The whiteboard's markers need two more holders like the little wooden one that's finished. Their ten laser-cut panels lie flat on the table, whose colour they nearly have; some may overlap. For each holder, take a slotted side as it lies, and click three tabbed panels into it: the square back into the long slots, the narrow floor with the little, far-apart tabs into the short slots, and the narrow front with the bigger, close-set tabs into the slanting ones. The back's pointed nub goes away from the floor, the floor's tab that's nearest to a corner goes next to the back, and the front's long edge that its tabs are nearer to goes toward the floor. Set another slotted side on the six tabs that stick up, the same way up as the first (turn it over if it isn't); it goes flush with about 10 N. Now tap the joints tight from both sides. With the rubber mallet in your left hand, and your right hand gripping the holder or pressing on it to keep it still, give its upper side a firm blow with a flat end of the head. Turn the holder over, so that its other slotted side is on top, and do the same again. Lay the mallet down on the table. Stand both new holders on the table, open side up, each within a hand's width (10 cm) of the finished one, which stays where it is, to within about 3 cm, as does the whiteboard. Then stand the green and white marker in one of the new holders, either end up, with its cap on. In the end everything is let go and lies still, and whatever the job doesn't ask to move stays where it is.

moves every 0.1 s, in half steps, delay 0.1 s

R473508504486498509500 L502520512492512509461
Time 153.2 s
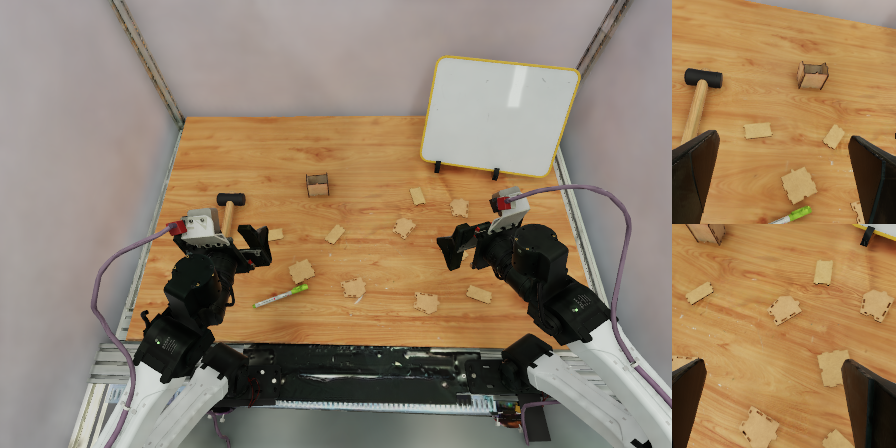C560 R555681347462531587593512536088 L447669344505513599598482498088

R445518509473496517500 L503538523484522518461
R422524515462496526500 L504556533478534526472
R407516517459496532500 L516568536473546530500
R405502516461496537500 L531572534471554531500
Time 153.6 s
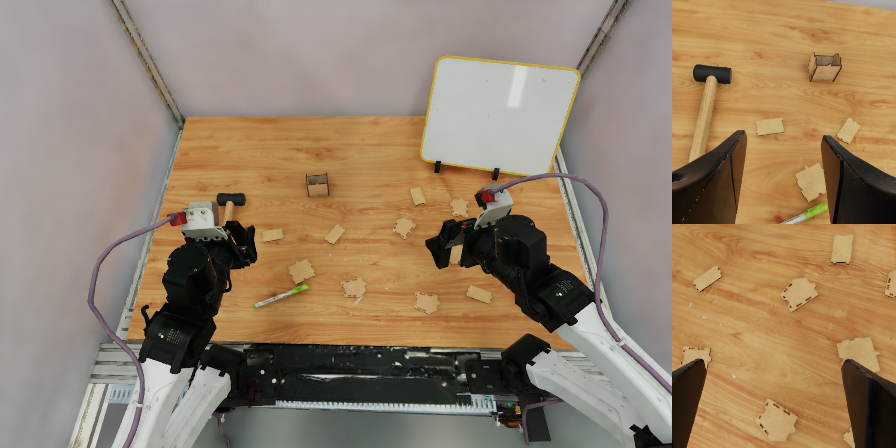C560 R547689349460545580591523533088 L444675348508523597599490494049

R402490516465496542500 L534566532474558532500
R400488517466496544500 L533562530476558530500
R395482517467496545500 L527554530479558531500
R392482519466496544500 L520546530481554531500
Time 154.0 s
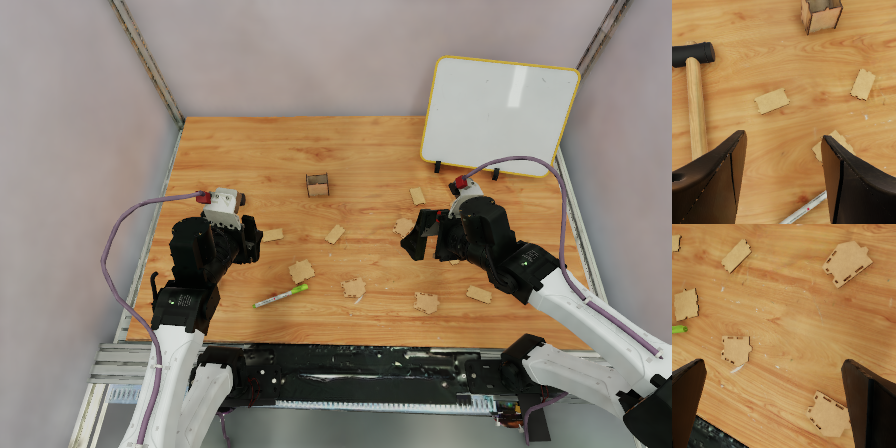C560 R535695351453557567587542526088 L446688353524543587596500473049

R390482521464496545500 L520532533486554530500
R390482521464496545500 L516522536489554530500
R390482518464494545500 L513522538489552530500
R389482516464494545500 L511524538489550530500
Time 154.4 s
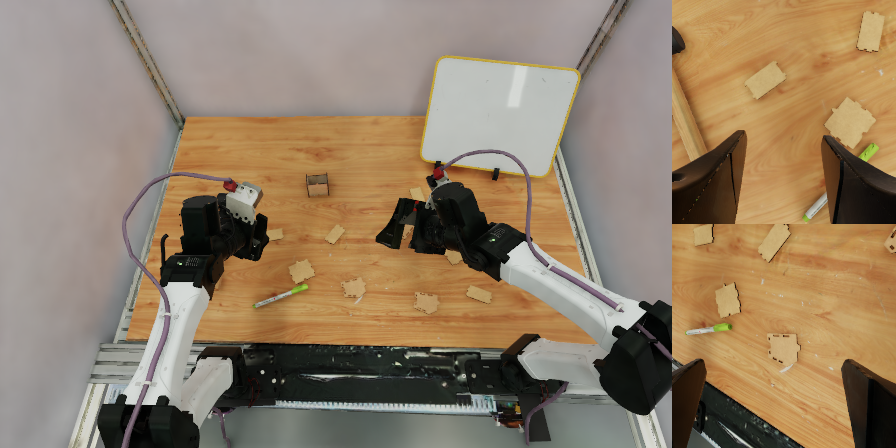C560 R523699353445562555580557516088 L448698357534558574589506454049

R387480518464494545500 L508530538487550529500
R387480518463494546500 L506534536484550528500
R387480518463492546500 L508534535484550528500
R387480518463492546500 L508536535483550527500
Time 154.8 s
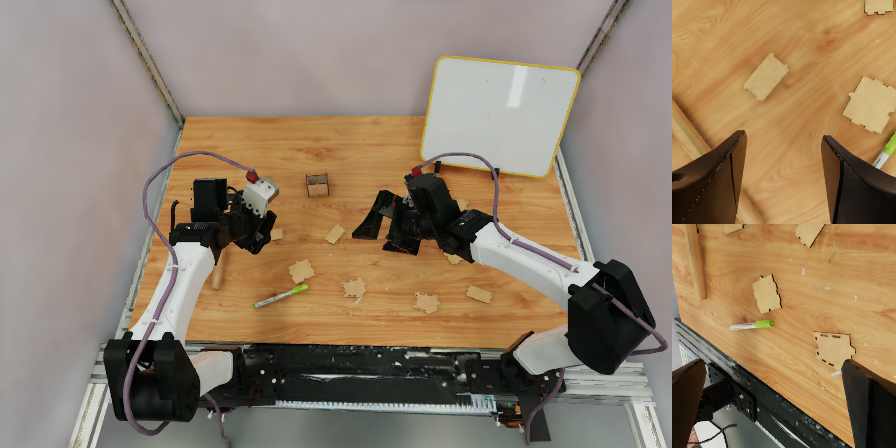C560 R507704355433563539569573499088 L447707364539573556574511434049

R387480518463492546500 L508536535483550527500
R415470513475494536500 L511540532482550528500
R444462507489494527500 L511542530480550529500
R467454504501496520500 L507544528480548529500
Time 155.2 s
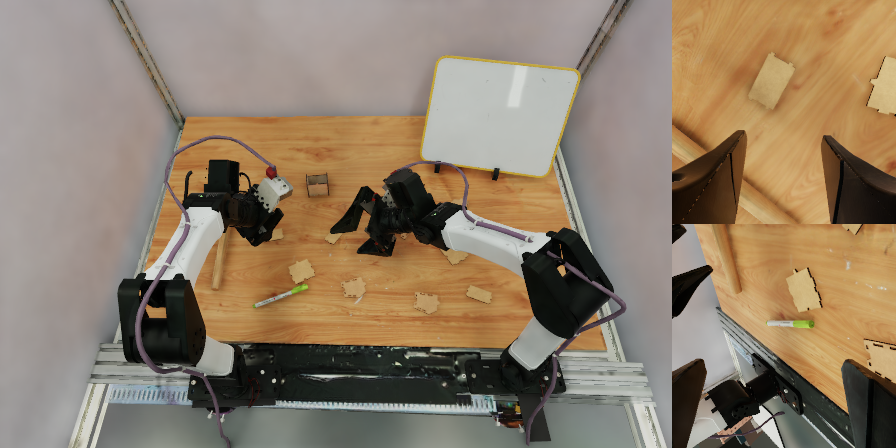C560 R496707357425560528559580486088 L448716370539584538557511419049

R475454505506496516500 L502544527479546531500
R478458505506496513500 L497528515485534523500
R480462504506496511500 L499524511485532523500
R483466504508496509500 L498520507485530520500
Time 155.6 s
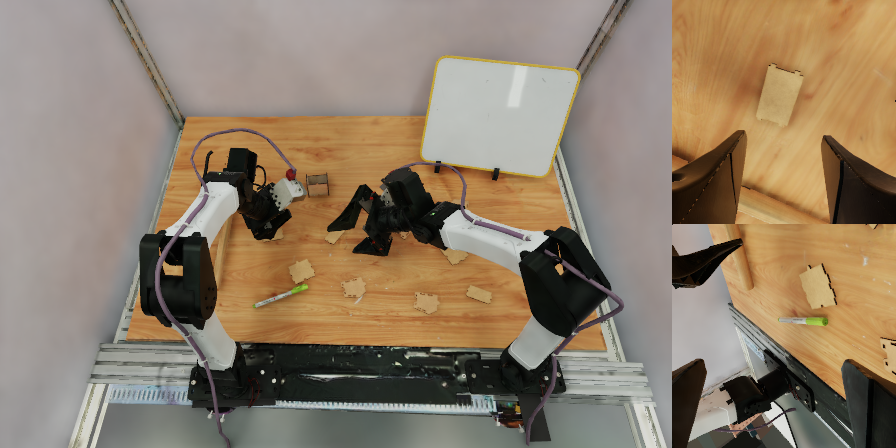C560 R494704357422557527555582486088 L448723374534591523541508409049

R490478500505498506500 L501520514485530520500
R497492500 L501516507489524515500
L499514498487522513500
L500508497490520510500
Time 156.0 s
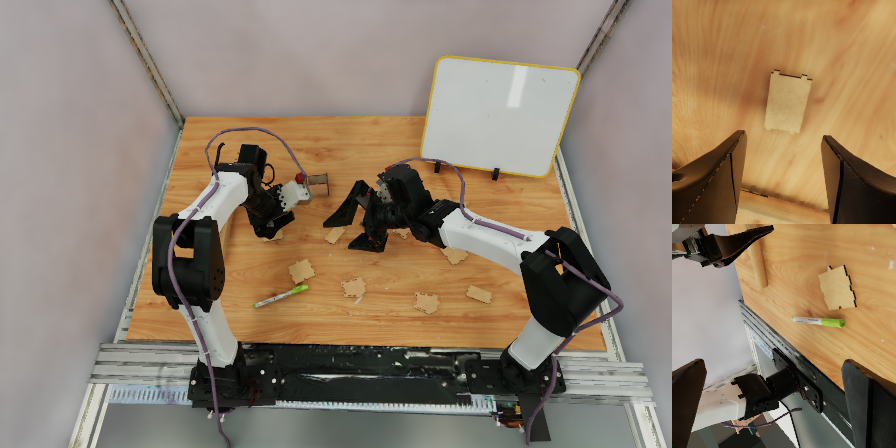C560 R493702358421554528553584488088 L447727377529595515532506405049

L503506503490518510500
L504510502490518510500
L503510500490518510500
L503510500490518510500
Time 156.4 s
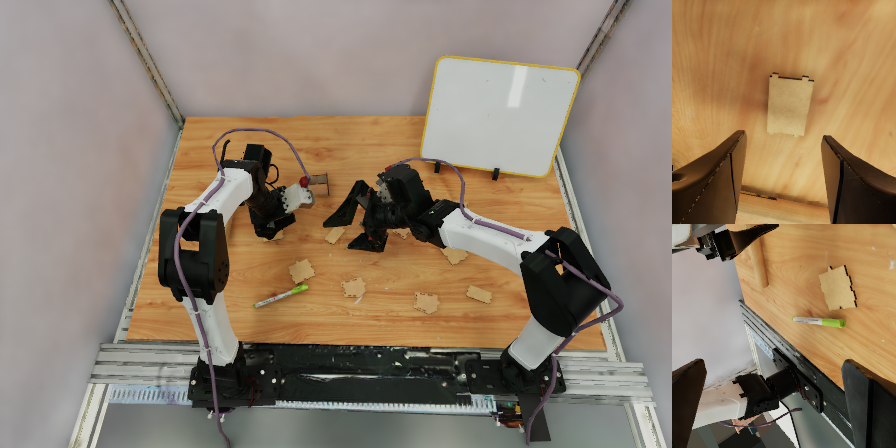C560 R493702358420554528553584488088 L447730378525596510525503403049

L503506500491516508500
L503500497492512506500
L503496495494508505500
L503492495495506504500
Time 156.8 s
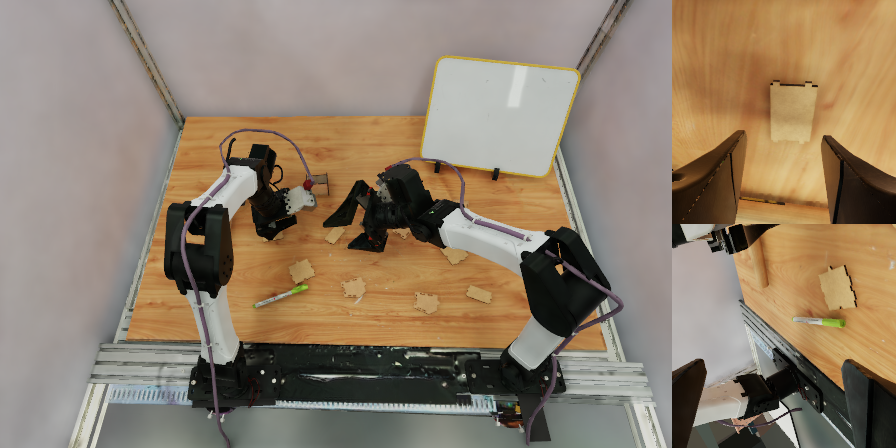C560 R493702358420554528553584488088 L447732378522597506521502402049

L505490496497506503500
L505490496497506500500
L505494496
L502496496
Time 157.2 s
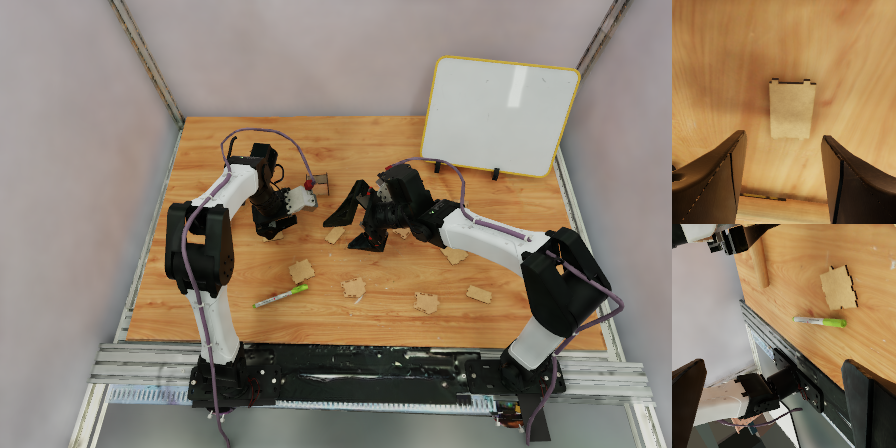C560 R493701358420554528553584489088 L447731378522597506519501402049

R503504500 L502500496
R502504499
R503504500
R502504499
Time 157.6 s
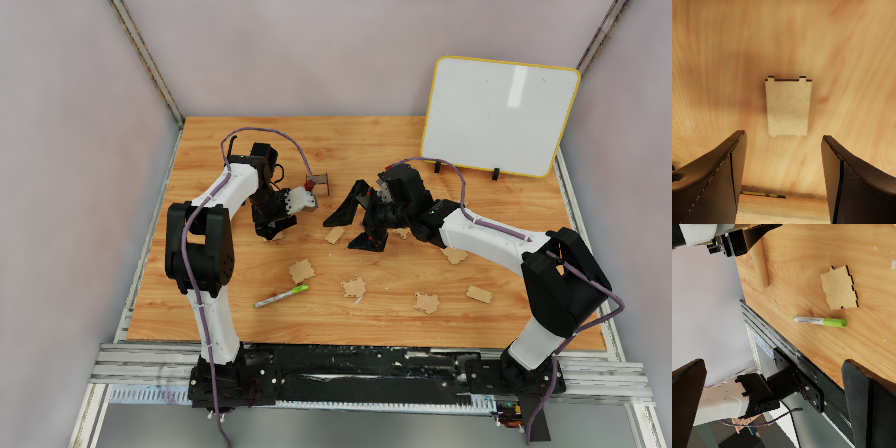C560 R493701358420554528553584489088 L447731378521598504518500402049

R502504499
R503504500
R502504499 L503514500
R502504499 L503524500
L504530499
L503534497
L502530493
L502528493
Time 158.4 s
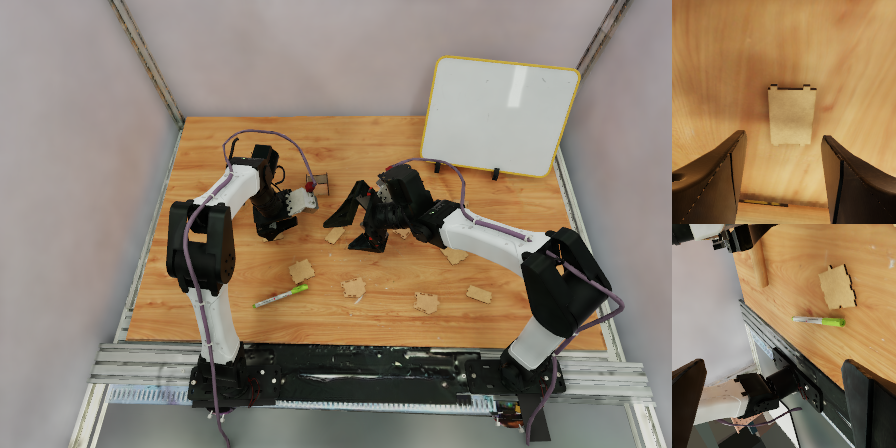C560 R493702357420554528553584488088 L447733378521598504518501402049

L502528493
L501528494
L502528493
L502526493
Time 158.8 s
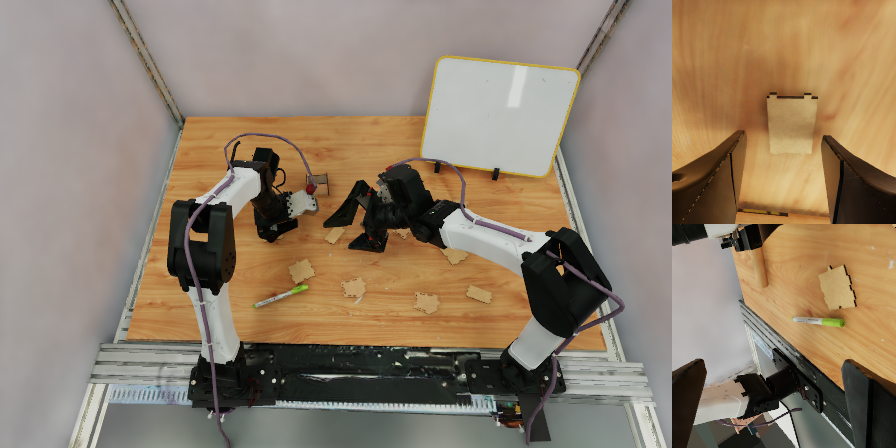C560 R493702358421554528553584488088 L447736379521598505518501402049

L502522493
L502518493
L501514492
L501514492
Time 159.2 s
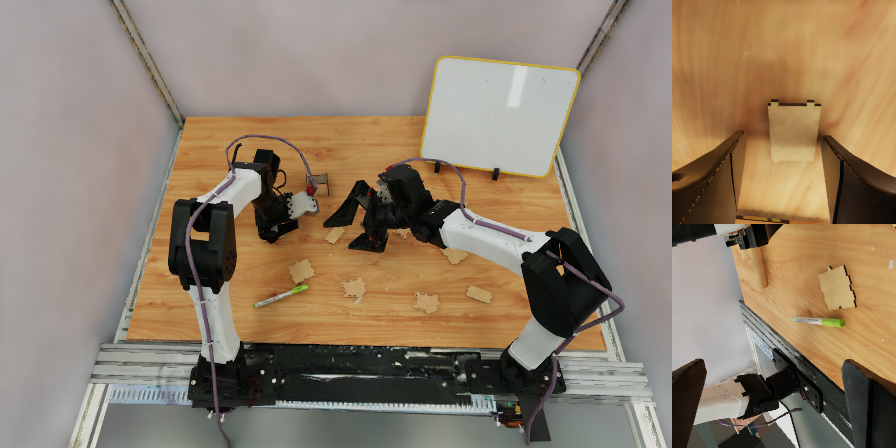C560 R493702358421554528553584488088 L448737379522598505518501402049

L500512490
L501510492
L501506494
L501506494
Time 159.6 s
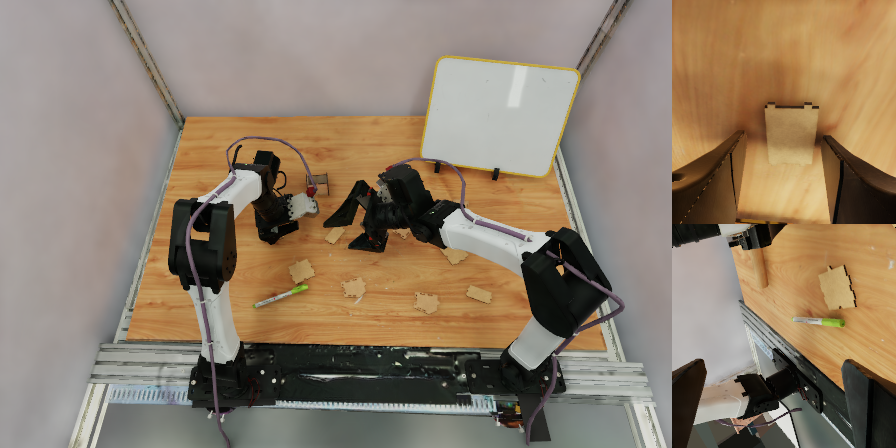C560 R493702358421554528553584488088 L447738378521598505518501402049

L501506494
L501506494
L501506494
L501506494
L501506494
L501506494
L501506494
L501506494
L501506494499500498469
L501506494499500498469
L500506500503500500478
L498500501503500500487
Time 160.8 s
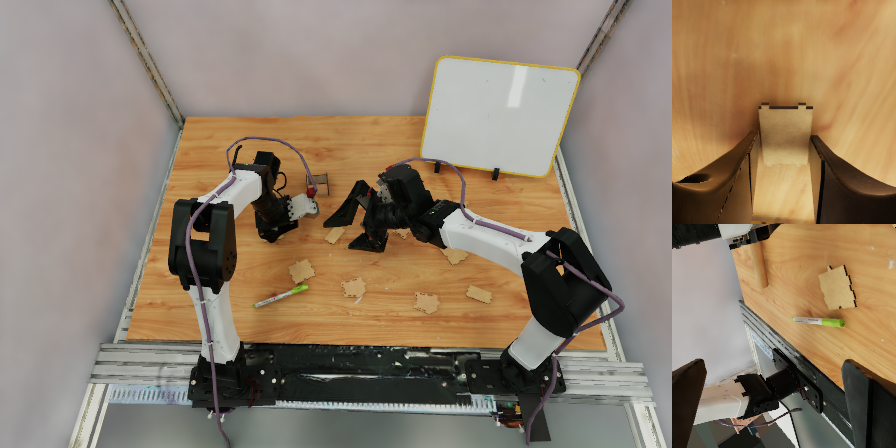C560 R493702358421554528553584488088 L448738377522598503517500402032

L498500501503500500487
L498500501503500500487
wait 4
R520488499501508486460 L512478495502502490490
R539478497503516472460 L524456488501504479490
R541480497505522462460 L542440478500506469490
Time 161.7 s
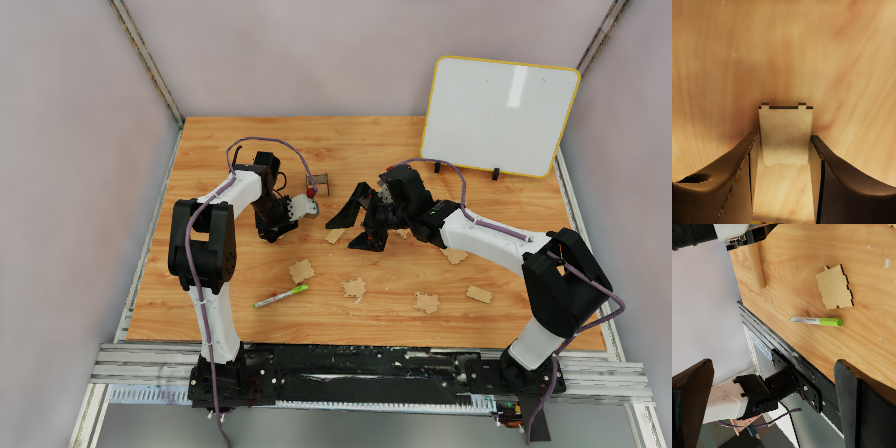C560 R494702357423557529555582487063 L448738377523597504517500401032

R531480500510526455482 L554424468502508462490
R518492506509520467486 L562416465503508459490
R515508509505514475500 L565416459503508459490
R516510513501510486500 L571422460501508457490
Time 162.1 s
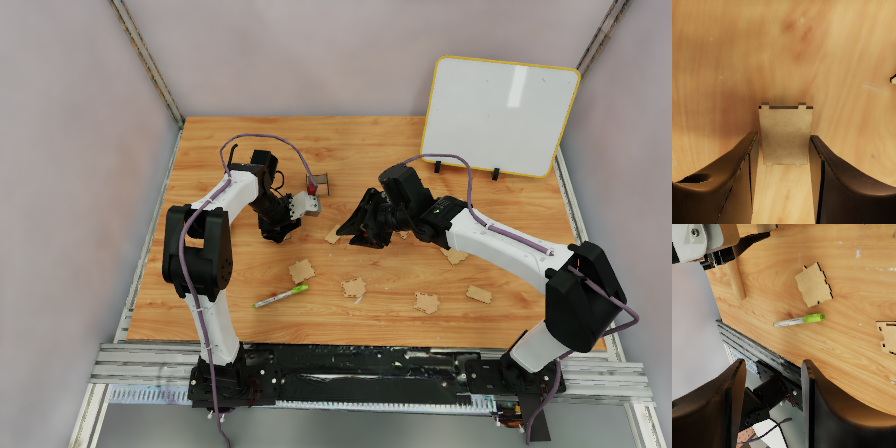C560 R497699354436568536567572484032 L456730374540592504514498401032

R510502515501506492500 L576430453500508459490
R504494515 L577432452500508459490
R501492514 L578430454500508459490
R499490514 L578428456500506456490
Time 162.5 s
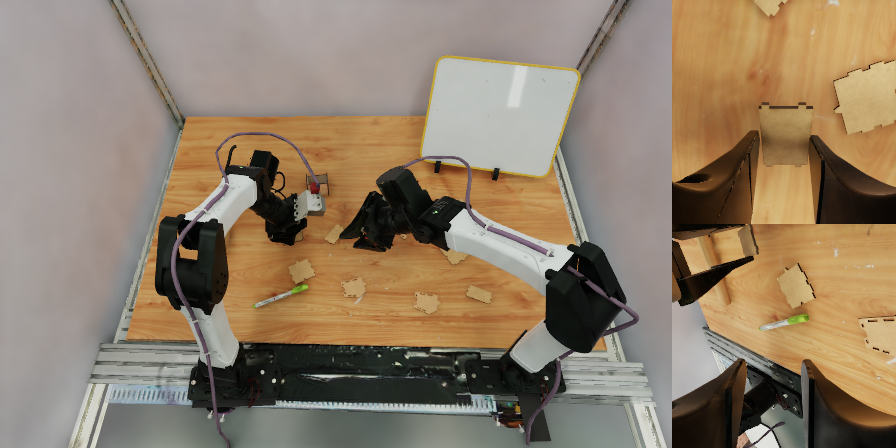C560 R499700354440570537570569482032 L466724367555584501508496400032

R497494513 L578428459500506456490
R499502508 L578430459500504456490
R499506506 L580428462502504455490
R500510503 L559440474502502465490
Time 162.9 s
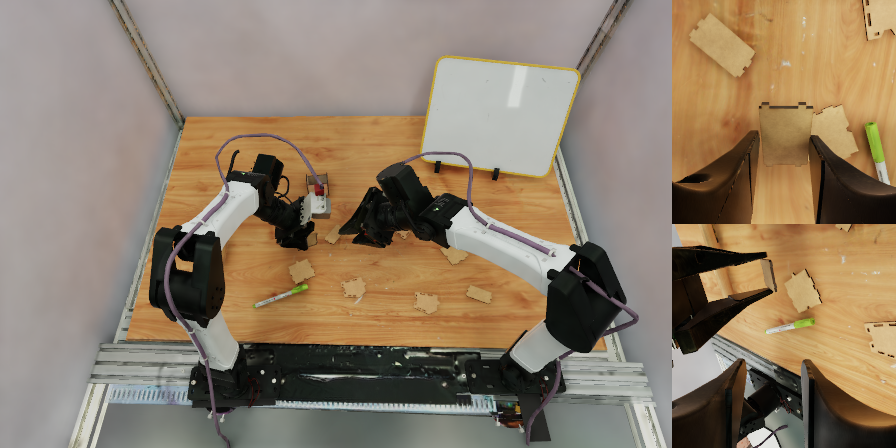C560 R499698356439569539569570483032 L476718361568573498503494400032

R500508500 L556440480500500466490
R500506500 L550444482500500469490
L550446479500500469490
L540450483501500476490
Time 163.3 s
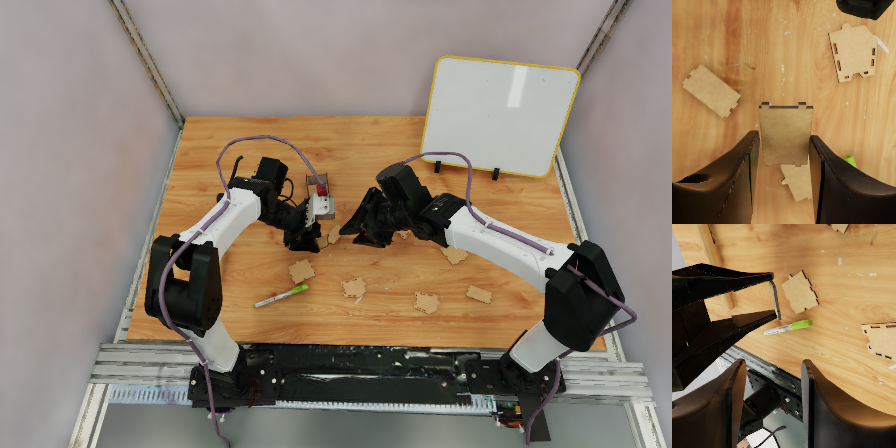C560 R499699356440570539570570482032 L483715358577564496500493400032

L535450489502500477490
L532452492503500479490
L530456489502500480490
L528456487500500482490
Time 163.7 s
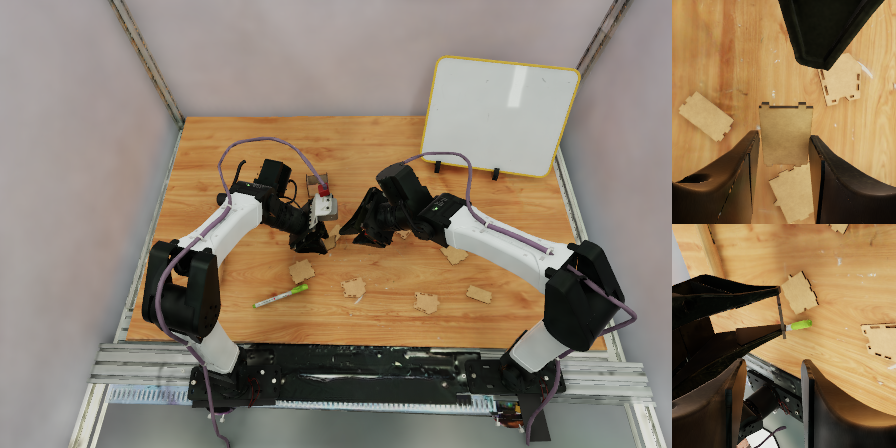C560 R499699356440570539570570482032 L487712356581559496499494400032

L526456491500500482490
L525456492500500482490
L524458491502500483490
L521460491502500483490
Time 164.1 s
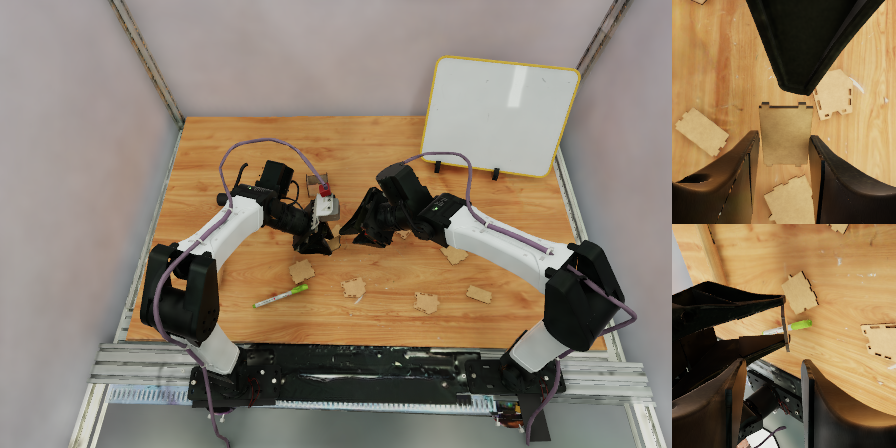C560 R499699356440570539570570482032 L489711355583555495499494400032

L516462492501500486490
L512464495501500489490
L510468497502500490490
L509468498501500492490
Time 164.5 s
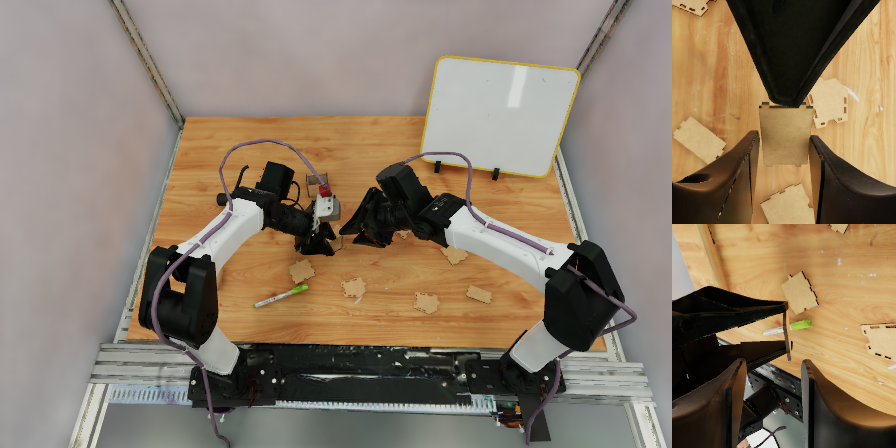C560 R499699356440570539570570482032 L490710354585553495498494400032

L509468498501500492490
L506472498502500493490
L504478499
L504486502
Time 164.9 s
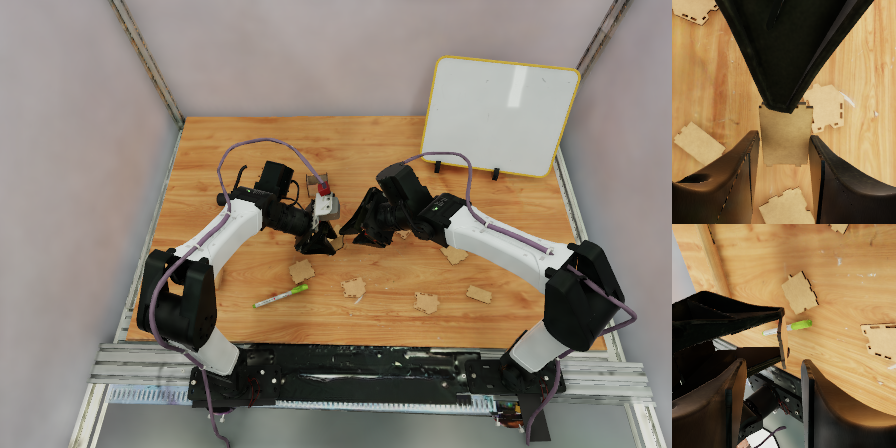C560 R499699356440570539570570482032 L491707354586550496498494400032

L503494503
L501498504
L499498506
L499498506
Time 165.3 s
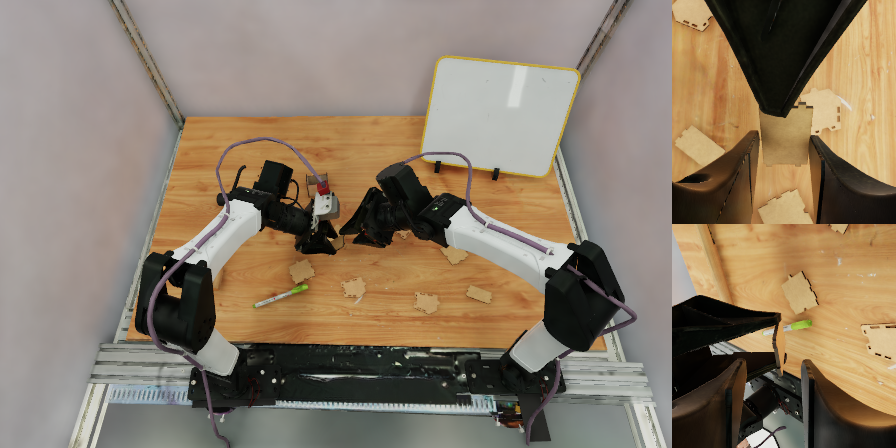C560 R499699356440570539570570482032 L491706353587550495498494400032

L501498504
L500502503
hold
L498504501
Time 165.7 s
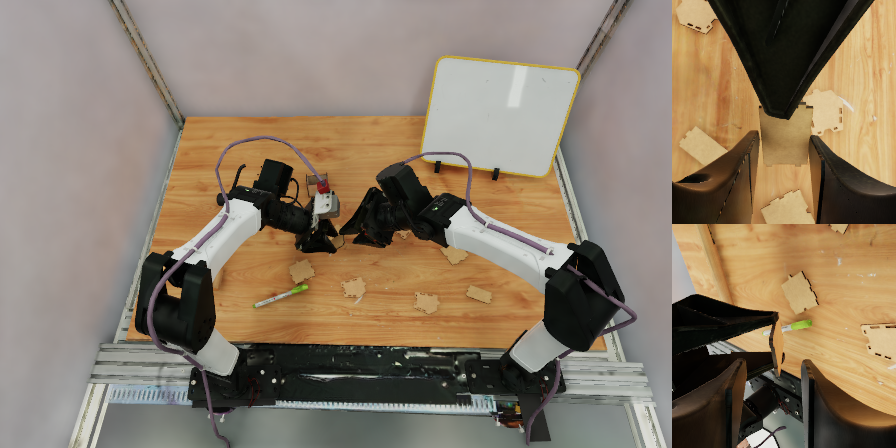C560 R499699356440570539570570482032 L492705354587550496498495400032

L498504501
L498504501
L498504501
R494500499512490495500 L498504501
R490498498522478489500 L500504500
R483504498522480489500 L500504500
R479508499518486493500 L500504500
R477510498510492497500 L500504500
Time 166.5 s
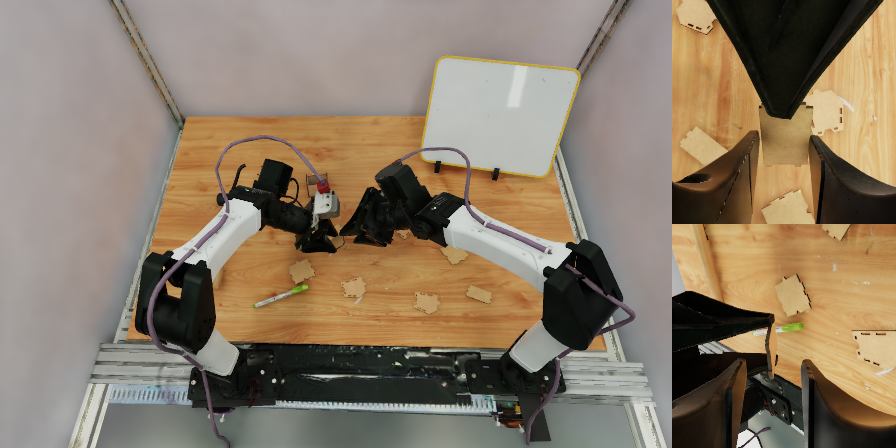C560 R499700356440570539573568490032 L492705354587550496498495400032

R477506501508496501500 L498504501
R480504504507498502500 L500504500
R480506504507498502500
R478508502507498502500
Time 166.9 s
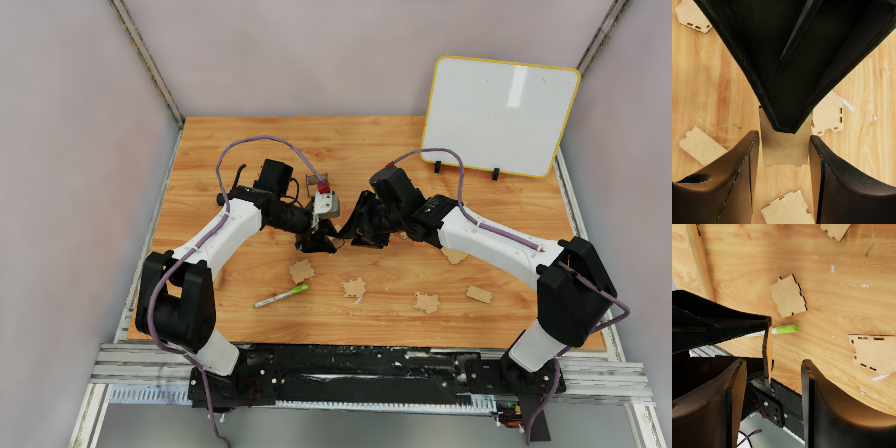C560 R497702356441571538575566493032 L492706354587550496498495400032

R480506501507498502500
R484502500505498503500
R489500499505500503500
R490500500
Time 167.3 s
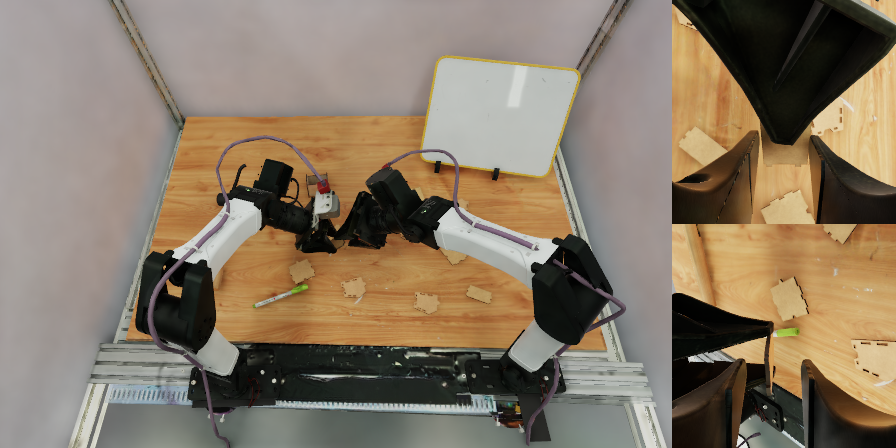C560 R496703356440570539574567494032 L492706354587550496498495400032

R492500499
R492502496
R493504495
R497504497
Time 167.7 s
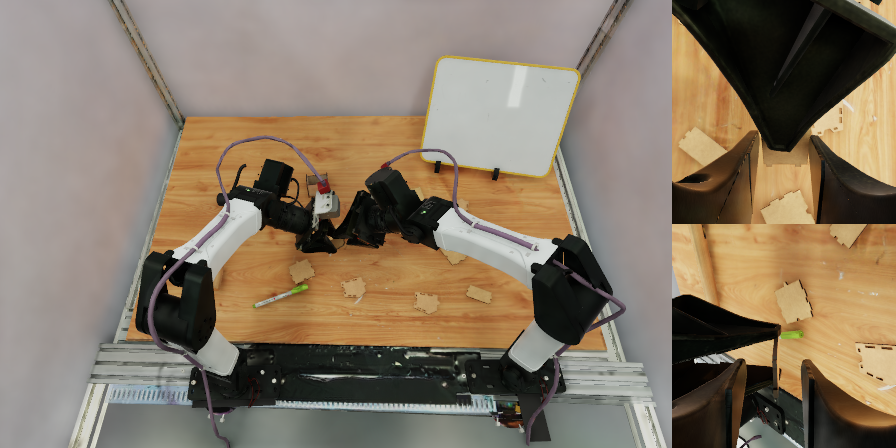C560 R494703356439569540574568496032 L492706354587550496498495400032

R502504499
hold
hold
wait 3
R502500499500500500469
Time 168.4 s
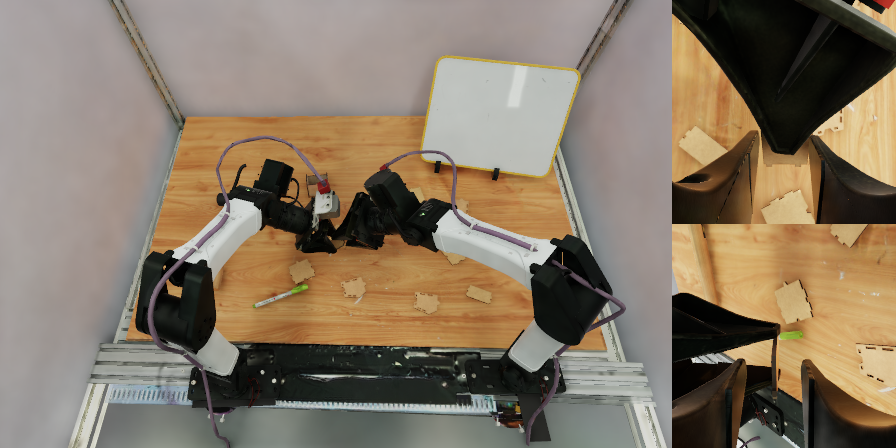C560 R494703356440569540574567496032 L492706354587550496498495400032

R502500499500500500469
R502500499500500500481
hold
hold
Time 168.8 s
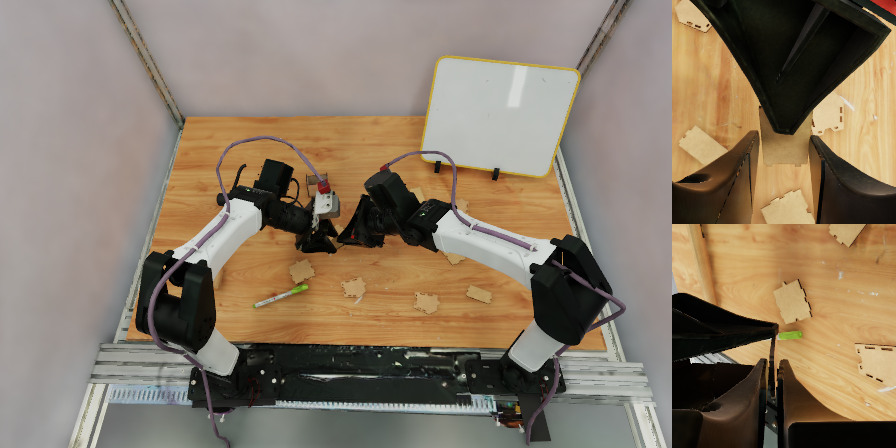C560 R495704356440569540574567495002 L492706354586550496498495400032

hold
L500500500500500500520
L499500498500500500520
L500500500500500500518
hold
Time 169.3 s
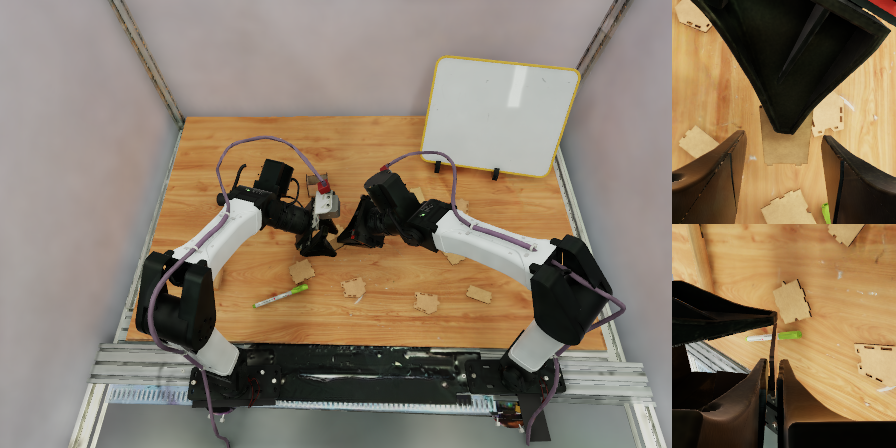C560 R495704356440569540574567495002 L492706354586550496498495400051

R498496501
R498496501
R500496500
R524494491500502490499 L484506506495490509500
R548490483501504479499 L469510513491478520500
R571496470500504469499 L462520523487468529500
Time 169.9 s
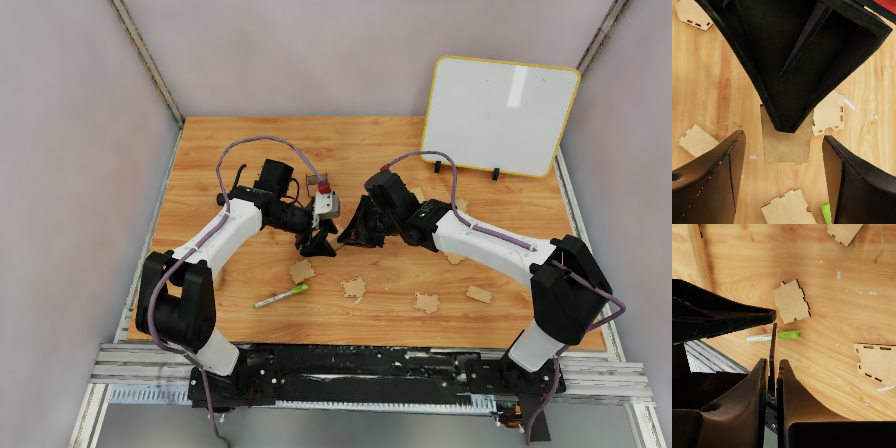C560 R495704356441570540575566495002 L491706354586551497499494400051

R585500461501504463499 L460524533485462533500
R588512456500504459499 L469524544487458534500
R591530451499504454499 L476526553486456537500
R592546445496504451499 L486534555486456537500
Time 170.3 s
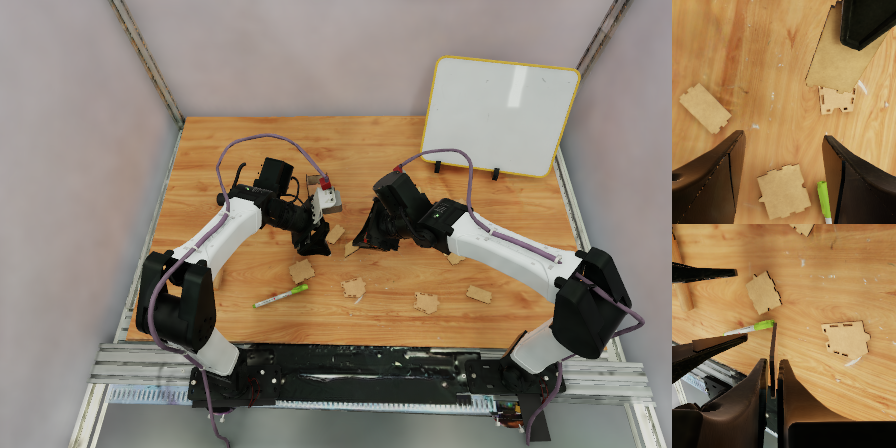C560 R505702352451576543582557493002 L487710357577563505516489402051

R595552442495504450499 L493538555485456538500
R595548445495506450499 L493538555486454537500
R594546448496506451499 L496534558489454537500
R594546451498506450499 L496534558489454537500
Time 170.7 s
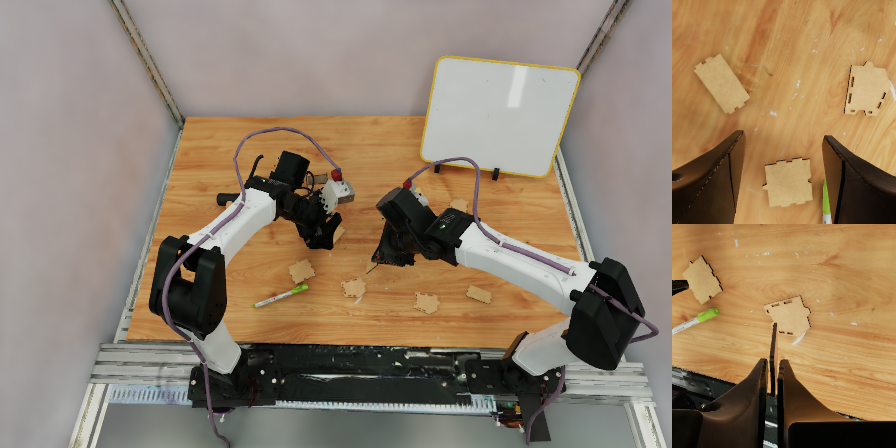C560 R515707344467584543591540490002 L487716364563577512535485408051

R596548450498508450499 L496534555489454537500
R594550451498508450499 L495536551488454539500
R591548453497508453499 L493536542486454537500
R574536465498508463499 L490526532490464529500
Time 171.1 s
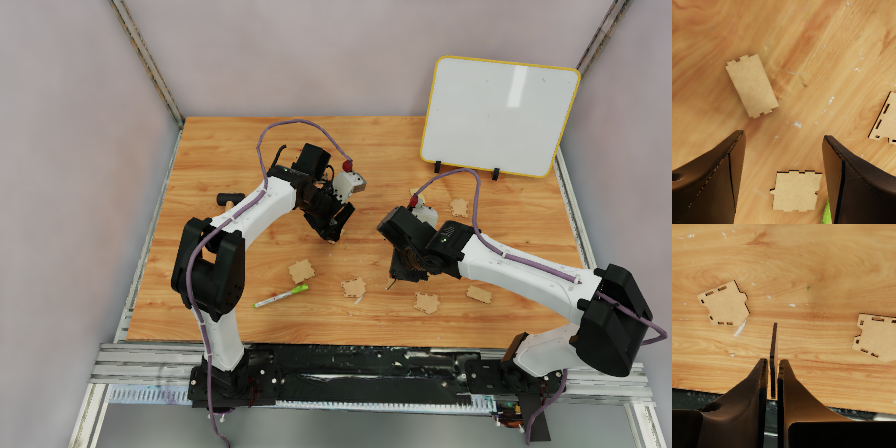C560 R527714336487590542597520488002 L489722372544588518556488418051

R565532472499508467499 L488522523490468526500
R558528476501508470499 L487518519493470524500
R553530477500506472499 L492516522495474522500
R552528478500506472499 L494516518495476519500
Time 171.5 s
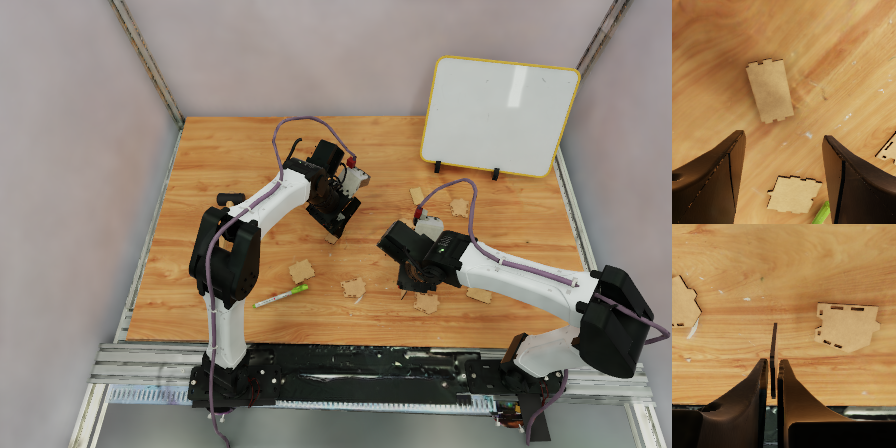C560 R532718333496591542598511486002 L489724375533592519566491425051

R544520484499506477499 L492512512496482517500
R539518491499504480499 L490512510496482517500
R535518495499504483499 L490512510497482515500
R533520496499502483499 L495514512496482517500
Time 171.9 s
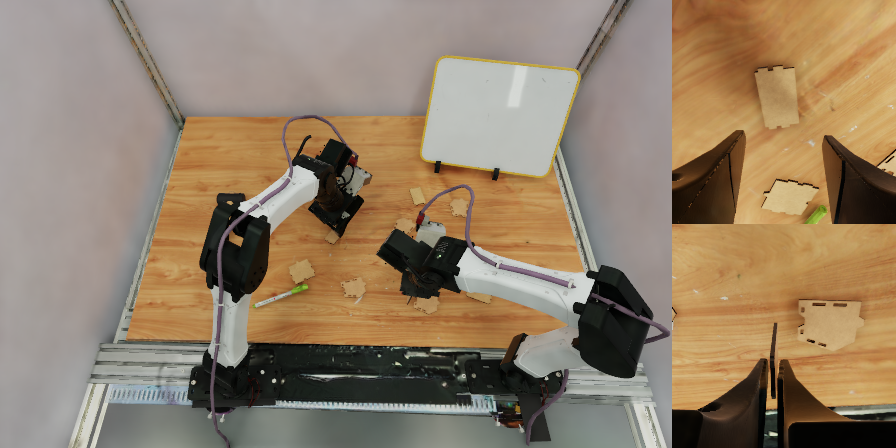C560 R534721332501591543599506485002 L489727376526595518572494431051

R531522500499502486499 L493518511496482517500
R528522503500502487499 L495518512496482517500
R524520504500502487499 L492514509497484515500
R521514503501502489499 L491506505497488513500
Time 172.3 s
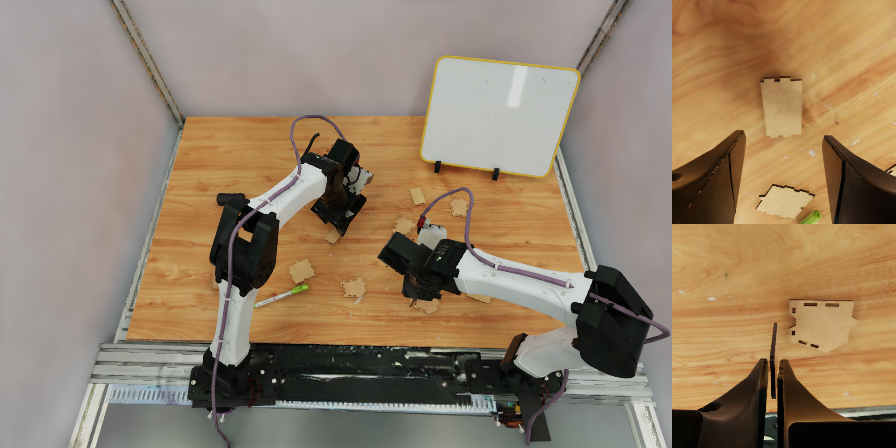C560 R536723331502591542599504485002 L490729378519597517577496436051

R521510503501502489499 L490502503499492508500
R523512502500502487499 L490498503501494507500
R523510502498502488499 L491498505501496504500
R523510502498502488499 L492498506
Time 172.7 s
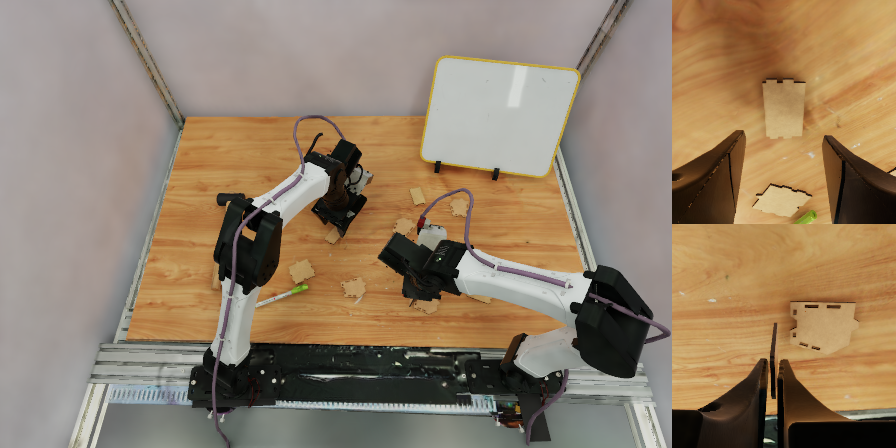C560 R536723331502590543599505484002 L489730377516597516579498439051

R521510501498500488499 L494498505
R519510498498500488499 L497500505
R515506496498498491499 L497502503
R509502495498498494499
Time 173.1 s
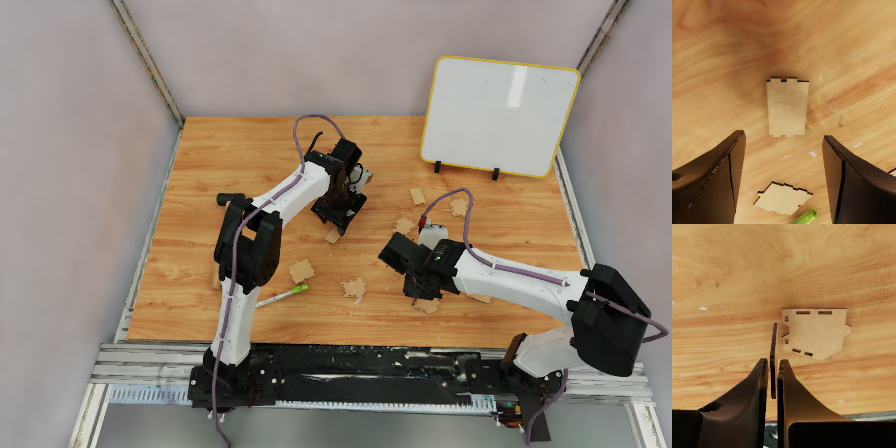C560 R538724332506590543599501483002 L489730378515597517579499439051

R506500495
hold
hold
hold
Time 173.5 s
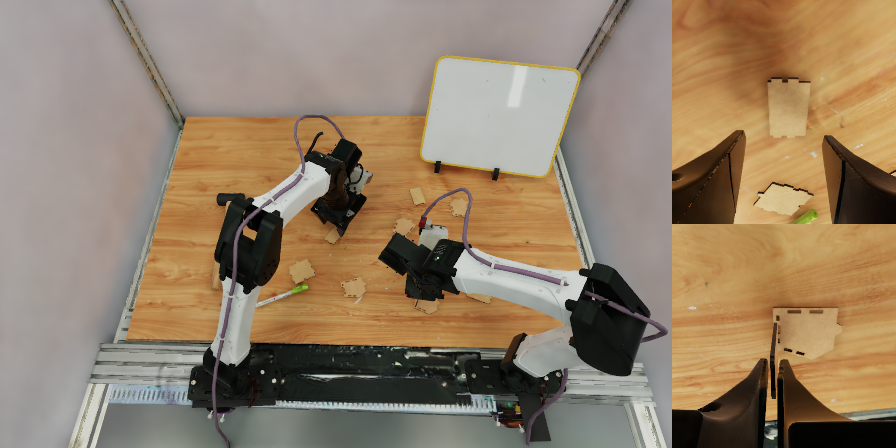C560 R539724332508590542599499484002 L489730378514598517579499439051

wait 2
R498496504
R501494507503500500499
R501500507
R501504507
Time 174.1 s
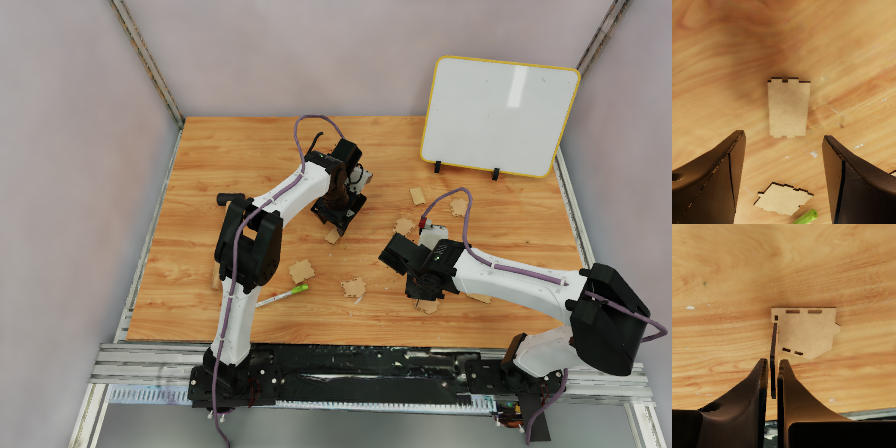C560 R539724332508590542599499485002 L489730378514598517579499439051

R499506506
R499508506
R495506507
R494502508
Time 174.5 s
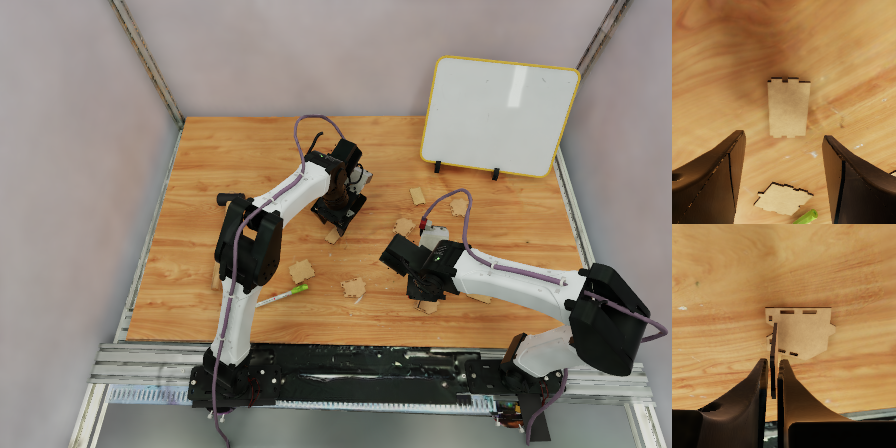C560 R540725331509591541599497485002 L489730378514598517579499439051

R492500509504500505499
R492500509504500505499
R492500509504500505499
R492500509
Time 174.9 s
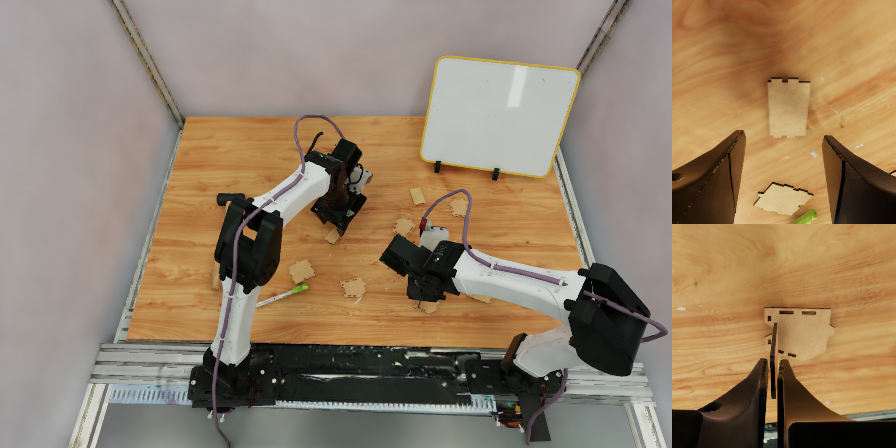C560 R540726331508590542599498485002 L489730378514598517579499439051

R495498507
R497498505
hold
hold
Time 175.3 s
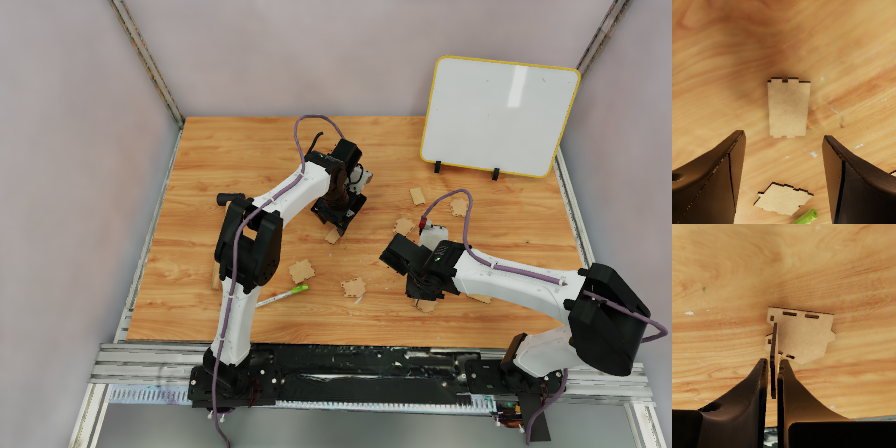C560 R539726332507590543599500485002 L489730378514598517579499439051

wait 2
R498498504500512500499
R495496509500524500499
R495494512500532500499
R493492511501526502499
R496494508501520502499
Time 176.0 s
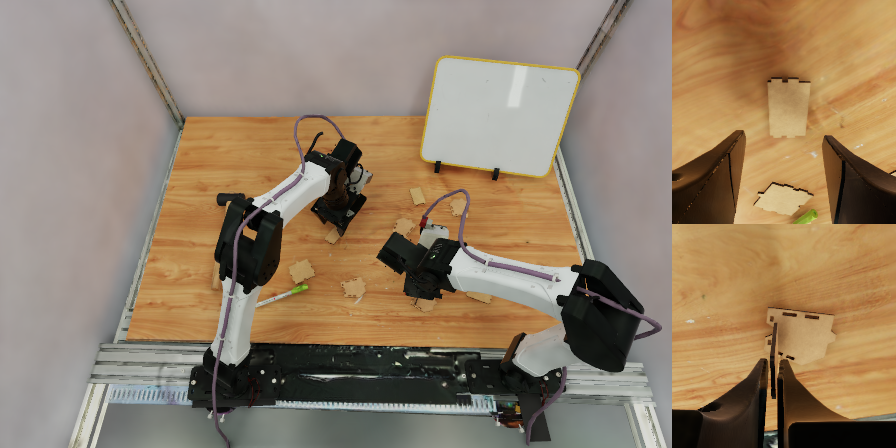C560 R539726333511590542597499476002 L489730378514598517579499439051

R498494504501512502499
R500494503501508502499
R498494501500506500499
R498494501500506500499
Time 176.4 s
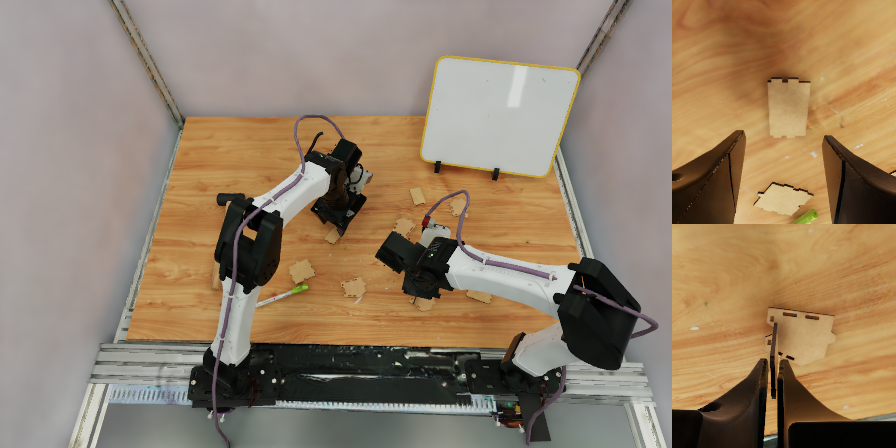C560 R539726334512590542596499474002 L489730378514598517579499439051

R498494501
R498494501
R498494501
R498496501
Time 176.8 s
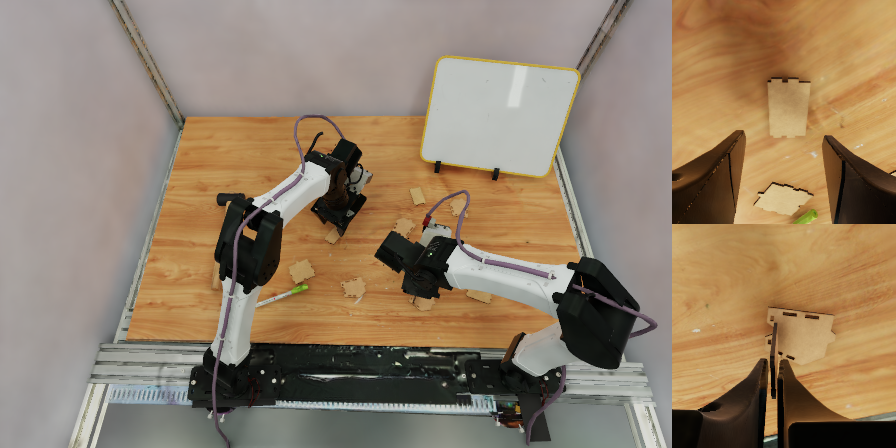C560 R538725334513590542596500471002 L489730378514598517579499439051

hold
hold
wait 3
R499498506498514501499
R499498511498530501499
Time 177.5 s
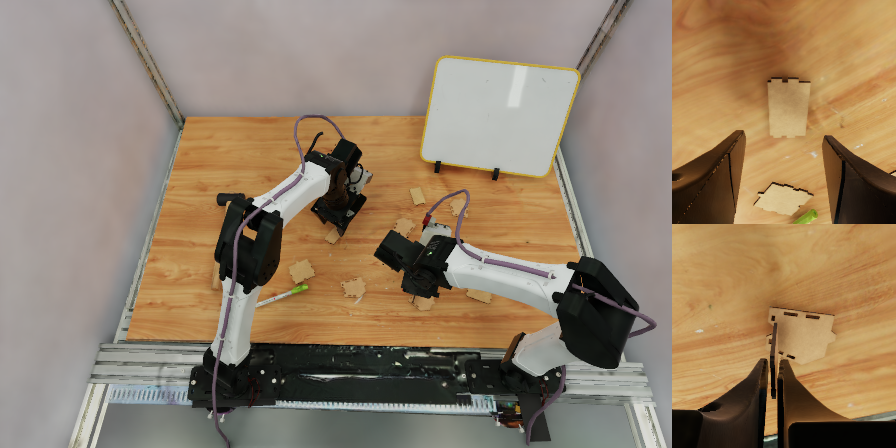C560 R538725334513590542595500470002 L489730378514598517579499439051

R497498513498530501499
R501500504500522500499
R504502499500512500499
R506502495500506500499
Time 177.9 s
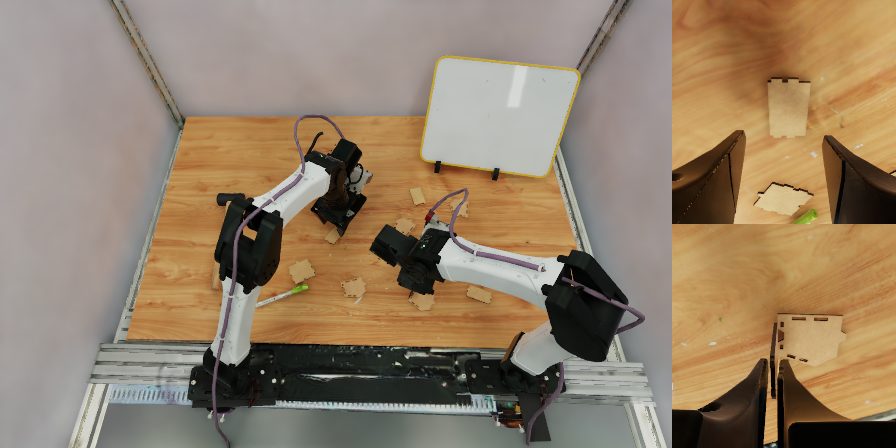C560 R537725336517590540591501459002 L489730378514598517579499439051

R505502496
R505502496
R505502496
R505502496
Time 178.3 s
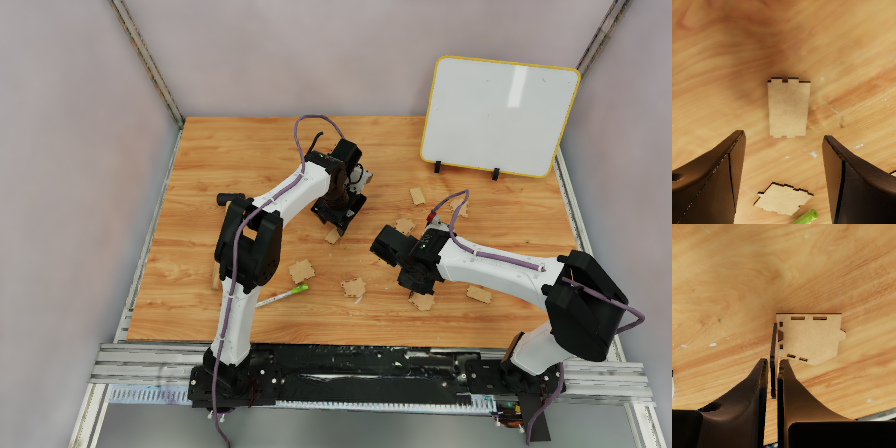C560 R537725336517590540591501458002 L489730378514598517579499439051

R505502496
R505502496
R505502496
R505502496
R505502496
R503500497
hold
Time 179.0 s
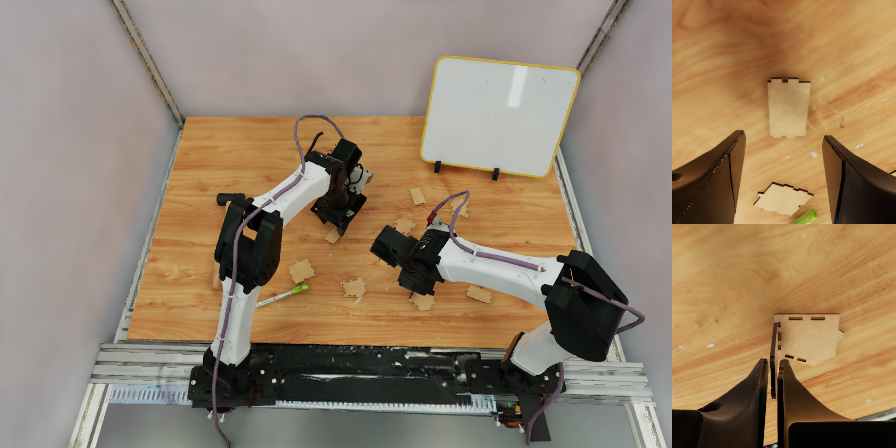C560 R538725336518590540591501458002 L489730378514598517579499439051

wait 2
R500498500
R500500500502500499499
R502502499
R500504500
R502506499
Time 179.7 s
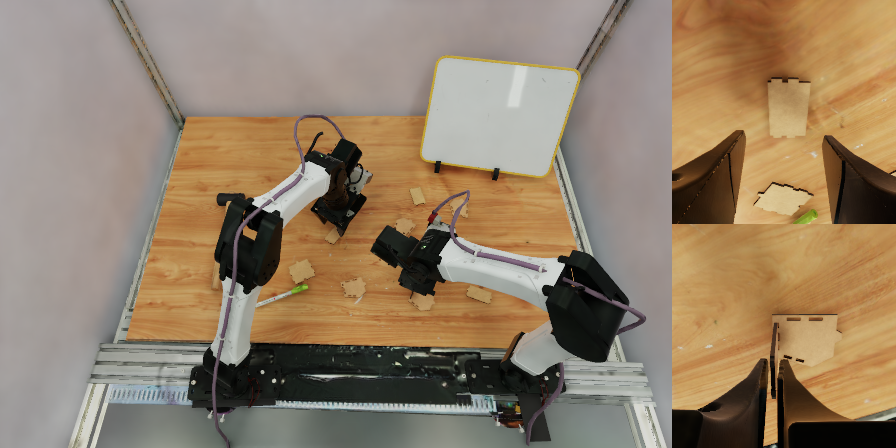C560 R538725336518590540591500458002 L489730378514598517579499439051

R500506500
R500508500
R498508501
R498508501
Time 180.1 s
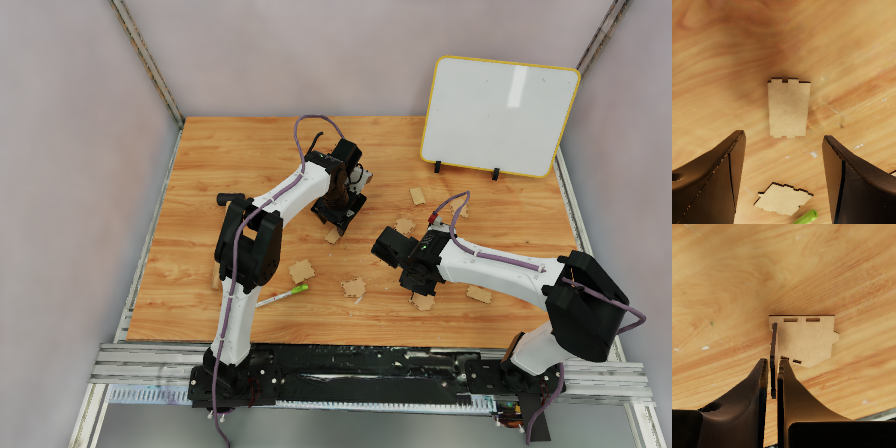C560 R538726336519590540590500457002 L489730378514597517579499439051

R498508501
R498508501
R498508501
R500508500
R500508500
R500508500
R500508500
R502506499
R502504499
R502504499
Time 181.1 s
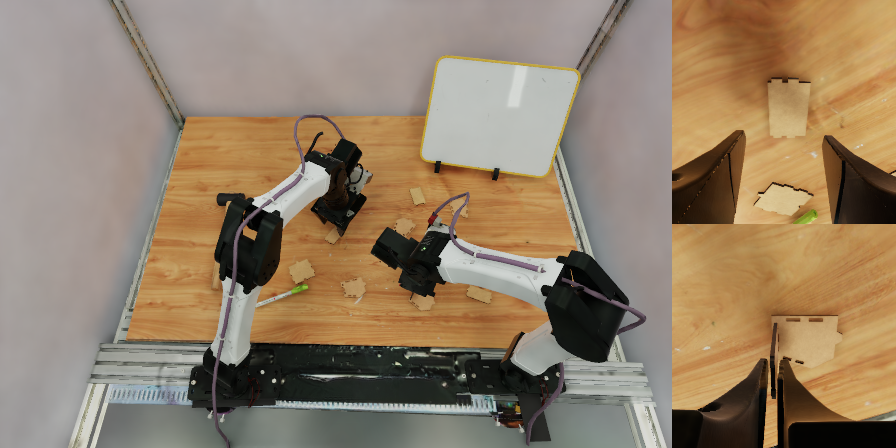C560 R538726336518590540590501457002 L489730378514597517579499439051

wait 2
R502504499
hold
R507520486492500496499
R514538476485502494499
R514538476485502494499
R519550466480502491499
R522562458475502489499
R525568451473502489499
R521562454474502490499
R525568448473502489499
R528572446470502489499
R528576443469502487499
R533580442466502487499
R533584436464502485499
R536590434464502485499
R536592431462502485499
R538592433462502485499
R538592433462504485499
R536592431462502485499
R536592431462502485499
R536592431462502485499
R536592431462502485499
R536592431462502485499
R536592431462502485499
R536592431462502485499
R536592431462502485499
R536592431462502485499
R536592431462502485499
R536592431462502485499
R500500500500500500499
hold
R500502497
R502502499
hold
R499496498
R497486500498498501499
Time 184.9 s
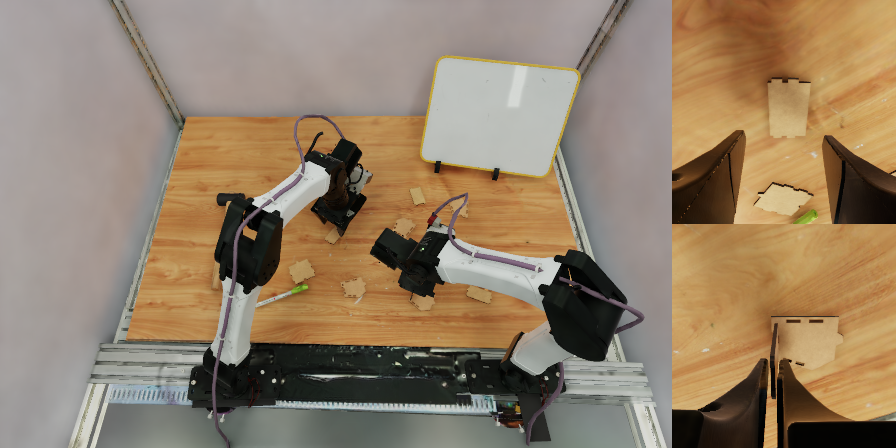C560 R538727336519590540590500457002 L489730378514597517579499439051

R497482500501498502499
R497482500
R497482500
R498482501
R498482501
R498482501
R498484501
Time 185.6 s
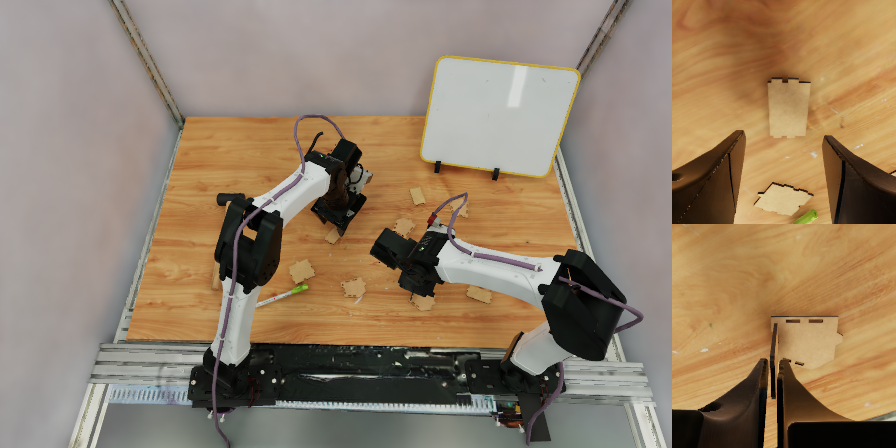C560 R538727336520590540590499457002 L489730378514597517579499439051

R493484504
R488484507504500507499
R488488507504500507499
R492494506
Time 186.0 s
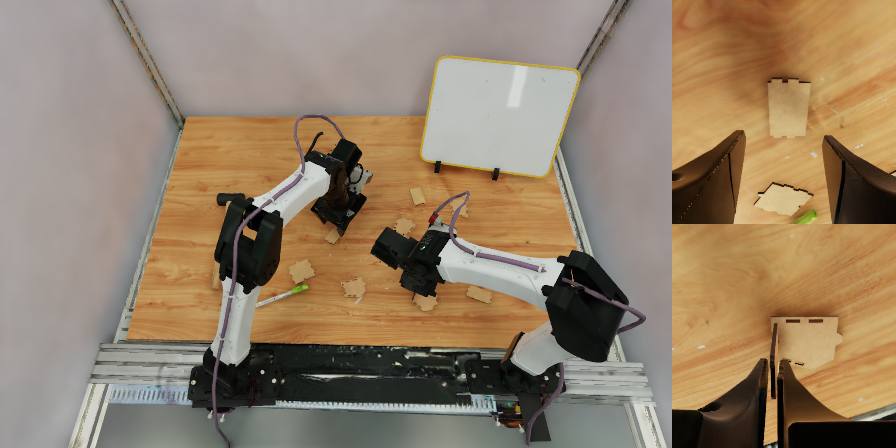C560 R538724336519590540590500457002 L489730378514597517579499439051

R494500502
R496502501
R496504501
R497502500
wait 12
R500514500 L500522497
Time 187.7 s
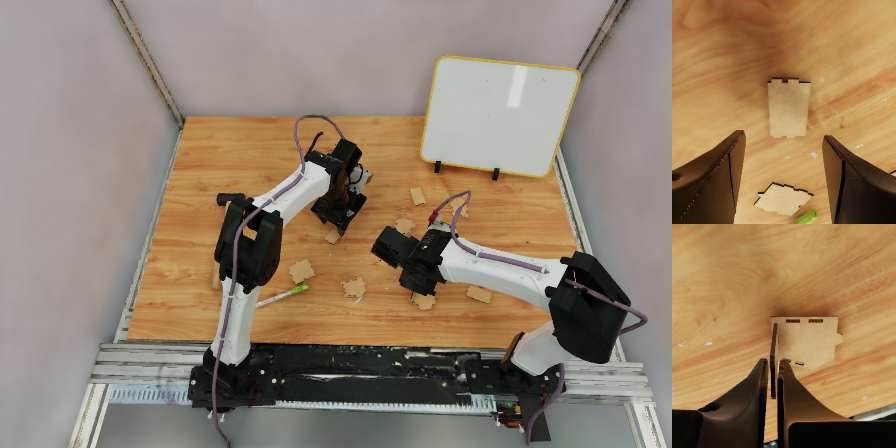C560 R538724336518590540590501457002 L489730378514597517579499439051

R500524500 L502544496501502502500
R502524499 L501552494
R505522496 L498554491
R507516496497500497525 L499544493
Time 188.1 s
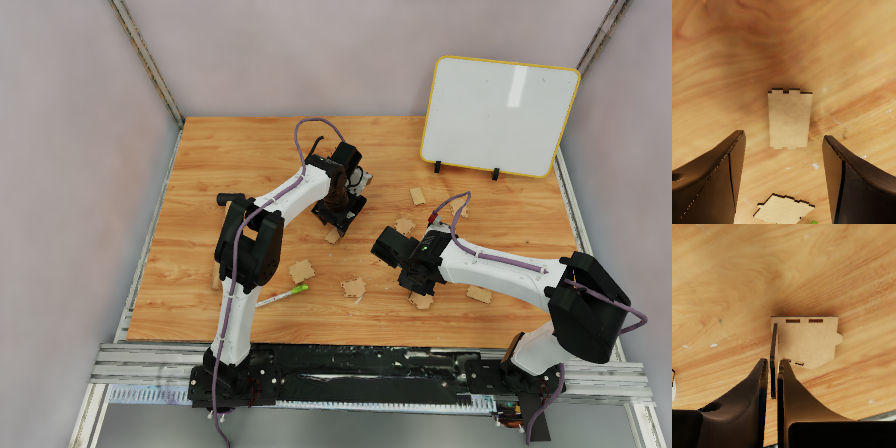C560 R537725336517590541590503457002 L489733379515597519579499439051

R507514496496500495525 L501540494
R507502496497500497521 L497538490494502502500
R506488498 L494536484493502504500
R506476498 L493534482491502505500
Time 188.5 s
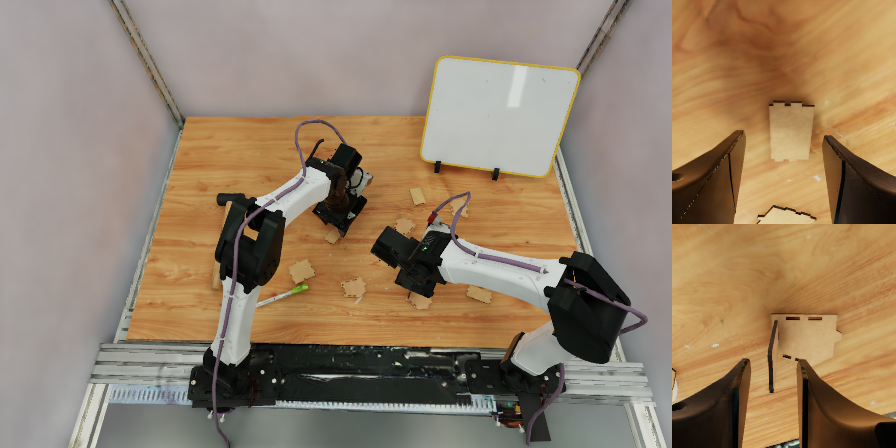C560 R537725336516590541591503458026 L490735380516597521579500439051

R504464499 L493532482492502506500
R503454500 L493530482492502506500
R506452498 L493530482491502505500
R509452495 L494526484493502504500
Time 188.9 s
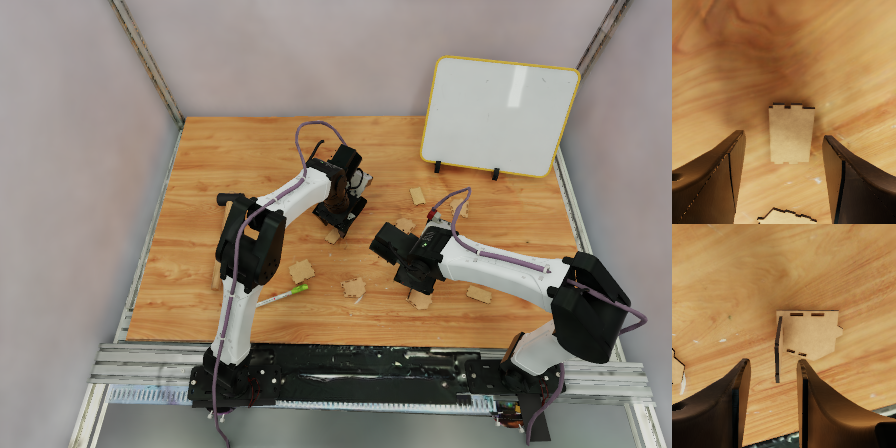C560 R536721337516590541591503458026 L489736379515597519579500439051

R511450494 L495518488495502504500
R507450499498488507500 L501506494
R505450503495474512500 L499504496
R502454509491462518500 L501504494
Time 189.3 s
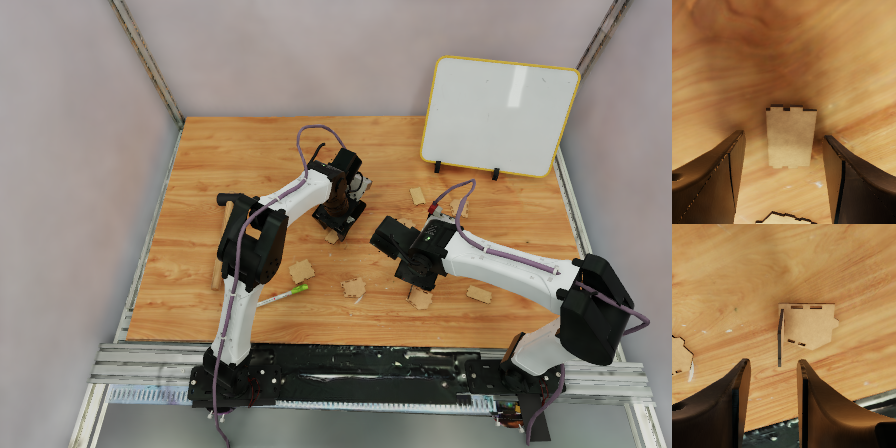C560 R537715337513590541592504461026 L489738378514597518579499439051

R496456514489454522500 L501504494
R486462517489450525500 L501504494
R475462523490446526500 L501504494
R469460525491444530500 L501504494
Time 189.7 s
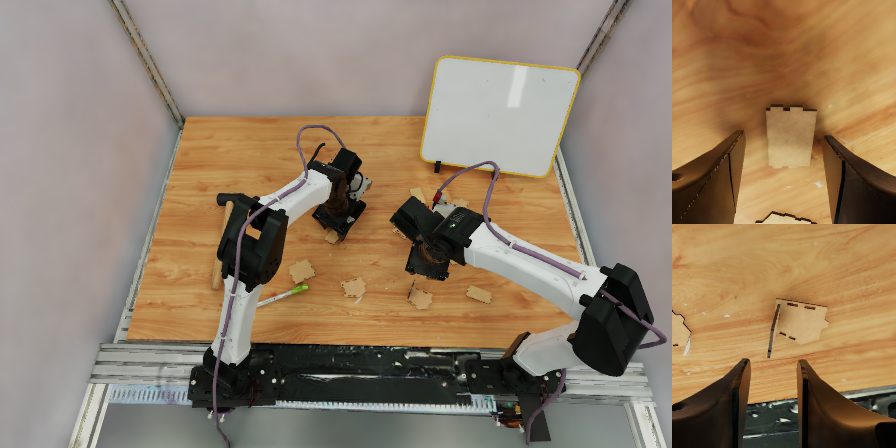C560 R539712339499594534597509477026 L489738378514597518579499439051

R466458528493442532500 L501504494
R467460530493442532500 L501504494
R466464528493442532500 L501506494
R465470529491442530500 L501504494
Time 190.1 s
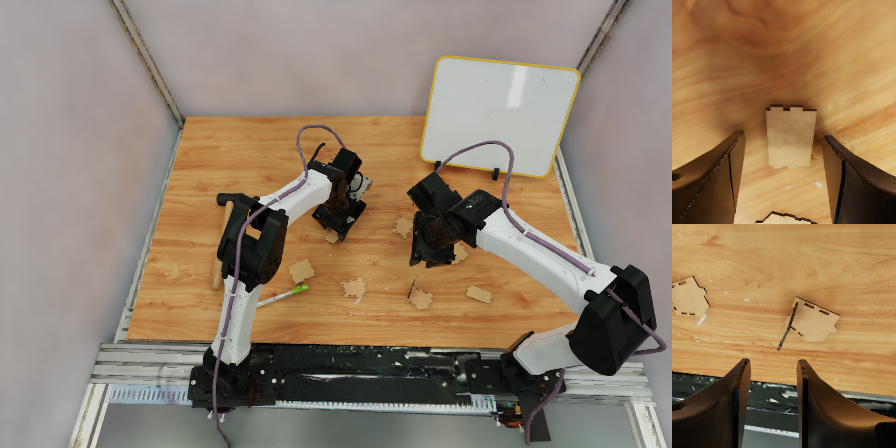C560 R537707344480594527598522499026 L489738378514597518579499439051

R466472528491442530500 L501504494
R468470527491442530500 L501504494
R471470521490442532500 L501504494
R474470516489442530500 L501504494
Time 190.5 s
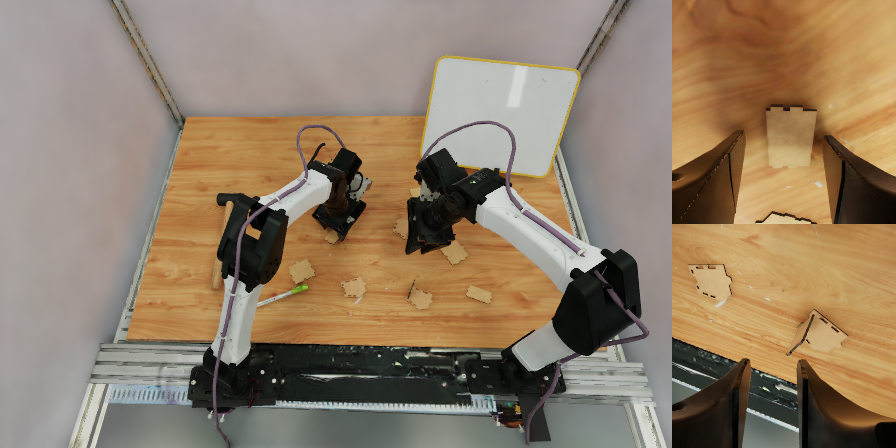C560 R534704350463591517592533520026 L489738378514597518579499439051

R477470513487444531500 L501504494
R478470511487446529500 L501506494
R481472505487452529500 L501504494
R482474500489458525500 L501504494
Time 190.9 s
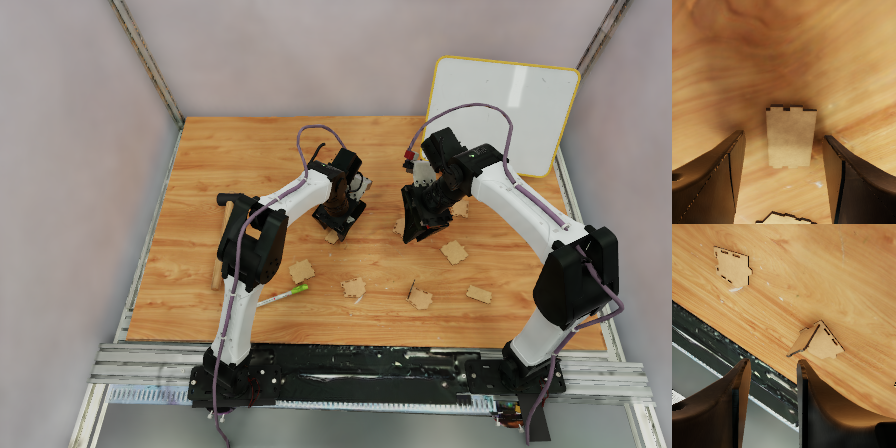C560 R533701355452588505583543536026 L489738378514597518579499439051

R485480489490468519500 L501506494
R487480490490472519500 L501504494
R488480492488474517500 L501504494
R487478500490474519500 L501504494
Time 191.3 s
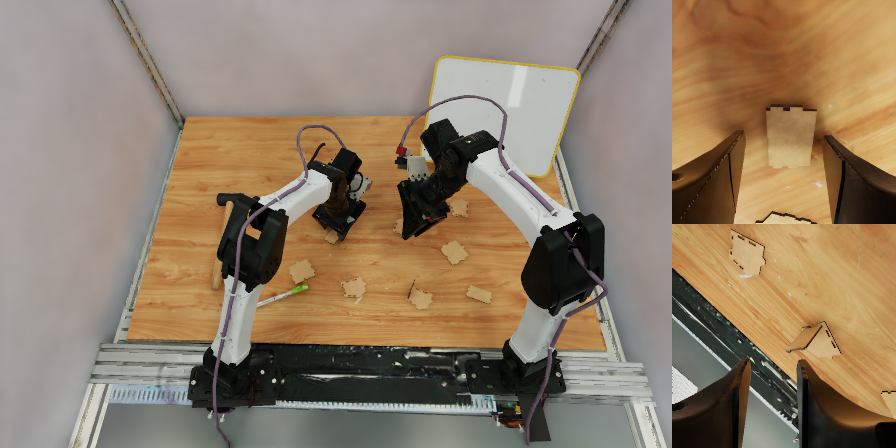C560 R531700356447584495573549547026 L489738378514597518579499439051

R488478502490474519500 L501504494
R489482493490480516500 L501504494
R490484488490486513500 L501504494
R490486485490492510500 L501504494
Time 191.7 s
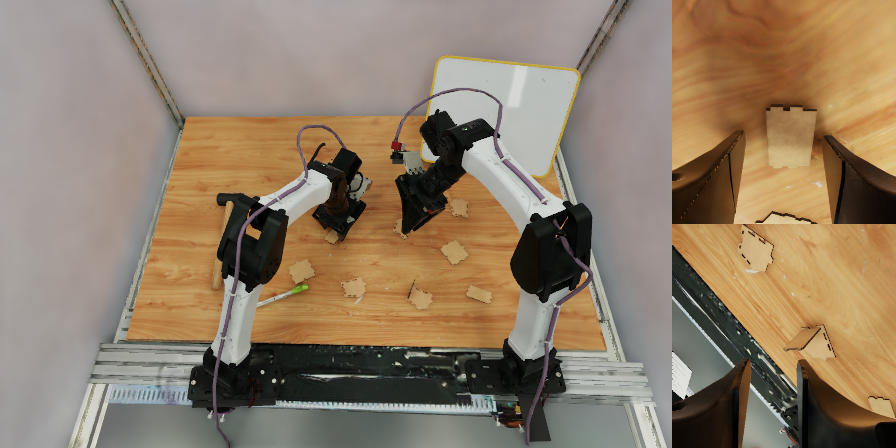C560 R531698358444582488566553553026 L489738378514597518579499439051

R490486488492496509500 L501506494
R490488490494496508500 L501506494
R489490493494498508500 L501504494
R491490495495498507500 L501504494
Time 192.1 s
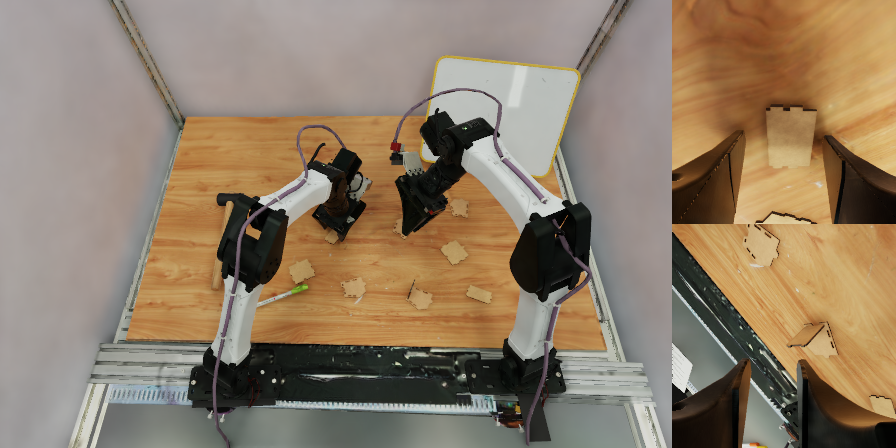C560 R531698357443581486564555554026 L489738378514597518579499439051

R493494495497500505500 L501504494
R497496497 L501504494
L501504494
L501504494
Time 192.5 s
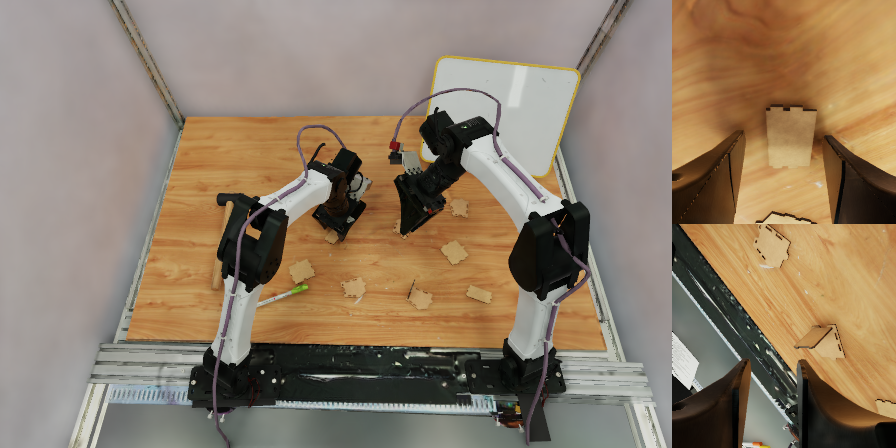C560 R529697357441579484562558553026 L489738378514597518579500439051

L501504494
L501506494
L501504494498502501465
L501506494498502501465
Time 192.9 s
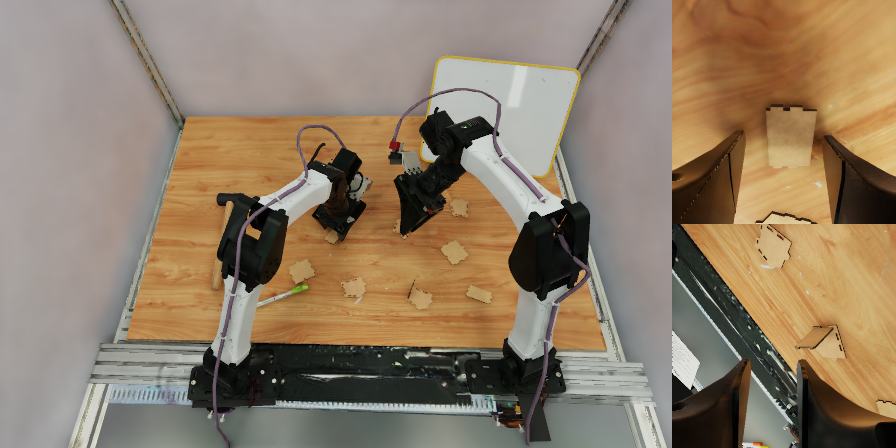C560 R529697357440579484562558553026 L489738378515597518579499439042

L497504497498502501475
L496504498498500501487
L496504498498500501487
L496504498498500501487
L496504498
L496504498
L496506498
L496504498
L496504498
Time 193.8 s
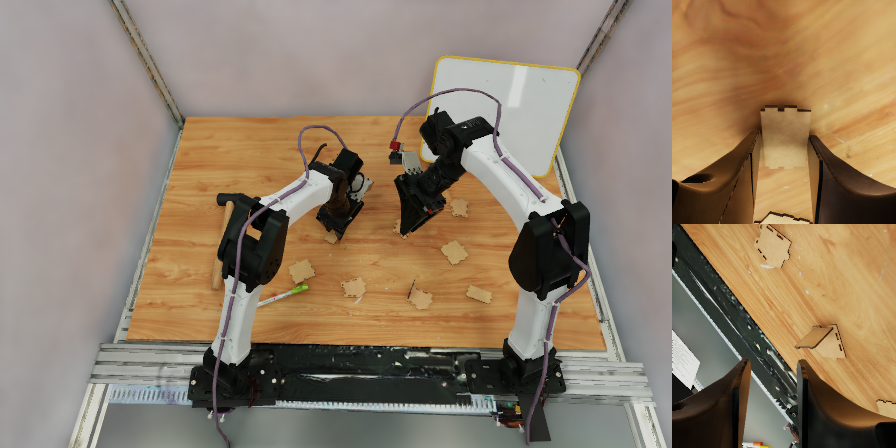C560 R530697357440579484562558553026 L490738378514597518579500439030

L496504498
L496504498
L496504498
L496504498
L496504498
L496504498
L497504497
L496504498
L502480490508502494490
L510458484517504486490
L521438472523504478490
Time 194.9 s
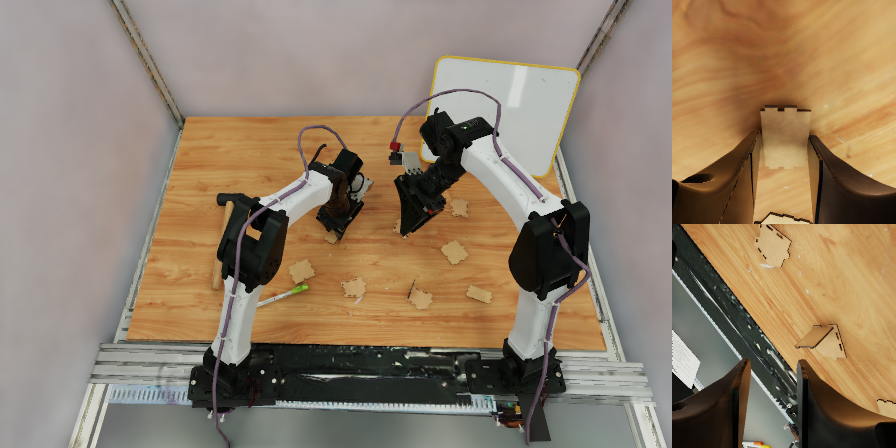C560 R530697357440579484562558553026 L489738377516597520579500438030

L534420466528506474490
L551404474534506469490
L567388487543504462490
L572382490545502457490
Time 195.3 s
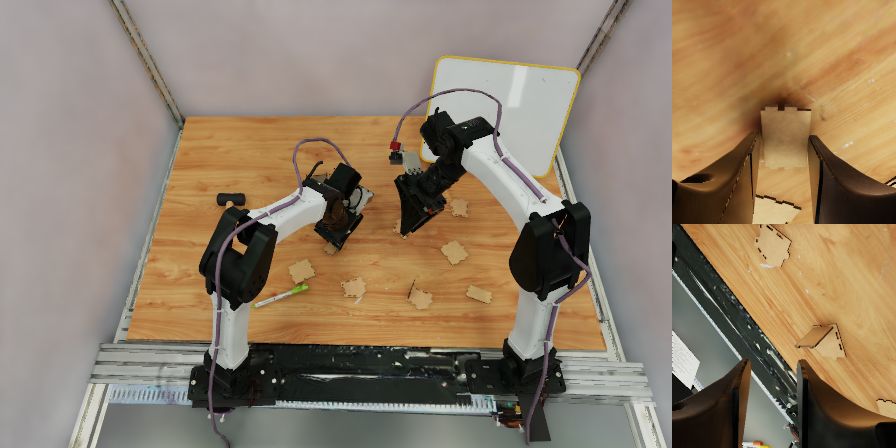C560 R530697357441579484562558553026 L491733368522594526575501434030

L574386489545500457490
L572392487542498457490
L571396486542498457490
R482500512492502509505 L568396485542496457490
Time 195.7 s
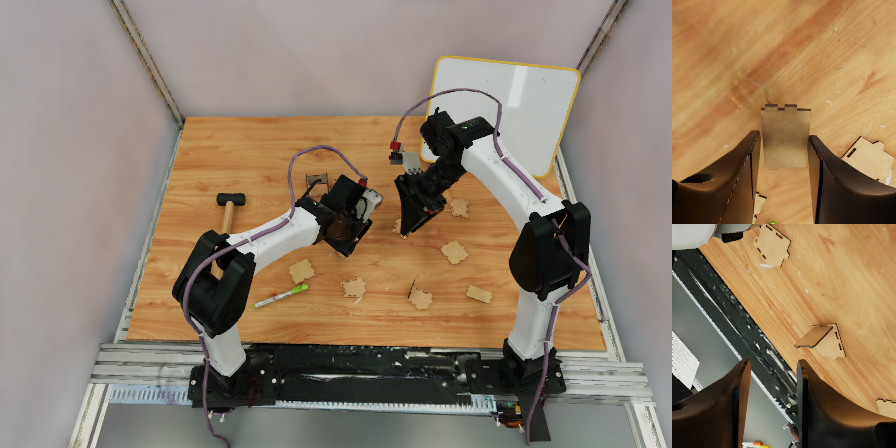C560 R530697357441579484562558553026 L499724361536585539572501431030

R465500524488504517505 L567394487542496457490
R464500525487504519500 L552404501535494464490
R455504530485506523500 L548406505533494465490
R452506529485506523500 L542412507529492466490
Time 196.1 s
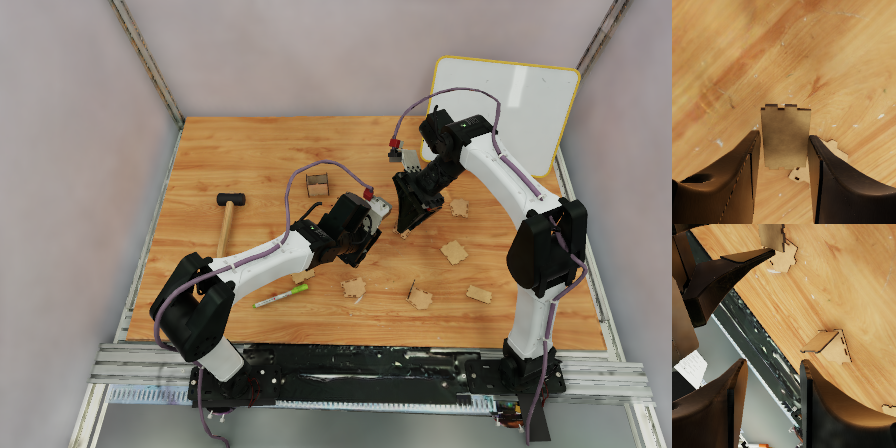C560 R528696358438576482561561550030 L505718356545576547571503429030

R450504531488506526500 L540418501527494467490
R451502532491504523500 L538418499524494470490
R455506524491504523500 L532422510521494472490
R457508520492504522500 L524432517517494476490
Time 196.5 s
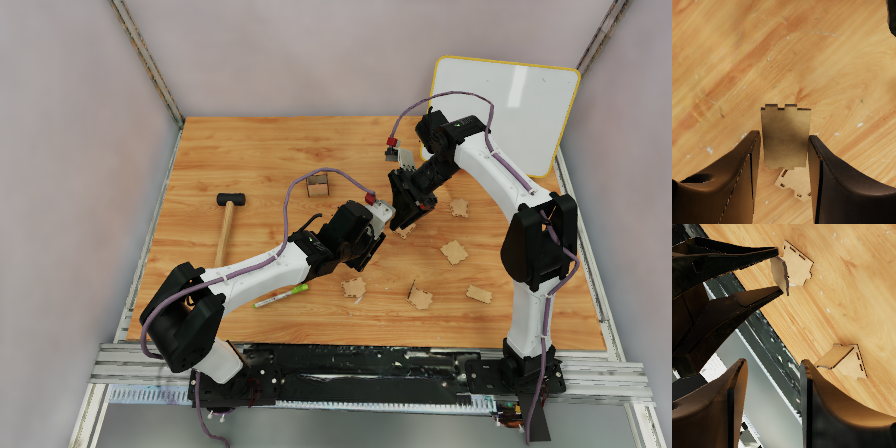C560 R523697360432570480558569543030 L509714353550568553571504429030

R460510515492504522500 L517440517513494479490
R462516511491502520500 L513444515510494481490
R464520506490502519500 L513446515510494481490
R463518505491502520500 L514444514510494481490
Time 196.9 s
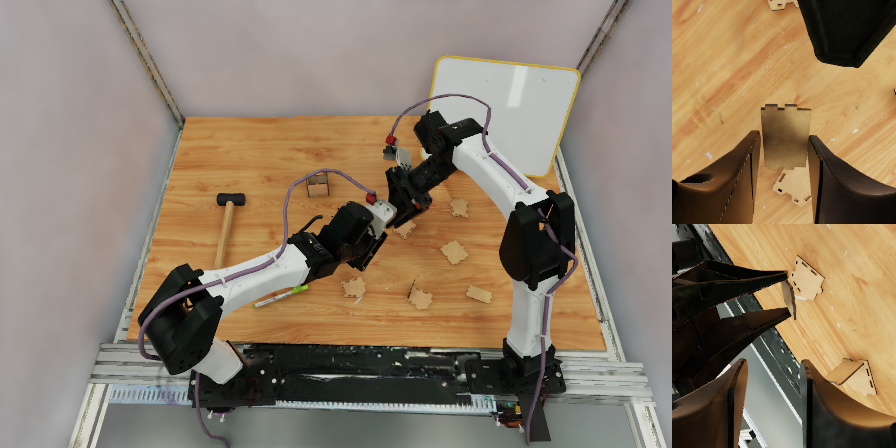C560 R521698361427566480555573540030 L509713354551567554571503430030

R465518505491500518500 L513448515510494484490
R472512507494500515500 L510460512508496488490
R476504509497498513500 L508478509505498493490
R479506507498498510500 L505490506
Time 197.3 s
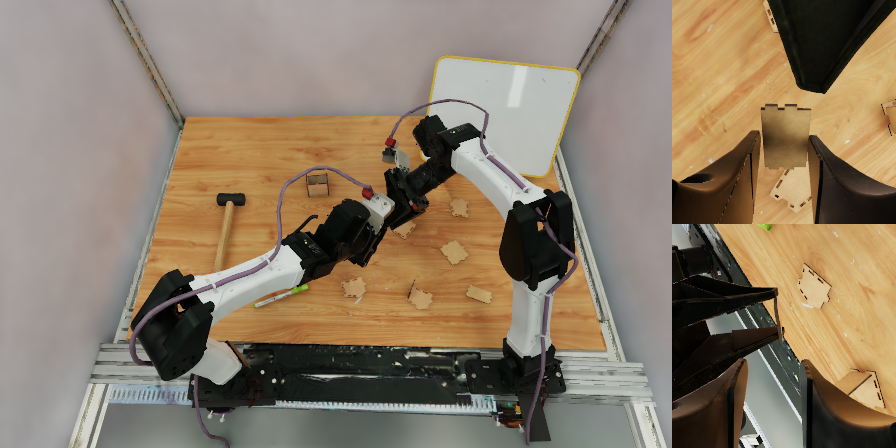C560 R519699361425563480554576537030 L511708355553561558573501431030

R480508504498498510500 L504494505
R481508505498498510500 L504494505
R484510503496496508500 L503494503
R487510500495496504500 L503496503
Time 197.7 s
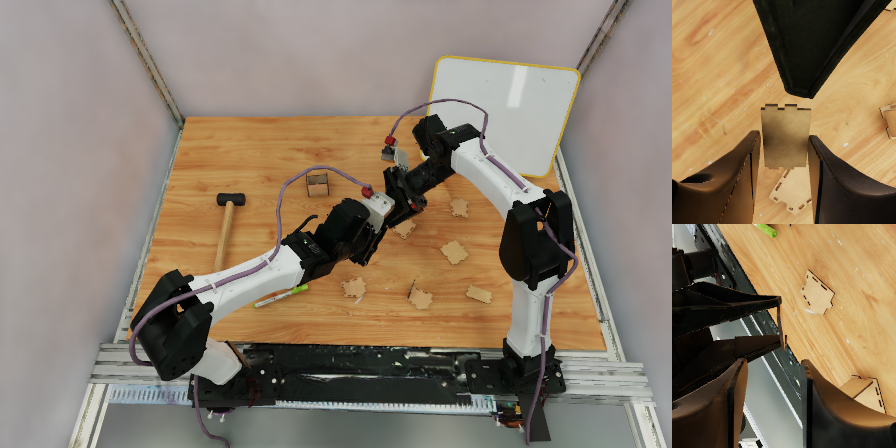C560 R517699362423560480551577538030 L511707355554560559573501432030

R493508498
hold
R500492503 L500504500
R501490502 L500504500
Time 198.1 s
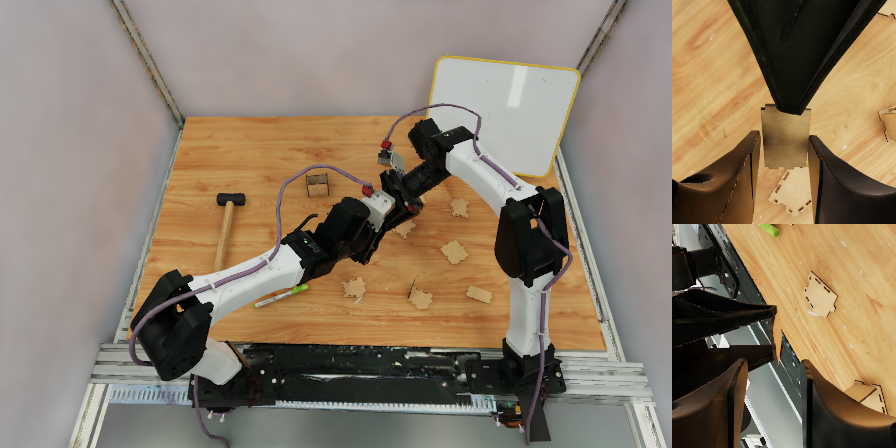C560 R516701362423559478550579535030 L511706356554560559573501432030

R503492503 L500504500
R501492502 L497506500
R501494502 L499506498
R503496500 L499506498
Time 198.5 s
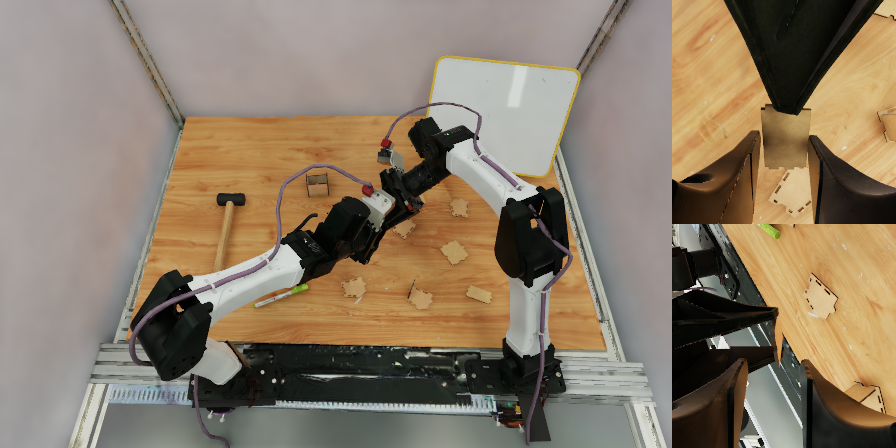C560 R516700362422559478550579537030 L512706356554560559573501432030

R503498497 L499506498
R503498497 L497506500
L499506498
L499506498
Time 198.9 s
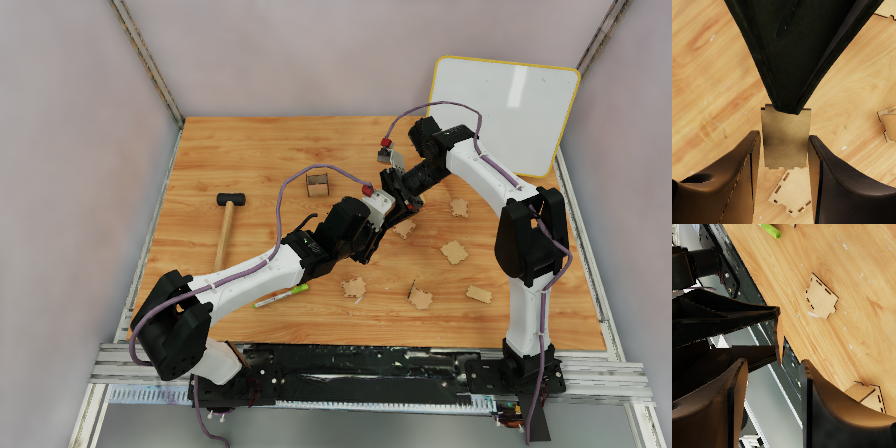C560 R516700362423559478550579537030 L512706356554560559573501432030

L499506498
L499506498
L499506498
L499504498
hold
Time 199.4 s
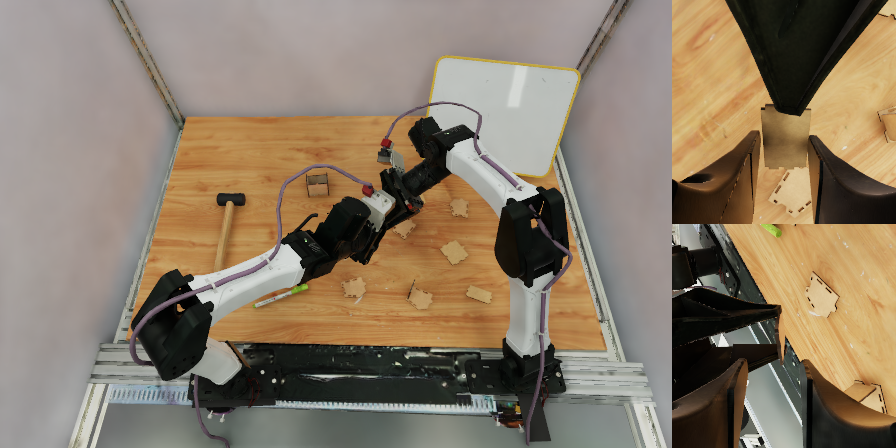C560 R516700362423559478550579537030 L512707356554560559573501432030

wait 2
R495504494511492507500
R488510489519484510500
R484516484519486510500
R482516481513490510500
R482512481509494508500
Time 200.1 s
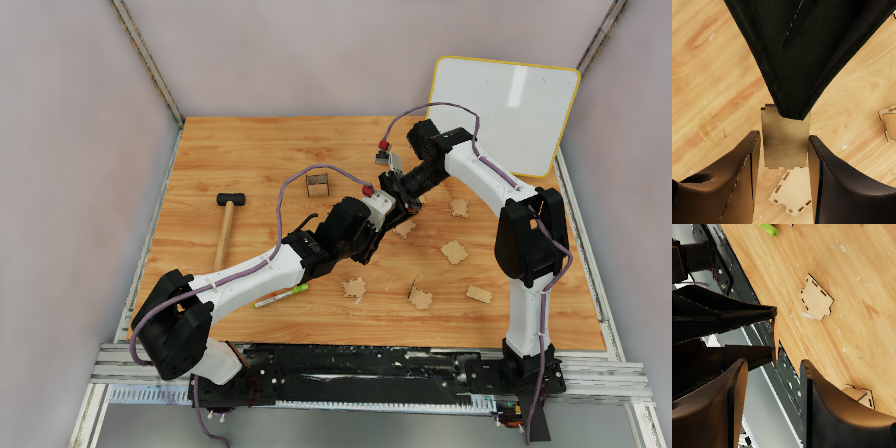C560 R516702361423559477547578542030 L511707356554560559573501432030

R483506488508496506500
R484508490505498506500
R484508490504498505500
R484512487
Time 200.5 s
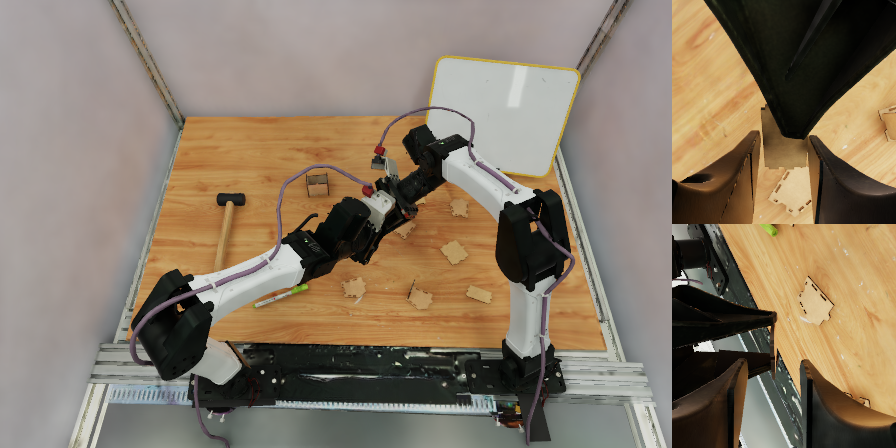C560 R514704359422559477545577546030 L511707356554560559573501432030

R488506489
R491504492
R493498495
R495496497
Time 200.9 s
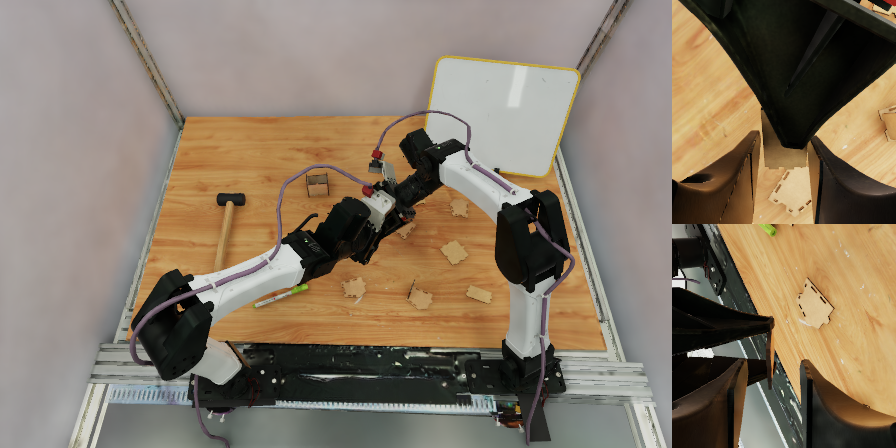C560 R513706358422559477544577546030 L511707356554560559573501432030

R495498494
R495496494
R495496494
R496498495
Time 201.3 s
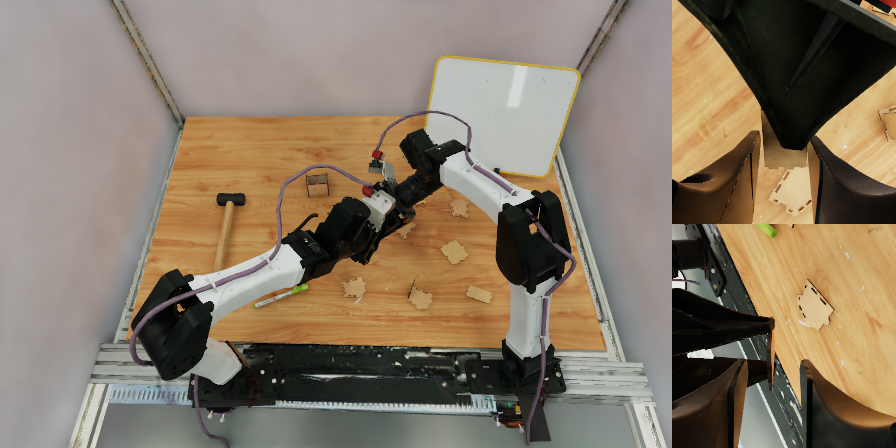C560 R513705358422558478544577547030 L511707356554560559573501432030

hold
hold
hold
hold
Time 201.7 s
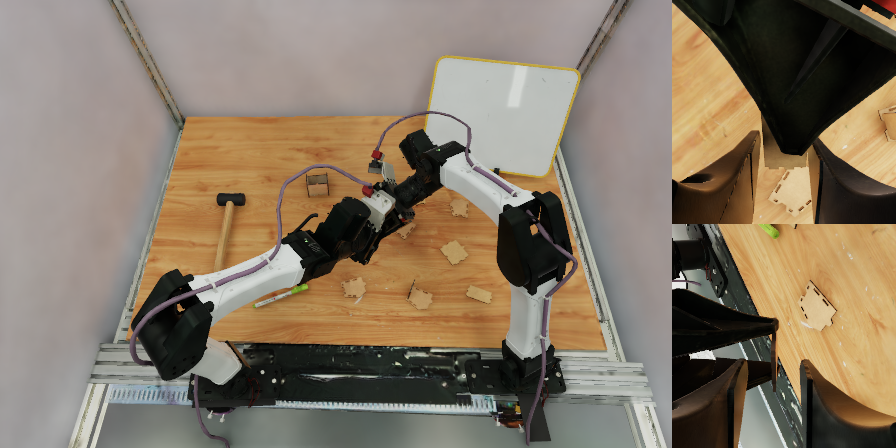C560 R512705358422558478544577547030 L511707356554560559573501432030

hold
R500500500498500501470
R500500500500500500470
R500502500500500500481
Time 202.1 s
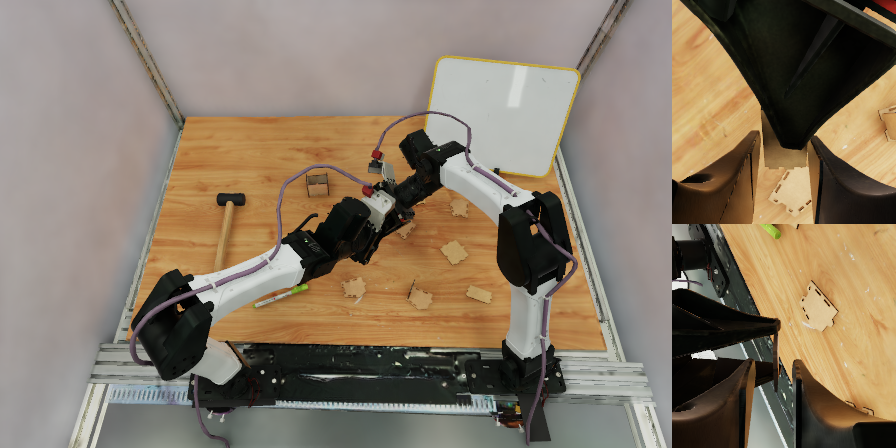C560 R512705358422558478543577547002 L511707356554560559573501432030

R500498500
R500498500
hold
L500502500500500500520
L500500500500500500520
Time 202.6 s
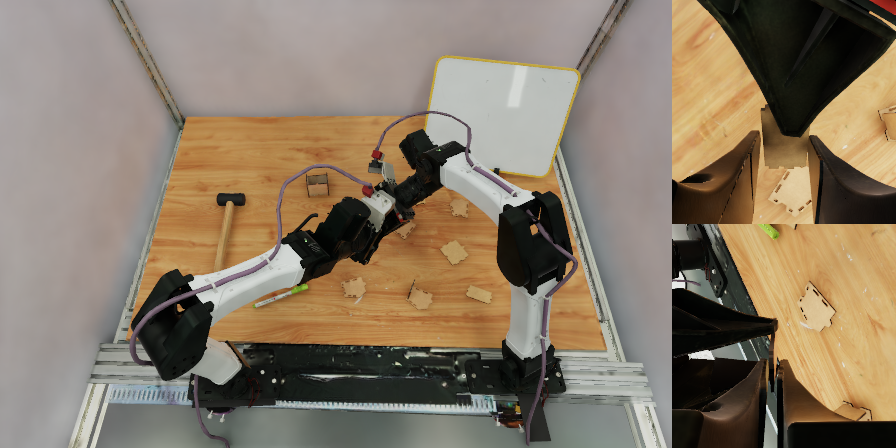C560 R512705358422558478543577547002 L511707356554560559573501432031

L500500500500500500517
hold
hold
hold
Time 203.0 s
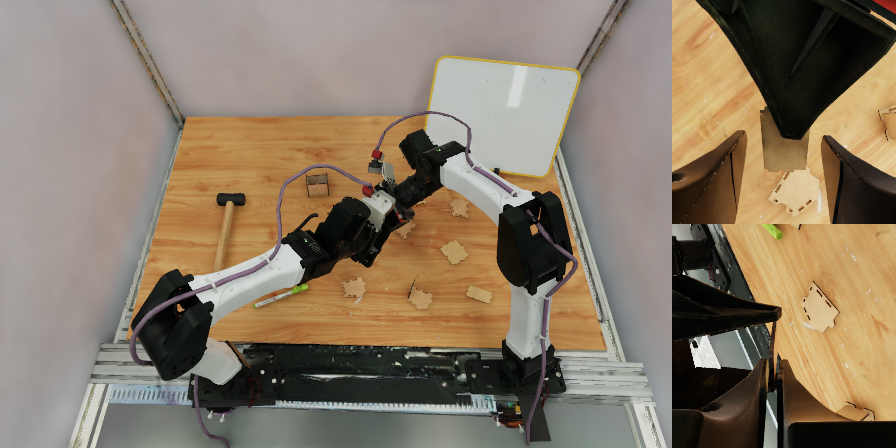C560 R512705358421557477543578547002 L511707356554560559573501432049

hold
L476506486492506509520
L451510473484512518520
R508476501506502492499 L431520466479518528514
R513450503514502486499 L418518469477520529500
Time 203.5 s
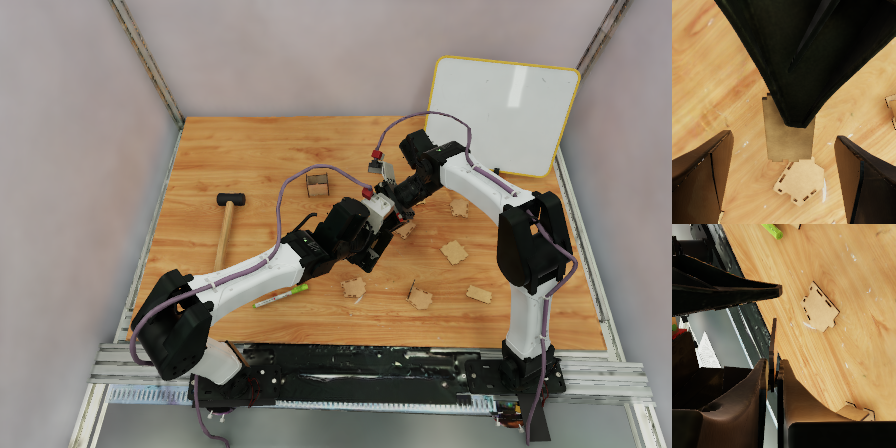C560 R512705357421557477543578546002 L506711354550568554571503430069

R523428497520500481499 L419514474476524528500
R528414490528500477499 L423516478478526526500
R537422467528500474499 L426516483478528526500
R545440450528500471499 L429522489476530528500
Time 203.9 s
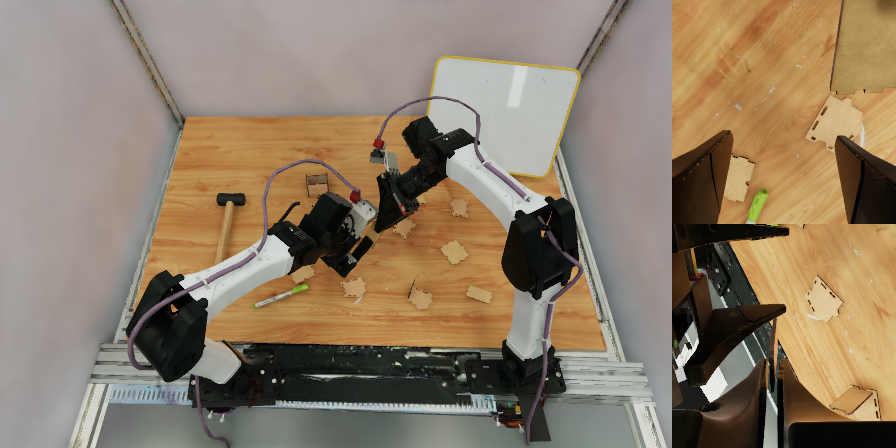C560 R514695357424563483547571552002 L494715352543580543566505425069

R550466441527500470499 L431530492475530529500
R553486435526500468499 L432540494472530529500
R555512431522500467499 L430548490470530530500
R553528433522502467499 L433546491472528529500
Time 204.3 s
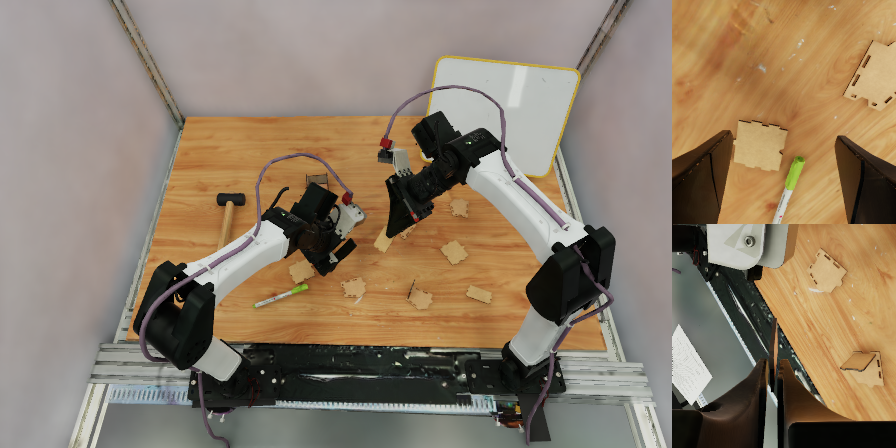C560 R521685346432573492554557562002 L481722352532591527556505417069

R550544438524502467499 L439548496472528529500
R548550445526504468499 L446552498473528527500
R541556458530506470499 L466536497480522519500
R537562469531506472499 L479516494488516510500
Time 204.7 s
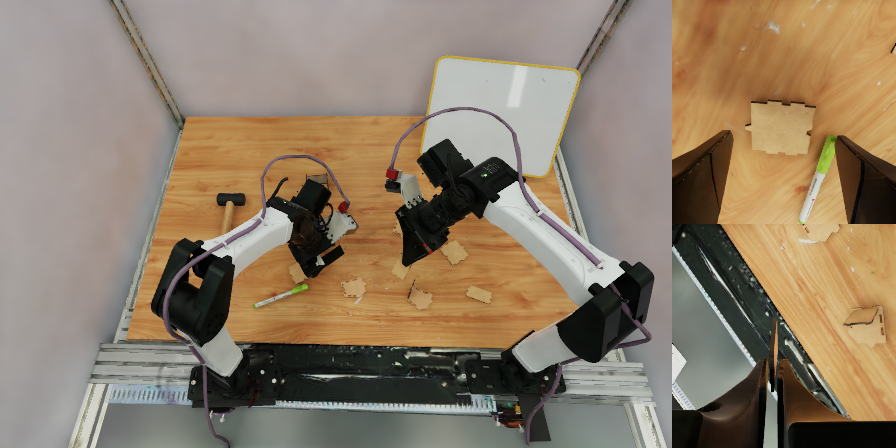C560 R528689331442582497559544568002 L472731353521597512546501411069

R530572480534508472499 L491494495495508504500
R528578487534508472499 L497486500
R523584499535508474499 L497486500
R520584509536510475499 L497486500
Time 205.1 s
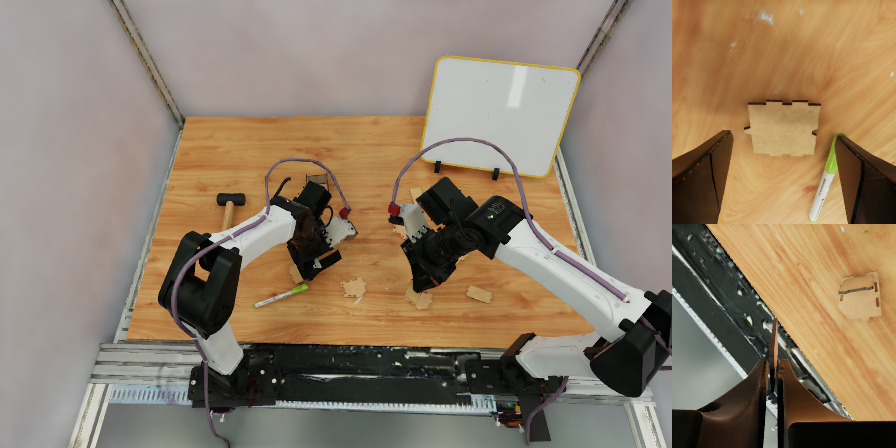C560 R533700322453588505562529573002 L471732352520598510542500409069

R514586520538510477499 L497486500
R512584527537510479499 L497490500
R504560533533510486499 L499494498
R499550540530510489499 L502496499
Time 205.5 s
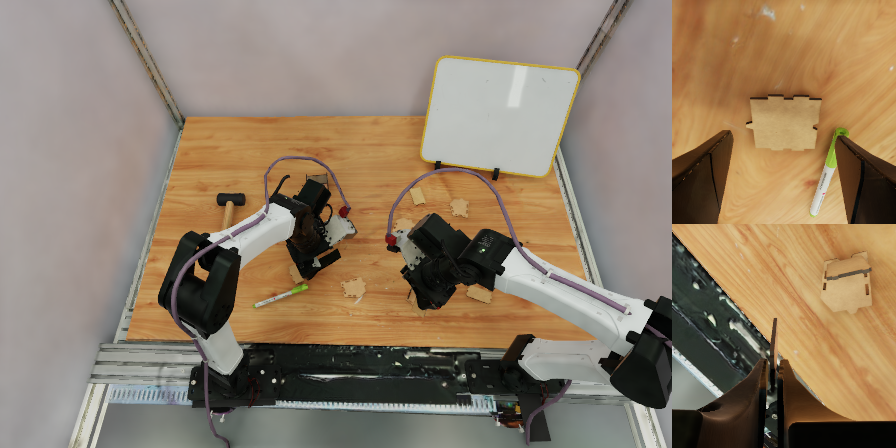C560 R537712319463592513564514575002 L471731352519598509542500409069

R496542542529510491499 L503496500
R498544538528508490499 L504496502
R501544533525508490499 L504496502
R500534531521508491499 L504496502
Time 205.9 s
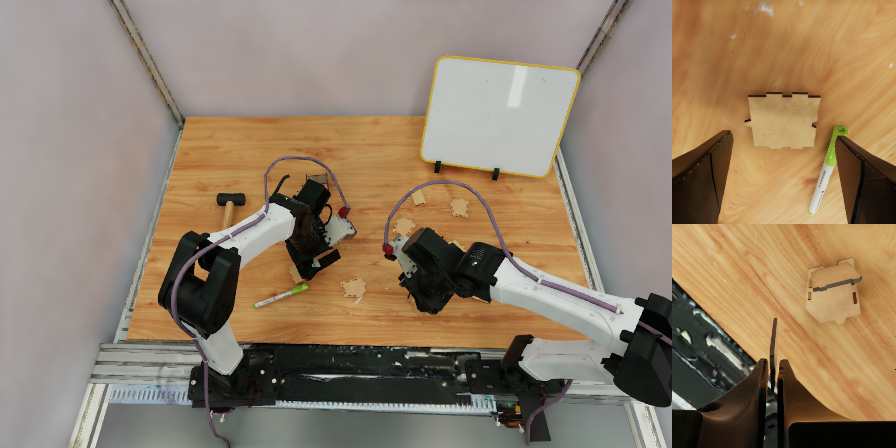C560 R537718321467592521565506576002 L471731352519598508542500409069

R500528534516508494499 L503496500
R501524536515506496499 L503496500
R504528533512506495499
R505530532511504494499
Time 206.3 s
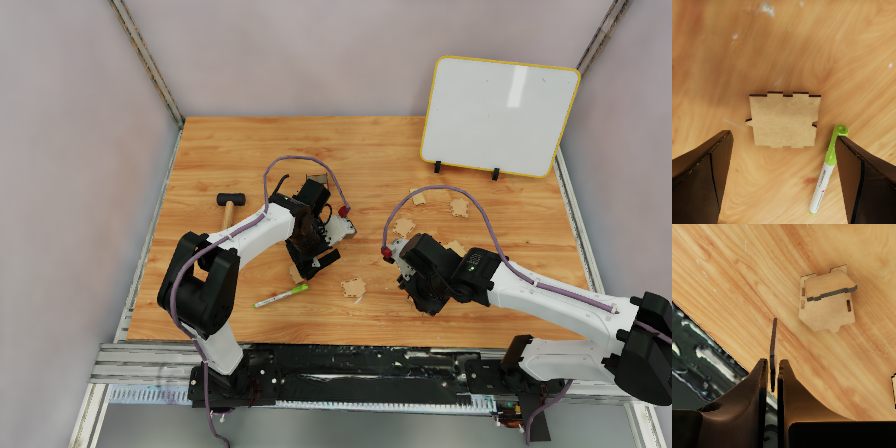C560 R536719322467591524565504576002 L471731352519598509542500409069

R510532534511504494499
R508526532511504494499
R507522528509504495499
R503516526509502495499
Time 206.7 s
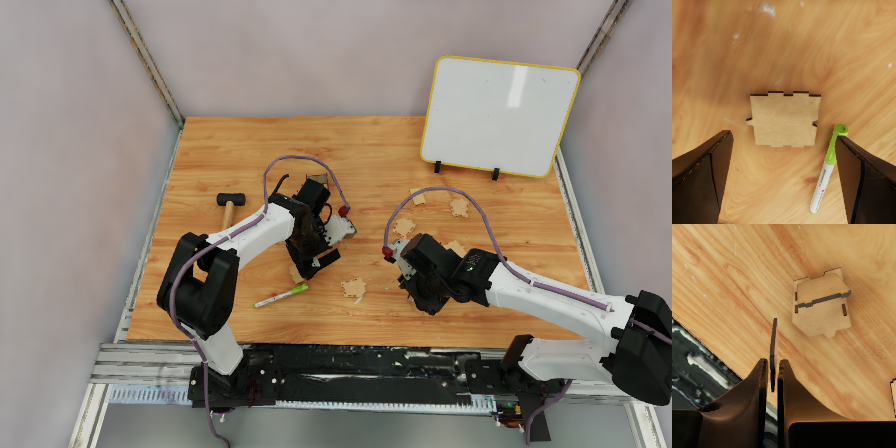C560 R537721323467591525566503575002 L471730352519598509542500409069

R503516523509502495499
R504516520508502494499
R504516520508502494499
R505514519508502494499
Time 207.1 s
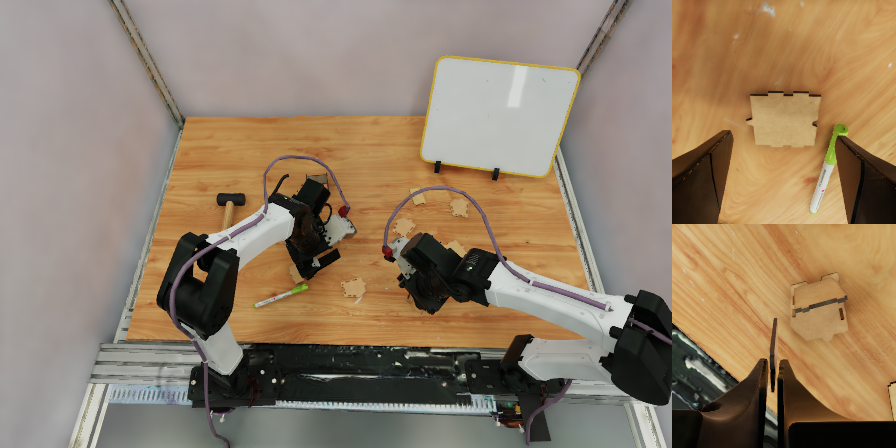C560 R537722324468591526566502575002 L471730352519598509542500409069

R504508515506502495499
R503502510
R501500504
hold
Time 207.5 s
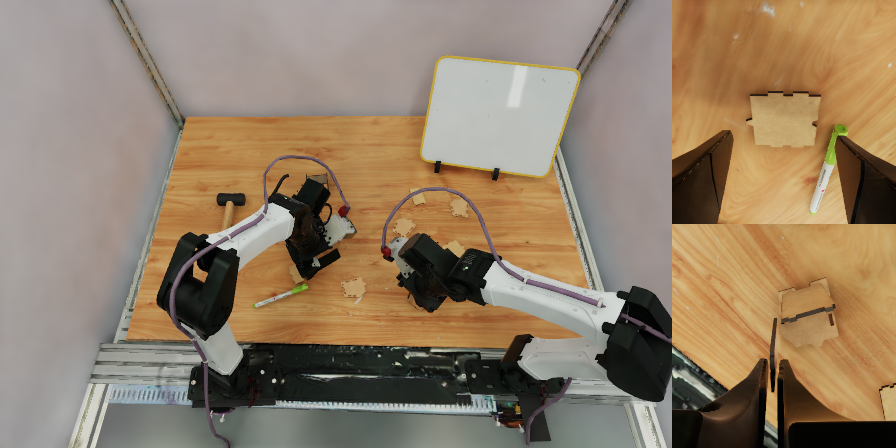C560 R537723326470591529567499574002 L471730352519598509542500409069

hold
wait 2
R497500503
R495498507500500503499
R492498509
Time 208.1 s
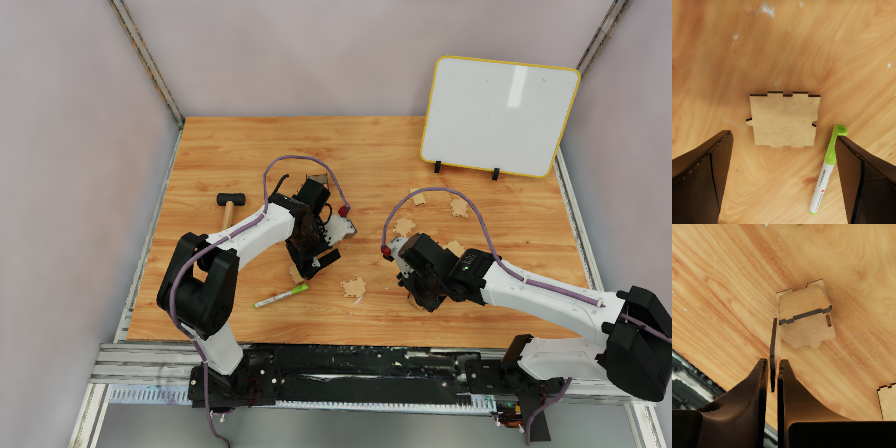C560 R537724327471591529567498574002 L471730352520598509542500409069

R487494513502498506499
R486498511502498506499
R488502510501498507499
R489504506
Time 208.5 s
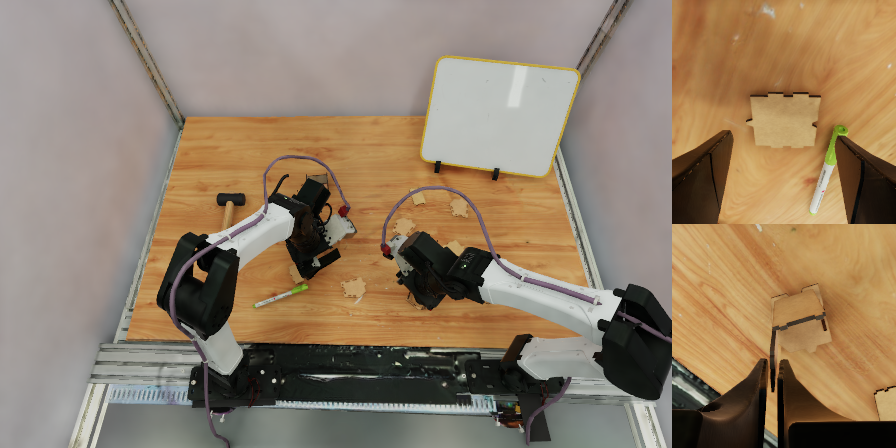C560 R537724328470590530567498574002 L471730352520598509542500409069

R493506504
R494506499
R495504497
R495502497
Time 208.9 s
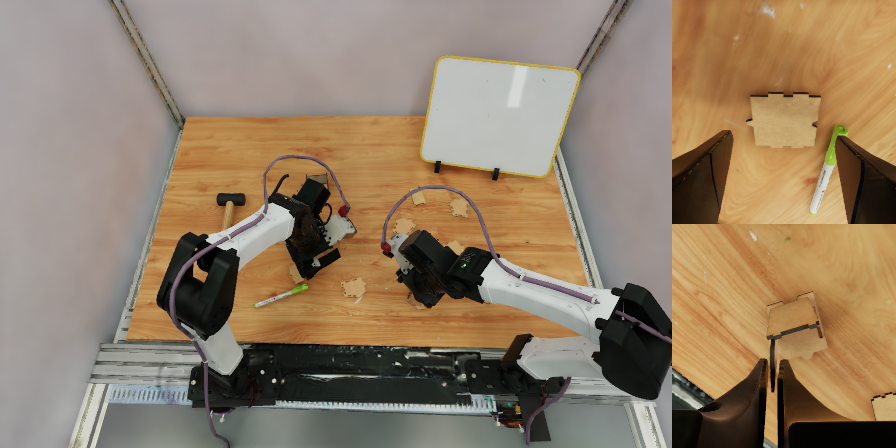C560 R537725329469590531568498574002 L471730352520598509542500409069

R495502497
R496502495
R497502497
hold
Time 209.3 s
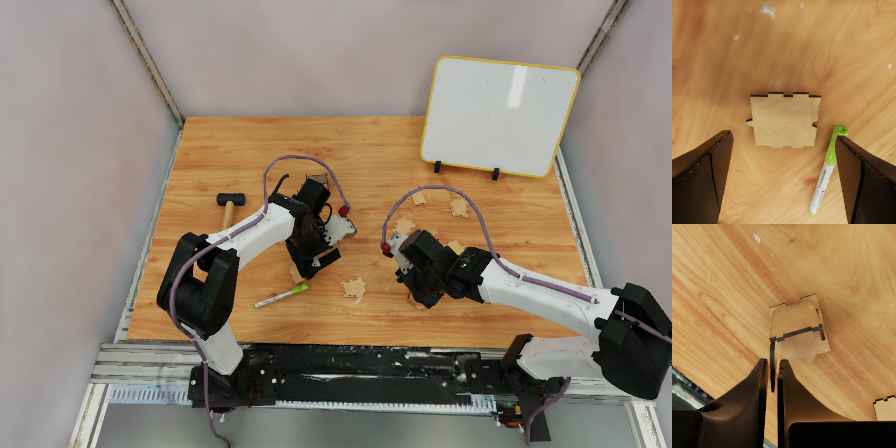C560 R536725329468590530567499574002 L471730352520598509542500409069

hold
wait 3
R500502500499500496499
R500506500498498494499
R500506500
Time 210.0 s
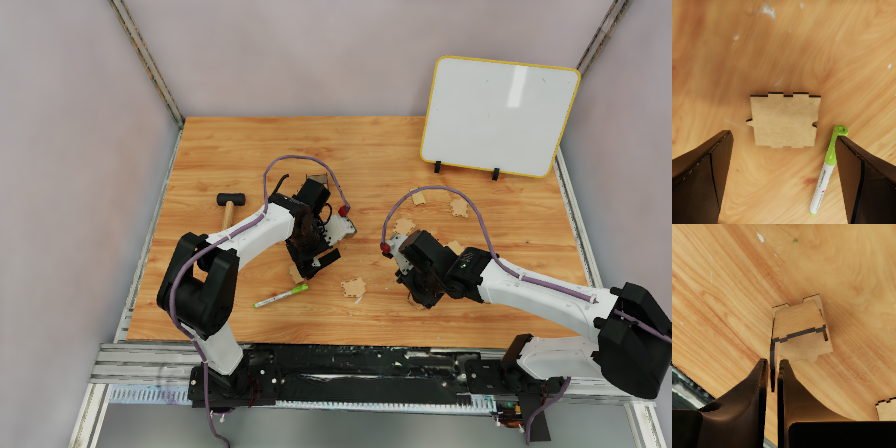C560 R536725329468590529567500574002 L471730352520598509542500409069

hold
R498498501
R500500500
R500502500
R500504500
R512520490495500491499
R523534478490500485499
R537550467483500480499
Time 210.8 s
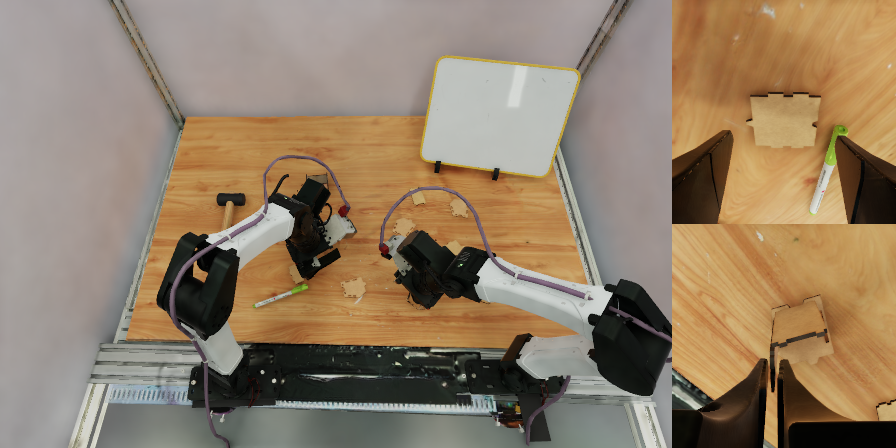C560 R536727329469591528566499575002 L471730352520598509542500409069

R551562458480500475499
R563576448475500469499
R576588438469500463499
R573584437471500465499
R573582440472500463499
R582592430468500459499
R596602421463500455499
R596602421463500455499
R596602421463500455499
R596602421463500455499
R596602421465500454499
R596602421465500454499
R596602421463500455499
R596602421463500455499
R596602421463500455499
R596602421465500454499
R596602421465500454499
R596602421463500455499
R596602421463500455499
R596602421463500455499
R500500500500500500499
hold
R503502497
R505510493
R502502493
R499488493502500499499
R496480493
R498482494
R498482494
R497482497
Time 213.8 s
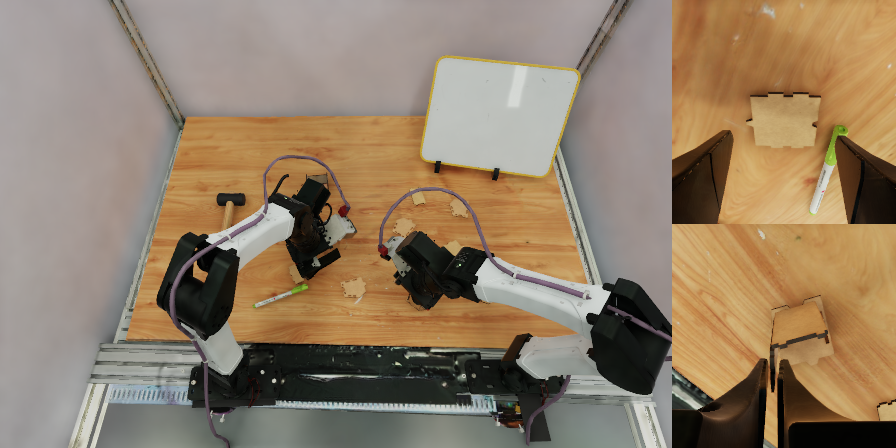C560 R536727328469591528566499575002 L471730352520598509542500409069

R499482498
R499482498
R499482498
R497484500
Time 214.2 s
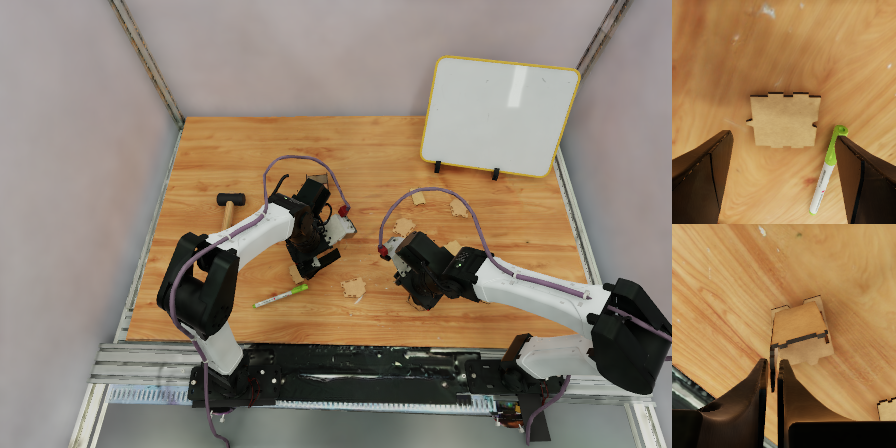C560 R536726328470592527566499575002 L471730352520598509542500409069

R496486501
R497490503
R500494503
hold
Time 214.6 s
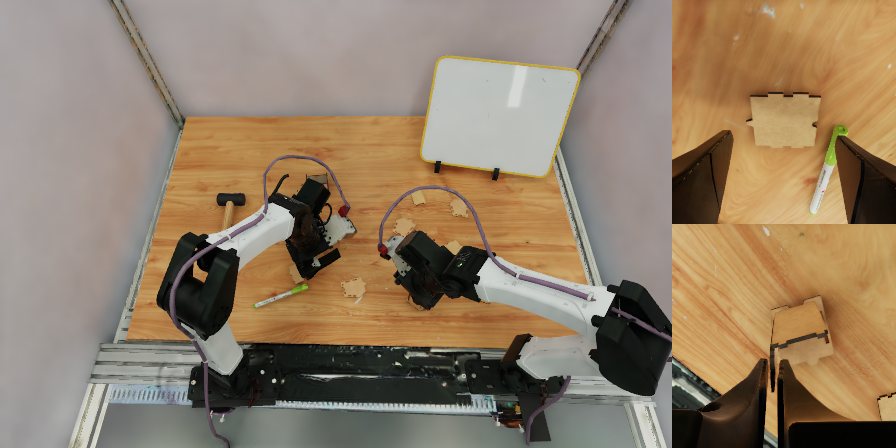C560 R536724328470591528566499575002 L471730352520598509542500409069

hold
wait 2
R498508501 L498522501
R500516500 L500542503498502501500
R500522500 L500548503
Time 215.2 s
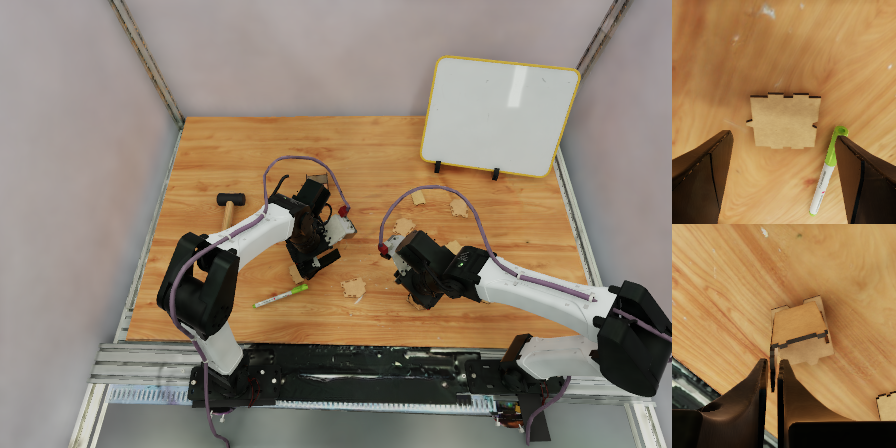C560 R536724328470591528566499575002 L471732352520598509542500409069

R500528500 L502546506
R502528499 L504532507
R503526497 L504522507
R503520497499500498525 L504516507
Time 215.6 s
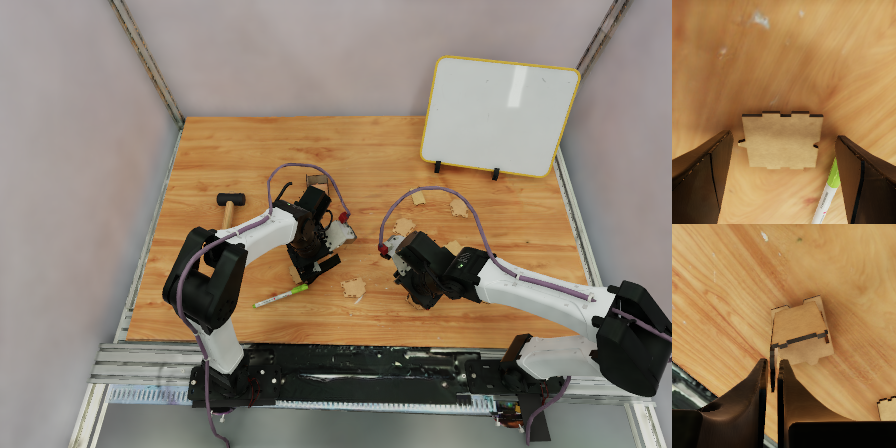C560 R536725328469590529566499575002 L471737352519598508542499409069

R503520497499500498525 L501512504
R502504499499500498521 L500510503
R497486500500500500500 L500510500
R496468501 L500510500
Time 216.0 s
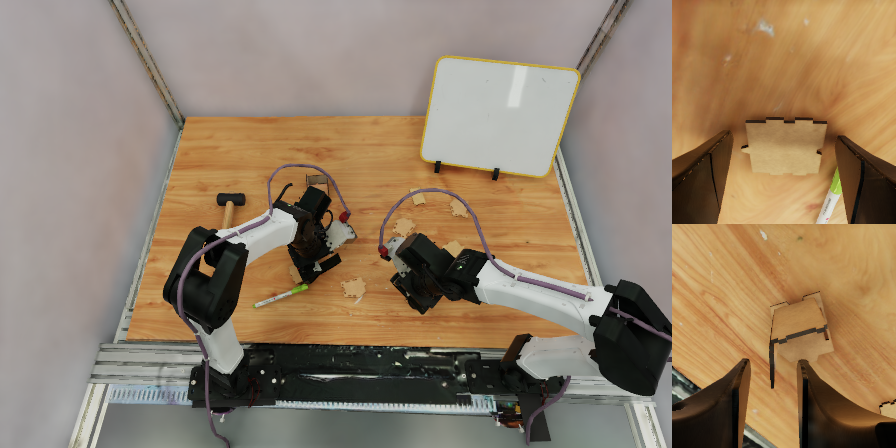C560 R536727328469591529566499575026 L471737352520598509542500409069

R497456503 L500510500
R497446503 L499508498
R498442501 L499506498
R503444497 L500506500
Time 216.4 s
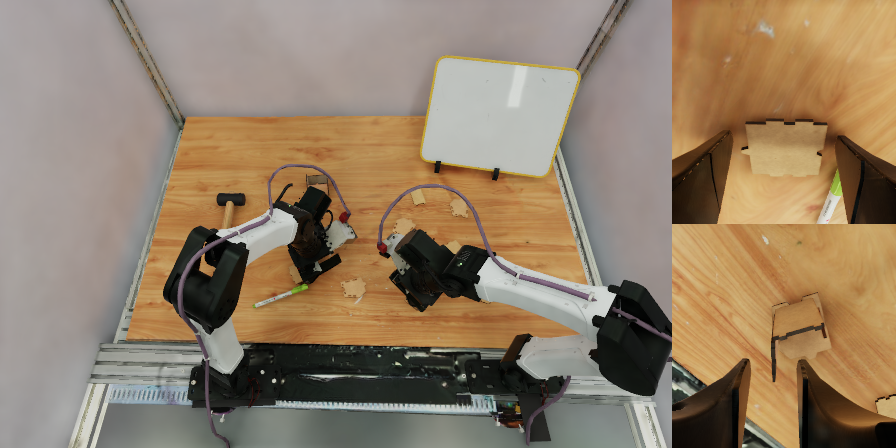C560 R535723329469590529567499575026 L471738352520598509542500409069

R505444496 L499506498
R505446496503510510500 L500506500
R503448500509520521500 L500506500
R499450506513530531500 L500506500
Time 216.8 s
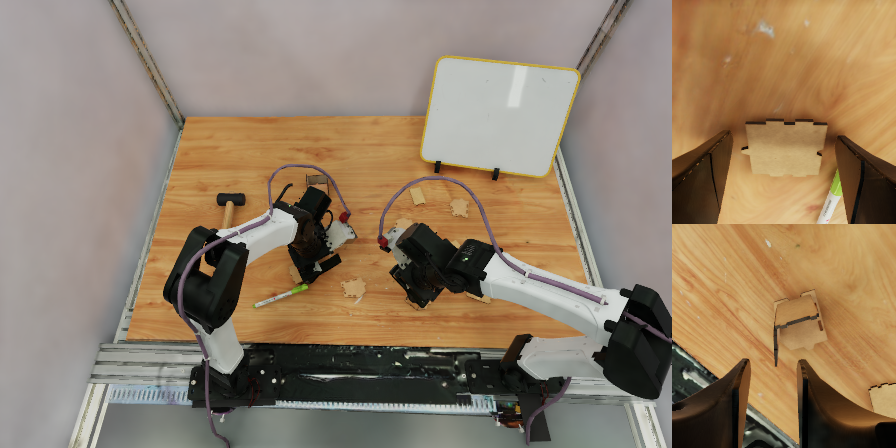C560 R534716329466589532569500573026 L471738352520598509542500409069

R498456510515534534500 L498506501
R494468515514536535500 L498506501
R488470520515538537500 L500506500
R485468526516540538500 L500506500
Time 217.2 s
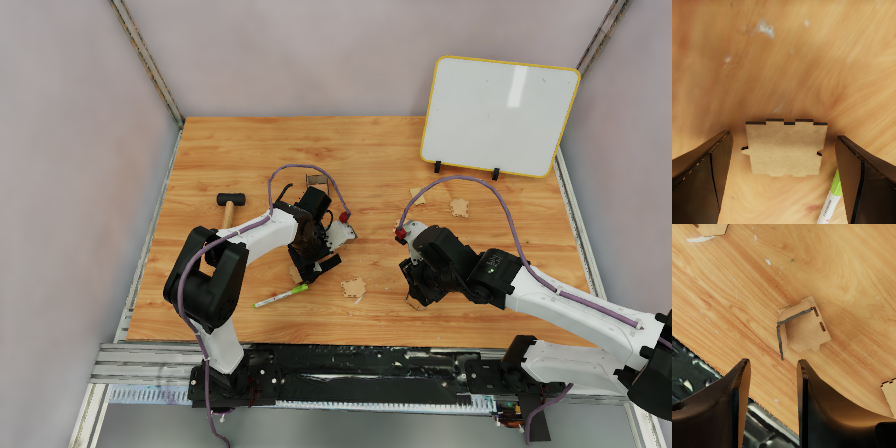C560 R535711329459581542577506563026 L471738352520598509542500409069

R482464528519540542500 L500506500
R479460531520540540500 L500506500
R479460531522540542500 L500506500
R478458533522540542500 L500506500
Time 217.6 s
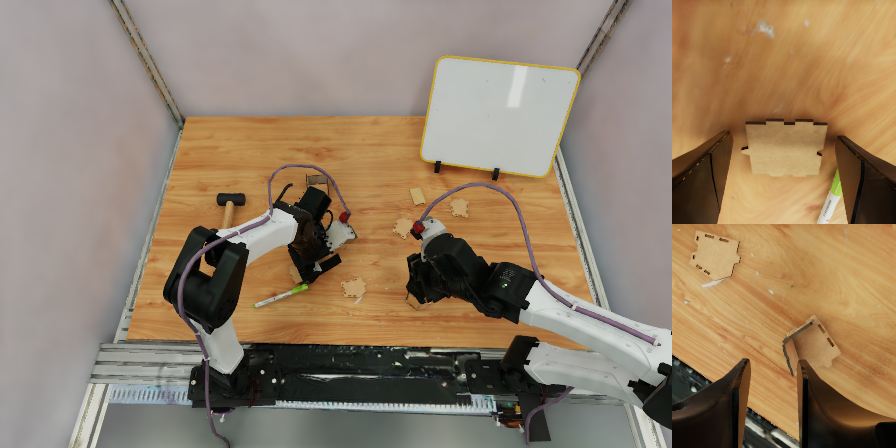C560 R533708332455570555586516549026 L471738352520598509542500409069

R480458535521540545500 L497506500
R482456538521542545500 L498506501
R482454538521542545500 L500506500
R482452538521542545500 L500506500
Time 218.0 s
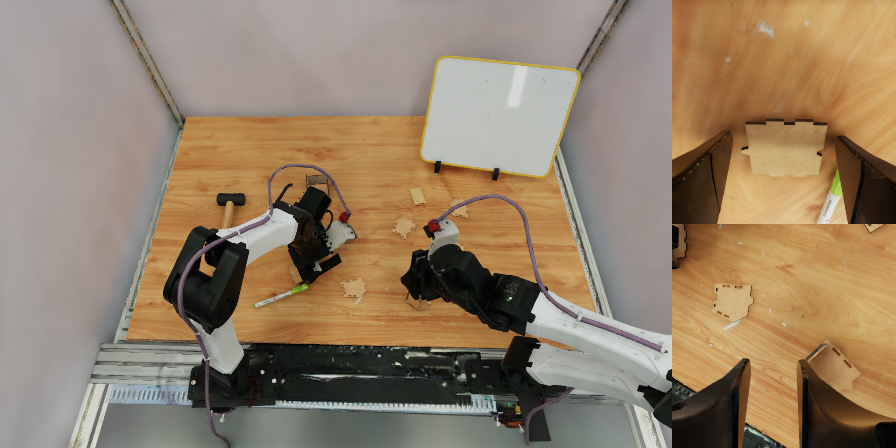C560 R531705335455556570589529534026 L471738352520598509542500409069

R484452537524542545500 L500506500
R485450538524544545500 L500506500
R488450539523544546500 L500506500
R494454534518534537500 L500506500
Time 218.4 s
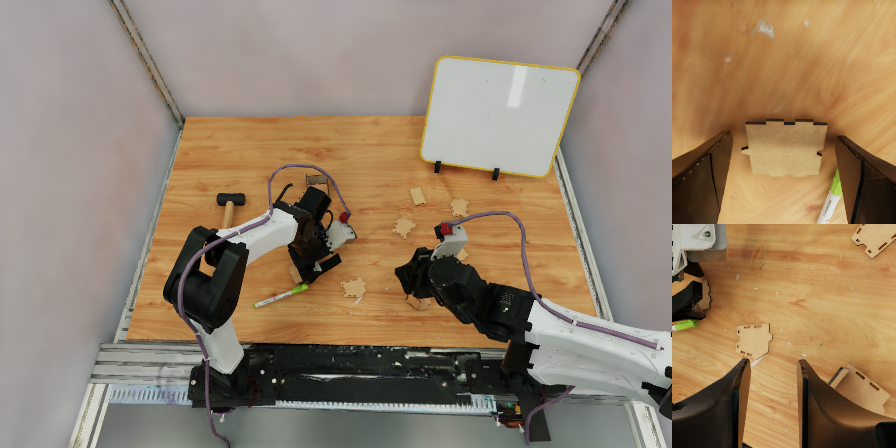C560 R528701338459541582588543522026 L471738352520598509542500409069

R495460532517534533500 L500506500
R496466527516530529500 L498506501
R495470522516528529500 L498506501
R498472523514528527500 L500506500
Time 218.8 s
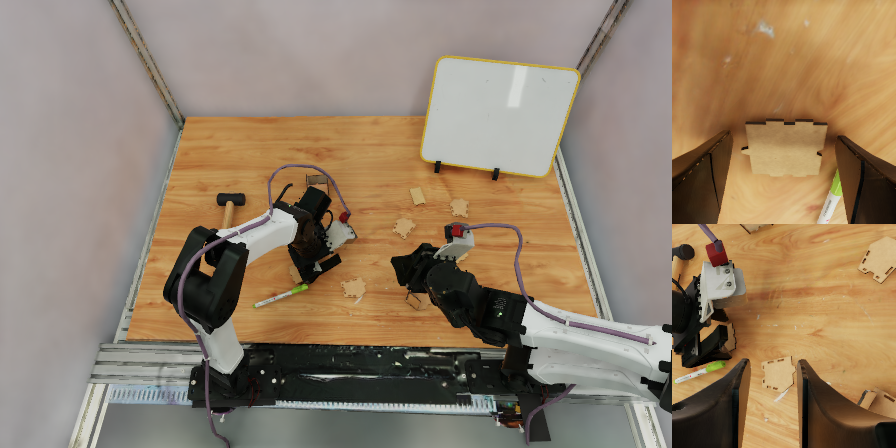C560 R526698341465532588584552515026 L471738352520598509542500409069

R501470523514528527500 L500506500
R499468521514528527500 L500506500
R501474517512524524500 L500506500
R504480515508518516500 L500506500
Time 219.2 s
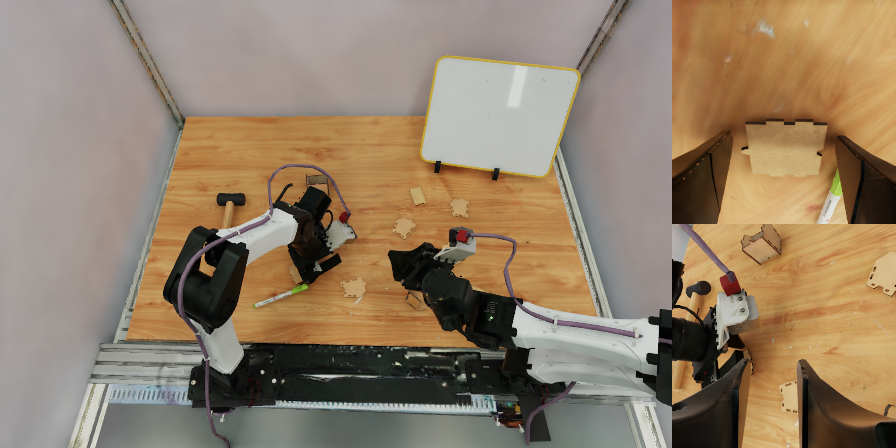C560 R525695343472523593579561509026 L471738352520598509542500409069

R506486511506512511500 L500506500
R506492508504508505500 L498506501
R505496503 L499506498
R504500502 L500506500
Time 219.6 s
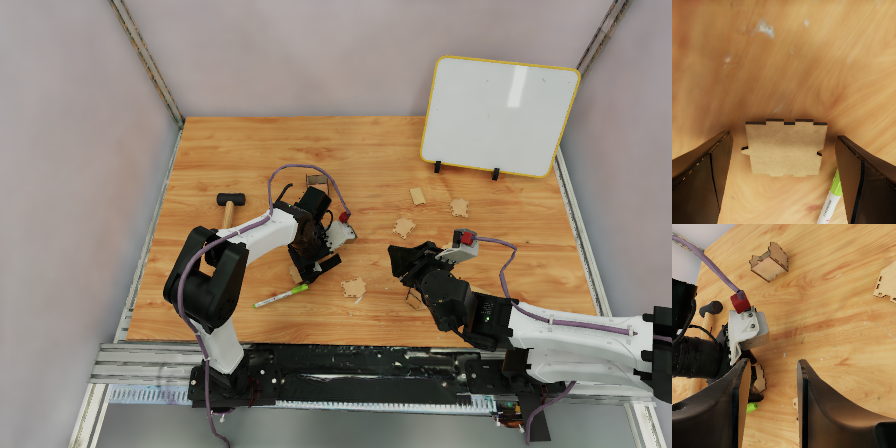C560 R525693344476519595575565506026 L471738352520598509542500409069

L500506500
L500506500
L500506500
L500506500
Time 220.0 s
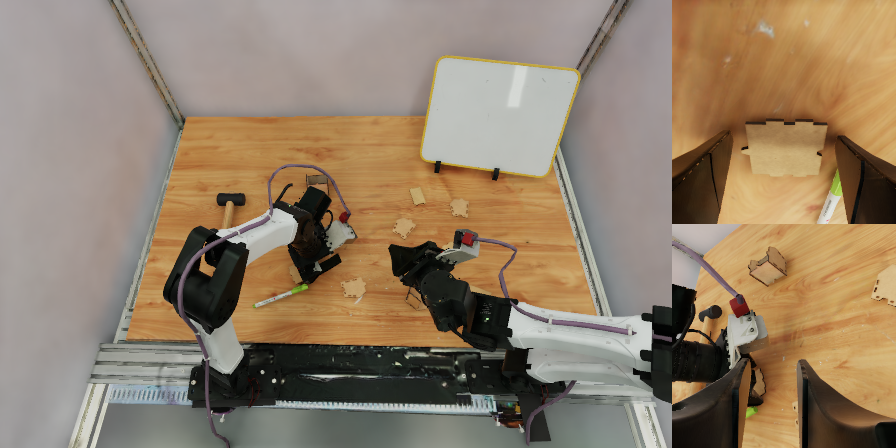C560 R526693345477518596576565506026 L471738352520598509542500409069

L498506501
L498506501
L500506500
L500506500
L500506500500502500469
L500506500500502500469
L498506501500502500478
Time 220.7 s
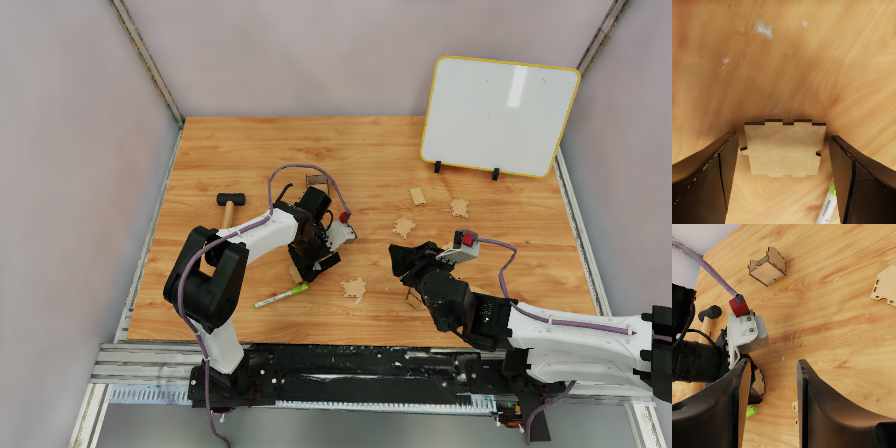C560 R526693345477518596576565506026 L472738352520598509542500409051

L497506500498502501487
L497506500498502501487
L497506500498502501487
L497506500
L497506500
L497506500
L497506500
L497506500
L497506500
L497506500
L497506500
L497506500
L497506500
L497506500
L497506500
L497506500
R490506488509502495505 L512490521512498493490
R478510477520506489505 L524474542524494485490
R470512470529510484500 L540458561534486475490
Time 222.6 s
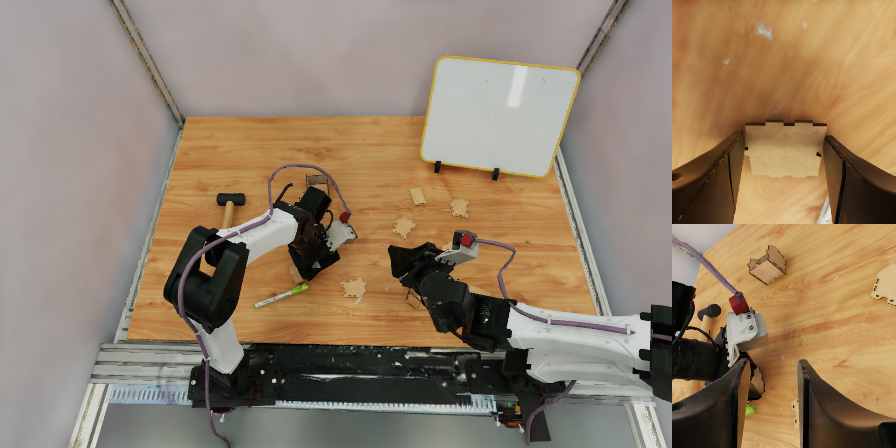C560 R524695342476517595578562508030 L472738352520597509542500409051

R472500479534516488500 L554442575542478466490
R480488504539520494500 L565428581544470456490
R483478524541522500500 L569414578542466450490
R494470528531518506500 L568404563534464446490
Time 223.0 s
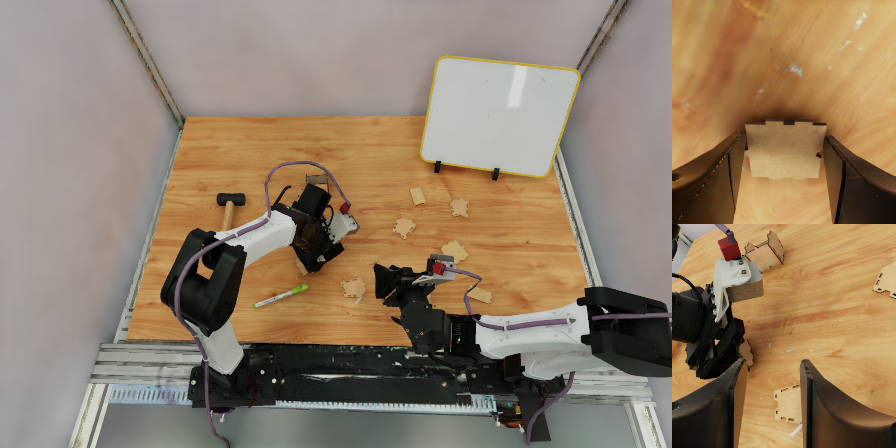C560 R518703339479506598587547515030 L478735360530592525550506414051

R501456520521514513500 L566400555529462445490
R505442512514510520500 L563400544523462442490
R506456508508506516500 L562402537517460442490
R505474506503504510500 L560400531513462440490
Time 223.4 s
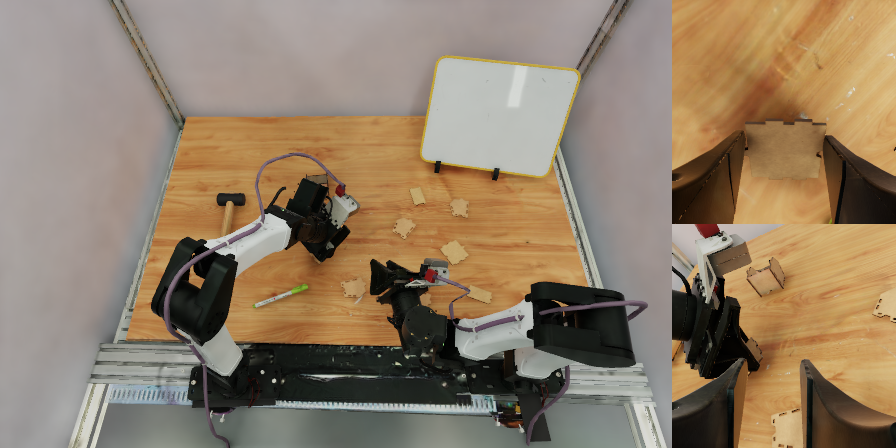C560 R517700341483498599586548516030 L485728365543582538565501424051

R502482506502504509500 L560398528510462437490
R503486503502502506500 L558396523507464437490
R501488504 L556394521505466437490
R500492503 L554392518502468436490
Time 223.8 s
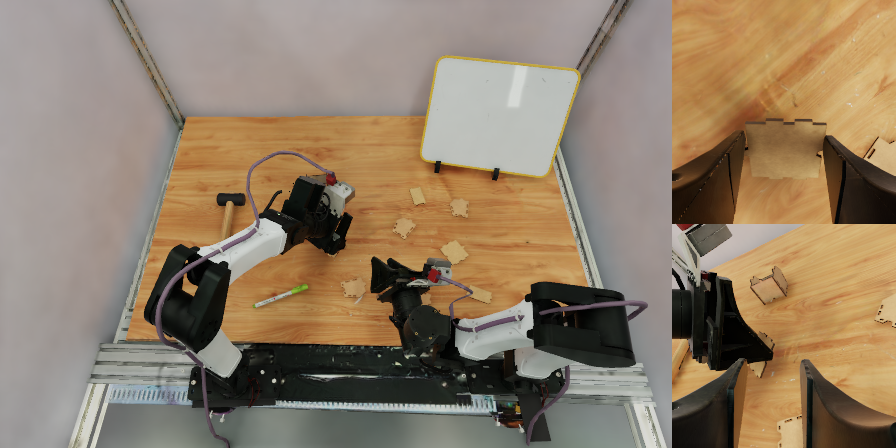C560 R517698341484496599585550515030 L491723367552573545574487434051

R500496503 L554390515501470435490
L550392510495470434490
L549390506493472435490
L547388503491474435490
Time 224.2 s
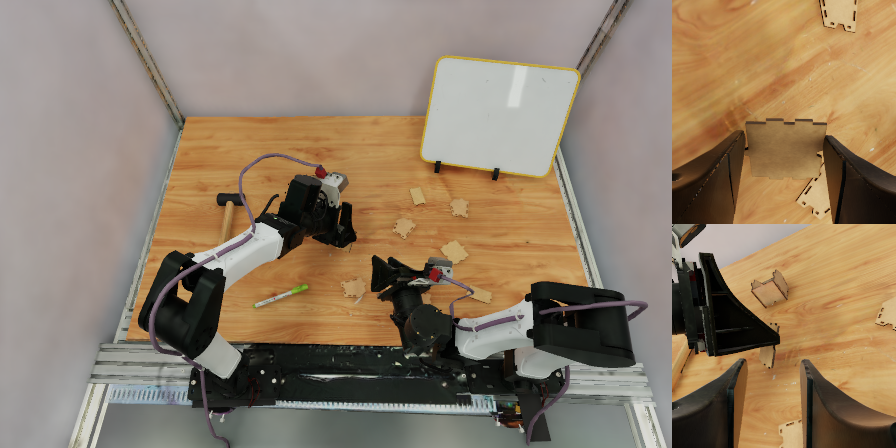C560 R518698341485496599585551515030 L499716367562561549577463448052

L543390501491476435490
L541390497486478436490
L539392494483480436490
L535392492482482437490
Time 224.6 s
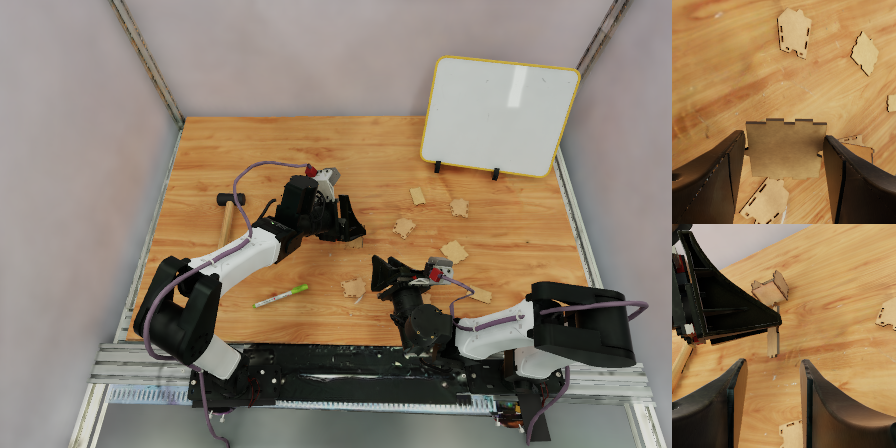C560 R518697341485496599585551515030 L504709366570551550571440463052

L532394489480484438490
L528398487477484441490
L527400488476486442490
L523406487473486445490
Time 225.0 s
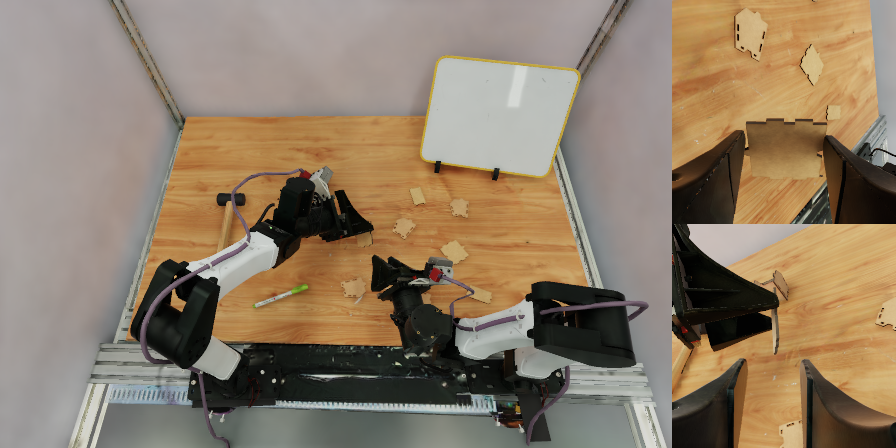C560 R518697341485496599585551515030 L508704363576543548558421480052

L520412483471488446490
L517420483466488450490
L516424482466488453490
L512434483463488458490
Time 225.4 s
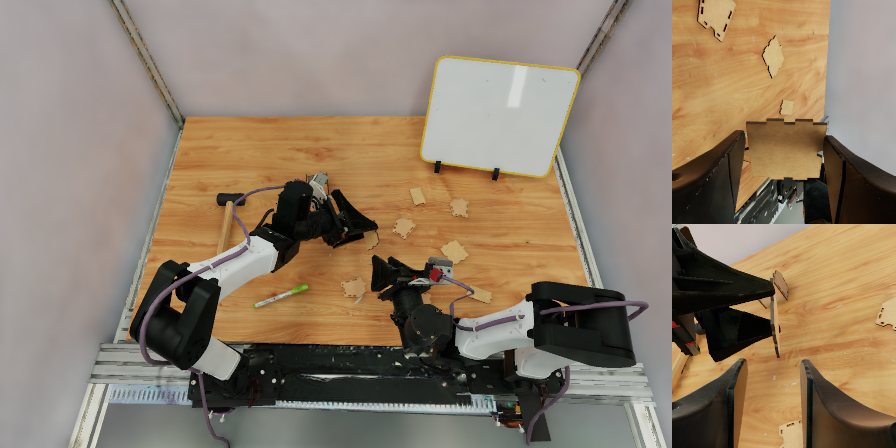C560 R518697341485496599585551515030 L510702360580540545545411498052

L510444481461490462490
L508464481458490468490
L506478482458492475490
L504480489469494481490
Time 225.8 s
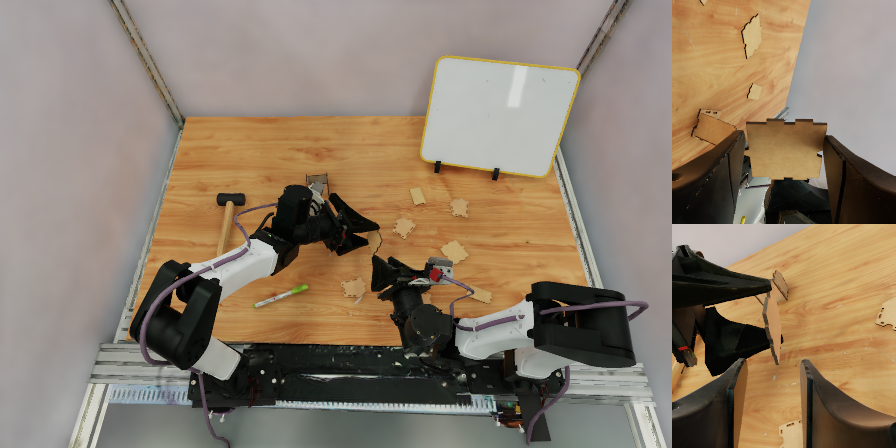C560 R518697341485496599585551515030 L512701357582540541534408522052

L502488493477494488490
L499494496481496492490
L498498494483496496490
L498500494485498497490
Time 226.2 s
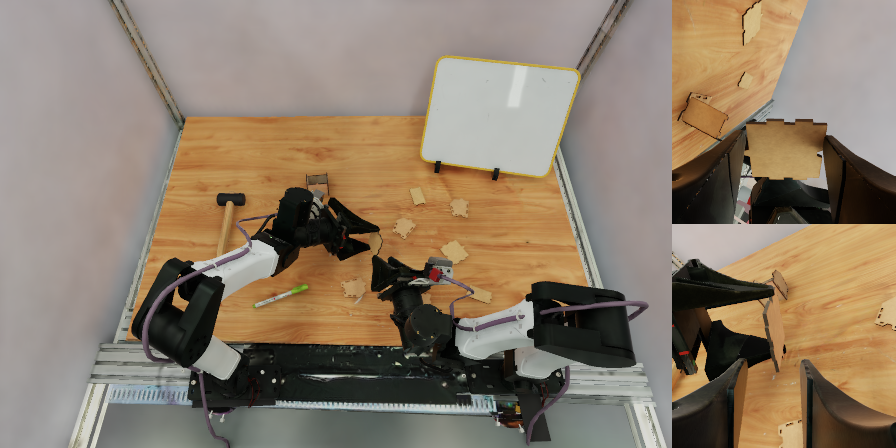C560 R518698341485496599585550515030 L512703356583542537530411535052

L498498494487498497490
L498498494487498497490
L496498495489498496490
L496496495490498498490
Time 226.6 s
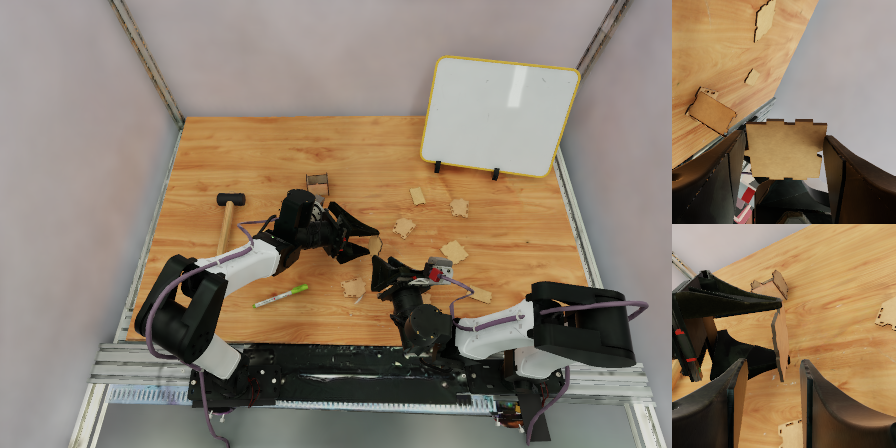C560 R518698341485496599585550515030 L512706355582545535531414540052

L497490497493498498490
L498482501496498495490
L500478503
L500476503501498494490
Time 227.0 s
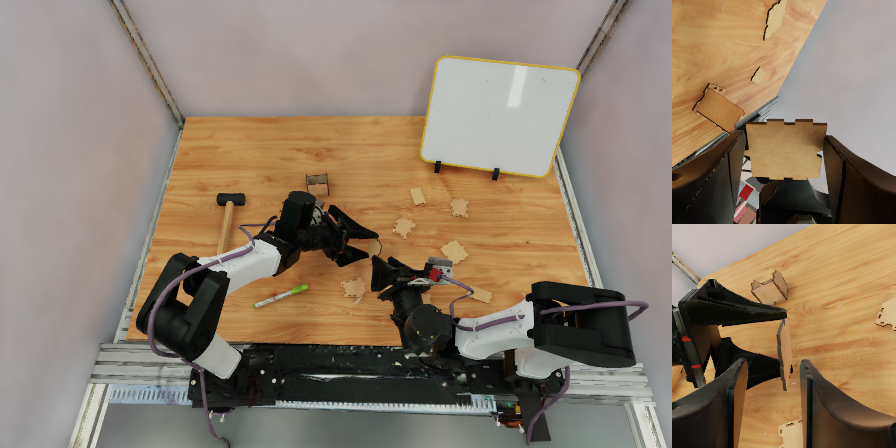C560 R518698341485496599585551515030 L512708354582548533532416543052

L500476503501498494490
L500476503
L500478503
L500478503
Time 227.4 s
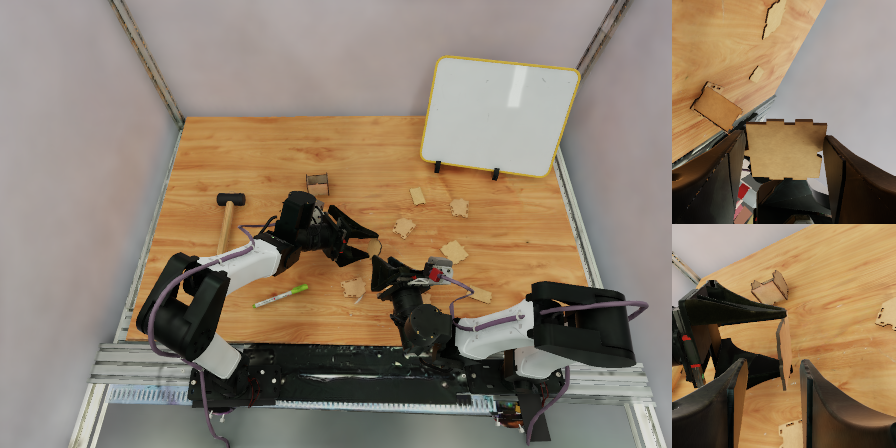C560 R518698341485496599585551515030 L512708354582548533531416545052

L500478503505500496490
L500482503506500498490
L501488502
L503494503
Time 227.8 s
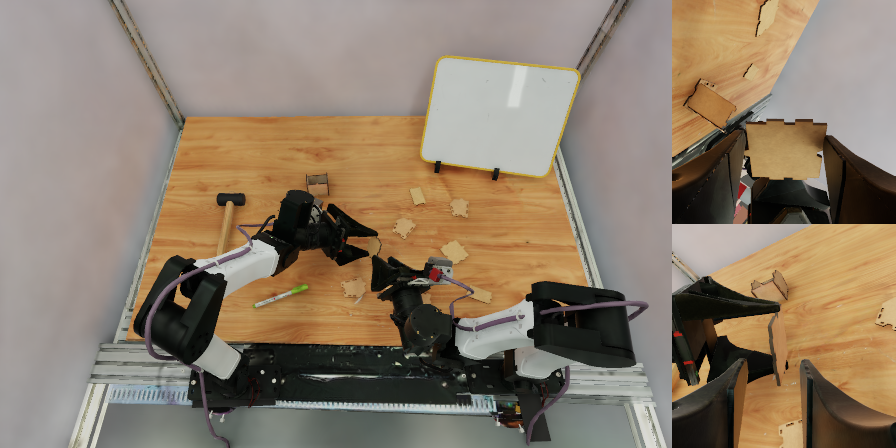C560 R518698341485496599585551515030 L511705354582546534529415544052

hold
hold
hold
hold
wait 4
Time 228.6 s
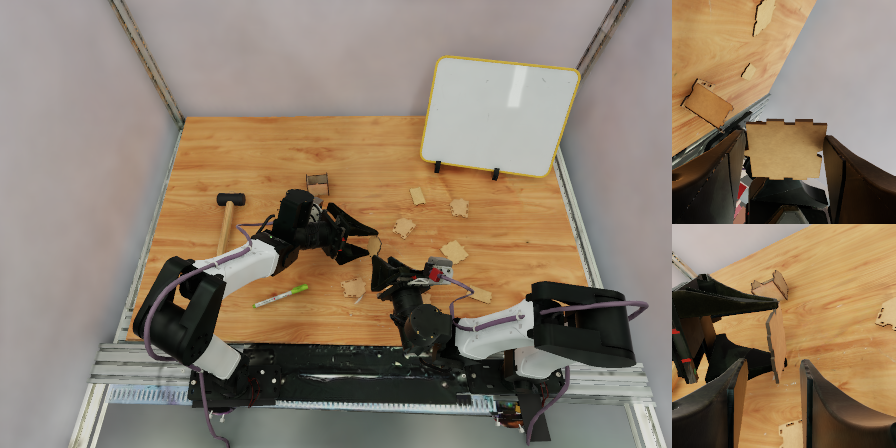C560 R518698341485496599585551515030 L512704354582545534529415544052

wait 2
L498504501
R494500502500504490500
R489500506498506481500
R486502509498510473500
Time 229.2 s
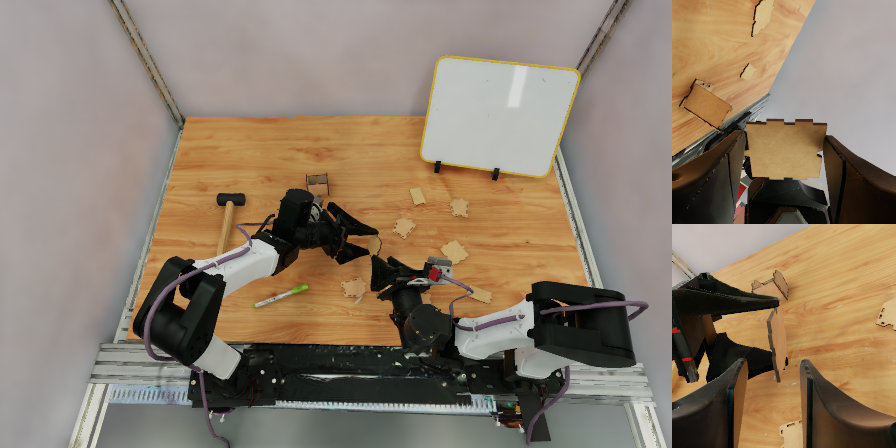C560 R517697342485496599585550515030 L512704354583545534529415544052

R490510510498512463500
R500522516499512467500
R505530519498510473500
R509536521499508477500
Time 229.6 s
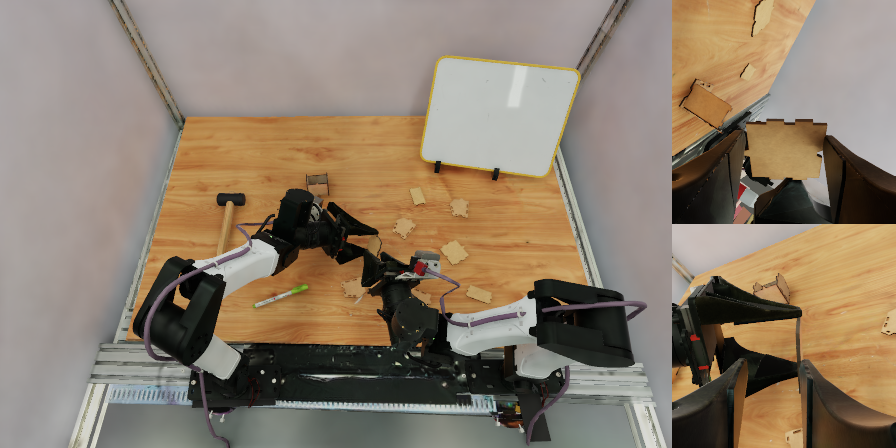C560 R513695344487497599590543513030 L512704354582545534529415544052

R508528519499506483500
R503524516500504487500
R500518516499502493500
R498520517499500493500
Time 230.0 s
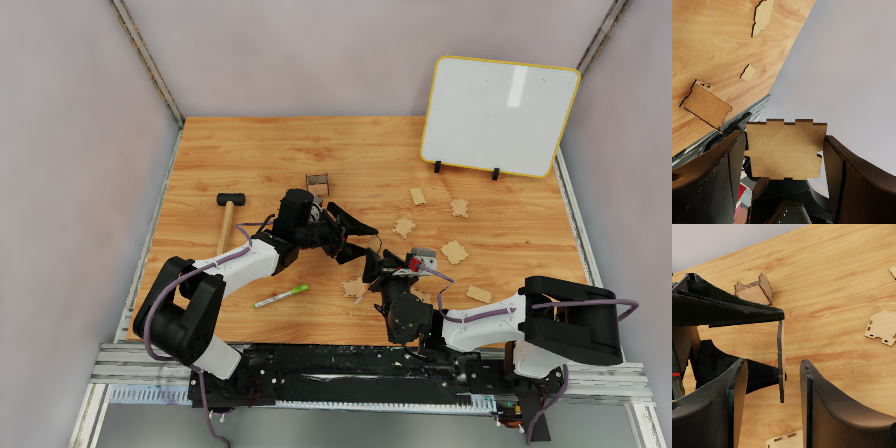C560 R515698346490498600592538510030 L511704355582545534529415544052

R497516513
R498512507
R496510501
R496508501
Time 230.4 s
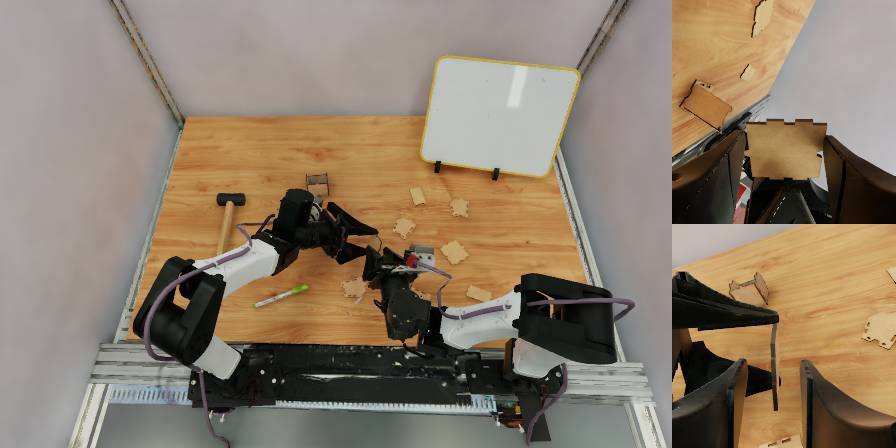C560 R515699348490499599592537510030 L511704355582545534529415544052

R497508500
R498508501
R498506501
hold
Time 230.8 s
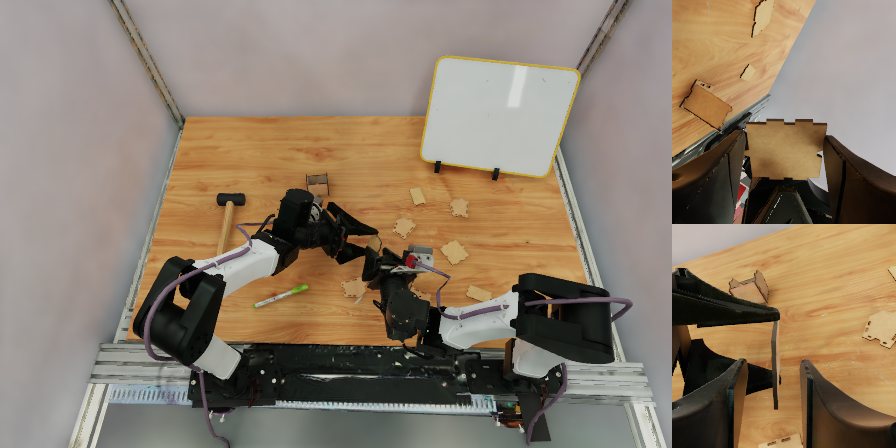C560 R515700348490499599593536510030 L511704355582545534529415543052

hold
hold
hold
hold
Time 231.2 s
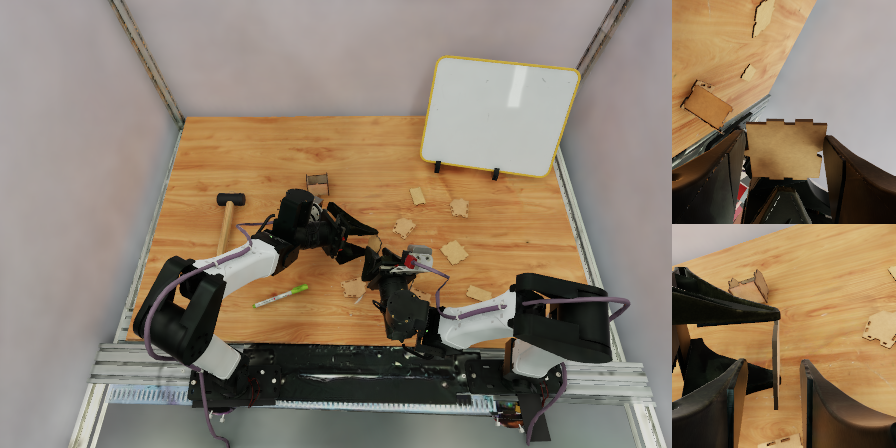C560 R514700348490499599593536510030 L511705355582545534529415544052

hold
hold
R502502499500500500470
R502502499500500500470
R502502499500500500481
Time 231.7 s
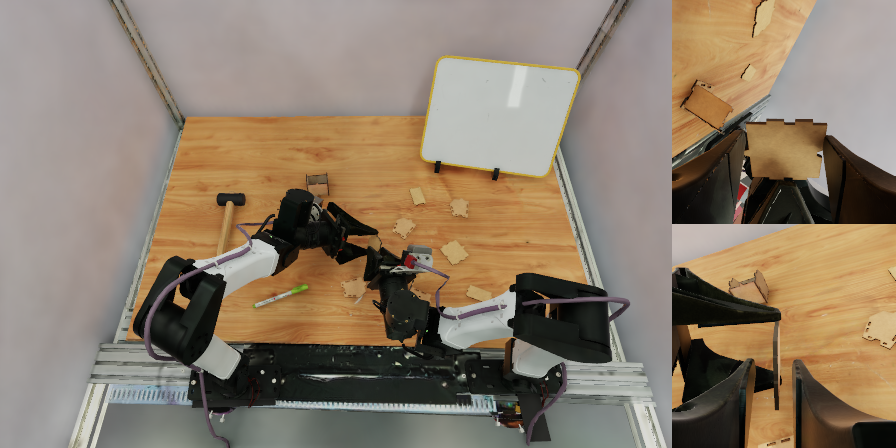C560 R515700348491499600593536509002 L511705355582545534529415543052

hold
hold
hold
L502500499500500500520
L502500499500500500520
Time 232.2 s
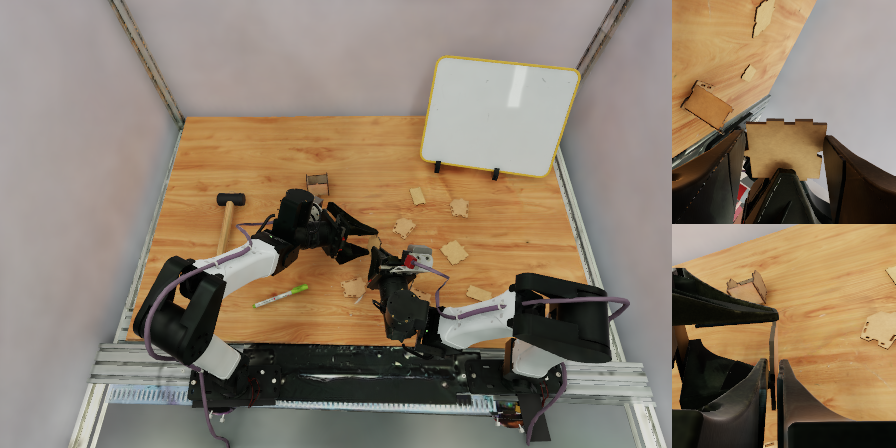C560 R515700348491499600593536509002 L511705355582545534529415543053

L500500500500500500518
hold
hold
hold
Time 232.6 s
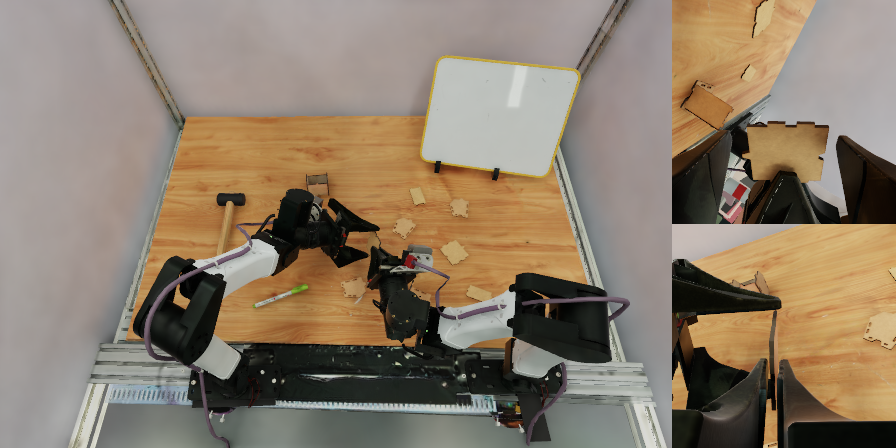C560 R514699348490498599593537510002 L511705355582545534529415543071

hold
R500494500497496484499 L479500512
R497484503495490468499 L459500526
R505478503493484454499 L441500538
R514470507492482450499 L435498541
R526484510490480444499 L461492522500506497500
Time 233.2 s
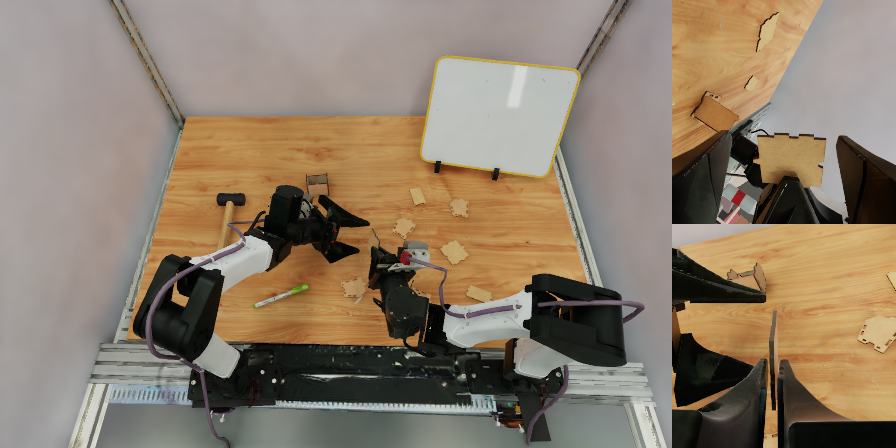C560 R515696348484502599596525515003 L503706361580547537528415545071

R532506507488478438499 L484488503500510497500
R534520503483476436499 L504488489499512496500
R534522500482474437499 L507488489499510496500
R534522498480474438499 L508488494501508494500
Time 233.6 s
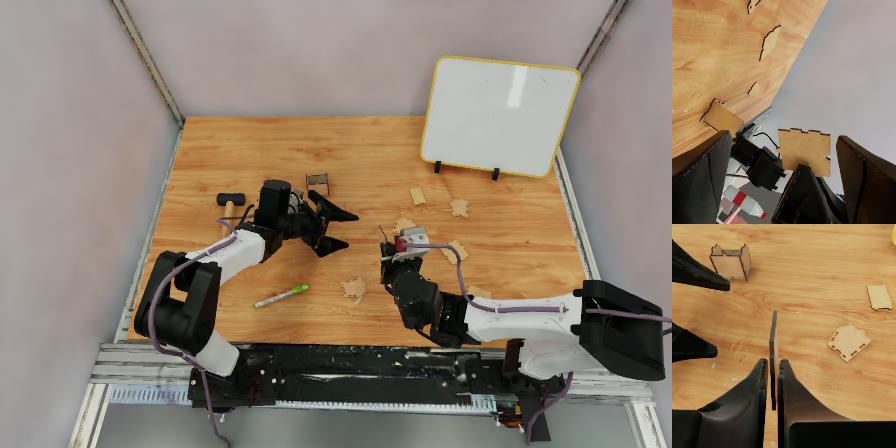C560 R520698349476514596597501524003 L500706362580547537529415545071

R536520496480472441499 L506488495502506496500
R536522494477472444499 L505490496500506497500
R536522494474470446499 L503490497
R536522491474470449499 L502494499
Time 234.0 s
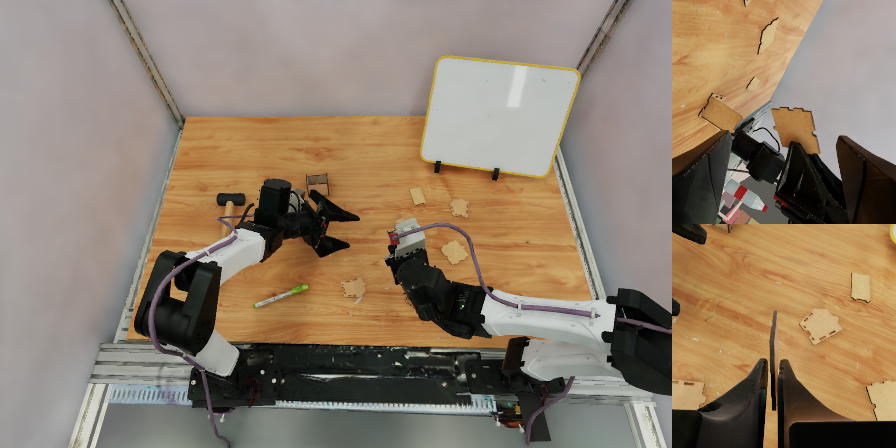C560 R525701350471531591591480536003 L501705362582546535529415544071

R535520489471470452499
R536524484470468455499
R536522484467468457499
R536522481465466461499
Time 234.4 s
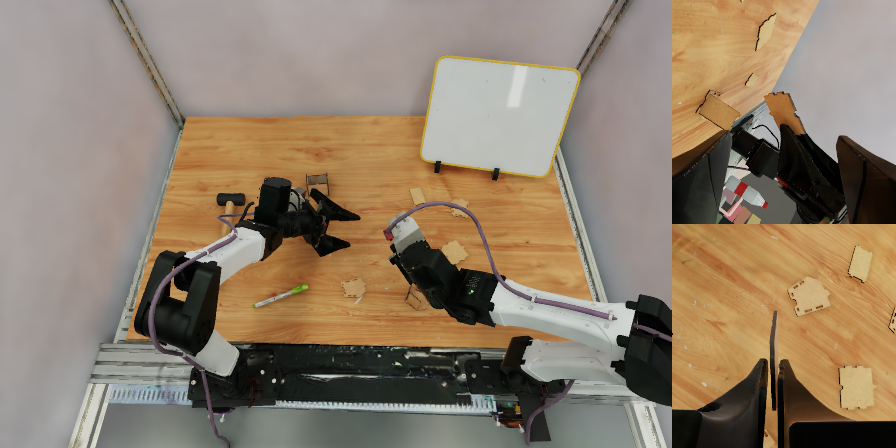C560 R530705349468548582581469549003 L501705362582545534529415544071

R535522479464466465499
R531522477462464469499
R531528475459464472499
R528532471456464474499
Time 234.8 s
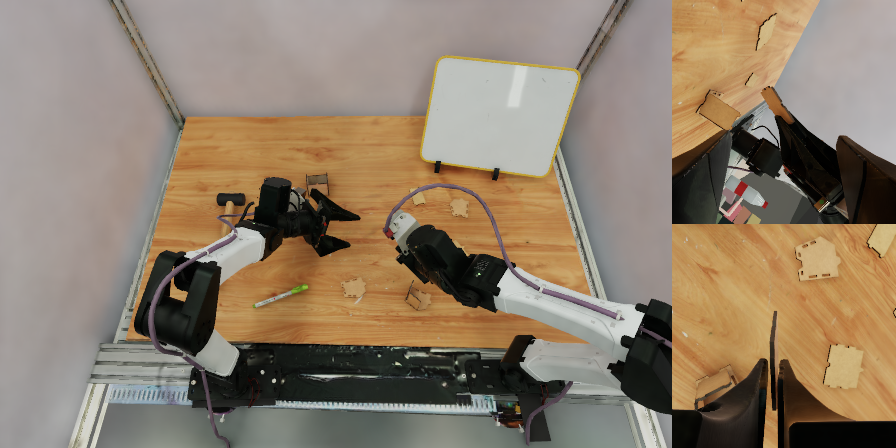C560 R536710347467569565567469567003 L501705361582545534529415544071

R526534468454462479499
R523534465452462483499
R521532462451464488499
R511518470465472492499
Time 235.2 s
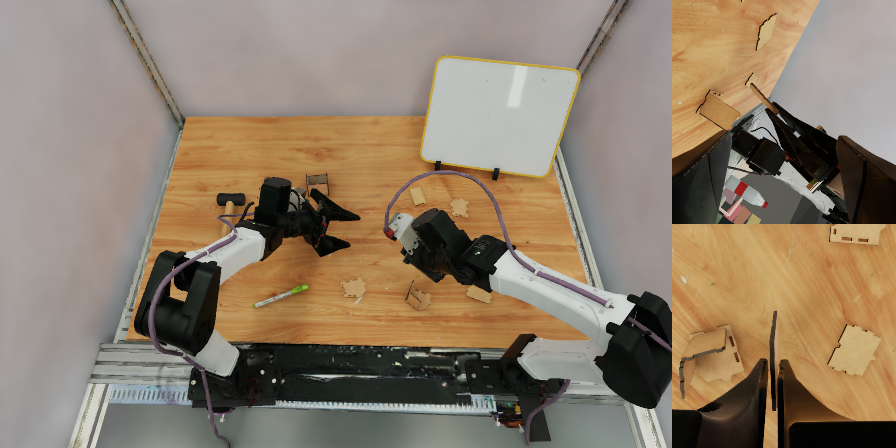C560 R541717344468584543554480581003 L501705361582545534529415544071

R507516468467474498499
R504512471470476501499
R507510476471478503499
R504506483477484503499
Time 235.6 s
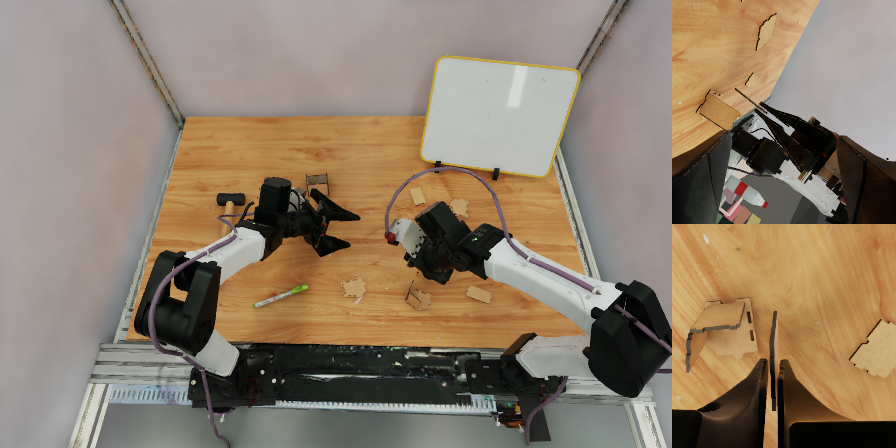C560 R543721341466590525547493588003 L501705361582545534529415544071

R497502484487486503499
R490500485493490504499
R487500487497494503499
R488506489
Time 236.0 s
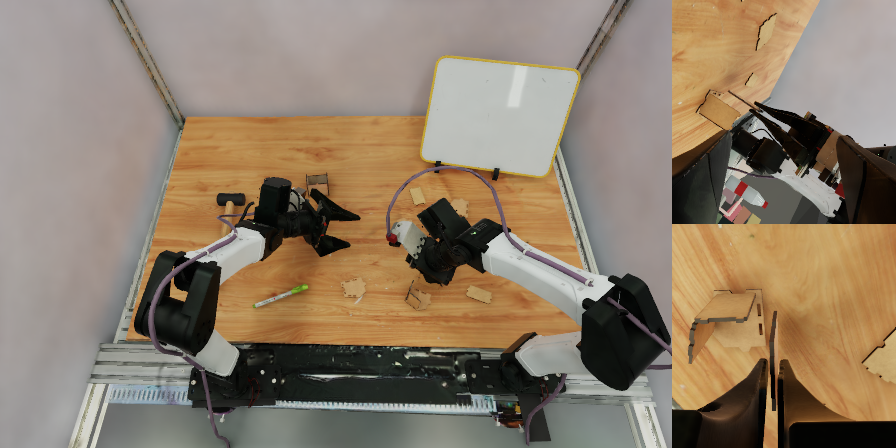C560 R543722339464591520544498590003 L501705361582545534529415544071

R490510488
R491510489
R495510491
R498506494
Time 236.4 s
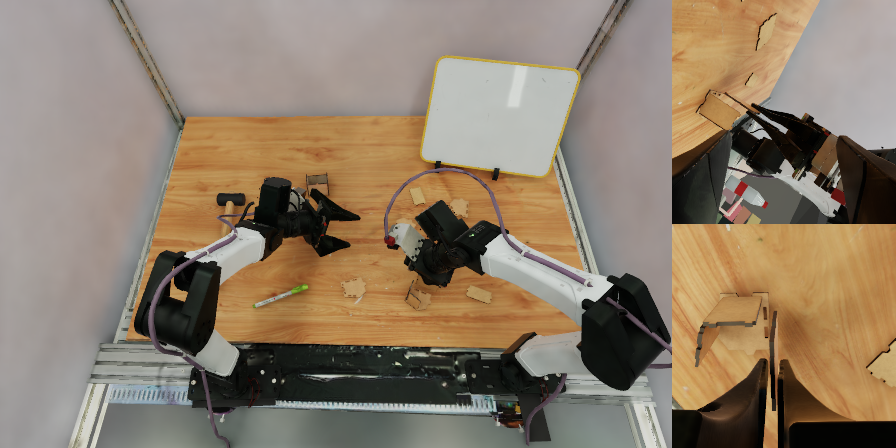C560 R542723338464591519542498591003 L501705361582545534529415544071

R498506494
R498506494
R498504494
R499502496
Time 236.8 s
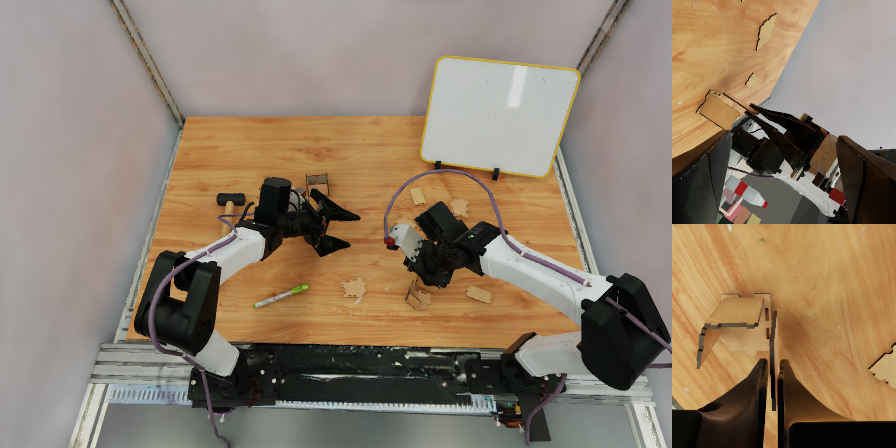C560 R542724338464591519542498591003 L501705361582545534529415544071

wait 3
R493500498498498501499
R487500497500498503499
R486500499
R489504499
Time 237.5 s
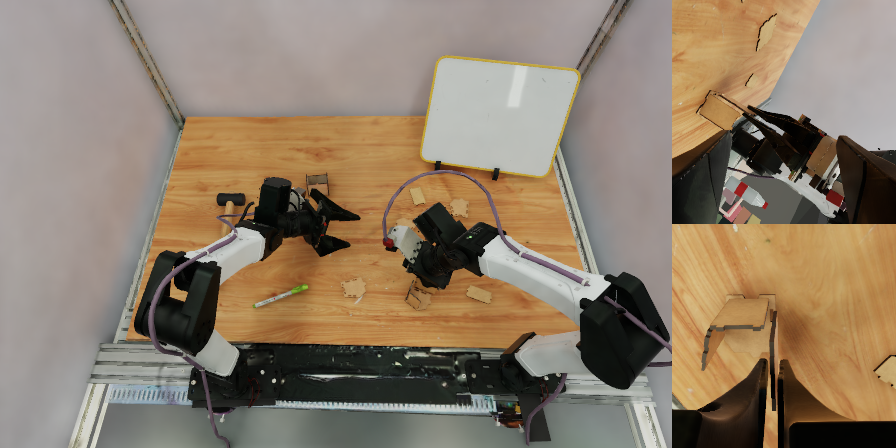C560 R541724337463591518542499591003 L501705362582546534529415544071

R493506501
R496510501
R498510501
R498508501
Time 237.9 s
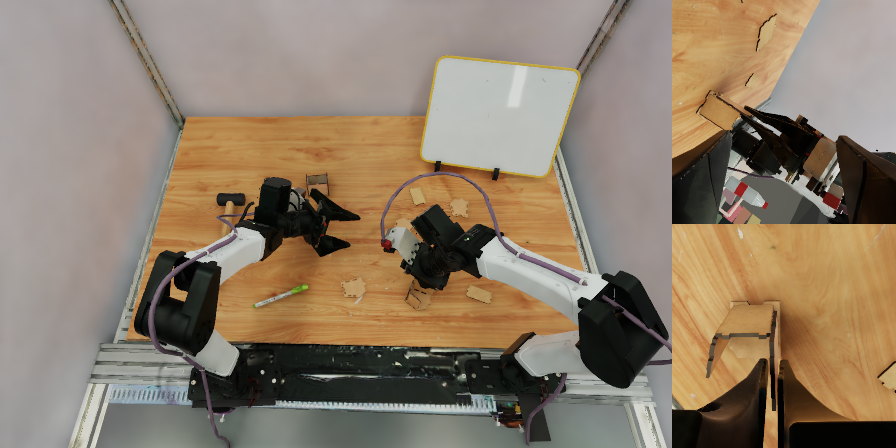C560 R540725337463591518542499591003 L501705362582546534529415544071

hold
hold
hold
hold
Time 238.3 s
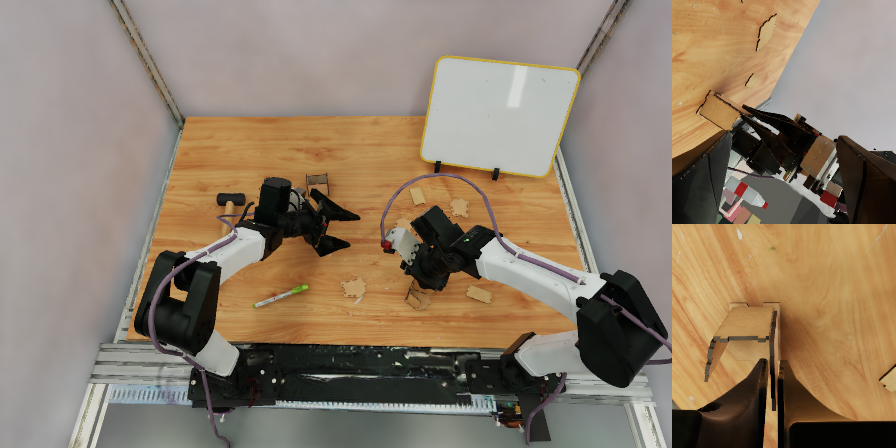C560 R540725337462591518542499591003 L501705362582546534529415544071

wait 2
R499502498
R499504498
R499504498
R500504500
R501504502
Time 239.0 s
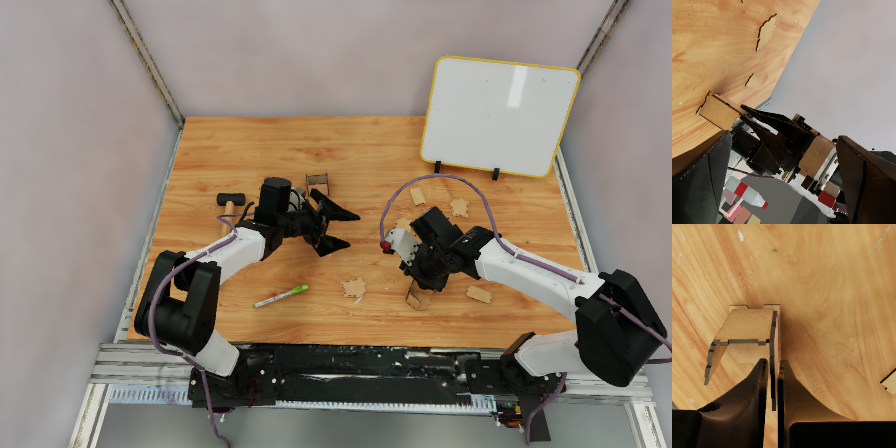C560 R540726337462591518541499591003 L501705362582546534529415544071

R501504502
R501506502
R514522491496500495499
R524540482491500489499
R537554472486500483499
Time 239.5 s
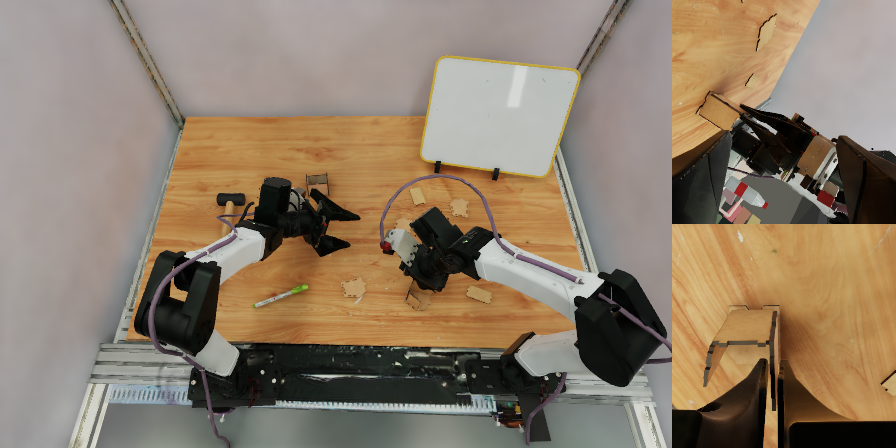C560 R540727337462591518541499591003 L501705362582546534529415544071

R548566463482498476499
R560582453477500469499
R571596444472500463499
R568590447474500465499
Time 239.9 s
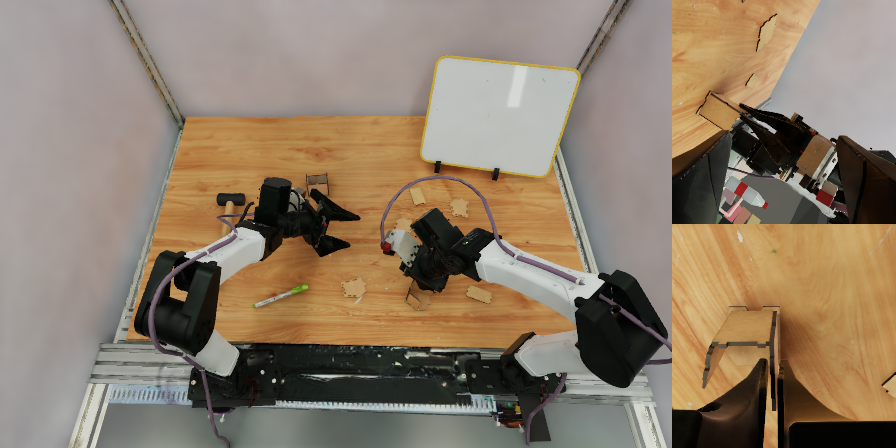C560 R540727337462590519541499591002 L501705362582546534529415544071

R568590447474498465499
R568588447474500465499
R568588447474500465499
R554572455477500472499
R542556466482500478499
R529540476487500485499
R520524486492500491499
R511512494496500495499
R500496503501500502499
R498492504
R498484507501500502499
R501484507
R504482507500500500499
R504482507
R501482507
R501484507
R501484507
R499484508
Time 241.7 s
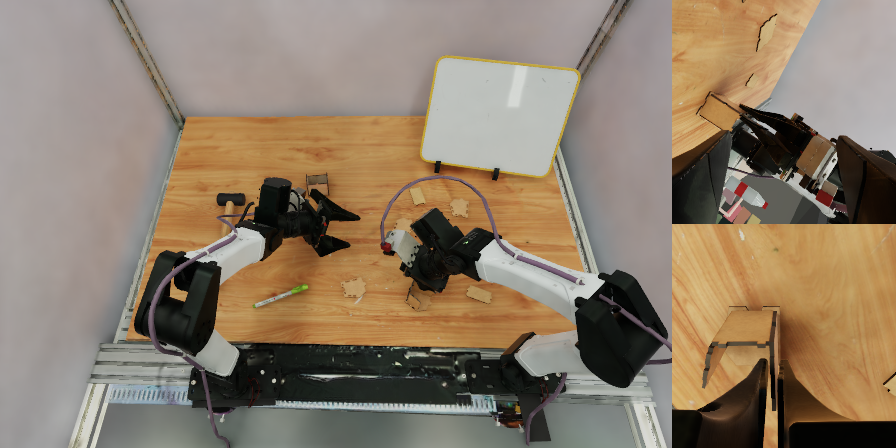C560 R540727336462591518541499591003 L501705362582546534529415544071

R499484508
R499484508
R502490506
R503496500
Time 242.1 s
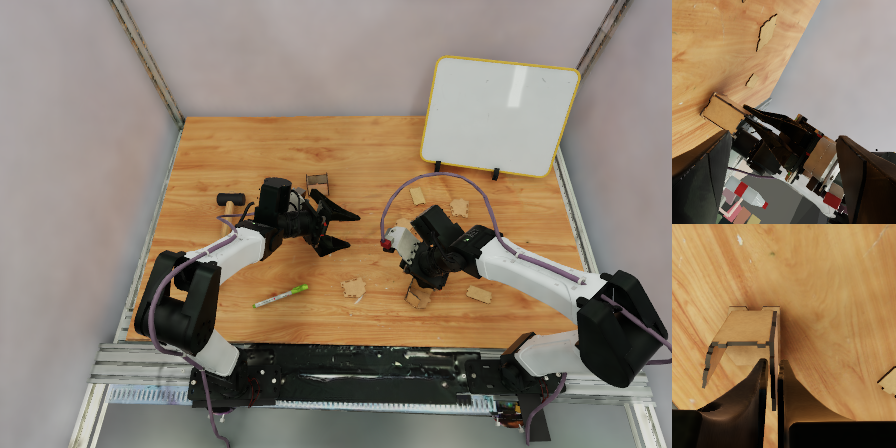C560 R539725338461590519542499591003 L501705361582546534529415544071

R502500499
hold
hold
hold
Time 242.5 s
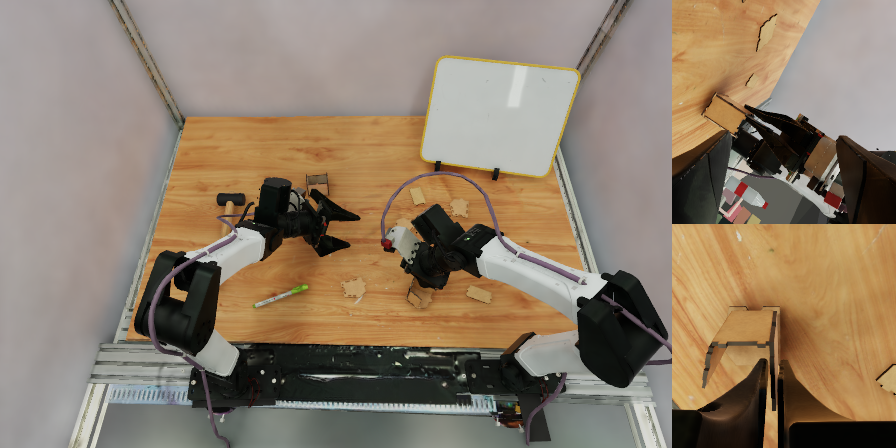C560 R540725337462591518541499591003 L501705361582546534529415544071

R497484503 L470500499
R495470507503500503499 L441500497
R495472507 L445500496
R496464514501494502499 L465494492
R498460517500490500499 L494484484503508497500
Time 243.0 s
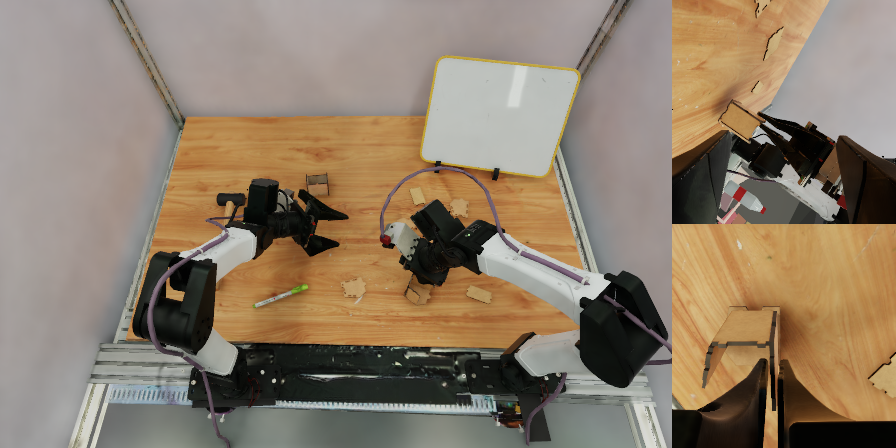C560 R539721339461590519541499591003 L493707364580548537528416546071

R494460536500488500499 L506482479505510496500
R491474546499486498499 L506482482505508496500
R491498549495484494499 L506482485502508496500
R493512548493482495499 L505484488502506496500
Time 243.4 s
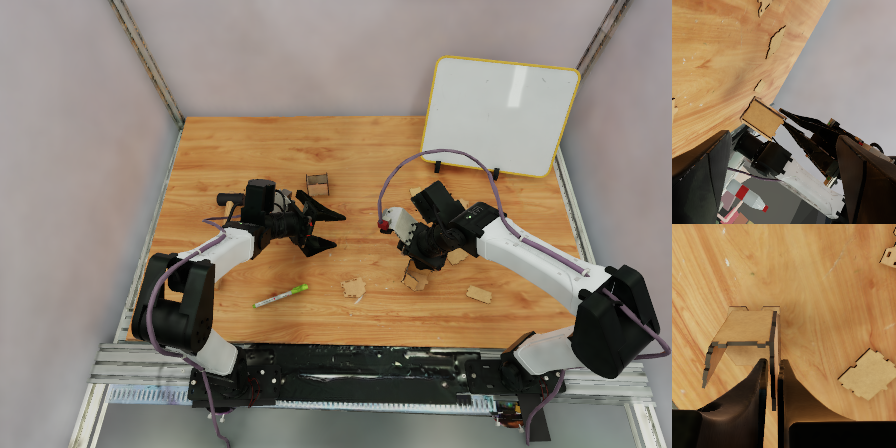C560 R537715347459590518536498593003 L493706362581546536529415545071

R490520547495482497499 L504490492
R491524546496482498499 L503494497
R493518532499486498499 L503496500
R492524522499486498499
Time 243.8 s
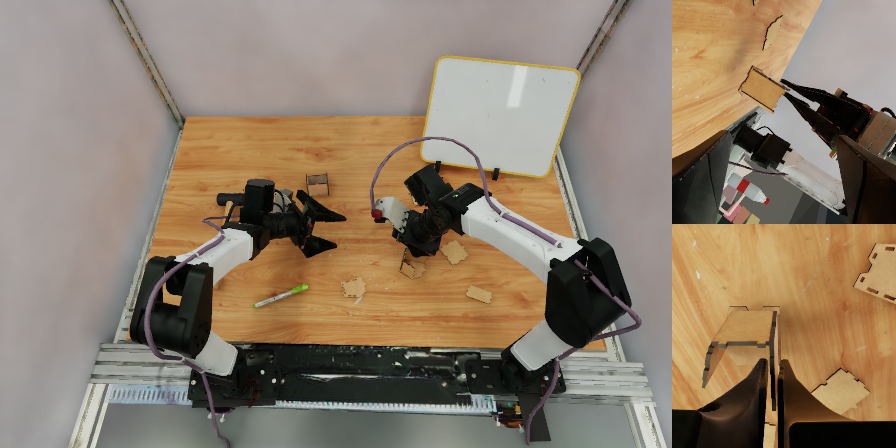C560 R536718354460591513530499595003 L493705361582545534528415544071

R494526515500488500499
R493528516498490501499
R494524518501492502499
R493520516503496503499
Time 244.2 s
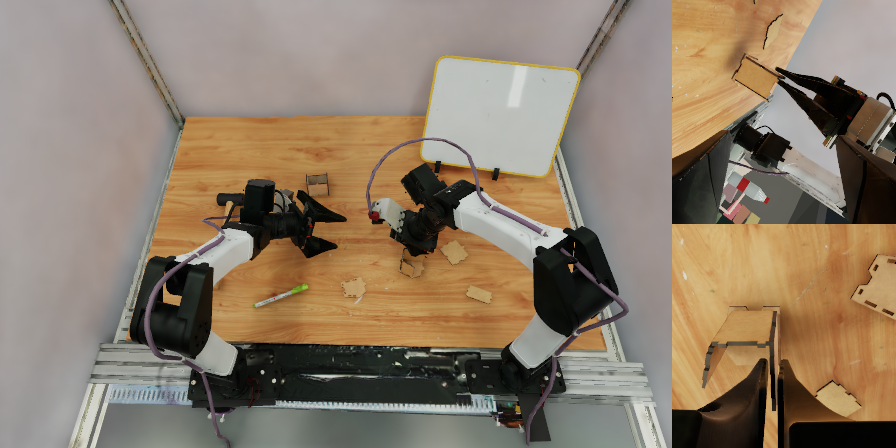C560 R535722356461592509525501597003 L493705361582545534529415544071

R492516512504496505499
R492514509
R495520507
R498526501
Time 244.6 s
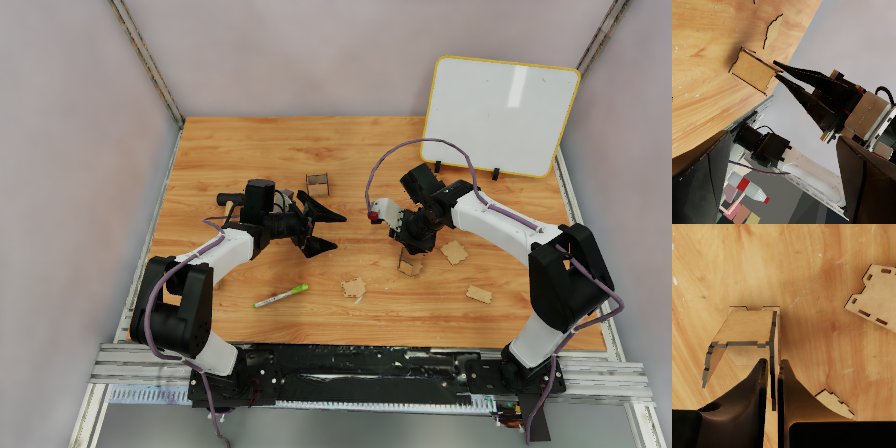C560 R534723357460591510523499597003 L493705361582545534529415544071

R500530500
R502530496
R503528495
R504524492
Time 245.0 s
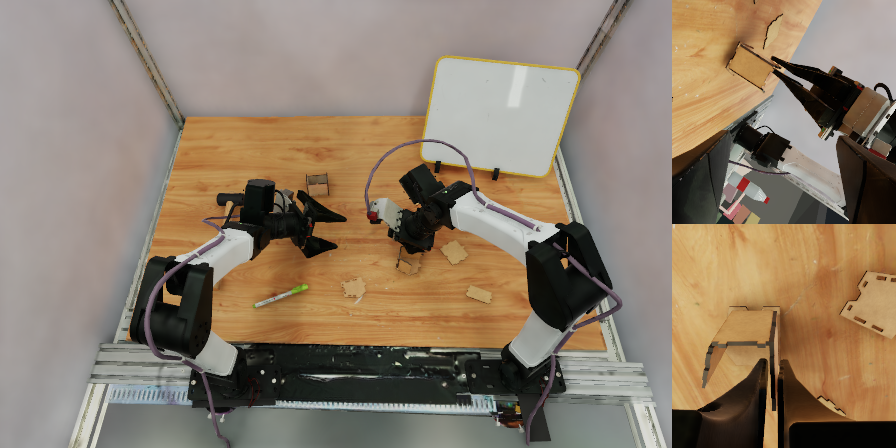C560 R534724358459591511522498597003 L493705361582545534529415544071

R504520492
R504520492
R504520492
R504520492
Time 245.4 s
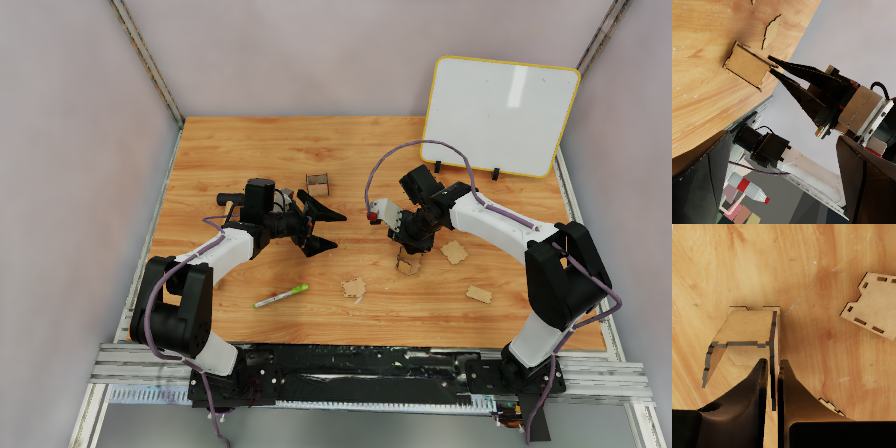C560 R534725358459591511522498597003 L494705361582545534529415544071

R504516492
R503510497
hold
hold
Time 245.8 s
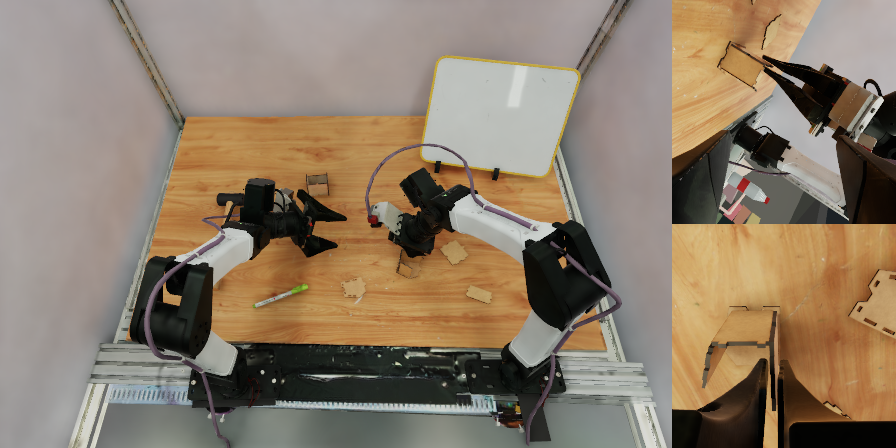C560 R534727357459591510522500597003 L494705361582545534529415544071

hold
hold
R500502500500500500525 L474502500
R500502500500498500525 L449502498
R497486503503498500521 L427502496
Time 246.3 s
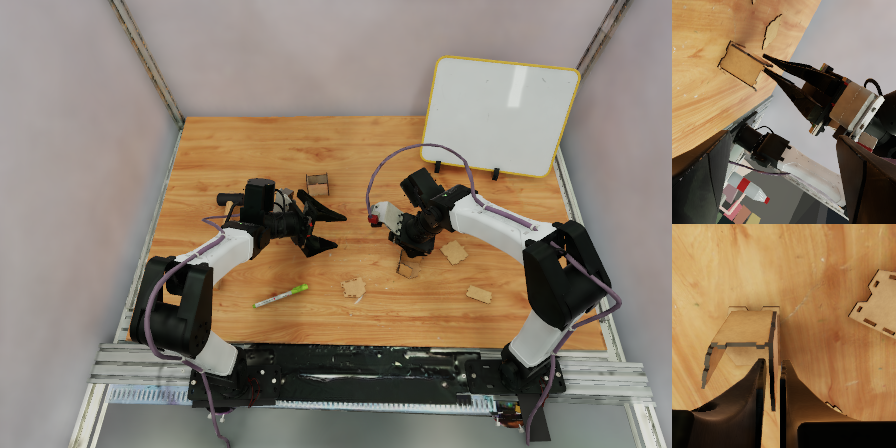C560 R534727357459591510523500597015 L493705361582545534529415544071

R497470503 L414500493
R497458503 L419494487
R497446503 L424490480504508499500
R497436503 L424490477503510497500
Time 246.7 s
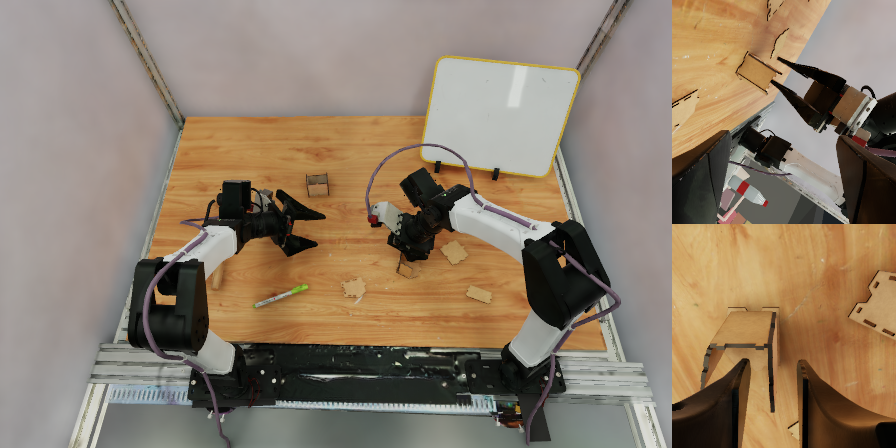C560 R534726358459591509522500597026 L480706363580547537528416546071

R500434500 L424492474503510497500
R502432496 L450494474502510496500
R503430495 L476500474499510496500
R493416488502516499540 L497506474495510494500
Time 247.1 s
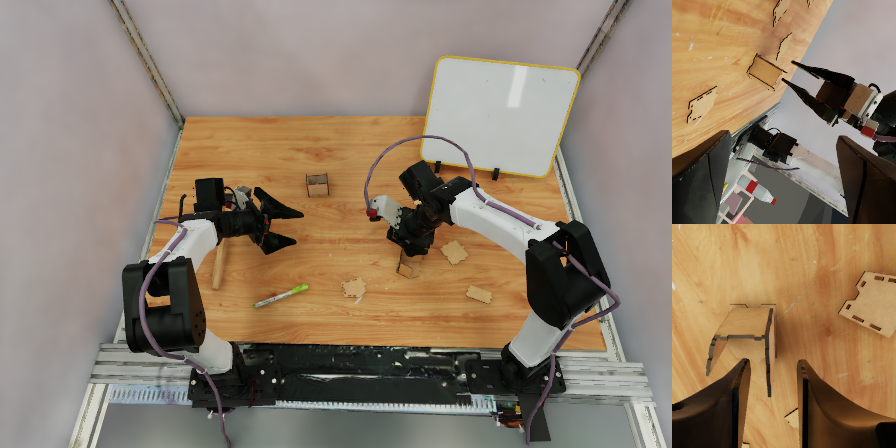C560 R534721359460591509522500598026 L468704363579547539530415543071

R483404483500530497540 L503504479495508494500
R464410472499546496538 L501502486496506493500
R451424460496554493512 L501502489496506493500
R445452452494560489508 L502502490495504494500
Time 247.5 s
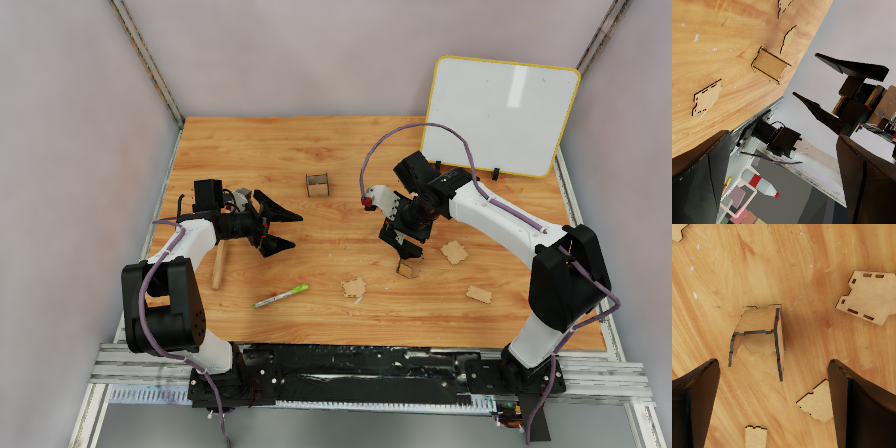C560 R529713357461591512532501595072 L469704362581547536530415543071

R445470452493564488500 L502502493496502495500
R446488459494568489500
R447502464493568488500
R446516466493570488500
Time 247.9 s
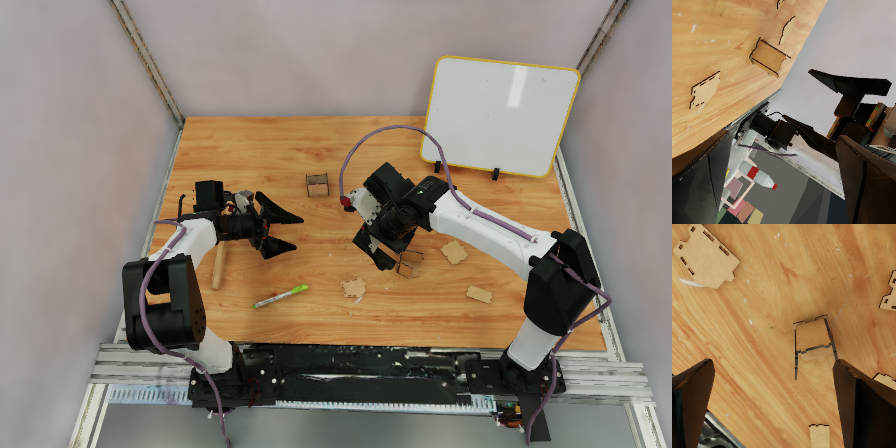C560 R518712348469594517556504583076 L469705360583545534529415544071

R445516471495570488500
R447520474497570490500
R450522477500568490500
R467510488502554493500
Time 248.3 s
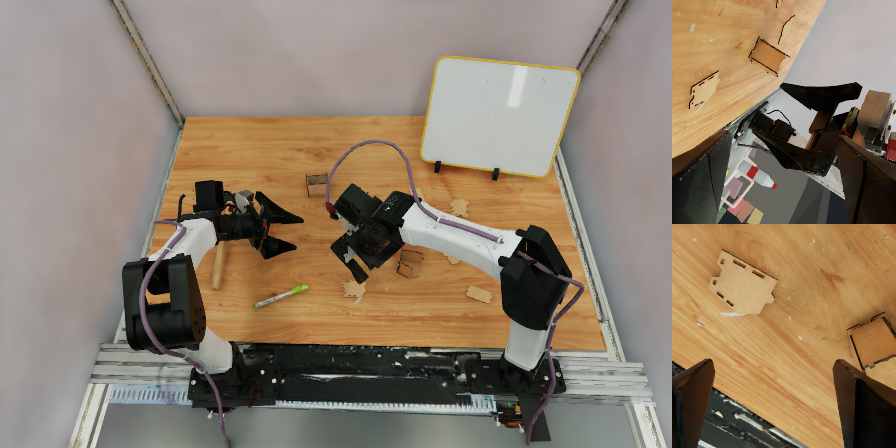C560 R508718342479596518577505564076 L469705360583545534528415544071

R474512493502550493500
R479510497503546495500
R475512498505544493500
R482506497505532493500
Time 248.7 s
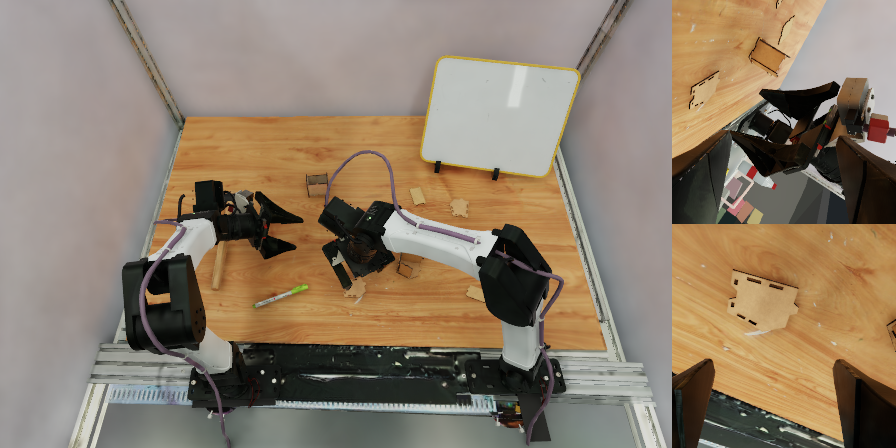C560 R505723340485597519587504549076 L469705360583545534528415544071

R484504500506528495500
R491500505506526495500
R494498508507524496500
R492502506506520495500
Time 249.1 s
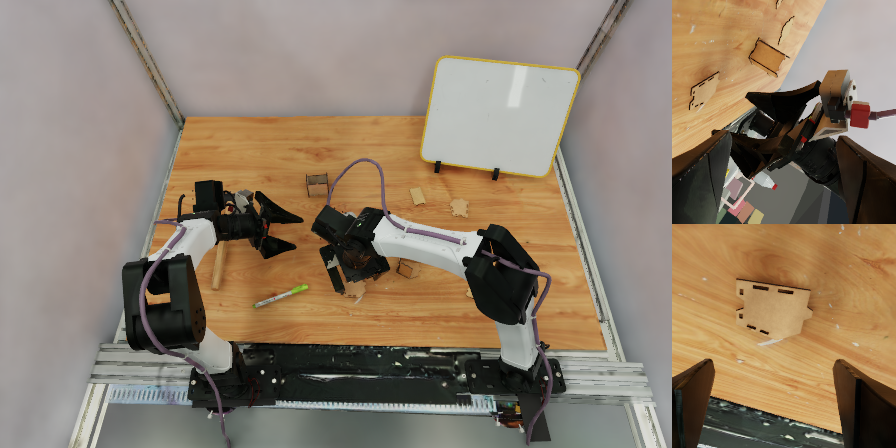C560 R503727338489598518593503537076 L469704361583545534529414543071

R492500506509518495500
R491500508509518495500
R491500508509518495500
R489498509507516496500
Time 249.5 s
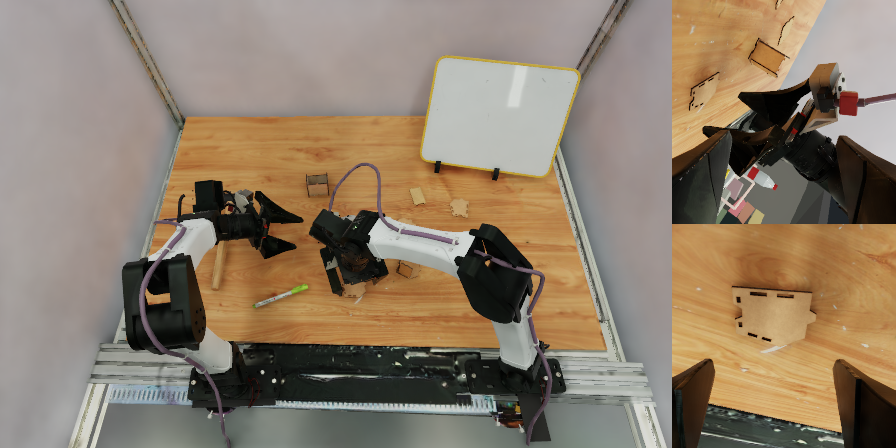C560 R502730337492598518595502531076 L469704361583545534528414543071

R490492510509512498500
R492486512512508498500
R492480512512506498500
R495480512512504498500
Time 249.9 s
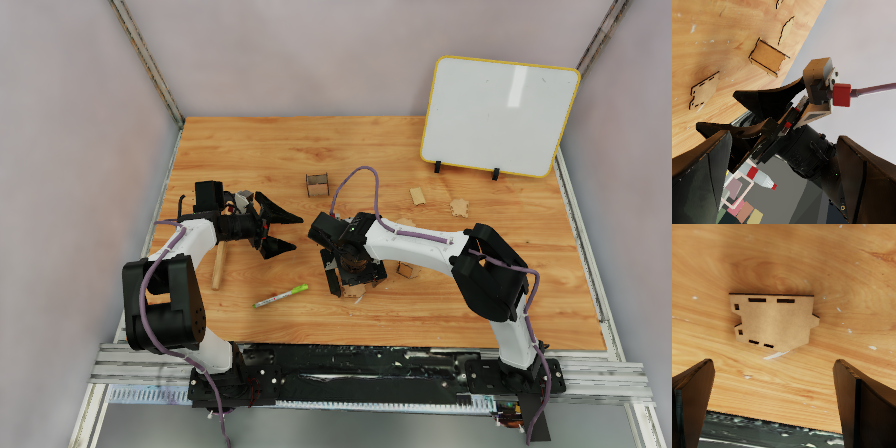C560 R502732337494598517596501528076 L469705360583545534528415544071

R495480512512504498500
R495480512512504498500
R496482508509502498500
R501486504506502498500
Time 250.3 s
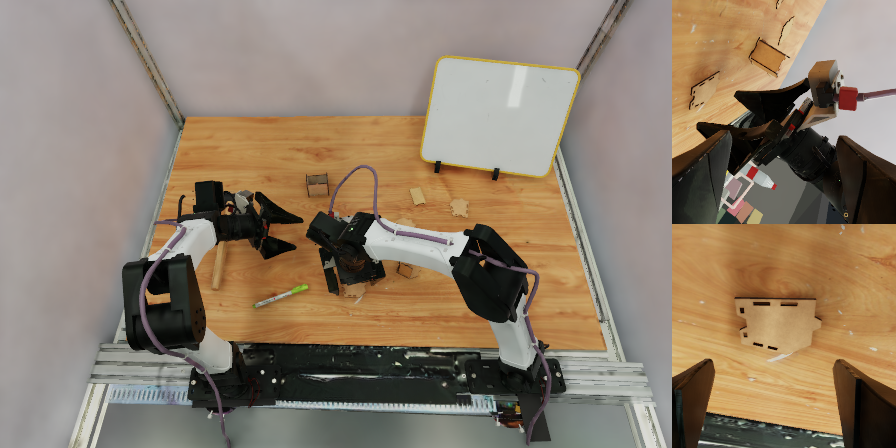C560 R501730338493598520596501527076 L469705360583545534528415544071

R507494502
R509496498
R506496498
R503496497
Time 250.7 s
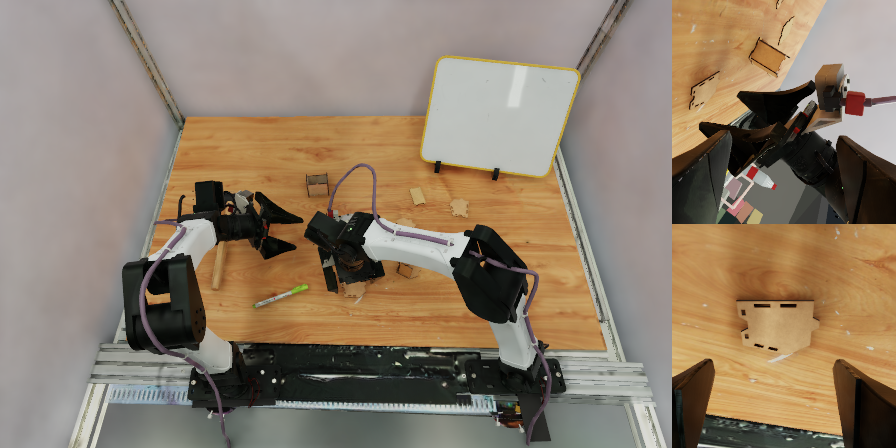C560 R501730339495597523597499526076 L469705360583545534528415544071

hold
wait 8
R497512500
R496524498
R496532498
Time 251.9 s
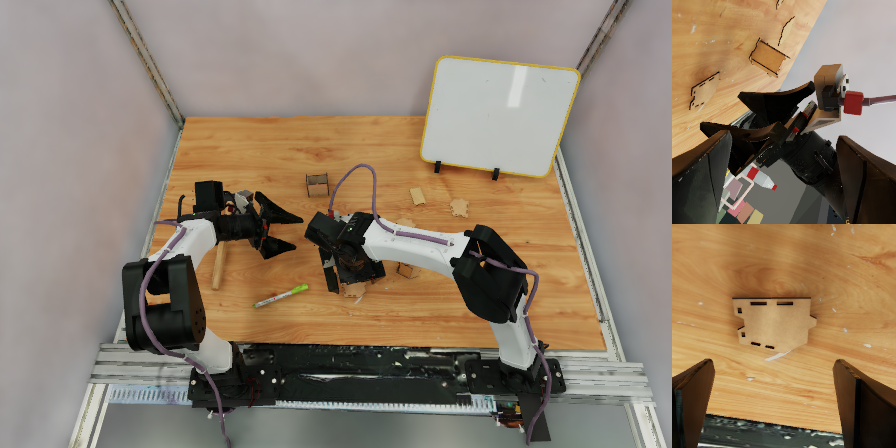C560 R501730339495597522597499526076 L469705360582545534529415544071

R497540497
R501544494
R501544494
R502544493
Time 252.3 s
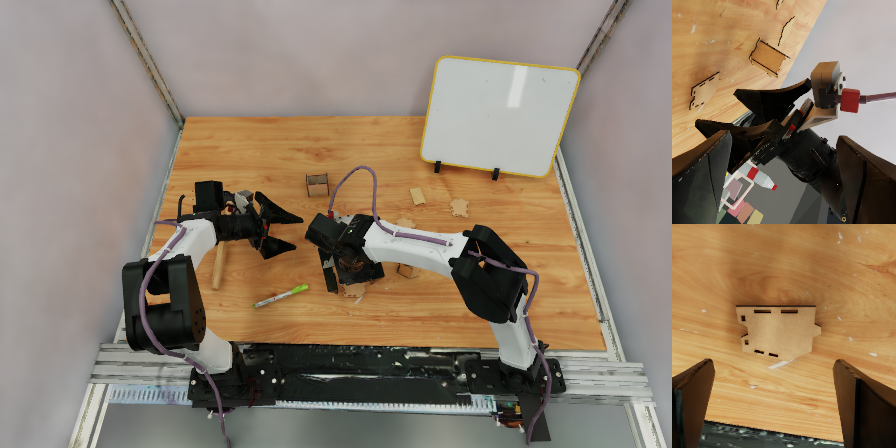C560 R501731339494597523597500526076 L469705360582545534529415544071

R503546495
R505546493
R505546493495500497500
R506544492495500497500
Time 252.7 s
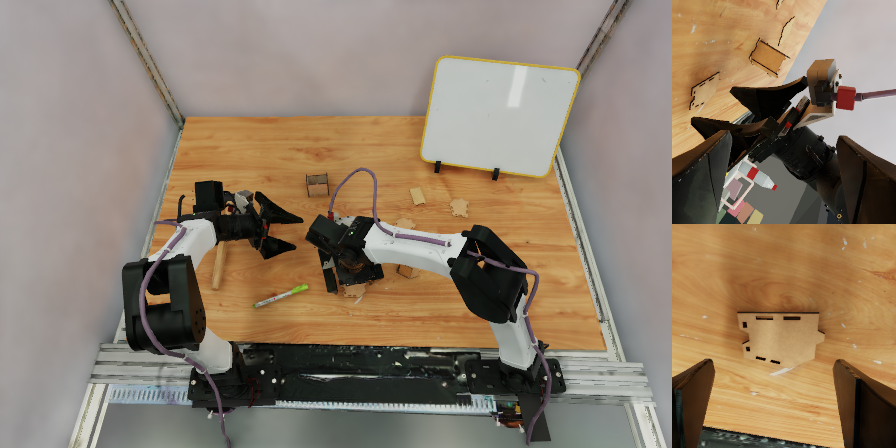C560 R500733339492597524597501526076 L469705360582545534529415544071

R508544491495500494500
R508542491495500494500
R506538492495500494500
R508538491495500494500
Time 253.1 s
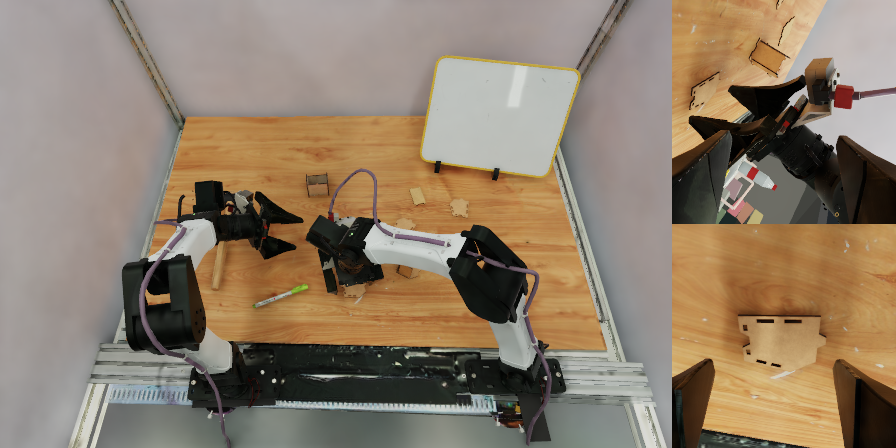C560 R500733339492597524597501526076 L469705360582545534529415544071

R508538491495500494500
R508536491495500494500
R505524493495500497500
R499510496
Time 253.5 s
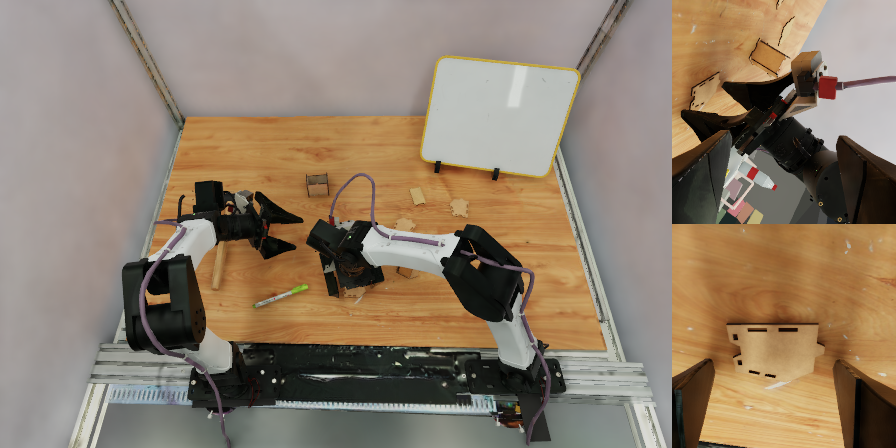C560 R501738339495597523597499526076 L469705360582545534529415544071

R497504497
R497504497
R497504497
R497504497
R497504497
R497504497
R497504497
R497504497
R497504497
R497504497
R497504497498500501465
R497504497498500501465
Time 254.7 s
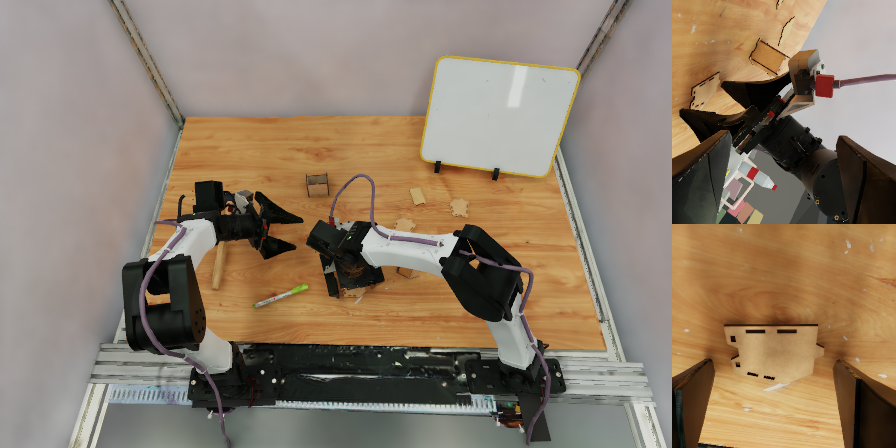C560 R501738339495597523597499526072 L469705360582545534529415544071

R499504498498500501474
R499504498500500500488
R499504498500500500487
R499504498500500500487
R499504498
R499504498
R499504498
R499504498
R499504498
R499504498
hold
R499504498
R499504498
R499504498
R499504498
R499504498
hold
R502478499500506500490
R506452501500512500490
R513428503500518500490
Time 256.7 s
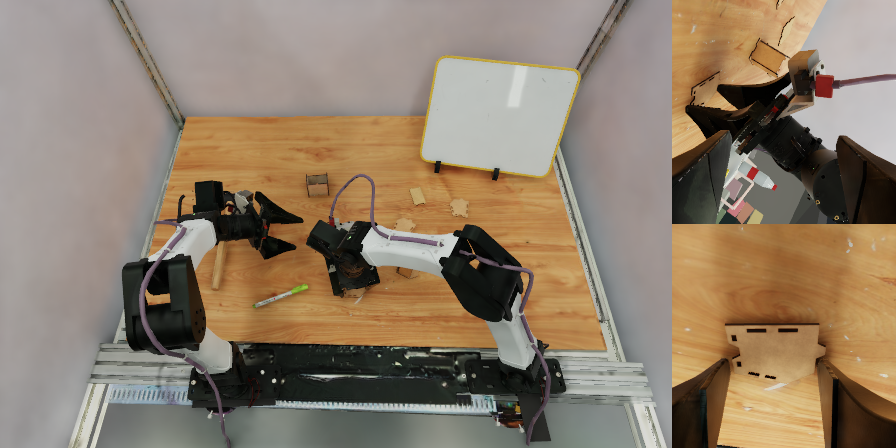C560 R501738338495597522597499525054 L469705360582545534529415544071

R521404506500522500490
R528386516503522503490
R538376518504524505490
R550374523505524503490
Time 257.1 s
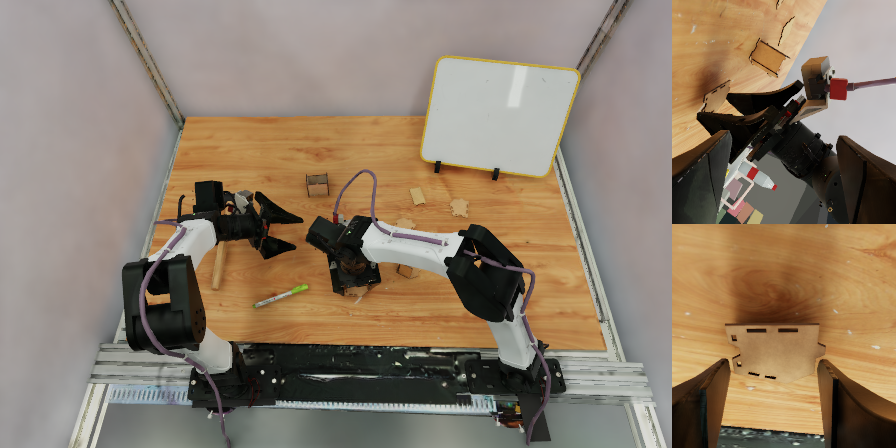C560 R503730338498598521599499517054 L469705360582545534529415544071

R559378527505526503490
R567390525506524501490
R574398524504524499490
R581406526504524499490
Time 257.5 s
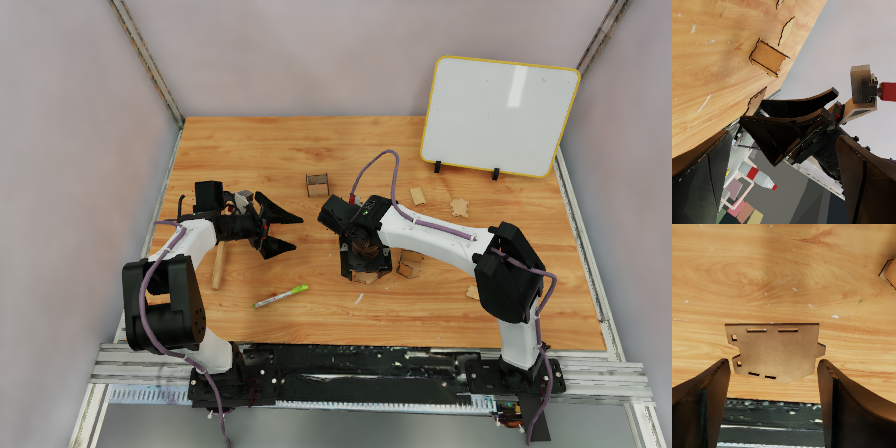C560 R509720341499598521600500506054 L469705360582545534529415544071

R584410529506524501490
R589422530507522499490
R591434529507522499490
R593466525506520498490
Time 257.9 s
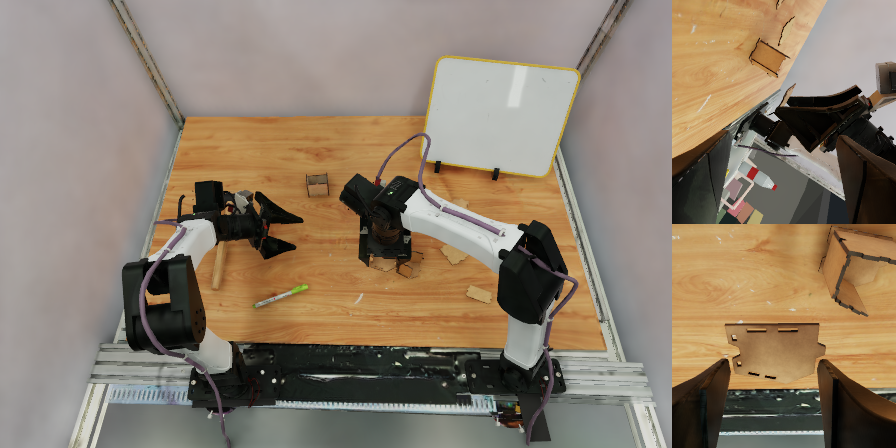C560 R520711347501598521600501492054 L469705360582545534529415544071

R591492519505520496490
R571498511503514495490
R543502514507510499490
R521502516513508503490
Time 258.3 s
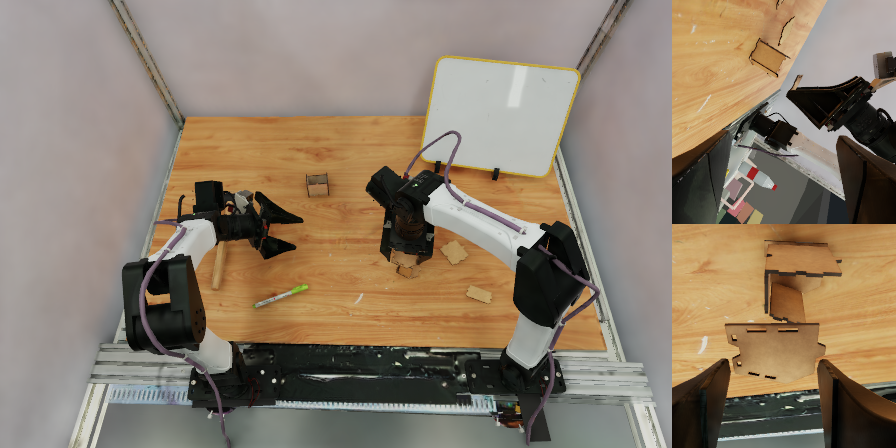C560 R531714348506598518598497483054 L469705360582545534528415544071

R517506514513508503490
R517502514511508501490
R515492519513508503490
R517488520513508503490
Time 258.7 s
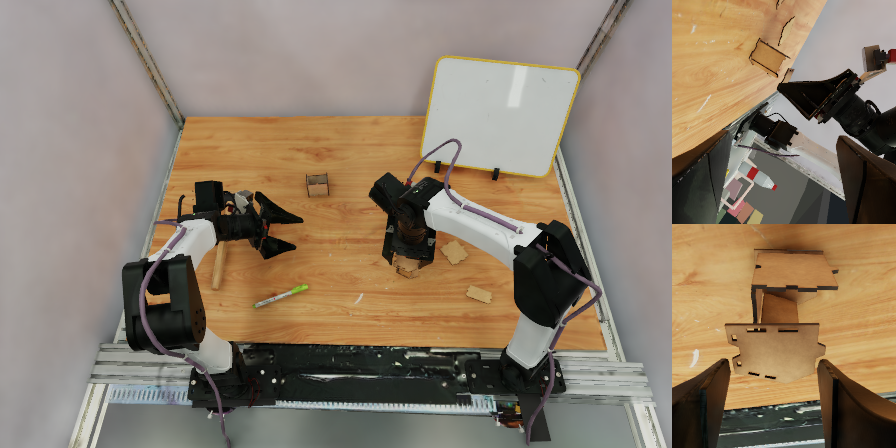C560 R532719347506598518598498481054 L469705360582545534528415544071

R518488519511506501490
R518488519511504501490
R518488519511504501490
R520488518510502500490
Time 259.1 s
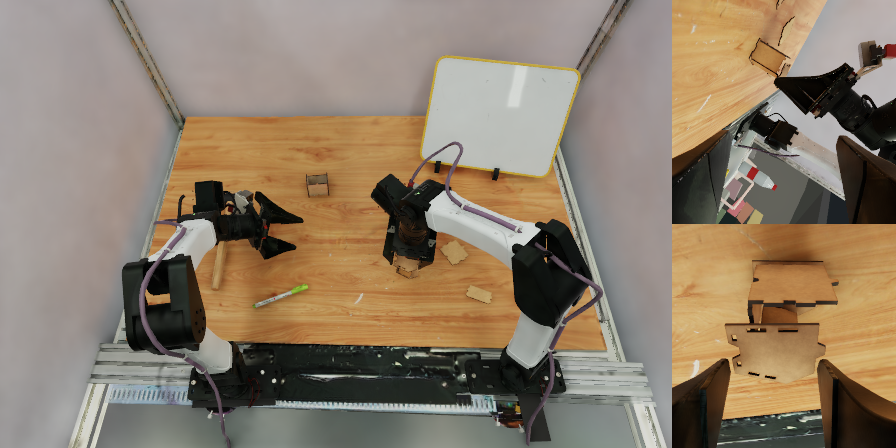C560 R533722349505598519598499479054 L469705360582545534528415544071

R517482514510502500490
R514476514510502500490
R514476514510502500490
R514476514510502500490
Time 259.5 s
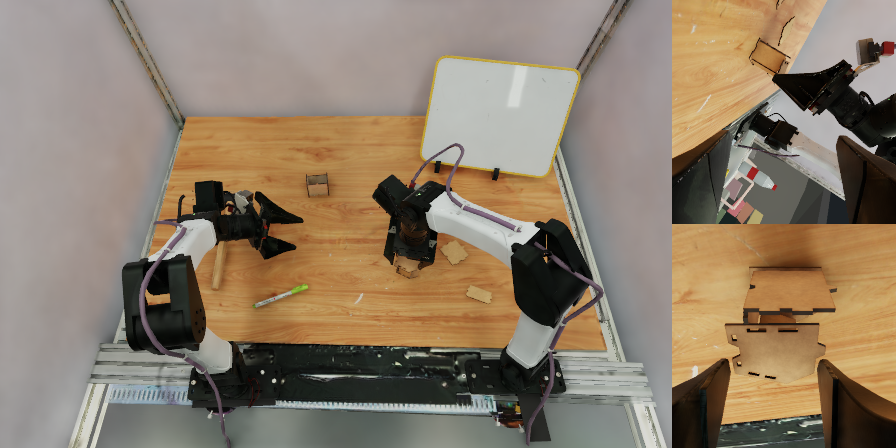C560 R533723349505598519598499479054 L469705360582545534528415544071

R514476514510502500490
R515476511507500499490
R511482507506500498490
R507490502
R503498497
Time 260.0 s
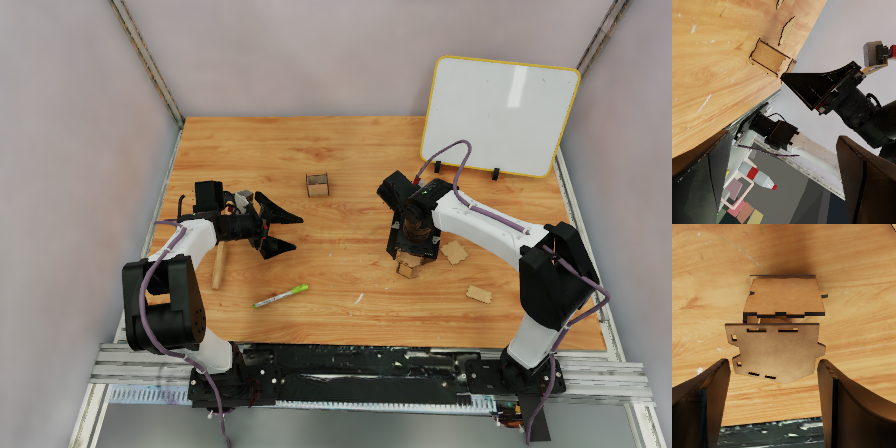C560 R535720351505597524597501477054 L469705360582545534528415544071

R502500496
R501498494
R499498496
hold
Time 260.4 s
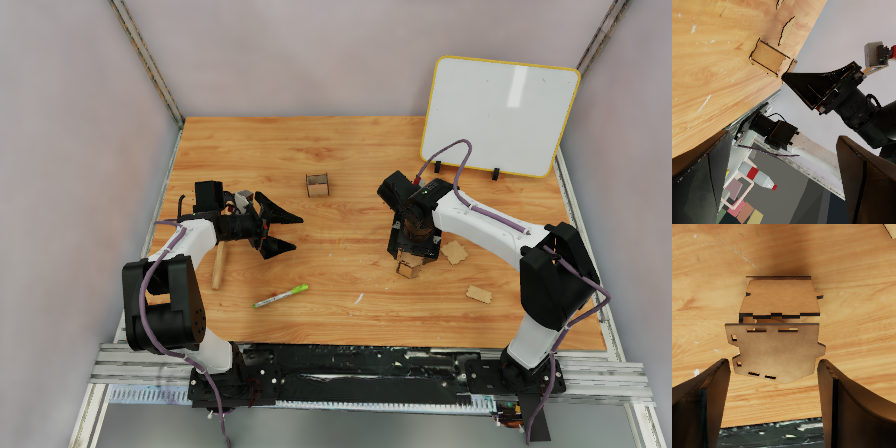C560 R535720351506597523597499477054 L469705360582545534528415544071

hold
R497498503
R495498504
R495500504
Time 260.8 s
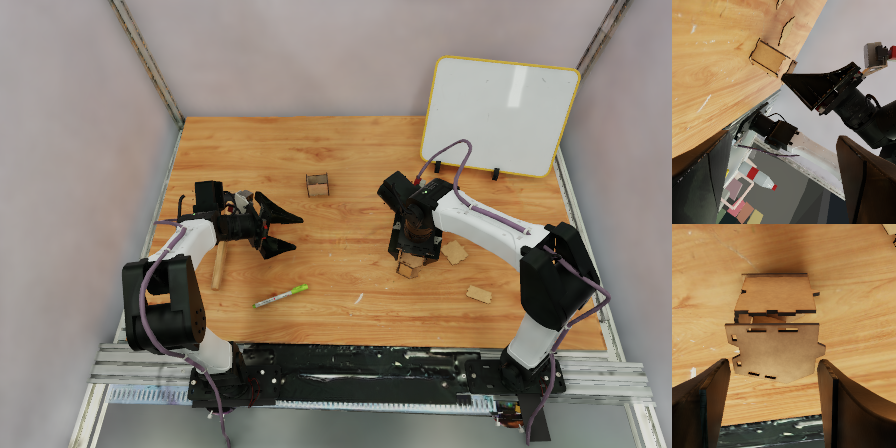C560 R536720350507597523597499477054 L469705360582545534528415544071

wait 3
R501504502
R501508502
R501512502
R500516500
R500518500
R500522500
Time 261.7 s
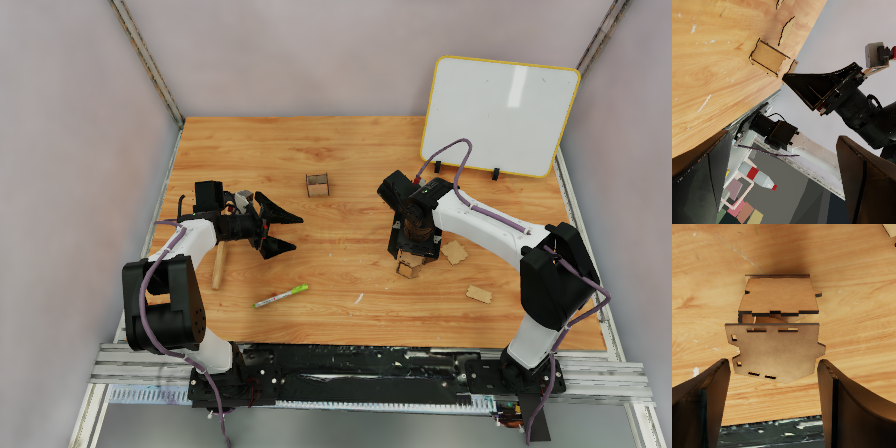C560 R535719351506597523597499478054 L469705360582545534528415544071

R500522497
R502522496
R503520495
R505522493
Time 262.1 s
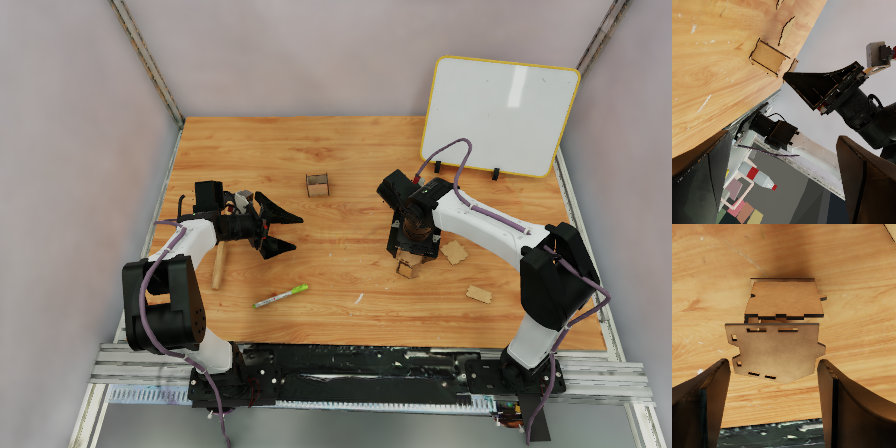C560 R535719352505597524597501478054 L469705360582545534528415544071

R505522493
R505518493
R502512496
R500506500
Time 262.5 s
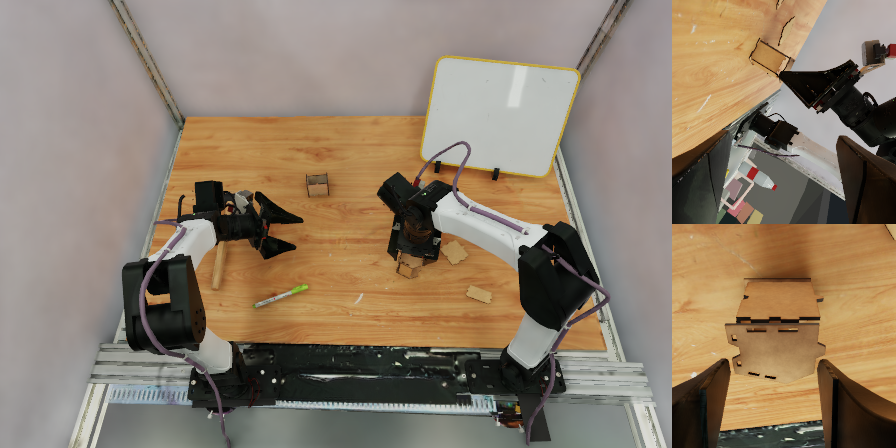C560 R535722351506597523597499478054 L469705360582545534528415544071

hold
hold
hold
hold
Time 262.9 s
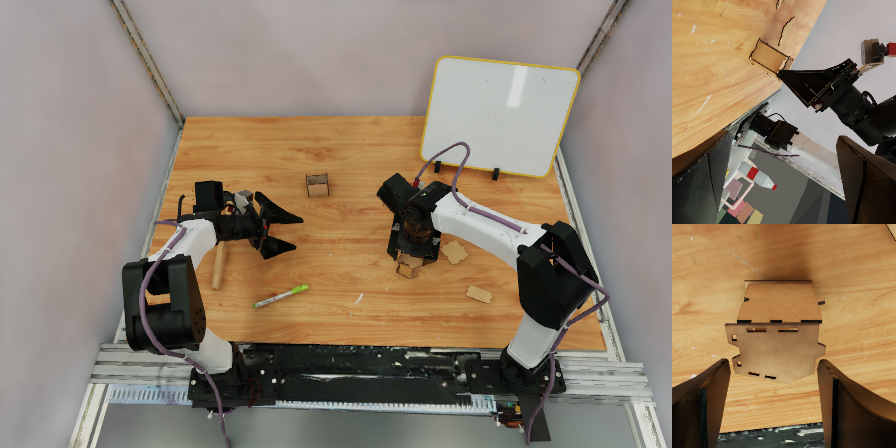C560 R535722351506597523598499478054 L469705360582545534528415544071

hold
R503502500498502501490
R503504500
R503504500
R500504500
hold
R498504501
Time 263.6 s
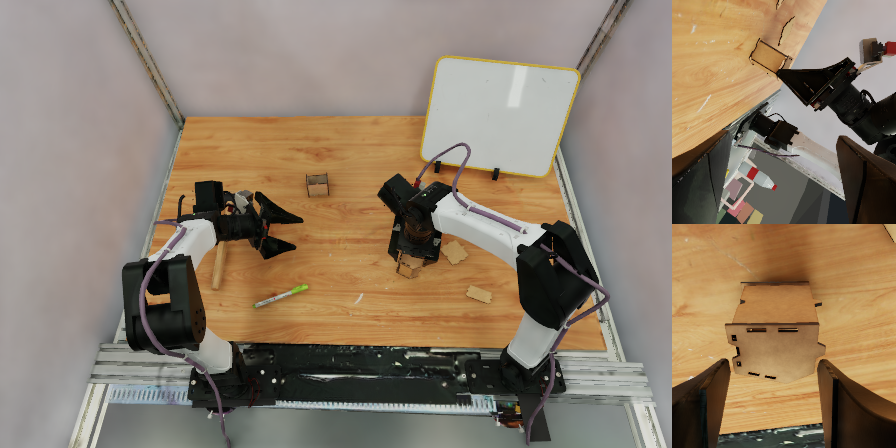C560 R536723351506597523597499477054 L469705360582545534528415544071

R498506501
R500506500
R500504500
R500504500500500503521
R500504500500500503521
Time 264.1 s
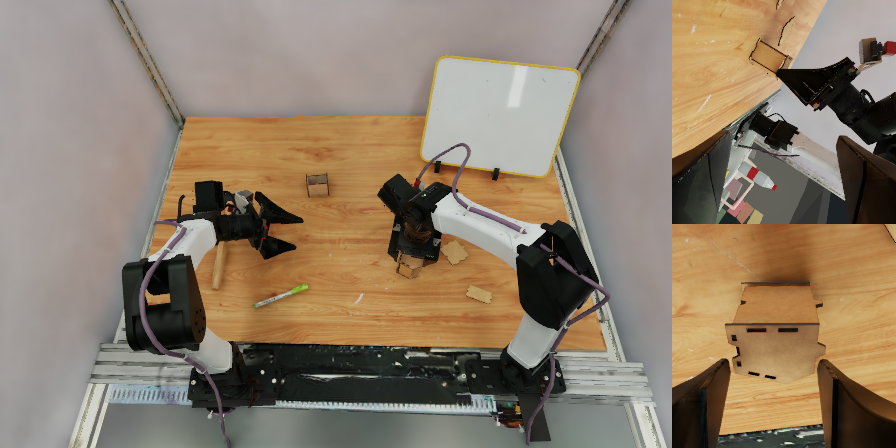C560 R536723351506597523597499478055 L469705360582545534528415544071

R498504501500500503519
R497498503
R494496502
R496496501
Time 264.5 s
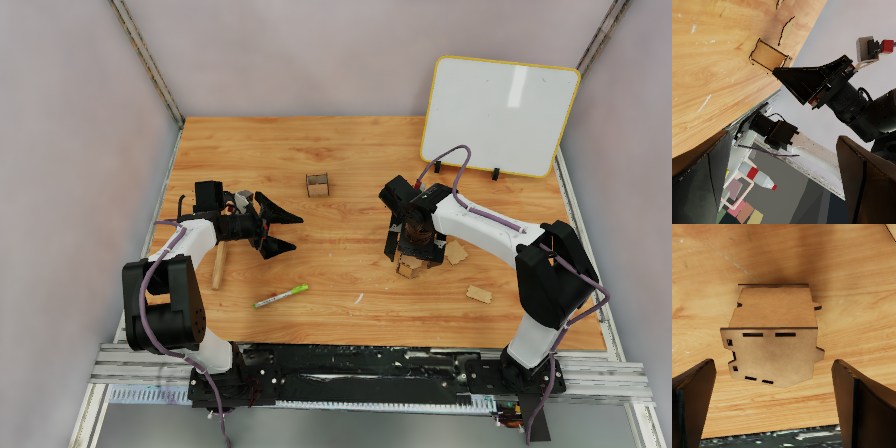C560 R536724351505597523597500477074 L469705360582545534528415544071

R498496501
R497480503
R497466505504500502500
R497458505
R497452505
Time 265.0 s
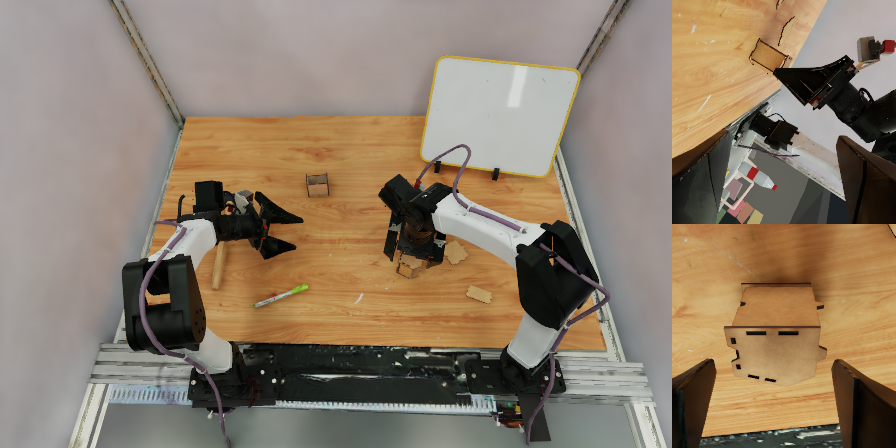C560 R535723351505597523597501477074 L469705360582545534528415544071

R498460501503486500500
R499468498502470499500
R499474496502456499500
R496476498500448500500
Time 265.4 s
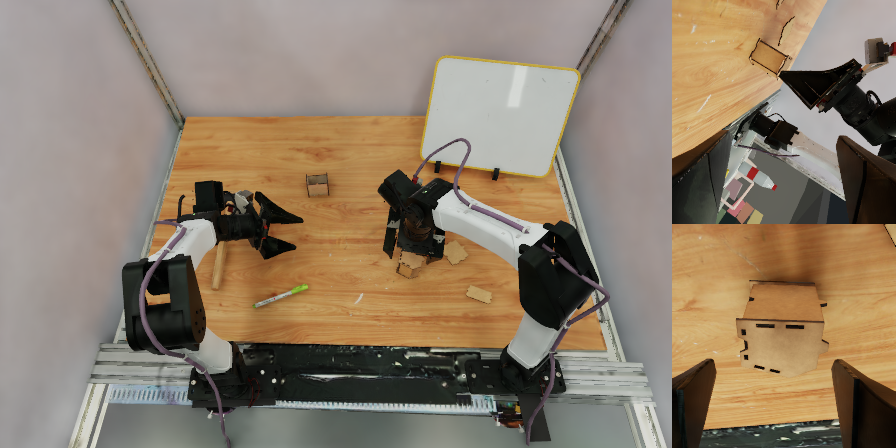C560 R535721352503597523599500487074 L469705360582545534528415544071

R494476499501446502500
R491476502503444503500
R488476505505442503500
R488476507505442503500
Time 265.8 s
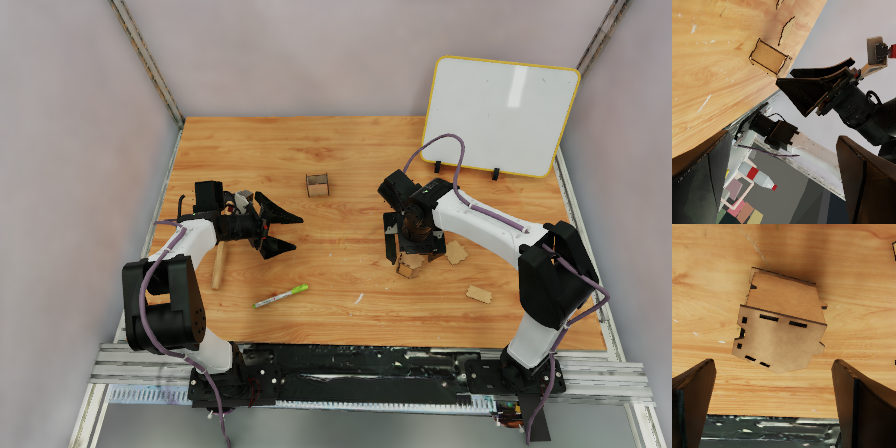C560 R535721350499598521599499512074 L469705360582545534528415544071

R485476510507442505500
R485476510507442505500
R482478510506442508500
R480478511506440508500
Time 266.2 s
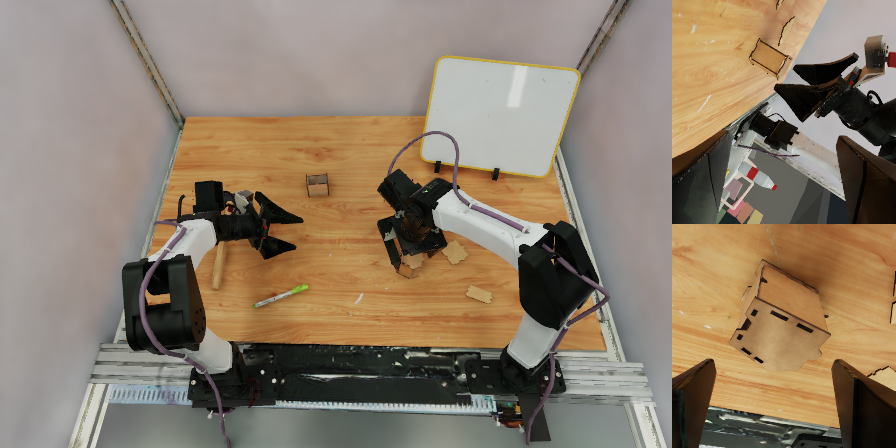C560 R535721350494598519593499537074 L469705360582545534528415544071

R480478511506440508500
R480478511505440506500
R480478511505440506500
R479480509505440506500
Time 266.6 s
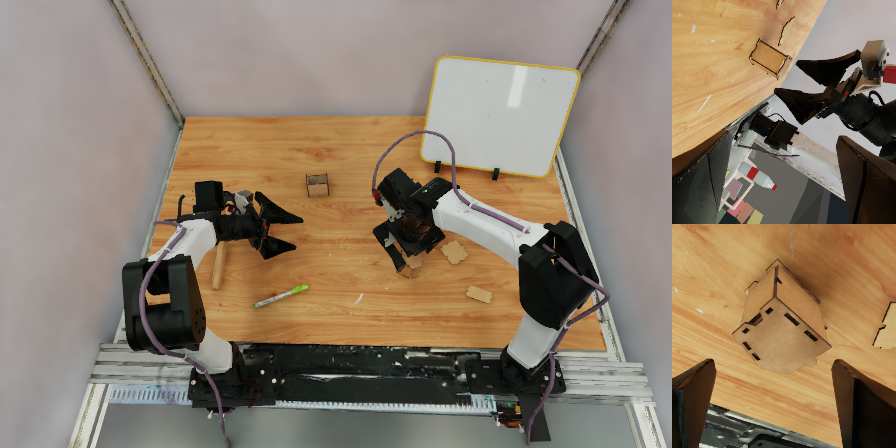C560 R535720351488598517580499561074 L469705360582545534528415544071

R482486507504440505460
R484488503503440503460
R484490503501438502461
R484490503501438502488
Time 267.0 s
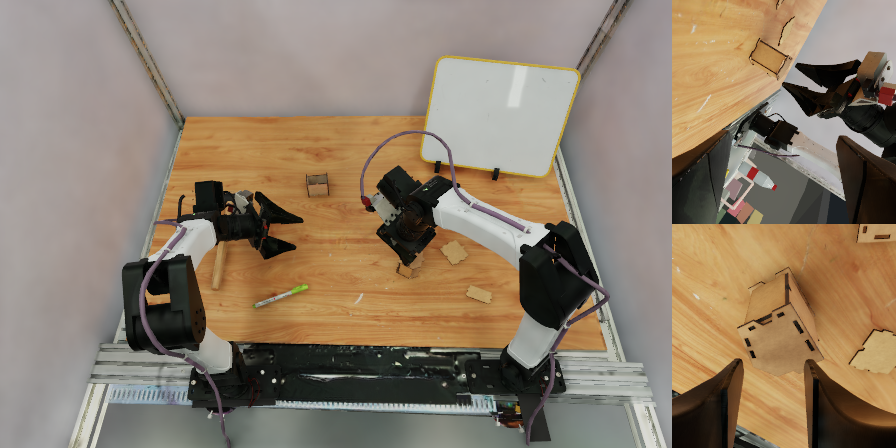C560 R534719352483598514561499579032 L469705360582545534528415544071

R484492500498436501493
R486492496498436501500
R485492494498436501500
R485490494498436501500
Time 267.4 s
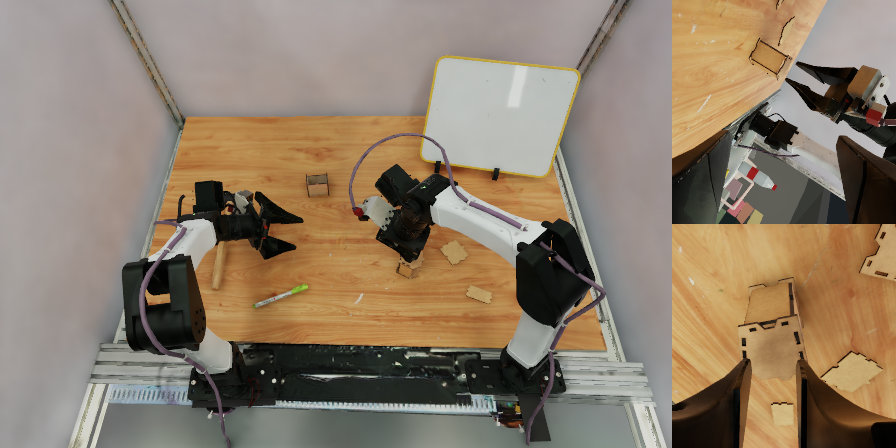C560 R533719353481598510540498592025 L469705360582545534528415544071

R484490493497436500500
R484490493496436501500
R487496490496452501500
R488500489496468501500
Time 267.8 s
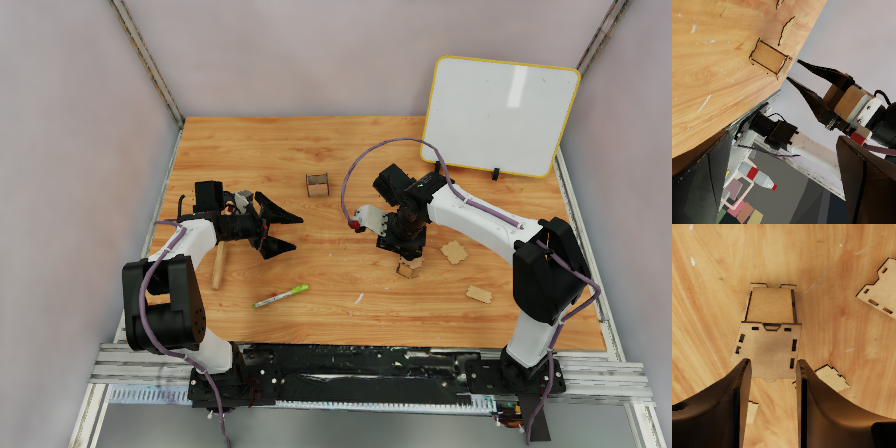C560 R532719354479598504510498599025 L469705360582545534528415544071

R490504488496482501500
R490510488496488501500
R490512488494492502500
R490516488494494502500
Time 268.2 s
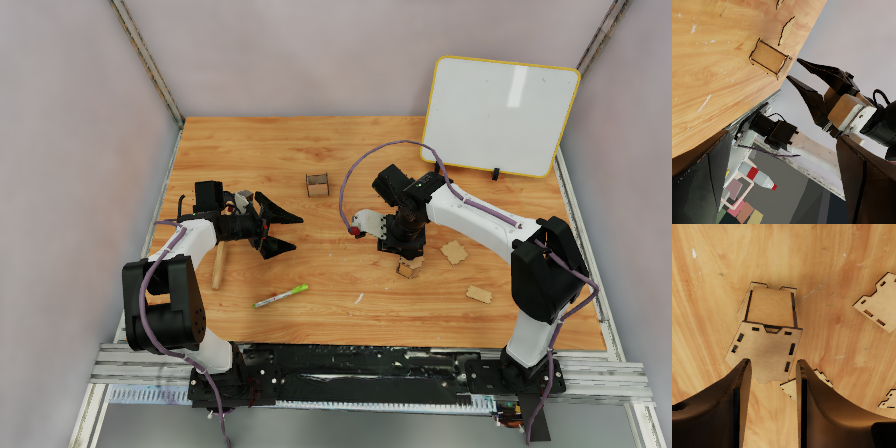C560 R532719354480598503504497600025 L469705360582545534528415544071

R491518486494496502500
R491520486494496502500
R491518486
R490518488
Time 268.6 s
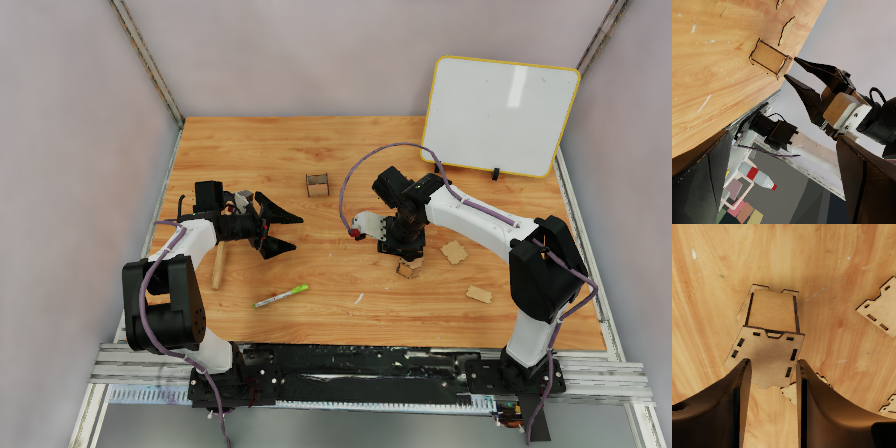C560 R532721354480598503503498600025 L469705360582545534528415544071

R490514488
R491512489
R491508489
R491508489
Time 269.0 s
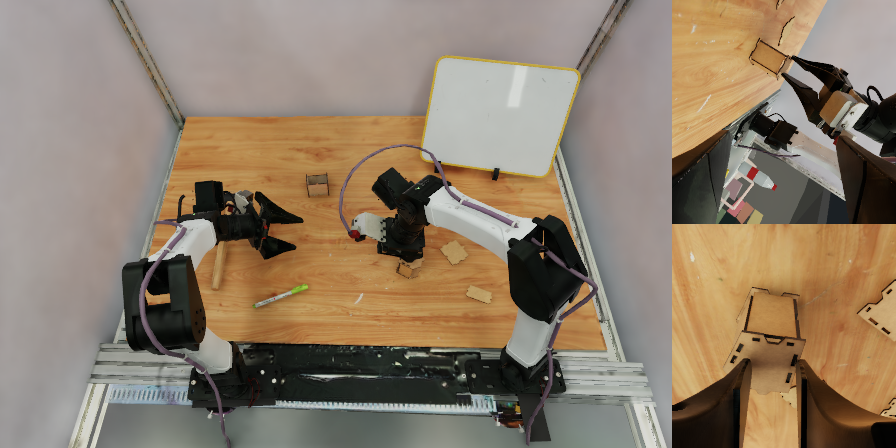C560 R532722354479598503503498600025 L469705360582545534528415544071

R490508488
R491508486
R493506488
R494506489
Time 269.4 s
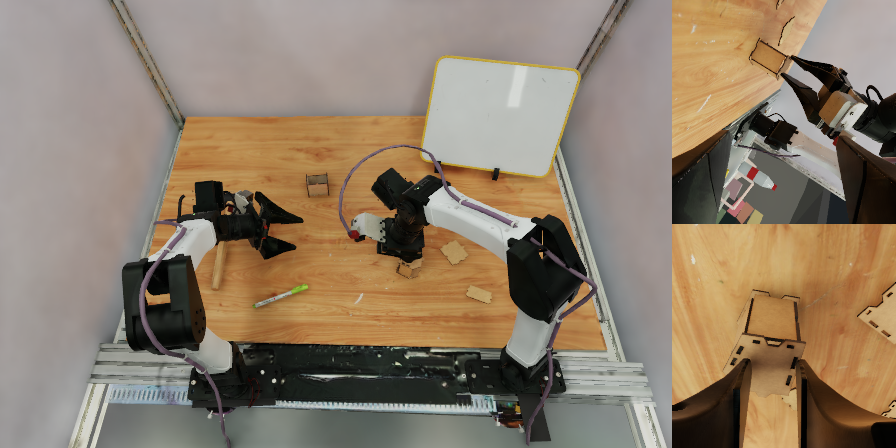C560 R531722354479598502502498600025 L469705360582545534528415544071

R494504489
R494504489
R495504491
R495504491
R495504491
R496504493
R496504493
R496504493
R496504493
R496504493
R496504493
R498504494
R499504493
R498504494
R498504494
R498504494
R506520485492500496500
R513536479485500491500
R520552471481500487500
R528566461476500483500
R528592461473500480500
R528620461471498480500
R531612459481498480500
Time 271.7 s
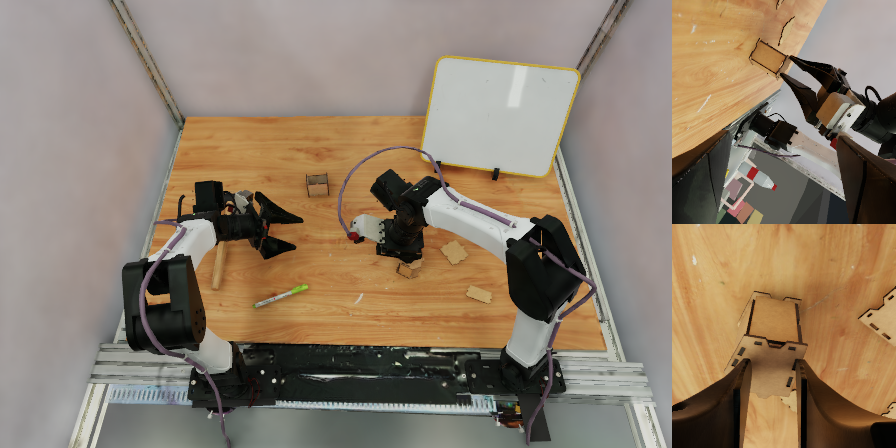C560 R532723354480598502501498600025 L469705360582545534528415544071

R536602452492498478500
R536602452491500479500
R534602454487500477500
R529606460468502480500
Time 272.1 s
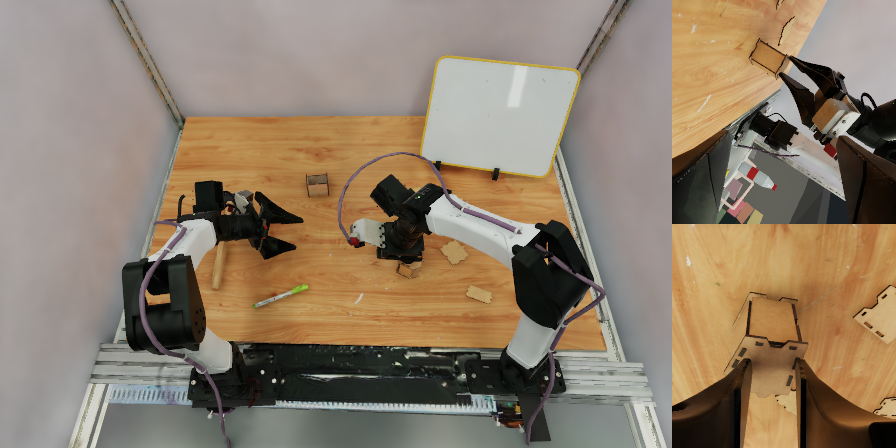C560 R531723353480597509499490600024 L469705360582545534528415544071

R523608465455504483500
R517612470445504486500
R512614474440504490500
R510612471448502494500
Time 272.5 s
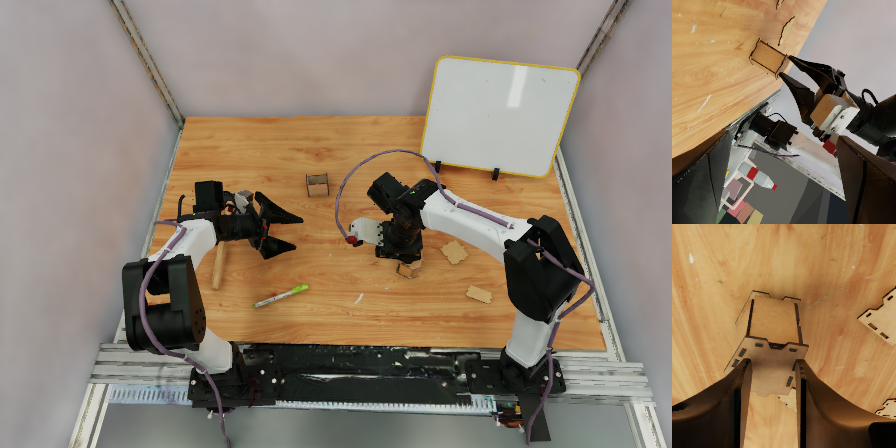C560 R531723353483598502499498600024 L469705360582545534528415544071

R509612470459500495500
R515610464475500495500
R524608460488500492500
R531606456498500488500
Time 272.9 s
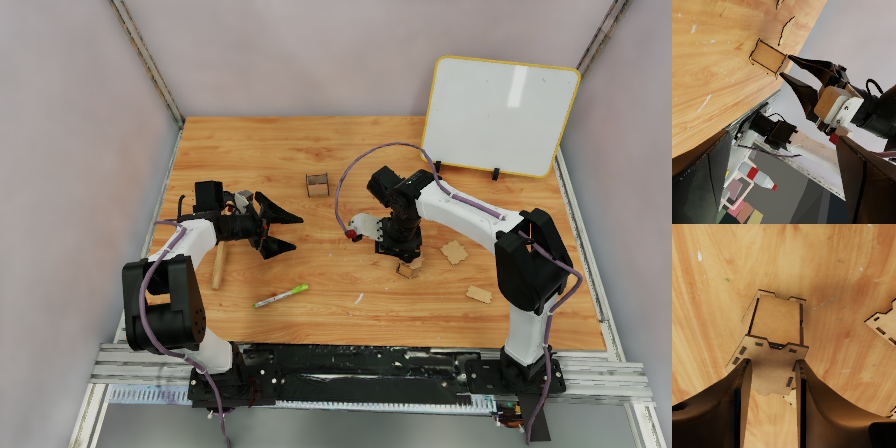C560 R531723354482598497500503600024 L469705360582545534528415544071

R536602452502502483500
R536602452493502479500
R536602455484504477500
R529606460468504480500
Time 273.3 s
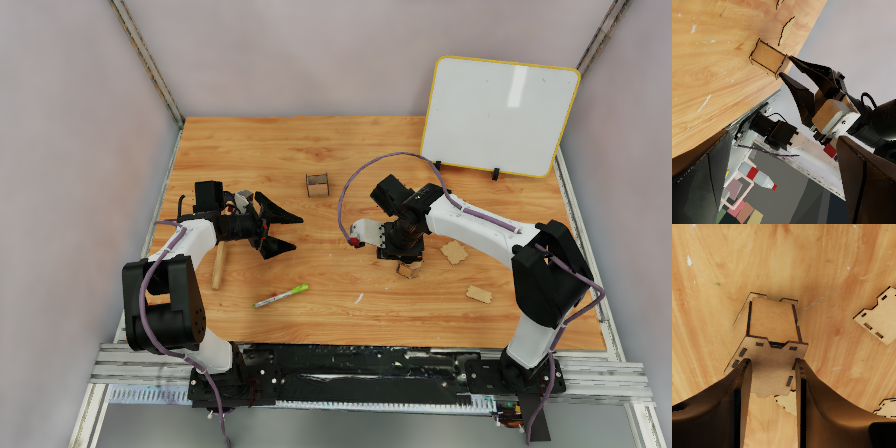C560 R531723353479597508499491600024 L469705360582545534528415544071

R525608464455504483500
R519610469446504485500
R512614474440504490500
R511612473450504492500
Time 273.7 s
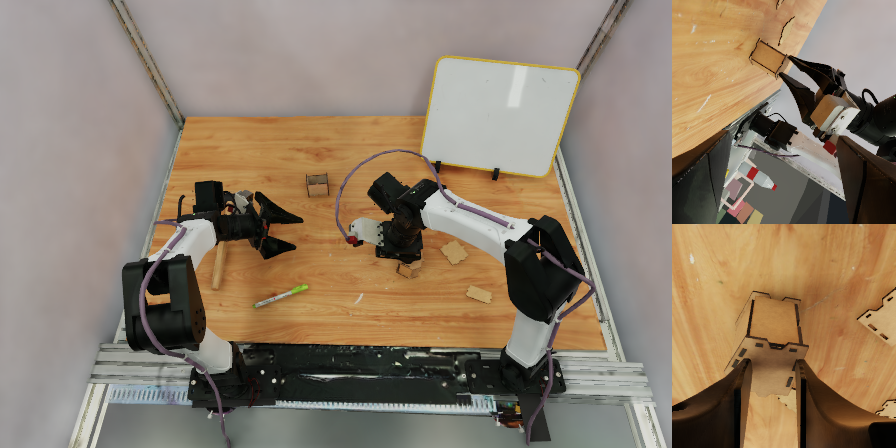C560 R531723353482598502499498600024 L469705360582545534528415544071

R510612471459502495500
R508586472476502499500
R509560480489502499500
R509536485498504501500
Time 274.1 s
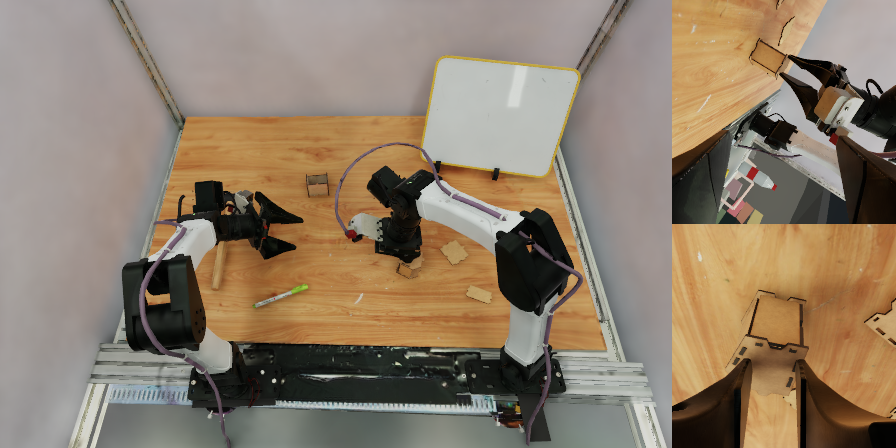C560 R531723354482598496500504600024 L469705360582545534528415544071

R507510489507504502500
R508516488
R510520487498504494500
R510522487495504494500
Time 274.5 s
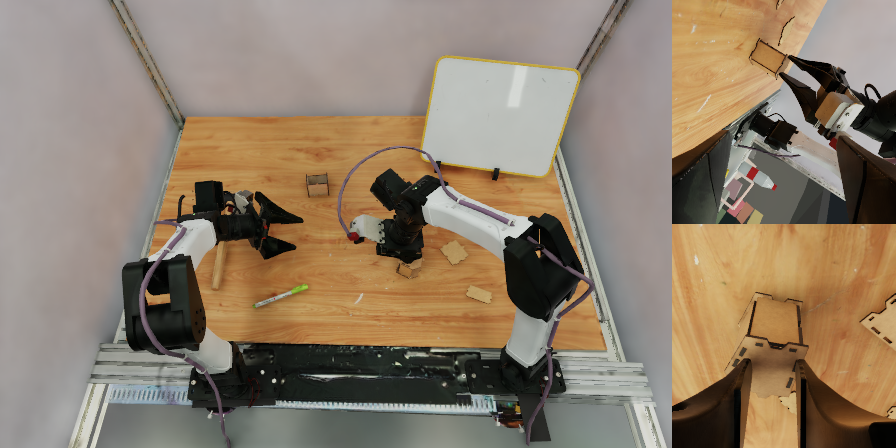C560 R531723354479598501500499600024 L469705360582545534528415544071

R510522487492504494500
R510522487492504494500
R510522487492504494500
R510522487492504494500
R510522487492504494500
R510522487492504494500
R510522487492504494500
R510522487492504494500
R510522487492504494500
R510522487492504494500
R508522488493504495500
R508522488493504495500
R508510491495504497500
R505496493496504498500
R505470496496514498540
R506444501496524498540
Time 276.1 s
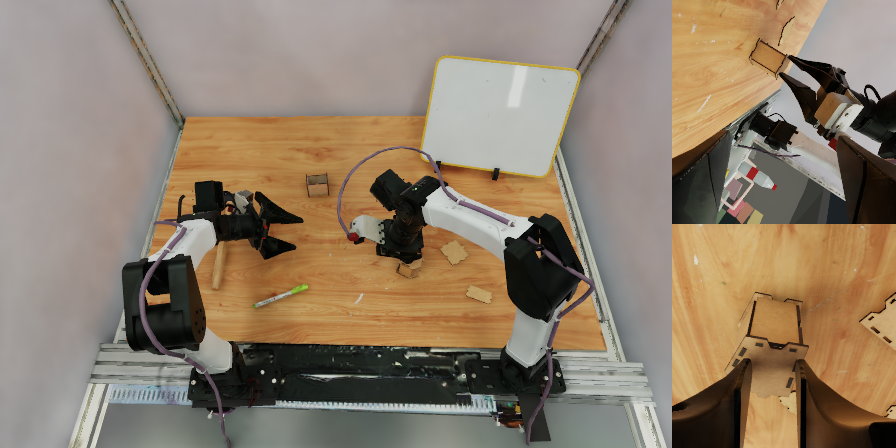C560 R531723353479598500500500600030 L469705360582545534528415544071

R507424521497532497540
R511408551505538496514
R517416574507542496509
R527432584505544493500
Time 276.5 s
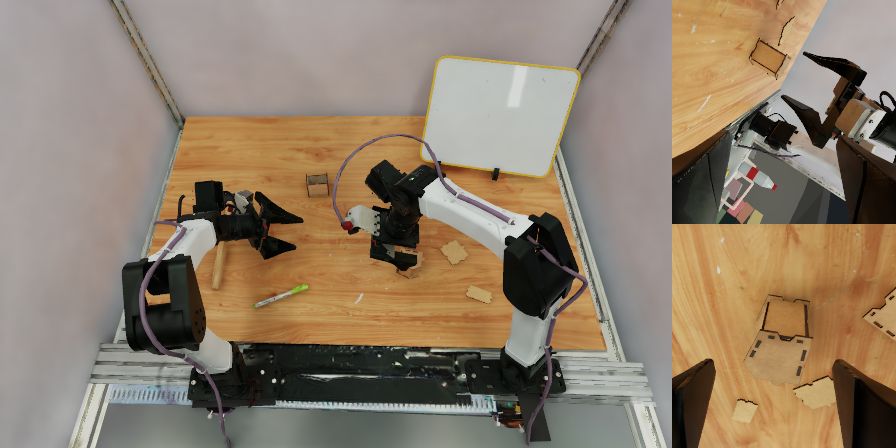C560 R527714355476597499511504599076 L469705360582545534528415544071

R535462590504544492500
R535480593505544491500
R534498589505544491500
R531508588508542491500
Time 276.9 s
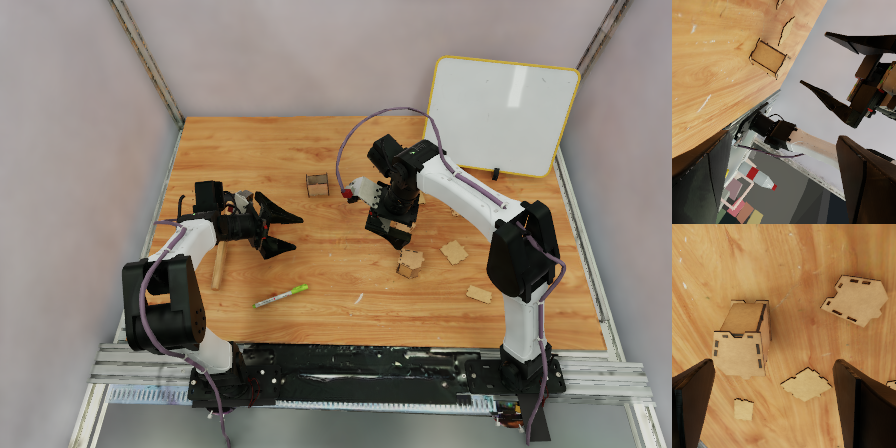C560 R528714366477597500528507596076 L469705360582545534528415544071

R530518587509544492500
R530526587512544493500
R527528584515542493500
R524524579519538495500
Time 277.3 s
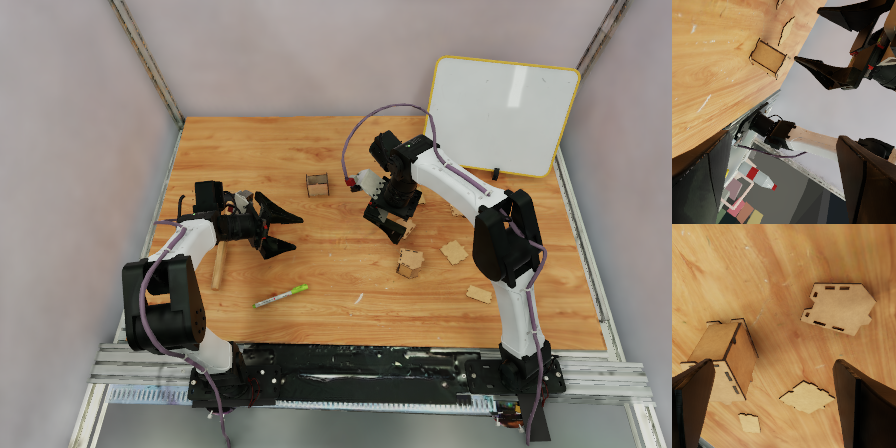C560 R529721372479598498542511590076 L469705360582545534528415544071

R521516576522534495500
R522498567523526494500
R527500558521524493500
R531504550518522490500
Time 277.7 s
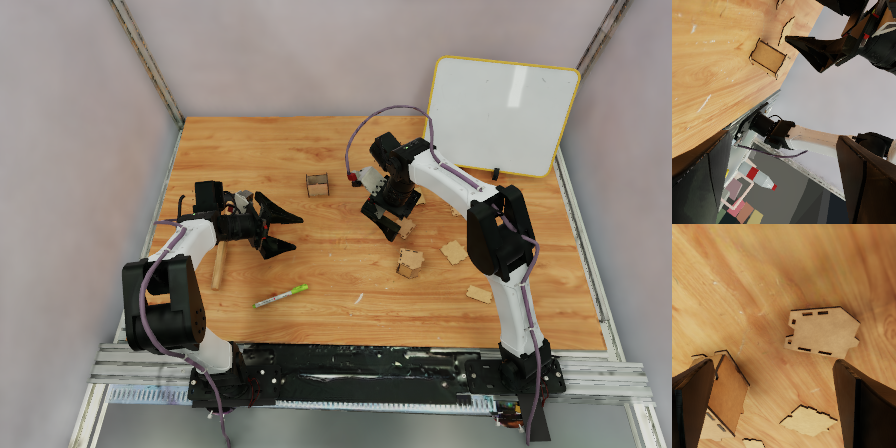C560 R528727376478598502552510585076 L469705360582545534528415544071

R533508546515522490500
R536508543515522490500
R536506543515522490500
R536504543515520490500
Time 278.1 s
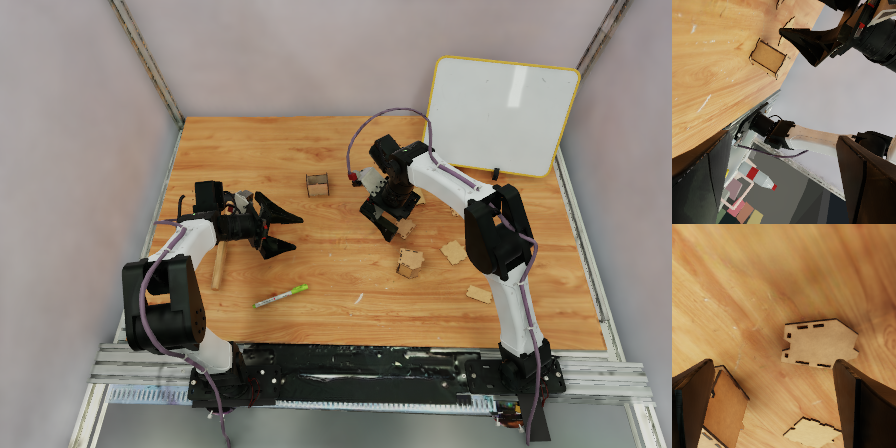C560 R528731377478598503556510582076 L469705360582545534528415544071

R533502546517520489500
R533500546517518489500
R534498542517516489500
R536492540515514490500
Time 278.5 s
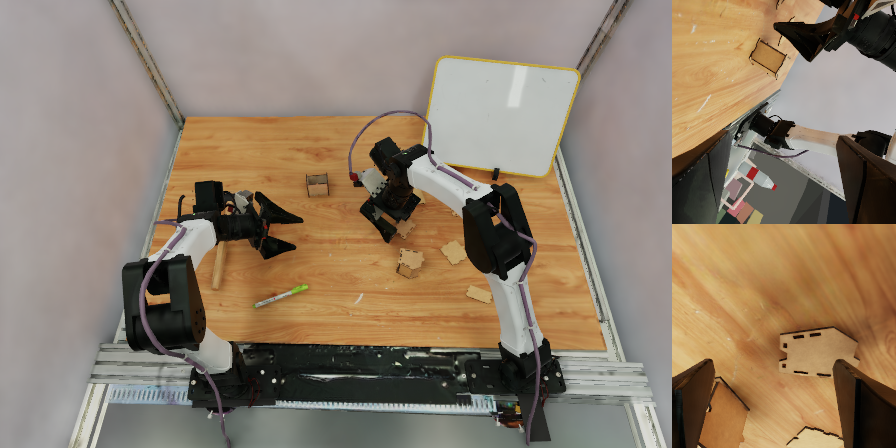C560 R528733378478598504559510580076 L469705360582545534528415544071

R536486540515512490500
R534482542515512490500
R533482540515512490500
R533482540515510490500
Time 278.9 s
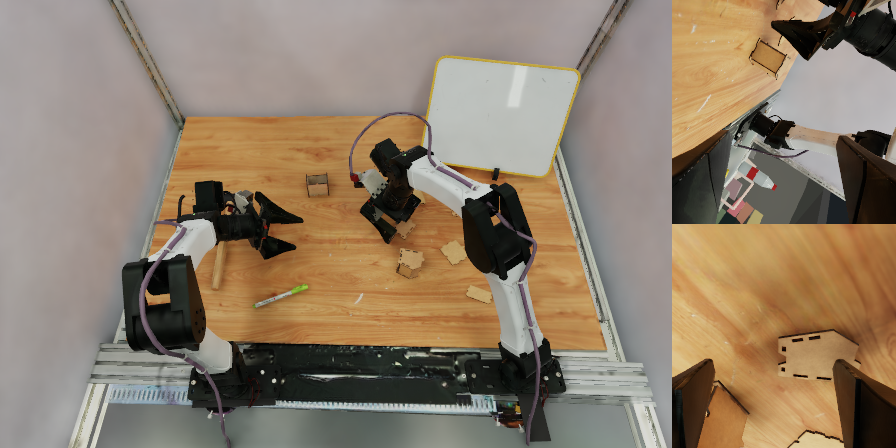C560 R528734378479598504560510579076 L469705360582545534528415544071

R531482537515510490500
R521482532512506493500
R508482522512504495500
R499484514509500498500
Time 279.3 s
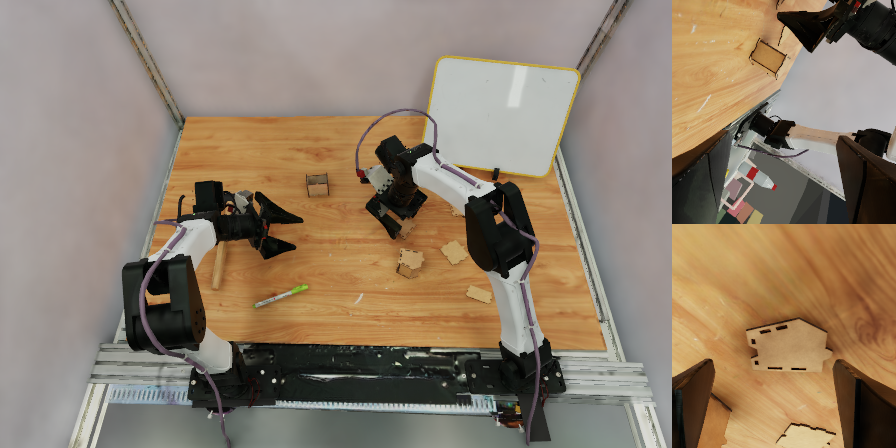C560 R532733381483598509564504577076 L469705360582545534528415544071

R498490504
R497490500
R496490498
R496490498
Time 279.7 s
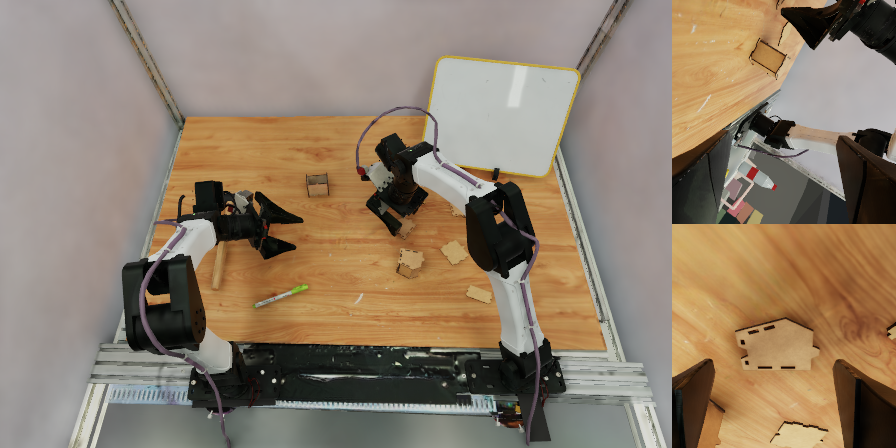C560 R533733383484598511564501577076 L469705360582545534528415544071

R497492500
R497492500
R497492500
R497492500
R497492500
R497492500
R497494500
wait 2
R500502497
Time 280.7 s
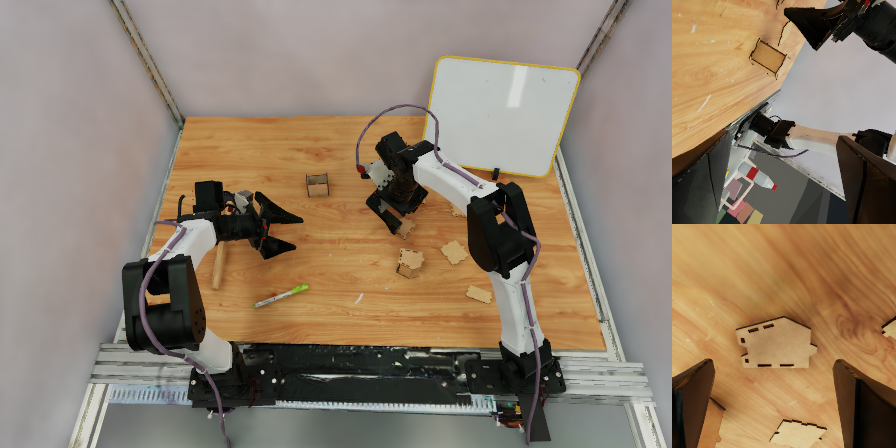C560 R532731383484598512564501577076 L469705360582545534528415544071

R499502496
R500502497
R500502497
hold
R500502497
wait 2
R497510500502498499500
R493518504504496499500
R493526504
R494532502
R498534501
R503536500
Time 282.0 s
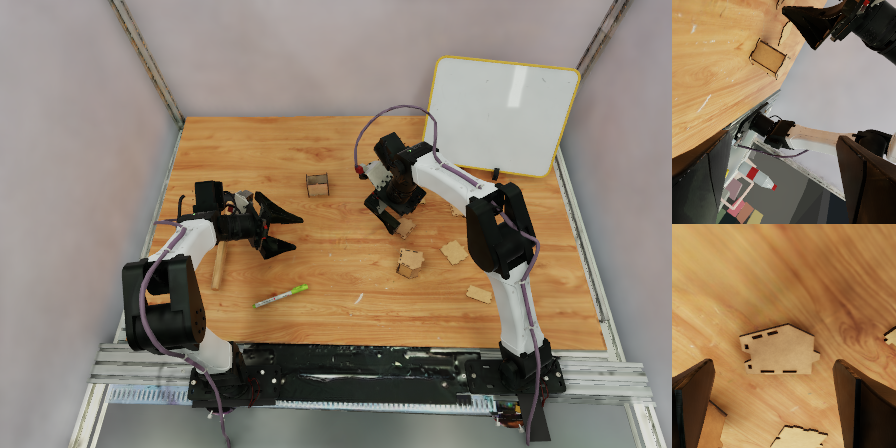C560 R531733383483598513564501577076 L469705360582545534528415544071

R501536502
R503540500
R503540497
R503540497
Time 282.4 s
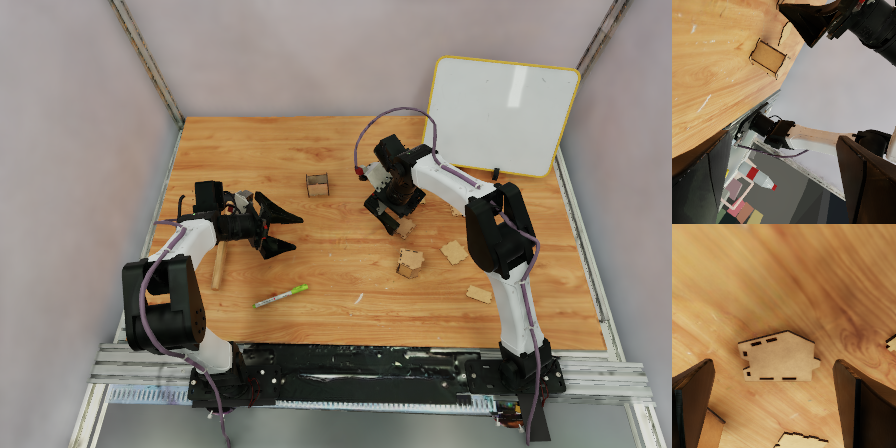C560 R531734384482597514564500577076 L469705360582545534528415544071

R503538497
R505536496
R505534496
R506534495
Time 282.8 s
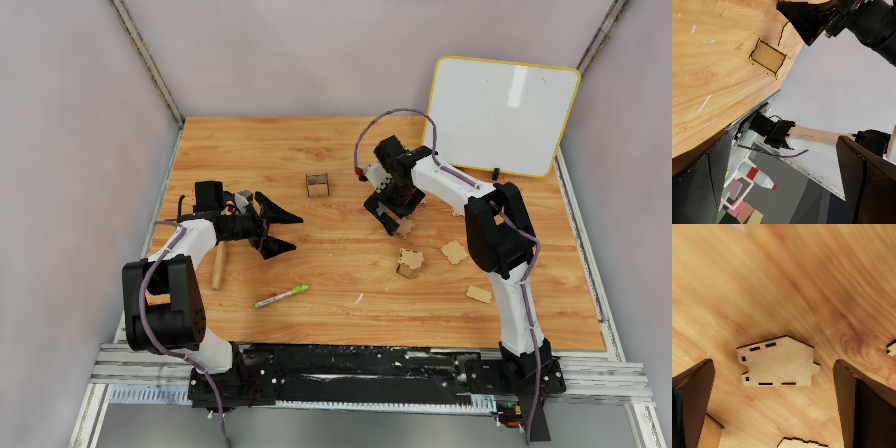C560 R531735384482597515564500577076 L469705360582545534528415544071

R505532496
R506532495
R506528495
R505524496
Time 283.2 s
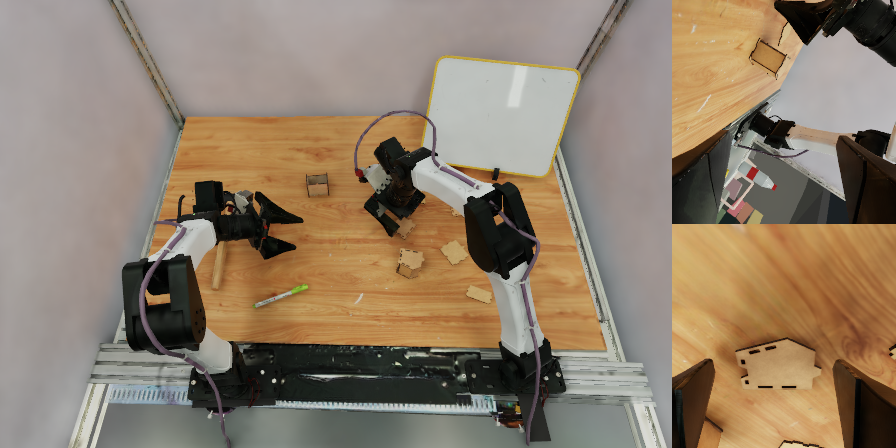C560 R531736384482597514563500577076 L469705360582545534528415544071

R503518500
R503514500
R502510499
R502508499
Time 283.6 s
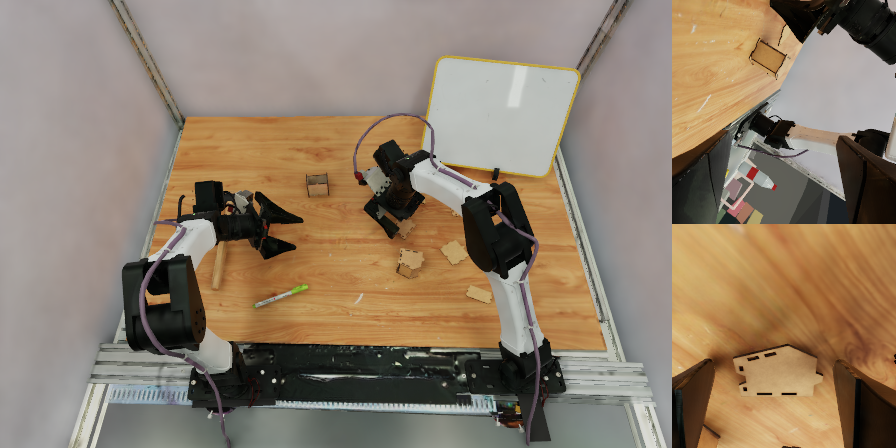C560 R531737384483597515563499578076 L469705360582545534528415544071

R502508499
R502508499
R502506499
R502506499
R502506499
R502506499
R502506499
R502506499
R502506499
R502506499497500500465
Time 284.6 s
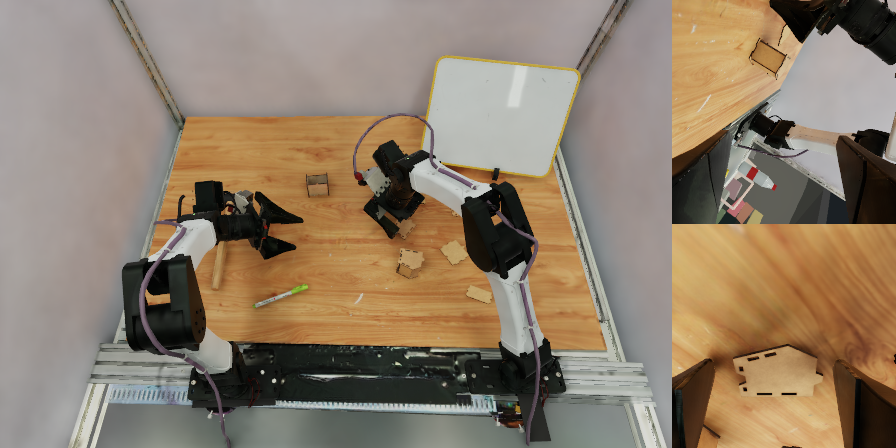C560 R531737384483597515563499578076 L469705360582545534528415544071

R502506499497500500465
R500506497497500500474
R500506497498500501488
R500506497498500501488
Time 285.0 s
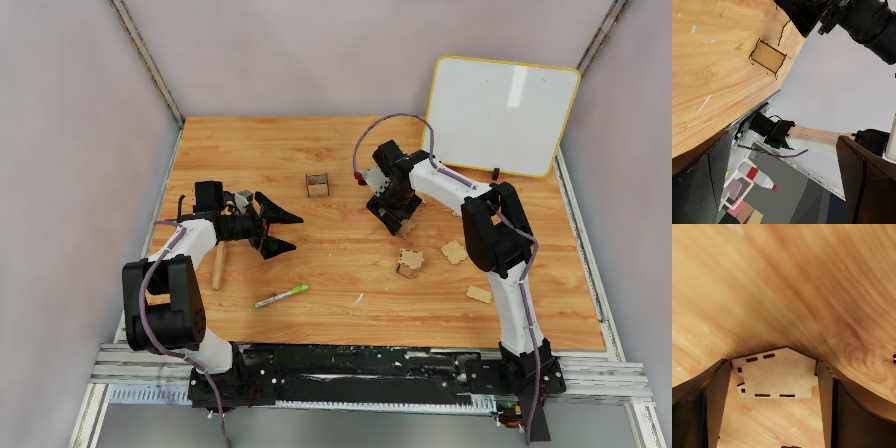C560 R531737384483598515563499578054 L469705360582545534528415544071

R500506497498500501488
R500506497
R500506497
R500506497
R499506496
R499506496
R499506496
R500506497
R500506497
R500506497
R499506496
R499506496
R499506496
R500506497
R489488483498498501490 L483500524
R477470469498496501490 L467500548
R463462452498494501490 L453498572
R448454434498492501490 L448500579
R437450417497492503490 L467500548503506500500
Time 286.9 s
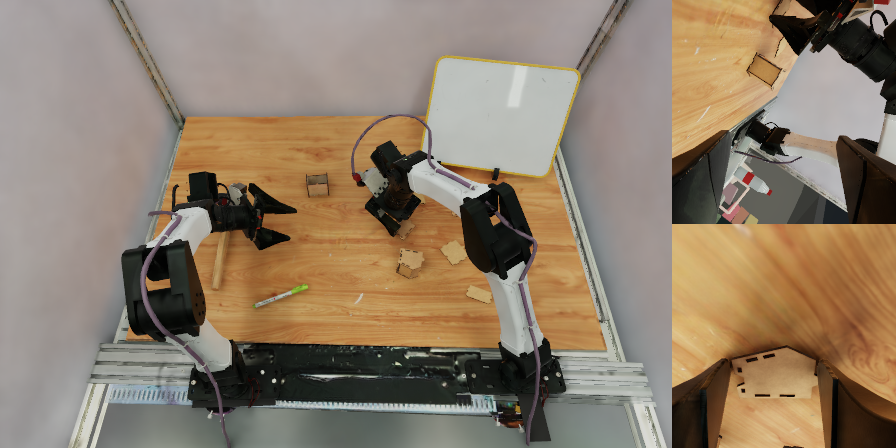C560 R529737383484598515561498579054 L464705369581546536528415545071

R439446413497494503490 L486498517503508497500
R444444416498498504490 L502498496503508497500
R449440423499500506490 L505496493502506496500
R449438428504500507490 L503496497503506497500
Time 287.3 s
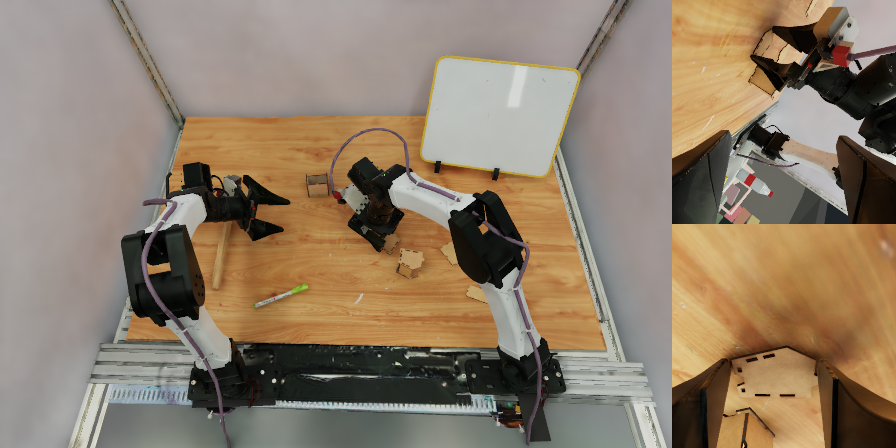C560 R518737370485598511555499584054 L461705373581547536529416545071

R447436430504500507490 L503496497503506497500
R445436434505500509490 L503496500503504497500
R444436435505500509490 L503496503
R448438437506502508490
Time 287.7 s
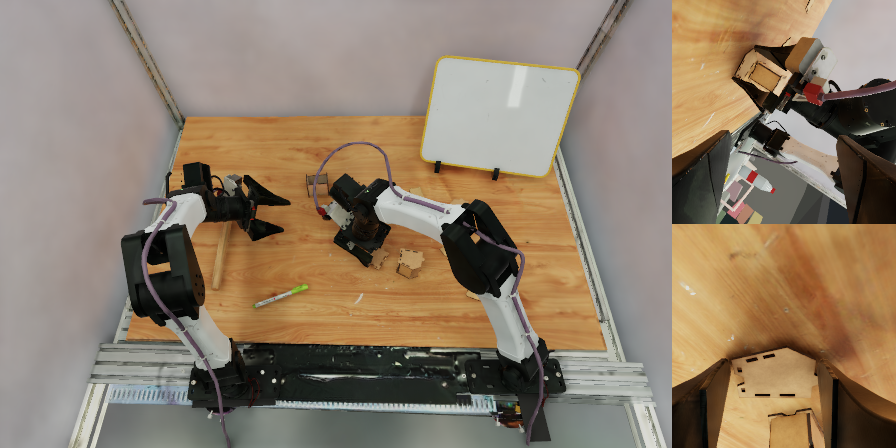C560 R509737359485599508551500586054 L461705372582546534529415544071

R449440435508502509490
R448442437508502509490
R449444438508502509490
R444446442509502511490
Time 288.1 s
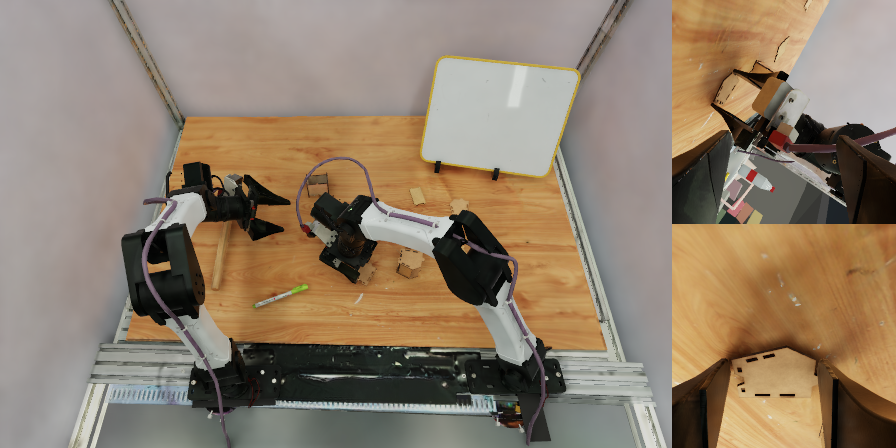C560 R502737349485599507548501588054 L461705373582545534529415544071

R444450445509502511490
R444464451509500511490
R443476456509500511490
R457478476509504511490
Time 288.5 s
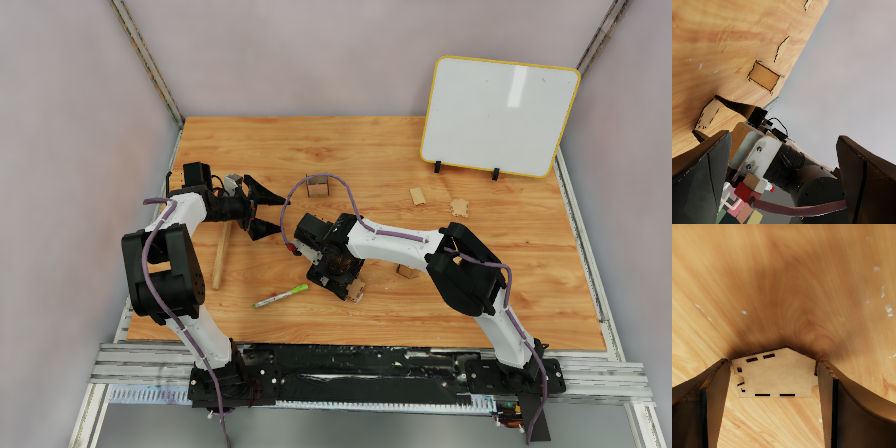C560 R494737338484599507544501590054 L461705373582545534529415544071

R469484494508506509490
R482488507508508509490
R482492507505506509490
R484498508503506510490
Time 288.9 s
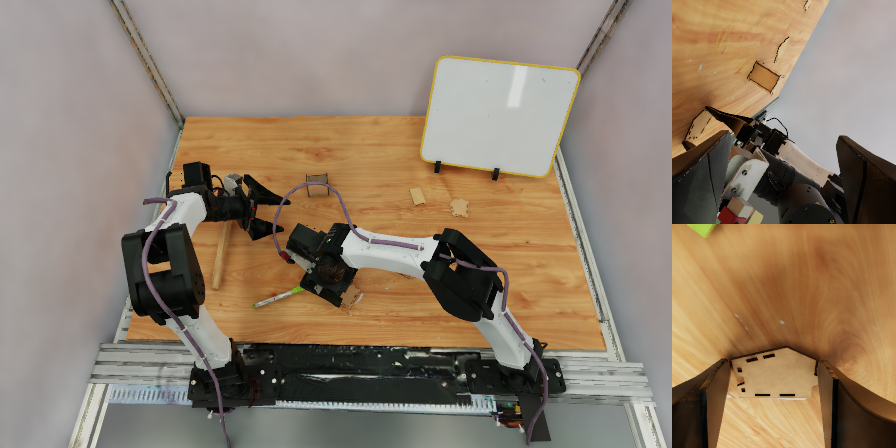C560 R492738336484598508544500590054 L461705373582545535529415543071

R484500508503506510490
R484504508503506510490
R484504508505504509490
R484504508505504509490
R484504508505504509525
R484504508505506509525
R485504510505504509522
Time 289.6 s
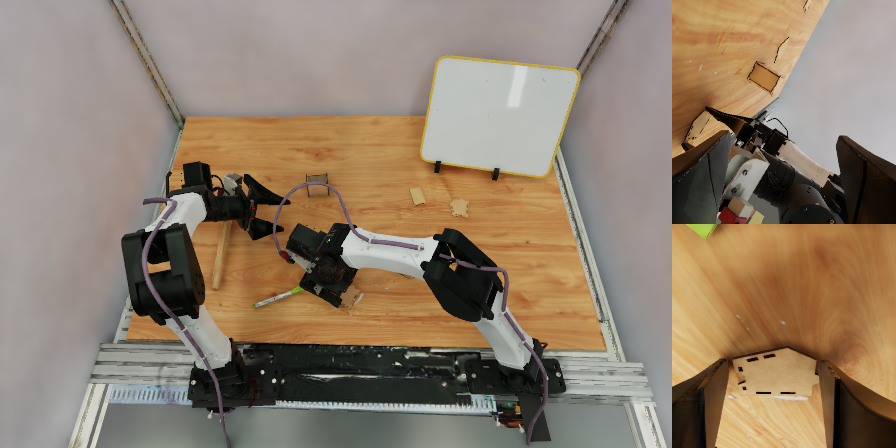C560 R491738334483598507544501590076 L461705373582545535529415543071

R491506518506504508500
R492504519506506508500
R492506519506506508500
R492506519506504508500
R492504519506504508500
R492506519506504508500
R491492520505504509500
R488482520506504511500
R487474521506504511500
R487472521507504512500
R488466520506504511500
R488460520506504511500
R491456520506504508500
R492450519506504508500
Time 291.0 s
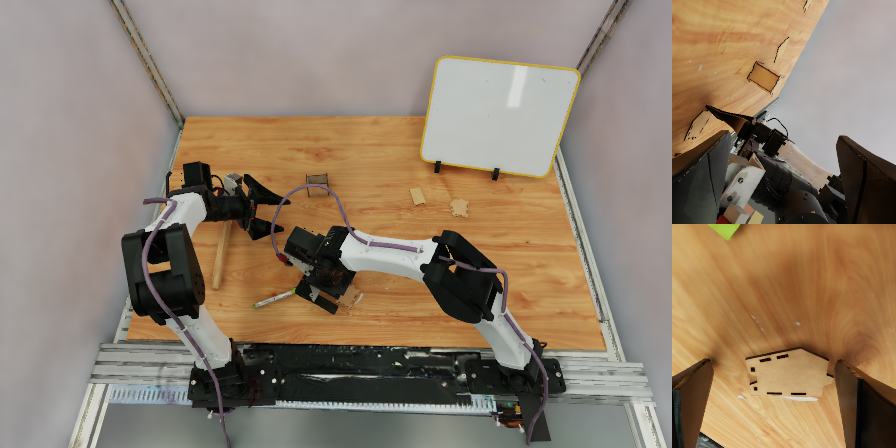C560 R491737334483598508545501589078 L461704373582545535529415543071

R493444516506504508500
R495448512505504506500
R498452510504502505500
R498454510505502506500
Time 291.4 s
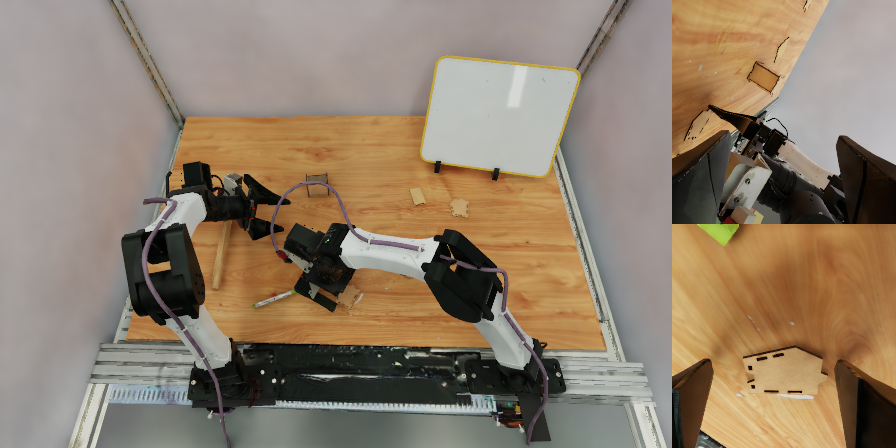C560 R491736335483598508545501589078 L461704373582545535529415543071

R498458510505502506500
R498458510505502506500
R498458510505502506500
R496460511505502506500
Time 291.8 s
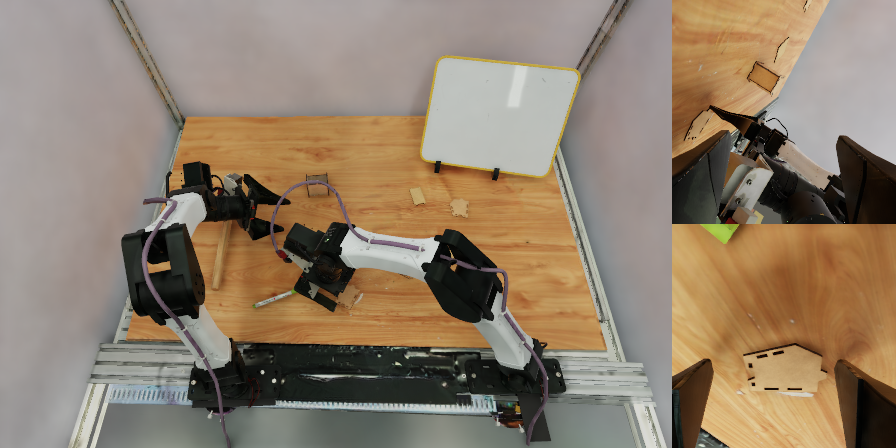C560 R491736335483598508545501589078 L461704373582545535529415543071

R495462509505502506500
R495466507505502506500
R495472504502502506500
R496484501
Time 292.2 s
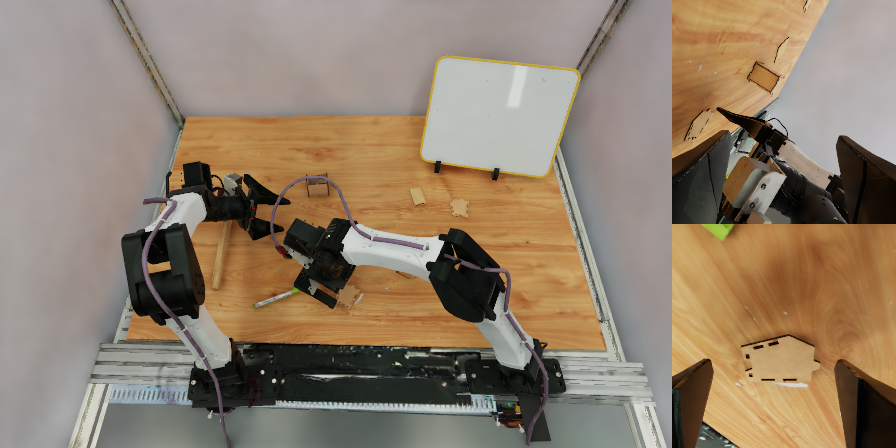C560 R491731336481598510546500589078 L461704373582545535529415543071

R497496500
R502506499
R502508499
R502508499
R500508497
R500508497
R500508497
R500508497
R500508497
R502508499
R518498519502508499471
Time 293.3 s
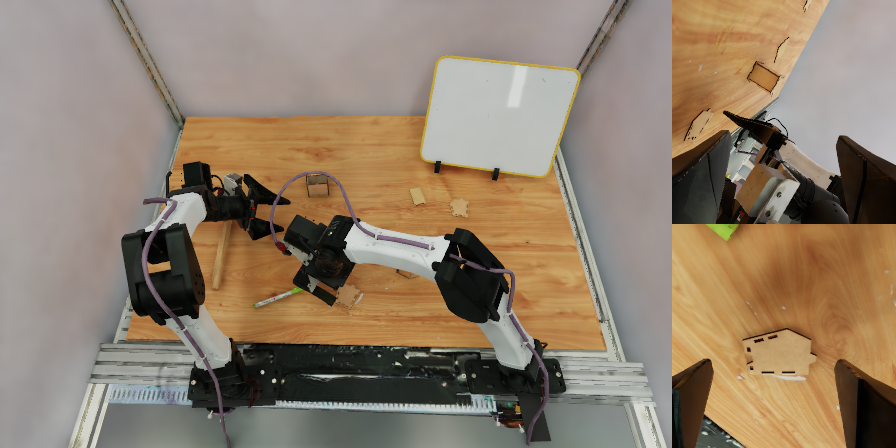C560 R490730337480597510546500589078 L461704373582545535529415543071

R533486540503516500471
R548484559504522502479
R559480568504526502500
R562476568505526503500 L516496494510512502500
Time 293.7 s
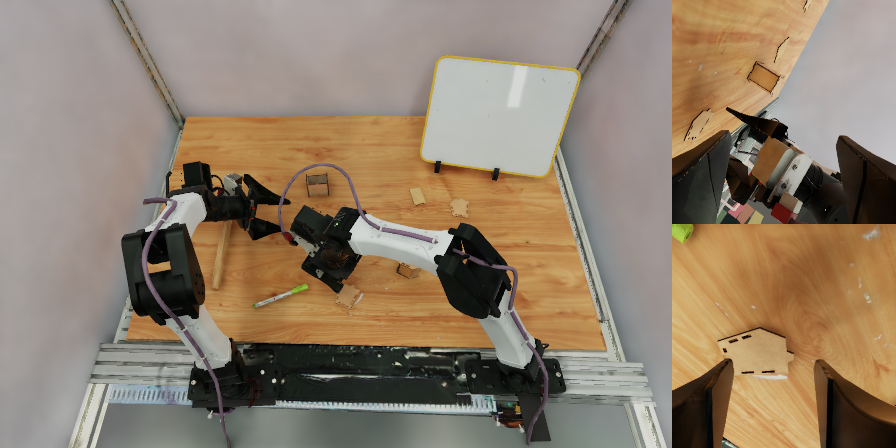C560 R496730344482598512555500584049 L461704373582545535529415543071

R556474568509524505500 L535490489519526505500
R555476566509524505500 L551486486529536507500
R553480568509524505500 L563484482535544508500
R551482572511524507500 L563488479535546508500
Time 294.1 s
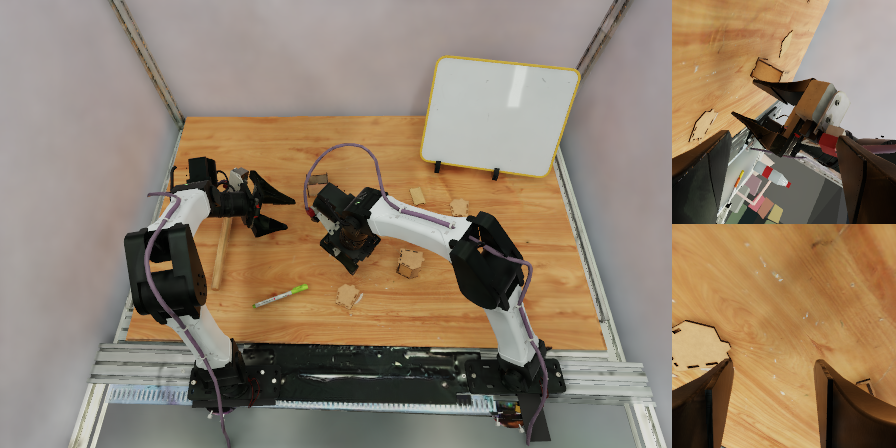C560 R505728355482597515566500575049 L467702372584545530536412530071

R551484572511524507500 L561492476534546506500
R551484572512524505500 L558490476534546506500
R550484573512524505500 L559490474535546505500
R550484573512524505500 L559488474535548505500
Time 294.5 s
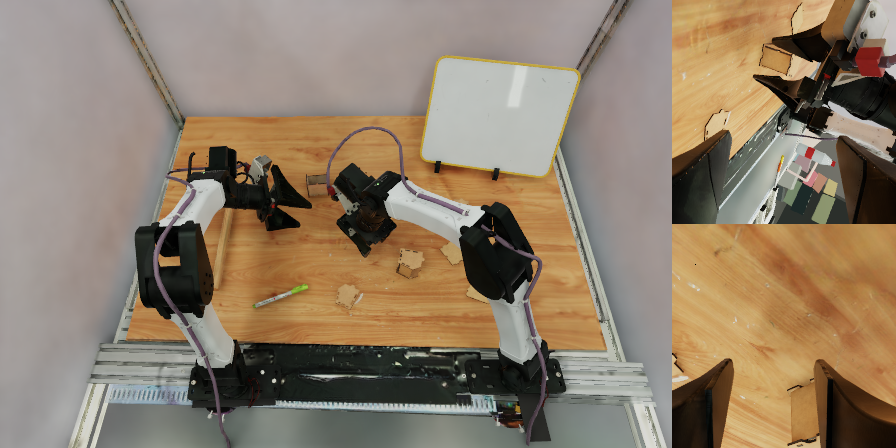C560 R514728365484597520575499566049 L475700370587545519545411507071

R550484576512524505500 L559488474535548505500
R548484577512526505500 L559490474534548506500
R546484581512526505500 L557492471534546506500
R543484584515526506500 L555494473534546506500
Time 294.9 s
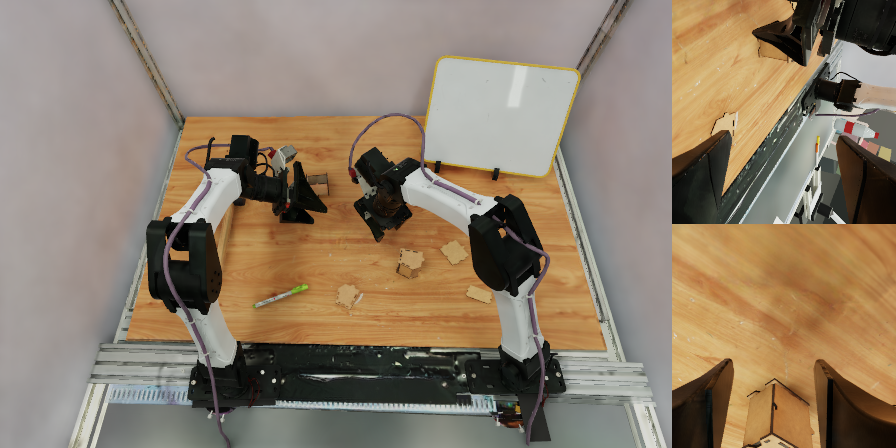C560 R523727374485596523583499556049 L483697368589545509546413484071

R543490587514524504500 L554496474533546509500
R546500584511524504500 L552498478533546509500
R546508584510524502500 L551500476535546510500
R547512583507526502500 L549500475533544512500
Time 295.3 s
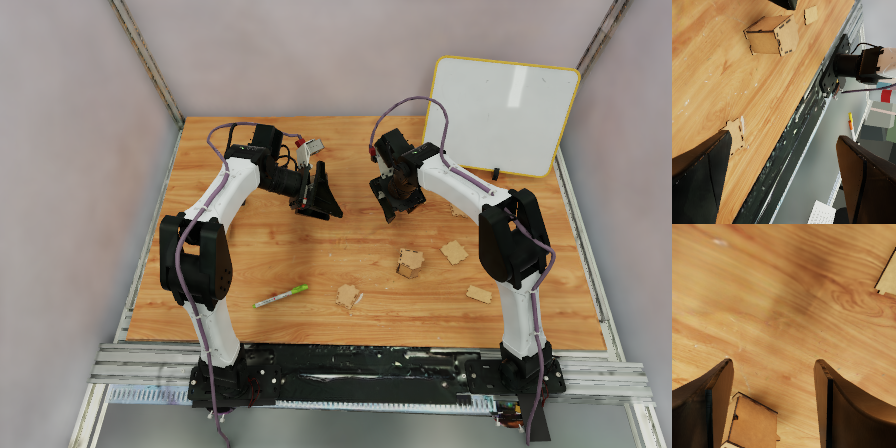C560 R531724385486595529590499544049 L492695366588547497542419460071

R547512583508526501500 L549500475533544512500
R547512583508526501500 L549500475533544512500
R547514576508524501500 L546502477530544511500
R531512557506518501500 L530508480522532511500
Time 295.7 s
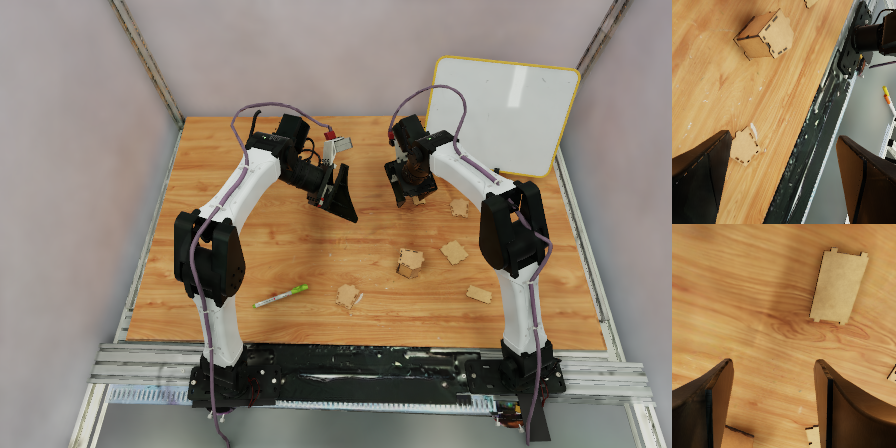C560 R540725398489593534595500530049 L502692363584553487533431436071

R528518550506516501500 L524510482518528509500
R521520545506514501500 L519510482515526509500
R521522545504514499500 L521506485516526507500
R520520543506512501500 L523506487516524507500
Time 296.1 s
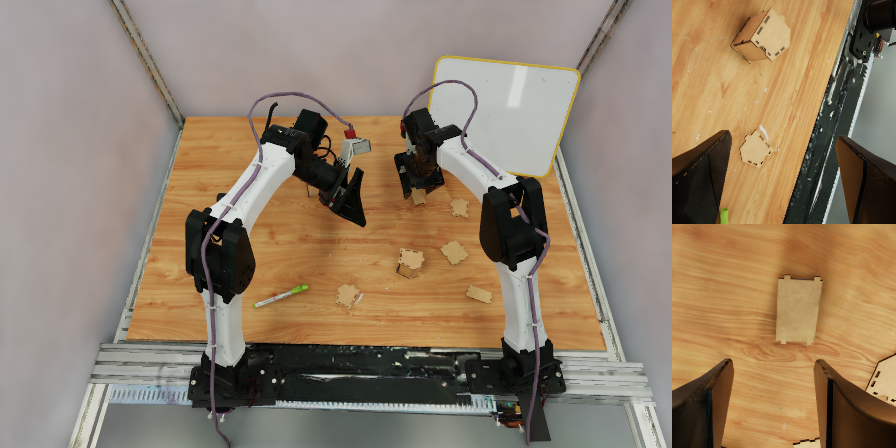C560 R544727403491593535597500524049 L506691362581556483528438427071

R515514537507508499500 L513510484511518507500
R508510525506506498500 L511510488508516506500
R501506520506502498500 L512510490508516506500
R497506518 L515508490509518505500
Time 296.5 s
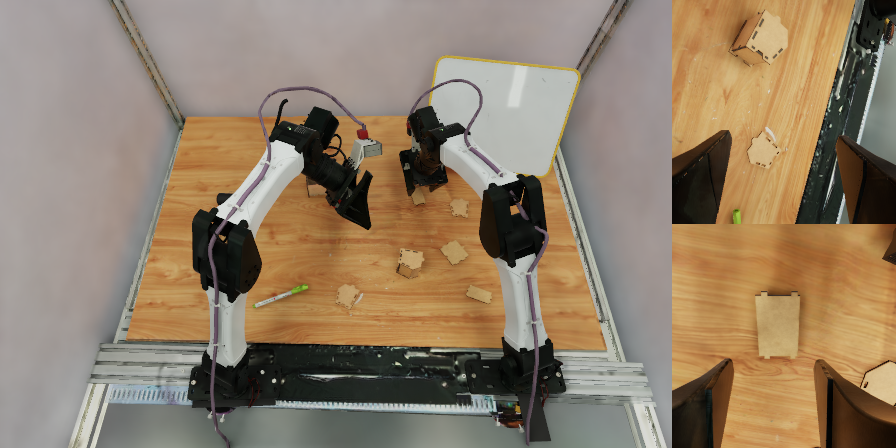C560 R546728406492593536598501519049 L508691361578559480523444421071

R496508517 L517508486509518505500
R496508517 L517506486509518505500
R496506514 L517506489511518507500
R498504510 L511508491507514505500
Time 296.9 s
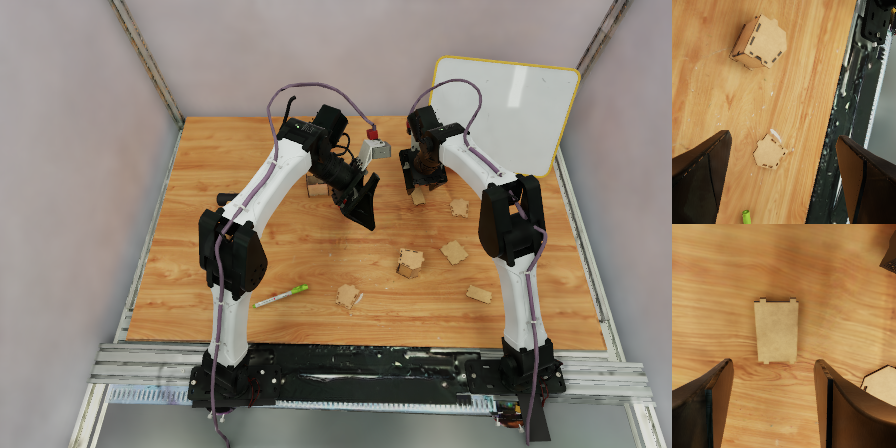C560 R546729407493593537598500519049 L511690361576561479518448416071

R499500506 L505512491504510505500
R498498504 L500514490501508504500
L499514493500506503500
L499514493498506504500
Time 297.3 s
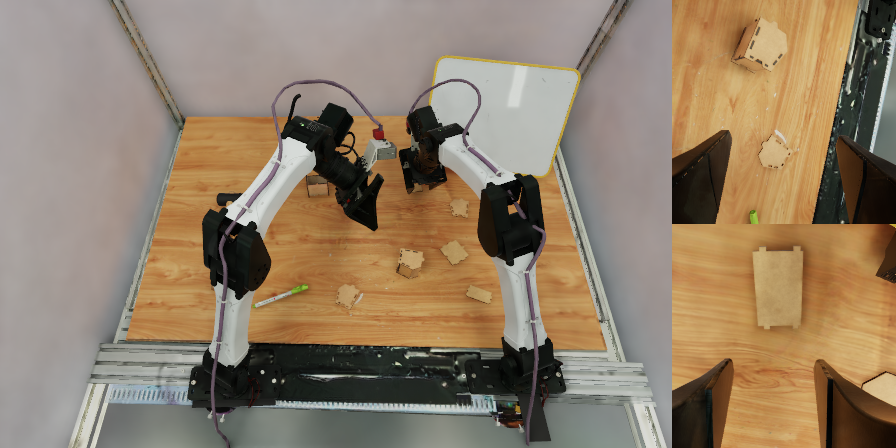C560 R547729408494592538598499519049 L512690360575562478516450415071

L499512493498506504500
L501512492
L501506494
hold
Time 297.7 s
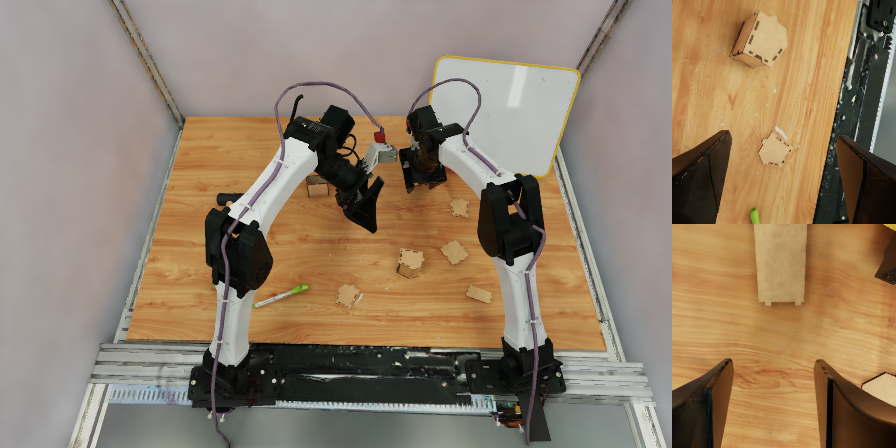C560 R546729408493592538598499519049 L512691360574563476515450415071

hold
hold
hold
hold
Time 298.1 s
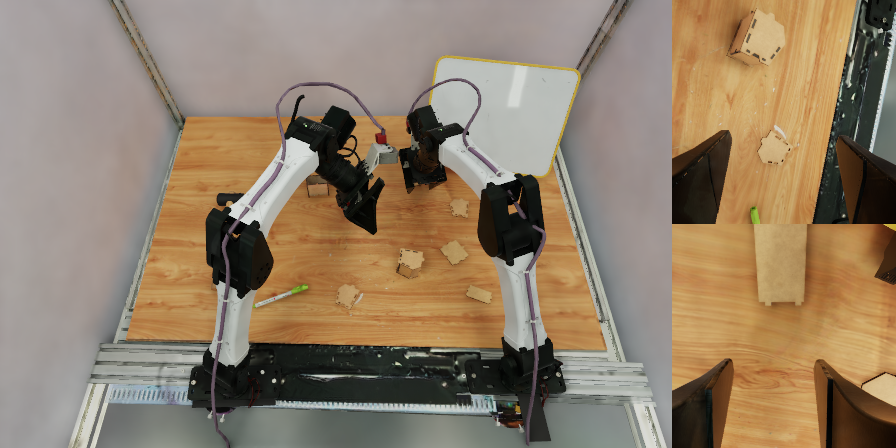C560 R546729408493592538598499519049 L512691359574563475514450415071

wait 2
R500492518501500502500 L500508513496492501500
R498486533504500502500 L499514521493486504500
R497482541507500502500 L500518528490480503500
R499488527 L500518528493480504500
R506498516 L499514530493480504500
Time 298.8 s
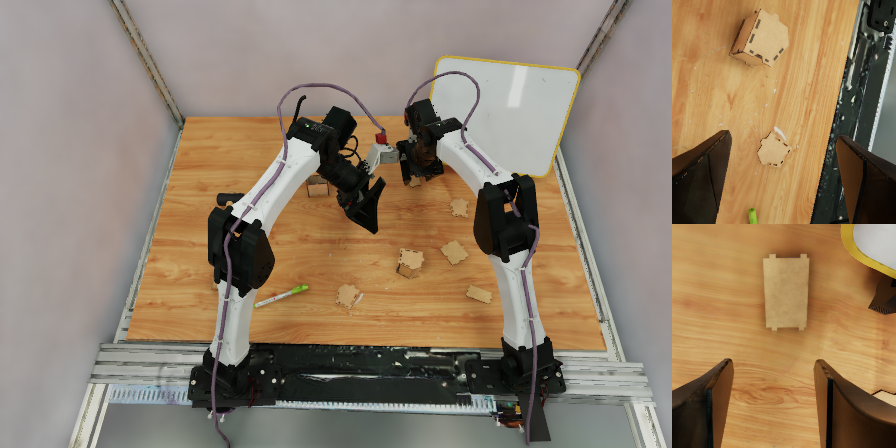C560 R544726415492590543598500519049 L513693361574564476518448416071

R507506512499500498500 L496516529493482504500
R509512508 L493518526490482503500
R508512506 L494518528490482503500
R507510512499498498500 L493514526493482504500
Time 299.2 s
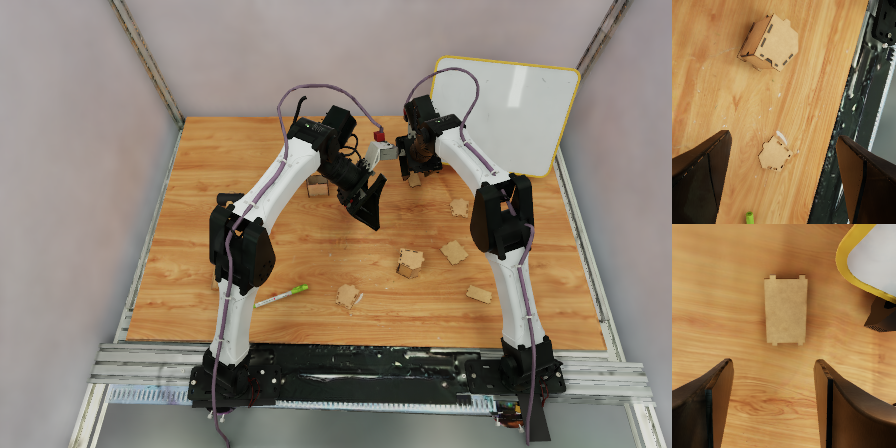C560 R544727417492590544598500518049 L513695363574564479524446419071

R506508513502498499500 L495512525493484504500
R509508511 L495510525494484502500
R509504508 L495510522496486501500
R506502508 L495506519497488500500
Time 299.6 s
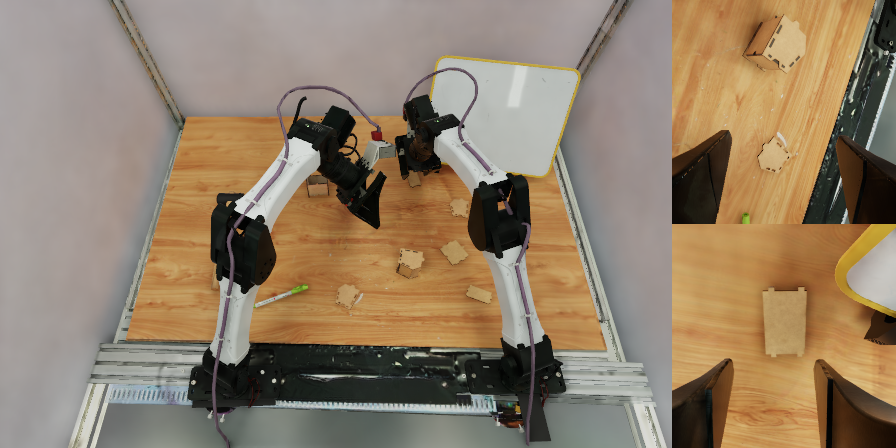C560 R544728419492589544598500518049 L513696365574565480528444422071

R507500502 L496502517497492500500
R507498502 L495504512497492500500
R507498502 L493504511498494501500
R506498501 L493502511498494501500
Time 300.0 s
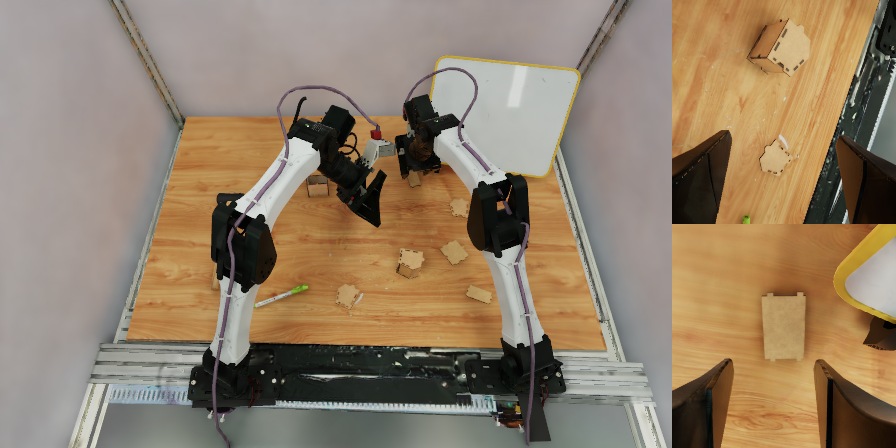C560 R544728420492589545598500518049 L513696366574565481529444422071

R507500499 L494502508498494501500
R506502498 L497502505
R503502497
R502502496
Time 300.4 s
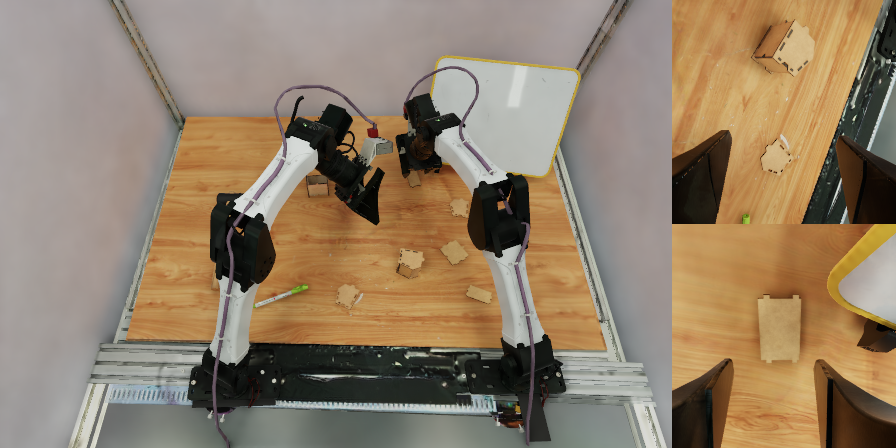C560 R545728420492589545598499519049 L512696367574565483531444423071

R499502496
R499502496 L499502496
R499502496 L499502496
hold
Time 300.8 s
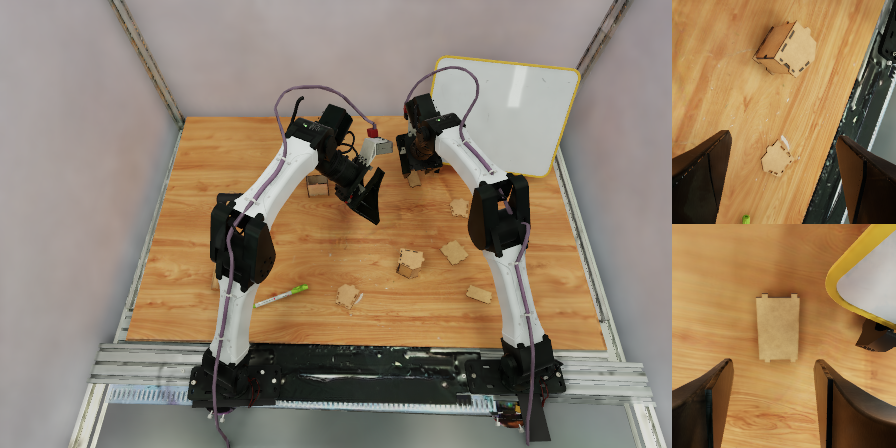C560 R545728420492589545598499519049 L512697367574565483532444424071

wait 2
L500496500
L500496500
R500516497 L502496499
R502528499 L502496499
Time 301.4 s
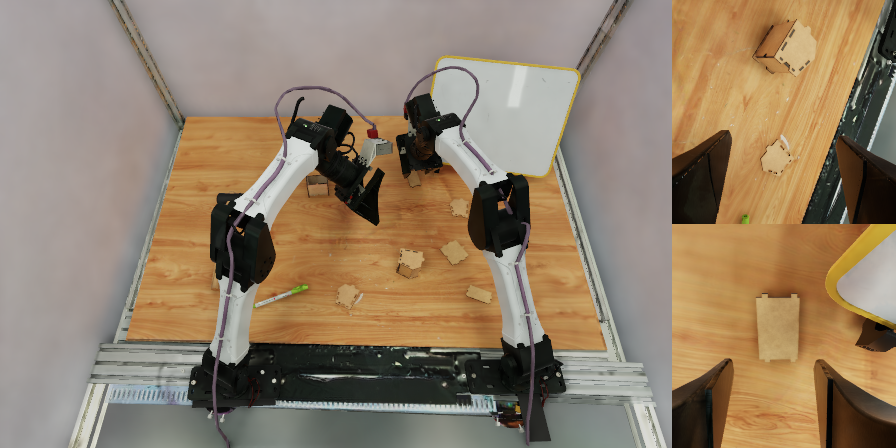C560 R545729420492589544598499519049 L512697367574565483532443424071

R500524500 L502496499
R499520508 L502496499
R497516515505500503500 L500496500
R499520514505500503500 L500496500
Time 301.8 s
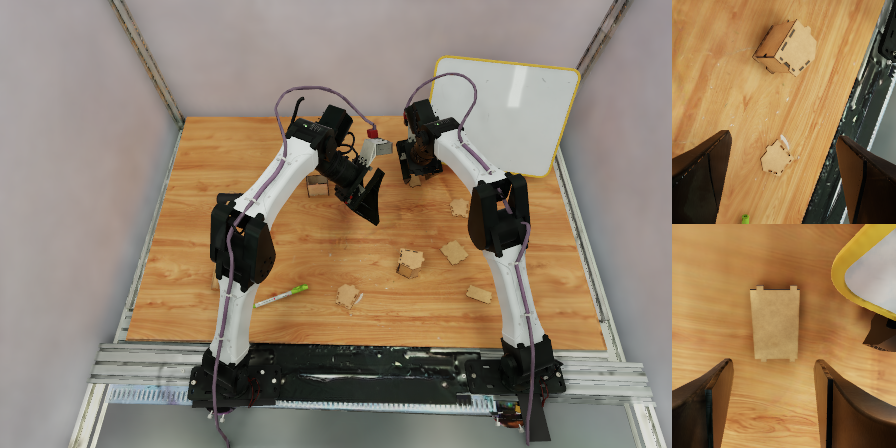C560 R546733418493591542598499519049 L512697367574565483532443424071

R499514514505500503500 L500496500
R499518514505502503500 L500496500
R499518514
R499518514505502503500
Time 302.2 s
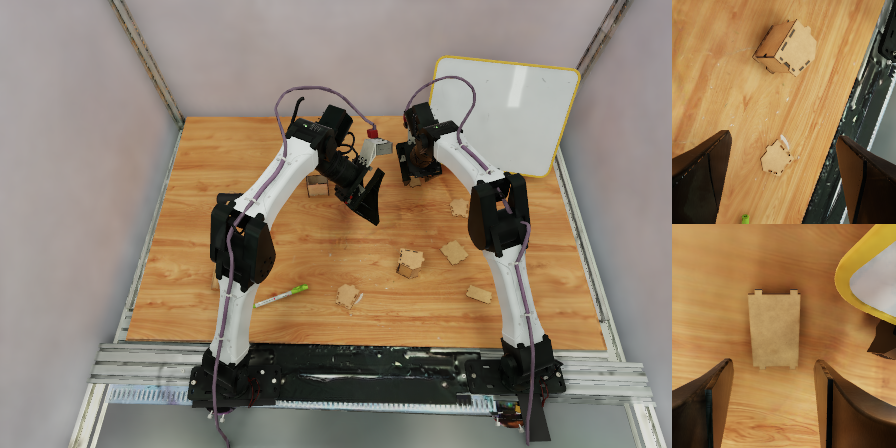C560 R546735418493590542598499519049 L512697367574565483532443424071

R499520511
R499518511
R499514511
R497508513
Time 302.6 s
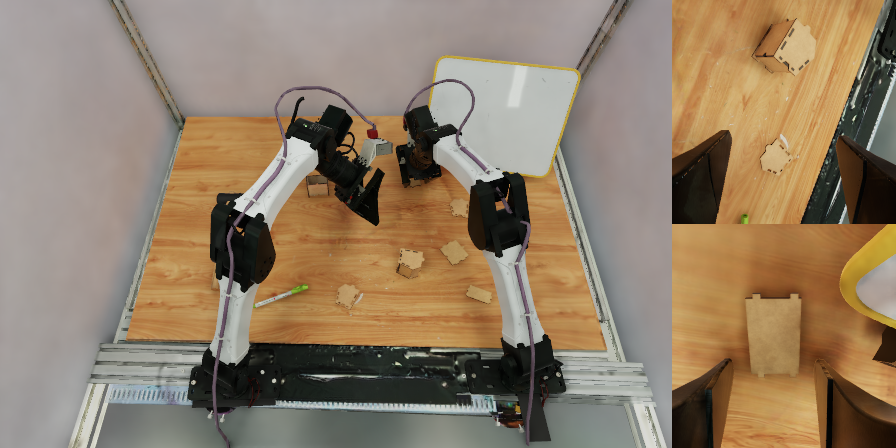C560 R546737418493590542598499519049 L512697367574565482532443424071

R497508513
R497508513
R497508513
R497508513
R499508514
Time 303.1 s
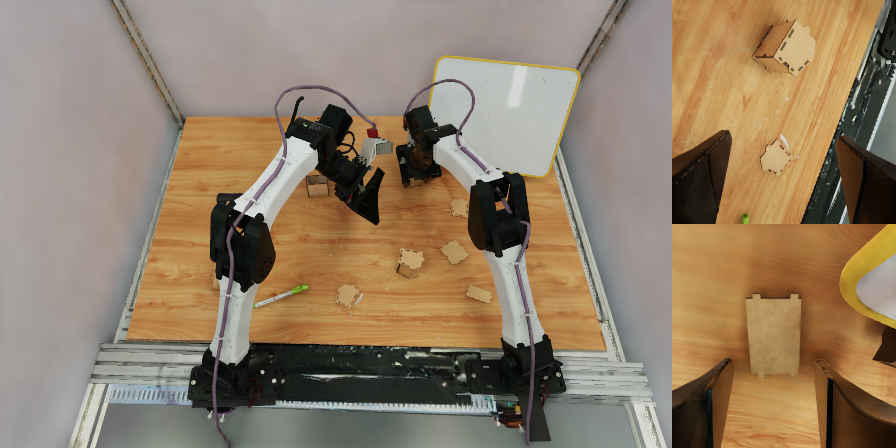C560 R546737419493590543598499519049 L512697367574565483532443424071

R500508510
R501508507
R501508502
R502508499
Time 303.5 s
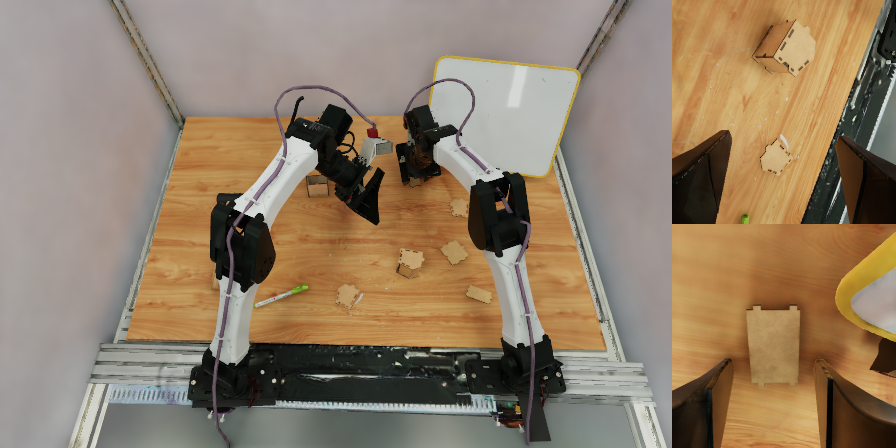C560 R545737420492589545598499519049 L512697367574565483532444424071

R502508499
R502508499
R502508499
R502508499
R502508499
R502508499
R502508499
R502508499
R502508499499500498469
R502508499499500498469
R499508496497500500478
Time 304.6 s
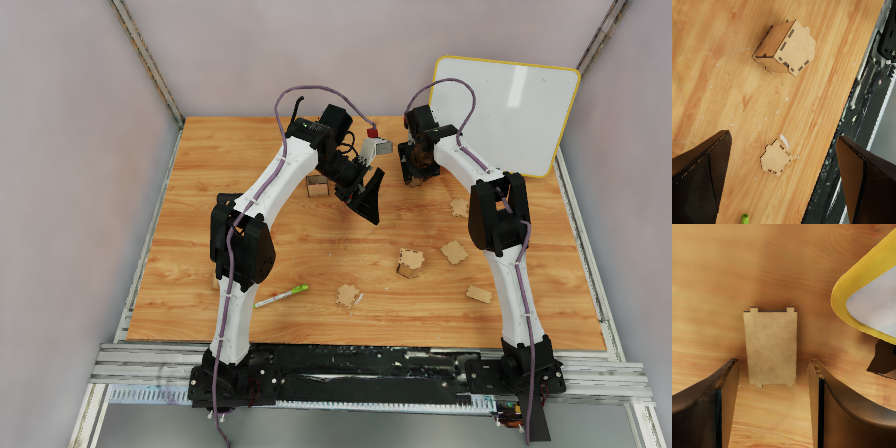C560 R546737421493589546598499518036 L512697367574565483532444424071

R494502489496498501488
R494502489496498498488
R494502489496498498488
R495502491
R494502489
R494502489
R495502491
R494502489
R495502491
R495502491
R494502489
R495502491
R495502491
R494502489
R495502491
R498502491
R501502492
R501502492
R501502492
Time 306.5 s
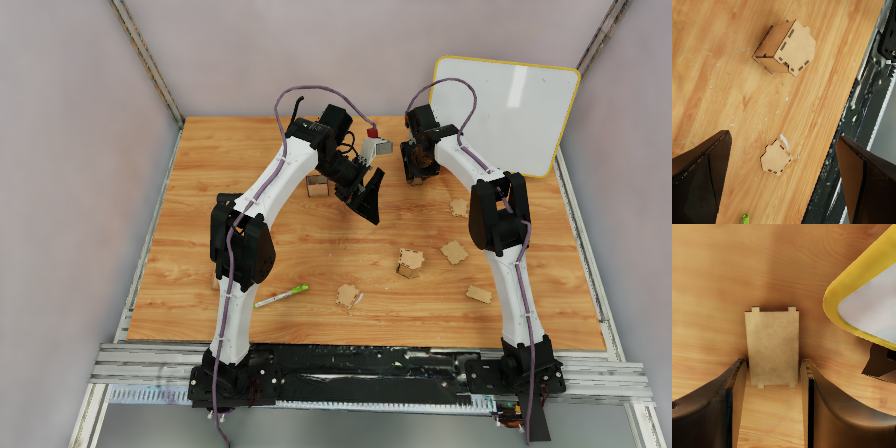C560 R546737421493589546598499518032 L512697367574565483532444424071

R501502492
R502502493
R502502493
R502502493
R502502493
R501502494
R499500496
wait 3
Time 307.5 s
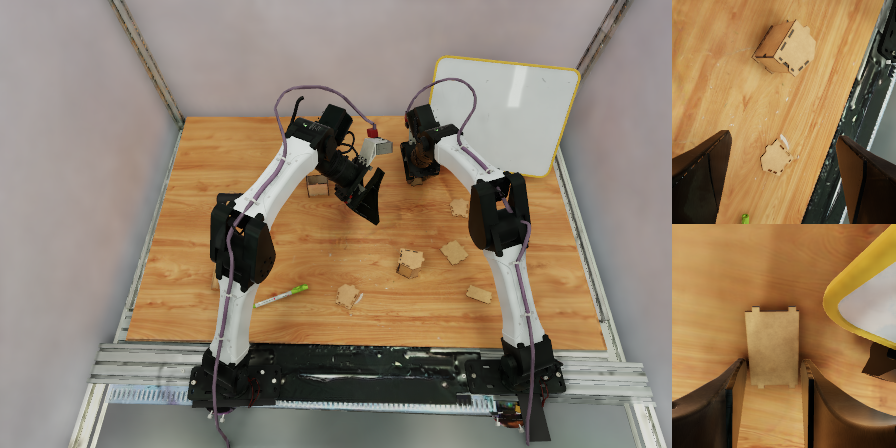C560 R546737421493589545598499518032 L512697367574565483532444424071

hold
hold
R504480483508498501490
R510460465517496499490
R514444445526494497490
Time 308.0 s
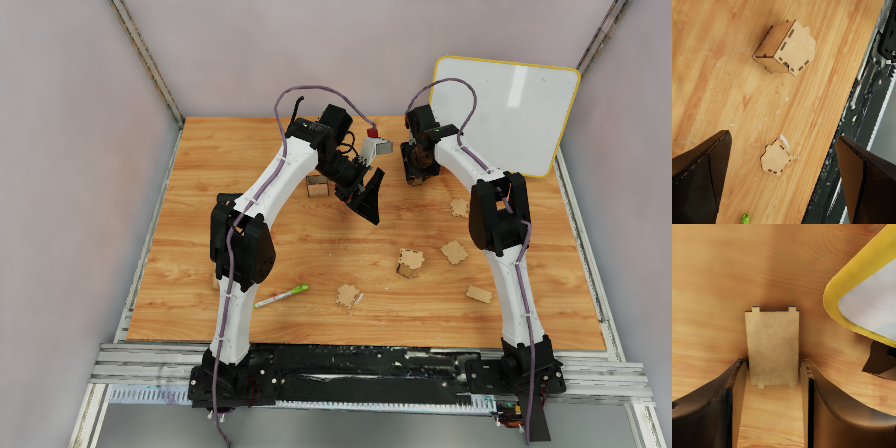C560 R547737420493589546598499518032 L512697367574565483532444424071

R513426443530492496490
R504410461543492496490
R498394481554492500490
R491380489562492500490
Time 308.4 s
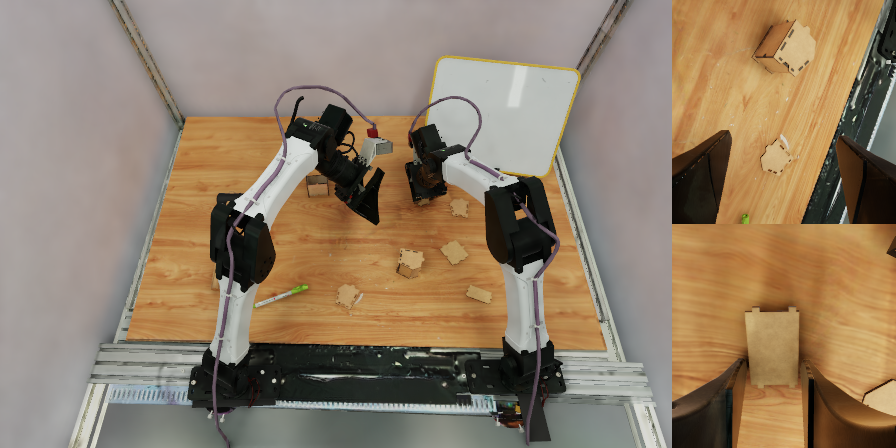C560 R549736402495590544597495522032 L512697367574565483532444424071

R486368499568492504490
R481364502571494504490
R479368499569494505490
R478376495568496504490
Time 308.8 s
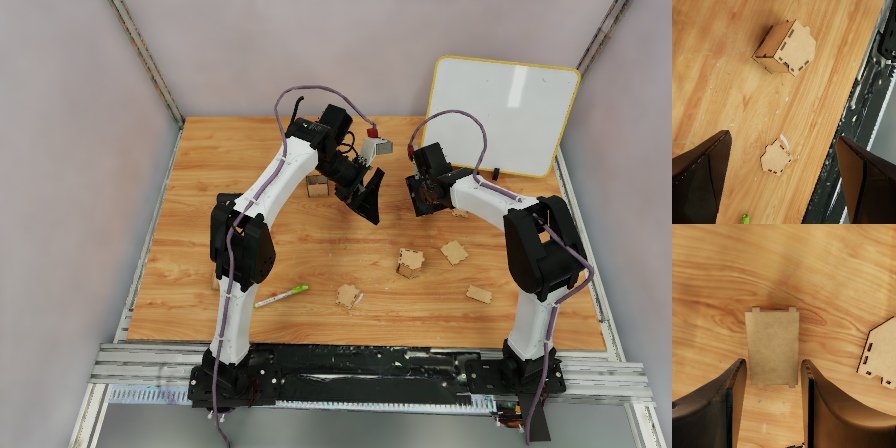C560 R549729391494583556596489527032 L512697367574565483532444424071

R477380491566496505490
R476384486566498505490 L502494490498512488460
R473386483566498508490 L505488481496524480460
R471388480566498508490 L511498473494534471472
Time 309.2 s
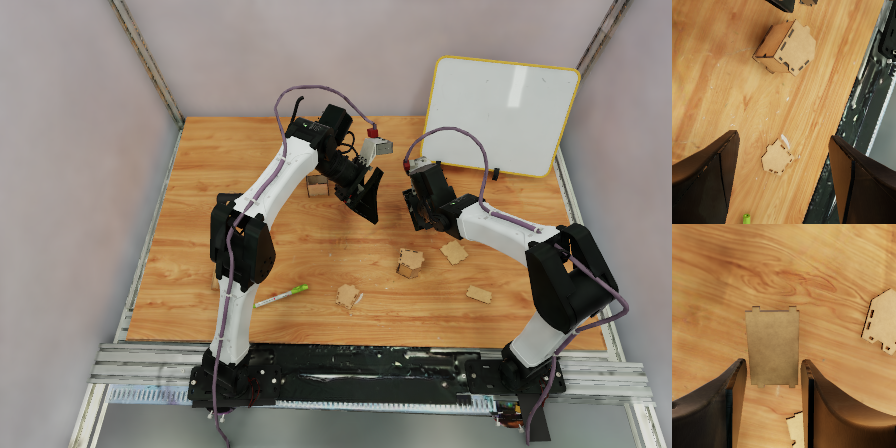C560 R546722381492573568593481531032 L512696367575564482529444422046

R468390480564500509490 L517514468489540468500
R465392477564500509490 L510526471485530476500
R464394475564502512490 L505522478487520485500
R463400471563502513490 L502508483490510490500
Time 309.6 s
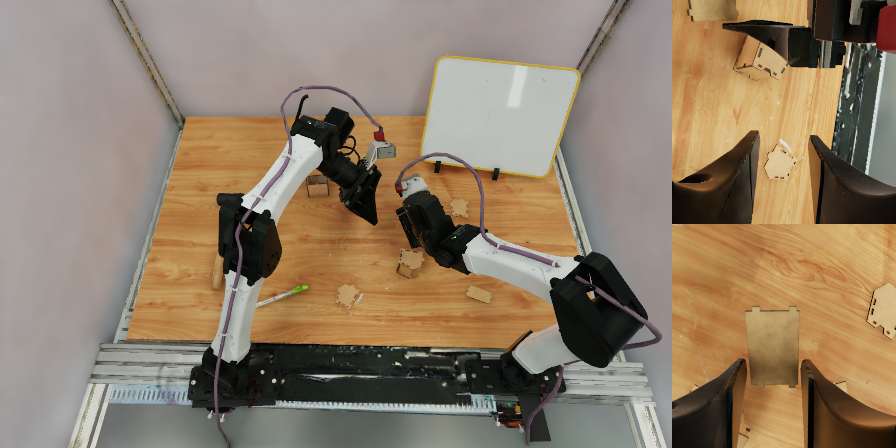C560 R541717371489560579590473534032 L514697364577556469510442420031

R460402471561504514490 L501496489492504491500
R457406470560506516490 L502496493492502494500
R455410470558506517490 L502500493492500494500
R471418490549510519490 L501502494492500496500
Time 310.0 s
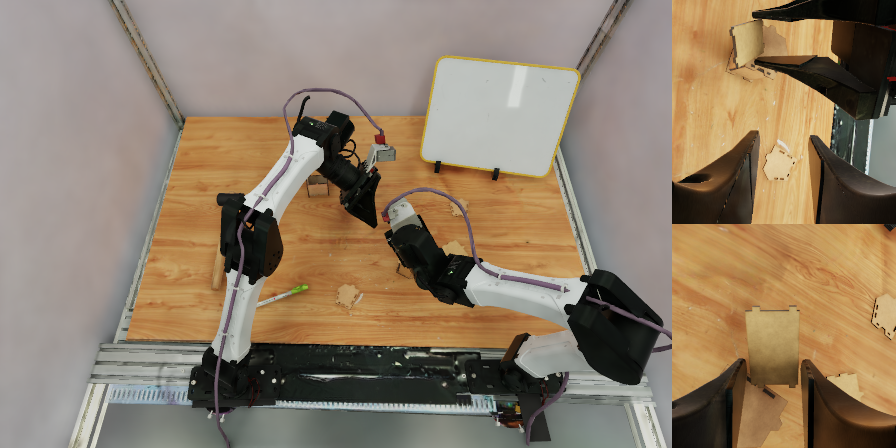C560 R533713360484546587586464535032 L514697363578553467506441420031

R472424497546510521490 L500504497493500498500
R470428501543512524490 L499506498
R466436497542510522490 L499508498
R472446497533508522490 L500506500
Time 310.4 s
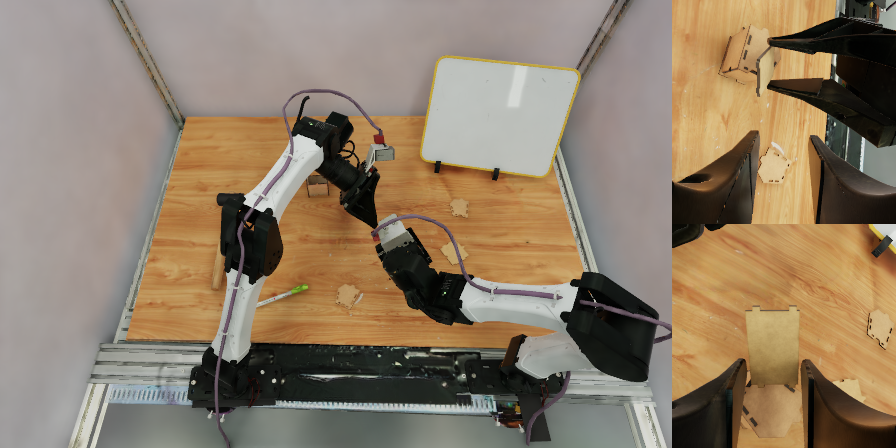C560 R528710356483534592585458531032 L514697362579551465505438421031

R479450507531508521490
R483450514529510523490
R479454512528508524490
R479458509523506522490
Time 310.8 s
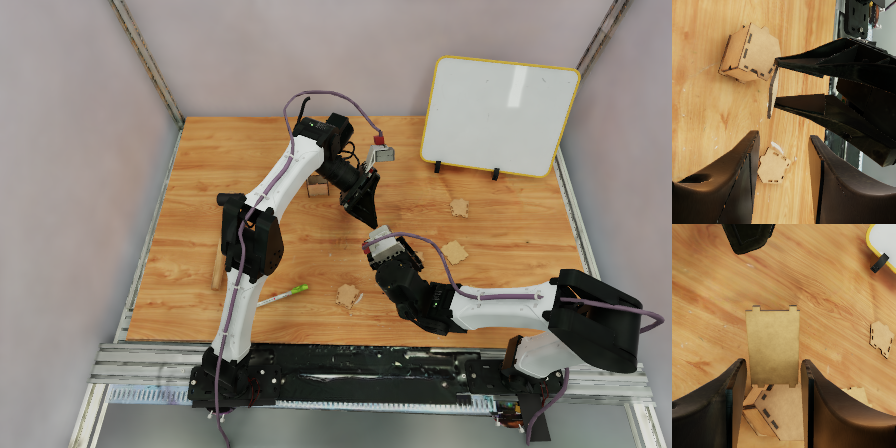C560 R524711355482526595584455529032 L514697362579551465505438422031

R481454508525506524490
R482452510523506525490
R482456510522506523490
R486456509521506522490
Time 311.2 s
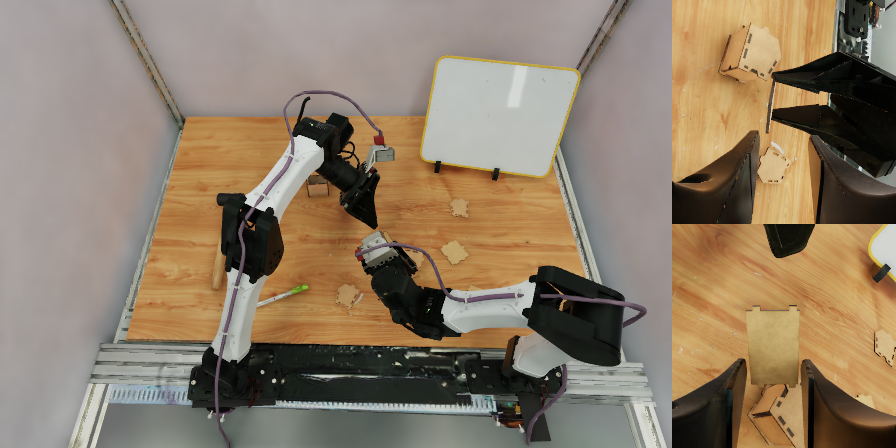C560 R521712354481522596584454528032 L514697362579551465505438422031

R491454508519508523490
R496452508516508523490
R499450508515508524490
R502452509513508523490
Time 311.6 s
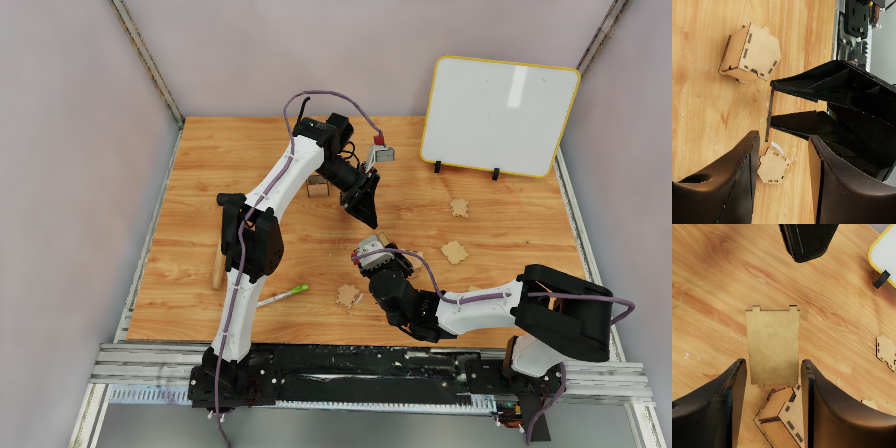C560 R519712354481519596584453526032 L514697362579551465505438422031

R502454509512508524490
R501458507511506522490
R498462507509504521490
R497466505507502518490
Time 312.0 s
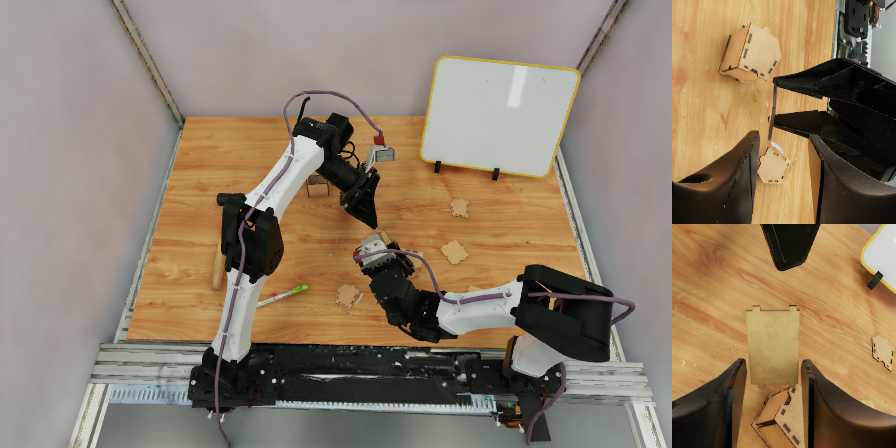C560 R520709355482515597587456523032 L514697362579551465505438422031

R495476504506500513490
R497486503502500506490
hold
R498504501
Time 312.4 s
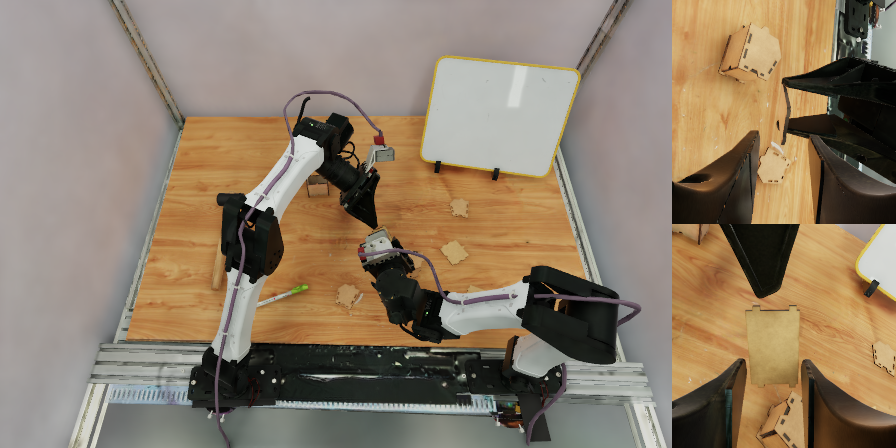C560 R519706355482512598590461521032 L514697362579551465505438422031

R497504500
R497504500
R497504500
hold
R499504498
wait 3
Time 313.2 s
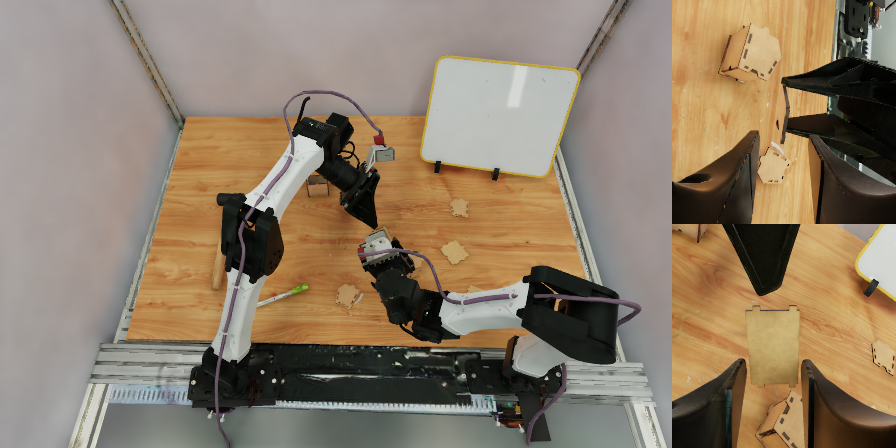C560 R520706355482512598589460521032 L514697362579551465505438422031

hold
hold
hold
hold
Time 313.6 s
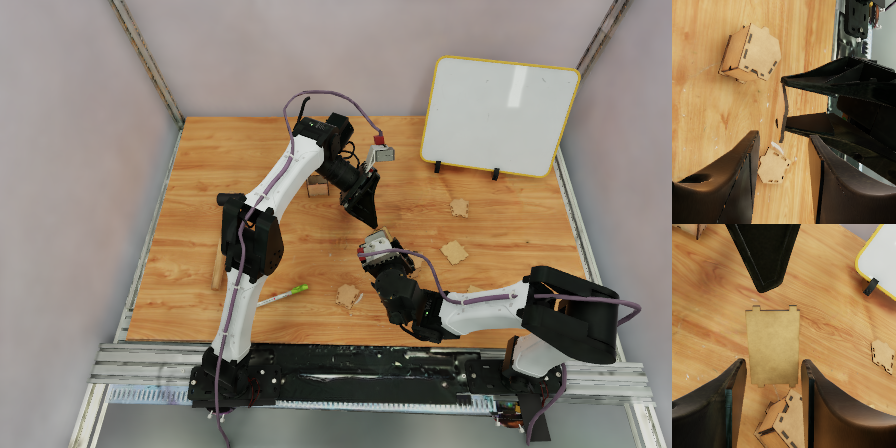C560 R520706355482513598589459521032 L514697362579551465505438422031

L500504497507504496500
L503508495516508494500
L505512491522512492500
L504510486527516488500
L509500485527514488500
L513492484525510490500
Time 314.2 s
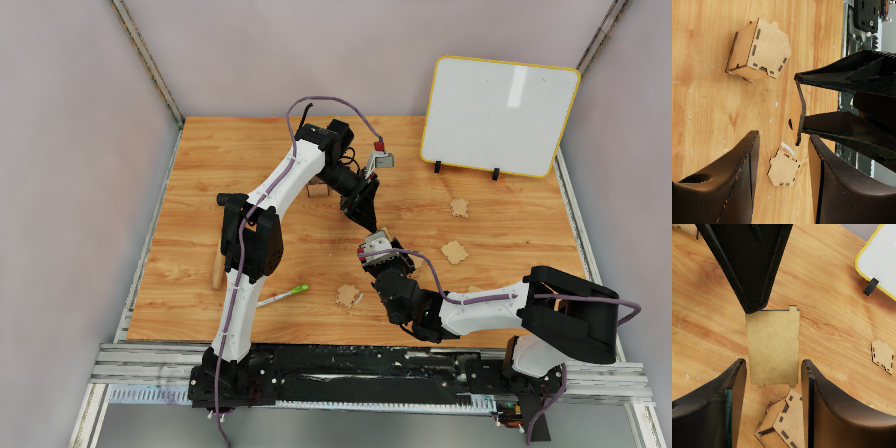C560 R520706355482513598589459521032 L514702362578551464501441419031

L514490483519508492500
L513492484515506493500
L511496488512504495500
L509500485510502497500
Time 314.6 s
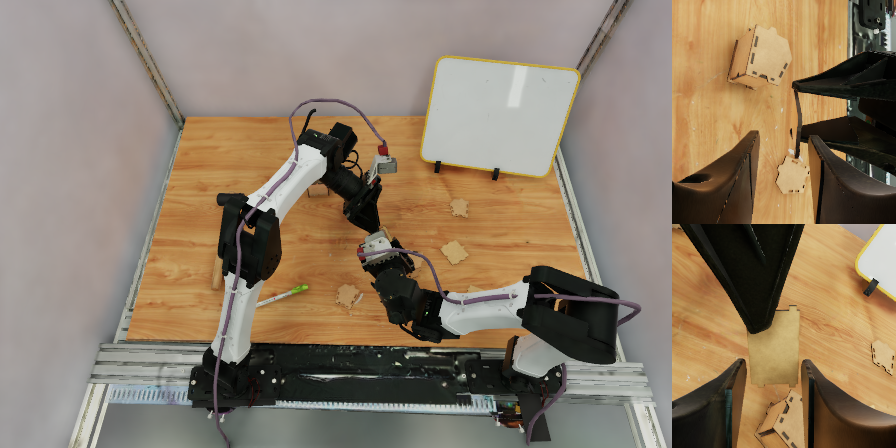C560 R519706355482512598589460521032 L516704361579550465497445416031

L509500485509502498500
L509492485509502498500
L507484489509502498500
L502482490506500498500
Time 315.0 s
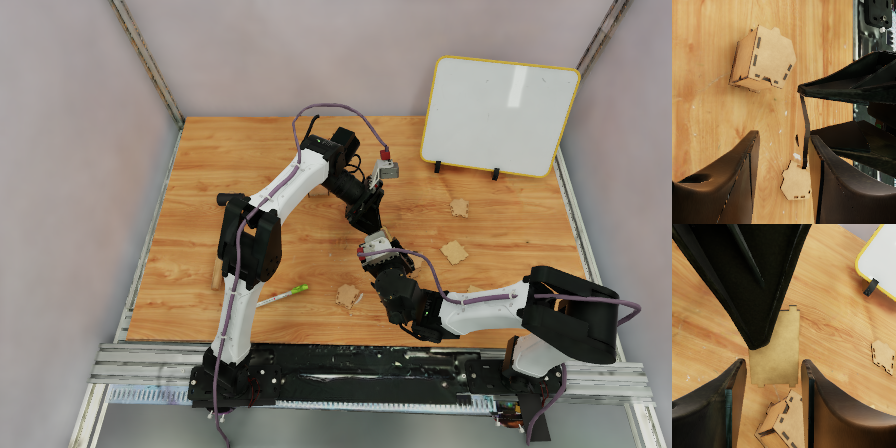C560 R519706355482512598589460521032 L517706360579550465497446416031

L498482488
L498482488
L498482488
L500482490
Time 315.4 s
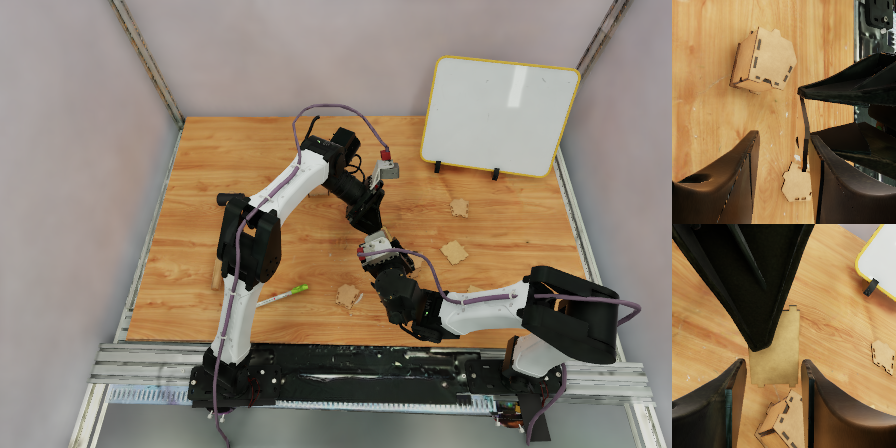C560 R519706355482512598589460521032 L517705360579550465497447415031

L501488494
L502500496
L500508497
L500510500
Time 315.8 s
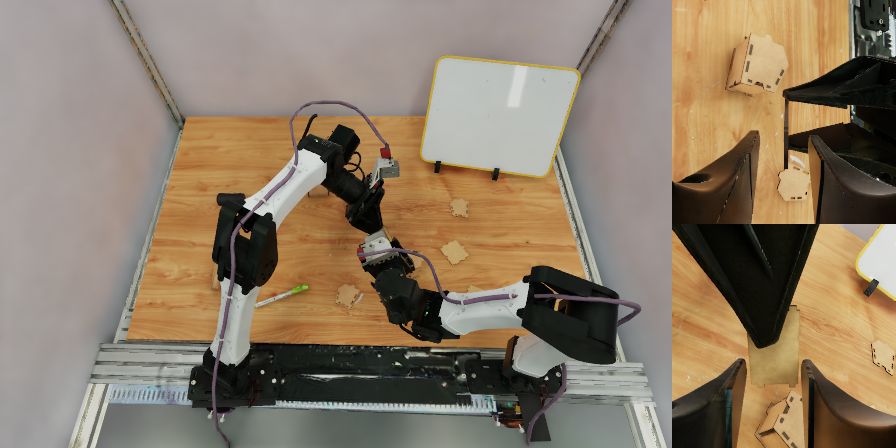C560 R519706355482512598589460521032 L517703359579550466496449414031

L500508500
L501504502
L501504502
L501504502
L500504500
L501504502
L500504500
L500504500500500500469
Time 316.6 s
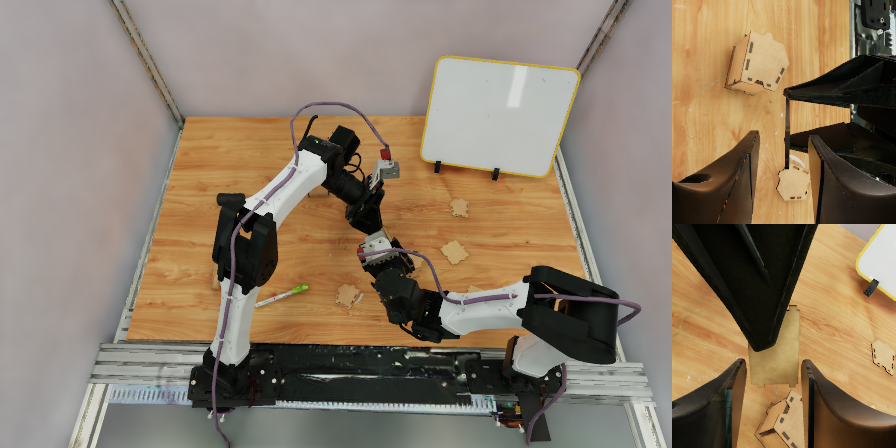C560 R519706355482512598589460521032 L517703359579551466496449414031

L500504500500500500469
L500504500500500500481
L500504503
L500504503
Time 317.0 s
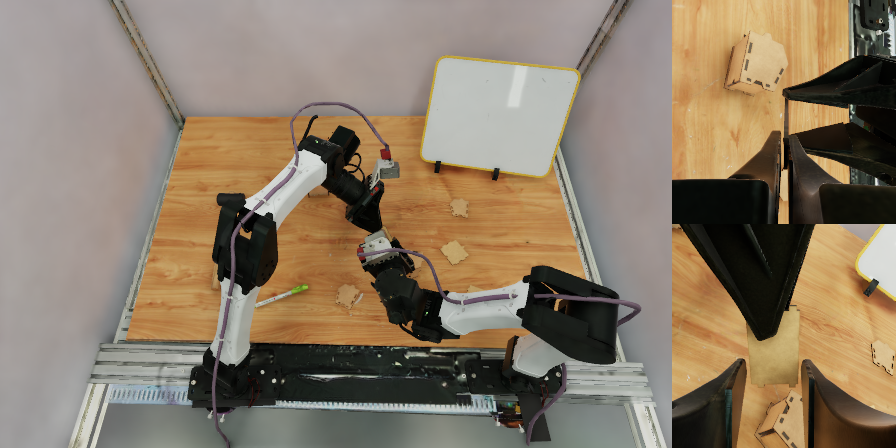C560 R519706355482512598589460521032 L517703359579550466496448415002

L500504503
R498500501501500502521 L500504503
R498500501501500502521 L500504503
R498500501501500502518 L498504501
hold
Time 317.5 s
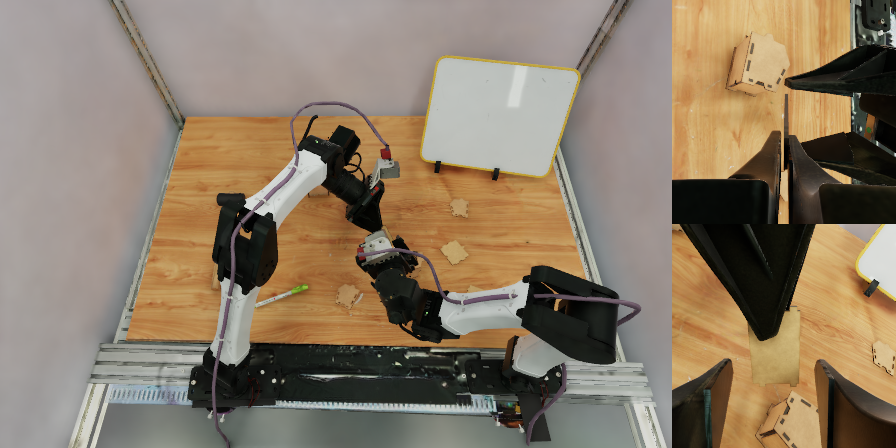C560 R519706355482512598589460521052 L518703359579551467496449414002

L499504498
hold
hold
R517486489485500497517
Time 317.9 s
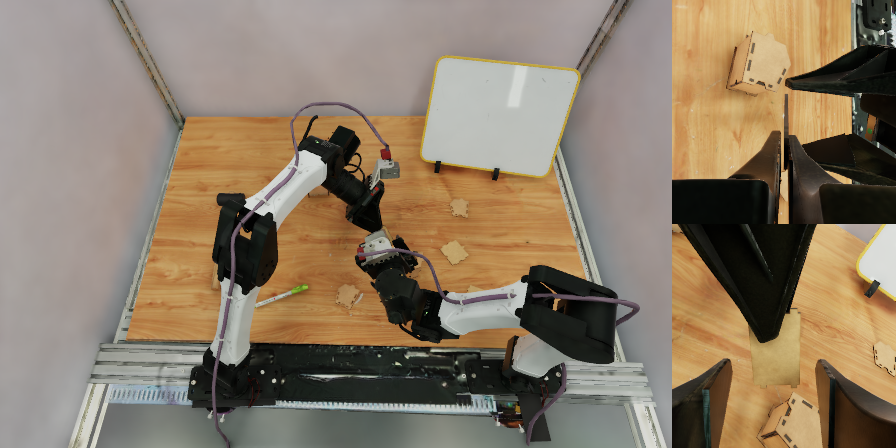C560 R519706355482512598589461521052 L517703359579551466496449414002

R532470476471500496517
R555464473458500496513
R572468474452500495500
R594510485445500486500
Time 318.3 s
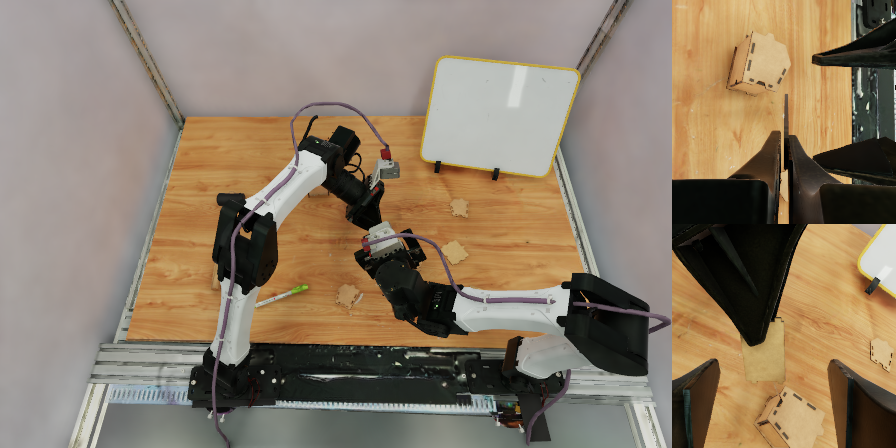C560 R522695354480521596591468526069 L517703359579551466496449414002

R604550487438498478500
R602564488435496478500
R594558488436496483500
R584550488439494488500 L480498488508510506499
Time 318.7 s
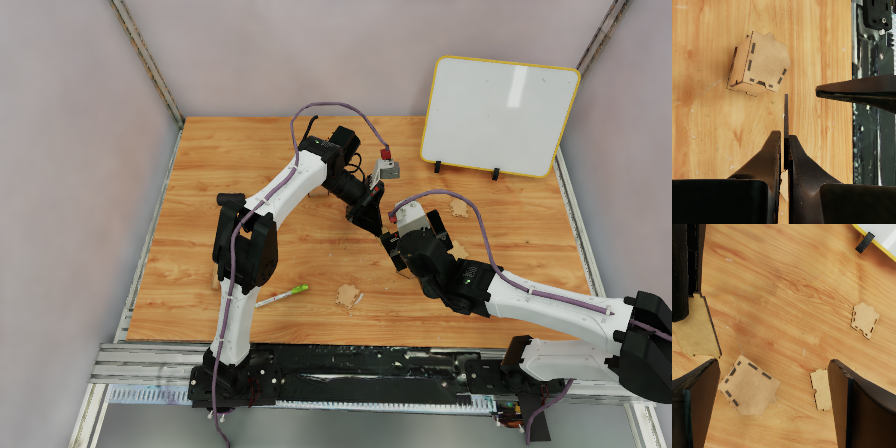C560 R537700356485546587589468533069 L517703359579551466496449414002

R576548489440492493500 L461494478520518512499
R575550490441492494500 L447502461530526517499
R569550490441490494500 L442504452538530518499
R562554490442488493500 L442504439542532517499
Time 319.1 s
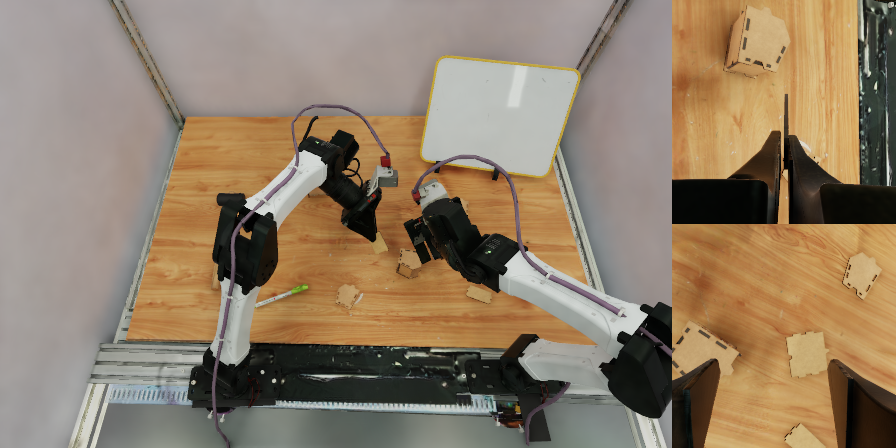C560 R550705359487567573590476537069 L512708355572559463492454411002

R556562490441486494500 L448498434547534516499
R554566490441486494500 L453498437551536515499
R551564489442488496500 L458506446553534514499
R542566488445488496500 L460516455553534514499
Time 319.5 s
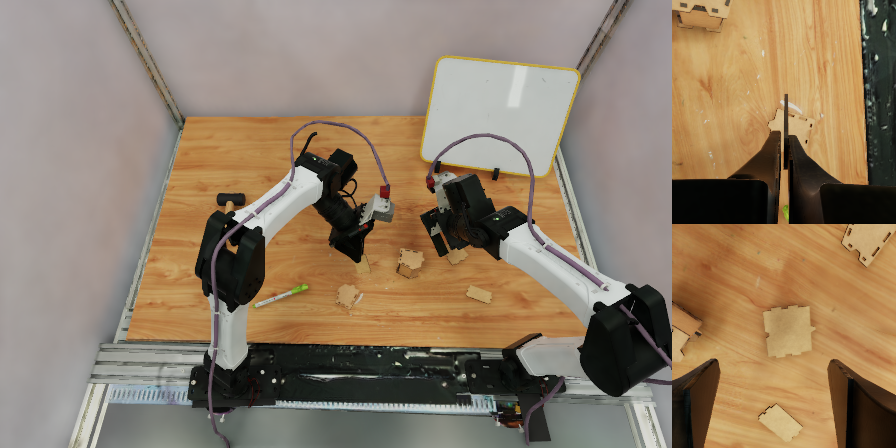C560 R560714362490584553589484543069 L503711343559571462480467408002

R537568485446490498500 L461522459553532514499
R528574480446490498500 L465526464551532512499
R521572478449492498500 L469524469549530512499
R511552475460494499500 L481512487542522507499
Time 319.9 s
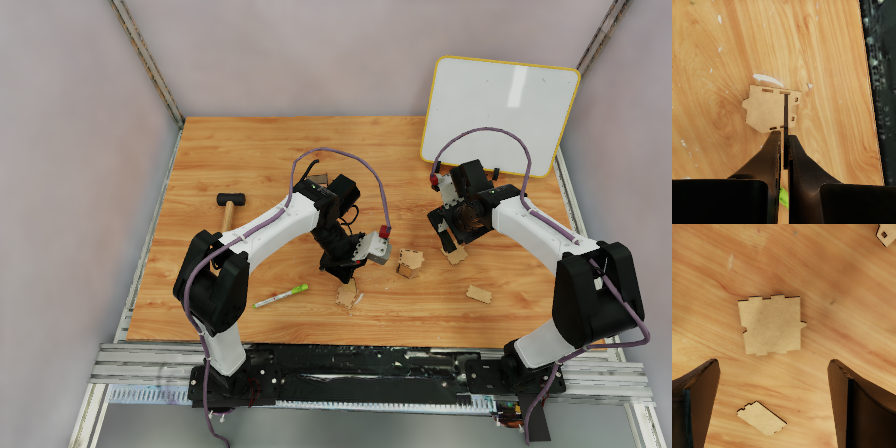C560 R566726364491595531587493548069 L497717333546582466466481408002

R505524475473496502500 L487510497538518505499
R504502476484496503500 L491510502534516503499
R502492480490498500500 L490512498531514503499
R503494479490498500500 L493508498528512503499
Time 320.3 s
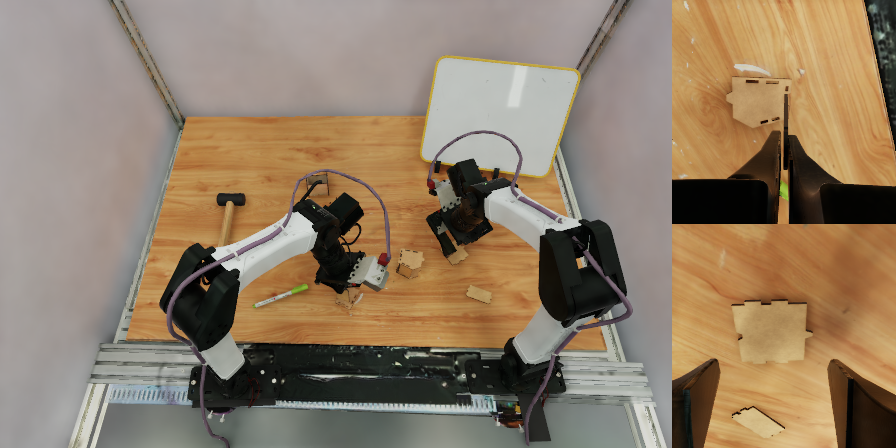C560 R566730364490597524587497550069 L494722329539588472457490410002

R503496479490500500500 L497502503526510500499
R503496479490500500500 L504498507522506498499
R503498482492500499500 L506498508517502496499
R504498486 L509500508513500494499
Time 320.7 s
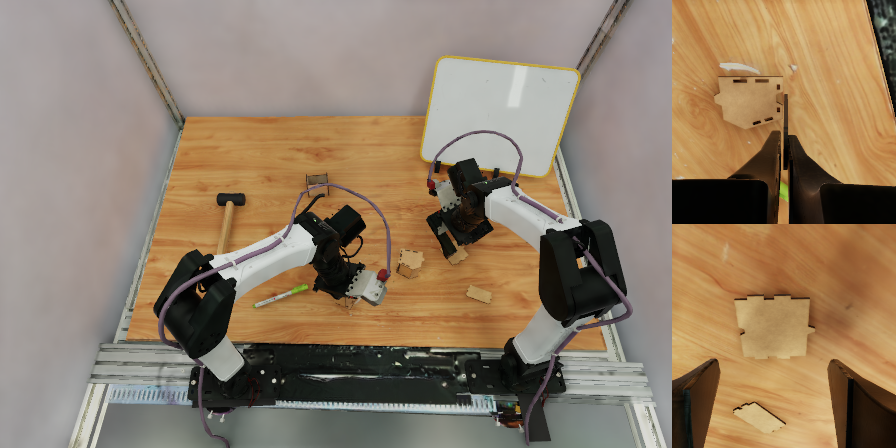C560 R566730362490597521586498550069 L493724328536590476453495412002

R501498492 L509500505511500494499
L511498504511498494499
L511492507509498495499
L509490505509498495499
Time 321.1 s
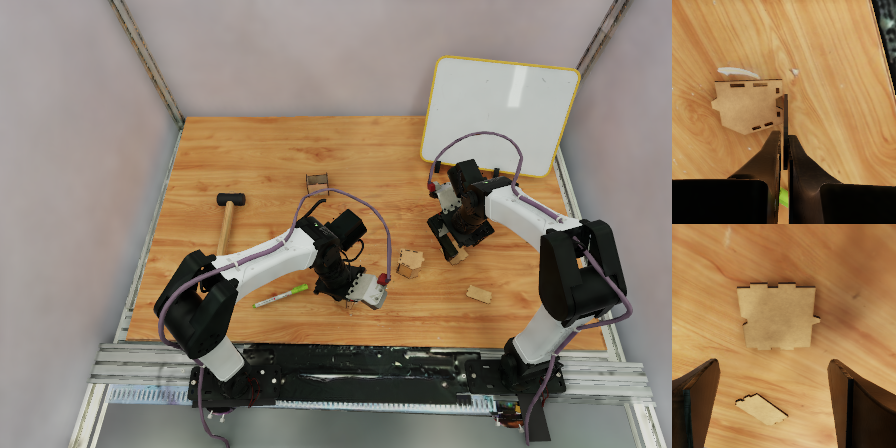C560 R566730361490598519586499550069 L493726328536590477452496412002

L508486509509498495499
L506486508507496496499
L505486506507496496499
L505486506507496496499
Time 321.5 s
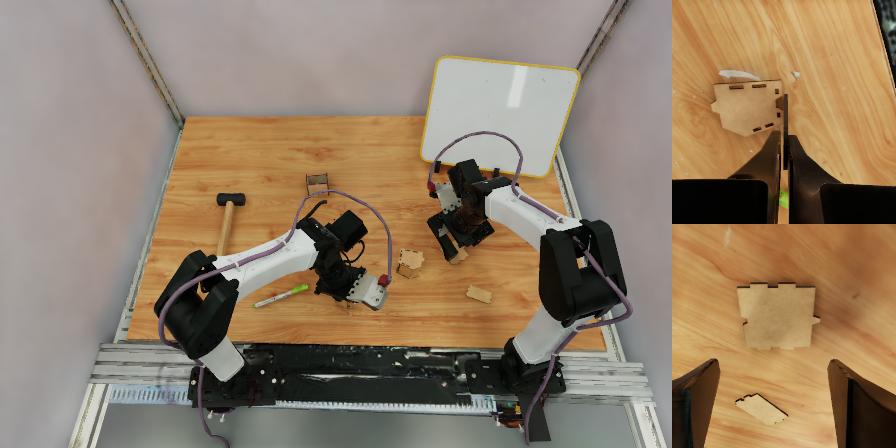C560 R566730361490598519586499550069 L494726328536591477452497412002

L505486506507498496499
L504490505505498496499
L501496502
hold
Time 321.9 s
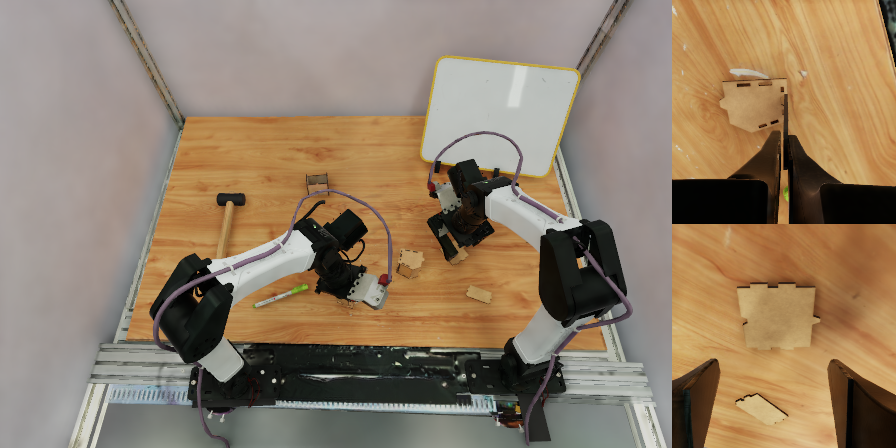C560 R566730361490598519586499550069 L495724329538590481453501412002

hold
hold
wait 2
L506498501500494500499
L510494502500490500499
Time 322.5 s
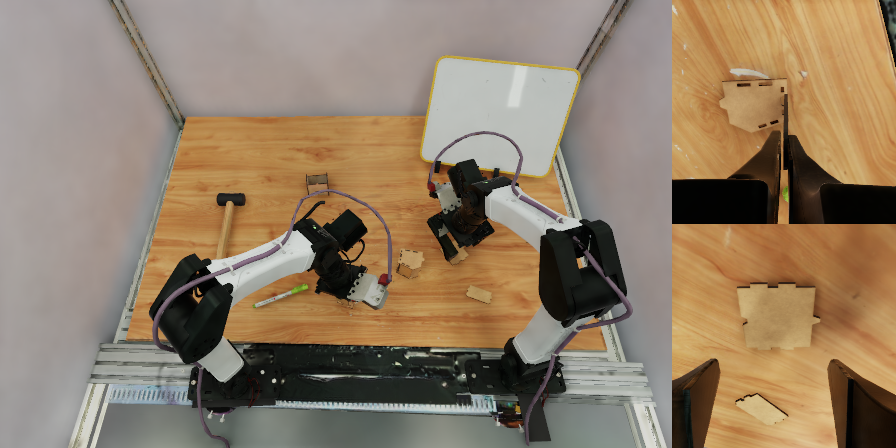C560 R566730361490598519586499550069 L495725329538590481453501412002

L510494502500490500499
L510498502500492500499
L507502505
L507506505
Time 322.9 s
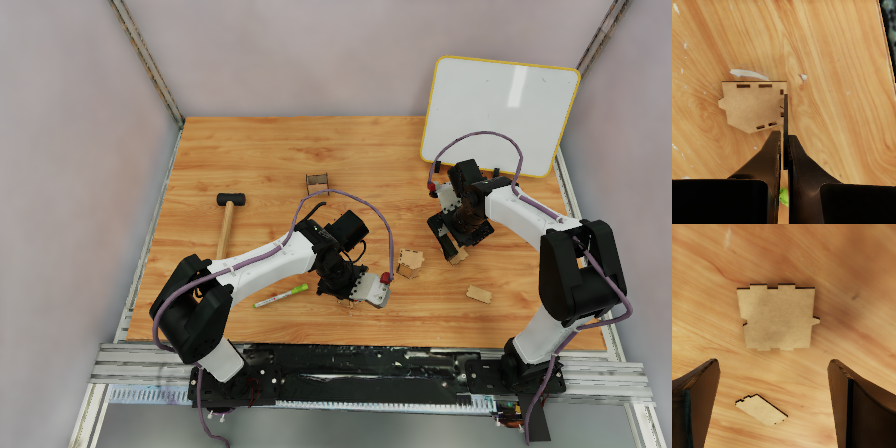C560 R566730361490598519586499550069 L495725328538591482457500410002

L505508503
L504508502
L501508502
L501506502
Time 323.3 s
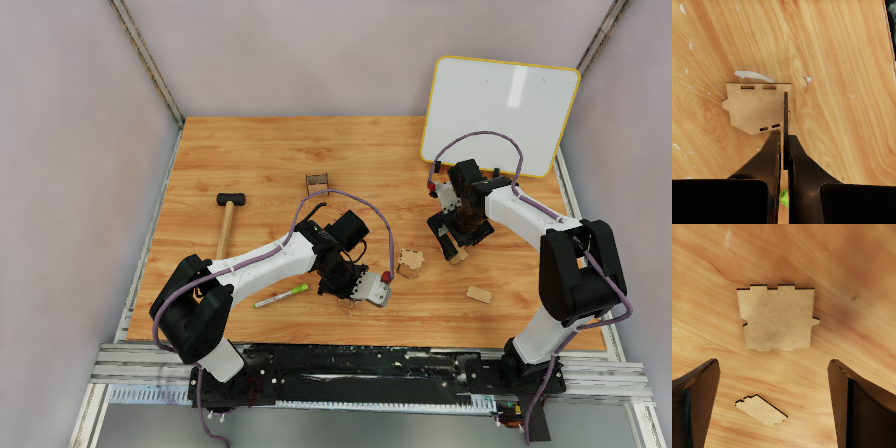C560 R566730361490598519586499550069 L496725329539590483458501409002

L500506500
L502506499
L500506500
L499504498
L499504498
L499504498
L499504498
L499504498
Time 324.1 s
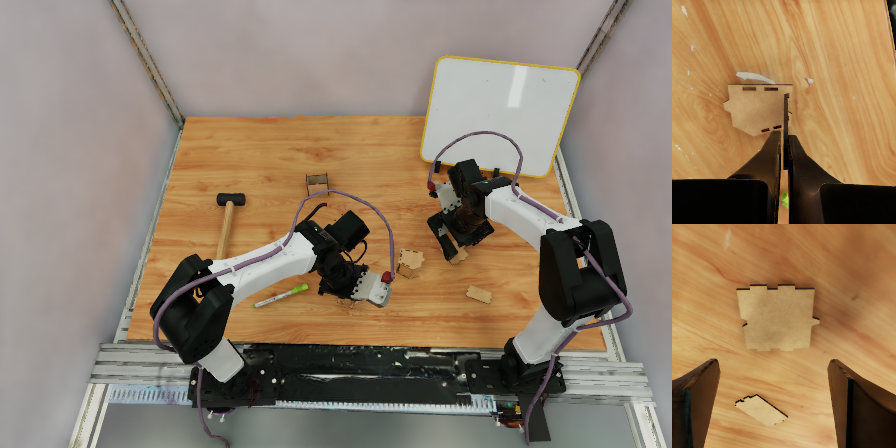C560 R566730361490598519586499550069 L496725329539590483458501409002

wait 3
L500502500
L499504498
L499506498
L500506500
L501504502
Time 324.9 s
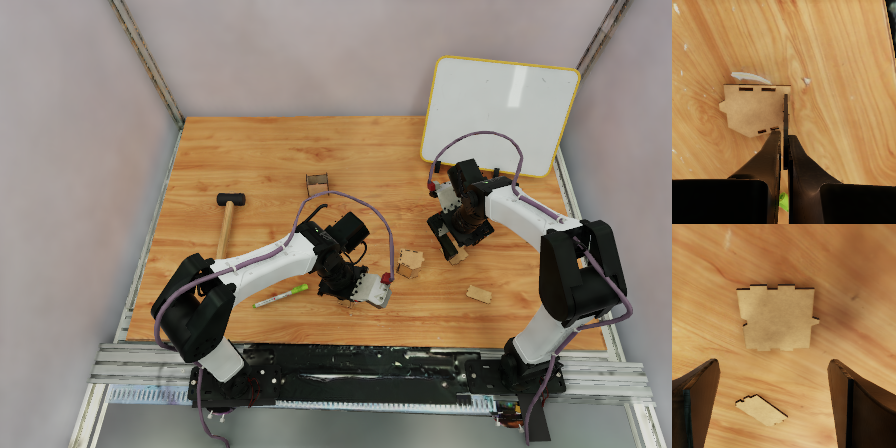C560 R566729361490598519586499550069 L495726329538591482458500409002

L503502503
L503504503
L503506503
L492526499498500507499
L481544492496500514499
L470562489492502519499
L459580485492502525499
L449598480490502532499
L441610479488504536499
L442606477490504535499
L442604477490504535499
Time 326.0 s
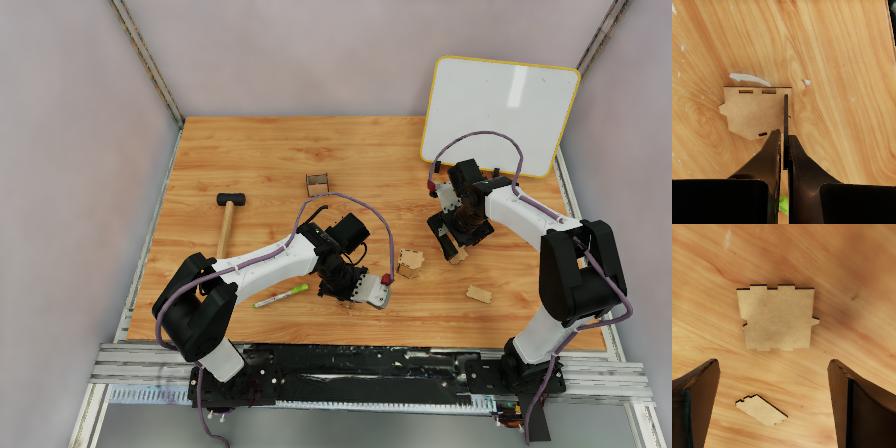C560 R566729361490598519586499550069 L495727329538591482458500409002

L500500500500500500499
L500500500
L503494500
hold
L500498500
L501486502
L501480502
L501480502
L503480503
L503482503
L505482503
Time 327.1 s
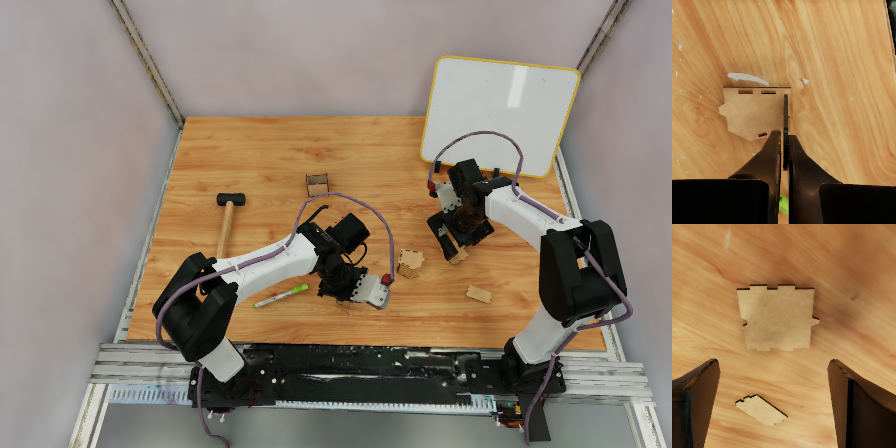C560 R566729361490598519586499550069 L495727328538591482458499409002

L505482503
L505482503
L505484506
L505488506
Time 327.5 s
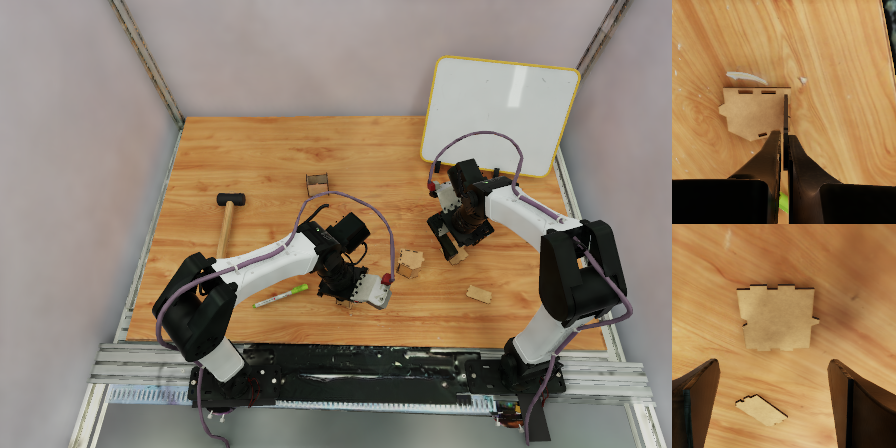C560 R566729361490598519586499550069 L495726328537591481458499409002

L503492503
L501496502
hold
hold
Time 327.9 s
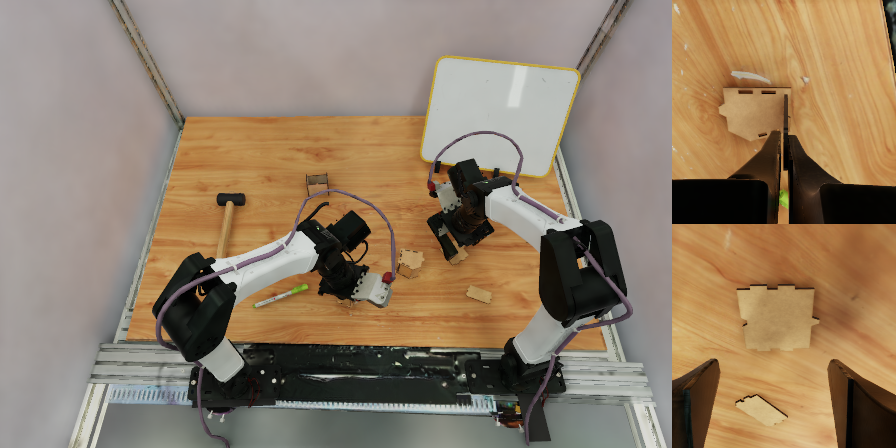C560 R566729361490598519586499550069 L496725329538591482458499409002

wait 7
R501522502 L501510502
R501546502 L501522502
R501552502 L500522500
R503558495 L497522497
R504554489 L492520494497500503525
R504548489 L492518494495500504525
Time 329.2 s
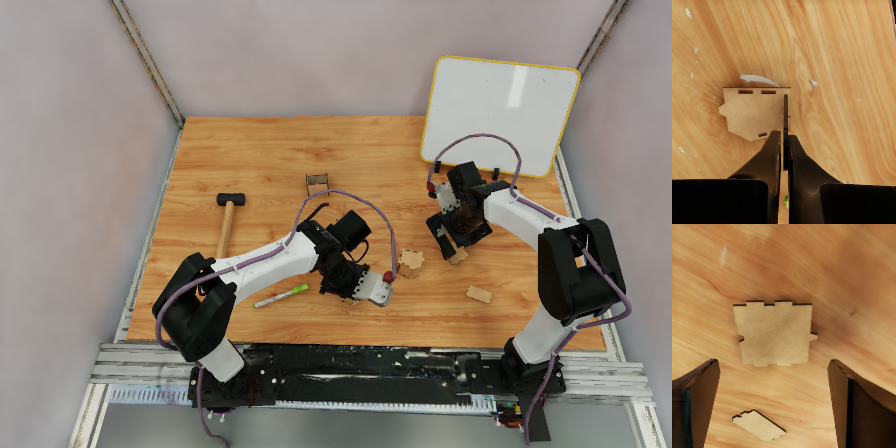C560 R566732363489597522586498550069 L497726330539590483458502409003

R504540489494500499500 L492504494497500503521
R505534488494500499500 L496492495
R504532486492500499500 L496480495
R504530483492500499500 L495468497
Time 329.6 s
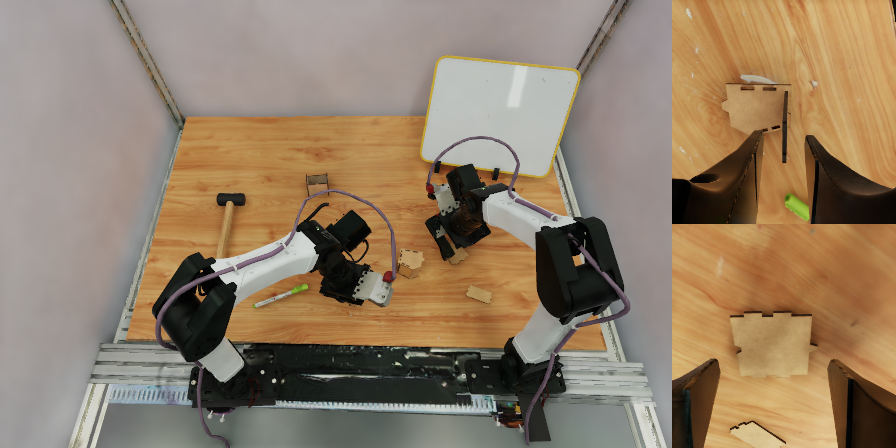C560 R566734363489597524586498550069 L496725329539591483458501409026

R506530482490500498500 L499458498
R506530482490500498500 L497454497
R504526483490500498500 L496454495
R504518489494500499500 L495454494
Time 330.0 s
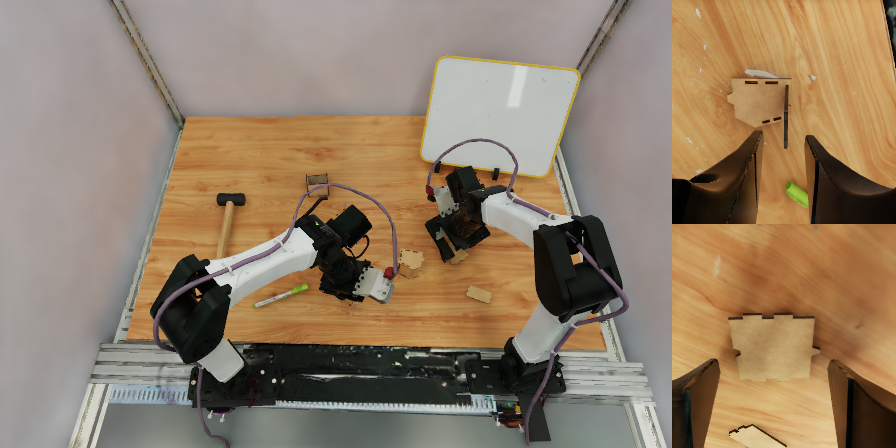C560 R566736362490597521586498550069 L497720330539590483458502409026

R502506496 L497458500487486500500
R500504497 L500460503477474501500
R500504497 L505466509469464500500
L507474512460460499500
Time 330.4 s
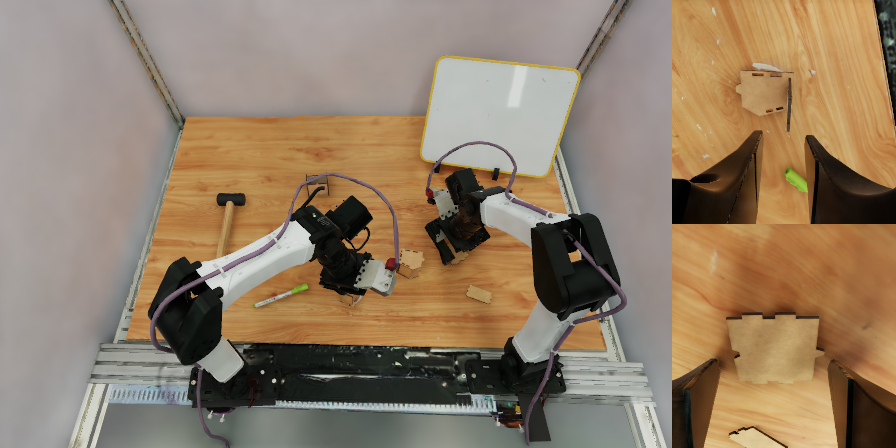C560 R566737361490597520586499550069 L497713331541590484463500407026

L510488512453458500500
L513494510449456501500
L515492509450456499500
L519488510451456497500
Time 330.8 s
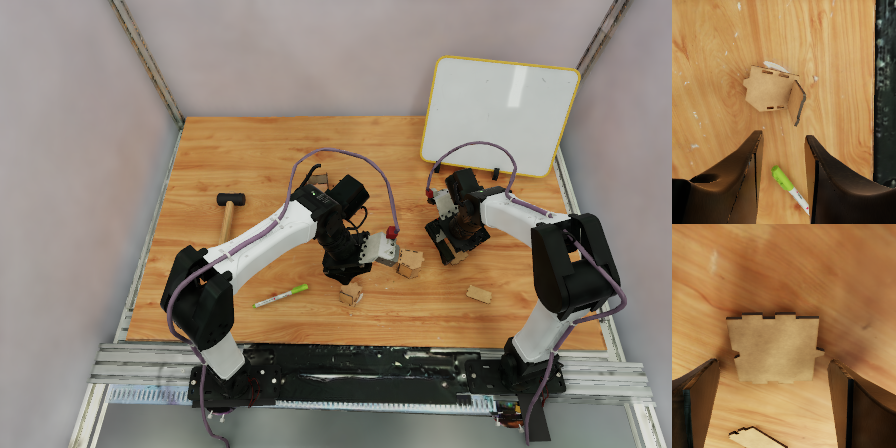C560 R566737361490597520586499550069 L499710336546586478485483402026

L520488512451456497500
L521488513451456497500
L523490515451456497500
L521490513451456497500
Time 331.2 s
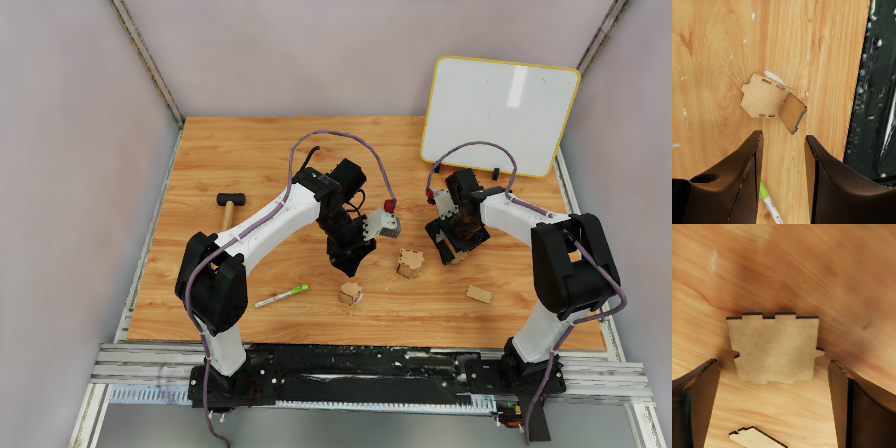C560 R566737361490597520586499550069 L502708339551582475503469405026

R500504497 L523490515451456494500
L522490518451456494500
L524490519451456494500
L526488522451456494500
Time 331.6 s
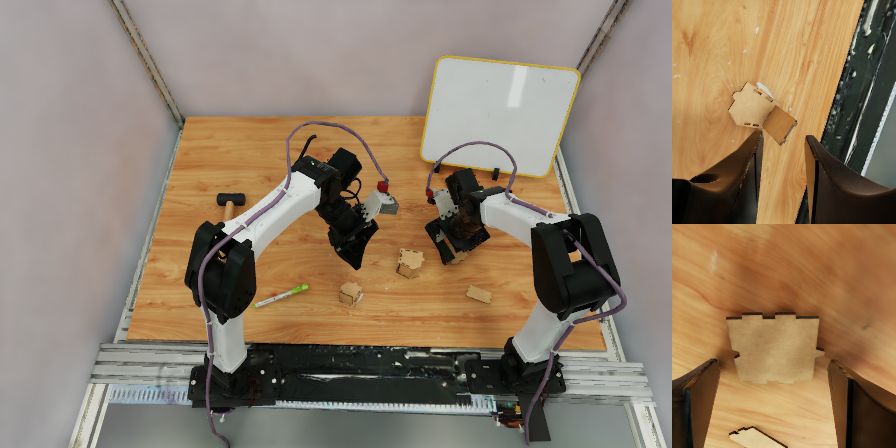C560 R566737361490597520586499550069 L504706343559576472524451416026

R500504497 L526488522451456494500
L526488522451454494500
L526488525451454494500
L528488531454454491500
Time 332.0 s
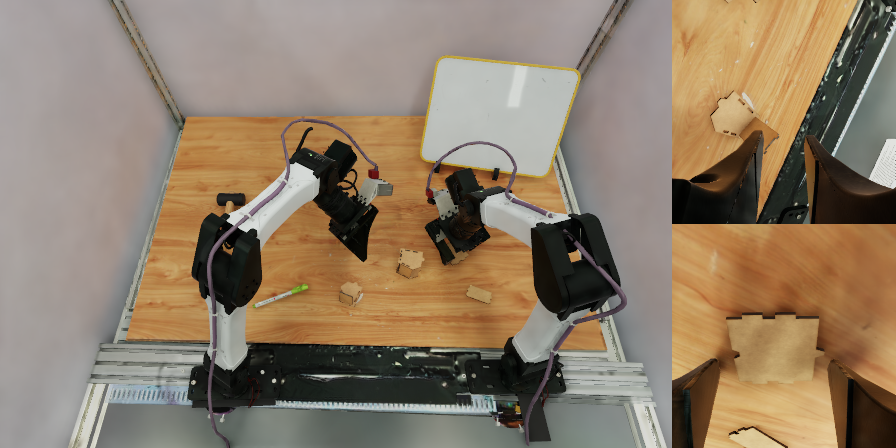C560 R566737361490597520586499550069 L507704346564571471539438432026

L531486537457454492500
R500504497 L532486539457454492500
L531486537458458490500
L529488535463462489500
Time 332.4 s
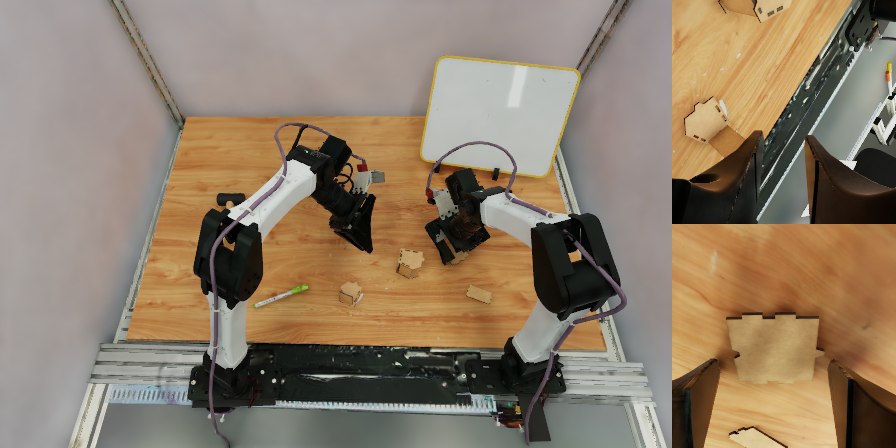C560 R566737361490597520586499550069 L510702350571565474552426457026

L524492532468468490500
L519494526477478491500
L516498523478480492500
L515500521476480493500
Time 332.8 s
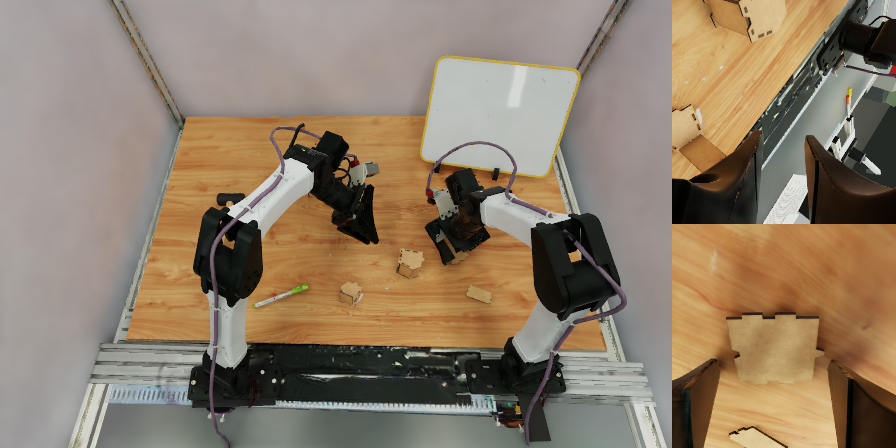C560 R566737361490597520586499550069 L512700353575562478556422471026

L515502524475478492500
L513504525475478492500
L508508519479484494500
R500504497 L505512512485490494500
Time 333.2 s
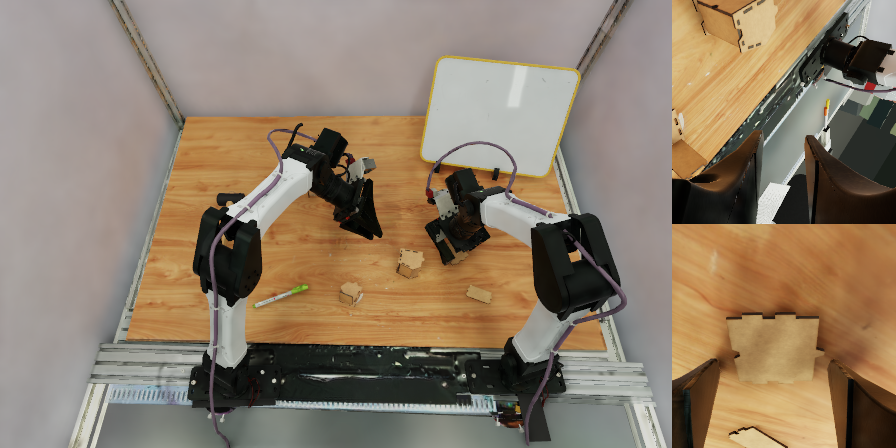C560 R566737361490597520586499550069 L515698356578559482557420484026

L504516505486496496500
L501518502489498496500
L501516502491500495500
R500504497 L500516503491500495500
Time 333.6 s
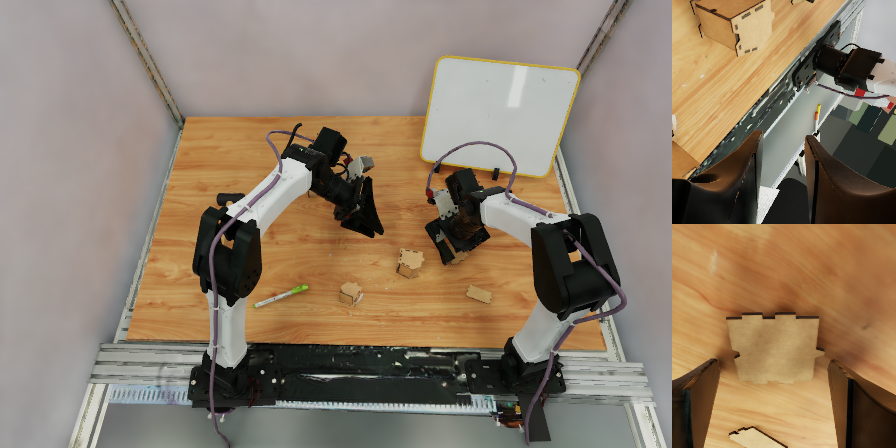C560 R566737361490597520586499550069 L515698356579559482557419486026

R500504497 L500516503492500496500
R500504497 L498514501495500497500
L500506500
hold
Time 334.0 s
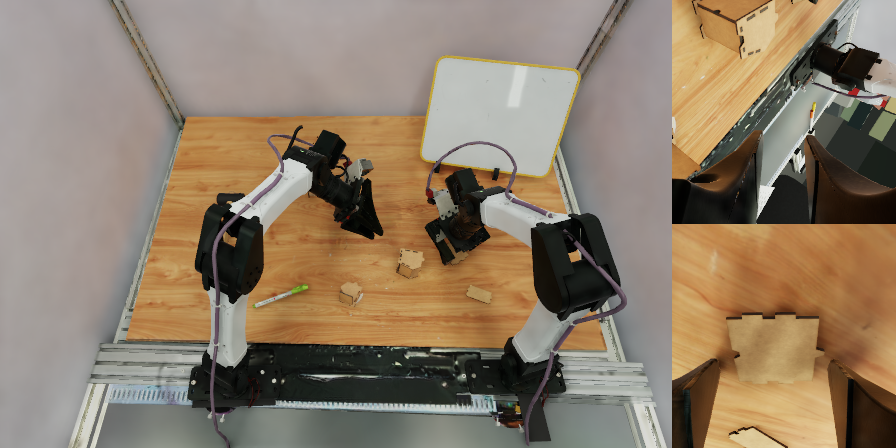C560 R566737361490597520586499550069 L515701356580557480556418490026

L501496502
hold
hold
R500504497
R500504497500500500469
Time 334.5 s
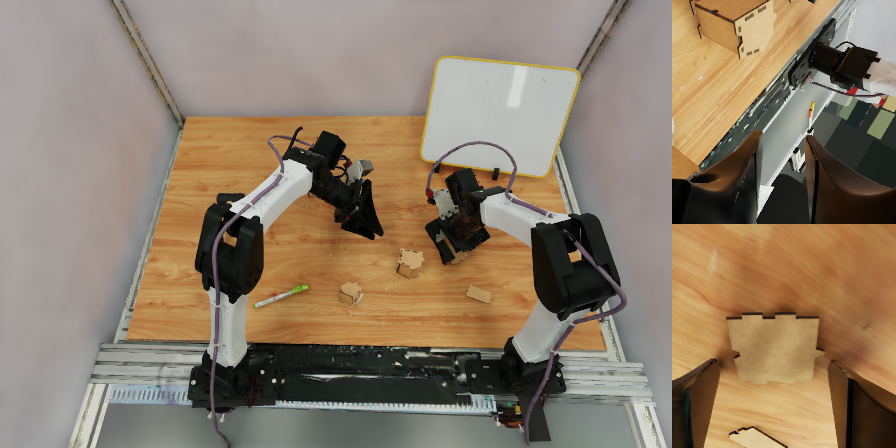C560 R566737361490597520586499550069 L515700356580556480555417490026

R500504497500500500469
R500504497500500500477
R502504496497500500488
R502504496497500500488
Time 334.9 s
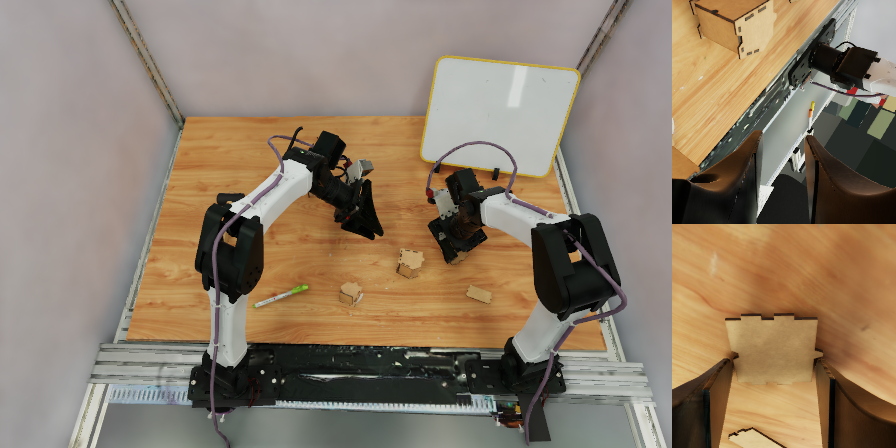C560 R566737362489597521587499550052 L515700356580556480555417490026

R502504496497500500488
R502504496
R502504496
R502504496
R502504496
R502504496
R502502496
R502504496
R502502496
R502502496
R502502496
R502502496
R502502496
R502502496
R498476494506494508490 L524492501503506503505
R492450491513490515490 L548486499504512505505
R481426487519486523490 L570486500505518506500
R471402487526484528490 L581500488503522510500
R455390493533482530490 L575526469500522516500
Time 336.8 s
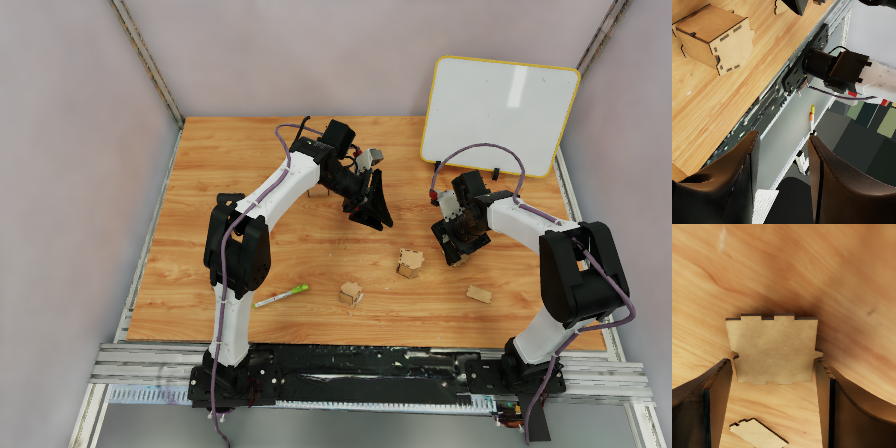C560 R566733359482595524585502553052 L524695359580556478553417482031

R447392486532480533490 L566540461498522517500
R441404476531480531490 L539540468499516514500
R435412471528480531490 L518530480499510511500
R426418467528478531490 L502522490499504508500
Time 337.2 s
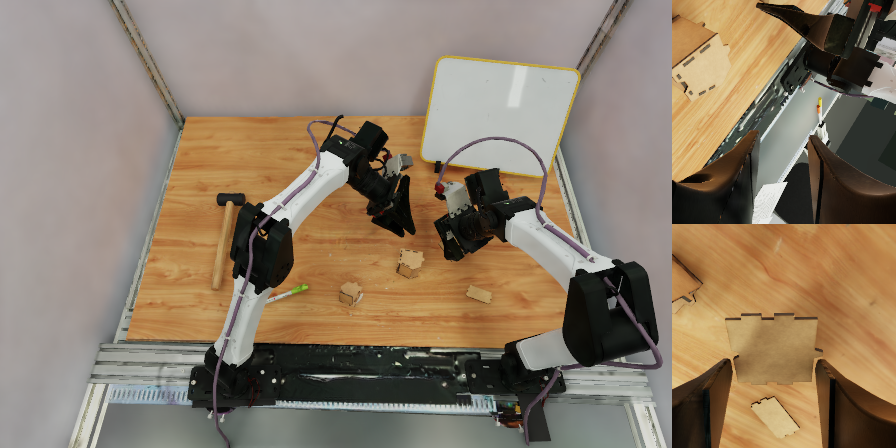C560 R560721356468588536581506559052 L532698354575559471555419477031

R420418472531480534490 L499516496501502507500
R439434486526486528490 L500514497
R439440488524490526490 L500514497
R441444492524490526490 L500514497
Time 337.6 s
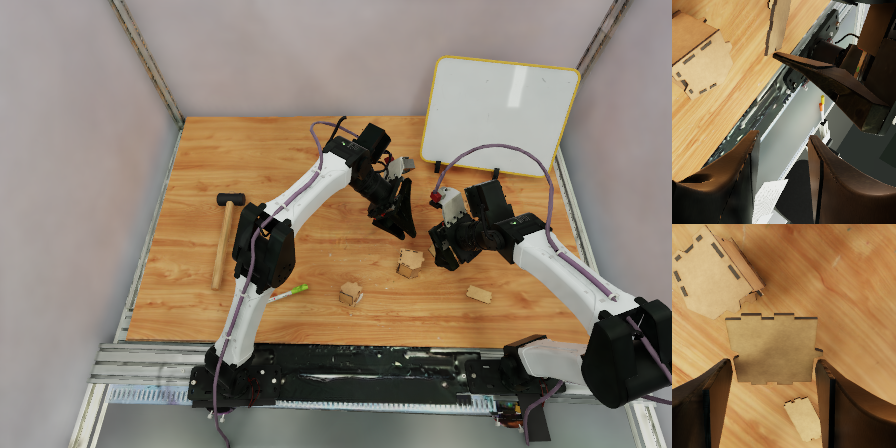C560 R553715351456581540575508566052 L532698354574561471556420477031

R439446488524490526490 L500512500
R449446495523492522490 L500510500
R453448503523494522490 L502506499
R456456503522496521490
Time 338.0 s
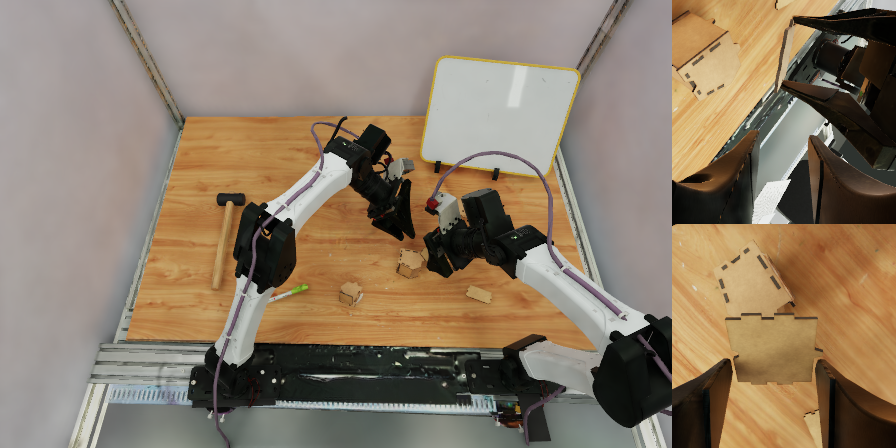C560 R547713348449575542572509569052 L532700354573562471557421477031

R457462499519496520490 L503496497
R459458500520496518490 L503496497
R461454506521496519490 L502496499
R464454506521496519490 L502496499
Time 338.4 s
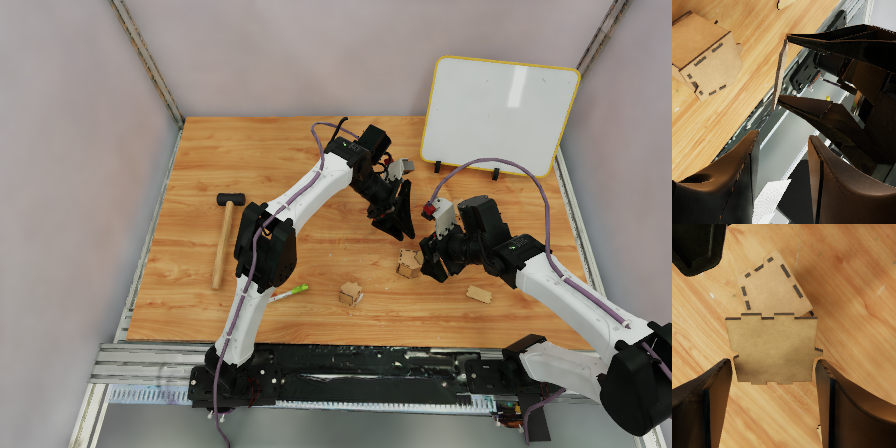C560 R544713346446572543570510571052 L532700354573562471557421477031

R467458507520496518490 L500496497
R468458505518496516490 L500498497
R471456509517496514490
R476456509516498513490
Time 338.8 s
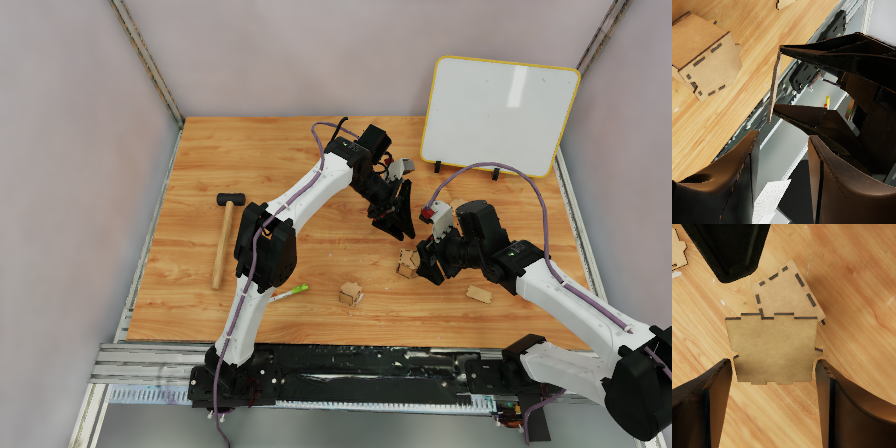C560 R541713345443569544568511572052 L532700354573562471557421476031

R480456511516500513490
R482458512515500511490
R483460511515498511490
R483460511515498509490
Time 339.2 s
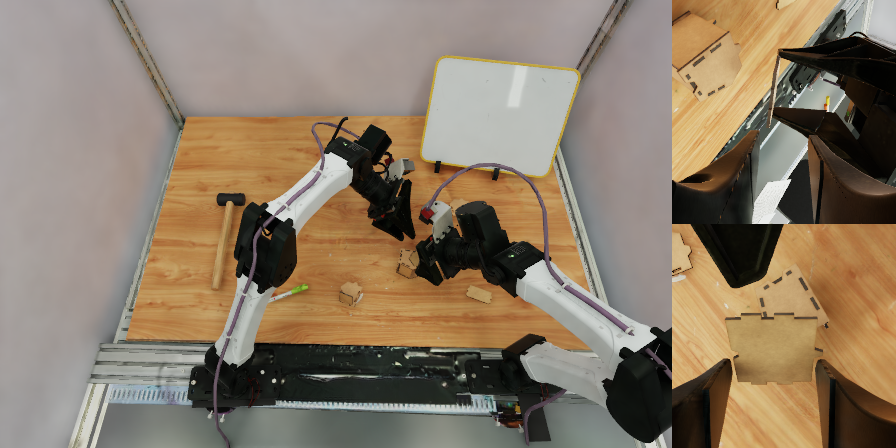C560 R541712345442568545568511572052 L532700354573562471557421476031

R483462511513498510490
R486470509511498507490
R493480511507500505490
R496488508
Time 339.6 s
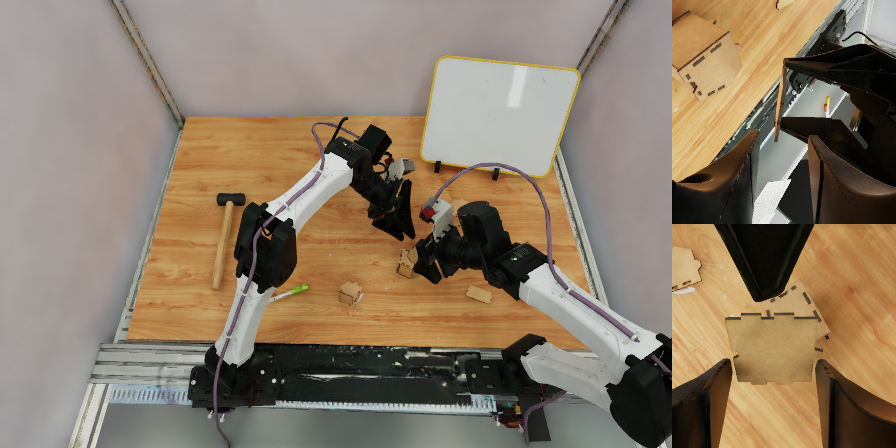C560 R539709346439564548567509573052 L532700354573562471557421476031

R497490505
R498492504
R498492504
R498496501
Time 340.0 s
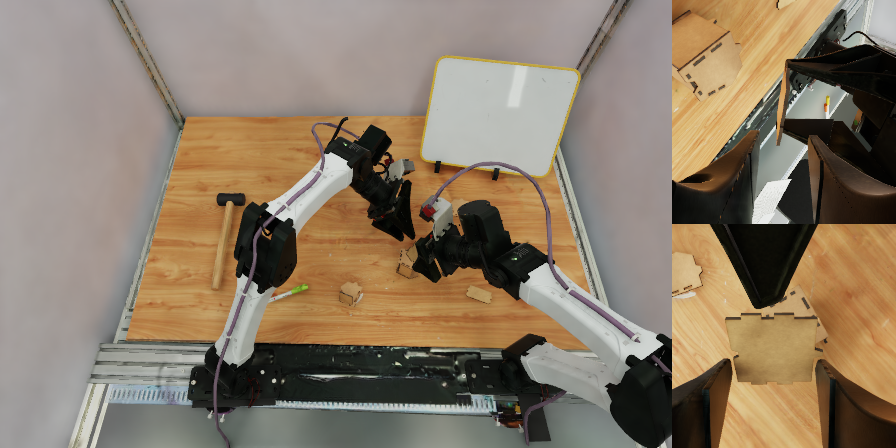C560 R539708346439563548567509573052 L532700354573562471557422477031

L500496500
L501496502
L500496500
L505498496506506495500
L509500492514512491500
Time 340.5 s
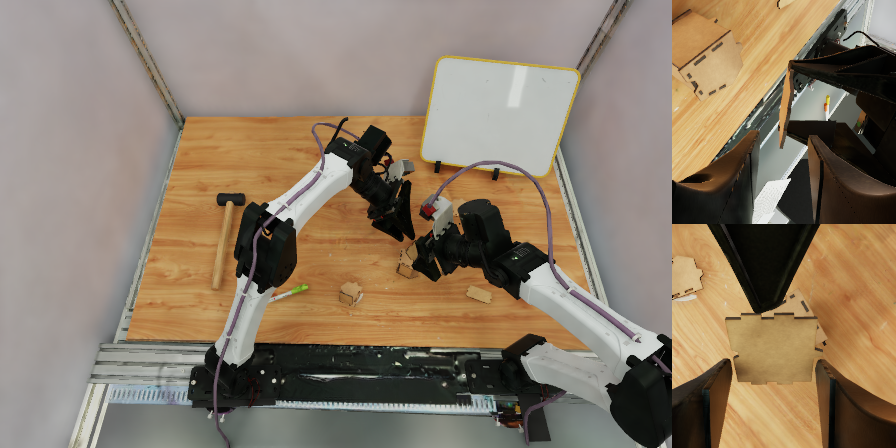C560 R539708346439562549567509573052 L532701354573562470557422477031

L512500490520516489500
L515500487523518487500
L517498486518514488500
L515496487515510490500
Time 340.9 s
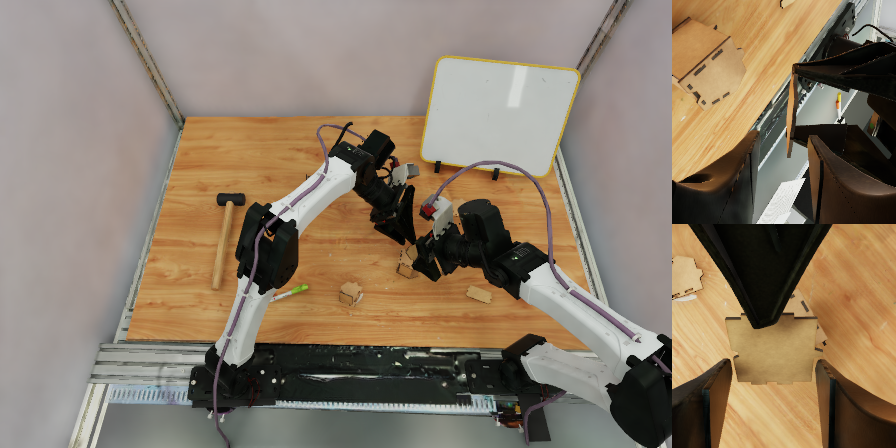C560 R539708346439562549567509573052 L533703352572562469554422469031

L515494490509504492500
L515492493508502494500
L513494494506502495500
L513496494506500495500
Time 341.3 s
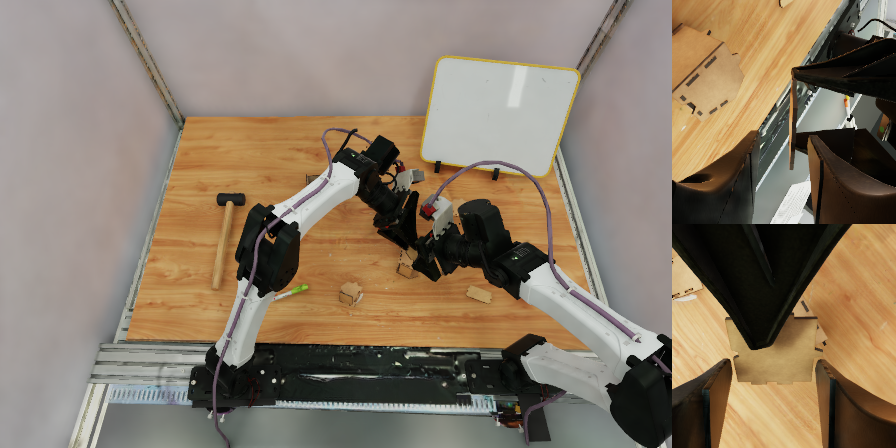C560 R539708346439562549567509573052 L534705350572561469551422465031

L513496494505498496500
L509494495
L508488501
L505484503
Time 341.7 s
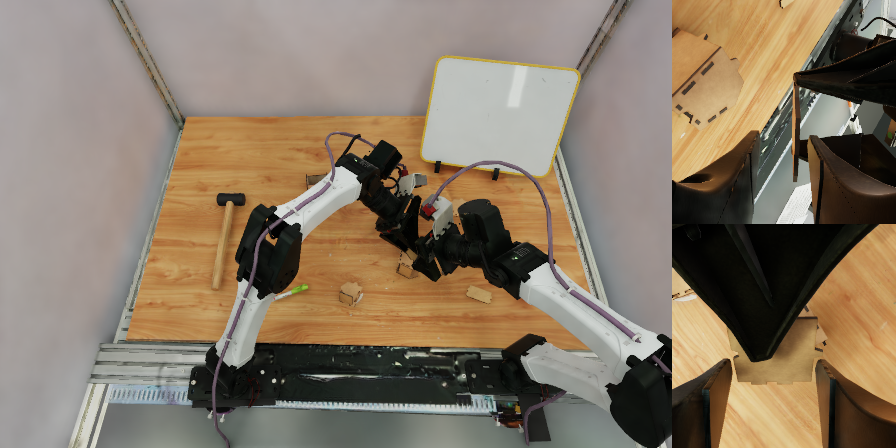C560 R539708346439562549567509573052 L536707349573561468550422463031

L505484503
L504484502
L503484503
L501486502
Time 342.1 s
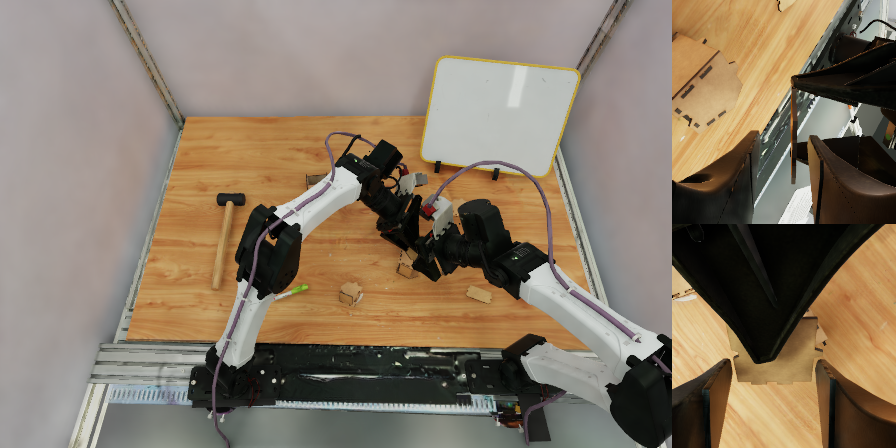C560 R539708346439562549567509573052 L536706349573561469549421463031

L501490502
hold
hold
L500506500
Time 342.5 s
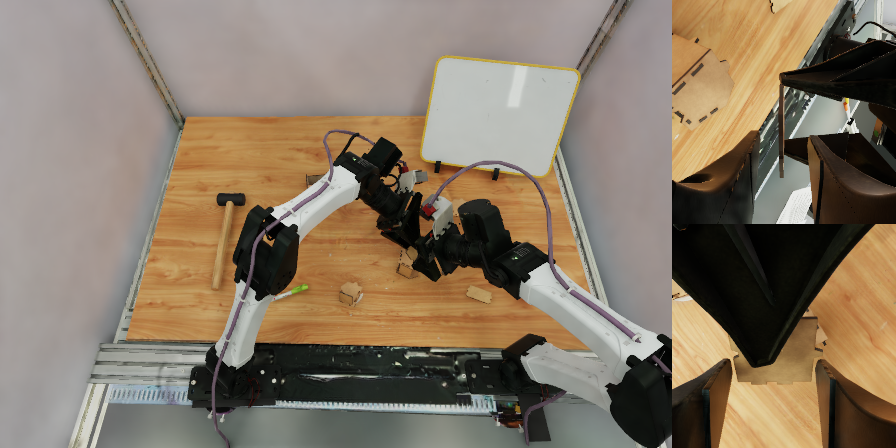C560 R539708346439562549567509573052 L536704349574560470549421463031

L500504500
L500504500
L500504500
L498504501
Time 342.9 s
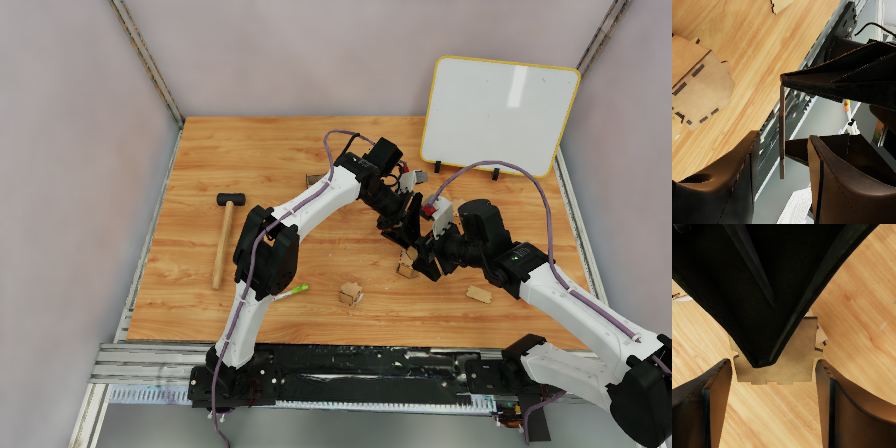C560 R539708346439562549567509573052 L536705349574561471550422463031

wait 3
L500504500498500501469
L500502500500500500469
L500502500500502500481
hold
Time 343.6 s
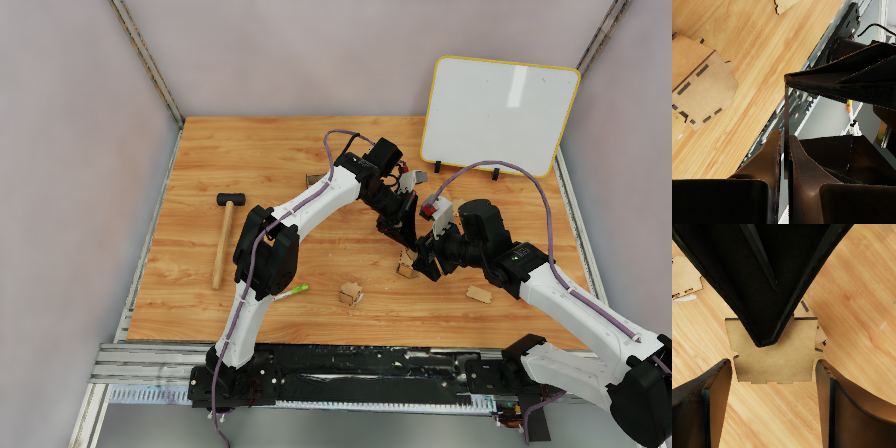C560 R539708346439562549567509573052 L536705350574561471550422463002

hold
hold
R502502499499500498520
R502502499499500498520
R502502499499500498518
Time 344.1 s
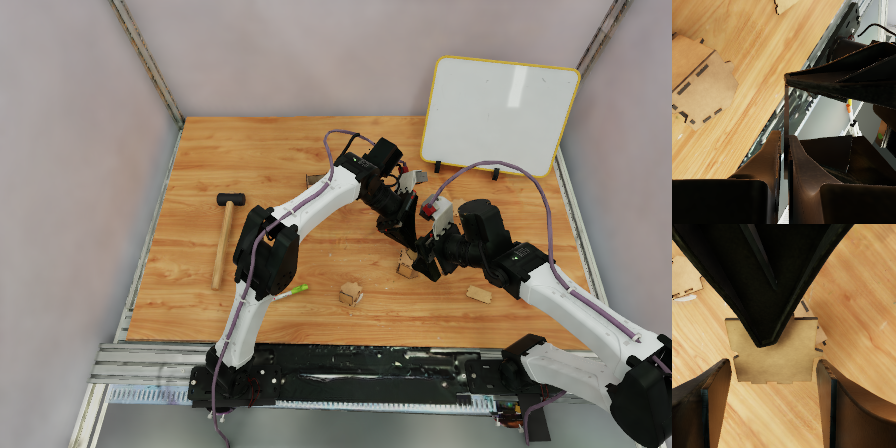C560 R539708346439562549567509573061 L536705350574561471550422463002

hold
hold
hold
L501504502
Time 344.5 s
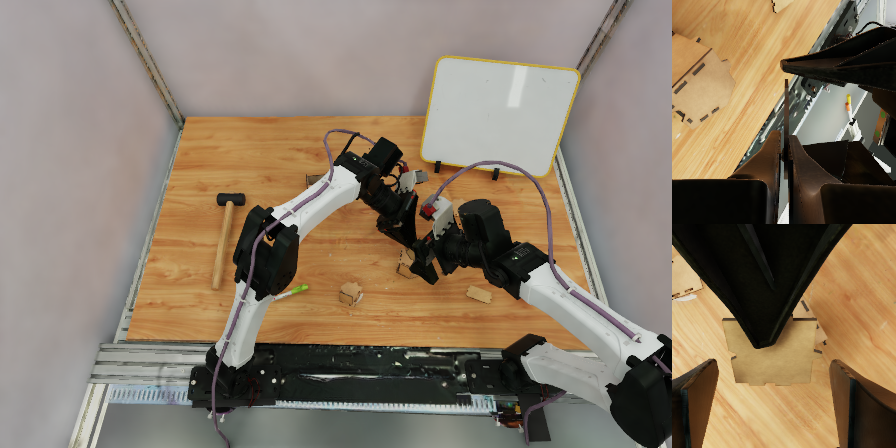C560 R539708346439563549567509573071 L536704349574561471549422462002

R523504487494494489477 L482492500507496512499
R545506473491488479477 L462478498518490524499
R564512468489484470483 L440480484526486535499
R580512468489480465500 L421478477536482543499
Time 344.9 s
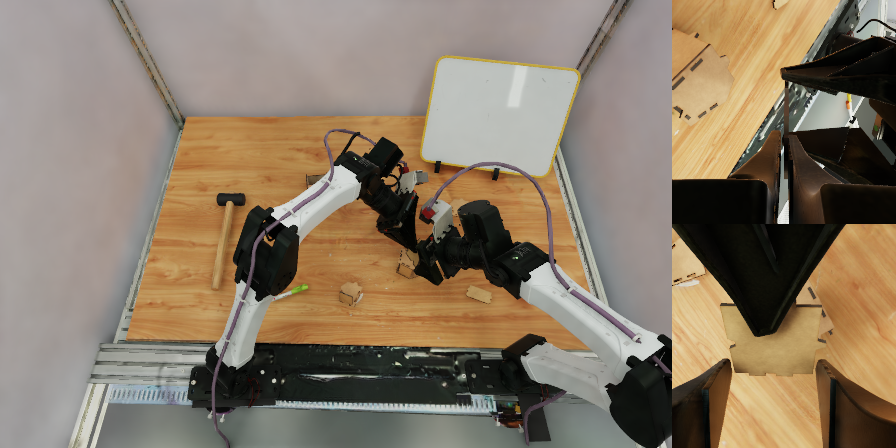C560 R540708343438566542564510577052 L536703348572563472552424461002

R597528467486480457500 L400492466541480549499
R617548466482484447500 L383512459539478556499
R641576464478490435506 L368542450532476567498
R637582468478502435500 L369554458515478565498
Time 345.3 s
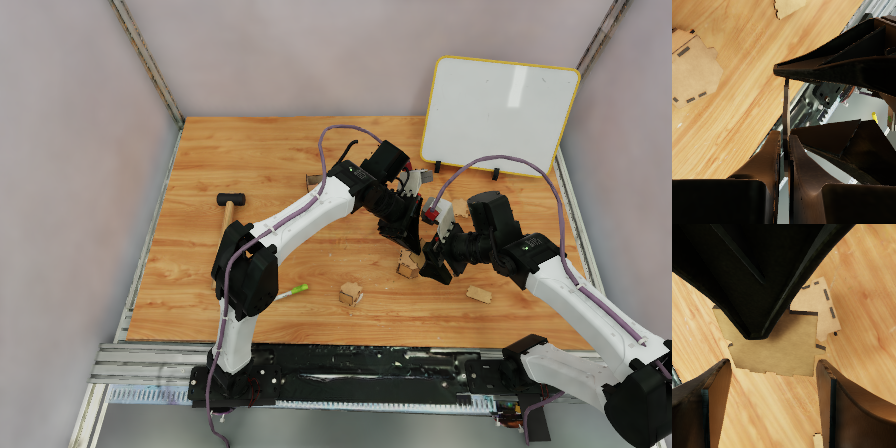C560 R546708341439572534554506584049 L531699342565575491562440450002

R617570466479494443500 L385552468520476559499
R585552468484480456500 L417548478531480547499
R585552474486478457500 L419552468537480548499
R500500500500500500500 L500500500500500500499
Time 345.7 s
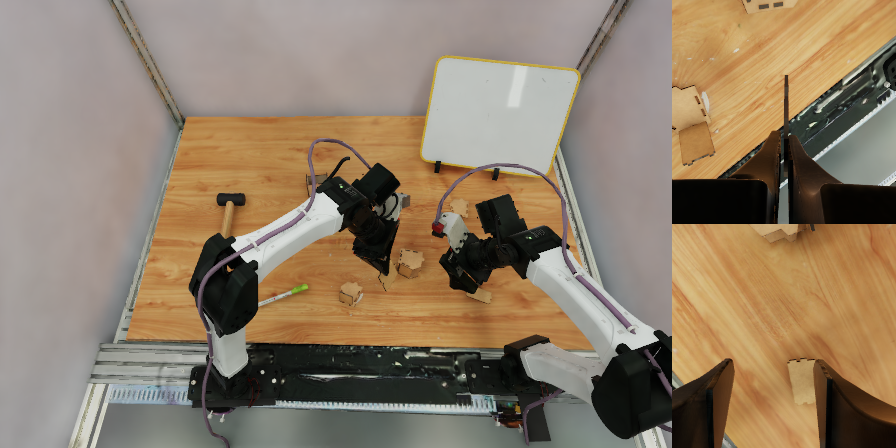C560 R561717338457587524553502585049 L516708333543590498578462450002

R500500500500500500500 L500500500500500500499
R491494502 L509496514498498494499
L486514501501496504499
L485514497501498507499
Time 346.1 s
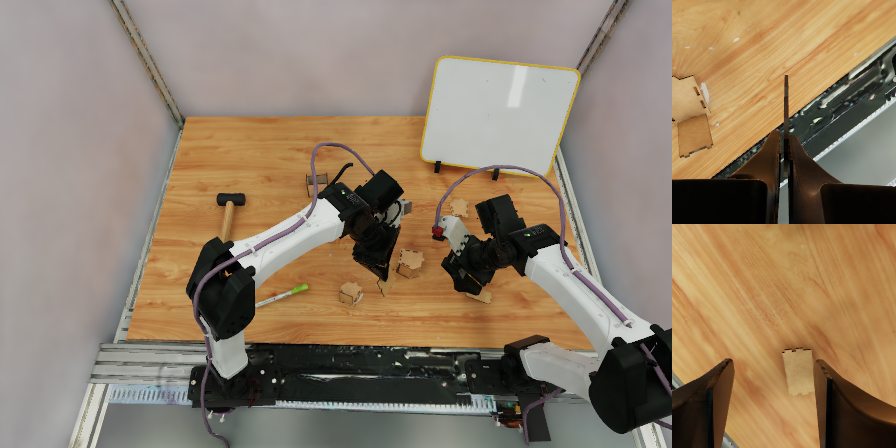C560 R561718337458588523552502585049 L518707333545589497577460450002

L486512499502498506499
L486512499502498506499
R524512498496496493500 L472522494507492515499
R546524493492488481500 L458532490515488524499
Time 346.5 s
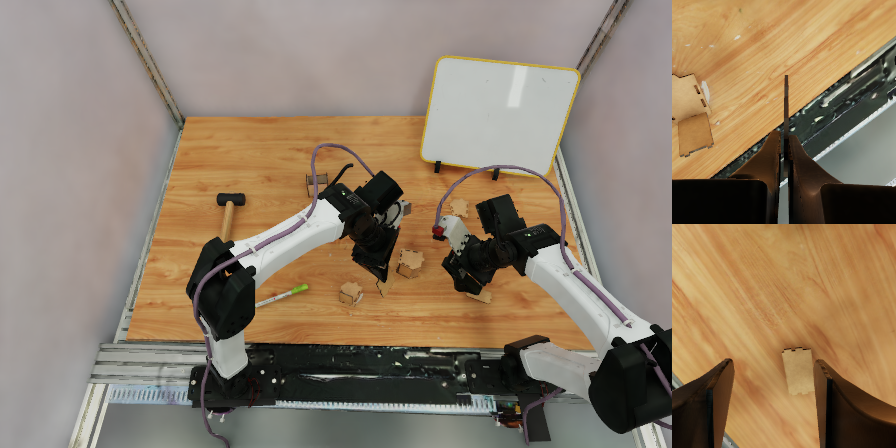C560 R561718338458588524552502585049 L517708333544590497577461450002

R564538489489482470500 L450536490523484531499
R572548480485476463500 L452528495531480531499
R569556480485476460500 L458526509534478529499
R563558479485476460500 L463526521533476527499
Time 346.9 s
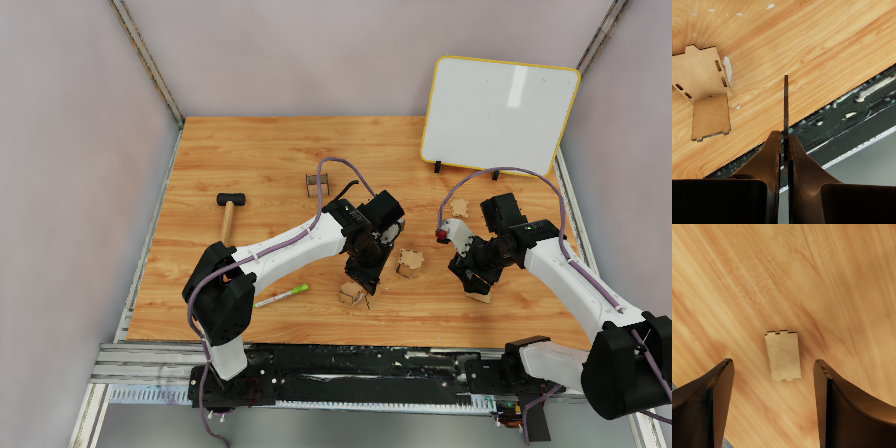C560 R568722338465592518548501588049 L510715328530595502583475449002

R550552479486480467500 L471524524529478523499
R535532486491486476500 L473524527528478521499
R523514494497490484500 L478524526527480520499
R516506497501494489500 L479526525525480518499
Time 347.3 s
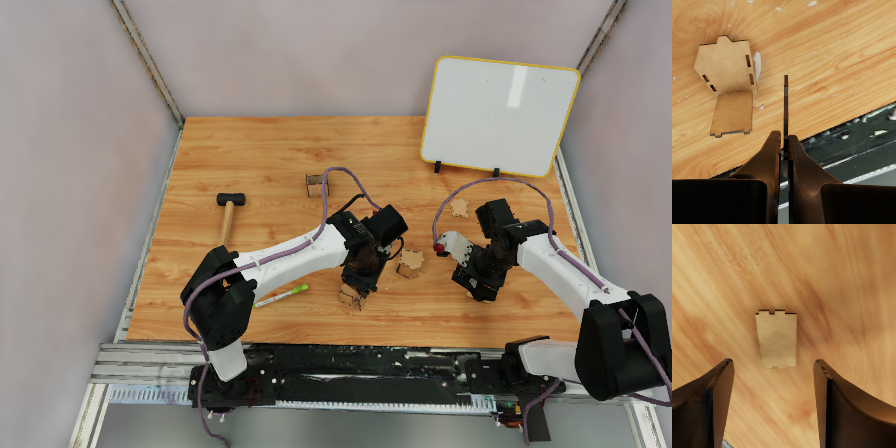C560 R574729336476597510540501592049 L506719329517597514587491452002

R513504497501496492500 L482522522521482516499
R512504495499496493500 L483522524517484512499
R512504495499498493500 L485522526514486507499
R509504495498498494500 L483526524511488507499
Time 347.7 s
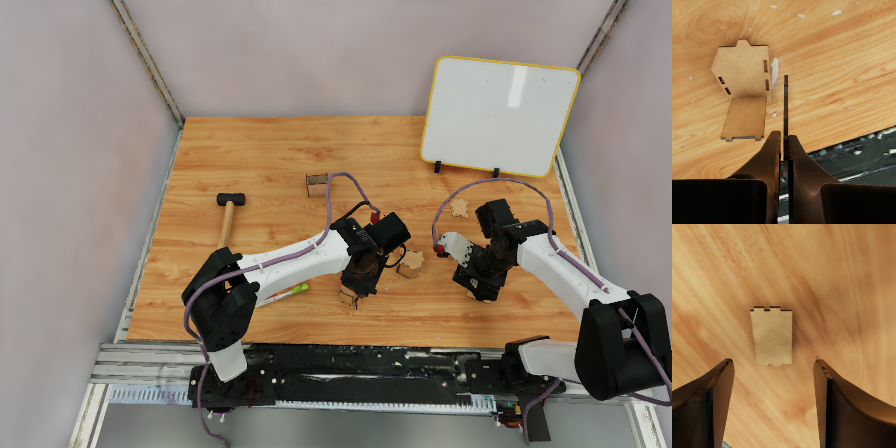C560 R575729336478597510539499592049 L505721330513597520589498455002

R506504495 L483526524509490505499
R505502496 L485524526509490505499
R502502496 L486520524509492505499
R501502494 L486514524509492505499
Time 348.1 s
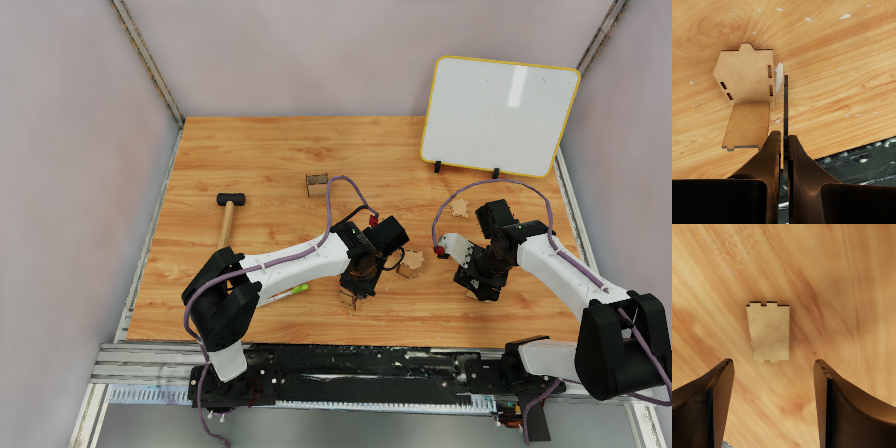C560 R575729336480597510539498592049 L504724330512597520589498455002

R499502496 L488512523507490505499
R501502494 L487510521507490505499
R499500496 L487510521507492505499
R500500497 L485510520507492505499
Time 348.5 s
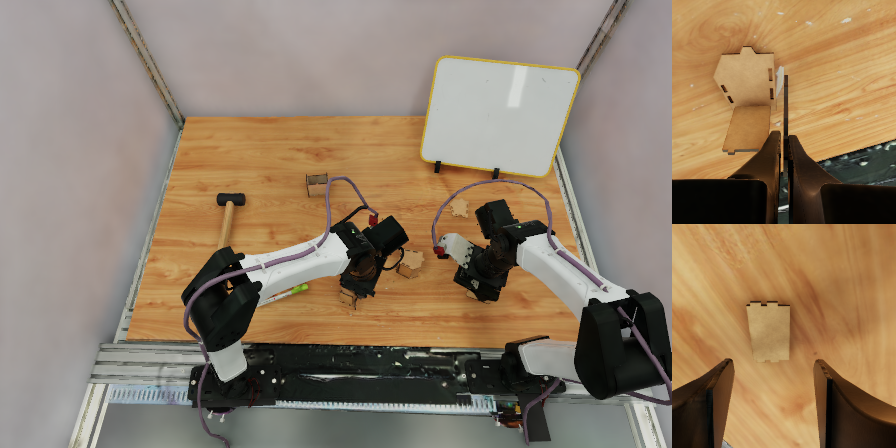C560 R576730336480597510539499592049 L504724331513597521590498456002

L488510517507492505499
L492508512504494505499
L497506505
hold
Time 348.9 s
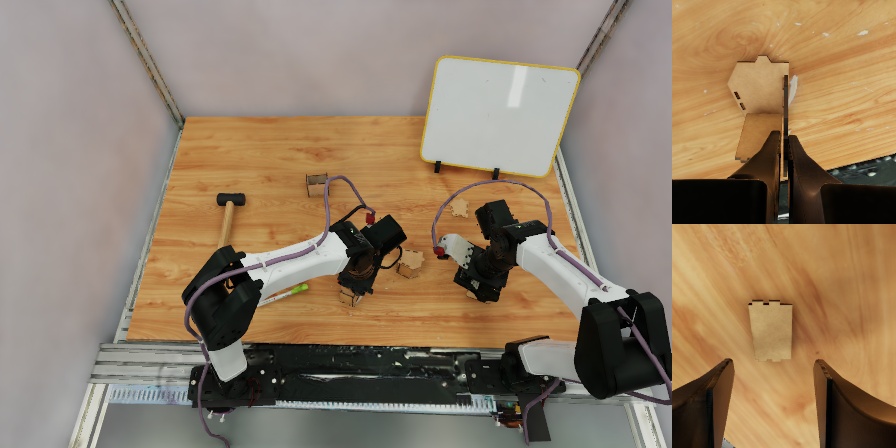C560 R576730335480598509539500592049 L503725333510597524591502458002

hold
hold
hold
hold
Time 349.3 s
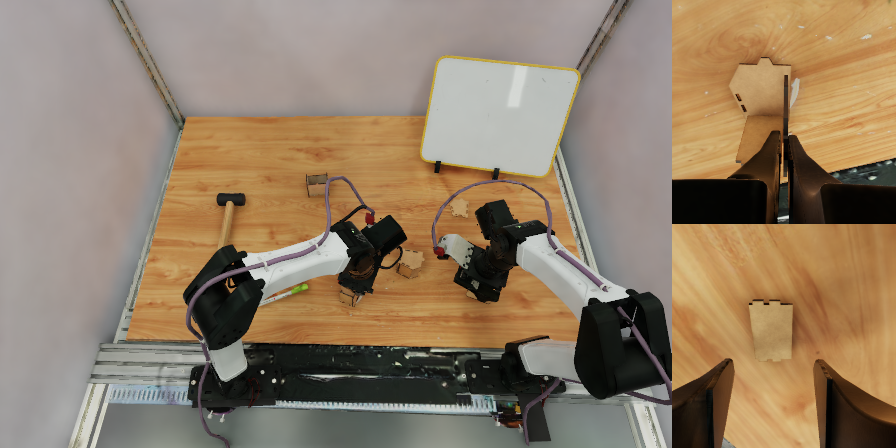C560 R576730335480598509539500592049 L503725333509597524591502459002

L501498504500502497499
L502498509498502494499
L504500507498504494499
L504502505499504496499
L505502496497506497499
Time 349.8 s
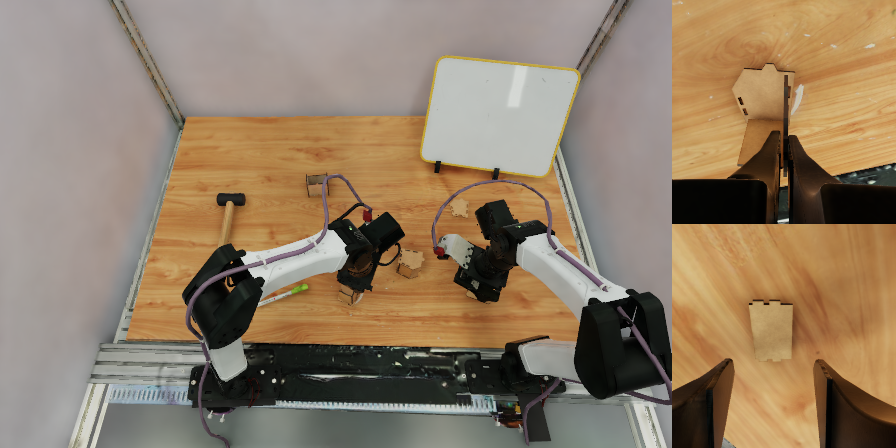C560 R576730335480598509539500592049 L502725335510596525592501461002

L505500493497508497499
L505500493497508497499
L505500493497508497499
L505498493497508497499
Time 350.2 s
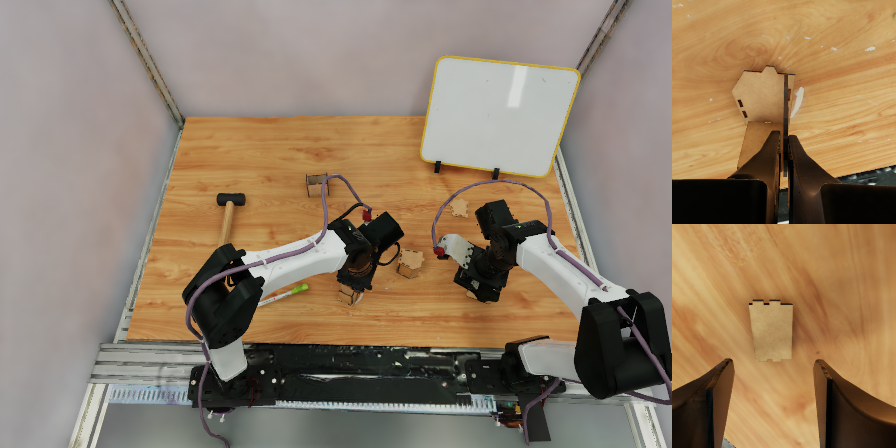C560 R576730335480598509539500592049 L503726335511596525592500460002

L505498493499506498499
L503498495
L503496497
L502496499
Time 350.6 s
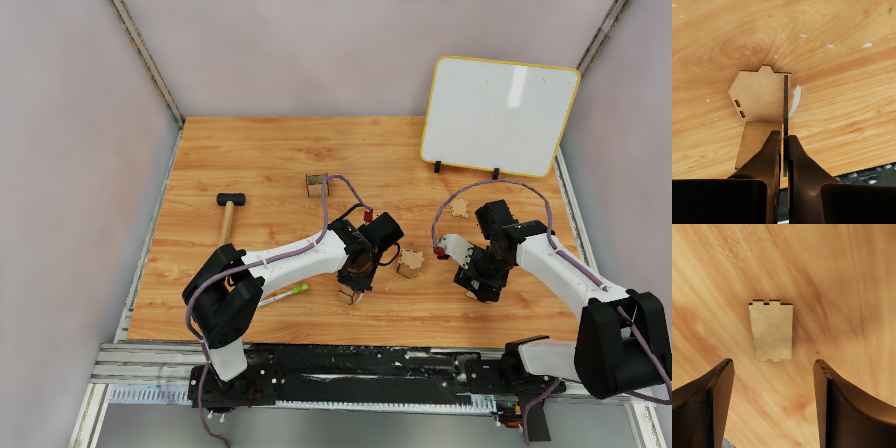C560 R576730335480598509539500592049 L503726334511596524591500458002

hold
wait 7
L500498500500506500499
L498500501500510500499
L498500501500510500499
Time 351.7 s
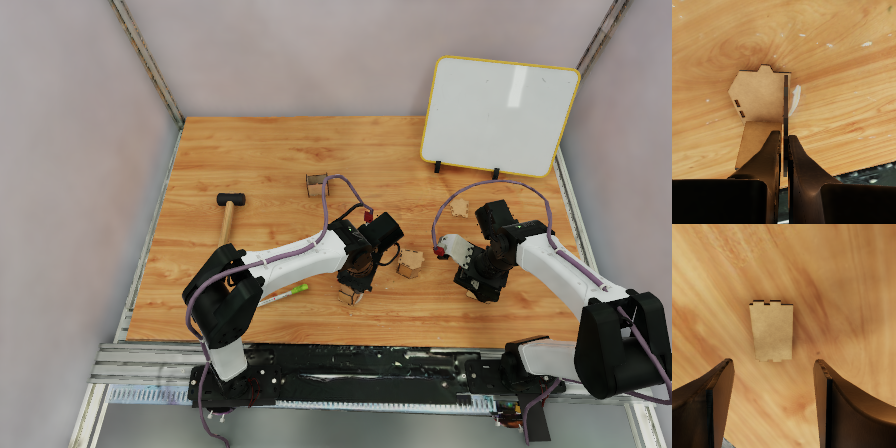C560 R576730335480598509539500592049 L503726334512596524590500457002

L500502500499508498499
hold
L502504499
L502506499
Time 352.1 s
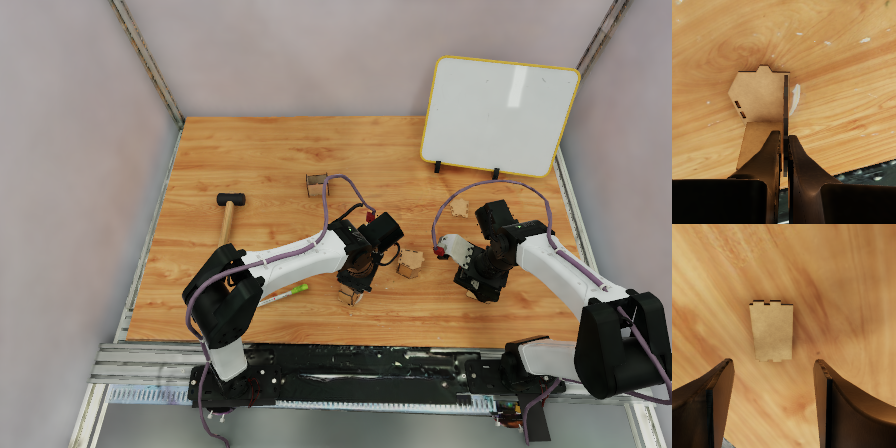C560 R576730335480598509539500592049 L503726334512597523589500454002

L500508500
L497526500497500503499
L495546497497500505499
L492566496494498508499
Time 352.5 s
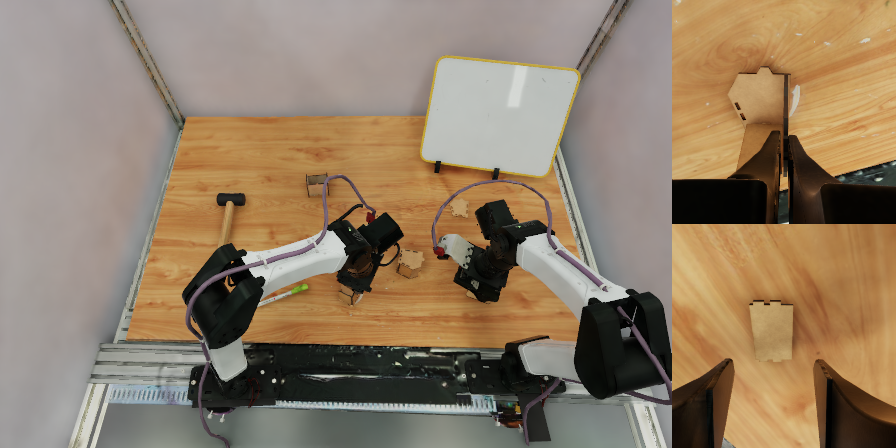C560 R576730335480598509539500592049 L503727334513597523589499454002

L489586496493498511499
L486604493490496513499
L482620491488496517499
L485618494490496516499
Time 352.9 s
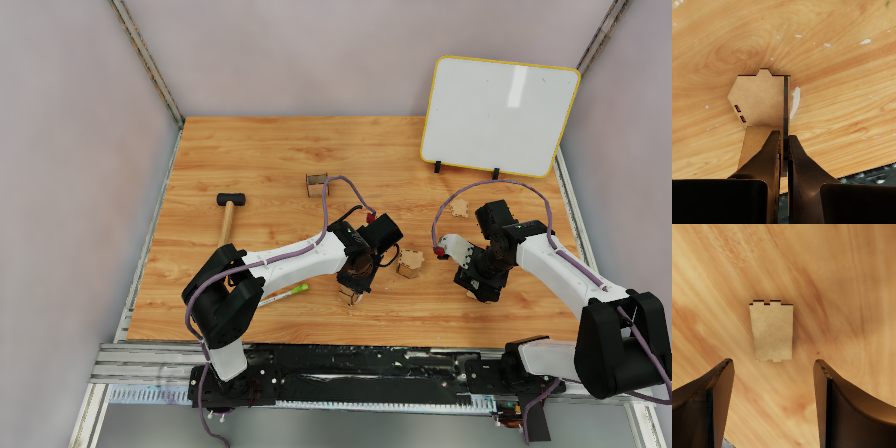C560 R576730335480598509539500592049 L503727334513596524588499453002

L485612494490496516499
L485610494490496513499
L485610494490496513499
L489590496492496512499
L492570496494498508499
L496550498495498507499
L497532500495498504499
L497518497497498503499
L500498497498500501499
L503492500
L506484501499500498499
L506482498
L507482496498500501499
L509482498
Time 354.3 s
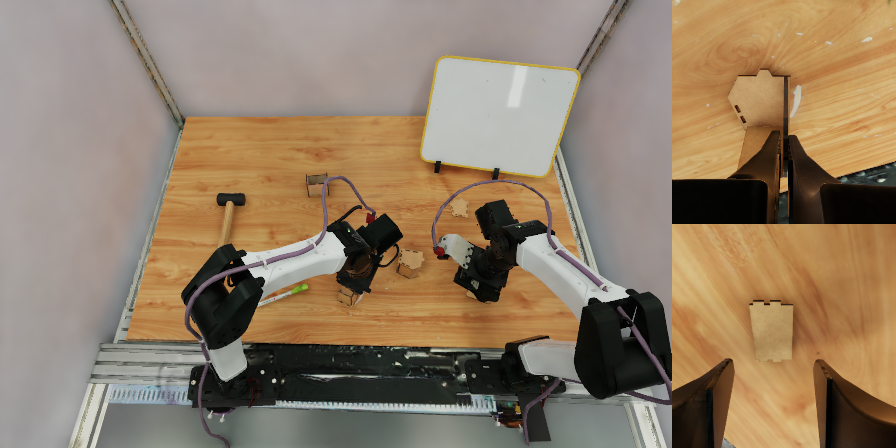C560 R576730335480598509539500592049 L502727334513597523588500453002

L508482501
L508488501
L507490499
L508490501
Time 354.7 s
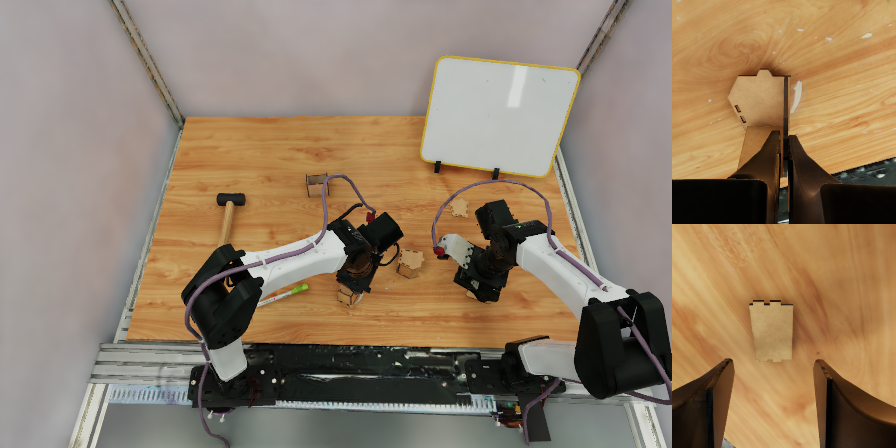C560 R576730335480598509539500592049 L502725334512597523588500453002

L507494499
L504498499
hold
hold
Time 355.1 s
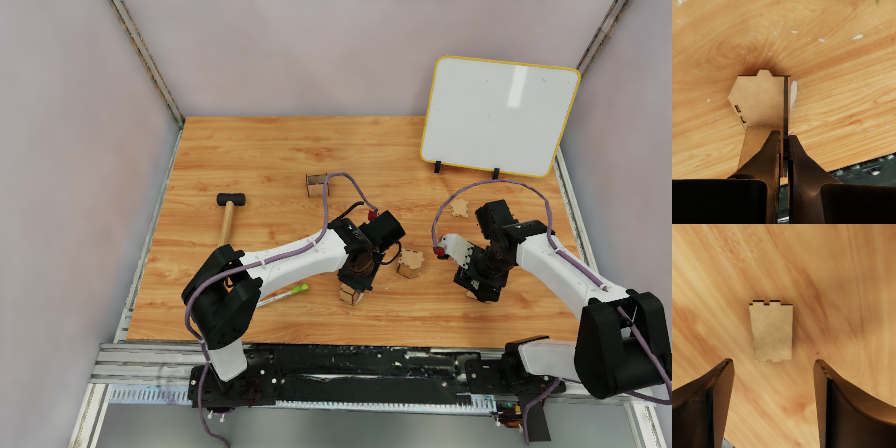C560 R576730335480598509539500592049 L503724334513596523588500453002

hold
hold
hold
hold
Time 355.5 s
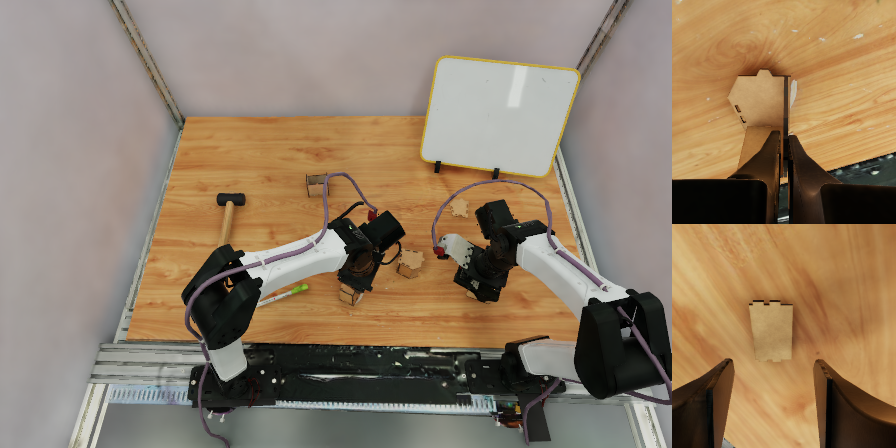C560 R576730335480598509539500592049 L503724334513597523589499453002

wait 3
R499522498 L500510500
R496544498 L500518500
R496552498 L500524500
R498552494 L500530500
R497538497 L499528498
R497528500 L493526495
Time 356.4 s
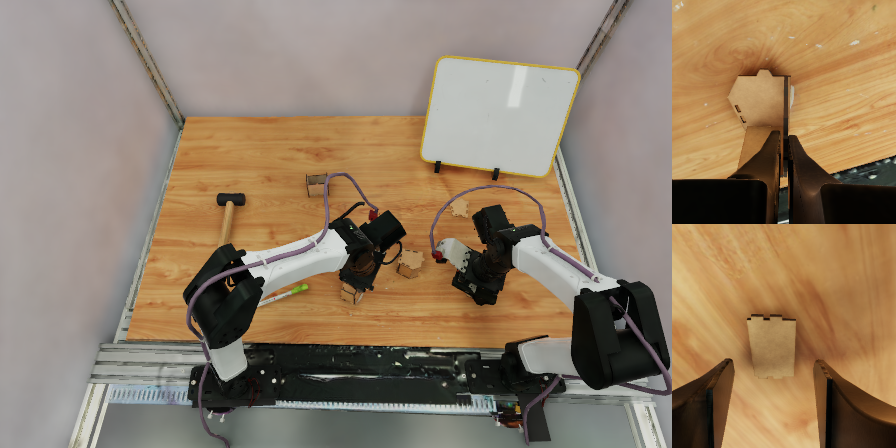C560 R575735335480598508539500592049 L505725335514596524589499453002

R499522498 L492522494497500503525
R499518496 L489520493497500503525
R499516493 L492506494498500501521
R500516490 L495492497
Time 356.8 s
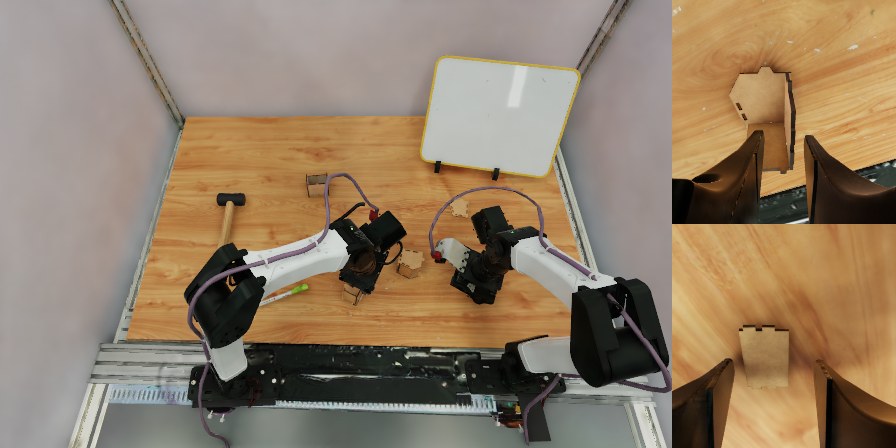C560 R575736336480597510539499592049 L505726335514596524589499453026

R501514489 L495478497
R500514487 L495466497
R501512489 L499456498
R499506496 L499450498
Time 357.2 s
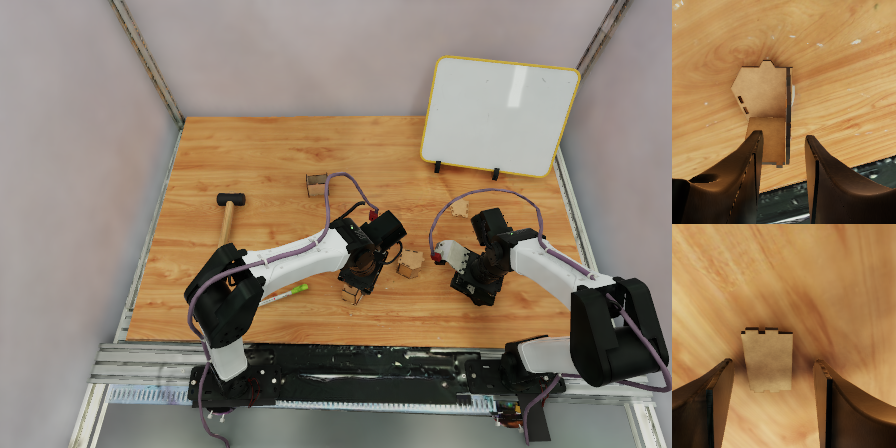C560 R575737335480597509539499592049 L504724334513596523589499453026

R500506497 L496448498
R500506497 L495446497
R500506497 L499444498500494484500
R500506497 L503442500499488470500
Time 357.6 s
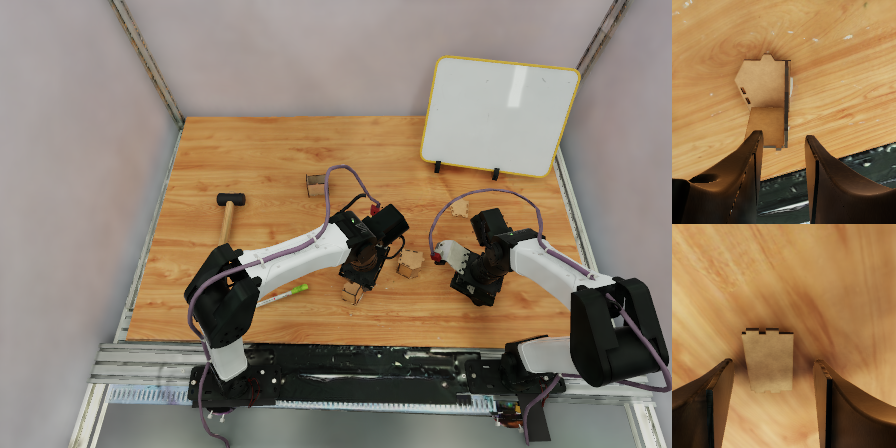C560 R575737335480597509539499592049 L505719335513597523589499454026

R500506497 L508444506496484457500
R500506497 L513448513495480453500
R500506497 L521460519493478451500
R500506497 L528468518492480450500
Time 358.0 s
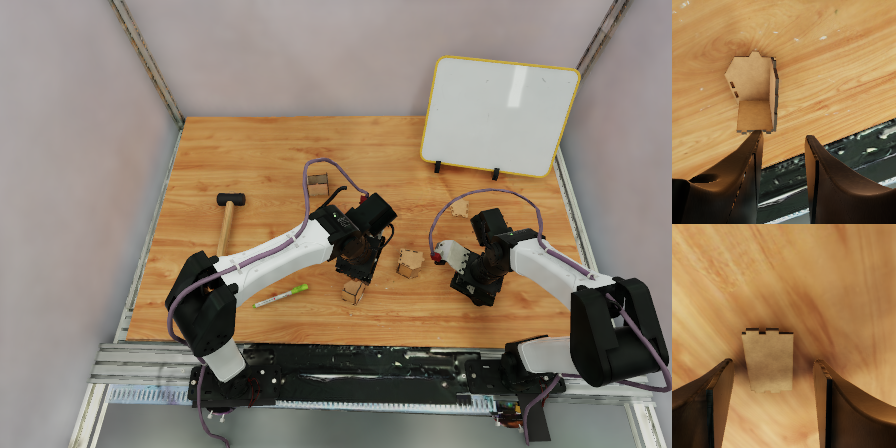C560 R575737335480597509539499592049 L506712336528593523591482462026

R500506497 L534472519492480447500
R500506497 L536468522494480445500
R500506497 L540460524497480443500
R500504497 L543458527497482443500
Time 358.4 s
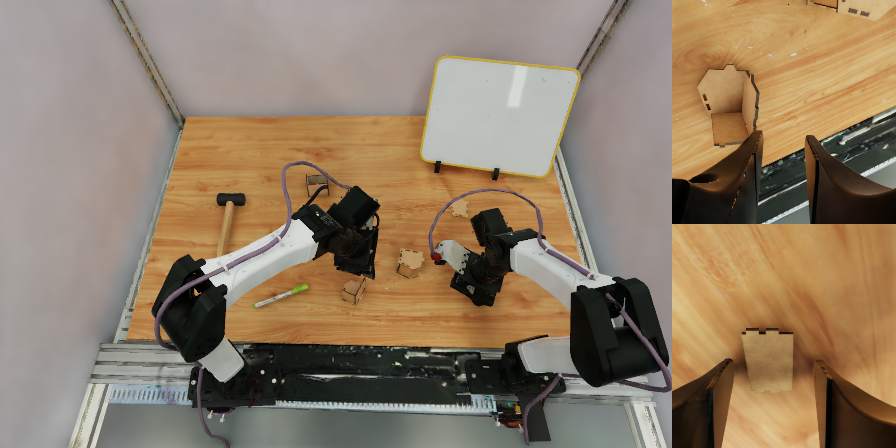C560 R575737335480597509539499592049 L510711338544587522588462473026

R500506497 L543456527498482442500
R500506497 L543456530497480440500
R500506497 L543454530497480440500
R500504497 L544452531499480439500
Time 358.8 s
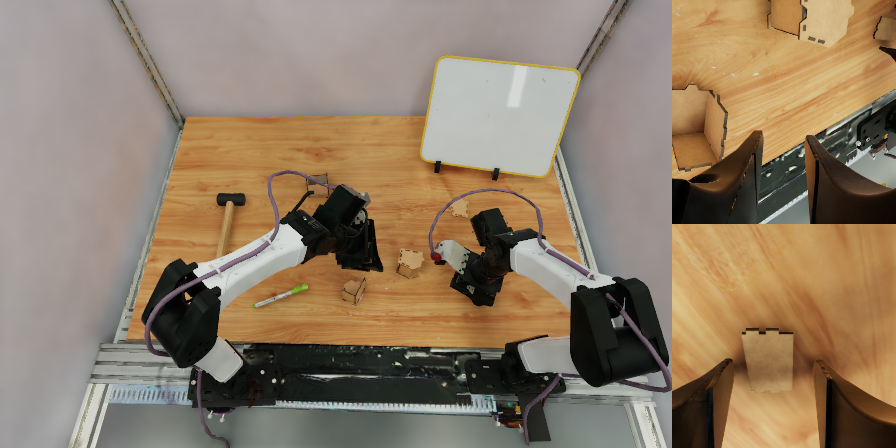C560 R575737335480597509539499592049 L514709341560576524580442484026

R500506497 L536452528503486453500
R500506497 L533450524504488455500
R500506497 L530448524506490456500
R500506497 L525454524504490458500
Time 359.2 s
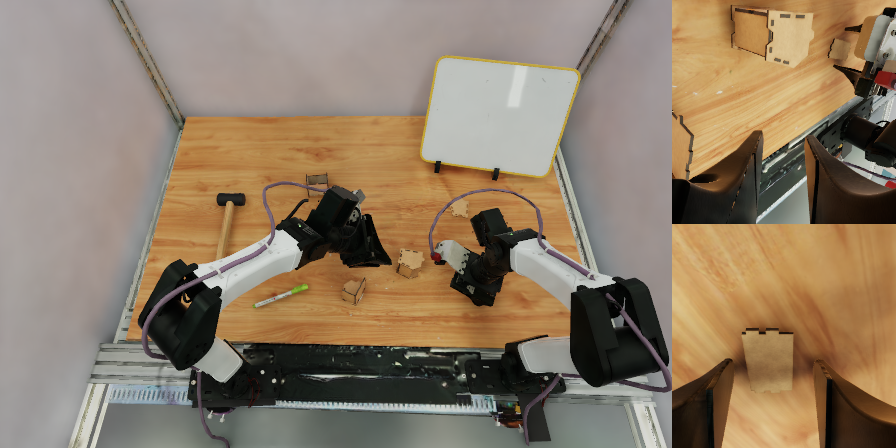C560 R575737335480597509539499592049 L519707343569567527571430491026

R500506497 L517460520505492468500
R500504497 L515456519506492469500
R500506497 L515458519507492468500
R499506496 L514462517505492468500
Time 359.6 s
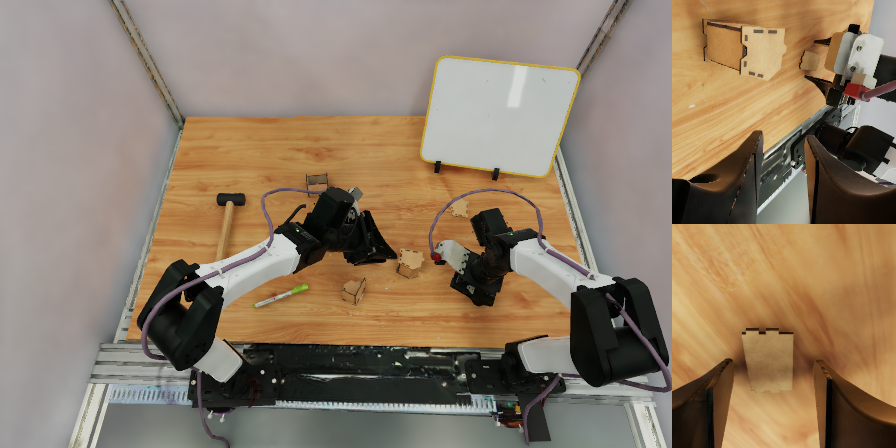C560 R575737335480597509539499592049 L522705345575559530562422496026

R500506497 L512462518503490466500
R500506497 L511460517506494472500
R500506497 L506464513508496478500
R500506497 L502470509509498485500
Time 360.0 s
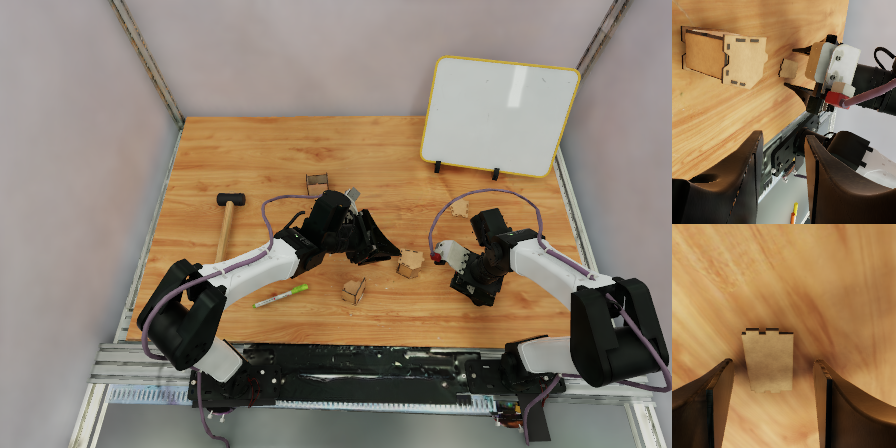C560 R575738335480598509539499592049 L524703347580551533554416500026

R500506497 L498476507508500488500
R500504497 L497480505508500491500
R500504497 L497480505508500491500
R500504497 L495482504506500492500
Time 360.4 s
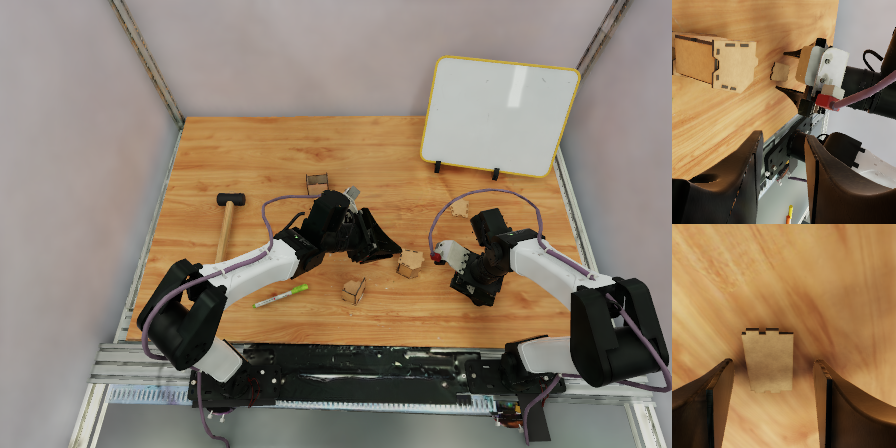C560 R575738335480598509539499592049 L524703347581548534552414499026

R500506497 L497482503505502493500
R500506497 L498484501
R500504497 L500492500
R500506497
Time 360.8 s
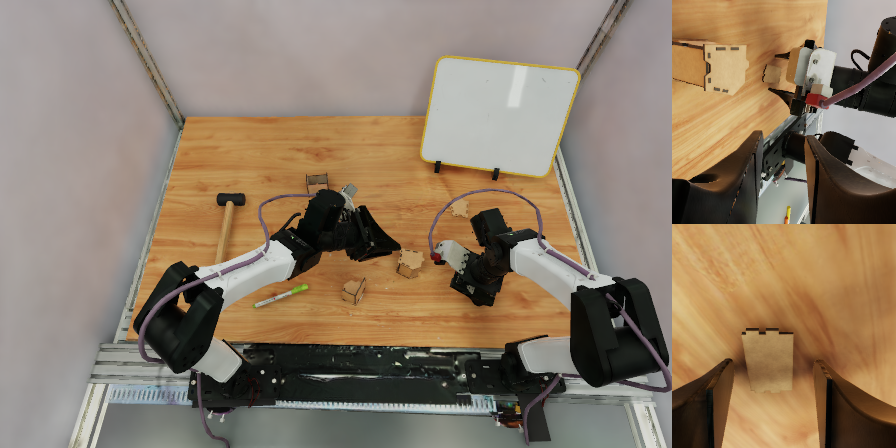C560 R575738335480598509539499592049 L524700348582545534549413497026

R500504497
R500506497
R500506497
R500506497500500500490
R500506497
R499504496500500500471
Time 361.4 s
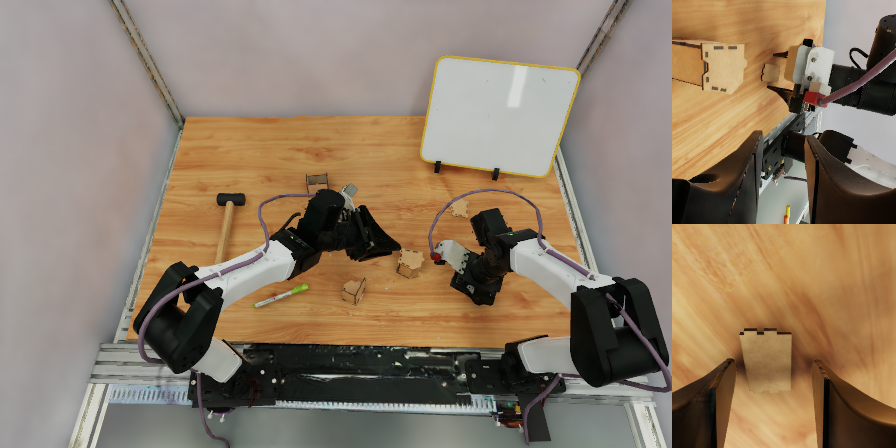C560 R575738336480597510540499592040 L524700348583545534549413497026

R501500494500500500477
R501502494498500501484
R501502494497500500488
R501502494497500500488
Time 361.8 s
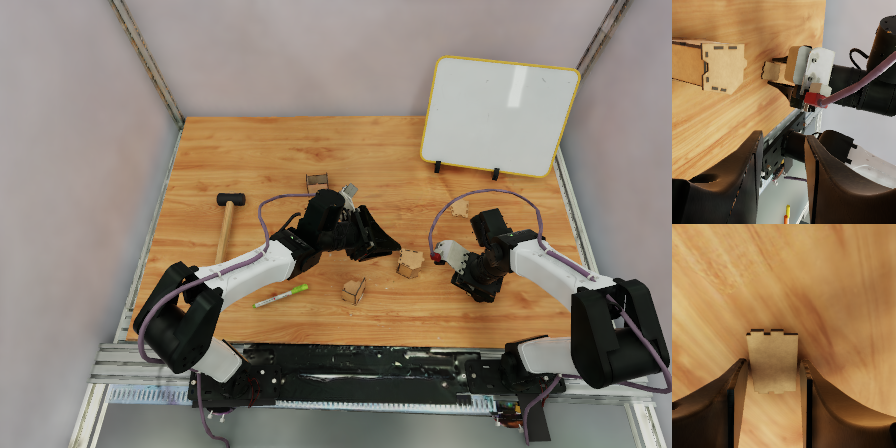C560 R575738336480597510540498592030 L524700348583545534549413497026

R501502494497500500488
R501500494
R501502494
R501500494
R501502494
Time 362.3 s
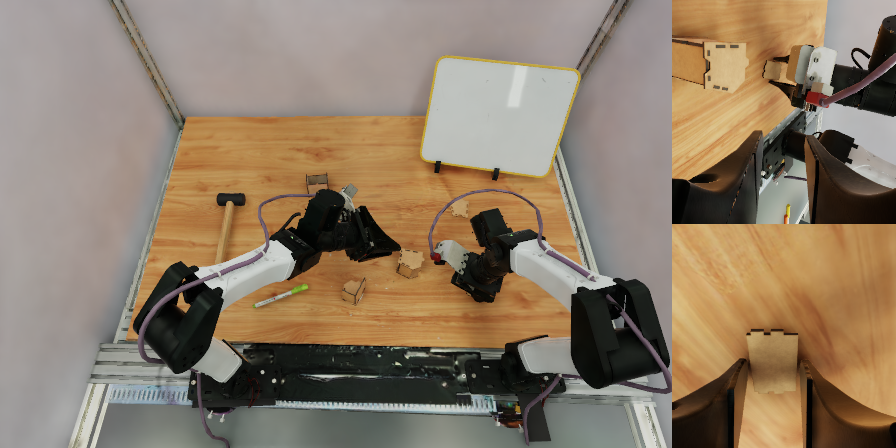C560 R575738336480597510540498592030 L523701347582545534549413498026

R501502494
R501502494
R501500494
R501502494
R501502494
R501500494
R501500494
R501502494
R501502494
R486476493502498512490 L494492487497500513505
R471452493505494525490 L486484470495502525505
R450434492508492535490 L480478454492504535500
R435424494510490541490 L473474439492504540500
R423424498510488544490 L482500434490506545500
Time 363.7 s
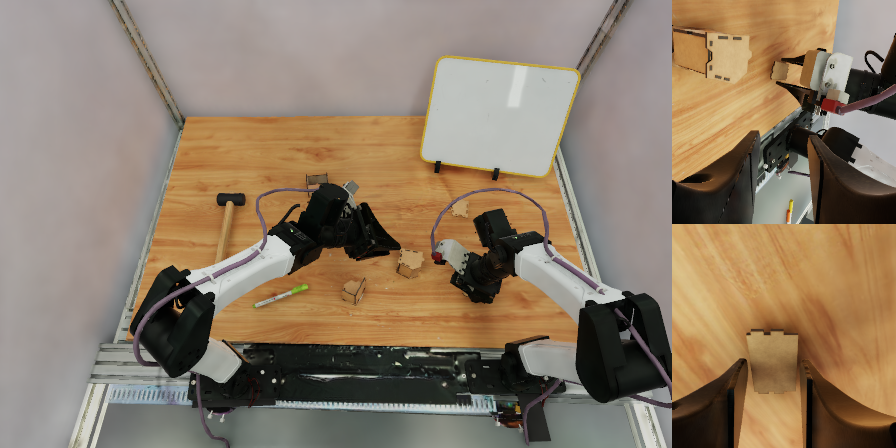C560 R570733334468594513538500593030 L523695345578554532558418498031

R416424502511490545490 L489530436487504550500
R409424503511490545490 L489544455488502541500
R407424504513492547490 L486548470490498532500
R404422509514492548490 L481546487492496522500
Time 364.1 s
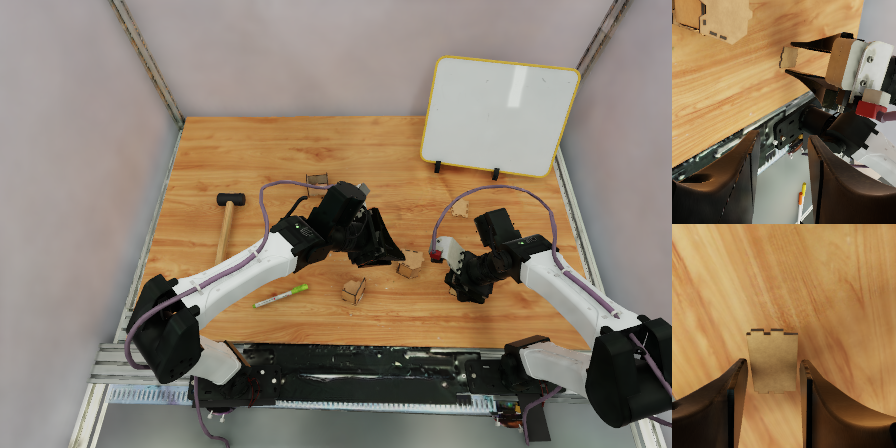C560 R559726332450586513532504595030 L523694337570566528569428498031

R403420515517494548490 L486534493494496515500
R400420517518494550490 L494526492495498509500
R400418517518494550490 L496524493496500508500
R426436517515496540490 L498520494497500505500
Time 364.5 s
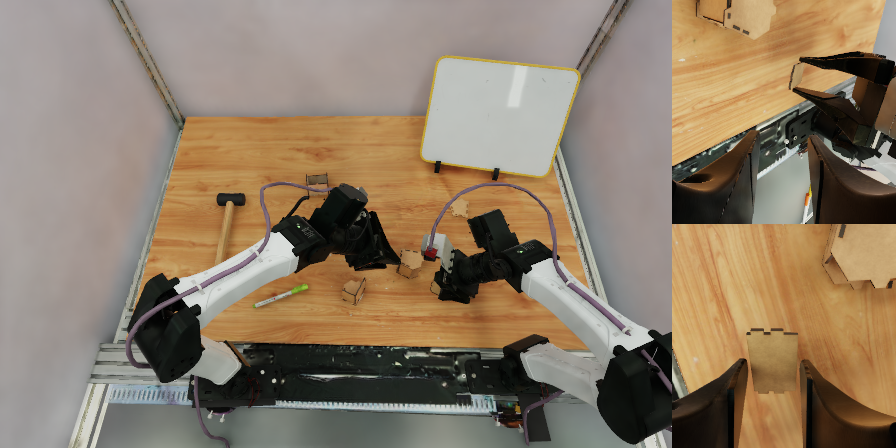C560 R546718332433573515527505596030 L521697337566569528572431500031

R433442513512496537490 L499516496
R439448511512498534490 L499510496
R440448508511496532490 L497508497
R452452511512498527490 L497508497
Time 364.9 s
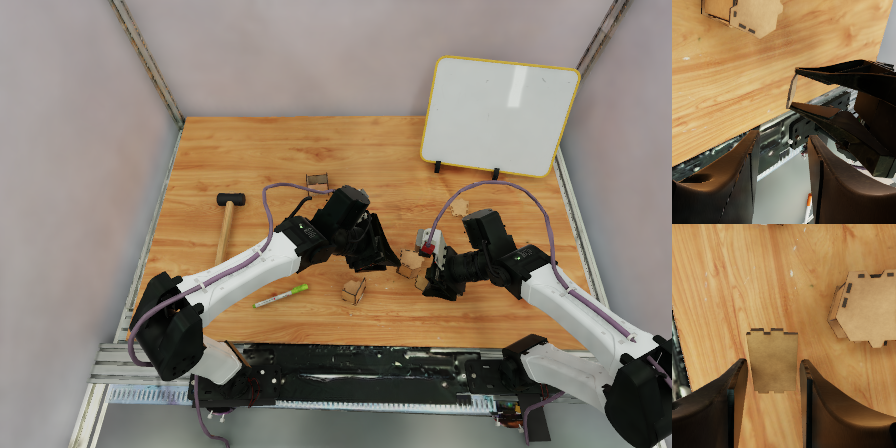C560 R537714331424563515524506597030 L521698337565570528573432500031

R460454515512498524490 L497508497
R465458514512498521490 L497506497
R465458511512498521490 L499504498
R468458511512498521490
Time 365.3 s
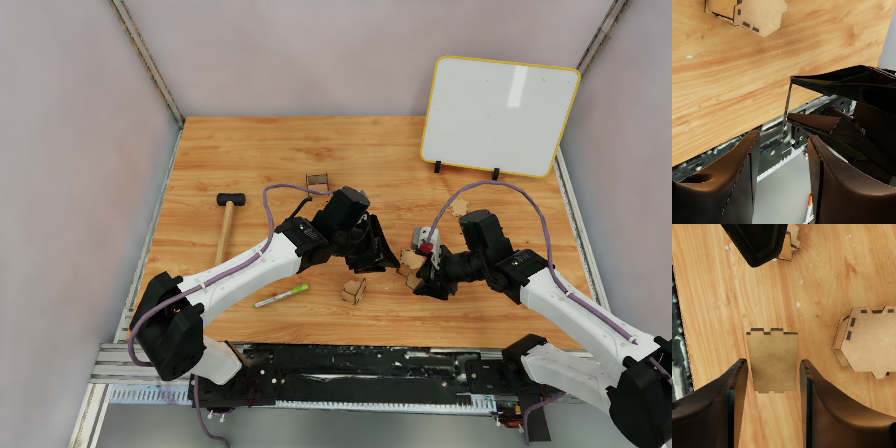C560 R533712332419557515523507597030 L521699337565571528574432500031

R470458511511498520490
R472460513512498518490
R472460510511498517490
R474462509511498517490
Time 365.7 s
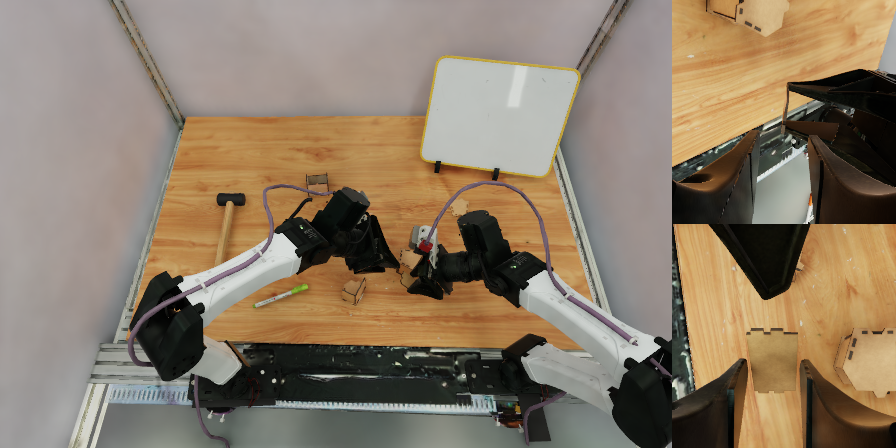C560 R530709332416552515522506597030 L521699336565571527574433501031

R479466509511498514490
R486468511510500512490
R489470512510500510490
R490470510509500508490
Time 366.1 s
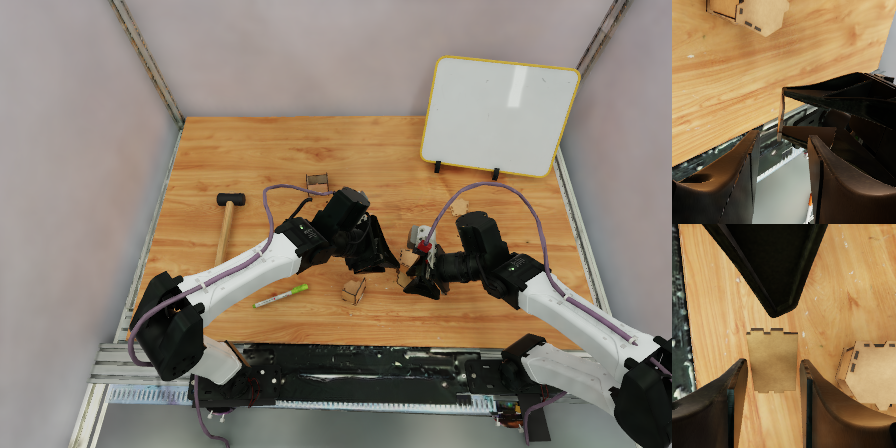C560 R528708332414549515521507597030 L521699336565571527574433501031

R492472509509500508490
R492472509509498508490
R492474509509498508490
R494480508507498505490
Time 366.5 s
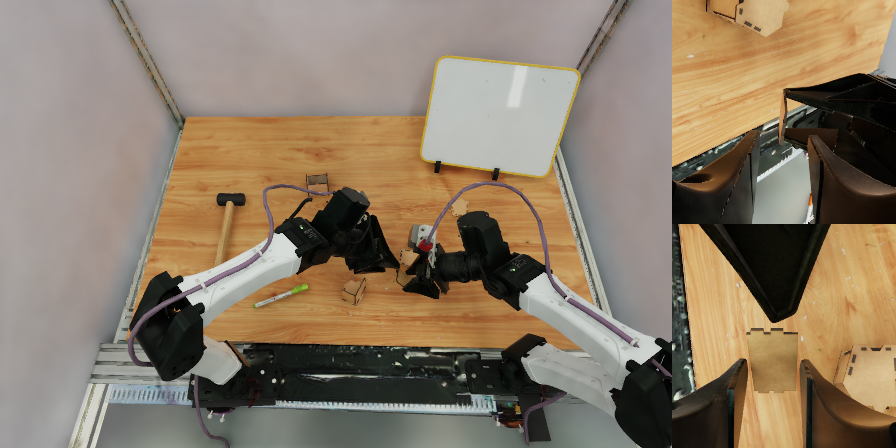C560 R528707332414548516521506598030 L521699336565571527574433501031

R496486508
R498488507
R498490507
R498490507
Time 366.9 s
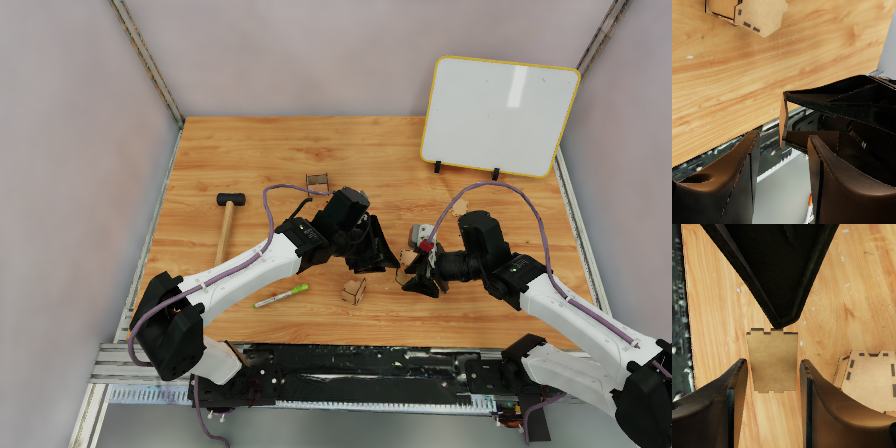C560 R527706332413546516520505598030 L521699337565571528574432500031

R498494504
hold
hold
hold
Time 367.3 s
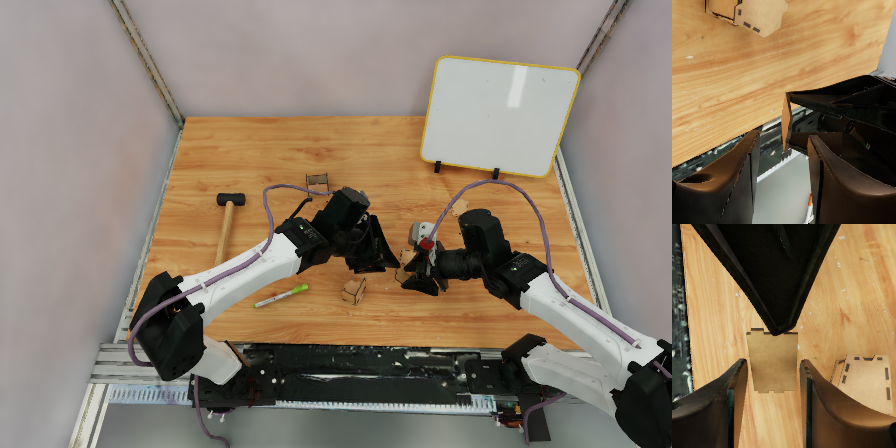C560 R527705333412545516520504598030 L521699337565571528574432500031

hold
L504500499505506503500
L510500497511512504500
L513500494516518507500
L517502496522522508500
L518508500518518506500
L519508508514510504500
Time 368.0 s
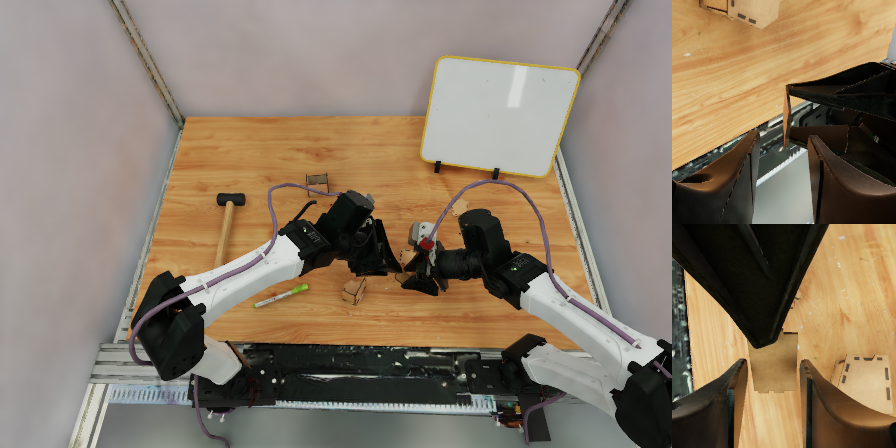C560 R527705333412545516520504598030 L522700334565571525575434492031

L519508510511506501500
L517506512510502502500
L516508510508502501500
L513512510507502502500
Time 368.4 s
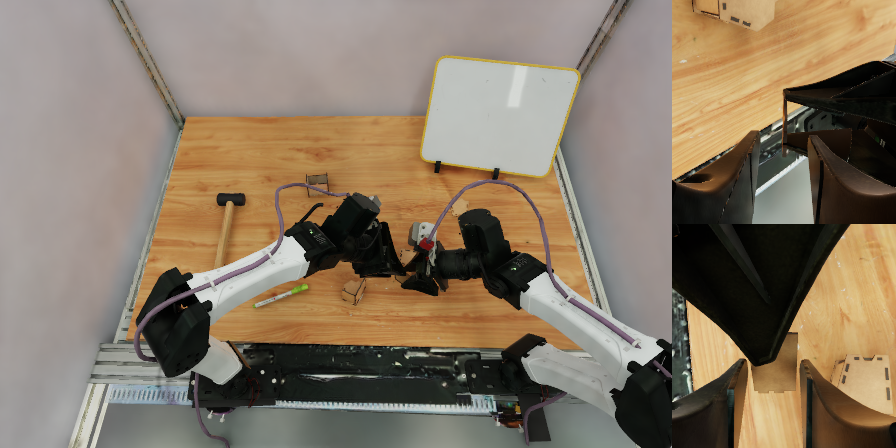C560 R527705333413546516520504598030 L524702334566571525575435488031

L512514508507500502500
L509514508507500502500
L505512506505500503500
L502510506
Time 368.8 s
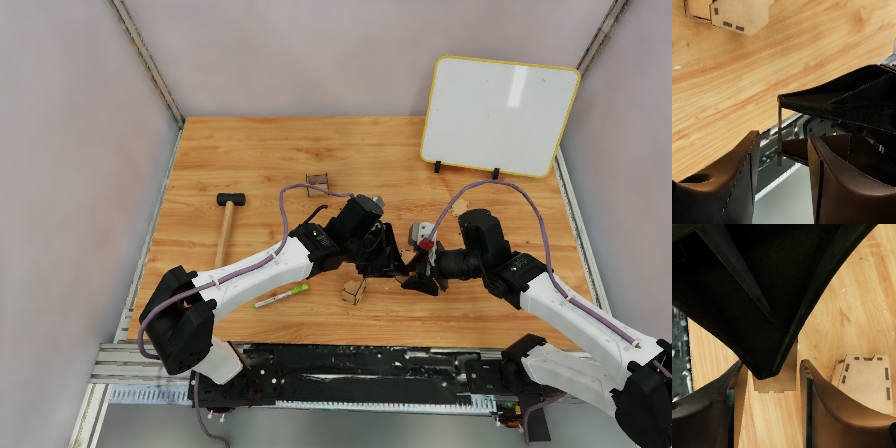C560 R527705333413546516520504598030 L526702334567570526574434487031

L501510507
L501510507
L499510506
L501508504
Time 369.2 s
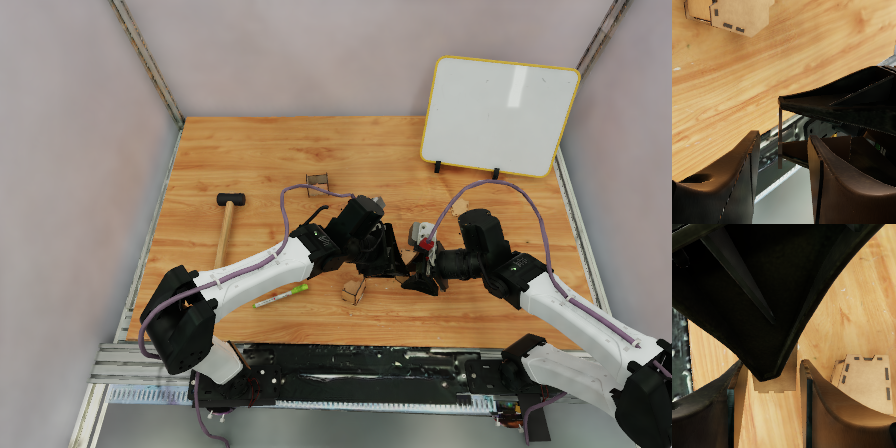C560 R527705333413546516520504598030 L526703334566571526575435487031

L500502503
hold
hold
hold
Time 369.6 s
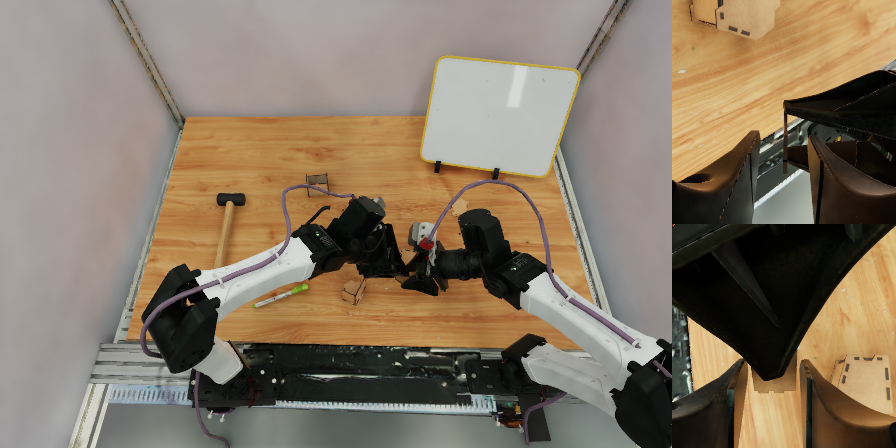C560 R527705333413546516520504598030 L526704335565571527575436486031

L501498502502500499469
L501498502502500499469
L501498502500500500481
hold
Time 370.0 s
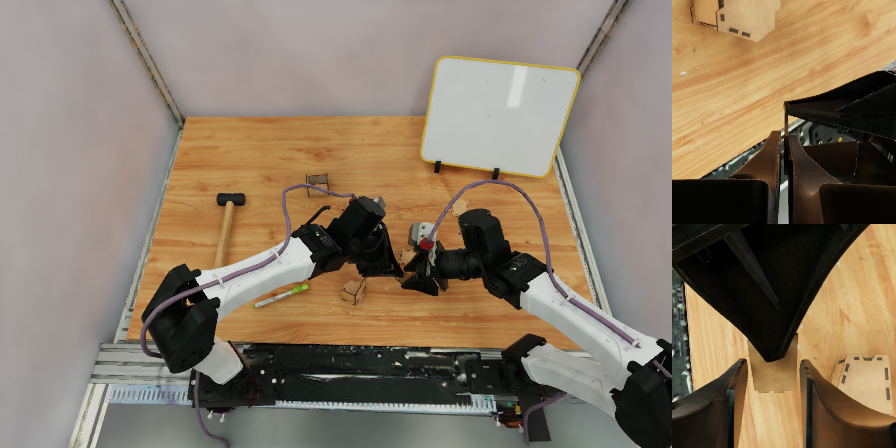C560 R527705333413546516520504598030 L526704335565571527576436486002

hold
hold
R500500500500502500521
R500500500500502500521
R501500502500502500518
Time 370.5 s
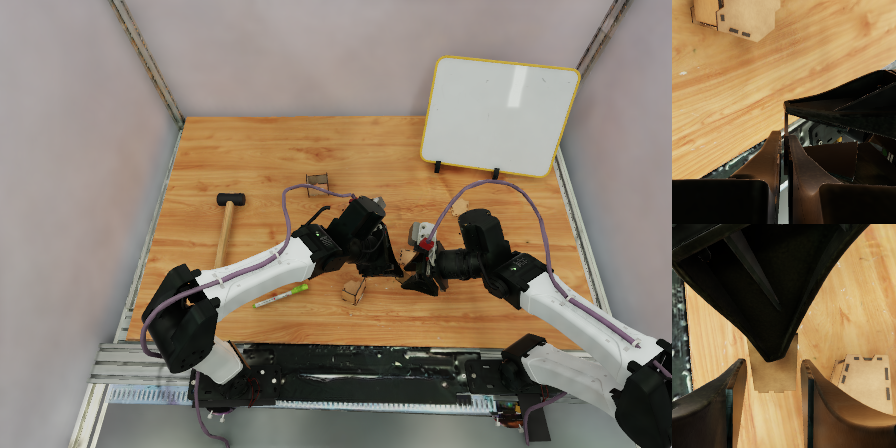C560 R527705333413546516520504598049 L526704335565571527576436486002

hold
L500496500
L500496500
L500496500
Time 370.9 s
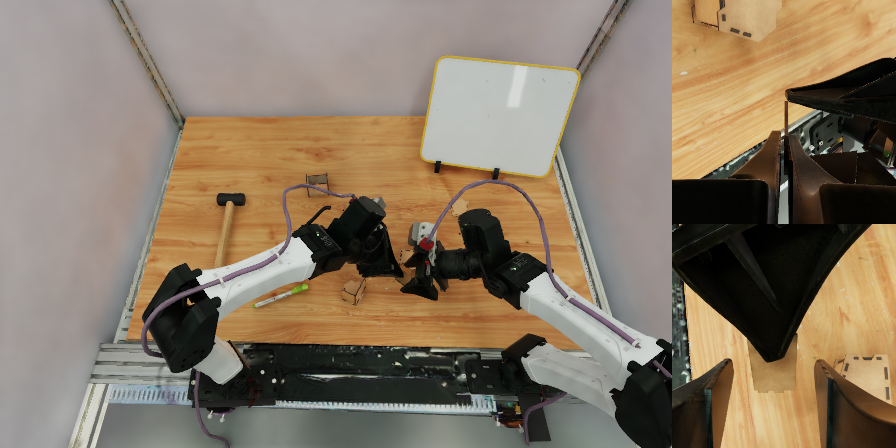C560 R527705333413546517521503598050 L526704335565571527576436486002

R525506511498500491527 L481478492502500506499
R549512522497500484527 L460460483504500515499
R565516537495500475519 L440446477505500522499
R564518543494494474500 L423434473508500525499
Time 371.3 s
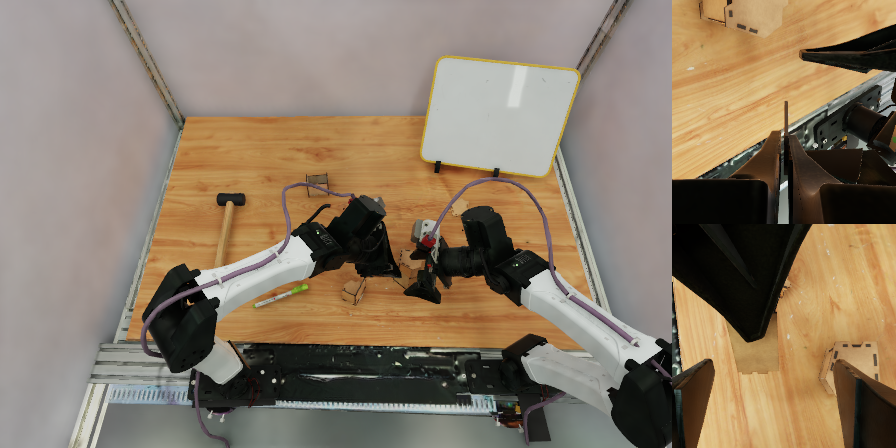C560 R531706336415549520524502597076 L524703334562574527578439486002

R554520541493488472500 L409438471508500525499
R550524539490486472500 L399454472506500529499
R549524540490488472500 L389474475504500533499
R550522545491490474500 L385486480502498534499
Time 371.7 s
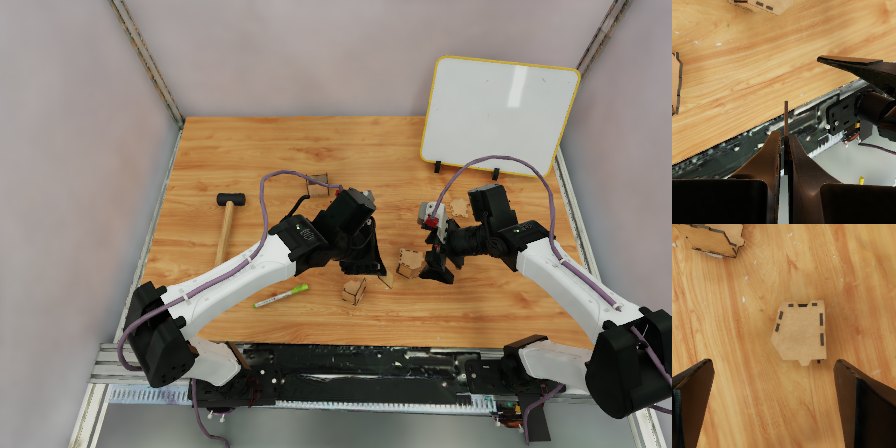C560 R540709347423561519525501597077 L515693331556578530583447482002

R551524549491492471500 L381498491504498536499
R552526550491492471500 L381504497505498535499
R549526553490492469500 L388518502505498532499
R550526552490494469500 L393532508505498532499
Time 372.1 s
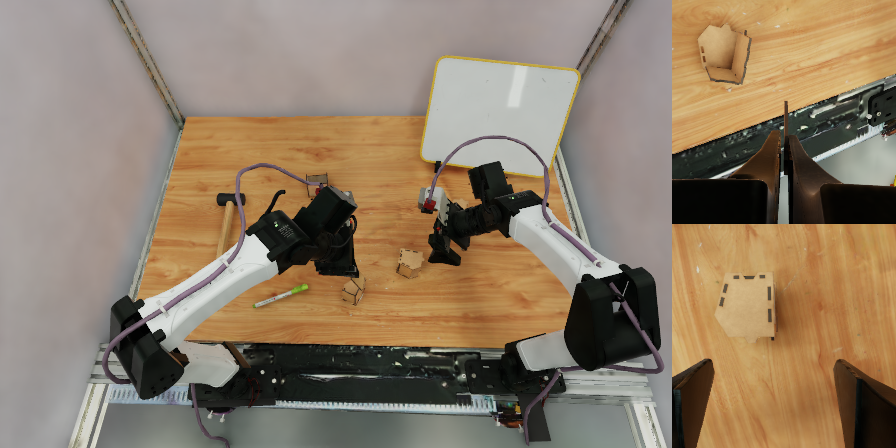C560 R547713359433572516524500597077 L499692331542585533591462481002

R552526553490494469500 L406556512504498533499
R552526553490496469500 L418580513504500536499
R552526553489496468500 L443594516501500536499
R550528552489496468500 L464596525504500533499
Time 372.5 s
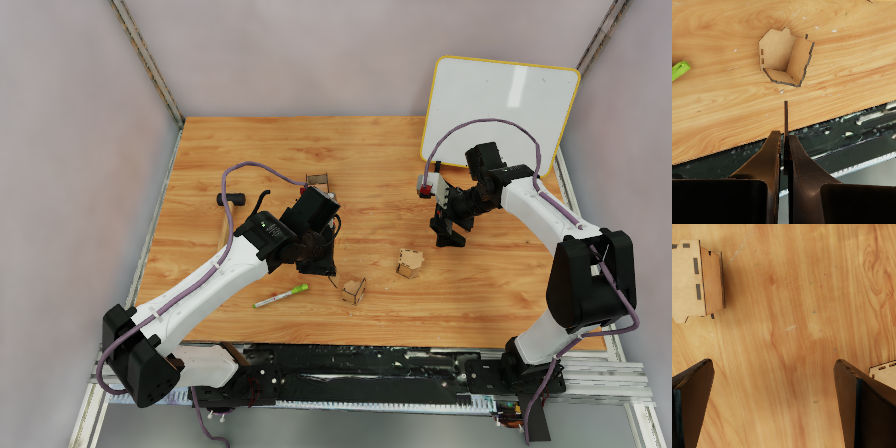C560 R553716371444581515523498597077 L488700333530589535595476480002

R550528552487496469500 L490594535507498531499
R552528550486498467500 L504596536507498531499
R552528550486498467500 L518592532510496531499
R551530549486498467500 L527586530510498528499
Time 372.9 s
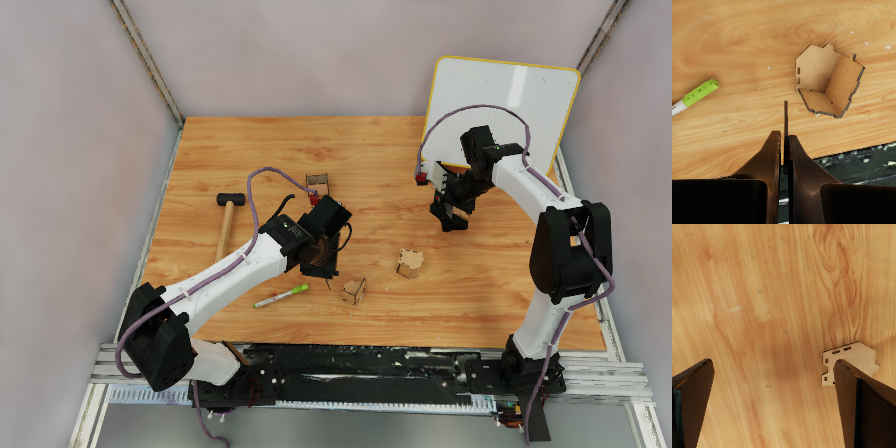C560 R559720383456589514523496597077 L489713338517592536597490479002

R540522524485498476500 L517562520509496521499
R538522518485498479500 L508544509507492512499
R537520514485498479500 L501526502507490505499
R535518520486498480500 L502524493504490502499
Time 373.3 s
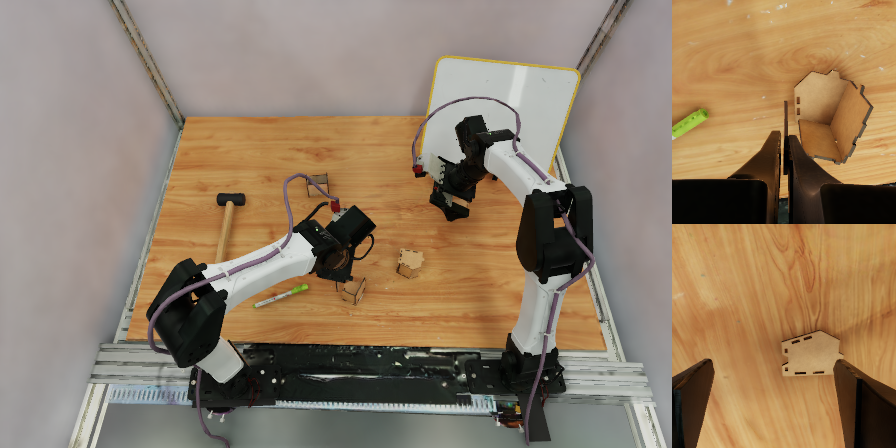C560 R563723391465593512522496597077 L493721340511591539597498477002

R528518508487498485500 L494528489501490504499
R527518498486498486500 L487528487498490504499
R523516494487498487500 L482524491497490505499
R521514501488498489500 L482520491497492505499
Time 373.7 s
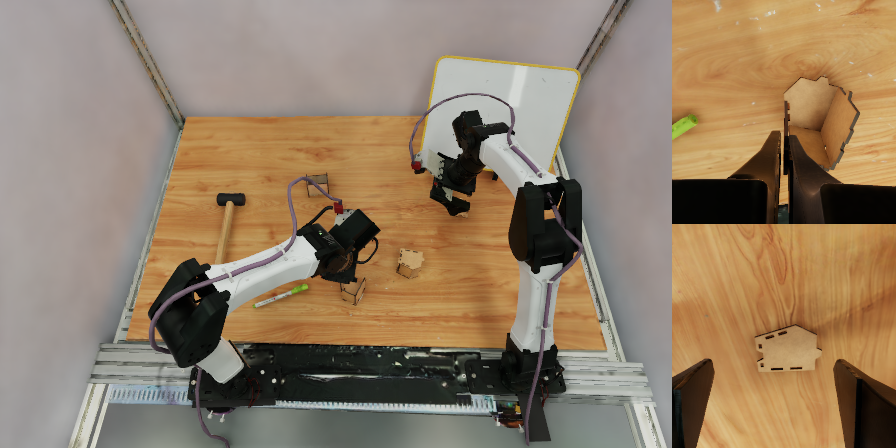C560 R566726395472595511522495597077 L494722340512591540597498477002

R520516499488498489500 L482518491497492505499
R517516496488498489500 L482518491497492505499
R518516493487498490500 L484516493497492505499
R518514493488498492500 L488512495498494504499
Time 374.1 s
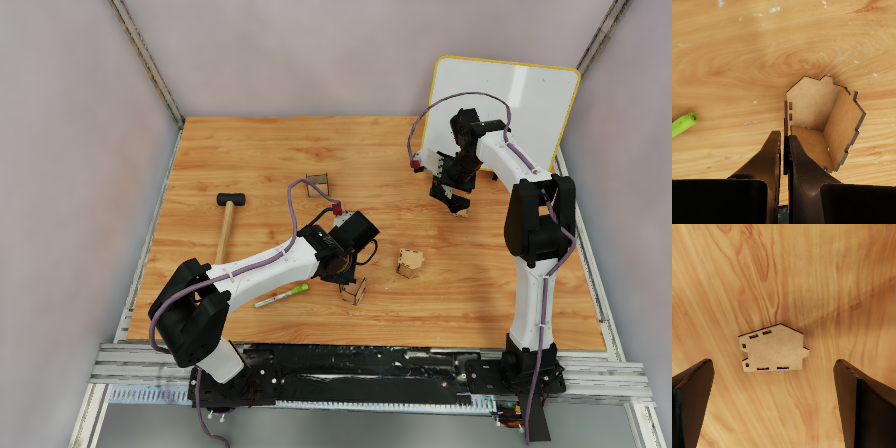C560 R567727398475596511522494597077 L494723339510591540598498479002

R515514493488498492500 L493506498
R514510489489498493500 L495502497
R511508485489498496500 L496500498
R510504481489498496500
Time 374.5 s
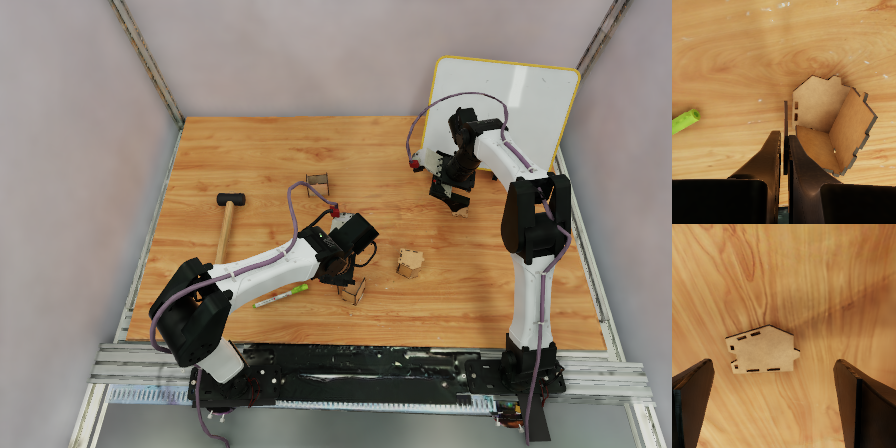C560 R568729400477597511522494597077 L493724339508591540598499481002

R509504482489498496500
R509504482490498498500
R509504482490498498500
R507504484490498498500
R507504486492500499500
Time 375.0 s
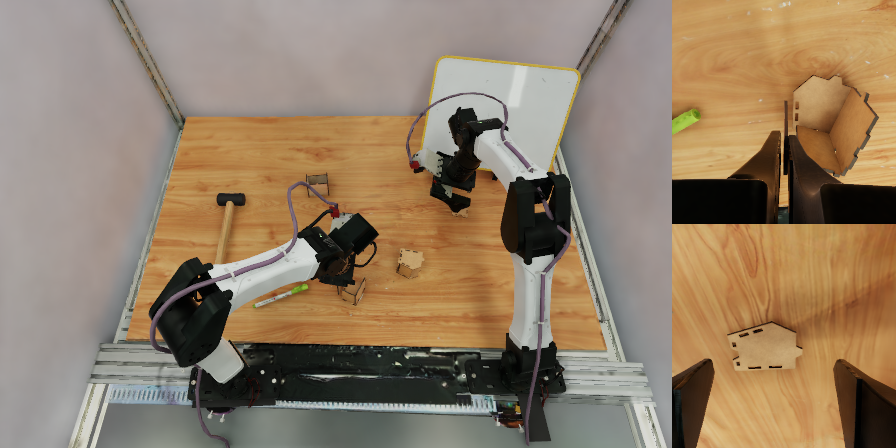C560 R569729399478597508521496598077 L492724339508591540598500481002

R504502492
R501500494
hold
hold
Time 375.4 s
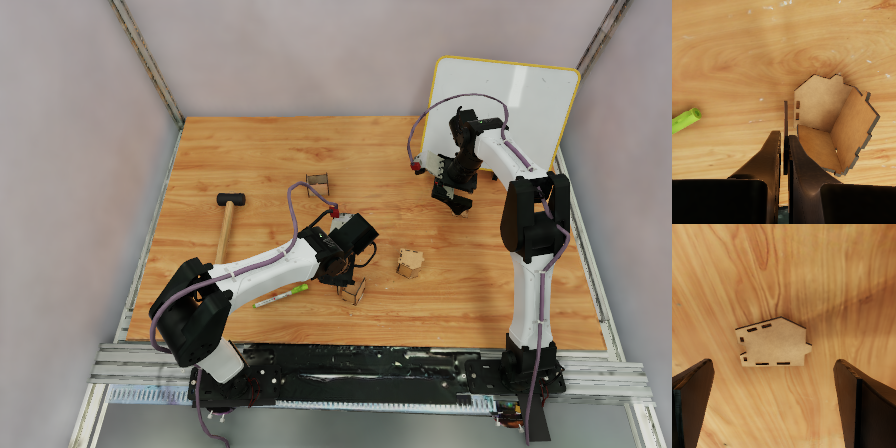C560 R570729397479598506522499598077 L492724339508591540598500481002

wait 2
L506498501
L510498502
L515498503
L519498505502500499499
L519502505
L521504506
L519504508
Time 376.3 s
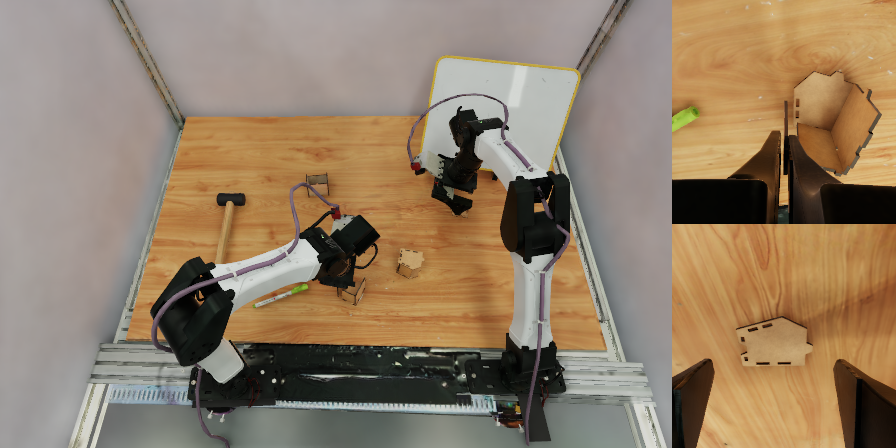C560 R570729397479598506522499598077 L492725338507592539598501481002

L520504509
L519502510505498496499
L519500510505498496499
L519500510505498496499
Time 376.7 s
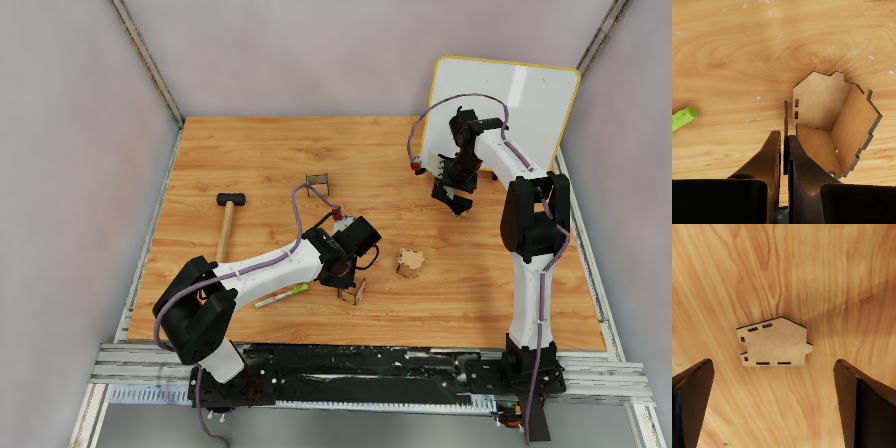C560 R570729397479598506522499598077 L493726338507592539598501480002

L518500509505498496499
L518500509505498496499
L515498509
L512496508
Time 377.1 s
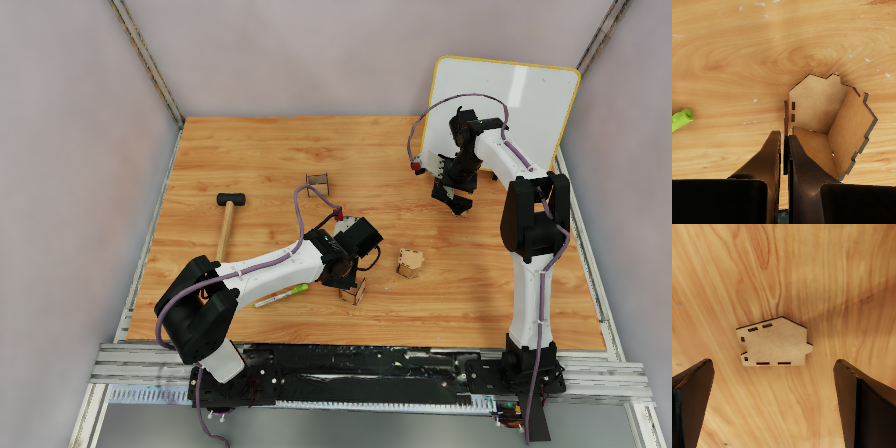C560 R570729397479598506522499598077 L494726338507592540598501481002

L509494508
L507494505
L505494503
L505494503
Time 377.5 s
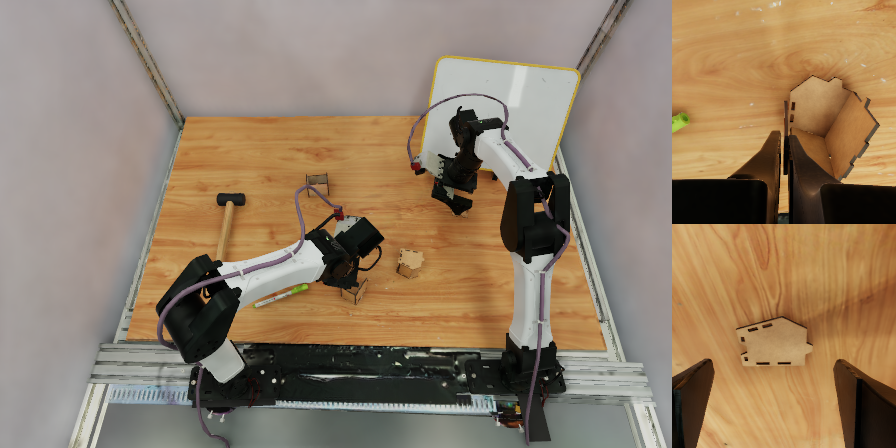C560 R570729397479598506522499598077 L494726339507591540598501482002

L503496503
hold
hold
hold
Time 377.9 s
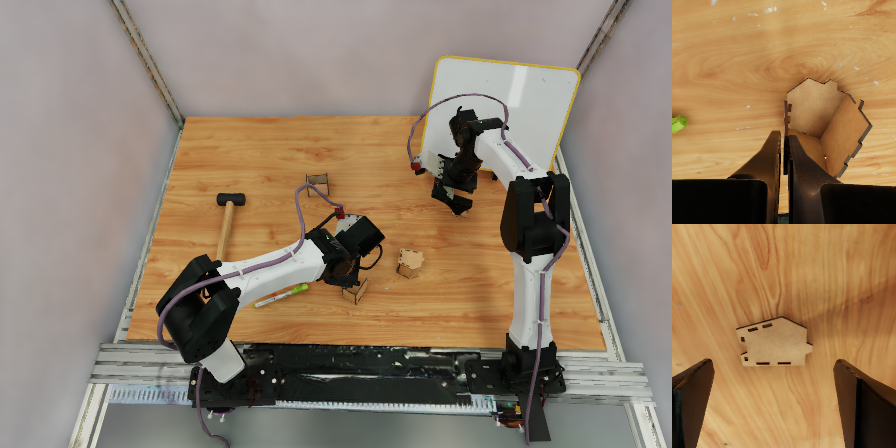C560 R569729397479598506522499598077 L495726339508591541598500481002

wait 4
L503500500500510500499
L507500505500520500499
L507500505500518500499
L507502502497514500499
L507502499497510500499
L506502498496508498499
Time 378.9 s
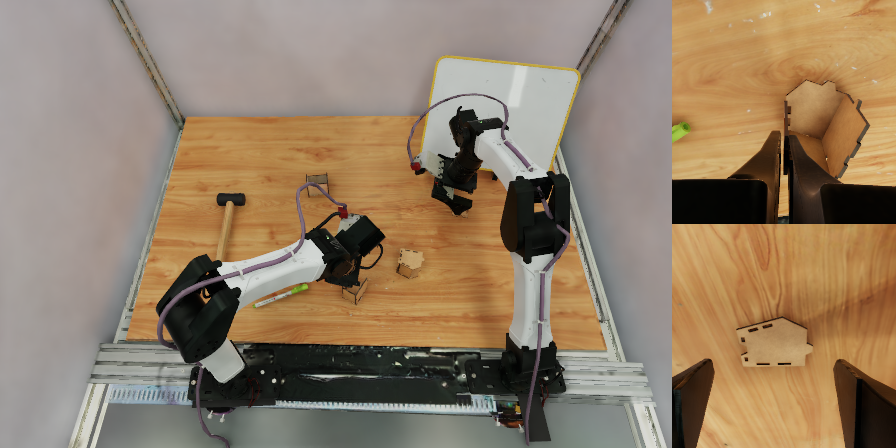C560 R569729397479598506522499598077 L496726340509591541597501476002

L504500499497506497499
L506498501497506497499
L506498501
hold
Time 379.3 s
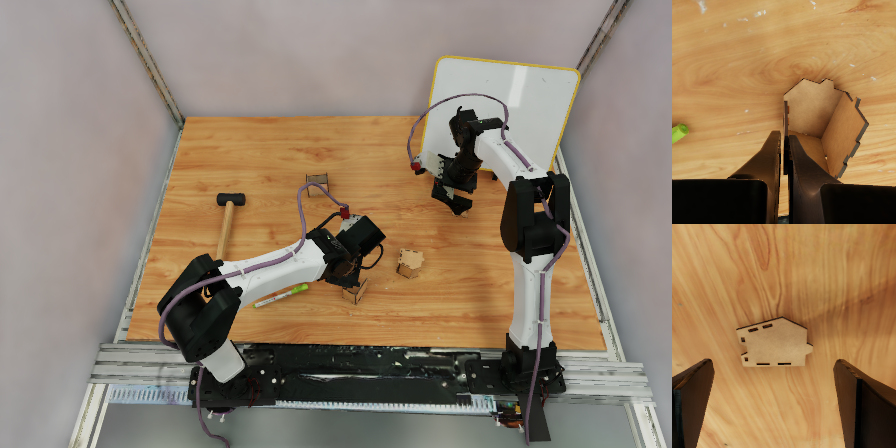C560 R569729397479598506522499598077 L496726339511591540596501473002

hold
hold
hold
hold
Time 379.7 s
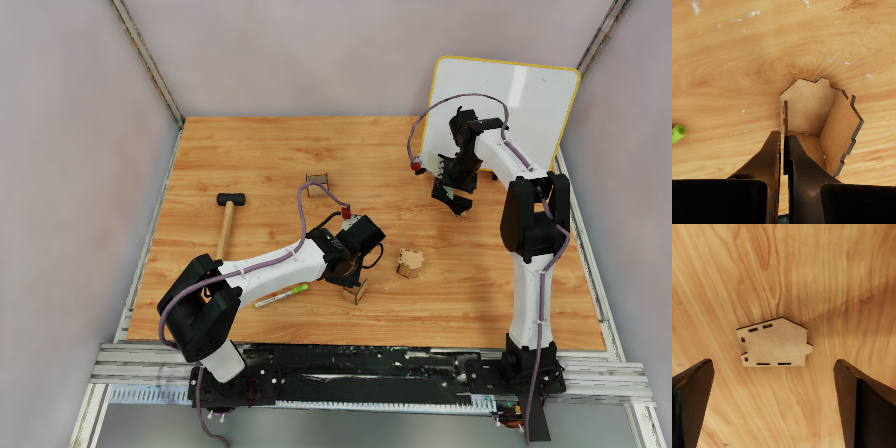C560 R569729397479598506522499598077 L496726340512591540596500472002

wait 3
L498502501500496500499
L498502501502494499499
L498504501
L498506501
L497506500
L496508498
L493510498
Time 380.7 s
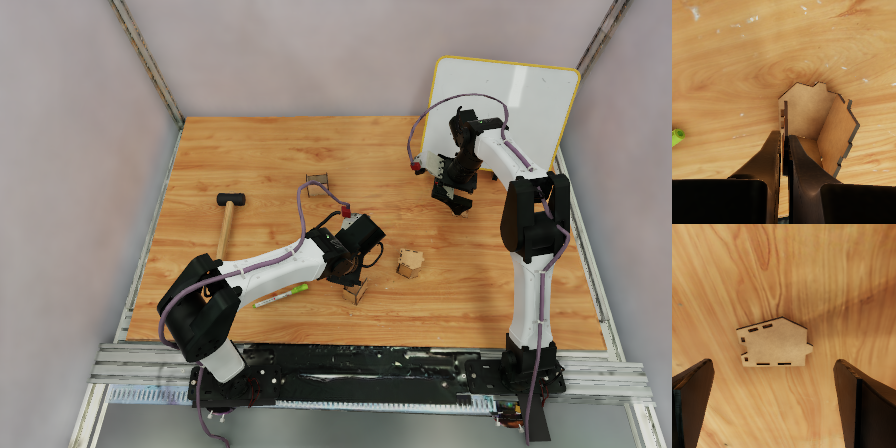C560 R569729397479598506522499598077 L497726340513591540596499473002

L492514496
L486532486492496506499
L477552475486496511499
L468570464480496517499
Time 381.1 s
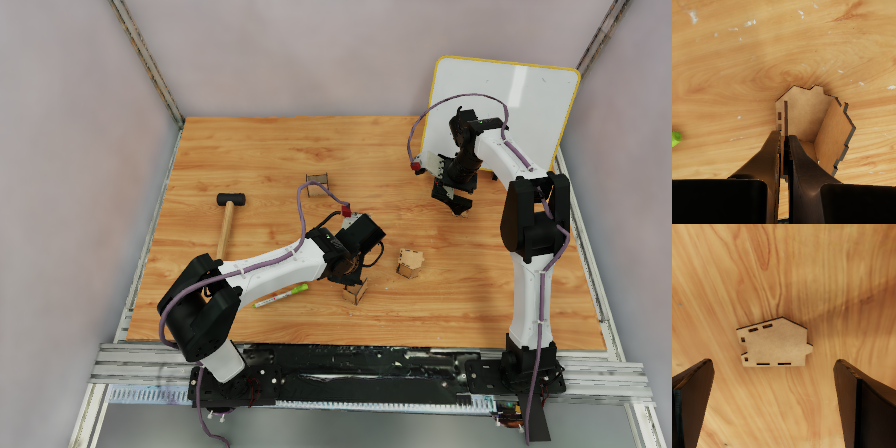C560 R569729397479598506522499598077 L498726340513591540596498473002

L462580457476496518499
L455598446471496521499
L448616437466496525499
L446614438466496525499
L450604440469496523499
L450604440469496523499
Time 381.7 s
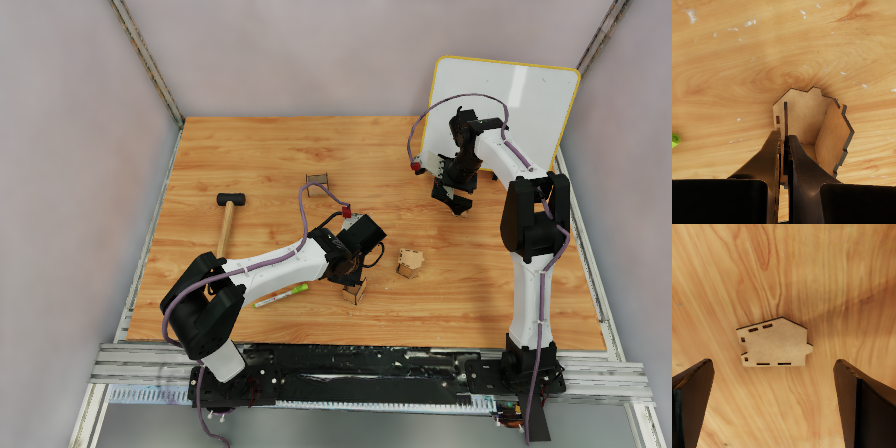C560 R569729397479598506522499598077 L498727341512591540596499474002

L449604438469496523499
L457586448474496519499
L463566458480496517499
L469548466485498513499
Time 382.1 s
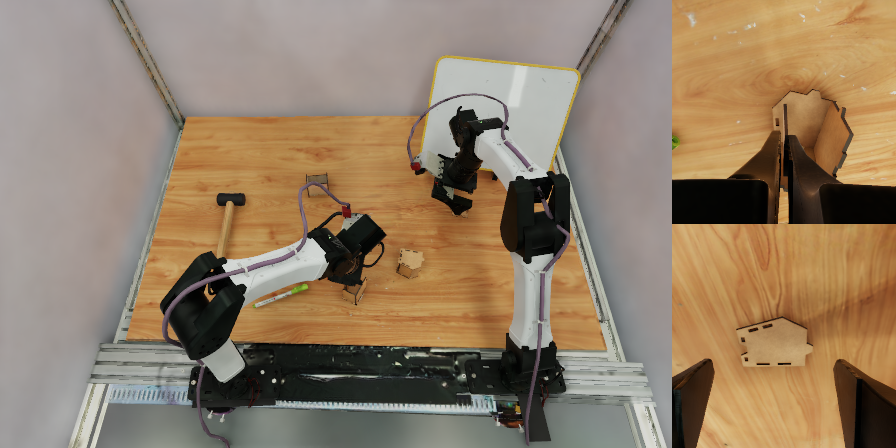C560 R569729397479598506522499598077 L498727341513590541597498474002

L477532475489498509499
L480520482494498508499
L487502490500498503499
L488494492
L491486495
L485486494
L481486495
L483486496
L486486496
L489486493
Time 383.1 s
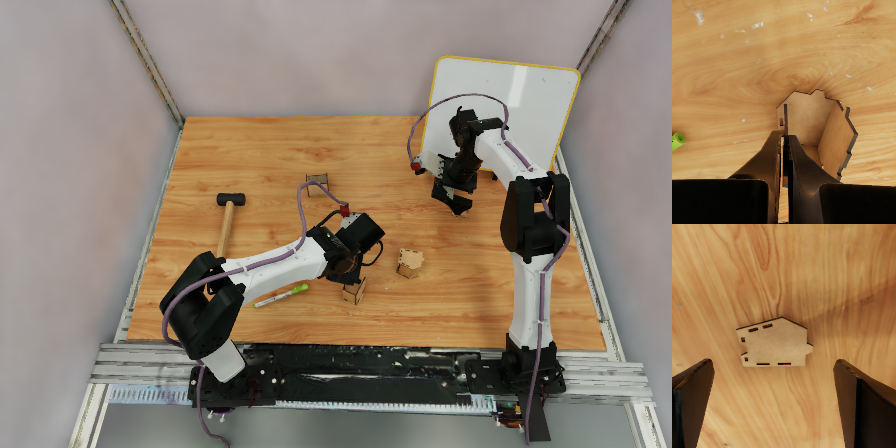C560 R569729397479598506522499598077 L497727341511591540597499475002

L491486492
L492486494
L492486494
L492486494
L495490497
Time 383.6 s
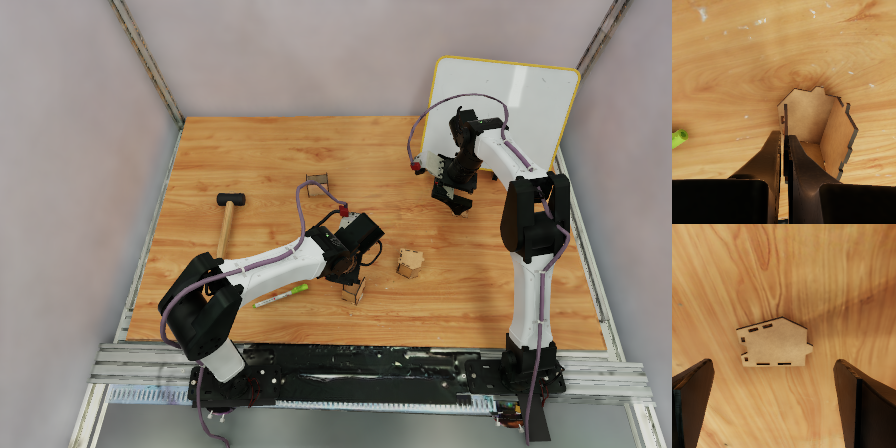C560 R569729397479598506522499598077 L496725341511591540597499475002

L496496498
hold
L497504500
L500504500
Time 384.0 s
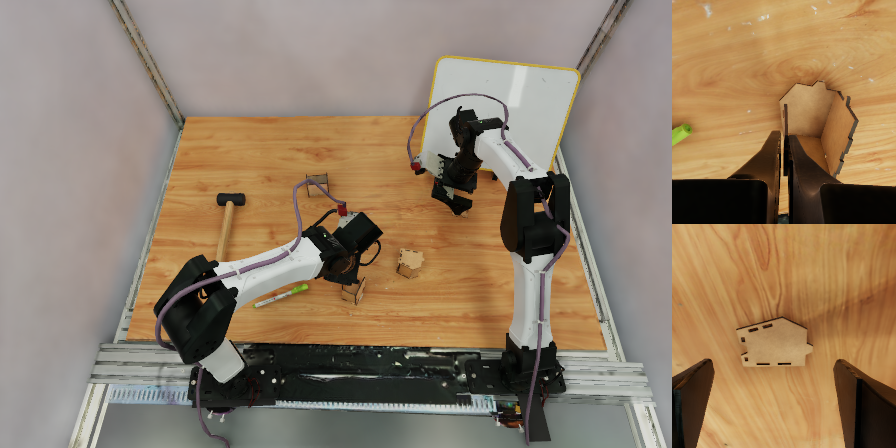C560 R569729397479598506522499598077 L495724340511591541597499475002

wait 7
L500496503
L498490504
L499482506502500499499
L498476507
L495474509502496499499
L489476512502492499499
L489478512502492499499
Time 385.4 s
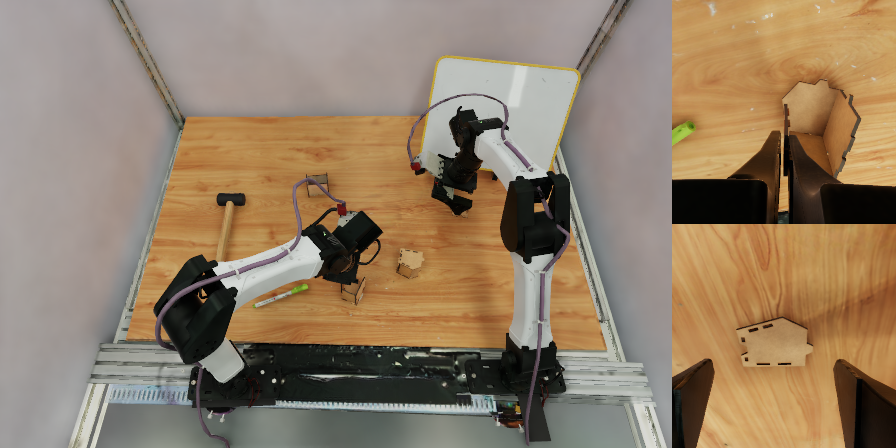C560 R569729397479598506522499598077 L495724341510591540597500476002

L492482509502494499499
L498480507
L502480506
L502482506
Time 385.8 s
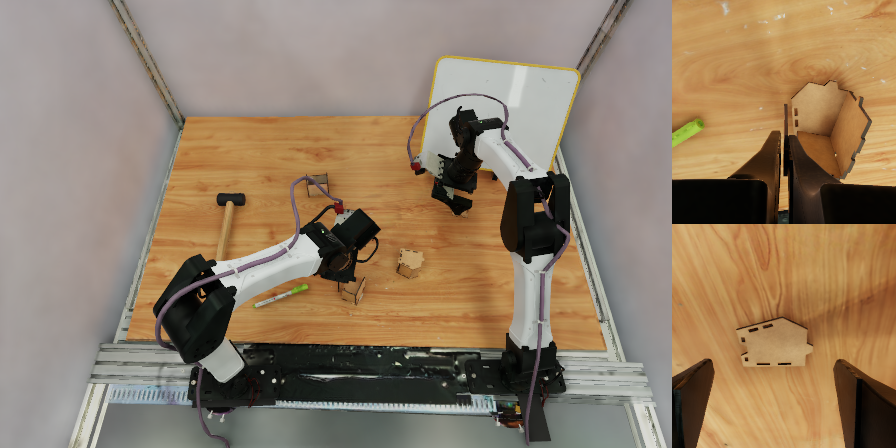C560 R569729397479598506522499598077 L493724341508591540597501477002

L502482506
L502484506
L501488504
L501494502
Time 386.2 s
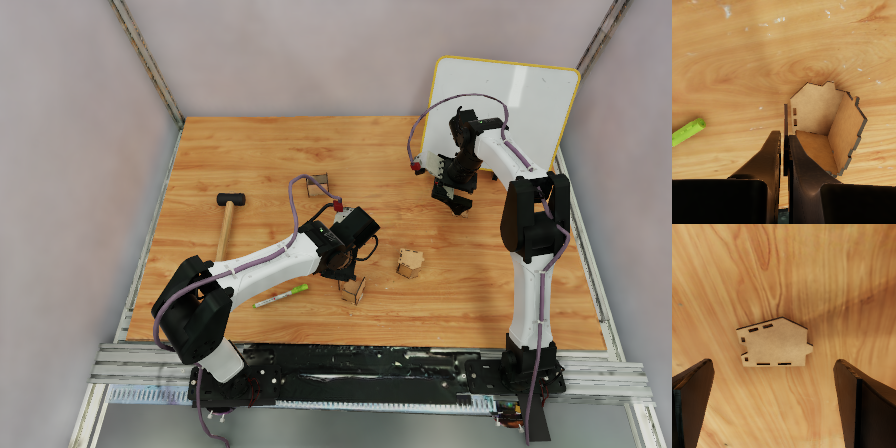C560 R569729397479598506522499598077 L494721342510591541598500478002

hold
hold
hold
hold
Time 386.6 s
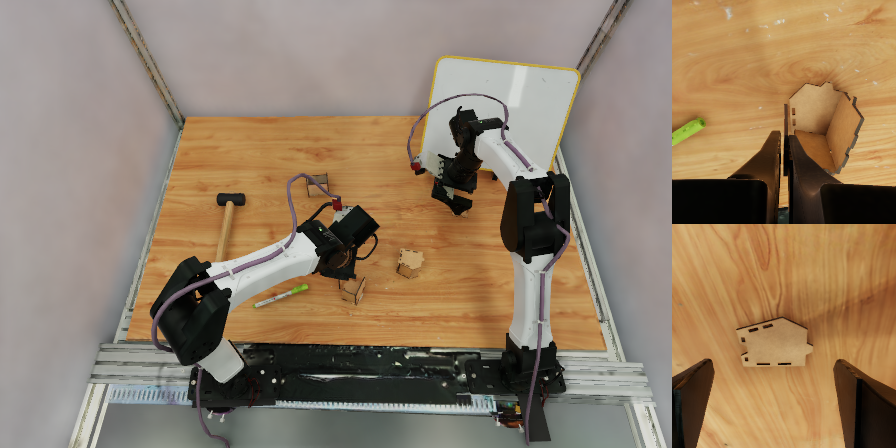C560 R569729397479598506522499598077 L494721342510591541598499479002

L506500498
L512498495
L512500495
L511506494
L506516492
L506520492
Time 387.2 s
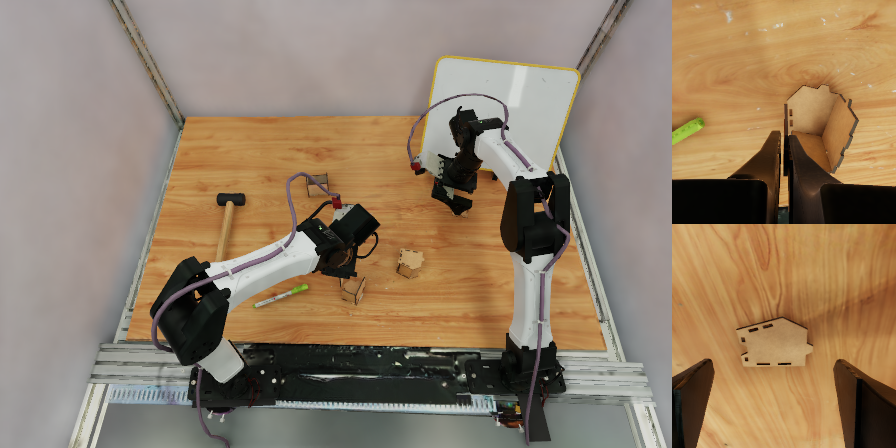C560 R569729397479598506522499598077 L494720342510590542598499480002

L506524492
L506526492
L506530492
L505534491
L504534489
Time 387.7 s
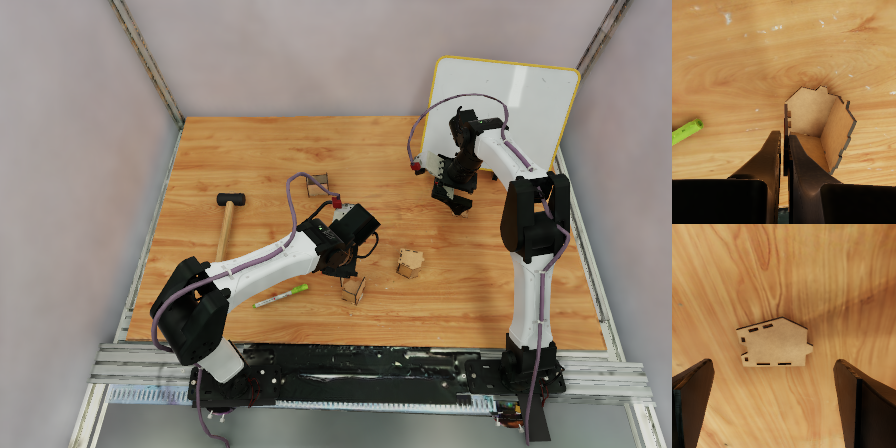C560 R569729397479598506522499598077 L495720343511590543598498480002

L503536487497502505499
L500534487497502505499
L500534487497502505499
L500534487495502507499
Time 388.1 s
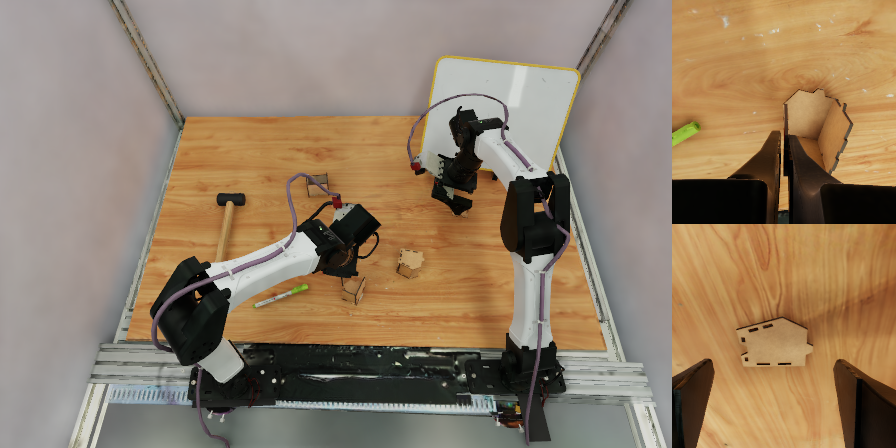C560 R569729397479598506522499598077 L495720343511589543598498481002

L499534486495502507499
L500530487495502504499
L498520491
L502506499
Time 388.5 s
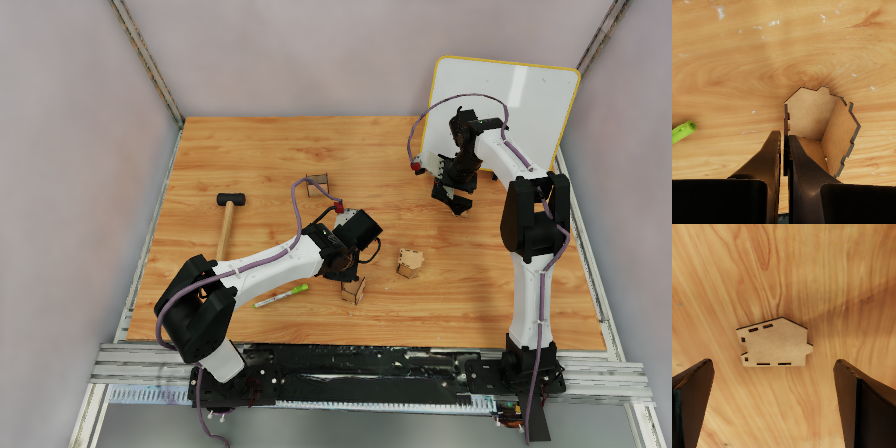C560 R569729397479598506522499598077 L494724341508591541598500480002

L504498502
L504498502
hold
hold
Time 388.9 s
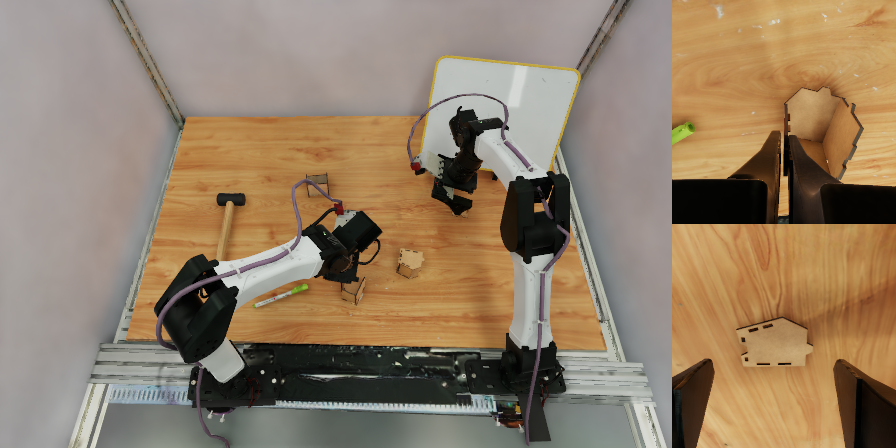C560 R569729397479598506522499598077 L495724341509590542598499480002

hold
L495520491494500505499
L489542483489500509499
L482562476485498513499
L476572468482498512499
L474578465480498514499
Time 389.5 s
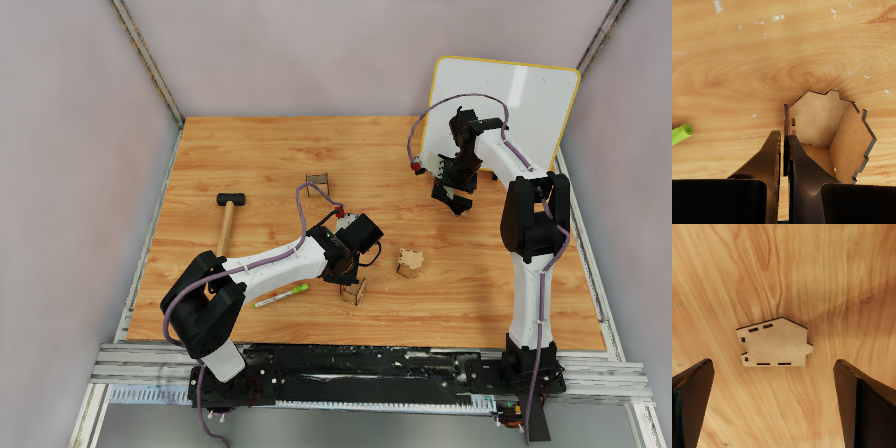C560 R569729397479598506522499598077 L494728341506592540598502481002

L466598456474498516499
L469596456474498516499
L470590457476498515499
L469578453480498514499
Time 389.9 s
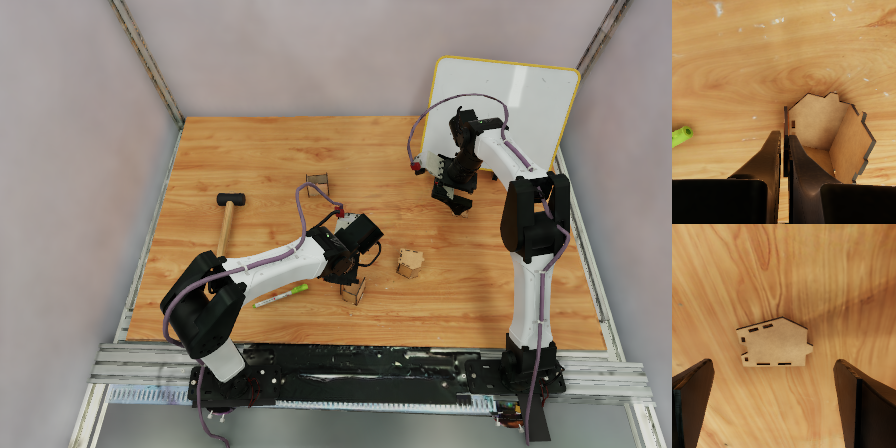C560 R569729397479598506522499598077 L494728342507591541598502481002

L468568449483500514499
L468568446482500512499
L467570444479500515499
L473582458469498515499
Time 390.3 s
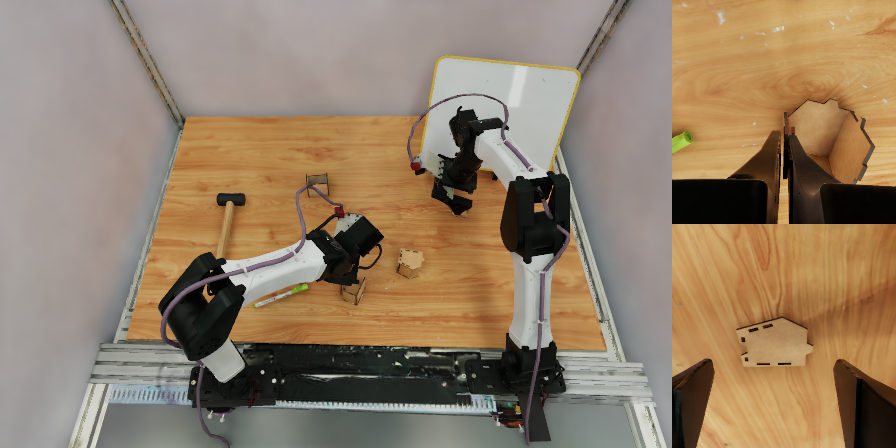C560 R569729397479598506522499598077 L494728342507589545598502481002

L477588472463496515499
L477588469462496513499
L478584464463498512499
L471586446466500512499
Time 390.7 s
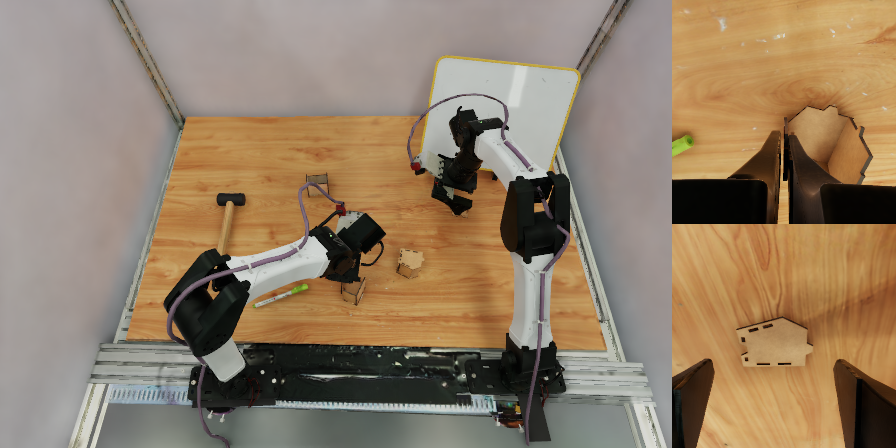C560 R569729397479598506522499598077 L495728344505590544598503483002

L464586431469502513499
L456602422464502516499
L448616415460500520499
L450616417458500522499
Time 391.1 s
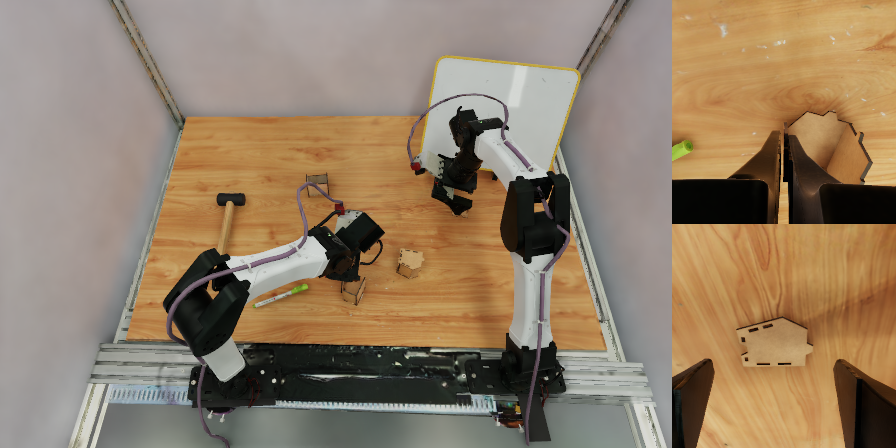C560 R569729397479598506522499598077 L495728345506589545599502483002

L451614416457500523499
L450612414454500523499
L449612410454502523499
L448610406451502522499
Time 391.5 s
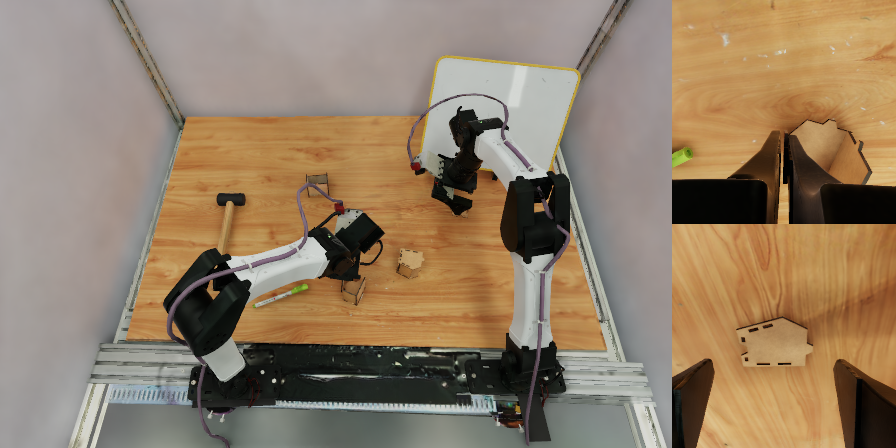C560 R569729397479598506522499598077 L495729346505588548599503484002

L448610403450502521499
L447608398448502522499
L446606394445504522499
L448604390444504520499
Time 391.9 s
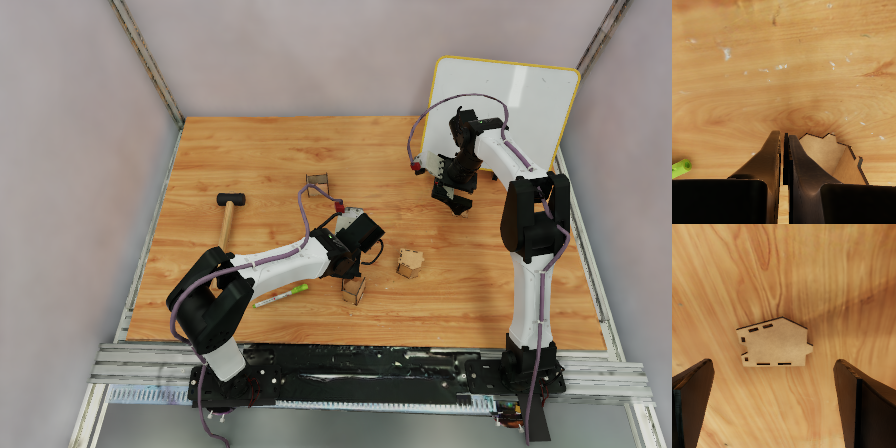C560 R569729397479598506522499598077 L495730349505586551599503486002

L447600386443504521499
L447598383443506521499
L445596380443506521499
L445596380441506523499
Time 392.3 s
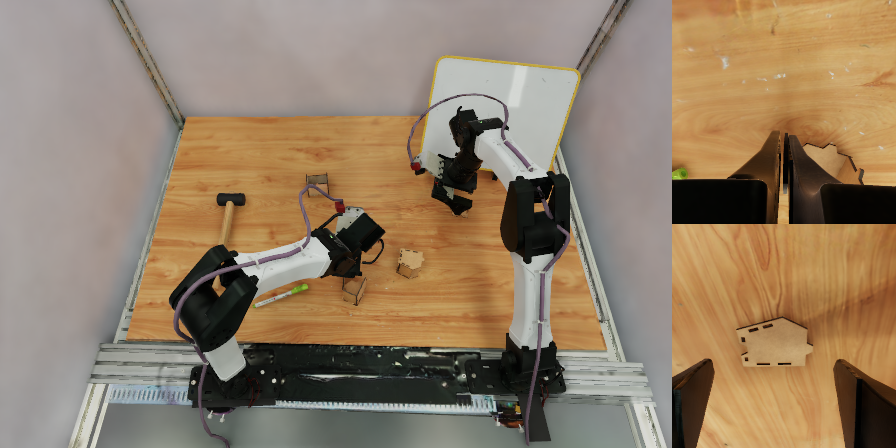C560 R569729397479598506522499598077 L496731350505586551599502486002

L500500500500500500499
L500500500500500500498
L508476519510498497499
L507480515507500496499
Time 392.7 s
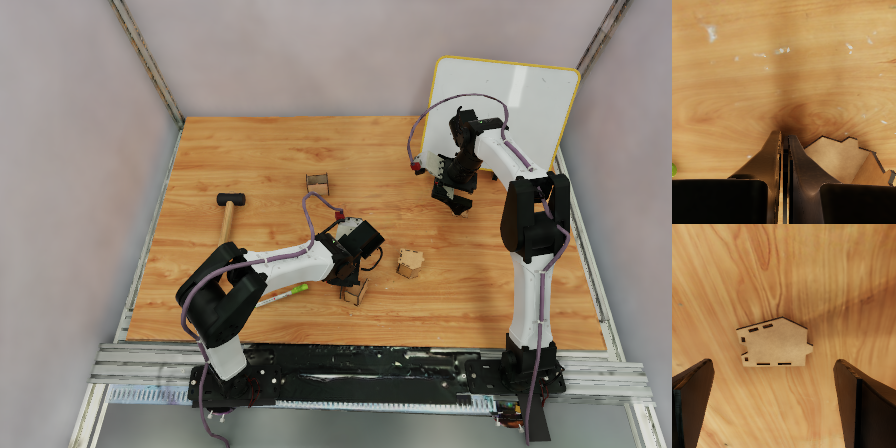C560 R569729397479598506522499598077 L495737345503590544599504485002

L507480515507500496499
L507480515507500496499
L502482512506500498499
L495484507502500499499
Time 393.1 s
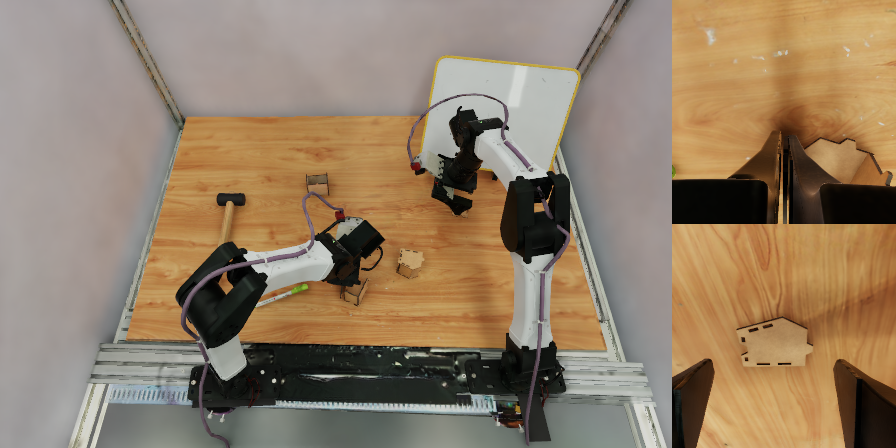C560 R569729397479598506522499598077 L495737345504590544599503485002

L491486502500500500499
L491486502
L493486501
L493488501
L493486501
L494488499
L496488501
L497492503
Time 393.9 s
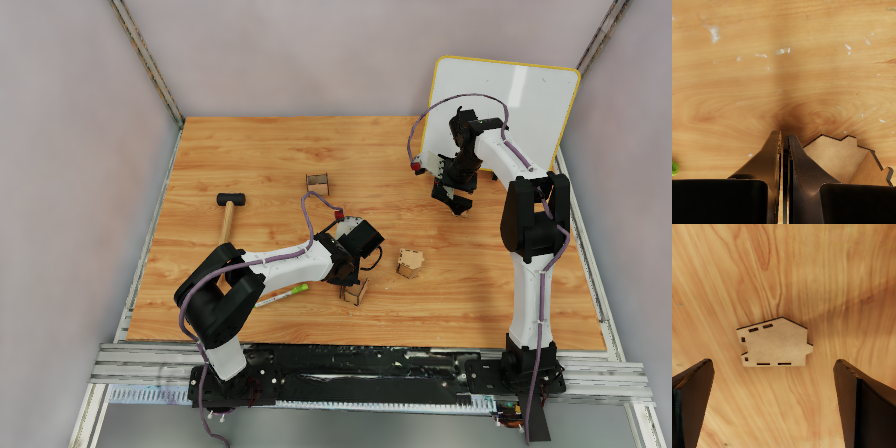C560 R569729397479598506522499598077 L494736345504589545599503485002

hold
hold
hold
hold
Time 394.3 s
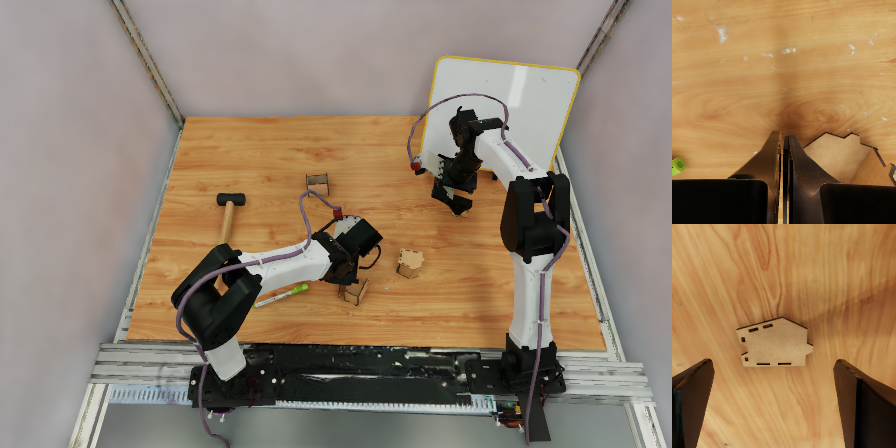C560 R569729397479598506522499598077 L494735345503589545599504485002

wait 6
L506502501
L509504498498500501499
L507508499
L505512496
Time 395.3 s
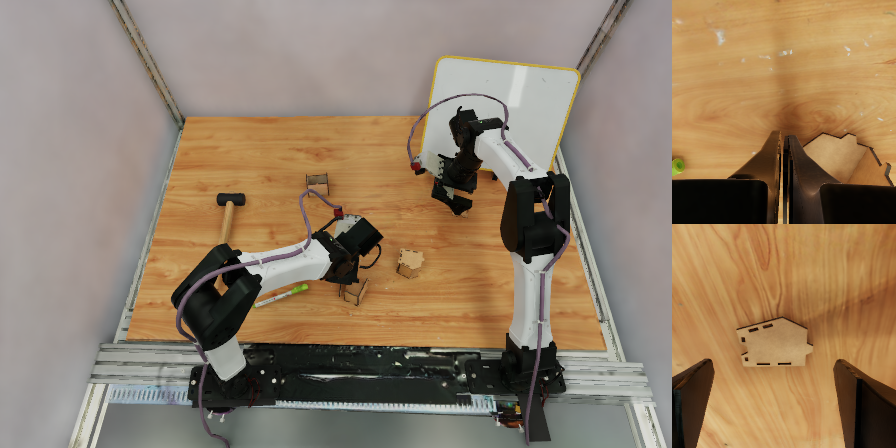C560 R569729397479598506522499598077 L495734346505589545599503485002

L498518494
L496522493
L496524493
L496526493
L498526494
L498524494
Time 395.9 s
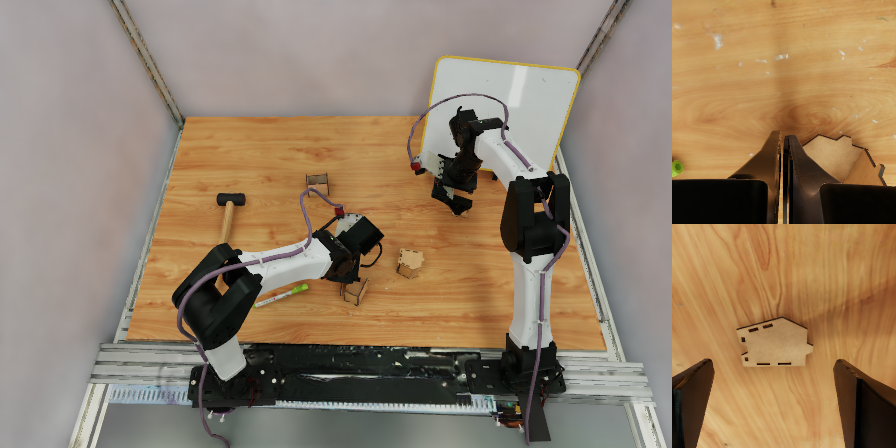C560 R569729397479598506522499598077 L495734346504589545599503485002

L498522494
L498520494
L498520494
L498520494
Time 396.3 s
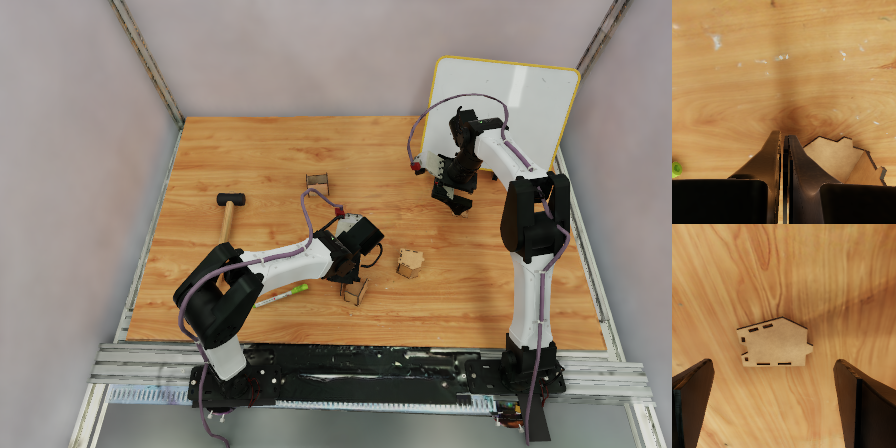C560 R569729397479598506522499598077 L495735346504589545599503485002

L496516493
L496510493
L496506493
L498504494
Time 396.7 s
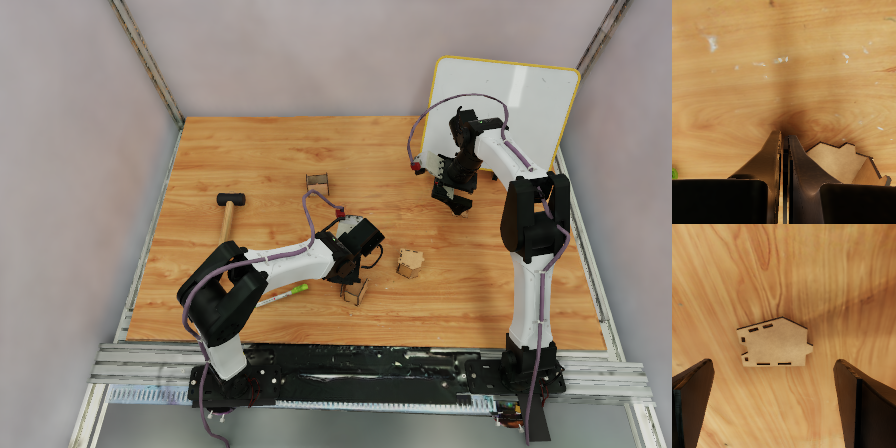C560 R569729397479598506522499598077 L495737346503590544599504485002

L499502496
hold
hold
hold
L499500498500500500529
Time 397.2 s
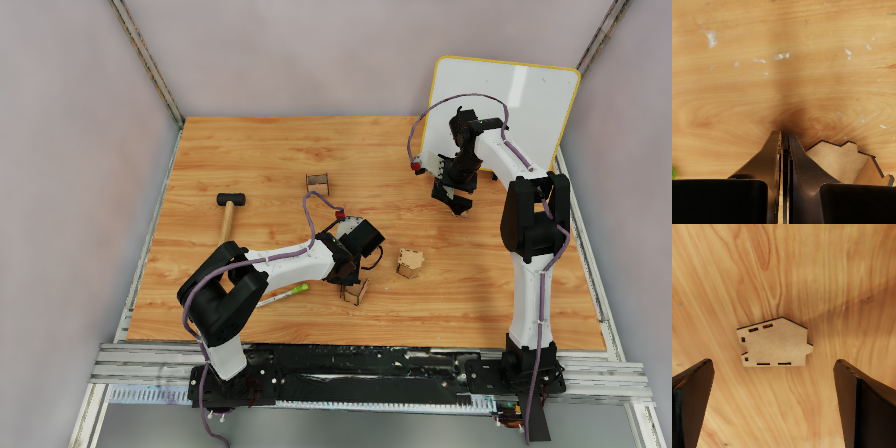C560 R569729397479598506522499598077 L495737345503590544599504485002

L497500500500500500529
L499500498500500500525
L506502498
L506502498
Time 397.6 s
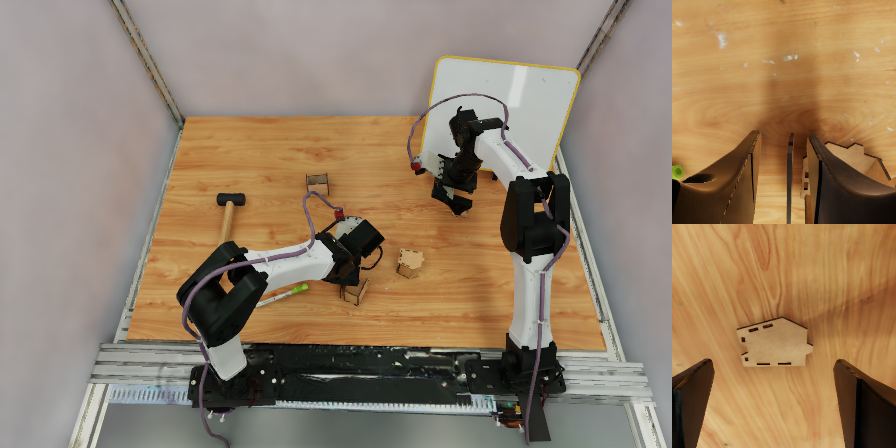C560 R569729397479598506522499598077 L493737346501589545599506486029

L506502498
L506502498
L507488499
L510474502501500494500
L512466493499502493500
L514456483498502494500
L512448477498502494500
L508440475499502496500
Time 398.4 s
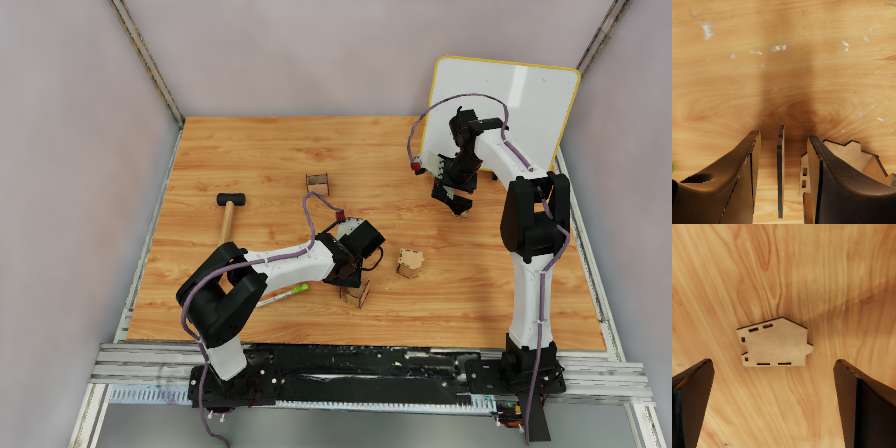C560 R569729397479598506522499598077 L495737342504591542599503484030

L508434481
L506430482502500496500
L505440493
L501450502
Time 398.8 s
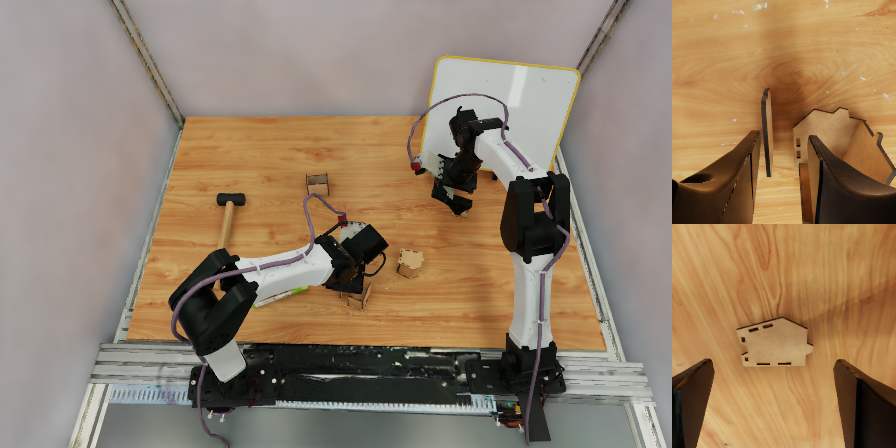C560 R569729397479598506522499598077 L497733338507592540599500483030

L496460508
L496464511506498501500
L497464513507500499500
L499462514507500499500
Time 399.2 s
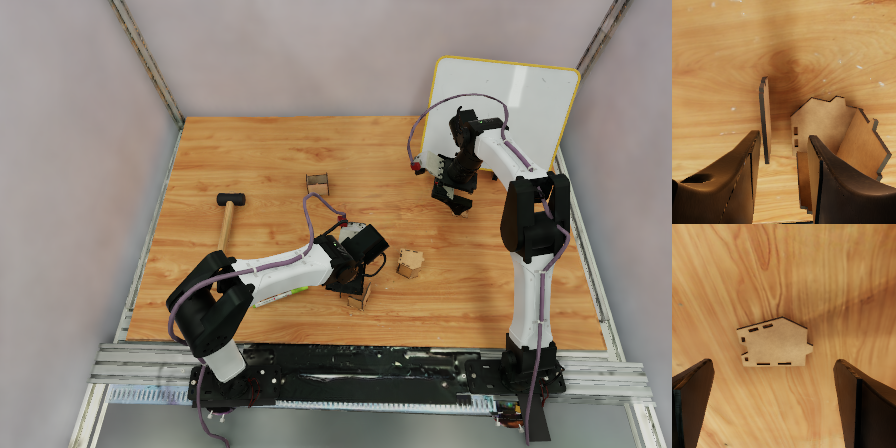C560 R569729397479598506522499598077 L497731337506592538599500483030

L499466514507500499500
L497474513507500499500
L494490508
L491502505
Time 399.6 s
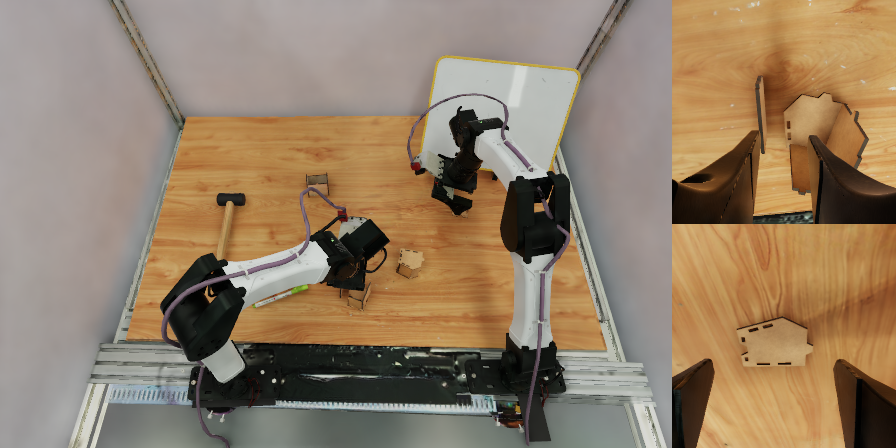C560 R569729397479598506522499598077 L498727338509591541599498483030

L493506504
L494506502
L496506501
L497506500
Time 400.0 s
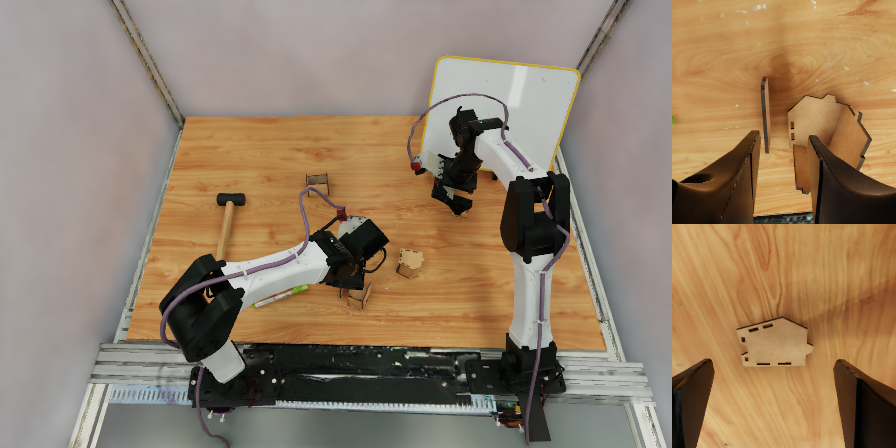C560 R569729397479598506522499598077 L497726339508591542599499483030

L499506498
L499506498
L499506498
L499506498
L499506498
L499506498
L499506498
L499506498
L500504500498500501470
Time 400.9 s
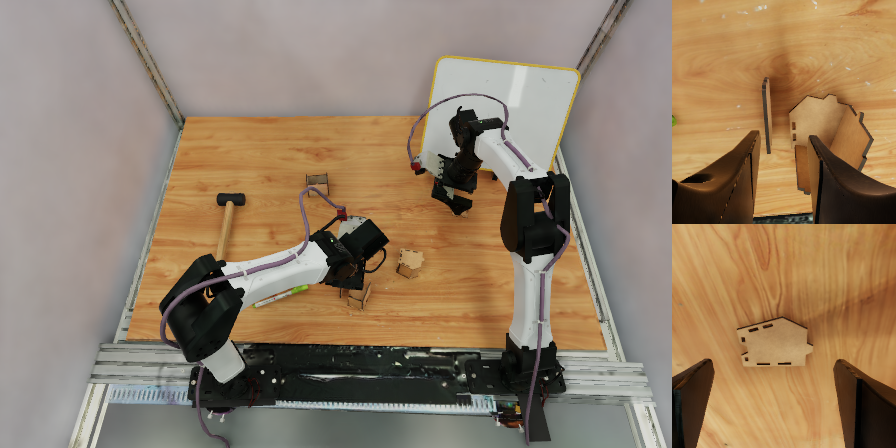C560 R569729397479598506522499598077 L497726339508591542599500483030

L500504500498500501470
L502502499498500501482
L502502499
hold
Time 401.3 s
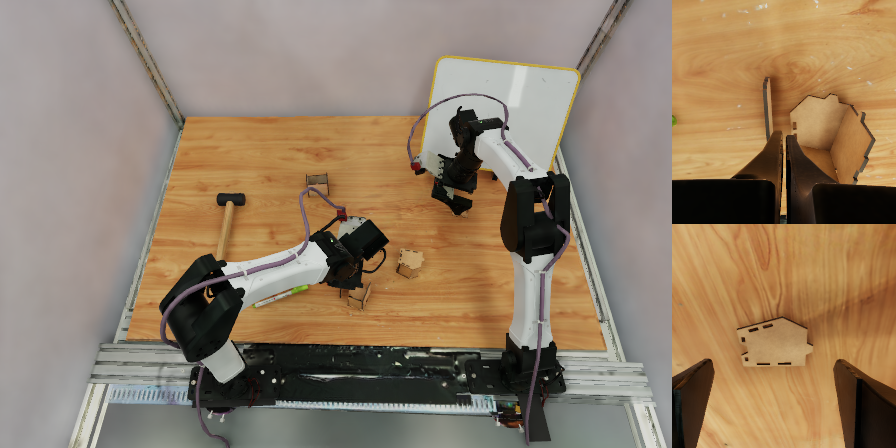C560 R569729397479598506522499598077 L497727338507591541598500483000

hold
hold
hold
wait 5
L503498503
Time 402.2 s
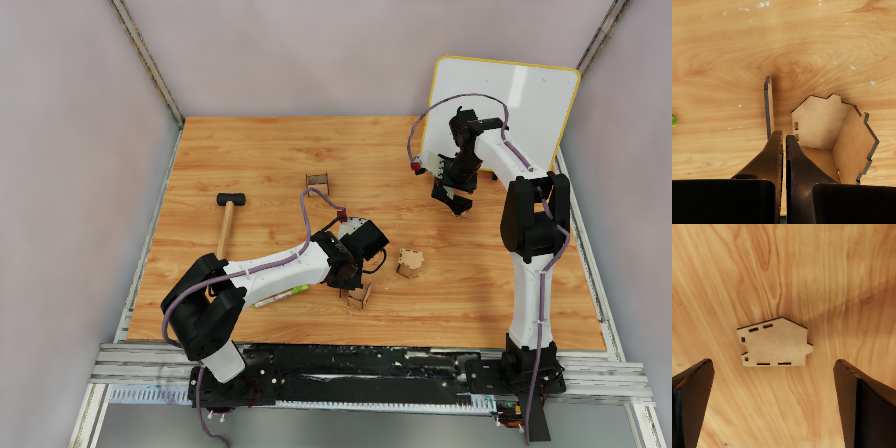C560 R569729397479598506522499598077 L497727338507591541598501483000

L503498503
L503498503
hold
hold
R484484484500500500460 L499486506
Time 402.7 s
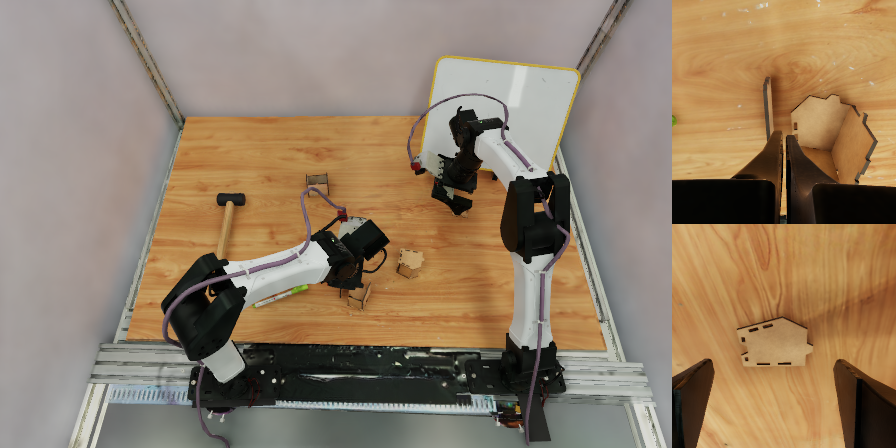C560 R569729397479598506522499598077 L497727338507591541598500483000

R467466470500502500460 L496472508503500497500
R452454454500506500460 L494456508
R440444449503506500484 L490446503500500500500
R436448441500508500489 L487436500
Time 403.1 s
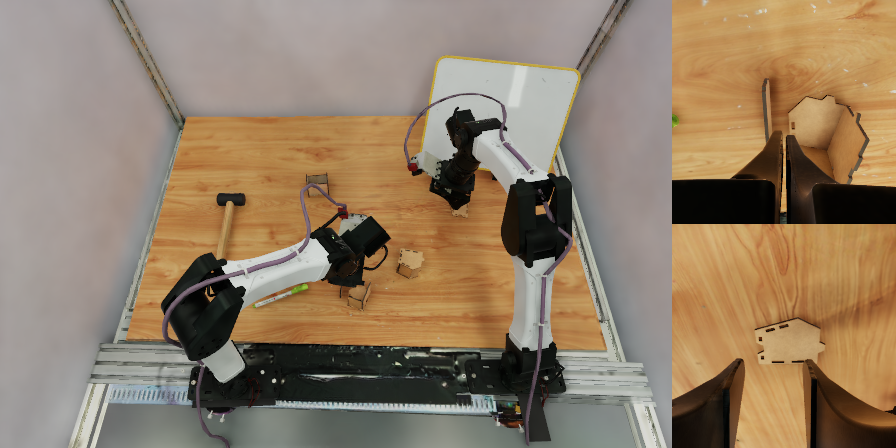C560 R564724393478597507522498598026 L497724339507591541599500483000

R442456439499510498500 L486428499
R445466439496512498500 L464426491
R446472438496512498500 L443428482
R445474436497514497500 L426434476
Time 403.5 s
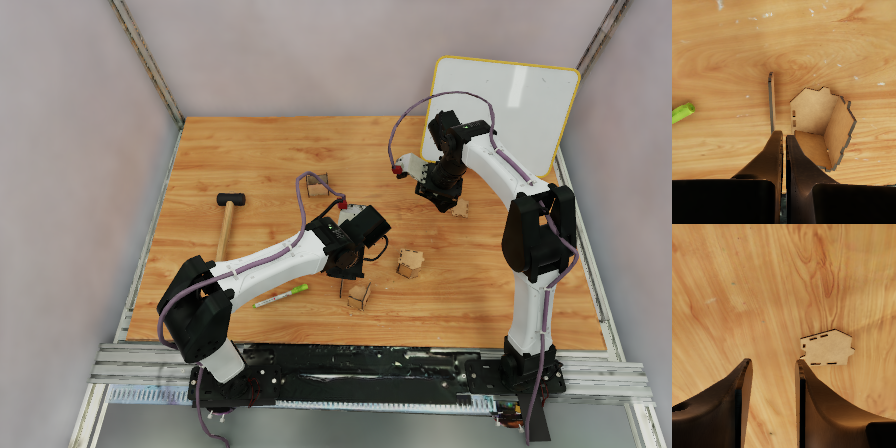C560 R555718385477597508523498597024 L496716340507591542599500484000

R445474436497514497500 L420440472498502501500
R443474438499514496500 L416450468
R443476441499514496500 L413464463494504505500
R445480439499514496500 L410472460493506504500
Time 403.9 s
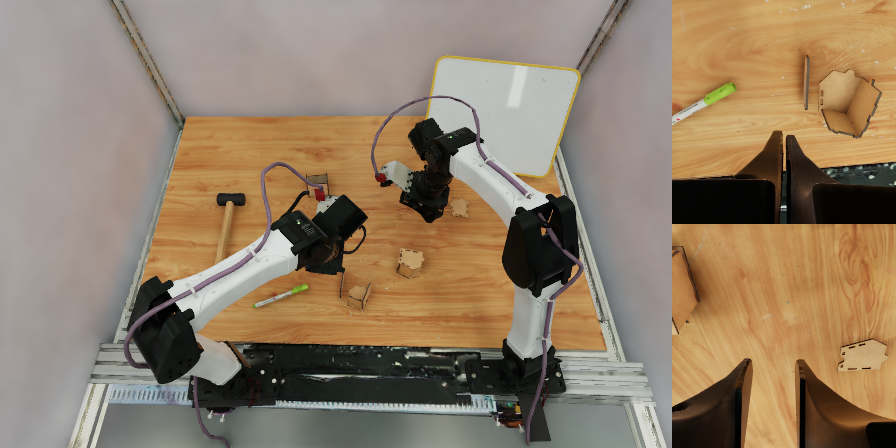C560 R545713375477597508526499597024 L486705339507589544599499485000

R445482439497514497500 L409478459491506505500
R445484439499514496500 L410480457491506505500
R446486441499516496500 L413480458491506505500
R445488439499516496500 L415484456491508505500
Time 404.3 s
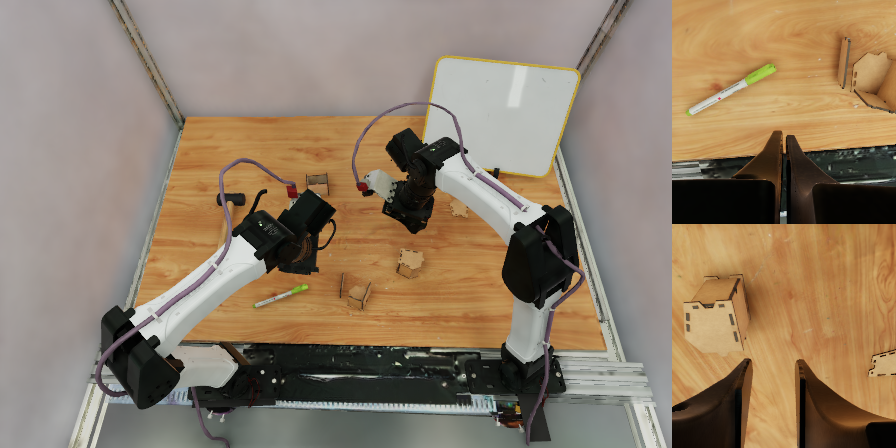C560 R534709366477597508528499596024 L474698336507589544599499486000

R445490439499516496500 L415484456491508505500
R444492442500516497500 L415484456491508505500
R444492442500516497500 L418484457491510505500
R444494442500516497500 L420484457493510504500
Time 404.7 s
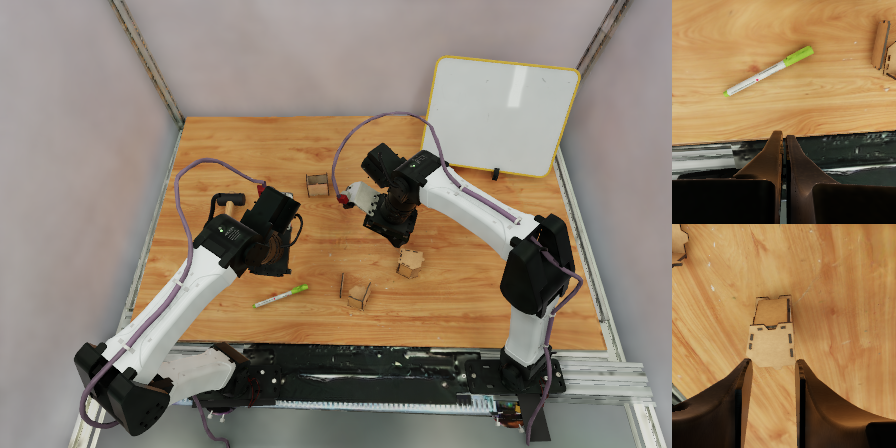C560 R523707354477597508532500595024 L459693332505590544599500487000

R443496443502516496500 L424480459493510501500
R440500446503516497500 L427476462493512501500
R437500448503516497500 L431470464494512499500
R434506451504516499500 L457478473496514498500
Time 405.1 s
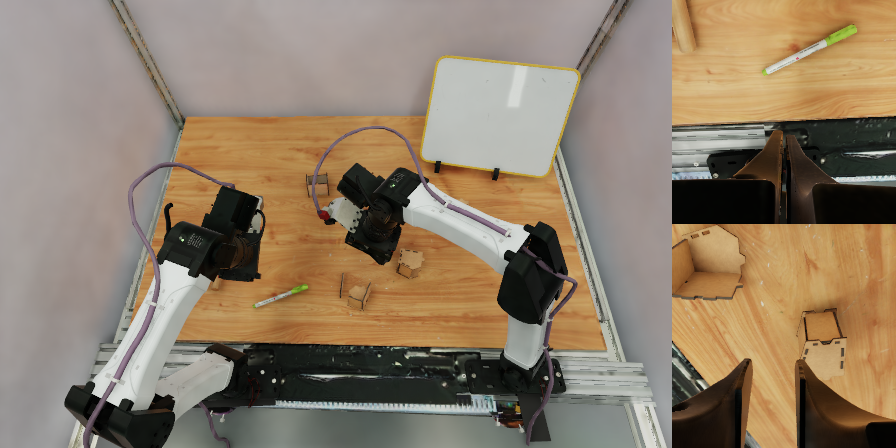C560 R515707345478597507534501594024 L447690329503591542599502489000

R432512455506516501500 L483488480497516497500
R450514477504514499500 L503498485497516497500
R449526485506514501500 L510500490499512496500
R451534494506514501500 L511500494502508496500
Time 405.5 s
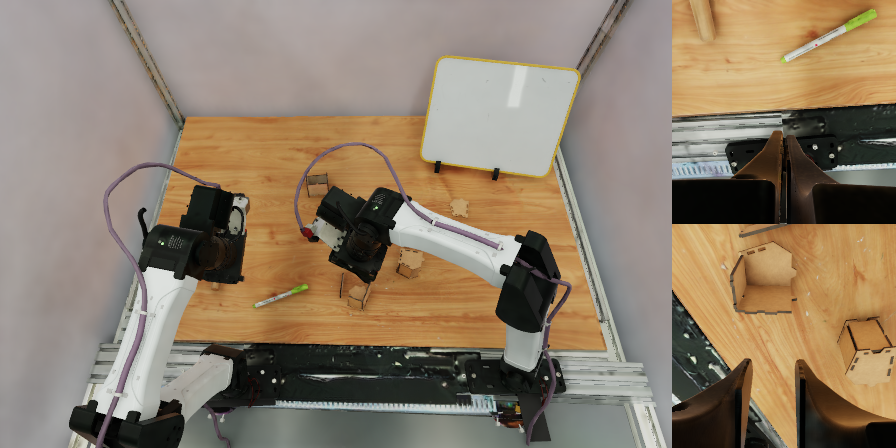C560 R507707334478597507537501593024 L442687326503591540599503486000

R448538494506512501500 L509498495502506496500
R456534497506508501500 L507498496502504496500
R464538501504506499500 L506500498
R472540507504508499500 L504502499
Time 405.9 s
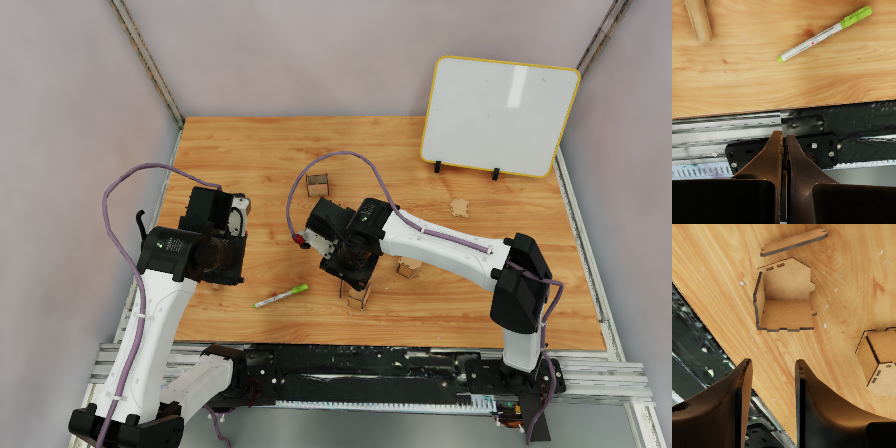C560 R502709331478597508540502592024 L443687326506591541599501484000

R476544509506508498500
R479548507505506496500
R480548504505504496500
R481548505505504496500
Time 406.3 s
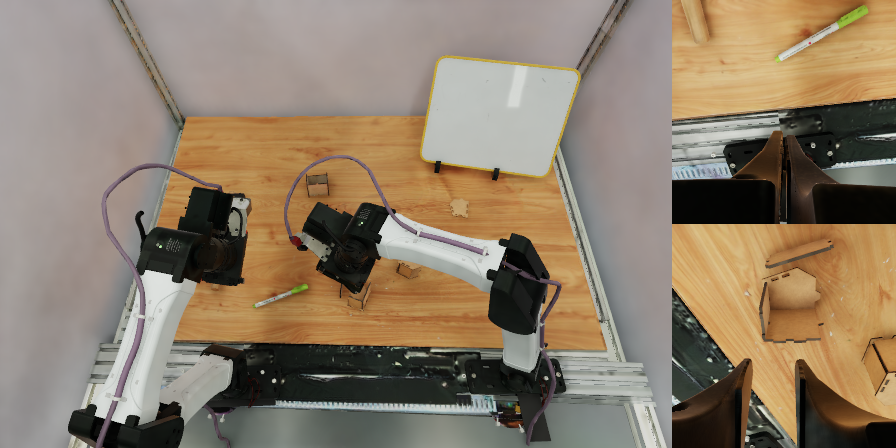C560 R501711331477597509542501591024 L443687326506591541599501484000

R481546505505504496500
R482546507505504496500
R484540508505504496500
R488536510505504496500
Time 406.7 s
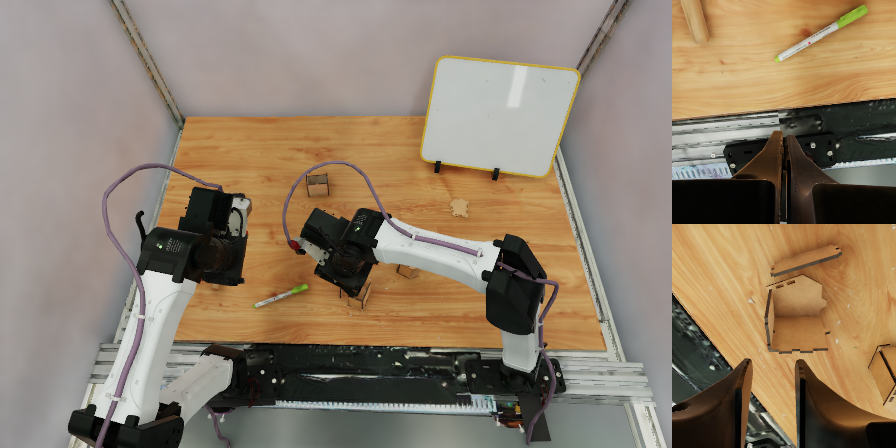C560 R500714330477597509542501591024 L443687326506591541599501483000

R489530512505504496500
R490530510505504496500
R490528510
R490528510
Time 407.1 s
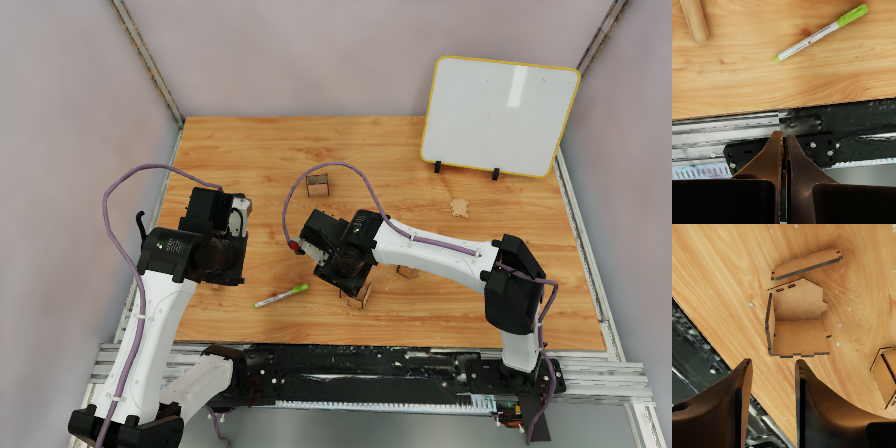C560 R499715330477597510543501590024 L443687326506591541599501483000

R494526508
R494516505
R497506503
hold
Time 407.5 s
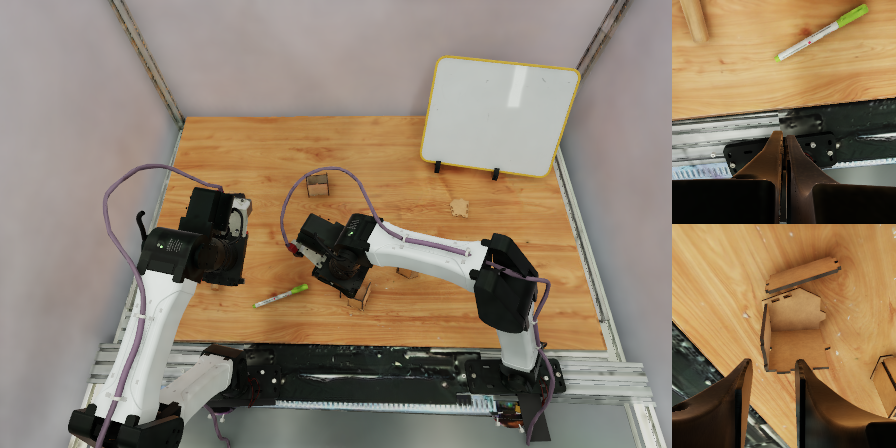C560 R498719331480597511544499590024 L443687326506591541599501483000

hold
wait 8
R505498493498496501500
R507498489498494501500
R510498484498492501500
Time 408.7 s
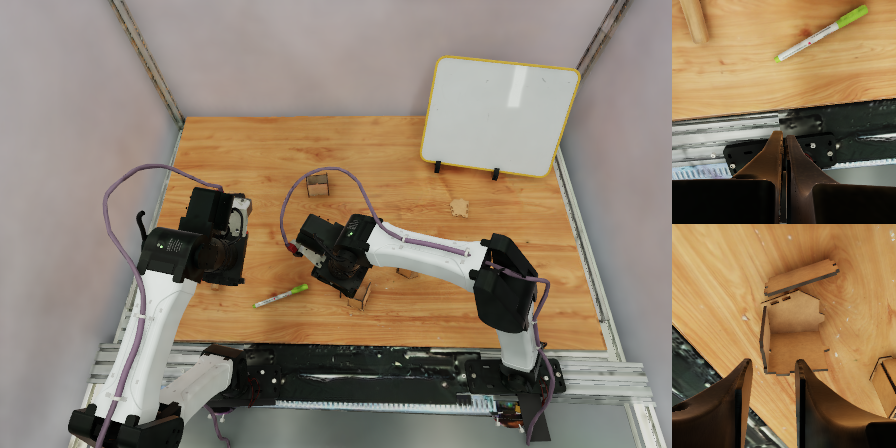C560 R498719331480597512544498590024 L443687326506591541599501483000

R512498480498490501500
R511492478500488503500
R506486482502488506500
R501480489502492509500
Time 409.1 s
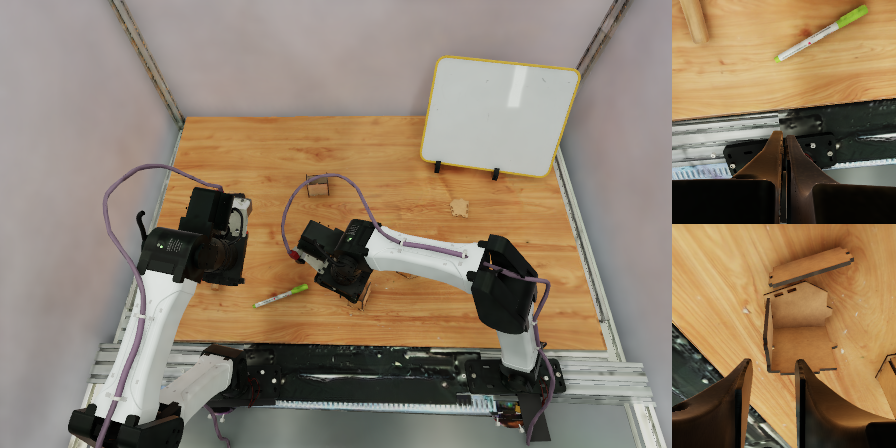C560 R501721329483598510541498591024 L443687326506591541599501483000

R498480494502494509500
R499482498501494507500
R499484498501494507500
R500484497501496507500
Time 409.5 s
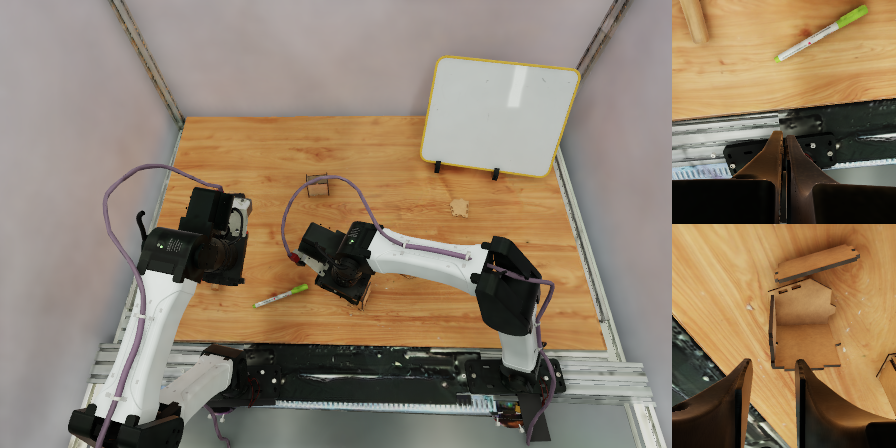C560 R500721328481598510540498591024 L443687326506591541599501483000

R500484497499496506500
R499488498
R498496501
hold
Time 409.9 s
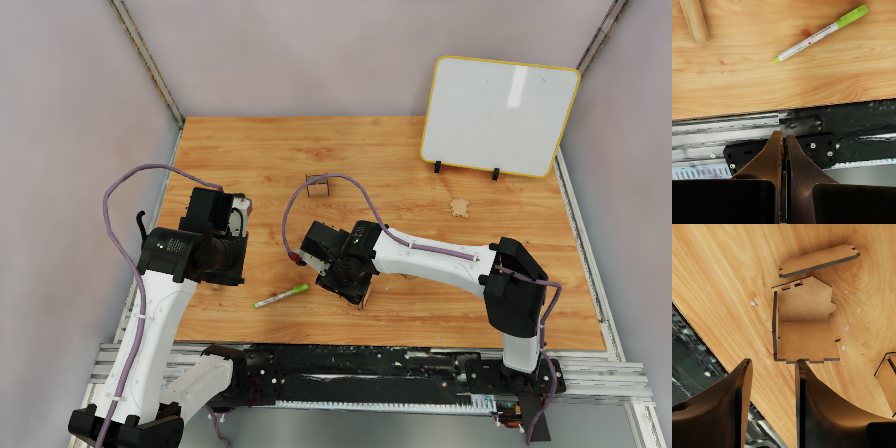C560 R500718328478597510538499592024 L443687326506591541599501483000

hold
R500508500
R500514500
R500520500
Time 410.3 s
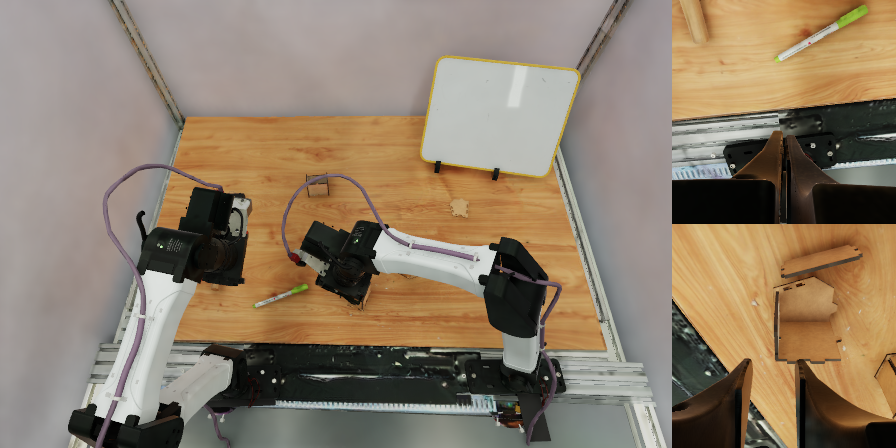C560 R500718328478597510538499593024 L443687326506591541599501483000

R500528500
R500534500
R500534500
R500536503
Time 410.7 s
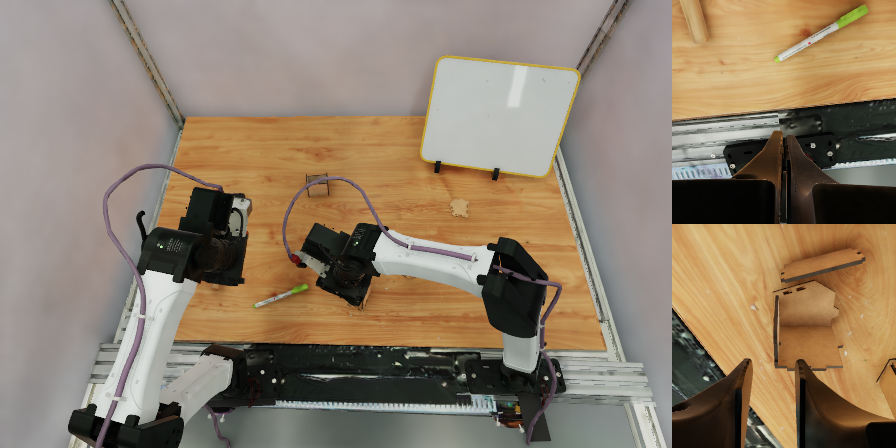C560 R500721328478597510538499593024 L443687326506591541599501483000

R500530503
R498530501
R500532500
R502534499
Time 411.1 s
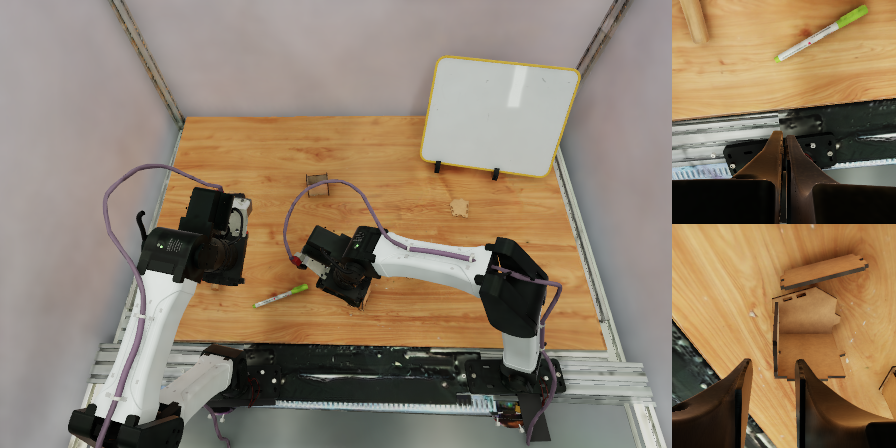C560 R500723328477597510538499593024 L443687326506591541599501483000

R503532500
R503532500
R503528500499502496477
R504528499499502496477
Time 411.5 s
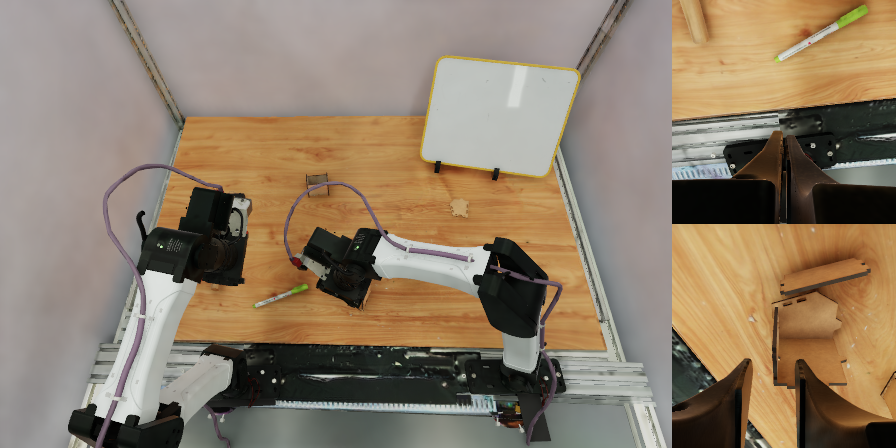C560 R500724328476597511538499593014 L443687326506591541599501483000

R504524499498502494487
R504524502
R504524502
R503524500
R504522499
R503522500
R503522500
R503522500
R503522500
R503522500
R503522500
R504522499
R504522499
R503522500
R504522499
R503522500
R503522497
R500506500500500497500 L469500500
R498492501 L439500498
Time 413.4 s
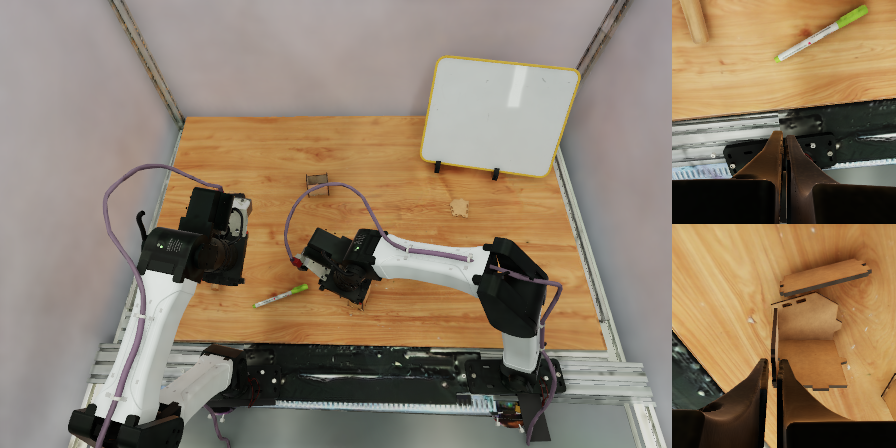C560 R500725328476597511538499593002 L443687326506591541599501483000

R500492503 L443500497
R494476505499516498500 L469500494500510500500
R491460508500530500499 L502500493500518500500
R480450514500542500499 L505502493497514500500
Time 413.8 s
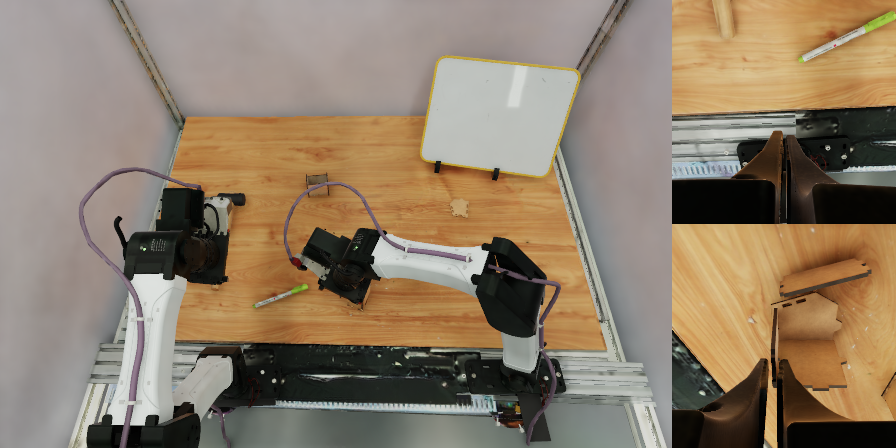C560 R499724328477597510541500591002 L435687326504591542599501487000

R474440519501550502499 L503502495497508500500
R469446525503554500500 L503500495497508500500
R470456527502554499500 L503500495499506498500
R475474526502556496499 L503500495
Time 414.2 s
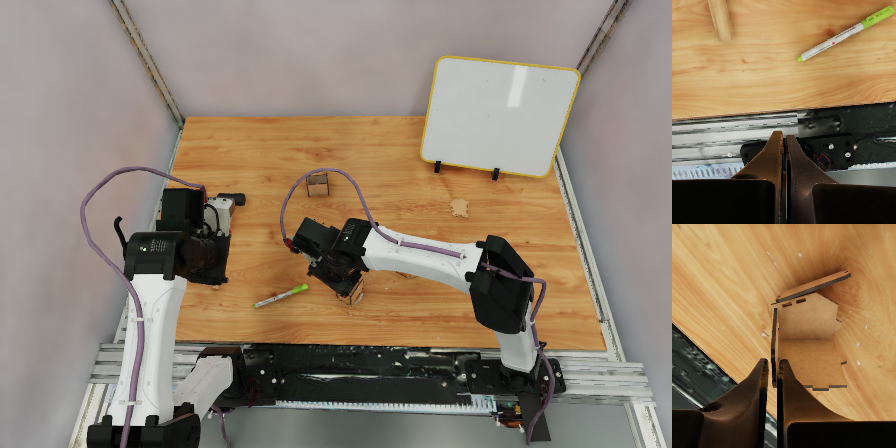C560 R492719331477596515560501580002 L435687326506591542599501484000

R476486528501556494499 L502500496
R488488517502542496499
R494496515502540496499
R500498510503536497499
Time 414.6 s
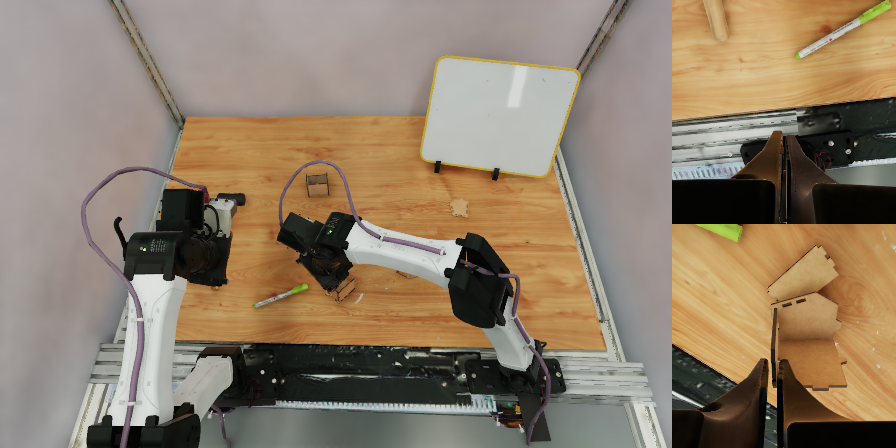C560 R488720334482597518574501568002 L436687326507591541598501483000

R496500514504536499499
R497494513504528499499
R497492513506520501499
R497488513507512502499
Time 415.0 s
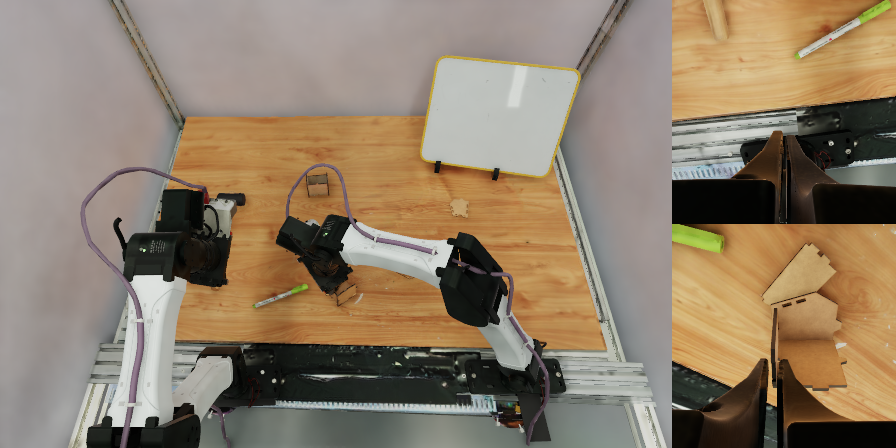C560 R488724334486597519582500557002 L436687326507591541598501483000

R499488511507508502499
R499494511507506502499
R500500510506504501499
R502504509506504501499
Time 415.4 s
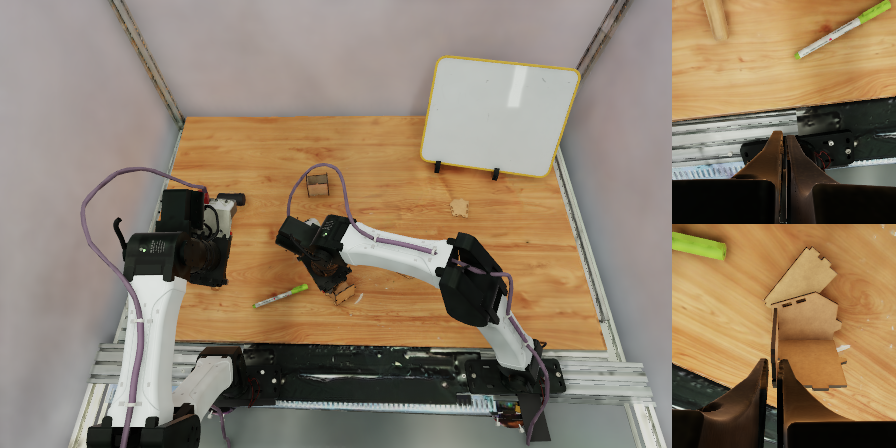C560 R487724334486597520584501555002 L436687326507591541598501483000

R504508507504504499499
R504506507504504499500
R505506509504504499500
R505506509504504499500
R505506509504504499500
R504506507504504499500
R505506509504504499500
R505504509504504499500
R505506509504504499500
R505506509504504499500
R505506509504504499500
R505504509504504499500
R505504509506504501500
R505506509504504499500
R503504503503502500526
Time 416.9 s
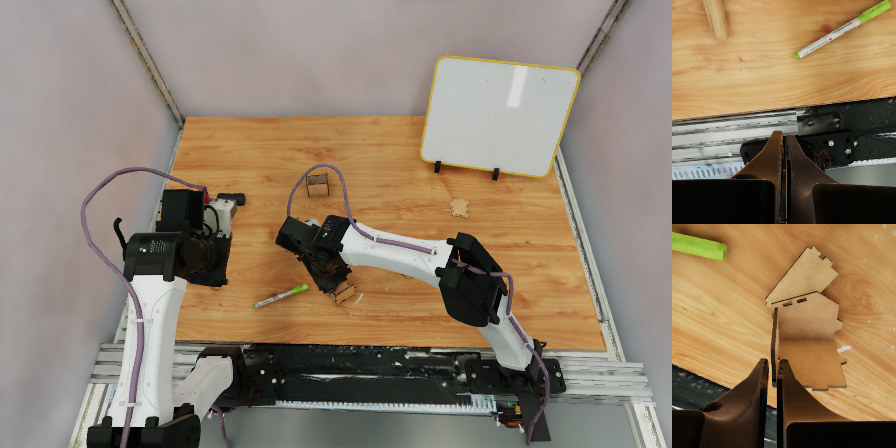C560 R487724334485597520584501555002 L436687326507591541598501483000

R500500500500500500526
R498488501500500500521
R497468503501500502500
R497454503
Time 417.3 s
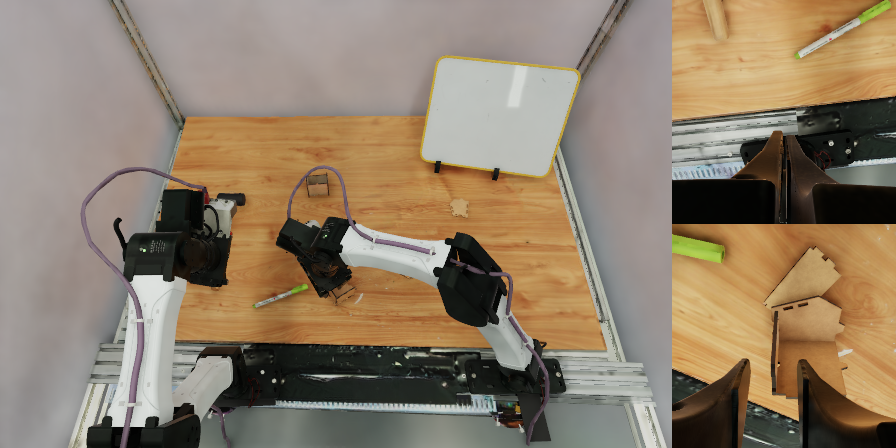C560 R487726334486597519584501555027 L436687326507591541598501483000

R497442503
R501438502
R506438498
R510440497
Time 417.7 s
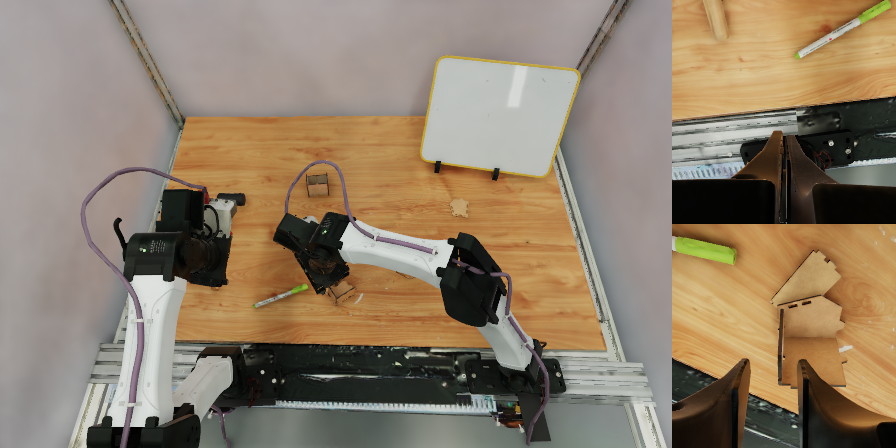C560 R486721335484597520584502555027 L436687326507591541598501483000

R510440497
R529432497 L520512509500506500500
R547422497 L544524518500512500500
R570422497 L563534529500516500500
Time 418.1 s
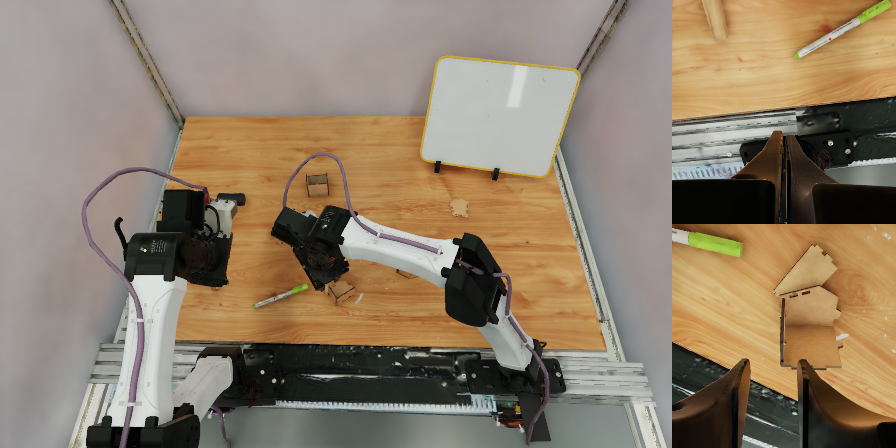C560 R487716334485597520584502555027 L438689326508591540598501479000

R584410501 L567536538500516500500
R594404500501500502500 L567534546503512500500
R594408498 L566534549504512499500
R594420495 L569532549506512501500
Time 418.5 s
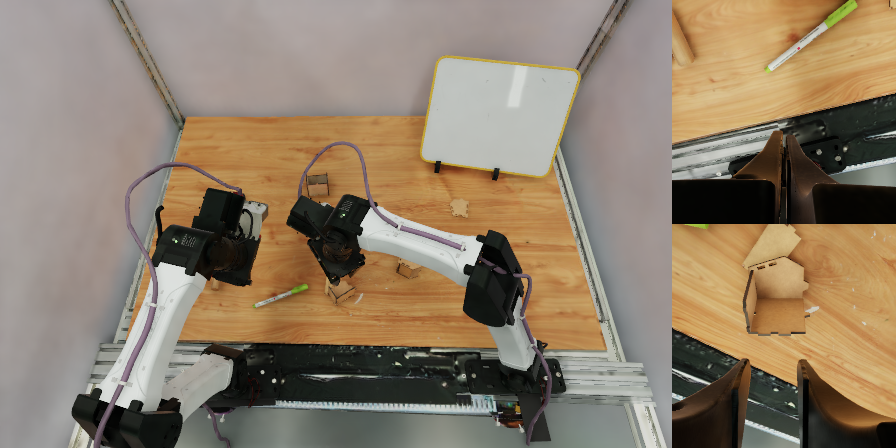C560 R495709336485597520585502553027 L448694328513592537595500469000

R597432492 L571530548507514499500
R597434492 L571532548507514499500
R596432494 L572534547504514499500
R596432494 L571536545504516499500
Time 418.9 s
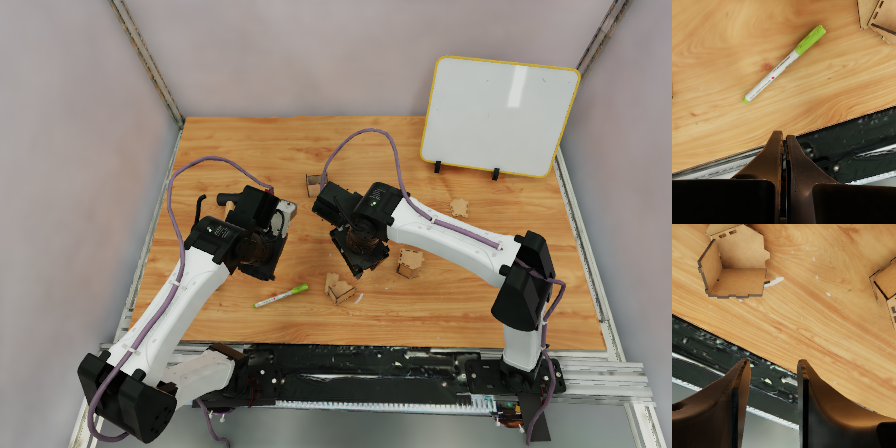C560 R507702336486597519585502553027 L458699333516592535591500460000

R596436491 L574534545504516499500
R598438489 L574536543506518498500
R599442488 L574536543506518498500
R598442487500494497500 L576540541506518498500
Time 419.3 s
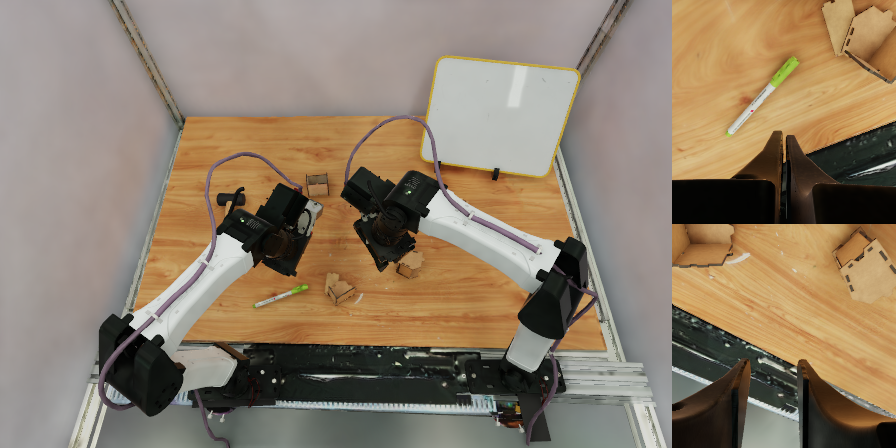C560 R521695337485597520585502553027 L470706339520592533586499450000

R598444487500494497500 L576542539506518498500
R598444484500494497500 L575544534506520498500
R594446482499494498500 L572542531507520496500
R574456480499494498500 L554530525507516496500
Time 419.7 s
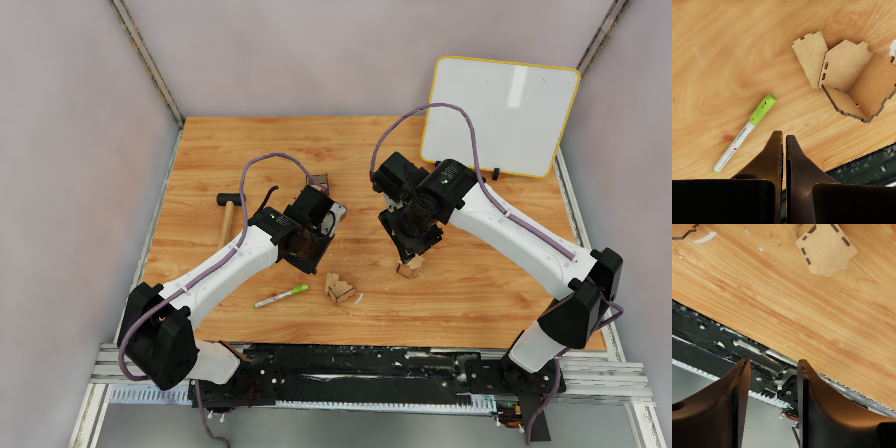C560 R533688339485597521585501552027 L480714343522592531582499443000

R550468479499494498500 L544532516506516498500
R529478479499494498500 L535532510504516499500
R520484481 L532534505503516500500
R519484482 L528534503503516500500
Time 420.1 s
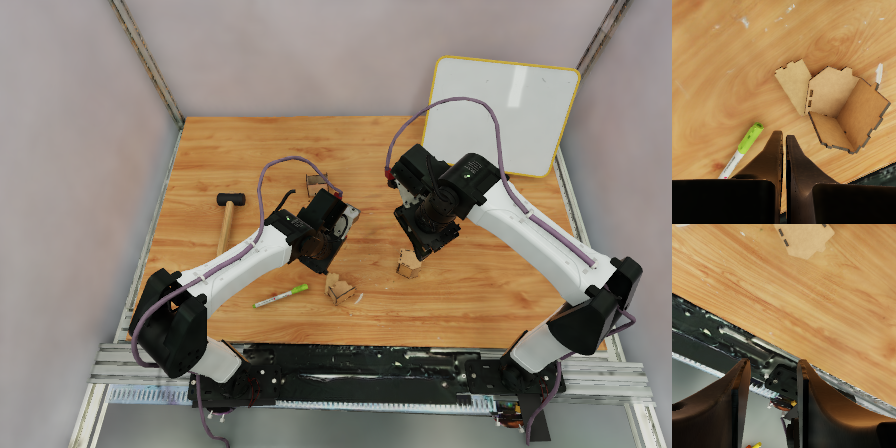C560 R537686338486597521585501553027 L484717344525592531580500439000

R517484483 L524526501503514500500
R517484483 L520520499503510500500
R516484484 L520516499503508500500
R511488488 L517520496503508500500
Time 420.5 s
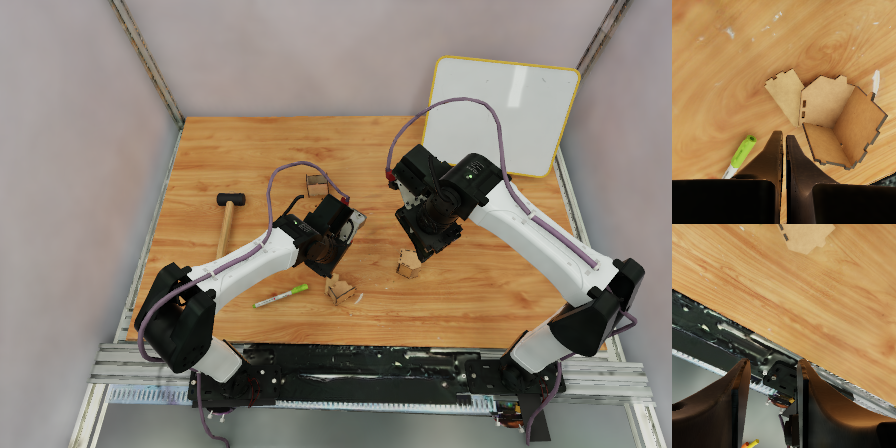C560 R538685337485597520584501554027 L487721344526591531577500436000

R506494495 L515522493
L515522493
L513516497
R498502504 L511510501
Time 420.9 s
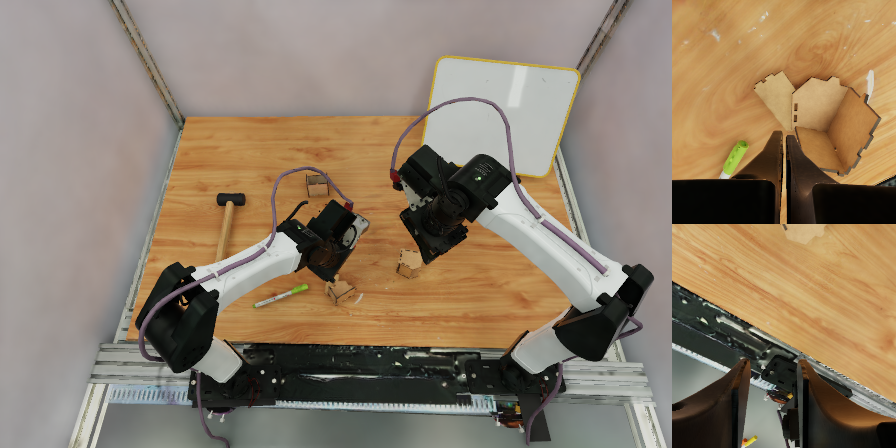C560 R540684336485597520584501555027 L488723342527591530575500434000

R498502504 L507508502
R497502503 L506508501
R497502503 L506508501
R497502503 L504508502
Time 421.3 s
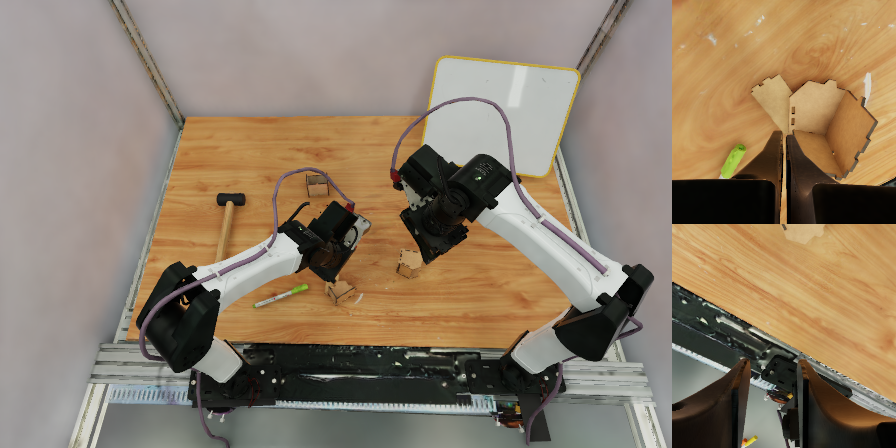C560 R540684336485597520584501554027 L489723342527591531575500434000

R497502503 L504506502
R497502503 L501504502
R497502503
R497502503
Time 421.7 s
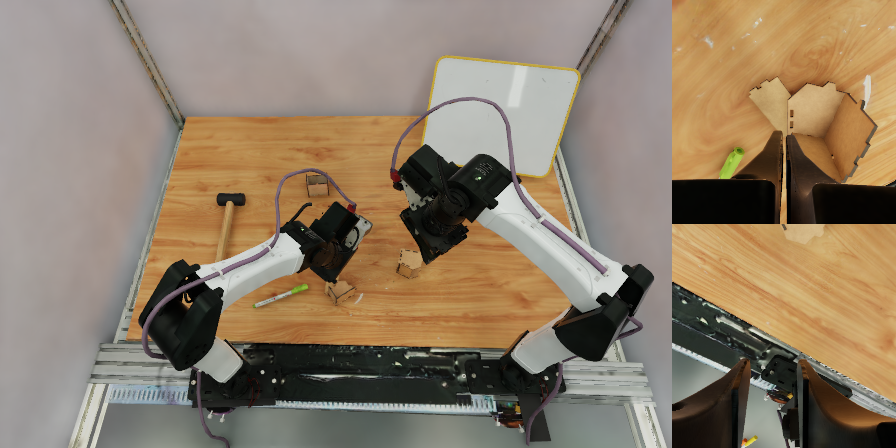C560 R540684336485597520584501554027 L489724342527591531575500434000

R497502503
R497500503
hold
hold
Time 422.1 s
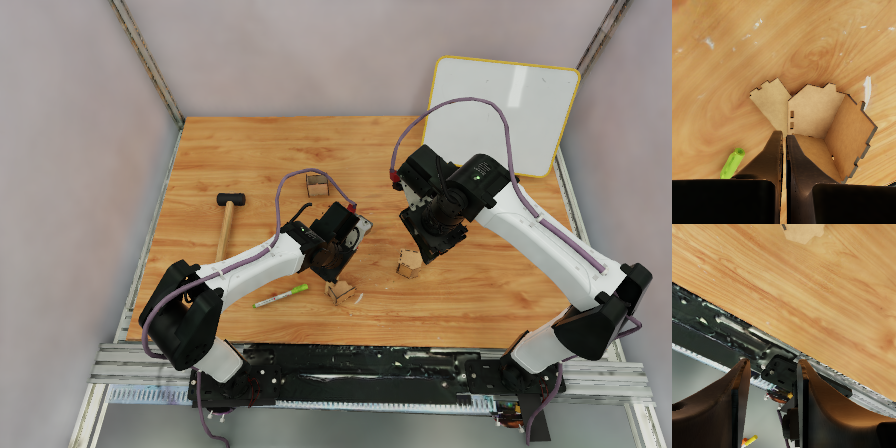C560 R540685336486597520584501554027 L489724343527591531575500434000

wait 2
L501480502502500499500
L503462503
L511440491503510503522
L519418482505522509522
L530424467506530511519
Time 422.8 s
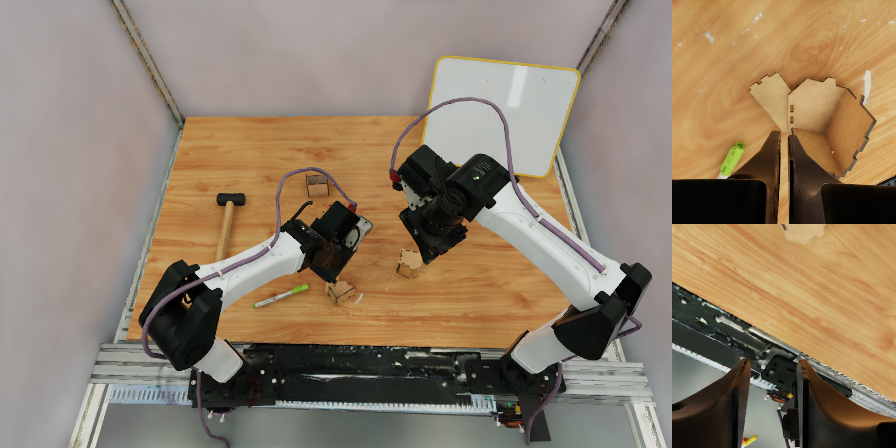C560 R540685336486597520584501554027 L490722342526592530574501433012

L527444457504530515500
L516468453501526514500
L505476468502516512500
L503486485502514509500
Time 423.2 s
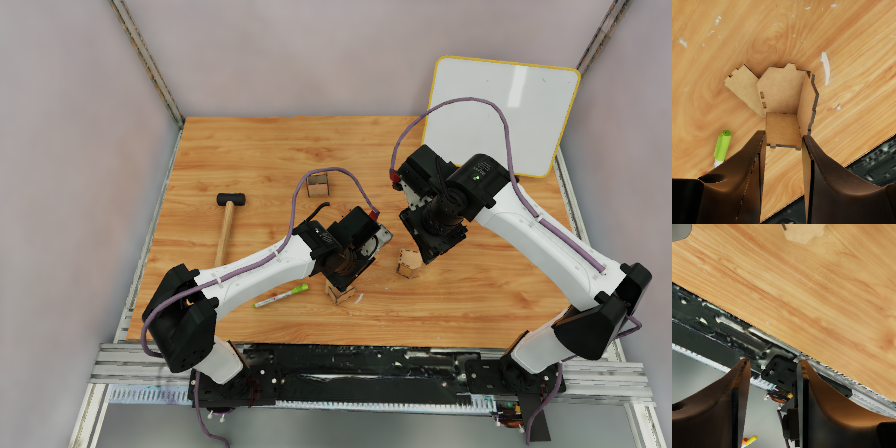C560 R540684336486597520584501554027 L495717334524593527562506422022

L503492495504512507500
L506496495505512506500
L508500494504512507500
L506504495502512506500
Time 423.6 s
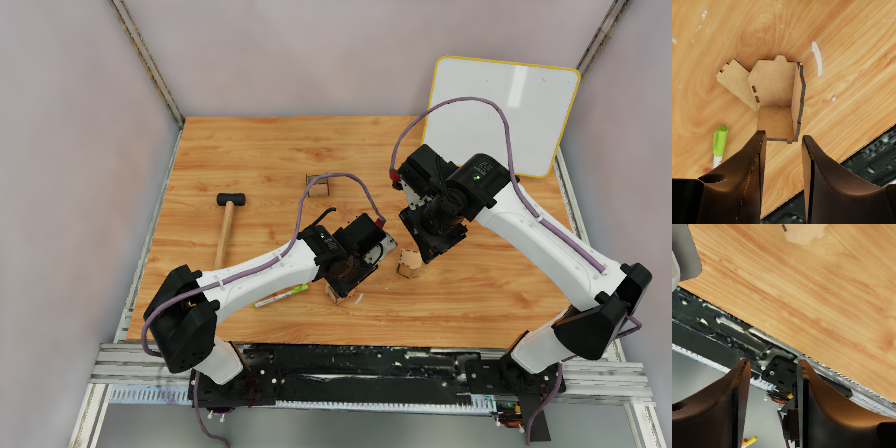C560 R539684336485597520584501554027 L495717333523594527559508420022

L505508496502512506500
L505508496502512506500
L505508496502510506500
L502506499501508504500
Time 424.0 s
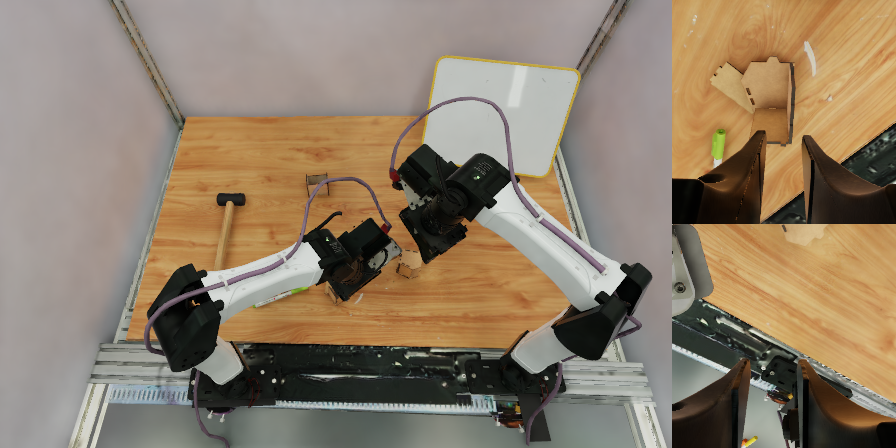C560 R539684336485597520584501554027 L497718331522594526554510417022

L498504501
hold
hold
hold
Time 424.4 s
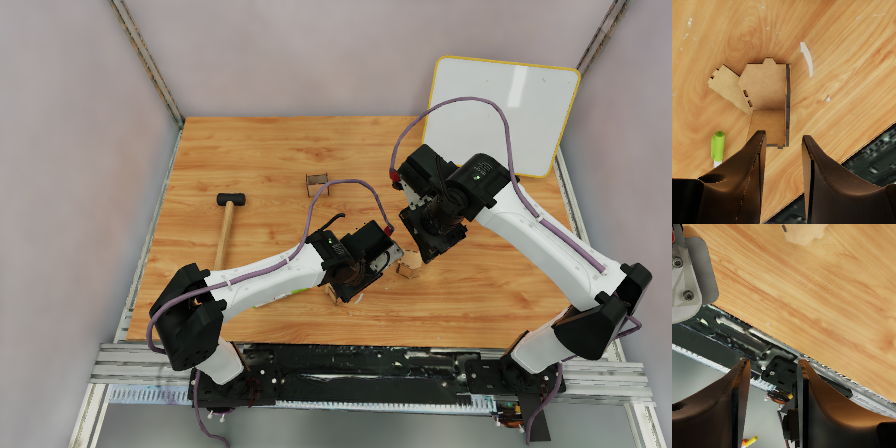C560 R539684336485597520584501554027 L497718331522594526553511416022

hold
L500508500
L500514497503502503500
L500522497
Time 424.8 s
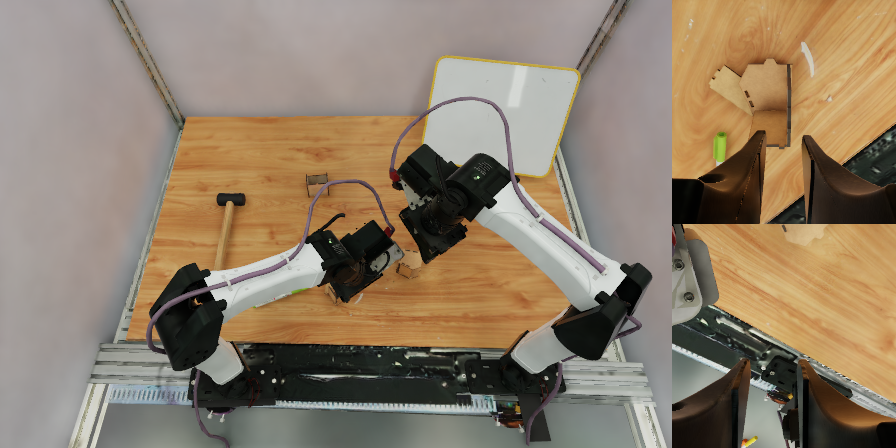C560 R539684336485597520584501554027 L497719331522594526552511416022

L500524500
L503524503
L504522505
L504520505
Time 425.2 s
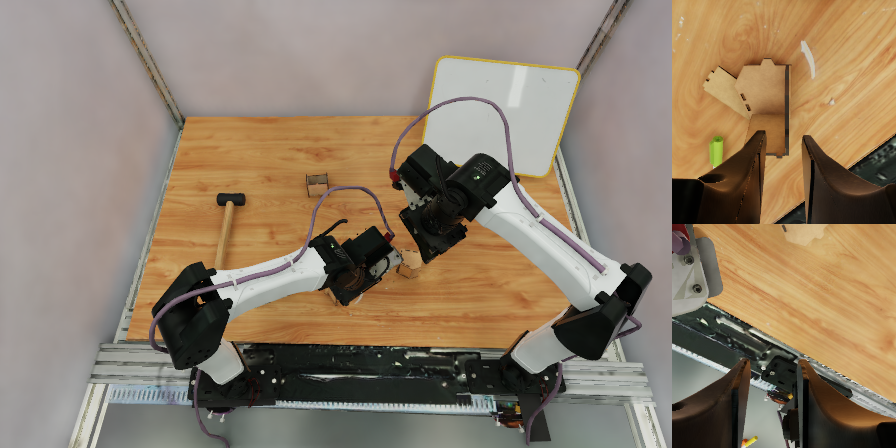C560 R539684336485597520584501554027 L496723331520594526551512415022

L504516505
L504514505
L504514507
L502512506
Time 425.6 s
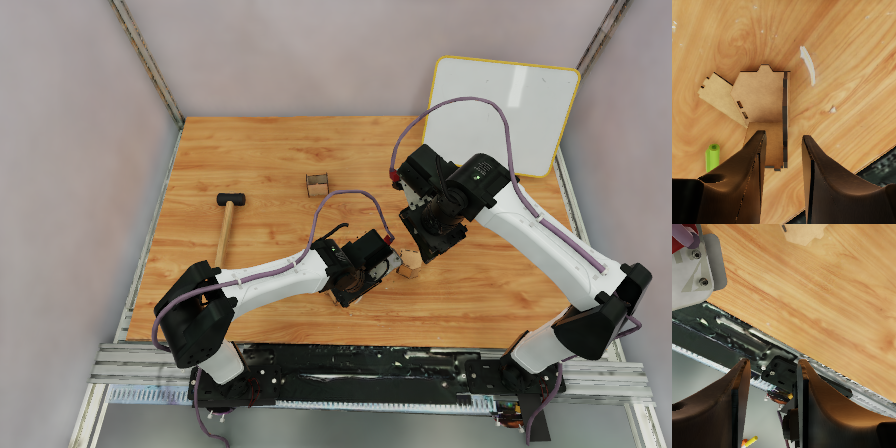C560 R539684336485597520584501554027 L496725331520594526551513415022

L501512504
L501510504
L501506504499498498478
L501504504499498498478
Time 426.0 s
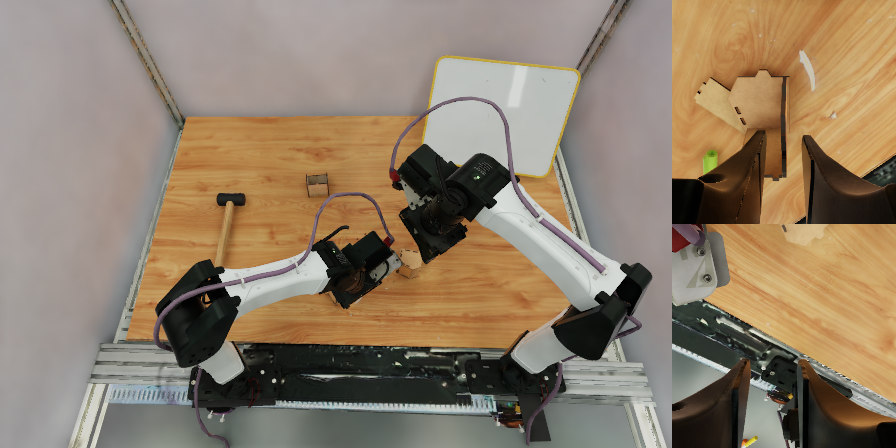C560 R539684336485597520584501554027 L496727331521594526551513415018

L501502504499498498487
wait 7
R522488505507508502500 L503486503502498499499
R544474513515518503500 L507470505503498497499
R569478518522526505500 L523454499501494494499
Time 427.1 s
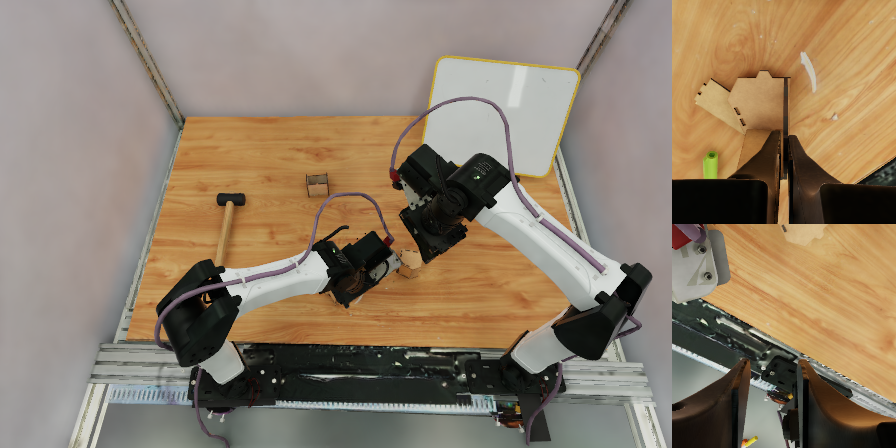C560 R540684337485597521585501553027 L496728331521594526551513415002

R588484518528530506500 L539436494498490494499
R598502518527532504500 L560436484496488493499
R595516520525532502500 L571450473492486494499
R590524527525530502500 L569470458489486496499
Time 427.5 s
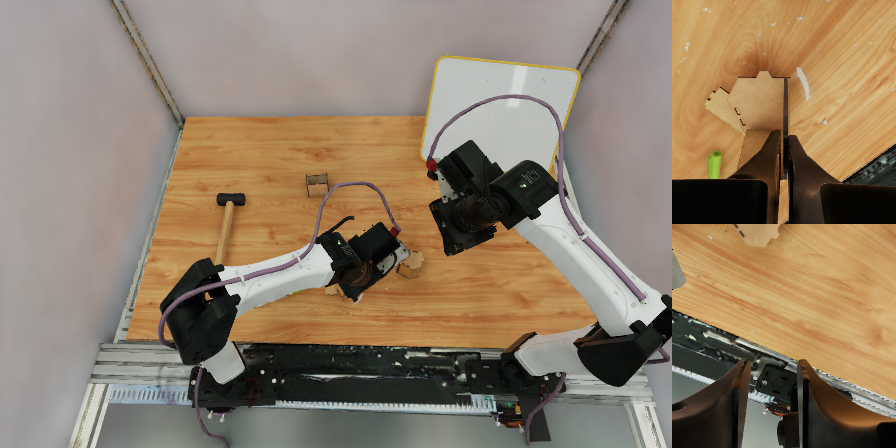C560 R554681339485592536593500538027 L504720332524593527554510417002

R587528530528528503500 L568480457489482499499
R584526532530526501500 L569484458489480496499
R585524534531526503500 L573484460491480495499
R583524535531524503500 L573490463491480495499
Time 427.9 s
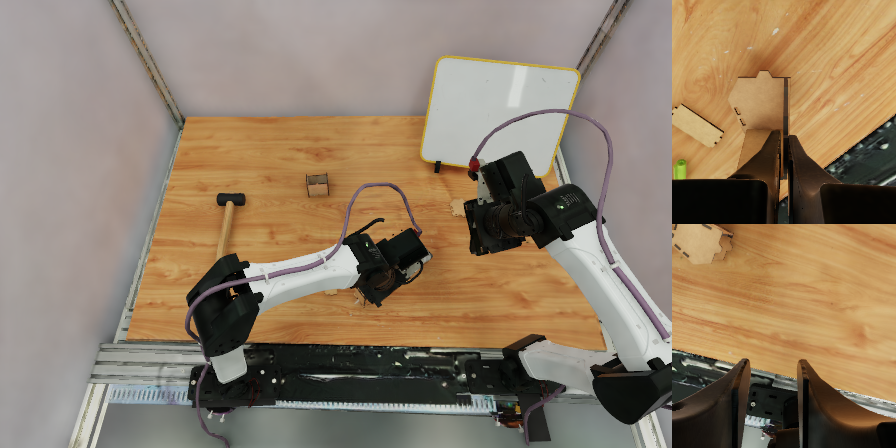C560 R568685341490587548598499521027 L515720327523594524559506419002

R579524536530522501500 L570494466491480495499
R551518528521514501500 L550492472493484495499
R540514527520508502500 L538498474495486497499
R533514524517506502500 L531500477495488497499
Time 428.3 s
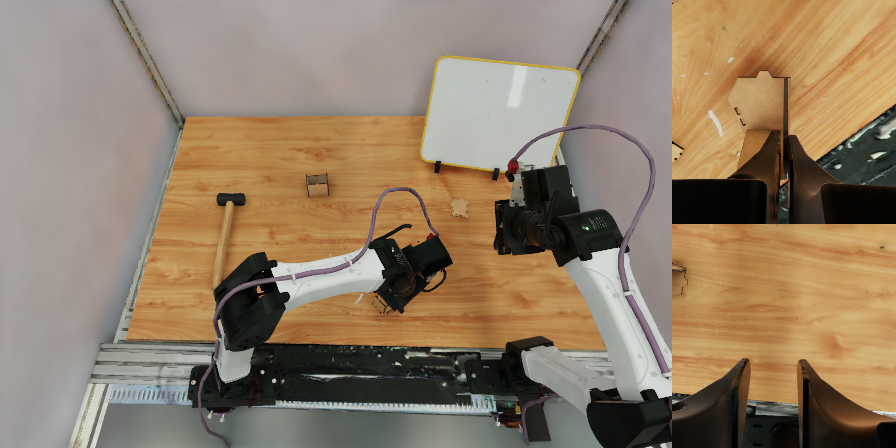C560 R579688345497581558600498508027 L524723324522595522564502423002

R537518519515508503500 L533502480496488495499
R534514516514508501500 L533502480496490495499
R520510515514502501500 L530496483498492494499
R509508511510498500500 L528492487499494493499
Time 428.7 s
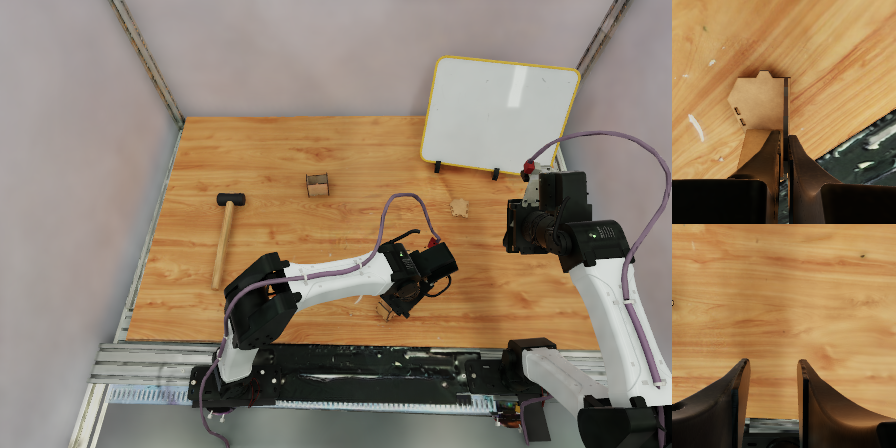C560 R585689347500578563600499501027 L526727322520596520567502426002

R502508509506496501500 L526492491501496492499
R499506506 L522490492501498492499
R501508504 L519494492501498492499
R501508504 L515498490501498494499
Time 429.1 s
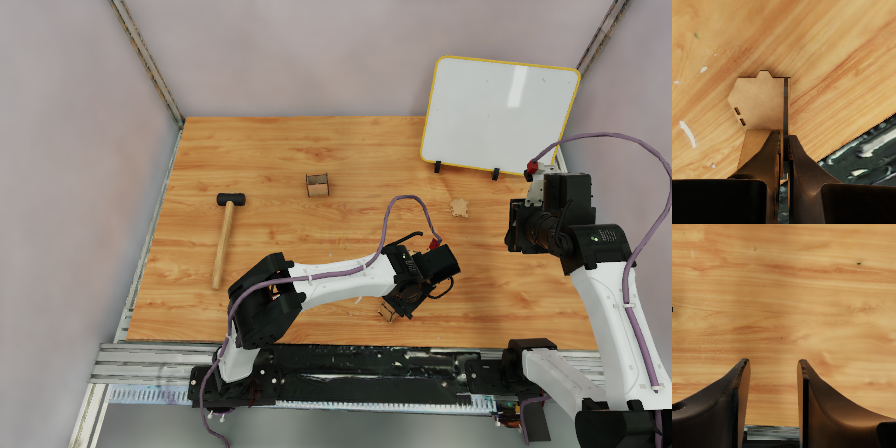C560 R585689347499576564600499502027 L527727322521596521568501427002

R501508504 L511502488
R500508503 L507508486
R500508500 L504508486
L503504485
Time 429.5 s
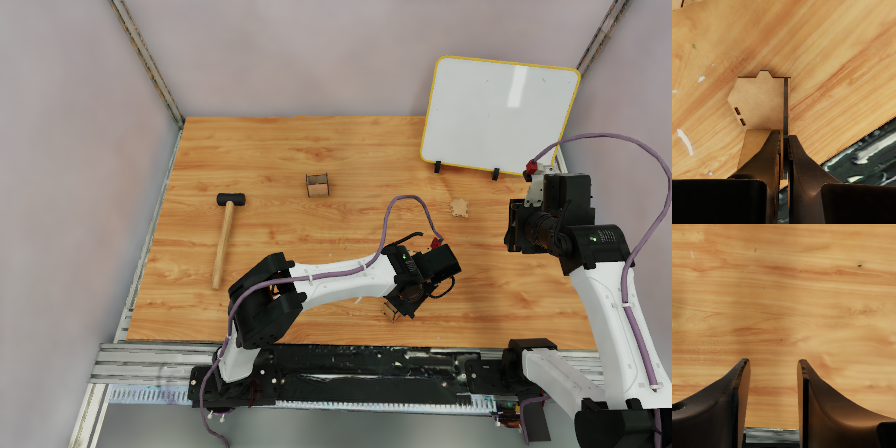C560 R585690348499576565600499503027 L529727323523595522568500427002

L501504486
L501504486
L501504486
L503504485
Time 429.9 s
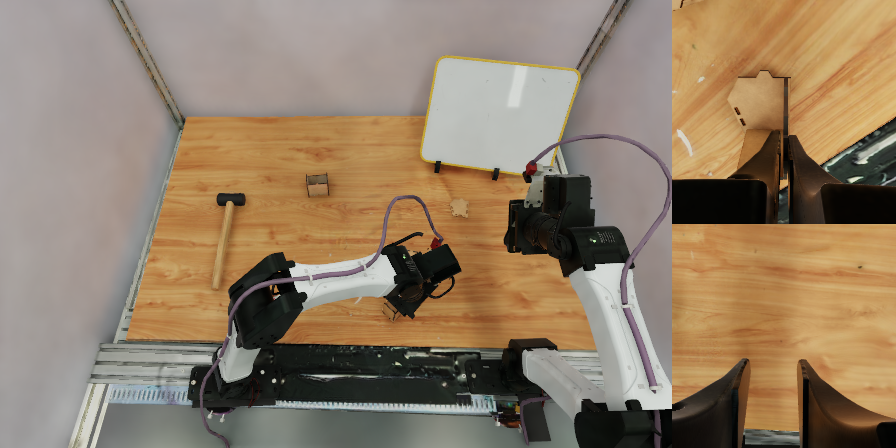C560 R585690348499576565600499503027 L529727323523595522568500427002

L501504486
L501504486
L501504489
L501504489
L501504489
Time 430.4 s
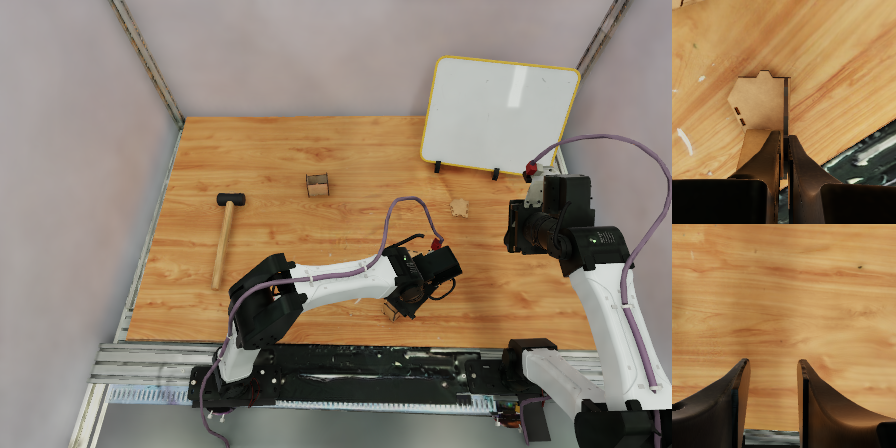C560 R585690348499576565600499503027 L529727323523595523569501427002

L501504489
L501504489
L500504490
L501504489
L501504489
L501504489
L501504489
L501504494497500500525
L500502500500500500525
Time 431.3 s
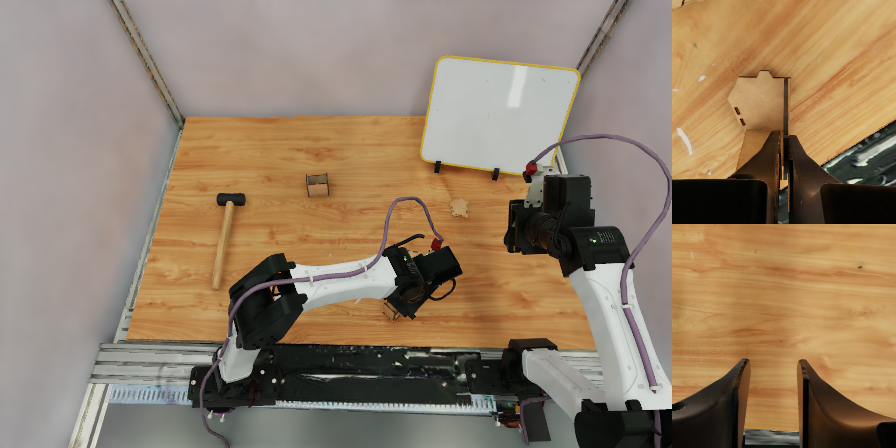C560 R585690348499576565600499503027 L529728323523595523569501428005

L501486502502500499521
L506466511
L506450513
L506438513
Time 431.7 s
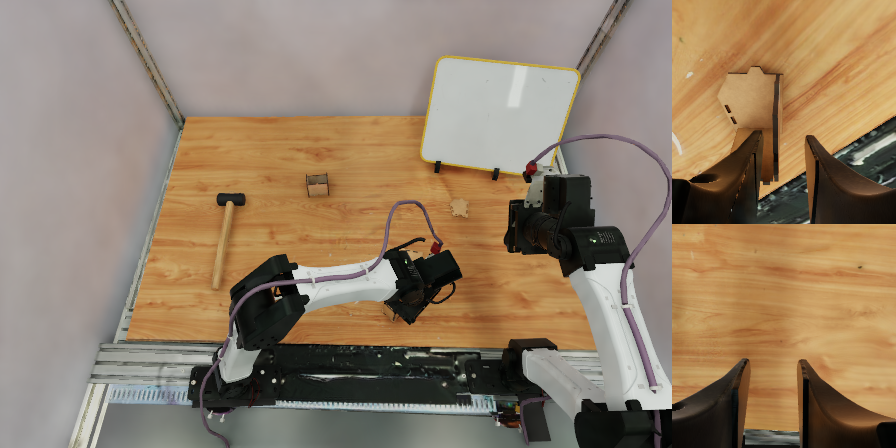C560 R585690348499576565600499503027 L529729321522595521569500428026

L506430513505502496500
L502428512
R472502494503508510500 L498428510
R446502491508514519500 L496422511
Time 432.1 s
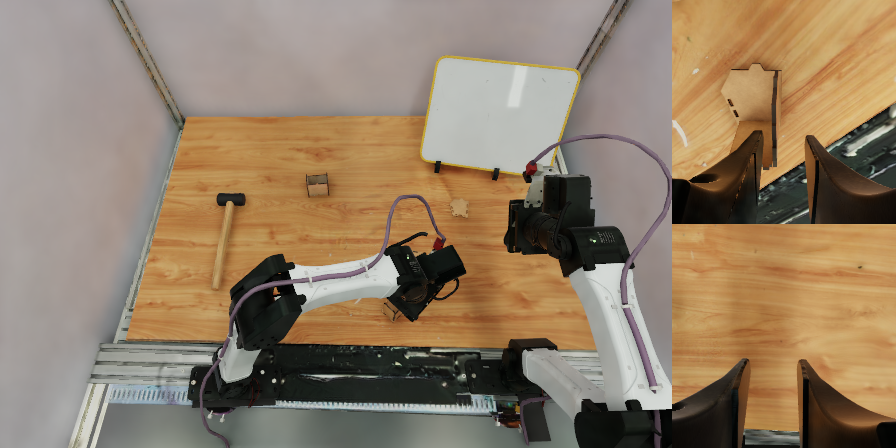C560 R585690348499576565600499503027 L530725321522595521569500428026

R422502487513520528500 L478416521503490497521
R413496492517526533500 L459410529502480499521
R418492498518534534500 L434422539500472497515
R420492501519538536500 L418428552500466497500
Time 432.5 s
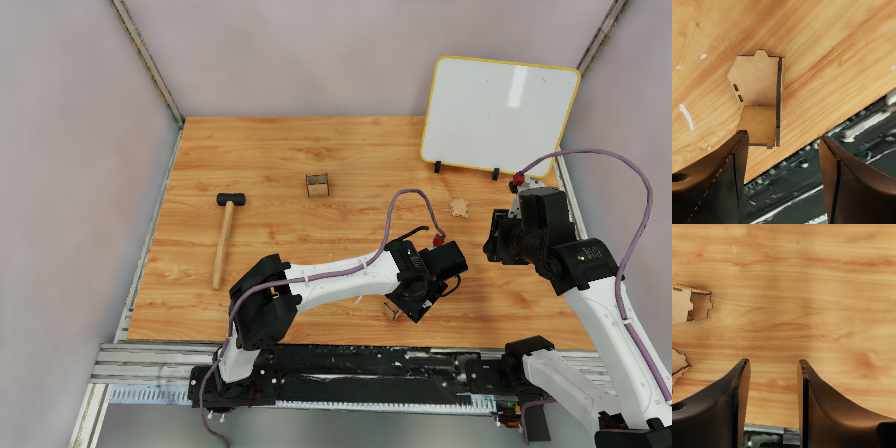C560 R573692343491574567599511501027 L528720321519596521572501430047

R423492504518540537500 L411442558502464496500
R424490506519542539500 L403464552500464500500
R425488507522544539500 L405484545498466501500
R424488508522544539500 L408490542498466501500
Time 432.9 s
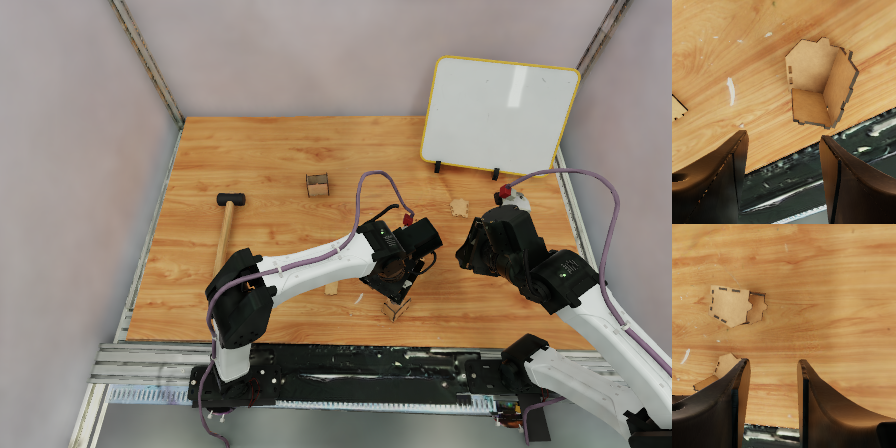C560 R558693340487569572596527492027 L516717328516596522583499444047

R424488508522546539500 L413492546499466498500
R426484511522546539500 L421490549502466496500
R425486513522546539500 L424494550503466495500
R426490511520546540500 L429498549503466495500
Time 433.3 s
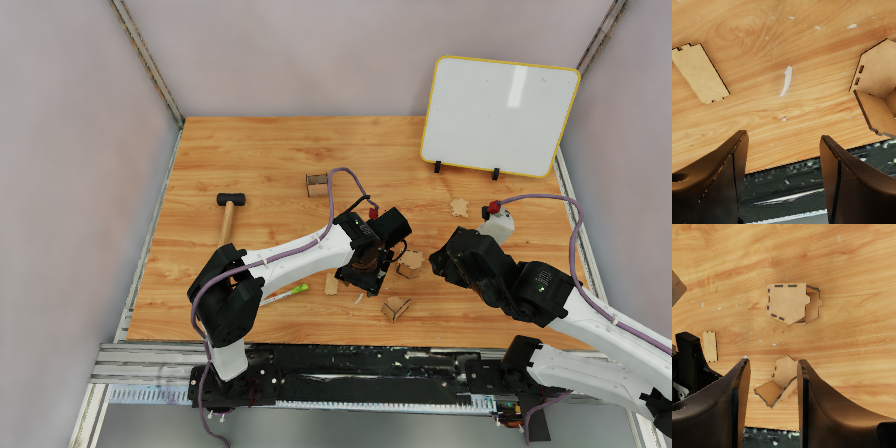C560 R543693337484560578587546482027 L501721334507598520592501462047

R432488512522544539500 L434502546503470495500
R442484511522540536500 L445502543505474496500
R453482513521536532500 L455500537506478495500
R473478514518528524500 L472488529506486495500
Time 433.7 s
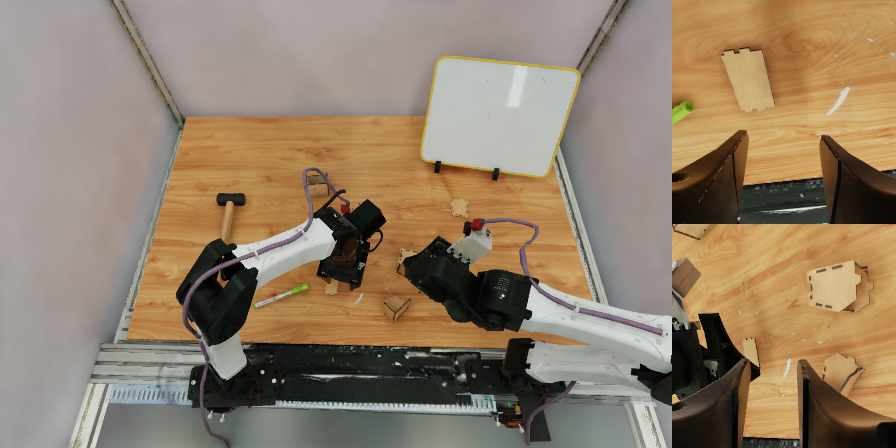C560 R531695336487555583577559474027 L492727338503598519597501476047

R480480514517524520500 L479488525508488494500
R482478512514520517500 L483486524508488494500
R478482508514518514500 L482490522506488495500
R479484507513516510500 L481490521506488498500
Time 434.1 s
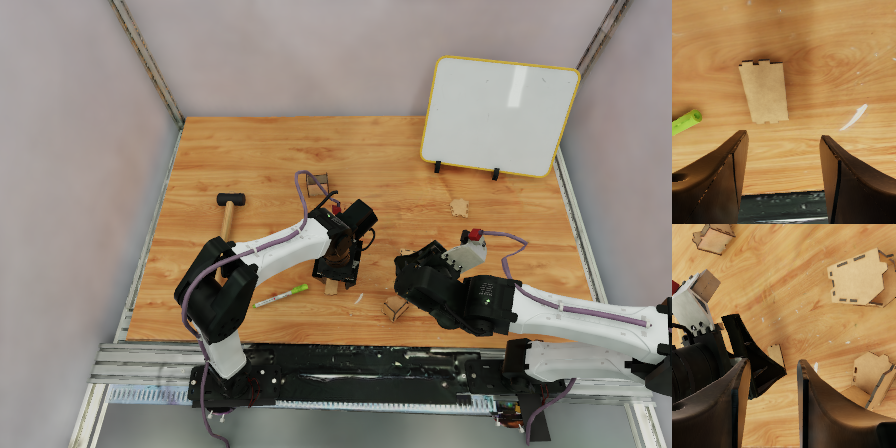C560 R527695336489551585569565470027 L490730339503598519598501481047

R481478508513514510500 L484488521506490498500
R481474508515514511500 L482490520506490498500
R479470509513514513500 L480492519504490499500
R478470508515512511500 L480494519504490499500
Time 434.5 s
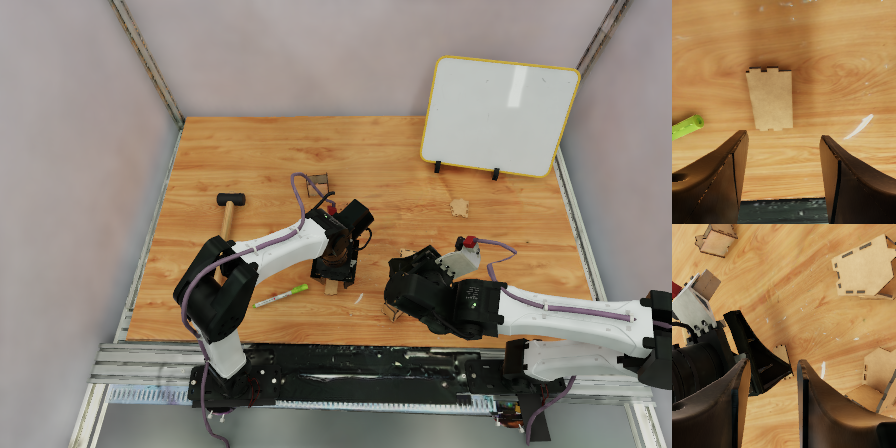C560 R525697336490550586566568468027 L489731340503598519599500485047

R486470509512510508500 L484490518504494499500
R492470509512508505500 L487486516504496499500
R498470510511508504500 L489484515
R498470510511506504500 L489484515
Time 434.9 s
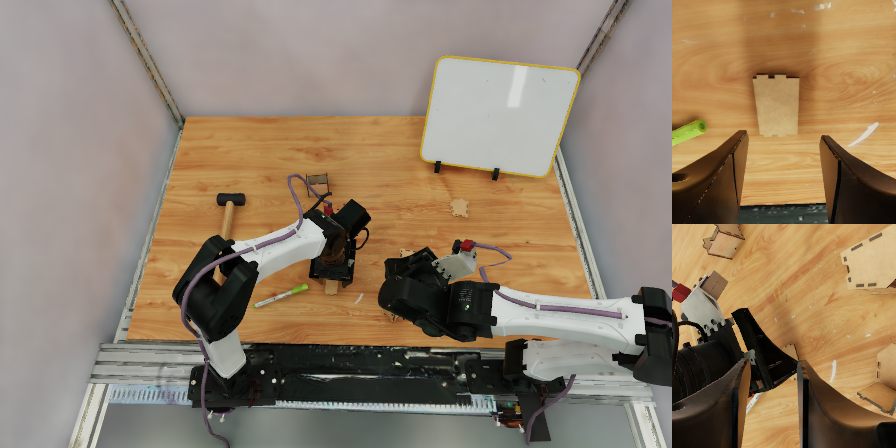C560 R523696336491549587563570467027 L489732341503598520599500487047

R496472508510506502500 L487484513
R496474508511504501500 L487484513
R498478507508504501500 L489484512
R501488504506502498500 L492484509
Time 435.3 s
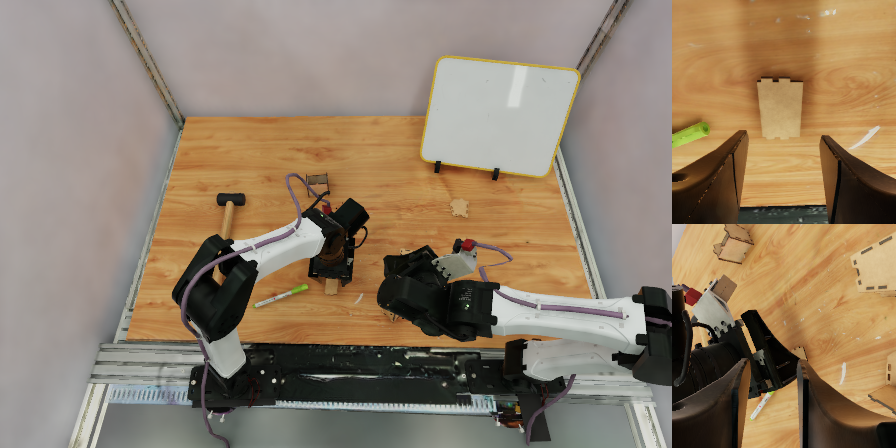C560 R523694336491546588561572468027 L488732342503598520599499489047

R503496503 L497484505
L498484504
R502504499 L499486506
R502504499 L502490506
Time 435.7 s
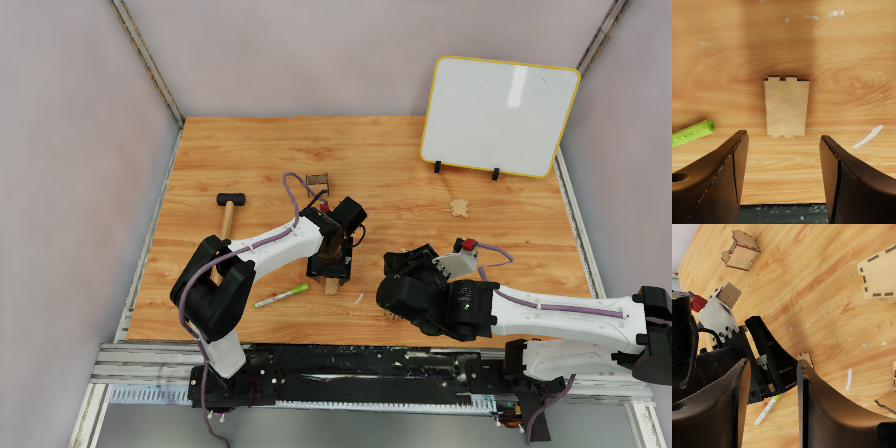C560 R523692337492544589561573469027 L487731342503598520599499489047

R500504497 L502494506
R500504497 L502496506
R500504497 L501500504
R502504499
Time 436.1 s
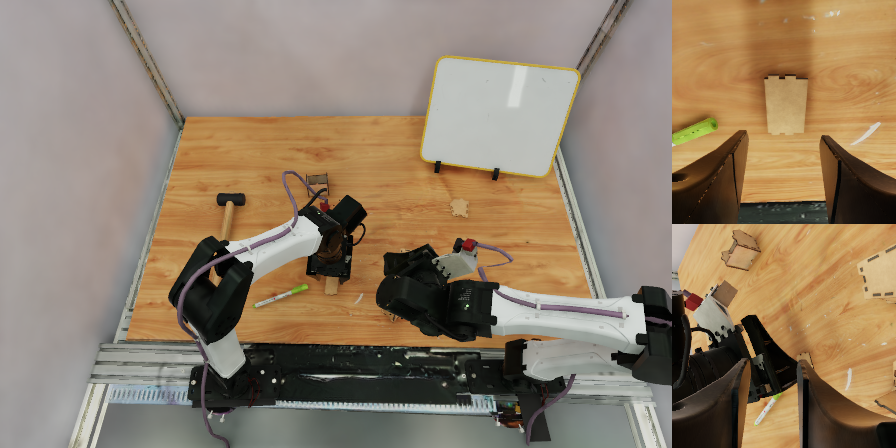C560 R523692337492544589561573469027 L487730342503598521599500488047

R502504499
hold
L501516502
L501526502
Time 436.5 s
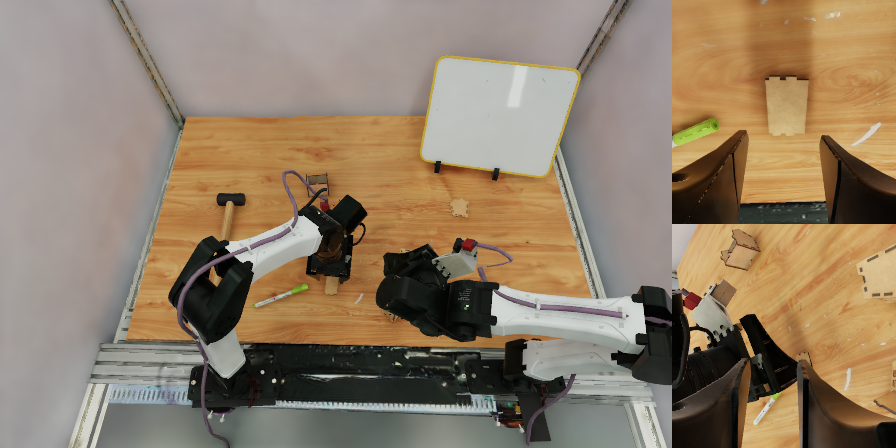C560 R523692337492544589562573469027 L487730342503598521599500488047

L501534502
L500542500
L495546494
L492550491495500504500
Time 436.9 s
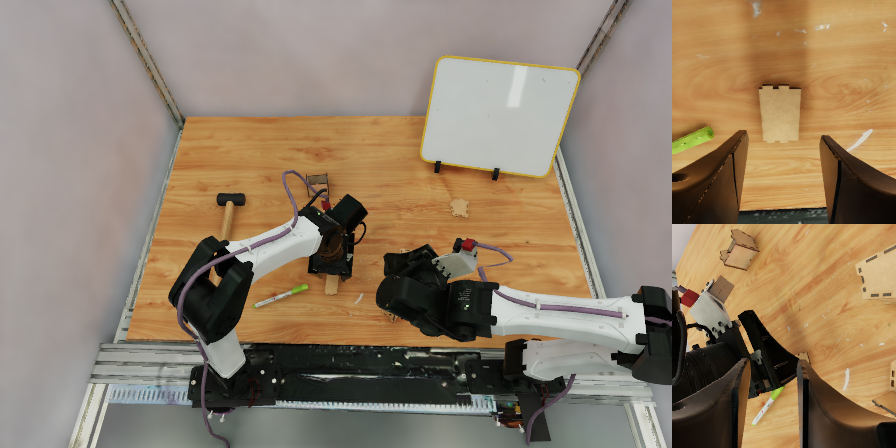C560 R523693337492544589562572470027 L488730344505597524599498488047

L491552489494500505500
L490552490494500505500
L490550490494500505500
L490548488494500505500
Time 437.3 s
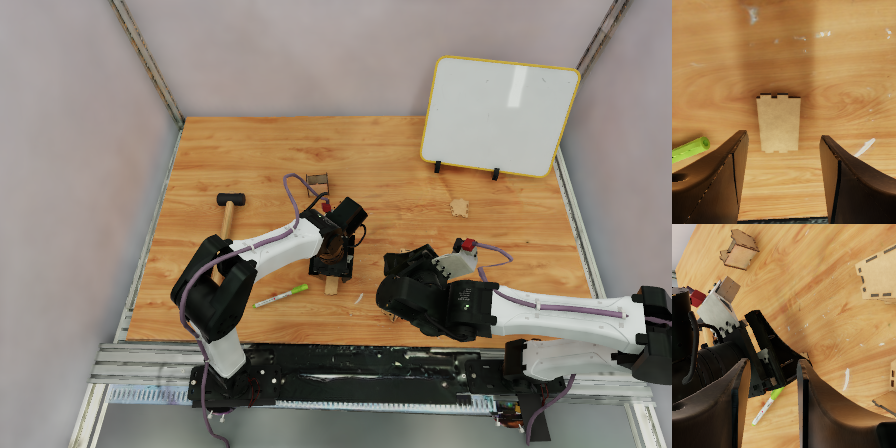C560 R523693337492544589562572470027 L489733344505597524599498488047

L490542488494498505500
L490538488494498505500
L490536488494498505500
L489536486492498506500
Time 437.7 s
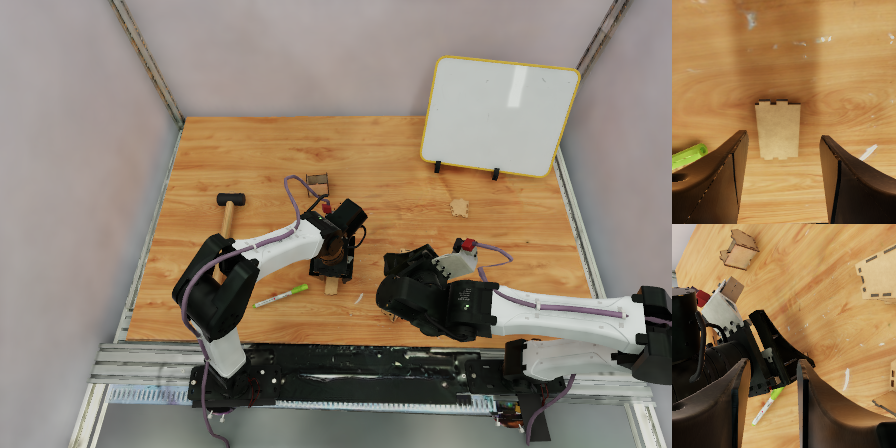C560 R523693337492544589562572470027 L489734344506597524599497488047

L489534486492500506500
L489530486492500506500
L492518491
L497506497
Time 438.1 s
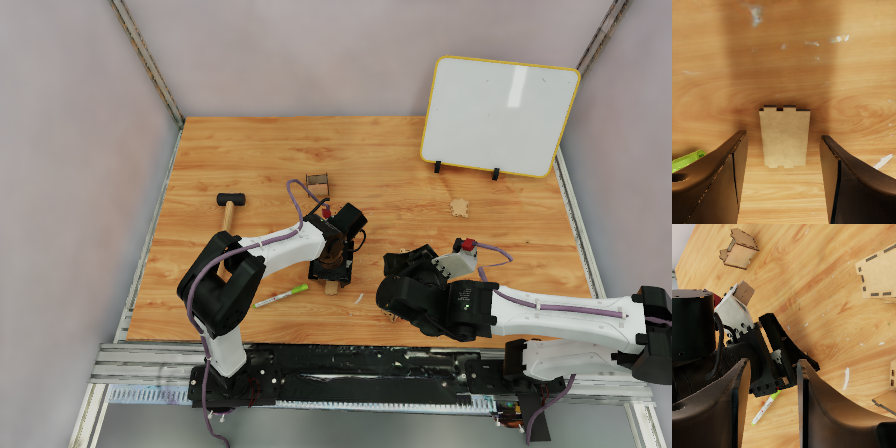C560 R523693337492544589562572469027 L487738343503598522599500488047

L497506497
L497506497
L497506497
L497506497
L497506497
L497506497
L497506497
L497506497
L497506497
L497506497500500500469
L497506497500500500469
L496506495498500501478
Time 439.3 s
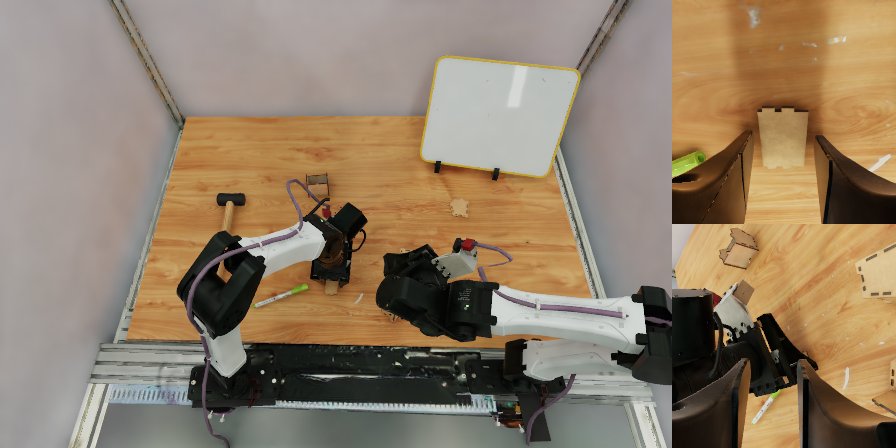C560 R523693337492544589562572469027 L488738343504598522599499488034

L496506495498500501488
L495506497498500501488
L495506497498500501488
L496506495
L496506495
L496506495
L495506497
L495506497
L496506495
L496506495
L495506497
L495506497
L496506495
L496506495
L495506497
L495506497
R481508495501502507505 L499488496491488495490
R460516492502502512505 L502472496483478486490
R447530502503502516500 L509456495475468476490
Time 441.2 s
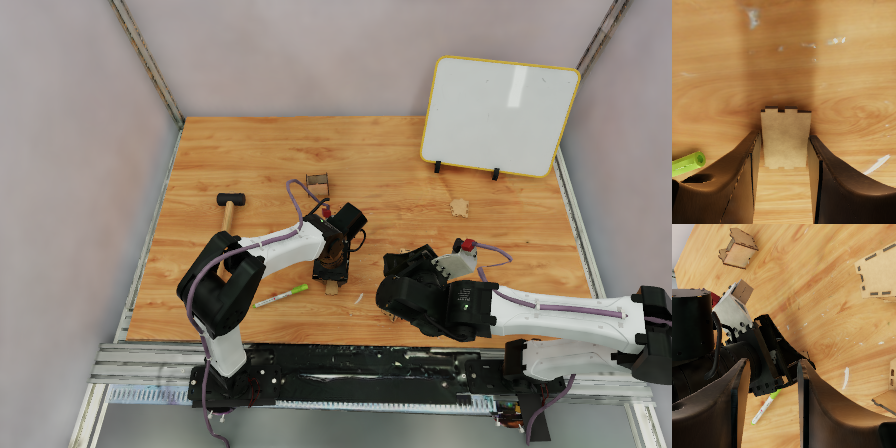C560 R522694337492545589562572469029 L488738343504598521599498489030

R442532517505504522500 L517440496470462473490
R461514522506506523500 L536426496470460467490
R470494517507504521500 L549420496471460465490
R480482514505504519500 L550424492469460463490
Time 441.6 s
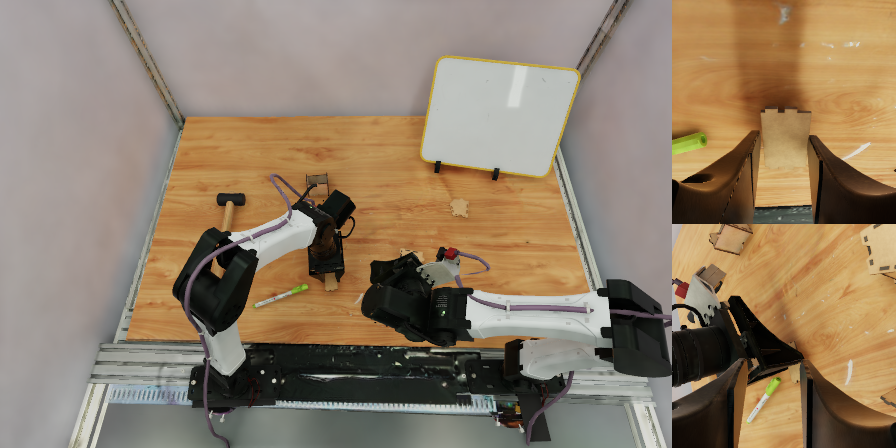C560 R516701337490545589560574469030 L488732344512599511599487510030

R488482510504504515500 L549426491467458463490
R491486508503504510500 L550426492467458463490
R495488507504504507500 L553422495467458463490
R495490507502504506500 L556422495465458461490
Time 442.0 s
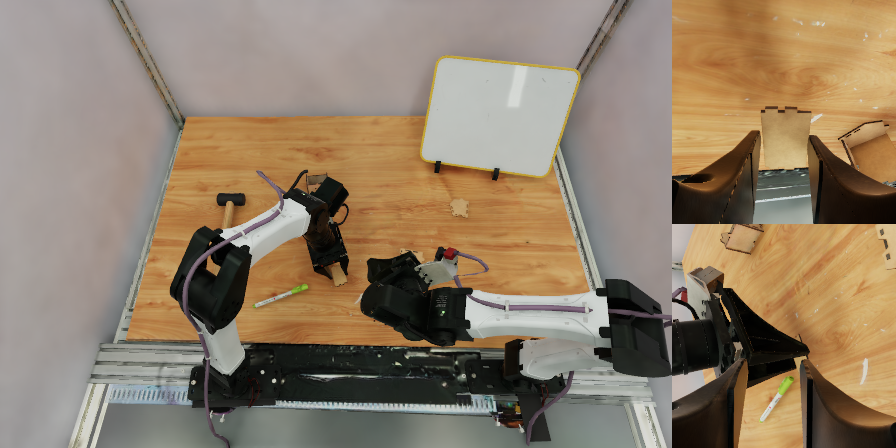C560 R514699337489544589557577470030 L493726344522597502593478528030

R498492507 L556422495465458461490
R499492506 L545436494473470470490
R498494504 L543438496474472472490
R498494501 L543438498477474472490
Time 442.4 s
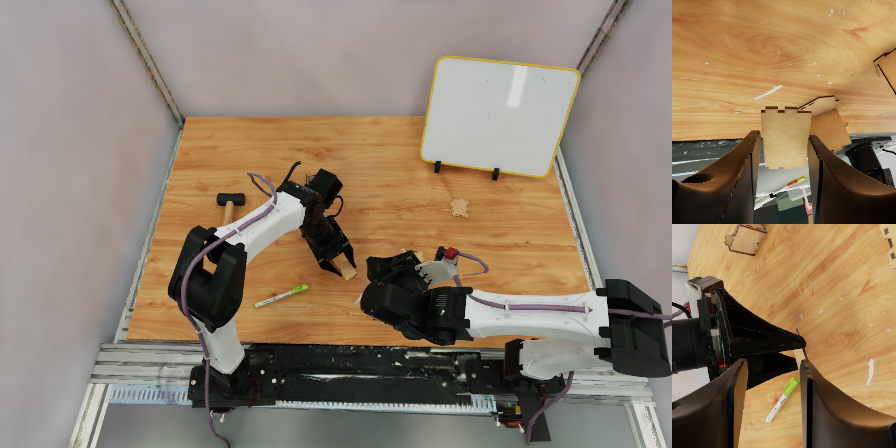C560 R514699338489543590555578469030 L498719344535593495583471548030

R498494501 L541436503479474471490
R498494501 L534444503484480477490
R498494501 L531444503487482477490
R497494500 L531444503488484479490
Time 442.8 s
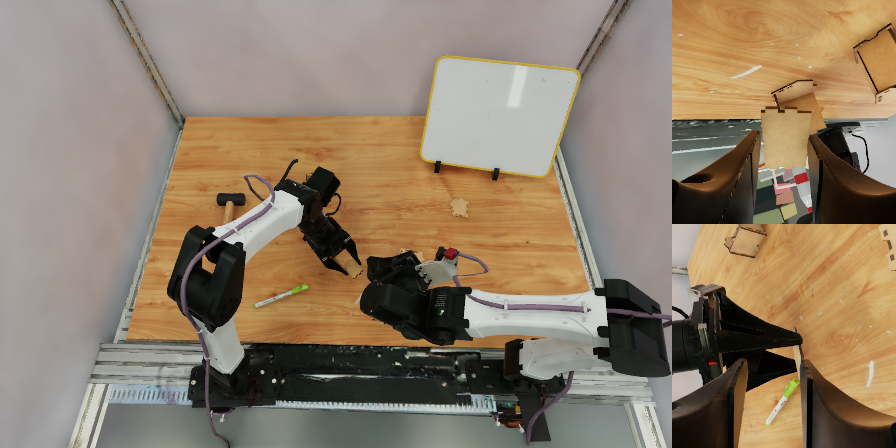C560 R514699338489543590555578469030 L501716344542590492576470558030

R497494500 L531442503489484478490
R497496500 L531440506489482478490
L531438506491484476490
L529438507491484476490
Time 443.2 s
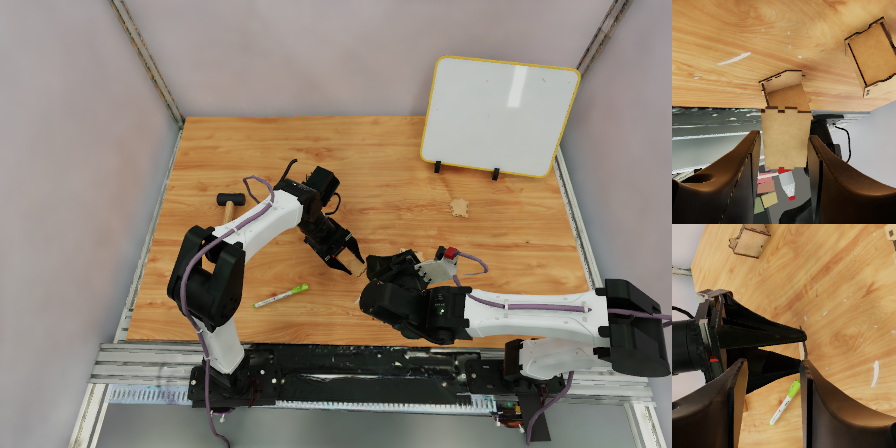C560 R514698338489542590554579470030 L502715344545589490571471564030

L526442507495488478490
L522444505499492480490
L519448505502496483490
L517450504503498485490
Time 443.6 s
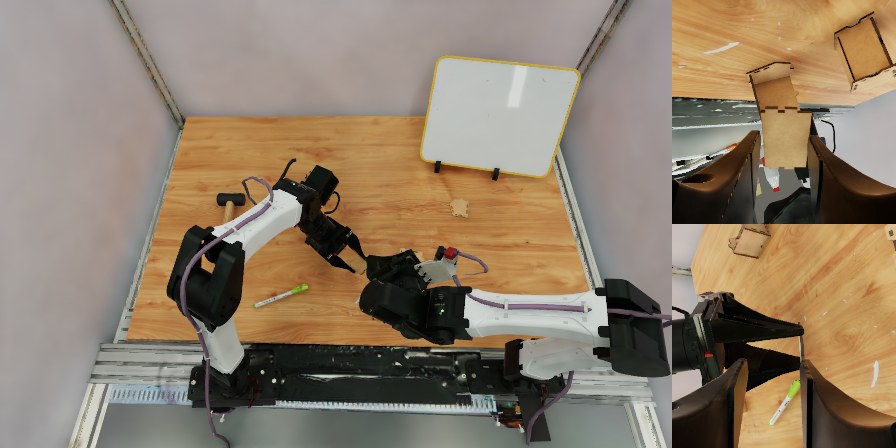C560 R514698338489542590554579470030 L504714344549587489567471569030

L515450503501498486490
L515450503501498486490
L514454504503498487490
L510462502502498490490
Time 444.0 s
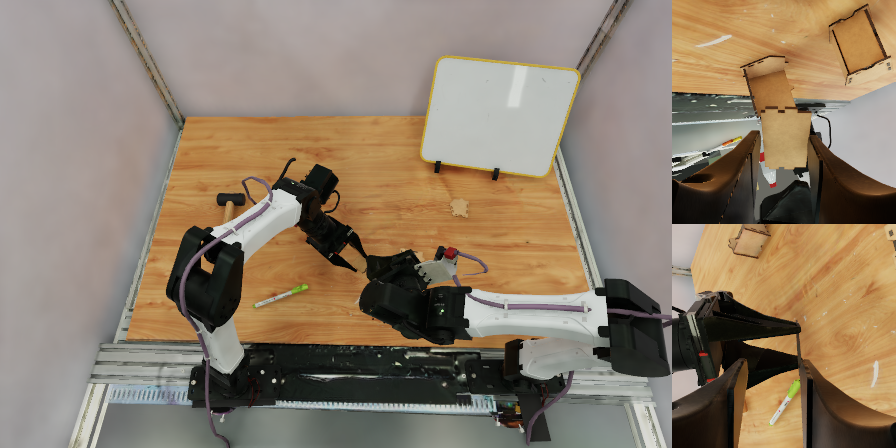C560 R514698338489542590554579470030 L505710345552585490565468569030

L504478499
L500496497
L497506497
L499508498
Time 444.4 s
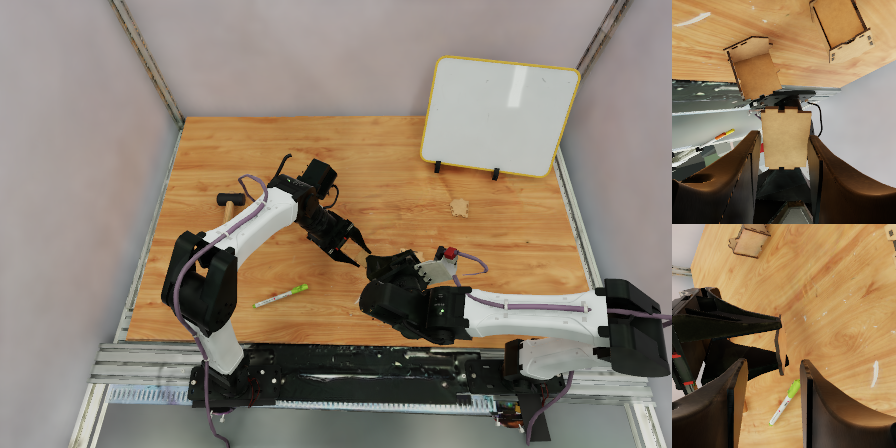C560 R514698338489542590554579470030 L506706345555583491563466569030

L497508500
L498508501
L498506501
L500508500
L500506500
L498506501
L500506500
R497502505503492485500 L500506500
R490504510506484472500 L500506500
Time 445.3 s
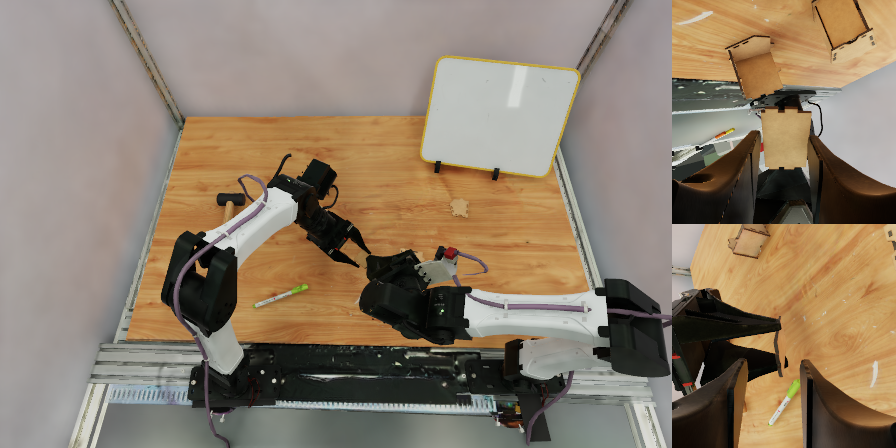C560 R514698338489542590555578470030 L506706344555583491563466570030

R486510517505484475500 L500506500
R482508520504488486500 L500506500
R478506518500492497500 L500506500
R479506512500494503500 L500504500
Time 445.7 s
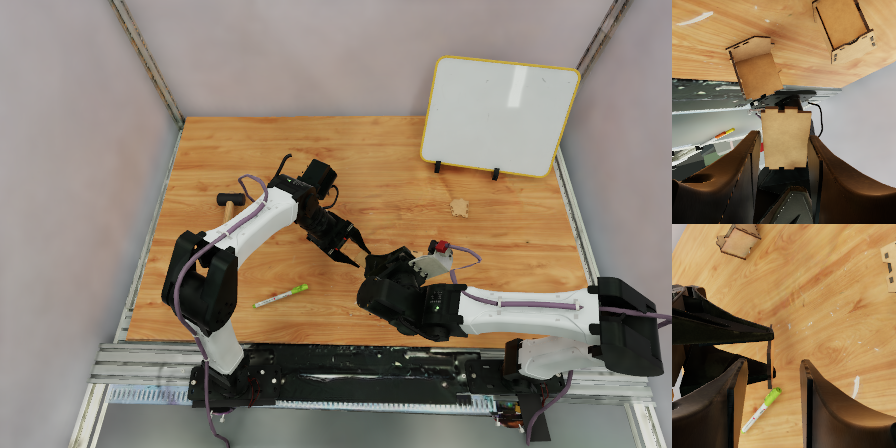C560 R514700340491541591566571474030 L506707345555583490563466570030

R479510509498494504500
R480510511498496507500
R483512511498496507500
R485512507498496507500
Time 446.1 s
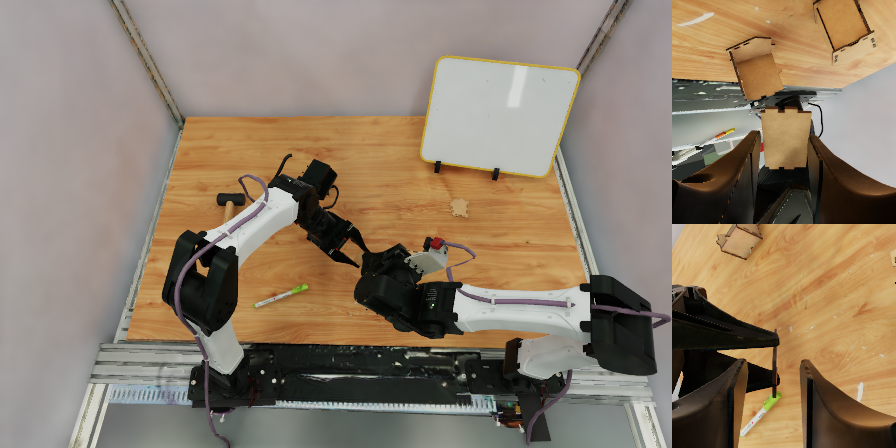C560 R512701342490541591567570475030 L506707345555583490563467570030

R487510503497496505500
R492510499497496505500
R493510498497496503500
R494508499498496504500
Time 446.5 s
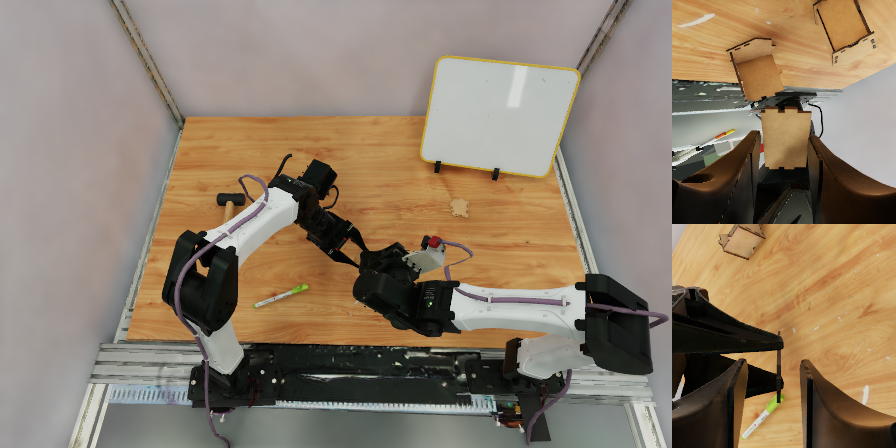C560 R511702343490541591566571476030 L506707345554583490564467570030

R494508499
R496508498
R499508498
hold
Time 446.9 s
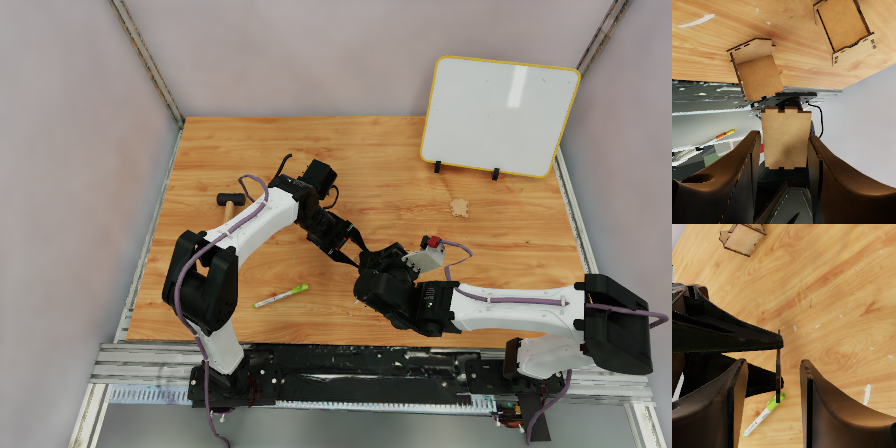C560 R511702343488541590566572476030 L506707345554583490564467570030

hold
hold
hold
hold
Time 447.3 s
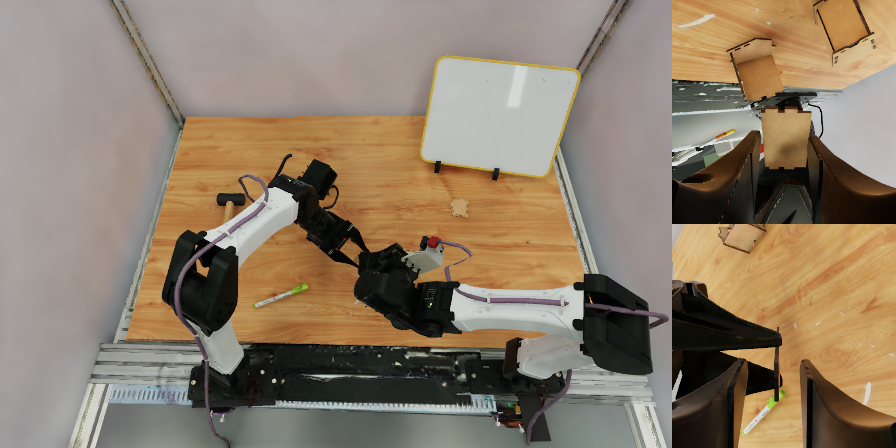C560 R510703343487541590565572476030 L506707345554583490564467570030

R503498500500500500470
R503498500500500500470
R502498499500500500481
R499494498
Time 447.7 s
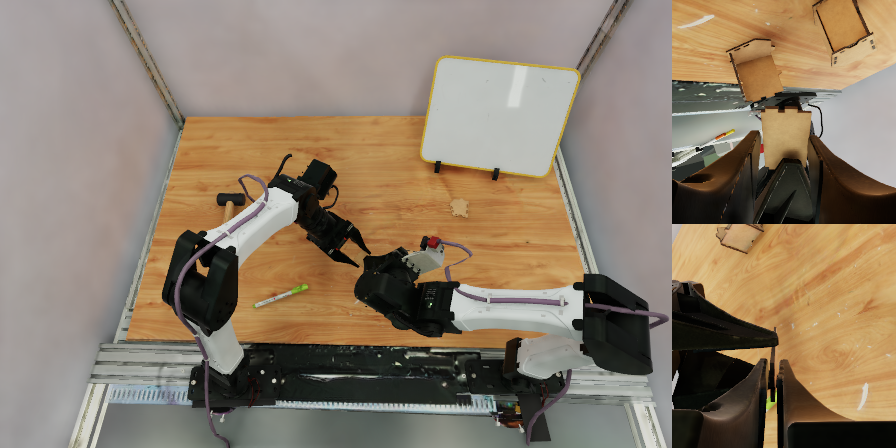C560 R511703343488542590566571476002 L506707345554583491563467570030

R500494500
R500494500
R500494500 L500500500500502500520
R499496498 L500500500500500500520
R499496498 L500500500500500500517
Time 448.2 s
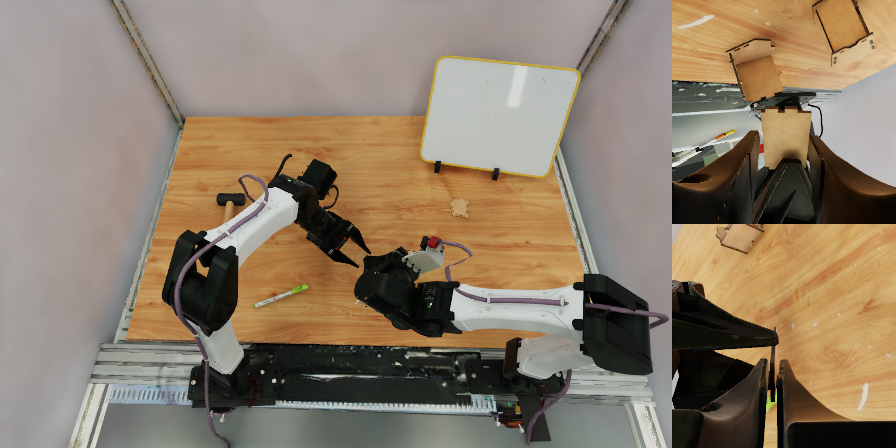C560 R511703343488542590566571476002 L506707345554583491563466570040

R499496498
hold
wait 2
R508496491487500490499 L481498515
R516492482475500482499 L461496532
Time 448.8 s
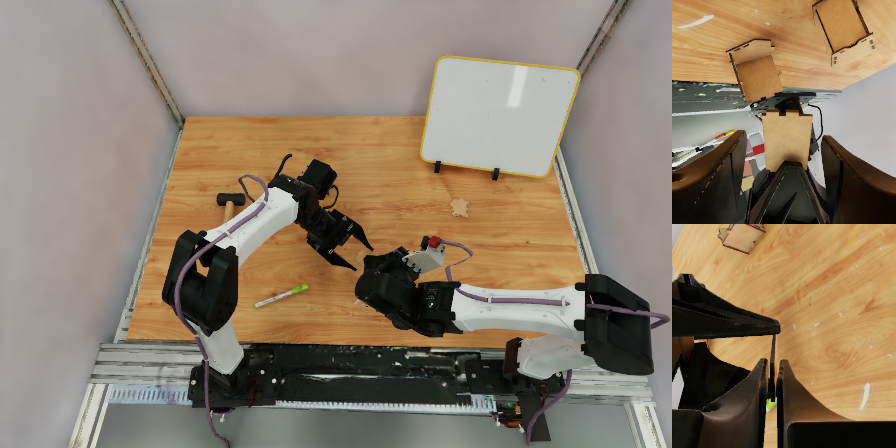C560 R511703343488542590566571476002 L506707345554583491563466570049

R524498475464498475499 L444494546
R531512472459498472499 L437488552
R542544473454498466499 L457486530502506496500
R544562474451498463499 L481486505500510497500
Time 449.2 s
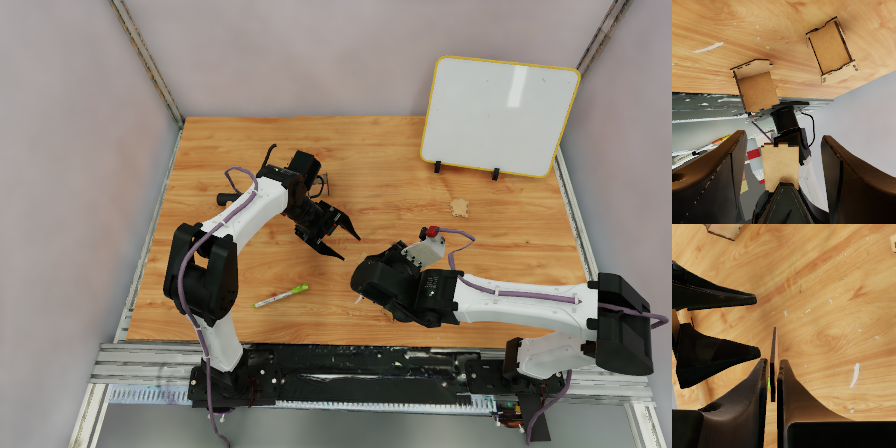C560 R512700340490554584571563469002 L498708353553584493561467572049

R535568476450498461499 L497488490499510496500
R531570477448498462499 L504486489499508496500
R526564476449496464499 L506486492499506496500
R526562476449496464499 L506486495499506496500
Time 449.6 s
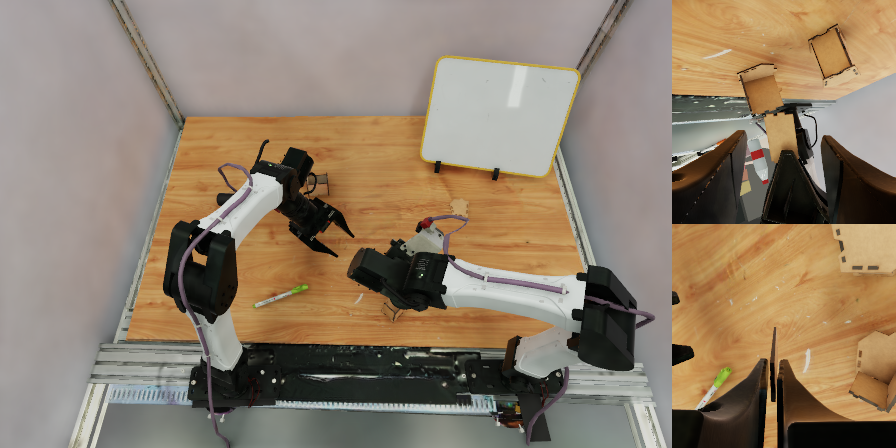C560 R516707339499571570580543457002 L496708354553585492562468571049

R525558474449494464499 L506488495501504494500
R524558472451494463499 L505492496
R525554471452494464499 L503498495
R525548471458494468499 L502500496
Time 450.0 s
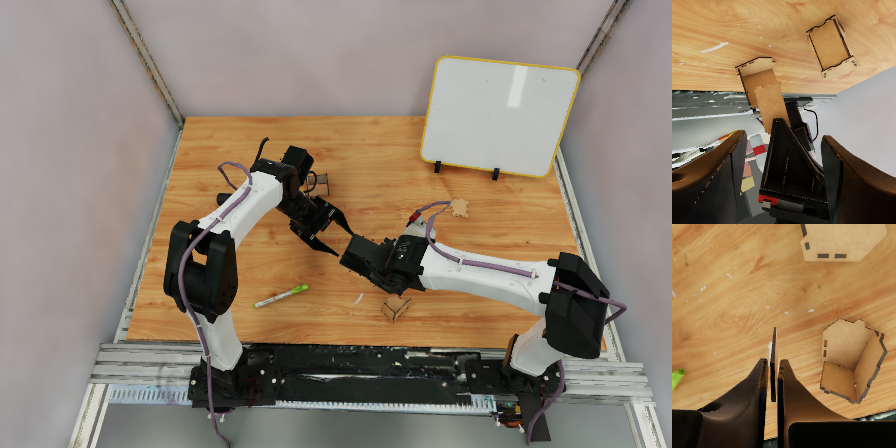C560 R518714337509584554585521452002 L496706353555583491563466570049

R524540472461496472499
R522526477472496479499
R516522479480498485499
R513520481488498489499
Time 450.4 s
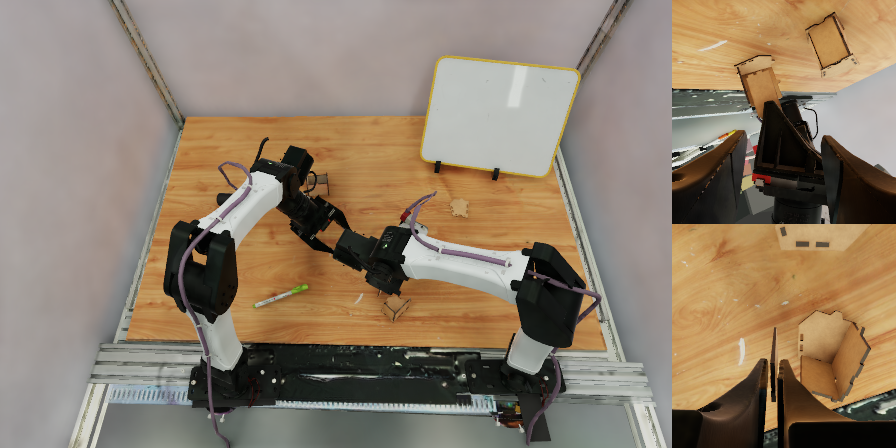C560 R520719335517590541588505452002 L496706353555583491563466570049

R510522481491500492499
R510526481492500491499
R510530481492500491499
R512530483492502491499
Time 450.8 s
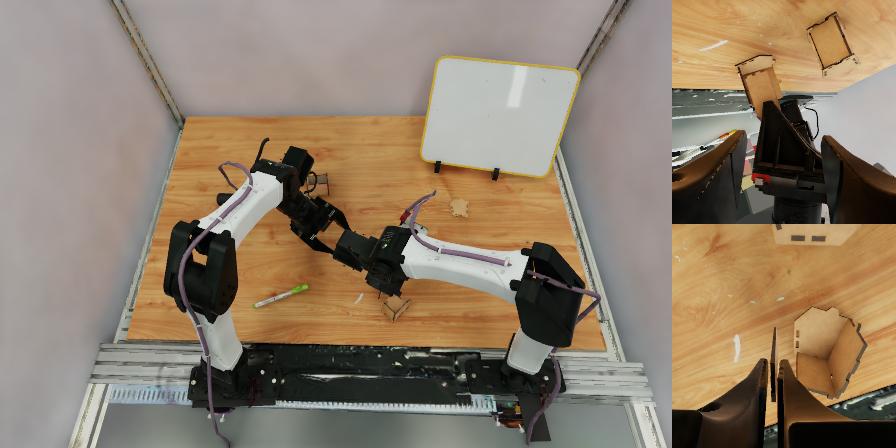C560 R520719334517590540588505452002 L496706353555583491563466570049

R510528484492502491499
R510524487494502492499
R510524487494502492499
R508522488494502492499
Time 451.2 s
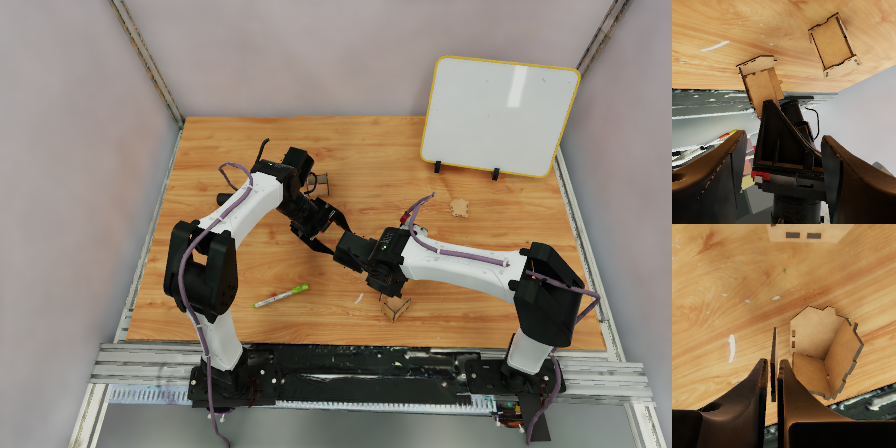C560 R520720333517590539588504452002 L496707353555583490563466570049

R508522488494502492499
R508520491495502494499
R506514492496502495499
R505504496
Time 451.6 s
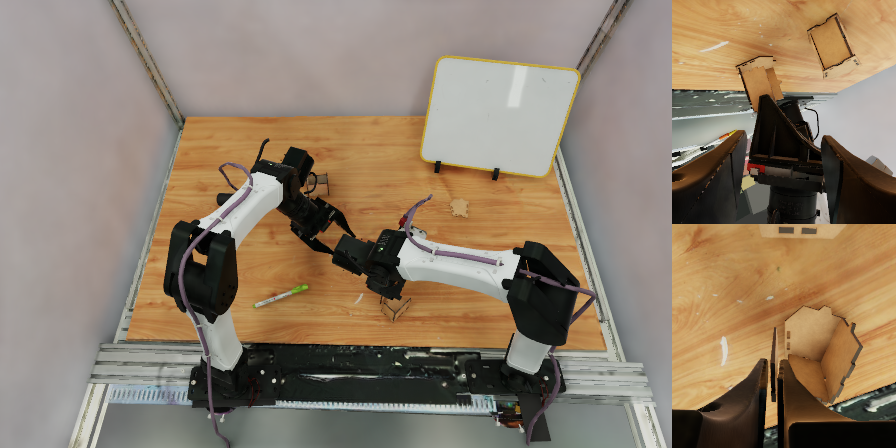C560 R521723332520591537588500452002 L496707353555583491563466570049

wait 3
R506498495
R511498491500500497499
R512502490
R512504490
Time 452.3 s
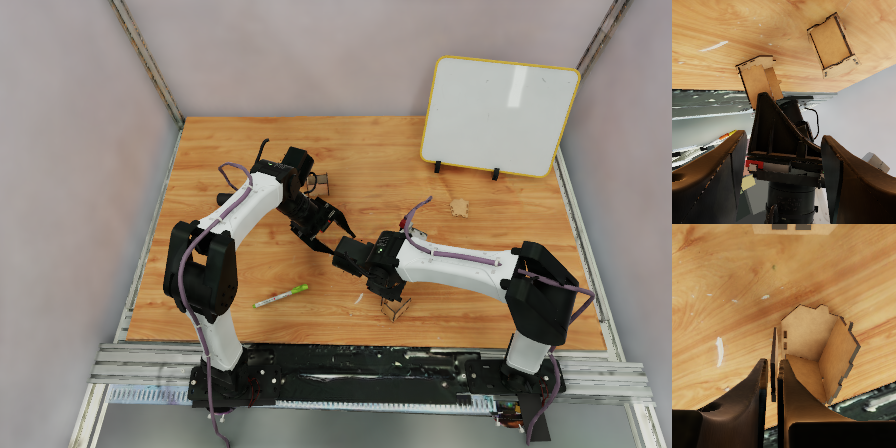C560 R521724331521591537587500451002 L496706353555583491563466570049

R511506494
R507504499
R504504502
R500504503
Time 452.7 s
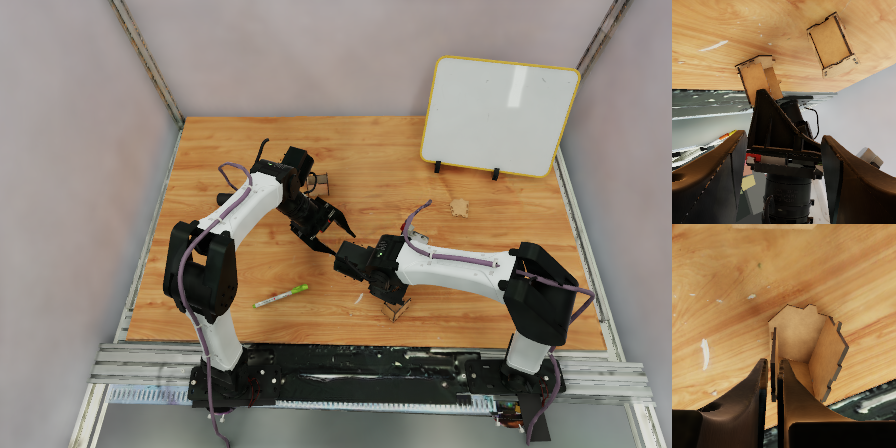C560 R523725330522591536587497451002 L496706353555583491563466570049

R498506504
R497508505
R498506504
R497504503
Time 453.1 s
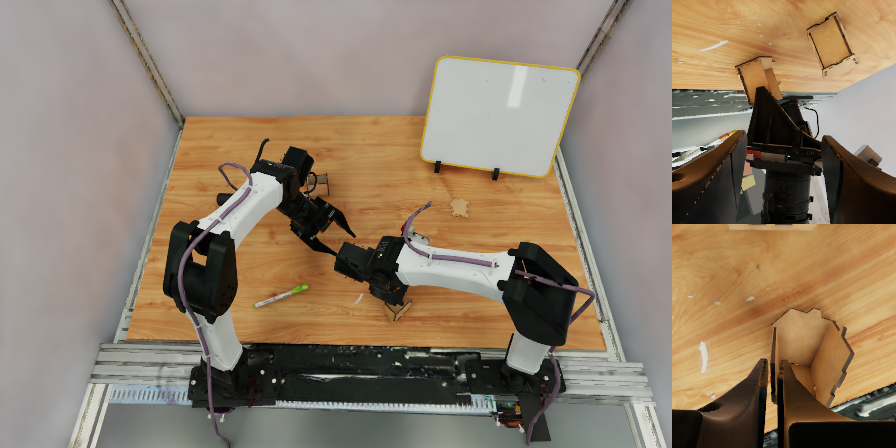C560 R523726330522591536587498451002 L496706353555583491563466570049

R498504501
R498504501
R500504503
R500504503
R498502501
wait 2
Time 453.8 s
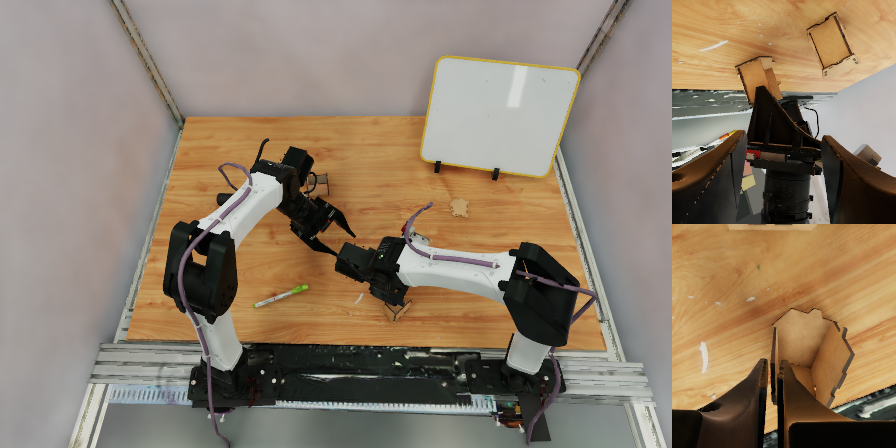C560 R523726330522591536587499451002 L496706353555583491563466570049

hold
R502524499499502498499
R503546497495504497499
R503566495493504495499
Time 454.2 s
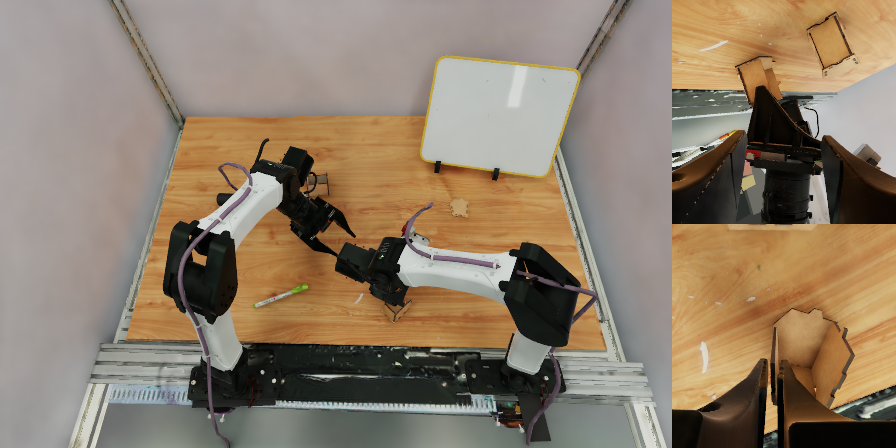C560 R523726330521591537587499451002 L496706353555583491563466570049

R504586492489506493499
R505604491487508490499
R503620487485508491499
R501616489485508491499
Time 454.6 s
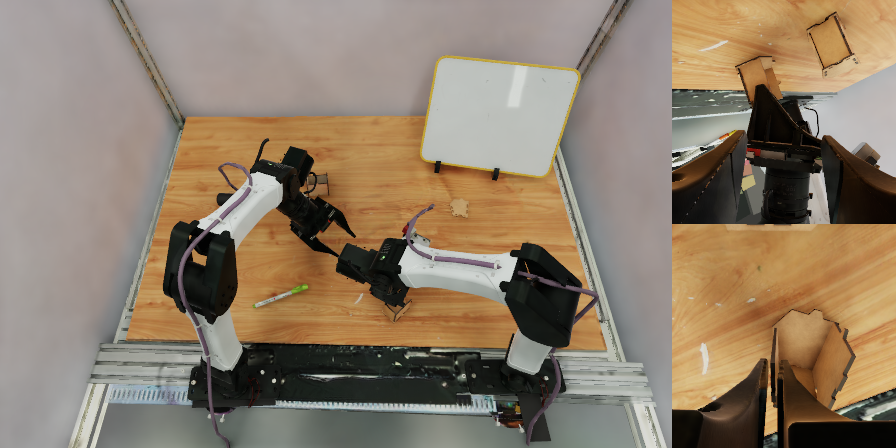C560 R523727330521590537587500451002 L496706353555583491563466570049

R503614487485508491499
R503614487486508493499
R501614486485508494499
R501592489486506496499
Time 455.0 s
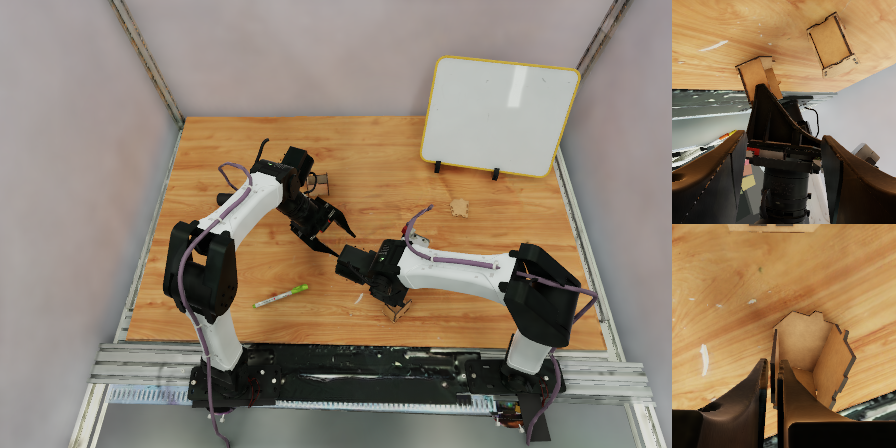C560 R523727330521590538587500451002 L496706353555583491563466570049

R500570490489506496499
R498550491490504498499
R498528494493502498499
R496508495494500499499
R501494494496498498499
R499490498
R496482501496500501499
R493480504
R494478505494500499499
R493480504
R493480504
R494482505
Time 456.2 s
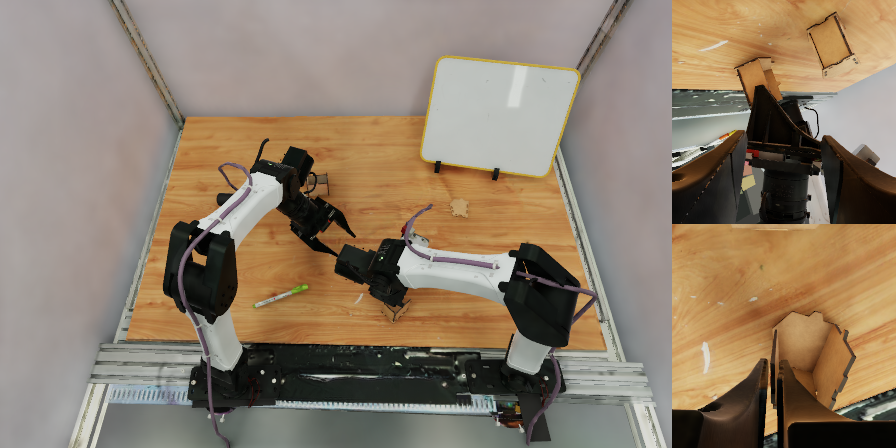C560 R522726330521590538587500451002 L496706353555583491563466570049

R495482504
R494482505
R497484505
R501492504
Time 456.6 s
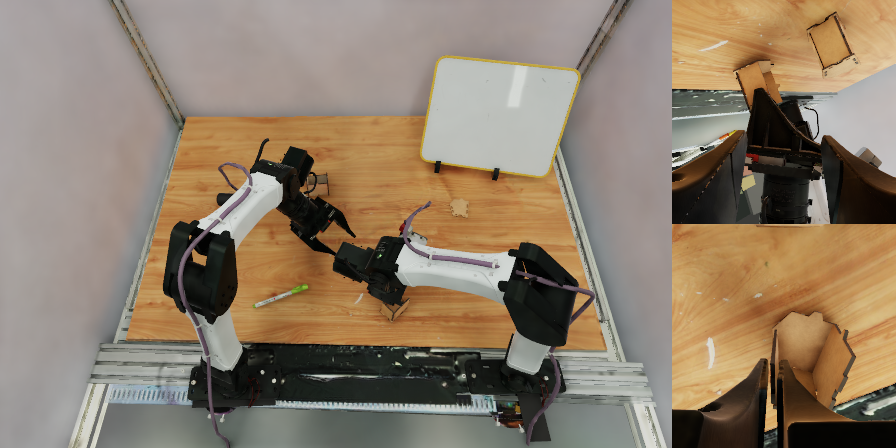C560 R521725331521591537588500452002 L496706353555583491563466570049

R506498501
hold
hold
hold
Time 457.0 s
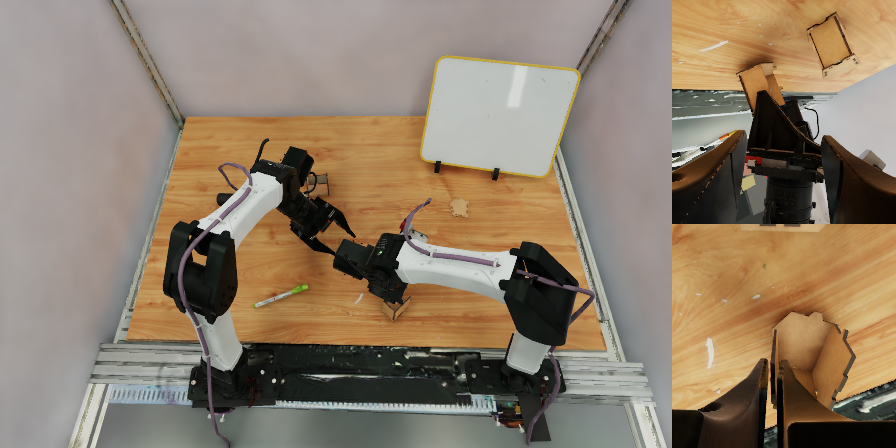C560 R522724331522591536588498452002 L496706353555583491563466570049

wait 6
R494486502503500503499
R493472504
R514458499504504505499
R543450493503510503499
R576456497503514500499
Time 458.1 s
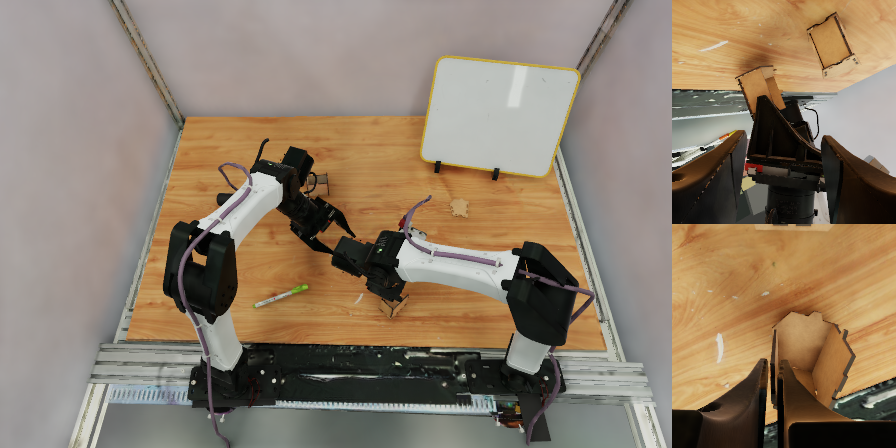C560 R521721331520591537588500452002 L496706353555583491563466570049

R594460508502516499499
R602476517499518496499
R602488523499516493499
R597494526499512493499
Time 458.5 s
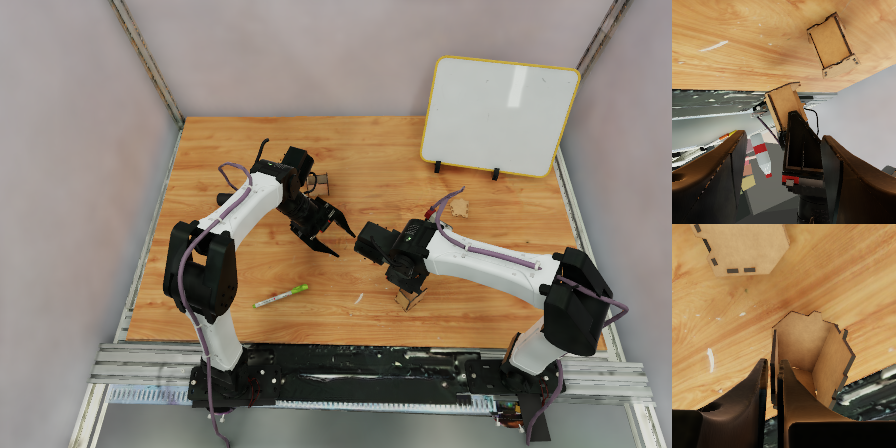C560 R534715335522591536582502442002 L496706353555583491563466570049

R594496529501510494499
R589496533502508496499
R587498537502508496499
R580500540503506497499
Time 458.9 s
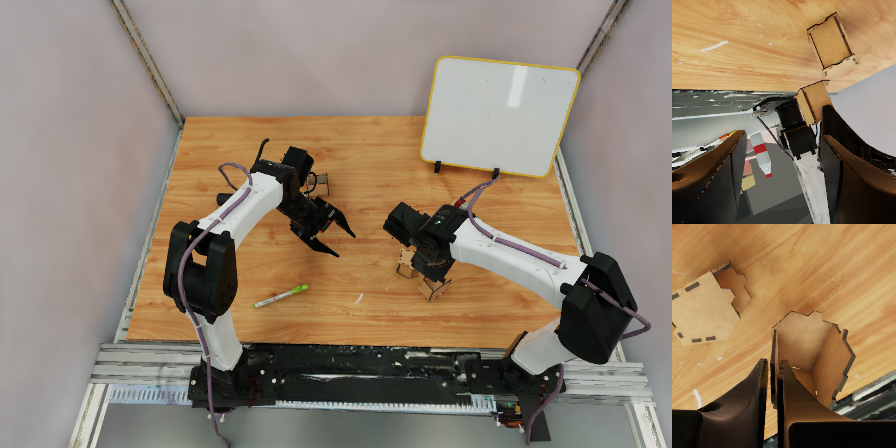C560 R548714340528591532577499436002 L496706353555583491563466570049

R578502544503506497499
R574502545504506499499
R574502548504506499499
R569504549506506501499
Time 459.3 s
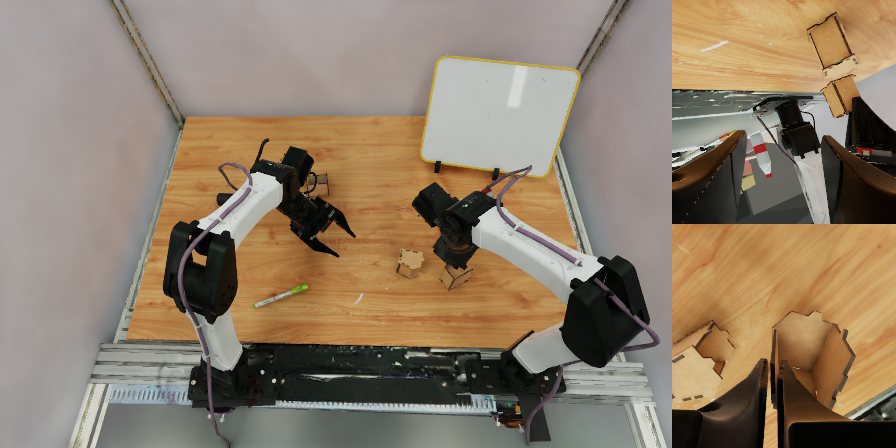C560 R561714347531590529571498430002 L496706353555583491563466570049

R568506551506506501499
R565508550506504501499
R565512553503504500499
R561516558503504500499
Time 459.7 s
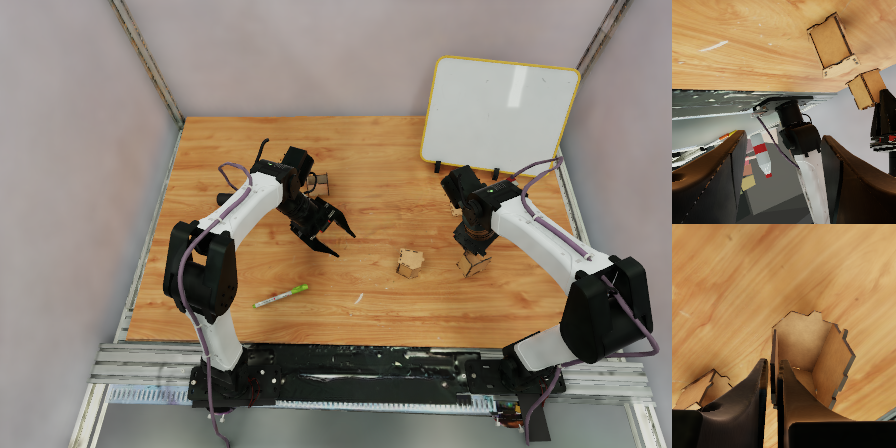C560 R571714354533590528567499426002 L496706353555583491563466570049

R559518563503506500499
R554514572506506501499
R551506580510506502499
R549508584511506501499
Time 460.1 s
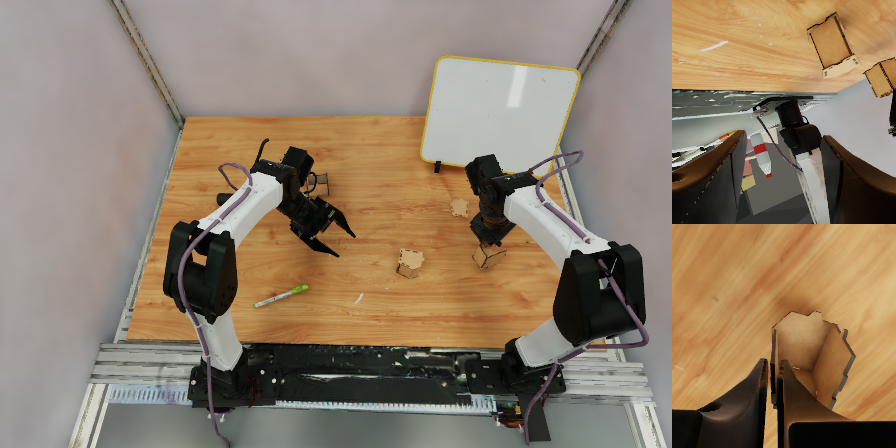C560 R583718362536590523561496421002 L496706353555583491563466570049

R543512581510506502499
R529510564508504501499
R517512558510504502499
R509512555511504501499
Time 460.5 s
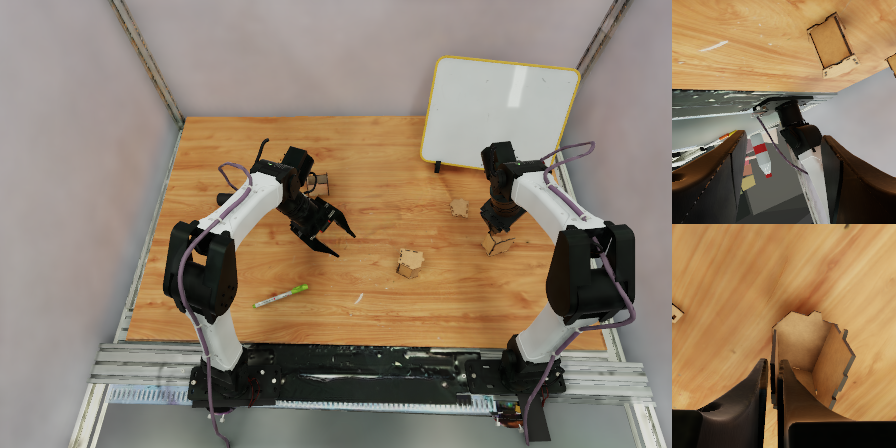C560 R589721370537590522558496418002 L496706353555583491563466570049

R506512555511504501499
R506512552510504500499
R506506542510504500499
R504506533510504500499
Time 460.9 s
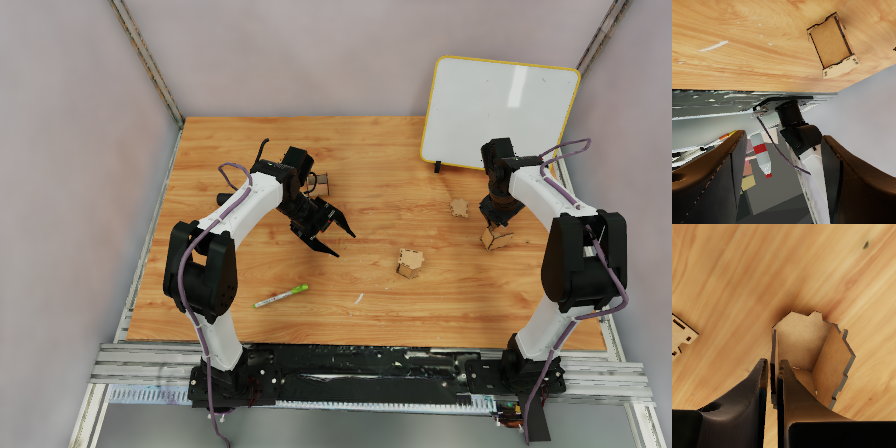C560 R590723375537590521557496418002 L496706353555583491563466570049

R505508525510504500499
R505506522508504501499
R504510520508502501499
R503514516508502501499
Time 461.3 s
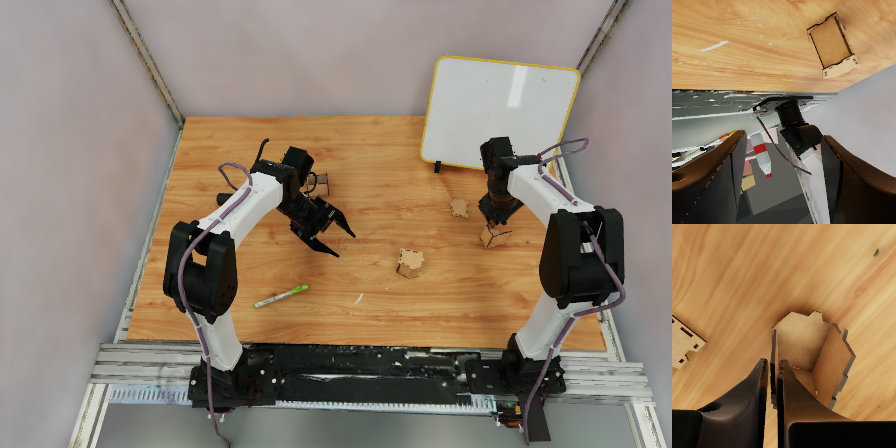C560 R590725376537590522556497417002 L496706353555583491563466570049

R501516514508502501499
R502520512506502501499
R502520506
R503518503
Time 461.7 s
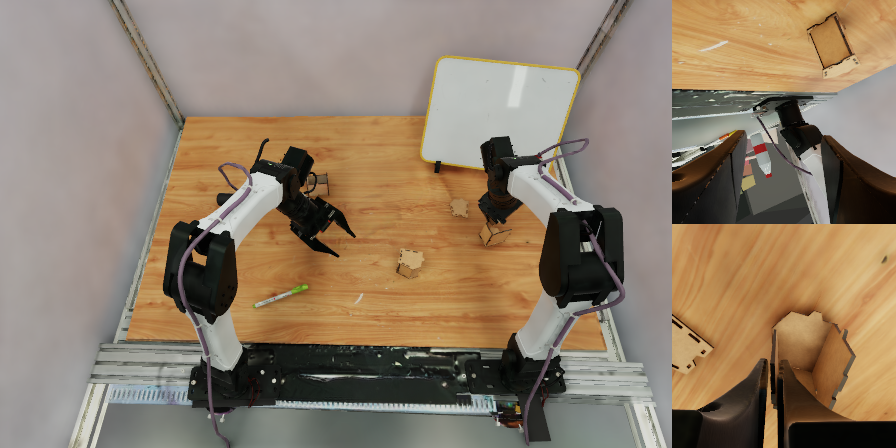C560 R590725378537590524556499417002 L496706353555583491563466570049

R501514502
R501512502
R501510502
R501506502
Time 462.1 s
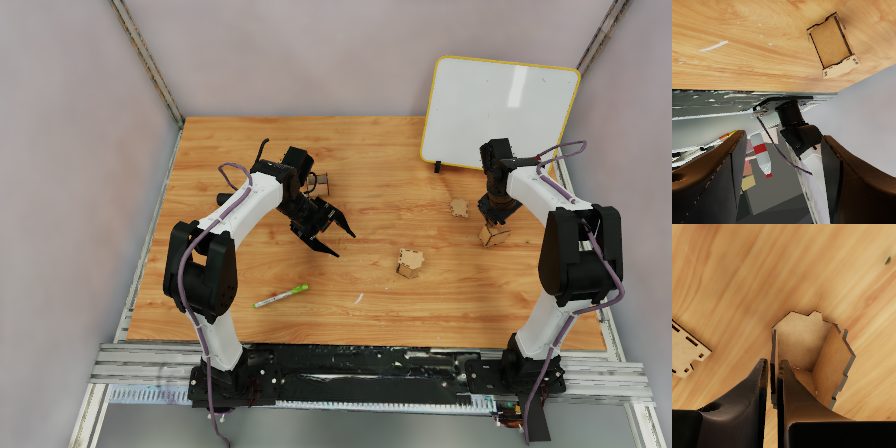C560 R590727378537590524556499417002 L496706353555583491563466570049

R501504502
R501504502
R501504502
R501504502
R501504502
R501504502
R501504502
R501504502
R501504502
R501502502
R501502502502500499525
R500502500502500499525
R500486503503500500521
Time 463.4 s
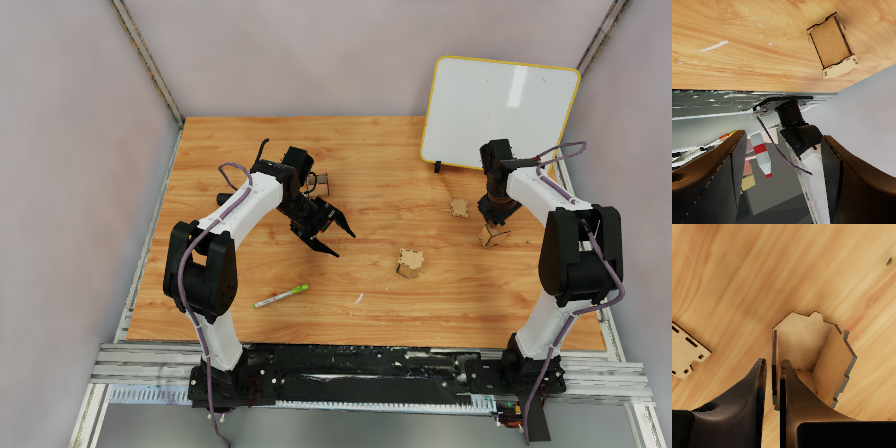C560 R590727378537590524556499417015 L496706353555583491563466570049

R499466506
R498454507
R498442507
R498436504
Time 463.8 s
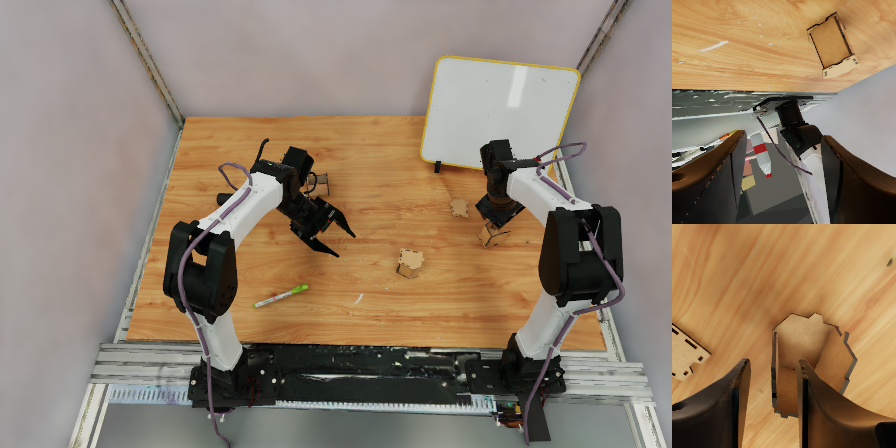C560 R591727379537589525556499417026 L496706353555583491563466570049

R499434498
R499432493
R499428493
R496430493497484500540
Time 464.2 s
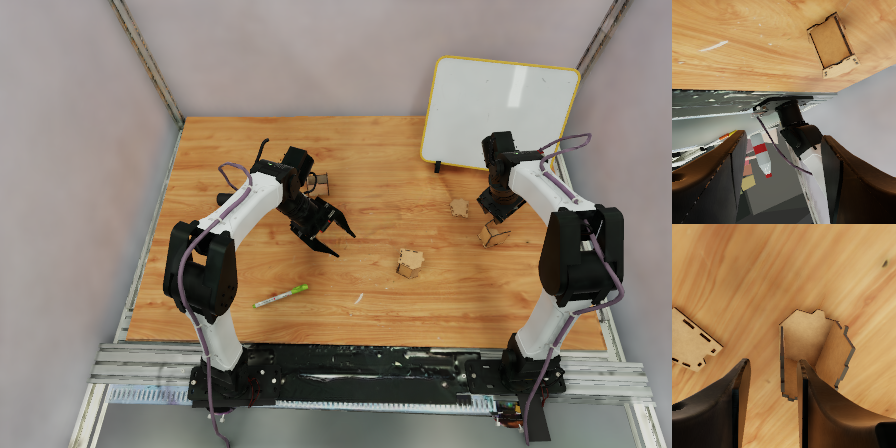C560 R591722380537590524556499417026 L496706353555583491563466570049

R495432494492470499540
R490436498484456500539
R486440501482448500512
R480452504480444501508
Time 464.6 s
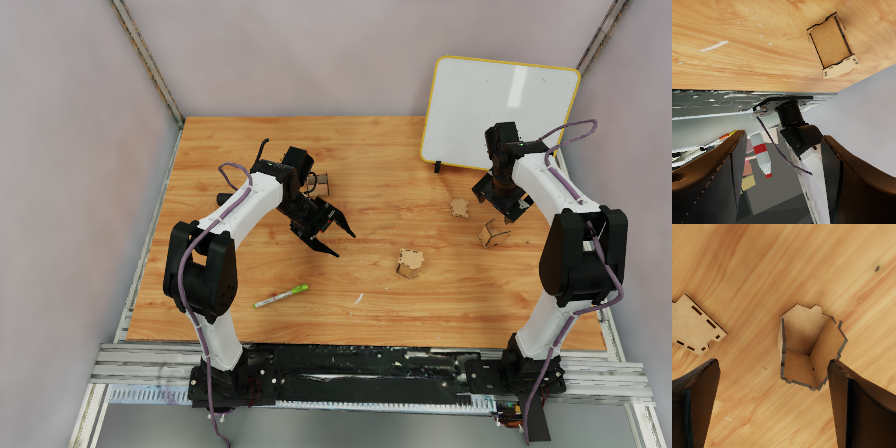C560 R590715381535590526564497424072 L496706353555583491563466570049

R477474501474442500500
R473490499470440501500
R470492501472438500500
R468490503474438500500
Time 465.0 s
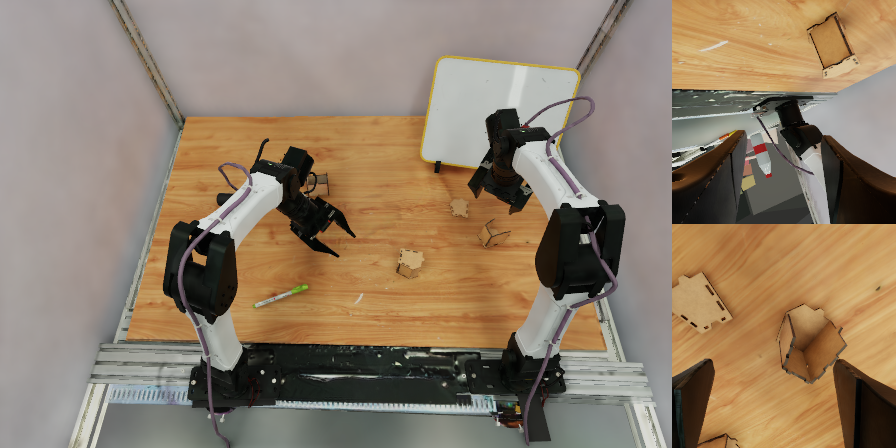C560 R588713384528593525582491444076 L496706353555583491563466570049

R468488503477436501500
R464488504478436502500
R465490505480436504500
R465494505480436504500
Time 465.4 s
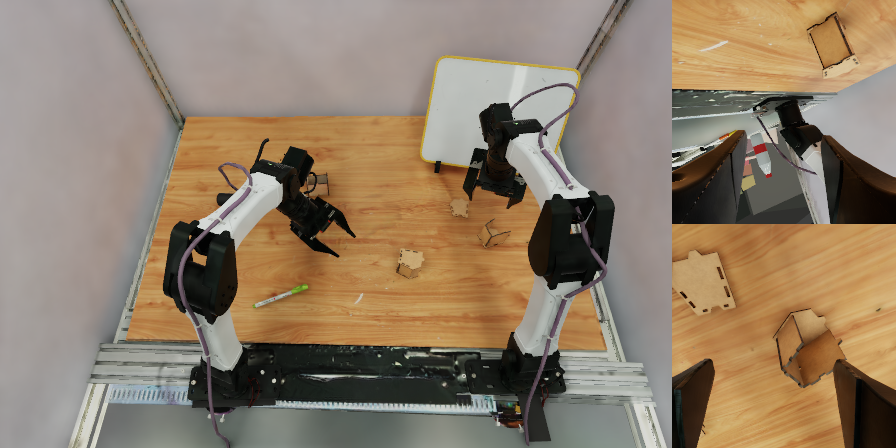C560 R586713386522595524593487465076 L496706353555583491563466570049

R465496505481436502500
R465496505483434504500
R464496506484434506500
R465496508485434504500
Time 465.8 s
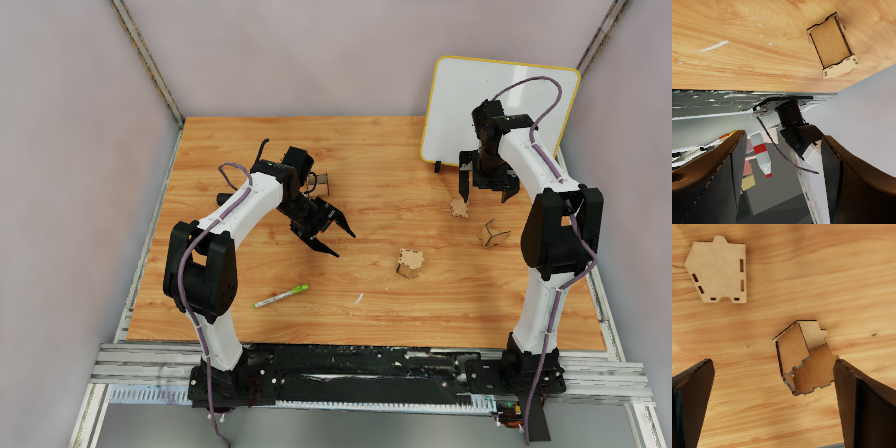C560 R583715389515596521599486492076 L496706353555583491563466570049

R465496508487434506500
R467498507487434506500
R465498505488434507500
R467498507488434507500
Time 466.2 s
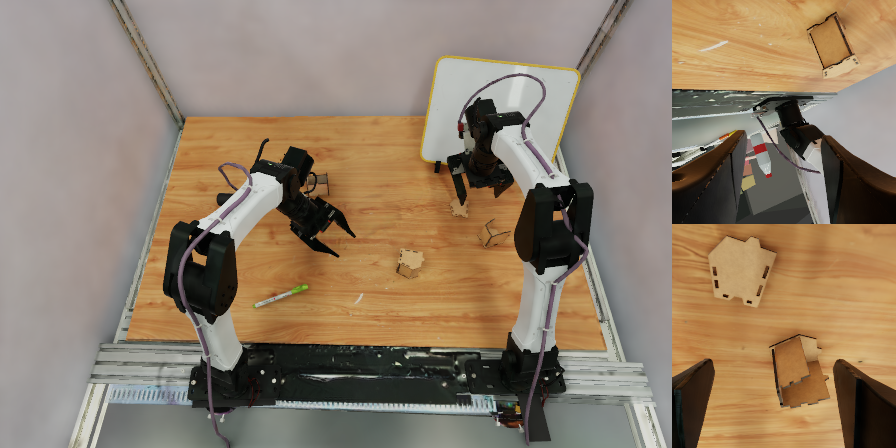C560 R580718391509598520597488520076 L496706353555583491563466570049

R467500507489434506500
R465500508491434508500
R464502506492434509500
R464502506492434509500
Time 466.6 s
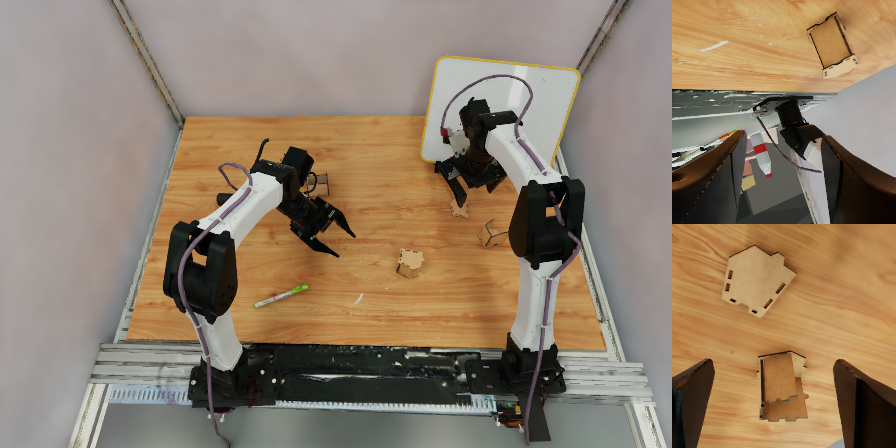C560 R578721394501599517587491548076 L496706353555583491563466570049

R464502506493432511500
R464504506493432511500
R463506505495432512500
R465506505496432514500
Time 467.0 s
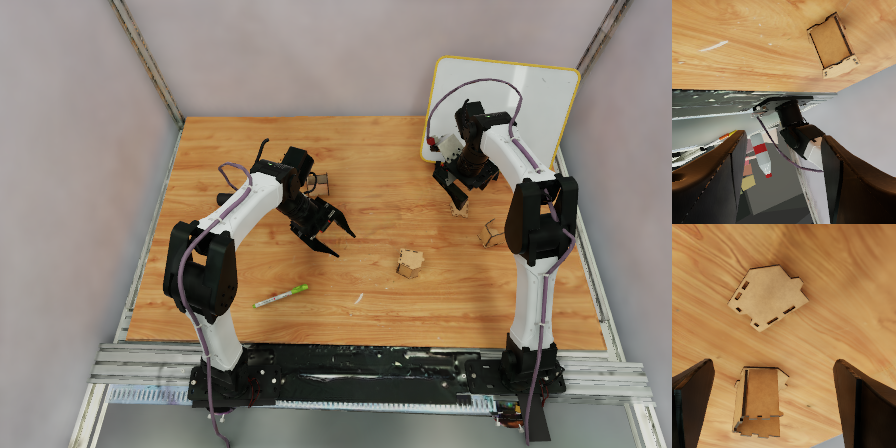C560 R576724395495599514573494568076 L496706353555583491563466570049

R465508505497434513500
R468500503499448511500
R468502503499452511500
R468504503499454511500
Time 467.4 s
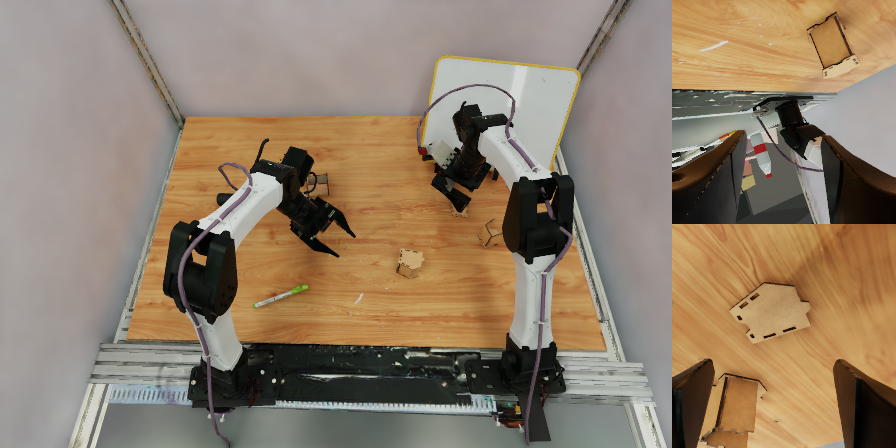C560 R574726397489599511554497584076 L496706353555583491563466570049

R470508501499456511500
R470512499499456514500
R472512497499454514500
R472516494499454514500
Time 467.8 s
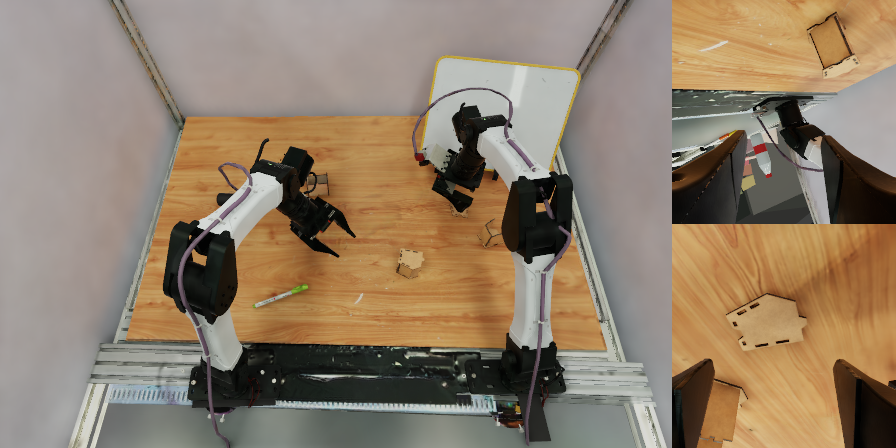C560 R573728398485598509537497593076 L496706353555583491563466570049

R476510493497464513500
R478506492498474510500
R478500492496484508500
R478500489496488508500
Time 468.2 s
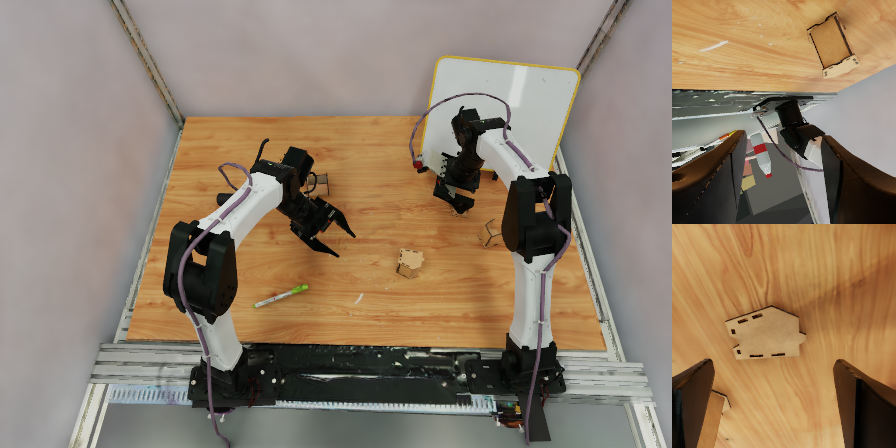C560 R572729398482598508525497597076 L496706353555583491563466570049

R480498488495492507500
R481498490495492507500
R484498490495494507500
R487498490495496504500
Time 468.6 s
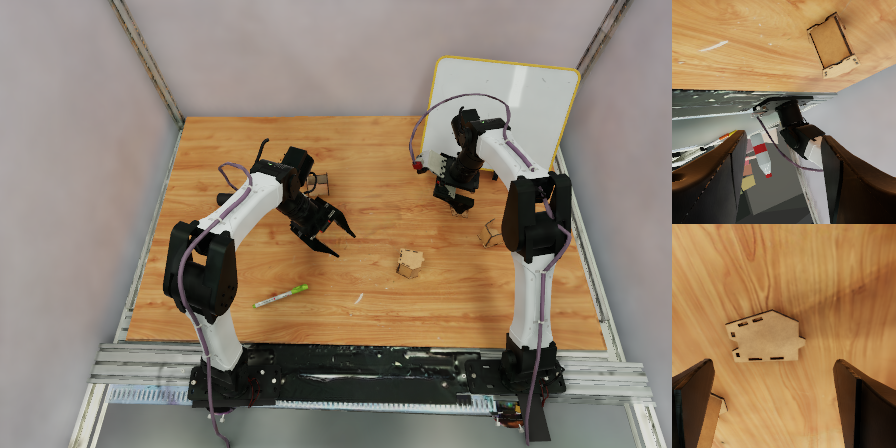C560 R571729398480598508523497597076 L496706353555583491563466570049

R491498492
R493498495
R497498497
hold
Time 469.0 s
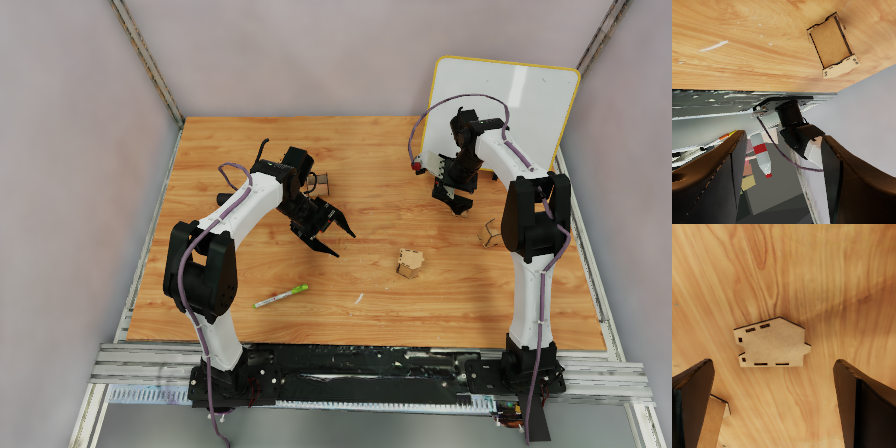C560 R570730397478597506521499598076 L496706353555583491563466570049

R503496503
R501494504
R502494506
R501496504
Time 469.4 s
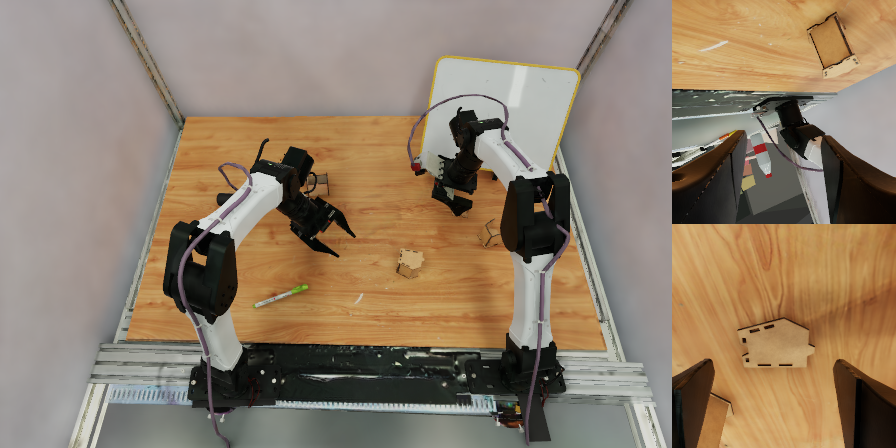C560 R569730397478598505521499598076 L496706353555583491563466570049

R503498503
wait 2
R500510497
R499520493
R499530493
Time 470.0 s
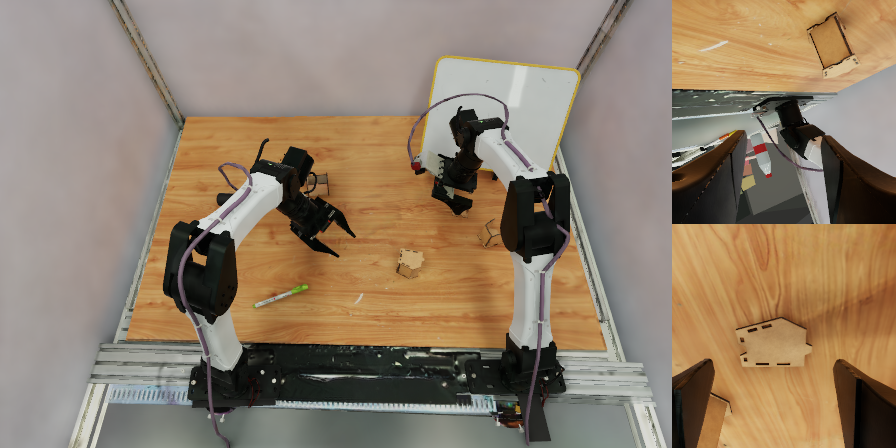C560 R569730397478597506521499598076 L496706353555583491563466570049

R501536492
R499530498
R498522504
R498524501
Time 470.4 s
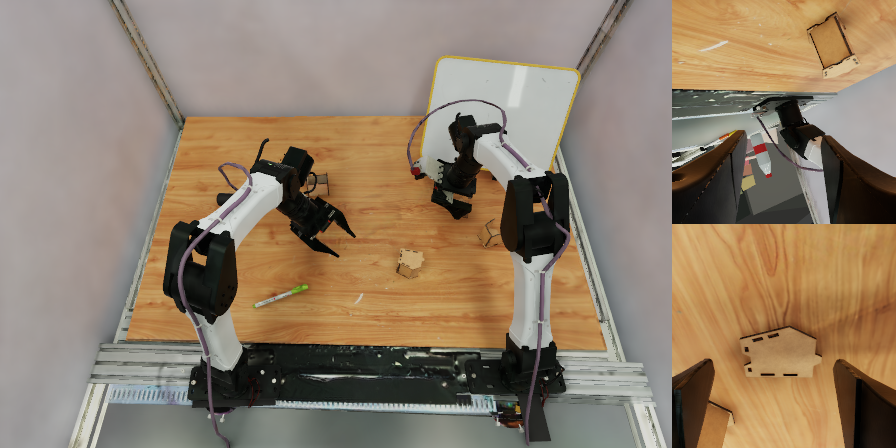C560 R570733396479598505521500598076 L496706353555583491563466570049

R500526500
R499530496
R499528496
R500528497
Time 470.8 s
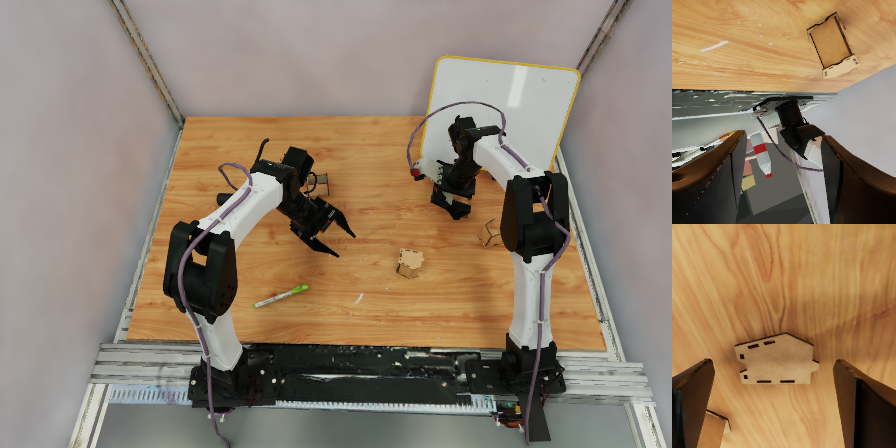C560 R570735397478597506521499598076 L496706353555583491563466570049

R500524497
R499522496
R501520494
R501518494
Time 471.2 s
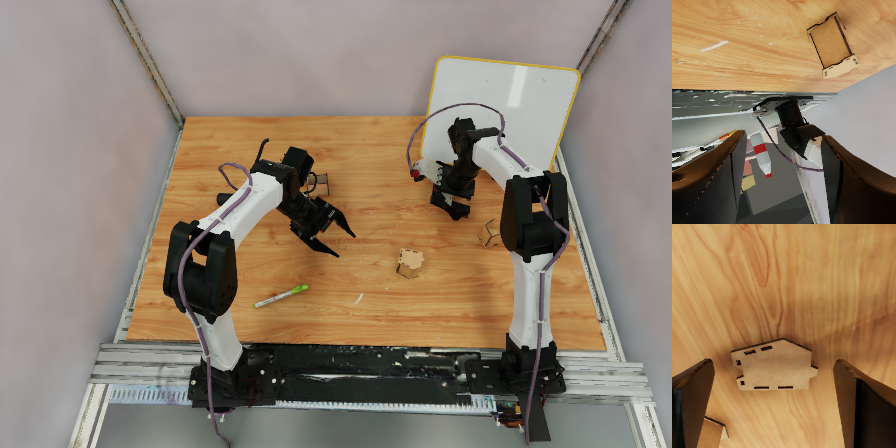C560 R570736397478597506521499598076 L496706353555583491563466570049

R499516493
R499516493
R501514494
R500508497
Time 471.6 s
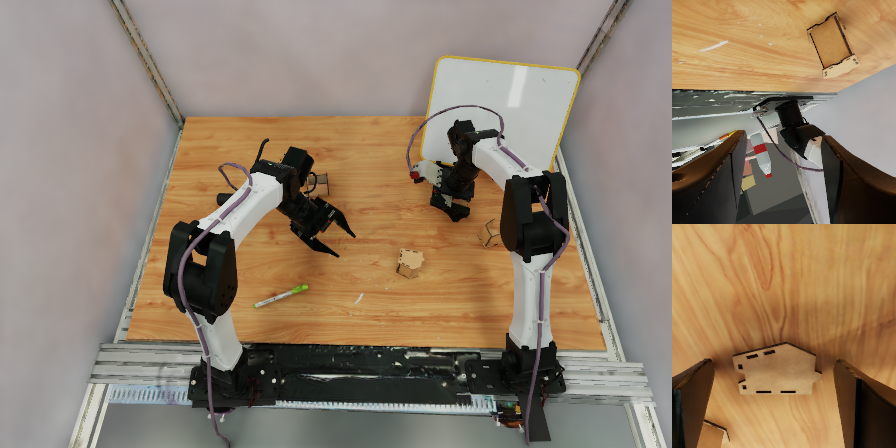C560 R570737396479598505521499598076 L496706353555583491563466570049

R500506500
R500506500
R500504500
R500504500
R500504500
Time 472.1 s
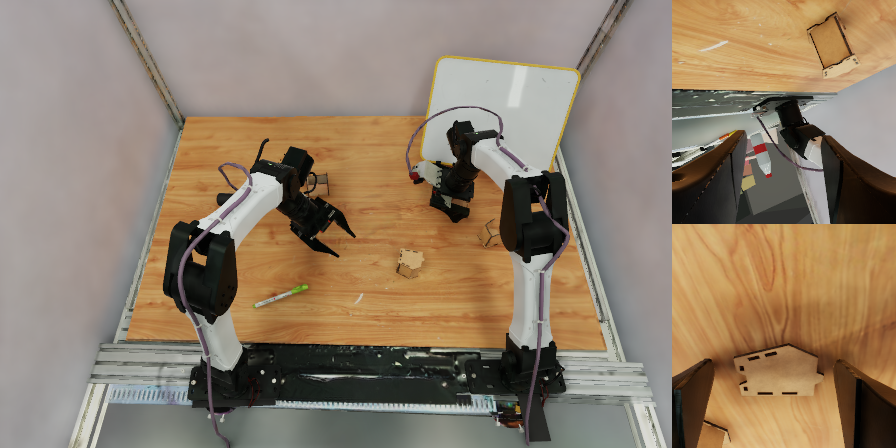C560 R569737396479598505521499598076 L496706353555583491563466570049

R500504500
R500504500
R500504500
R500504500
R500504500
R500504500500498500464
R500504500500498500464
R500504497498498501474
R500504497498498501488
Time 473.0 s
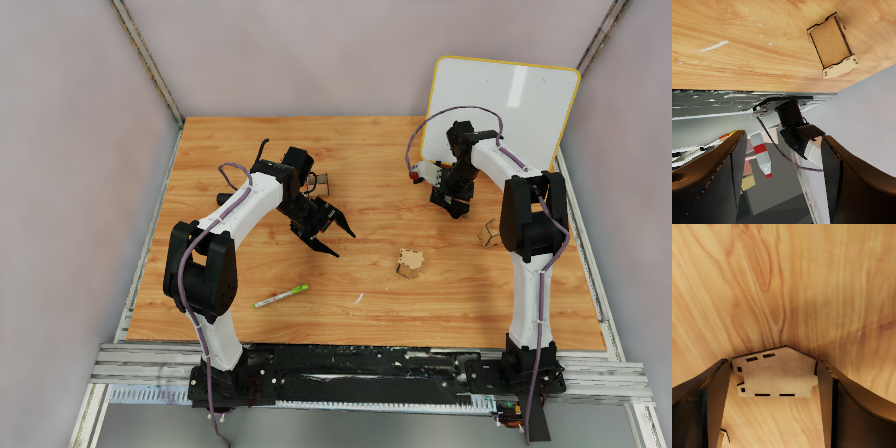C560 R569737397479598506522499598054 L496706353555583491563466570049

R500504497498498501488
R500504497498498501488
R500504497
R500504497
R500504497
R500504497
R500504497
R500504497
R500504497
R500504497
R500504497
R500504497
R500504497
R500504497
R500504497
R502478496498514501490
R505452493498528501490
R508426488498542501490
R513402487500550503490
R520380483504556502490
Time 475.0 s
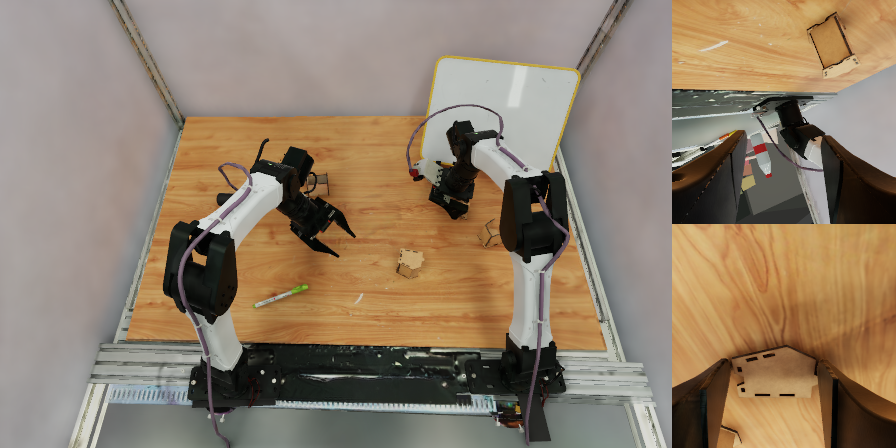C560 R569737395480598505534502594054 L496706353555583491563466570049

R524360485508558501490
R533352480512560498490
R542354476512560498490
R550370466509560498490
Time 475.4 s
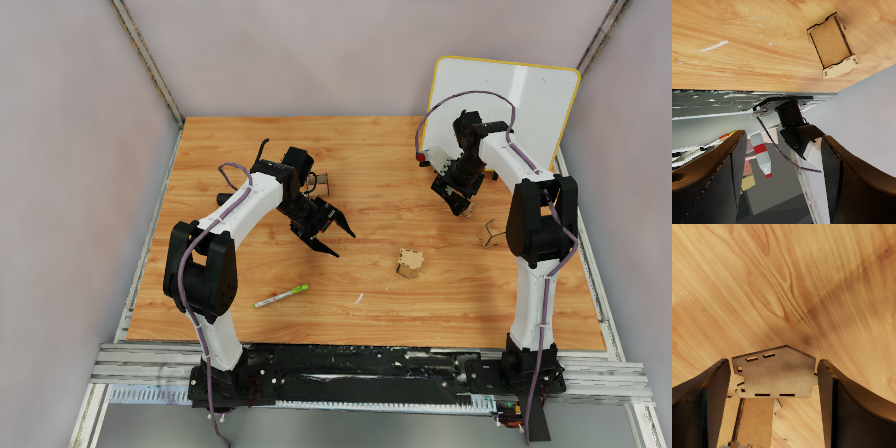C560 R571724392481598511556501583054 L496706353555583491563466570049

R554382458507560499490
R559398449506560498490
R563414438504560499490
R561450432503558497490
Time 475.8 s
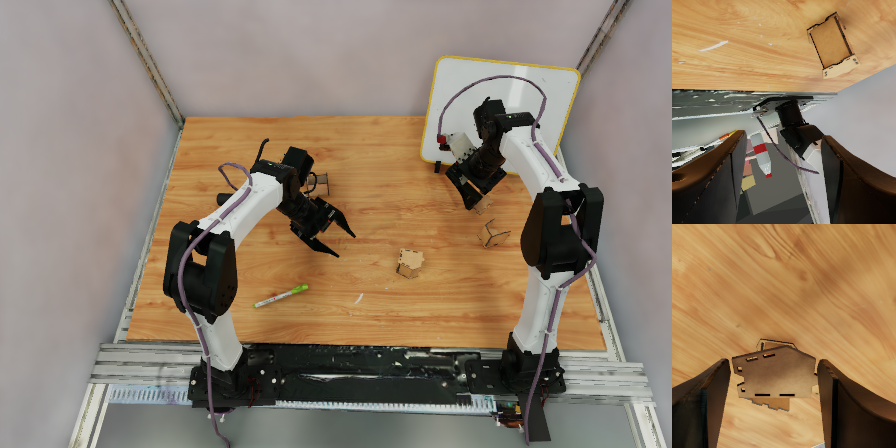C560 R578714387484597516574501567054 L496706353555583491563466570049

R556476439503556497490
R541486461505542496490
R530494489510536497490
R521494506515532496490
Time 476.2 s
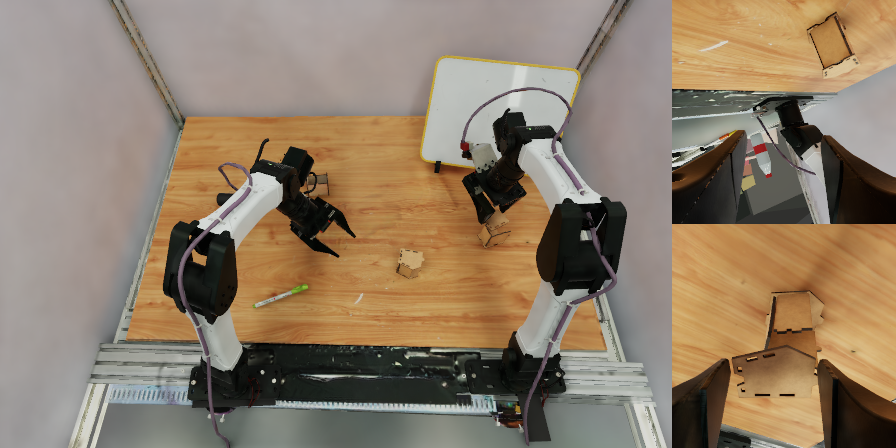C560 R585716376489598514588503547054 L496706353555583491563466570049

R519496508516530497490
R518490509516528497490
R517480514517524496490
R518476516517518496490
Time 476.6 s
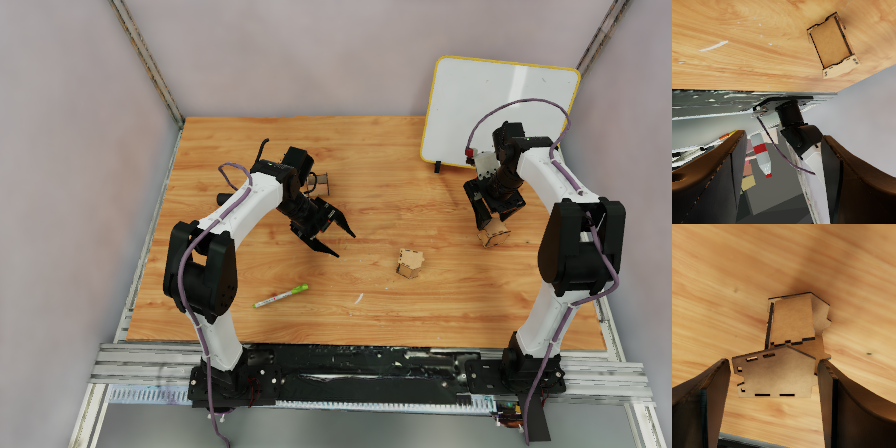C560 R585722375491599515593503536054 L496706353555583491563466570049

R521474516516514497490
R521476513515510496490
R523476512515508496490
R522478511513506497490
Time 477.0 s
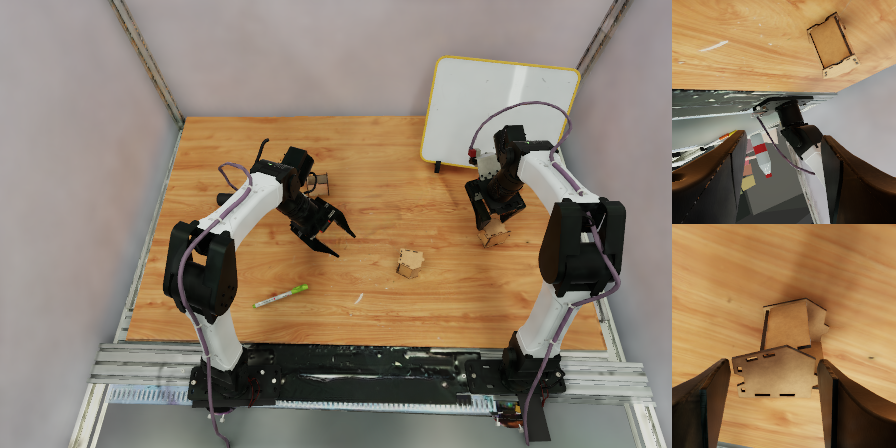C560 R586723376492598517594502533054 L496706353555583491563466570049

R520478509510504497490
R520478509510504497490
R519478508507504496490
R519478508509504495490
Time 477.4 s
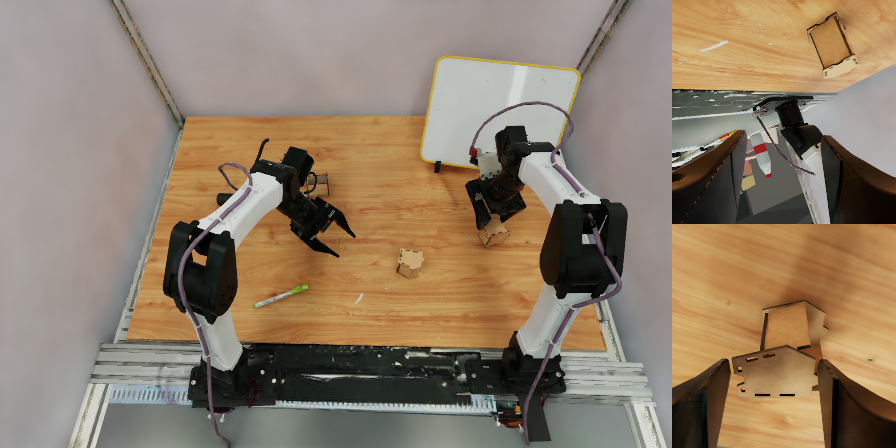C560 R586723376491598519594502533054 L496706353555583491563466570049

R519478508507504496490
R519478508509504495490
R518478506507504496490
R509478505507502496490
R501480504
R497484503
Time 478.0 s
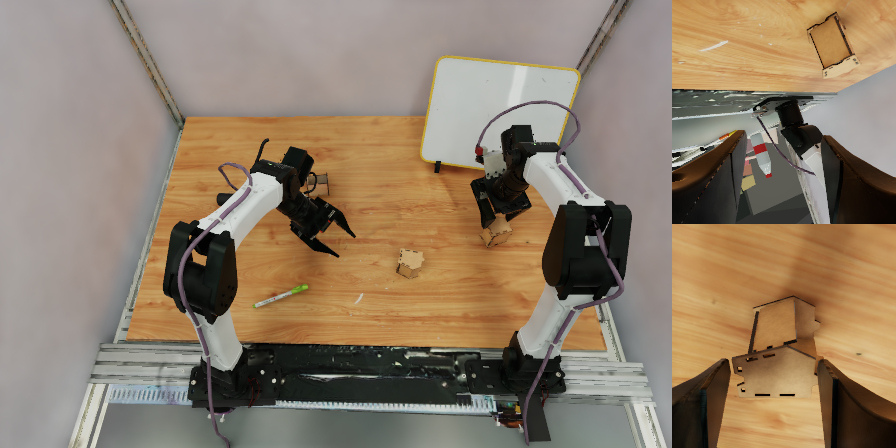C560 R589721376494598521595500530054 L496706353555583491563466570049

R497492503
R496498501
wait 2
R504502502498496501490
R511502504498492501490
R511502504498492501490
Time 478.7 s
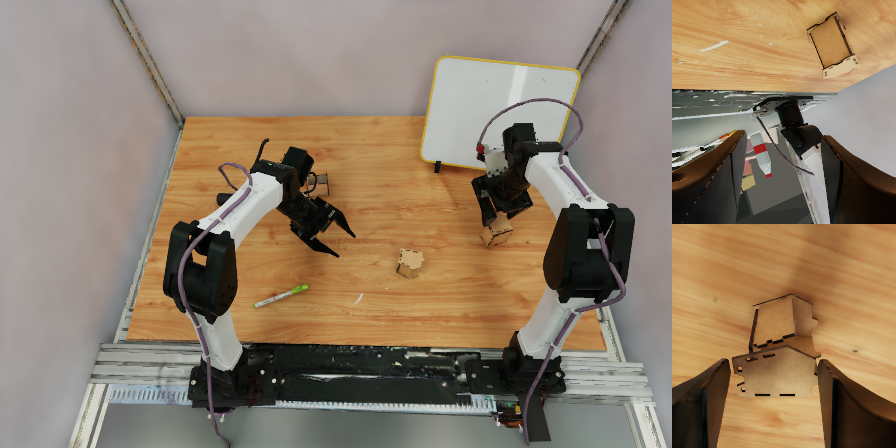C560 R589720377494597523595499532054 L496706353555583491563466570049

R507506505498492501490
R503510503
R500514503
R498516504
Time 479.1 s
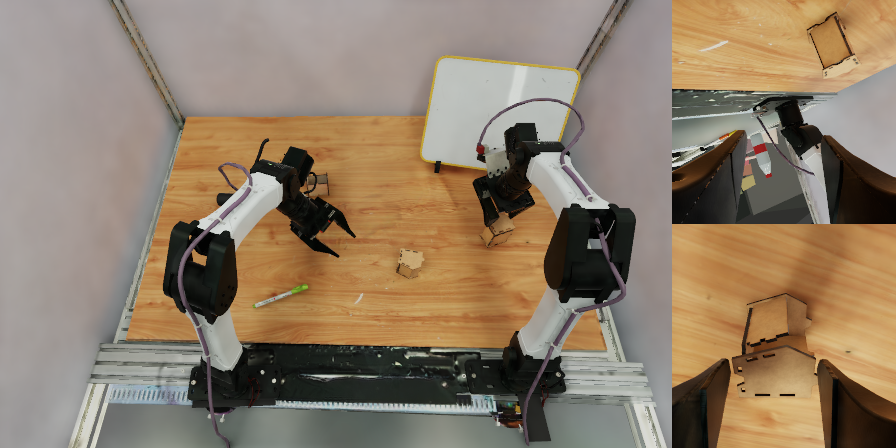C560 R590720377494597523594498534054 L496706353555583491563466570049

R498516504
R497516503
R498516501
R498516501
R498516501
R497516500
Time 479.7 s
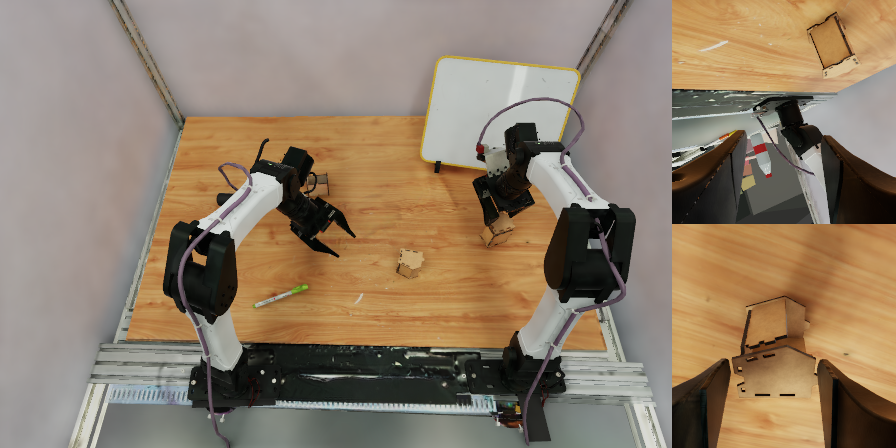C560 R590720378493597523594498535054 L496706353555583491563466570049

R497514497
R500506497
R500502497
hold
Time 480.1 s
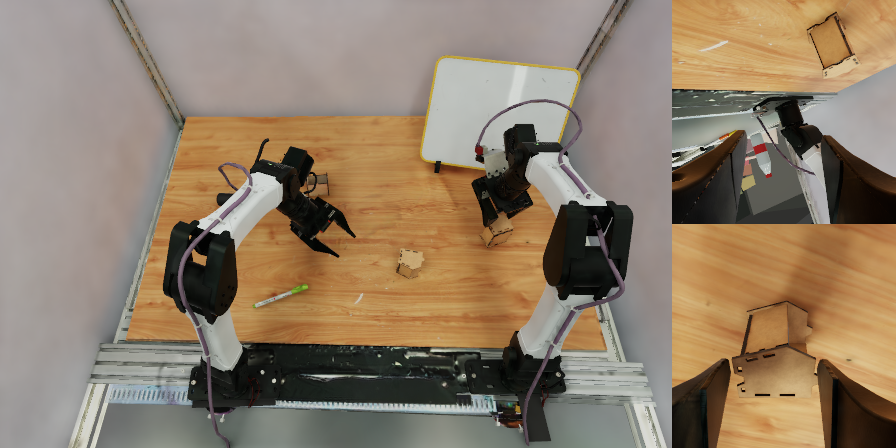C560 R590722378492597522594499535054 L496706353555583491563466570049

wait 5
R500502497
R502504496499502498490
R500506497
hold
R501504502
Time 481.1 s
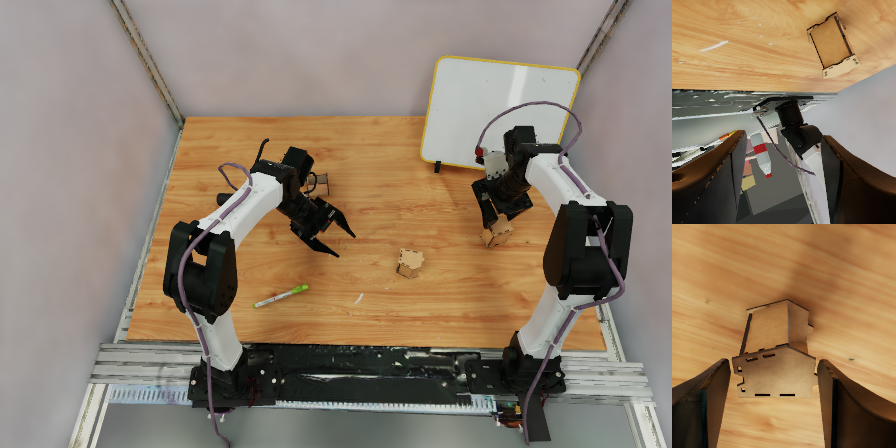C560 R590723377492597521594500535054 L496706353555583491563466570049

hold
R501504502
R501506502
R501506502
R501506502
R501506502500502500521
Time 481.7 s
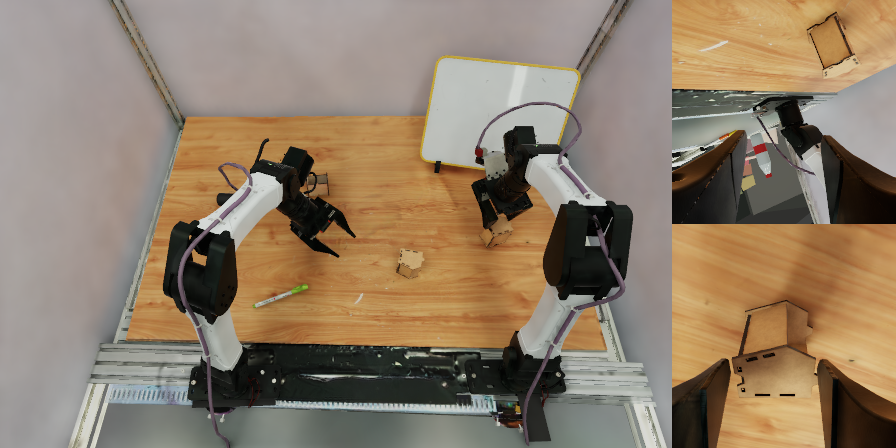C560 R590723377492597521594500535054 L496706353555583491563466570049

R501506502500502500521
R501506502500502500518
hold
hold
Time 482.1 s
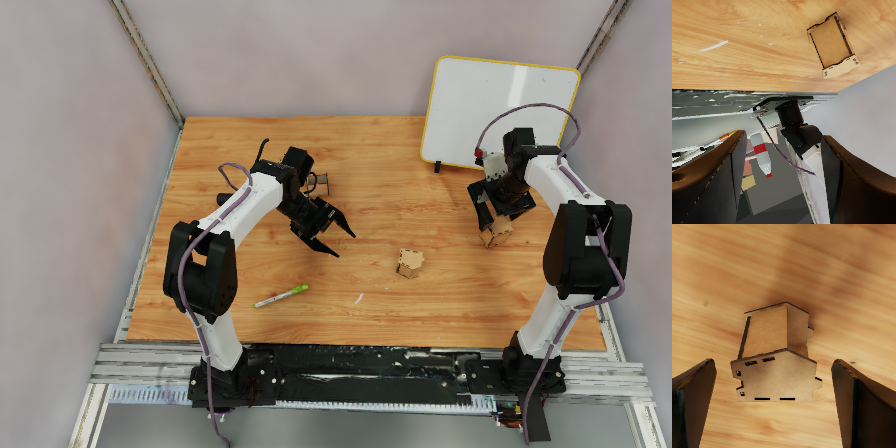C560 R590724377492597521594500535074 L496706353555583491563466570049

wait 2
R501482502
R501468504504502499500
R501460504
R502450506
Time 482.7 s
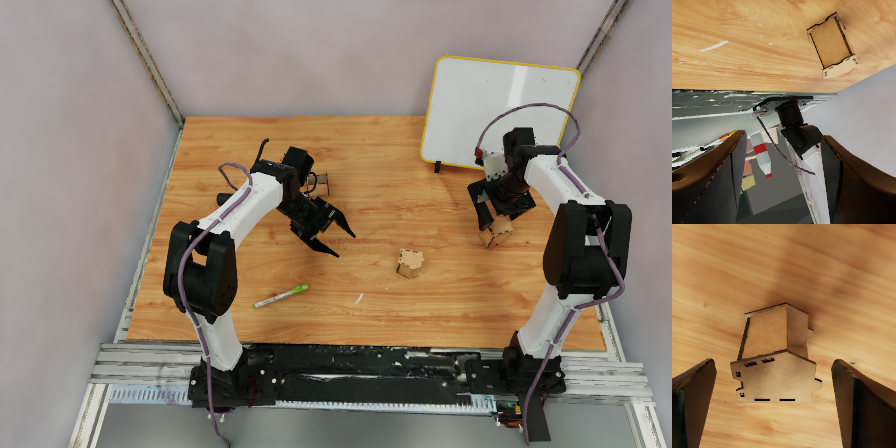C560 R590723377492597521594500534074 L496706353555583491563466570049

R500454503504484499500
R499462498503470497500
R498470491502456499500
R494472489502446499500
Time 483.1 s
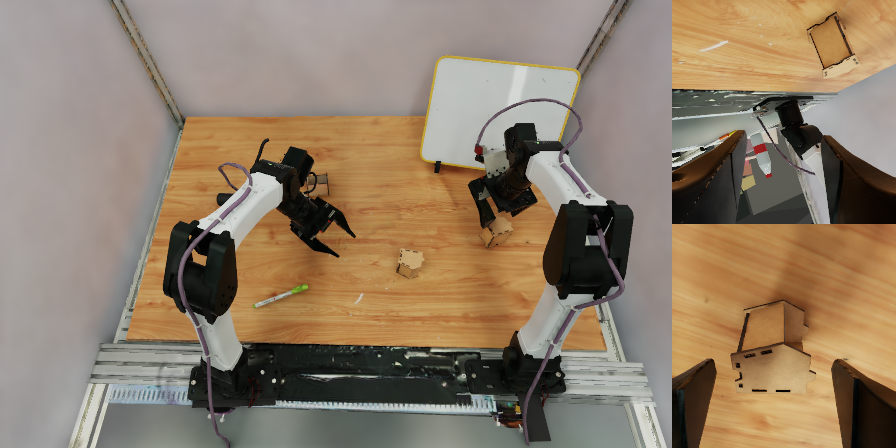C560 R591721377492598521591499541074 L496706353555583491563466570049

R491472492503440500500
R491472495504438502500
R488472495504438502500
R488472495504436502500
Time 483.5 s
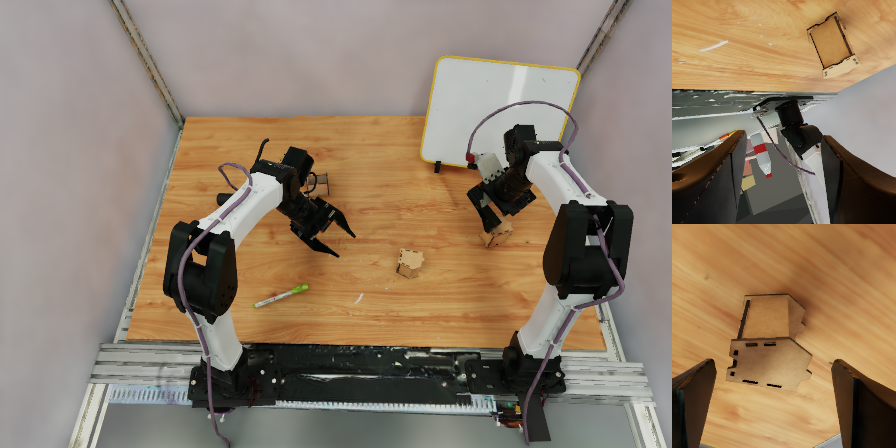C560 R591721376488598517580499560074 L496706353555583491563466570049

R486472496504436502500
R488472495504436502500
R486472496504436502500
R485472494503436503500
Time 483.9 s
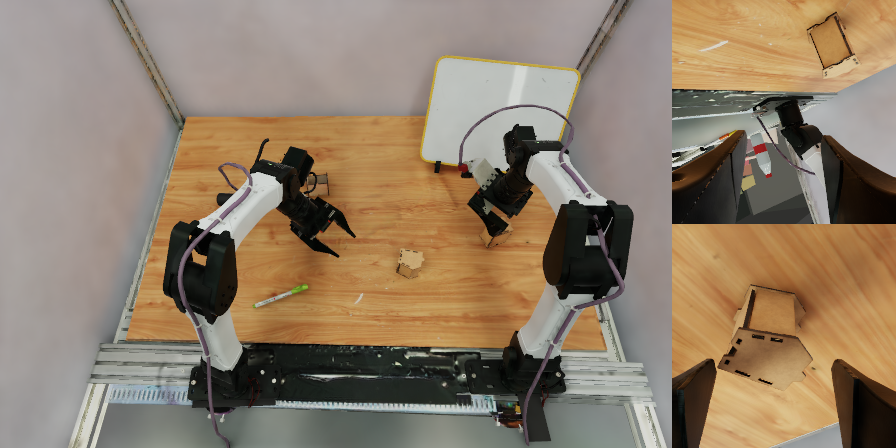C560 R591721375484598513559499580074 L496706353555583491563466570049

R484472493503436503460
R481474492503436503460
R480476491501434504462
R478476489501434504489
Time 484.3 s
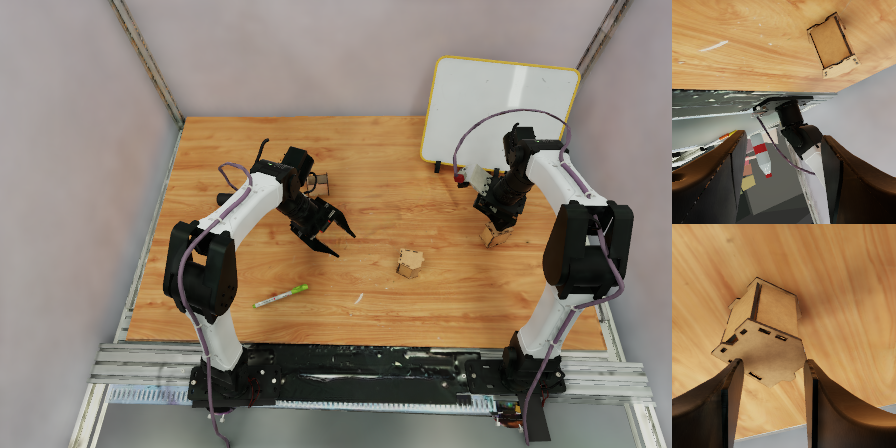C560 R591721375482598509536498593032 L496706353555583491563466570049

R480476488501434504493
R480478488501436504500
R480478488499436506500
R479478487498436504500
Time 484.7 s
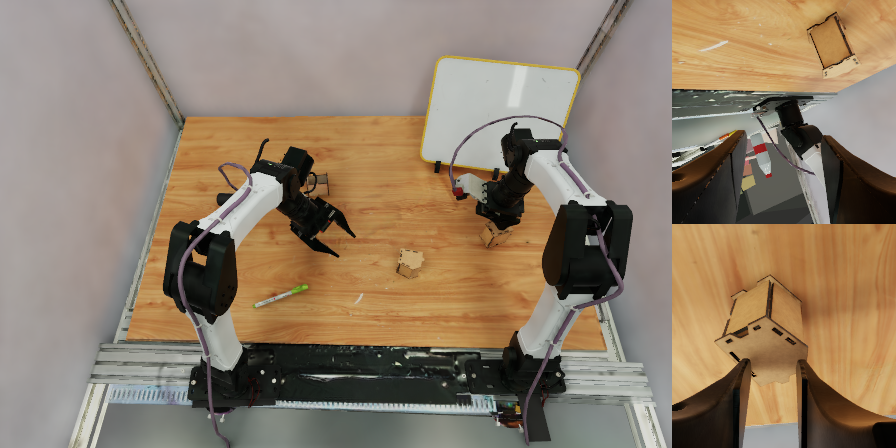C560 R590721374481598503510499599025 L496706353555583491563466570049

R480482488498450504500
R481488490498466504500
R484494493498478504500
R485500491498486504500
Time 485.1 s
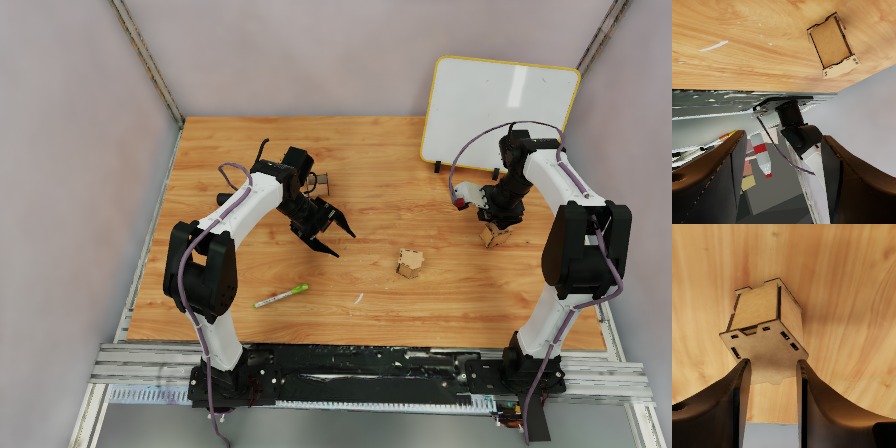C560 R589720374480598500494498600025 L496706353555583491563466570049

R487502490498490504500
R485506489497492505500
R485510489497492505500
R487510490497492505500
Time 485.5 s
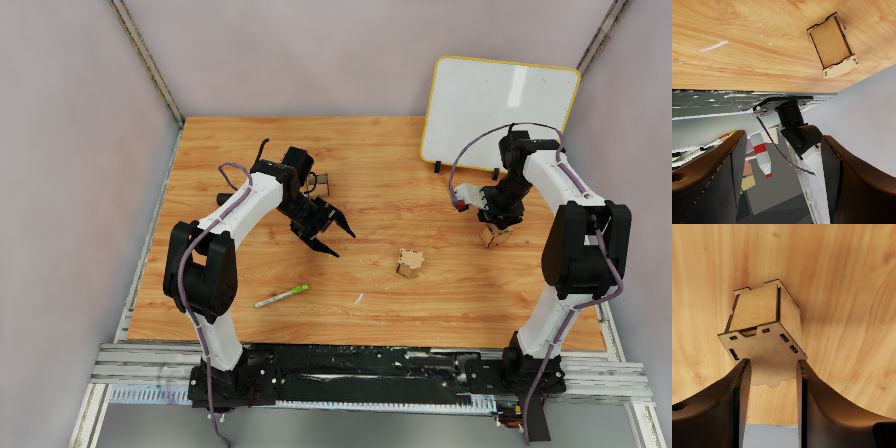C560 R589721374480598500492498600025 L496706353555583491563466570049

R487510490497494505500
R487512490497494505500
R487508490497494505500
R487506490497494505500
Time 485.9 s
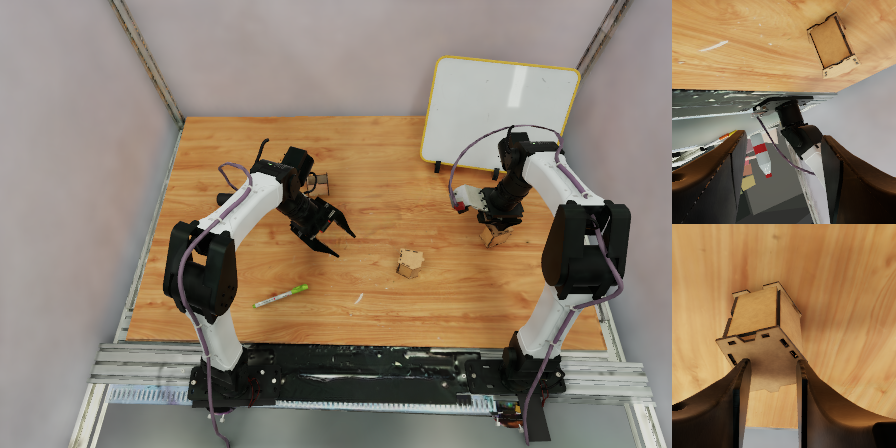C560 R589722374480598501491498600025 L496706353555583491563466570049

R485506489495494504500
R485506489495494504500
R487506487495494504500
R486506486495494504500
R487504487495494504500
R487504487495494504500
R487504490497496505500
R487504490497496505500
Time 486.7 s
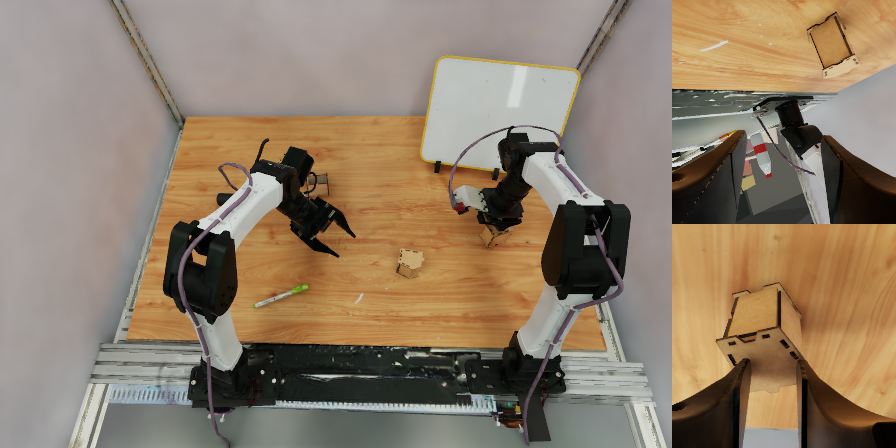C560 R589722374480598500490498599025 L496706353555583491563466570049

R487504490497496505500
R487504490495496504500
R487504490495498504500
R487504490497498505500
R487504490497498505500
R487504490495498504500
R487504490495498504500
R493504495498500501500
R500504500500500500500
R500492503
R500478503503500500500
R491472495500496503500
R484468487498492504500
R482468484495492504500
R483472486497494505500
R490476490
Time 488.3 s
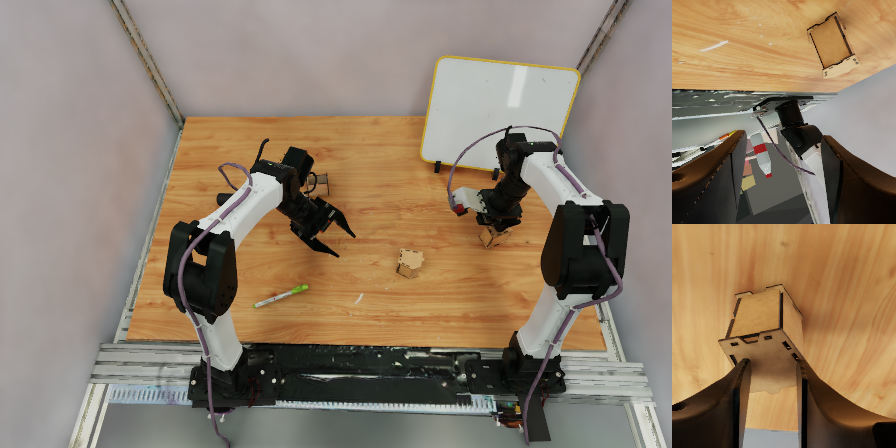C560 R587722372480598497486500599025 L496706353555583491563466570049

R495482497
R495486497
R497490497
R497494497
R497498497
R497502497
R497504497
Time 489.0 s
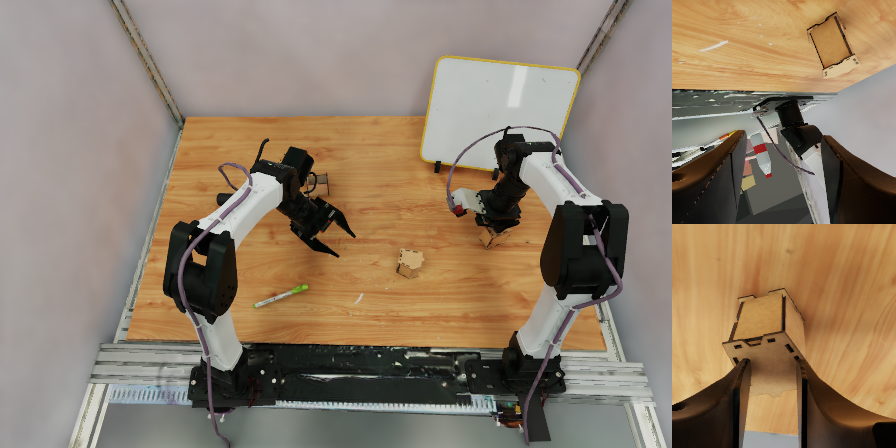C560 R587722372479598497486500599025 L496706353555583491563466570049

R497506497
R495506497
R496506495
R496506495
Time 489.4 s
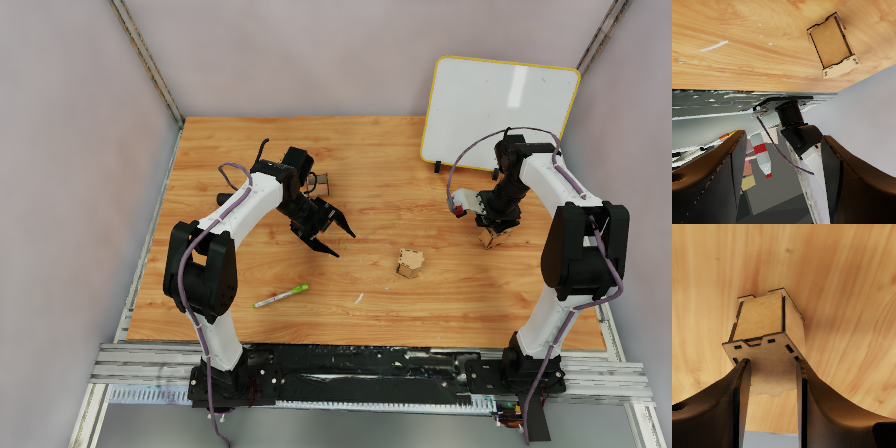C560 R587722372480598498486499599025 L496706353555583491563466570049

R496506495
R496506495
R495506494
R495506494
R495506494
R495506494
R495506494
R495506494
R495506494
R495506494
R494522484491500502500
R495538475484500503500
R495552465478500502500
R496568457473500502500
R495582460471500503500
R495594463471500503500
R494608464471500503500
R494616464471498503500
R497618474464498501500
R500618484457498499500
R499618483457498499500
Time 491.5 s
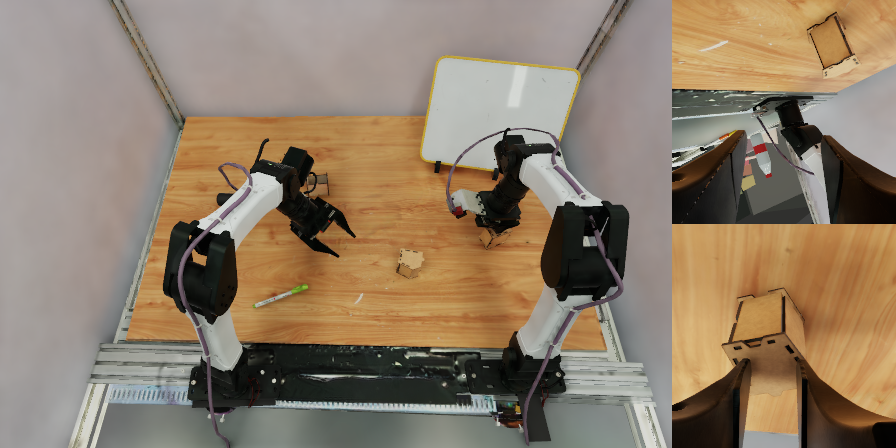C560 R587723373480598495486502599025 L496706353555583491563466570049

R500618482463500499500
R496606457487500506500
R494612433498500510500
R493602438500500510500
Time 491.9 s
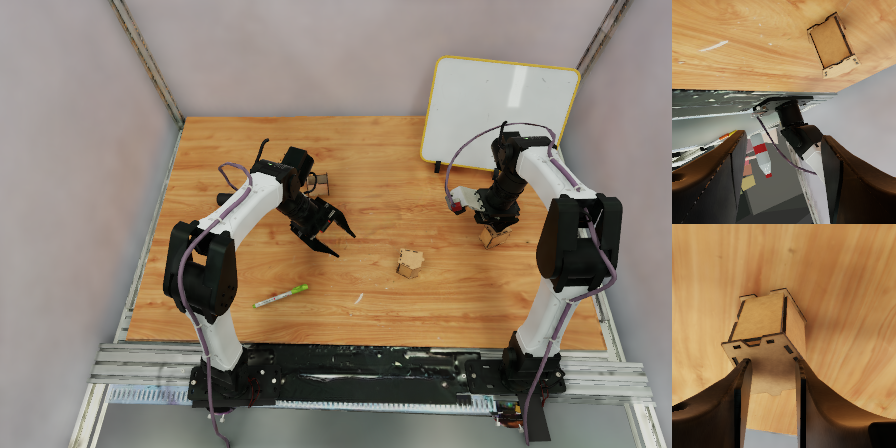C560 R587723373481598495485502599024 L496706353555583491563466570049

R493600444488500510500
R493608467455502506500
R497612484436502501500
R500500500500500500500
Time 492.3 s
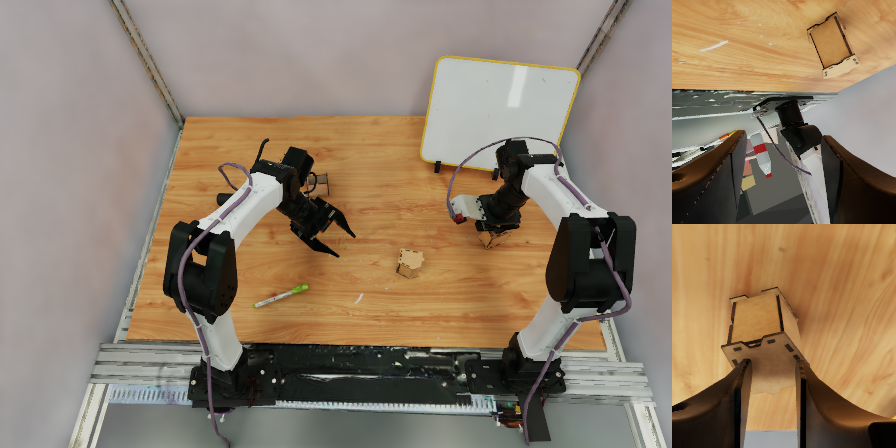C560 R587723372481598507484490598024 L496706353555583491563466570049

R500500500500500500500
R500506497518498500500
R499506496
R499508498
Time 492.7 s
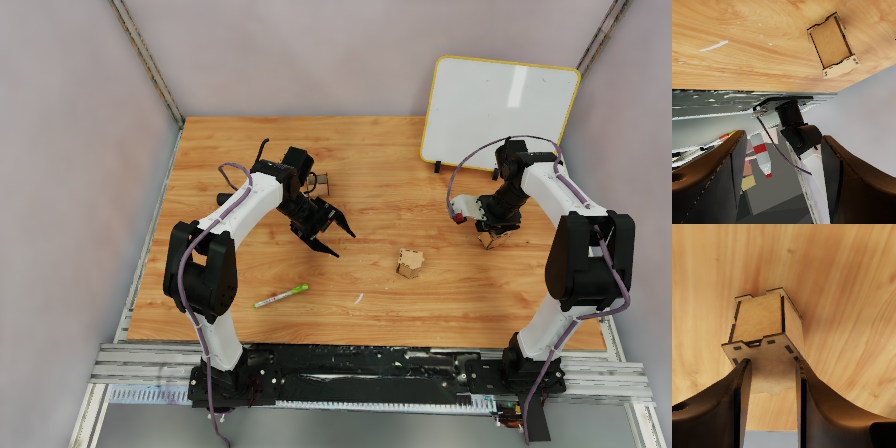C560 R587723372480598505484492598025 L496706353555583491563466570049

R500506497494502499500
R501506502487504500500
R503506503483504501500
R504506507486504501500
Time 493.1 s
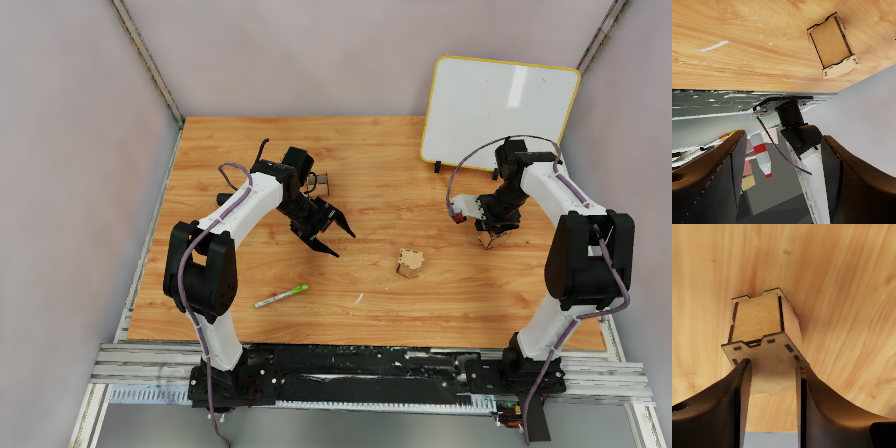C560 R587723372480598502484495599025 L496706353555583491563466570049

R503506503491504502500
R503504503
R501504504
R499504506
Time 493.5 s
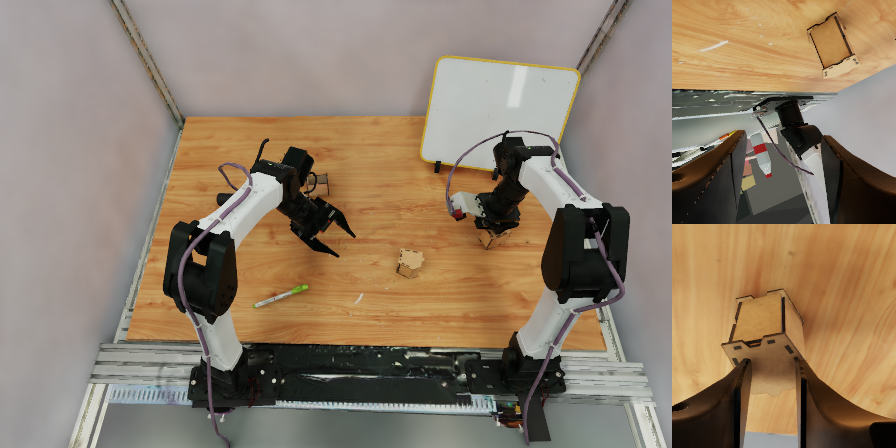C560 R587723372480598499484498599025 L496706353555583491563466570049

R499504506
R498504504
R500504503
R498504504
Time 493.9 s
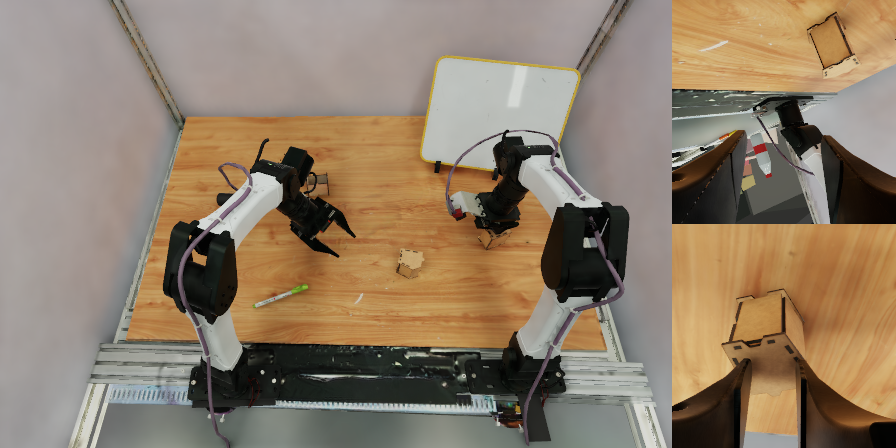C560 R587723372480598498484499599025 L496706353555583491563466570049

R498504504
R498504504
R498504504
R498504504
R498504504
R498504501 L472506507505508506500
R500504500500500500500 L445510515509514511500
R500492503 L420516519512520518500
R499478506503500500500 L405520526515524521500
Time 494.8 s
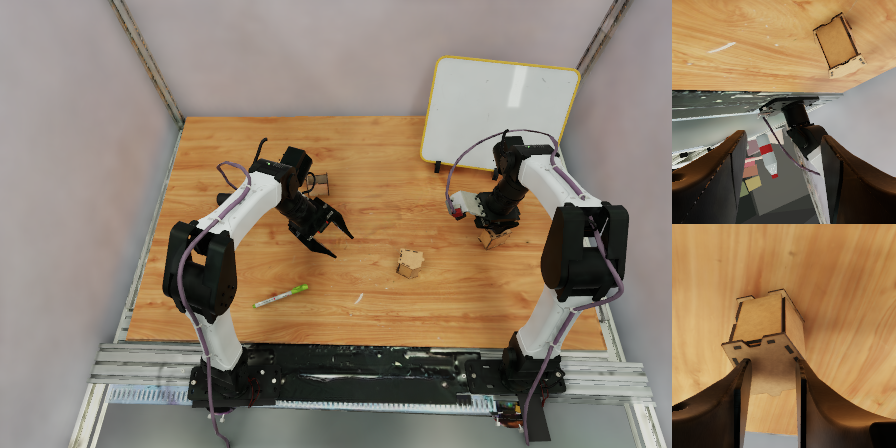C560 R587723372480598498484499599025 L492706354553585491566466566049

R495460504509510511540 L401526525516528523500
R491442502516518523540 L400528520515530524500
R479432494521526532540 L399526519515532524500
R470420486525530536516 L397524520515532524500
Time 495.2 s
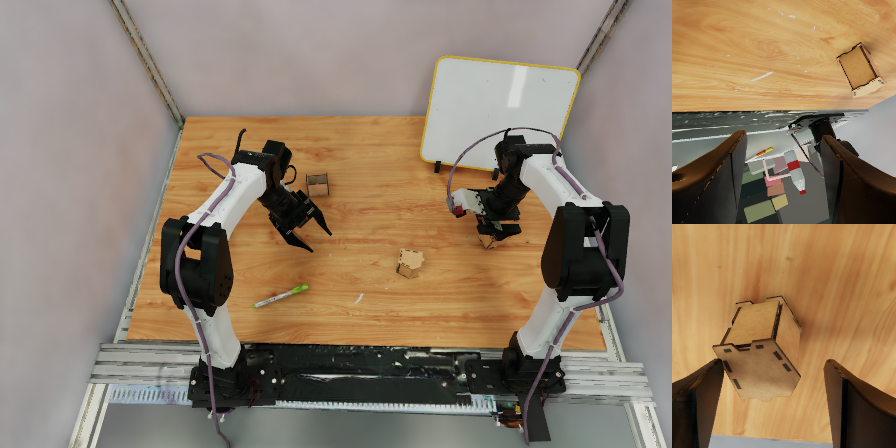C560 R586721372473596501490497599067 L479709358544590493576468557049

R456426474526530541511 L397524520516532523500
R445438468523528543500 L397526520515532524500
R442454465520528546500 L397526520515532524500
R440464469519526549500 L397524523515532524500
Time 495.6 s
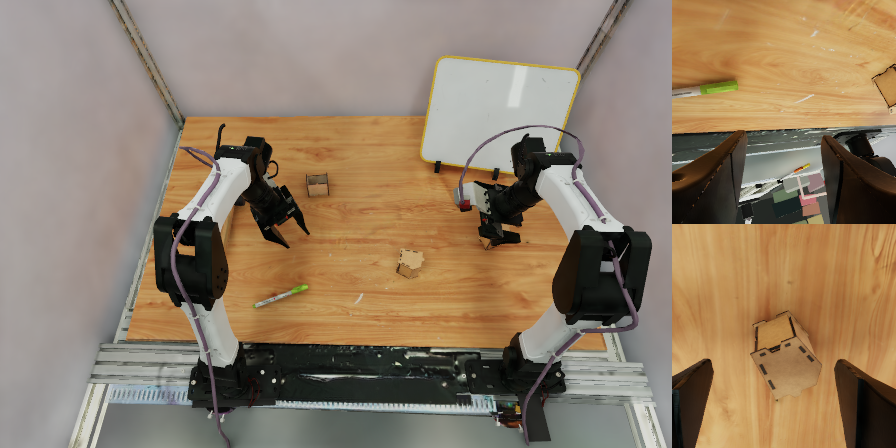C560 R580715367459590511503489599078 L467711360536593496583470547049

R437470471518524550500 L397524523515532524500
R436472475519522552500 L397524523515532524500
R433474478519520554500 L395524524515532524500
R431476479519518554500 L397524526515532524500
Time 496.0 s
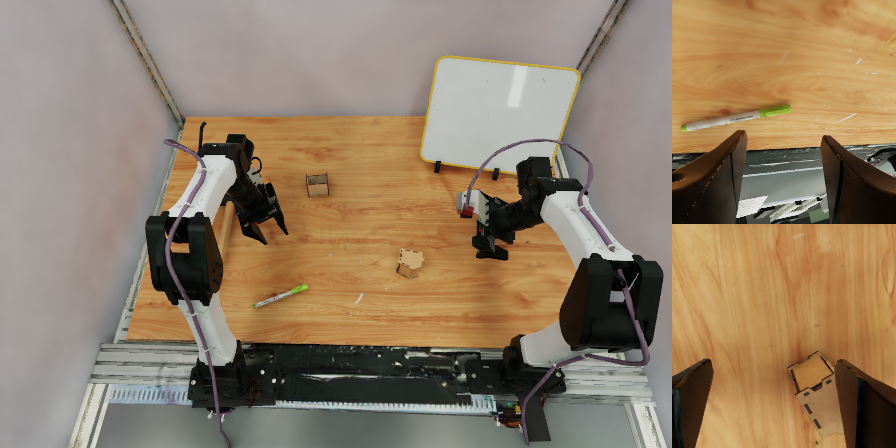C560 R571716359439577520518489598078 L451714364525597500592476532049

R432478481519514557500 L396524528516532526500
R430480485519512557500 L395524533516532526500
R429484486517506558500 L394526535519532526500
R429486486516504557500 L394528538518532524500
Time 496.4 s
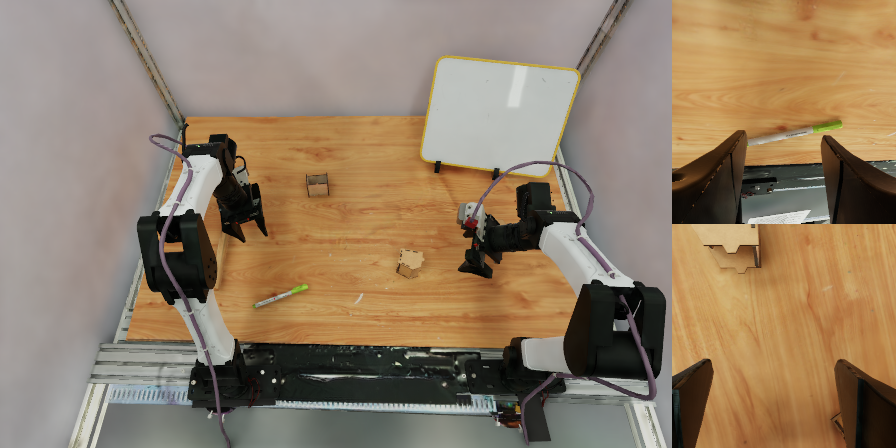C560 R562718353426562525526493596078 L440717366517598503596483521049

R448476499517500543500 L422522531514526520500
R451476504517498540500 L426524527512524518500
R454474507518494537500 L432522525511522517500
R452486498515492537500 L434524523511520517500
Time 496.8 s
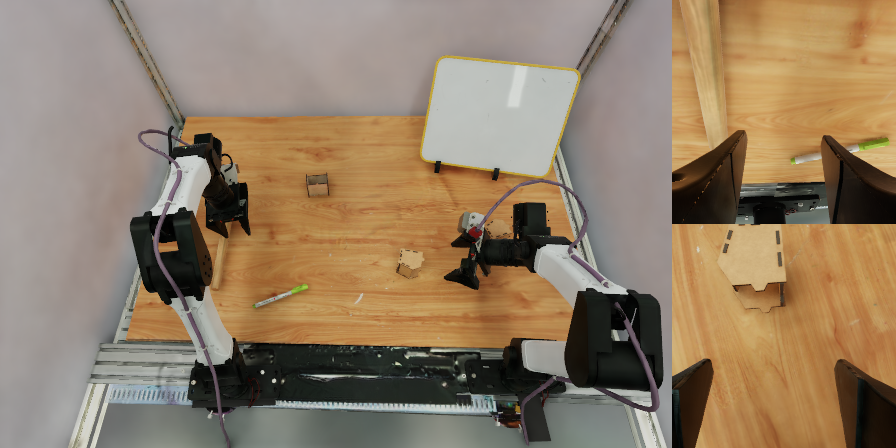C560 R555721349414543528530498595078 L428719369510599509599490508049

R464482501513494528500 L444522517507514515500
R469484507515492524500 L452526514505514512500
R475484510515492521500 L460530507502514512500
R475490508514492520500 L458532506502512512500
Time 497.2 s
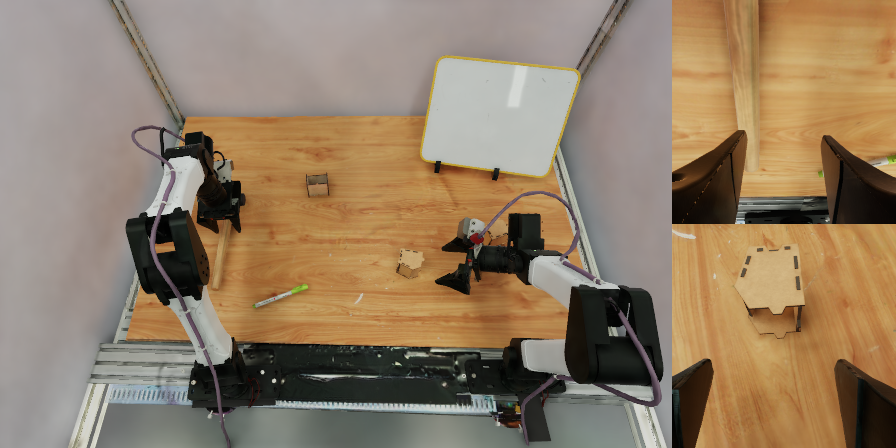C560 R550723348409533526528501596078 L422720372506599514600494502049

R477492503510492518500 L461532503500510510500
R479486507511494517500 L463530505500508510500
R481484508513494515500 L465528505502508509500
R483488504511494514500 L465530505502508509500
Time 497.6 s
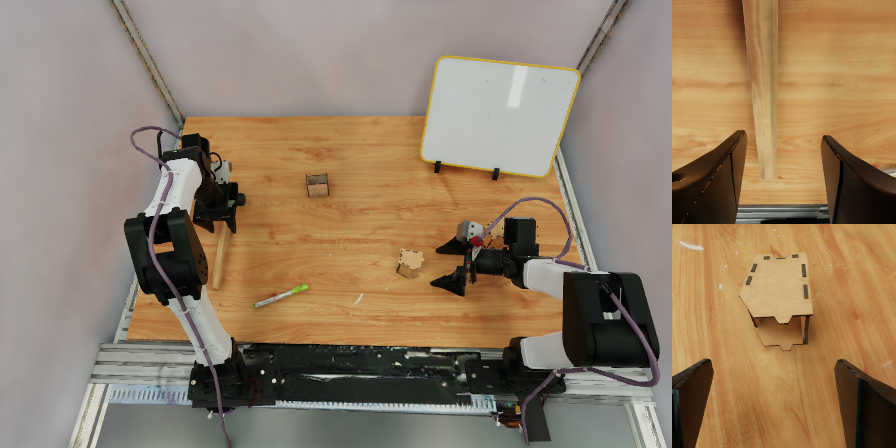C560 R548725348407526524526503597078 L419721373503599515600497498049

R483488504511492514500 L467530504501506507500
R487484506510494510500 L473524504501504507500
R491480508511496507500 L478520502499504506500
R494478505511496504500 L482520500497502505500
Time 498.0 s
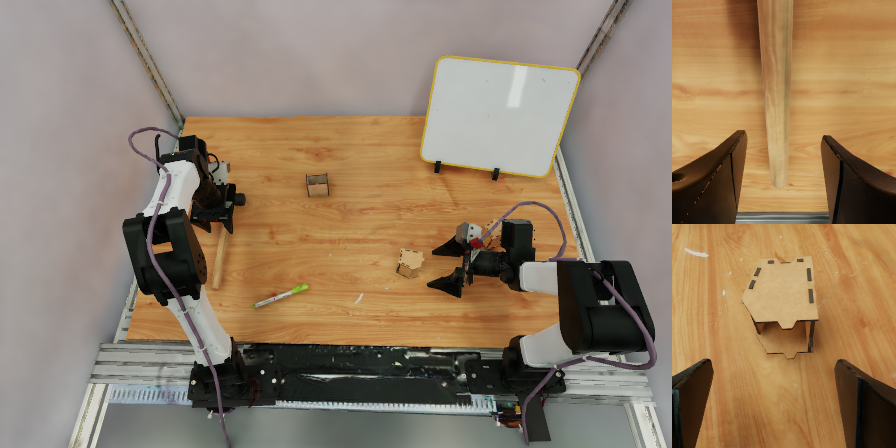C560 R546726348405522523524504597078 L417722374502599517600498496049

R495480504511498504500 L485520497497502505500
R496482501510498502500 L485520497495502504500
R497484503510498502500 L486518496
R497484503508498501500 L489512499
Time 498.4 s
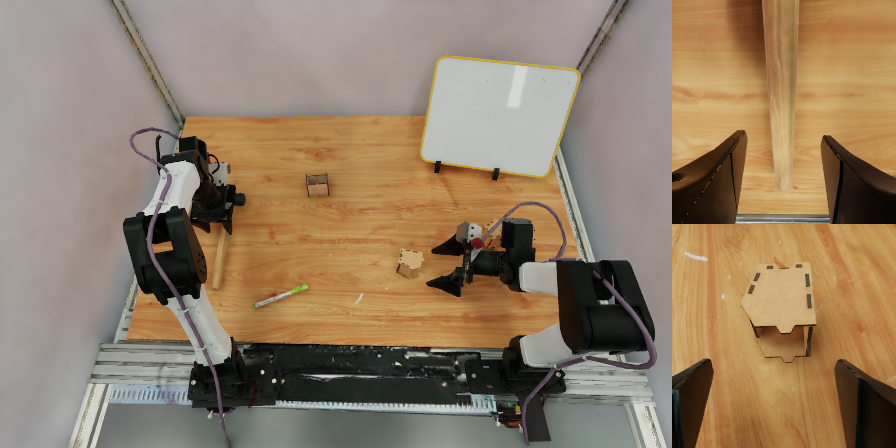C560 R546725348405521523524503597078 L416724373501599516600499495049

R497486503507498502500 L494504499
R498490501
R498496501
hold
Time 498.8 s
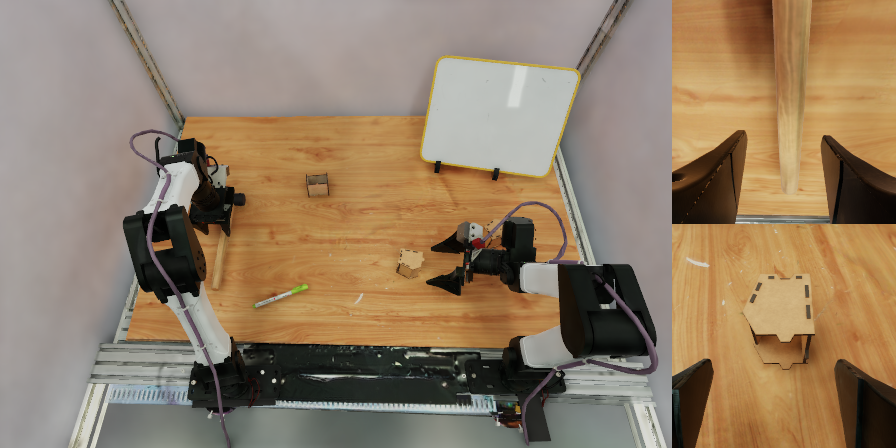C560 R546723348405520522523500597078 L415725373501599515600500495049

hold
hold
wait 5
R493502504 L506508495
R484502508 L511518488
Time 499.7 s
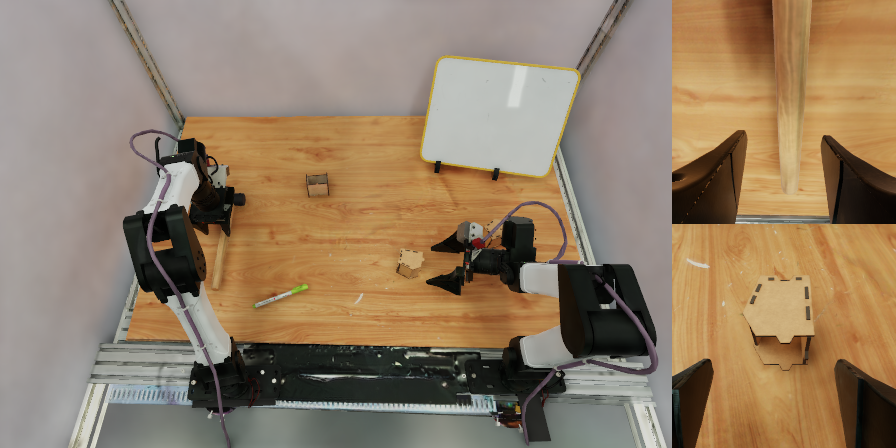C560 R546723348404519522523500597078 L415725373501599515600500495049

R469506513 L508534488
R464512516 L505538493
R470514520499506496500 L502526506508500501500
R478510526502510496500 L502522512508500501500
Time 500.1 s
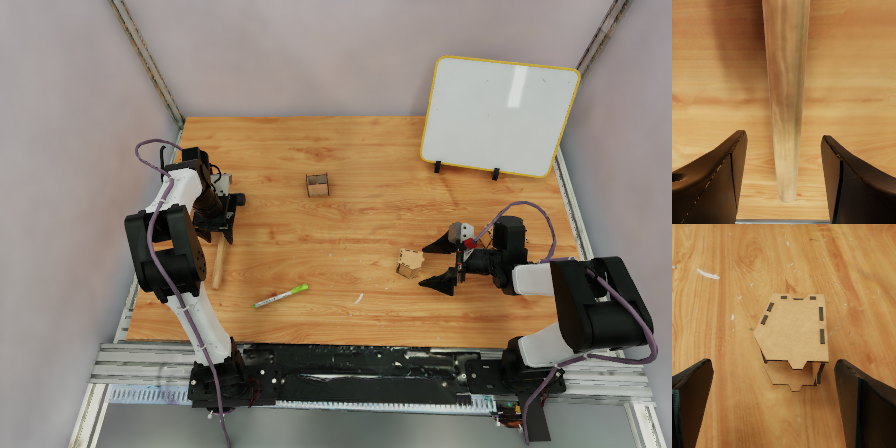C560 R539724347403518517518502598078 L415731370501599513600500495049

R483508530505512496500 L500520510507500502500
R484510528503512497500 L500516510
R486512524502510496500 L502518509
R491508523502510496500 L502516506
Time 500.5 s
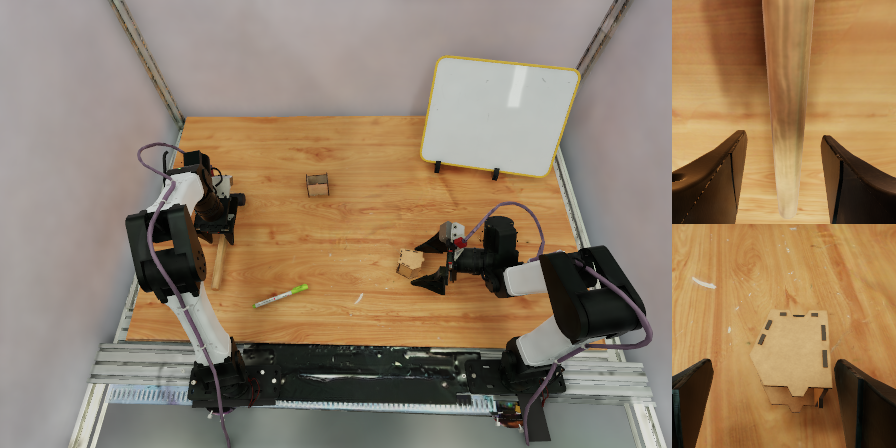C560 R536725349403518518519502598078 L415733371500599515600500495049

R491506523502510496500 L503518503
R491506523502510496500 L503522500
R491508523502510496500 L504524499
R495508522503510497500 L504520499
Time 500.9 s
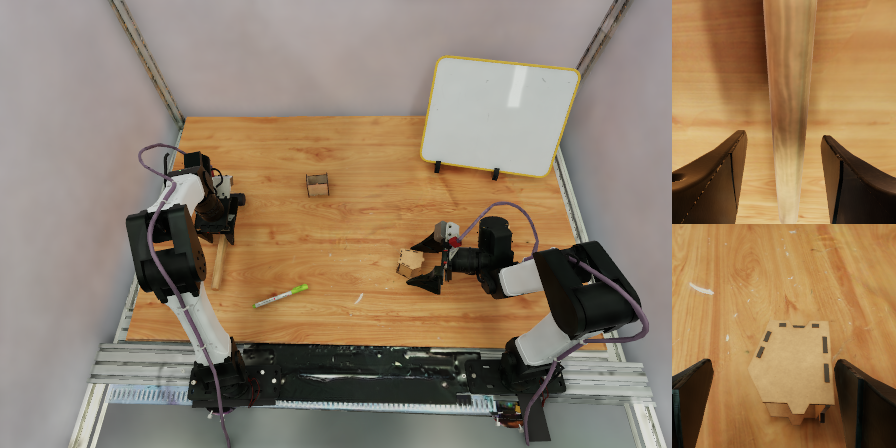C560 R534725349403519518519502598078 L415735372500599516600501495049

R499506524503510497500 L503516500
R502504522503510497500 L503512500
R504504520503508497500 L504512499
R504504517503508497500 L503512497
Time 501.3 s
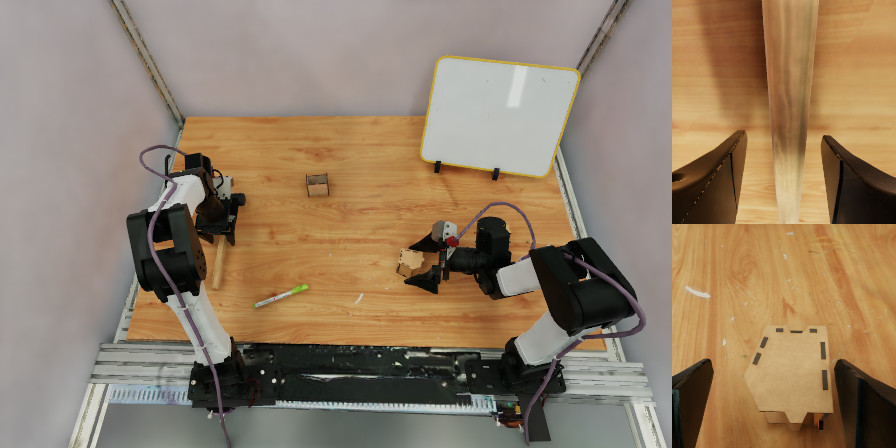C560 R533725350404518519520502598078 L415735372500599517600501495049

R504506517502508496500 L503510497
R504504515502506496500 L503506497
R502502512
R501502507
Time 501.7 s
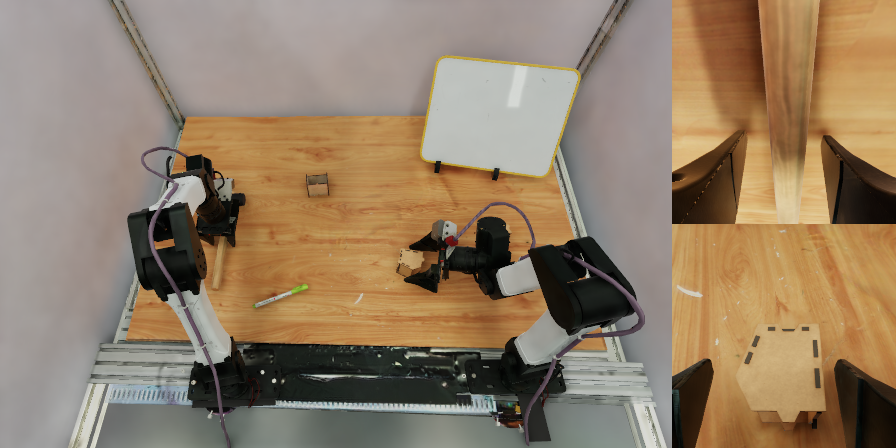C560 R533726351404520522522501597078 L415737372500599516600501495049

R499500506
hold
hold
hold
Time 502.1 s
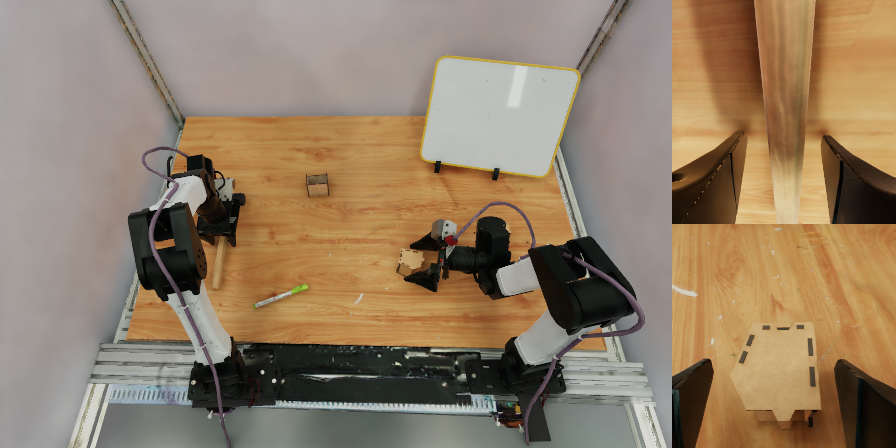C560 R533726352405520523523500597078 L415737372500599516600501495049

R500500500500500500460 L500500500500500500460
R500502497500500500460 L500500500500500500460
R500500497500500500468 L500500500500500500464
R500500497500500500485 L500500500500500500479
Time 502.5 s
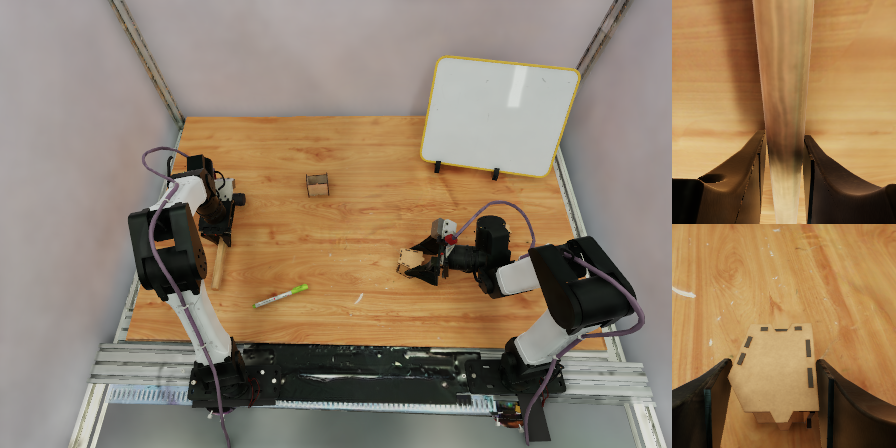C560 R533726352405520523523500597050 L416737372501599516600500495022

R500500497500500500485 L500500500500500500479
R500500497500500500485 L500500500500500500479
R500500497
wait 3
L501474489510510497490
L501450476518520493490
L509428467526530491490
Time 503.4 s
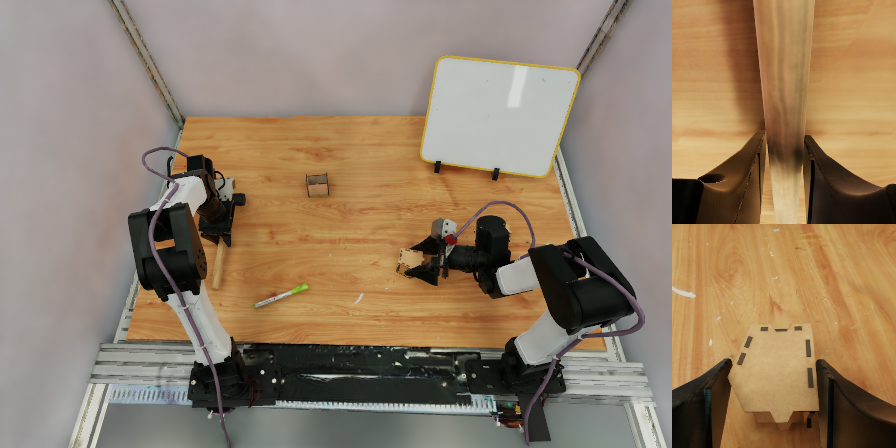C560 R533726352405520523523500597050 L416737370501599517600500493022

L519406466532540489490
L530392489544542490490
L540390498548544489490
L555402501545544489490
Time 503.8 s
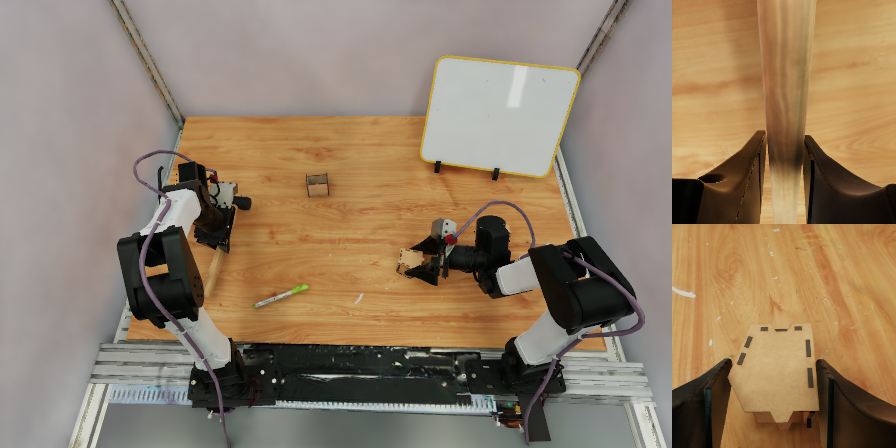C560 R533726352405520523523500597050 L419726363508596528597499477022

L565412503544546487490
L578420506544546487490
L587424508544548487490
L591424516547548487490
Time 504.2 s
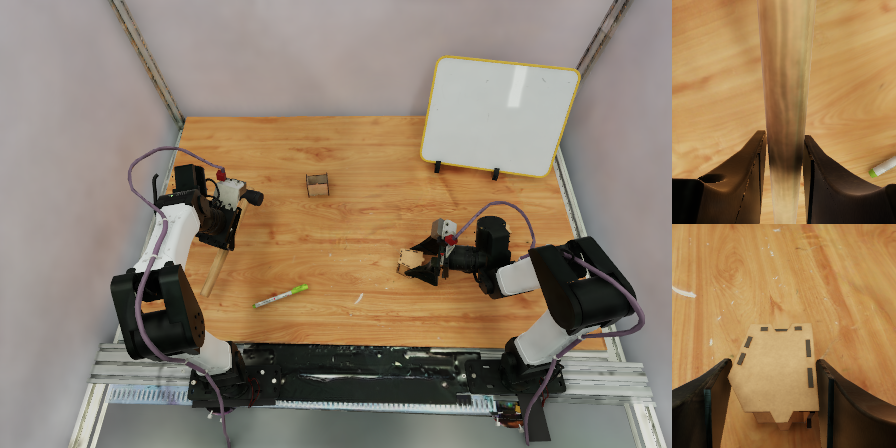C560 R533726352405520523523500597050 L426718360516591537592500461022

L592424523548548486490
L593426527551548486490
L594428529553546485490
L598430531554546487490
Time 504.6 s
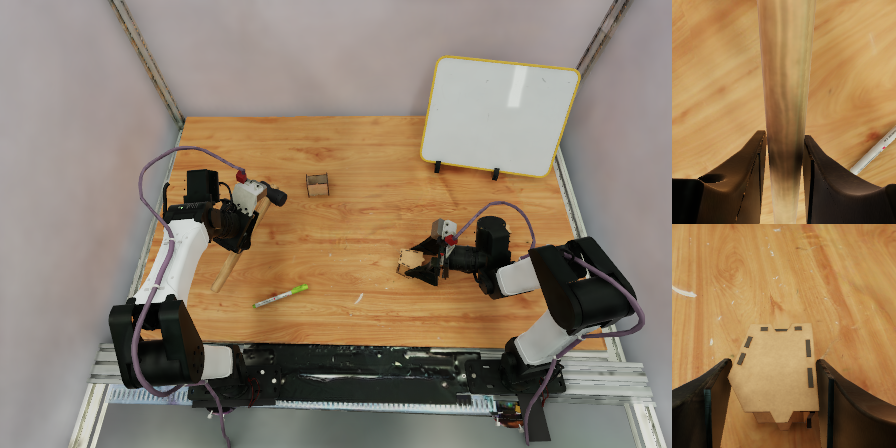C560 R533726352405520523523500597050 L438712359528585545582503443022

L600428534555548485490
L601428538557548484490
L601428538557548484490
L603428540558546483490
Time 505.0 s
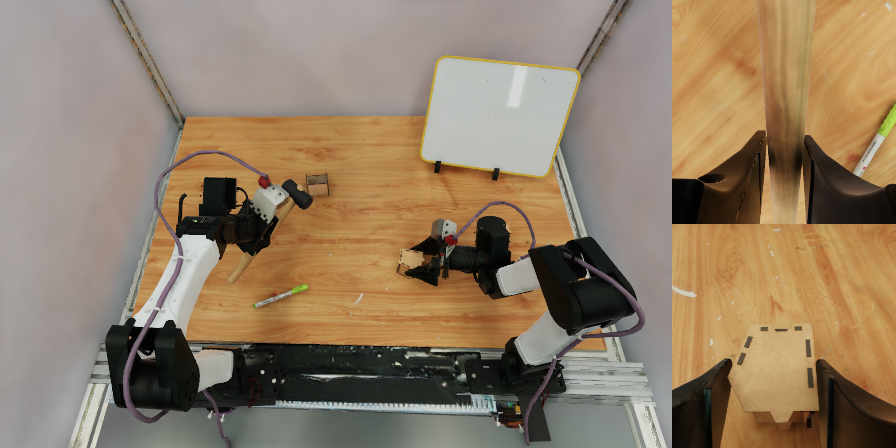C560 R533726352405520523523500597050 L453709360543575551567512427022

L606424540560546484490
L606424540561546483490
L605420543563548482490
L605420543564548481490
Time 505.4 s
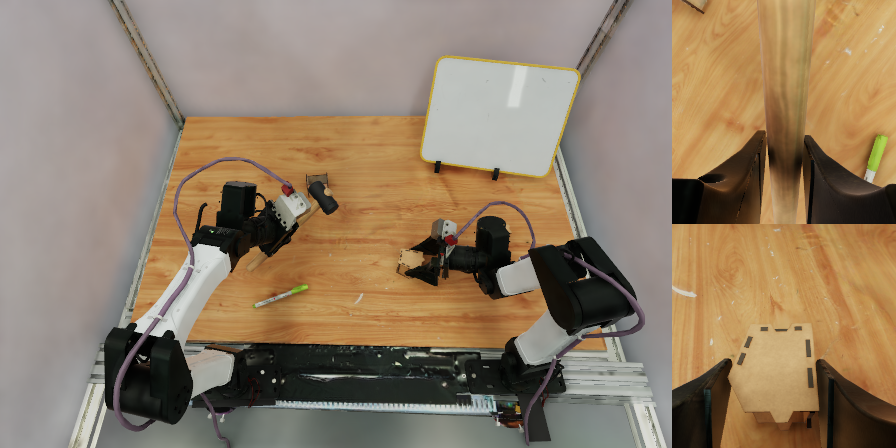C560 R533726352405520523523500597050 L466707362555565552552522418022

L608420543564548481490
L610422542564546481490
L610426542564546481490
L610432542564546481490
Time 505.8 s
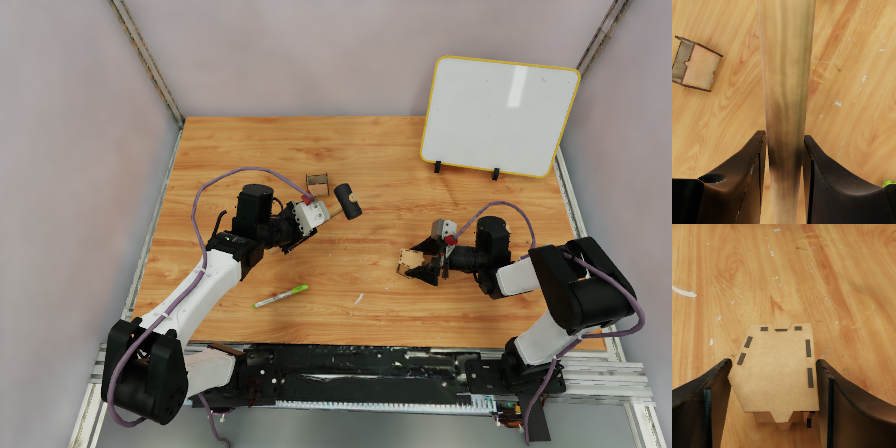C560 R533726352405520523523500597050 L479704364568552551537536414022

L608434543564546481490
L610432542566546479490
L608428540566546477490
L607428539568546475490
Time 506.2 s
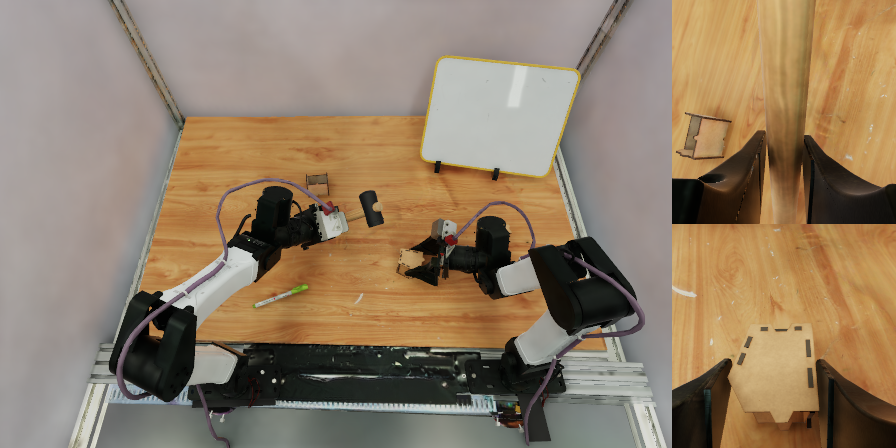C560 R533726352405520523523500597050 L493706368579541546522550416022

L607428536568546475490
L605432536571546476490
L606432534571546476490
L603430537572546474490
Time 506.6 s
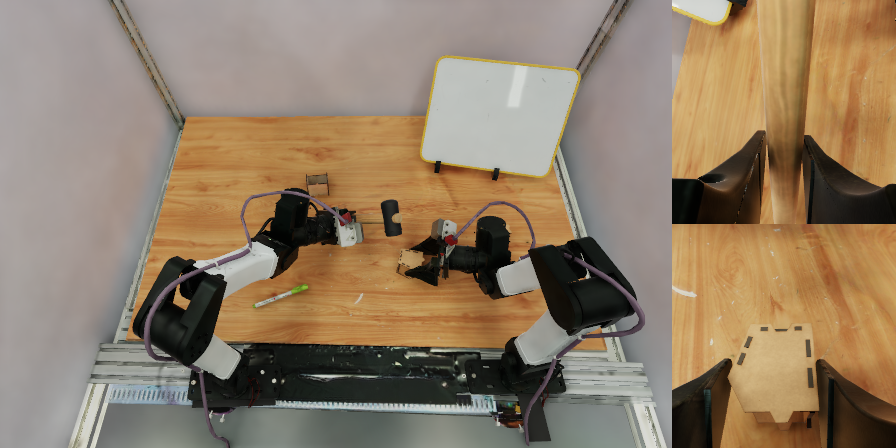C560 R533726352405520523523500597050 L506710372588531536509563423022

L601424541574546470490
L579404536565536472490
L571404535564534471490
L564406527562532472490
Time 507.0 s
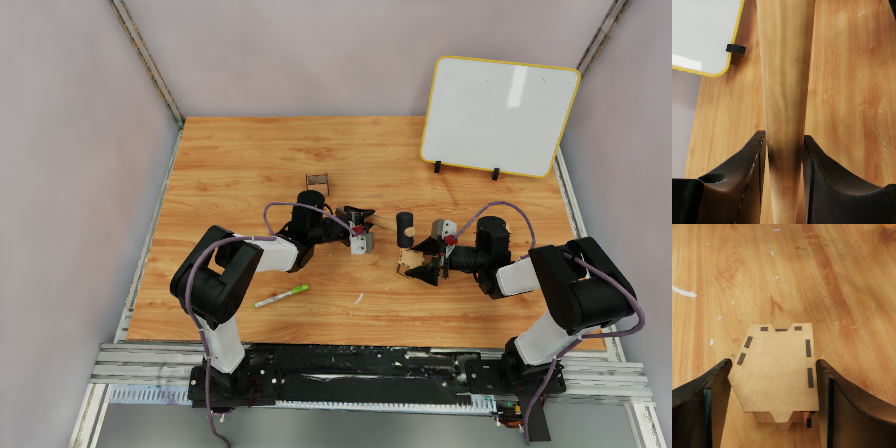C560 R533726352405520523523500597050 L515714376593523527502574432022

L565418529558532473490
L551430520547526479490
L541434515543522480490
L536430515543520480490
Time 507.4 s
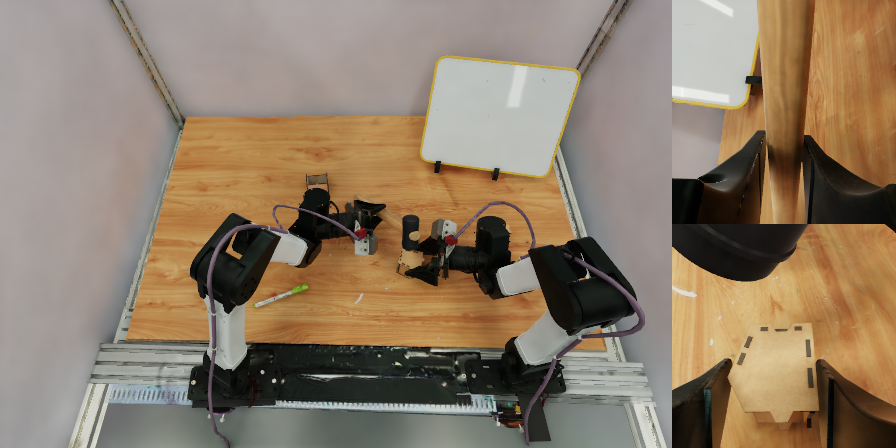C560 R533726352405520523523500597050 L521714379597514520500583444022

L535432518542520478490
L533440515537518482490
L530442514534518482490
L527440514534516482490
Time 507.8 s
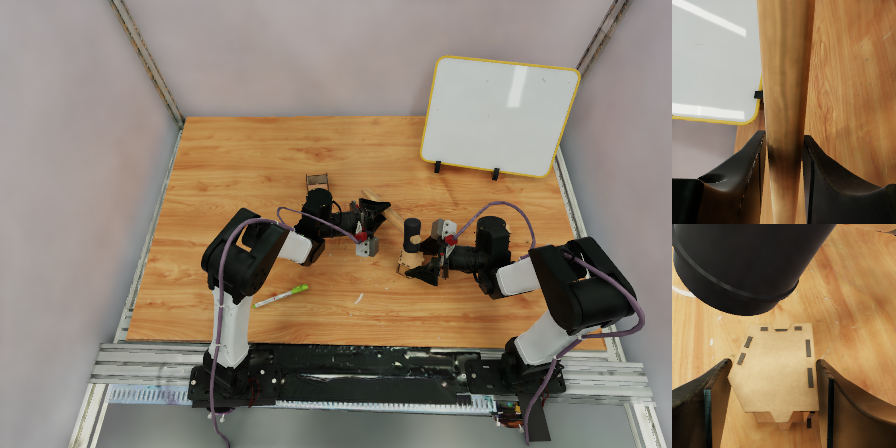C560 R533726352405520523523500597050 L524715381598510515499587450022

L528440516534516482490
L523442512531514485490
L519440510528512487490
L515438509525510487490
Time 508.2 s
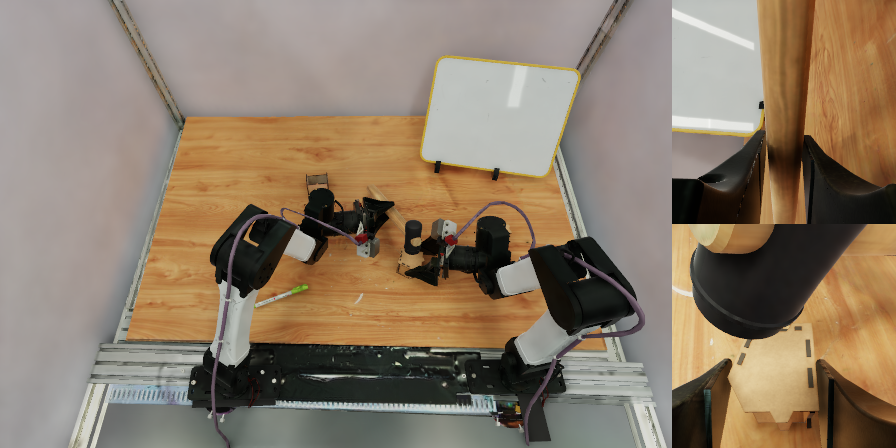C560 R533726352405520523523500597050 L526715382599507512499589454022

L512436508524508488490
L512440508523508487490
L510442510521506488490
L509448508520506489490
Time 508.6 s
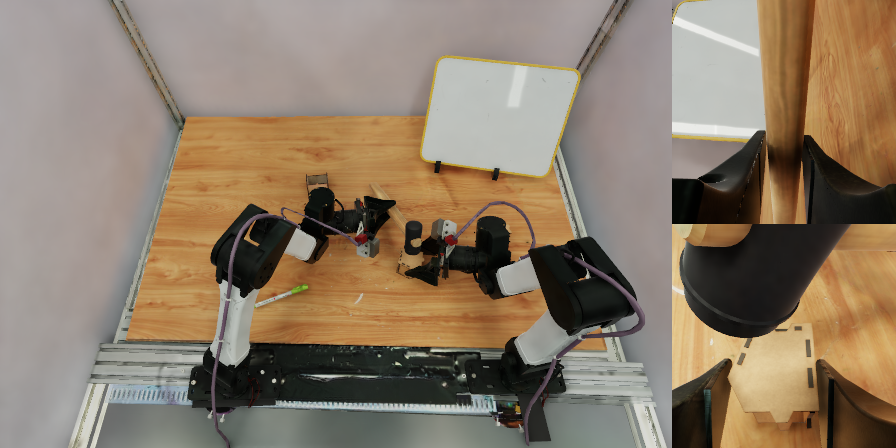C560 R533726352405520523523500597050 L528712382599503510501591459022

L505466506512502493490
L500484503506500498490
L497496503
L497500503
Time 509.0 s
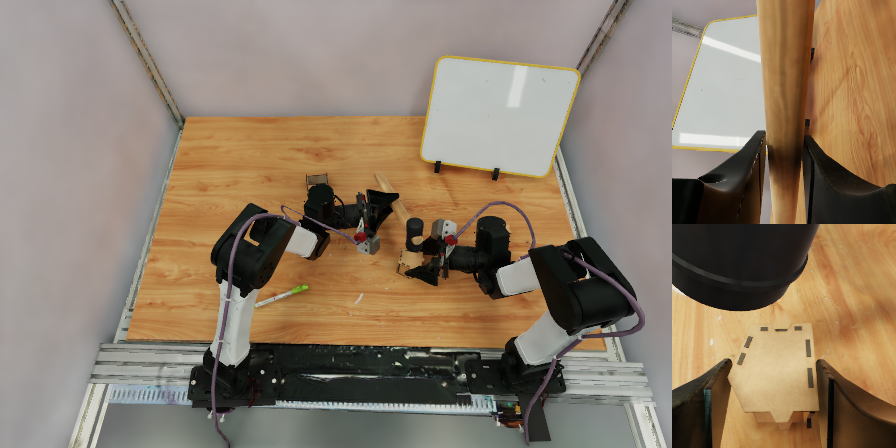C560 R533726352405520523523500597050 L529707383600500508503594465022

hold
L493502501
L486502501498500501490
L484502500
L487502497
L487502497
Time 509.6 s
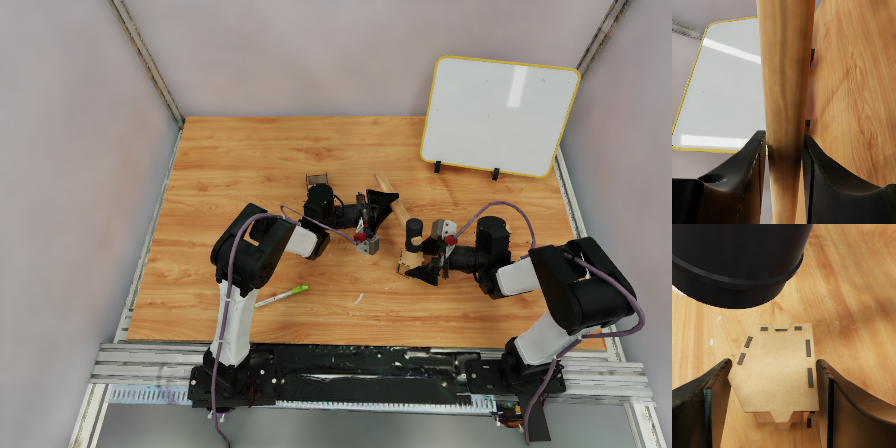C560 R533726352405520523523500597050 L528707383600500507503594465022

L490502498
L492502496
L490502498
L490502498
L492502496
L493502495
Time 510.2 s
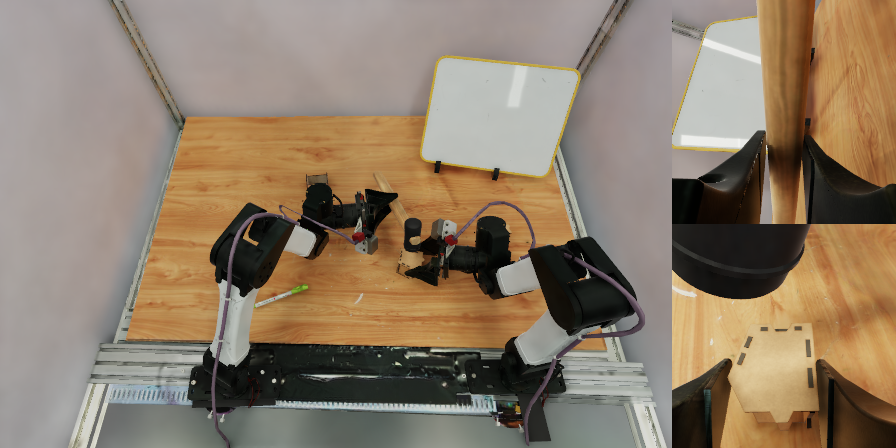C560 R533726352405520523523500597050 L528707383600500507503594465022

L496500495
L499494498
L500492500
L500494500
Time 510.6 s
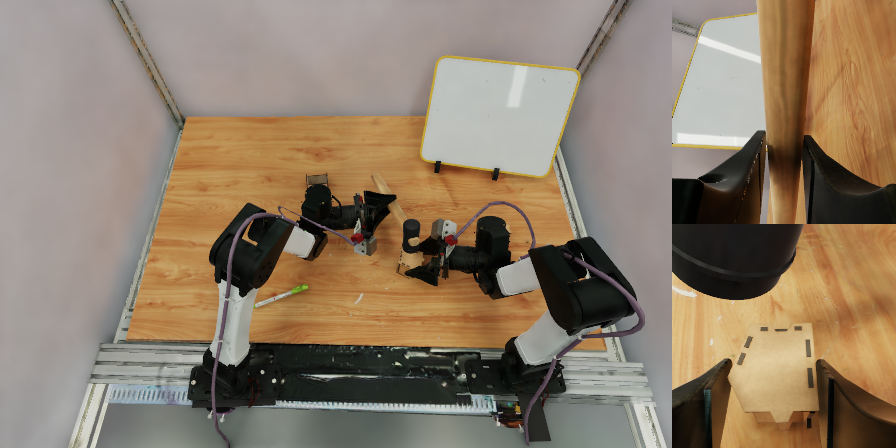C560 R533726352405520523523500597050 L527708382600500507502593464022

hold
hold
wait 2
L500502500545500504490
L500502500593500509490
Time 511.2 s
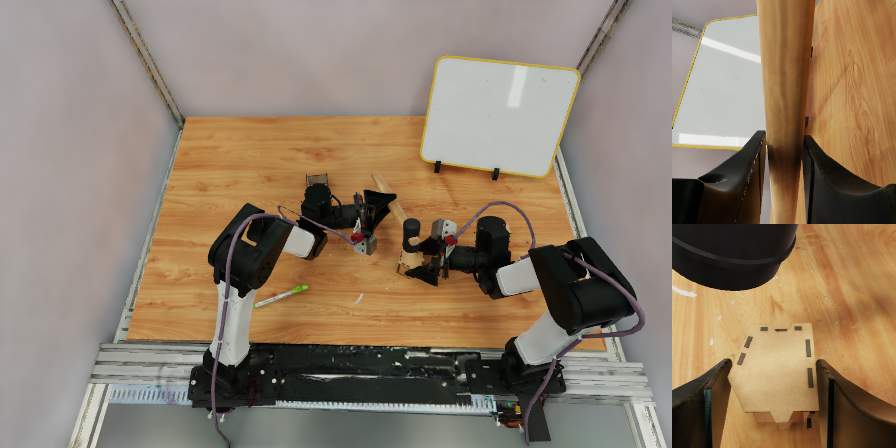C560 R533726352405520523523500597050 L527707382600500507502594466022

L500532500604500510490
L502566499596500509490
L502592499579500508490
L500598497569500508490
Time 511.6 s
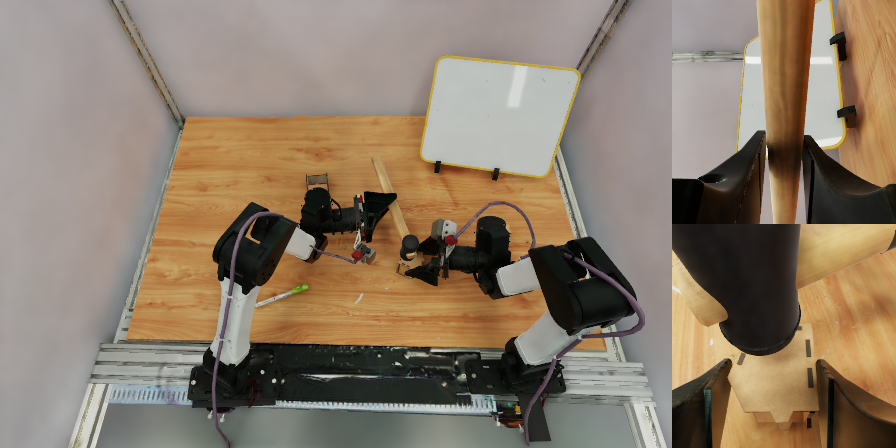C560 R533726352405520523523500597050 L527711383600501507498599511022

L502530496534500503490
L503496495503500503477
L502510499439500504477
L502514499391500499477
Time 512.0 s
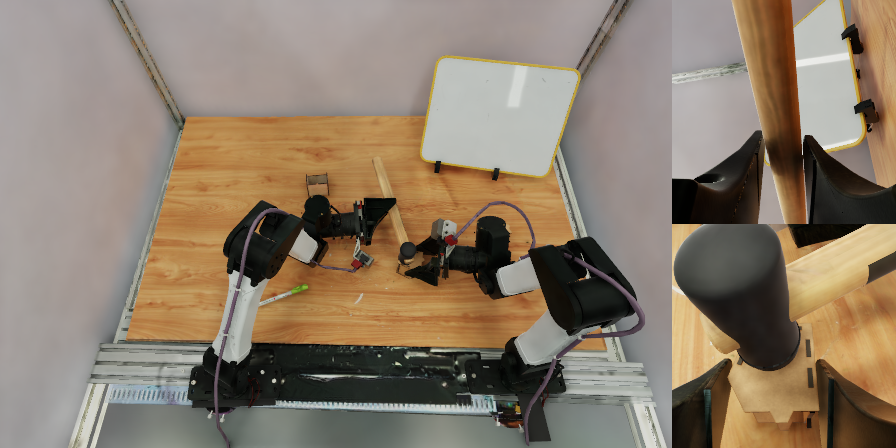C560 R533726352405520523523500597050 L527709382600498506501597523024

L503496500385500496490
L503484500394500494479
L503490500425498497479
L503498500452498498479
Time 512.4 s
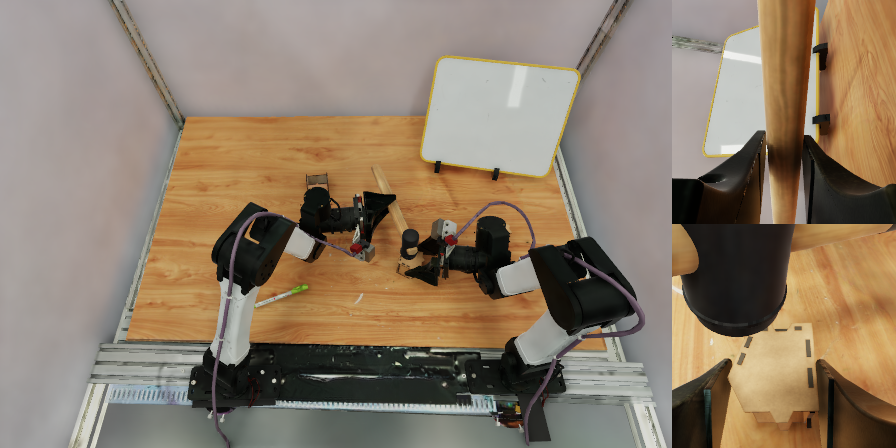C560 R533726352405520523523500597050 L527707382600499506502598480022

L503508503472498500490
L504514505480498501490
L504510505487498500490
L502506506490498500490
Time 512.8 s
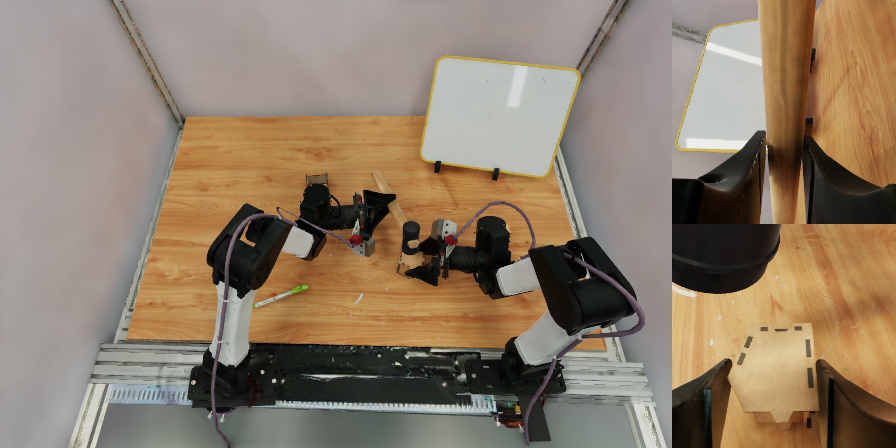C560 R533726352405520523523500597050 L527707382600500506502594467022

L502504506494498499490
L502502506
L504500505
L504498505
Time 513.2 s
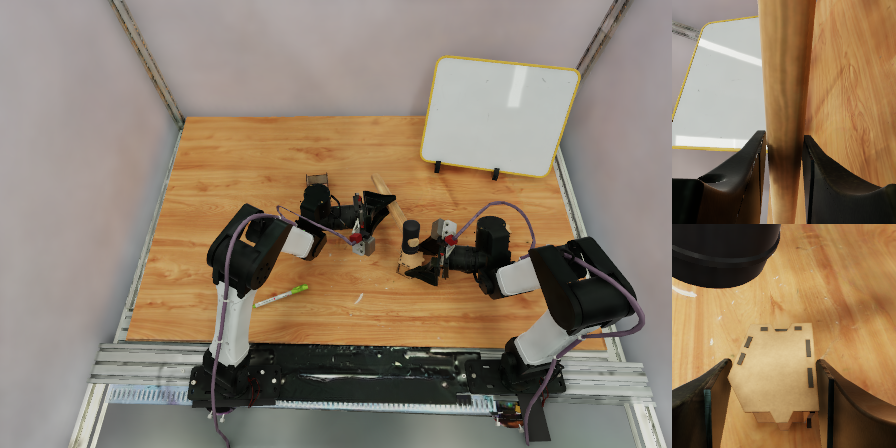C560 R533726352405520523523500597050 L527708381600501506502593463022

L504498505
L503498503
hold
L500504500
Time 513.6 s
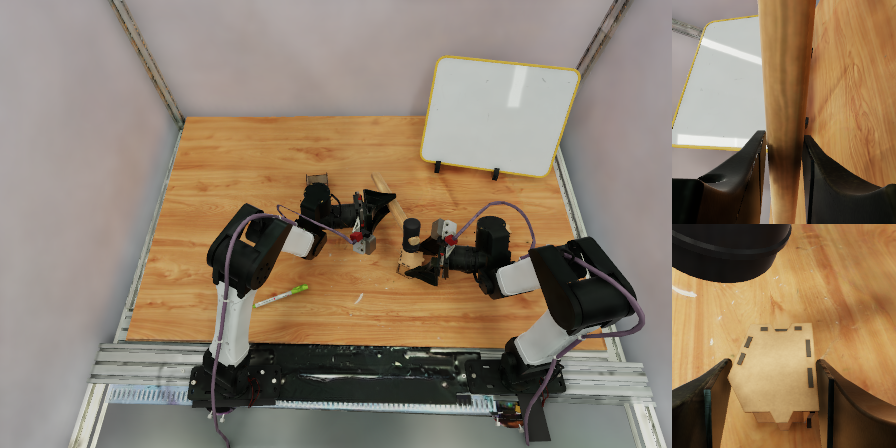C560 R533726352405520523523500597050 L527707382600500507502593464022

L500504500
L500504500
L500504500
R500482503503500500490 L482488510500492500490
R498464507 L464470519500484500490
R499458508490506498490 L450454531500476500490
R499456514478512495490 L437438539500472500490
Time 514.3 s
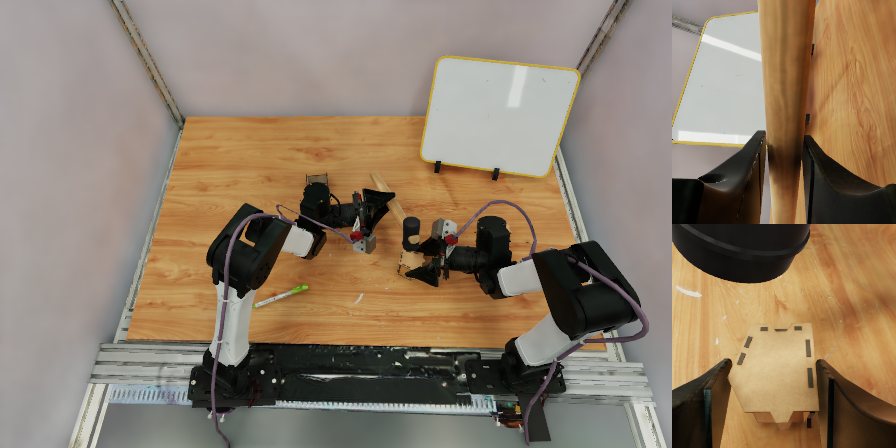C560 R533723350405521522523502597050 L525706385599501511504593464022

R501464517467518491490 L433430542500470500490
R504474515457524489490 L436434542500470500490
R507482512452526485490 L440448544496470501490
R509484514449528485490 L443456550494470502490
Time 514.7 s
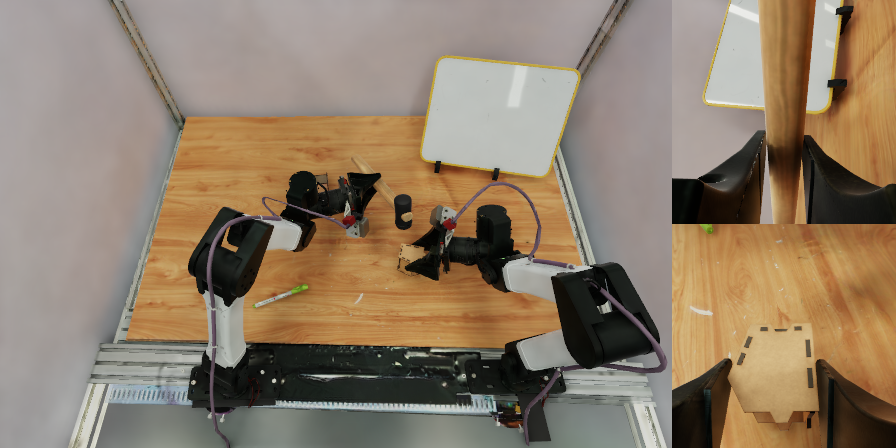C560 R533718351407527524529514595050 L517697391597499524509594467022

R511482517449530482490 L442454556496470501490
R512482518449530482490 L443442563500468500490
R515482519451530481490 L445432566502468499490
R517484520453530481490 L445428566503470497490
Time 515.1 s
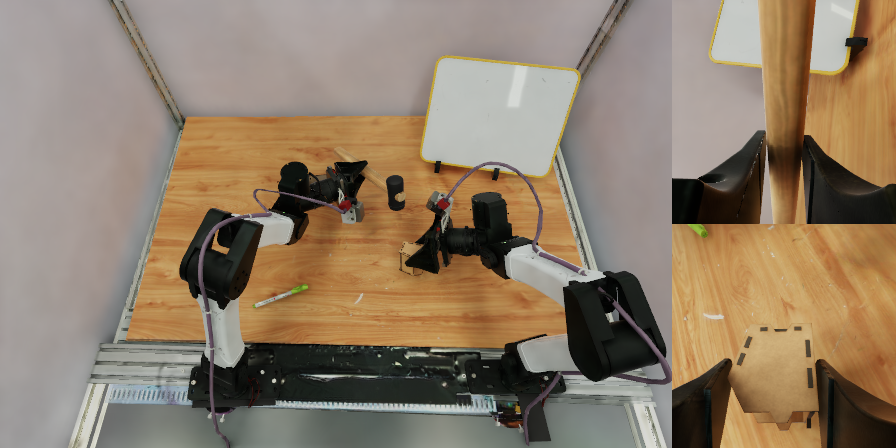C560 R534716353412540526541534585050 L509694400593502537512593465022

R521488522455530480490 L444434567503470497490
R522494523454530479490 L441440567503470497490
R523502525452532477490 L438456567503470497490
R523508525452532477490 L440470565503470497490
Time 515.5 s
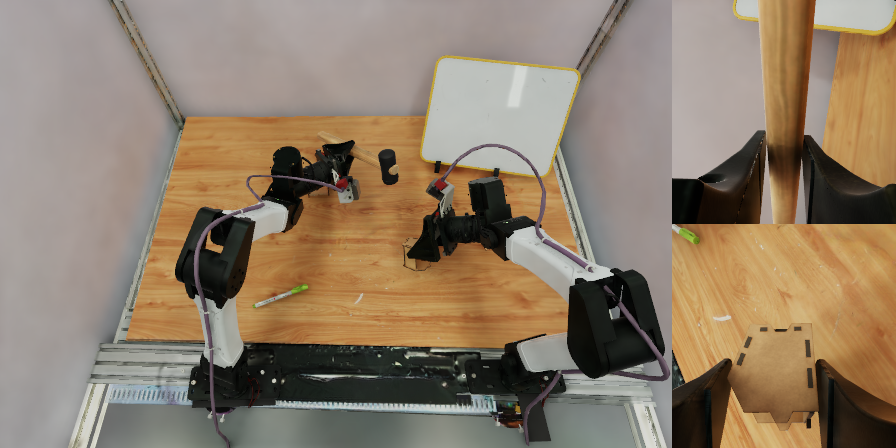C560 R536713355419553526553547570050 L502688411587502550517593468022

R525512524454532476490 L456482547502478499490
R524514526456532474490 L473496530499486498490
R524516526457532473490 L487506513497492500490
R524518526459532472490 L495506507
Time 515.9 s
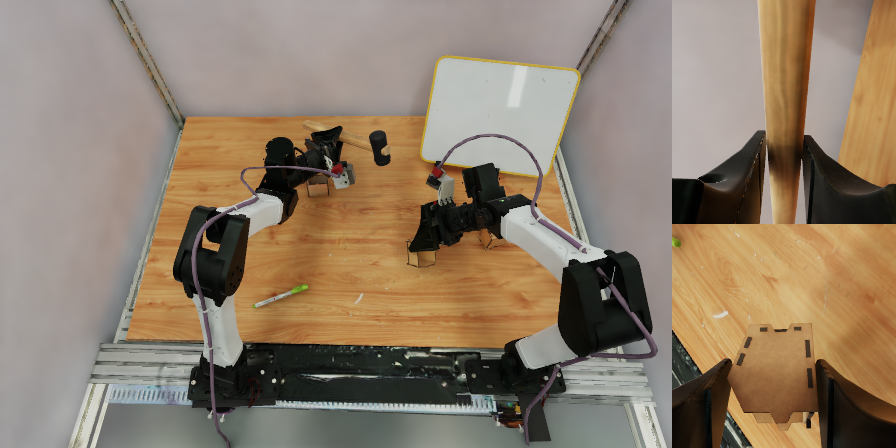C560 R539714358430568521569555548050 L496685417581500559521593471022

R525520524460530471490 L495502504
R523522522462530469490
R521522522463530468490
R521524519462530467490
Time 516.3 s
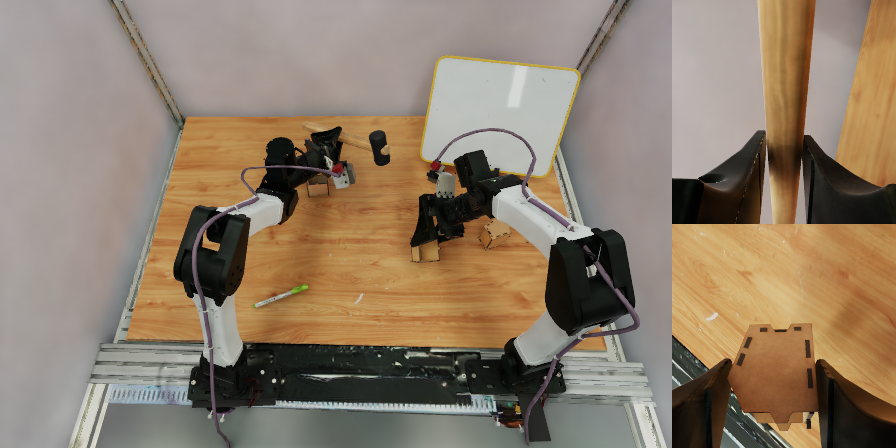C560 R541717360442580514580553527050 L495685417580501560521593471022

R521524519464530465490
R521526516465530464490
R521528513465530461490
R520530512467530460490
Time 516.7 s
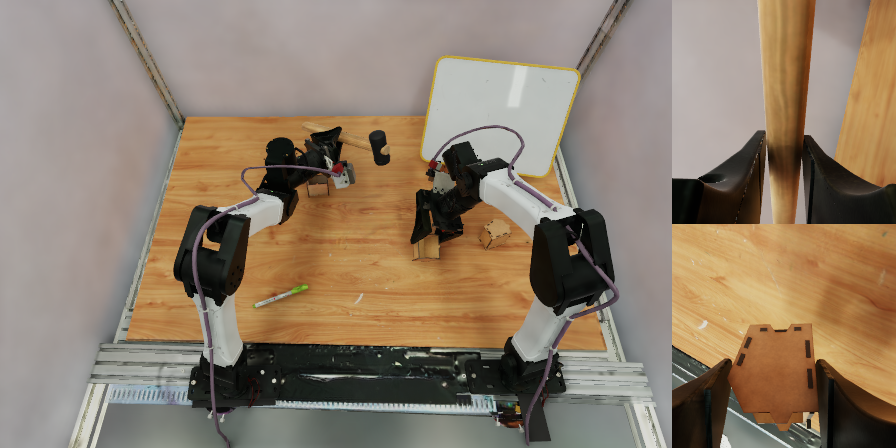C560 R543720362456590505590543508050 L495685418580501560521593470022

R520530512468530459490
R520532509470530457490
R521530506472528456490
R519526508474526459490
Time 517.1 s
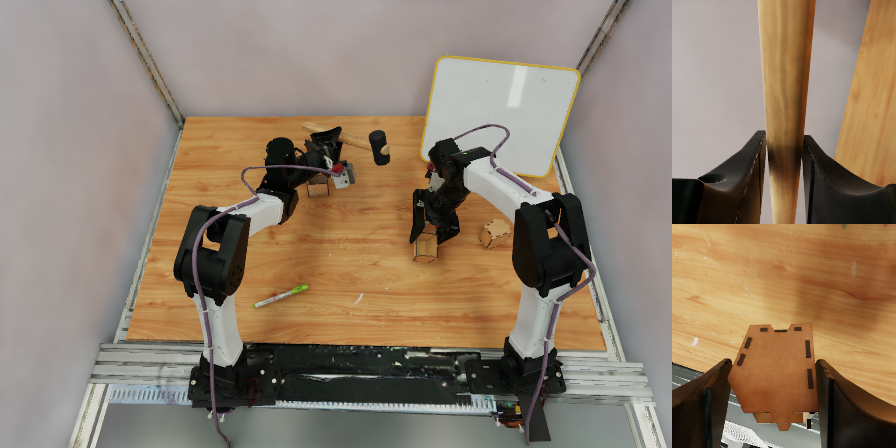C560 R544724363472596495596527492050 L495685418580501560521593470022

R519522505478522464490
R520520502481520464490
R518520500482518466490
R517522502482518463490
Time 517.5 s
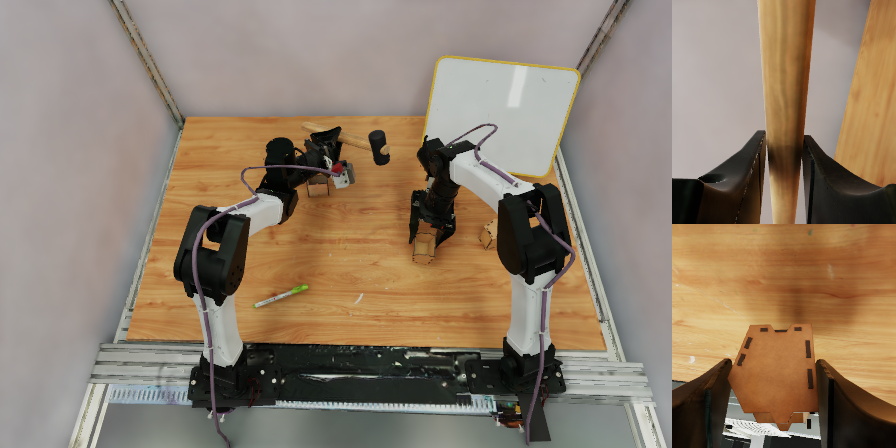C560 R544727364486598487598512482050 L495685418580501560521593470022

R516518500487514472490
R517512499492510478490
R517504499496506485490
R515502503498504488490
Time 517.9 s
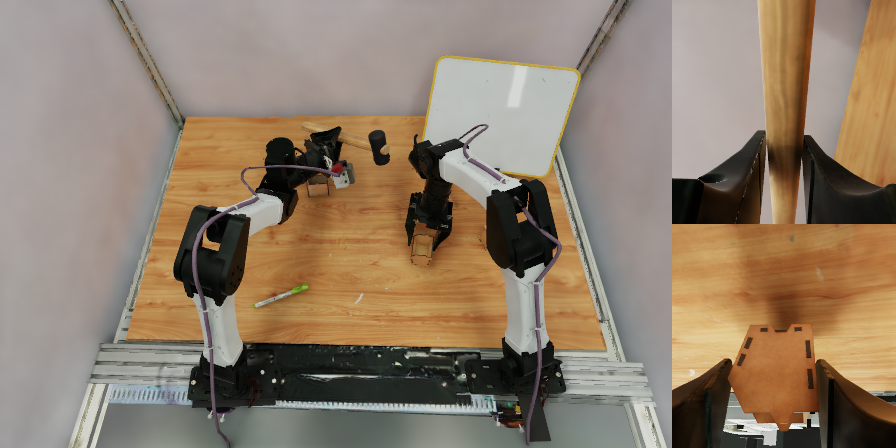C560 R545729363493598482597503477050 L495685418580501560521593470022

R512502505500502490490
R511502507501502492490
R509504505499502493490
R507506502
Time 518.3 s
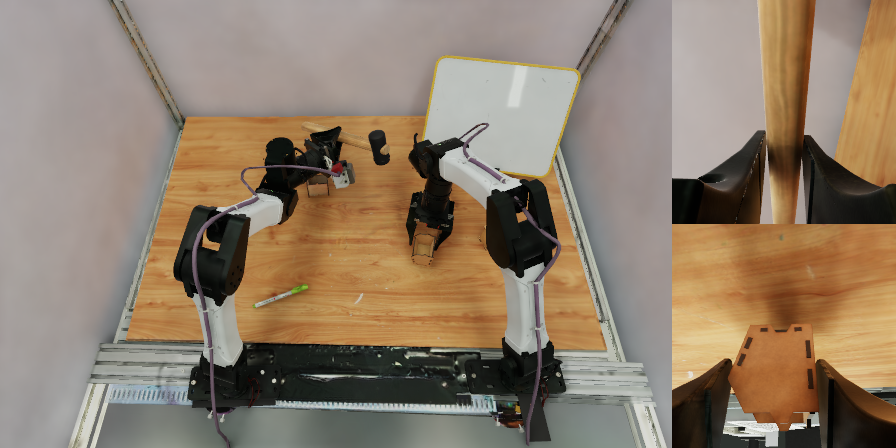C560 R545728364495598483597500476050 L495685418580501560521593471022

R506506501
hold
hold
hold
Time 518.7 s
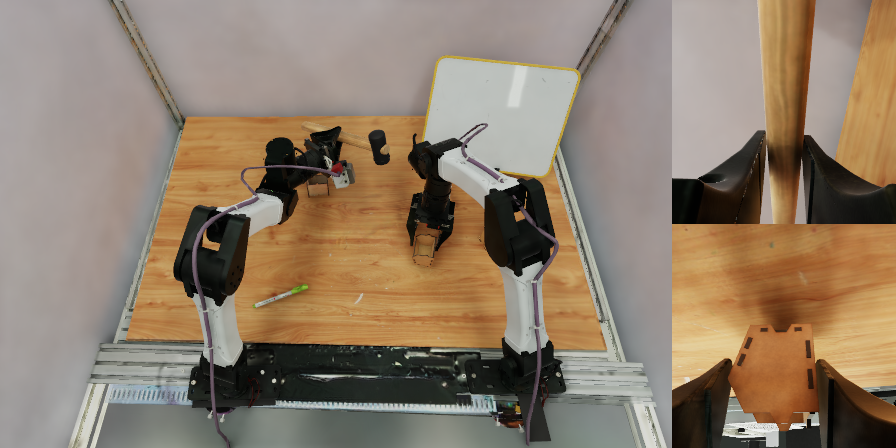C560 R546730364497598481597498476050 L495685418580500560521593471022

hold
R498502501
R497508503
R497514500
R498520501
R498522501
R498526501
R499528498
R500526497
R500522497
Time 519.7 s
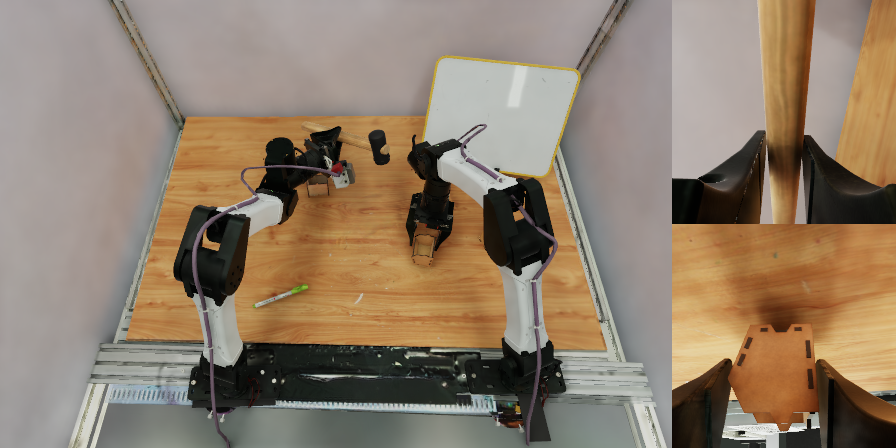C560 R546731364497598482597498476050 L495685418580500560521593471022

R500518497
R500518497
R500516497
R500516497
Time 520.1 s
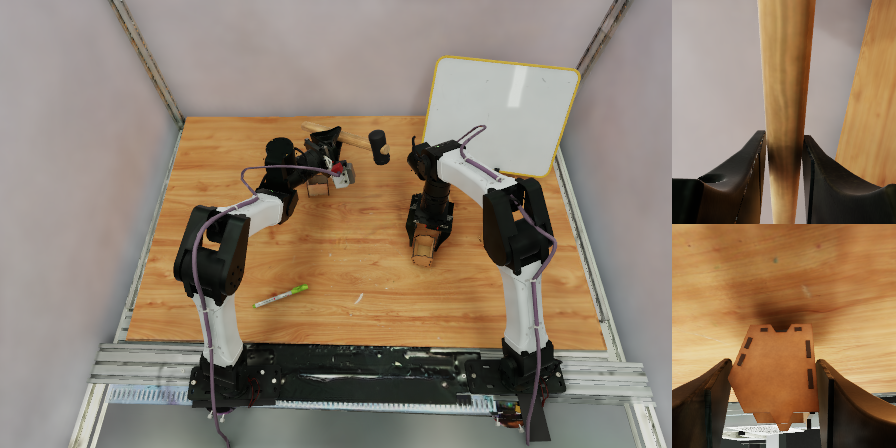C560 R546732364497598482597498476050 L495685418580500560521593471022

R499514496
R500510497
R499504498
hold
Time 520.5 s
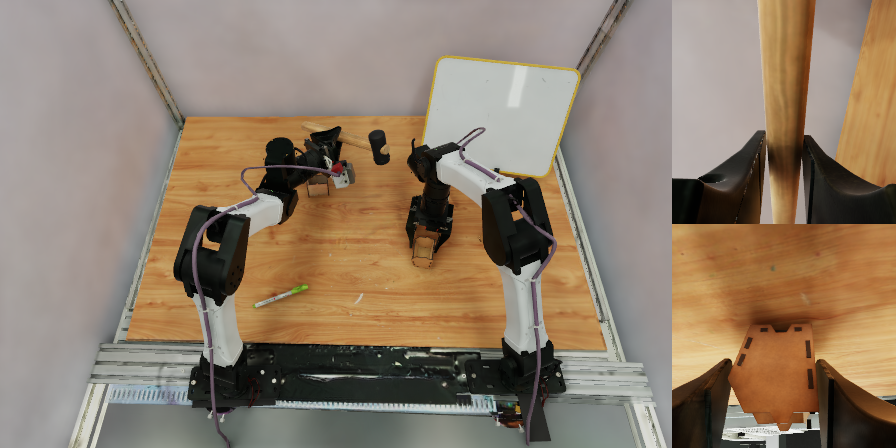C560 R546733364497598482597498476050 L495685418580500560521593471022

hold
R500502500501500502531
R500502500501500502531
R500502500501500502527
R498492504
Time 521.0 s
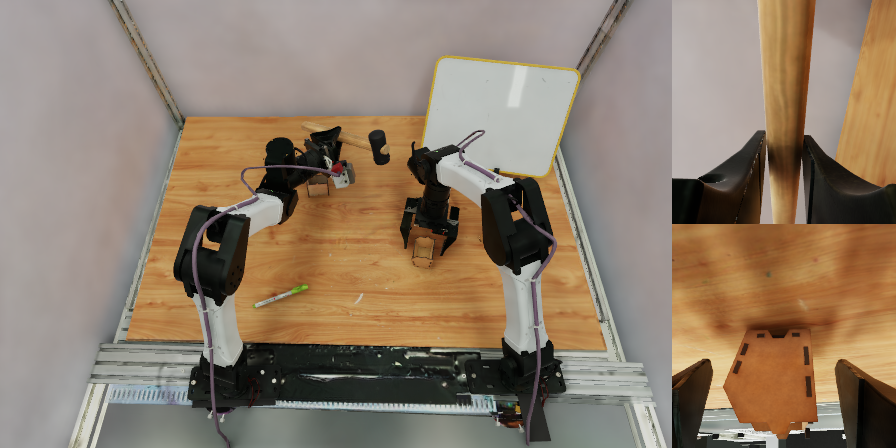C560 R546735363497598481597498476080 L495685418580500560521593471022

R497490505
R498490504
R498490504
R498488501516500497500
R497486500529498494500
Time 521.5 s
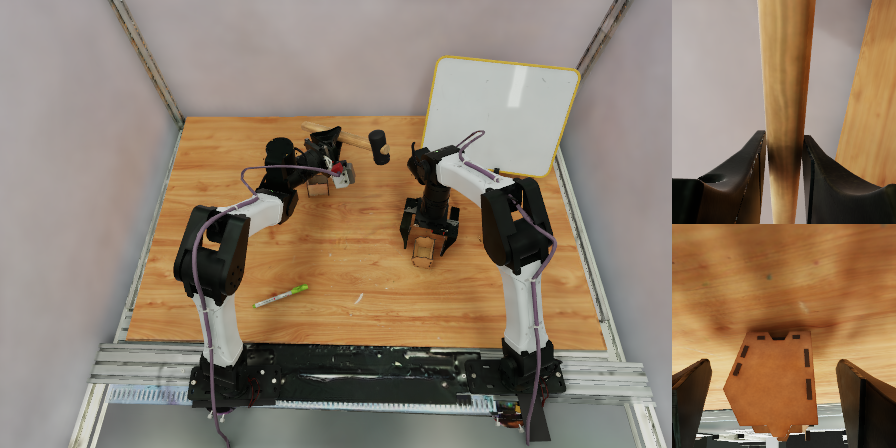C560 R546735363497598482597498475080 L495685418580500560521593471022

R497484497540500493500
R496476501549498491500
R495478512556500490500
R498484520558502489500
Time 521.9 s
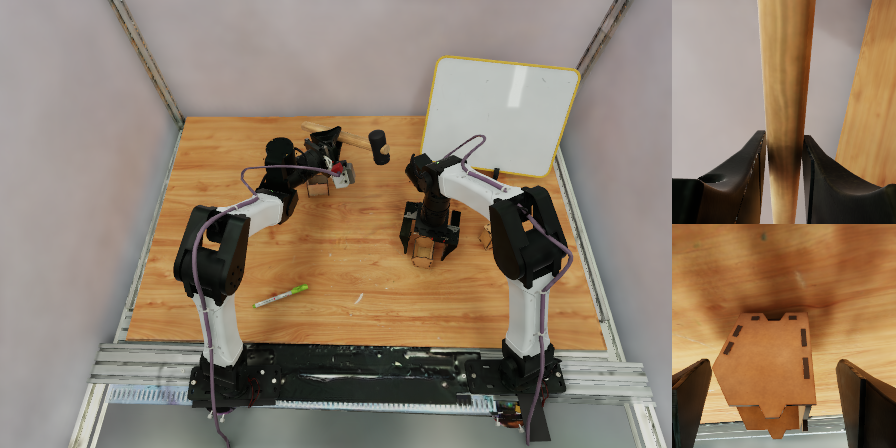C560 R546733360501600498597499477080 L495685418580500560521593471022

R499490521558502489500
R499490521558504489500
R498486525559504487500
R499482527561504489500
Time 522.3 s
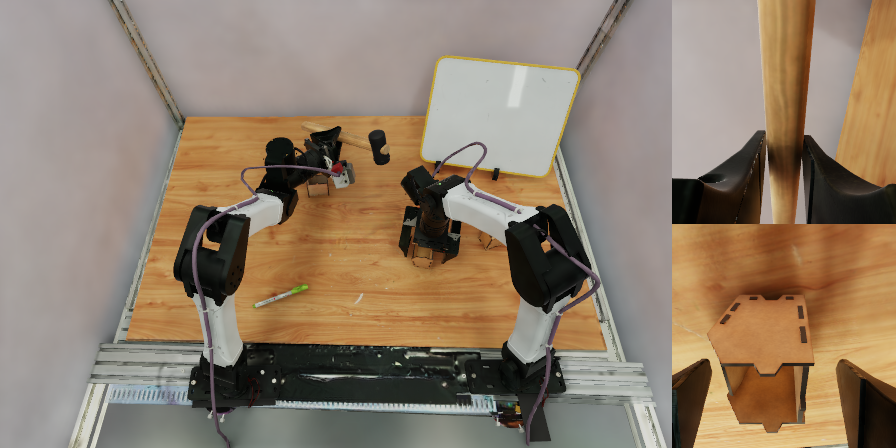C560 R546732357506598519598498478080 L495685418580500560521593471022

R499480530561504489500
R500480528561506489500
R500480528561506489500
R500482528564506489500
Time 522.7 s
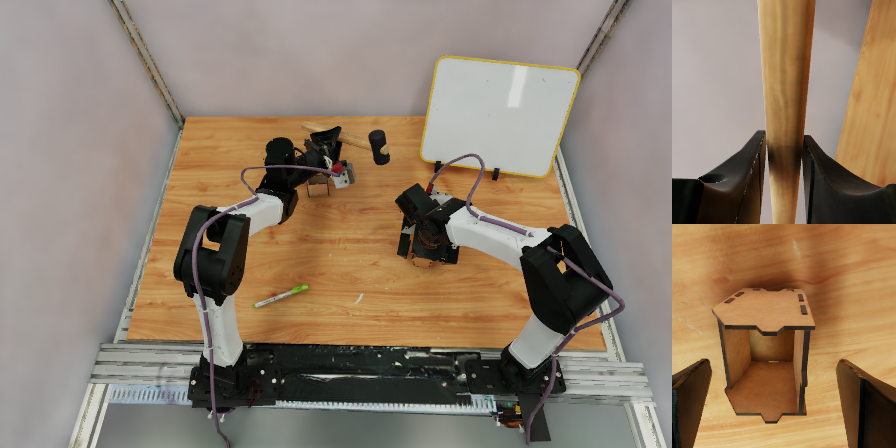C560 R546731356511590541598497479080 L495685418580500560521593471022

R502482527564506489500
R500478528565506491500
R499474530566508492500
R497472531567508494500
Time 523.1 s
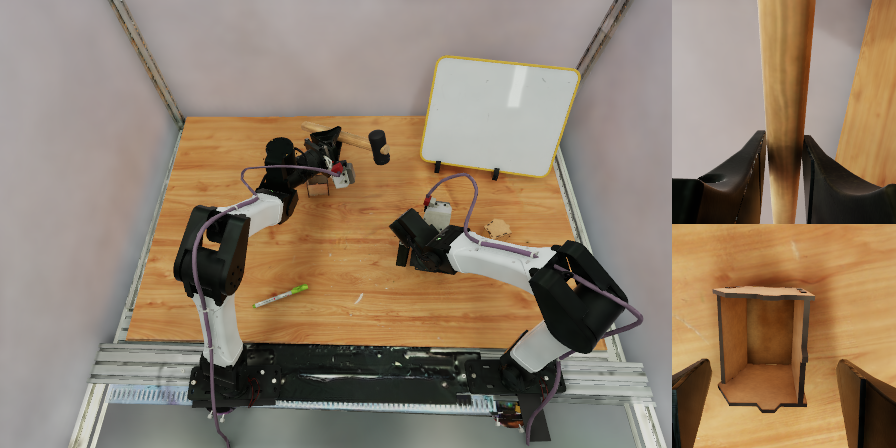C560 R546732355515580558598496481080 L495685418580500560521593471022

R499470530567508494500
R499468530566508495500
R499464527566510495500
R499460527567510496500
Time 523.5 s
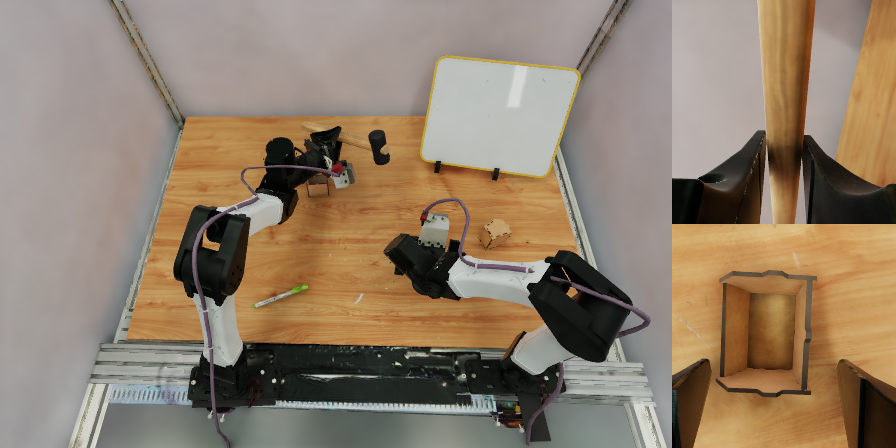C560 R545733355518561577598495481080 L495685418580500560521593471022

R499460524569508495500
R501462520569508495500
R502472519551510496500
R502480519537510498500
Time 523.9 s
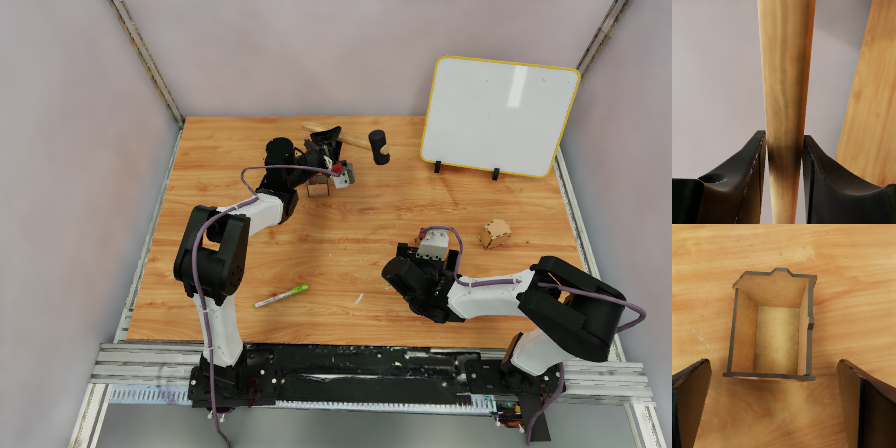C560 R545732355518540590598496482080 L495685418580500560521593471022

R504476520525510502500
R506480513518508500500
R511486507513508500500
R512490505510506497500
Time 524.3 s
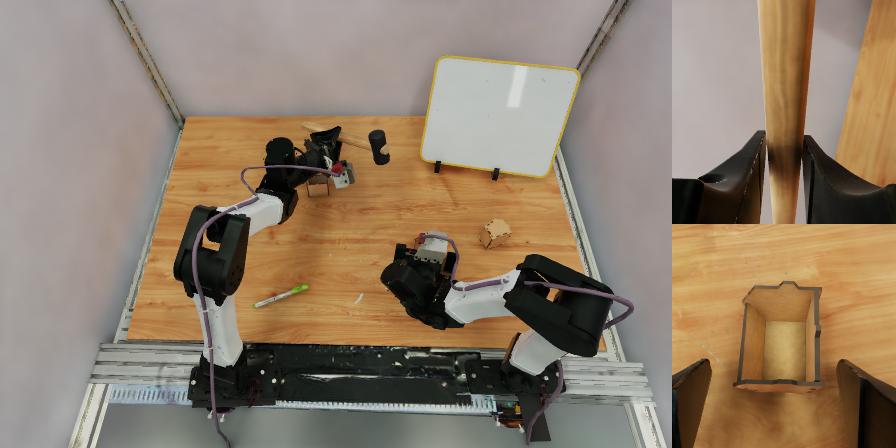C560 R544730357519533592598500480080 L495685418580500560521593471022

R511492504510506497500
R513492503507506496500
R510494502507506496500
R507496502505504496500
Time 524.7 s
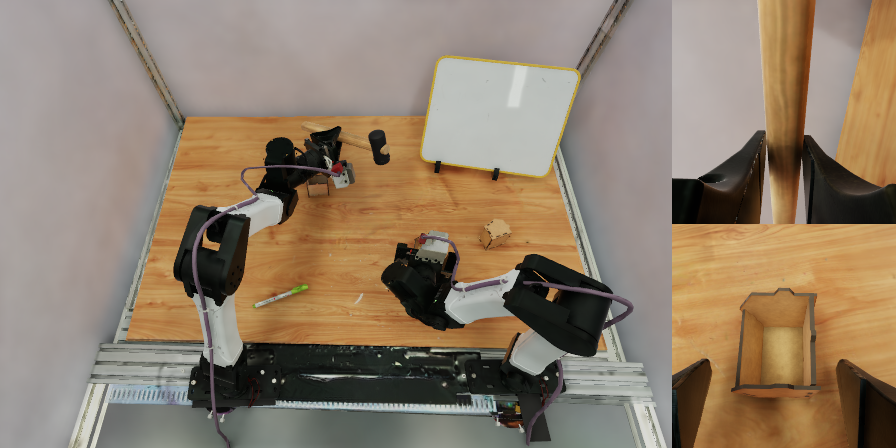C560 R545729358521531593597500478080 L495685418580500560521593471022

R503500500
hold
hold
hold
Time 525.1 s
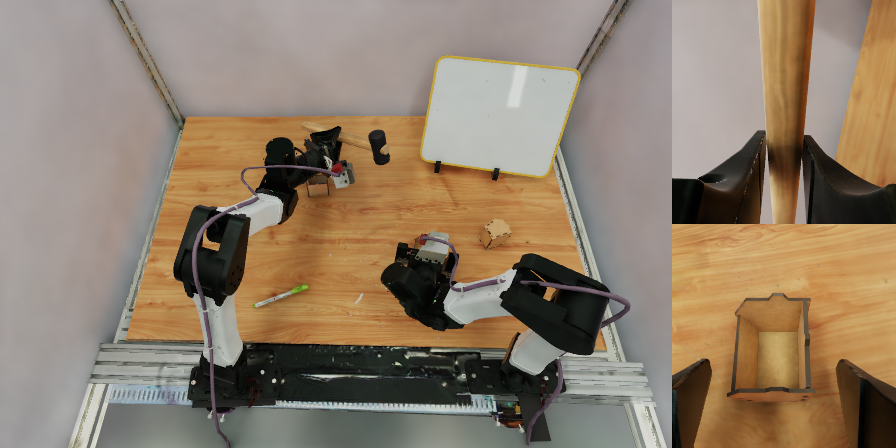C560 R545729358523529593597499477080 L495685418580500560521593471022

hold
hold
R502502499498498501460
R502502499498498501460
R500502500498500501465
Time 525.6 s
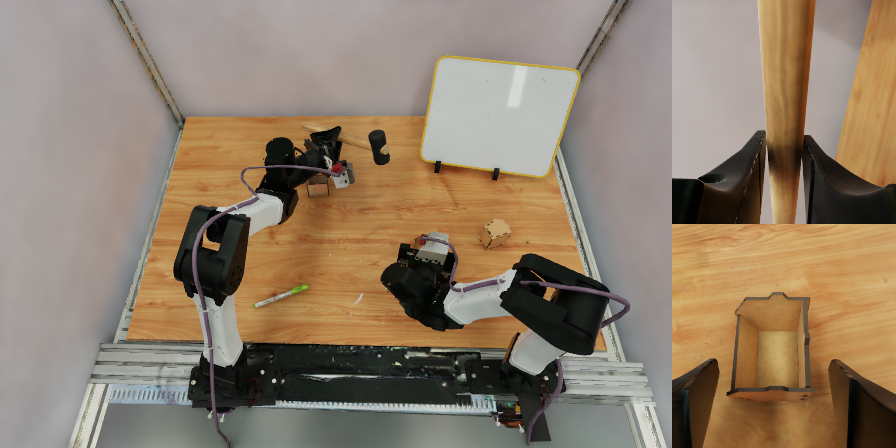C560 R545729358523529593597499477060 L495685418580500560521593471022

R497500500498500501485
R497500500498500501485
R497500500498498501485
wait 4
R496482501 L500500526
R493464504501500504490 L499498550
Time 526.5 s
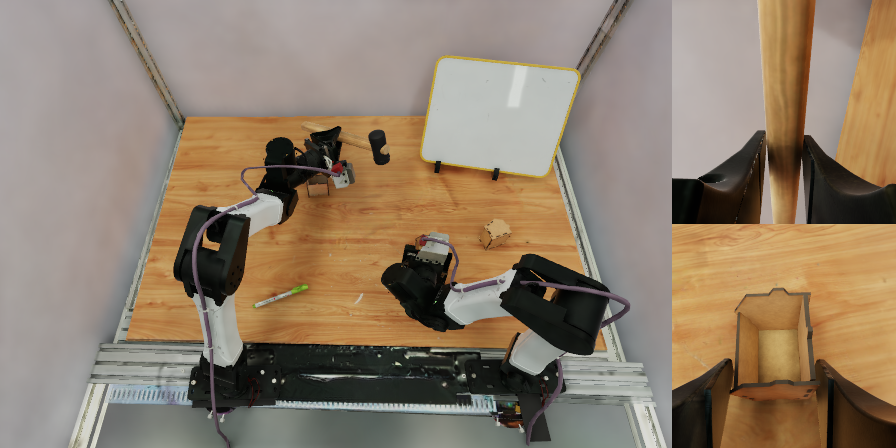C560 R545729357523529593597499477050 L495685418580500560521593471022

R492450506491508515490 L497500572
R490442513485518526490 L494512578
R490446519478526533490 L497522547491502502490
R501460517473530533490 L502526519490504503490
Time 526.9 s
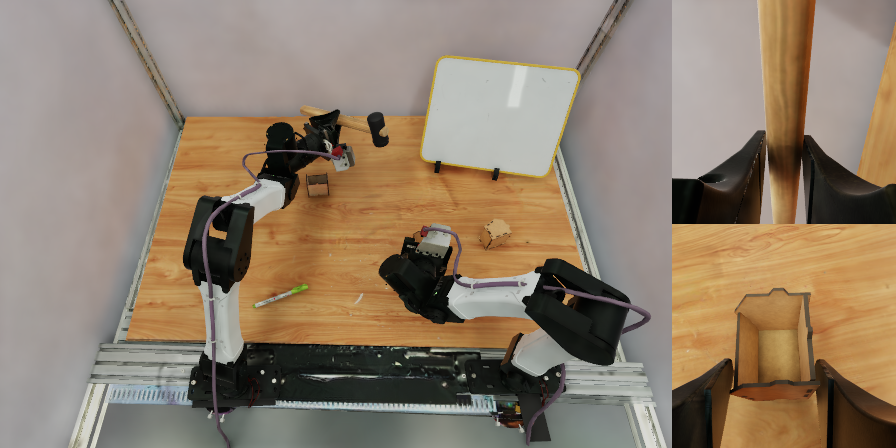C560 R543722359522534591597505474050 L494682430578497562523594475022

R510480515466530531490 L506524495491506502490
R511486517465530529490 L509516492493506501490
R505490522464530532490 L508514494494506502490
R500496526464530532490 L508514494494506502490
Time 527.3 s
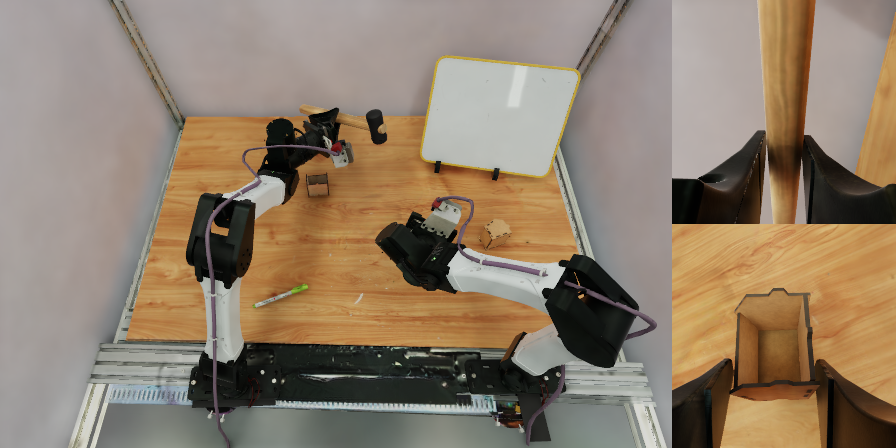C560 R543715364528550582590517459050 L494683431579499562523594473022

R498504525463528531490 L506512495496504501490
R496504527463528533490 L505508496
R493504529464528535490 L503504497
R490504532464530535490 L502504499
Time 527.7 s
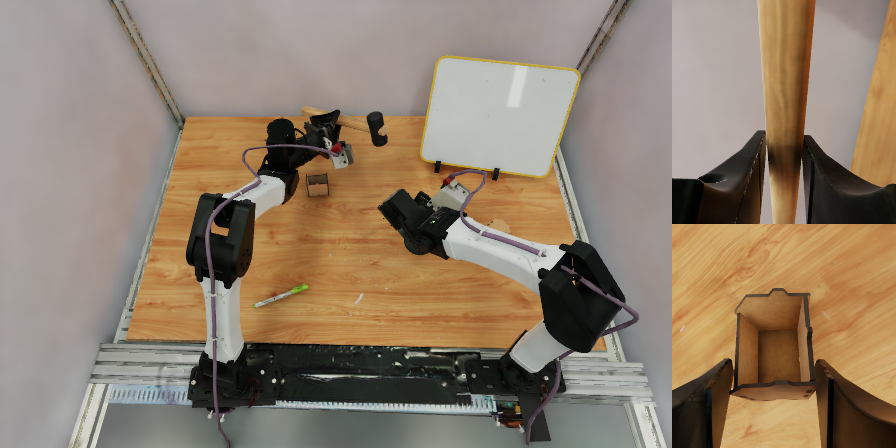C560 R542713370528569566578524442050 L495685431580500560522593471022

R488506533466530534490 L502504499
R487508534466528534490
R487510531467528535490
R488510533465528536490
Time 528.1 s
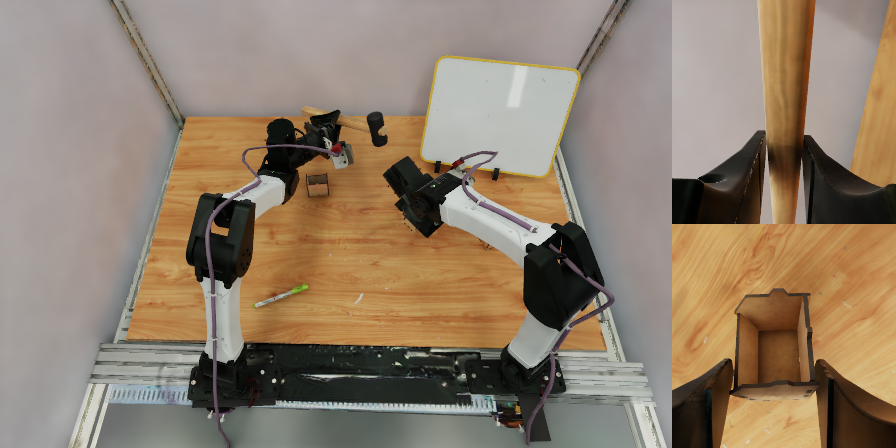C560 R541713376525581553565526429050 L495685431580500560522593471022

R485510533465530536490
R484512534465530536490
R483516532465530536490
R484518531465528536490
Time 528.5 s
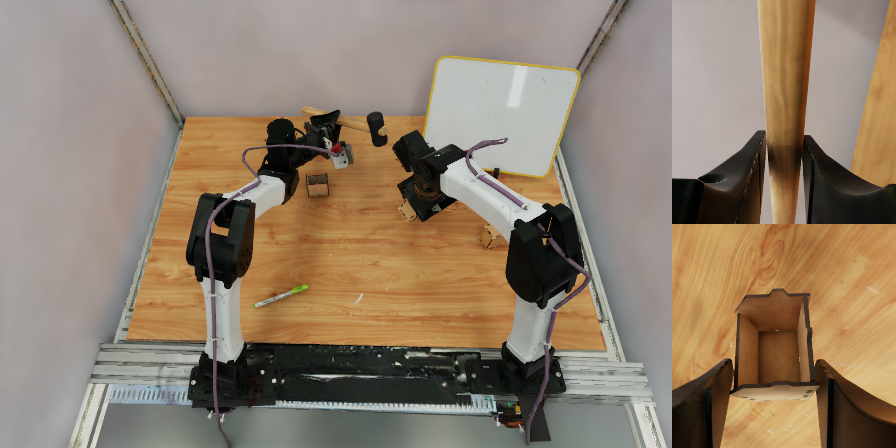C560 R539714384515593535548524415050 L495685431580500560522593471022

R484520531465528536490
R484520531465528536490
R483524527464530538490
R482526525464530538490
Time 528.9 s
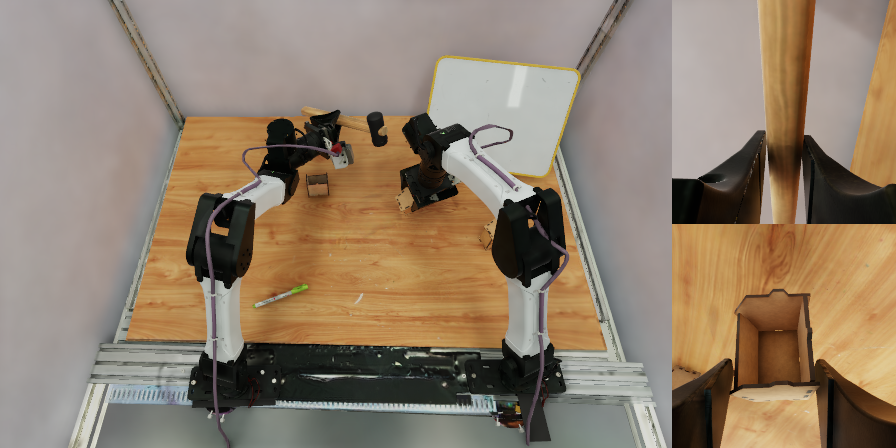C560 R538716390502598519532517407050 L495685431580500560522593471022

R486520511472522529490
R486522509475520526490
R487520506476518525490
R486518511479518525490
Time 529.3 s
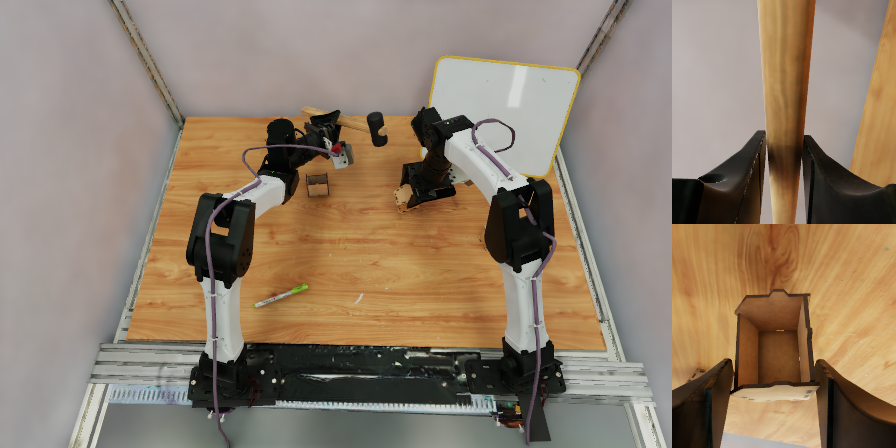C560 R537719393491599508520510402050 L495685431580500560522593471022

R492518512484516518490
R494518505484514516490
R493516504486514517490
R492518506486514517490
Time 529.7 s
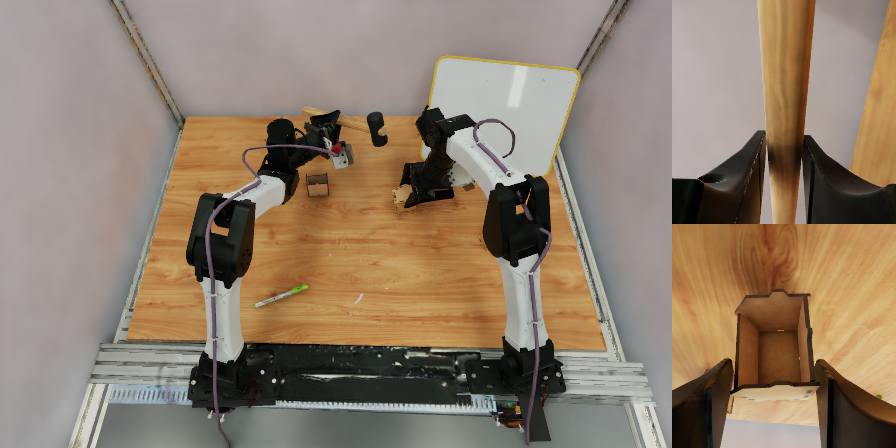C560 R536722394485599503514505401050 L495685431580500560522593471022

R495522507484514518490
R496524508486514517490
R495518507487510513490
R492510506492508509490
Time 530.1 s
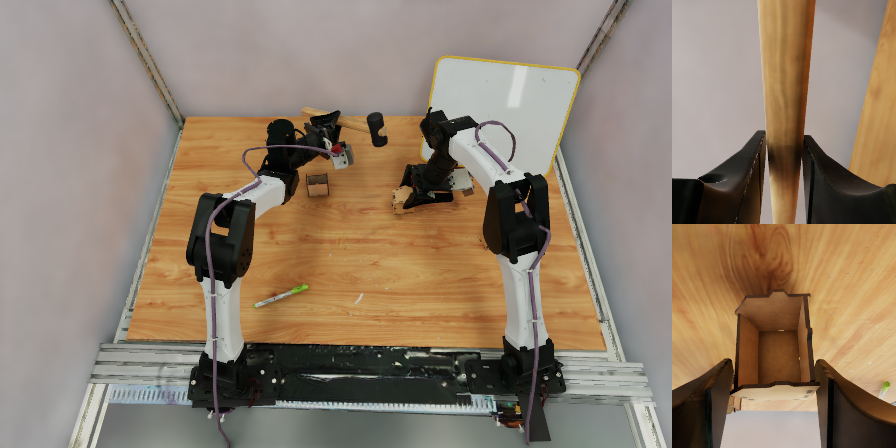C560 R536724394478598498508499400050 L495685430580500560522593471022

R492504506495504507490
R494502505497504505490
R495502504497504505490
R497504503495504504490
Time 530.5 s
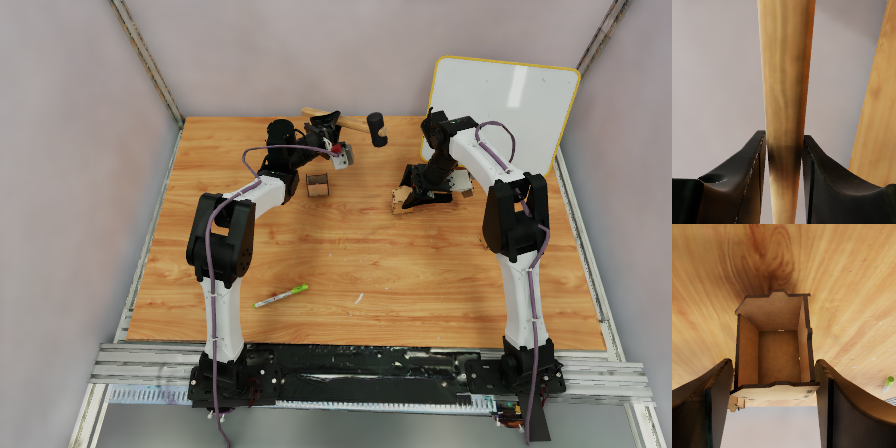C560 R536724395476597497507498400050 L495685430580500560521593471022

R497504503
R500504503
hold
hold
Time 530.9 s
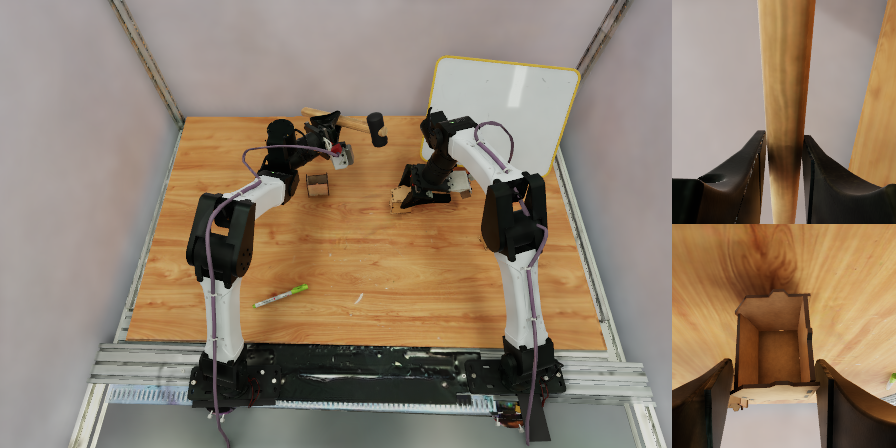C560 R535725395475597496505497400050 L495685430580500560522593471022

hold
hold
hold
hold
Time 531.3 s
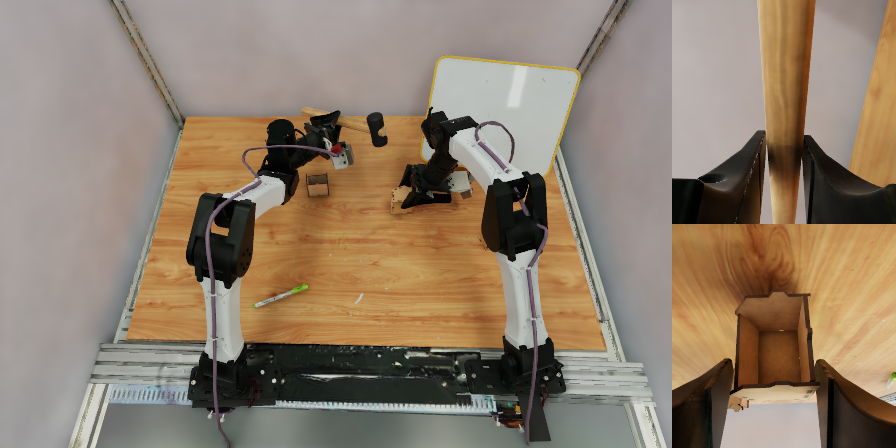C560 R535725395475597495505496400050 L495685430580500560522593471022

R500506500
R500512500503498500490
R500518500
R500524500
R499524498
R500522500
R500522500
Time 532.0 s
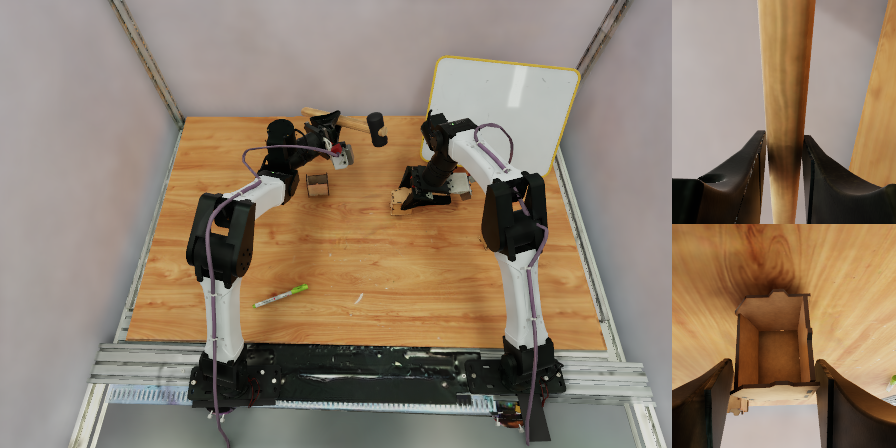C560 R535727395475597495505496400050 L495685430580500560522593471022

R500520500
R500516500
R500512500
R499512498
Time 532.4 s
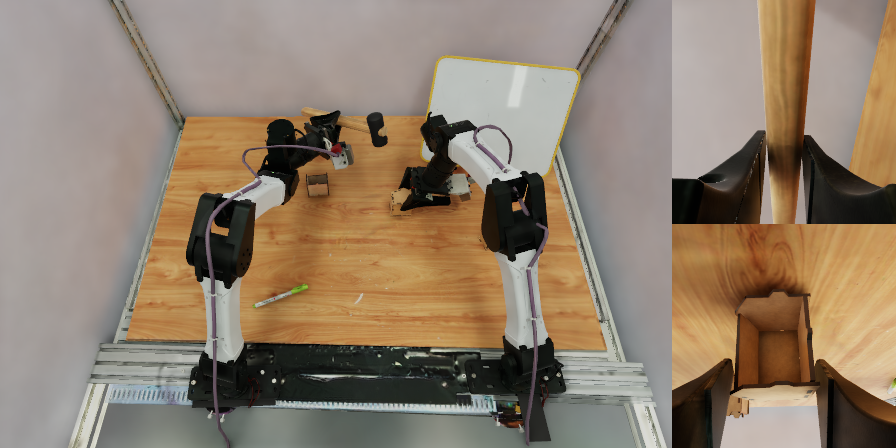C560 R535728395475597496505497400050 L495685430580500560522593471022

R500512497
R500512497
R500510497
R500504500
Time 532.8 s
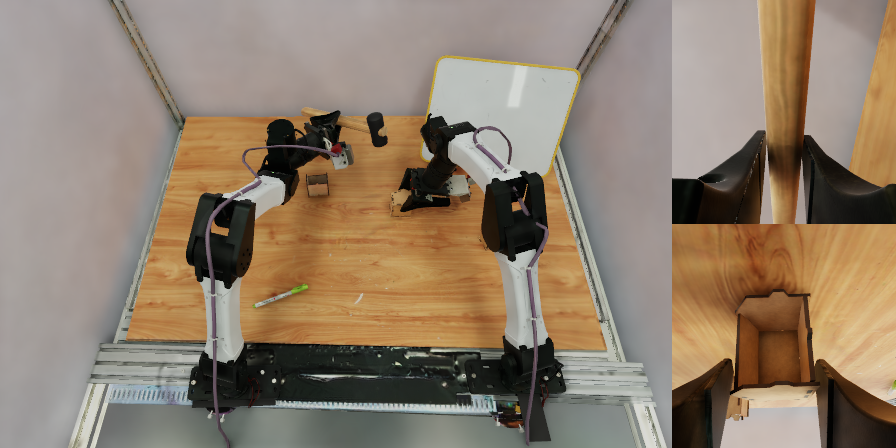C560 R535729395474597496505497400050 L495685430580500560522593471022

R500504497
R500504497
R500504497
R503504497
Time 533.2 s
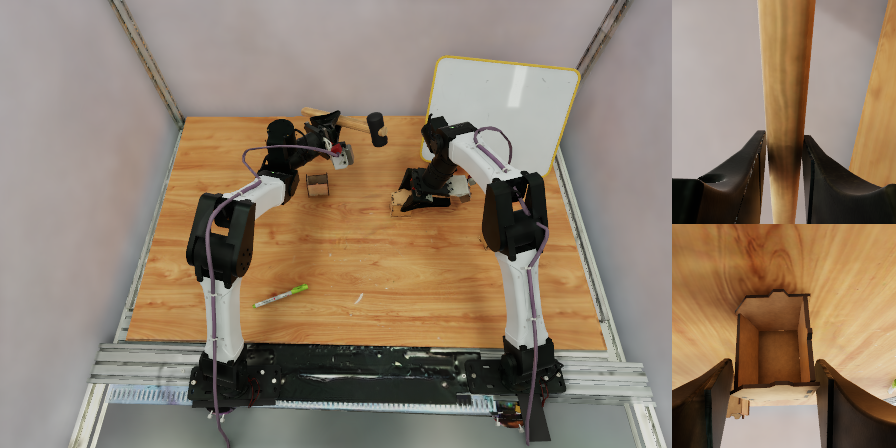C560 R535729395473596495504496400050 L495685430580500560522593471022

R503504497
R503504497
R503504497
R503504497
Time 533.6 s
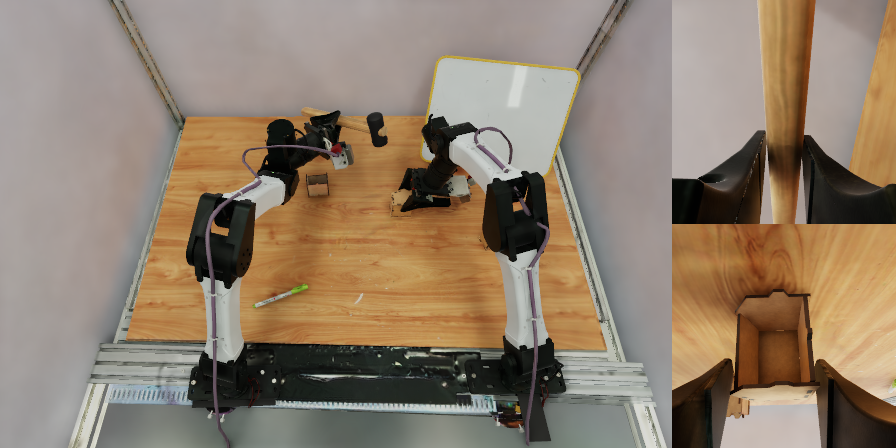C560 R535729395473596496505497400050 L495685430580500560522593471022

R502504499
R503504497 L502472496
R502504499 L505442493
R503504500 L510416484500498500490
R503504500 L512386477
L523382455509496498490
L536388437513498497490
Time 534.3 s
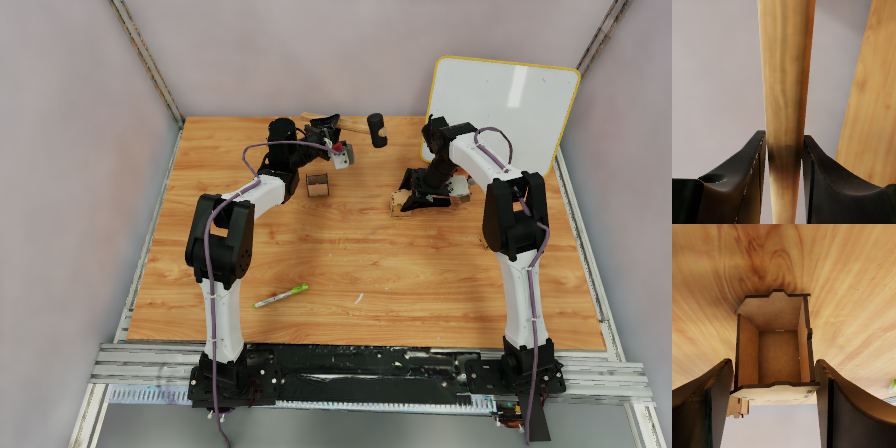C560 R535729395473596496505497400050 L494686430579506562520592466022

L540436436515498496490
L537498444509498498490
L526542466506496498490
L516558479504494499490
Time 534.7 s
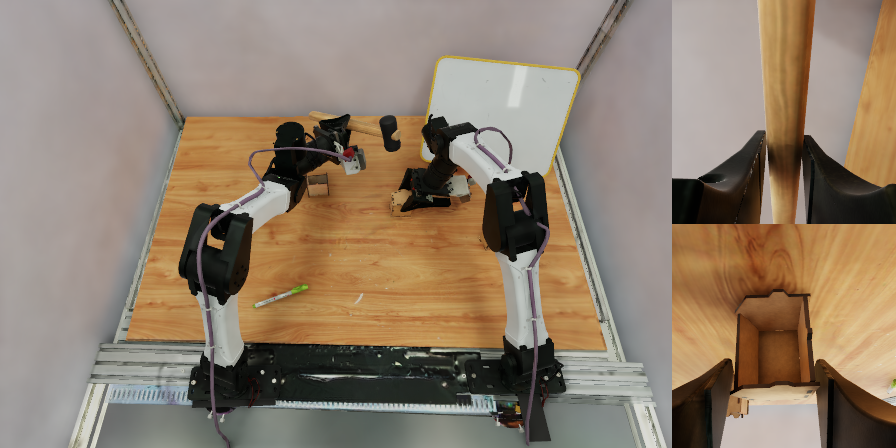C560 R535729395473596496505497400050 L501681421579503561521593468022

L518554490509494498490
L523560494510496497490
L520538496509498498490
L520532496509498495490
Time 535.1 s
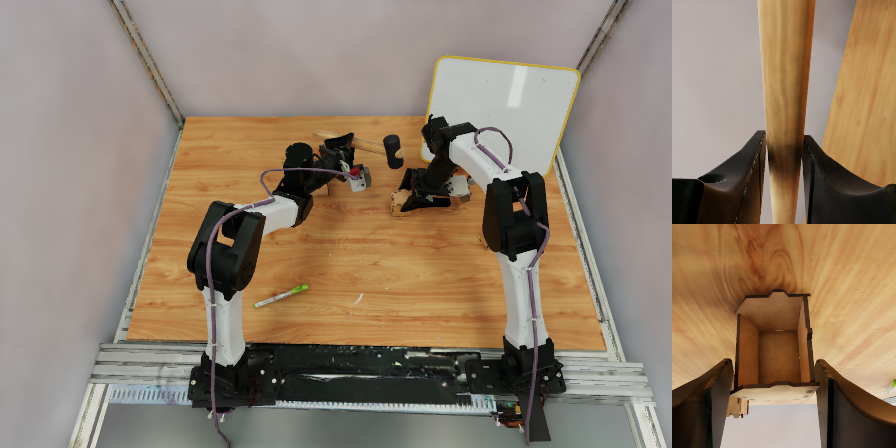C560 R535729395473596496505497400050 L504696418578505563520592467022

L517520499510498497490
L517516499512498495490
L516514497509498498490
L515514496506500498490
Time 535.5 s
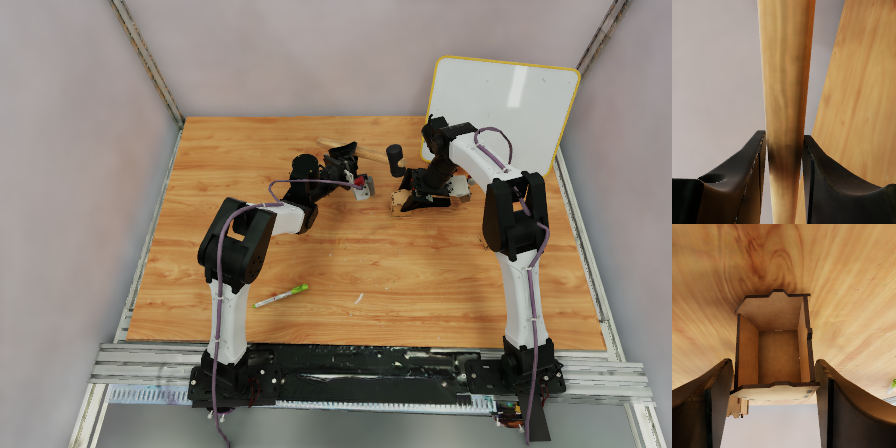C560 R535729395473596496505497400050 L505702418577503564521593469022

L513508497507500496490
L514506499507500496490
L513510497506500498490
L515510496
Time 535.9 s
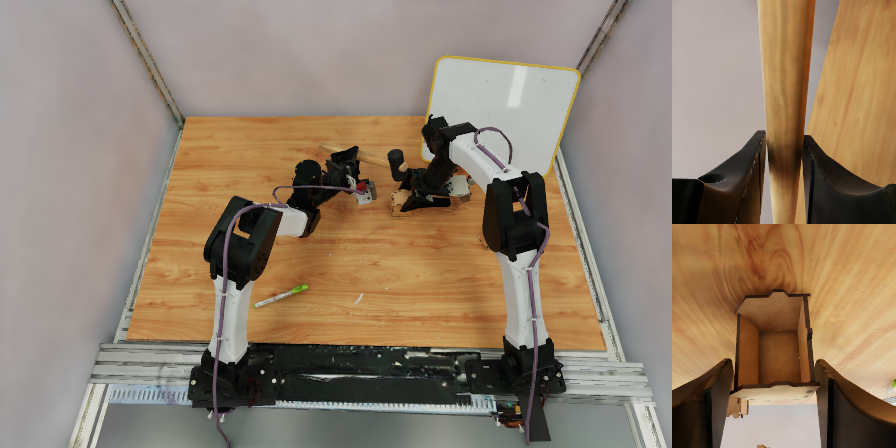C560 R535729395473596496505497400050 L506704418577502564522593470022

L515508496
L513506497506500498490
L513506497
L510502497
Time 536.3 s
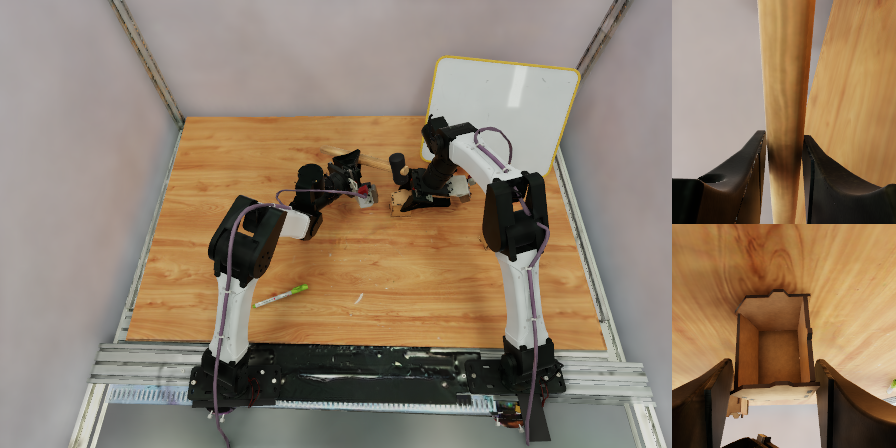C560 R535729395473596496505497400050 L507708418577502564522593470022

L510496497
L509490498
L509488498
L509490498
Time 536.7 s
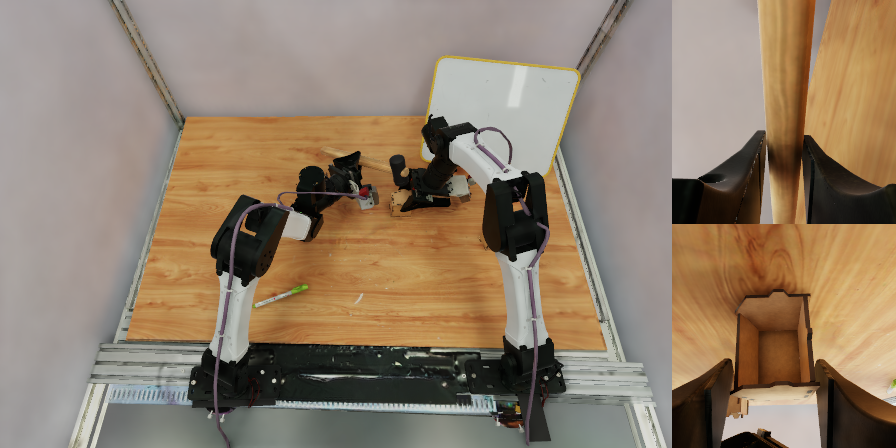C560 R535729395473596496505497400050 L507709418577502564522593471022

L509490498
L507492496
L506494498
L503496500
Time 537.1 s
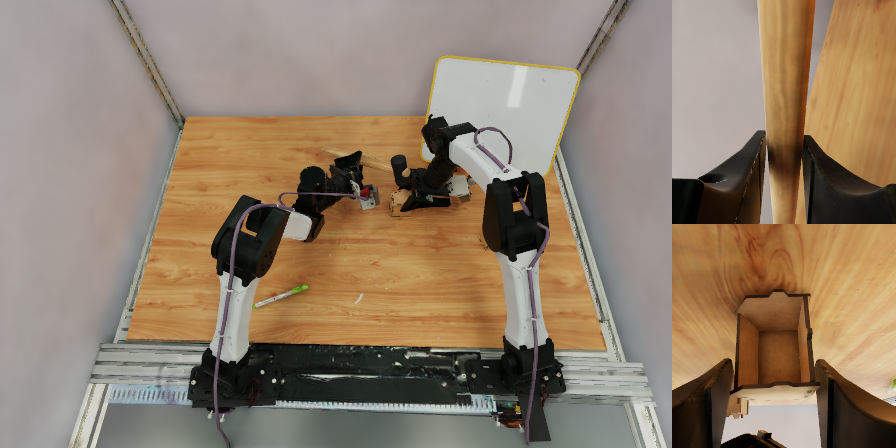C560 R535729395473596496505497400050 L508708418577501564523593472022

hold
hold
hold
L498500501537498532490
L498498501572498562490
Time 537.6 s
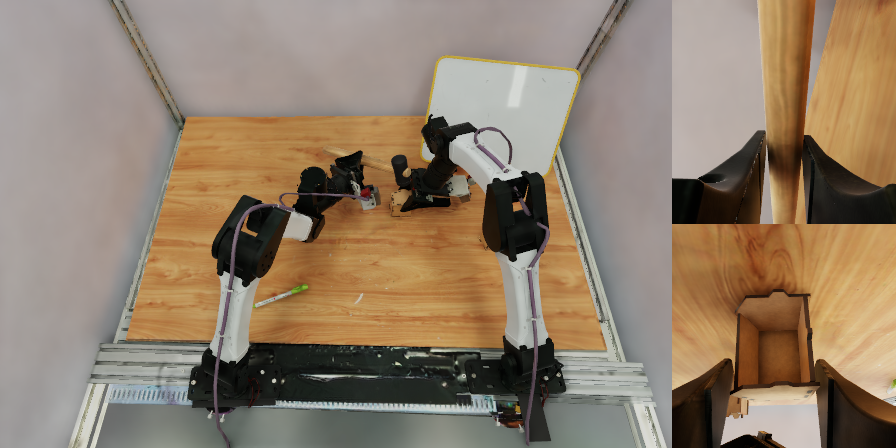C560 R535729395473596496505497400050 L508707418577500564522594474022

L500530500581498570490
L500562497573498567490
L500570497563500557490
L500558497558500551490
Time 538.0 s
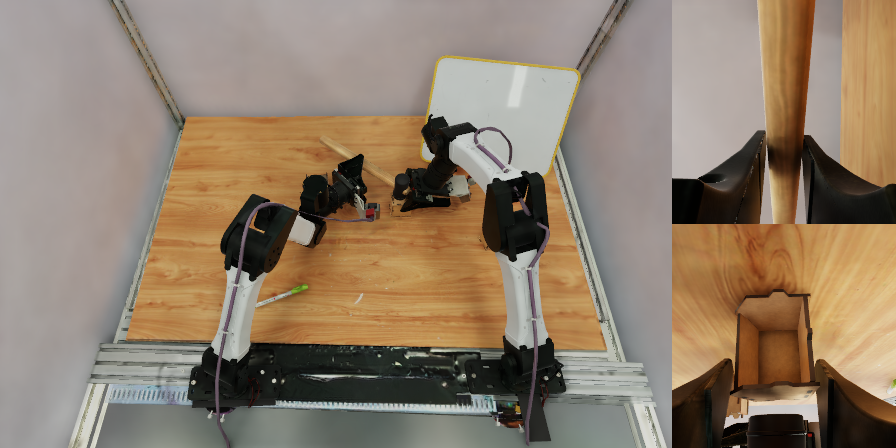C560 R535729395473596496505497400050 L508712418576500565497600503022

L500514497530500533490
L497504503496498517490
L494520505443500482490
L494524505405504451490
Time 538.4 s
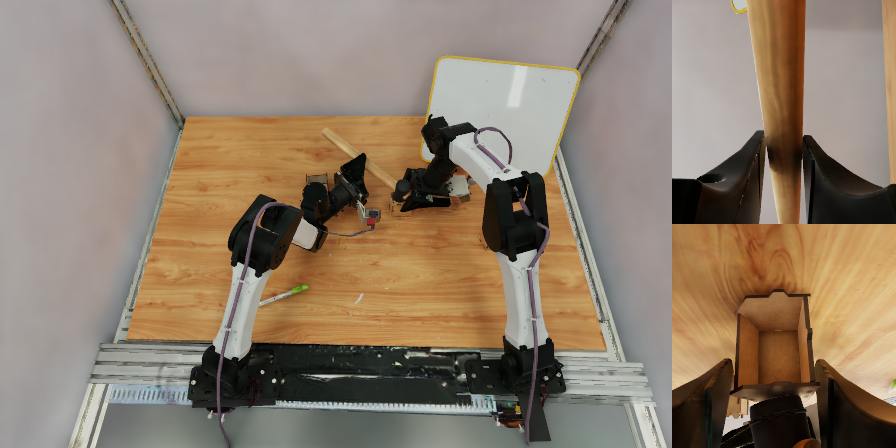C560 R535729395473596496505497400050 L509708417577492563493597521023

L491502502403504442490
L493468498416502442490
L493450498448500460490
L493448498471500475490
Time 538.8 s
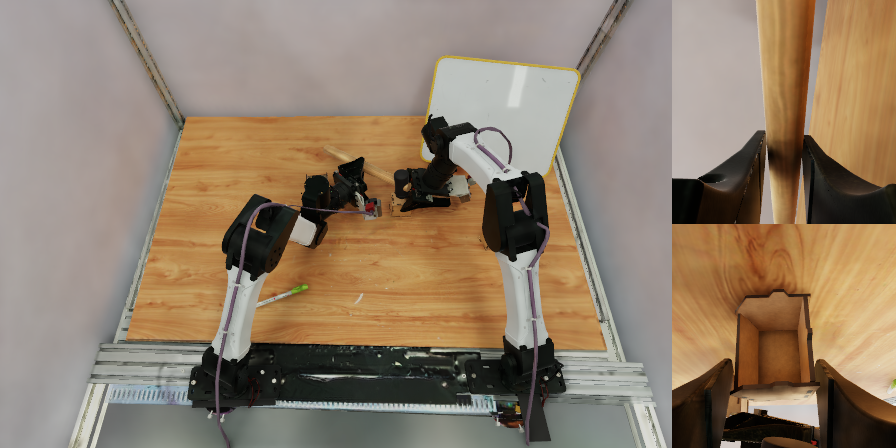C560 R535729395473596496505497400050 L509712418577501564517596478022

L493462498486500486490
L493478498489500493490
L494478499495500497490
L493474501
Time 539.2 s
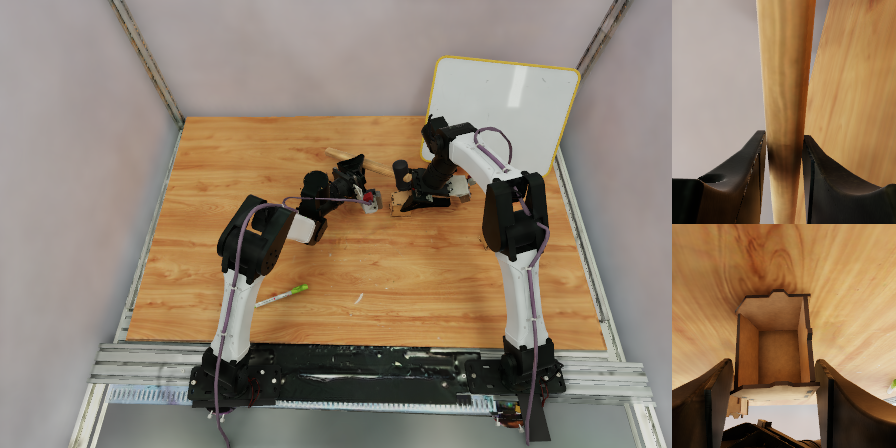C560 R535729395473596496505497400050 L509712417577501564522593472022

L494470499
L494468499
L494476499
L496494501
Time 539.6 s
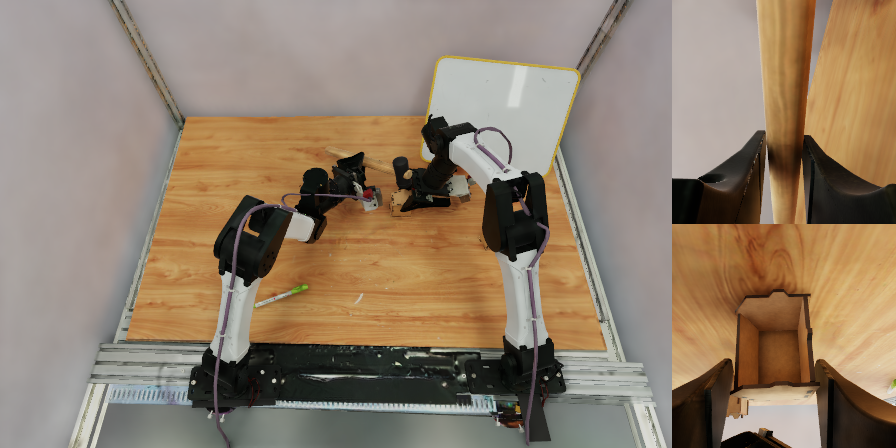C560 R535729395473596496505497400050 L509708417577500564523593472022

L496510501
L497516500
L500514500
L503512500
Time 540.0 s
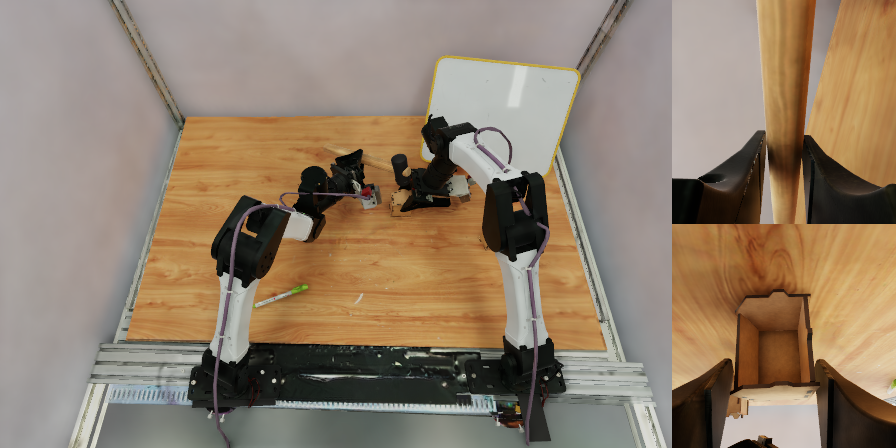C560 R535729395473596496505497400050 L508706417576500565523593473022

L503510500
L503510500
L503510500
L503510500
L501510502
R501500502499500498529 L501510502
R501500502499500498529 L501510502
R500498500498500501525 L501508502
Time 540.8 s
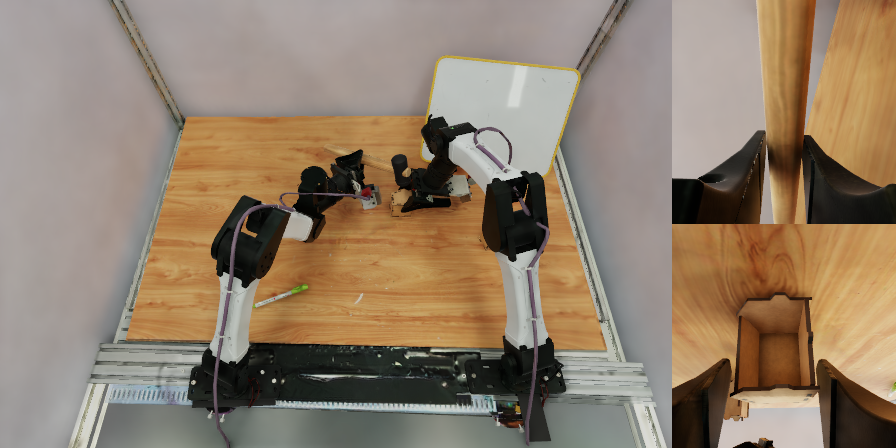C560 R536731395477597496505497400065 L508706417577500564523593473022

R484474500500500510500 L501508502
R478458502504500515500
R480458501504500515500
R482462500503500513500 L500494500
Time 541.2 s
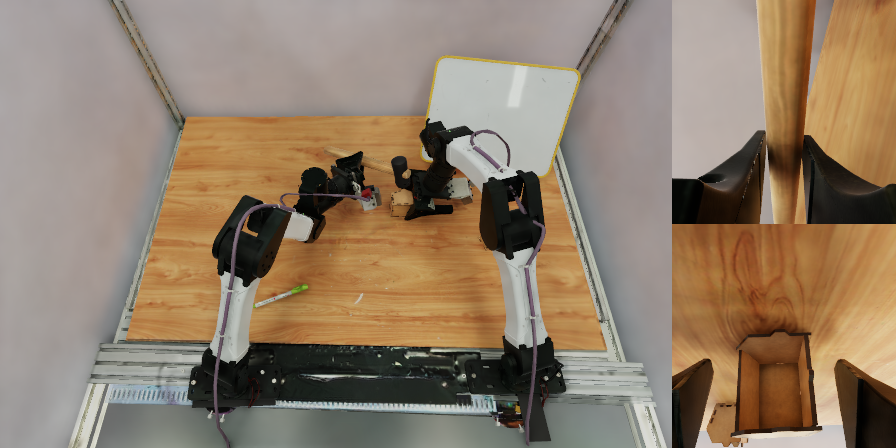C560 R538734395480598494505495400078 L509708417577501564523593472022

R484464500503500513500 L500494500
R488468502504500507500 L500494500
R497460503502500506500 L500494500
R504458502 L500494500
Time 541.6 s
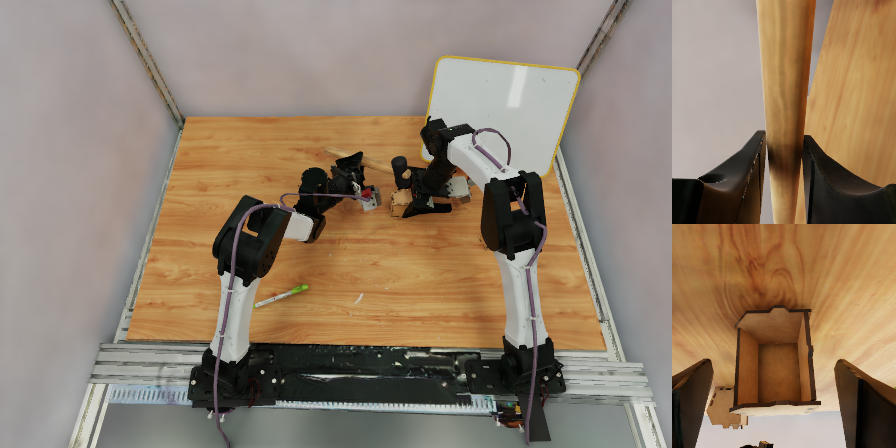C560 R536730396475597496505497400078 L509708417577501564523593472022

R510458500 L500494500
R513460494 L500494500
R518460493 L492472491500502500490
R521460493 L485450481500504500490
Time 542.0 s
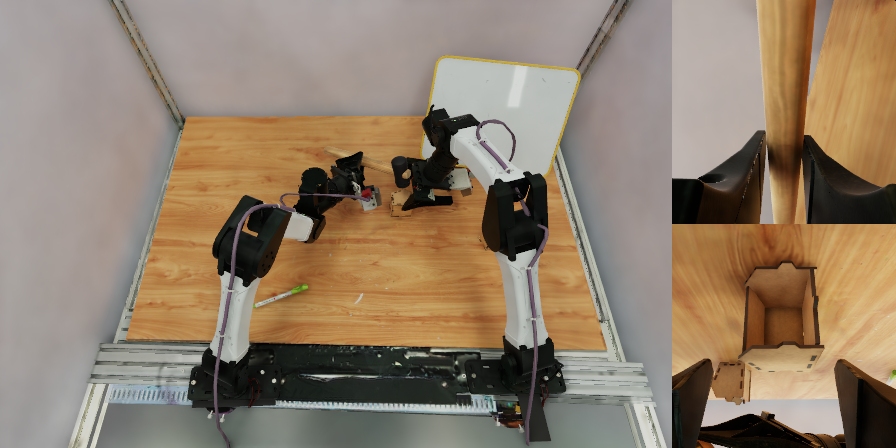C560 R535722396473596497506498400078 L509708417577501564523593472022

R522462495 L499434464500506500490
R521466493 L513418450502508499490
R536466484495496497500 L540414441506510498490
R551466476495494497500 L557430437504510499490
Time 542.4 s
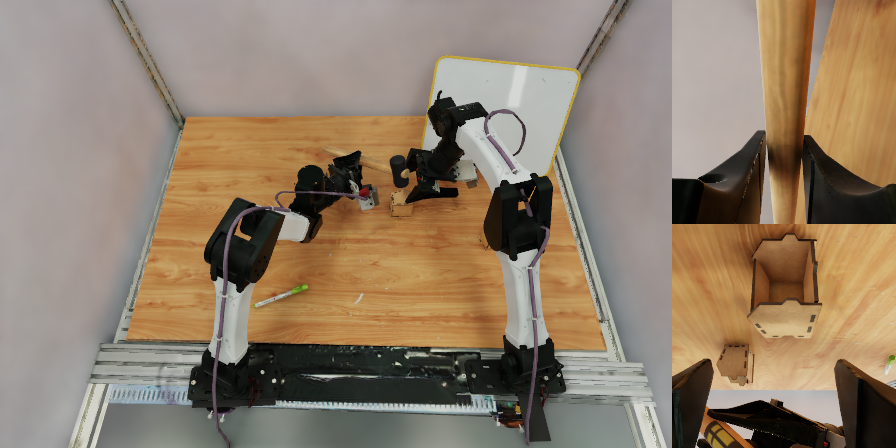C560 R537714397473596498506500400078 L508700414578500563523593472022

R570476468495490497500 L575458430500510500490
R580480468497488497500 L575480430495508504490
R584490464499486498500 L567490437495504504490
R584508457493484498500 L561490442497502503490
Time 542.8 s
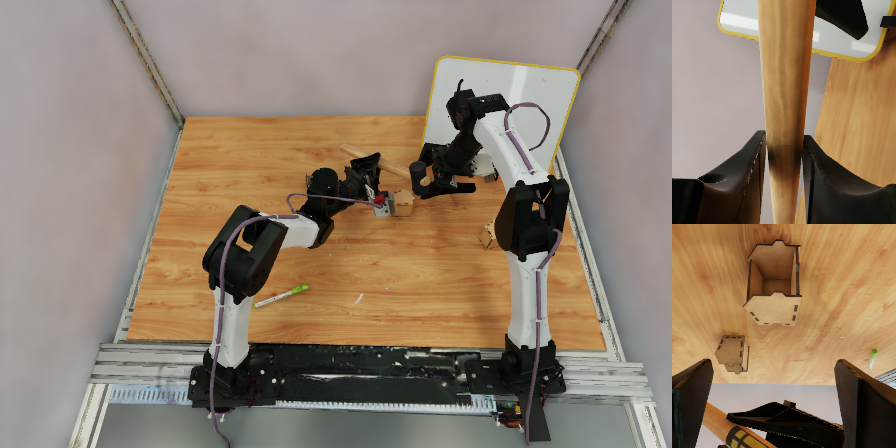C560 R546708394473596498509501400078 L520697405583500556520593471022

R581520457493482498500 L556494446
R579526458493482498500 L555502444500500500490
R579528458494482499500 L532502460
R579526461494482499500 L513498479
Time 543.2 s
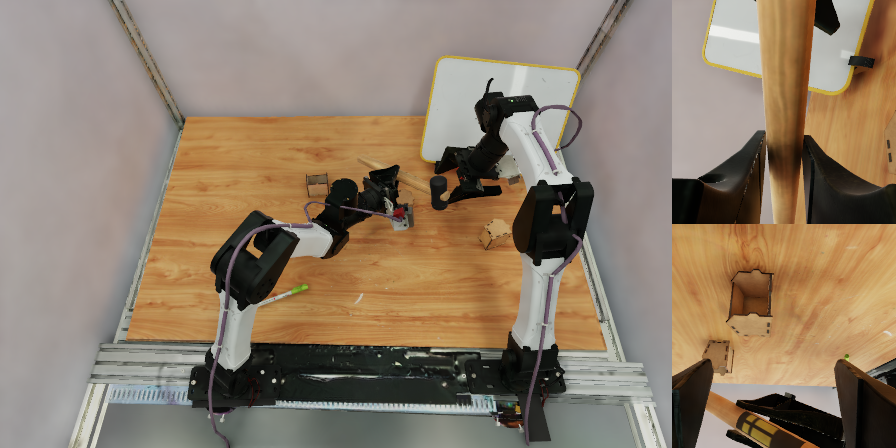C560 R559707389473596496515500401078 L531698396585502553518593469022

R580526462497482500500 L496492495503494497490
R579528461497480500500 L490490500503494497490
R578532456494480499500 L492490499
R578534459497480500500 L493492498
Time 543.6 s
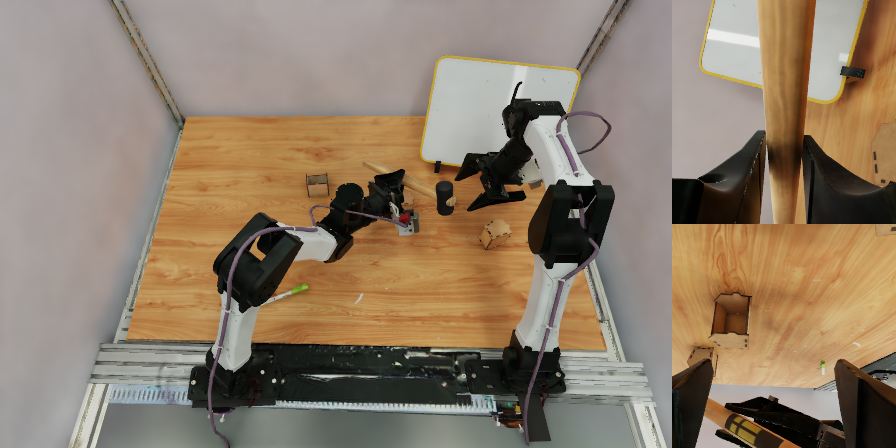C560 R573708384473596495521501402078 L532699395585502553518593469022

R578538459496480498500 L495492497
R579542458496480498500 L496490498
R555536470496484498500 L497488500
R551538471497486497500 L499486498
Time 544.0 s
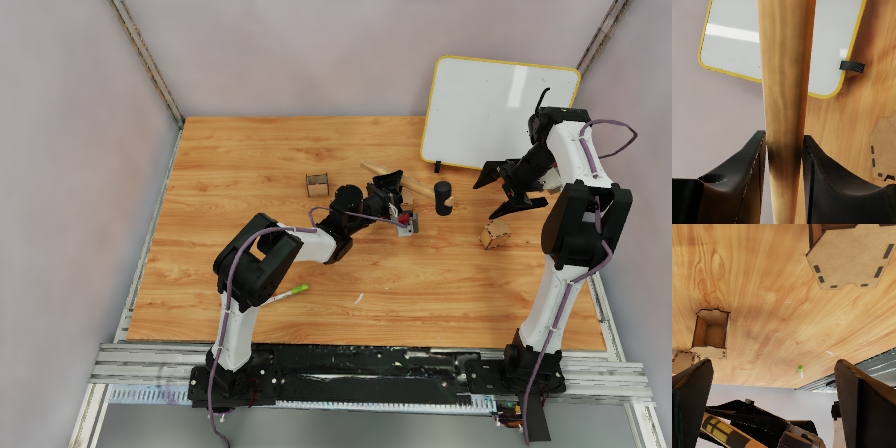C560 R584710379471596493527501404078 L531700395584502555518593469022

R545538473497486497500 L499486498
R548542473496486495500 L499488498
R539536481496490495500 L500488500
R536540484496492495500 L502490499
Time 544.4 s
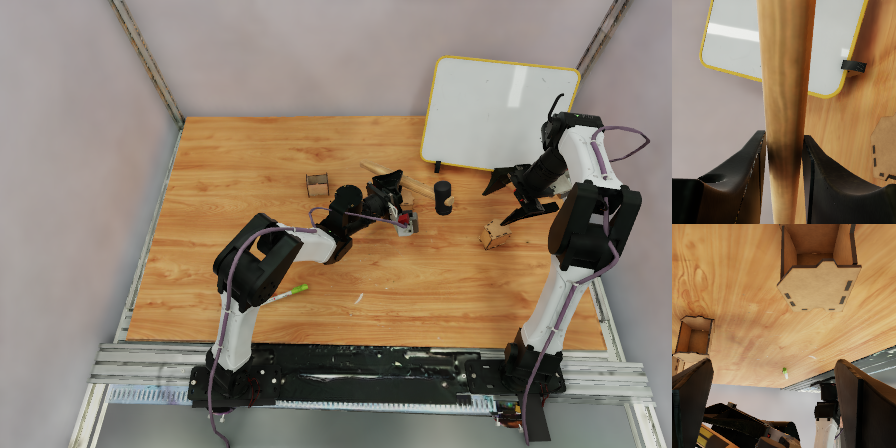C560 R589712377471595493532502405078 L531699395583501555519593469022

R529544484496492495500 L502492499
R524548482495492497500 L502496499
R524546485496494495500
R524544488496494495500
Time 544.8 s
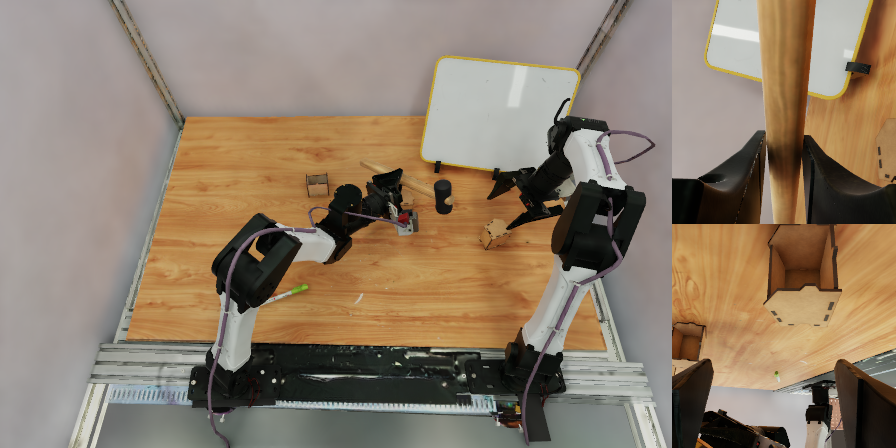C560 R591714375471595492534503406078 L531698395583501555519593470022

R524544488496494495500
R524542488495494494500
R521542488493496495500
R517538489493496495500
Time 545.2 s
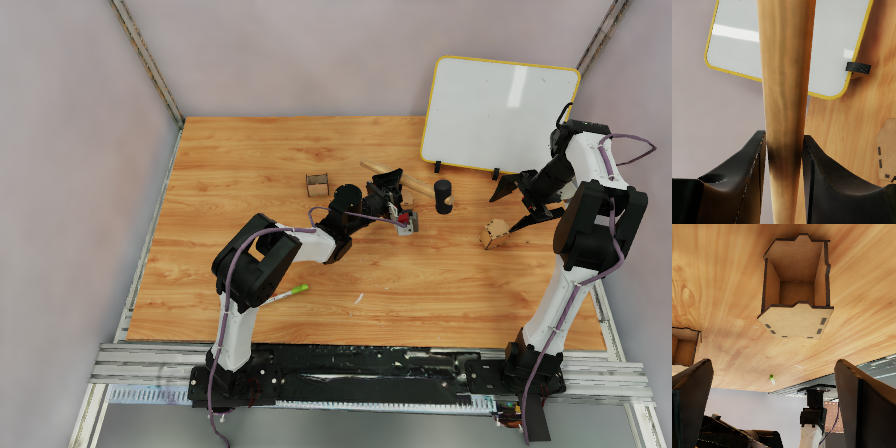C560 R593716375471595492536504407078 L531698395583501555519593470022

R514536489493498495500
R512536490492498496500
R512534490492498496500
R512532490492500496500
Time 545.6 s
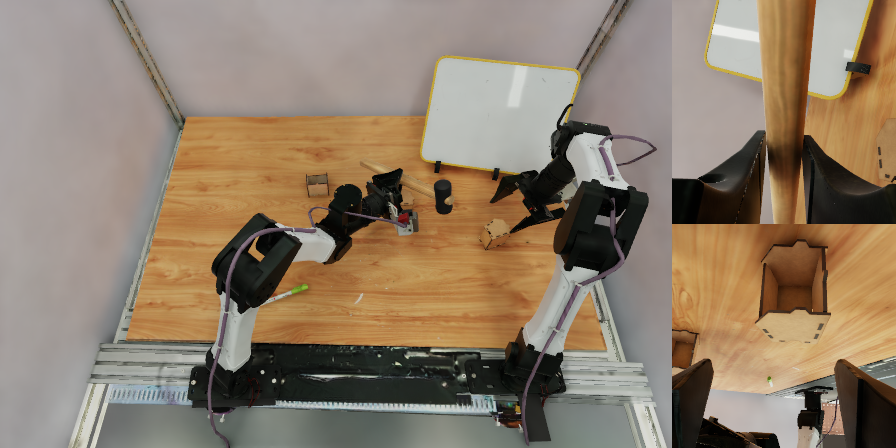C560 R593717375472596493537504407078 L531698395583501555519593470022

R511530491492500496500
R506526492493500498500
R503520497
R500516500
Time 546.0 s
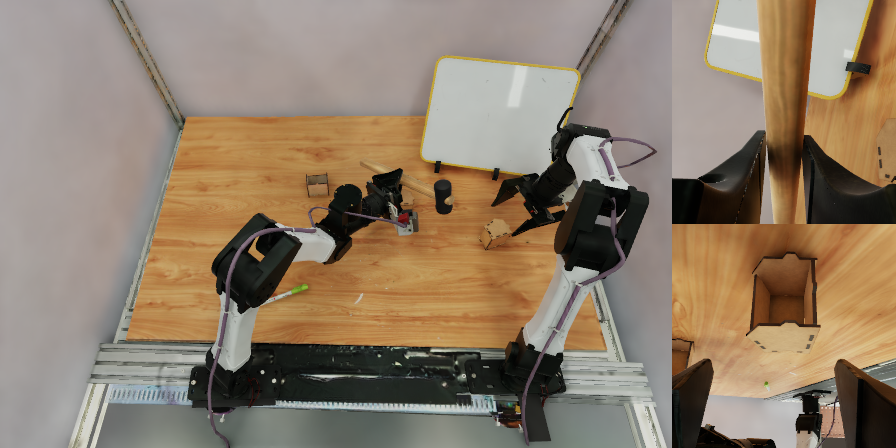C560 R595719374473596491537502407078 L531698395583501555519593470022

R499510498
hold
hold
hold
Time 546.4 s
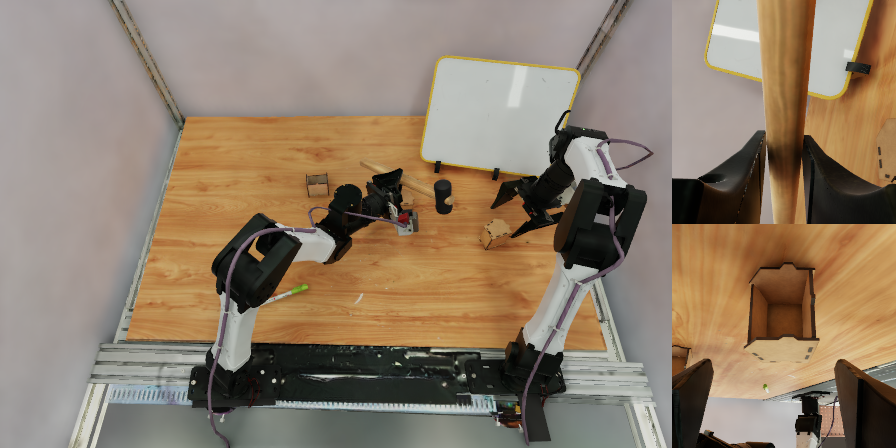C560 R595721374473596489537500407078 L531698395583501555519593470022

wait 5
R496502495500502500500
R494508489500506500500
R492518491
R492518499503506497500
R495508509509504495500
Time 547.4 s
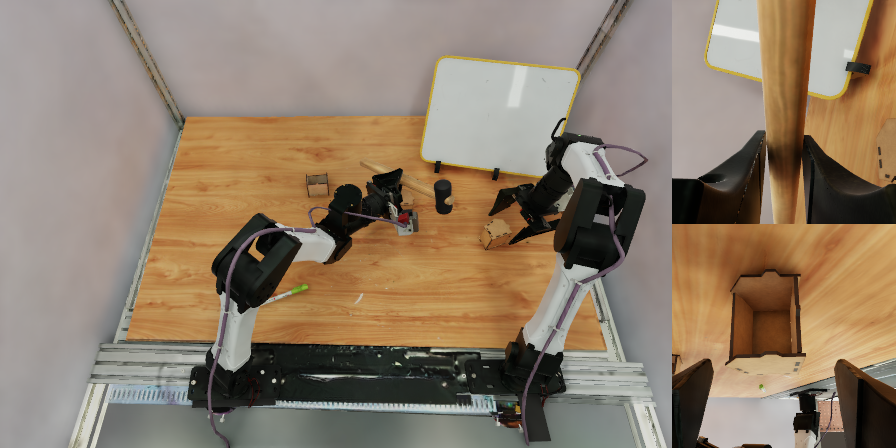C560 R594726370472595485537496407078 L531698395583501555519593470022

R494504515510504497500
R496502514510504497500
R495502512510504497500
R495500512509504498500
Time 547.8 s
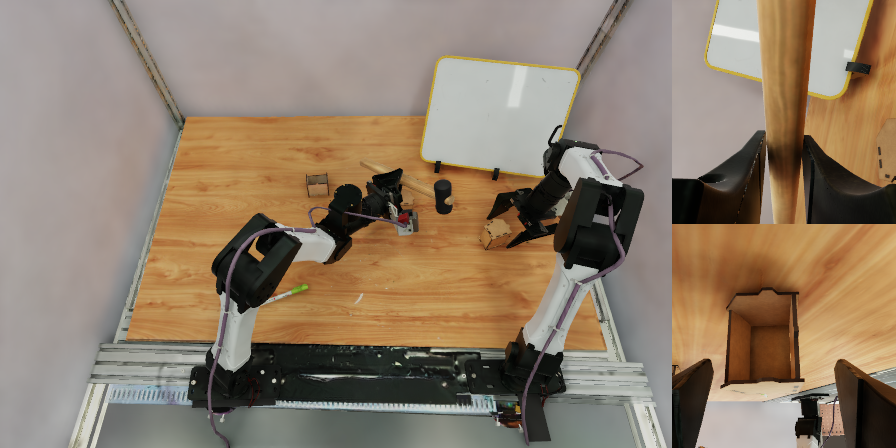C560 R594729370472595486536497407078 L531698395583501555519593470022

R492498512507504496500
R491496515509504498500
R492494512509502498500
R493492511507502496500
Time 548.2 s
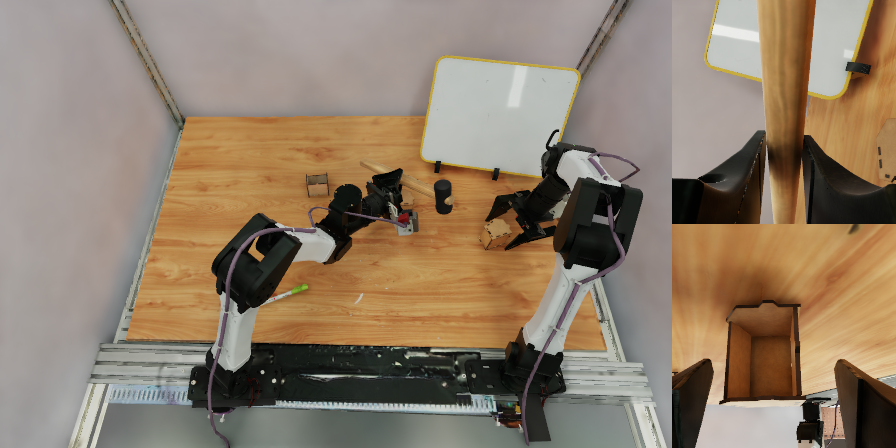C560 R593731370472595487536497407078 L531698395583501555519593470022

R495486512507502496500
R495484512506502498500
R493484511506502498500
R496484511506502498500
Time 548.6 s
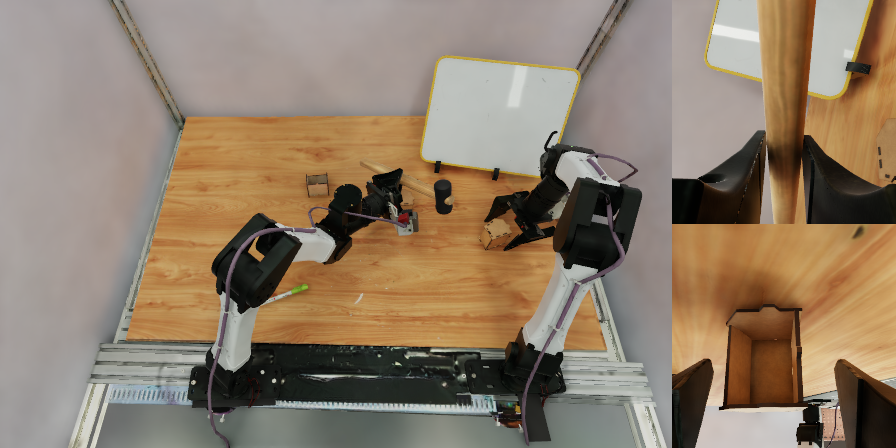C560 R593731370473595487536497407078 L531698395583501555519593470022

R496484511506502498500
R498486510506502498500
R501490507
R502494506
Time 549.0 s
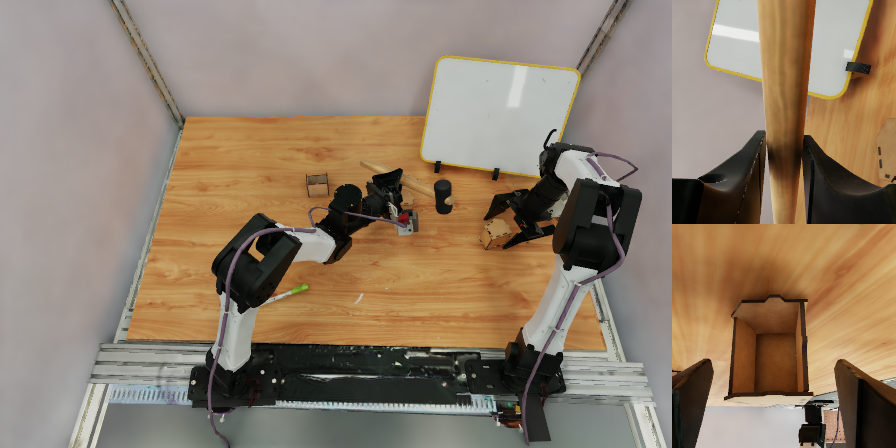C560 R592730371473596489535499406078 L531698395583501555519593470022

hold
hold
hold
R501502502501500502460
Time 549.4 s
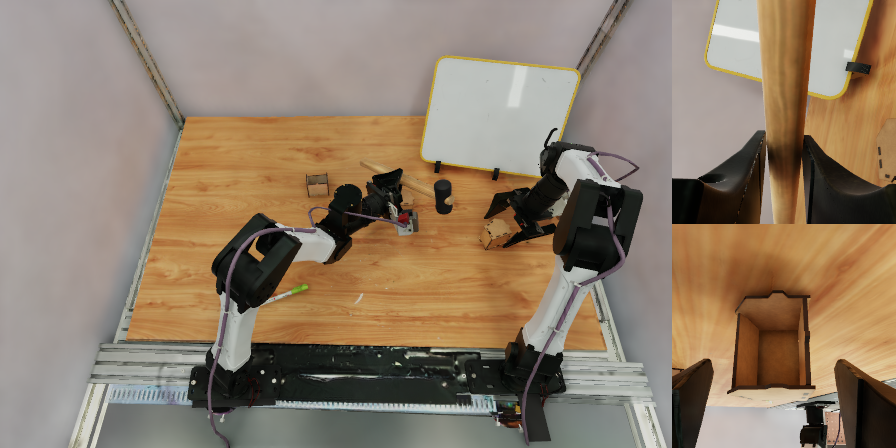C560 R592729371474596490535499406078 L531698395583501555519593470022

R501502502501500502460
R501502502500500500468
R500502500500500500485
R500502500498500501485
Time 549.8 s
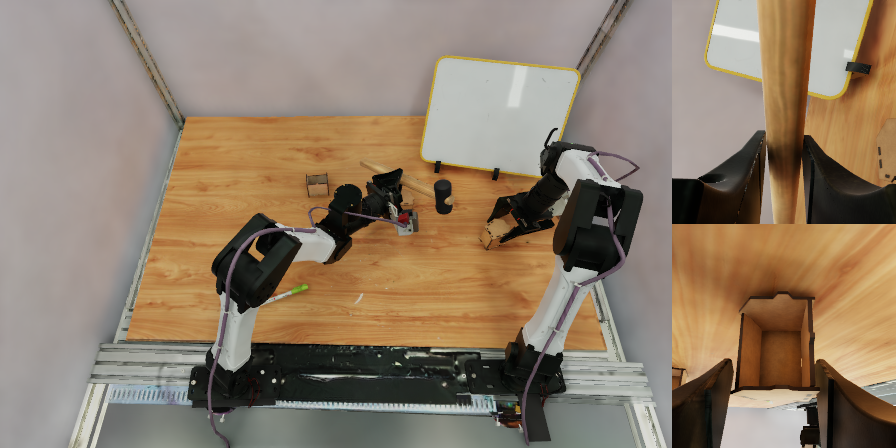C560 R592729371474596490535500406050 L531698395583501555519593470022

R500502500498500501485
hold
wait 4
R499502496
R499504496
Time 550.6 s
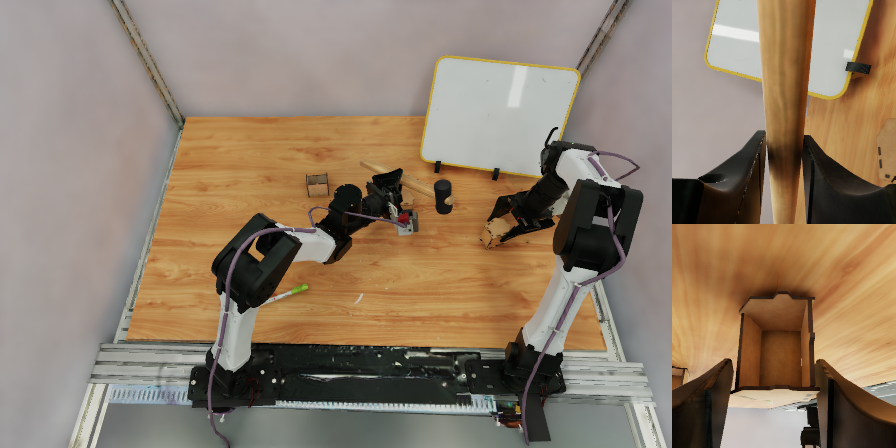C560 R593729372474596491535500406050 L531698395583501555519593470022

R497504497
R497502497
R497504497
R499502496
R497500497
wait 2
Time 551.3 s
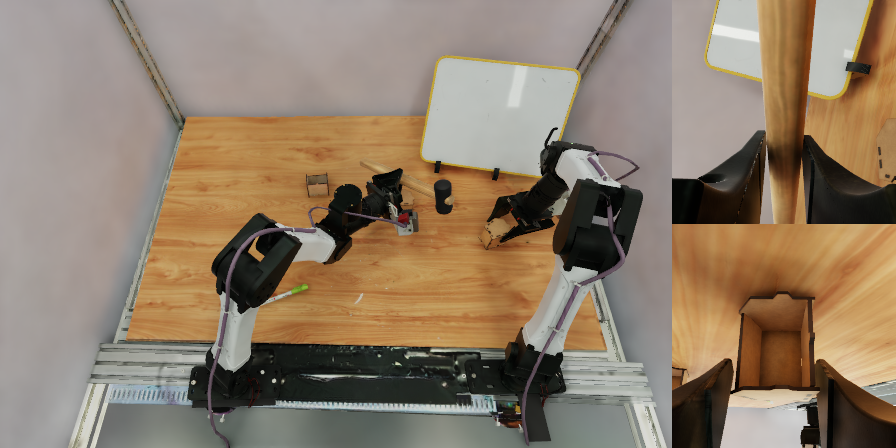C560 R592729372474596490534500406050 L531698395583501555519593470022

hold
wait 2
L527494511
L552488522
L578488529
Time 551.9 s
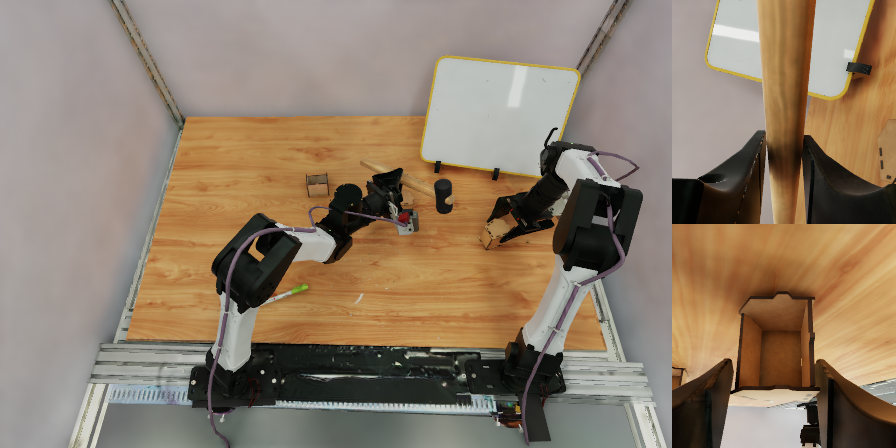C560 R592729372473596490534500406050 L533695396583499555520594471022

L593508525
L597542514491500508490
L594562510488500510490
L589568507488498510490
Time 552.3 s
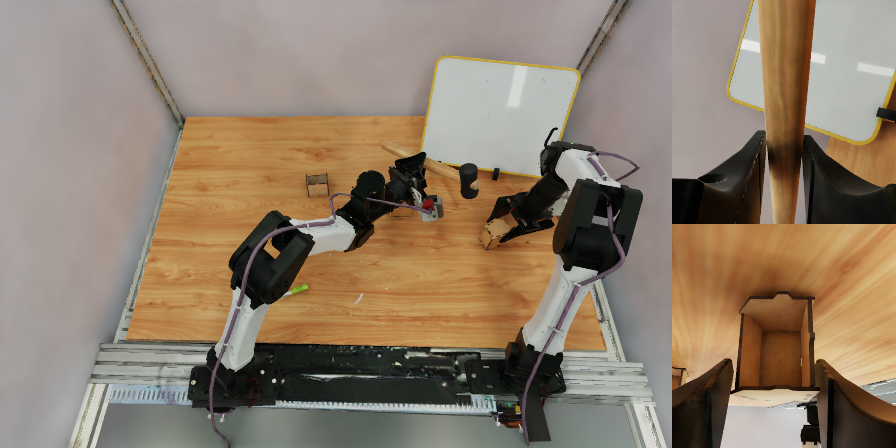C560 R592729372473596490534500406050 L548690399584495554522594474022

L586566504489496509490
L558554501491496508490
L550556495492496506490
L543556493494498505490
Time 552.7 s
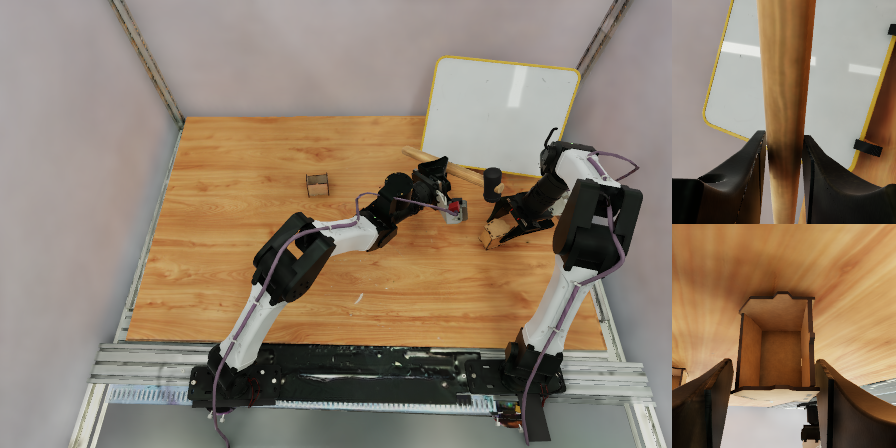C560 R592729372473596490534500406050 L559695399584498554520594471022

L546552496495496504490
L536548494495498504490
L530550489495498504490
L521546488
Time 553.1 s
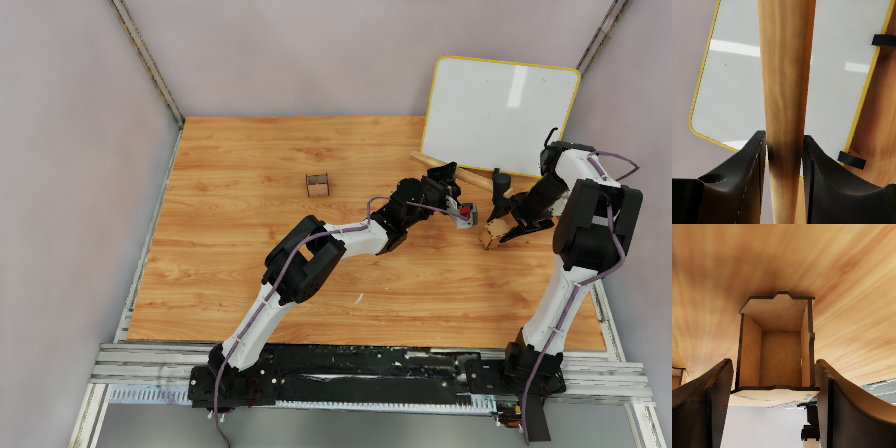C560 R592729372473596490534500406050 L564699398584499554520594471022

L519542492
L519542492
L518536490
L520530489
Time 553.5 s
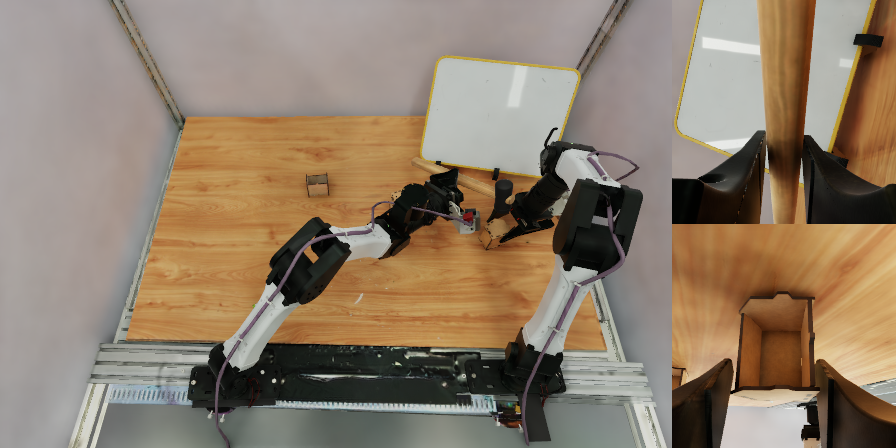C560 R592729372473596490534500406050 L566704397584502555518594470022

L520524489
L520522489
L516516492
L513514494
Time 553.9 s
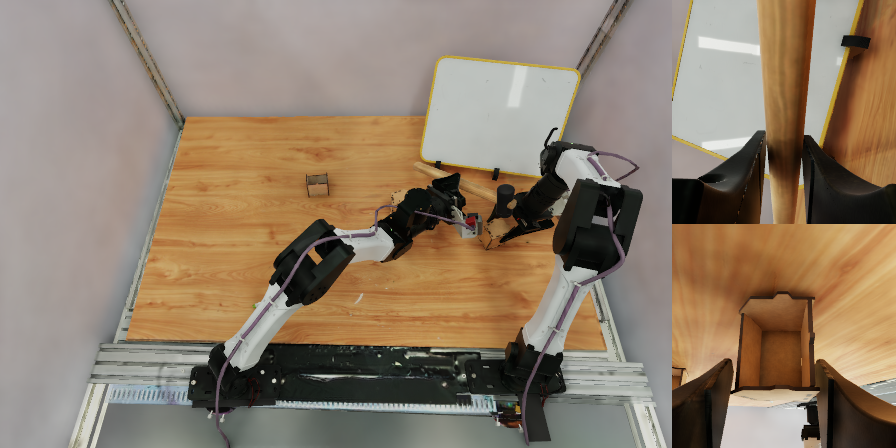C560 R592729372473596490534500406050 L567706396584502555518594469022

L510510497
L509508498
L509508498
L507510496
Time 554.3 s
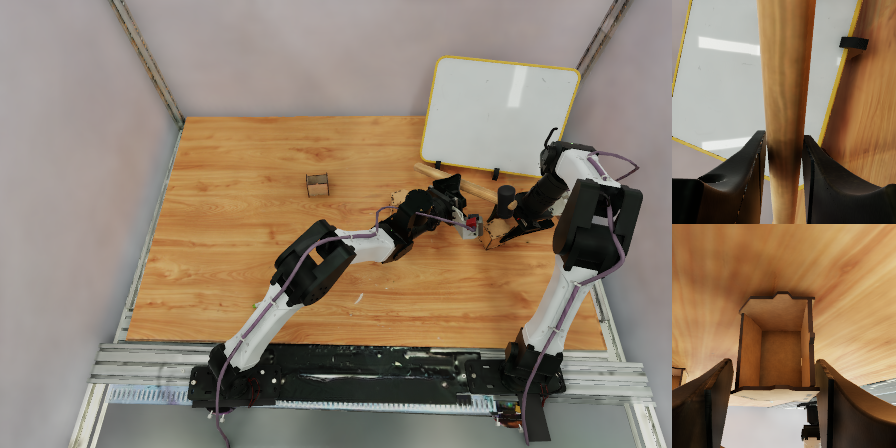C560 R592729372473596490534500406050 L567706396583502555518594470022

L507510496
L506508495
L505502496
L502496499
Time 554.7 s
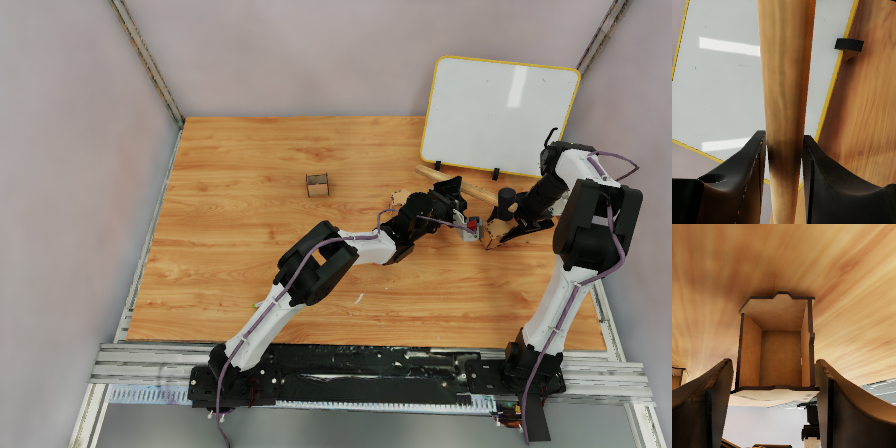C560 R592729372473596490534500406050 L568708395584501555518594470022

L500492503
L498496504
hold
hold
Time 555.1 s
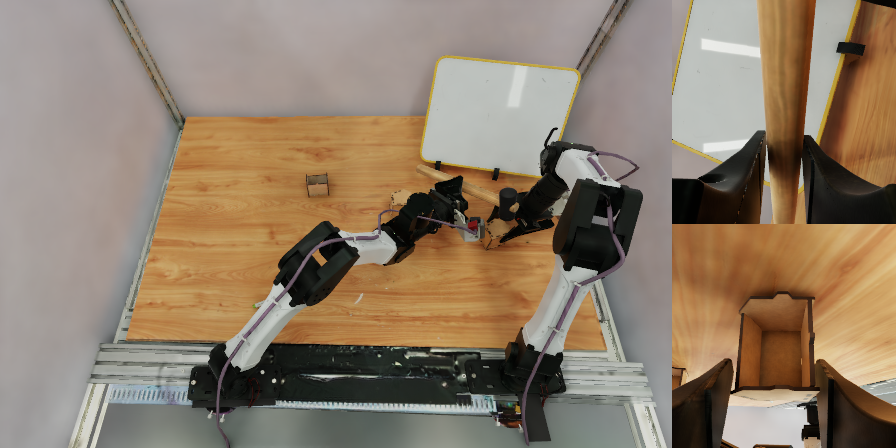C560 R592729372473596490534500406050 L569707395584500555519594471022

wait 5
L498502501539500528490
L497502500579498554490
L499532498588498562490
L499566498581498558490
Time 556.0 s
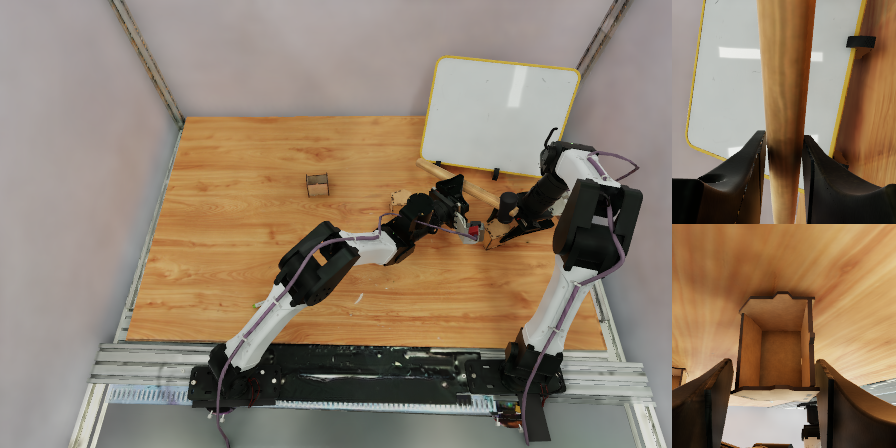C560 R592729372473596490534500406050 L568706396584499555506600492022

L500582497568498551490
L499576496564498546490
L499520496534500529490
L496506498501498520490
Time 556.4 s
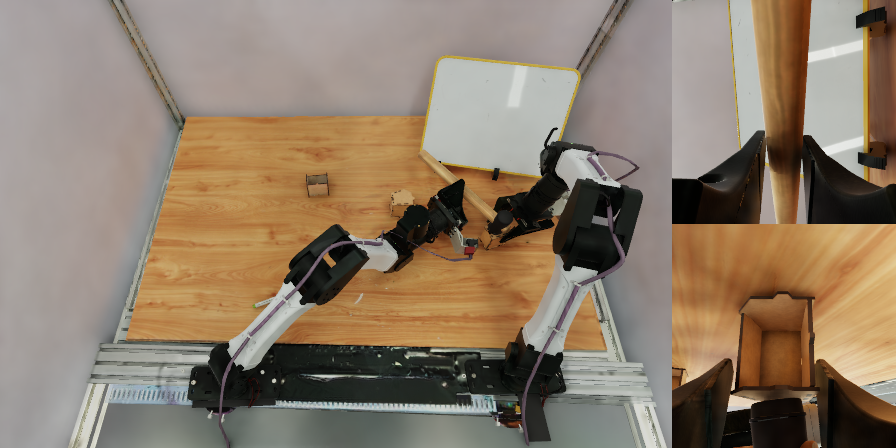C560 R592729372473596490535500406050 L569708395584491554497597522022

L496524498447502492490
L496526498407506465490
L495504497402506456490
L495464494413504455490
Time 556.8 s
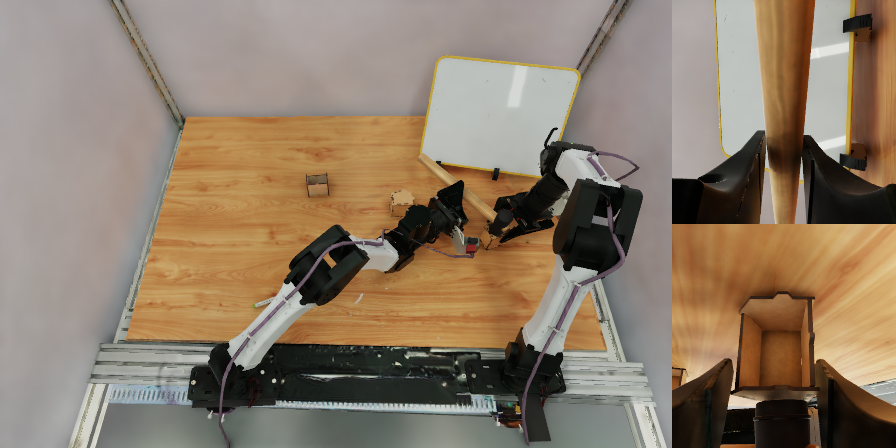C560 R592729372473596490535500406050 L569715396583499555505600493022

L494442492445502468490
L494440492468502477490
L492454494484502487490
L491476495489502496490
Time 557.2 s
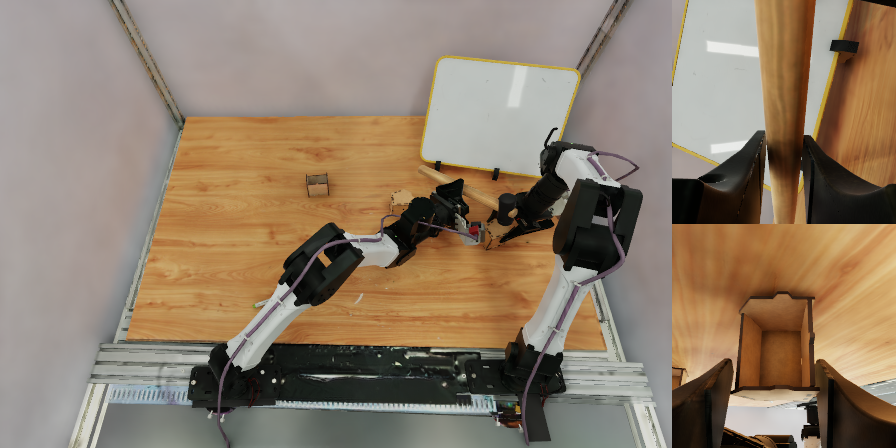C560 R592729372473596490535500406050 L570710396583499555519594473022

L492482496493502501490
L492480496
L492476496
L493474498
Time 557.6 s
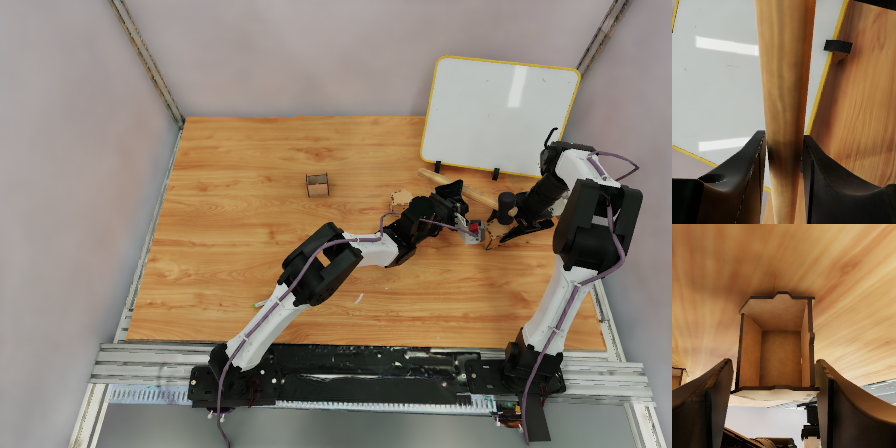C560 R592729372473596490535500406050 L569711395583502555518593469022

L496478498
L500490500
L500506500
L502514499
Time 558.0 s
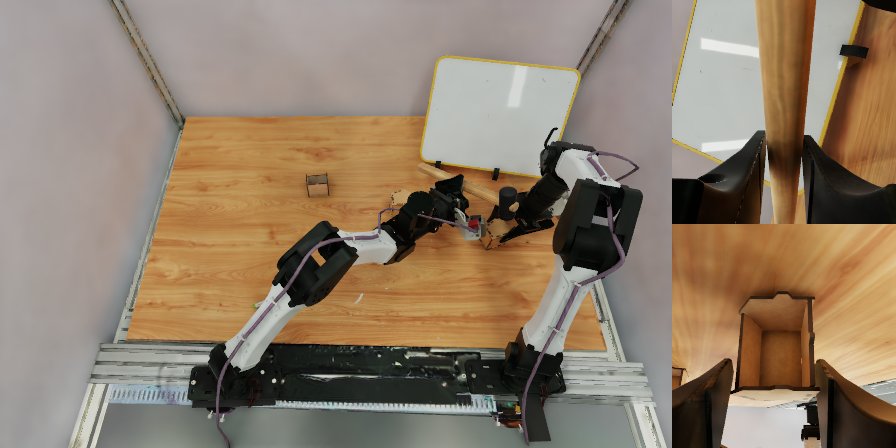C560 R592729372473596490535500406050 L569706395584500555520593470022

L500514500
L500514500
L500514500
L500512500
L500512500
L500512500
L500510500
R501482502502500499490 L487486497501502502490
R501464504504500499490 L474462493501506502490
R502444506515494487490 L457438492501510502490
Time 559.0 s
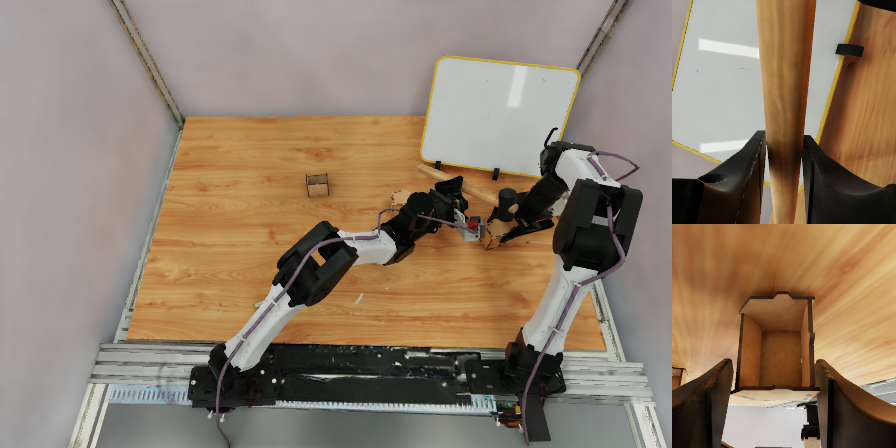C560 R592729371473596489535499406050 L568708395584502554518593468022

R504428507526488476490 L447398495505512496490
R498416504535484464490 L440368500510514490490
R496414501538480458490 L438366500511514488490
R493428498537480454490 L433396498509516492490
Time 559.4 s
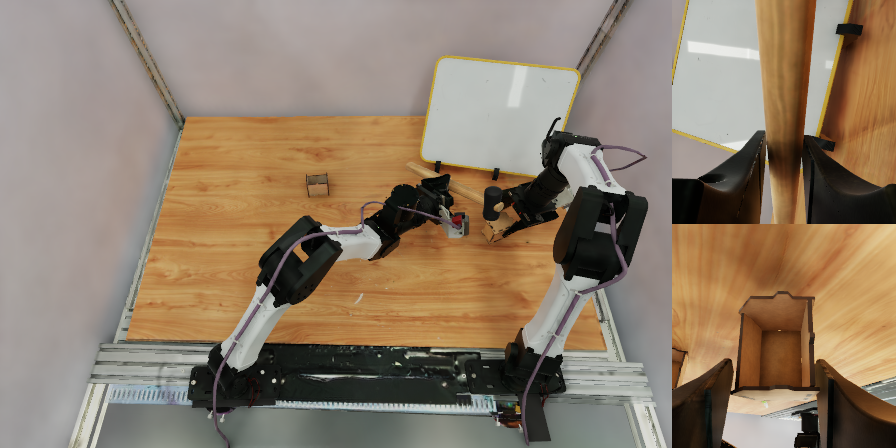C560 R591719372481598498539506408050 L559702395586505551515593466022

R494444499536482452490 L431428495506518498490
R492454499536484452490 L427458496503518500490
R488454505539486453490 L425470497503518500490
R481456508543488452490 L423478498504518499490
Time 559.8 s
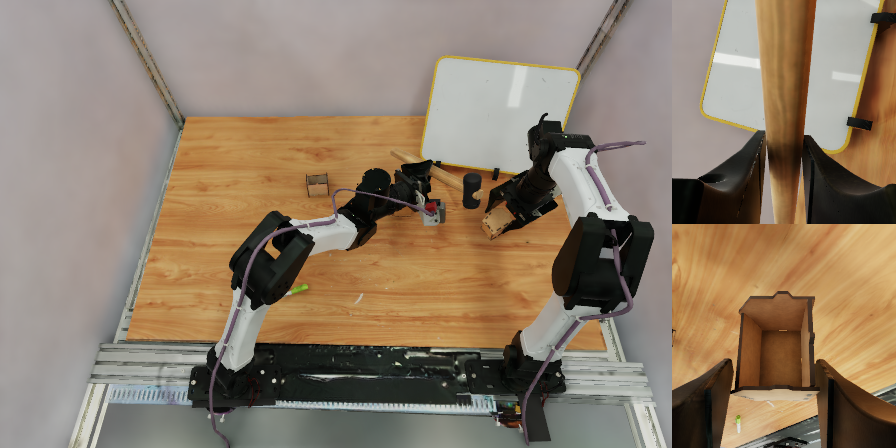C560 R585708368500599513553511416050 L544693397589503546515593465022

R478460511545488450490 L426478499506520498490
R472472510546490452490 L429484499507520496490
R470480511547490451490 L432486499509520495490
R470492514549492452490 L435496497512520495490
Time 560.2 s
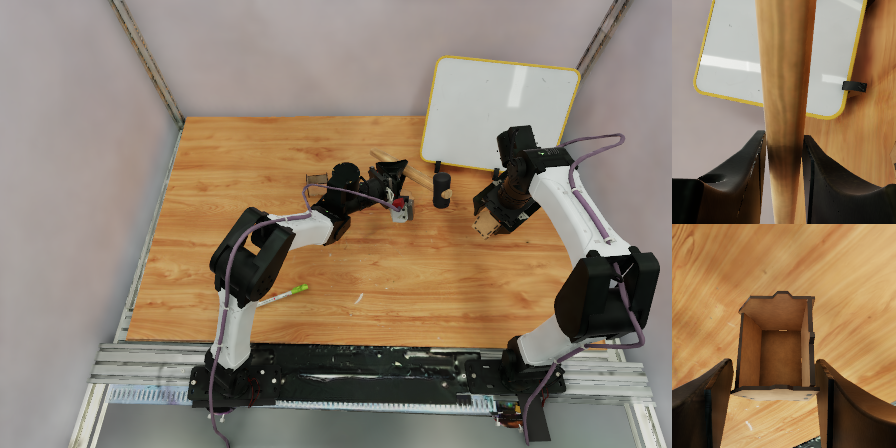C560 R577705364517594529566512425050 L531696399591504541512592462022

R470496520551494452490 L439506496512522495490
R472504526556494454490 L447518492512522495490
R475508529558496454490 L454530494510522497490
R480514532560496456490 L461552493509522498490
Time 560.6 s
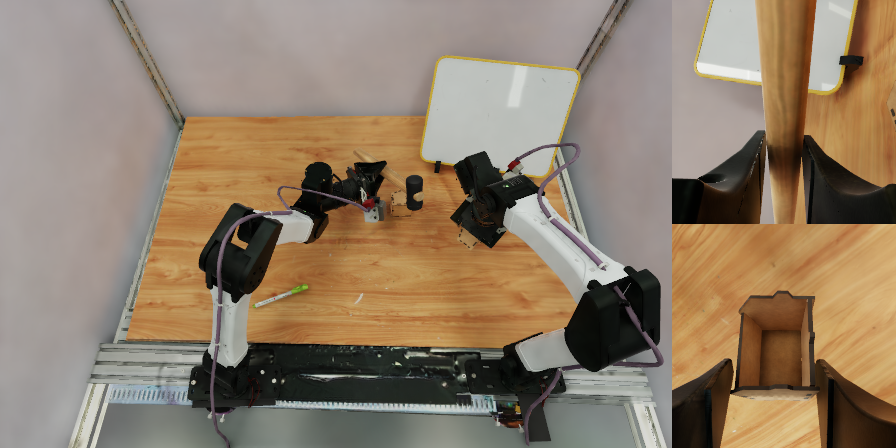C560 R569709360530584545576507436050 L519698401594501535512593464022

R481514537561496458490 L466578494506522501490
R486516540563494461490 L481578492500516503490
R486516540565494462490 L494560489498512504490
R494500544555500473490 L507530489500508503490
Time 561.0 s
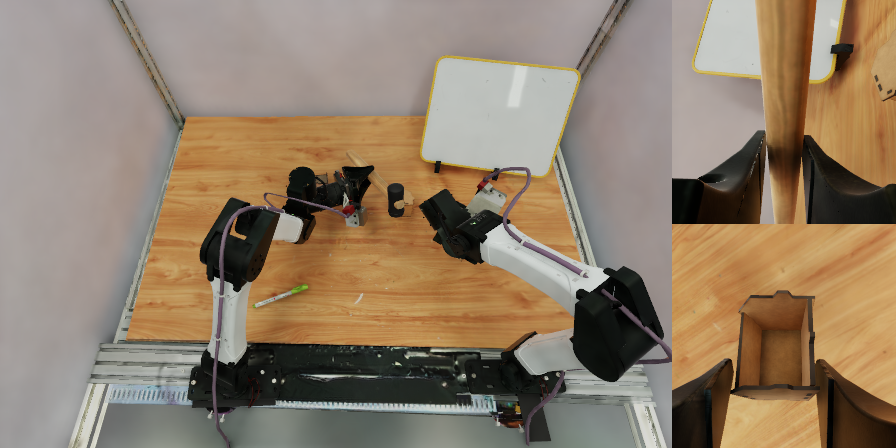C560 R565718358539568562584502445050 L514706401596500529511593464022

R496494545555500475490 L509514492501506502490
R497494544551500476490 L509518495
R501508533545498473490 L507522496
R499500527536498478490 L506522498
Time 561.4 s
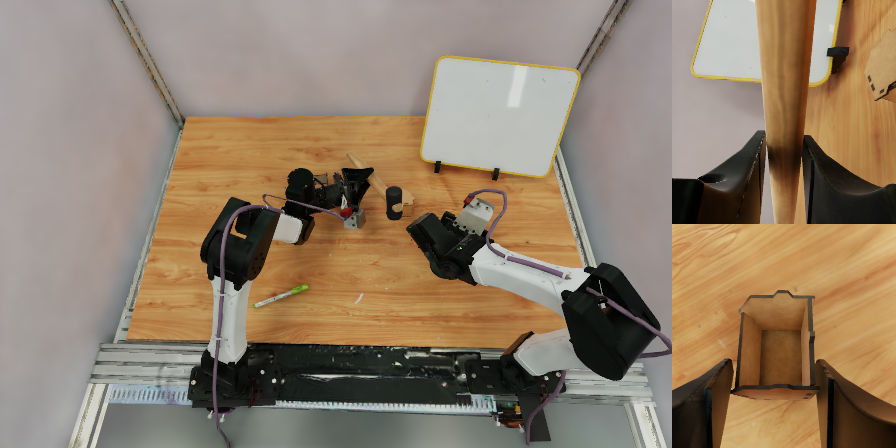C560 R563722360542553573586500450050 L514705400596499527511594466022

R501490530536500484490 L503520500
R501484530535502486490 L503516500
R503490523533502486490 L503510500
R502496519529500484490 L503504500
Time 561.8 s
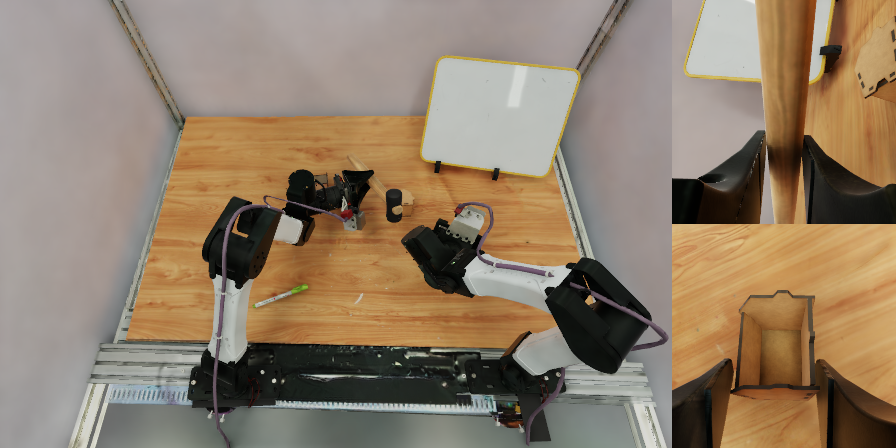C560 R563725362543544579588499453050 L514707400596500527510593466022

R504494517529500484490
R504492517530502486490
R504488517528504487490
R503482516525506492490
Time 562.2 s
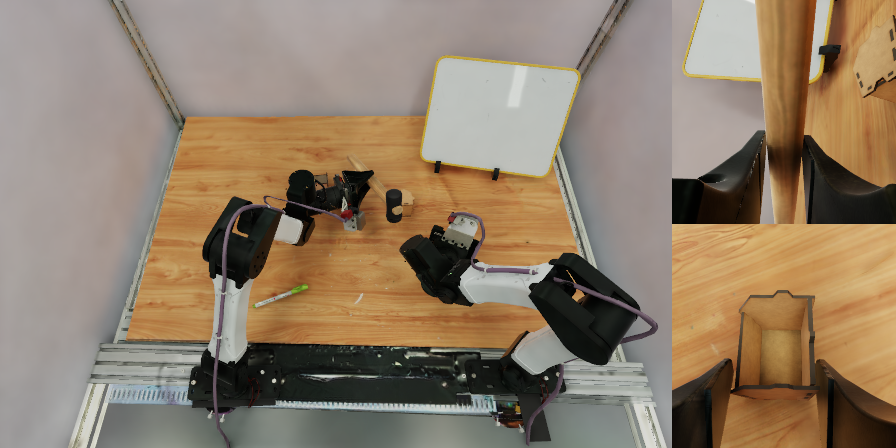C560 R563728362542537583590495456050 L514707400596500527509593465022

R504476515523506497490
R507476512519508498490
R509480508517508496490
R509480508516508497490
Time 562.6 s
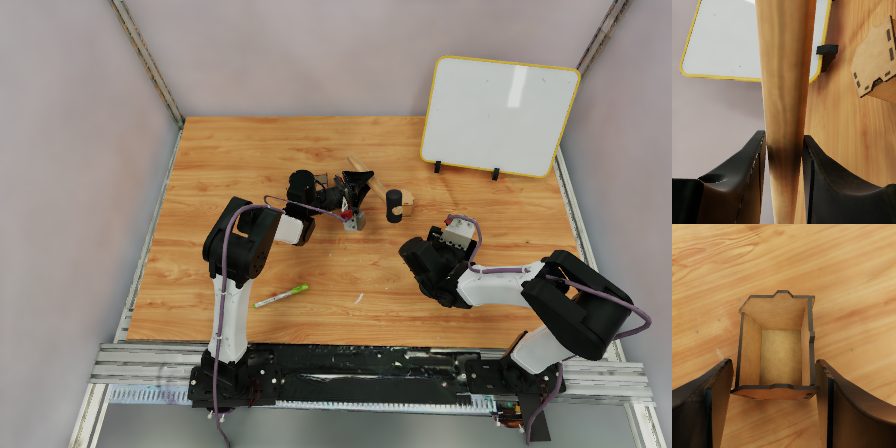C560 R562727363542534584590496456050 L515708400596501527509593465022

R509484505513506497490 L501496502
R508488504510506497490 L501496502
R504492502507504499490 L500496503
R501496502 L500496503
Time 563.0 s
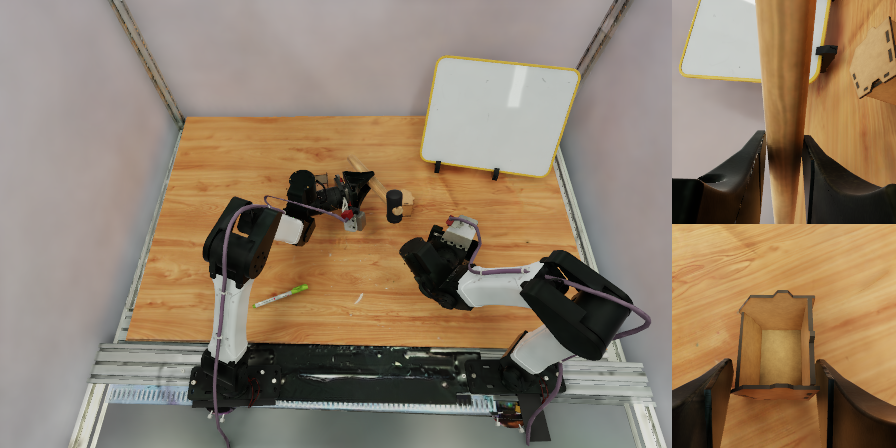C560 R563725364545529585589498454050 L515708400596501527509593465022

hold
hold
hold
hold
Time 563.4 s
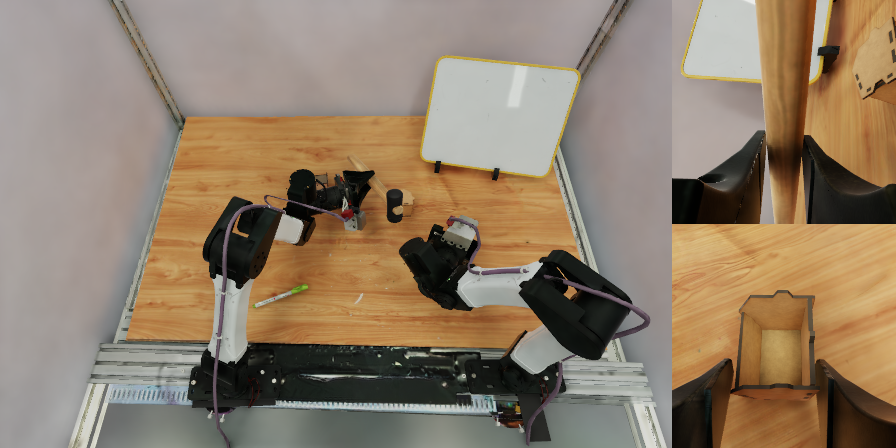C560 R563725364545528585588498453050 L515707400596500527509593465022

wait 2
R499510498
R499516498
R499516498
R497514500
R494512502
R494510505
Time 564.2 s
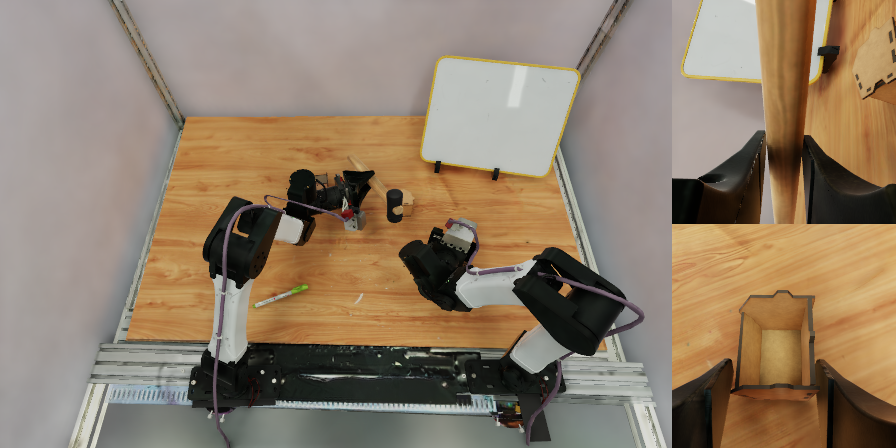C560 R564727363546528584588496453050 L515707400596500527509593465022

R493512504
R493510504
R493508504
R494506502
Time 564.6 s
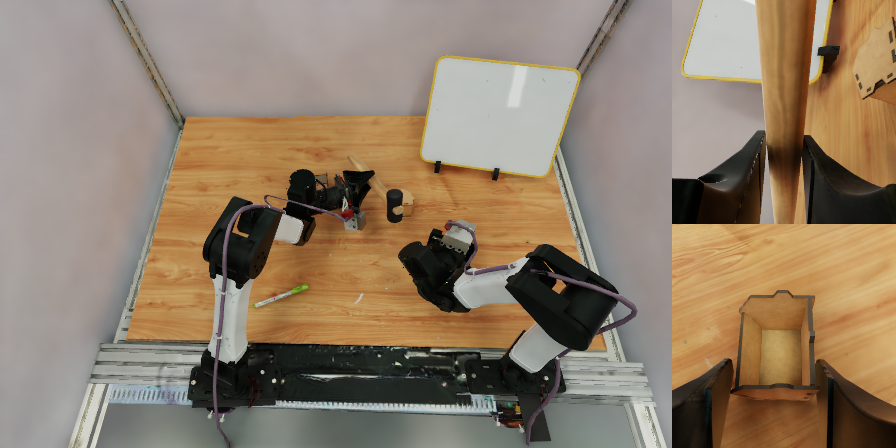C560 R564729364546528584588496453050 L515707400596500527509593465022

R496504501
R496506501
R496506501
R496504501
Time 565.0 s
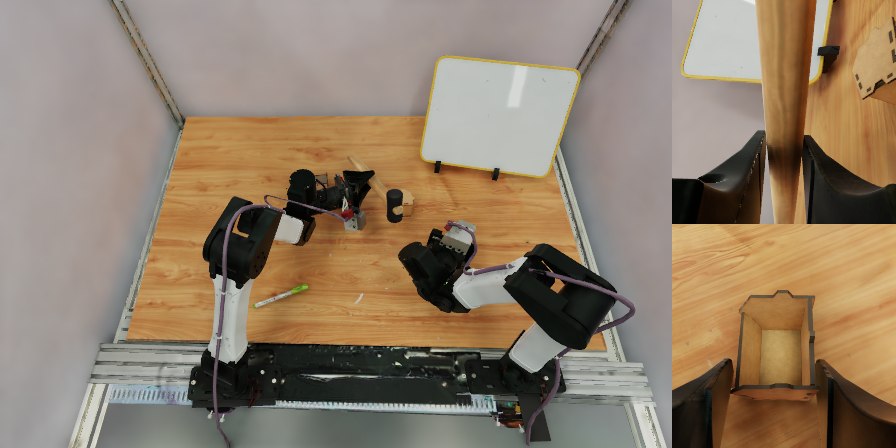C560 R564729364546527584588497453050 L515707400596500527509593465022

R496504501
R497504500
R497504500
R497504500
R497504500
R497504500
R497504500
R497504500496498501531
R497504500496498501531
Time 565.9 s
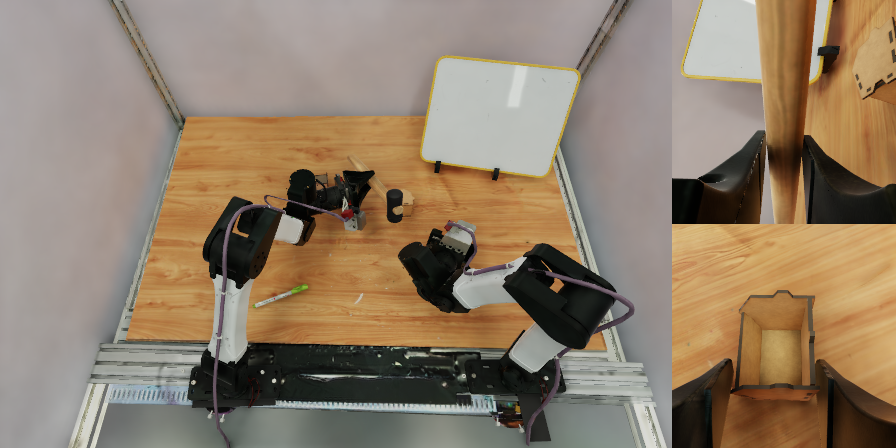C560 R563729364546527585588498453052 L515707400596500527509593465022

R497502500497498500527
R504496499
R507494499502504496500
R508492501502504496500
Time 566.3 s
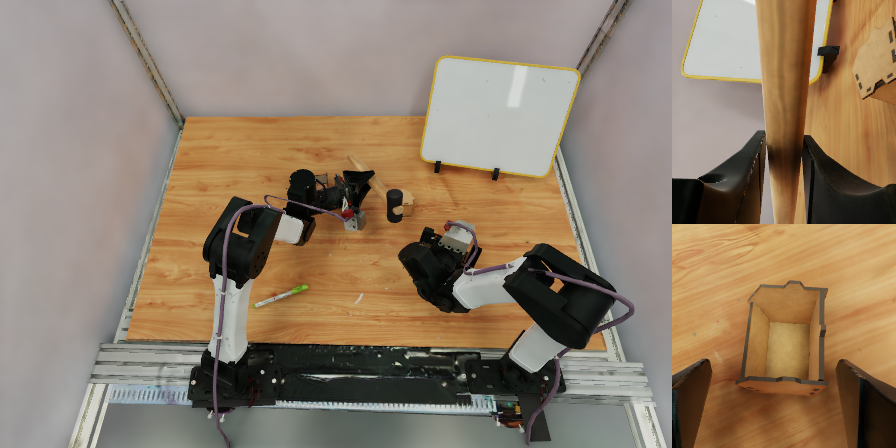C560 R562730364543530585589499455080 L515707400596500527509593465022

R508492501502504496500
R507492505493504504500
R506492508480504511500
R503490510468502518500
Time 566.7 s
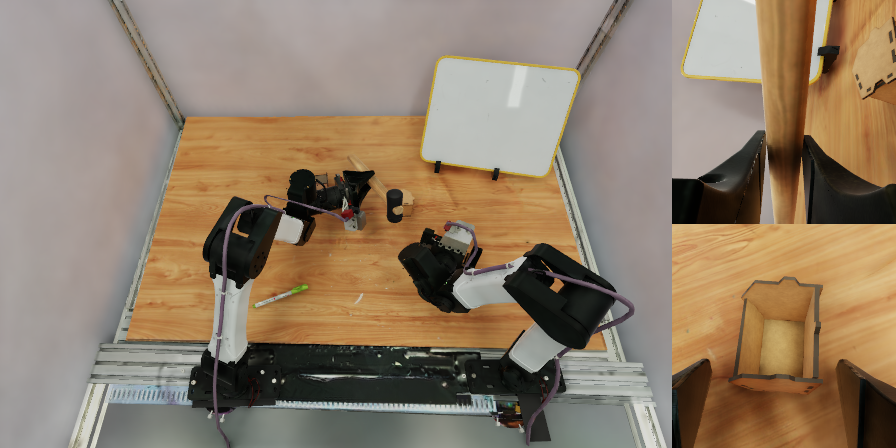C560 R563731363544532584589496455080 L515707400596500527509593465022

R496486514463502528500
R494492508459498529500
R493502501453496528500
R493508495452494527500
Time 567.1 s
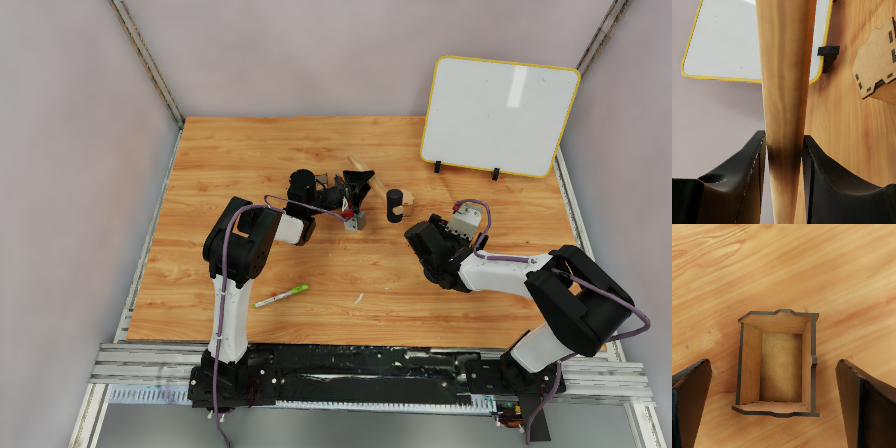C560 R565729366543551575588497452080 L515707400596500527509593465022

R491504495452494529500
R489500496453496531500
R486498496453496531500
R486502496452494529500
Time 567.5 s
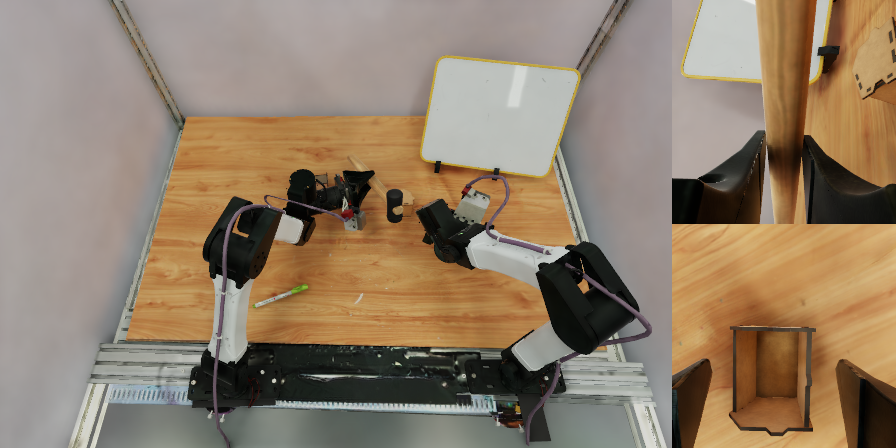C560 R566729368536570562587499451080 L515707400596500527509593465022

R488508492450492528500
R488512489449492526500
R488510489450492528500
R487508490450492528500
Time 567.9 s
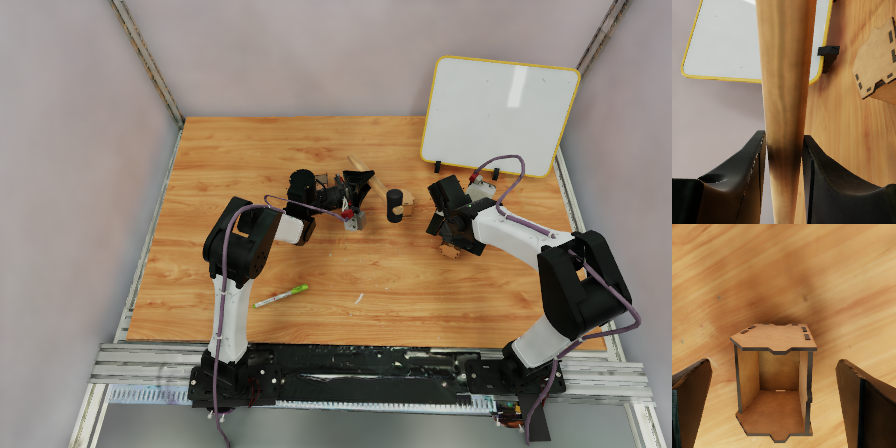C560 R566730368527586544587498450080 L515707400596500527509593465022

R488506492452492529500
R488504492452492529500
R487502490453492531500
R487500490453492531500
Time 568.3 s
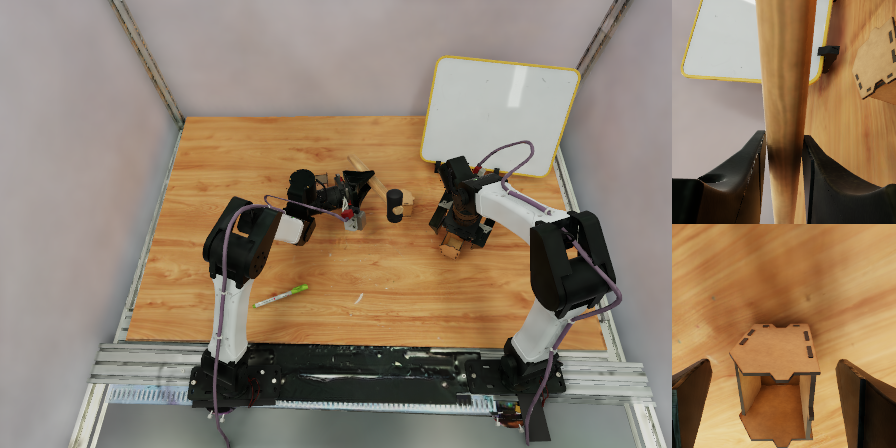C560 R567731370518595527587497450080 L515707400596500527509593465022

R487500487453492531500
R488498489451494532500
R489496486451494532500
R489494486451494532500
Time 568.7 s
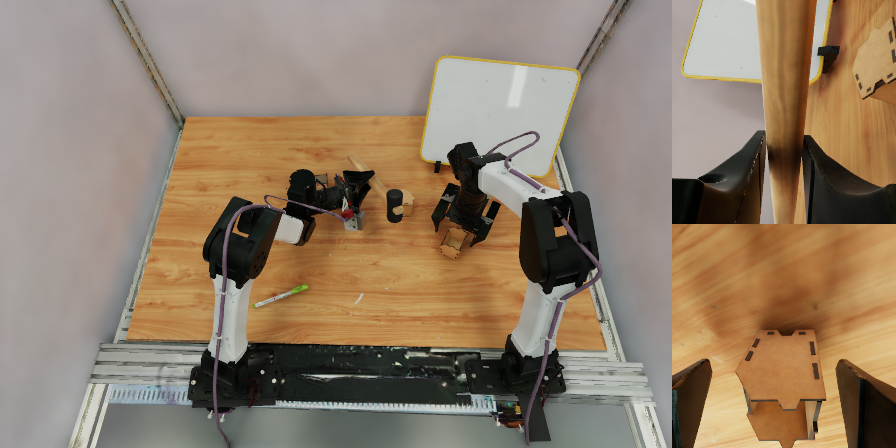C560 R567733372505600504587498451080 L515707400596500527509593465022

R489492480451494532500
R488496479464494525500
R488500476475496520500
R487494475486496514500
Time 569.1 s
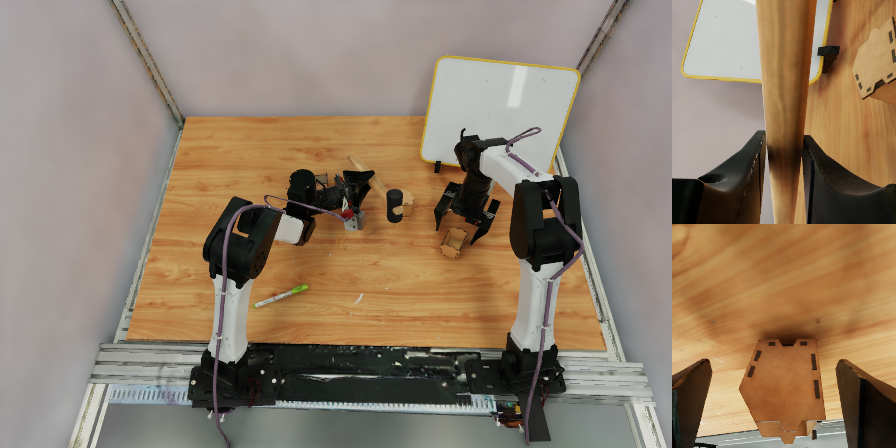C560 R567734372497599487588497452080 L515707400596500527509593465022

R486490483492496512500
R490492488493498511500
R491492489494498508500
R491492489494498508500
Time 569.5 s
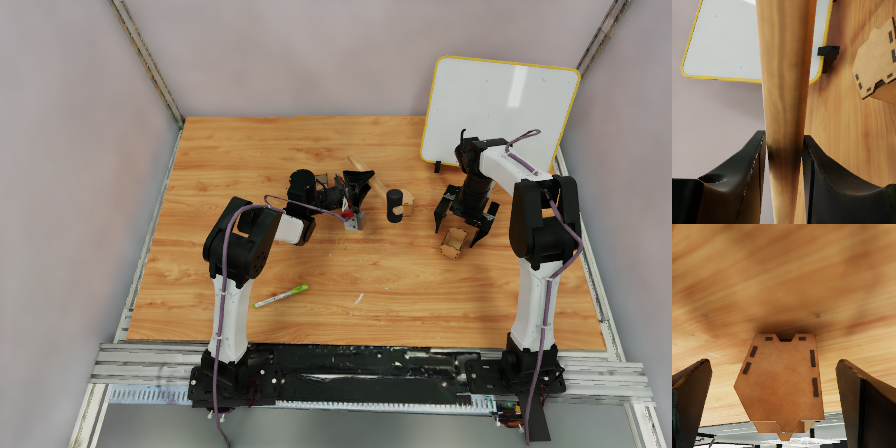C560 R567734371495599486588498452080 L515707400596500527509593465022

R492492491494498508500
R492494494495498507500
R495496497
R497498503
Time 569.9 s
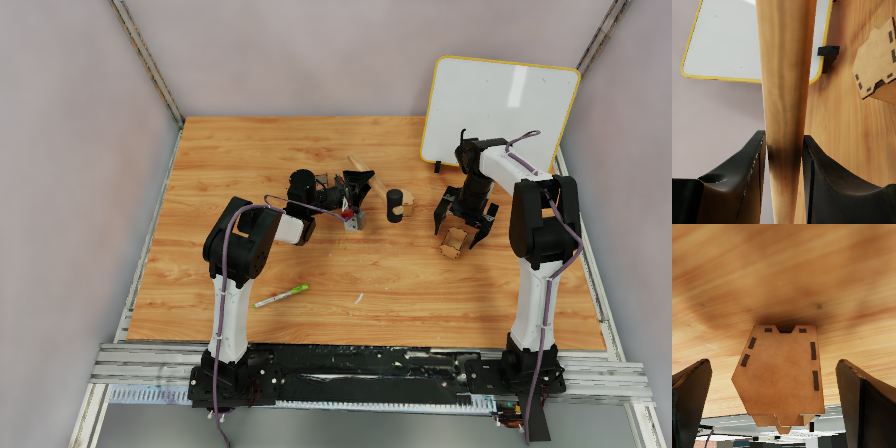C560 R566733369492598483588499453080 L515707400596500527509593465022

hold
hold
hold
hold
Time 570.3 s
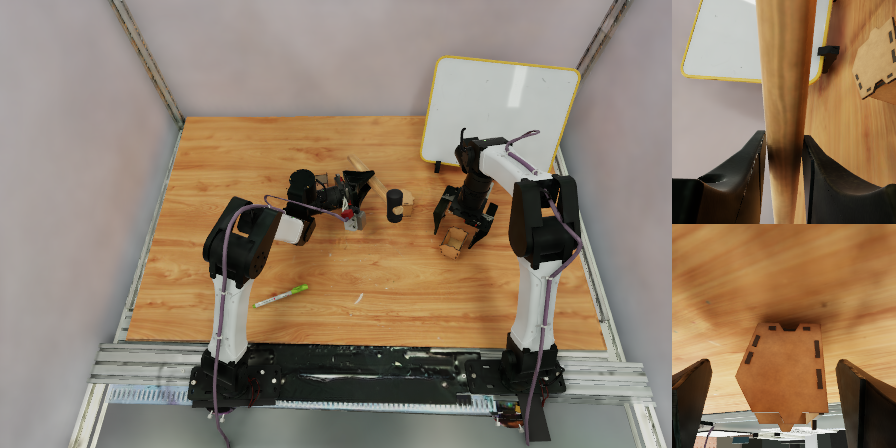C560 R566733370492598483589499453080 L515707400596500527509593465022

hold
R500500500500500500460
R500500500500500500460
R500500500500500500466
R500500500500500500485
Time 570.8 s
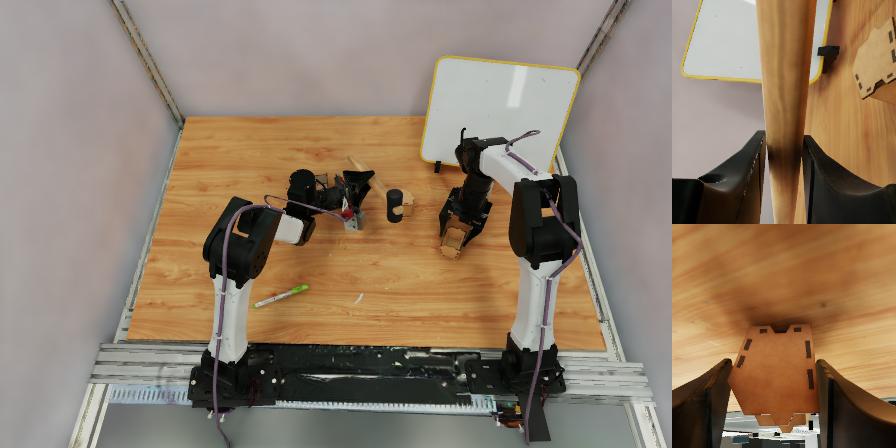C560 R566733370492598483589499453050 L515707400596500527509593465022

R500500500502500499485
R500500500502500499485
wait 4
R500482503503500500490 L488482507
R499464506504500502490 L476464518
R498436507515494503490 L466446525
R498410507528488506490 L457426530
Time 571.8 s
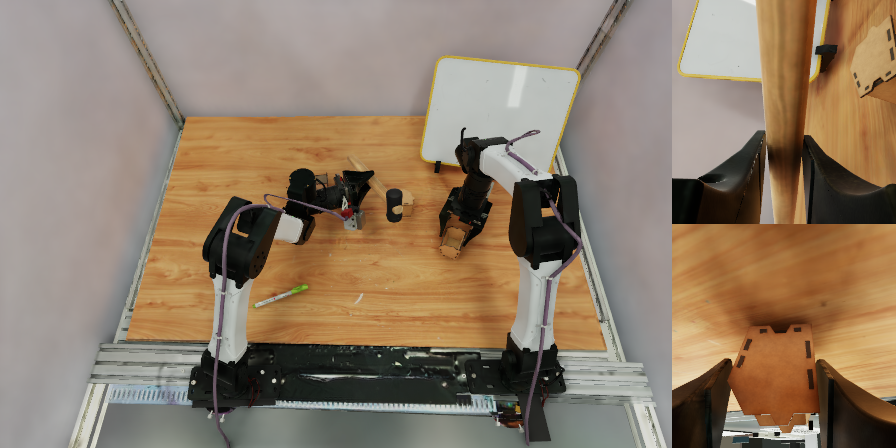C560 R566732370492598483589500454050 L514708402596502527509592463022

R495392504538480505490 L455410530506502498490
R496380501543476508490 L458398524509504498490
R493388495542474507490 L463396521509506498490
R489402493539472507490 L463400518507506499490
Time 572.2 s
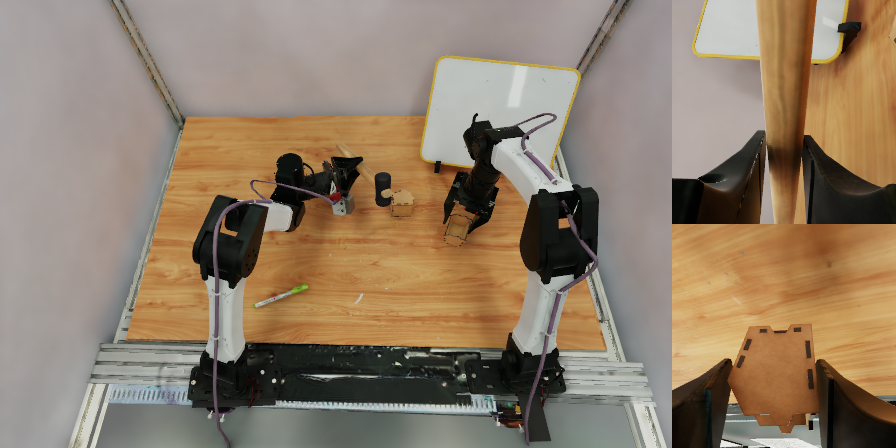C560 R566718372489599500591510460050 L507701408596501528510593463022

R485412494538472505490 L462406516504504499490
R481412495538472505490 L460410515
R475410495539472507490 L473428504
R472406497542472507490 L483444496
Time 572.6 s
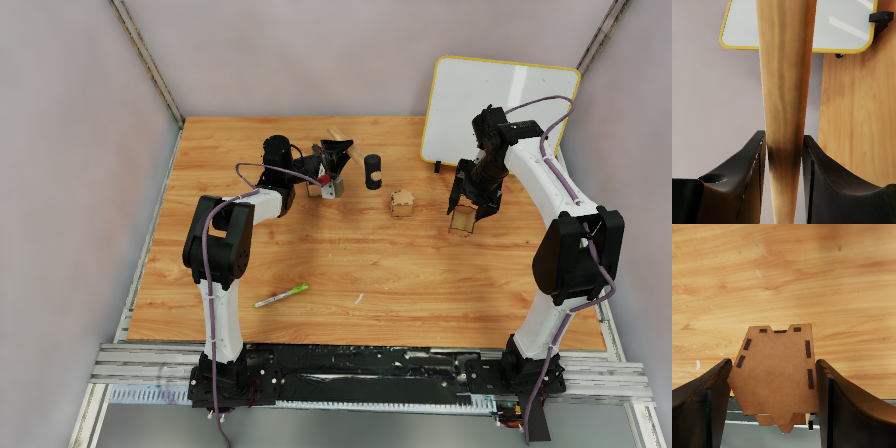C560 R565704371487598516595517473050 L501691413596501529510593464022

R464404501543470508490 L494458487503506500490
R458404506547470510490 L499464486503506500490
R449402511550470510490 L498462488506504501490
R443400516553472511490 L497458490507504499490
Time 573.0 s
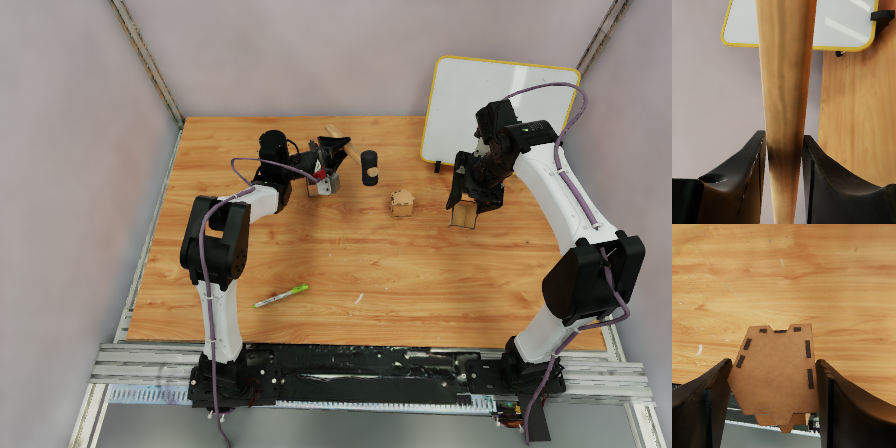C560 R561693369482594529597522488050 L500691413596502527509592462022

R432404518554472512490 L498458491510502500490
R423408520555472514490 L498464494510502500490
R414430522557472513490 L497482500506500501490
R408452521557472513490 L497500503
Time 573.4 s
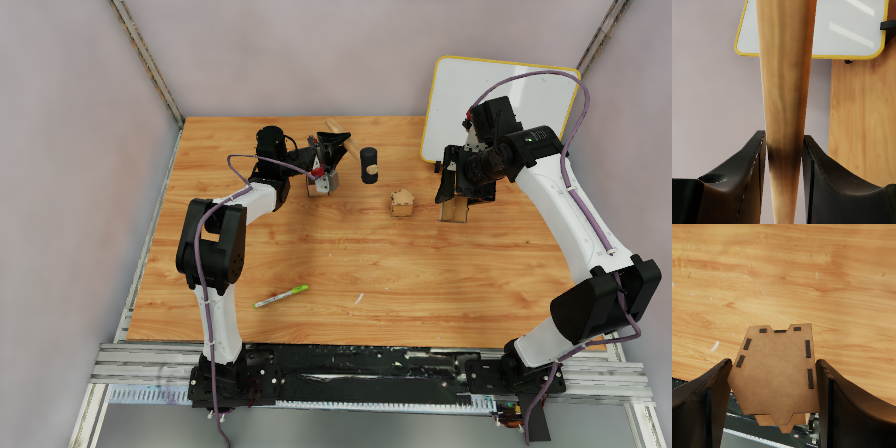C560 R550681368472585545596527508050 L500683412597500526509593466022

R411490521557474513490 L498514504
R418514526557476513490 L500516503
R430528534558478514490 L500514503
R435526541562480516490 L501512502
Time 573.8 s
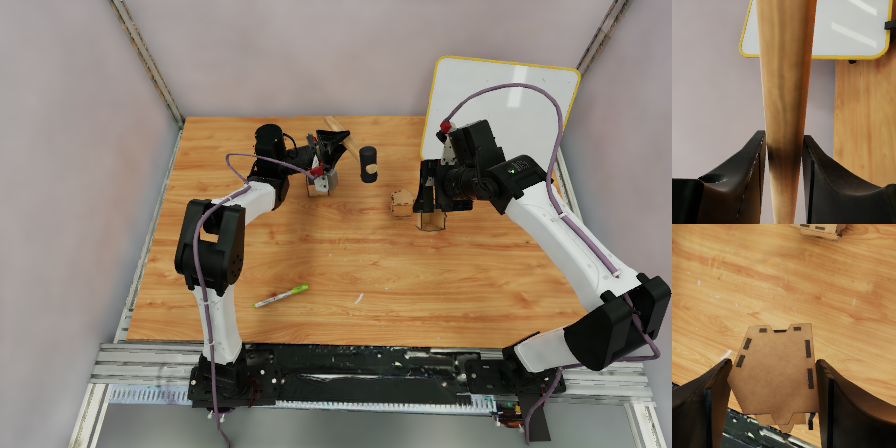C560 R540687365464578552593528524050 L500684412597500526509594466022

R439522545566478518490 L501512502
R442518546571478520490 L500512503
R447516546572476521490 L501512502
R451514548573476523490 L500512503
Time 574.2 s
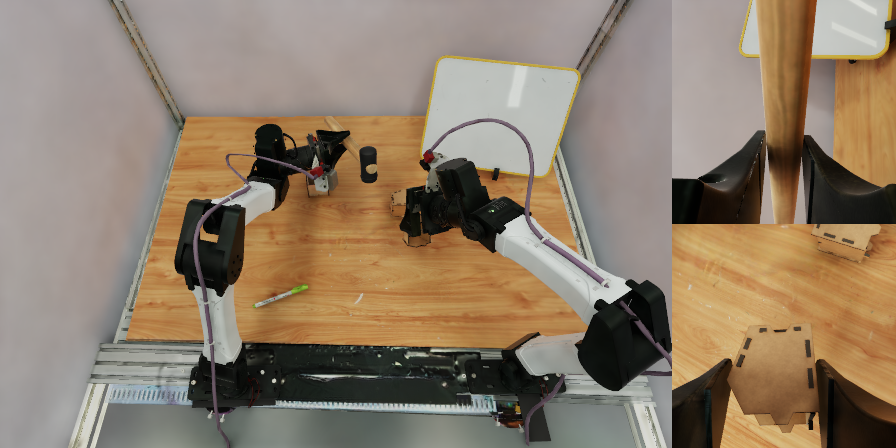C560 R534702364456568559589525539050 L500684412597500526509594466022

R454510545573474523490 L501510502
R453504544573472525490 L501512502
R453476541563478523490 L500510500
R457478538558478523490 L500510500
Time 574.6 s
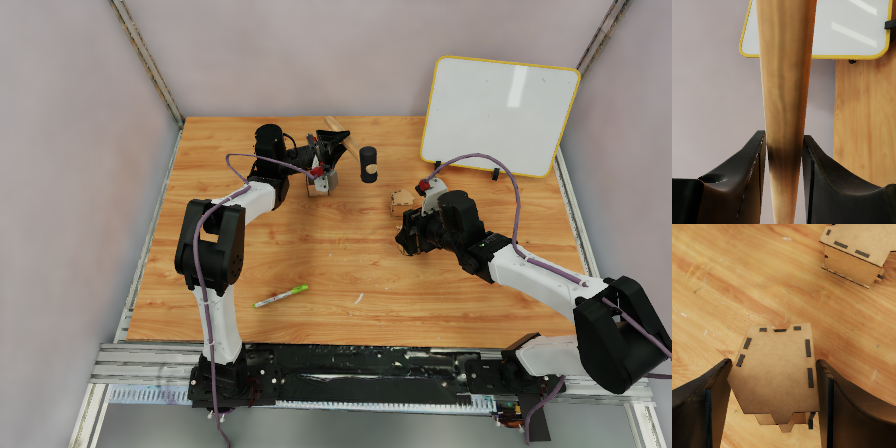C560 R533715365448553566584519551050 L500684412597500526509594466022

R461474535556480521490 L500510500
R466486528552478519490 L500510500
R472482520542482517490 L500510500
R474470522541484515490 L500510500
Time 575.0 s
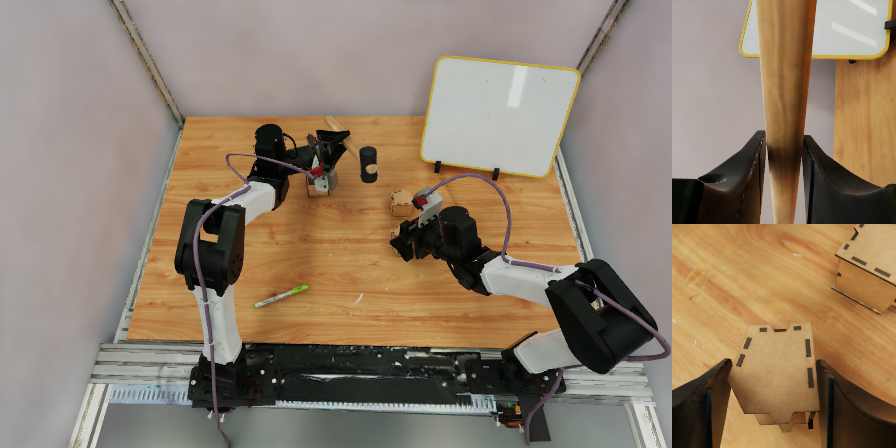C560 R530722367440542568579514560050 L500684412597500526509594466022

R475458523541486518490 L500510500
R481466521540488517490 L500508500
R487476516534490513490 L502506499
R487474513531490513490
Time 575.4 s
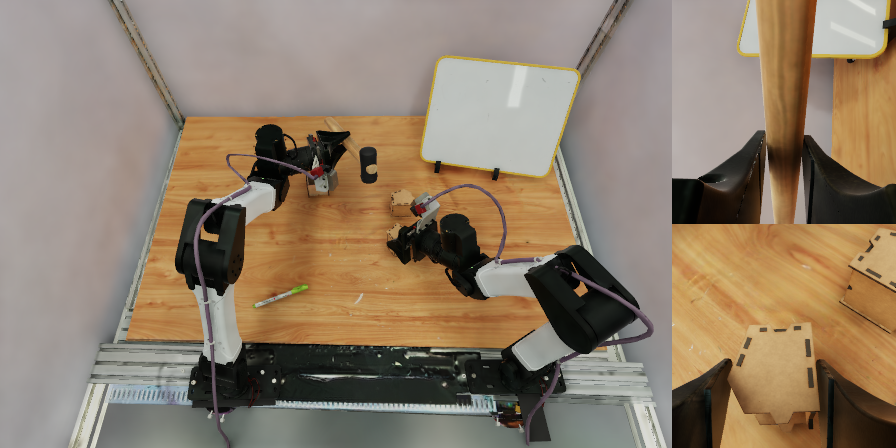C560 R528724368435534568575511565050 L500684412597500526509593465022

R486468514531490513490
R487472513530490511490
R490474510527492511490
R492474509523492509490
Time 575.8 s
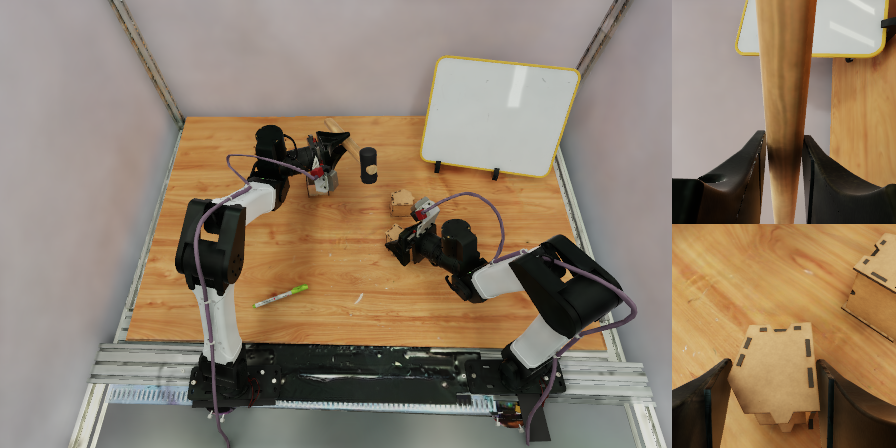C560 R527725369433528568573508568050 L500685412597501526509593465022

R494472508519494508490
R494472505516496507490
R494472505516496507490
R494472505516496507490
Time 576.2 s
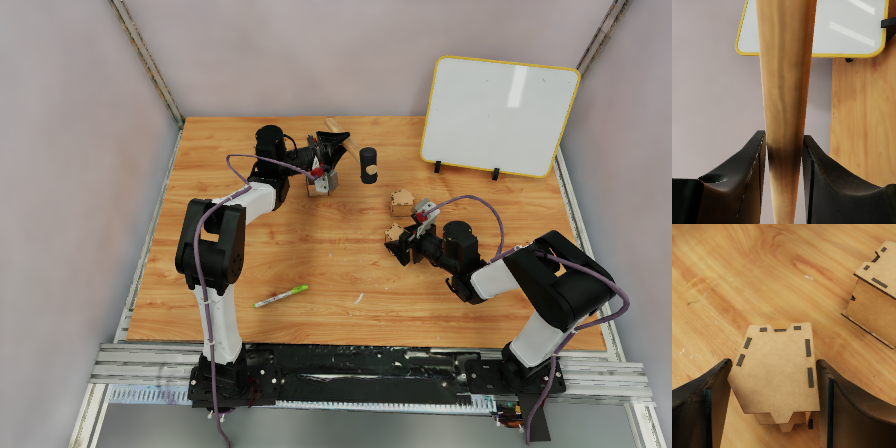C560 R527725369431525568572506569050 L500685412597501526509593465022

R495472504514496507490
R495474504514498507490
R497474505512498505490
R497478505509500505490
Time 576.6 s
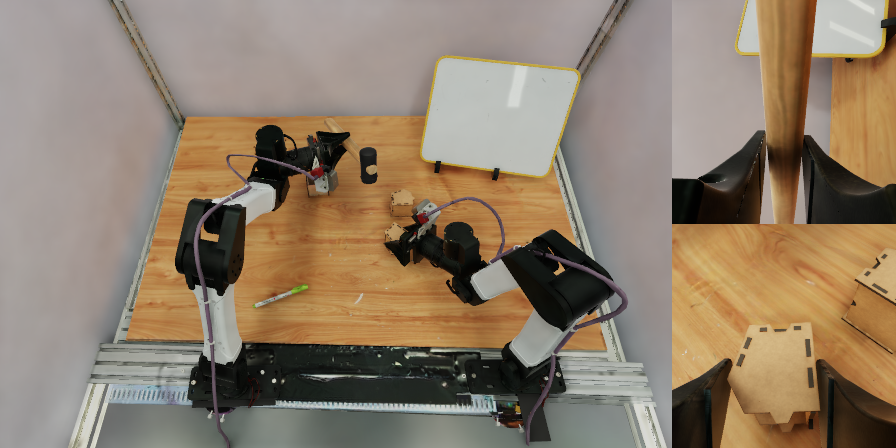C560 R527724369430522568571505571050 L500685412597501526509593465022

R497486505505500503490
R500494503
hold
hold
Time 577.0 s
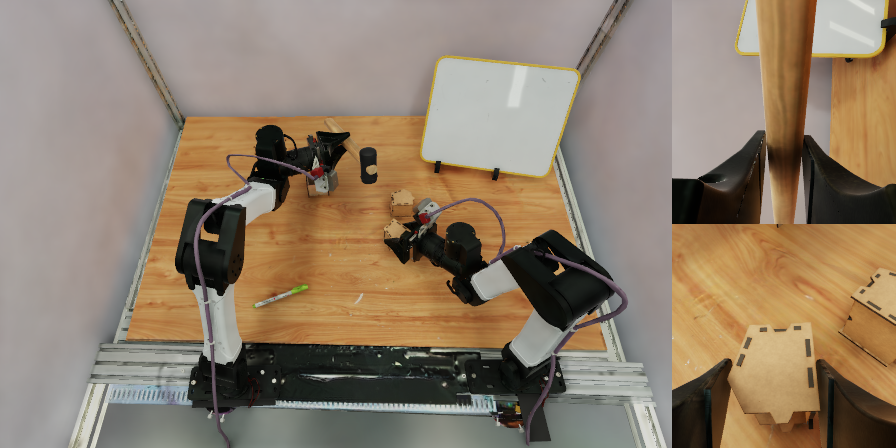C560 R526722370430518569570504571050 L500685412597501526509593465022

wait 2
R500510500
R500516500
R500514500
R500516500
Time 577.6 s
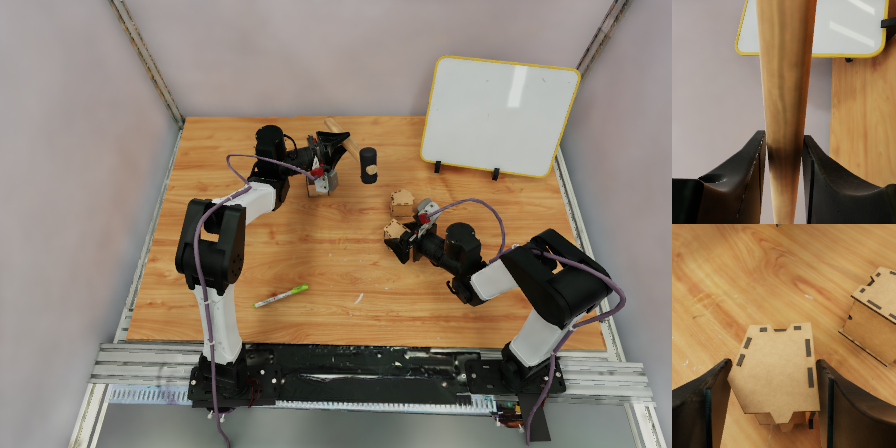C560 R526723370430519569570504571050 L500685412597501526509593465022

R500514500
R500512500
R502514499
R500510500
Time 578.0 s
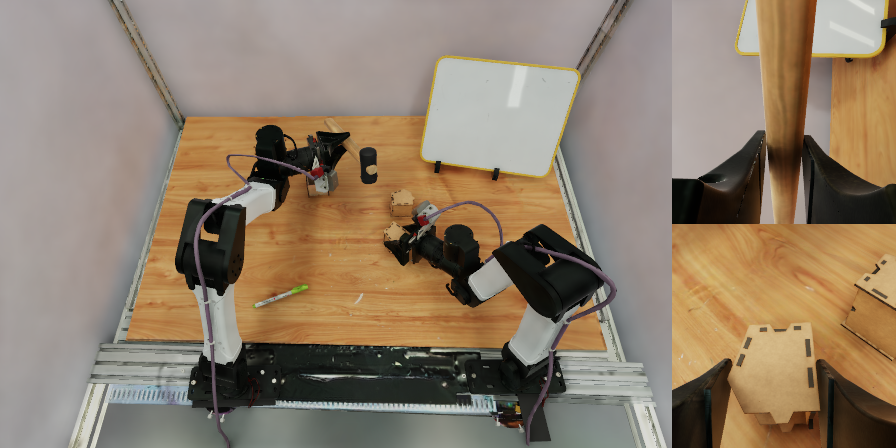C560 R526725370430519569570504571050 L500685412597501526509593465022

R500506500
R500506500
R500504500
R500504500
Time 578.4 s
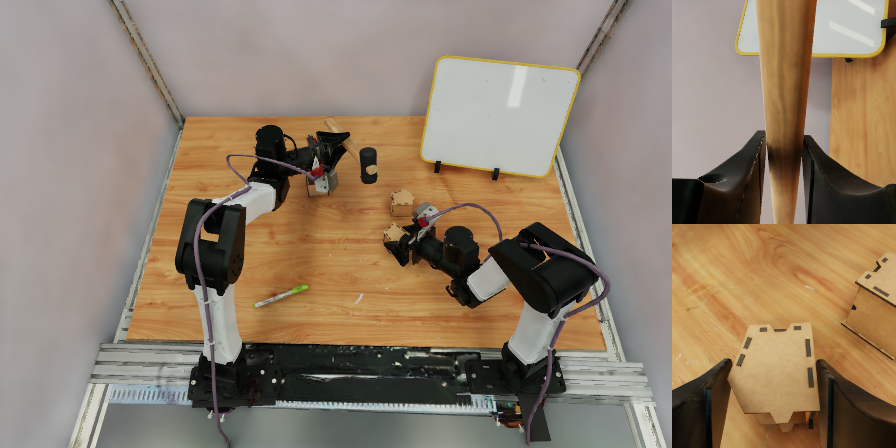C560 R526726370430518569570504571050 L500685412597501526509593465022

R500504500
R500504500
R502504499
R502504499
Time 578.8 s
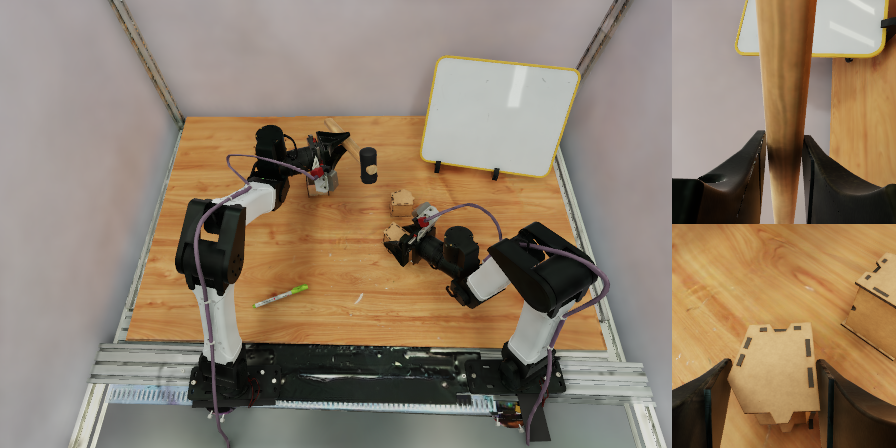C560 R526726370430518569570504571050 L500685412597501526509593465022

R502504499
R502504499
R502504499
R502504499
R502504499
R502504499 L509520492
R502504499 L520540486
L529560481
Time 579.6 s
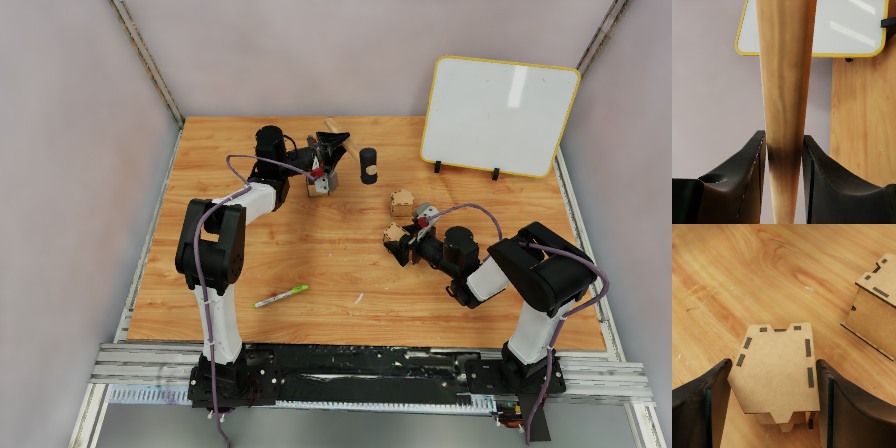C560 R526726370430518569570504571050 L500687411596501527509593465022

R502504499 L539568478
R502504499 L543572477
L542570478
L528544487
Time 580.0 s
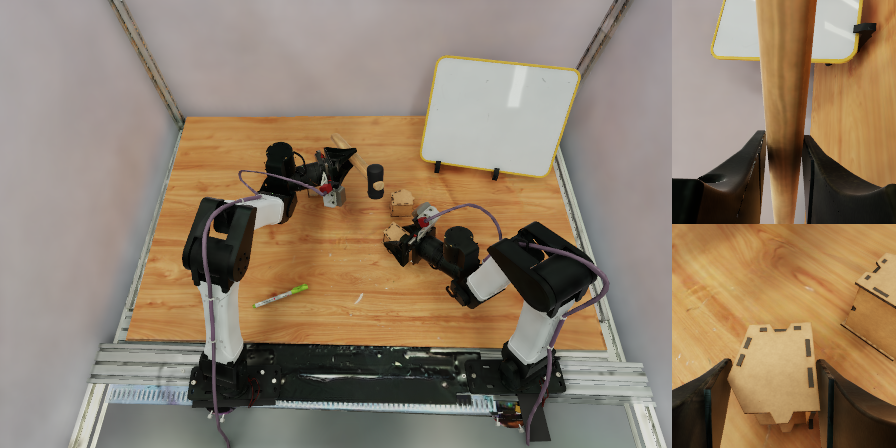C560 R526726370430518569570504571050 L505698407597502526508593463022

L527532488506500498490
L528524487506500498490
L529528484506500498490
L525526487
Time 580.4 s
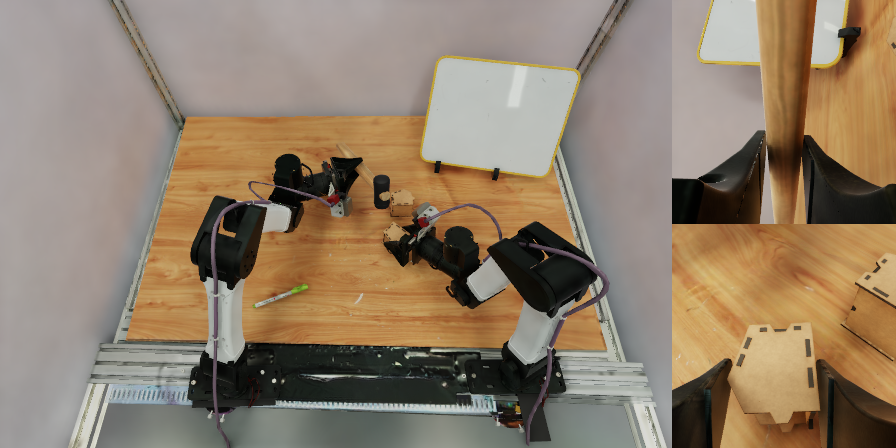C560 R526726370430518569570504571050 L508702405596501527509593465022

L524524485
L521516488
L521512488
L521514488
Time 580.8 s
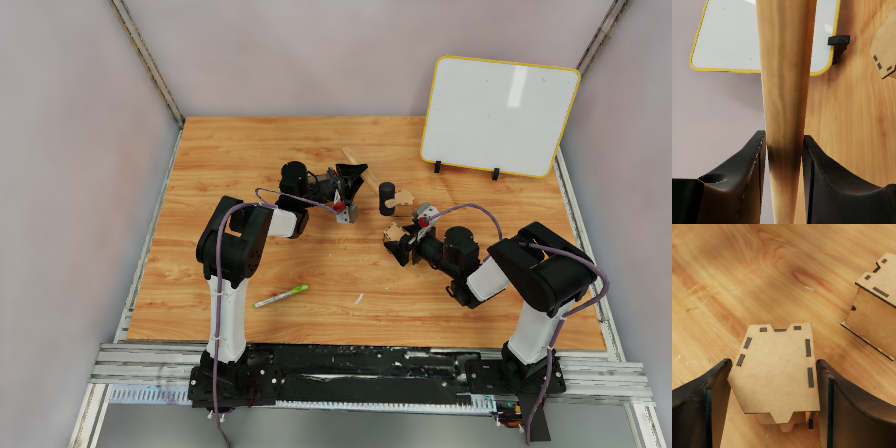C560 R526726370430518569570504571050 L511704403597501526509593465022

L521516488
L518518488
L518520488
L515516490
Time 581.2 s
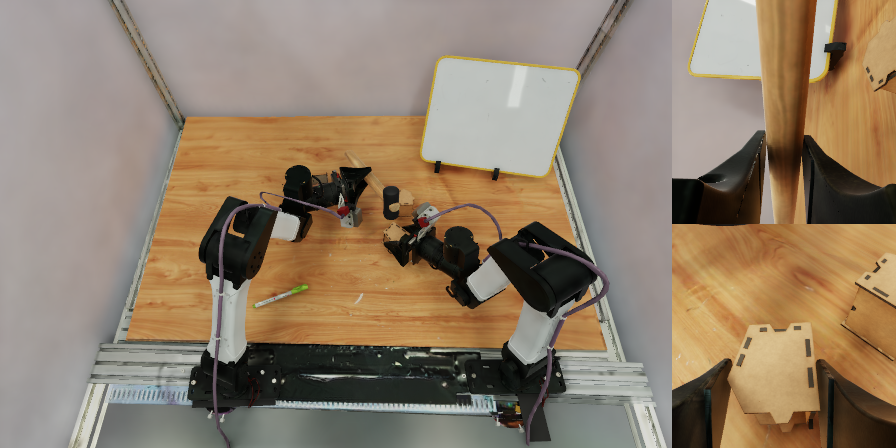C560 R526726370430518569570504571050 L513705401597500526509594466022

L512514495
L509510498
L507510499
L507508499
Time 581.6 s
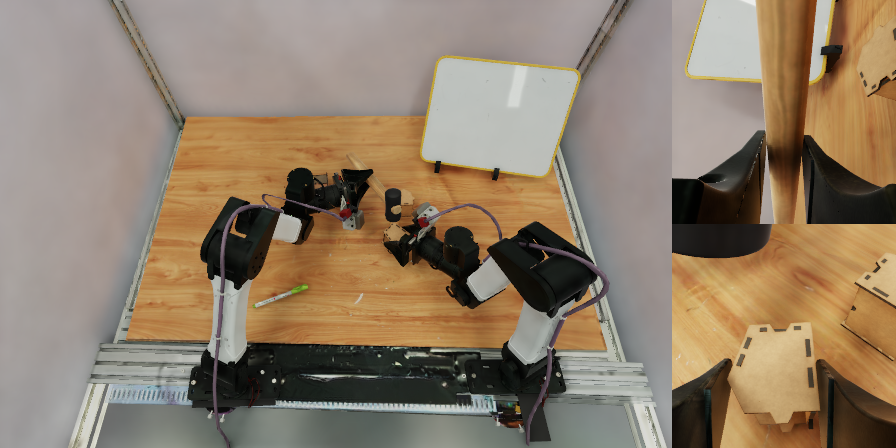C560 R526726370430518569570504571050 L514706400596500526509594466022

L506510498
L506508498
L506504498
hold
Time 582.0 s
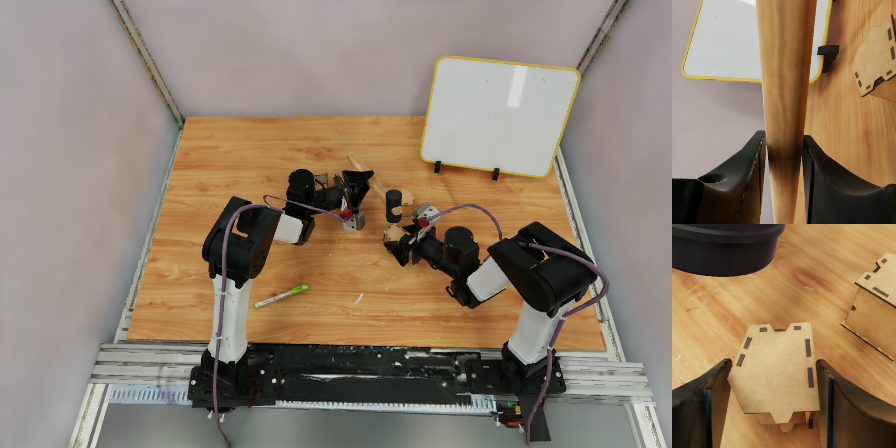C560 R526726370430518569570504571050 L515708400597501526509593465022

hold
hold
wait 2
L498498501546500511490
L498498501591500526490
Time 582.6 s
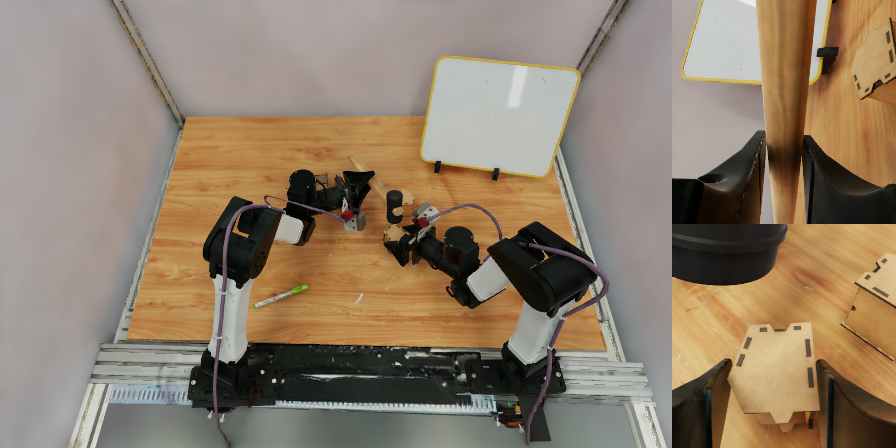C560 R526726370430518569570504571050 L515707400597500526509594467022

L498530501602498530490
L499564498594498529490
L499572496580498525490
L499564496575500521490
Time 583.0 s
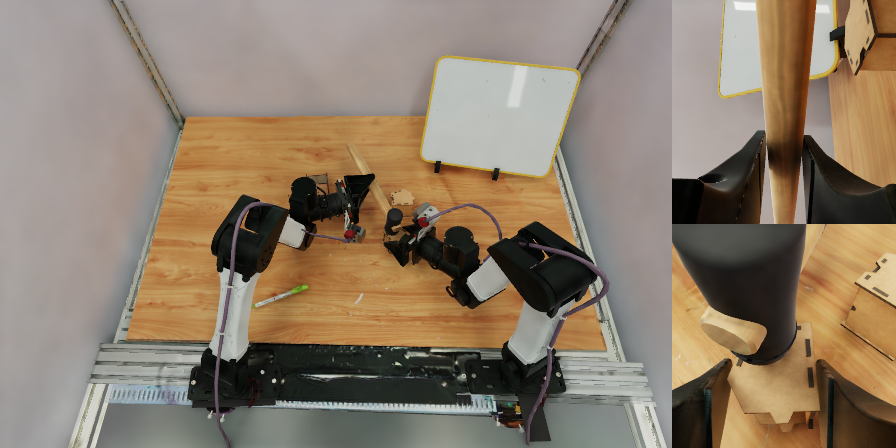C560 R526726370430518569570504571050 L515714401596500527498600507023

L501506494543500514478
L500490497505500509478
L497502500443502497477
L496504498398502483490
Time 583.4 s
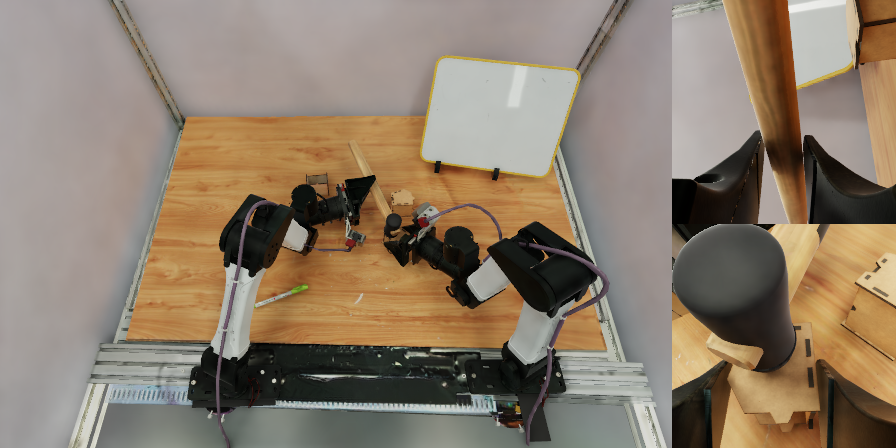C560 R526726370430518569570504571050 L515711401596496526498598521024

L497480497393502477490
L496458495404502478479
L497454497438502484479
L497458497463502489479
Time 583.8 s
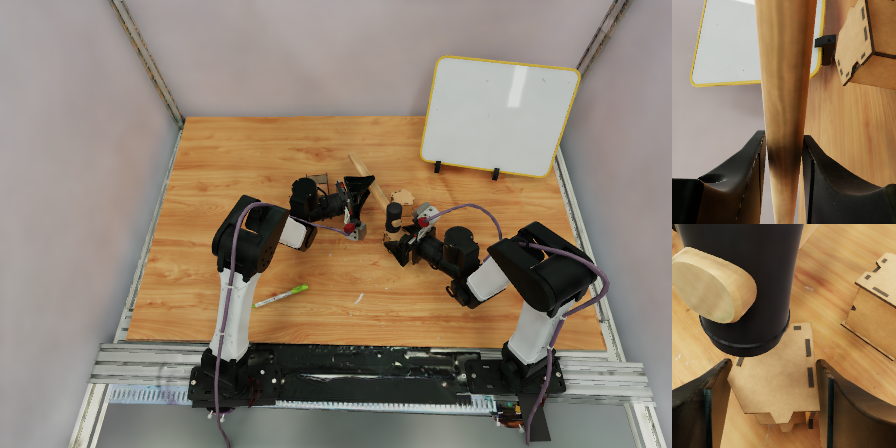C560 R526726370430518569570504571050 L515711400596500527507596473022

L497472500482500494490
L497480500490500498490
L496476501
L496474501
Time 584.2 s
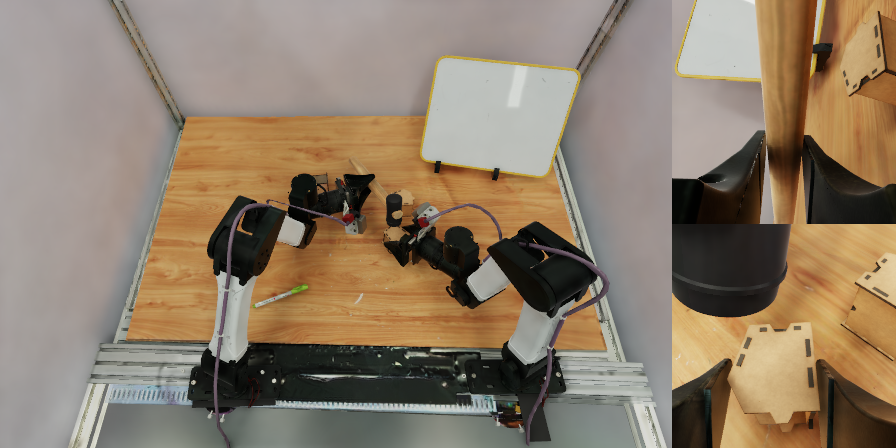C560 R526726370430518569570504571050 L515711400596500527509593466022

L496472501
L498470501
L498478501
L500492500
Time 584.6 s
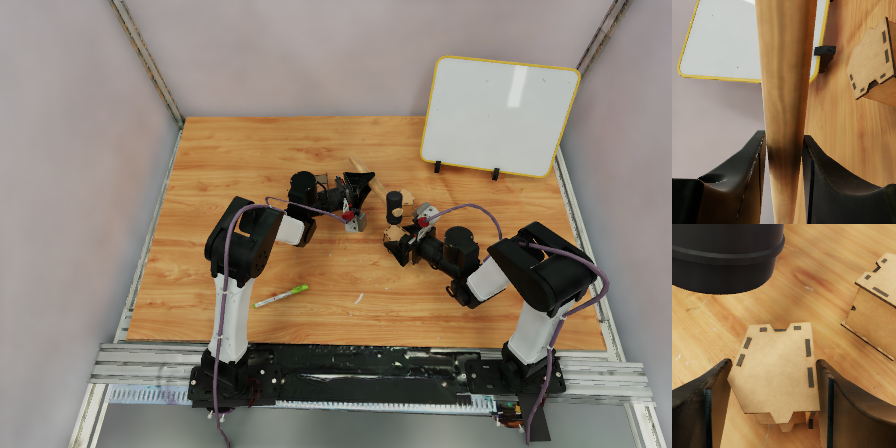C560 R526726370430518569570504571050 L515708400596500527510593465022

hold
L500506500
L500504500
L500504500
L500504500
L500504500
L500504500
L500504500
L501504502
L501504502
L498476501504500499490
L497446500510500497490
L493418501513498494490
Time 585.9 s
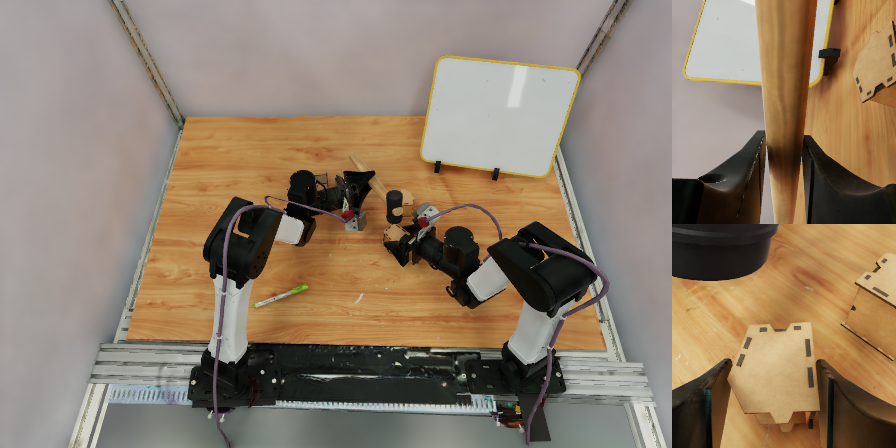C560 R526726370430518569570504571050 L515707400597500526509593465022

L487392503516496492490
L479376507518492490490
L472378510514490489490
L464390516505486491490
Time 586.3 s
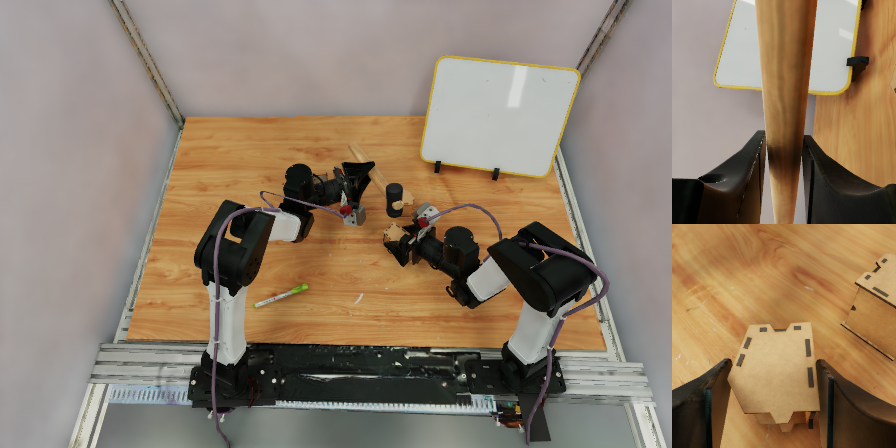C560 R526726370430518569570504571050 L514693399596494527513595473022

L460400520498482491490
L452406527491478492490
L441408533487474490490
L431416539478468489490
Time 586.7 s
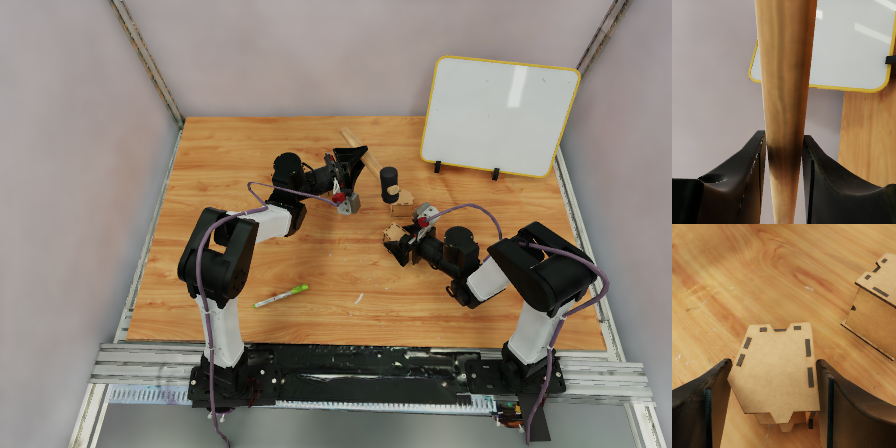C560 R526726370430518569570504571050 L509680401594492532517595473022

L423428542473466489490
L416444543465462490490
L412454544461460488490
L407470541457458489490
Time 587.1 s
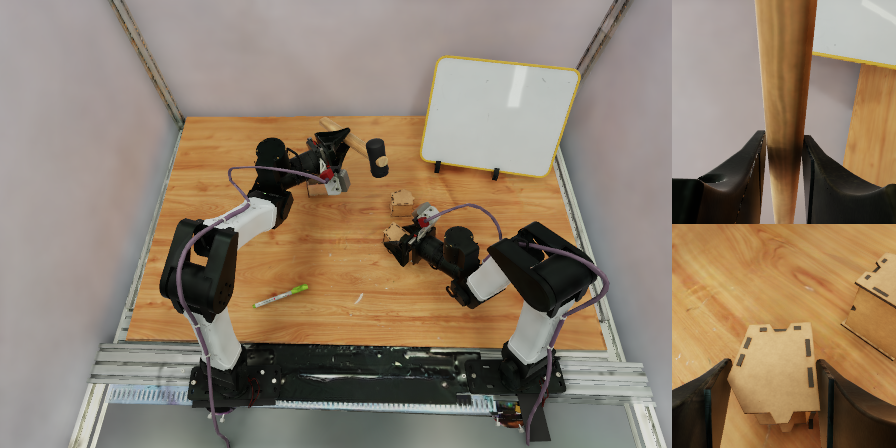C560 R526726370430518569570504571050 L498672406588494546525590464022

L407478538456458487490
L405488532453458487490
L406494528454458486490
L407500522456458487490
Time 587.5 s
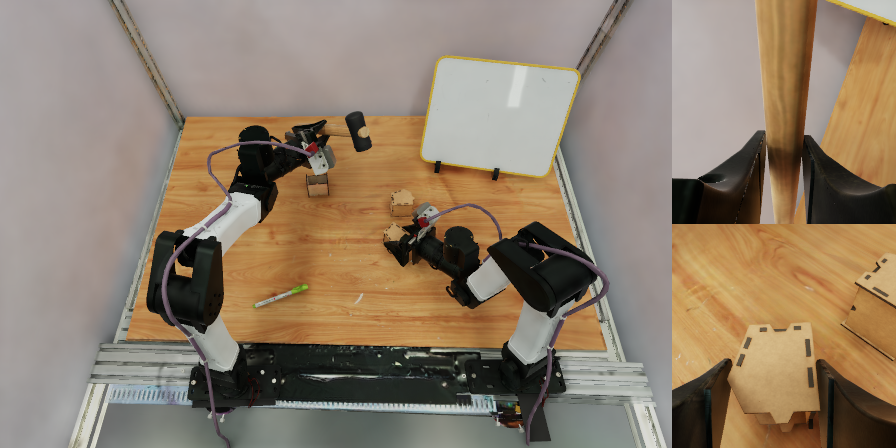C560 R526726370430518569570504571050 L486671410580501560535581453022

L407504517456458487490
L409506513459458488490
L410506507459458488490
L410508501461458488490
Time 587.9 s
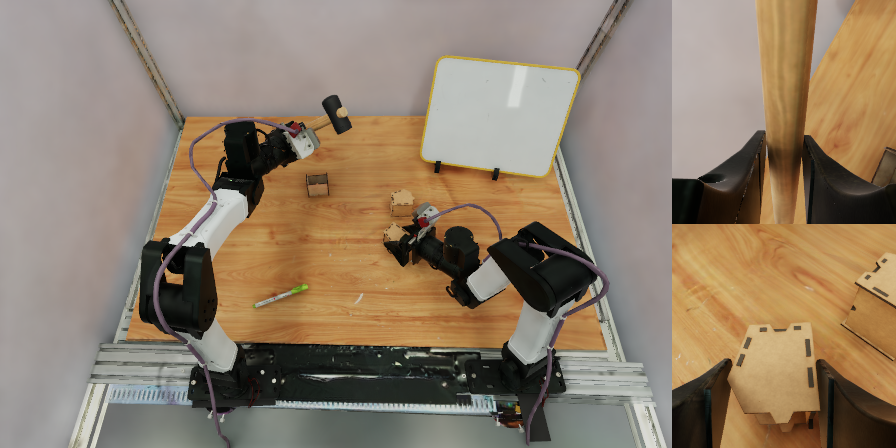C560 R526726370430518569570504571050 L473676412567514573548567443022

L412508497461458488490
L413512492463458489490
L415512488464458488490
L416514483465460490490
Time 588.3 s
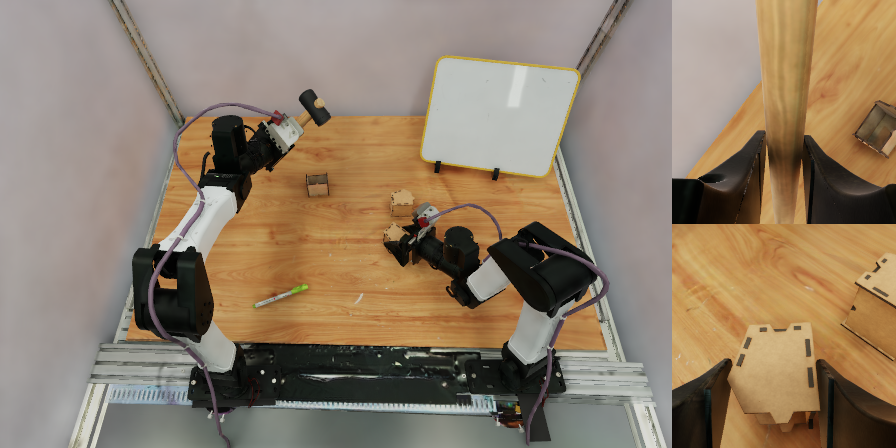C560 R526726370430518569570504571050 L461682411553529580561552440022

L418516479465460490490
L420516478467460491490
L422516474467458491490
L423518470468458493490
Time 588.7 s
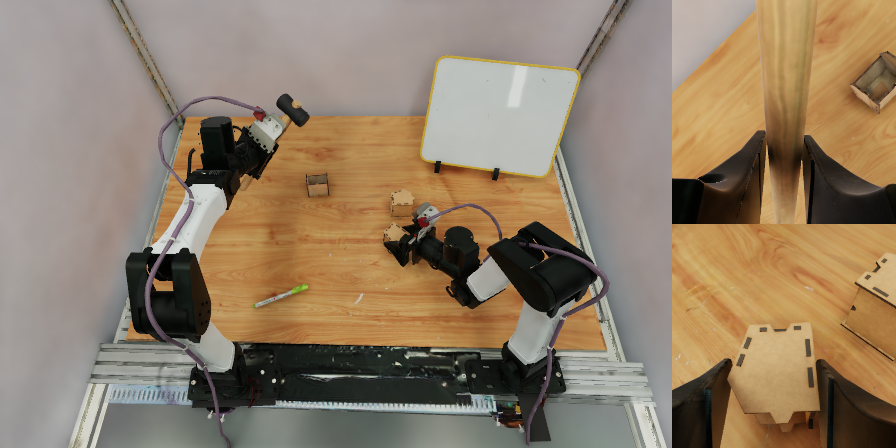C560 R526726370430518569570504571050 L448690407538546580575535444022

L425520466466458494490
L427522465466460494490
L427524462466460494490
L430530459465460495490
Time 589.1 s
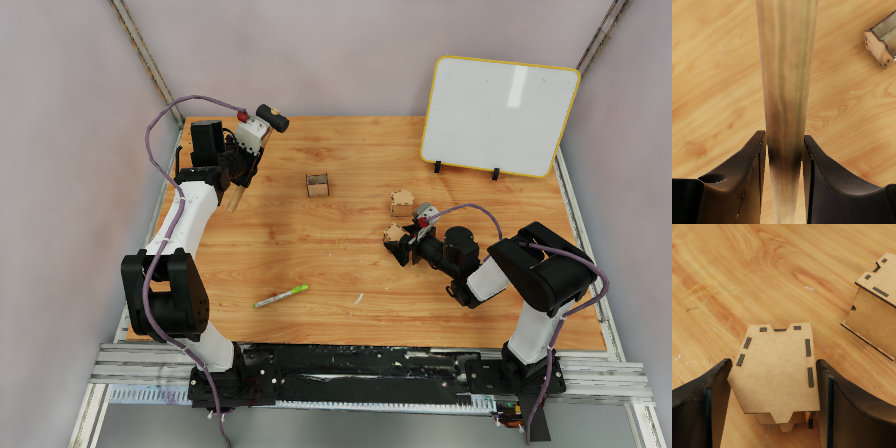C560 R526726370430518569570504571050 L437696400525561576585523453022

L433538457463460496490
L438546453461460496490
L439554452459462497490
L441564450456462497490
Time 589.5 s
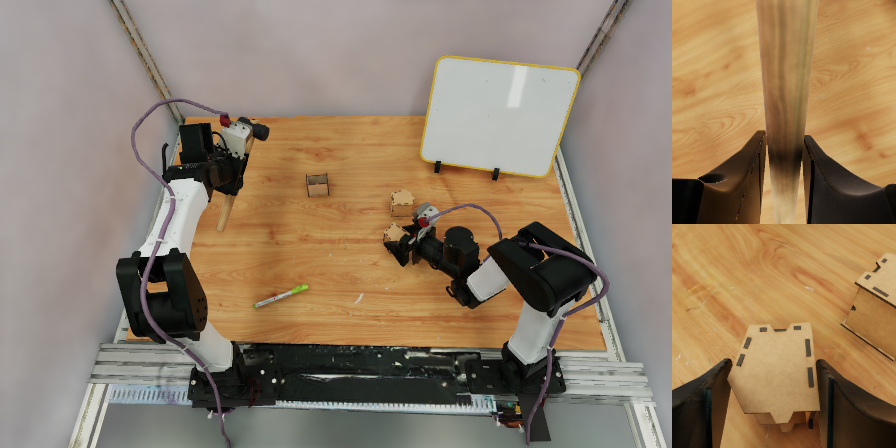C560 R526726370430518569570504571050 L430700393515571568592515464022

L444572448455462498490
L449574444452464498490
L451572444453466500490
L455574446453470500490
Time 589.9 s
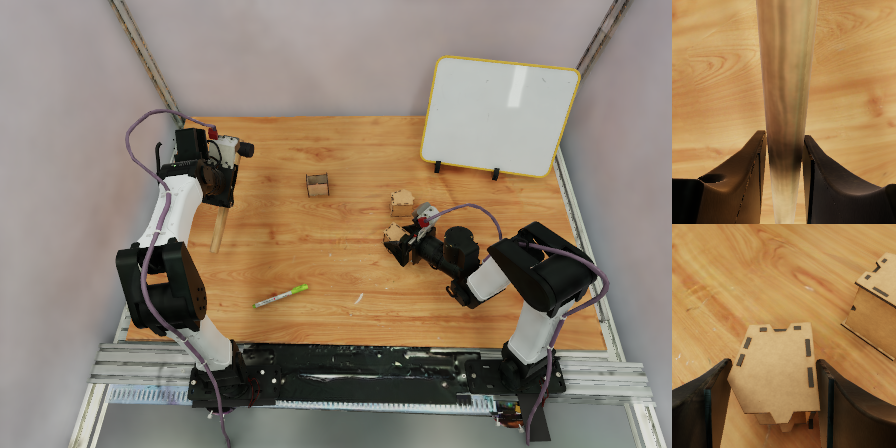C560 R526726370430518569570504571050 L422710384505586551598506480022

L460576445452472501490
L473556460464480501490
L478554464467484501490
L483550470470488501490
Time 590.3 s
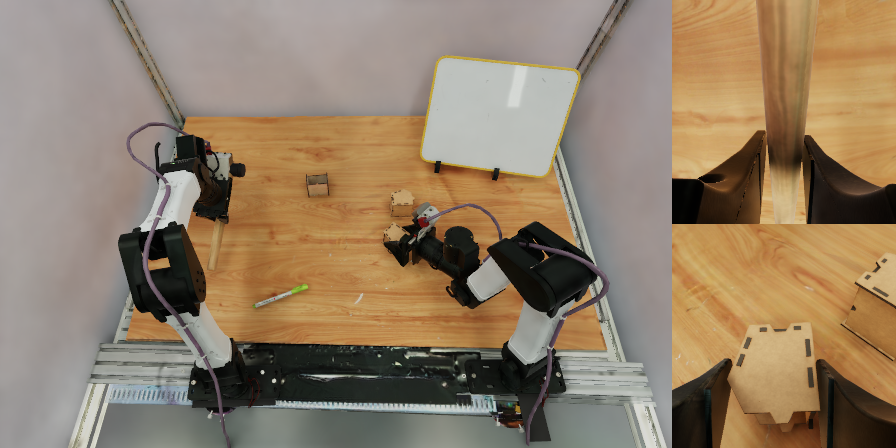C560 R526726370430518569570504571050 L418720378501594534599502489022

L483550473472490500490
L484542477477492501490
L488540476478494502490
L491532479481494502490
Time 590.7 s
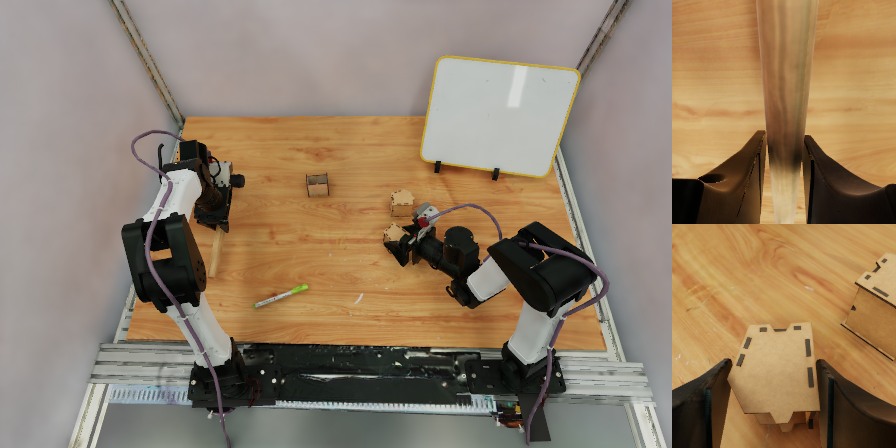C560 R526726370430518569570504571050 L417725375501597526600501492022

L492536481483496501490
L492538481482496500490
L492536481482496500490
L493532479483496501490
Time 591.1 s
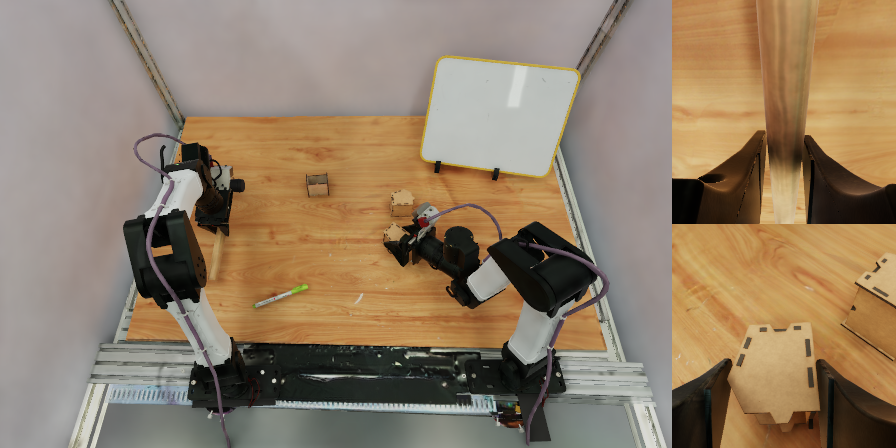C560 R526726370430518569570504571050 L417728374501598522600500493022

L493530479483496501490
L492528481483498501490
L493524482486498501490
L494520484486498501490
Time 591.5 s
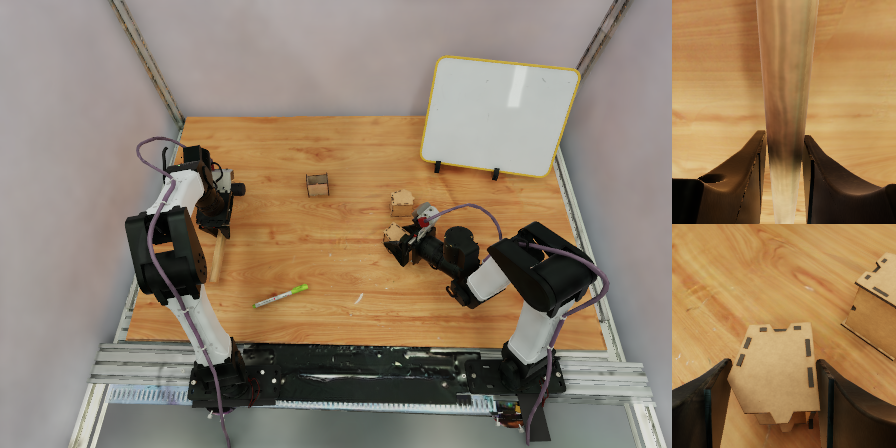C560 R526726370430518569570504571050 L416731373502598518600500494022

L493514485488498502490
L493512485488498502490
L494512487488498502490
L493512485488498502490
L494512487491498502490
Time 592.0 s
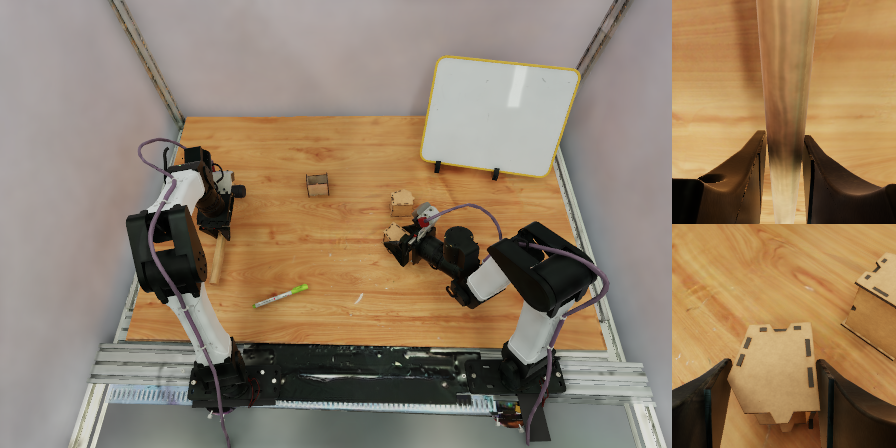C560 R526726370430518569570504571050 L416732373501599516600500494022

L495508488493500501490
L496502493
hold
hold
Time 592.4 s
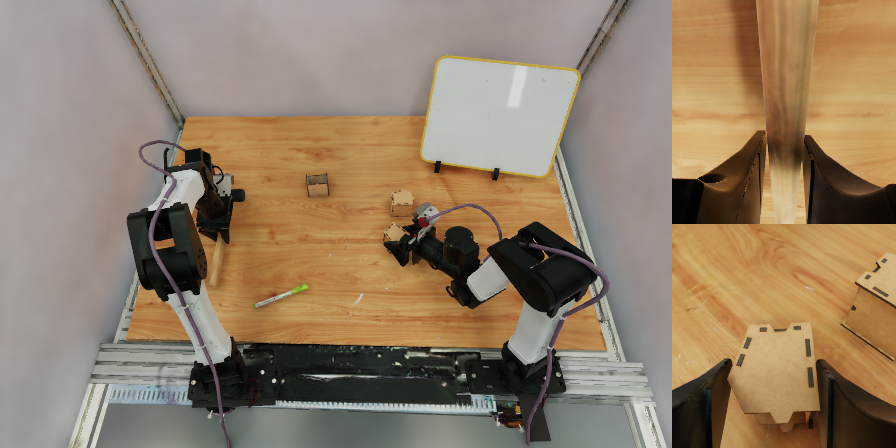C560 R526726370430518569570504571050 L416733371501599513600500495022

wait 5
L501508502
L501514502
L501514502
L500518503
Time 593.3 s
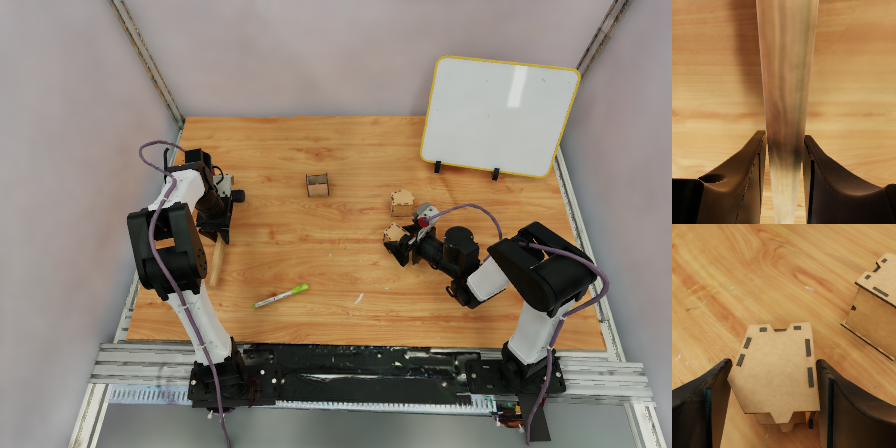C560 R526726370430518569570504571050 L416733371501599512600500495022

L501520502
L501524502
L502526499
L502526496
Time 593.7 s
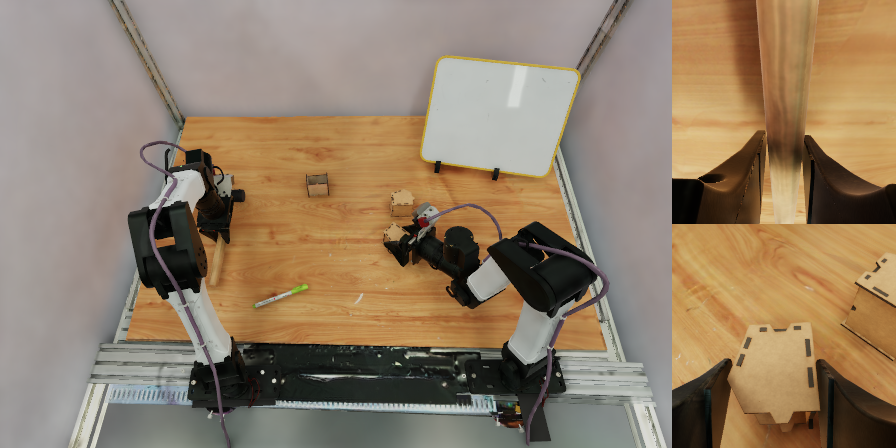C560 R526726370430518569570504571050 L415734372501599513600500495022

L504524492
L504520489
L504518486
L503516487
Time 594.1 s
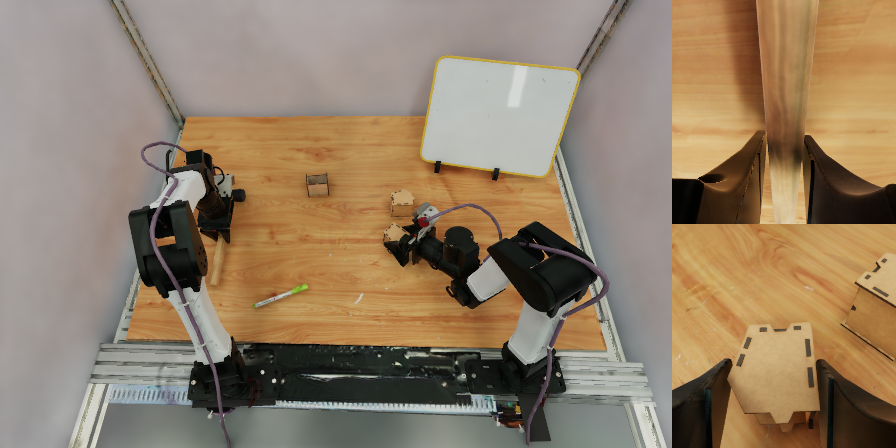C560 R526726370430518569570504571050 L415735373500599514600500495022

L504516486
L504512489
L502508496
L502506496
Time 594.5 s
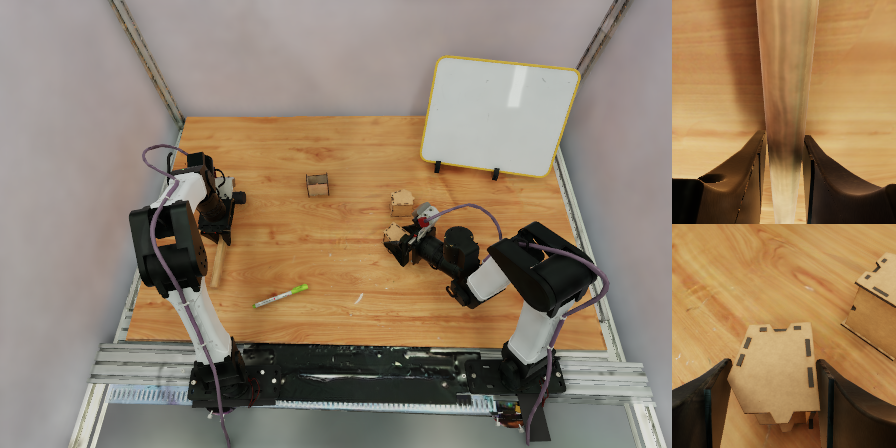C560 R526726370430518569570504571050 L415737372500599513600500495022

L502506496
L502506496
L502506496
L502506496
L502506496
L502506496
L502506496
L502506496
R497480503 L502506496500500500529
R497460505503500500490 L502506496500500500529
R497444505497496487490 L502488499500500500527
R495434507491492476490 L499460506503500500500
R490420510489488468490 L501430504
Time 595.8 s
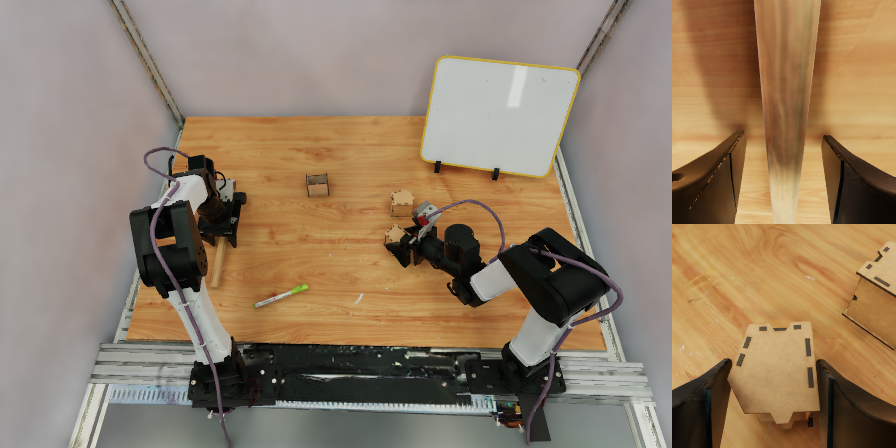C560 R528726368431529566570505571050 L416738371501599513600500495050

R487408516492484462490 L501402502500500500500
R487402516494482461490 L500408503
R488404510493480460490 L501424502
R491406505493480460490 L502448493
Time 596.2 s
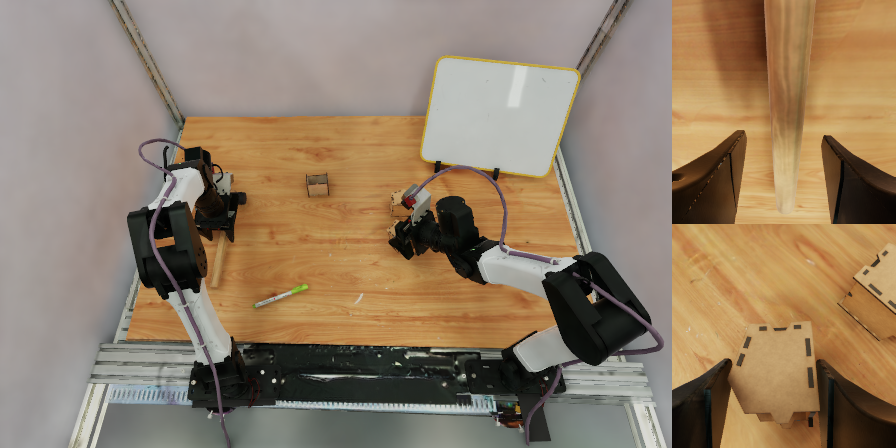C560 R529719368436552557567501574050 L415730373500599514600500495050

R491402502495480460490 L502464490
R493402498497478461490 L502466496
R496406495497478461490 L503466500
R500436490494478461490 L501468504
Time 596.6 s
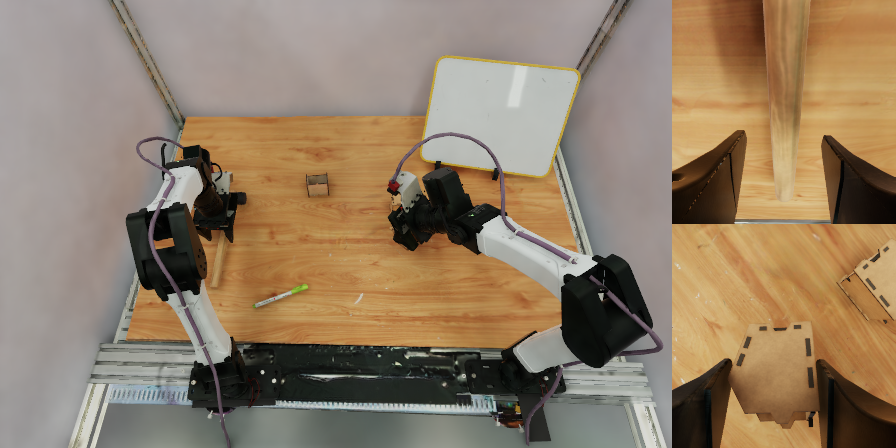C560 R530710366446572544561497580050 L416729371501599511600500495050

R503462485494478461490 L499472506
R501486489494478461490 L501484504
R497496500495478463490
R489498515500478466490 L502506499
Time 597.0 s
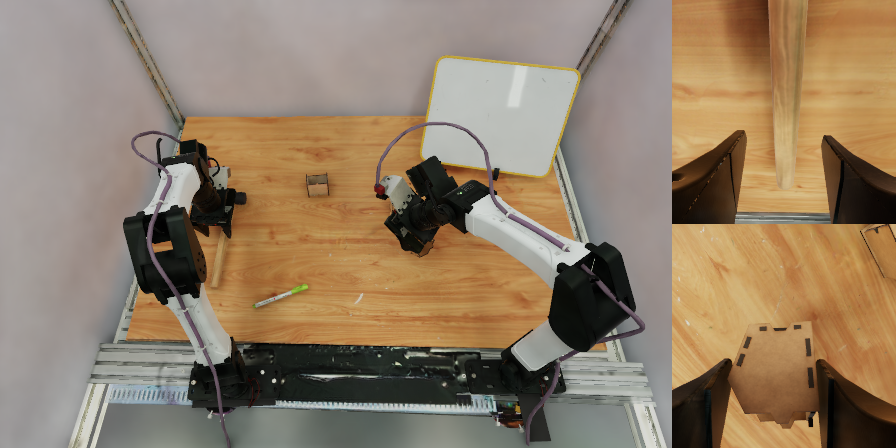C560 R534713359464590526552497585050 L415725372500599514600500495050

R482500522502478467490 L500506500
R479500528503478469490 L500506500
R474502532501478470490 L500506500
R474506534503480472490 L500506500
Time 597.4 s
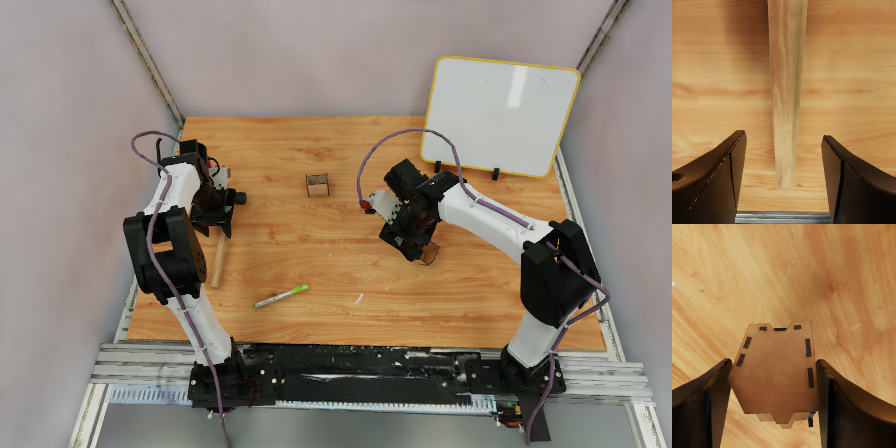C560 R536719356482598512545497589050 L415725372500599514600500495050

R474508534500480472490 L500506500
R473508533501480473490 L500506500
R471504537503480479490 L500506500
R473500533504482483490 L500506500
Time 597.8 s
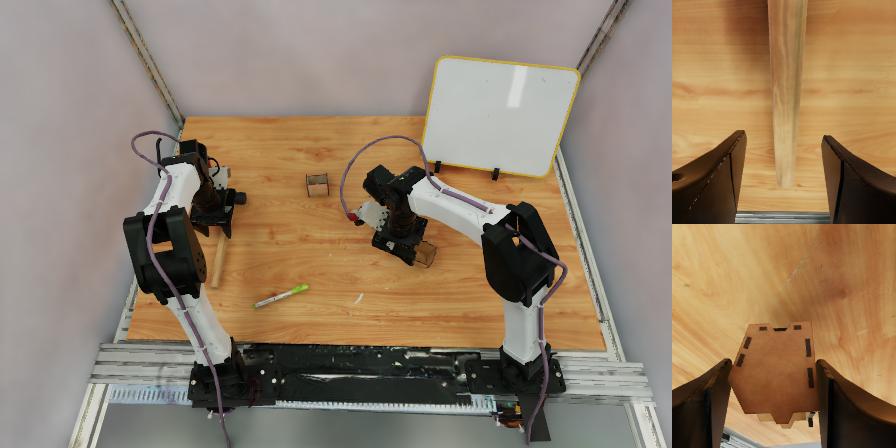C560 R536727356504600499537499593050 L415725372500599514600500495050

R471490534511486494490 L500506500
R468488537513488497490 L500506500
R467488535513488500490 L500506500
R464492538512488498490 L500506500
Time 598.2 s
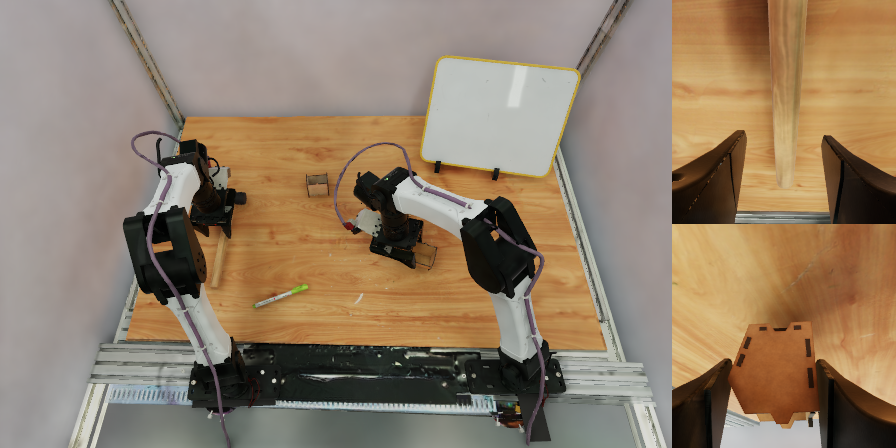C560 R538729356514599494533501594050 L415725372500599514600500495050

R462498536512486498490 L500506500
R464500535510486497490 L500506500
R464496535511488501490 L500506500
R464488535515490506490 L502506499
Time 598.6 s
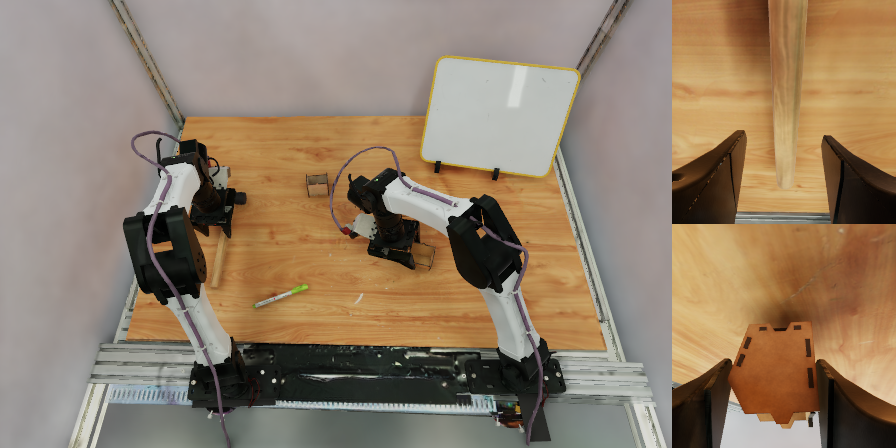C560 R538731356521597491531502595050 L415725372500599514600500495050

R464484535516492510490 L500504497
R464480535517492512490
R461482535519492513490
R461484535519492513490
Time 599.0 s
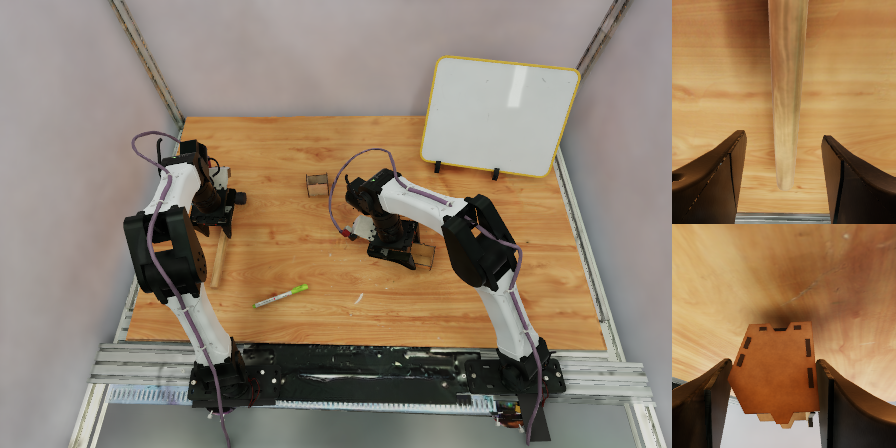C560 R538731357523597491530502595050 L415726372500599514600500495050

R464488532516492513490
R472492526513494513490
R482494520509498508490
R492496512507500505490
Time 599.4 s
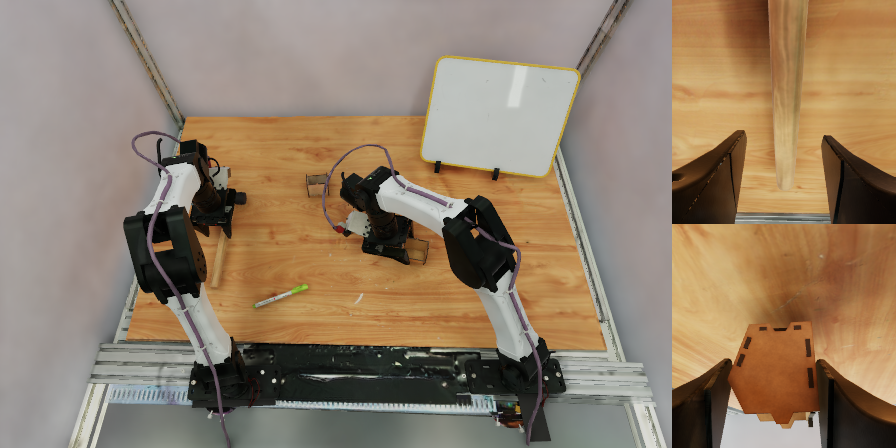C560 R534730359520598496527498596050 L415726372500599514600500495050

R497496505
R498496501
R500496500
R502494499
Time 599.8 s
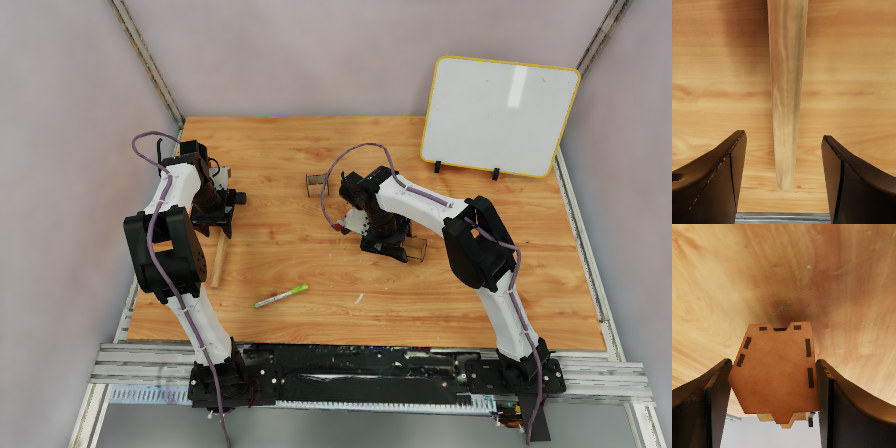C560 R533730361518598498526497596050 L415726372500599513600500495050

R503494497
R503494497
R503494497
R503494497
R502496496
R502496496
R503498497
R503502497
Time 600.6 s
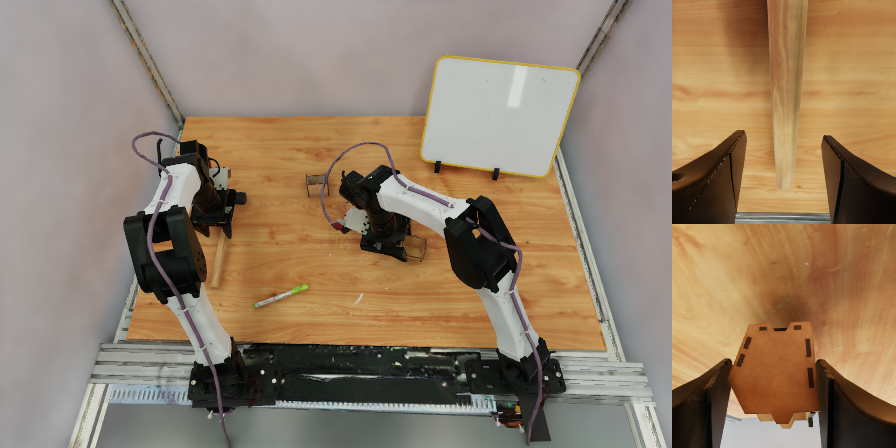C560 R533729361518598499526496596050 L415726372501599513600500495050

R505504496
R502502496
R503510495
R505514496
R505514496
R500516500
R495518504
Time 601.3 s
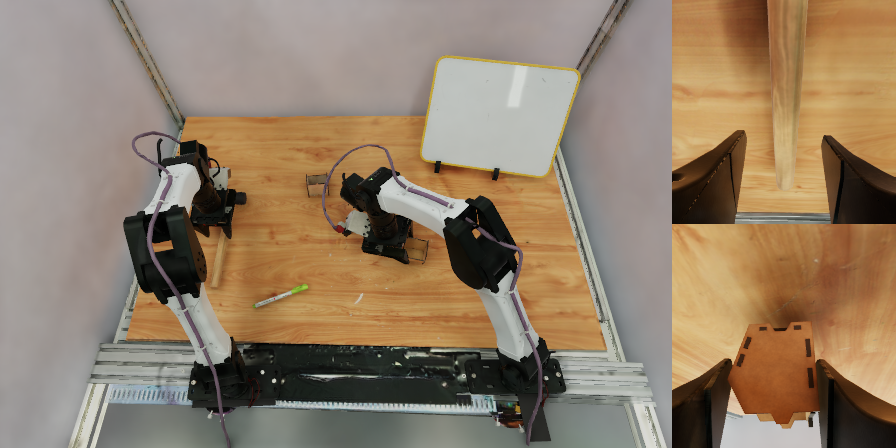C560 R534731360519598497526497596050 L415726372501599513600500495050

R494520505
R494520505
R492522506
R494520505
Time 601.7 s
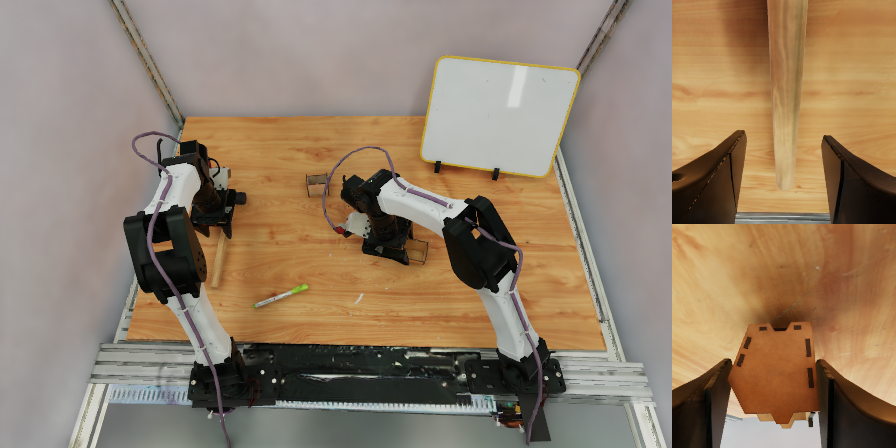C560 R534732360519598498526497596050 L415726372501599513600500495050

R494516505
R495514504
R495514504
R497514503
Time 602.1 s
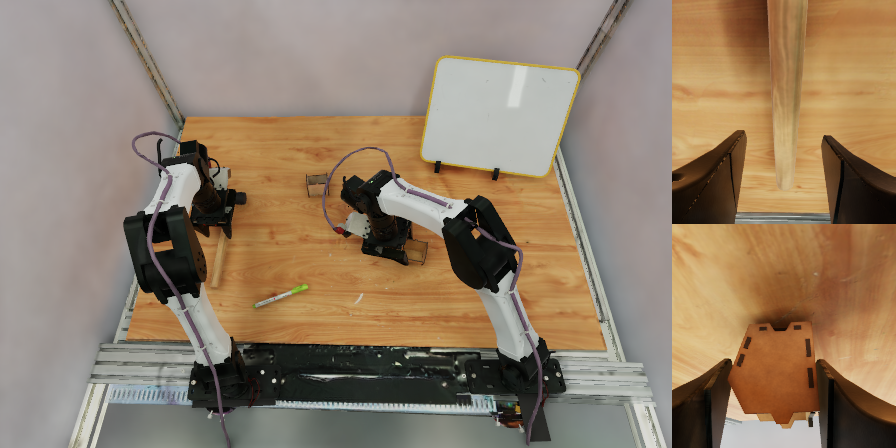C560 R534733360518598498526497596050 L415726372501599513600500495050

R497512503
R497512503
R497512503
R497512503
R498512501
R500510500
R500510500
R500510500
R500510500
R500508500
R500508500
R500508500
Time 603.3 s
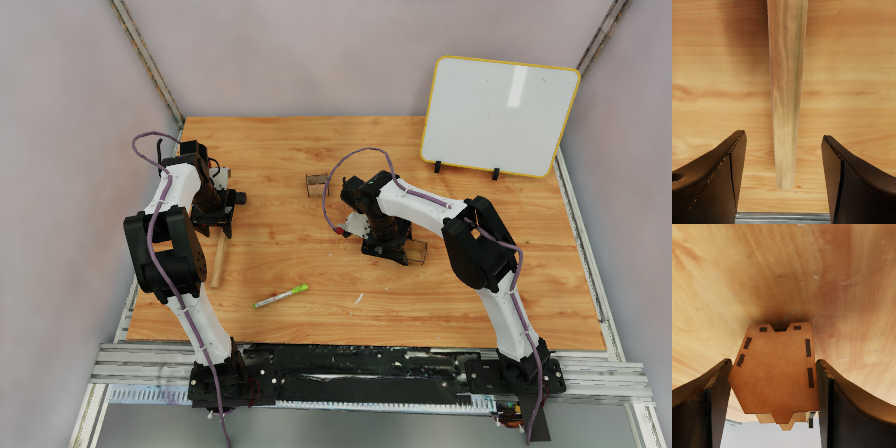C560 R533733360518598499526496596050 L415726372501599513600500495050

R500506500
R502506499
R502504499
R502504499
R502504499
R502504499
hold
hold
R500504497
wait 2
R502504499497500500531
R502504499497500500531
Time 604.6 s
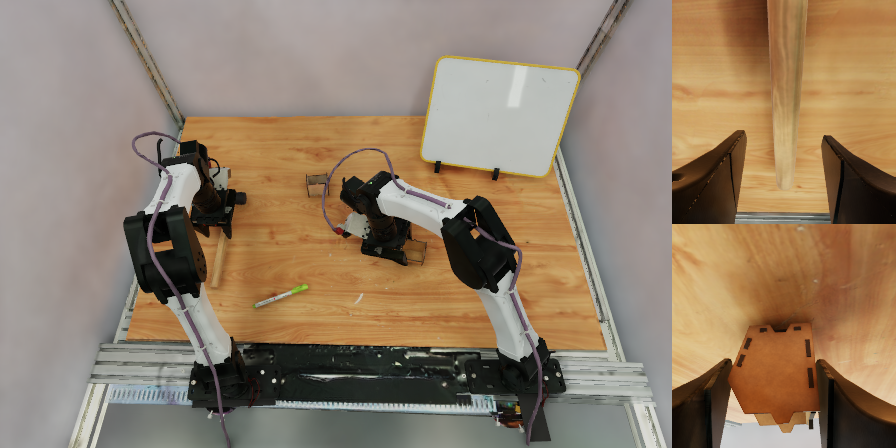C560 R533733360518598499526496596052 L415726372501599513600500495050

R502502499497500500527
R502488496
R499474498
R499474498
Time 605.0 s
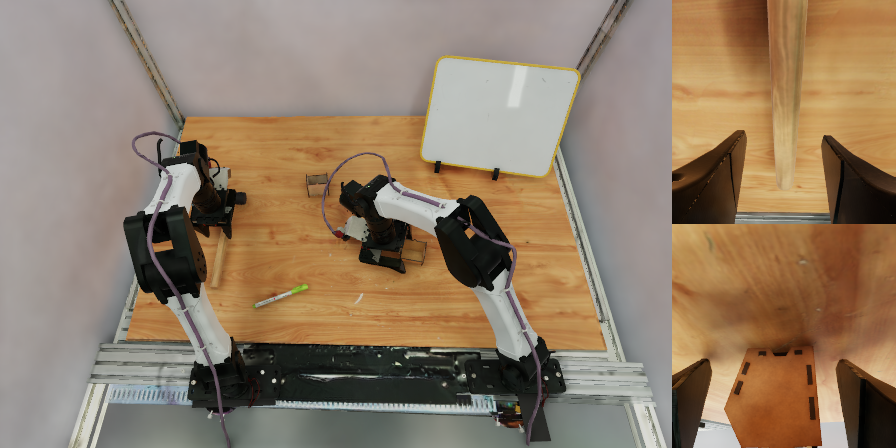C560 R533737360519598497526497596080 L415726372501599513600500495050

R500474500
R502472499506500516500
R503472500509498529500
R503474500512498542500
R498482510514498548500
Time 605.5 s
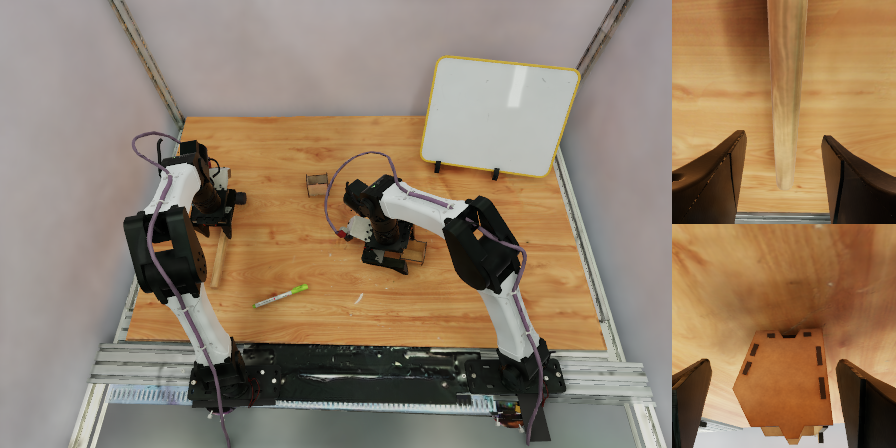C560 R536733358512599498527498596080 L415726372501599513600500495050

R490494516515496553500
R483502517516494554500
R480502517516494554500
R475498520517494556500
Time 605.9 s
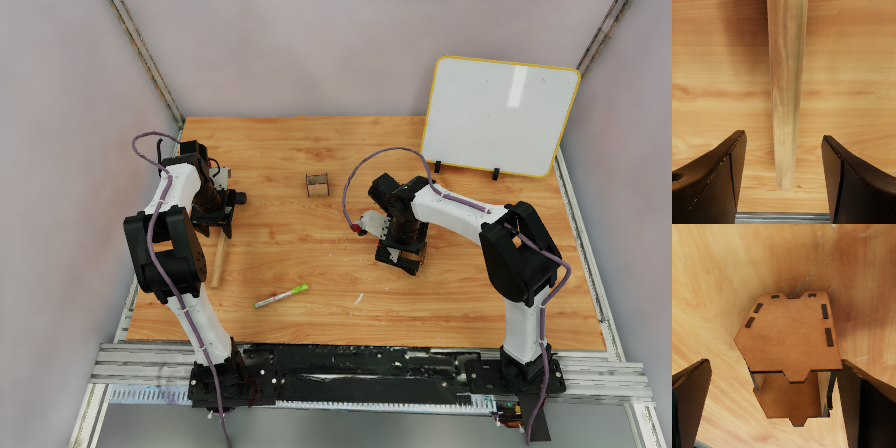C560 R539732356494600502528500596080 L415726372501599513600500495050

R474492524519494557500
R474492524520494559500
R474490522520492559500
R474488522520492559500
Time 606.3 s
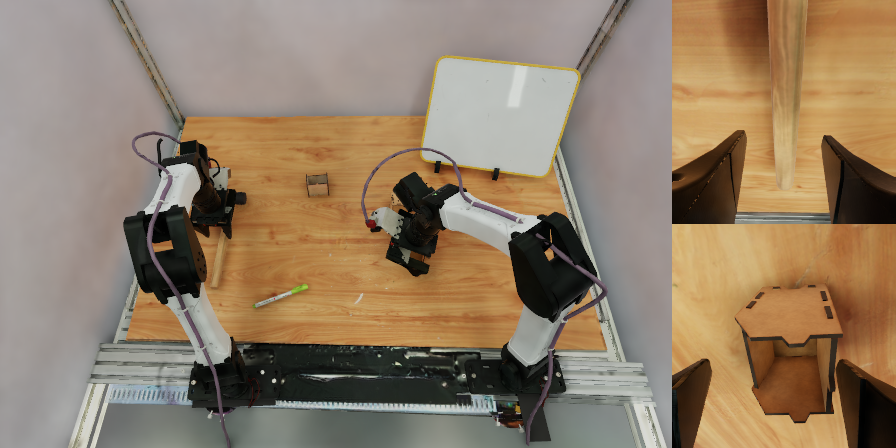C560 R540731356472596507529501596080 L415726372501599513600500495050

R472488523523492559500
R472488523523492559500
R471488521523490559500
R471484524523490559500
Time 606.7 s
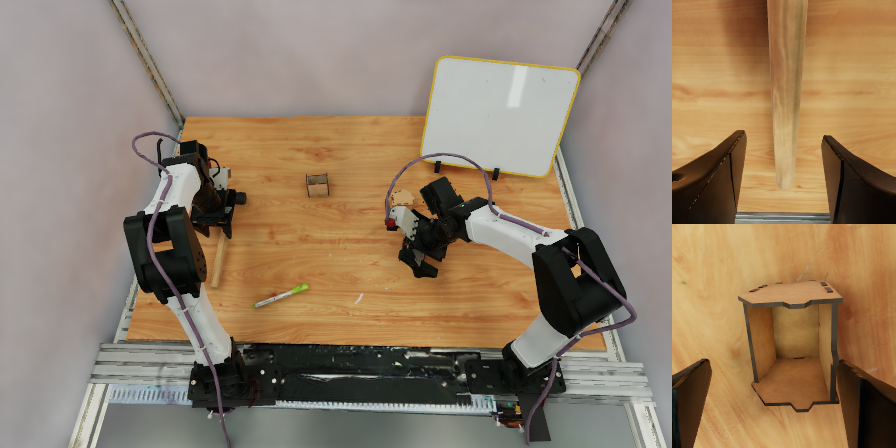C560 R541732355451587512529503596080 L415726372501599513600500495050

R471482524524490561500
R472480523524490561500
R474476522525490562500
R474472522527488561500
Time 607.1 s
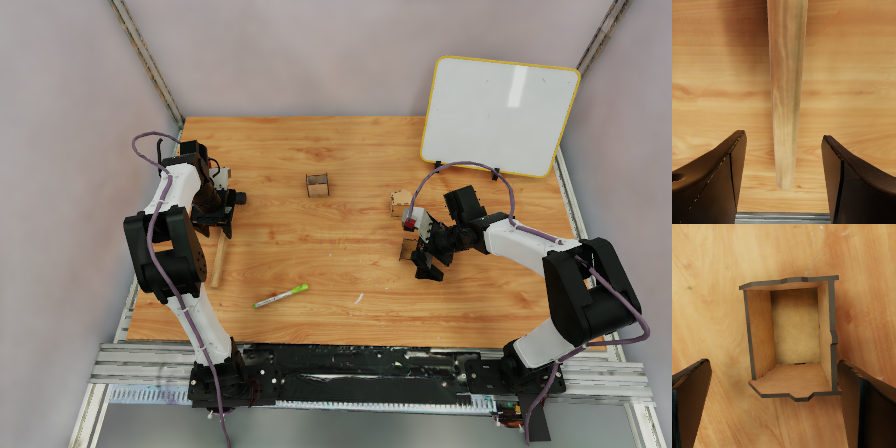C560 R541733355431571517529505596080 L415726372501599513600500495050

R475470520530488561500
R477468519530488561500
R478466518530488561500
R481464518528488560500
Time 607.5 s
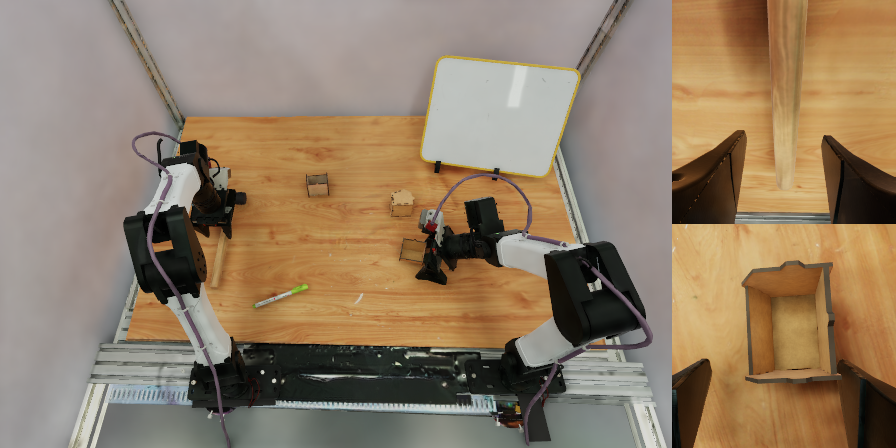C560 R542732356418554521528505596080 L415726372501599513600500495050

R481474515523490546500
R483486511517490533500
R482486510514490520500
R485488507511492514500
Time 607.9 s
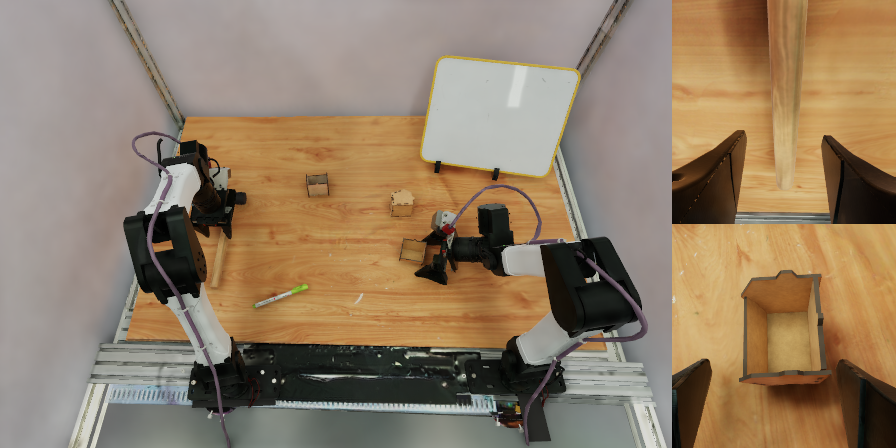C560 R541731357410537523526503597080 L415726372501599513600500495050

R490492503507494512500
R493496501505494509500
R493500498502494509500
R495502497501494507500
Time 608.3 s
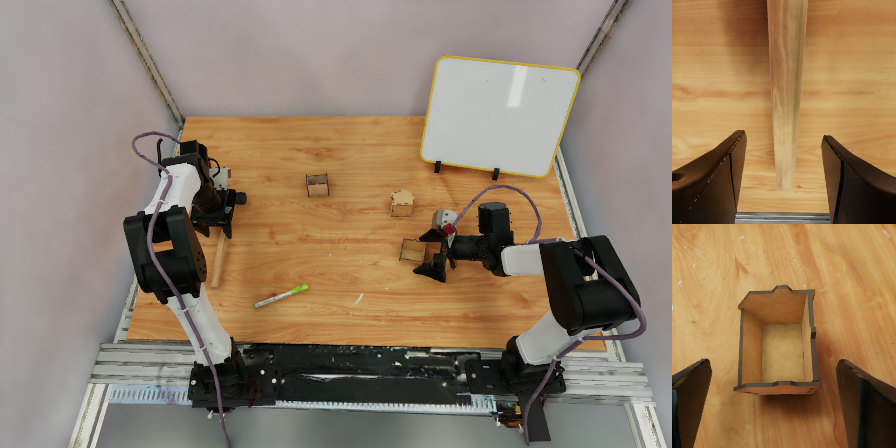C560 R540729358409533523525500597080 L415726372501599513600500495050

R496502498502496506500
hold
hold
hold
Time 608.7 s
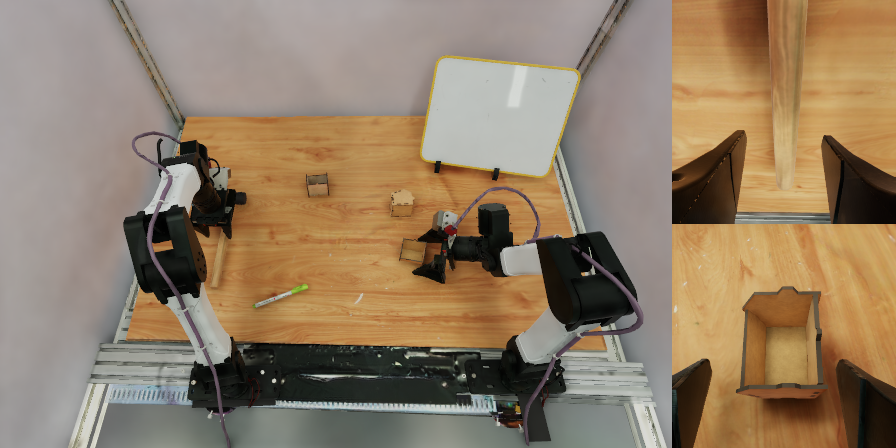C560 R539730358407530522523499597080 L415726372501599513600500495050

hold
hold
hold
R502502499497502500460
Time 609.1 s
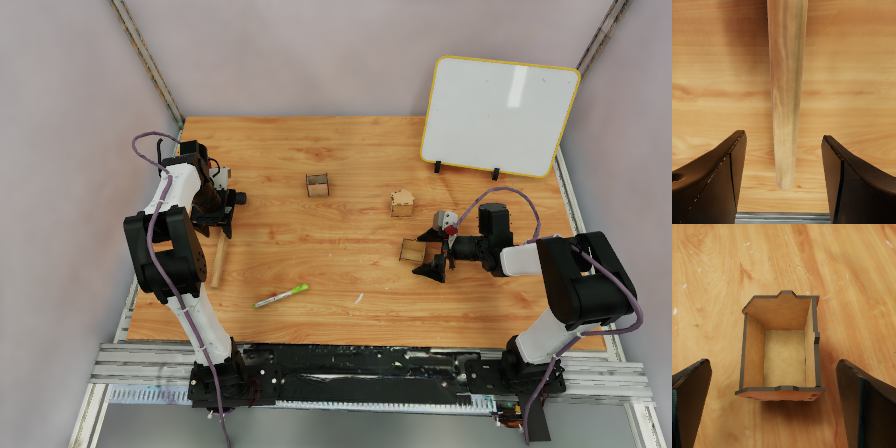C560 R539729358407530522522499597080 L415726372501599513600500495050

R502502499497500500460
R500502500499500498465
R500502500499500498485
R499502498499500498485
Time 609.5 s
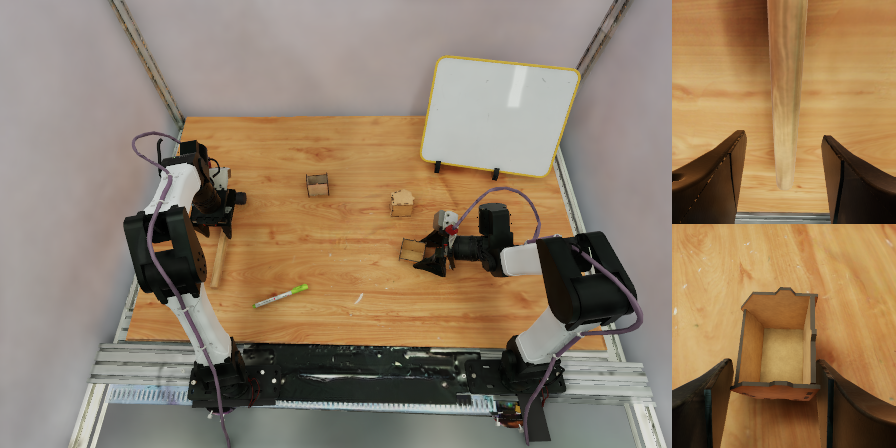C560 R539729358407530522523499597050 L415726372501599513600500495050

R500502500499500498486
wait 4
R500482503
R499464506502500499490
R484448518503514500490
R470432535506526501490
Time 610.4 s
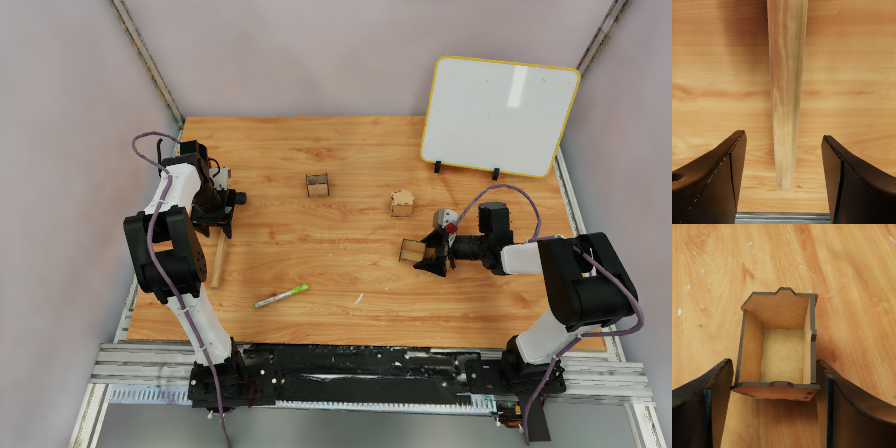C560 R539729357407531521523502597050 L415726372501599513600500495050

R452432558510536502490
R441440570510542502490
R439452584511548504490
R438454595512552505490
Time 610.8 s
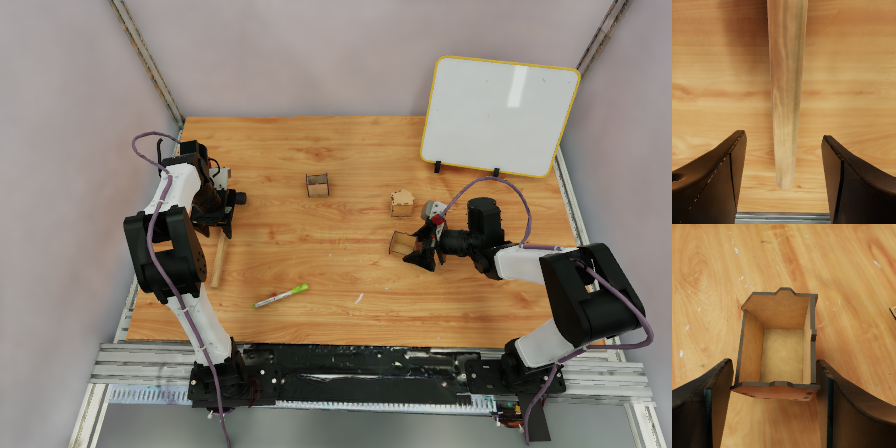C560 R531723361412534532535504594050 L415726372501599513600500495050

R436454607515554506490
R437452612516556507490
R435450610519556508490
R437450609519558510490
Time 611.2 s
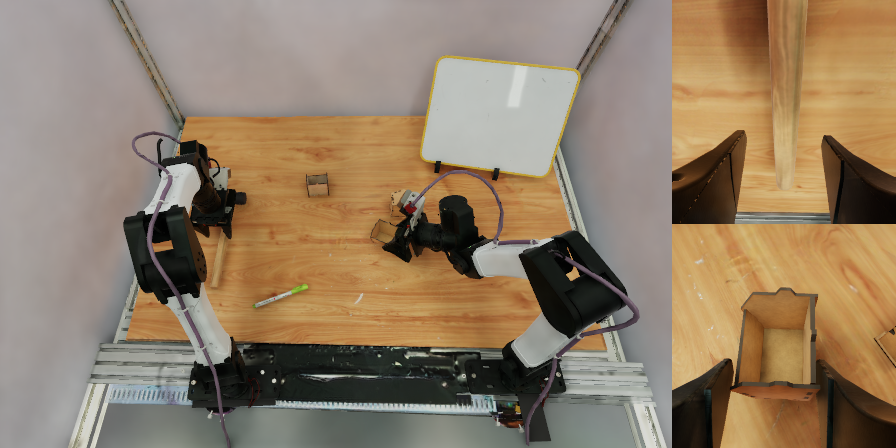C560 R521724369419537545550504586050 L415726372501599513600500495050

R437452606520558512490
R439454605520558512490
R440454604521556513490
R439454602520556515490
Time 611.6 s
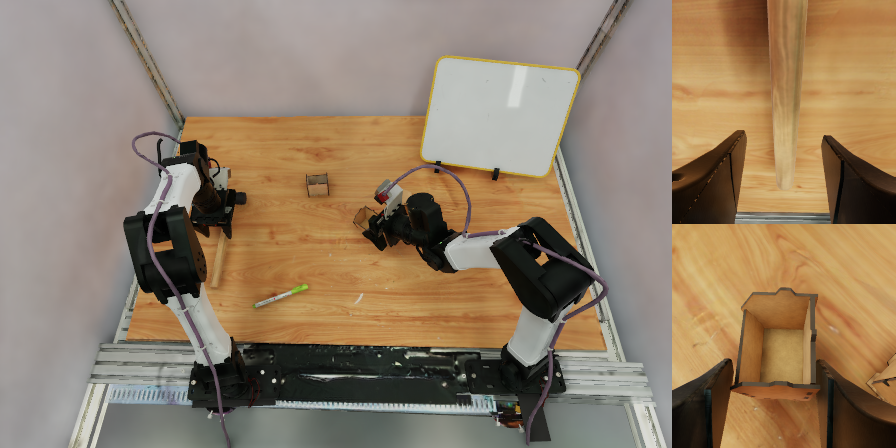C560 R509726380433539563568501573050 L415726372501599513600500495050

R459450583520544515490
R465454573520542515490
R471458565517538514490
R464462566517538514490
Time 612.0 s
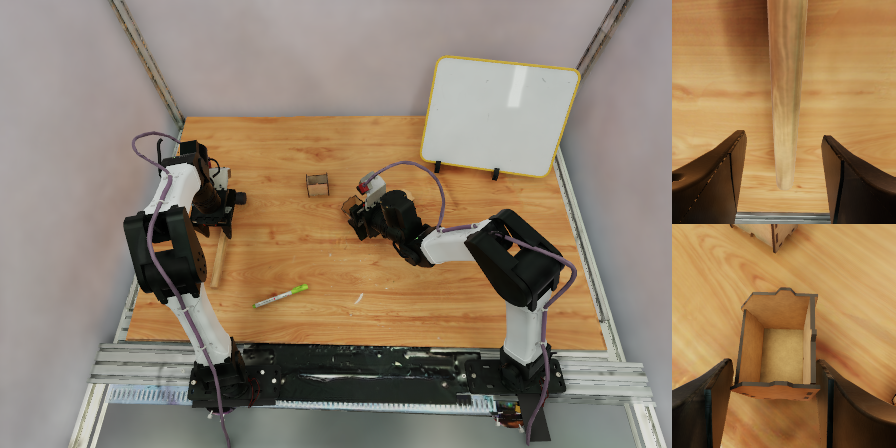C560 R504726387443537573578499562050 L415726372501599513600500495050

R470462551516530513490
R478466542516526513490
R485470538513526513490
R483472540513524513490
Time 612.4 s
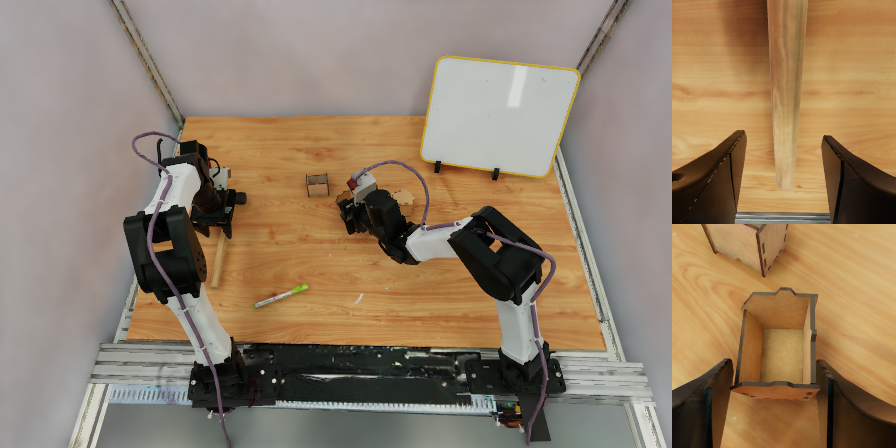C560 R500727392450536579584498554050 L415726372501599513600500495050

R482472535513522513490
R481470531513520513490
R483470530513518513490
R483474530513518513490
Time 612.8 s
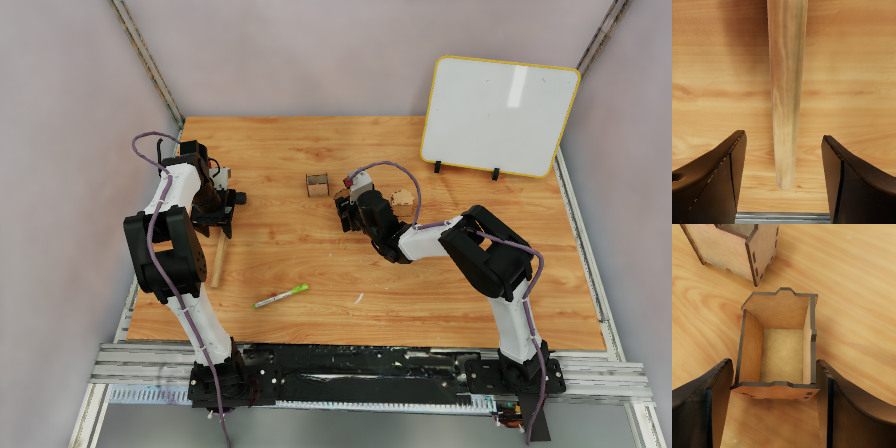C560 R498729395455535582588498548050 L415726372501599513600500495050

R486476527512518511490
R491476523512516511490
R492476519510512510490
R496474517510510510490
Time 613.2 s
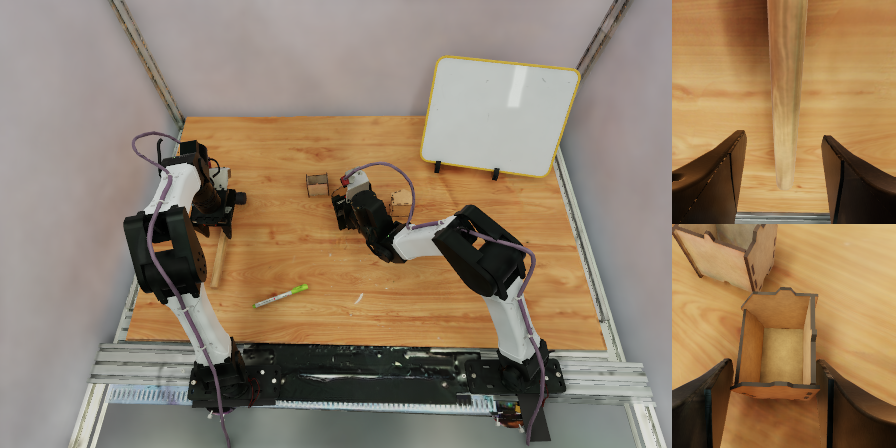C560 R496729396459534585590498544050 L415726372501599513600500495050

R496474517509508508490
R496474517509508508490
R496474517509508508490
R496476514509508508490
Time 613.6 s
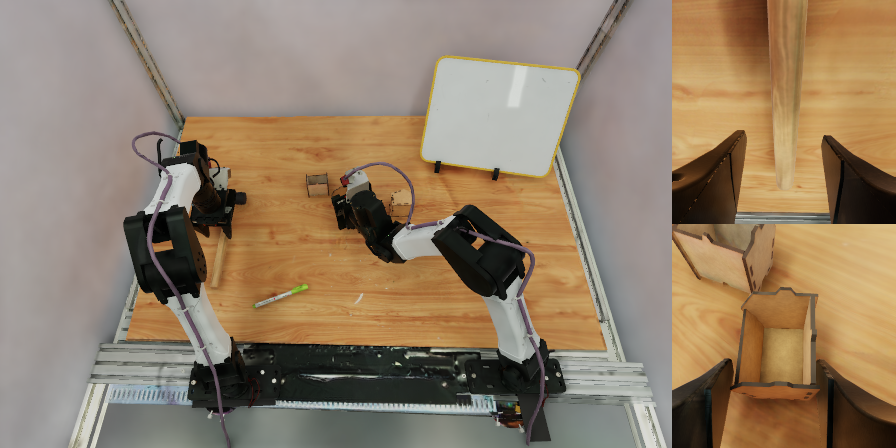C560 R496729397460533585590498543050 L415726372501599513600500495050

R496476511509506508490
R494476508509504508490
R492476506506500508490
R494482505505500506490
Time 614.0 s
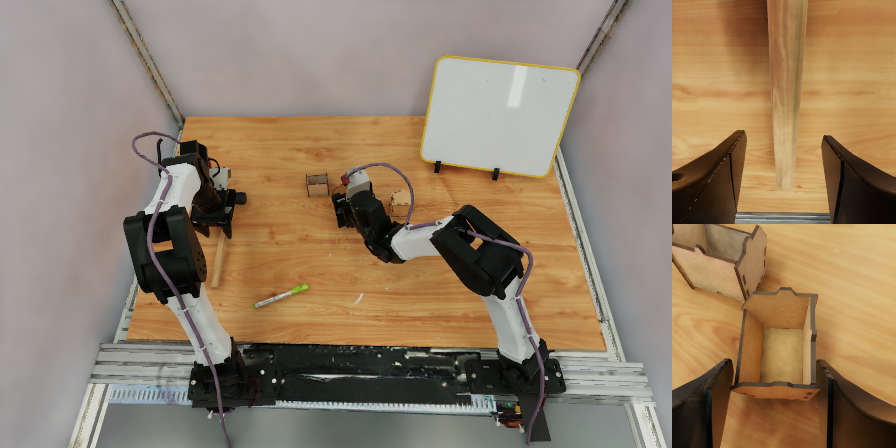C560 R497728398462531587591499540050 L415726372501599513600500495050

R494490502
R497492500
R497496500
hold
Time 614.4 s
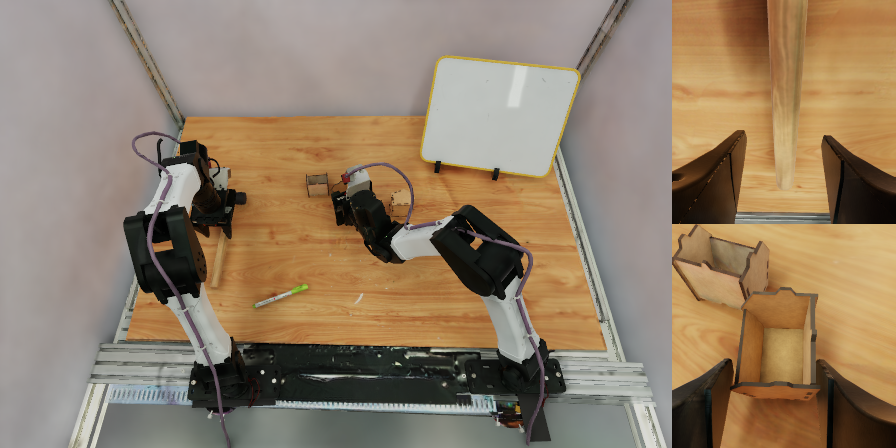C560 R496726398461528588592500540050 L415726372501599513600500495050

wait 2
R499506498
R499512498
R500516500
R500522500
R502526499
R502526499
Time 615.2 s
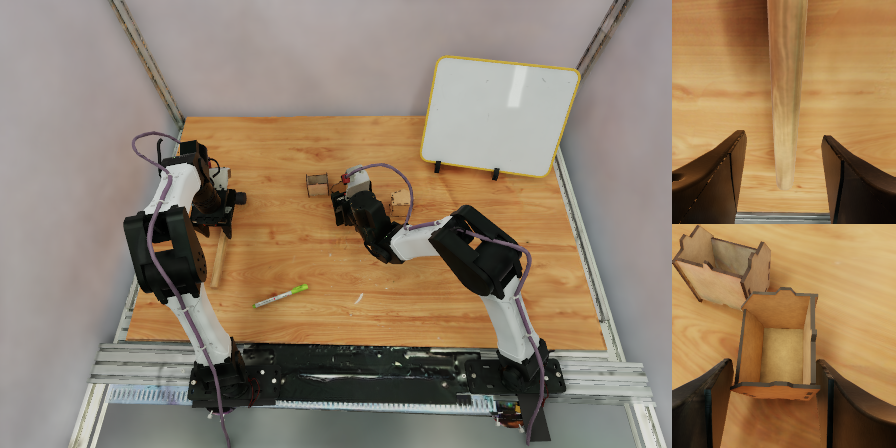C560 R495727399461527588592500540050 L415726372501599513600500495050

R502524499
R503520497
R503518497
R503514497
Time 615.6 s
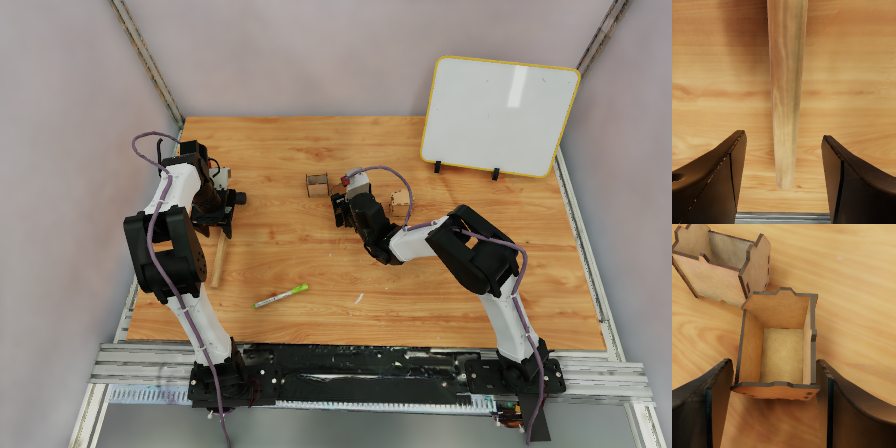C560 R495728399461527588592500540050 L415726372501599513600500495050

R503514497
R505516496
R505516496
R505516496
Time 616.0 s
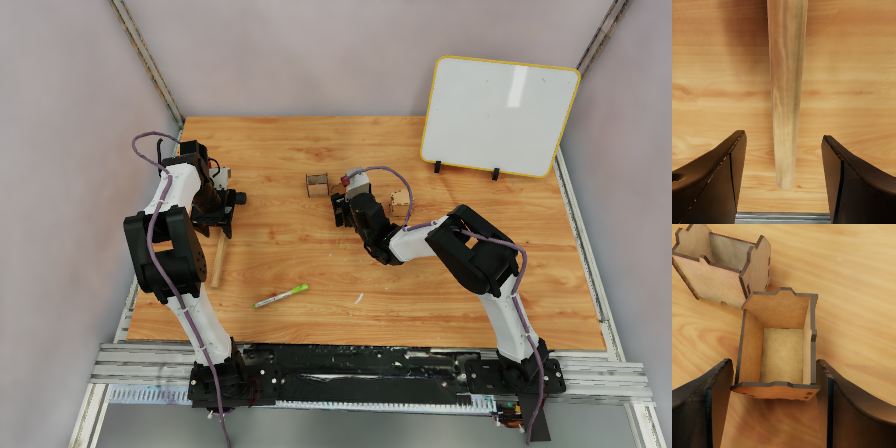C560 R495729399461527588592500540050 L415726372501599513600500495050

R505514496
R505510496
R505508496
R505508496
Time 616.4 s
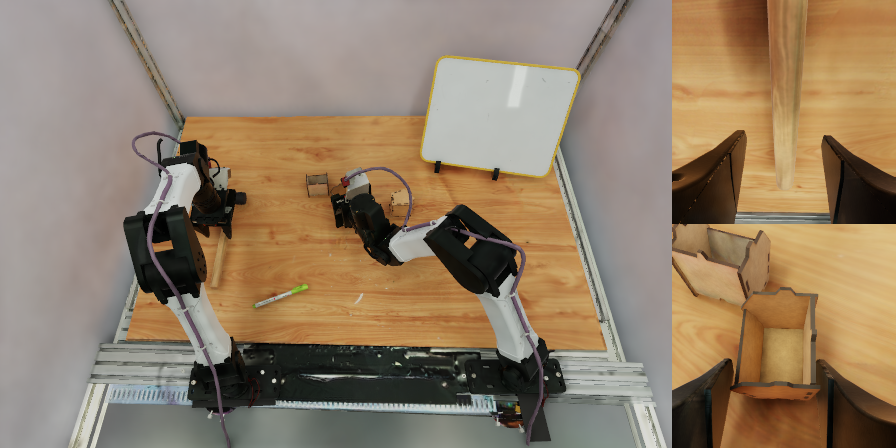C560 R495729399461527588592500540050 L415726372501599513600500495050

R505508496
R503508497
R502508496
R503508497
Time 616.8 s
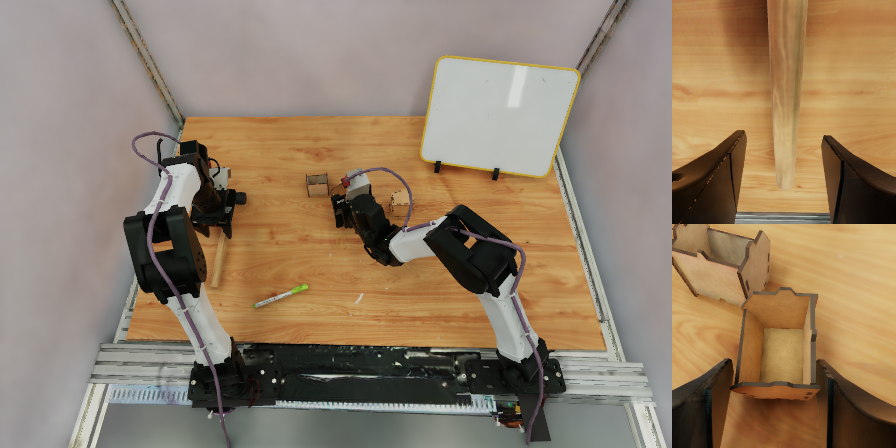C560 R495729399461527588592500540050 L415726372501599513600500495050

R503508497
R503508497
R503506497
R503508497
R503506497497498497529
R503506497497498497529
R503506497497500497525
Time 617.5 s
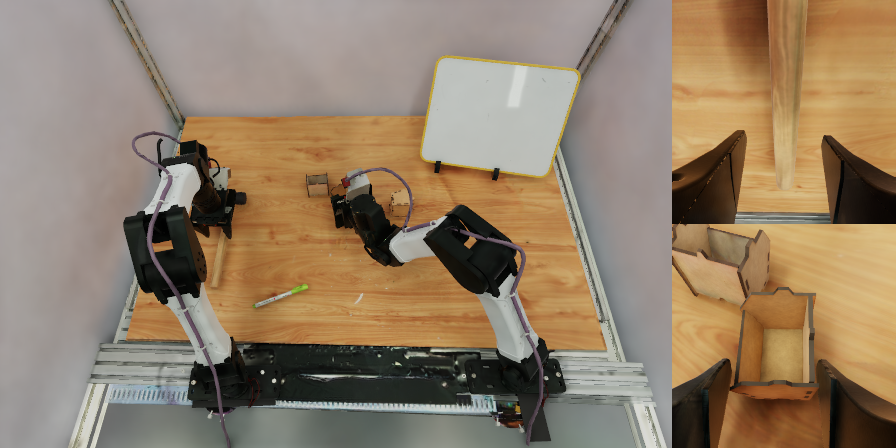C560 R496731398461528588591500541076 L415726372501599513600500495050

hold
R497492503
R497490505
R497490505
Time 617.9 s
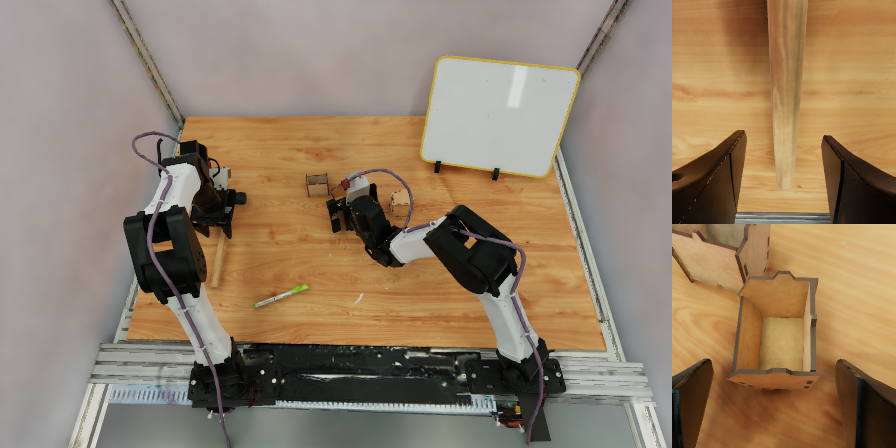C560 R496732397461530587591500541078 L415726372501599513600500495050

R497488505
R497488505
R502482496
R507476484
R518466462
R528454440
R524440441
R514432457508500506500
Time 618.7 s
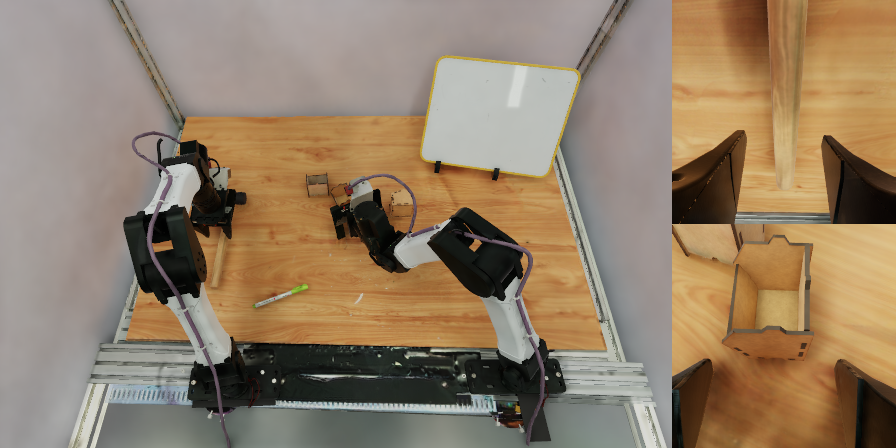C560 R500731390461532586591498542078 L415726372501599513600500495050

R508430478496512514500
R511436488483522517500
R514432491471532521500
R510420497468536524500
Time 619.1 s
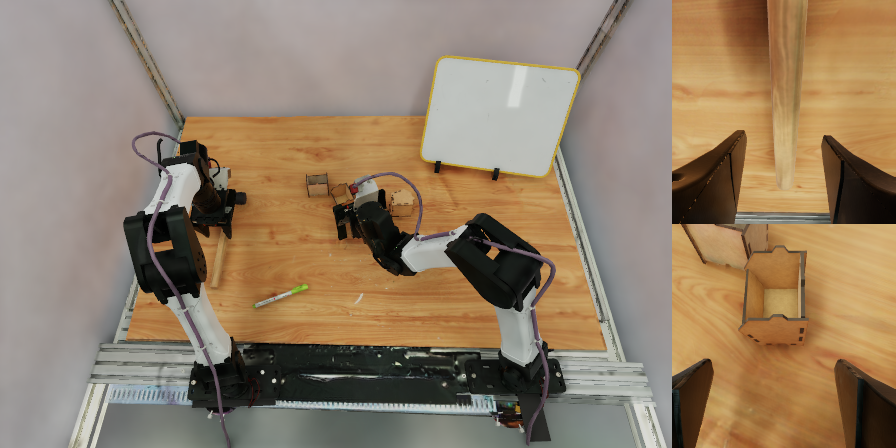C560 R501724388464534587593503537078 L415726372501599513600500495050

R512416498466538525500
R521426493464538525500
R531440490459538523500
R538448489458540522500
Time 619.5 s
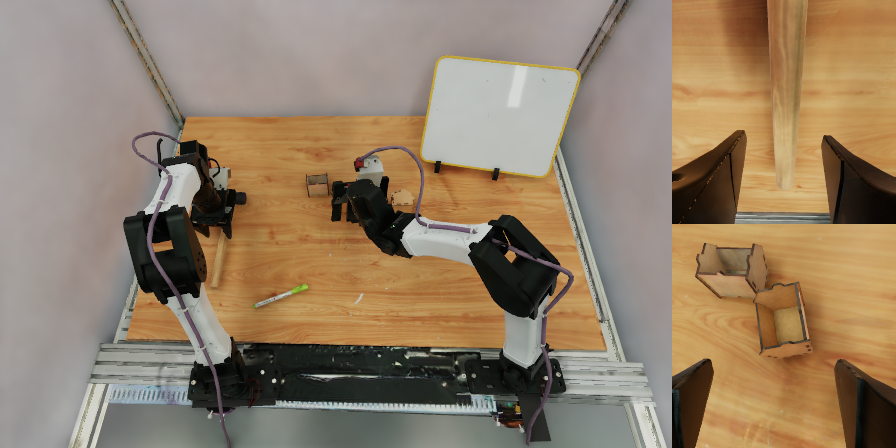C560 R500711389473543586596522519078 L415726372501599513600500495050

R544446490458540522500
R550442495458542522500
R557442494460542520500
R559442493459540523500
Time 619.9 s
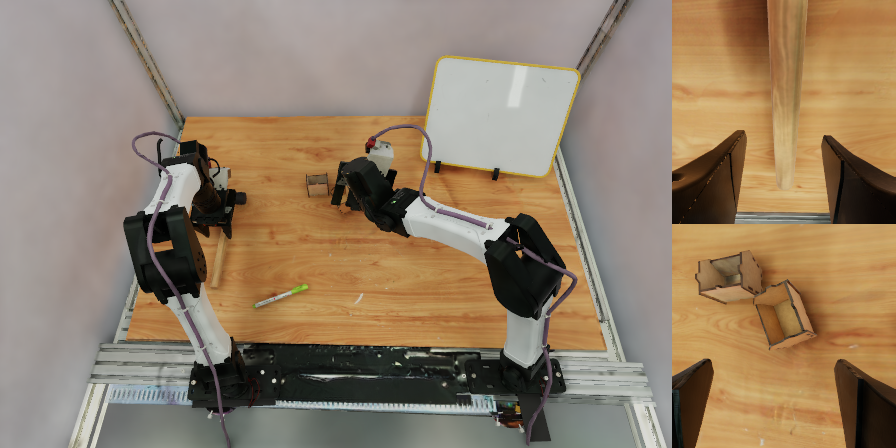C560 R503705390482555581595532500078 L415726372501599513600500495050

R558452489458538522500
R559460487457536523500
R561468486455536521500
R562482488454536523500
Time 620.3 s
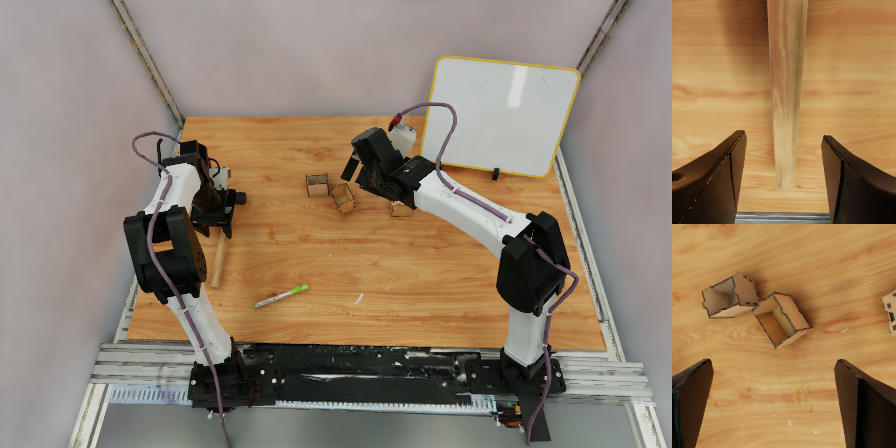C560 R511693393489566574587543474078 L415726372501599513600500495050

R564502486451534519500
R564516486448534519500
R564528486448532519500
R562528488450532521500
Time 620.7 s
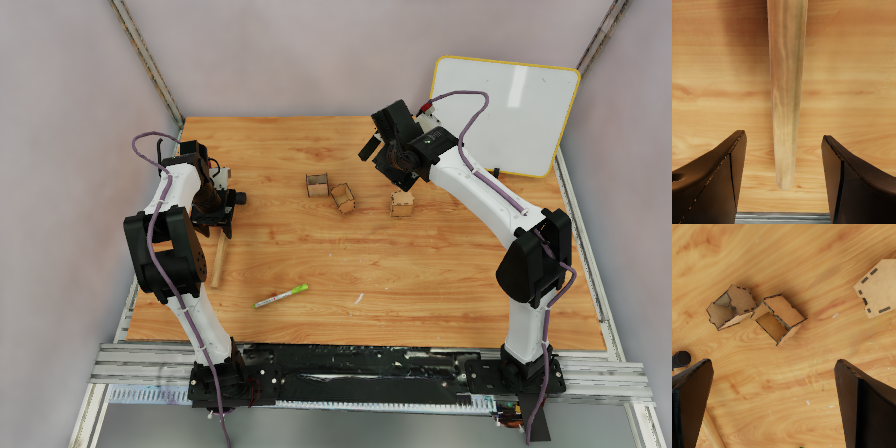C560 R519690394492576564576546455078 L415726372501599513600500495050

R558534486451532522500
R554536487453532521500
R547544487454532523500
R542548488454532523500
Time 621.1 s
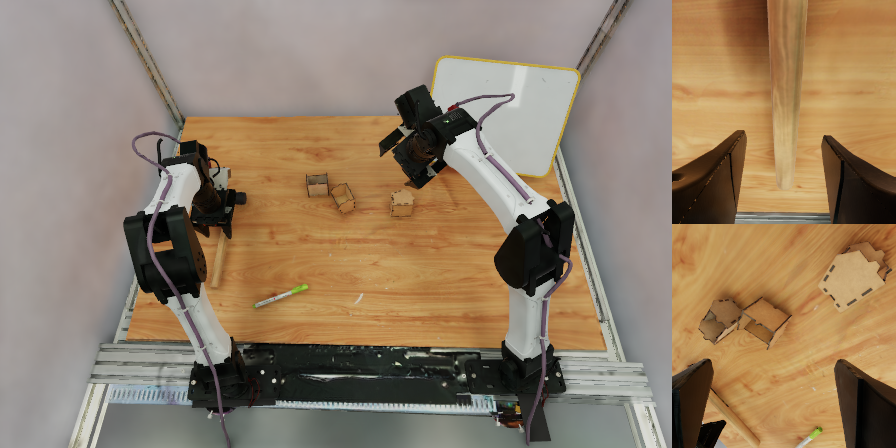C560 R530693396493588548560542432078 L415726372501599513600500495050

R537554488454534525500
R531556487454534525500
R524560485456534526500
R519560485456534526500
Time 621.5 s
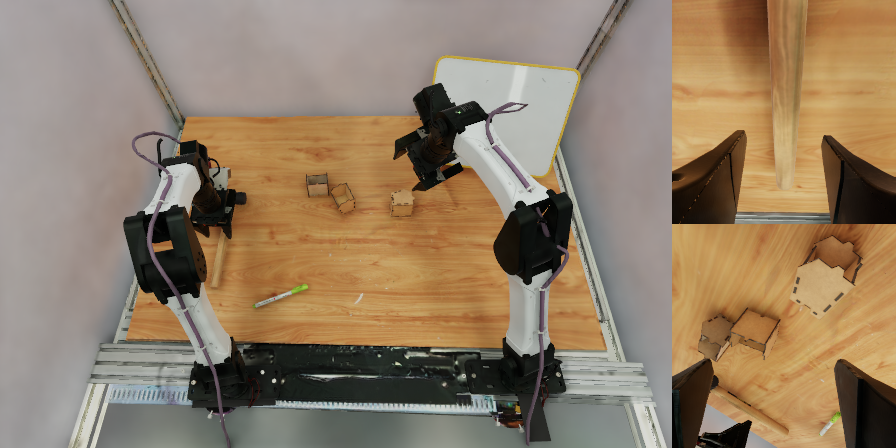C560 R536701397490594531543533416078 L415726372501599513600500495050

R511560485456534526500
R509568482454536525500
R505570481455534524500
R502560477458530522500
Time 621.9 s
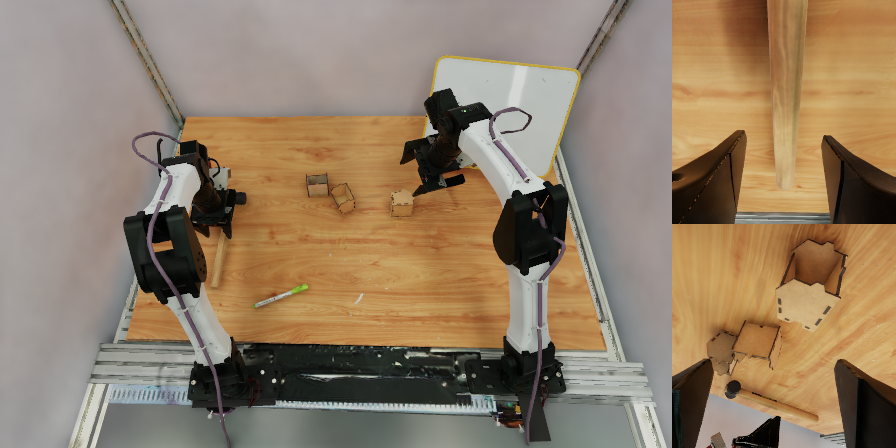C560 R538709398483597519525523406078 L415726372501599513600500495050

R501550476463526521500
R500538474470518514500
R498538473470516511500
R500536474474514509500
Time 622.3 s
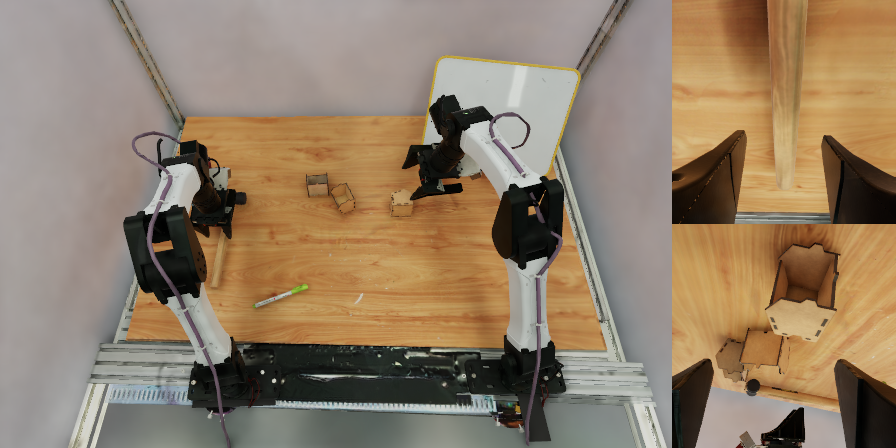C560 R538713398477597512515516402078 L415726372501599513600500495050

R500538474472514510500
R502540475472514510500
R504540473472514510500
R502540475474514509500
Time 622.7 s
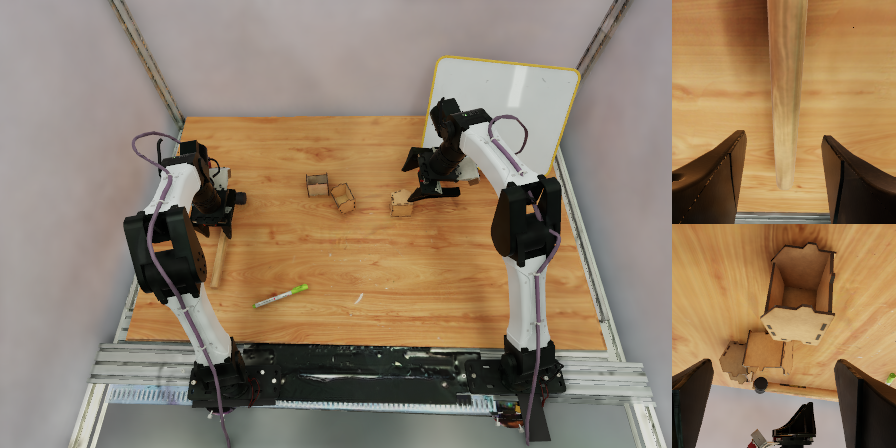C560 R538716398474596507509510401078 L415726372501599513600500495050

R501534476477510506500
R501528479481508505500
R501522479483506504500
R502518480484504503500
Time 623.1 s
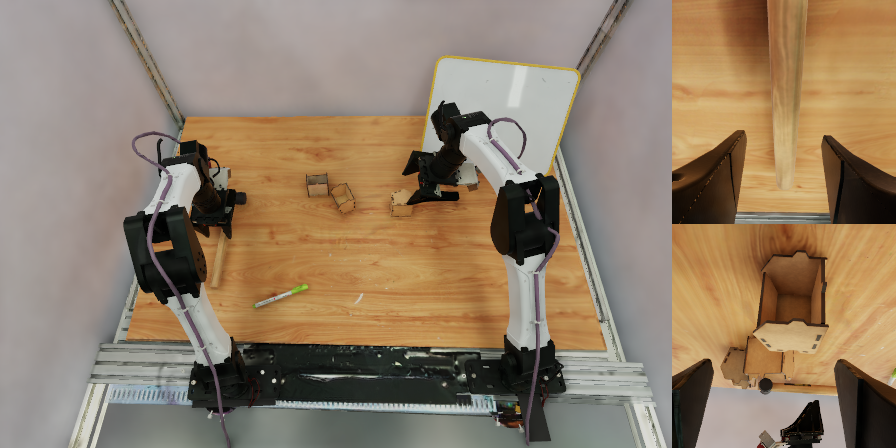C560 R538718398472596504506506400078 L415726372501599513600500495050

R503518479486504501500
R503518479486504501500
R503514482488502502500
R501510486491502502500
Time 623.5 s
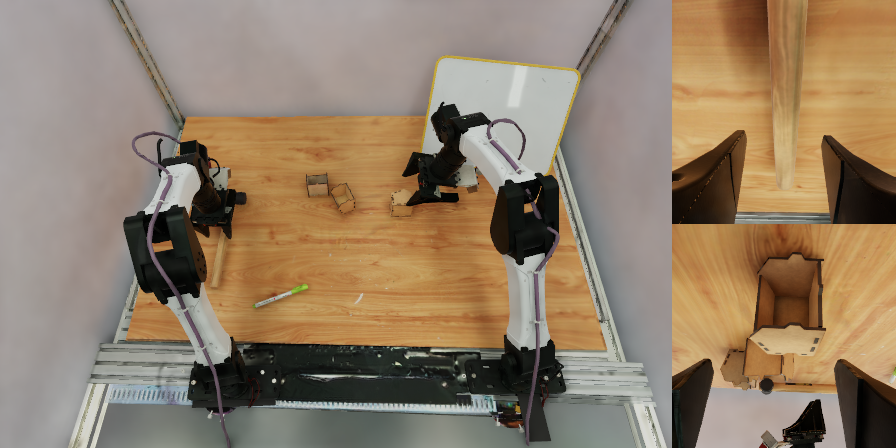C560 R538720397471596502504504400078 L415726372501599513600500495050

R501508489493500501500
R500504490
R501502494
hold
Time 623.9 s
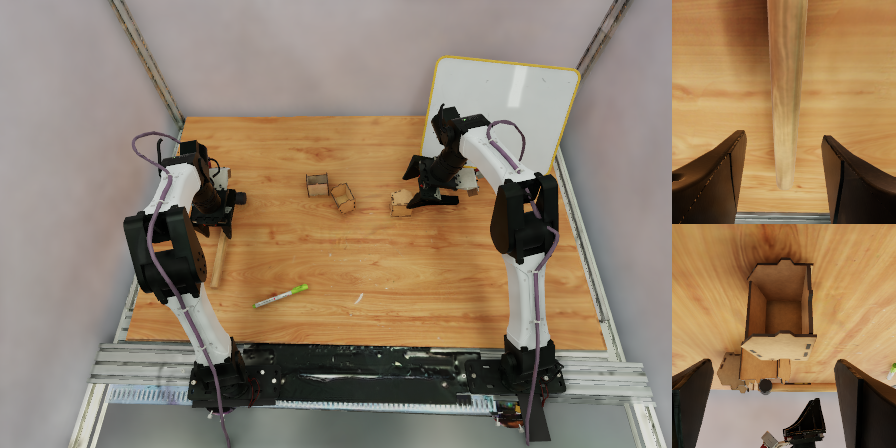C560 R538721396471596499504500400078 L415726372501599513600500495050

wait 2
R500496503
R500496503
R500496503
R500496503
R500496503
R500496503
R500496503
R498502504
R495506504503502500500
R493518504
R490528503
R490530500
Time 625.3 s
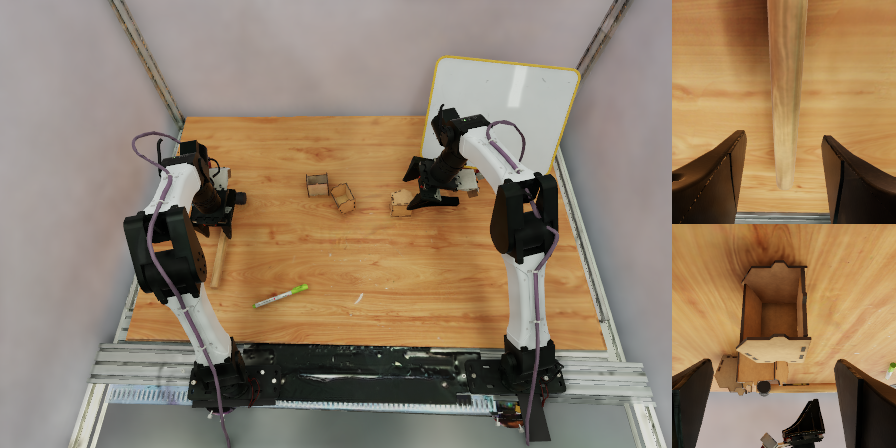C560 R538722395471596498504499400078 L415726372501599513600500495050

R490530503
R488526505
R488528502
R487530500
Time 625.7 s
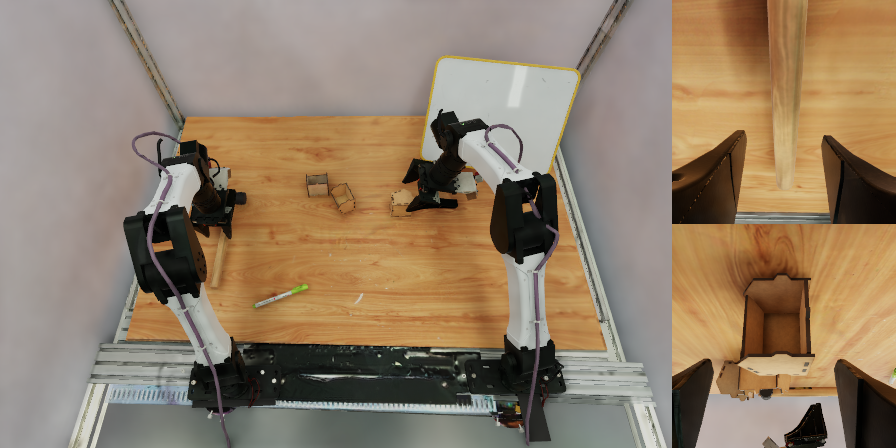C560 R538724396471596499503500400078 L415726372501599513600500495050

R487532497
R486532499
R487526497
R489522499
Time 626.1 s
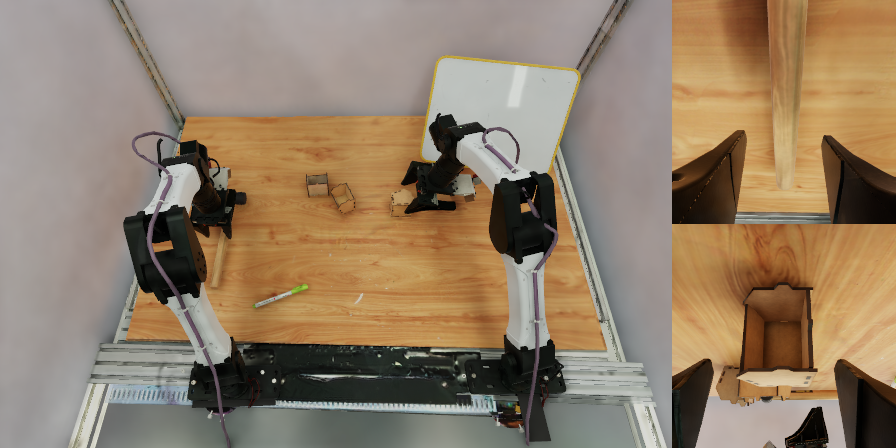C560 R537727396471596499503500400078 L415726372501599513600500495050

R490518498
R492516496
R492516496
R493516495
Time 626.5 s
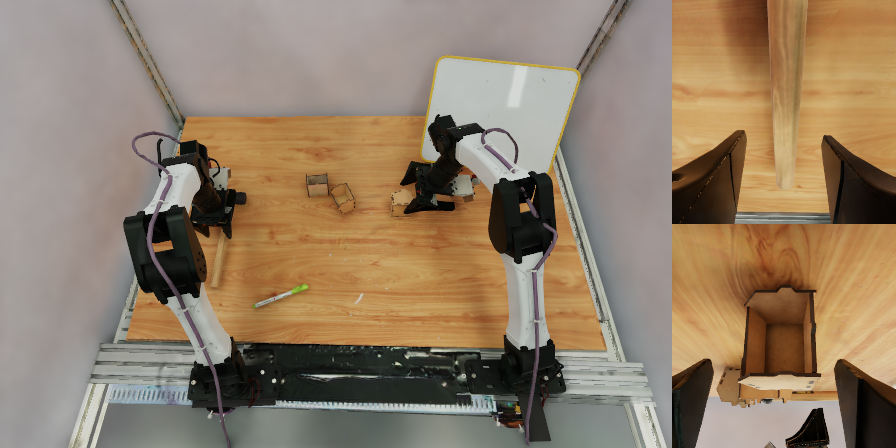C560 R537727396470596500503501400078 L415726372501599513600500495050

R493514495
R496508498
hold
hold
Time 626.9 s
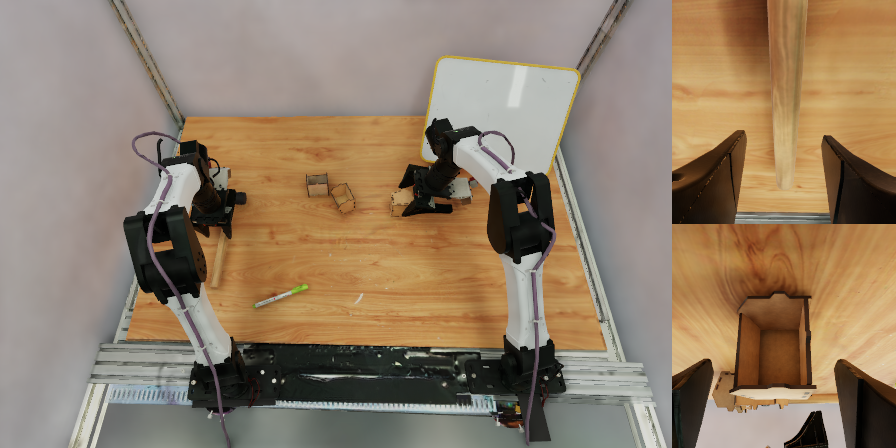C560 R536729395471596499503500400078 L415726372501599513600500495050

hold
hold
R503500500500500497460
R503500500500500497460
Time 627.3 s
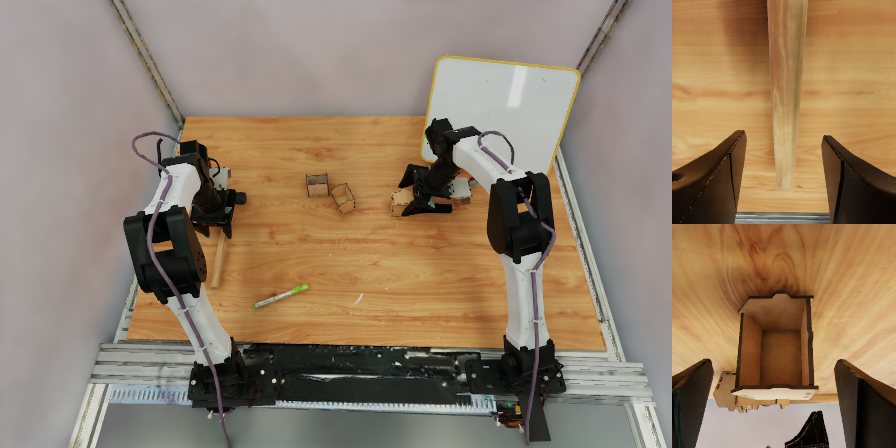C560 R536729395470596499503500400067 L415726372501599513600500495050

R503500500499500498468
R500498500500500500485
R500498500500500500485
R500498503500500500485
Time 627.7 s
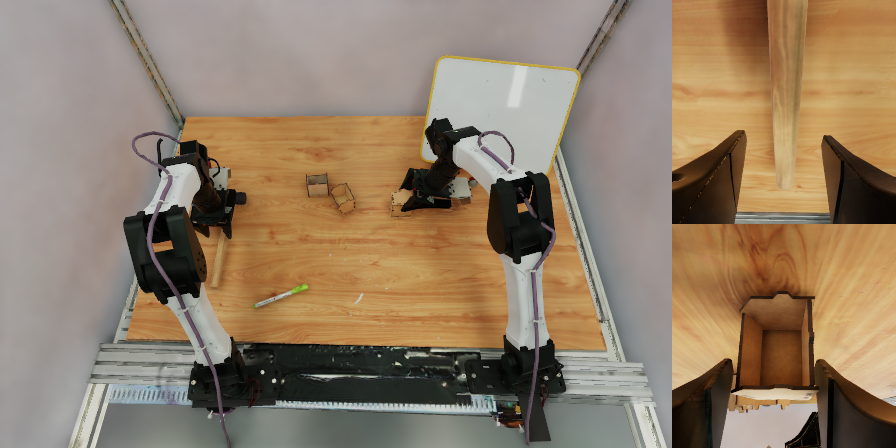C560 R536729395471596500503500400050 L415726371501599513600500495050

hold
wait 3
R499478506503500500490
R499460506506500501490
R498434504513488494490
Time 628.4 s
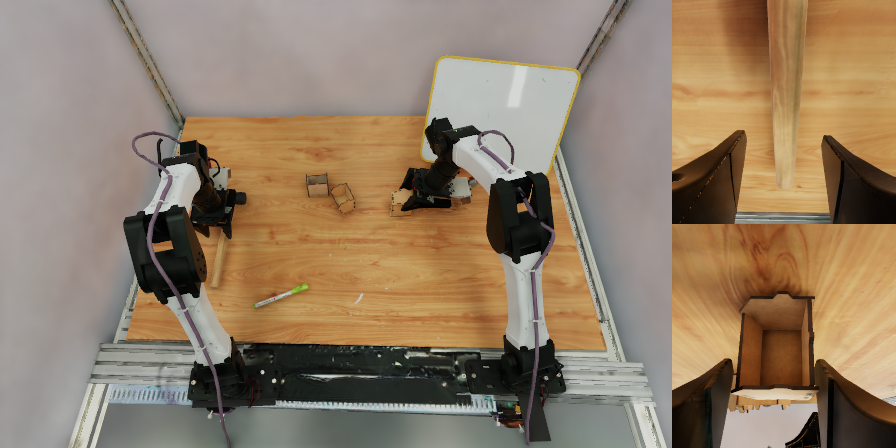C560 R536728396471596500503501400050 L415726372501599513600500495050

R497416500520478486490
R493402495528468480490
R490394490532462476490
R487392485532458473490
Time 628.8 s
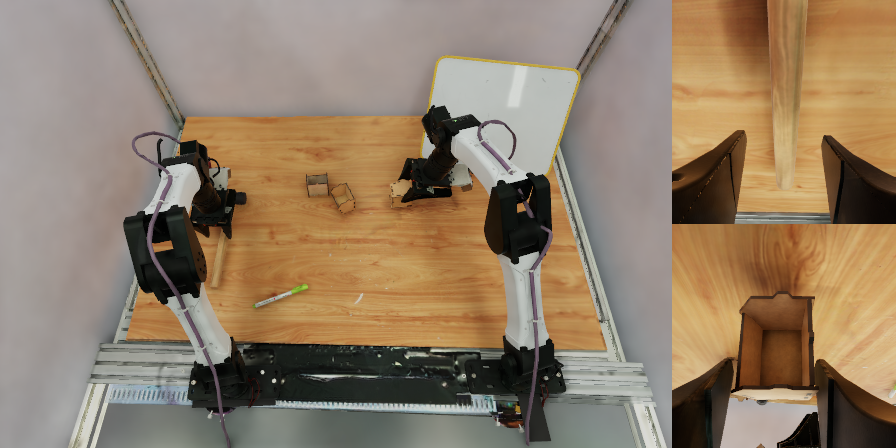C560 R535721398476597505510508401050 L415726371501599513600500495050

R489382486534458472490
R484378487537458472490
R482384484537460472490
R478400479538462474490
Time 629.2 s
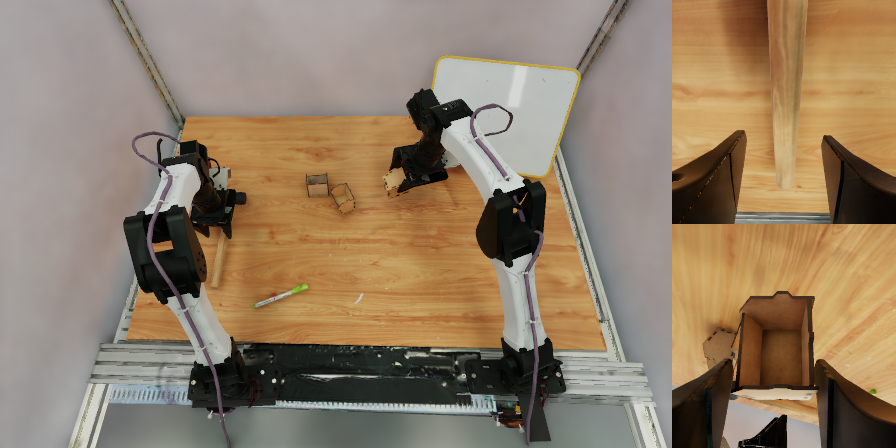C560 R529706398487597519533522408050 L415726372501599513600500495050

R476410481541464474490
R470414486545466476490
R462404492552468478490
R452400501556468480490
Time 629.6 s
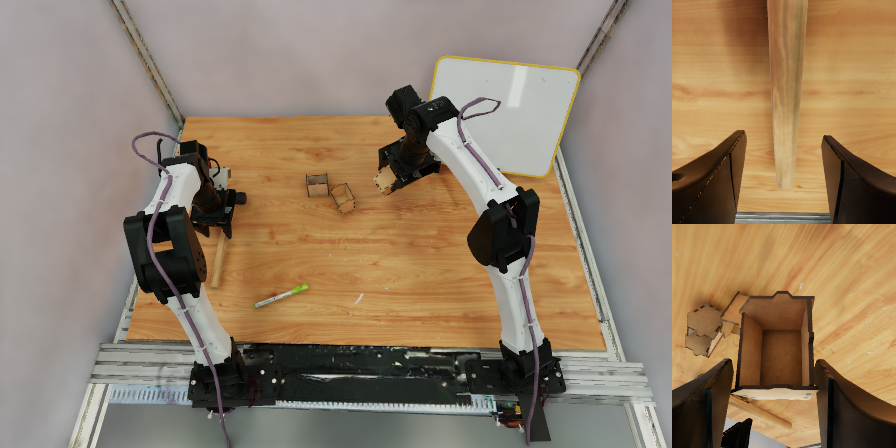C560 R522700394495595530551528419050 L415726372501599513600500495050

R443402506556470480490
R437412508556472480490
R433418513559474480490
R429436514559476480490
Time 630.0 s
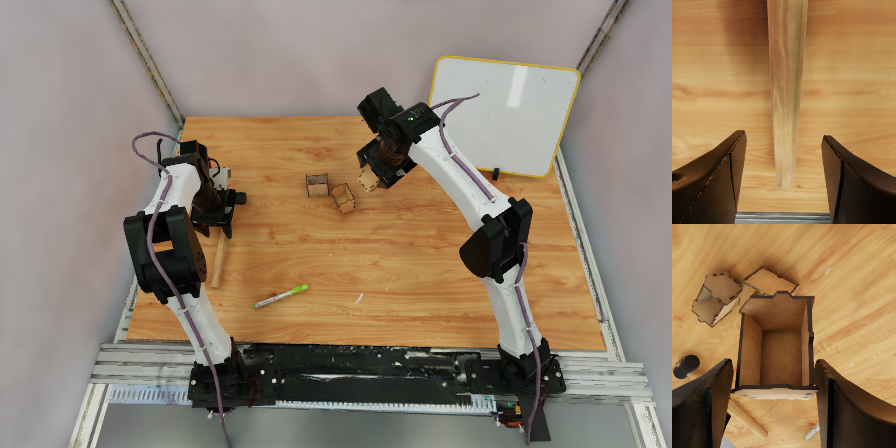C560 R512693392497589545565536433050 L415726372501599513600500495050

R427444516559478480490
R427456516556480480490
R426460517555482478490
R428470520553486477490
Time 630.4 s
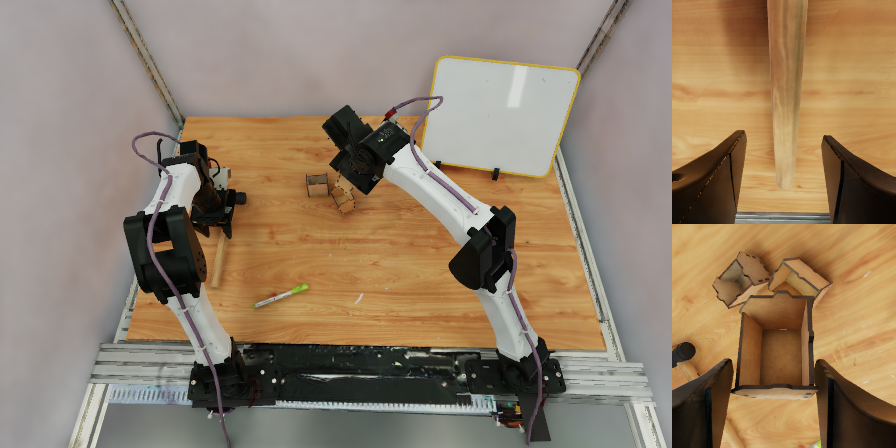C560 R499691390498579562578540451050 L415726372501599513600500495050

R428488523551488474490
R431510523545488470490
R431520523541490468490
R438520522540490470490
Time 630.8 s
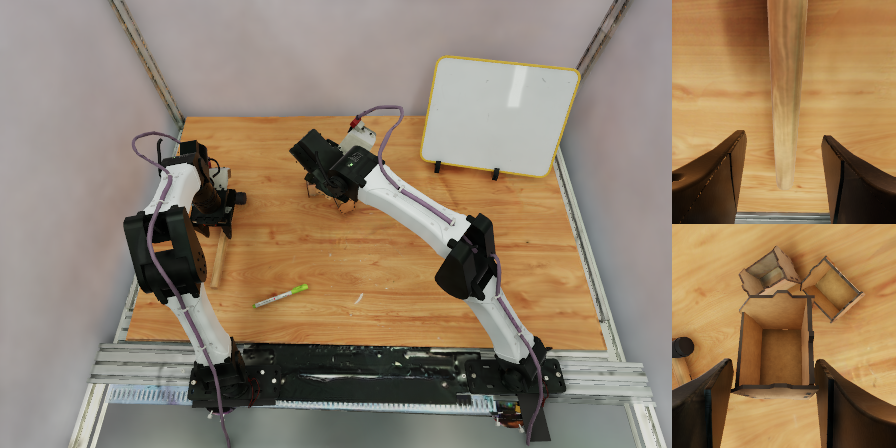C560 R487695389501567574587536466050 L415726372501599513600500495050

R442516524542492473490
R451518522541492471490
R455522521539494468490
R463542521535494464490
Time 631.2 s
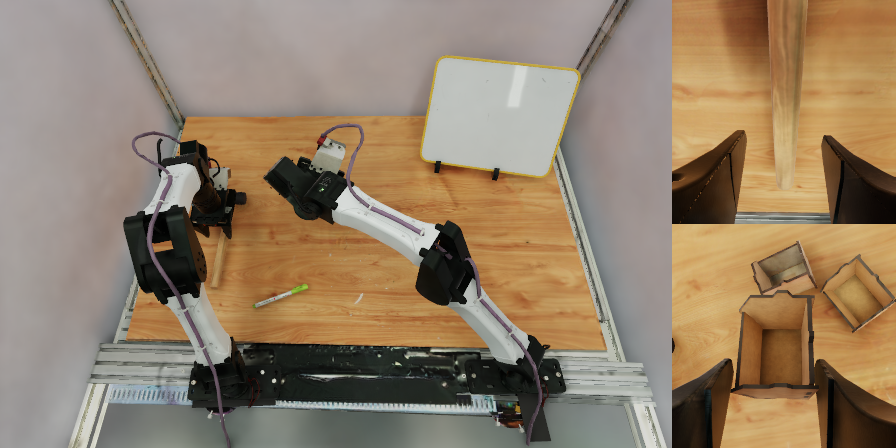C560 R476704389504555584595525479050 L415726372501599513600500495050

R468552518531496462490
R478544518530496467490
R484522518531498475490
R488506520530500483490
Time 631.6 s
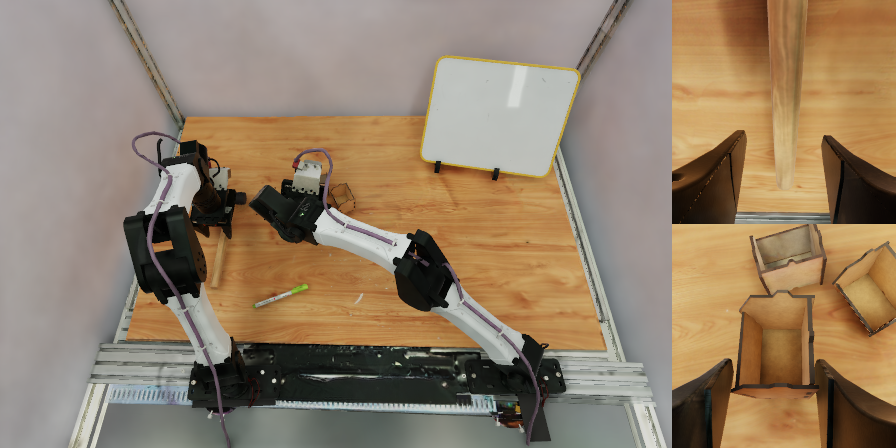C560 R472719389509547588599507486050 L415726372501599513600500495050

R492492519525502490490
R498500517524502491490
R503506513522502492490
R503508510521502493490
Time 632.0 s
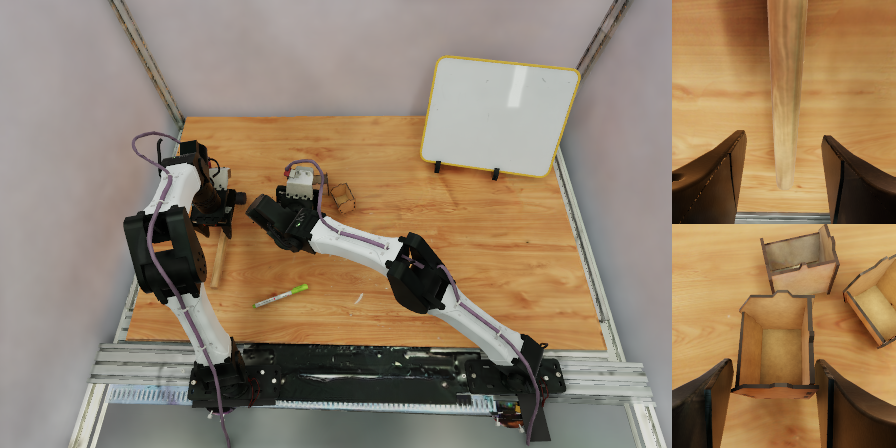C560 R471723390511540591599502488050 L415726371501599513600500495050

R499492508519502498490
R493476511520502502490
R495478509520504502490
R499488508517504499490
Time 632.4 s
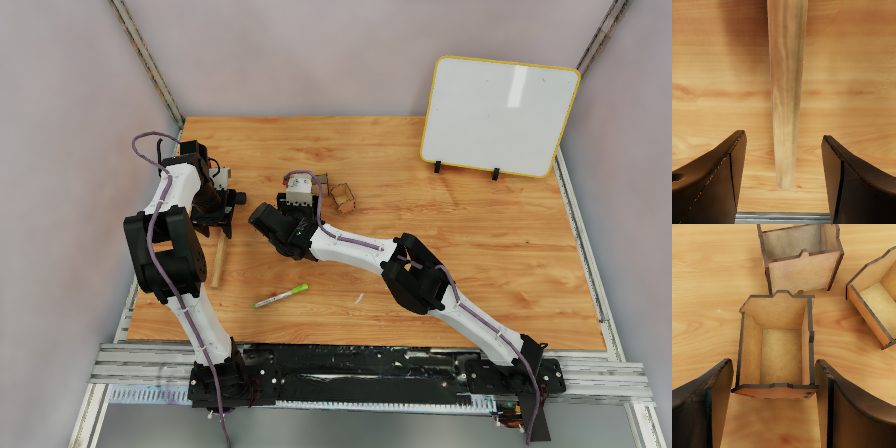C560 R470725391510536593599500489050 L415726372501599513600500495050

R501490507516504497490
R502490506514504499490
R504492505512504498490
R505492503510504497490
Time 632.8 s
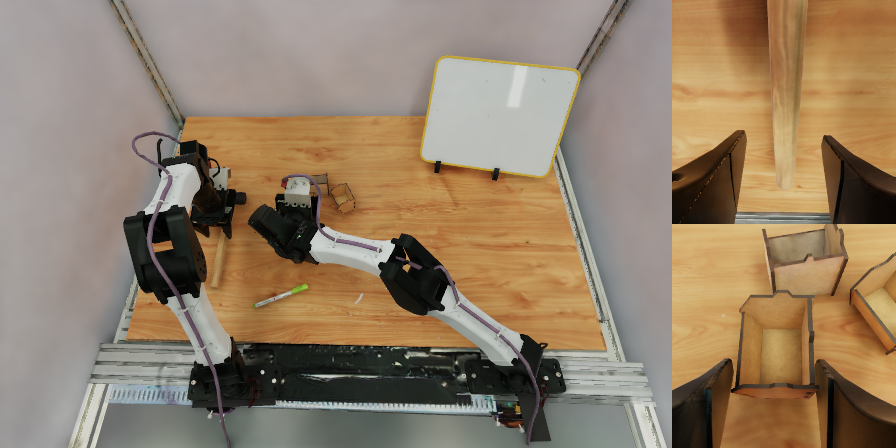C560 R470726391510533594599500489050 L415726372501599513600500495050

R505488503509504498490
R505488503509504498490
R505490503509504498490
R504490502507504499490
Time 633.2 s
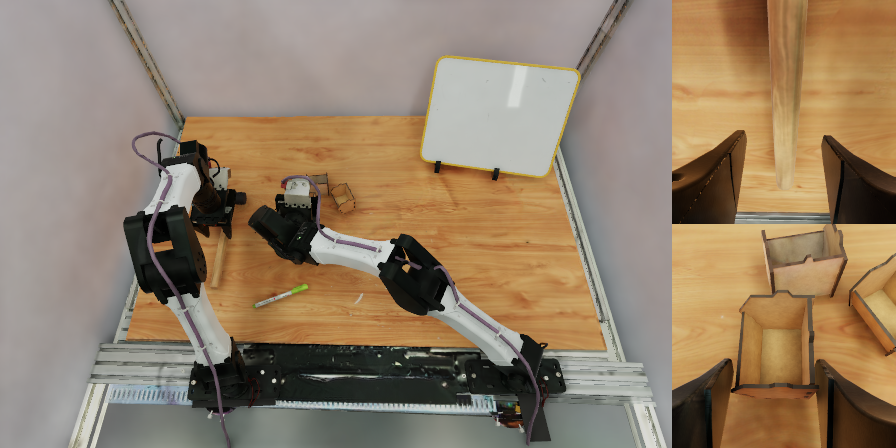C560 R470725391511532594599500489050 L415726371501599513600500495050

R503490500
R501490502
R501494502
R501494502
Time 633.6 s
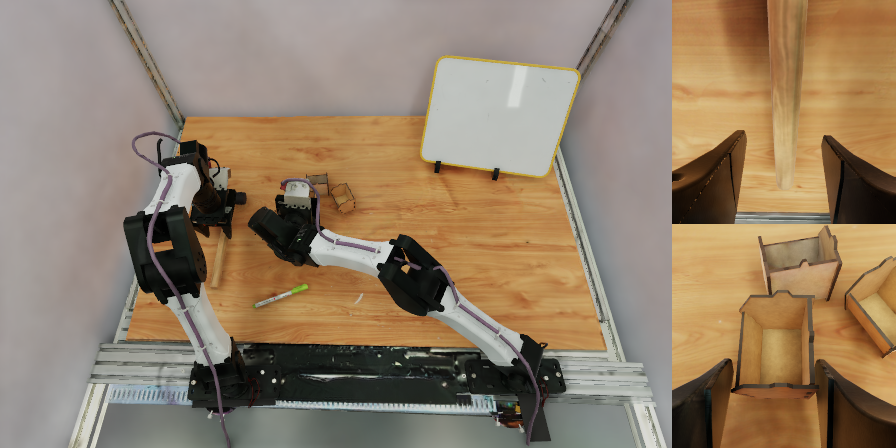C560 R470725391512529595599499487050 L415726372501599513600500495050

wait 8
R500502500
R500508500
R499514498
R500518500
R497516500
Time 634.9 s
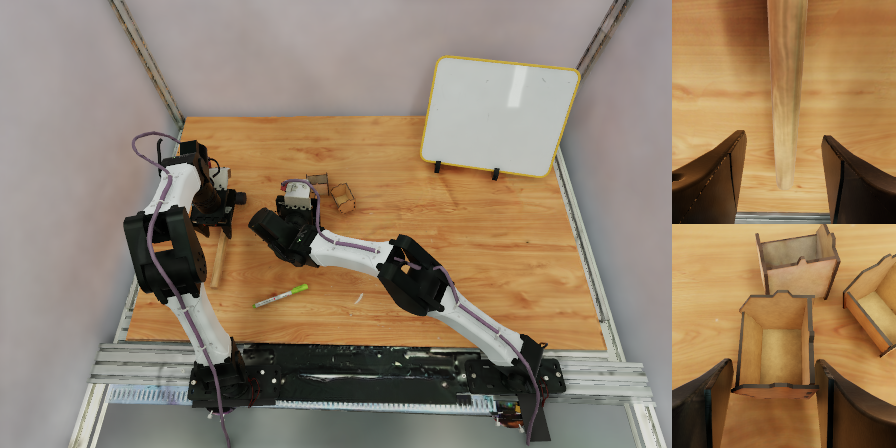C560 R471726391513529595599498487050 L415726372501599513600500495050

R496518501
R494518502
R494516502
R496516501
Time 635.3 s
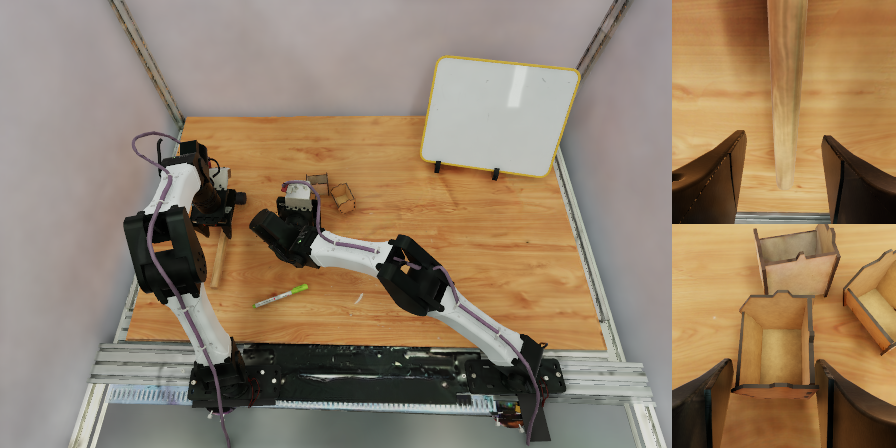C560 R471727391513529595599499487050 L415726372501599513600500495050

R496516501
R496516501
R496514501
R496514501
R496514501
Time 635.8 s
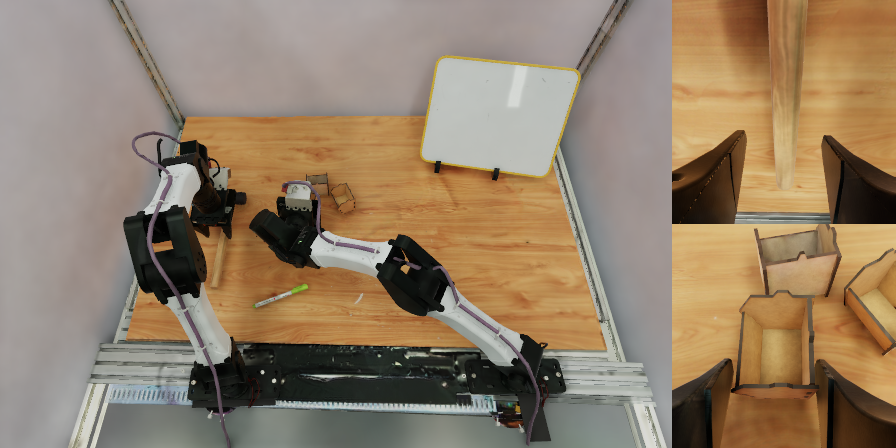C560 R471727391513529595599499487050 L415726372501599513600500495050

R498516501
R500516500
R500512500
R500508500
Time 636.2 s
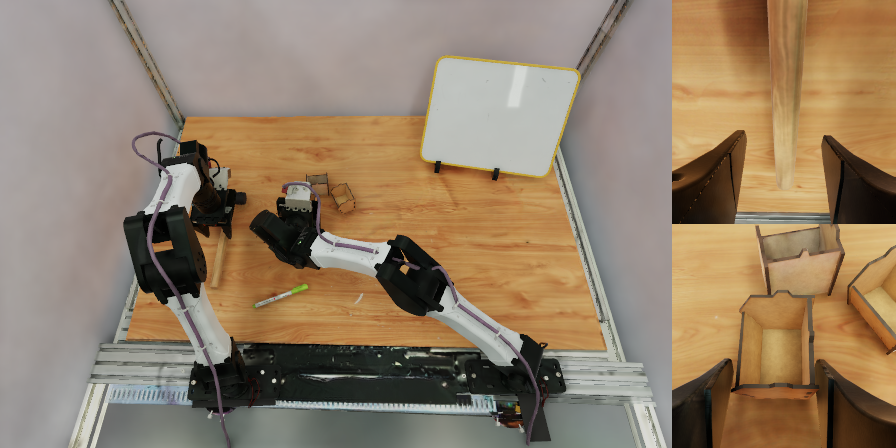C560 R470728391512529595599500487050 L415726372501599513600500495050

hold
hold
hold
hold
R500498500500500500529
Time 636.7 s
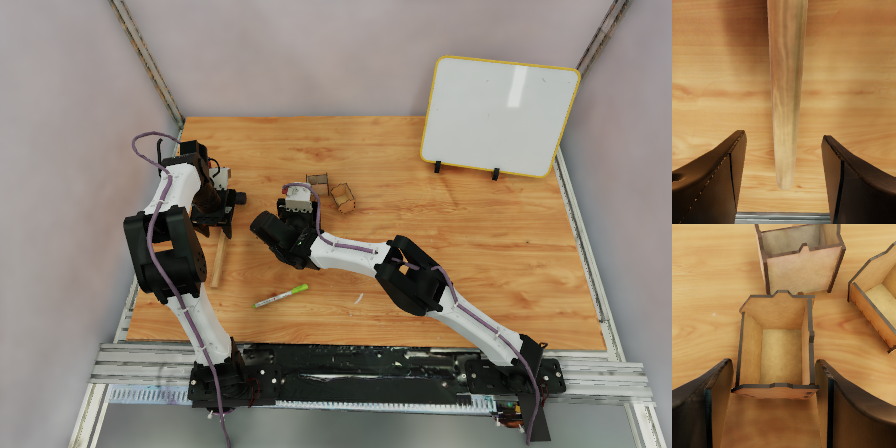C560 R471729391513529595599499487050 L415726372501599513600500495050

R500498500500500500529
R500498500500500500525
hold
hold
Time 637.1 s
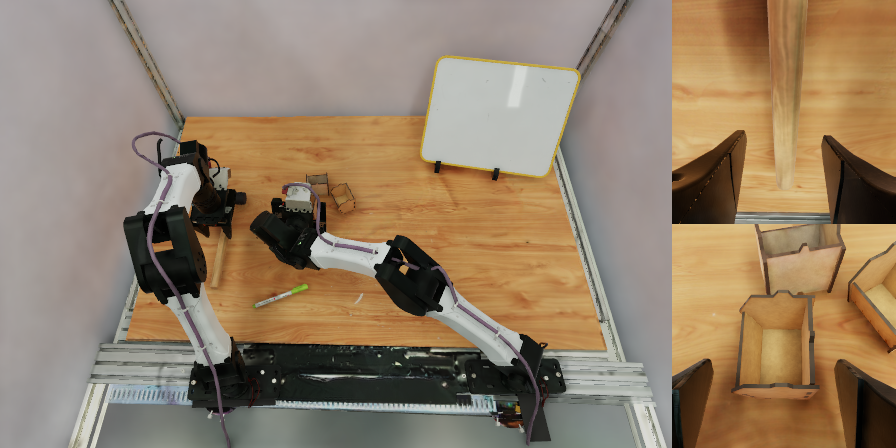C560 R471729391513529595599499487078 L415726372501599513600500495050

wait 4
R498492488
R497486477
R495474453
R492462431
R497452430
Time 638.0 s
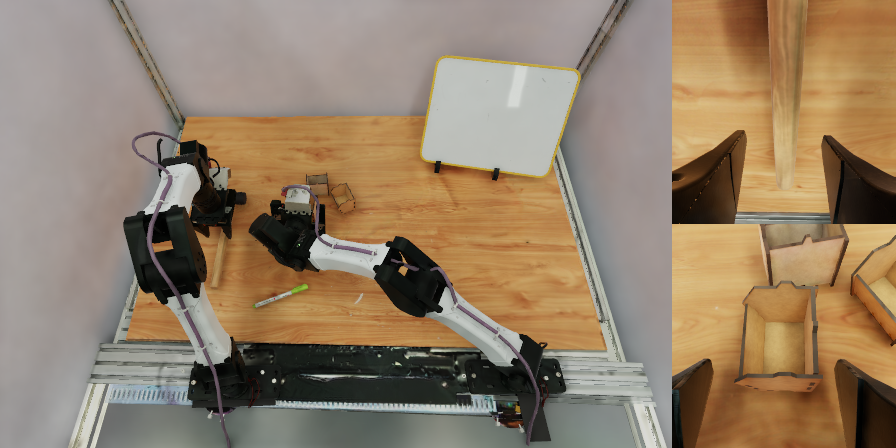C560 R470730389512530595599499488078 L415726372501599513600500495050

R500436443
R518404472504506505500
R537380495505508506500
R557370510504508505500 L520494483495514504494
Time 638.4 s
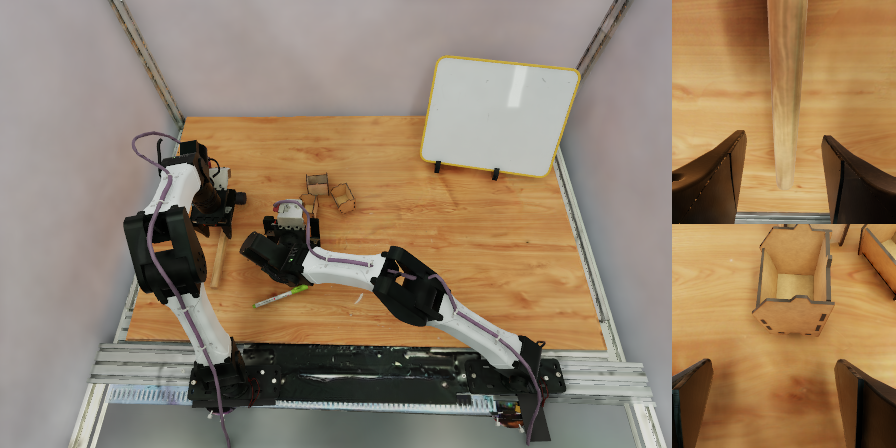C560 R467728379510532594600497491078 L415726372501599513600500495050

R569370518504508505500 L539488465491530508494
R576382523503506503500 L558484447486542509500
R577396522 L567480434483552511500
R578408519 L566478432485552513500
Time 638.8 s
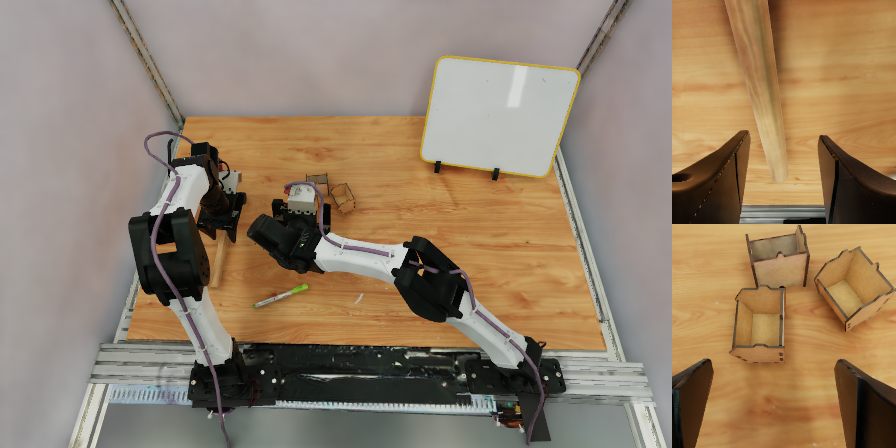C560 R477713382513532594599499487078 L423725367500600509598502480045

R571412517 L559482430483552514500
R566410518 L555488429483552514500
R565406519502498506500 L555492429480552514500
R566408521502498506500 L552494428480552514500
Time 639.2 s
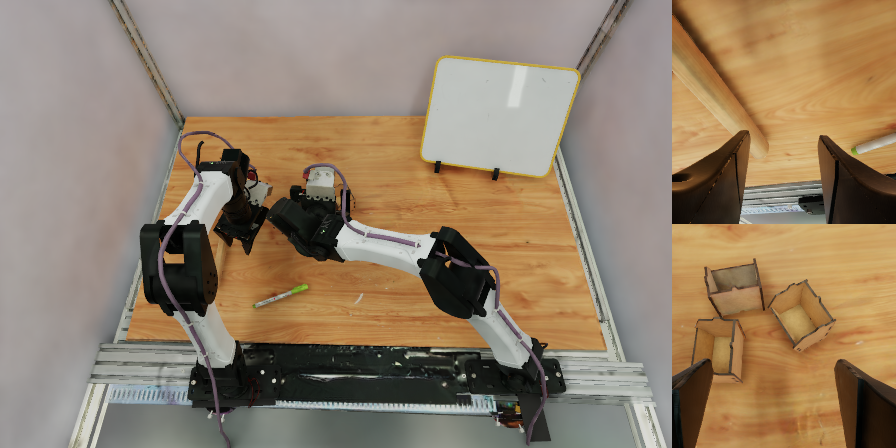C560 R488705384514532593599497486078 L433723358497600503590505456045

R569410521502496506500 L554494430480552514500
R572416518503496503500 L552496428481552515500
R572418518503496503500 L552498428481552515500
R571420520504496505500 L551500430481552515500
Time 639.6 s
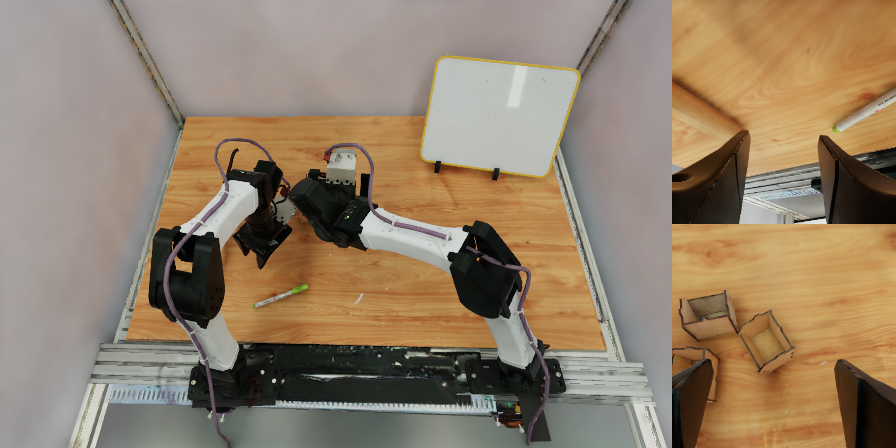C560 R500696388515533593599498485078 L444722350491600498575505434045

R569422518505494503500 L549504431481550515500
R550440510505494503500 L528502449485536513500
R545442510505494503500 L522506451486532511500
R538446508505494503500 L518506456489530512500
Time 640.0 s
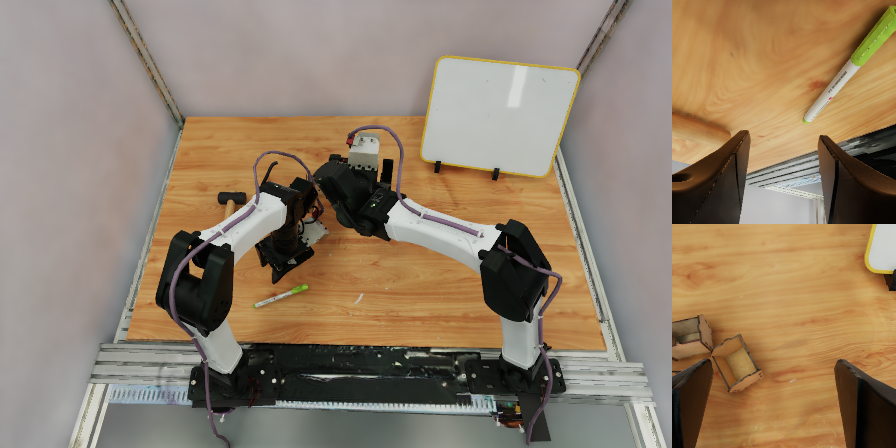C560 R509689391515532594599499485078 L452723343487599495558504419045

R542450510504494502500 L519510453487530513500
R535454508504496502500 L516506463490526510500
R531454506505496503500 L506510472489520509500
R524458504505494503500 L497514477490518510500
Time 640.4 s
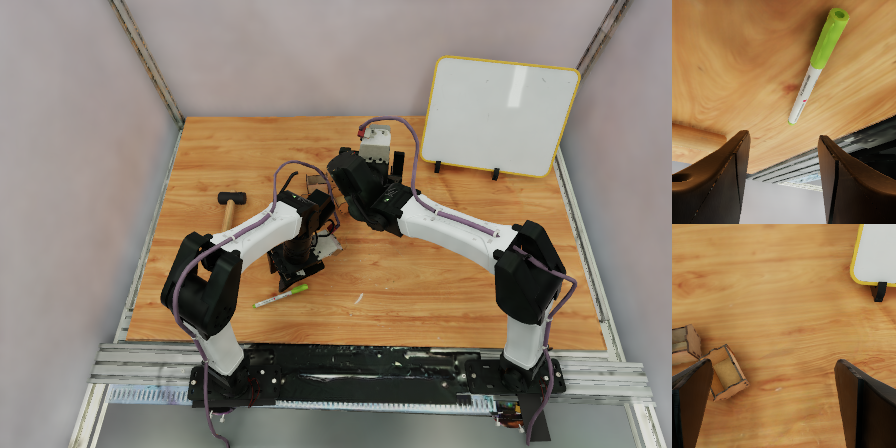C560 R514685392515532594599498485078 L457724339483598494548503413045

R524462501505494503500 L495518475490518510500
R525460505505496503500 L499522477490518510500
R524460504507496505500 L500522482490518510500
R521460503505496506500 L500522484492516509500
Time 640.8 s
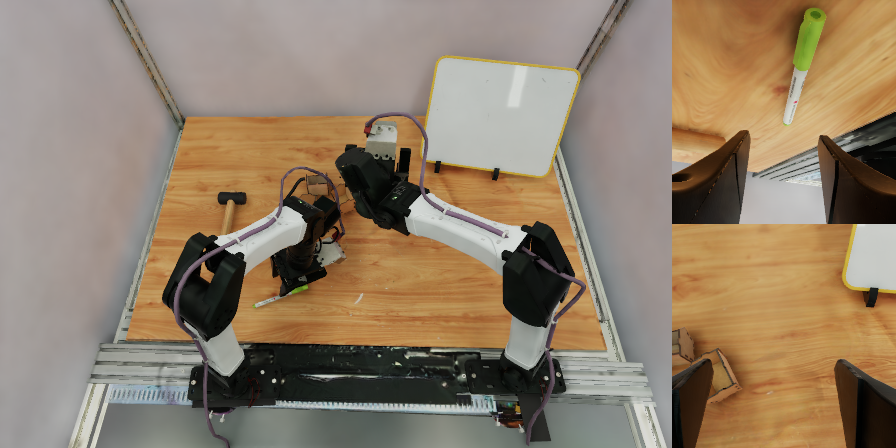C560 R517685393514532594599497486078 L457725336481598493543502410045

R520462502505496506500 L500524484490516510500
R520462502507496505500 L499526483489516509500
R516466500505496503500 L494522487489512509500
R512468498505496503500 L493518488492508509500
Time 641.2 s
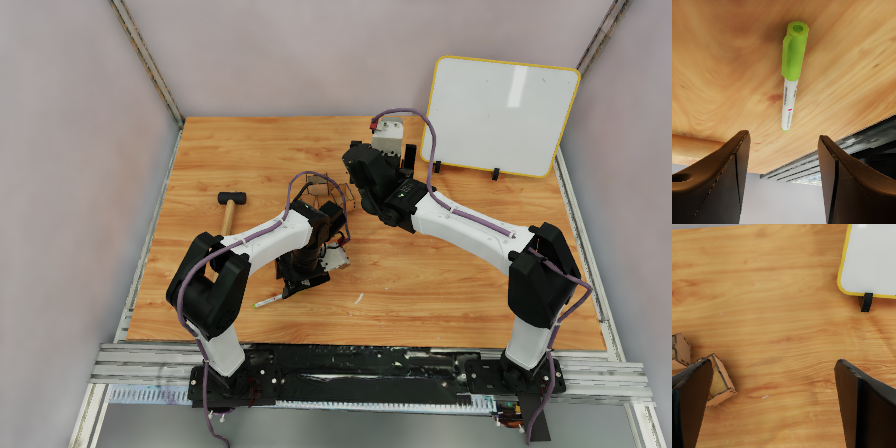C560 R520683394514531594599497486078 L459727336480598493538501407045

R506468498504498505500 L491514489492506509500
R504470499505498506500 L491512489494506508500
R504470499505498506500 L490512488494506508500
R504470499505498506500 L488512489494506508500
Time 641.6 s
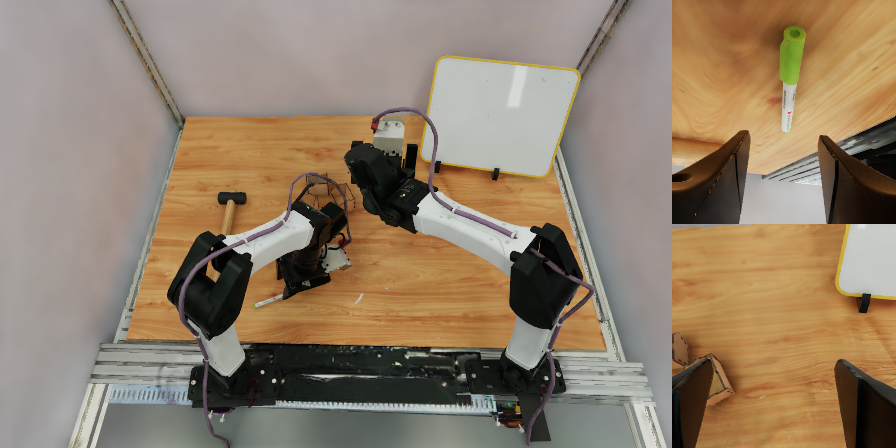C560 R520683394513531594599497487078 L459728335480598493537501407045

R504470499504498505500 L490510490494504508500
R504478499 L493506495494504505500
R500488500 L497502497
hold
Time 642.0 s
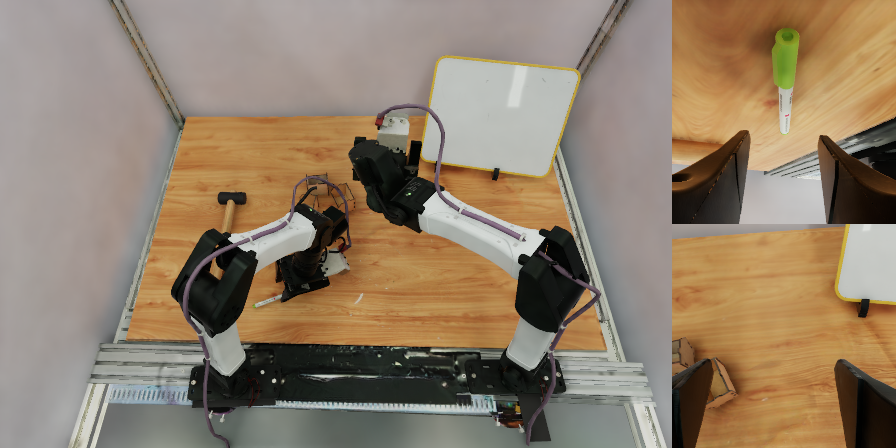C560 R521679393512530595599500487078 L458729335477597491536500407045

L499496498
L499496498
L499496498
L499496498
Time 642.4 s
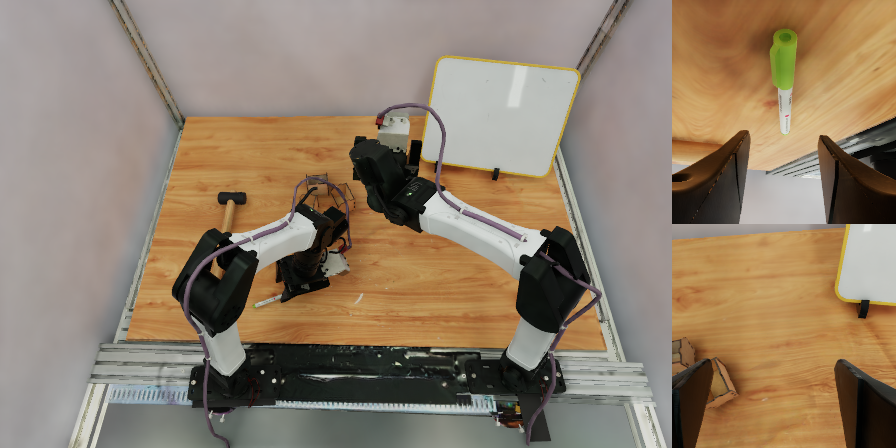C560 R521679393512530595599499488078 L458729334476597490535499406045

hold
hold
hold
hold
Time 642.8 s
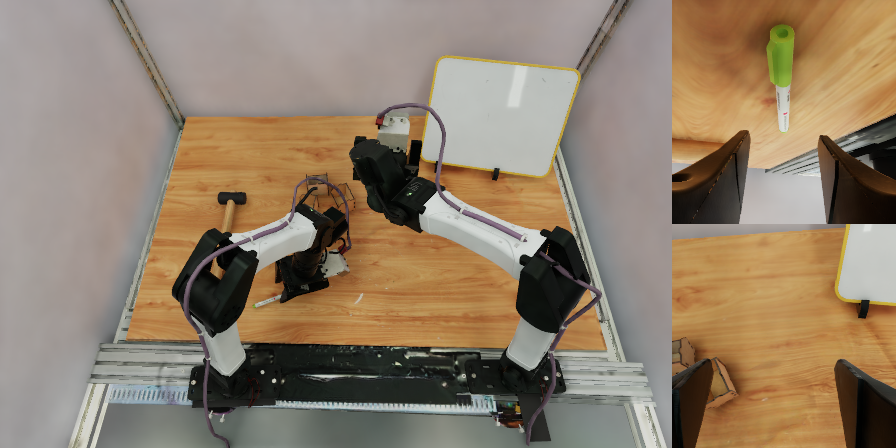C560 R521679393512530595599500488078 L458729334476596490535499406045

hold
L506510508
R500504500 L512520511
R500506500 L512530511
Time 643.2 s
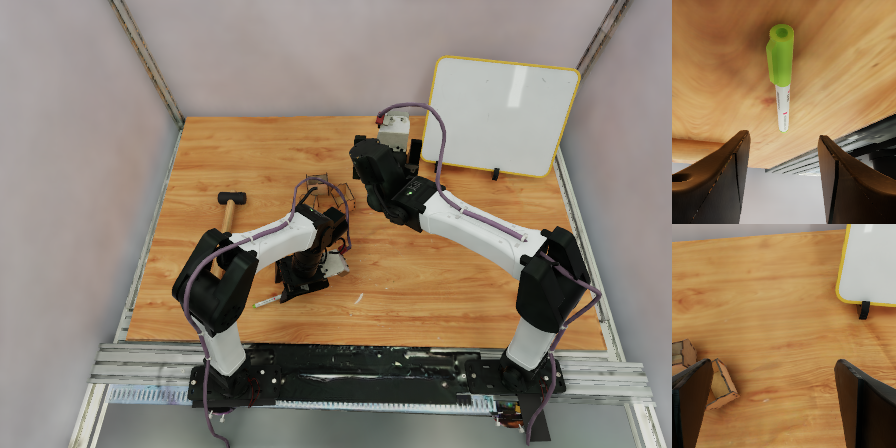C560 R520678393512530595599500488078 L458729334476596490535499406045

R500506500 L512536511
R500506500 L512534511505498496500
R500506500 L508528506505498496500
R500506500 L504528502
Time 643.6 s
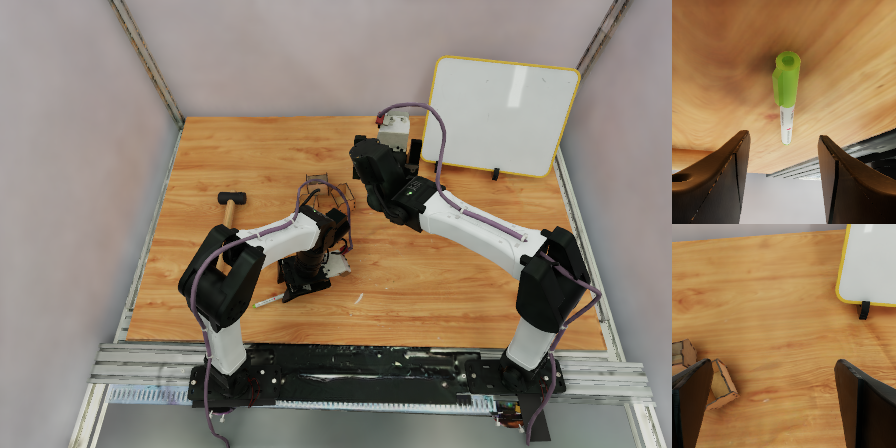C560 R520678393512530595599500488078 L459733335476597490535499406045

R500506500 L502530499
R500504500 L502530499
L502530499
L502528499
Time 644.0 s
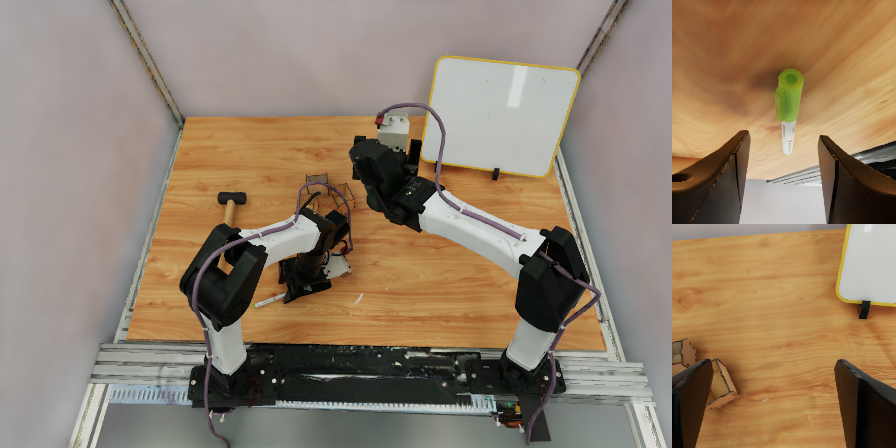C560 R520679394512530595599500488078 L459735335476597491535499406045

L502522499
L502518499
L502514499
L500514497
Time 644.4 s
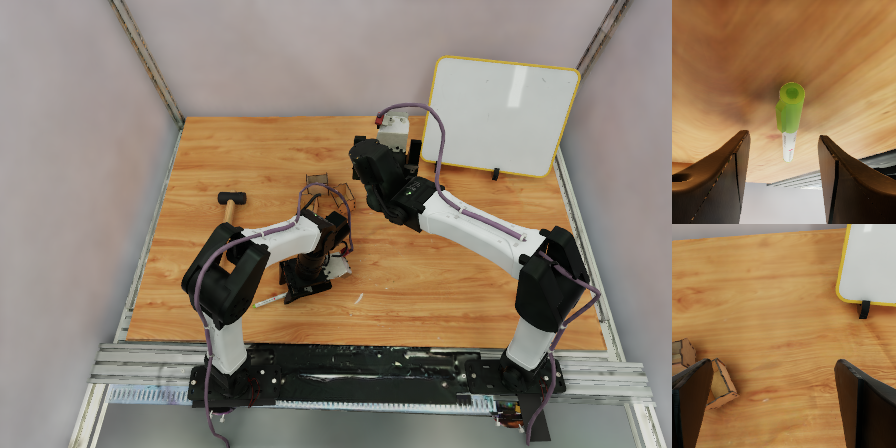C560 R520679394512530595599500488078 L459736336477597491535500406045

L500514497
L500512497
L500512497
L500508497
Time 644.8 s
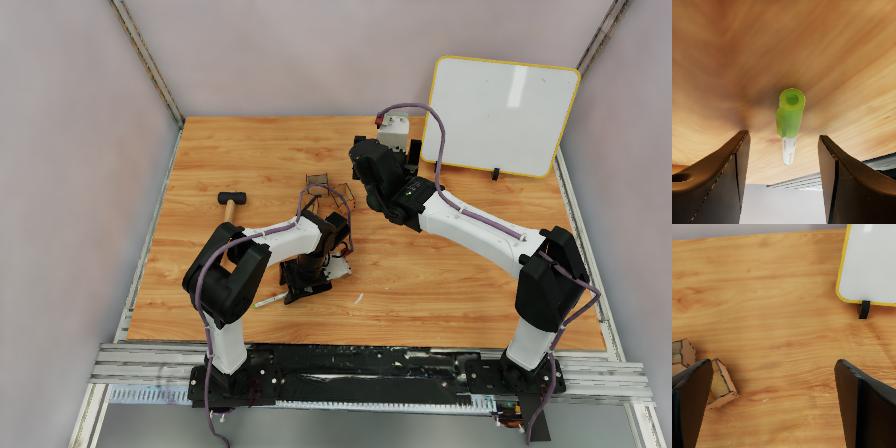C560 R520679394512530595599500488078 L459737336477597491535500406045

L502504499
hold
hold
L500498500500500500460
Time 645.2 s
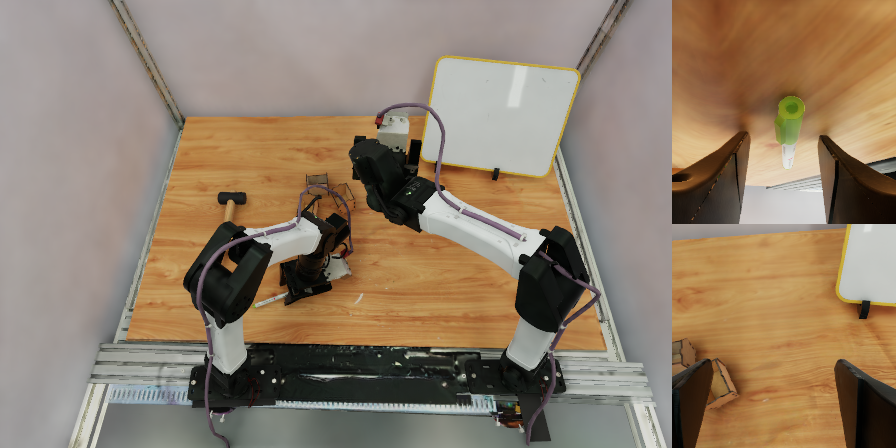C560 R520679394512530595599500488078 L459738336477597491535500406045

L500498500500500500460
L500498500500500500470
L500498500500500500493
L500498500500500500493
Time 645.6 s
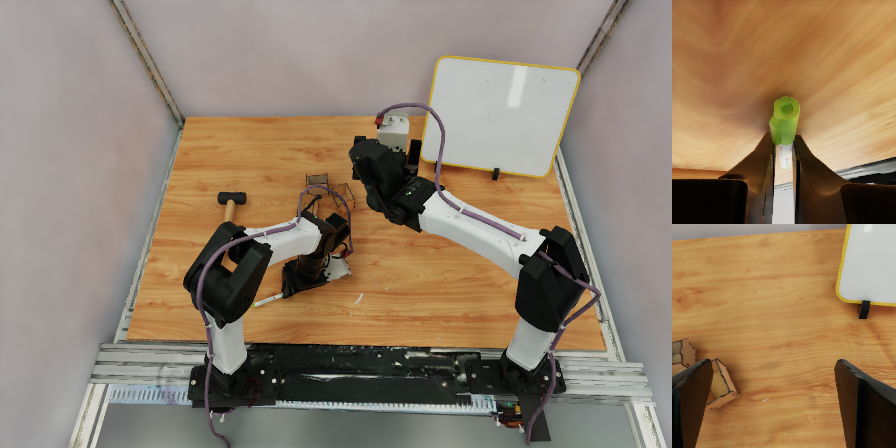C560 R520679394512530595599500488078 L459738336477597491535500406008

L500498500500500500493
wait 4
R531502500 L501482502502500499493
R561502502 L504466505
R558502501 L506438511509500485493
R540480501505500503500 L510414518514502473493
R507460499510496510500 L514396530521504459493
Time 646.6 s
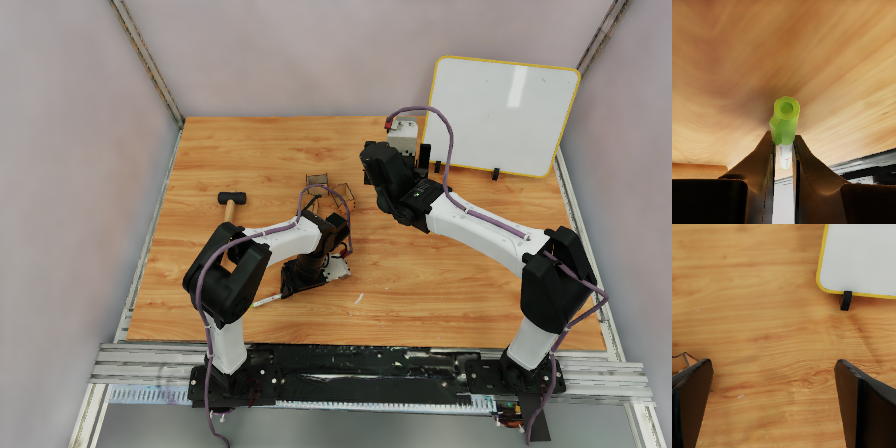C560 R528684394515534593599495486078 L459735335477597490535499406008

R495462497510494510500 L515390537521506454493
R495468494509496508500 L517400546519508453493
R498472494508496506500 L519410549514510454493
R498474494508498506500 L520416553514512454493
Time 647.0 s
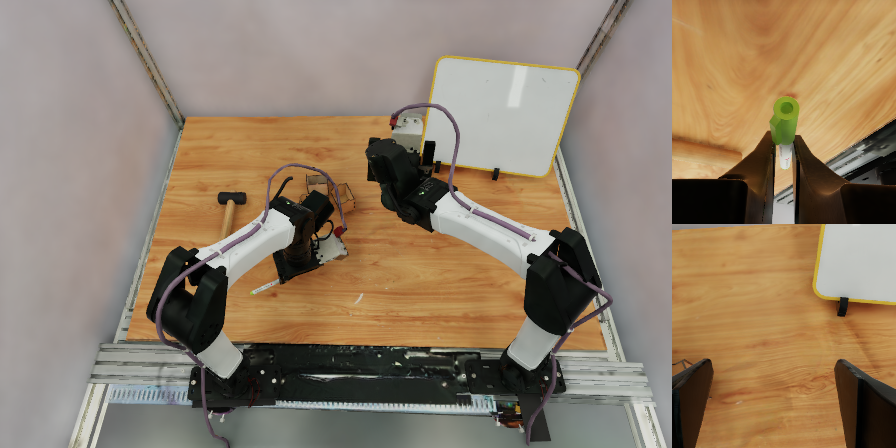C560 R529682395514532594599496486078 L460721340497600502536503407008

R497480497505498506500 L524416558516514453493
R496492498 L525416562519514451493
R497504500 L530414568520514449493
R499508498 L533416571523514450493
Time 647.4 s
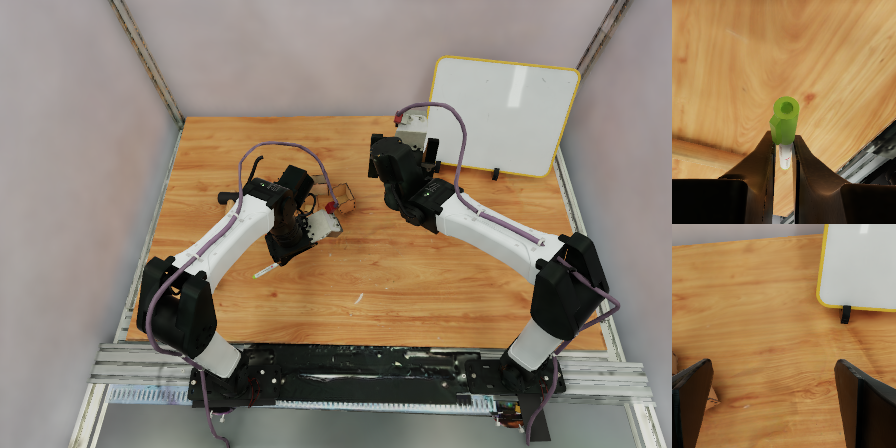C560 R529678394513529595599500487078 L461711348515599506535500406008

R500508500 L535416574525516448493
R500506500 L535422577525516448493
R500506500 L536426582525516448493
R500506500 L537432586525514448493
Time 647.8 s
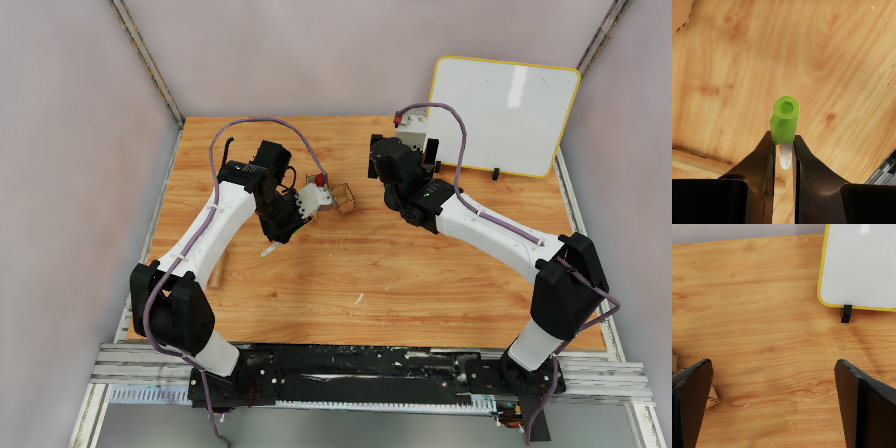C560 R529679394512529595599500487078 L464701357535592514533502406008

R500506500 L541438591524516447493
R500506500 L543440597526516447493
R500504500 L543438602528514446493
R500504500 L544440606531514446493
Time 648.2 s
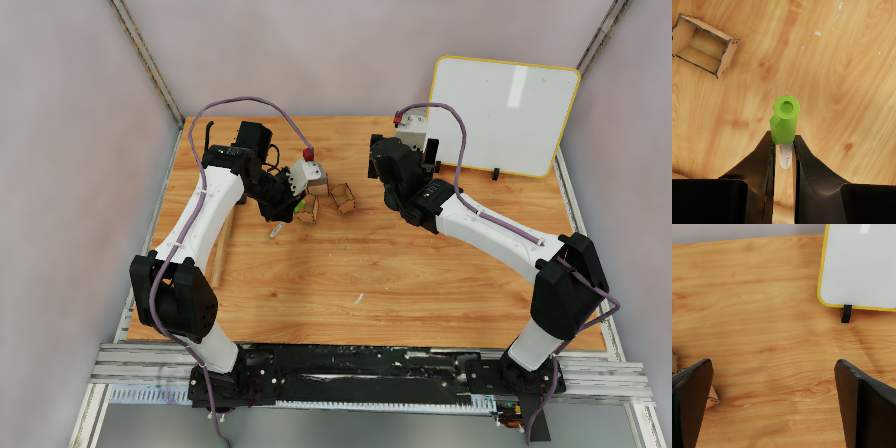C560 R529679394512529595599500487078 L466696368553583518531500405008

R500504500 L542442608532514445493
R500504500 L536450584530512457493
R500504500 L532462580529512460493
R500504500 L531466573531512462493
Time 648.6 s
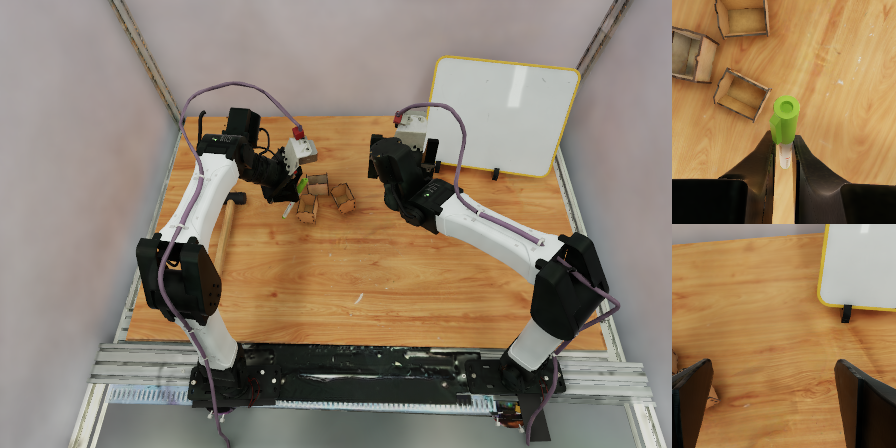C560 R529679394512529595599500487078 L471694380569569522530500405008

R500504500 L527470576531510462493
R500504500 L519472564527508470493
R500504500 L516482551524508472493
R500504500 L515490537522508474493
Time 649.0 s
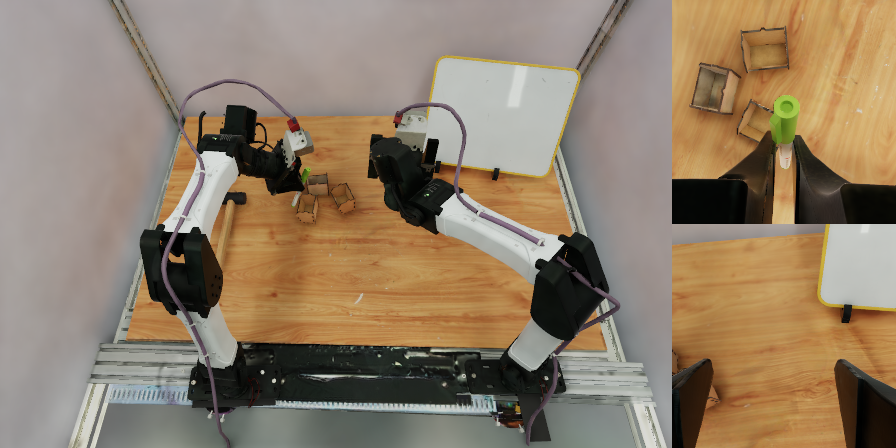C560 R529679394512529595599500487078 L473693387577559525528504404008

L513498531520508473493
L509502526517506476493
L509494529518504478493
L510492528516504479493
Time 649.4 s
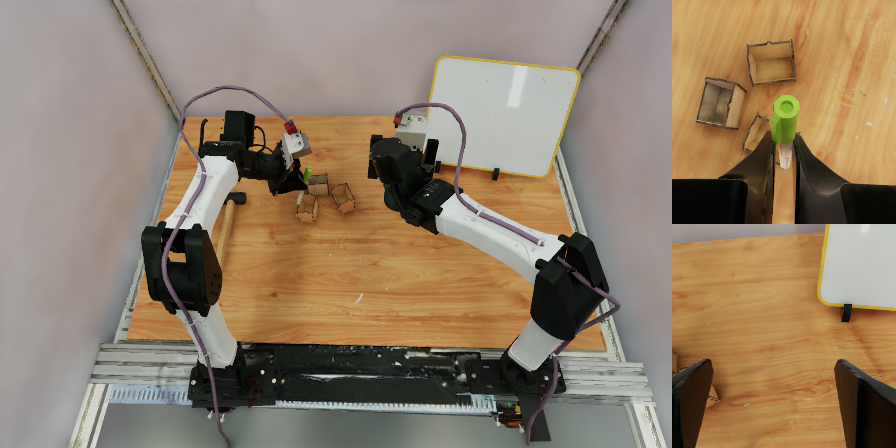C560 R529679394512529595599500487078 L474696389581553525527505404008

L509494526516504479493
L508492525515504480493
L505490522512504483493
L502486519511504485493
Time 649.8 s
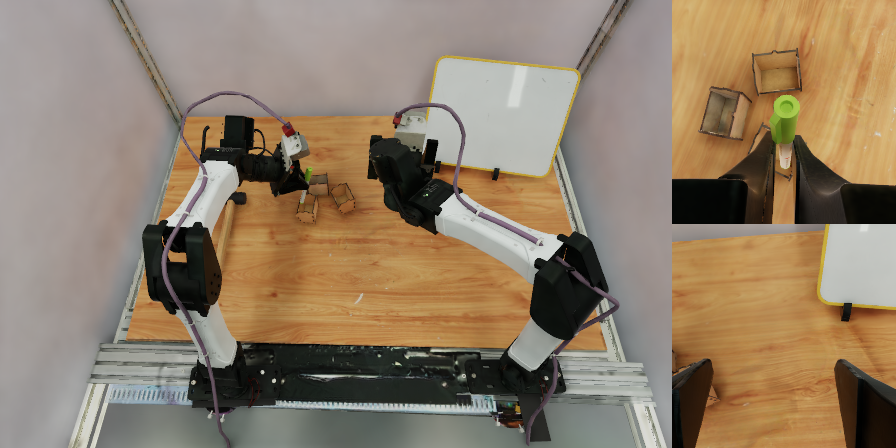C560 R529679394512530595599500487078 L475698390583549527527506404008

L503484516510504487493
L501484514510504490493
L502486512508504491493
L502488512508504491493
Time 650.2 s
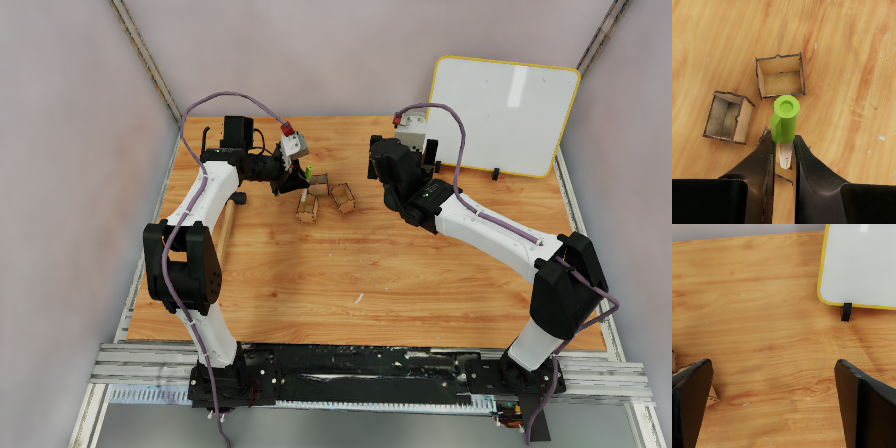C560 R529679394512530595599500487078 L475697391584547527527507404008

L500488510506504492493
L502490509506502495493
L501492504
L503494503
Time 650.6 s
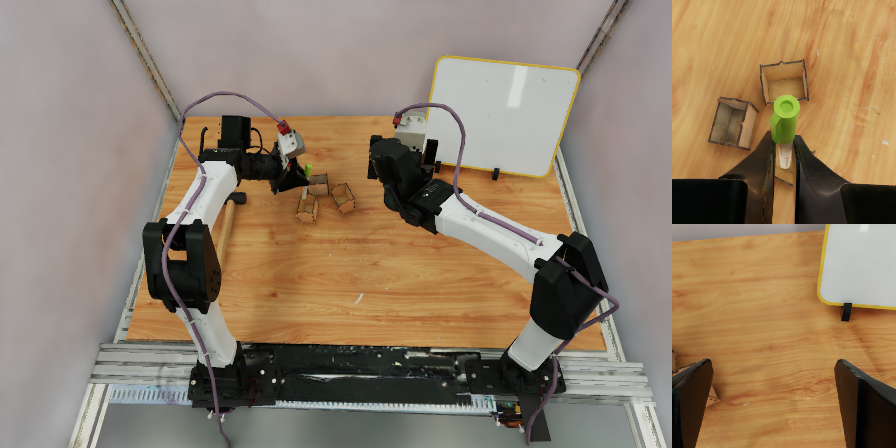C560 R529679394512530595599500487078 L475696393586543527526509404008

hold
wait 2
L502506499
L500512497
L500532497
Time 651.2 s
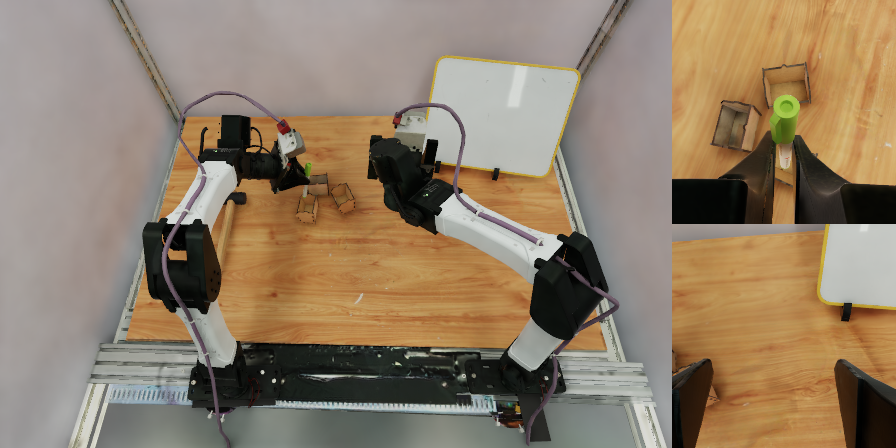C560 R529679394512530595599500487078 L475696393586542527526510404008

L500552497
L500564497
L501564502
L503556503
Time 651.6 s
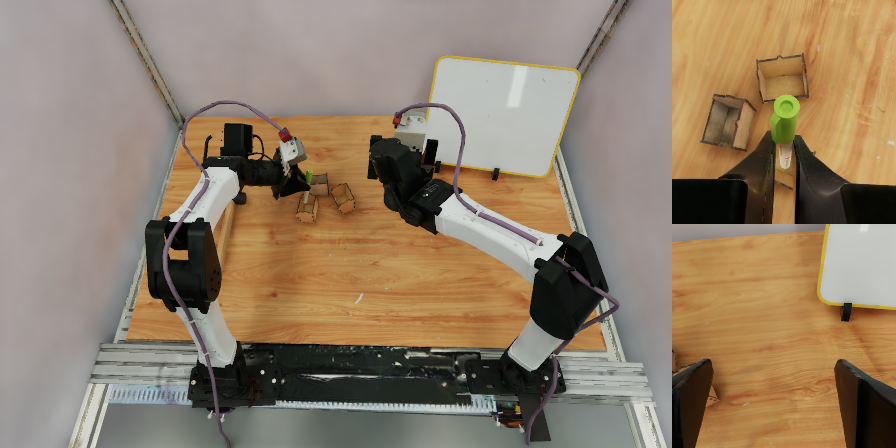C560 R529679394512530595599500487078 L475704392586543527526508404008

L504546505
L507538505
L507532505
L505530503
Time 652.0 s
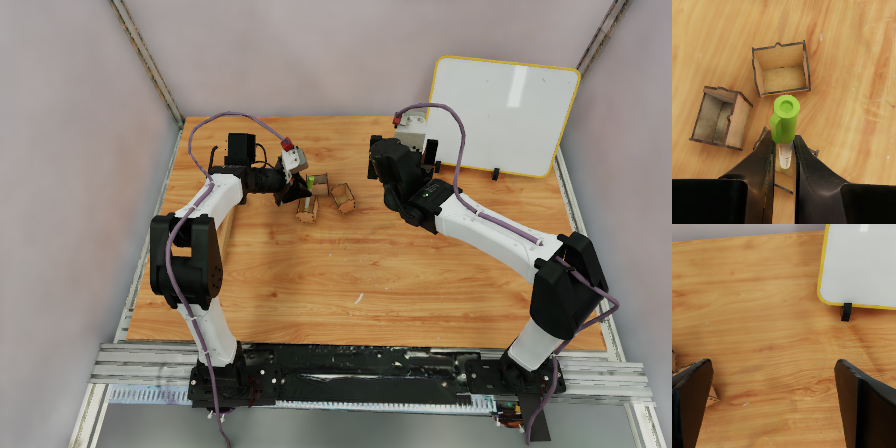C560 R529679394512530595599500487078 L475709393586542528526510404008

L503526500
L504526499
L505528496
L505526496
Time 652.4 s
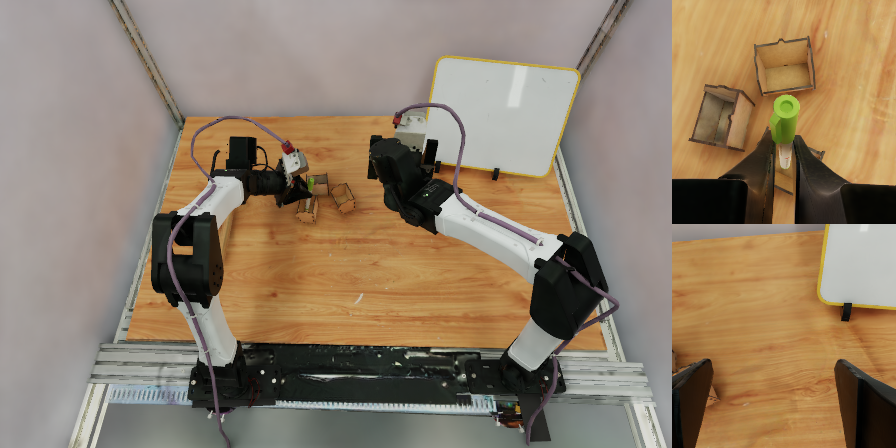C560 R529679394512530595599500487078 L475711393586542528526511404008

L506526495
L505522496
L506520495
L505518493
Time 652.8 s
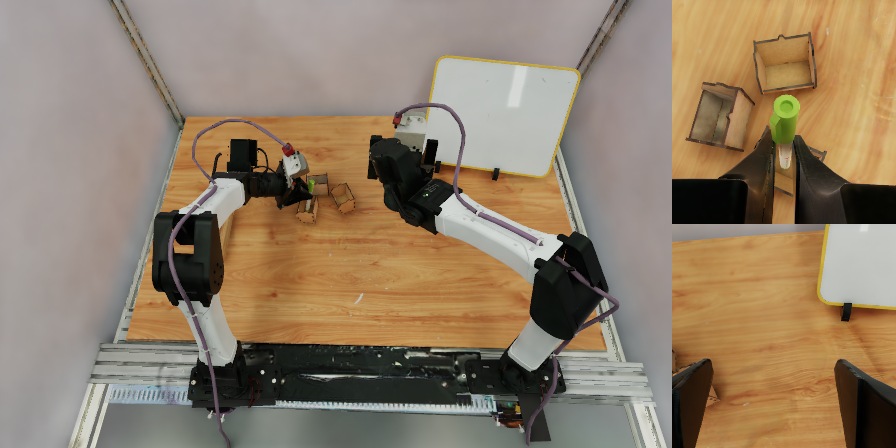C560 R529679394512530595599500487078 L475713394586542528526511404008

L505516493
L505514493
L505514493
L505514493
L505514493
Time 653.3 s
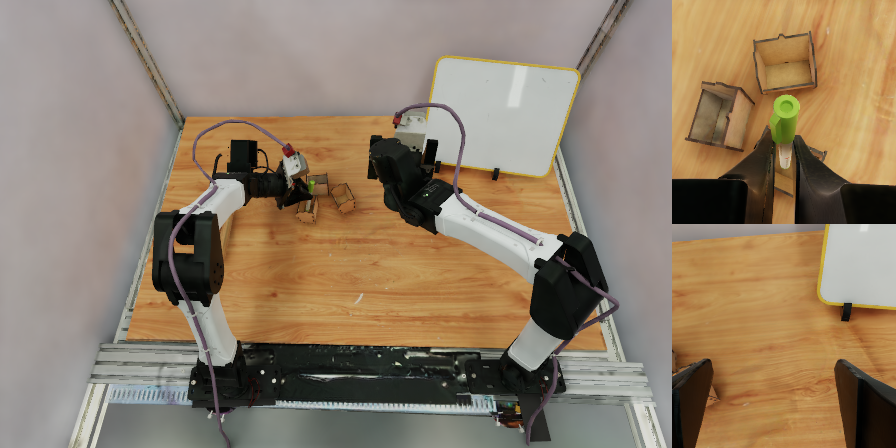C560 R529679394512530595599500487078 L475714393586542528526511404008

L505510496
L502506499
hold
L497502503
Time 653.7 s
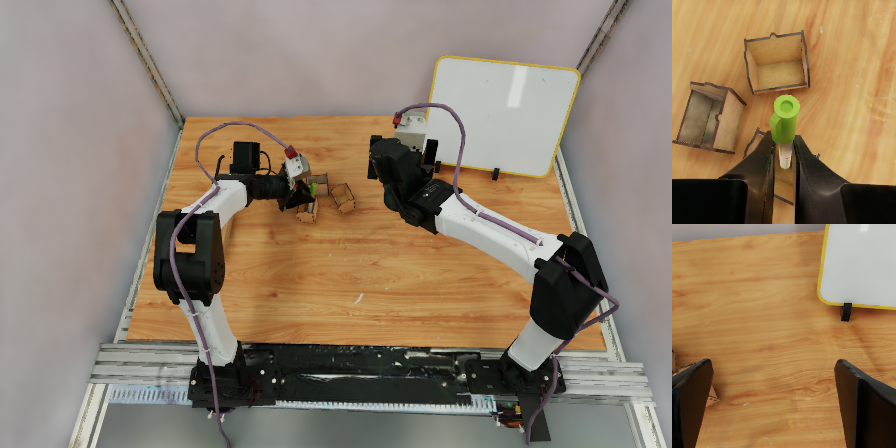C560 R529679394512530595599500487078 L476715392587542527526509404008

L497502503
hold
hold
hold
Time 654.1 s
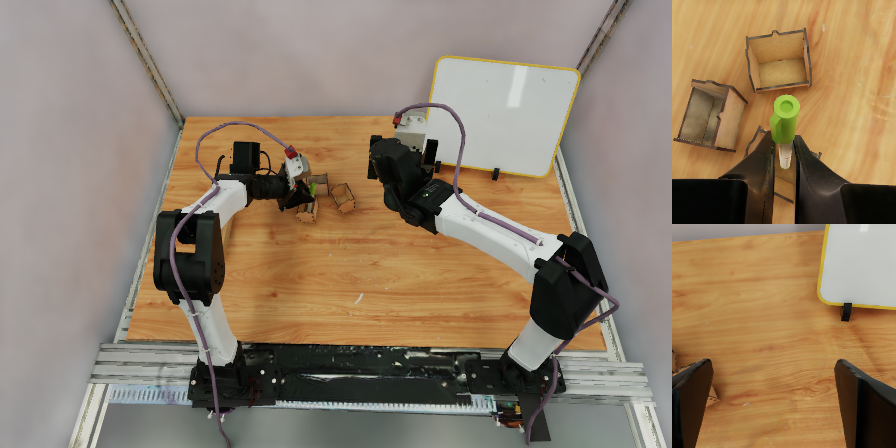C560 R529679394512530595599500487078 L476715393586543528526509404008

L500500500500500500537
L500500500500500500537
L500498500500500500531
hold
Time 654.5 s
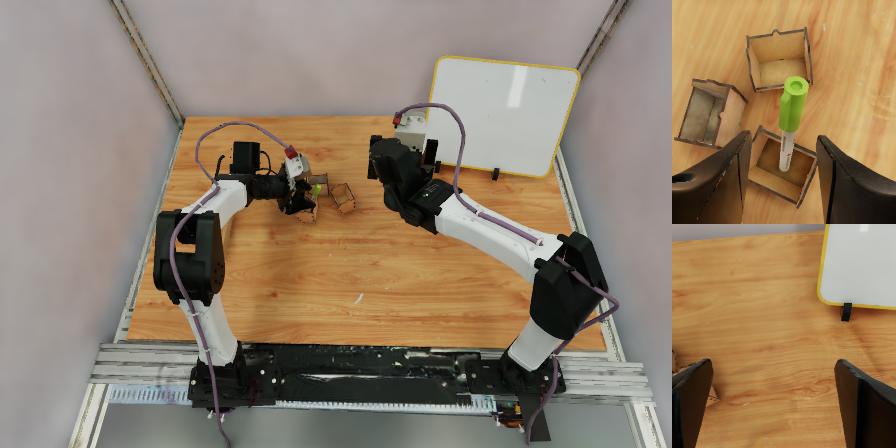C560 R529679394512530595599500487078 L476715393586543528526509404044

hold
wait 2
L486492496
L474484490
L457468486
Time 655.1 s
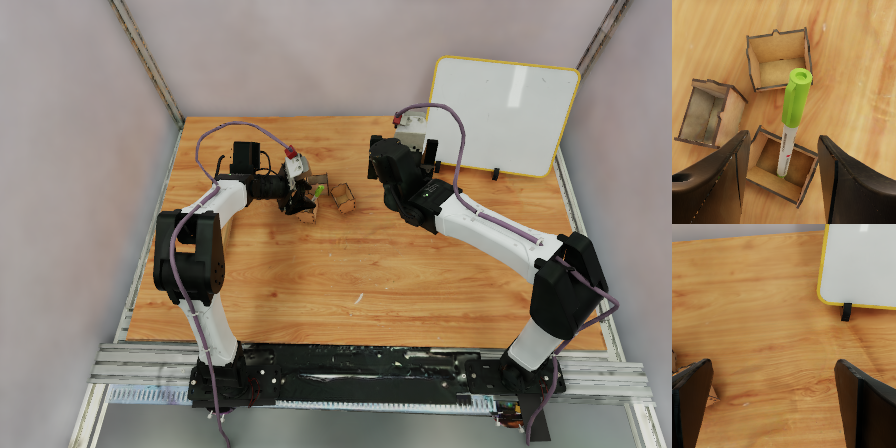C560 R529679394513530595599500487078 L476716392586543527526508404044

L446452482
L438430481506502498500
L442408483510506497500
L464408488513508494500
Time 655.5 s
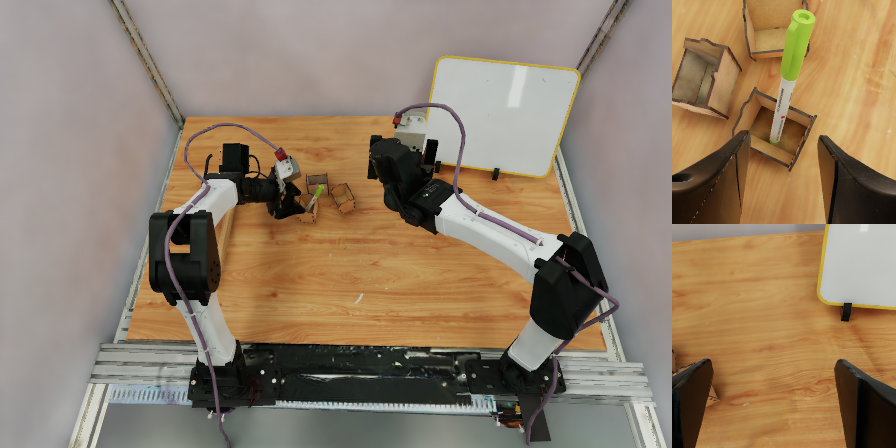C560 R529679394513530595599500487078 L468716390584547527529503404044

L484424490513508494500
L500446487511508494500
L504456489511508494500
L503456495511506494500
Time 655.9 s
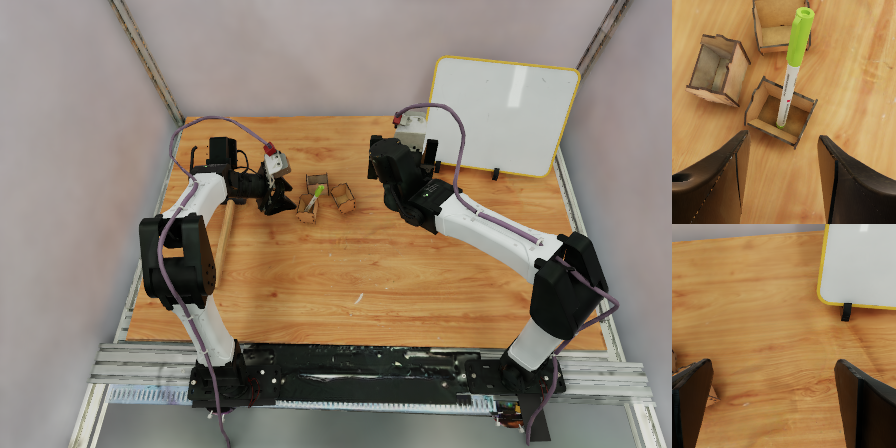C560 R529679394513530595599500487078 L464711389584547527528505404044

L502454496512506493500
L502456499511504494500
L500464503509504495500
L498478504506502498500
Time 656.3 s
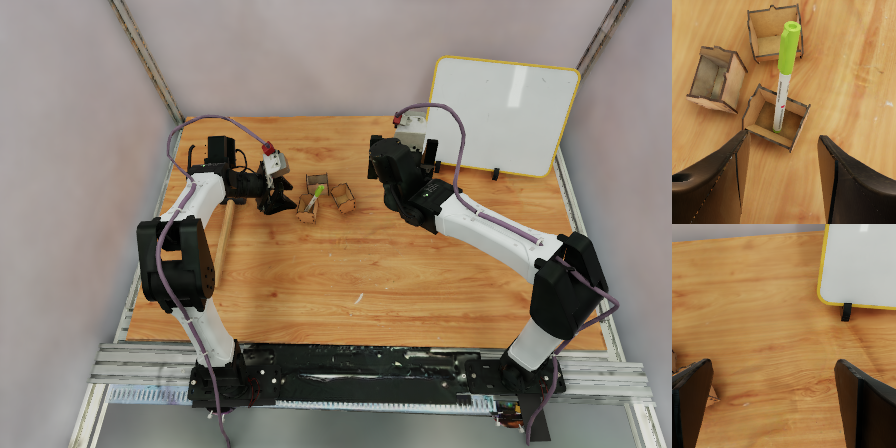C560 R529679394513530595599500487078 L465706388586543527526508404044

L498496504
L499508498
L499510498
L497510500
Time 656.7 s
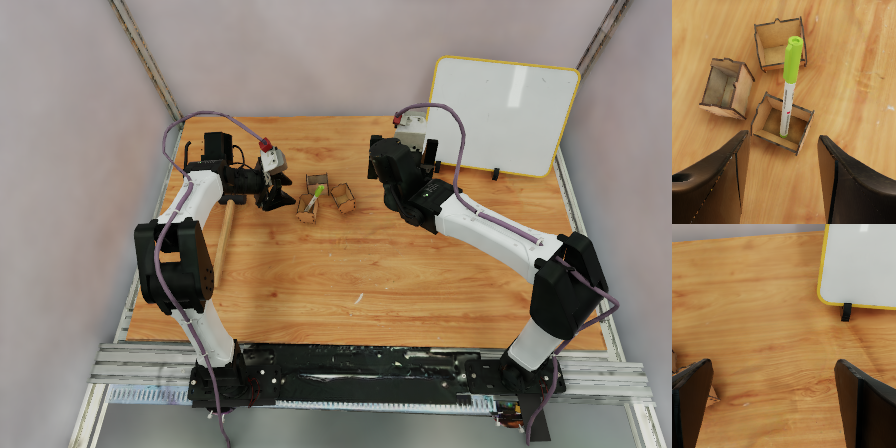C560 R529679394513530595599500487078 L465704389587542527525510404044

L497510500
L498510501
L500508500
L500508500
L500508500
L500508500
L500508500
L500508500
L500508500
L500508500
L500508500
L500508500
L500508500
L500506500
L500504500
hold
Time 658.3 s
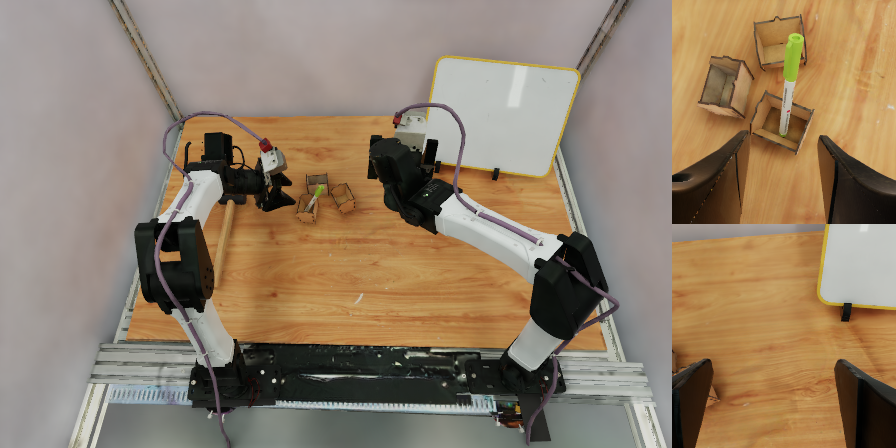C560 R529679394513530595599500487078 L465705389587542527525509404044

done
